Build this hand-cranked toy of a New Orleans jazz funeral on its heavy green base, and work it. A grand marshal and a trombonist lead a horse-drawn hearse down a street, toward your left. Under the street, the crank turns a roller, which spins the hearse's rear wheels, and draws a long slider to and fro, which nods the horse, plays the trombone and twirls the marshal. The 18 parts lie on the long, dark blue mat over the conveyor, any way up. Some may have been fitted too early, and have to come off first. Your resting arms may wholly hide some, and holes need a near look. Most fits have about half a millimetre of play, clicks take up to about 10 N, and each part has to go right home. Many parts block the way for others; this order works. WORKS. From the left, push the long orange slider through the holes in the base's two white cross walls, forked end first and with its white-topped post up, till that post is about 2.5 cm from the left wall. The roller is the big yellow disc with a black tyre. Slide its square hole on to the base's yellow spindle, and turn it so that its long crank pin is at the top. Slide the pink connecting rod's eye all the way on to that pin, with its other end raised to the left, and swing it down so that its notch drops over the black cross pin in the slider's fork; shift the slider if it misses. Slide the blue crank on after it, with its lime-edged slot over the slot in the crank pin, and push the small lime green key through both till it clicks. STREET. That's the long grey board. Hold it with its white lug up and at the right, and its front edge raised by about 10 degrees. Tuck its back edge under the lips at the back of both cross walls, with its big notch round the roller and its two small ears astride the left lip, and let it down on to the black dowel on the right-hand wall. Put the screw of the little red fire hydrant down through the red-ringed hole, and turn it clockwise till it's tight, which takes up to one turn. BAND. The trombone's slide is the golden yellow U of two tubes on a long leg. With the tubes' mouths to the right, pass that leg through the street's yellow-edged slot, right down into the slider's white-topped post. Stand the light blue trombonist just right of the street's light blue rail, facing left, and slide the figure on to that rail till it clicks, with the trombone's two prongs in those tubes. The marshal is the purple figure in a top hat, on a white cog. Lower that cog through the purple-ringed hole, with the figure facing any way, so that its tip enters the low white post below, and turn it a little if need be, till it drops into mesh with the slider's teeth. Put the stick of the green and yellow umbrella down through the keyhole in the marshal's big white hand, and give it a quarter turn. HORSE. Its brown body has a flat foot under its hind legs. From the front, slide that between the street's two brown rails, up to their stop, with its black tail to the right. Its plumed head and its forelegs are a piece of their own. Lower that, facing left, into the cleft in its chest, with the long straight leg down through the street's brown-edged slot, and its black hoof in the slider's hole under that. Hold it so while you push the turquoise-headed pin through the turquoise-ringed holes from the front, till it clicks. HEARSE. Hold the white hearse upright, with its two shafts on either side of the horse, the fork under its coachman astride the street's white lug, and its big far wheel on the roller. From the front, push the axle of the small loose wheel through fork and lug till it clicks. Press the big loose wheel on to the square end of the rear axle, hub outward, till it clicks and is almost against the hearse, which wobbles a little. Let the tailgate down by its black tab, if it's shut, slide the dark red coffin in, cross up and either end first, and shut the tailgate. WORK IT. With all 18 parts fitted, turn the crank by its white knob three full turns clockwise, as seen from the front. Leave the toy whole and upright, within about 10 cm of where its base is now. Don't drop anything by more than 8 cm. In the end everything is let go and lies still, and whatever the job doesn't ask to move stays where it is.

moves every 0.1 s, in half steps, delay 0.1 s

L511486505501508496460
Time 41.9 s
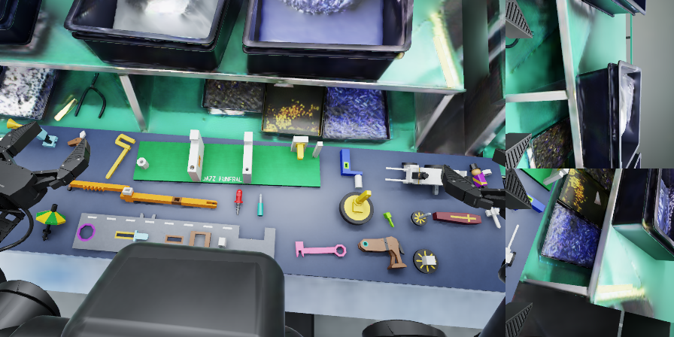C569 R603643313476559577596500529108e590654211 L406643330532524591594500467108e400663198

L521472509503516490460
L530468514506524485460
L538472515508530483460e454492531
L544478514506532483472e452488529
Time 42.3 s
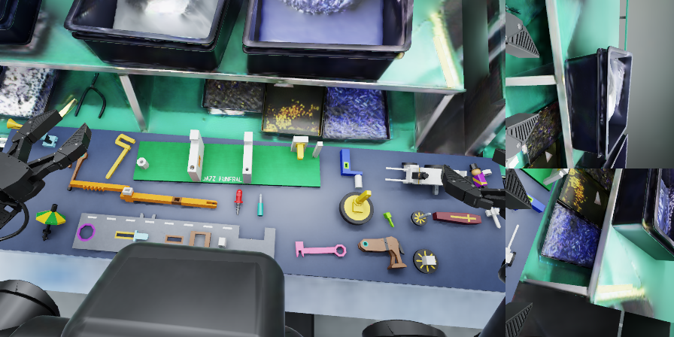C569 R603643313476559577596500529108e590654211 L412637332547518586588493453066e396664204

L546488512504532485482
L552488509506534485492
L555490504506536487500
L557492502507536489500
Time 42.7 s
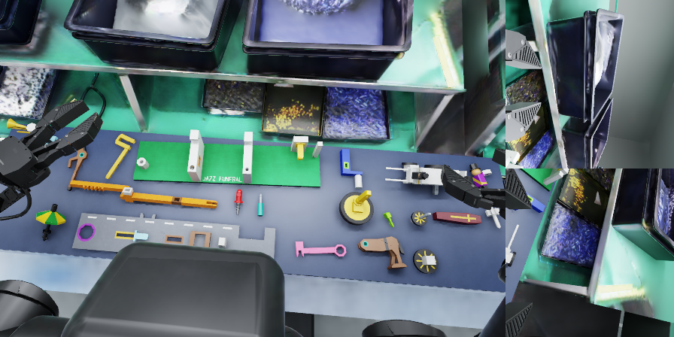C569 R603643313476559577596500529108e590654211 L421634333566509575575487435044e389663210

L556492498507536489500
L558494494507536491500
L557494490507536493500
L557498486508536497500
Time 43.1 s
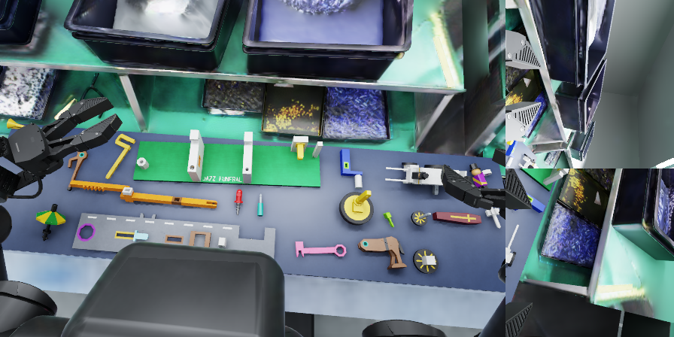C569 R603643313476559577596500529108e590654211 L433632332584500555554486417043e385663220

L556500484510536499500
L554502480510536499500
L553504476510536501500
L549506473510536503500
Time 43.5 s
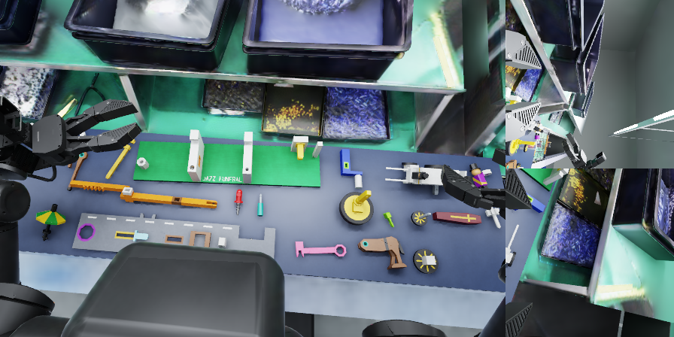C569 R603643313476559577596500529108e590654211 L446632327596495527527493404043e382662231

L546508471510536503500
L542512470511536505500
L540514468513534506500
L534514467513534508500
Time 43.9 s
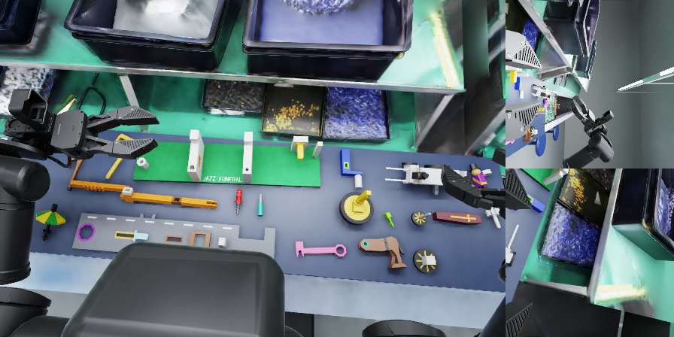C569 R603643313476559577596500529108e590654211 L454634321600496503503500400043e381661240

L532516465513534508500
L526520466515534508500
L521524465516534510500
L518526467516532512500e486474544
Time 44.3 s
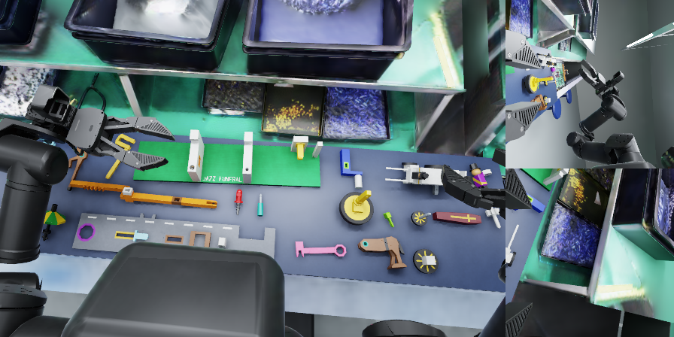C569 R603643313476559577596500529108e590654211 L460637313598503478478510403043e382660249

L514526470516530512500e482468543
L506532469516532514500
L504532469518532514500
L501532476518530512500e494474541
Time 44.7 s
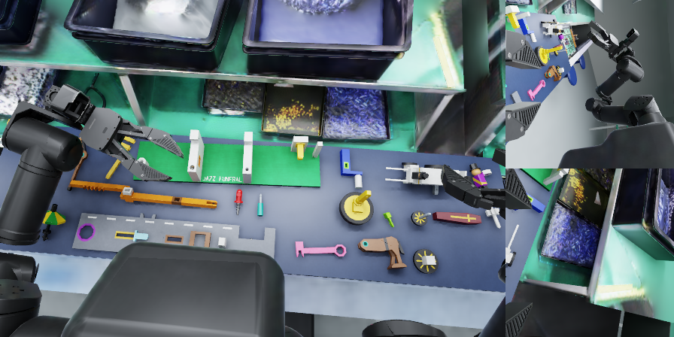C569 R603643313476559577596500529108e590654211 L463644306588517455452520415043e381655259

L499532478518530512500e490468542
L489538479519530518500
L487538482521528517500
L482538486520528515500
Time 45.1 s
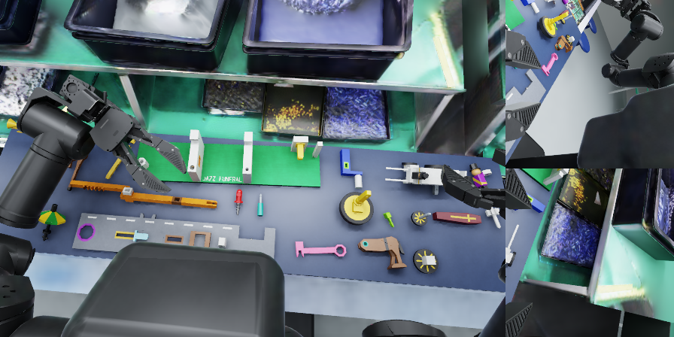C569 R603643313476559577596500529108e590654211 L462650301575530442435525428043e380650266

L476538489519528518500e475426550
L473540494519528520500
L469540498521528519500
L466538501521526517500
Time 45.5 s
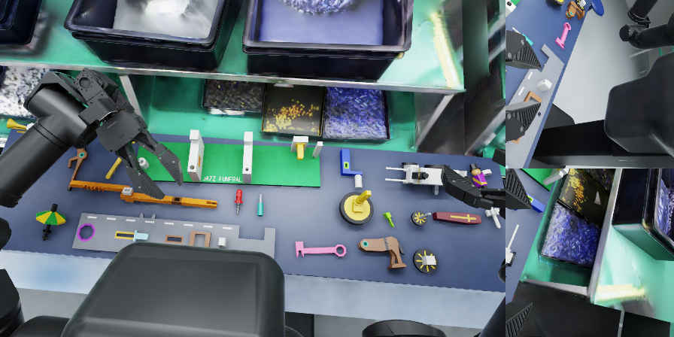C569 R603643313476559577596500529108e590654211 L457659298556549433417526450043e376635276

L462536505521524519500
L457534510523524519500
L456532514523526519500
L450528519523524521500e506438531
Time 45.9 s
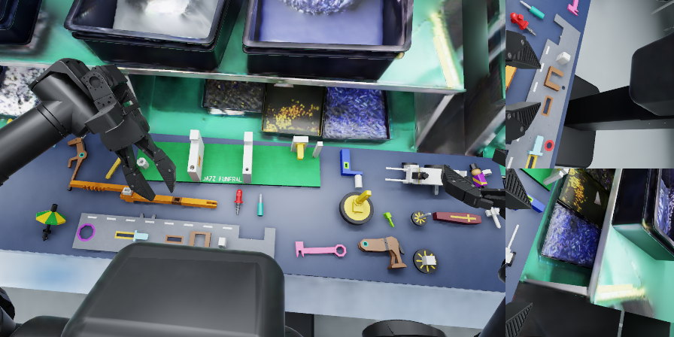C569 R603643313476559577596500529108e590654211 L450666299536566434407522470043e376624284

L450526521525524521500
L449522525525524519500
L447520526523522519500
L445516528523520519500
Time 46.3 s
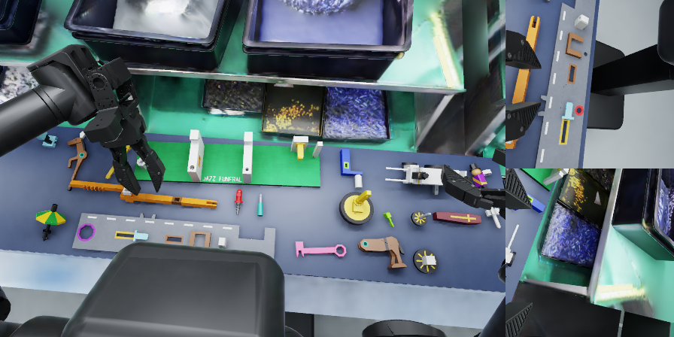C569 R603643313476559577596500529108e590654211 L439671304515581443401512490043e377614288

L453512525520518515500
L464508519516514512500
L472510514511510509500
L477512509509508505500
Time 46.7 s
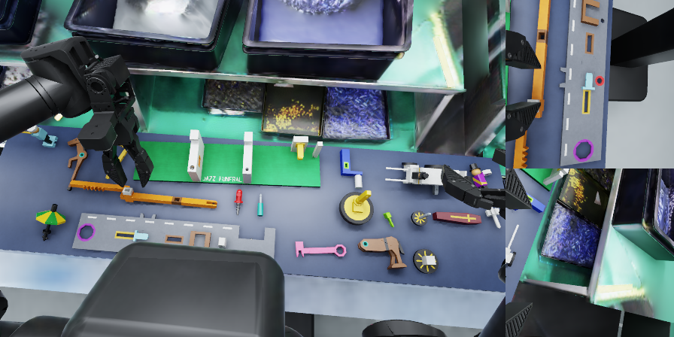C569 R603643313476559577596500529108e590654211 L431674308501588452400503502043e378609290

L481512507508506503500e500472502
L483510506506504503500e501466504
L481506507505504505500
L487508506505504503500
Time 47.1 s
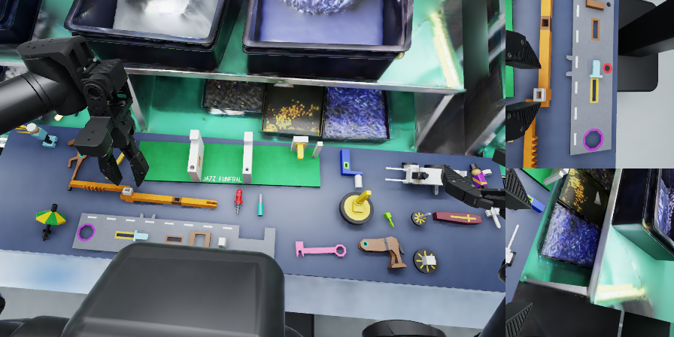C569 R603643313476559577596500529108e590654211 L427676310496591458400499507043e377604290

L489508506505504503500
L489508506505502503500e503474504
L490506503504502501500e505466505
L488500504
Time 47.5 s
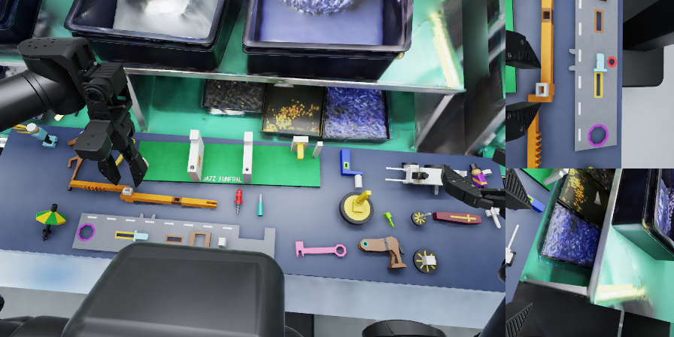C569 R603643313476559577596500529108e590654211 L425678311494592461400498509043e378602290

L494500501
hold
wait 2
L500504498
L499506494
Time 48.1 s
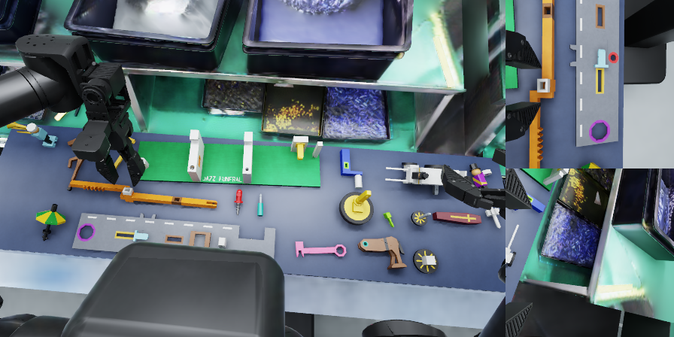C569 R603643313476559577596500529108e590654211 L424678311493592462401497510043e378600290

L499508490
L496510488e502482502
L497508490e505476503
L495506495
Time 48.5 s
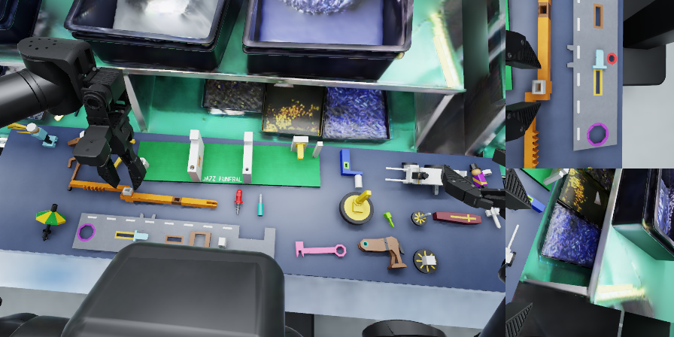C569 R603643313476559577596500529108e590654211 L424680309494592462400497509043e378599290

L497512494
L499510494
L499512494
L499514494e505494503
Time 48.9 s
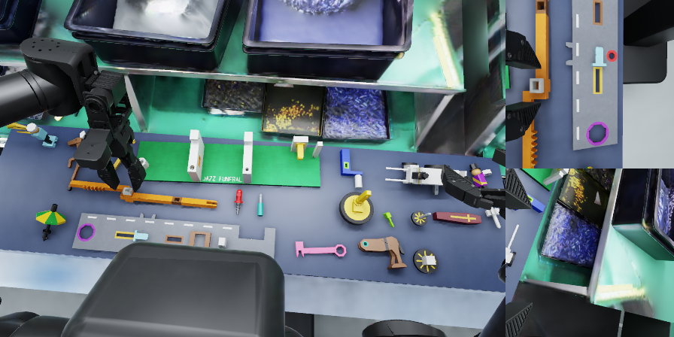C569 R603643313476559577596500529108e590654211 L423681309493592462401497510043e378598290

L497512494e505490503
L495508497
L497510496
L499510496
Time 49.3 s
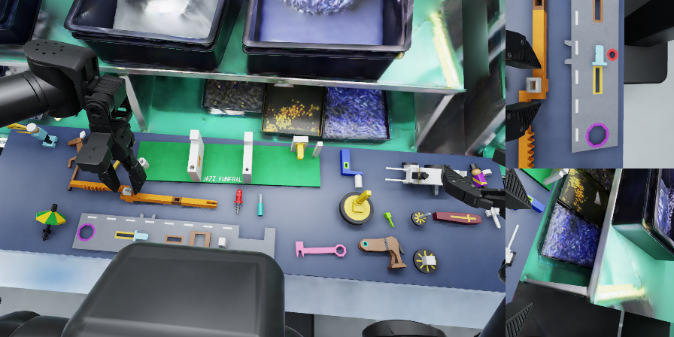C569 R603643313476559577596500529108e590654211 L423684308493592462401497510043e378597291

L499512494
L499512494
L499510494
L499506496
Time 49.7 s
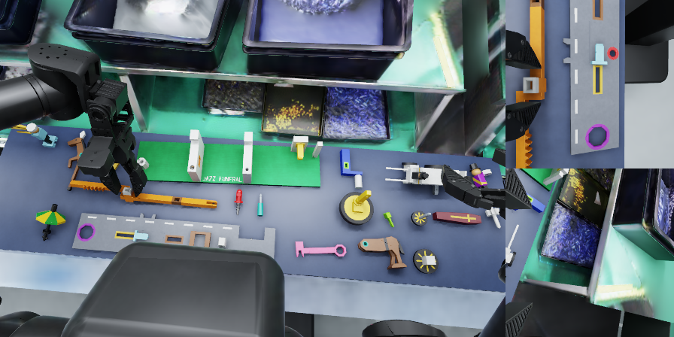C569 R603643313476559577596500529108e590654211 L423686307493592462401497510043e378597291

hold
hold
hold
L500502500500500502460
L500500500500500502460
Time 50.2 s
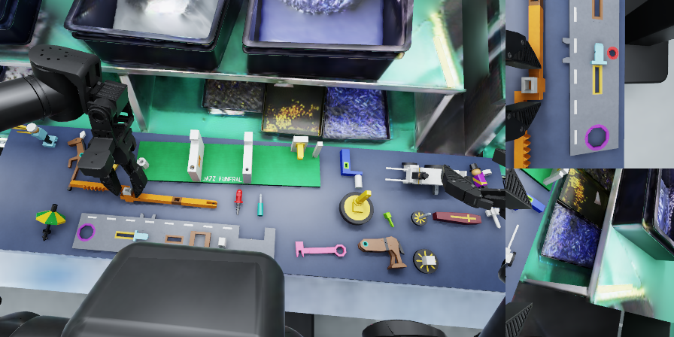C569 R603643313476559577596500529108e590654211 L423687306493592462401496510038e378598291

L500500498500500500469
L500500500500500500482
L500500500500500500482
L500500500500500500482
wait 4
L500482500
L500466500
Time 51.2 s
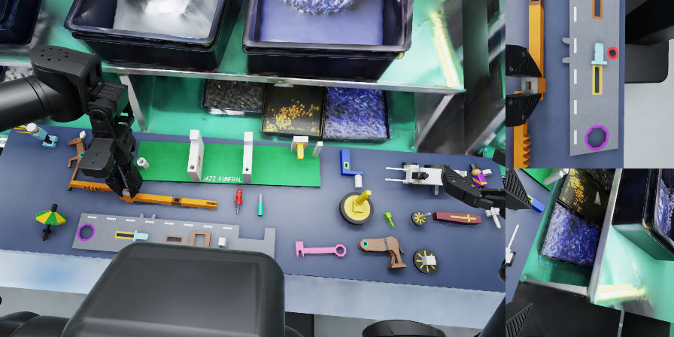C569 R603643313476559577596500529108e590654211 L423686306493592462401496510020e378597290

L499448494
L498440482
L486440470506500499490
L474444459512500498490
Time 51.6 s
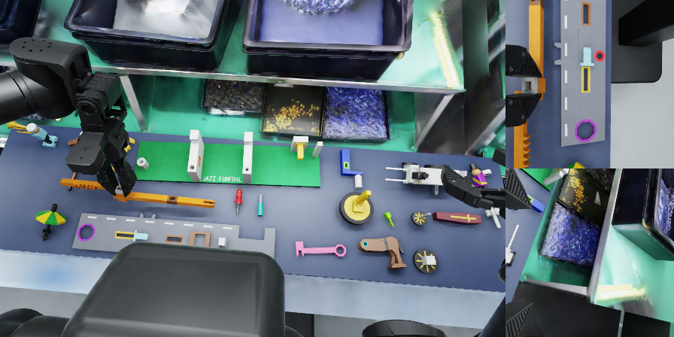C569 R603643313476559577596500529108e590654211 L422676304493592462401496510020e374593286

L456454474520498497490
L443464494525498494490
L462480501516498496490
L469496523514498496490e484496472
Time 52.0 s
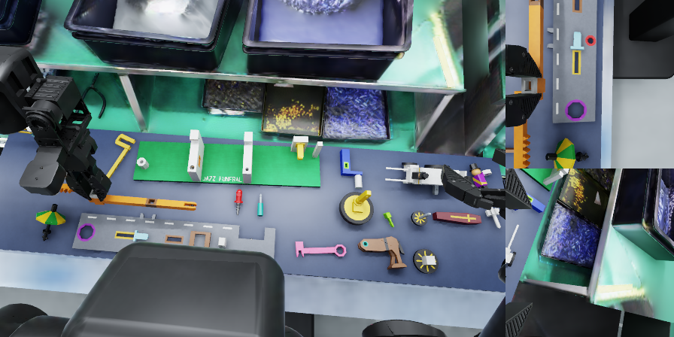C569 R603643313476559577596500529108e590654211 L413668299495597474400497508020e362592272

L457506542520498497490e487498476
L452506545520496497490
L469512551518498498490
L481518563518496498490
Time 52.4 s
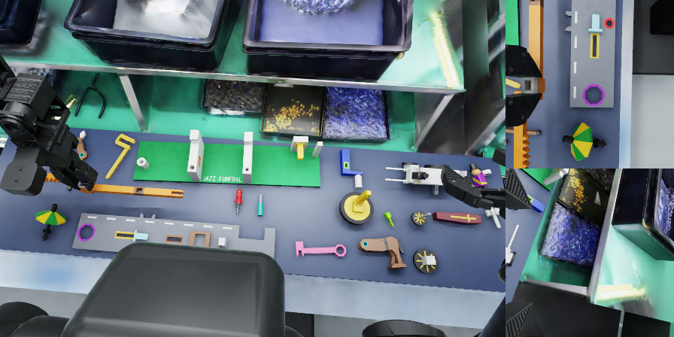C569 R603643313476559577596500529108e590654211 L405669307497599487400498507020e359593267

L484520561516498496490
L487514540510498499490
L500512532506498499490
L511514533
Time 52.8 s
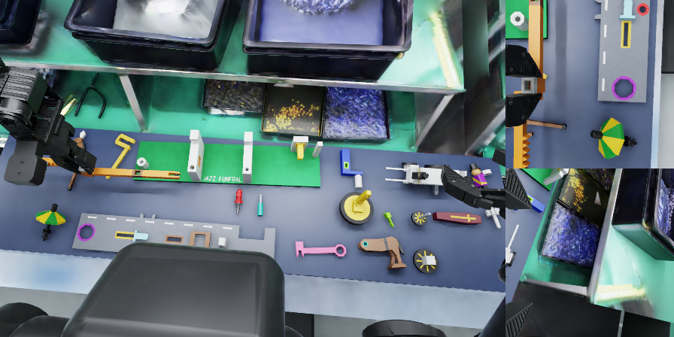C569 R603643313476559577596500529108e590654211 L402673318499600497400499505020e360593268

L510512529
L508510525502500500490
L505508522
L504506516502500500490
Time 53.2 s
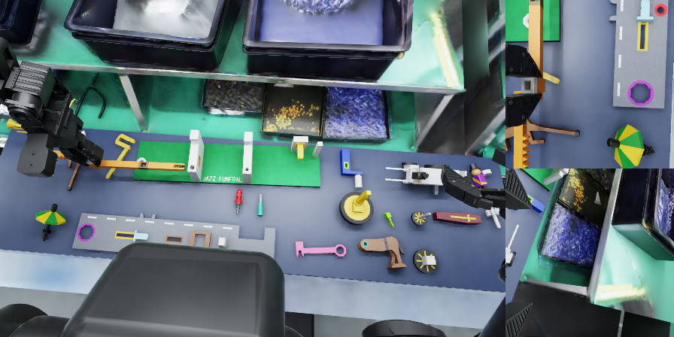C569 R603643313476559577596500529108e590654211 L404675323500600498400500505020e362592273

L504506514e503508506
L504506514502500500490
L504506514
L506504513502500500490
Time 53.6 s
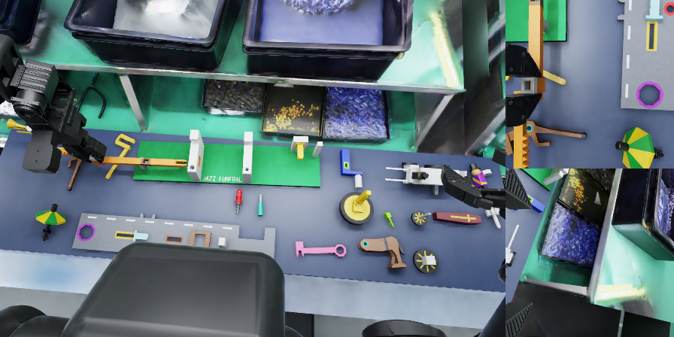C569 R603643313476559577596500529108e590654211 L405677326500600499400500505020e363593274

L503502510
L503500504
L500500502
hold
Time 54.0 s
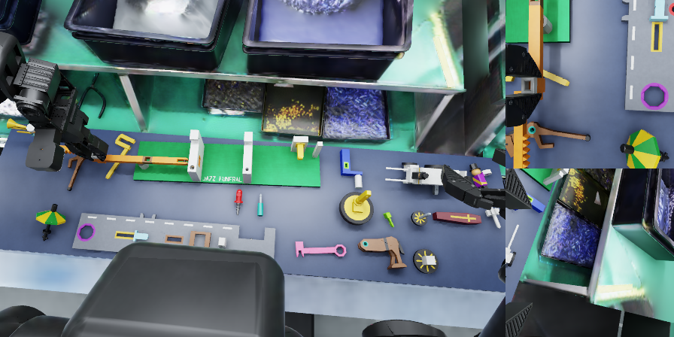C569 R603643313476559577596500529108e590654211 L405677327500600500400500505020e364593275

hold
L503498504
L505496503
L508498501
L510498501
L512498498
L512500498
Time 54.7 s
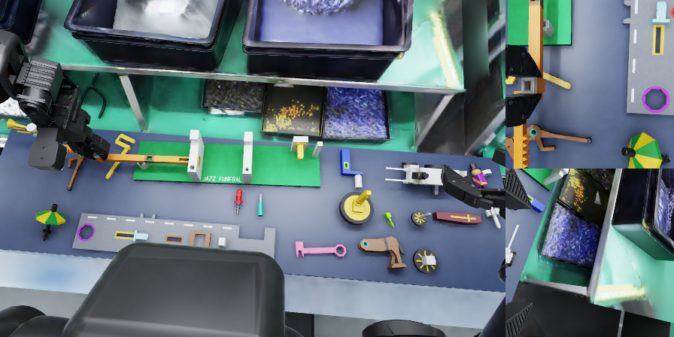C569 R603643313476559577596500529108e590654211 L406677328500600500400500504020e365593276

L514500500
L516500500
L512500498
L512498498
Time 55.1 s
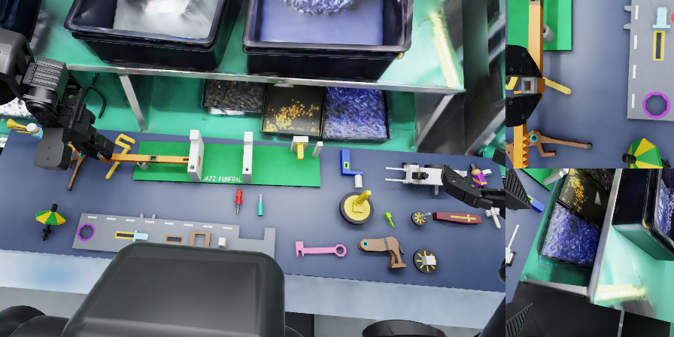C569 R603643313476559577596500529108e590654211 L409677328500600500400500505020e365592277

L514498498
L516500498
L516500498
L516498498
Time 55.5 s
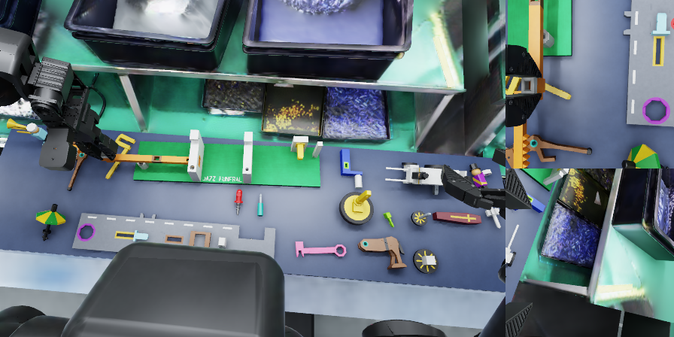C569 R603643313476559577596500529108e590654211 L411677328500600500400500504020e366592278

L514498498
L516500498
L516500500
L516498498
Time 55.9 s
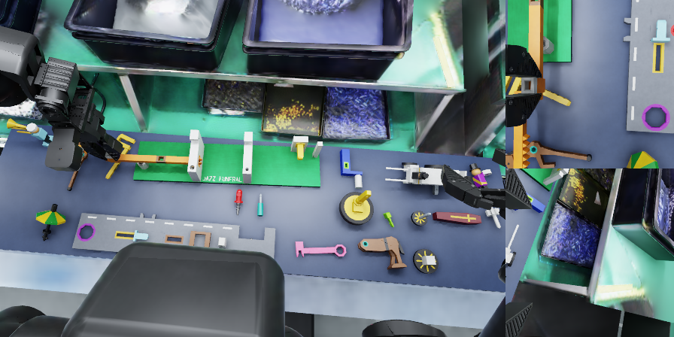C569 R603643313476559577596500529108e590654211 L413677327500600500400500504020e366592278

L514498498
L516500498
L516500498
L516500498
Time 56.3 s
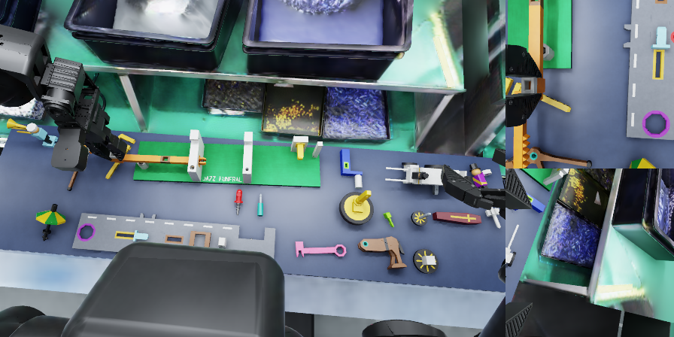C569 R603643313476559577596500529108e590654211 L416677327500600500400500504020e367592279

L516500500
L514498498
L514498498
L514500498
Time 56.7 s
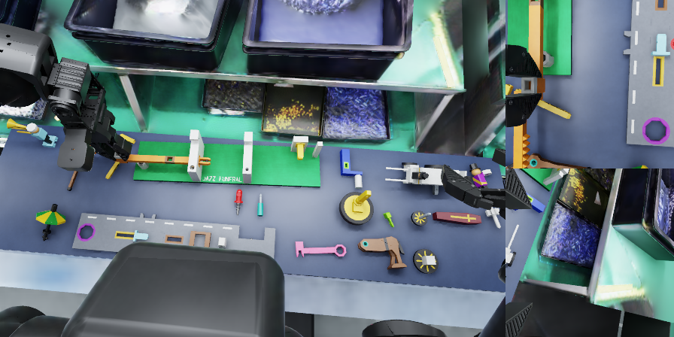C569 R603643313476559577596500529108e590654211 L419677327500600500400500505020e368591280

L514500498
L514500498
L516498498
L514498498
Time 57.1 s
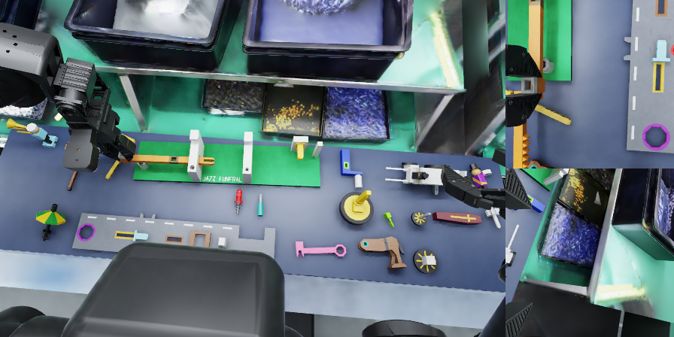C569 R603643313476559577596500529108e590654211 L421677327500600500400500504020e369591281

L514500498e505510505
L516500498e505510507
L516500498
L516498498
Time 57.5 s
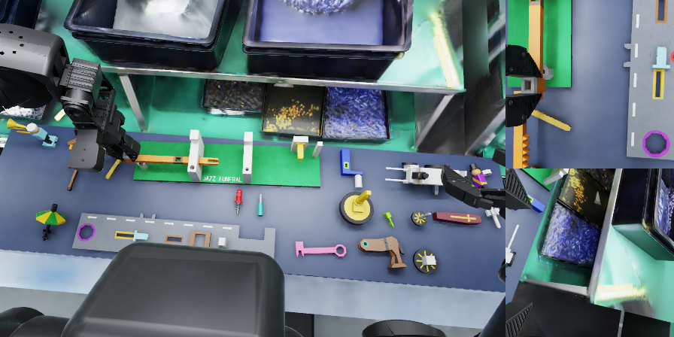C569 R603643313476559577596500529108e590654211 L424677327500600500400500505020e370592282

L516500498
L514500498
L514500498
L516498498
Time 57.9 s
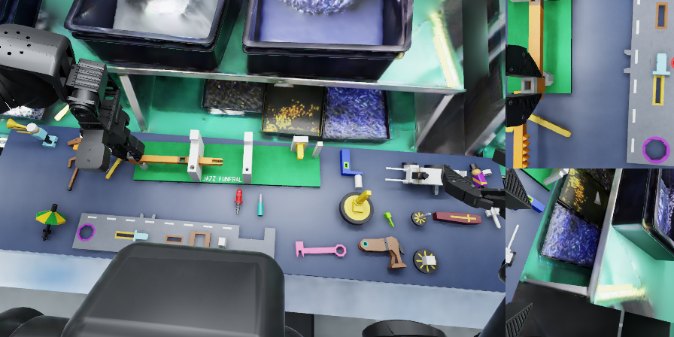C569 R603643313476559577596500529108e590654211 L427677327500600500400500505020e371592284

L514498498
L514500498
L516500498
L516500498
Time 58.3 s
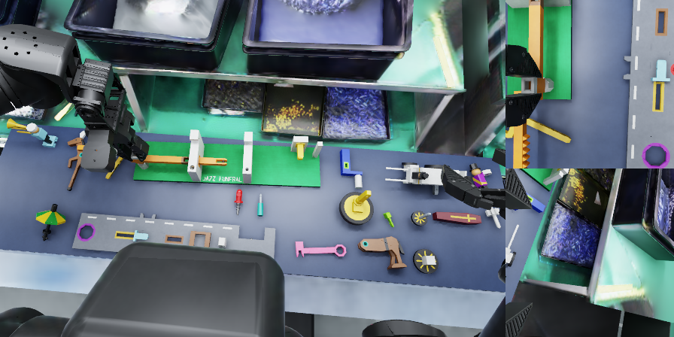C569 R603643313476559577596500529108e590654211 L429677327500600500400500505020e372592285

L516500498
L516498498
L514498498
L514500498
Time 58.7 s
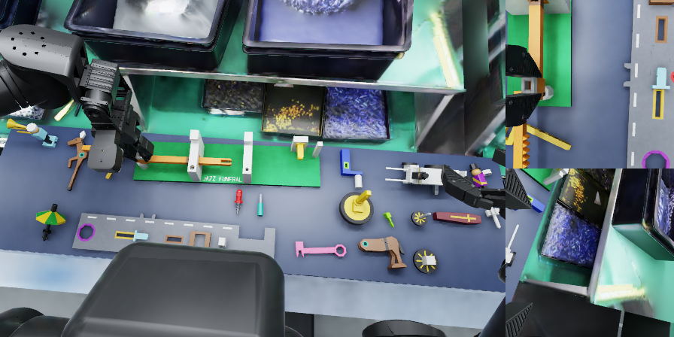C569 R603643313476559577596500529108e590654211 L432677327500600500400500505020e373591286

L516500498
L514500498
L514498498
L516498498
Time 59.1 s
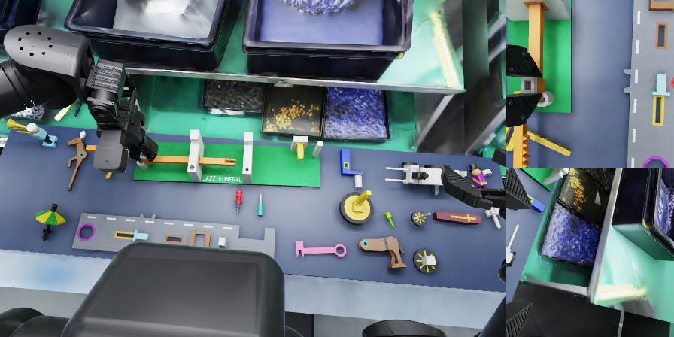C569 R603643313476559577596500529108e590654211 L435677327500600500400500505020e375591287

L514500498
L512500498e505510505
L512500498e505510505
L508500499
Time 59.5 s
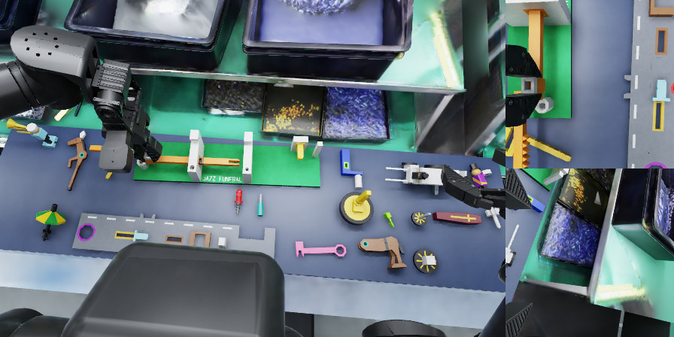C569 R603643313476559577596500529108e590654211 L437677326500600500400500505020e376592288

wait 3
L504498499
L506498499498498500490
L510500501
L510500501
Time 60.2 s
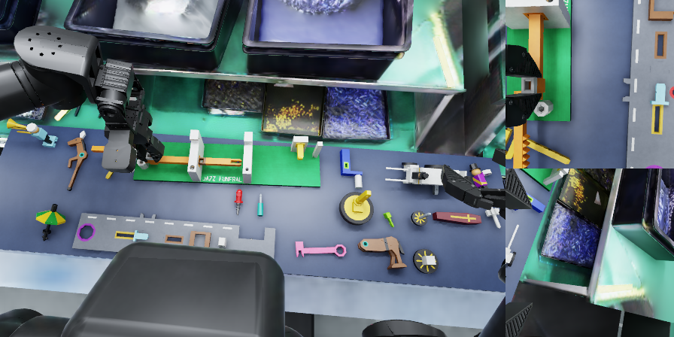C569 R603643313476559577596500529108e590654211 L438677326500600500400500504020e377592289

L510500501
L510500501
L512500500
L512500500
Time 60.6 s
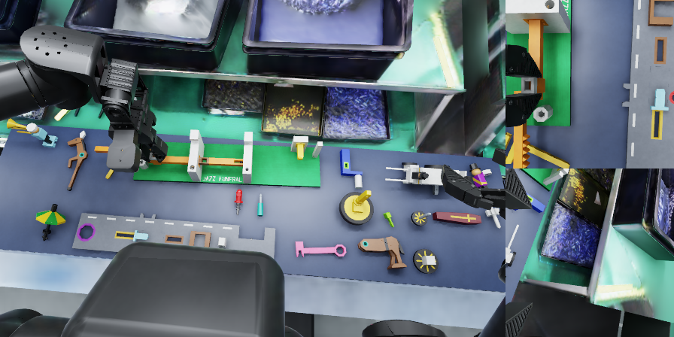C569 R603643313476559577596500529108e590654211 L440677326500600499400500504020e378592290

L510498501
L510498501
L514500500
L516500500
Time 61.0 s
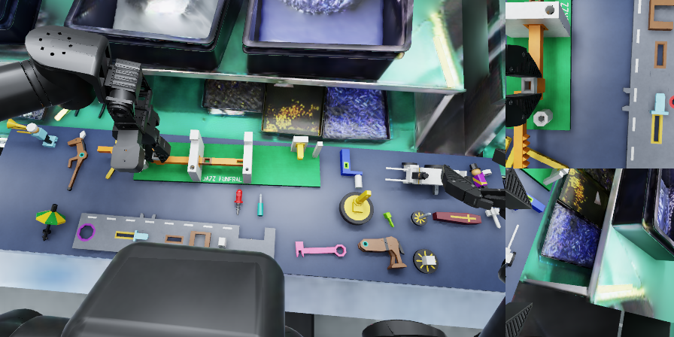C569 R603643313476559577596500529108e590654211 L442677326499600499400500504020e379592290

L510498501
L510498501
L514500500
L514500500
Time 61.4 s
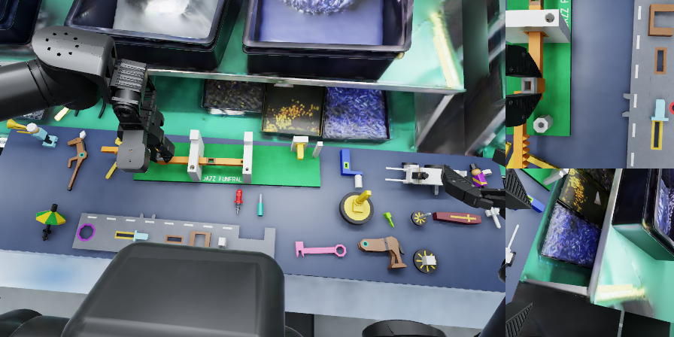C569 R603643313476559577596500529108e590654211 L444677326500600499400500504020e380592292

L512498500
L514498500
L512500500
L514500500
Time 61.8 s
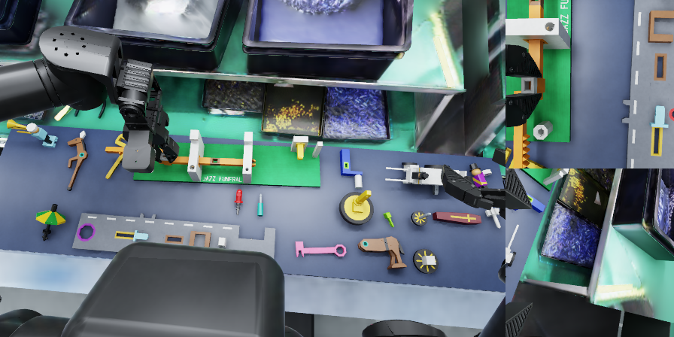C569 R603643313476559577596500529108e590654211 L447677326500600499400500504020e381591293

L514498500
L512498500
L512500500
L516500500
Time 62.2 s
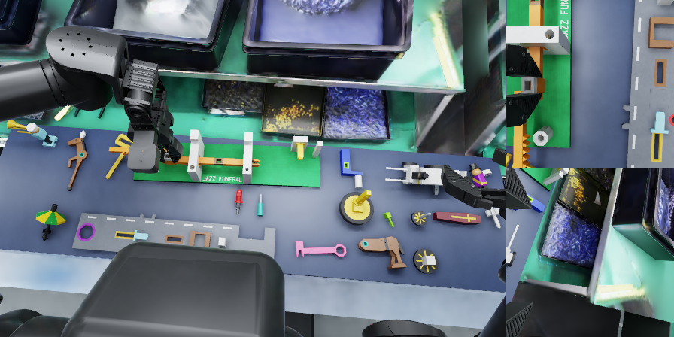C569 R603643313476559577596500529108e590654211 L449677326500600499400500504020e383591294

L514498500
L512498500
L514500500e507510505
L510500501e505510503
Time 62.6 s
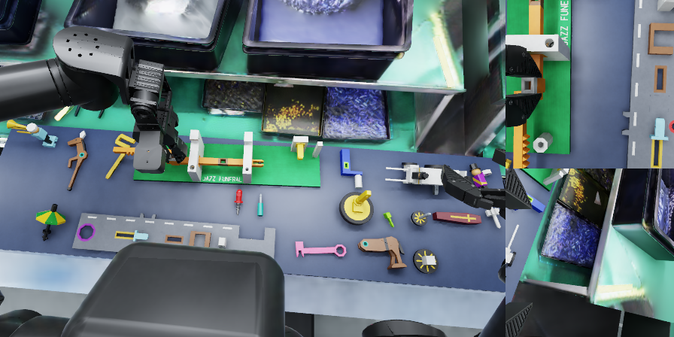C569 R603643313476559577596500529108e590654211 L452677326499600499400499504020e385591295

L510498501
L508498501
L506500501
L502500500
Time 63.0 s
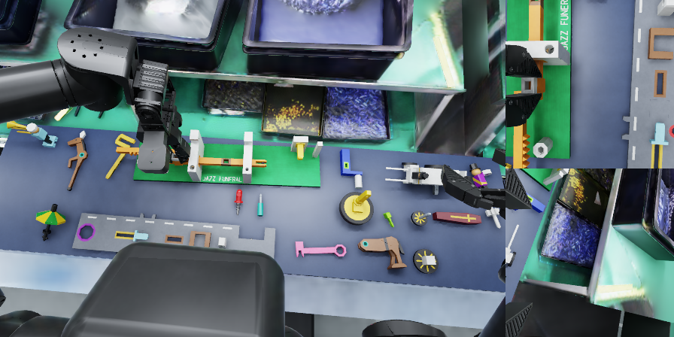C569 R603643313476559577596500529108e590654211 L454677326500600499400500504020e385592295

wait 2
L500498500500500500514
L500498500500500500510
L500500500500500500507
hold
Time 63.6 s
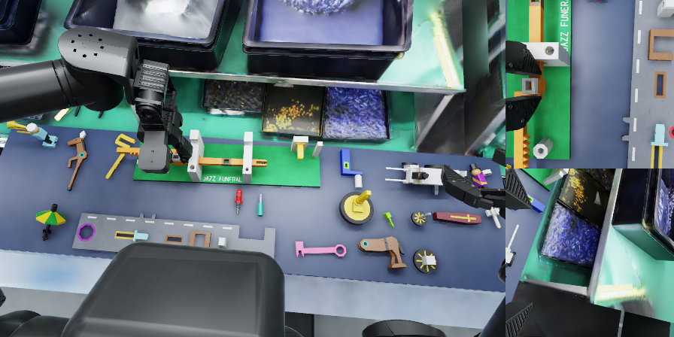C569 R603643313476559577596500529108e590654211 L454677326500600499400500504027e386592296

hold
hold
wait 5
R496504499497494496480 L500488500
R492510497495488493480 L500476502
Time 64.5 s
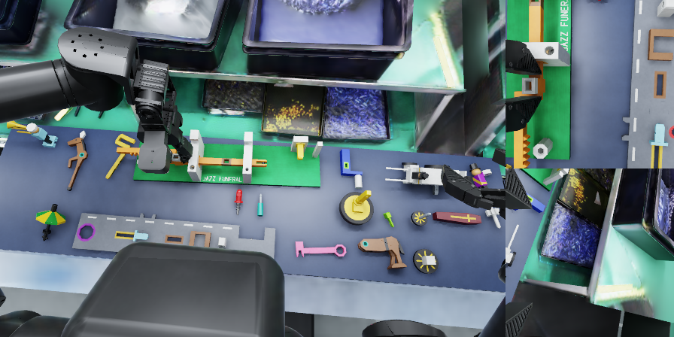C569 R602644313476559577595500530107e590654210 L454677326500600499400500504028e386592295

R492510497493488493484 L500476502
R491512495493486493492 L500474502
R489512495493482493500 L500472500
R489514495493482493500 L502468502
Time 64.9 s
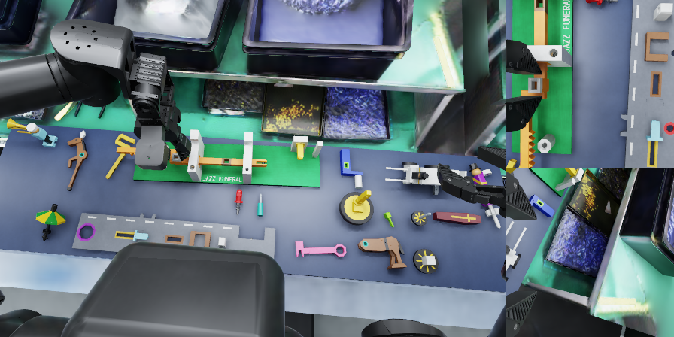C569 R600645312472564572592496539088e592651208 L454672326499600499400499504028e385590295

R492512497493486493500e522474481 L500474502
R491512495493486493500e522472481 L488482504502496498500
R495510495493486493500 L478486505503492495500
R493512495493486495500 L475488506503492494500
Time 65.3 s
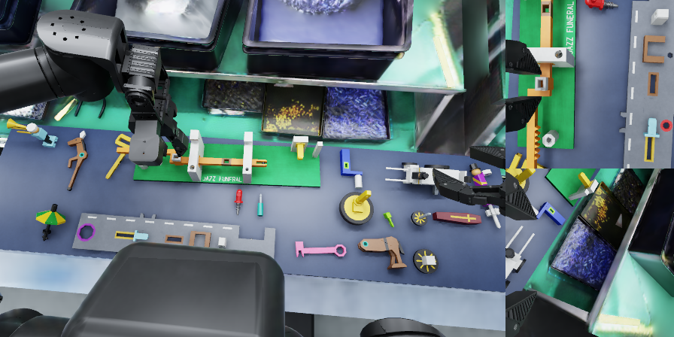C569 R598647312468568566587494549088e596647206 L452667326500600500400500502028e383589294

R491512495495486493500 L475488506503492492500e464512477
R494510497495488495500 L480490505503494494500e473514480
R494508497495490497500e516476488 L480492501501494496500
R494508497497490496500e516476486 L478492501501494496500
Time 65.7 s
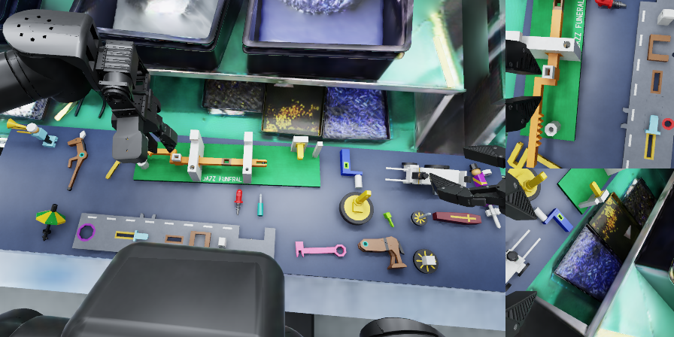C569 R597649311465571561582492557088e598645205 L448665327505600502400505497028e378590289

R497508496497490496500 L472492504501492494500
R495508497495490497500 L475490506503492494500
R494508497495490497500 L475490506503492494500
R494508497495490497500 L475490506503494494500
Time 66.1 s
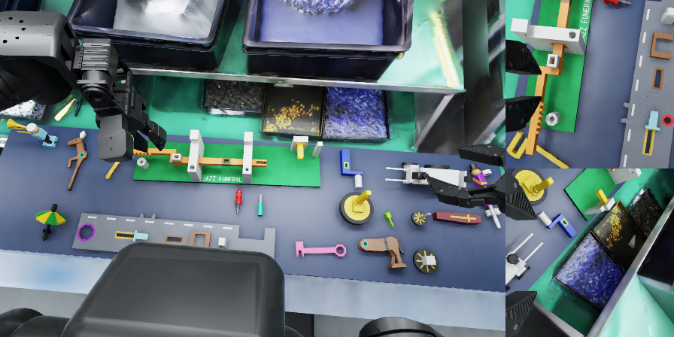C569 R596651311462574556577491563088e600641203 L442664328508600504401509491028e372591284

R494510497495490497500 L473490506503494494500
R496506499498494498500e511480490 L484492502501496496500
R494506497498494498500e511480488 L484492502501496496500
R497506496497492496500 L478492503501494496500
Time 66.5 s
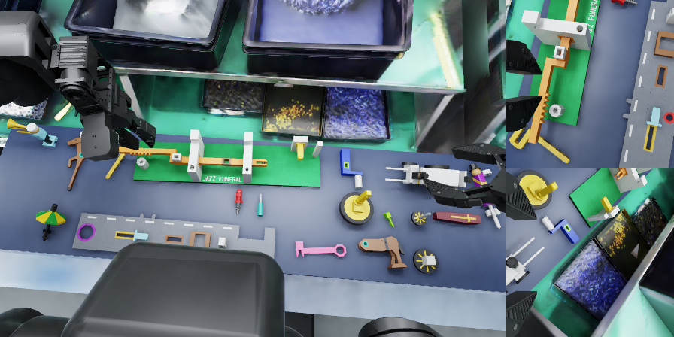C569 R594652310460575552573491568088e602638202 L438662328512599505402512488028e368592280

R494508497497490496500 L473490506501492494500
R494510497496490499500 L475490506501494494500
R494510497496490499500 L473490508501494494500
R494508497497490496500 L473490506501494494500
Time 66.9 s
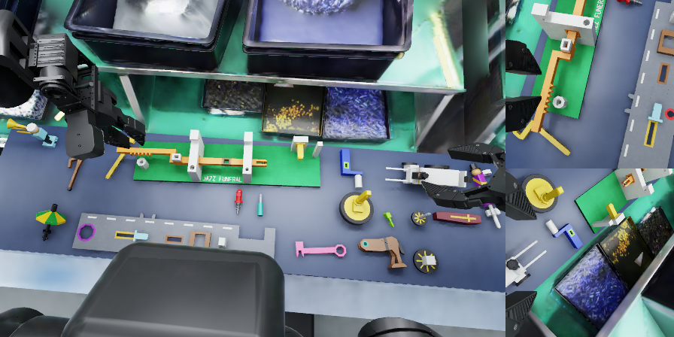C569 R593653310458577548568491573088e603636202 L432661329515599507403516484028e364593276

R492508497497490496500e511478492 L473488506501492494500
R494508497498494498500e511476492 L480490505501494496500
R497508496496494499500 L480492505501496496500
R495508497496490499500 L477492505501494494500
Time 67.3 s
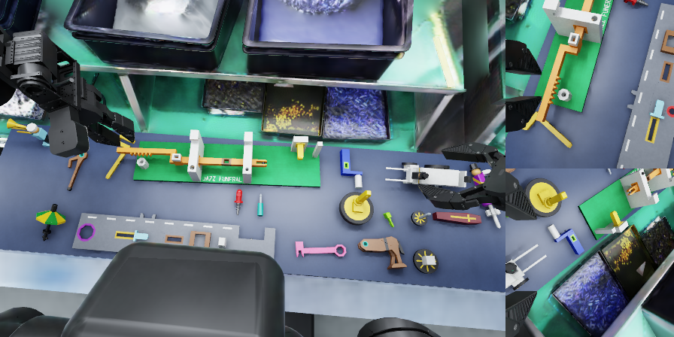C569 R592655309457578545563491577088e605633201 L428659330518598508404519480028e362594272

R494508497498490498500 L473490508501492494500
R494510497498490498500 L473488506501494494500
R491510495498490498500 L473488506501494494500e489514481
R492510497495490497500 L473490506501492494500e489516481
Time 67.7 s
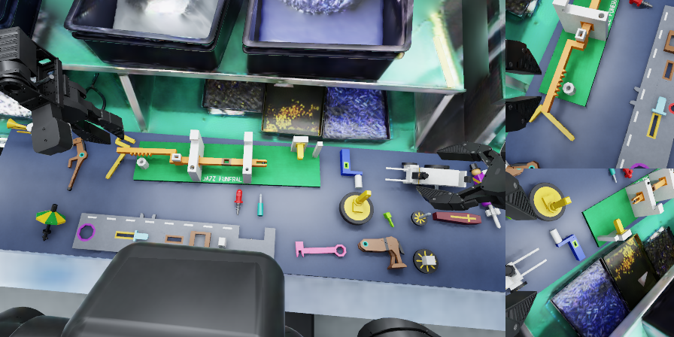C569 R590656309455579540557491581088e606631201 L422657331522597509406523476028e359595268

R494510497495490497500e512476500 L472492504501494494500
R495506497498492498500e512476496 L478494503
R497508496498492498500 L478494505499494496500
R495508497498492498500 L477492505499492494500
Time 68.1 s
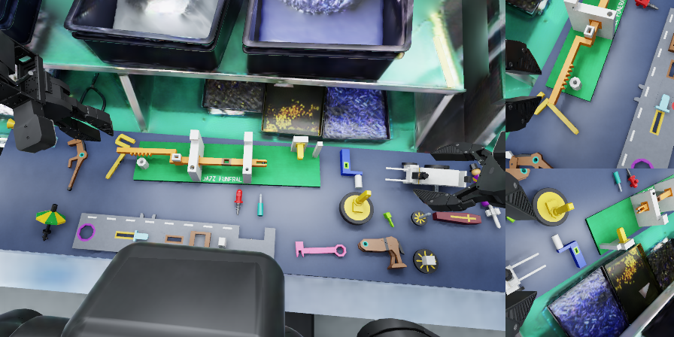C569 R589657308454581536552492585088e608628201 L418656332524596511407526474028e358597265

R492510497498490498500 L471490506501492494500
R492510497498490498500 L471490506501492494500
R492510497496490499500 L473490506501492494500
R493510495496490499500e510478503 L473490506501492494500
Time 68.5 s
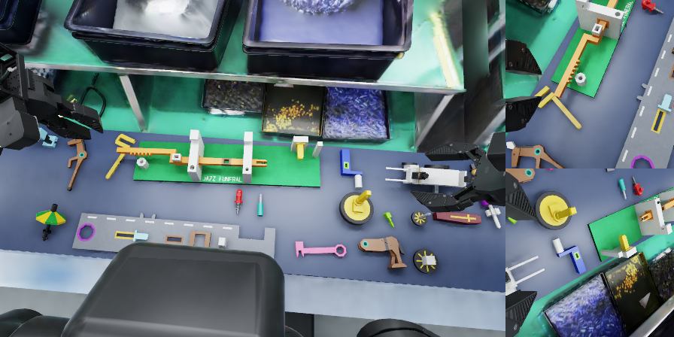C569 R587659308452582532546493589088e609626202 L412654333528595512410530468028e356598262

R491510495498488498500e510478503 L473488506501494492500
R497508496498492498500 L478492505501496494500
R496508499498492500500 L478492505501494494500
R492510497498490500500 L477490505501492492500
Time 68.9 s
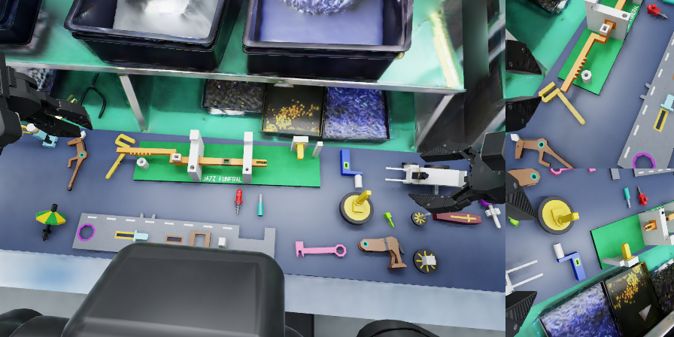C569 R586661307451583527539493592088e610623203 L407653333531594514413534465028e355598260

R489510495498488500500 L471490506501490492500
R489510495498488498500 L471490506501490492500
R492510497496488499500e511476509 L471488506501490492500
R492510497496488499500e512472511 L471488506501492492500
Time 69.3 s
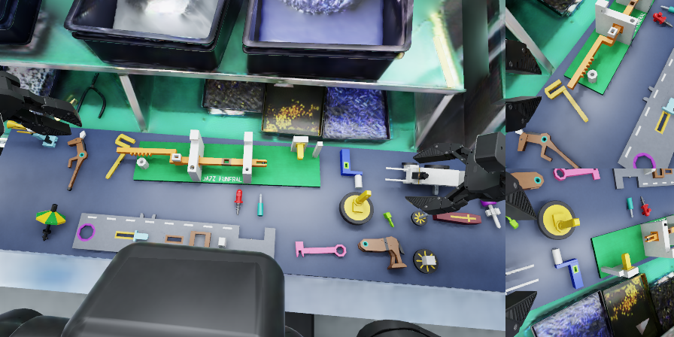C569 R584662306449583523533494594088e611622204 L403651334535592516416538461028e354599257

R495508497498492498500 L478492505501494494500
R489512495498486500500 L490496503
R483520492496478501500
R483522492494476501500
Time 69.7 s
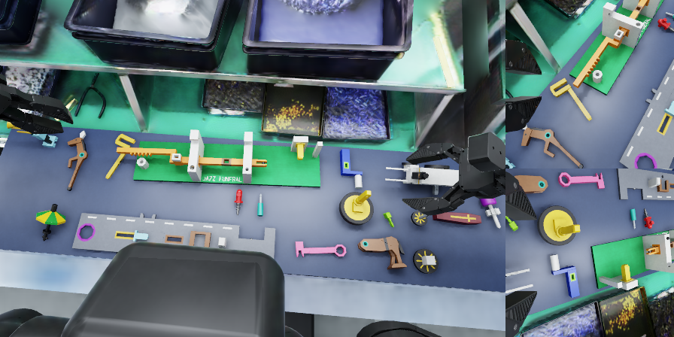C569 R582665306448584515522496597088e613618207 L399650335538591517420542458028e354599256

R483520492494474501500
R483522492496474501500
R483520494496476501500
R483520494494476503500e512456541
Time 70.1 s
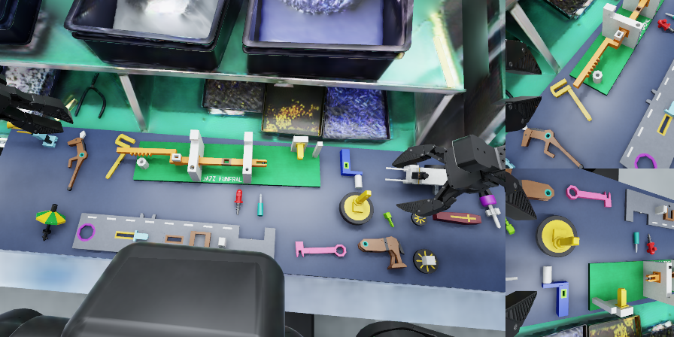C569 R578669304445584503503499600088e615613213 L399650335538591518420542458028e354599256

R483520494494472503500e511450549
R488524489494476501500
R489520493496478503500
R487518494497478505500
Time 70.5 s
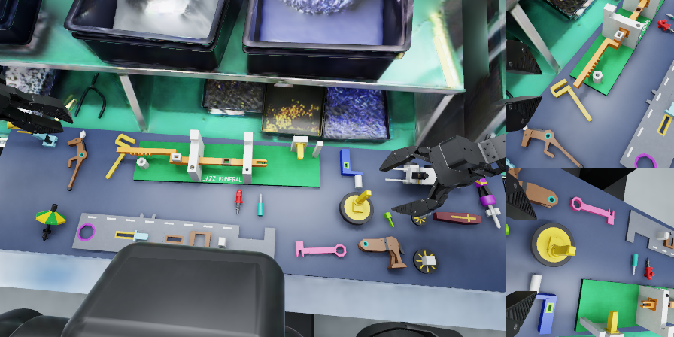C569 R574672303444582490485501599088e617605223 L399650335538591518420542458028e354599256

R489520493494478503500
R495514495494486501500
R497514494496486503500
R493514493497484505500
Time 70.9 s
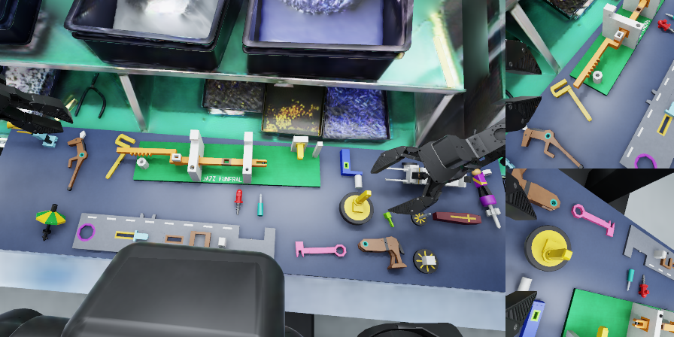C569 R572675302443580481471502596088e617596233 L399650335538591518420542458028e354599256

R495516493494482503500
R493514493497484505500
R497512496498492500500
R497510496498492502500
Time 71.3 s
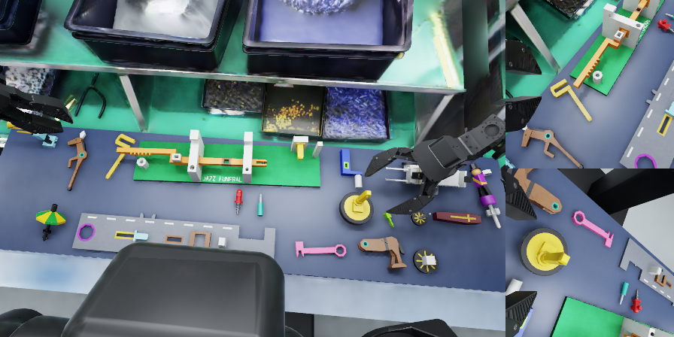C569 R570677301443578474461502592088e615592242 L399650335538591518420542458028e354599256

R496504501498492502500
R500504500
hold
hold
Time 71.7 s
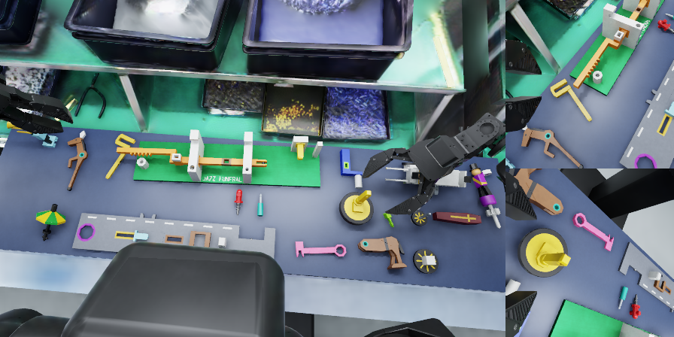C569 R570678301443577471457503590088e614592245 L399650335538591518420542458028e354599256

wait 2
R498490500504510499500
R498480500506518499500
R496472503512528502500
R497472505514532502500
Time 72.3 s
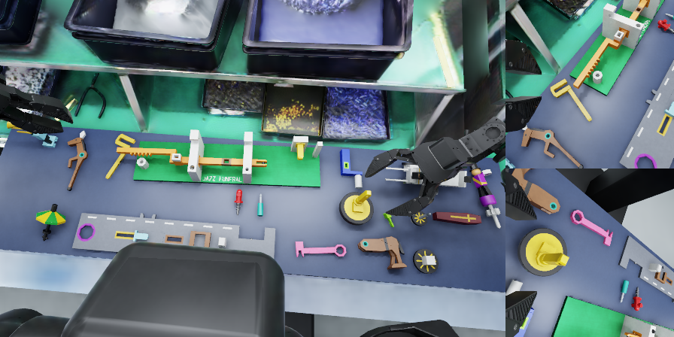C569 R570676300442579478466502594088e615595236 L399650335538591518420542458028e354599256

R491472507517534504500
R491472511519536503500
R493474507517536506500
R494478503515534504500
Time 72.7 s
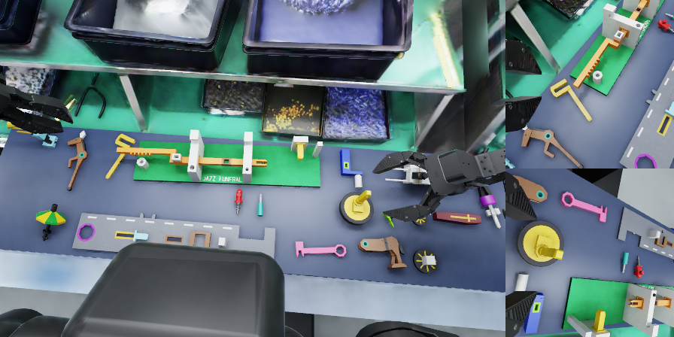C569 R570672301439579501491492599088e615614213 L399650335538591518420542458028e354599256

R496484503515534504500
R496484501515534504500
R496486499513534506500
R494486499514532510500
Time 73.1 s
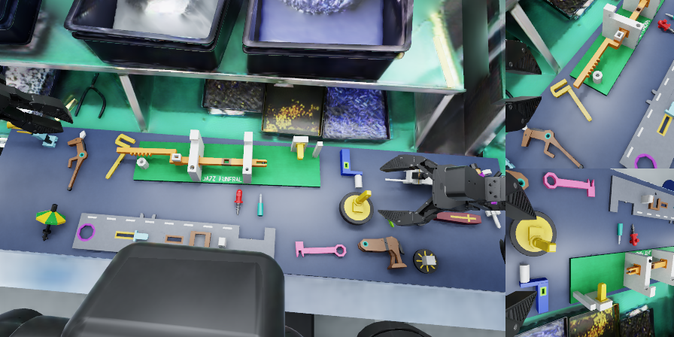C569 R569668302440576524516482597088e608625198 L399650335538591518420542458028e354599256

R494492497513522518500
R491498495510510527500
R492506497506492525500
R494510499503478522500
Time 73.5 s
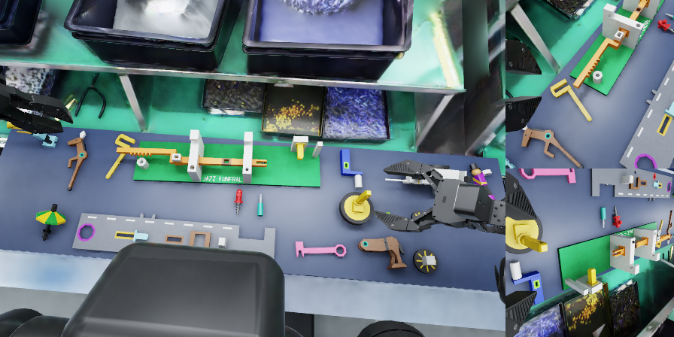C569 R567667301433565536529478593088e601631191 L399650335538591518420542458028e354599256

R496512501500470514500
R498514502499466508500
R498512502501464504500
R500514502498464502500
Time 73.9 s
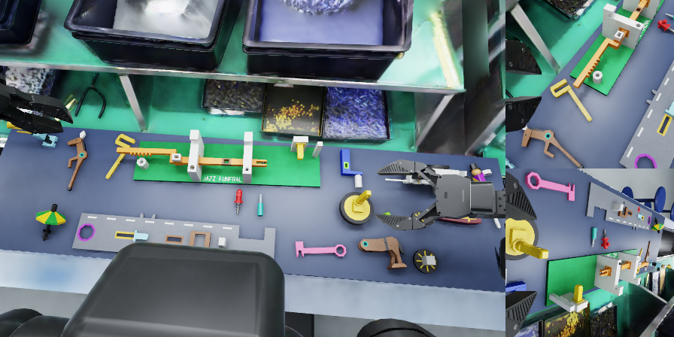C569 R566669300420557519509480598088e606631202 L399650335538591518420542458028e354599256

R498514502498464498500
R499514504497464496500e532454586
R498514502497464494500e526454587
R506518499494466489500
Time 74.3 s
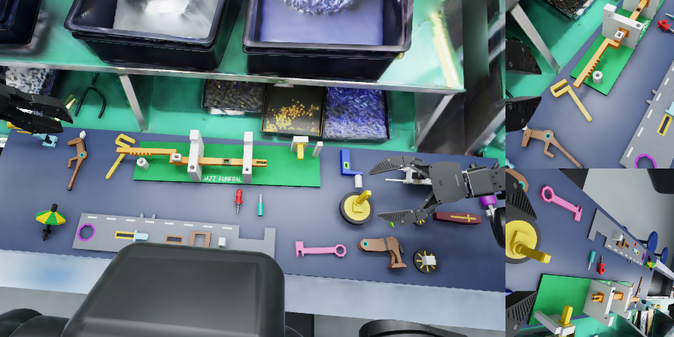C569 R565672300418558496482481597088e611626218 L399650335538591518420542458028e354599256

R500516502494468489500
R495510509499470490500
R493504511499480494500e499490549
R499506508499484492500
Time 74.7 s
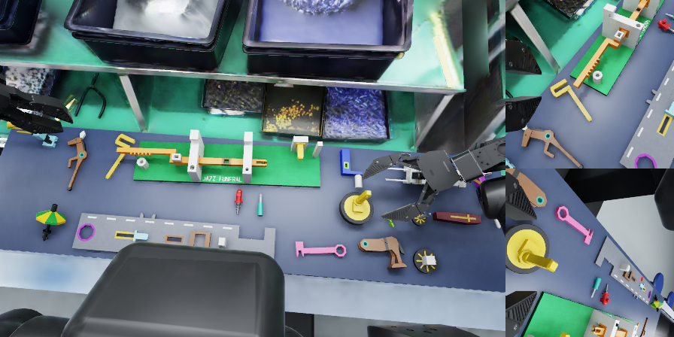C569 R566675299426563476460487591088e611626231 L399650335538591518420542458028e354599256

R502510502497484490500
R500508502497484490500
R502508502497486490500
R502506502497490492500
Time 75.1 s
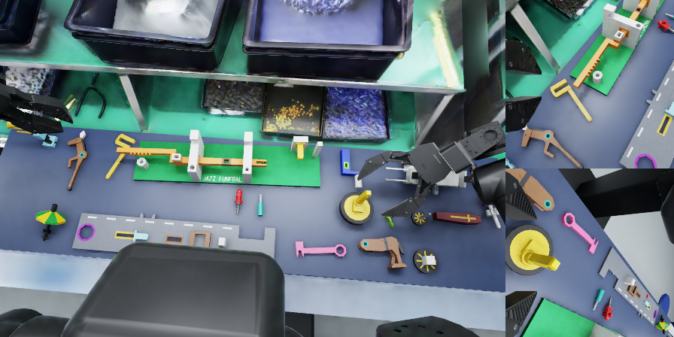C569 R566677299433567467449492586088e611621239 L399650335538591518420542458028e354599256

R500506502499492494500
R500506502499494496500
R500508502497494496500
R500508500497494496500
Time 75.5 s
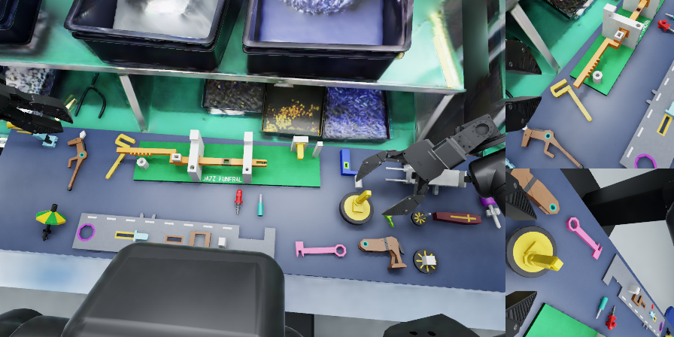C569 R566678299437568463445495583088e611619242 L399650335538591518420542458028e354599256

R498506500499494496500
R498506502499494496500
R498508500497492496500
R498508500497492494500
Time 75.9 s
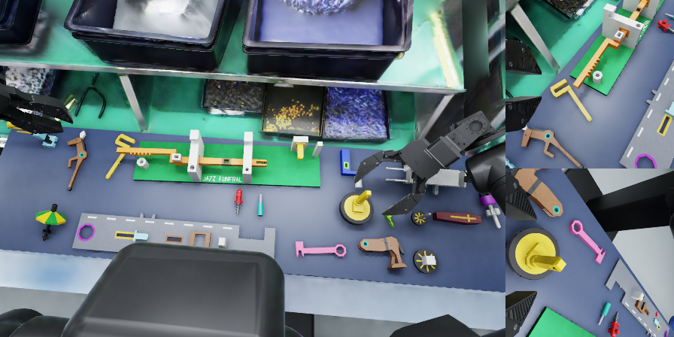C569 R566680299441570459441498581088e611617246 L399650335538591518420542458028e354599256

R498508502497494494500
R498506502
hold
hold
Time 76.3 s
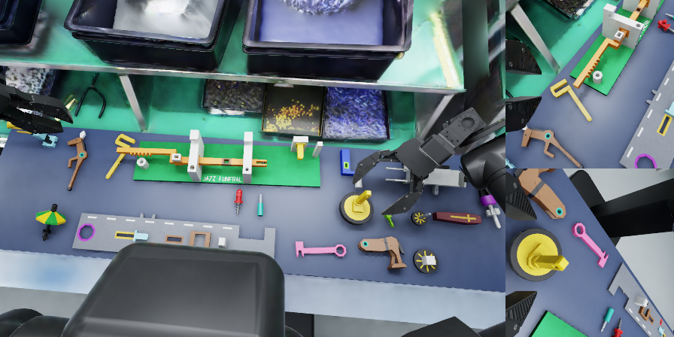C569 R566681299444571456439501579088e610616249 L399650335538591518420542458028e354599256

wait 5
R498502498
R495504497
R495506497
R497506494
R497506494500498500500
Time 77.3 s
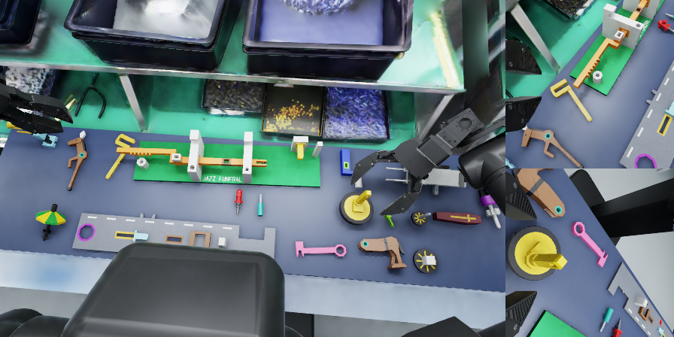C569 R565682299444570456438501579088e610616249 L399650335538591518420542458028e354599256

R499506494e503486504
R497508494e503484504
R501504496
R500504498
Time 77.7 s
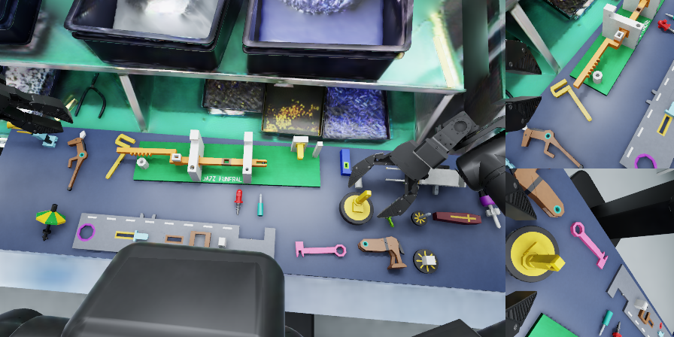C569 R564683298445570455437501578088e610614250 L399650335538591518420542458028e354599256

R497504496
R497506496
R499506494
R499506494
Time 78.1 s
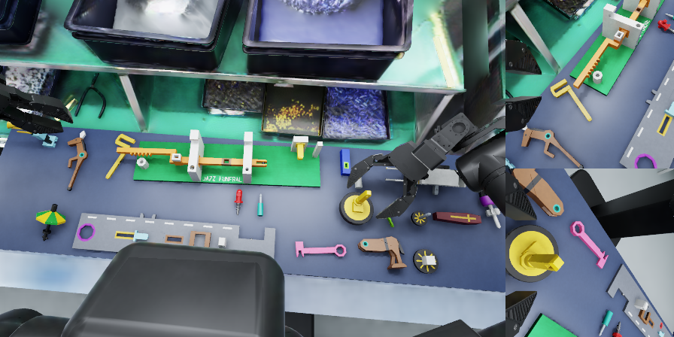C569 R564684297445570455437500578088e610614249 L399650335538591518420542458028e354599256

R499506494
R497508496e503486504
R497508494e503486504
R501504496
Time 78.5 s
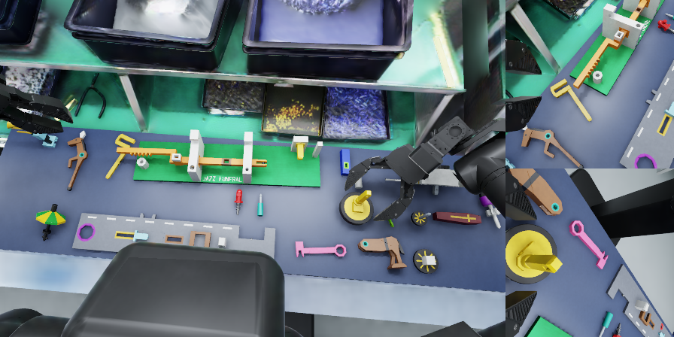C569 R563686296445570455437500578088e610613250 L399650335538591518420542458028e354599256

R500502498
R498504498
R497506496
R497506494
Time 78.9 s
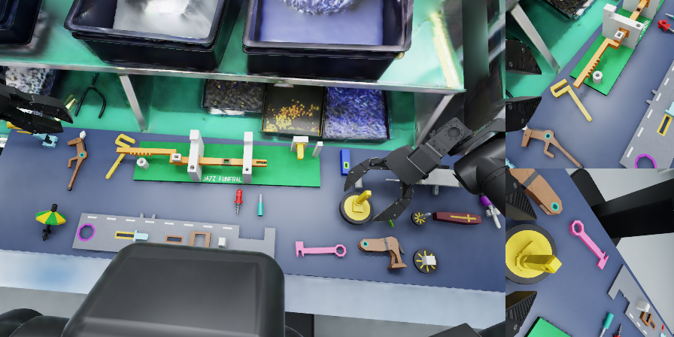C569 R562686296445570455437500578088e610613250 L399650335538591518420542458028e354599256

R497508494
R499506494
R499506494e502490502
R497506496e502488502
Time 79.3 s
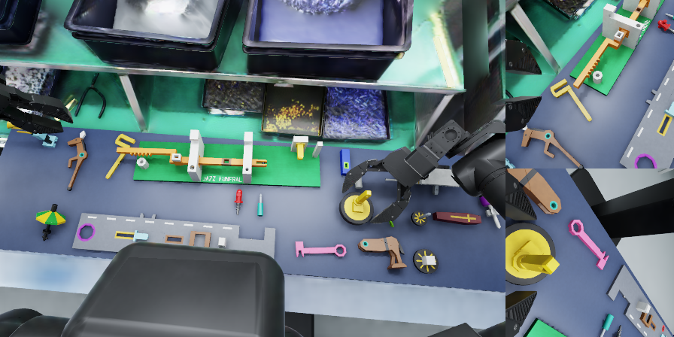C569 R561687295445570455437500578088e610613250 L399650335538591518420542458028e354599256

R497504496
R497504496
R497506496
R500504498
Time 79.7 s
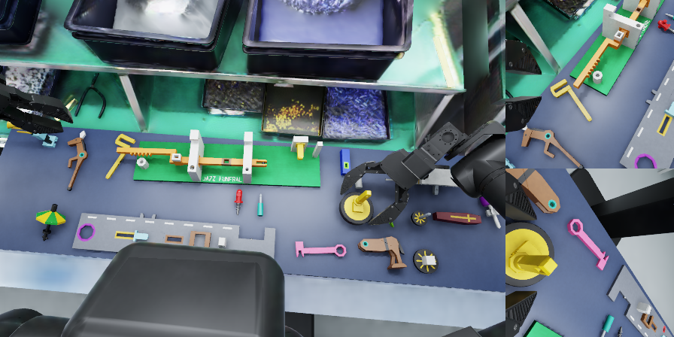C569 R561688295445570455437500578088e610612250 L399650335538591518420542458028e354599256

hold
hold
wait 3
R502500500500500498460
R500500500500500498460
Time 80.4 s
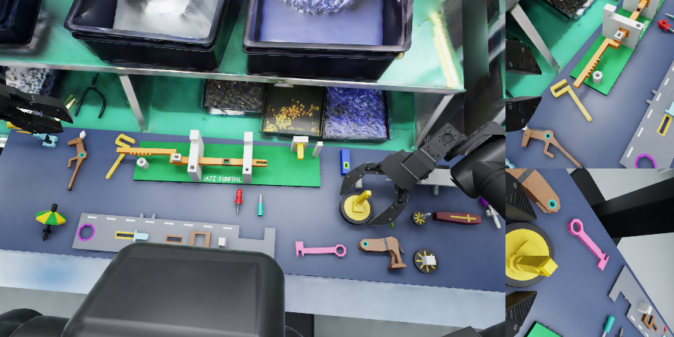C569 R561689294445571455437501578084e610612250 L399649335538591518420542458028e354599256

R500500502502500500460
R500498502502500500460
R500498500500500500460
R500500500500500500460
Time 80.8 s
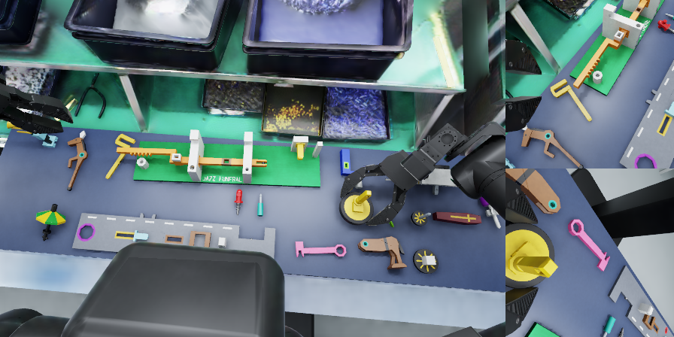C569 R561689294445571456437501578080e610612250 L399649335538591518420542458028e354599256

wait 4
R500482500
R500466500
R495454505
R491452507
R481468509506498499490
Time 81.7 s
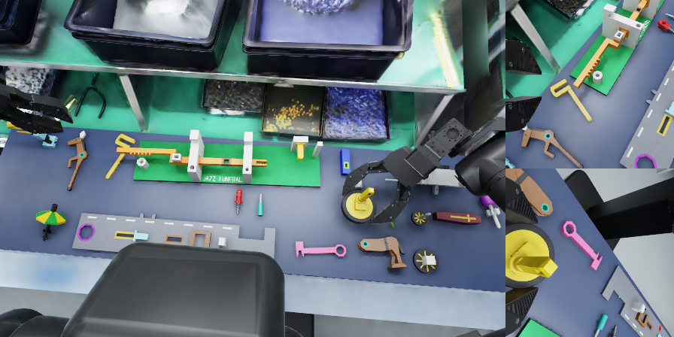C569 R560682294445571455437501578080e612609248 L399649335538591518420542458028e354599256

R475484512510498499490
R473492510510496499490
R475494510510496499490
R473494510510498499490
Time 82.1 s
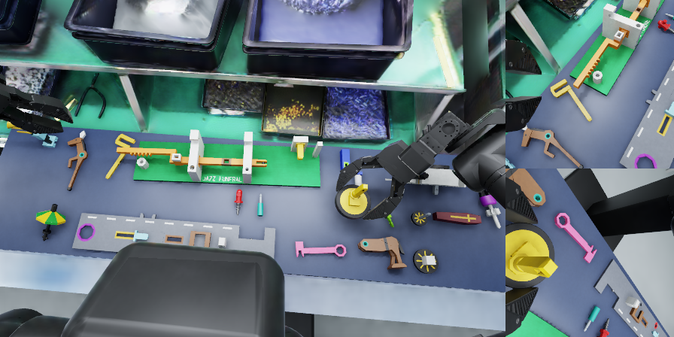C569 R556679296447574458436498577080e612607247 L399649335538591518420542458028e354599256

R481494507508498499490
R481494509514496500490
R477498511520496499490
R473496508522494497490
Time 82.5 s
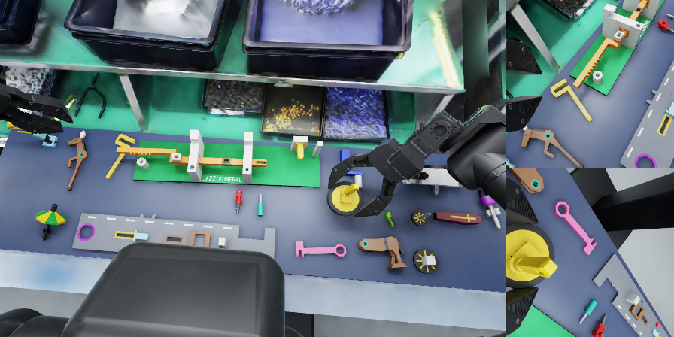C569 R551679298449578464434491575080e613606246 L399649335538591518420542458028e354599256

R480496505514496498490
R481494507516494500490
R477498511522494499490
R473496510524492499490
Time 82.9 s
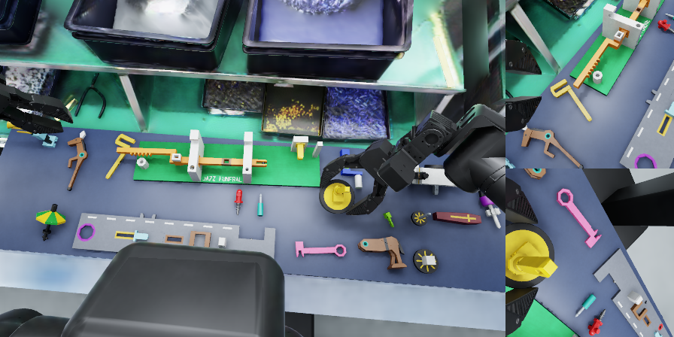C569 R546679300451583473431482570080e613605245 L399649335538591518420542458028e354599256

R475498508524492499490
R473500510526494500490
R477500507522494501490
R477500507524494501490
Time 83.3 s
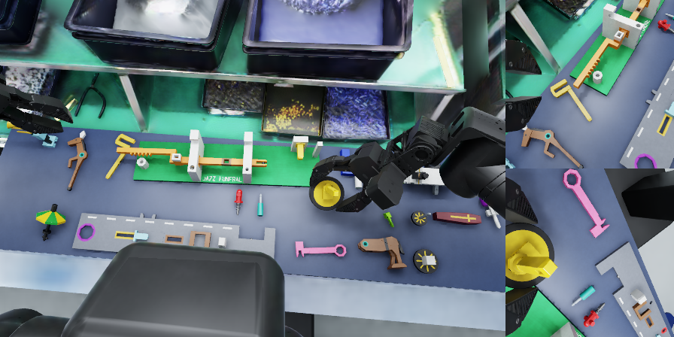C569 R541679302452587485428472563080e614604242 L399649335538591518420542458028e354599256

R475500510528494500490
R480500505520496501490
R479500507522496501490
R477504511530494500490
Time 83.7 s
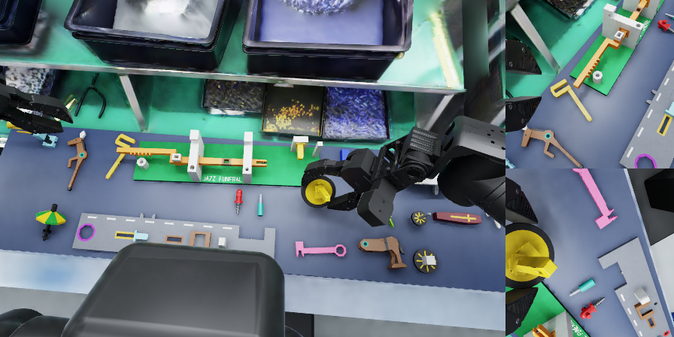C569 R536679304452588500425460553080e615603239 L399649335538591518420542458028e354599256

R482500504520496501490
R482502504522498501490
R480504513533496502490
R477504509535496501490
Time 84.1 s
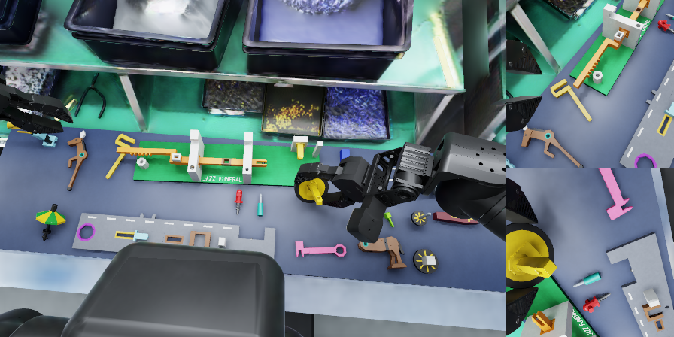C569 R532680307452586517424450541080e616602234 L399649335538591518420542458028e354599256

R479506511535498501490
R481506507535500501490
R483506506533502502490
R485506508533502502490
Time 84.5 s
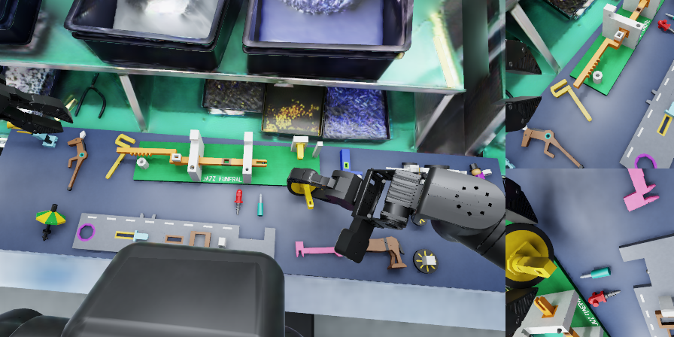C569 R528680311451578539424440525080e617601228 L399649335538591518420542458028e354599256

R487506508533504502490
R492506499516502502490
R494508499514502502490
R498502514524506501490
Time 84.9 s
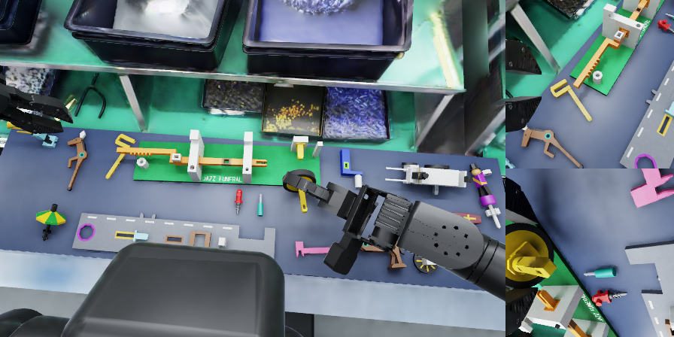C569 R526681313452569554425436514080e617601224 L399649335538591518420542458028e354599256

R496508501516504502490
R494506499510502503490
R497504508512504500490
R495504509512504500490
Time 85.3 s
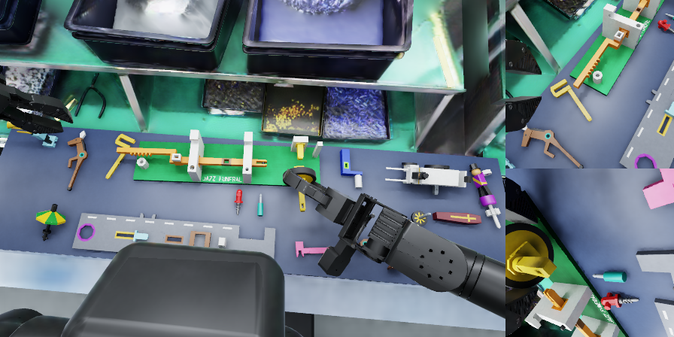C569 R526681315454561565425434508080e617602224 L399649335538591518420542458028e354599256

R495504505510502501490
R496502501
R498502502
R499500506502500502490
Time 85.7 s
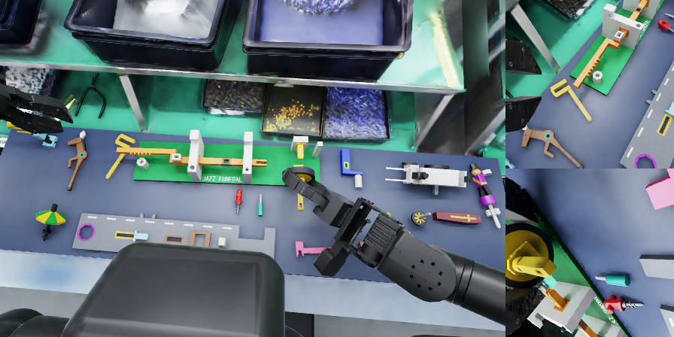C569 R526682316455557569425434506080e617604225 L399649335538591518420542458028e354599256

R499498508504502501490
R501500508
R501502506502500502490
R501500508504500501490
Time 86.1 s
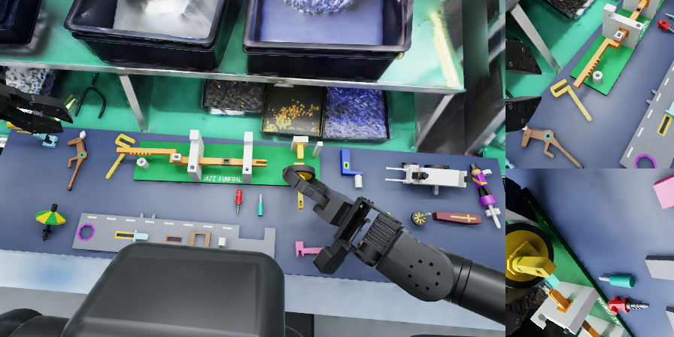C569 R526682318455555570426433505080e617604226 L399649335538591518420542458028e354599256

R501500508
R501502506504502499490
R501500508
R499502506
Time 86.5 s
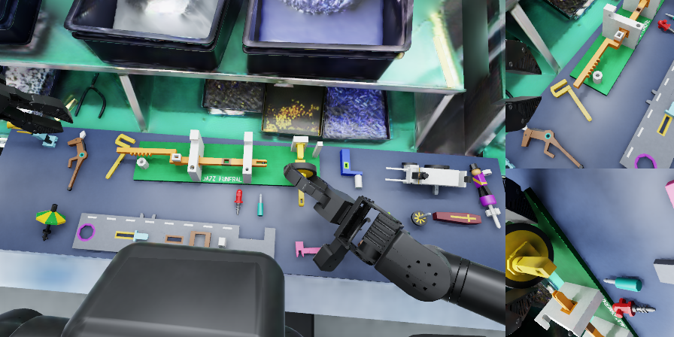C569 R527682320456553572426433504080e617605226 L399649335538591518420542458028e354599256

R501500508502500500490
R501498506
hold
hold
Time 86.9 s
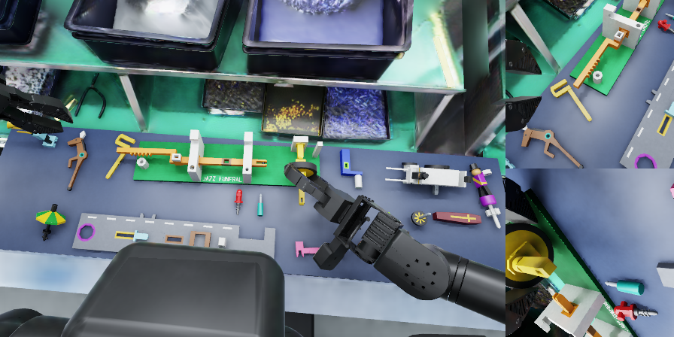C569 R527683320456553572426433504080e617605227 L399649335538591518420542458028e354599256

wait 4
R498498502
R499498504
R501498506
R501498510
R501498510
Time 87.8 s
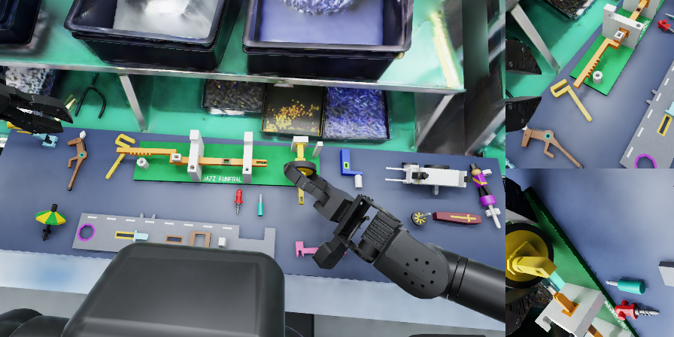C569 R527682321456553572426433504080e617606227 L399649335538591518420542458028e354599256

R499498508
R499498508
R501498508
R499498508
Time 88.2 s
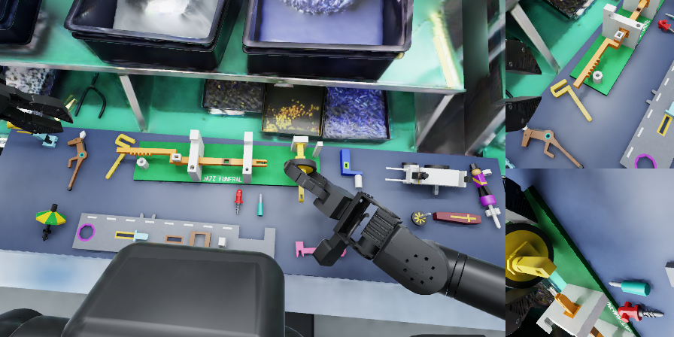C569 R527682322456553573426433504080e617606228 L399649335538591518420542458028e354599256

R499498508
R497498510
R500500500
R500500500
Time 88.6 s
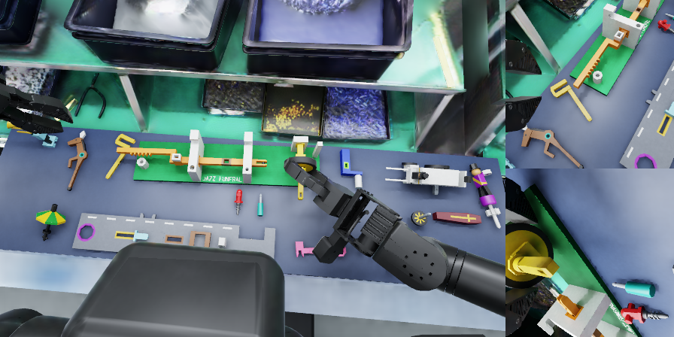C569 R527683324456553573426433504080e617606229 L399649335538591518420542458028e354599256

hold
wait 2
R500498502
R503498504
R503498506500502500490
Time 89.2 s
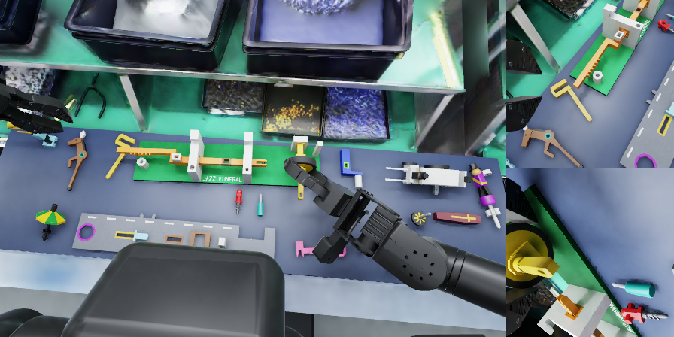C569 R527683324456553572426433504080e617606229 L399649335538591518420542458028e354599256

R505496507
R505496505
R503496508
R503498510
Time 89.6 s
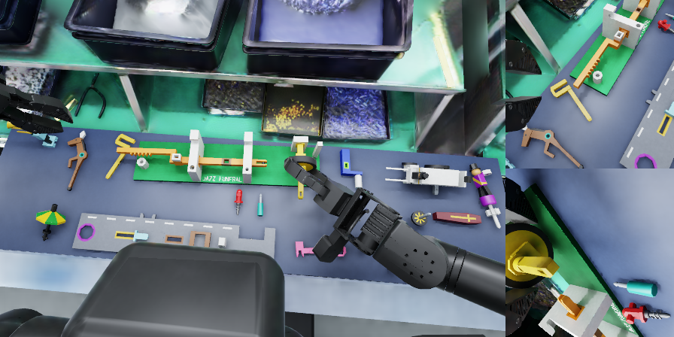C569 R527682324456553572426433504080e616606229 L399649335538591518420542458028e354599256

R504498512
R504496512
R504496512
R504496512
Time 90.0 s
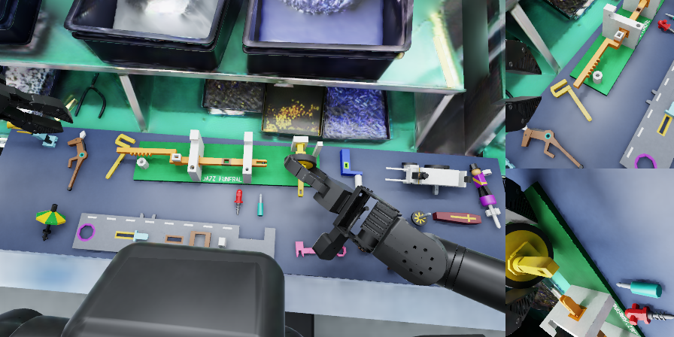C569 R527682326456553572426433504080e616607230 L399649335538591518420542458028e354599256

R504496514
R504498514
R504496512
R504496512
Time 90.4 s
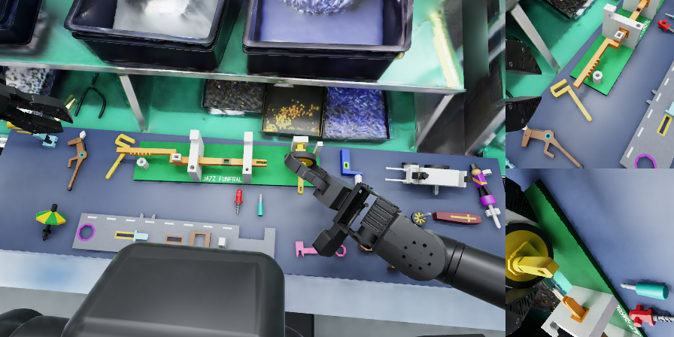C569 R528682327456553572426433504080e616607231 L399649335538591518420542458028e354599256

R504496512
R504498512
R504496514
R500500500
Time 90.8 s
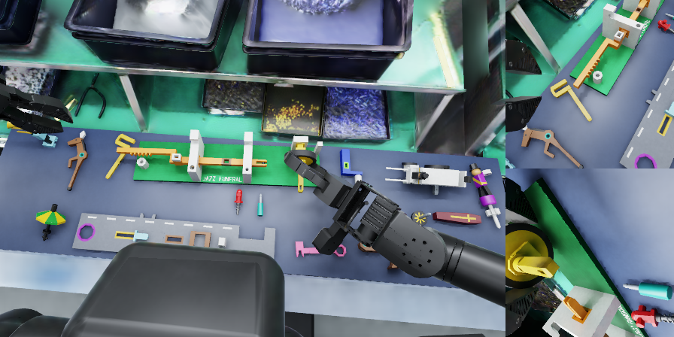C569 R528682328456553572426433504080e616607232 L399649335538591518420542458028e354599256

R500500500500500500490
hold
hold
hold
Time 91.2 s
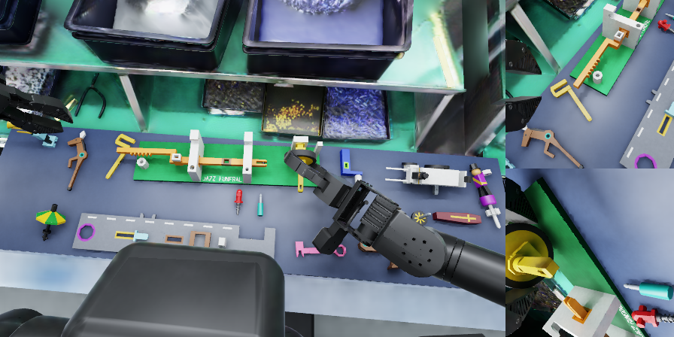C569 R528682328456553572426433504080e616607232 L399649335538591518420542458028e354599256

R502498502
R504496501
R505496503
R507494505
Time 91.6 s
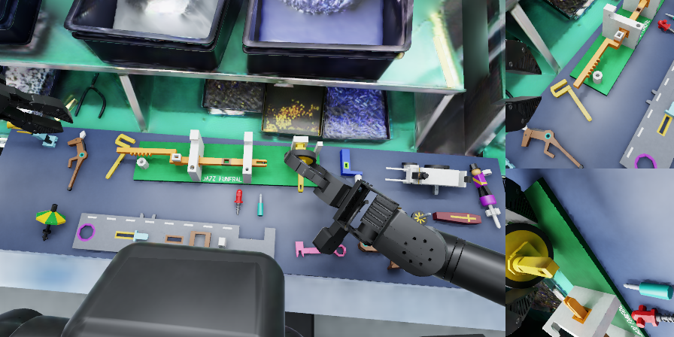C569 R528682328456554572426433504080e616607232 L399649335538591518420542458028e354599256

R507494505
R507494507
R508494511502502498490
R508494513
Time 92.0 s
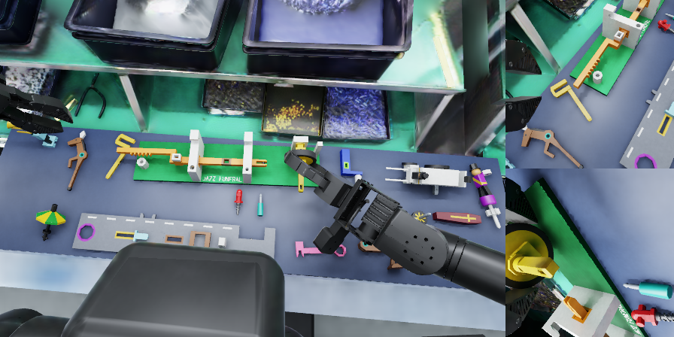C569 R528682328455554571426433504080e616607232 L399649335538591518420542458028e354599256

R508494515
R508494515
R508494515
R508494515
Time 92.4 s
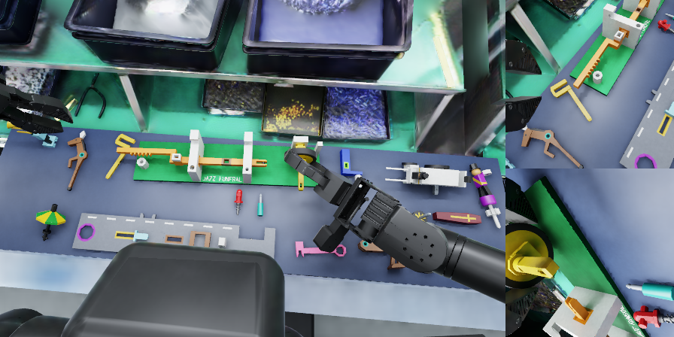C569 R528682329456554571426433504080e616607232 L399649335538591518420542458028e354599256

R508494517
R508494515
R508494511
R507494509
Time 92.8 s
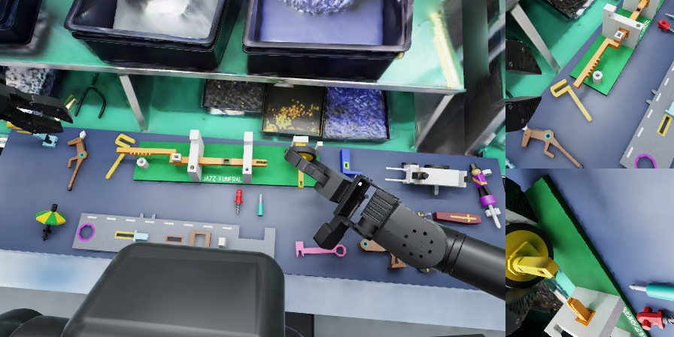C569 R528682331456554571426433504080e616607233 L399649335538591518420542458028e354599256

R507494509
R507494509
R507494507
R507494507
R507494507
R507494507
R507494507
R505496505
R503498504502500502490
R502498502
R502498502501500506490
R500498500500500512490
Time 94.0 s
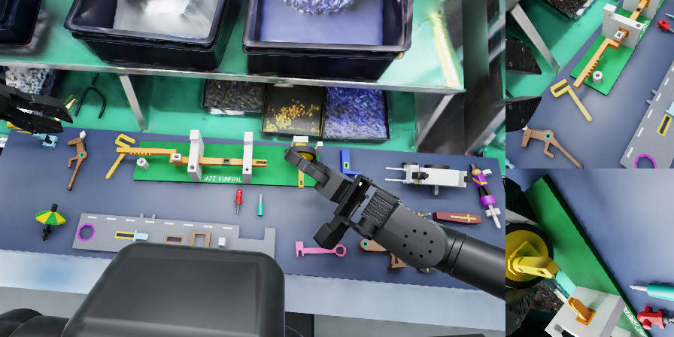C569 R528682331455553571427432504080e616607233 L399649335538591518420542458028e354599256

R500498500499502508490
R502500502
hold
hold
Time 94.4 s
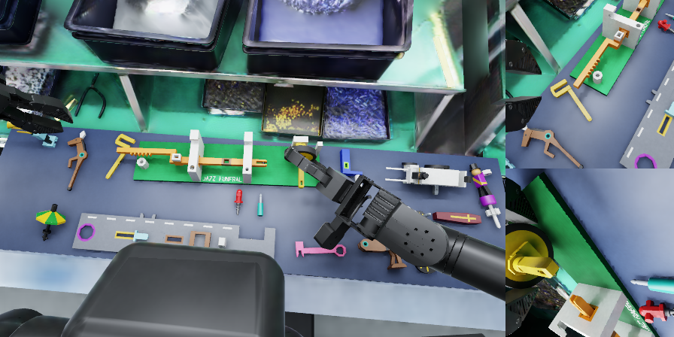C569 R528682331453552571430429505080e616607233 L399649335538591518420542458028e354599256

hold
R502500500502500500515
R502500500502500500515
R502500500500500500513
R497504494498498500506
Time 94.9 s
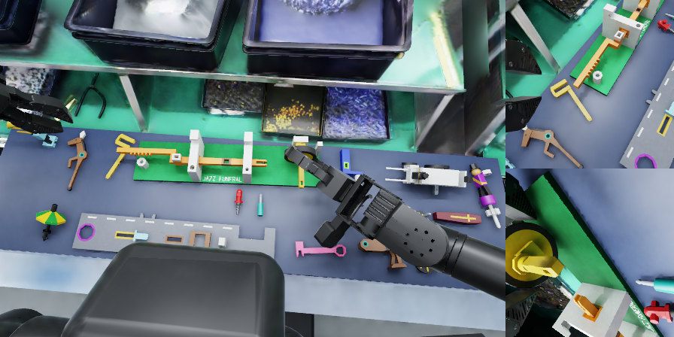C569 R528682332453551572430429504090e616607233 L399649335538591518420542458028e354599256

R497502496
R497502496
R497502496
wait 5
R508492487
R517482475
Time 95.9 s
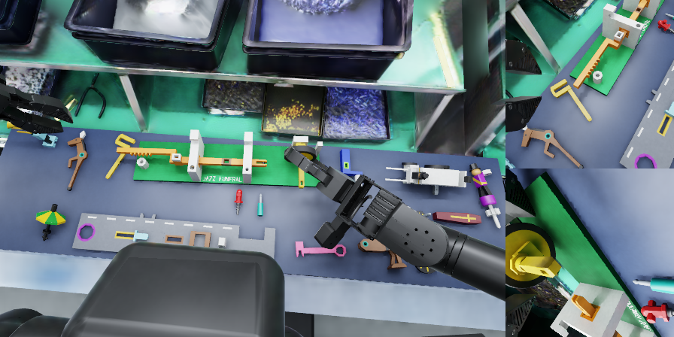C569 R528682331453551572430429504094e616607231 L399649335538591518420542458028e354599256

R527474464
R530466455
R532462457498500498460
R529460462496498499460
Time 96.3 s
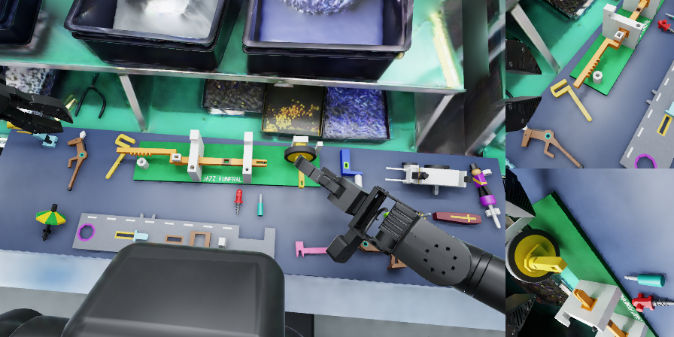C569 R533677322452552571430429505091e617601222 L399649335538591518420542458028e354599256

R518458481487488496463
R507464495479480493481
R510462511483476492493
R507470509483474492500
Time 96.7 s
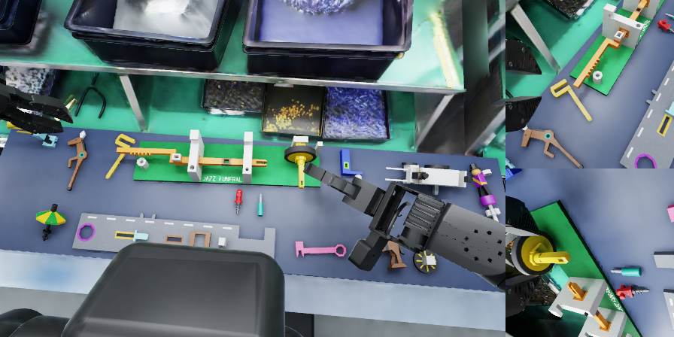C569 R535671316447562557427432506051e617596216 L399649335538591518420542458028e354599256

R507474507482474490500
R505476503484472490500
R504480501486470490500
R504482499486470490500
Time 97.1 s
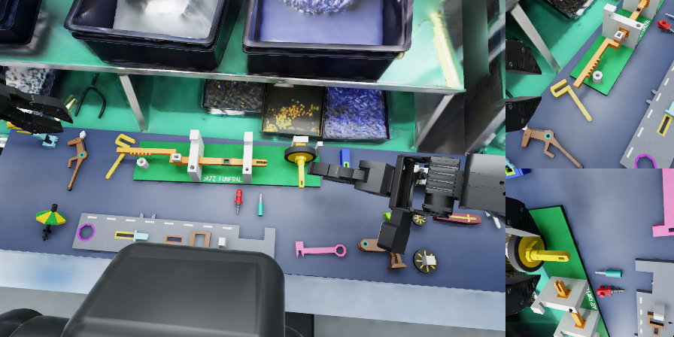C569 R537668313442573535422438499050e617598227 L399649335538591518420542458028e354599256

R503482495487470492500
R501484494489470491500
R503488492490468489500
R503488490492466489500
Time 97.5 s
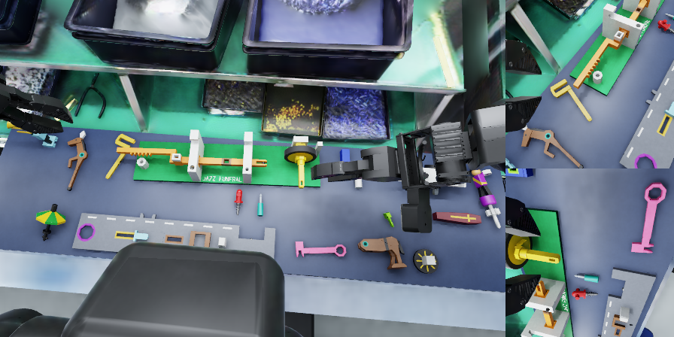C569 R538666310442580513418444487050e615601241 L399649335538591518420542458028e354599256

R502490488495468491500
R504490483495468491500e474508562
R505494481496466488500e472506558
R501494480497466490500
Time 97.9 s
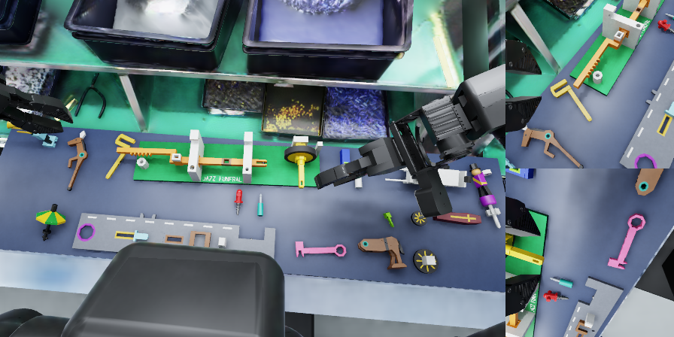C569 R540665305448585495419449470050e610600254 L399649335538591518420542458028e354599256

R505498479498466488500
R509494481500468488500
R507492489503478492500
R506496485503480492500
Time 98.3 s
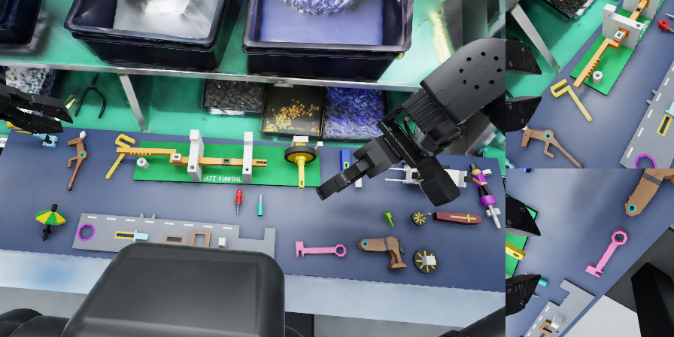C569 R541665300456588482425453453050e606592262 L399649335538591518420542458028e354599256

R507502477503474490500
R503500481503476492500
R505500481503476492500
R507502477505474489500
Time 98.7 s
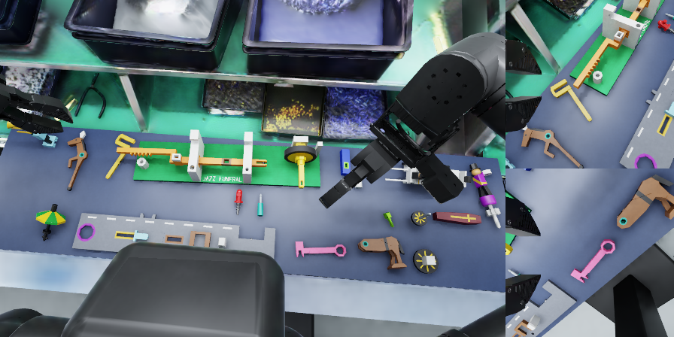C569 R542665296465591477431458441050e604587264 L399649335538591518420542458028e354599256

R503500479505478491500
R505502479503478494500
R507504475505474491500
R505504477505476491500e492474503
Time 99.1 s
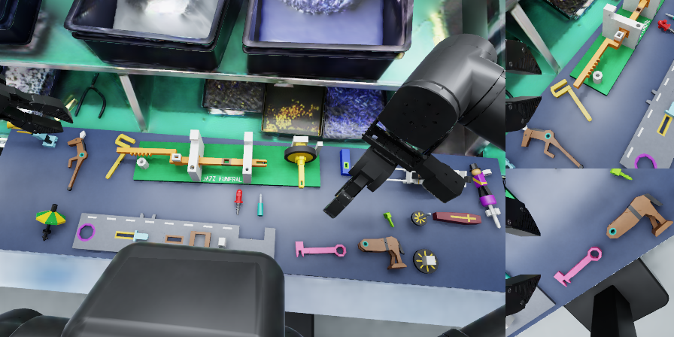C569 R544666291475593475439464429050e603583264 L399649335538591518420542458028e354599256

R505504477505478491500e492470501
R509506477507476489500
R505504479505478491500
R505506477505478491500
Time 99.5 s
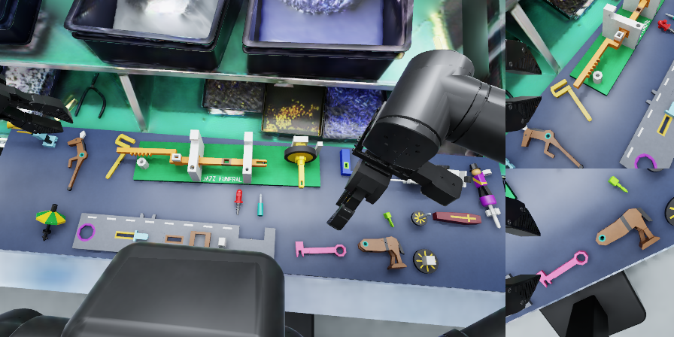C569 R546668286485596475450470419050e602579264 L399649335538591518420542458028e354599256

R507508477507474489500e488466502
R505506479507476491500e486460500
R509506479509478489500
R509510479511478488500
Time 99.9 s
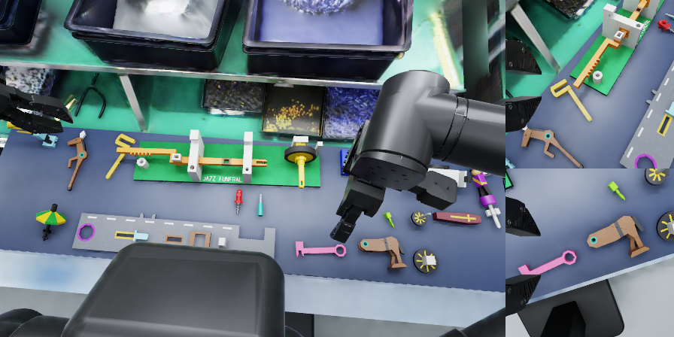C569 R547669282496597477462477410050e600574265 L399649335538591518420542458028e354599256

R505508477507478491500
R505510479507480489500e473460510
R506512483508480487500e465448513
R510510484506480487500
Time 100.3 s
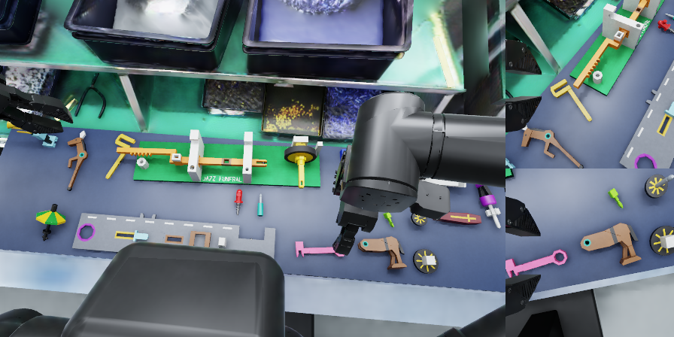C569 R548672278504598482473484405050e597571267 L399649335538591518420542458028e354599256

R507506489503488494500
R503508490505490493500e471464506
R503510492507486491500e459454512
R509508491507486489500
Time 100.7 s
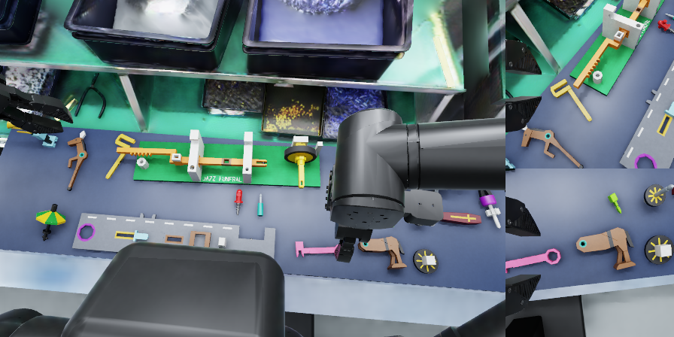C569 R548674275512598487482490402050e592564269 L399649335538591518420542458028e354599256

R505510491505488491500
R503508492503490494500
R501510494503494495500e467476511
R499510496503494495500e465476509
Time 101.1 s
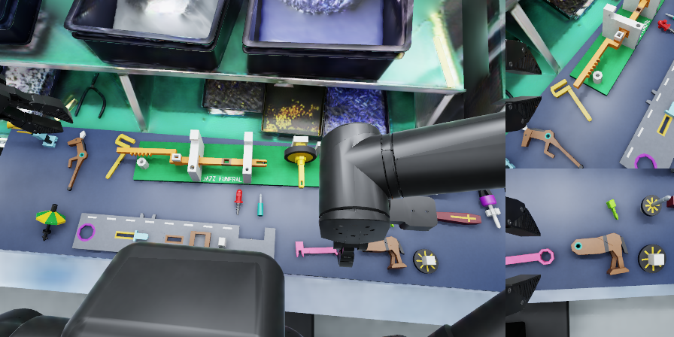C569 R550676273519598493490495401050e585559272 L399649335538591518420542458028e354599256

R504508499503494494500
R502508500501496496500
R502508498501496496500
R500508498
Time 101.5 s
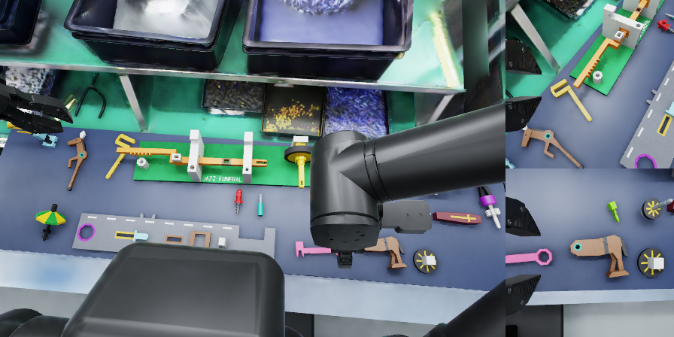C569 R550678273522597496494497400050e580557274 L399649335538591518420542458028e354599256

R500508498501496496500
R500508498
R500506498502496498500
R500506498502496498500
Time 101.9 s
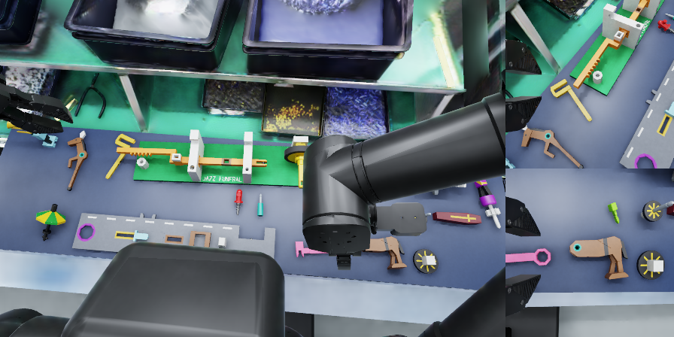C569 R550679273525597498496498400050e576557276 L399649335538591518420542458028e354599256

R499508496501496496500
R500508498
R502508498501496496500
R500508500
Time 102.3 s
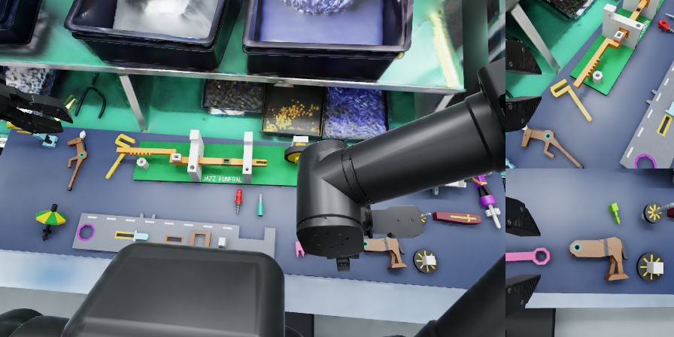C569 R550681273527596499499500400050e573557278 L399649335538591518420542458028e354599256

R500504498
hold
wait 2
R500504500
R500506500
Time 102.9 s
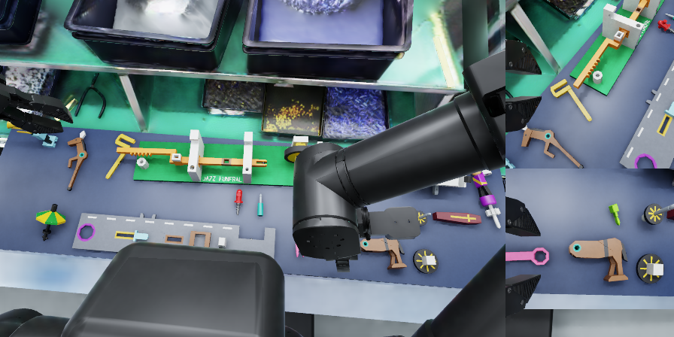C569 R550682272528596500500500400050e572557279 L399649335538591518420542458028e354599256

R502508500
R502508500502500500500
R502508500
R503506495
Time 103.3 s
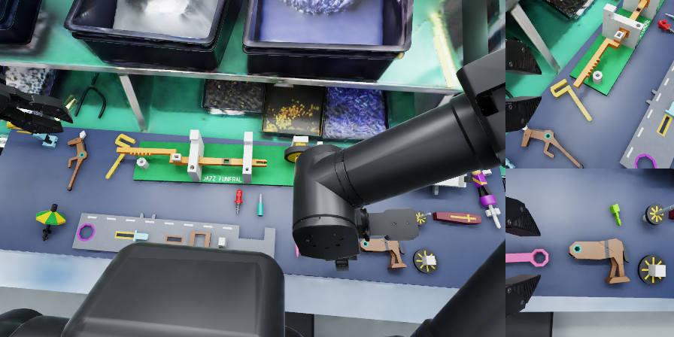C569 R550683273528596501499501400050e571558280 L399649335538591518420542458028e354599256

R504508497
R502508498
R502506500
R502506500
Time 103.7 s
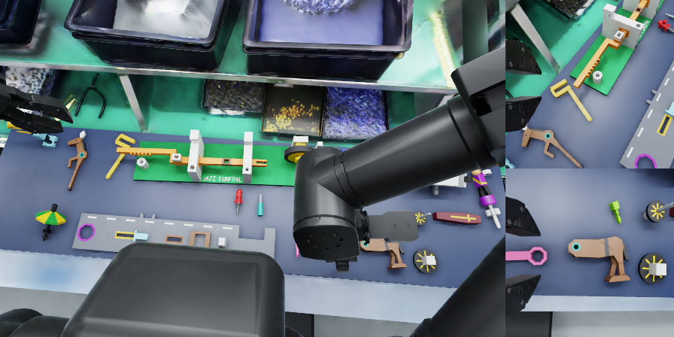C569 R551684272528596501499501400050e571559280 L399649335538591518420542458028e354599256

R502508500
R502508500502500498500
R502508502
R502508500
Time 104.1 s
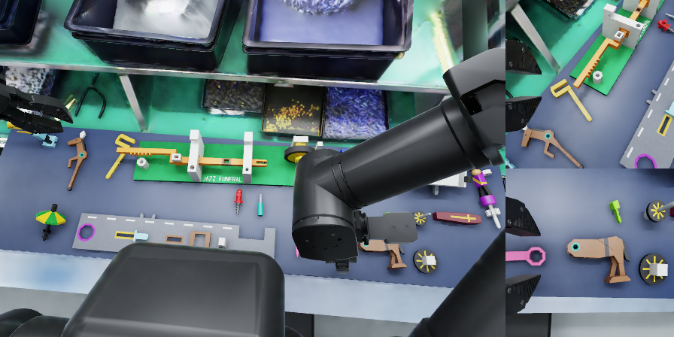C569 R551686272528596501499502400050e571560281 L399649335538591518420542458028e354599256

R502508500
R502508502
R502508502
R500506502
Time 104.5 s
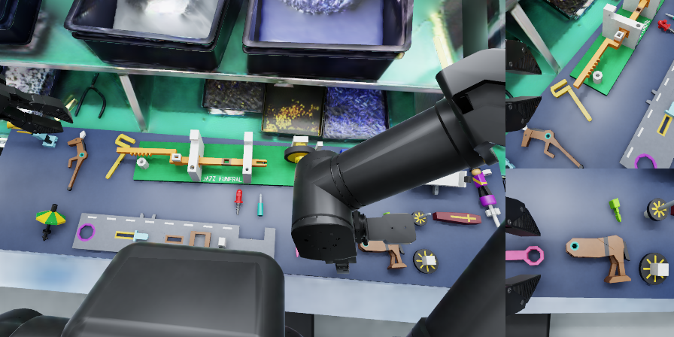C569 R552687272529596501499501400050e570561282 L399649335538591518420542458028e354599256

R500506500
R502508502
R502508502
R502508502
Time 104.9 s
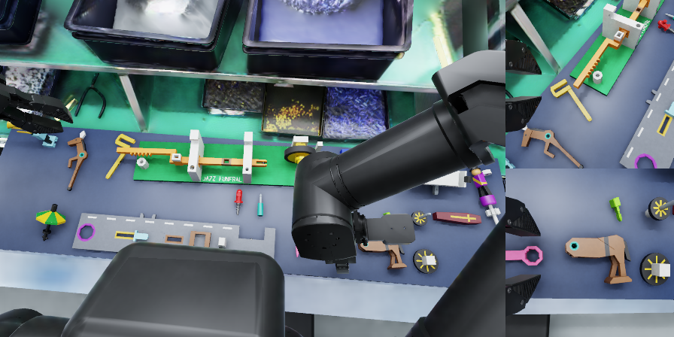C569 R552689272529596501499501400050e570562283 L399649335538591518420542458028e354599256

R502508502
R502508500
R502508500
R502508502
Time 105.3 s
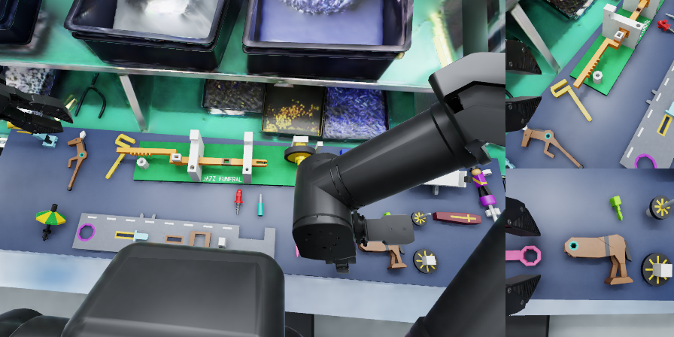C569 R553690272529596501499501400050e570563284 L399649335538591518420542458028e354599256

R502508502
R500506500
hold
hold
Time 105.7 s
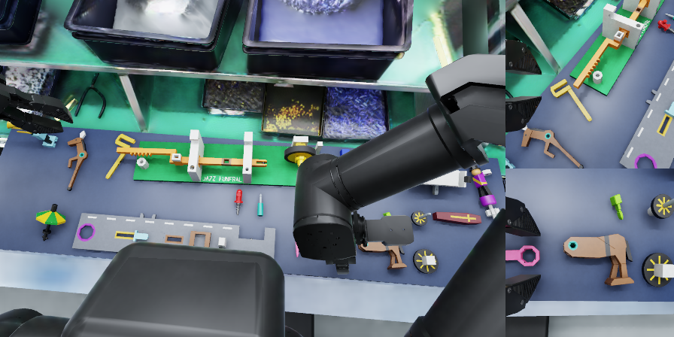C569 R553691272529596501499502400050e570564284 L399649335538591518420542458028e354599256

hold
hold
R500502502500498500460
R500500502500498500460
R500500500500500500460
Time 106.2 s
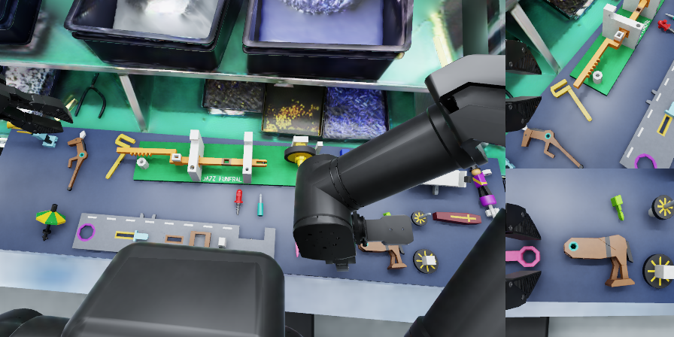C569 R553692272529596502500502400033e570564284 L399649335538591518420542458028e354599256

R500500500500500500474
R500500500500500500474
R500500500500500500474
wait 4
R500488500 L508498497496496499500
R500476500 L517494494491490495500
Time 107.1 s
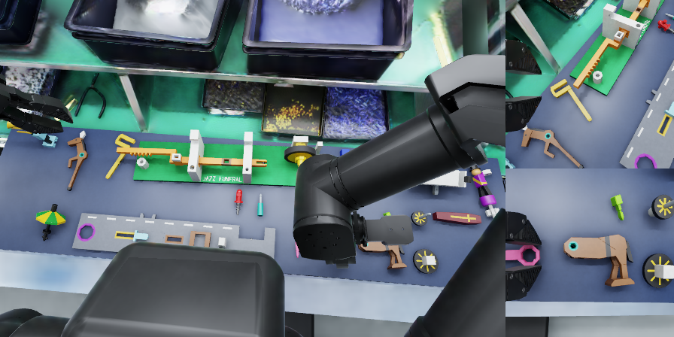C569 R553692272529596501500502400027e570564284 L399649335538591518420542458028e354599256

R500474500 L519494491491490495500
R498474502 L521498489489488493500
R496472503500500502490 L527498488485486492500
R495470505 L529500488485484492500
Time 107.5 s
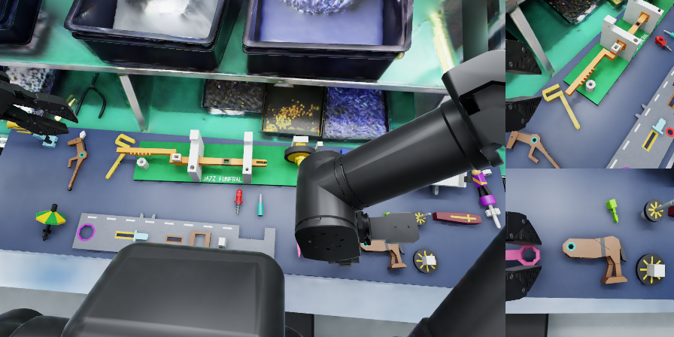C569 R553686272529596501500501400027e571560281 L403648334541590514427542446028e353600255

R495478505502498502490 L521502491489490495500
R487488510507494505490 L517502490489492495500
R480492513511492507490 L521502489487488496500
R474494518513492508490 L523504489487488496500
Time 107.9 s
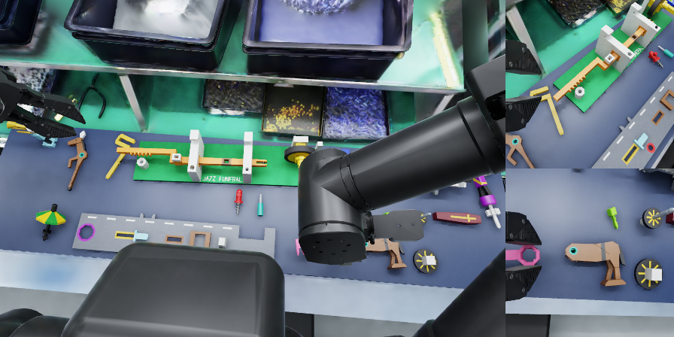C569 R551683274527596505503505400027e573557279 L408648332544589510434540436028e353600254

R476494515511490509490e509500495 L523504489487488494500
R476492515511490507490e508502497 L521504489487488496500
R474494516509492507490 L521504489489490495500
R476494513509492507490 L523502489489492495500
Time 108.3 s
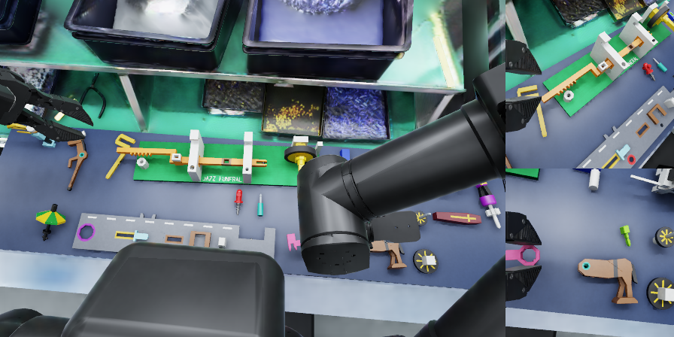C569 R546681277521597515509513401027e573556278 L412648330546588507442536427028e353600253

R474494518511492507490 L521502491489490495500
R476494515509492507490 L521502491490490497500
R485496508505496503490 L513502492494494499500
R483496510506496503490 L513502492494496497500
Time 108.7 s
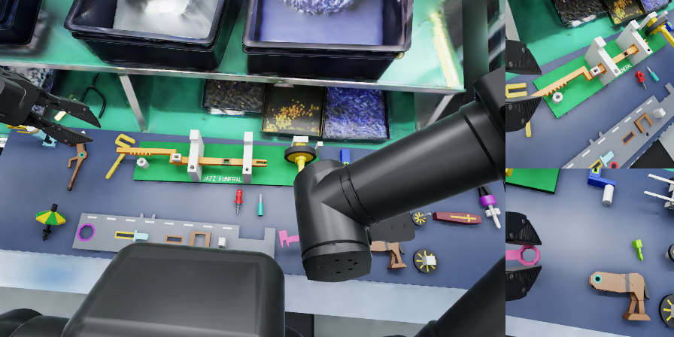C569 R542680280516596521513519403027e573556278 L416648329548588504448532421028e353600253

R478494515509494505490 L517502494492494497500
R476492515509492505490 L521504491490492497500
R476492517509492505490e497506506 L523504491490492497500
R474494518509492505490e497510508 L523504491492492497500
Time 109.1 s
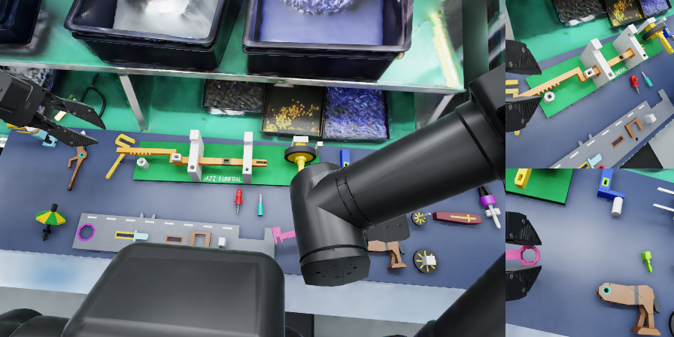C569 R538679283512595528517526405027e571555278 L419648327550587501453528416028e353600253

R476496513509494505490 L523502491492494497500
R478496513508494503490 L521502489490494497500
R476494513508494503490 L523504491490492497500
R474494516509494505490 L525504490490492497500
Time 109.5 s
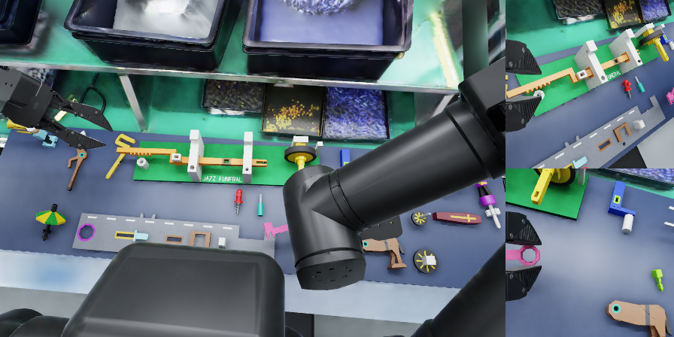C569 R533678287508593535520533408027e570556279 L423649326552585499459523412028e353600253

R476494515509494505490e499508506 L525504488490494497500
R476494515509492505490e497510508 L525504490492494497500
R477496511506494503490 L523504491492494497500
R476494515509494505490 L525504488490492499500
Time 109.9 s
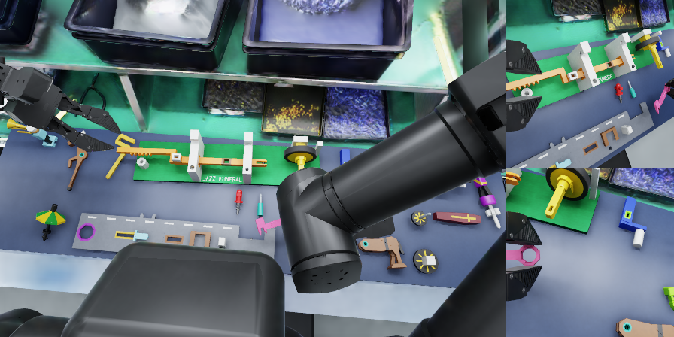C569 R528677290504591541523539411027e568556280 L427649324554584496465518408028e353600254

R474494516511492505490 L527504488488492500500
R476494515511492505490 L531502488488492498500
R476494513511492505490e493512511 L529502490490492497500
R476494515511492505490e496516513 L529502488490492497500
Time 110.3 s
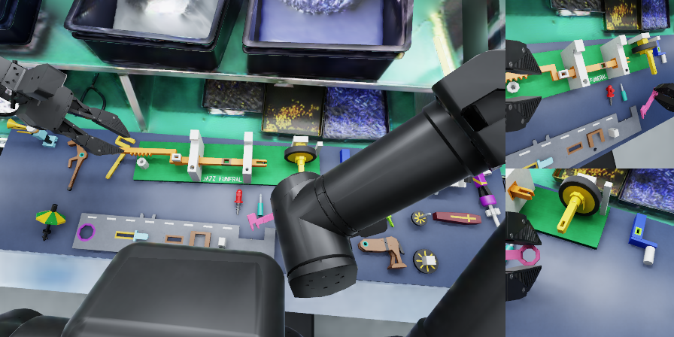C569 R523675294499587548526547416027e565556281 L432650322555583493472510405028e354600255

R477498509508492503490 L529504488488492498500
R478496513511492505490 L529504488488492500500
R478496513511492505490 L531504488488492500500
R481496511510492503490 L531502488490492497500
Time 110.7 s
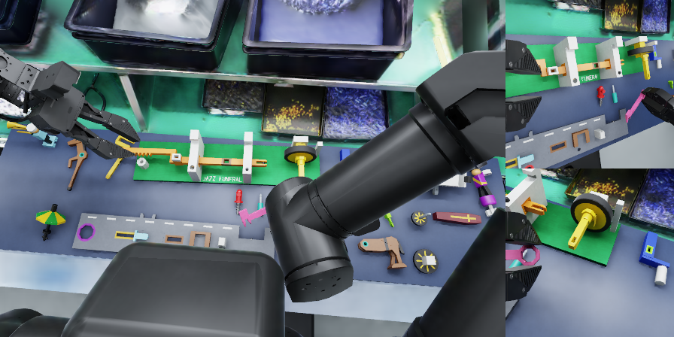C569 R518674297493583555529555421027e564558283 L438650320557581490479502402028e354599257

R481496511510492503490e496520513 L529502488490492497500
R489498506504496501490e506524511 L517502494494496499500
R495502497 L519502493494496501500
L525504490490494499500
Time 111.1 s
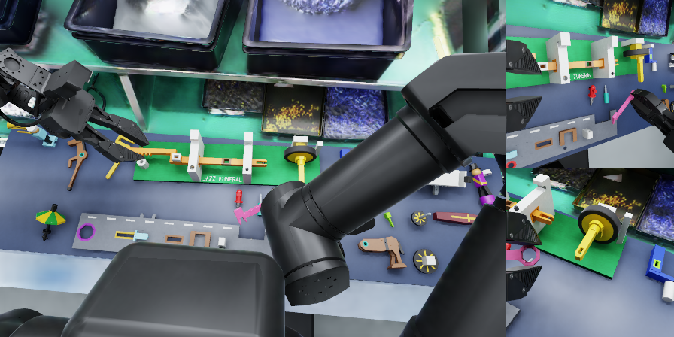C569 R515673299490580559532559426027e563561285 L442651318559580488485496401028e355599259

L529504488488494500500e506508517
L527504488488492500500e506510517
Re511514505 L532504485488492498500
Re511518505 L521504491492496499500
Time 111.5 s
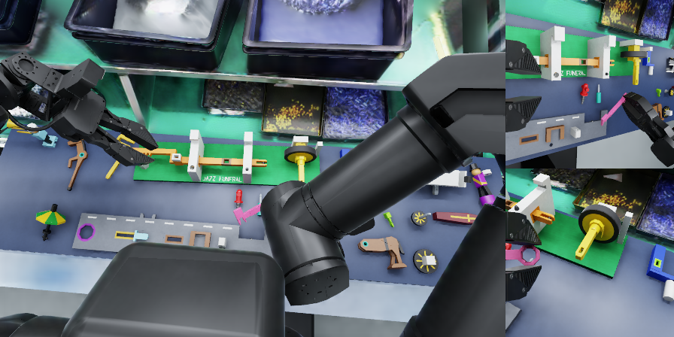C569 R515673299490580559532559426027e563561285 L447651317560578485490489401028e356600262

L519504491492496499500
L525504490490494499500
L527506488488494500500
L529504488488492500500
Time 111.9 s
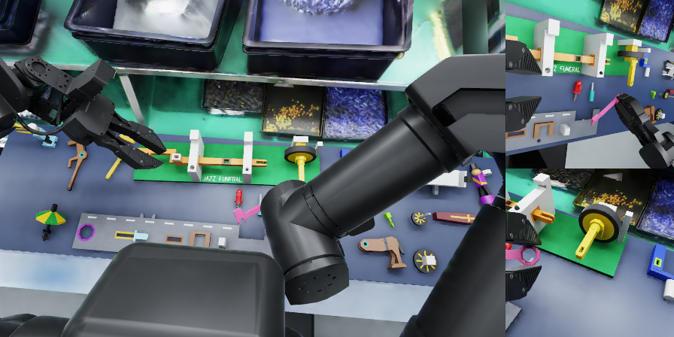C569 R515673299490580559531559425027e564563286 L452652315562577482495482402028e357599264

L527506488488492500500
Re509516505 L517504492492496501500
Re511518505 L517504492492496501500
L525504490490494499500
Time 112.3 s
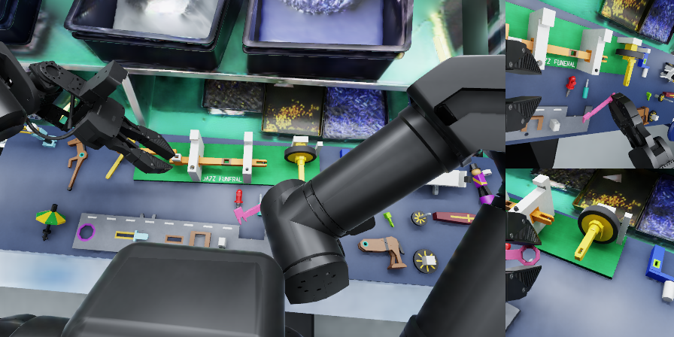C569 R515673299490580559531559426027e565564286 L457653313563575479500473404028e359599268

L529506490488492500500
L527506490486492500500
L527506490486494500500
L516504496494496501500
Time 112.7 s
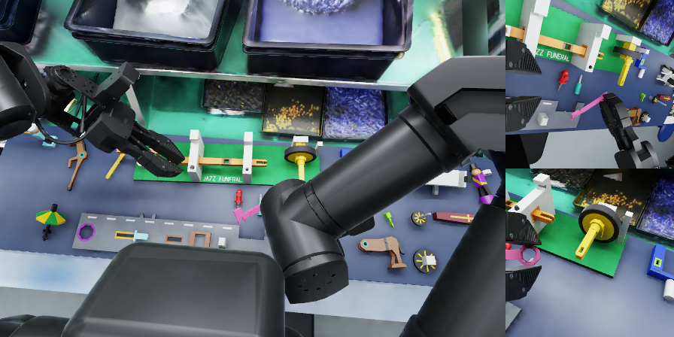C569 R515673299490580559531559425027e565565287 L462654310564573476506464407028e361599271

L515504494492496501500
L523504489488494500500
Re508514503 L529508490486492500500
Re509516505 L527508490486492502500
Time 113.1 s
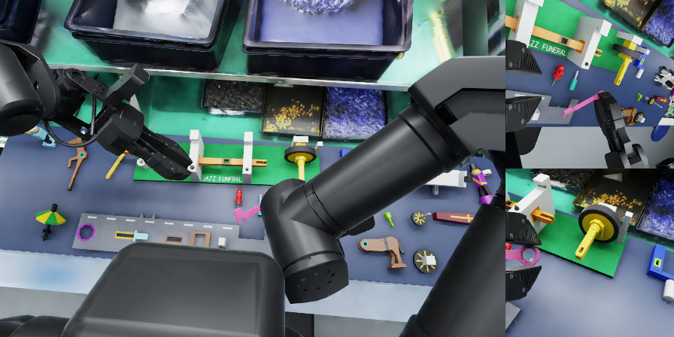C569 R515673299490580559531559426027e565565287 L466655309566571474510457410028e363599274

L525506490488494502500
L525506490488494500500e512516516
L525508490486492500500e515518518
L527508488484492500500
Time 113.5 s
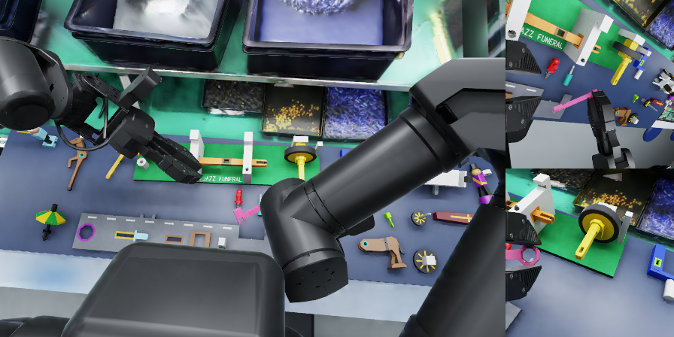C569 R515673299490580559531559425027e566567287 L471656307566569471515450414028e365601278

L527508490486492502500
L523506491488494502500
L521508489486494502500
L523510491484492502500
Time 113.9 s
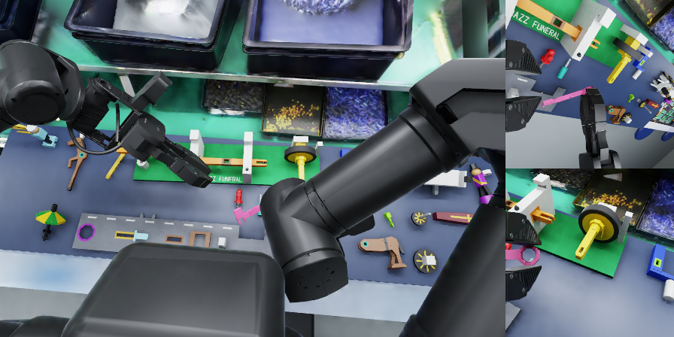C569 R515673299490580559531559425027e566567287 L476657305568566468520442421028e368602281

Re506512503 L525512488484492502500
Re506514503 L527512488484492502500
L517508492488496502500
L517510492488496502500
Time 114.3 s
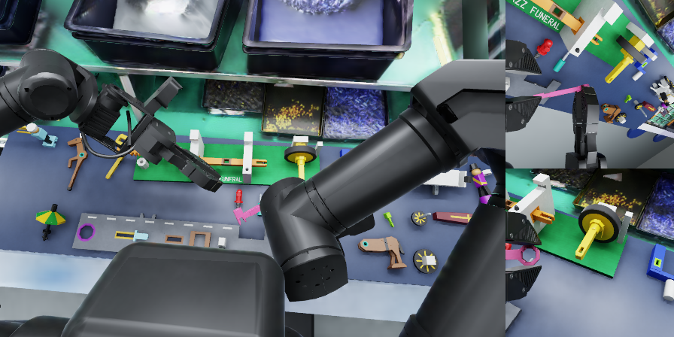C569 R515673299490580559531559425027e567569288 L482658303569563465525433430028e371604284

L523510491486494502500
L524514487484494502500
L523512489486494502500
L521512491488494504500
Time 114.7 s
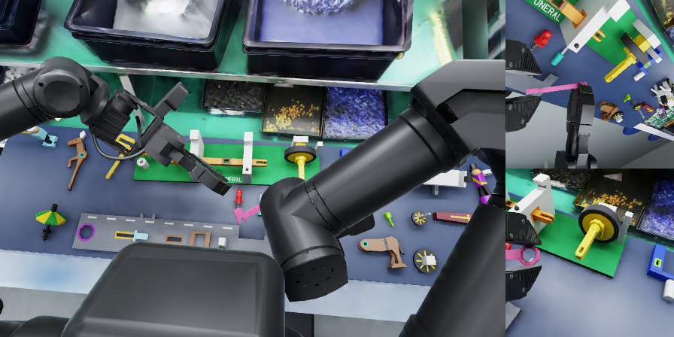C569 R515673299490580559531559425027e567569288 L485660301570561462529428437028e373605286

L519512491490496501500
L515512492492498501500e511518507
L513512492494498501500
L515508492494498501500
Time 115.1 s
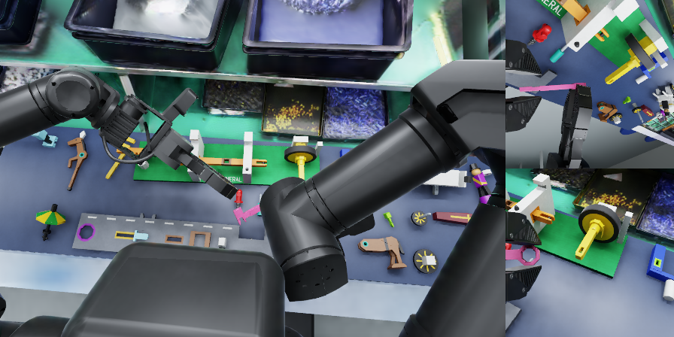C569 R515673299490580559531559425027e567569288 L489662300570559461532424443028e376607288

L513508494
L511508494496500501500
L511508494
L509508495496498501500
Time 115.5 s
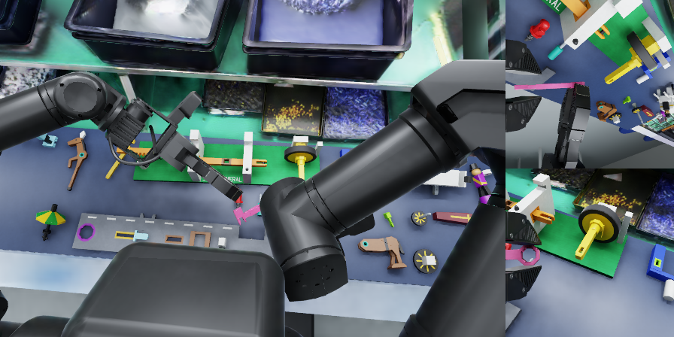C569 R515673299490580559531559425027e567569288 L491663299570558460533423446028e377609289

Re504510501 L509506495
Re504510501 L507506495496498501500
L507506493
L507506495
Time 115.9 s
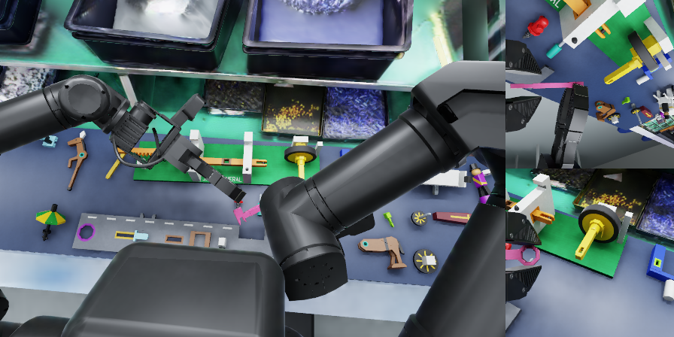C569 R515673299490580559531559425027e568570288 L493664298571558459534422448028e378609290

L509506495496500501500
L509504493
L507506495
L507506495498500500500
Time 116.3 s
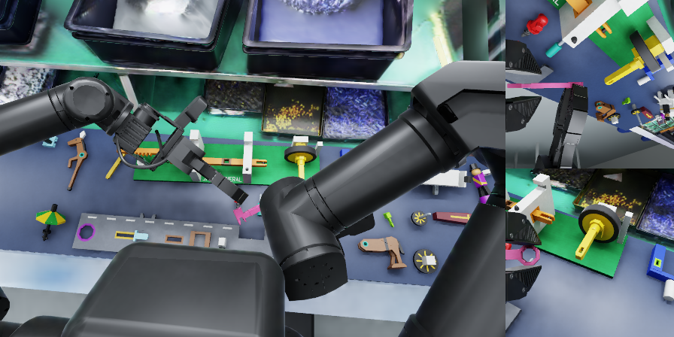C569 R515673299490580559531559425027e568570288 L494665297571557459534421450028e378610290

L507506493496500501500
L507506495
L508506497496498501500
L506504497
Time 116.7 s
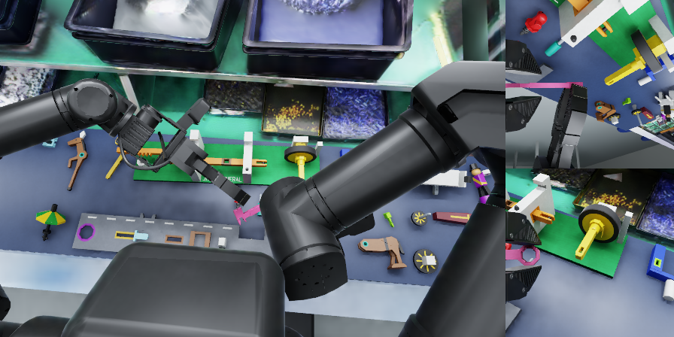C569 R515673299490580559531559425027e568570288 L495666297571557458535420451028e379611291

L502504498
hold
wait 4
L504502497
L505506495
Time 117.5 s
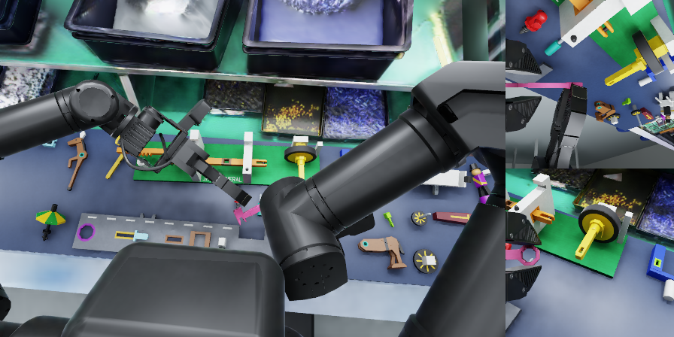C569 R515673299490580559531559425027e568570288 L496667296571556458535420452028e380611291

L507508491
L509508489500500498500
L507506491
L507506493
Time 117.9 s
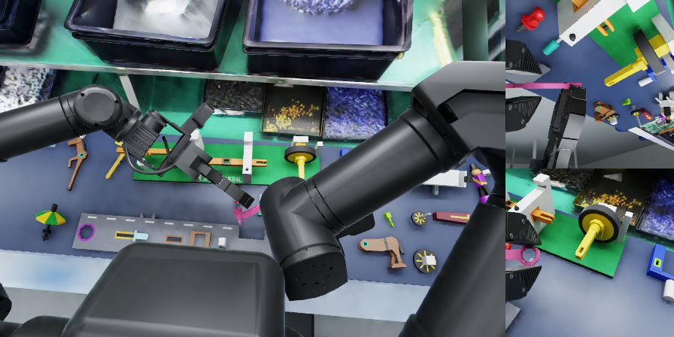C569 R515673299490580559531559425027e568570288 L497668295572556458535419452028e380612291

L509506495
L507506493
L507508491
L509508493
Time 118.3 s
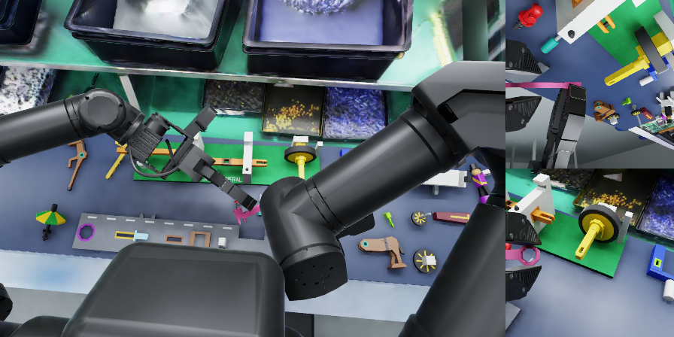C569 R515673299490580559531559425027e568570288 L499669294572555458535419453028e381613291

L507506493
L507506493
L509508493
L507508493
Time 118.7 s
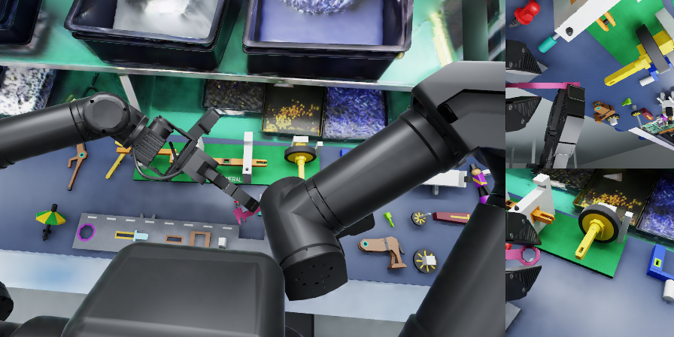C569 R515673299490580559531559425027e568570288 L501670293572555458535419453028e381614292

L507506493
L509508493
L509506491
L503504494
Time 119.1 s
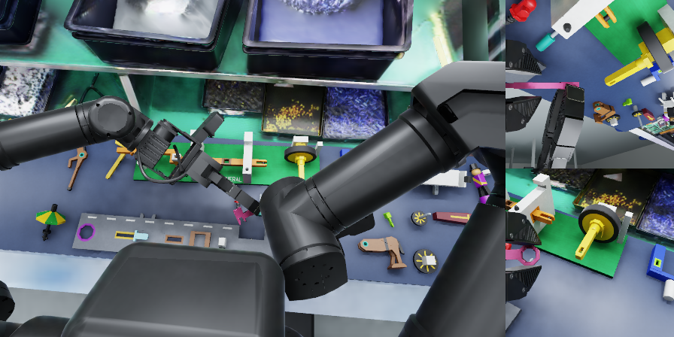C569 R515673299490580559531559425027e568570288 L503672292572555458535419453028e382615292

hold
hold
hold
L500500500500500500472
L500500500500500500472
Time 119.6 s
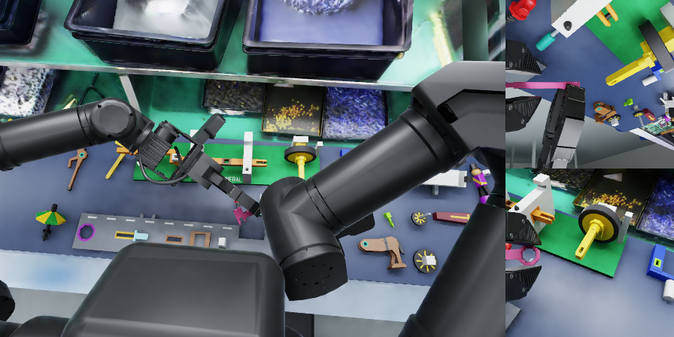C569 R515673299490580559531559425027e568570288 L503672292572555458535419453024e383615292

L500500500500500500482
L500498500500500500494
L500498500500500500494
L500498500500500500494
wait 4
R500500500500500500524
R500500500500500500524
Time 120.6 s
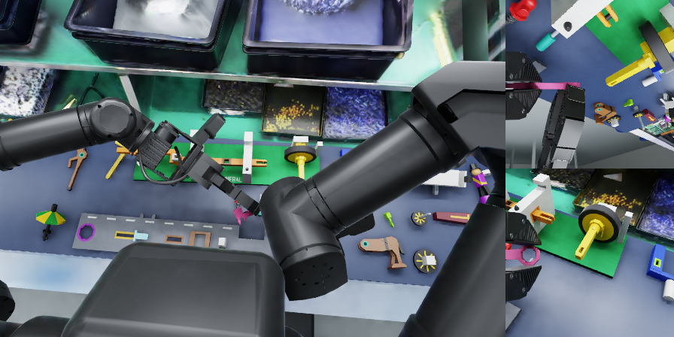C569 R515673299490580559531559425027e568570288 L503672292572556458535419452008e383615292

R500500500500500500520
R500500500500500500508
hold
hold
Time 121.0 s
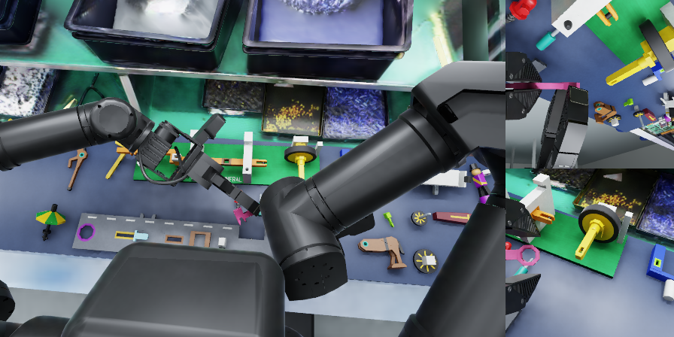C569 R515673299490580559531559425048e568570288 L503672292572556458535419452008e383615292

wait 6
R501490494
R502482486
R502478486
R501486492e508502499 Le498502498
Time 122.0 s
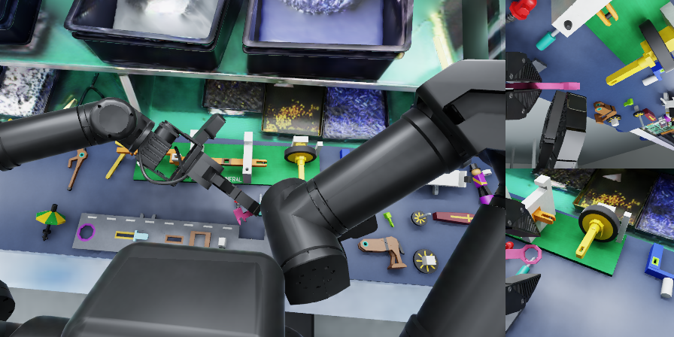C569 R516671297490580559531558425048e568569287 L503672292572556458535419452008e383615292

R498494500e511522505 Le498502498
Re511528507 Le498500498
Re509526507 Le498500498
Re509526505 Le498500498
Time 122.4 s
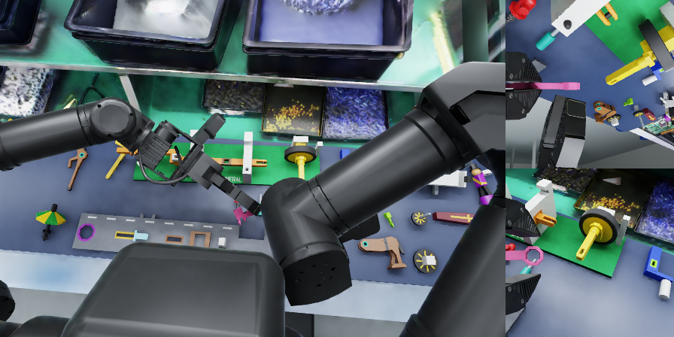C569 R516670297490580559532559426048e569571288 L503672292572556458535419452008e383615292

Re509526505 Le498500498
R503492492
R503492492e506508499 Le498500498
R500494498e508518503 Le498500498
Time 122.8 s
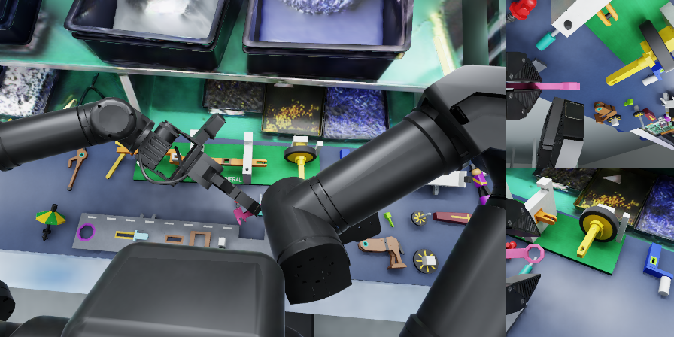C569 R516669296490580559531559425048e570574288 L503672292572556458535419452008e383615292

Re509530505 Le498500498
Re509532505 Le498500498
R501490494
R501490494e508512499 Le498500498
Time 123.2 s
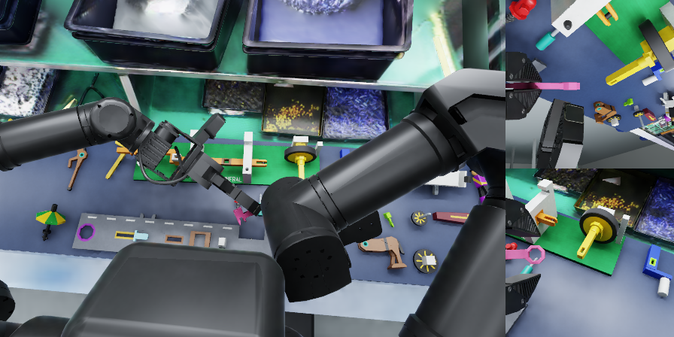C569 R516669295490580559531559425048e571577289 L503672292572556458535419452008e383615292

R500492500e508522503 Le498500498
Re509530505 Le498500498
Re507530505 Le498500498
R501492492
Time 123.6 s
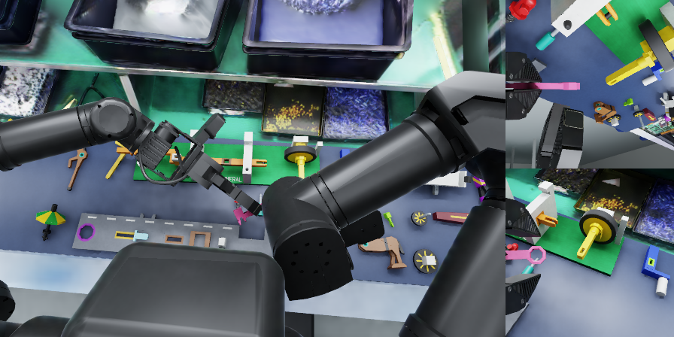C569 R516667295490580559531559426048e572579289 L503672292572556458535419452008e383615292

R501492492e504512501 Le498498500
R498494500e506522501 Le498498500
Re506528503 Le498500500
R501492494
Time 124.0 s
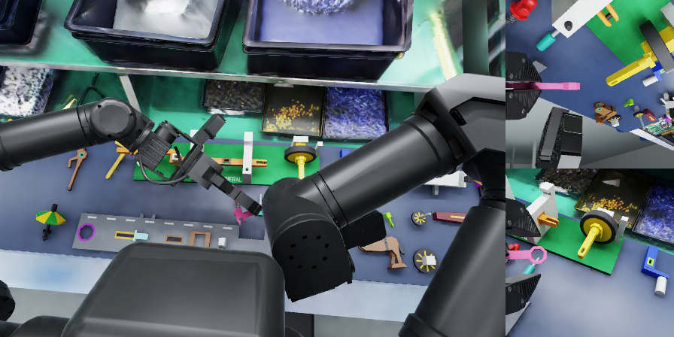C569 R516666294490580559531559426048e573581289 L503672292572556458535419452008e383615292

R514490496498506502500
R523490505498512502500
R527494506498514500500e522476483
R527494508498514500500e520468481
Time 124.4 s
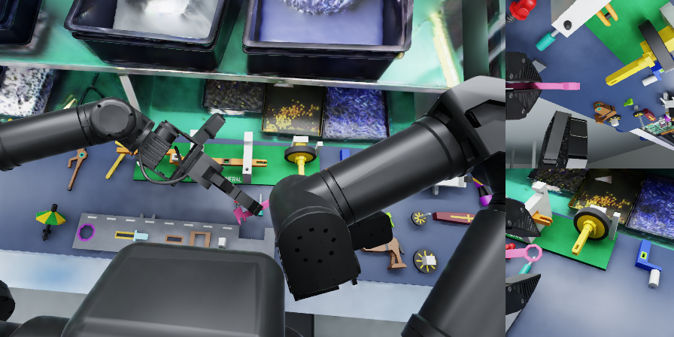C569 R520666293493581558526558422048e576581287 L503672292572556458535419452008e383615292

R519490509502508500500
R521492509500510500500
R527496506498512498500
R531496508498514498500e520484481
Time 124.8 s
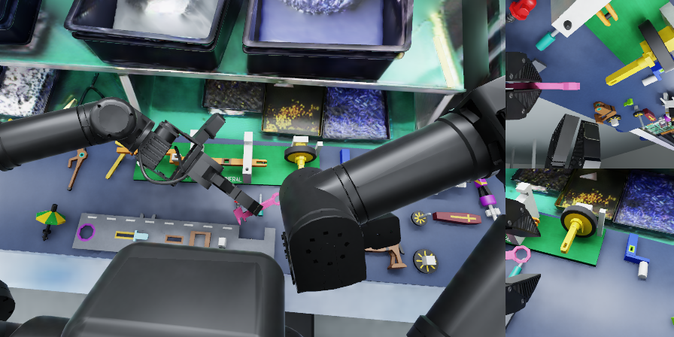C569 R524665295497582558519557420048e579576284 L503672292572556458535419452008e383615292

R531496508498514498500e522482481
R532492512500514500500
R531494508500514500500
R531494506500512498500
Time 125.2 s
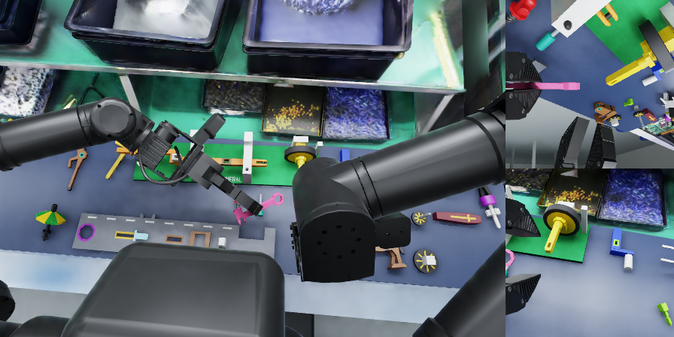C569 R530664296503583556511556418048e584573280 L503672292572556458535419452008e383615292

R531494508500512498500
R534496509498512498500
R533496507498512498500e521492479
R533496505500512500500e519488479
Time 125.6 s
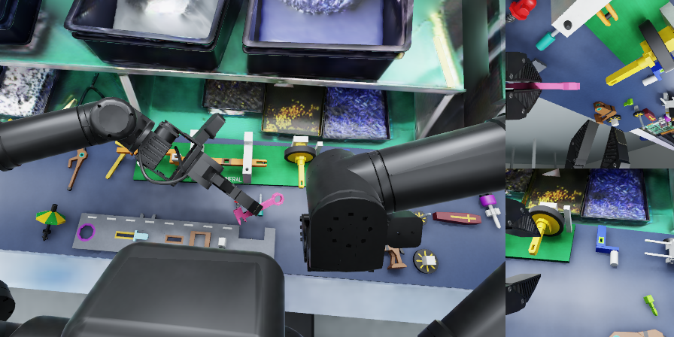C569 R536663297508584554504554416048e588572277 L503672292572556458535419452008e383615292

R521494507502508498500
R523496505500508498500 L502498500502500500494
R527496506500508498500 L502496498504502501494
R533496505500510498500 L502496498506502501494
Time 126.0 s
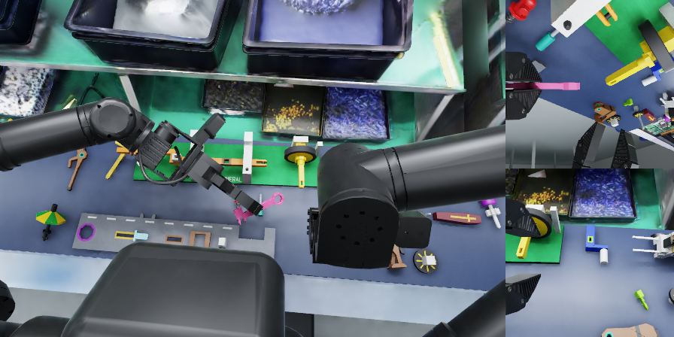C569 R540662298511584554498554416048e590570273 L503672292572556459535420452008e382615292

R533496505500512498500 L504492499508504501494
R533496505498512498500e515492480 L504492499508504501494
R533496507500510498500e515490480 L506492499508504501494
R530492510502508498500 L506494497506502501494
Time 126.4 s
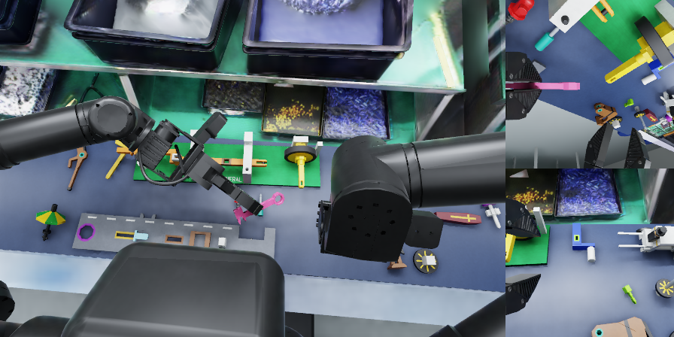C569 R546662299516584552491553416048e594569270 L503671292570559460535422447008e383614292

R531496504500510498500 L506494497508504501494
R533496505500512498500 L506494497508506501494
R535496505500512498500 L506494497510506501494
R533496505500510498500e510492482 L506494497512506502494
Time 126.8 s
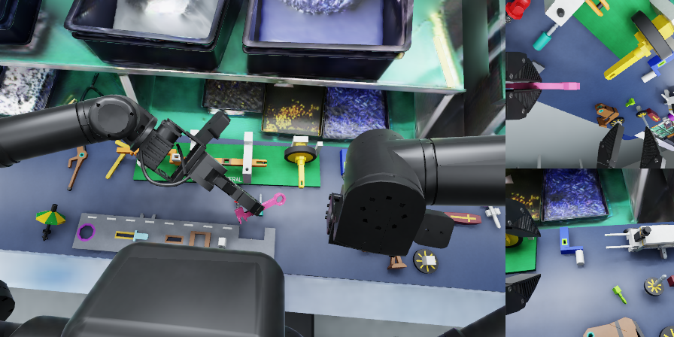C569 R551661301519584551485554417048e597569266 L504671292569562462535426443008e383613293

R533496505499510496500e508488483 L508494497510506503494
R536494509501512496500 L508494497510506501494
R531496504500510498500 L506496497510504501494
R531496502500510498500 L506494497510504503494
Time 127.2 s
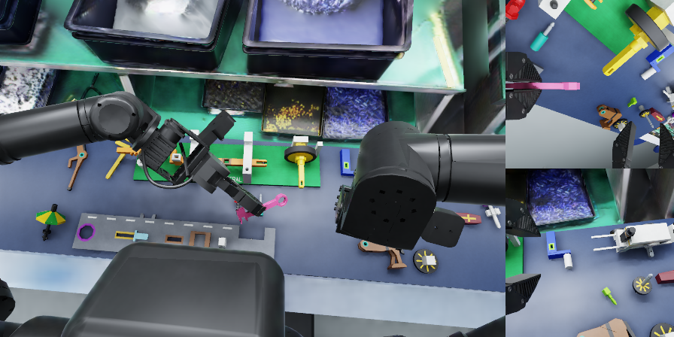C569 R557660302524584549479554419048e598567263 L504671291566565464534431436008e384612294

R533496503499512496500e506492485 L508494499510506503494
R535498505499512496500e504488485 L508494499512508502494
R535494507501512496500 L506496499512508502494
R535494505501512496500 L508494497510506503494
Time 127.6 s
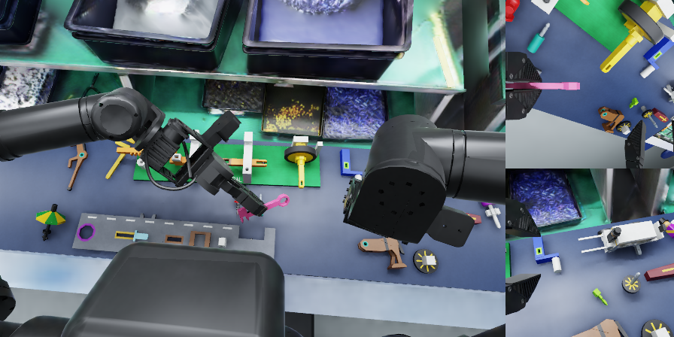C569 R562660303528583547473554421048e600566260 L505670292564569467533437430008e386610295

R535496503500512498500 L508496497510506503494
R524498501500508498500 L505496495508506501494
R524500501500508498500e499488492 L506496497508506503494
R531498502499512496500e497484490 L508496499511508505494
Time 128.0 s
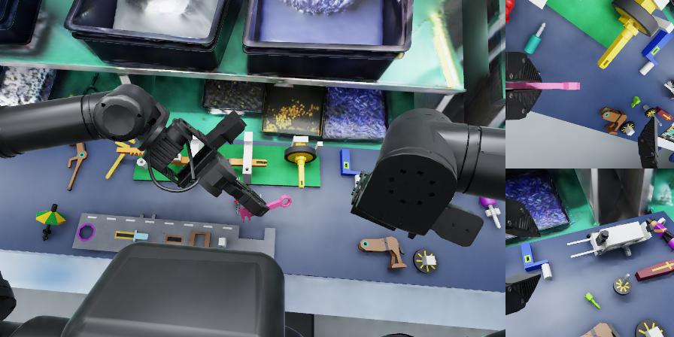C569 R567659305531583546467555423048e601566257 L506670291561573469531442425008e387609296

R537492505501514494500 L510496499512508502494
R535496503501514496500 L508498501514508502494
R535496503501514496500 L510496497515508504494
R524498501499510496500e495490497 L508494497508506503494
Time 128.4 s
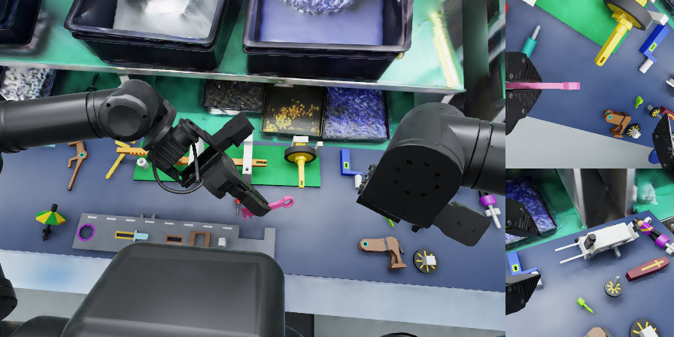C569 R572658306536582544461556427048e601563255 L507670292558576472529448419008e390607298

R524498501499510496500e494486497 L508496497506506503494
R531496502501512494500 L508498501511508505494
R535496501501516496500 L510498501515510504494
R535496501501516496500 L508500503515510504494
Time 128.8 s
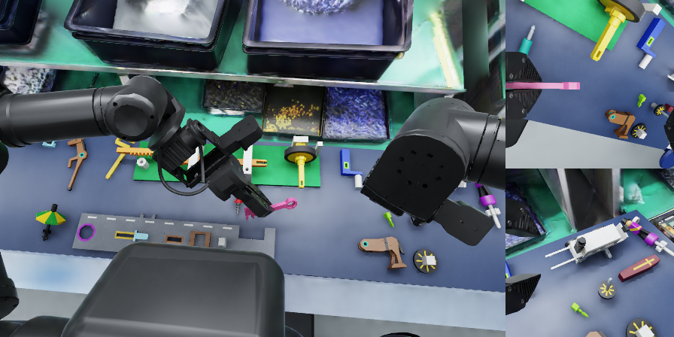C569 R577658307541581541455558432048e601561254 L509670291554580475526456414008e394605300

R531498502501512496500 L508498499511508505494
R520500497499506496500 L512500502517514508494
R510500497e492492503 L515502508526520511494
R505500495e490490503 L518502512528522514494
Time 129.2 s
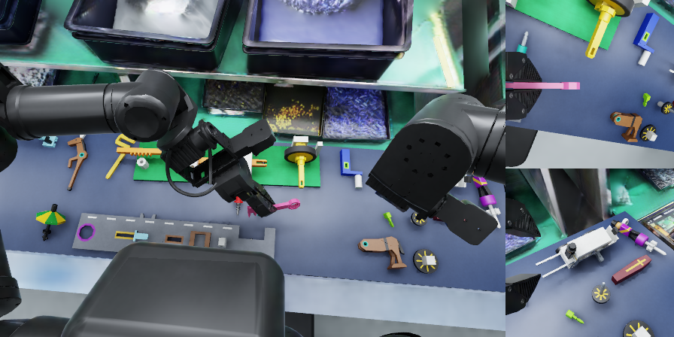C569 R581657308544580540451559436048e601561253 L510670292550584479521465409008e398602302

R508498497 L516502516528522514494
R505502495 L517504518524520513494
R505502495 L512506516520518511494
R503500495 L508506515516516510494
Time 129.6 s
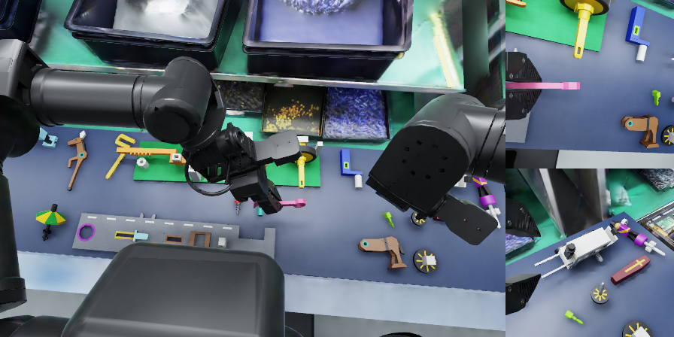C569 R582657308545580540451559436048e600559253 L513671295539592490509485402008e410596306

L505502509509508507494
L505502509506504503494
Re492488501 L504504512505504503494
Re490488501 L503504510
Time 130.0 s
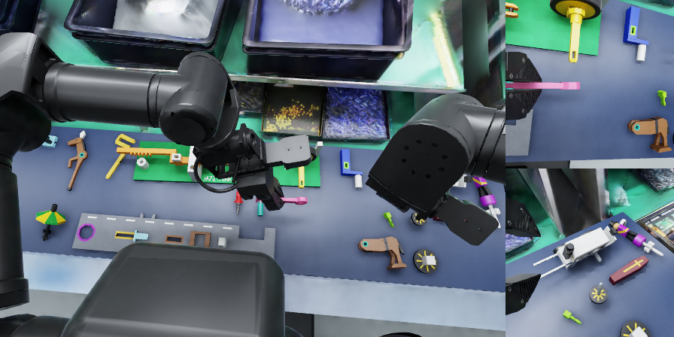C569 R582657307545580539451559436048e600559253 L514672298533594495502494400008e416593306

L503504510504504501494
L501504510504504501494
L503502506502504502494
L503502508503502504494
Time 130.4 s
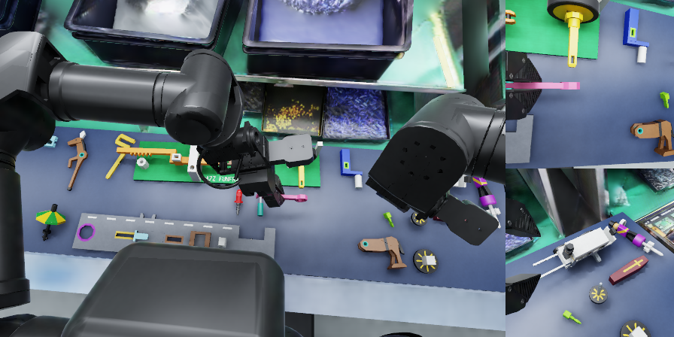C569 R582657307545580539451559436048e599558253 L515673300532595496500496400008e418593307

L503502508503502504494
L503502508
L501504508502504502494
L501504506
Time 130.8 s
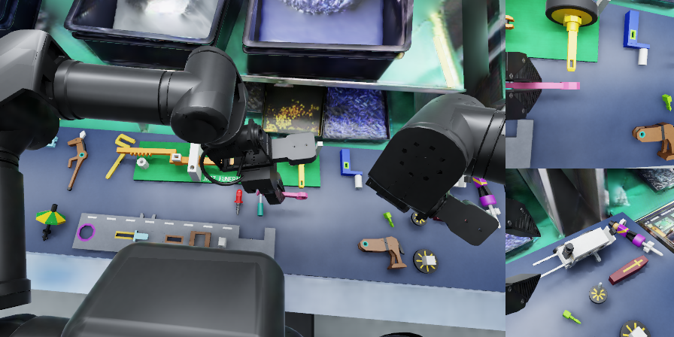C569 R582657307545580539451559436048e599558253 L515674301530595496498497400008e420592307

Re492490501 L503502504504502501494
Re490488501 L503502506
L503502504502504502494
L503502506
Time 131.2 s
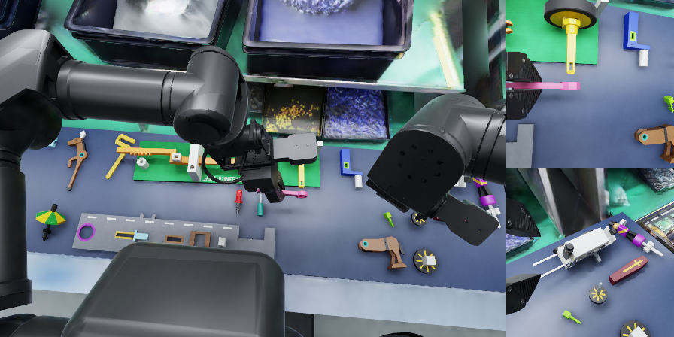C569 R582657307545580539451559436048e598557253 L515674303530596498497499400008e420592307

L503502506502502502494
L501502506
hold
Le504488499
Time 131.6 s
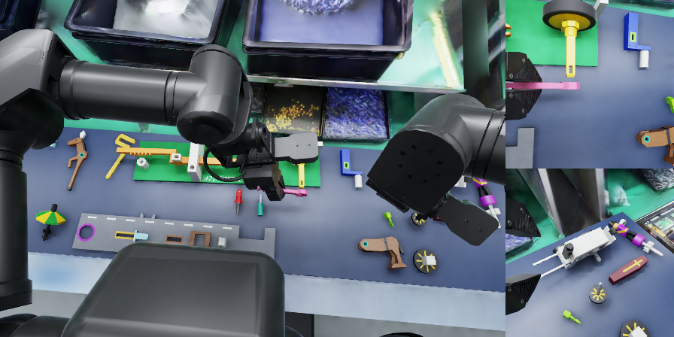C569 R582657307545580539451559436048e598557253 L515675304529596498496499400008e421592307

Le504488499
hold
hold
hold
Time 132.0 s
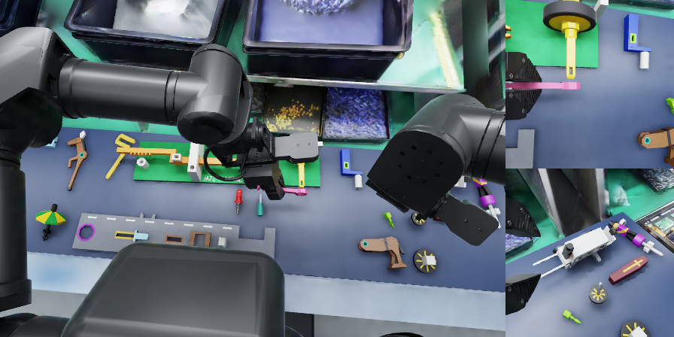C569 R582657307545580539451559436048e598556253 L515675304529596499496500400008e422591307

L502500500
L503498504500500502494
L503498510
L502500512
L500502514
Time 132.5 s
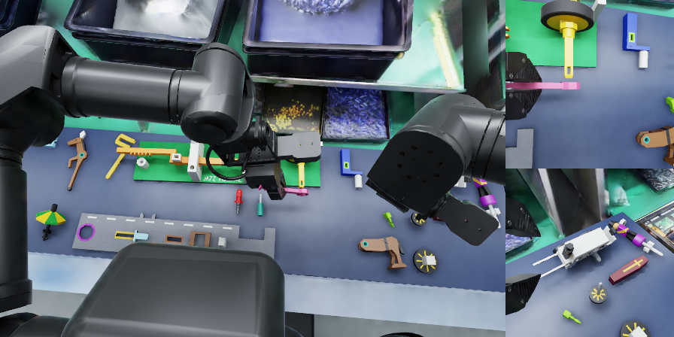C569 R582657307545580539451559436048e598556253 L516675305528596498495500400008e423590307

L500500514
L500500514
L500500514
L500500514
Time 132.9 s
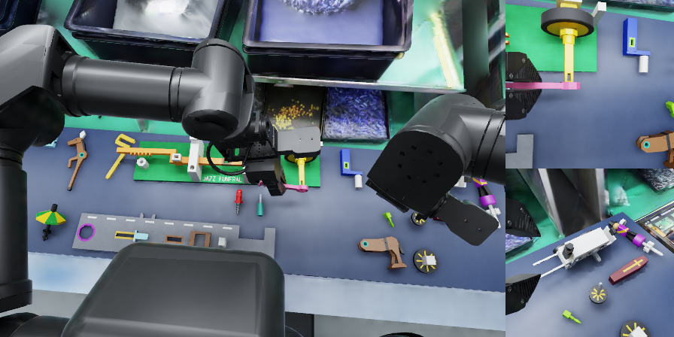C569 R582657307545580539451559436048e598556253 L516675306528596498495499400008e423590307

L499500518
L499500518
L500500514
L500500516
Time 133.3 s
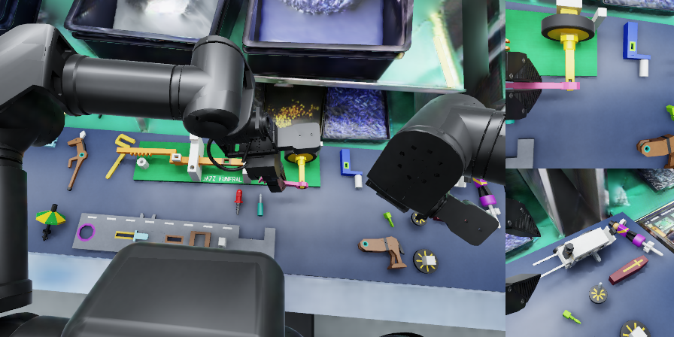C569 R582657307545580539451559436048e598556253 L516675309528596498495500400008e423590307

L500500516
L502500514
L502500516
L502500516
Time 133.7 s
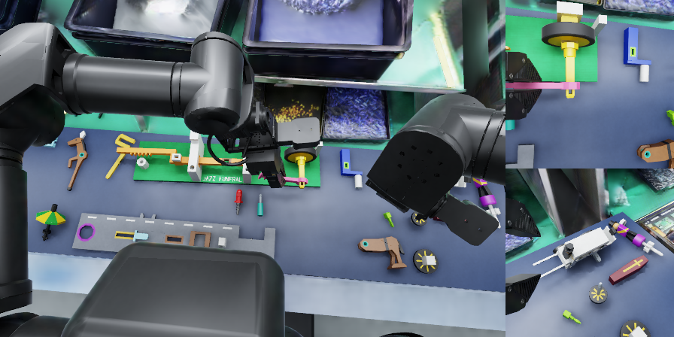C569 R582657307545580539451559436048e598556253 L516675311528596498495499400008e423590307

L500500516
L500500516
L500500516
L500500516
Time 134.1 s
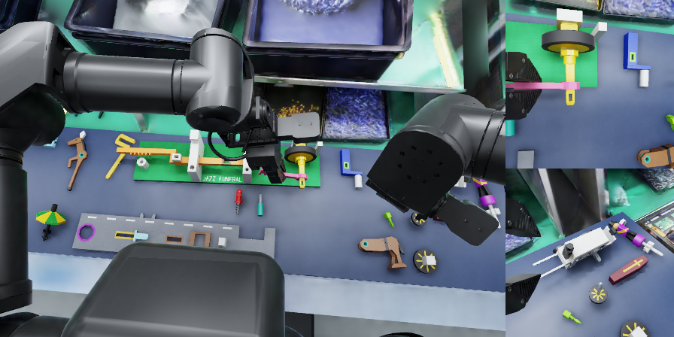C569 R582657307545580539451559436048e598556253 L516675314528596498495499400008e424589307

L500500516
L502500516
L502500516
L501500518
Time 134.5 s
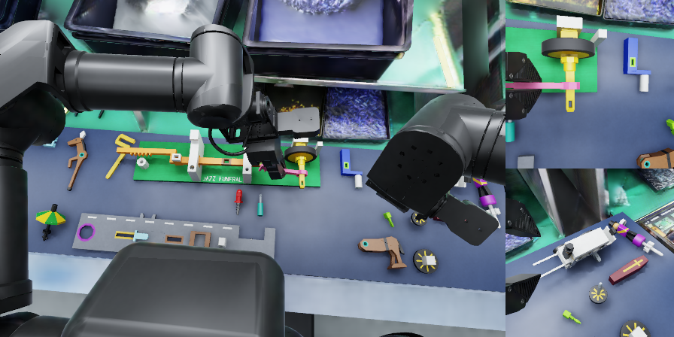C569 R582657307545580539451559436048e598556253 L516675316528596498495499400008e424589307

L501500518
L500500516
L500500516
L500500516
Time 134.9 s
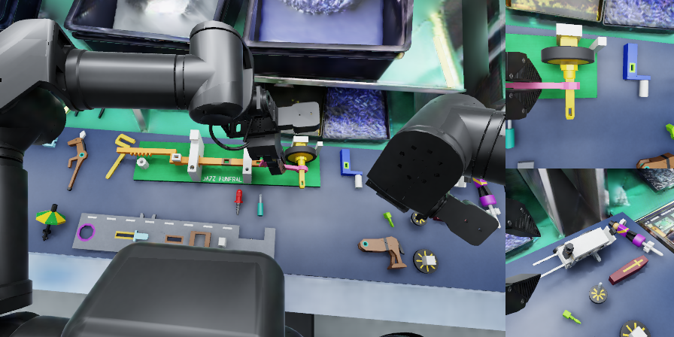C569 R582657307545580539451559436048e598556253 L517675319528596498495499400008e424589307

L500500516e502510502
L502500516e502512502
L502502512
L501502510
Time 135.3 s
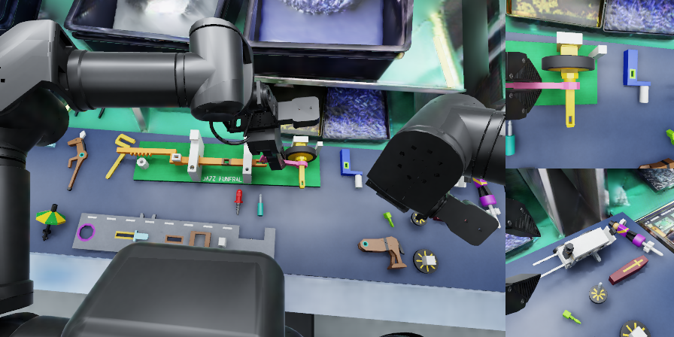C569 R582657307545580539451559436048e598556253 L517674322528596499495500400008e425590307

L501502506
L501502504
hold
hold
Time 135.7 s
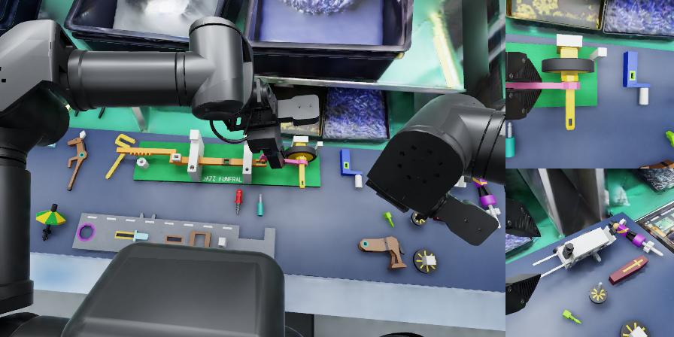C569 R582657307545580539451559436048e598556253 L517674322528596498495499400008e425590307

hold
hold
hold
hold
L500502500501500496494
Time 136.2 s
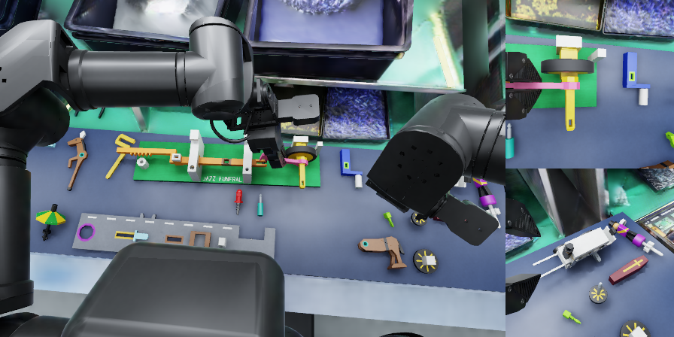C569 R582657307545580539451559436048e598556253 L517674323528596498495500400008e425590307

L502504498501500492494
L500508498498498486494
L498510498498496482494
L498506498498498488494
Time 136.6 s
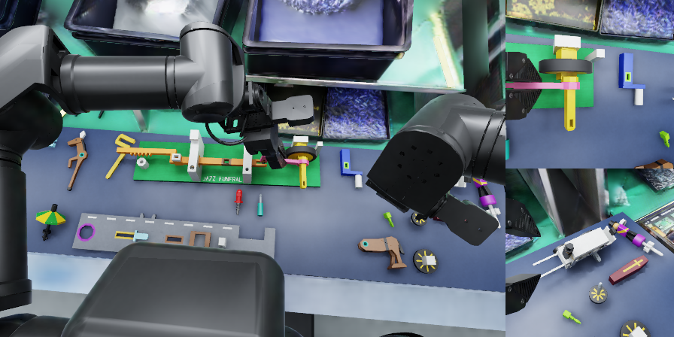C569 R582657307545580539451559436048e598556253 L517676323535594499496500400008e421593307

hold
hold
hold
L498502500500500498494
L498502500499500494494
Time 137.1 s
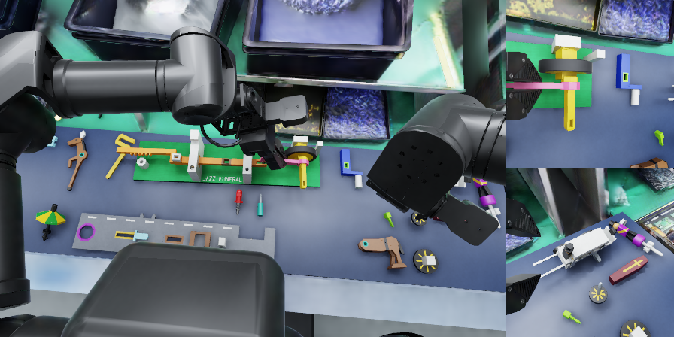C569 R582657307545580539451559436048e598556253 L517676322538592498497500400008e417595307

L498504500499500492494
L498504500501500490494
L500506500500500488494
L500506500498500488494
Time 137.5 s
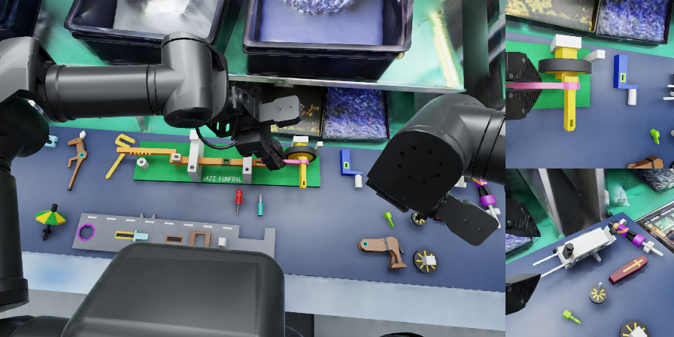C569 R582657307545580539451559436048e598556253 L517677323543590498496500400008e413597306

L498506500498500488494
L498506500500500488494
L500506500500500488494
L500506500498500488494
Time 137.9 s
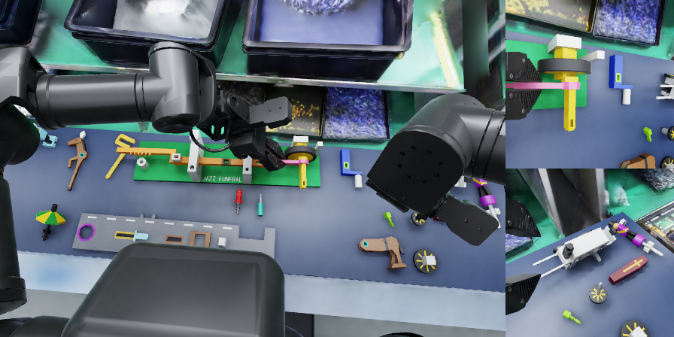C569 R582657307545580539451559436048e598556253 L517678323551586498496500400008e407601305

L500506498498500488494
L500506500501500490494
L500506500501500490494
L498506498498500488494
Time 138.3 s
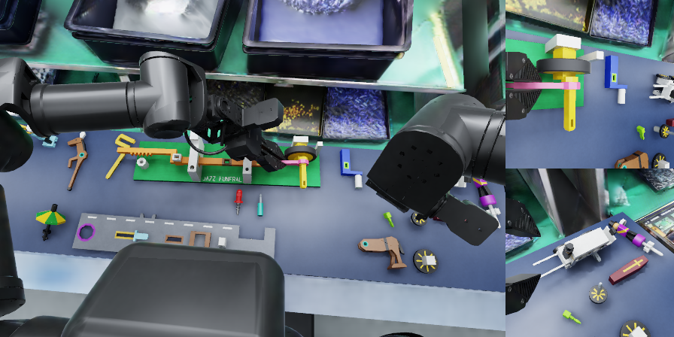C569 R582657307545580539451559436048e598556253 L517679323556583498496500400008e403604304

L498504498499500492494
L498504498
L498504500
L498504500
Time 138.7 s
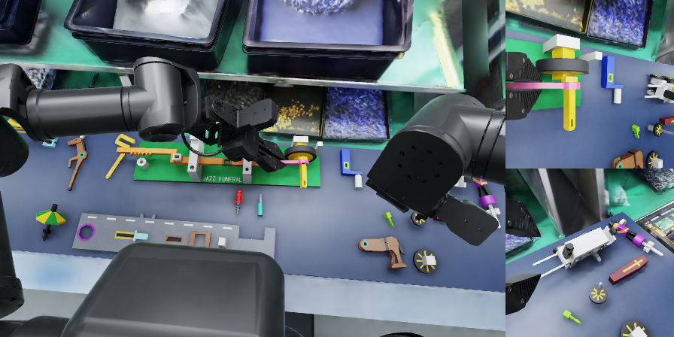C569 R582657307545580539451559436048e598556253 L518679323561579497496500400008e401606303

L498504498
L498504498
L498504500
L498504500
L500502498
L502500498
L502500498500500500515
L502500498500502500515
L502500498500502500512
L502498500500500498505
L502496502
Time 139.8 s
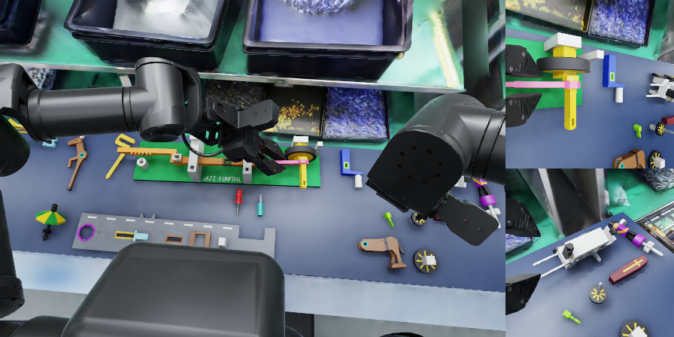C569 R582657307545580539451559436048e598556253 L517679322560580497496499400021e401606303

L502496502
hold
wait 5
L490486499
L480474501
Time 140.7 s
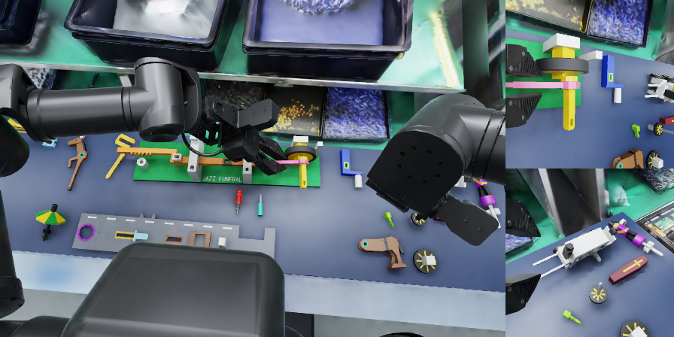C569 R582657307545580539451559436048e598556253 L517679322561579497496499400021e400605303

L470456502
L464448501
L448438503
L434434501501500496500
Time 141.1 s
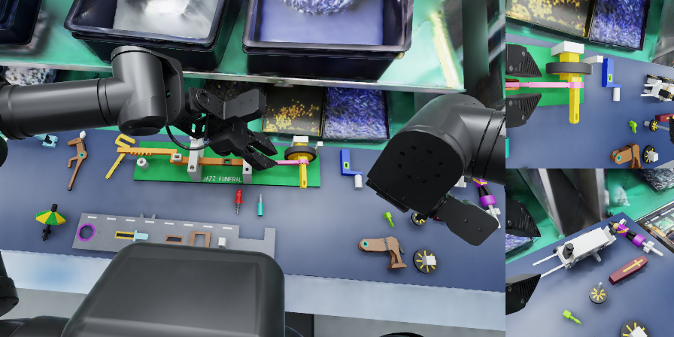C569 R582657307545580539451559436048e598556253 L510670323561579497496499400021e393602300

L432448503503500492500e427498458
L434466501501500492500e431512455
L436476493499500492500
L463486497
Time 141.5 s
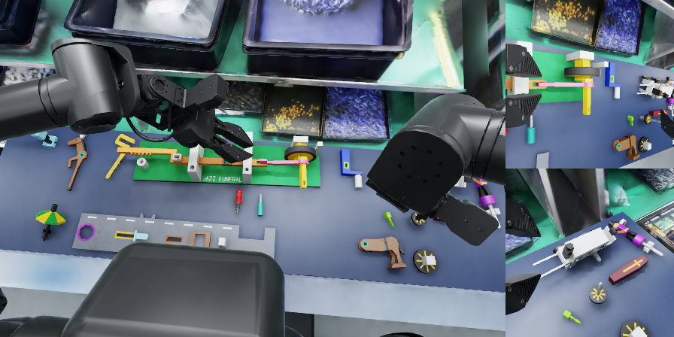C569 R582657307545580539451559436048e598556253 L496661323565576497496499400021e379600292

L461490497499500494500
L445486496499502492500
L428490502499498492500
L461494495
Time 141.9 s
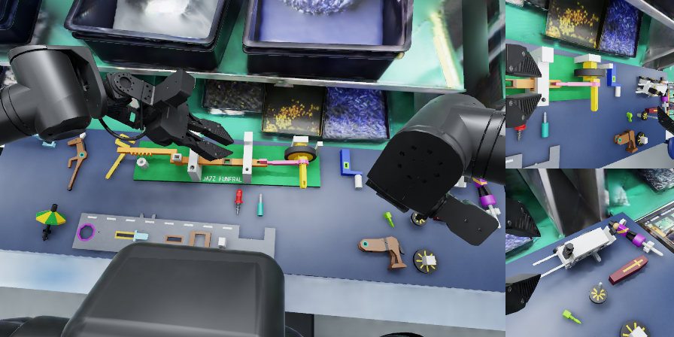C569 R582657307545580539451559436048e598556253 L485658323569573497496500400021e370601283

L459496496499500496500
L445492494499502494500
L428494502499498494500
L459498498
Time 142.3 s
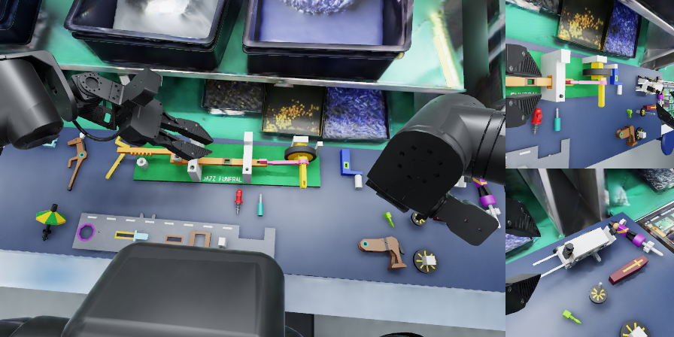C569 R582657307545580539451559436048e598556253 L474656323571570497496500400021e363602274

L459498498497500496500
L443496496499502494500
L426498504499498494500e472514443
L458500500
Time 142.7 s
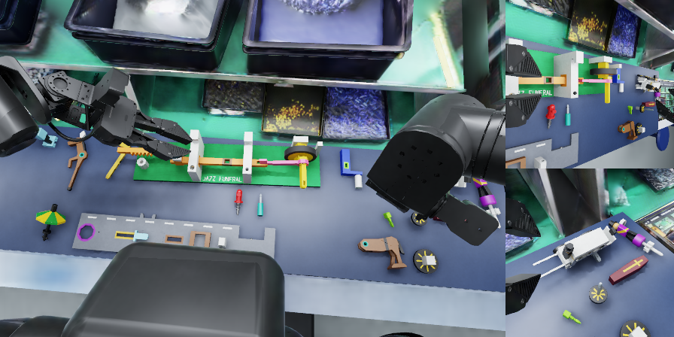C569 R582657307545580539451559436048e598556253 L465655322574568496495500400021e358602266

L460498502499498494500
L443494498499500492500
L424500505499496494500
L458502502
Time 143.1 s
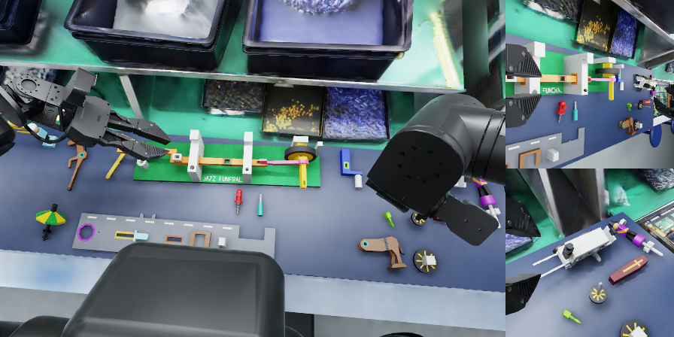C569 R582657307545580539451559436048e598556253 L452654322577564495495499400021e354604257

L458502502499498496500
L443498498499502494500
L424502503497498494500
L458502502
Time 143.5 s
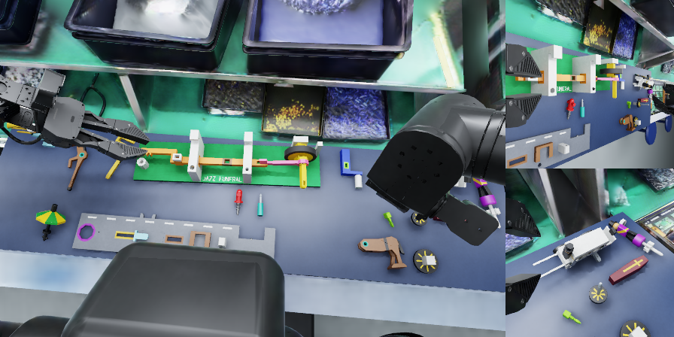C569 R582657307545580539451559436048e598556253 L441653322579561495494499400021e352604251

L456504504499498496500
L441500500499500492500
L424506503497496492500
L458504502
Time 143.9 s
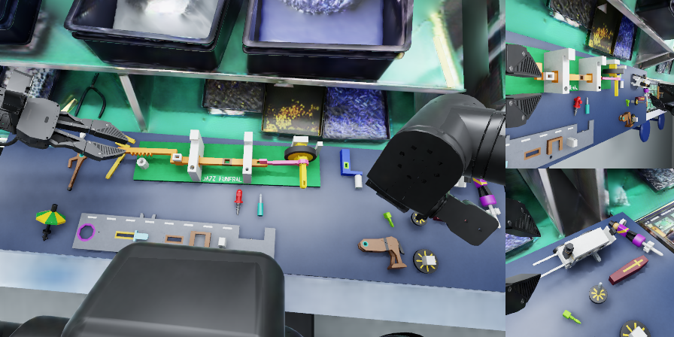C569 R582657307545580539451559436048e598556253 L429653322582557495494499400021e352604247

L458504502499498496500
L443502498499500492500
L432506501499498490500
L456506502499498494500
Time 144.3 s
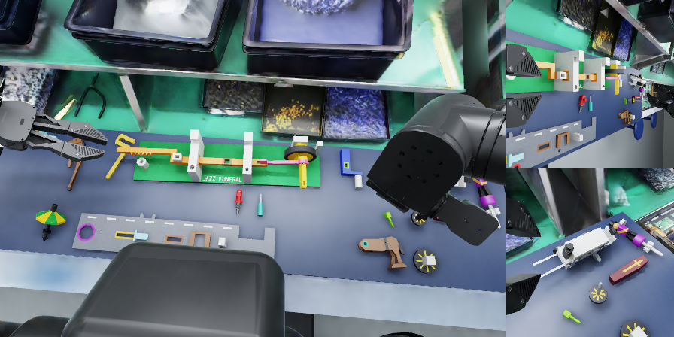C569 R582657307545580539451559436048e598556253 L419653322585553495494499400021e351604246

L464510503497498496500
L468506500499500494500
L470510502
L476508501497500496500
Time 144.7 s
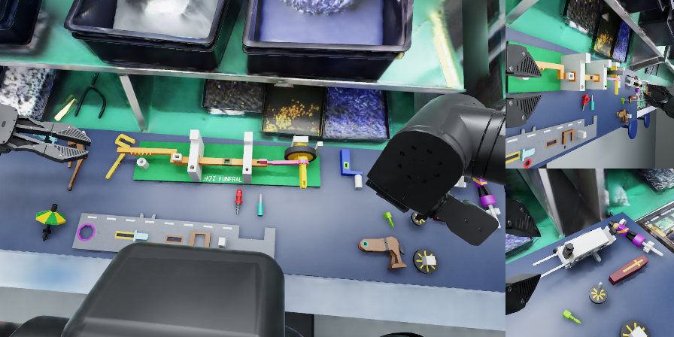C569 R582657307545580539451559436048e598556253 L410654322586550495495499400021e351604246

L482506501
L486506500
L488504502500500498500
L490504501
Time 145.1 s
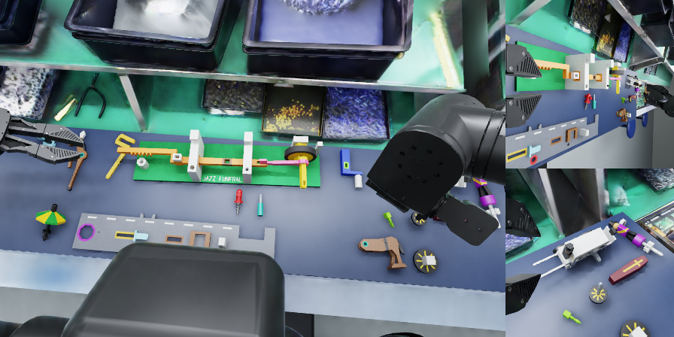C569 R582657307545580539451559436048e598556253 L407655321587549495495498400021e351605246

L490504499499500496500
L490502499
L492504501
hold
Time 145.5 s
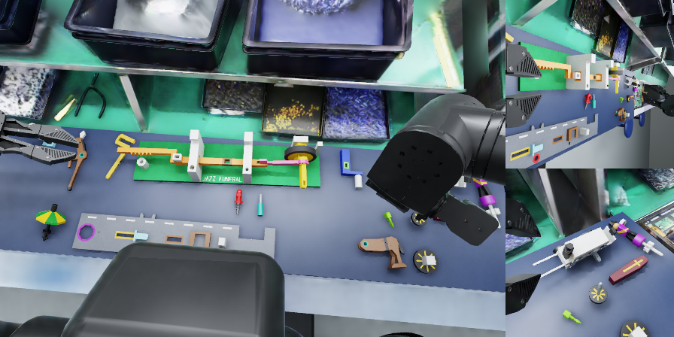C569 R582657307545580539451559436048e598556253 L404656321588547495495498400021e352605247

hold
L504502501
L504502501
hold
hold
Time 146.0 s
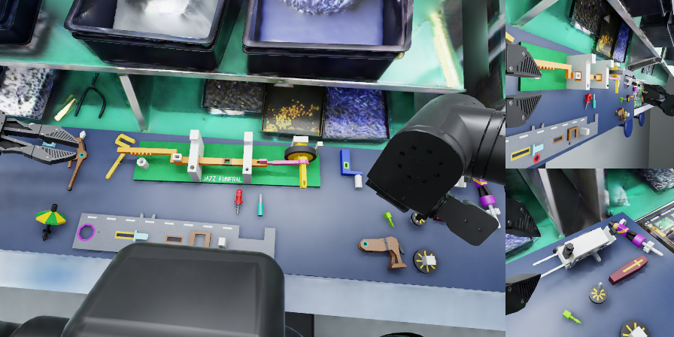C569 R582657307545580539451559436048e598557253 L404656322588547495495498400021e352605248

hold
R495506505501506506493
R489514510504512514493
R486518512505516520495
R484520512505520523500
R489516510504516518500
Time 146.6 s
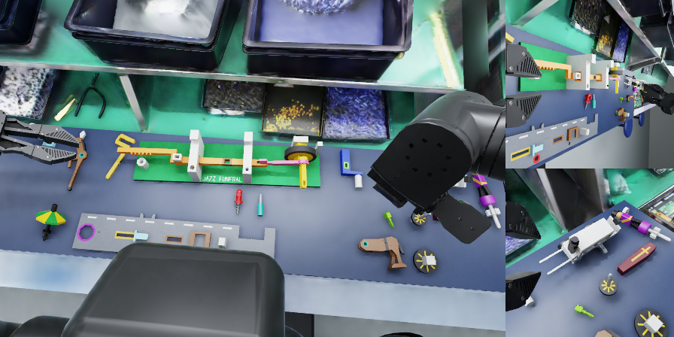C569 R580660309540583538440555442043e600559252 L404656322588547495495498400021e352605248

R489518510504514516500
R485520510502516518500
R485520510502516518500
R486520512502516518500
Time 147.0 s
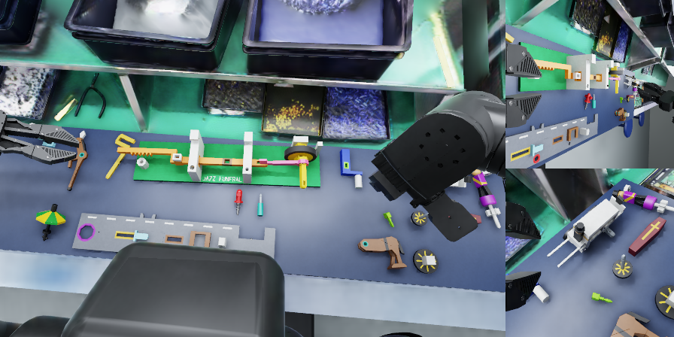C569 R577663312534587537428549451043e603563251 L404656322588547495495498400021e352605248

R484522512502516518500
R484522514502516516500
R489516508500512512500
R489516508500512512500
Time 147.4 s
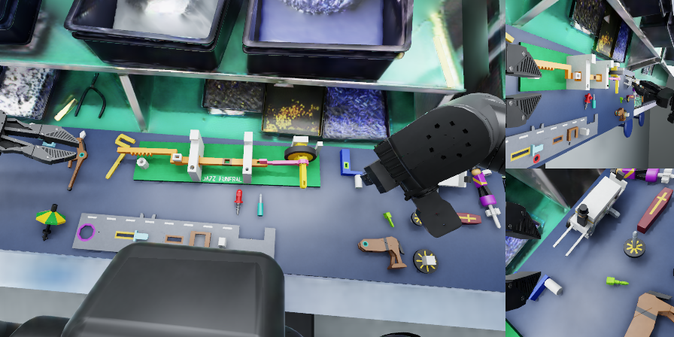C569 R574667315528589535418541460043e605566251 L404656322588547495495498400021e352605248

R486518512502514514500
R486520514500514514500
R487516510500512512500
R488516512500512512500e508522503
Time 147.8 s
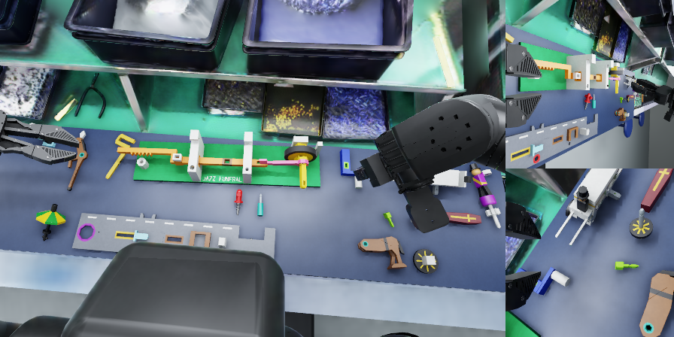C569 R571670317523591533412534467043e605568252 L404656322588547495495498400021e352605248

R486520512500514514500e508524503
R486522514500516516500
R489516508500512512500
R491514507499512510500
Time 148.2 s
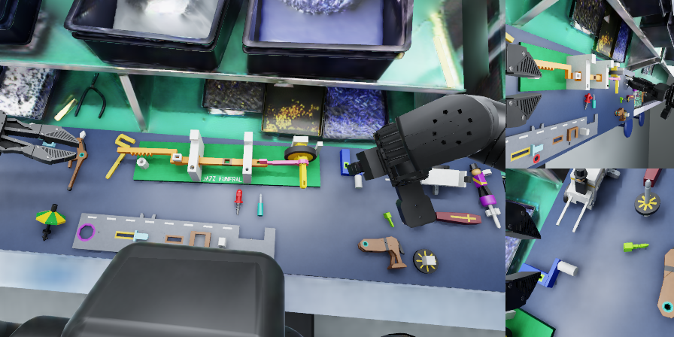C569 R568673320518593532407526476043e606571252 L404656322588547495495498400021e352605248

R487516510500514512500
R489516510500514512500
R491514507497512510500
R493510505499508508500
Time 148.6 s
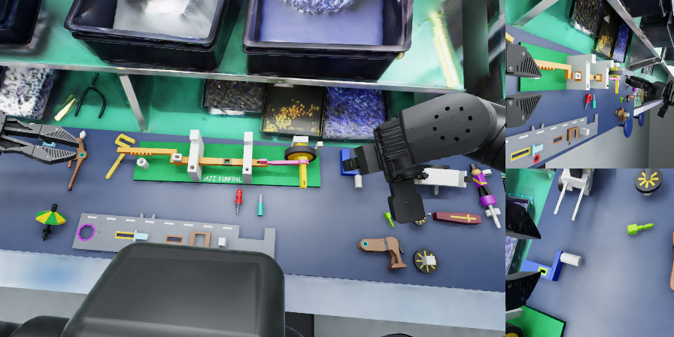C569 R566676322513595530403518485043e607573253 L404656322588547495495498400021e352605248

R493508507499508508500
R493510507499510508500
R495510507499510508500
R495510505497510508500
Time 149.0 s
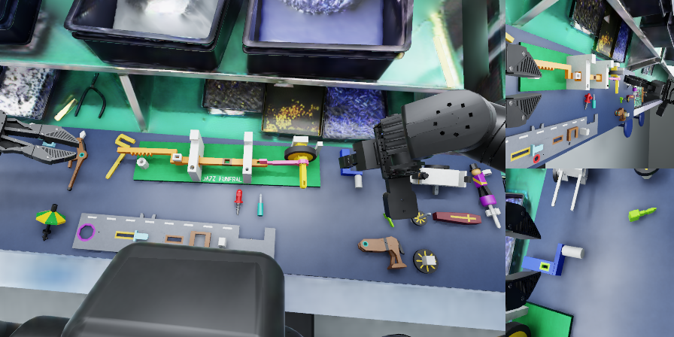C569 R564678323509595529401512491043e607575254 L404656322588547495495498400021e352605248

R495508505499510508500
R495506505499508506500
R494506503499506506500
R497506505499506504500
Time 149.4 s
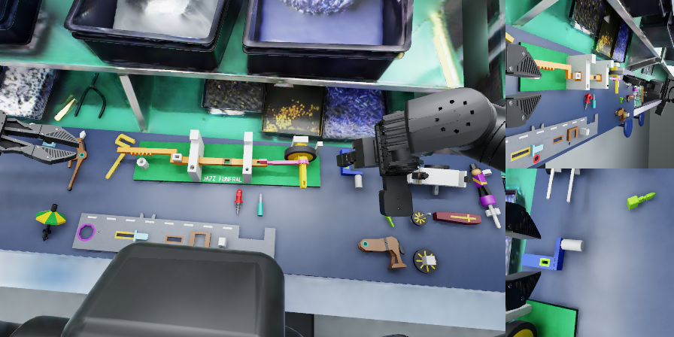C569 R563679324506596527400507497043e607576254 L404656322588547495495498400021e352605248

R496506503499506504500
R497506505499506506500e504512499
R495506505499506506500
R496506503499506506500
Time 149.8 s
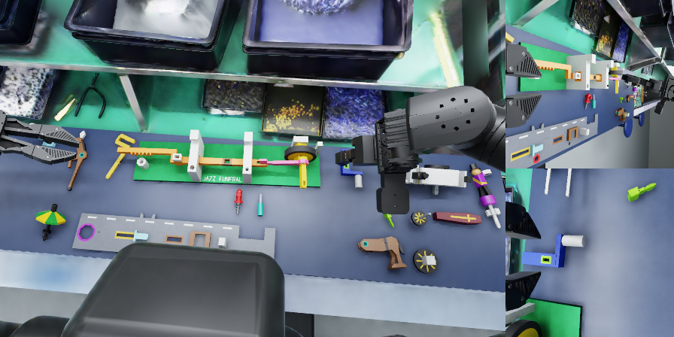C569 R562681325504596527400504501043e607577255 L404656322588547495495498400021e352605248

R494506503499506506500
R496506503499508506500
R496506503499508506500
R497506505499506506500
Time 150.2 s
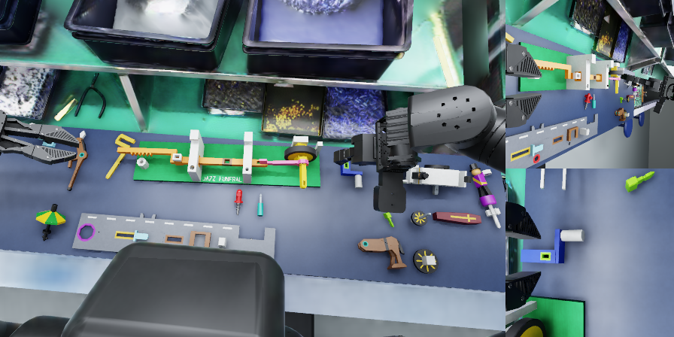C569 R561682326501597526400500505043e607578255 L404656322588547495495498400021e352605248

R498504502
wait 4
R500502502
R500506502
R500506502
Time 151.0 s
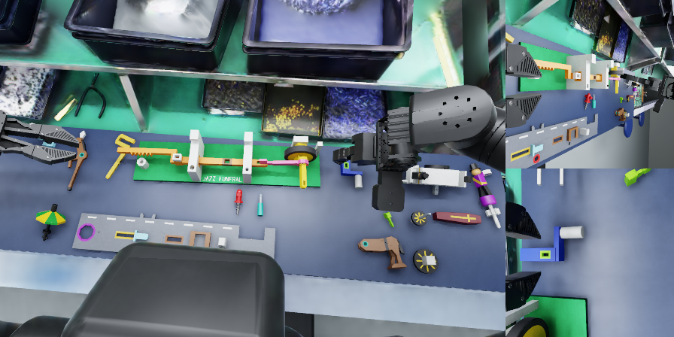C569 R561683326500597525400498507043e607579255 L404656322588547495495498400021e352605248

R500506502
R501508504
R501508504
R500508502
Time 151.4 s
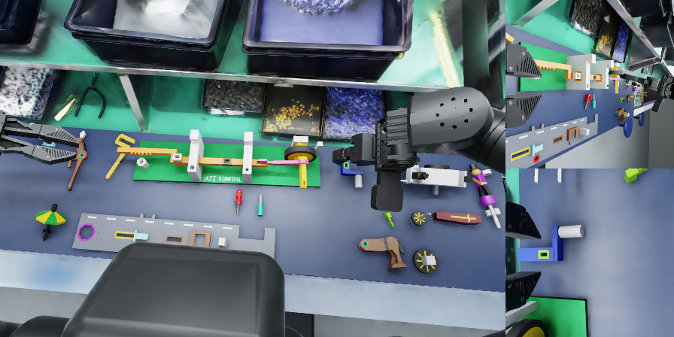C569 R561684327499597525400497508043e607579256 L404656322588547495495498400021e352605248

R500506502
R500506502
R501506504
R501508504
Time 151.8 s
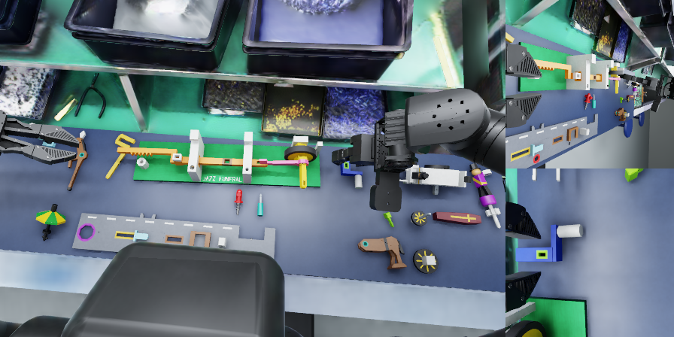C569 R561685327499597525400497508043e607579256 L404656322588547495495498400021e352605248

R501508504
R500506502
R500506502
R501506504
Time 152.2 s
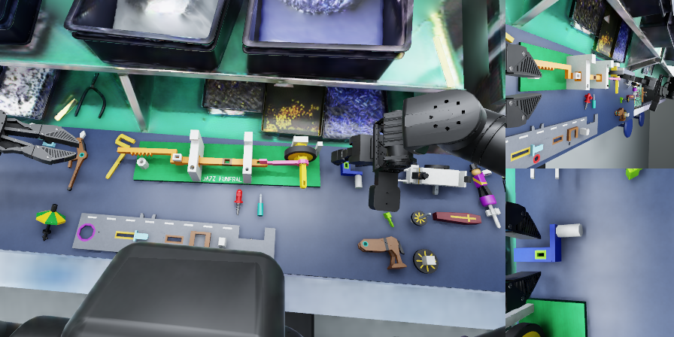C569 R561686327499597525400497508043e607579257 L404656322588547495495498400021e352605248

R501508504
R501508504
R500506502
R500506502
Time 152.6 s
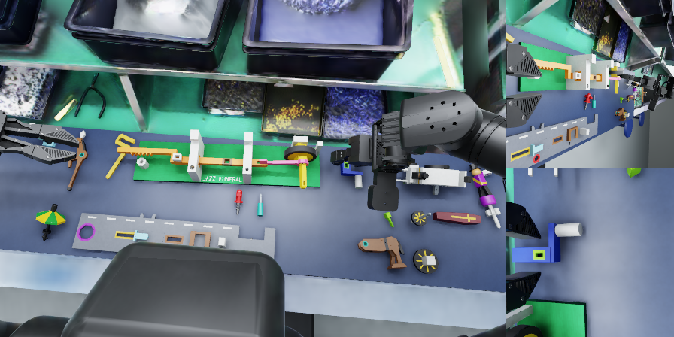C569 R561688328499597525400497508043e606580258 L404656322588547495495498400021e352605248

R500508502
R500508502
R501508504
R501506504
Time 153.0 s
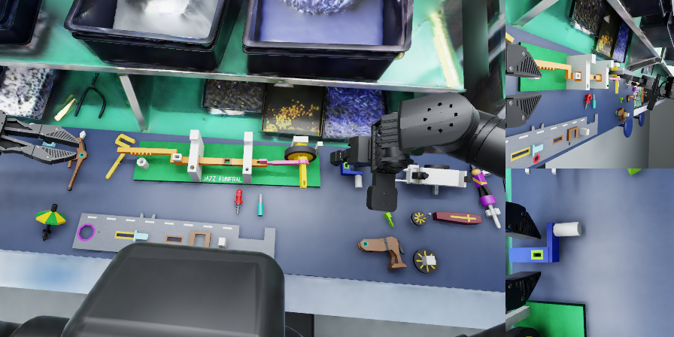C569 R561689328499597525400497508043e606580258 L404656322588547495495498400021e352605248

R500506502e502508500
R500506502e502508500
R502508502
R502508502
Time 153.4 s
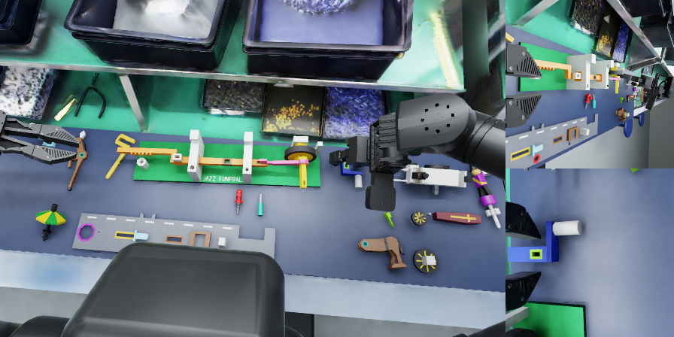C569 R561690328499597525400497507043e606581259 L404656322588547495495498400021e352605248

R500506502
R498504502
hold
hold
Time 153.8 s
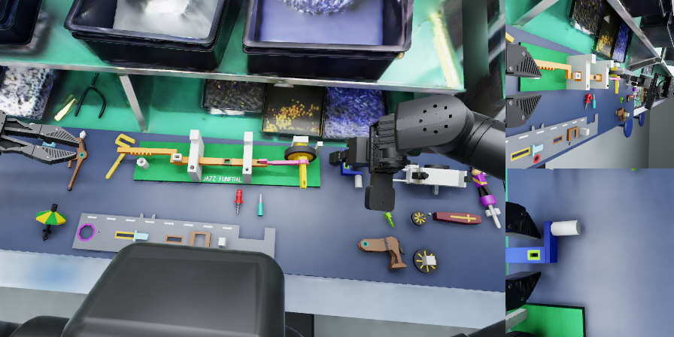C569 R561692329499597525400497508043e606582259 L404656322588547495495498400021e352605248

hold
R500500502500500500460
R500500502500500502460
R500500500500500500469
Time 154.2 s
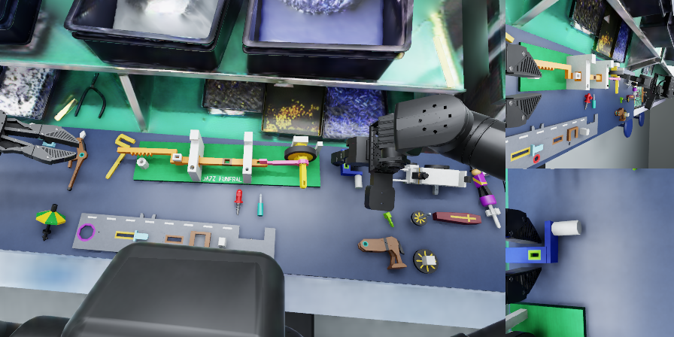C569 R561692329500597525400498508032e606582260 L404656322588547495495498400021e352605248

R502500498500500500481
R502500498500500500481
R500500498500500500481
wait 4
R502484500
R502468500
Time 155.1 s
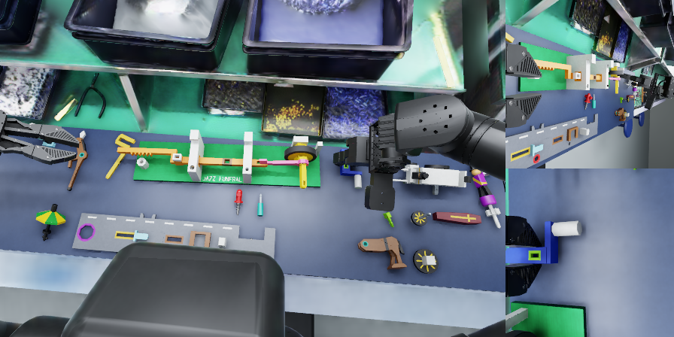C569 R561691329499597525400497507020e606581259 L404656322588547495495498400021e352605248

R494450499
R489440493
R484456488
R482478484503500504490
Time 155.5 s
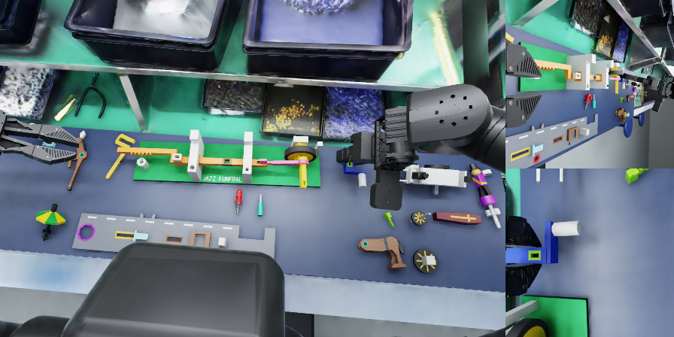C569 R561683327500597525400498508020e607579256 L404656322588547495495498400021e352605248

R481488480e513516480
R483490478
R479490479
R481490478501498504490
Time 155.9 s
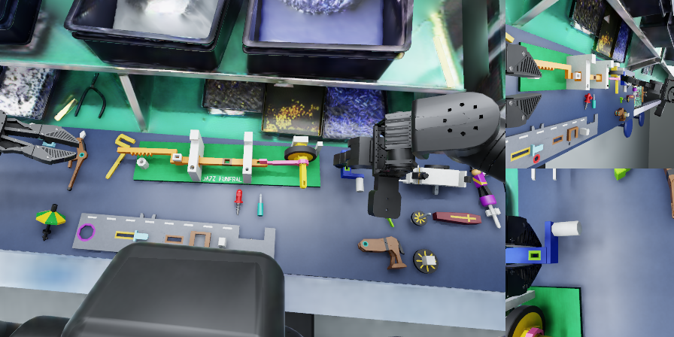C569 R557680322499597525400497508020e610581252 L404656322588547495495498400021e352605248

R484490484
R485492482
R483492480
R481492478
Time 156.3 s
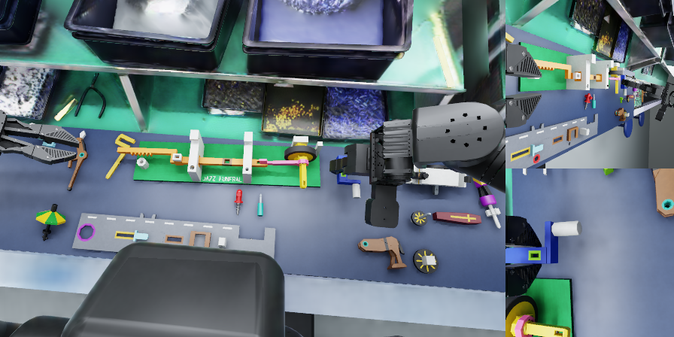C569 R554679318497597526400496507020e611583249 L404656322588547495495498400021e352605248

R481492478
R481494476501500504490
R481494476
R483494478
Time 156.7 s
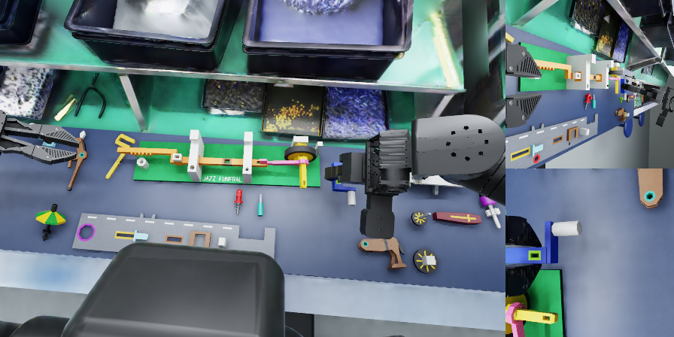C569 R550678313496597526400494507020e612584246 L404656322588547495495498400021e352605248

R486494486
R486494484
R483494480
R479496479500498502490
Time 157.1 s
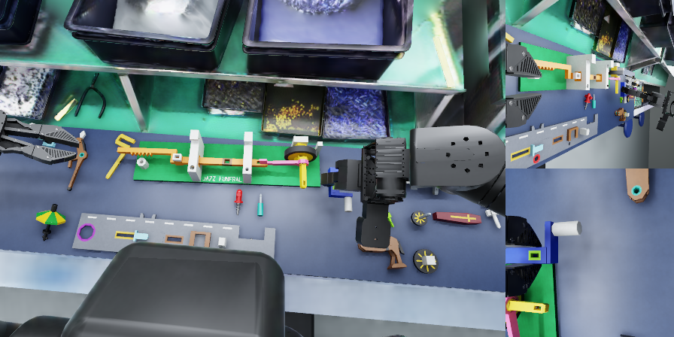C569 R548677310496596526400494507020e613585244 L404656322588547495495498400021e352605248

R481496478e507518489
R483496478e506518487
R479496477
R479494477501500504490
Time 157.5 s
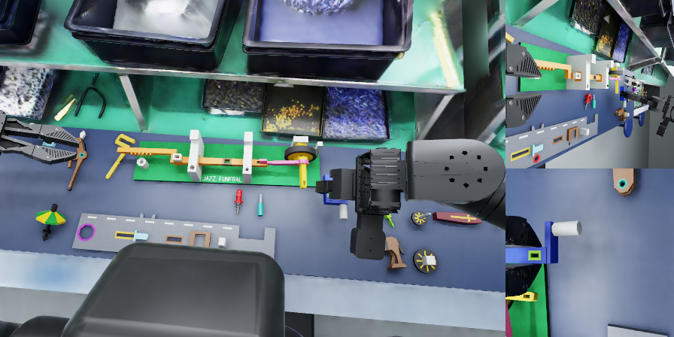C569 R544676305495596526400494506020e614588243 L404656322588547495495498400021e352605248

R484496484
R486496486
R483496482
R479496479
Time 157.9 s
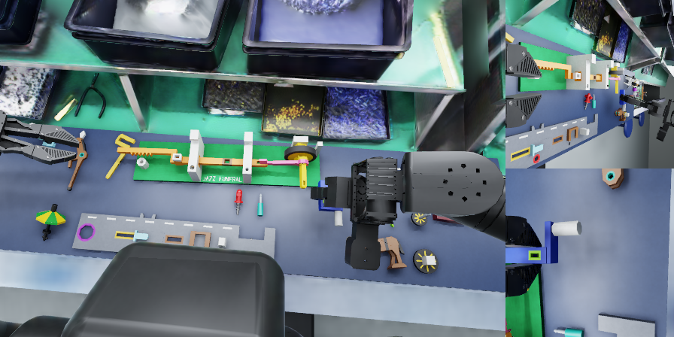C569 R541675301494596526401492506020e615589241 L404656322588547495495498400021e352605248

R479498479500498502490
R481498480
R484500484
R482500486
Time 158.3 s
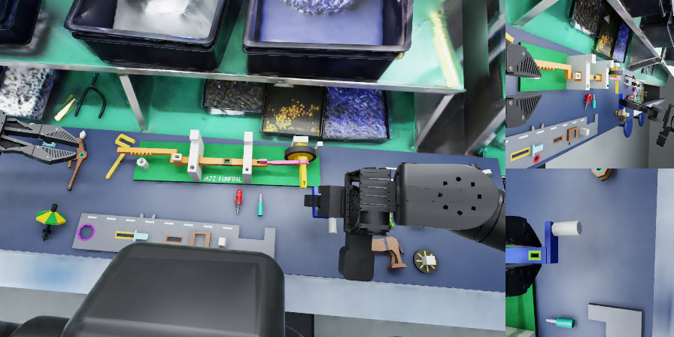C569 R537675297493596527401491506020e615589241 L404656322588547495495498400021e352605248

R484500486500498502490
R484500486e500504500
R486500490
R487502494
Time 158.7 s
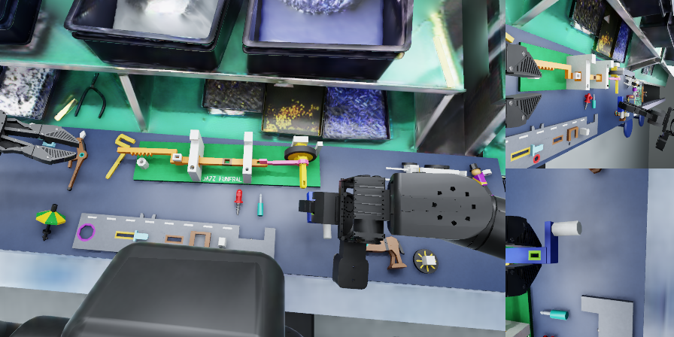C569 R534675295492596526401490505020e615589241 L404656322588547495495498400021e352605248

R488502498
R488502498500498502490
R488502498
R488502500
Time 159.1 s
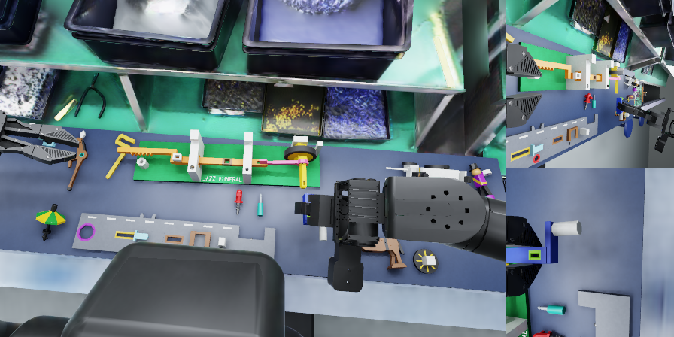C569 R531675294491596526401489505020e614589243 L404656322588547495495498400021e352605248

R490502499
R494502503
R495502507
R497502508
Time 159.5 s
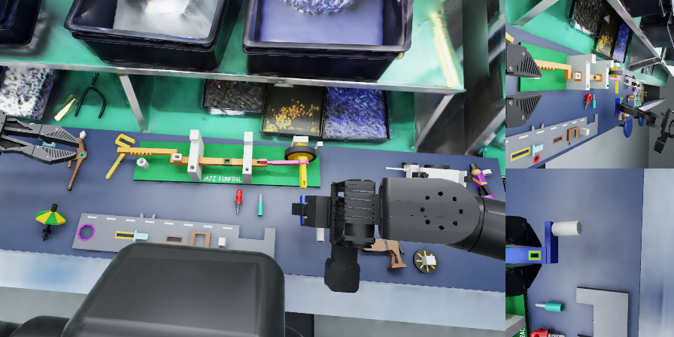C569 R530676293491596526401489505020e613588245 L404656322588547495495498400021e352605248

R497502508
R497502510
R497504510
R497504510
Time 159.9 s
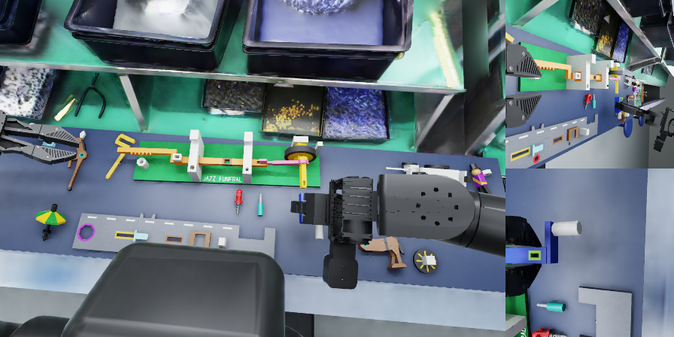C569 R530677295491596526401489505020e613588246 L404656322588547495495498400021e352605248

R497502508
R497502508
R495502509
R495502509
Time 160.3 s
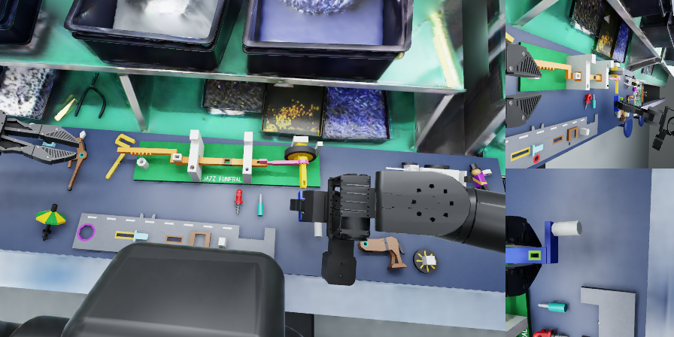C569 R529677296491596526401489505020e612587248 L404656322588547495495498400021e352605248

R497500506e500506500
Re501508496
hold
hold
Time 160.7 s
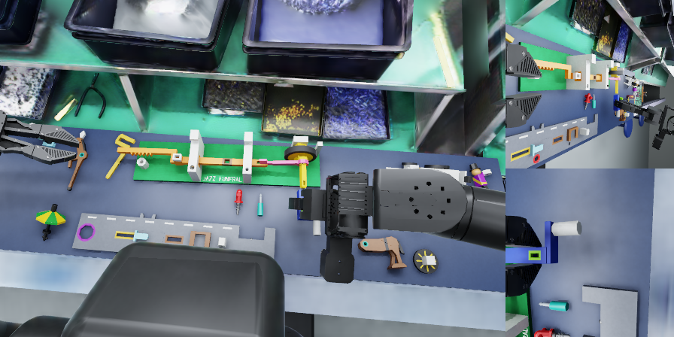C569 R529678297491596526401489505020e612588249 L404656322588547495495498400021e352605248

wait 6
R502502502502500502490
R505504503
R502504502
R499502504
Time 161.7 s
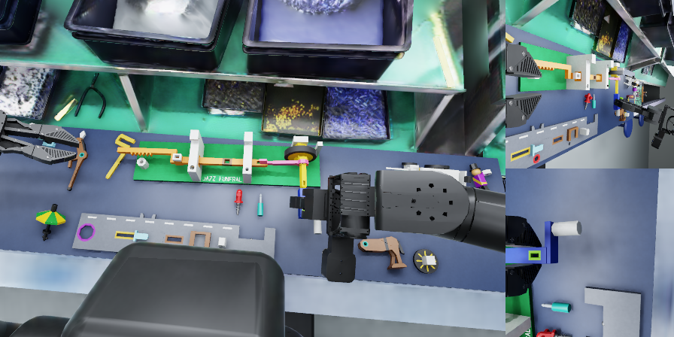C569 R529678298490596528401489504020e612588248 L404656322588547495495498400021e352605248

R499500504
R499500506
R499500506
R499500506
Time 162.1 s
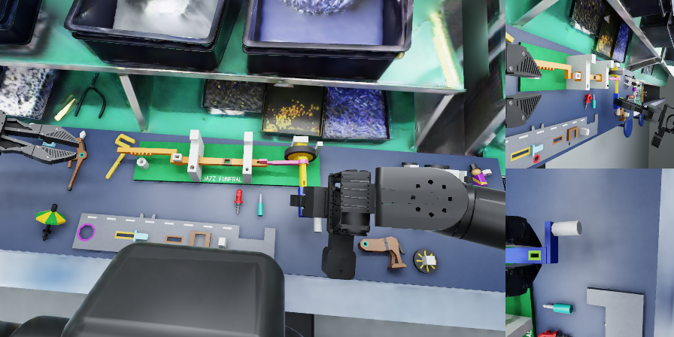C569 R530678299490596527401489505020e612588248 L404656322588547495495498400021e352605248

R499498510
R498498512
R500500516
R500500500500500500490
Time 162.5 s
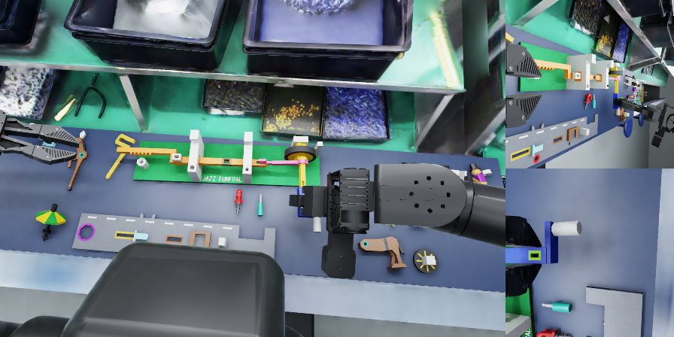C569 R529678299490596526401488504020e612588249 L404656322588547495495498400021e352605248

R500500500
hold
hold
hold
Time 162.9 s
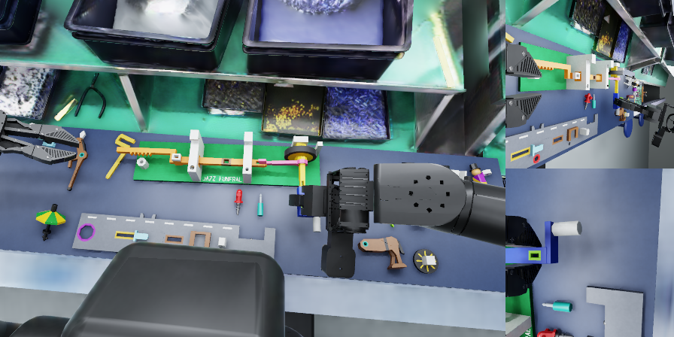C569 R529678299490596526401488504020e612588249 L404656322588547495495498400021e352605248

hold
R500500498
hold
R499500494
R499500490
R499500492
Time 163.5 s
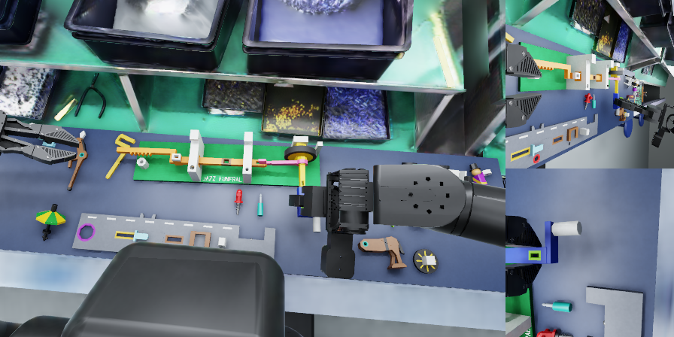C569 R529678299490596527401489504020e612588249 L404656322588547495495498400021e352605248

hold
hold
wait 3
R503500504
R503498506502500502490
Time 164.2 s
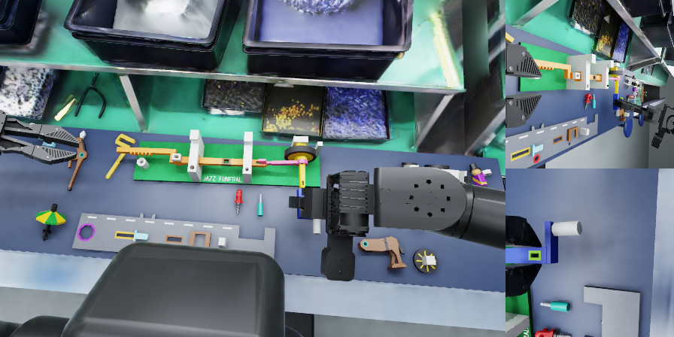C569 R529678298490596526401489504020e612588249 L404656322588547495495498400021e352605248

R501498508
R499498508
R499498508
R499498508
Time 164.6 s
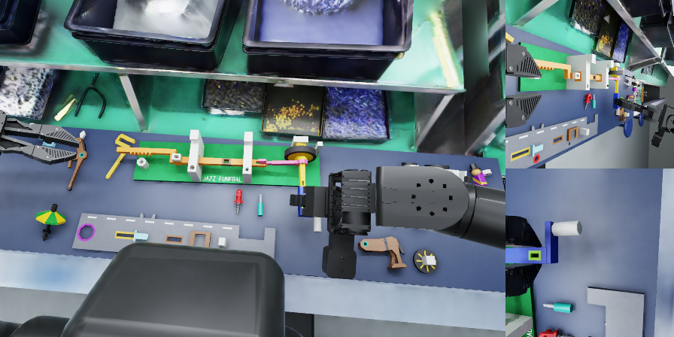C569 R529678299489596527401488504020e612588248 L404656322588547495495498400021e352605248

R499500508
R499500508
R499498510
R500498514
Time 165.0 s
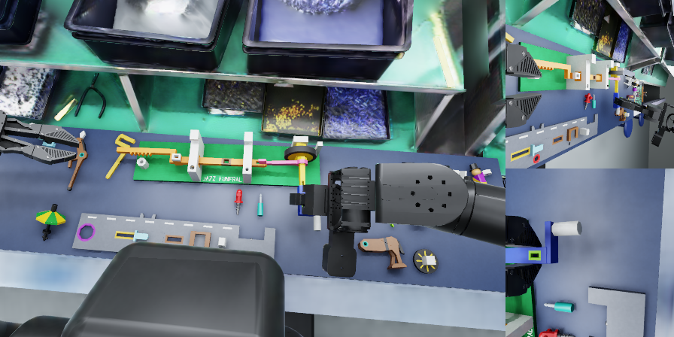C569 R529678299489596527401488504020e612588249 L404656322588547495495498400021e352605248

R500500500
R500500500
R497500496
hold
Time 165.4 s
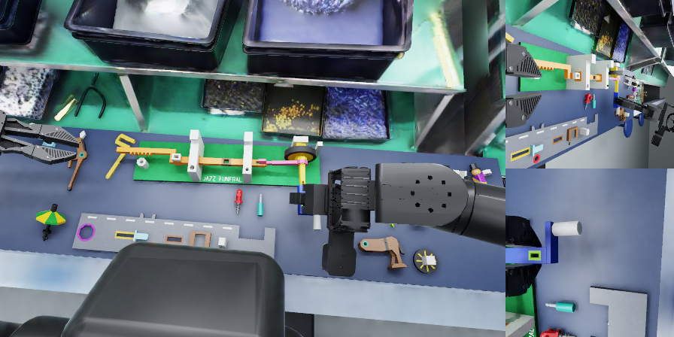C569 R529678300489596528401488504020e612588249 L404656322588547495495498400021e352605248

hold
R500500498
R499500496
R499500494
R499500492
R499500494
hold
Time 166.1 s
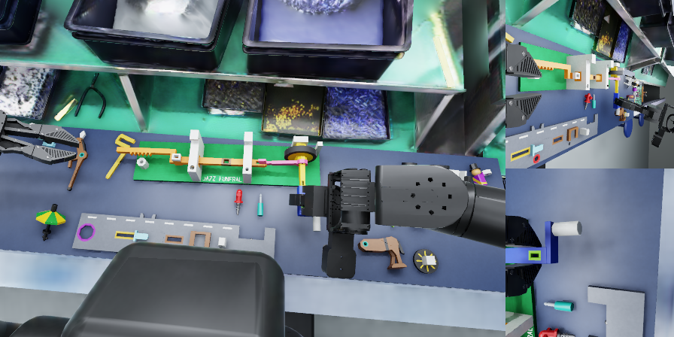C569 R529678299489596527401488504020e612588249 L404656322588547495495498400021e352605248

hold
hold
R502500500498500502490
R500500502499500506490
R499500504499500510490
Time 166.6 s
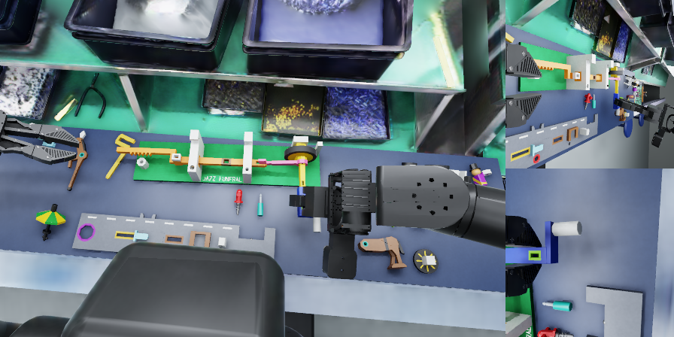C569 R529678299488596527401487504020e612588248 L404656322588547495495498400021e352605248

R499500504499500510490
R501498508
R502498512
R500498514
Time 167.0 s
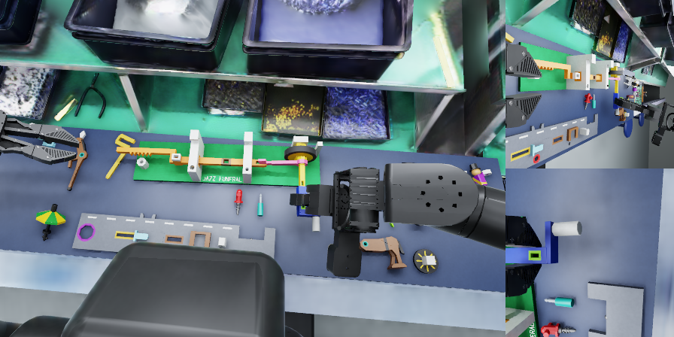C569 R529678299483595526402482504020e613590245 L404656322588547495495498400021e352605248

R501500518
R500500500500500500490
R500500500
hold
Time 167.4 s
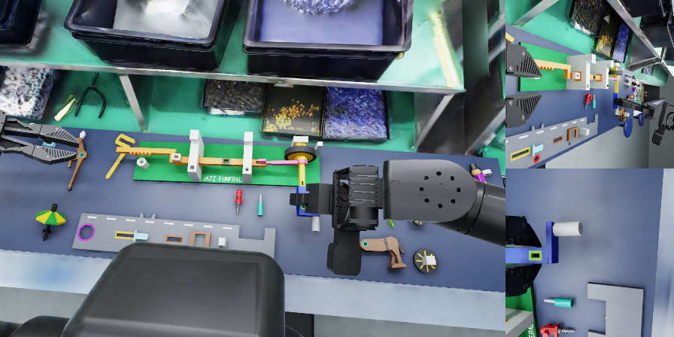C569 R529678299483595525402482504020e613589246 L404656322588547495495498400021e352605248

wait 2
R500500498
hold
R499500494
R499500492
R501500494
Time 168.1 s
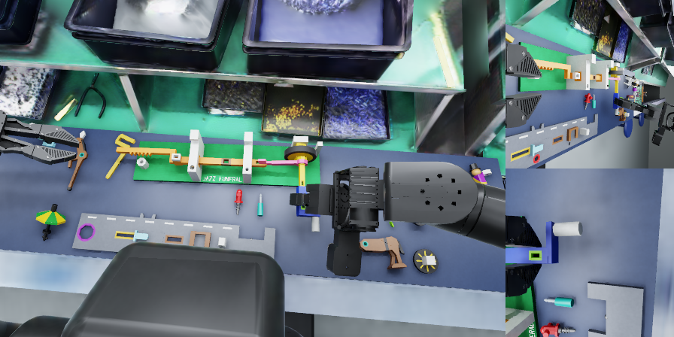C569 R529678299483595526402482504020e613590246 L404656322588547495495498400021e352605248

hold
hold
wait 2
R500500500499500496490
R500500500497500492490
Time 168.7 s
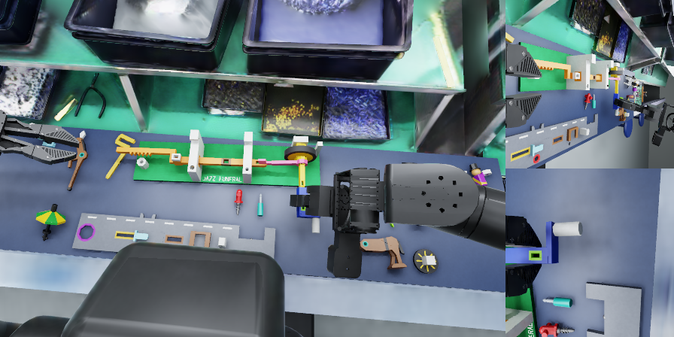C569 R529678298483595526402482504020e614590245 L404656322588547495495498400021e352605248

R498500498497498490490
R501498504498500486490
R500498502498500486490
R500498500496498486490
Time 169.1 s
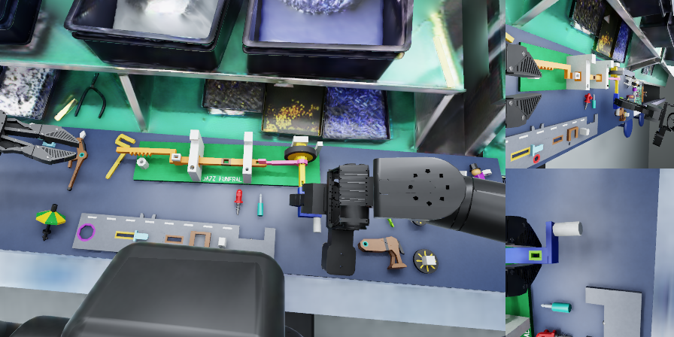C569 R529678299491597524401490504020e611586251 L404656322588547495495498400021e352605248

R501500504497500490490
R500500512
R499500510
R499500510
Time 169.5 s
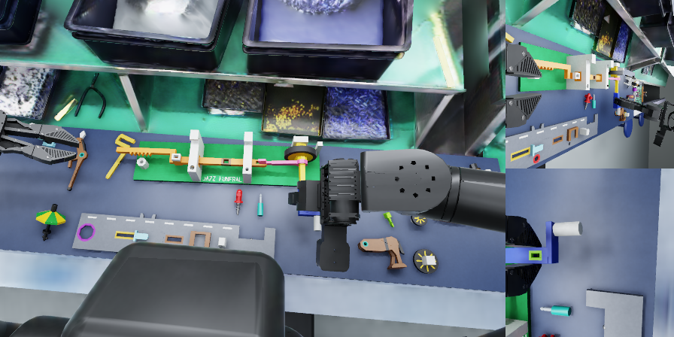C569 R529678299496597522400495504020e608584256 L404656322588547495495498400021e352605248

R500500516
R501500520
R503500520
R501500518
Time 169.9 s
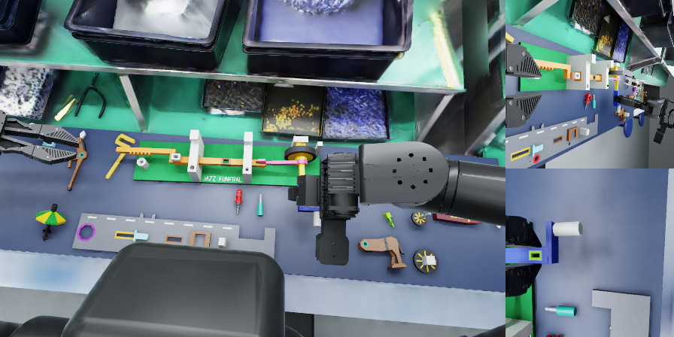C569 R529678302496597522400495504020e608583257 L404656322588547495495498400021e352605248

R501500520
R501500520
R500500514
R502500512e497508506
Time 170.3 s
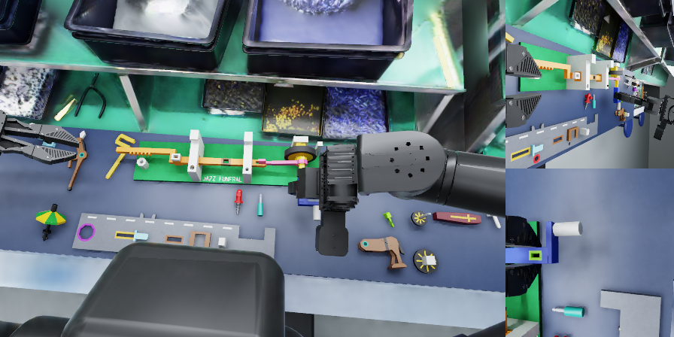C569 R529678306496597522400495504020e606582259 L404656322588547495495498400021e352605248

R500500514e497508506
R500500514
R502500512
R502500512
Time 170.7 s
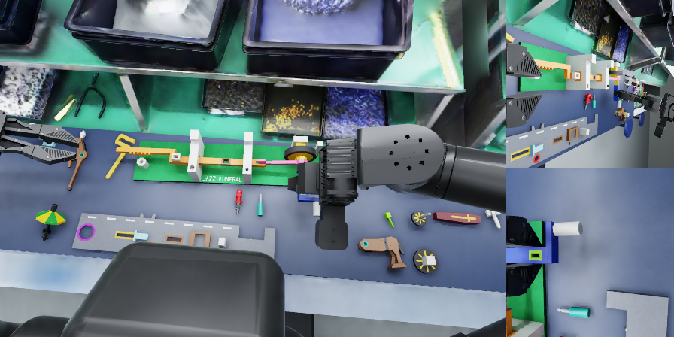C569 R530678308496597522400495504020e606583260 L404656322588547495495498400021e352605248

R500500512
R500500512
R501500508
R501500506
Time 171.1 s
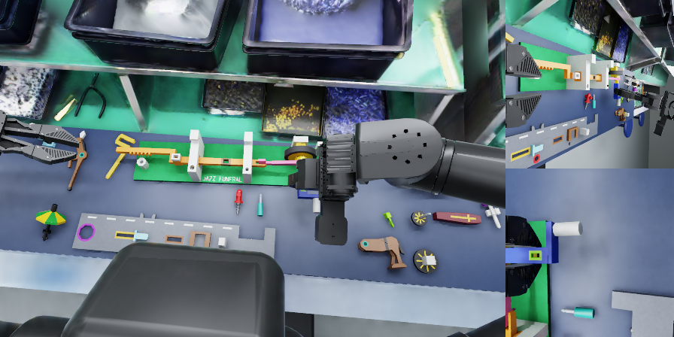C569 R530678310496597522400495504020e605583261 L404656322588547495495498400021e352605248

R501502508
R501500510
R501500510
R501500510
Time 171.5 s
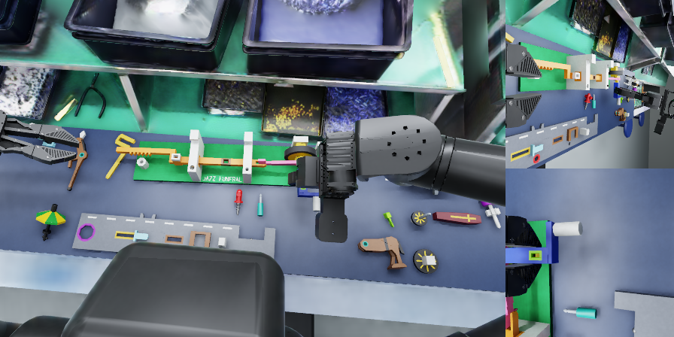C569 R530678311496597522400495504020e605583261 L404656322588547495495498400021e352605248

R501500510
R501500510
R501500508
R501500508
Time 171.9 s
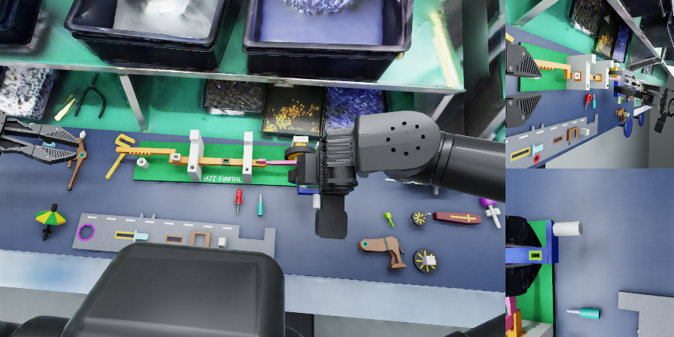C569 R530678312496597522400495504020e604582262 L404656322588547495495498400021e352605248

R501502510
R501502508
R501500506
R501500506
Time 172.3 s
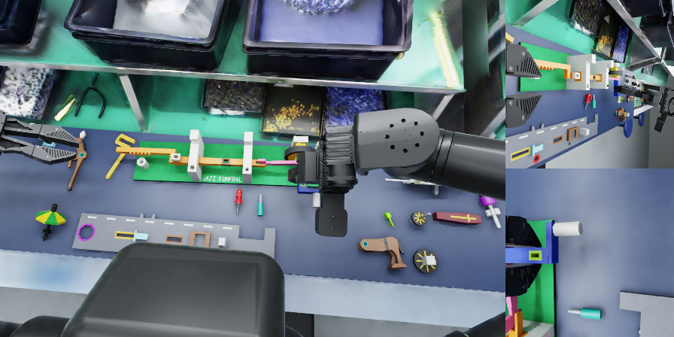C569 R530678313496597522400495504020e603582263 L404656322588547495495498400021e352605248

R501500506
R501500506
R501500506
R501500506
R501500506
R501500506
R499500504500500488490
R498500500499500478490
R498502500499498480490
R496502501499498478490
R496500501498500472490
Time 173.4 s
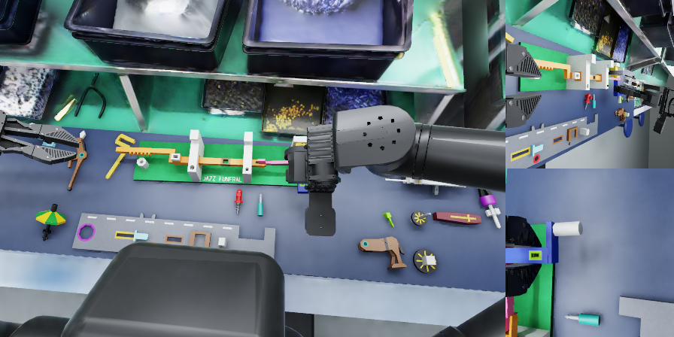C569 R529678313508597521400508503020e598579269 L404656322588547495495498400021e352605248

R496502501498500468490
R496502501500500468490
R496502501500500468490e431498552
R496502501498500468490e426500549
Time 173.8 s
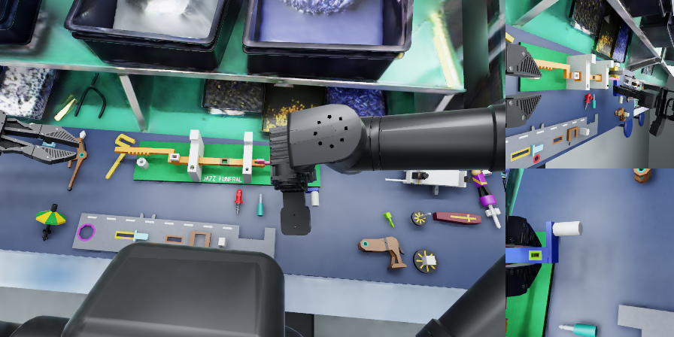C569 R529678313530593520405530503020e585576280 L404656322588547495495498400021e352605248

R496502501498500468490
R496502503499500466490
R496502503499500466490
R496502501500498468490e403484530
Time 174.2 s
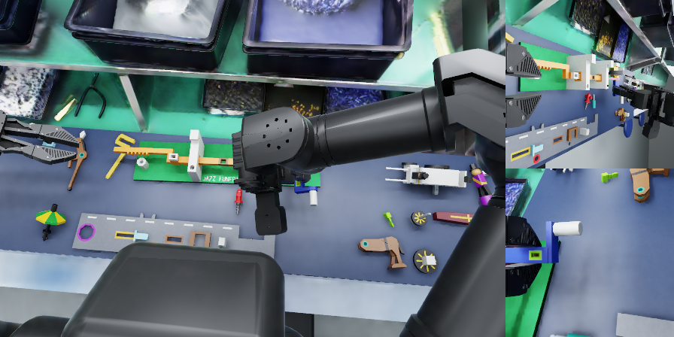C569 R529678313551584519414551503020e570575289 L404656322588547495495498400021e352605248

R498502500499500482490e435482515
R500500502501500494490
hold
hold
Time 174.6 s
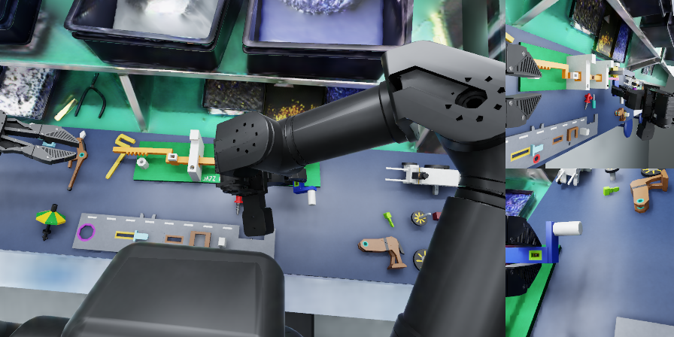C569 R528678313559578519420560502020e560574292 L404656322588547495495498400021e352605248

hold
R500500502500500498523
R500500502500500500523
R500500500500500500519
R500500498500500500508
hold
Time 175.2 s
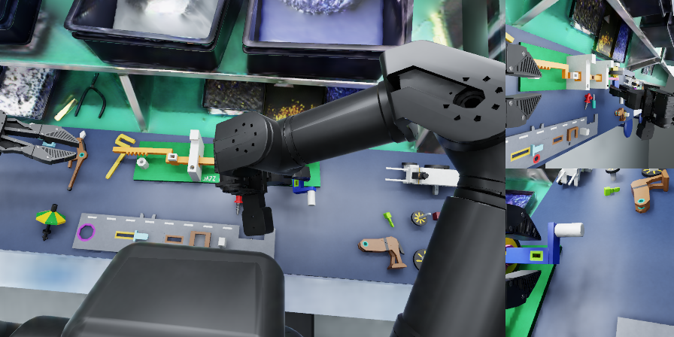C569 R528678313560578519420560502039e559574292 L404656322588547495495498400021e352605248

hold
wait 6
R490486497
R481474495
R469460492
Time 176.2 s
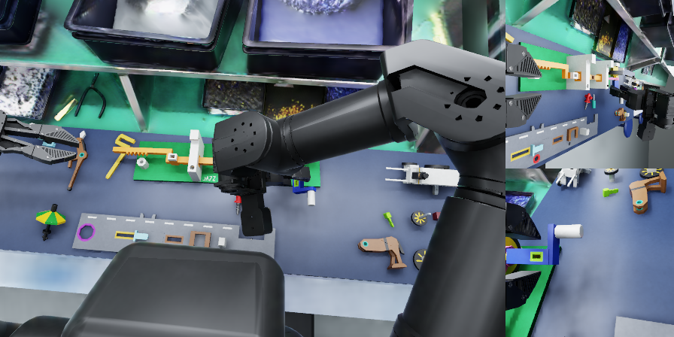C569 R527676312560578519420560503041e559572291 L404656322588547495495498400021e352605248

R462450489500498502500e470454490
R484440488497496508500e504440473
R513432490498494512500
R525454492498496512500
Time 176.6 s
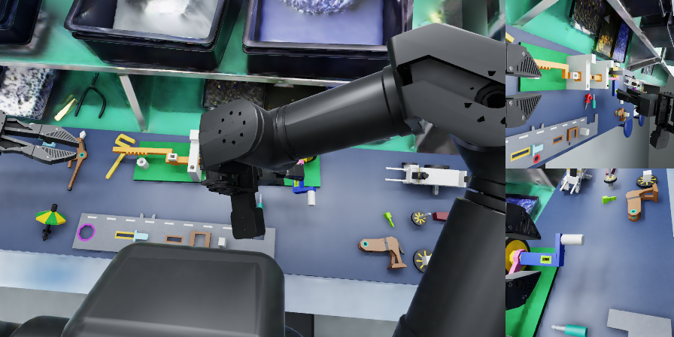C569 R523668310558580518419559500041e557566289 L404656322588547495495498400021e352605248

R523478495497496510500
R523488495497498508500e528466470
R525488494497498508500e524462466
R530482496497498508500
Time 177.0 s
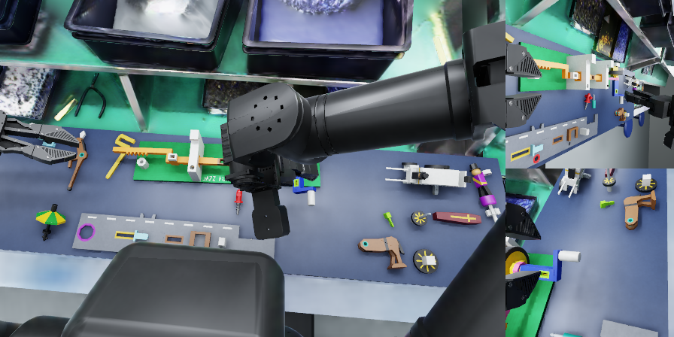C569 R527662308550585517414551496041e568560283 L404656322588547495495498400021e352605248

R527486494497498508500
R520490497499498506500
R520494497499498506500
R526496496497498508500e531490474
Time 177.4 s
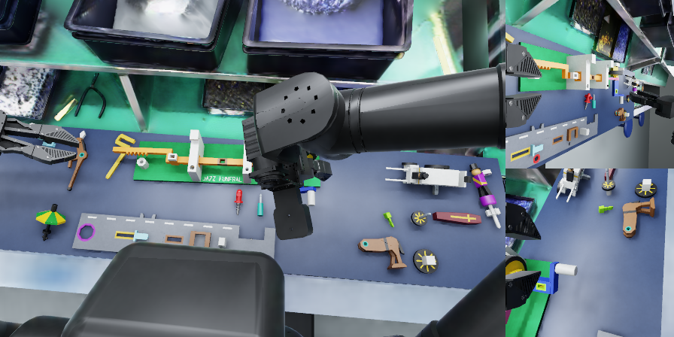C569 R532659306545588517412547493041e575557277 L404656322588547495495498400021e352605248

R529496494497498508500e534492471
R530494496499498506500
R527496494497498506500
R527496494497498508500
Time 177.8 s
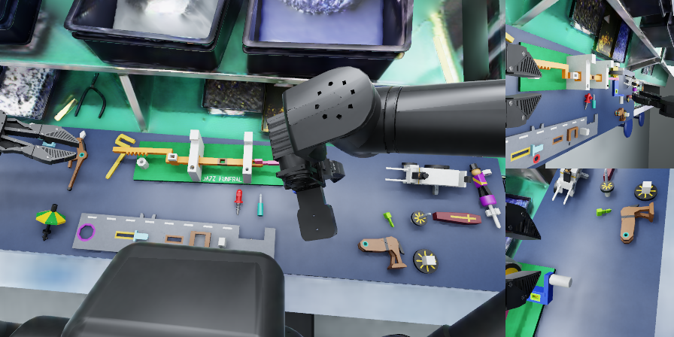C569 R538658305540591516410541490041e583556271 L404656322588547495495498400021e352605248

R527496494497498508500
R522498495
R520500497499500506500
R524500497499498506500
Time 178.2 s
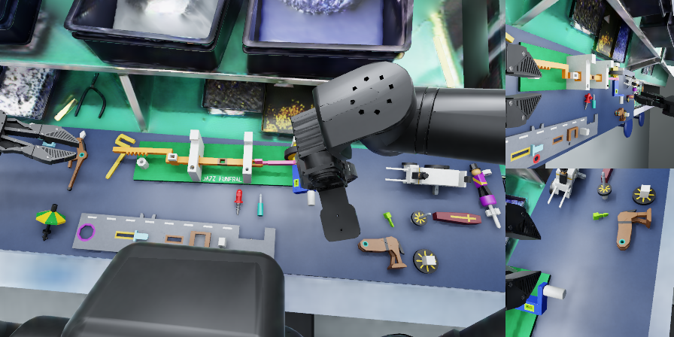C569 R543658304535593514408537487041e590559266 L404656322588547495495498400021e352605248

R530500496499498506500
R527502494497498508500
R527502494497500508500
R528500496499500506500
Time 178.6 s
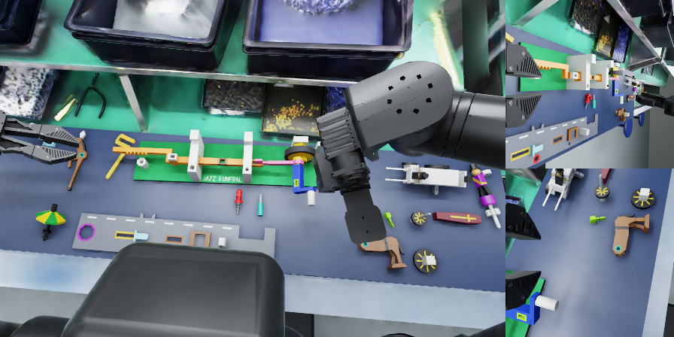C569 R549658302530594513407532485041e597562261 L404656322588547495495498400021e352605248

R528500496499498508500
R520500497499500506500
R520502499499500506500
R526504496499498506500
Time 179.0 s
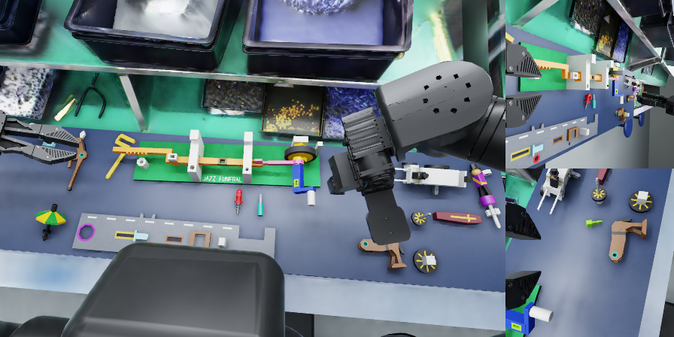C569 R554658301526596513405528483041e602566256 L404656322588547495495498400021e352605248

R530506496499500506500
R528506496497500506500e527536476
R526506496497498508500e525538476
R526508496499498508500
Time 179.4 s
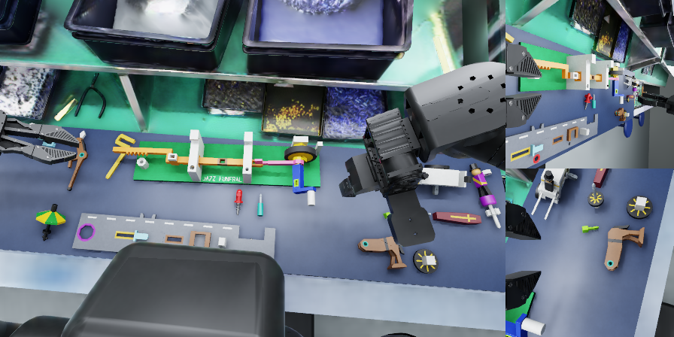C569 R559659300522597512405524481041e606570251 L404656322588547495495498400021e352605248

R526506496499500508500
R520504497
R520506497499500504500
R524510497499496506500
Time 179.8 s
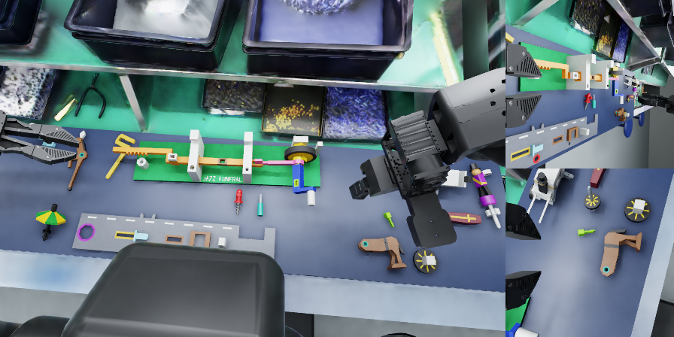C569 R564660299517598511404519479041e611576246 L404656322588547495495498400021e352605248

R526512496497498508500
R526512496497500508500
R528512496499498508500
R525512494499498508500
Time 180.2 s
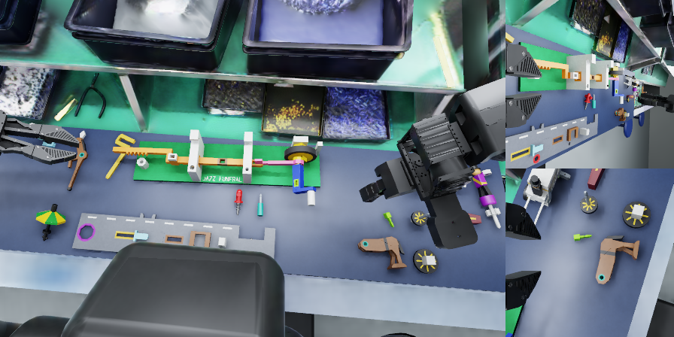C569 R569662298511599510404513477041e613581243 L404656322588547495495498400021e352605248

R526512496497500506500
R518508498499500504500
R516512498499500506500
R518518498499498508500
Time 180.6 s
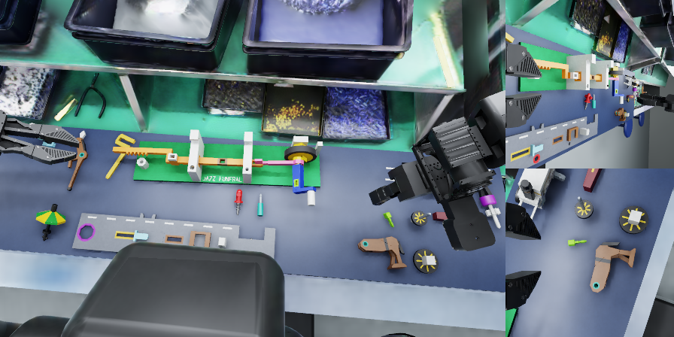C569 R574665297507599509404509475041e614584240 L404656322588547495495498400021e352605248

R522520499499498506500
R522520497497498506500
R522520497497498508500
R522520497499498508500
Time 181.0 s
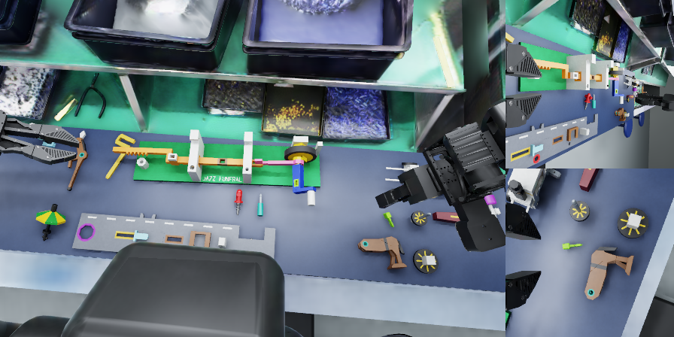C569 R577668297502600508404504473041e615587238 L404656322588547495495498400021e352605248

R520518497499500506500
R514512498499500504500
R510514499
R506518499500500502500
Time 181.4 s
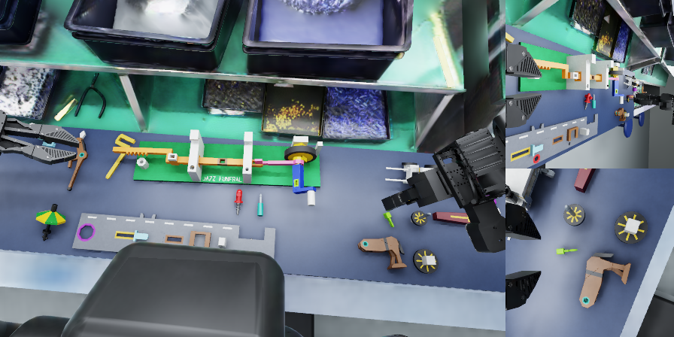C569 R581672296497600507404499471041e616590237 L404656322588547495495498400021e352605248

R504518497
R504516499498500502500
R504514499
R504512499
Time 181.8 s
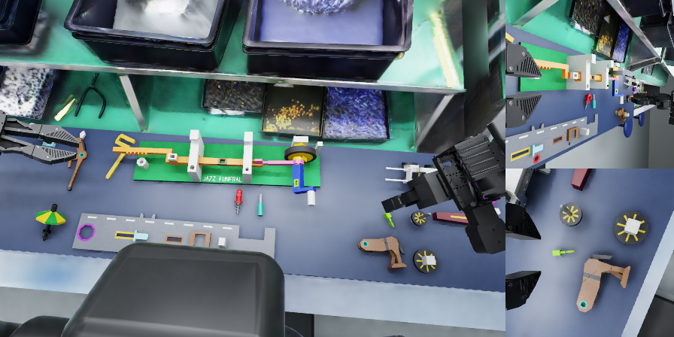C569 R582675296496600506404498471041e616591236 L404656322588547495495498400021e352605248

R502512500500500502500
R502512500
R502510500
R502508500
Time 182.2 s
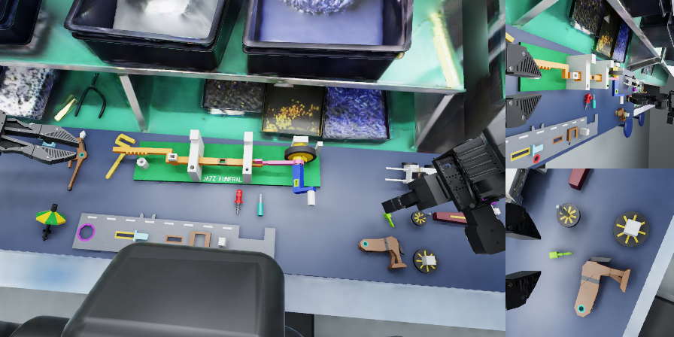C569 R583678296495600506404497471041e616591236 L404656322588547495495498400021e352605248

R502508500
R502508500500498502500
R500508500
R502508500
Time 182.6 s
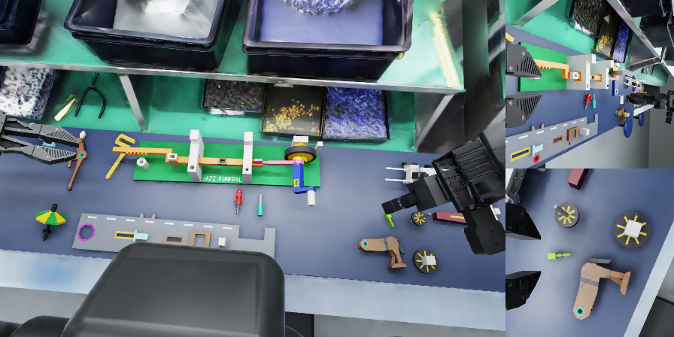C569 R583679296494600506405496470041e616592236 L404656322588547495495498400021e352605248

R502508500
R502508500
R500508500
R500508500
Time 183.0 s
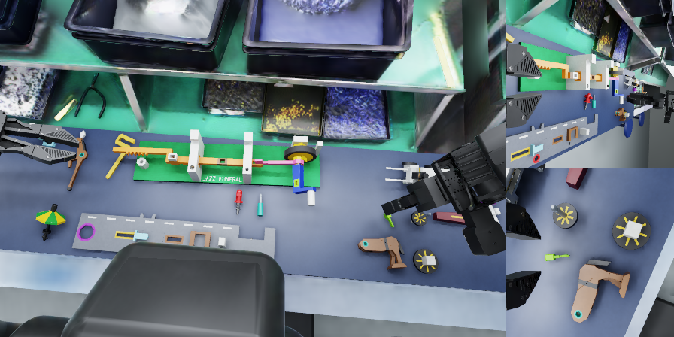C569 R584681295494600506405496470041e616592236 L404656322588547495495498400021e352605248

R502508500498500502500
R502506500
hold
hold
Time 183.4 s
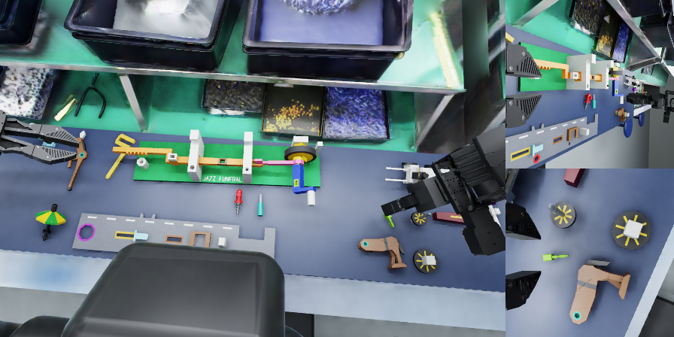C569 R584682295493600505405495470041e616592236 L404656322588547495495498400021e352605248

hold
hold
R501500496497498496484
R503500490493496495484
R500502486491496495488
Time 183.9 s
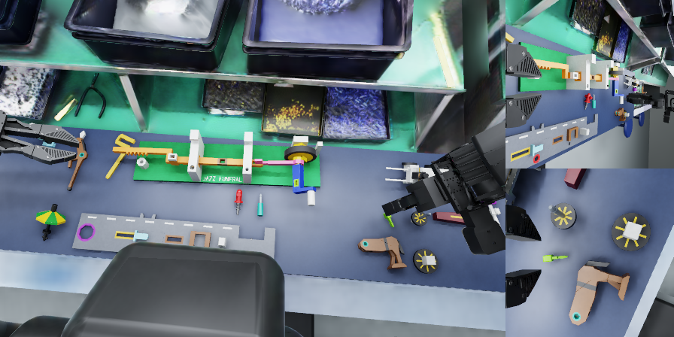C569 R584682295495600504405496469034e616592237 L404656322588547495495498400021e352605248

R502502488493498495500
R501502492495498497500
R501500492495498497500
R501500490494498497500
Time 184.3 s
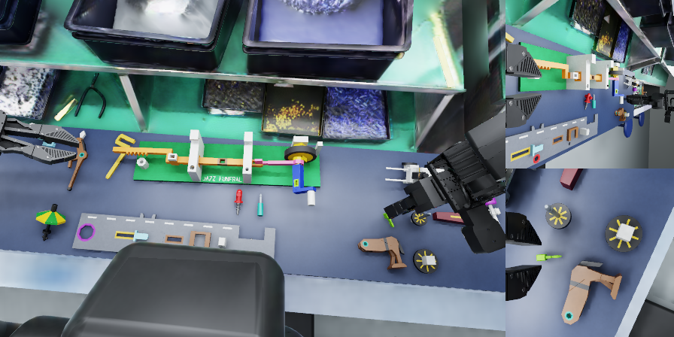C569 R584682293497600500405498468026e615590239 L404656322588547495495498400021e352605248

R503500490494498497500
R503500492495496497500
R501502492495496497500
R501502492494498497500e494476513
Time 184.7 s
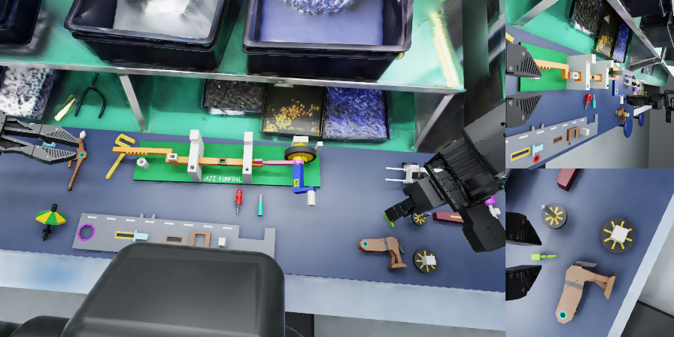C569 R585682291500600497406498466026e615589241 L404656322588547495495498400021e352605248

R503502490494498497500e492474513
R507498493497498494500
R501498492495498497500
R499500492495498497500
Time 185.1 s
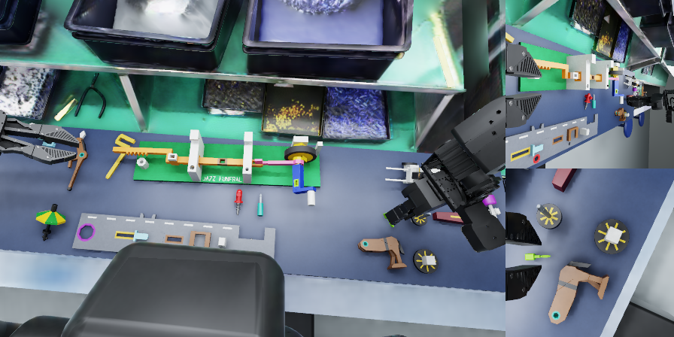C569 R585682289503600492406500465026e613585244 L404656322588547495495498400021e352605248

R501500492495498497500
R501500494e493480511
Re493482507
hold
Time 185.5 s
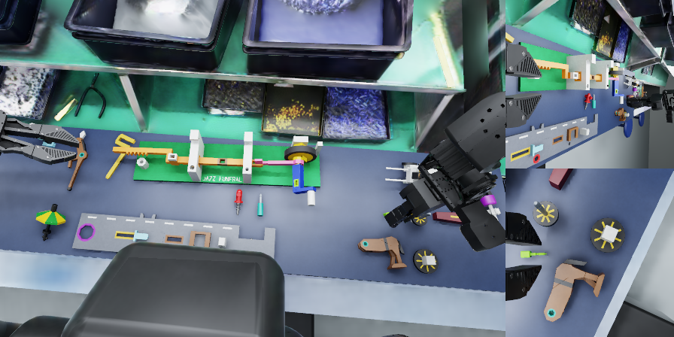C569 R585682288504599490407500464026e612583246 L404656322588547495495498400021e352605248

hold
hold
hold
R500504500
R500506500
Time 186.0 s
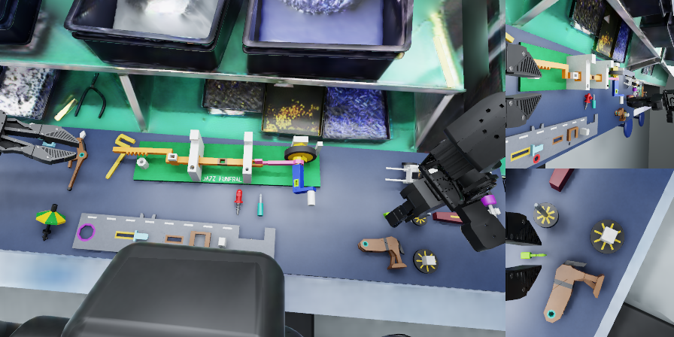C569 R585682288504599490407500464026e612582246 L404656322588547495495498400021e352605248

R500508498
R500508498
R500508498500500498500e496486503
R498508498e496482503
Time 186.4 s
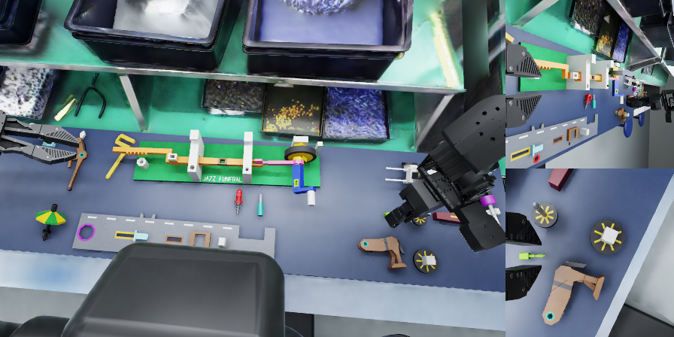C569 R585684288505599490407501464026e612582246 L404656322588547495495498400021e352605248

R502506498
R502506498502500500500
R500506498
R500508498e496488501
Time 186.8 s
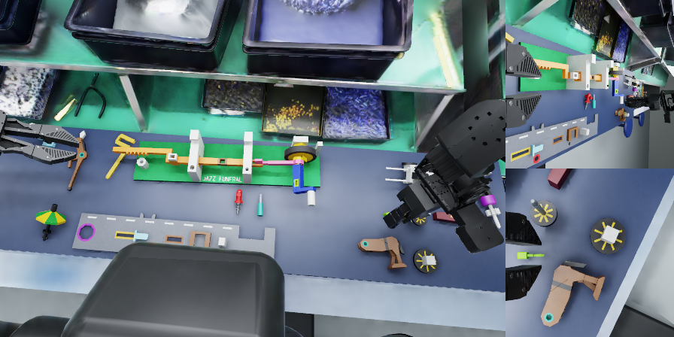C569 R585685288505599491407502463026e612580246 L404656322588547495495498400021e352605248

R502508498e495484505
R504506497
R502506498
R500506498
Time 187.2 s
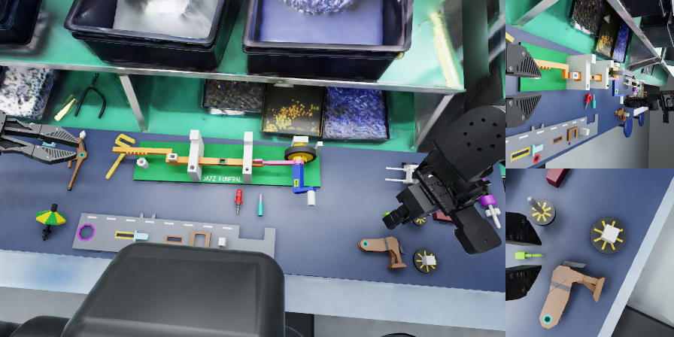C569 R585686288505599491407502464026e611579246 L404656322588547495495498400021e352605248

R500508498
R500510498
R500510498e495490507
R500508498e495488505
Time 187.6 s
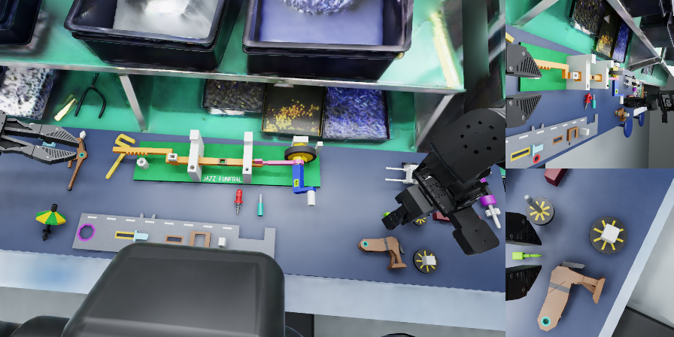C569 R585688288505599491407501464026e611579247 L404656322588547495495498400021e352605248

R504506497
R502506498
R500508498
R500508498
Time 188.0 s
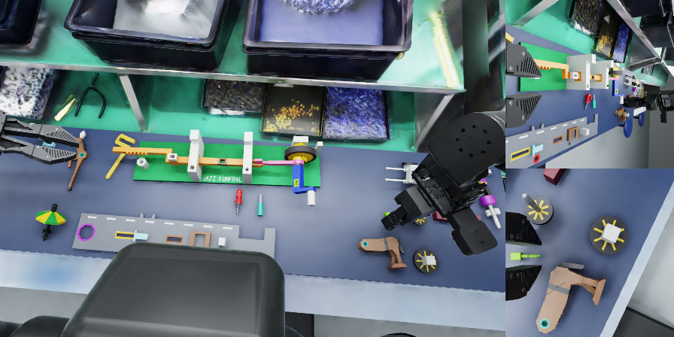C569 R586689288505599491407502464026e611578247 L404656322588547495495498400021e352605248

R500508498
R500508498
R500508498
R500508498
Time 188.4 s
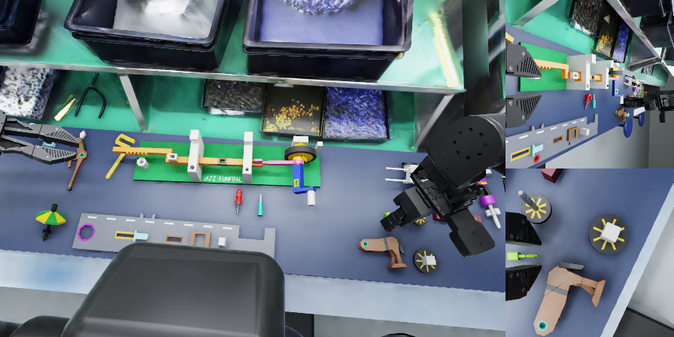C569 R586691287505599491407502464026e611578248 L404656322588547495495498400021e352605248

R498508498
R498506498
R500504498
hold
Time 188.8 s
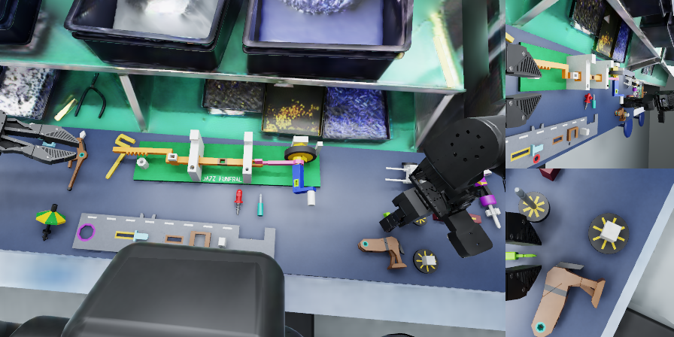C569 R586692287505599491407502464026e611579248 L404656322588547495495498400021e352605248

hold
hold
R498502500500500500474
R498500500500500500474
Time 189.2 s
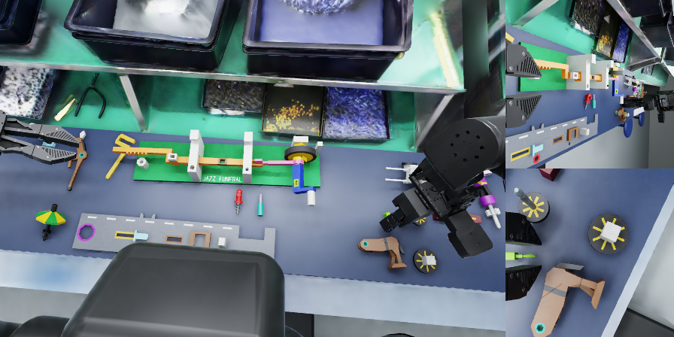C569 R586692287506599491407502463021e611579248 L404656322588547495495498400021e352605248

R500500500500500500484
hold
hold
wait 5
R500492500 L512498498502500498511
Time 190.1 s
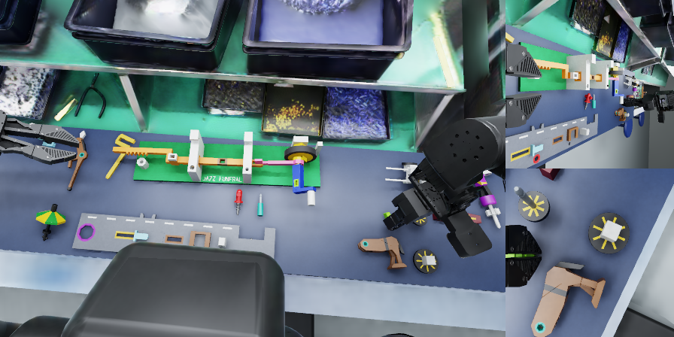C569 R586692287505599491407502464003e611579248 L404656322588547495495498400021e352605248

R500486500 L524496497504502497511
R498484500 L527494494503504495508
R500484500 L527494494503502495500
R500484500 L528496496504502497500
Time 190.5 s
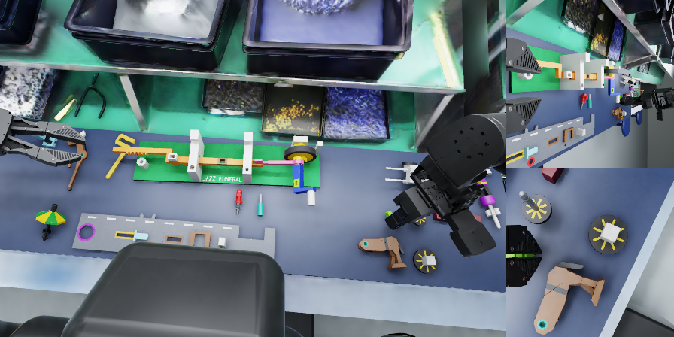C569 R586690287506599491407502463003e611578247 L408655321589545495494501400032e352605248

R498484500 L525496494504504497500
R496484501500498500498 L525496494506502497500
R496484501 L530496496505502495500
R494484503502496502498 L527496494503504495500
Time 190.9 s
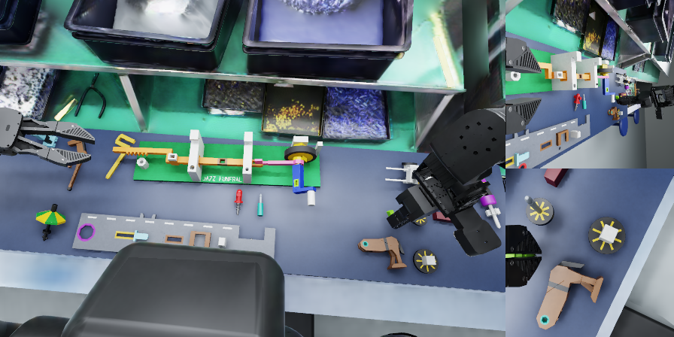C569 R585687287506599491407502463003e611577247 L413654321590543495492504400032e352605247

R495484505 L528496496504502497500
R492484503 L532496496504502497500
R494482503502498502498 L529496494503504495500
R496482503 L527496494505504495500
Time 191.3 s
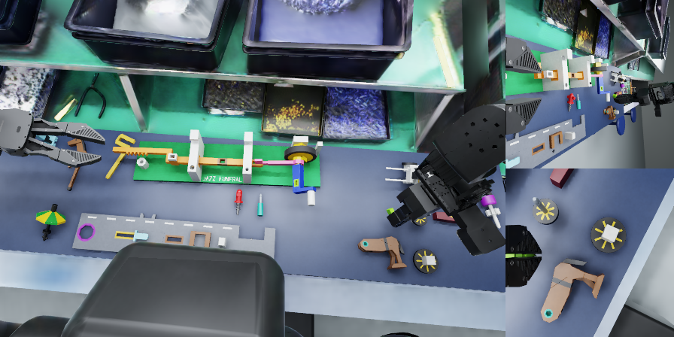C569 R584683288505600492408502461003e611576246 L420653320591541495491507401032e352606248

R496490503e496486499 L520498495
R492492503502496500498e496486501 L520498495
R490492503504492499498 L526496496502502498500
R487490506504492501498 L528494496504502497500
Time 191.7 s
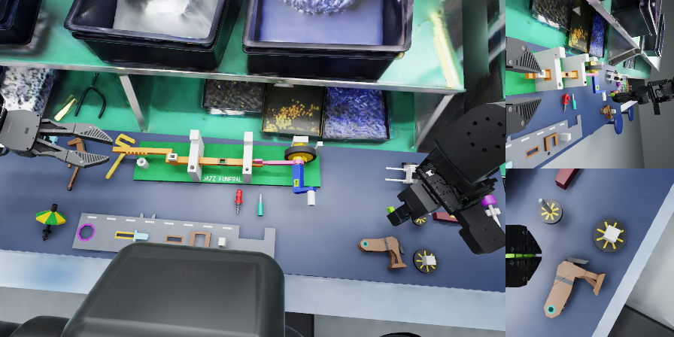C569 R583681288505600494409502459004e610574245 L425652320592539494490510401032e352606248

R487490506504492501498 L530494496506502497500
R487490506504492501498 L530494496506502497500
R485490506505492503498 L530494496504504497500
R485490506505492503498 L529496494503504495500
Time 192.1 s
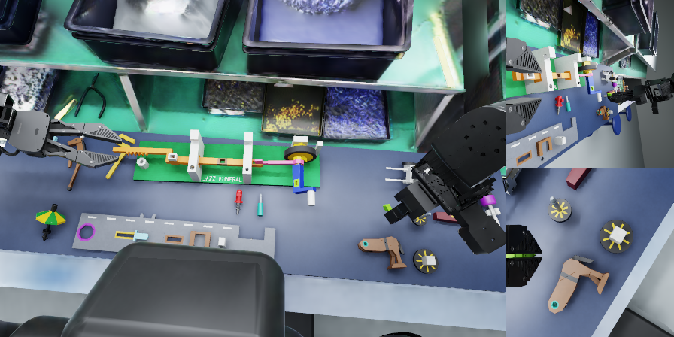C569 R581679289505600496411503454004e611574244 L430651319592538495489513401032e352606248

R485490506506492501498e495486497 L530496496
R491494505504494501498e494482499 L520500495
R492494503502494500498 L520498495502502498500
R489492506504494499498 L526496496504502497500
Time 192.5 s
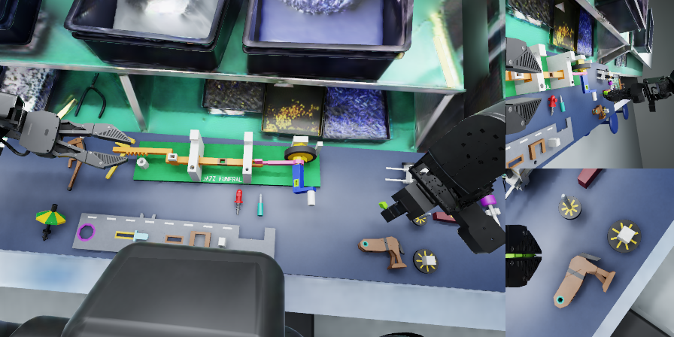C569 R578677290503600500414503449004e610572243 L435650319593536494488515402032e352606250

R485490506504492501498 L530496496504502497500
R483490508504492501498 L530496496504502497500
R485490506504492501498 L529496494504502497500
R485490506506492501498 L529496494504504497500
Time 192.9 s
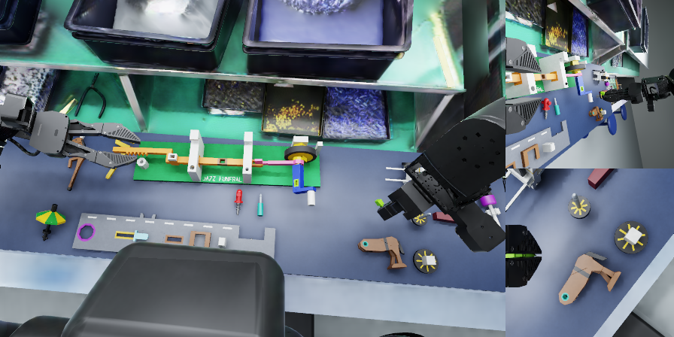C569 R575676292503600503417504445004e610571243 L441649318594534494487518402032e353607251

R485490506506492501498 L529496494
R483490506504492501498e494484501 L530496496504502497500
R489494506e492482503 L520496495
R493492505504494497498 L520496495
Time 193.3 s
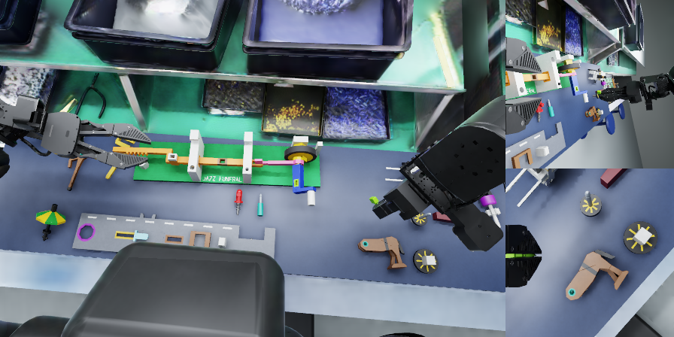C569 R572674293501600507420505441004e610570243 L446649318594533494486521403032e353607253

R487492506504492499498 L526496496502502498500
R481488507504492499498 L530494496504502497500
R481488509506492499498 L530494496506502497500
R483490506506492501498 L530494496
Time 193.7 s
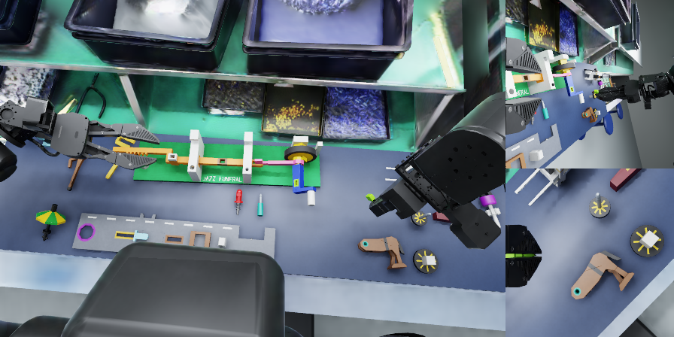C569 R569672294502600509423507437004e608568243 L451648317595532494486523404032e354607254

R483490508504492501498 L530494496504502497500
R481488509504492501498e492488503 L529494494503502495500
R481488509506492499498 L529494494503502495500
R488492504504494499498 L520498495
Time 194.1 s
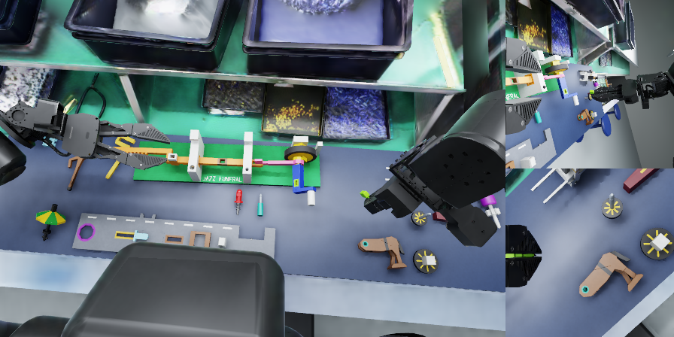C569 R566670296501599513426509433004e608566244 L457647317595530494486526404032e354608256

R488492504502494500498 L520498495502502500500
R483490506504494499498 L524498497504502499500
R481490509504492499498 L530494496504502497500
R481490507504492499498 L530492496504502497500e505514507
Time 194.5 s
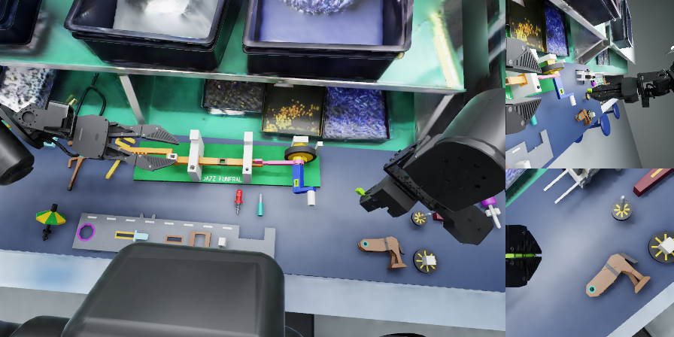C569 R563668297500599516429511430004e607564244 L462646316596529493485528405032e355609258

R481488509506492499498 L530494496504502497500e505516509
R481488507504492499498 L530494496503502495500
R479488507504492499498 L529496494
R479490507504492499498 L529494494504502497500
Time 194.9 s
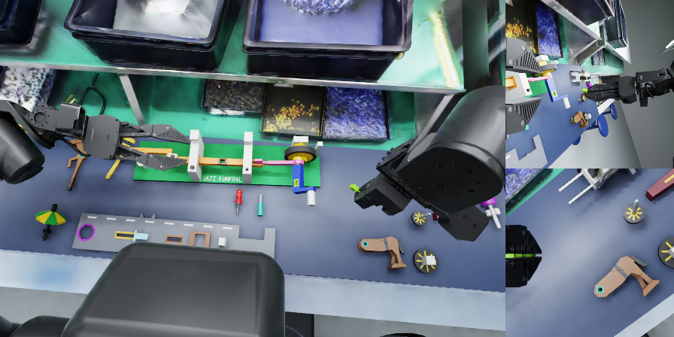C569 R560666298500598519433514427004e605562245 L467645316596527493485530406032e356611260

R486494504504494499498 L520496497
R486494504504494499498e501502504 L520496497502502498500
R483490506504492499498 L524494499504502497500
R478490505504492499498 L528494496506502497500
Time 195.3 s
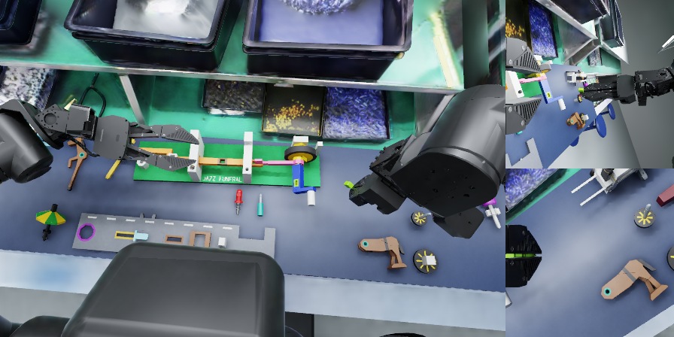C569 R556664300500597522437517424004e604561246 L473644315596525493484532407032e357612262

R481490507504492499498 L530494496
R481488507504492499498 L529494494504502497500
R479488507504492499498 L530494496505502495500
R479490507504492499498 L528494496
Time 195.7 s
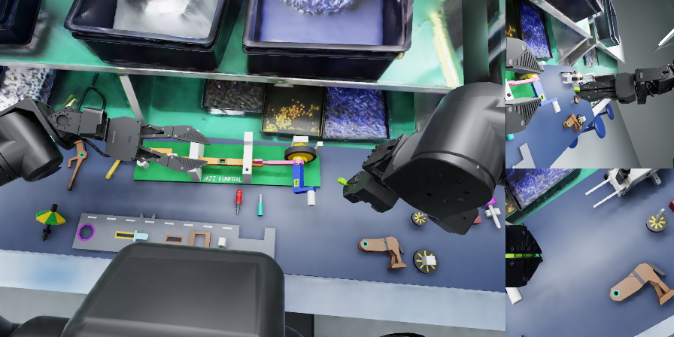C569 R552661302499597525441520422004e603559247 L479643314597524493484535408032e359613265

R478490505504492499498 L528494496504502497500
R486494502504494499498 L520496497
R486494504504494499498 L520496497
R483490506504494499498 L524494499504500497500
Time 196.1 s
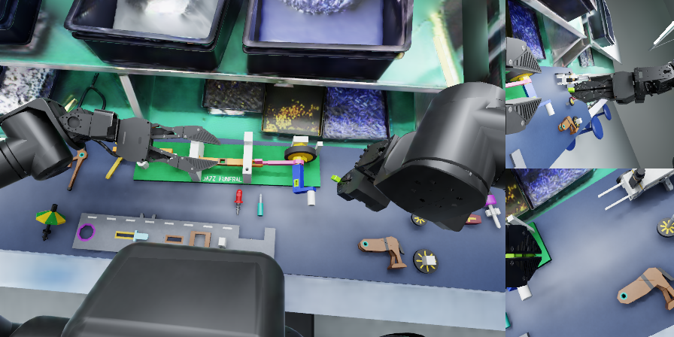C569 R549660302498596528445522420004e601557248 L483643314597522492484537409032e360614267

R481488509504492497498 L530492496505502495500
R481490507504492497498 L529494494505502495500
R480490505504492499498e493496509 L528494496506502497500
R480490505506492499498e495498507 L528494496506502497500
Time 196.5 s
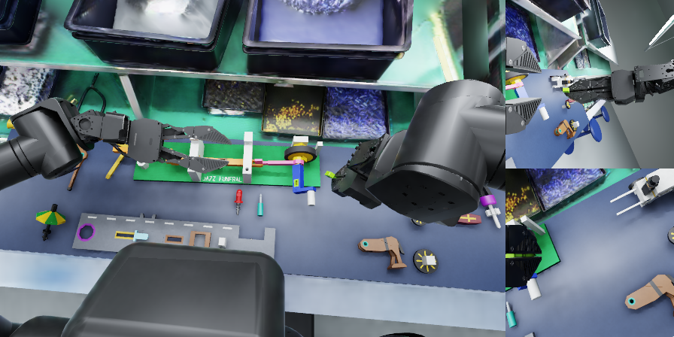C569 R545657304498595531450526418004e599555249 L489642313598520492485541410032e363616271

R480490505506492499498 L530494496505502495500e512520511
R478490505504492497498 L530494496e514522510
R486494504 L518496498
R488494504502496500498 L518494498504500497500
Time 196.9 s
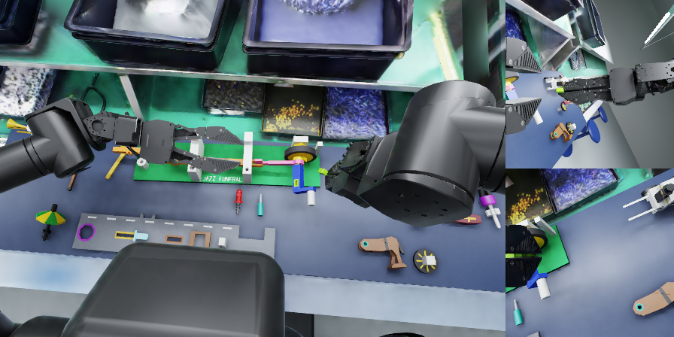C569 R542655306497594534454529416004e597553250 L495641313598518492485544411032e365619273

R484492504504494499498 L524496499506500497500
R482490504506492497498 L529494494505502495500
R483490506506492497498 L530494496505502495500
R483490506506492497498 L528496498506502497500
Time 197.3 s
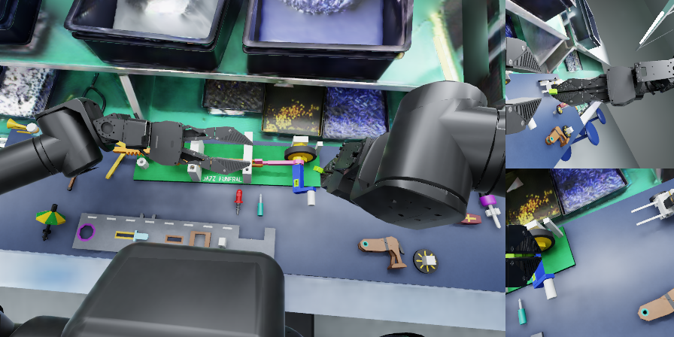C569 R539653307497593537458532415004e595552251 L500639312598516492485547413032e367620276

R483490506506492497498 L528496498506500497500
R483490506504492497498 L528494498505500495500
R483490506506492499498 L528494496505502495500
R486494504504494499498e499502504 L518498499
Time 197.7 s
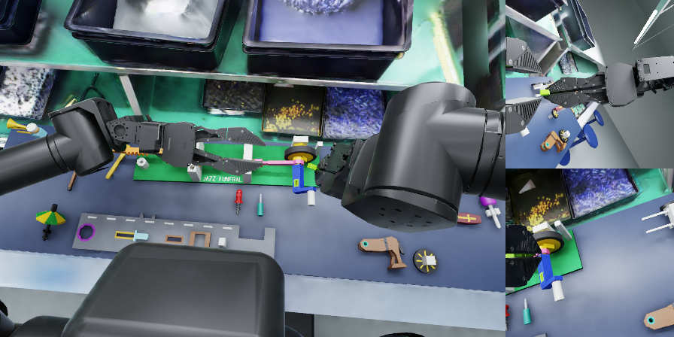C569 R535651308496592540463536414004e593550252 L506638311599514492486551415032e370622278

R486492504504494497498 L506498501
R481488507506492497498
R479488507508490497498
R480490505508490497498
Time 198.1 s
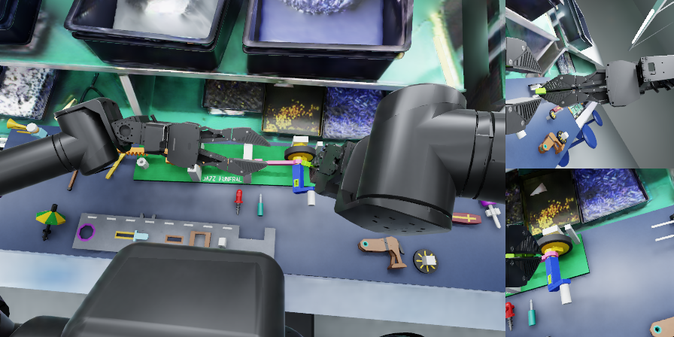C569 R532649309495590543468540414004e591549253 L507638311599513491486552416032e372623280

R484490504506490497498
R485490506506492497498
R488492504504494497498
R490494501504494497498
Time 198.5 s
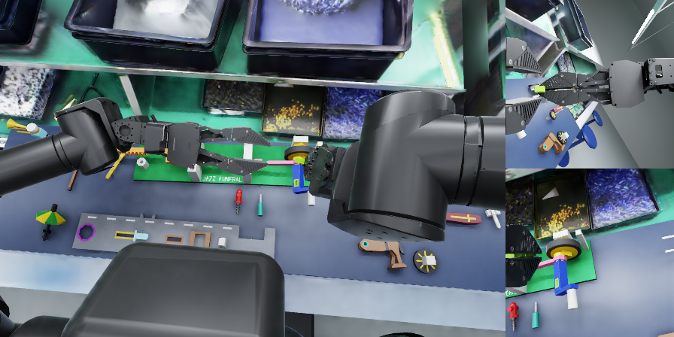C569 R529648310494588547474544414004e590547254 L507638311599513492486552416032e372623280

R490492501504494497498
R490492501504494497498
R490492501504496497498
R490494499504496497498
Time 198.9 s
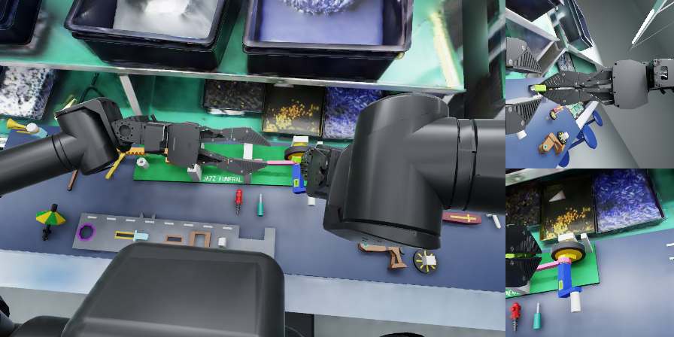C569 R527646310494587549478546414004e588546254 L507638311599513492486552416032e372623280

R492494501
R492496501502496498498
R492496499
R492496499502496500498
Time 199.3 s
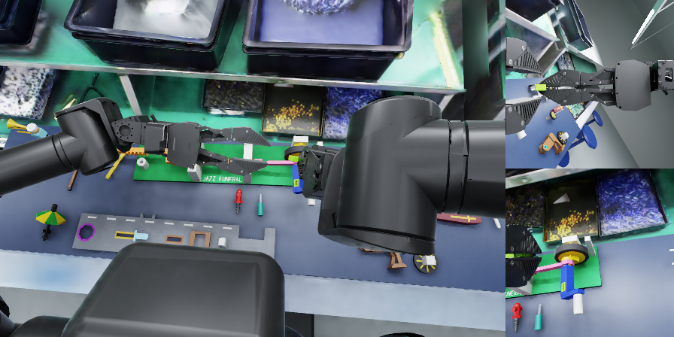C569 R526645311494586550481548415004e586544254 L507638311599513492486552416032e372623280

R492494501502496500498e501502504
R494494501502496498498
R494496501502496498498
R492496501504496499498
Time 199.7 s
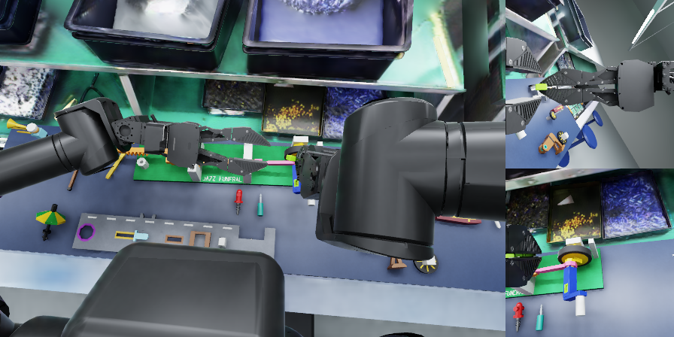C569 R525644311494586551483550415004e586544254 L507638311599513492486552416032e372623280

R492496501
R494496499502496498498
R496496501
hold
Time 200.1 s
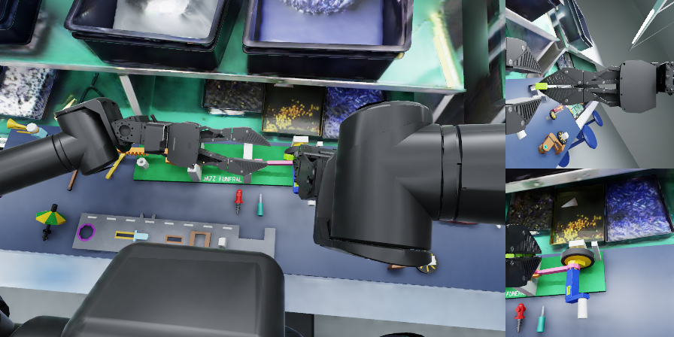C569 R523643311493585553485551415004e585543254 L507638311599513492486552416032e372623280

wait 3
L504502499
L508504499500498502500
L512504498
L513502494500500502500
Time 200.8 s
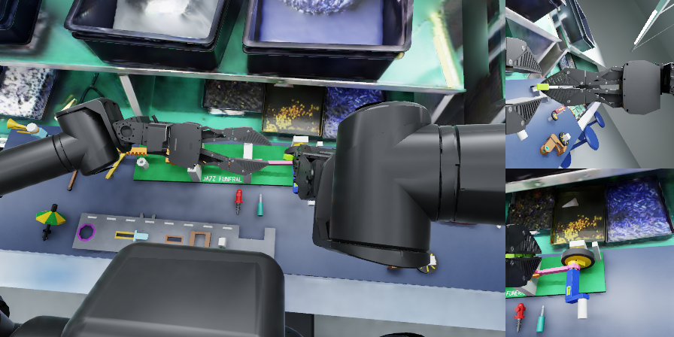C569 R523643311493585553486552415004e585543254 L508639312599514493487552415032e372623280

L511502494
L511502494
L514502496
L512502498
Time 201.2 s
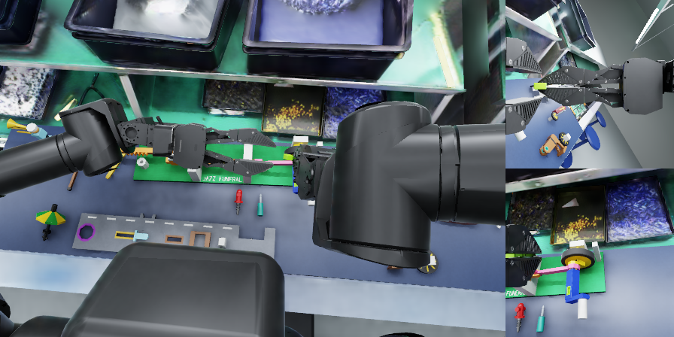C569 R523643311493585553486552415004e585543254 L510639311599514493487552416032e373623281

L512502498
L514504500
L512504498
L510504499
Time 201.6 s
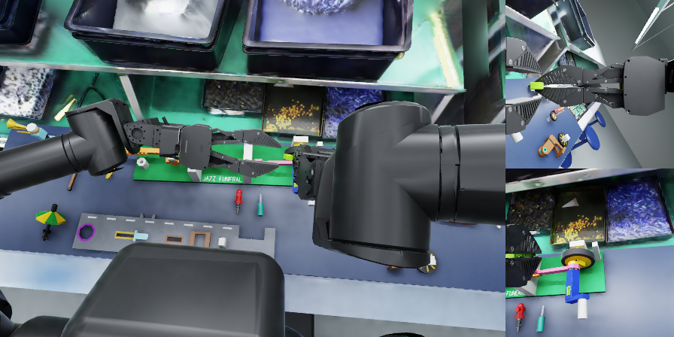C569 R523643311493585553486552415004e585543254 L512639311599514493486552416032e374624282

L512504498
L512502498
L512502500
L514504500
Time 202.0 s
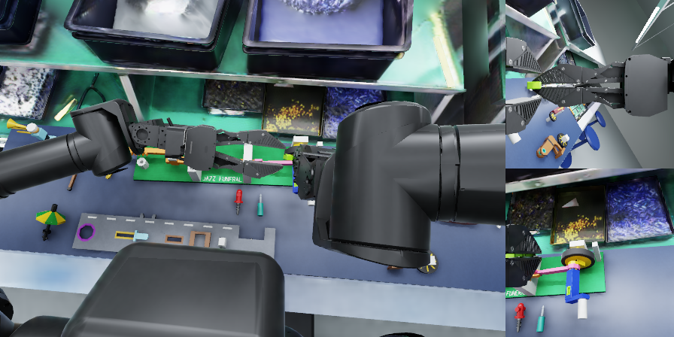C569 R523643311493585553486552415004e585543254 L515640310599514493486552416032e376624283

L512504498
L504502499
hold
hold
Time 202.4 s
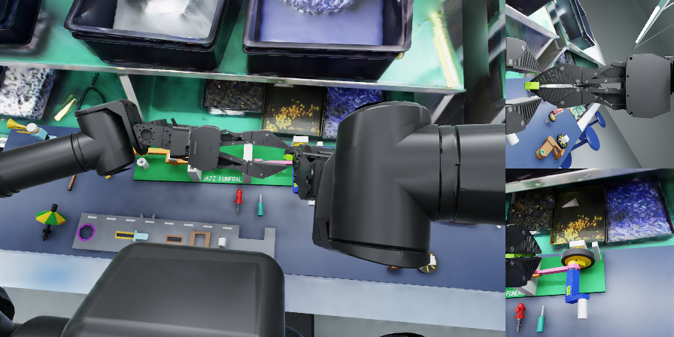C569 R523643311493585553486552415004e585543254 L516640310599514493486552416032e377625284

hold
L502502500498500500468
L502500500498500500468
L500500498500500500479
L500500500500500500493
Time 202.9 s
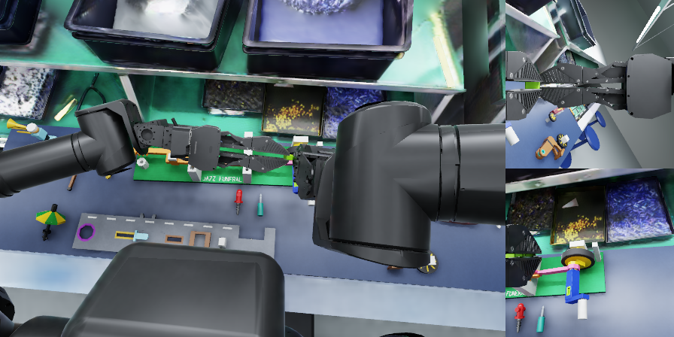C569 R523643311493585553486552415004e585543254 L516640310599515493486551415009e377625284

L500500500500500500493
L500500500500500500493
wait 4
R498500498500500500523
R498500500500500500523
R500500500500500500518
R500500500502500500507
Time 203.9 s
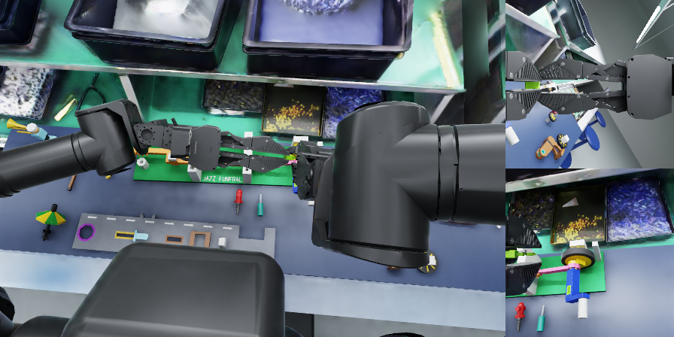C569 R523643311493585553486551415021e584543254 L516640311599515493486551415009e377625284

hold
hold
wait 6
R501490494
R502480488
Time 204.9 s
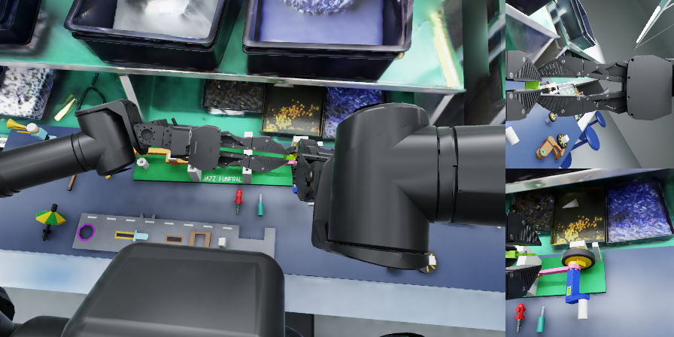C569 R523643311494584553486552416025e584543254 L516640311599515493486551415009e377625284

R501478490
R501476490
R500476488
R501476490
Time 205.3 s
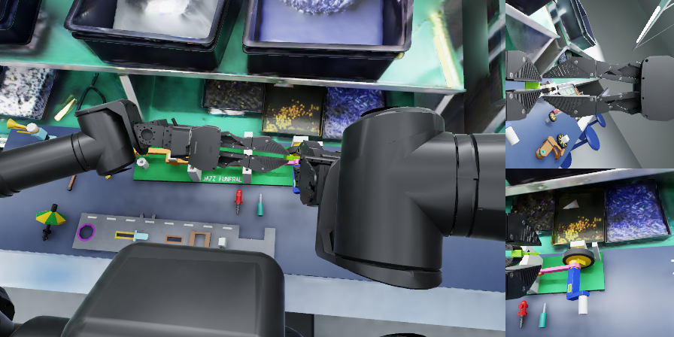C569 R524639308494585553487552416025e585542251 L516640311599515493486551415009e377625284

R509480489498502502500e517512494
R515484490498506502500e522516497
R518496496498510502500 L500502500502500502492
R522506501496510503500 L500504500505502505492
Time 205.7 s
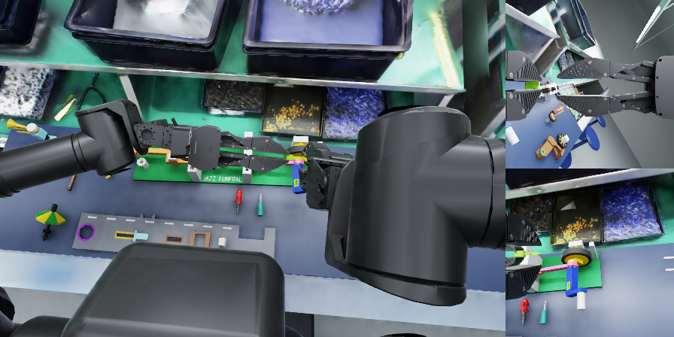C569 R526635306495585552485551415025e588543249 L516640311599515493486551415009e377625284

R526510500496512503500 L502506498507504505492
R527510502496512503500 L502506498507504505492
R527510502496512503500e519520505 L502506498507502505492
R527510502496510503500e521524505 L502506500507502505492
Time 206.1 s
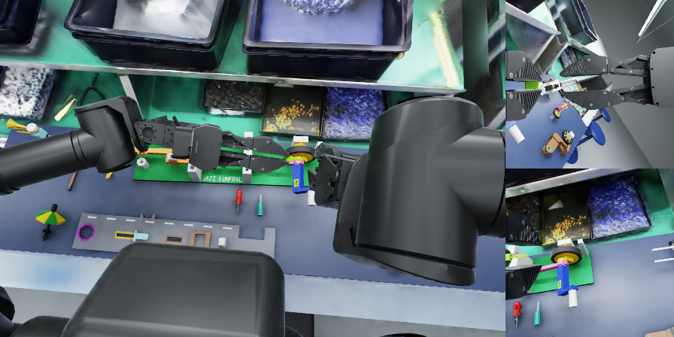C569 R530637306498586551478549416025e590544248 L517641310598518492483554418009e377624285

R524512499496510503500 L502506498507504505492
R526512500498510502500 L502508500507504505492
R529512502498510502500 L502508502507504505492
R529510502496510501500 L502508500507504507492
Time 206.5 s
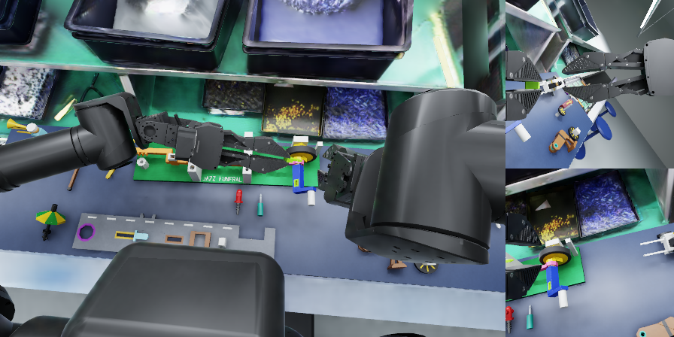C569 R536639306500587549471547417025e594548248 L517642310597522491479558421009e378623286

R529510502496510501500 L500506500509504507492
R529510502498510502500 L502506500509504505492
R518508501500506502500 L502504500505502503492
R516506502500506500500 L502506500505504503492
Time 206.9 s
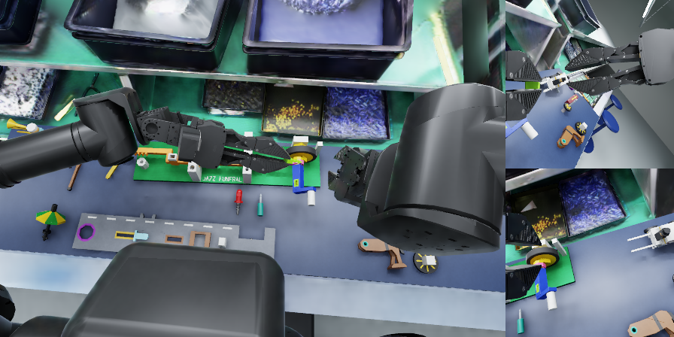C569 R541642306503588547465545418025e596551247 L517644310596527489475561425009e379622287

R522508501498508500500 L502508498507504505492
R528510500496508503500 L502508500507504505492
R529510502498508502500 L500506498507504505492
R527512502498510502500 L502508500507504505492
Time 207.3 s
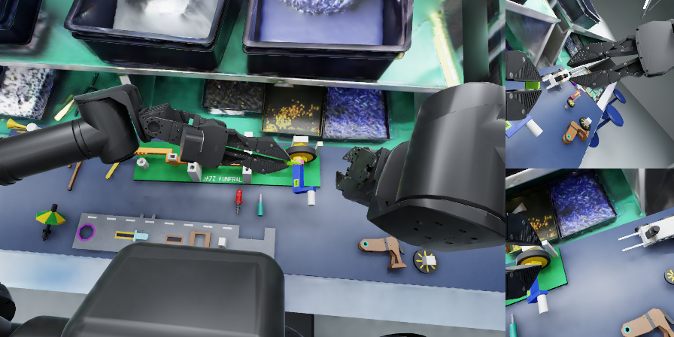C569 R546643306505588546462545419025e599553246 L517645310595530488471563428009e380621288

R529512502498510500500 L502508500507504507492
R528512500498508500500 L502508500507504507492
R520508501498506502500 L500504500505504503492
R521508503500506502500 L502506500505504503492
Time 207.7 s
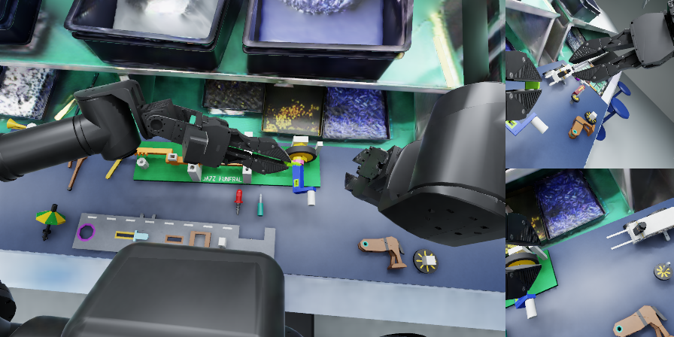C569 R552646306507589545456543421025e602556245 L517646310593535487466565432009e381620289

R524510501498508500500 L502510502507504505492
R528510500498510500500 L502508500507504505492
R529510502498510502500 L500510500507504505492
R528512500498510502500 L502510500507506505492
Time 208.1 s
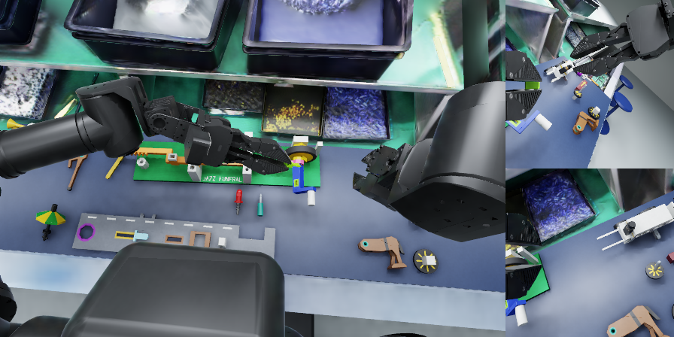C569 R557648306510590543452542423025e604559244 L517648310591538485462567436009e382620290

R527512502498508500500 L502508500507506505492
R527512502498508500500 L502508502507504505492
R520508501500506502500 L502506500505502503492
R522508499500508502500 L502508500505504505492
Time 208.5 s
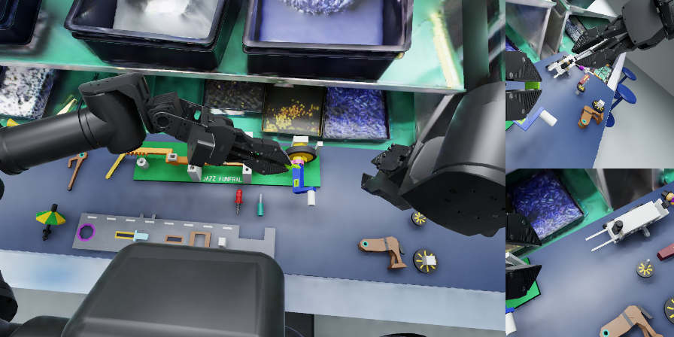C569 R561650307511590542448541425025e606562243 L518649310590542484458568440009e383619291

R526510500498510500500e505506491 L502510500507506505492
R528512500498510500500e505504493 L502508500507506505492e509506505
R529510502500510500500 L500510500507506505492
R527510502498510500500 L502508502507504505492
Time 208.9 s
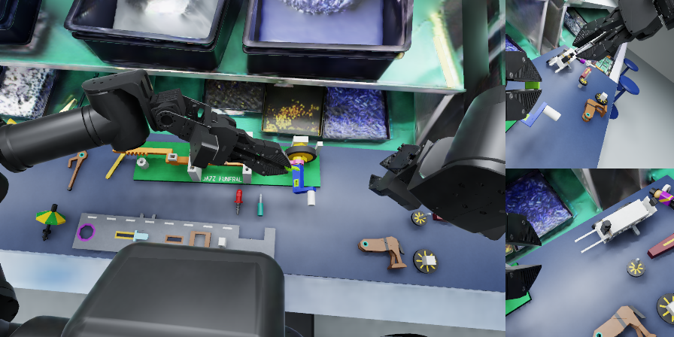C569 R567652307514590541443541429025e608564241 L518651310587546483453569445009e385619293

R527512502498510500500 L502510502507504505492
R529512502498510502500 L502508500507506505492
R518510499498508502500 L502506500
R516508500500508500500 L502506500505504503492
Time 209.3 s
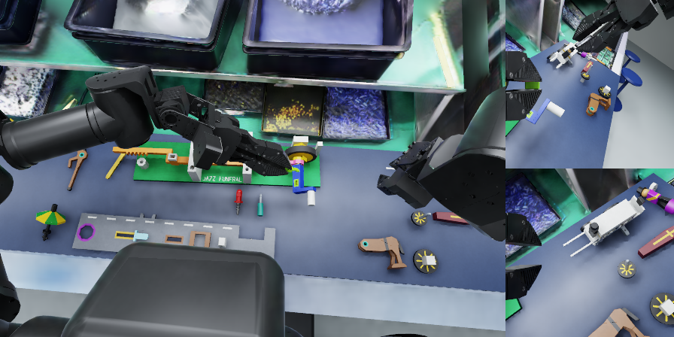C569 R572654307516591538438540432025e609567240 L518653310585550482449570450009e387619294

R524510501500510500500 L502512500507506505492
R526512500498512500500 L502512500507506505492
R528512500498514500500 L502512500507506507492
R526510500498512500500 L502512500507508507492
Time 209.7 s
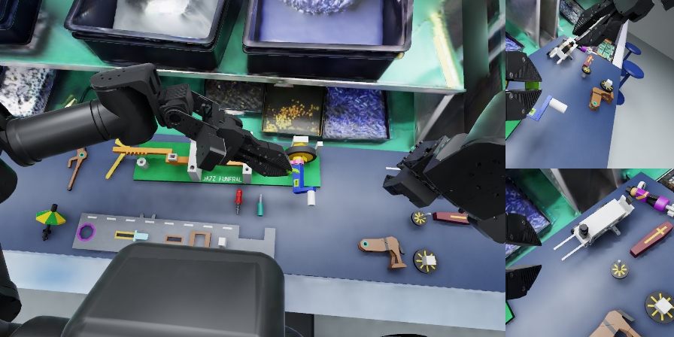C569 R576656307519591537434540436025e610568239 L519655310583553481445570454009e388619295

R524510501500510502500 L502508500507506505492
R516508500500508502500 L500506502505504503492
R508504501 L502512502507508507492
L504520501512512511492
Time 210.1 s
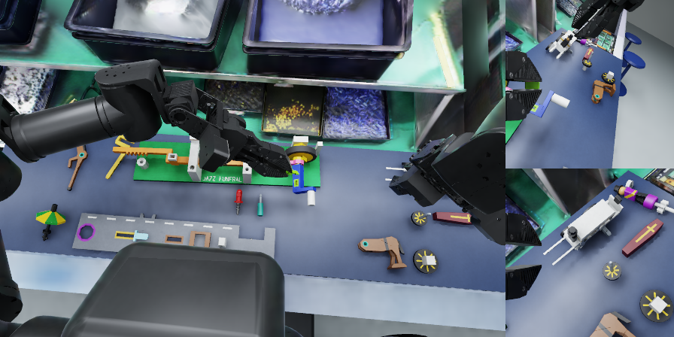C569 R581658307521591535430539441025e611570238 L519657310579557479439569461009e391618297

L504518499514514510492
L502512500509510507492
L502510502507508505492
L500514502509510507492
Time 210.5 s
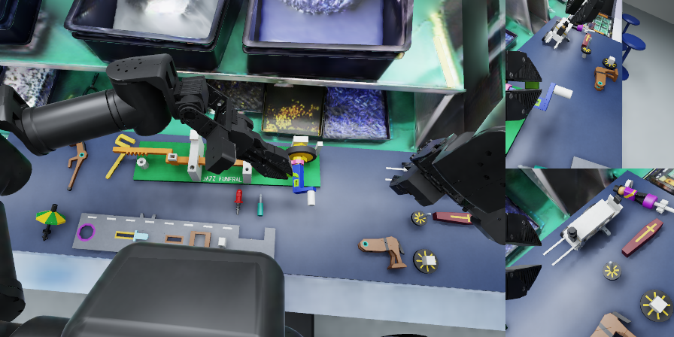C569 R581658307521591535429539441025e611570238 L519660310574564477433568471009e396616299

L502514502509510509492
L502512502507510507492
L502508500505508505492
L500510502505506505492
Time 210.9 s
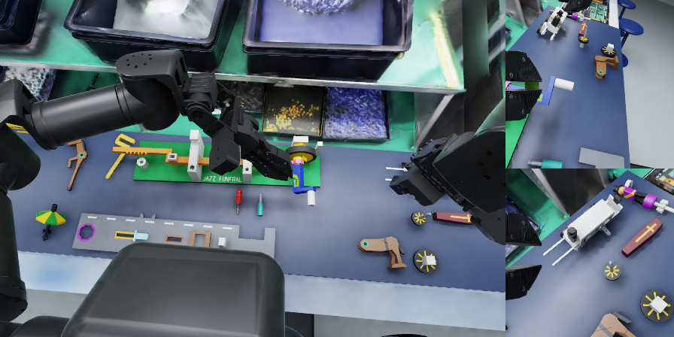C569 R581658307521591535429539441025e611570238 L520662310569568476427566480009e400615301

L500508502507508505492
L500508502507510507492
L502508502507510507492
L502508502507508505492e519506505
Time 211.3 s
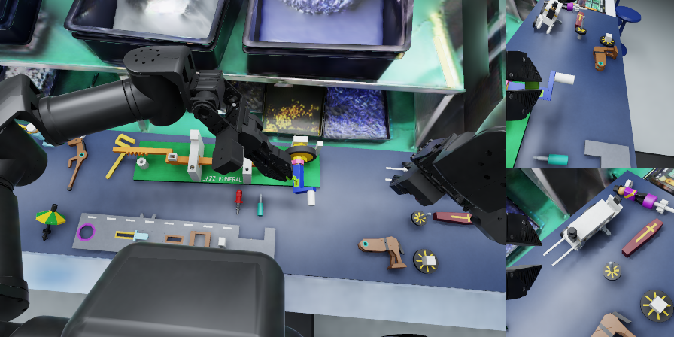C569 R581658307521591535429539441025e611570238 L520664310565572474424564487009e403614302

L500508500505506505492e514508502
L504506499505508503492
Re496490501 L504508499505510503492
Re496490501 L502508502505508505492
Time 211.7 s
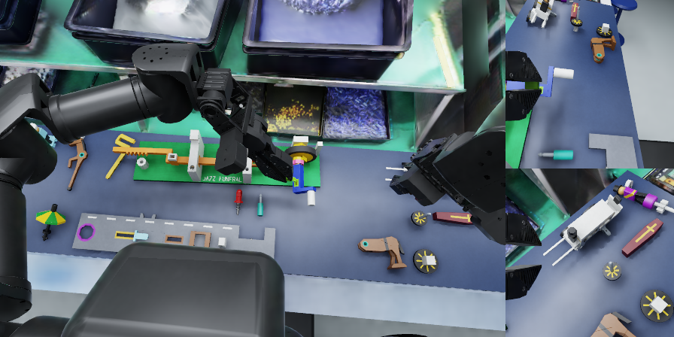C569 R581658307521591535429539441025e611570238 L520665309560575473421561495009e407615303

L500510502505508507492
L500508502505510505492
L500508502505508505492
L500506502505504503492
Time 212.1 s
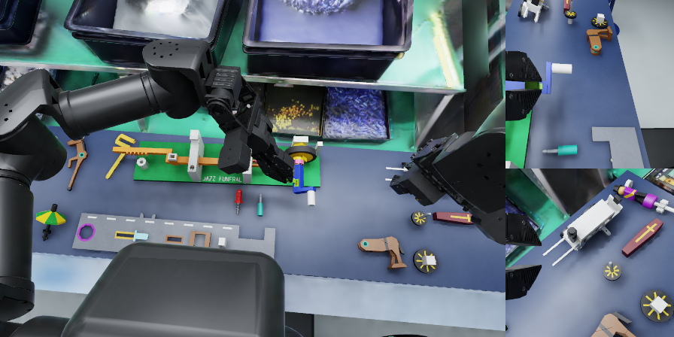C569 R581658307521591535429539441025e611569238 L520667309555579472419558502009e411614305

hold
hold
hold
hold
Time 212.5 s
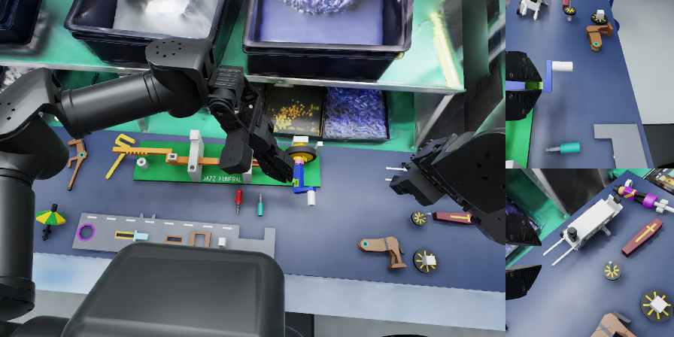C569 R581658307521591535429539441025e611569238 L520667310554579472418557504009e412614305

L500502500502498500492
L500502498504496499492
L500504498
L504506499502498500492
L506510501
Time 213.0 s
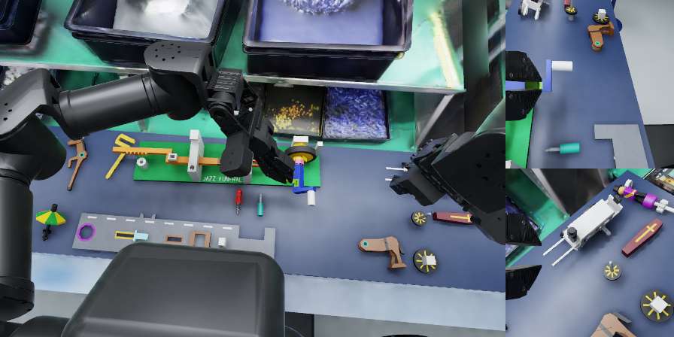C569 R581658307521591535429539441025e611569238 L520668309555580474418557504009e411614305

L508510497
L508512497
L508512499
L508514501
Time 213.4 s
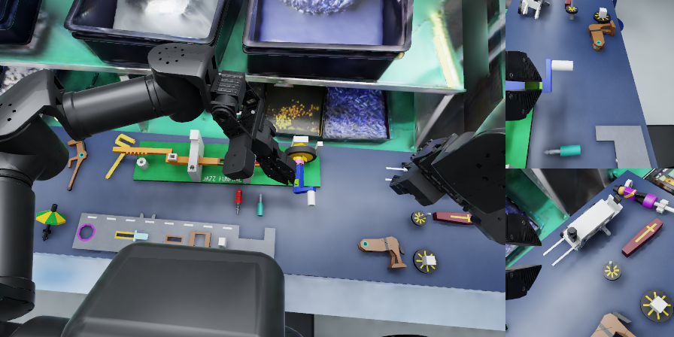C569 R581658307521591535429539441025e611569238 L521669309555580475418557504009e411614305

L510514501
L508512501
L508512501
L508512501
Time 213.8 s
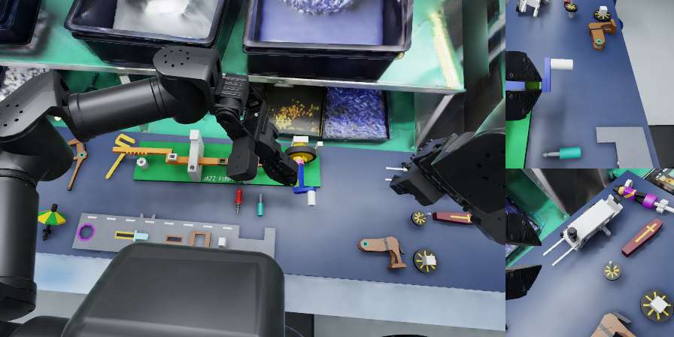C569 R581658307521591535429539441025e611569238 L523671309555580475418557504009e413615305

L508512501
L506510501
L506510501
L506510501
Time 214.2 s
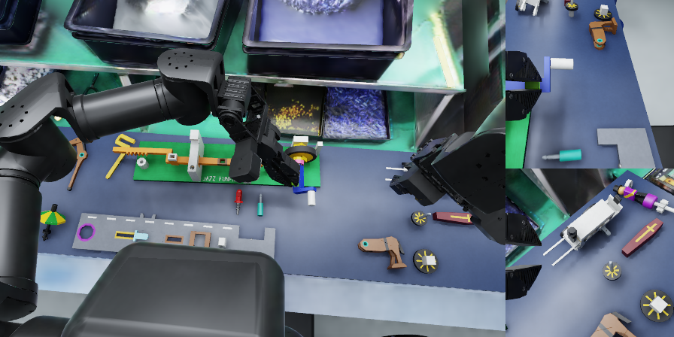C569 R581658307521591535429539441025e611569238 L524673309555580475418557504009e414616305

L506510501
L506510501
L508512501
L500500500500500500492
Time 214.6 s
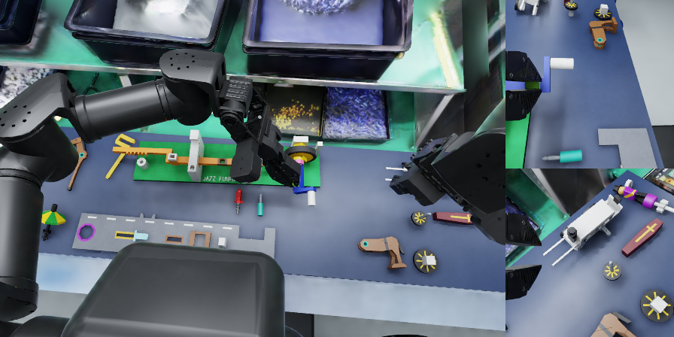C569 R581658307521591535429539441025e611569238 L524674309555580475418557504009e415616305

hold
hold
hold
L502502500500500500524
L502502500500500500524
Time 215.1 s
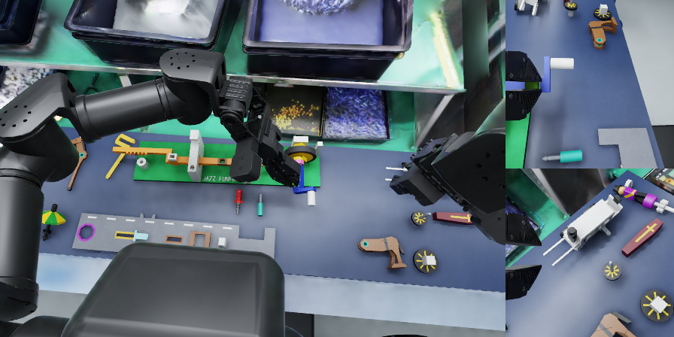C569 R581658307521591535429539441025e611569238 L524673309555580474418557505009e415616305

L500502500500500500520
L500502500500500500508
hold
hold
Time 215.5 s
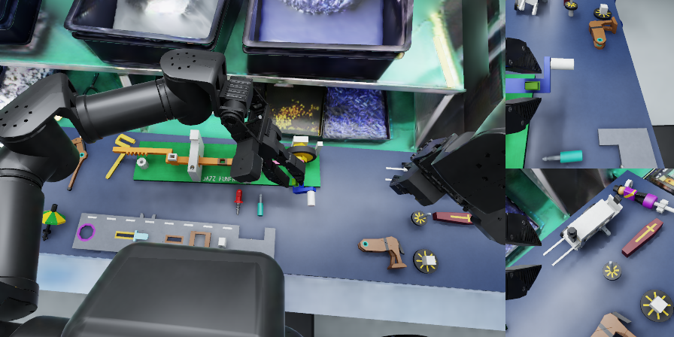C569 R581658307521591535429539441025e611569238 L525674309554580474418557505032e415616305

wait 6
L492488503
L483476508
L474458516
L468450519
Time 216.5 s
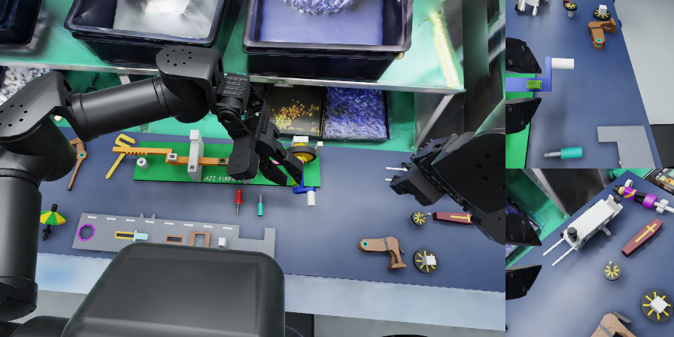C569 R581658307521591535429539441025e611569238 L522671310554580474418557504032e414615305

L482466513
L493488505
hold
hold
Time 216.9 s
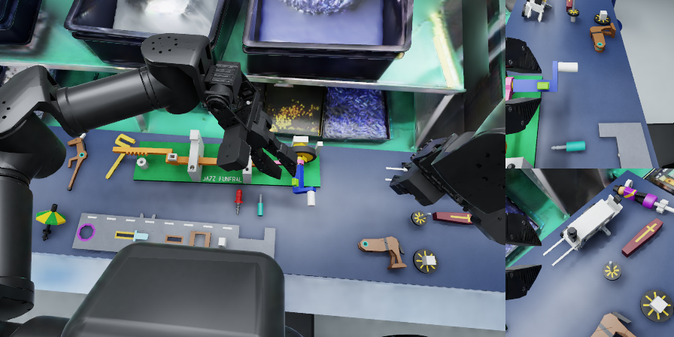C569 R581658307521591535429539441025e611569238 L519666312555580474418557505032e411612305

hold
Le499470504
Le501440508
L497500505e505426507
L498502502e513422504
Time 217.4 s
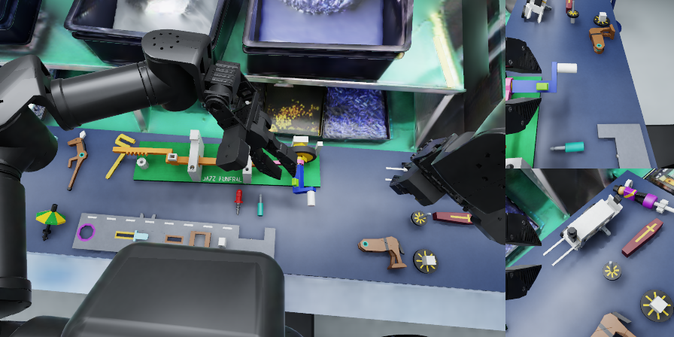C569 R581658307521591535429539441025e611569238 L519666311555579474419558504032e411606306

Le516416502
L495500509e520410499
L493498511e525406494
L493500511e531406492
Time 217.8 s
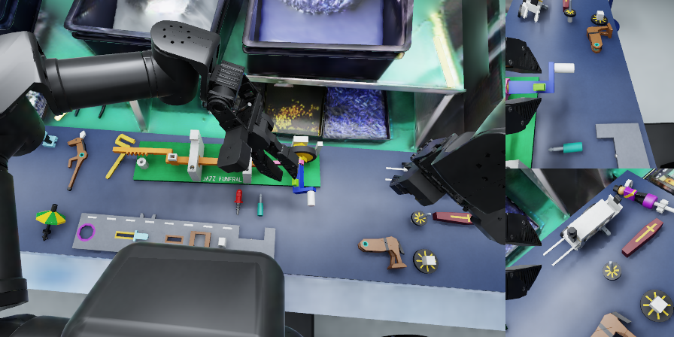C569 R581658307521591535429539441025e611569238 L520666310554580473418558506032e414594306

L493500511e537408487
L492498513
L492496515
L499496508
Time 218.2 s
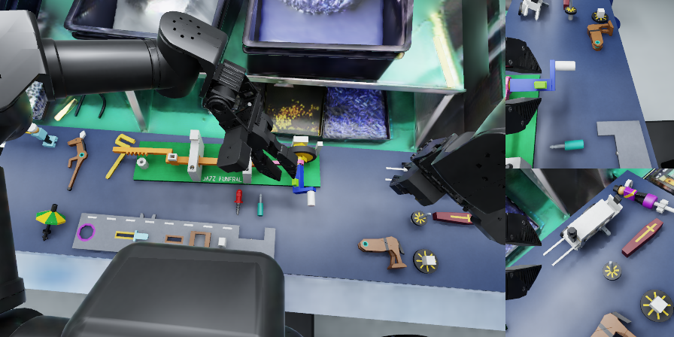C569 R581658307521591535429539441025e611569238 L519666311554580474418557506032e419584305

L500496502
hold
hold
L489504495497492505540
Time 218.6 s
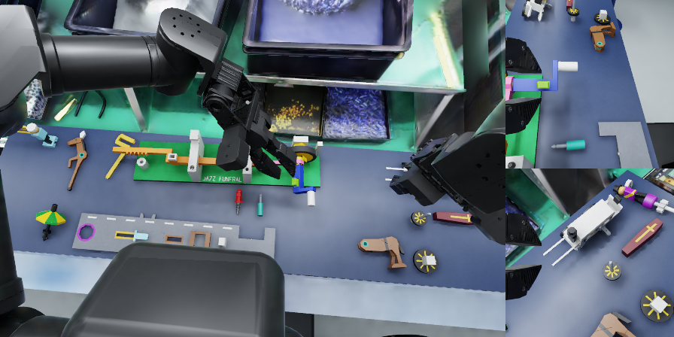C569 R581658307521591535429539441025e611569238 L519666312554580474418557505032e419581305

L478506489493484511540
L463510483492478517540
L459512480491474519540
L455514478489472520536e464478487
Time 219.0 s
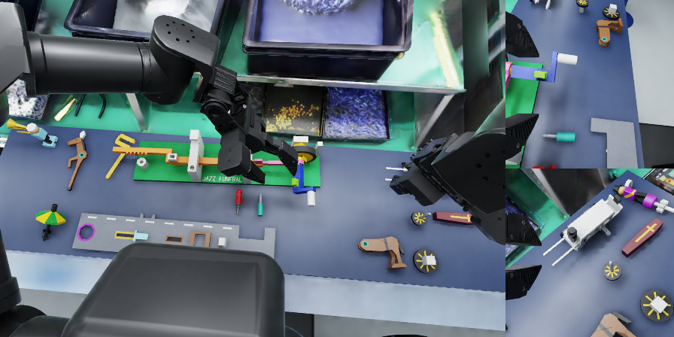C569 R581658307521591535429539441025e611569238 L515667310551583477414551493071e417578304

L453514478489472520524e464480487
L450512475491472519512
L448514473493472519500
L444516472493470519500
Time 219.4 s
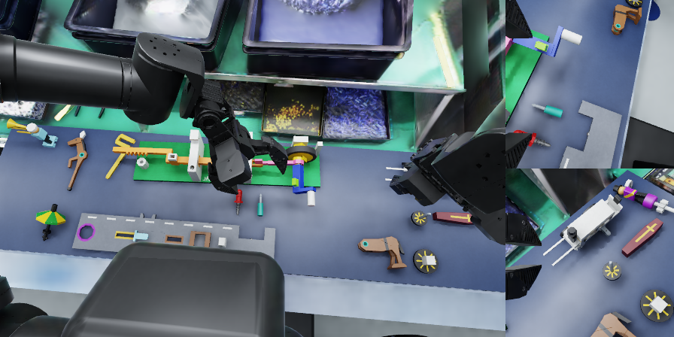C569 R581658307521591535429539441025e611569238 L506670306543588480412537471108e410573301

L441516470493468519500
L439516470495470519500
L437518470495470519500
L437518470494468517500
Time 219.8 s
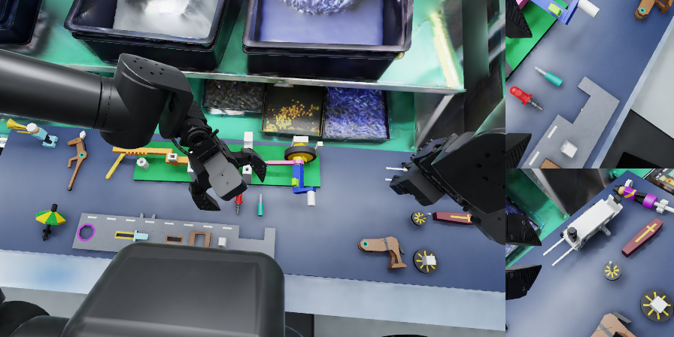C569 R581658307521591535429539441025e611569238 L495673300534592484417522449108e405566296

L437518468496468517500
L437518468498468516500
L437516468498468516500
L437516470498468516500
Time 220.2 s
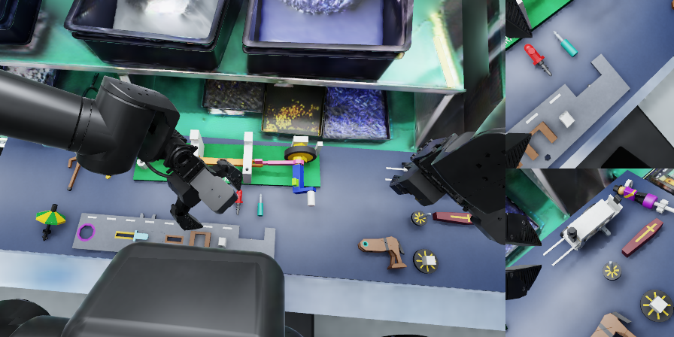C569 R581658307521591535429539441025e611569238 L481678293525596488432509428108e401561292

L440516472498468516500
L442516474500468516500
L444516475502468516500
L448514475502468516500
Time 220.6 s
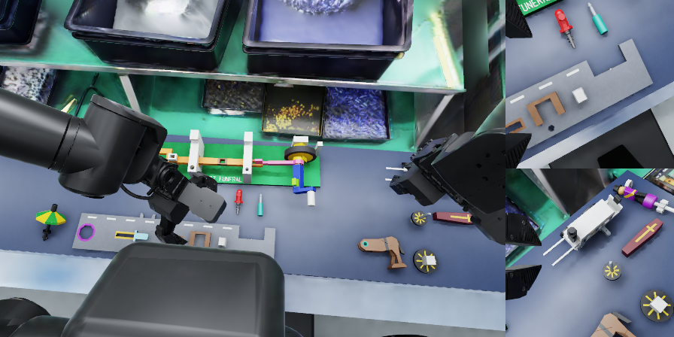C569 R581658307521591535429539441025e611569238 L469681287516598493451501413108e399558289

L450514477502468514500
L470508488501482508500
L474506489501484508500
L472506490503476510500
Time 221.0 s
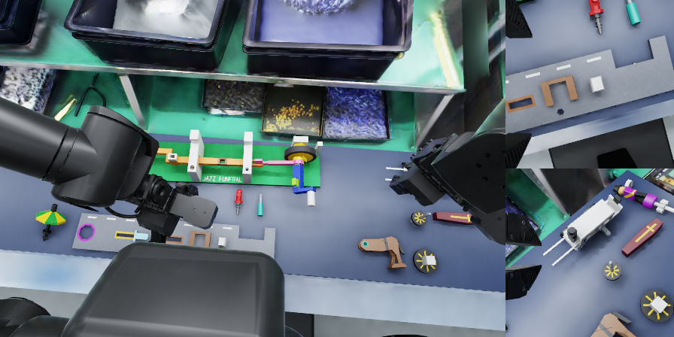C569 R581658307521591535429539441025e611569238 L461684283509600495468498405108e399557288

L472508490503480510500
L477506493503484508500
L479506493503488506500
L481506495503490506500
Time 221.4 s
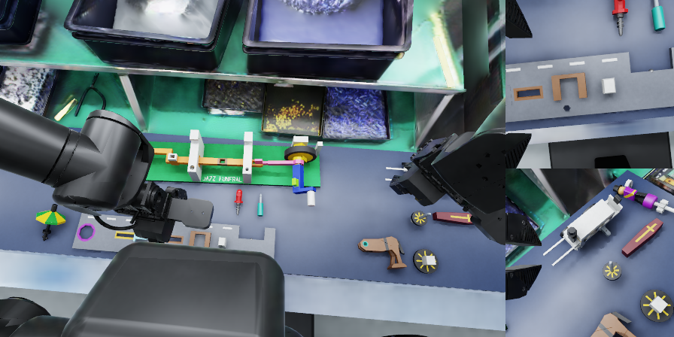C569 R581658307521591535429539441025e611569238 L456685281504600498482499402108e400556288

L483504494503490506500
L483504496503490504500
L483504494501490504500
L485504496501492504500
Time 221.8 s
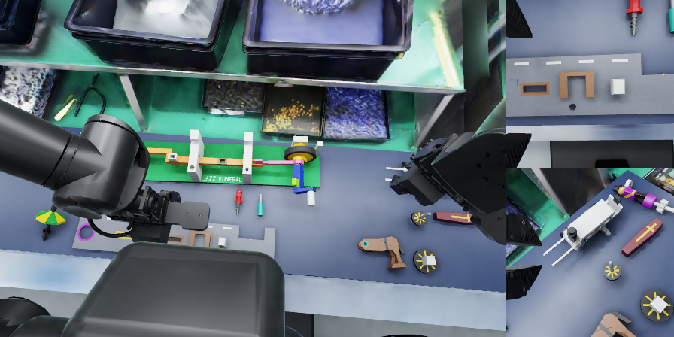C569 R581658307521591535429539441025e611569238 L453686280501600499490499401108e401556288

L492502499
L496500501
hold
hold
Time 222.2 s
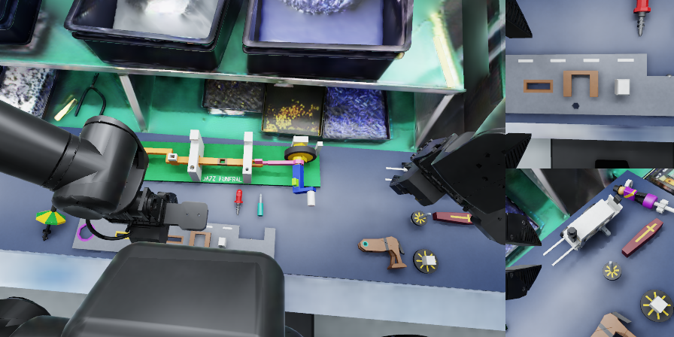C569 R581658307521591535429539441025e611569238 L452686279500600499492499400108e401556288

L496504503
L496508501
L496512501
L494514503
L494512503
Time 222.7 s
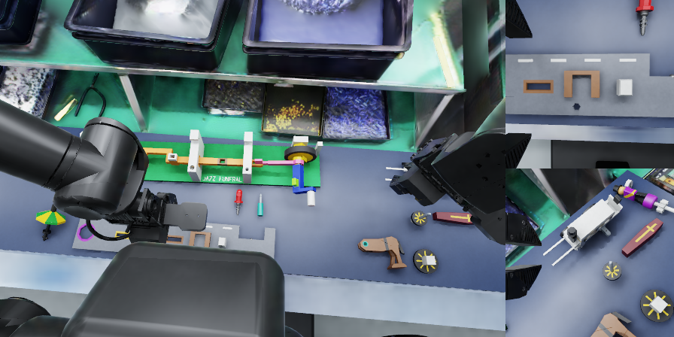C569 R581658307521591535429539441025e611569238 L452687279500600499492499400108e401556289

L498512502
L500514502
L500512502
L498512500
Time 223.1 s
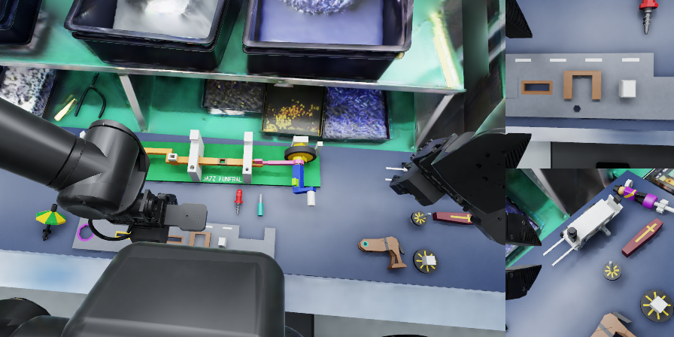C569 R581658307521591535429539441025e611569238 L451690279500600499492499400108e402558290

L498514502
L498512500
L500512500
L500514502
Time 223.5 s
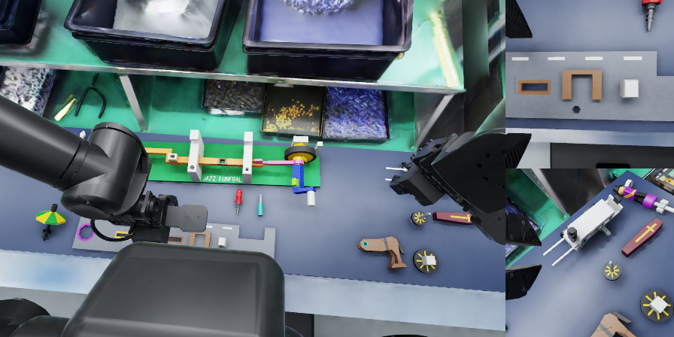C569 R581658307521591535429539441025e611569238 L451692279500600499492499400108e402560292

L498512502
L498512502
L500514502
L500512500
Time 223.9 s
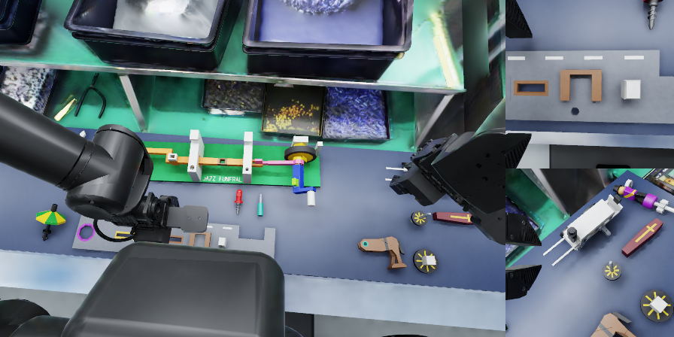C569 R581658307521591535429539441025e611569238 L451695280500600499492499400108e403562293

L498506500
hold
hold
hold
L500500502502500500460
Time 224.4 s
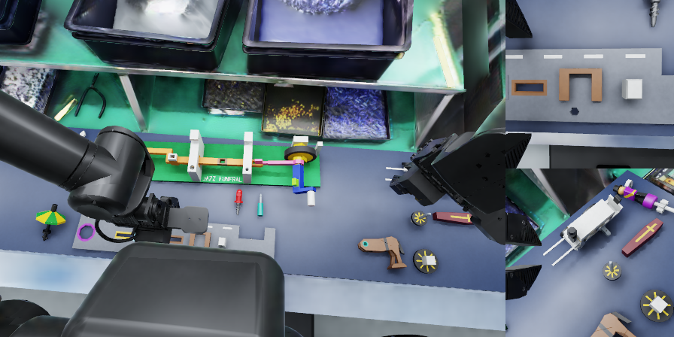C569 R581658307521591535429539441025e611569238 L451696279500600499492499400108e404563294

L500500502502500500460
L500500498500500500460
L500500498500500500460
L500500500500500500460
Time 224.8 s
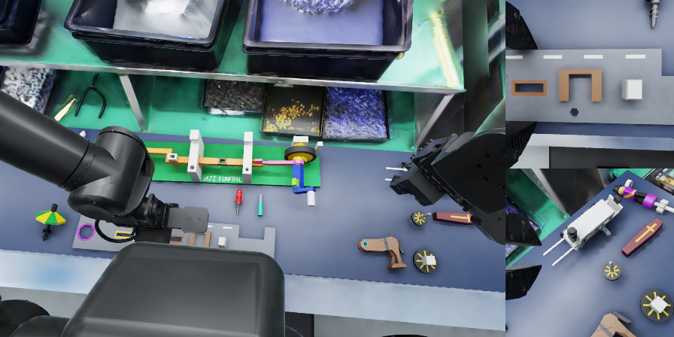C569 R581658307521591535429539441025e611569238 L451696280500600500492500400086e404563294

L500500500500500500460
L500500500500500500460
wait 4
L500484500
L500468500
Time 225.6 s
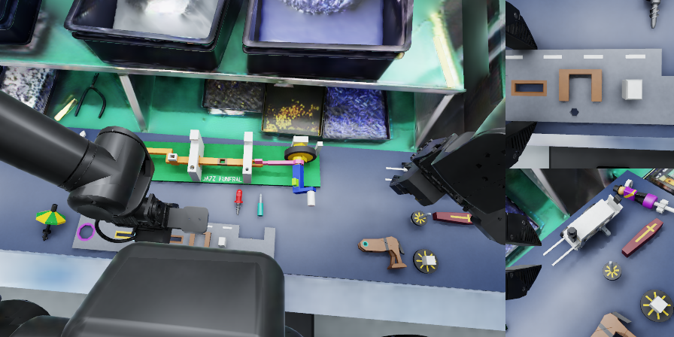C569 R581658307521591535429539441025e611569238 L451695279499600500492500400086e403562293

L505448507
L510436513
L530432540500498500490
L545430564496498499490
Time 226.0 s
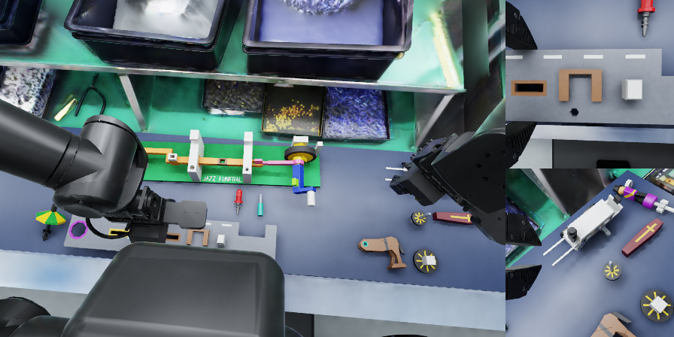C569 R581658307521591535429539441025e611569238 L452685280499600498493498400086e402555288

L556434583498498498490
L556438585498498500490
L551450574498498500490
L546458566
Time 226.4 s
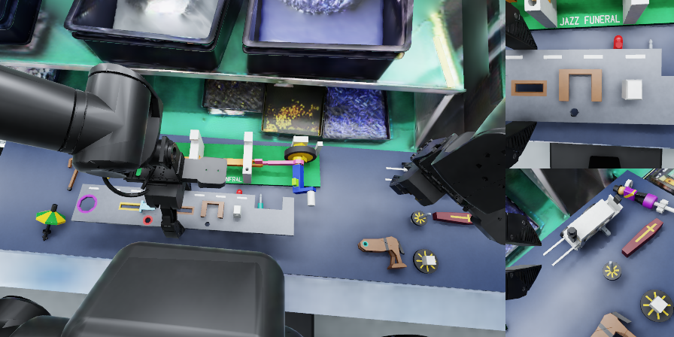C569 R581658307521591535429539441025e611569238 L462673294499600493494493400086e408549285

L538464557498498498490
L540468557496500499490
L541472559496498501490
L542474557e529520522
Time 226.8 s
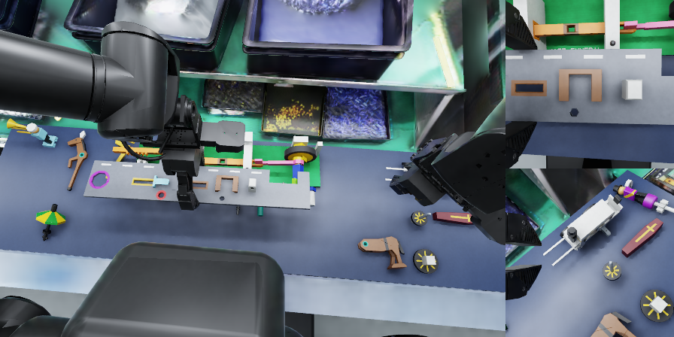C569 R581658307521591535429539441025e611569238 L469666304499600490494490401086e413548285

L540482555498498500490e524528529
L538490543494498499490
L532496538
L520498528
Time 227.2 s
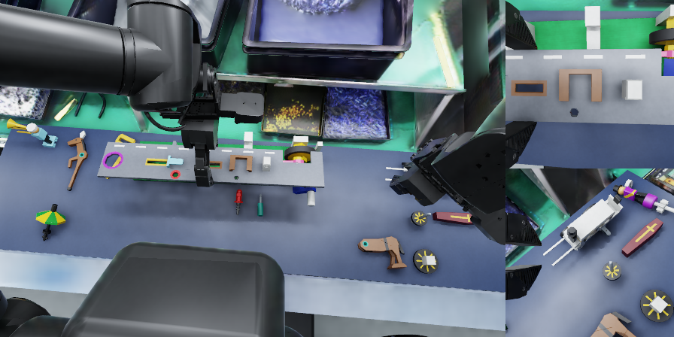C569 R581658307521591535429539441025e611569238 L477663315498599487496487401086e420553291

L512508516e499526520
L510514513498500498490e495532523
L511516509
L510512511
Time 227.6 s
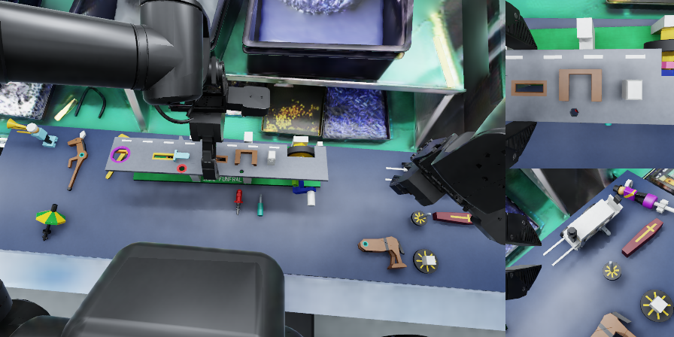C569 R581658307521591535429539441025e611569238 L479664318498599486495486401086e421557294

L507510509
L505510507e498526516
L505510509498498500490e494530517
L511510507
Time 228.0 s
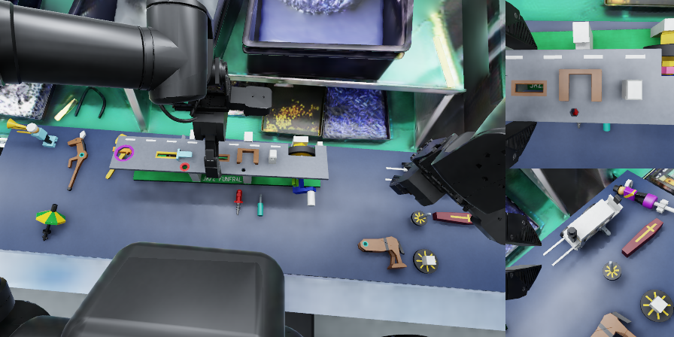C569 R581658307521591535429539441025e611569238 L480667320498599486496485401086e422560296

L507504505
hold
hold
hold
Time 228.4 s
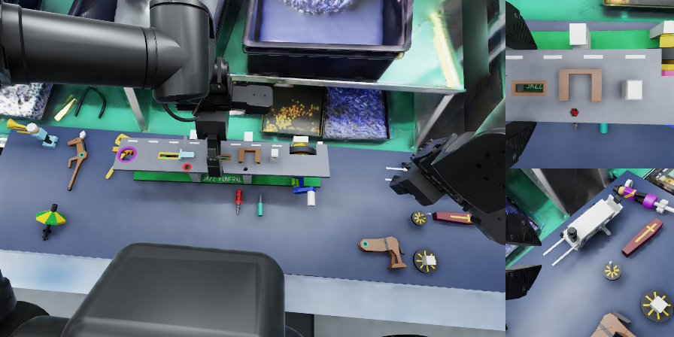C569 R581658307521591535429539441025e611569238 L481668320499599484496484401086e422563297

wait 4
L500504500
L500508500
L500512500
L500516500
L500514498e492524513
L500514498e490528514
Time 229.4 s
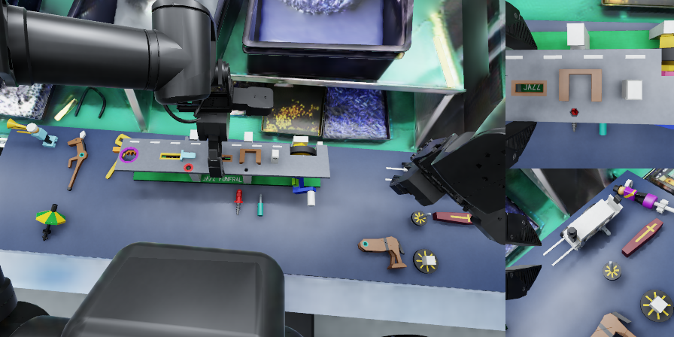C569 R581658307521591535429539441025e611569238 L481670321499599485496485401086e422564298

L500516498
L498514498
L498510500
L498510500
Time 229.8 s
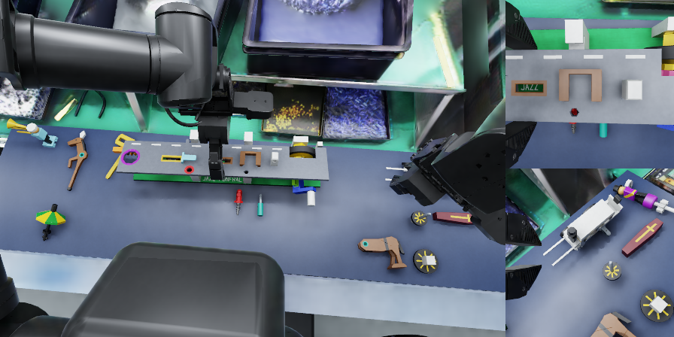C569 R581658307521591535429539441025e611569238 L481673320499599485496485401086e421568300

L499508504e493520509
L499504506e493520509
L501502506
L501502510
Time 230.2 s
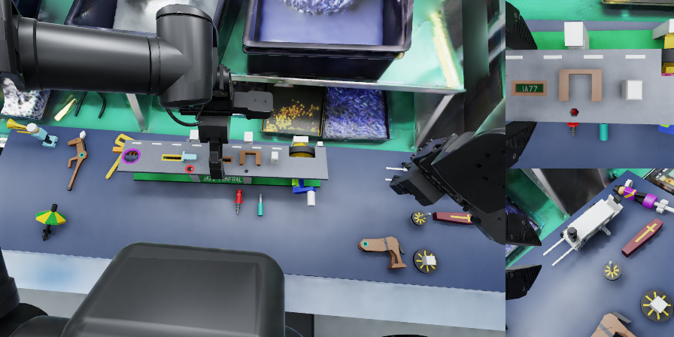C569 R581658307521591535429539441025e611569238 L481674321499599485496485401086e420570301

L500502512
L499502510
L499502510
L499504510502500502490e495516507
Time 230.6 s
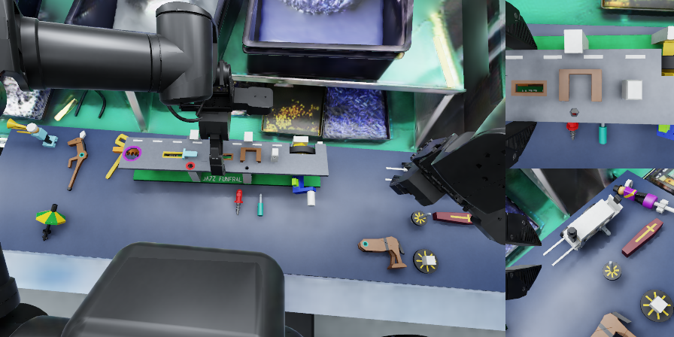C569 R581658307521591535429539441025e611569238 L482673324499599485496485401086e420571301

L499504506508500501490e489516506
L498504502512500498490
L498506502512500498490
L498508502512500498490
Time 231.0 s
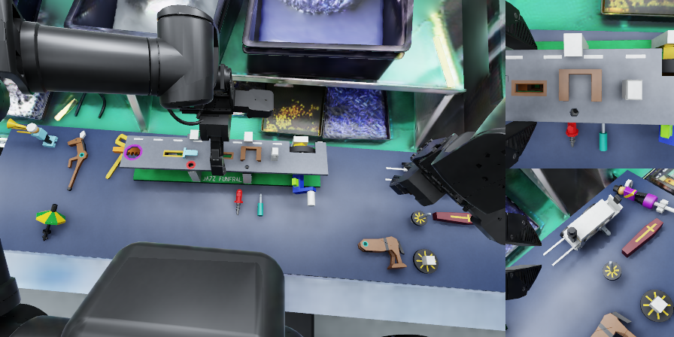C569 R581658307521591535429539441025e611569238 L482674324499599490496490401086e419572302

L498508502514500500490
L498510500514500500490
L498508500508500499490
L498504500
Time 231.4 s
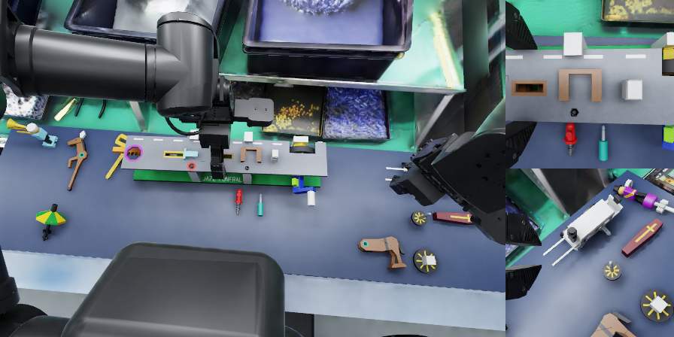C569 R581658307521591535429539441025e611569238 L482675325499600500496500400086e418573302

L498504500
L498504500
L498504500
L498504500
L498504500
L498504500
L498502500
L500498502
L500498502502500500523
L500498502502500500523
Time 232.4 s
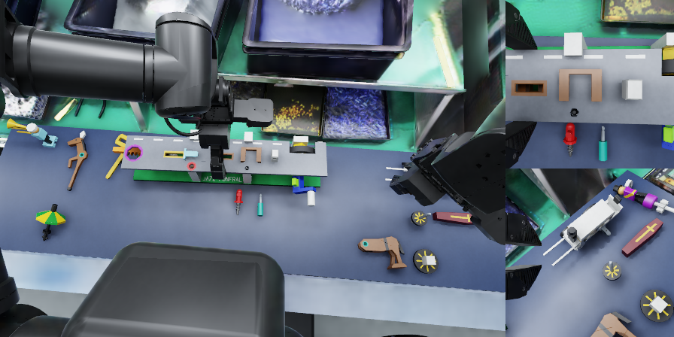C569 R581658307521591535429539441025e611569238 L482675325499600501496501400086e417573302

L500498500500500500520
L498498498498500500510
hold
hold
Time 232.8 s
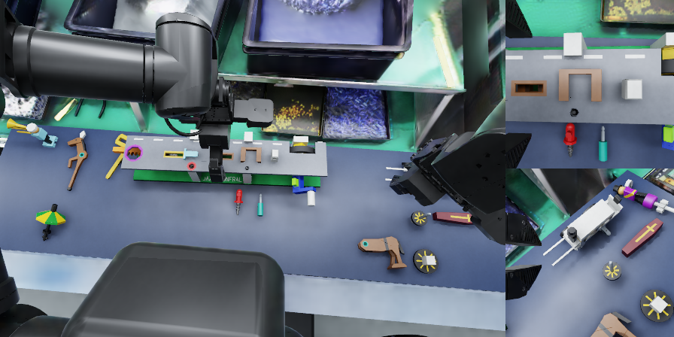C569 R581658307521591535429539441025e611569238 L482675325499600501496501400108e417573302

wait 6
L500482500
L502464500
L501444496502500500460
L500434488502502500460
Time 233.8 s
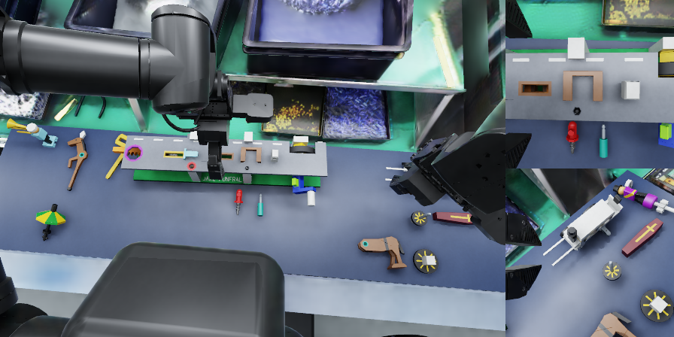C569 R581658307521591535429539441025e611569238 L481672325499600500496500400108e417571301

L503434461502516500460
L503438437500528500460
L504454441500536500466
L504468457502538500476
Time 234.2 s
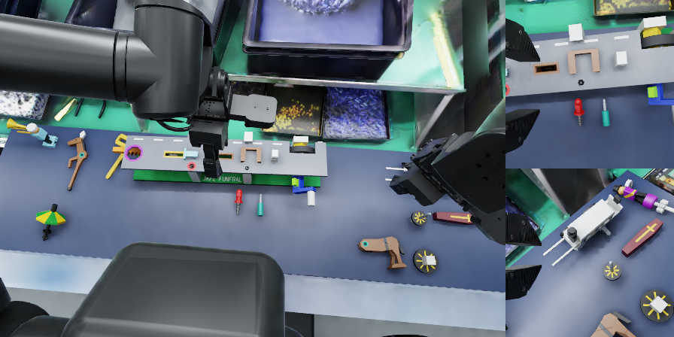C569 R581658307521591535429539441025e611569238 L482658316500600500483500401055e414561296

L503478461500538502488
L503482463500538502500
L503488467500538502500
L506492469500538500500
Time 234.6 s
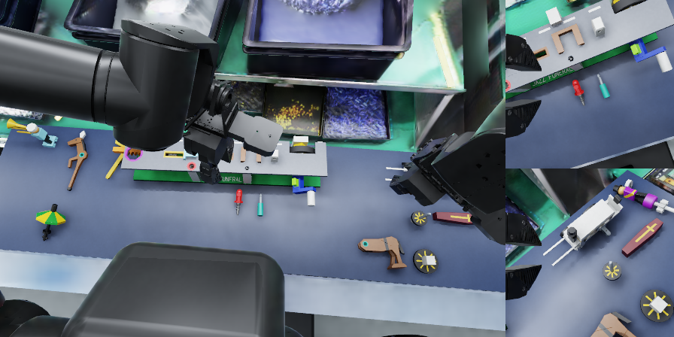C569 R581658307521591535429539441025e611569238 L483653309499600501456501410037e411557292

L506496471500538500500
L506498473498538502500
L507504475498538502500
L507508479500538500500
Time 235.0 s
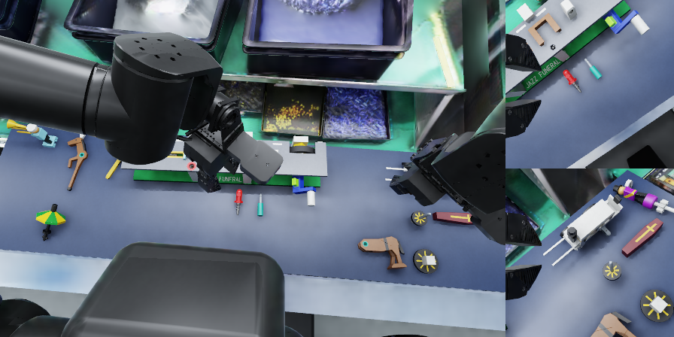C569 R581658307521591535429539441025e611569238 L485651303500600501432500426037e410555291

L507512479500540500500
L508514483498538500500
L508522487498538502500
L509526491498538502500
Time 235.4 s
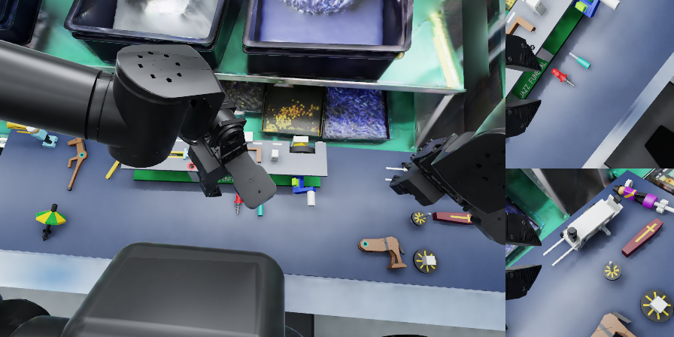C569 R581658307521591535429539441025e611569238 L487653300500600501414501449037e410556292

L509530493498536500500
L510532497498536500500
L508538499498538502500
L508542503498538502500
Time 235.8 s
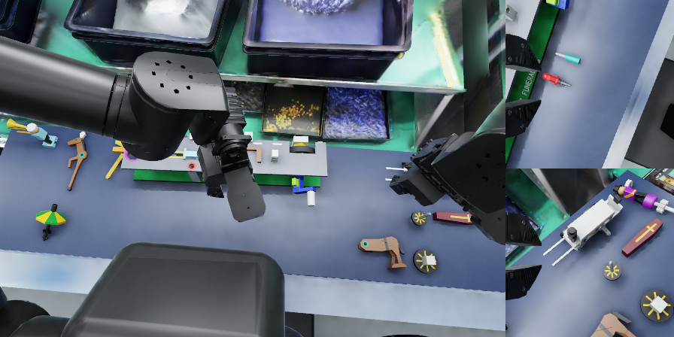C569 R581658307521591535429539441025e611569238 L489658300500600501404501472037e412559294

L510554511498536500500
L508560517498534500500
L505542509496520501500
L505534509498510500500e506538517
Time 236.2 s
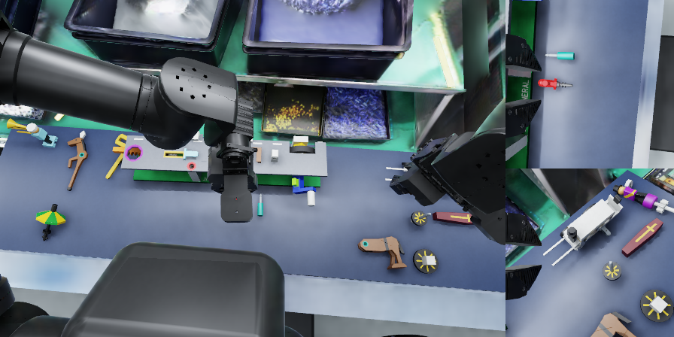C569 R581658307521591535429539441025e611569238 L490669303500600501400500500037e417567299

L506534515500508500500e504540518
L503536510
L503528510498504500500
L503524506
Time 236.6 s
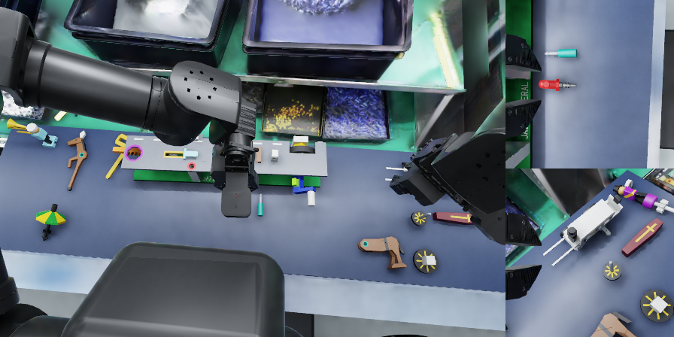C569 R581658307521591535429539441025e611569238 L491675306500600501400500505037e418573302

L505518505
L503516504500502500500e497526508
L502516502e495528509
L504514501498502498500
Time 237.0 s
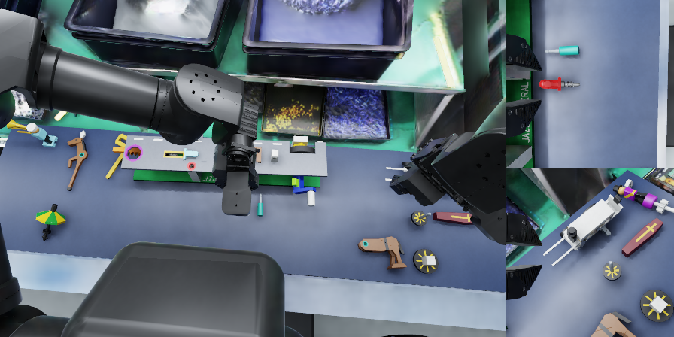C569 R581658307521591535429539441025e611569238 L491679308499600501400499507037e419577303

L505512505
L505510503500502500500
L504508497
L501504496e498512502
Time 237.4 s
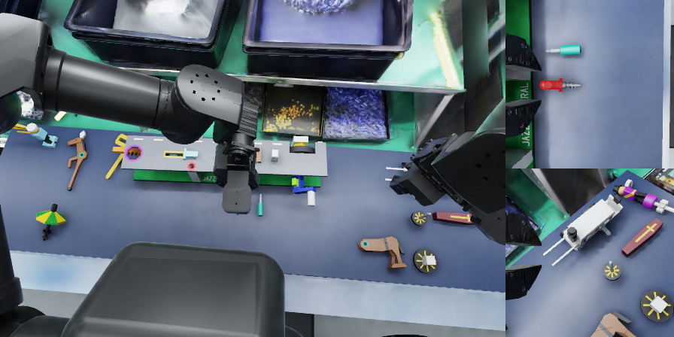C569 R581658307521591535429539441025e611569238 L491680309500600501400500508037e418579304

Le496510503
L503502495
L504500497
hold
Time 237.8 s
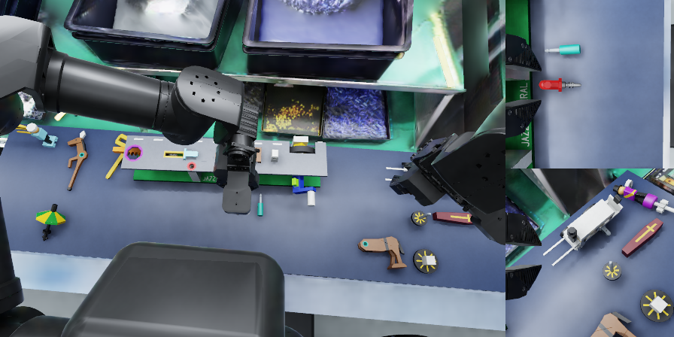C569 R581658307521591535429539441025e611569238 L492681308500600500400500508037e418580304

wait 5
L500504498
L500510498
L500514498498500500500
L497516496
L498512498e493522505
L500512500e493524505
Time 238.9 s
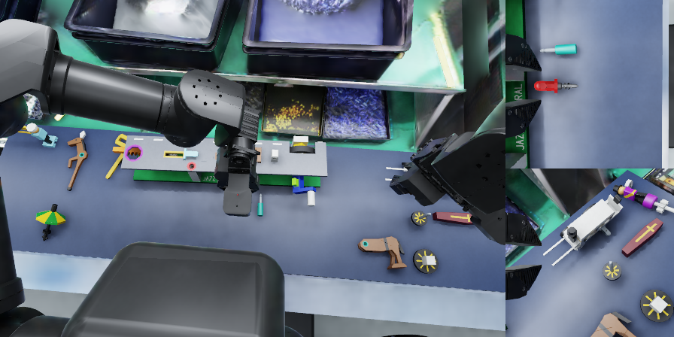C569 R581658307521591535429539441025e611569238 L492683308499600500400499508037e419582305

L502514498498500498500
L500512500
L498512502
L498514502
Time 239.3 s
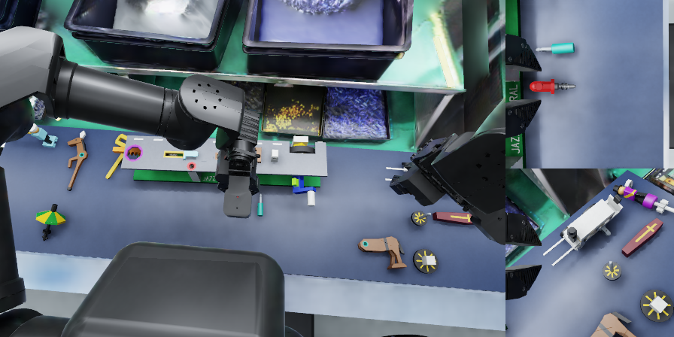C569 R581658307521591535429539441025e611569238 L492686307500600499400500509037e418586306

L498512502
L498512502e494520503
L500514502e494524503
L500514500
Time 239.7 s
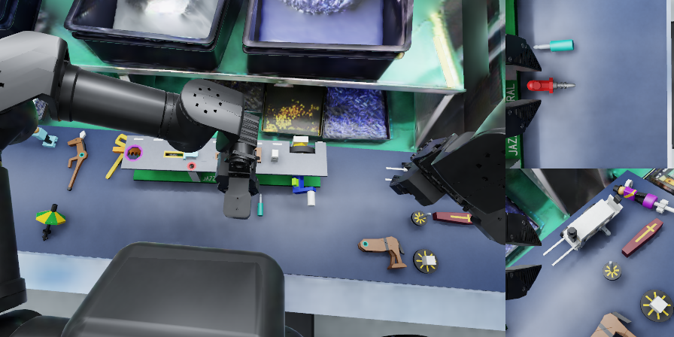C569 R581658307521591535429539441025e611569238 L492688307500600499400500509037e418588306

L500512502
L498512502
L498512502
L500508502
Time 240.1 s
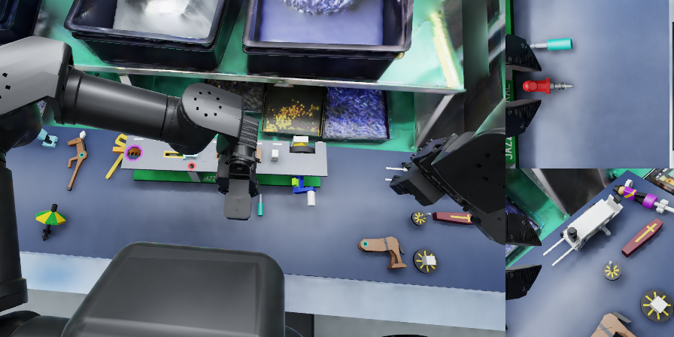C569 R581658307521591535429539441025e611569238 L492690307500600499400500509037e418590306

L500504502e496510501
Le496510501
hold
hold
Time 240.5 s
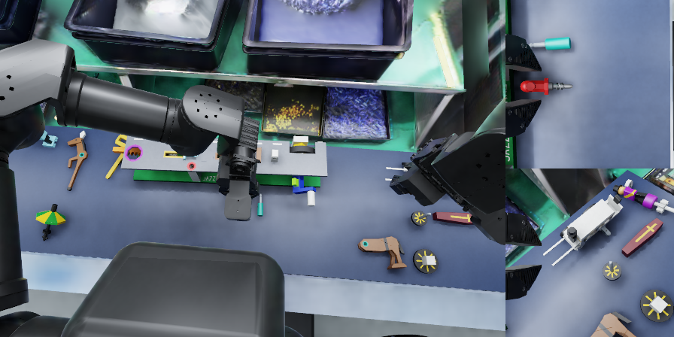C569 R581658307521591535429539441025e611569238 L492691307500600499400500509037e418592306

hold
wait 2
L500500500500498500464
L500500500500498500464
L500500498498500500475
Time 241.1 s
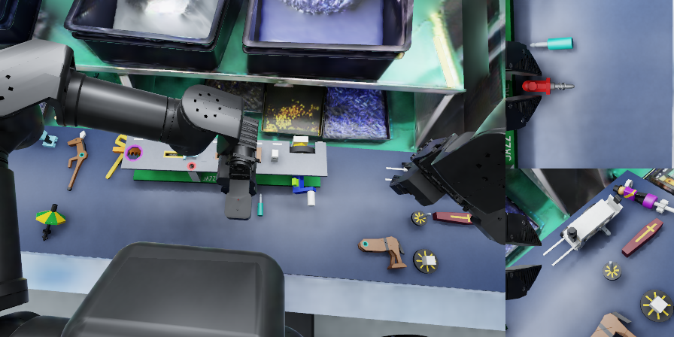C569 R581658307521591535429539441025e611569238 L492691308500600499400500508020e418592306

L500500498498500500488
L500500500500500500488
L500500500500500500488
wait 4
L500482500
L500464500
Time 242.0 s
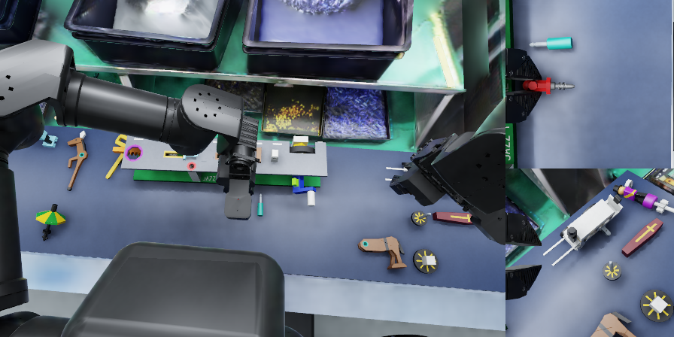C569 R581658307521591535429539441025e611569238 L491691307500600498400500508014e417591306

L502456502
L502460502
L499460494
L498458486
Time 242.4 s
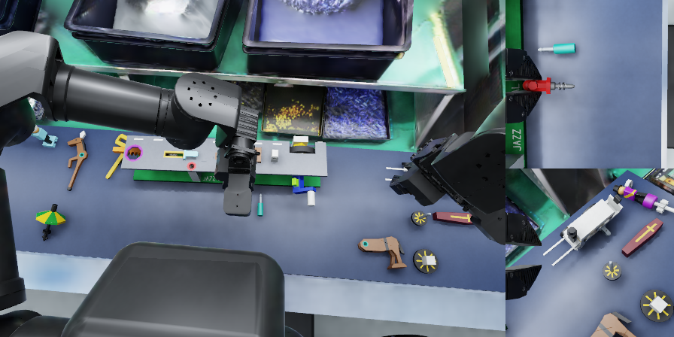C569 R581658307521591535429539441025e611569238 L492684307500600498400500508014e416588306

L494430473501510492490
L491404463502518484490
L488408469503524479490
L487428476503528477490
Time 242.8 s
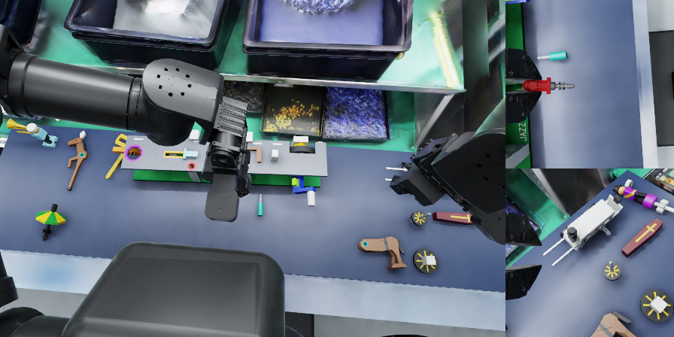C569 R581658307521591535429539441025e611569238 L490668301507600498402507516014e407581303

L486446484505528475490
L486454488507528475490
L484460490507528475490
L485462492507526475490
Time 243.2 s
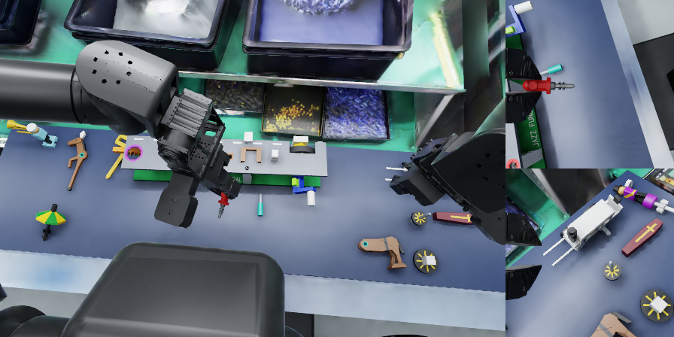C569 R581658307521591535429539441025e611569238 L487657298525597498410524537014e394580297

L483466494509526475490
L483468496509526475490
L481472497511526476490
L480476501513524476490
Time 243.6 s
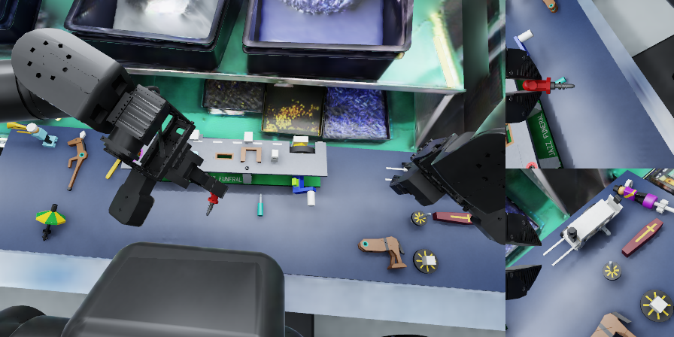C569 R581658307521591535429539441025e611569238 L483650297542591497425536556014e382583291

L480480501513524474490
L480482503513524474490
L480486503513522476490
L480488505515522476490
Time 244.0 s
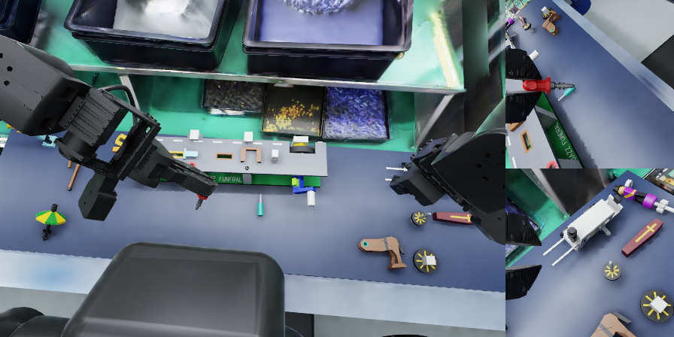C569 R581658307521591535429539441025e611569238 L479646298558582497444542571014e372588284

L481490507517522475490
L481492507517520475490
L481496509519520475490
L481498509519518475490
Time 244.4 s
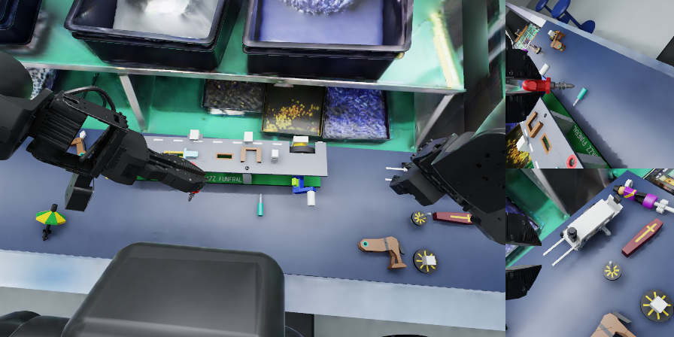C569 R581658307521591535429539441025e611569238 L475644300571570497464540584014e363594274

L483500508519518475490
L483504510521518475490
L485510510521516475490
L485512510521514475490
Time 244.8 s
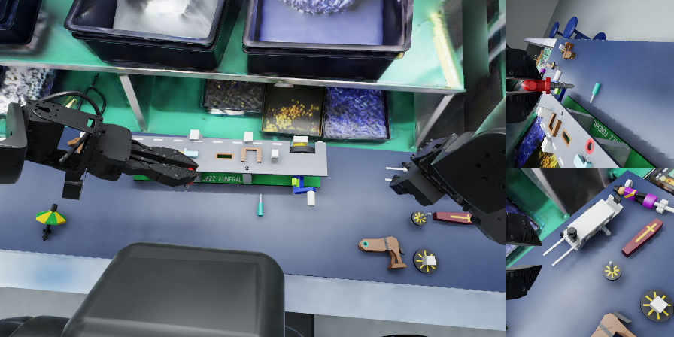C569 R581658307521591535429539441025e611569238 L471644304582558497481532593014e356599262

L487518510519514475490
L488520514519514475490
L487524520521512475490
L485530526521508475490
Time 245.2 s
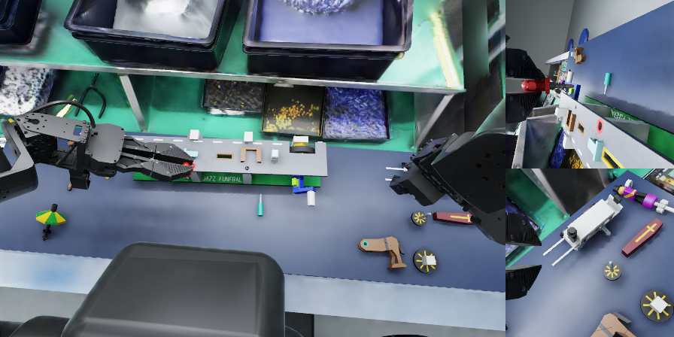C569 R581658307521591535429539441025e611569238 L469646308591542496497517599014e352602251

L489534524512504482490
L495532521505502491490
L501524518505504495490
L500518514503502495490
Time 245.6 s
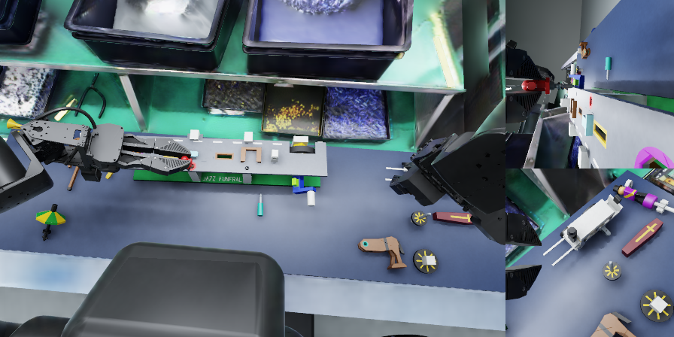C569 R581658307521591535429539441025e611569238 L467651314595530496503504600014e352605250

L499516510501502496490
L501514508504502497490
L501512508504502497490
L501510508
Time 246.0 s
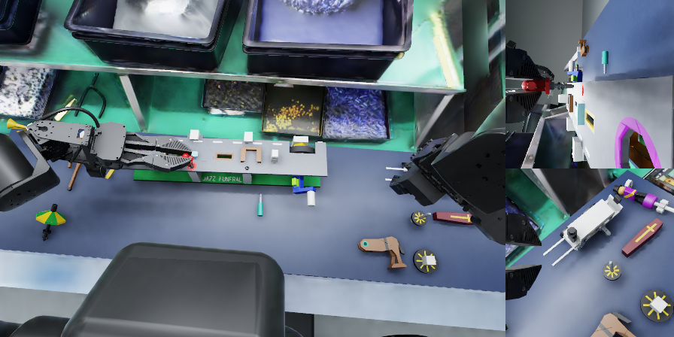C569 R581658307521591535429539441025e611569238 L467654317596527496504501600014e353607253

L501512508502502498490
L501510506
L500508500
L502502498
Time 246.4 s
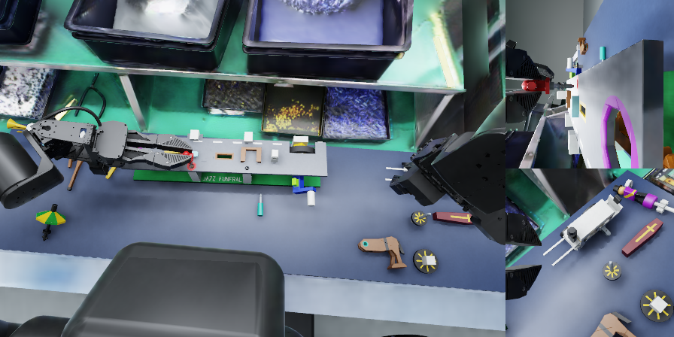C569 R581658307521591535429539441025e611569238 L466656318596526496504500600014e354608255

L504500497
L504500497
L504500497
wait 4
L499502496
L497504494
L497506496
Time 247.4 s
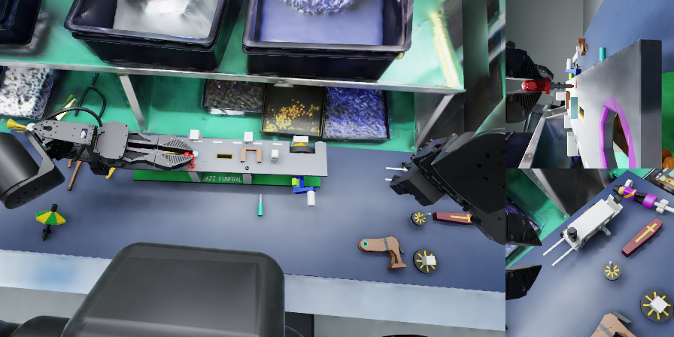C569 R581658307521591535429539441025e611569238 L467656318596526495505500600014e354608255

L498508500
L498510500
L498510500
L500512502
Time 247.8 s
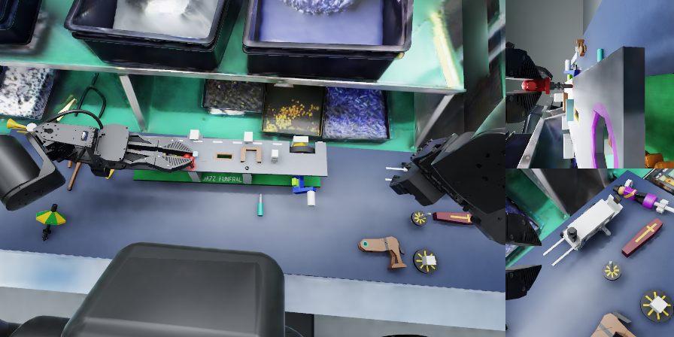C569 R581658307521591535429539441025e611569238 L466657317596526495505500600014e354608255

L500512502
L500514500
L498516502
L498514502
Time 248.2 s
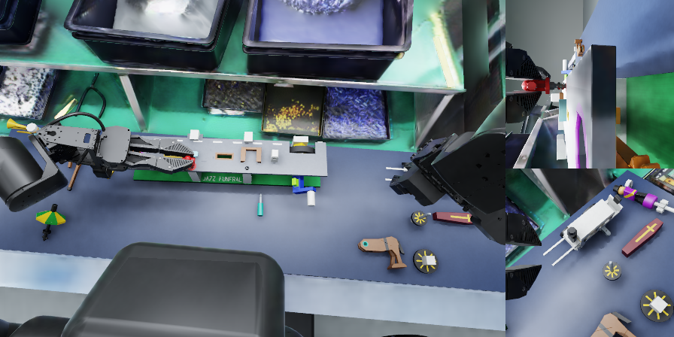C569 R581658307521591535429539441025e611569238 L467659317597526495505500600014e354609255

L500500500500500500490
hold
hold
hold
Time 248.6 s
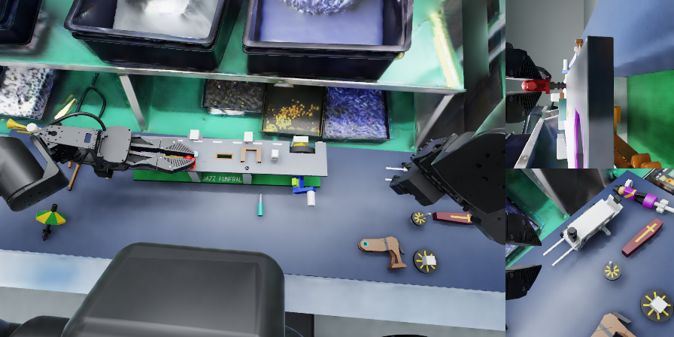C569 R581658307521591535429539441025e611569238 L467659318597525495505499600014e354609256

hold
L500502502
L500504502498498502490
L498506500
L496510501
L496514501
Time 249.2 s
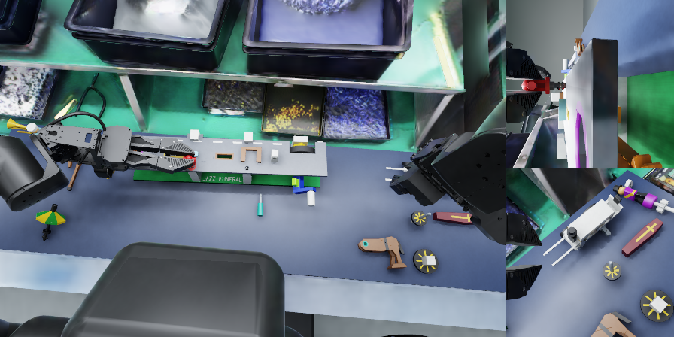C569 R581658307521591535429539441025e611569238 L467659318597526495505500600014e354609256

L496518501
L496522501
L496526501
L500500500500500500490
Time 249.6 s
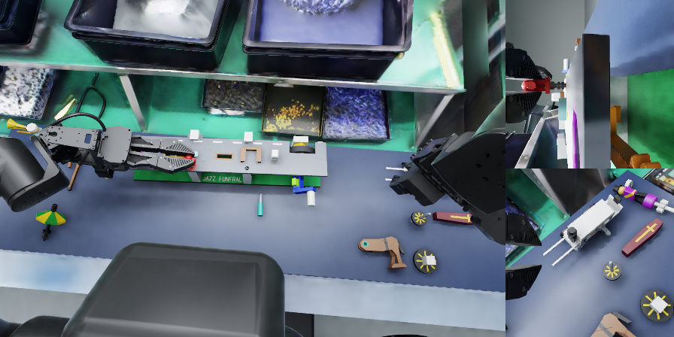C569 R581658307521591535429539441025e611569238 L467659318597524495505499600014e354609256

hold
hold
hold
hold
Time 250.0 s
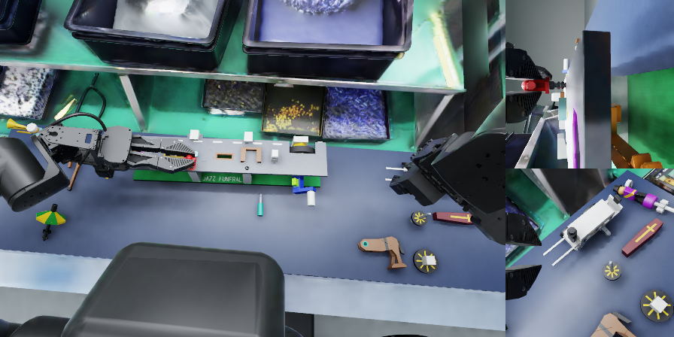C569 R581658307521591535429539441025e611569238 L467659318597524495505499600014e354609256

L498502500
L500500500
L500496500
L500494500
L500494500
L500494502
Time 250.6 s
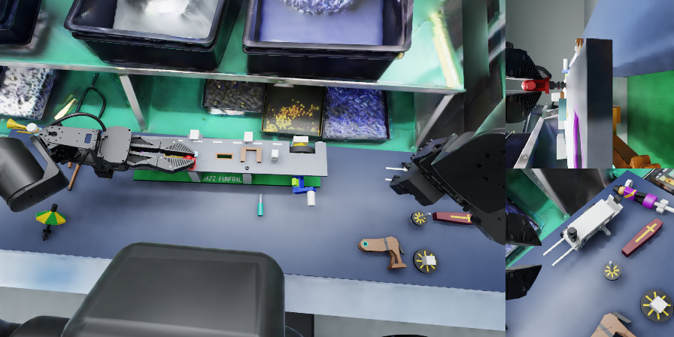C569 R581658307521591535429539441025e611569238 L467659318597525496505500600014e354609256

L500494502
L502494502
L502494502
L502494502
L502494502
L502496502
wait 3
L498500500500500498490
L496504501499498496490
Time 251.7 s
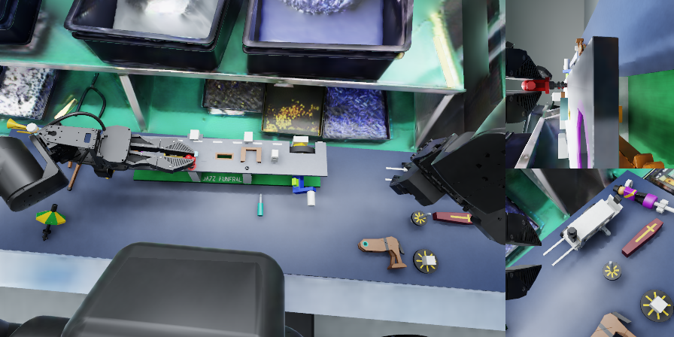C569 R581658307521591535429539441025e611569238 L467659318597525496505499600014e354609256

L494512499
L494516499
L496514501
L498516498
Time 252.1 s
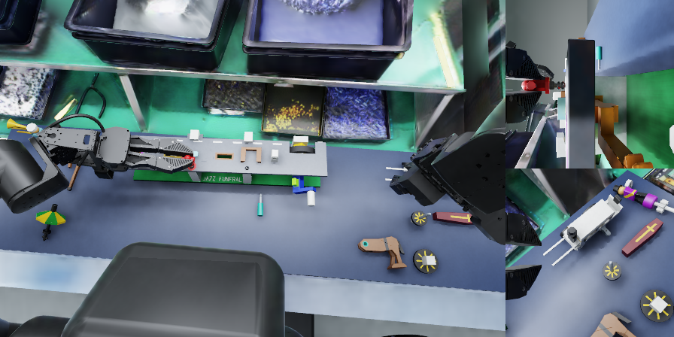C569 R581658307521591535429539441025e611569238 L466660318597523496504499600014e354609256

L500516498
L500516500
L500514500
L498514500
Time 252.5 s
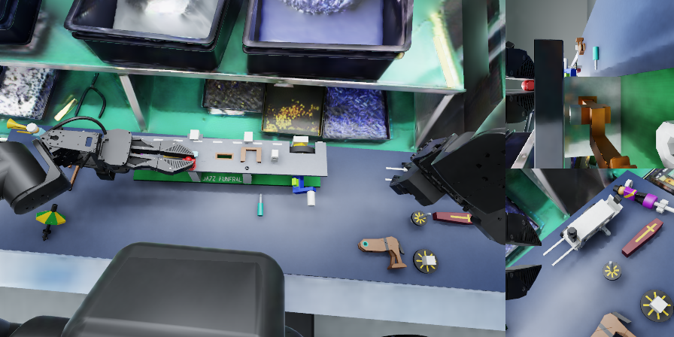C569 R581658307521591535429539441025e611569238 L466662318597523496504499600014e355610256

L498512500
L498512500
L498516500
L500500500500500500490
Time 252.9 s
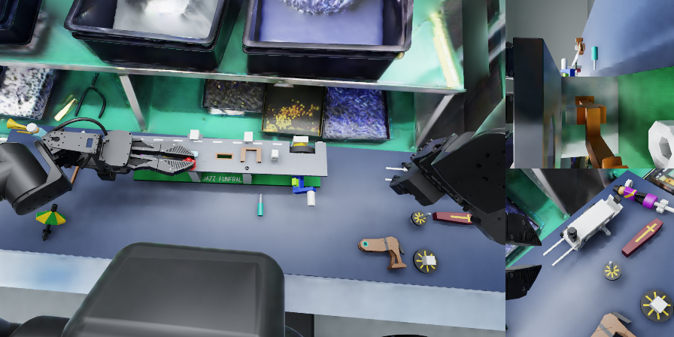C569 R581658307521591535429539441025e611569238 L466662318597522496504499600014e355610257

hold
hold
hold
hold
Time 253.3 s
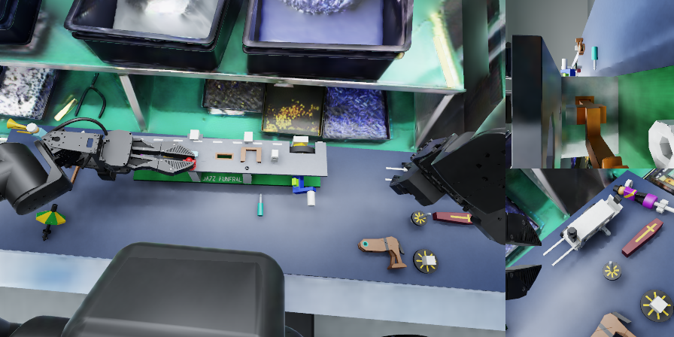C569 R581658307521591535429539441025e611569238 L466662318597522496505499600014e355610257

L500502500500500500524
L500502500500500500524
L500502500500500500519
L500502500500500500508
hold
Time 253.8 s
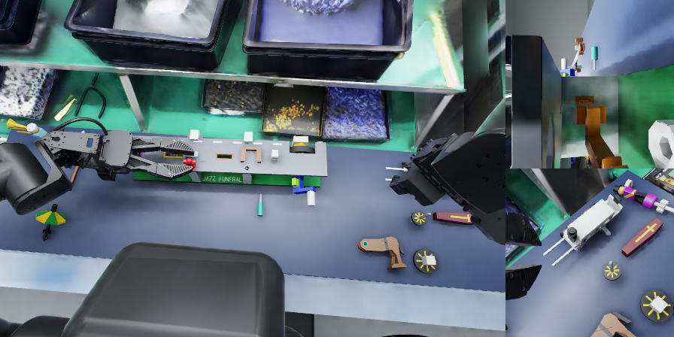C569 R581658307521591535429539441025e611569238 L466662318597522496504499600034e355610257

hold
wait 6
L484496500
L470492500
L458492506
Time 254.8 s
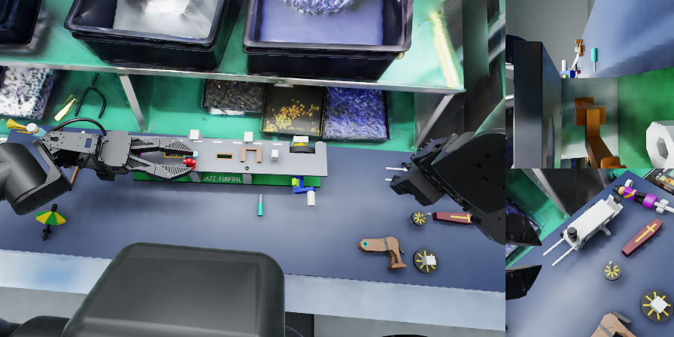C569 R581658307521591535429539441025e611569238 L465662317597522495505499600036e355610256

L460490506
L477492505
L484494504494498503500
L482492502489496506500
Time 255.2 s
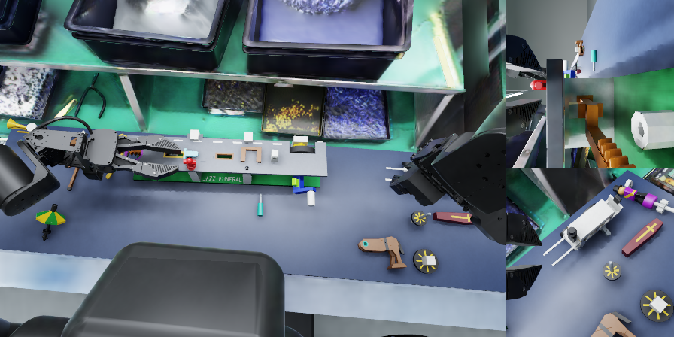C569 R581658307521591535429539441025e611569238 L459662318597523496505500600036e353608253

L488490504479492511500
L498490500472492514500
L506488499472492514500
L504490501472490514500
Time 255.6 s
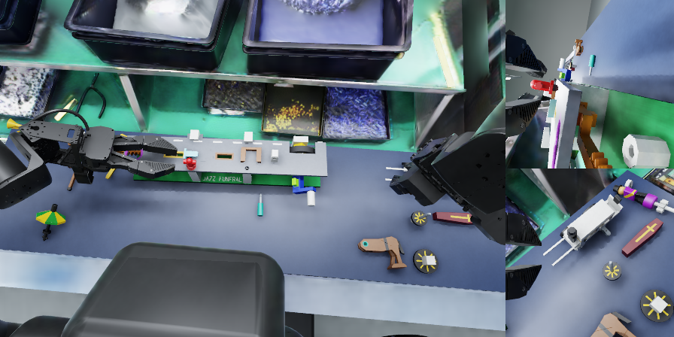C569 R581658307521591535429539441025e611569238 L457662318596529496499516599036e353607251

L504490501472490516500
L506488501474490516500
L506488501474488514500
L504492501472486514500
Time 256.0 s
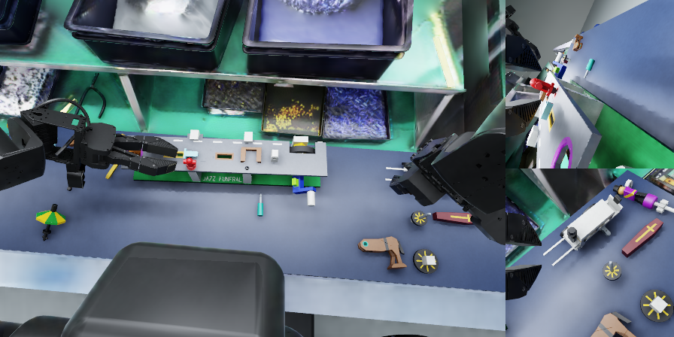C569 R581658307521591535429539441025e611569238 L457661318591540496486539591036e354605255

L504492501472486516500
L503490504474486516500
L503490506474484516500
L503492506474484516500
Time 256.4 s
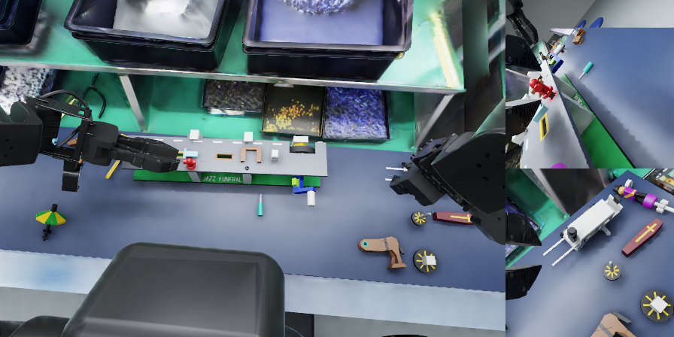C569 R581658307521591535429539441025e611569238 L458660317586550496471556578036e356603261

L503492504474484516500
L503492506474482516500
L503492506476480515500
L503494504476480515500
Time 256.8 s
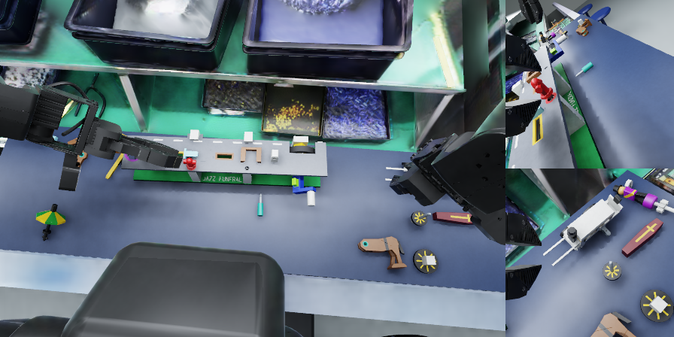C569 R581658307521591535429539441025e611569238 L459659318580560496454565560036e359602268

L502496502476478515500
L503496504476478515500
L502498502476478515500
L503498504476476515500
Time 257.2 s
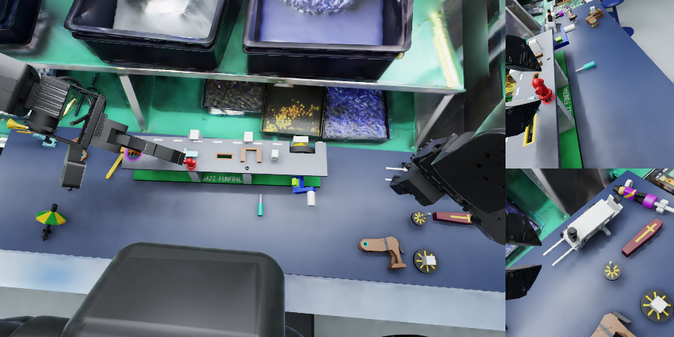C569 R581658307521591535429539441025e611569238 L460659318573568497438568538036e362600273

L502496502478476515500
L502496502478476515500
L502498498487488508500
hold
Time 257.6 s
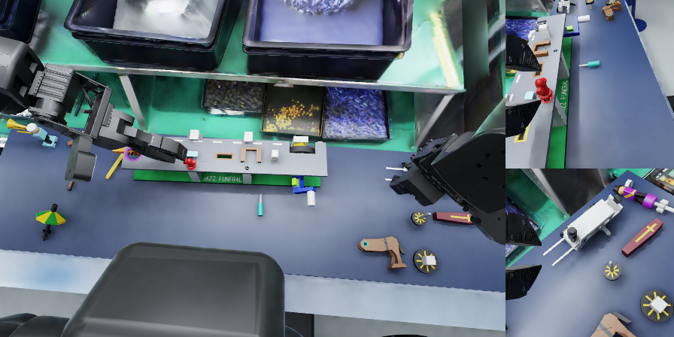C569 R581658307521591535429539441025e611569238 L460658318566575497426565516036e363599275

hold
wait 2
L504496499493488507500
L504496499482478513500
L504498497480474515500
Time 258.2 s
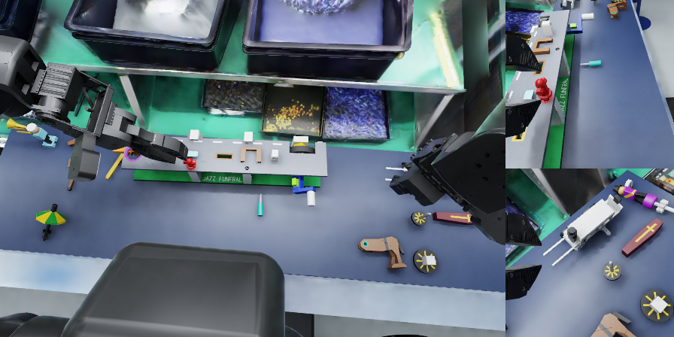C569 R581658307521591535429539441025e611569238 L461658318563577498423563507036e364598275

L504500499480472517500
L505496495482474515500
L506496497482474515500
L506496497484472514500
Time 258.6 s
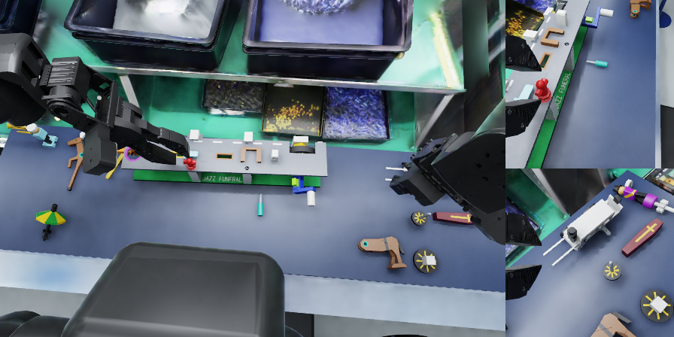C569 R581658307521591535429539441025e611569238 L461658319554584498417553482036e364597275

L506498497484472514500
L503496495484472514500
L504496497486472516500
L505496495486472516500
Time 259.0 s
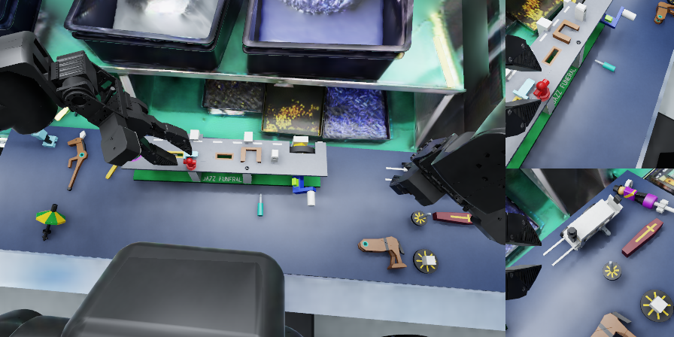C569 R581658307521591535429539441025e611569238 L462657319546589498418542460036e364595276

L505496495486470514500
L504496497488470516500
L504496497490470516500
L505496495490470516500
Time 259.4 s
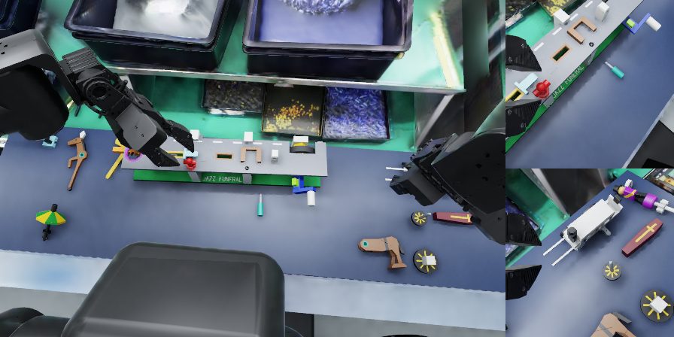C569 R581658307521591535429539441025e611569238 L462657319535594499428526436036e367591279

L503496495490470516500
L506494497492470515500
L504494499494468515500
L504494499494468515500
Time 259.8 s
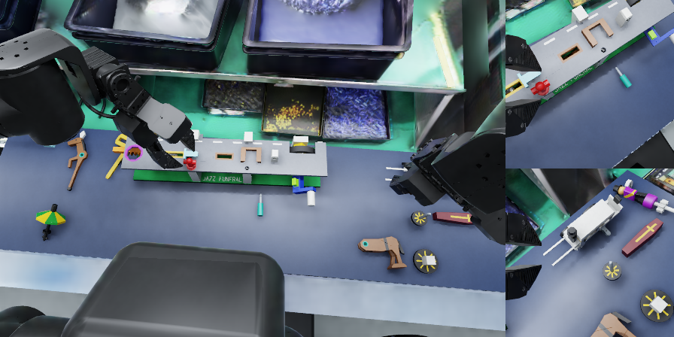C569 R581658307521591535429539441025e611569238 L463656318524597499443513419036e373587284

L504494497494468515500
L504494499496468515500
L504494499498468514500
L504494501498468514500
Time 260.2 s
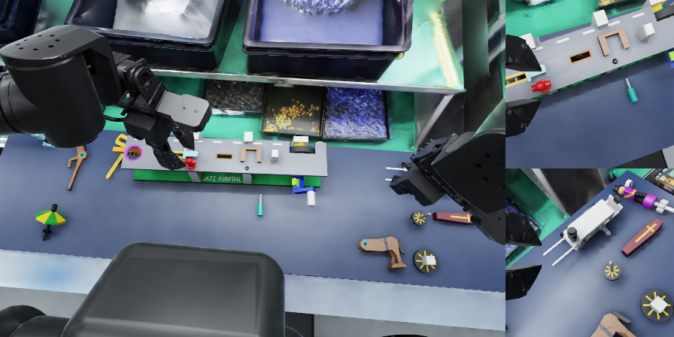C569 R581658307521591535429539441025e611569238 L463656318513599499464504407036e381582290

L504496501498466512500
L506496499500466512500
L506496499500468514500e556488528
L506496499499482508500e536486515
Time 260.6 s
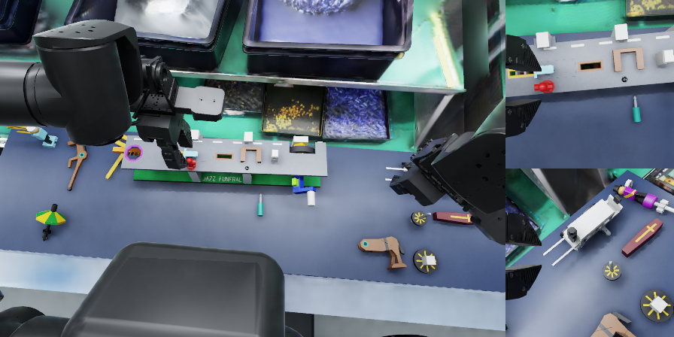C569 R581658307521591535429539441025e611569238 L463655318503600500486501401036e389581295

L503494506
hold
hold
hold
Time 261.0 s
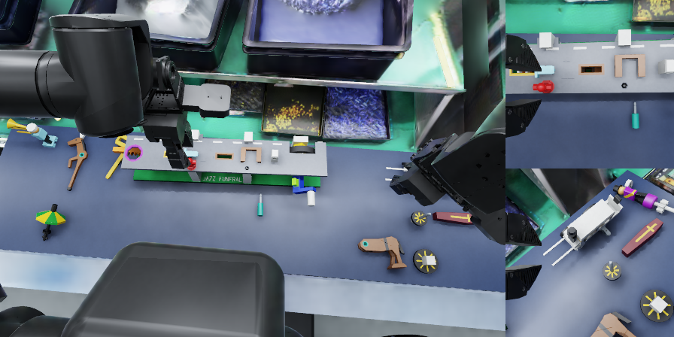C569 R581658307521591535429539441025e611569238 L464655318500600500494500400036e394579297

hold
L500504498
L500508498
L499512496
L499514496500502500500e501480494
L499512496e501470492
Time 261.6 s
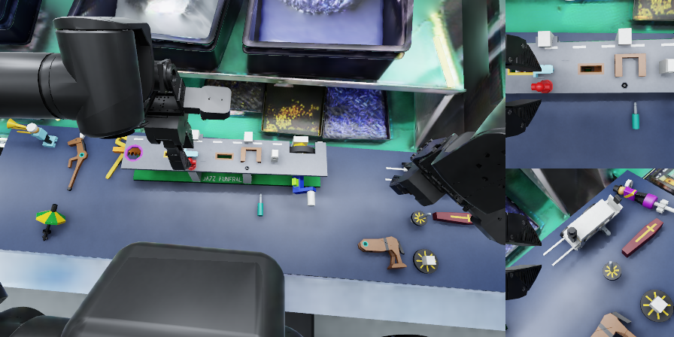C569 R581658307521591535429539441025e611569238 L464656318500600500494500400036e394580298

L497506506
L498510502
L500512498
L500514498e503478494
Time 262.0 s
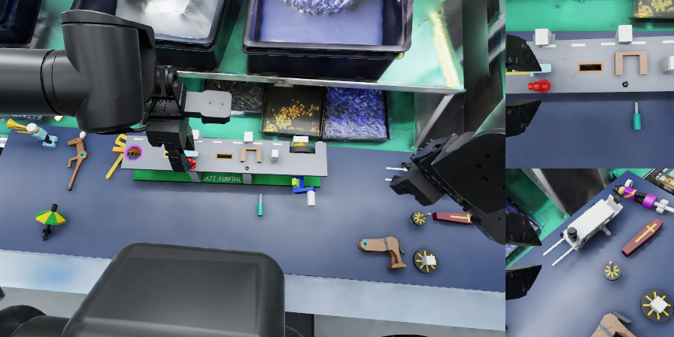C569 R581658307521591535429539441025e611569238 L464659318500600501493500400036e394577297

L500514498e505470491
L495506507
L496508503
L500512500
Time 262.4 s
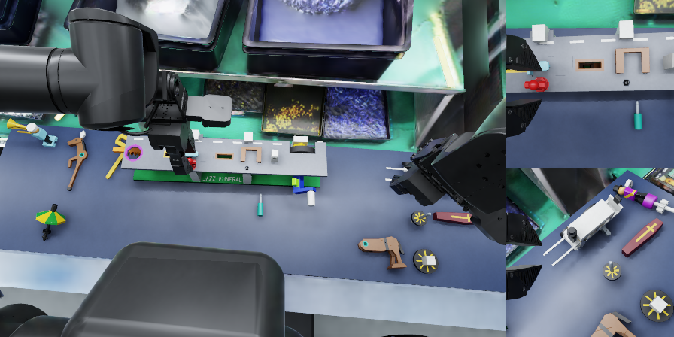C569 R581658307521591535429539441025e611569238 L464661318500600500493500400036e395574296

L500512500e505478493
L500514498e507472491
L495510507
L496510501
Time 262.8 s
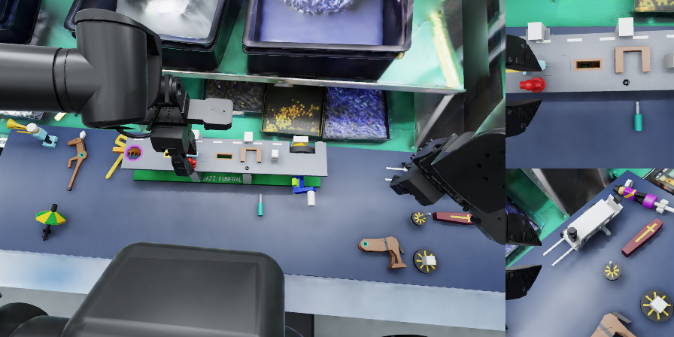C569 R581658307521591535429539441025e611569238 L464663318500600500493500400036e396571295

L500506500
Le502492498
Le501490496
hold
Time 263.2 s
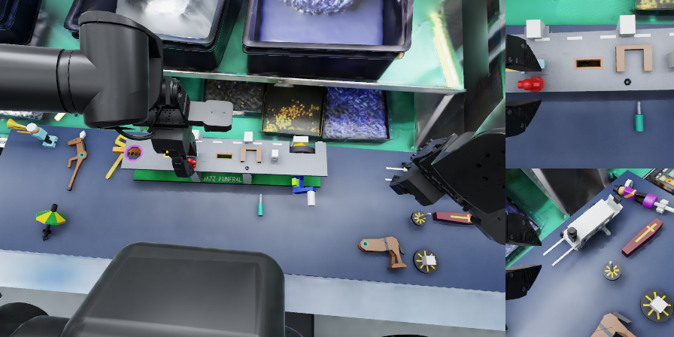C569 R581658307521591535429539441025e611569238 L464665317500600500493500400036e396571295

hold
hold
L500498500500500500464
L500498500500500500464
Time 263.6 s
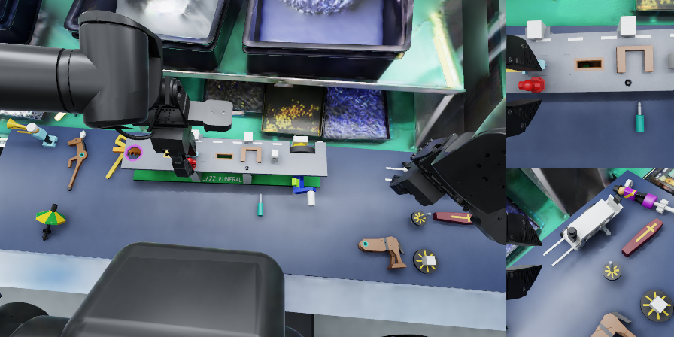C569 R581658307521591535429539441025e611569238 L464665318500600500493500400036e396571295

L500500500500500500475
L500500500500500500488
L500500500500500500488
L500500500500500500488
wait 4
L500500500500528500490
L500500500500554500490
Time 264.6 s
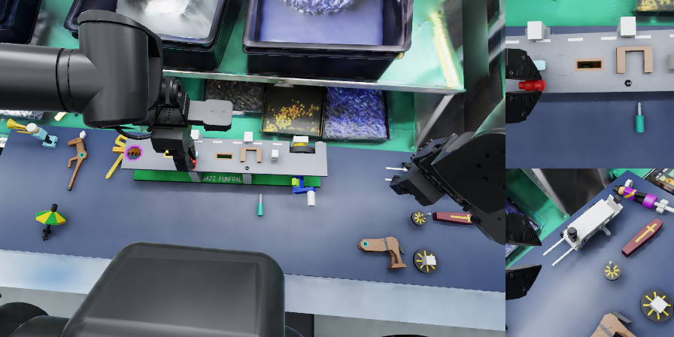C569 R581658307521591535429539441025e611569238 L464665318500600500489500401014e396570295

L498502498500564500490
L498502498500568500490
L498502498500568500490
L498502498500568498490
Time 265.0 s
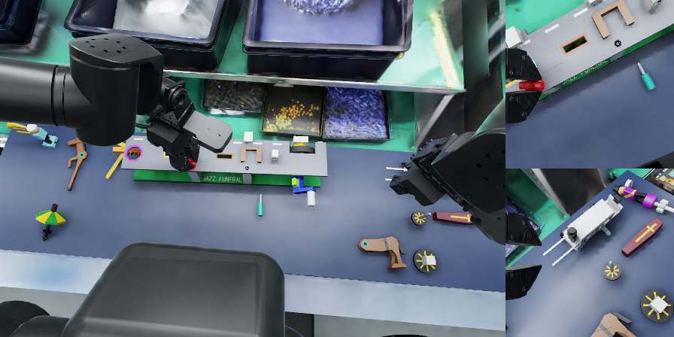C569 R581658307521591535429539441025e611569238 L464665318499600500444500417014e393567292

L498504498500568498490
L500504498500566500490
L500504498498566500490
L500504498498568500490
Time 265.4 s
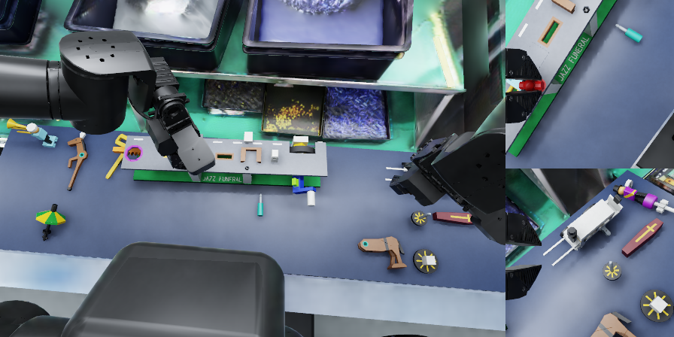C569 R581658307521591535429539441025e611569238 L464665318500600501410500456014e392568291

L500504500498568500490
L500504498498568500490
L500504500500568500490
L500504498500568500490
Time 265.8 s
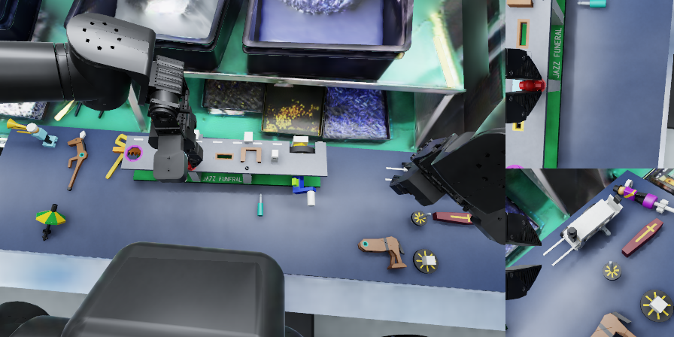C569 R581658307521591535429539441025e611569238 L464665318500600501400500500014e394571294

L500504498498568500490
L500504498498566500490
L500504498498568500490
L500504498500568500490
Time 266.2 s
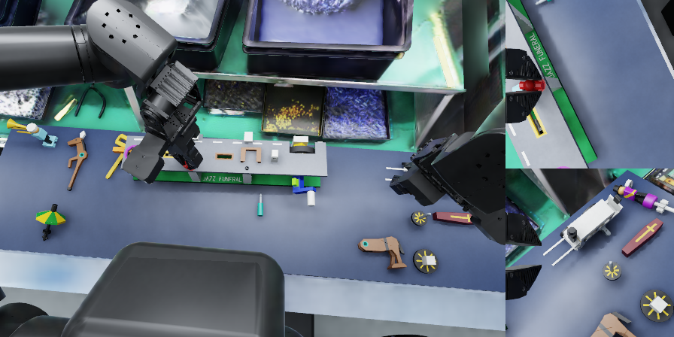C569 R581658307521591535429539441025e611569238 L464665318501600501413500549014e400573297

L500504498500568502490
L500502498498568502490
L500504498498566500490
L500504498500560500490
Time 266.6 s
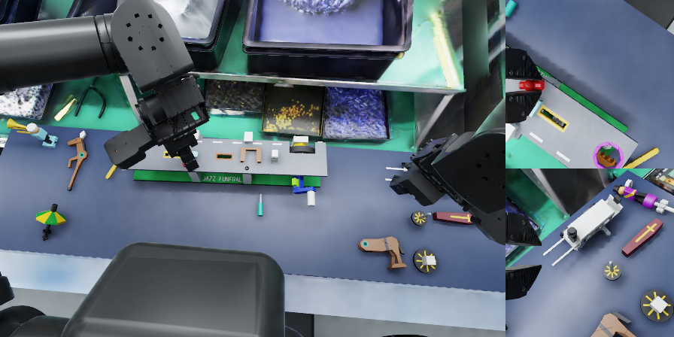C569 R581658307521591535429539441025e611569238 L464665318500600500453500588014e406579302

L502504498500534500490e507524507
L500502498498510500490e502500500
hold
hold
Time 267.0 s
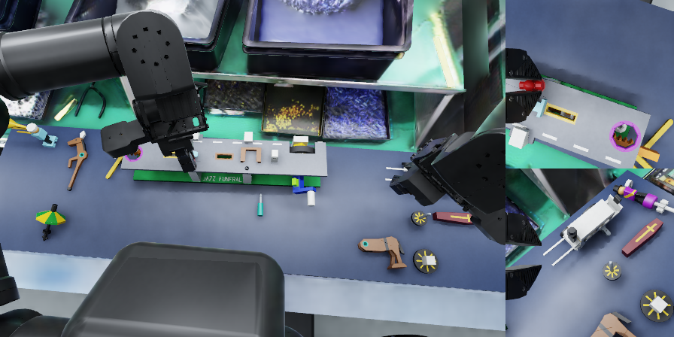C569 R581658307521591535429539441025e611569238 L464665318500600500473500596014e408584304

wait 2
L500502498500500500530
L500502500500500500530
L500502500500500500524
L500500500500500500509
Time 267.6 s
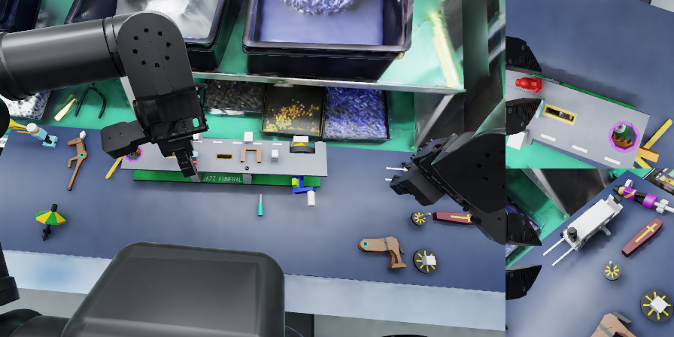C569 R581658307521591535429539441025e611569238 L464666317500600500473500596037e408584304

hold
hold
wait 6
L502500500500482500500
L502500500500466500500
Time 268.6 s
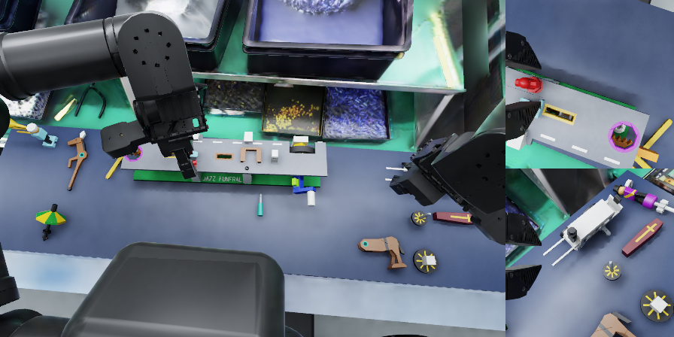C569 R581658307521591535429539441025e611569238 L464666317500600500473500596042e408584304

L493500507502462502500
L491500505502462502500
L490500503502462502500e496456482
L492502503500462502500e498460484
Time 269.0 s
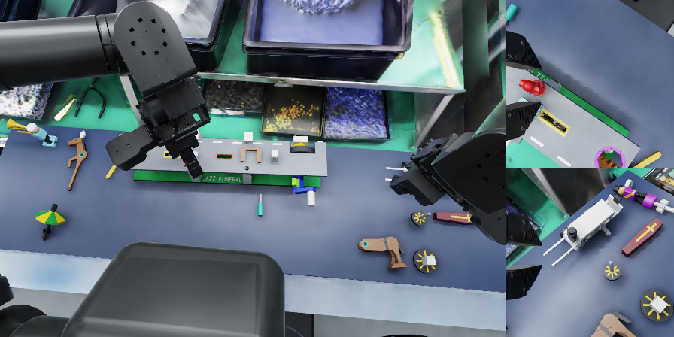C569 R581658307521591535429539441025e611569238 L465666317501600500445501584042e407575301

L492500503501462504500
L492502503501462504500
L494502501500464502500
L494502501500464502500
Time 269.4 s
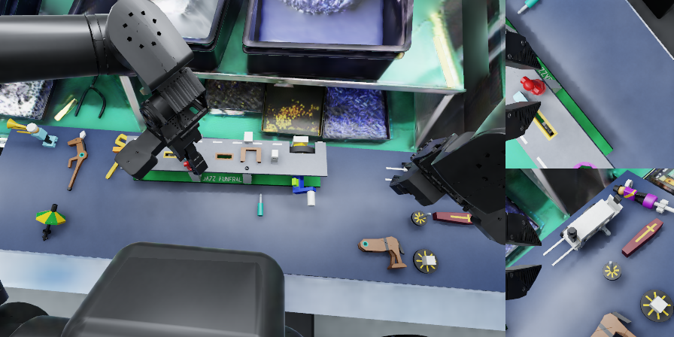C569 R581658307521591535429539441025e611569238 L465666317501600500424501565042e406569298

L494502501500462502500
L494502501500462500500
L494502499500462500500
L496502499500462502500
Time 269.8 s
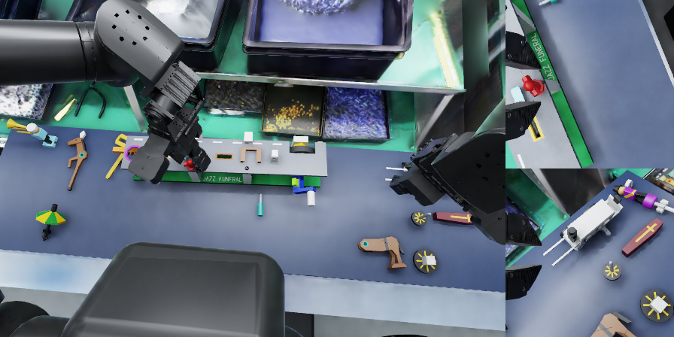C569 R581658307521591535429539441025e611569238 L465666317501600500409501541042e403567296

L496500499500462502500
L496500499500464500500
L496502499500464500500
L495502497500462500500
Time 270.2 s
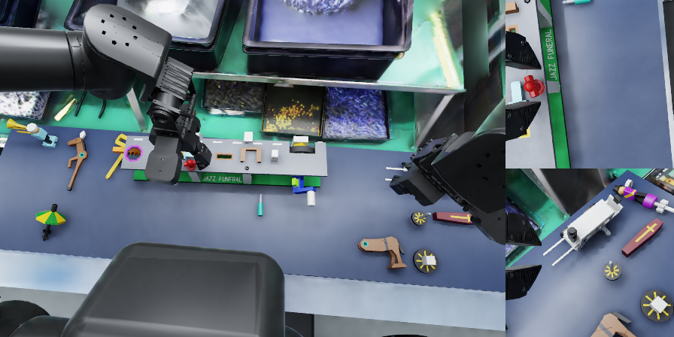C569 R581658307521591535429539441025e611569238 L465666318500600500401500517042e400565294

L496500499500462500500
L496500499498462502500
L498500498498462502500
L498502498500464500500
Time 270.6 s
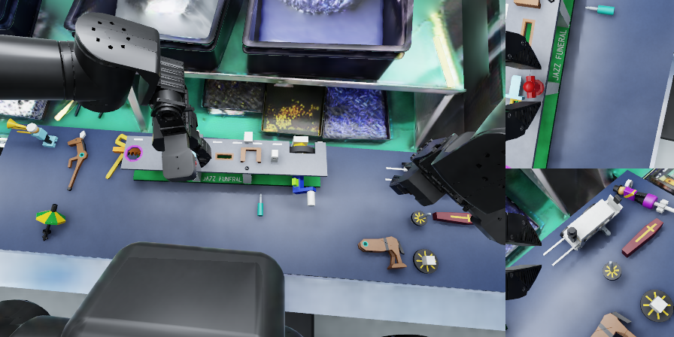C569 R581658307521591535429539441025e611569238 L465666318500600500401500488042e398563292

L498502498500464500500
L498500498500462500500
L498500498500462500500
L498500498500464500500
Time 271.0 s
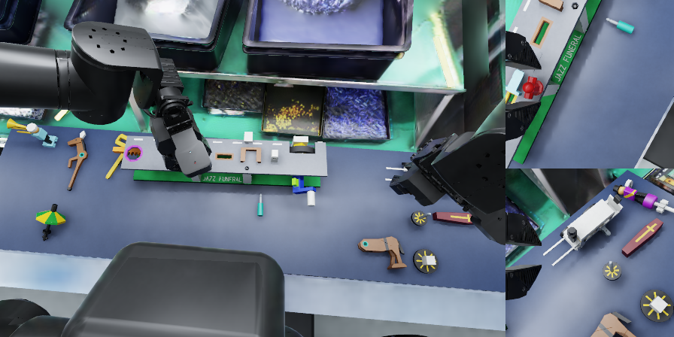C569 R581658307521591535429539441025e611569238 L465666318500600500410500457042e397561290

L498500498500464500500
L500500498500464500500
L500500500500464500500
L500500500500464502500
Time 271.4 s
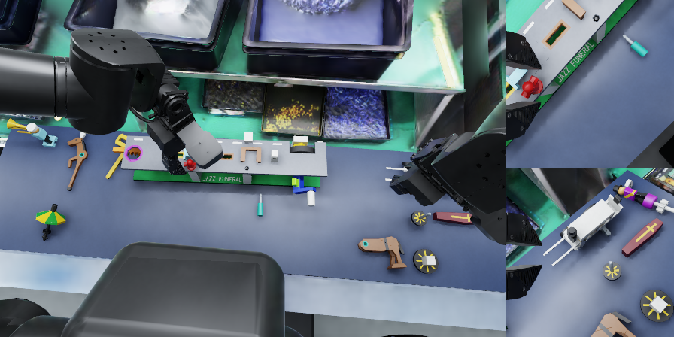C569 R581658307521591535429539441025e611569238 L465666318501600499425500434042e397560289

L502500500500464502500
L502498500500464500500
L502500500500464500500
L502500498500464500500
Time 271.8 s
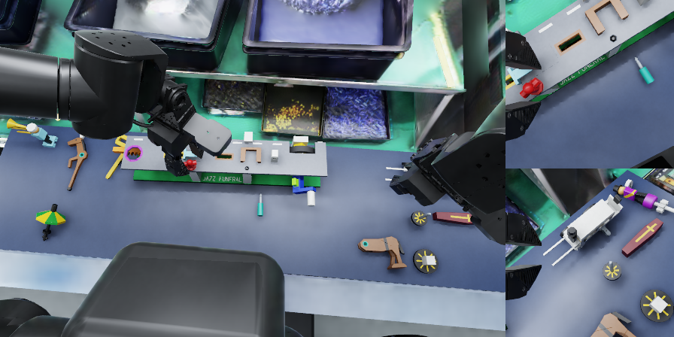C569 R581658307521591535429539441025e611569238 L465666318500600499447500415042e399559289

L502500498500464500500
L502500500500464500500
L502500502500464500500
L502500502500462502500
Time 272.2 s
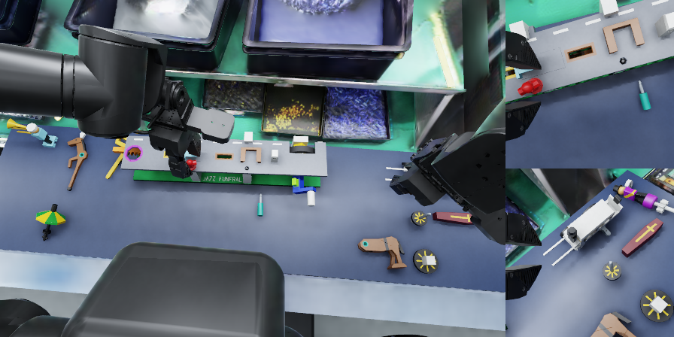C569 R581658307521591535429539441025e611569238 L465666318501600499469499405042e400559290

L502500502500462502500
L502500502500464500500
L501500504500464500500
L501500504500464500500
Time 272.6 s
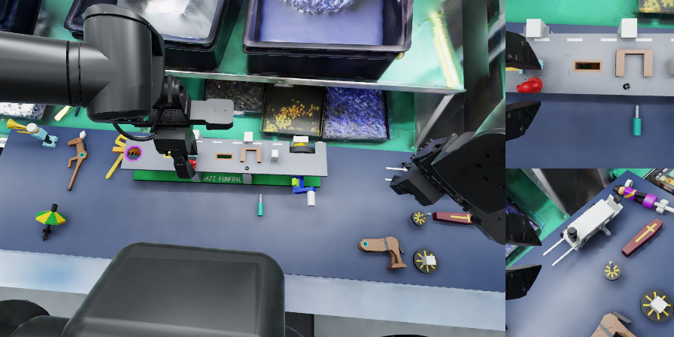C569 R581658307521591535429539441025e611569238 L465666317500600499501499400042e402561292

L501500504502462500500
L501502504500462500500
L497502505500480500500
L497500506
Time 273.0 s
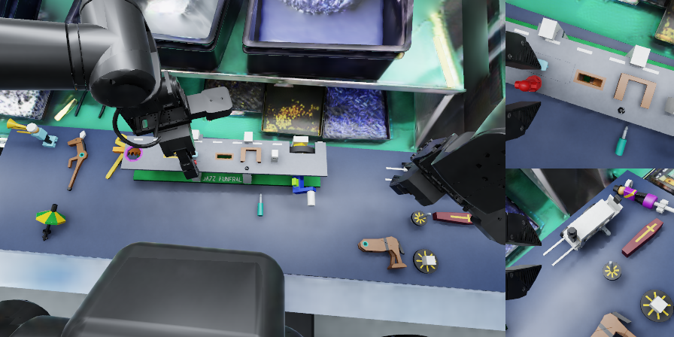C569 R581658307521591535429539441025e611569238 L465666317501600499526499404042e403561292

hold
hold
hold
L500500502500500500460
L500500500500500500460
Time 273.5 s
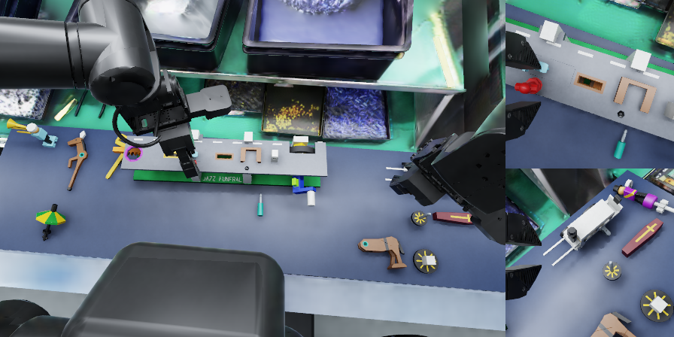C569 R581658307521591535429539441025e611569238 L465666318501600499527499404036e403560292

L500500500500500500470
L500500500500500500488
L500500500500500500488
L500500500500500500488
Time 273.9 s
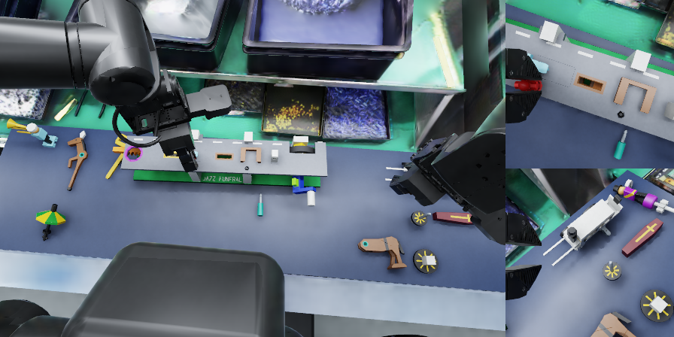C569 R581658307521591535429539441025e611569238 L465666318501600499527499404014e403561292

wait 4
L500500500500516500490
L500500500500532500490
L500502498500538500490
L500502498500538500490
L500502498502538500490
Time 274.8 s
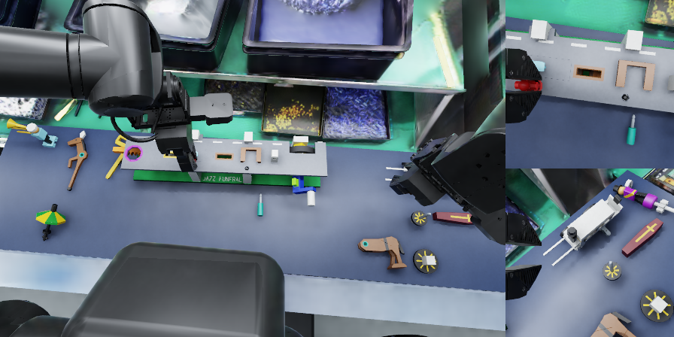C569 R581658307521591535429539441025e611569238 L465666318501600499505499400014e402562292

L500502498502538500490
L500500498500538500490
L500500500500536500490
L500502500500536500490
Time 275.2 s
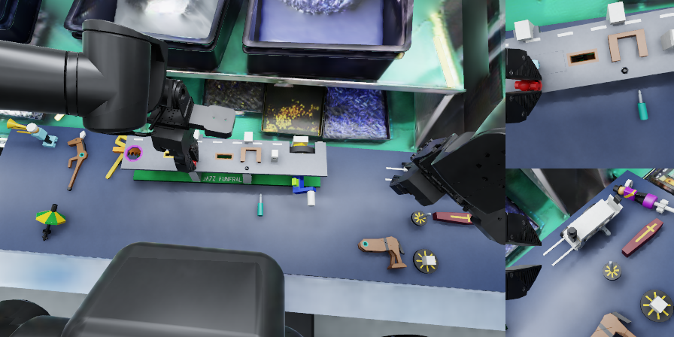C569 R581658307521591535429539441025e611569238 L465666318500600499476499403014e400561291

L500502500500538500490
L500502500502538500490
L500500500502538500490
L498500500500538500490
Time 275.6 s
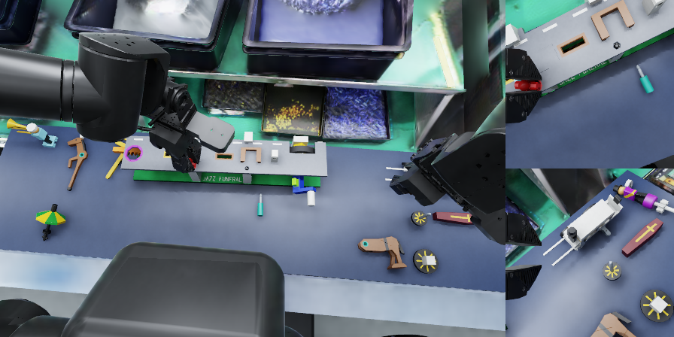C569 R581658307521591535429539441025e611569238 L465666317500600499453499412014e399560290

L498502500500536498490
L500502500500536498490
L500500500500536500490
L500500502500536500490
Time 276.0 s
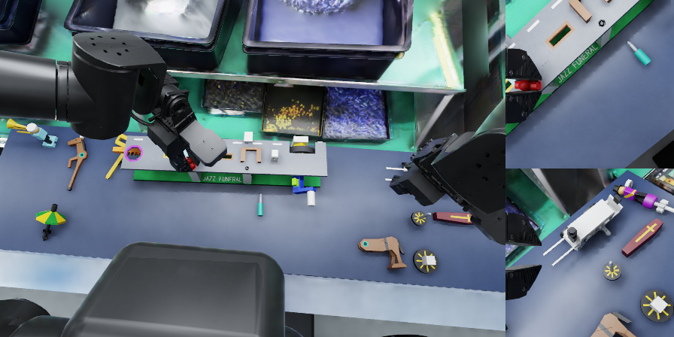C569 R581658307521591535429539441025e611569238 L465666317500600500430500429014e397561290

L500502502500536500490
L500502502500536498490
L500502502500538498490
L500500502500536500490
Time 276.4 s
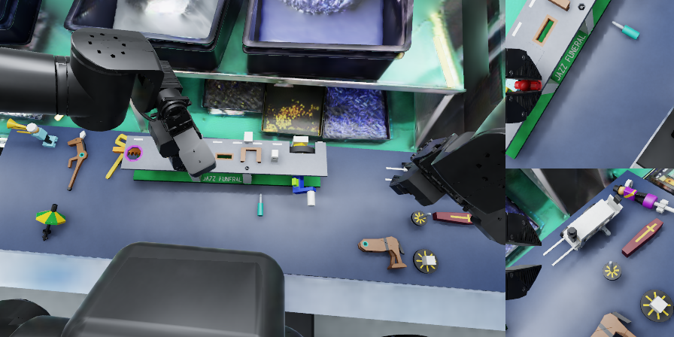C569 R581658307521591535429539441025e611569238 L465666317500600500411500455014e396562290

L500500502500536500490
L500502502500538500490
L502502502500538500490
L502500502500536500490
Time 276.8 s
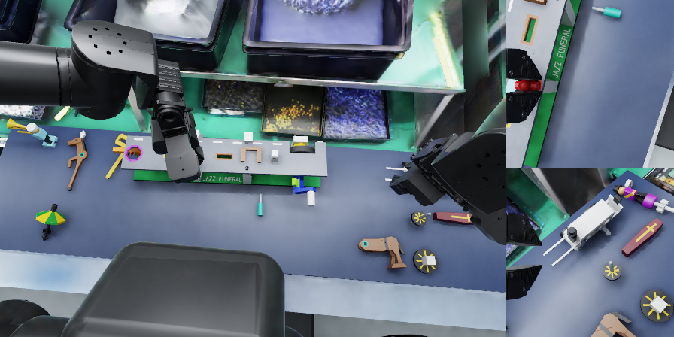C569 R581658307521591535429539441025e611569238 L464666317500600500402500482014e397564292

L502500502500536500490
L502502502500538500490
L502502502500538500490
L502500502500538500490
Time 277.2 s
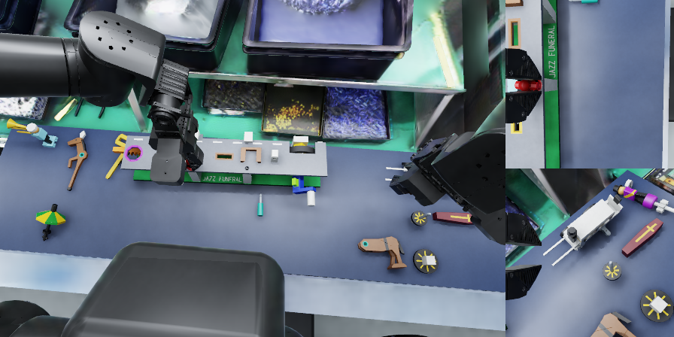C569 R581658307521591535429539441025e611569238 L464666317500600500401500510014e399566294

L502500502500538498490
L502502502500536498490
L502502502500536500490
L504500501500538500490
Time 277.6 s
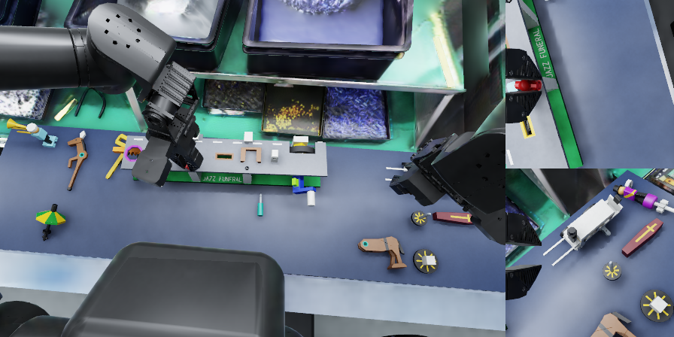C569 R581658307521591535429539441025e611569238 L464667317500600500407500538014e401568296

L504500501500538500490
L504500501500538500490
L504500501500538500490
L504500501500520498490
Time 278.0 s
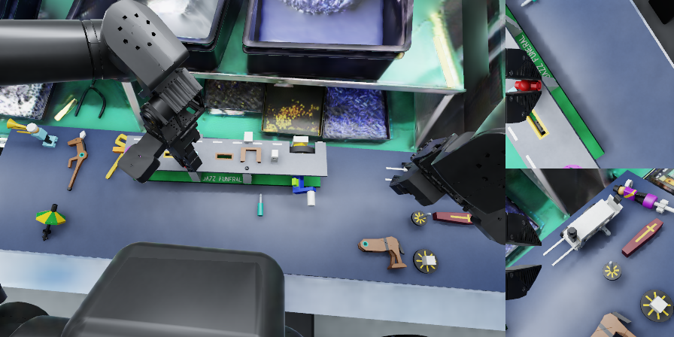C569 R581658307521591535429539441025e611569238 L464667317500600500422500563014e404570298

L504500501
hold
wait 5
L502500502502516500490
L502500502502534500490
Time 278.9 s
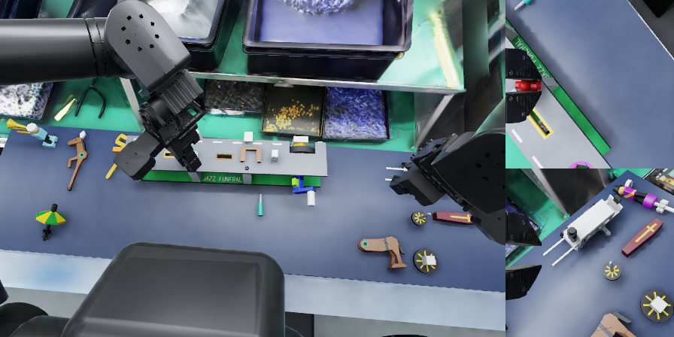C569 R581658307521591535429539441025e611569238 L464667317500600500426500567014e405571298

L504500501500538500490
L504500501500538500490
L504500499500538500490
L504500499500538500490
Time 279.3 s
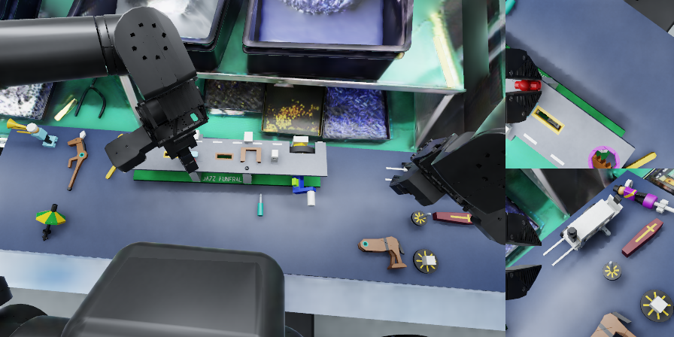C569 R581658307521591535429539441025e611569238 L463667317500600500449500586014e407575301

L504500499500538500490
L504500499500538498490e505522507
L504500499500540498490e501524506
L504500499502540500490
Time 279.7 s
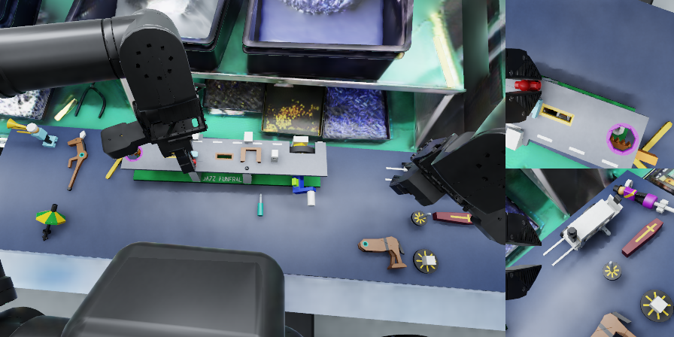C569 R581658307521591535429539441025e611569238 L463667318500600499471501596014e408580302

L506500499502538500490
L504500499502540500490
L504500499502540498490
L504500497502540498490
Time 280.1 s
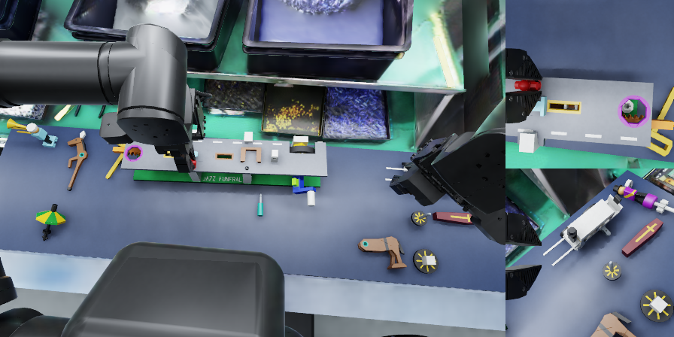C569 R581658307521591535429539441025e611569238 L463667318500600499503501600014e406580302

L504502497502540500490e480440474
L502502498502542500490e486428470
L500500500502542500490
L502502500502540500490
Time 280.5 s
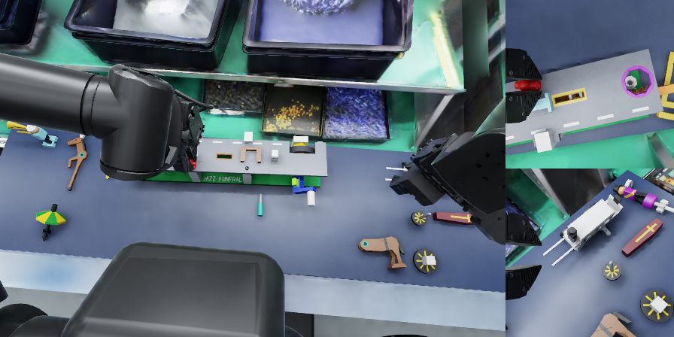C569 R581658307521591535429539441025e611569238 L463667318500600499531501595014e402573298

L500500500500500500490
L500500500500500500490
L502500502500510500490
hold
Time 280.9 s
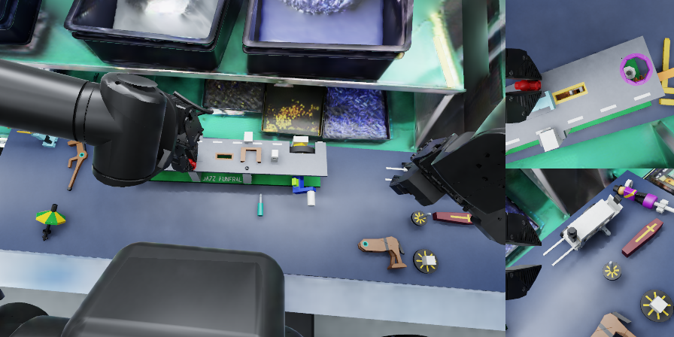C569 R581658307521591535429539441025e611569238 L463667318500600499539501592014e400570296

hold
L502500500500502500524
L502500500500502500524
L500500500502500500519
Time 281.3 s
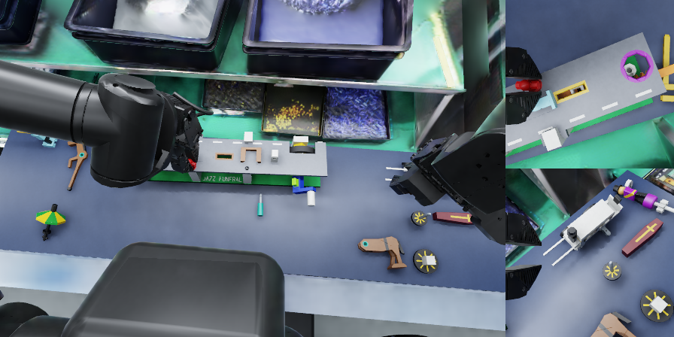C569 R581658307521591535429539441025e611569238 L464667318500600499541501591016e399570296

L498500500500500502508
hold
hold
hold
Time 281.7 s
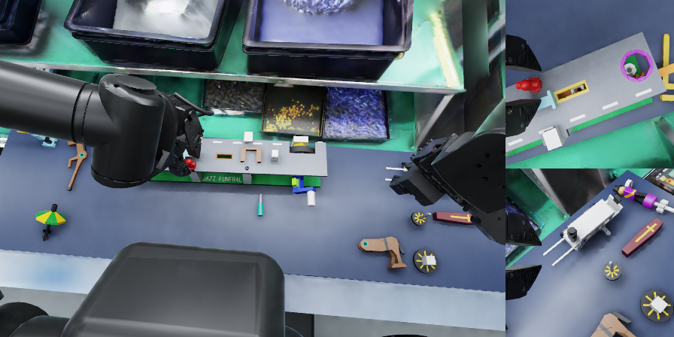C569 R581658307521591535429539441025e611569238 L464667318500600499541501591036e400569296

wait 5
L500484500
L500466500
L500440502502500498518
L498424502502500498518
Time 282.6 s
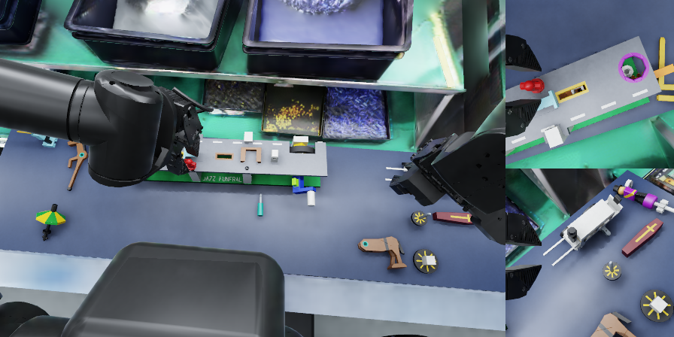C569 R581658307521591535429539441025e611569238 L463664318499600499541501591036e400568295

L470418518502500498513
L444418534504502499505
L431448538e440476446
L434476533
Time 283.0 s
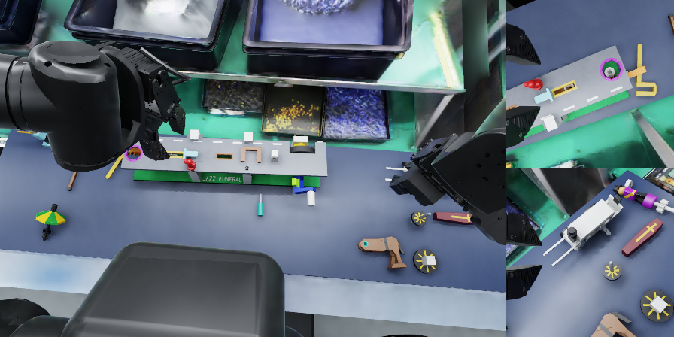C569 R581658307521591535429539441025e611569238 L458648321500600500542500591053e392560287

L432490532
L458494520
L458502520
L445508528502502500500
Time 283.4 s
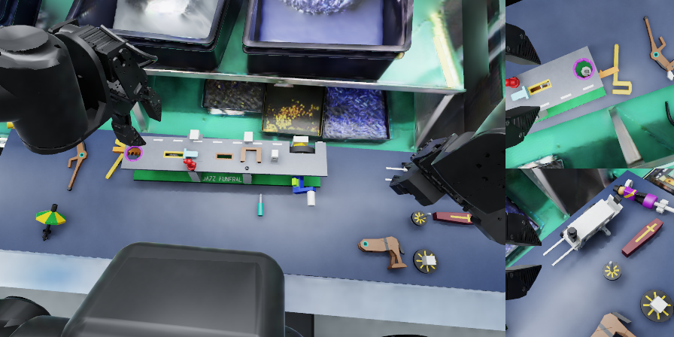C569 R581658307521591535429539441025e611569238 L446644327500600500542500591054e383560280

L434512531
L458510518
L460518520e484504484
L451526525500502500500e479508483
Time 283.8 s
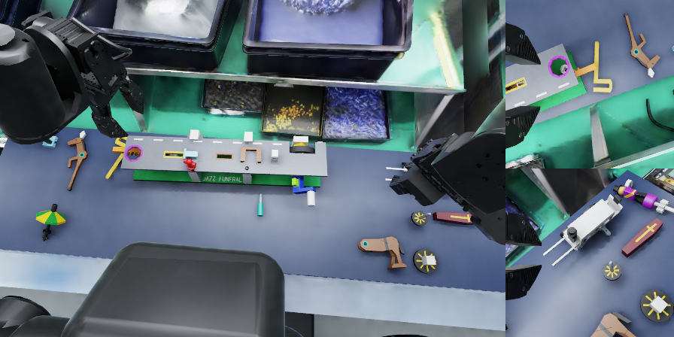C569 R581658307521591535429539441025e611569238 L435647333500600501543499590054e376564276

L437532529
L460522516
L466530515
L460544520500502500500
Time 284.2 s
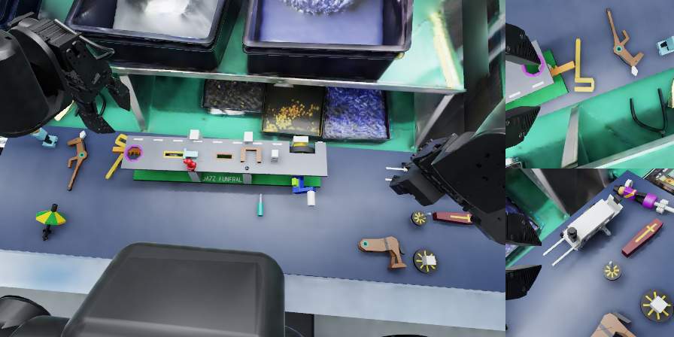C569 R581658307521591535429539441025e611569238 L425651338499600502543498590054e372567273

L452558519
L469540510
L477544507e498508502
L478556513e499510506
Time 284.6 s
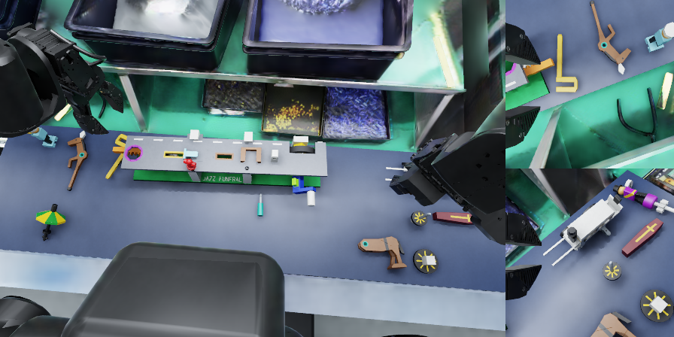C569 R581658307521591535429539441025e611569238 L418659342499600502544499590054e369571273

L471566508500500500500
L480548505
L490542499
L496538503
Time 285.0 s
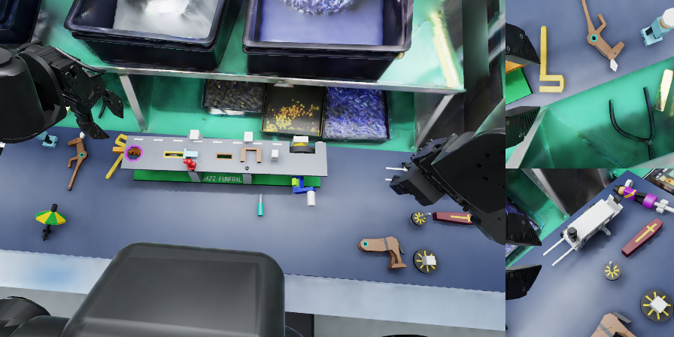C569 R581658307521591535429539441025e611569238 L414670344500600503544497590054e369574275

L496538499
L498532498e510498511
L498526498e510494511
L496520499
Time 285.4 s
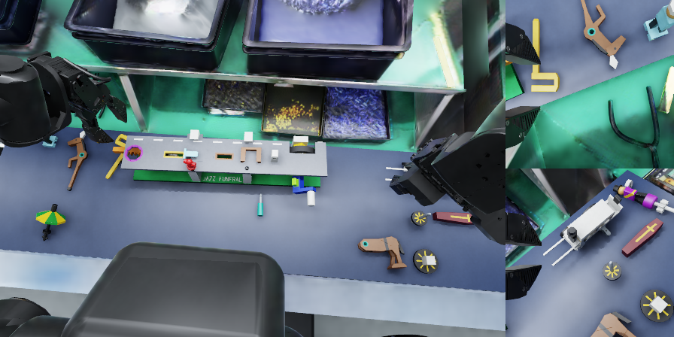C569 R581658307521591535429539441025e611569238 L413677345500600503544497590054e370575277

L498516500
L500516498
L500516498
L498516500
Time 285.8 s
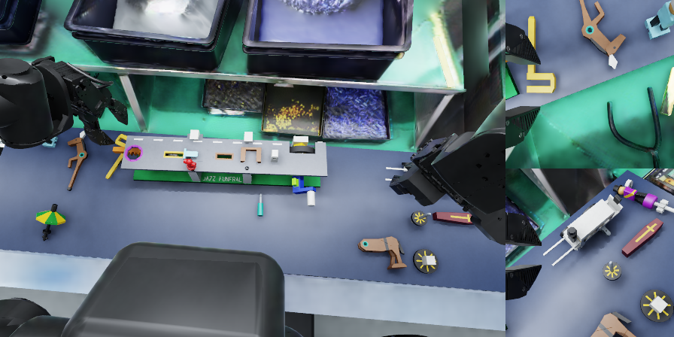C569 R581658307521591535429539441025e611569238 L413680345500600503544498590054e371575278

L500514500
L500508498
hold
hold
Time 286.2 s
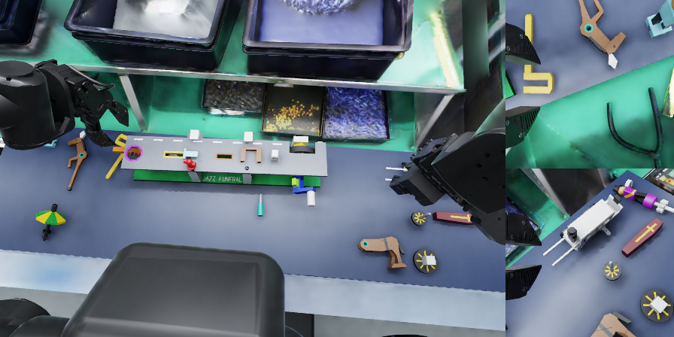C569 R581658307521591535429539441025e611569238 L412682345500600503544498590054e371576279

hold
L502506498
L502510498
L499514496
L499514496
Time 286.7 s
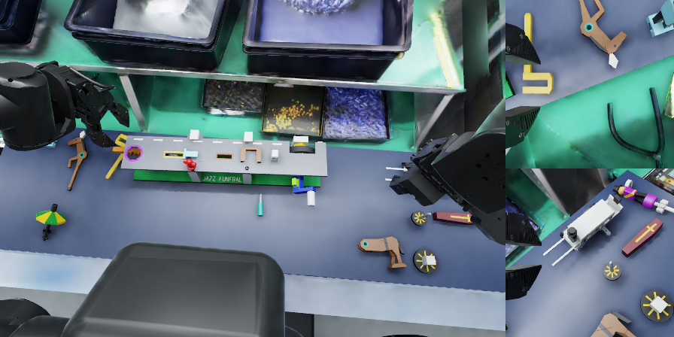C569 R581658307521591535429539441025e611569238 L412683345500600503544497590054e371577279

L499512496
L499514496
L500514498
L500514498e509496507
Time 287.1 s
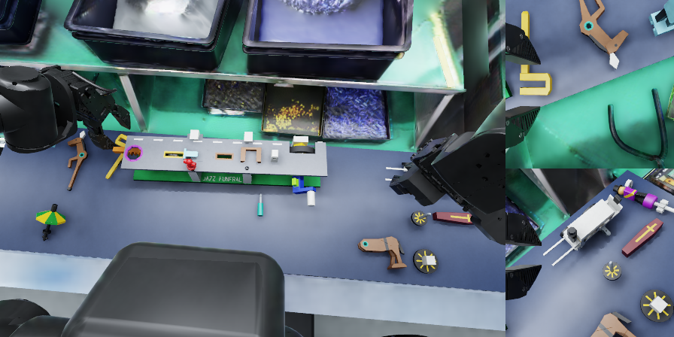C569 R581658307521591535429539441025e611569238 L412685344500600503544497590054e371577279

L498512500e509494509
L498512500
L498510500
L500514498
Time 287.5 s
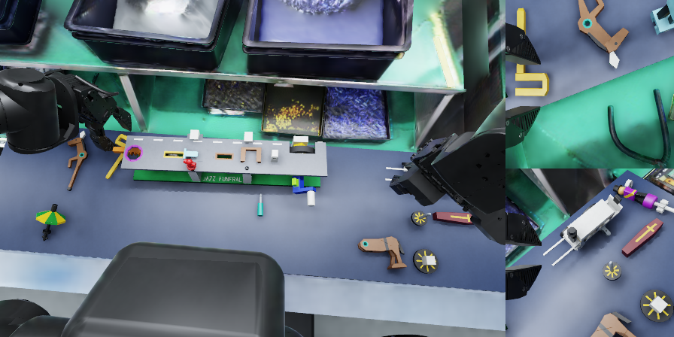C569 R581658307521591535429539441025e611569238 L412688345500600503544497590054e372577281

L500514500
L502512498
L502512500
L502514500
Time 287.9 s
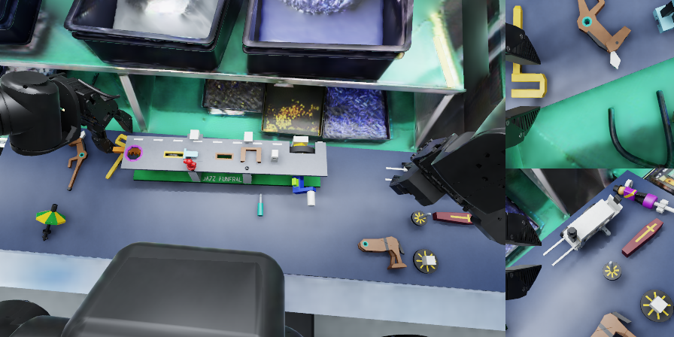C569 R581658307521591535429539441025e611569238 L412690344500600503544498590054e373578281

L500512500
L500506500
hold
hold
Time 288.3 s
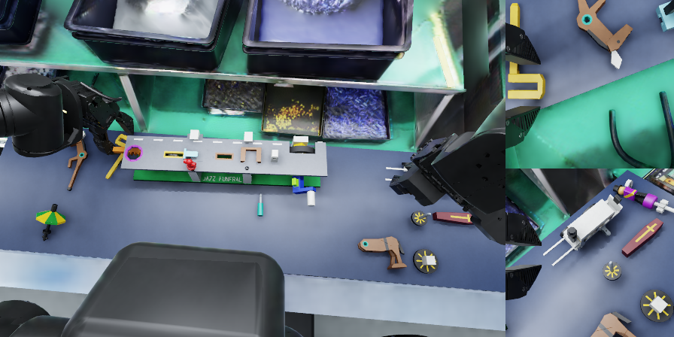C569 R581658307521591535429539441025e611569238 L412692344500600502544498590054e373579282

hold
L500500502500502500460
L500500502500502500460
L500500500498500500460
L500500498498500500470
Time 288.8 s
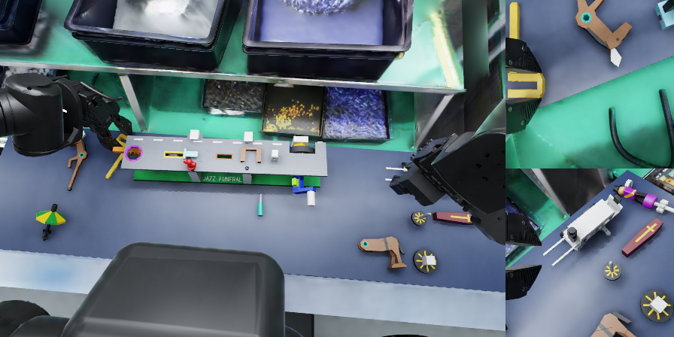C569 R581658307521591535429539441025e611569238 L412692345500600503545498590031e373579282

L500500500500500500470
L500500500500500500470
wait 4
L500482500
L500466500
L502440502
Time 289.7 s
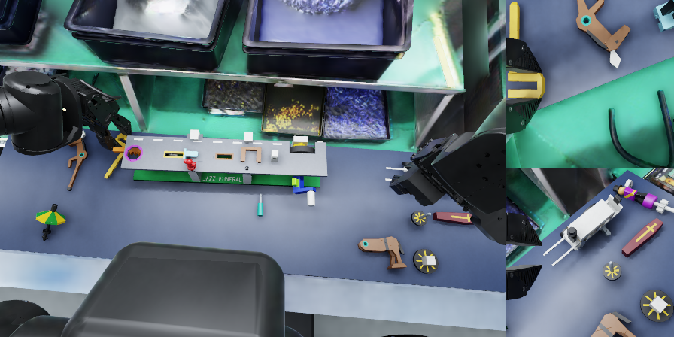C569 R581658307521591535429539441025e611569238 L412691344499600502545499590031e373578282

L504422499
L508400501500498498490
L510390499499496496490
L513376504501492492490
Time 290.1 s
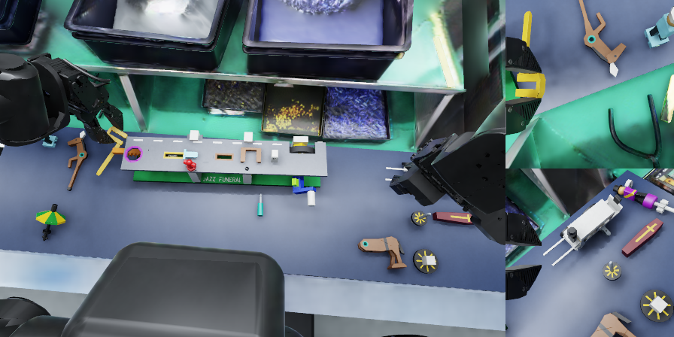C569 R581658307521591535429539441025e611569238 L412674343499600500543501590032e371572276

L511382494498488488490e496456460
L506392487494480487490e496458460
L499396482492476487490
L496422472492472487490
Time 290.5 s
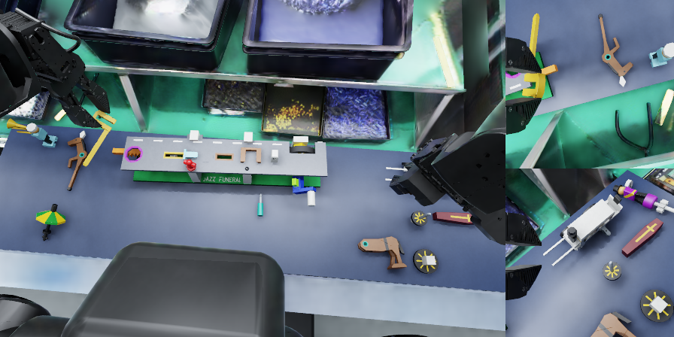C569 R581658307521591535429539441025e611569238 L415654340507600496535501594032e370565269

L493444465495470491490
L489490453494470497490
L485522448496470501490
L485548452499476504490
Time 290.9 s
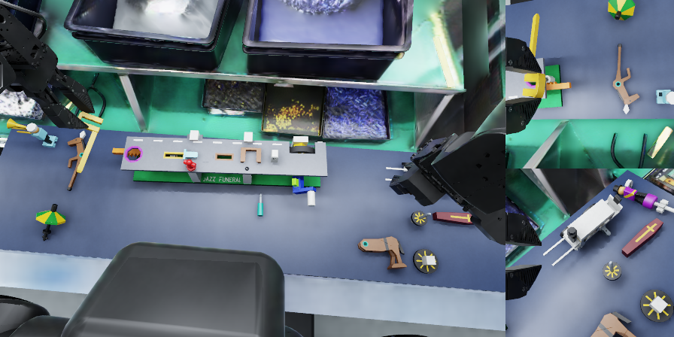C569 R581658307521591535429539441025e611569238 L413643333514599493514505599032e367563262

L489558463501484508490
L489566465501486508490
L493542477499490504490
L495544480499492506490
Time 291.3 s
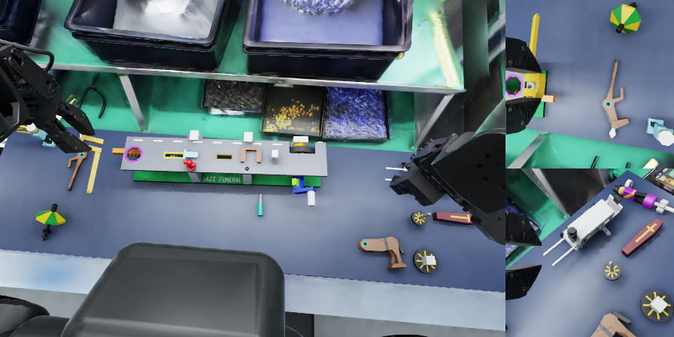C569 R581658307521591535429539441025e611569238 L410655325511599496498504600032e364567261

L492560487505490509490e495528519
L490572475503490510490e495534525
L498546482501494506490
L498546488501498504490
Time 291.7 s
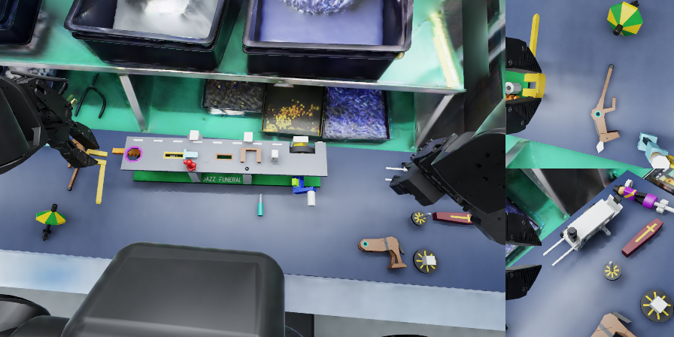C569 R581658307521591535429539441025e611569238 L408666322505600499490501600032e364571264

L493560495503496506490
L492572483499494506490
L496546488
L499538492
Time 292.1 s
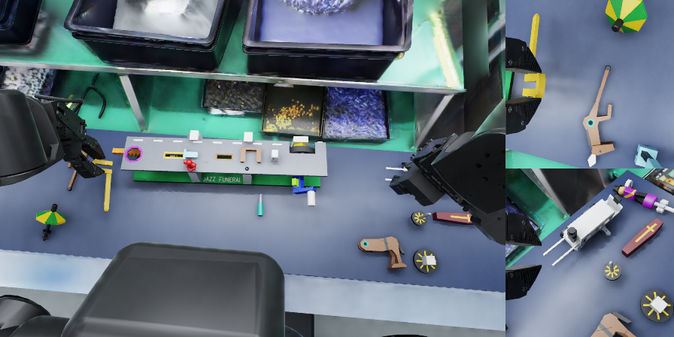C569 R581658307521591535429539441025e611569238 L407678320501600501487499599032e364575269

L498540500
L495542497500500502490
L495532497
L497526496
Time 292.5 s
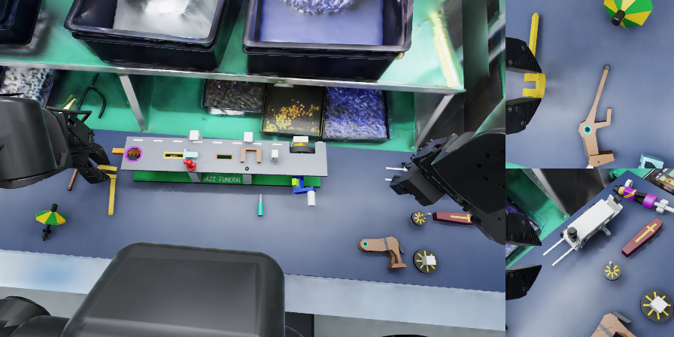C569 R581658307521591535429539441025e611569238 L406685320500600502488498599032e365578271

L499518496
L501518496
L503520494
L503522494
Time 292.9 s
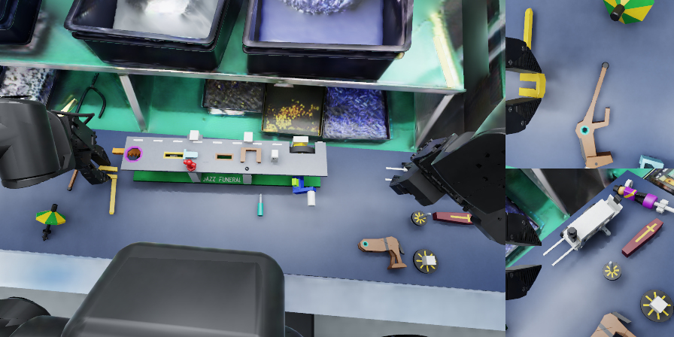C569 R581658307521591535429539441025e611569238 L406687321499600502487497599032e365579272

L503522492
L503520492
L503518494
L503514494
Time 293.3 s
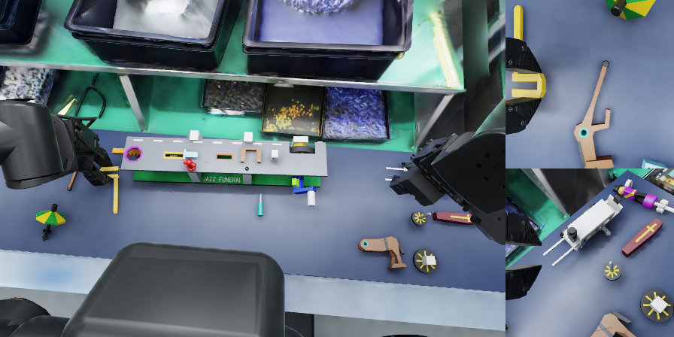C569 R581658307521591535429539441025e611569238 L406690321500600503487497599032e365580273

L503510492
L503506492
L503506492
L503506492
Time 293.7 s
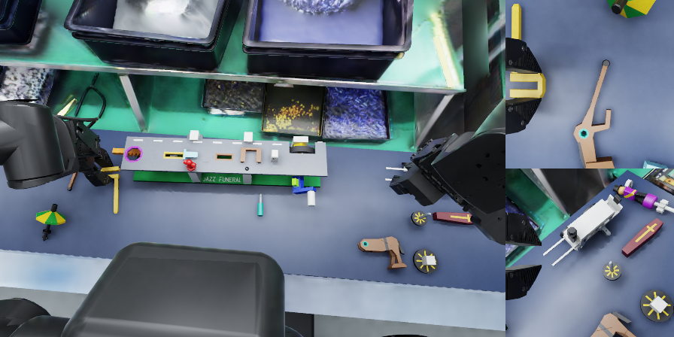C569 R581658307521591535429539441025e611569238 L406691321500600503487497599031e366580274

L503506492
L503506492
L503506492
L503506492498500498524
L503506492498500498524
L501504494498500500521
L500500500500500500509
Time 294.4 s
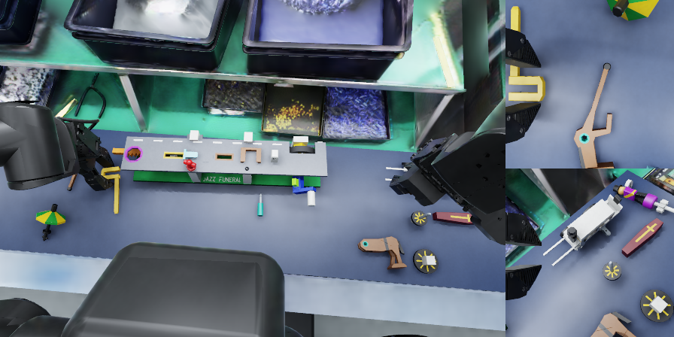C569 R581658307521591535429539441025e611569238 L406692320500600501487499599049e366581274

hold
hold
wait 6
L500484500
L500468500
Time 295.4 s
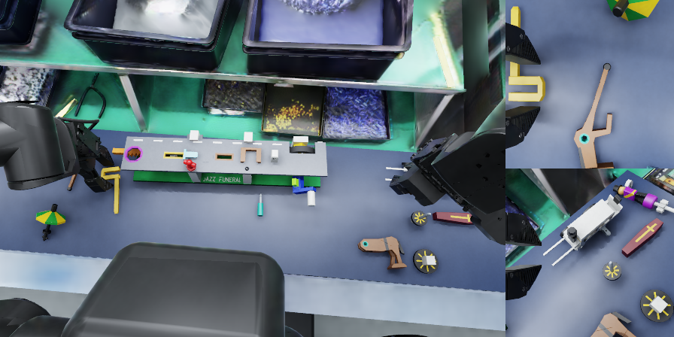C569 R581658307521591535429539441025e611569238 L406692319500600501487499599054e365580273

L499452504
L499442504
L499462506
L499488504
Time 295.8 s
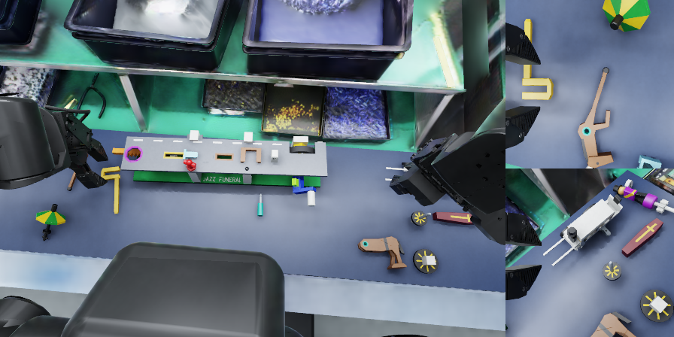C569 R581658307521591535429539441025e611569238 L406682320501600501488499599054e365577270

hold
hold
Le490526497
Le479554495
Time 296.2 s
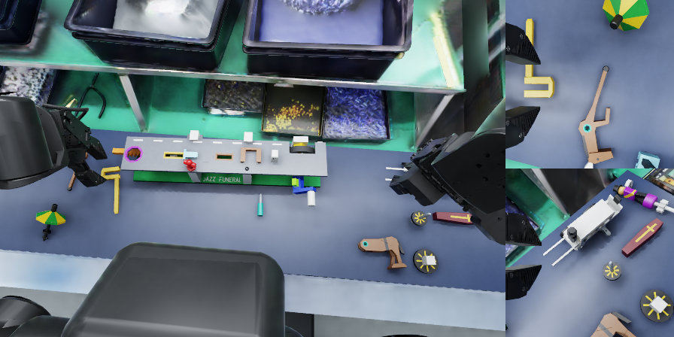C569 R581658307521591535429539441025e611569238 L406682320500600502488498599054e364578270

L506502497e479568495
Le481566495
hold
L493500493
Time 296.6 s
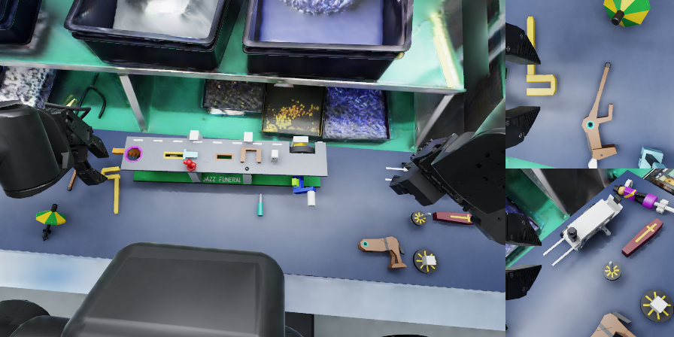C569 R581658307521591535429539441025e611569238 L407682320501600502489498599054e361587269

L490496499
L494498501
hold
hold
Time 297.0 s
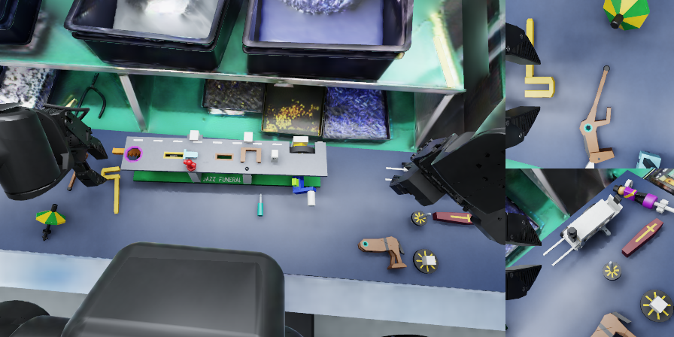C569 R581658307521591535429539441025e611569238 L406682320500600501488499599054e360589269

hold
hold
L498500500502490498500
L498500500501482494500
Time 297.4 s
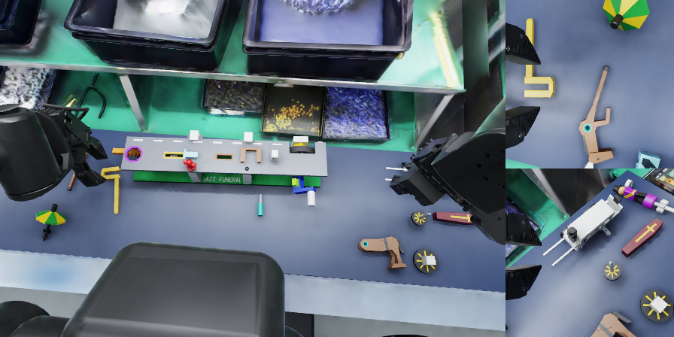C569 R581658307521591535429539441025e611569238 L406682320500600501488499599054e360590268

L498500502501472490500
L499500504500466488500
L497498506500464488500
L497498506500464488500
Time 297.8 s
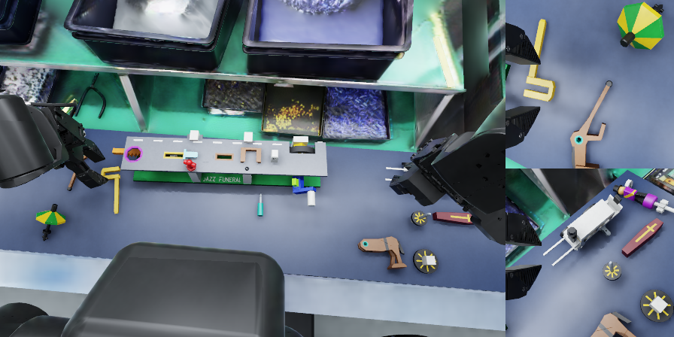C569 R581658307521591535429539441025e611569238 L406682319508600502466501594054e359593267

L497500505498464488500
L495500505496464488500
L495500507496464488500e497496492
L495500507496464486500e494494489
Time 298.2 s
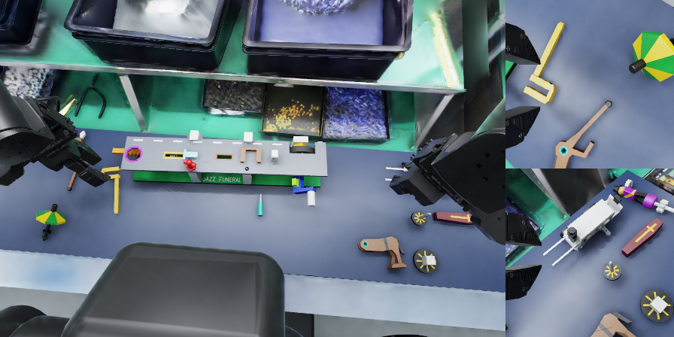C569 R581658307521591535429539441025e611569238 L406682319516599503443507582054e358595266

L491498507496464486500
L491500505494464489500
L493502505494464489500
L493504505492464487500
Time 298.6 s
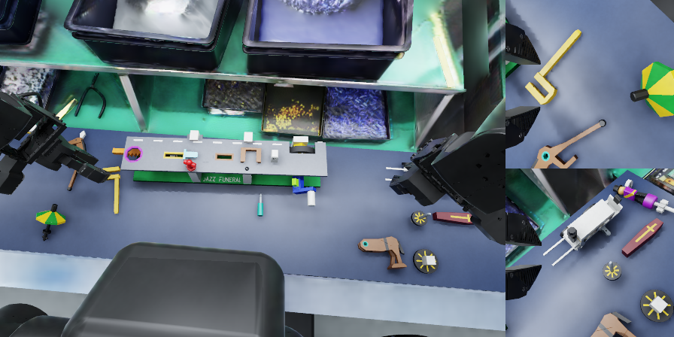C569 R581658307521591535429539441025e611569238 L406682319525597505425516565054e357595264

L492504503490464487500
L492504503490466487500
L492504501490466487500
L492504501490464487500
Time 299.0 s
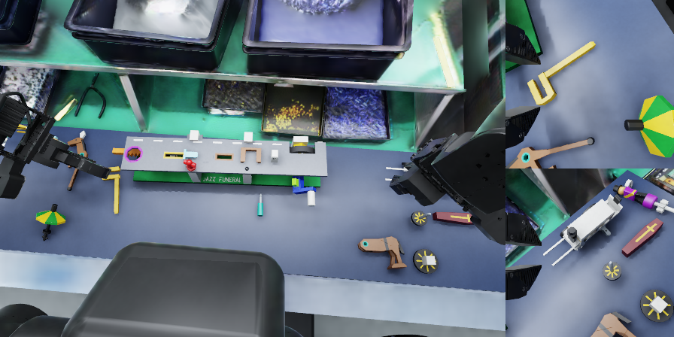C569 R581658307521591535429539441025e611569238 L406682320533594505414528543054e356597261

L492504503488466488500
L492506501488466488500
L492506501488466488500
L492506499486466486500
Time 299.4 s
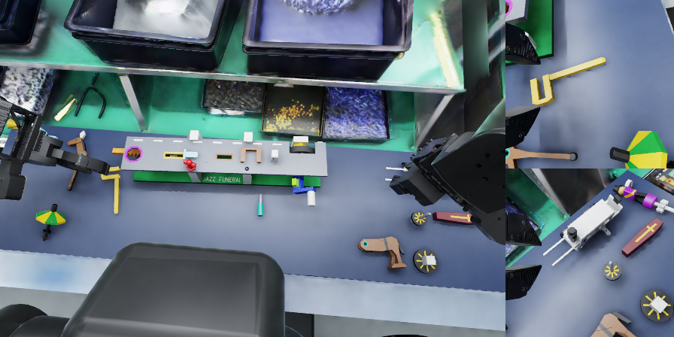C569 R581658307521591535429539441025e611569238 L405682320540591507410538521054e355599259

L492504501484468486500
L490506501484468488500
L490506501484468488500
L492508499482468486500
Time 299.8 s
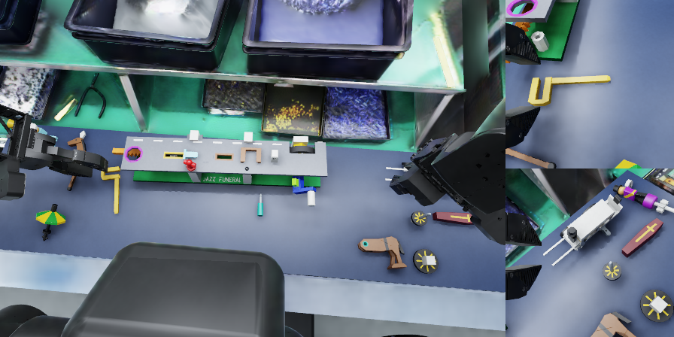C569 R581658307521591535429539441025e611569238 L405682320549587507413549492054e354601256

L490508499482470486500
L490508499482470486500
L490506499482470486500
L490508497480470489500
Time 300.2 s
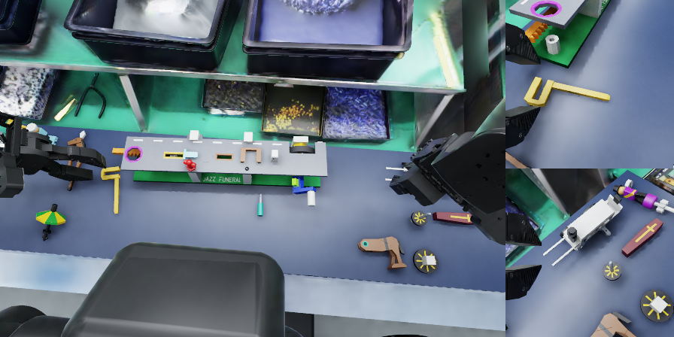C569 R581658307521591535429539441025e611569238 L404683320557582508424556467054e353603255

L492508497478470489500
L492508497478472487500
L492508497478472487500
L492510499478472487500
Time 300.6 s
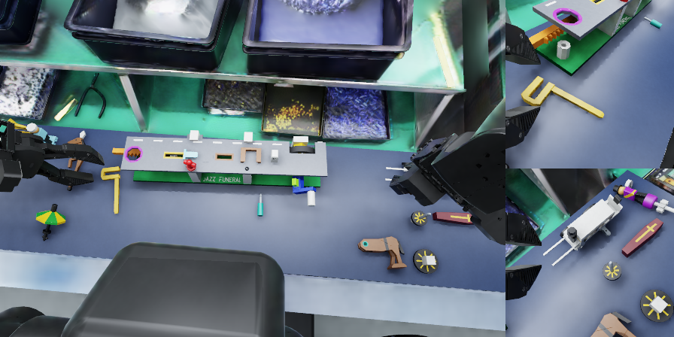C569 R581658307521591535429539441025e611569238 L404683320563577509439556444054e353604253

L494508497478474487500
L492508497476474487500
L492508497476474485500
L491510495476474487500
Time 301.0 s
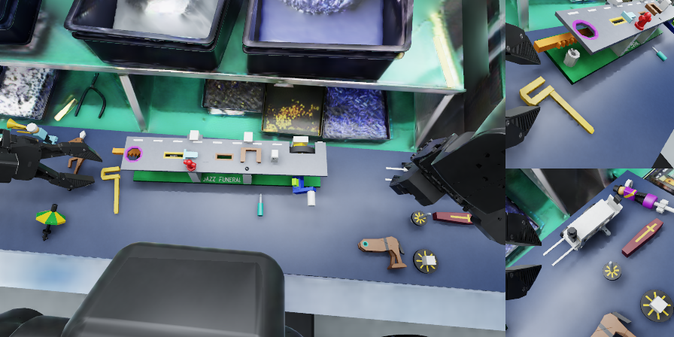C569 R581658307521591535429539441025e611569238 L403683321570571510459551425054e353606252

L493510495474476487500
L497506496474478485500
L494508497474478487500
L495508497474478487500
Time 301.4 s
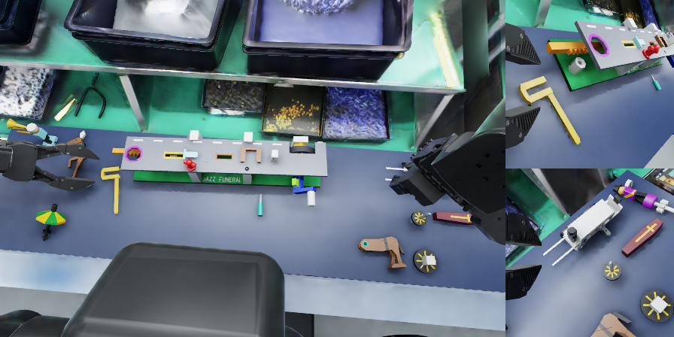C569 R581658307521591535429539441025e611569238 L402683321576565510479540411054e353607251

L497506496472478486500
L497506494472480486500
L497506494472480486500
L497506494472480486500
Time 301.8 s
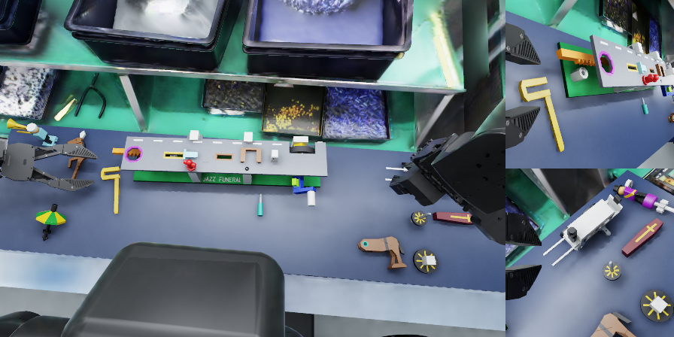C569 R581658307521591535429539441025e611569238 L402684321581558511498522402054e353608250

L497506494472482486500
L497506496471482484500
L499506496483490492500
L499508496
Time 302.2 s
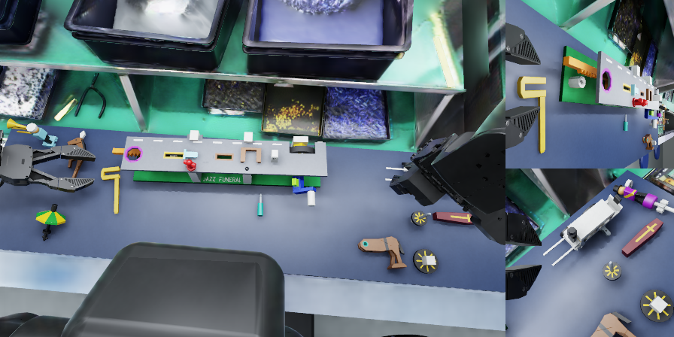C569 R581658307521591535429539441025e611569238 L401684320585551512512502401054e353609250

hold
hold
hold
L504500501
L506502501
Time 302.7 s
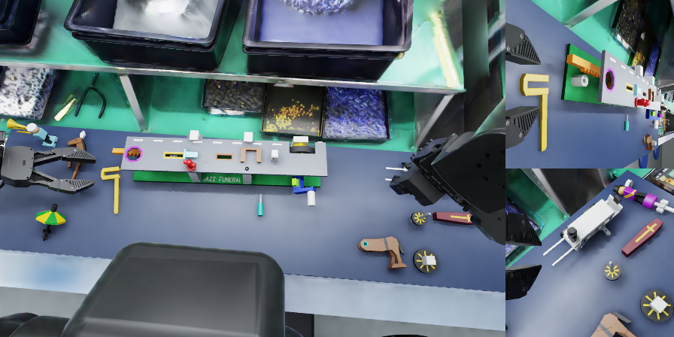C569 R581658307521591535429539441025e611569238 L401685320585551511513501401054e353609250

L510506501
L514508500
L512508498
L510508499
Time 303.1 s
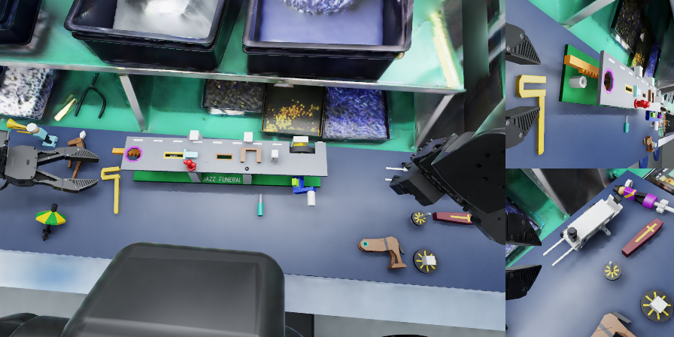C569 R581658307521591535429539441025e611569238 L403685321585551512513502401054e353609250

L512508498
L512508498
L512508498
L512508498
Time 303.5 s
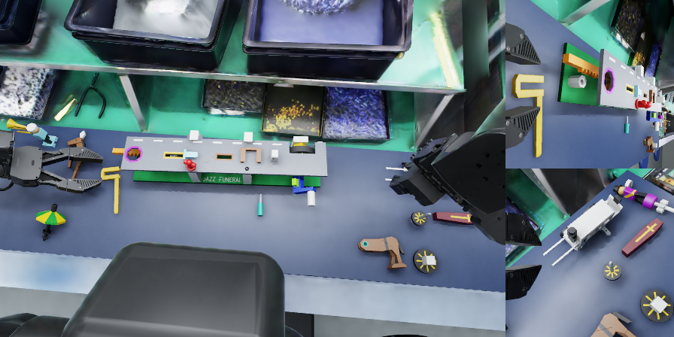C569 R581658307521591535429539441025e611569238 L405687321585551512513502401054e353609251

L510508499
L512508498
L512510498
L512508498
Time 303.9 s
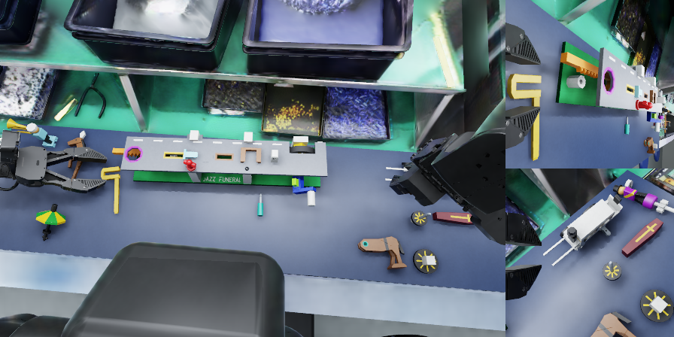C569 R581658307521591535429539441025e611569238 L407688321585551512513502401054e353609252

L512508498
L512510498
L510510497
L506506497
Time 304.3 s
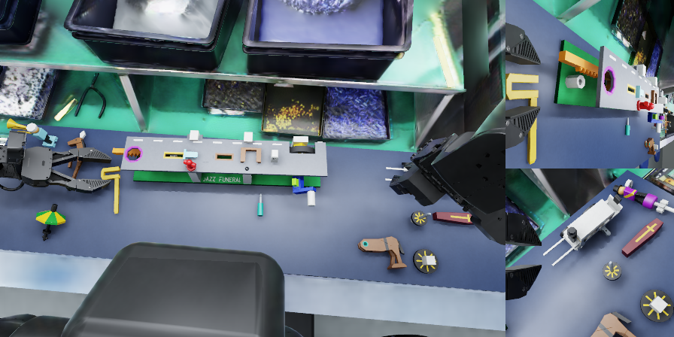C569 R581658307521591535429539441025e611569238 L409689321585551512513502401054e354609254

L504502497
hold
hold
hold
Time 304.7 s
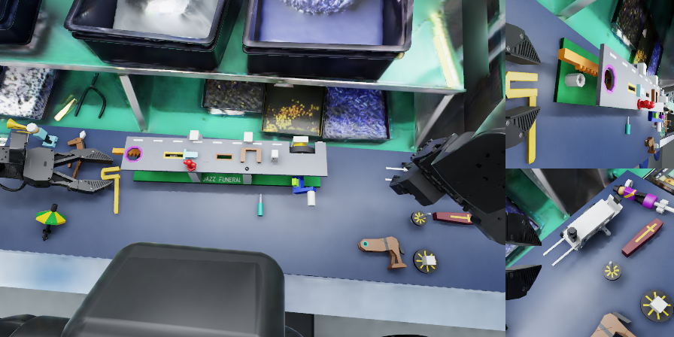C569 R581658307521591535429539441025e611569238 L410689321585551511512501401054e354609254

hold
L500502500502502500460
L500502500502502500460
L498502500500500500460
L498500500500500500471
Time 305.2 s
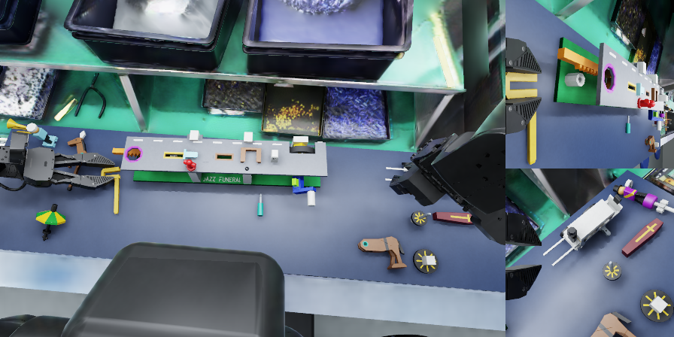C569 R581658307521591535429539441025e611569238 L410689321585551511512502401031e354609255

L500500498500500500471
L500500498500500500471
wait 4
L500484500
L500466500
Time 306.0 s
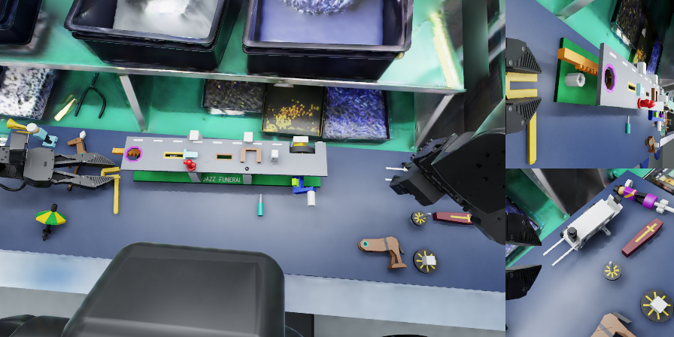C569 R581658307521591535429539441025e611569238 L410689321585551511512502401031e354609254

L499440508504504497490
L500426512510510497490
L497422519516520496490
L493424521520530495490
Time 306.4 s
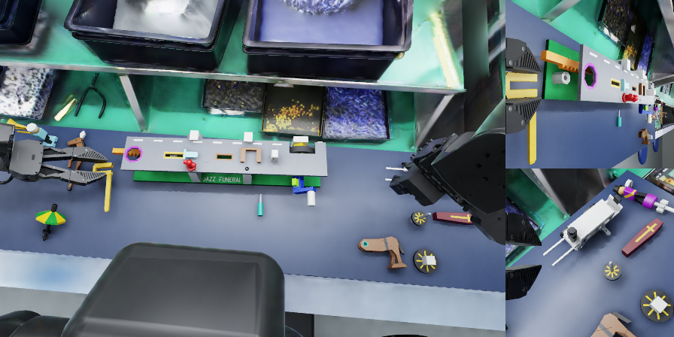C569 R581658307521591535429539441025e611569238 L409678321586550507505504400031e352608249

L489430526520532497490
L489434524520530497490
L489436522520530497490
L489436520520532497490
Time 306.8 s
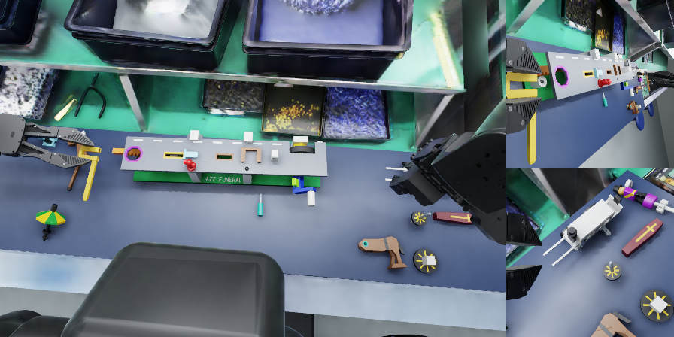C569 R581658307521591535429539441025e611569238 L407665324588547495485517403031e355606258

L491440519520530497490
L494444517520526497490
L514466502523520491490
L535484489528514484490
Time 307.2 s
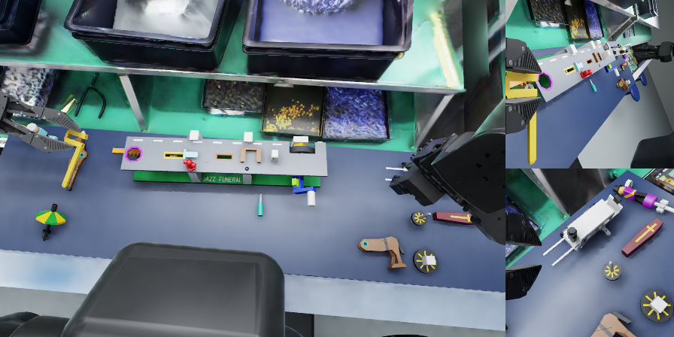C569 R581658307521591535429539441025e611569238 L406651327587546482464533413031e360604269

L545498476528512482490
L549500473529510480490
L549502473529510478490
L546504471528510480490
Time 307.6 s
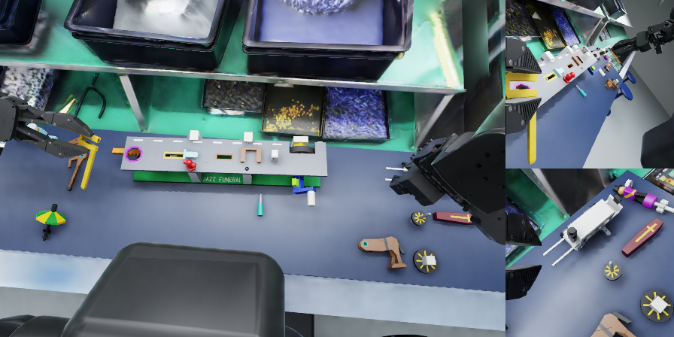C569 R581658307521591535429539441025e611569238 L414650323590540484463554424031e360606269

L548504471528510480490
L549500473529512480490
L549504475529512480490
L550498479529508478490
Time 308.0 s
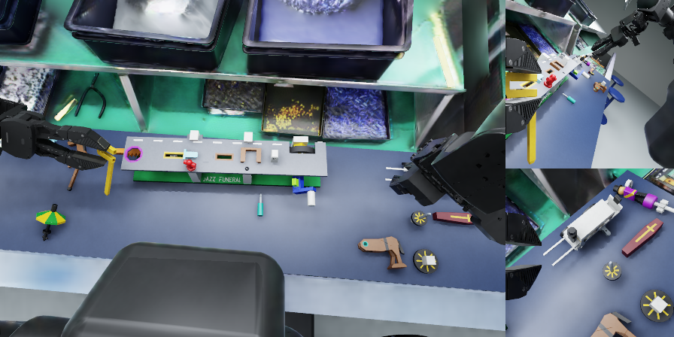C569 R581658307521591535429539441025e611569238 L423651317594530484466573441031e361610270

L551496475533508473490e507594465
L553494472537508473490e519610461
L552480483539496474490e509586452
L544464496537484475490e495562438
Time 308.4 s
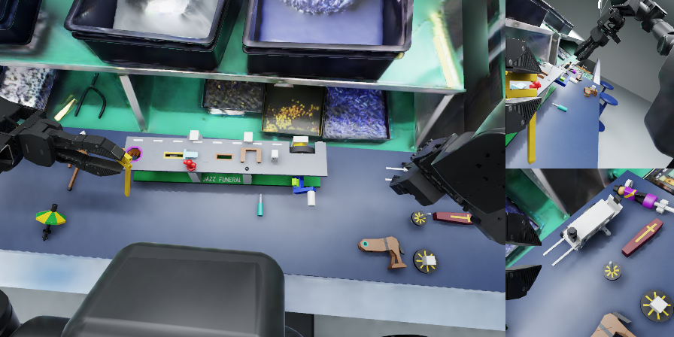C569 R581658307521591535429539441025e611569238 L433652312596521481473587459031e363624266

L532450514535470479490e481536424
L525446523530462484490e476520415
L522448527529462488490e477516410
L522450527527462492490e486520413
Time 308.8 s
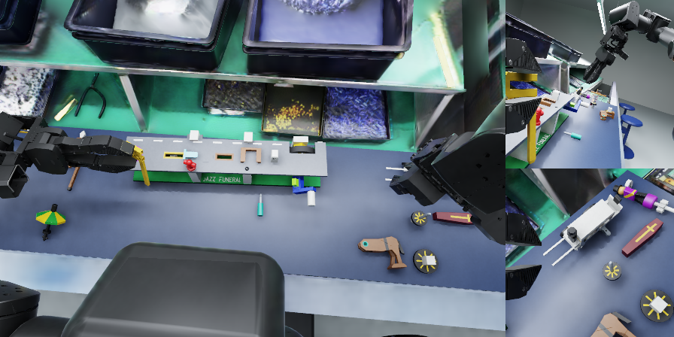C569 R581658307521591535429539441025e611569238 L441645314599512502489596474031e361632254

L525460523523466493490
L527470518521470493490
L516480510511482494490
L511486509512482496490
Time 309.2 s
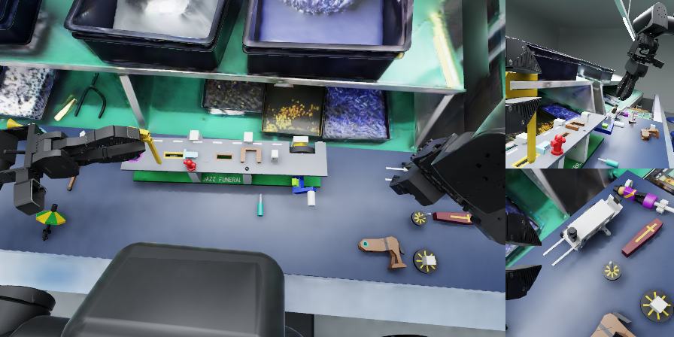C569 R581658307521591535429539441025e611569238 L446639320596506526497599487031e362640238

L517496518516474498490
L513494508511482494490
L506496501507490495490
L503508504506492499490
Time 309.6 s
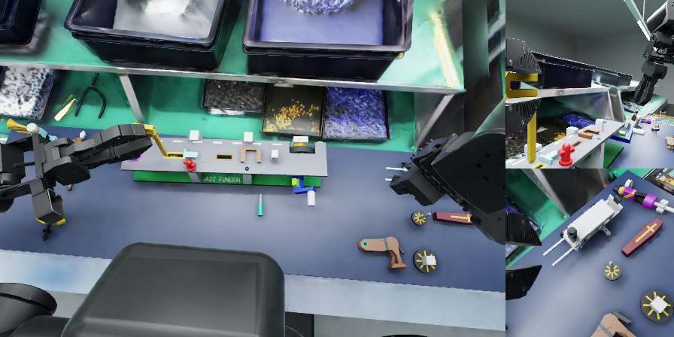C569 R581658307521591535429539441025e611569238 L448639322592502538500600495031e367648231

L504510501504494497490e514514484
L503508504504494497490
L503510504502494500490
L503508504502494498490
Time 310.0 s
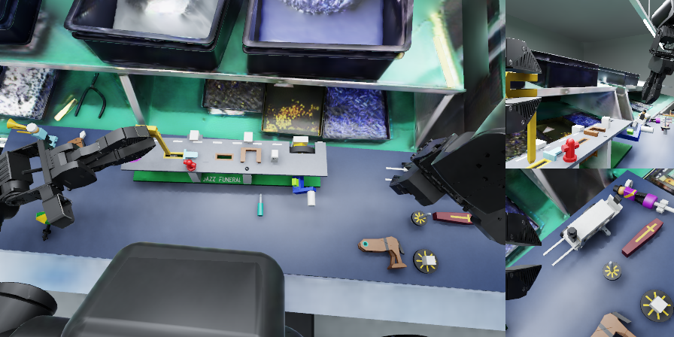C569 R581658307521591535429539441025e611569238 L449641323590501543500600498031e371652228

L502506502504494497490
hold
hold
hold
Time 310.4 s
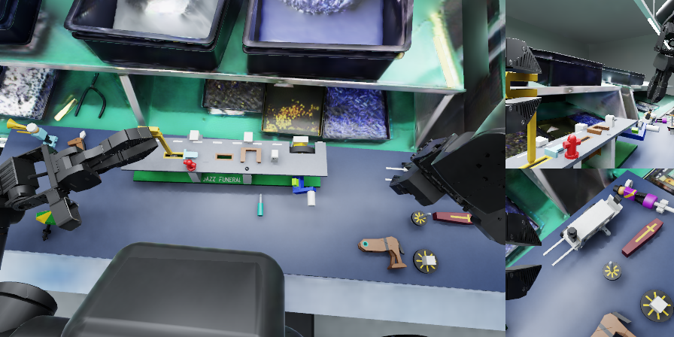C569 R581658307521591535429539441025e611569238 L449643323589500546500600500031e374655225

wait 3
L502502498500498502490
L501504496
L502508498
L500510500
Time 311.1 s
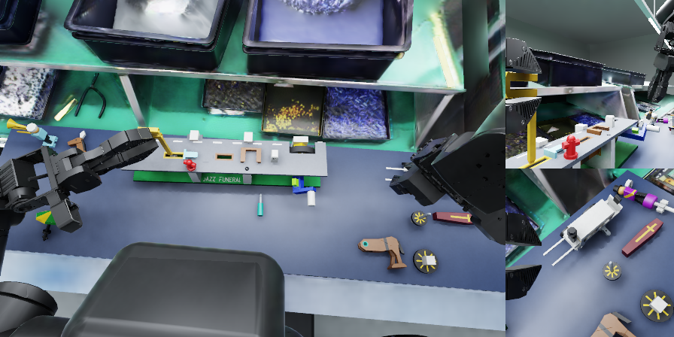C569 R581658307521591535429539441025e611569238 L450643323588500547500600500031e374655224

L500512500
L500512502
L500512502
L500512502
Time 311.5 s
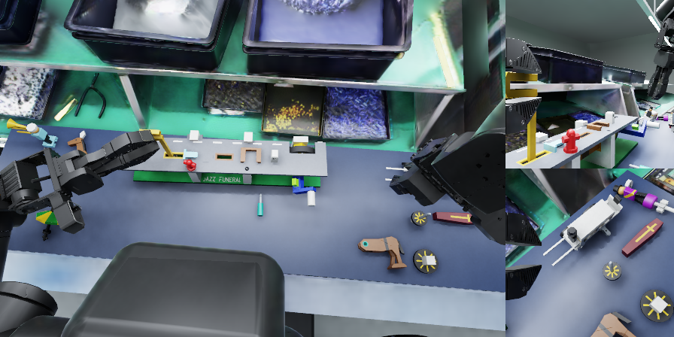C569 R581658307521591535429539441025e611569238 L450645322588500547500600500031e375656224

L500512502
L500510500
L500510500
L500512502
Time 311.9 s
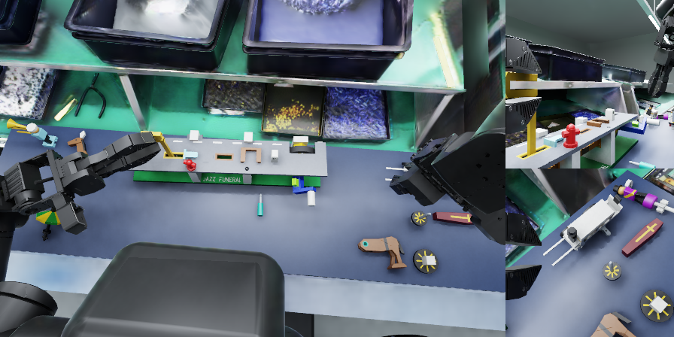C569 R581658307521591535429539441025e611569238 L450647322588500547500600500031e376656224

L500516502
L500516500
L500500500
L500500500500500500490
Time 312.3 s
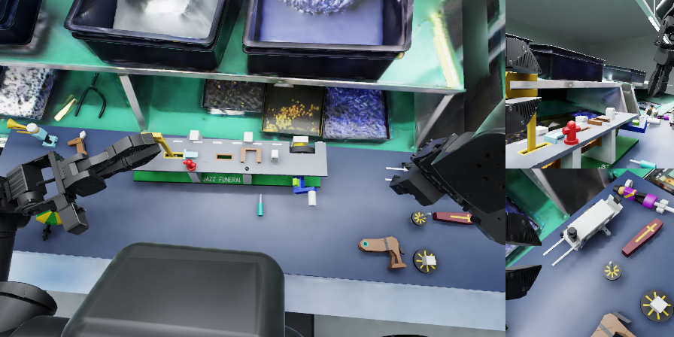C569 R581658307521591535429539441025e611569238 L449649323588499547501600500031e377657224

hold
hold
hold
L500502502498498502490
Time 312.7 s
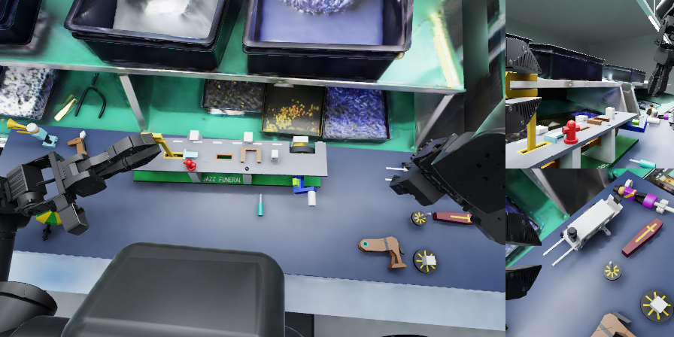C569 R581658307521591535429539441025e611569238 L449649322588499547501600501031e377657224

L500506502
L500508500
L498512500498500502490
L498514502
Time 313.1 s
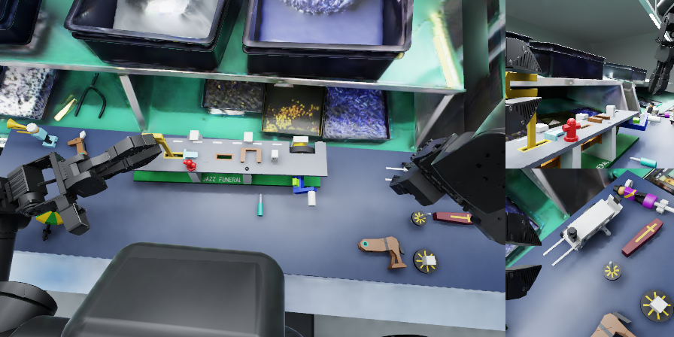C569 R581658307521591535429539441025e611569238 L450649323588500548500600500031e377657224

L500514502
L500512500
L500512500
L500514500
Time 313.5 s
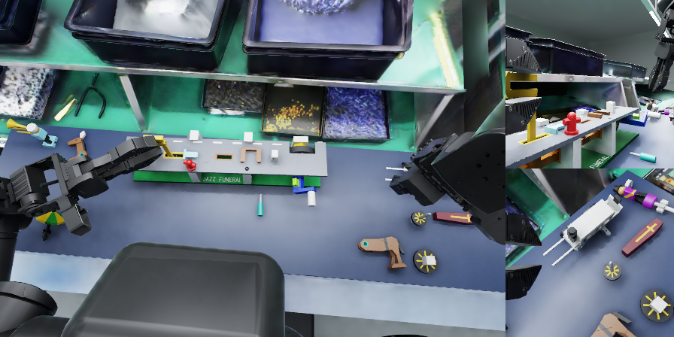C569 R581658307521591535429539441025e611569238 L449652323588501547499600500031e377658224

L500516500
L500514502
L500514502
L500514500
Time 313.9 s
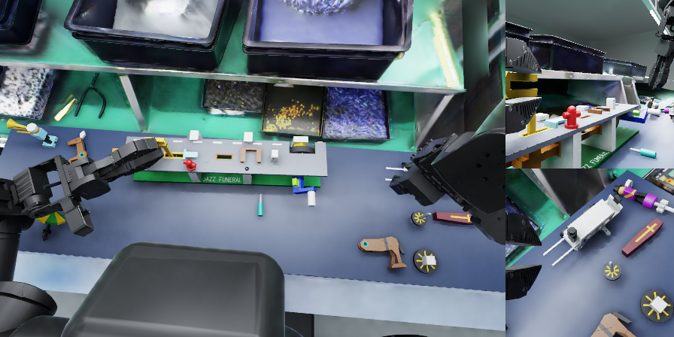C569 R581658307521591535429539441025e611569238 L449654323588501547499600500031e378659224

L498514500
L498514500
L500514502
L500514502
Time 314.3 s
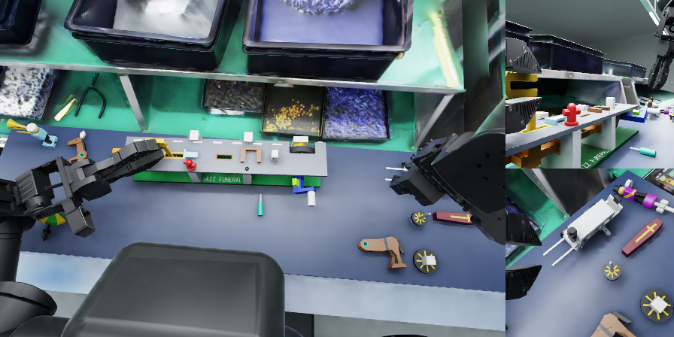C569 R581658307521591535429539441025e611569238 L449655322588500547500600500031e379659224

L500514502
L500514500
L500514500
L500514502
L500514502
L500514500
L500514500
L500514500
L500508500
L500500500500500500490
L500502500500500500524
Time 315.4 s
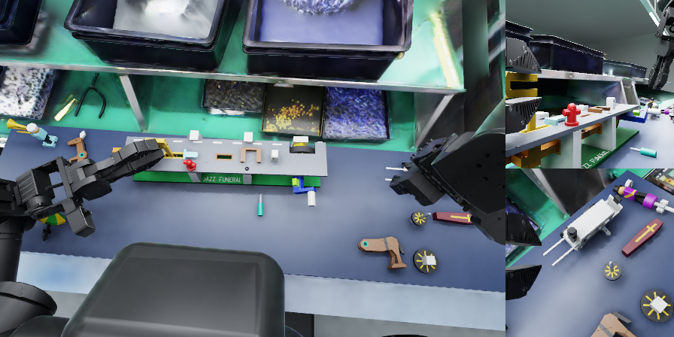C569 R581658307521591535429539441025e611569238 L449655323588499547501600500031e379659224

L498504500500500500524
L498502502500500500521
L500500502500500500509
hold
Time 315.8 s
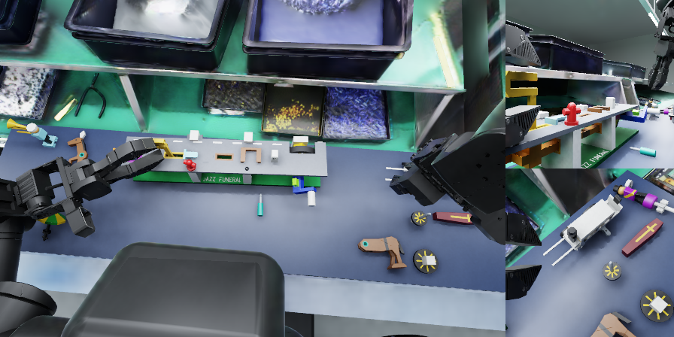C569 R581658307521591535429539441025e611569238 L449655322588499547501600501053e379659224

hold
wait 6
L485500492
L470500484
L455502480
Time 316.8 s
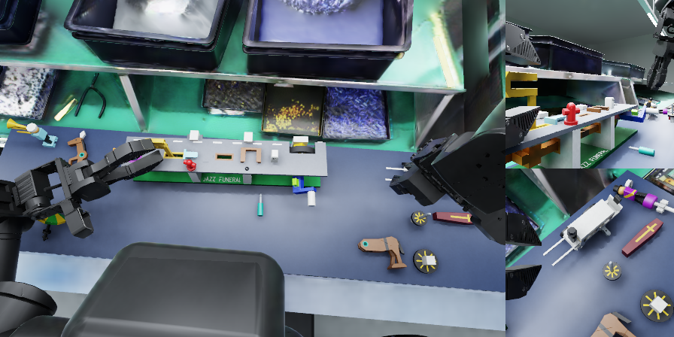C569 R581658307521591535429539441025e611569238 L448655321588499547501600501054e379659223

L450504477
L457502482
L466502487
L474498487498496500491
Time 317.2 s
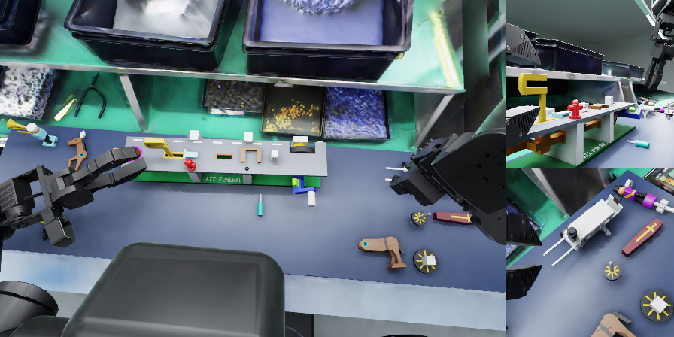C569 R581658307521591535429539441025e611569238 L440656317588499547501600501054e376656220

L479494491498494498491e486482472
L487484496493484495494e499486450
L492480499489476493500
L494482497487470492500
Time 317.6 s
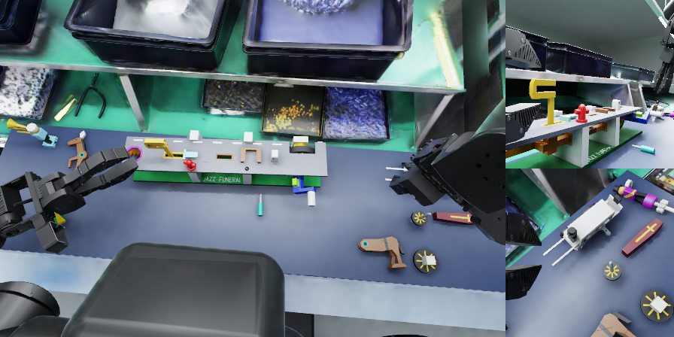C569 R581658307521591535429539441025e611569238 L436653317584499554503600497046e376654213

L490484499487468492500
L488484500487468494500
L484486504485466496500
L479488507486466500500
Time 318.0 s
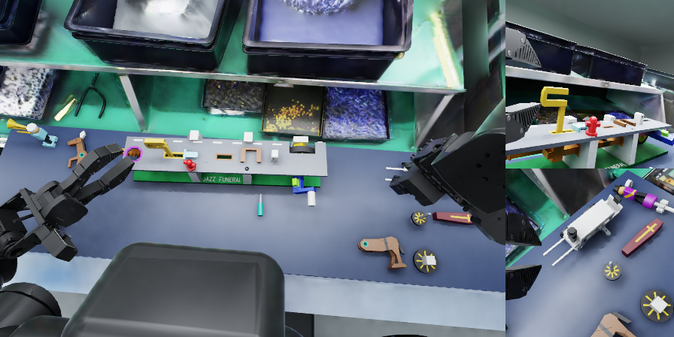C569 R581658307521591535429539441025e611569238 L433650318568502573510599488046e386654197

L475488508486468502500
L467490511484468504500e526478452
L463492513485468508500e512472458
L458498514484470512500
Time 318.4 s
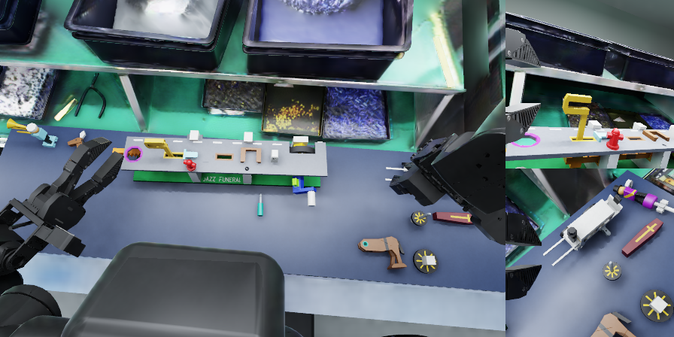C569 R581658307521591535429539441025e611569238 L428649320551510586512597481046e394653188

L454498517484472514500
L444498522484474516500e482492504
L439498527482474519500e466496519
L439506527481478521500
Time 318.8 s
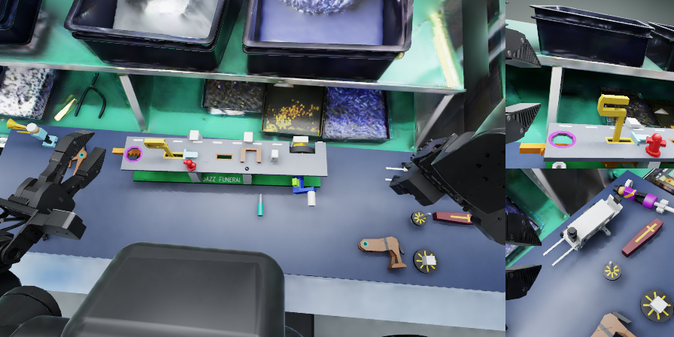C569 R581658307521591535429539441025e611569238 L415650325526529592507595468046e393651186

L441502528485484520500
L460500520492490513500
L457502522490490514500
L441512526482488517500
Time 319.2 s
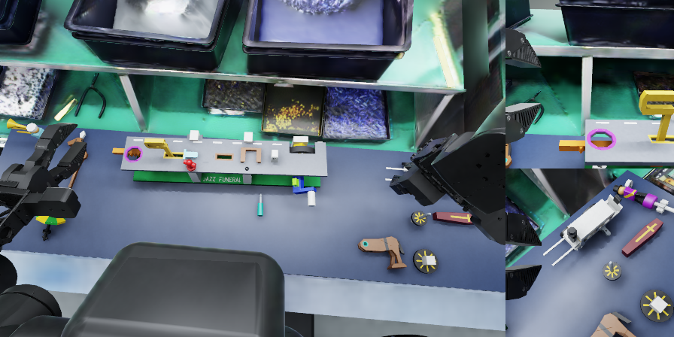C569 R581658307521591535429539441025e611569238 L404651330511542590499591458046e386651193

L451506525488490514500e471508551
L451510523486490514500e473506552
L441514526480490515500
L451508525486494512500
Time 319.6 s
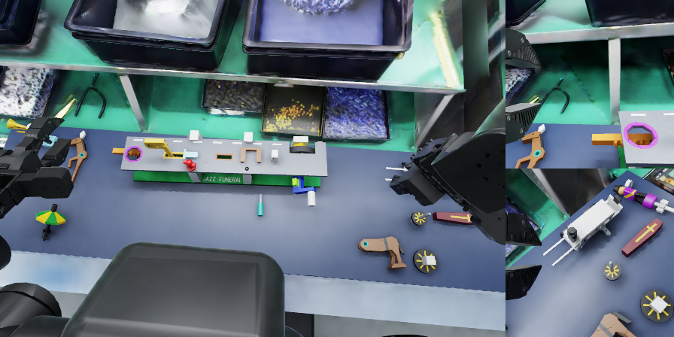C569 R581658307521591535429539441025e611569238 L393654334499554584493584446046e378651204

L451512523482494513500
L439522525474490516500
L457510522483494510500e471484553
L464514519479496509500e473482554
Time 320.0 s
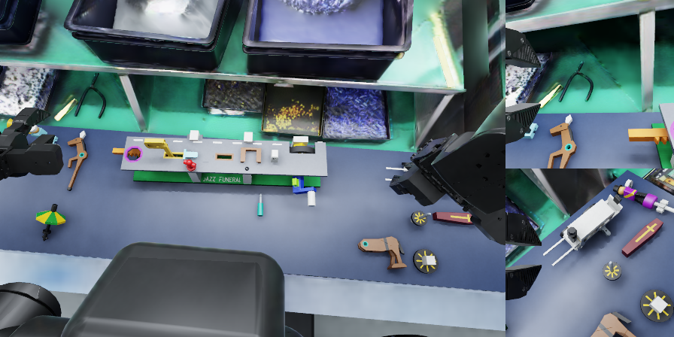C569 R581658307521591535429539441025e611569238 L383657338489565576489575435046e368647215

L454520521471494512500
L451518523467492513500
L456522518465492509500
L464520517465494507500
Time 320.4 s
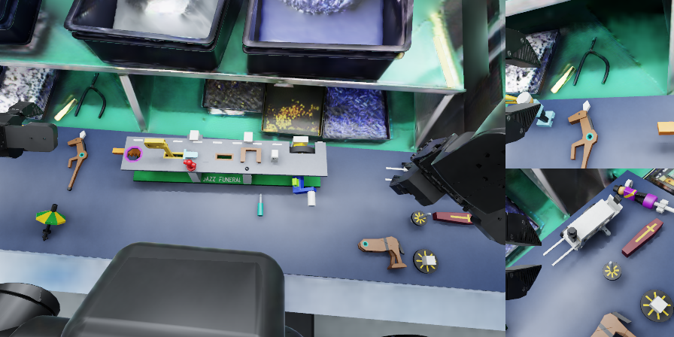C569 R581658307521591535429539441025e611569238 L374662342481579558487556419046e360637230

L467520513465496507500
L473518510465496507500
L477518507464496505500
L480516505468498504500
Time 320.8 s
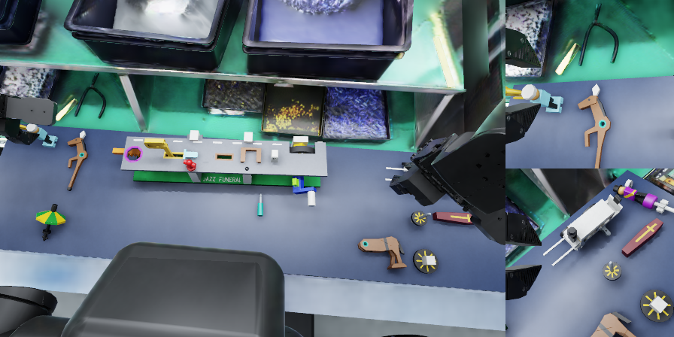C569 R581658307521591535429539441025e611569238 L369666344477591534487532406046e354621244

L480510503481496507500e501320552
L486512502478496505500e519306562
L482508499480496503500e522314557
L478508499478496503500e529310563
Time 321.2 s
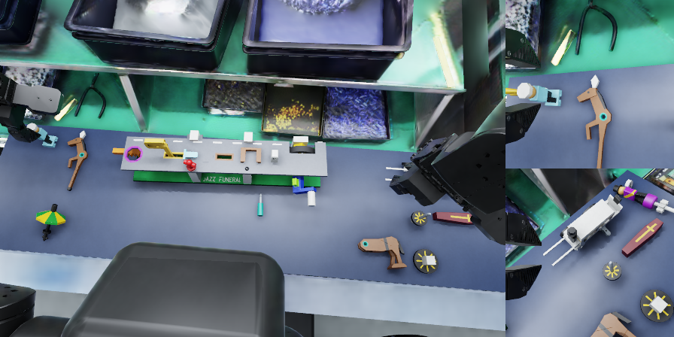C569 R581658307521591535429539441025e611569238 L369669345475594522487519403046e353608253

L478508499476496503500e536304568
L482510501476496503500e542302573
L484510502477498505500e549302578
L482508501477498505500e555304579
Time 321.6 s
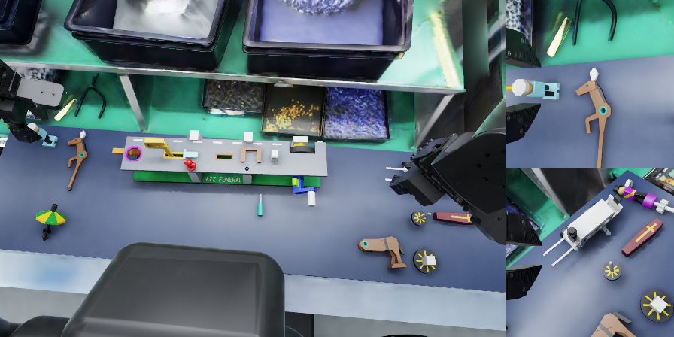C569 R581658307521591535429539441025e611569238 L368672344475596512487509401046e355604259

L478500501483496506500e549314564
L470492500489496508500e545328546
L457484496495494509500e536350529
L438476492498490512500e526380511
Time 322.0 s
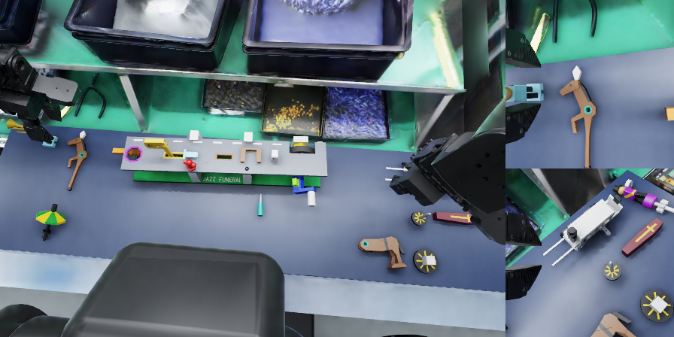C569 R581658307521591535429539441025e611569238 L374676346477597504484501401046e359594266

L432474489502488512500e516420496
L457482494501492506500e503468492
L492496497
hold
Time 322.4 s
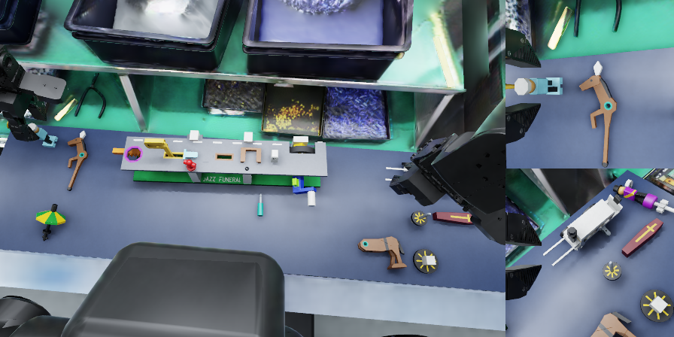C569 R581658307521591535429539441025e611569238 L366673344473596503489499401046e361581267

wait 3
L498504500
L496508501502500502500
L494512501
L494514497
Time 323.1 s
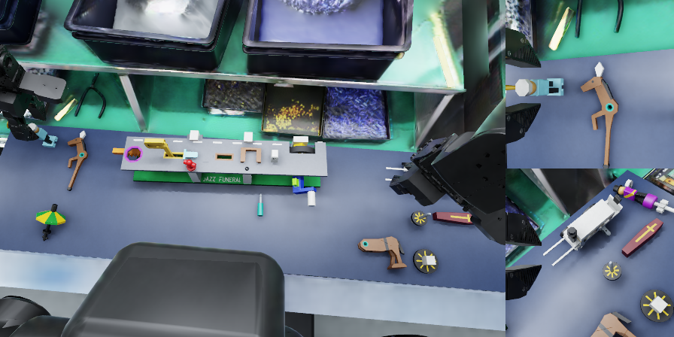C569 R581658307521591535429539441025e611569238 L365673345472596503489500401046e361581267

L494512497
L494514499e494518497
L494514499e494520497
L498514498
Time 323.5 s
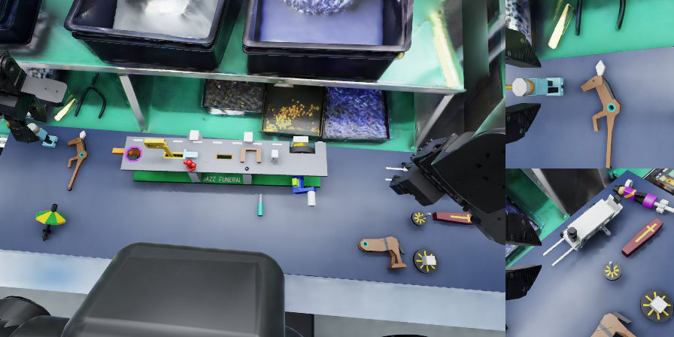C569 R581658307521591535429539441025e611569238 L364675345472596504488500401046e361583267

L496510501
L494512501
L496512501
L496514501
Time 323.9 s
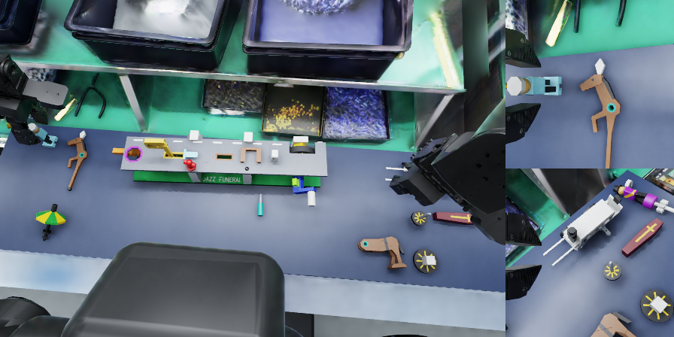C569 R581658307521591535429539441025e611569238 L364678344472596503489500401046e361585267

L496514501
L496510501
L496510501
L496512503
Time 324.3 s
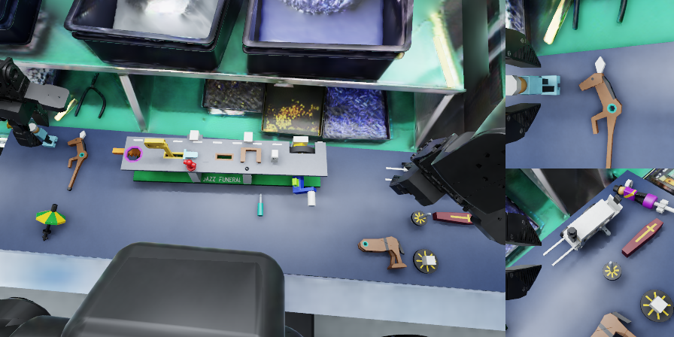C569 R581658307521591535429539441025e611569238 L363680344472596503489500401046e361585268

L498512500
L498506500
hold
hold
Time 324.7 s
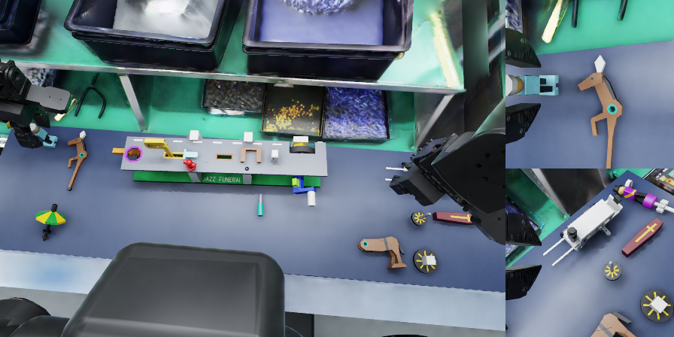C569 R581658307521591535429539441025e611569238 L362682344472596503489500401046e361586268

hold
L500500502500500500460
L500500502500500500460
L500500502500500500465
L500500500500500500478
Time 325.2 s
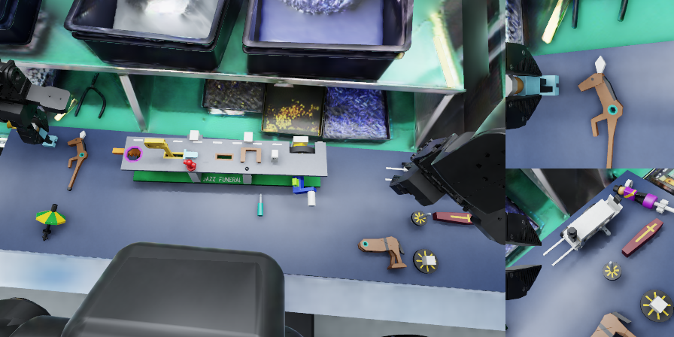C569 R581658307521591535429539441025e611569238 L362682344472596503489500401024e361586268

L500500500500500500478
L500500500500500500478
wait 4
L500486500
L500472500
L500458502
L500452500
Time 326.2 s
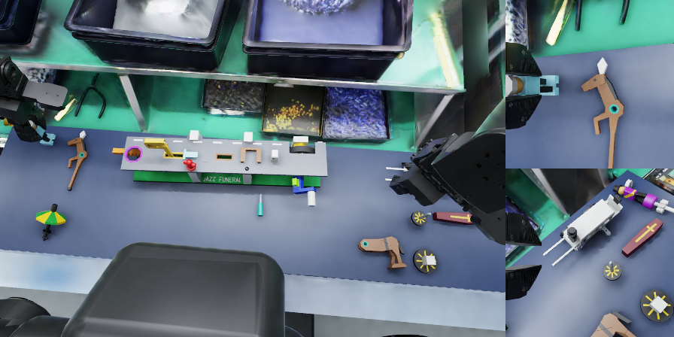C569 R581658307521591535429539441025e611569238 L362678344472596503489500401024e361585268

L500468500
L500490500
hold
hold
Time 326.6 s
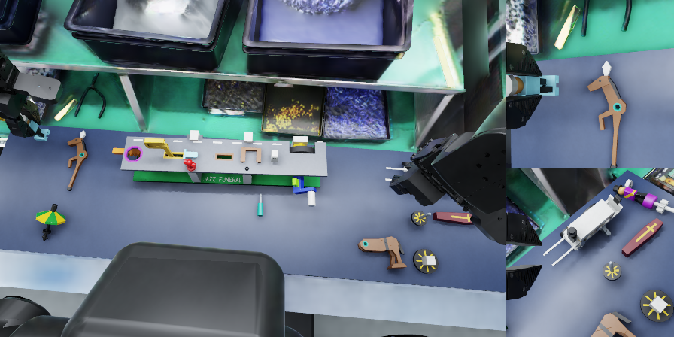C569 R581658307521591535429539441025e611569238 L362673345472596503489500401024e360583266

hold
Le511474507
Le524448515
L494496501e533438520
L494498501e537438521
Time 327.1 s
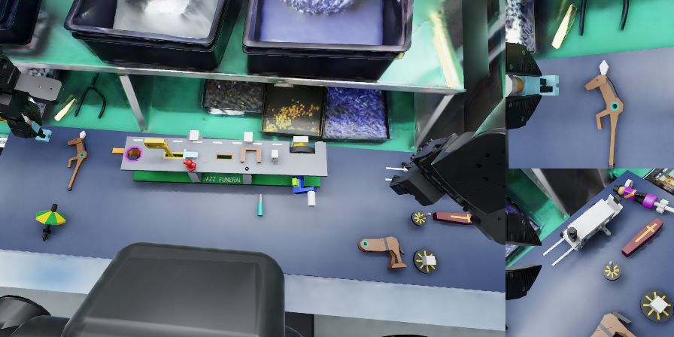C569 R581658307521591535429539441025e611569238 L363674344473596503488500401024e362579267

L494496501e537444519
L492494501
L494496501
L498498502
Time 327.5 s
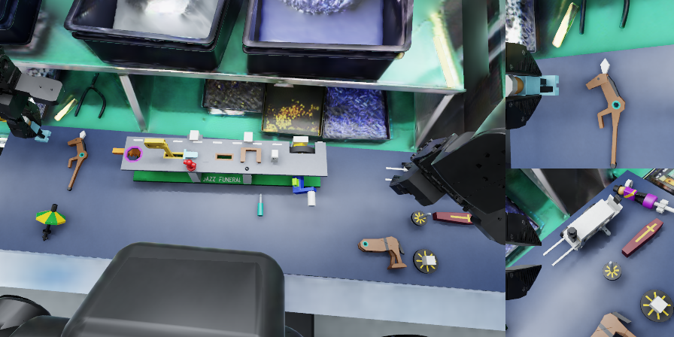C569 R581658307521591535429539441025e611569238 L363674344472596503488499401024e366572270

L498496502
hold
hold
hold
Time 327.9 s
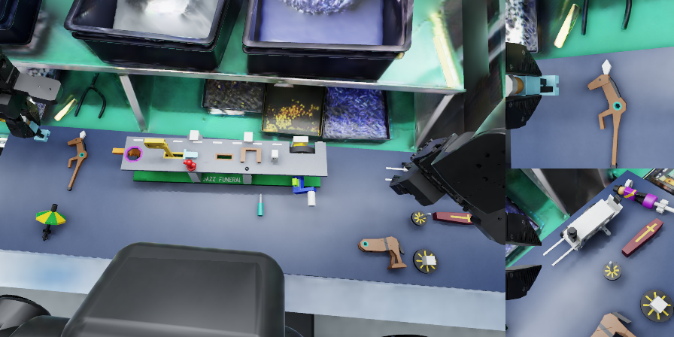C569 R581658307521591535429539441025e611569238 L362673344472596503489500401024e368570270

hold
L502472500
L504442499
L516410502e485488466
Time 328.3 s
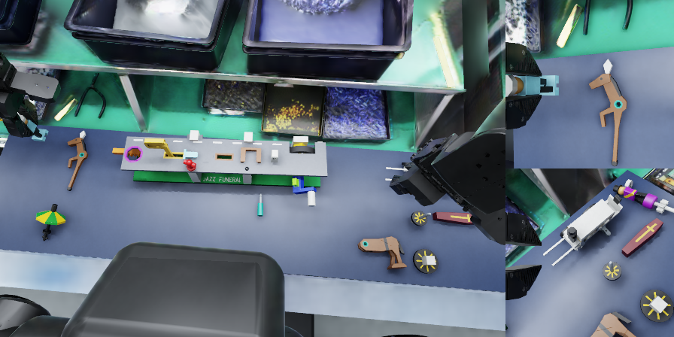C569 R581658307521591535429539441025e611569238 L362672344472596502489499401024e368569270

L524394497e483490462
L542394500
L550394499
L564402493502500500490e504482483
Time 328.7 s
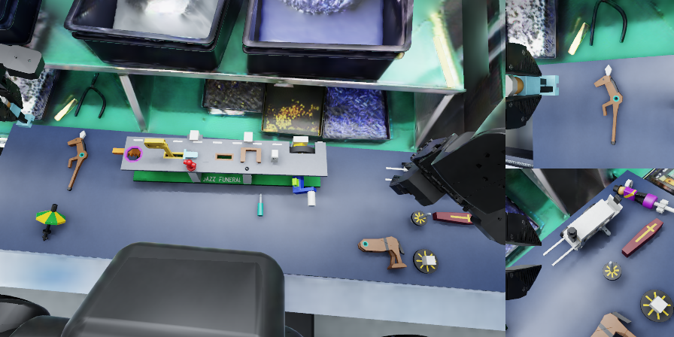C569 R581658307521591535429539441025e611569238 L368649343472596502489499401024e367565263

L571408490e503488490
L587424488504500497490
L591428487
L581446487500500500490
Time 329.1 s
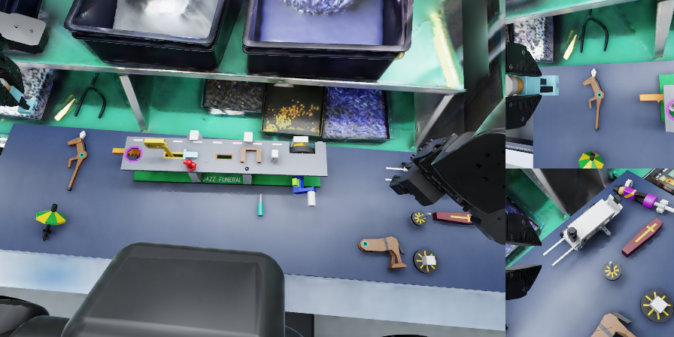C569 R581658307521591535429539441025e611569238 L383631340472596503491500400024e369559262

L571462488
L567472487
L543482492
L543486492
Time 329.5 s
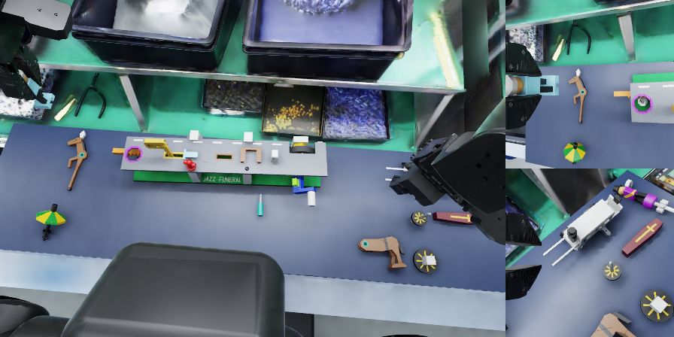C569 R581658307521591535429539441025e611569238 L397623338472596503491501400024e376553263

L559488488
L571482486500500500490
L547490491
L547494491
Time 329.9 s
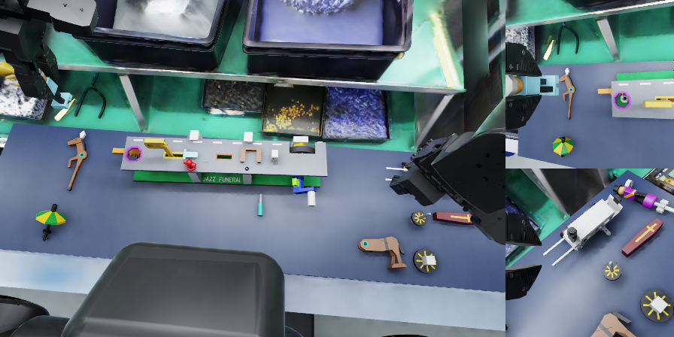C569 R581658307521591535429539441025e611569238 L408620336473596503492500400024e381549265

L561496487
L573494486
L547498491
L547502491500500500490
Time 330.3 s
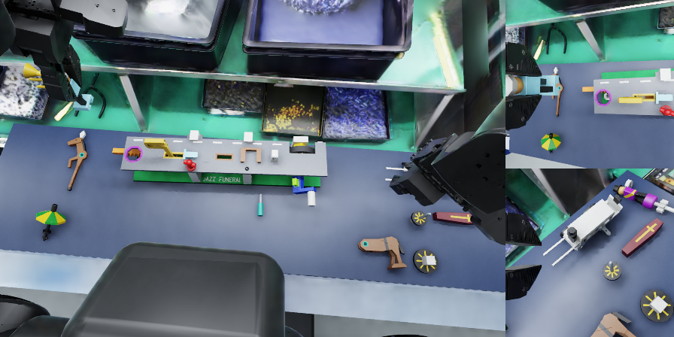C569 R581658307521591535429539441025e611569238 L420619334473596503492501400024e387546268

L561506487
L573506486
L547506491
L547510491
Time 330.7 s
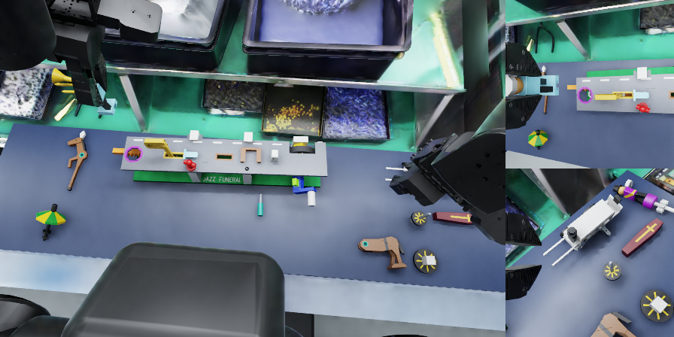C569 R581658307521591535429539441025e611569238 L431619331473596503493501400024e394544271

L561516487500498500490
L571516486
L545512492
L545518492
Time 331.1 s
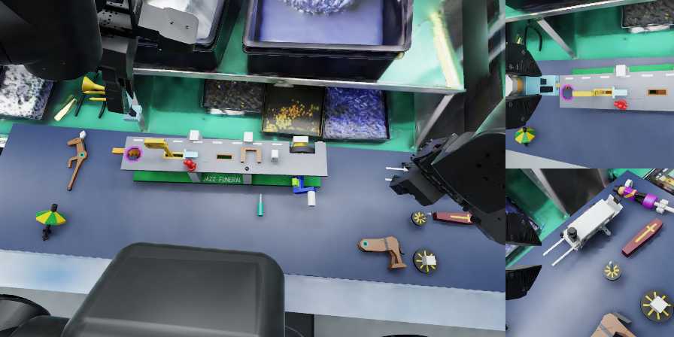C569 R581658307521591535429539441025e611569238 L442622329473596502494501400024e401543275

L557526490498498498490
L567532487
L543522492
L539528491
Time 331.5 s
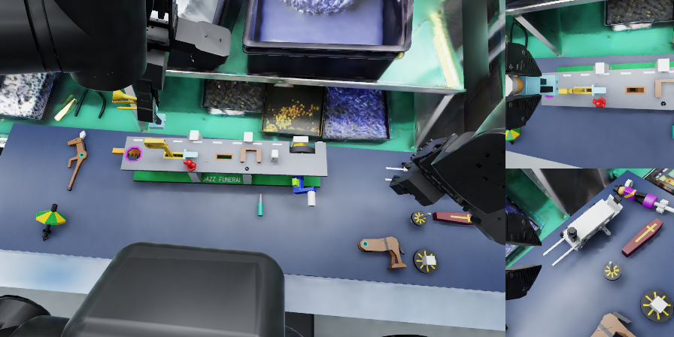C569 R581658307521591535429539441025e611569238 L454627327473596502494500400024e410545281

L547540491500498500490
L557548486
L537532491
L531538492e529512516
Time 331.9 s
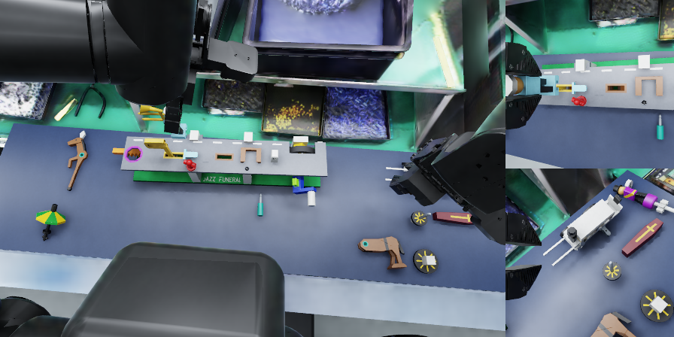C569 R581658307521591535429539441025e611569238 L463634326473596502495500400024e417548286

L533554493500498498490e535520521
L533560491
L523540495
L515536494
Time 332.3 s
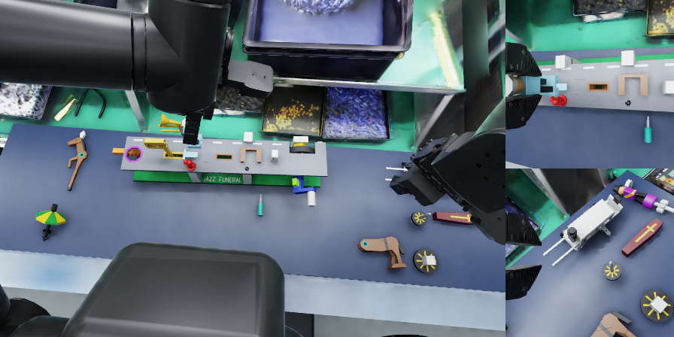C569 R581658307521591535429539441025e611569238 L468643325474596502496501400024e423552290

L510538499
L505538495e515510508
L505530495e516502502
L502520502
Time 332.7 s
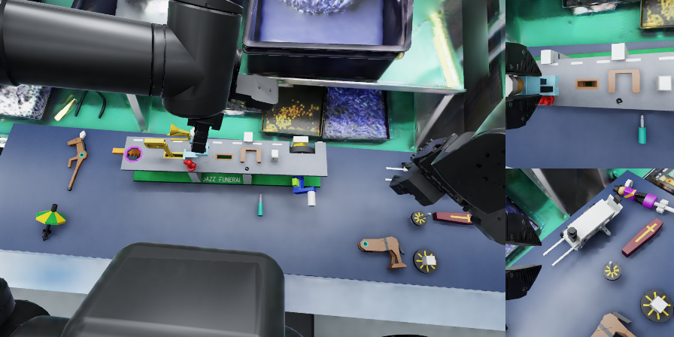C569 R581658307521591535429539441025e611569238 L471651324474597501495500400024e426556293

L502518500
L502518498
L502516498
L504514497e512496496
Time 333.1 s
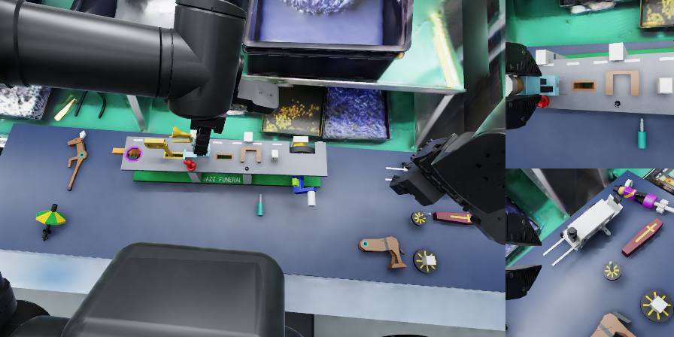C569 R581658307521591535429539441025e611569238 L471654324474597502496500400024e427557294

L503514495e514494496
L498508502
L498504500
hold
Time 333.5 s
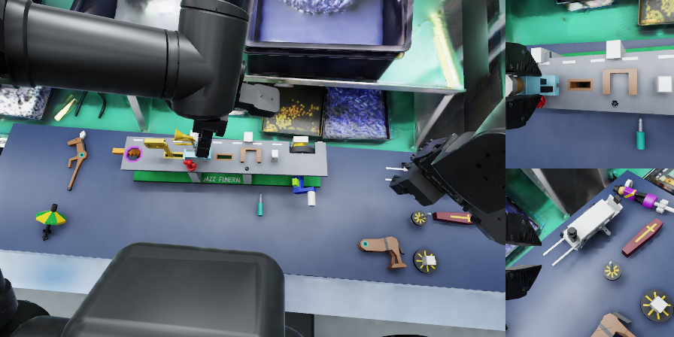C569 R581658307521591535429539441025e611569238 L472656324474597501496500400024e428557294

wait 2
L498506500
L496510503
L498512500500500502490
L498514500
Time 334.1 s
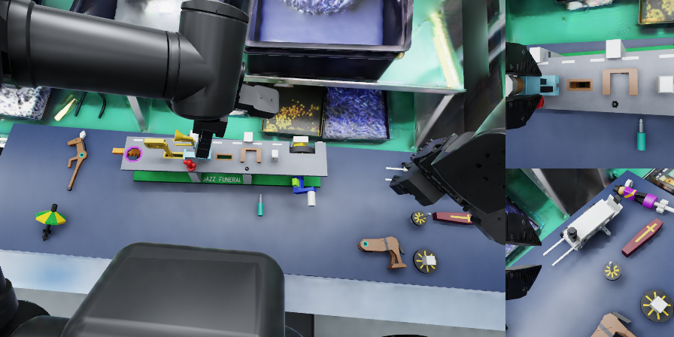C569 R581658307521591535429539441025e611569238 L472657324474596501495500400024e428558294

L500512500
L500510500
L498508500500498502490
L496506499e510496497
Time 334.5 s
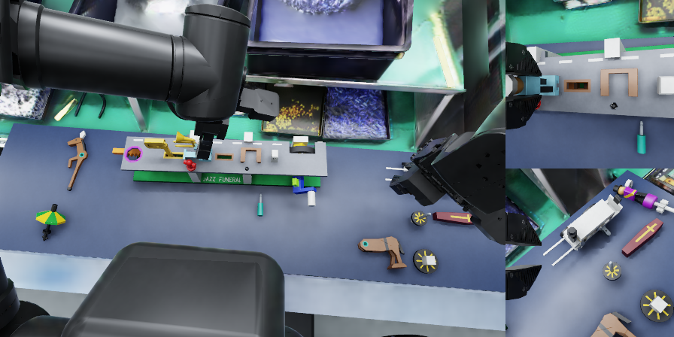C569 R581658307521591535429539441025e611569238 L472660324473596502496500400024e429559295

L496502499e505492495
L492502499
L488502500
L484502500
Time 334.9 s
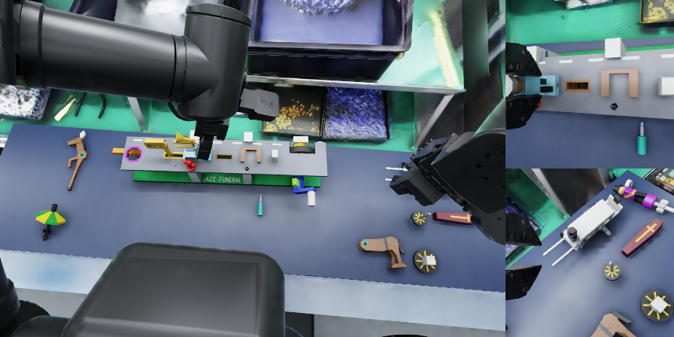C569 R581658307521591535429539441025e611569238 L471660324473596502496501400024e430558295

L484502500
L484502500501500504490
L484502500
L482502501
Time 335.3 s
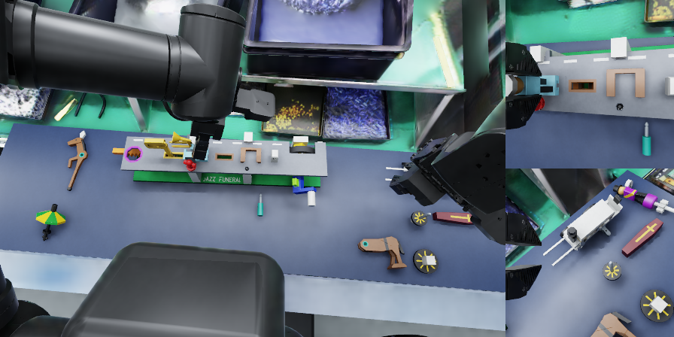C569 R581658307521591535429539441025e611569238 L469660324472596502496501400024e428558294

L478502501499500504490
L482502501
L486504500
L484504500
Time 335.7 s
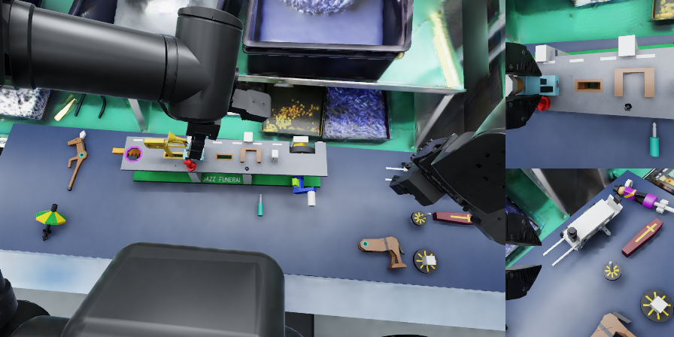C569 R581658307521591535429539441025e611569238 L467660324471596501496500400024e428557294

L482502501
L482502501
L482502501
L482504501
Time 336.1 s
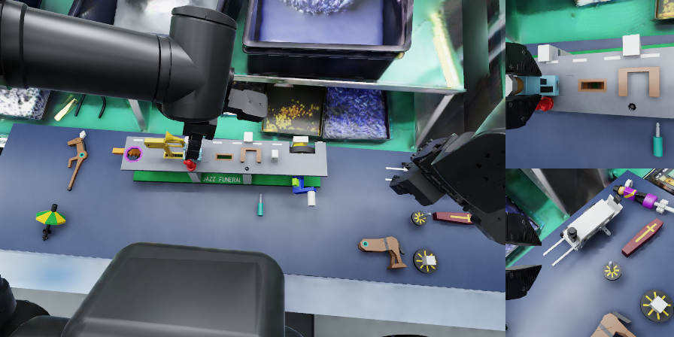C569 R581658307521591535429539441025e611569238 L466660324471596502495500400024e426557294

L482502501
L482502501
L484502500
L484504500
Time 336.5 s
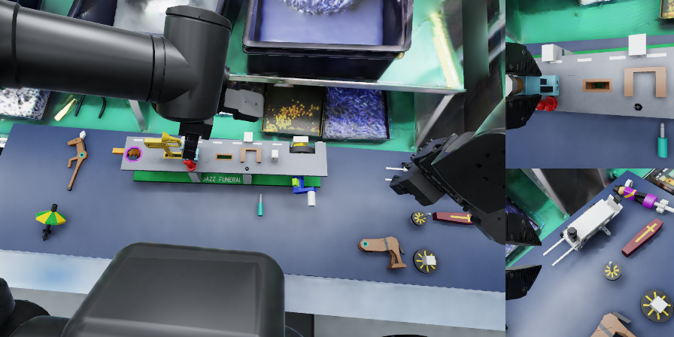C569 R581658307521591535429539441025e611569238 L464660324471596501496500400024e425557294

L484502500
L482502501
L478502501501498504490
L476502501
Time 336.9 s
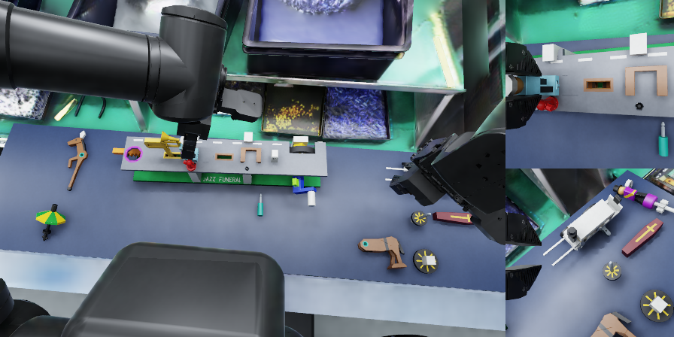C569 R581658307521591535429539441025e611569238 L463660324472596502495500400024e424556294

L476504499501498506490
L478504501501498506490
L500500500500500500490
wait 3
L498500500500500500523
L498500500500500500523
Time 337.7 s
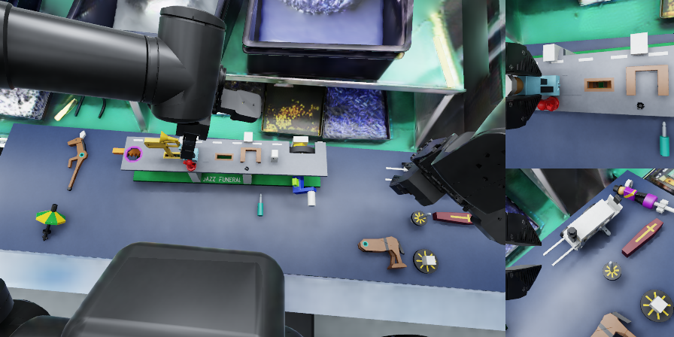C569 R581658307521591535429539441025e611569238 L463660324472596502494501400024e423556294

L498500500500500500519
L500500500500500500508
hold
hold
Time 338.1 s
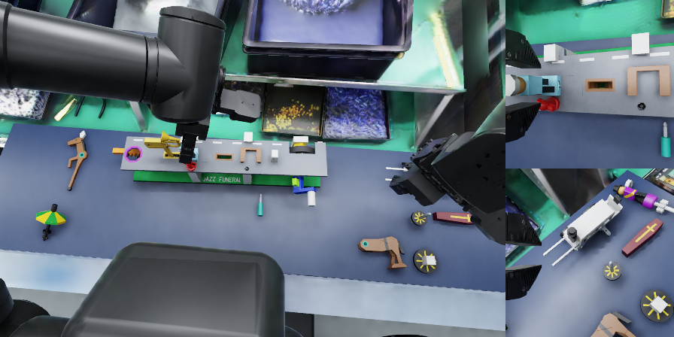C569 R581658307521591535429539441025e611569238 L463660325472596502494501400044e423556294

hold
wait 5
R510498501498504502513 L502492500
R522496501497506505513 L504482499
R529494504497508505509 L506476501
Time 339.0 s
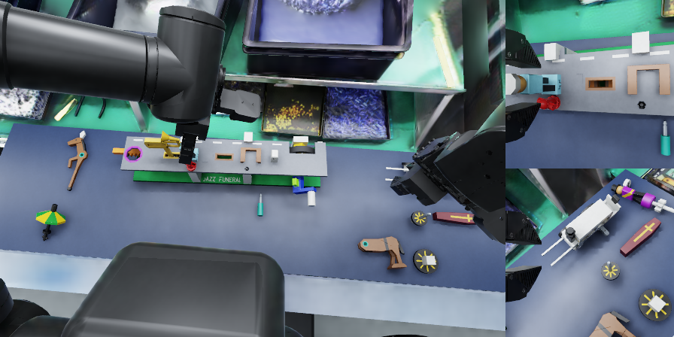C569 R583657307521592533428538442031e611570238 L463659324472596501495500400045e423556293

R525492505497508506500 L508478503
R525496505497508506500 L508480503
R527500506499510506500 L508480503
R529502504497510505500 L510478501
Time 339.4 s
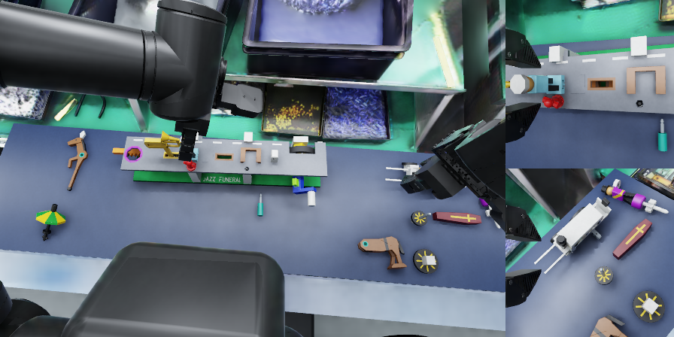C569 R588657307519594530423533445037e612573236 L464655324472596501495500400045e424554292

R529502502497508505500 L510478501
R529502504497508505500 L508478503
R527504502497510506500 L508478503
R527504502497510506500 L508478503
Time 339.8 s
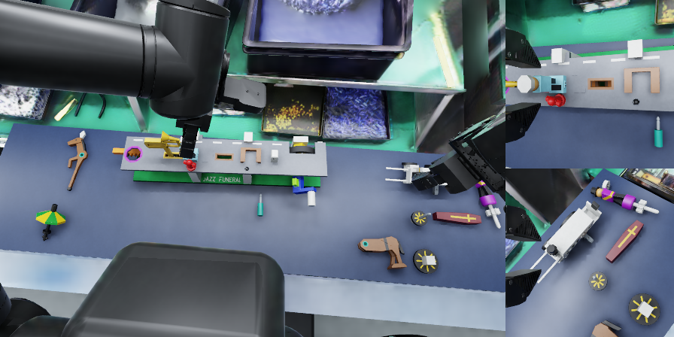C569 R593657308518595527420530448037e613575236 L465652324472596501495500400045e424552290

R527506502497508505500 L506478503
R529506504497506505500 L502478502
R529506502497506505500 L502480502500502500500
R527506502497508505500e499498496 L502480502
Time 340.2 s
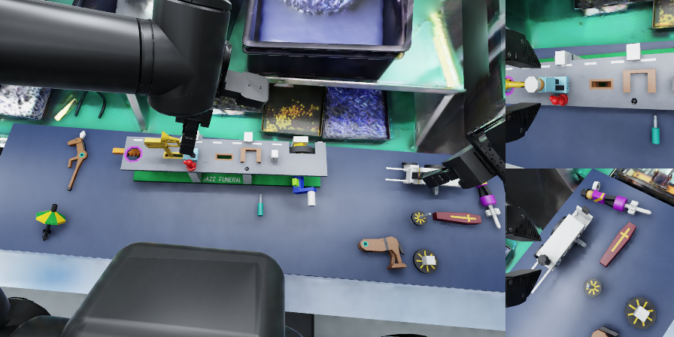C569 R600658309516596523416525452037e614577235 L466647324472596501494500400045e425549288

R527506502497508505500e498492498 L500480502500502500500
R531504502496508503500 L501480504
R529504502496506503500 L500480502500504500500e490498497
R527504502498506502500 L500482502e488500500
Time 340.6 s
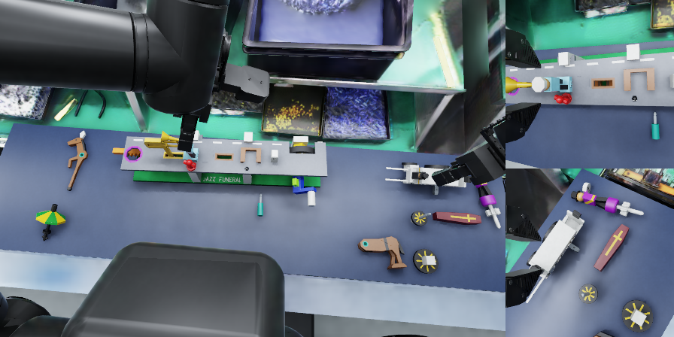C569 R606659309514597520413521456037e614577235 L466643324472596502493499400045e424548286

R527506502498506502500 L496488499497504496500
R527508502496506503500 L488492502497508496500
R527508502496506503500e494484503 L482490504497508496500
R528508500496508503500 L484490502496508499500
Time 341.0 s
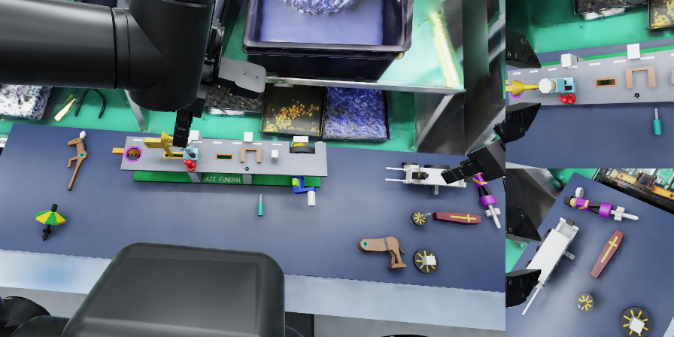C569 R610660310513598518411519459037e614577235 L465641325474596501489498401045e421547286

R532506500496508503500 L484490502498508498500
R531508502496506503500 L484492502497508496500e467504498
R531508502496506503500 L482490502495508497500e466508501
R526508500496506503500 L488494500495506497500
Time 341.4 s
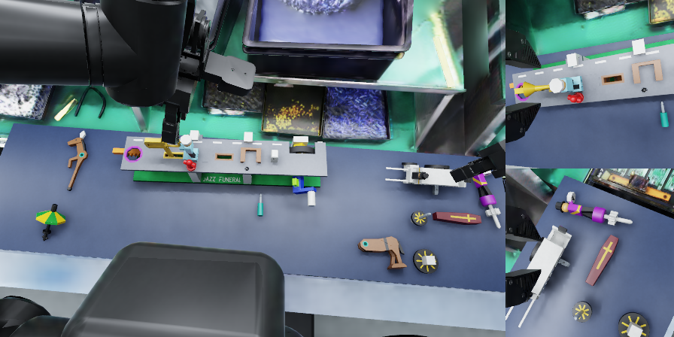C569 R617662310511598514408515463037e613575236 L461638325476597500482496402045e415547285

R526508500496506501500 L486498500498508498500
R528510500496506501500 L480498503498508498500
R530512500496508503500 L478496501497508496500
R528512500496508503500 L480496503497508496500
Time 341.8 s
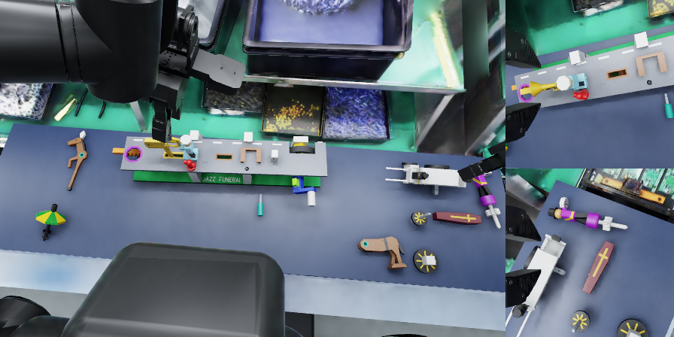C569 R622663311510599512406513467037e612574238 L458638326478597499476494403045e409548284

R528512500496506501500 L480496503496508499500
R530512500496506503500 L480498503496508499500
R530512500494508503500 L478498503497508496500
R526510500496506501500 L482498502497508496500
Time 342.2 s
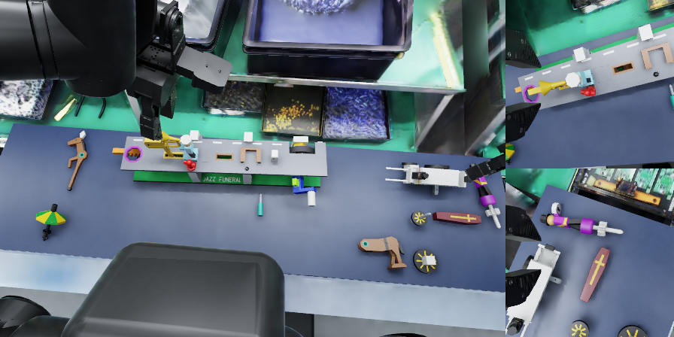C569 R626665311508599509405510471037e612573240 L455637326479598498471492405045e405548283

R524512501496506501500 L480498503497508496500
R526514500494508503500 L478500501497508496500
R528516500494508503500 L474500502498508498500
R528516500496508501500 L474500504498508498500
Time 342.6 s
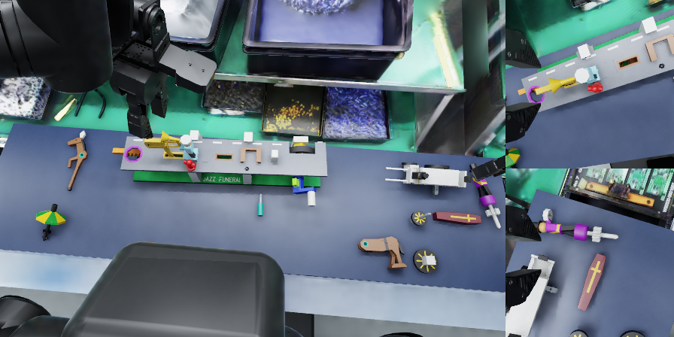C569 R632668311506600505403507476037e610573245 L450637327482598497464491407045e398550281

R526516500496508501500 L476502503497508496500
R525514503494508503500 L476502503497508496500
R524514501494508503500 L476500501497508496500
R524514501496506501500e497518519 L478500503497506496500
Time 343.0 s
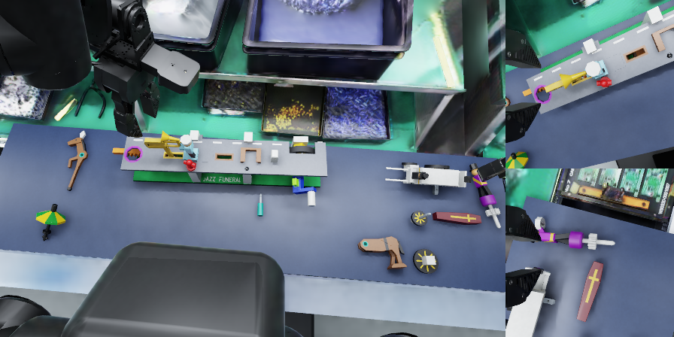C569 R637670312505600502402505481037e608573249 L445638327484599497459490409045e393551280

R518518499496504501500e500520516 L476502503498506498500
R512526500496506503500 L474502504498508498500
R516528498496506503500 L474502504497508496500
R514526500 L473502506497508496500
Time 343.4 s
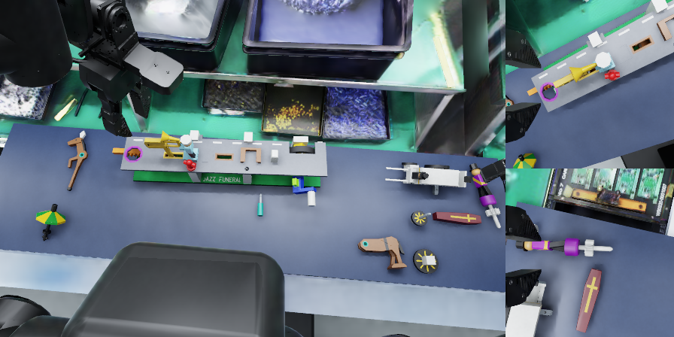C569 R641675312504600499401504485037e607577254 L440638328486599495452489413045e388554278

R516526500498504500500 L473502506497508496500
R514526500496506503500 L473502506497508496500
R514526500496506503500 L472502504497508496500
R512522498 L478500503497506496500
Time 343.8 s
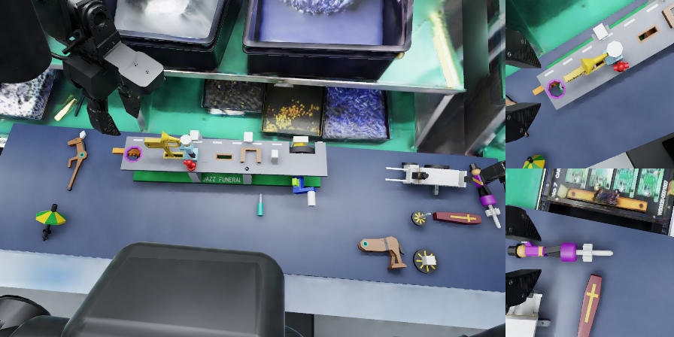C569 R645680312502600498401502489037e606580258 L434639329488599494446488416045e383557277

R504510499 L478502505499506496500
L475504506499508496500
L470504504497508496500
L473504506497508496500
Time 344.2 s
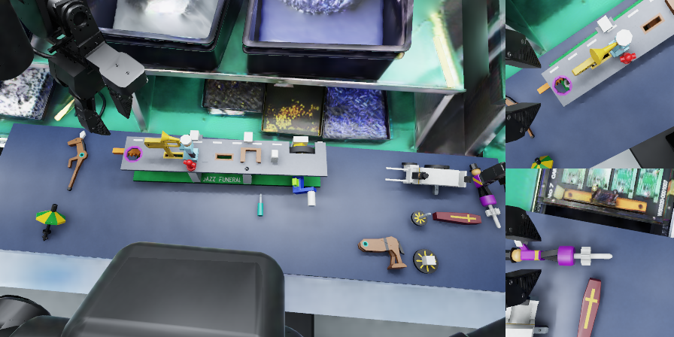C569 R646682312502600497401502489037e606582260 L429640329490599494441489420045e378560275

L473504506497508496500
L470506504497508496500
L471506506497508494500
L480504505497506496500e495500495
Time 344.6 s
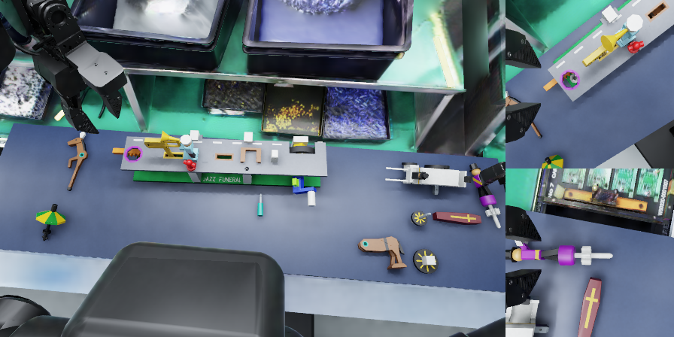C569 R646682312502600497401502489037e606582260 L424641330492599492435489424045e375563274

L480506505500506498500e497496494
L476504503500508498500
L473506506499508496500
L471506506497508494500
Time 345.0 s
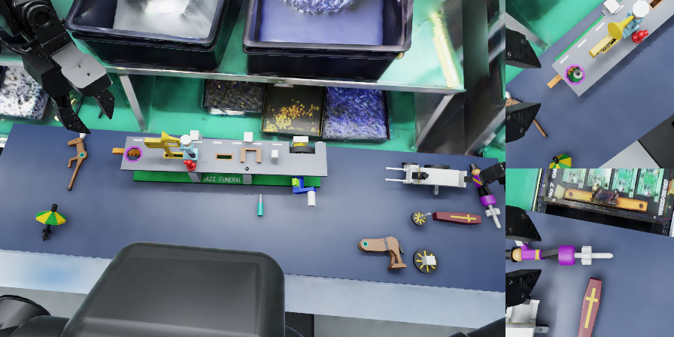C569 R645682312502600497401502489037e605582260 L419642331494599492431490428045e373565273

L470506504497510494500
L471508506497510496500
L476506503497506496500e498500498
L476508503499508496500e498500498
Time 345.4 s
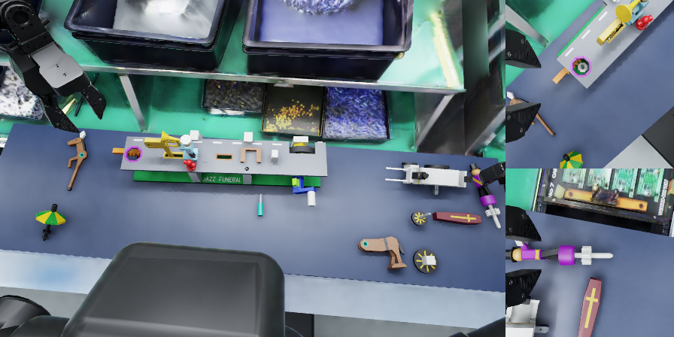C569 R645682312502600497401502489037e605582260 L414643332497599490425491434045e370568272

L473506506499510496500
L473506506499510494500
L473508506497510496500
L477508505497508496500
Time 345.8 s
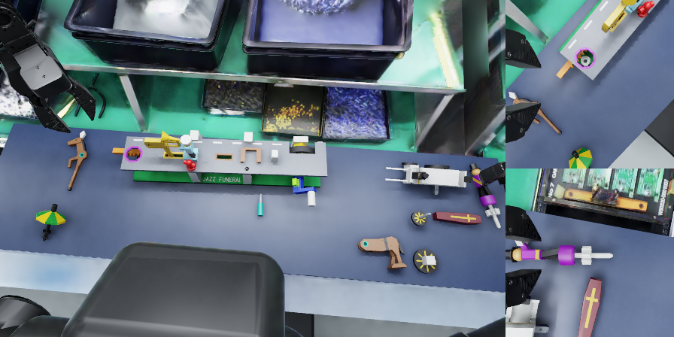C569 R645682312502600497401502489037e605582260 L409645332500599489420493440045e369570272

L480506505499508496500
L482506504499506496500e504496501
L486506504499506496500e506492503
L484504504
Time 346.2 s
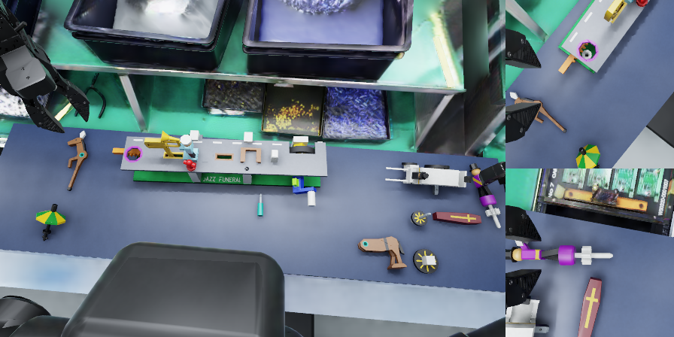C569 R645682312502600497401502489037e605582260 L405646333502599488417495444045e369571273

L486504504500504498500
L488506502500506498500
L488506502500504498500
L490504503500504498500
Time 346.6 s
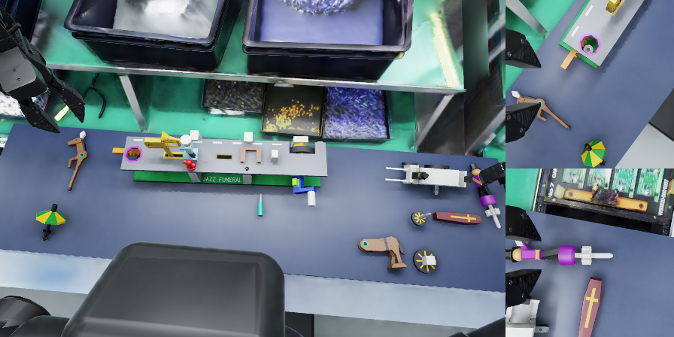C569 R645682312502600497401502489037e605582260 L402647333503599488415496448045e369572274

L492504503
L492504503500504498500
L494502503
L492504503500502498500e506492503
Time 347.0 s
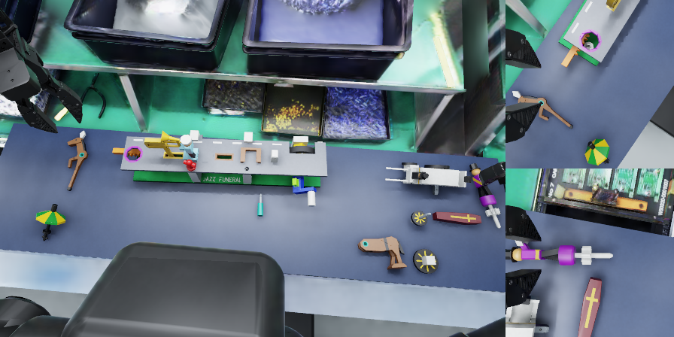C569 R645682312502600497401502489037e605582260 L401648333504599487413497451045e369573275

L494502501e506492503
L490502501500502500500
L494502503500504498500
L494502503
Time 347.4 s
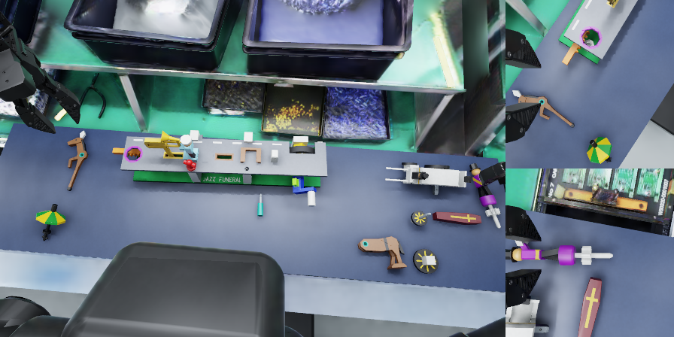C569 R645682312502600497401502489037e605582260 L399649333505599487412498452045e370572275

L494502503500504498500
L494502503
L494502503
L496500503500502500500
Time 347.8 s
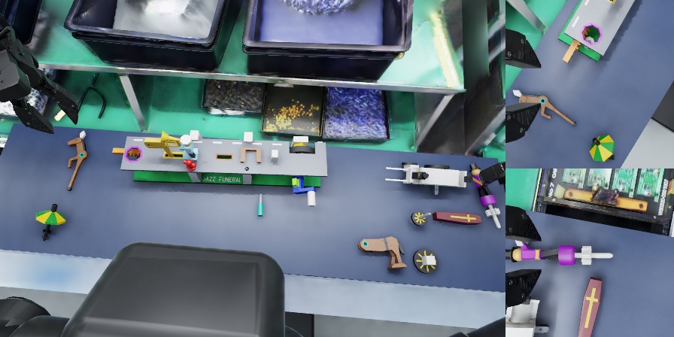C569 R645682312502600497401502489037e605582260 L398650334506599486411499454045e370573276

hold
hold
hold
hold
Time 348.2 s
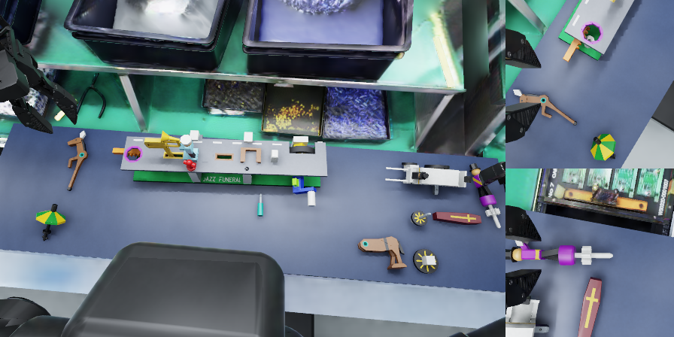C569 R645682312502600497401502489037e605582260 L397650334506599486411499455045e370574276

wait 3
R502504500
R502508500498502500500
R500508498
R500508498
R502508498500500502500
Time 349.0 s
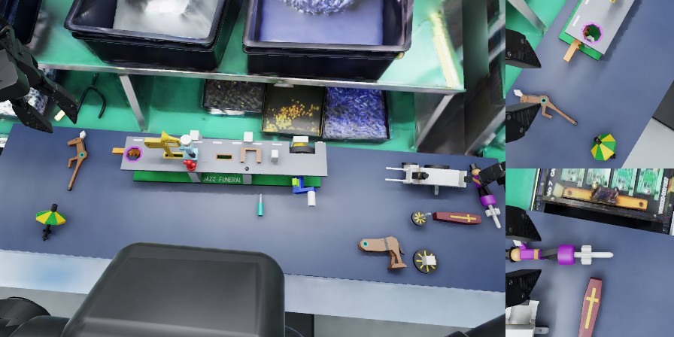C569 R645683312502600496400501490037e605583261 L397650334505599486411499455045e370574276

R502508498
R503508495498502502500
R504508497
R504508499
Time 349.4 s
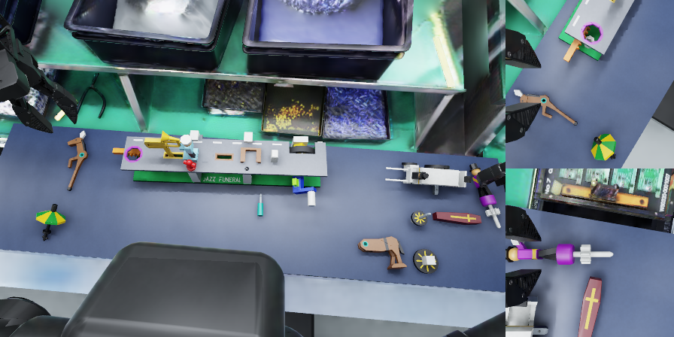C569 R645684312500600496400500491037e605584262 L397650334505599486411499455045e370574276

R500508500
R500508498
R502508498
R502506498
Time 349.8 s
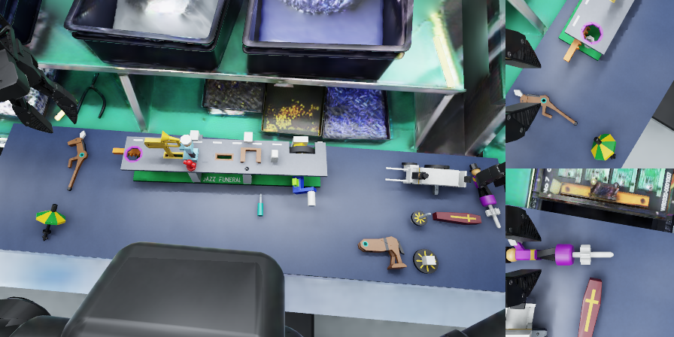C569 R646686312500600496400500491037e605585262 L397650334505599486411499455045e370574276

R502506498
R502508498
R502510498
R502510498
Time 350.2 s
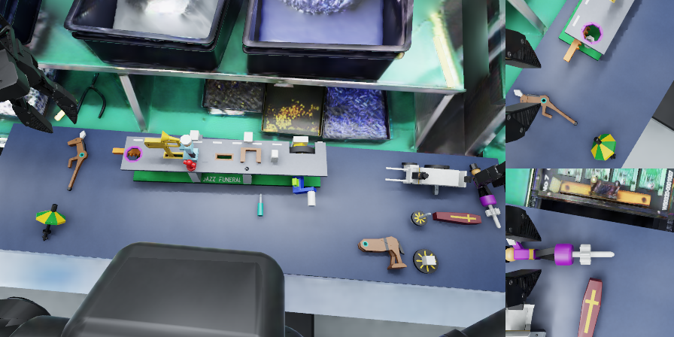C569 R645687312500600496400500490037e604585263 L397650334505599486411499455045e370574276

R502508498
R502506498
R504508497
R504508497
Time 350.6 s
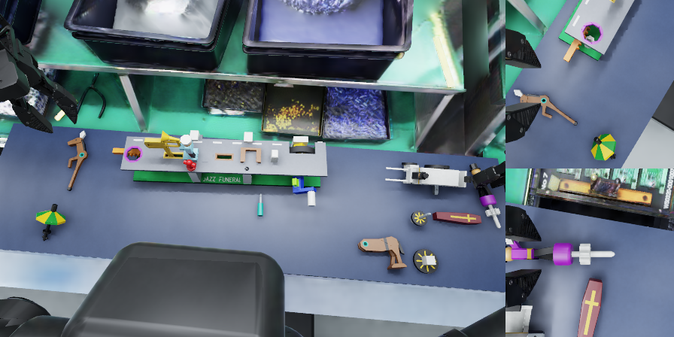C569 R645688312500600496400500491037e604586263 L397650334505599486411499455045e370574276

R502510498
R502508498
R502508498
R502508498
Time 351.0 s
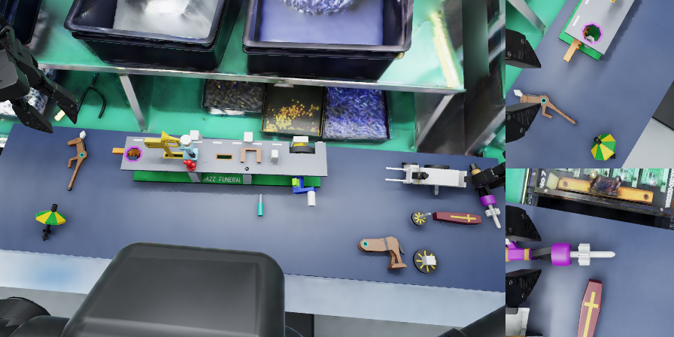C569 R645690312500600496400500491037e604587263 L397650334505599486411499455045e370574276

R502508498
R502508498
R504506497
R504504497
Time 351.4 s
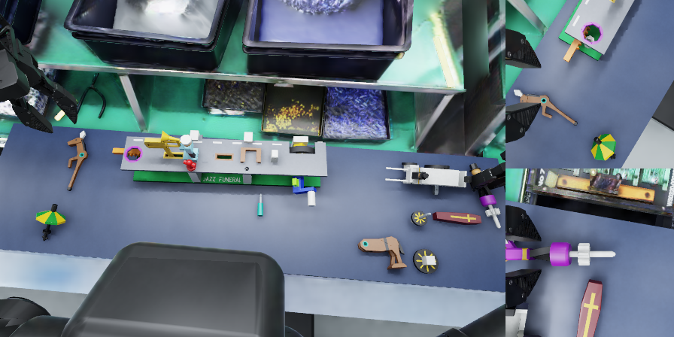C569 R645691311500600496400500491037e604588263 L397650334505599486411499455045e370574276

hold
hold
hold
R500500500500500500463
R500500500500500500463
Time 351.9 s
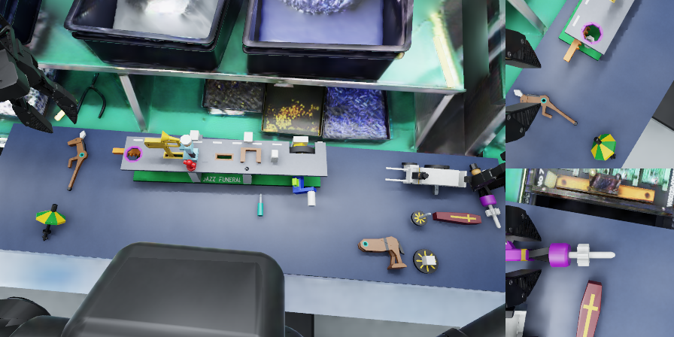C569 R646692311500600496400500491037e604588263 L397650334505599486411499455045e370574276

R502500500500500500474
R502500500500500500486
R500500500500500500486
R500500500500500500486
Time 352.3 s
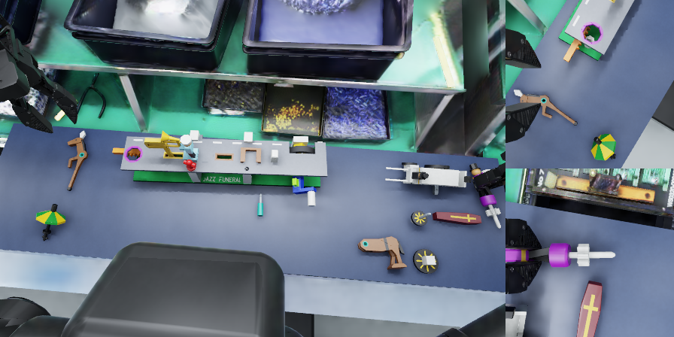C569 R646692311500600496400500491015e604587263 L397650334505599486411499455045e370573276

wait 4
R500484500 L506474497500500498493
R500468500 L512448496499498496493
R500440500 L540428494500494486495
R498422500 L563422491497492478500
R497436505 L549448491498494484500e511470492
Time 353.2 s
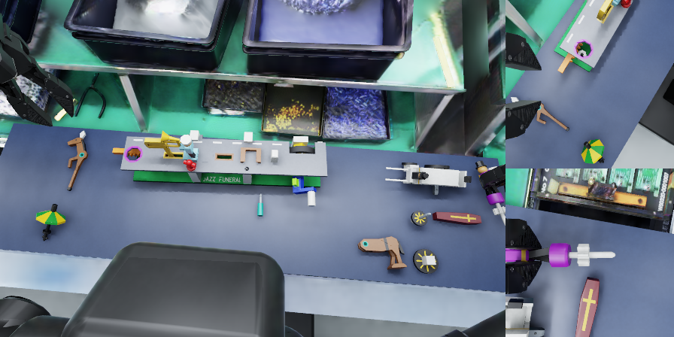C569 R645683311500600495400499491015e605584262 L404638333514598485412505452039e371571275

R494460503500498500490 L530476496499496492500e512474496
R494470499 L519490493497496494500
R494470501500496500490 L521490493497496492500
R492468503 L525488494499498490500
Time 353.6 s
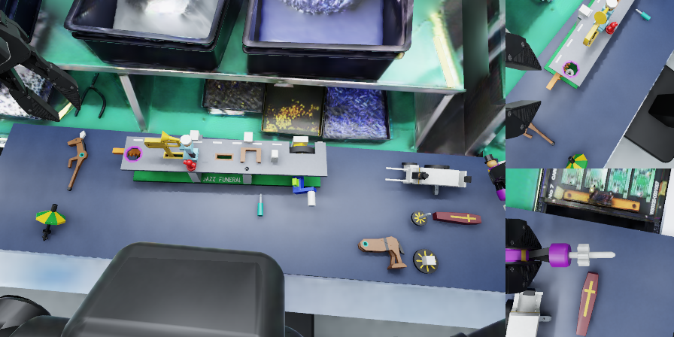C569 R644675311500600495401499490015e605579260 L411633332522596484415511449039e372567274

R492468501 L525488494499496490500
R494470501500496500490 L525486494499496490500e503488495
R494474501 L520488495499498492500e506488497
R490476501500496502490 L518492496497498496500
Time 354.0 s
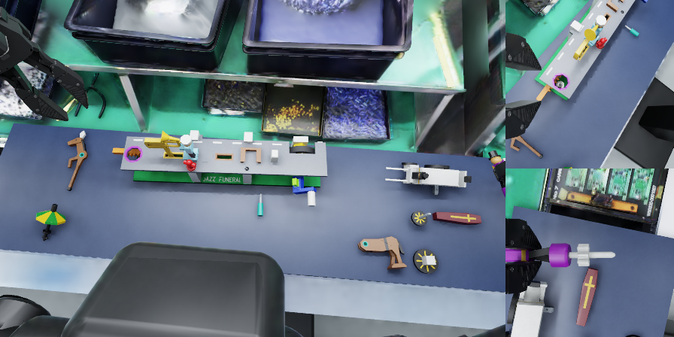C569 R643669311499600495401499488015e605575258 L416630331529594483417516447039e372566273

R486474500498494502490e504494487 L525494494497496494500
R486474500498494500490e506494487 L529492494499496492500
R478476503501494504490 L527492494499498492500
R482474502501494504490 L527492494497498492500
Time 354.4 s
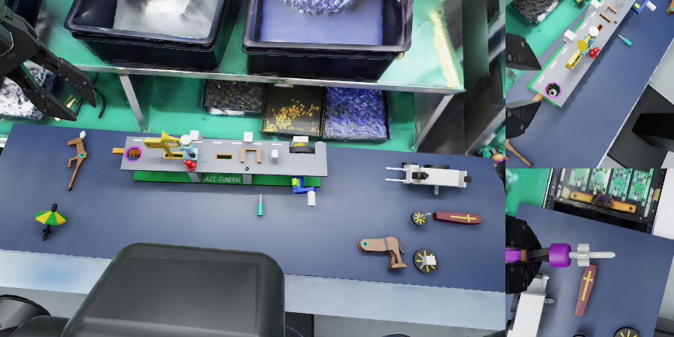C569 R640664311498600494401497484015e605574256 L421628330533593482418519445039e372564272

R486474500500494502490 L527492494497496492500
R484474500500492500490 L527492494499496492500
R486478500500494500490 L523494495499498494500
R484480500500494502490 L523494495497498494500
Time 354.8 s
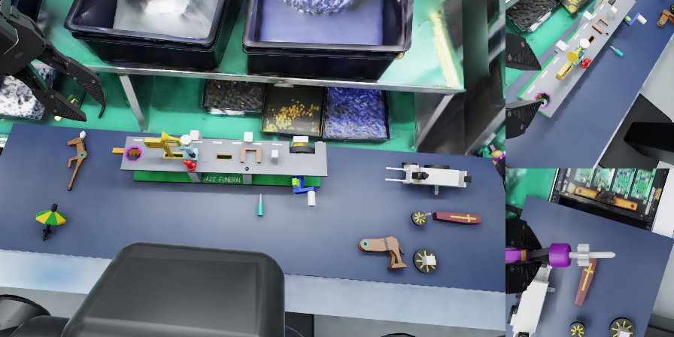C569 R637660311497600494402495479015e605571254 L427627329538591482421522443039e372564272

R480482499498492502490 L525494494497498492500
R478480499498490502490 L529496494499498492500
R478480501500490502490e506498485 L529498494499498494500
R478480501500492502490e508500485 L529494494497498494500
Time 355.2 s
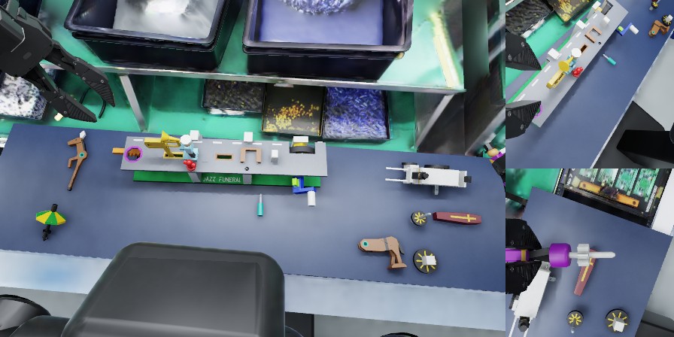C569 R633656310495600492404494474015e605568252 L432626328543588481423525441039e373564272

R472482500501492506490 L529494494497498492500
R476480499501490504490 L529496494499498492500
R482486499500492502490 L523498495499498494500
R480488499500492502490 L523496495497498494500
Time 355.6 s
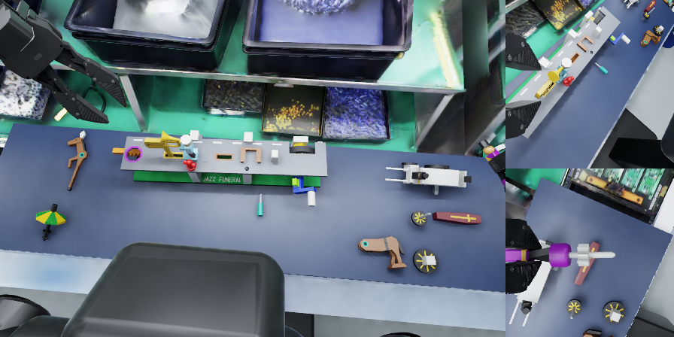C569 R628653310493599492406491468015e606567250 L438625327548586481425528440039e373563272

R476488499498492502490 L525494494497496494500
R474486500498492502490 L529498494497498494500
R474486500500492502490 L529498492499498494500
R474486500501492504490 L529498492499498494500e496506501
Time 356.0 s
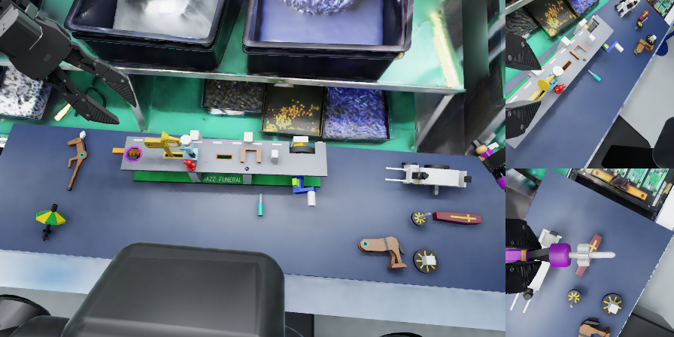C569 R623651310492599491408489463015e605566249 L443624326552583480428530438039e373563272

R473486498501490504490 L527496492497498492500
R473488498500490502490 L529498494497498492500
R478488499500492502490 L523500495497498494500
R478490499498494502490 L523498495497498494500
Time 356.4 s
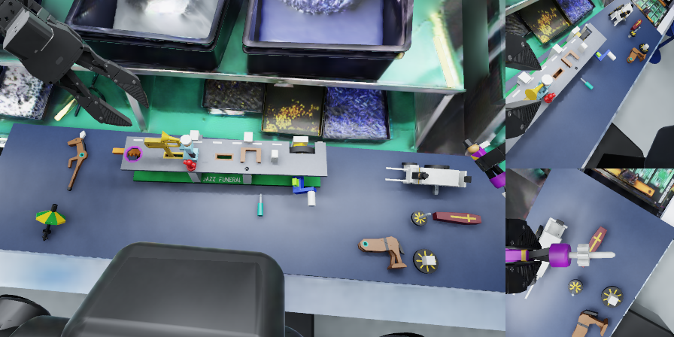C569 R617648309490599491411487457015e605564247 L449623325556580480430533436039e373564272

R476490499498492502490 L527500494497498494500
R471490498501492504490 L529500494499498494500
R470490500501492504490 L529500492499498494500
R470492500501492504490 L529500492497498494500
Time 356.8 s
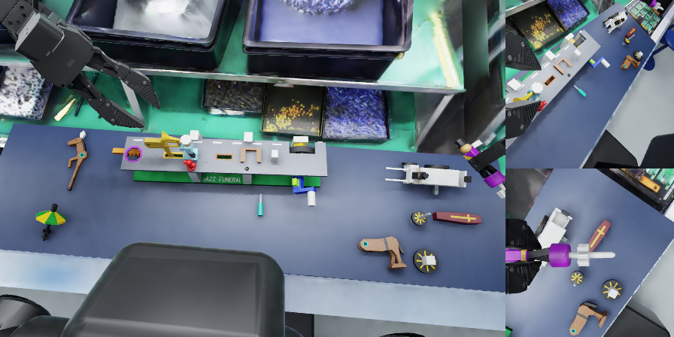C569 R612647309488599489413485452015e605563247 L455623324560578480433535435039e374563273

R469492498500492502490 L529500494497498494500
R469490498500492502490 L529500494497498494500
R476490499500492502490 L523500493497498494500
R476492499500492502490 L523502493497498494500
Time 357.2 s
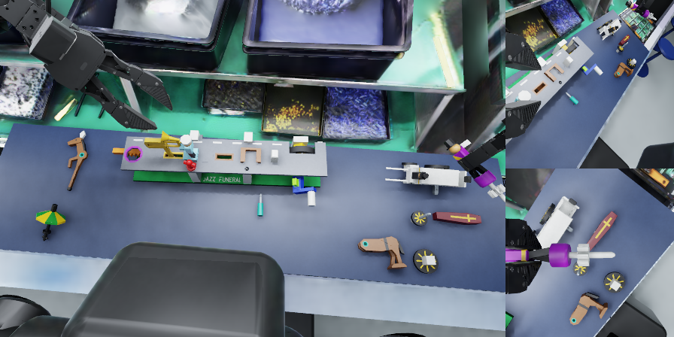C569 R606645309487598488416483448015e604562246 L460623323564574480435537433039e374563274

R472494500501492504490 L527502494497498494500
R470494500501492504490 L529502494497500494500
R470494500501492504490 L529502492497500494500
R470492500501492504490 L529502492497498492500
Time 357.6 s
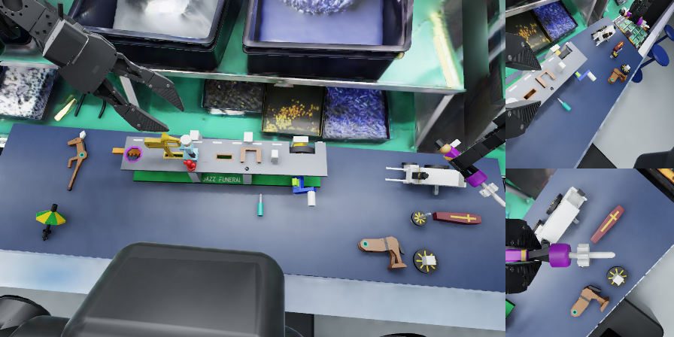C569 R601645308485598488420481443015e604561246 L466623322567571479438538432039e375563275

R470492500500492502490 L529502492497498492500
R469494498500492502490 L527502492497498494500
R476494499500494502490 L523502495
R476496499500494502490 L525502494497498494500
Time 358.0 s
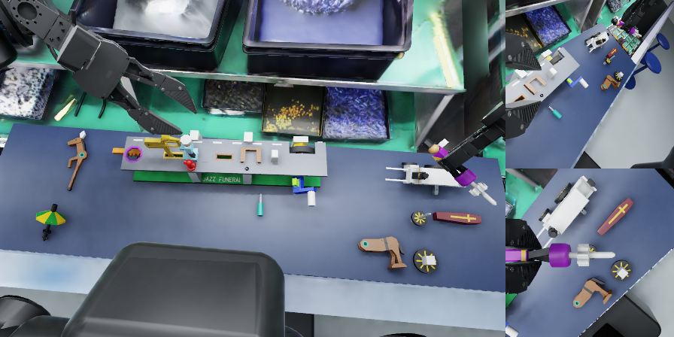C569 R595644308484598487423479439015e604560246 L472623320570568479441540430039e376564276

R472496500501492504490 L527502494497498492500
R469496498501492504490 L527504492497498494500
R469498498500492502490 L529504492497498494500
R469498498500492502490 L529504492497498494500
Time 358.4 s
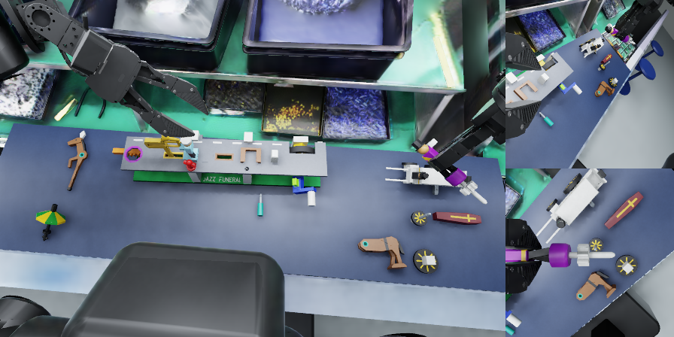C569 R590643308482597486427477436015e603560246 L476623320574564479443541429039e377564277

R471498498501492504490 L529504492495498493500
R472496500501492504490 L529502492497498492500
R476498499500494502490 L523504493
R476500499502494502490 L523504493497500494500
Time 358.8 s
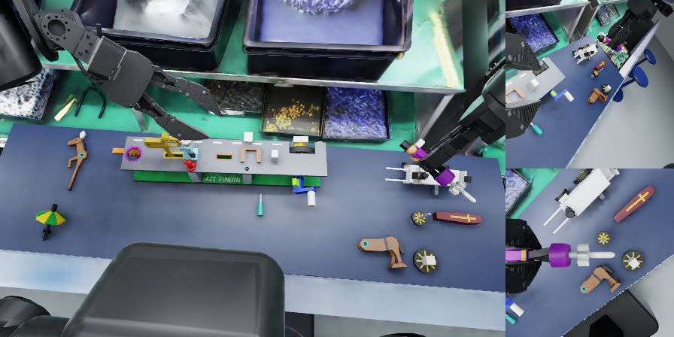C569 R584643307480597486431476432015e603559247 L483624319577560479447543427039e379564279

R471500498501492504490 L527506492495498493500
R469498498501492504490e492492503 L527506492495498493500
R469500498501492504490 L527504492497500494500
R471498498500492502490 L529504492497498492500
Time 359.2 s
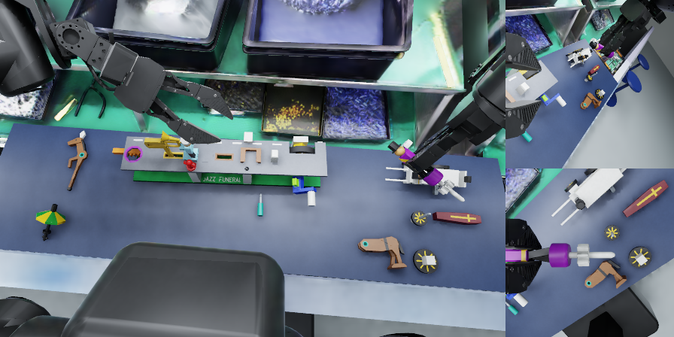C569 R578643307479597485435475428015e603559247 L488624318580556479450543425039e380565281

R471498498500492502490 L529506492497498492500
R469498498500492502490 L527506490497500492500
R474500500501492504490 L523504493497500494500
R476500499503492504490 L523506493497498494500
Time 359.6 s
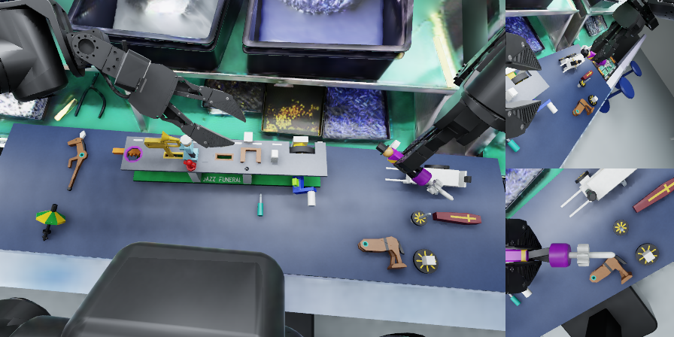C569 R572642307477596484440474424015e601558248 L494625316584551479453545424039e382567284

R473502498503492504490 L527506494497498492500
R469500498501492504490 L529508490495500493500
R469500498501492504490 L527508492495498493500
R470502500501490504490 L527508494497498492500
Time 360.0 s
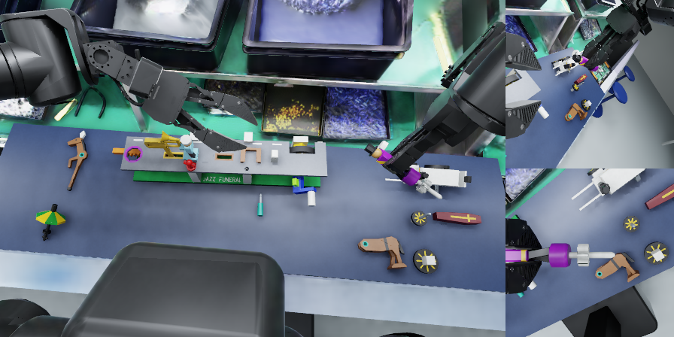C569 R567643307476596484444473421015e601558249 L499626315586546478456545422039e384568286

R469502498501490504490 L527508492497498492500
R471502498501492504490 L527508492497498492500
R476500499500494502490 L523508493497500494500
R476500499502492502490 L521512491497500496500
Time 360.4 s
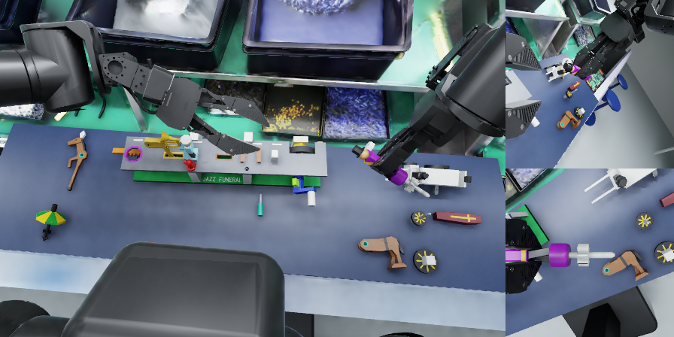C569 R561643306474595483450472418015e601558250 L505627315589541480461546420039e386571289

R474500500503490504490 L523512495497500496500
R471502498501490504490 L525514492497500494500
R473502498501492504490 L525514494
R473502498501492504490 L523516495497498496500
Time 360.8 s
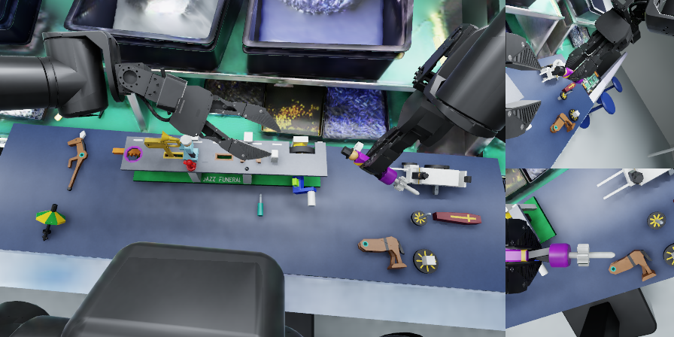C569 R556643306472595483456472415015e600558252 L510629313591537479463546419039e389573292

R472502500503492504490 L523514495497498494500
R472502500503490504490 L523516493
R478500499501492504490 L520512495500500498500
R478500499501492504490 L510506499
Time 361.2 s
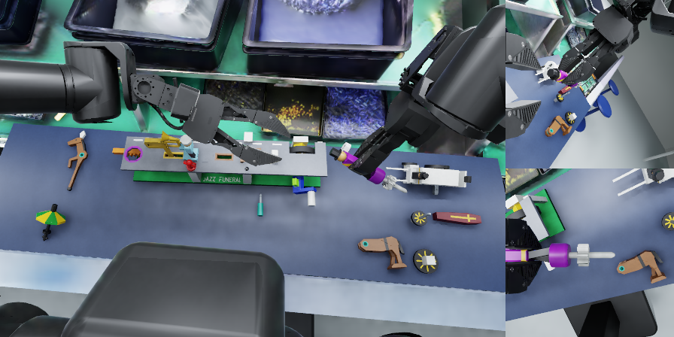C569 R551643306471594482462472412015e599558253 L515632312592534479465545418039e392576295

R475502497501490506490
R475502497503490506490
R478502499503492504490
R480500499501492504490
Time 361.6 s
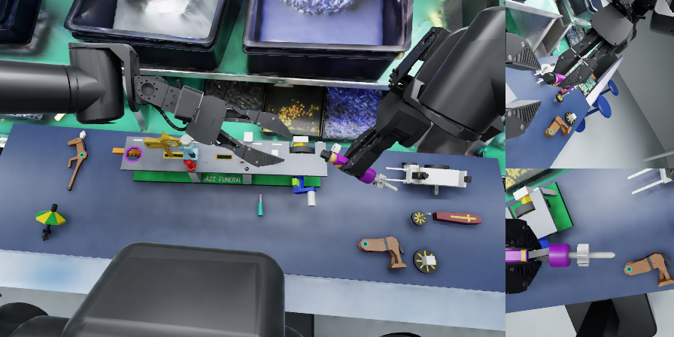C569 R546644306468593482469471409015e599558254 L516633312592534479465545418039e393576296

R482502499501492504490
R484502500501494504490
R486500500502494502490
R490500499
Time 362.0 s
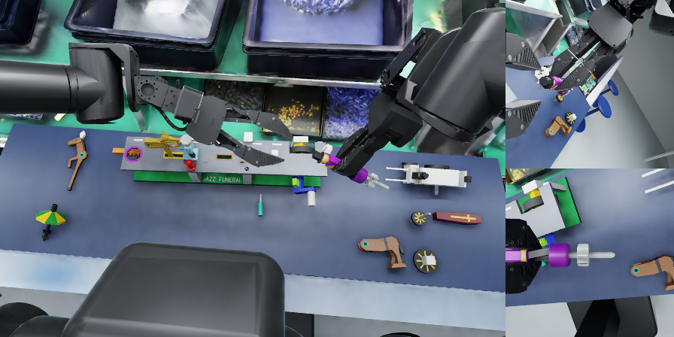C569 R542644306467592481474471408015e598559255 L516633312592534479465546418039e393576296

R490498499500496502490
R490498501501494504490
R490498503503494504490
R490498503
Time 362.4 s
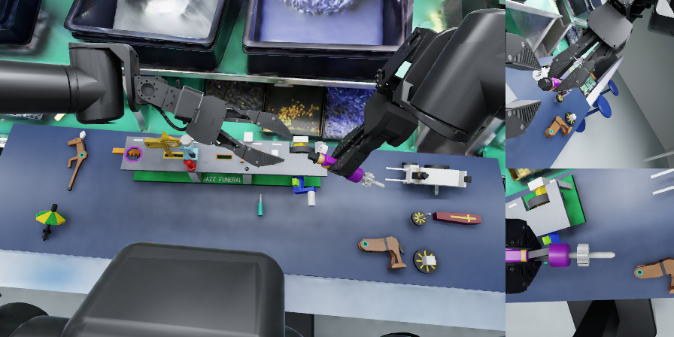C569 R540644306466592480478472407015e598559256 L516633312592534479465546418039e393576296

R492498501500496502490
R492500501500494502490
R492500503
R492498503502496502490
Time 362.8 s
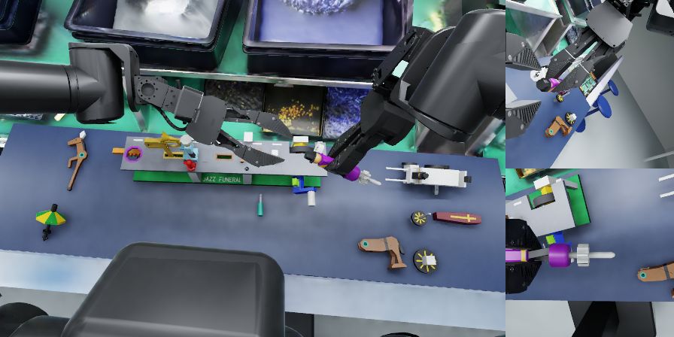C569 R538644307465591480481472406015e598559256 L516633312592534479465546418039e393576296

R492498501503496504490e504508501
R492498501501496504490
R492498501500496502490
R492498503502496502490
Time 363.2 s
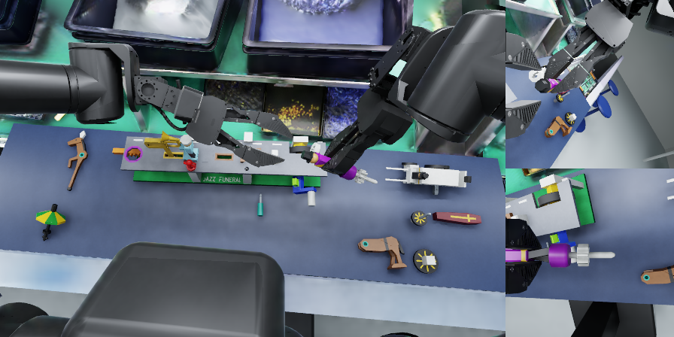C569 R537643307464591480485473405015e598560256 L516633312592534479465546418039e393576296

R492498503502496502490
R492500503500496502490
R496500501
hold
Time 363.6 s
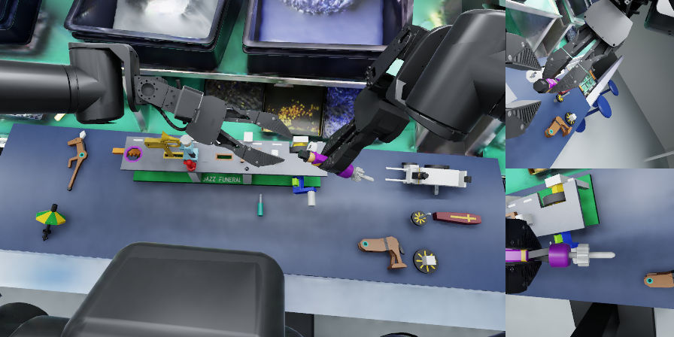C569 R535643307463591480487473405015e598560257 L516633312592534479465546418039e393576296

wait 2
R493496491501498508490 L500498498506502499500
R485494482500496514490 L497496494514504500500
R490496483500498512490 L497496496512504500500
R490496483500498512490 L499494496512504500500
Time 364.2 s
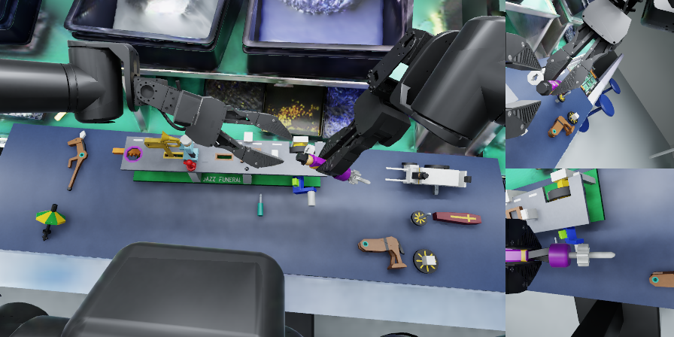C569 R534642305458588479491473404015e601562255 L516633311592535480463550422039e393575296

R489496481500498516490 L497496496514504500500
R489498479500498516490 L499492496514506500500
R491500481500498514490 L499494494512506500500
R492498483500498512490 L499494496512504500500
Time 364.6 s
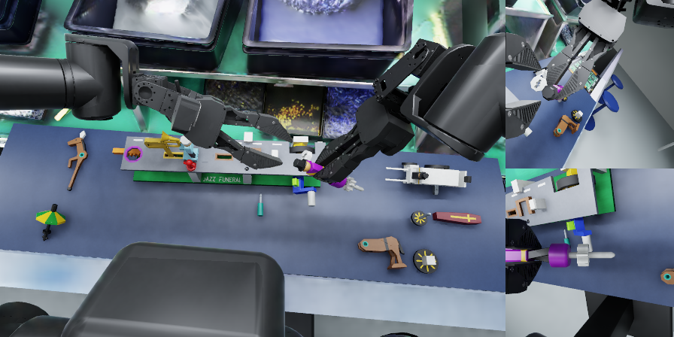C569 R531642302450584478495472404015e605566251 L515633310591537480460557428039e393574295

R495500491499500506490 L498496498506502501500
R497500496 L497494494512504502500
L497494490520508501500
L499490490520508501500
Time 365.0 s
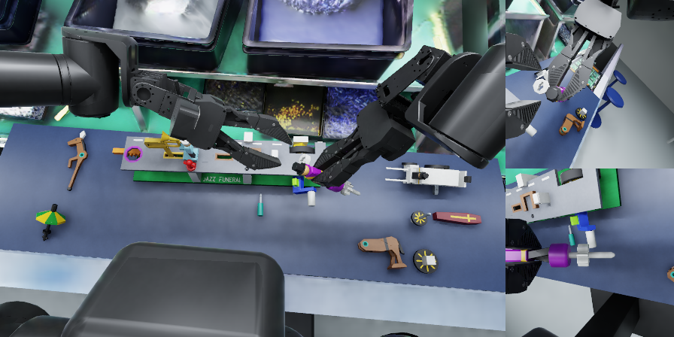C569 R531642300447582478497472404015e606568250 L515632309590540480458563435039e393572294

L499494494510504501500
L499494494510504501500
L497496492514506502500
L497492492516506502500
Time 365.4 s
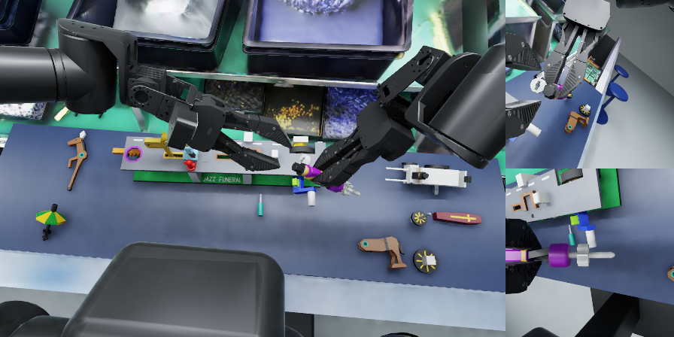C569 R531642300447582478497472404015e606568250 L514631308589542481455569443039e393570293

L497492494514506500500
L499494494510504501500
L497494496510504501500
L497494494514506500500
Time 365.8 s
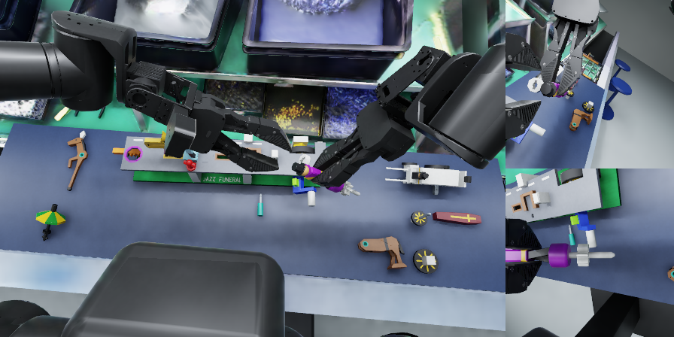C569 R530642300447582478497472404015e606568250 L514631307587545481452573452039e393567292

L497494494514508500500
L497492494514508500500
L499494496510504501500
L499492496512504500500
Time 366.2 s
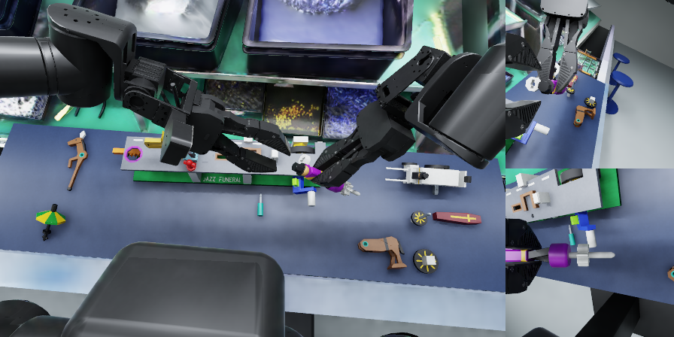C569 R530642300447582478497472404015e606568250 L513630305586547481449578463039e393566291

L497496494516508502500
L499492494518510501500
L499494494514508502500
L499494496506504501500
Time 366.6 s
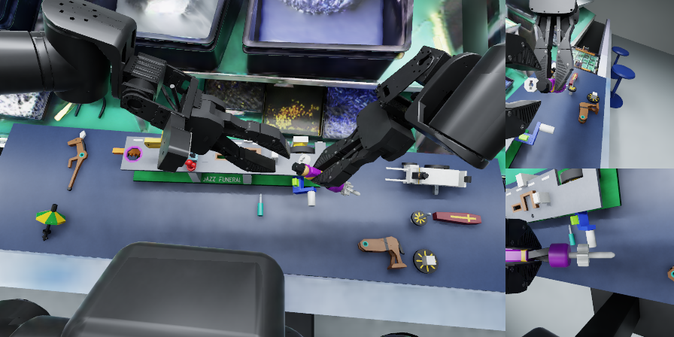C569 R530642300447582478497472404015e606568250 L513629304585550482447581475039e393564290

hold
hold
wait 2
L504502499
L506506499502500500500
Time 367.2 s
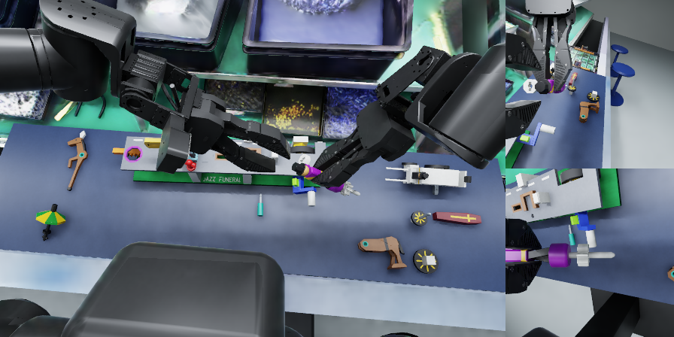C569 R530642300447582478497472404015e606568250 L513629304584551482446581477039e393563289

L508508499
L509510495502498498500
L507510495
L507508495
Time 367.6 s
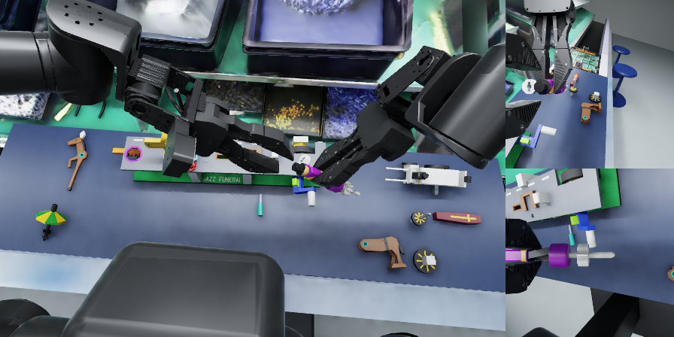C569 R530642300447582478497472404015e606568250 L515630304585550483447582478039e394563290

L512508498
L510506497
L508506499
L512508498
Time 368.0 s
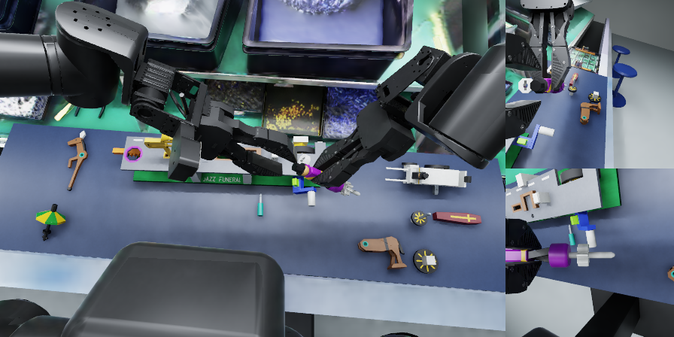C569 R530642300447582478497472404015e606568250 L516631303585550483447582478039e395563290

L510508499
L510506499
L510506499
L510506499
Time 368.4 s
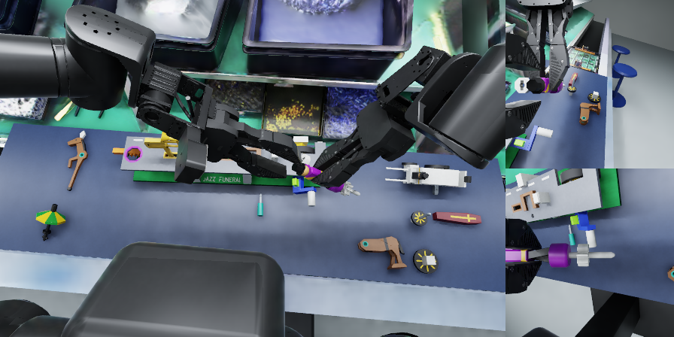C569 R530642300447582478497472404015e606568250 L518633303585550483447582478039e397563292

L510506499
L512508498
L510506499
L504502501
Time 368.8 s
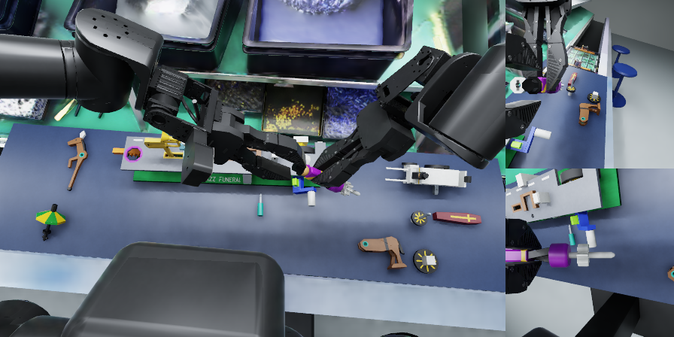C569 R530642300447582478497472404015e606568250 L521634302585550483447582478039e399564292

hold
hold
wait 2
L500500500500500500462
L500500500500500500462
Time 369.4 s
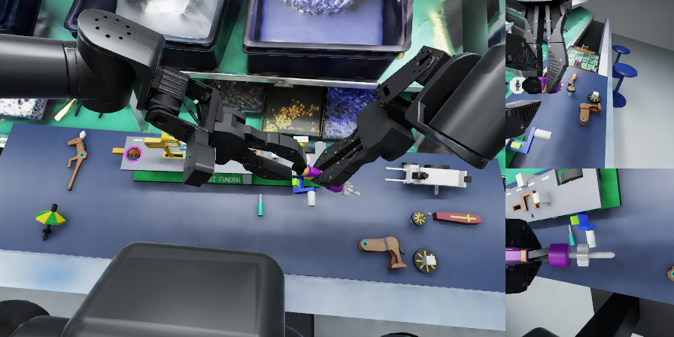C569 R530642300447582478497472404015e606568250 L521634302585550483447582478039e399564293

L500500500500500500473
L500500500500500500486
L500500500500500500486
L500500500500500500486
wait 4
R500500500500500500524
R500500500500500500524
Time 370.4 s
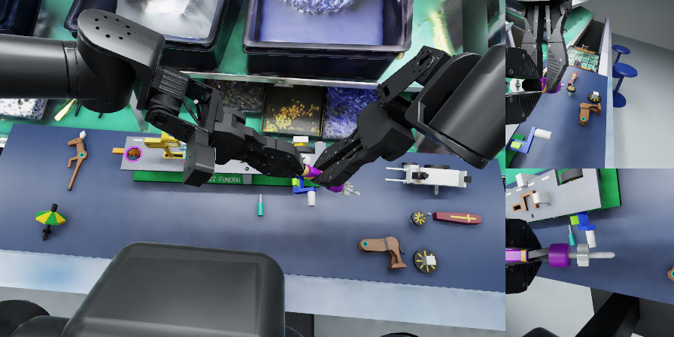C569 R531642300447582478497472404015e606568250 L521634302585550483447582478016e399564293

R500500500500500500520
R500500500500500500508
hold
hold
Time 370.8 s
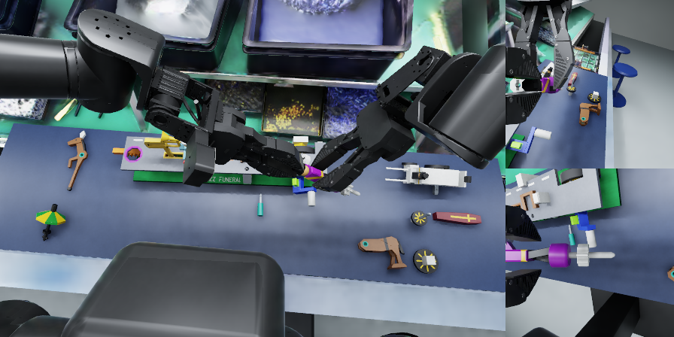C569 R531642300447582478497472404037e606568249 L521634302585550483447582478016e399564293

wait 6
R508486503
R517474508
R526462515
R530456516
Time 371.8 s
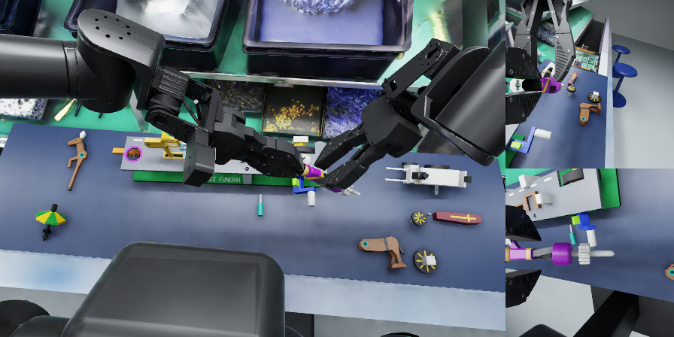C569 R533638300447581477497471404037e607568249 L521634302585550483447582478016e399564293

R530478514499504496500
R527504508497508492500
R529514502495510493500
R529514502497510490500
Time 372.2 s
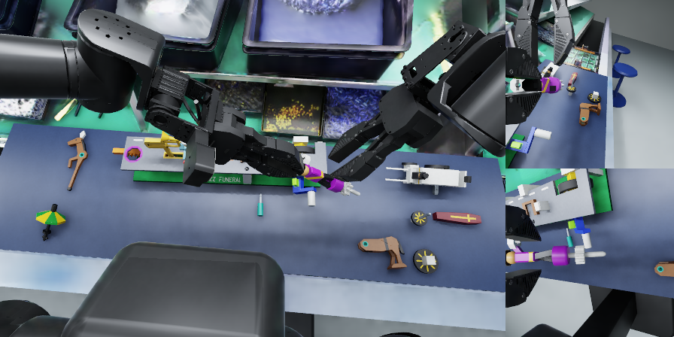C569 R538635302448583478493470405037e607567247 L521634302585550483447582478016e399564293

R527514502497510490500
R525514503497508492500
R525514505497508492500
R527514504497508492500
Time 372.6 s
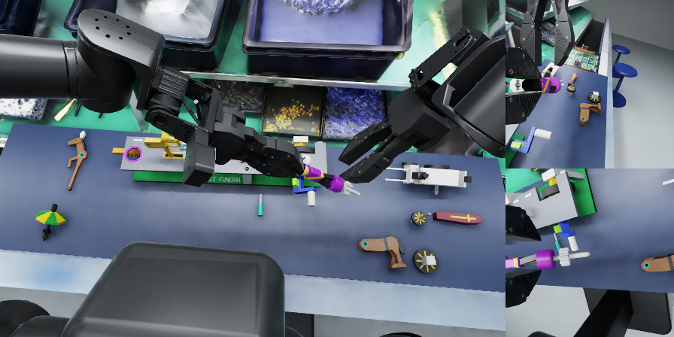C569 R543638302451585479486468406037e607567247 L521634302585550483447582478016e399564293

R527514504497508492500
R527514502497508492500
R529514502497508492500
R527514502497508494500
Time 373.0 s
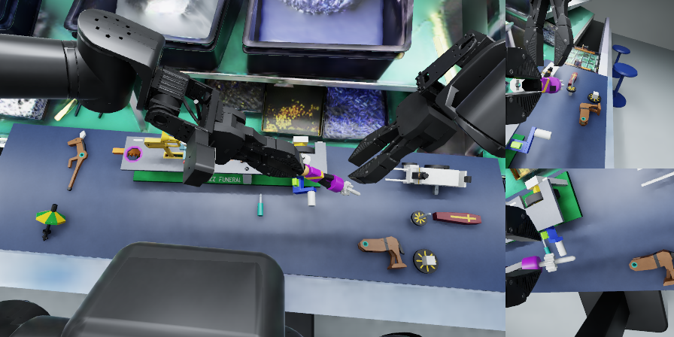C569 R549641303455587480478467408037e607567246 L521634302585550483447582478016e399564293

R516508502499504496500
R518508501499504496500
R525512503499506494500
R527516502497508494500
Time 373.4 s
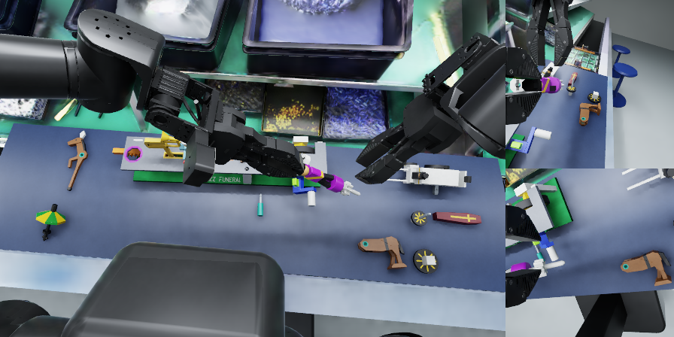C569 R552643304457588480474467409037e608568246 L521634302585550483447582478016e399564293

R527514502497508494500
R529514504497508494500
R527514504499508494500
R527514502499508492500
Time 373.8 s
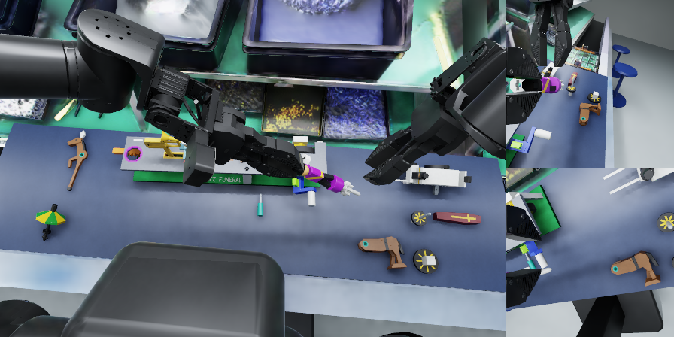C569 R558646304460590481467467412037e608568246 L521634302585550483447582478016e399564293

R527514502497506492500e496492501
R527514502497506494500
R529514504499508492500
R529514504499510492500
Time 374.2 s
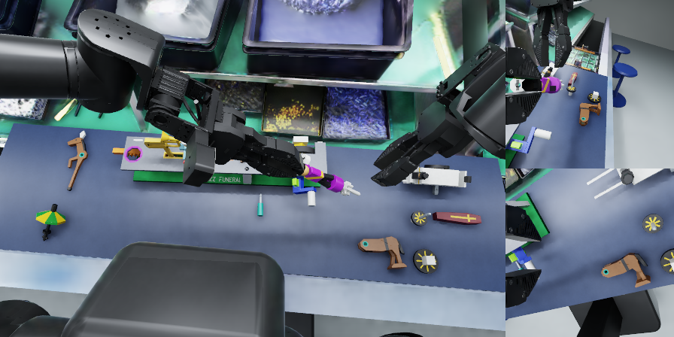C569 R564649304463591482461467414037e608568245 L521634302585550483447582478016e399564293

R527514502499508494500
R527514502499508494500
R525514503499508494500
R523512505499506494500
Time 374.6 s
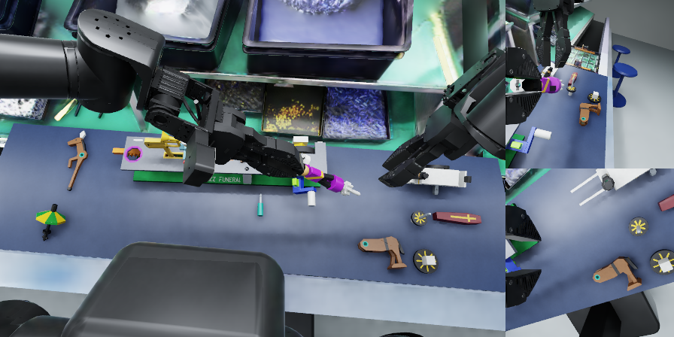C569 R569652305466593483454468417037e608569245 L521634302585550483447582478016e399564293

R521510503497506494500
R516508502497504496500
R514508502499504496500
R514508500499506494500
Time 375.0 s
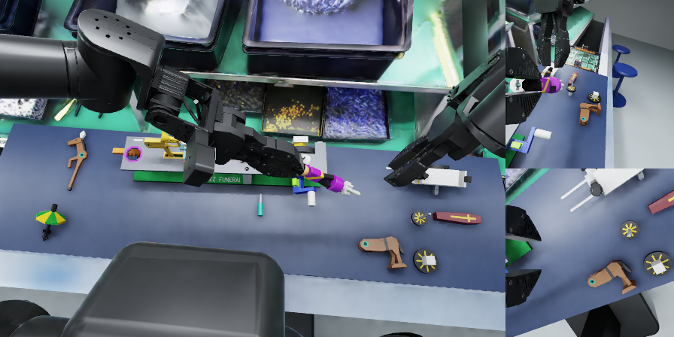C569 R572653305468593483450468419037e608569246 L521634302585550483447582478016e399564293

R514508500499506494500
R512508500499504496500
R512506500499504496500
R512506500
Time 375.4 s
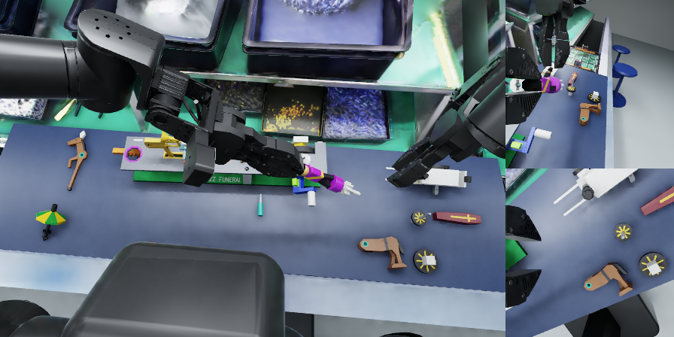C569 R574655305470594484447470421037e608569246 L521634302585550483447582478016e399564293

R510506503499504496500
R510506503e495492505
R508504501500504498500
R508502501
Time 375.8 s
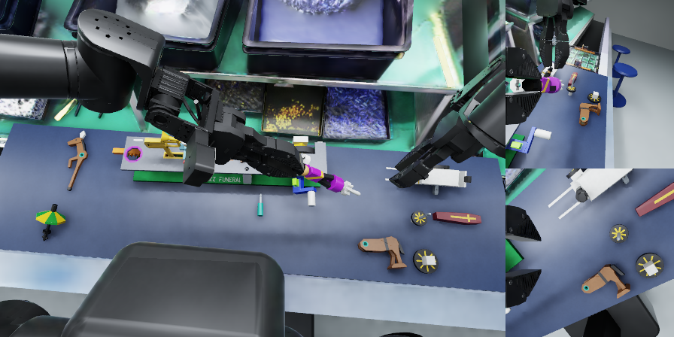C569 R576656305471595484444470422037e608569246 L521634302585550483447582478016e399564293

R508502501499502496500
R508504503499504496500
R508504503
R508504501500502498500
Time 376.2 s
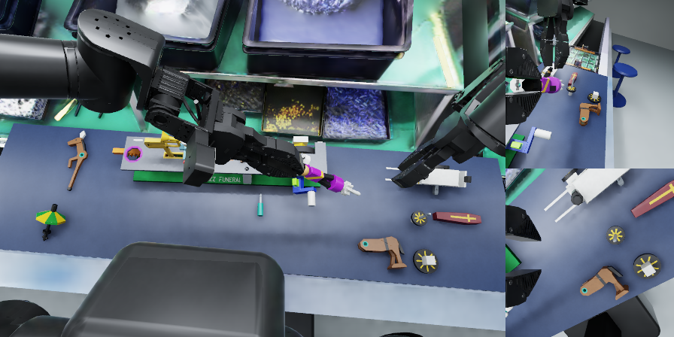C569 R578657306473595485442471424037e608568246 L521634302585550483447582478016e399564293

R508504501499502496500
R510504501
R508504501500504498500
R506502501
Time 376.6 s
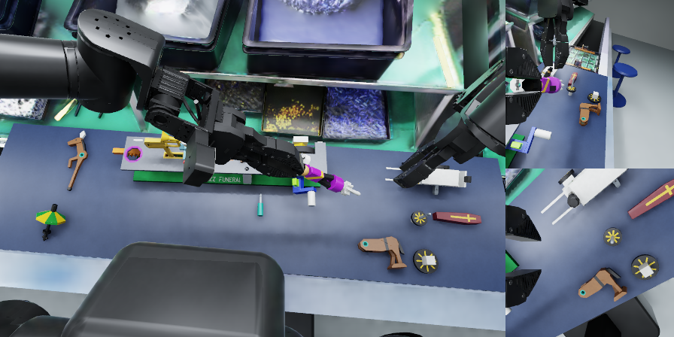C569 R579657306474595485440472425037e608568246 L521634302585550483447582478016e399564293

hold
hold
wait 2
L498472500
L496442501498500502490
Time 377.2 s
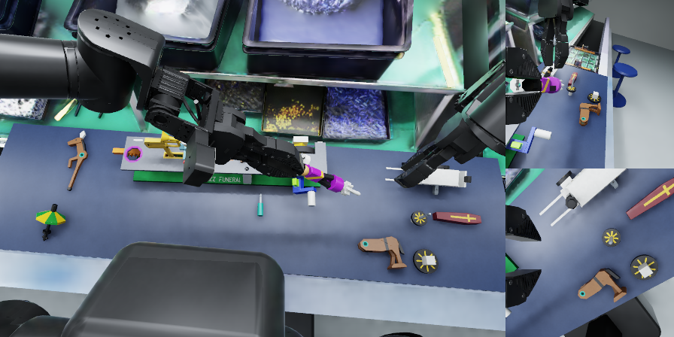C569 R580657306474596485439472426037e608568246 L521633302585551483447581477016e399563292

L485406508501498506490
L473390512501498510490
L458388516502496514490
L444396520501494520490
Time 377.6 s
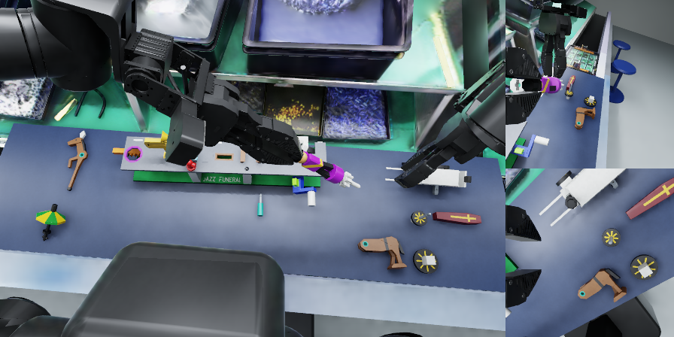C569 R580658306474596485439472426037e608568246 L518619302582555482442578475016e396557287

L429408524502492526490
L419418527502492528490
L425440527501492524490
L435458525503492520490
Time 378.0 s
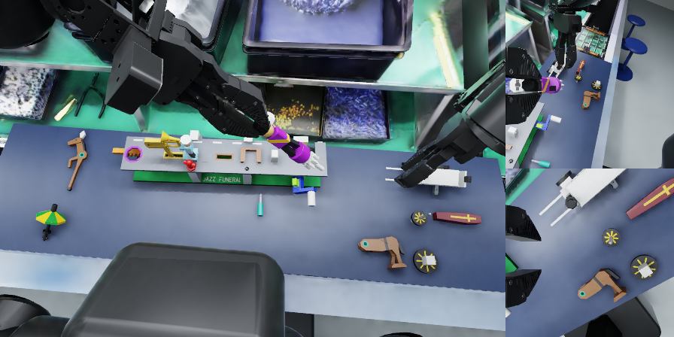C569 R580658306474596485439472426037e608568246 L501599306569571485428563472016e392548275

L436468521501494518490
L458474516501496510490
L454482517502494512490
L438484517501494518490
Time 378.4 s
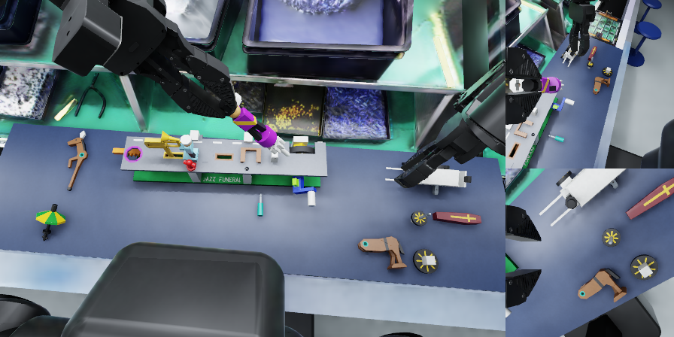C569 R580658306474596485439472426037e608568246 L490594310560579487422554470016e390546271

L432480522500492516490
L456486516499494510490e481510497
L454492515502494512490e482512499
L439498515500494516490
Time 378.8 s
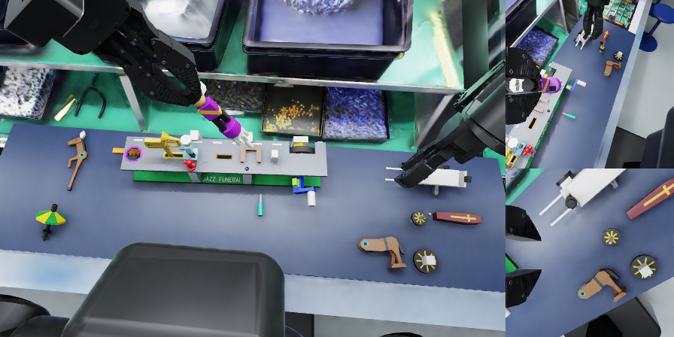C569 R580658306474596485439472426037e608568246 L479591313552585490418546466016e388546269

L430496520501492518490
L452498517502494512490
L454504515501494510490
L438512517502494516490
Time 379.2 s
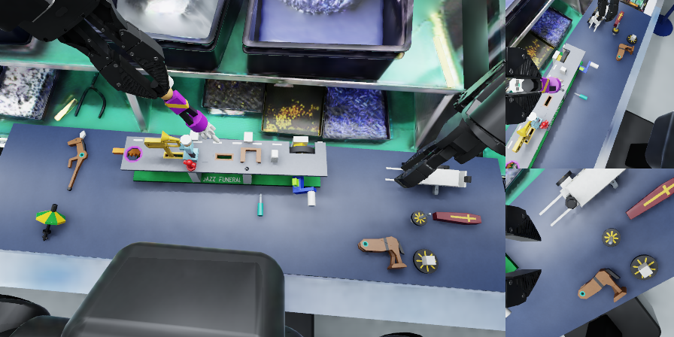C569 R580658306474596485439472426037e608568246 L467591316541591492414535463016e385547267

L428514520502492518490
L453508513502494512490e484514500
L455514512500494512490e484514502
L445526514500494516490
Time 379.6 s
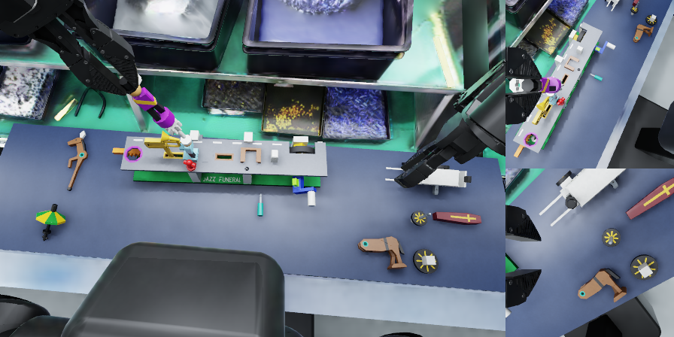C569 R580658306474596485439472426037e608568246 L456594319532595495413527460016e383548266

L436532517503492520490
L457520510502494512490
L463526507502494512490
L451542511502494518490
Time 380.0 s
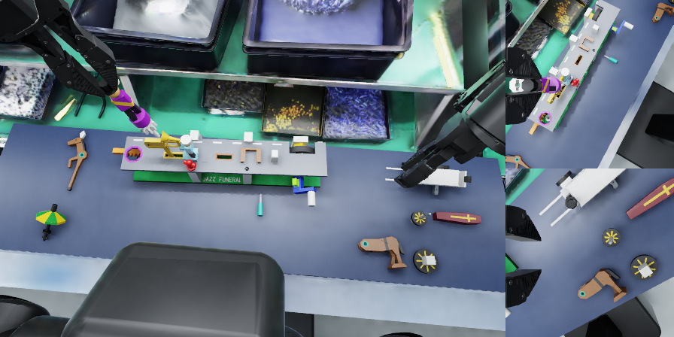C569 R580658306474596485439472426037e608568246 L446599321521598497412518457016e381549266

L447550509501492520490
L465532507500494512490
L472538504501496510490
L469556506504496512490
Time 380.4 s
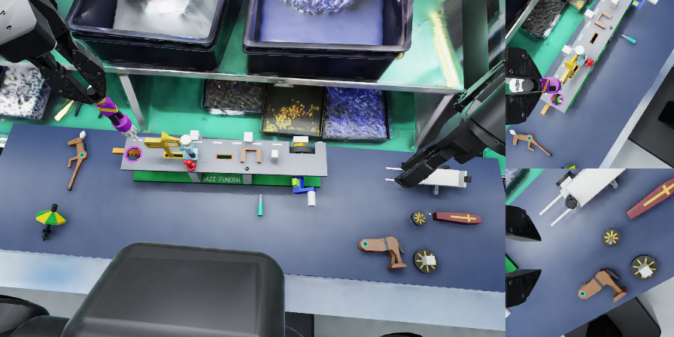C569 R580658306474596485439472426037e608568246 L436608324508600499412507453016e380550265

L468562504499496510490
L478542501499496506490
L488538500501496504490
L492538501e485520508
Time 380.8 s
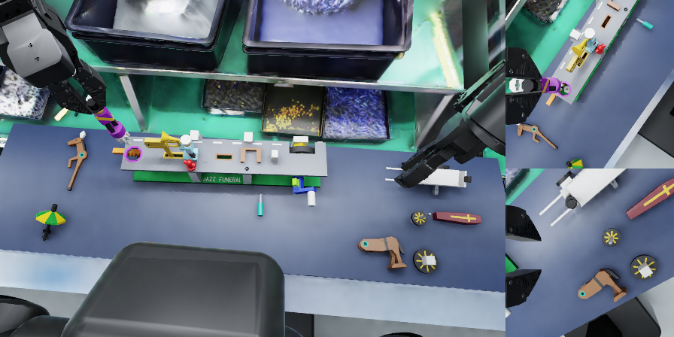C569 R580658306474596485439472426037e608568246 L431618325502600500413502450016e378551265

L492536499498500502490e485522510
L496530499
L498524498
L498520498
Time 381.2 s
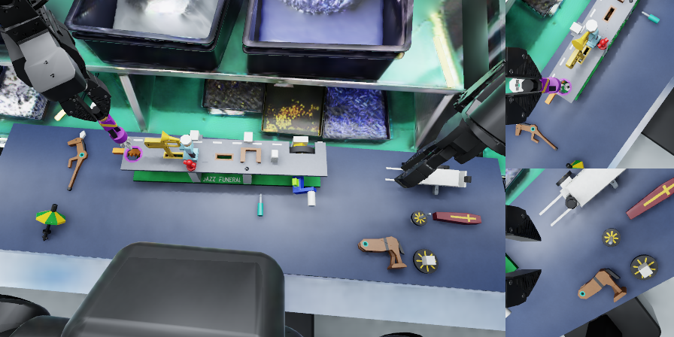C569 R580658306474596485439472426037e608568246 L430624326501600500413501450016e376554266

L496518499500498502490
L496516501
L498514498e491516505
L498514498e489518506
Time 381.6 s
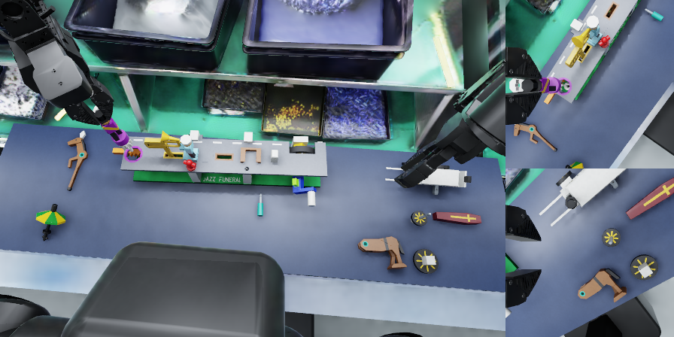C569 R580658306474596485439472426037e608568246 L429628326500600501414500449016e376555267

L500512498
L498506500
hold
hold
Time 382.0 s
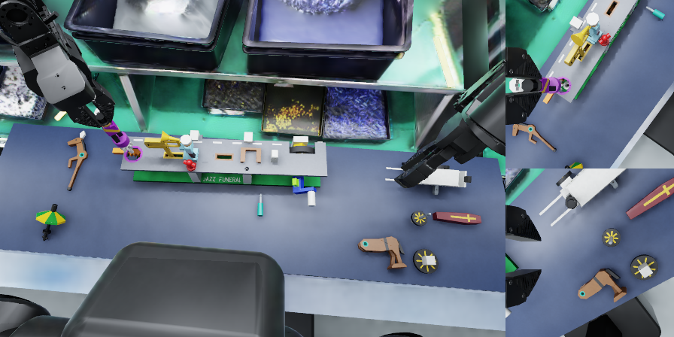C569 R580658306474596485439472426037e608568246 L429629326500600501414500449016e375557267

hold
L500502498
L500504498500498500490
L500510498
L500512500
L500512498
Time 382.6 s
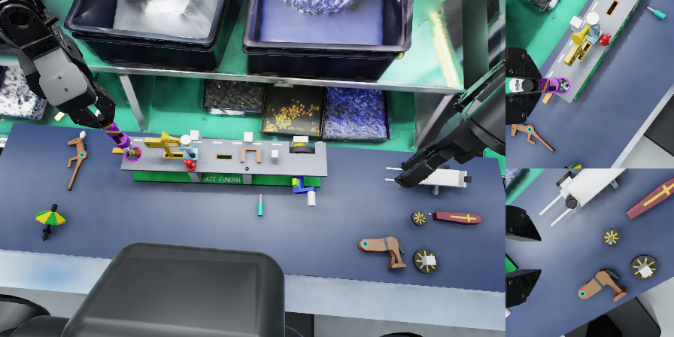C569 R580658306474596485439472426037e608568246 L429631326500600501414500449016e374557267

L500514498
L500516498
L498514498e493514505
L498514498e493514505
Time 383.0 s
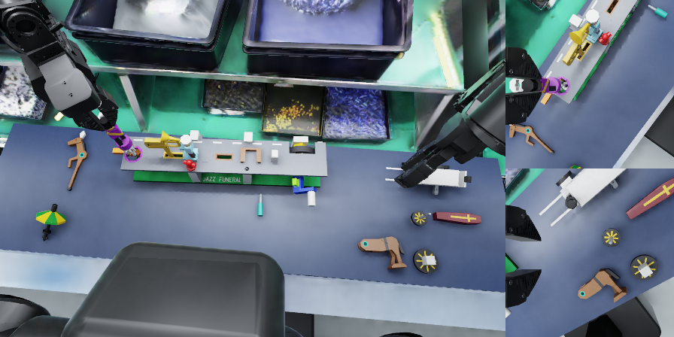C569 R580658306474596485439472426037e608568246 L429633325500600501414500449016e374557268

L502514498
L502512500
L500514500
L500516498
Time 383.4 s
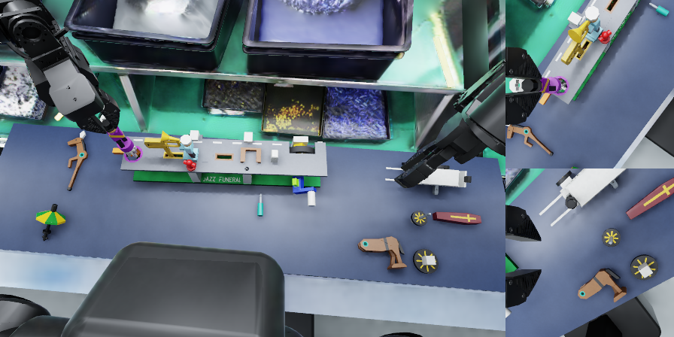C569 R580658306474596485439472426037e608568246 L429635325500600501414500449016e373559269

L500514498
L500512498
L498514498
L498514498
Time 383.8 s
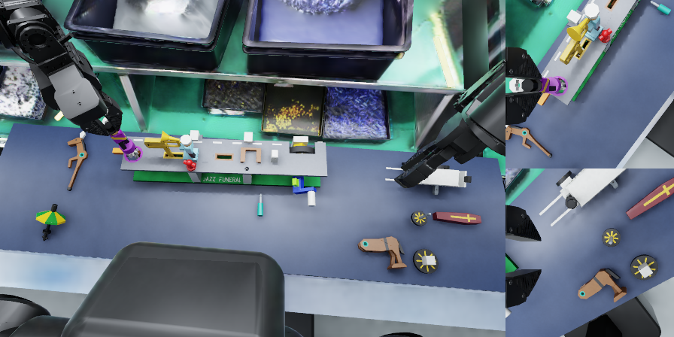C569 R580658306474596485439472426037e608568246 L429638326500600501414500449016e373560269

L500514498
L500516500
L500514498
L500514498
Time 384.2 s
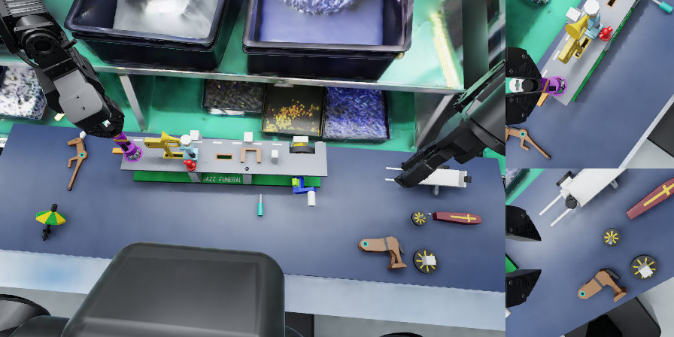C569 R580658306474596485439472426037e608568246 L429641326500600501414500449016e373561270

L500514498
L498510498
L498506498
L500506500
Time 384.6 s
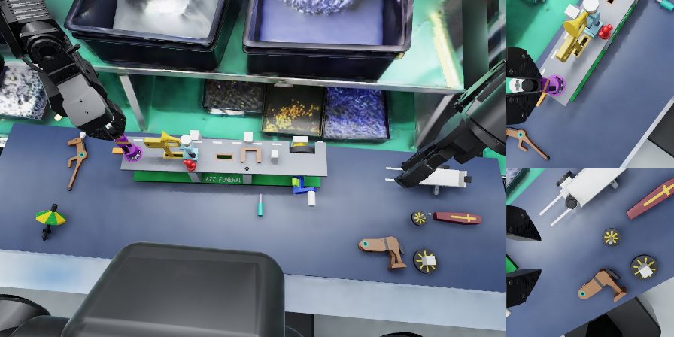C569 R580658306474596485439472426037e608568246 L429643325500600501414500449016e373561270

L500508500
L500510498
L500510498
L500510498
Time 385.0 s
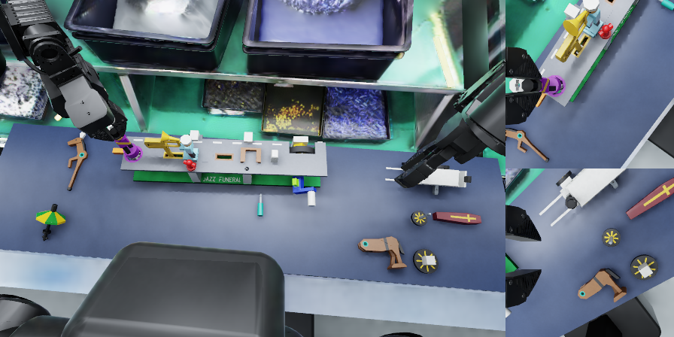C569 R580658306474596485439472426037e608568246 L429644326500600501414500449016e373561270

L498510498
L498510498
L500510498
L500510500
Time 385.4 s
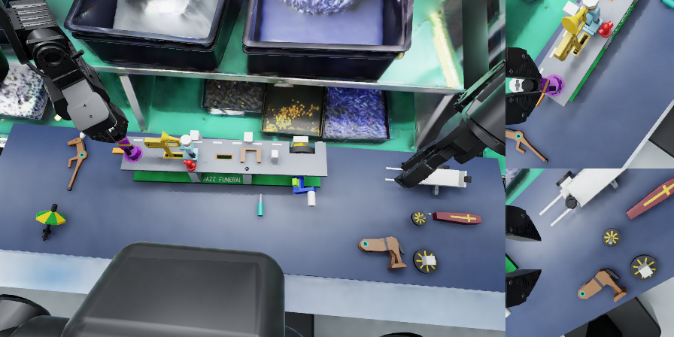C569 R580658306474596485439472426037e608568246 L429646325500600501414500449016e373562271

L500510500
L500510500
L500508500
L500508500
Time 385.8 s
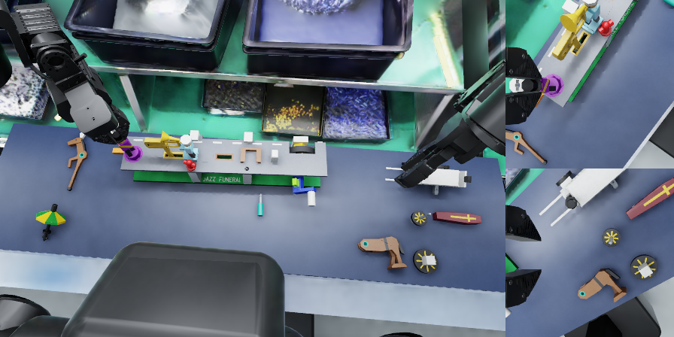C569 R580658306474596485439472426037e608568246 L429648325500600501414500449016e373562271

L500510500
L500510498
L500508498
L500508500
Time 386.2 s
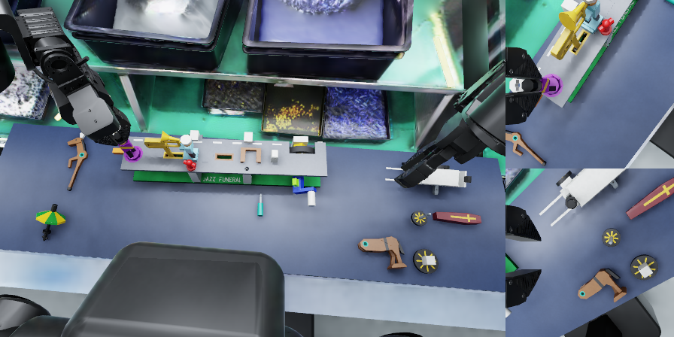C569 R580658306474596485439472426037e608568246 L429649325500600501414500449016e373563271

L500510500
L500500500
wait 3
L500502500500500500523
L500502500500500500523
L500500500500500500520
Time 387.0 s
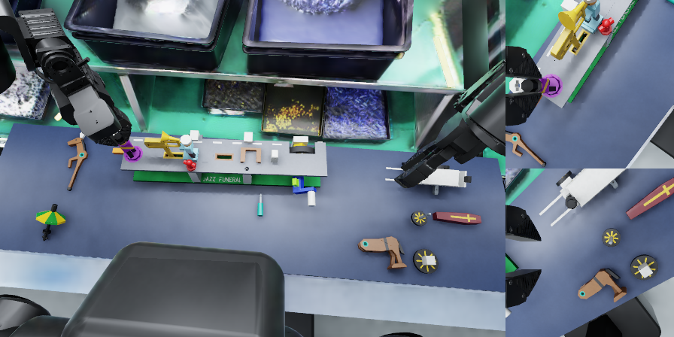C569 R580658306474596485439472426037e608568246 L429650326500600501414500449024e373563272

L500500500500500500508
hold
hold
hold
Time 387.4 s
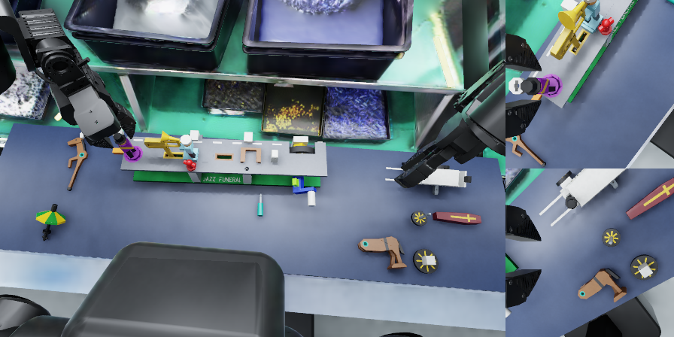C569 R580658306474596485439472426037e608568246 L429650325500600501414500449037e373563272

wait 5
L500484500
L500466500
L500452502
L500448502
L489468495498510500496
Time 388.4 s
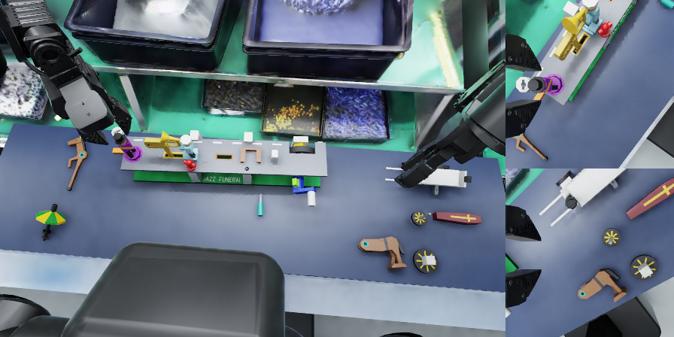C569 R580658306474596485439472426037e608568246 L429643325500600500414500448037e373562270

L476488489496518503500
L461512483492524503500
L455524478488530504500
L448534475488530502500
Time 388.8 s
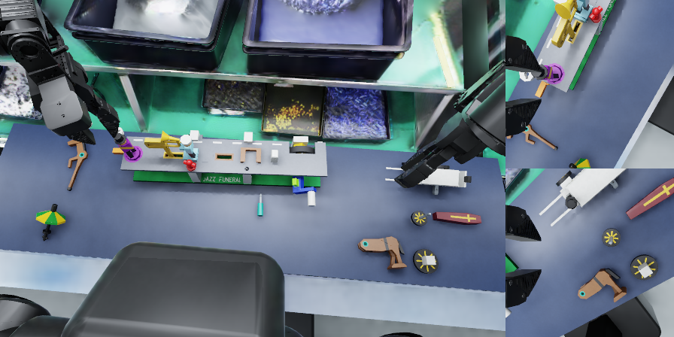C569 R580658306474596485439472426037e608568246 L423642322498600496407496463034e371563270

L446538475488530502500
L463528481492518501500
L463528483492516501500
L452534476490524499500
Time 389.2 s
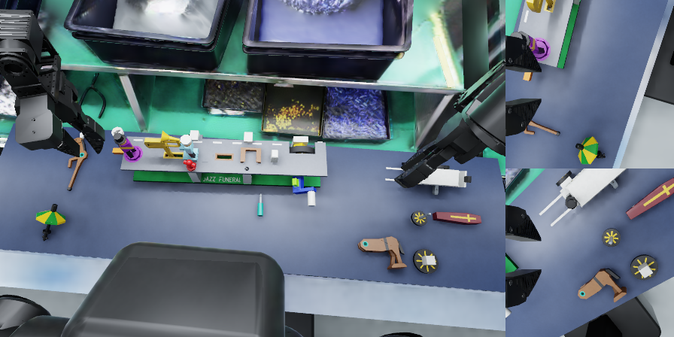C569 R580658306474596485439472426037e608568246 L414648318495599490402493481034e368569270

L457534478490520499500
L458534478492518501500
L452538474492522501500
L456536476490520499500
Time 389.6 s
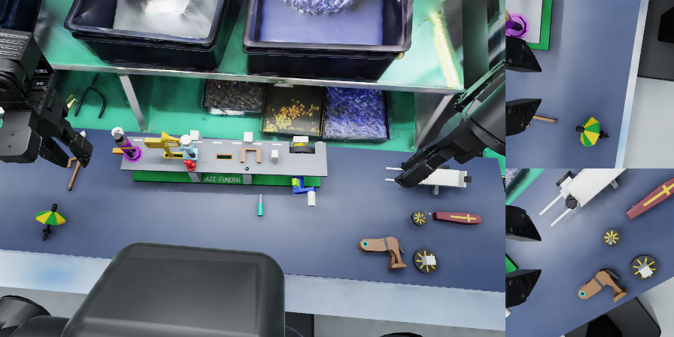C569 R580658306474596485439472426037e608568246 L405655313493599485400492498034e366574271

L457536478490520497500
L452540476490524497500
L461536479490518499500
L465532481490518497500
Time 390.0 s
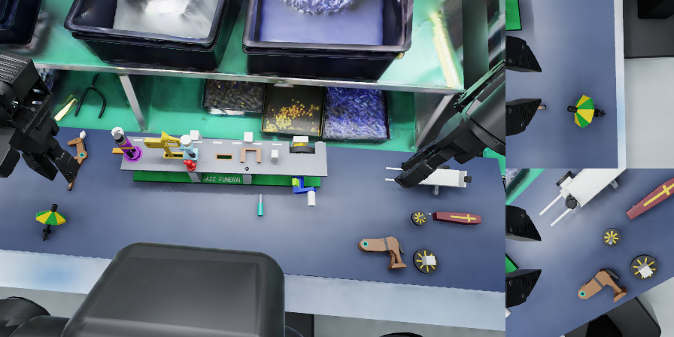C569 R580658306474596485439472426037e608568246 L395663308490597479401493515034e365580272

L465532481492522497500
L467530482492518497500
L478524487492514497500
L482522490494512499500
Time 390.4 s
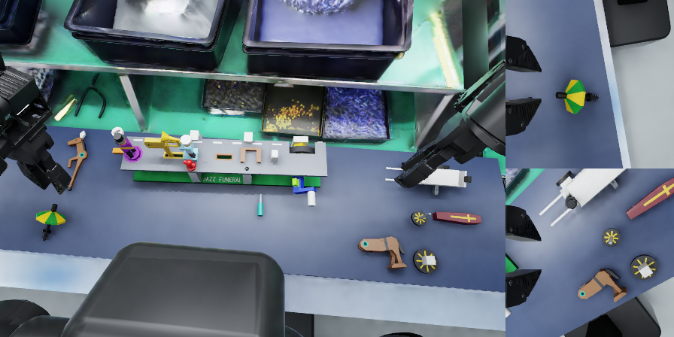C569 R580658306474596485439472426037e608568246 L388669304488596474404496529034e364584273

L485518492496510499500
L489514493497506496500
L491512495498504498500
L491510495498506498500
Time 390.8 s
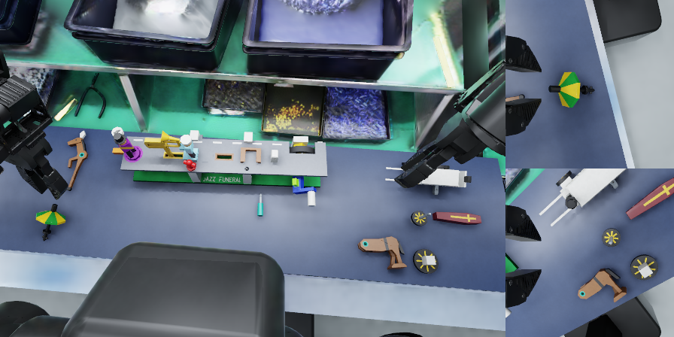C569 R580658306474596485439472426037e608568246 L385672303488595472406498535034e364587274

L491510495498506498500
L494510497498504498500
L494510497498504500500
L496504499e514470510
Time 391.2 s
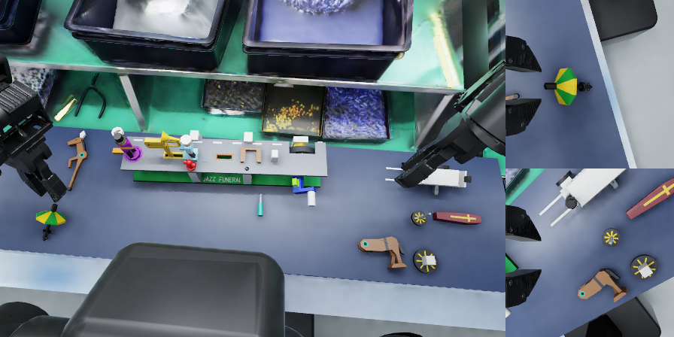C569 R580658306474596485439472426037e608568246 L384675301487595471408499538034e364588275

Le511474509
L499494504
hold
hold
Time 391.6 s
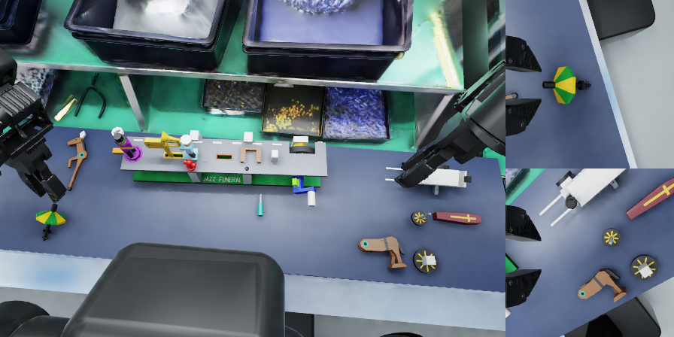C569 R580658306474596485439472426037e608568246 L383675301487595470408500539034e366585276

hold
L500502500
L500508498
L499512494
L499514492498502498500
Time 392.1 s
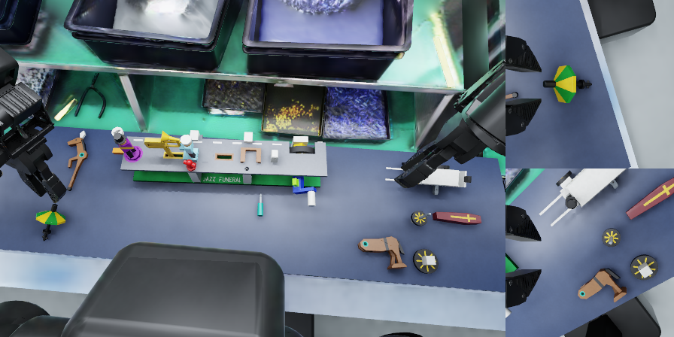C569 R580658306474596485439472426037e608568246 L383676301486595471408499540034e366585276

L499510494e502496502
L499510496e502492502
L498510498
L499510496
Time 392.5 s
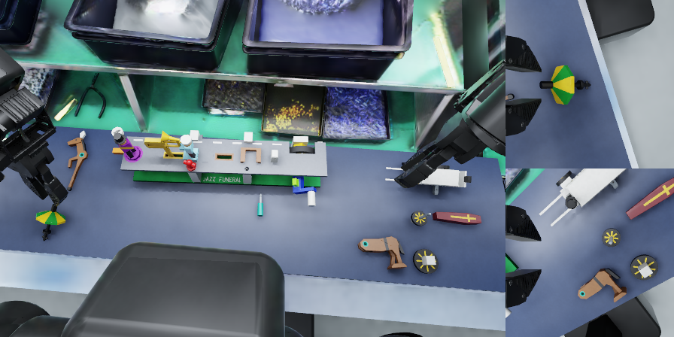C569 R580658306474596485439472426037e608568246 L383678300487595470409500541034e366585276

L501512494
L499514494
L499512494
L499512494e502494500
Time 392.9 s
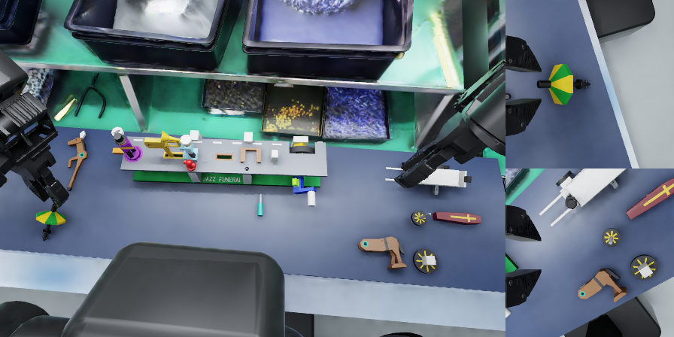C569 R580658306474596485439472426037e608568246 L382680300486594470409500541034e366586276

L499514496e502492500
L497508496
L499510496
L499512494
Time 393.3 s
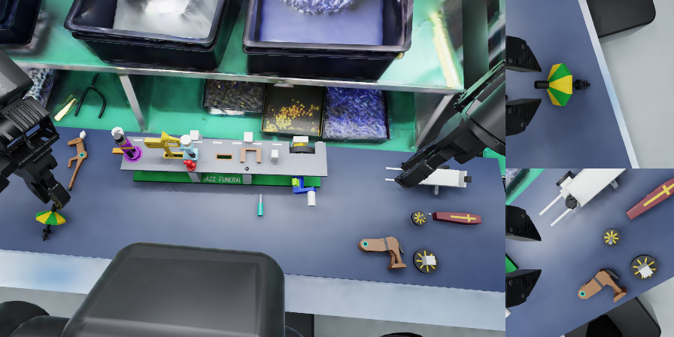C569 R580658306474596485439472426037e608568246 L382682299487595470409500541034e366586276

L499512494
L500506498e502492500
Le502488502
hold
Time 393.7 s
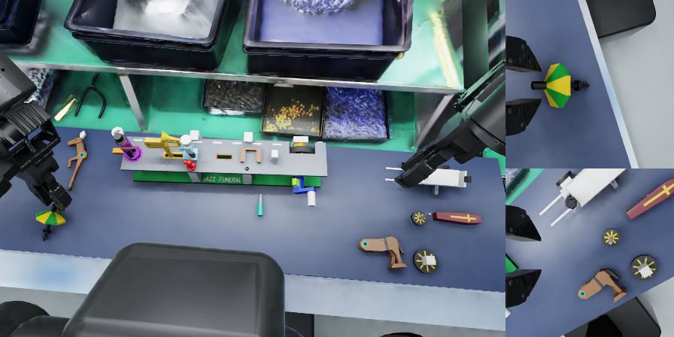C569 R580658306474596485439472426037e608568246 L382684298487594470408500540034e366586276

hold
hold
L502502498500500500466
L502502498500500500466
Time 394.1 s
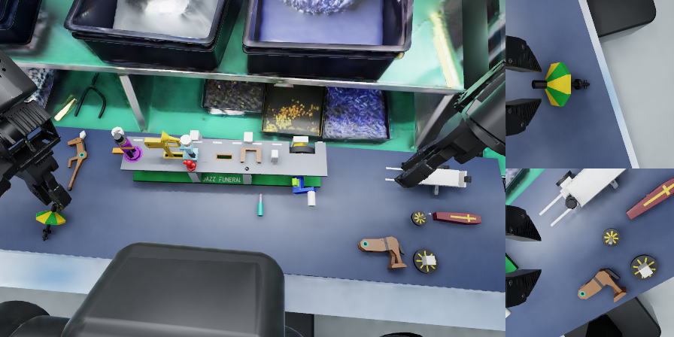C569 R580658306474596485439472426037e608568246 L382684299487595470409500541029e366585276

L500500498500498500477
L500500500500498500491
L498500502500500500491
L498500500500500500491
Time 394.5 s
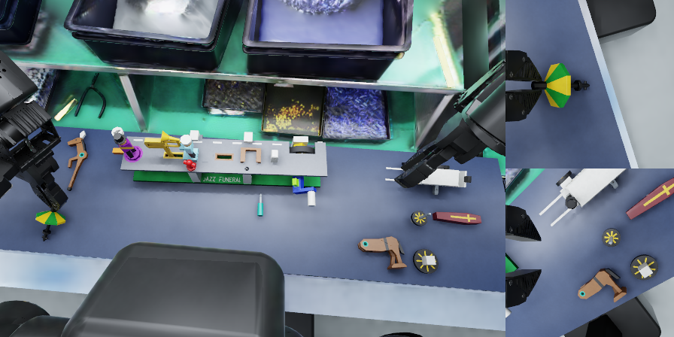C569 R580658306474596485439472426037e608568246 L382684298487594470408500540011e366585276

hold
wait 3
L500482500
L500464500
L505444507506498503491
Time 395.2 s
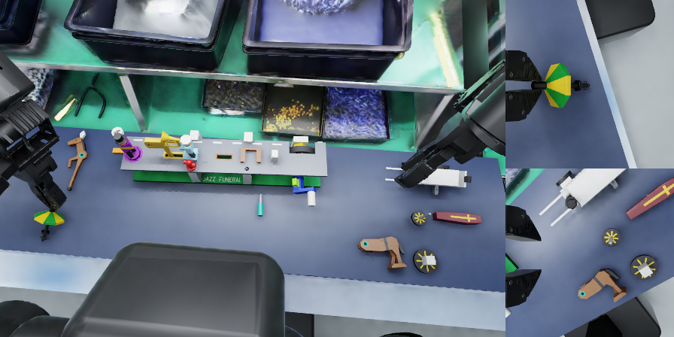C569 R580658306474596485439472426037e608568246 L382683298487594470408501540011e366585276

L510430513511494507491
L517432522519488509491e516416473
L524440527528482514491e515418464
L528442524530480514491
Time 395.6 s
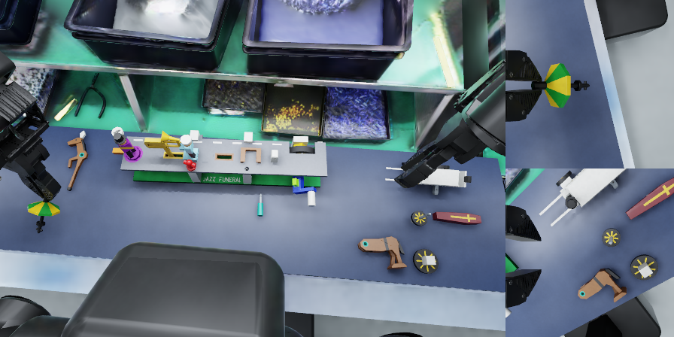C569 R580658306474596485439472426037e608568246 L385671301486596477406494534011e367573272

L530444524530482512491
L534440530530482510491
L539438531530480510491e495478462
L541436535531480508491e487494465
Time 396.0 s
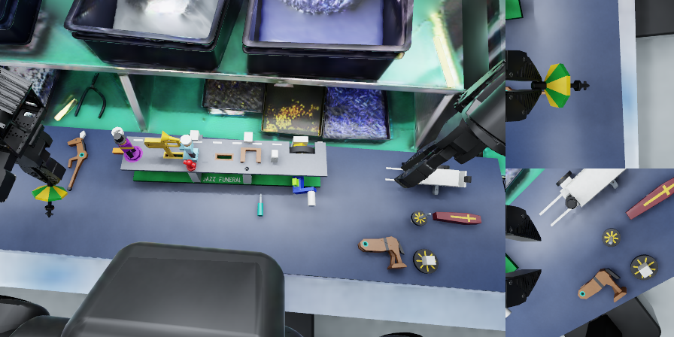C569 R580658306474596485439472426037e608568246 L393657307478598498403479514011e370559262

L549438536533482503491
L548434538533482503491
L548434538533482503491e498492484
L548438538533482503491e493506493
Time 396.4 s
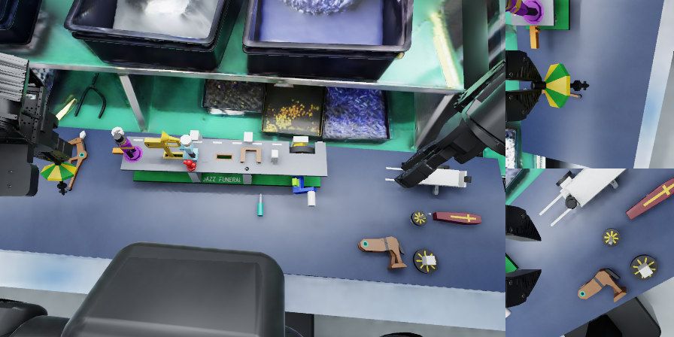C569 R580658306474596485439472426037e608568246 L402644315473595516404474493011e369555256

L555444535532484500491
L551446535534484499491
L545446536534484499491e505496505
L543454532532486498491e498510512
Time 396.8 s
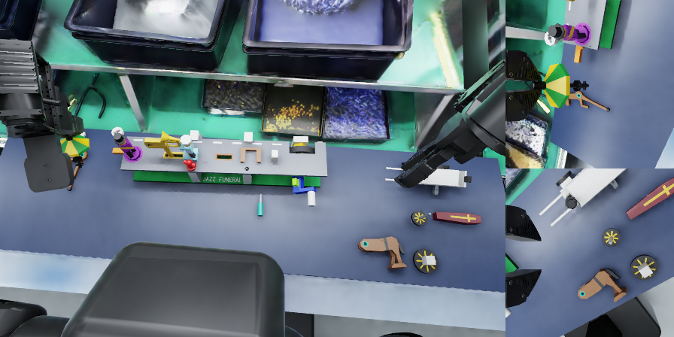C569 R580658306474596485439472426037e608568246 L412632323469589535406478473011e370554255

L547464530532486496491
L540474525532486496491
L531482522530490496491e503508520
L520492511518494498491e491526525
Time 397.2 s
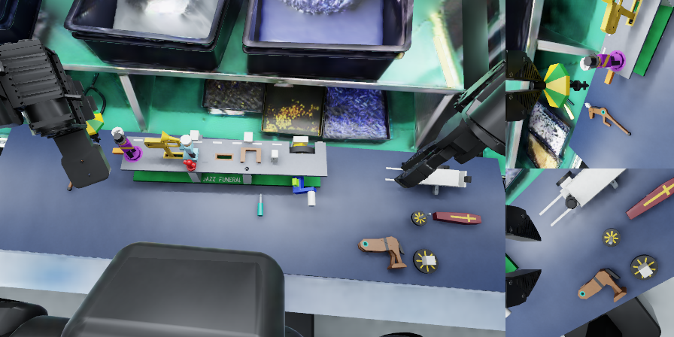C569 R580658306474596485439472426037e608568246 L420625329467579551410489458011e372553257

L521502507514496496491
L520500511516494496491
L515502508512496498491
L509506505508498499491e499514520
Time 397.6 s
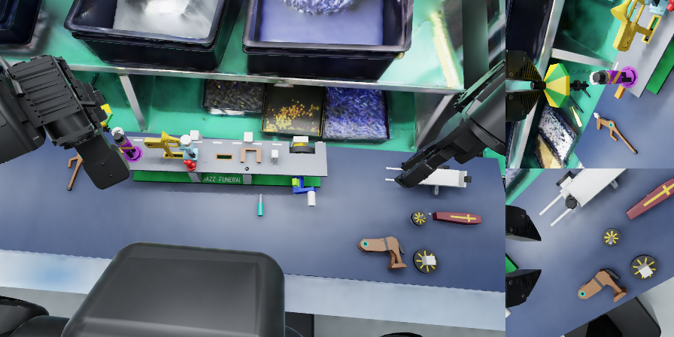C569 R580658306474596485439472426037e608568246 L423624332466574558412497453011e372555260

L506512503e495520521
L508518501502500498491
L506514503504500499491
L506514503504500499491
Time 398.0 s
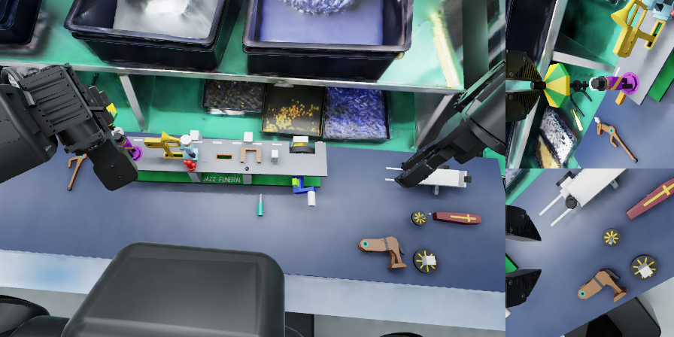C569 R580658306474596485439472426037e608568246 L425626332466572561412500452011e372557263

L505510503
L502506502
hold
hold
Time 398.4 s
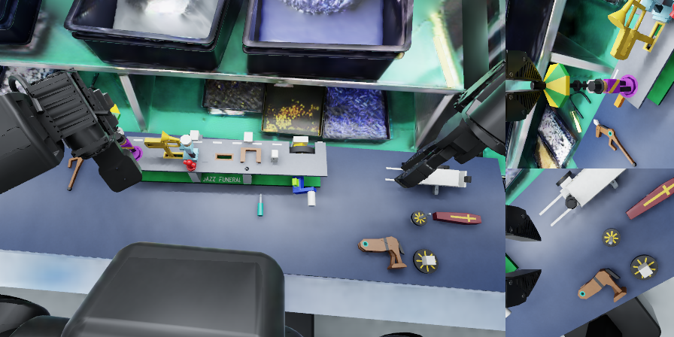C569 R580658306474596485439472426037e608568246 L425628333466571561412500452011e372557264

hold
L500502500500498502491
L496502501
L498506498
L498508500
L500510500
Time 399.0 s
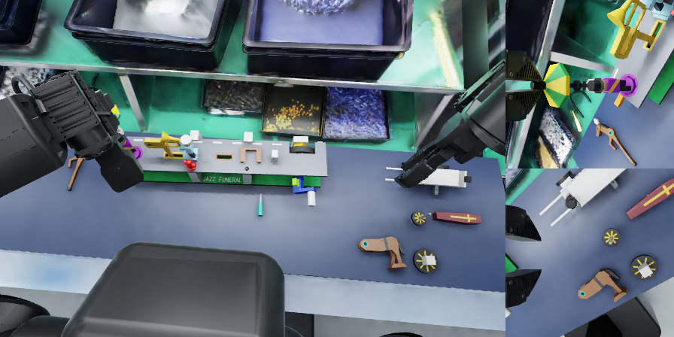C569 R580658306474596485439472426037e608568246 L425629333465571561413500451011e373557265

L500512500
L500512500
L500510498
L500510500
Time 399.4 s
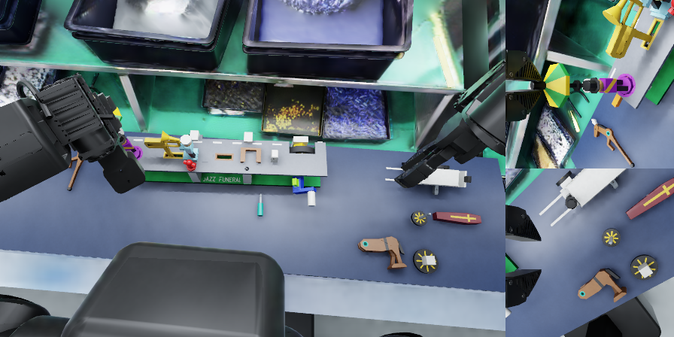C569 R580658306474596485439472426037e608568246 L425631333465571561413500451011e373557266

L500510500
L500512500
L500510500
L500510498
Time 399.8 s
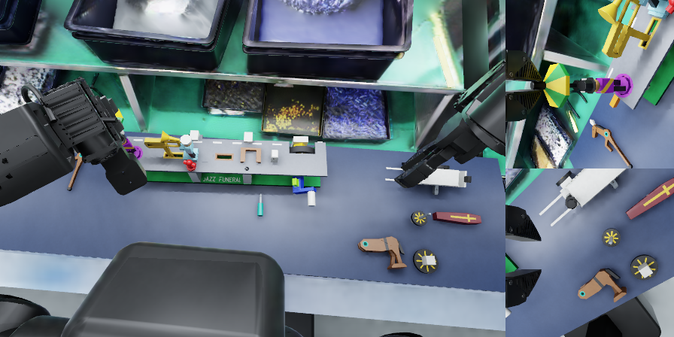C569 R580658306474596485439472426037e608568246 L425633333465571561413500451011e374557267

L500510500
L500510500
L500508500
L500508500
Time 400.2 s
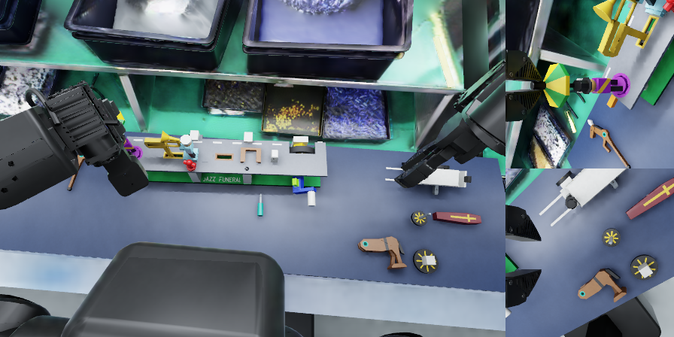C569 R580658306474596485439472426037e608568246 L425634333465571561413500451011e374557267

L500508500
L500508498
L500500500
hold
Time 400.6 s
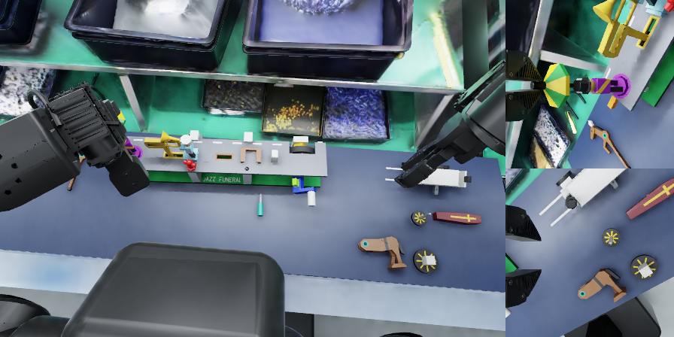C569 R580658306474596485439472426037e608568246 L425635333465571562413500451011e374557268

hold
hold
hold
L500502500502508500491
L500500500502518500491
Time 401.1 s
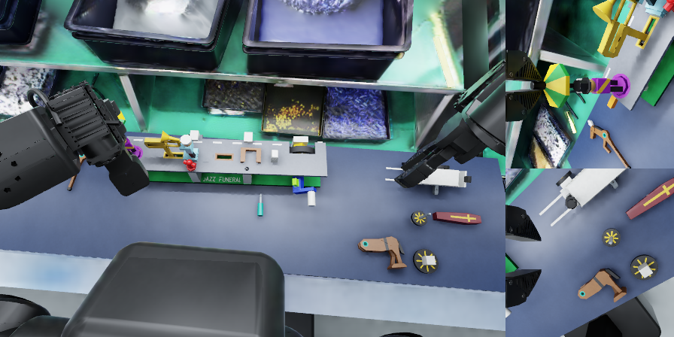C569 R580658306474596485439472426037e608568246 L425635333466571562412500452011e373558267

L500502500500528498491
L500502500498534498491
L498500500500534498491e434586459
L498500500500534498491e437602466
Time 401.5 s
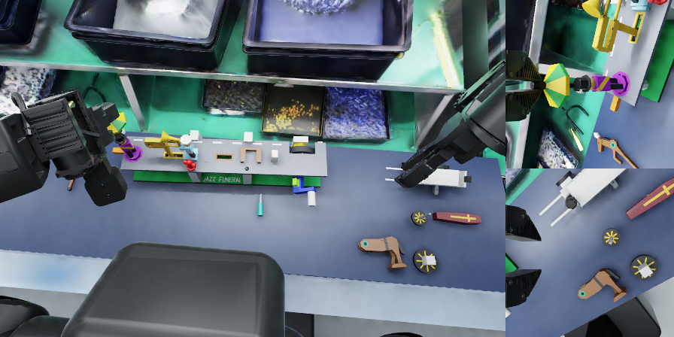C569 R580658306474596485439472426037e608568246 L426635333481571568404500473011e365565259

L500502500500534498491
L500500500500534498491
L500500502500534498491
L500500502500534498491e482582484
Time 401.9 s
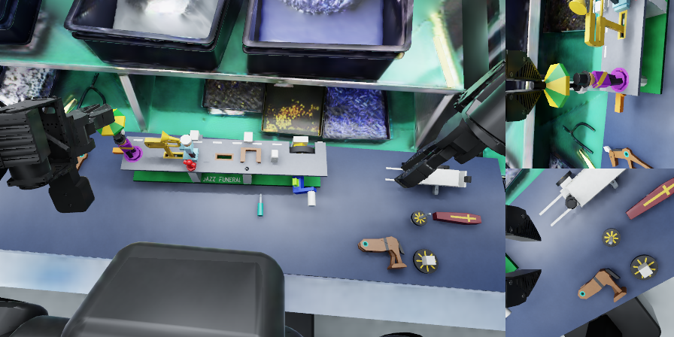C569 R580658306474596485439472426037e608568246 L426635333498571571400500496011e355582253

L498500502500534498491e488572489
L498500502500534498491
L498500502500532500491
L500500502500534500491
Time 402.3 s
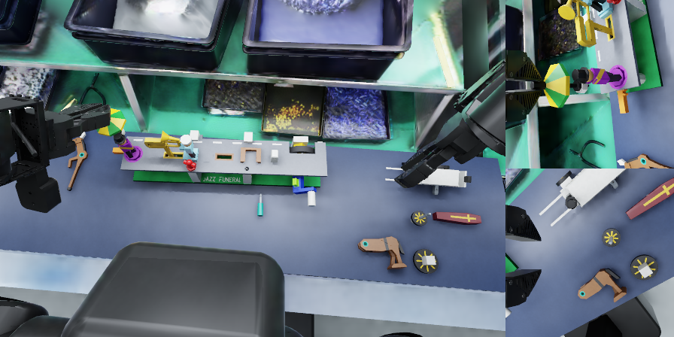C569 R580658306474596485439472426037e608568246 L427635333519571568404501526011e352596250

L500500502500534500491
L498500500500534498491
L498500500500534498491
L498500500500534500491
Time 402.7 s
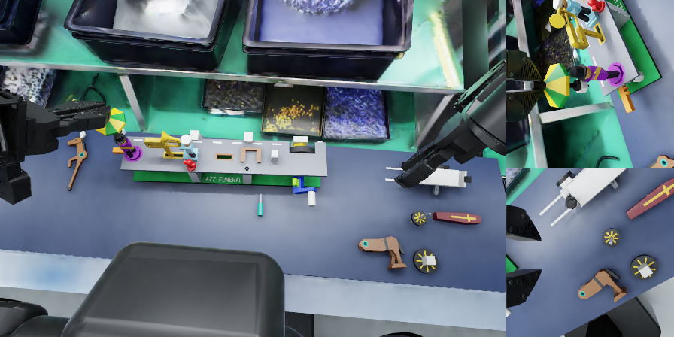C569 R580658306474596485439472426037e608568246 L427635333537571561414501551011e352599249

L498500500500534500491
L498500498500534500491
L500500498500534500491
L500500500500534500491
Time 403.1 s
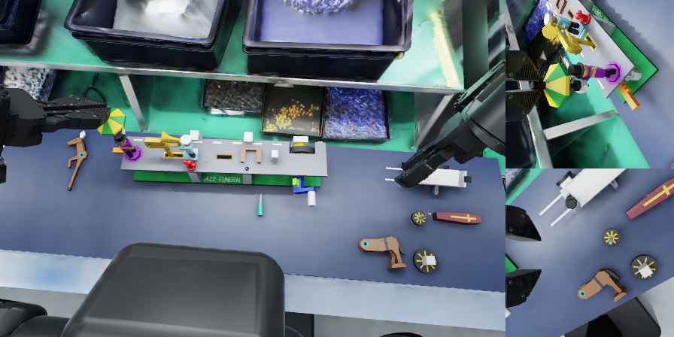C569 R580658306474596485439472426037e608568246 L427635333552570548431501572011e352599248

L500500500502534500491
L502500500502534500491
L502500500502518500491e499498496
hold
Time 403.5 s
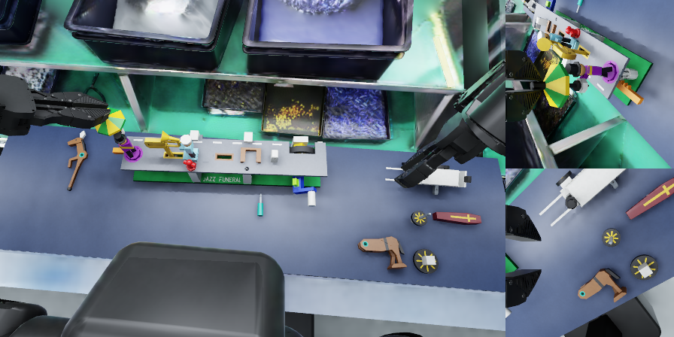C569 R580658306474596485439472426037e608568246 L427635333562570535450501587011e352600248

hold
hold
hold
hold
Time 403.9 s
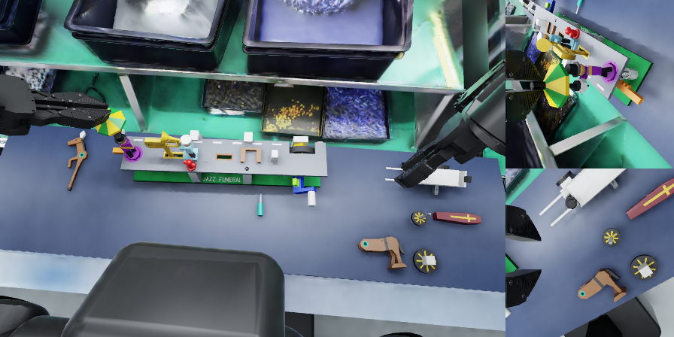C569 R580658306474596485439472426037e608568246 L428635333562570535451501587011e352600248

hold
hold
L500500500500500500524
L500500500500500500524
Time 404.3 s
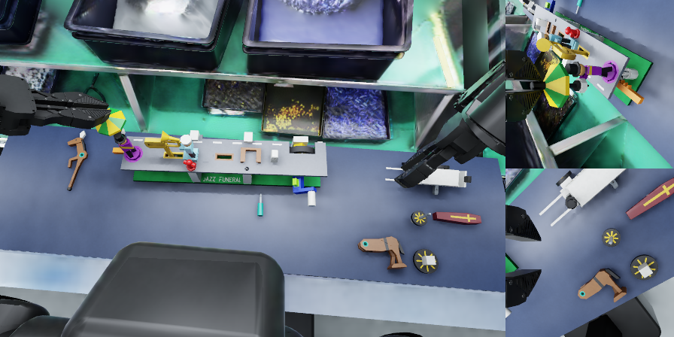C569 R580658306474596485439472426037e608568246 L428635333562570535451501587011e351600248

L500500500500500500519
L500498500500500500508
hold
hold
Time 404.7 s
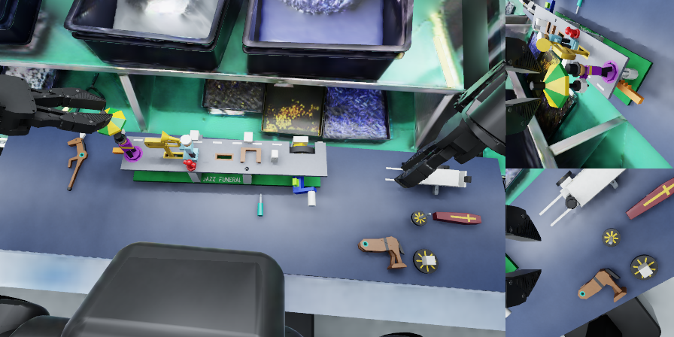C569 R580658306474596485439472426037e608568246 L428635333562570535451501587033e351600247

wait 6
L487488494
L476476487
L472464486502498500518
L471460484502500500518
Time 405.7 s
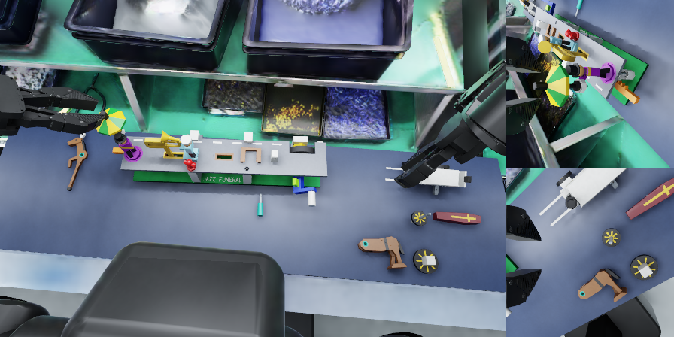C569 R580658306474596485439472426037e608568246 L424632331562571534450501587036e351600247

L506446501501496496513
L539436517497492494505
L551446519493486493500
L556464512488478489500
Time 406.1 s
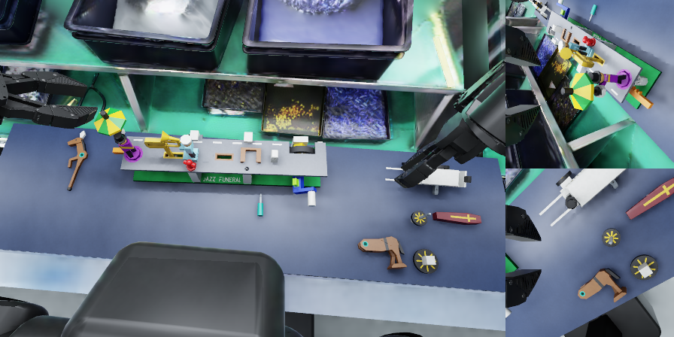C569 R580658306474596485439472426037e608568246 L428621330563569536447504585051e352593249

L545480506488480489500e514466528
L547488502486480488500e512484527
L560494496481476482500
L562500493479474483500
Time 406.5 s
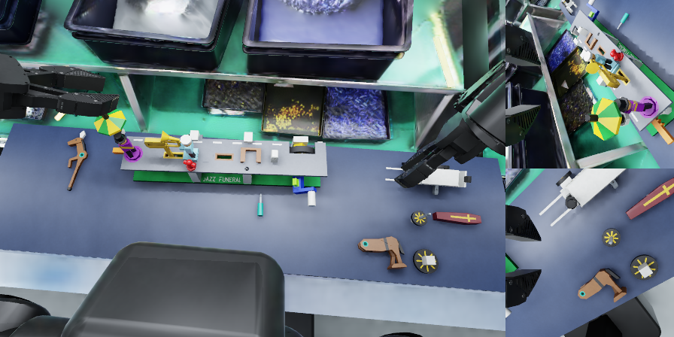C569 R580658306474596485439472426037e608568246 L438616331563567539437516576051e355584253

L557508490479474483500
L561514485479474483500
L566518481477476483500
L567522476477478483500
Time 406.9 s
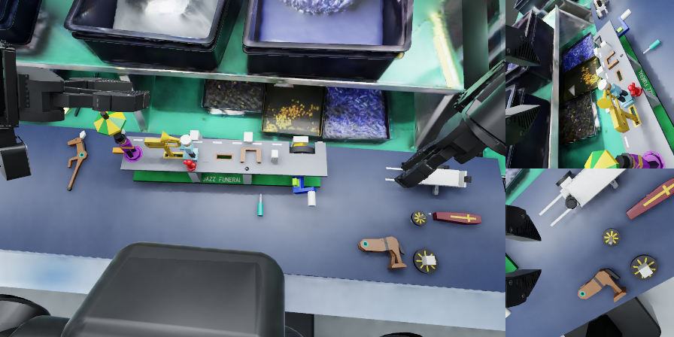C569 R580658306474596485439472426037e608568246 L452615329565563542427536558051e356583255

L565524477477480483500
L542520482484488490500
L540522482486490490500
L556522478482484484500
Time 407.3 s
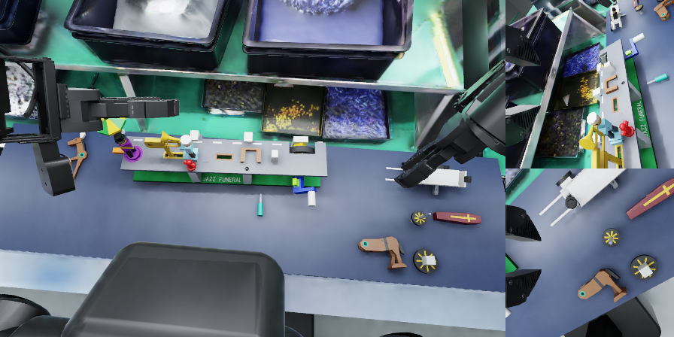C569 R580658306474596485439472426037e608568246 L465618326566562543425553540051e357582258

L545524478484488490500
L545524478484490490500
L557526476480486487500
L547526475482490490500
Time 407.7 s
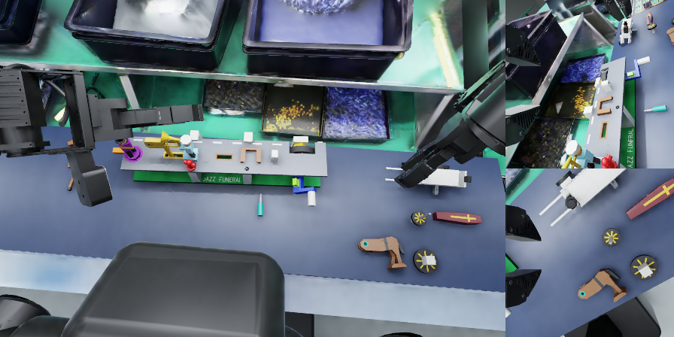C569 R580658306474596485439472426037e608568246 L474621323568560543427563527051e358581260

L547526475482490490500
L555528476480486487500
L549528473482490490500
L547528473482490488500
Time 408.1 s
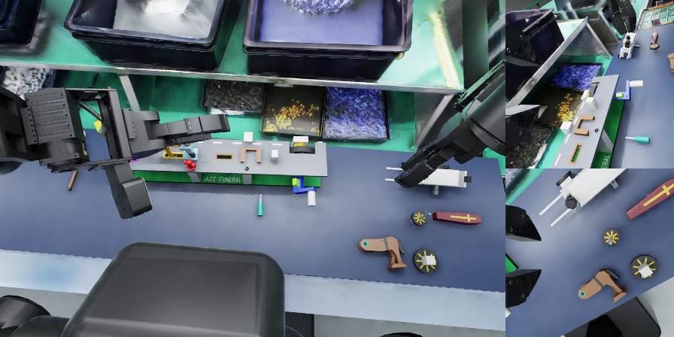C569 R580658306474596485439472426037e608568246 L485626319569559542432572510051e362577265

L555528474480488487500
L548530471482490490500
L549528473482490490500
L554530470478490487500
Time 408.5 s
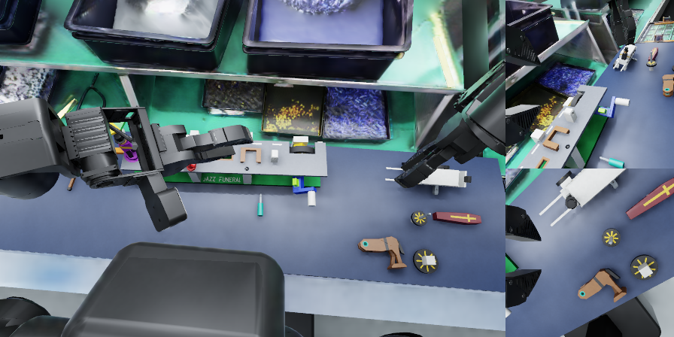C569 R580658306474596485439472426037e608568246 L496632314571559540439579492051e369572274

L547528473482492490500
L547528475482492490500
L557530472478490487500
L547528473480492489500
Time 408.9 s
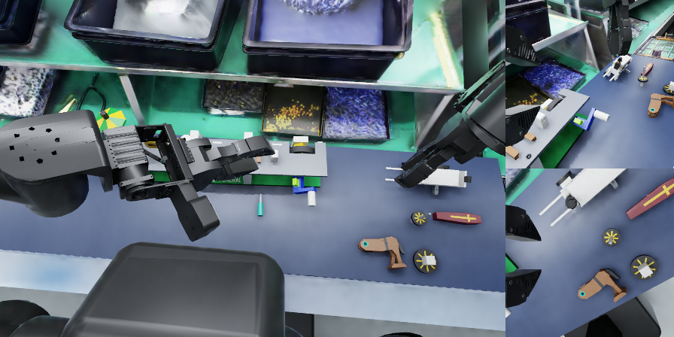C569 R580658306474596485439472426037e608568246 L505636310572558537446581478051e378571283

L547528475481492491500
L553532476476488489500e559520548
L545526478482492488500
L544526480480492489500
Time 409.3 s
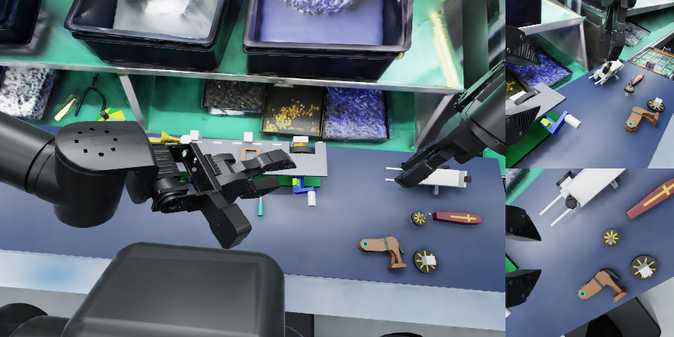C569 R580658306474596485439472426037e608568246 L517644304575557533457580459051e390576294

L551534475474488489500
L544526480481492491500
L543526478479492491500
L549532477472488490500
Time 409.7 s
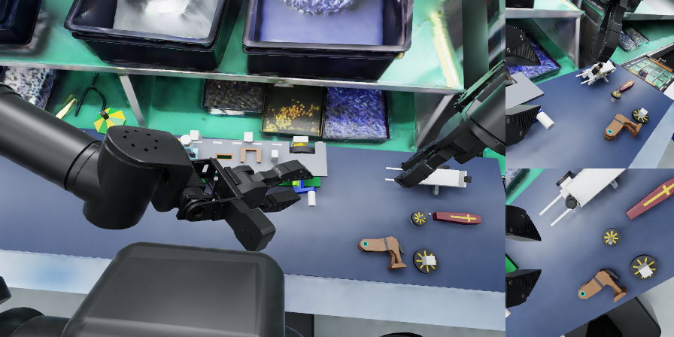C569 R580658306474596485439472426037e608568246 L526649299577557530466576444051e399584301

L539526478481494491500
L538526483479492491500
L549534477472490490500
L536526481479494493500
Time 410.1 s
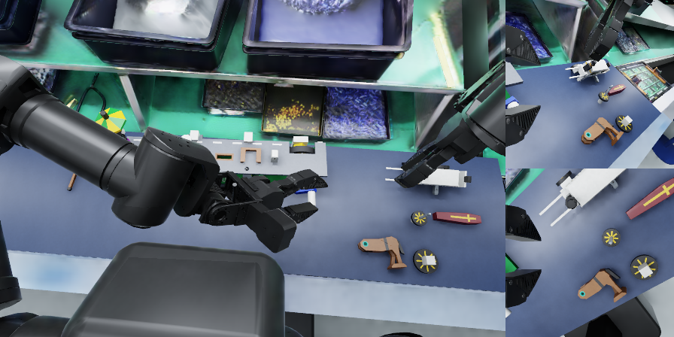C569 R580658306474596485439472426037e608568246 L534654296579556526474568432051e406592304

L534528483477492493500
L548532479470488488500
L532526481479494493500
L528526484479494495500e518534499
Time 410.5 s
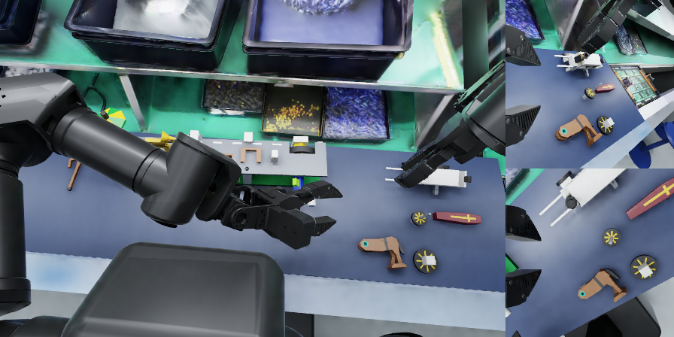C569 R580658306474596485439472426037e608568246 L543661290581555520483555418051e413605306

L539532478471490492500
L543544474462490491500
L541542476462490491500
L541542478463490493500
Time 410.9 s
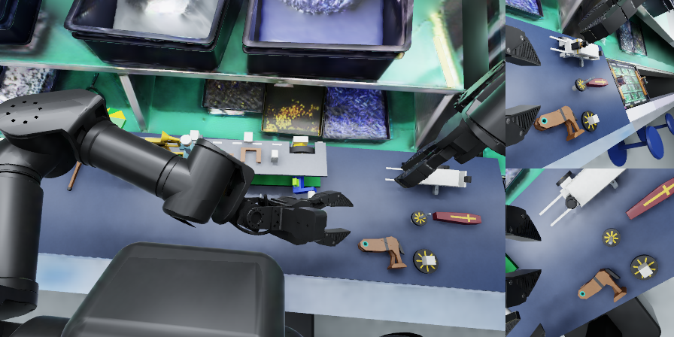C569 R580658306474596485439472426037e608568246 L551667286584553513491536407051e417615305

L541540474463490493500
L539540476463490495500
L535540477467492495500
L524528487477494497500
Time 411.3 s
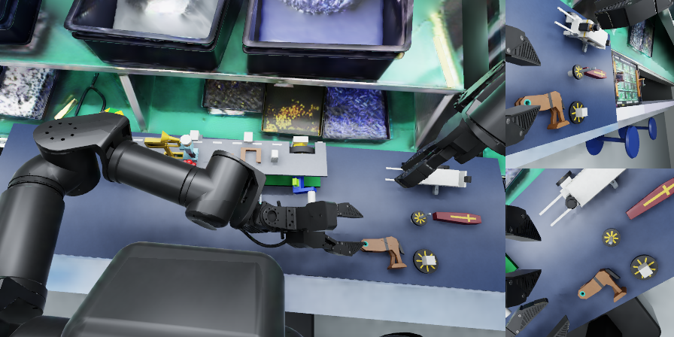C569 R580658306474596485439472426037e608568246 L560674281586551504499510401051e422628302

L516528488484496498500
L516522488488498498500
L512524488490498499500
L509520491492498499500
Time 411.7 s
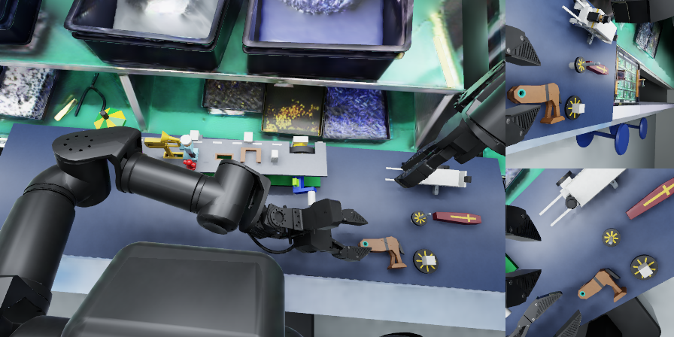C569 R580658306474596485439472426037e608568246 L564679278587550501502499400051e425634299

L507518491492500499500
L507516493494500501500
L507514495496498501500
L505512493494498499500e502522488
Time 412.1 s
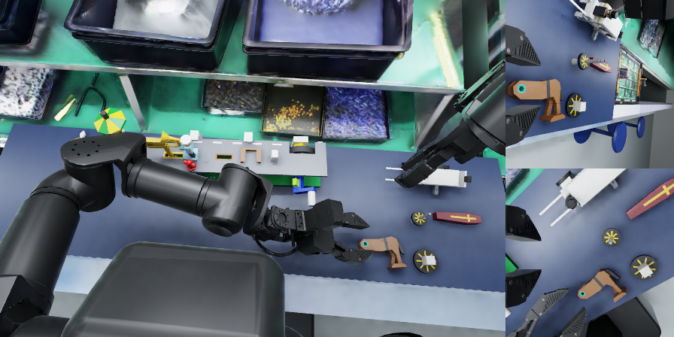C569 R580658306474596485439472426037e608568246 L566682277587550499502494400051e426637298

L505514493494500499500e500522486
L504510497
L500506502
hold
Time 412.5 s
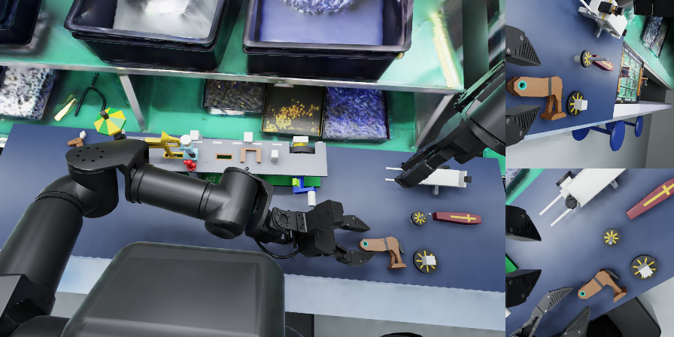C569 R580658306474596485439472426037e608568246 L567684276587549497502490400051e427640296

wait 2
L504504499
L506506499500498502500
L510506497
L511506494
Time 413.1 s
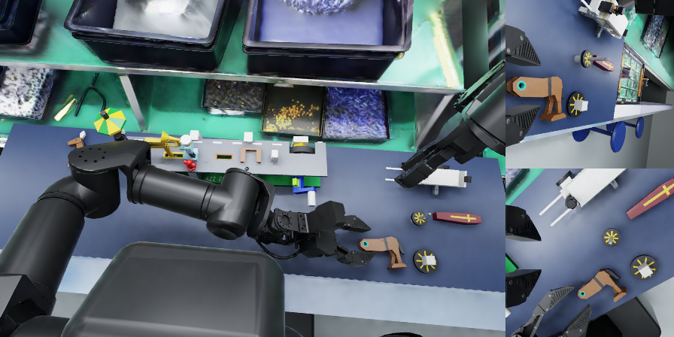C569 R580658306474596485439472426037e608568246 L568685276587550498503491400051e428640296

L508508497
L508508499
L510508501
L510506499
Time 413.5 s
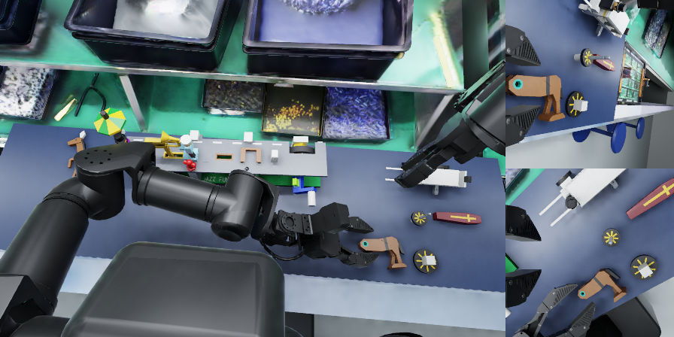C569 R580658306474596485439472426037e608568246 L570686275587550498503491400051e430641295

L508508499e507514489
L510510499e509516489
L510506499
L510504499
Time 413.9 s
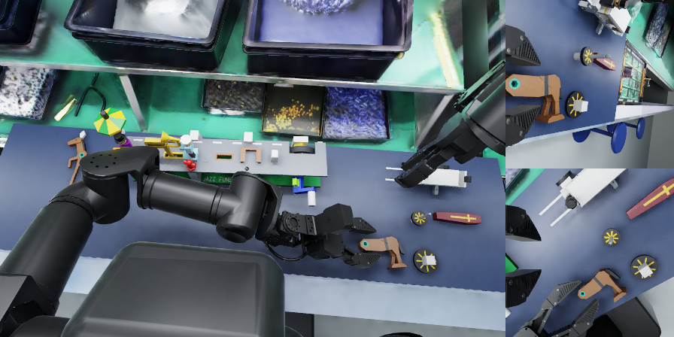C569 R580658306474596485439472426037e608568246 L572687275587550498503491400051e431643294

L510506501
L508506499
L510506499
L512508498
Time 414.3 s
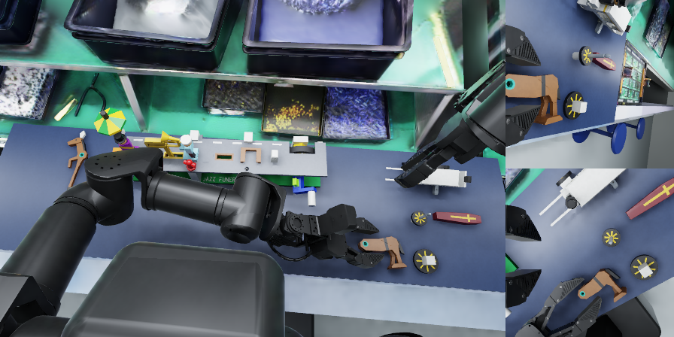C569 R580658306474596485439472426037e608568246 L574688275587550498503491400051e433644293

L510508499
L502506500e501512492
Le499510492
hold
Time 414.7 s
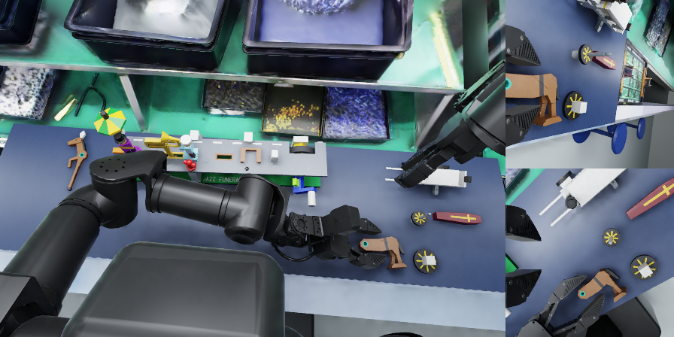C569 R580658306474596485439472426037e608568246 L575689275587550498503491400051e435645292

hold
hold
L498500500498500500460
L500500500498500500460
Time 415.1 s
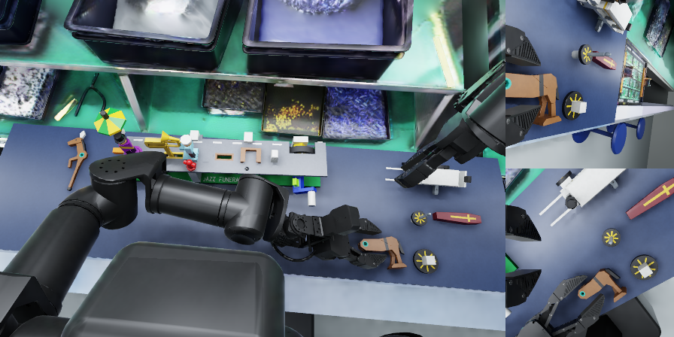C569 R580658306474596485439472426037e608568246 L575689275587550498503490401046e435645292

L500500500500500500460
L500500500500500500472
L500500500500500500472
L500502500500500500472
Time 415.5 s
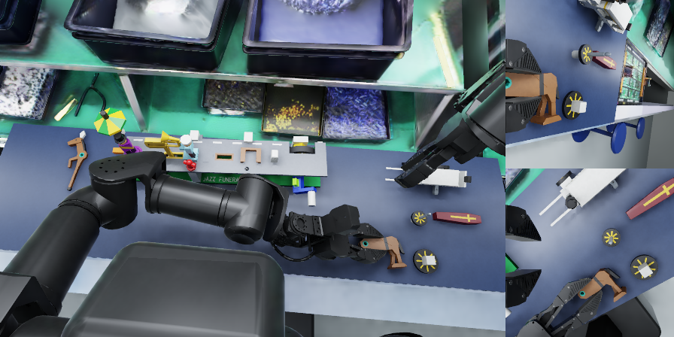C569 R580658306474596485439472426037e608568246 L575689275587550498503490401029e434645292

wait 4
L500482500
L500464500
L500432502
L501412504
L486392512513502494490
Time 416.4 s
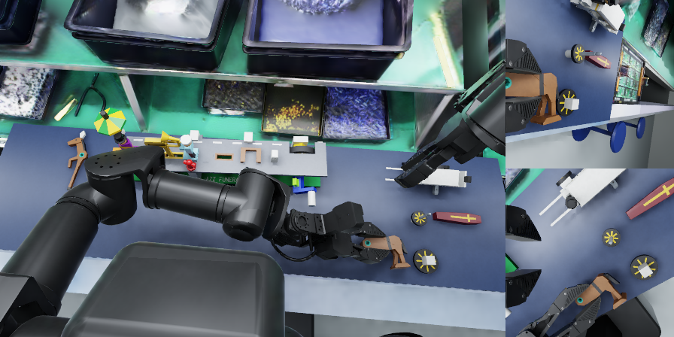C569 R580658306474596485439472426037e608568246 L574681275586551498503489401029e434642294

L470386518523504493490
L459402522531506490490
L455418522537508489490
L444438522537506491490
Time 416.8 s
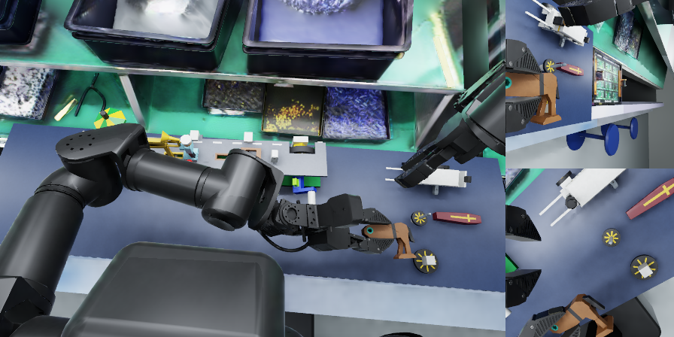C569 R580658306474596485439472426037e608568246 L568662279589546504501507400029e427632300

L443444522537506491490
L441458522535504493490
L443462522534504495490
L459474512522504497490
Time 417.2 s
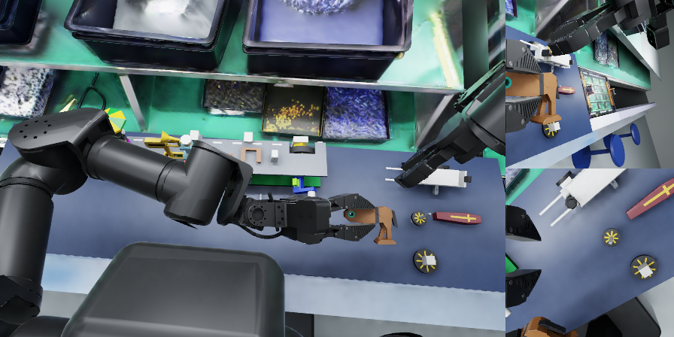C569 R580658306474596485439472426037e608568246 L556652285591539512499533406029e414624302

L458478514522502497490
L444476520528502496490
L454480517524502497490e449462495
L454484517522502497490e448464491
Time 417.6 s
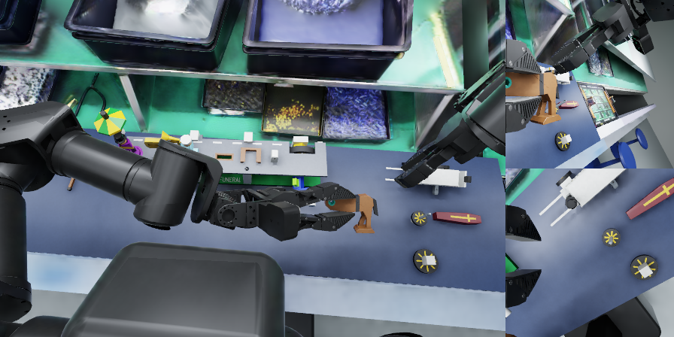C569 R580658306474596485439472426037e608568246 L546647289592534518499550413029e403618301

L443482522528502498490
L448488519524500499490
L452488515524500499490
L442490520526500498490
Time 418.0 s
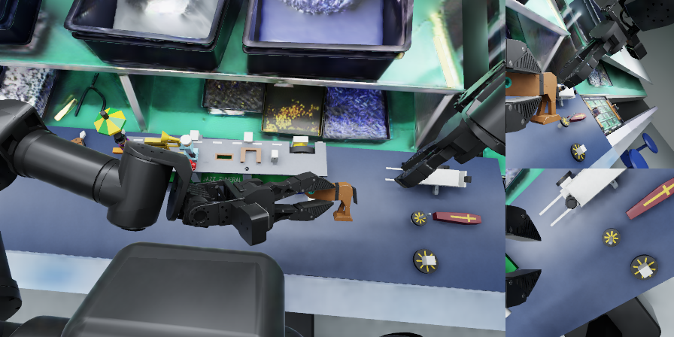C569 R580658306474596485439472426037e608568246 L536644294593529524499565424029e392612298

L450492519522500499490
L450498517522500501490
L442494520528500500490
L450498519520498499490
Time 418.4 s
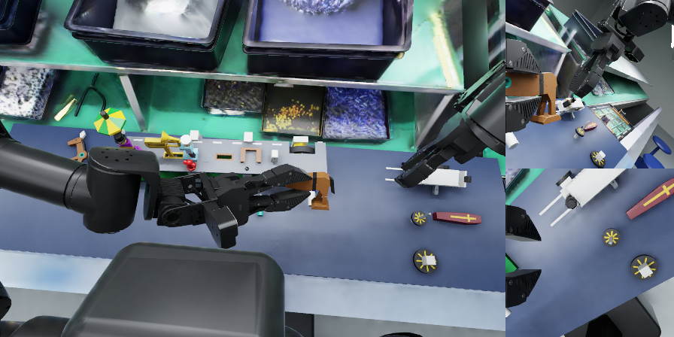C569 R580658306474596485439472426037e608568246 L524643299593523529500578438029e381609292

L452502517522498501490
L443502522531498502490
L456504518520498501490
L456506516520498501490
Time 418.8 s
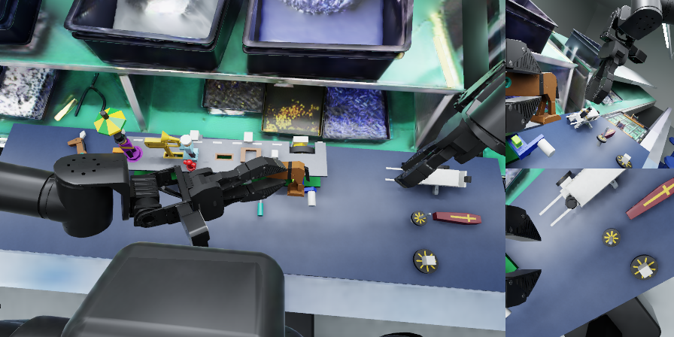C569 R580658306474596485439472426037e608568246 L514643304592517534501589454029e370607283

L444506522533496502490
L458510520518496501490
L464512515518496501490
L452510521533494503490
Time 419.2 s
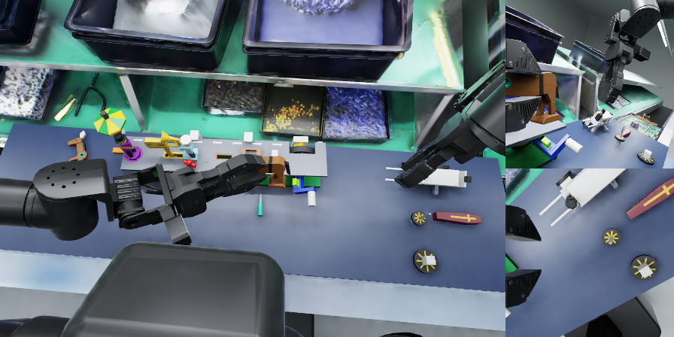C569 R580658306474596485439472426037e608568246 L505644307592511538501595470029e364607275

L449524523529492504490
L460524518523494503490
L467522513519494503490
L481514509510496501490
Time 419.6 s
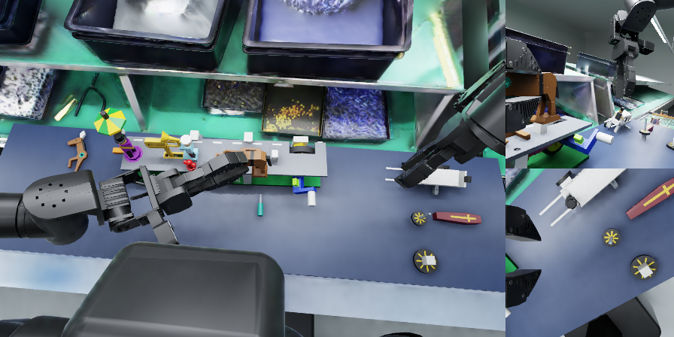C569 R580658306474596485439472426037e608568246 L496647311590506544499599489029e360608268

L489514506506498499490
L490516503506500501490
L492518501504500501490
L494514503
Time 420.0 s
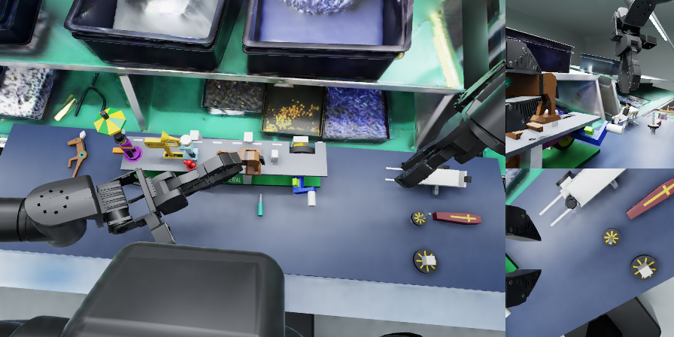C569 R580658306474596485439472426037e608568246 L493651313589503546498600496029e359609267

L494514503504498499490
L496512501
L496512499502500502490
L498508500
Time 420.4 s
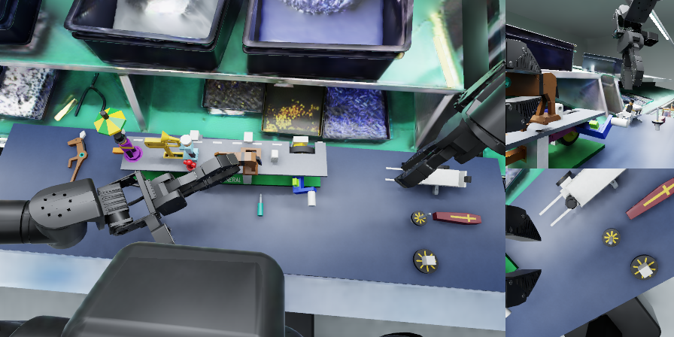C569 R580658306474596485439472426037e608568246 L492654314588502547498600499029e359610267

L500504500e503494508
hold
hold
L502496500
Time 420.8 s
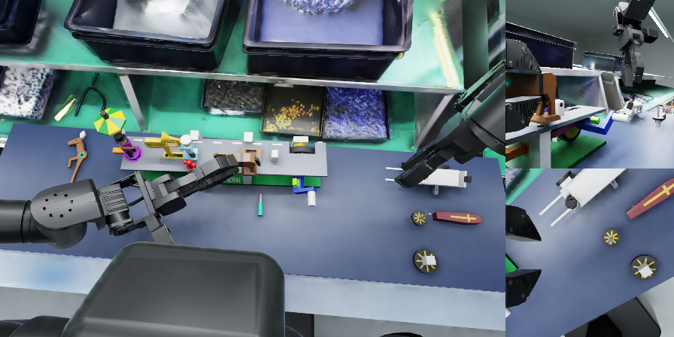C569 R580658306474596485439472426037e608568246 L491655314588503547497600499029e359610267

L502496500
hold
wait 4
L501504496
L503506494
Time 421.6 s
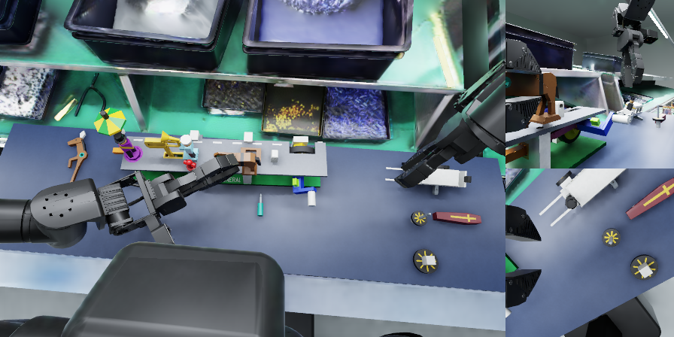C569 R580658306474596485439472426037e608568246 L491655314588502547497600500029e359610267

L501510496500502502490
L500514498
L498514500
L500508500
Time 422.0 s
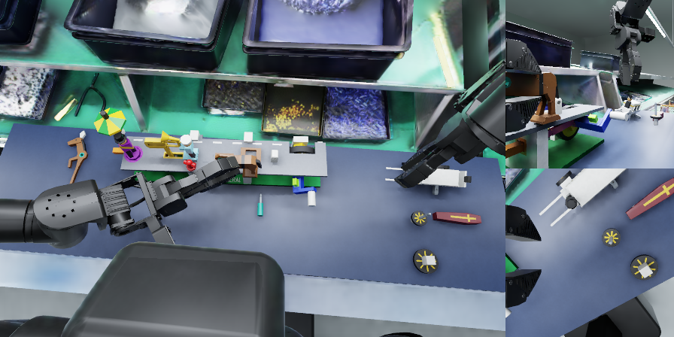C569 R580658306474596485439472426037e608568246 L492656313589503546497600500029e360610268

hold
L499502506
L499502508
L499500510
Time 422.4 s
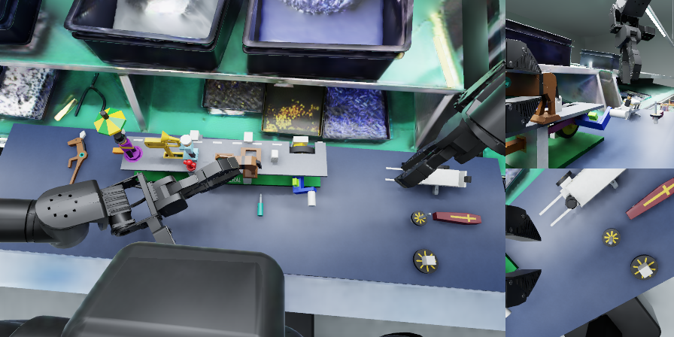C569 R580658306474596485439472426037e608568246 L492657313589503546497600500029e360610269

L500500512
L498500512
L500500512
L500500514
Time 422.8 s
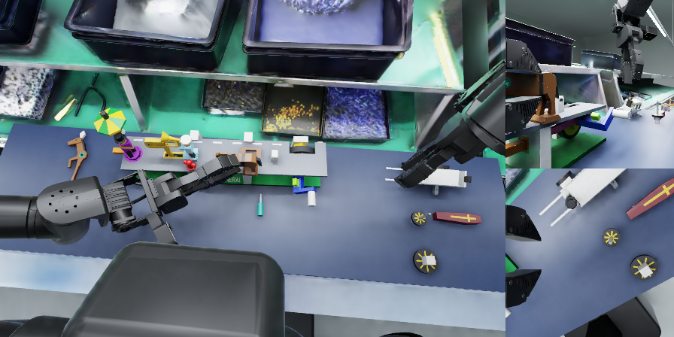C569 R580658306474596485439472426037e608568246 L492657315589503546497600500029e361610269

L500500516502498502490
L500500500500500500490
L500500500
hold
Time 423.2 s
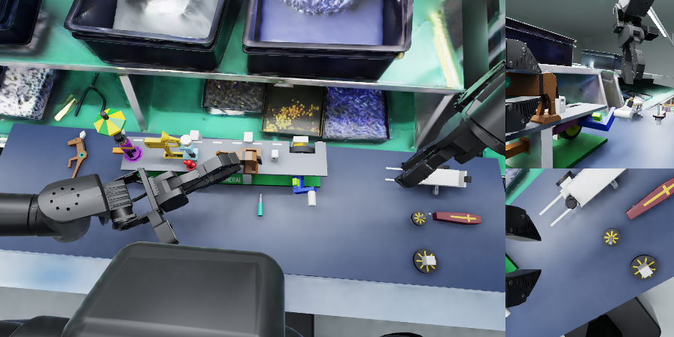C569 R580658306474596485439472426037e608568246 L492657316589503546497600499029e361610270

hold
L500500500
L500500498
L499500494
L499500492
L499502494
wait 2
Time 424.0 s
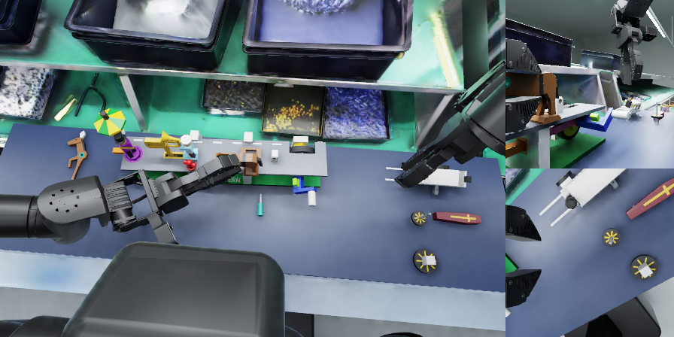C569 R580658306474596485439472426037e608568246 L492657314589503545497600499029e361610270

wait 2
L496500503502498500490
L496500503504498499490
L499502504
L499502508
L499500510
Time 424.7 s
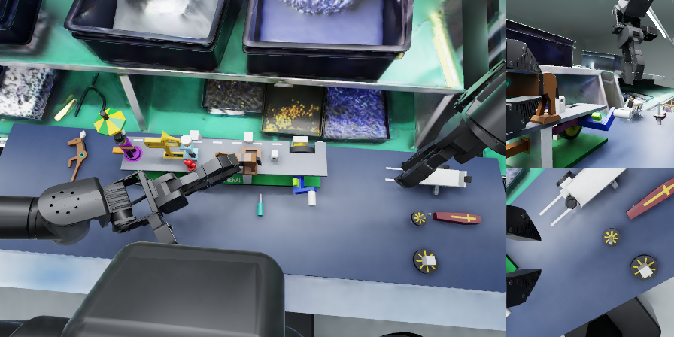C569 R580658306474596485439472426037e608568246 L492657315589502546497600501029e361610270

L500500512
L500500516
L501500518504500501490
L501500518
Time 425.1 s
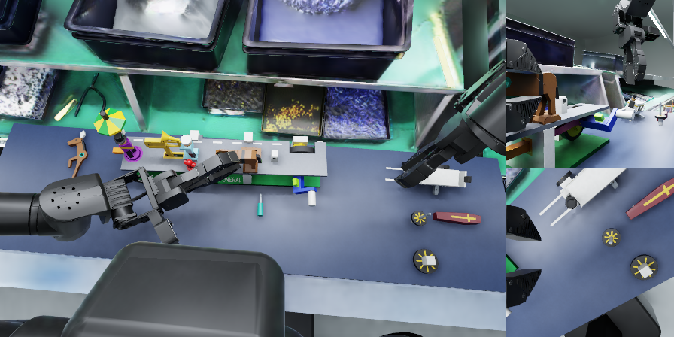C569 R580658306474596485439472426037e608568246 L492657317589502546497600501029e361610270

L501500518
L500500516
L500500500500500500490
L500500500
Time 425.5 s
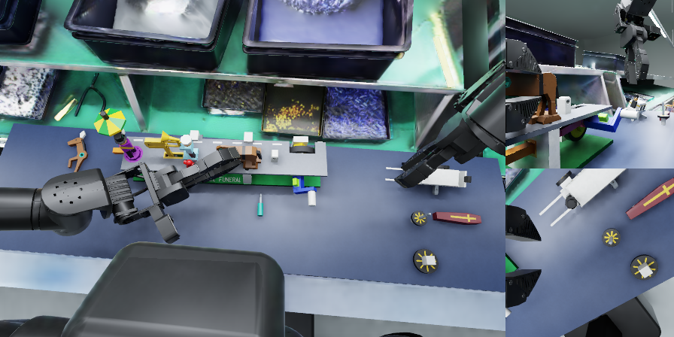C569 R580658306474596485439472426037e608568246 L492657319589502546497600501029e362610271

hold
hold
hold
L498500502502500502490
L498500502504498501490
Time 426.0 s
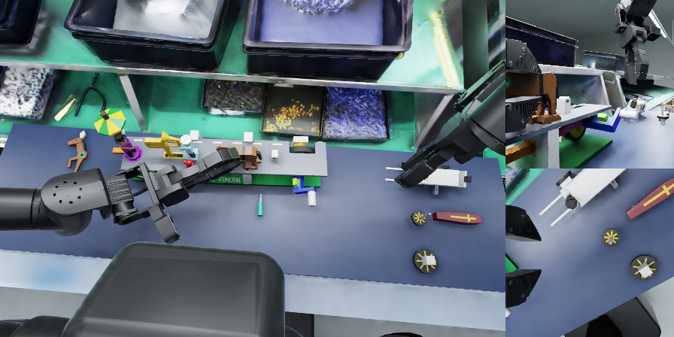C569 R580658306474596485439472426037e608568246 L492657319589502545497600501029e362610271

L497500505
L495500509
L495500511502498502490
L494500513
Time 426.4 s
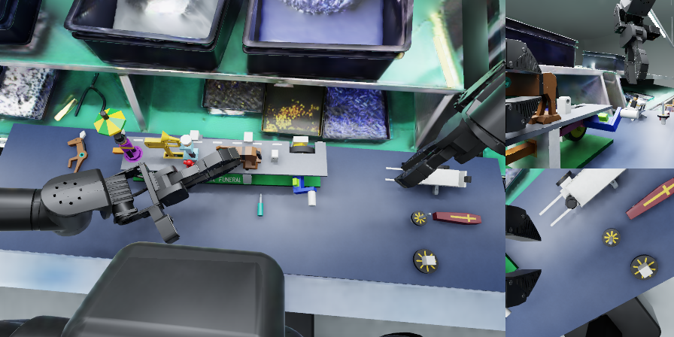C569 R580658306474596485439472426037e608568246 L492657319589502546497600502029e362610271

L494500517
L495500521
L495500523
L495500523
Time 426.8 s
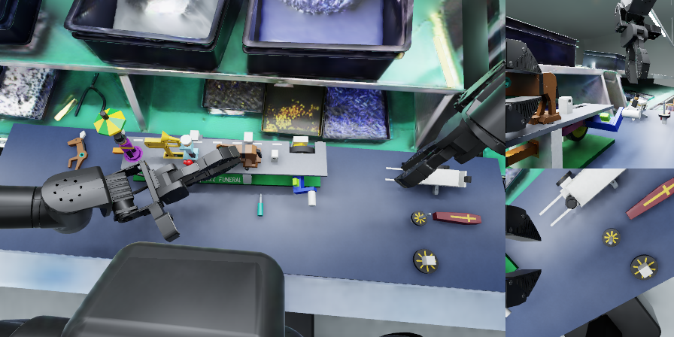C569 R580658306474596485439472426037e608568246 L492657320589502545497600502029e362609272

L495500523
L493500523
L495500519
L495500519504496501490
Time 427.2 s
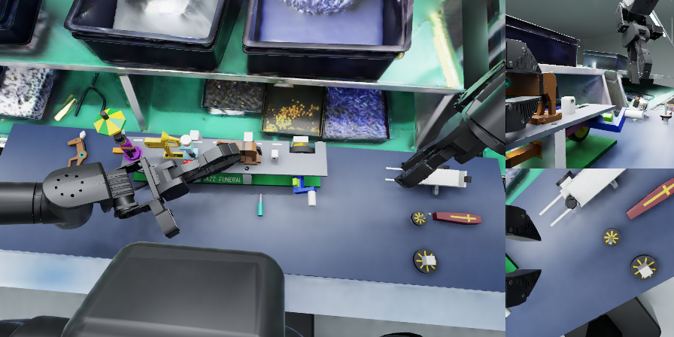C569 R580658306474596485439472426037e608568246 L492657321589502545497600502029e362609273

L494500517504496501490
L494500517
L494500515
L494500515
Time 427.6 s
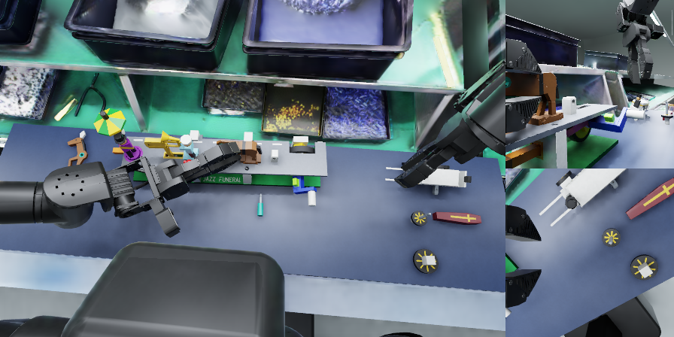C569 R580658306474596485439472426037e608568246 L492657322589502545497600502029e363609273

L494500513
L494500513
L494500513
L494500513
L497500506
L500500502502500500490
L499500504500500500514
L499500504500500500509
L499500504502500502507
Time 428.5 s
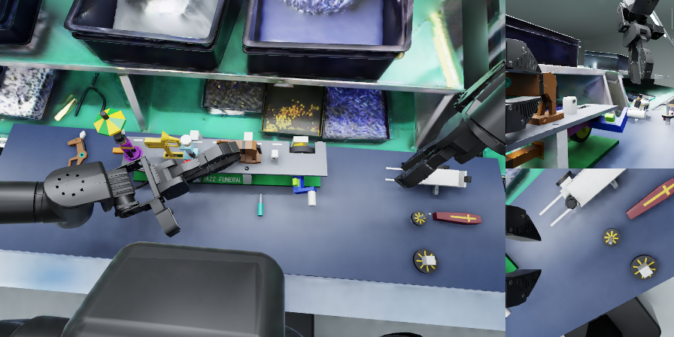C569 R580658306474596485439472426037e608568246 L492657323589502546497600502033e363609273

hold
L501500496
L501500496
L501500496
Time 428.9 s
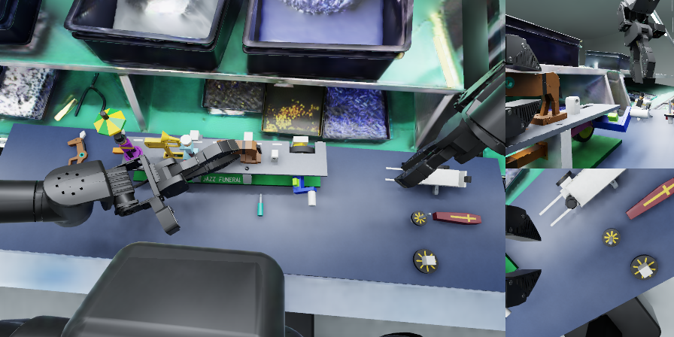C569 R580658306474596485439472426037e608568246 L492657323589502546496600503037e363609273

hold
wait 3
L487500494
L472500486
L468500484
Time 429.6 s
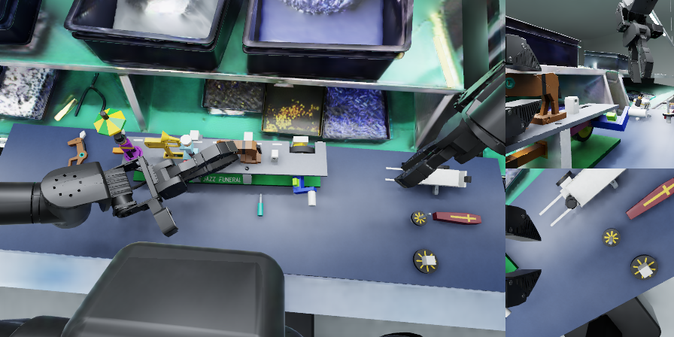C569 R580658306474596485439472426037e608568246 L491657322589502545496600504037e362609272

L470500486
L474498485
L476498487
L478494487498500502500
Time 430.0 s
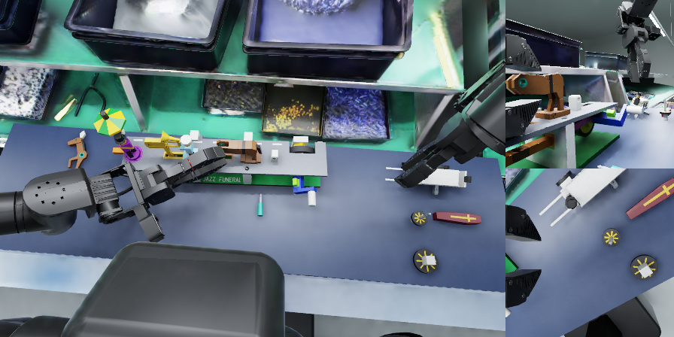C569 R580658306474596485439472426037e608568246 L484657319589502546496600503037e357608263

L478490487
L484490484497500510500
L487496482495500521500
L496490482497502523500
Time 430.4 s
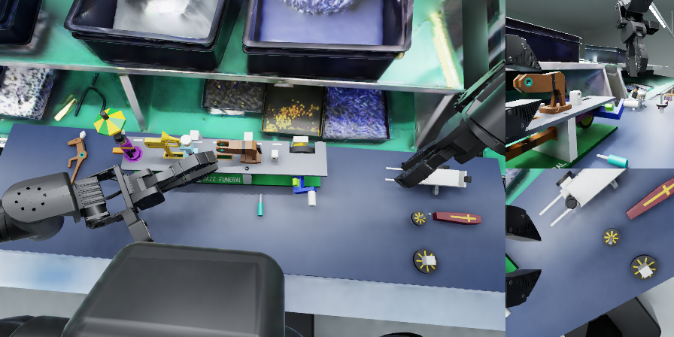C569 R580658306474596485439472426037e608568246 L479657316588510546489599500037e354608255

L502492486497504525500
L508498485496504529500
L510500484494504531500
L516504484494506531500
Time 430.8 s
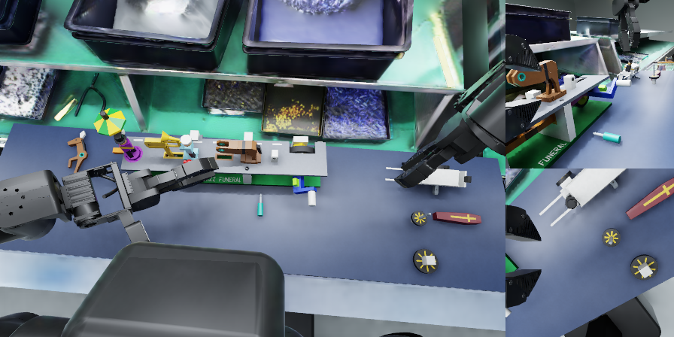C569 R580658306474596485439472426037e608568246 L479658312585531543467594496037e353607251

L522506483497506533500
L526510480495508533500
L529512480492508531500
L530516484495508533500
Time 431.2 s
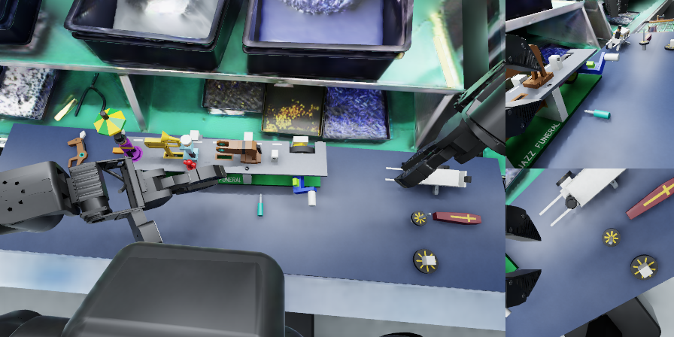C569 R580658306474596485439472426037e608568246 L483662309575554538444583493037e356603261

L532518481493510533500
L534518483493510533500
L533520489495510533500
L535522487492512531500
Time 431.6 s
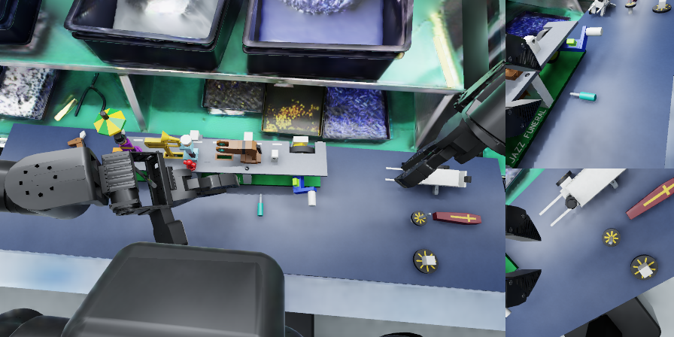C569 R580658306474596485439472426037e608568246 L488666305563572530427568492037e366596278

L535522489490510532500
L535522493490510532500e600458569
L536522495490512532500e605462558
L532520498492512531500
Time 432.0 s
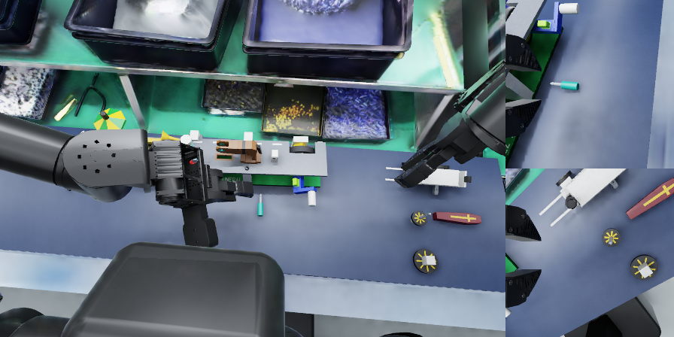C569 R580658306474596485439472426037e608568246 L495673301542589518410544494037e388588296

L532520496490510532500
L529522494488510530500
L528520496489510526500
L520514499492506517500
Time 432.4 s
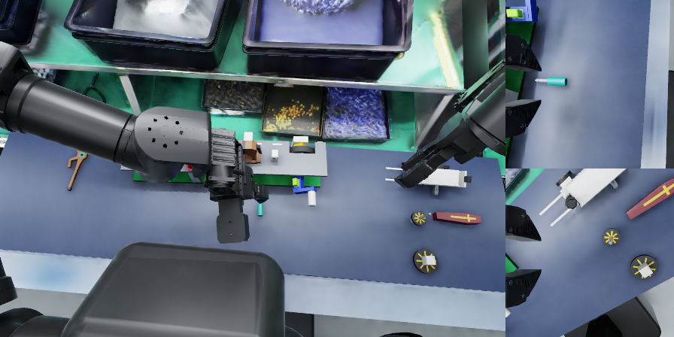C569 R580658306474596485439472426037e608568246 L499677300524597509403524498037e406584303

L516512500493504511500
L512512496493502511500
L512512496495504509500
L512510496495504509500
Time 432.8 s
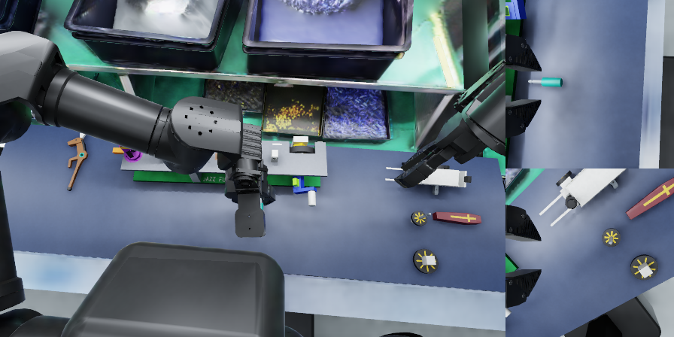C569 R580658306474596485439472426037e608568246 L502680300512599503401512501037e417585305

L510512497495502509500
L511512494495504509500
L507508495495502507500e517524506
L506504497e505522503
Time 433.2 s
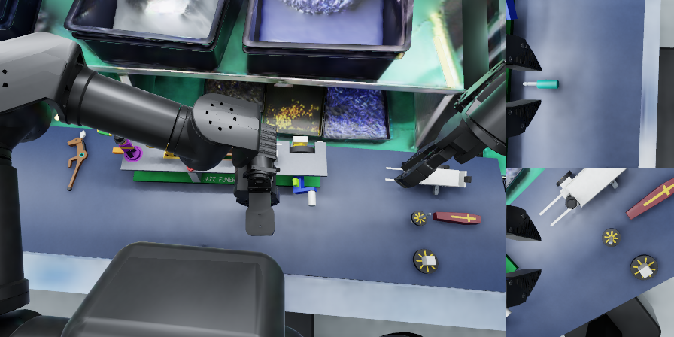C569 R580658306474596485439472426037e608568246 L503682299506600500400506503037e423586306

L506502497
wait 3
L502504500
L502508500
L502512498
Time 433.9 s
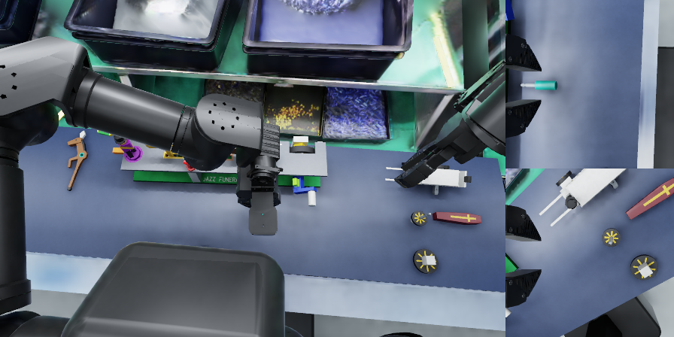C569 R580658306474596485439472426037e608568246 L504683299505600499400505503037e423590307

L501516496
L501514496e500524502
L501514496e498526502
L503514495
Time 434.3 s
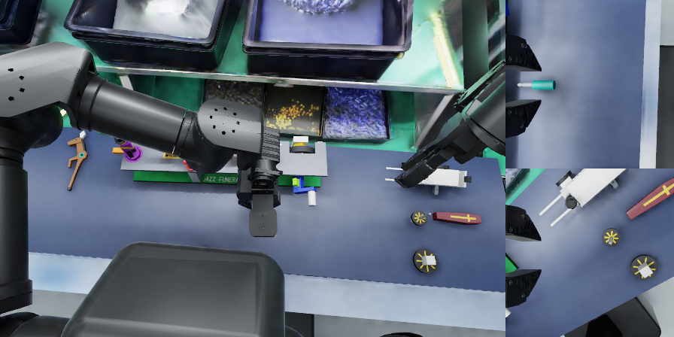C569 R580658306474596485439472426037e608568246 L504685299505600500400505503037e423592307

L502510500
L502512500
L502514498
L501514496e498524502
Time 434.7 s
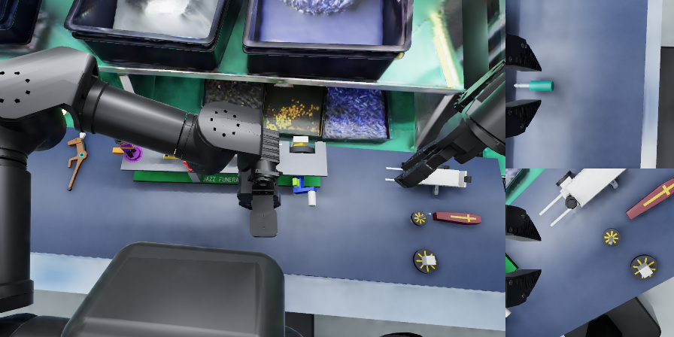C569 R580658306474596485439472426037e608568246 L505687299505600499400505503037e423595307

L502512498e498526500
L501514496
L502510500
L502512500
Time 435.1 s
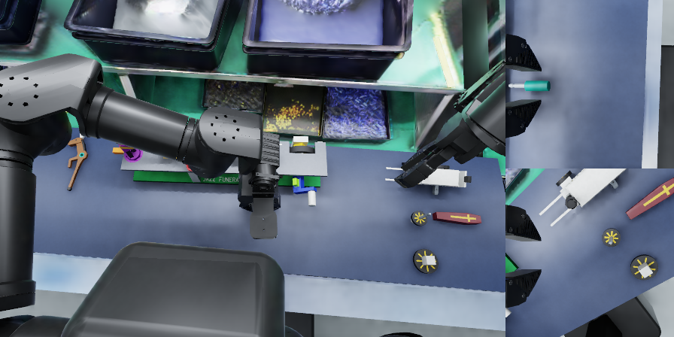C569 R580658306474596485439472426037e608568246 L505690298505600499400505503037e423598307

L502514500
L502514498e500522500
L502508498e498520500
L501502496
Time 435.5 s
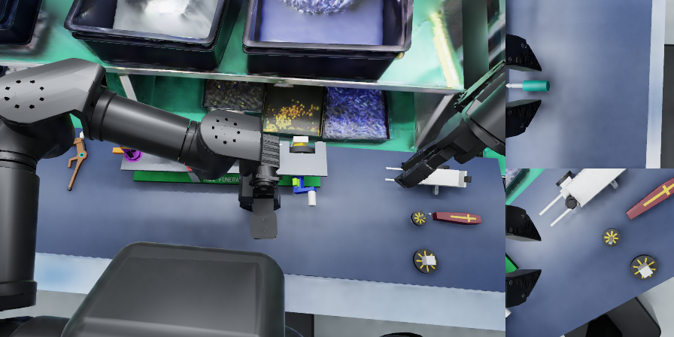C569 R580658306474596485439472426037e608568246 L505692298505600499400505503037e423600307

hold
hold
hold
L500500500500502500463
L500500500500502500463
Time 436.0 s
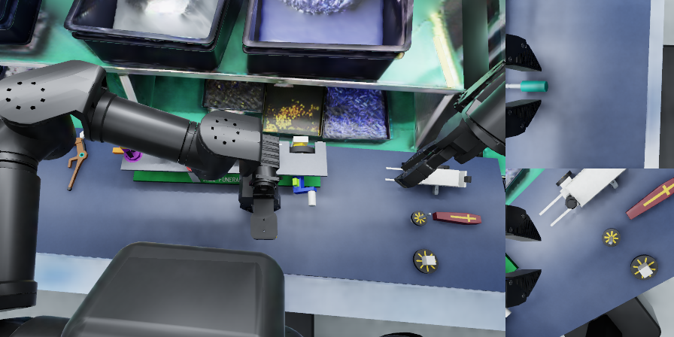C569 R580658306474596485439472426037e608568246 L505692298505600499400505503037e423601307

L500500500500500500475
L500500500500500500488
L500500498500500500488
L500500498500500500488
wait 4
L500486500
L500472500
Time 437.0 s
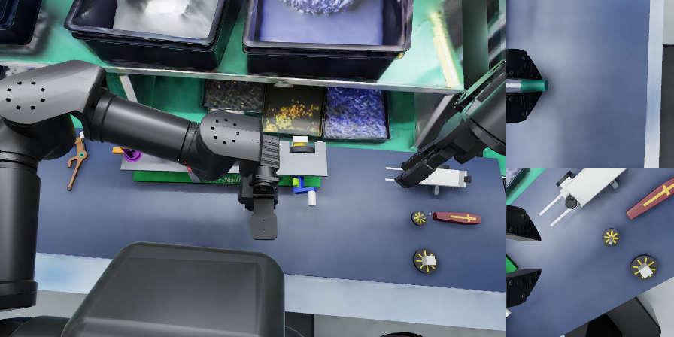C569 R580658306474596485439472426037e608568246 L505692298505600499400505504013e423601307

L500456502
L500450502
L486470502502516500490
L470492502502532500490
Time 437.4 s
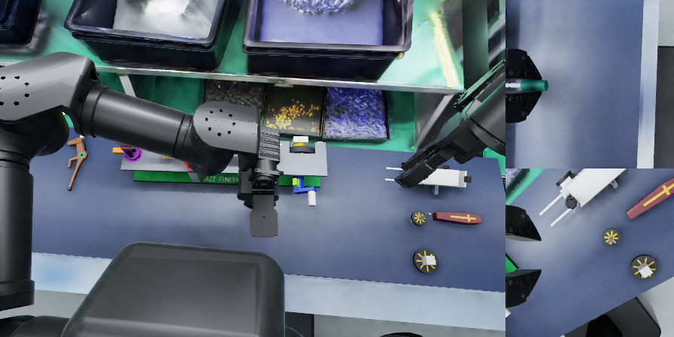C569 R580658306474596485439472426037e608568246 L504685298505600499400505503013e422598307

L456504502500534500490
L452504505500532500490e465502497
L448506505500532500490
L448506501500532500490
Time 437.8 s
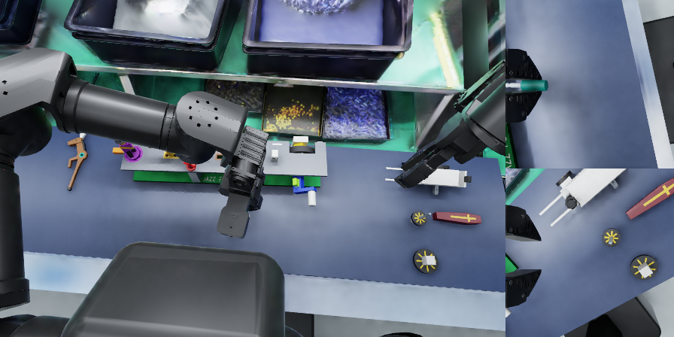C569 R580658306474596485439472426037e608568246 L497684298505600498404505528013e416596307

L448506503500532500490
L450504503500534500490
L454504502500532500490
L460504504500530500490
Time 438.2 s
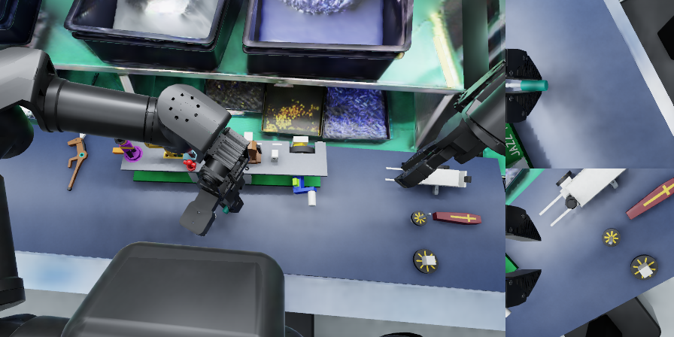C569 R580658306474596485439472426037e608568246 L485686298504600497416505554013e409596305

L476502503500518500490
L484508502500512500490
L486514502500512500490
L490512501498508500490
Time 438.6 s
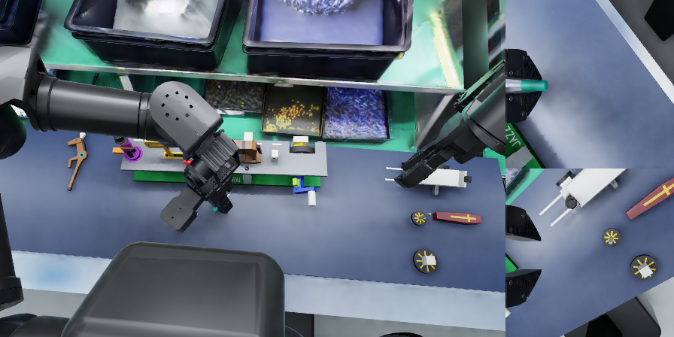C569 R580658306474596485439472426037e608568246 L480686298504600497424505565013e407595305

L496512501
L498514500
L500516498
L500516500
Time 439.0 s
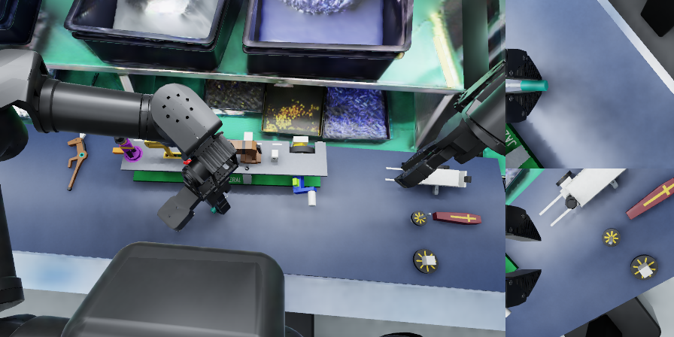C569 R580658306474596485439472426037e608568246 L479689299504600496426506567013e407597305

L500516500
L502512498
L502506498e506494501
hold
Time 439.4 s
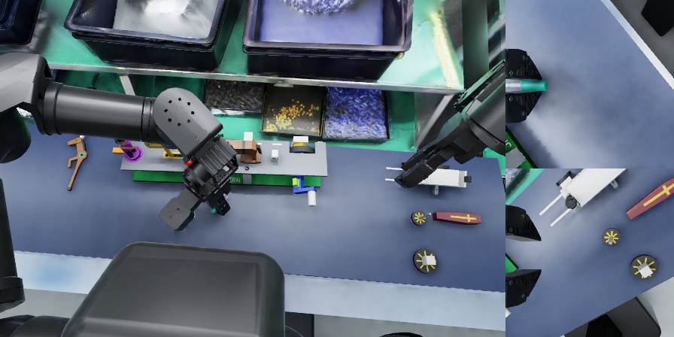C569 R580658306474596485439472426037e608568246 L479692298504600495426506567013e407598305

hold
hold
hold
L502500500500500500524
L500500500500500500524
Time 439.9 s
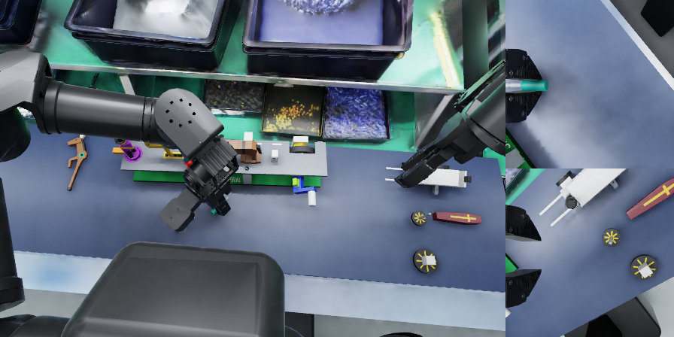C569 R580658306474596485439472426037e608568246 L479692298504600495426506567014e408598305

L500500500500500500520
L500500500500500500508
hold
hold
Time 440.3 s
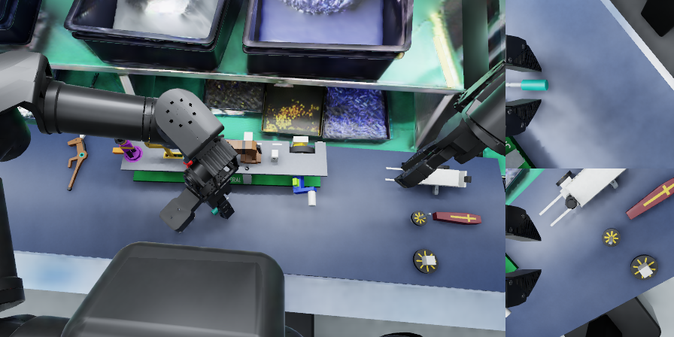C569 R580658306474596485439472426037e608568246 L479692298504600496426506567035e408597305

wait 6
L500484502
L498466502
L498448500502500500492
L496438499502500500492
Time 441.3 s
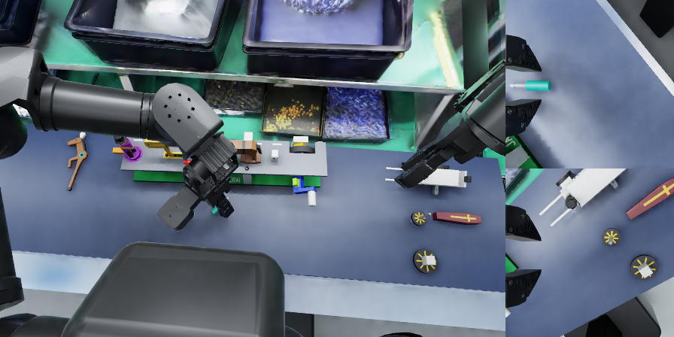C569 R580658306474596485439472426037e608568246 L479688298504600495426506567035e407595305

L473434480502496500494
L448432461502490500500
L437450466500488502500
L435468483502490502500
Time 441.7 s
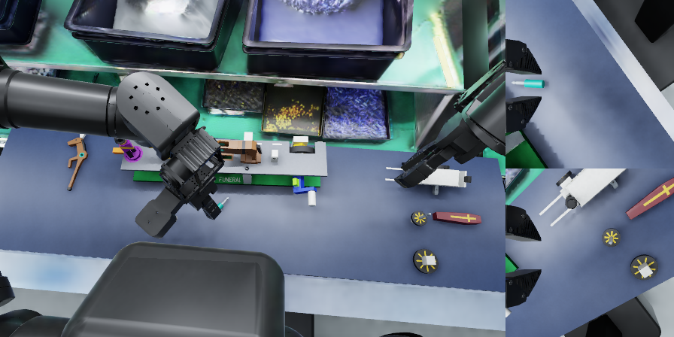C569 R580658306474596485439472426037e608568246 L473676294504600496423505564029e400588302

L432476487502488502500
L430478492500488502500
L429484498500488502500e433488453
L430486502500488500500e434492449
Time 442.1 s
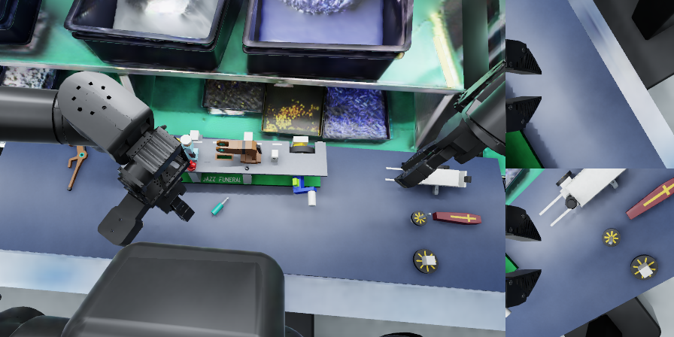C569 R580658306474596485439472426037e608568246 L459670291502600497418503557029e385585294

L458490500500494500500
L458494502500494502500
L440494504500492502500
L428494508500488500500
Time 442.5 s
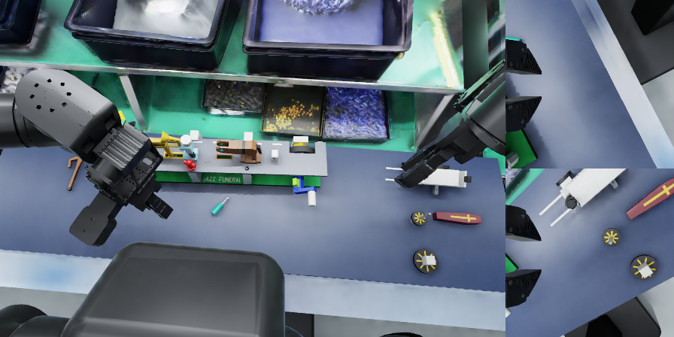C569 R580658306474596485439472426037e608568246 L446668292502600498415502552029e374585285

L429496510502488500500
L429498512502488502500
L429498512500490502500
L459498508500494500500
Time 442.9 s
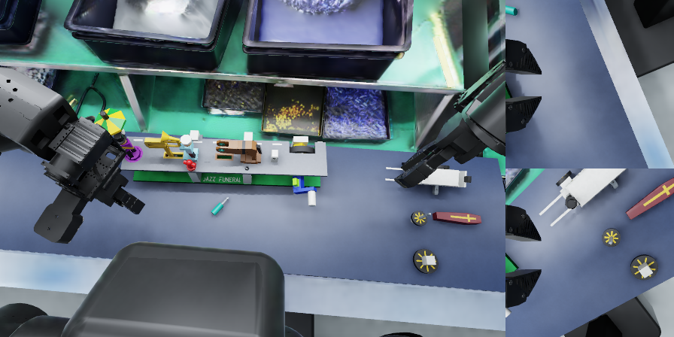C569 R580658306474596485439472426037e608568246 L432667294501600499411501545029e364589274

L459500512500492500500
L440502516502492500500
L430504520502488500500
L432506520500488500500
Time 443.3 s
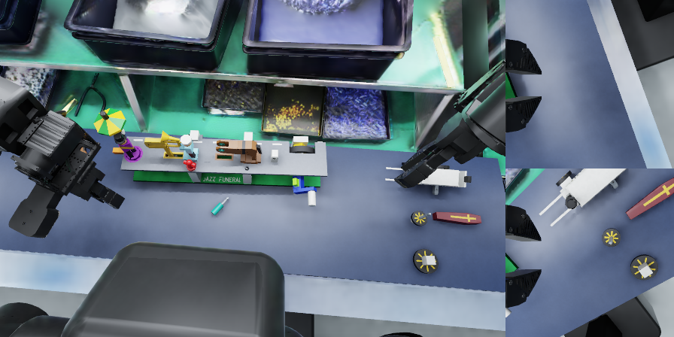C569 R580658306474596485439472426037e608568246 L421667297501600500409501541029e359593266

L430508522500488502500
L431508524502488502500
L460504516502492500500
L460508518500492500500
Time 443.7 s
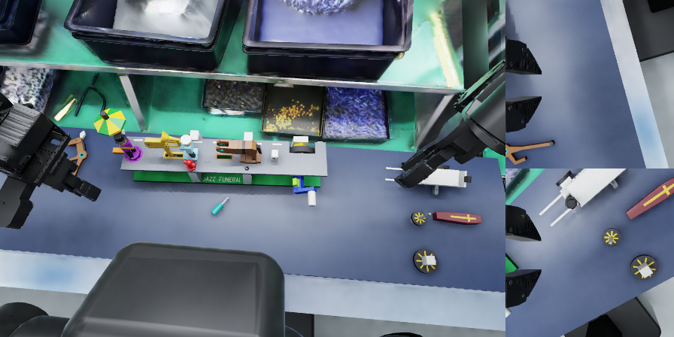C569 R580658306474596485439472426037e608568246 L408669301500600501406500534029e355597260

L445514524500490500500
L433518528500486500500
L438522531500486502500
L442524536502486502500
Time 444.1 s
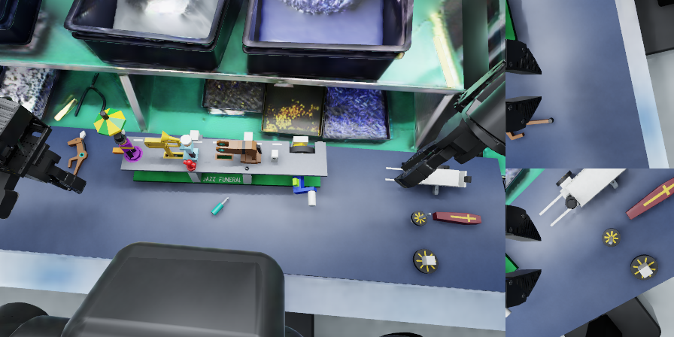C569 R580658306474596485439472426037e608568246 L397671306499600501404499527029e354598258

L450522533502488500500
L467514521500492500500
L481516521
L487522524
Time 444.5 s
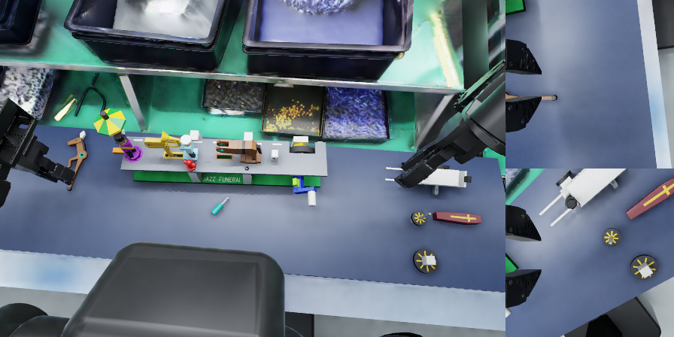C569 R580658306474596485439472426037e608568246 L388675312499600502402499520029e355598258

L487520520500498500500
L488516516
L492512513500498502500e506488513
L493510511e506488511
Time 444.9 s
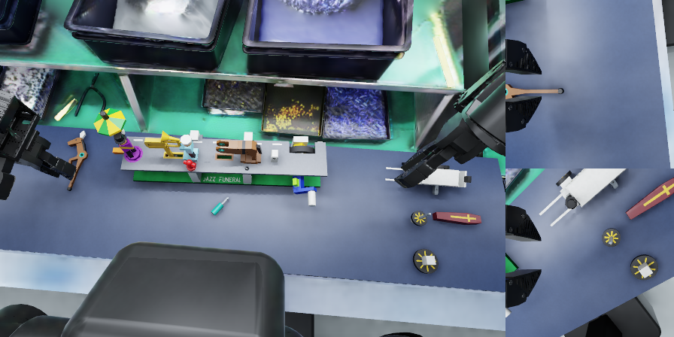C569 R580658306474596485439472426037e608568246 L386679317499600502402499519029e356597262

L493508509
L493508509500498500500
L495510509
L493510509
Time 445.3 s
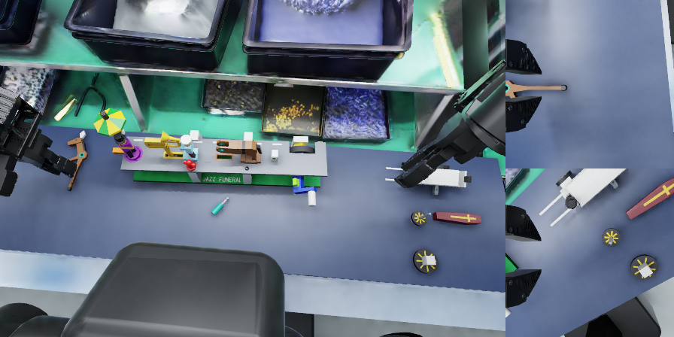C569 R580658306474596485439472426037e608568246 L385681319498600503402498519029e357596263

L497506505
hold
hold
hold
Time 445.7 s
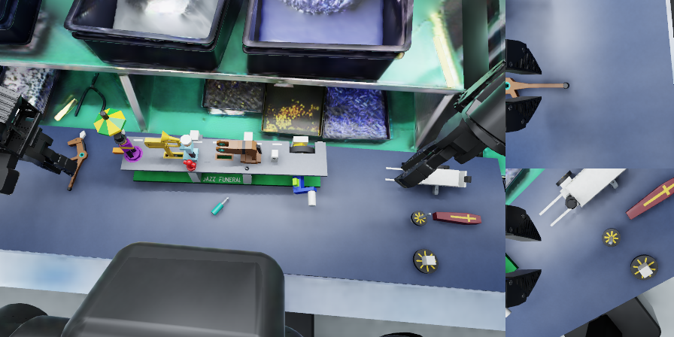C569 R580658306474596485439472426037e608568246 L384682320498600503402498518029e357596264

hold
L500504500498498500500
L500508500
L498512498
L498514498
L500512498
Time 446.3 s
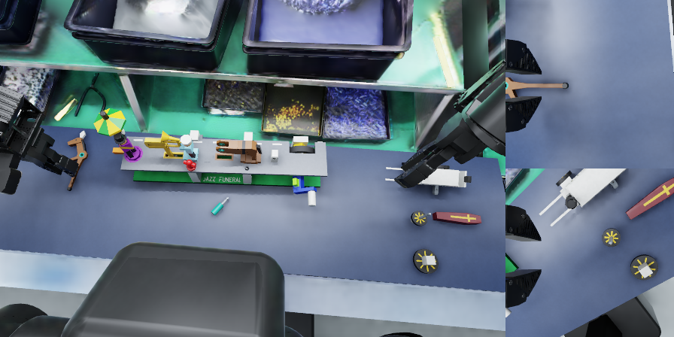C569 R580658306474596485439472426037e608568246 L384684320498600502402498518029e358596265

L500512500
L500512500
L500510498
L500512500
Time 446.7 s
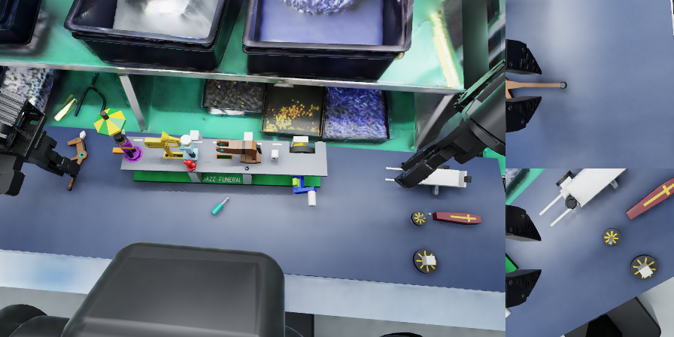C569 R580658306474596485439472426037e608568246 L384686320498600502402498517029e358596265

L502514500
L502510498
L500510500
L500512500
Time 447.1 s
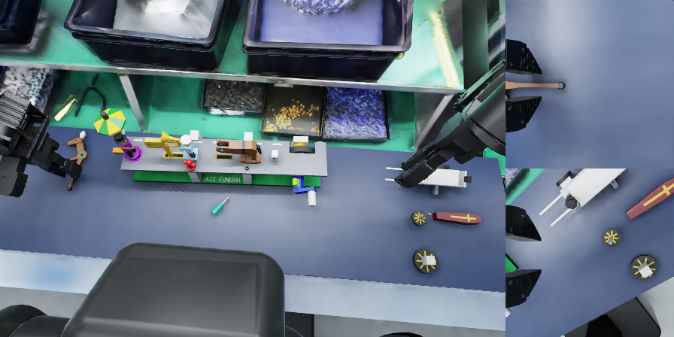C569 R580658306474596485439472426037e608568246 L384688320498600502402498517029e358597265

L500512500
L500512500
L502512500
L502510500
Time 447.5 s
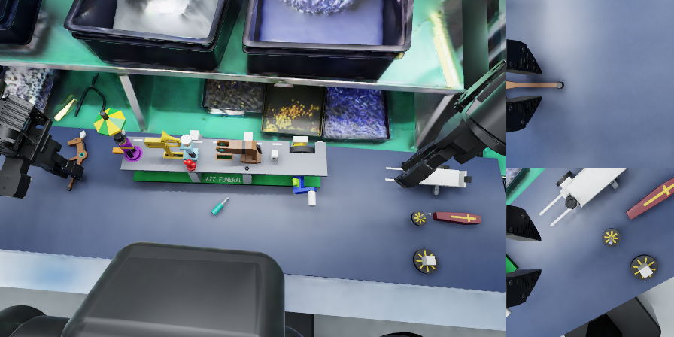C569 R580658306474596485439472426037e608568246 L384691320498600502402498517029e358597266

L502506498
hold
hold
hold
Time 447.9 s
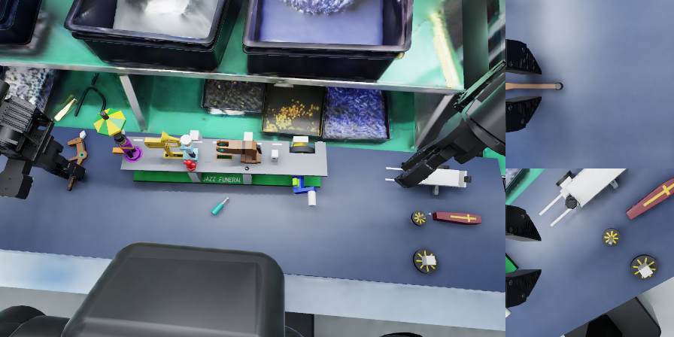C569 R580658306474596485439472426037e608568246 L384692320498600502402498517029e358598266

hold
L498500500500500498472
L498500500500500498472
L498500500500498500482
hold
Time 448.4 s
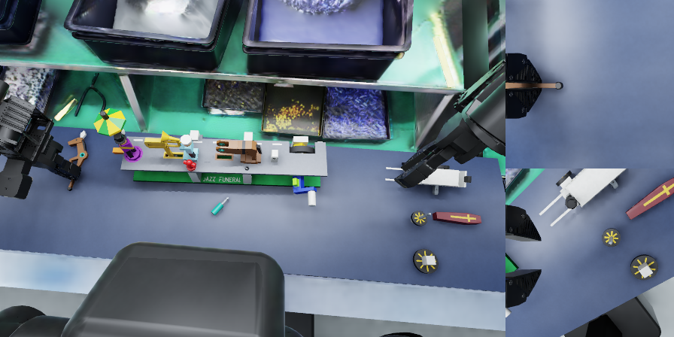C569 R580658306474596485439472426037e608568246 L384692320499600502402499518005e358598266

hold
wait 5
L500482500
L500464500
L501436504
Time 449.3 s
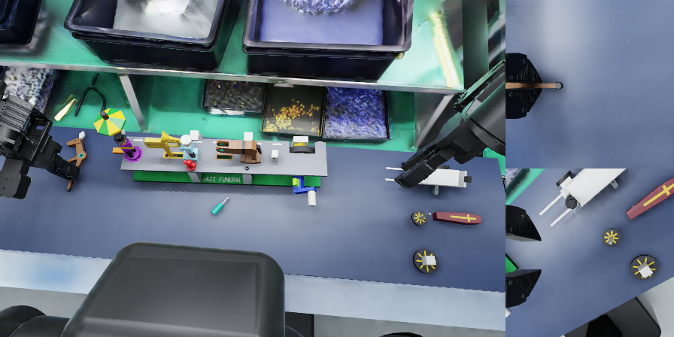C569 R580658306474596485439472426037e608568246 L384690319499600501401499517006e358597265

L501418504
L507400507504502497496
L515390506
L527388506503504494496
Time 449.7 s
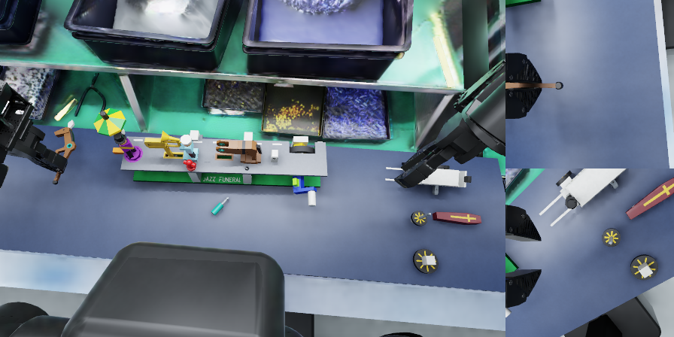C569 R580658306474596485439472426037e608568246 L386672319500600501402500518006e357593264

L537390505505506489496
L549396503506508487496
L559404500506510485496e510450499
L572412498507512481496e510454501
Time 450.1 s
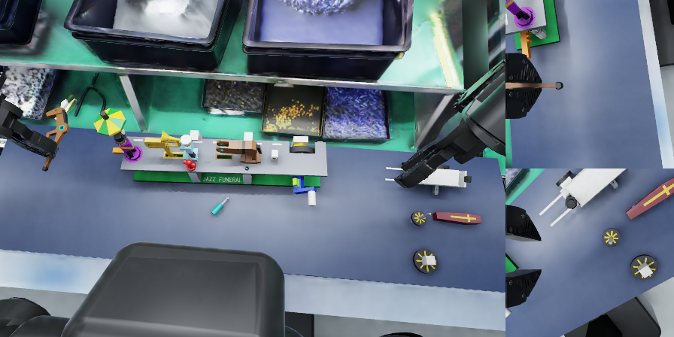C569 R580658306474596485439472426037e608568246 L395650319510599503403509522006e358587263

L578416497507512479496
L588428496507514479496
L596434495509514479496
L586450494508510483496
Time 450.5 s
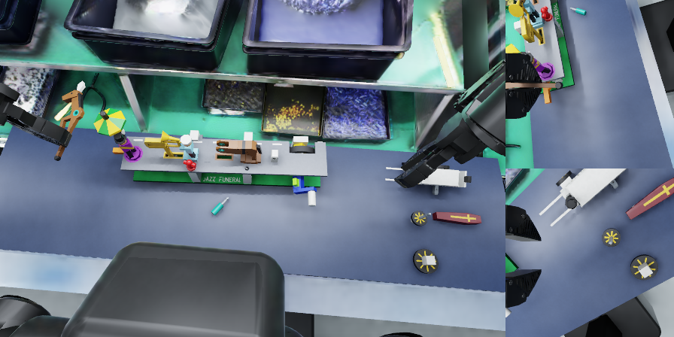C569 R580658306474596485439472426037e608568246 L413634317527596505408524531006e360579264

L572462494508508487496
L568470495506508487496
L544480496503506492496
L546484496505506493496
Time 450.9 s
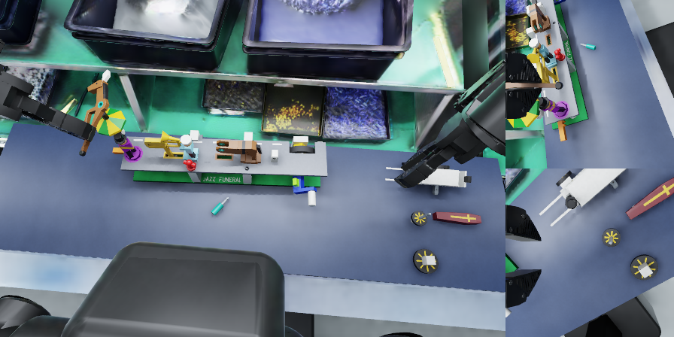C569 R580658306474596485439472426037e608568246 L427627316537592508413532537006e361577265

L562482495507508489496
L572480492506510487496
L548486495503506492496
L548490495505506493496
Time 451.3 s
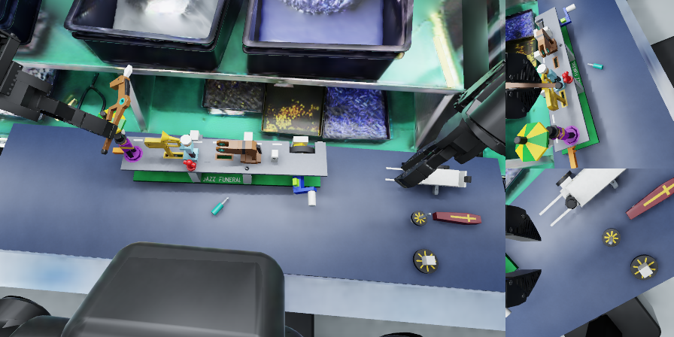C569 R580658306474596485439472426037e608568246 L438624316545589509417538541006e362576266

L564490495507506489496
L573488490506508487496
L548492493503506494496
L548494493505506493496
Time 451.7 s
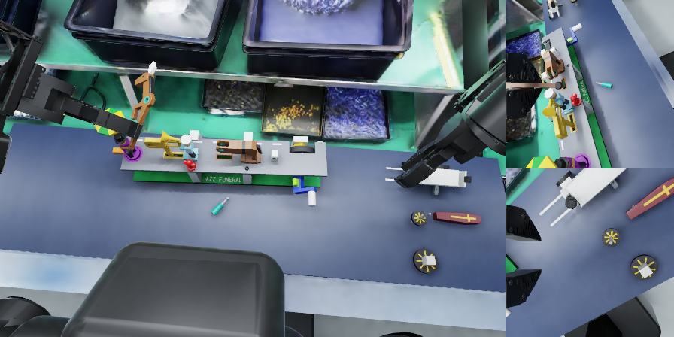C569 R580658306474596485439472426037e608568246 L451621315552585510422543546006e364576268

L566494493506506487496
L573496488506508487496
L547498491505506493496
L549500491505506493496
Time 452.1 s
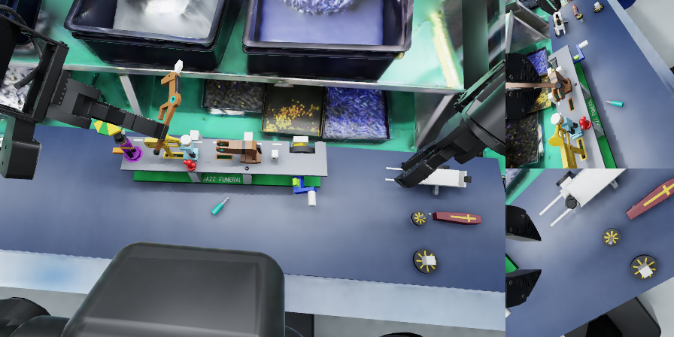C569 R580658306474596485439472426037e608568246 L463620314560580511428547550006e365575270

L566502493507506489496
L573504488506508487496
L549504491505506491496
L549506491505504491496
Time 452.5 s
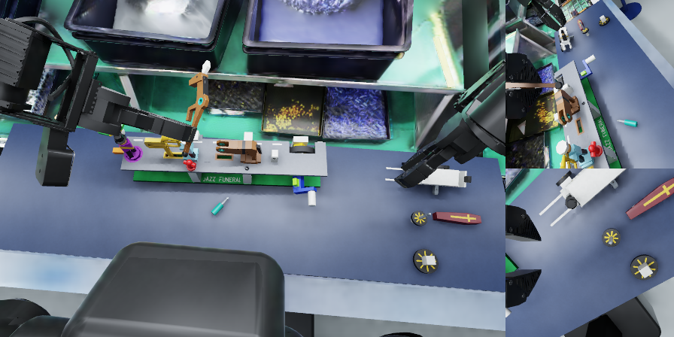C569 R580658306474596485439472426037e608568246 L474620313566574512433550554006e367575273

L563508491508506487496
L572512484508508487496
L549508487505506493496
L547512487505506491496
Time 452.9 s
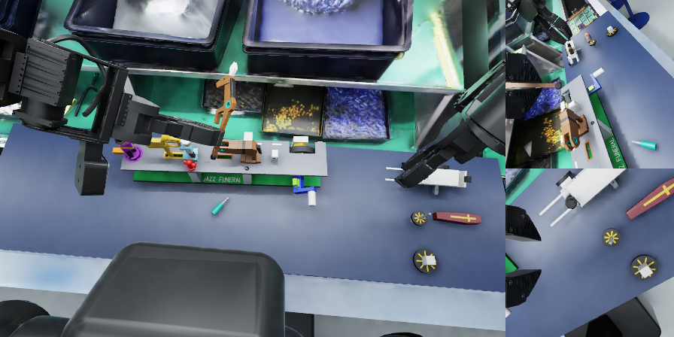C569 R580658306474596485439472426037e608568246 L487622311573567514440553559006e369576276

L562514493508506487496
L570522484508508485496
L548514485507506489496
L544522484507506489496
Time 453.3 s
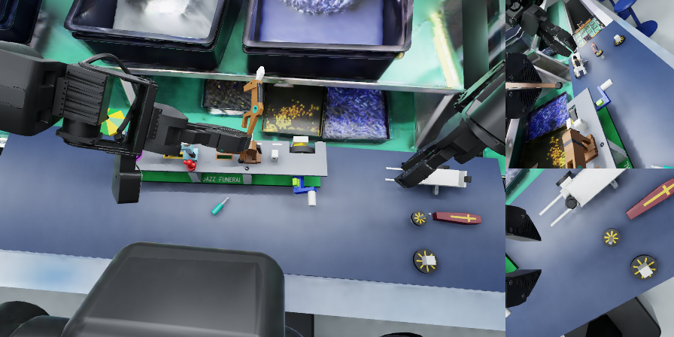C569 R580658306474596485439472426037e608568246 L498625311579559515447555564006e372578280

L559526490510506484496
L566536481508508485496
L544526484505506489496
L538534483505504489496
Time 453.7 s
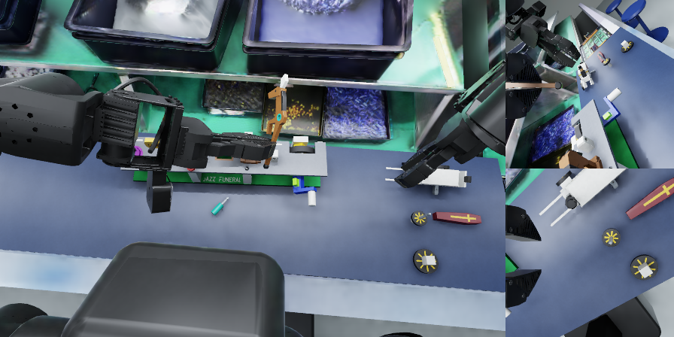C569 R580658306474596485439472426037e608568246 L509629309586549515455556570006e375582285

L547542487510504484496
L547554477508506485496
L532540481505504489496
L514538484501504496496e512516512
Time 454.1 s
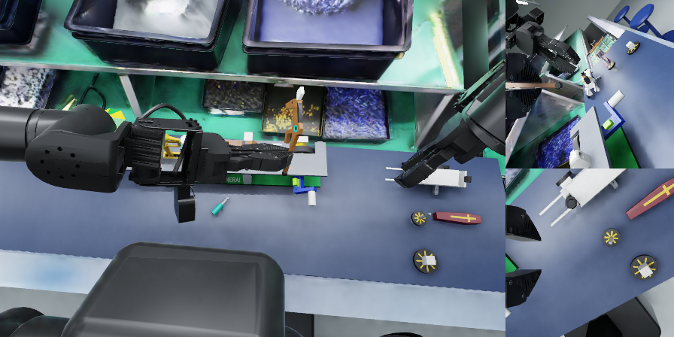C569 R580658306474596485439472426037e608568246 L517636309590540517462554575006e378588289

L507536491501504496496e507514507
L503538492
L503532492500500498496
L503522494
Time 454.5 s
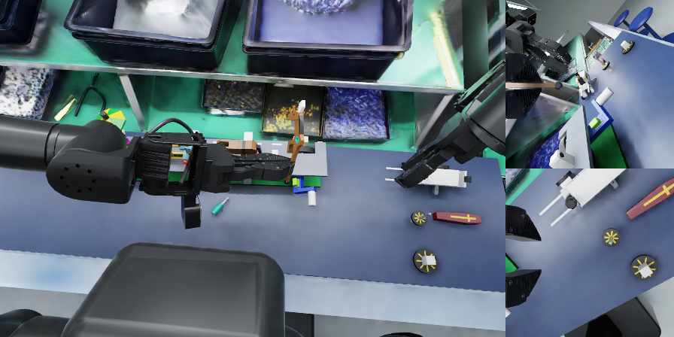C569 R580658306474596485439472426037e608568246 L519644307592536516465555576006e379592291

L503520492
L503514494502502498496
L503514495
L501514496
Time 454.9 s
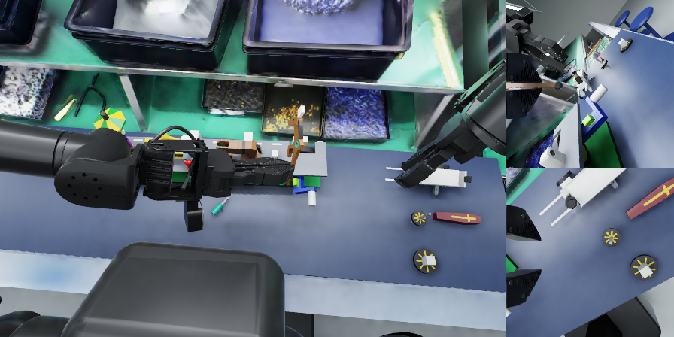C569 R580658306474596485439472426037e608568246 L519647306592535516466554577006e380595292

L502514498
L504510497
L504504497
hold
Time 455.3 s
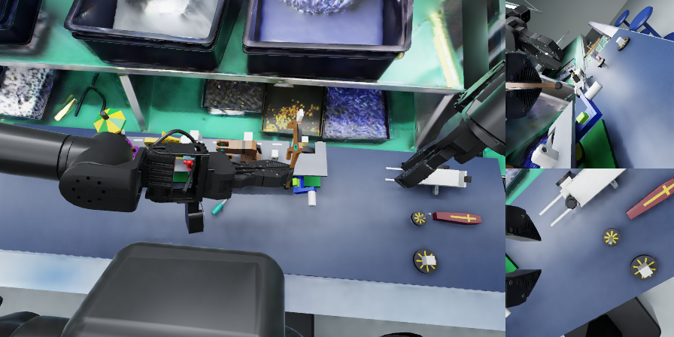C569 R580658306474596485439472426037e608568246 L519650306592535516466555577006e380596292

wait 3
R485480506500508500500
R467458513500516500500
R443438524502524500500
R427430530504532499500
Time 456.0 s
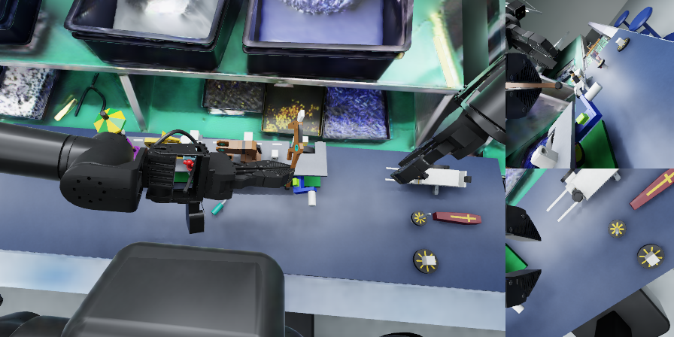C569 R575652307472595487433471432037e606566248 L519650306592535516466555577006e380596292

R418428534504530499500
R414430534502528502500
R412434535503528504500e439436529
R410436537503528504500e428420516
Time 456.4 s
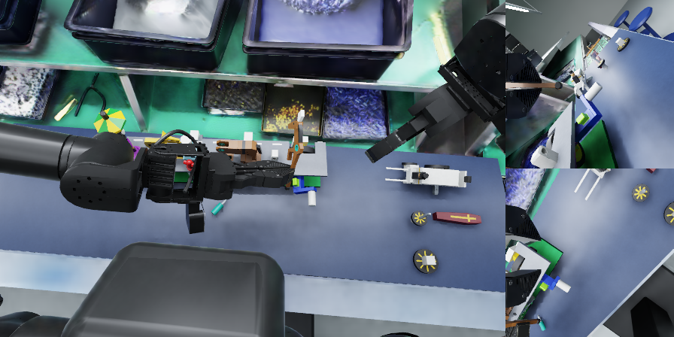C569 R557638313469595495419471449037e598559255 L520650306592535516466555577006e380596292

R450456529504522497500
R476478517502512498500
R483488510500510500500
R479488511500508500500e463464495
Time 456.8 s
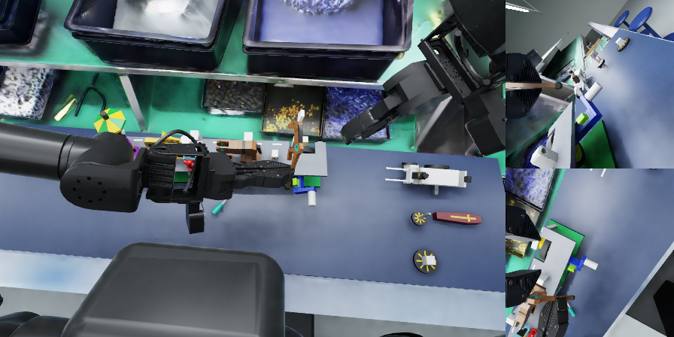C569 R546631317467595500413470460037e588548257 L520650306592535516466555577006e380596292

R479486511502508500500e461462493
R481488509502508498500
R481488509500508500500
R481488509500508500500
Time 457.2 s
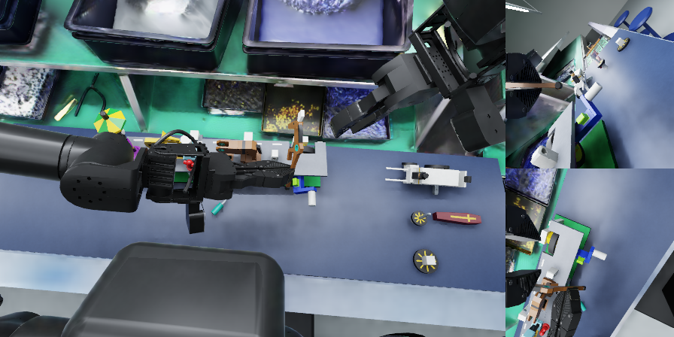C569 R541628319466594503412470465037e582542257 L520650306592535516466555577006e380596292

R481490509500510500500
R477492509500510500500
R477494511502510500500e467478497
R479494511502510500500
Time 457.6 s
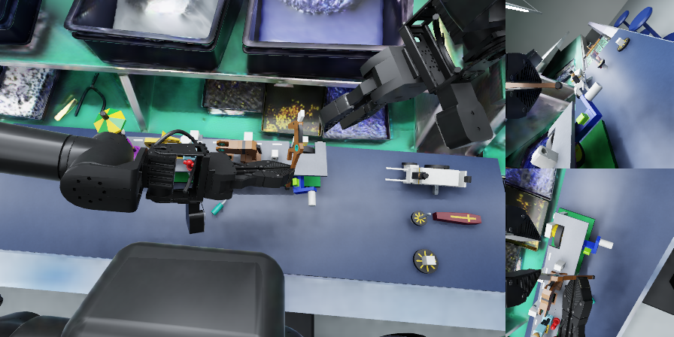C569 R535626321465594505410468471037e577539257 L520650306592535516466555577006e380596292

R483496508500510500500
R483496506500508500500
R485496506500506500500
R487496506500506500500
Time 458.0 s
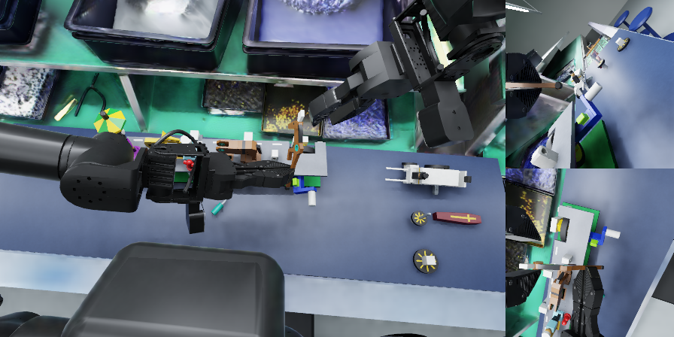C569 R531625323465593507408467477037e572536256 L520650306592535516466555577006e380596292

R489504506
R491508505500504500500e508506503
R490510503e513508504
R488506502500504502500
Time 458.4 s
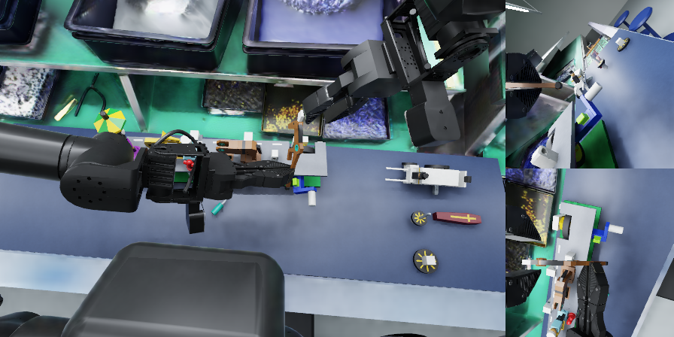C569 R529626324465593509408468480037e571536257 L520650306592535516466555577006e380596292

R488506504
R494506501
R494506501500502500500e511508505
R494508501e515510504
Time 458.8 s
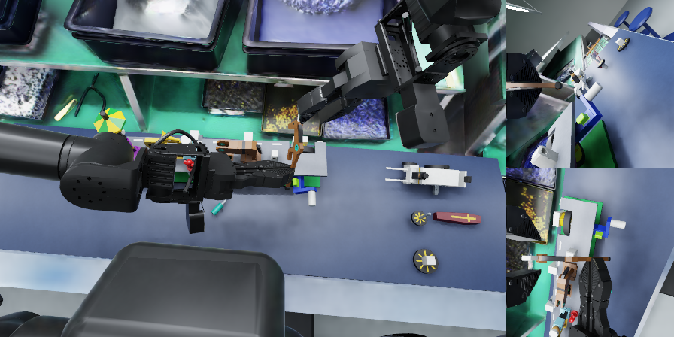C569 R527627324465593510407467481037e571536257 L520650306592535516466555577006e380596292

R492506501
R492504501500502502500
R492504501
R494504501
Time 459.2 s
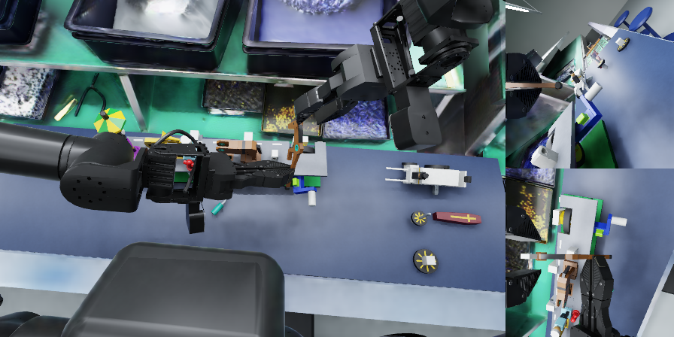C569 R525628325464593510408466482037e572537257 L520650306592535516466555577006e380596292

R494504503500502500500
R494506503e511510505
R496508501498502498500e515510506
R490504499
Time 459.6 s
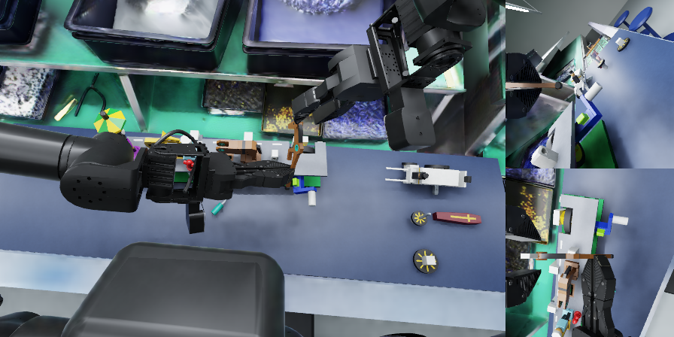C569 R525628325465593511407467483037e573537258 L520650306592535516466555577006e380596292

R492504501500502502500
R496502503
hold
hold
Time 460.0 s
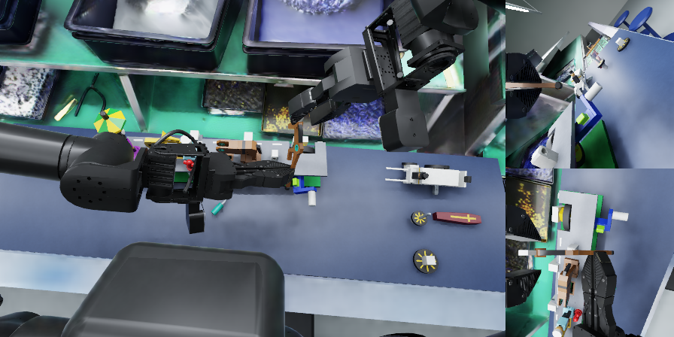C569 R523629325464593511407466485037e574538258 L520650306592535516466555577006e380596292

hold
R500502502
R500506502
R500508502
R500508502
R501508504
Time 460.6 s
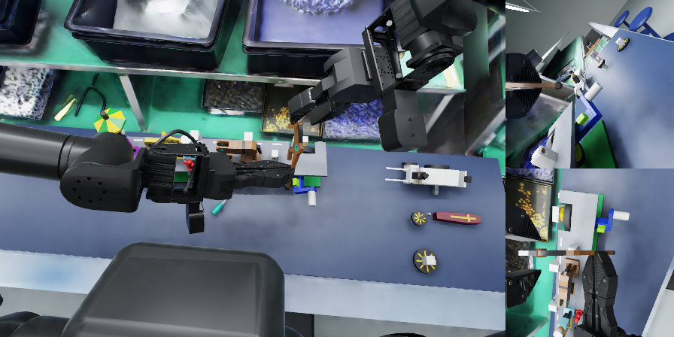C569 R523630326464593511407466485037e574539259 L520650306592535516466555577006e380596292

R499508504
R499508504
R498506502e511510507
R496506501e511512507
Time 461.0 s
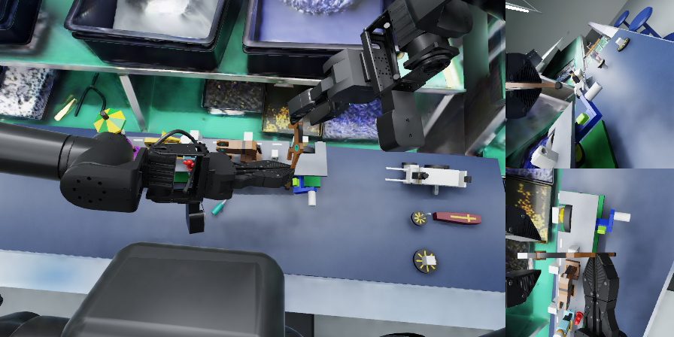C569 R524632327464593511407466485037e574539260 L520650306592535516466555577006e380596292

R494506501
R494508501
R496508501
R498506498
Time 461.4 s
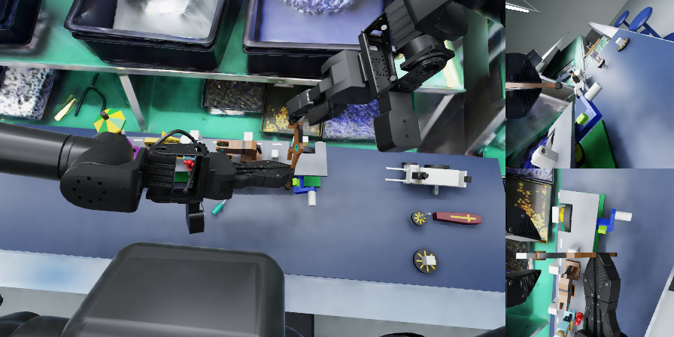C569 R523633327464593511407466485037e575541260 L520650306592535516466555577006e380596292

R496508499
R496508501
R498508500
R498508500
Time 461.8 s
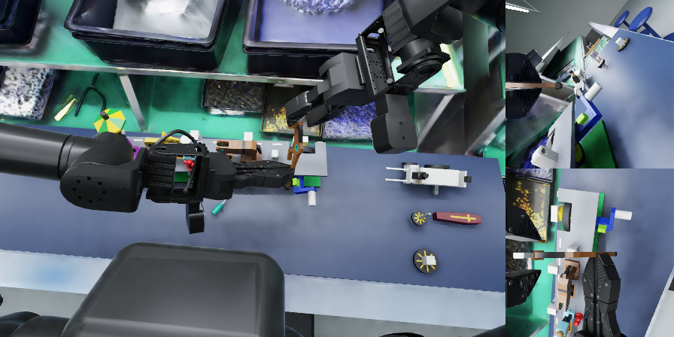C569 R522634327464593511407465485037e575541261 L520650306592535516466555577006e380596292

R496508501
R496508501
R496508501
R496508499
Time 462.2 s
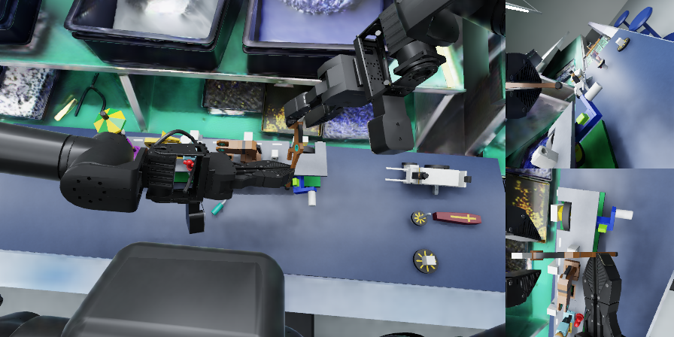C569 R522635327464592511407465485037e575541261 L520650306592535516466555577006e380596292

R496510499
R498508500
R498508500
R496508501
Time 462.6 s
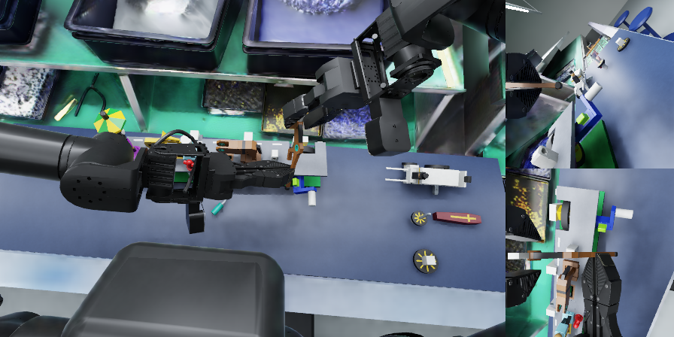C569 R521636327464592511407465485037e575542262 L520650306592535516466555577006e380596292

R496508501
R496510499
R498508498
R498504498
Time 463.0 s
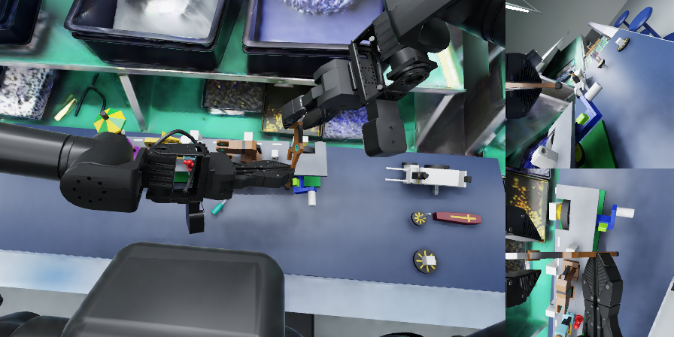C569 R521638327464592511407465485037e575542262 L520650306592535516466555577006e380596292

hold
hold
hold
R500502500500498498463
R500502500500498500463
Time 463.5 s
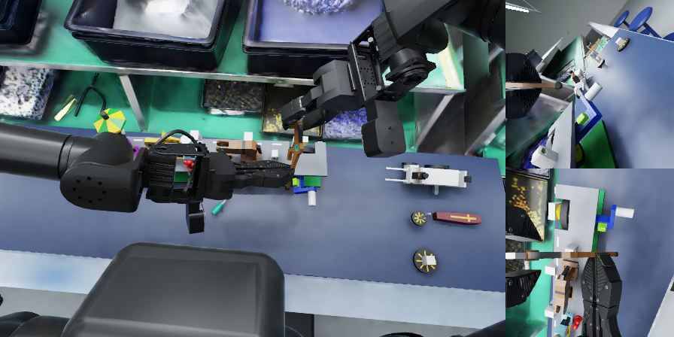C569 R521638327464593511407466485032e575542262 L520650306592535516466555577006e380596292

R500500500500500500473
R500500500500500500488
R500500500500500500488
R500500500500500500488
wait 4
L500500500502500498524
L500500500502500498524
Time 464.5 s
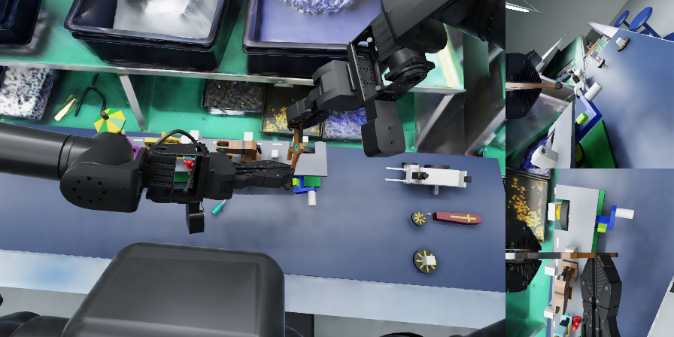C569 R521638327464593511407466485013e575542263 L520650306593534516467554577007e380596292

L498502498498500500519
L498502498498500500507
hold
hold
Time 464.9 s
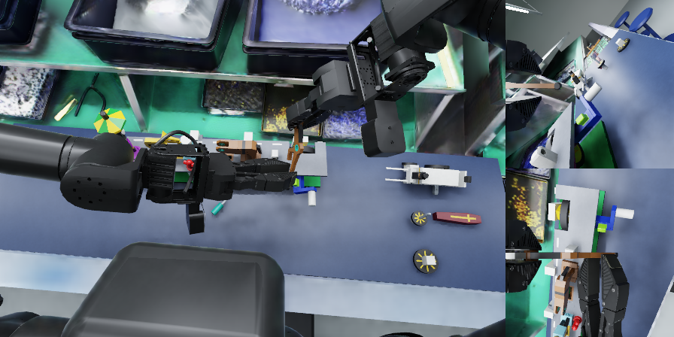C569 R521638327464593511407466485013e575542263 L520650305593534515467555577028e380597292

hold
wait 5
L484494498
L467488495
L451476495
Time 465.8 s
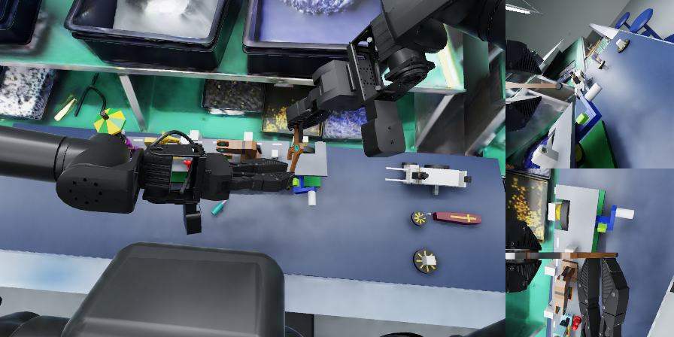C569 R521638327464593511407466485013e575542263 L517649305593534516467555577028e378596290

L442468492
L461476497
L460478502501496508500
L444474502498494514500
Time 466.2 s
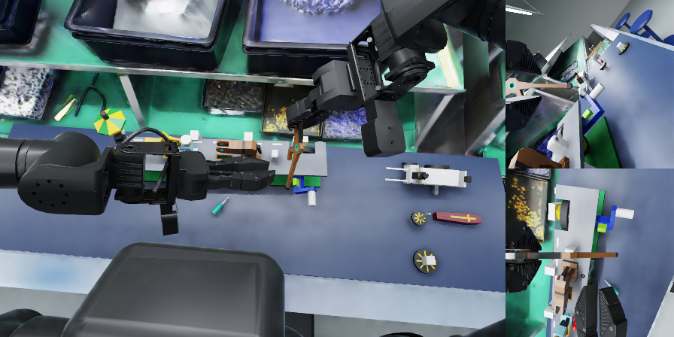C569 R521638327464593511407466485013e575542263 L509645304593534516467555577028e369595282

L439462509500494512500
L463474509501496506500
L459480512501494510500
L439486509498492516500
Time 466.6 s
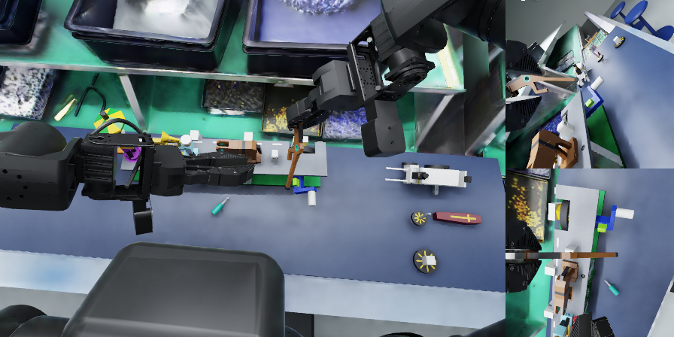C569 R521638327464593511407466485013e575542263 L497640305588543519458553574028e362592272

L432476516500492516500
L458482514499494510500
L458484516499494510500
L439490513498492514500
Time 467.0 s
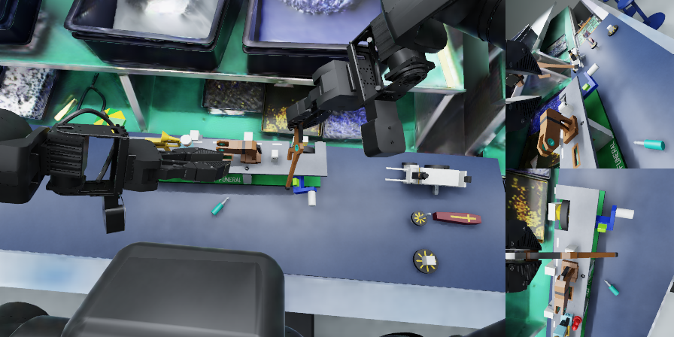C569 R521638327464593511407466485013e575542263 L485638306582552521450550571028e358591265

L428482520500490514500
L456486514501494508500
L456488516501494508500
L437494513498494514500
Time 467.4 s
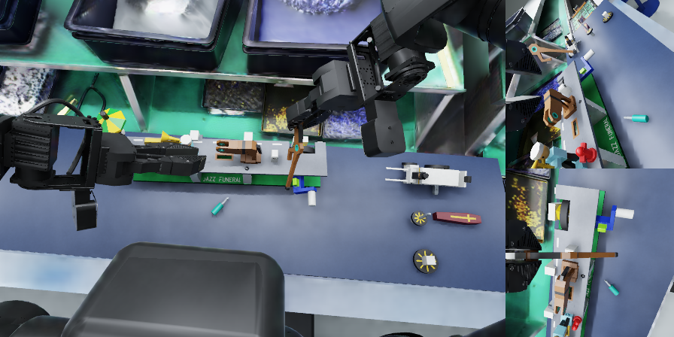C569 R521638327464593511407466485013e575542263 L474636308576560524442546567028e355592259

L428490520500492514500
L456490516501494508500
L458492514499494508500
L439496513498492512500
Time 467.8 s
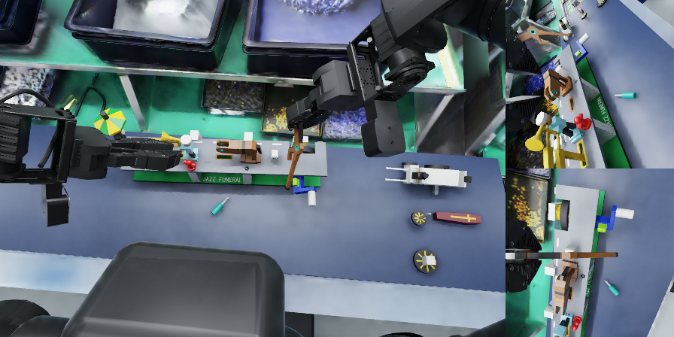C569 R521638327464593511407466485013e575542263 L463636310571566527436542565028e354593256

L428494520500490512500
L455494512499494508500
L455496512499494508500
L439502515500494512500
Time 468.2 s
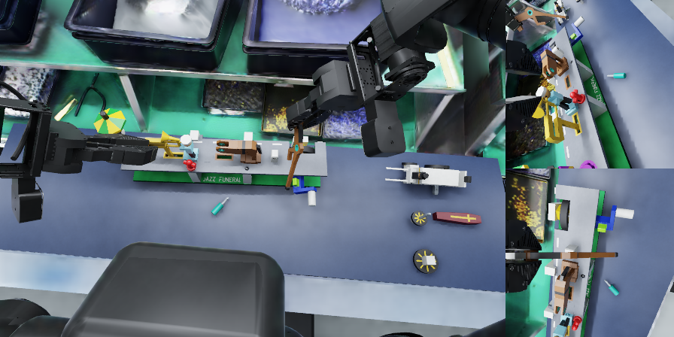C569 R521638327464593511407466485013e575542263 L450636312563573529429537560028e353595253

L430500518500490514500
L455496512499494508500
L455500512499494508500
L439506515498492512500
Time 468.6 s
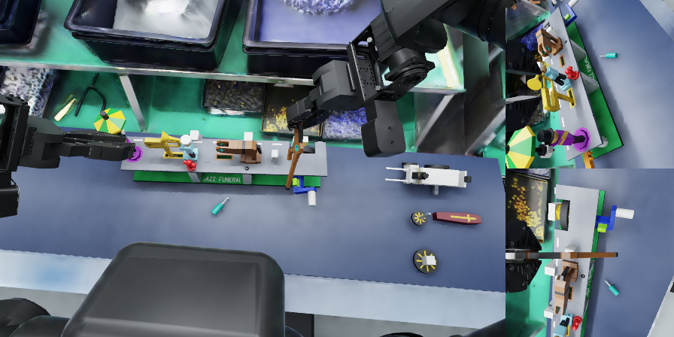C569 R521638327464593511407466485013e575542263 L439637315555578531424531556028e353595252

L432506516498490514500
L455502510499494508500
L457508510499494508500
L439516515498492514500
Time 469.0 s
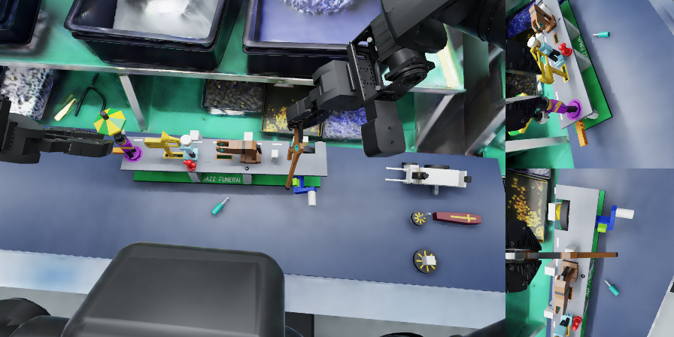C569 R521638327464593511407466485013e575542263 L429638317547582532419526552028e352596251

L432518516498490516500
L457510508499492510500
L461518508497492510500
L447530509498490516500
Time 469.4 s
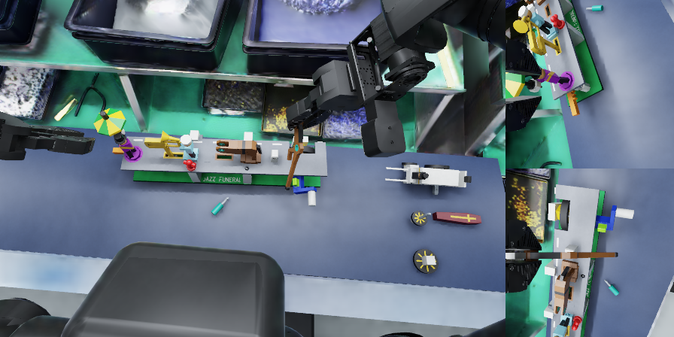C569 R521638327464593511407466485013e575542263 L417641319537586534414518547028e352597250

L443534510498490516500
L463522507497494510500
L477526505497496506500
L482532504499496506500
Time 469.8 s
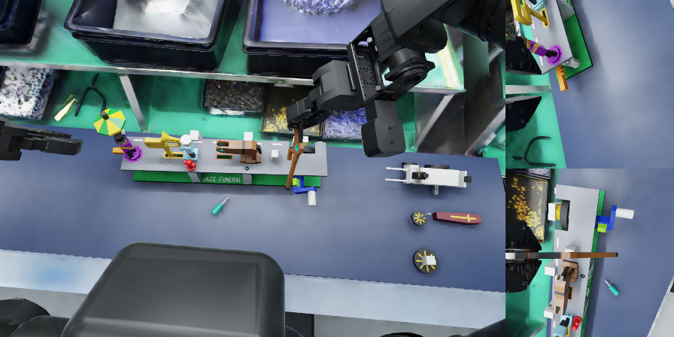C569 R521638327464593511407466485013e575542263 L407647321526590535410510541028e352598250

L486530502
L490524499500498502500
L492518499
L494516499498500502500
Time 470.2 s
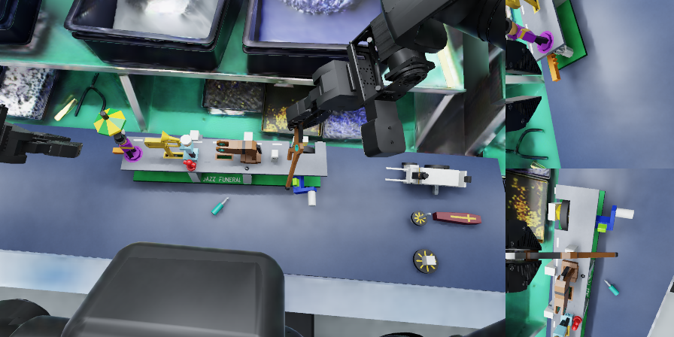C569 R521638327464593511407466485013e575542263 L404653322522591536408507539028e352600249

L494514501
L494512501
L494510501500498502500
L494512501
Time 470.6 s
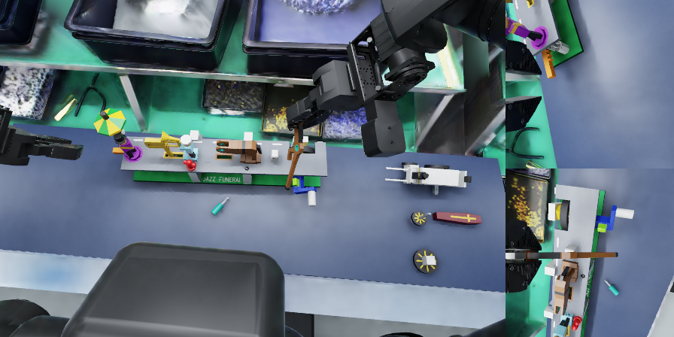C569 R521638327464593511407466485013e575542263 L403656322521591535408506539028e352600248

L496510501
hold
hold
hold
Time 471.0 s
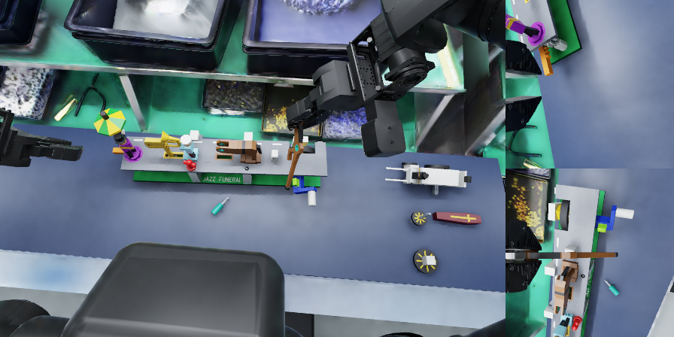C569 R521638327464593511407466485013e575542262 L402657322520591535408505538028e352601248

hold
R491480481500496502490
R485460462502492502490
R465448454509480507490
R451450454513470508490
R455466468511474509490
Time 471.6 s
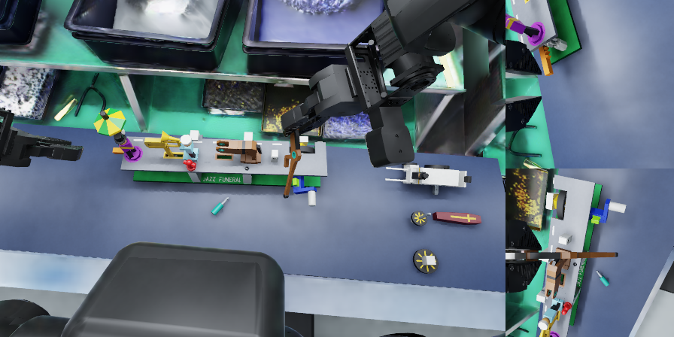C569 R516631320461592510410465474013e577540257 L402657322520591535408505538028e352601248

R465480483509480507490e524516501
R472488490507484505490e521518505
R472490488505484505490
R478492489505488503490
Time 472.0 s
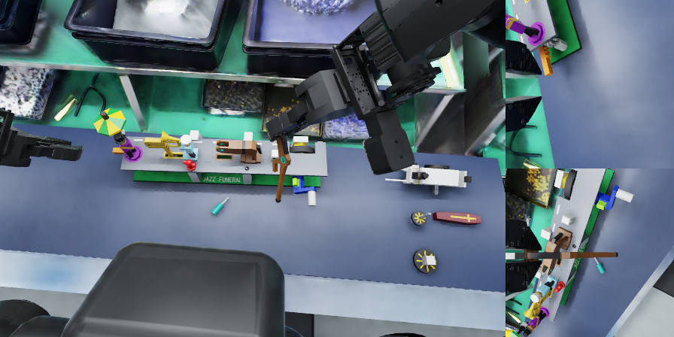C569 R509627316456589510417463459013e581541256 L402657322520591535408505538028e352601248

R479494491505488503490
R475494493507486505490
R471494492507486507490
R470494490507486505490
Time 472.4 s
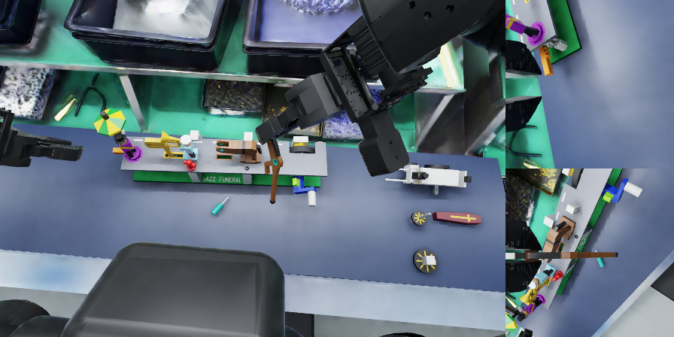C569 R505626315453588509421463451013e581542257 L402657322520591535408505538028e352601248

R475494493506488503490
R475496495507488505490e509514509
R473498494507486505490e510516513
R469496494507486505490
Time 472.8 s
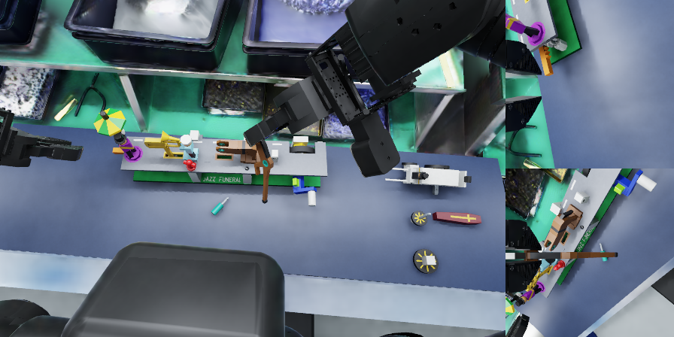C569 R499625313450586509428464440013e582544258 L402657322520591535408505538028e352601248

R469496494507486505490
R473498496507488505490
R473500496507488505490
R471498496507486505490
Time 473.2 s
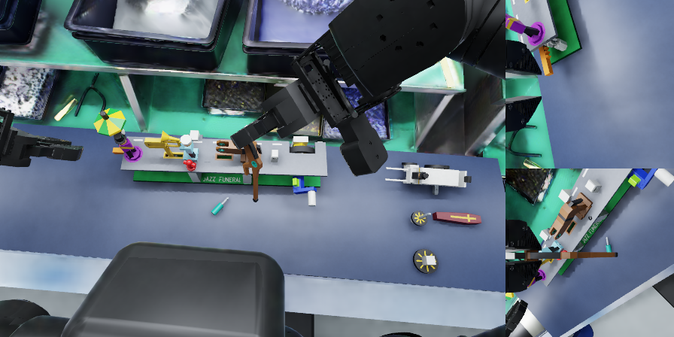C569 R493625312446584508435465432013e582546261 L402657322520591535408505538028e352601248

R469500496507486505490
R469500498509486505490
R473502498507488505490
R473502498507488505490e502516516
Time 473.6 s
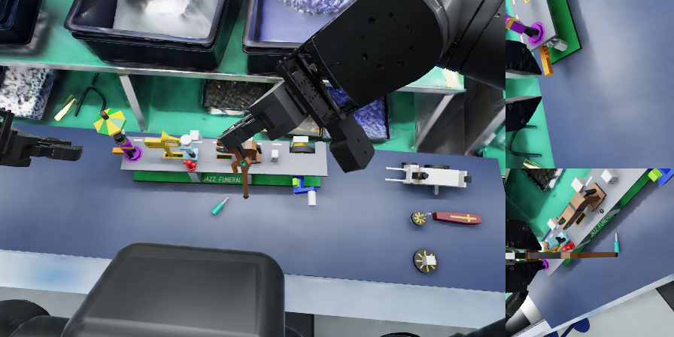C569 R488625312443581508444467424013e582547263 L402657322520591535408505538028e352601248

R471504498509486505490
R470502500509486505490
R470502500509486505490
R476502499507490505490
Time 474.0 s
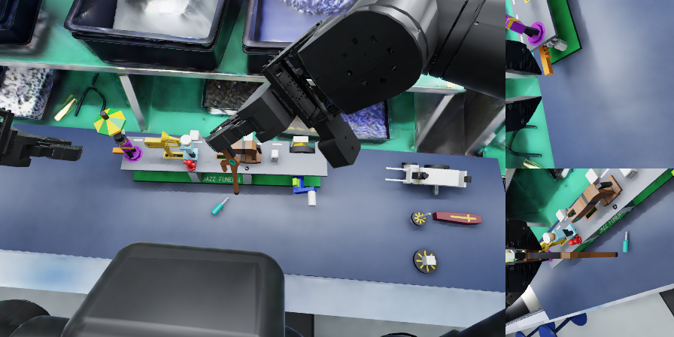C569 R482625312439579507452471417013e582549266 L402657322520591535408505538028e352601248

R478504499507490505490
R474506504509486505490
R472506504511484505490
R470508502511484507490
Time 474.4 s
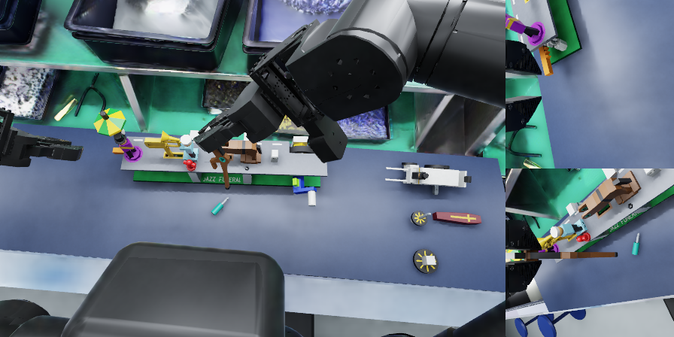C569 R477626313436577507461475411013e581551268 L402657322520591535408505538028e352601248

R472508504511484507490e503524520
R475512506511484507490
R473508508513484508490
R481508507509488507490
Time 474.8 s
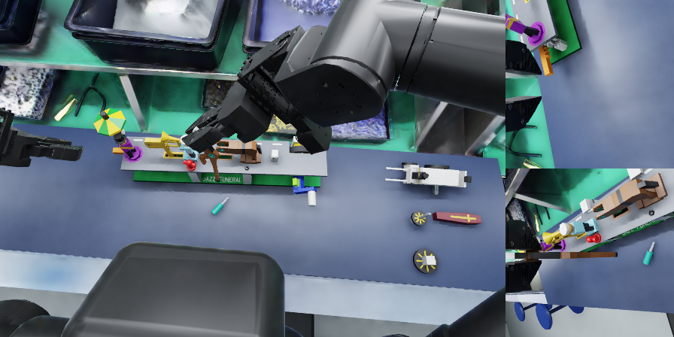C569 R471628314432573506473483405013e580555272 L402657322520591535408505538028e352601248

R485508508509488507490
R486510514513486506490
R486512512513486506490
R487510510509488505490
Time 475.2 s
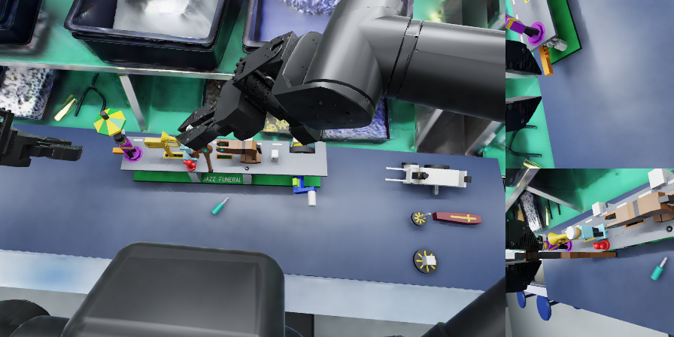C569 R468630317429570505484490402013e580558274 L402657322520591535408505538028e352601248

R493510511507492505490
R498508514506494503490
R500510512505494503490
R500508514505496503490
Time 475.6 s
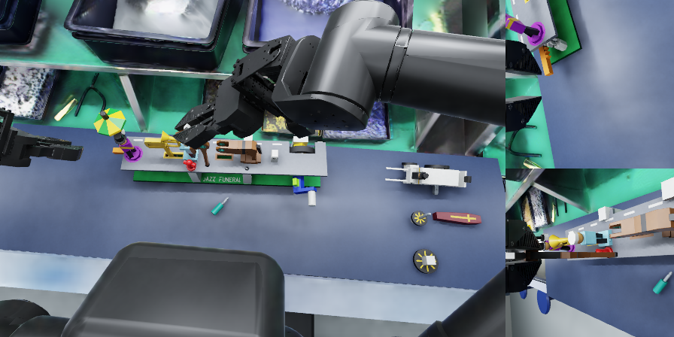C569 R466632319426568504491496401013e581561276 L402657322520591535408505538028e352601248

R502510512503496504490
R502506512
R504506512502500502490
R505504509
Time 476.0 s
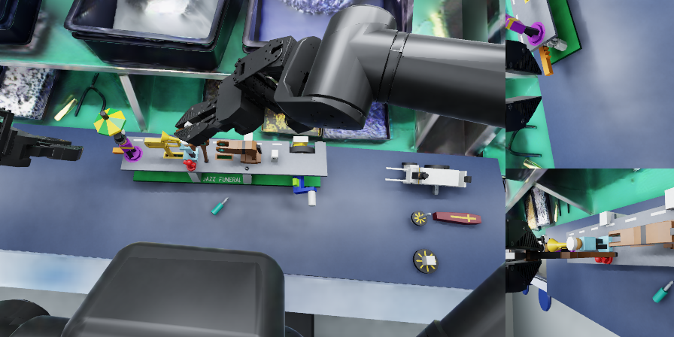C569 R466633321425566503494498400013e581563277 L402657322520591535408505538028e352601248

R505504509
R505504509
R505504509
R505504507502500500490
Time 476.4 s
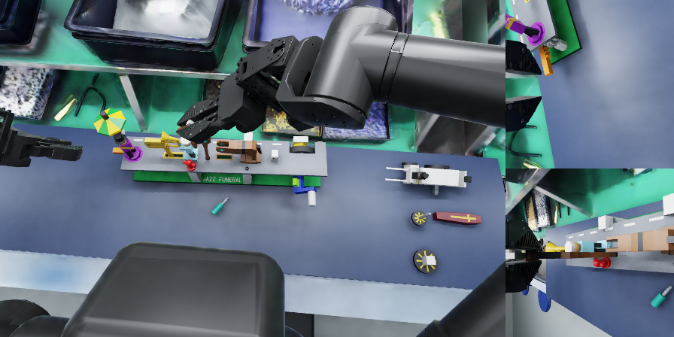C569 R467634322425566504494498400013e581563277 L402657322520591535408505538028e352601248

R505504507
R505504507
R505504509500498502490
R505504509
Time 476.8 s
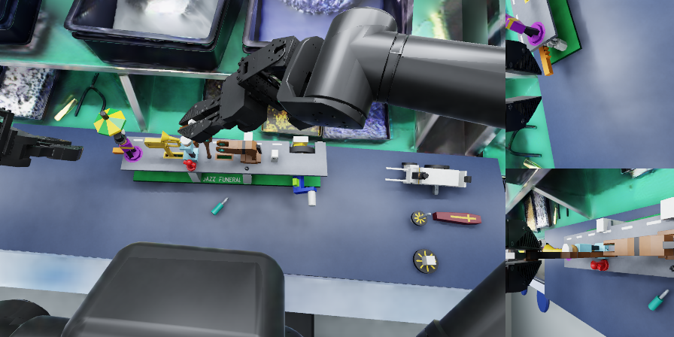C569 R467635323425566504495499400013e581564278 L402657322520591535408505538028e352601248

R506504511
R505502509
R505502509
R503502506
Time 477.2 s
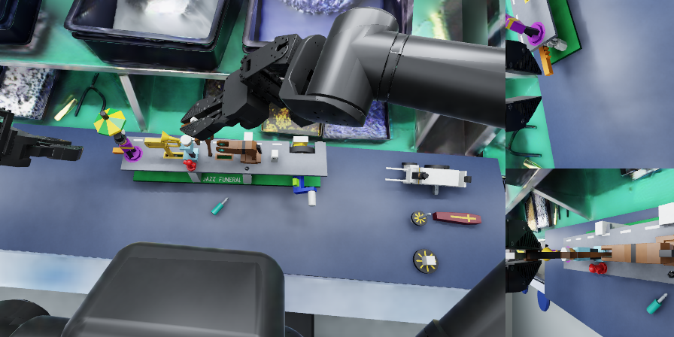C569 R468635324425566503495499400013e581565278 L402657322520591535408505538028e352601248

R503502504
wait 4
R505500503
R506500503502502500490
R506500501
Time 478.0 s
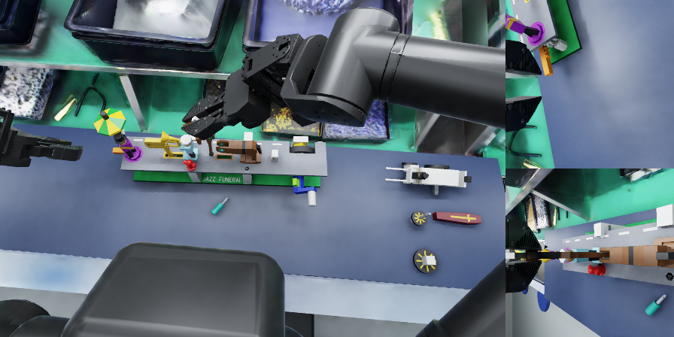C569 R469636325425566504495500400013e582565278 L402657322520591535408505538028e352601248

R508500499
R508500499
R508500499
R508500499
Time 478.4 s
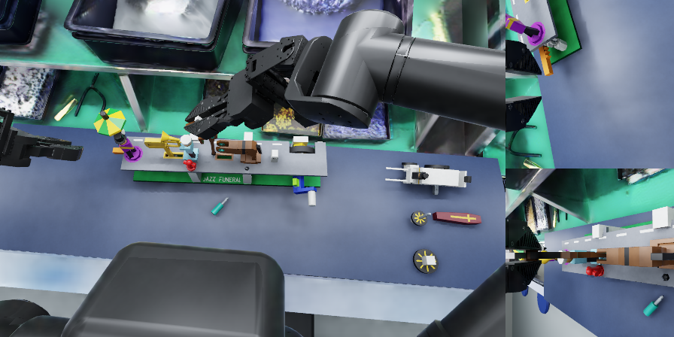C569 R470636325425566505494500400013e583565277 L402657322520591535408505538028e352601248

R508500499
R508500499
R508500499
R508500499
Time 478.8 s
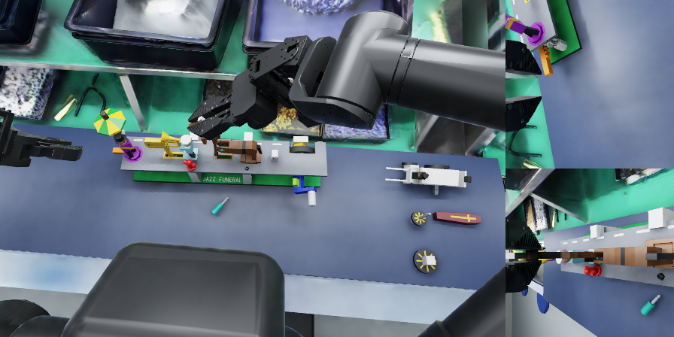C569 R471636325425566504494500400013e584566277 L402658322520591535408505538028e352601248

R510502499
R512502500
R500500500
R500500500500500500490
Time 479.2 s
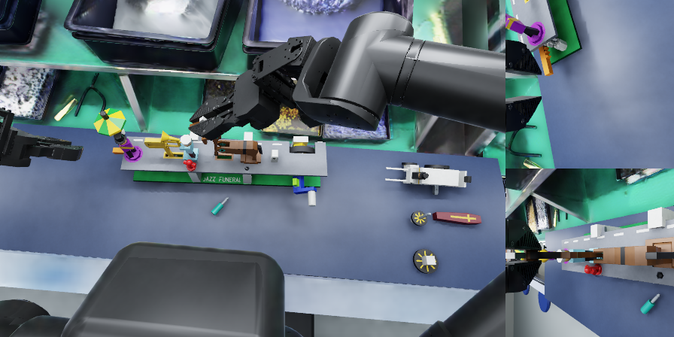C569 R472636325424565504495500400013e585566276 L402658322520591535408505538028e352601248

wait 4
R498500500
R494500499
R494500499
R492500499
R490500499
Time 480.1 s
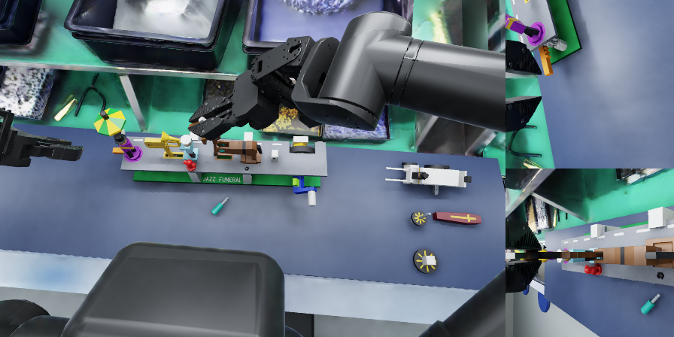C569 R472636325424565504495500400013e585566276 L402658322520591535408505538028e352601248

R488500498
R488498498500500498490
R492498499
R498496500
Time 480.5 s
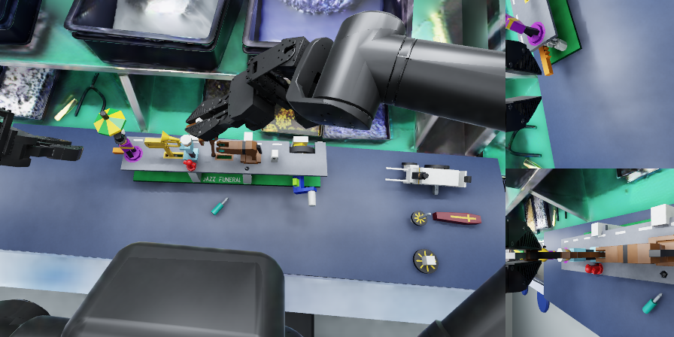C569 R470636324425566504494500400013e583565277 L402658322520591535408505538028e352601248

R504498499
R506498499
R508500501
R508500501
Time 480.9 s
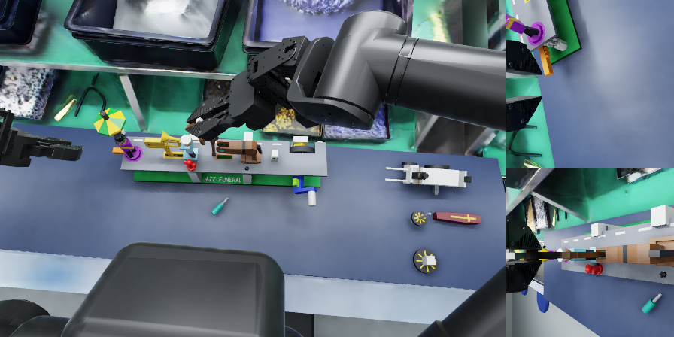C569 R471636324425566504494500400013e584565277 L402658322520591535408505538028e352601248

R506500499
R506498499
R508500499
R508500499
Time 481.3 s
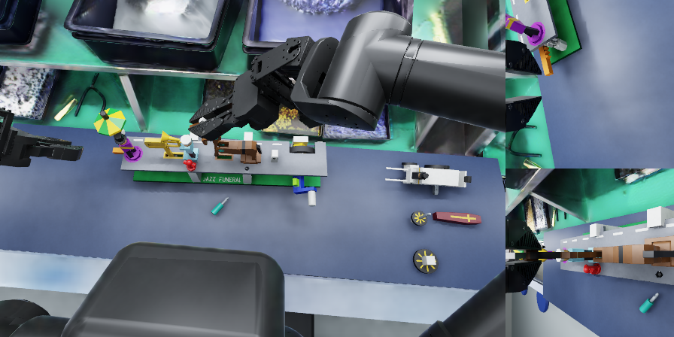C569 R472636324425566504494500400013e585565276 L402658322520591535408505538028e352601248

R508500499
R508498499
R508498499
R506500499
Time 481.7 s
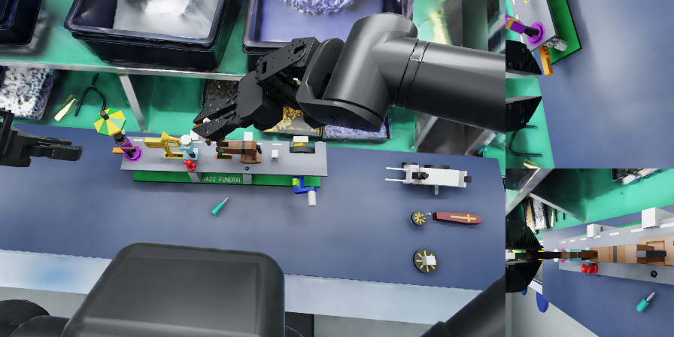C569 R474636324425566504494500400013e586566275 L402658322520591535408505538028e352601248

R506500501
R508500499
R508498499
hold
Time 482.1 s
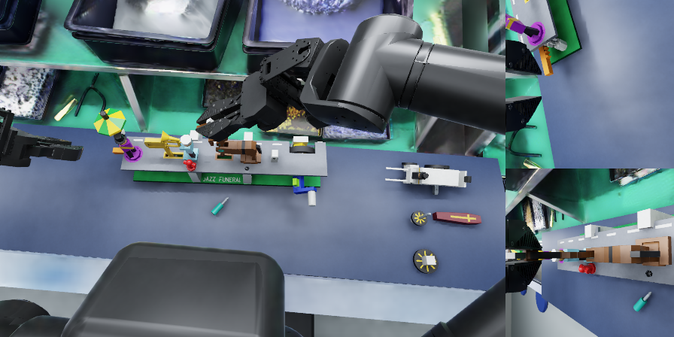C569 R475636324425566504494500400013e587566274 L402658322520591535408505538028e352601248

hold
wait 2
R496502501500498498490
R494504499
R496504499
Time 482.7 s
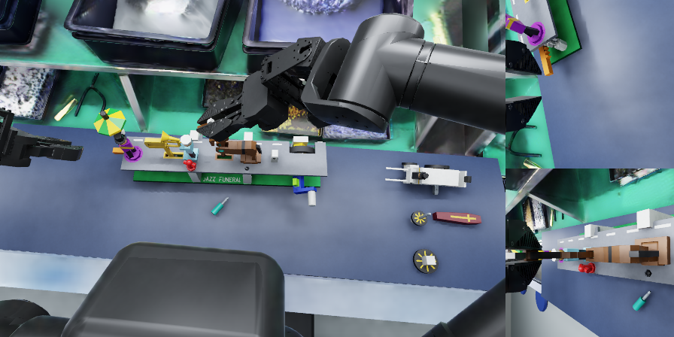C569 R476636324425566504495500400013e587566274 L402658322520591535408505538028e352601248

R498504500
R498508500
R498510498
R498510498
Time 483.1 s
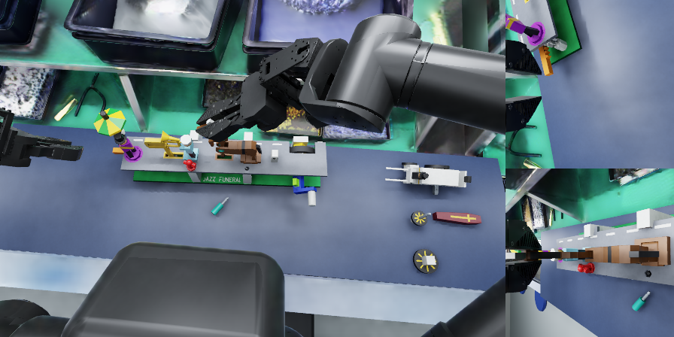C569 R475637324425566504495500400013e586566275 L402658322520591535408505538028e352601248

R498510500
R498508500
R498508500
R498510500
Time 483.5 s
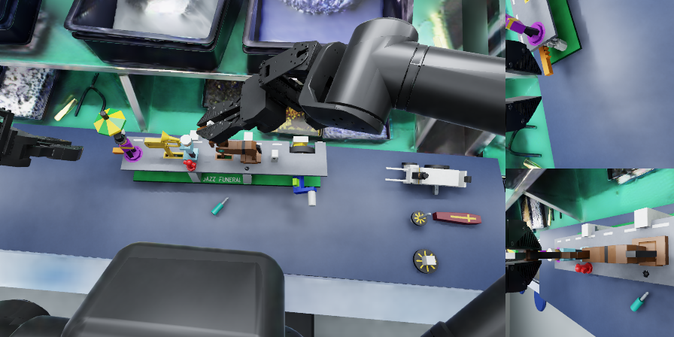C569 R475638324425566504495500400013e586567275 L402658322520591535408505538028e352601248

R498510498
R498510498
R498510498
R498510500
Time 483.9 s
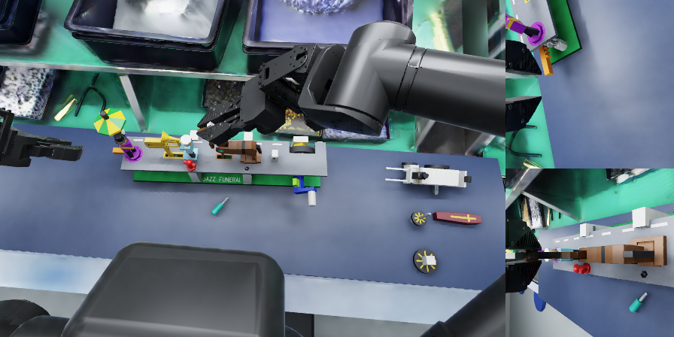C569 R475640324425566504495500400013e586567276 L402658322520591535408505538028e352601248

R498508500
R498508498
R498510500
R498510500
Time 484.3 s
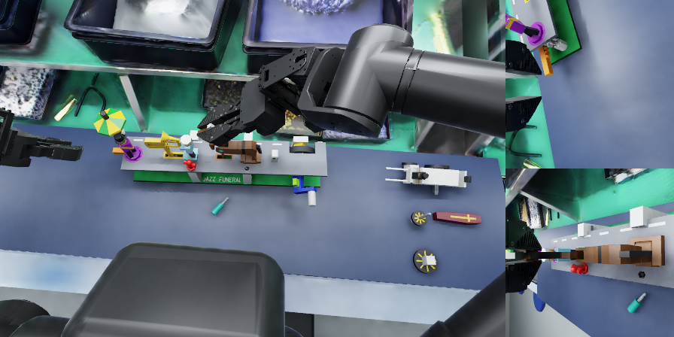C569 R475641324425566504495500400013e586568276 L402658322520591535408505538028e352601248

R498510500
R498508500
R498508498
R498510498
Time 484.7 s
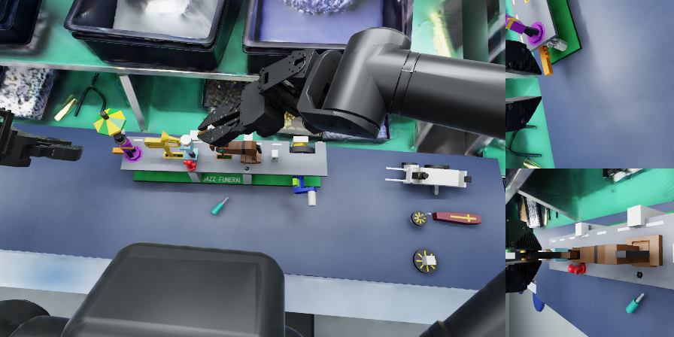C569 R475643324425566504495500400013e586568276 L402658322520591535408505538028e352601248

R498510500
R498510500
R498510498
R498508500
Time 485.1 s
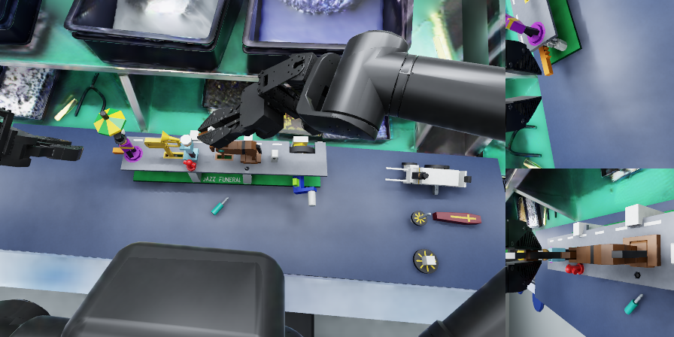C569 R475644324425566504495500400013e586569277 L402658322520591535408505538028e352601248

R498508500
R498510498
R498510500
R498510500
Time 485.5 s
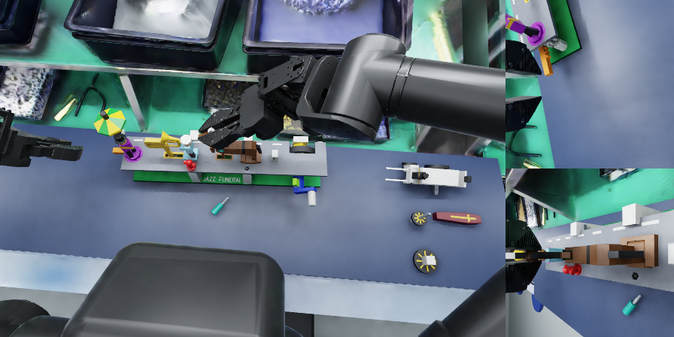C569 R475646324425566504495500400013e586570277 L402658322520591535408505538028e352601248

R498510498
R498508498
R498510500
R498512500
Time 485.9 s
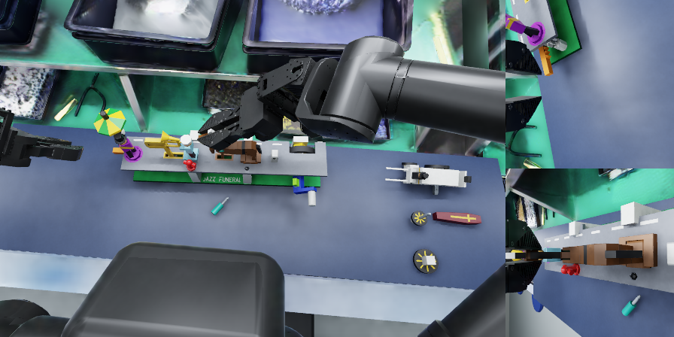C569 R474647324425566504495500400013e586570277 L402658322520591535408505538028e352601248

R498510500
R500506500
hold
hold
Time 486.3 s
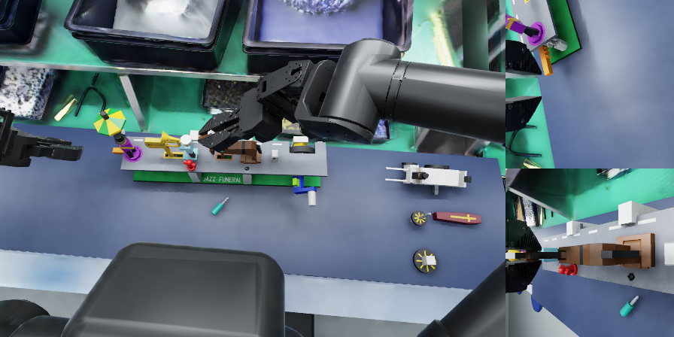C569 R474648324425566503495500400013e586571278 L402658322520591535408505538028e352601248

hold
R498504500
R496504499
R498502498
R498500500
hold
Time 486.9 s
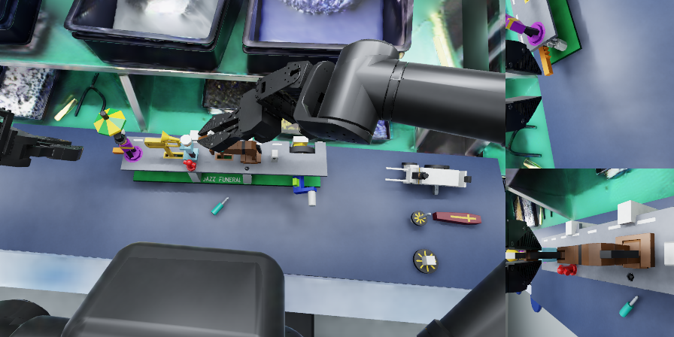C569 R474648324425567504495500400013e586571278 L402658322520591535408505538028e352601248

hold
L520508485491502495509
L540516468484502490509
L547524461480502487506
L550526457480502485500
L549524457480500487500
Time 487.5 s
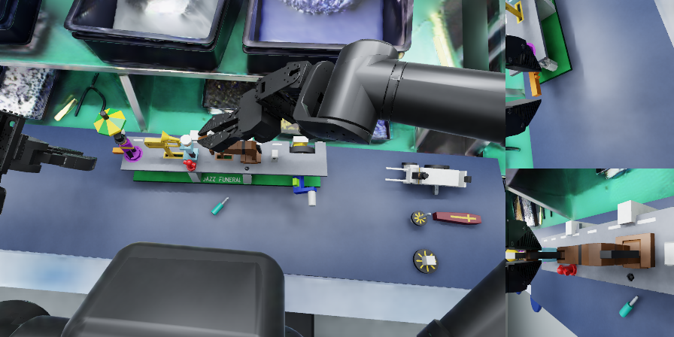C569 R474648324426567504495500400013e585571278 L410661316528593525409517538036e352600249

L550522455480500487500
L552520452480500485500
L548518455480502485500
L549514457478500487500
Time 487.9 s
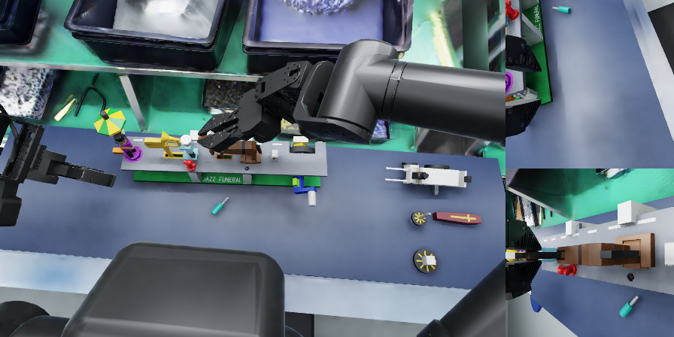C569 R474648324426567503495500400013e585571278 L421665307539591511412533534036e352601250

L552512454478498485500
L545512457482498486500
L546508455480498487500
L554504452475496483500
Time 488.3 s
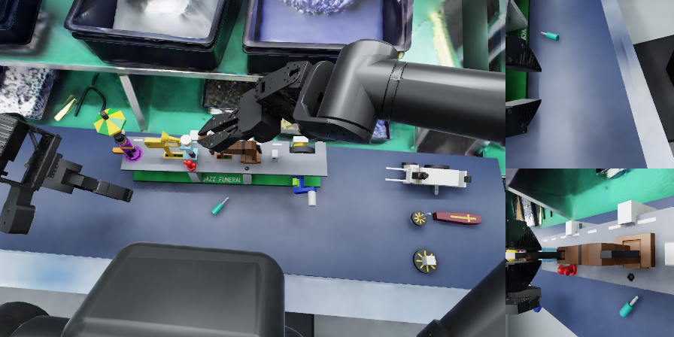C569 R474648324426567503495500400013e585571278 L431667298549587499416547527036e352601252

L543504462480498487500
L543502462480496487500
L552496456475494483500
L541500464480496489500
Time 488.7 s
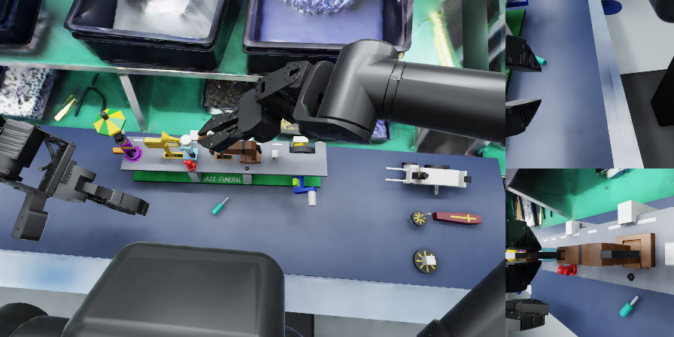C569 R474648324425567503495500400013e585571278 L439667291557581489421558517036e353602253

L542496466480496489500
L553490458475494483500
L536496469482496488500
L538492470480494489500
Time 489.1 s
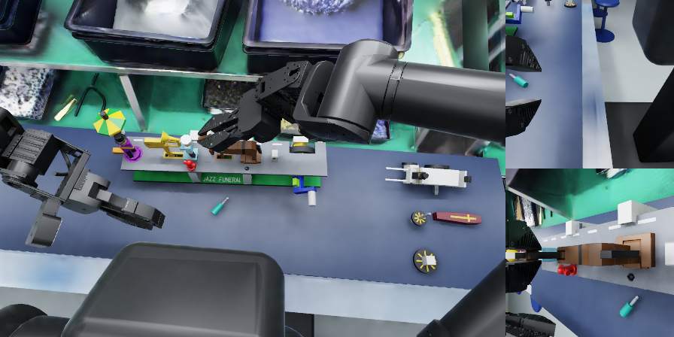C569 R474648324425567503495500400013e585571278 L450665282567571478428569503036e353602254

L554484466473488484500
L533494473482494490500
L533492477481494491500
L549480475474488485500
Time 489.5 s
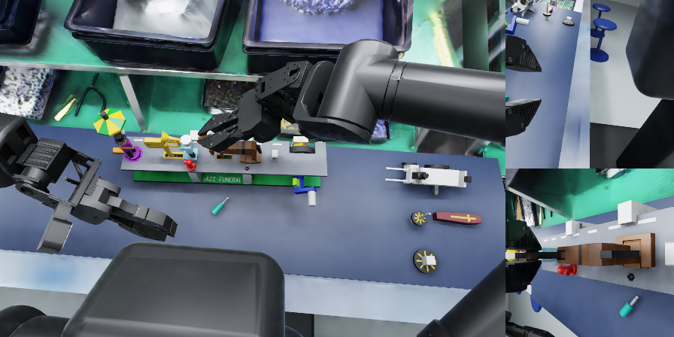C569 R474648324425567503495500400013e585571278 L459663277575560473435575488036e354603255

L552480470470486484500
L553480474470486484500
L552480481470486486500
L548480483470486486500
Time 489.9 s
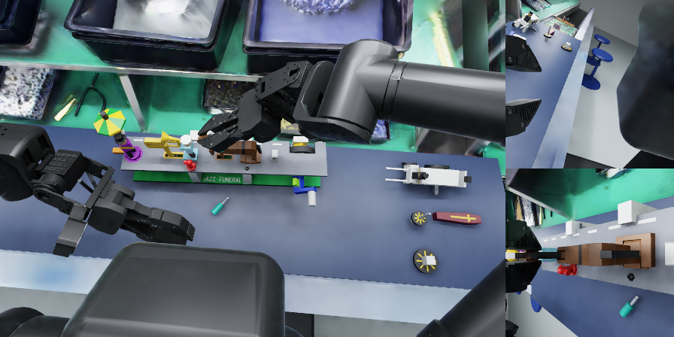C569 R474648324425567503495500400013e585571278 L470658273585545471447577465036e354604258

L545482488468484486500
L543484492470484488500
L525492492483490494500
L522494495483492496500
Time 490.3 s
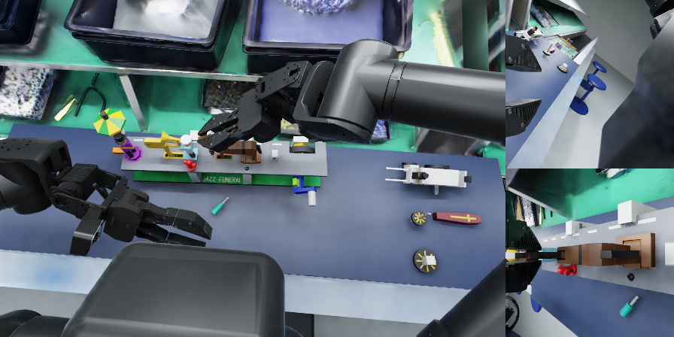C569 R474648324425567503495500400013e585571278 L479654272591531474460572444036e356604261

L525490503481488495500e506494517
L524494499483490494500
L514496498490494497500
L512498500490496497500
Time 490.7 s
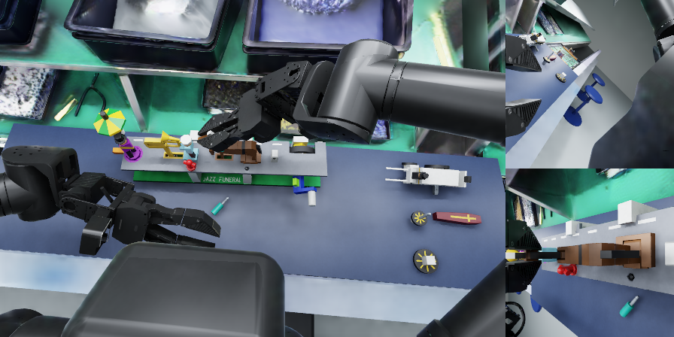C569 R474648324425567503495500400013e585571278 L483652272594524478467567433036e357604263

L512496502490494497500
L512500502490494497500
L512496502490492497500
L512498502488494498500
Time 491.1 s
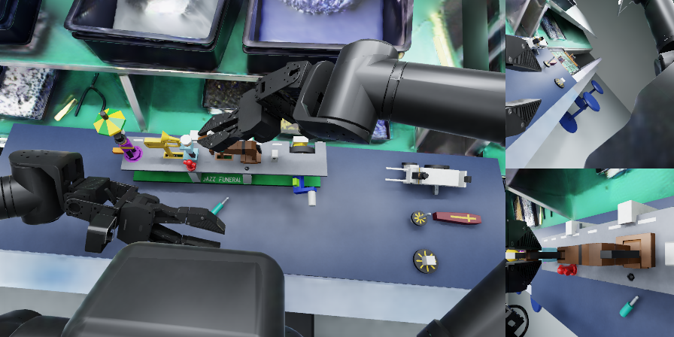C569 R474648324425567503495500400013e585571278 L486651273596521481472562427036e357604264

L510496503490494497500
L506502499
hold
hold
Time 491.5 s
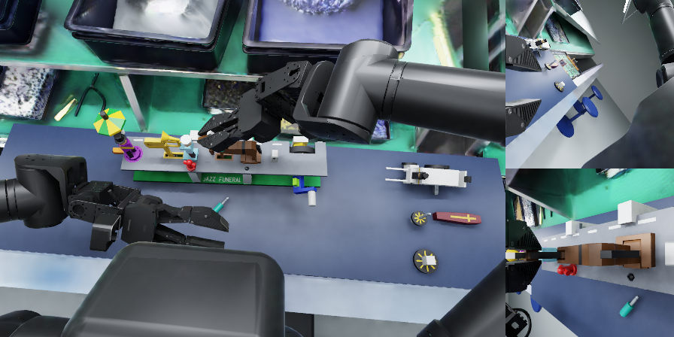C569 R474648324425567503495500400013e585571278 L487651274597519483475558423036e358604265

hold
L513498506488492498500
L528496514475482493500
L530502514469480494500
L528506514469480496500
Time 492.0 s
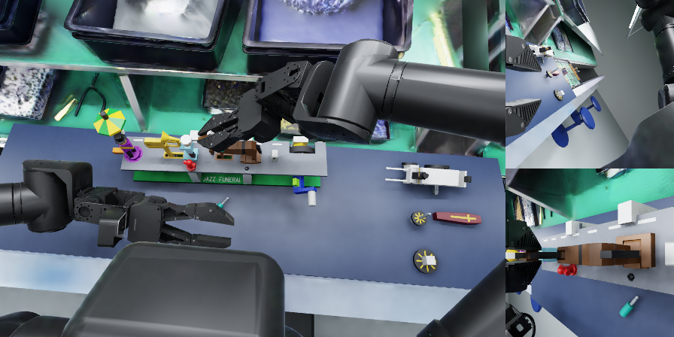C569 R474648324425567503495500400013e585571278 L491650277599514490485549414036e359605267

L527510516469480498500
L524512515469480498500
L520518515470480500500
L520520515470480500500
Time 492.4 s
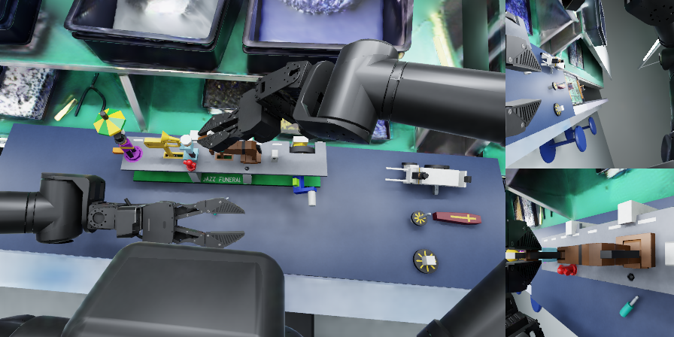C569 R474648324425567503495500400013e585571278 L496652281599511504501529404036e361608270

L518524516470480500500
L516528514470480502500
L514532512470480504500
L512532511470480504500
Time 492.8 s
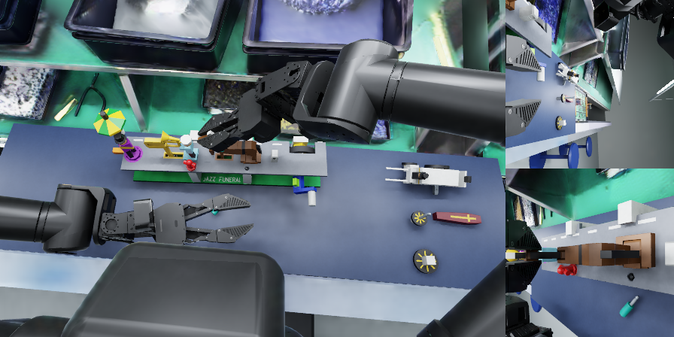C569 R474648324425567503495500400013e585571278 L499657286597515518517507402036e364611274

L509536509471480506500
L509538505471480508500
L508540501471482508500
L506542499471482508500
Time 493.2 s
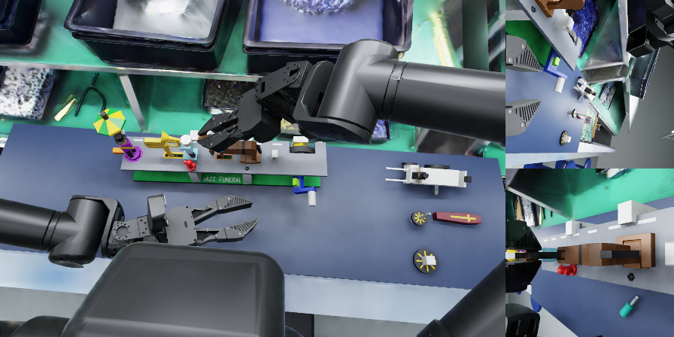C569 R474648324425567503495500400013e585571278 L501664289593524528531489406036e366613276

L501546496471482512500
L499544492472484514500
L496542488472484514500
L492542487472484516500
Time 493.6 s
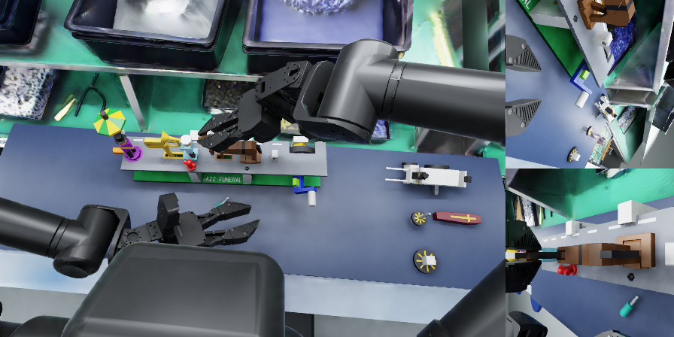C569 R474648324425567503495500400013e585571278 L500676289584541535548471417036e369616279

L484538484477486521500
L480532485479486525500
L467518495488488528500
L456506502496492529500
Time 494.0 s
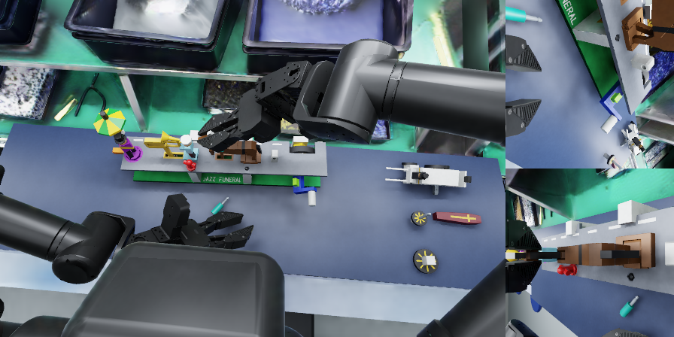C569 R474648324425567503495500400013e585571278 L495685286571561535563468430036e370615281

L450492519508492527500
L453484527515496522500
L461484526513498518500
L469488525512496514500e494472499
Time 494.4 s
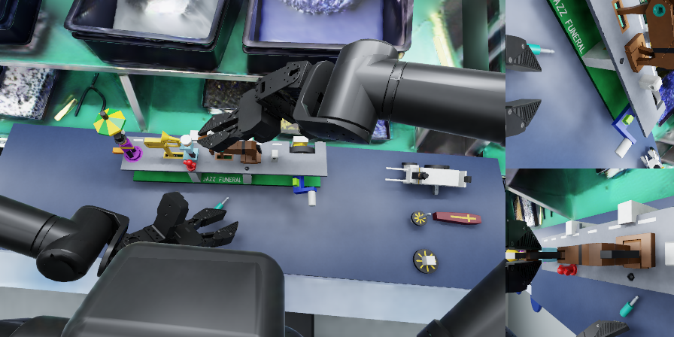C569 R474648324425567503495500400013e585571278 L486685289558571541571482431036e368610280

L479488521511498509500
L482492515509500507500
L484492516507498505500
L489494512505498505500
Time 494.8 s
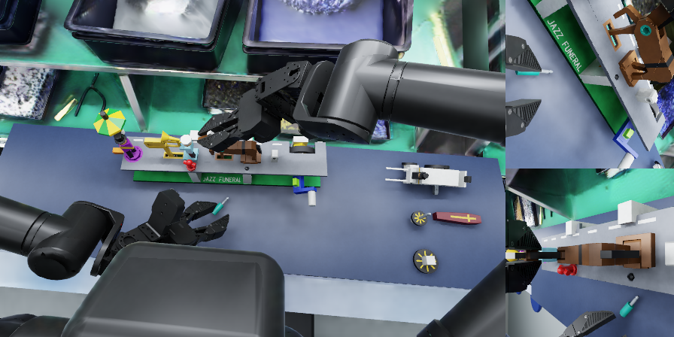C569 R474648324425567503495500400013e585571278 L480683293550572547573494432036e366605279

L489494512505498505500
L491494509506500503500
L491494511506500503500
L489496510505498503500
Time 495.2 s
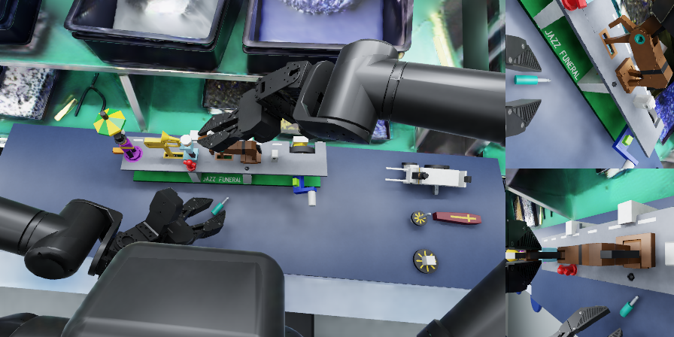C569 R474648324425567503495500400013e585571278 L478682295547572550574499433036e366604278

L493496507
hold
hold
hold
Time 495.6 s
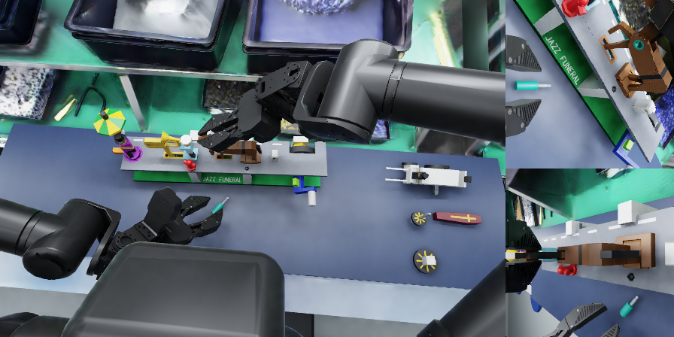C569 R474648324425567503495500400013e585571278 L477682296546572552574500433036e365604278

hold
L502502502
L502508502502502502500
L504512501
L502514502
L503512504
L503514504
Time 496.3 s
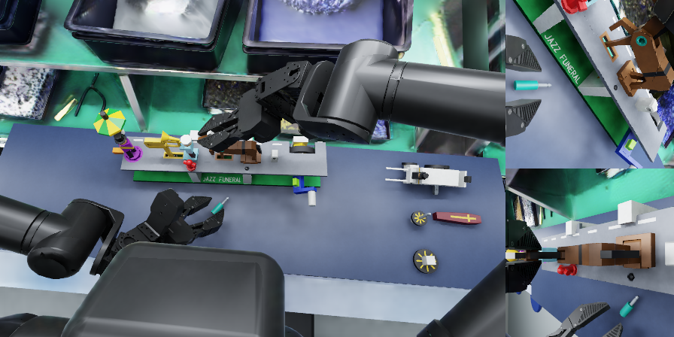C569 R474648324425567503495500400013e585571278 L477683297546572552574502433036e367605279

L505514503
L503512504
L503512504
L505512503
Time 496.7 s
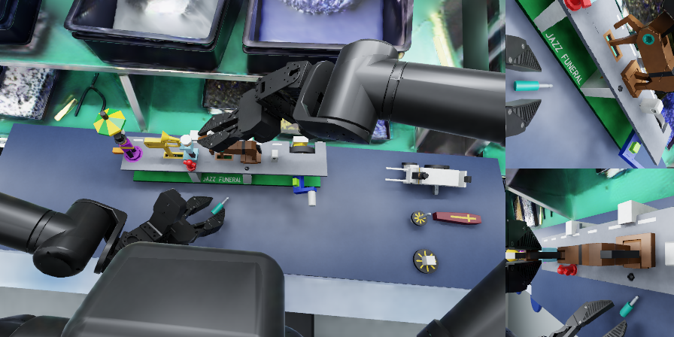C569 R474648324425567503495500400013e585571278 L478686297546572552574502433036e368606280

L504512501
L503512504
L503514504
L505512503
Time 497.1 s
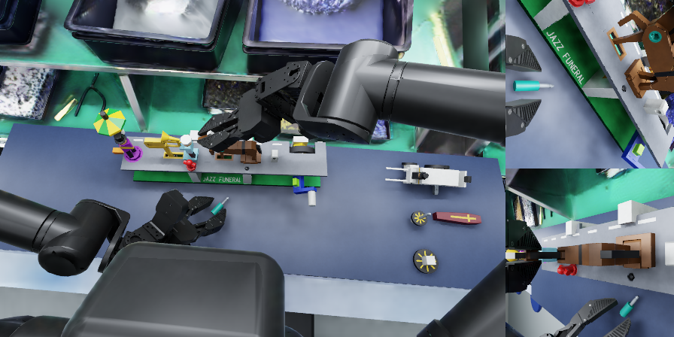C569 R474648324425567503495500400013e585571278 L478689298546572552574502433036e369607281

L504506501e512500512
hold
hold
hold
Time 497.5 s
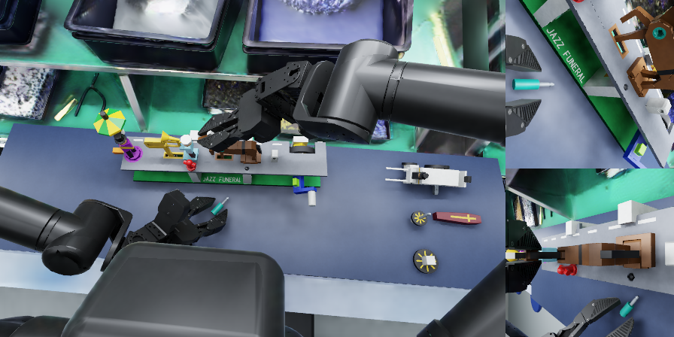C569 R474648324425567503495500400013e585571278 L479690298546572552574501432036e370607283

hold
L500500502500500502465
L500500500500500502465
L500498500500500500476
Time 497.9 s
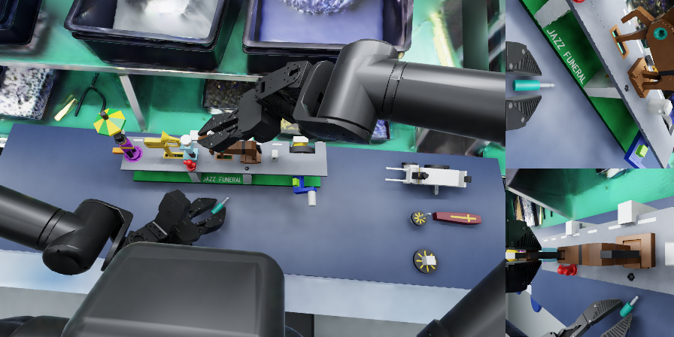C569 R474648324425567503495500400013e585571278 L479690298546572552574502433019e371607283

L500500500500500500489
L500500500500500500489
L500500500500500500489
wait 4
L500484500
L500466500
L506440499501500496490
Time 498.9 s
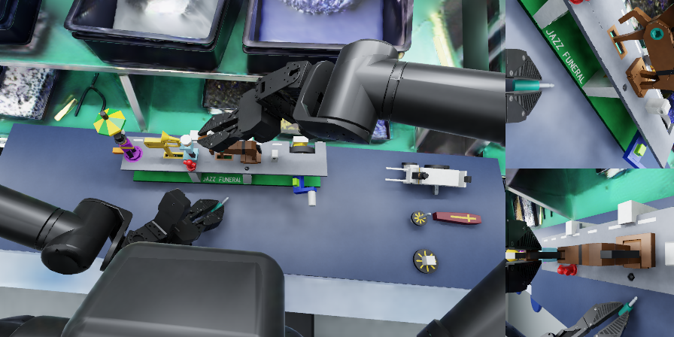C569 R474648324425567503495500400013e585571278 L478688298545572552574502433013e370606282

L510426497503500490490
L512436496505500477490
L512454496505498467490
L503474495501496465490
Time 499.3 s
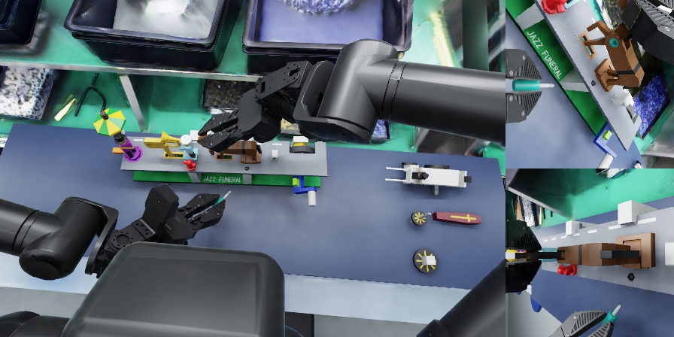C569 R474648324425567503495500400013e585571278 L481674298554564554573495432013e364604275

L501484494499498466490
L498488498497498466490
L496488501495498466490
L496486503493496467490
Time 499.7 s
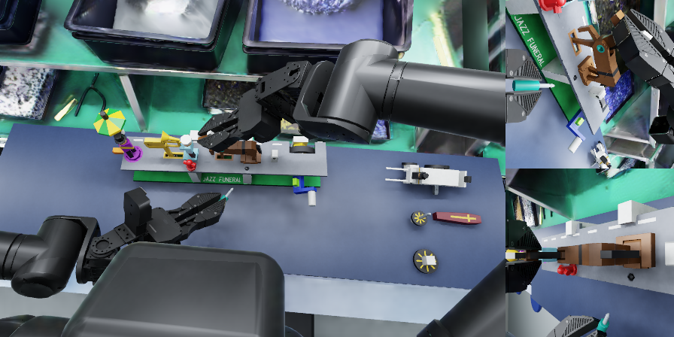C569 R474648324425567503495500400013e585571278 L482669297568549555570479432013e357609263

L496488503491496467490
L498488502489498467490
L498488502489498467490
L501486504487498467490
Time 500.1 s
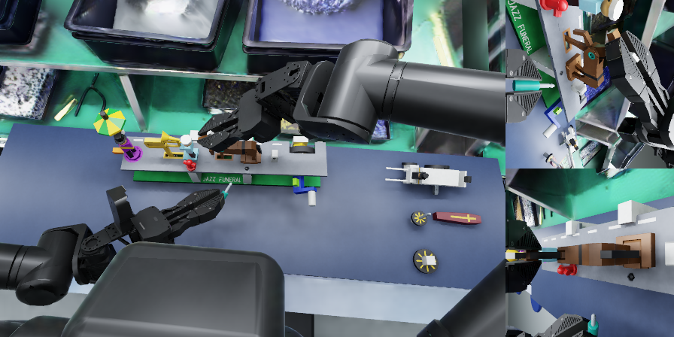C569 R474648324425567503495500400013e585571278 L482664298578532554563458435013e356612259

L501486504483498468490
L499484506482496470490
L499484506480496471490
L501484508478494473490e515516522
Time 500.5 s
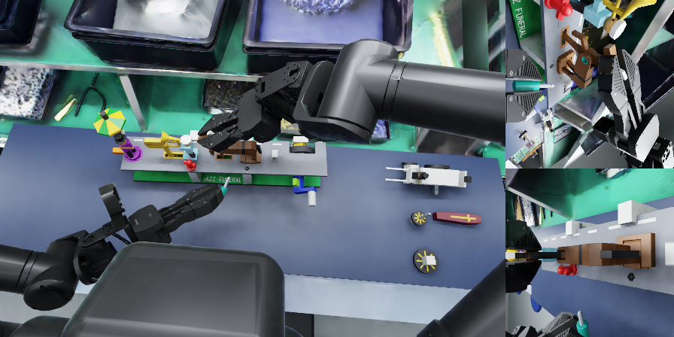C569 R474648324425567503495500400013e585571278 L482660299583517553550434444013e358616263

L501486510478492475490e515514522
L501486508476492475490
L499488510473490478490
L501486510473488480490
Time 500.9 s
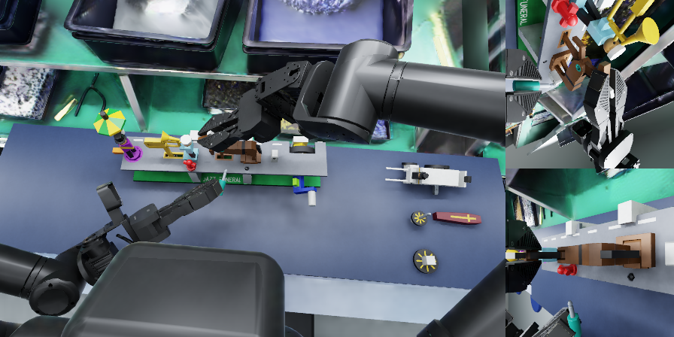C569 R474648324425567503495500400013e585571278 L482657302582511556539417460013e361619266

L501486510473486480490
L502490512471484484490
L502492514470484486490
L502496514478488489490
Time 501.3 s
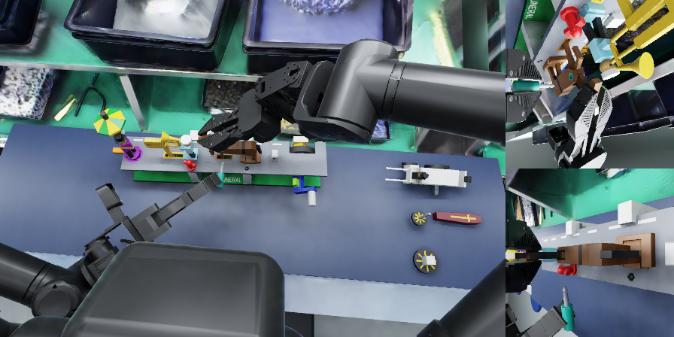C569 R474648324425567503495500400013e585571278 L481656306577514563532407482013e363622269

L502498512489492493490
L500502512492492497490
L500502512492492497490
L501502510492494497490
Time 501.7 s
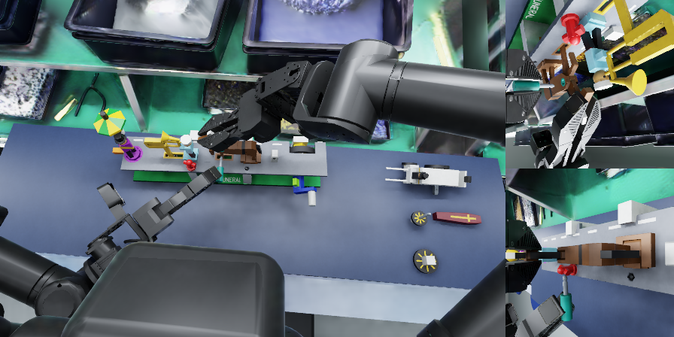C569 R474648324425567503495500400013e585571278 L481656309572517567529404493013e366625271

L501504510492494497490
L501500508494496497490
Le495502491
Le492502489
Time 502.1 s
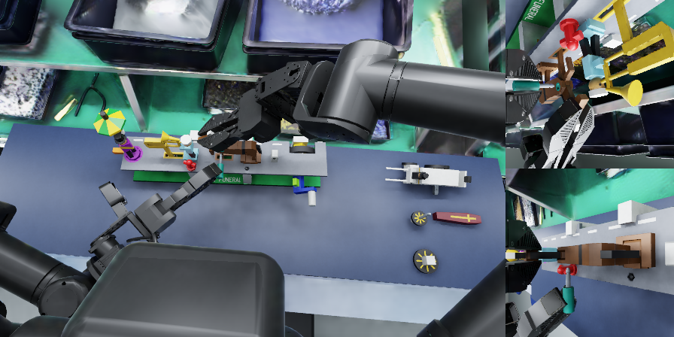C569 R474648324425567503495500400013e585571278 L481656311570519568527404499013e367626272

hold
hold
hold
L498502502
L499502504498502498490
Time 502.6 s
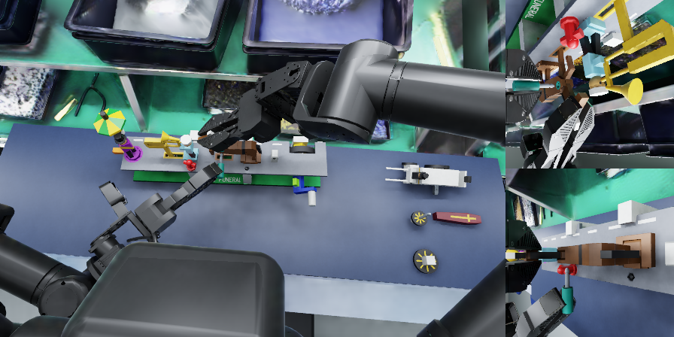C569 R474648324425567503495500400013e585571278 L481656311571519568527404499013e367627271

L499500508
L500494512
L502496512
L500498514
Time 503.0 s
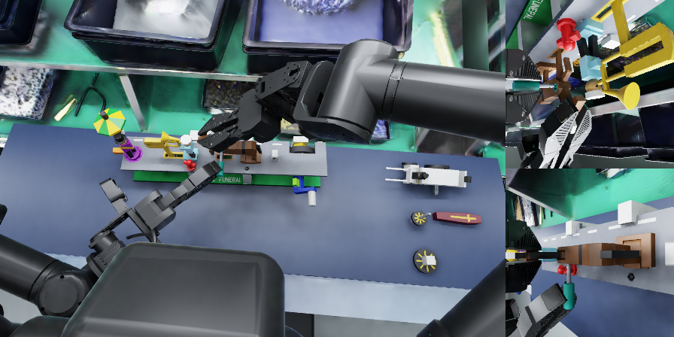C569 R474648324425567503495500400013e585571278 L481657312571520567526404500013e365625270

L500498516
L499498518
L500500500500500500490
L500500500
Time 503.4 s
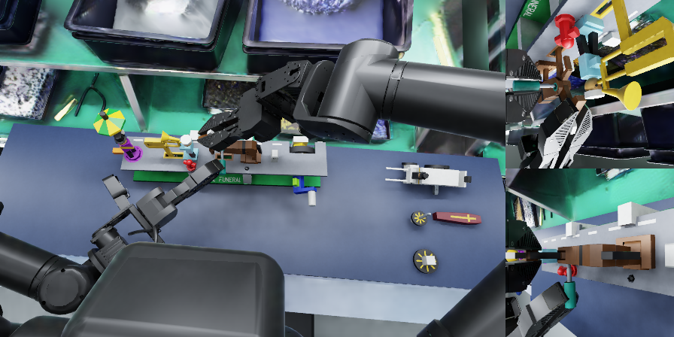C569 R474648325425567504495500400013e585571278 L482656313572519566526403500013e365624270

L504502497
hold
hold
hold
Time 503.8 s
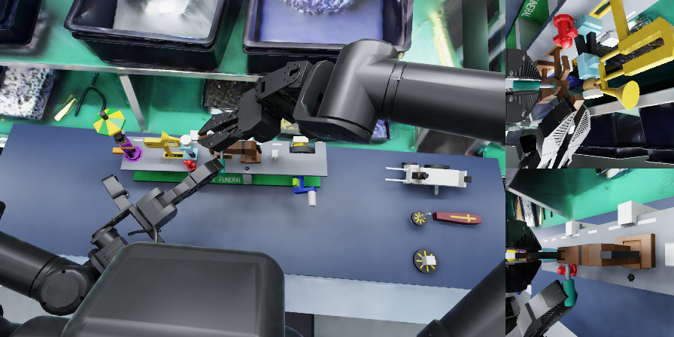C569 R474648324425567504495500400013e585571278 L482656313572519567526403500013e365624270

L500500500500504500490
L500502500498506498490
L496500503498506498490
L496500503498508500490
L495500505
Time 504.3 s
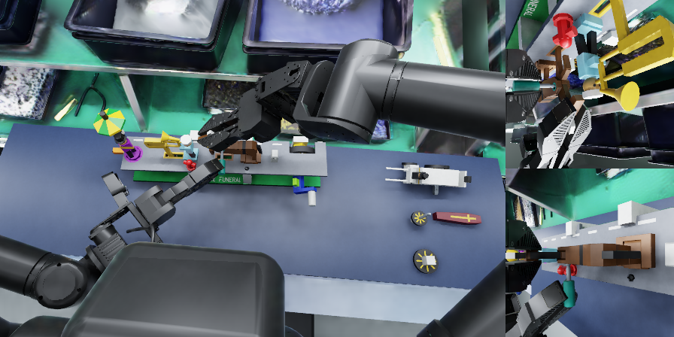C569 R474648324425567504495500400013e585571278 L482656313575519564525403500013e363621268

L493500507
L493500509
L493500511
L496502513
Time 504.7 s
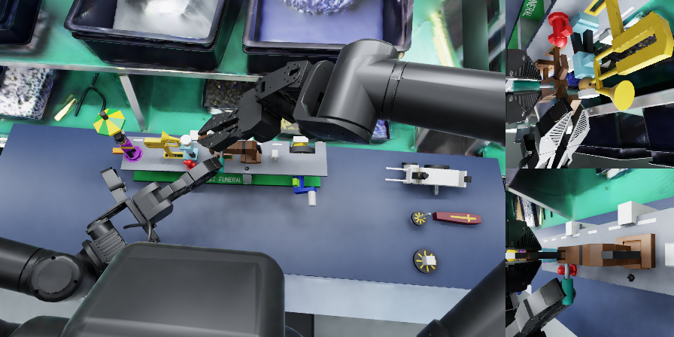C569 R474648324425567504495500400013e585571278 L481656314576520562525403500013e360618266

L498500512
L498500514
L496500515
L498500514
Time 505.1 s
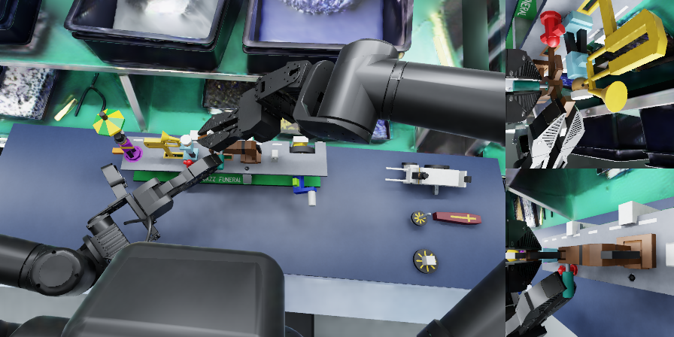C569 R474648324425566504495500400013e585571278 L481656316576520562525403500013e360618266

L498500514
L496500517
L496500517
L498500514
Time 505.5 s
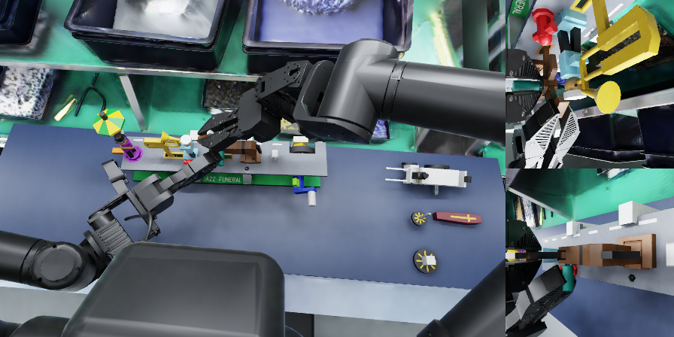C569 R474648324425566504495500400013e585571278 L481656318576520562525403500013e360617266

L497500508
L500500500
hold
hold
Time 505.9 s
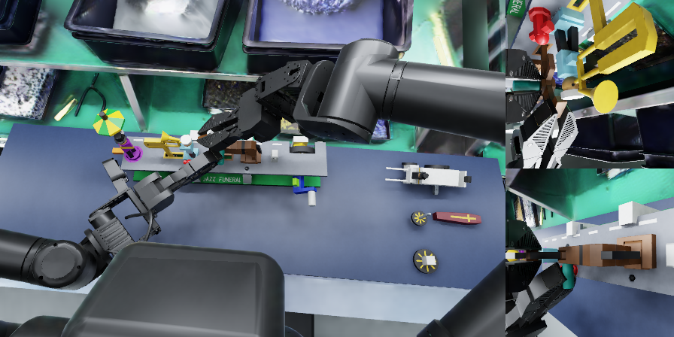C569 R474648324425566504495500400013e585571278 L481656319576520562525403500013e360617266

hold
hold
R502502498500500500515
R502502498500500500515
R500502500500500500512
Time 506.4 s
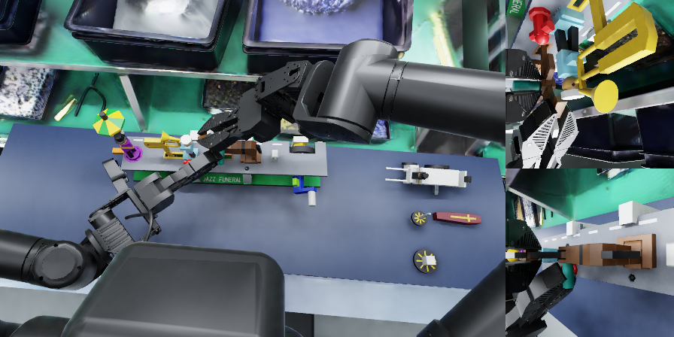C569 R474648324425566504495500400014e585571278 L481656319576520562525403500013e361617267

R500502498500498500505
R499502496
R499502496
R501502496
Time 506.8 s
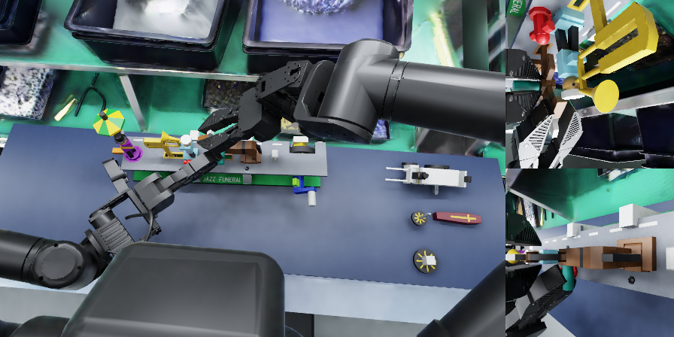C569 R474648325425566504495501400024e585571278 L481656319576520562525403500013e361617267

R501502496
R499502496
R499502496
R501502496
R499502496
R499502496
R499502496
R499502496
R499502496 L498500502500500500525
R499502496 L498500502500500500525
R499502496 L500498502500500500520
R501502496 L502488502502502498508
R501502496 L502484502
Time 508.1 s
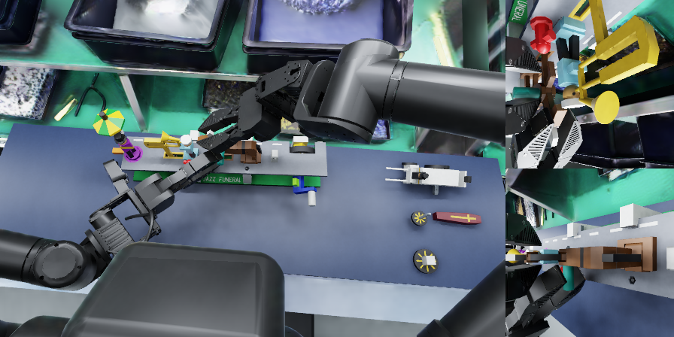C569 R474648325425566504496501400025e585571278 L481659318575523562527404502034e361617267

L501484504
L499484506
R502504498 L499486504
R502506498 L501488504
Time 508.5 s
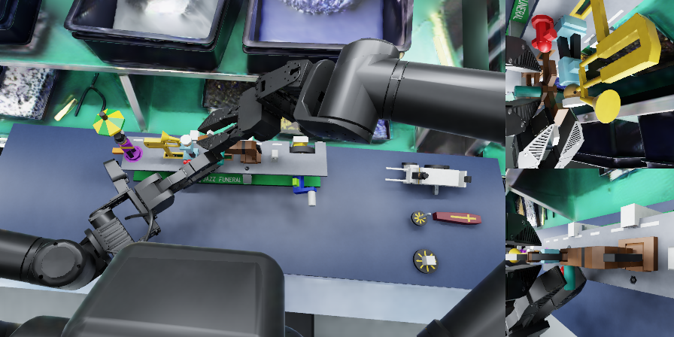C569 R474648325425566504496501400025e586571278 L481658318576522561527404502035e360617266

R502506498 L501488504
R502506498 L501488504
R502506498 L501490504
R503508495 L500490502
R503508495 L500492502
R503508495 L500492502
R503508495 L500492502
R503508495 L491490495
R503508495 L484486486
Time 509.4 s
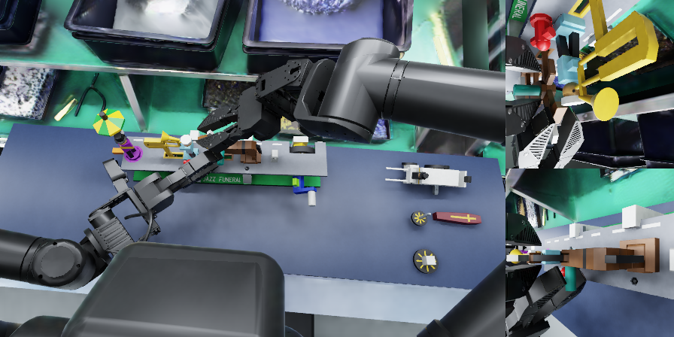C569 R474647325425566504496501400025e586571278 L481657318576522561526404501035e360616265

R503508495 L479488483
R504508497 L477492483
R502506498 L477494483
L477496481
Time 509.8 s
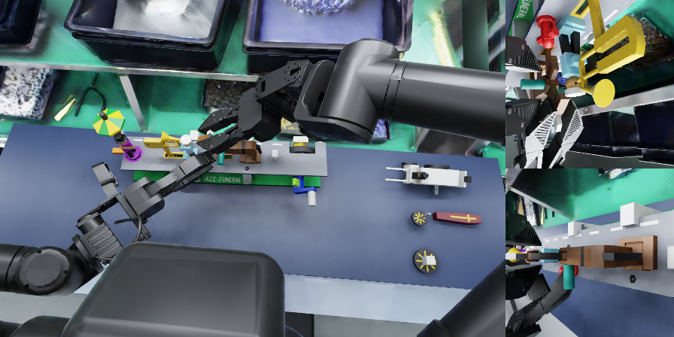C569 R474648324425566504496501400025e586571278 L477655316576520562526403500035e356615259

L479500477
R499496504 L481504476496500503500
R499496504 L487500476503504510500
R499496504 L492498473508508515500
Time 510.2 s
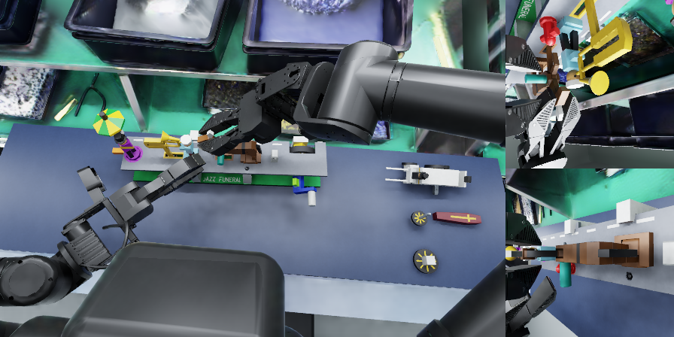C569 R474649324426567503496500400025e585571278 L473651312576519562527404497036e352612247

R499496504 L490496473508508517500
R500498502 L494502483504506512500
R508490501 L498504488504506512500
R518482499 L504506485508508517500
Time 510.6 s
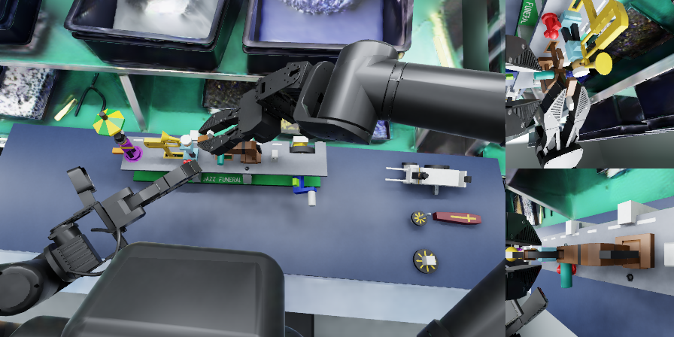C569 R474648324425567503496500400026e586571278 L472649308577521560535407488036e351609237

R524480501 L504504485511510519500
R524480501 L504506485508508515500
R524482501 L503506490506506511500
R525480503 L506510487504508512500
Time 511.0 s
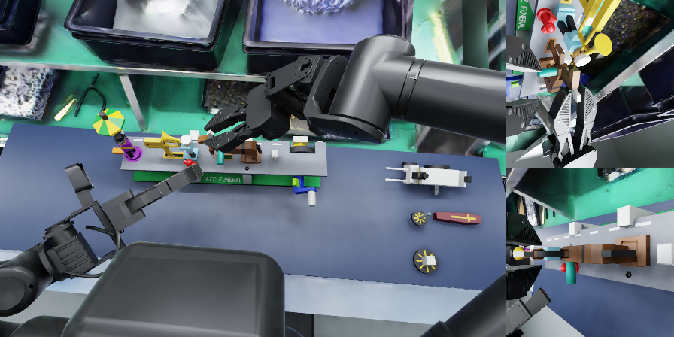C569 R478645324425566503496500400026e588570275 L472647307578524558544413478036e350608234

R525482503 L505508489506506511500
R524482501 L505508491506506511500
R526484498497502496500 L505510489503506510500
R528486498495504495500 L503510492503504508500
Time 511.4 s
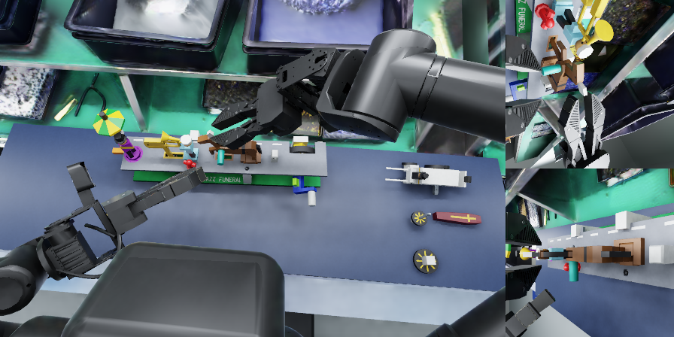C569 R483641324426567503496500400026e591569272 L474647305579527555549418469036e350608233

R528486498497504496500 L503512492501504508500
R530486498497504496500 L505512491501506508500
R530488496495502497500 L505508493501506508500
R528486496495502497500 L503510494501504508500
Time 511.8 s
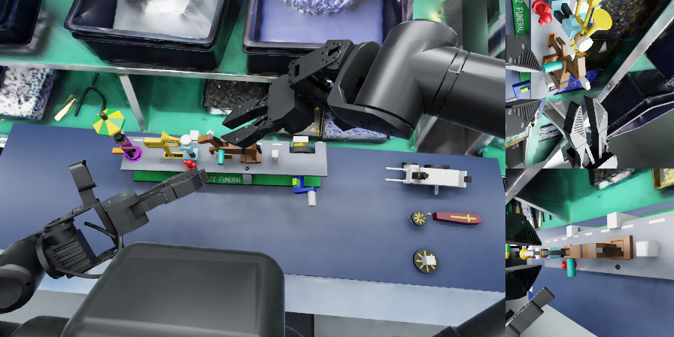C569 R488638323428569502494497400026e593567269 L475647304580528554552422464036e350608233

R528488498497504494500 L503510494503504508500
R522488499 L503512492501504508500
R524494497497502494500e509502491 L505512491501504508500
R529500494493504493500 L507510491503504508500
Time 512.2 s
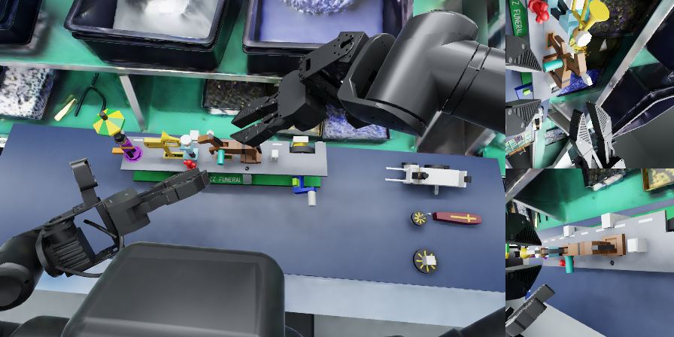C569 R492636322430571502493496400026e594565266 L476647304580529553554426460036e350607233

R527498494493504493500 L507512491501506508500
R529498494495504493500 L507512489501506508500
R532498496495504493500 L505510491503504508500
R531498494495504493500 L507512491503506508500
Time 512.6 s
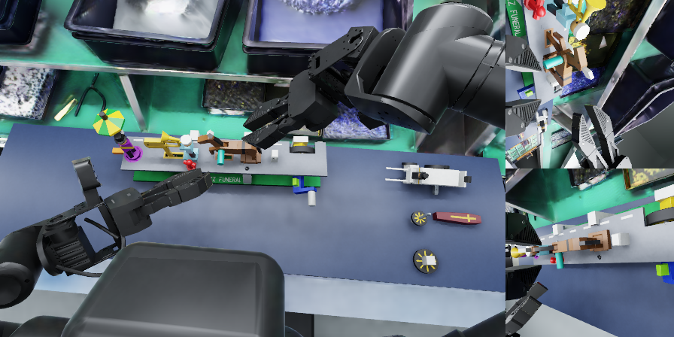C569 R499636320435576500490491401026e595564265 L477647303580531552556431454036e350607234

R532498496495506493500 L509512491501506508500
R522498497497504494500 L503512494501504506500
R520500495495502495500 L505512493501504506500
R525502492495504493500 L505512493501504508500
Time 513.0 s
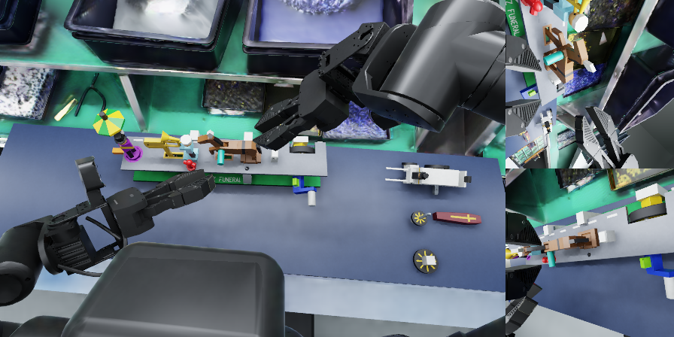C569 R504636319438579499487488402026e596563263 L478647302580532550557435450036e350608235

R530504496497504492500 L505512491501504508500
R529502494495504493500 L507512491503506508500
R531504494495504493500 L509512491503506508500
R531502494495504493500 L505512493501504508500
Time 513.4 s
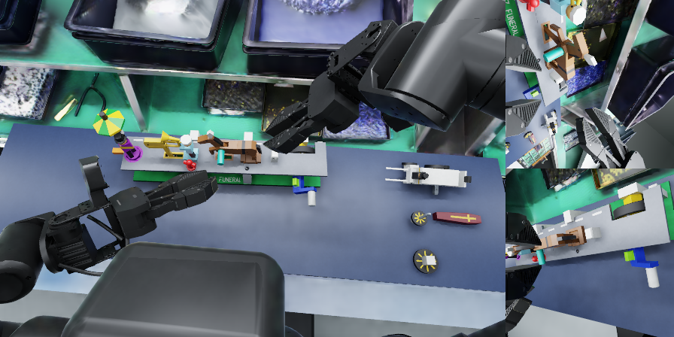C569 R508636318442581498484486402026e596562262 L480647301581533549558439446036e350608237

R531502494495506493500 L505512493501504508500
R529502494497506492500 L507510493503506508500
R529504494497504494500e509508493 L507512491503506508500
R529506492495504495500e509510495 L505512493501504508500
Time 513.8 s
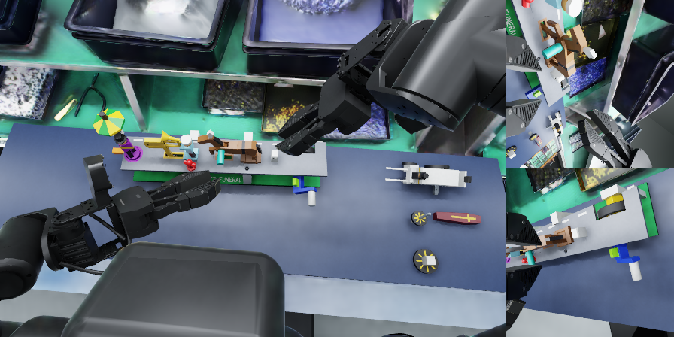C569 R515637316447585497480484403026e597561260 L481647301581534548559445441036e351608239

R527506492495504495500 L505514493501504508500
R527504492497502492500 L507512493503506506500
R529504492497504492500 L507512493503506508500
R529506492495504493500 L505514493501504508500
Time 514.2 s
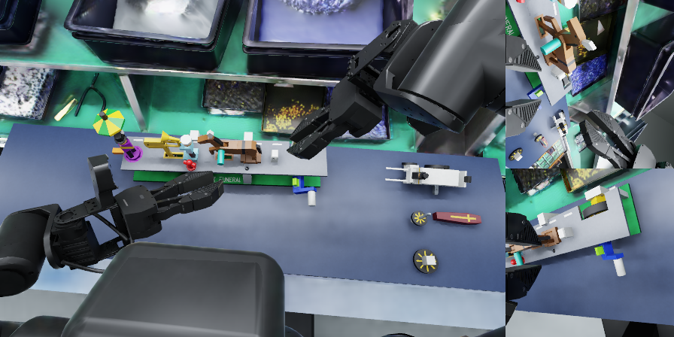C569 R521638315451587495477482404026e598562259 L483647300581535546558450436036e351608241

R531506492495504495500 L505512493501504508500
R531506494497504494500 L507512491503506508500
R520502495 L503510494501504506500
R518504496497504496500 L503514495499504506500
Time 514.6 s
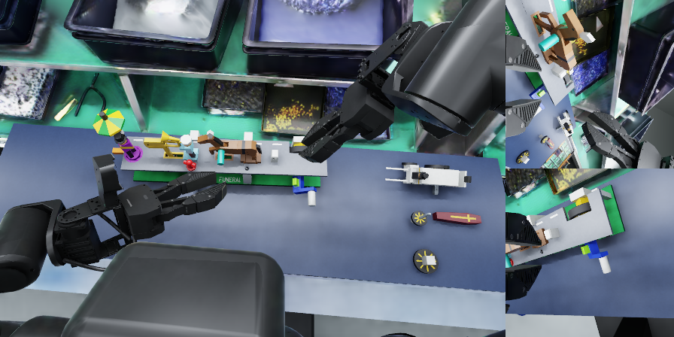C569 R526639313455589494474481406026e599562257 L484647300581537545558454433036e351608243

R525506492497504494500 L505514495501504506500
R531508492497504492500 L505514495503504508500
R529506492497504492500 L503514494503504508500
R529506492497504494500 L505512493503506508500
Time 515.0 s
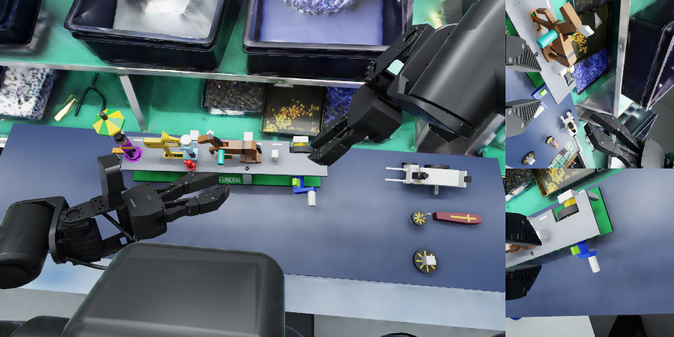C569 R531640312459591494470480407026e600561256 L486647299581538544557459429036e352608246

R529506492497504494500 L505514493501506508500
R529508492495504493500 L505514495501504508500
R529508490495504493500 L504514497503504508500
R520506495e508510497 L501514496501504506500
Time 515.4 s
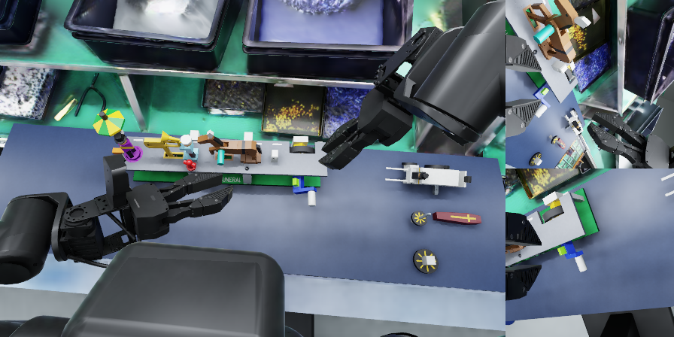C569 R537642310463592492467479408026e600562255 L487647299582539543556464425036e352608248

R520504495499502496500e509512495 L501514496501502506500
R523506491497504496500 L503514495501504506500
R527508490497504494500 L505514495501506508500
R529510492497504494500 L505514495503504508500
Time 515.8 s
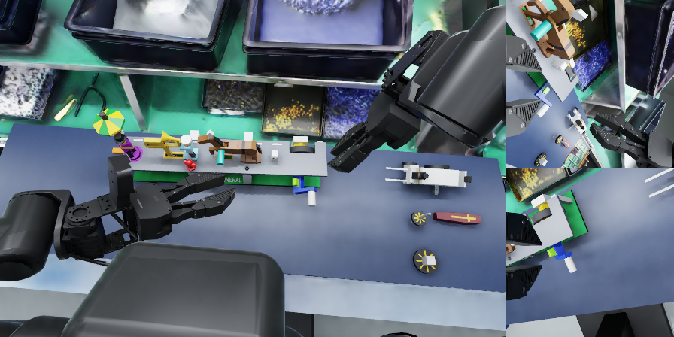C569 R541643309466594492464479409026e602563254 L488647298582540541555468423036e353607250

R529508490497504494500 L505512495503504508500
R529508490497504492500 L505514493501506508500
R527508492497504492500 L503512495503506508500
R527508492497504494500 L504514497503504508500
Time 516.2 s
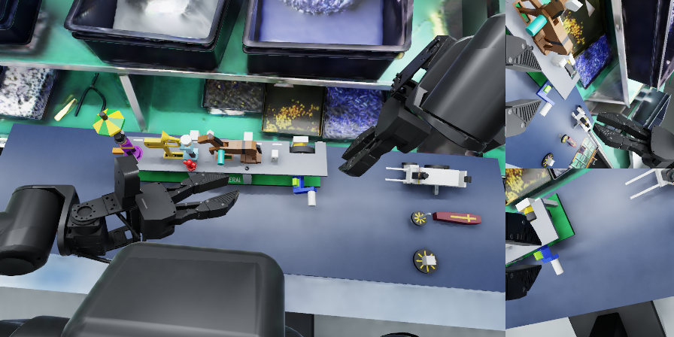C569 R547644307470595491461479410026e603563252 L490648298582541540553474419036e353607253

R517506494 L502514498
R519506493497504496500 L501514496501502504500
R525508492497504494500 L502514498503504506500
R529510490497504494500 L503516495501506508500
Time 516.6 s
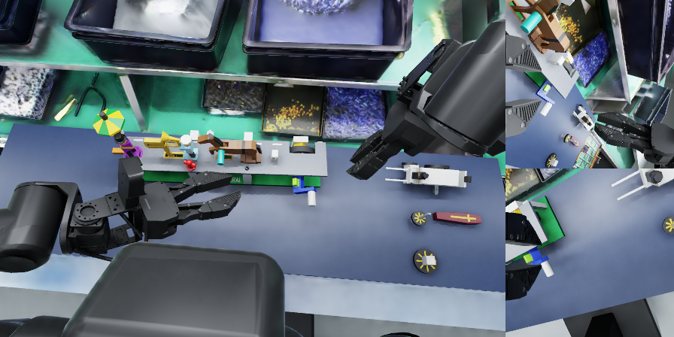C569 R551645306473596490459479411026e603563252 L491647298582541540551477417036e354607255

R529510490497504492500 L504514497503506508500
R527510490497506492500 L504514497503504508500
R527510490497504494500 L503516495503504508500
R529510492499504494500 L503514495503506508500
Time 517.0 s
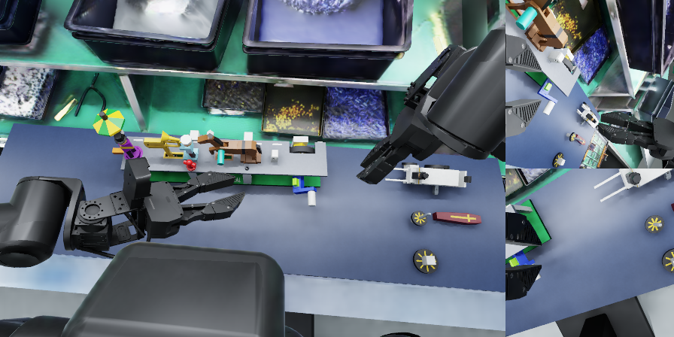C569 R556647304477597489455479413026e604564250 L493648297582543538549482414036e355606258

R529510490497504494500 L504514497503506508500
R517506494 L500512500501502506500
R517506494499504496500 L500514498501502506500
R523510493499506492500e497488494 L502514498501504508500
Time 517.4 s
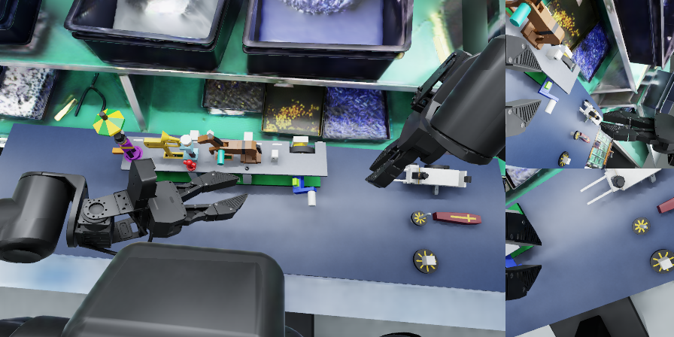C569 R561649303481597488453480414026e605564249 L494648297582544536546487412036e356606261

R527512492499504492500e495486495 L504514497503506508500
R529510492497504492500 L502512498503504508500
R529510492497504492500 L502514498503504508500
R527510490497504492500 L504514497503506506500
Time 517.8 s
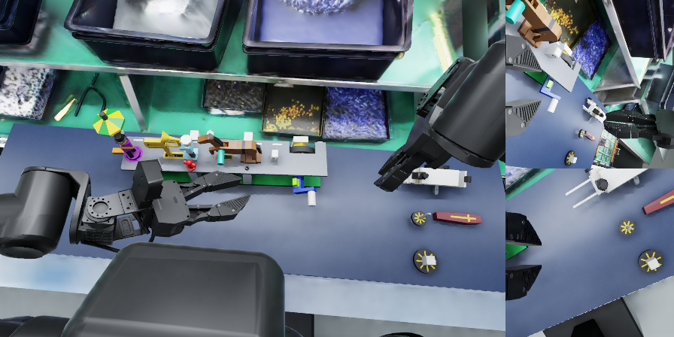C569 R567651301486598487448482416026e604563248 L495649296582546535542493410036e357605264

R527510490499504492500 L502516498503506508500
R527510490499504492500 L502514498503504508500
R517508494 L500512498
R517508494499504496500e494486497 L500514500501502506500
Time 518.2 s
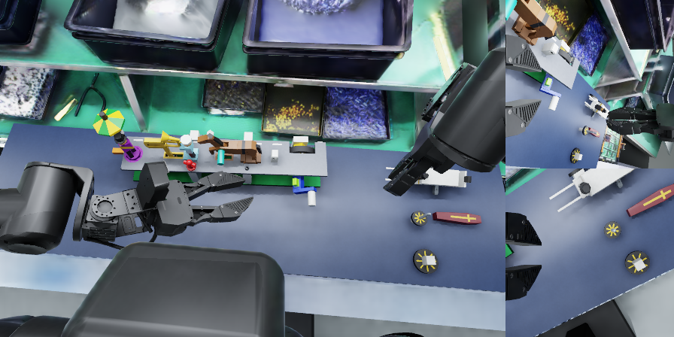C569 R572653300491599486445483418026e604562247 L497649296582546533539497408036e358604266

R523512493499506494500e492482497 L500516500503504508500e508488515
R529510492497506490500 L502514500505504507500
R529512492497504492500 L500514498503504508500
R529512492499504492500 L500516498503506508500
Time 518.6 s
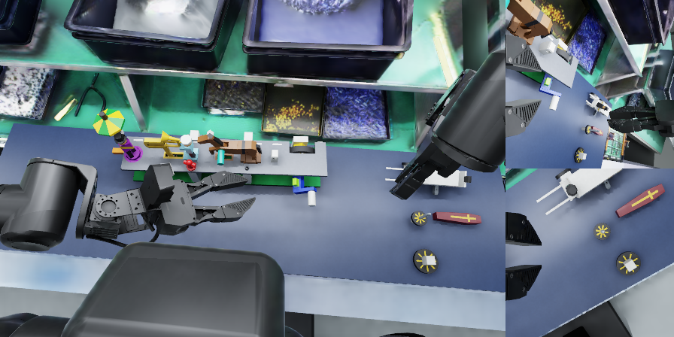C569 R576655298494599485442485420026e603560247 L498649296582547532536502407036e360602269

R527512490499506492500 L502514500503506508500
R525514490499506492500 L502514500503504508500
R525514490497506492500e490488503 L502514500503504506500
R525516488497506492500e489484506 L502516500503504508500
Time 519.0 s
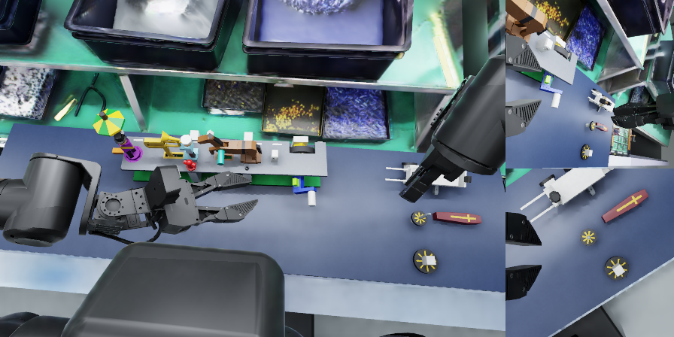C569 R581657297499599485439488422026e604561247 L499650295582548531532506405036e361601271

R529512492499506490500 L504518499503506508500
R527514490499506490500 L504516499505506507500
R525516490499504490500 L502518502505504507500
R523516489497504492500 L504516501505506507500
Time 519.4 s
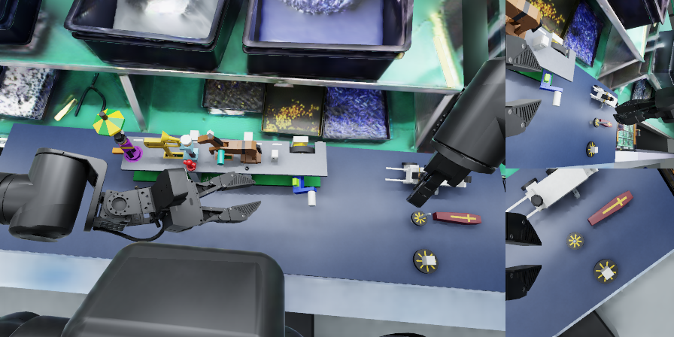C569 R587660295506599484435492425026e602559248 L501651295582550529526512404036e363600275

R525516488497506492500e491490509 L504516501503506508500
R525516490499506490500e487488510 L504516501503504508500
R521510493499504492500 L502516502503502506500
R515512492499504494500 L496514503
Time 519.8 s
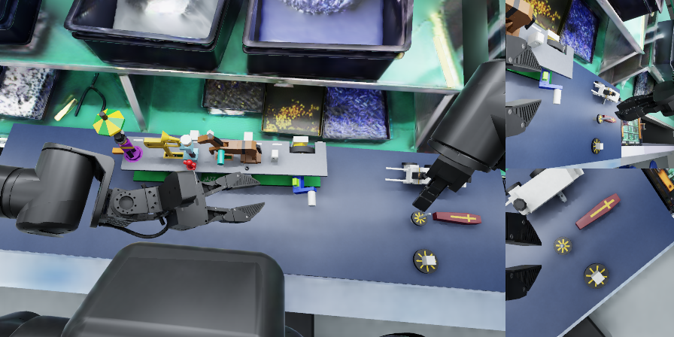C569 R591663294511598483432495427026e601558249 L503652295582551527522517404036e365599278

R515516492499504494500 L494512501
R511518492 L494512501
R511516494500502498500e495496505 L494514501
R511514494e493494507 L494514501
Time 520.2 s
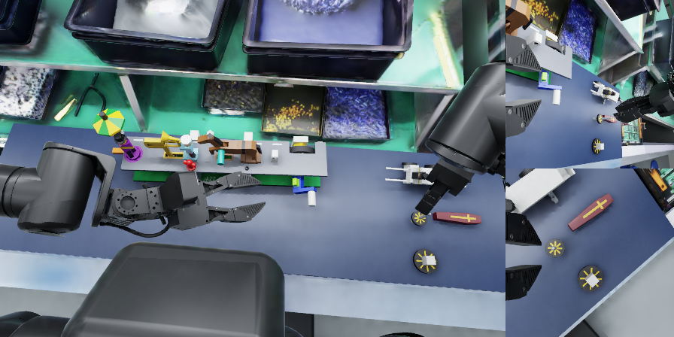C569 R594666292514597482431497428026e601559251 L503652295582551527521518404036e366599278

R513510494499502496500 L496510501
R512510496 L496506499
R507510495497502496500 L498504498
R508510497
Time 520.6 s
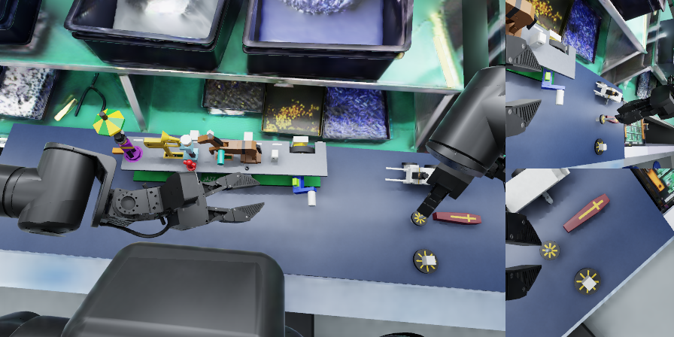C569 R596668292515597482430498429026e601559251 L503653295581552527521518404036e366599278

R506508497
R508506497502502498500
R508508497
R503508495
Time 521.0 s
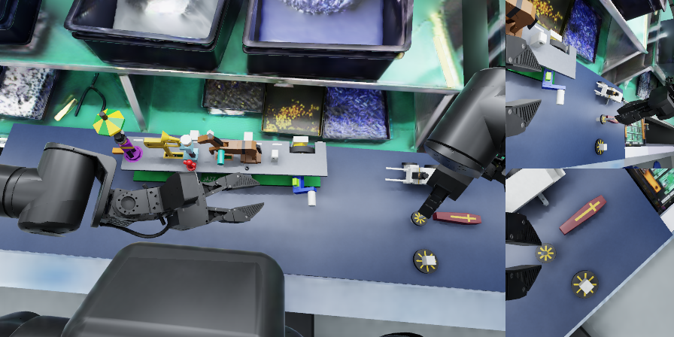C569 R597670291517597482429499429026e601560252 L503653295581552527521518404036e366599278

R504508497498502498500e495498507
R506508497e495496507
R508506497
R507506495
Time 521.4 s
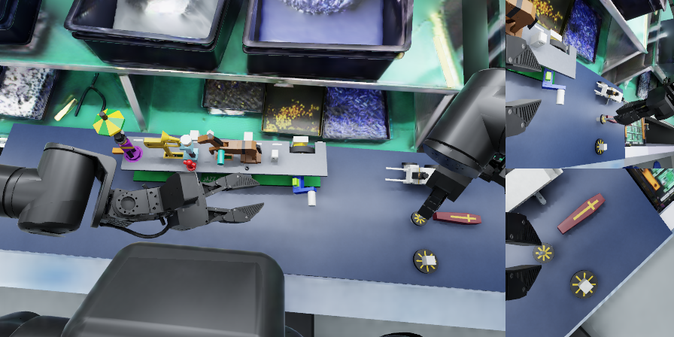C569 R598671291517597481429499430026e600560253 L503653295581552527521518404036e366599278

R506506497502500498500
R506508497
R503508495500502498500
R504506497
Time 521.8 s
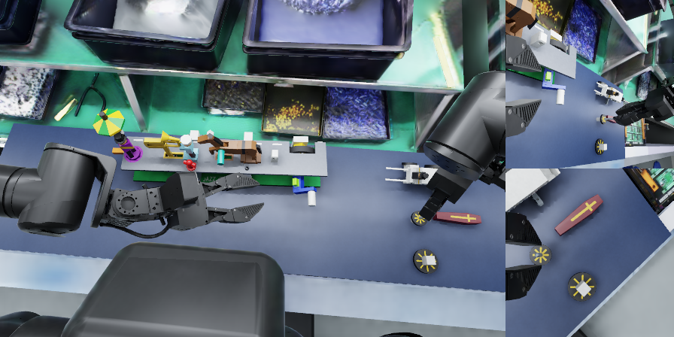C569 R599672291519596482428501430026e601560253 L503653295581552527521518404036e366599278

R502504498
hold
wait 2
R502504498
R502506498
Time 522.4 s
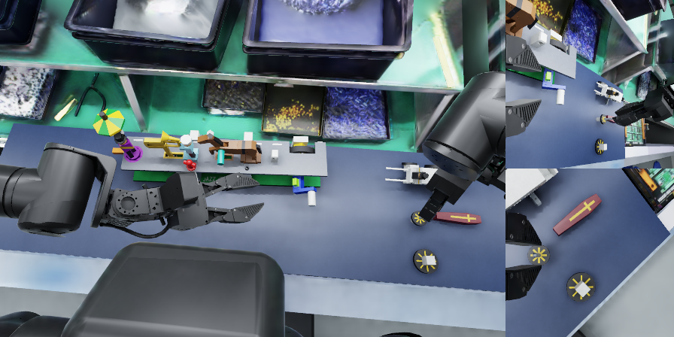C569 R599673290519596481428501431026e601561253 L503653295581552527521518404036e366599278

R500508498
R500508498
R500508498
R500508500500500502500
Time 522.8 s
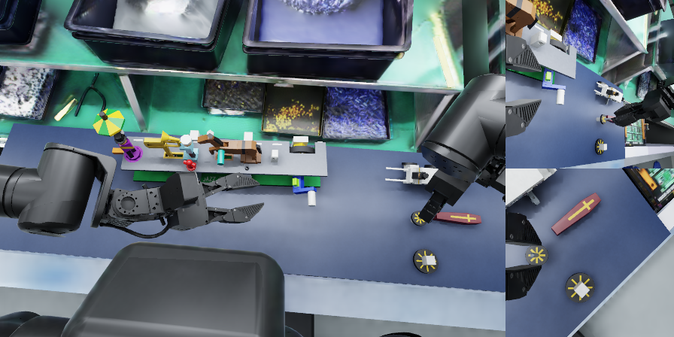C569 R600674290520596481428501431026e601562253 L503653295581552527521518404036e366599278

R500508500
R502508498
R502508498
R502508500
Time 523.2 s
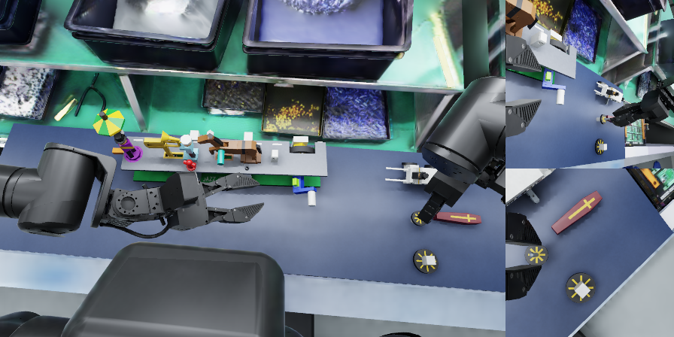C569 R600676290519596481428501431026e602562253 L503653295581552527521518404036e366599278

R502508500
R502510498
R502508498
R500508498
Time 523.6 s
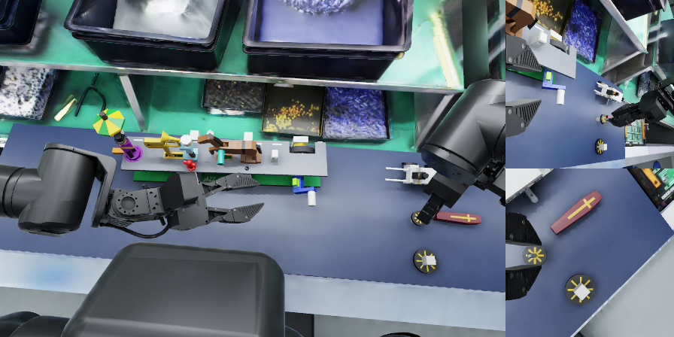C569 R600677290519596481428501431026e602563254 L503653295581552527521518404036e366599278

R500508498
R500508498
R500508500
R502508500
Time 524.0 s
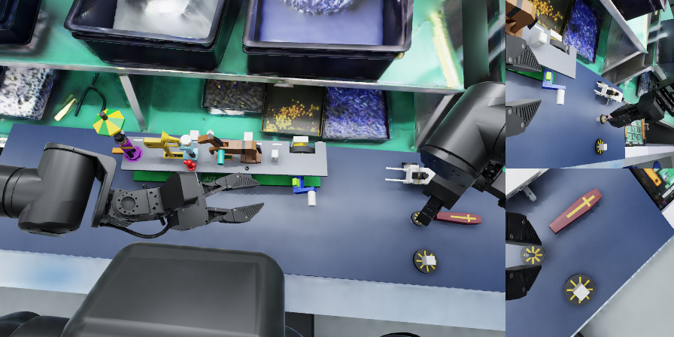C569 R600679289519596481428501431026e602564254 L503653295581552527521518404036e366599278

R502508498
R502508498
R502508498
R500510498
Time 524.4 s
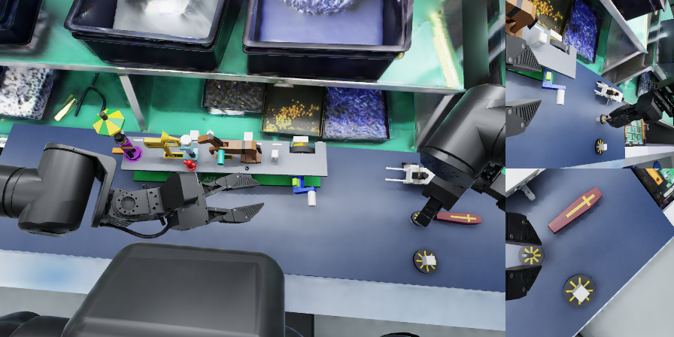C569 R601680289519596481428501431026e603565254 L503653295581552527521518404036e366599278

R500508500
R500508498
R500508500
R500508498
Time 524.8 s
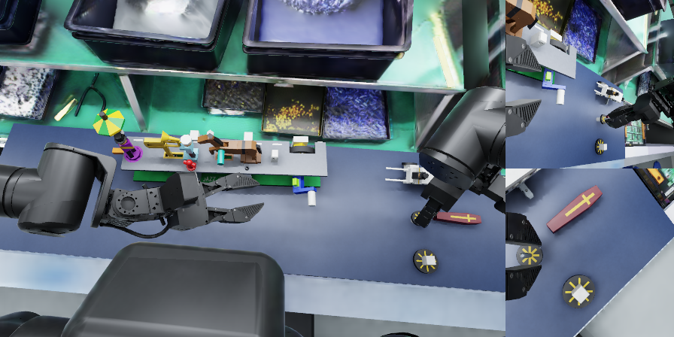C569 R601681289519596481428501431026e603566254 L503653295581552527521518404036e366599278

R502508498
R500508498
R500504500
hold
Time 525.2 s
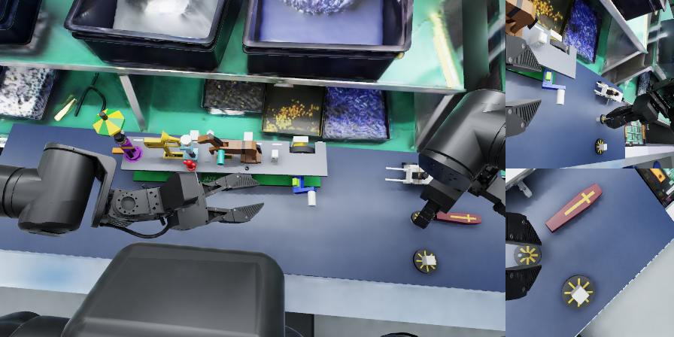C569 R601683288519596481428501431026e603566254 L503653295581552527521518404036e366599278

hold
hold
R500500500500502502474
R500500500500502502474
R502500500500500500484
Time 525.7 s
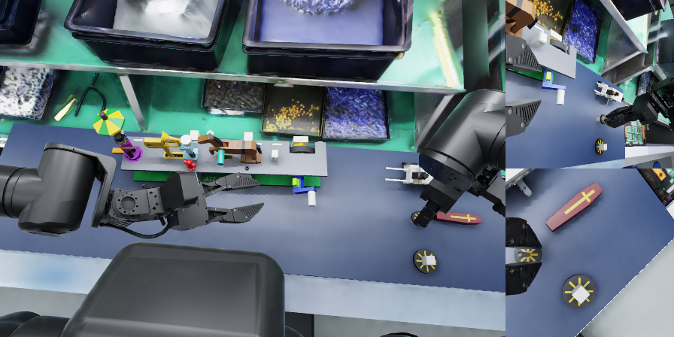C569 R601683288518597481428500431012e603567254 L503653295581552527521518404036e366599278

R500500500500500500494
R500500500500500500494
R500500500500500500494
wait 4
R500488500
R500476500
R502472502
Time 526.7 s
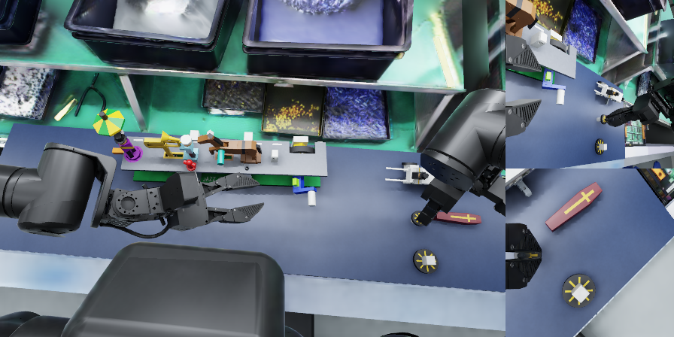C569 R601682288518597481427500431007e603566254 L503653295581552527521518404036e366599278

R500472502
R500470500
R500468502
R500468502
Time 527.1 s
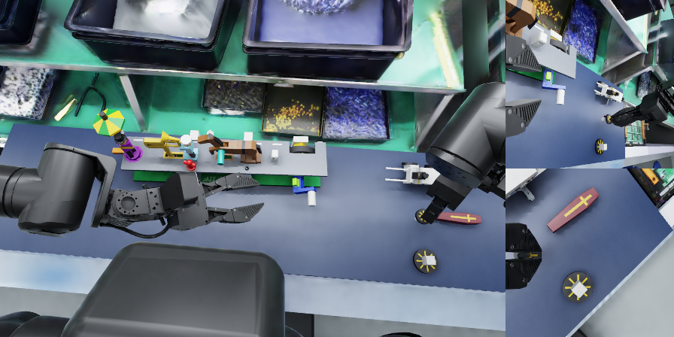C569 R601676288518597481427500431007e603563251 L503653295581552527521518404036e366599278

R500470502
R502474502500500500494
R496474501499502504494
R488474502499502506494
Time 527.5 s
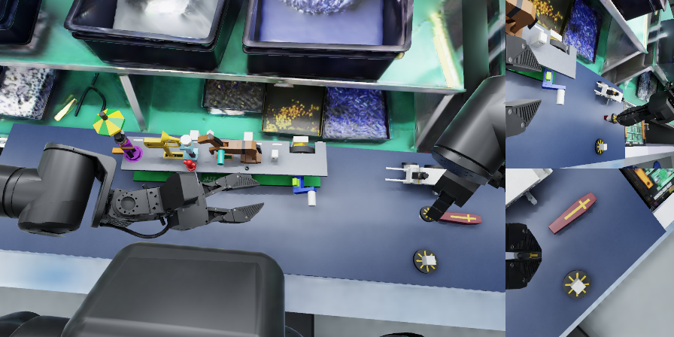C569 R600670288517597480427499431007e602560250 L503653295581552527521518404036e366599278

R486474504499502506494
R486474504499502506494
R486474504499502504494
R486474504499502504494
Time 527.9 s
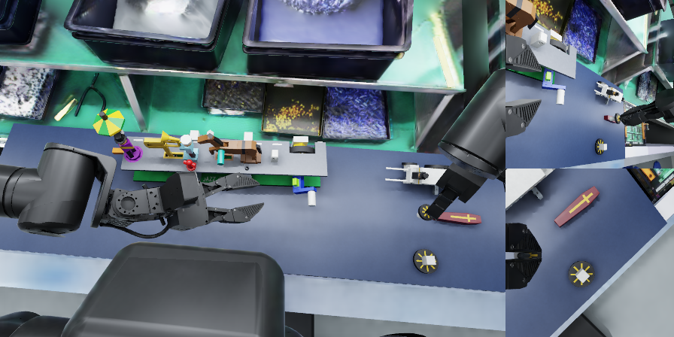C569 R597665288511597479426494433007e601557248 L503653295581552527521518404036e366599278

R484474504499502506494e501498494
R491482505e505502493
R484488504499504506494
R476488503497504510494
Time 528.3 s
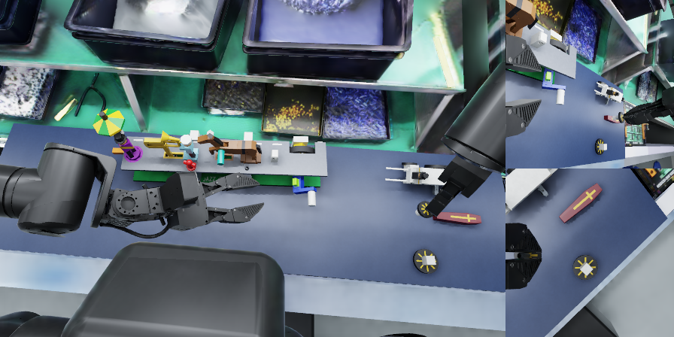C569 R594661289507597477426490434007e601556247 L503653295581552527521518404036e366599278

R474486504497504510494
R474484504497504510494
R475484506497504510494
R475486506497504510494
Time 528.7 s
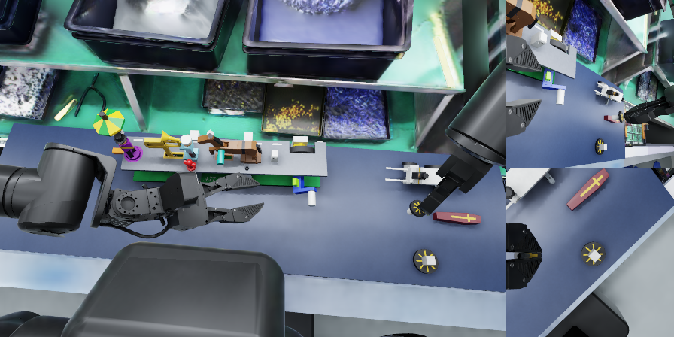C569 R589659289499597475425482437007e600556247 L503653295581552527521518404036e366599278

R474488504497504510494
R472492502497504510494
R472492504497504508494
R470492504497504508494
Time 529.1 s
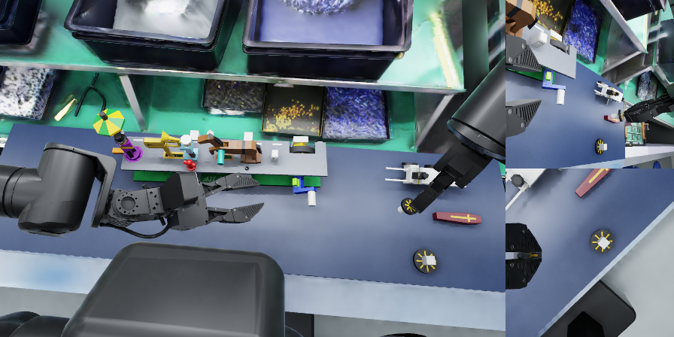C569 R583656290491596473424476439007e600555248 L503653295581552527521518404036e366599278

R470492504497504510494
R472494502497504510494
R476496503497504508494
R476496503497502508494
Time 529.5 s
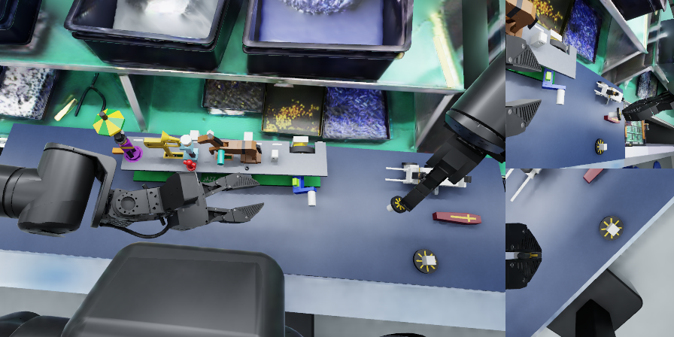C569 R577655290483594472425469442007e599556249 L503653295581552527521518404036e366599278

R472496504497502508494
R470496502497504508494
R470496502497504508494
R472498504497504508494
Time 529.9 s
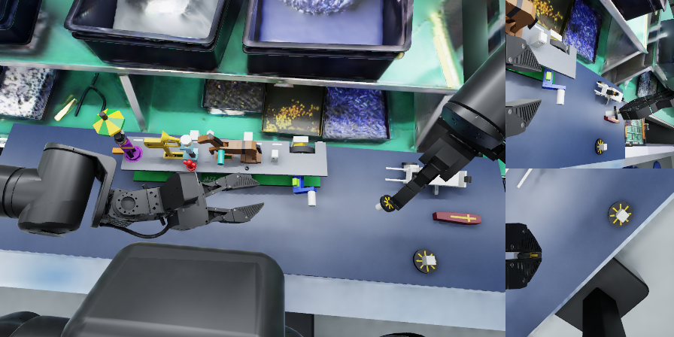C569 R572654290477593470425464444007e599556251 L503653295581552527521518404036e366599278

R472498504497504508494
R472498504497502508494
R482498504
R482498502497502506494e489492510
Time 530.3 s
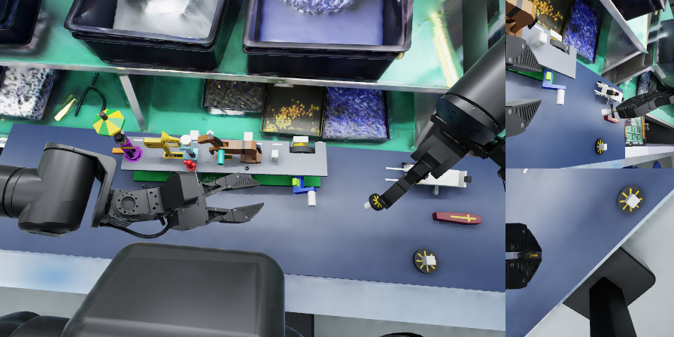C569 R566654291470590469427458447007e598557253 L503653295581552527521518404036e366599278

R474500504497504508494e489494512
R474502502497504506494
R472500502497504508494
R470500504497502508494
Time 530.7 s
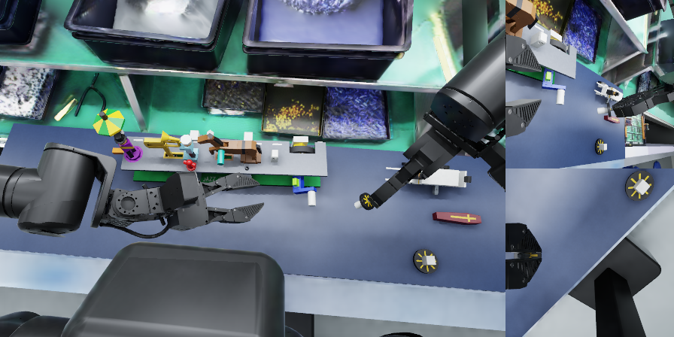C569 R561654291464588468428452450007e597557255 L503653295581552527521518404036e366599278

R473500506497502508494
R472500504497504508494 Le502490502
R480500503497502506494 Le502490502
R480502503497502506494
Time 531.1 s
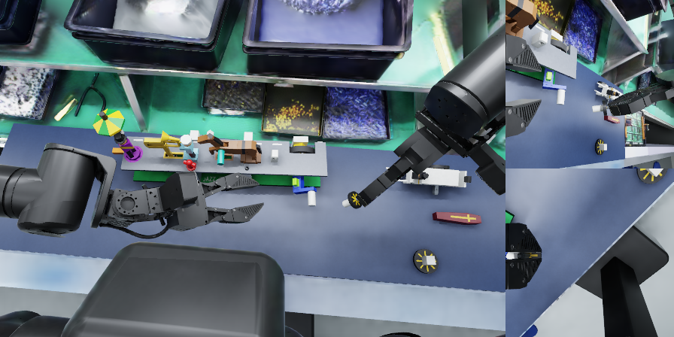C569 R555654292458584467430447452007e597558257 L502653295581552528522517404036e366598278

R474502504497502506494
R472502504497504508494
R473502506497504508494
R473504506497504508494
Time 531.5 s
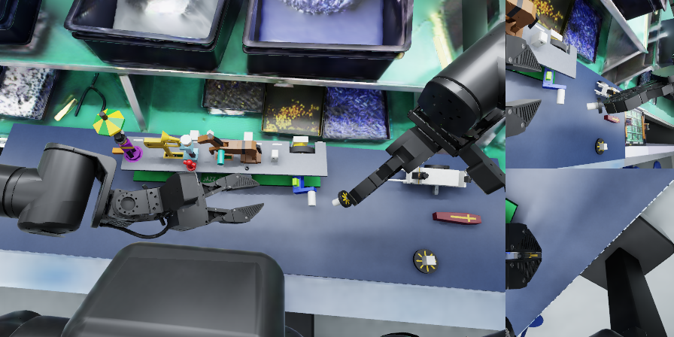C569 R550654293453582466432442455007e596559259 L502653295581552527521517404036e366598278

R470504504495502511494
R474502504497502508494
R474504504497504508494
R473504506495504511494
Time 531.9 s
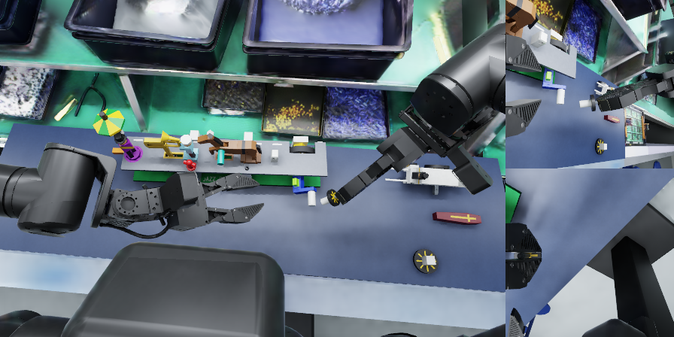C569 R544654294446577465436436458007e596561261 L502653295581552527521517404036e366598278

R472506504495504511494
R470504504495504511494
R471504506495504511494
R474504504495502511494
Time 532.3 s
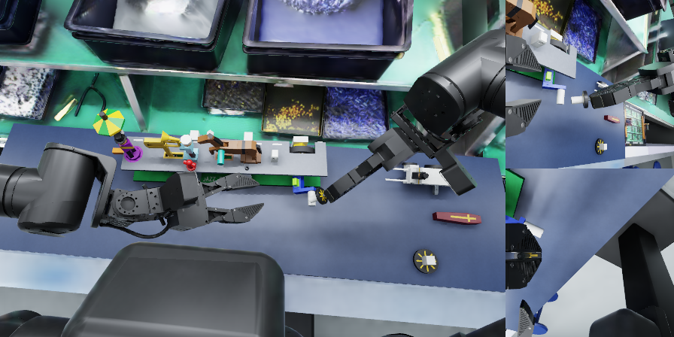C569 R539655295440572465439431462007e596563263 L502653295581552527521517404036e366598278

R474506504496504513494
R473506506494506513494
R473508506492506515494
R471508508494504515494
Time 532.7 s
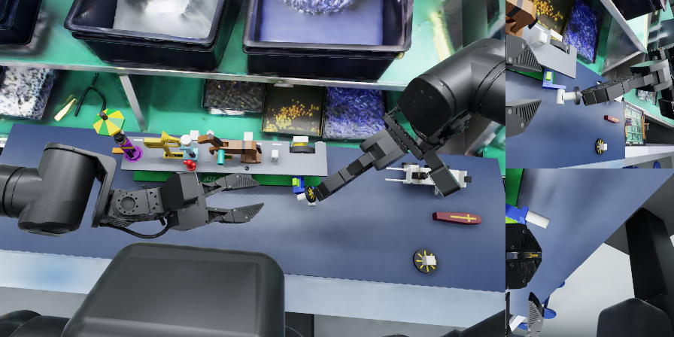C569 R533656296433565465444424466007e595566266 L502653295581552527521517404036e366598278

R480506505495502511494
R487508510494504513494
R490514518492506517494
R493522519492506517494
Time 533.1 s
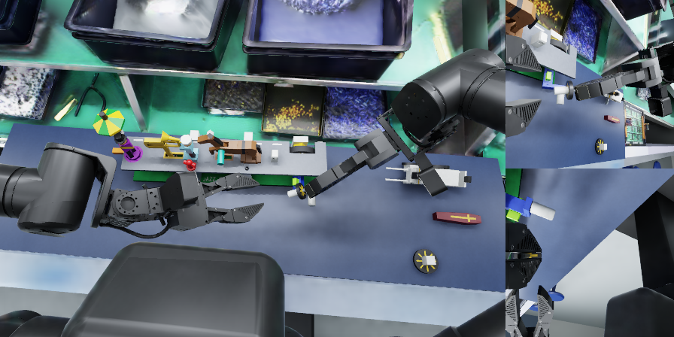C569 R529657298424555464453416472007e595571269 L502653295581552527521517404036e366598279

R495516511495504511494
R498508502 L508506503
L515510506
L517512506
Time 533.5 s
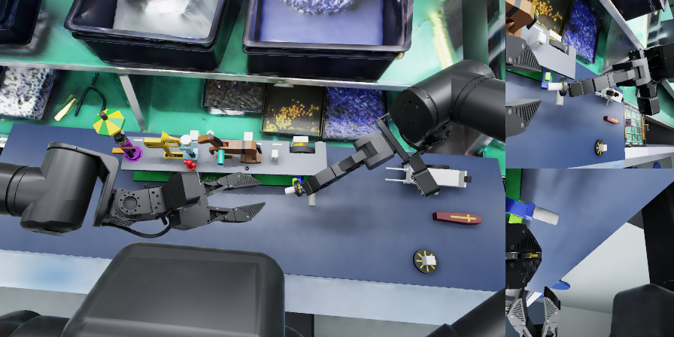C569 R528660300420549465458413475007e595575271 L504654296581552528521518404036e367598280

L515512506
L512508502
L510506503
L510506503
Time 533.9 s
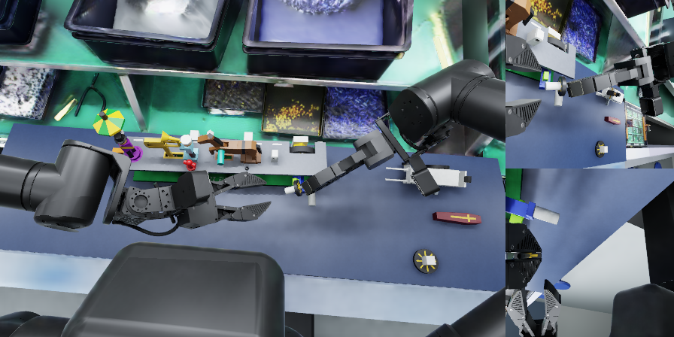C569 R528660300420549465458413475007e595575272 L506656297581552528521518404036e371598284

L510508503
L510508503
L508506503e514494512
L508504503e512492511
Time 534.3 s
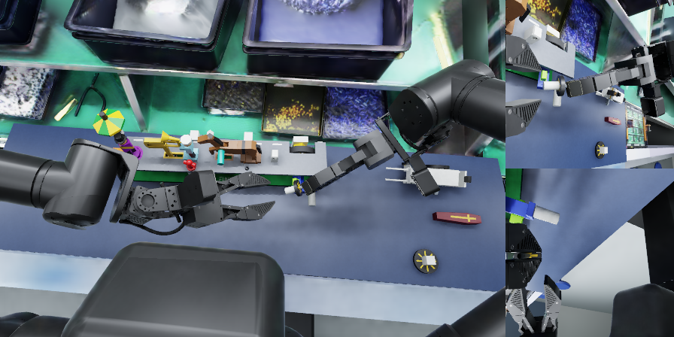C569 R528660300420549465458413475007e595575272 L509657297581552527521517404036e373598286

L506506503
L506506503
L506506501
L506504501
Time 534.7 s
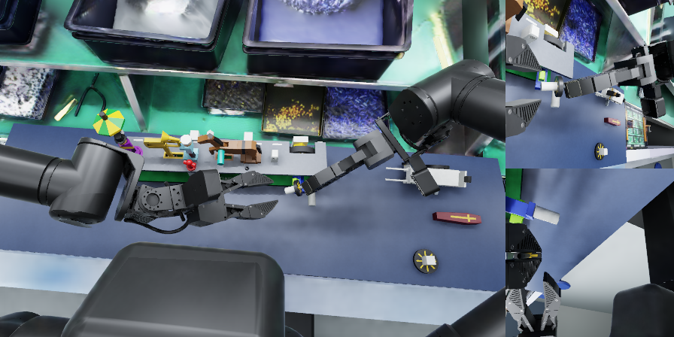C569 R528660300420549465458413475007e595575272 L510658298581552528521518404036e375598288

L506504501
L506504501
L506504501
L506504501
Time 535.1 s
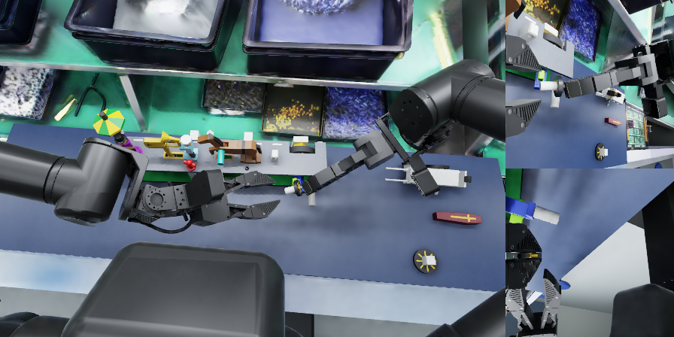C569 R528660300420549465458413475007e595575272 L511659298581552527521518404036e376598289

L506504501
L506504501
L506502501
L504502501
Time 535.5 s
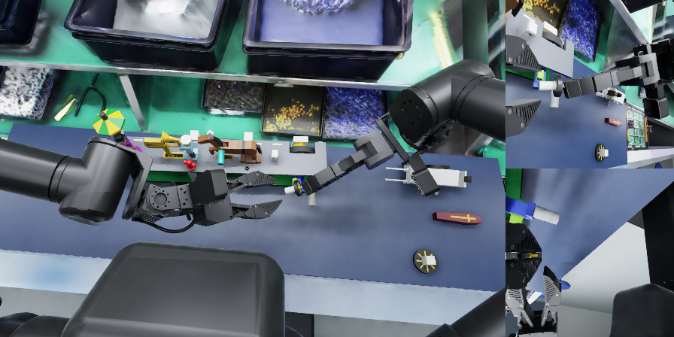C569 R528660300420549465458413475007e595575272 L512660299581552527521517404036e378599290

hold
hold
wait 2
L504502499500500502500
L506504501
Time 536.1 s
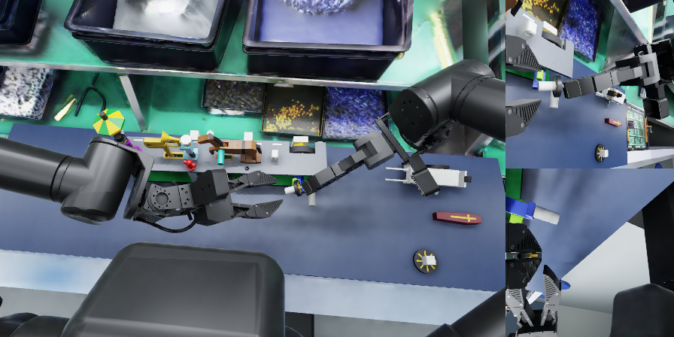C569 R528660300420549465458413475007e595575272 L513660299581552528521517404036e378599291

L508506503
L509508505501500504500
L508506501
L508504503
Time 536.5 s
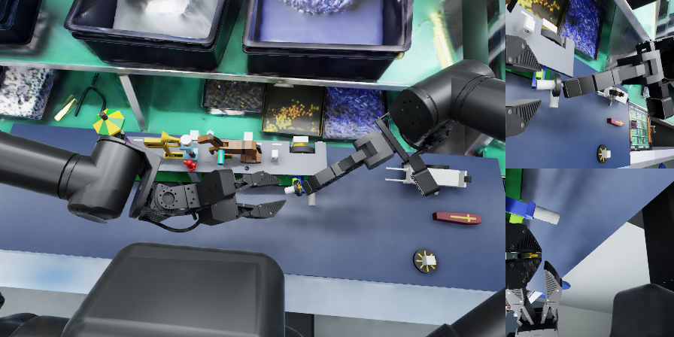C569 R528660300420549465458413475007e595575272 L515661299580554527521518404036e381599293

L509506505
L506506503
L508506503
L511508505
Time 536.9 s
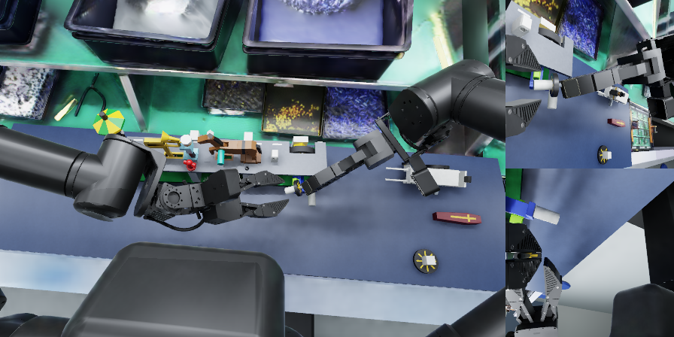C569 R528660300420549465458413475007e595575272 L516662300579554528521518404036e383599294

L508506503
L506506503
L508506503
L508506503
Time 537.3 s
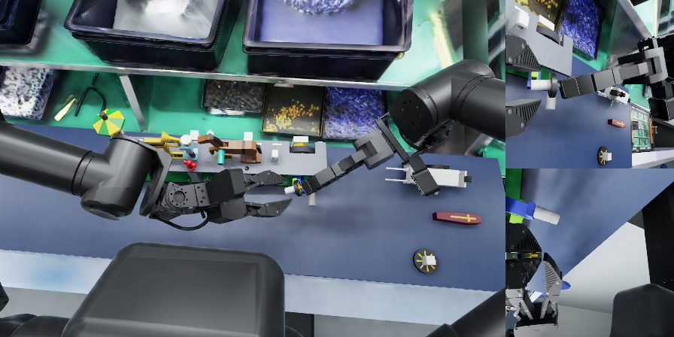C569 R528660300420549465458413475007e595575272 L518663300579554527521518404036e385599296

L509506505
L511506505
L508504503
hold
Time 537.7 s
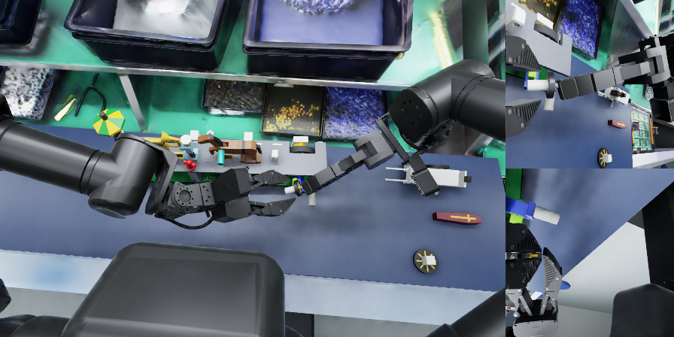C569 R528660300420549465458413475007e595575272 L520665301579554527521518404036e387600297

hold
hold
hold
L500502500500500500465
L500502500500500500465
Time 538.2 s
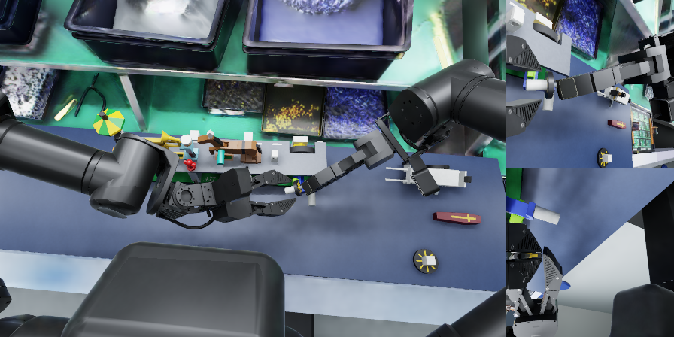C569 R528660300420549465458413475007e595575272 L520665301579554528521518404031e388600297

L500500500500500500475
L500500500500500500488
L500500500500500500488
L500500500500500500488
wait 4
R500500500500500500523
R500500500500500500523
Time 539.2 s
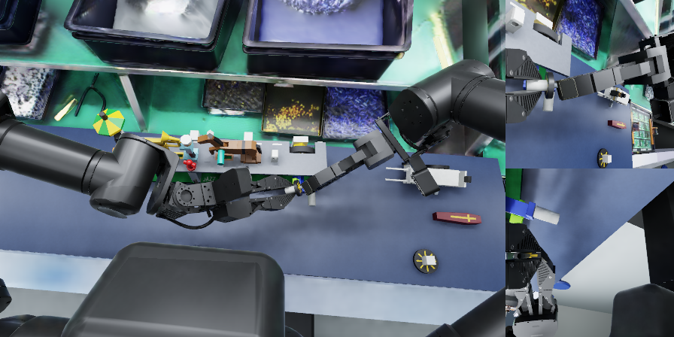C569 R528660300420549465458413475008e595575272 L520665301579554528521518404014e388601297

R500500500500500500519
R500500500500500500508
hold
hold
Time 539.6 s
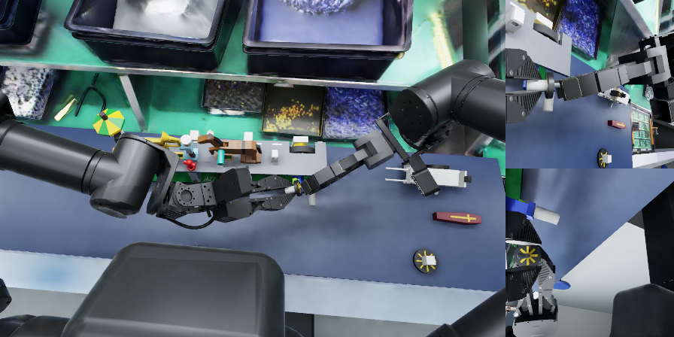C569 R528660300420549465458413475028e595575271 L520665301579554528521518404014e388601297

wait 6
R510494503
R519488507
R524486511
R526488511
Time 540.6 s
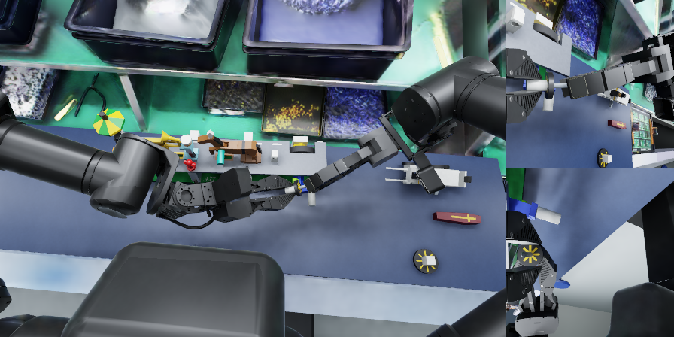C569 R529658301420548464458413475029e595575271 L520665301579554528521518404014e388601297

R526488511
R526488513
R526486513
R524494515504500501533
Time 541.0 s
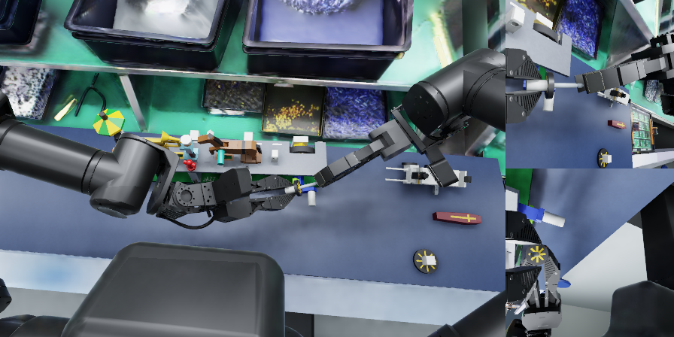C569 R535655303420548464459413475029e595574271 L520665301579554528521518404014e388601297

R521502519507498507533
R523506519509498509524
R516506512505500505509
R515504508509500509500 L490496497496496499490
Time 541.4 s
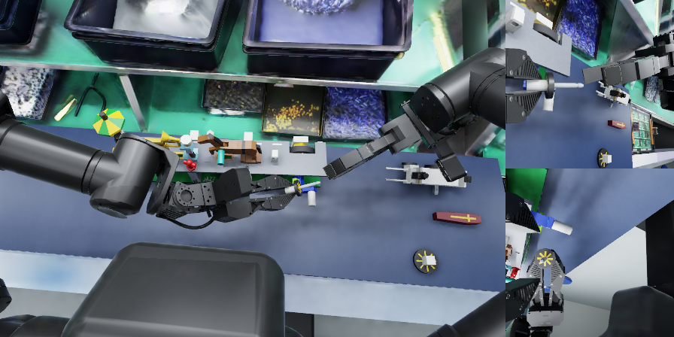C569 R539655307418546466463412470060e596576270 L520665301579554528521518404014e387601297

R523508507516496514500 L481492495492492497490
R527510506518498516500 L477490495490490497490
R517506504509500509500e522524483 L485494496494494499490
R519504503509500509500e520524483 L488496498492492499490
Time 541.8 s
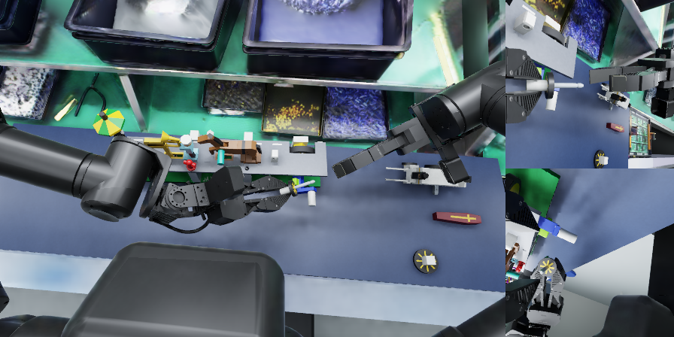C569 R543656308415543469471413460061e599579268 L517664300579555528526513404014e385601295

R521504507518498514500 L486496498486486498490
R529508504518500514500 L486494498483484496490
R521506503511500509500 L490496497488488498490
R523506503511500507500 L490498497492490497490
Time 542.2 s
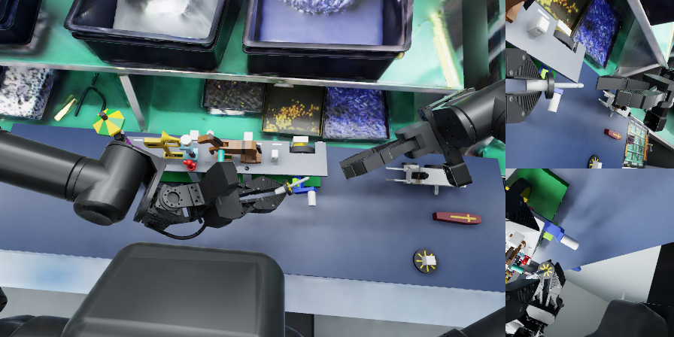C569 R547657309412539472478416451061e603583264 L515663300577556530534504406014e382601294

R525504503515500508500 L490496497489488495490
R531506504515500508500 L487500496485488496490
R529506504515500508500 L487498496488488498490
R521506503511500505500 L490498499492490499490
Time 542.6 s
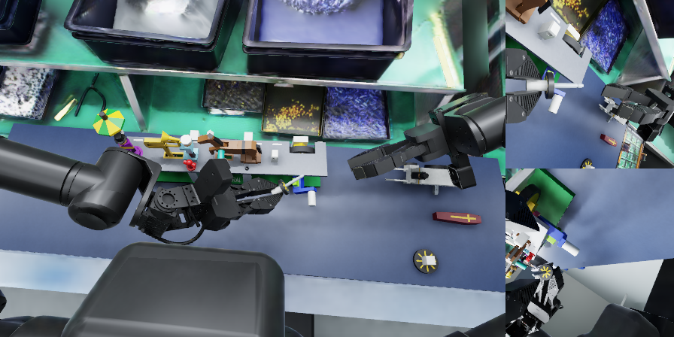C569 R553658310410536475484421441061e606587260 L512663299575557532542495410014e380603292

R522506501509502505500 L494498497492492497490
R525504503513502504500 L490500497492490497490
R530508500515502504500 L490500497490490497490
R531506502515500504500 L489500495490490497490
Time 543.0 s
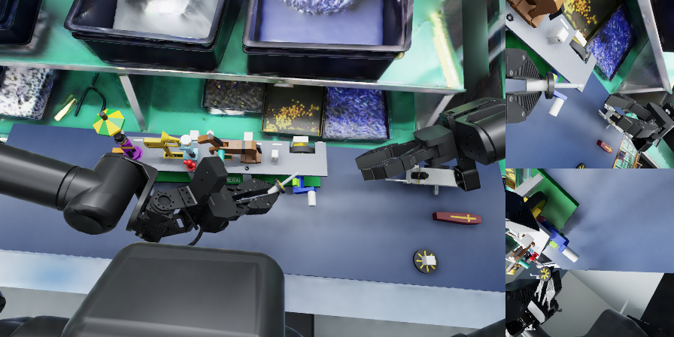C569 R557659311409535479486426435061e608589257 L511663299574558534548489413014e378604291

R531506502513500504500 L490498499490488497490
R518504501508502503500 L494500497494492497490
R520506499508502501500 L494500499495494497490
R526506500512500500500 L490502497492492497490
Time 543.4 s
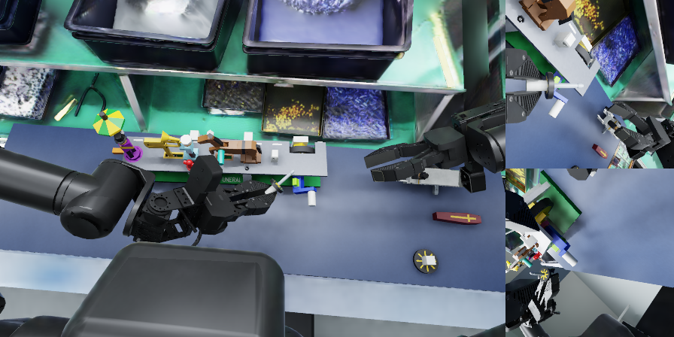C569 R562659311408535482488431428061e610591255 L509662299573559535554483417014e377606290

R531506502512502500500 L490502497490490497490
R531506502512502500500 L489502495490490497490
R531506502512502502500 L489502495492490497490
R526506500510502503500 L492500497492490499490
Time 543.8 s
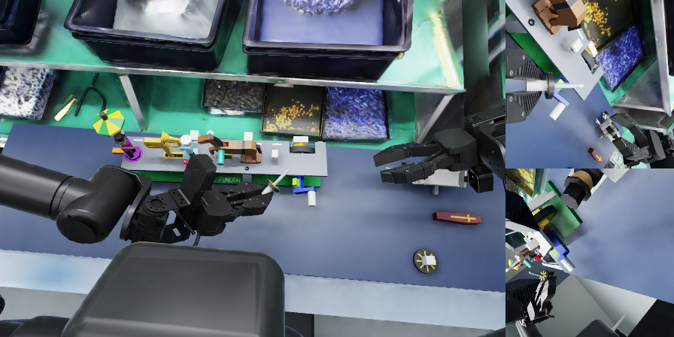C569 R568660311408536486488438422061e611593252 L508663299572559536559476423014e376607288

R526506500510502501500 L491502495492492499490
R528506500512500498500 L494500497492492497490
R530506500514500498500 L492502497492490497490
R530506500514502498500 L490500497492490497490
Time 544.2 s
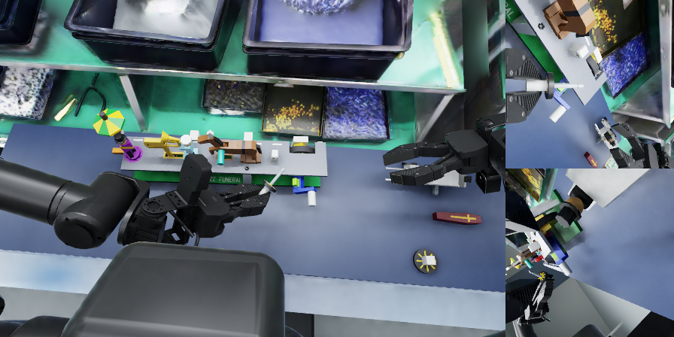C569 R573661312408536489488446417061e612594251 L506663298570561538563471428014e375609287

R530506500512502498500 L490502497491490495490
R528506500512502498500 L492502499492490497490
R530506500512502496500 L491504495492490497490
R532506500512502496500 L491500495492490497490
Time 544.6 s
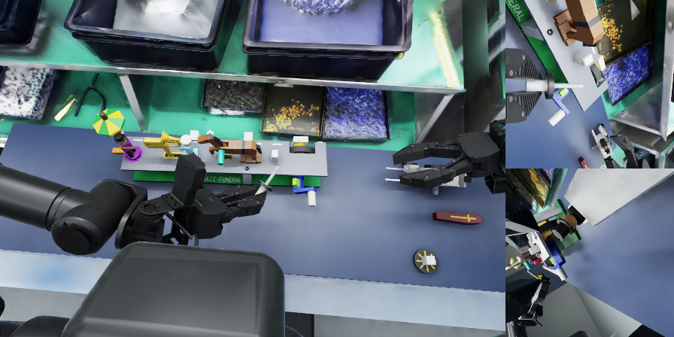C569 R579662312408539494487454412061e612595249 L504663298569561539568466435014e374611286

R530506500512502496500 L489502495490490497490
R530506500512502496500 L492502497491490495490
R530506500512502496500 L492502499492490497490
R526506498510500497500 L492504497492492499490
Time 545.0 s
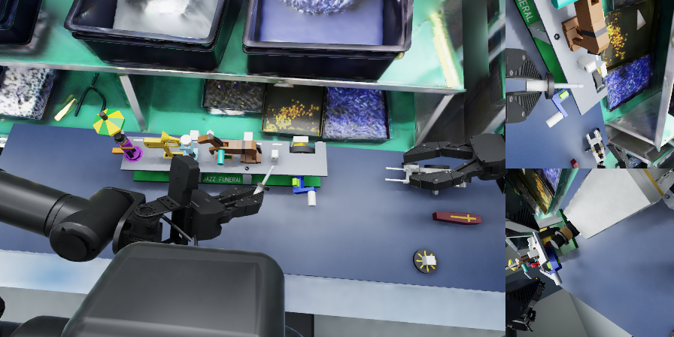C569 R585663312409542498485463408061e613596248 L503663298567562540571460442014e373613285

R526506498509500495500 L492500497494490497490
R528506500511500492500 L492502497491488495490
R530506500513500492500 L491504495489488495490
R532506500513502492500 L490504497489488495490
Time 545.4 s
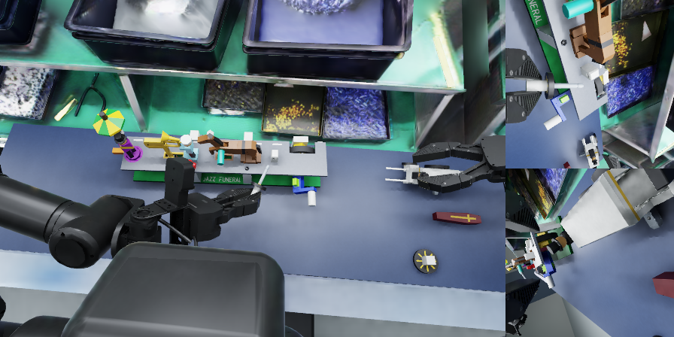C569 R590664312411545501484471406061e613596247 L501663298566563542574455450014e373615284

R530508500513502492500 L492504497489490495490
R530506500515502492500 L492504497490488497490
R530506500515502490500 L490504497489486495490
R530506500515502490500 L493502495489488493490
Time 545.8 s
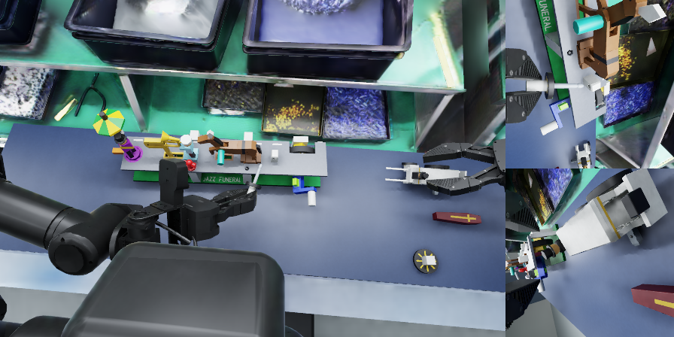C569 R596666312414551507482482403061e614597244 L499664298564564543577450461014e373617283

R531504502515500490500 L491504495489486495490
R522504501509500493500 L494502497494490497490
R522506501511500490500 L497502492491490495490
R526506498514500488500 L494502497489486493490
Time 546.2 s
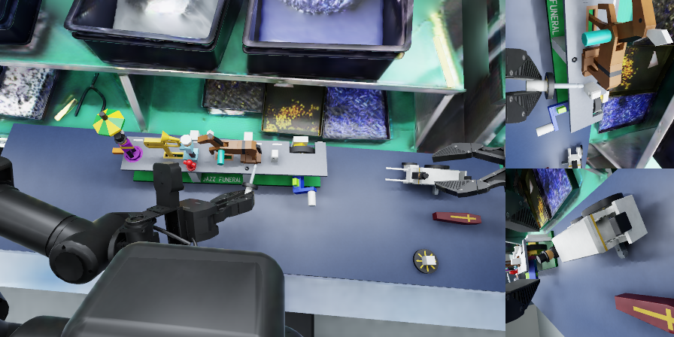C569 R602667312418555511482493402061e615598242 L498665298562564545578445472014e374621283

R530504500516502486500 L495504495487486494490
R524504501512500488500 L495504497489488495490
R522502501514500488500 L498502498491486493490
R524506501514500486500 L496504501489484493490
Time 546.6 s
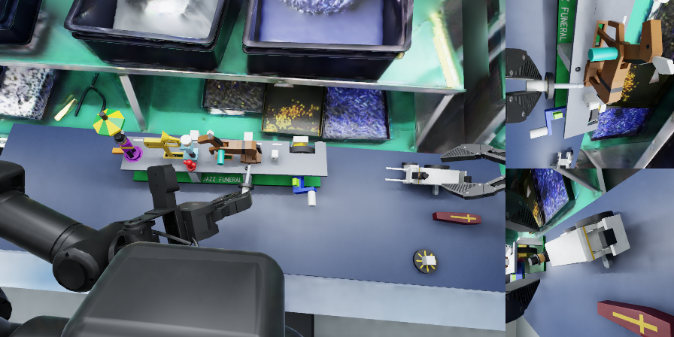C569 R606668312422561516482503402061e616598239 L497665298560566546579441483014e375624283

R522502499514500488500 L496510499489486493490
R518502499512498488500 L494508501491486495490
R516500502511498488500 L496506499494492499490
R514500502511500488500
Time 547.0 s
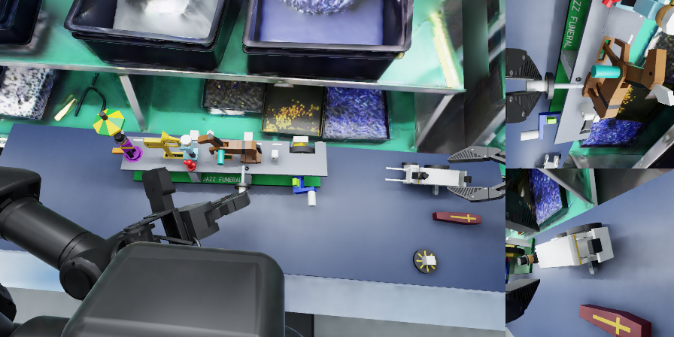C569 R611669311429567521484514402061e616598234 L495666298557567548577436496014e378630282

R512500502511500490500
R510498503511500490500
R510498503509498491500
R509496505509500495500
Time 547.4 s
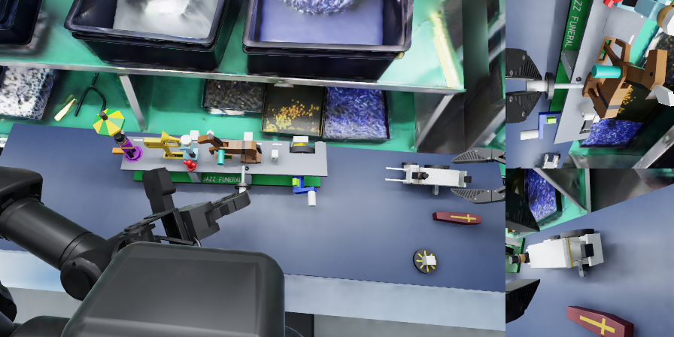C569 R614670311435572525487522403061e617600229 L495666298557567548577436497014e378630283

R508502503505500493500
R508504499505500495500
R506500501505500495500
R506504499503500495500
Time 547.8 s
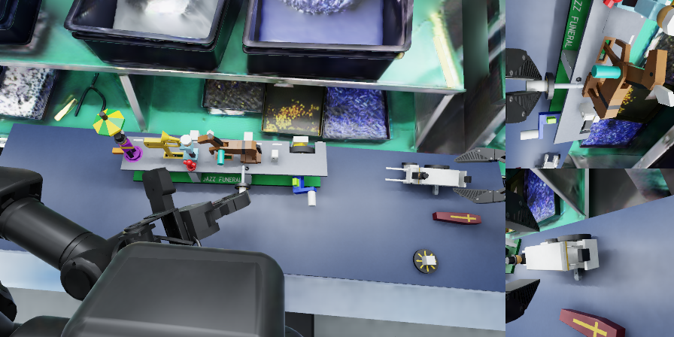C569 R616671311438574528488526404061e617601226 L495666298557567548577436497014e378630283

R504500501505500495500
R506502499505500495500
R506502501505500495500
R506502501503498495500
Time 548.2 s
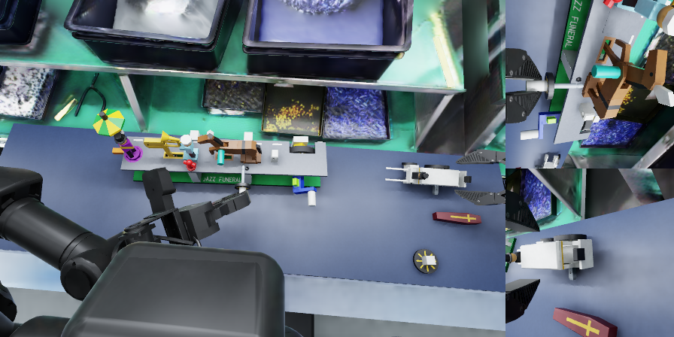C569 R618672311441575530490529405061e617603224 L495666298557567548577436497014e378630283

R506502501503498495500
R508504501503500494500
R506502501505500495500
R504500501506500497500
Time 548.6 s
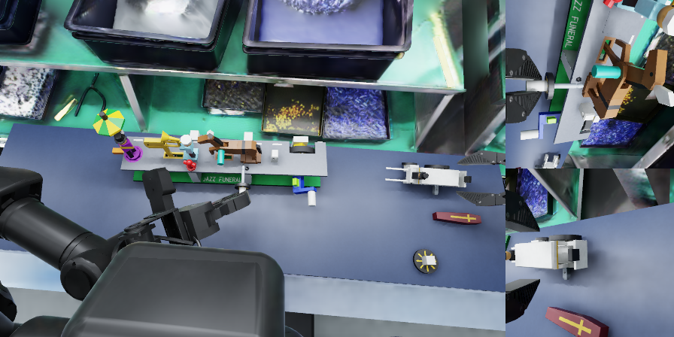C569 R619672311444577531492532406061e617603223 L495666298557567548577436497014e378630283

hold
hold
hold
hold
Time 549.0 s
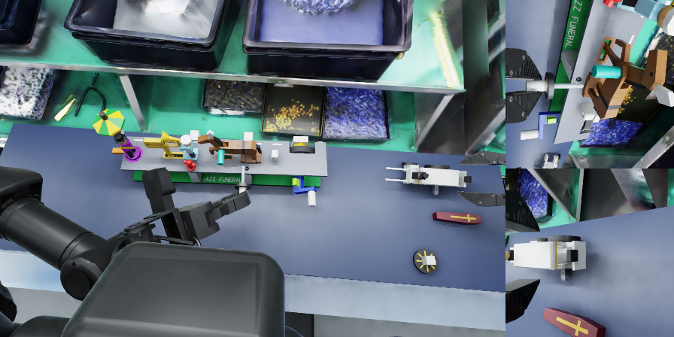C569 R620672311445577532492533406061e617604222 L495666298557567548577436497014e378630283

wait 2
R498502500
R496506501
R496506501
R496508501
R494508501
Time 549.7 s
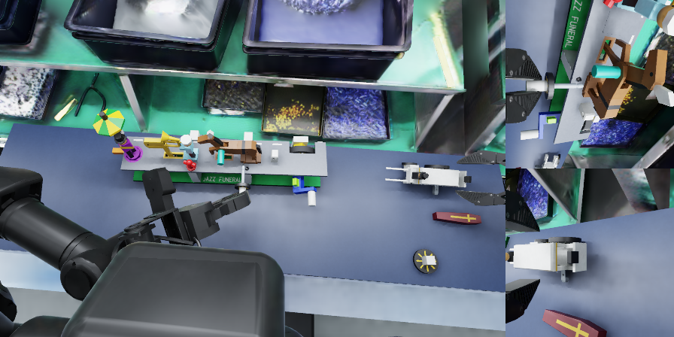C569 R619673311445577533492534406061e617604222 L495666298557567548577436497014e378630283

R494508499
R494508501
R496508501
R496508499
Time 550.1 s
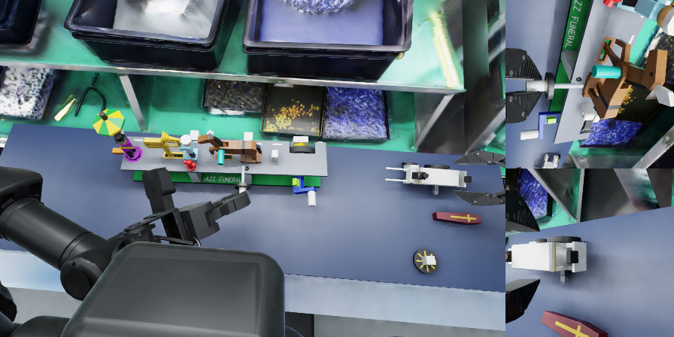C569 R618674312445577533492534406061e617604222 L495666298557567548577436497014e378630283

R494506501
R494508503
R494508501
R496508501
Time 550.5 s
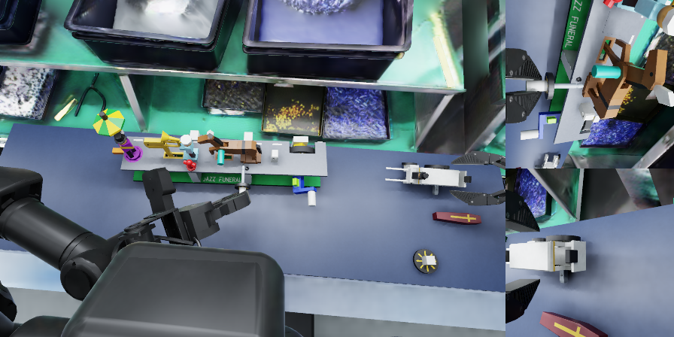C569 R617675312445577533492534406061e617604222 L495666298557567548577436497014e378630283

R496506501
R496508501
R494508503
R494508501
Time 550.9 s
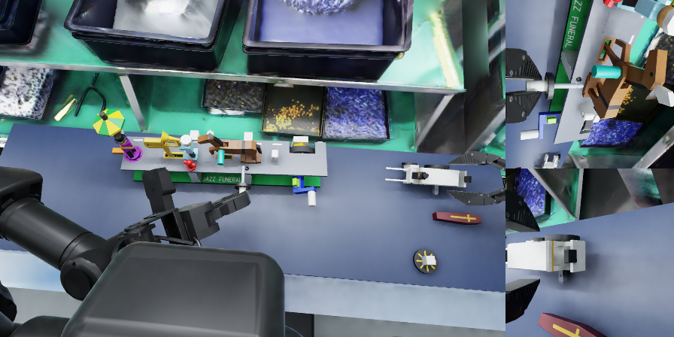C569 R617676312445577533492534406061e617604222 L495666298557567548577436497014e378630283

R496506501
R496506501
R494508503
R494508503
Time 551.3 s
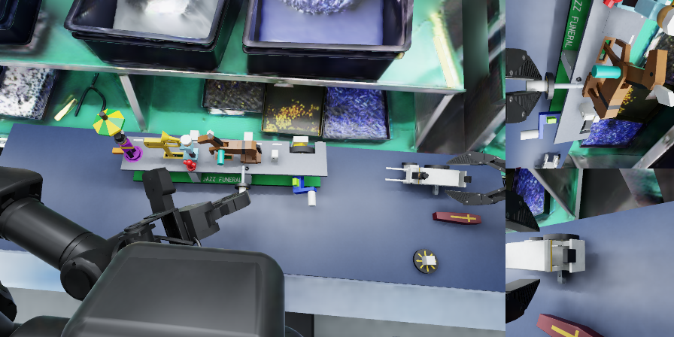C569 R616677313445577533492534406061e617604223 L495666298557567548577436497014e378630283

R494508501
R494506501
R494506501
R494506501
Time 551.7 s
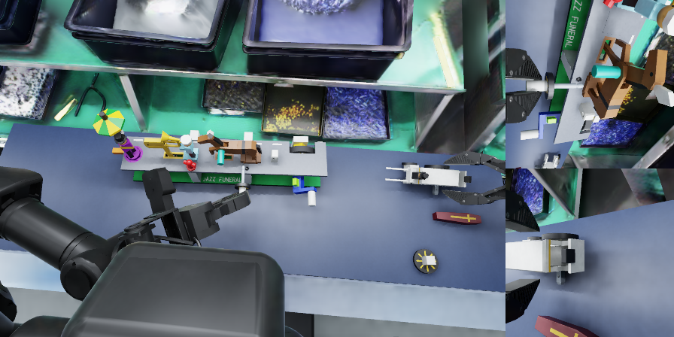C569 R615678313445577533492534406061e617604223 L495666298557567548577436497014e378630283

R494508501
R496508503
R496508501
R498504500
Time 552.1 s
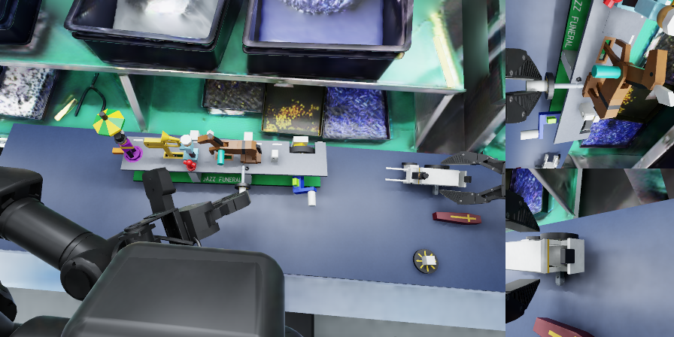C569 R614680314445577533492534406061e617603224 L495666298557567548577436497014e378630283

hold
hold
hold
R498502500500500498460
R498500500500500498460
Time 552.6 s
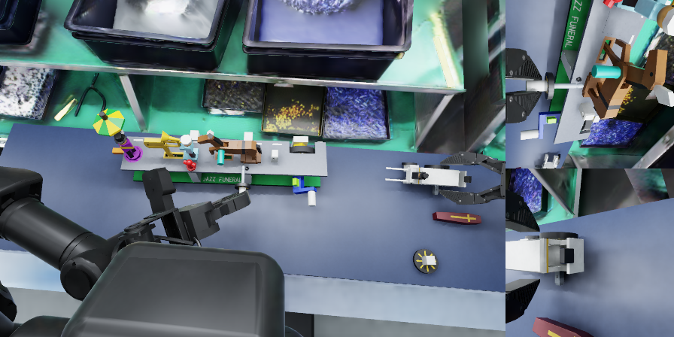C569 R614680314445577532492534406057e617603224 L495666298557567548577436497014e378630283

R500498500500500500460
R502500500500502500461
R500500500500500500461
R498498500500500500461
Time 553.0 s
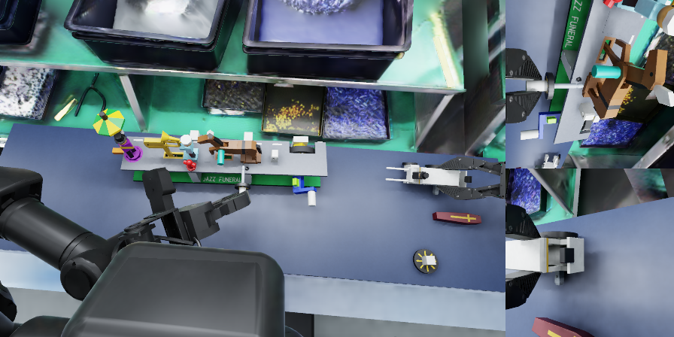C569 R614680314445577532492534406040e617603224 L495666298557567548577436497014e378630283

hold
hold
hold
hold
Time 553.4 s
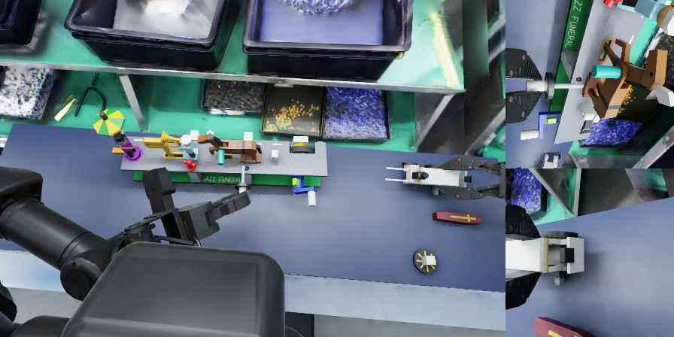C569 R614680314445577532492534406040e617604223 L495666298557567548577436497014e378630283

R500482500
R500466500
R497454510
R496454517
R491470521498500500490
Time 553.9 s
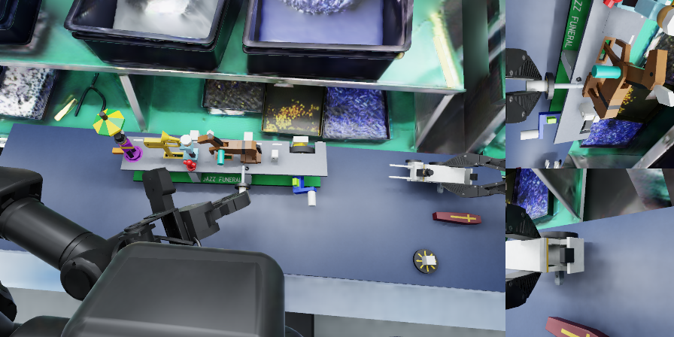C569 R614675314446578532492533406040e617605221 L495666298557567548577436497014e378630283

R483486525496500503490
R479494523494498503490
R483498521492498501490
R485498520492498501490
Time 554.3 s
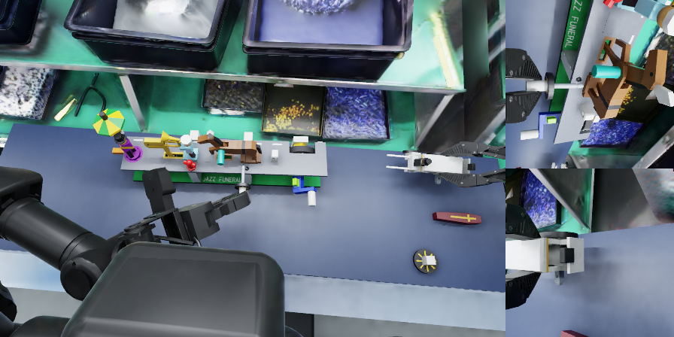C569 R611670318444577530492531405040e617602225 L495666298557567548577436497014e378630283

R483498523494498501490
R484500518494500501490
R482496515492500501490
R477494511490498501490
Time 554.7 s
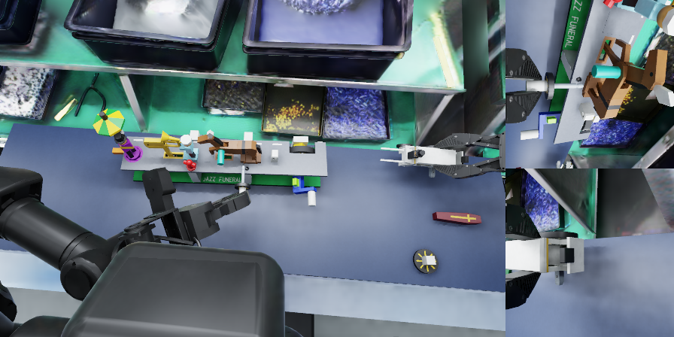C569 R608670322443578526492527404040e617598231 L495666298557567548577436497014e378630283

R473492512490498503490
R473492512490498503490
R475494510490498501490
R475494510490498501490
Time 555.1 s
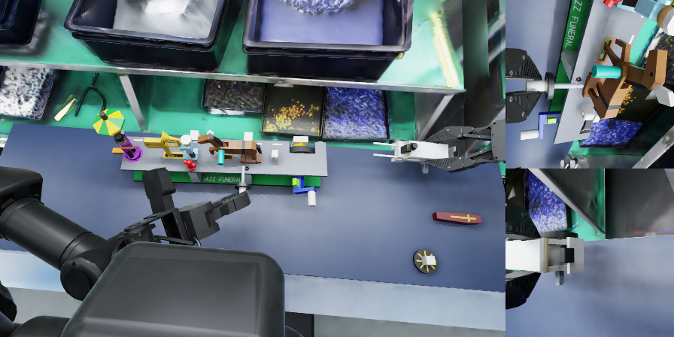C569 R602667325441578520492519402040e616594237 L495666298557567548577436497014e378630283

R473492510490498503490
R479494509492498501490
R481494507492498501490
R475492506492498501490
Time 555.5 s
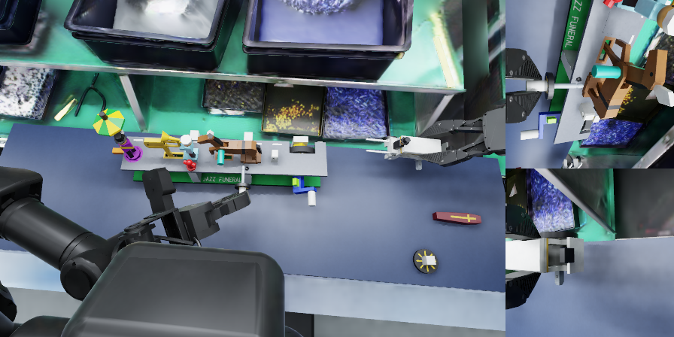C569 R598666327440578515493513401040e615592241 L495666298557567548577436497014e378630283

R473492506492498501490e497500508
R471488508494498503490e497500508
R471488508494498503490
R471490506492498501490
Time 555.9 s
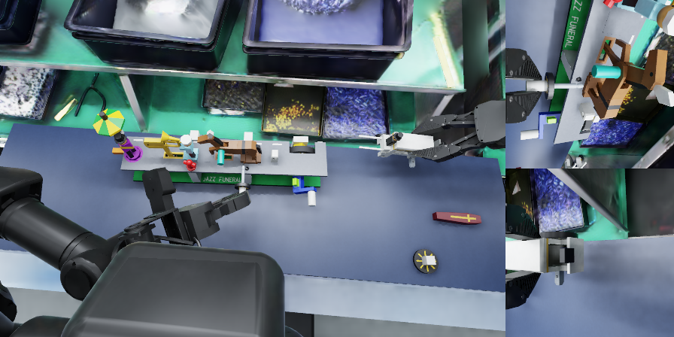C569 R593664328439578510493508401040e614591243 L495666298557567548577436497014e378630283

R471488508494498501490
R473488506494498501490
R472488504
R470486504496498501490
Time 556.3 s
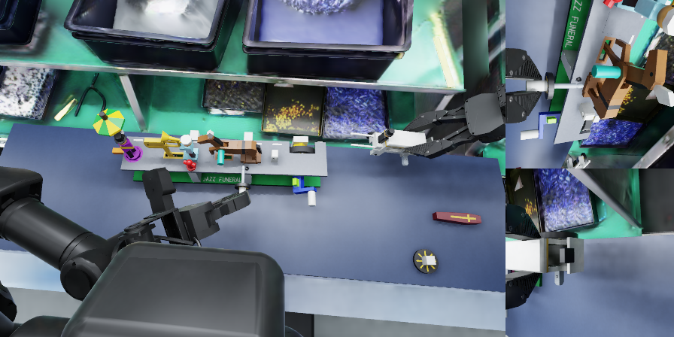C569 R588662329438578506494503400040e613589246 L495666298557567548577436497014e378630283

R471486506496498501490
R471486506494498501490
R470488504
R470488504496498501490
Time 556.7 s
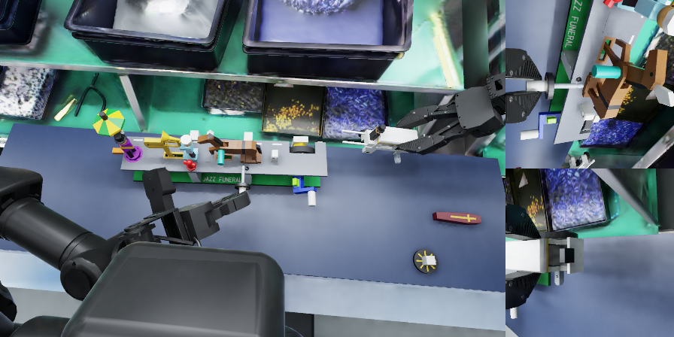C569 R582660330438578503495500400040e612587248 L495666298557567548577436497014e378630283

R470486504496498503490
R472486504496498501490
R472488502
R470488502496498501490
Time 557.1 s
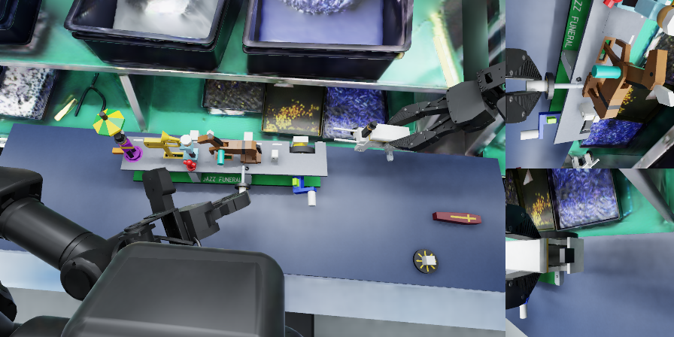C569 R577658330437578500495497400040e611586249 L495666298557567548577436497014e378630283

R470488502
R470488502496498501490
R470486502
R470486502498500498490
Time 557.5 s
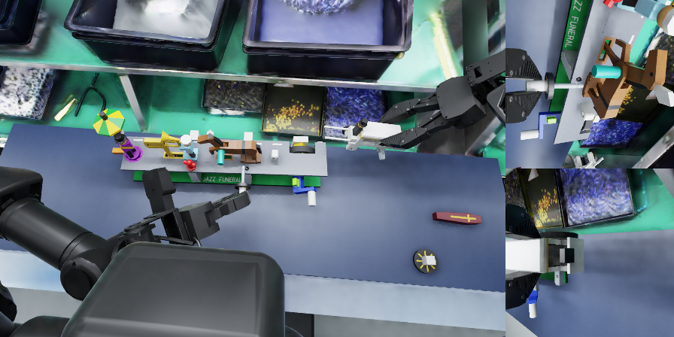C569 R571655331437578498496494400040e611584251 L495666298557567548577436497014e378630283

R470488502
R472488502498498500490
R472488500
R472488500
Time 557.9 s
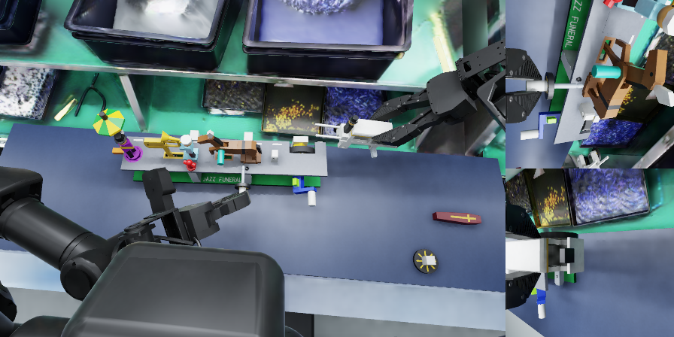C569 R566653331437578497496493400040e610582252 L495666298557567548577436497014e378630283

R470488500498498498490e491480509
R470488500e489478512
R471488498
R473490498
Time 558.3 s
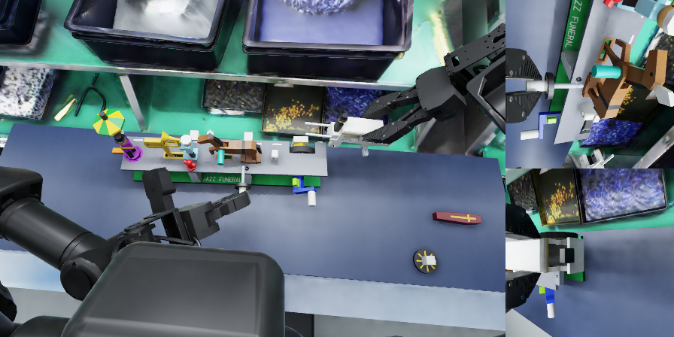C569 R560651331438578495497492400040e608579253 L495666298557567548577436497014e378630283

R472490500498498498490
R474490500
R472488500
R471490498
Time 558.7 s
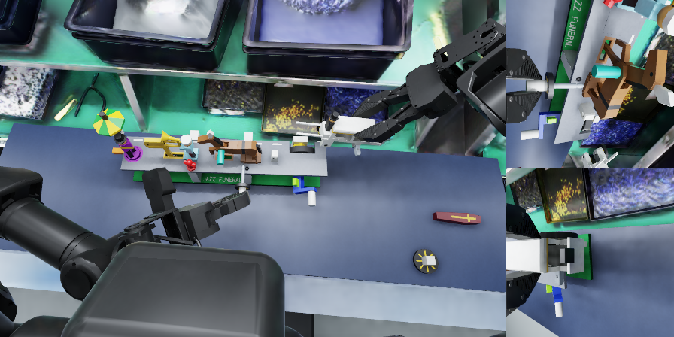C569 R555649330438579494497490400040e607577254 L495666298557567548577436497014e378630283

R469490496500500498490
R471490496
R469488498499498496490
R471488498
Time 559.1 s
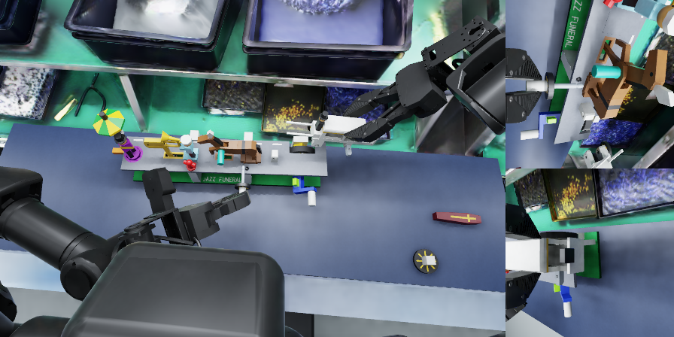C569 R549647330439579494497490401040e606575255 L495666298557567548577436497014e378630283

R469488498
R473490498
R471492496501500496490
R471492494503500495490
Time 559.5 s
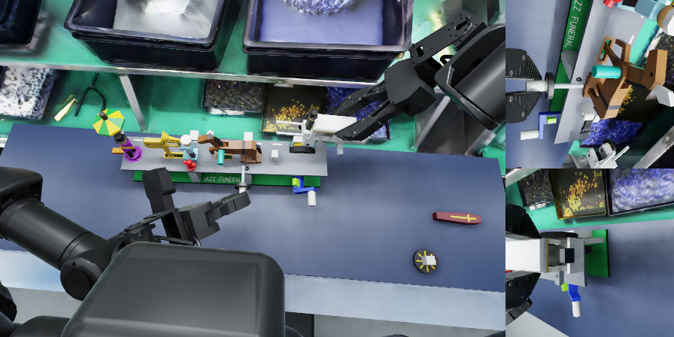C569 R544646329441580494497490401040e605572256 L495666298557567548577436497014e378630283

R469490492503498495490
R471492494
R471492494503498495490
R473494496
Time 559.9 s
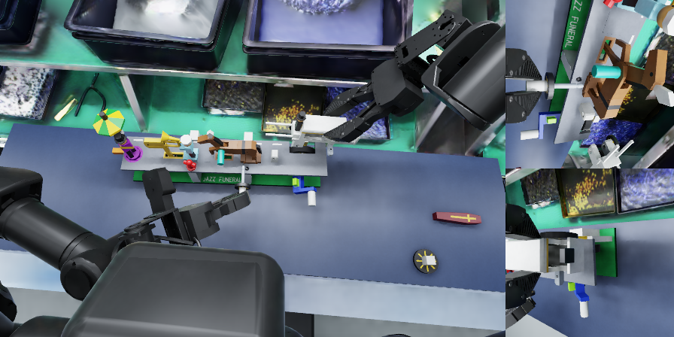C569 R538644328443582496497492400040e604570257 L495666298557567548577436497014e378630283

R473492494501500496490
R477494495
R481494497502498498490
R485500494504500497490
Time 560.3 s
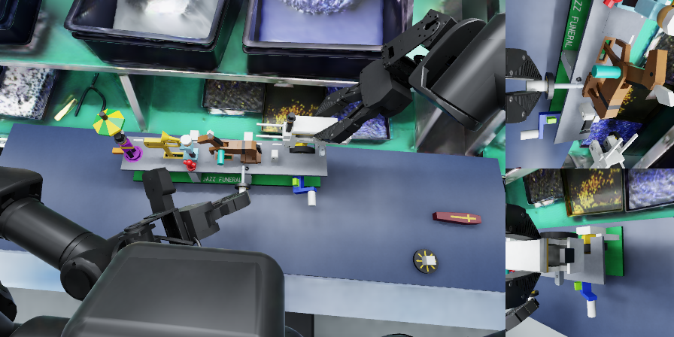C569 R533643327445583496496493400040e602567257 L495666298557567548577436497014e378630283

R487504492503500495490
R486502490
R487502494502500498490
R489504493
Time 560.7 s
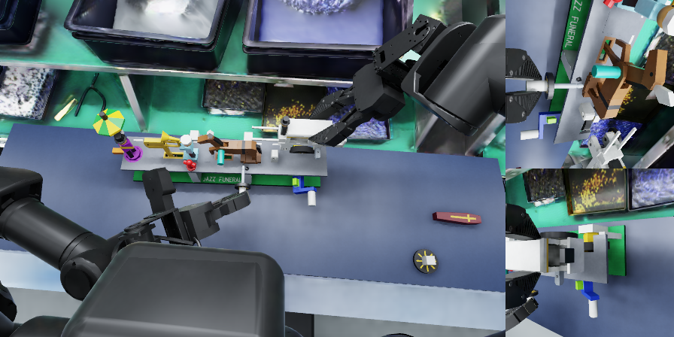C569 R531644326447585498496495400040e602567257 L495666298557567548577436497014e378630283

R491504493502500498490e504506499
R491502493
R491502495502500498490
R493504495
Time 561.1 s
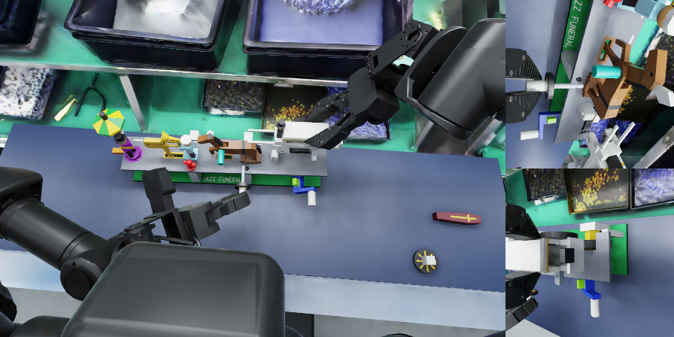C569 R529644325448585499496496400040e602567257 L495666298557567548577436497014e378630282

R493502495502500500490
R493502495
R493502495502500498490
R494502497
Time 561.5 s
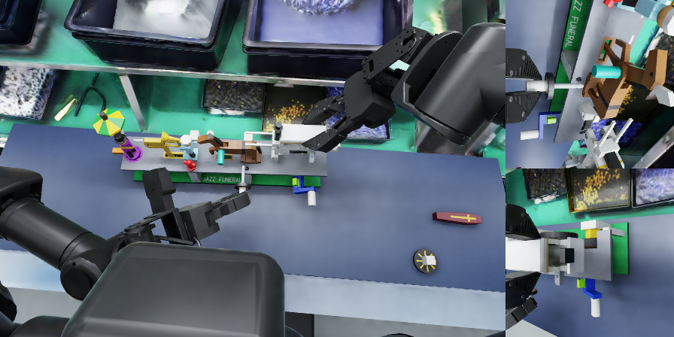C569 R528645324449586500496498400040e602567257 L495666298557567548577436497014e378630282

R492500497
R494502497502500498490
R493504495
R493502495
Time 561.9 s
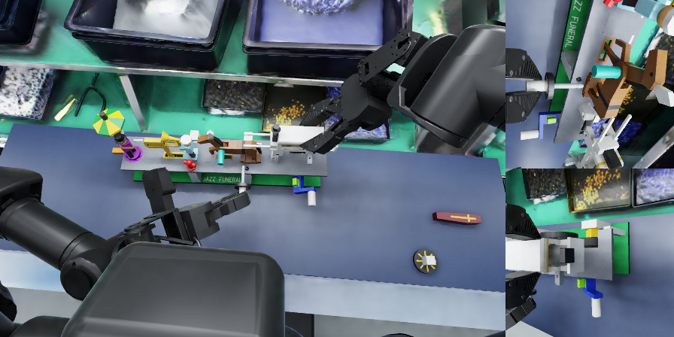C569 R527645323450587501496499400040e602566257 L495666298557567548577436497014e378630282

R493502495502500498490
R496500499
hold
hold
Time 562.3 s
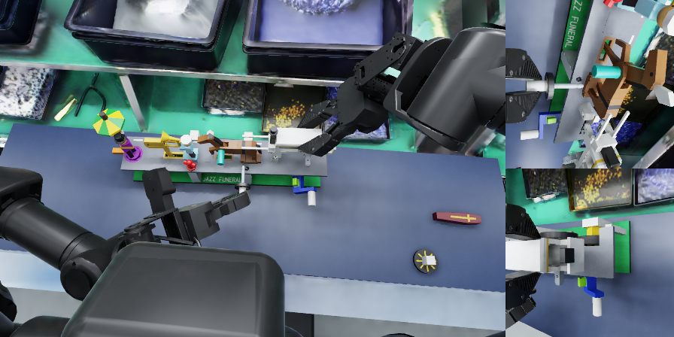C569 R526646322451587502496500400040e602566257 L495666298557567548577436497014e378630282

hold
R500502500
R500506500500500502490
R500508500
R500512500
R500510500
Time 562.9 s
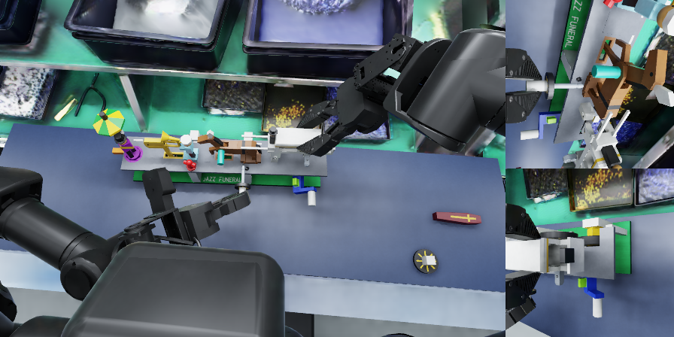C569 R525646323450587502496500400040e602566257 L495666298557567548577436497014e378630282

R502510498
R502510500
R502510500
R502510500
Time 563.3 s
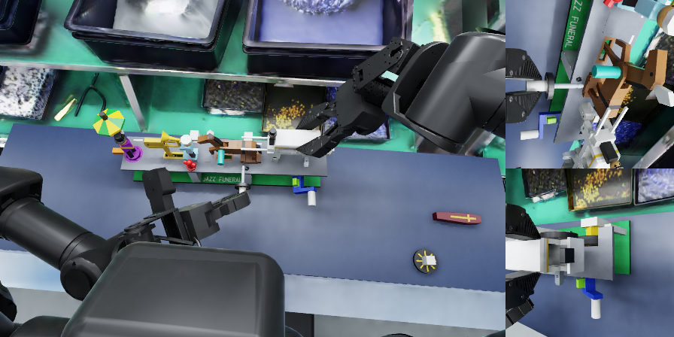C569 R525648322450587502496500400040e602567257 L495666298557567548577436497014e378630282

R502510500
R502510498
R502510498
R500512500
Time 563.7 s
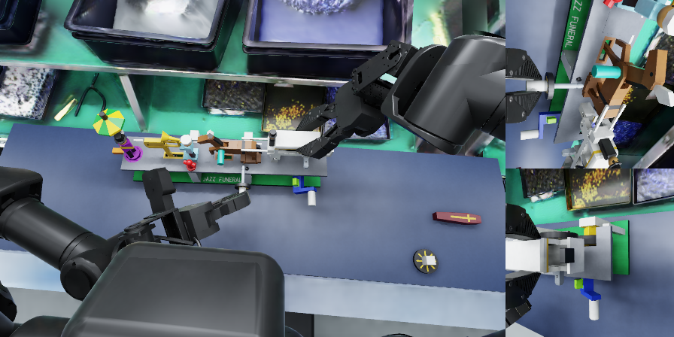C569 R525649323450587502496500400040e602567257 L495666298557567548577436497014e378630282

R500510500
R502510500
R502510500
R502510498
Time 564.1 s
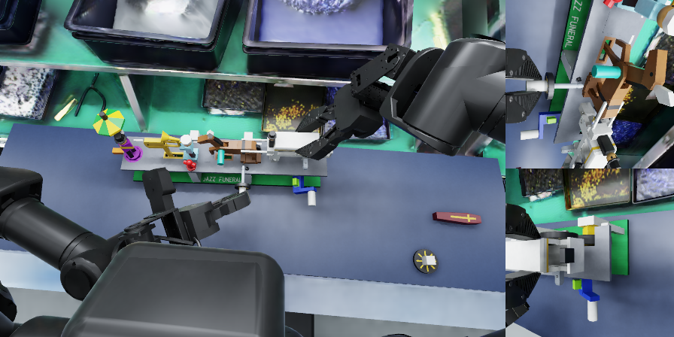C569 R525650323450587502496500400040e602568258 L495666298557567548577436497014e378630282

R502510500
R500512500
R502512500
R502510500
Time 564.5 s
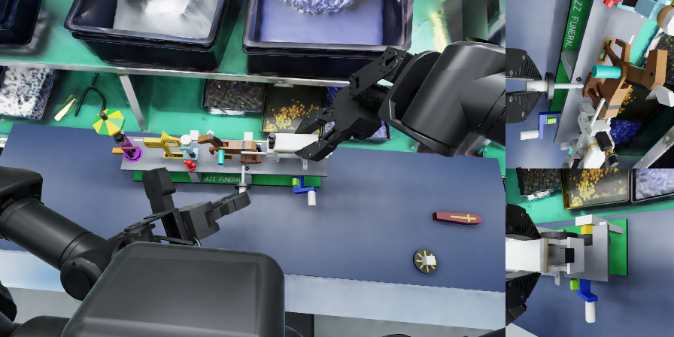C569 R525652322450587502496500400040e602568258 L495666298557567548577436497014e378630282

R502510500
R502510500
R502506500
hold
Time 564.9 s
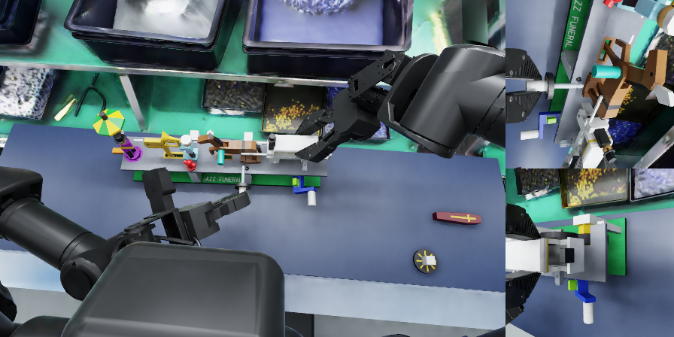C569 R525654322450587502496500400040e602569258 L495666298557567548577436497014e378630282

hold
hold
R502504500
R502504500
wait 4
L516500502
L533502502
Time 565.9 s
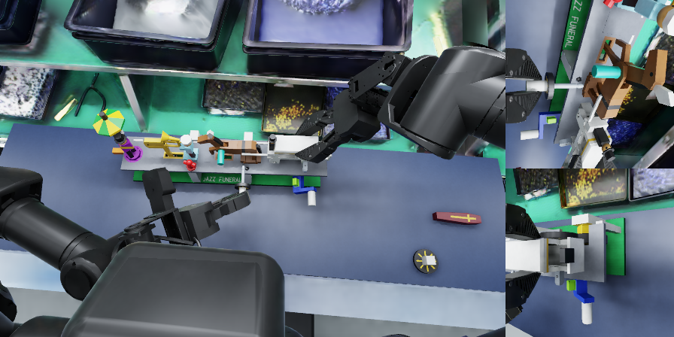C569 R526654322450587502496500400040e602569258 L496666298557567548577436497014e380631283

L547500502
L547500502
L541498502
L523500503500502500490
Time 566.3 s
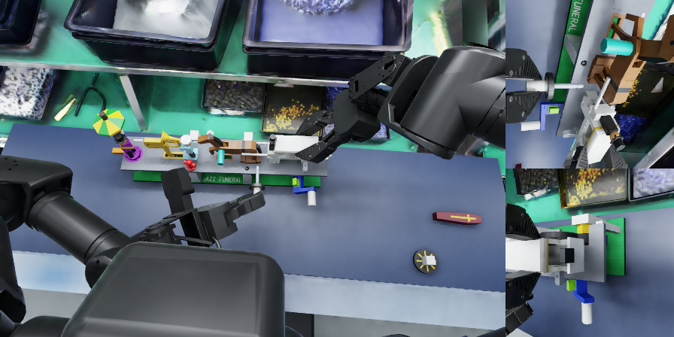C569 R526654322450587502496500400040e602569258 L504667298557567548577436497014e389635288

L519500503
L519498505
L521498503
L516500502
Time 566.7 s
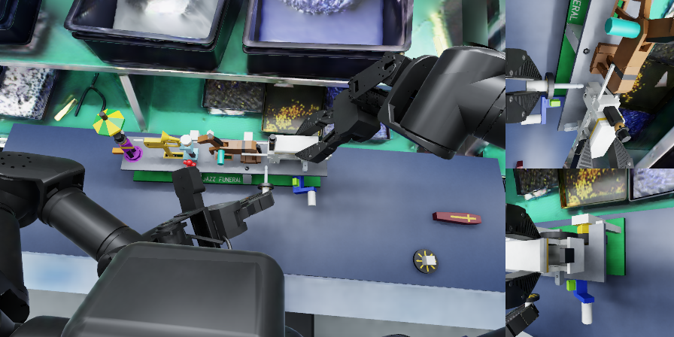C569 R526654322450587502496500400040e602569258 L508667298557567547577436496014e394636291

L514500502
L514500502e520494513
L514500502e522492515
L514500500
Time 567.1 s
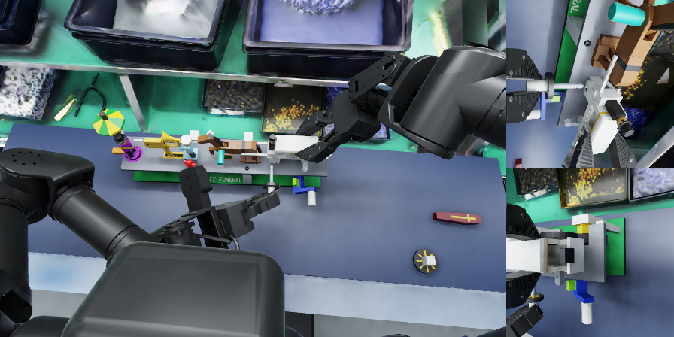C569 R526654322450587502496500400040e602569258 L512666298558567547577436497014e398636292

L506502501
hold
hold
hold
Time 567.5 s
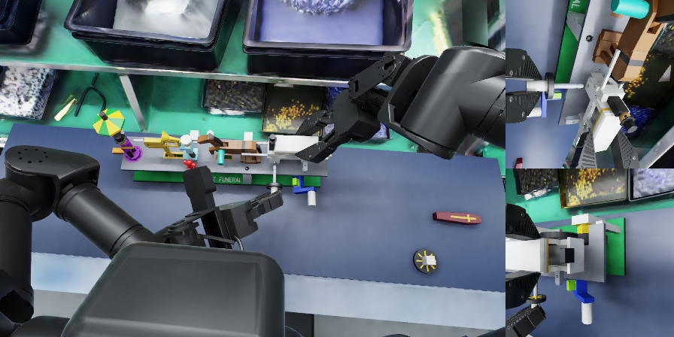C569 R526654322450587502496500400040e602569258 L513667298557567547577436497014e400636293

L501500504
L501500506
L501500508
L500500512
L498500514
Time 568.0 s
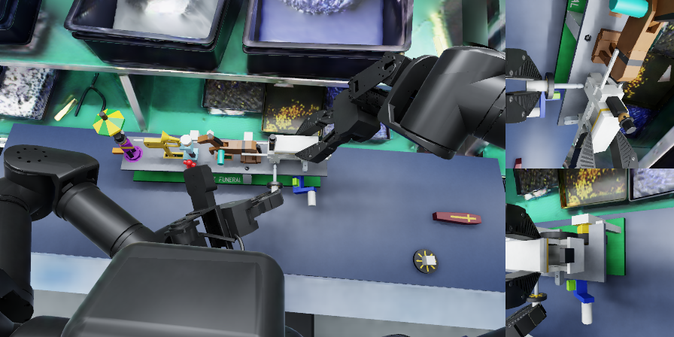C569 R526654322450587502496500400040e602569258 L513667299557567547577436497014e400635293

L498498516
L499498510
L500498512e501484508
L500498514e501482510
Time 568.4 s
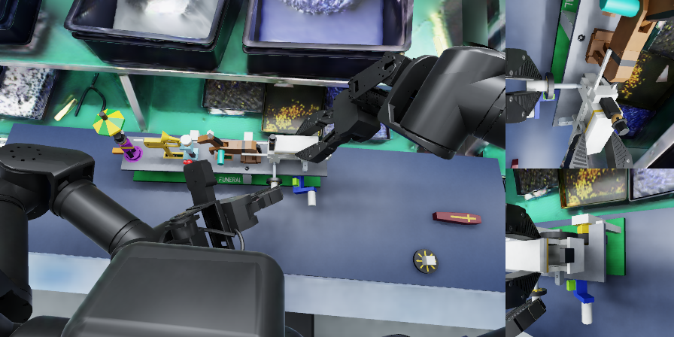C569 R526654322450587502496500400040e602569258 L513667301557567547577436497014e399634294

L500498514
L500500514
L500500514
L500498514
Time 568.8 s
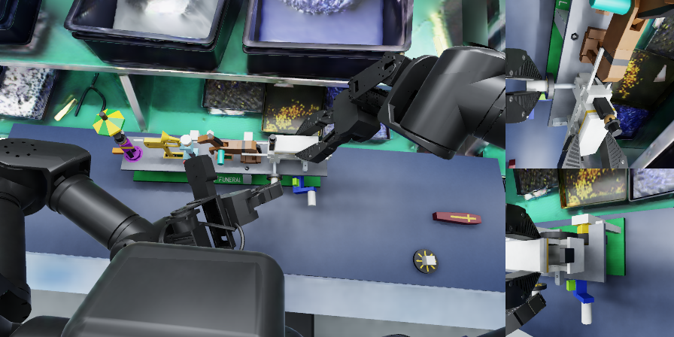C569 R526654322450587502496500400040e602569258 L513667303557567547577436497014e398631295

L500498514
L500498516
L500498516
L500500516
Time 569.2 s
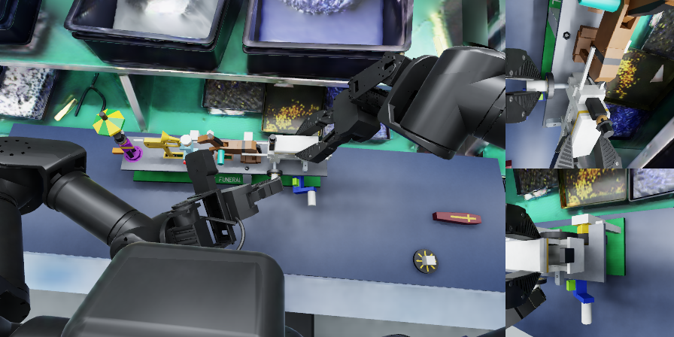C569 R526654322450587502496500400040e602569258 L513667306557567547577436497014e397630295

L500500516
L500498514
L500498512
L500498512
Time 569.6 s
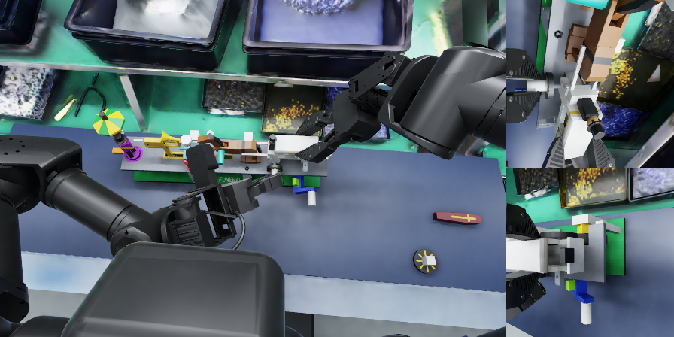C569 R526654322450587502496500400040e602569258 L513667309557567547577436497014e396629295

L500500512
L500500512
L500500500
L500500500
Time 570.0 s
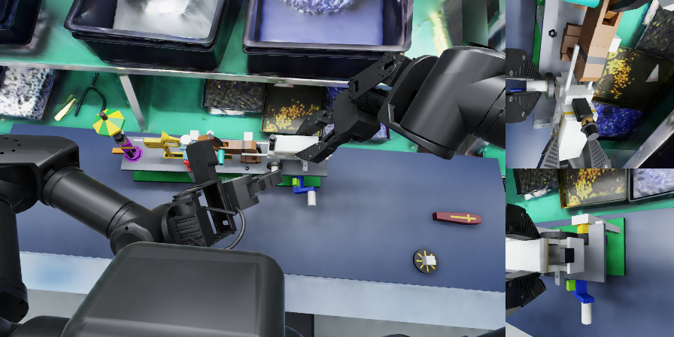C569 R526654322450587502496500400040e602569258 L513667310557567547577436497014e396628295

hold
hold
hold
R502500500500500500523
R502500500500500500523
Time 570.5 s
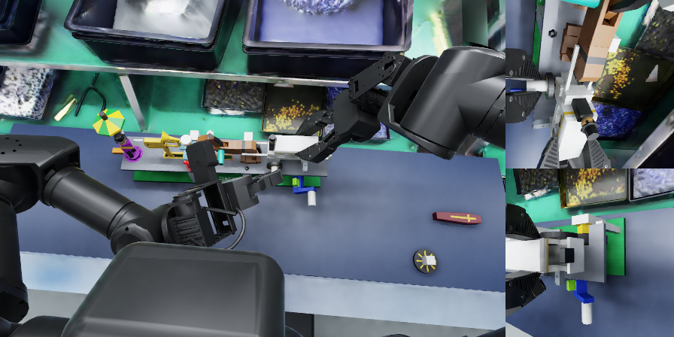C569 R526654322450587502496500400040e602569258 L513667310557567547577436497014e396628295

R500500500500498500520
R500500500500498500509
hold
hold
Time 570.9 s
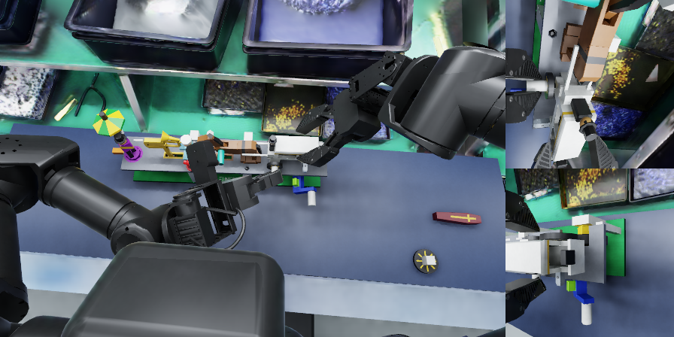C569 R526654323450586502496500400061e602569258 L513667310557567547577436497014e396628295

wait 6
R504492499
R508484499
R514474502
R519468503
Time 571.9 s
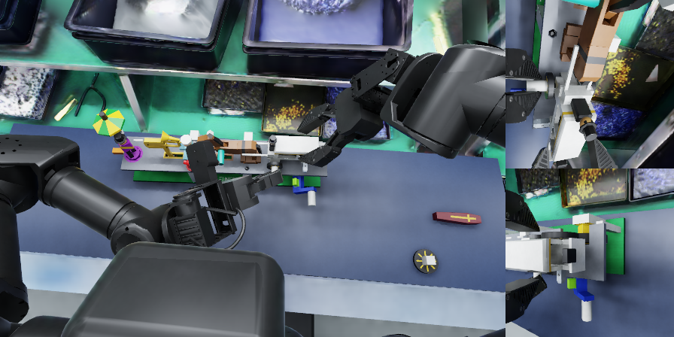C569 R527652322450587501497499400061e603569257 L513667310557567547577436497014e396628295

R521466503
R521466503
R512478502
R505490503
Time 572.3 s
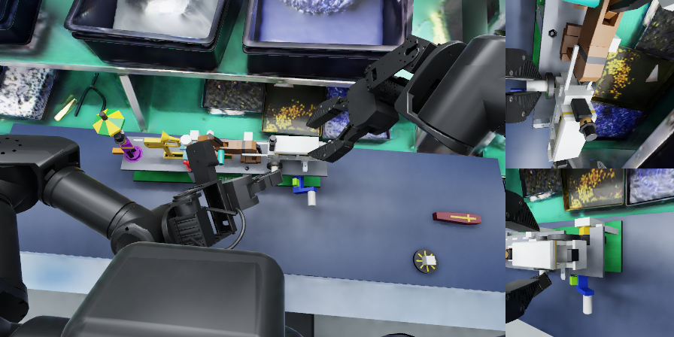C569 R530647322450587501497499400061e604568255 L513667310557567547577436497014e396628295

hold
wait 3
L500498502
L499498504502498500490
L497498508
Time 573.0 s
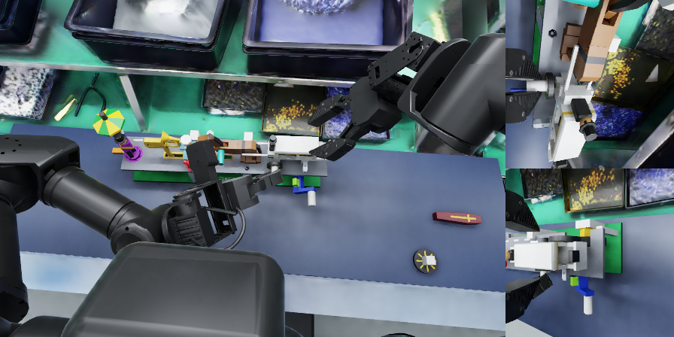C569 R531646322450587502497500400061e604568254 L513667311557567547577436497014e396628295

L497498510
L498498512502496500490
L498498512
L498498512
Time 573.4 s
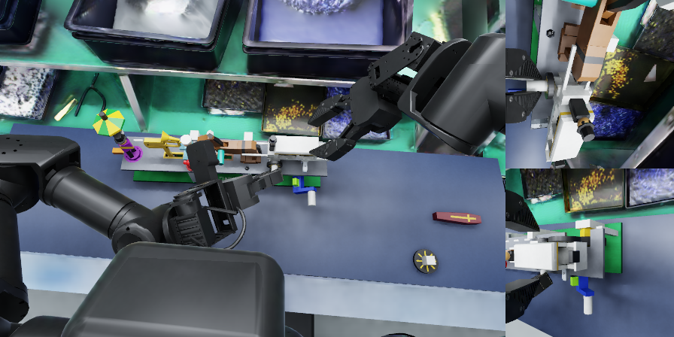C569 R531646322450587502496500400061e604568254 L513667311557567548577437497014e396628295

L496496513
L496496515
L496498515
L496498515
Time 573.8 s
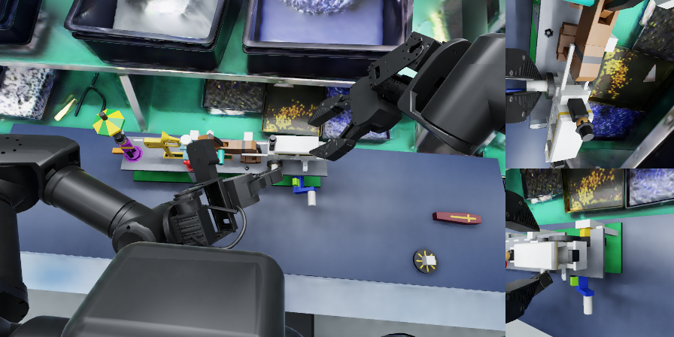C569 R531646322450587502496500400061e604568254 L513667312557567548577437497014e396628295

L496498515
L500500500500500500490
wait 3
L500500502500500500524
L500500502500500500524
L498500502500500500519
L500500500500500500508
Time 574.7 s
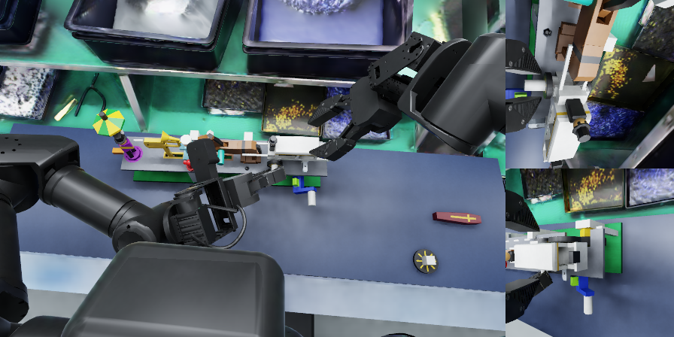C569 R531646322450587502496500400061e604568254 L513667312557567548577436497032e396628295

hold
hold
hold
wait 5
R503490495499502496480 L495494495
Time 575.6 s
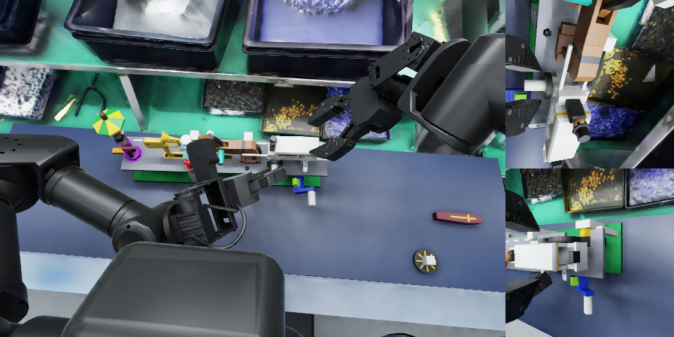C569 R531646322450587502496500400061e604568254 L513667312557567548577436497036e396628295

R507480493499502494480 L489488491
R505472493501500492485 L486486490
R505472493501498492495 L487488492
R503480494 L491492493
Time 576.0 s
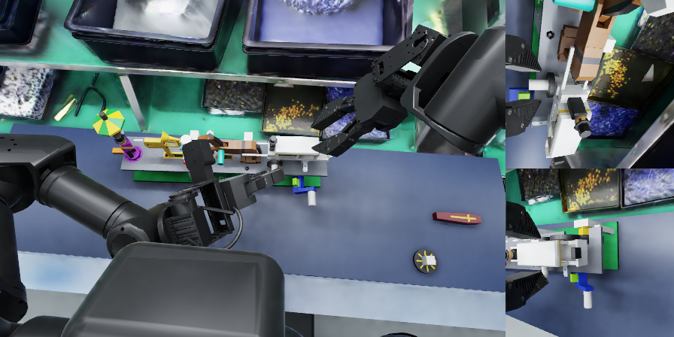C569 R532642321454589502495499400043e603565253 L512665310557567548577436496036e395627295

R509488493501500490500 L489486493
R514490488500500484500 L487480492502502500500
R514486484502498484500 L486476490504502499500
R516486484502498484500 L484476490504502499500
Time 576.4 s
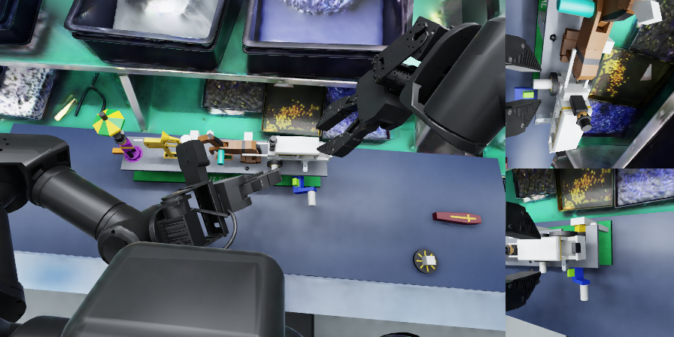C569 R535639319461592501495499400043e602562252 L510661309557566548577436495036e393626295

R514488486500498484500 L486480490
R516492486500500484500 L491478495510504499500
R520494483499500482500 L498476498516508498500
R520494481499498480500 L496480499514510500500
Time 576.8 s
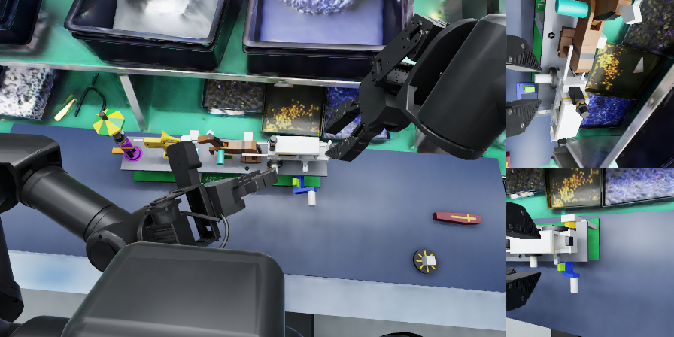C569 R538636315471596501495500400043e600557251 L508656307560563550576436490036e390624294

R520492481501498480500 L496476501514510500500
R512496488500498488500 L496484503510506499500
R514498488500498488500 L496490501508506499500
R520500483500500484500 L496490499510508501500
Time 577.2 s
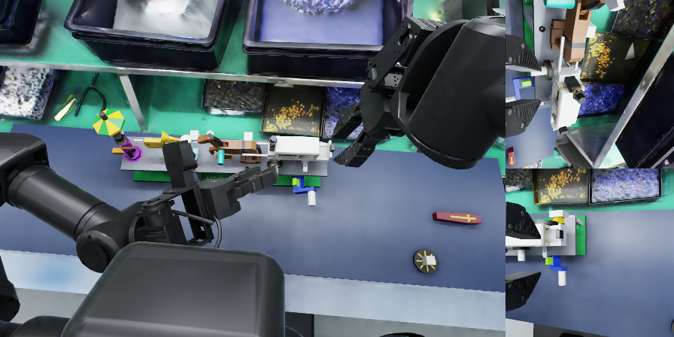C569 R541635312482598501496500400043e597553250 L508652307563558552575437479036e386621293

R521496479500500484500 L496488501514510500500
R522496481500500484500 L496488501514510500500
R520498483500498484500 L494492503510508501500
R520500483500498484500e494494501 L494490501508508501500
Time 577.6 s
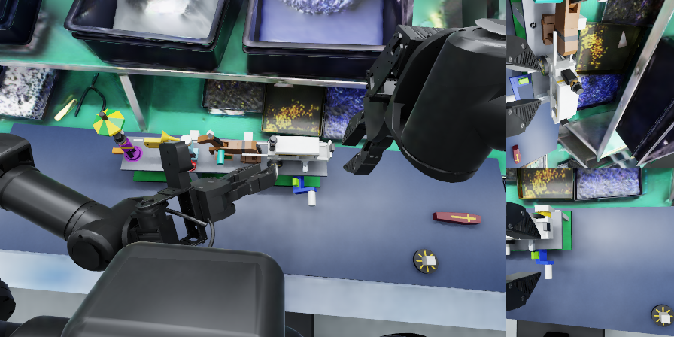C569 R546635308493600500495500400043e595550249 L507650307567553552573439468036e382618290

R522502481500500486500e498498500 L492490501510508501500
R517504479500498486500 L494490501510510501500
R520502481500498486500 L494492501510510503500
R522500481500500484500 L492488503510510501500
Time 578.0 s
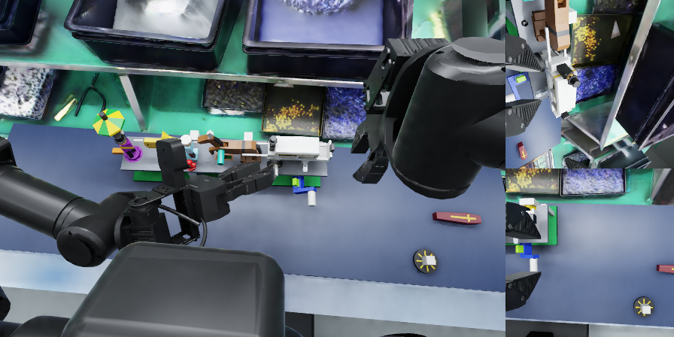C569 R550635304503600500496500400043e594548248 L507648308570549551570442459036e377615288

R516500486500500488500 L494492503506506501500
R514502486499498490500e501502504 L492496503506506503500
R520506483498500488500e501504504 L496492499508510501500
R519508479500500488500 L492492503508508501500
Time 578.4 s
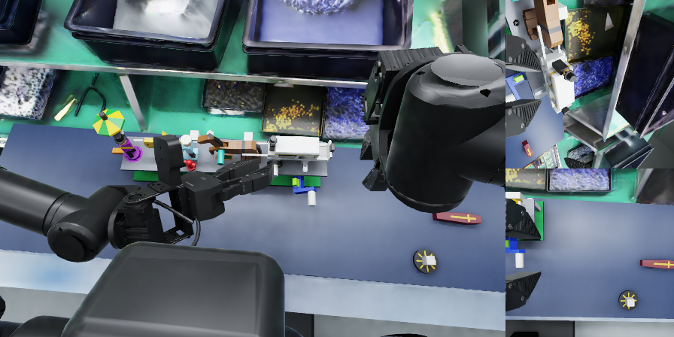C569 R554635301512599499495500400043e593547248 L506646308574546550568445451036e373612285

R522506481500498486500 L490492503506508503500
R522504481500498484500 L491492505508510503500
R518504483500498486500 L493490505508508503500
R518506483500498488500 L491492505506506503500
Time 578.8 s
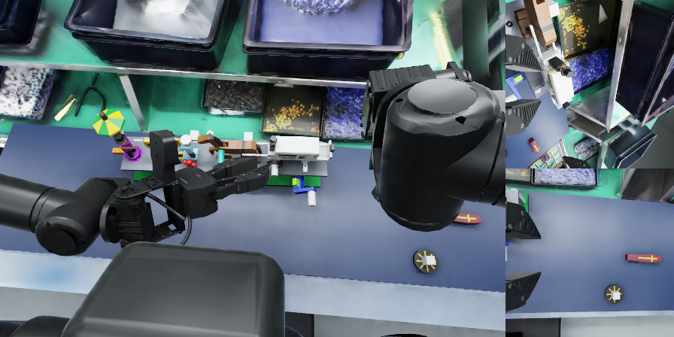C569 R558636296521598499496500400043e591545248 L505644308576545547565449443036e369608282

R520506483500500488500 L492492503506508503500
R522508481498500486500 L491490505506510503500
R522508481498498486500 L489490508506510503500
R522508481498498486500 L489488510508508503500
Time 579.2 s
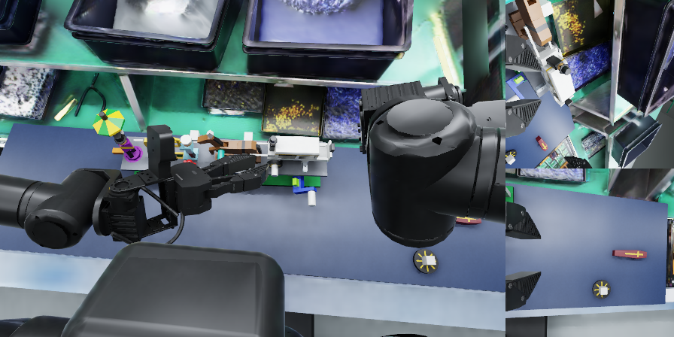C569 R561637293529596499495500400043e590544248 L504643307578544543562453437036e367606279

R522508481500500486500 L491490507506508503500
R520510483500500488500 L489492506506508503500
R518512481498498488500 L487490508507508505500
R520512481498498486500 L487490506505510505500
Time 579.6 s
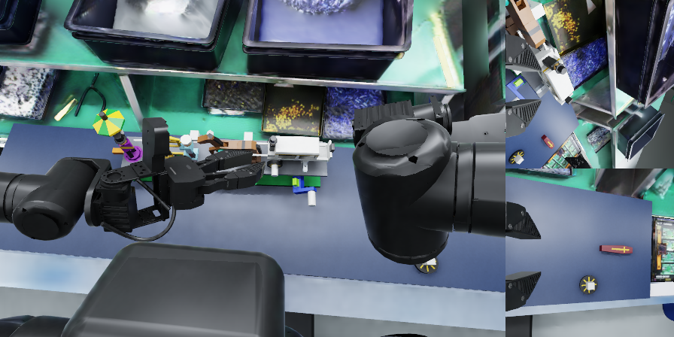C569 R566639289537593499495501400043e587543249 L502641308580544540558457431036e364603275

R520512481498498486500e467480511 L487486508505510505500
R520512483498498486500e463476509 L487488510505508505500
R522508485500500486500 L487488508506508503500
R514506488501500492500 L491494505504506501500
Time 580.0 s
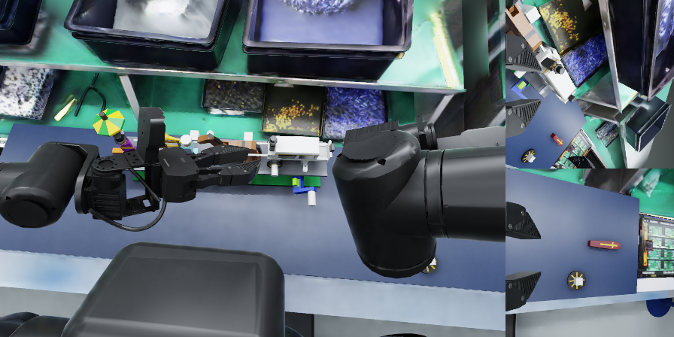C569 R571642285547588498496500400043e582540252 L500639309582546535553463424036e361600272

R511510488499498492500e469484506 L489494508503506504500
R514514488498498488500e457478512 L487492506503508506500
R520510487500500486500 L483486510503508506500
R520514485500500488500 L485488508503508506500
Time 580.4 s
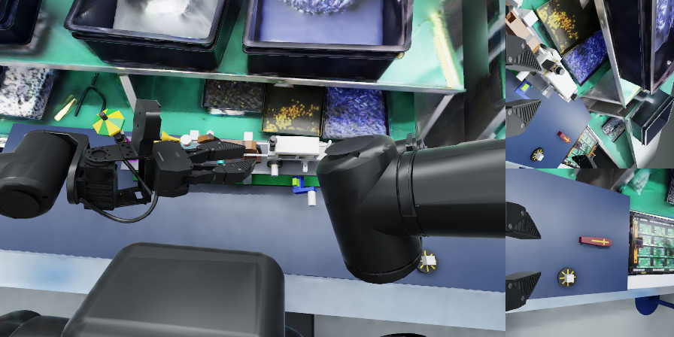C569 R574644282553585498496501400043e576538255 L498638309582548530550466420036e360598270

R518516485498498488500e454488521 L485488510503508506500
R518514483498498486500e437478515 L485490506503510506500
R517504492501500490500 L487490508503506504500
R513510492499500492500 L485490508501504504500
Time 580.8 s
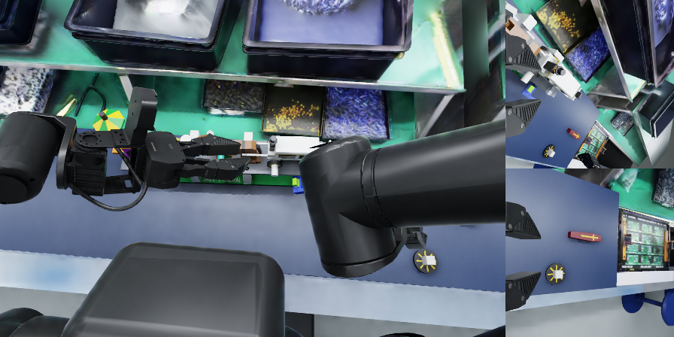C569 R578647279560580498496501400043e568536259 L495636310582551526545469416036e360596269

R515516490498500488500e433486515 L482490504499506506500
R518518485498500486500e420486519 L479488509501508508500
R523512489500500486500 L479488511501508508500
R520516485498500486500 L479488511499508508500
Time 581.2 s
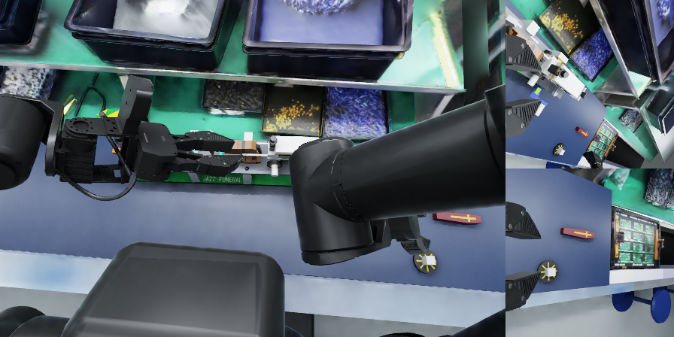C569 R580650277565576498496501400043e557535263 L491635310580556521542472414036e359594268

R520518485498500486500 L481488507499508506500
R515512490499500490500 L487490506501506504500
R513514492499500492500e484524532 L485492506499504506500
R515520490501500490500e484534543 L481492507497506506500
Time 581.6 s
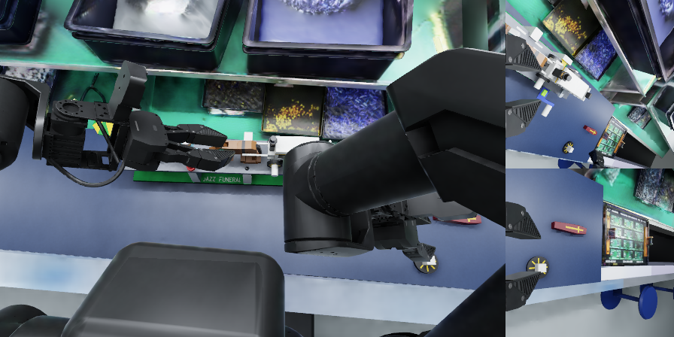C569 R584653274571570498496501400043e548537268 L488633312579560516539473412036e360592268

R516524486498500488500 L479488507497506506500
R516524488496500488500 L475490510495504509500
R517522490498500488500e476544544 L477488507495506509500
R516520488498500486500e492552547 L477486509497506506500
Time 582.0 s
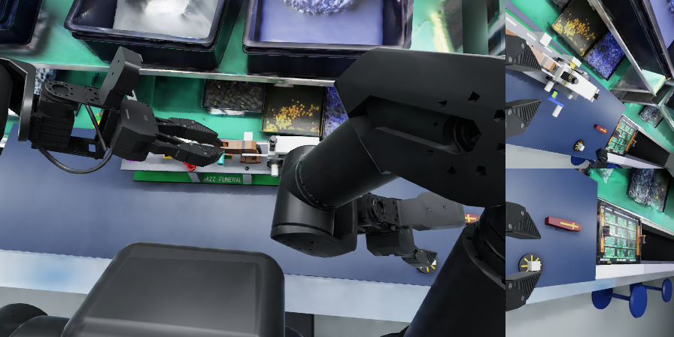C569 R587657272576565498496501400043e543544276 L483632312576565511536472411036e360589269

R514522486496500488500 L479488507497506506500
R513524490497500492500 L477492507495504507500
R513524492499500492500e507548533 L477492509495502505500
R513526490499500492500e511552535 L475492510495500505500
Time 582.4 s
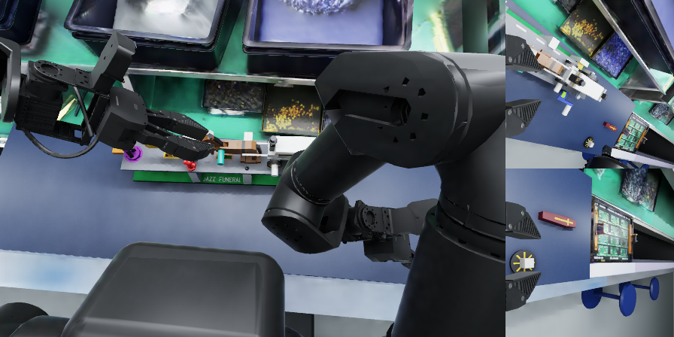C569 R590661270581559497496501400043e541553284 L479630314573569505534471411036e362586270

R512530488497500494500 L475492508493502507500
R513528490499500494500 L475490508493502507500
R513526492499500492500e508552525 L475490510495502505500
R513526490499500492500e512554525 L475490508495502505500
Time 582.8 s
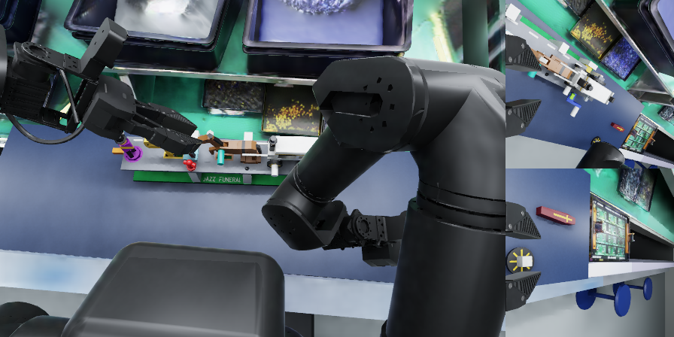C569 R592666269584555498497501400043e542562289 L473629315569572501534468412036e362584271

R512528488499502494500 L475492508493502505500
R511528490 L475492508493500505500
R510528497499498496500 L473494508492498503500
R508528499e526550515 L473492508492498503500
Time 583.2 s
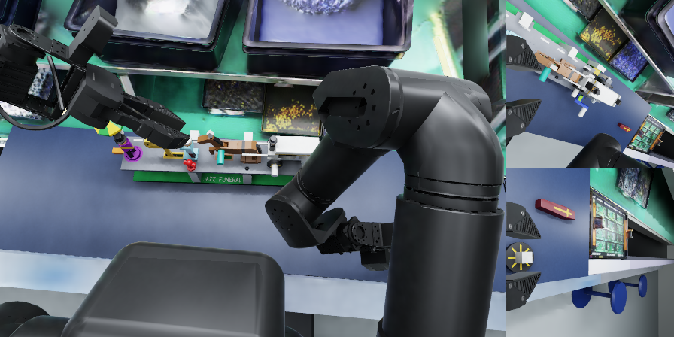C569 R594672267585552497496501400043e544571293 L468627316567575496535465413036e363583271

R507528495e534550513 L471494508490498503500
R507532491498502498500 L473494508490498503500
R507530495 L473494508492498503500
R508528497e525546507 L473494508492498503500
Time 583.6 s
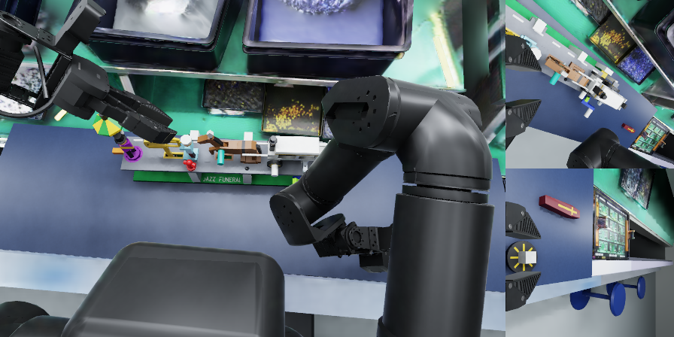C569 R596676267586551497496500400043e547578295 L463627318565576493537460416036e364582272

R508528499500500498500e535548505 L473494508492498503500e503482495
R505520493 L484494504e503482495
R502510498 L483496506494496501500
L477498505492496501500
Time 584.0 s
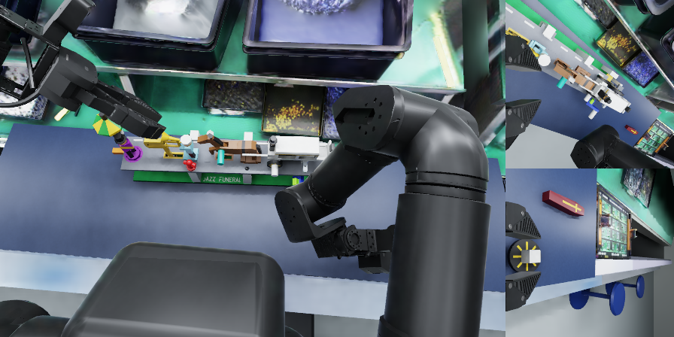C569 R597681266587549496496500400043e552586296 L458625319564577490539457418036e364580271

Re526516498 L471498508492496501500
Re532516498 L473496506490496499500
R499504496 L471498508490494499500
L471498508492494499500e499486490
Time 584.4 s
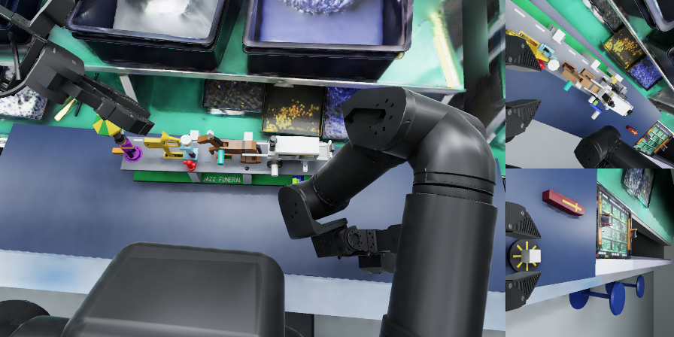C569 R597682266587549496495500400043e555587296 L452625320563576487541452422036e364579271

R499500504 L471498506492496499500e499484490
L469498508490496501500
Re526514496 L484500504494496501500
Re528514496 L484500504496496501500
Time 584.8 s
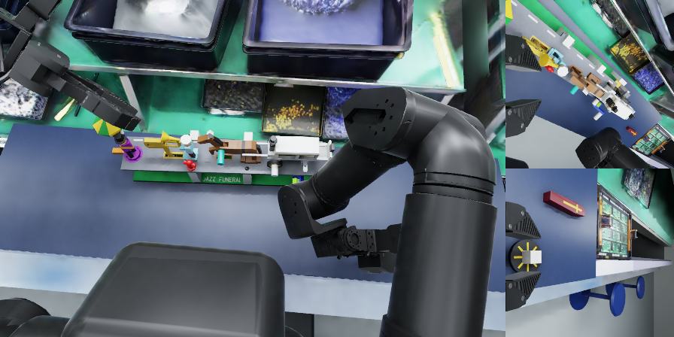C569 R597682267587549497496500400043e555588296 L447624322564575484543448426036e364577270

R501502496 L476498503492496499500
L471498506492492497500
L471500506492492497500e496490486
L469500508492494497500e498486488
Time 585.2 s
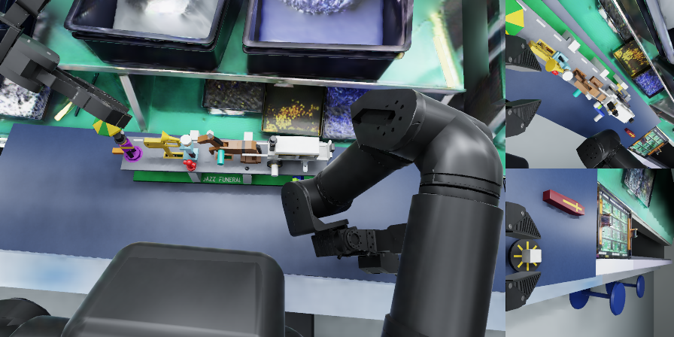C569 R597682266587550496496500400043e558589295 L442624323565574483545444430036e364577269

L469500508492494499500
Re516510498 L473500508492492497500
Re516510498 L477500505492494497500
L473502506492494497500
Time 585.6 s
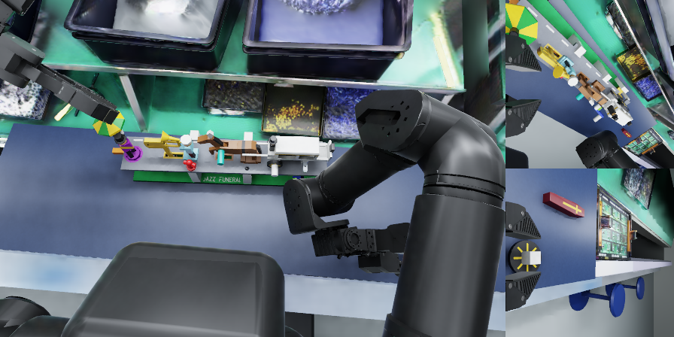C569 R597682266587549497496500400043e560589295 L437624324567572481547440435036e363576268

L473502506494492497500e499490490
L471502506493492495500e496490488
L471502506491492495500
L471504508491492495500
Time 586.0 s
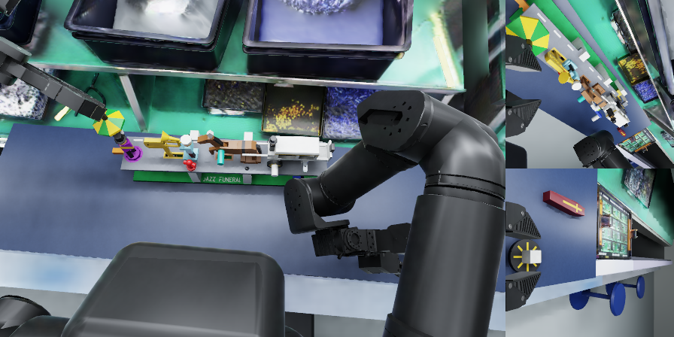C569 R597682266587550497496500400043e560590295 L431624326570569481548435441036e363575266

L471504508493492495500
L471504506491492495500
L480502503494494497500e503488495
L482504504495494497500e501488496
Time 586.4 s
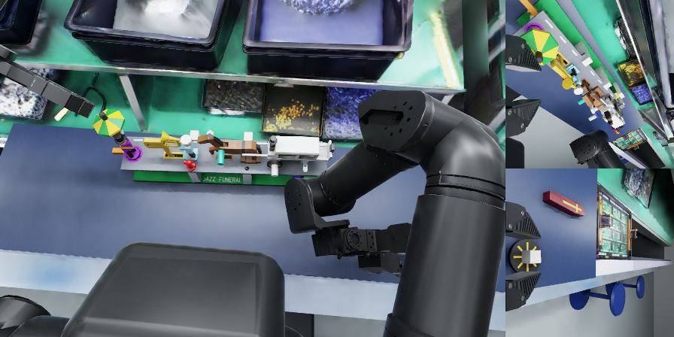C569 R597682266587549497496500400043e561590295 L426625327573566481549431447036e362576266

L475504508495494497500
L471508508493492495500
L471508506493490493500
L471508506493490493500
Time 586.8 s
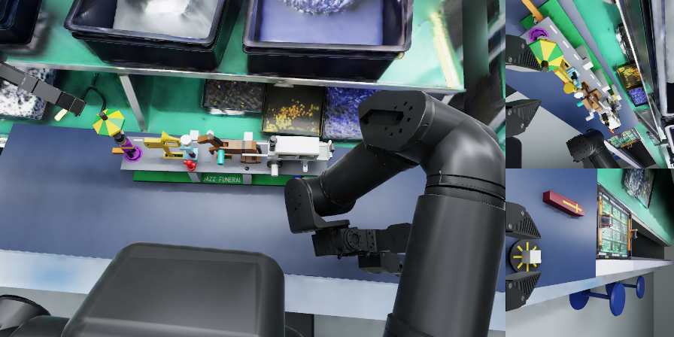C569 R597682266587549497496500400043e561590295 L421625329575563482549428451036e362575265

L473508506493492493500e502496500
L477506505493494495500e504492501
L473508506493492495500
L475510508495490493500
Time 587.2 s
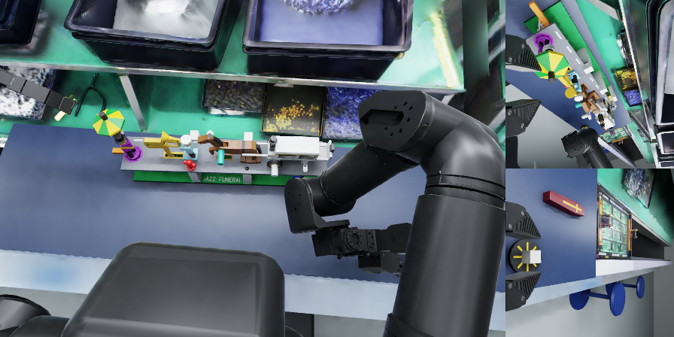C569 R597682266587549497496500400043e561590295 L416626330579559483548424457036e362576265

L473516508493490493500
L473514506493492491500
L473514506493492491500
L473514506493490493500
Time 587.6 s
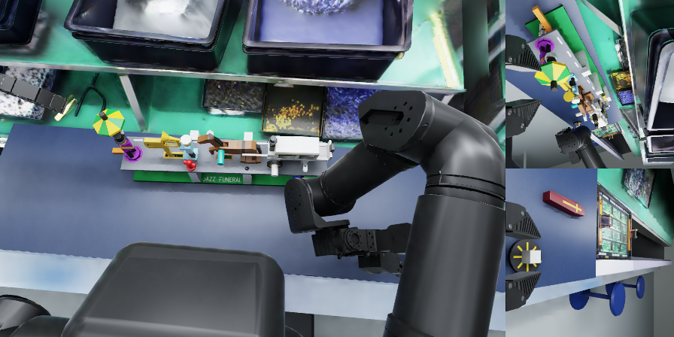C569 R597682266587549497496500400043e561590295 L410628332583554486546420463036e361578265

L480510505495492495500
L484514504497494494500
L482520504497492492500
L480524503495490491500
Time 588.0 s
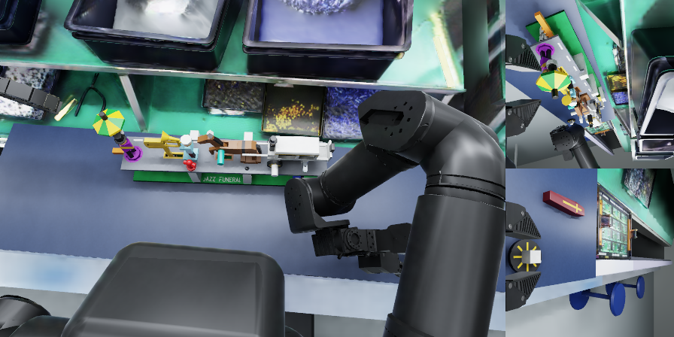C569 R597682266587549497496500400043e561590295 L406631333585551489545417467036e361580265

L480524503495490491500e496510501
L480522505495490491500e498510500
L478524503495492493500
L484516502497494492500
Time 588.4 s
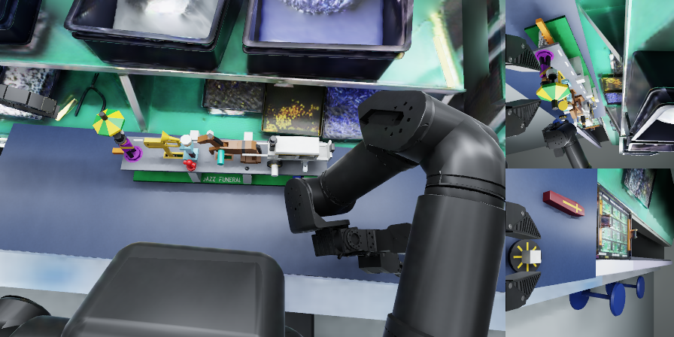C569 R597682266587549497496500400043e561590295 L402635334589545493542414472036e360583265

L492518501497494494500
L496520501499496496500
L496522501499496496500
L498520500
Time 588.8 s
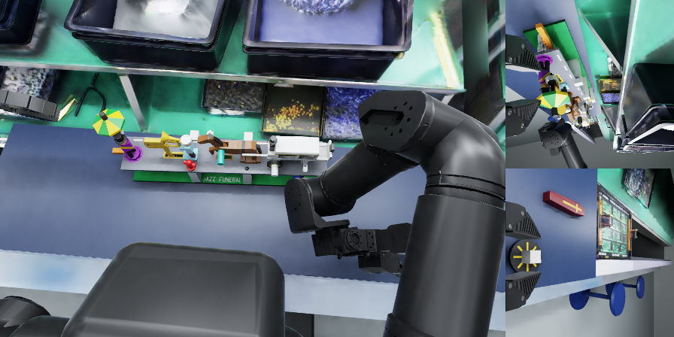C569 R597682266587549497496500400043e561590295 L401638334590543495540412474036e359585265

L498518498497496496500
L498514500
L496514501
L498512500
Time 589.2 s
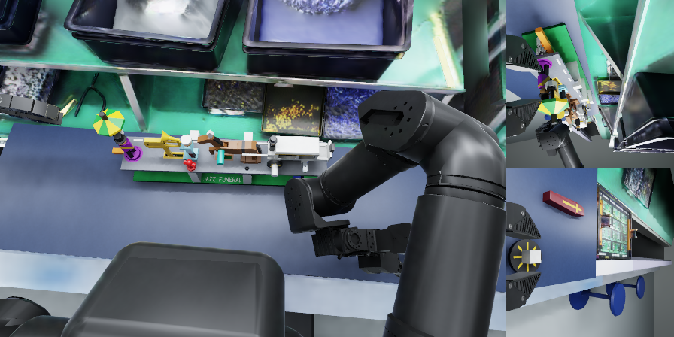C569 R597682266587549497496500400043e561590295 L400642334591541497539411476036e359587265

L500510500500498498500
L500510500
L498510498499498496500
L498508498
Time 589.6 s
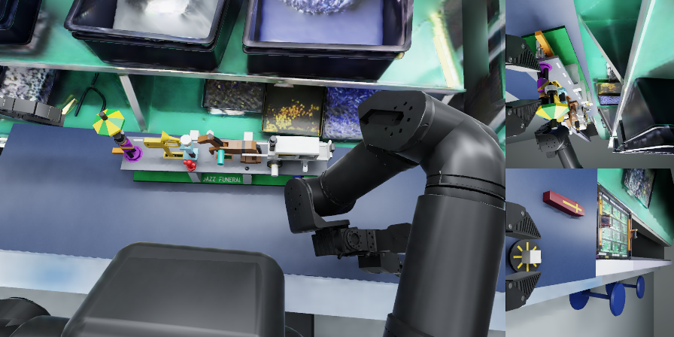C569 R597682266587549497496500400043e561590295 L400644335591541497539411476036e359588265

L498508500
L500508500500498498500
L500508500
L500506500499498496500
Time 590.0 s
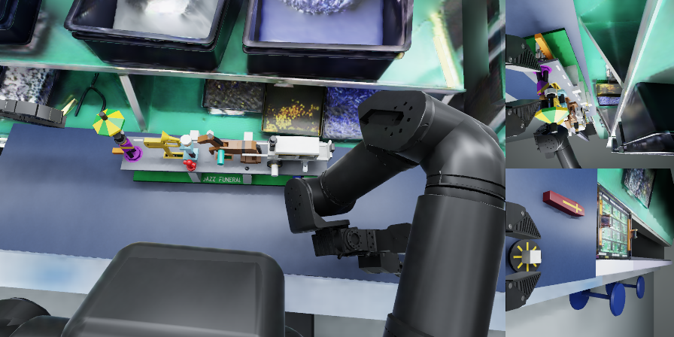C569 R597682266587549497496500400043e561590295 L400646335592540498539411476036e359589265

L500508498
L498508498
L498508500498496498500
L498508500
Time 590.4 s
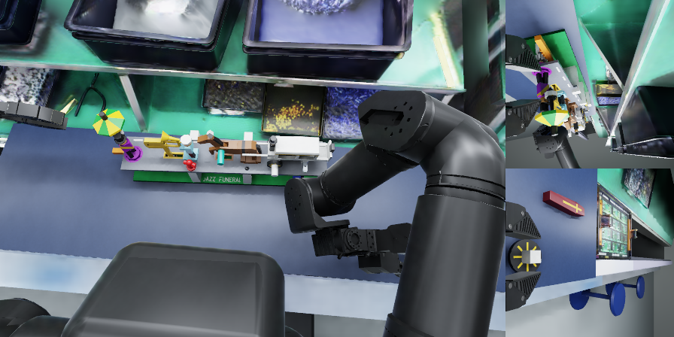C569 R597682266587549497496500400043e561590295 L400648335592539499538410477036e358590265

L498506498
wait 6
R502500500
R506502499
R506504499
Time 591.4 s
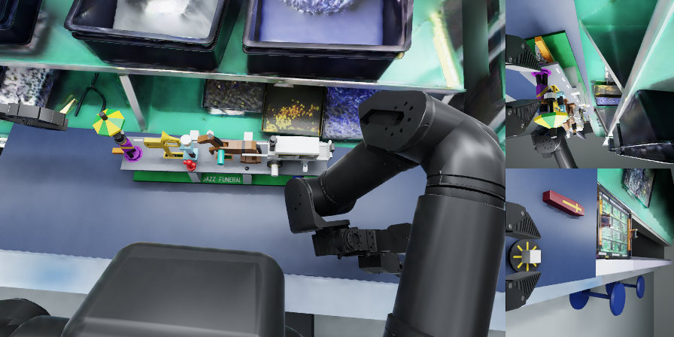C569 R597682266587550496496500400043e561590295 L399648335592539500538410478036e358590265

R508504499
R508504499
R508504499
R508504499
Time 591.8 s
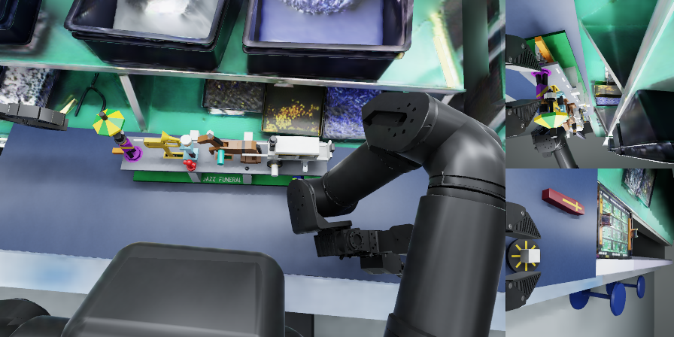C569 R598682266587550496496500400043e562591294 L399648335592539500538410478036e358590265

R508504499
R508504499
R508504499
R508502499
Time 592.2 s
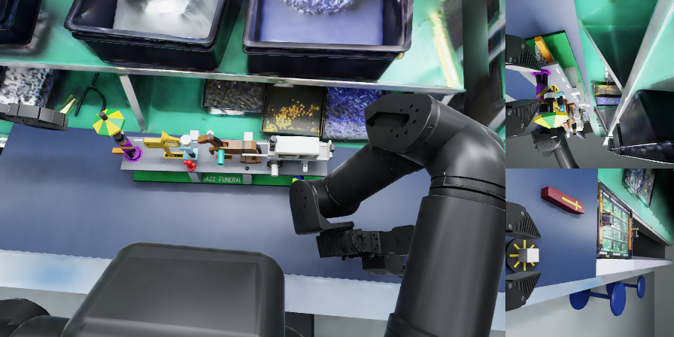C569 R600683266587550496496500400043e563591294 L399648335592539500538410478036e358590265

R508502501
R508504501
R508504499
R508504499
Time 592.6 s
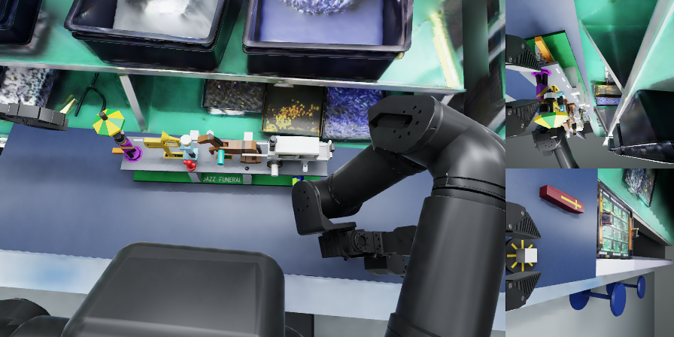C569 R601684265587550496496500400043e564592294 L399648335592539500538410478036e358590265

R508504501
R508504501
R508502501
R508502499
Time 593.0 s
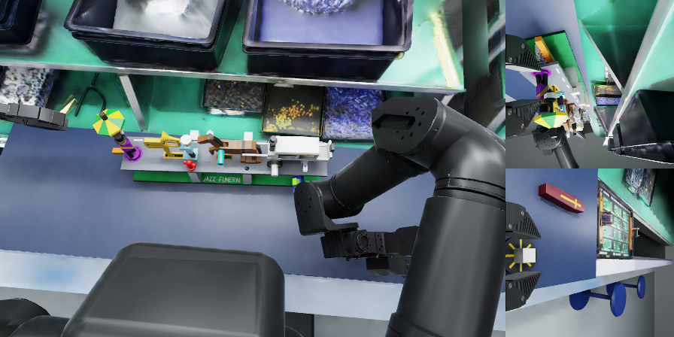C569 R602685265587550496496500400043e565593294 L399648335592539500538410478036e358590265

R508504499
R508504501
R508504501
R508504499
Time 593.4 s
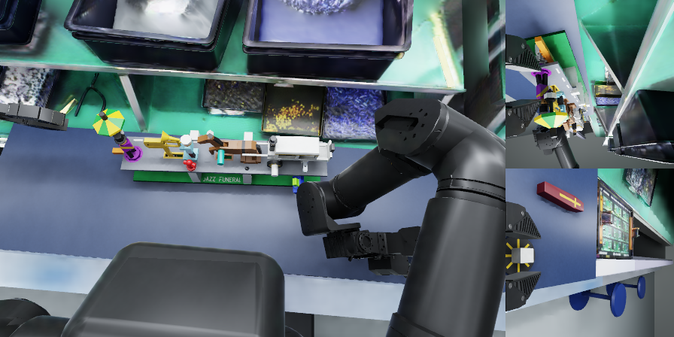C569 R604686265587550496496500400043e567593293 L399648335592539500538410478036e358590265

R508504499
R508504501
R508502501
R508502499
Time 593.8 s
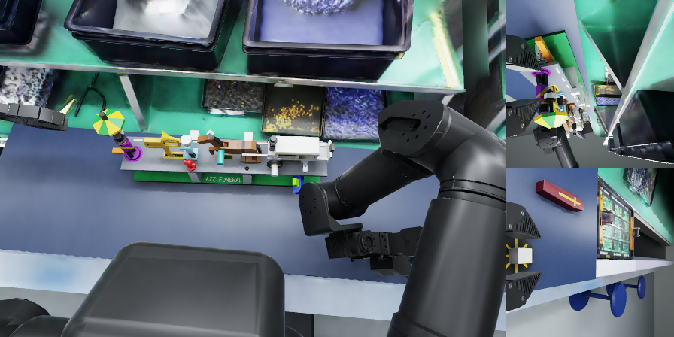C569 R605686265587550496496500400043e568594293 L399648335592539500538410478036e358590265

R508504499
R506502499
hold
hold
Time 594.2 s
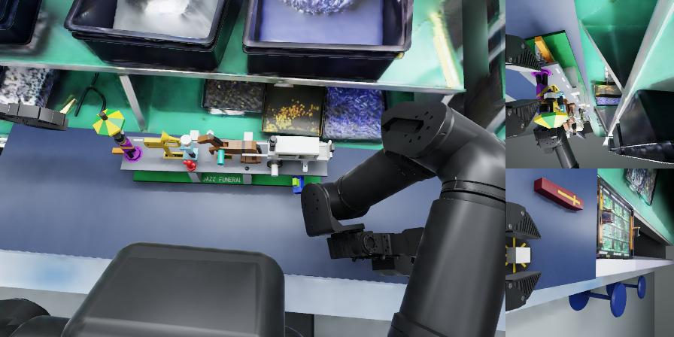C569 R606687265587550496496500400043e569595292 L399648335592539500538410478036e358590265

hold
R502500502500500502460
R502500502500500502460
R498500500500500500469
R498500500500500500481
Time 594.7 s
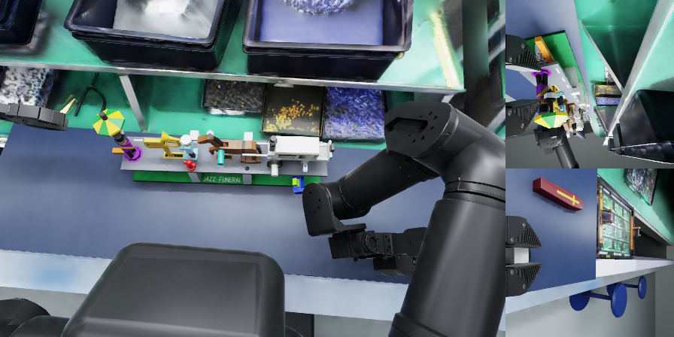C569 R606687265587550496496500400020e570594292 L399648335592539500538410478036e358590265

R500500500500500500481
R500500500500500500481
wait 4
R500482500
R500466500
R493448509
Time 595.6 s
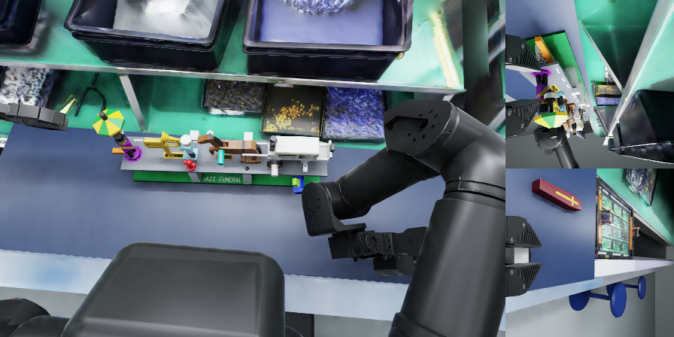C569 R606685265587550496496500400020e569592292 L399648335592539500538410478036e358590265

R488436516502498502490
R464440533513488508490
R444448544522480515490e472412490
R452464533518482514490
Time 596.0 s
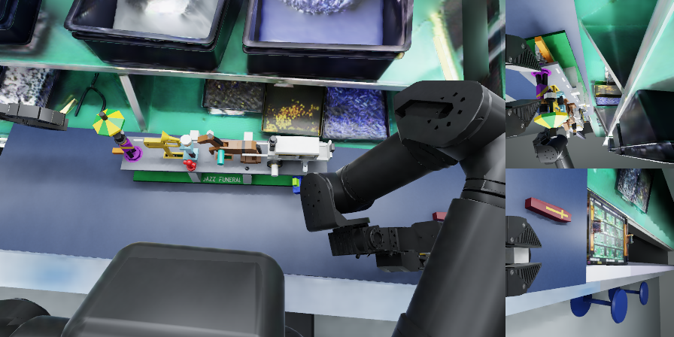C569 R601674269584553503500506400020e568580291 L399648335592539500538410478036e358590265

R469478523514488512490
R476486515512490511490
R476488515512490512490
R483492510507494509490
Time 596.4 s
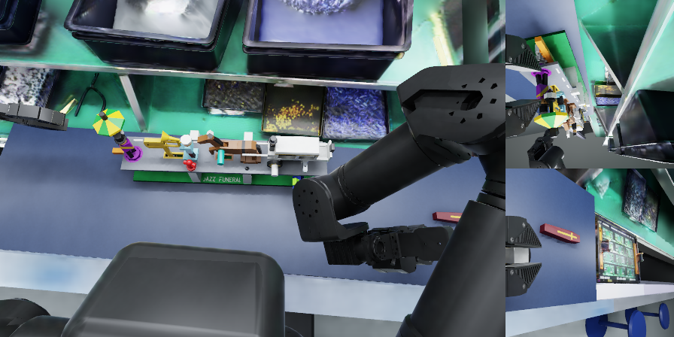C569 R594669273579560516508516402020e567570288 L399648335592539500538410478036e358590265

R483492508507496509490e500474488
R477492511510496511490e502470486
R472488516512496512490
R472490516512496514490
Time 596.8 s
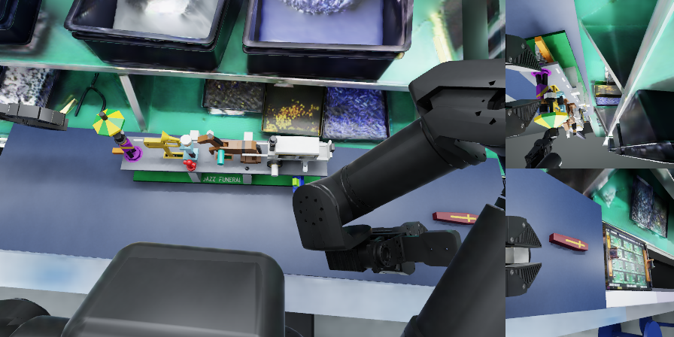C569 R590668275574564522510522403020e568565285 L399648335592539500538410478036e358590265

R481492511510496511490
R481494509507498509490
R475494512508498513490
R472492514510498515490
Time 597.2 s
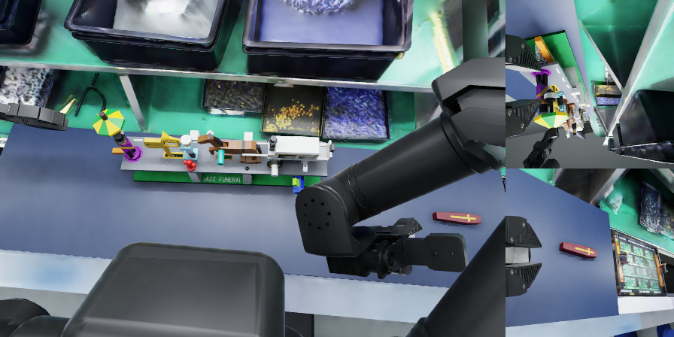C569 R585666277568568528510529405020e571561282 L399648335592539500538410478036e358590265

R473490512510500515490e515476476
R477492511508500511490e509478481
R478492513508500511490
R473494510508502515490
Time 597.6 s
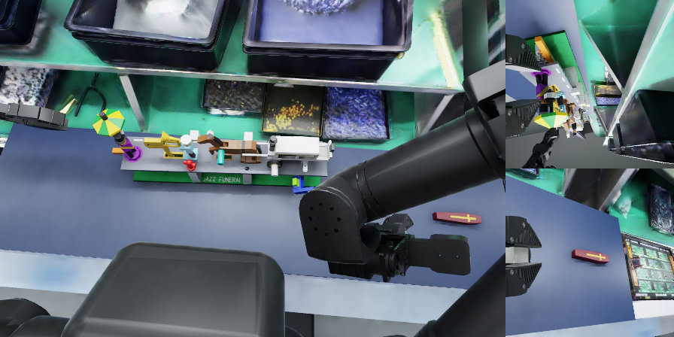C569 R580665280561572532507535407020e575557278 L399648335592539500538410478036e358590265

R471494512508502515490
R471494512508502515490
R477494511506502513490
R477494511506504513490
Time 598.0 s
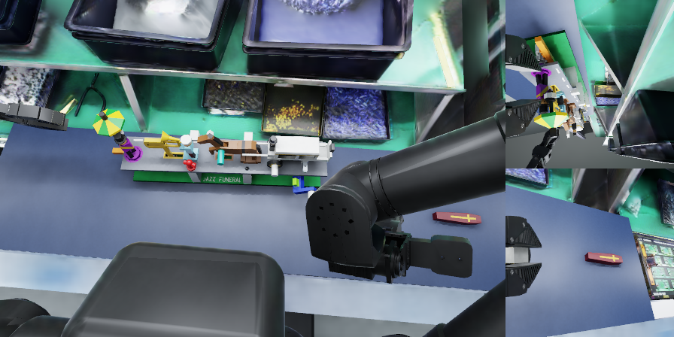C569 R576664281555576534502540408020e579556274 L399648335592539500538410478036e358590265

R473494512508506513490
R471494512508506515490
R471494510506506515490
R479494509506504511490
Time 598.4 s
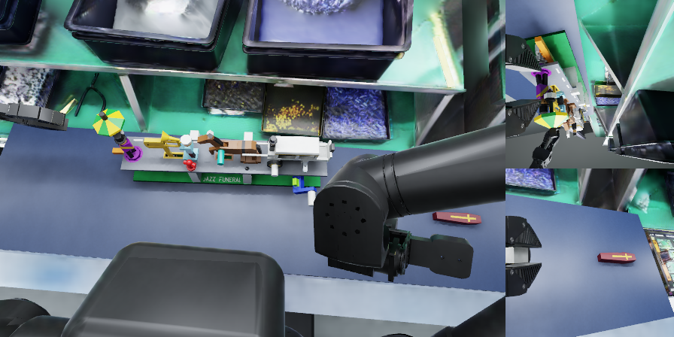C569 R570663283548580536494544410020e584556270 L399648335592539500538410478036e358590265

R477496509506506511490
R473496510506508513490
R471494512506508515490
R471494512506508515490
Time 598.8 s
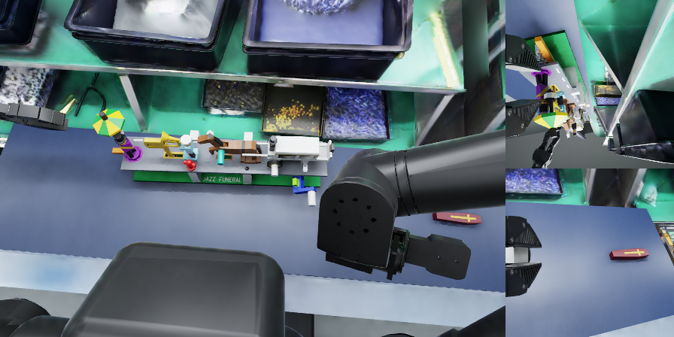C569 R565662285542583537486546412020e587556267 L399648335592539500538410478036e358590265

R481496507505506509490
R483498506503508510490
R477498509504510514490
R471496512506512517490
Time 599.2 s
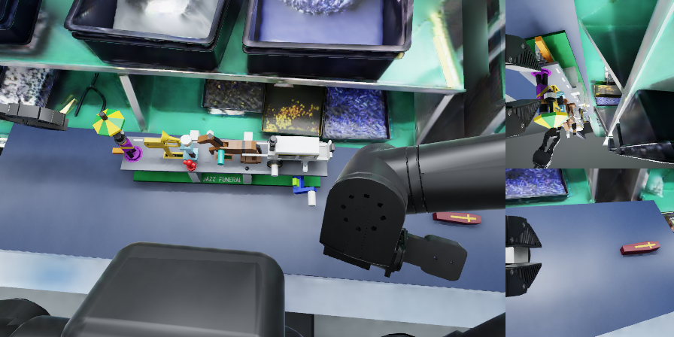C569 R561662286538585537479547414020e589557265 L399648335592539500538410478036e358590265

R473496510506510515490
R475496512506512515490
R473496512506514515490
R471496512506514515490
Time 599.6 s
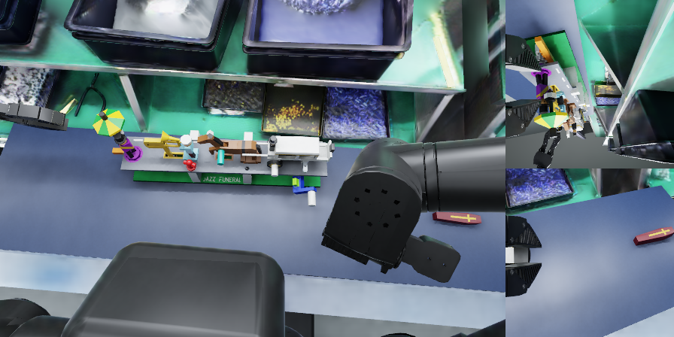C569 R555661289531587538465547419020e593558262 L399648335592539500538410478036e358590265

R479498509504510512490
R479498509504512514490
R473498510504516518490
R471498510506516517490
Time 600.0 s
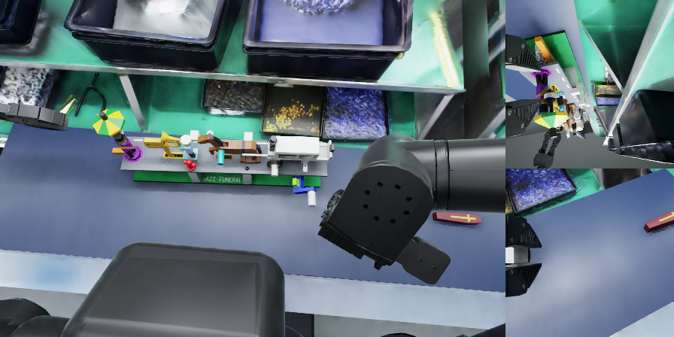C569 R551661290526589538455546424020e595559261 L399648335592539500538410478036e358590265

R485498506503510510490
R485500506503512510490e514518496
R477500509506518515490e519524493
R475502508504518518490
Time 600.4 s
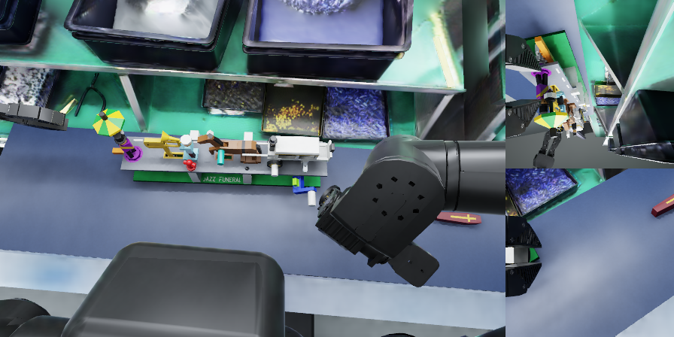C569 R545661292521590539441543432020e598562259 L399648335592539500538410478036e358590265

R477500509504518518490
R475500510507522519490
R478502505504518514490
R480504505504518514490
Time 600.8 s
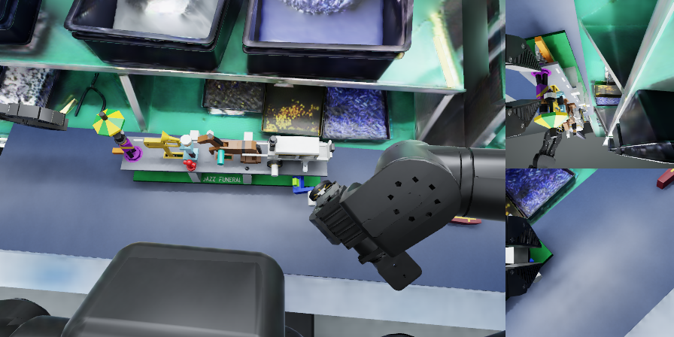C569 R541661295515590541428538442020e601566257 L399648335592539500538410478036e358590265

R477504511507524519490
R485502506504516514490
R486504504504516514490
R481504509507524519490e520538487
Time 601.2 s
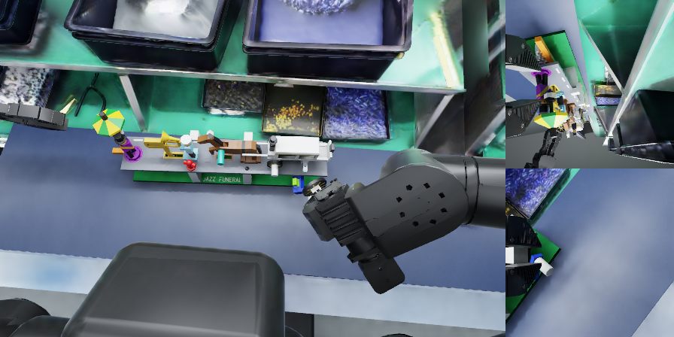C569 R537661296511590542417531453020e604569255 L399648335592539500538410478036e358590265

R490504503504516512490e515530492
R488506504504516512490
R483504508506524517490
R490504501504518512490
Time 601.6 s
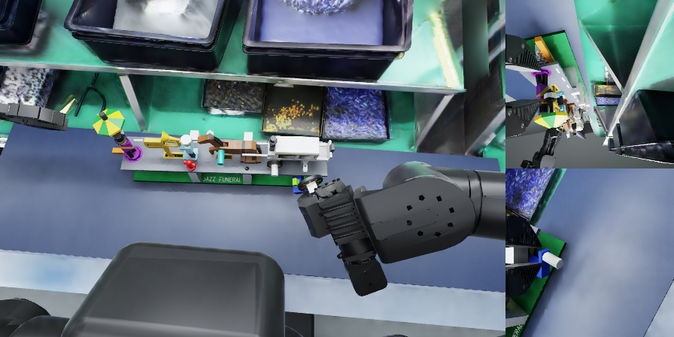C569 R533662298506589545407522469020e607575253 L399648335592539500538410478036e358590265

R492506501503516510490
R489508508506518513490
R490508503506518513490e511532492
R492508501504516512490
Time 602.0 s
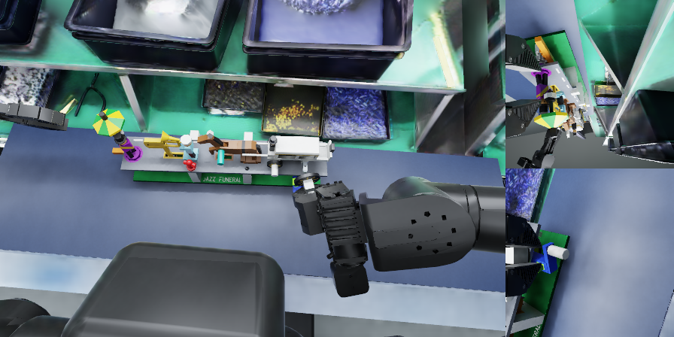C569 R531662300504588548403514483020e609579252 L399648335592539500538410478036e358590265

R492510503503514510490
R493508505503512508490
R494508501501512508490
R496506501503510506490
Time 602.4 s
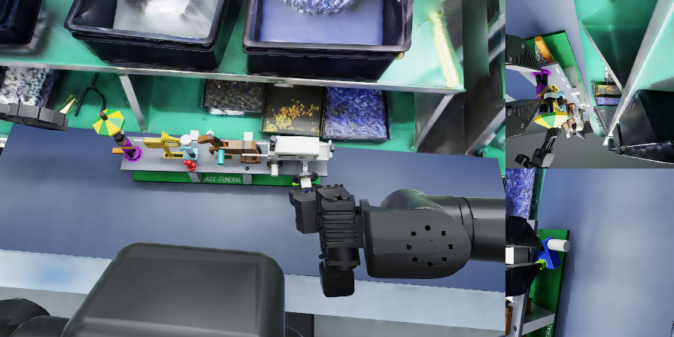C569 R529664301503587550401508492020e610582252 L399648335592539500538410478036e358590265

R498508500501506504490
R500510500501504504490
R501508504e504518497
R500508502500504502490
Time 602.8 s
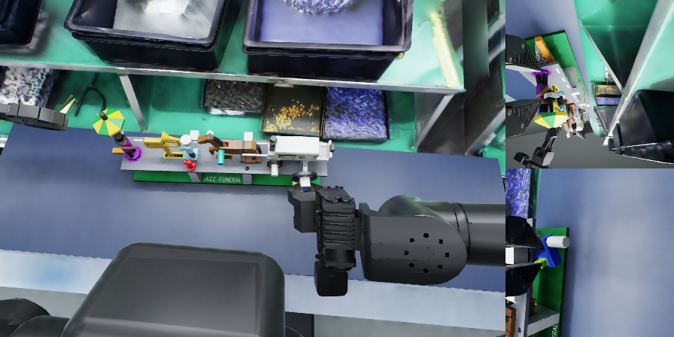C569 R528665302503586551400504497020e610584252 L399648335592539500538410478036e358590265

R501508504500506502490
R501508504500504502490
R501508504500504502490
R501508504501504504490
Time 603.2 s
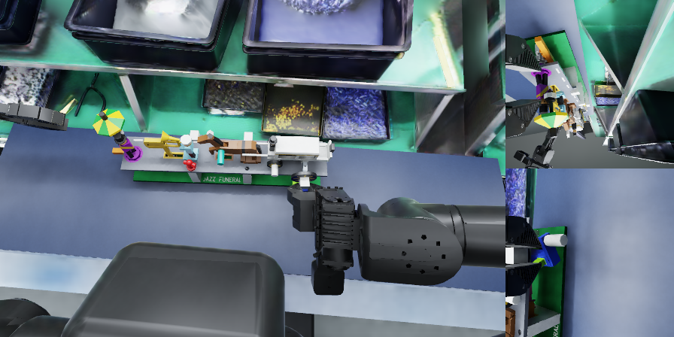C569 R528666303503586552400503501020e610587252 L399648335592539500538410478036e358590265

R500508502500504502490
R501508504500504502490
R500506502502502502490
R500504502
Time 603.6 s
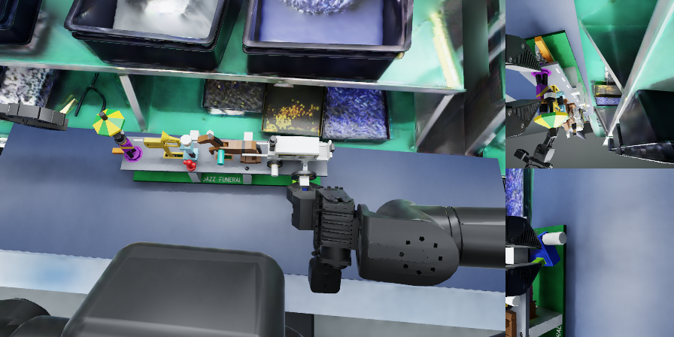C569 R528667304502585553400501503020e610588252 L399648335592539500538410478036e358590265

hold
hold
hold
R504502499498502500490
R506502501496502501490
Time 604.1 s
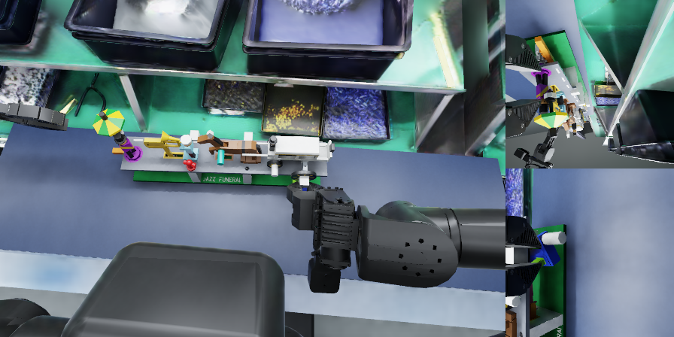C569 R528668304502585553400500503020e611588252 L399648335592539500538410478036e358590265

R504502501
R503498504
hold
hold
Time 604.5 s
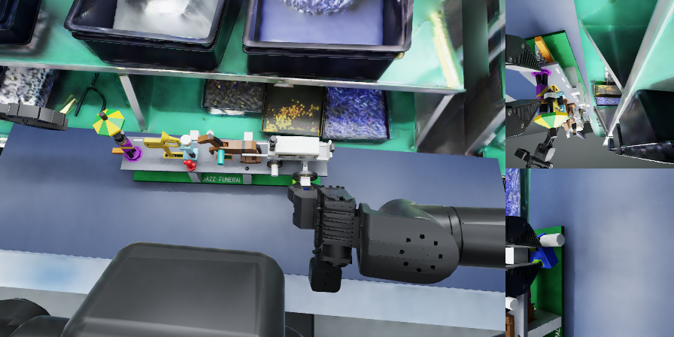C569 R529668304502586551400500504020e611588252 L399648335592539500538410478036e358590265

R501498504
R501498504
R501498506
R499500508
R499500508
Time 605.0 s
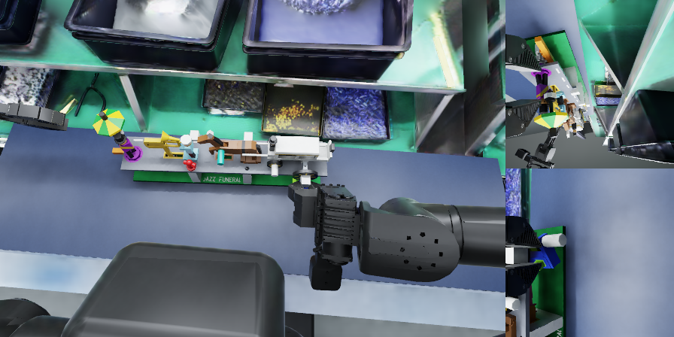C569 R529668305502586551400500504020e611588252 L399648335592539500538410478036e358590265

R499500506
R501500508e502506498
R501500508e502506498
R501500506
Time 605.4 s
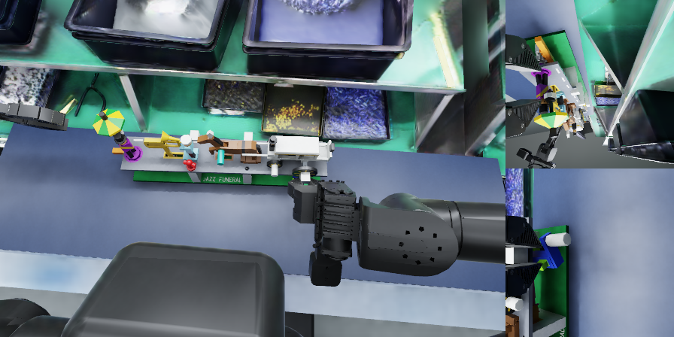C569 R529668306502586552400500504020e611588252 L399648335592539500538410478036e358590265

R501500506
R499500508
R499500508
R501500504
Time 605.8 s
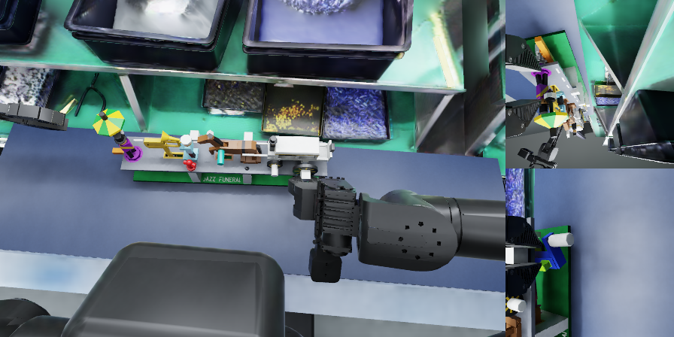C569 R529668308502586551400500505020e610588253 L399648335592539500538410478036e358590265

R499500506
R499500508
R499500510
R501500508
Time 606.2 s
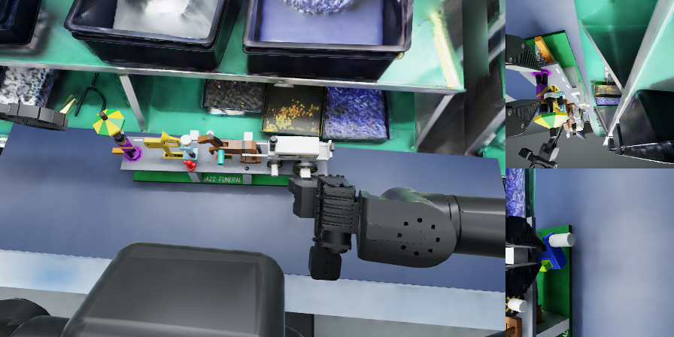C569 R529668308502586551400500504020e610588253 L399648335592539500538410478036e358590265

R501500506
R501500506
R501500506
R499500506
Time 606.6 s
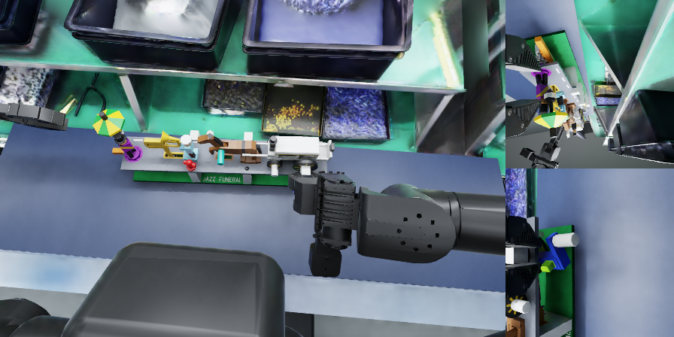C569 R529668310502586551400500504020e610588253 L399648335592539500538410478036e358590265

R499500508
R499502506e502508500
R499500504e502508498
R501500506
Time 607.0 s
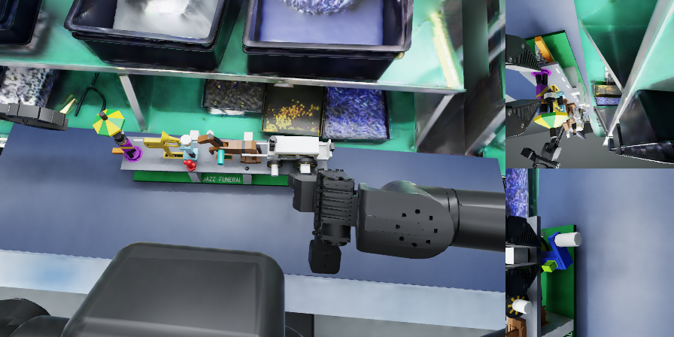C569 R529668311502586551400500504020e610588254 L399648335592539500538410478036e358590265

R501500508
R501500510
R500500500
hold
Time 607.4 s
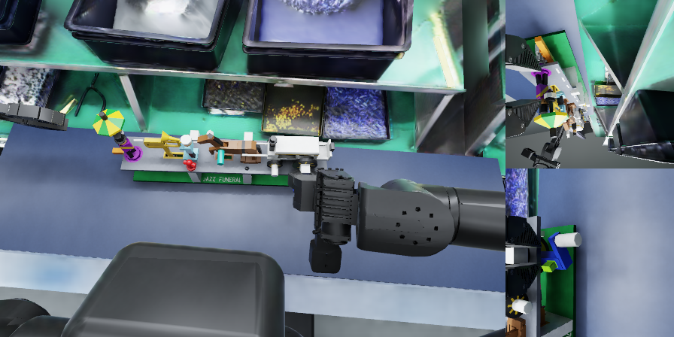C569 R529668311502586551400501504020e610588254 L399648335592539500538410478036e358590265

hold
hold
hold
R500500502500500500523
R500500502500498500523
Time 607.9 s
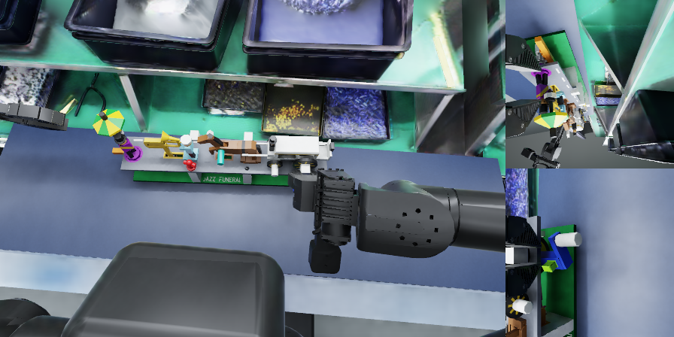C569 R529668311502586551400500504021e610588254 L399648335592539500538410478036e358590265

R500500500500498500519
R500500500500500498508
hold
hold
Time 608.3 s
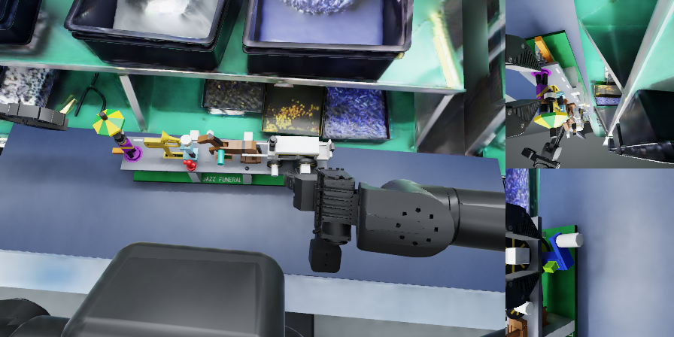C569 R529668311503586552400501504041e610588254 L399648335592539500538410478036e358590265

hold
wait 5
R501486492
R500474484
R499458478500500502475
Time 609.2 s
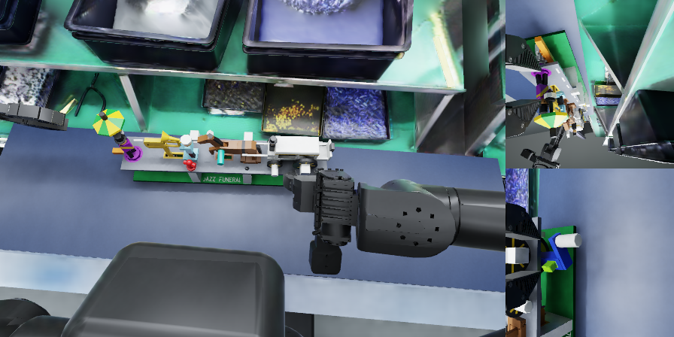C569 R529666310503586551400501504041e610588253 L399648335592539500538410478036e358590265

R498448474500500502475
R507430489498500502481
R514418500494500501493
R531416532490500501500
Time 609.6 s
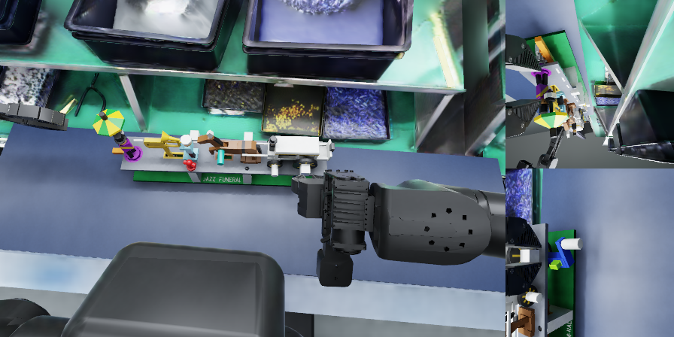C569 R530656304502588547400501503018e612585249 L399648335592539500538410478036e358590265

R542422553486500504500e499488494
R537448551490504503500e498496502
R523478535494502503500
R515492520494500501500
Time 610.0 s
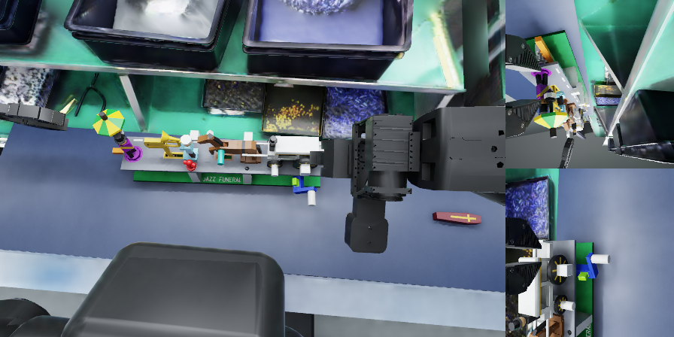C569 R537643312501592539400500503017e612582247 L399648335592539500538410478036e358590265

R513492518494500501500
R510494517
R510494515496500501500
R505496509
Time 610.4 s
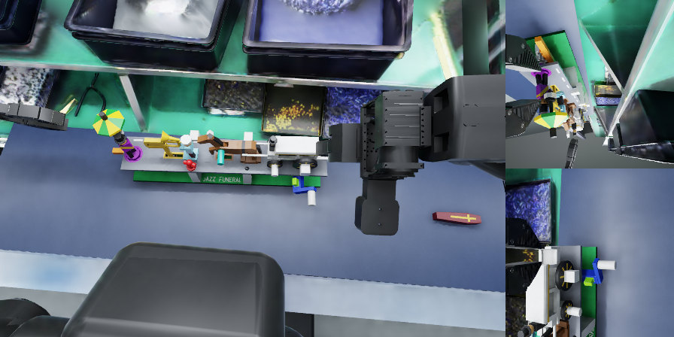C569 R539642315501593536400500503017e611581249 L399648335592539500538410478036e358590265

R505502509
R505508507498500500500
R505510509
R505510507496500501500
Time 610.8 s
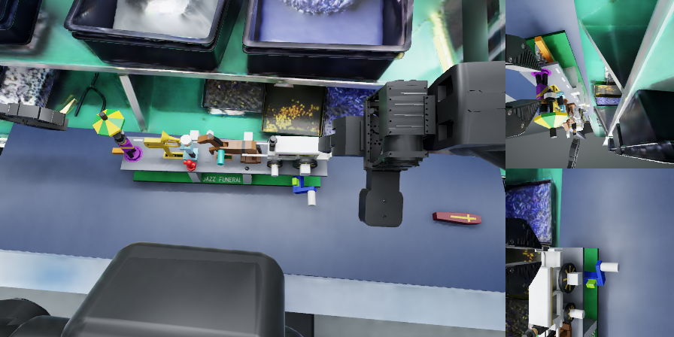C569 R540642317500594534400499503017e610581250 L399648335592539500538410478036e358590265

R503510508
R503510506
R503508506498500500500
R503508506
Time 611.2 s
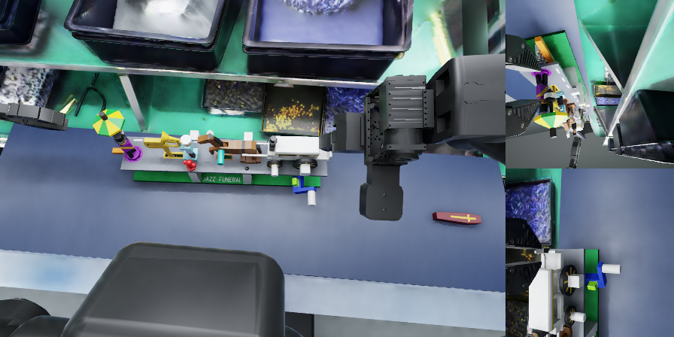C569 R541644319500594533400499503017e610581251 L399648335592539500538410478036e358590265

R503508506
R505508503498500500500
R503506504
R503508504496500501500
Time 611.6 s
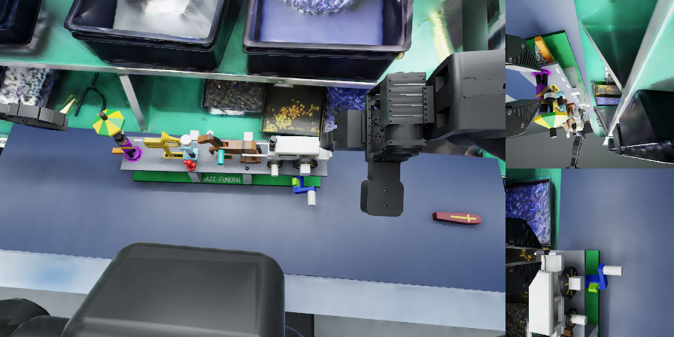C569 R542645320500595532400499503017e610581252 L399648335592539500538410478036e358590265

R503508504
R503508506
R503508506
R503508506
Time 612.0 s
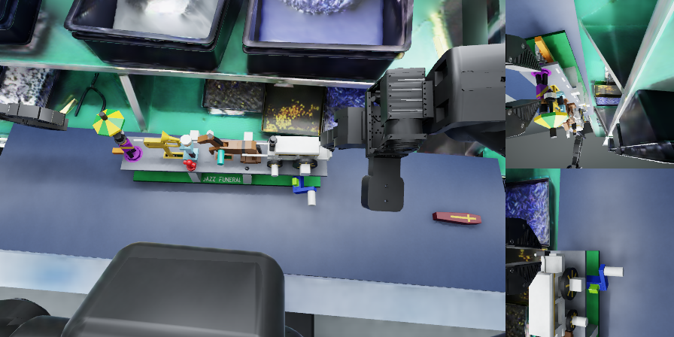C569 R542646321499595530400499503017e609581253 L399648335592539500538410478036e358590265

R503506504498500500500
R502504500
hold
hold
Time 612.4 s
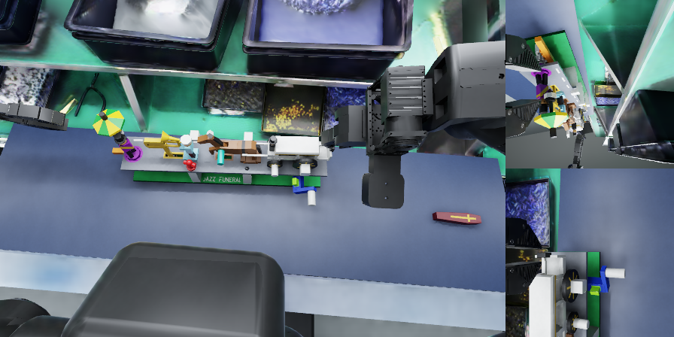C569 R543646322500595530400499503017e609581253 L399648335592539500538410478036e358590265

hold
R500506500
R498508500
R500508502
R500508502
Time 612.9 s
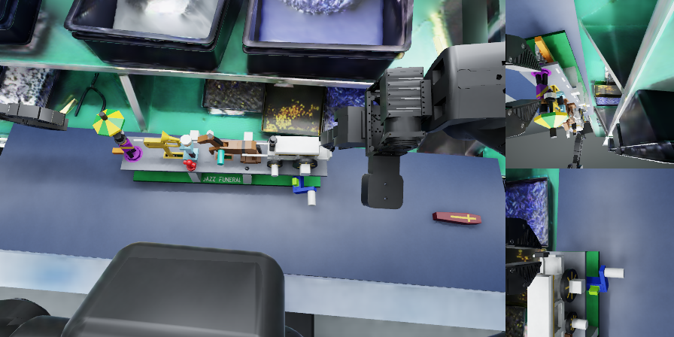C569 R543647321499596530400498503017e609581253 L399648335592539500538410478036e358590265

R500508502
R500508502
R500508502
R500508502
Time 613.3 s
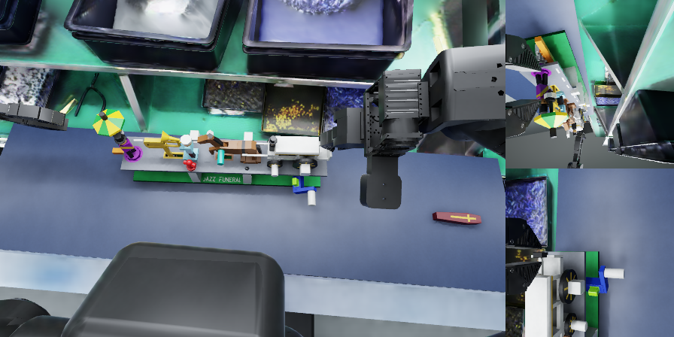C569 R543649322499596530400498503017e609582253 L399648335592539500538410478036e358590265

R498508502
R498508502
R500508502
R500508502
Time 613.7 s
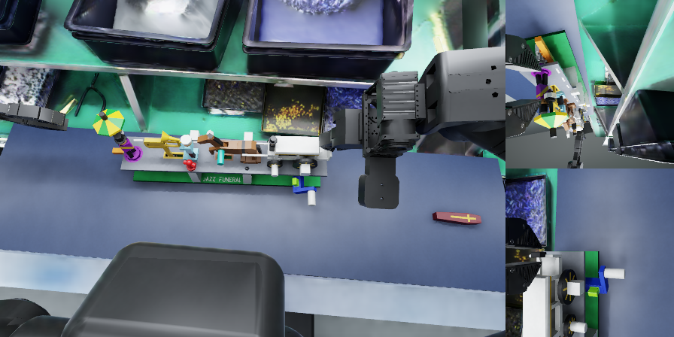C569 R543650322499596530400498503017e609582254 L399648335592539500538410478036e358590265

R500506502
R500506502
R500508502
R501510504
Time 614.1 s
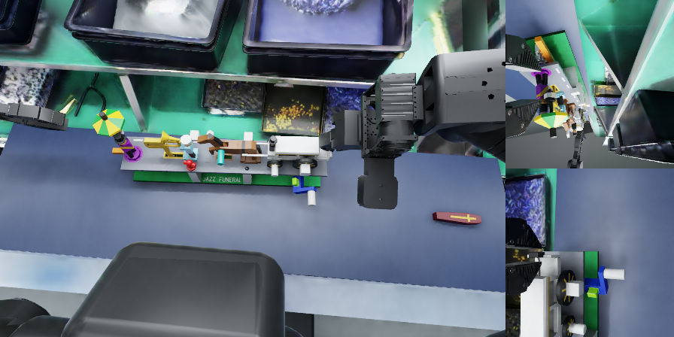C569 R543651322499596530400498503017e609582254 L399648335592539500538410478036e358590265

R499508504
R500506502
R500508502
R501508504
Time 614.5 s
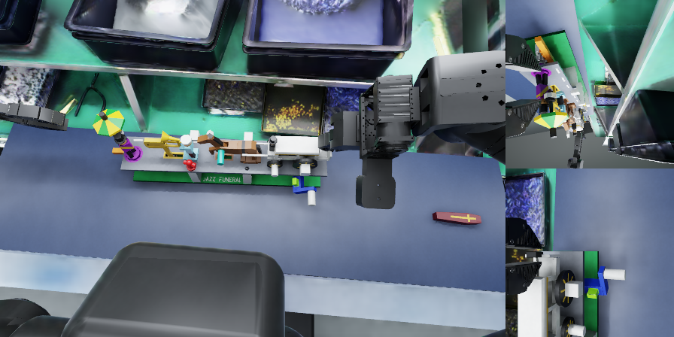C569 R543653323499596529400498503017e609582254 L399648335592539500538410478036e358590265

R501508504
R501508504
R500508502
R500508502
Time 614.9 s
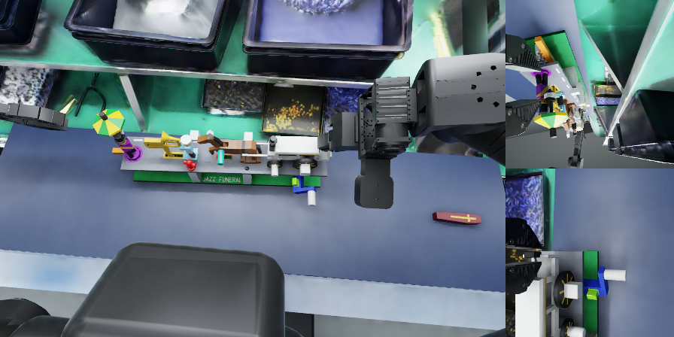C569 R543654323499596529400498503017e609583255 L399648335592539500538410478036e358590265

R501508504
R501508504
R501508504
R500506502
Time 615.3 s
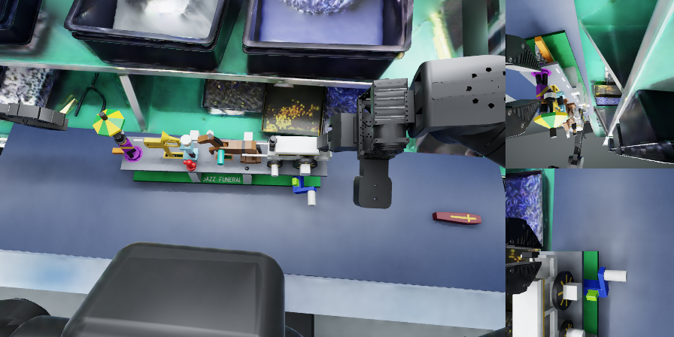C569 R543656324499596530400498503017e608583255 L399648335592539500538410478036e358590265

hold
hold
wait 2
R500502500498500500484
R498502500498500500484
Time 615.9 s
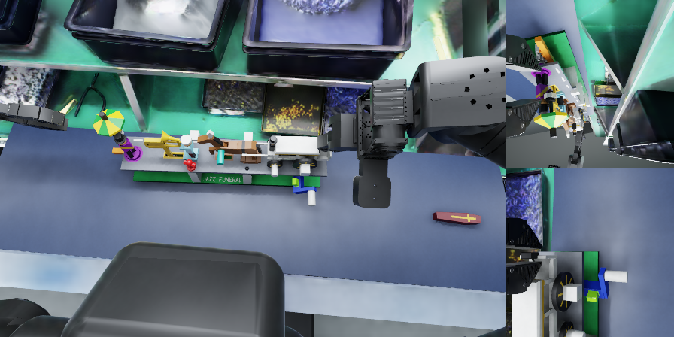C569 R543656324499596530400499503016e608583255 L399648335592539500538410478036e358590265

R500500500500500500491
R500500500500500500493
R500500500500500500493
R500500500500500500493
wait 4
R500500500499500510493
R502502500501500518493
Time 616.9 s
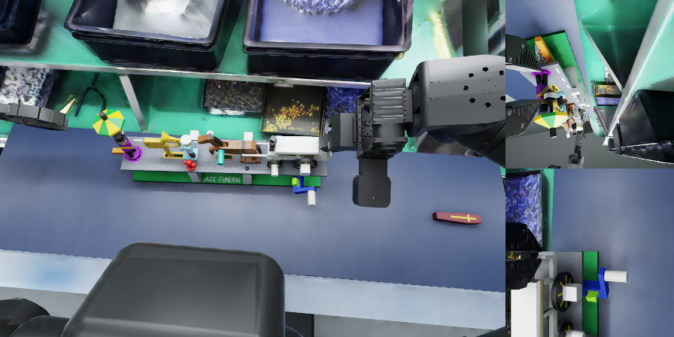C569 R543657324498596529400498503008e609584255 L399648335592539500538410478036e358590265

R504502499500500528493
R504502499499500535493
R506504499499500536493
R506504499499500538493
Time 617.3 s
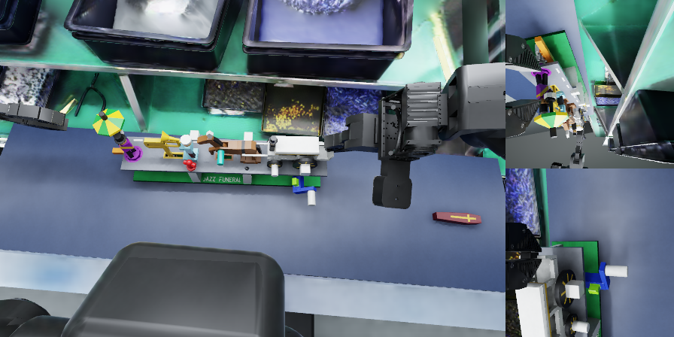C569 R544657324479593530403477502008e612588248 L399648335592539500538410478036e358590265

R506504497499500538493
R506506497499500536493
R504506497499500536493
R504506497499500536493
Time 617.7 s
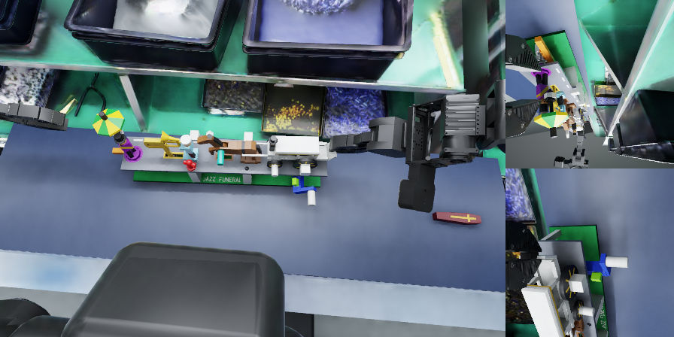C569 R545657324454584530412452500008e615592241 L399648335592539500538410478036e358590265

R504506497499500535493
R504506497499500535493
R504508497499500536493
R502508498499500536493
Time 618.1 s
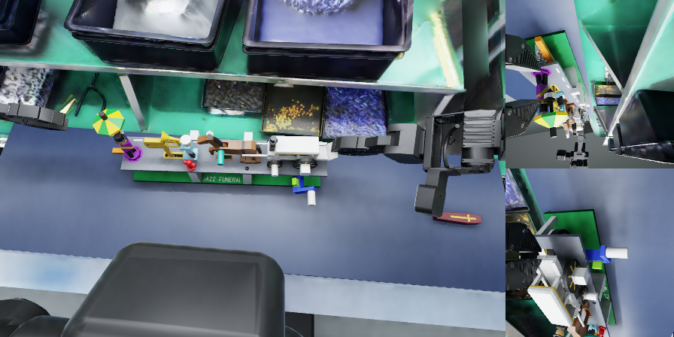C569 R546658324434569530428431499008e616595238 L399648335592539500538410478036e358590265

R502508498499500536493
R502508498499498535493
R500508498499498518493
R500508498499500518493
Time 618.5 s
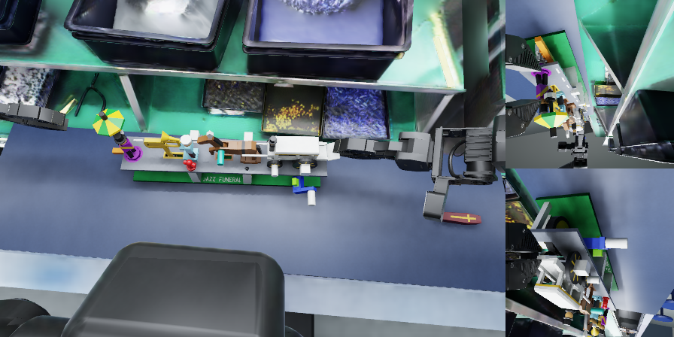C569 R546659324419550530447415498008e616597239 L399648335592539500538410478036e358590265

R500506498498498527493
R500508498497500521493
R498510498499500520493e496520515
R498508498500498528493
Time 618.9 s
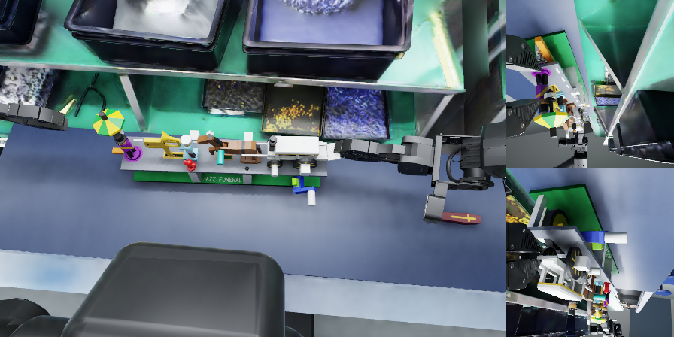C569 R546659324412537530461408498008e615599241 L399648335592539500538410478036e358590265

R498508498499498520493
R498510500499498520493
R498508500500498528493
R498510498499500520493
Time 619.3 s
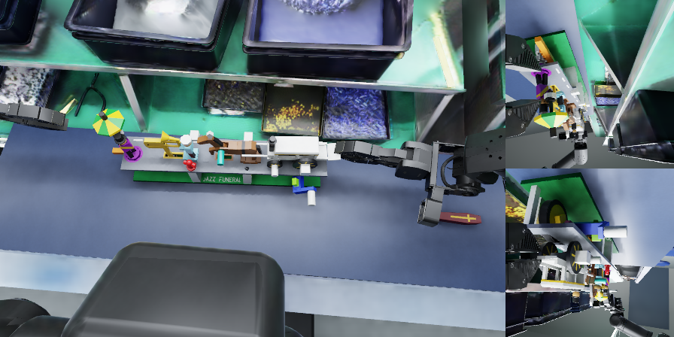C569 R547660324406519529479402497008e613603245 L399648335592539500538410478036e358590265

R498510498499500520493
R496508501500498528493
R496512501499498518493
R498510500
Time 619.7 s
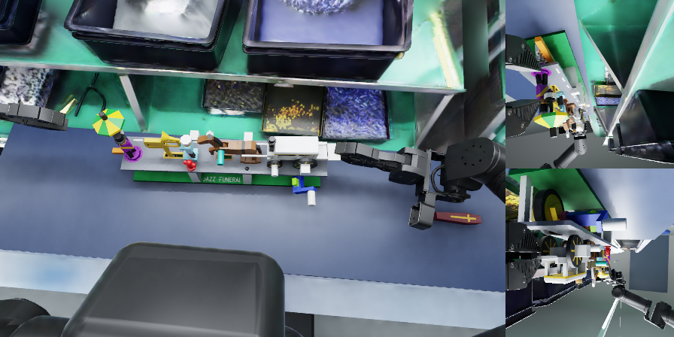C569 R547661324404502529497400497008e611607250 L399648335592539500538410478036e358590265

R496502501
R496502499
R496502499
R496502501
R496502501
R496502499
R496502499
R496502501498500500523
R496502501498500500523
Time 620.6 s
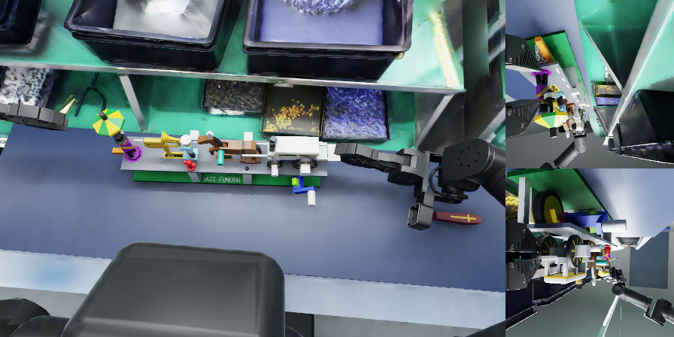C569 R547661324404501529498400497008e611608251 L399648335592539500538410478036e358590265

R498502500500500500518
R500500500500500500507
hold
hold
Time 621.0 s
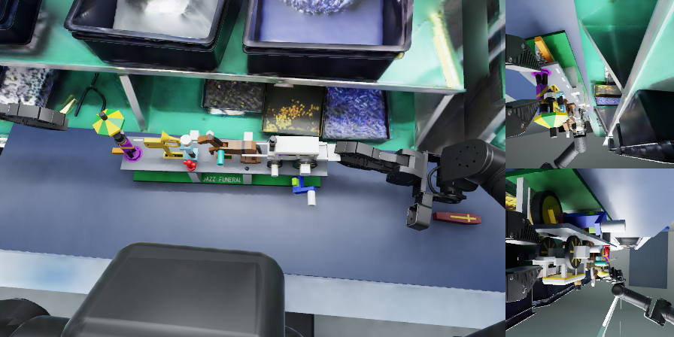C569 R546661324404501528498400497029e610608252 L399648335592539500538410478036e358590265

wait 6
R512500498
R523500495
R525500494
R527500492
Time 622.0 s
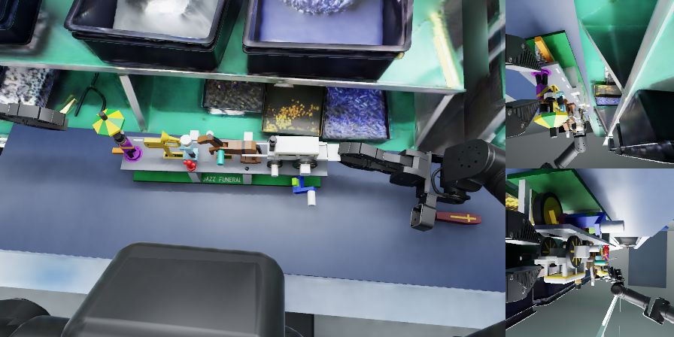C569 R548661323404501528498400497029e610608252 L399648335592539500538410478036e358590265

R529500492
R531502492
R529500494
R522490495489508495513
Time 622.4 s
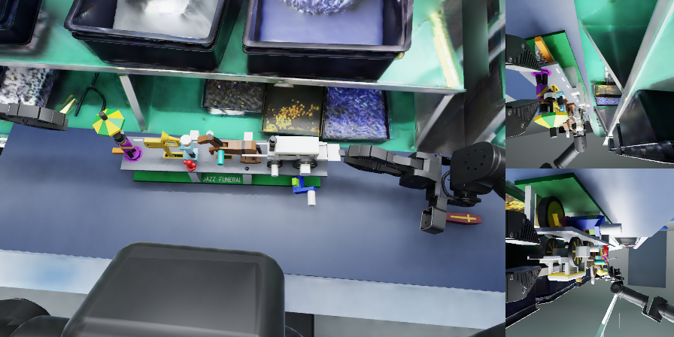C569 R554661321404501528498400497029e611607250 L399648335592539500538410478036e358590265

R516478498477516493513
R514470498473518494510
R512474498473518494500
R516480498473518494500
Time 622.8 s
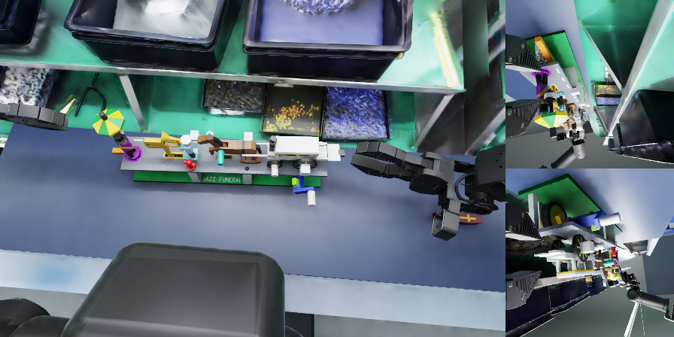C569 R556659321408512537493401516041e614604243 L399648335592539500538410478036e358590265

R519484493473516492500
R525486490470516490500
R529488492470516490500
R531492490474512489500
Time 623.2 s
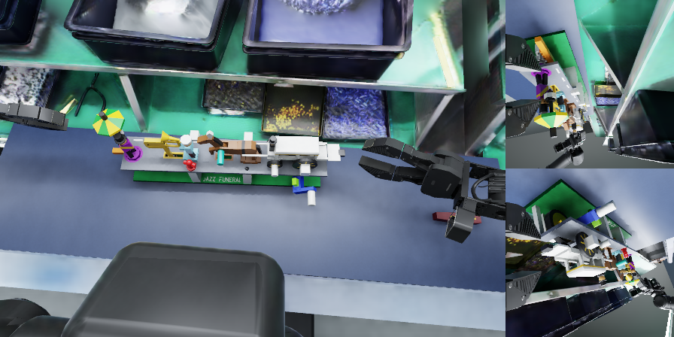C569 R560656320414528543489408538042e616602233 L399648335592539500538410478036e358590265

R529494488479508491500
R525494490481508493500
R525496492483506492500
R527496492485506492500
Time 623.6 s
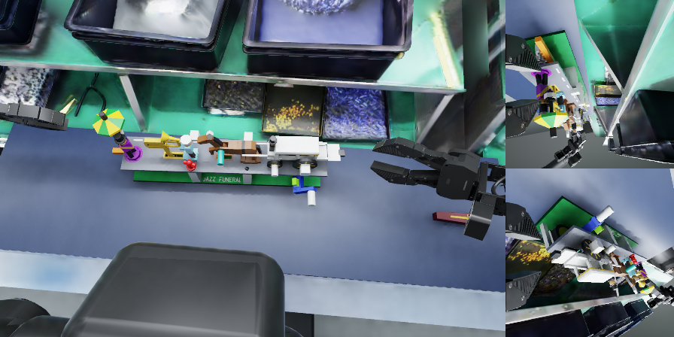C569 R566656318419541542486417554042e617601225 L399648335592539500538410478036e358590265

R529498492486506490500
R527496490487504492500
R527496492489504493500
R527500492489502491500
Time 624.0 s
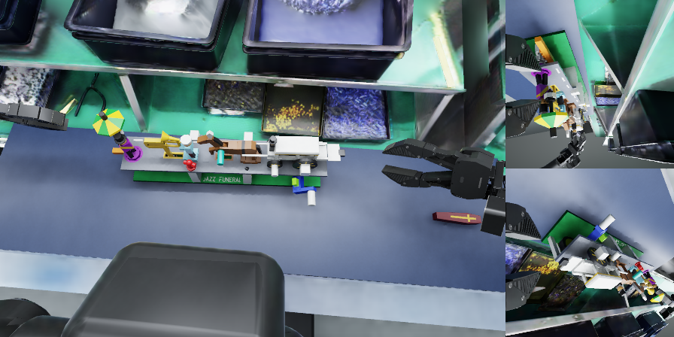C569 R571656316423550539482424562042e617601221 L399648335592539500538410478036e358590265

R529502490489502491500
R529500492491502491500
R531502492489504491500
R520498497493504495500
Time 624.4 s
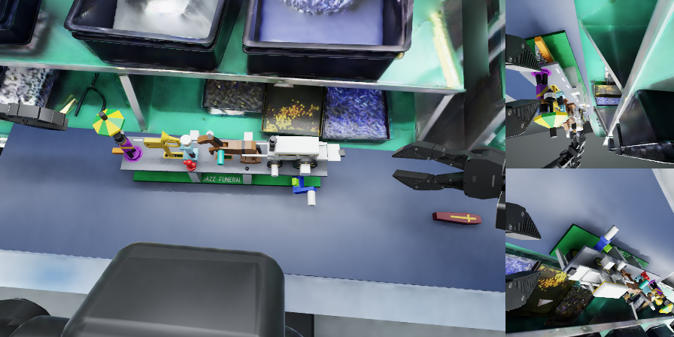C569 R576656314427558535478431569042e617600219 L399648335592539500538410478036e358590265

R518500496495500495500
R523502491493500493500
R529502492493502493500
R529502492493502493500
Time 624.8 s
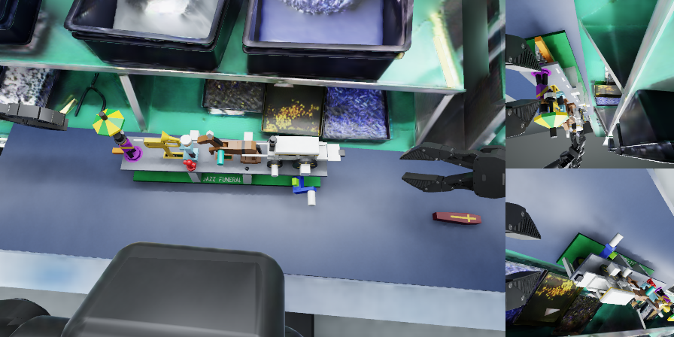C569 R581657312430564532475437573042e617600219 L399648335592539500538410478036e358590265

R531504492493500493500
R529504492493500493500
R520502495493500493500
R520502495495500495500
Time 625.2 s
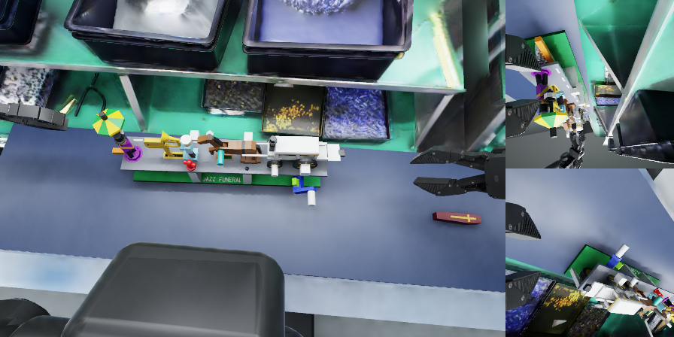C569 R587658310434570528471442576042e617600219 L399648335592539500538410478036e358590265

R523502493495500493500
R527504492495500493500
R527502492495500493500
R529504492495500493500
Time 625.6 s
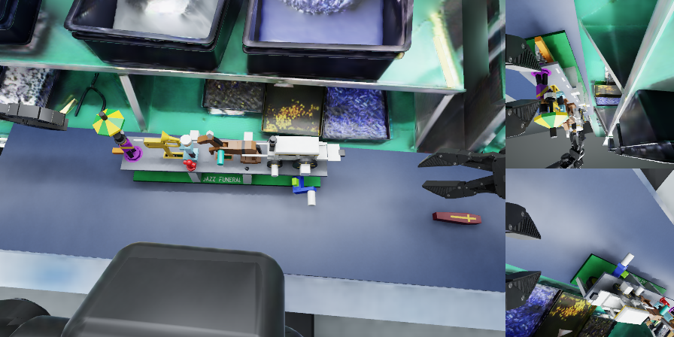C569 R592658308438574524468447579042e617599219 L399648335592539500538410478036e358590265

R527502494495500493500
R527504492495500491500
R520502497497502494500
R520502495497502494500
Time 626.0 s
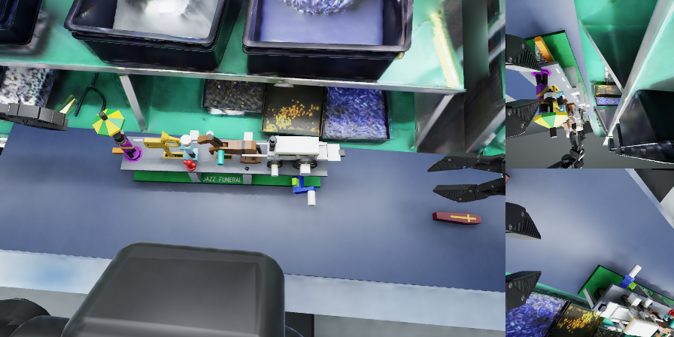C569 R597659306442578521465452580042e617599220 L399648335592539500538410478036e358590265

R525506492495500493500e501490506
R529506492495500493500e501490506
R529510488493500493500
R527508488495500493500
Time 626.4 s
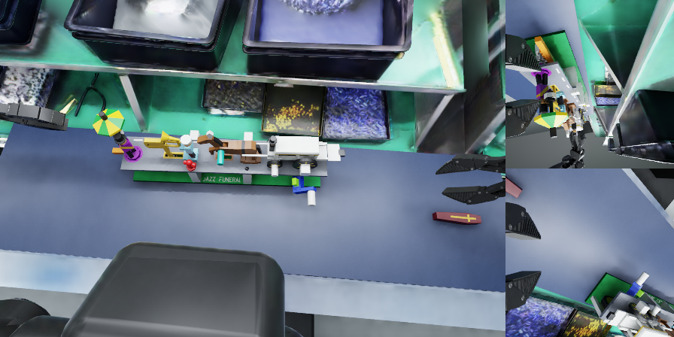C569 R602660304446582519463457582042e617598220 L399648335592539500538410478036e358590265

R527506492497502492500
R527506492495500491500
R527506492495500491500
R525504494497502492500
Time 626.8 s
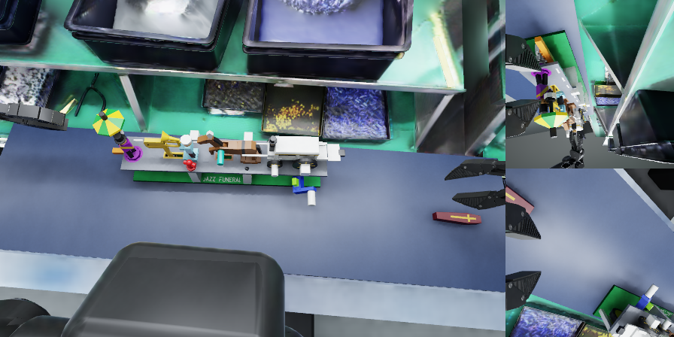C569 R608662302451586515460462583042e617598221 L399648335592539500538410478036e358590265

R527506492497502492500
R527506492497502492500
R529508490497504492500
R527508490497504492500
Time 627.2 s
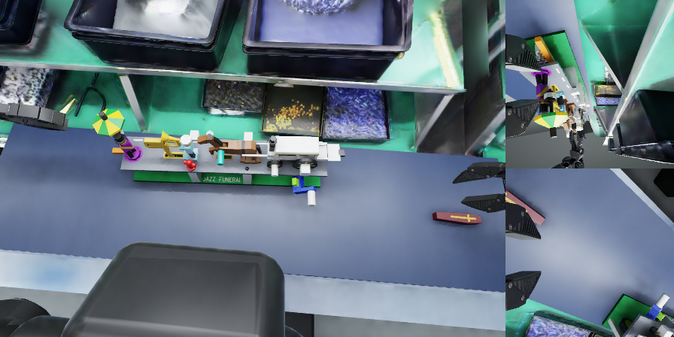C569 R612663300455588514459466585042e617598221 L399648335592539500538410478036e358590265

R529506490495504493500
R531506492495502491500
R527506494497502492500
R523506495497504492500
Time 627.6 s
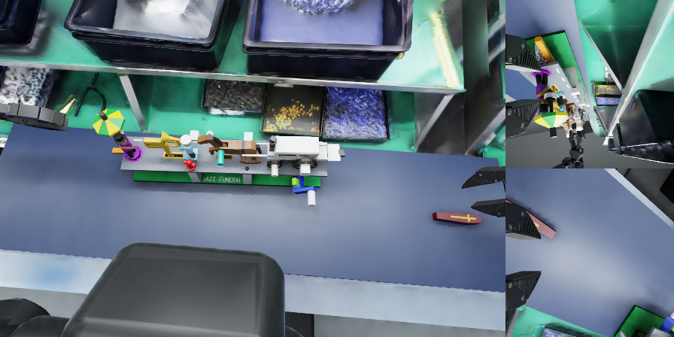C569 R619665298461591511459472587042e618598221 L399648335592539500538410478036e358590265

R527508490497506492500
R527508490497506492500
R529508490495508493500
R529506490495508493500
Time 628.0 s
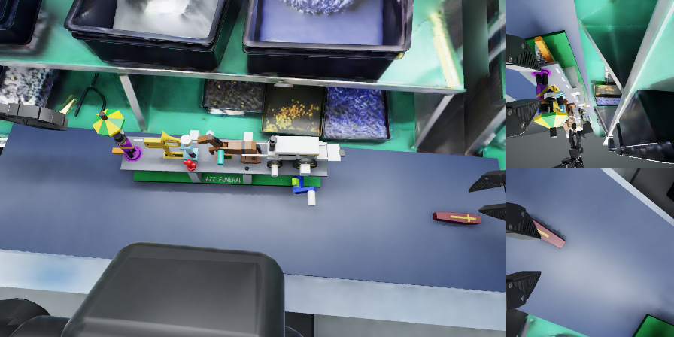C569 R624667296467594510460476589042e617598221 L399648335592539500538410478036e358590265

R531508490497506492500
R529508490497506492500
R527508490495510493500
R527510490495514495500
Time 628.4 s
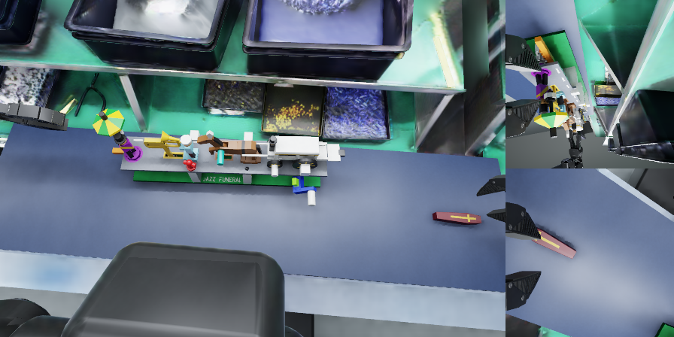C569 R629669294472596508464482591042e617597220 L399648335592539500538410478036e358590265

R527510490495512495500
R527512488495512493500
R527512488493514493500
R515506492495508497500
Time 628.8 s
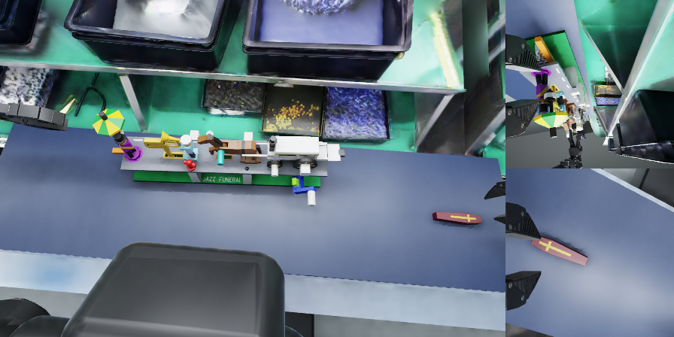C569 R635671293477597507471487595042e617597218 L399648335592539500538410478036e358590265

R513508494496510499500
R517512492494514499500
R519514489494514499500
R517512492494514499500e500488498
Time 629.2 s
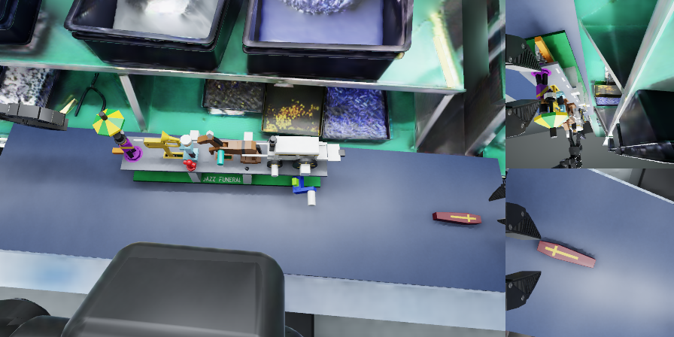C569 R638673292479598505479490597042e617597218 L399648335592539500538410478036e358590265

R515510492496512499500e500488498
R513512490494514499500
R511512492494516501500
R507510495496514503500
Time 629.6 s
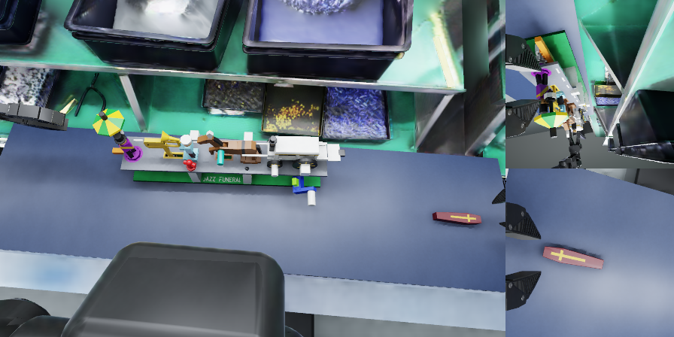C569 R640675291480598503489494599042e617596218 L399648335592539500538410478036e358590265

R507510495496512503500
R507508495494510501500
R505508495496508501500
R502508500498508502500
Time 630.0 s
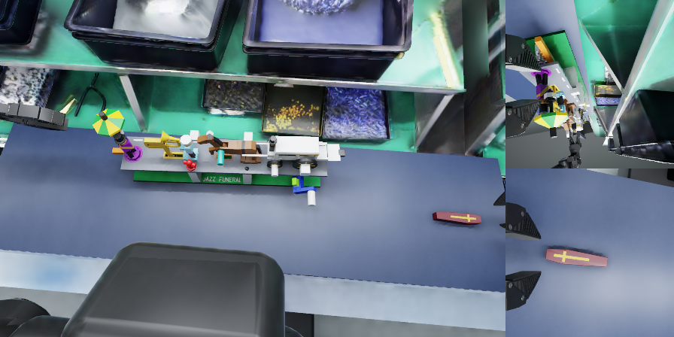C569 R642677290479598502497497600042e617596218 L399648335592539500538410478036e358590265

R502508498498508502500
R502510498496506503500
R500510498496506503500
R500510500498506502500
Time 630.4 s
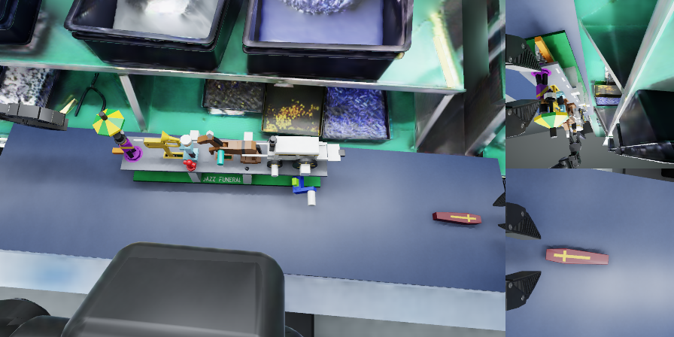C569 R642678290478597502501498600042e617596218 L399648335592539500538410478036e358590265

R502508498498508502500
R502510498496508503500
R500510500498506502500
R500510500498506502500
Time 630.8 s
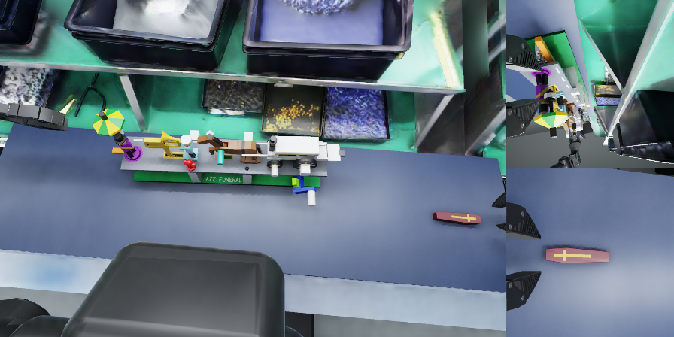C569 R642680290476597501507500600042e617596219 L399648335592539500538410478036e358590265

R502508498496506503500
R502508498498506502500
R500506500
hold
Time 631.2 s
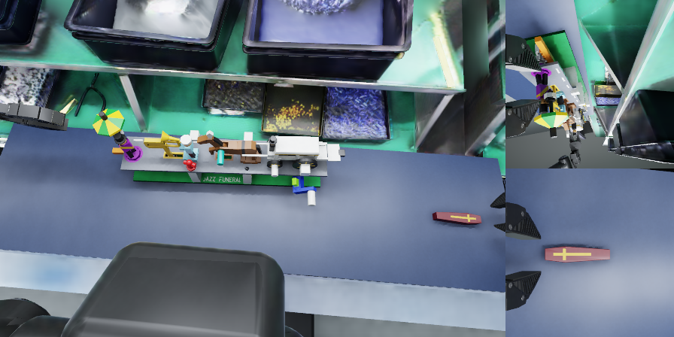C569 R642681290474597501510501599042e617597219 L399648335592539500538410478036e358590265

hold
hold
R500504498
R500506498
R500506498
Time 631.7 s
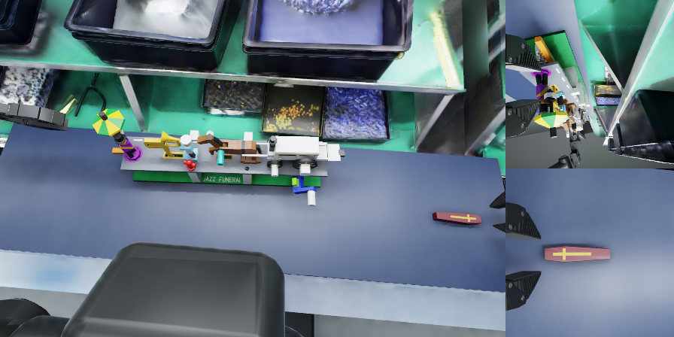C569 R642682290474597501511501599042e617597219 L399648335592539500538410478036e358590265

R500508498
R498508498
R498508498
R498508498
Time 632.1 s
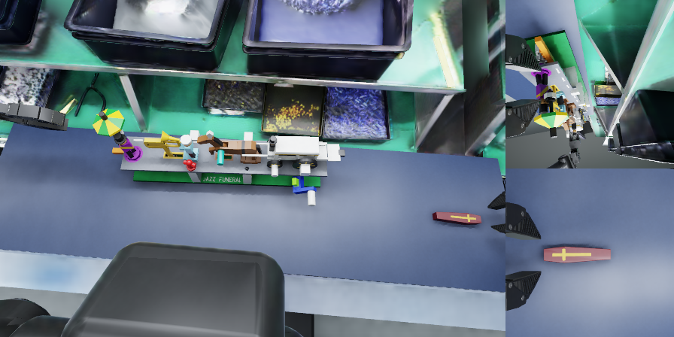C569 R642683289474597502511501599042e617597219 L399648335592539500538410478036e358590265

R500508498
R500508498
R498508500
R498510500
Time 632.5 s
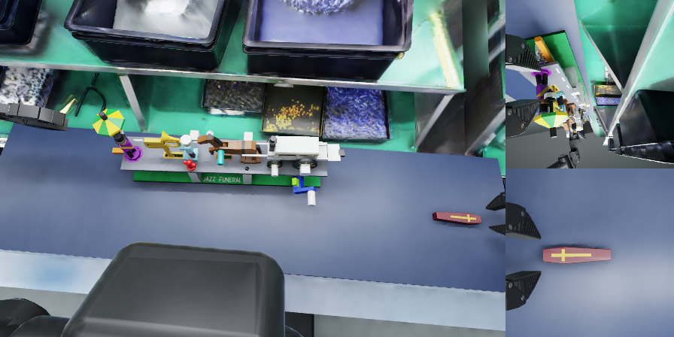C569 R642684289474597502511501599042e617597219 L399648335592539500538410478036e358590265

R498510500
R498508498
R498508500
R498508500
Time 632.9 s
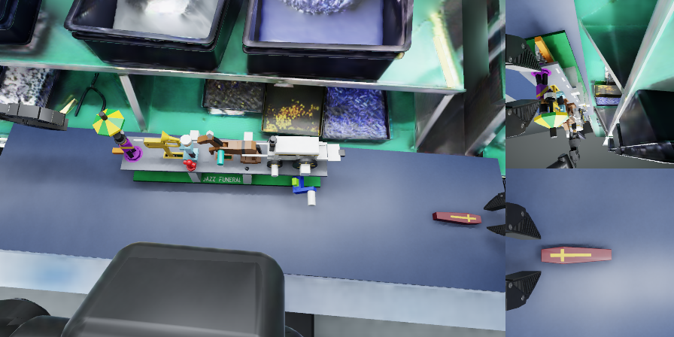C569 R641686289474597502511501599042e617597220 L399648335592539500538410478036e358590265

R498510500
R498510500
R498508498
R498508498
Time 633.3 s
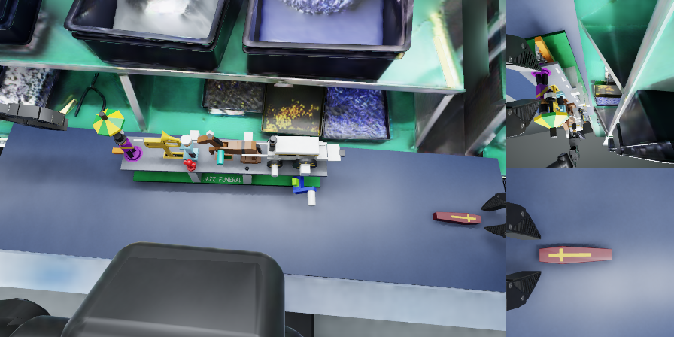C569 R641687289474597502511501599042e617598220 L399648335592539500538410478036e358590265

R498508500
R498508500
R498510500
R498510498
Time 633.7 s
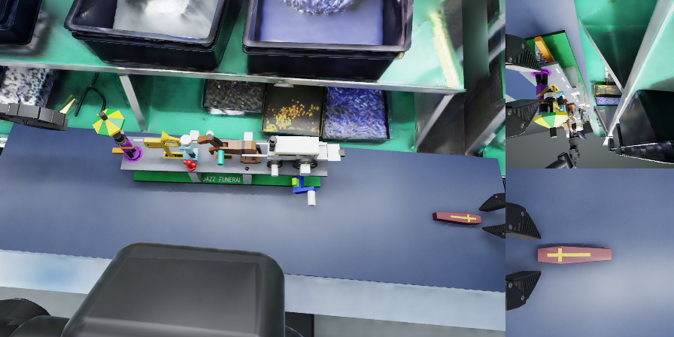C569 R640689289474597502511501599042e617598220 L399648335592539500538410478036e358590265

R498508498
R498508500
R498510500
R498510500
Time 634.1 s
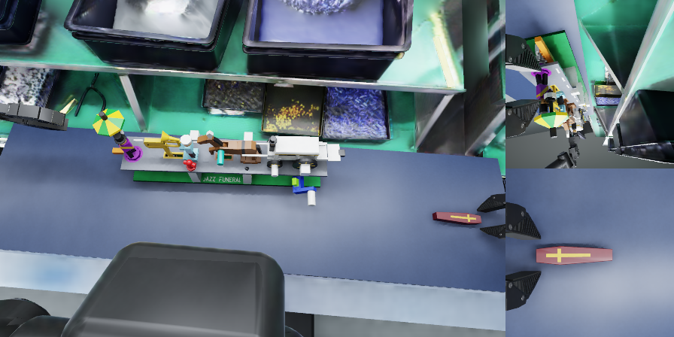C569 R640690289474597502511501599042e617598220 L399648335592539500538410478036e358590265

R500508498
R500504500
hold
hold
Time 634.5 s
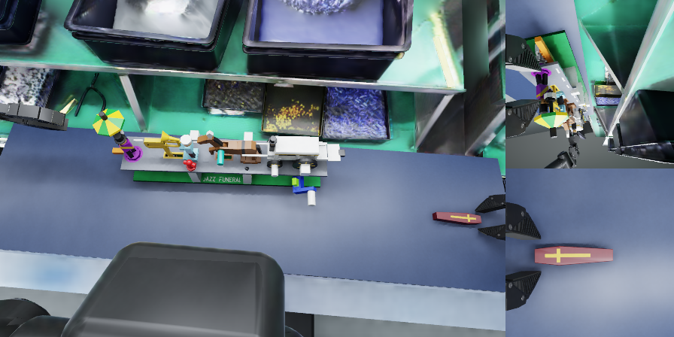C569 R640691289474597502511501599042e617598221 L399648335592539500538410478036e358590265

hold
R500502500498500498460
R500502500498500498460
R498498500500500500469
R498498500500500500482
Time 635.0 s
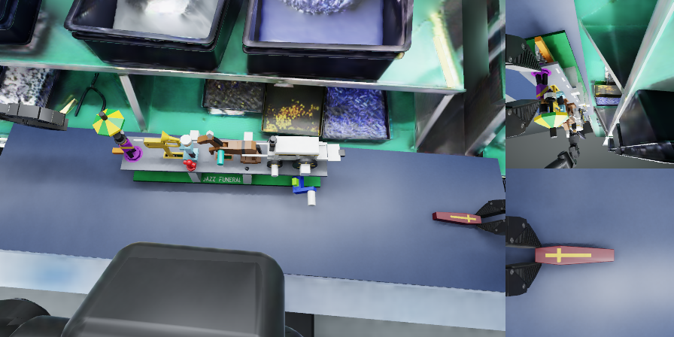C569 R640692289475597501511502599019e617598221 L399648335592539500538410478036e358590265

R500500500500500500482
R502500500500500500482
hold
hold
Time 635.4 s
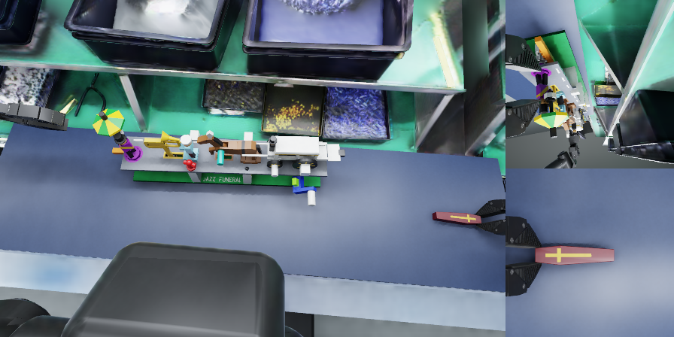C569 R640691289475597501511502599019e617598221 L399648335592539500538410478036e358590265

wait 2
R500482500
R498464500
R499454510
R500454514
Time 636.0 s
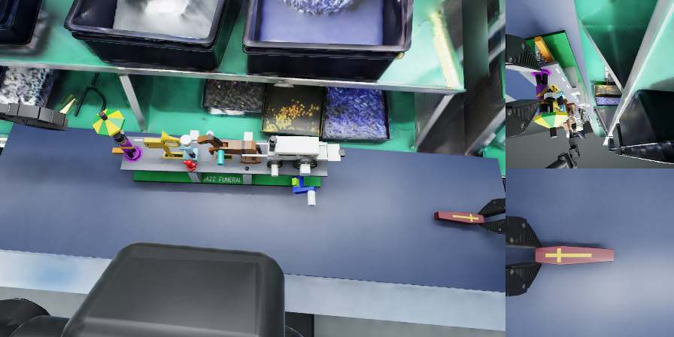C569 R640688289475597500510503599019e617597220 L399648335592539500538410478036e358590265

R493470523
R489486526498500502490
R484494527
R484494530498500502490
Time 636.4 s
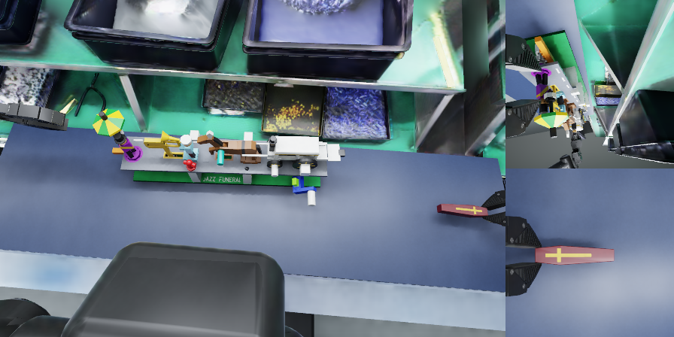C569 R638682293474597499511504599019e617597221 L399648335592539500538410478036e358590265

R485494526496500503490
R484494529
R485494526498498502490
R483492523496498503490
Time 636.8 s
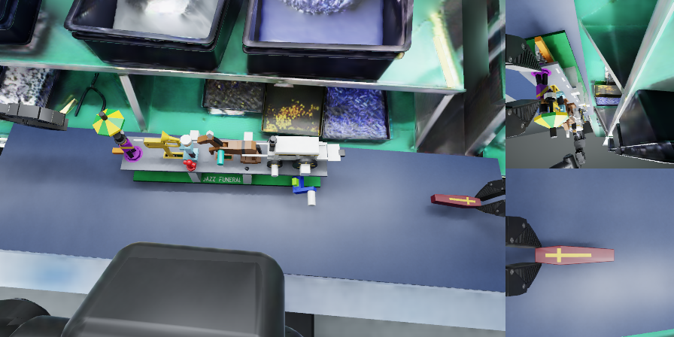C569 R635682298472596496510507599019e617599225 L399648335592539500538410478036e358590265

R481490521494498503490
R479488521494498503490
R477488523497498505490
R479488521497498505490
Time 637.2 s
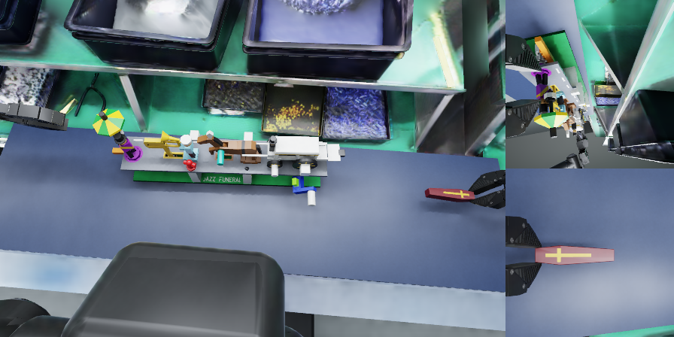C569 R631680301470595492509511599019e617600230 L399648335592539500538410478036e358590265

R481488521496500503490
R479488521496500503490
R476488519495498505490
R476488519497498505490
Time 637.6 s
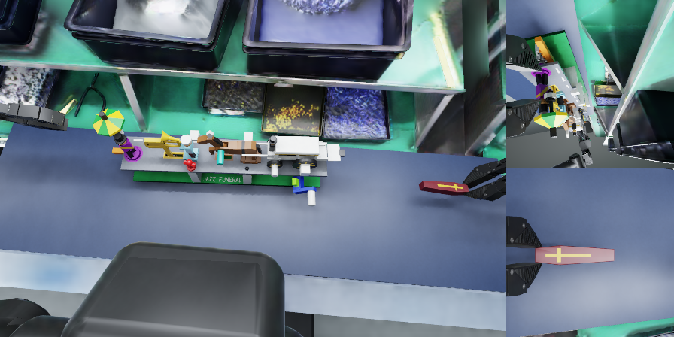C569 R627678304469594489508515599019e617600233 L399648335592539500538410478036e358590265

R478488519498498502490
R476486515
R474488516498498502490
R476488513496498503490
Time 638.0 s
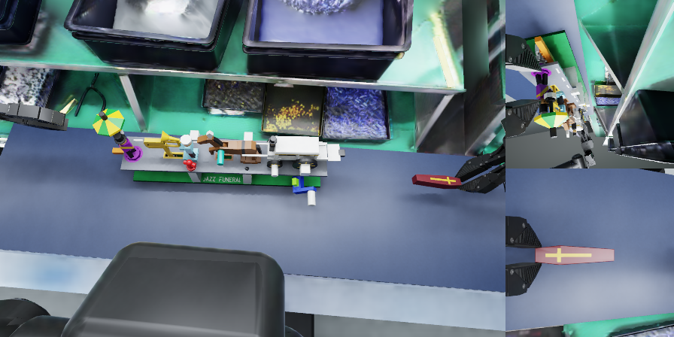C569 R622676308467593486507518598019e616601236 L399648335592539500538410478036e358590265

R476488515
R476486517498498502490
R476486515496498503490
R476486515
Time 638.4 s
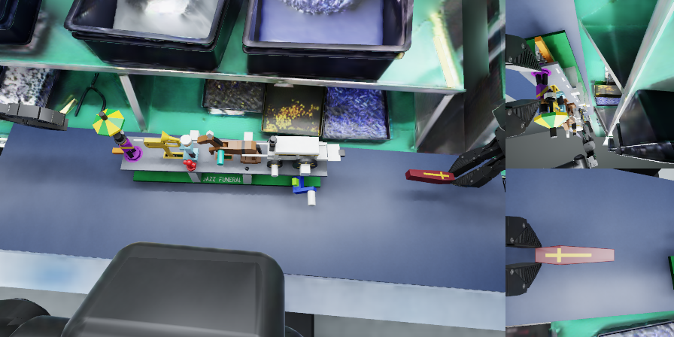C569 R618674310465592483505520598019e616601238 L399648335592539500538410478036e358590265

R476486513498498502490
R475486512
R474486514
R473486512
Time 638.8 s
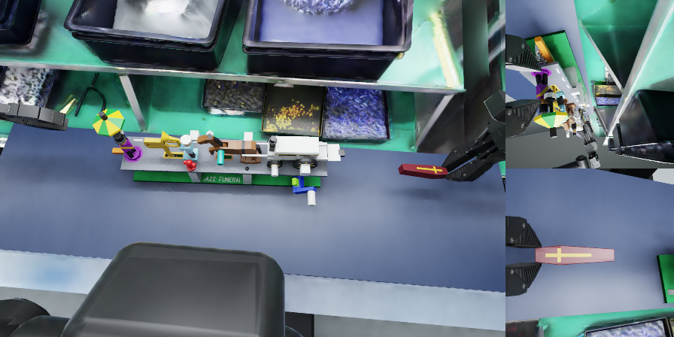C569 R612671313464591481505522597019e615601241 L399648335592539500538410478036e358590265

R473486512498498502490
R475486512
R476486513
R473486512
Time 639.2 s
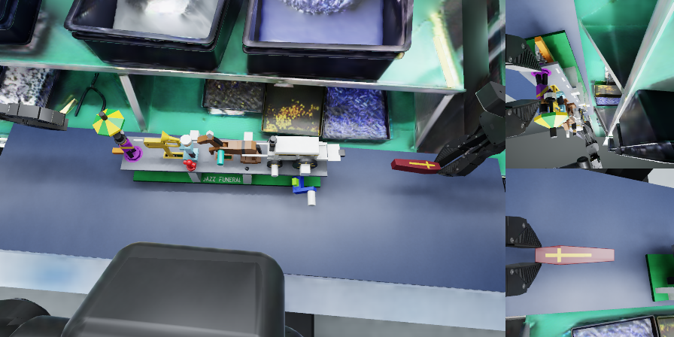C569 R607668315463591479504524597019e615601242 L399648335592539500538410478036e358590265

R473486512
R473486510
R475486510
R475486512502498502490
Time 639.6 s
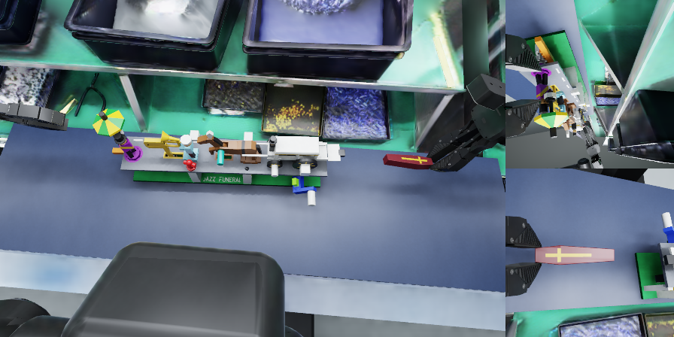C569 R602666317463591479504524597019e615600243 L399648335592539500538410478036e358590265

R475486512
R473486510
R473486510
R473486510
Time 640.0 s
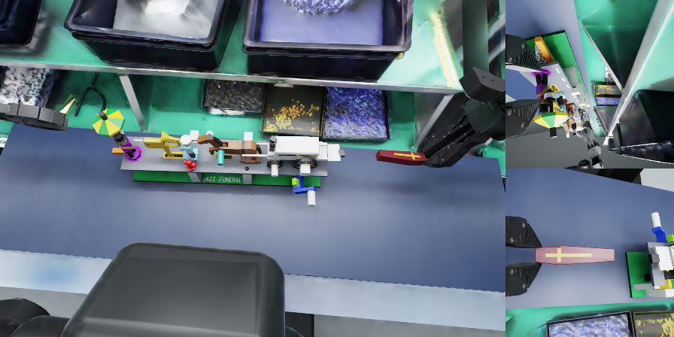C569 R597663318463591479503523597019e614600243 L399648335592539500538410478036e358590265

R473486510502498500490
R473486510
R473488510504498499490
R473488510
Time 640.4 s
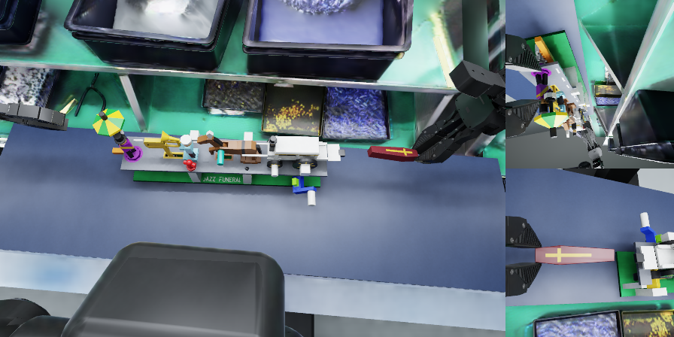C569 R591661320463591480502523597019e614599244 L399648335592539500538410478036e358590265

R473486508504500499490
R473486510e500484500
R473486508504498499490e500484502
R477486507506498497490
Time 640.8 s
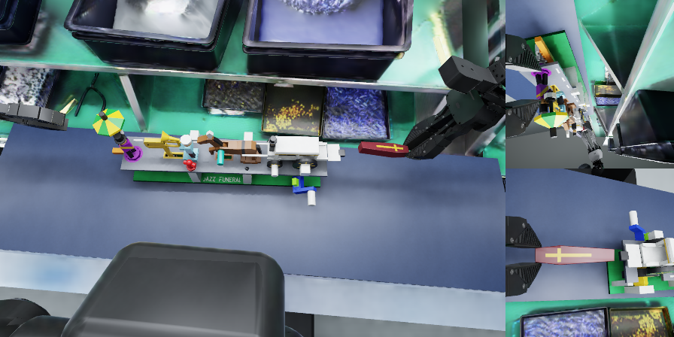C569 R586659321463591481502521598019e614598244 L399648335592539500538410478037e358590265

R473488506508500497490
R473490506506500497490
R477488505506500497490
R475488506508500497490
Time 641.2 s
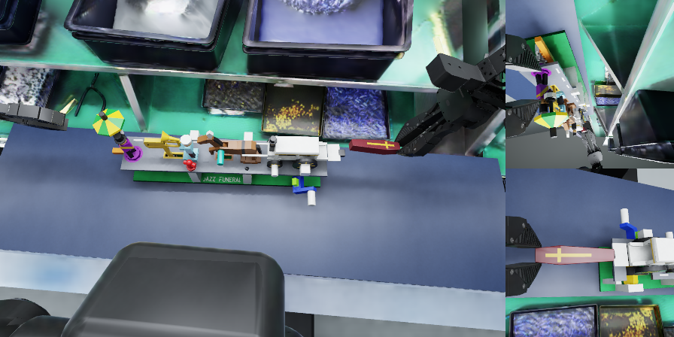C569 R580656322465592485502517598019e614596244 L399648335592539500538410478037e358590265

R473488506508498497490
R477488505508500497490
R478490505506500497490
R488494504
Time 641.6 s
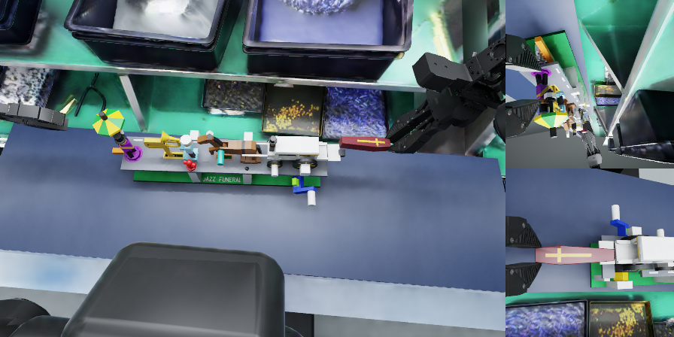C569 R575655323467594488502513599019e614596244 L399648335592539500538410478037e358590265

R488496504506500499490
R482496502510500497490
R482494501510500497490
R486494500508500497490
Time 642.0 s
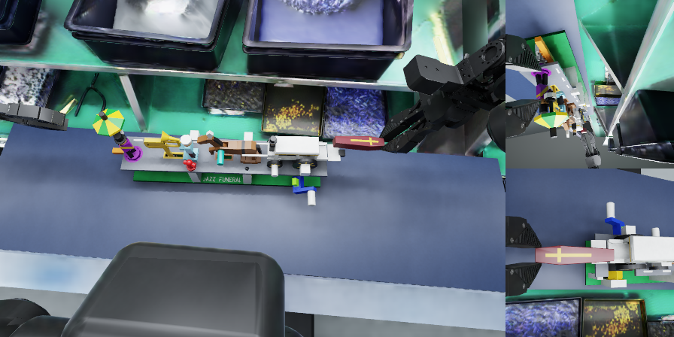C569 R571654323468594492502509600019e614595243 L399648335592539500538410478037e358590265

R488494500506500497490
R488496502506500497490
R492496503506500497490
R494498501506502497490
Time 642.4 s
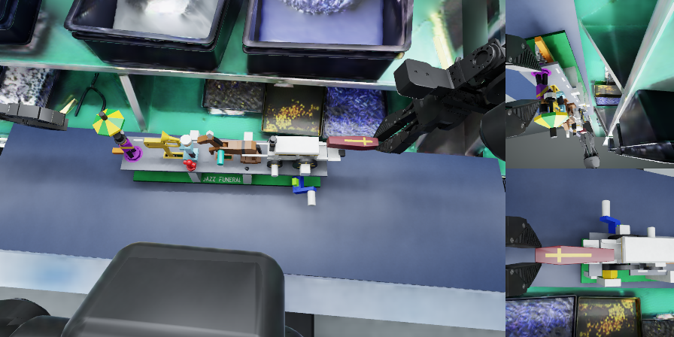C569 R568653323470595495502505600019e615595242 L399648335592539500538410478037e358590265

R494500499506502497490
R494500499506500497490
R494500499506500497490
R496500499
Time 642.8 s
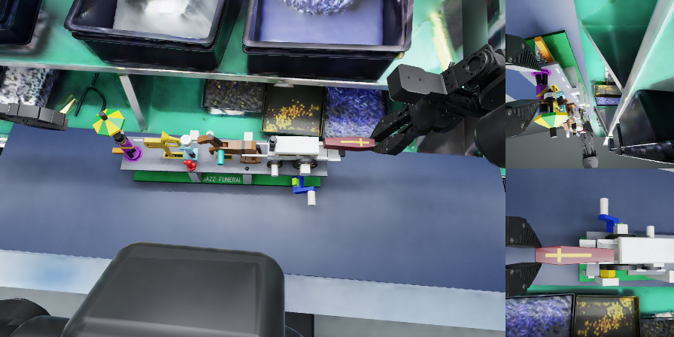C569 R566653323471596499502502600019e615595241 L399648335592539500538410478037e358590265

R496500501504500499490
R498500502
R500502498504502499490
R499504496
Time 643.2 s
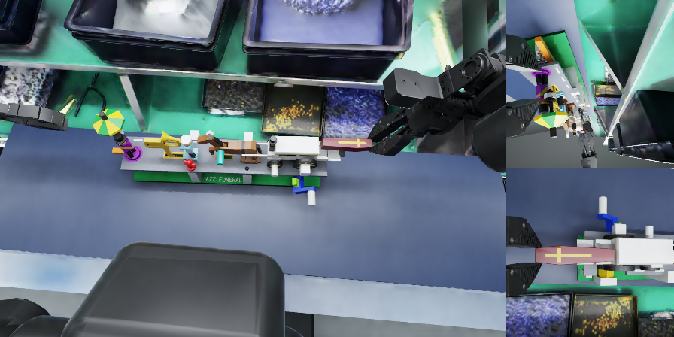C569 R565654323472596501502499600019e615595241 L399648335592539500538410478037e358590265

R499506494
R499508496
R499508496502500498490
R499508496
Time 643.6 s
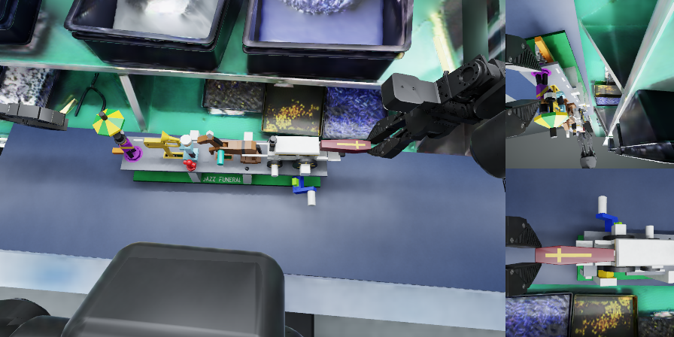C569 R565655322473596503502498600019e615595239 L399648335592539500538410478037e358590265

R501508496
R504506497
hold
hold
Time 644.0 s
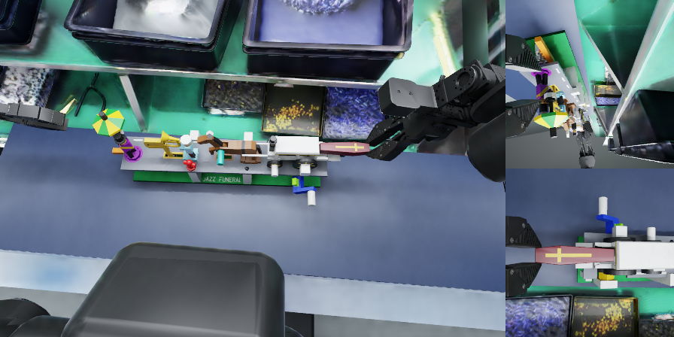C569 R565656321473596503502498600019e616596239 L399648335592539500538410478037e358590265

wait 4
R502502500
R502504500
R502506500
R502508500
R500508500
R500508500
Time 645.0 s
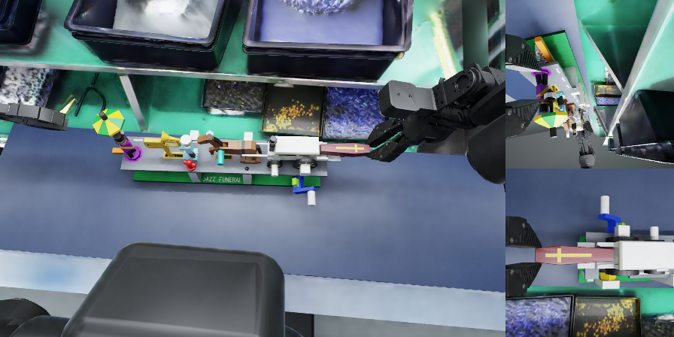C569 R565657321473596503502498600019e616596238 L399648335592539500538410478037e358590265

R500506500
R498502500
R496500501
R494500501
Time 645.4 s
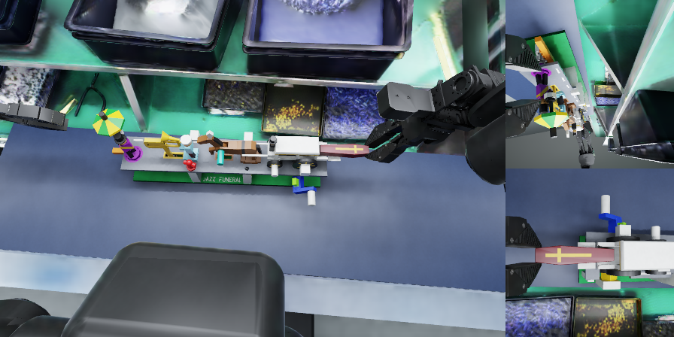C569 R565658321473596503503498600019e616596238 L399648335592539500538410478037e358590265

R492498501
R490498501
R488498502
R490498501
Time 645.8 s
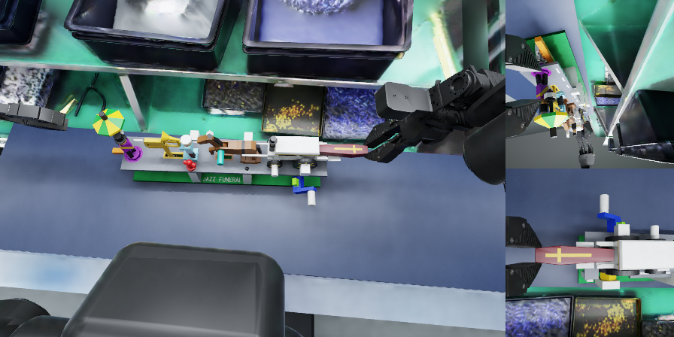C569 R564658321473596503503498600019e616596239 L399648335592539500538410478037e358590265

R490498501
R488498502
R488498500
R492498501
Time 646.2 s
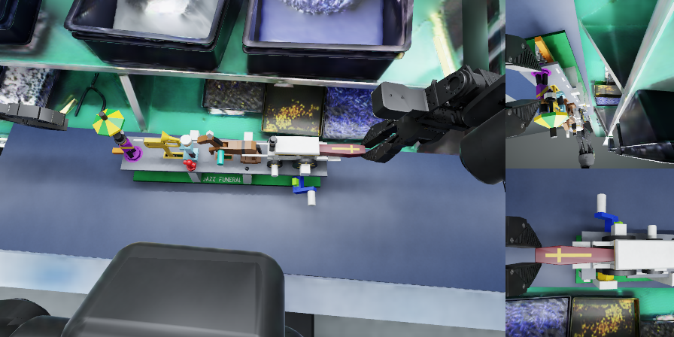C569 R563658321473596503503498600019e615596240 L399648335592539500538410478037e358590265

R490498501
R488498502
R488498502
R488498502
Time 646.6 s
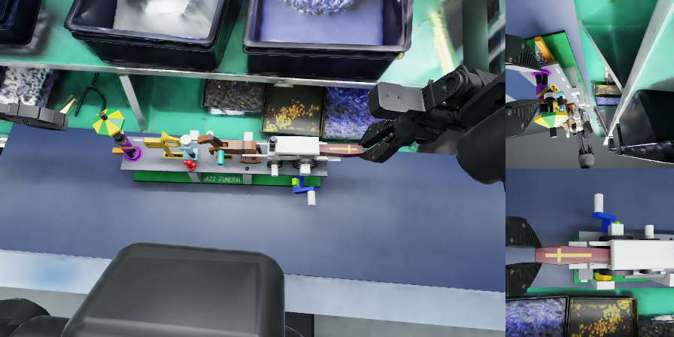C569 R561658321473596503503498600019e615596240 L399648335592539500538410478037e358590265

R488498500
R488498500
R488498502
R488498502
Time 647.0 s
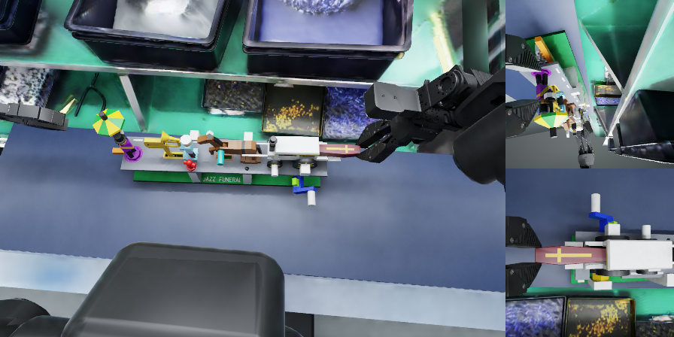C569 R560658321473596503503498600019e615596241 L399648335592539500538410478037e358590265

R488498500
R490498499
R490498501
R488498502
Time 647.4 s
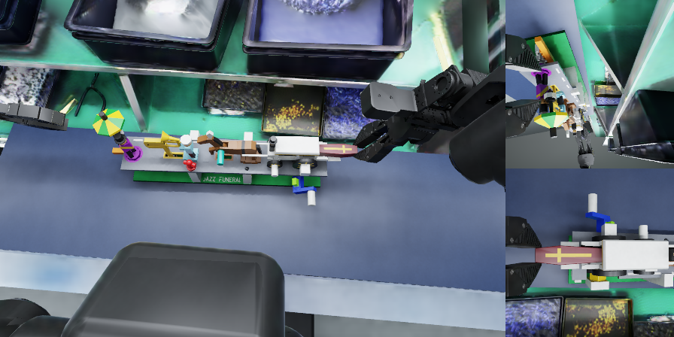C569 R559658321473596503503498600019e615596242 L399648335592539500538410478037e358590265

R488498500
R488498500
R488498502
R488498502
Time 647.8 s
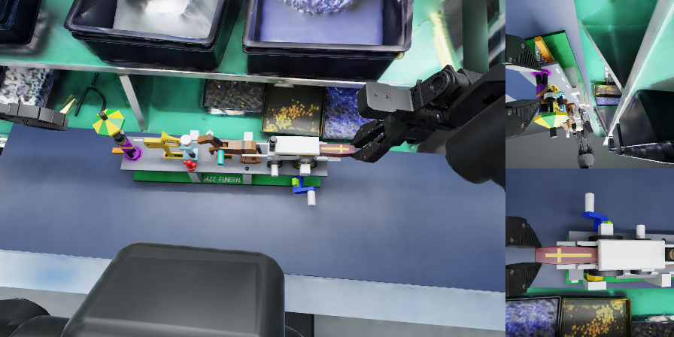C569 R557658321473596503503498600019e614596243 L399648335592539500538410478037e358590265

R488498500
R488498500
R488498500
R488498502
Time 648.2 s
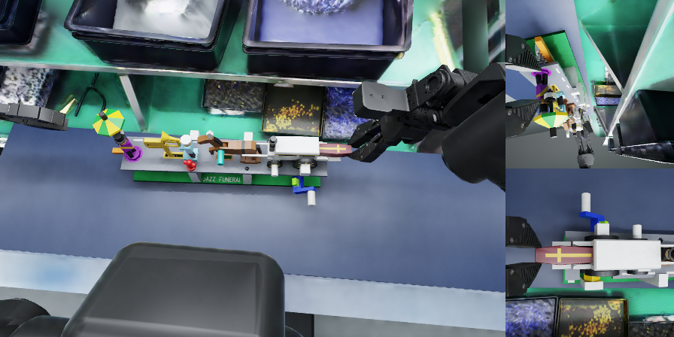C569 R555658321473596503503498600019e614596244 L399648335592539500538410478037e358590265

R488498502
R488498500
R488498500
R488498500
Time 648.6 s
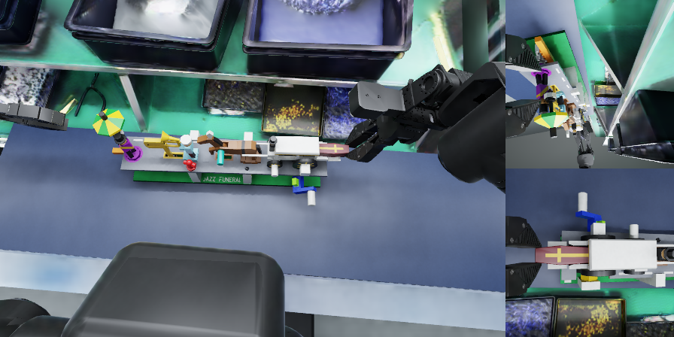C569 R554658322473596503503498600019e614596245 L399648335592539500538410478037e358590265

R490498499
R490498499
R488498502
R486498502
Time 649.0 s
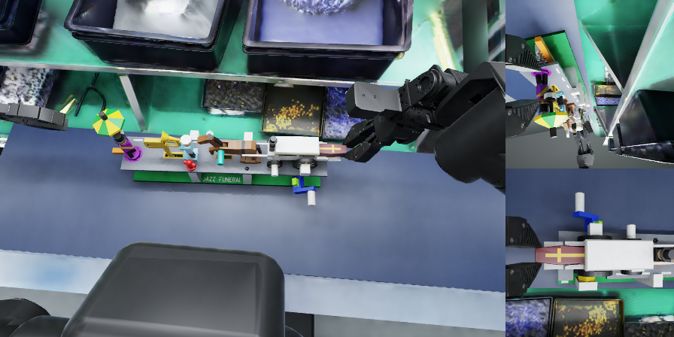C569 R552658321473596503503498600019e614596246 L399648335592539500538410478037e358590265

R488498500
R490498499
R488498500
R488498500
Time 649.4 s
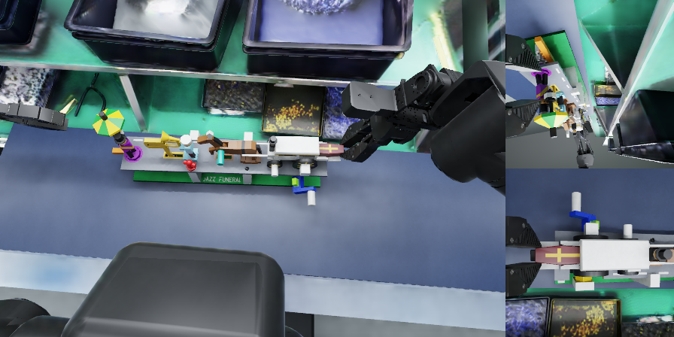C569 R551658322473596503503498600019e613595247 L399648335592539500538410478037e358590265

R488498500
R488498502
R488498502
R488498500
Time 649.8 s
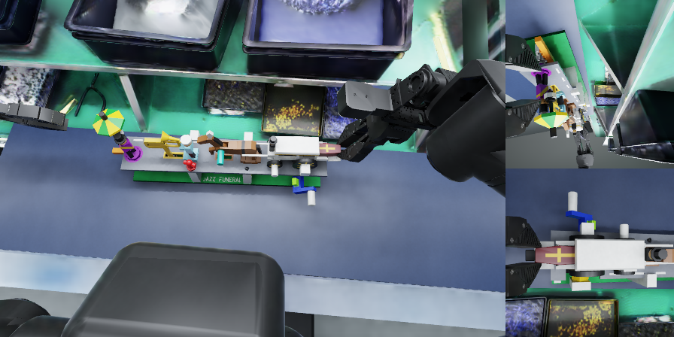C569 R549658322473596503503498600019e613595248 L399648335592539500538410478037e358590265

R488498500
R488498500
R488498500
R490498499
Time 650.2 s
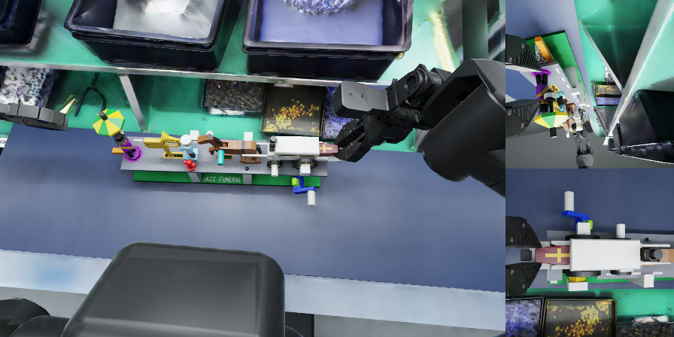C569 R548658322473596503503498600019e612595249 L399648335592539500538410478037e358590265

R490498501
R488498502
R488498500
R488498500
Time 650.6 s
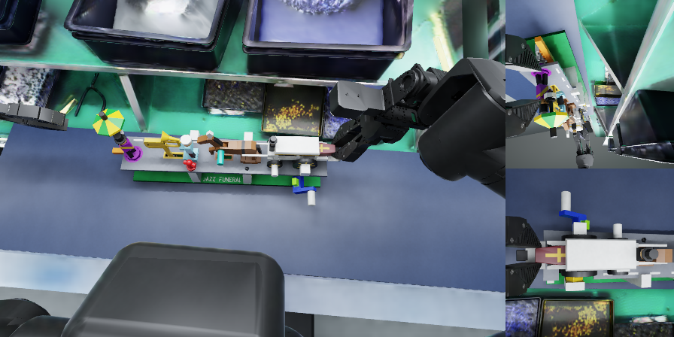C569 R547658322473596503503498600019e612595250 L399648335592539500538410478037e358590265

R488498500
R488498500
R488498500
R488498500
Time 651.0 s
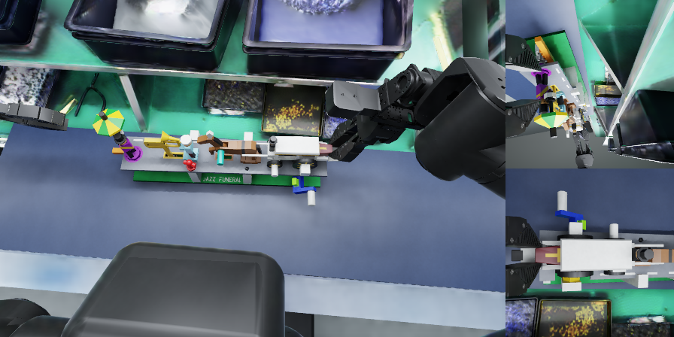C569 R545658322473596503503498600019e612595251 L399648335592539500538410478037e358590265

R490498499
R490498501e495510511
R488498502e496510513
R490500499
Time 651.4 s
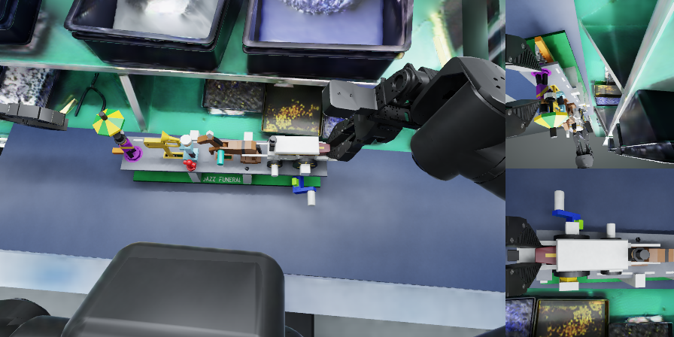C569 R543658322473596503503498600019e611596252 L399648335592539500538410478037e358590265

R496498499
hold
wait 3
R498500500498500500524
R498500500498500500524
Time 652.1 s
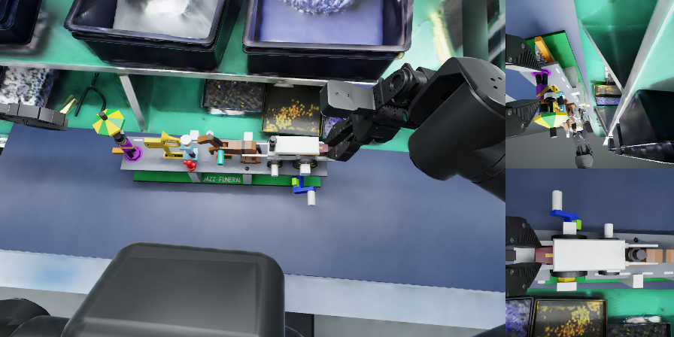C569 R543658322473596503503497600019e611596253 L399648335592539500538410478037e358590265

R500500500500500500520
R500500500500500500508
hold
hold
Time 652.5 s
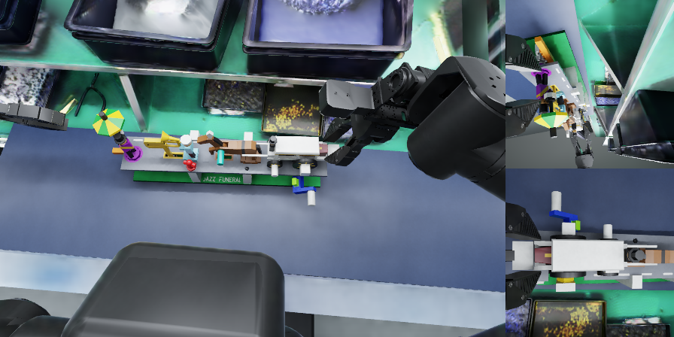C569 R542658322473596503502498600041e611596253 L399648335592539500538410478037e358590265

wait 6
R504486499
R510472499
R514462500
R514460502
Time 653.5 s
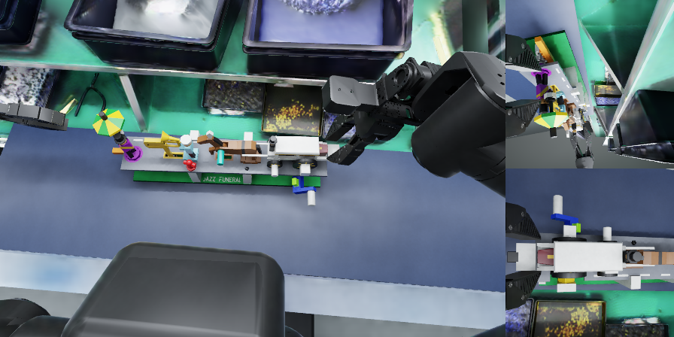C569 R543654321473596502502499600041e611596253 L399648335592539500538410478037e358590265

R513470504503500508521
R511480505504500514521
R514498502501502524515
R512510500500500532506
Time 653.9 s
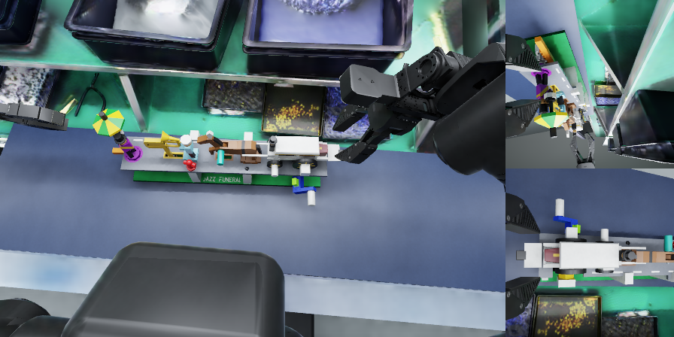C569 R545649321466594503501497600058e613595248 L399648335592539500538410478037e358590265

R518516499499502535500
R518518499499502536500
R518520499501502536500
R520524499499502535500
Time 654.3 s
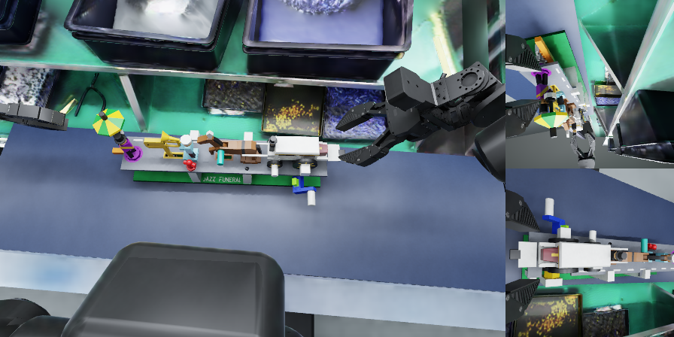C569 R546650322442581504501496600062e616597238 L399648335592539500538410478037e358590265

R520526497497502535500
R520528499499502535500
R516522498499502518500
R514520498496502517500
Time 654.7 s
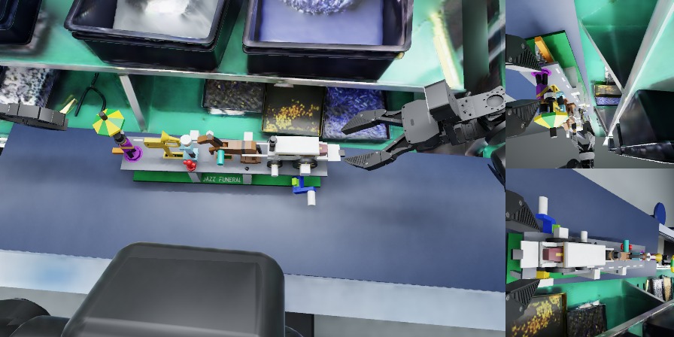C569 R549654322424565504502497600062e617600233 L399648335592539500538410478037e358590265

R510512501499500524500
R514522498499500520500
R510520497499500520500
R506516497499500522500
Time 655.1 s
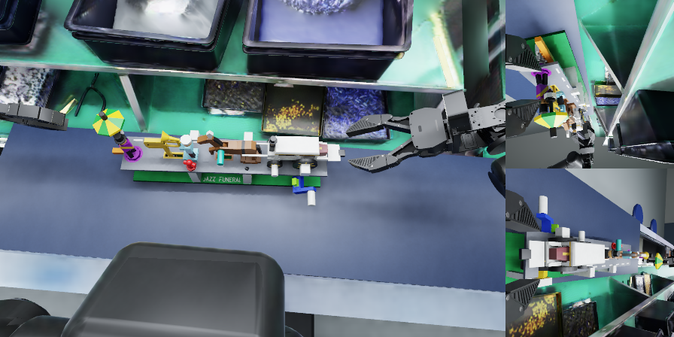C569 R551655322415552504503496600062e616602234 L399648335592539500538410478037e358590265

R508520497499498520500
R506516497498498512500
R504514497498500512500
R504510497500500516500
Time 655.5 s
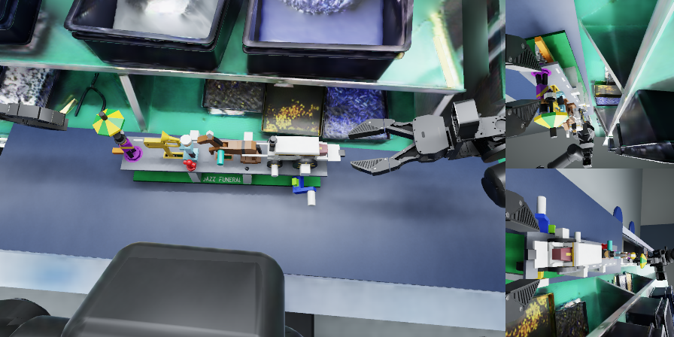C569 R552657322409541504502497600062e615605237 L399648335592539500538410478037e358590265

R506516497498500516500
R504514497498498514500
R502512498499498510500
R502510498499500510500e493526505
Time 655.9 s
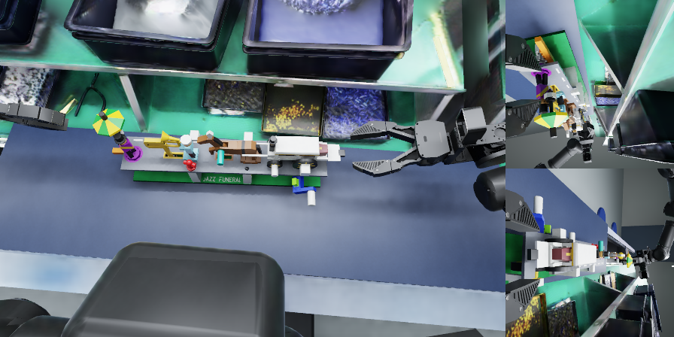C569 R553659322405530503502497600062e614609240 L399648335592539500538410478037e358590265

R504508497500500514500e491530507
R502508498500500516500
R502512498498498516500
R502510498498498514500
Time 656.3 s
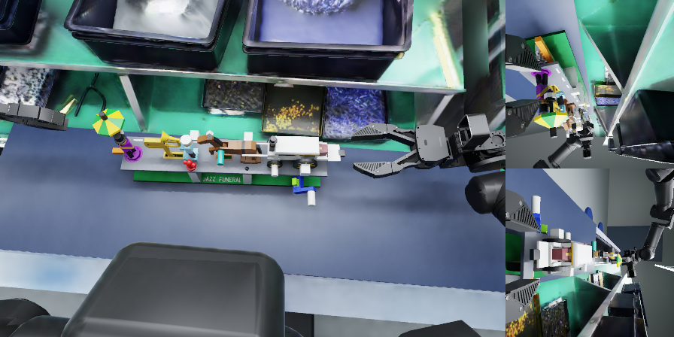C569 R554659322402520503502497600062e613614242 L399648335592539500538410478037e358590265

R502512500500500512500
R502510500500500514500
R502510498500500514500
R502510498500500514500
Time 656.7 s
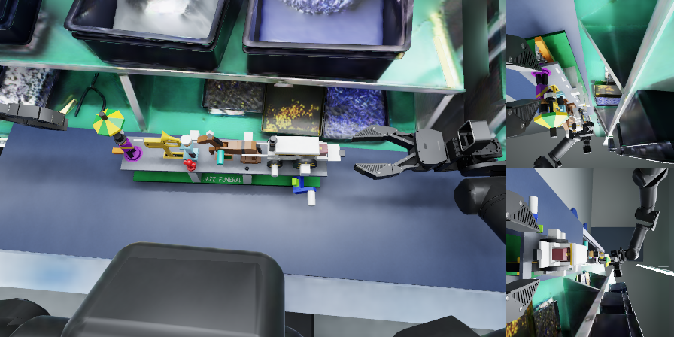C569 R555660322401510503502497600062e610619245 L399648335592539500538410478037e358590265

R502508500500500512500
R500506500499498506500
hold
hold
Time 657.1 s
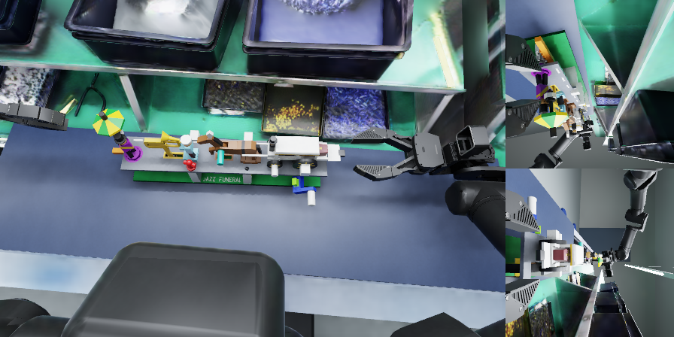C569 R556662322400503502502497600062e608623247 L399648335592539500538410478037e358590265

hold
hold
R494500499
R492500499
R492500499
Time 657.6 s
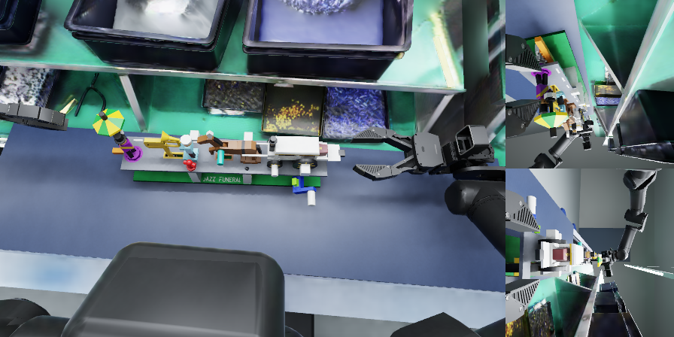C569 R555661322400503502502497600062e608623247 L399648335592539500538410478037e358590265

R494500499
R494502499500502500500
R494502499
R494502497
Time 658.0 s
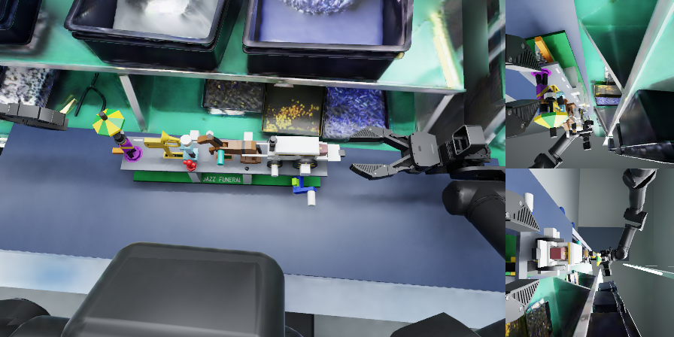C569 R553661322400502503503497600062e608623247 L399648335592539500538410478037e358590265

R495502497
R497502496
R496502499
R494502499
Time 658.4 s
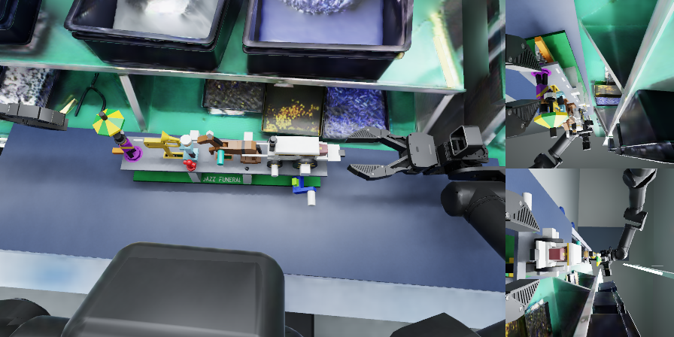C569 R552661322400502503503497600062e608623246 L399648335592539500538410478037e358590265

R494502499
R496502499
R496502499
R496502499
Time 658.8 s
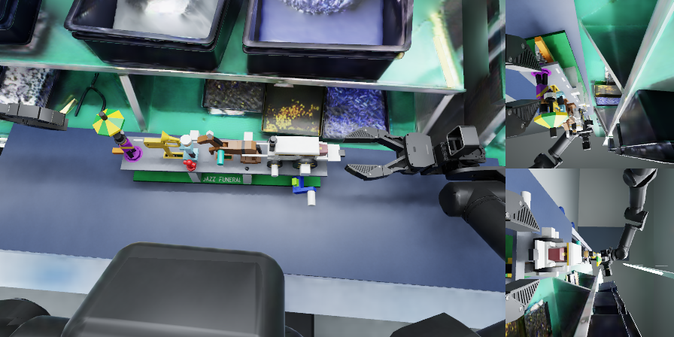C569 R551661322400502503503497600062e608623246 L399648335592539500538410478037e358590265

R494502499
R494500499
R496500499
R496502499
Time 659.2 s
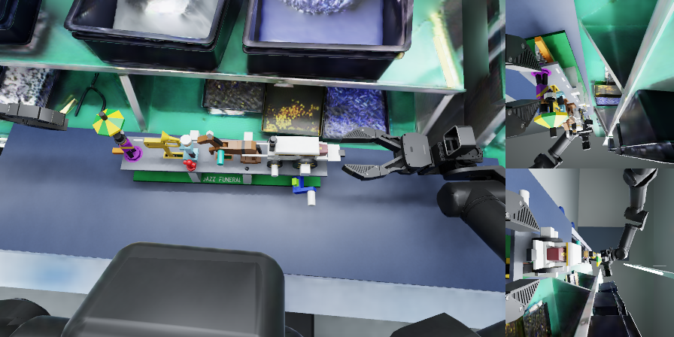C569 R549661322400502503503497600062e608623246 L399648335592539500538410478037e358590265

R496502499
R494502499
R494502499
R496500499
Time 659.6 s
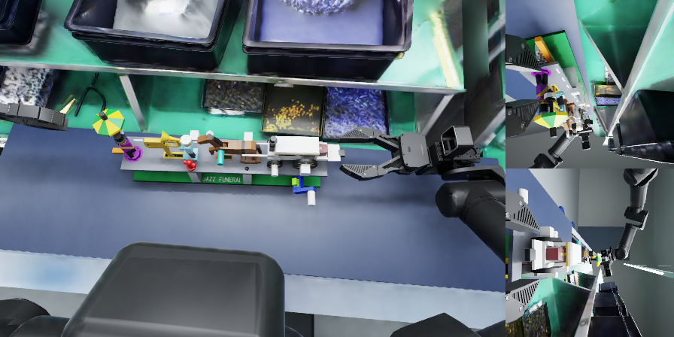C569 R548661322400502503503497600062e609623246 L399648335592539500538410478037e358590265

R496500499
R494502499
R494502499
R494502499
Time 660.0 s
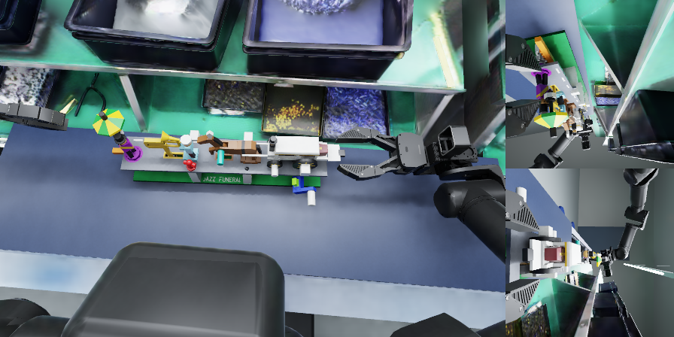C569 R546661322400502503503497600062e609623246 L399648335592539500538410478037e358590265

R496500499
hold
hold
hold
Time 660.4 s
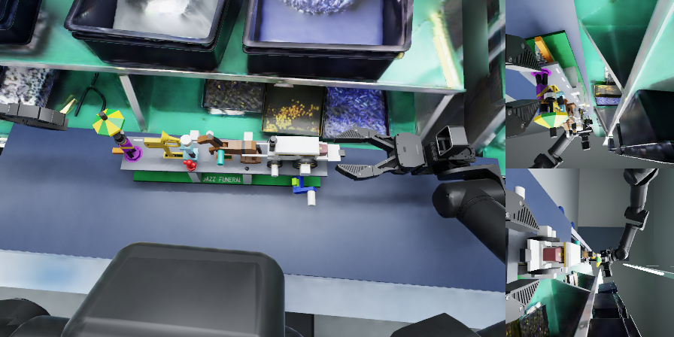C569 R546661322400502503503497600062e609622246 L399648335592539500538410478037e358590265

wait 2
R500502500500500500460
R500502500500500500460
R500500500500500500460
R500500500500500500462
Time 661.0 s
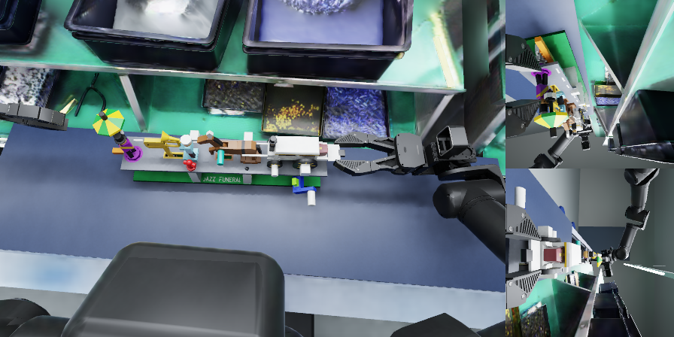C569 R546661322400503503503497600039e609622246 L399648335592539500538410478037e358590265

R500500500500500500462
R500500500500500500462
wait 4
R500500500501500492490
R500498500499500482490
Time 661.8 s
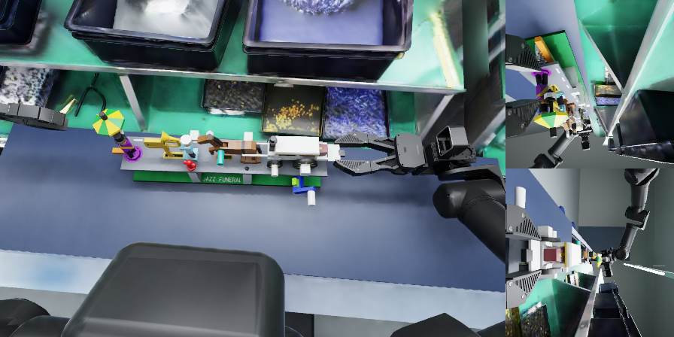C569 R546662322400504503503497600039e609621245 L399648335592539500538410478037e358590265

R500494500500500470490
R498492498499502464490
R498492498499502462490
R498492500499500462490
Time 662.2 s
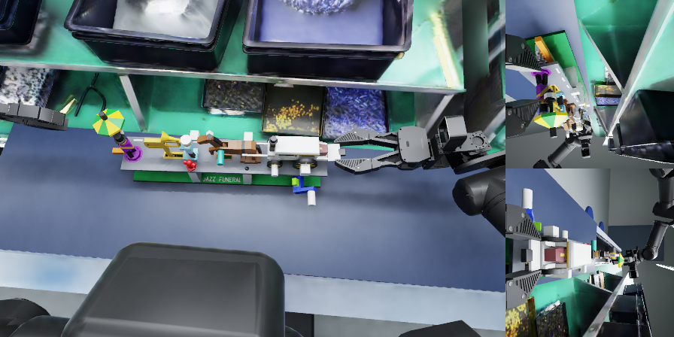C569 R546661322403522504503497600039e613614242 L399648335592539500538410478037e358590265

R498492500501500462490
R498492498501502462490
R496492499499502462490
R496492501499500462490
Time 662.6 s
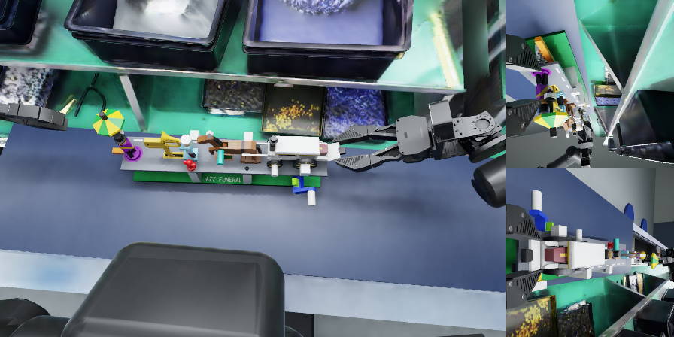C569 R546660322415552504503497600039e616604236 L399648335592539500538410478037e358590265

R496492501501500462490
R496492499501500462490
R494492499501500462490
R494492499501500462490
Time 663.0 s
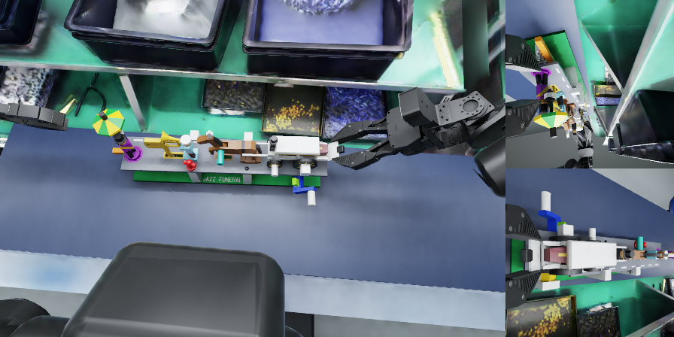C569 R545659322433574505503497600039e616600235 L399648335592539500538410478037e358590265

R492492499499500462490
R492492499499500462490
R492494499501500464490
R492494499501500464490e478512562
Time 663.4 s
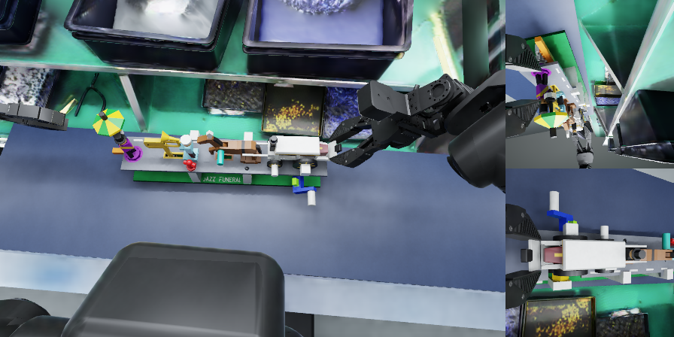C569 R545658322456590505503497600039e614599243 L399648335592539500538410478037e358590265

R492494499499500464490e473512570
R490496499499500466490
R492498501499500478490
R492498501499500478490
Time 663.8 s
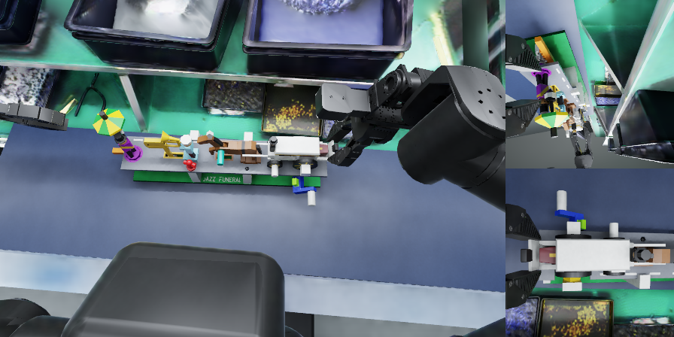C569 R544658322480598504503496600039e609600256 L399648335592539500538410478037e358590265

R492498501500500470490
R492498501501500476490
R492498501501498476490
R494498501500500470490
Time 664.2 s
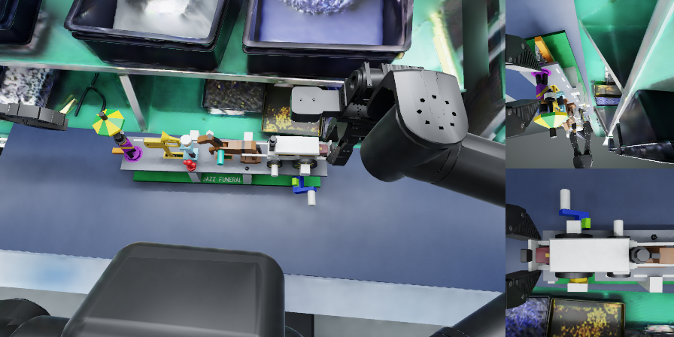C569 R543657322496600504504497600039e604597265 L399648335592539500538410478037e358590265

R494498501501500476490e460444544
R494498501501496490490e480464519
R500500500500500500490
R500500500500500500490
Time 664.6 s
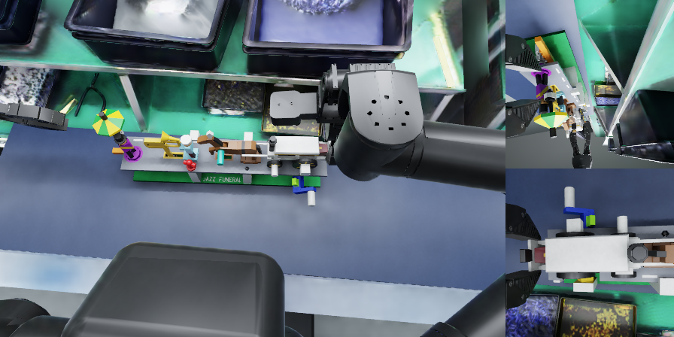C569 R543657322510599503504496600039e597589272 L399648335592539500538410478037e358590265

hold
hold
hold
hold
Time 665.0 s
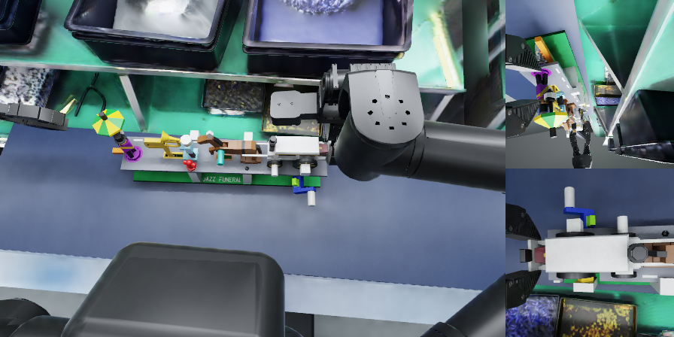C569 R543657322510599503504496600039e598588272 L399648335592539500538410478037e358590265

R498500500500500500523
R498500500500500500523
R498500500500500500520
R500500500500500500509
hold
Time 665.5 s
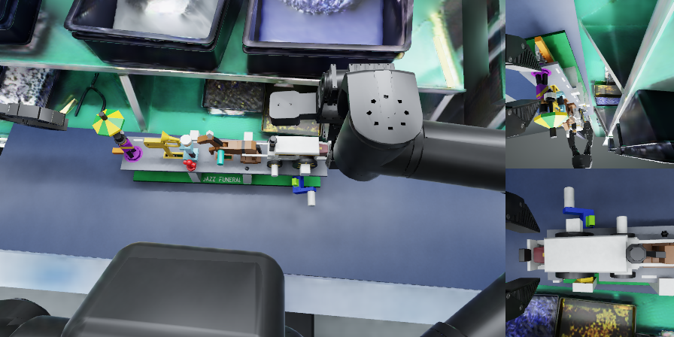C569 R543657322511599504504496600060e597588273 L399648335592539500538410478037e358590265

hold
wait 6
R500482500
R498466498
R494442499500498500477
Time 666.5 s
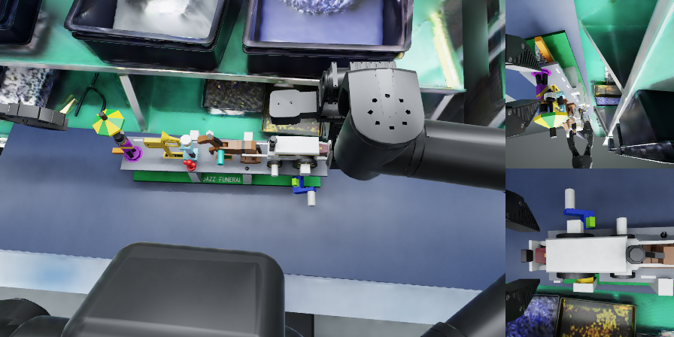C569 R543655322511599503504496600061e597587272 L399648335592539500538410478037e358590265

R492426499500498500477
R491426495502484500483e505438475
R492436487502468500494e515444462
R498448486504466501500
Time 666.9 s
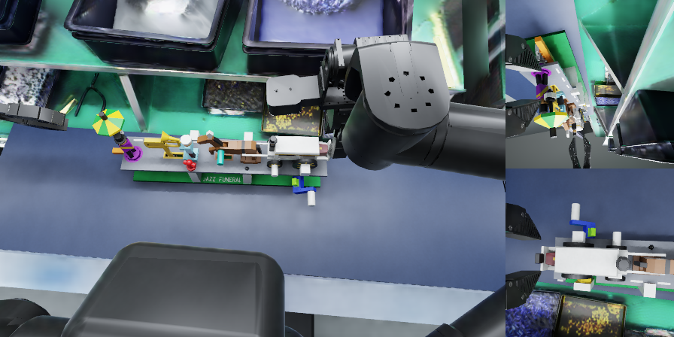C569 R541642320510599503495497600040e597579270 L399648335592539500538410478037e358590265

R498468484502466502500
R495480480500464500500
R495482480500464500500e519484463
R497484478500466500500e519484463
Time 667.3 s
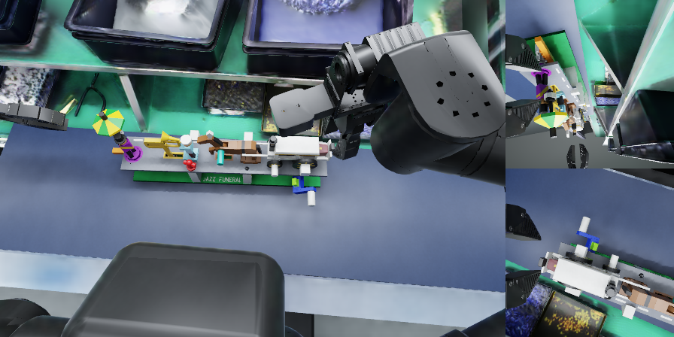C569 R540636317509599506471497596039e602576263 L399648335592539500538410478037e358590265

R499486478502466500500
R495494477502464500500
R495498477502464500500
R494500475500466500500
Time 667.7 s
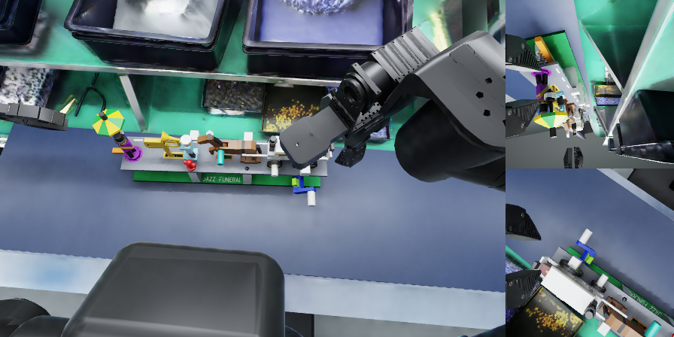C569 R538634312507599509447496584039e605575257 L399648335592539500538410478037e358590265

R494504475500466498500e513502476
R494510475502466498500e511502478
R495514477502466498500
R498510486500480500500
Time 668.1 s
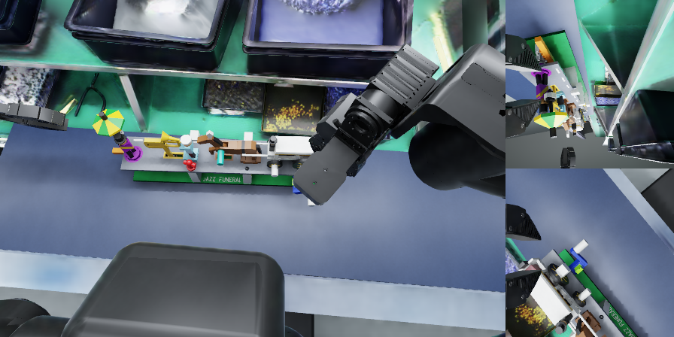C569 R537635307506599511426496567039e608576252 L399648335592539500538410478037e358590265

R498512486500482500500
R496518482502474500500
R496516484500478500500
R496518486500480498500
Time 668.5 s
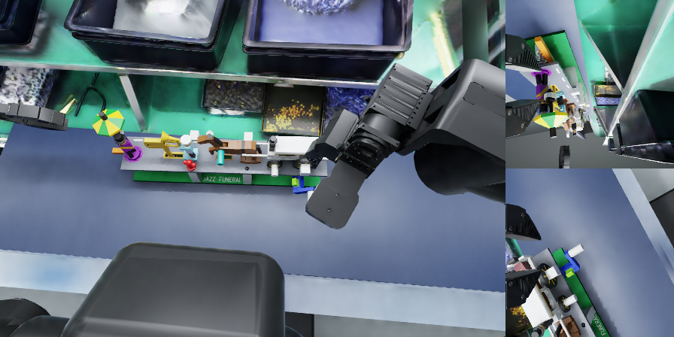C569 R536638303504599514415496552039e610579250 L399648335592538500538410478037e358590265

R496522486502476498500
R498524486500476498500
R498524488500478500500e503500494
R496526488500480500500e501498494
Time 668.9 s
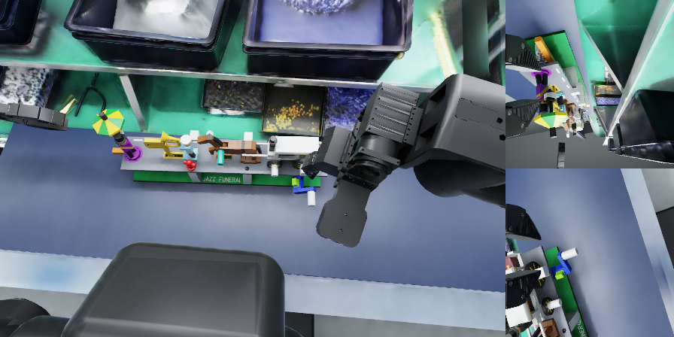C569 R534642300503599515406497535039e610581250 L399648335592538500538410478037e358590265

R501526490502480498500
R499518492500486498500
R499520492500488498500
R497524494500486500500
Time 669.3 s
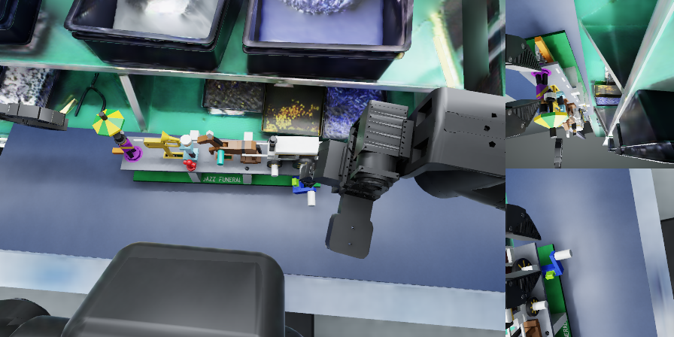C569 R534646299502599516403498523039e611581249 L399648335592538500538410478037e358590265

R497530490500484500500
R499530492500486498500
R499526492500488498500
R499524494500492500500
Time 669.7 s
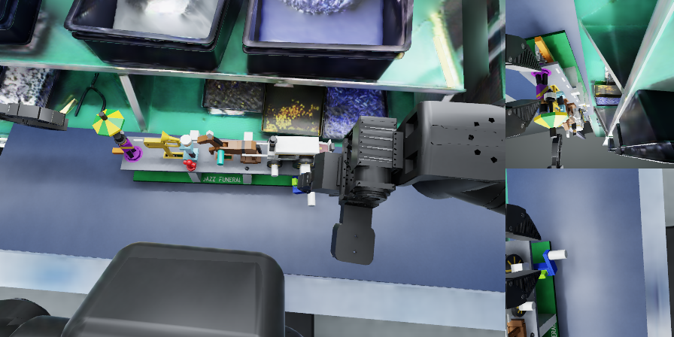C569 R534651298501598517401499514039e611582249 L399648335592538500538410478037e358590265

R499522496
R499522496498496500500
R499520496
R500518498
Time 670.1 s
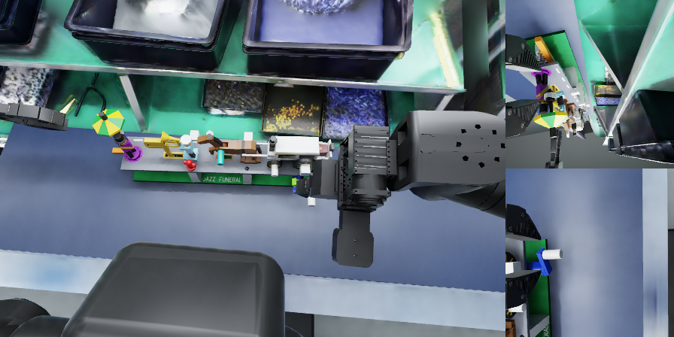C569 R534656297501598517400499509039e611584250 L399648335592538500538410478037e358590265

R500516498500498500500
R500514498
R497512496500498498500
R498512498
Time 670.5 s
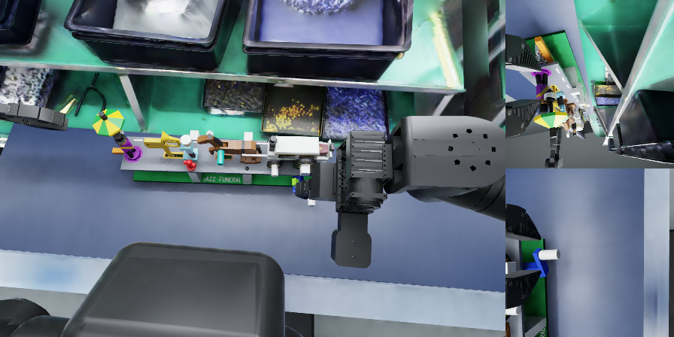C569 R534659297501598518400500508039e611584250 L399648335592538500538410478037e358590265

R500512498498496500500
R500510498
R500510500
R500510498
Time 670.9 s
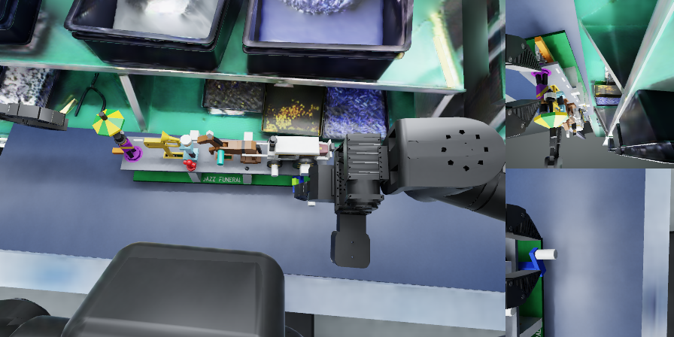C569 R533661297501598517400500506039e611585251 L399648335592538500538410478037e358590265

R500508498
R500508498500498500500
R500510498
R499510496
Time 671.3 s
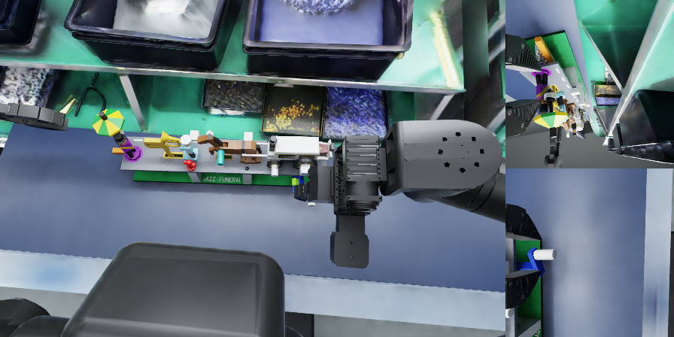C569 R533662297501598518400500505039e611585251 L399648335592538500538410478037e358590265

R500510498
R498508498500498500500
R500508498
R500506498
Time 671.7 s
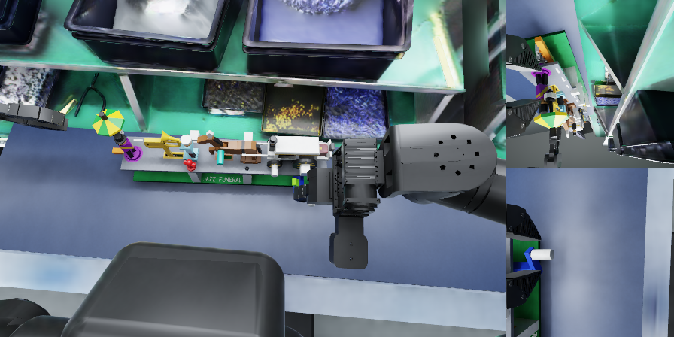C569 R533664297501598518400500504039e611586251 L399648335592538500538410478037e358590265

R500504498
hold
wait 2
R500504498
R500506500
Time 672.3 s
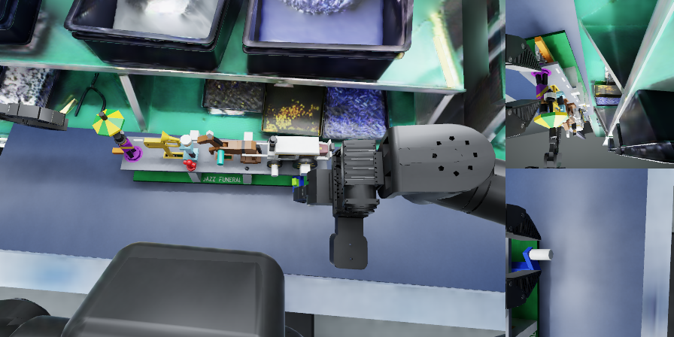C569 R533664297501598518400500504039e611586252 L399648335592538500538410478037e358590265

R500508500
R500508500
R500508500
R500508500
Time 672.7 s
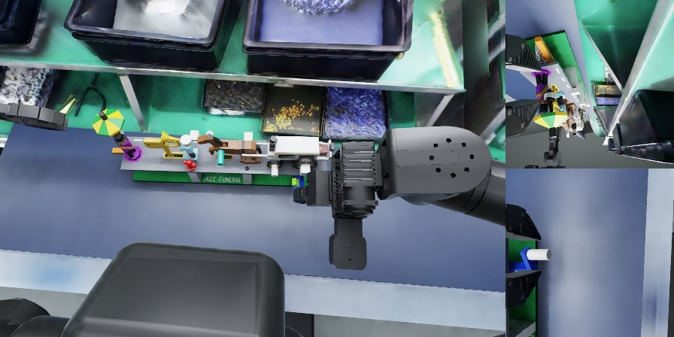C569 R533666297501598518400500504039e611586252 L399648335592538500538410478037e358590265

R500508500
R500506500
R500506500
R500508502
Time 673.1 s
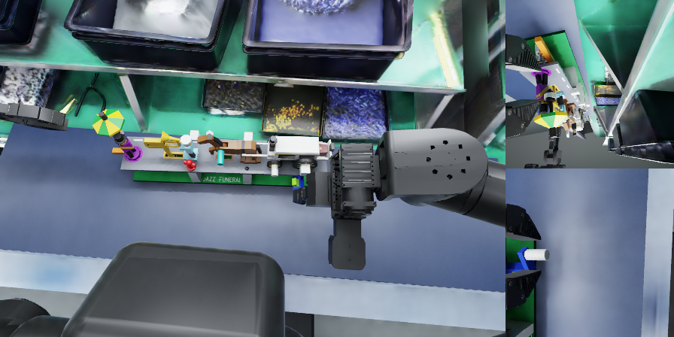C569 R533667297501598518400500504039e611587252 L399648335592538500538410478037e358590265

R500508502
R500508502
R500508500
R500508500
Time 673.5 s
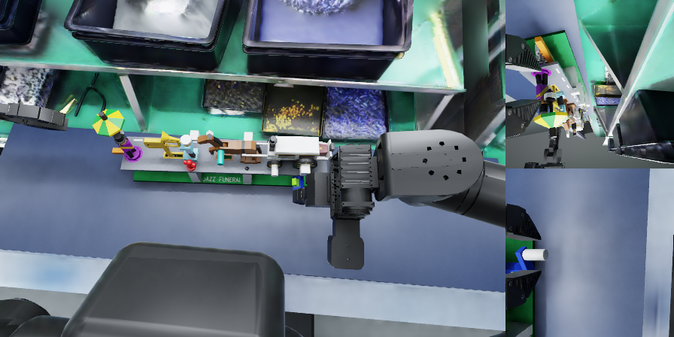C569 R533669297501598518400500504039e610587252 L399648335592538500538410478037e358590265

R500508502
R500508502
R500508502
R500506502
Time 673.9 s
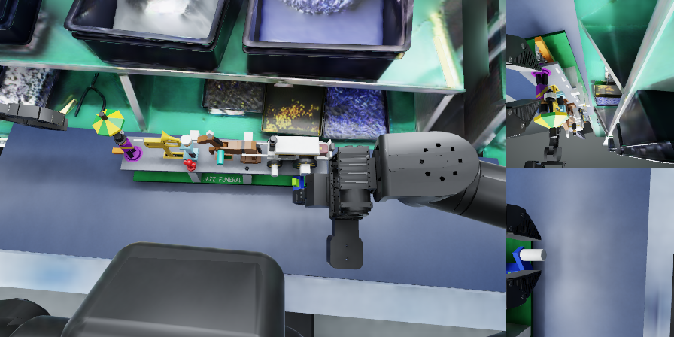C569 R533670297501598518400500504039e610588253 L399648335592538500538410478037e358590265

R500506502
R500508502
R500508502
R500508502
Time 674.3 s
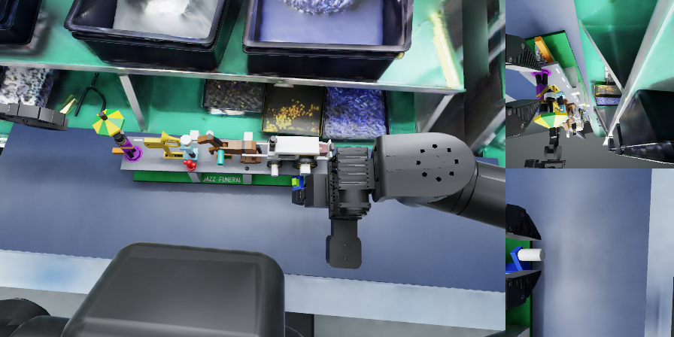C569 R533672298501598518400500504039e610588253 L399648335592538500538410478037e358590265

R500506502
R500506500
R500508502
R500508502
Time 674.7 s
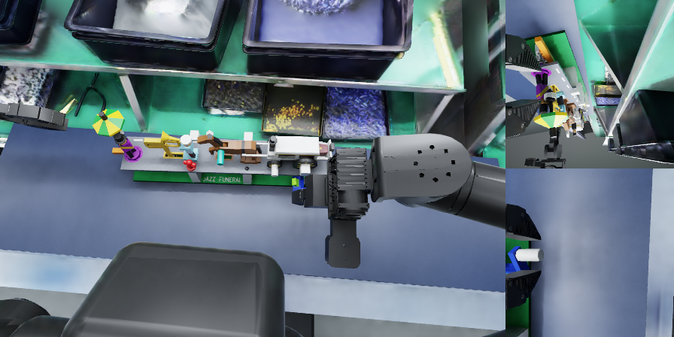C569 R534673298501598518400500504039e610588253 L399648335592538500538410478037e358590265

R500508502
R500508502
R500504500
hold
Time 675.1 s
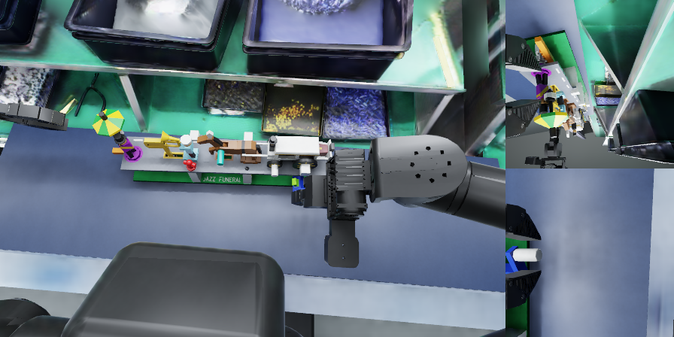C569 R534674298501598518400500504039e610589254 L399648335592538500538410478037e358590265

hold
hold
R500500500500500500461
R500500500500500500461
R500500500500500500472
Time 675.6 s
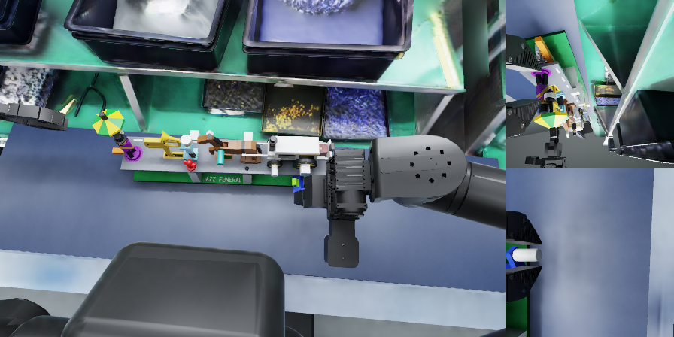C569 R534675298501598518400500504022e610589254 L399648335592538500538410478037e358590265

R500500500500500500485
R500500500500500500485
R500500500500500500485
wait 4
R508510501
R516518500
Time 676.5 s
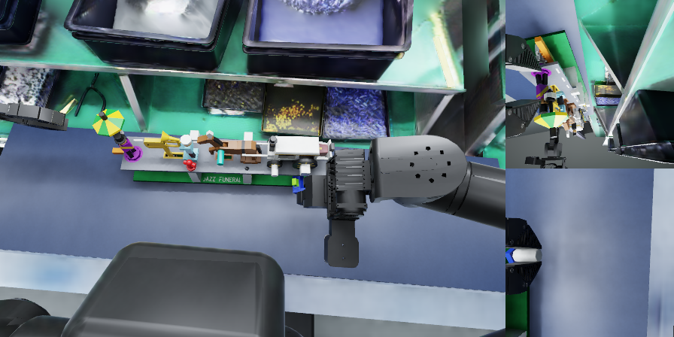C569 R534675298501598518400500504016e610589254 L399648335592538500538410478037e358590265

R514516500
R508518499
R508526499
R504520499
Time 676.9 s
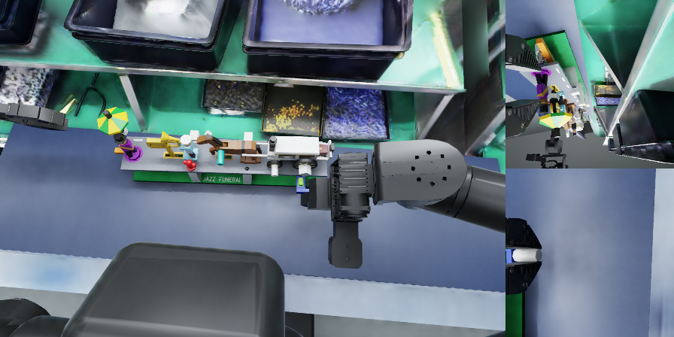C569 R537679298501598518400501504016e611590252 L399648335592538500538410478037e358590265

R498520500
R496526501
R496520499
R490518499
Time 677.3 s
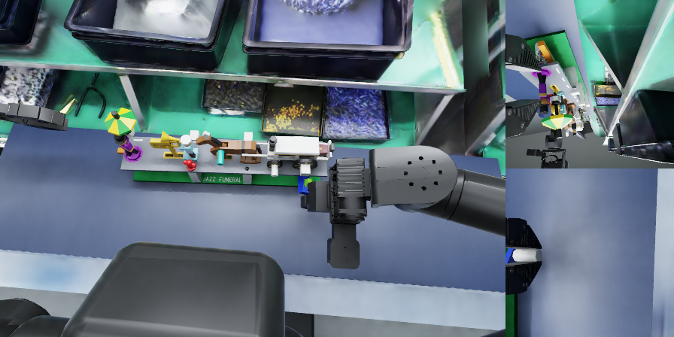C569 R537683298501598517400500504016e611592253 L399648335592538500538410478037e358590265

R486522500
R486518500
R482514501
R476514501
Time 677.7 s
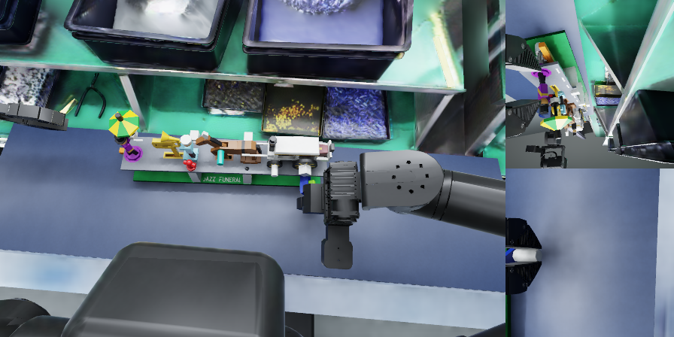C569 R535687298501598517400500505016e609593256 L399648335592538500538410478037e358590265

R480510501
R478506501e492512515
R474504502e489512522
R478502501
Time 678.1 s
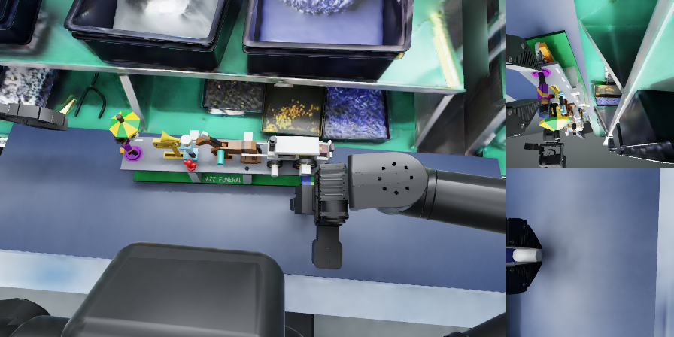C569 R531689298501598517400500505016e607594260 L399648335592538500538410478037e358590265

R478498501
R472494502
R478494501
R480488501
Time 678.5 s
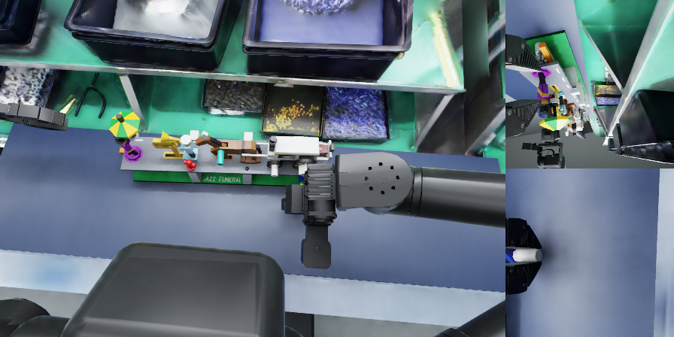C569 R527689298501598517400500504016e605594264 L399648335592538500538410478037e358590265

R476482501
R476474501
R480468501
R488466502
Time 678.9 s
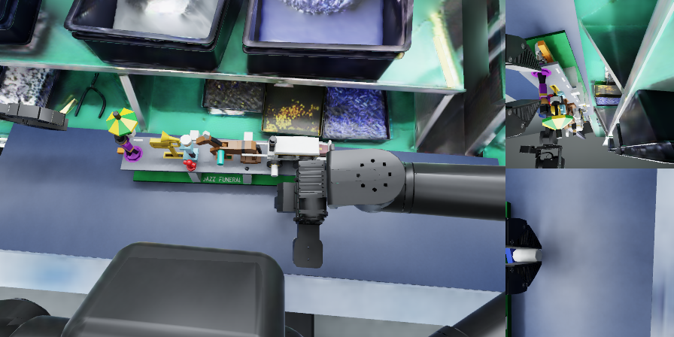C569 R522685299501599517400500504016e602593267 L399648335592538500538410478037e358590265

R494466501
R504466501
R510466501e512500482
R516468502e517502475
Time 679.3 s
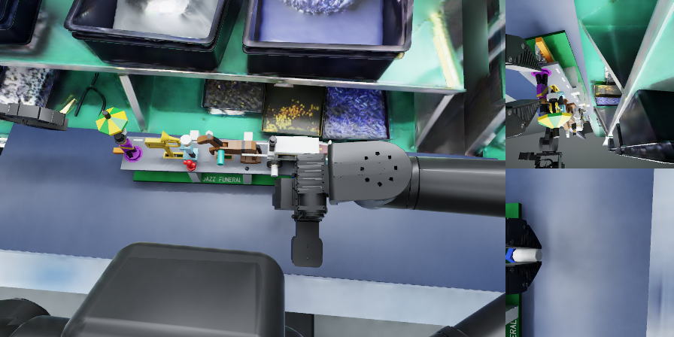C569 R521680298501598517400500504016e602590267 L399648335592538500538410478037e358590265

R520472501
R526480500
R530484500
R524490501
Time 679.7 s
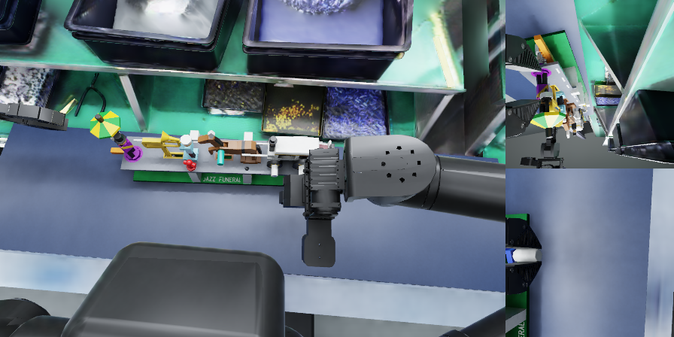C569 R525674298500598518400500503016e606590262 L399648335592538500538410478037e358590265

R524496501
R530500500
R526502500
R524508501
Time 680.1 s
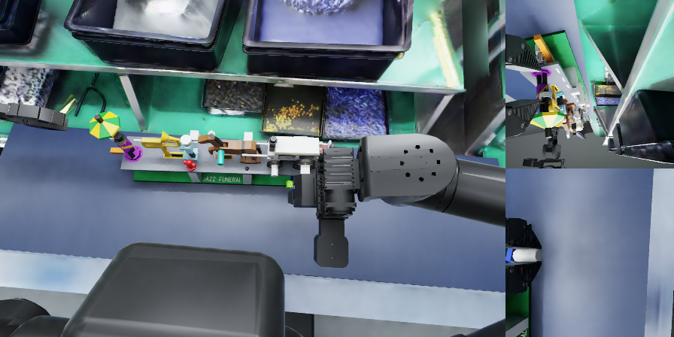C569 R529673298500598518400499503016e609591257 L399648335592538500538410478037e358590265

R528512500
R524510501
R520516501
R520520501
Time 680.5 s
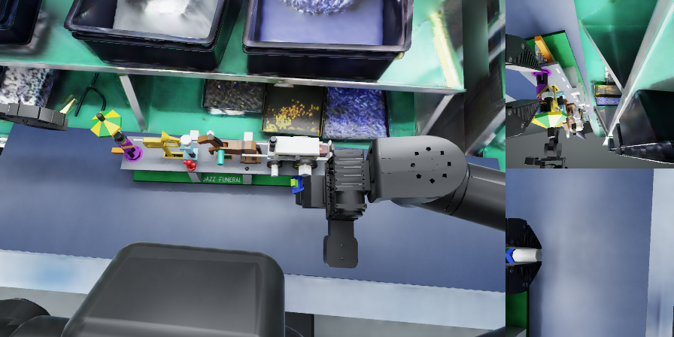C569 R533674298501598518400500503016e610592254 L399648335592538500538410478037e358590265

R514518500
R508518501
R508524501
R506520501
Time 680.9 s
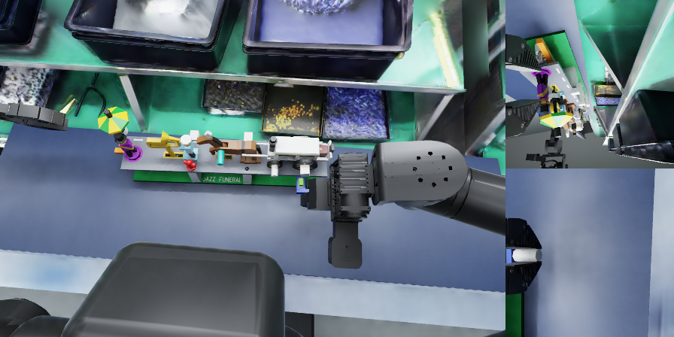C569 R536679298501598517400501504016e611593252 L399648335592538500538410478037e358590265

R500520502
R496524503
R496520501
R490518501e497516508
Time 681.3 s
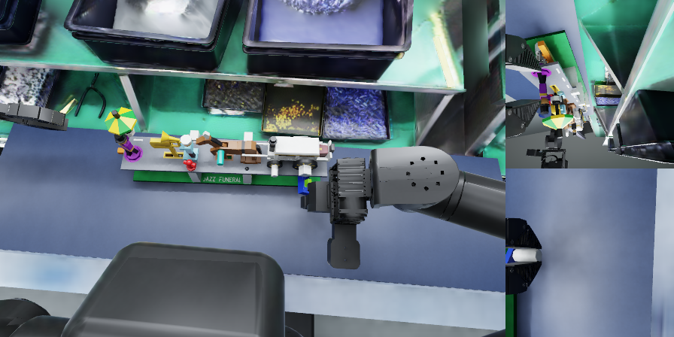C569 R537683298501598517400500504016e611595252 L399648335592538500538410478037e358590265

R486522502e494518513
R486516502
R484512500
R478514501
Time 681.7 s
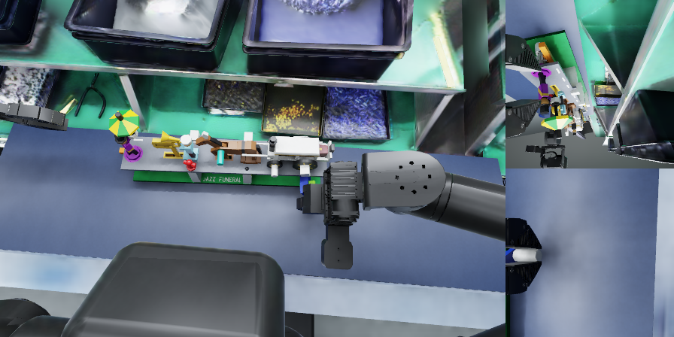C569 R535687298501599517400500504016e610597254 L399648335592538500538410478037e358590265

R480512501
R478506501
R476504501
R476502501
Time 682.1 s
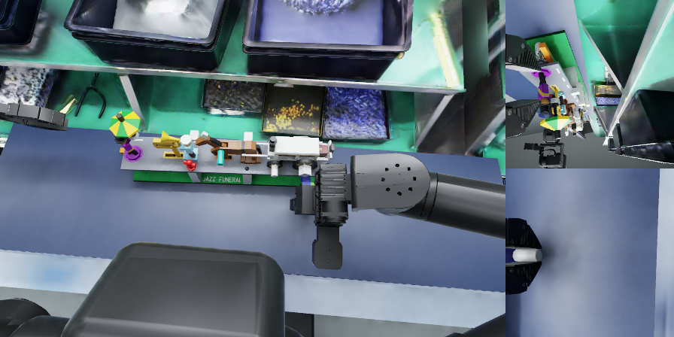C569 R531689298501599517400500505016e608598258 L399648335592538500538410478037e358590265

R480498501
R480494503
R482494502
R484494502
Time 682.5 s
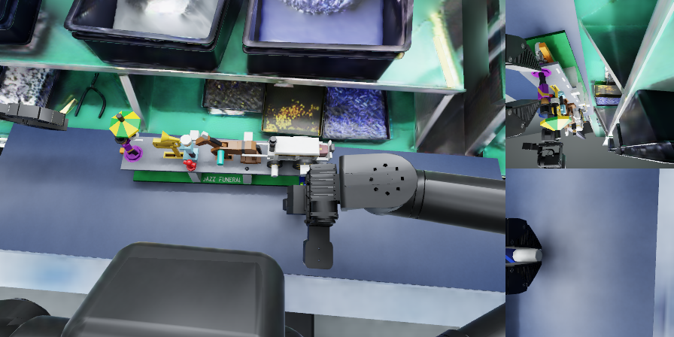C569 R527689298501599517400500504016e606598262 L399648335592538500538410478037e358590265

R480488503
R474480502
R476474501
R482470502
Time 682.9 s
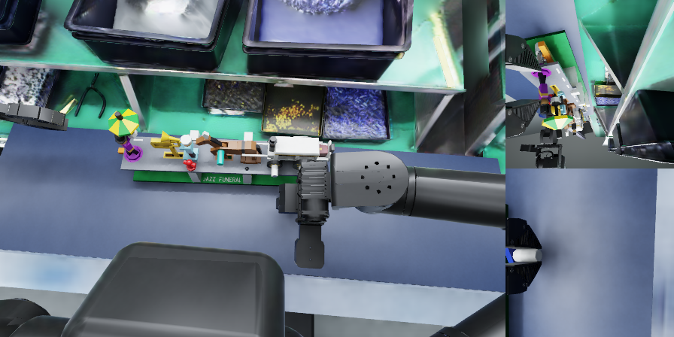C569 R523687298501599517400500504016e604598265 L399648335592538500538410478037e358590265

R490480503
R496492503e500506500
Re502510498
hold
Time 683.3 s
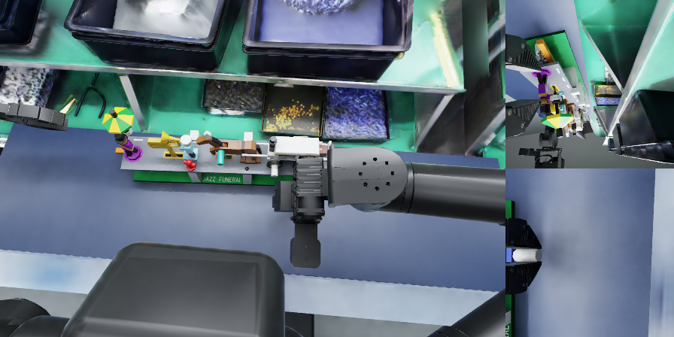C569 R521684298501599517400500504016e603597267 L399648335592538500538410478037e358590265

hold
hold
hold
R500484502
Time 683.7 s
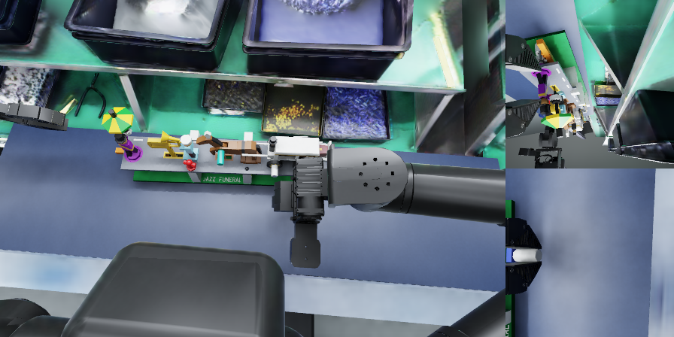C569 R521684298501598517400500504016e603598266 L399648335592538500538410478037e358590265

R498472502
R504466501
R510466501
R516470502
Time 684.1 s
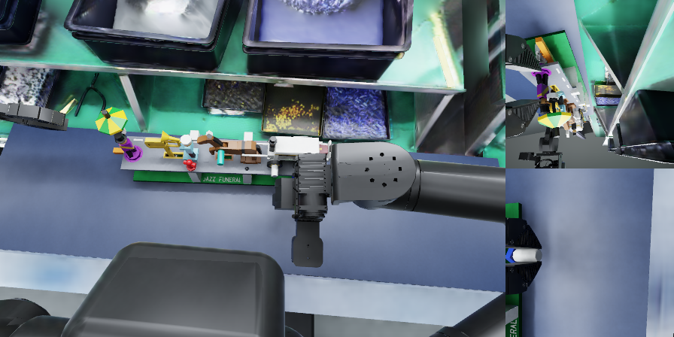C569 R521680298500598517400500504016e603596266 L399648335592538500538410478037e358590265

R522474501
R526480500
R528486500
R522492501
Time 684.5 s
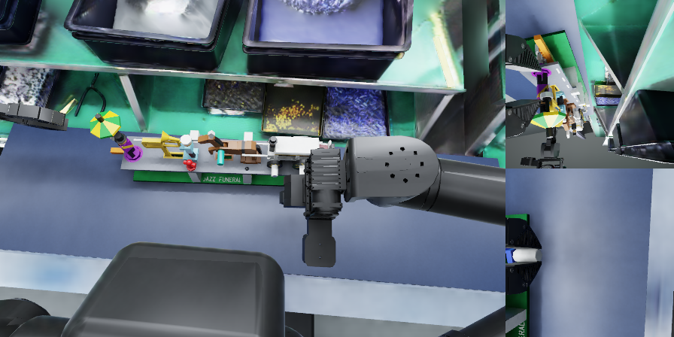C569 R525674298500598518400499503016e606594261 L399648335592538500538410478037e358590265

R524496501
R530500500
R524502501
R524508501
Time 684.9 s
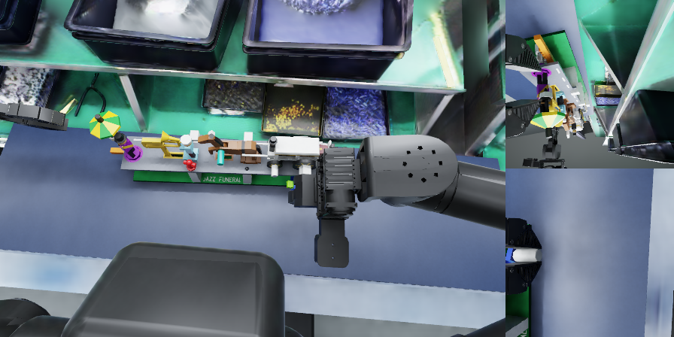C569 R529673298500598518400499503016e609594257 L399648335592538500538410478037e358590265

R528512500
R524512501
R518516499
R518522499
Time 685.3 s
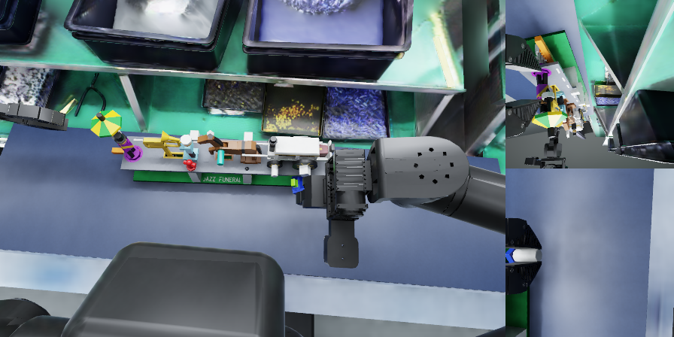C569 R533674298501598518400500503016e611595253 L399648335592538500538410478037e358590265

R514520500
R508520501
R508526501
R504522501
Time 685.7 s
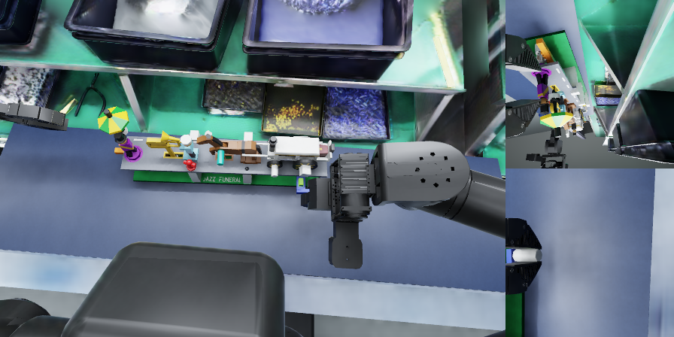C569 R537679298501598517400500504016e612596251 L399648335592538500538410478037e358590265

R498520500
R496526501
R496522501
R490520499e495516509
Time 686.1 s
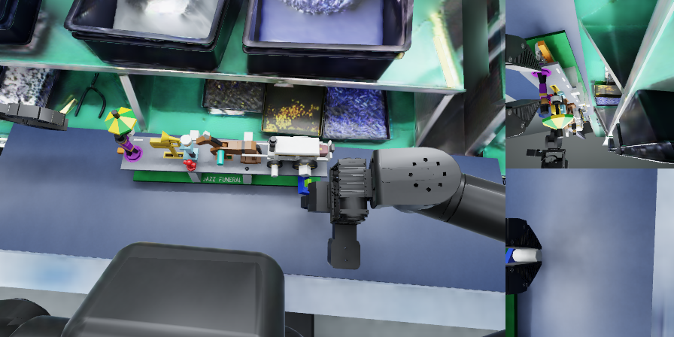C569 R537683298501598517400500504016e612598251 L399648335592538500538410478037e358590265

R484522500e494520515
R486518500
R482514501
R476516501
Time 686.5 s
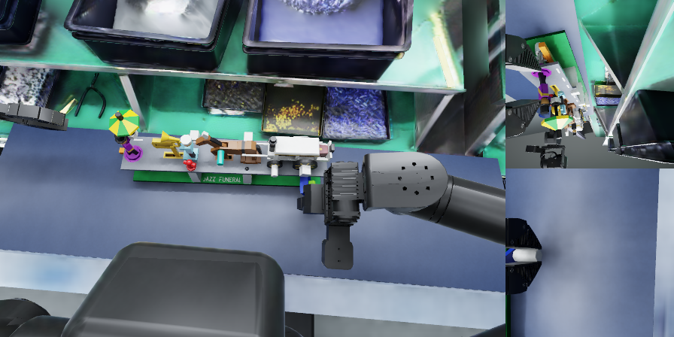C569 R535687298501598517400500504016e611600253 L399648335592538500538410478037e358590265

R480512501
R476506501
R472506502
R476504501
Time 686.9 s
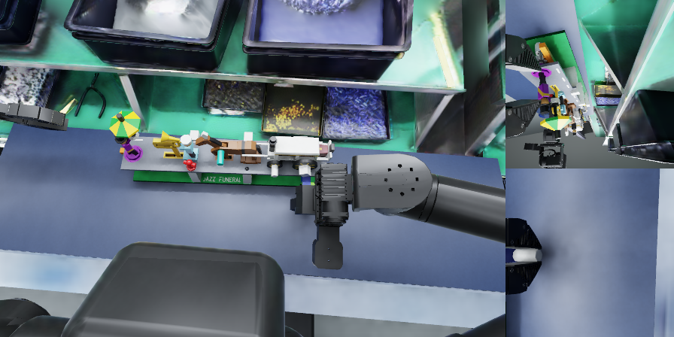C569 R531689298501599517400500505016e609601257 L399648335592538500538410478037e358590265

R478498501
R474494502
R478494501
R478488501
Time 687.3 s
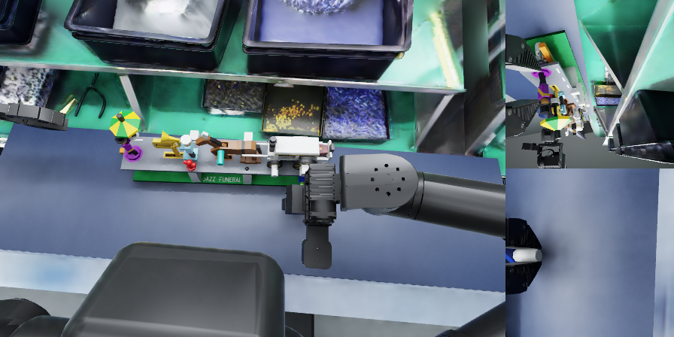C569 R527689298501599517400500504016e606602261 L399648335592538500538410478037e358590265

R474482502
R474474502
R480470501
R488468502
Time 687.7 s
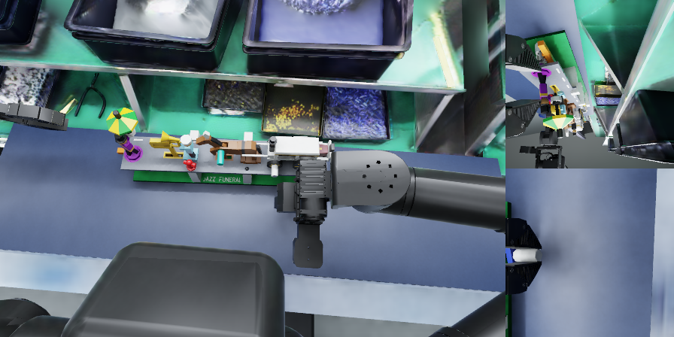C569 R522686299500598517400500504016e604601265 L399648335592538500538410478037e358590265

R496466501
R504466499
R508468501
R516472500
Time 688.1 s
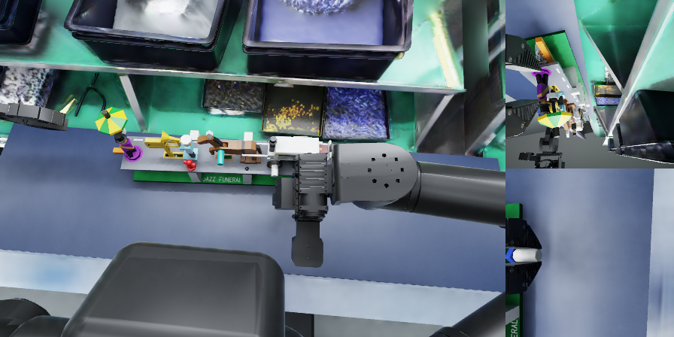C569 R521679299500598517400500504016e604599265 L399648335592538500538410478037e358590265

R522474499
R526480500
R530486500
R522492499
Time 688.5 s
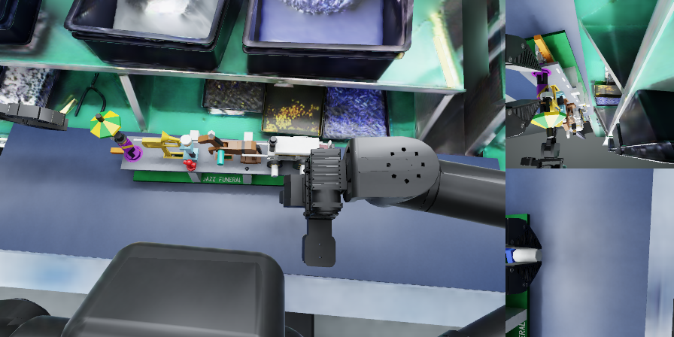C569 R525674298500598518400499503016e607597261 L399648335592538500538410478037e358590265

R524498499
R530500500
R524502499
R522508499
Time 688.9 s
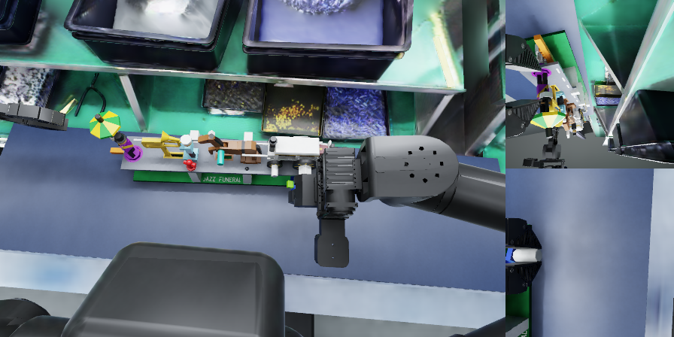C569 R529673298500598518400500503016e609596257 L399648335592538500538410478037e358590265

R524512499
R524512499
R518514499
R516516500
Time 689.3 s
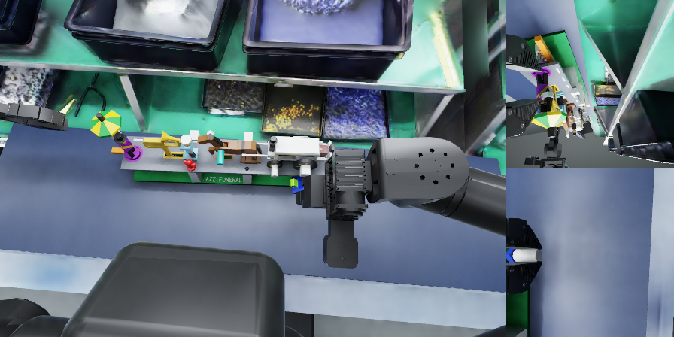C569 R533674298500598518400500503016e611597253 L399648335592538500538410478037e358590265

R514518500
R510514501
R506514499
R504514499
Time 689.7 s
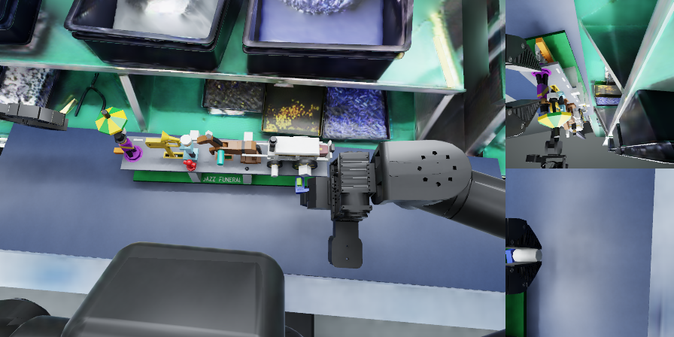C569 R536677298501598518400500504016e612597251 L399648335592538500538410478037e358590265

R502514500
R502512500
R500510500
R500508500
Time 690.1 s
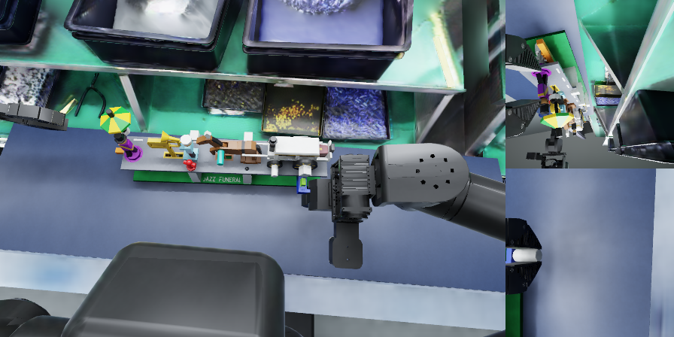C569 R537679298501598518400500504016e612598250 L399648335592538500538410478037e358590265

R500508500
R498508500
R498508500
R498508500
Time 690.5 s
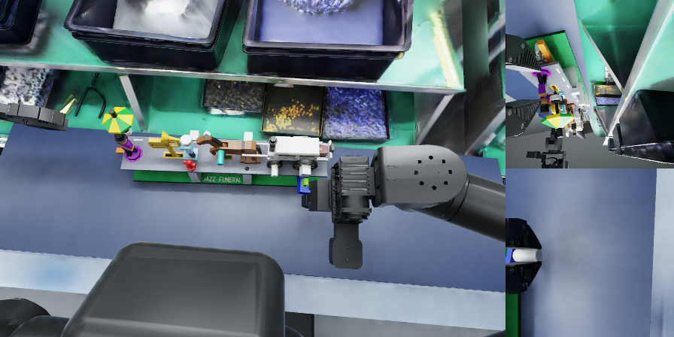C569 R537680298501598518400500504016e612598250 L399648335592538500538410478037e358590265

R496510501
R496510501
R496508501
R496508501
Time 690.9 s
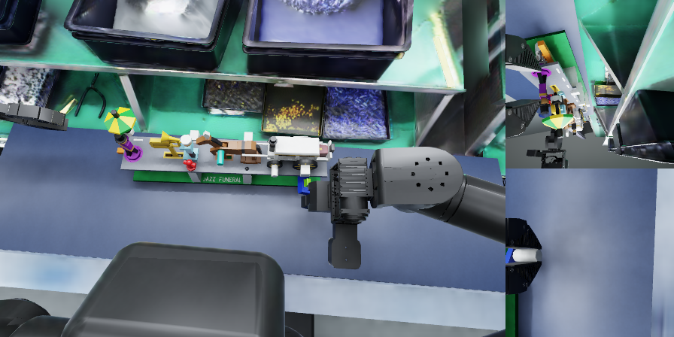C569 R537682298501598517400500504016e612599250 L399648335592538500538410478037e358590265

R496508501
R496508501
R496504501
hold
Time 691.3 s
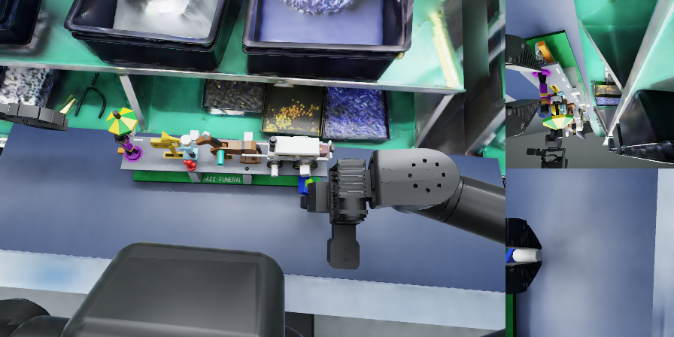C569 R537684298501598517400500504016e612599251 L399648335592538500538410478037e358590265

hold
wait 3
R498500500500500500523
R498500500500500500523
R500500500500500500519
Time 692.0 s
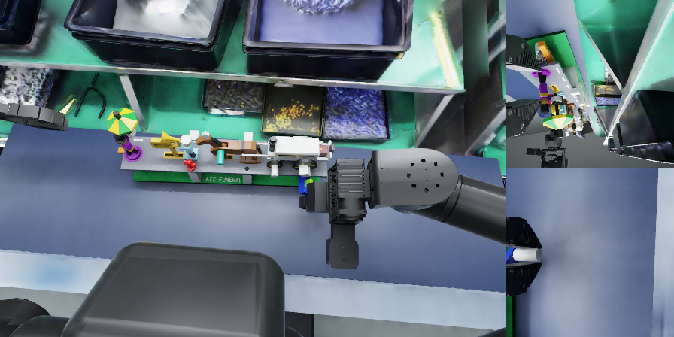C569 R536684298501598517400500504024e611599251 L399648335592538500538410478037e358590265

R502500500500500500508
hold
hold
hold
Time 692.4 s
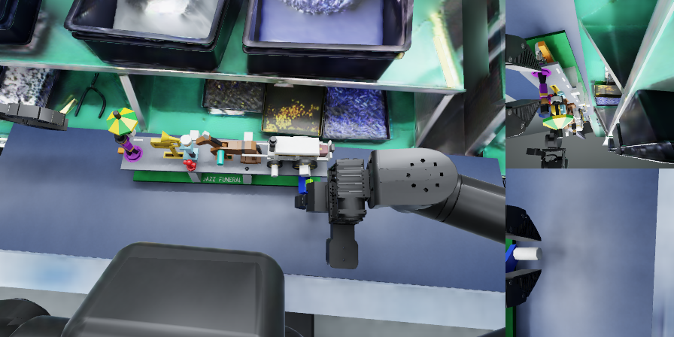C569 R536684298501598518400500504037e611599251 L399648335592538500538410478037e358590265

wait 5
R499484496
R499468494
R499458494
R499456494
R506460497500502498500
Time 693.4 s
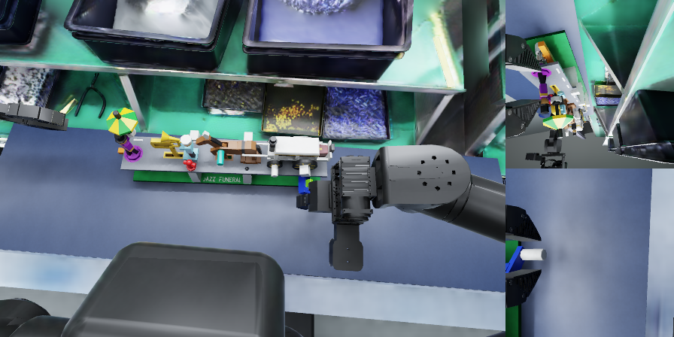C569 R536678297501599517400500504037e612598250 L399648335592538500538410478037e358590265

R510466501499504496500
R517478504497508496500
R523486507497510494500
R529490508495510493500
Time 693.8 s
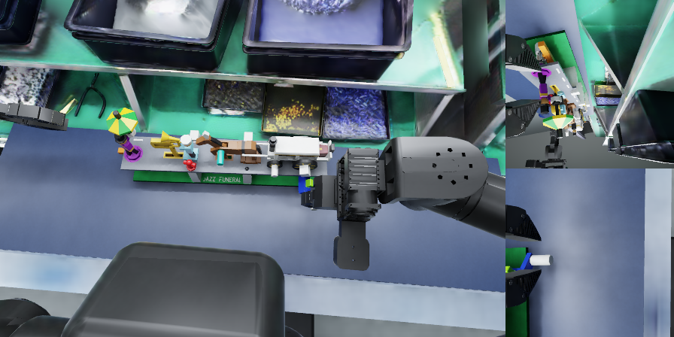C569 R539672296504599515400503508037e613596249 L399648335592538500538410478037e358590265

R527490506495510493500
R525490509497512492500
R513494506497506496500
R515494504497504496500
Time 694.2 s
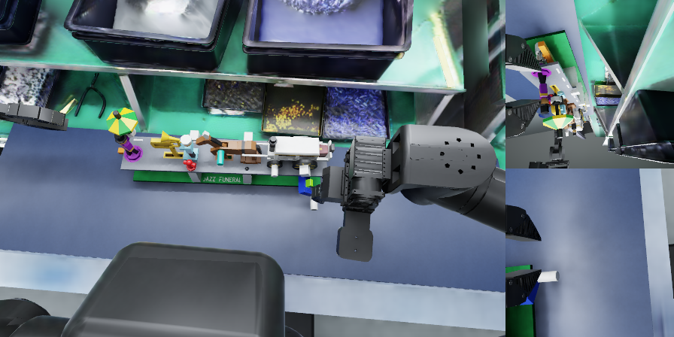C569 R545670298510599512401508515037e613595249 L399648335592538500538410478037e358590265

R523492505497506494500
R525490507497508494500
R527490508497510494500
R527490508497510494500
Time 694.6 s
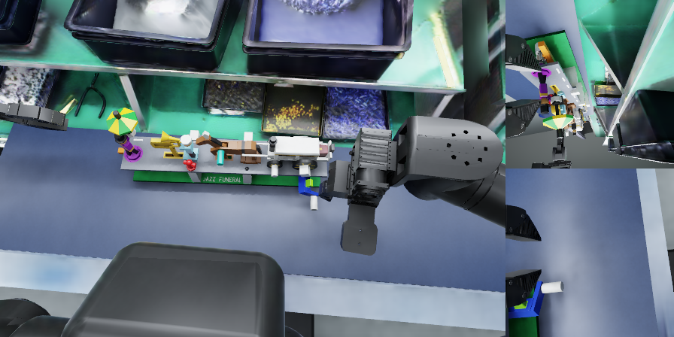C569 R549669299515598509403513519037e613595248 L399648335592538500538410478037e358590265

R525490507497508494500
R523490507497508494500
R525490507497508494500
R525492507499508494500
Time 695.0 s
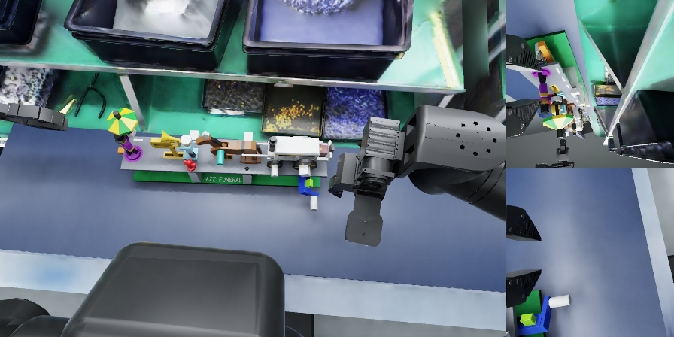C569 R555667300520598506405517524037e613594248 L399648335592538500538410478037e358590265

R525492507499508494500
R527490506497508494500e500484498
R527490506497508494500e500482498
R527488508499508494500
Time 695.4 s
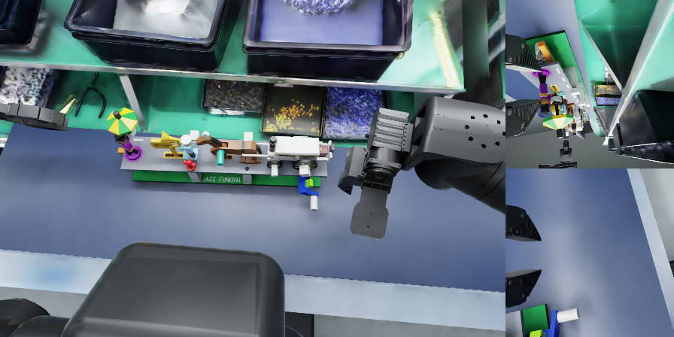C569 R560665301524597504407522530037e613593247 L399648335592538500538410478037e358590265

R525490507497506494500
R519494505497506496500
R519494505497506494500
R525492505497508492500
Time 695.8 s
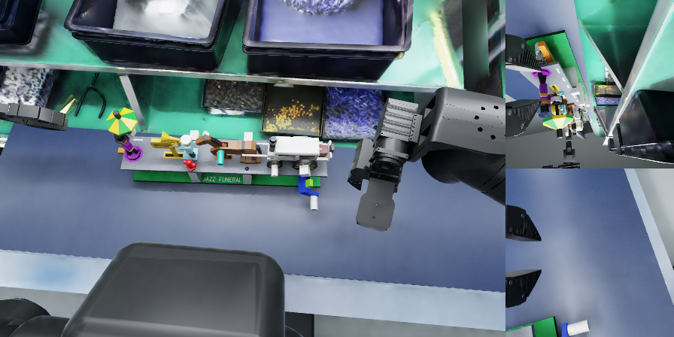C569 R565663303528596501409526533037e613592247 L399648335592538500538410478037e358590265

R525492505499508494500
R523492505499508494500e498482500
R523492505497508494500e498480502
R521490507499506494500
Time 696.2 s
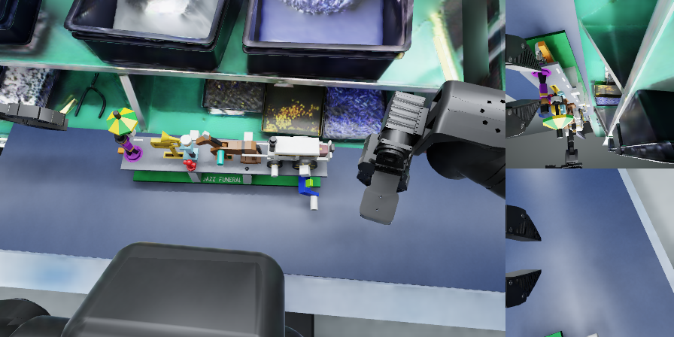C569 R571662303532595498413530538037e613590247 L399648335592538500538410478037e358590265

R519492505499506494500
R517494504497504494500
R514494502497504494500
R512494502499504494500
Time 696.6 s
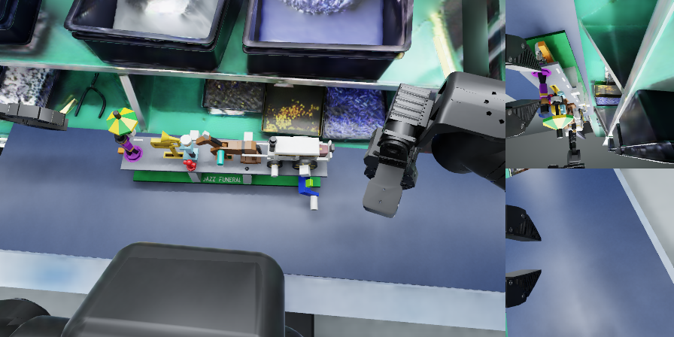C569 R574660304536593496415534541037e612588248 L399648335592538500538410478037e358590265

R512494502499504496500
R510496503499504496500
R510496503499504496500
R508496503499504496500
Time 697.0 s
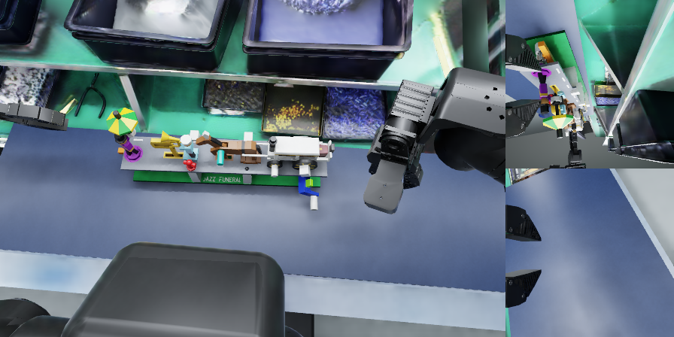C569 R577659305538592495418536543037e612585248 L399648335592538500538410478037e358590265

R508496503
R508498501497502496500e493474505
R508498501497504496500e491468505
R508494503
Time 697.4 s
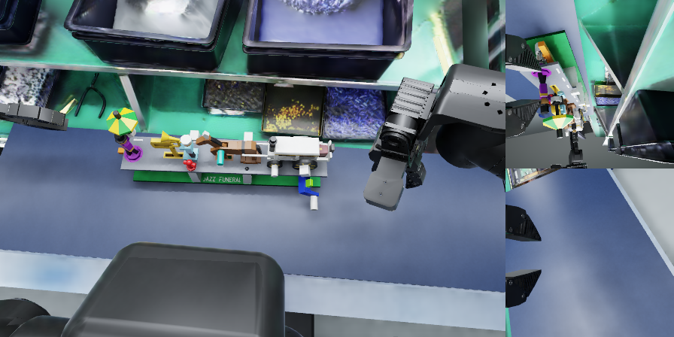C569 R578659305540591493419538545037e611583249 L399648335592538500538410478037e358590265

R508496503499502496500
R506498501
R506498501499504496500e490470503
R508496501e488464504
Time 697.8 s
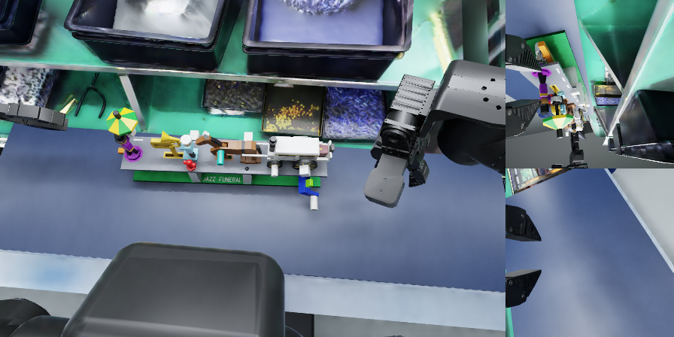C569 R580659306541591492421540546037e610580249 L399648335592538500538410478037e358590265

R510492503
R508496503499502496500
R506498501
Re490474503
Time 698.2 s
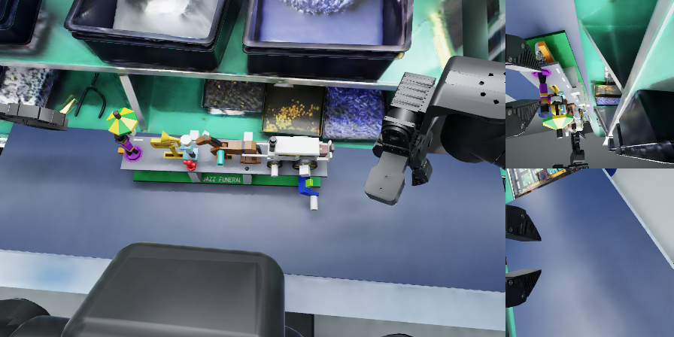C569 R581658306543590492422542548037e609576250 L399648335592538500538410478037e358590265

Re490476501
R502496500
hold
hold
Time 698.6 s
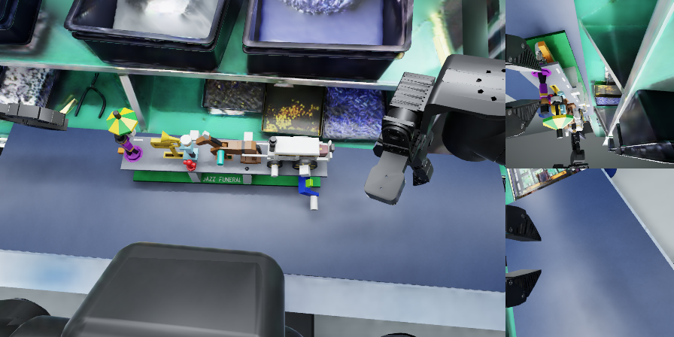C569 R582658306543590491423542548037e608573250 L399648335592538500538410478037e358590265

hold
hold
hold
hold
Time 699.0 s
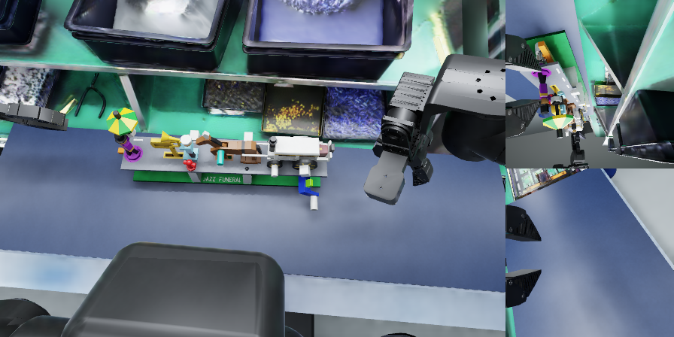C569 R582658306544590491423542548037e608573250 L399648335592538500538410478037e358590265

hold
hold
hold
hold
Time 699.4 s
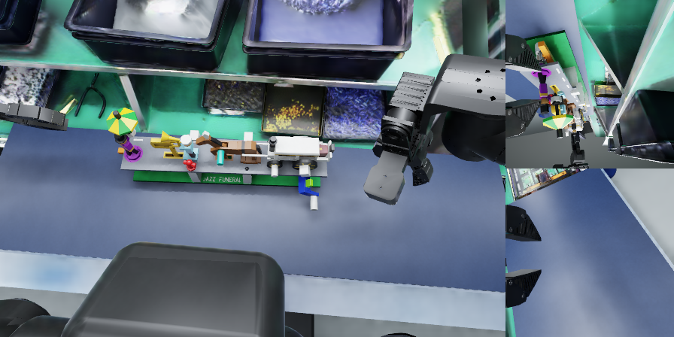C569 R582658306544590491423542548037e608573250 L399648335592538500538410478037e358590265

hold
hold
hold
hold
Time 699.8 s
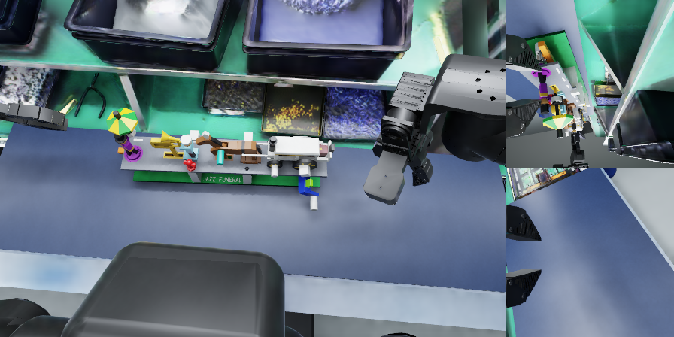C569 R582658306544590491423542548037e608573250 L399648335592538500538410478037e358590265

hold
hold
hold
hold
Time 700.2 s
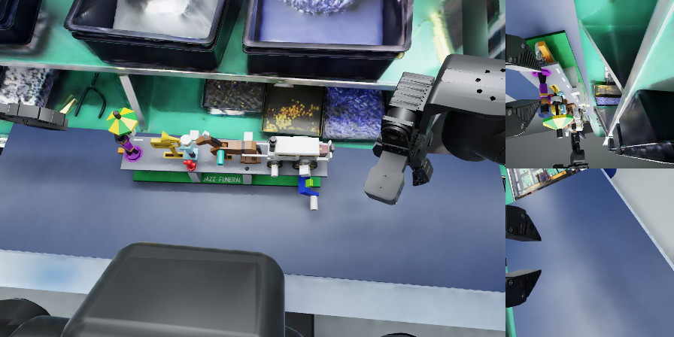C569 R582658306544590491423542548037e608573250 L399648335592538500538410478037e358590265

done
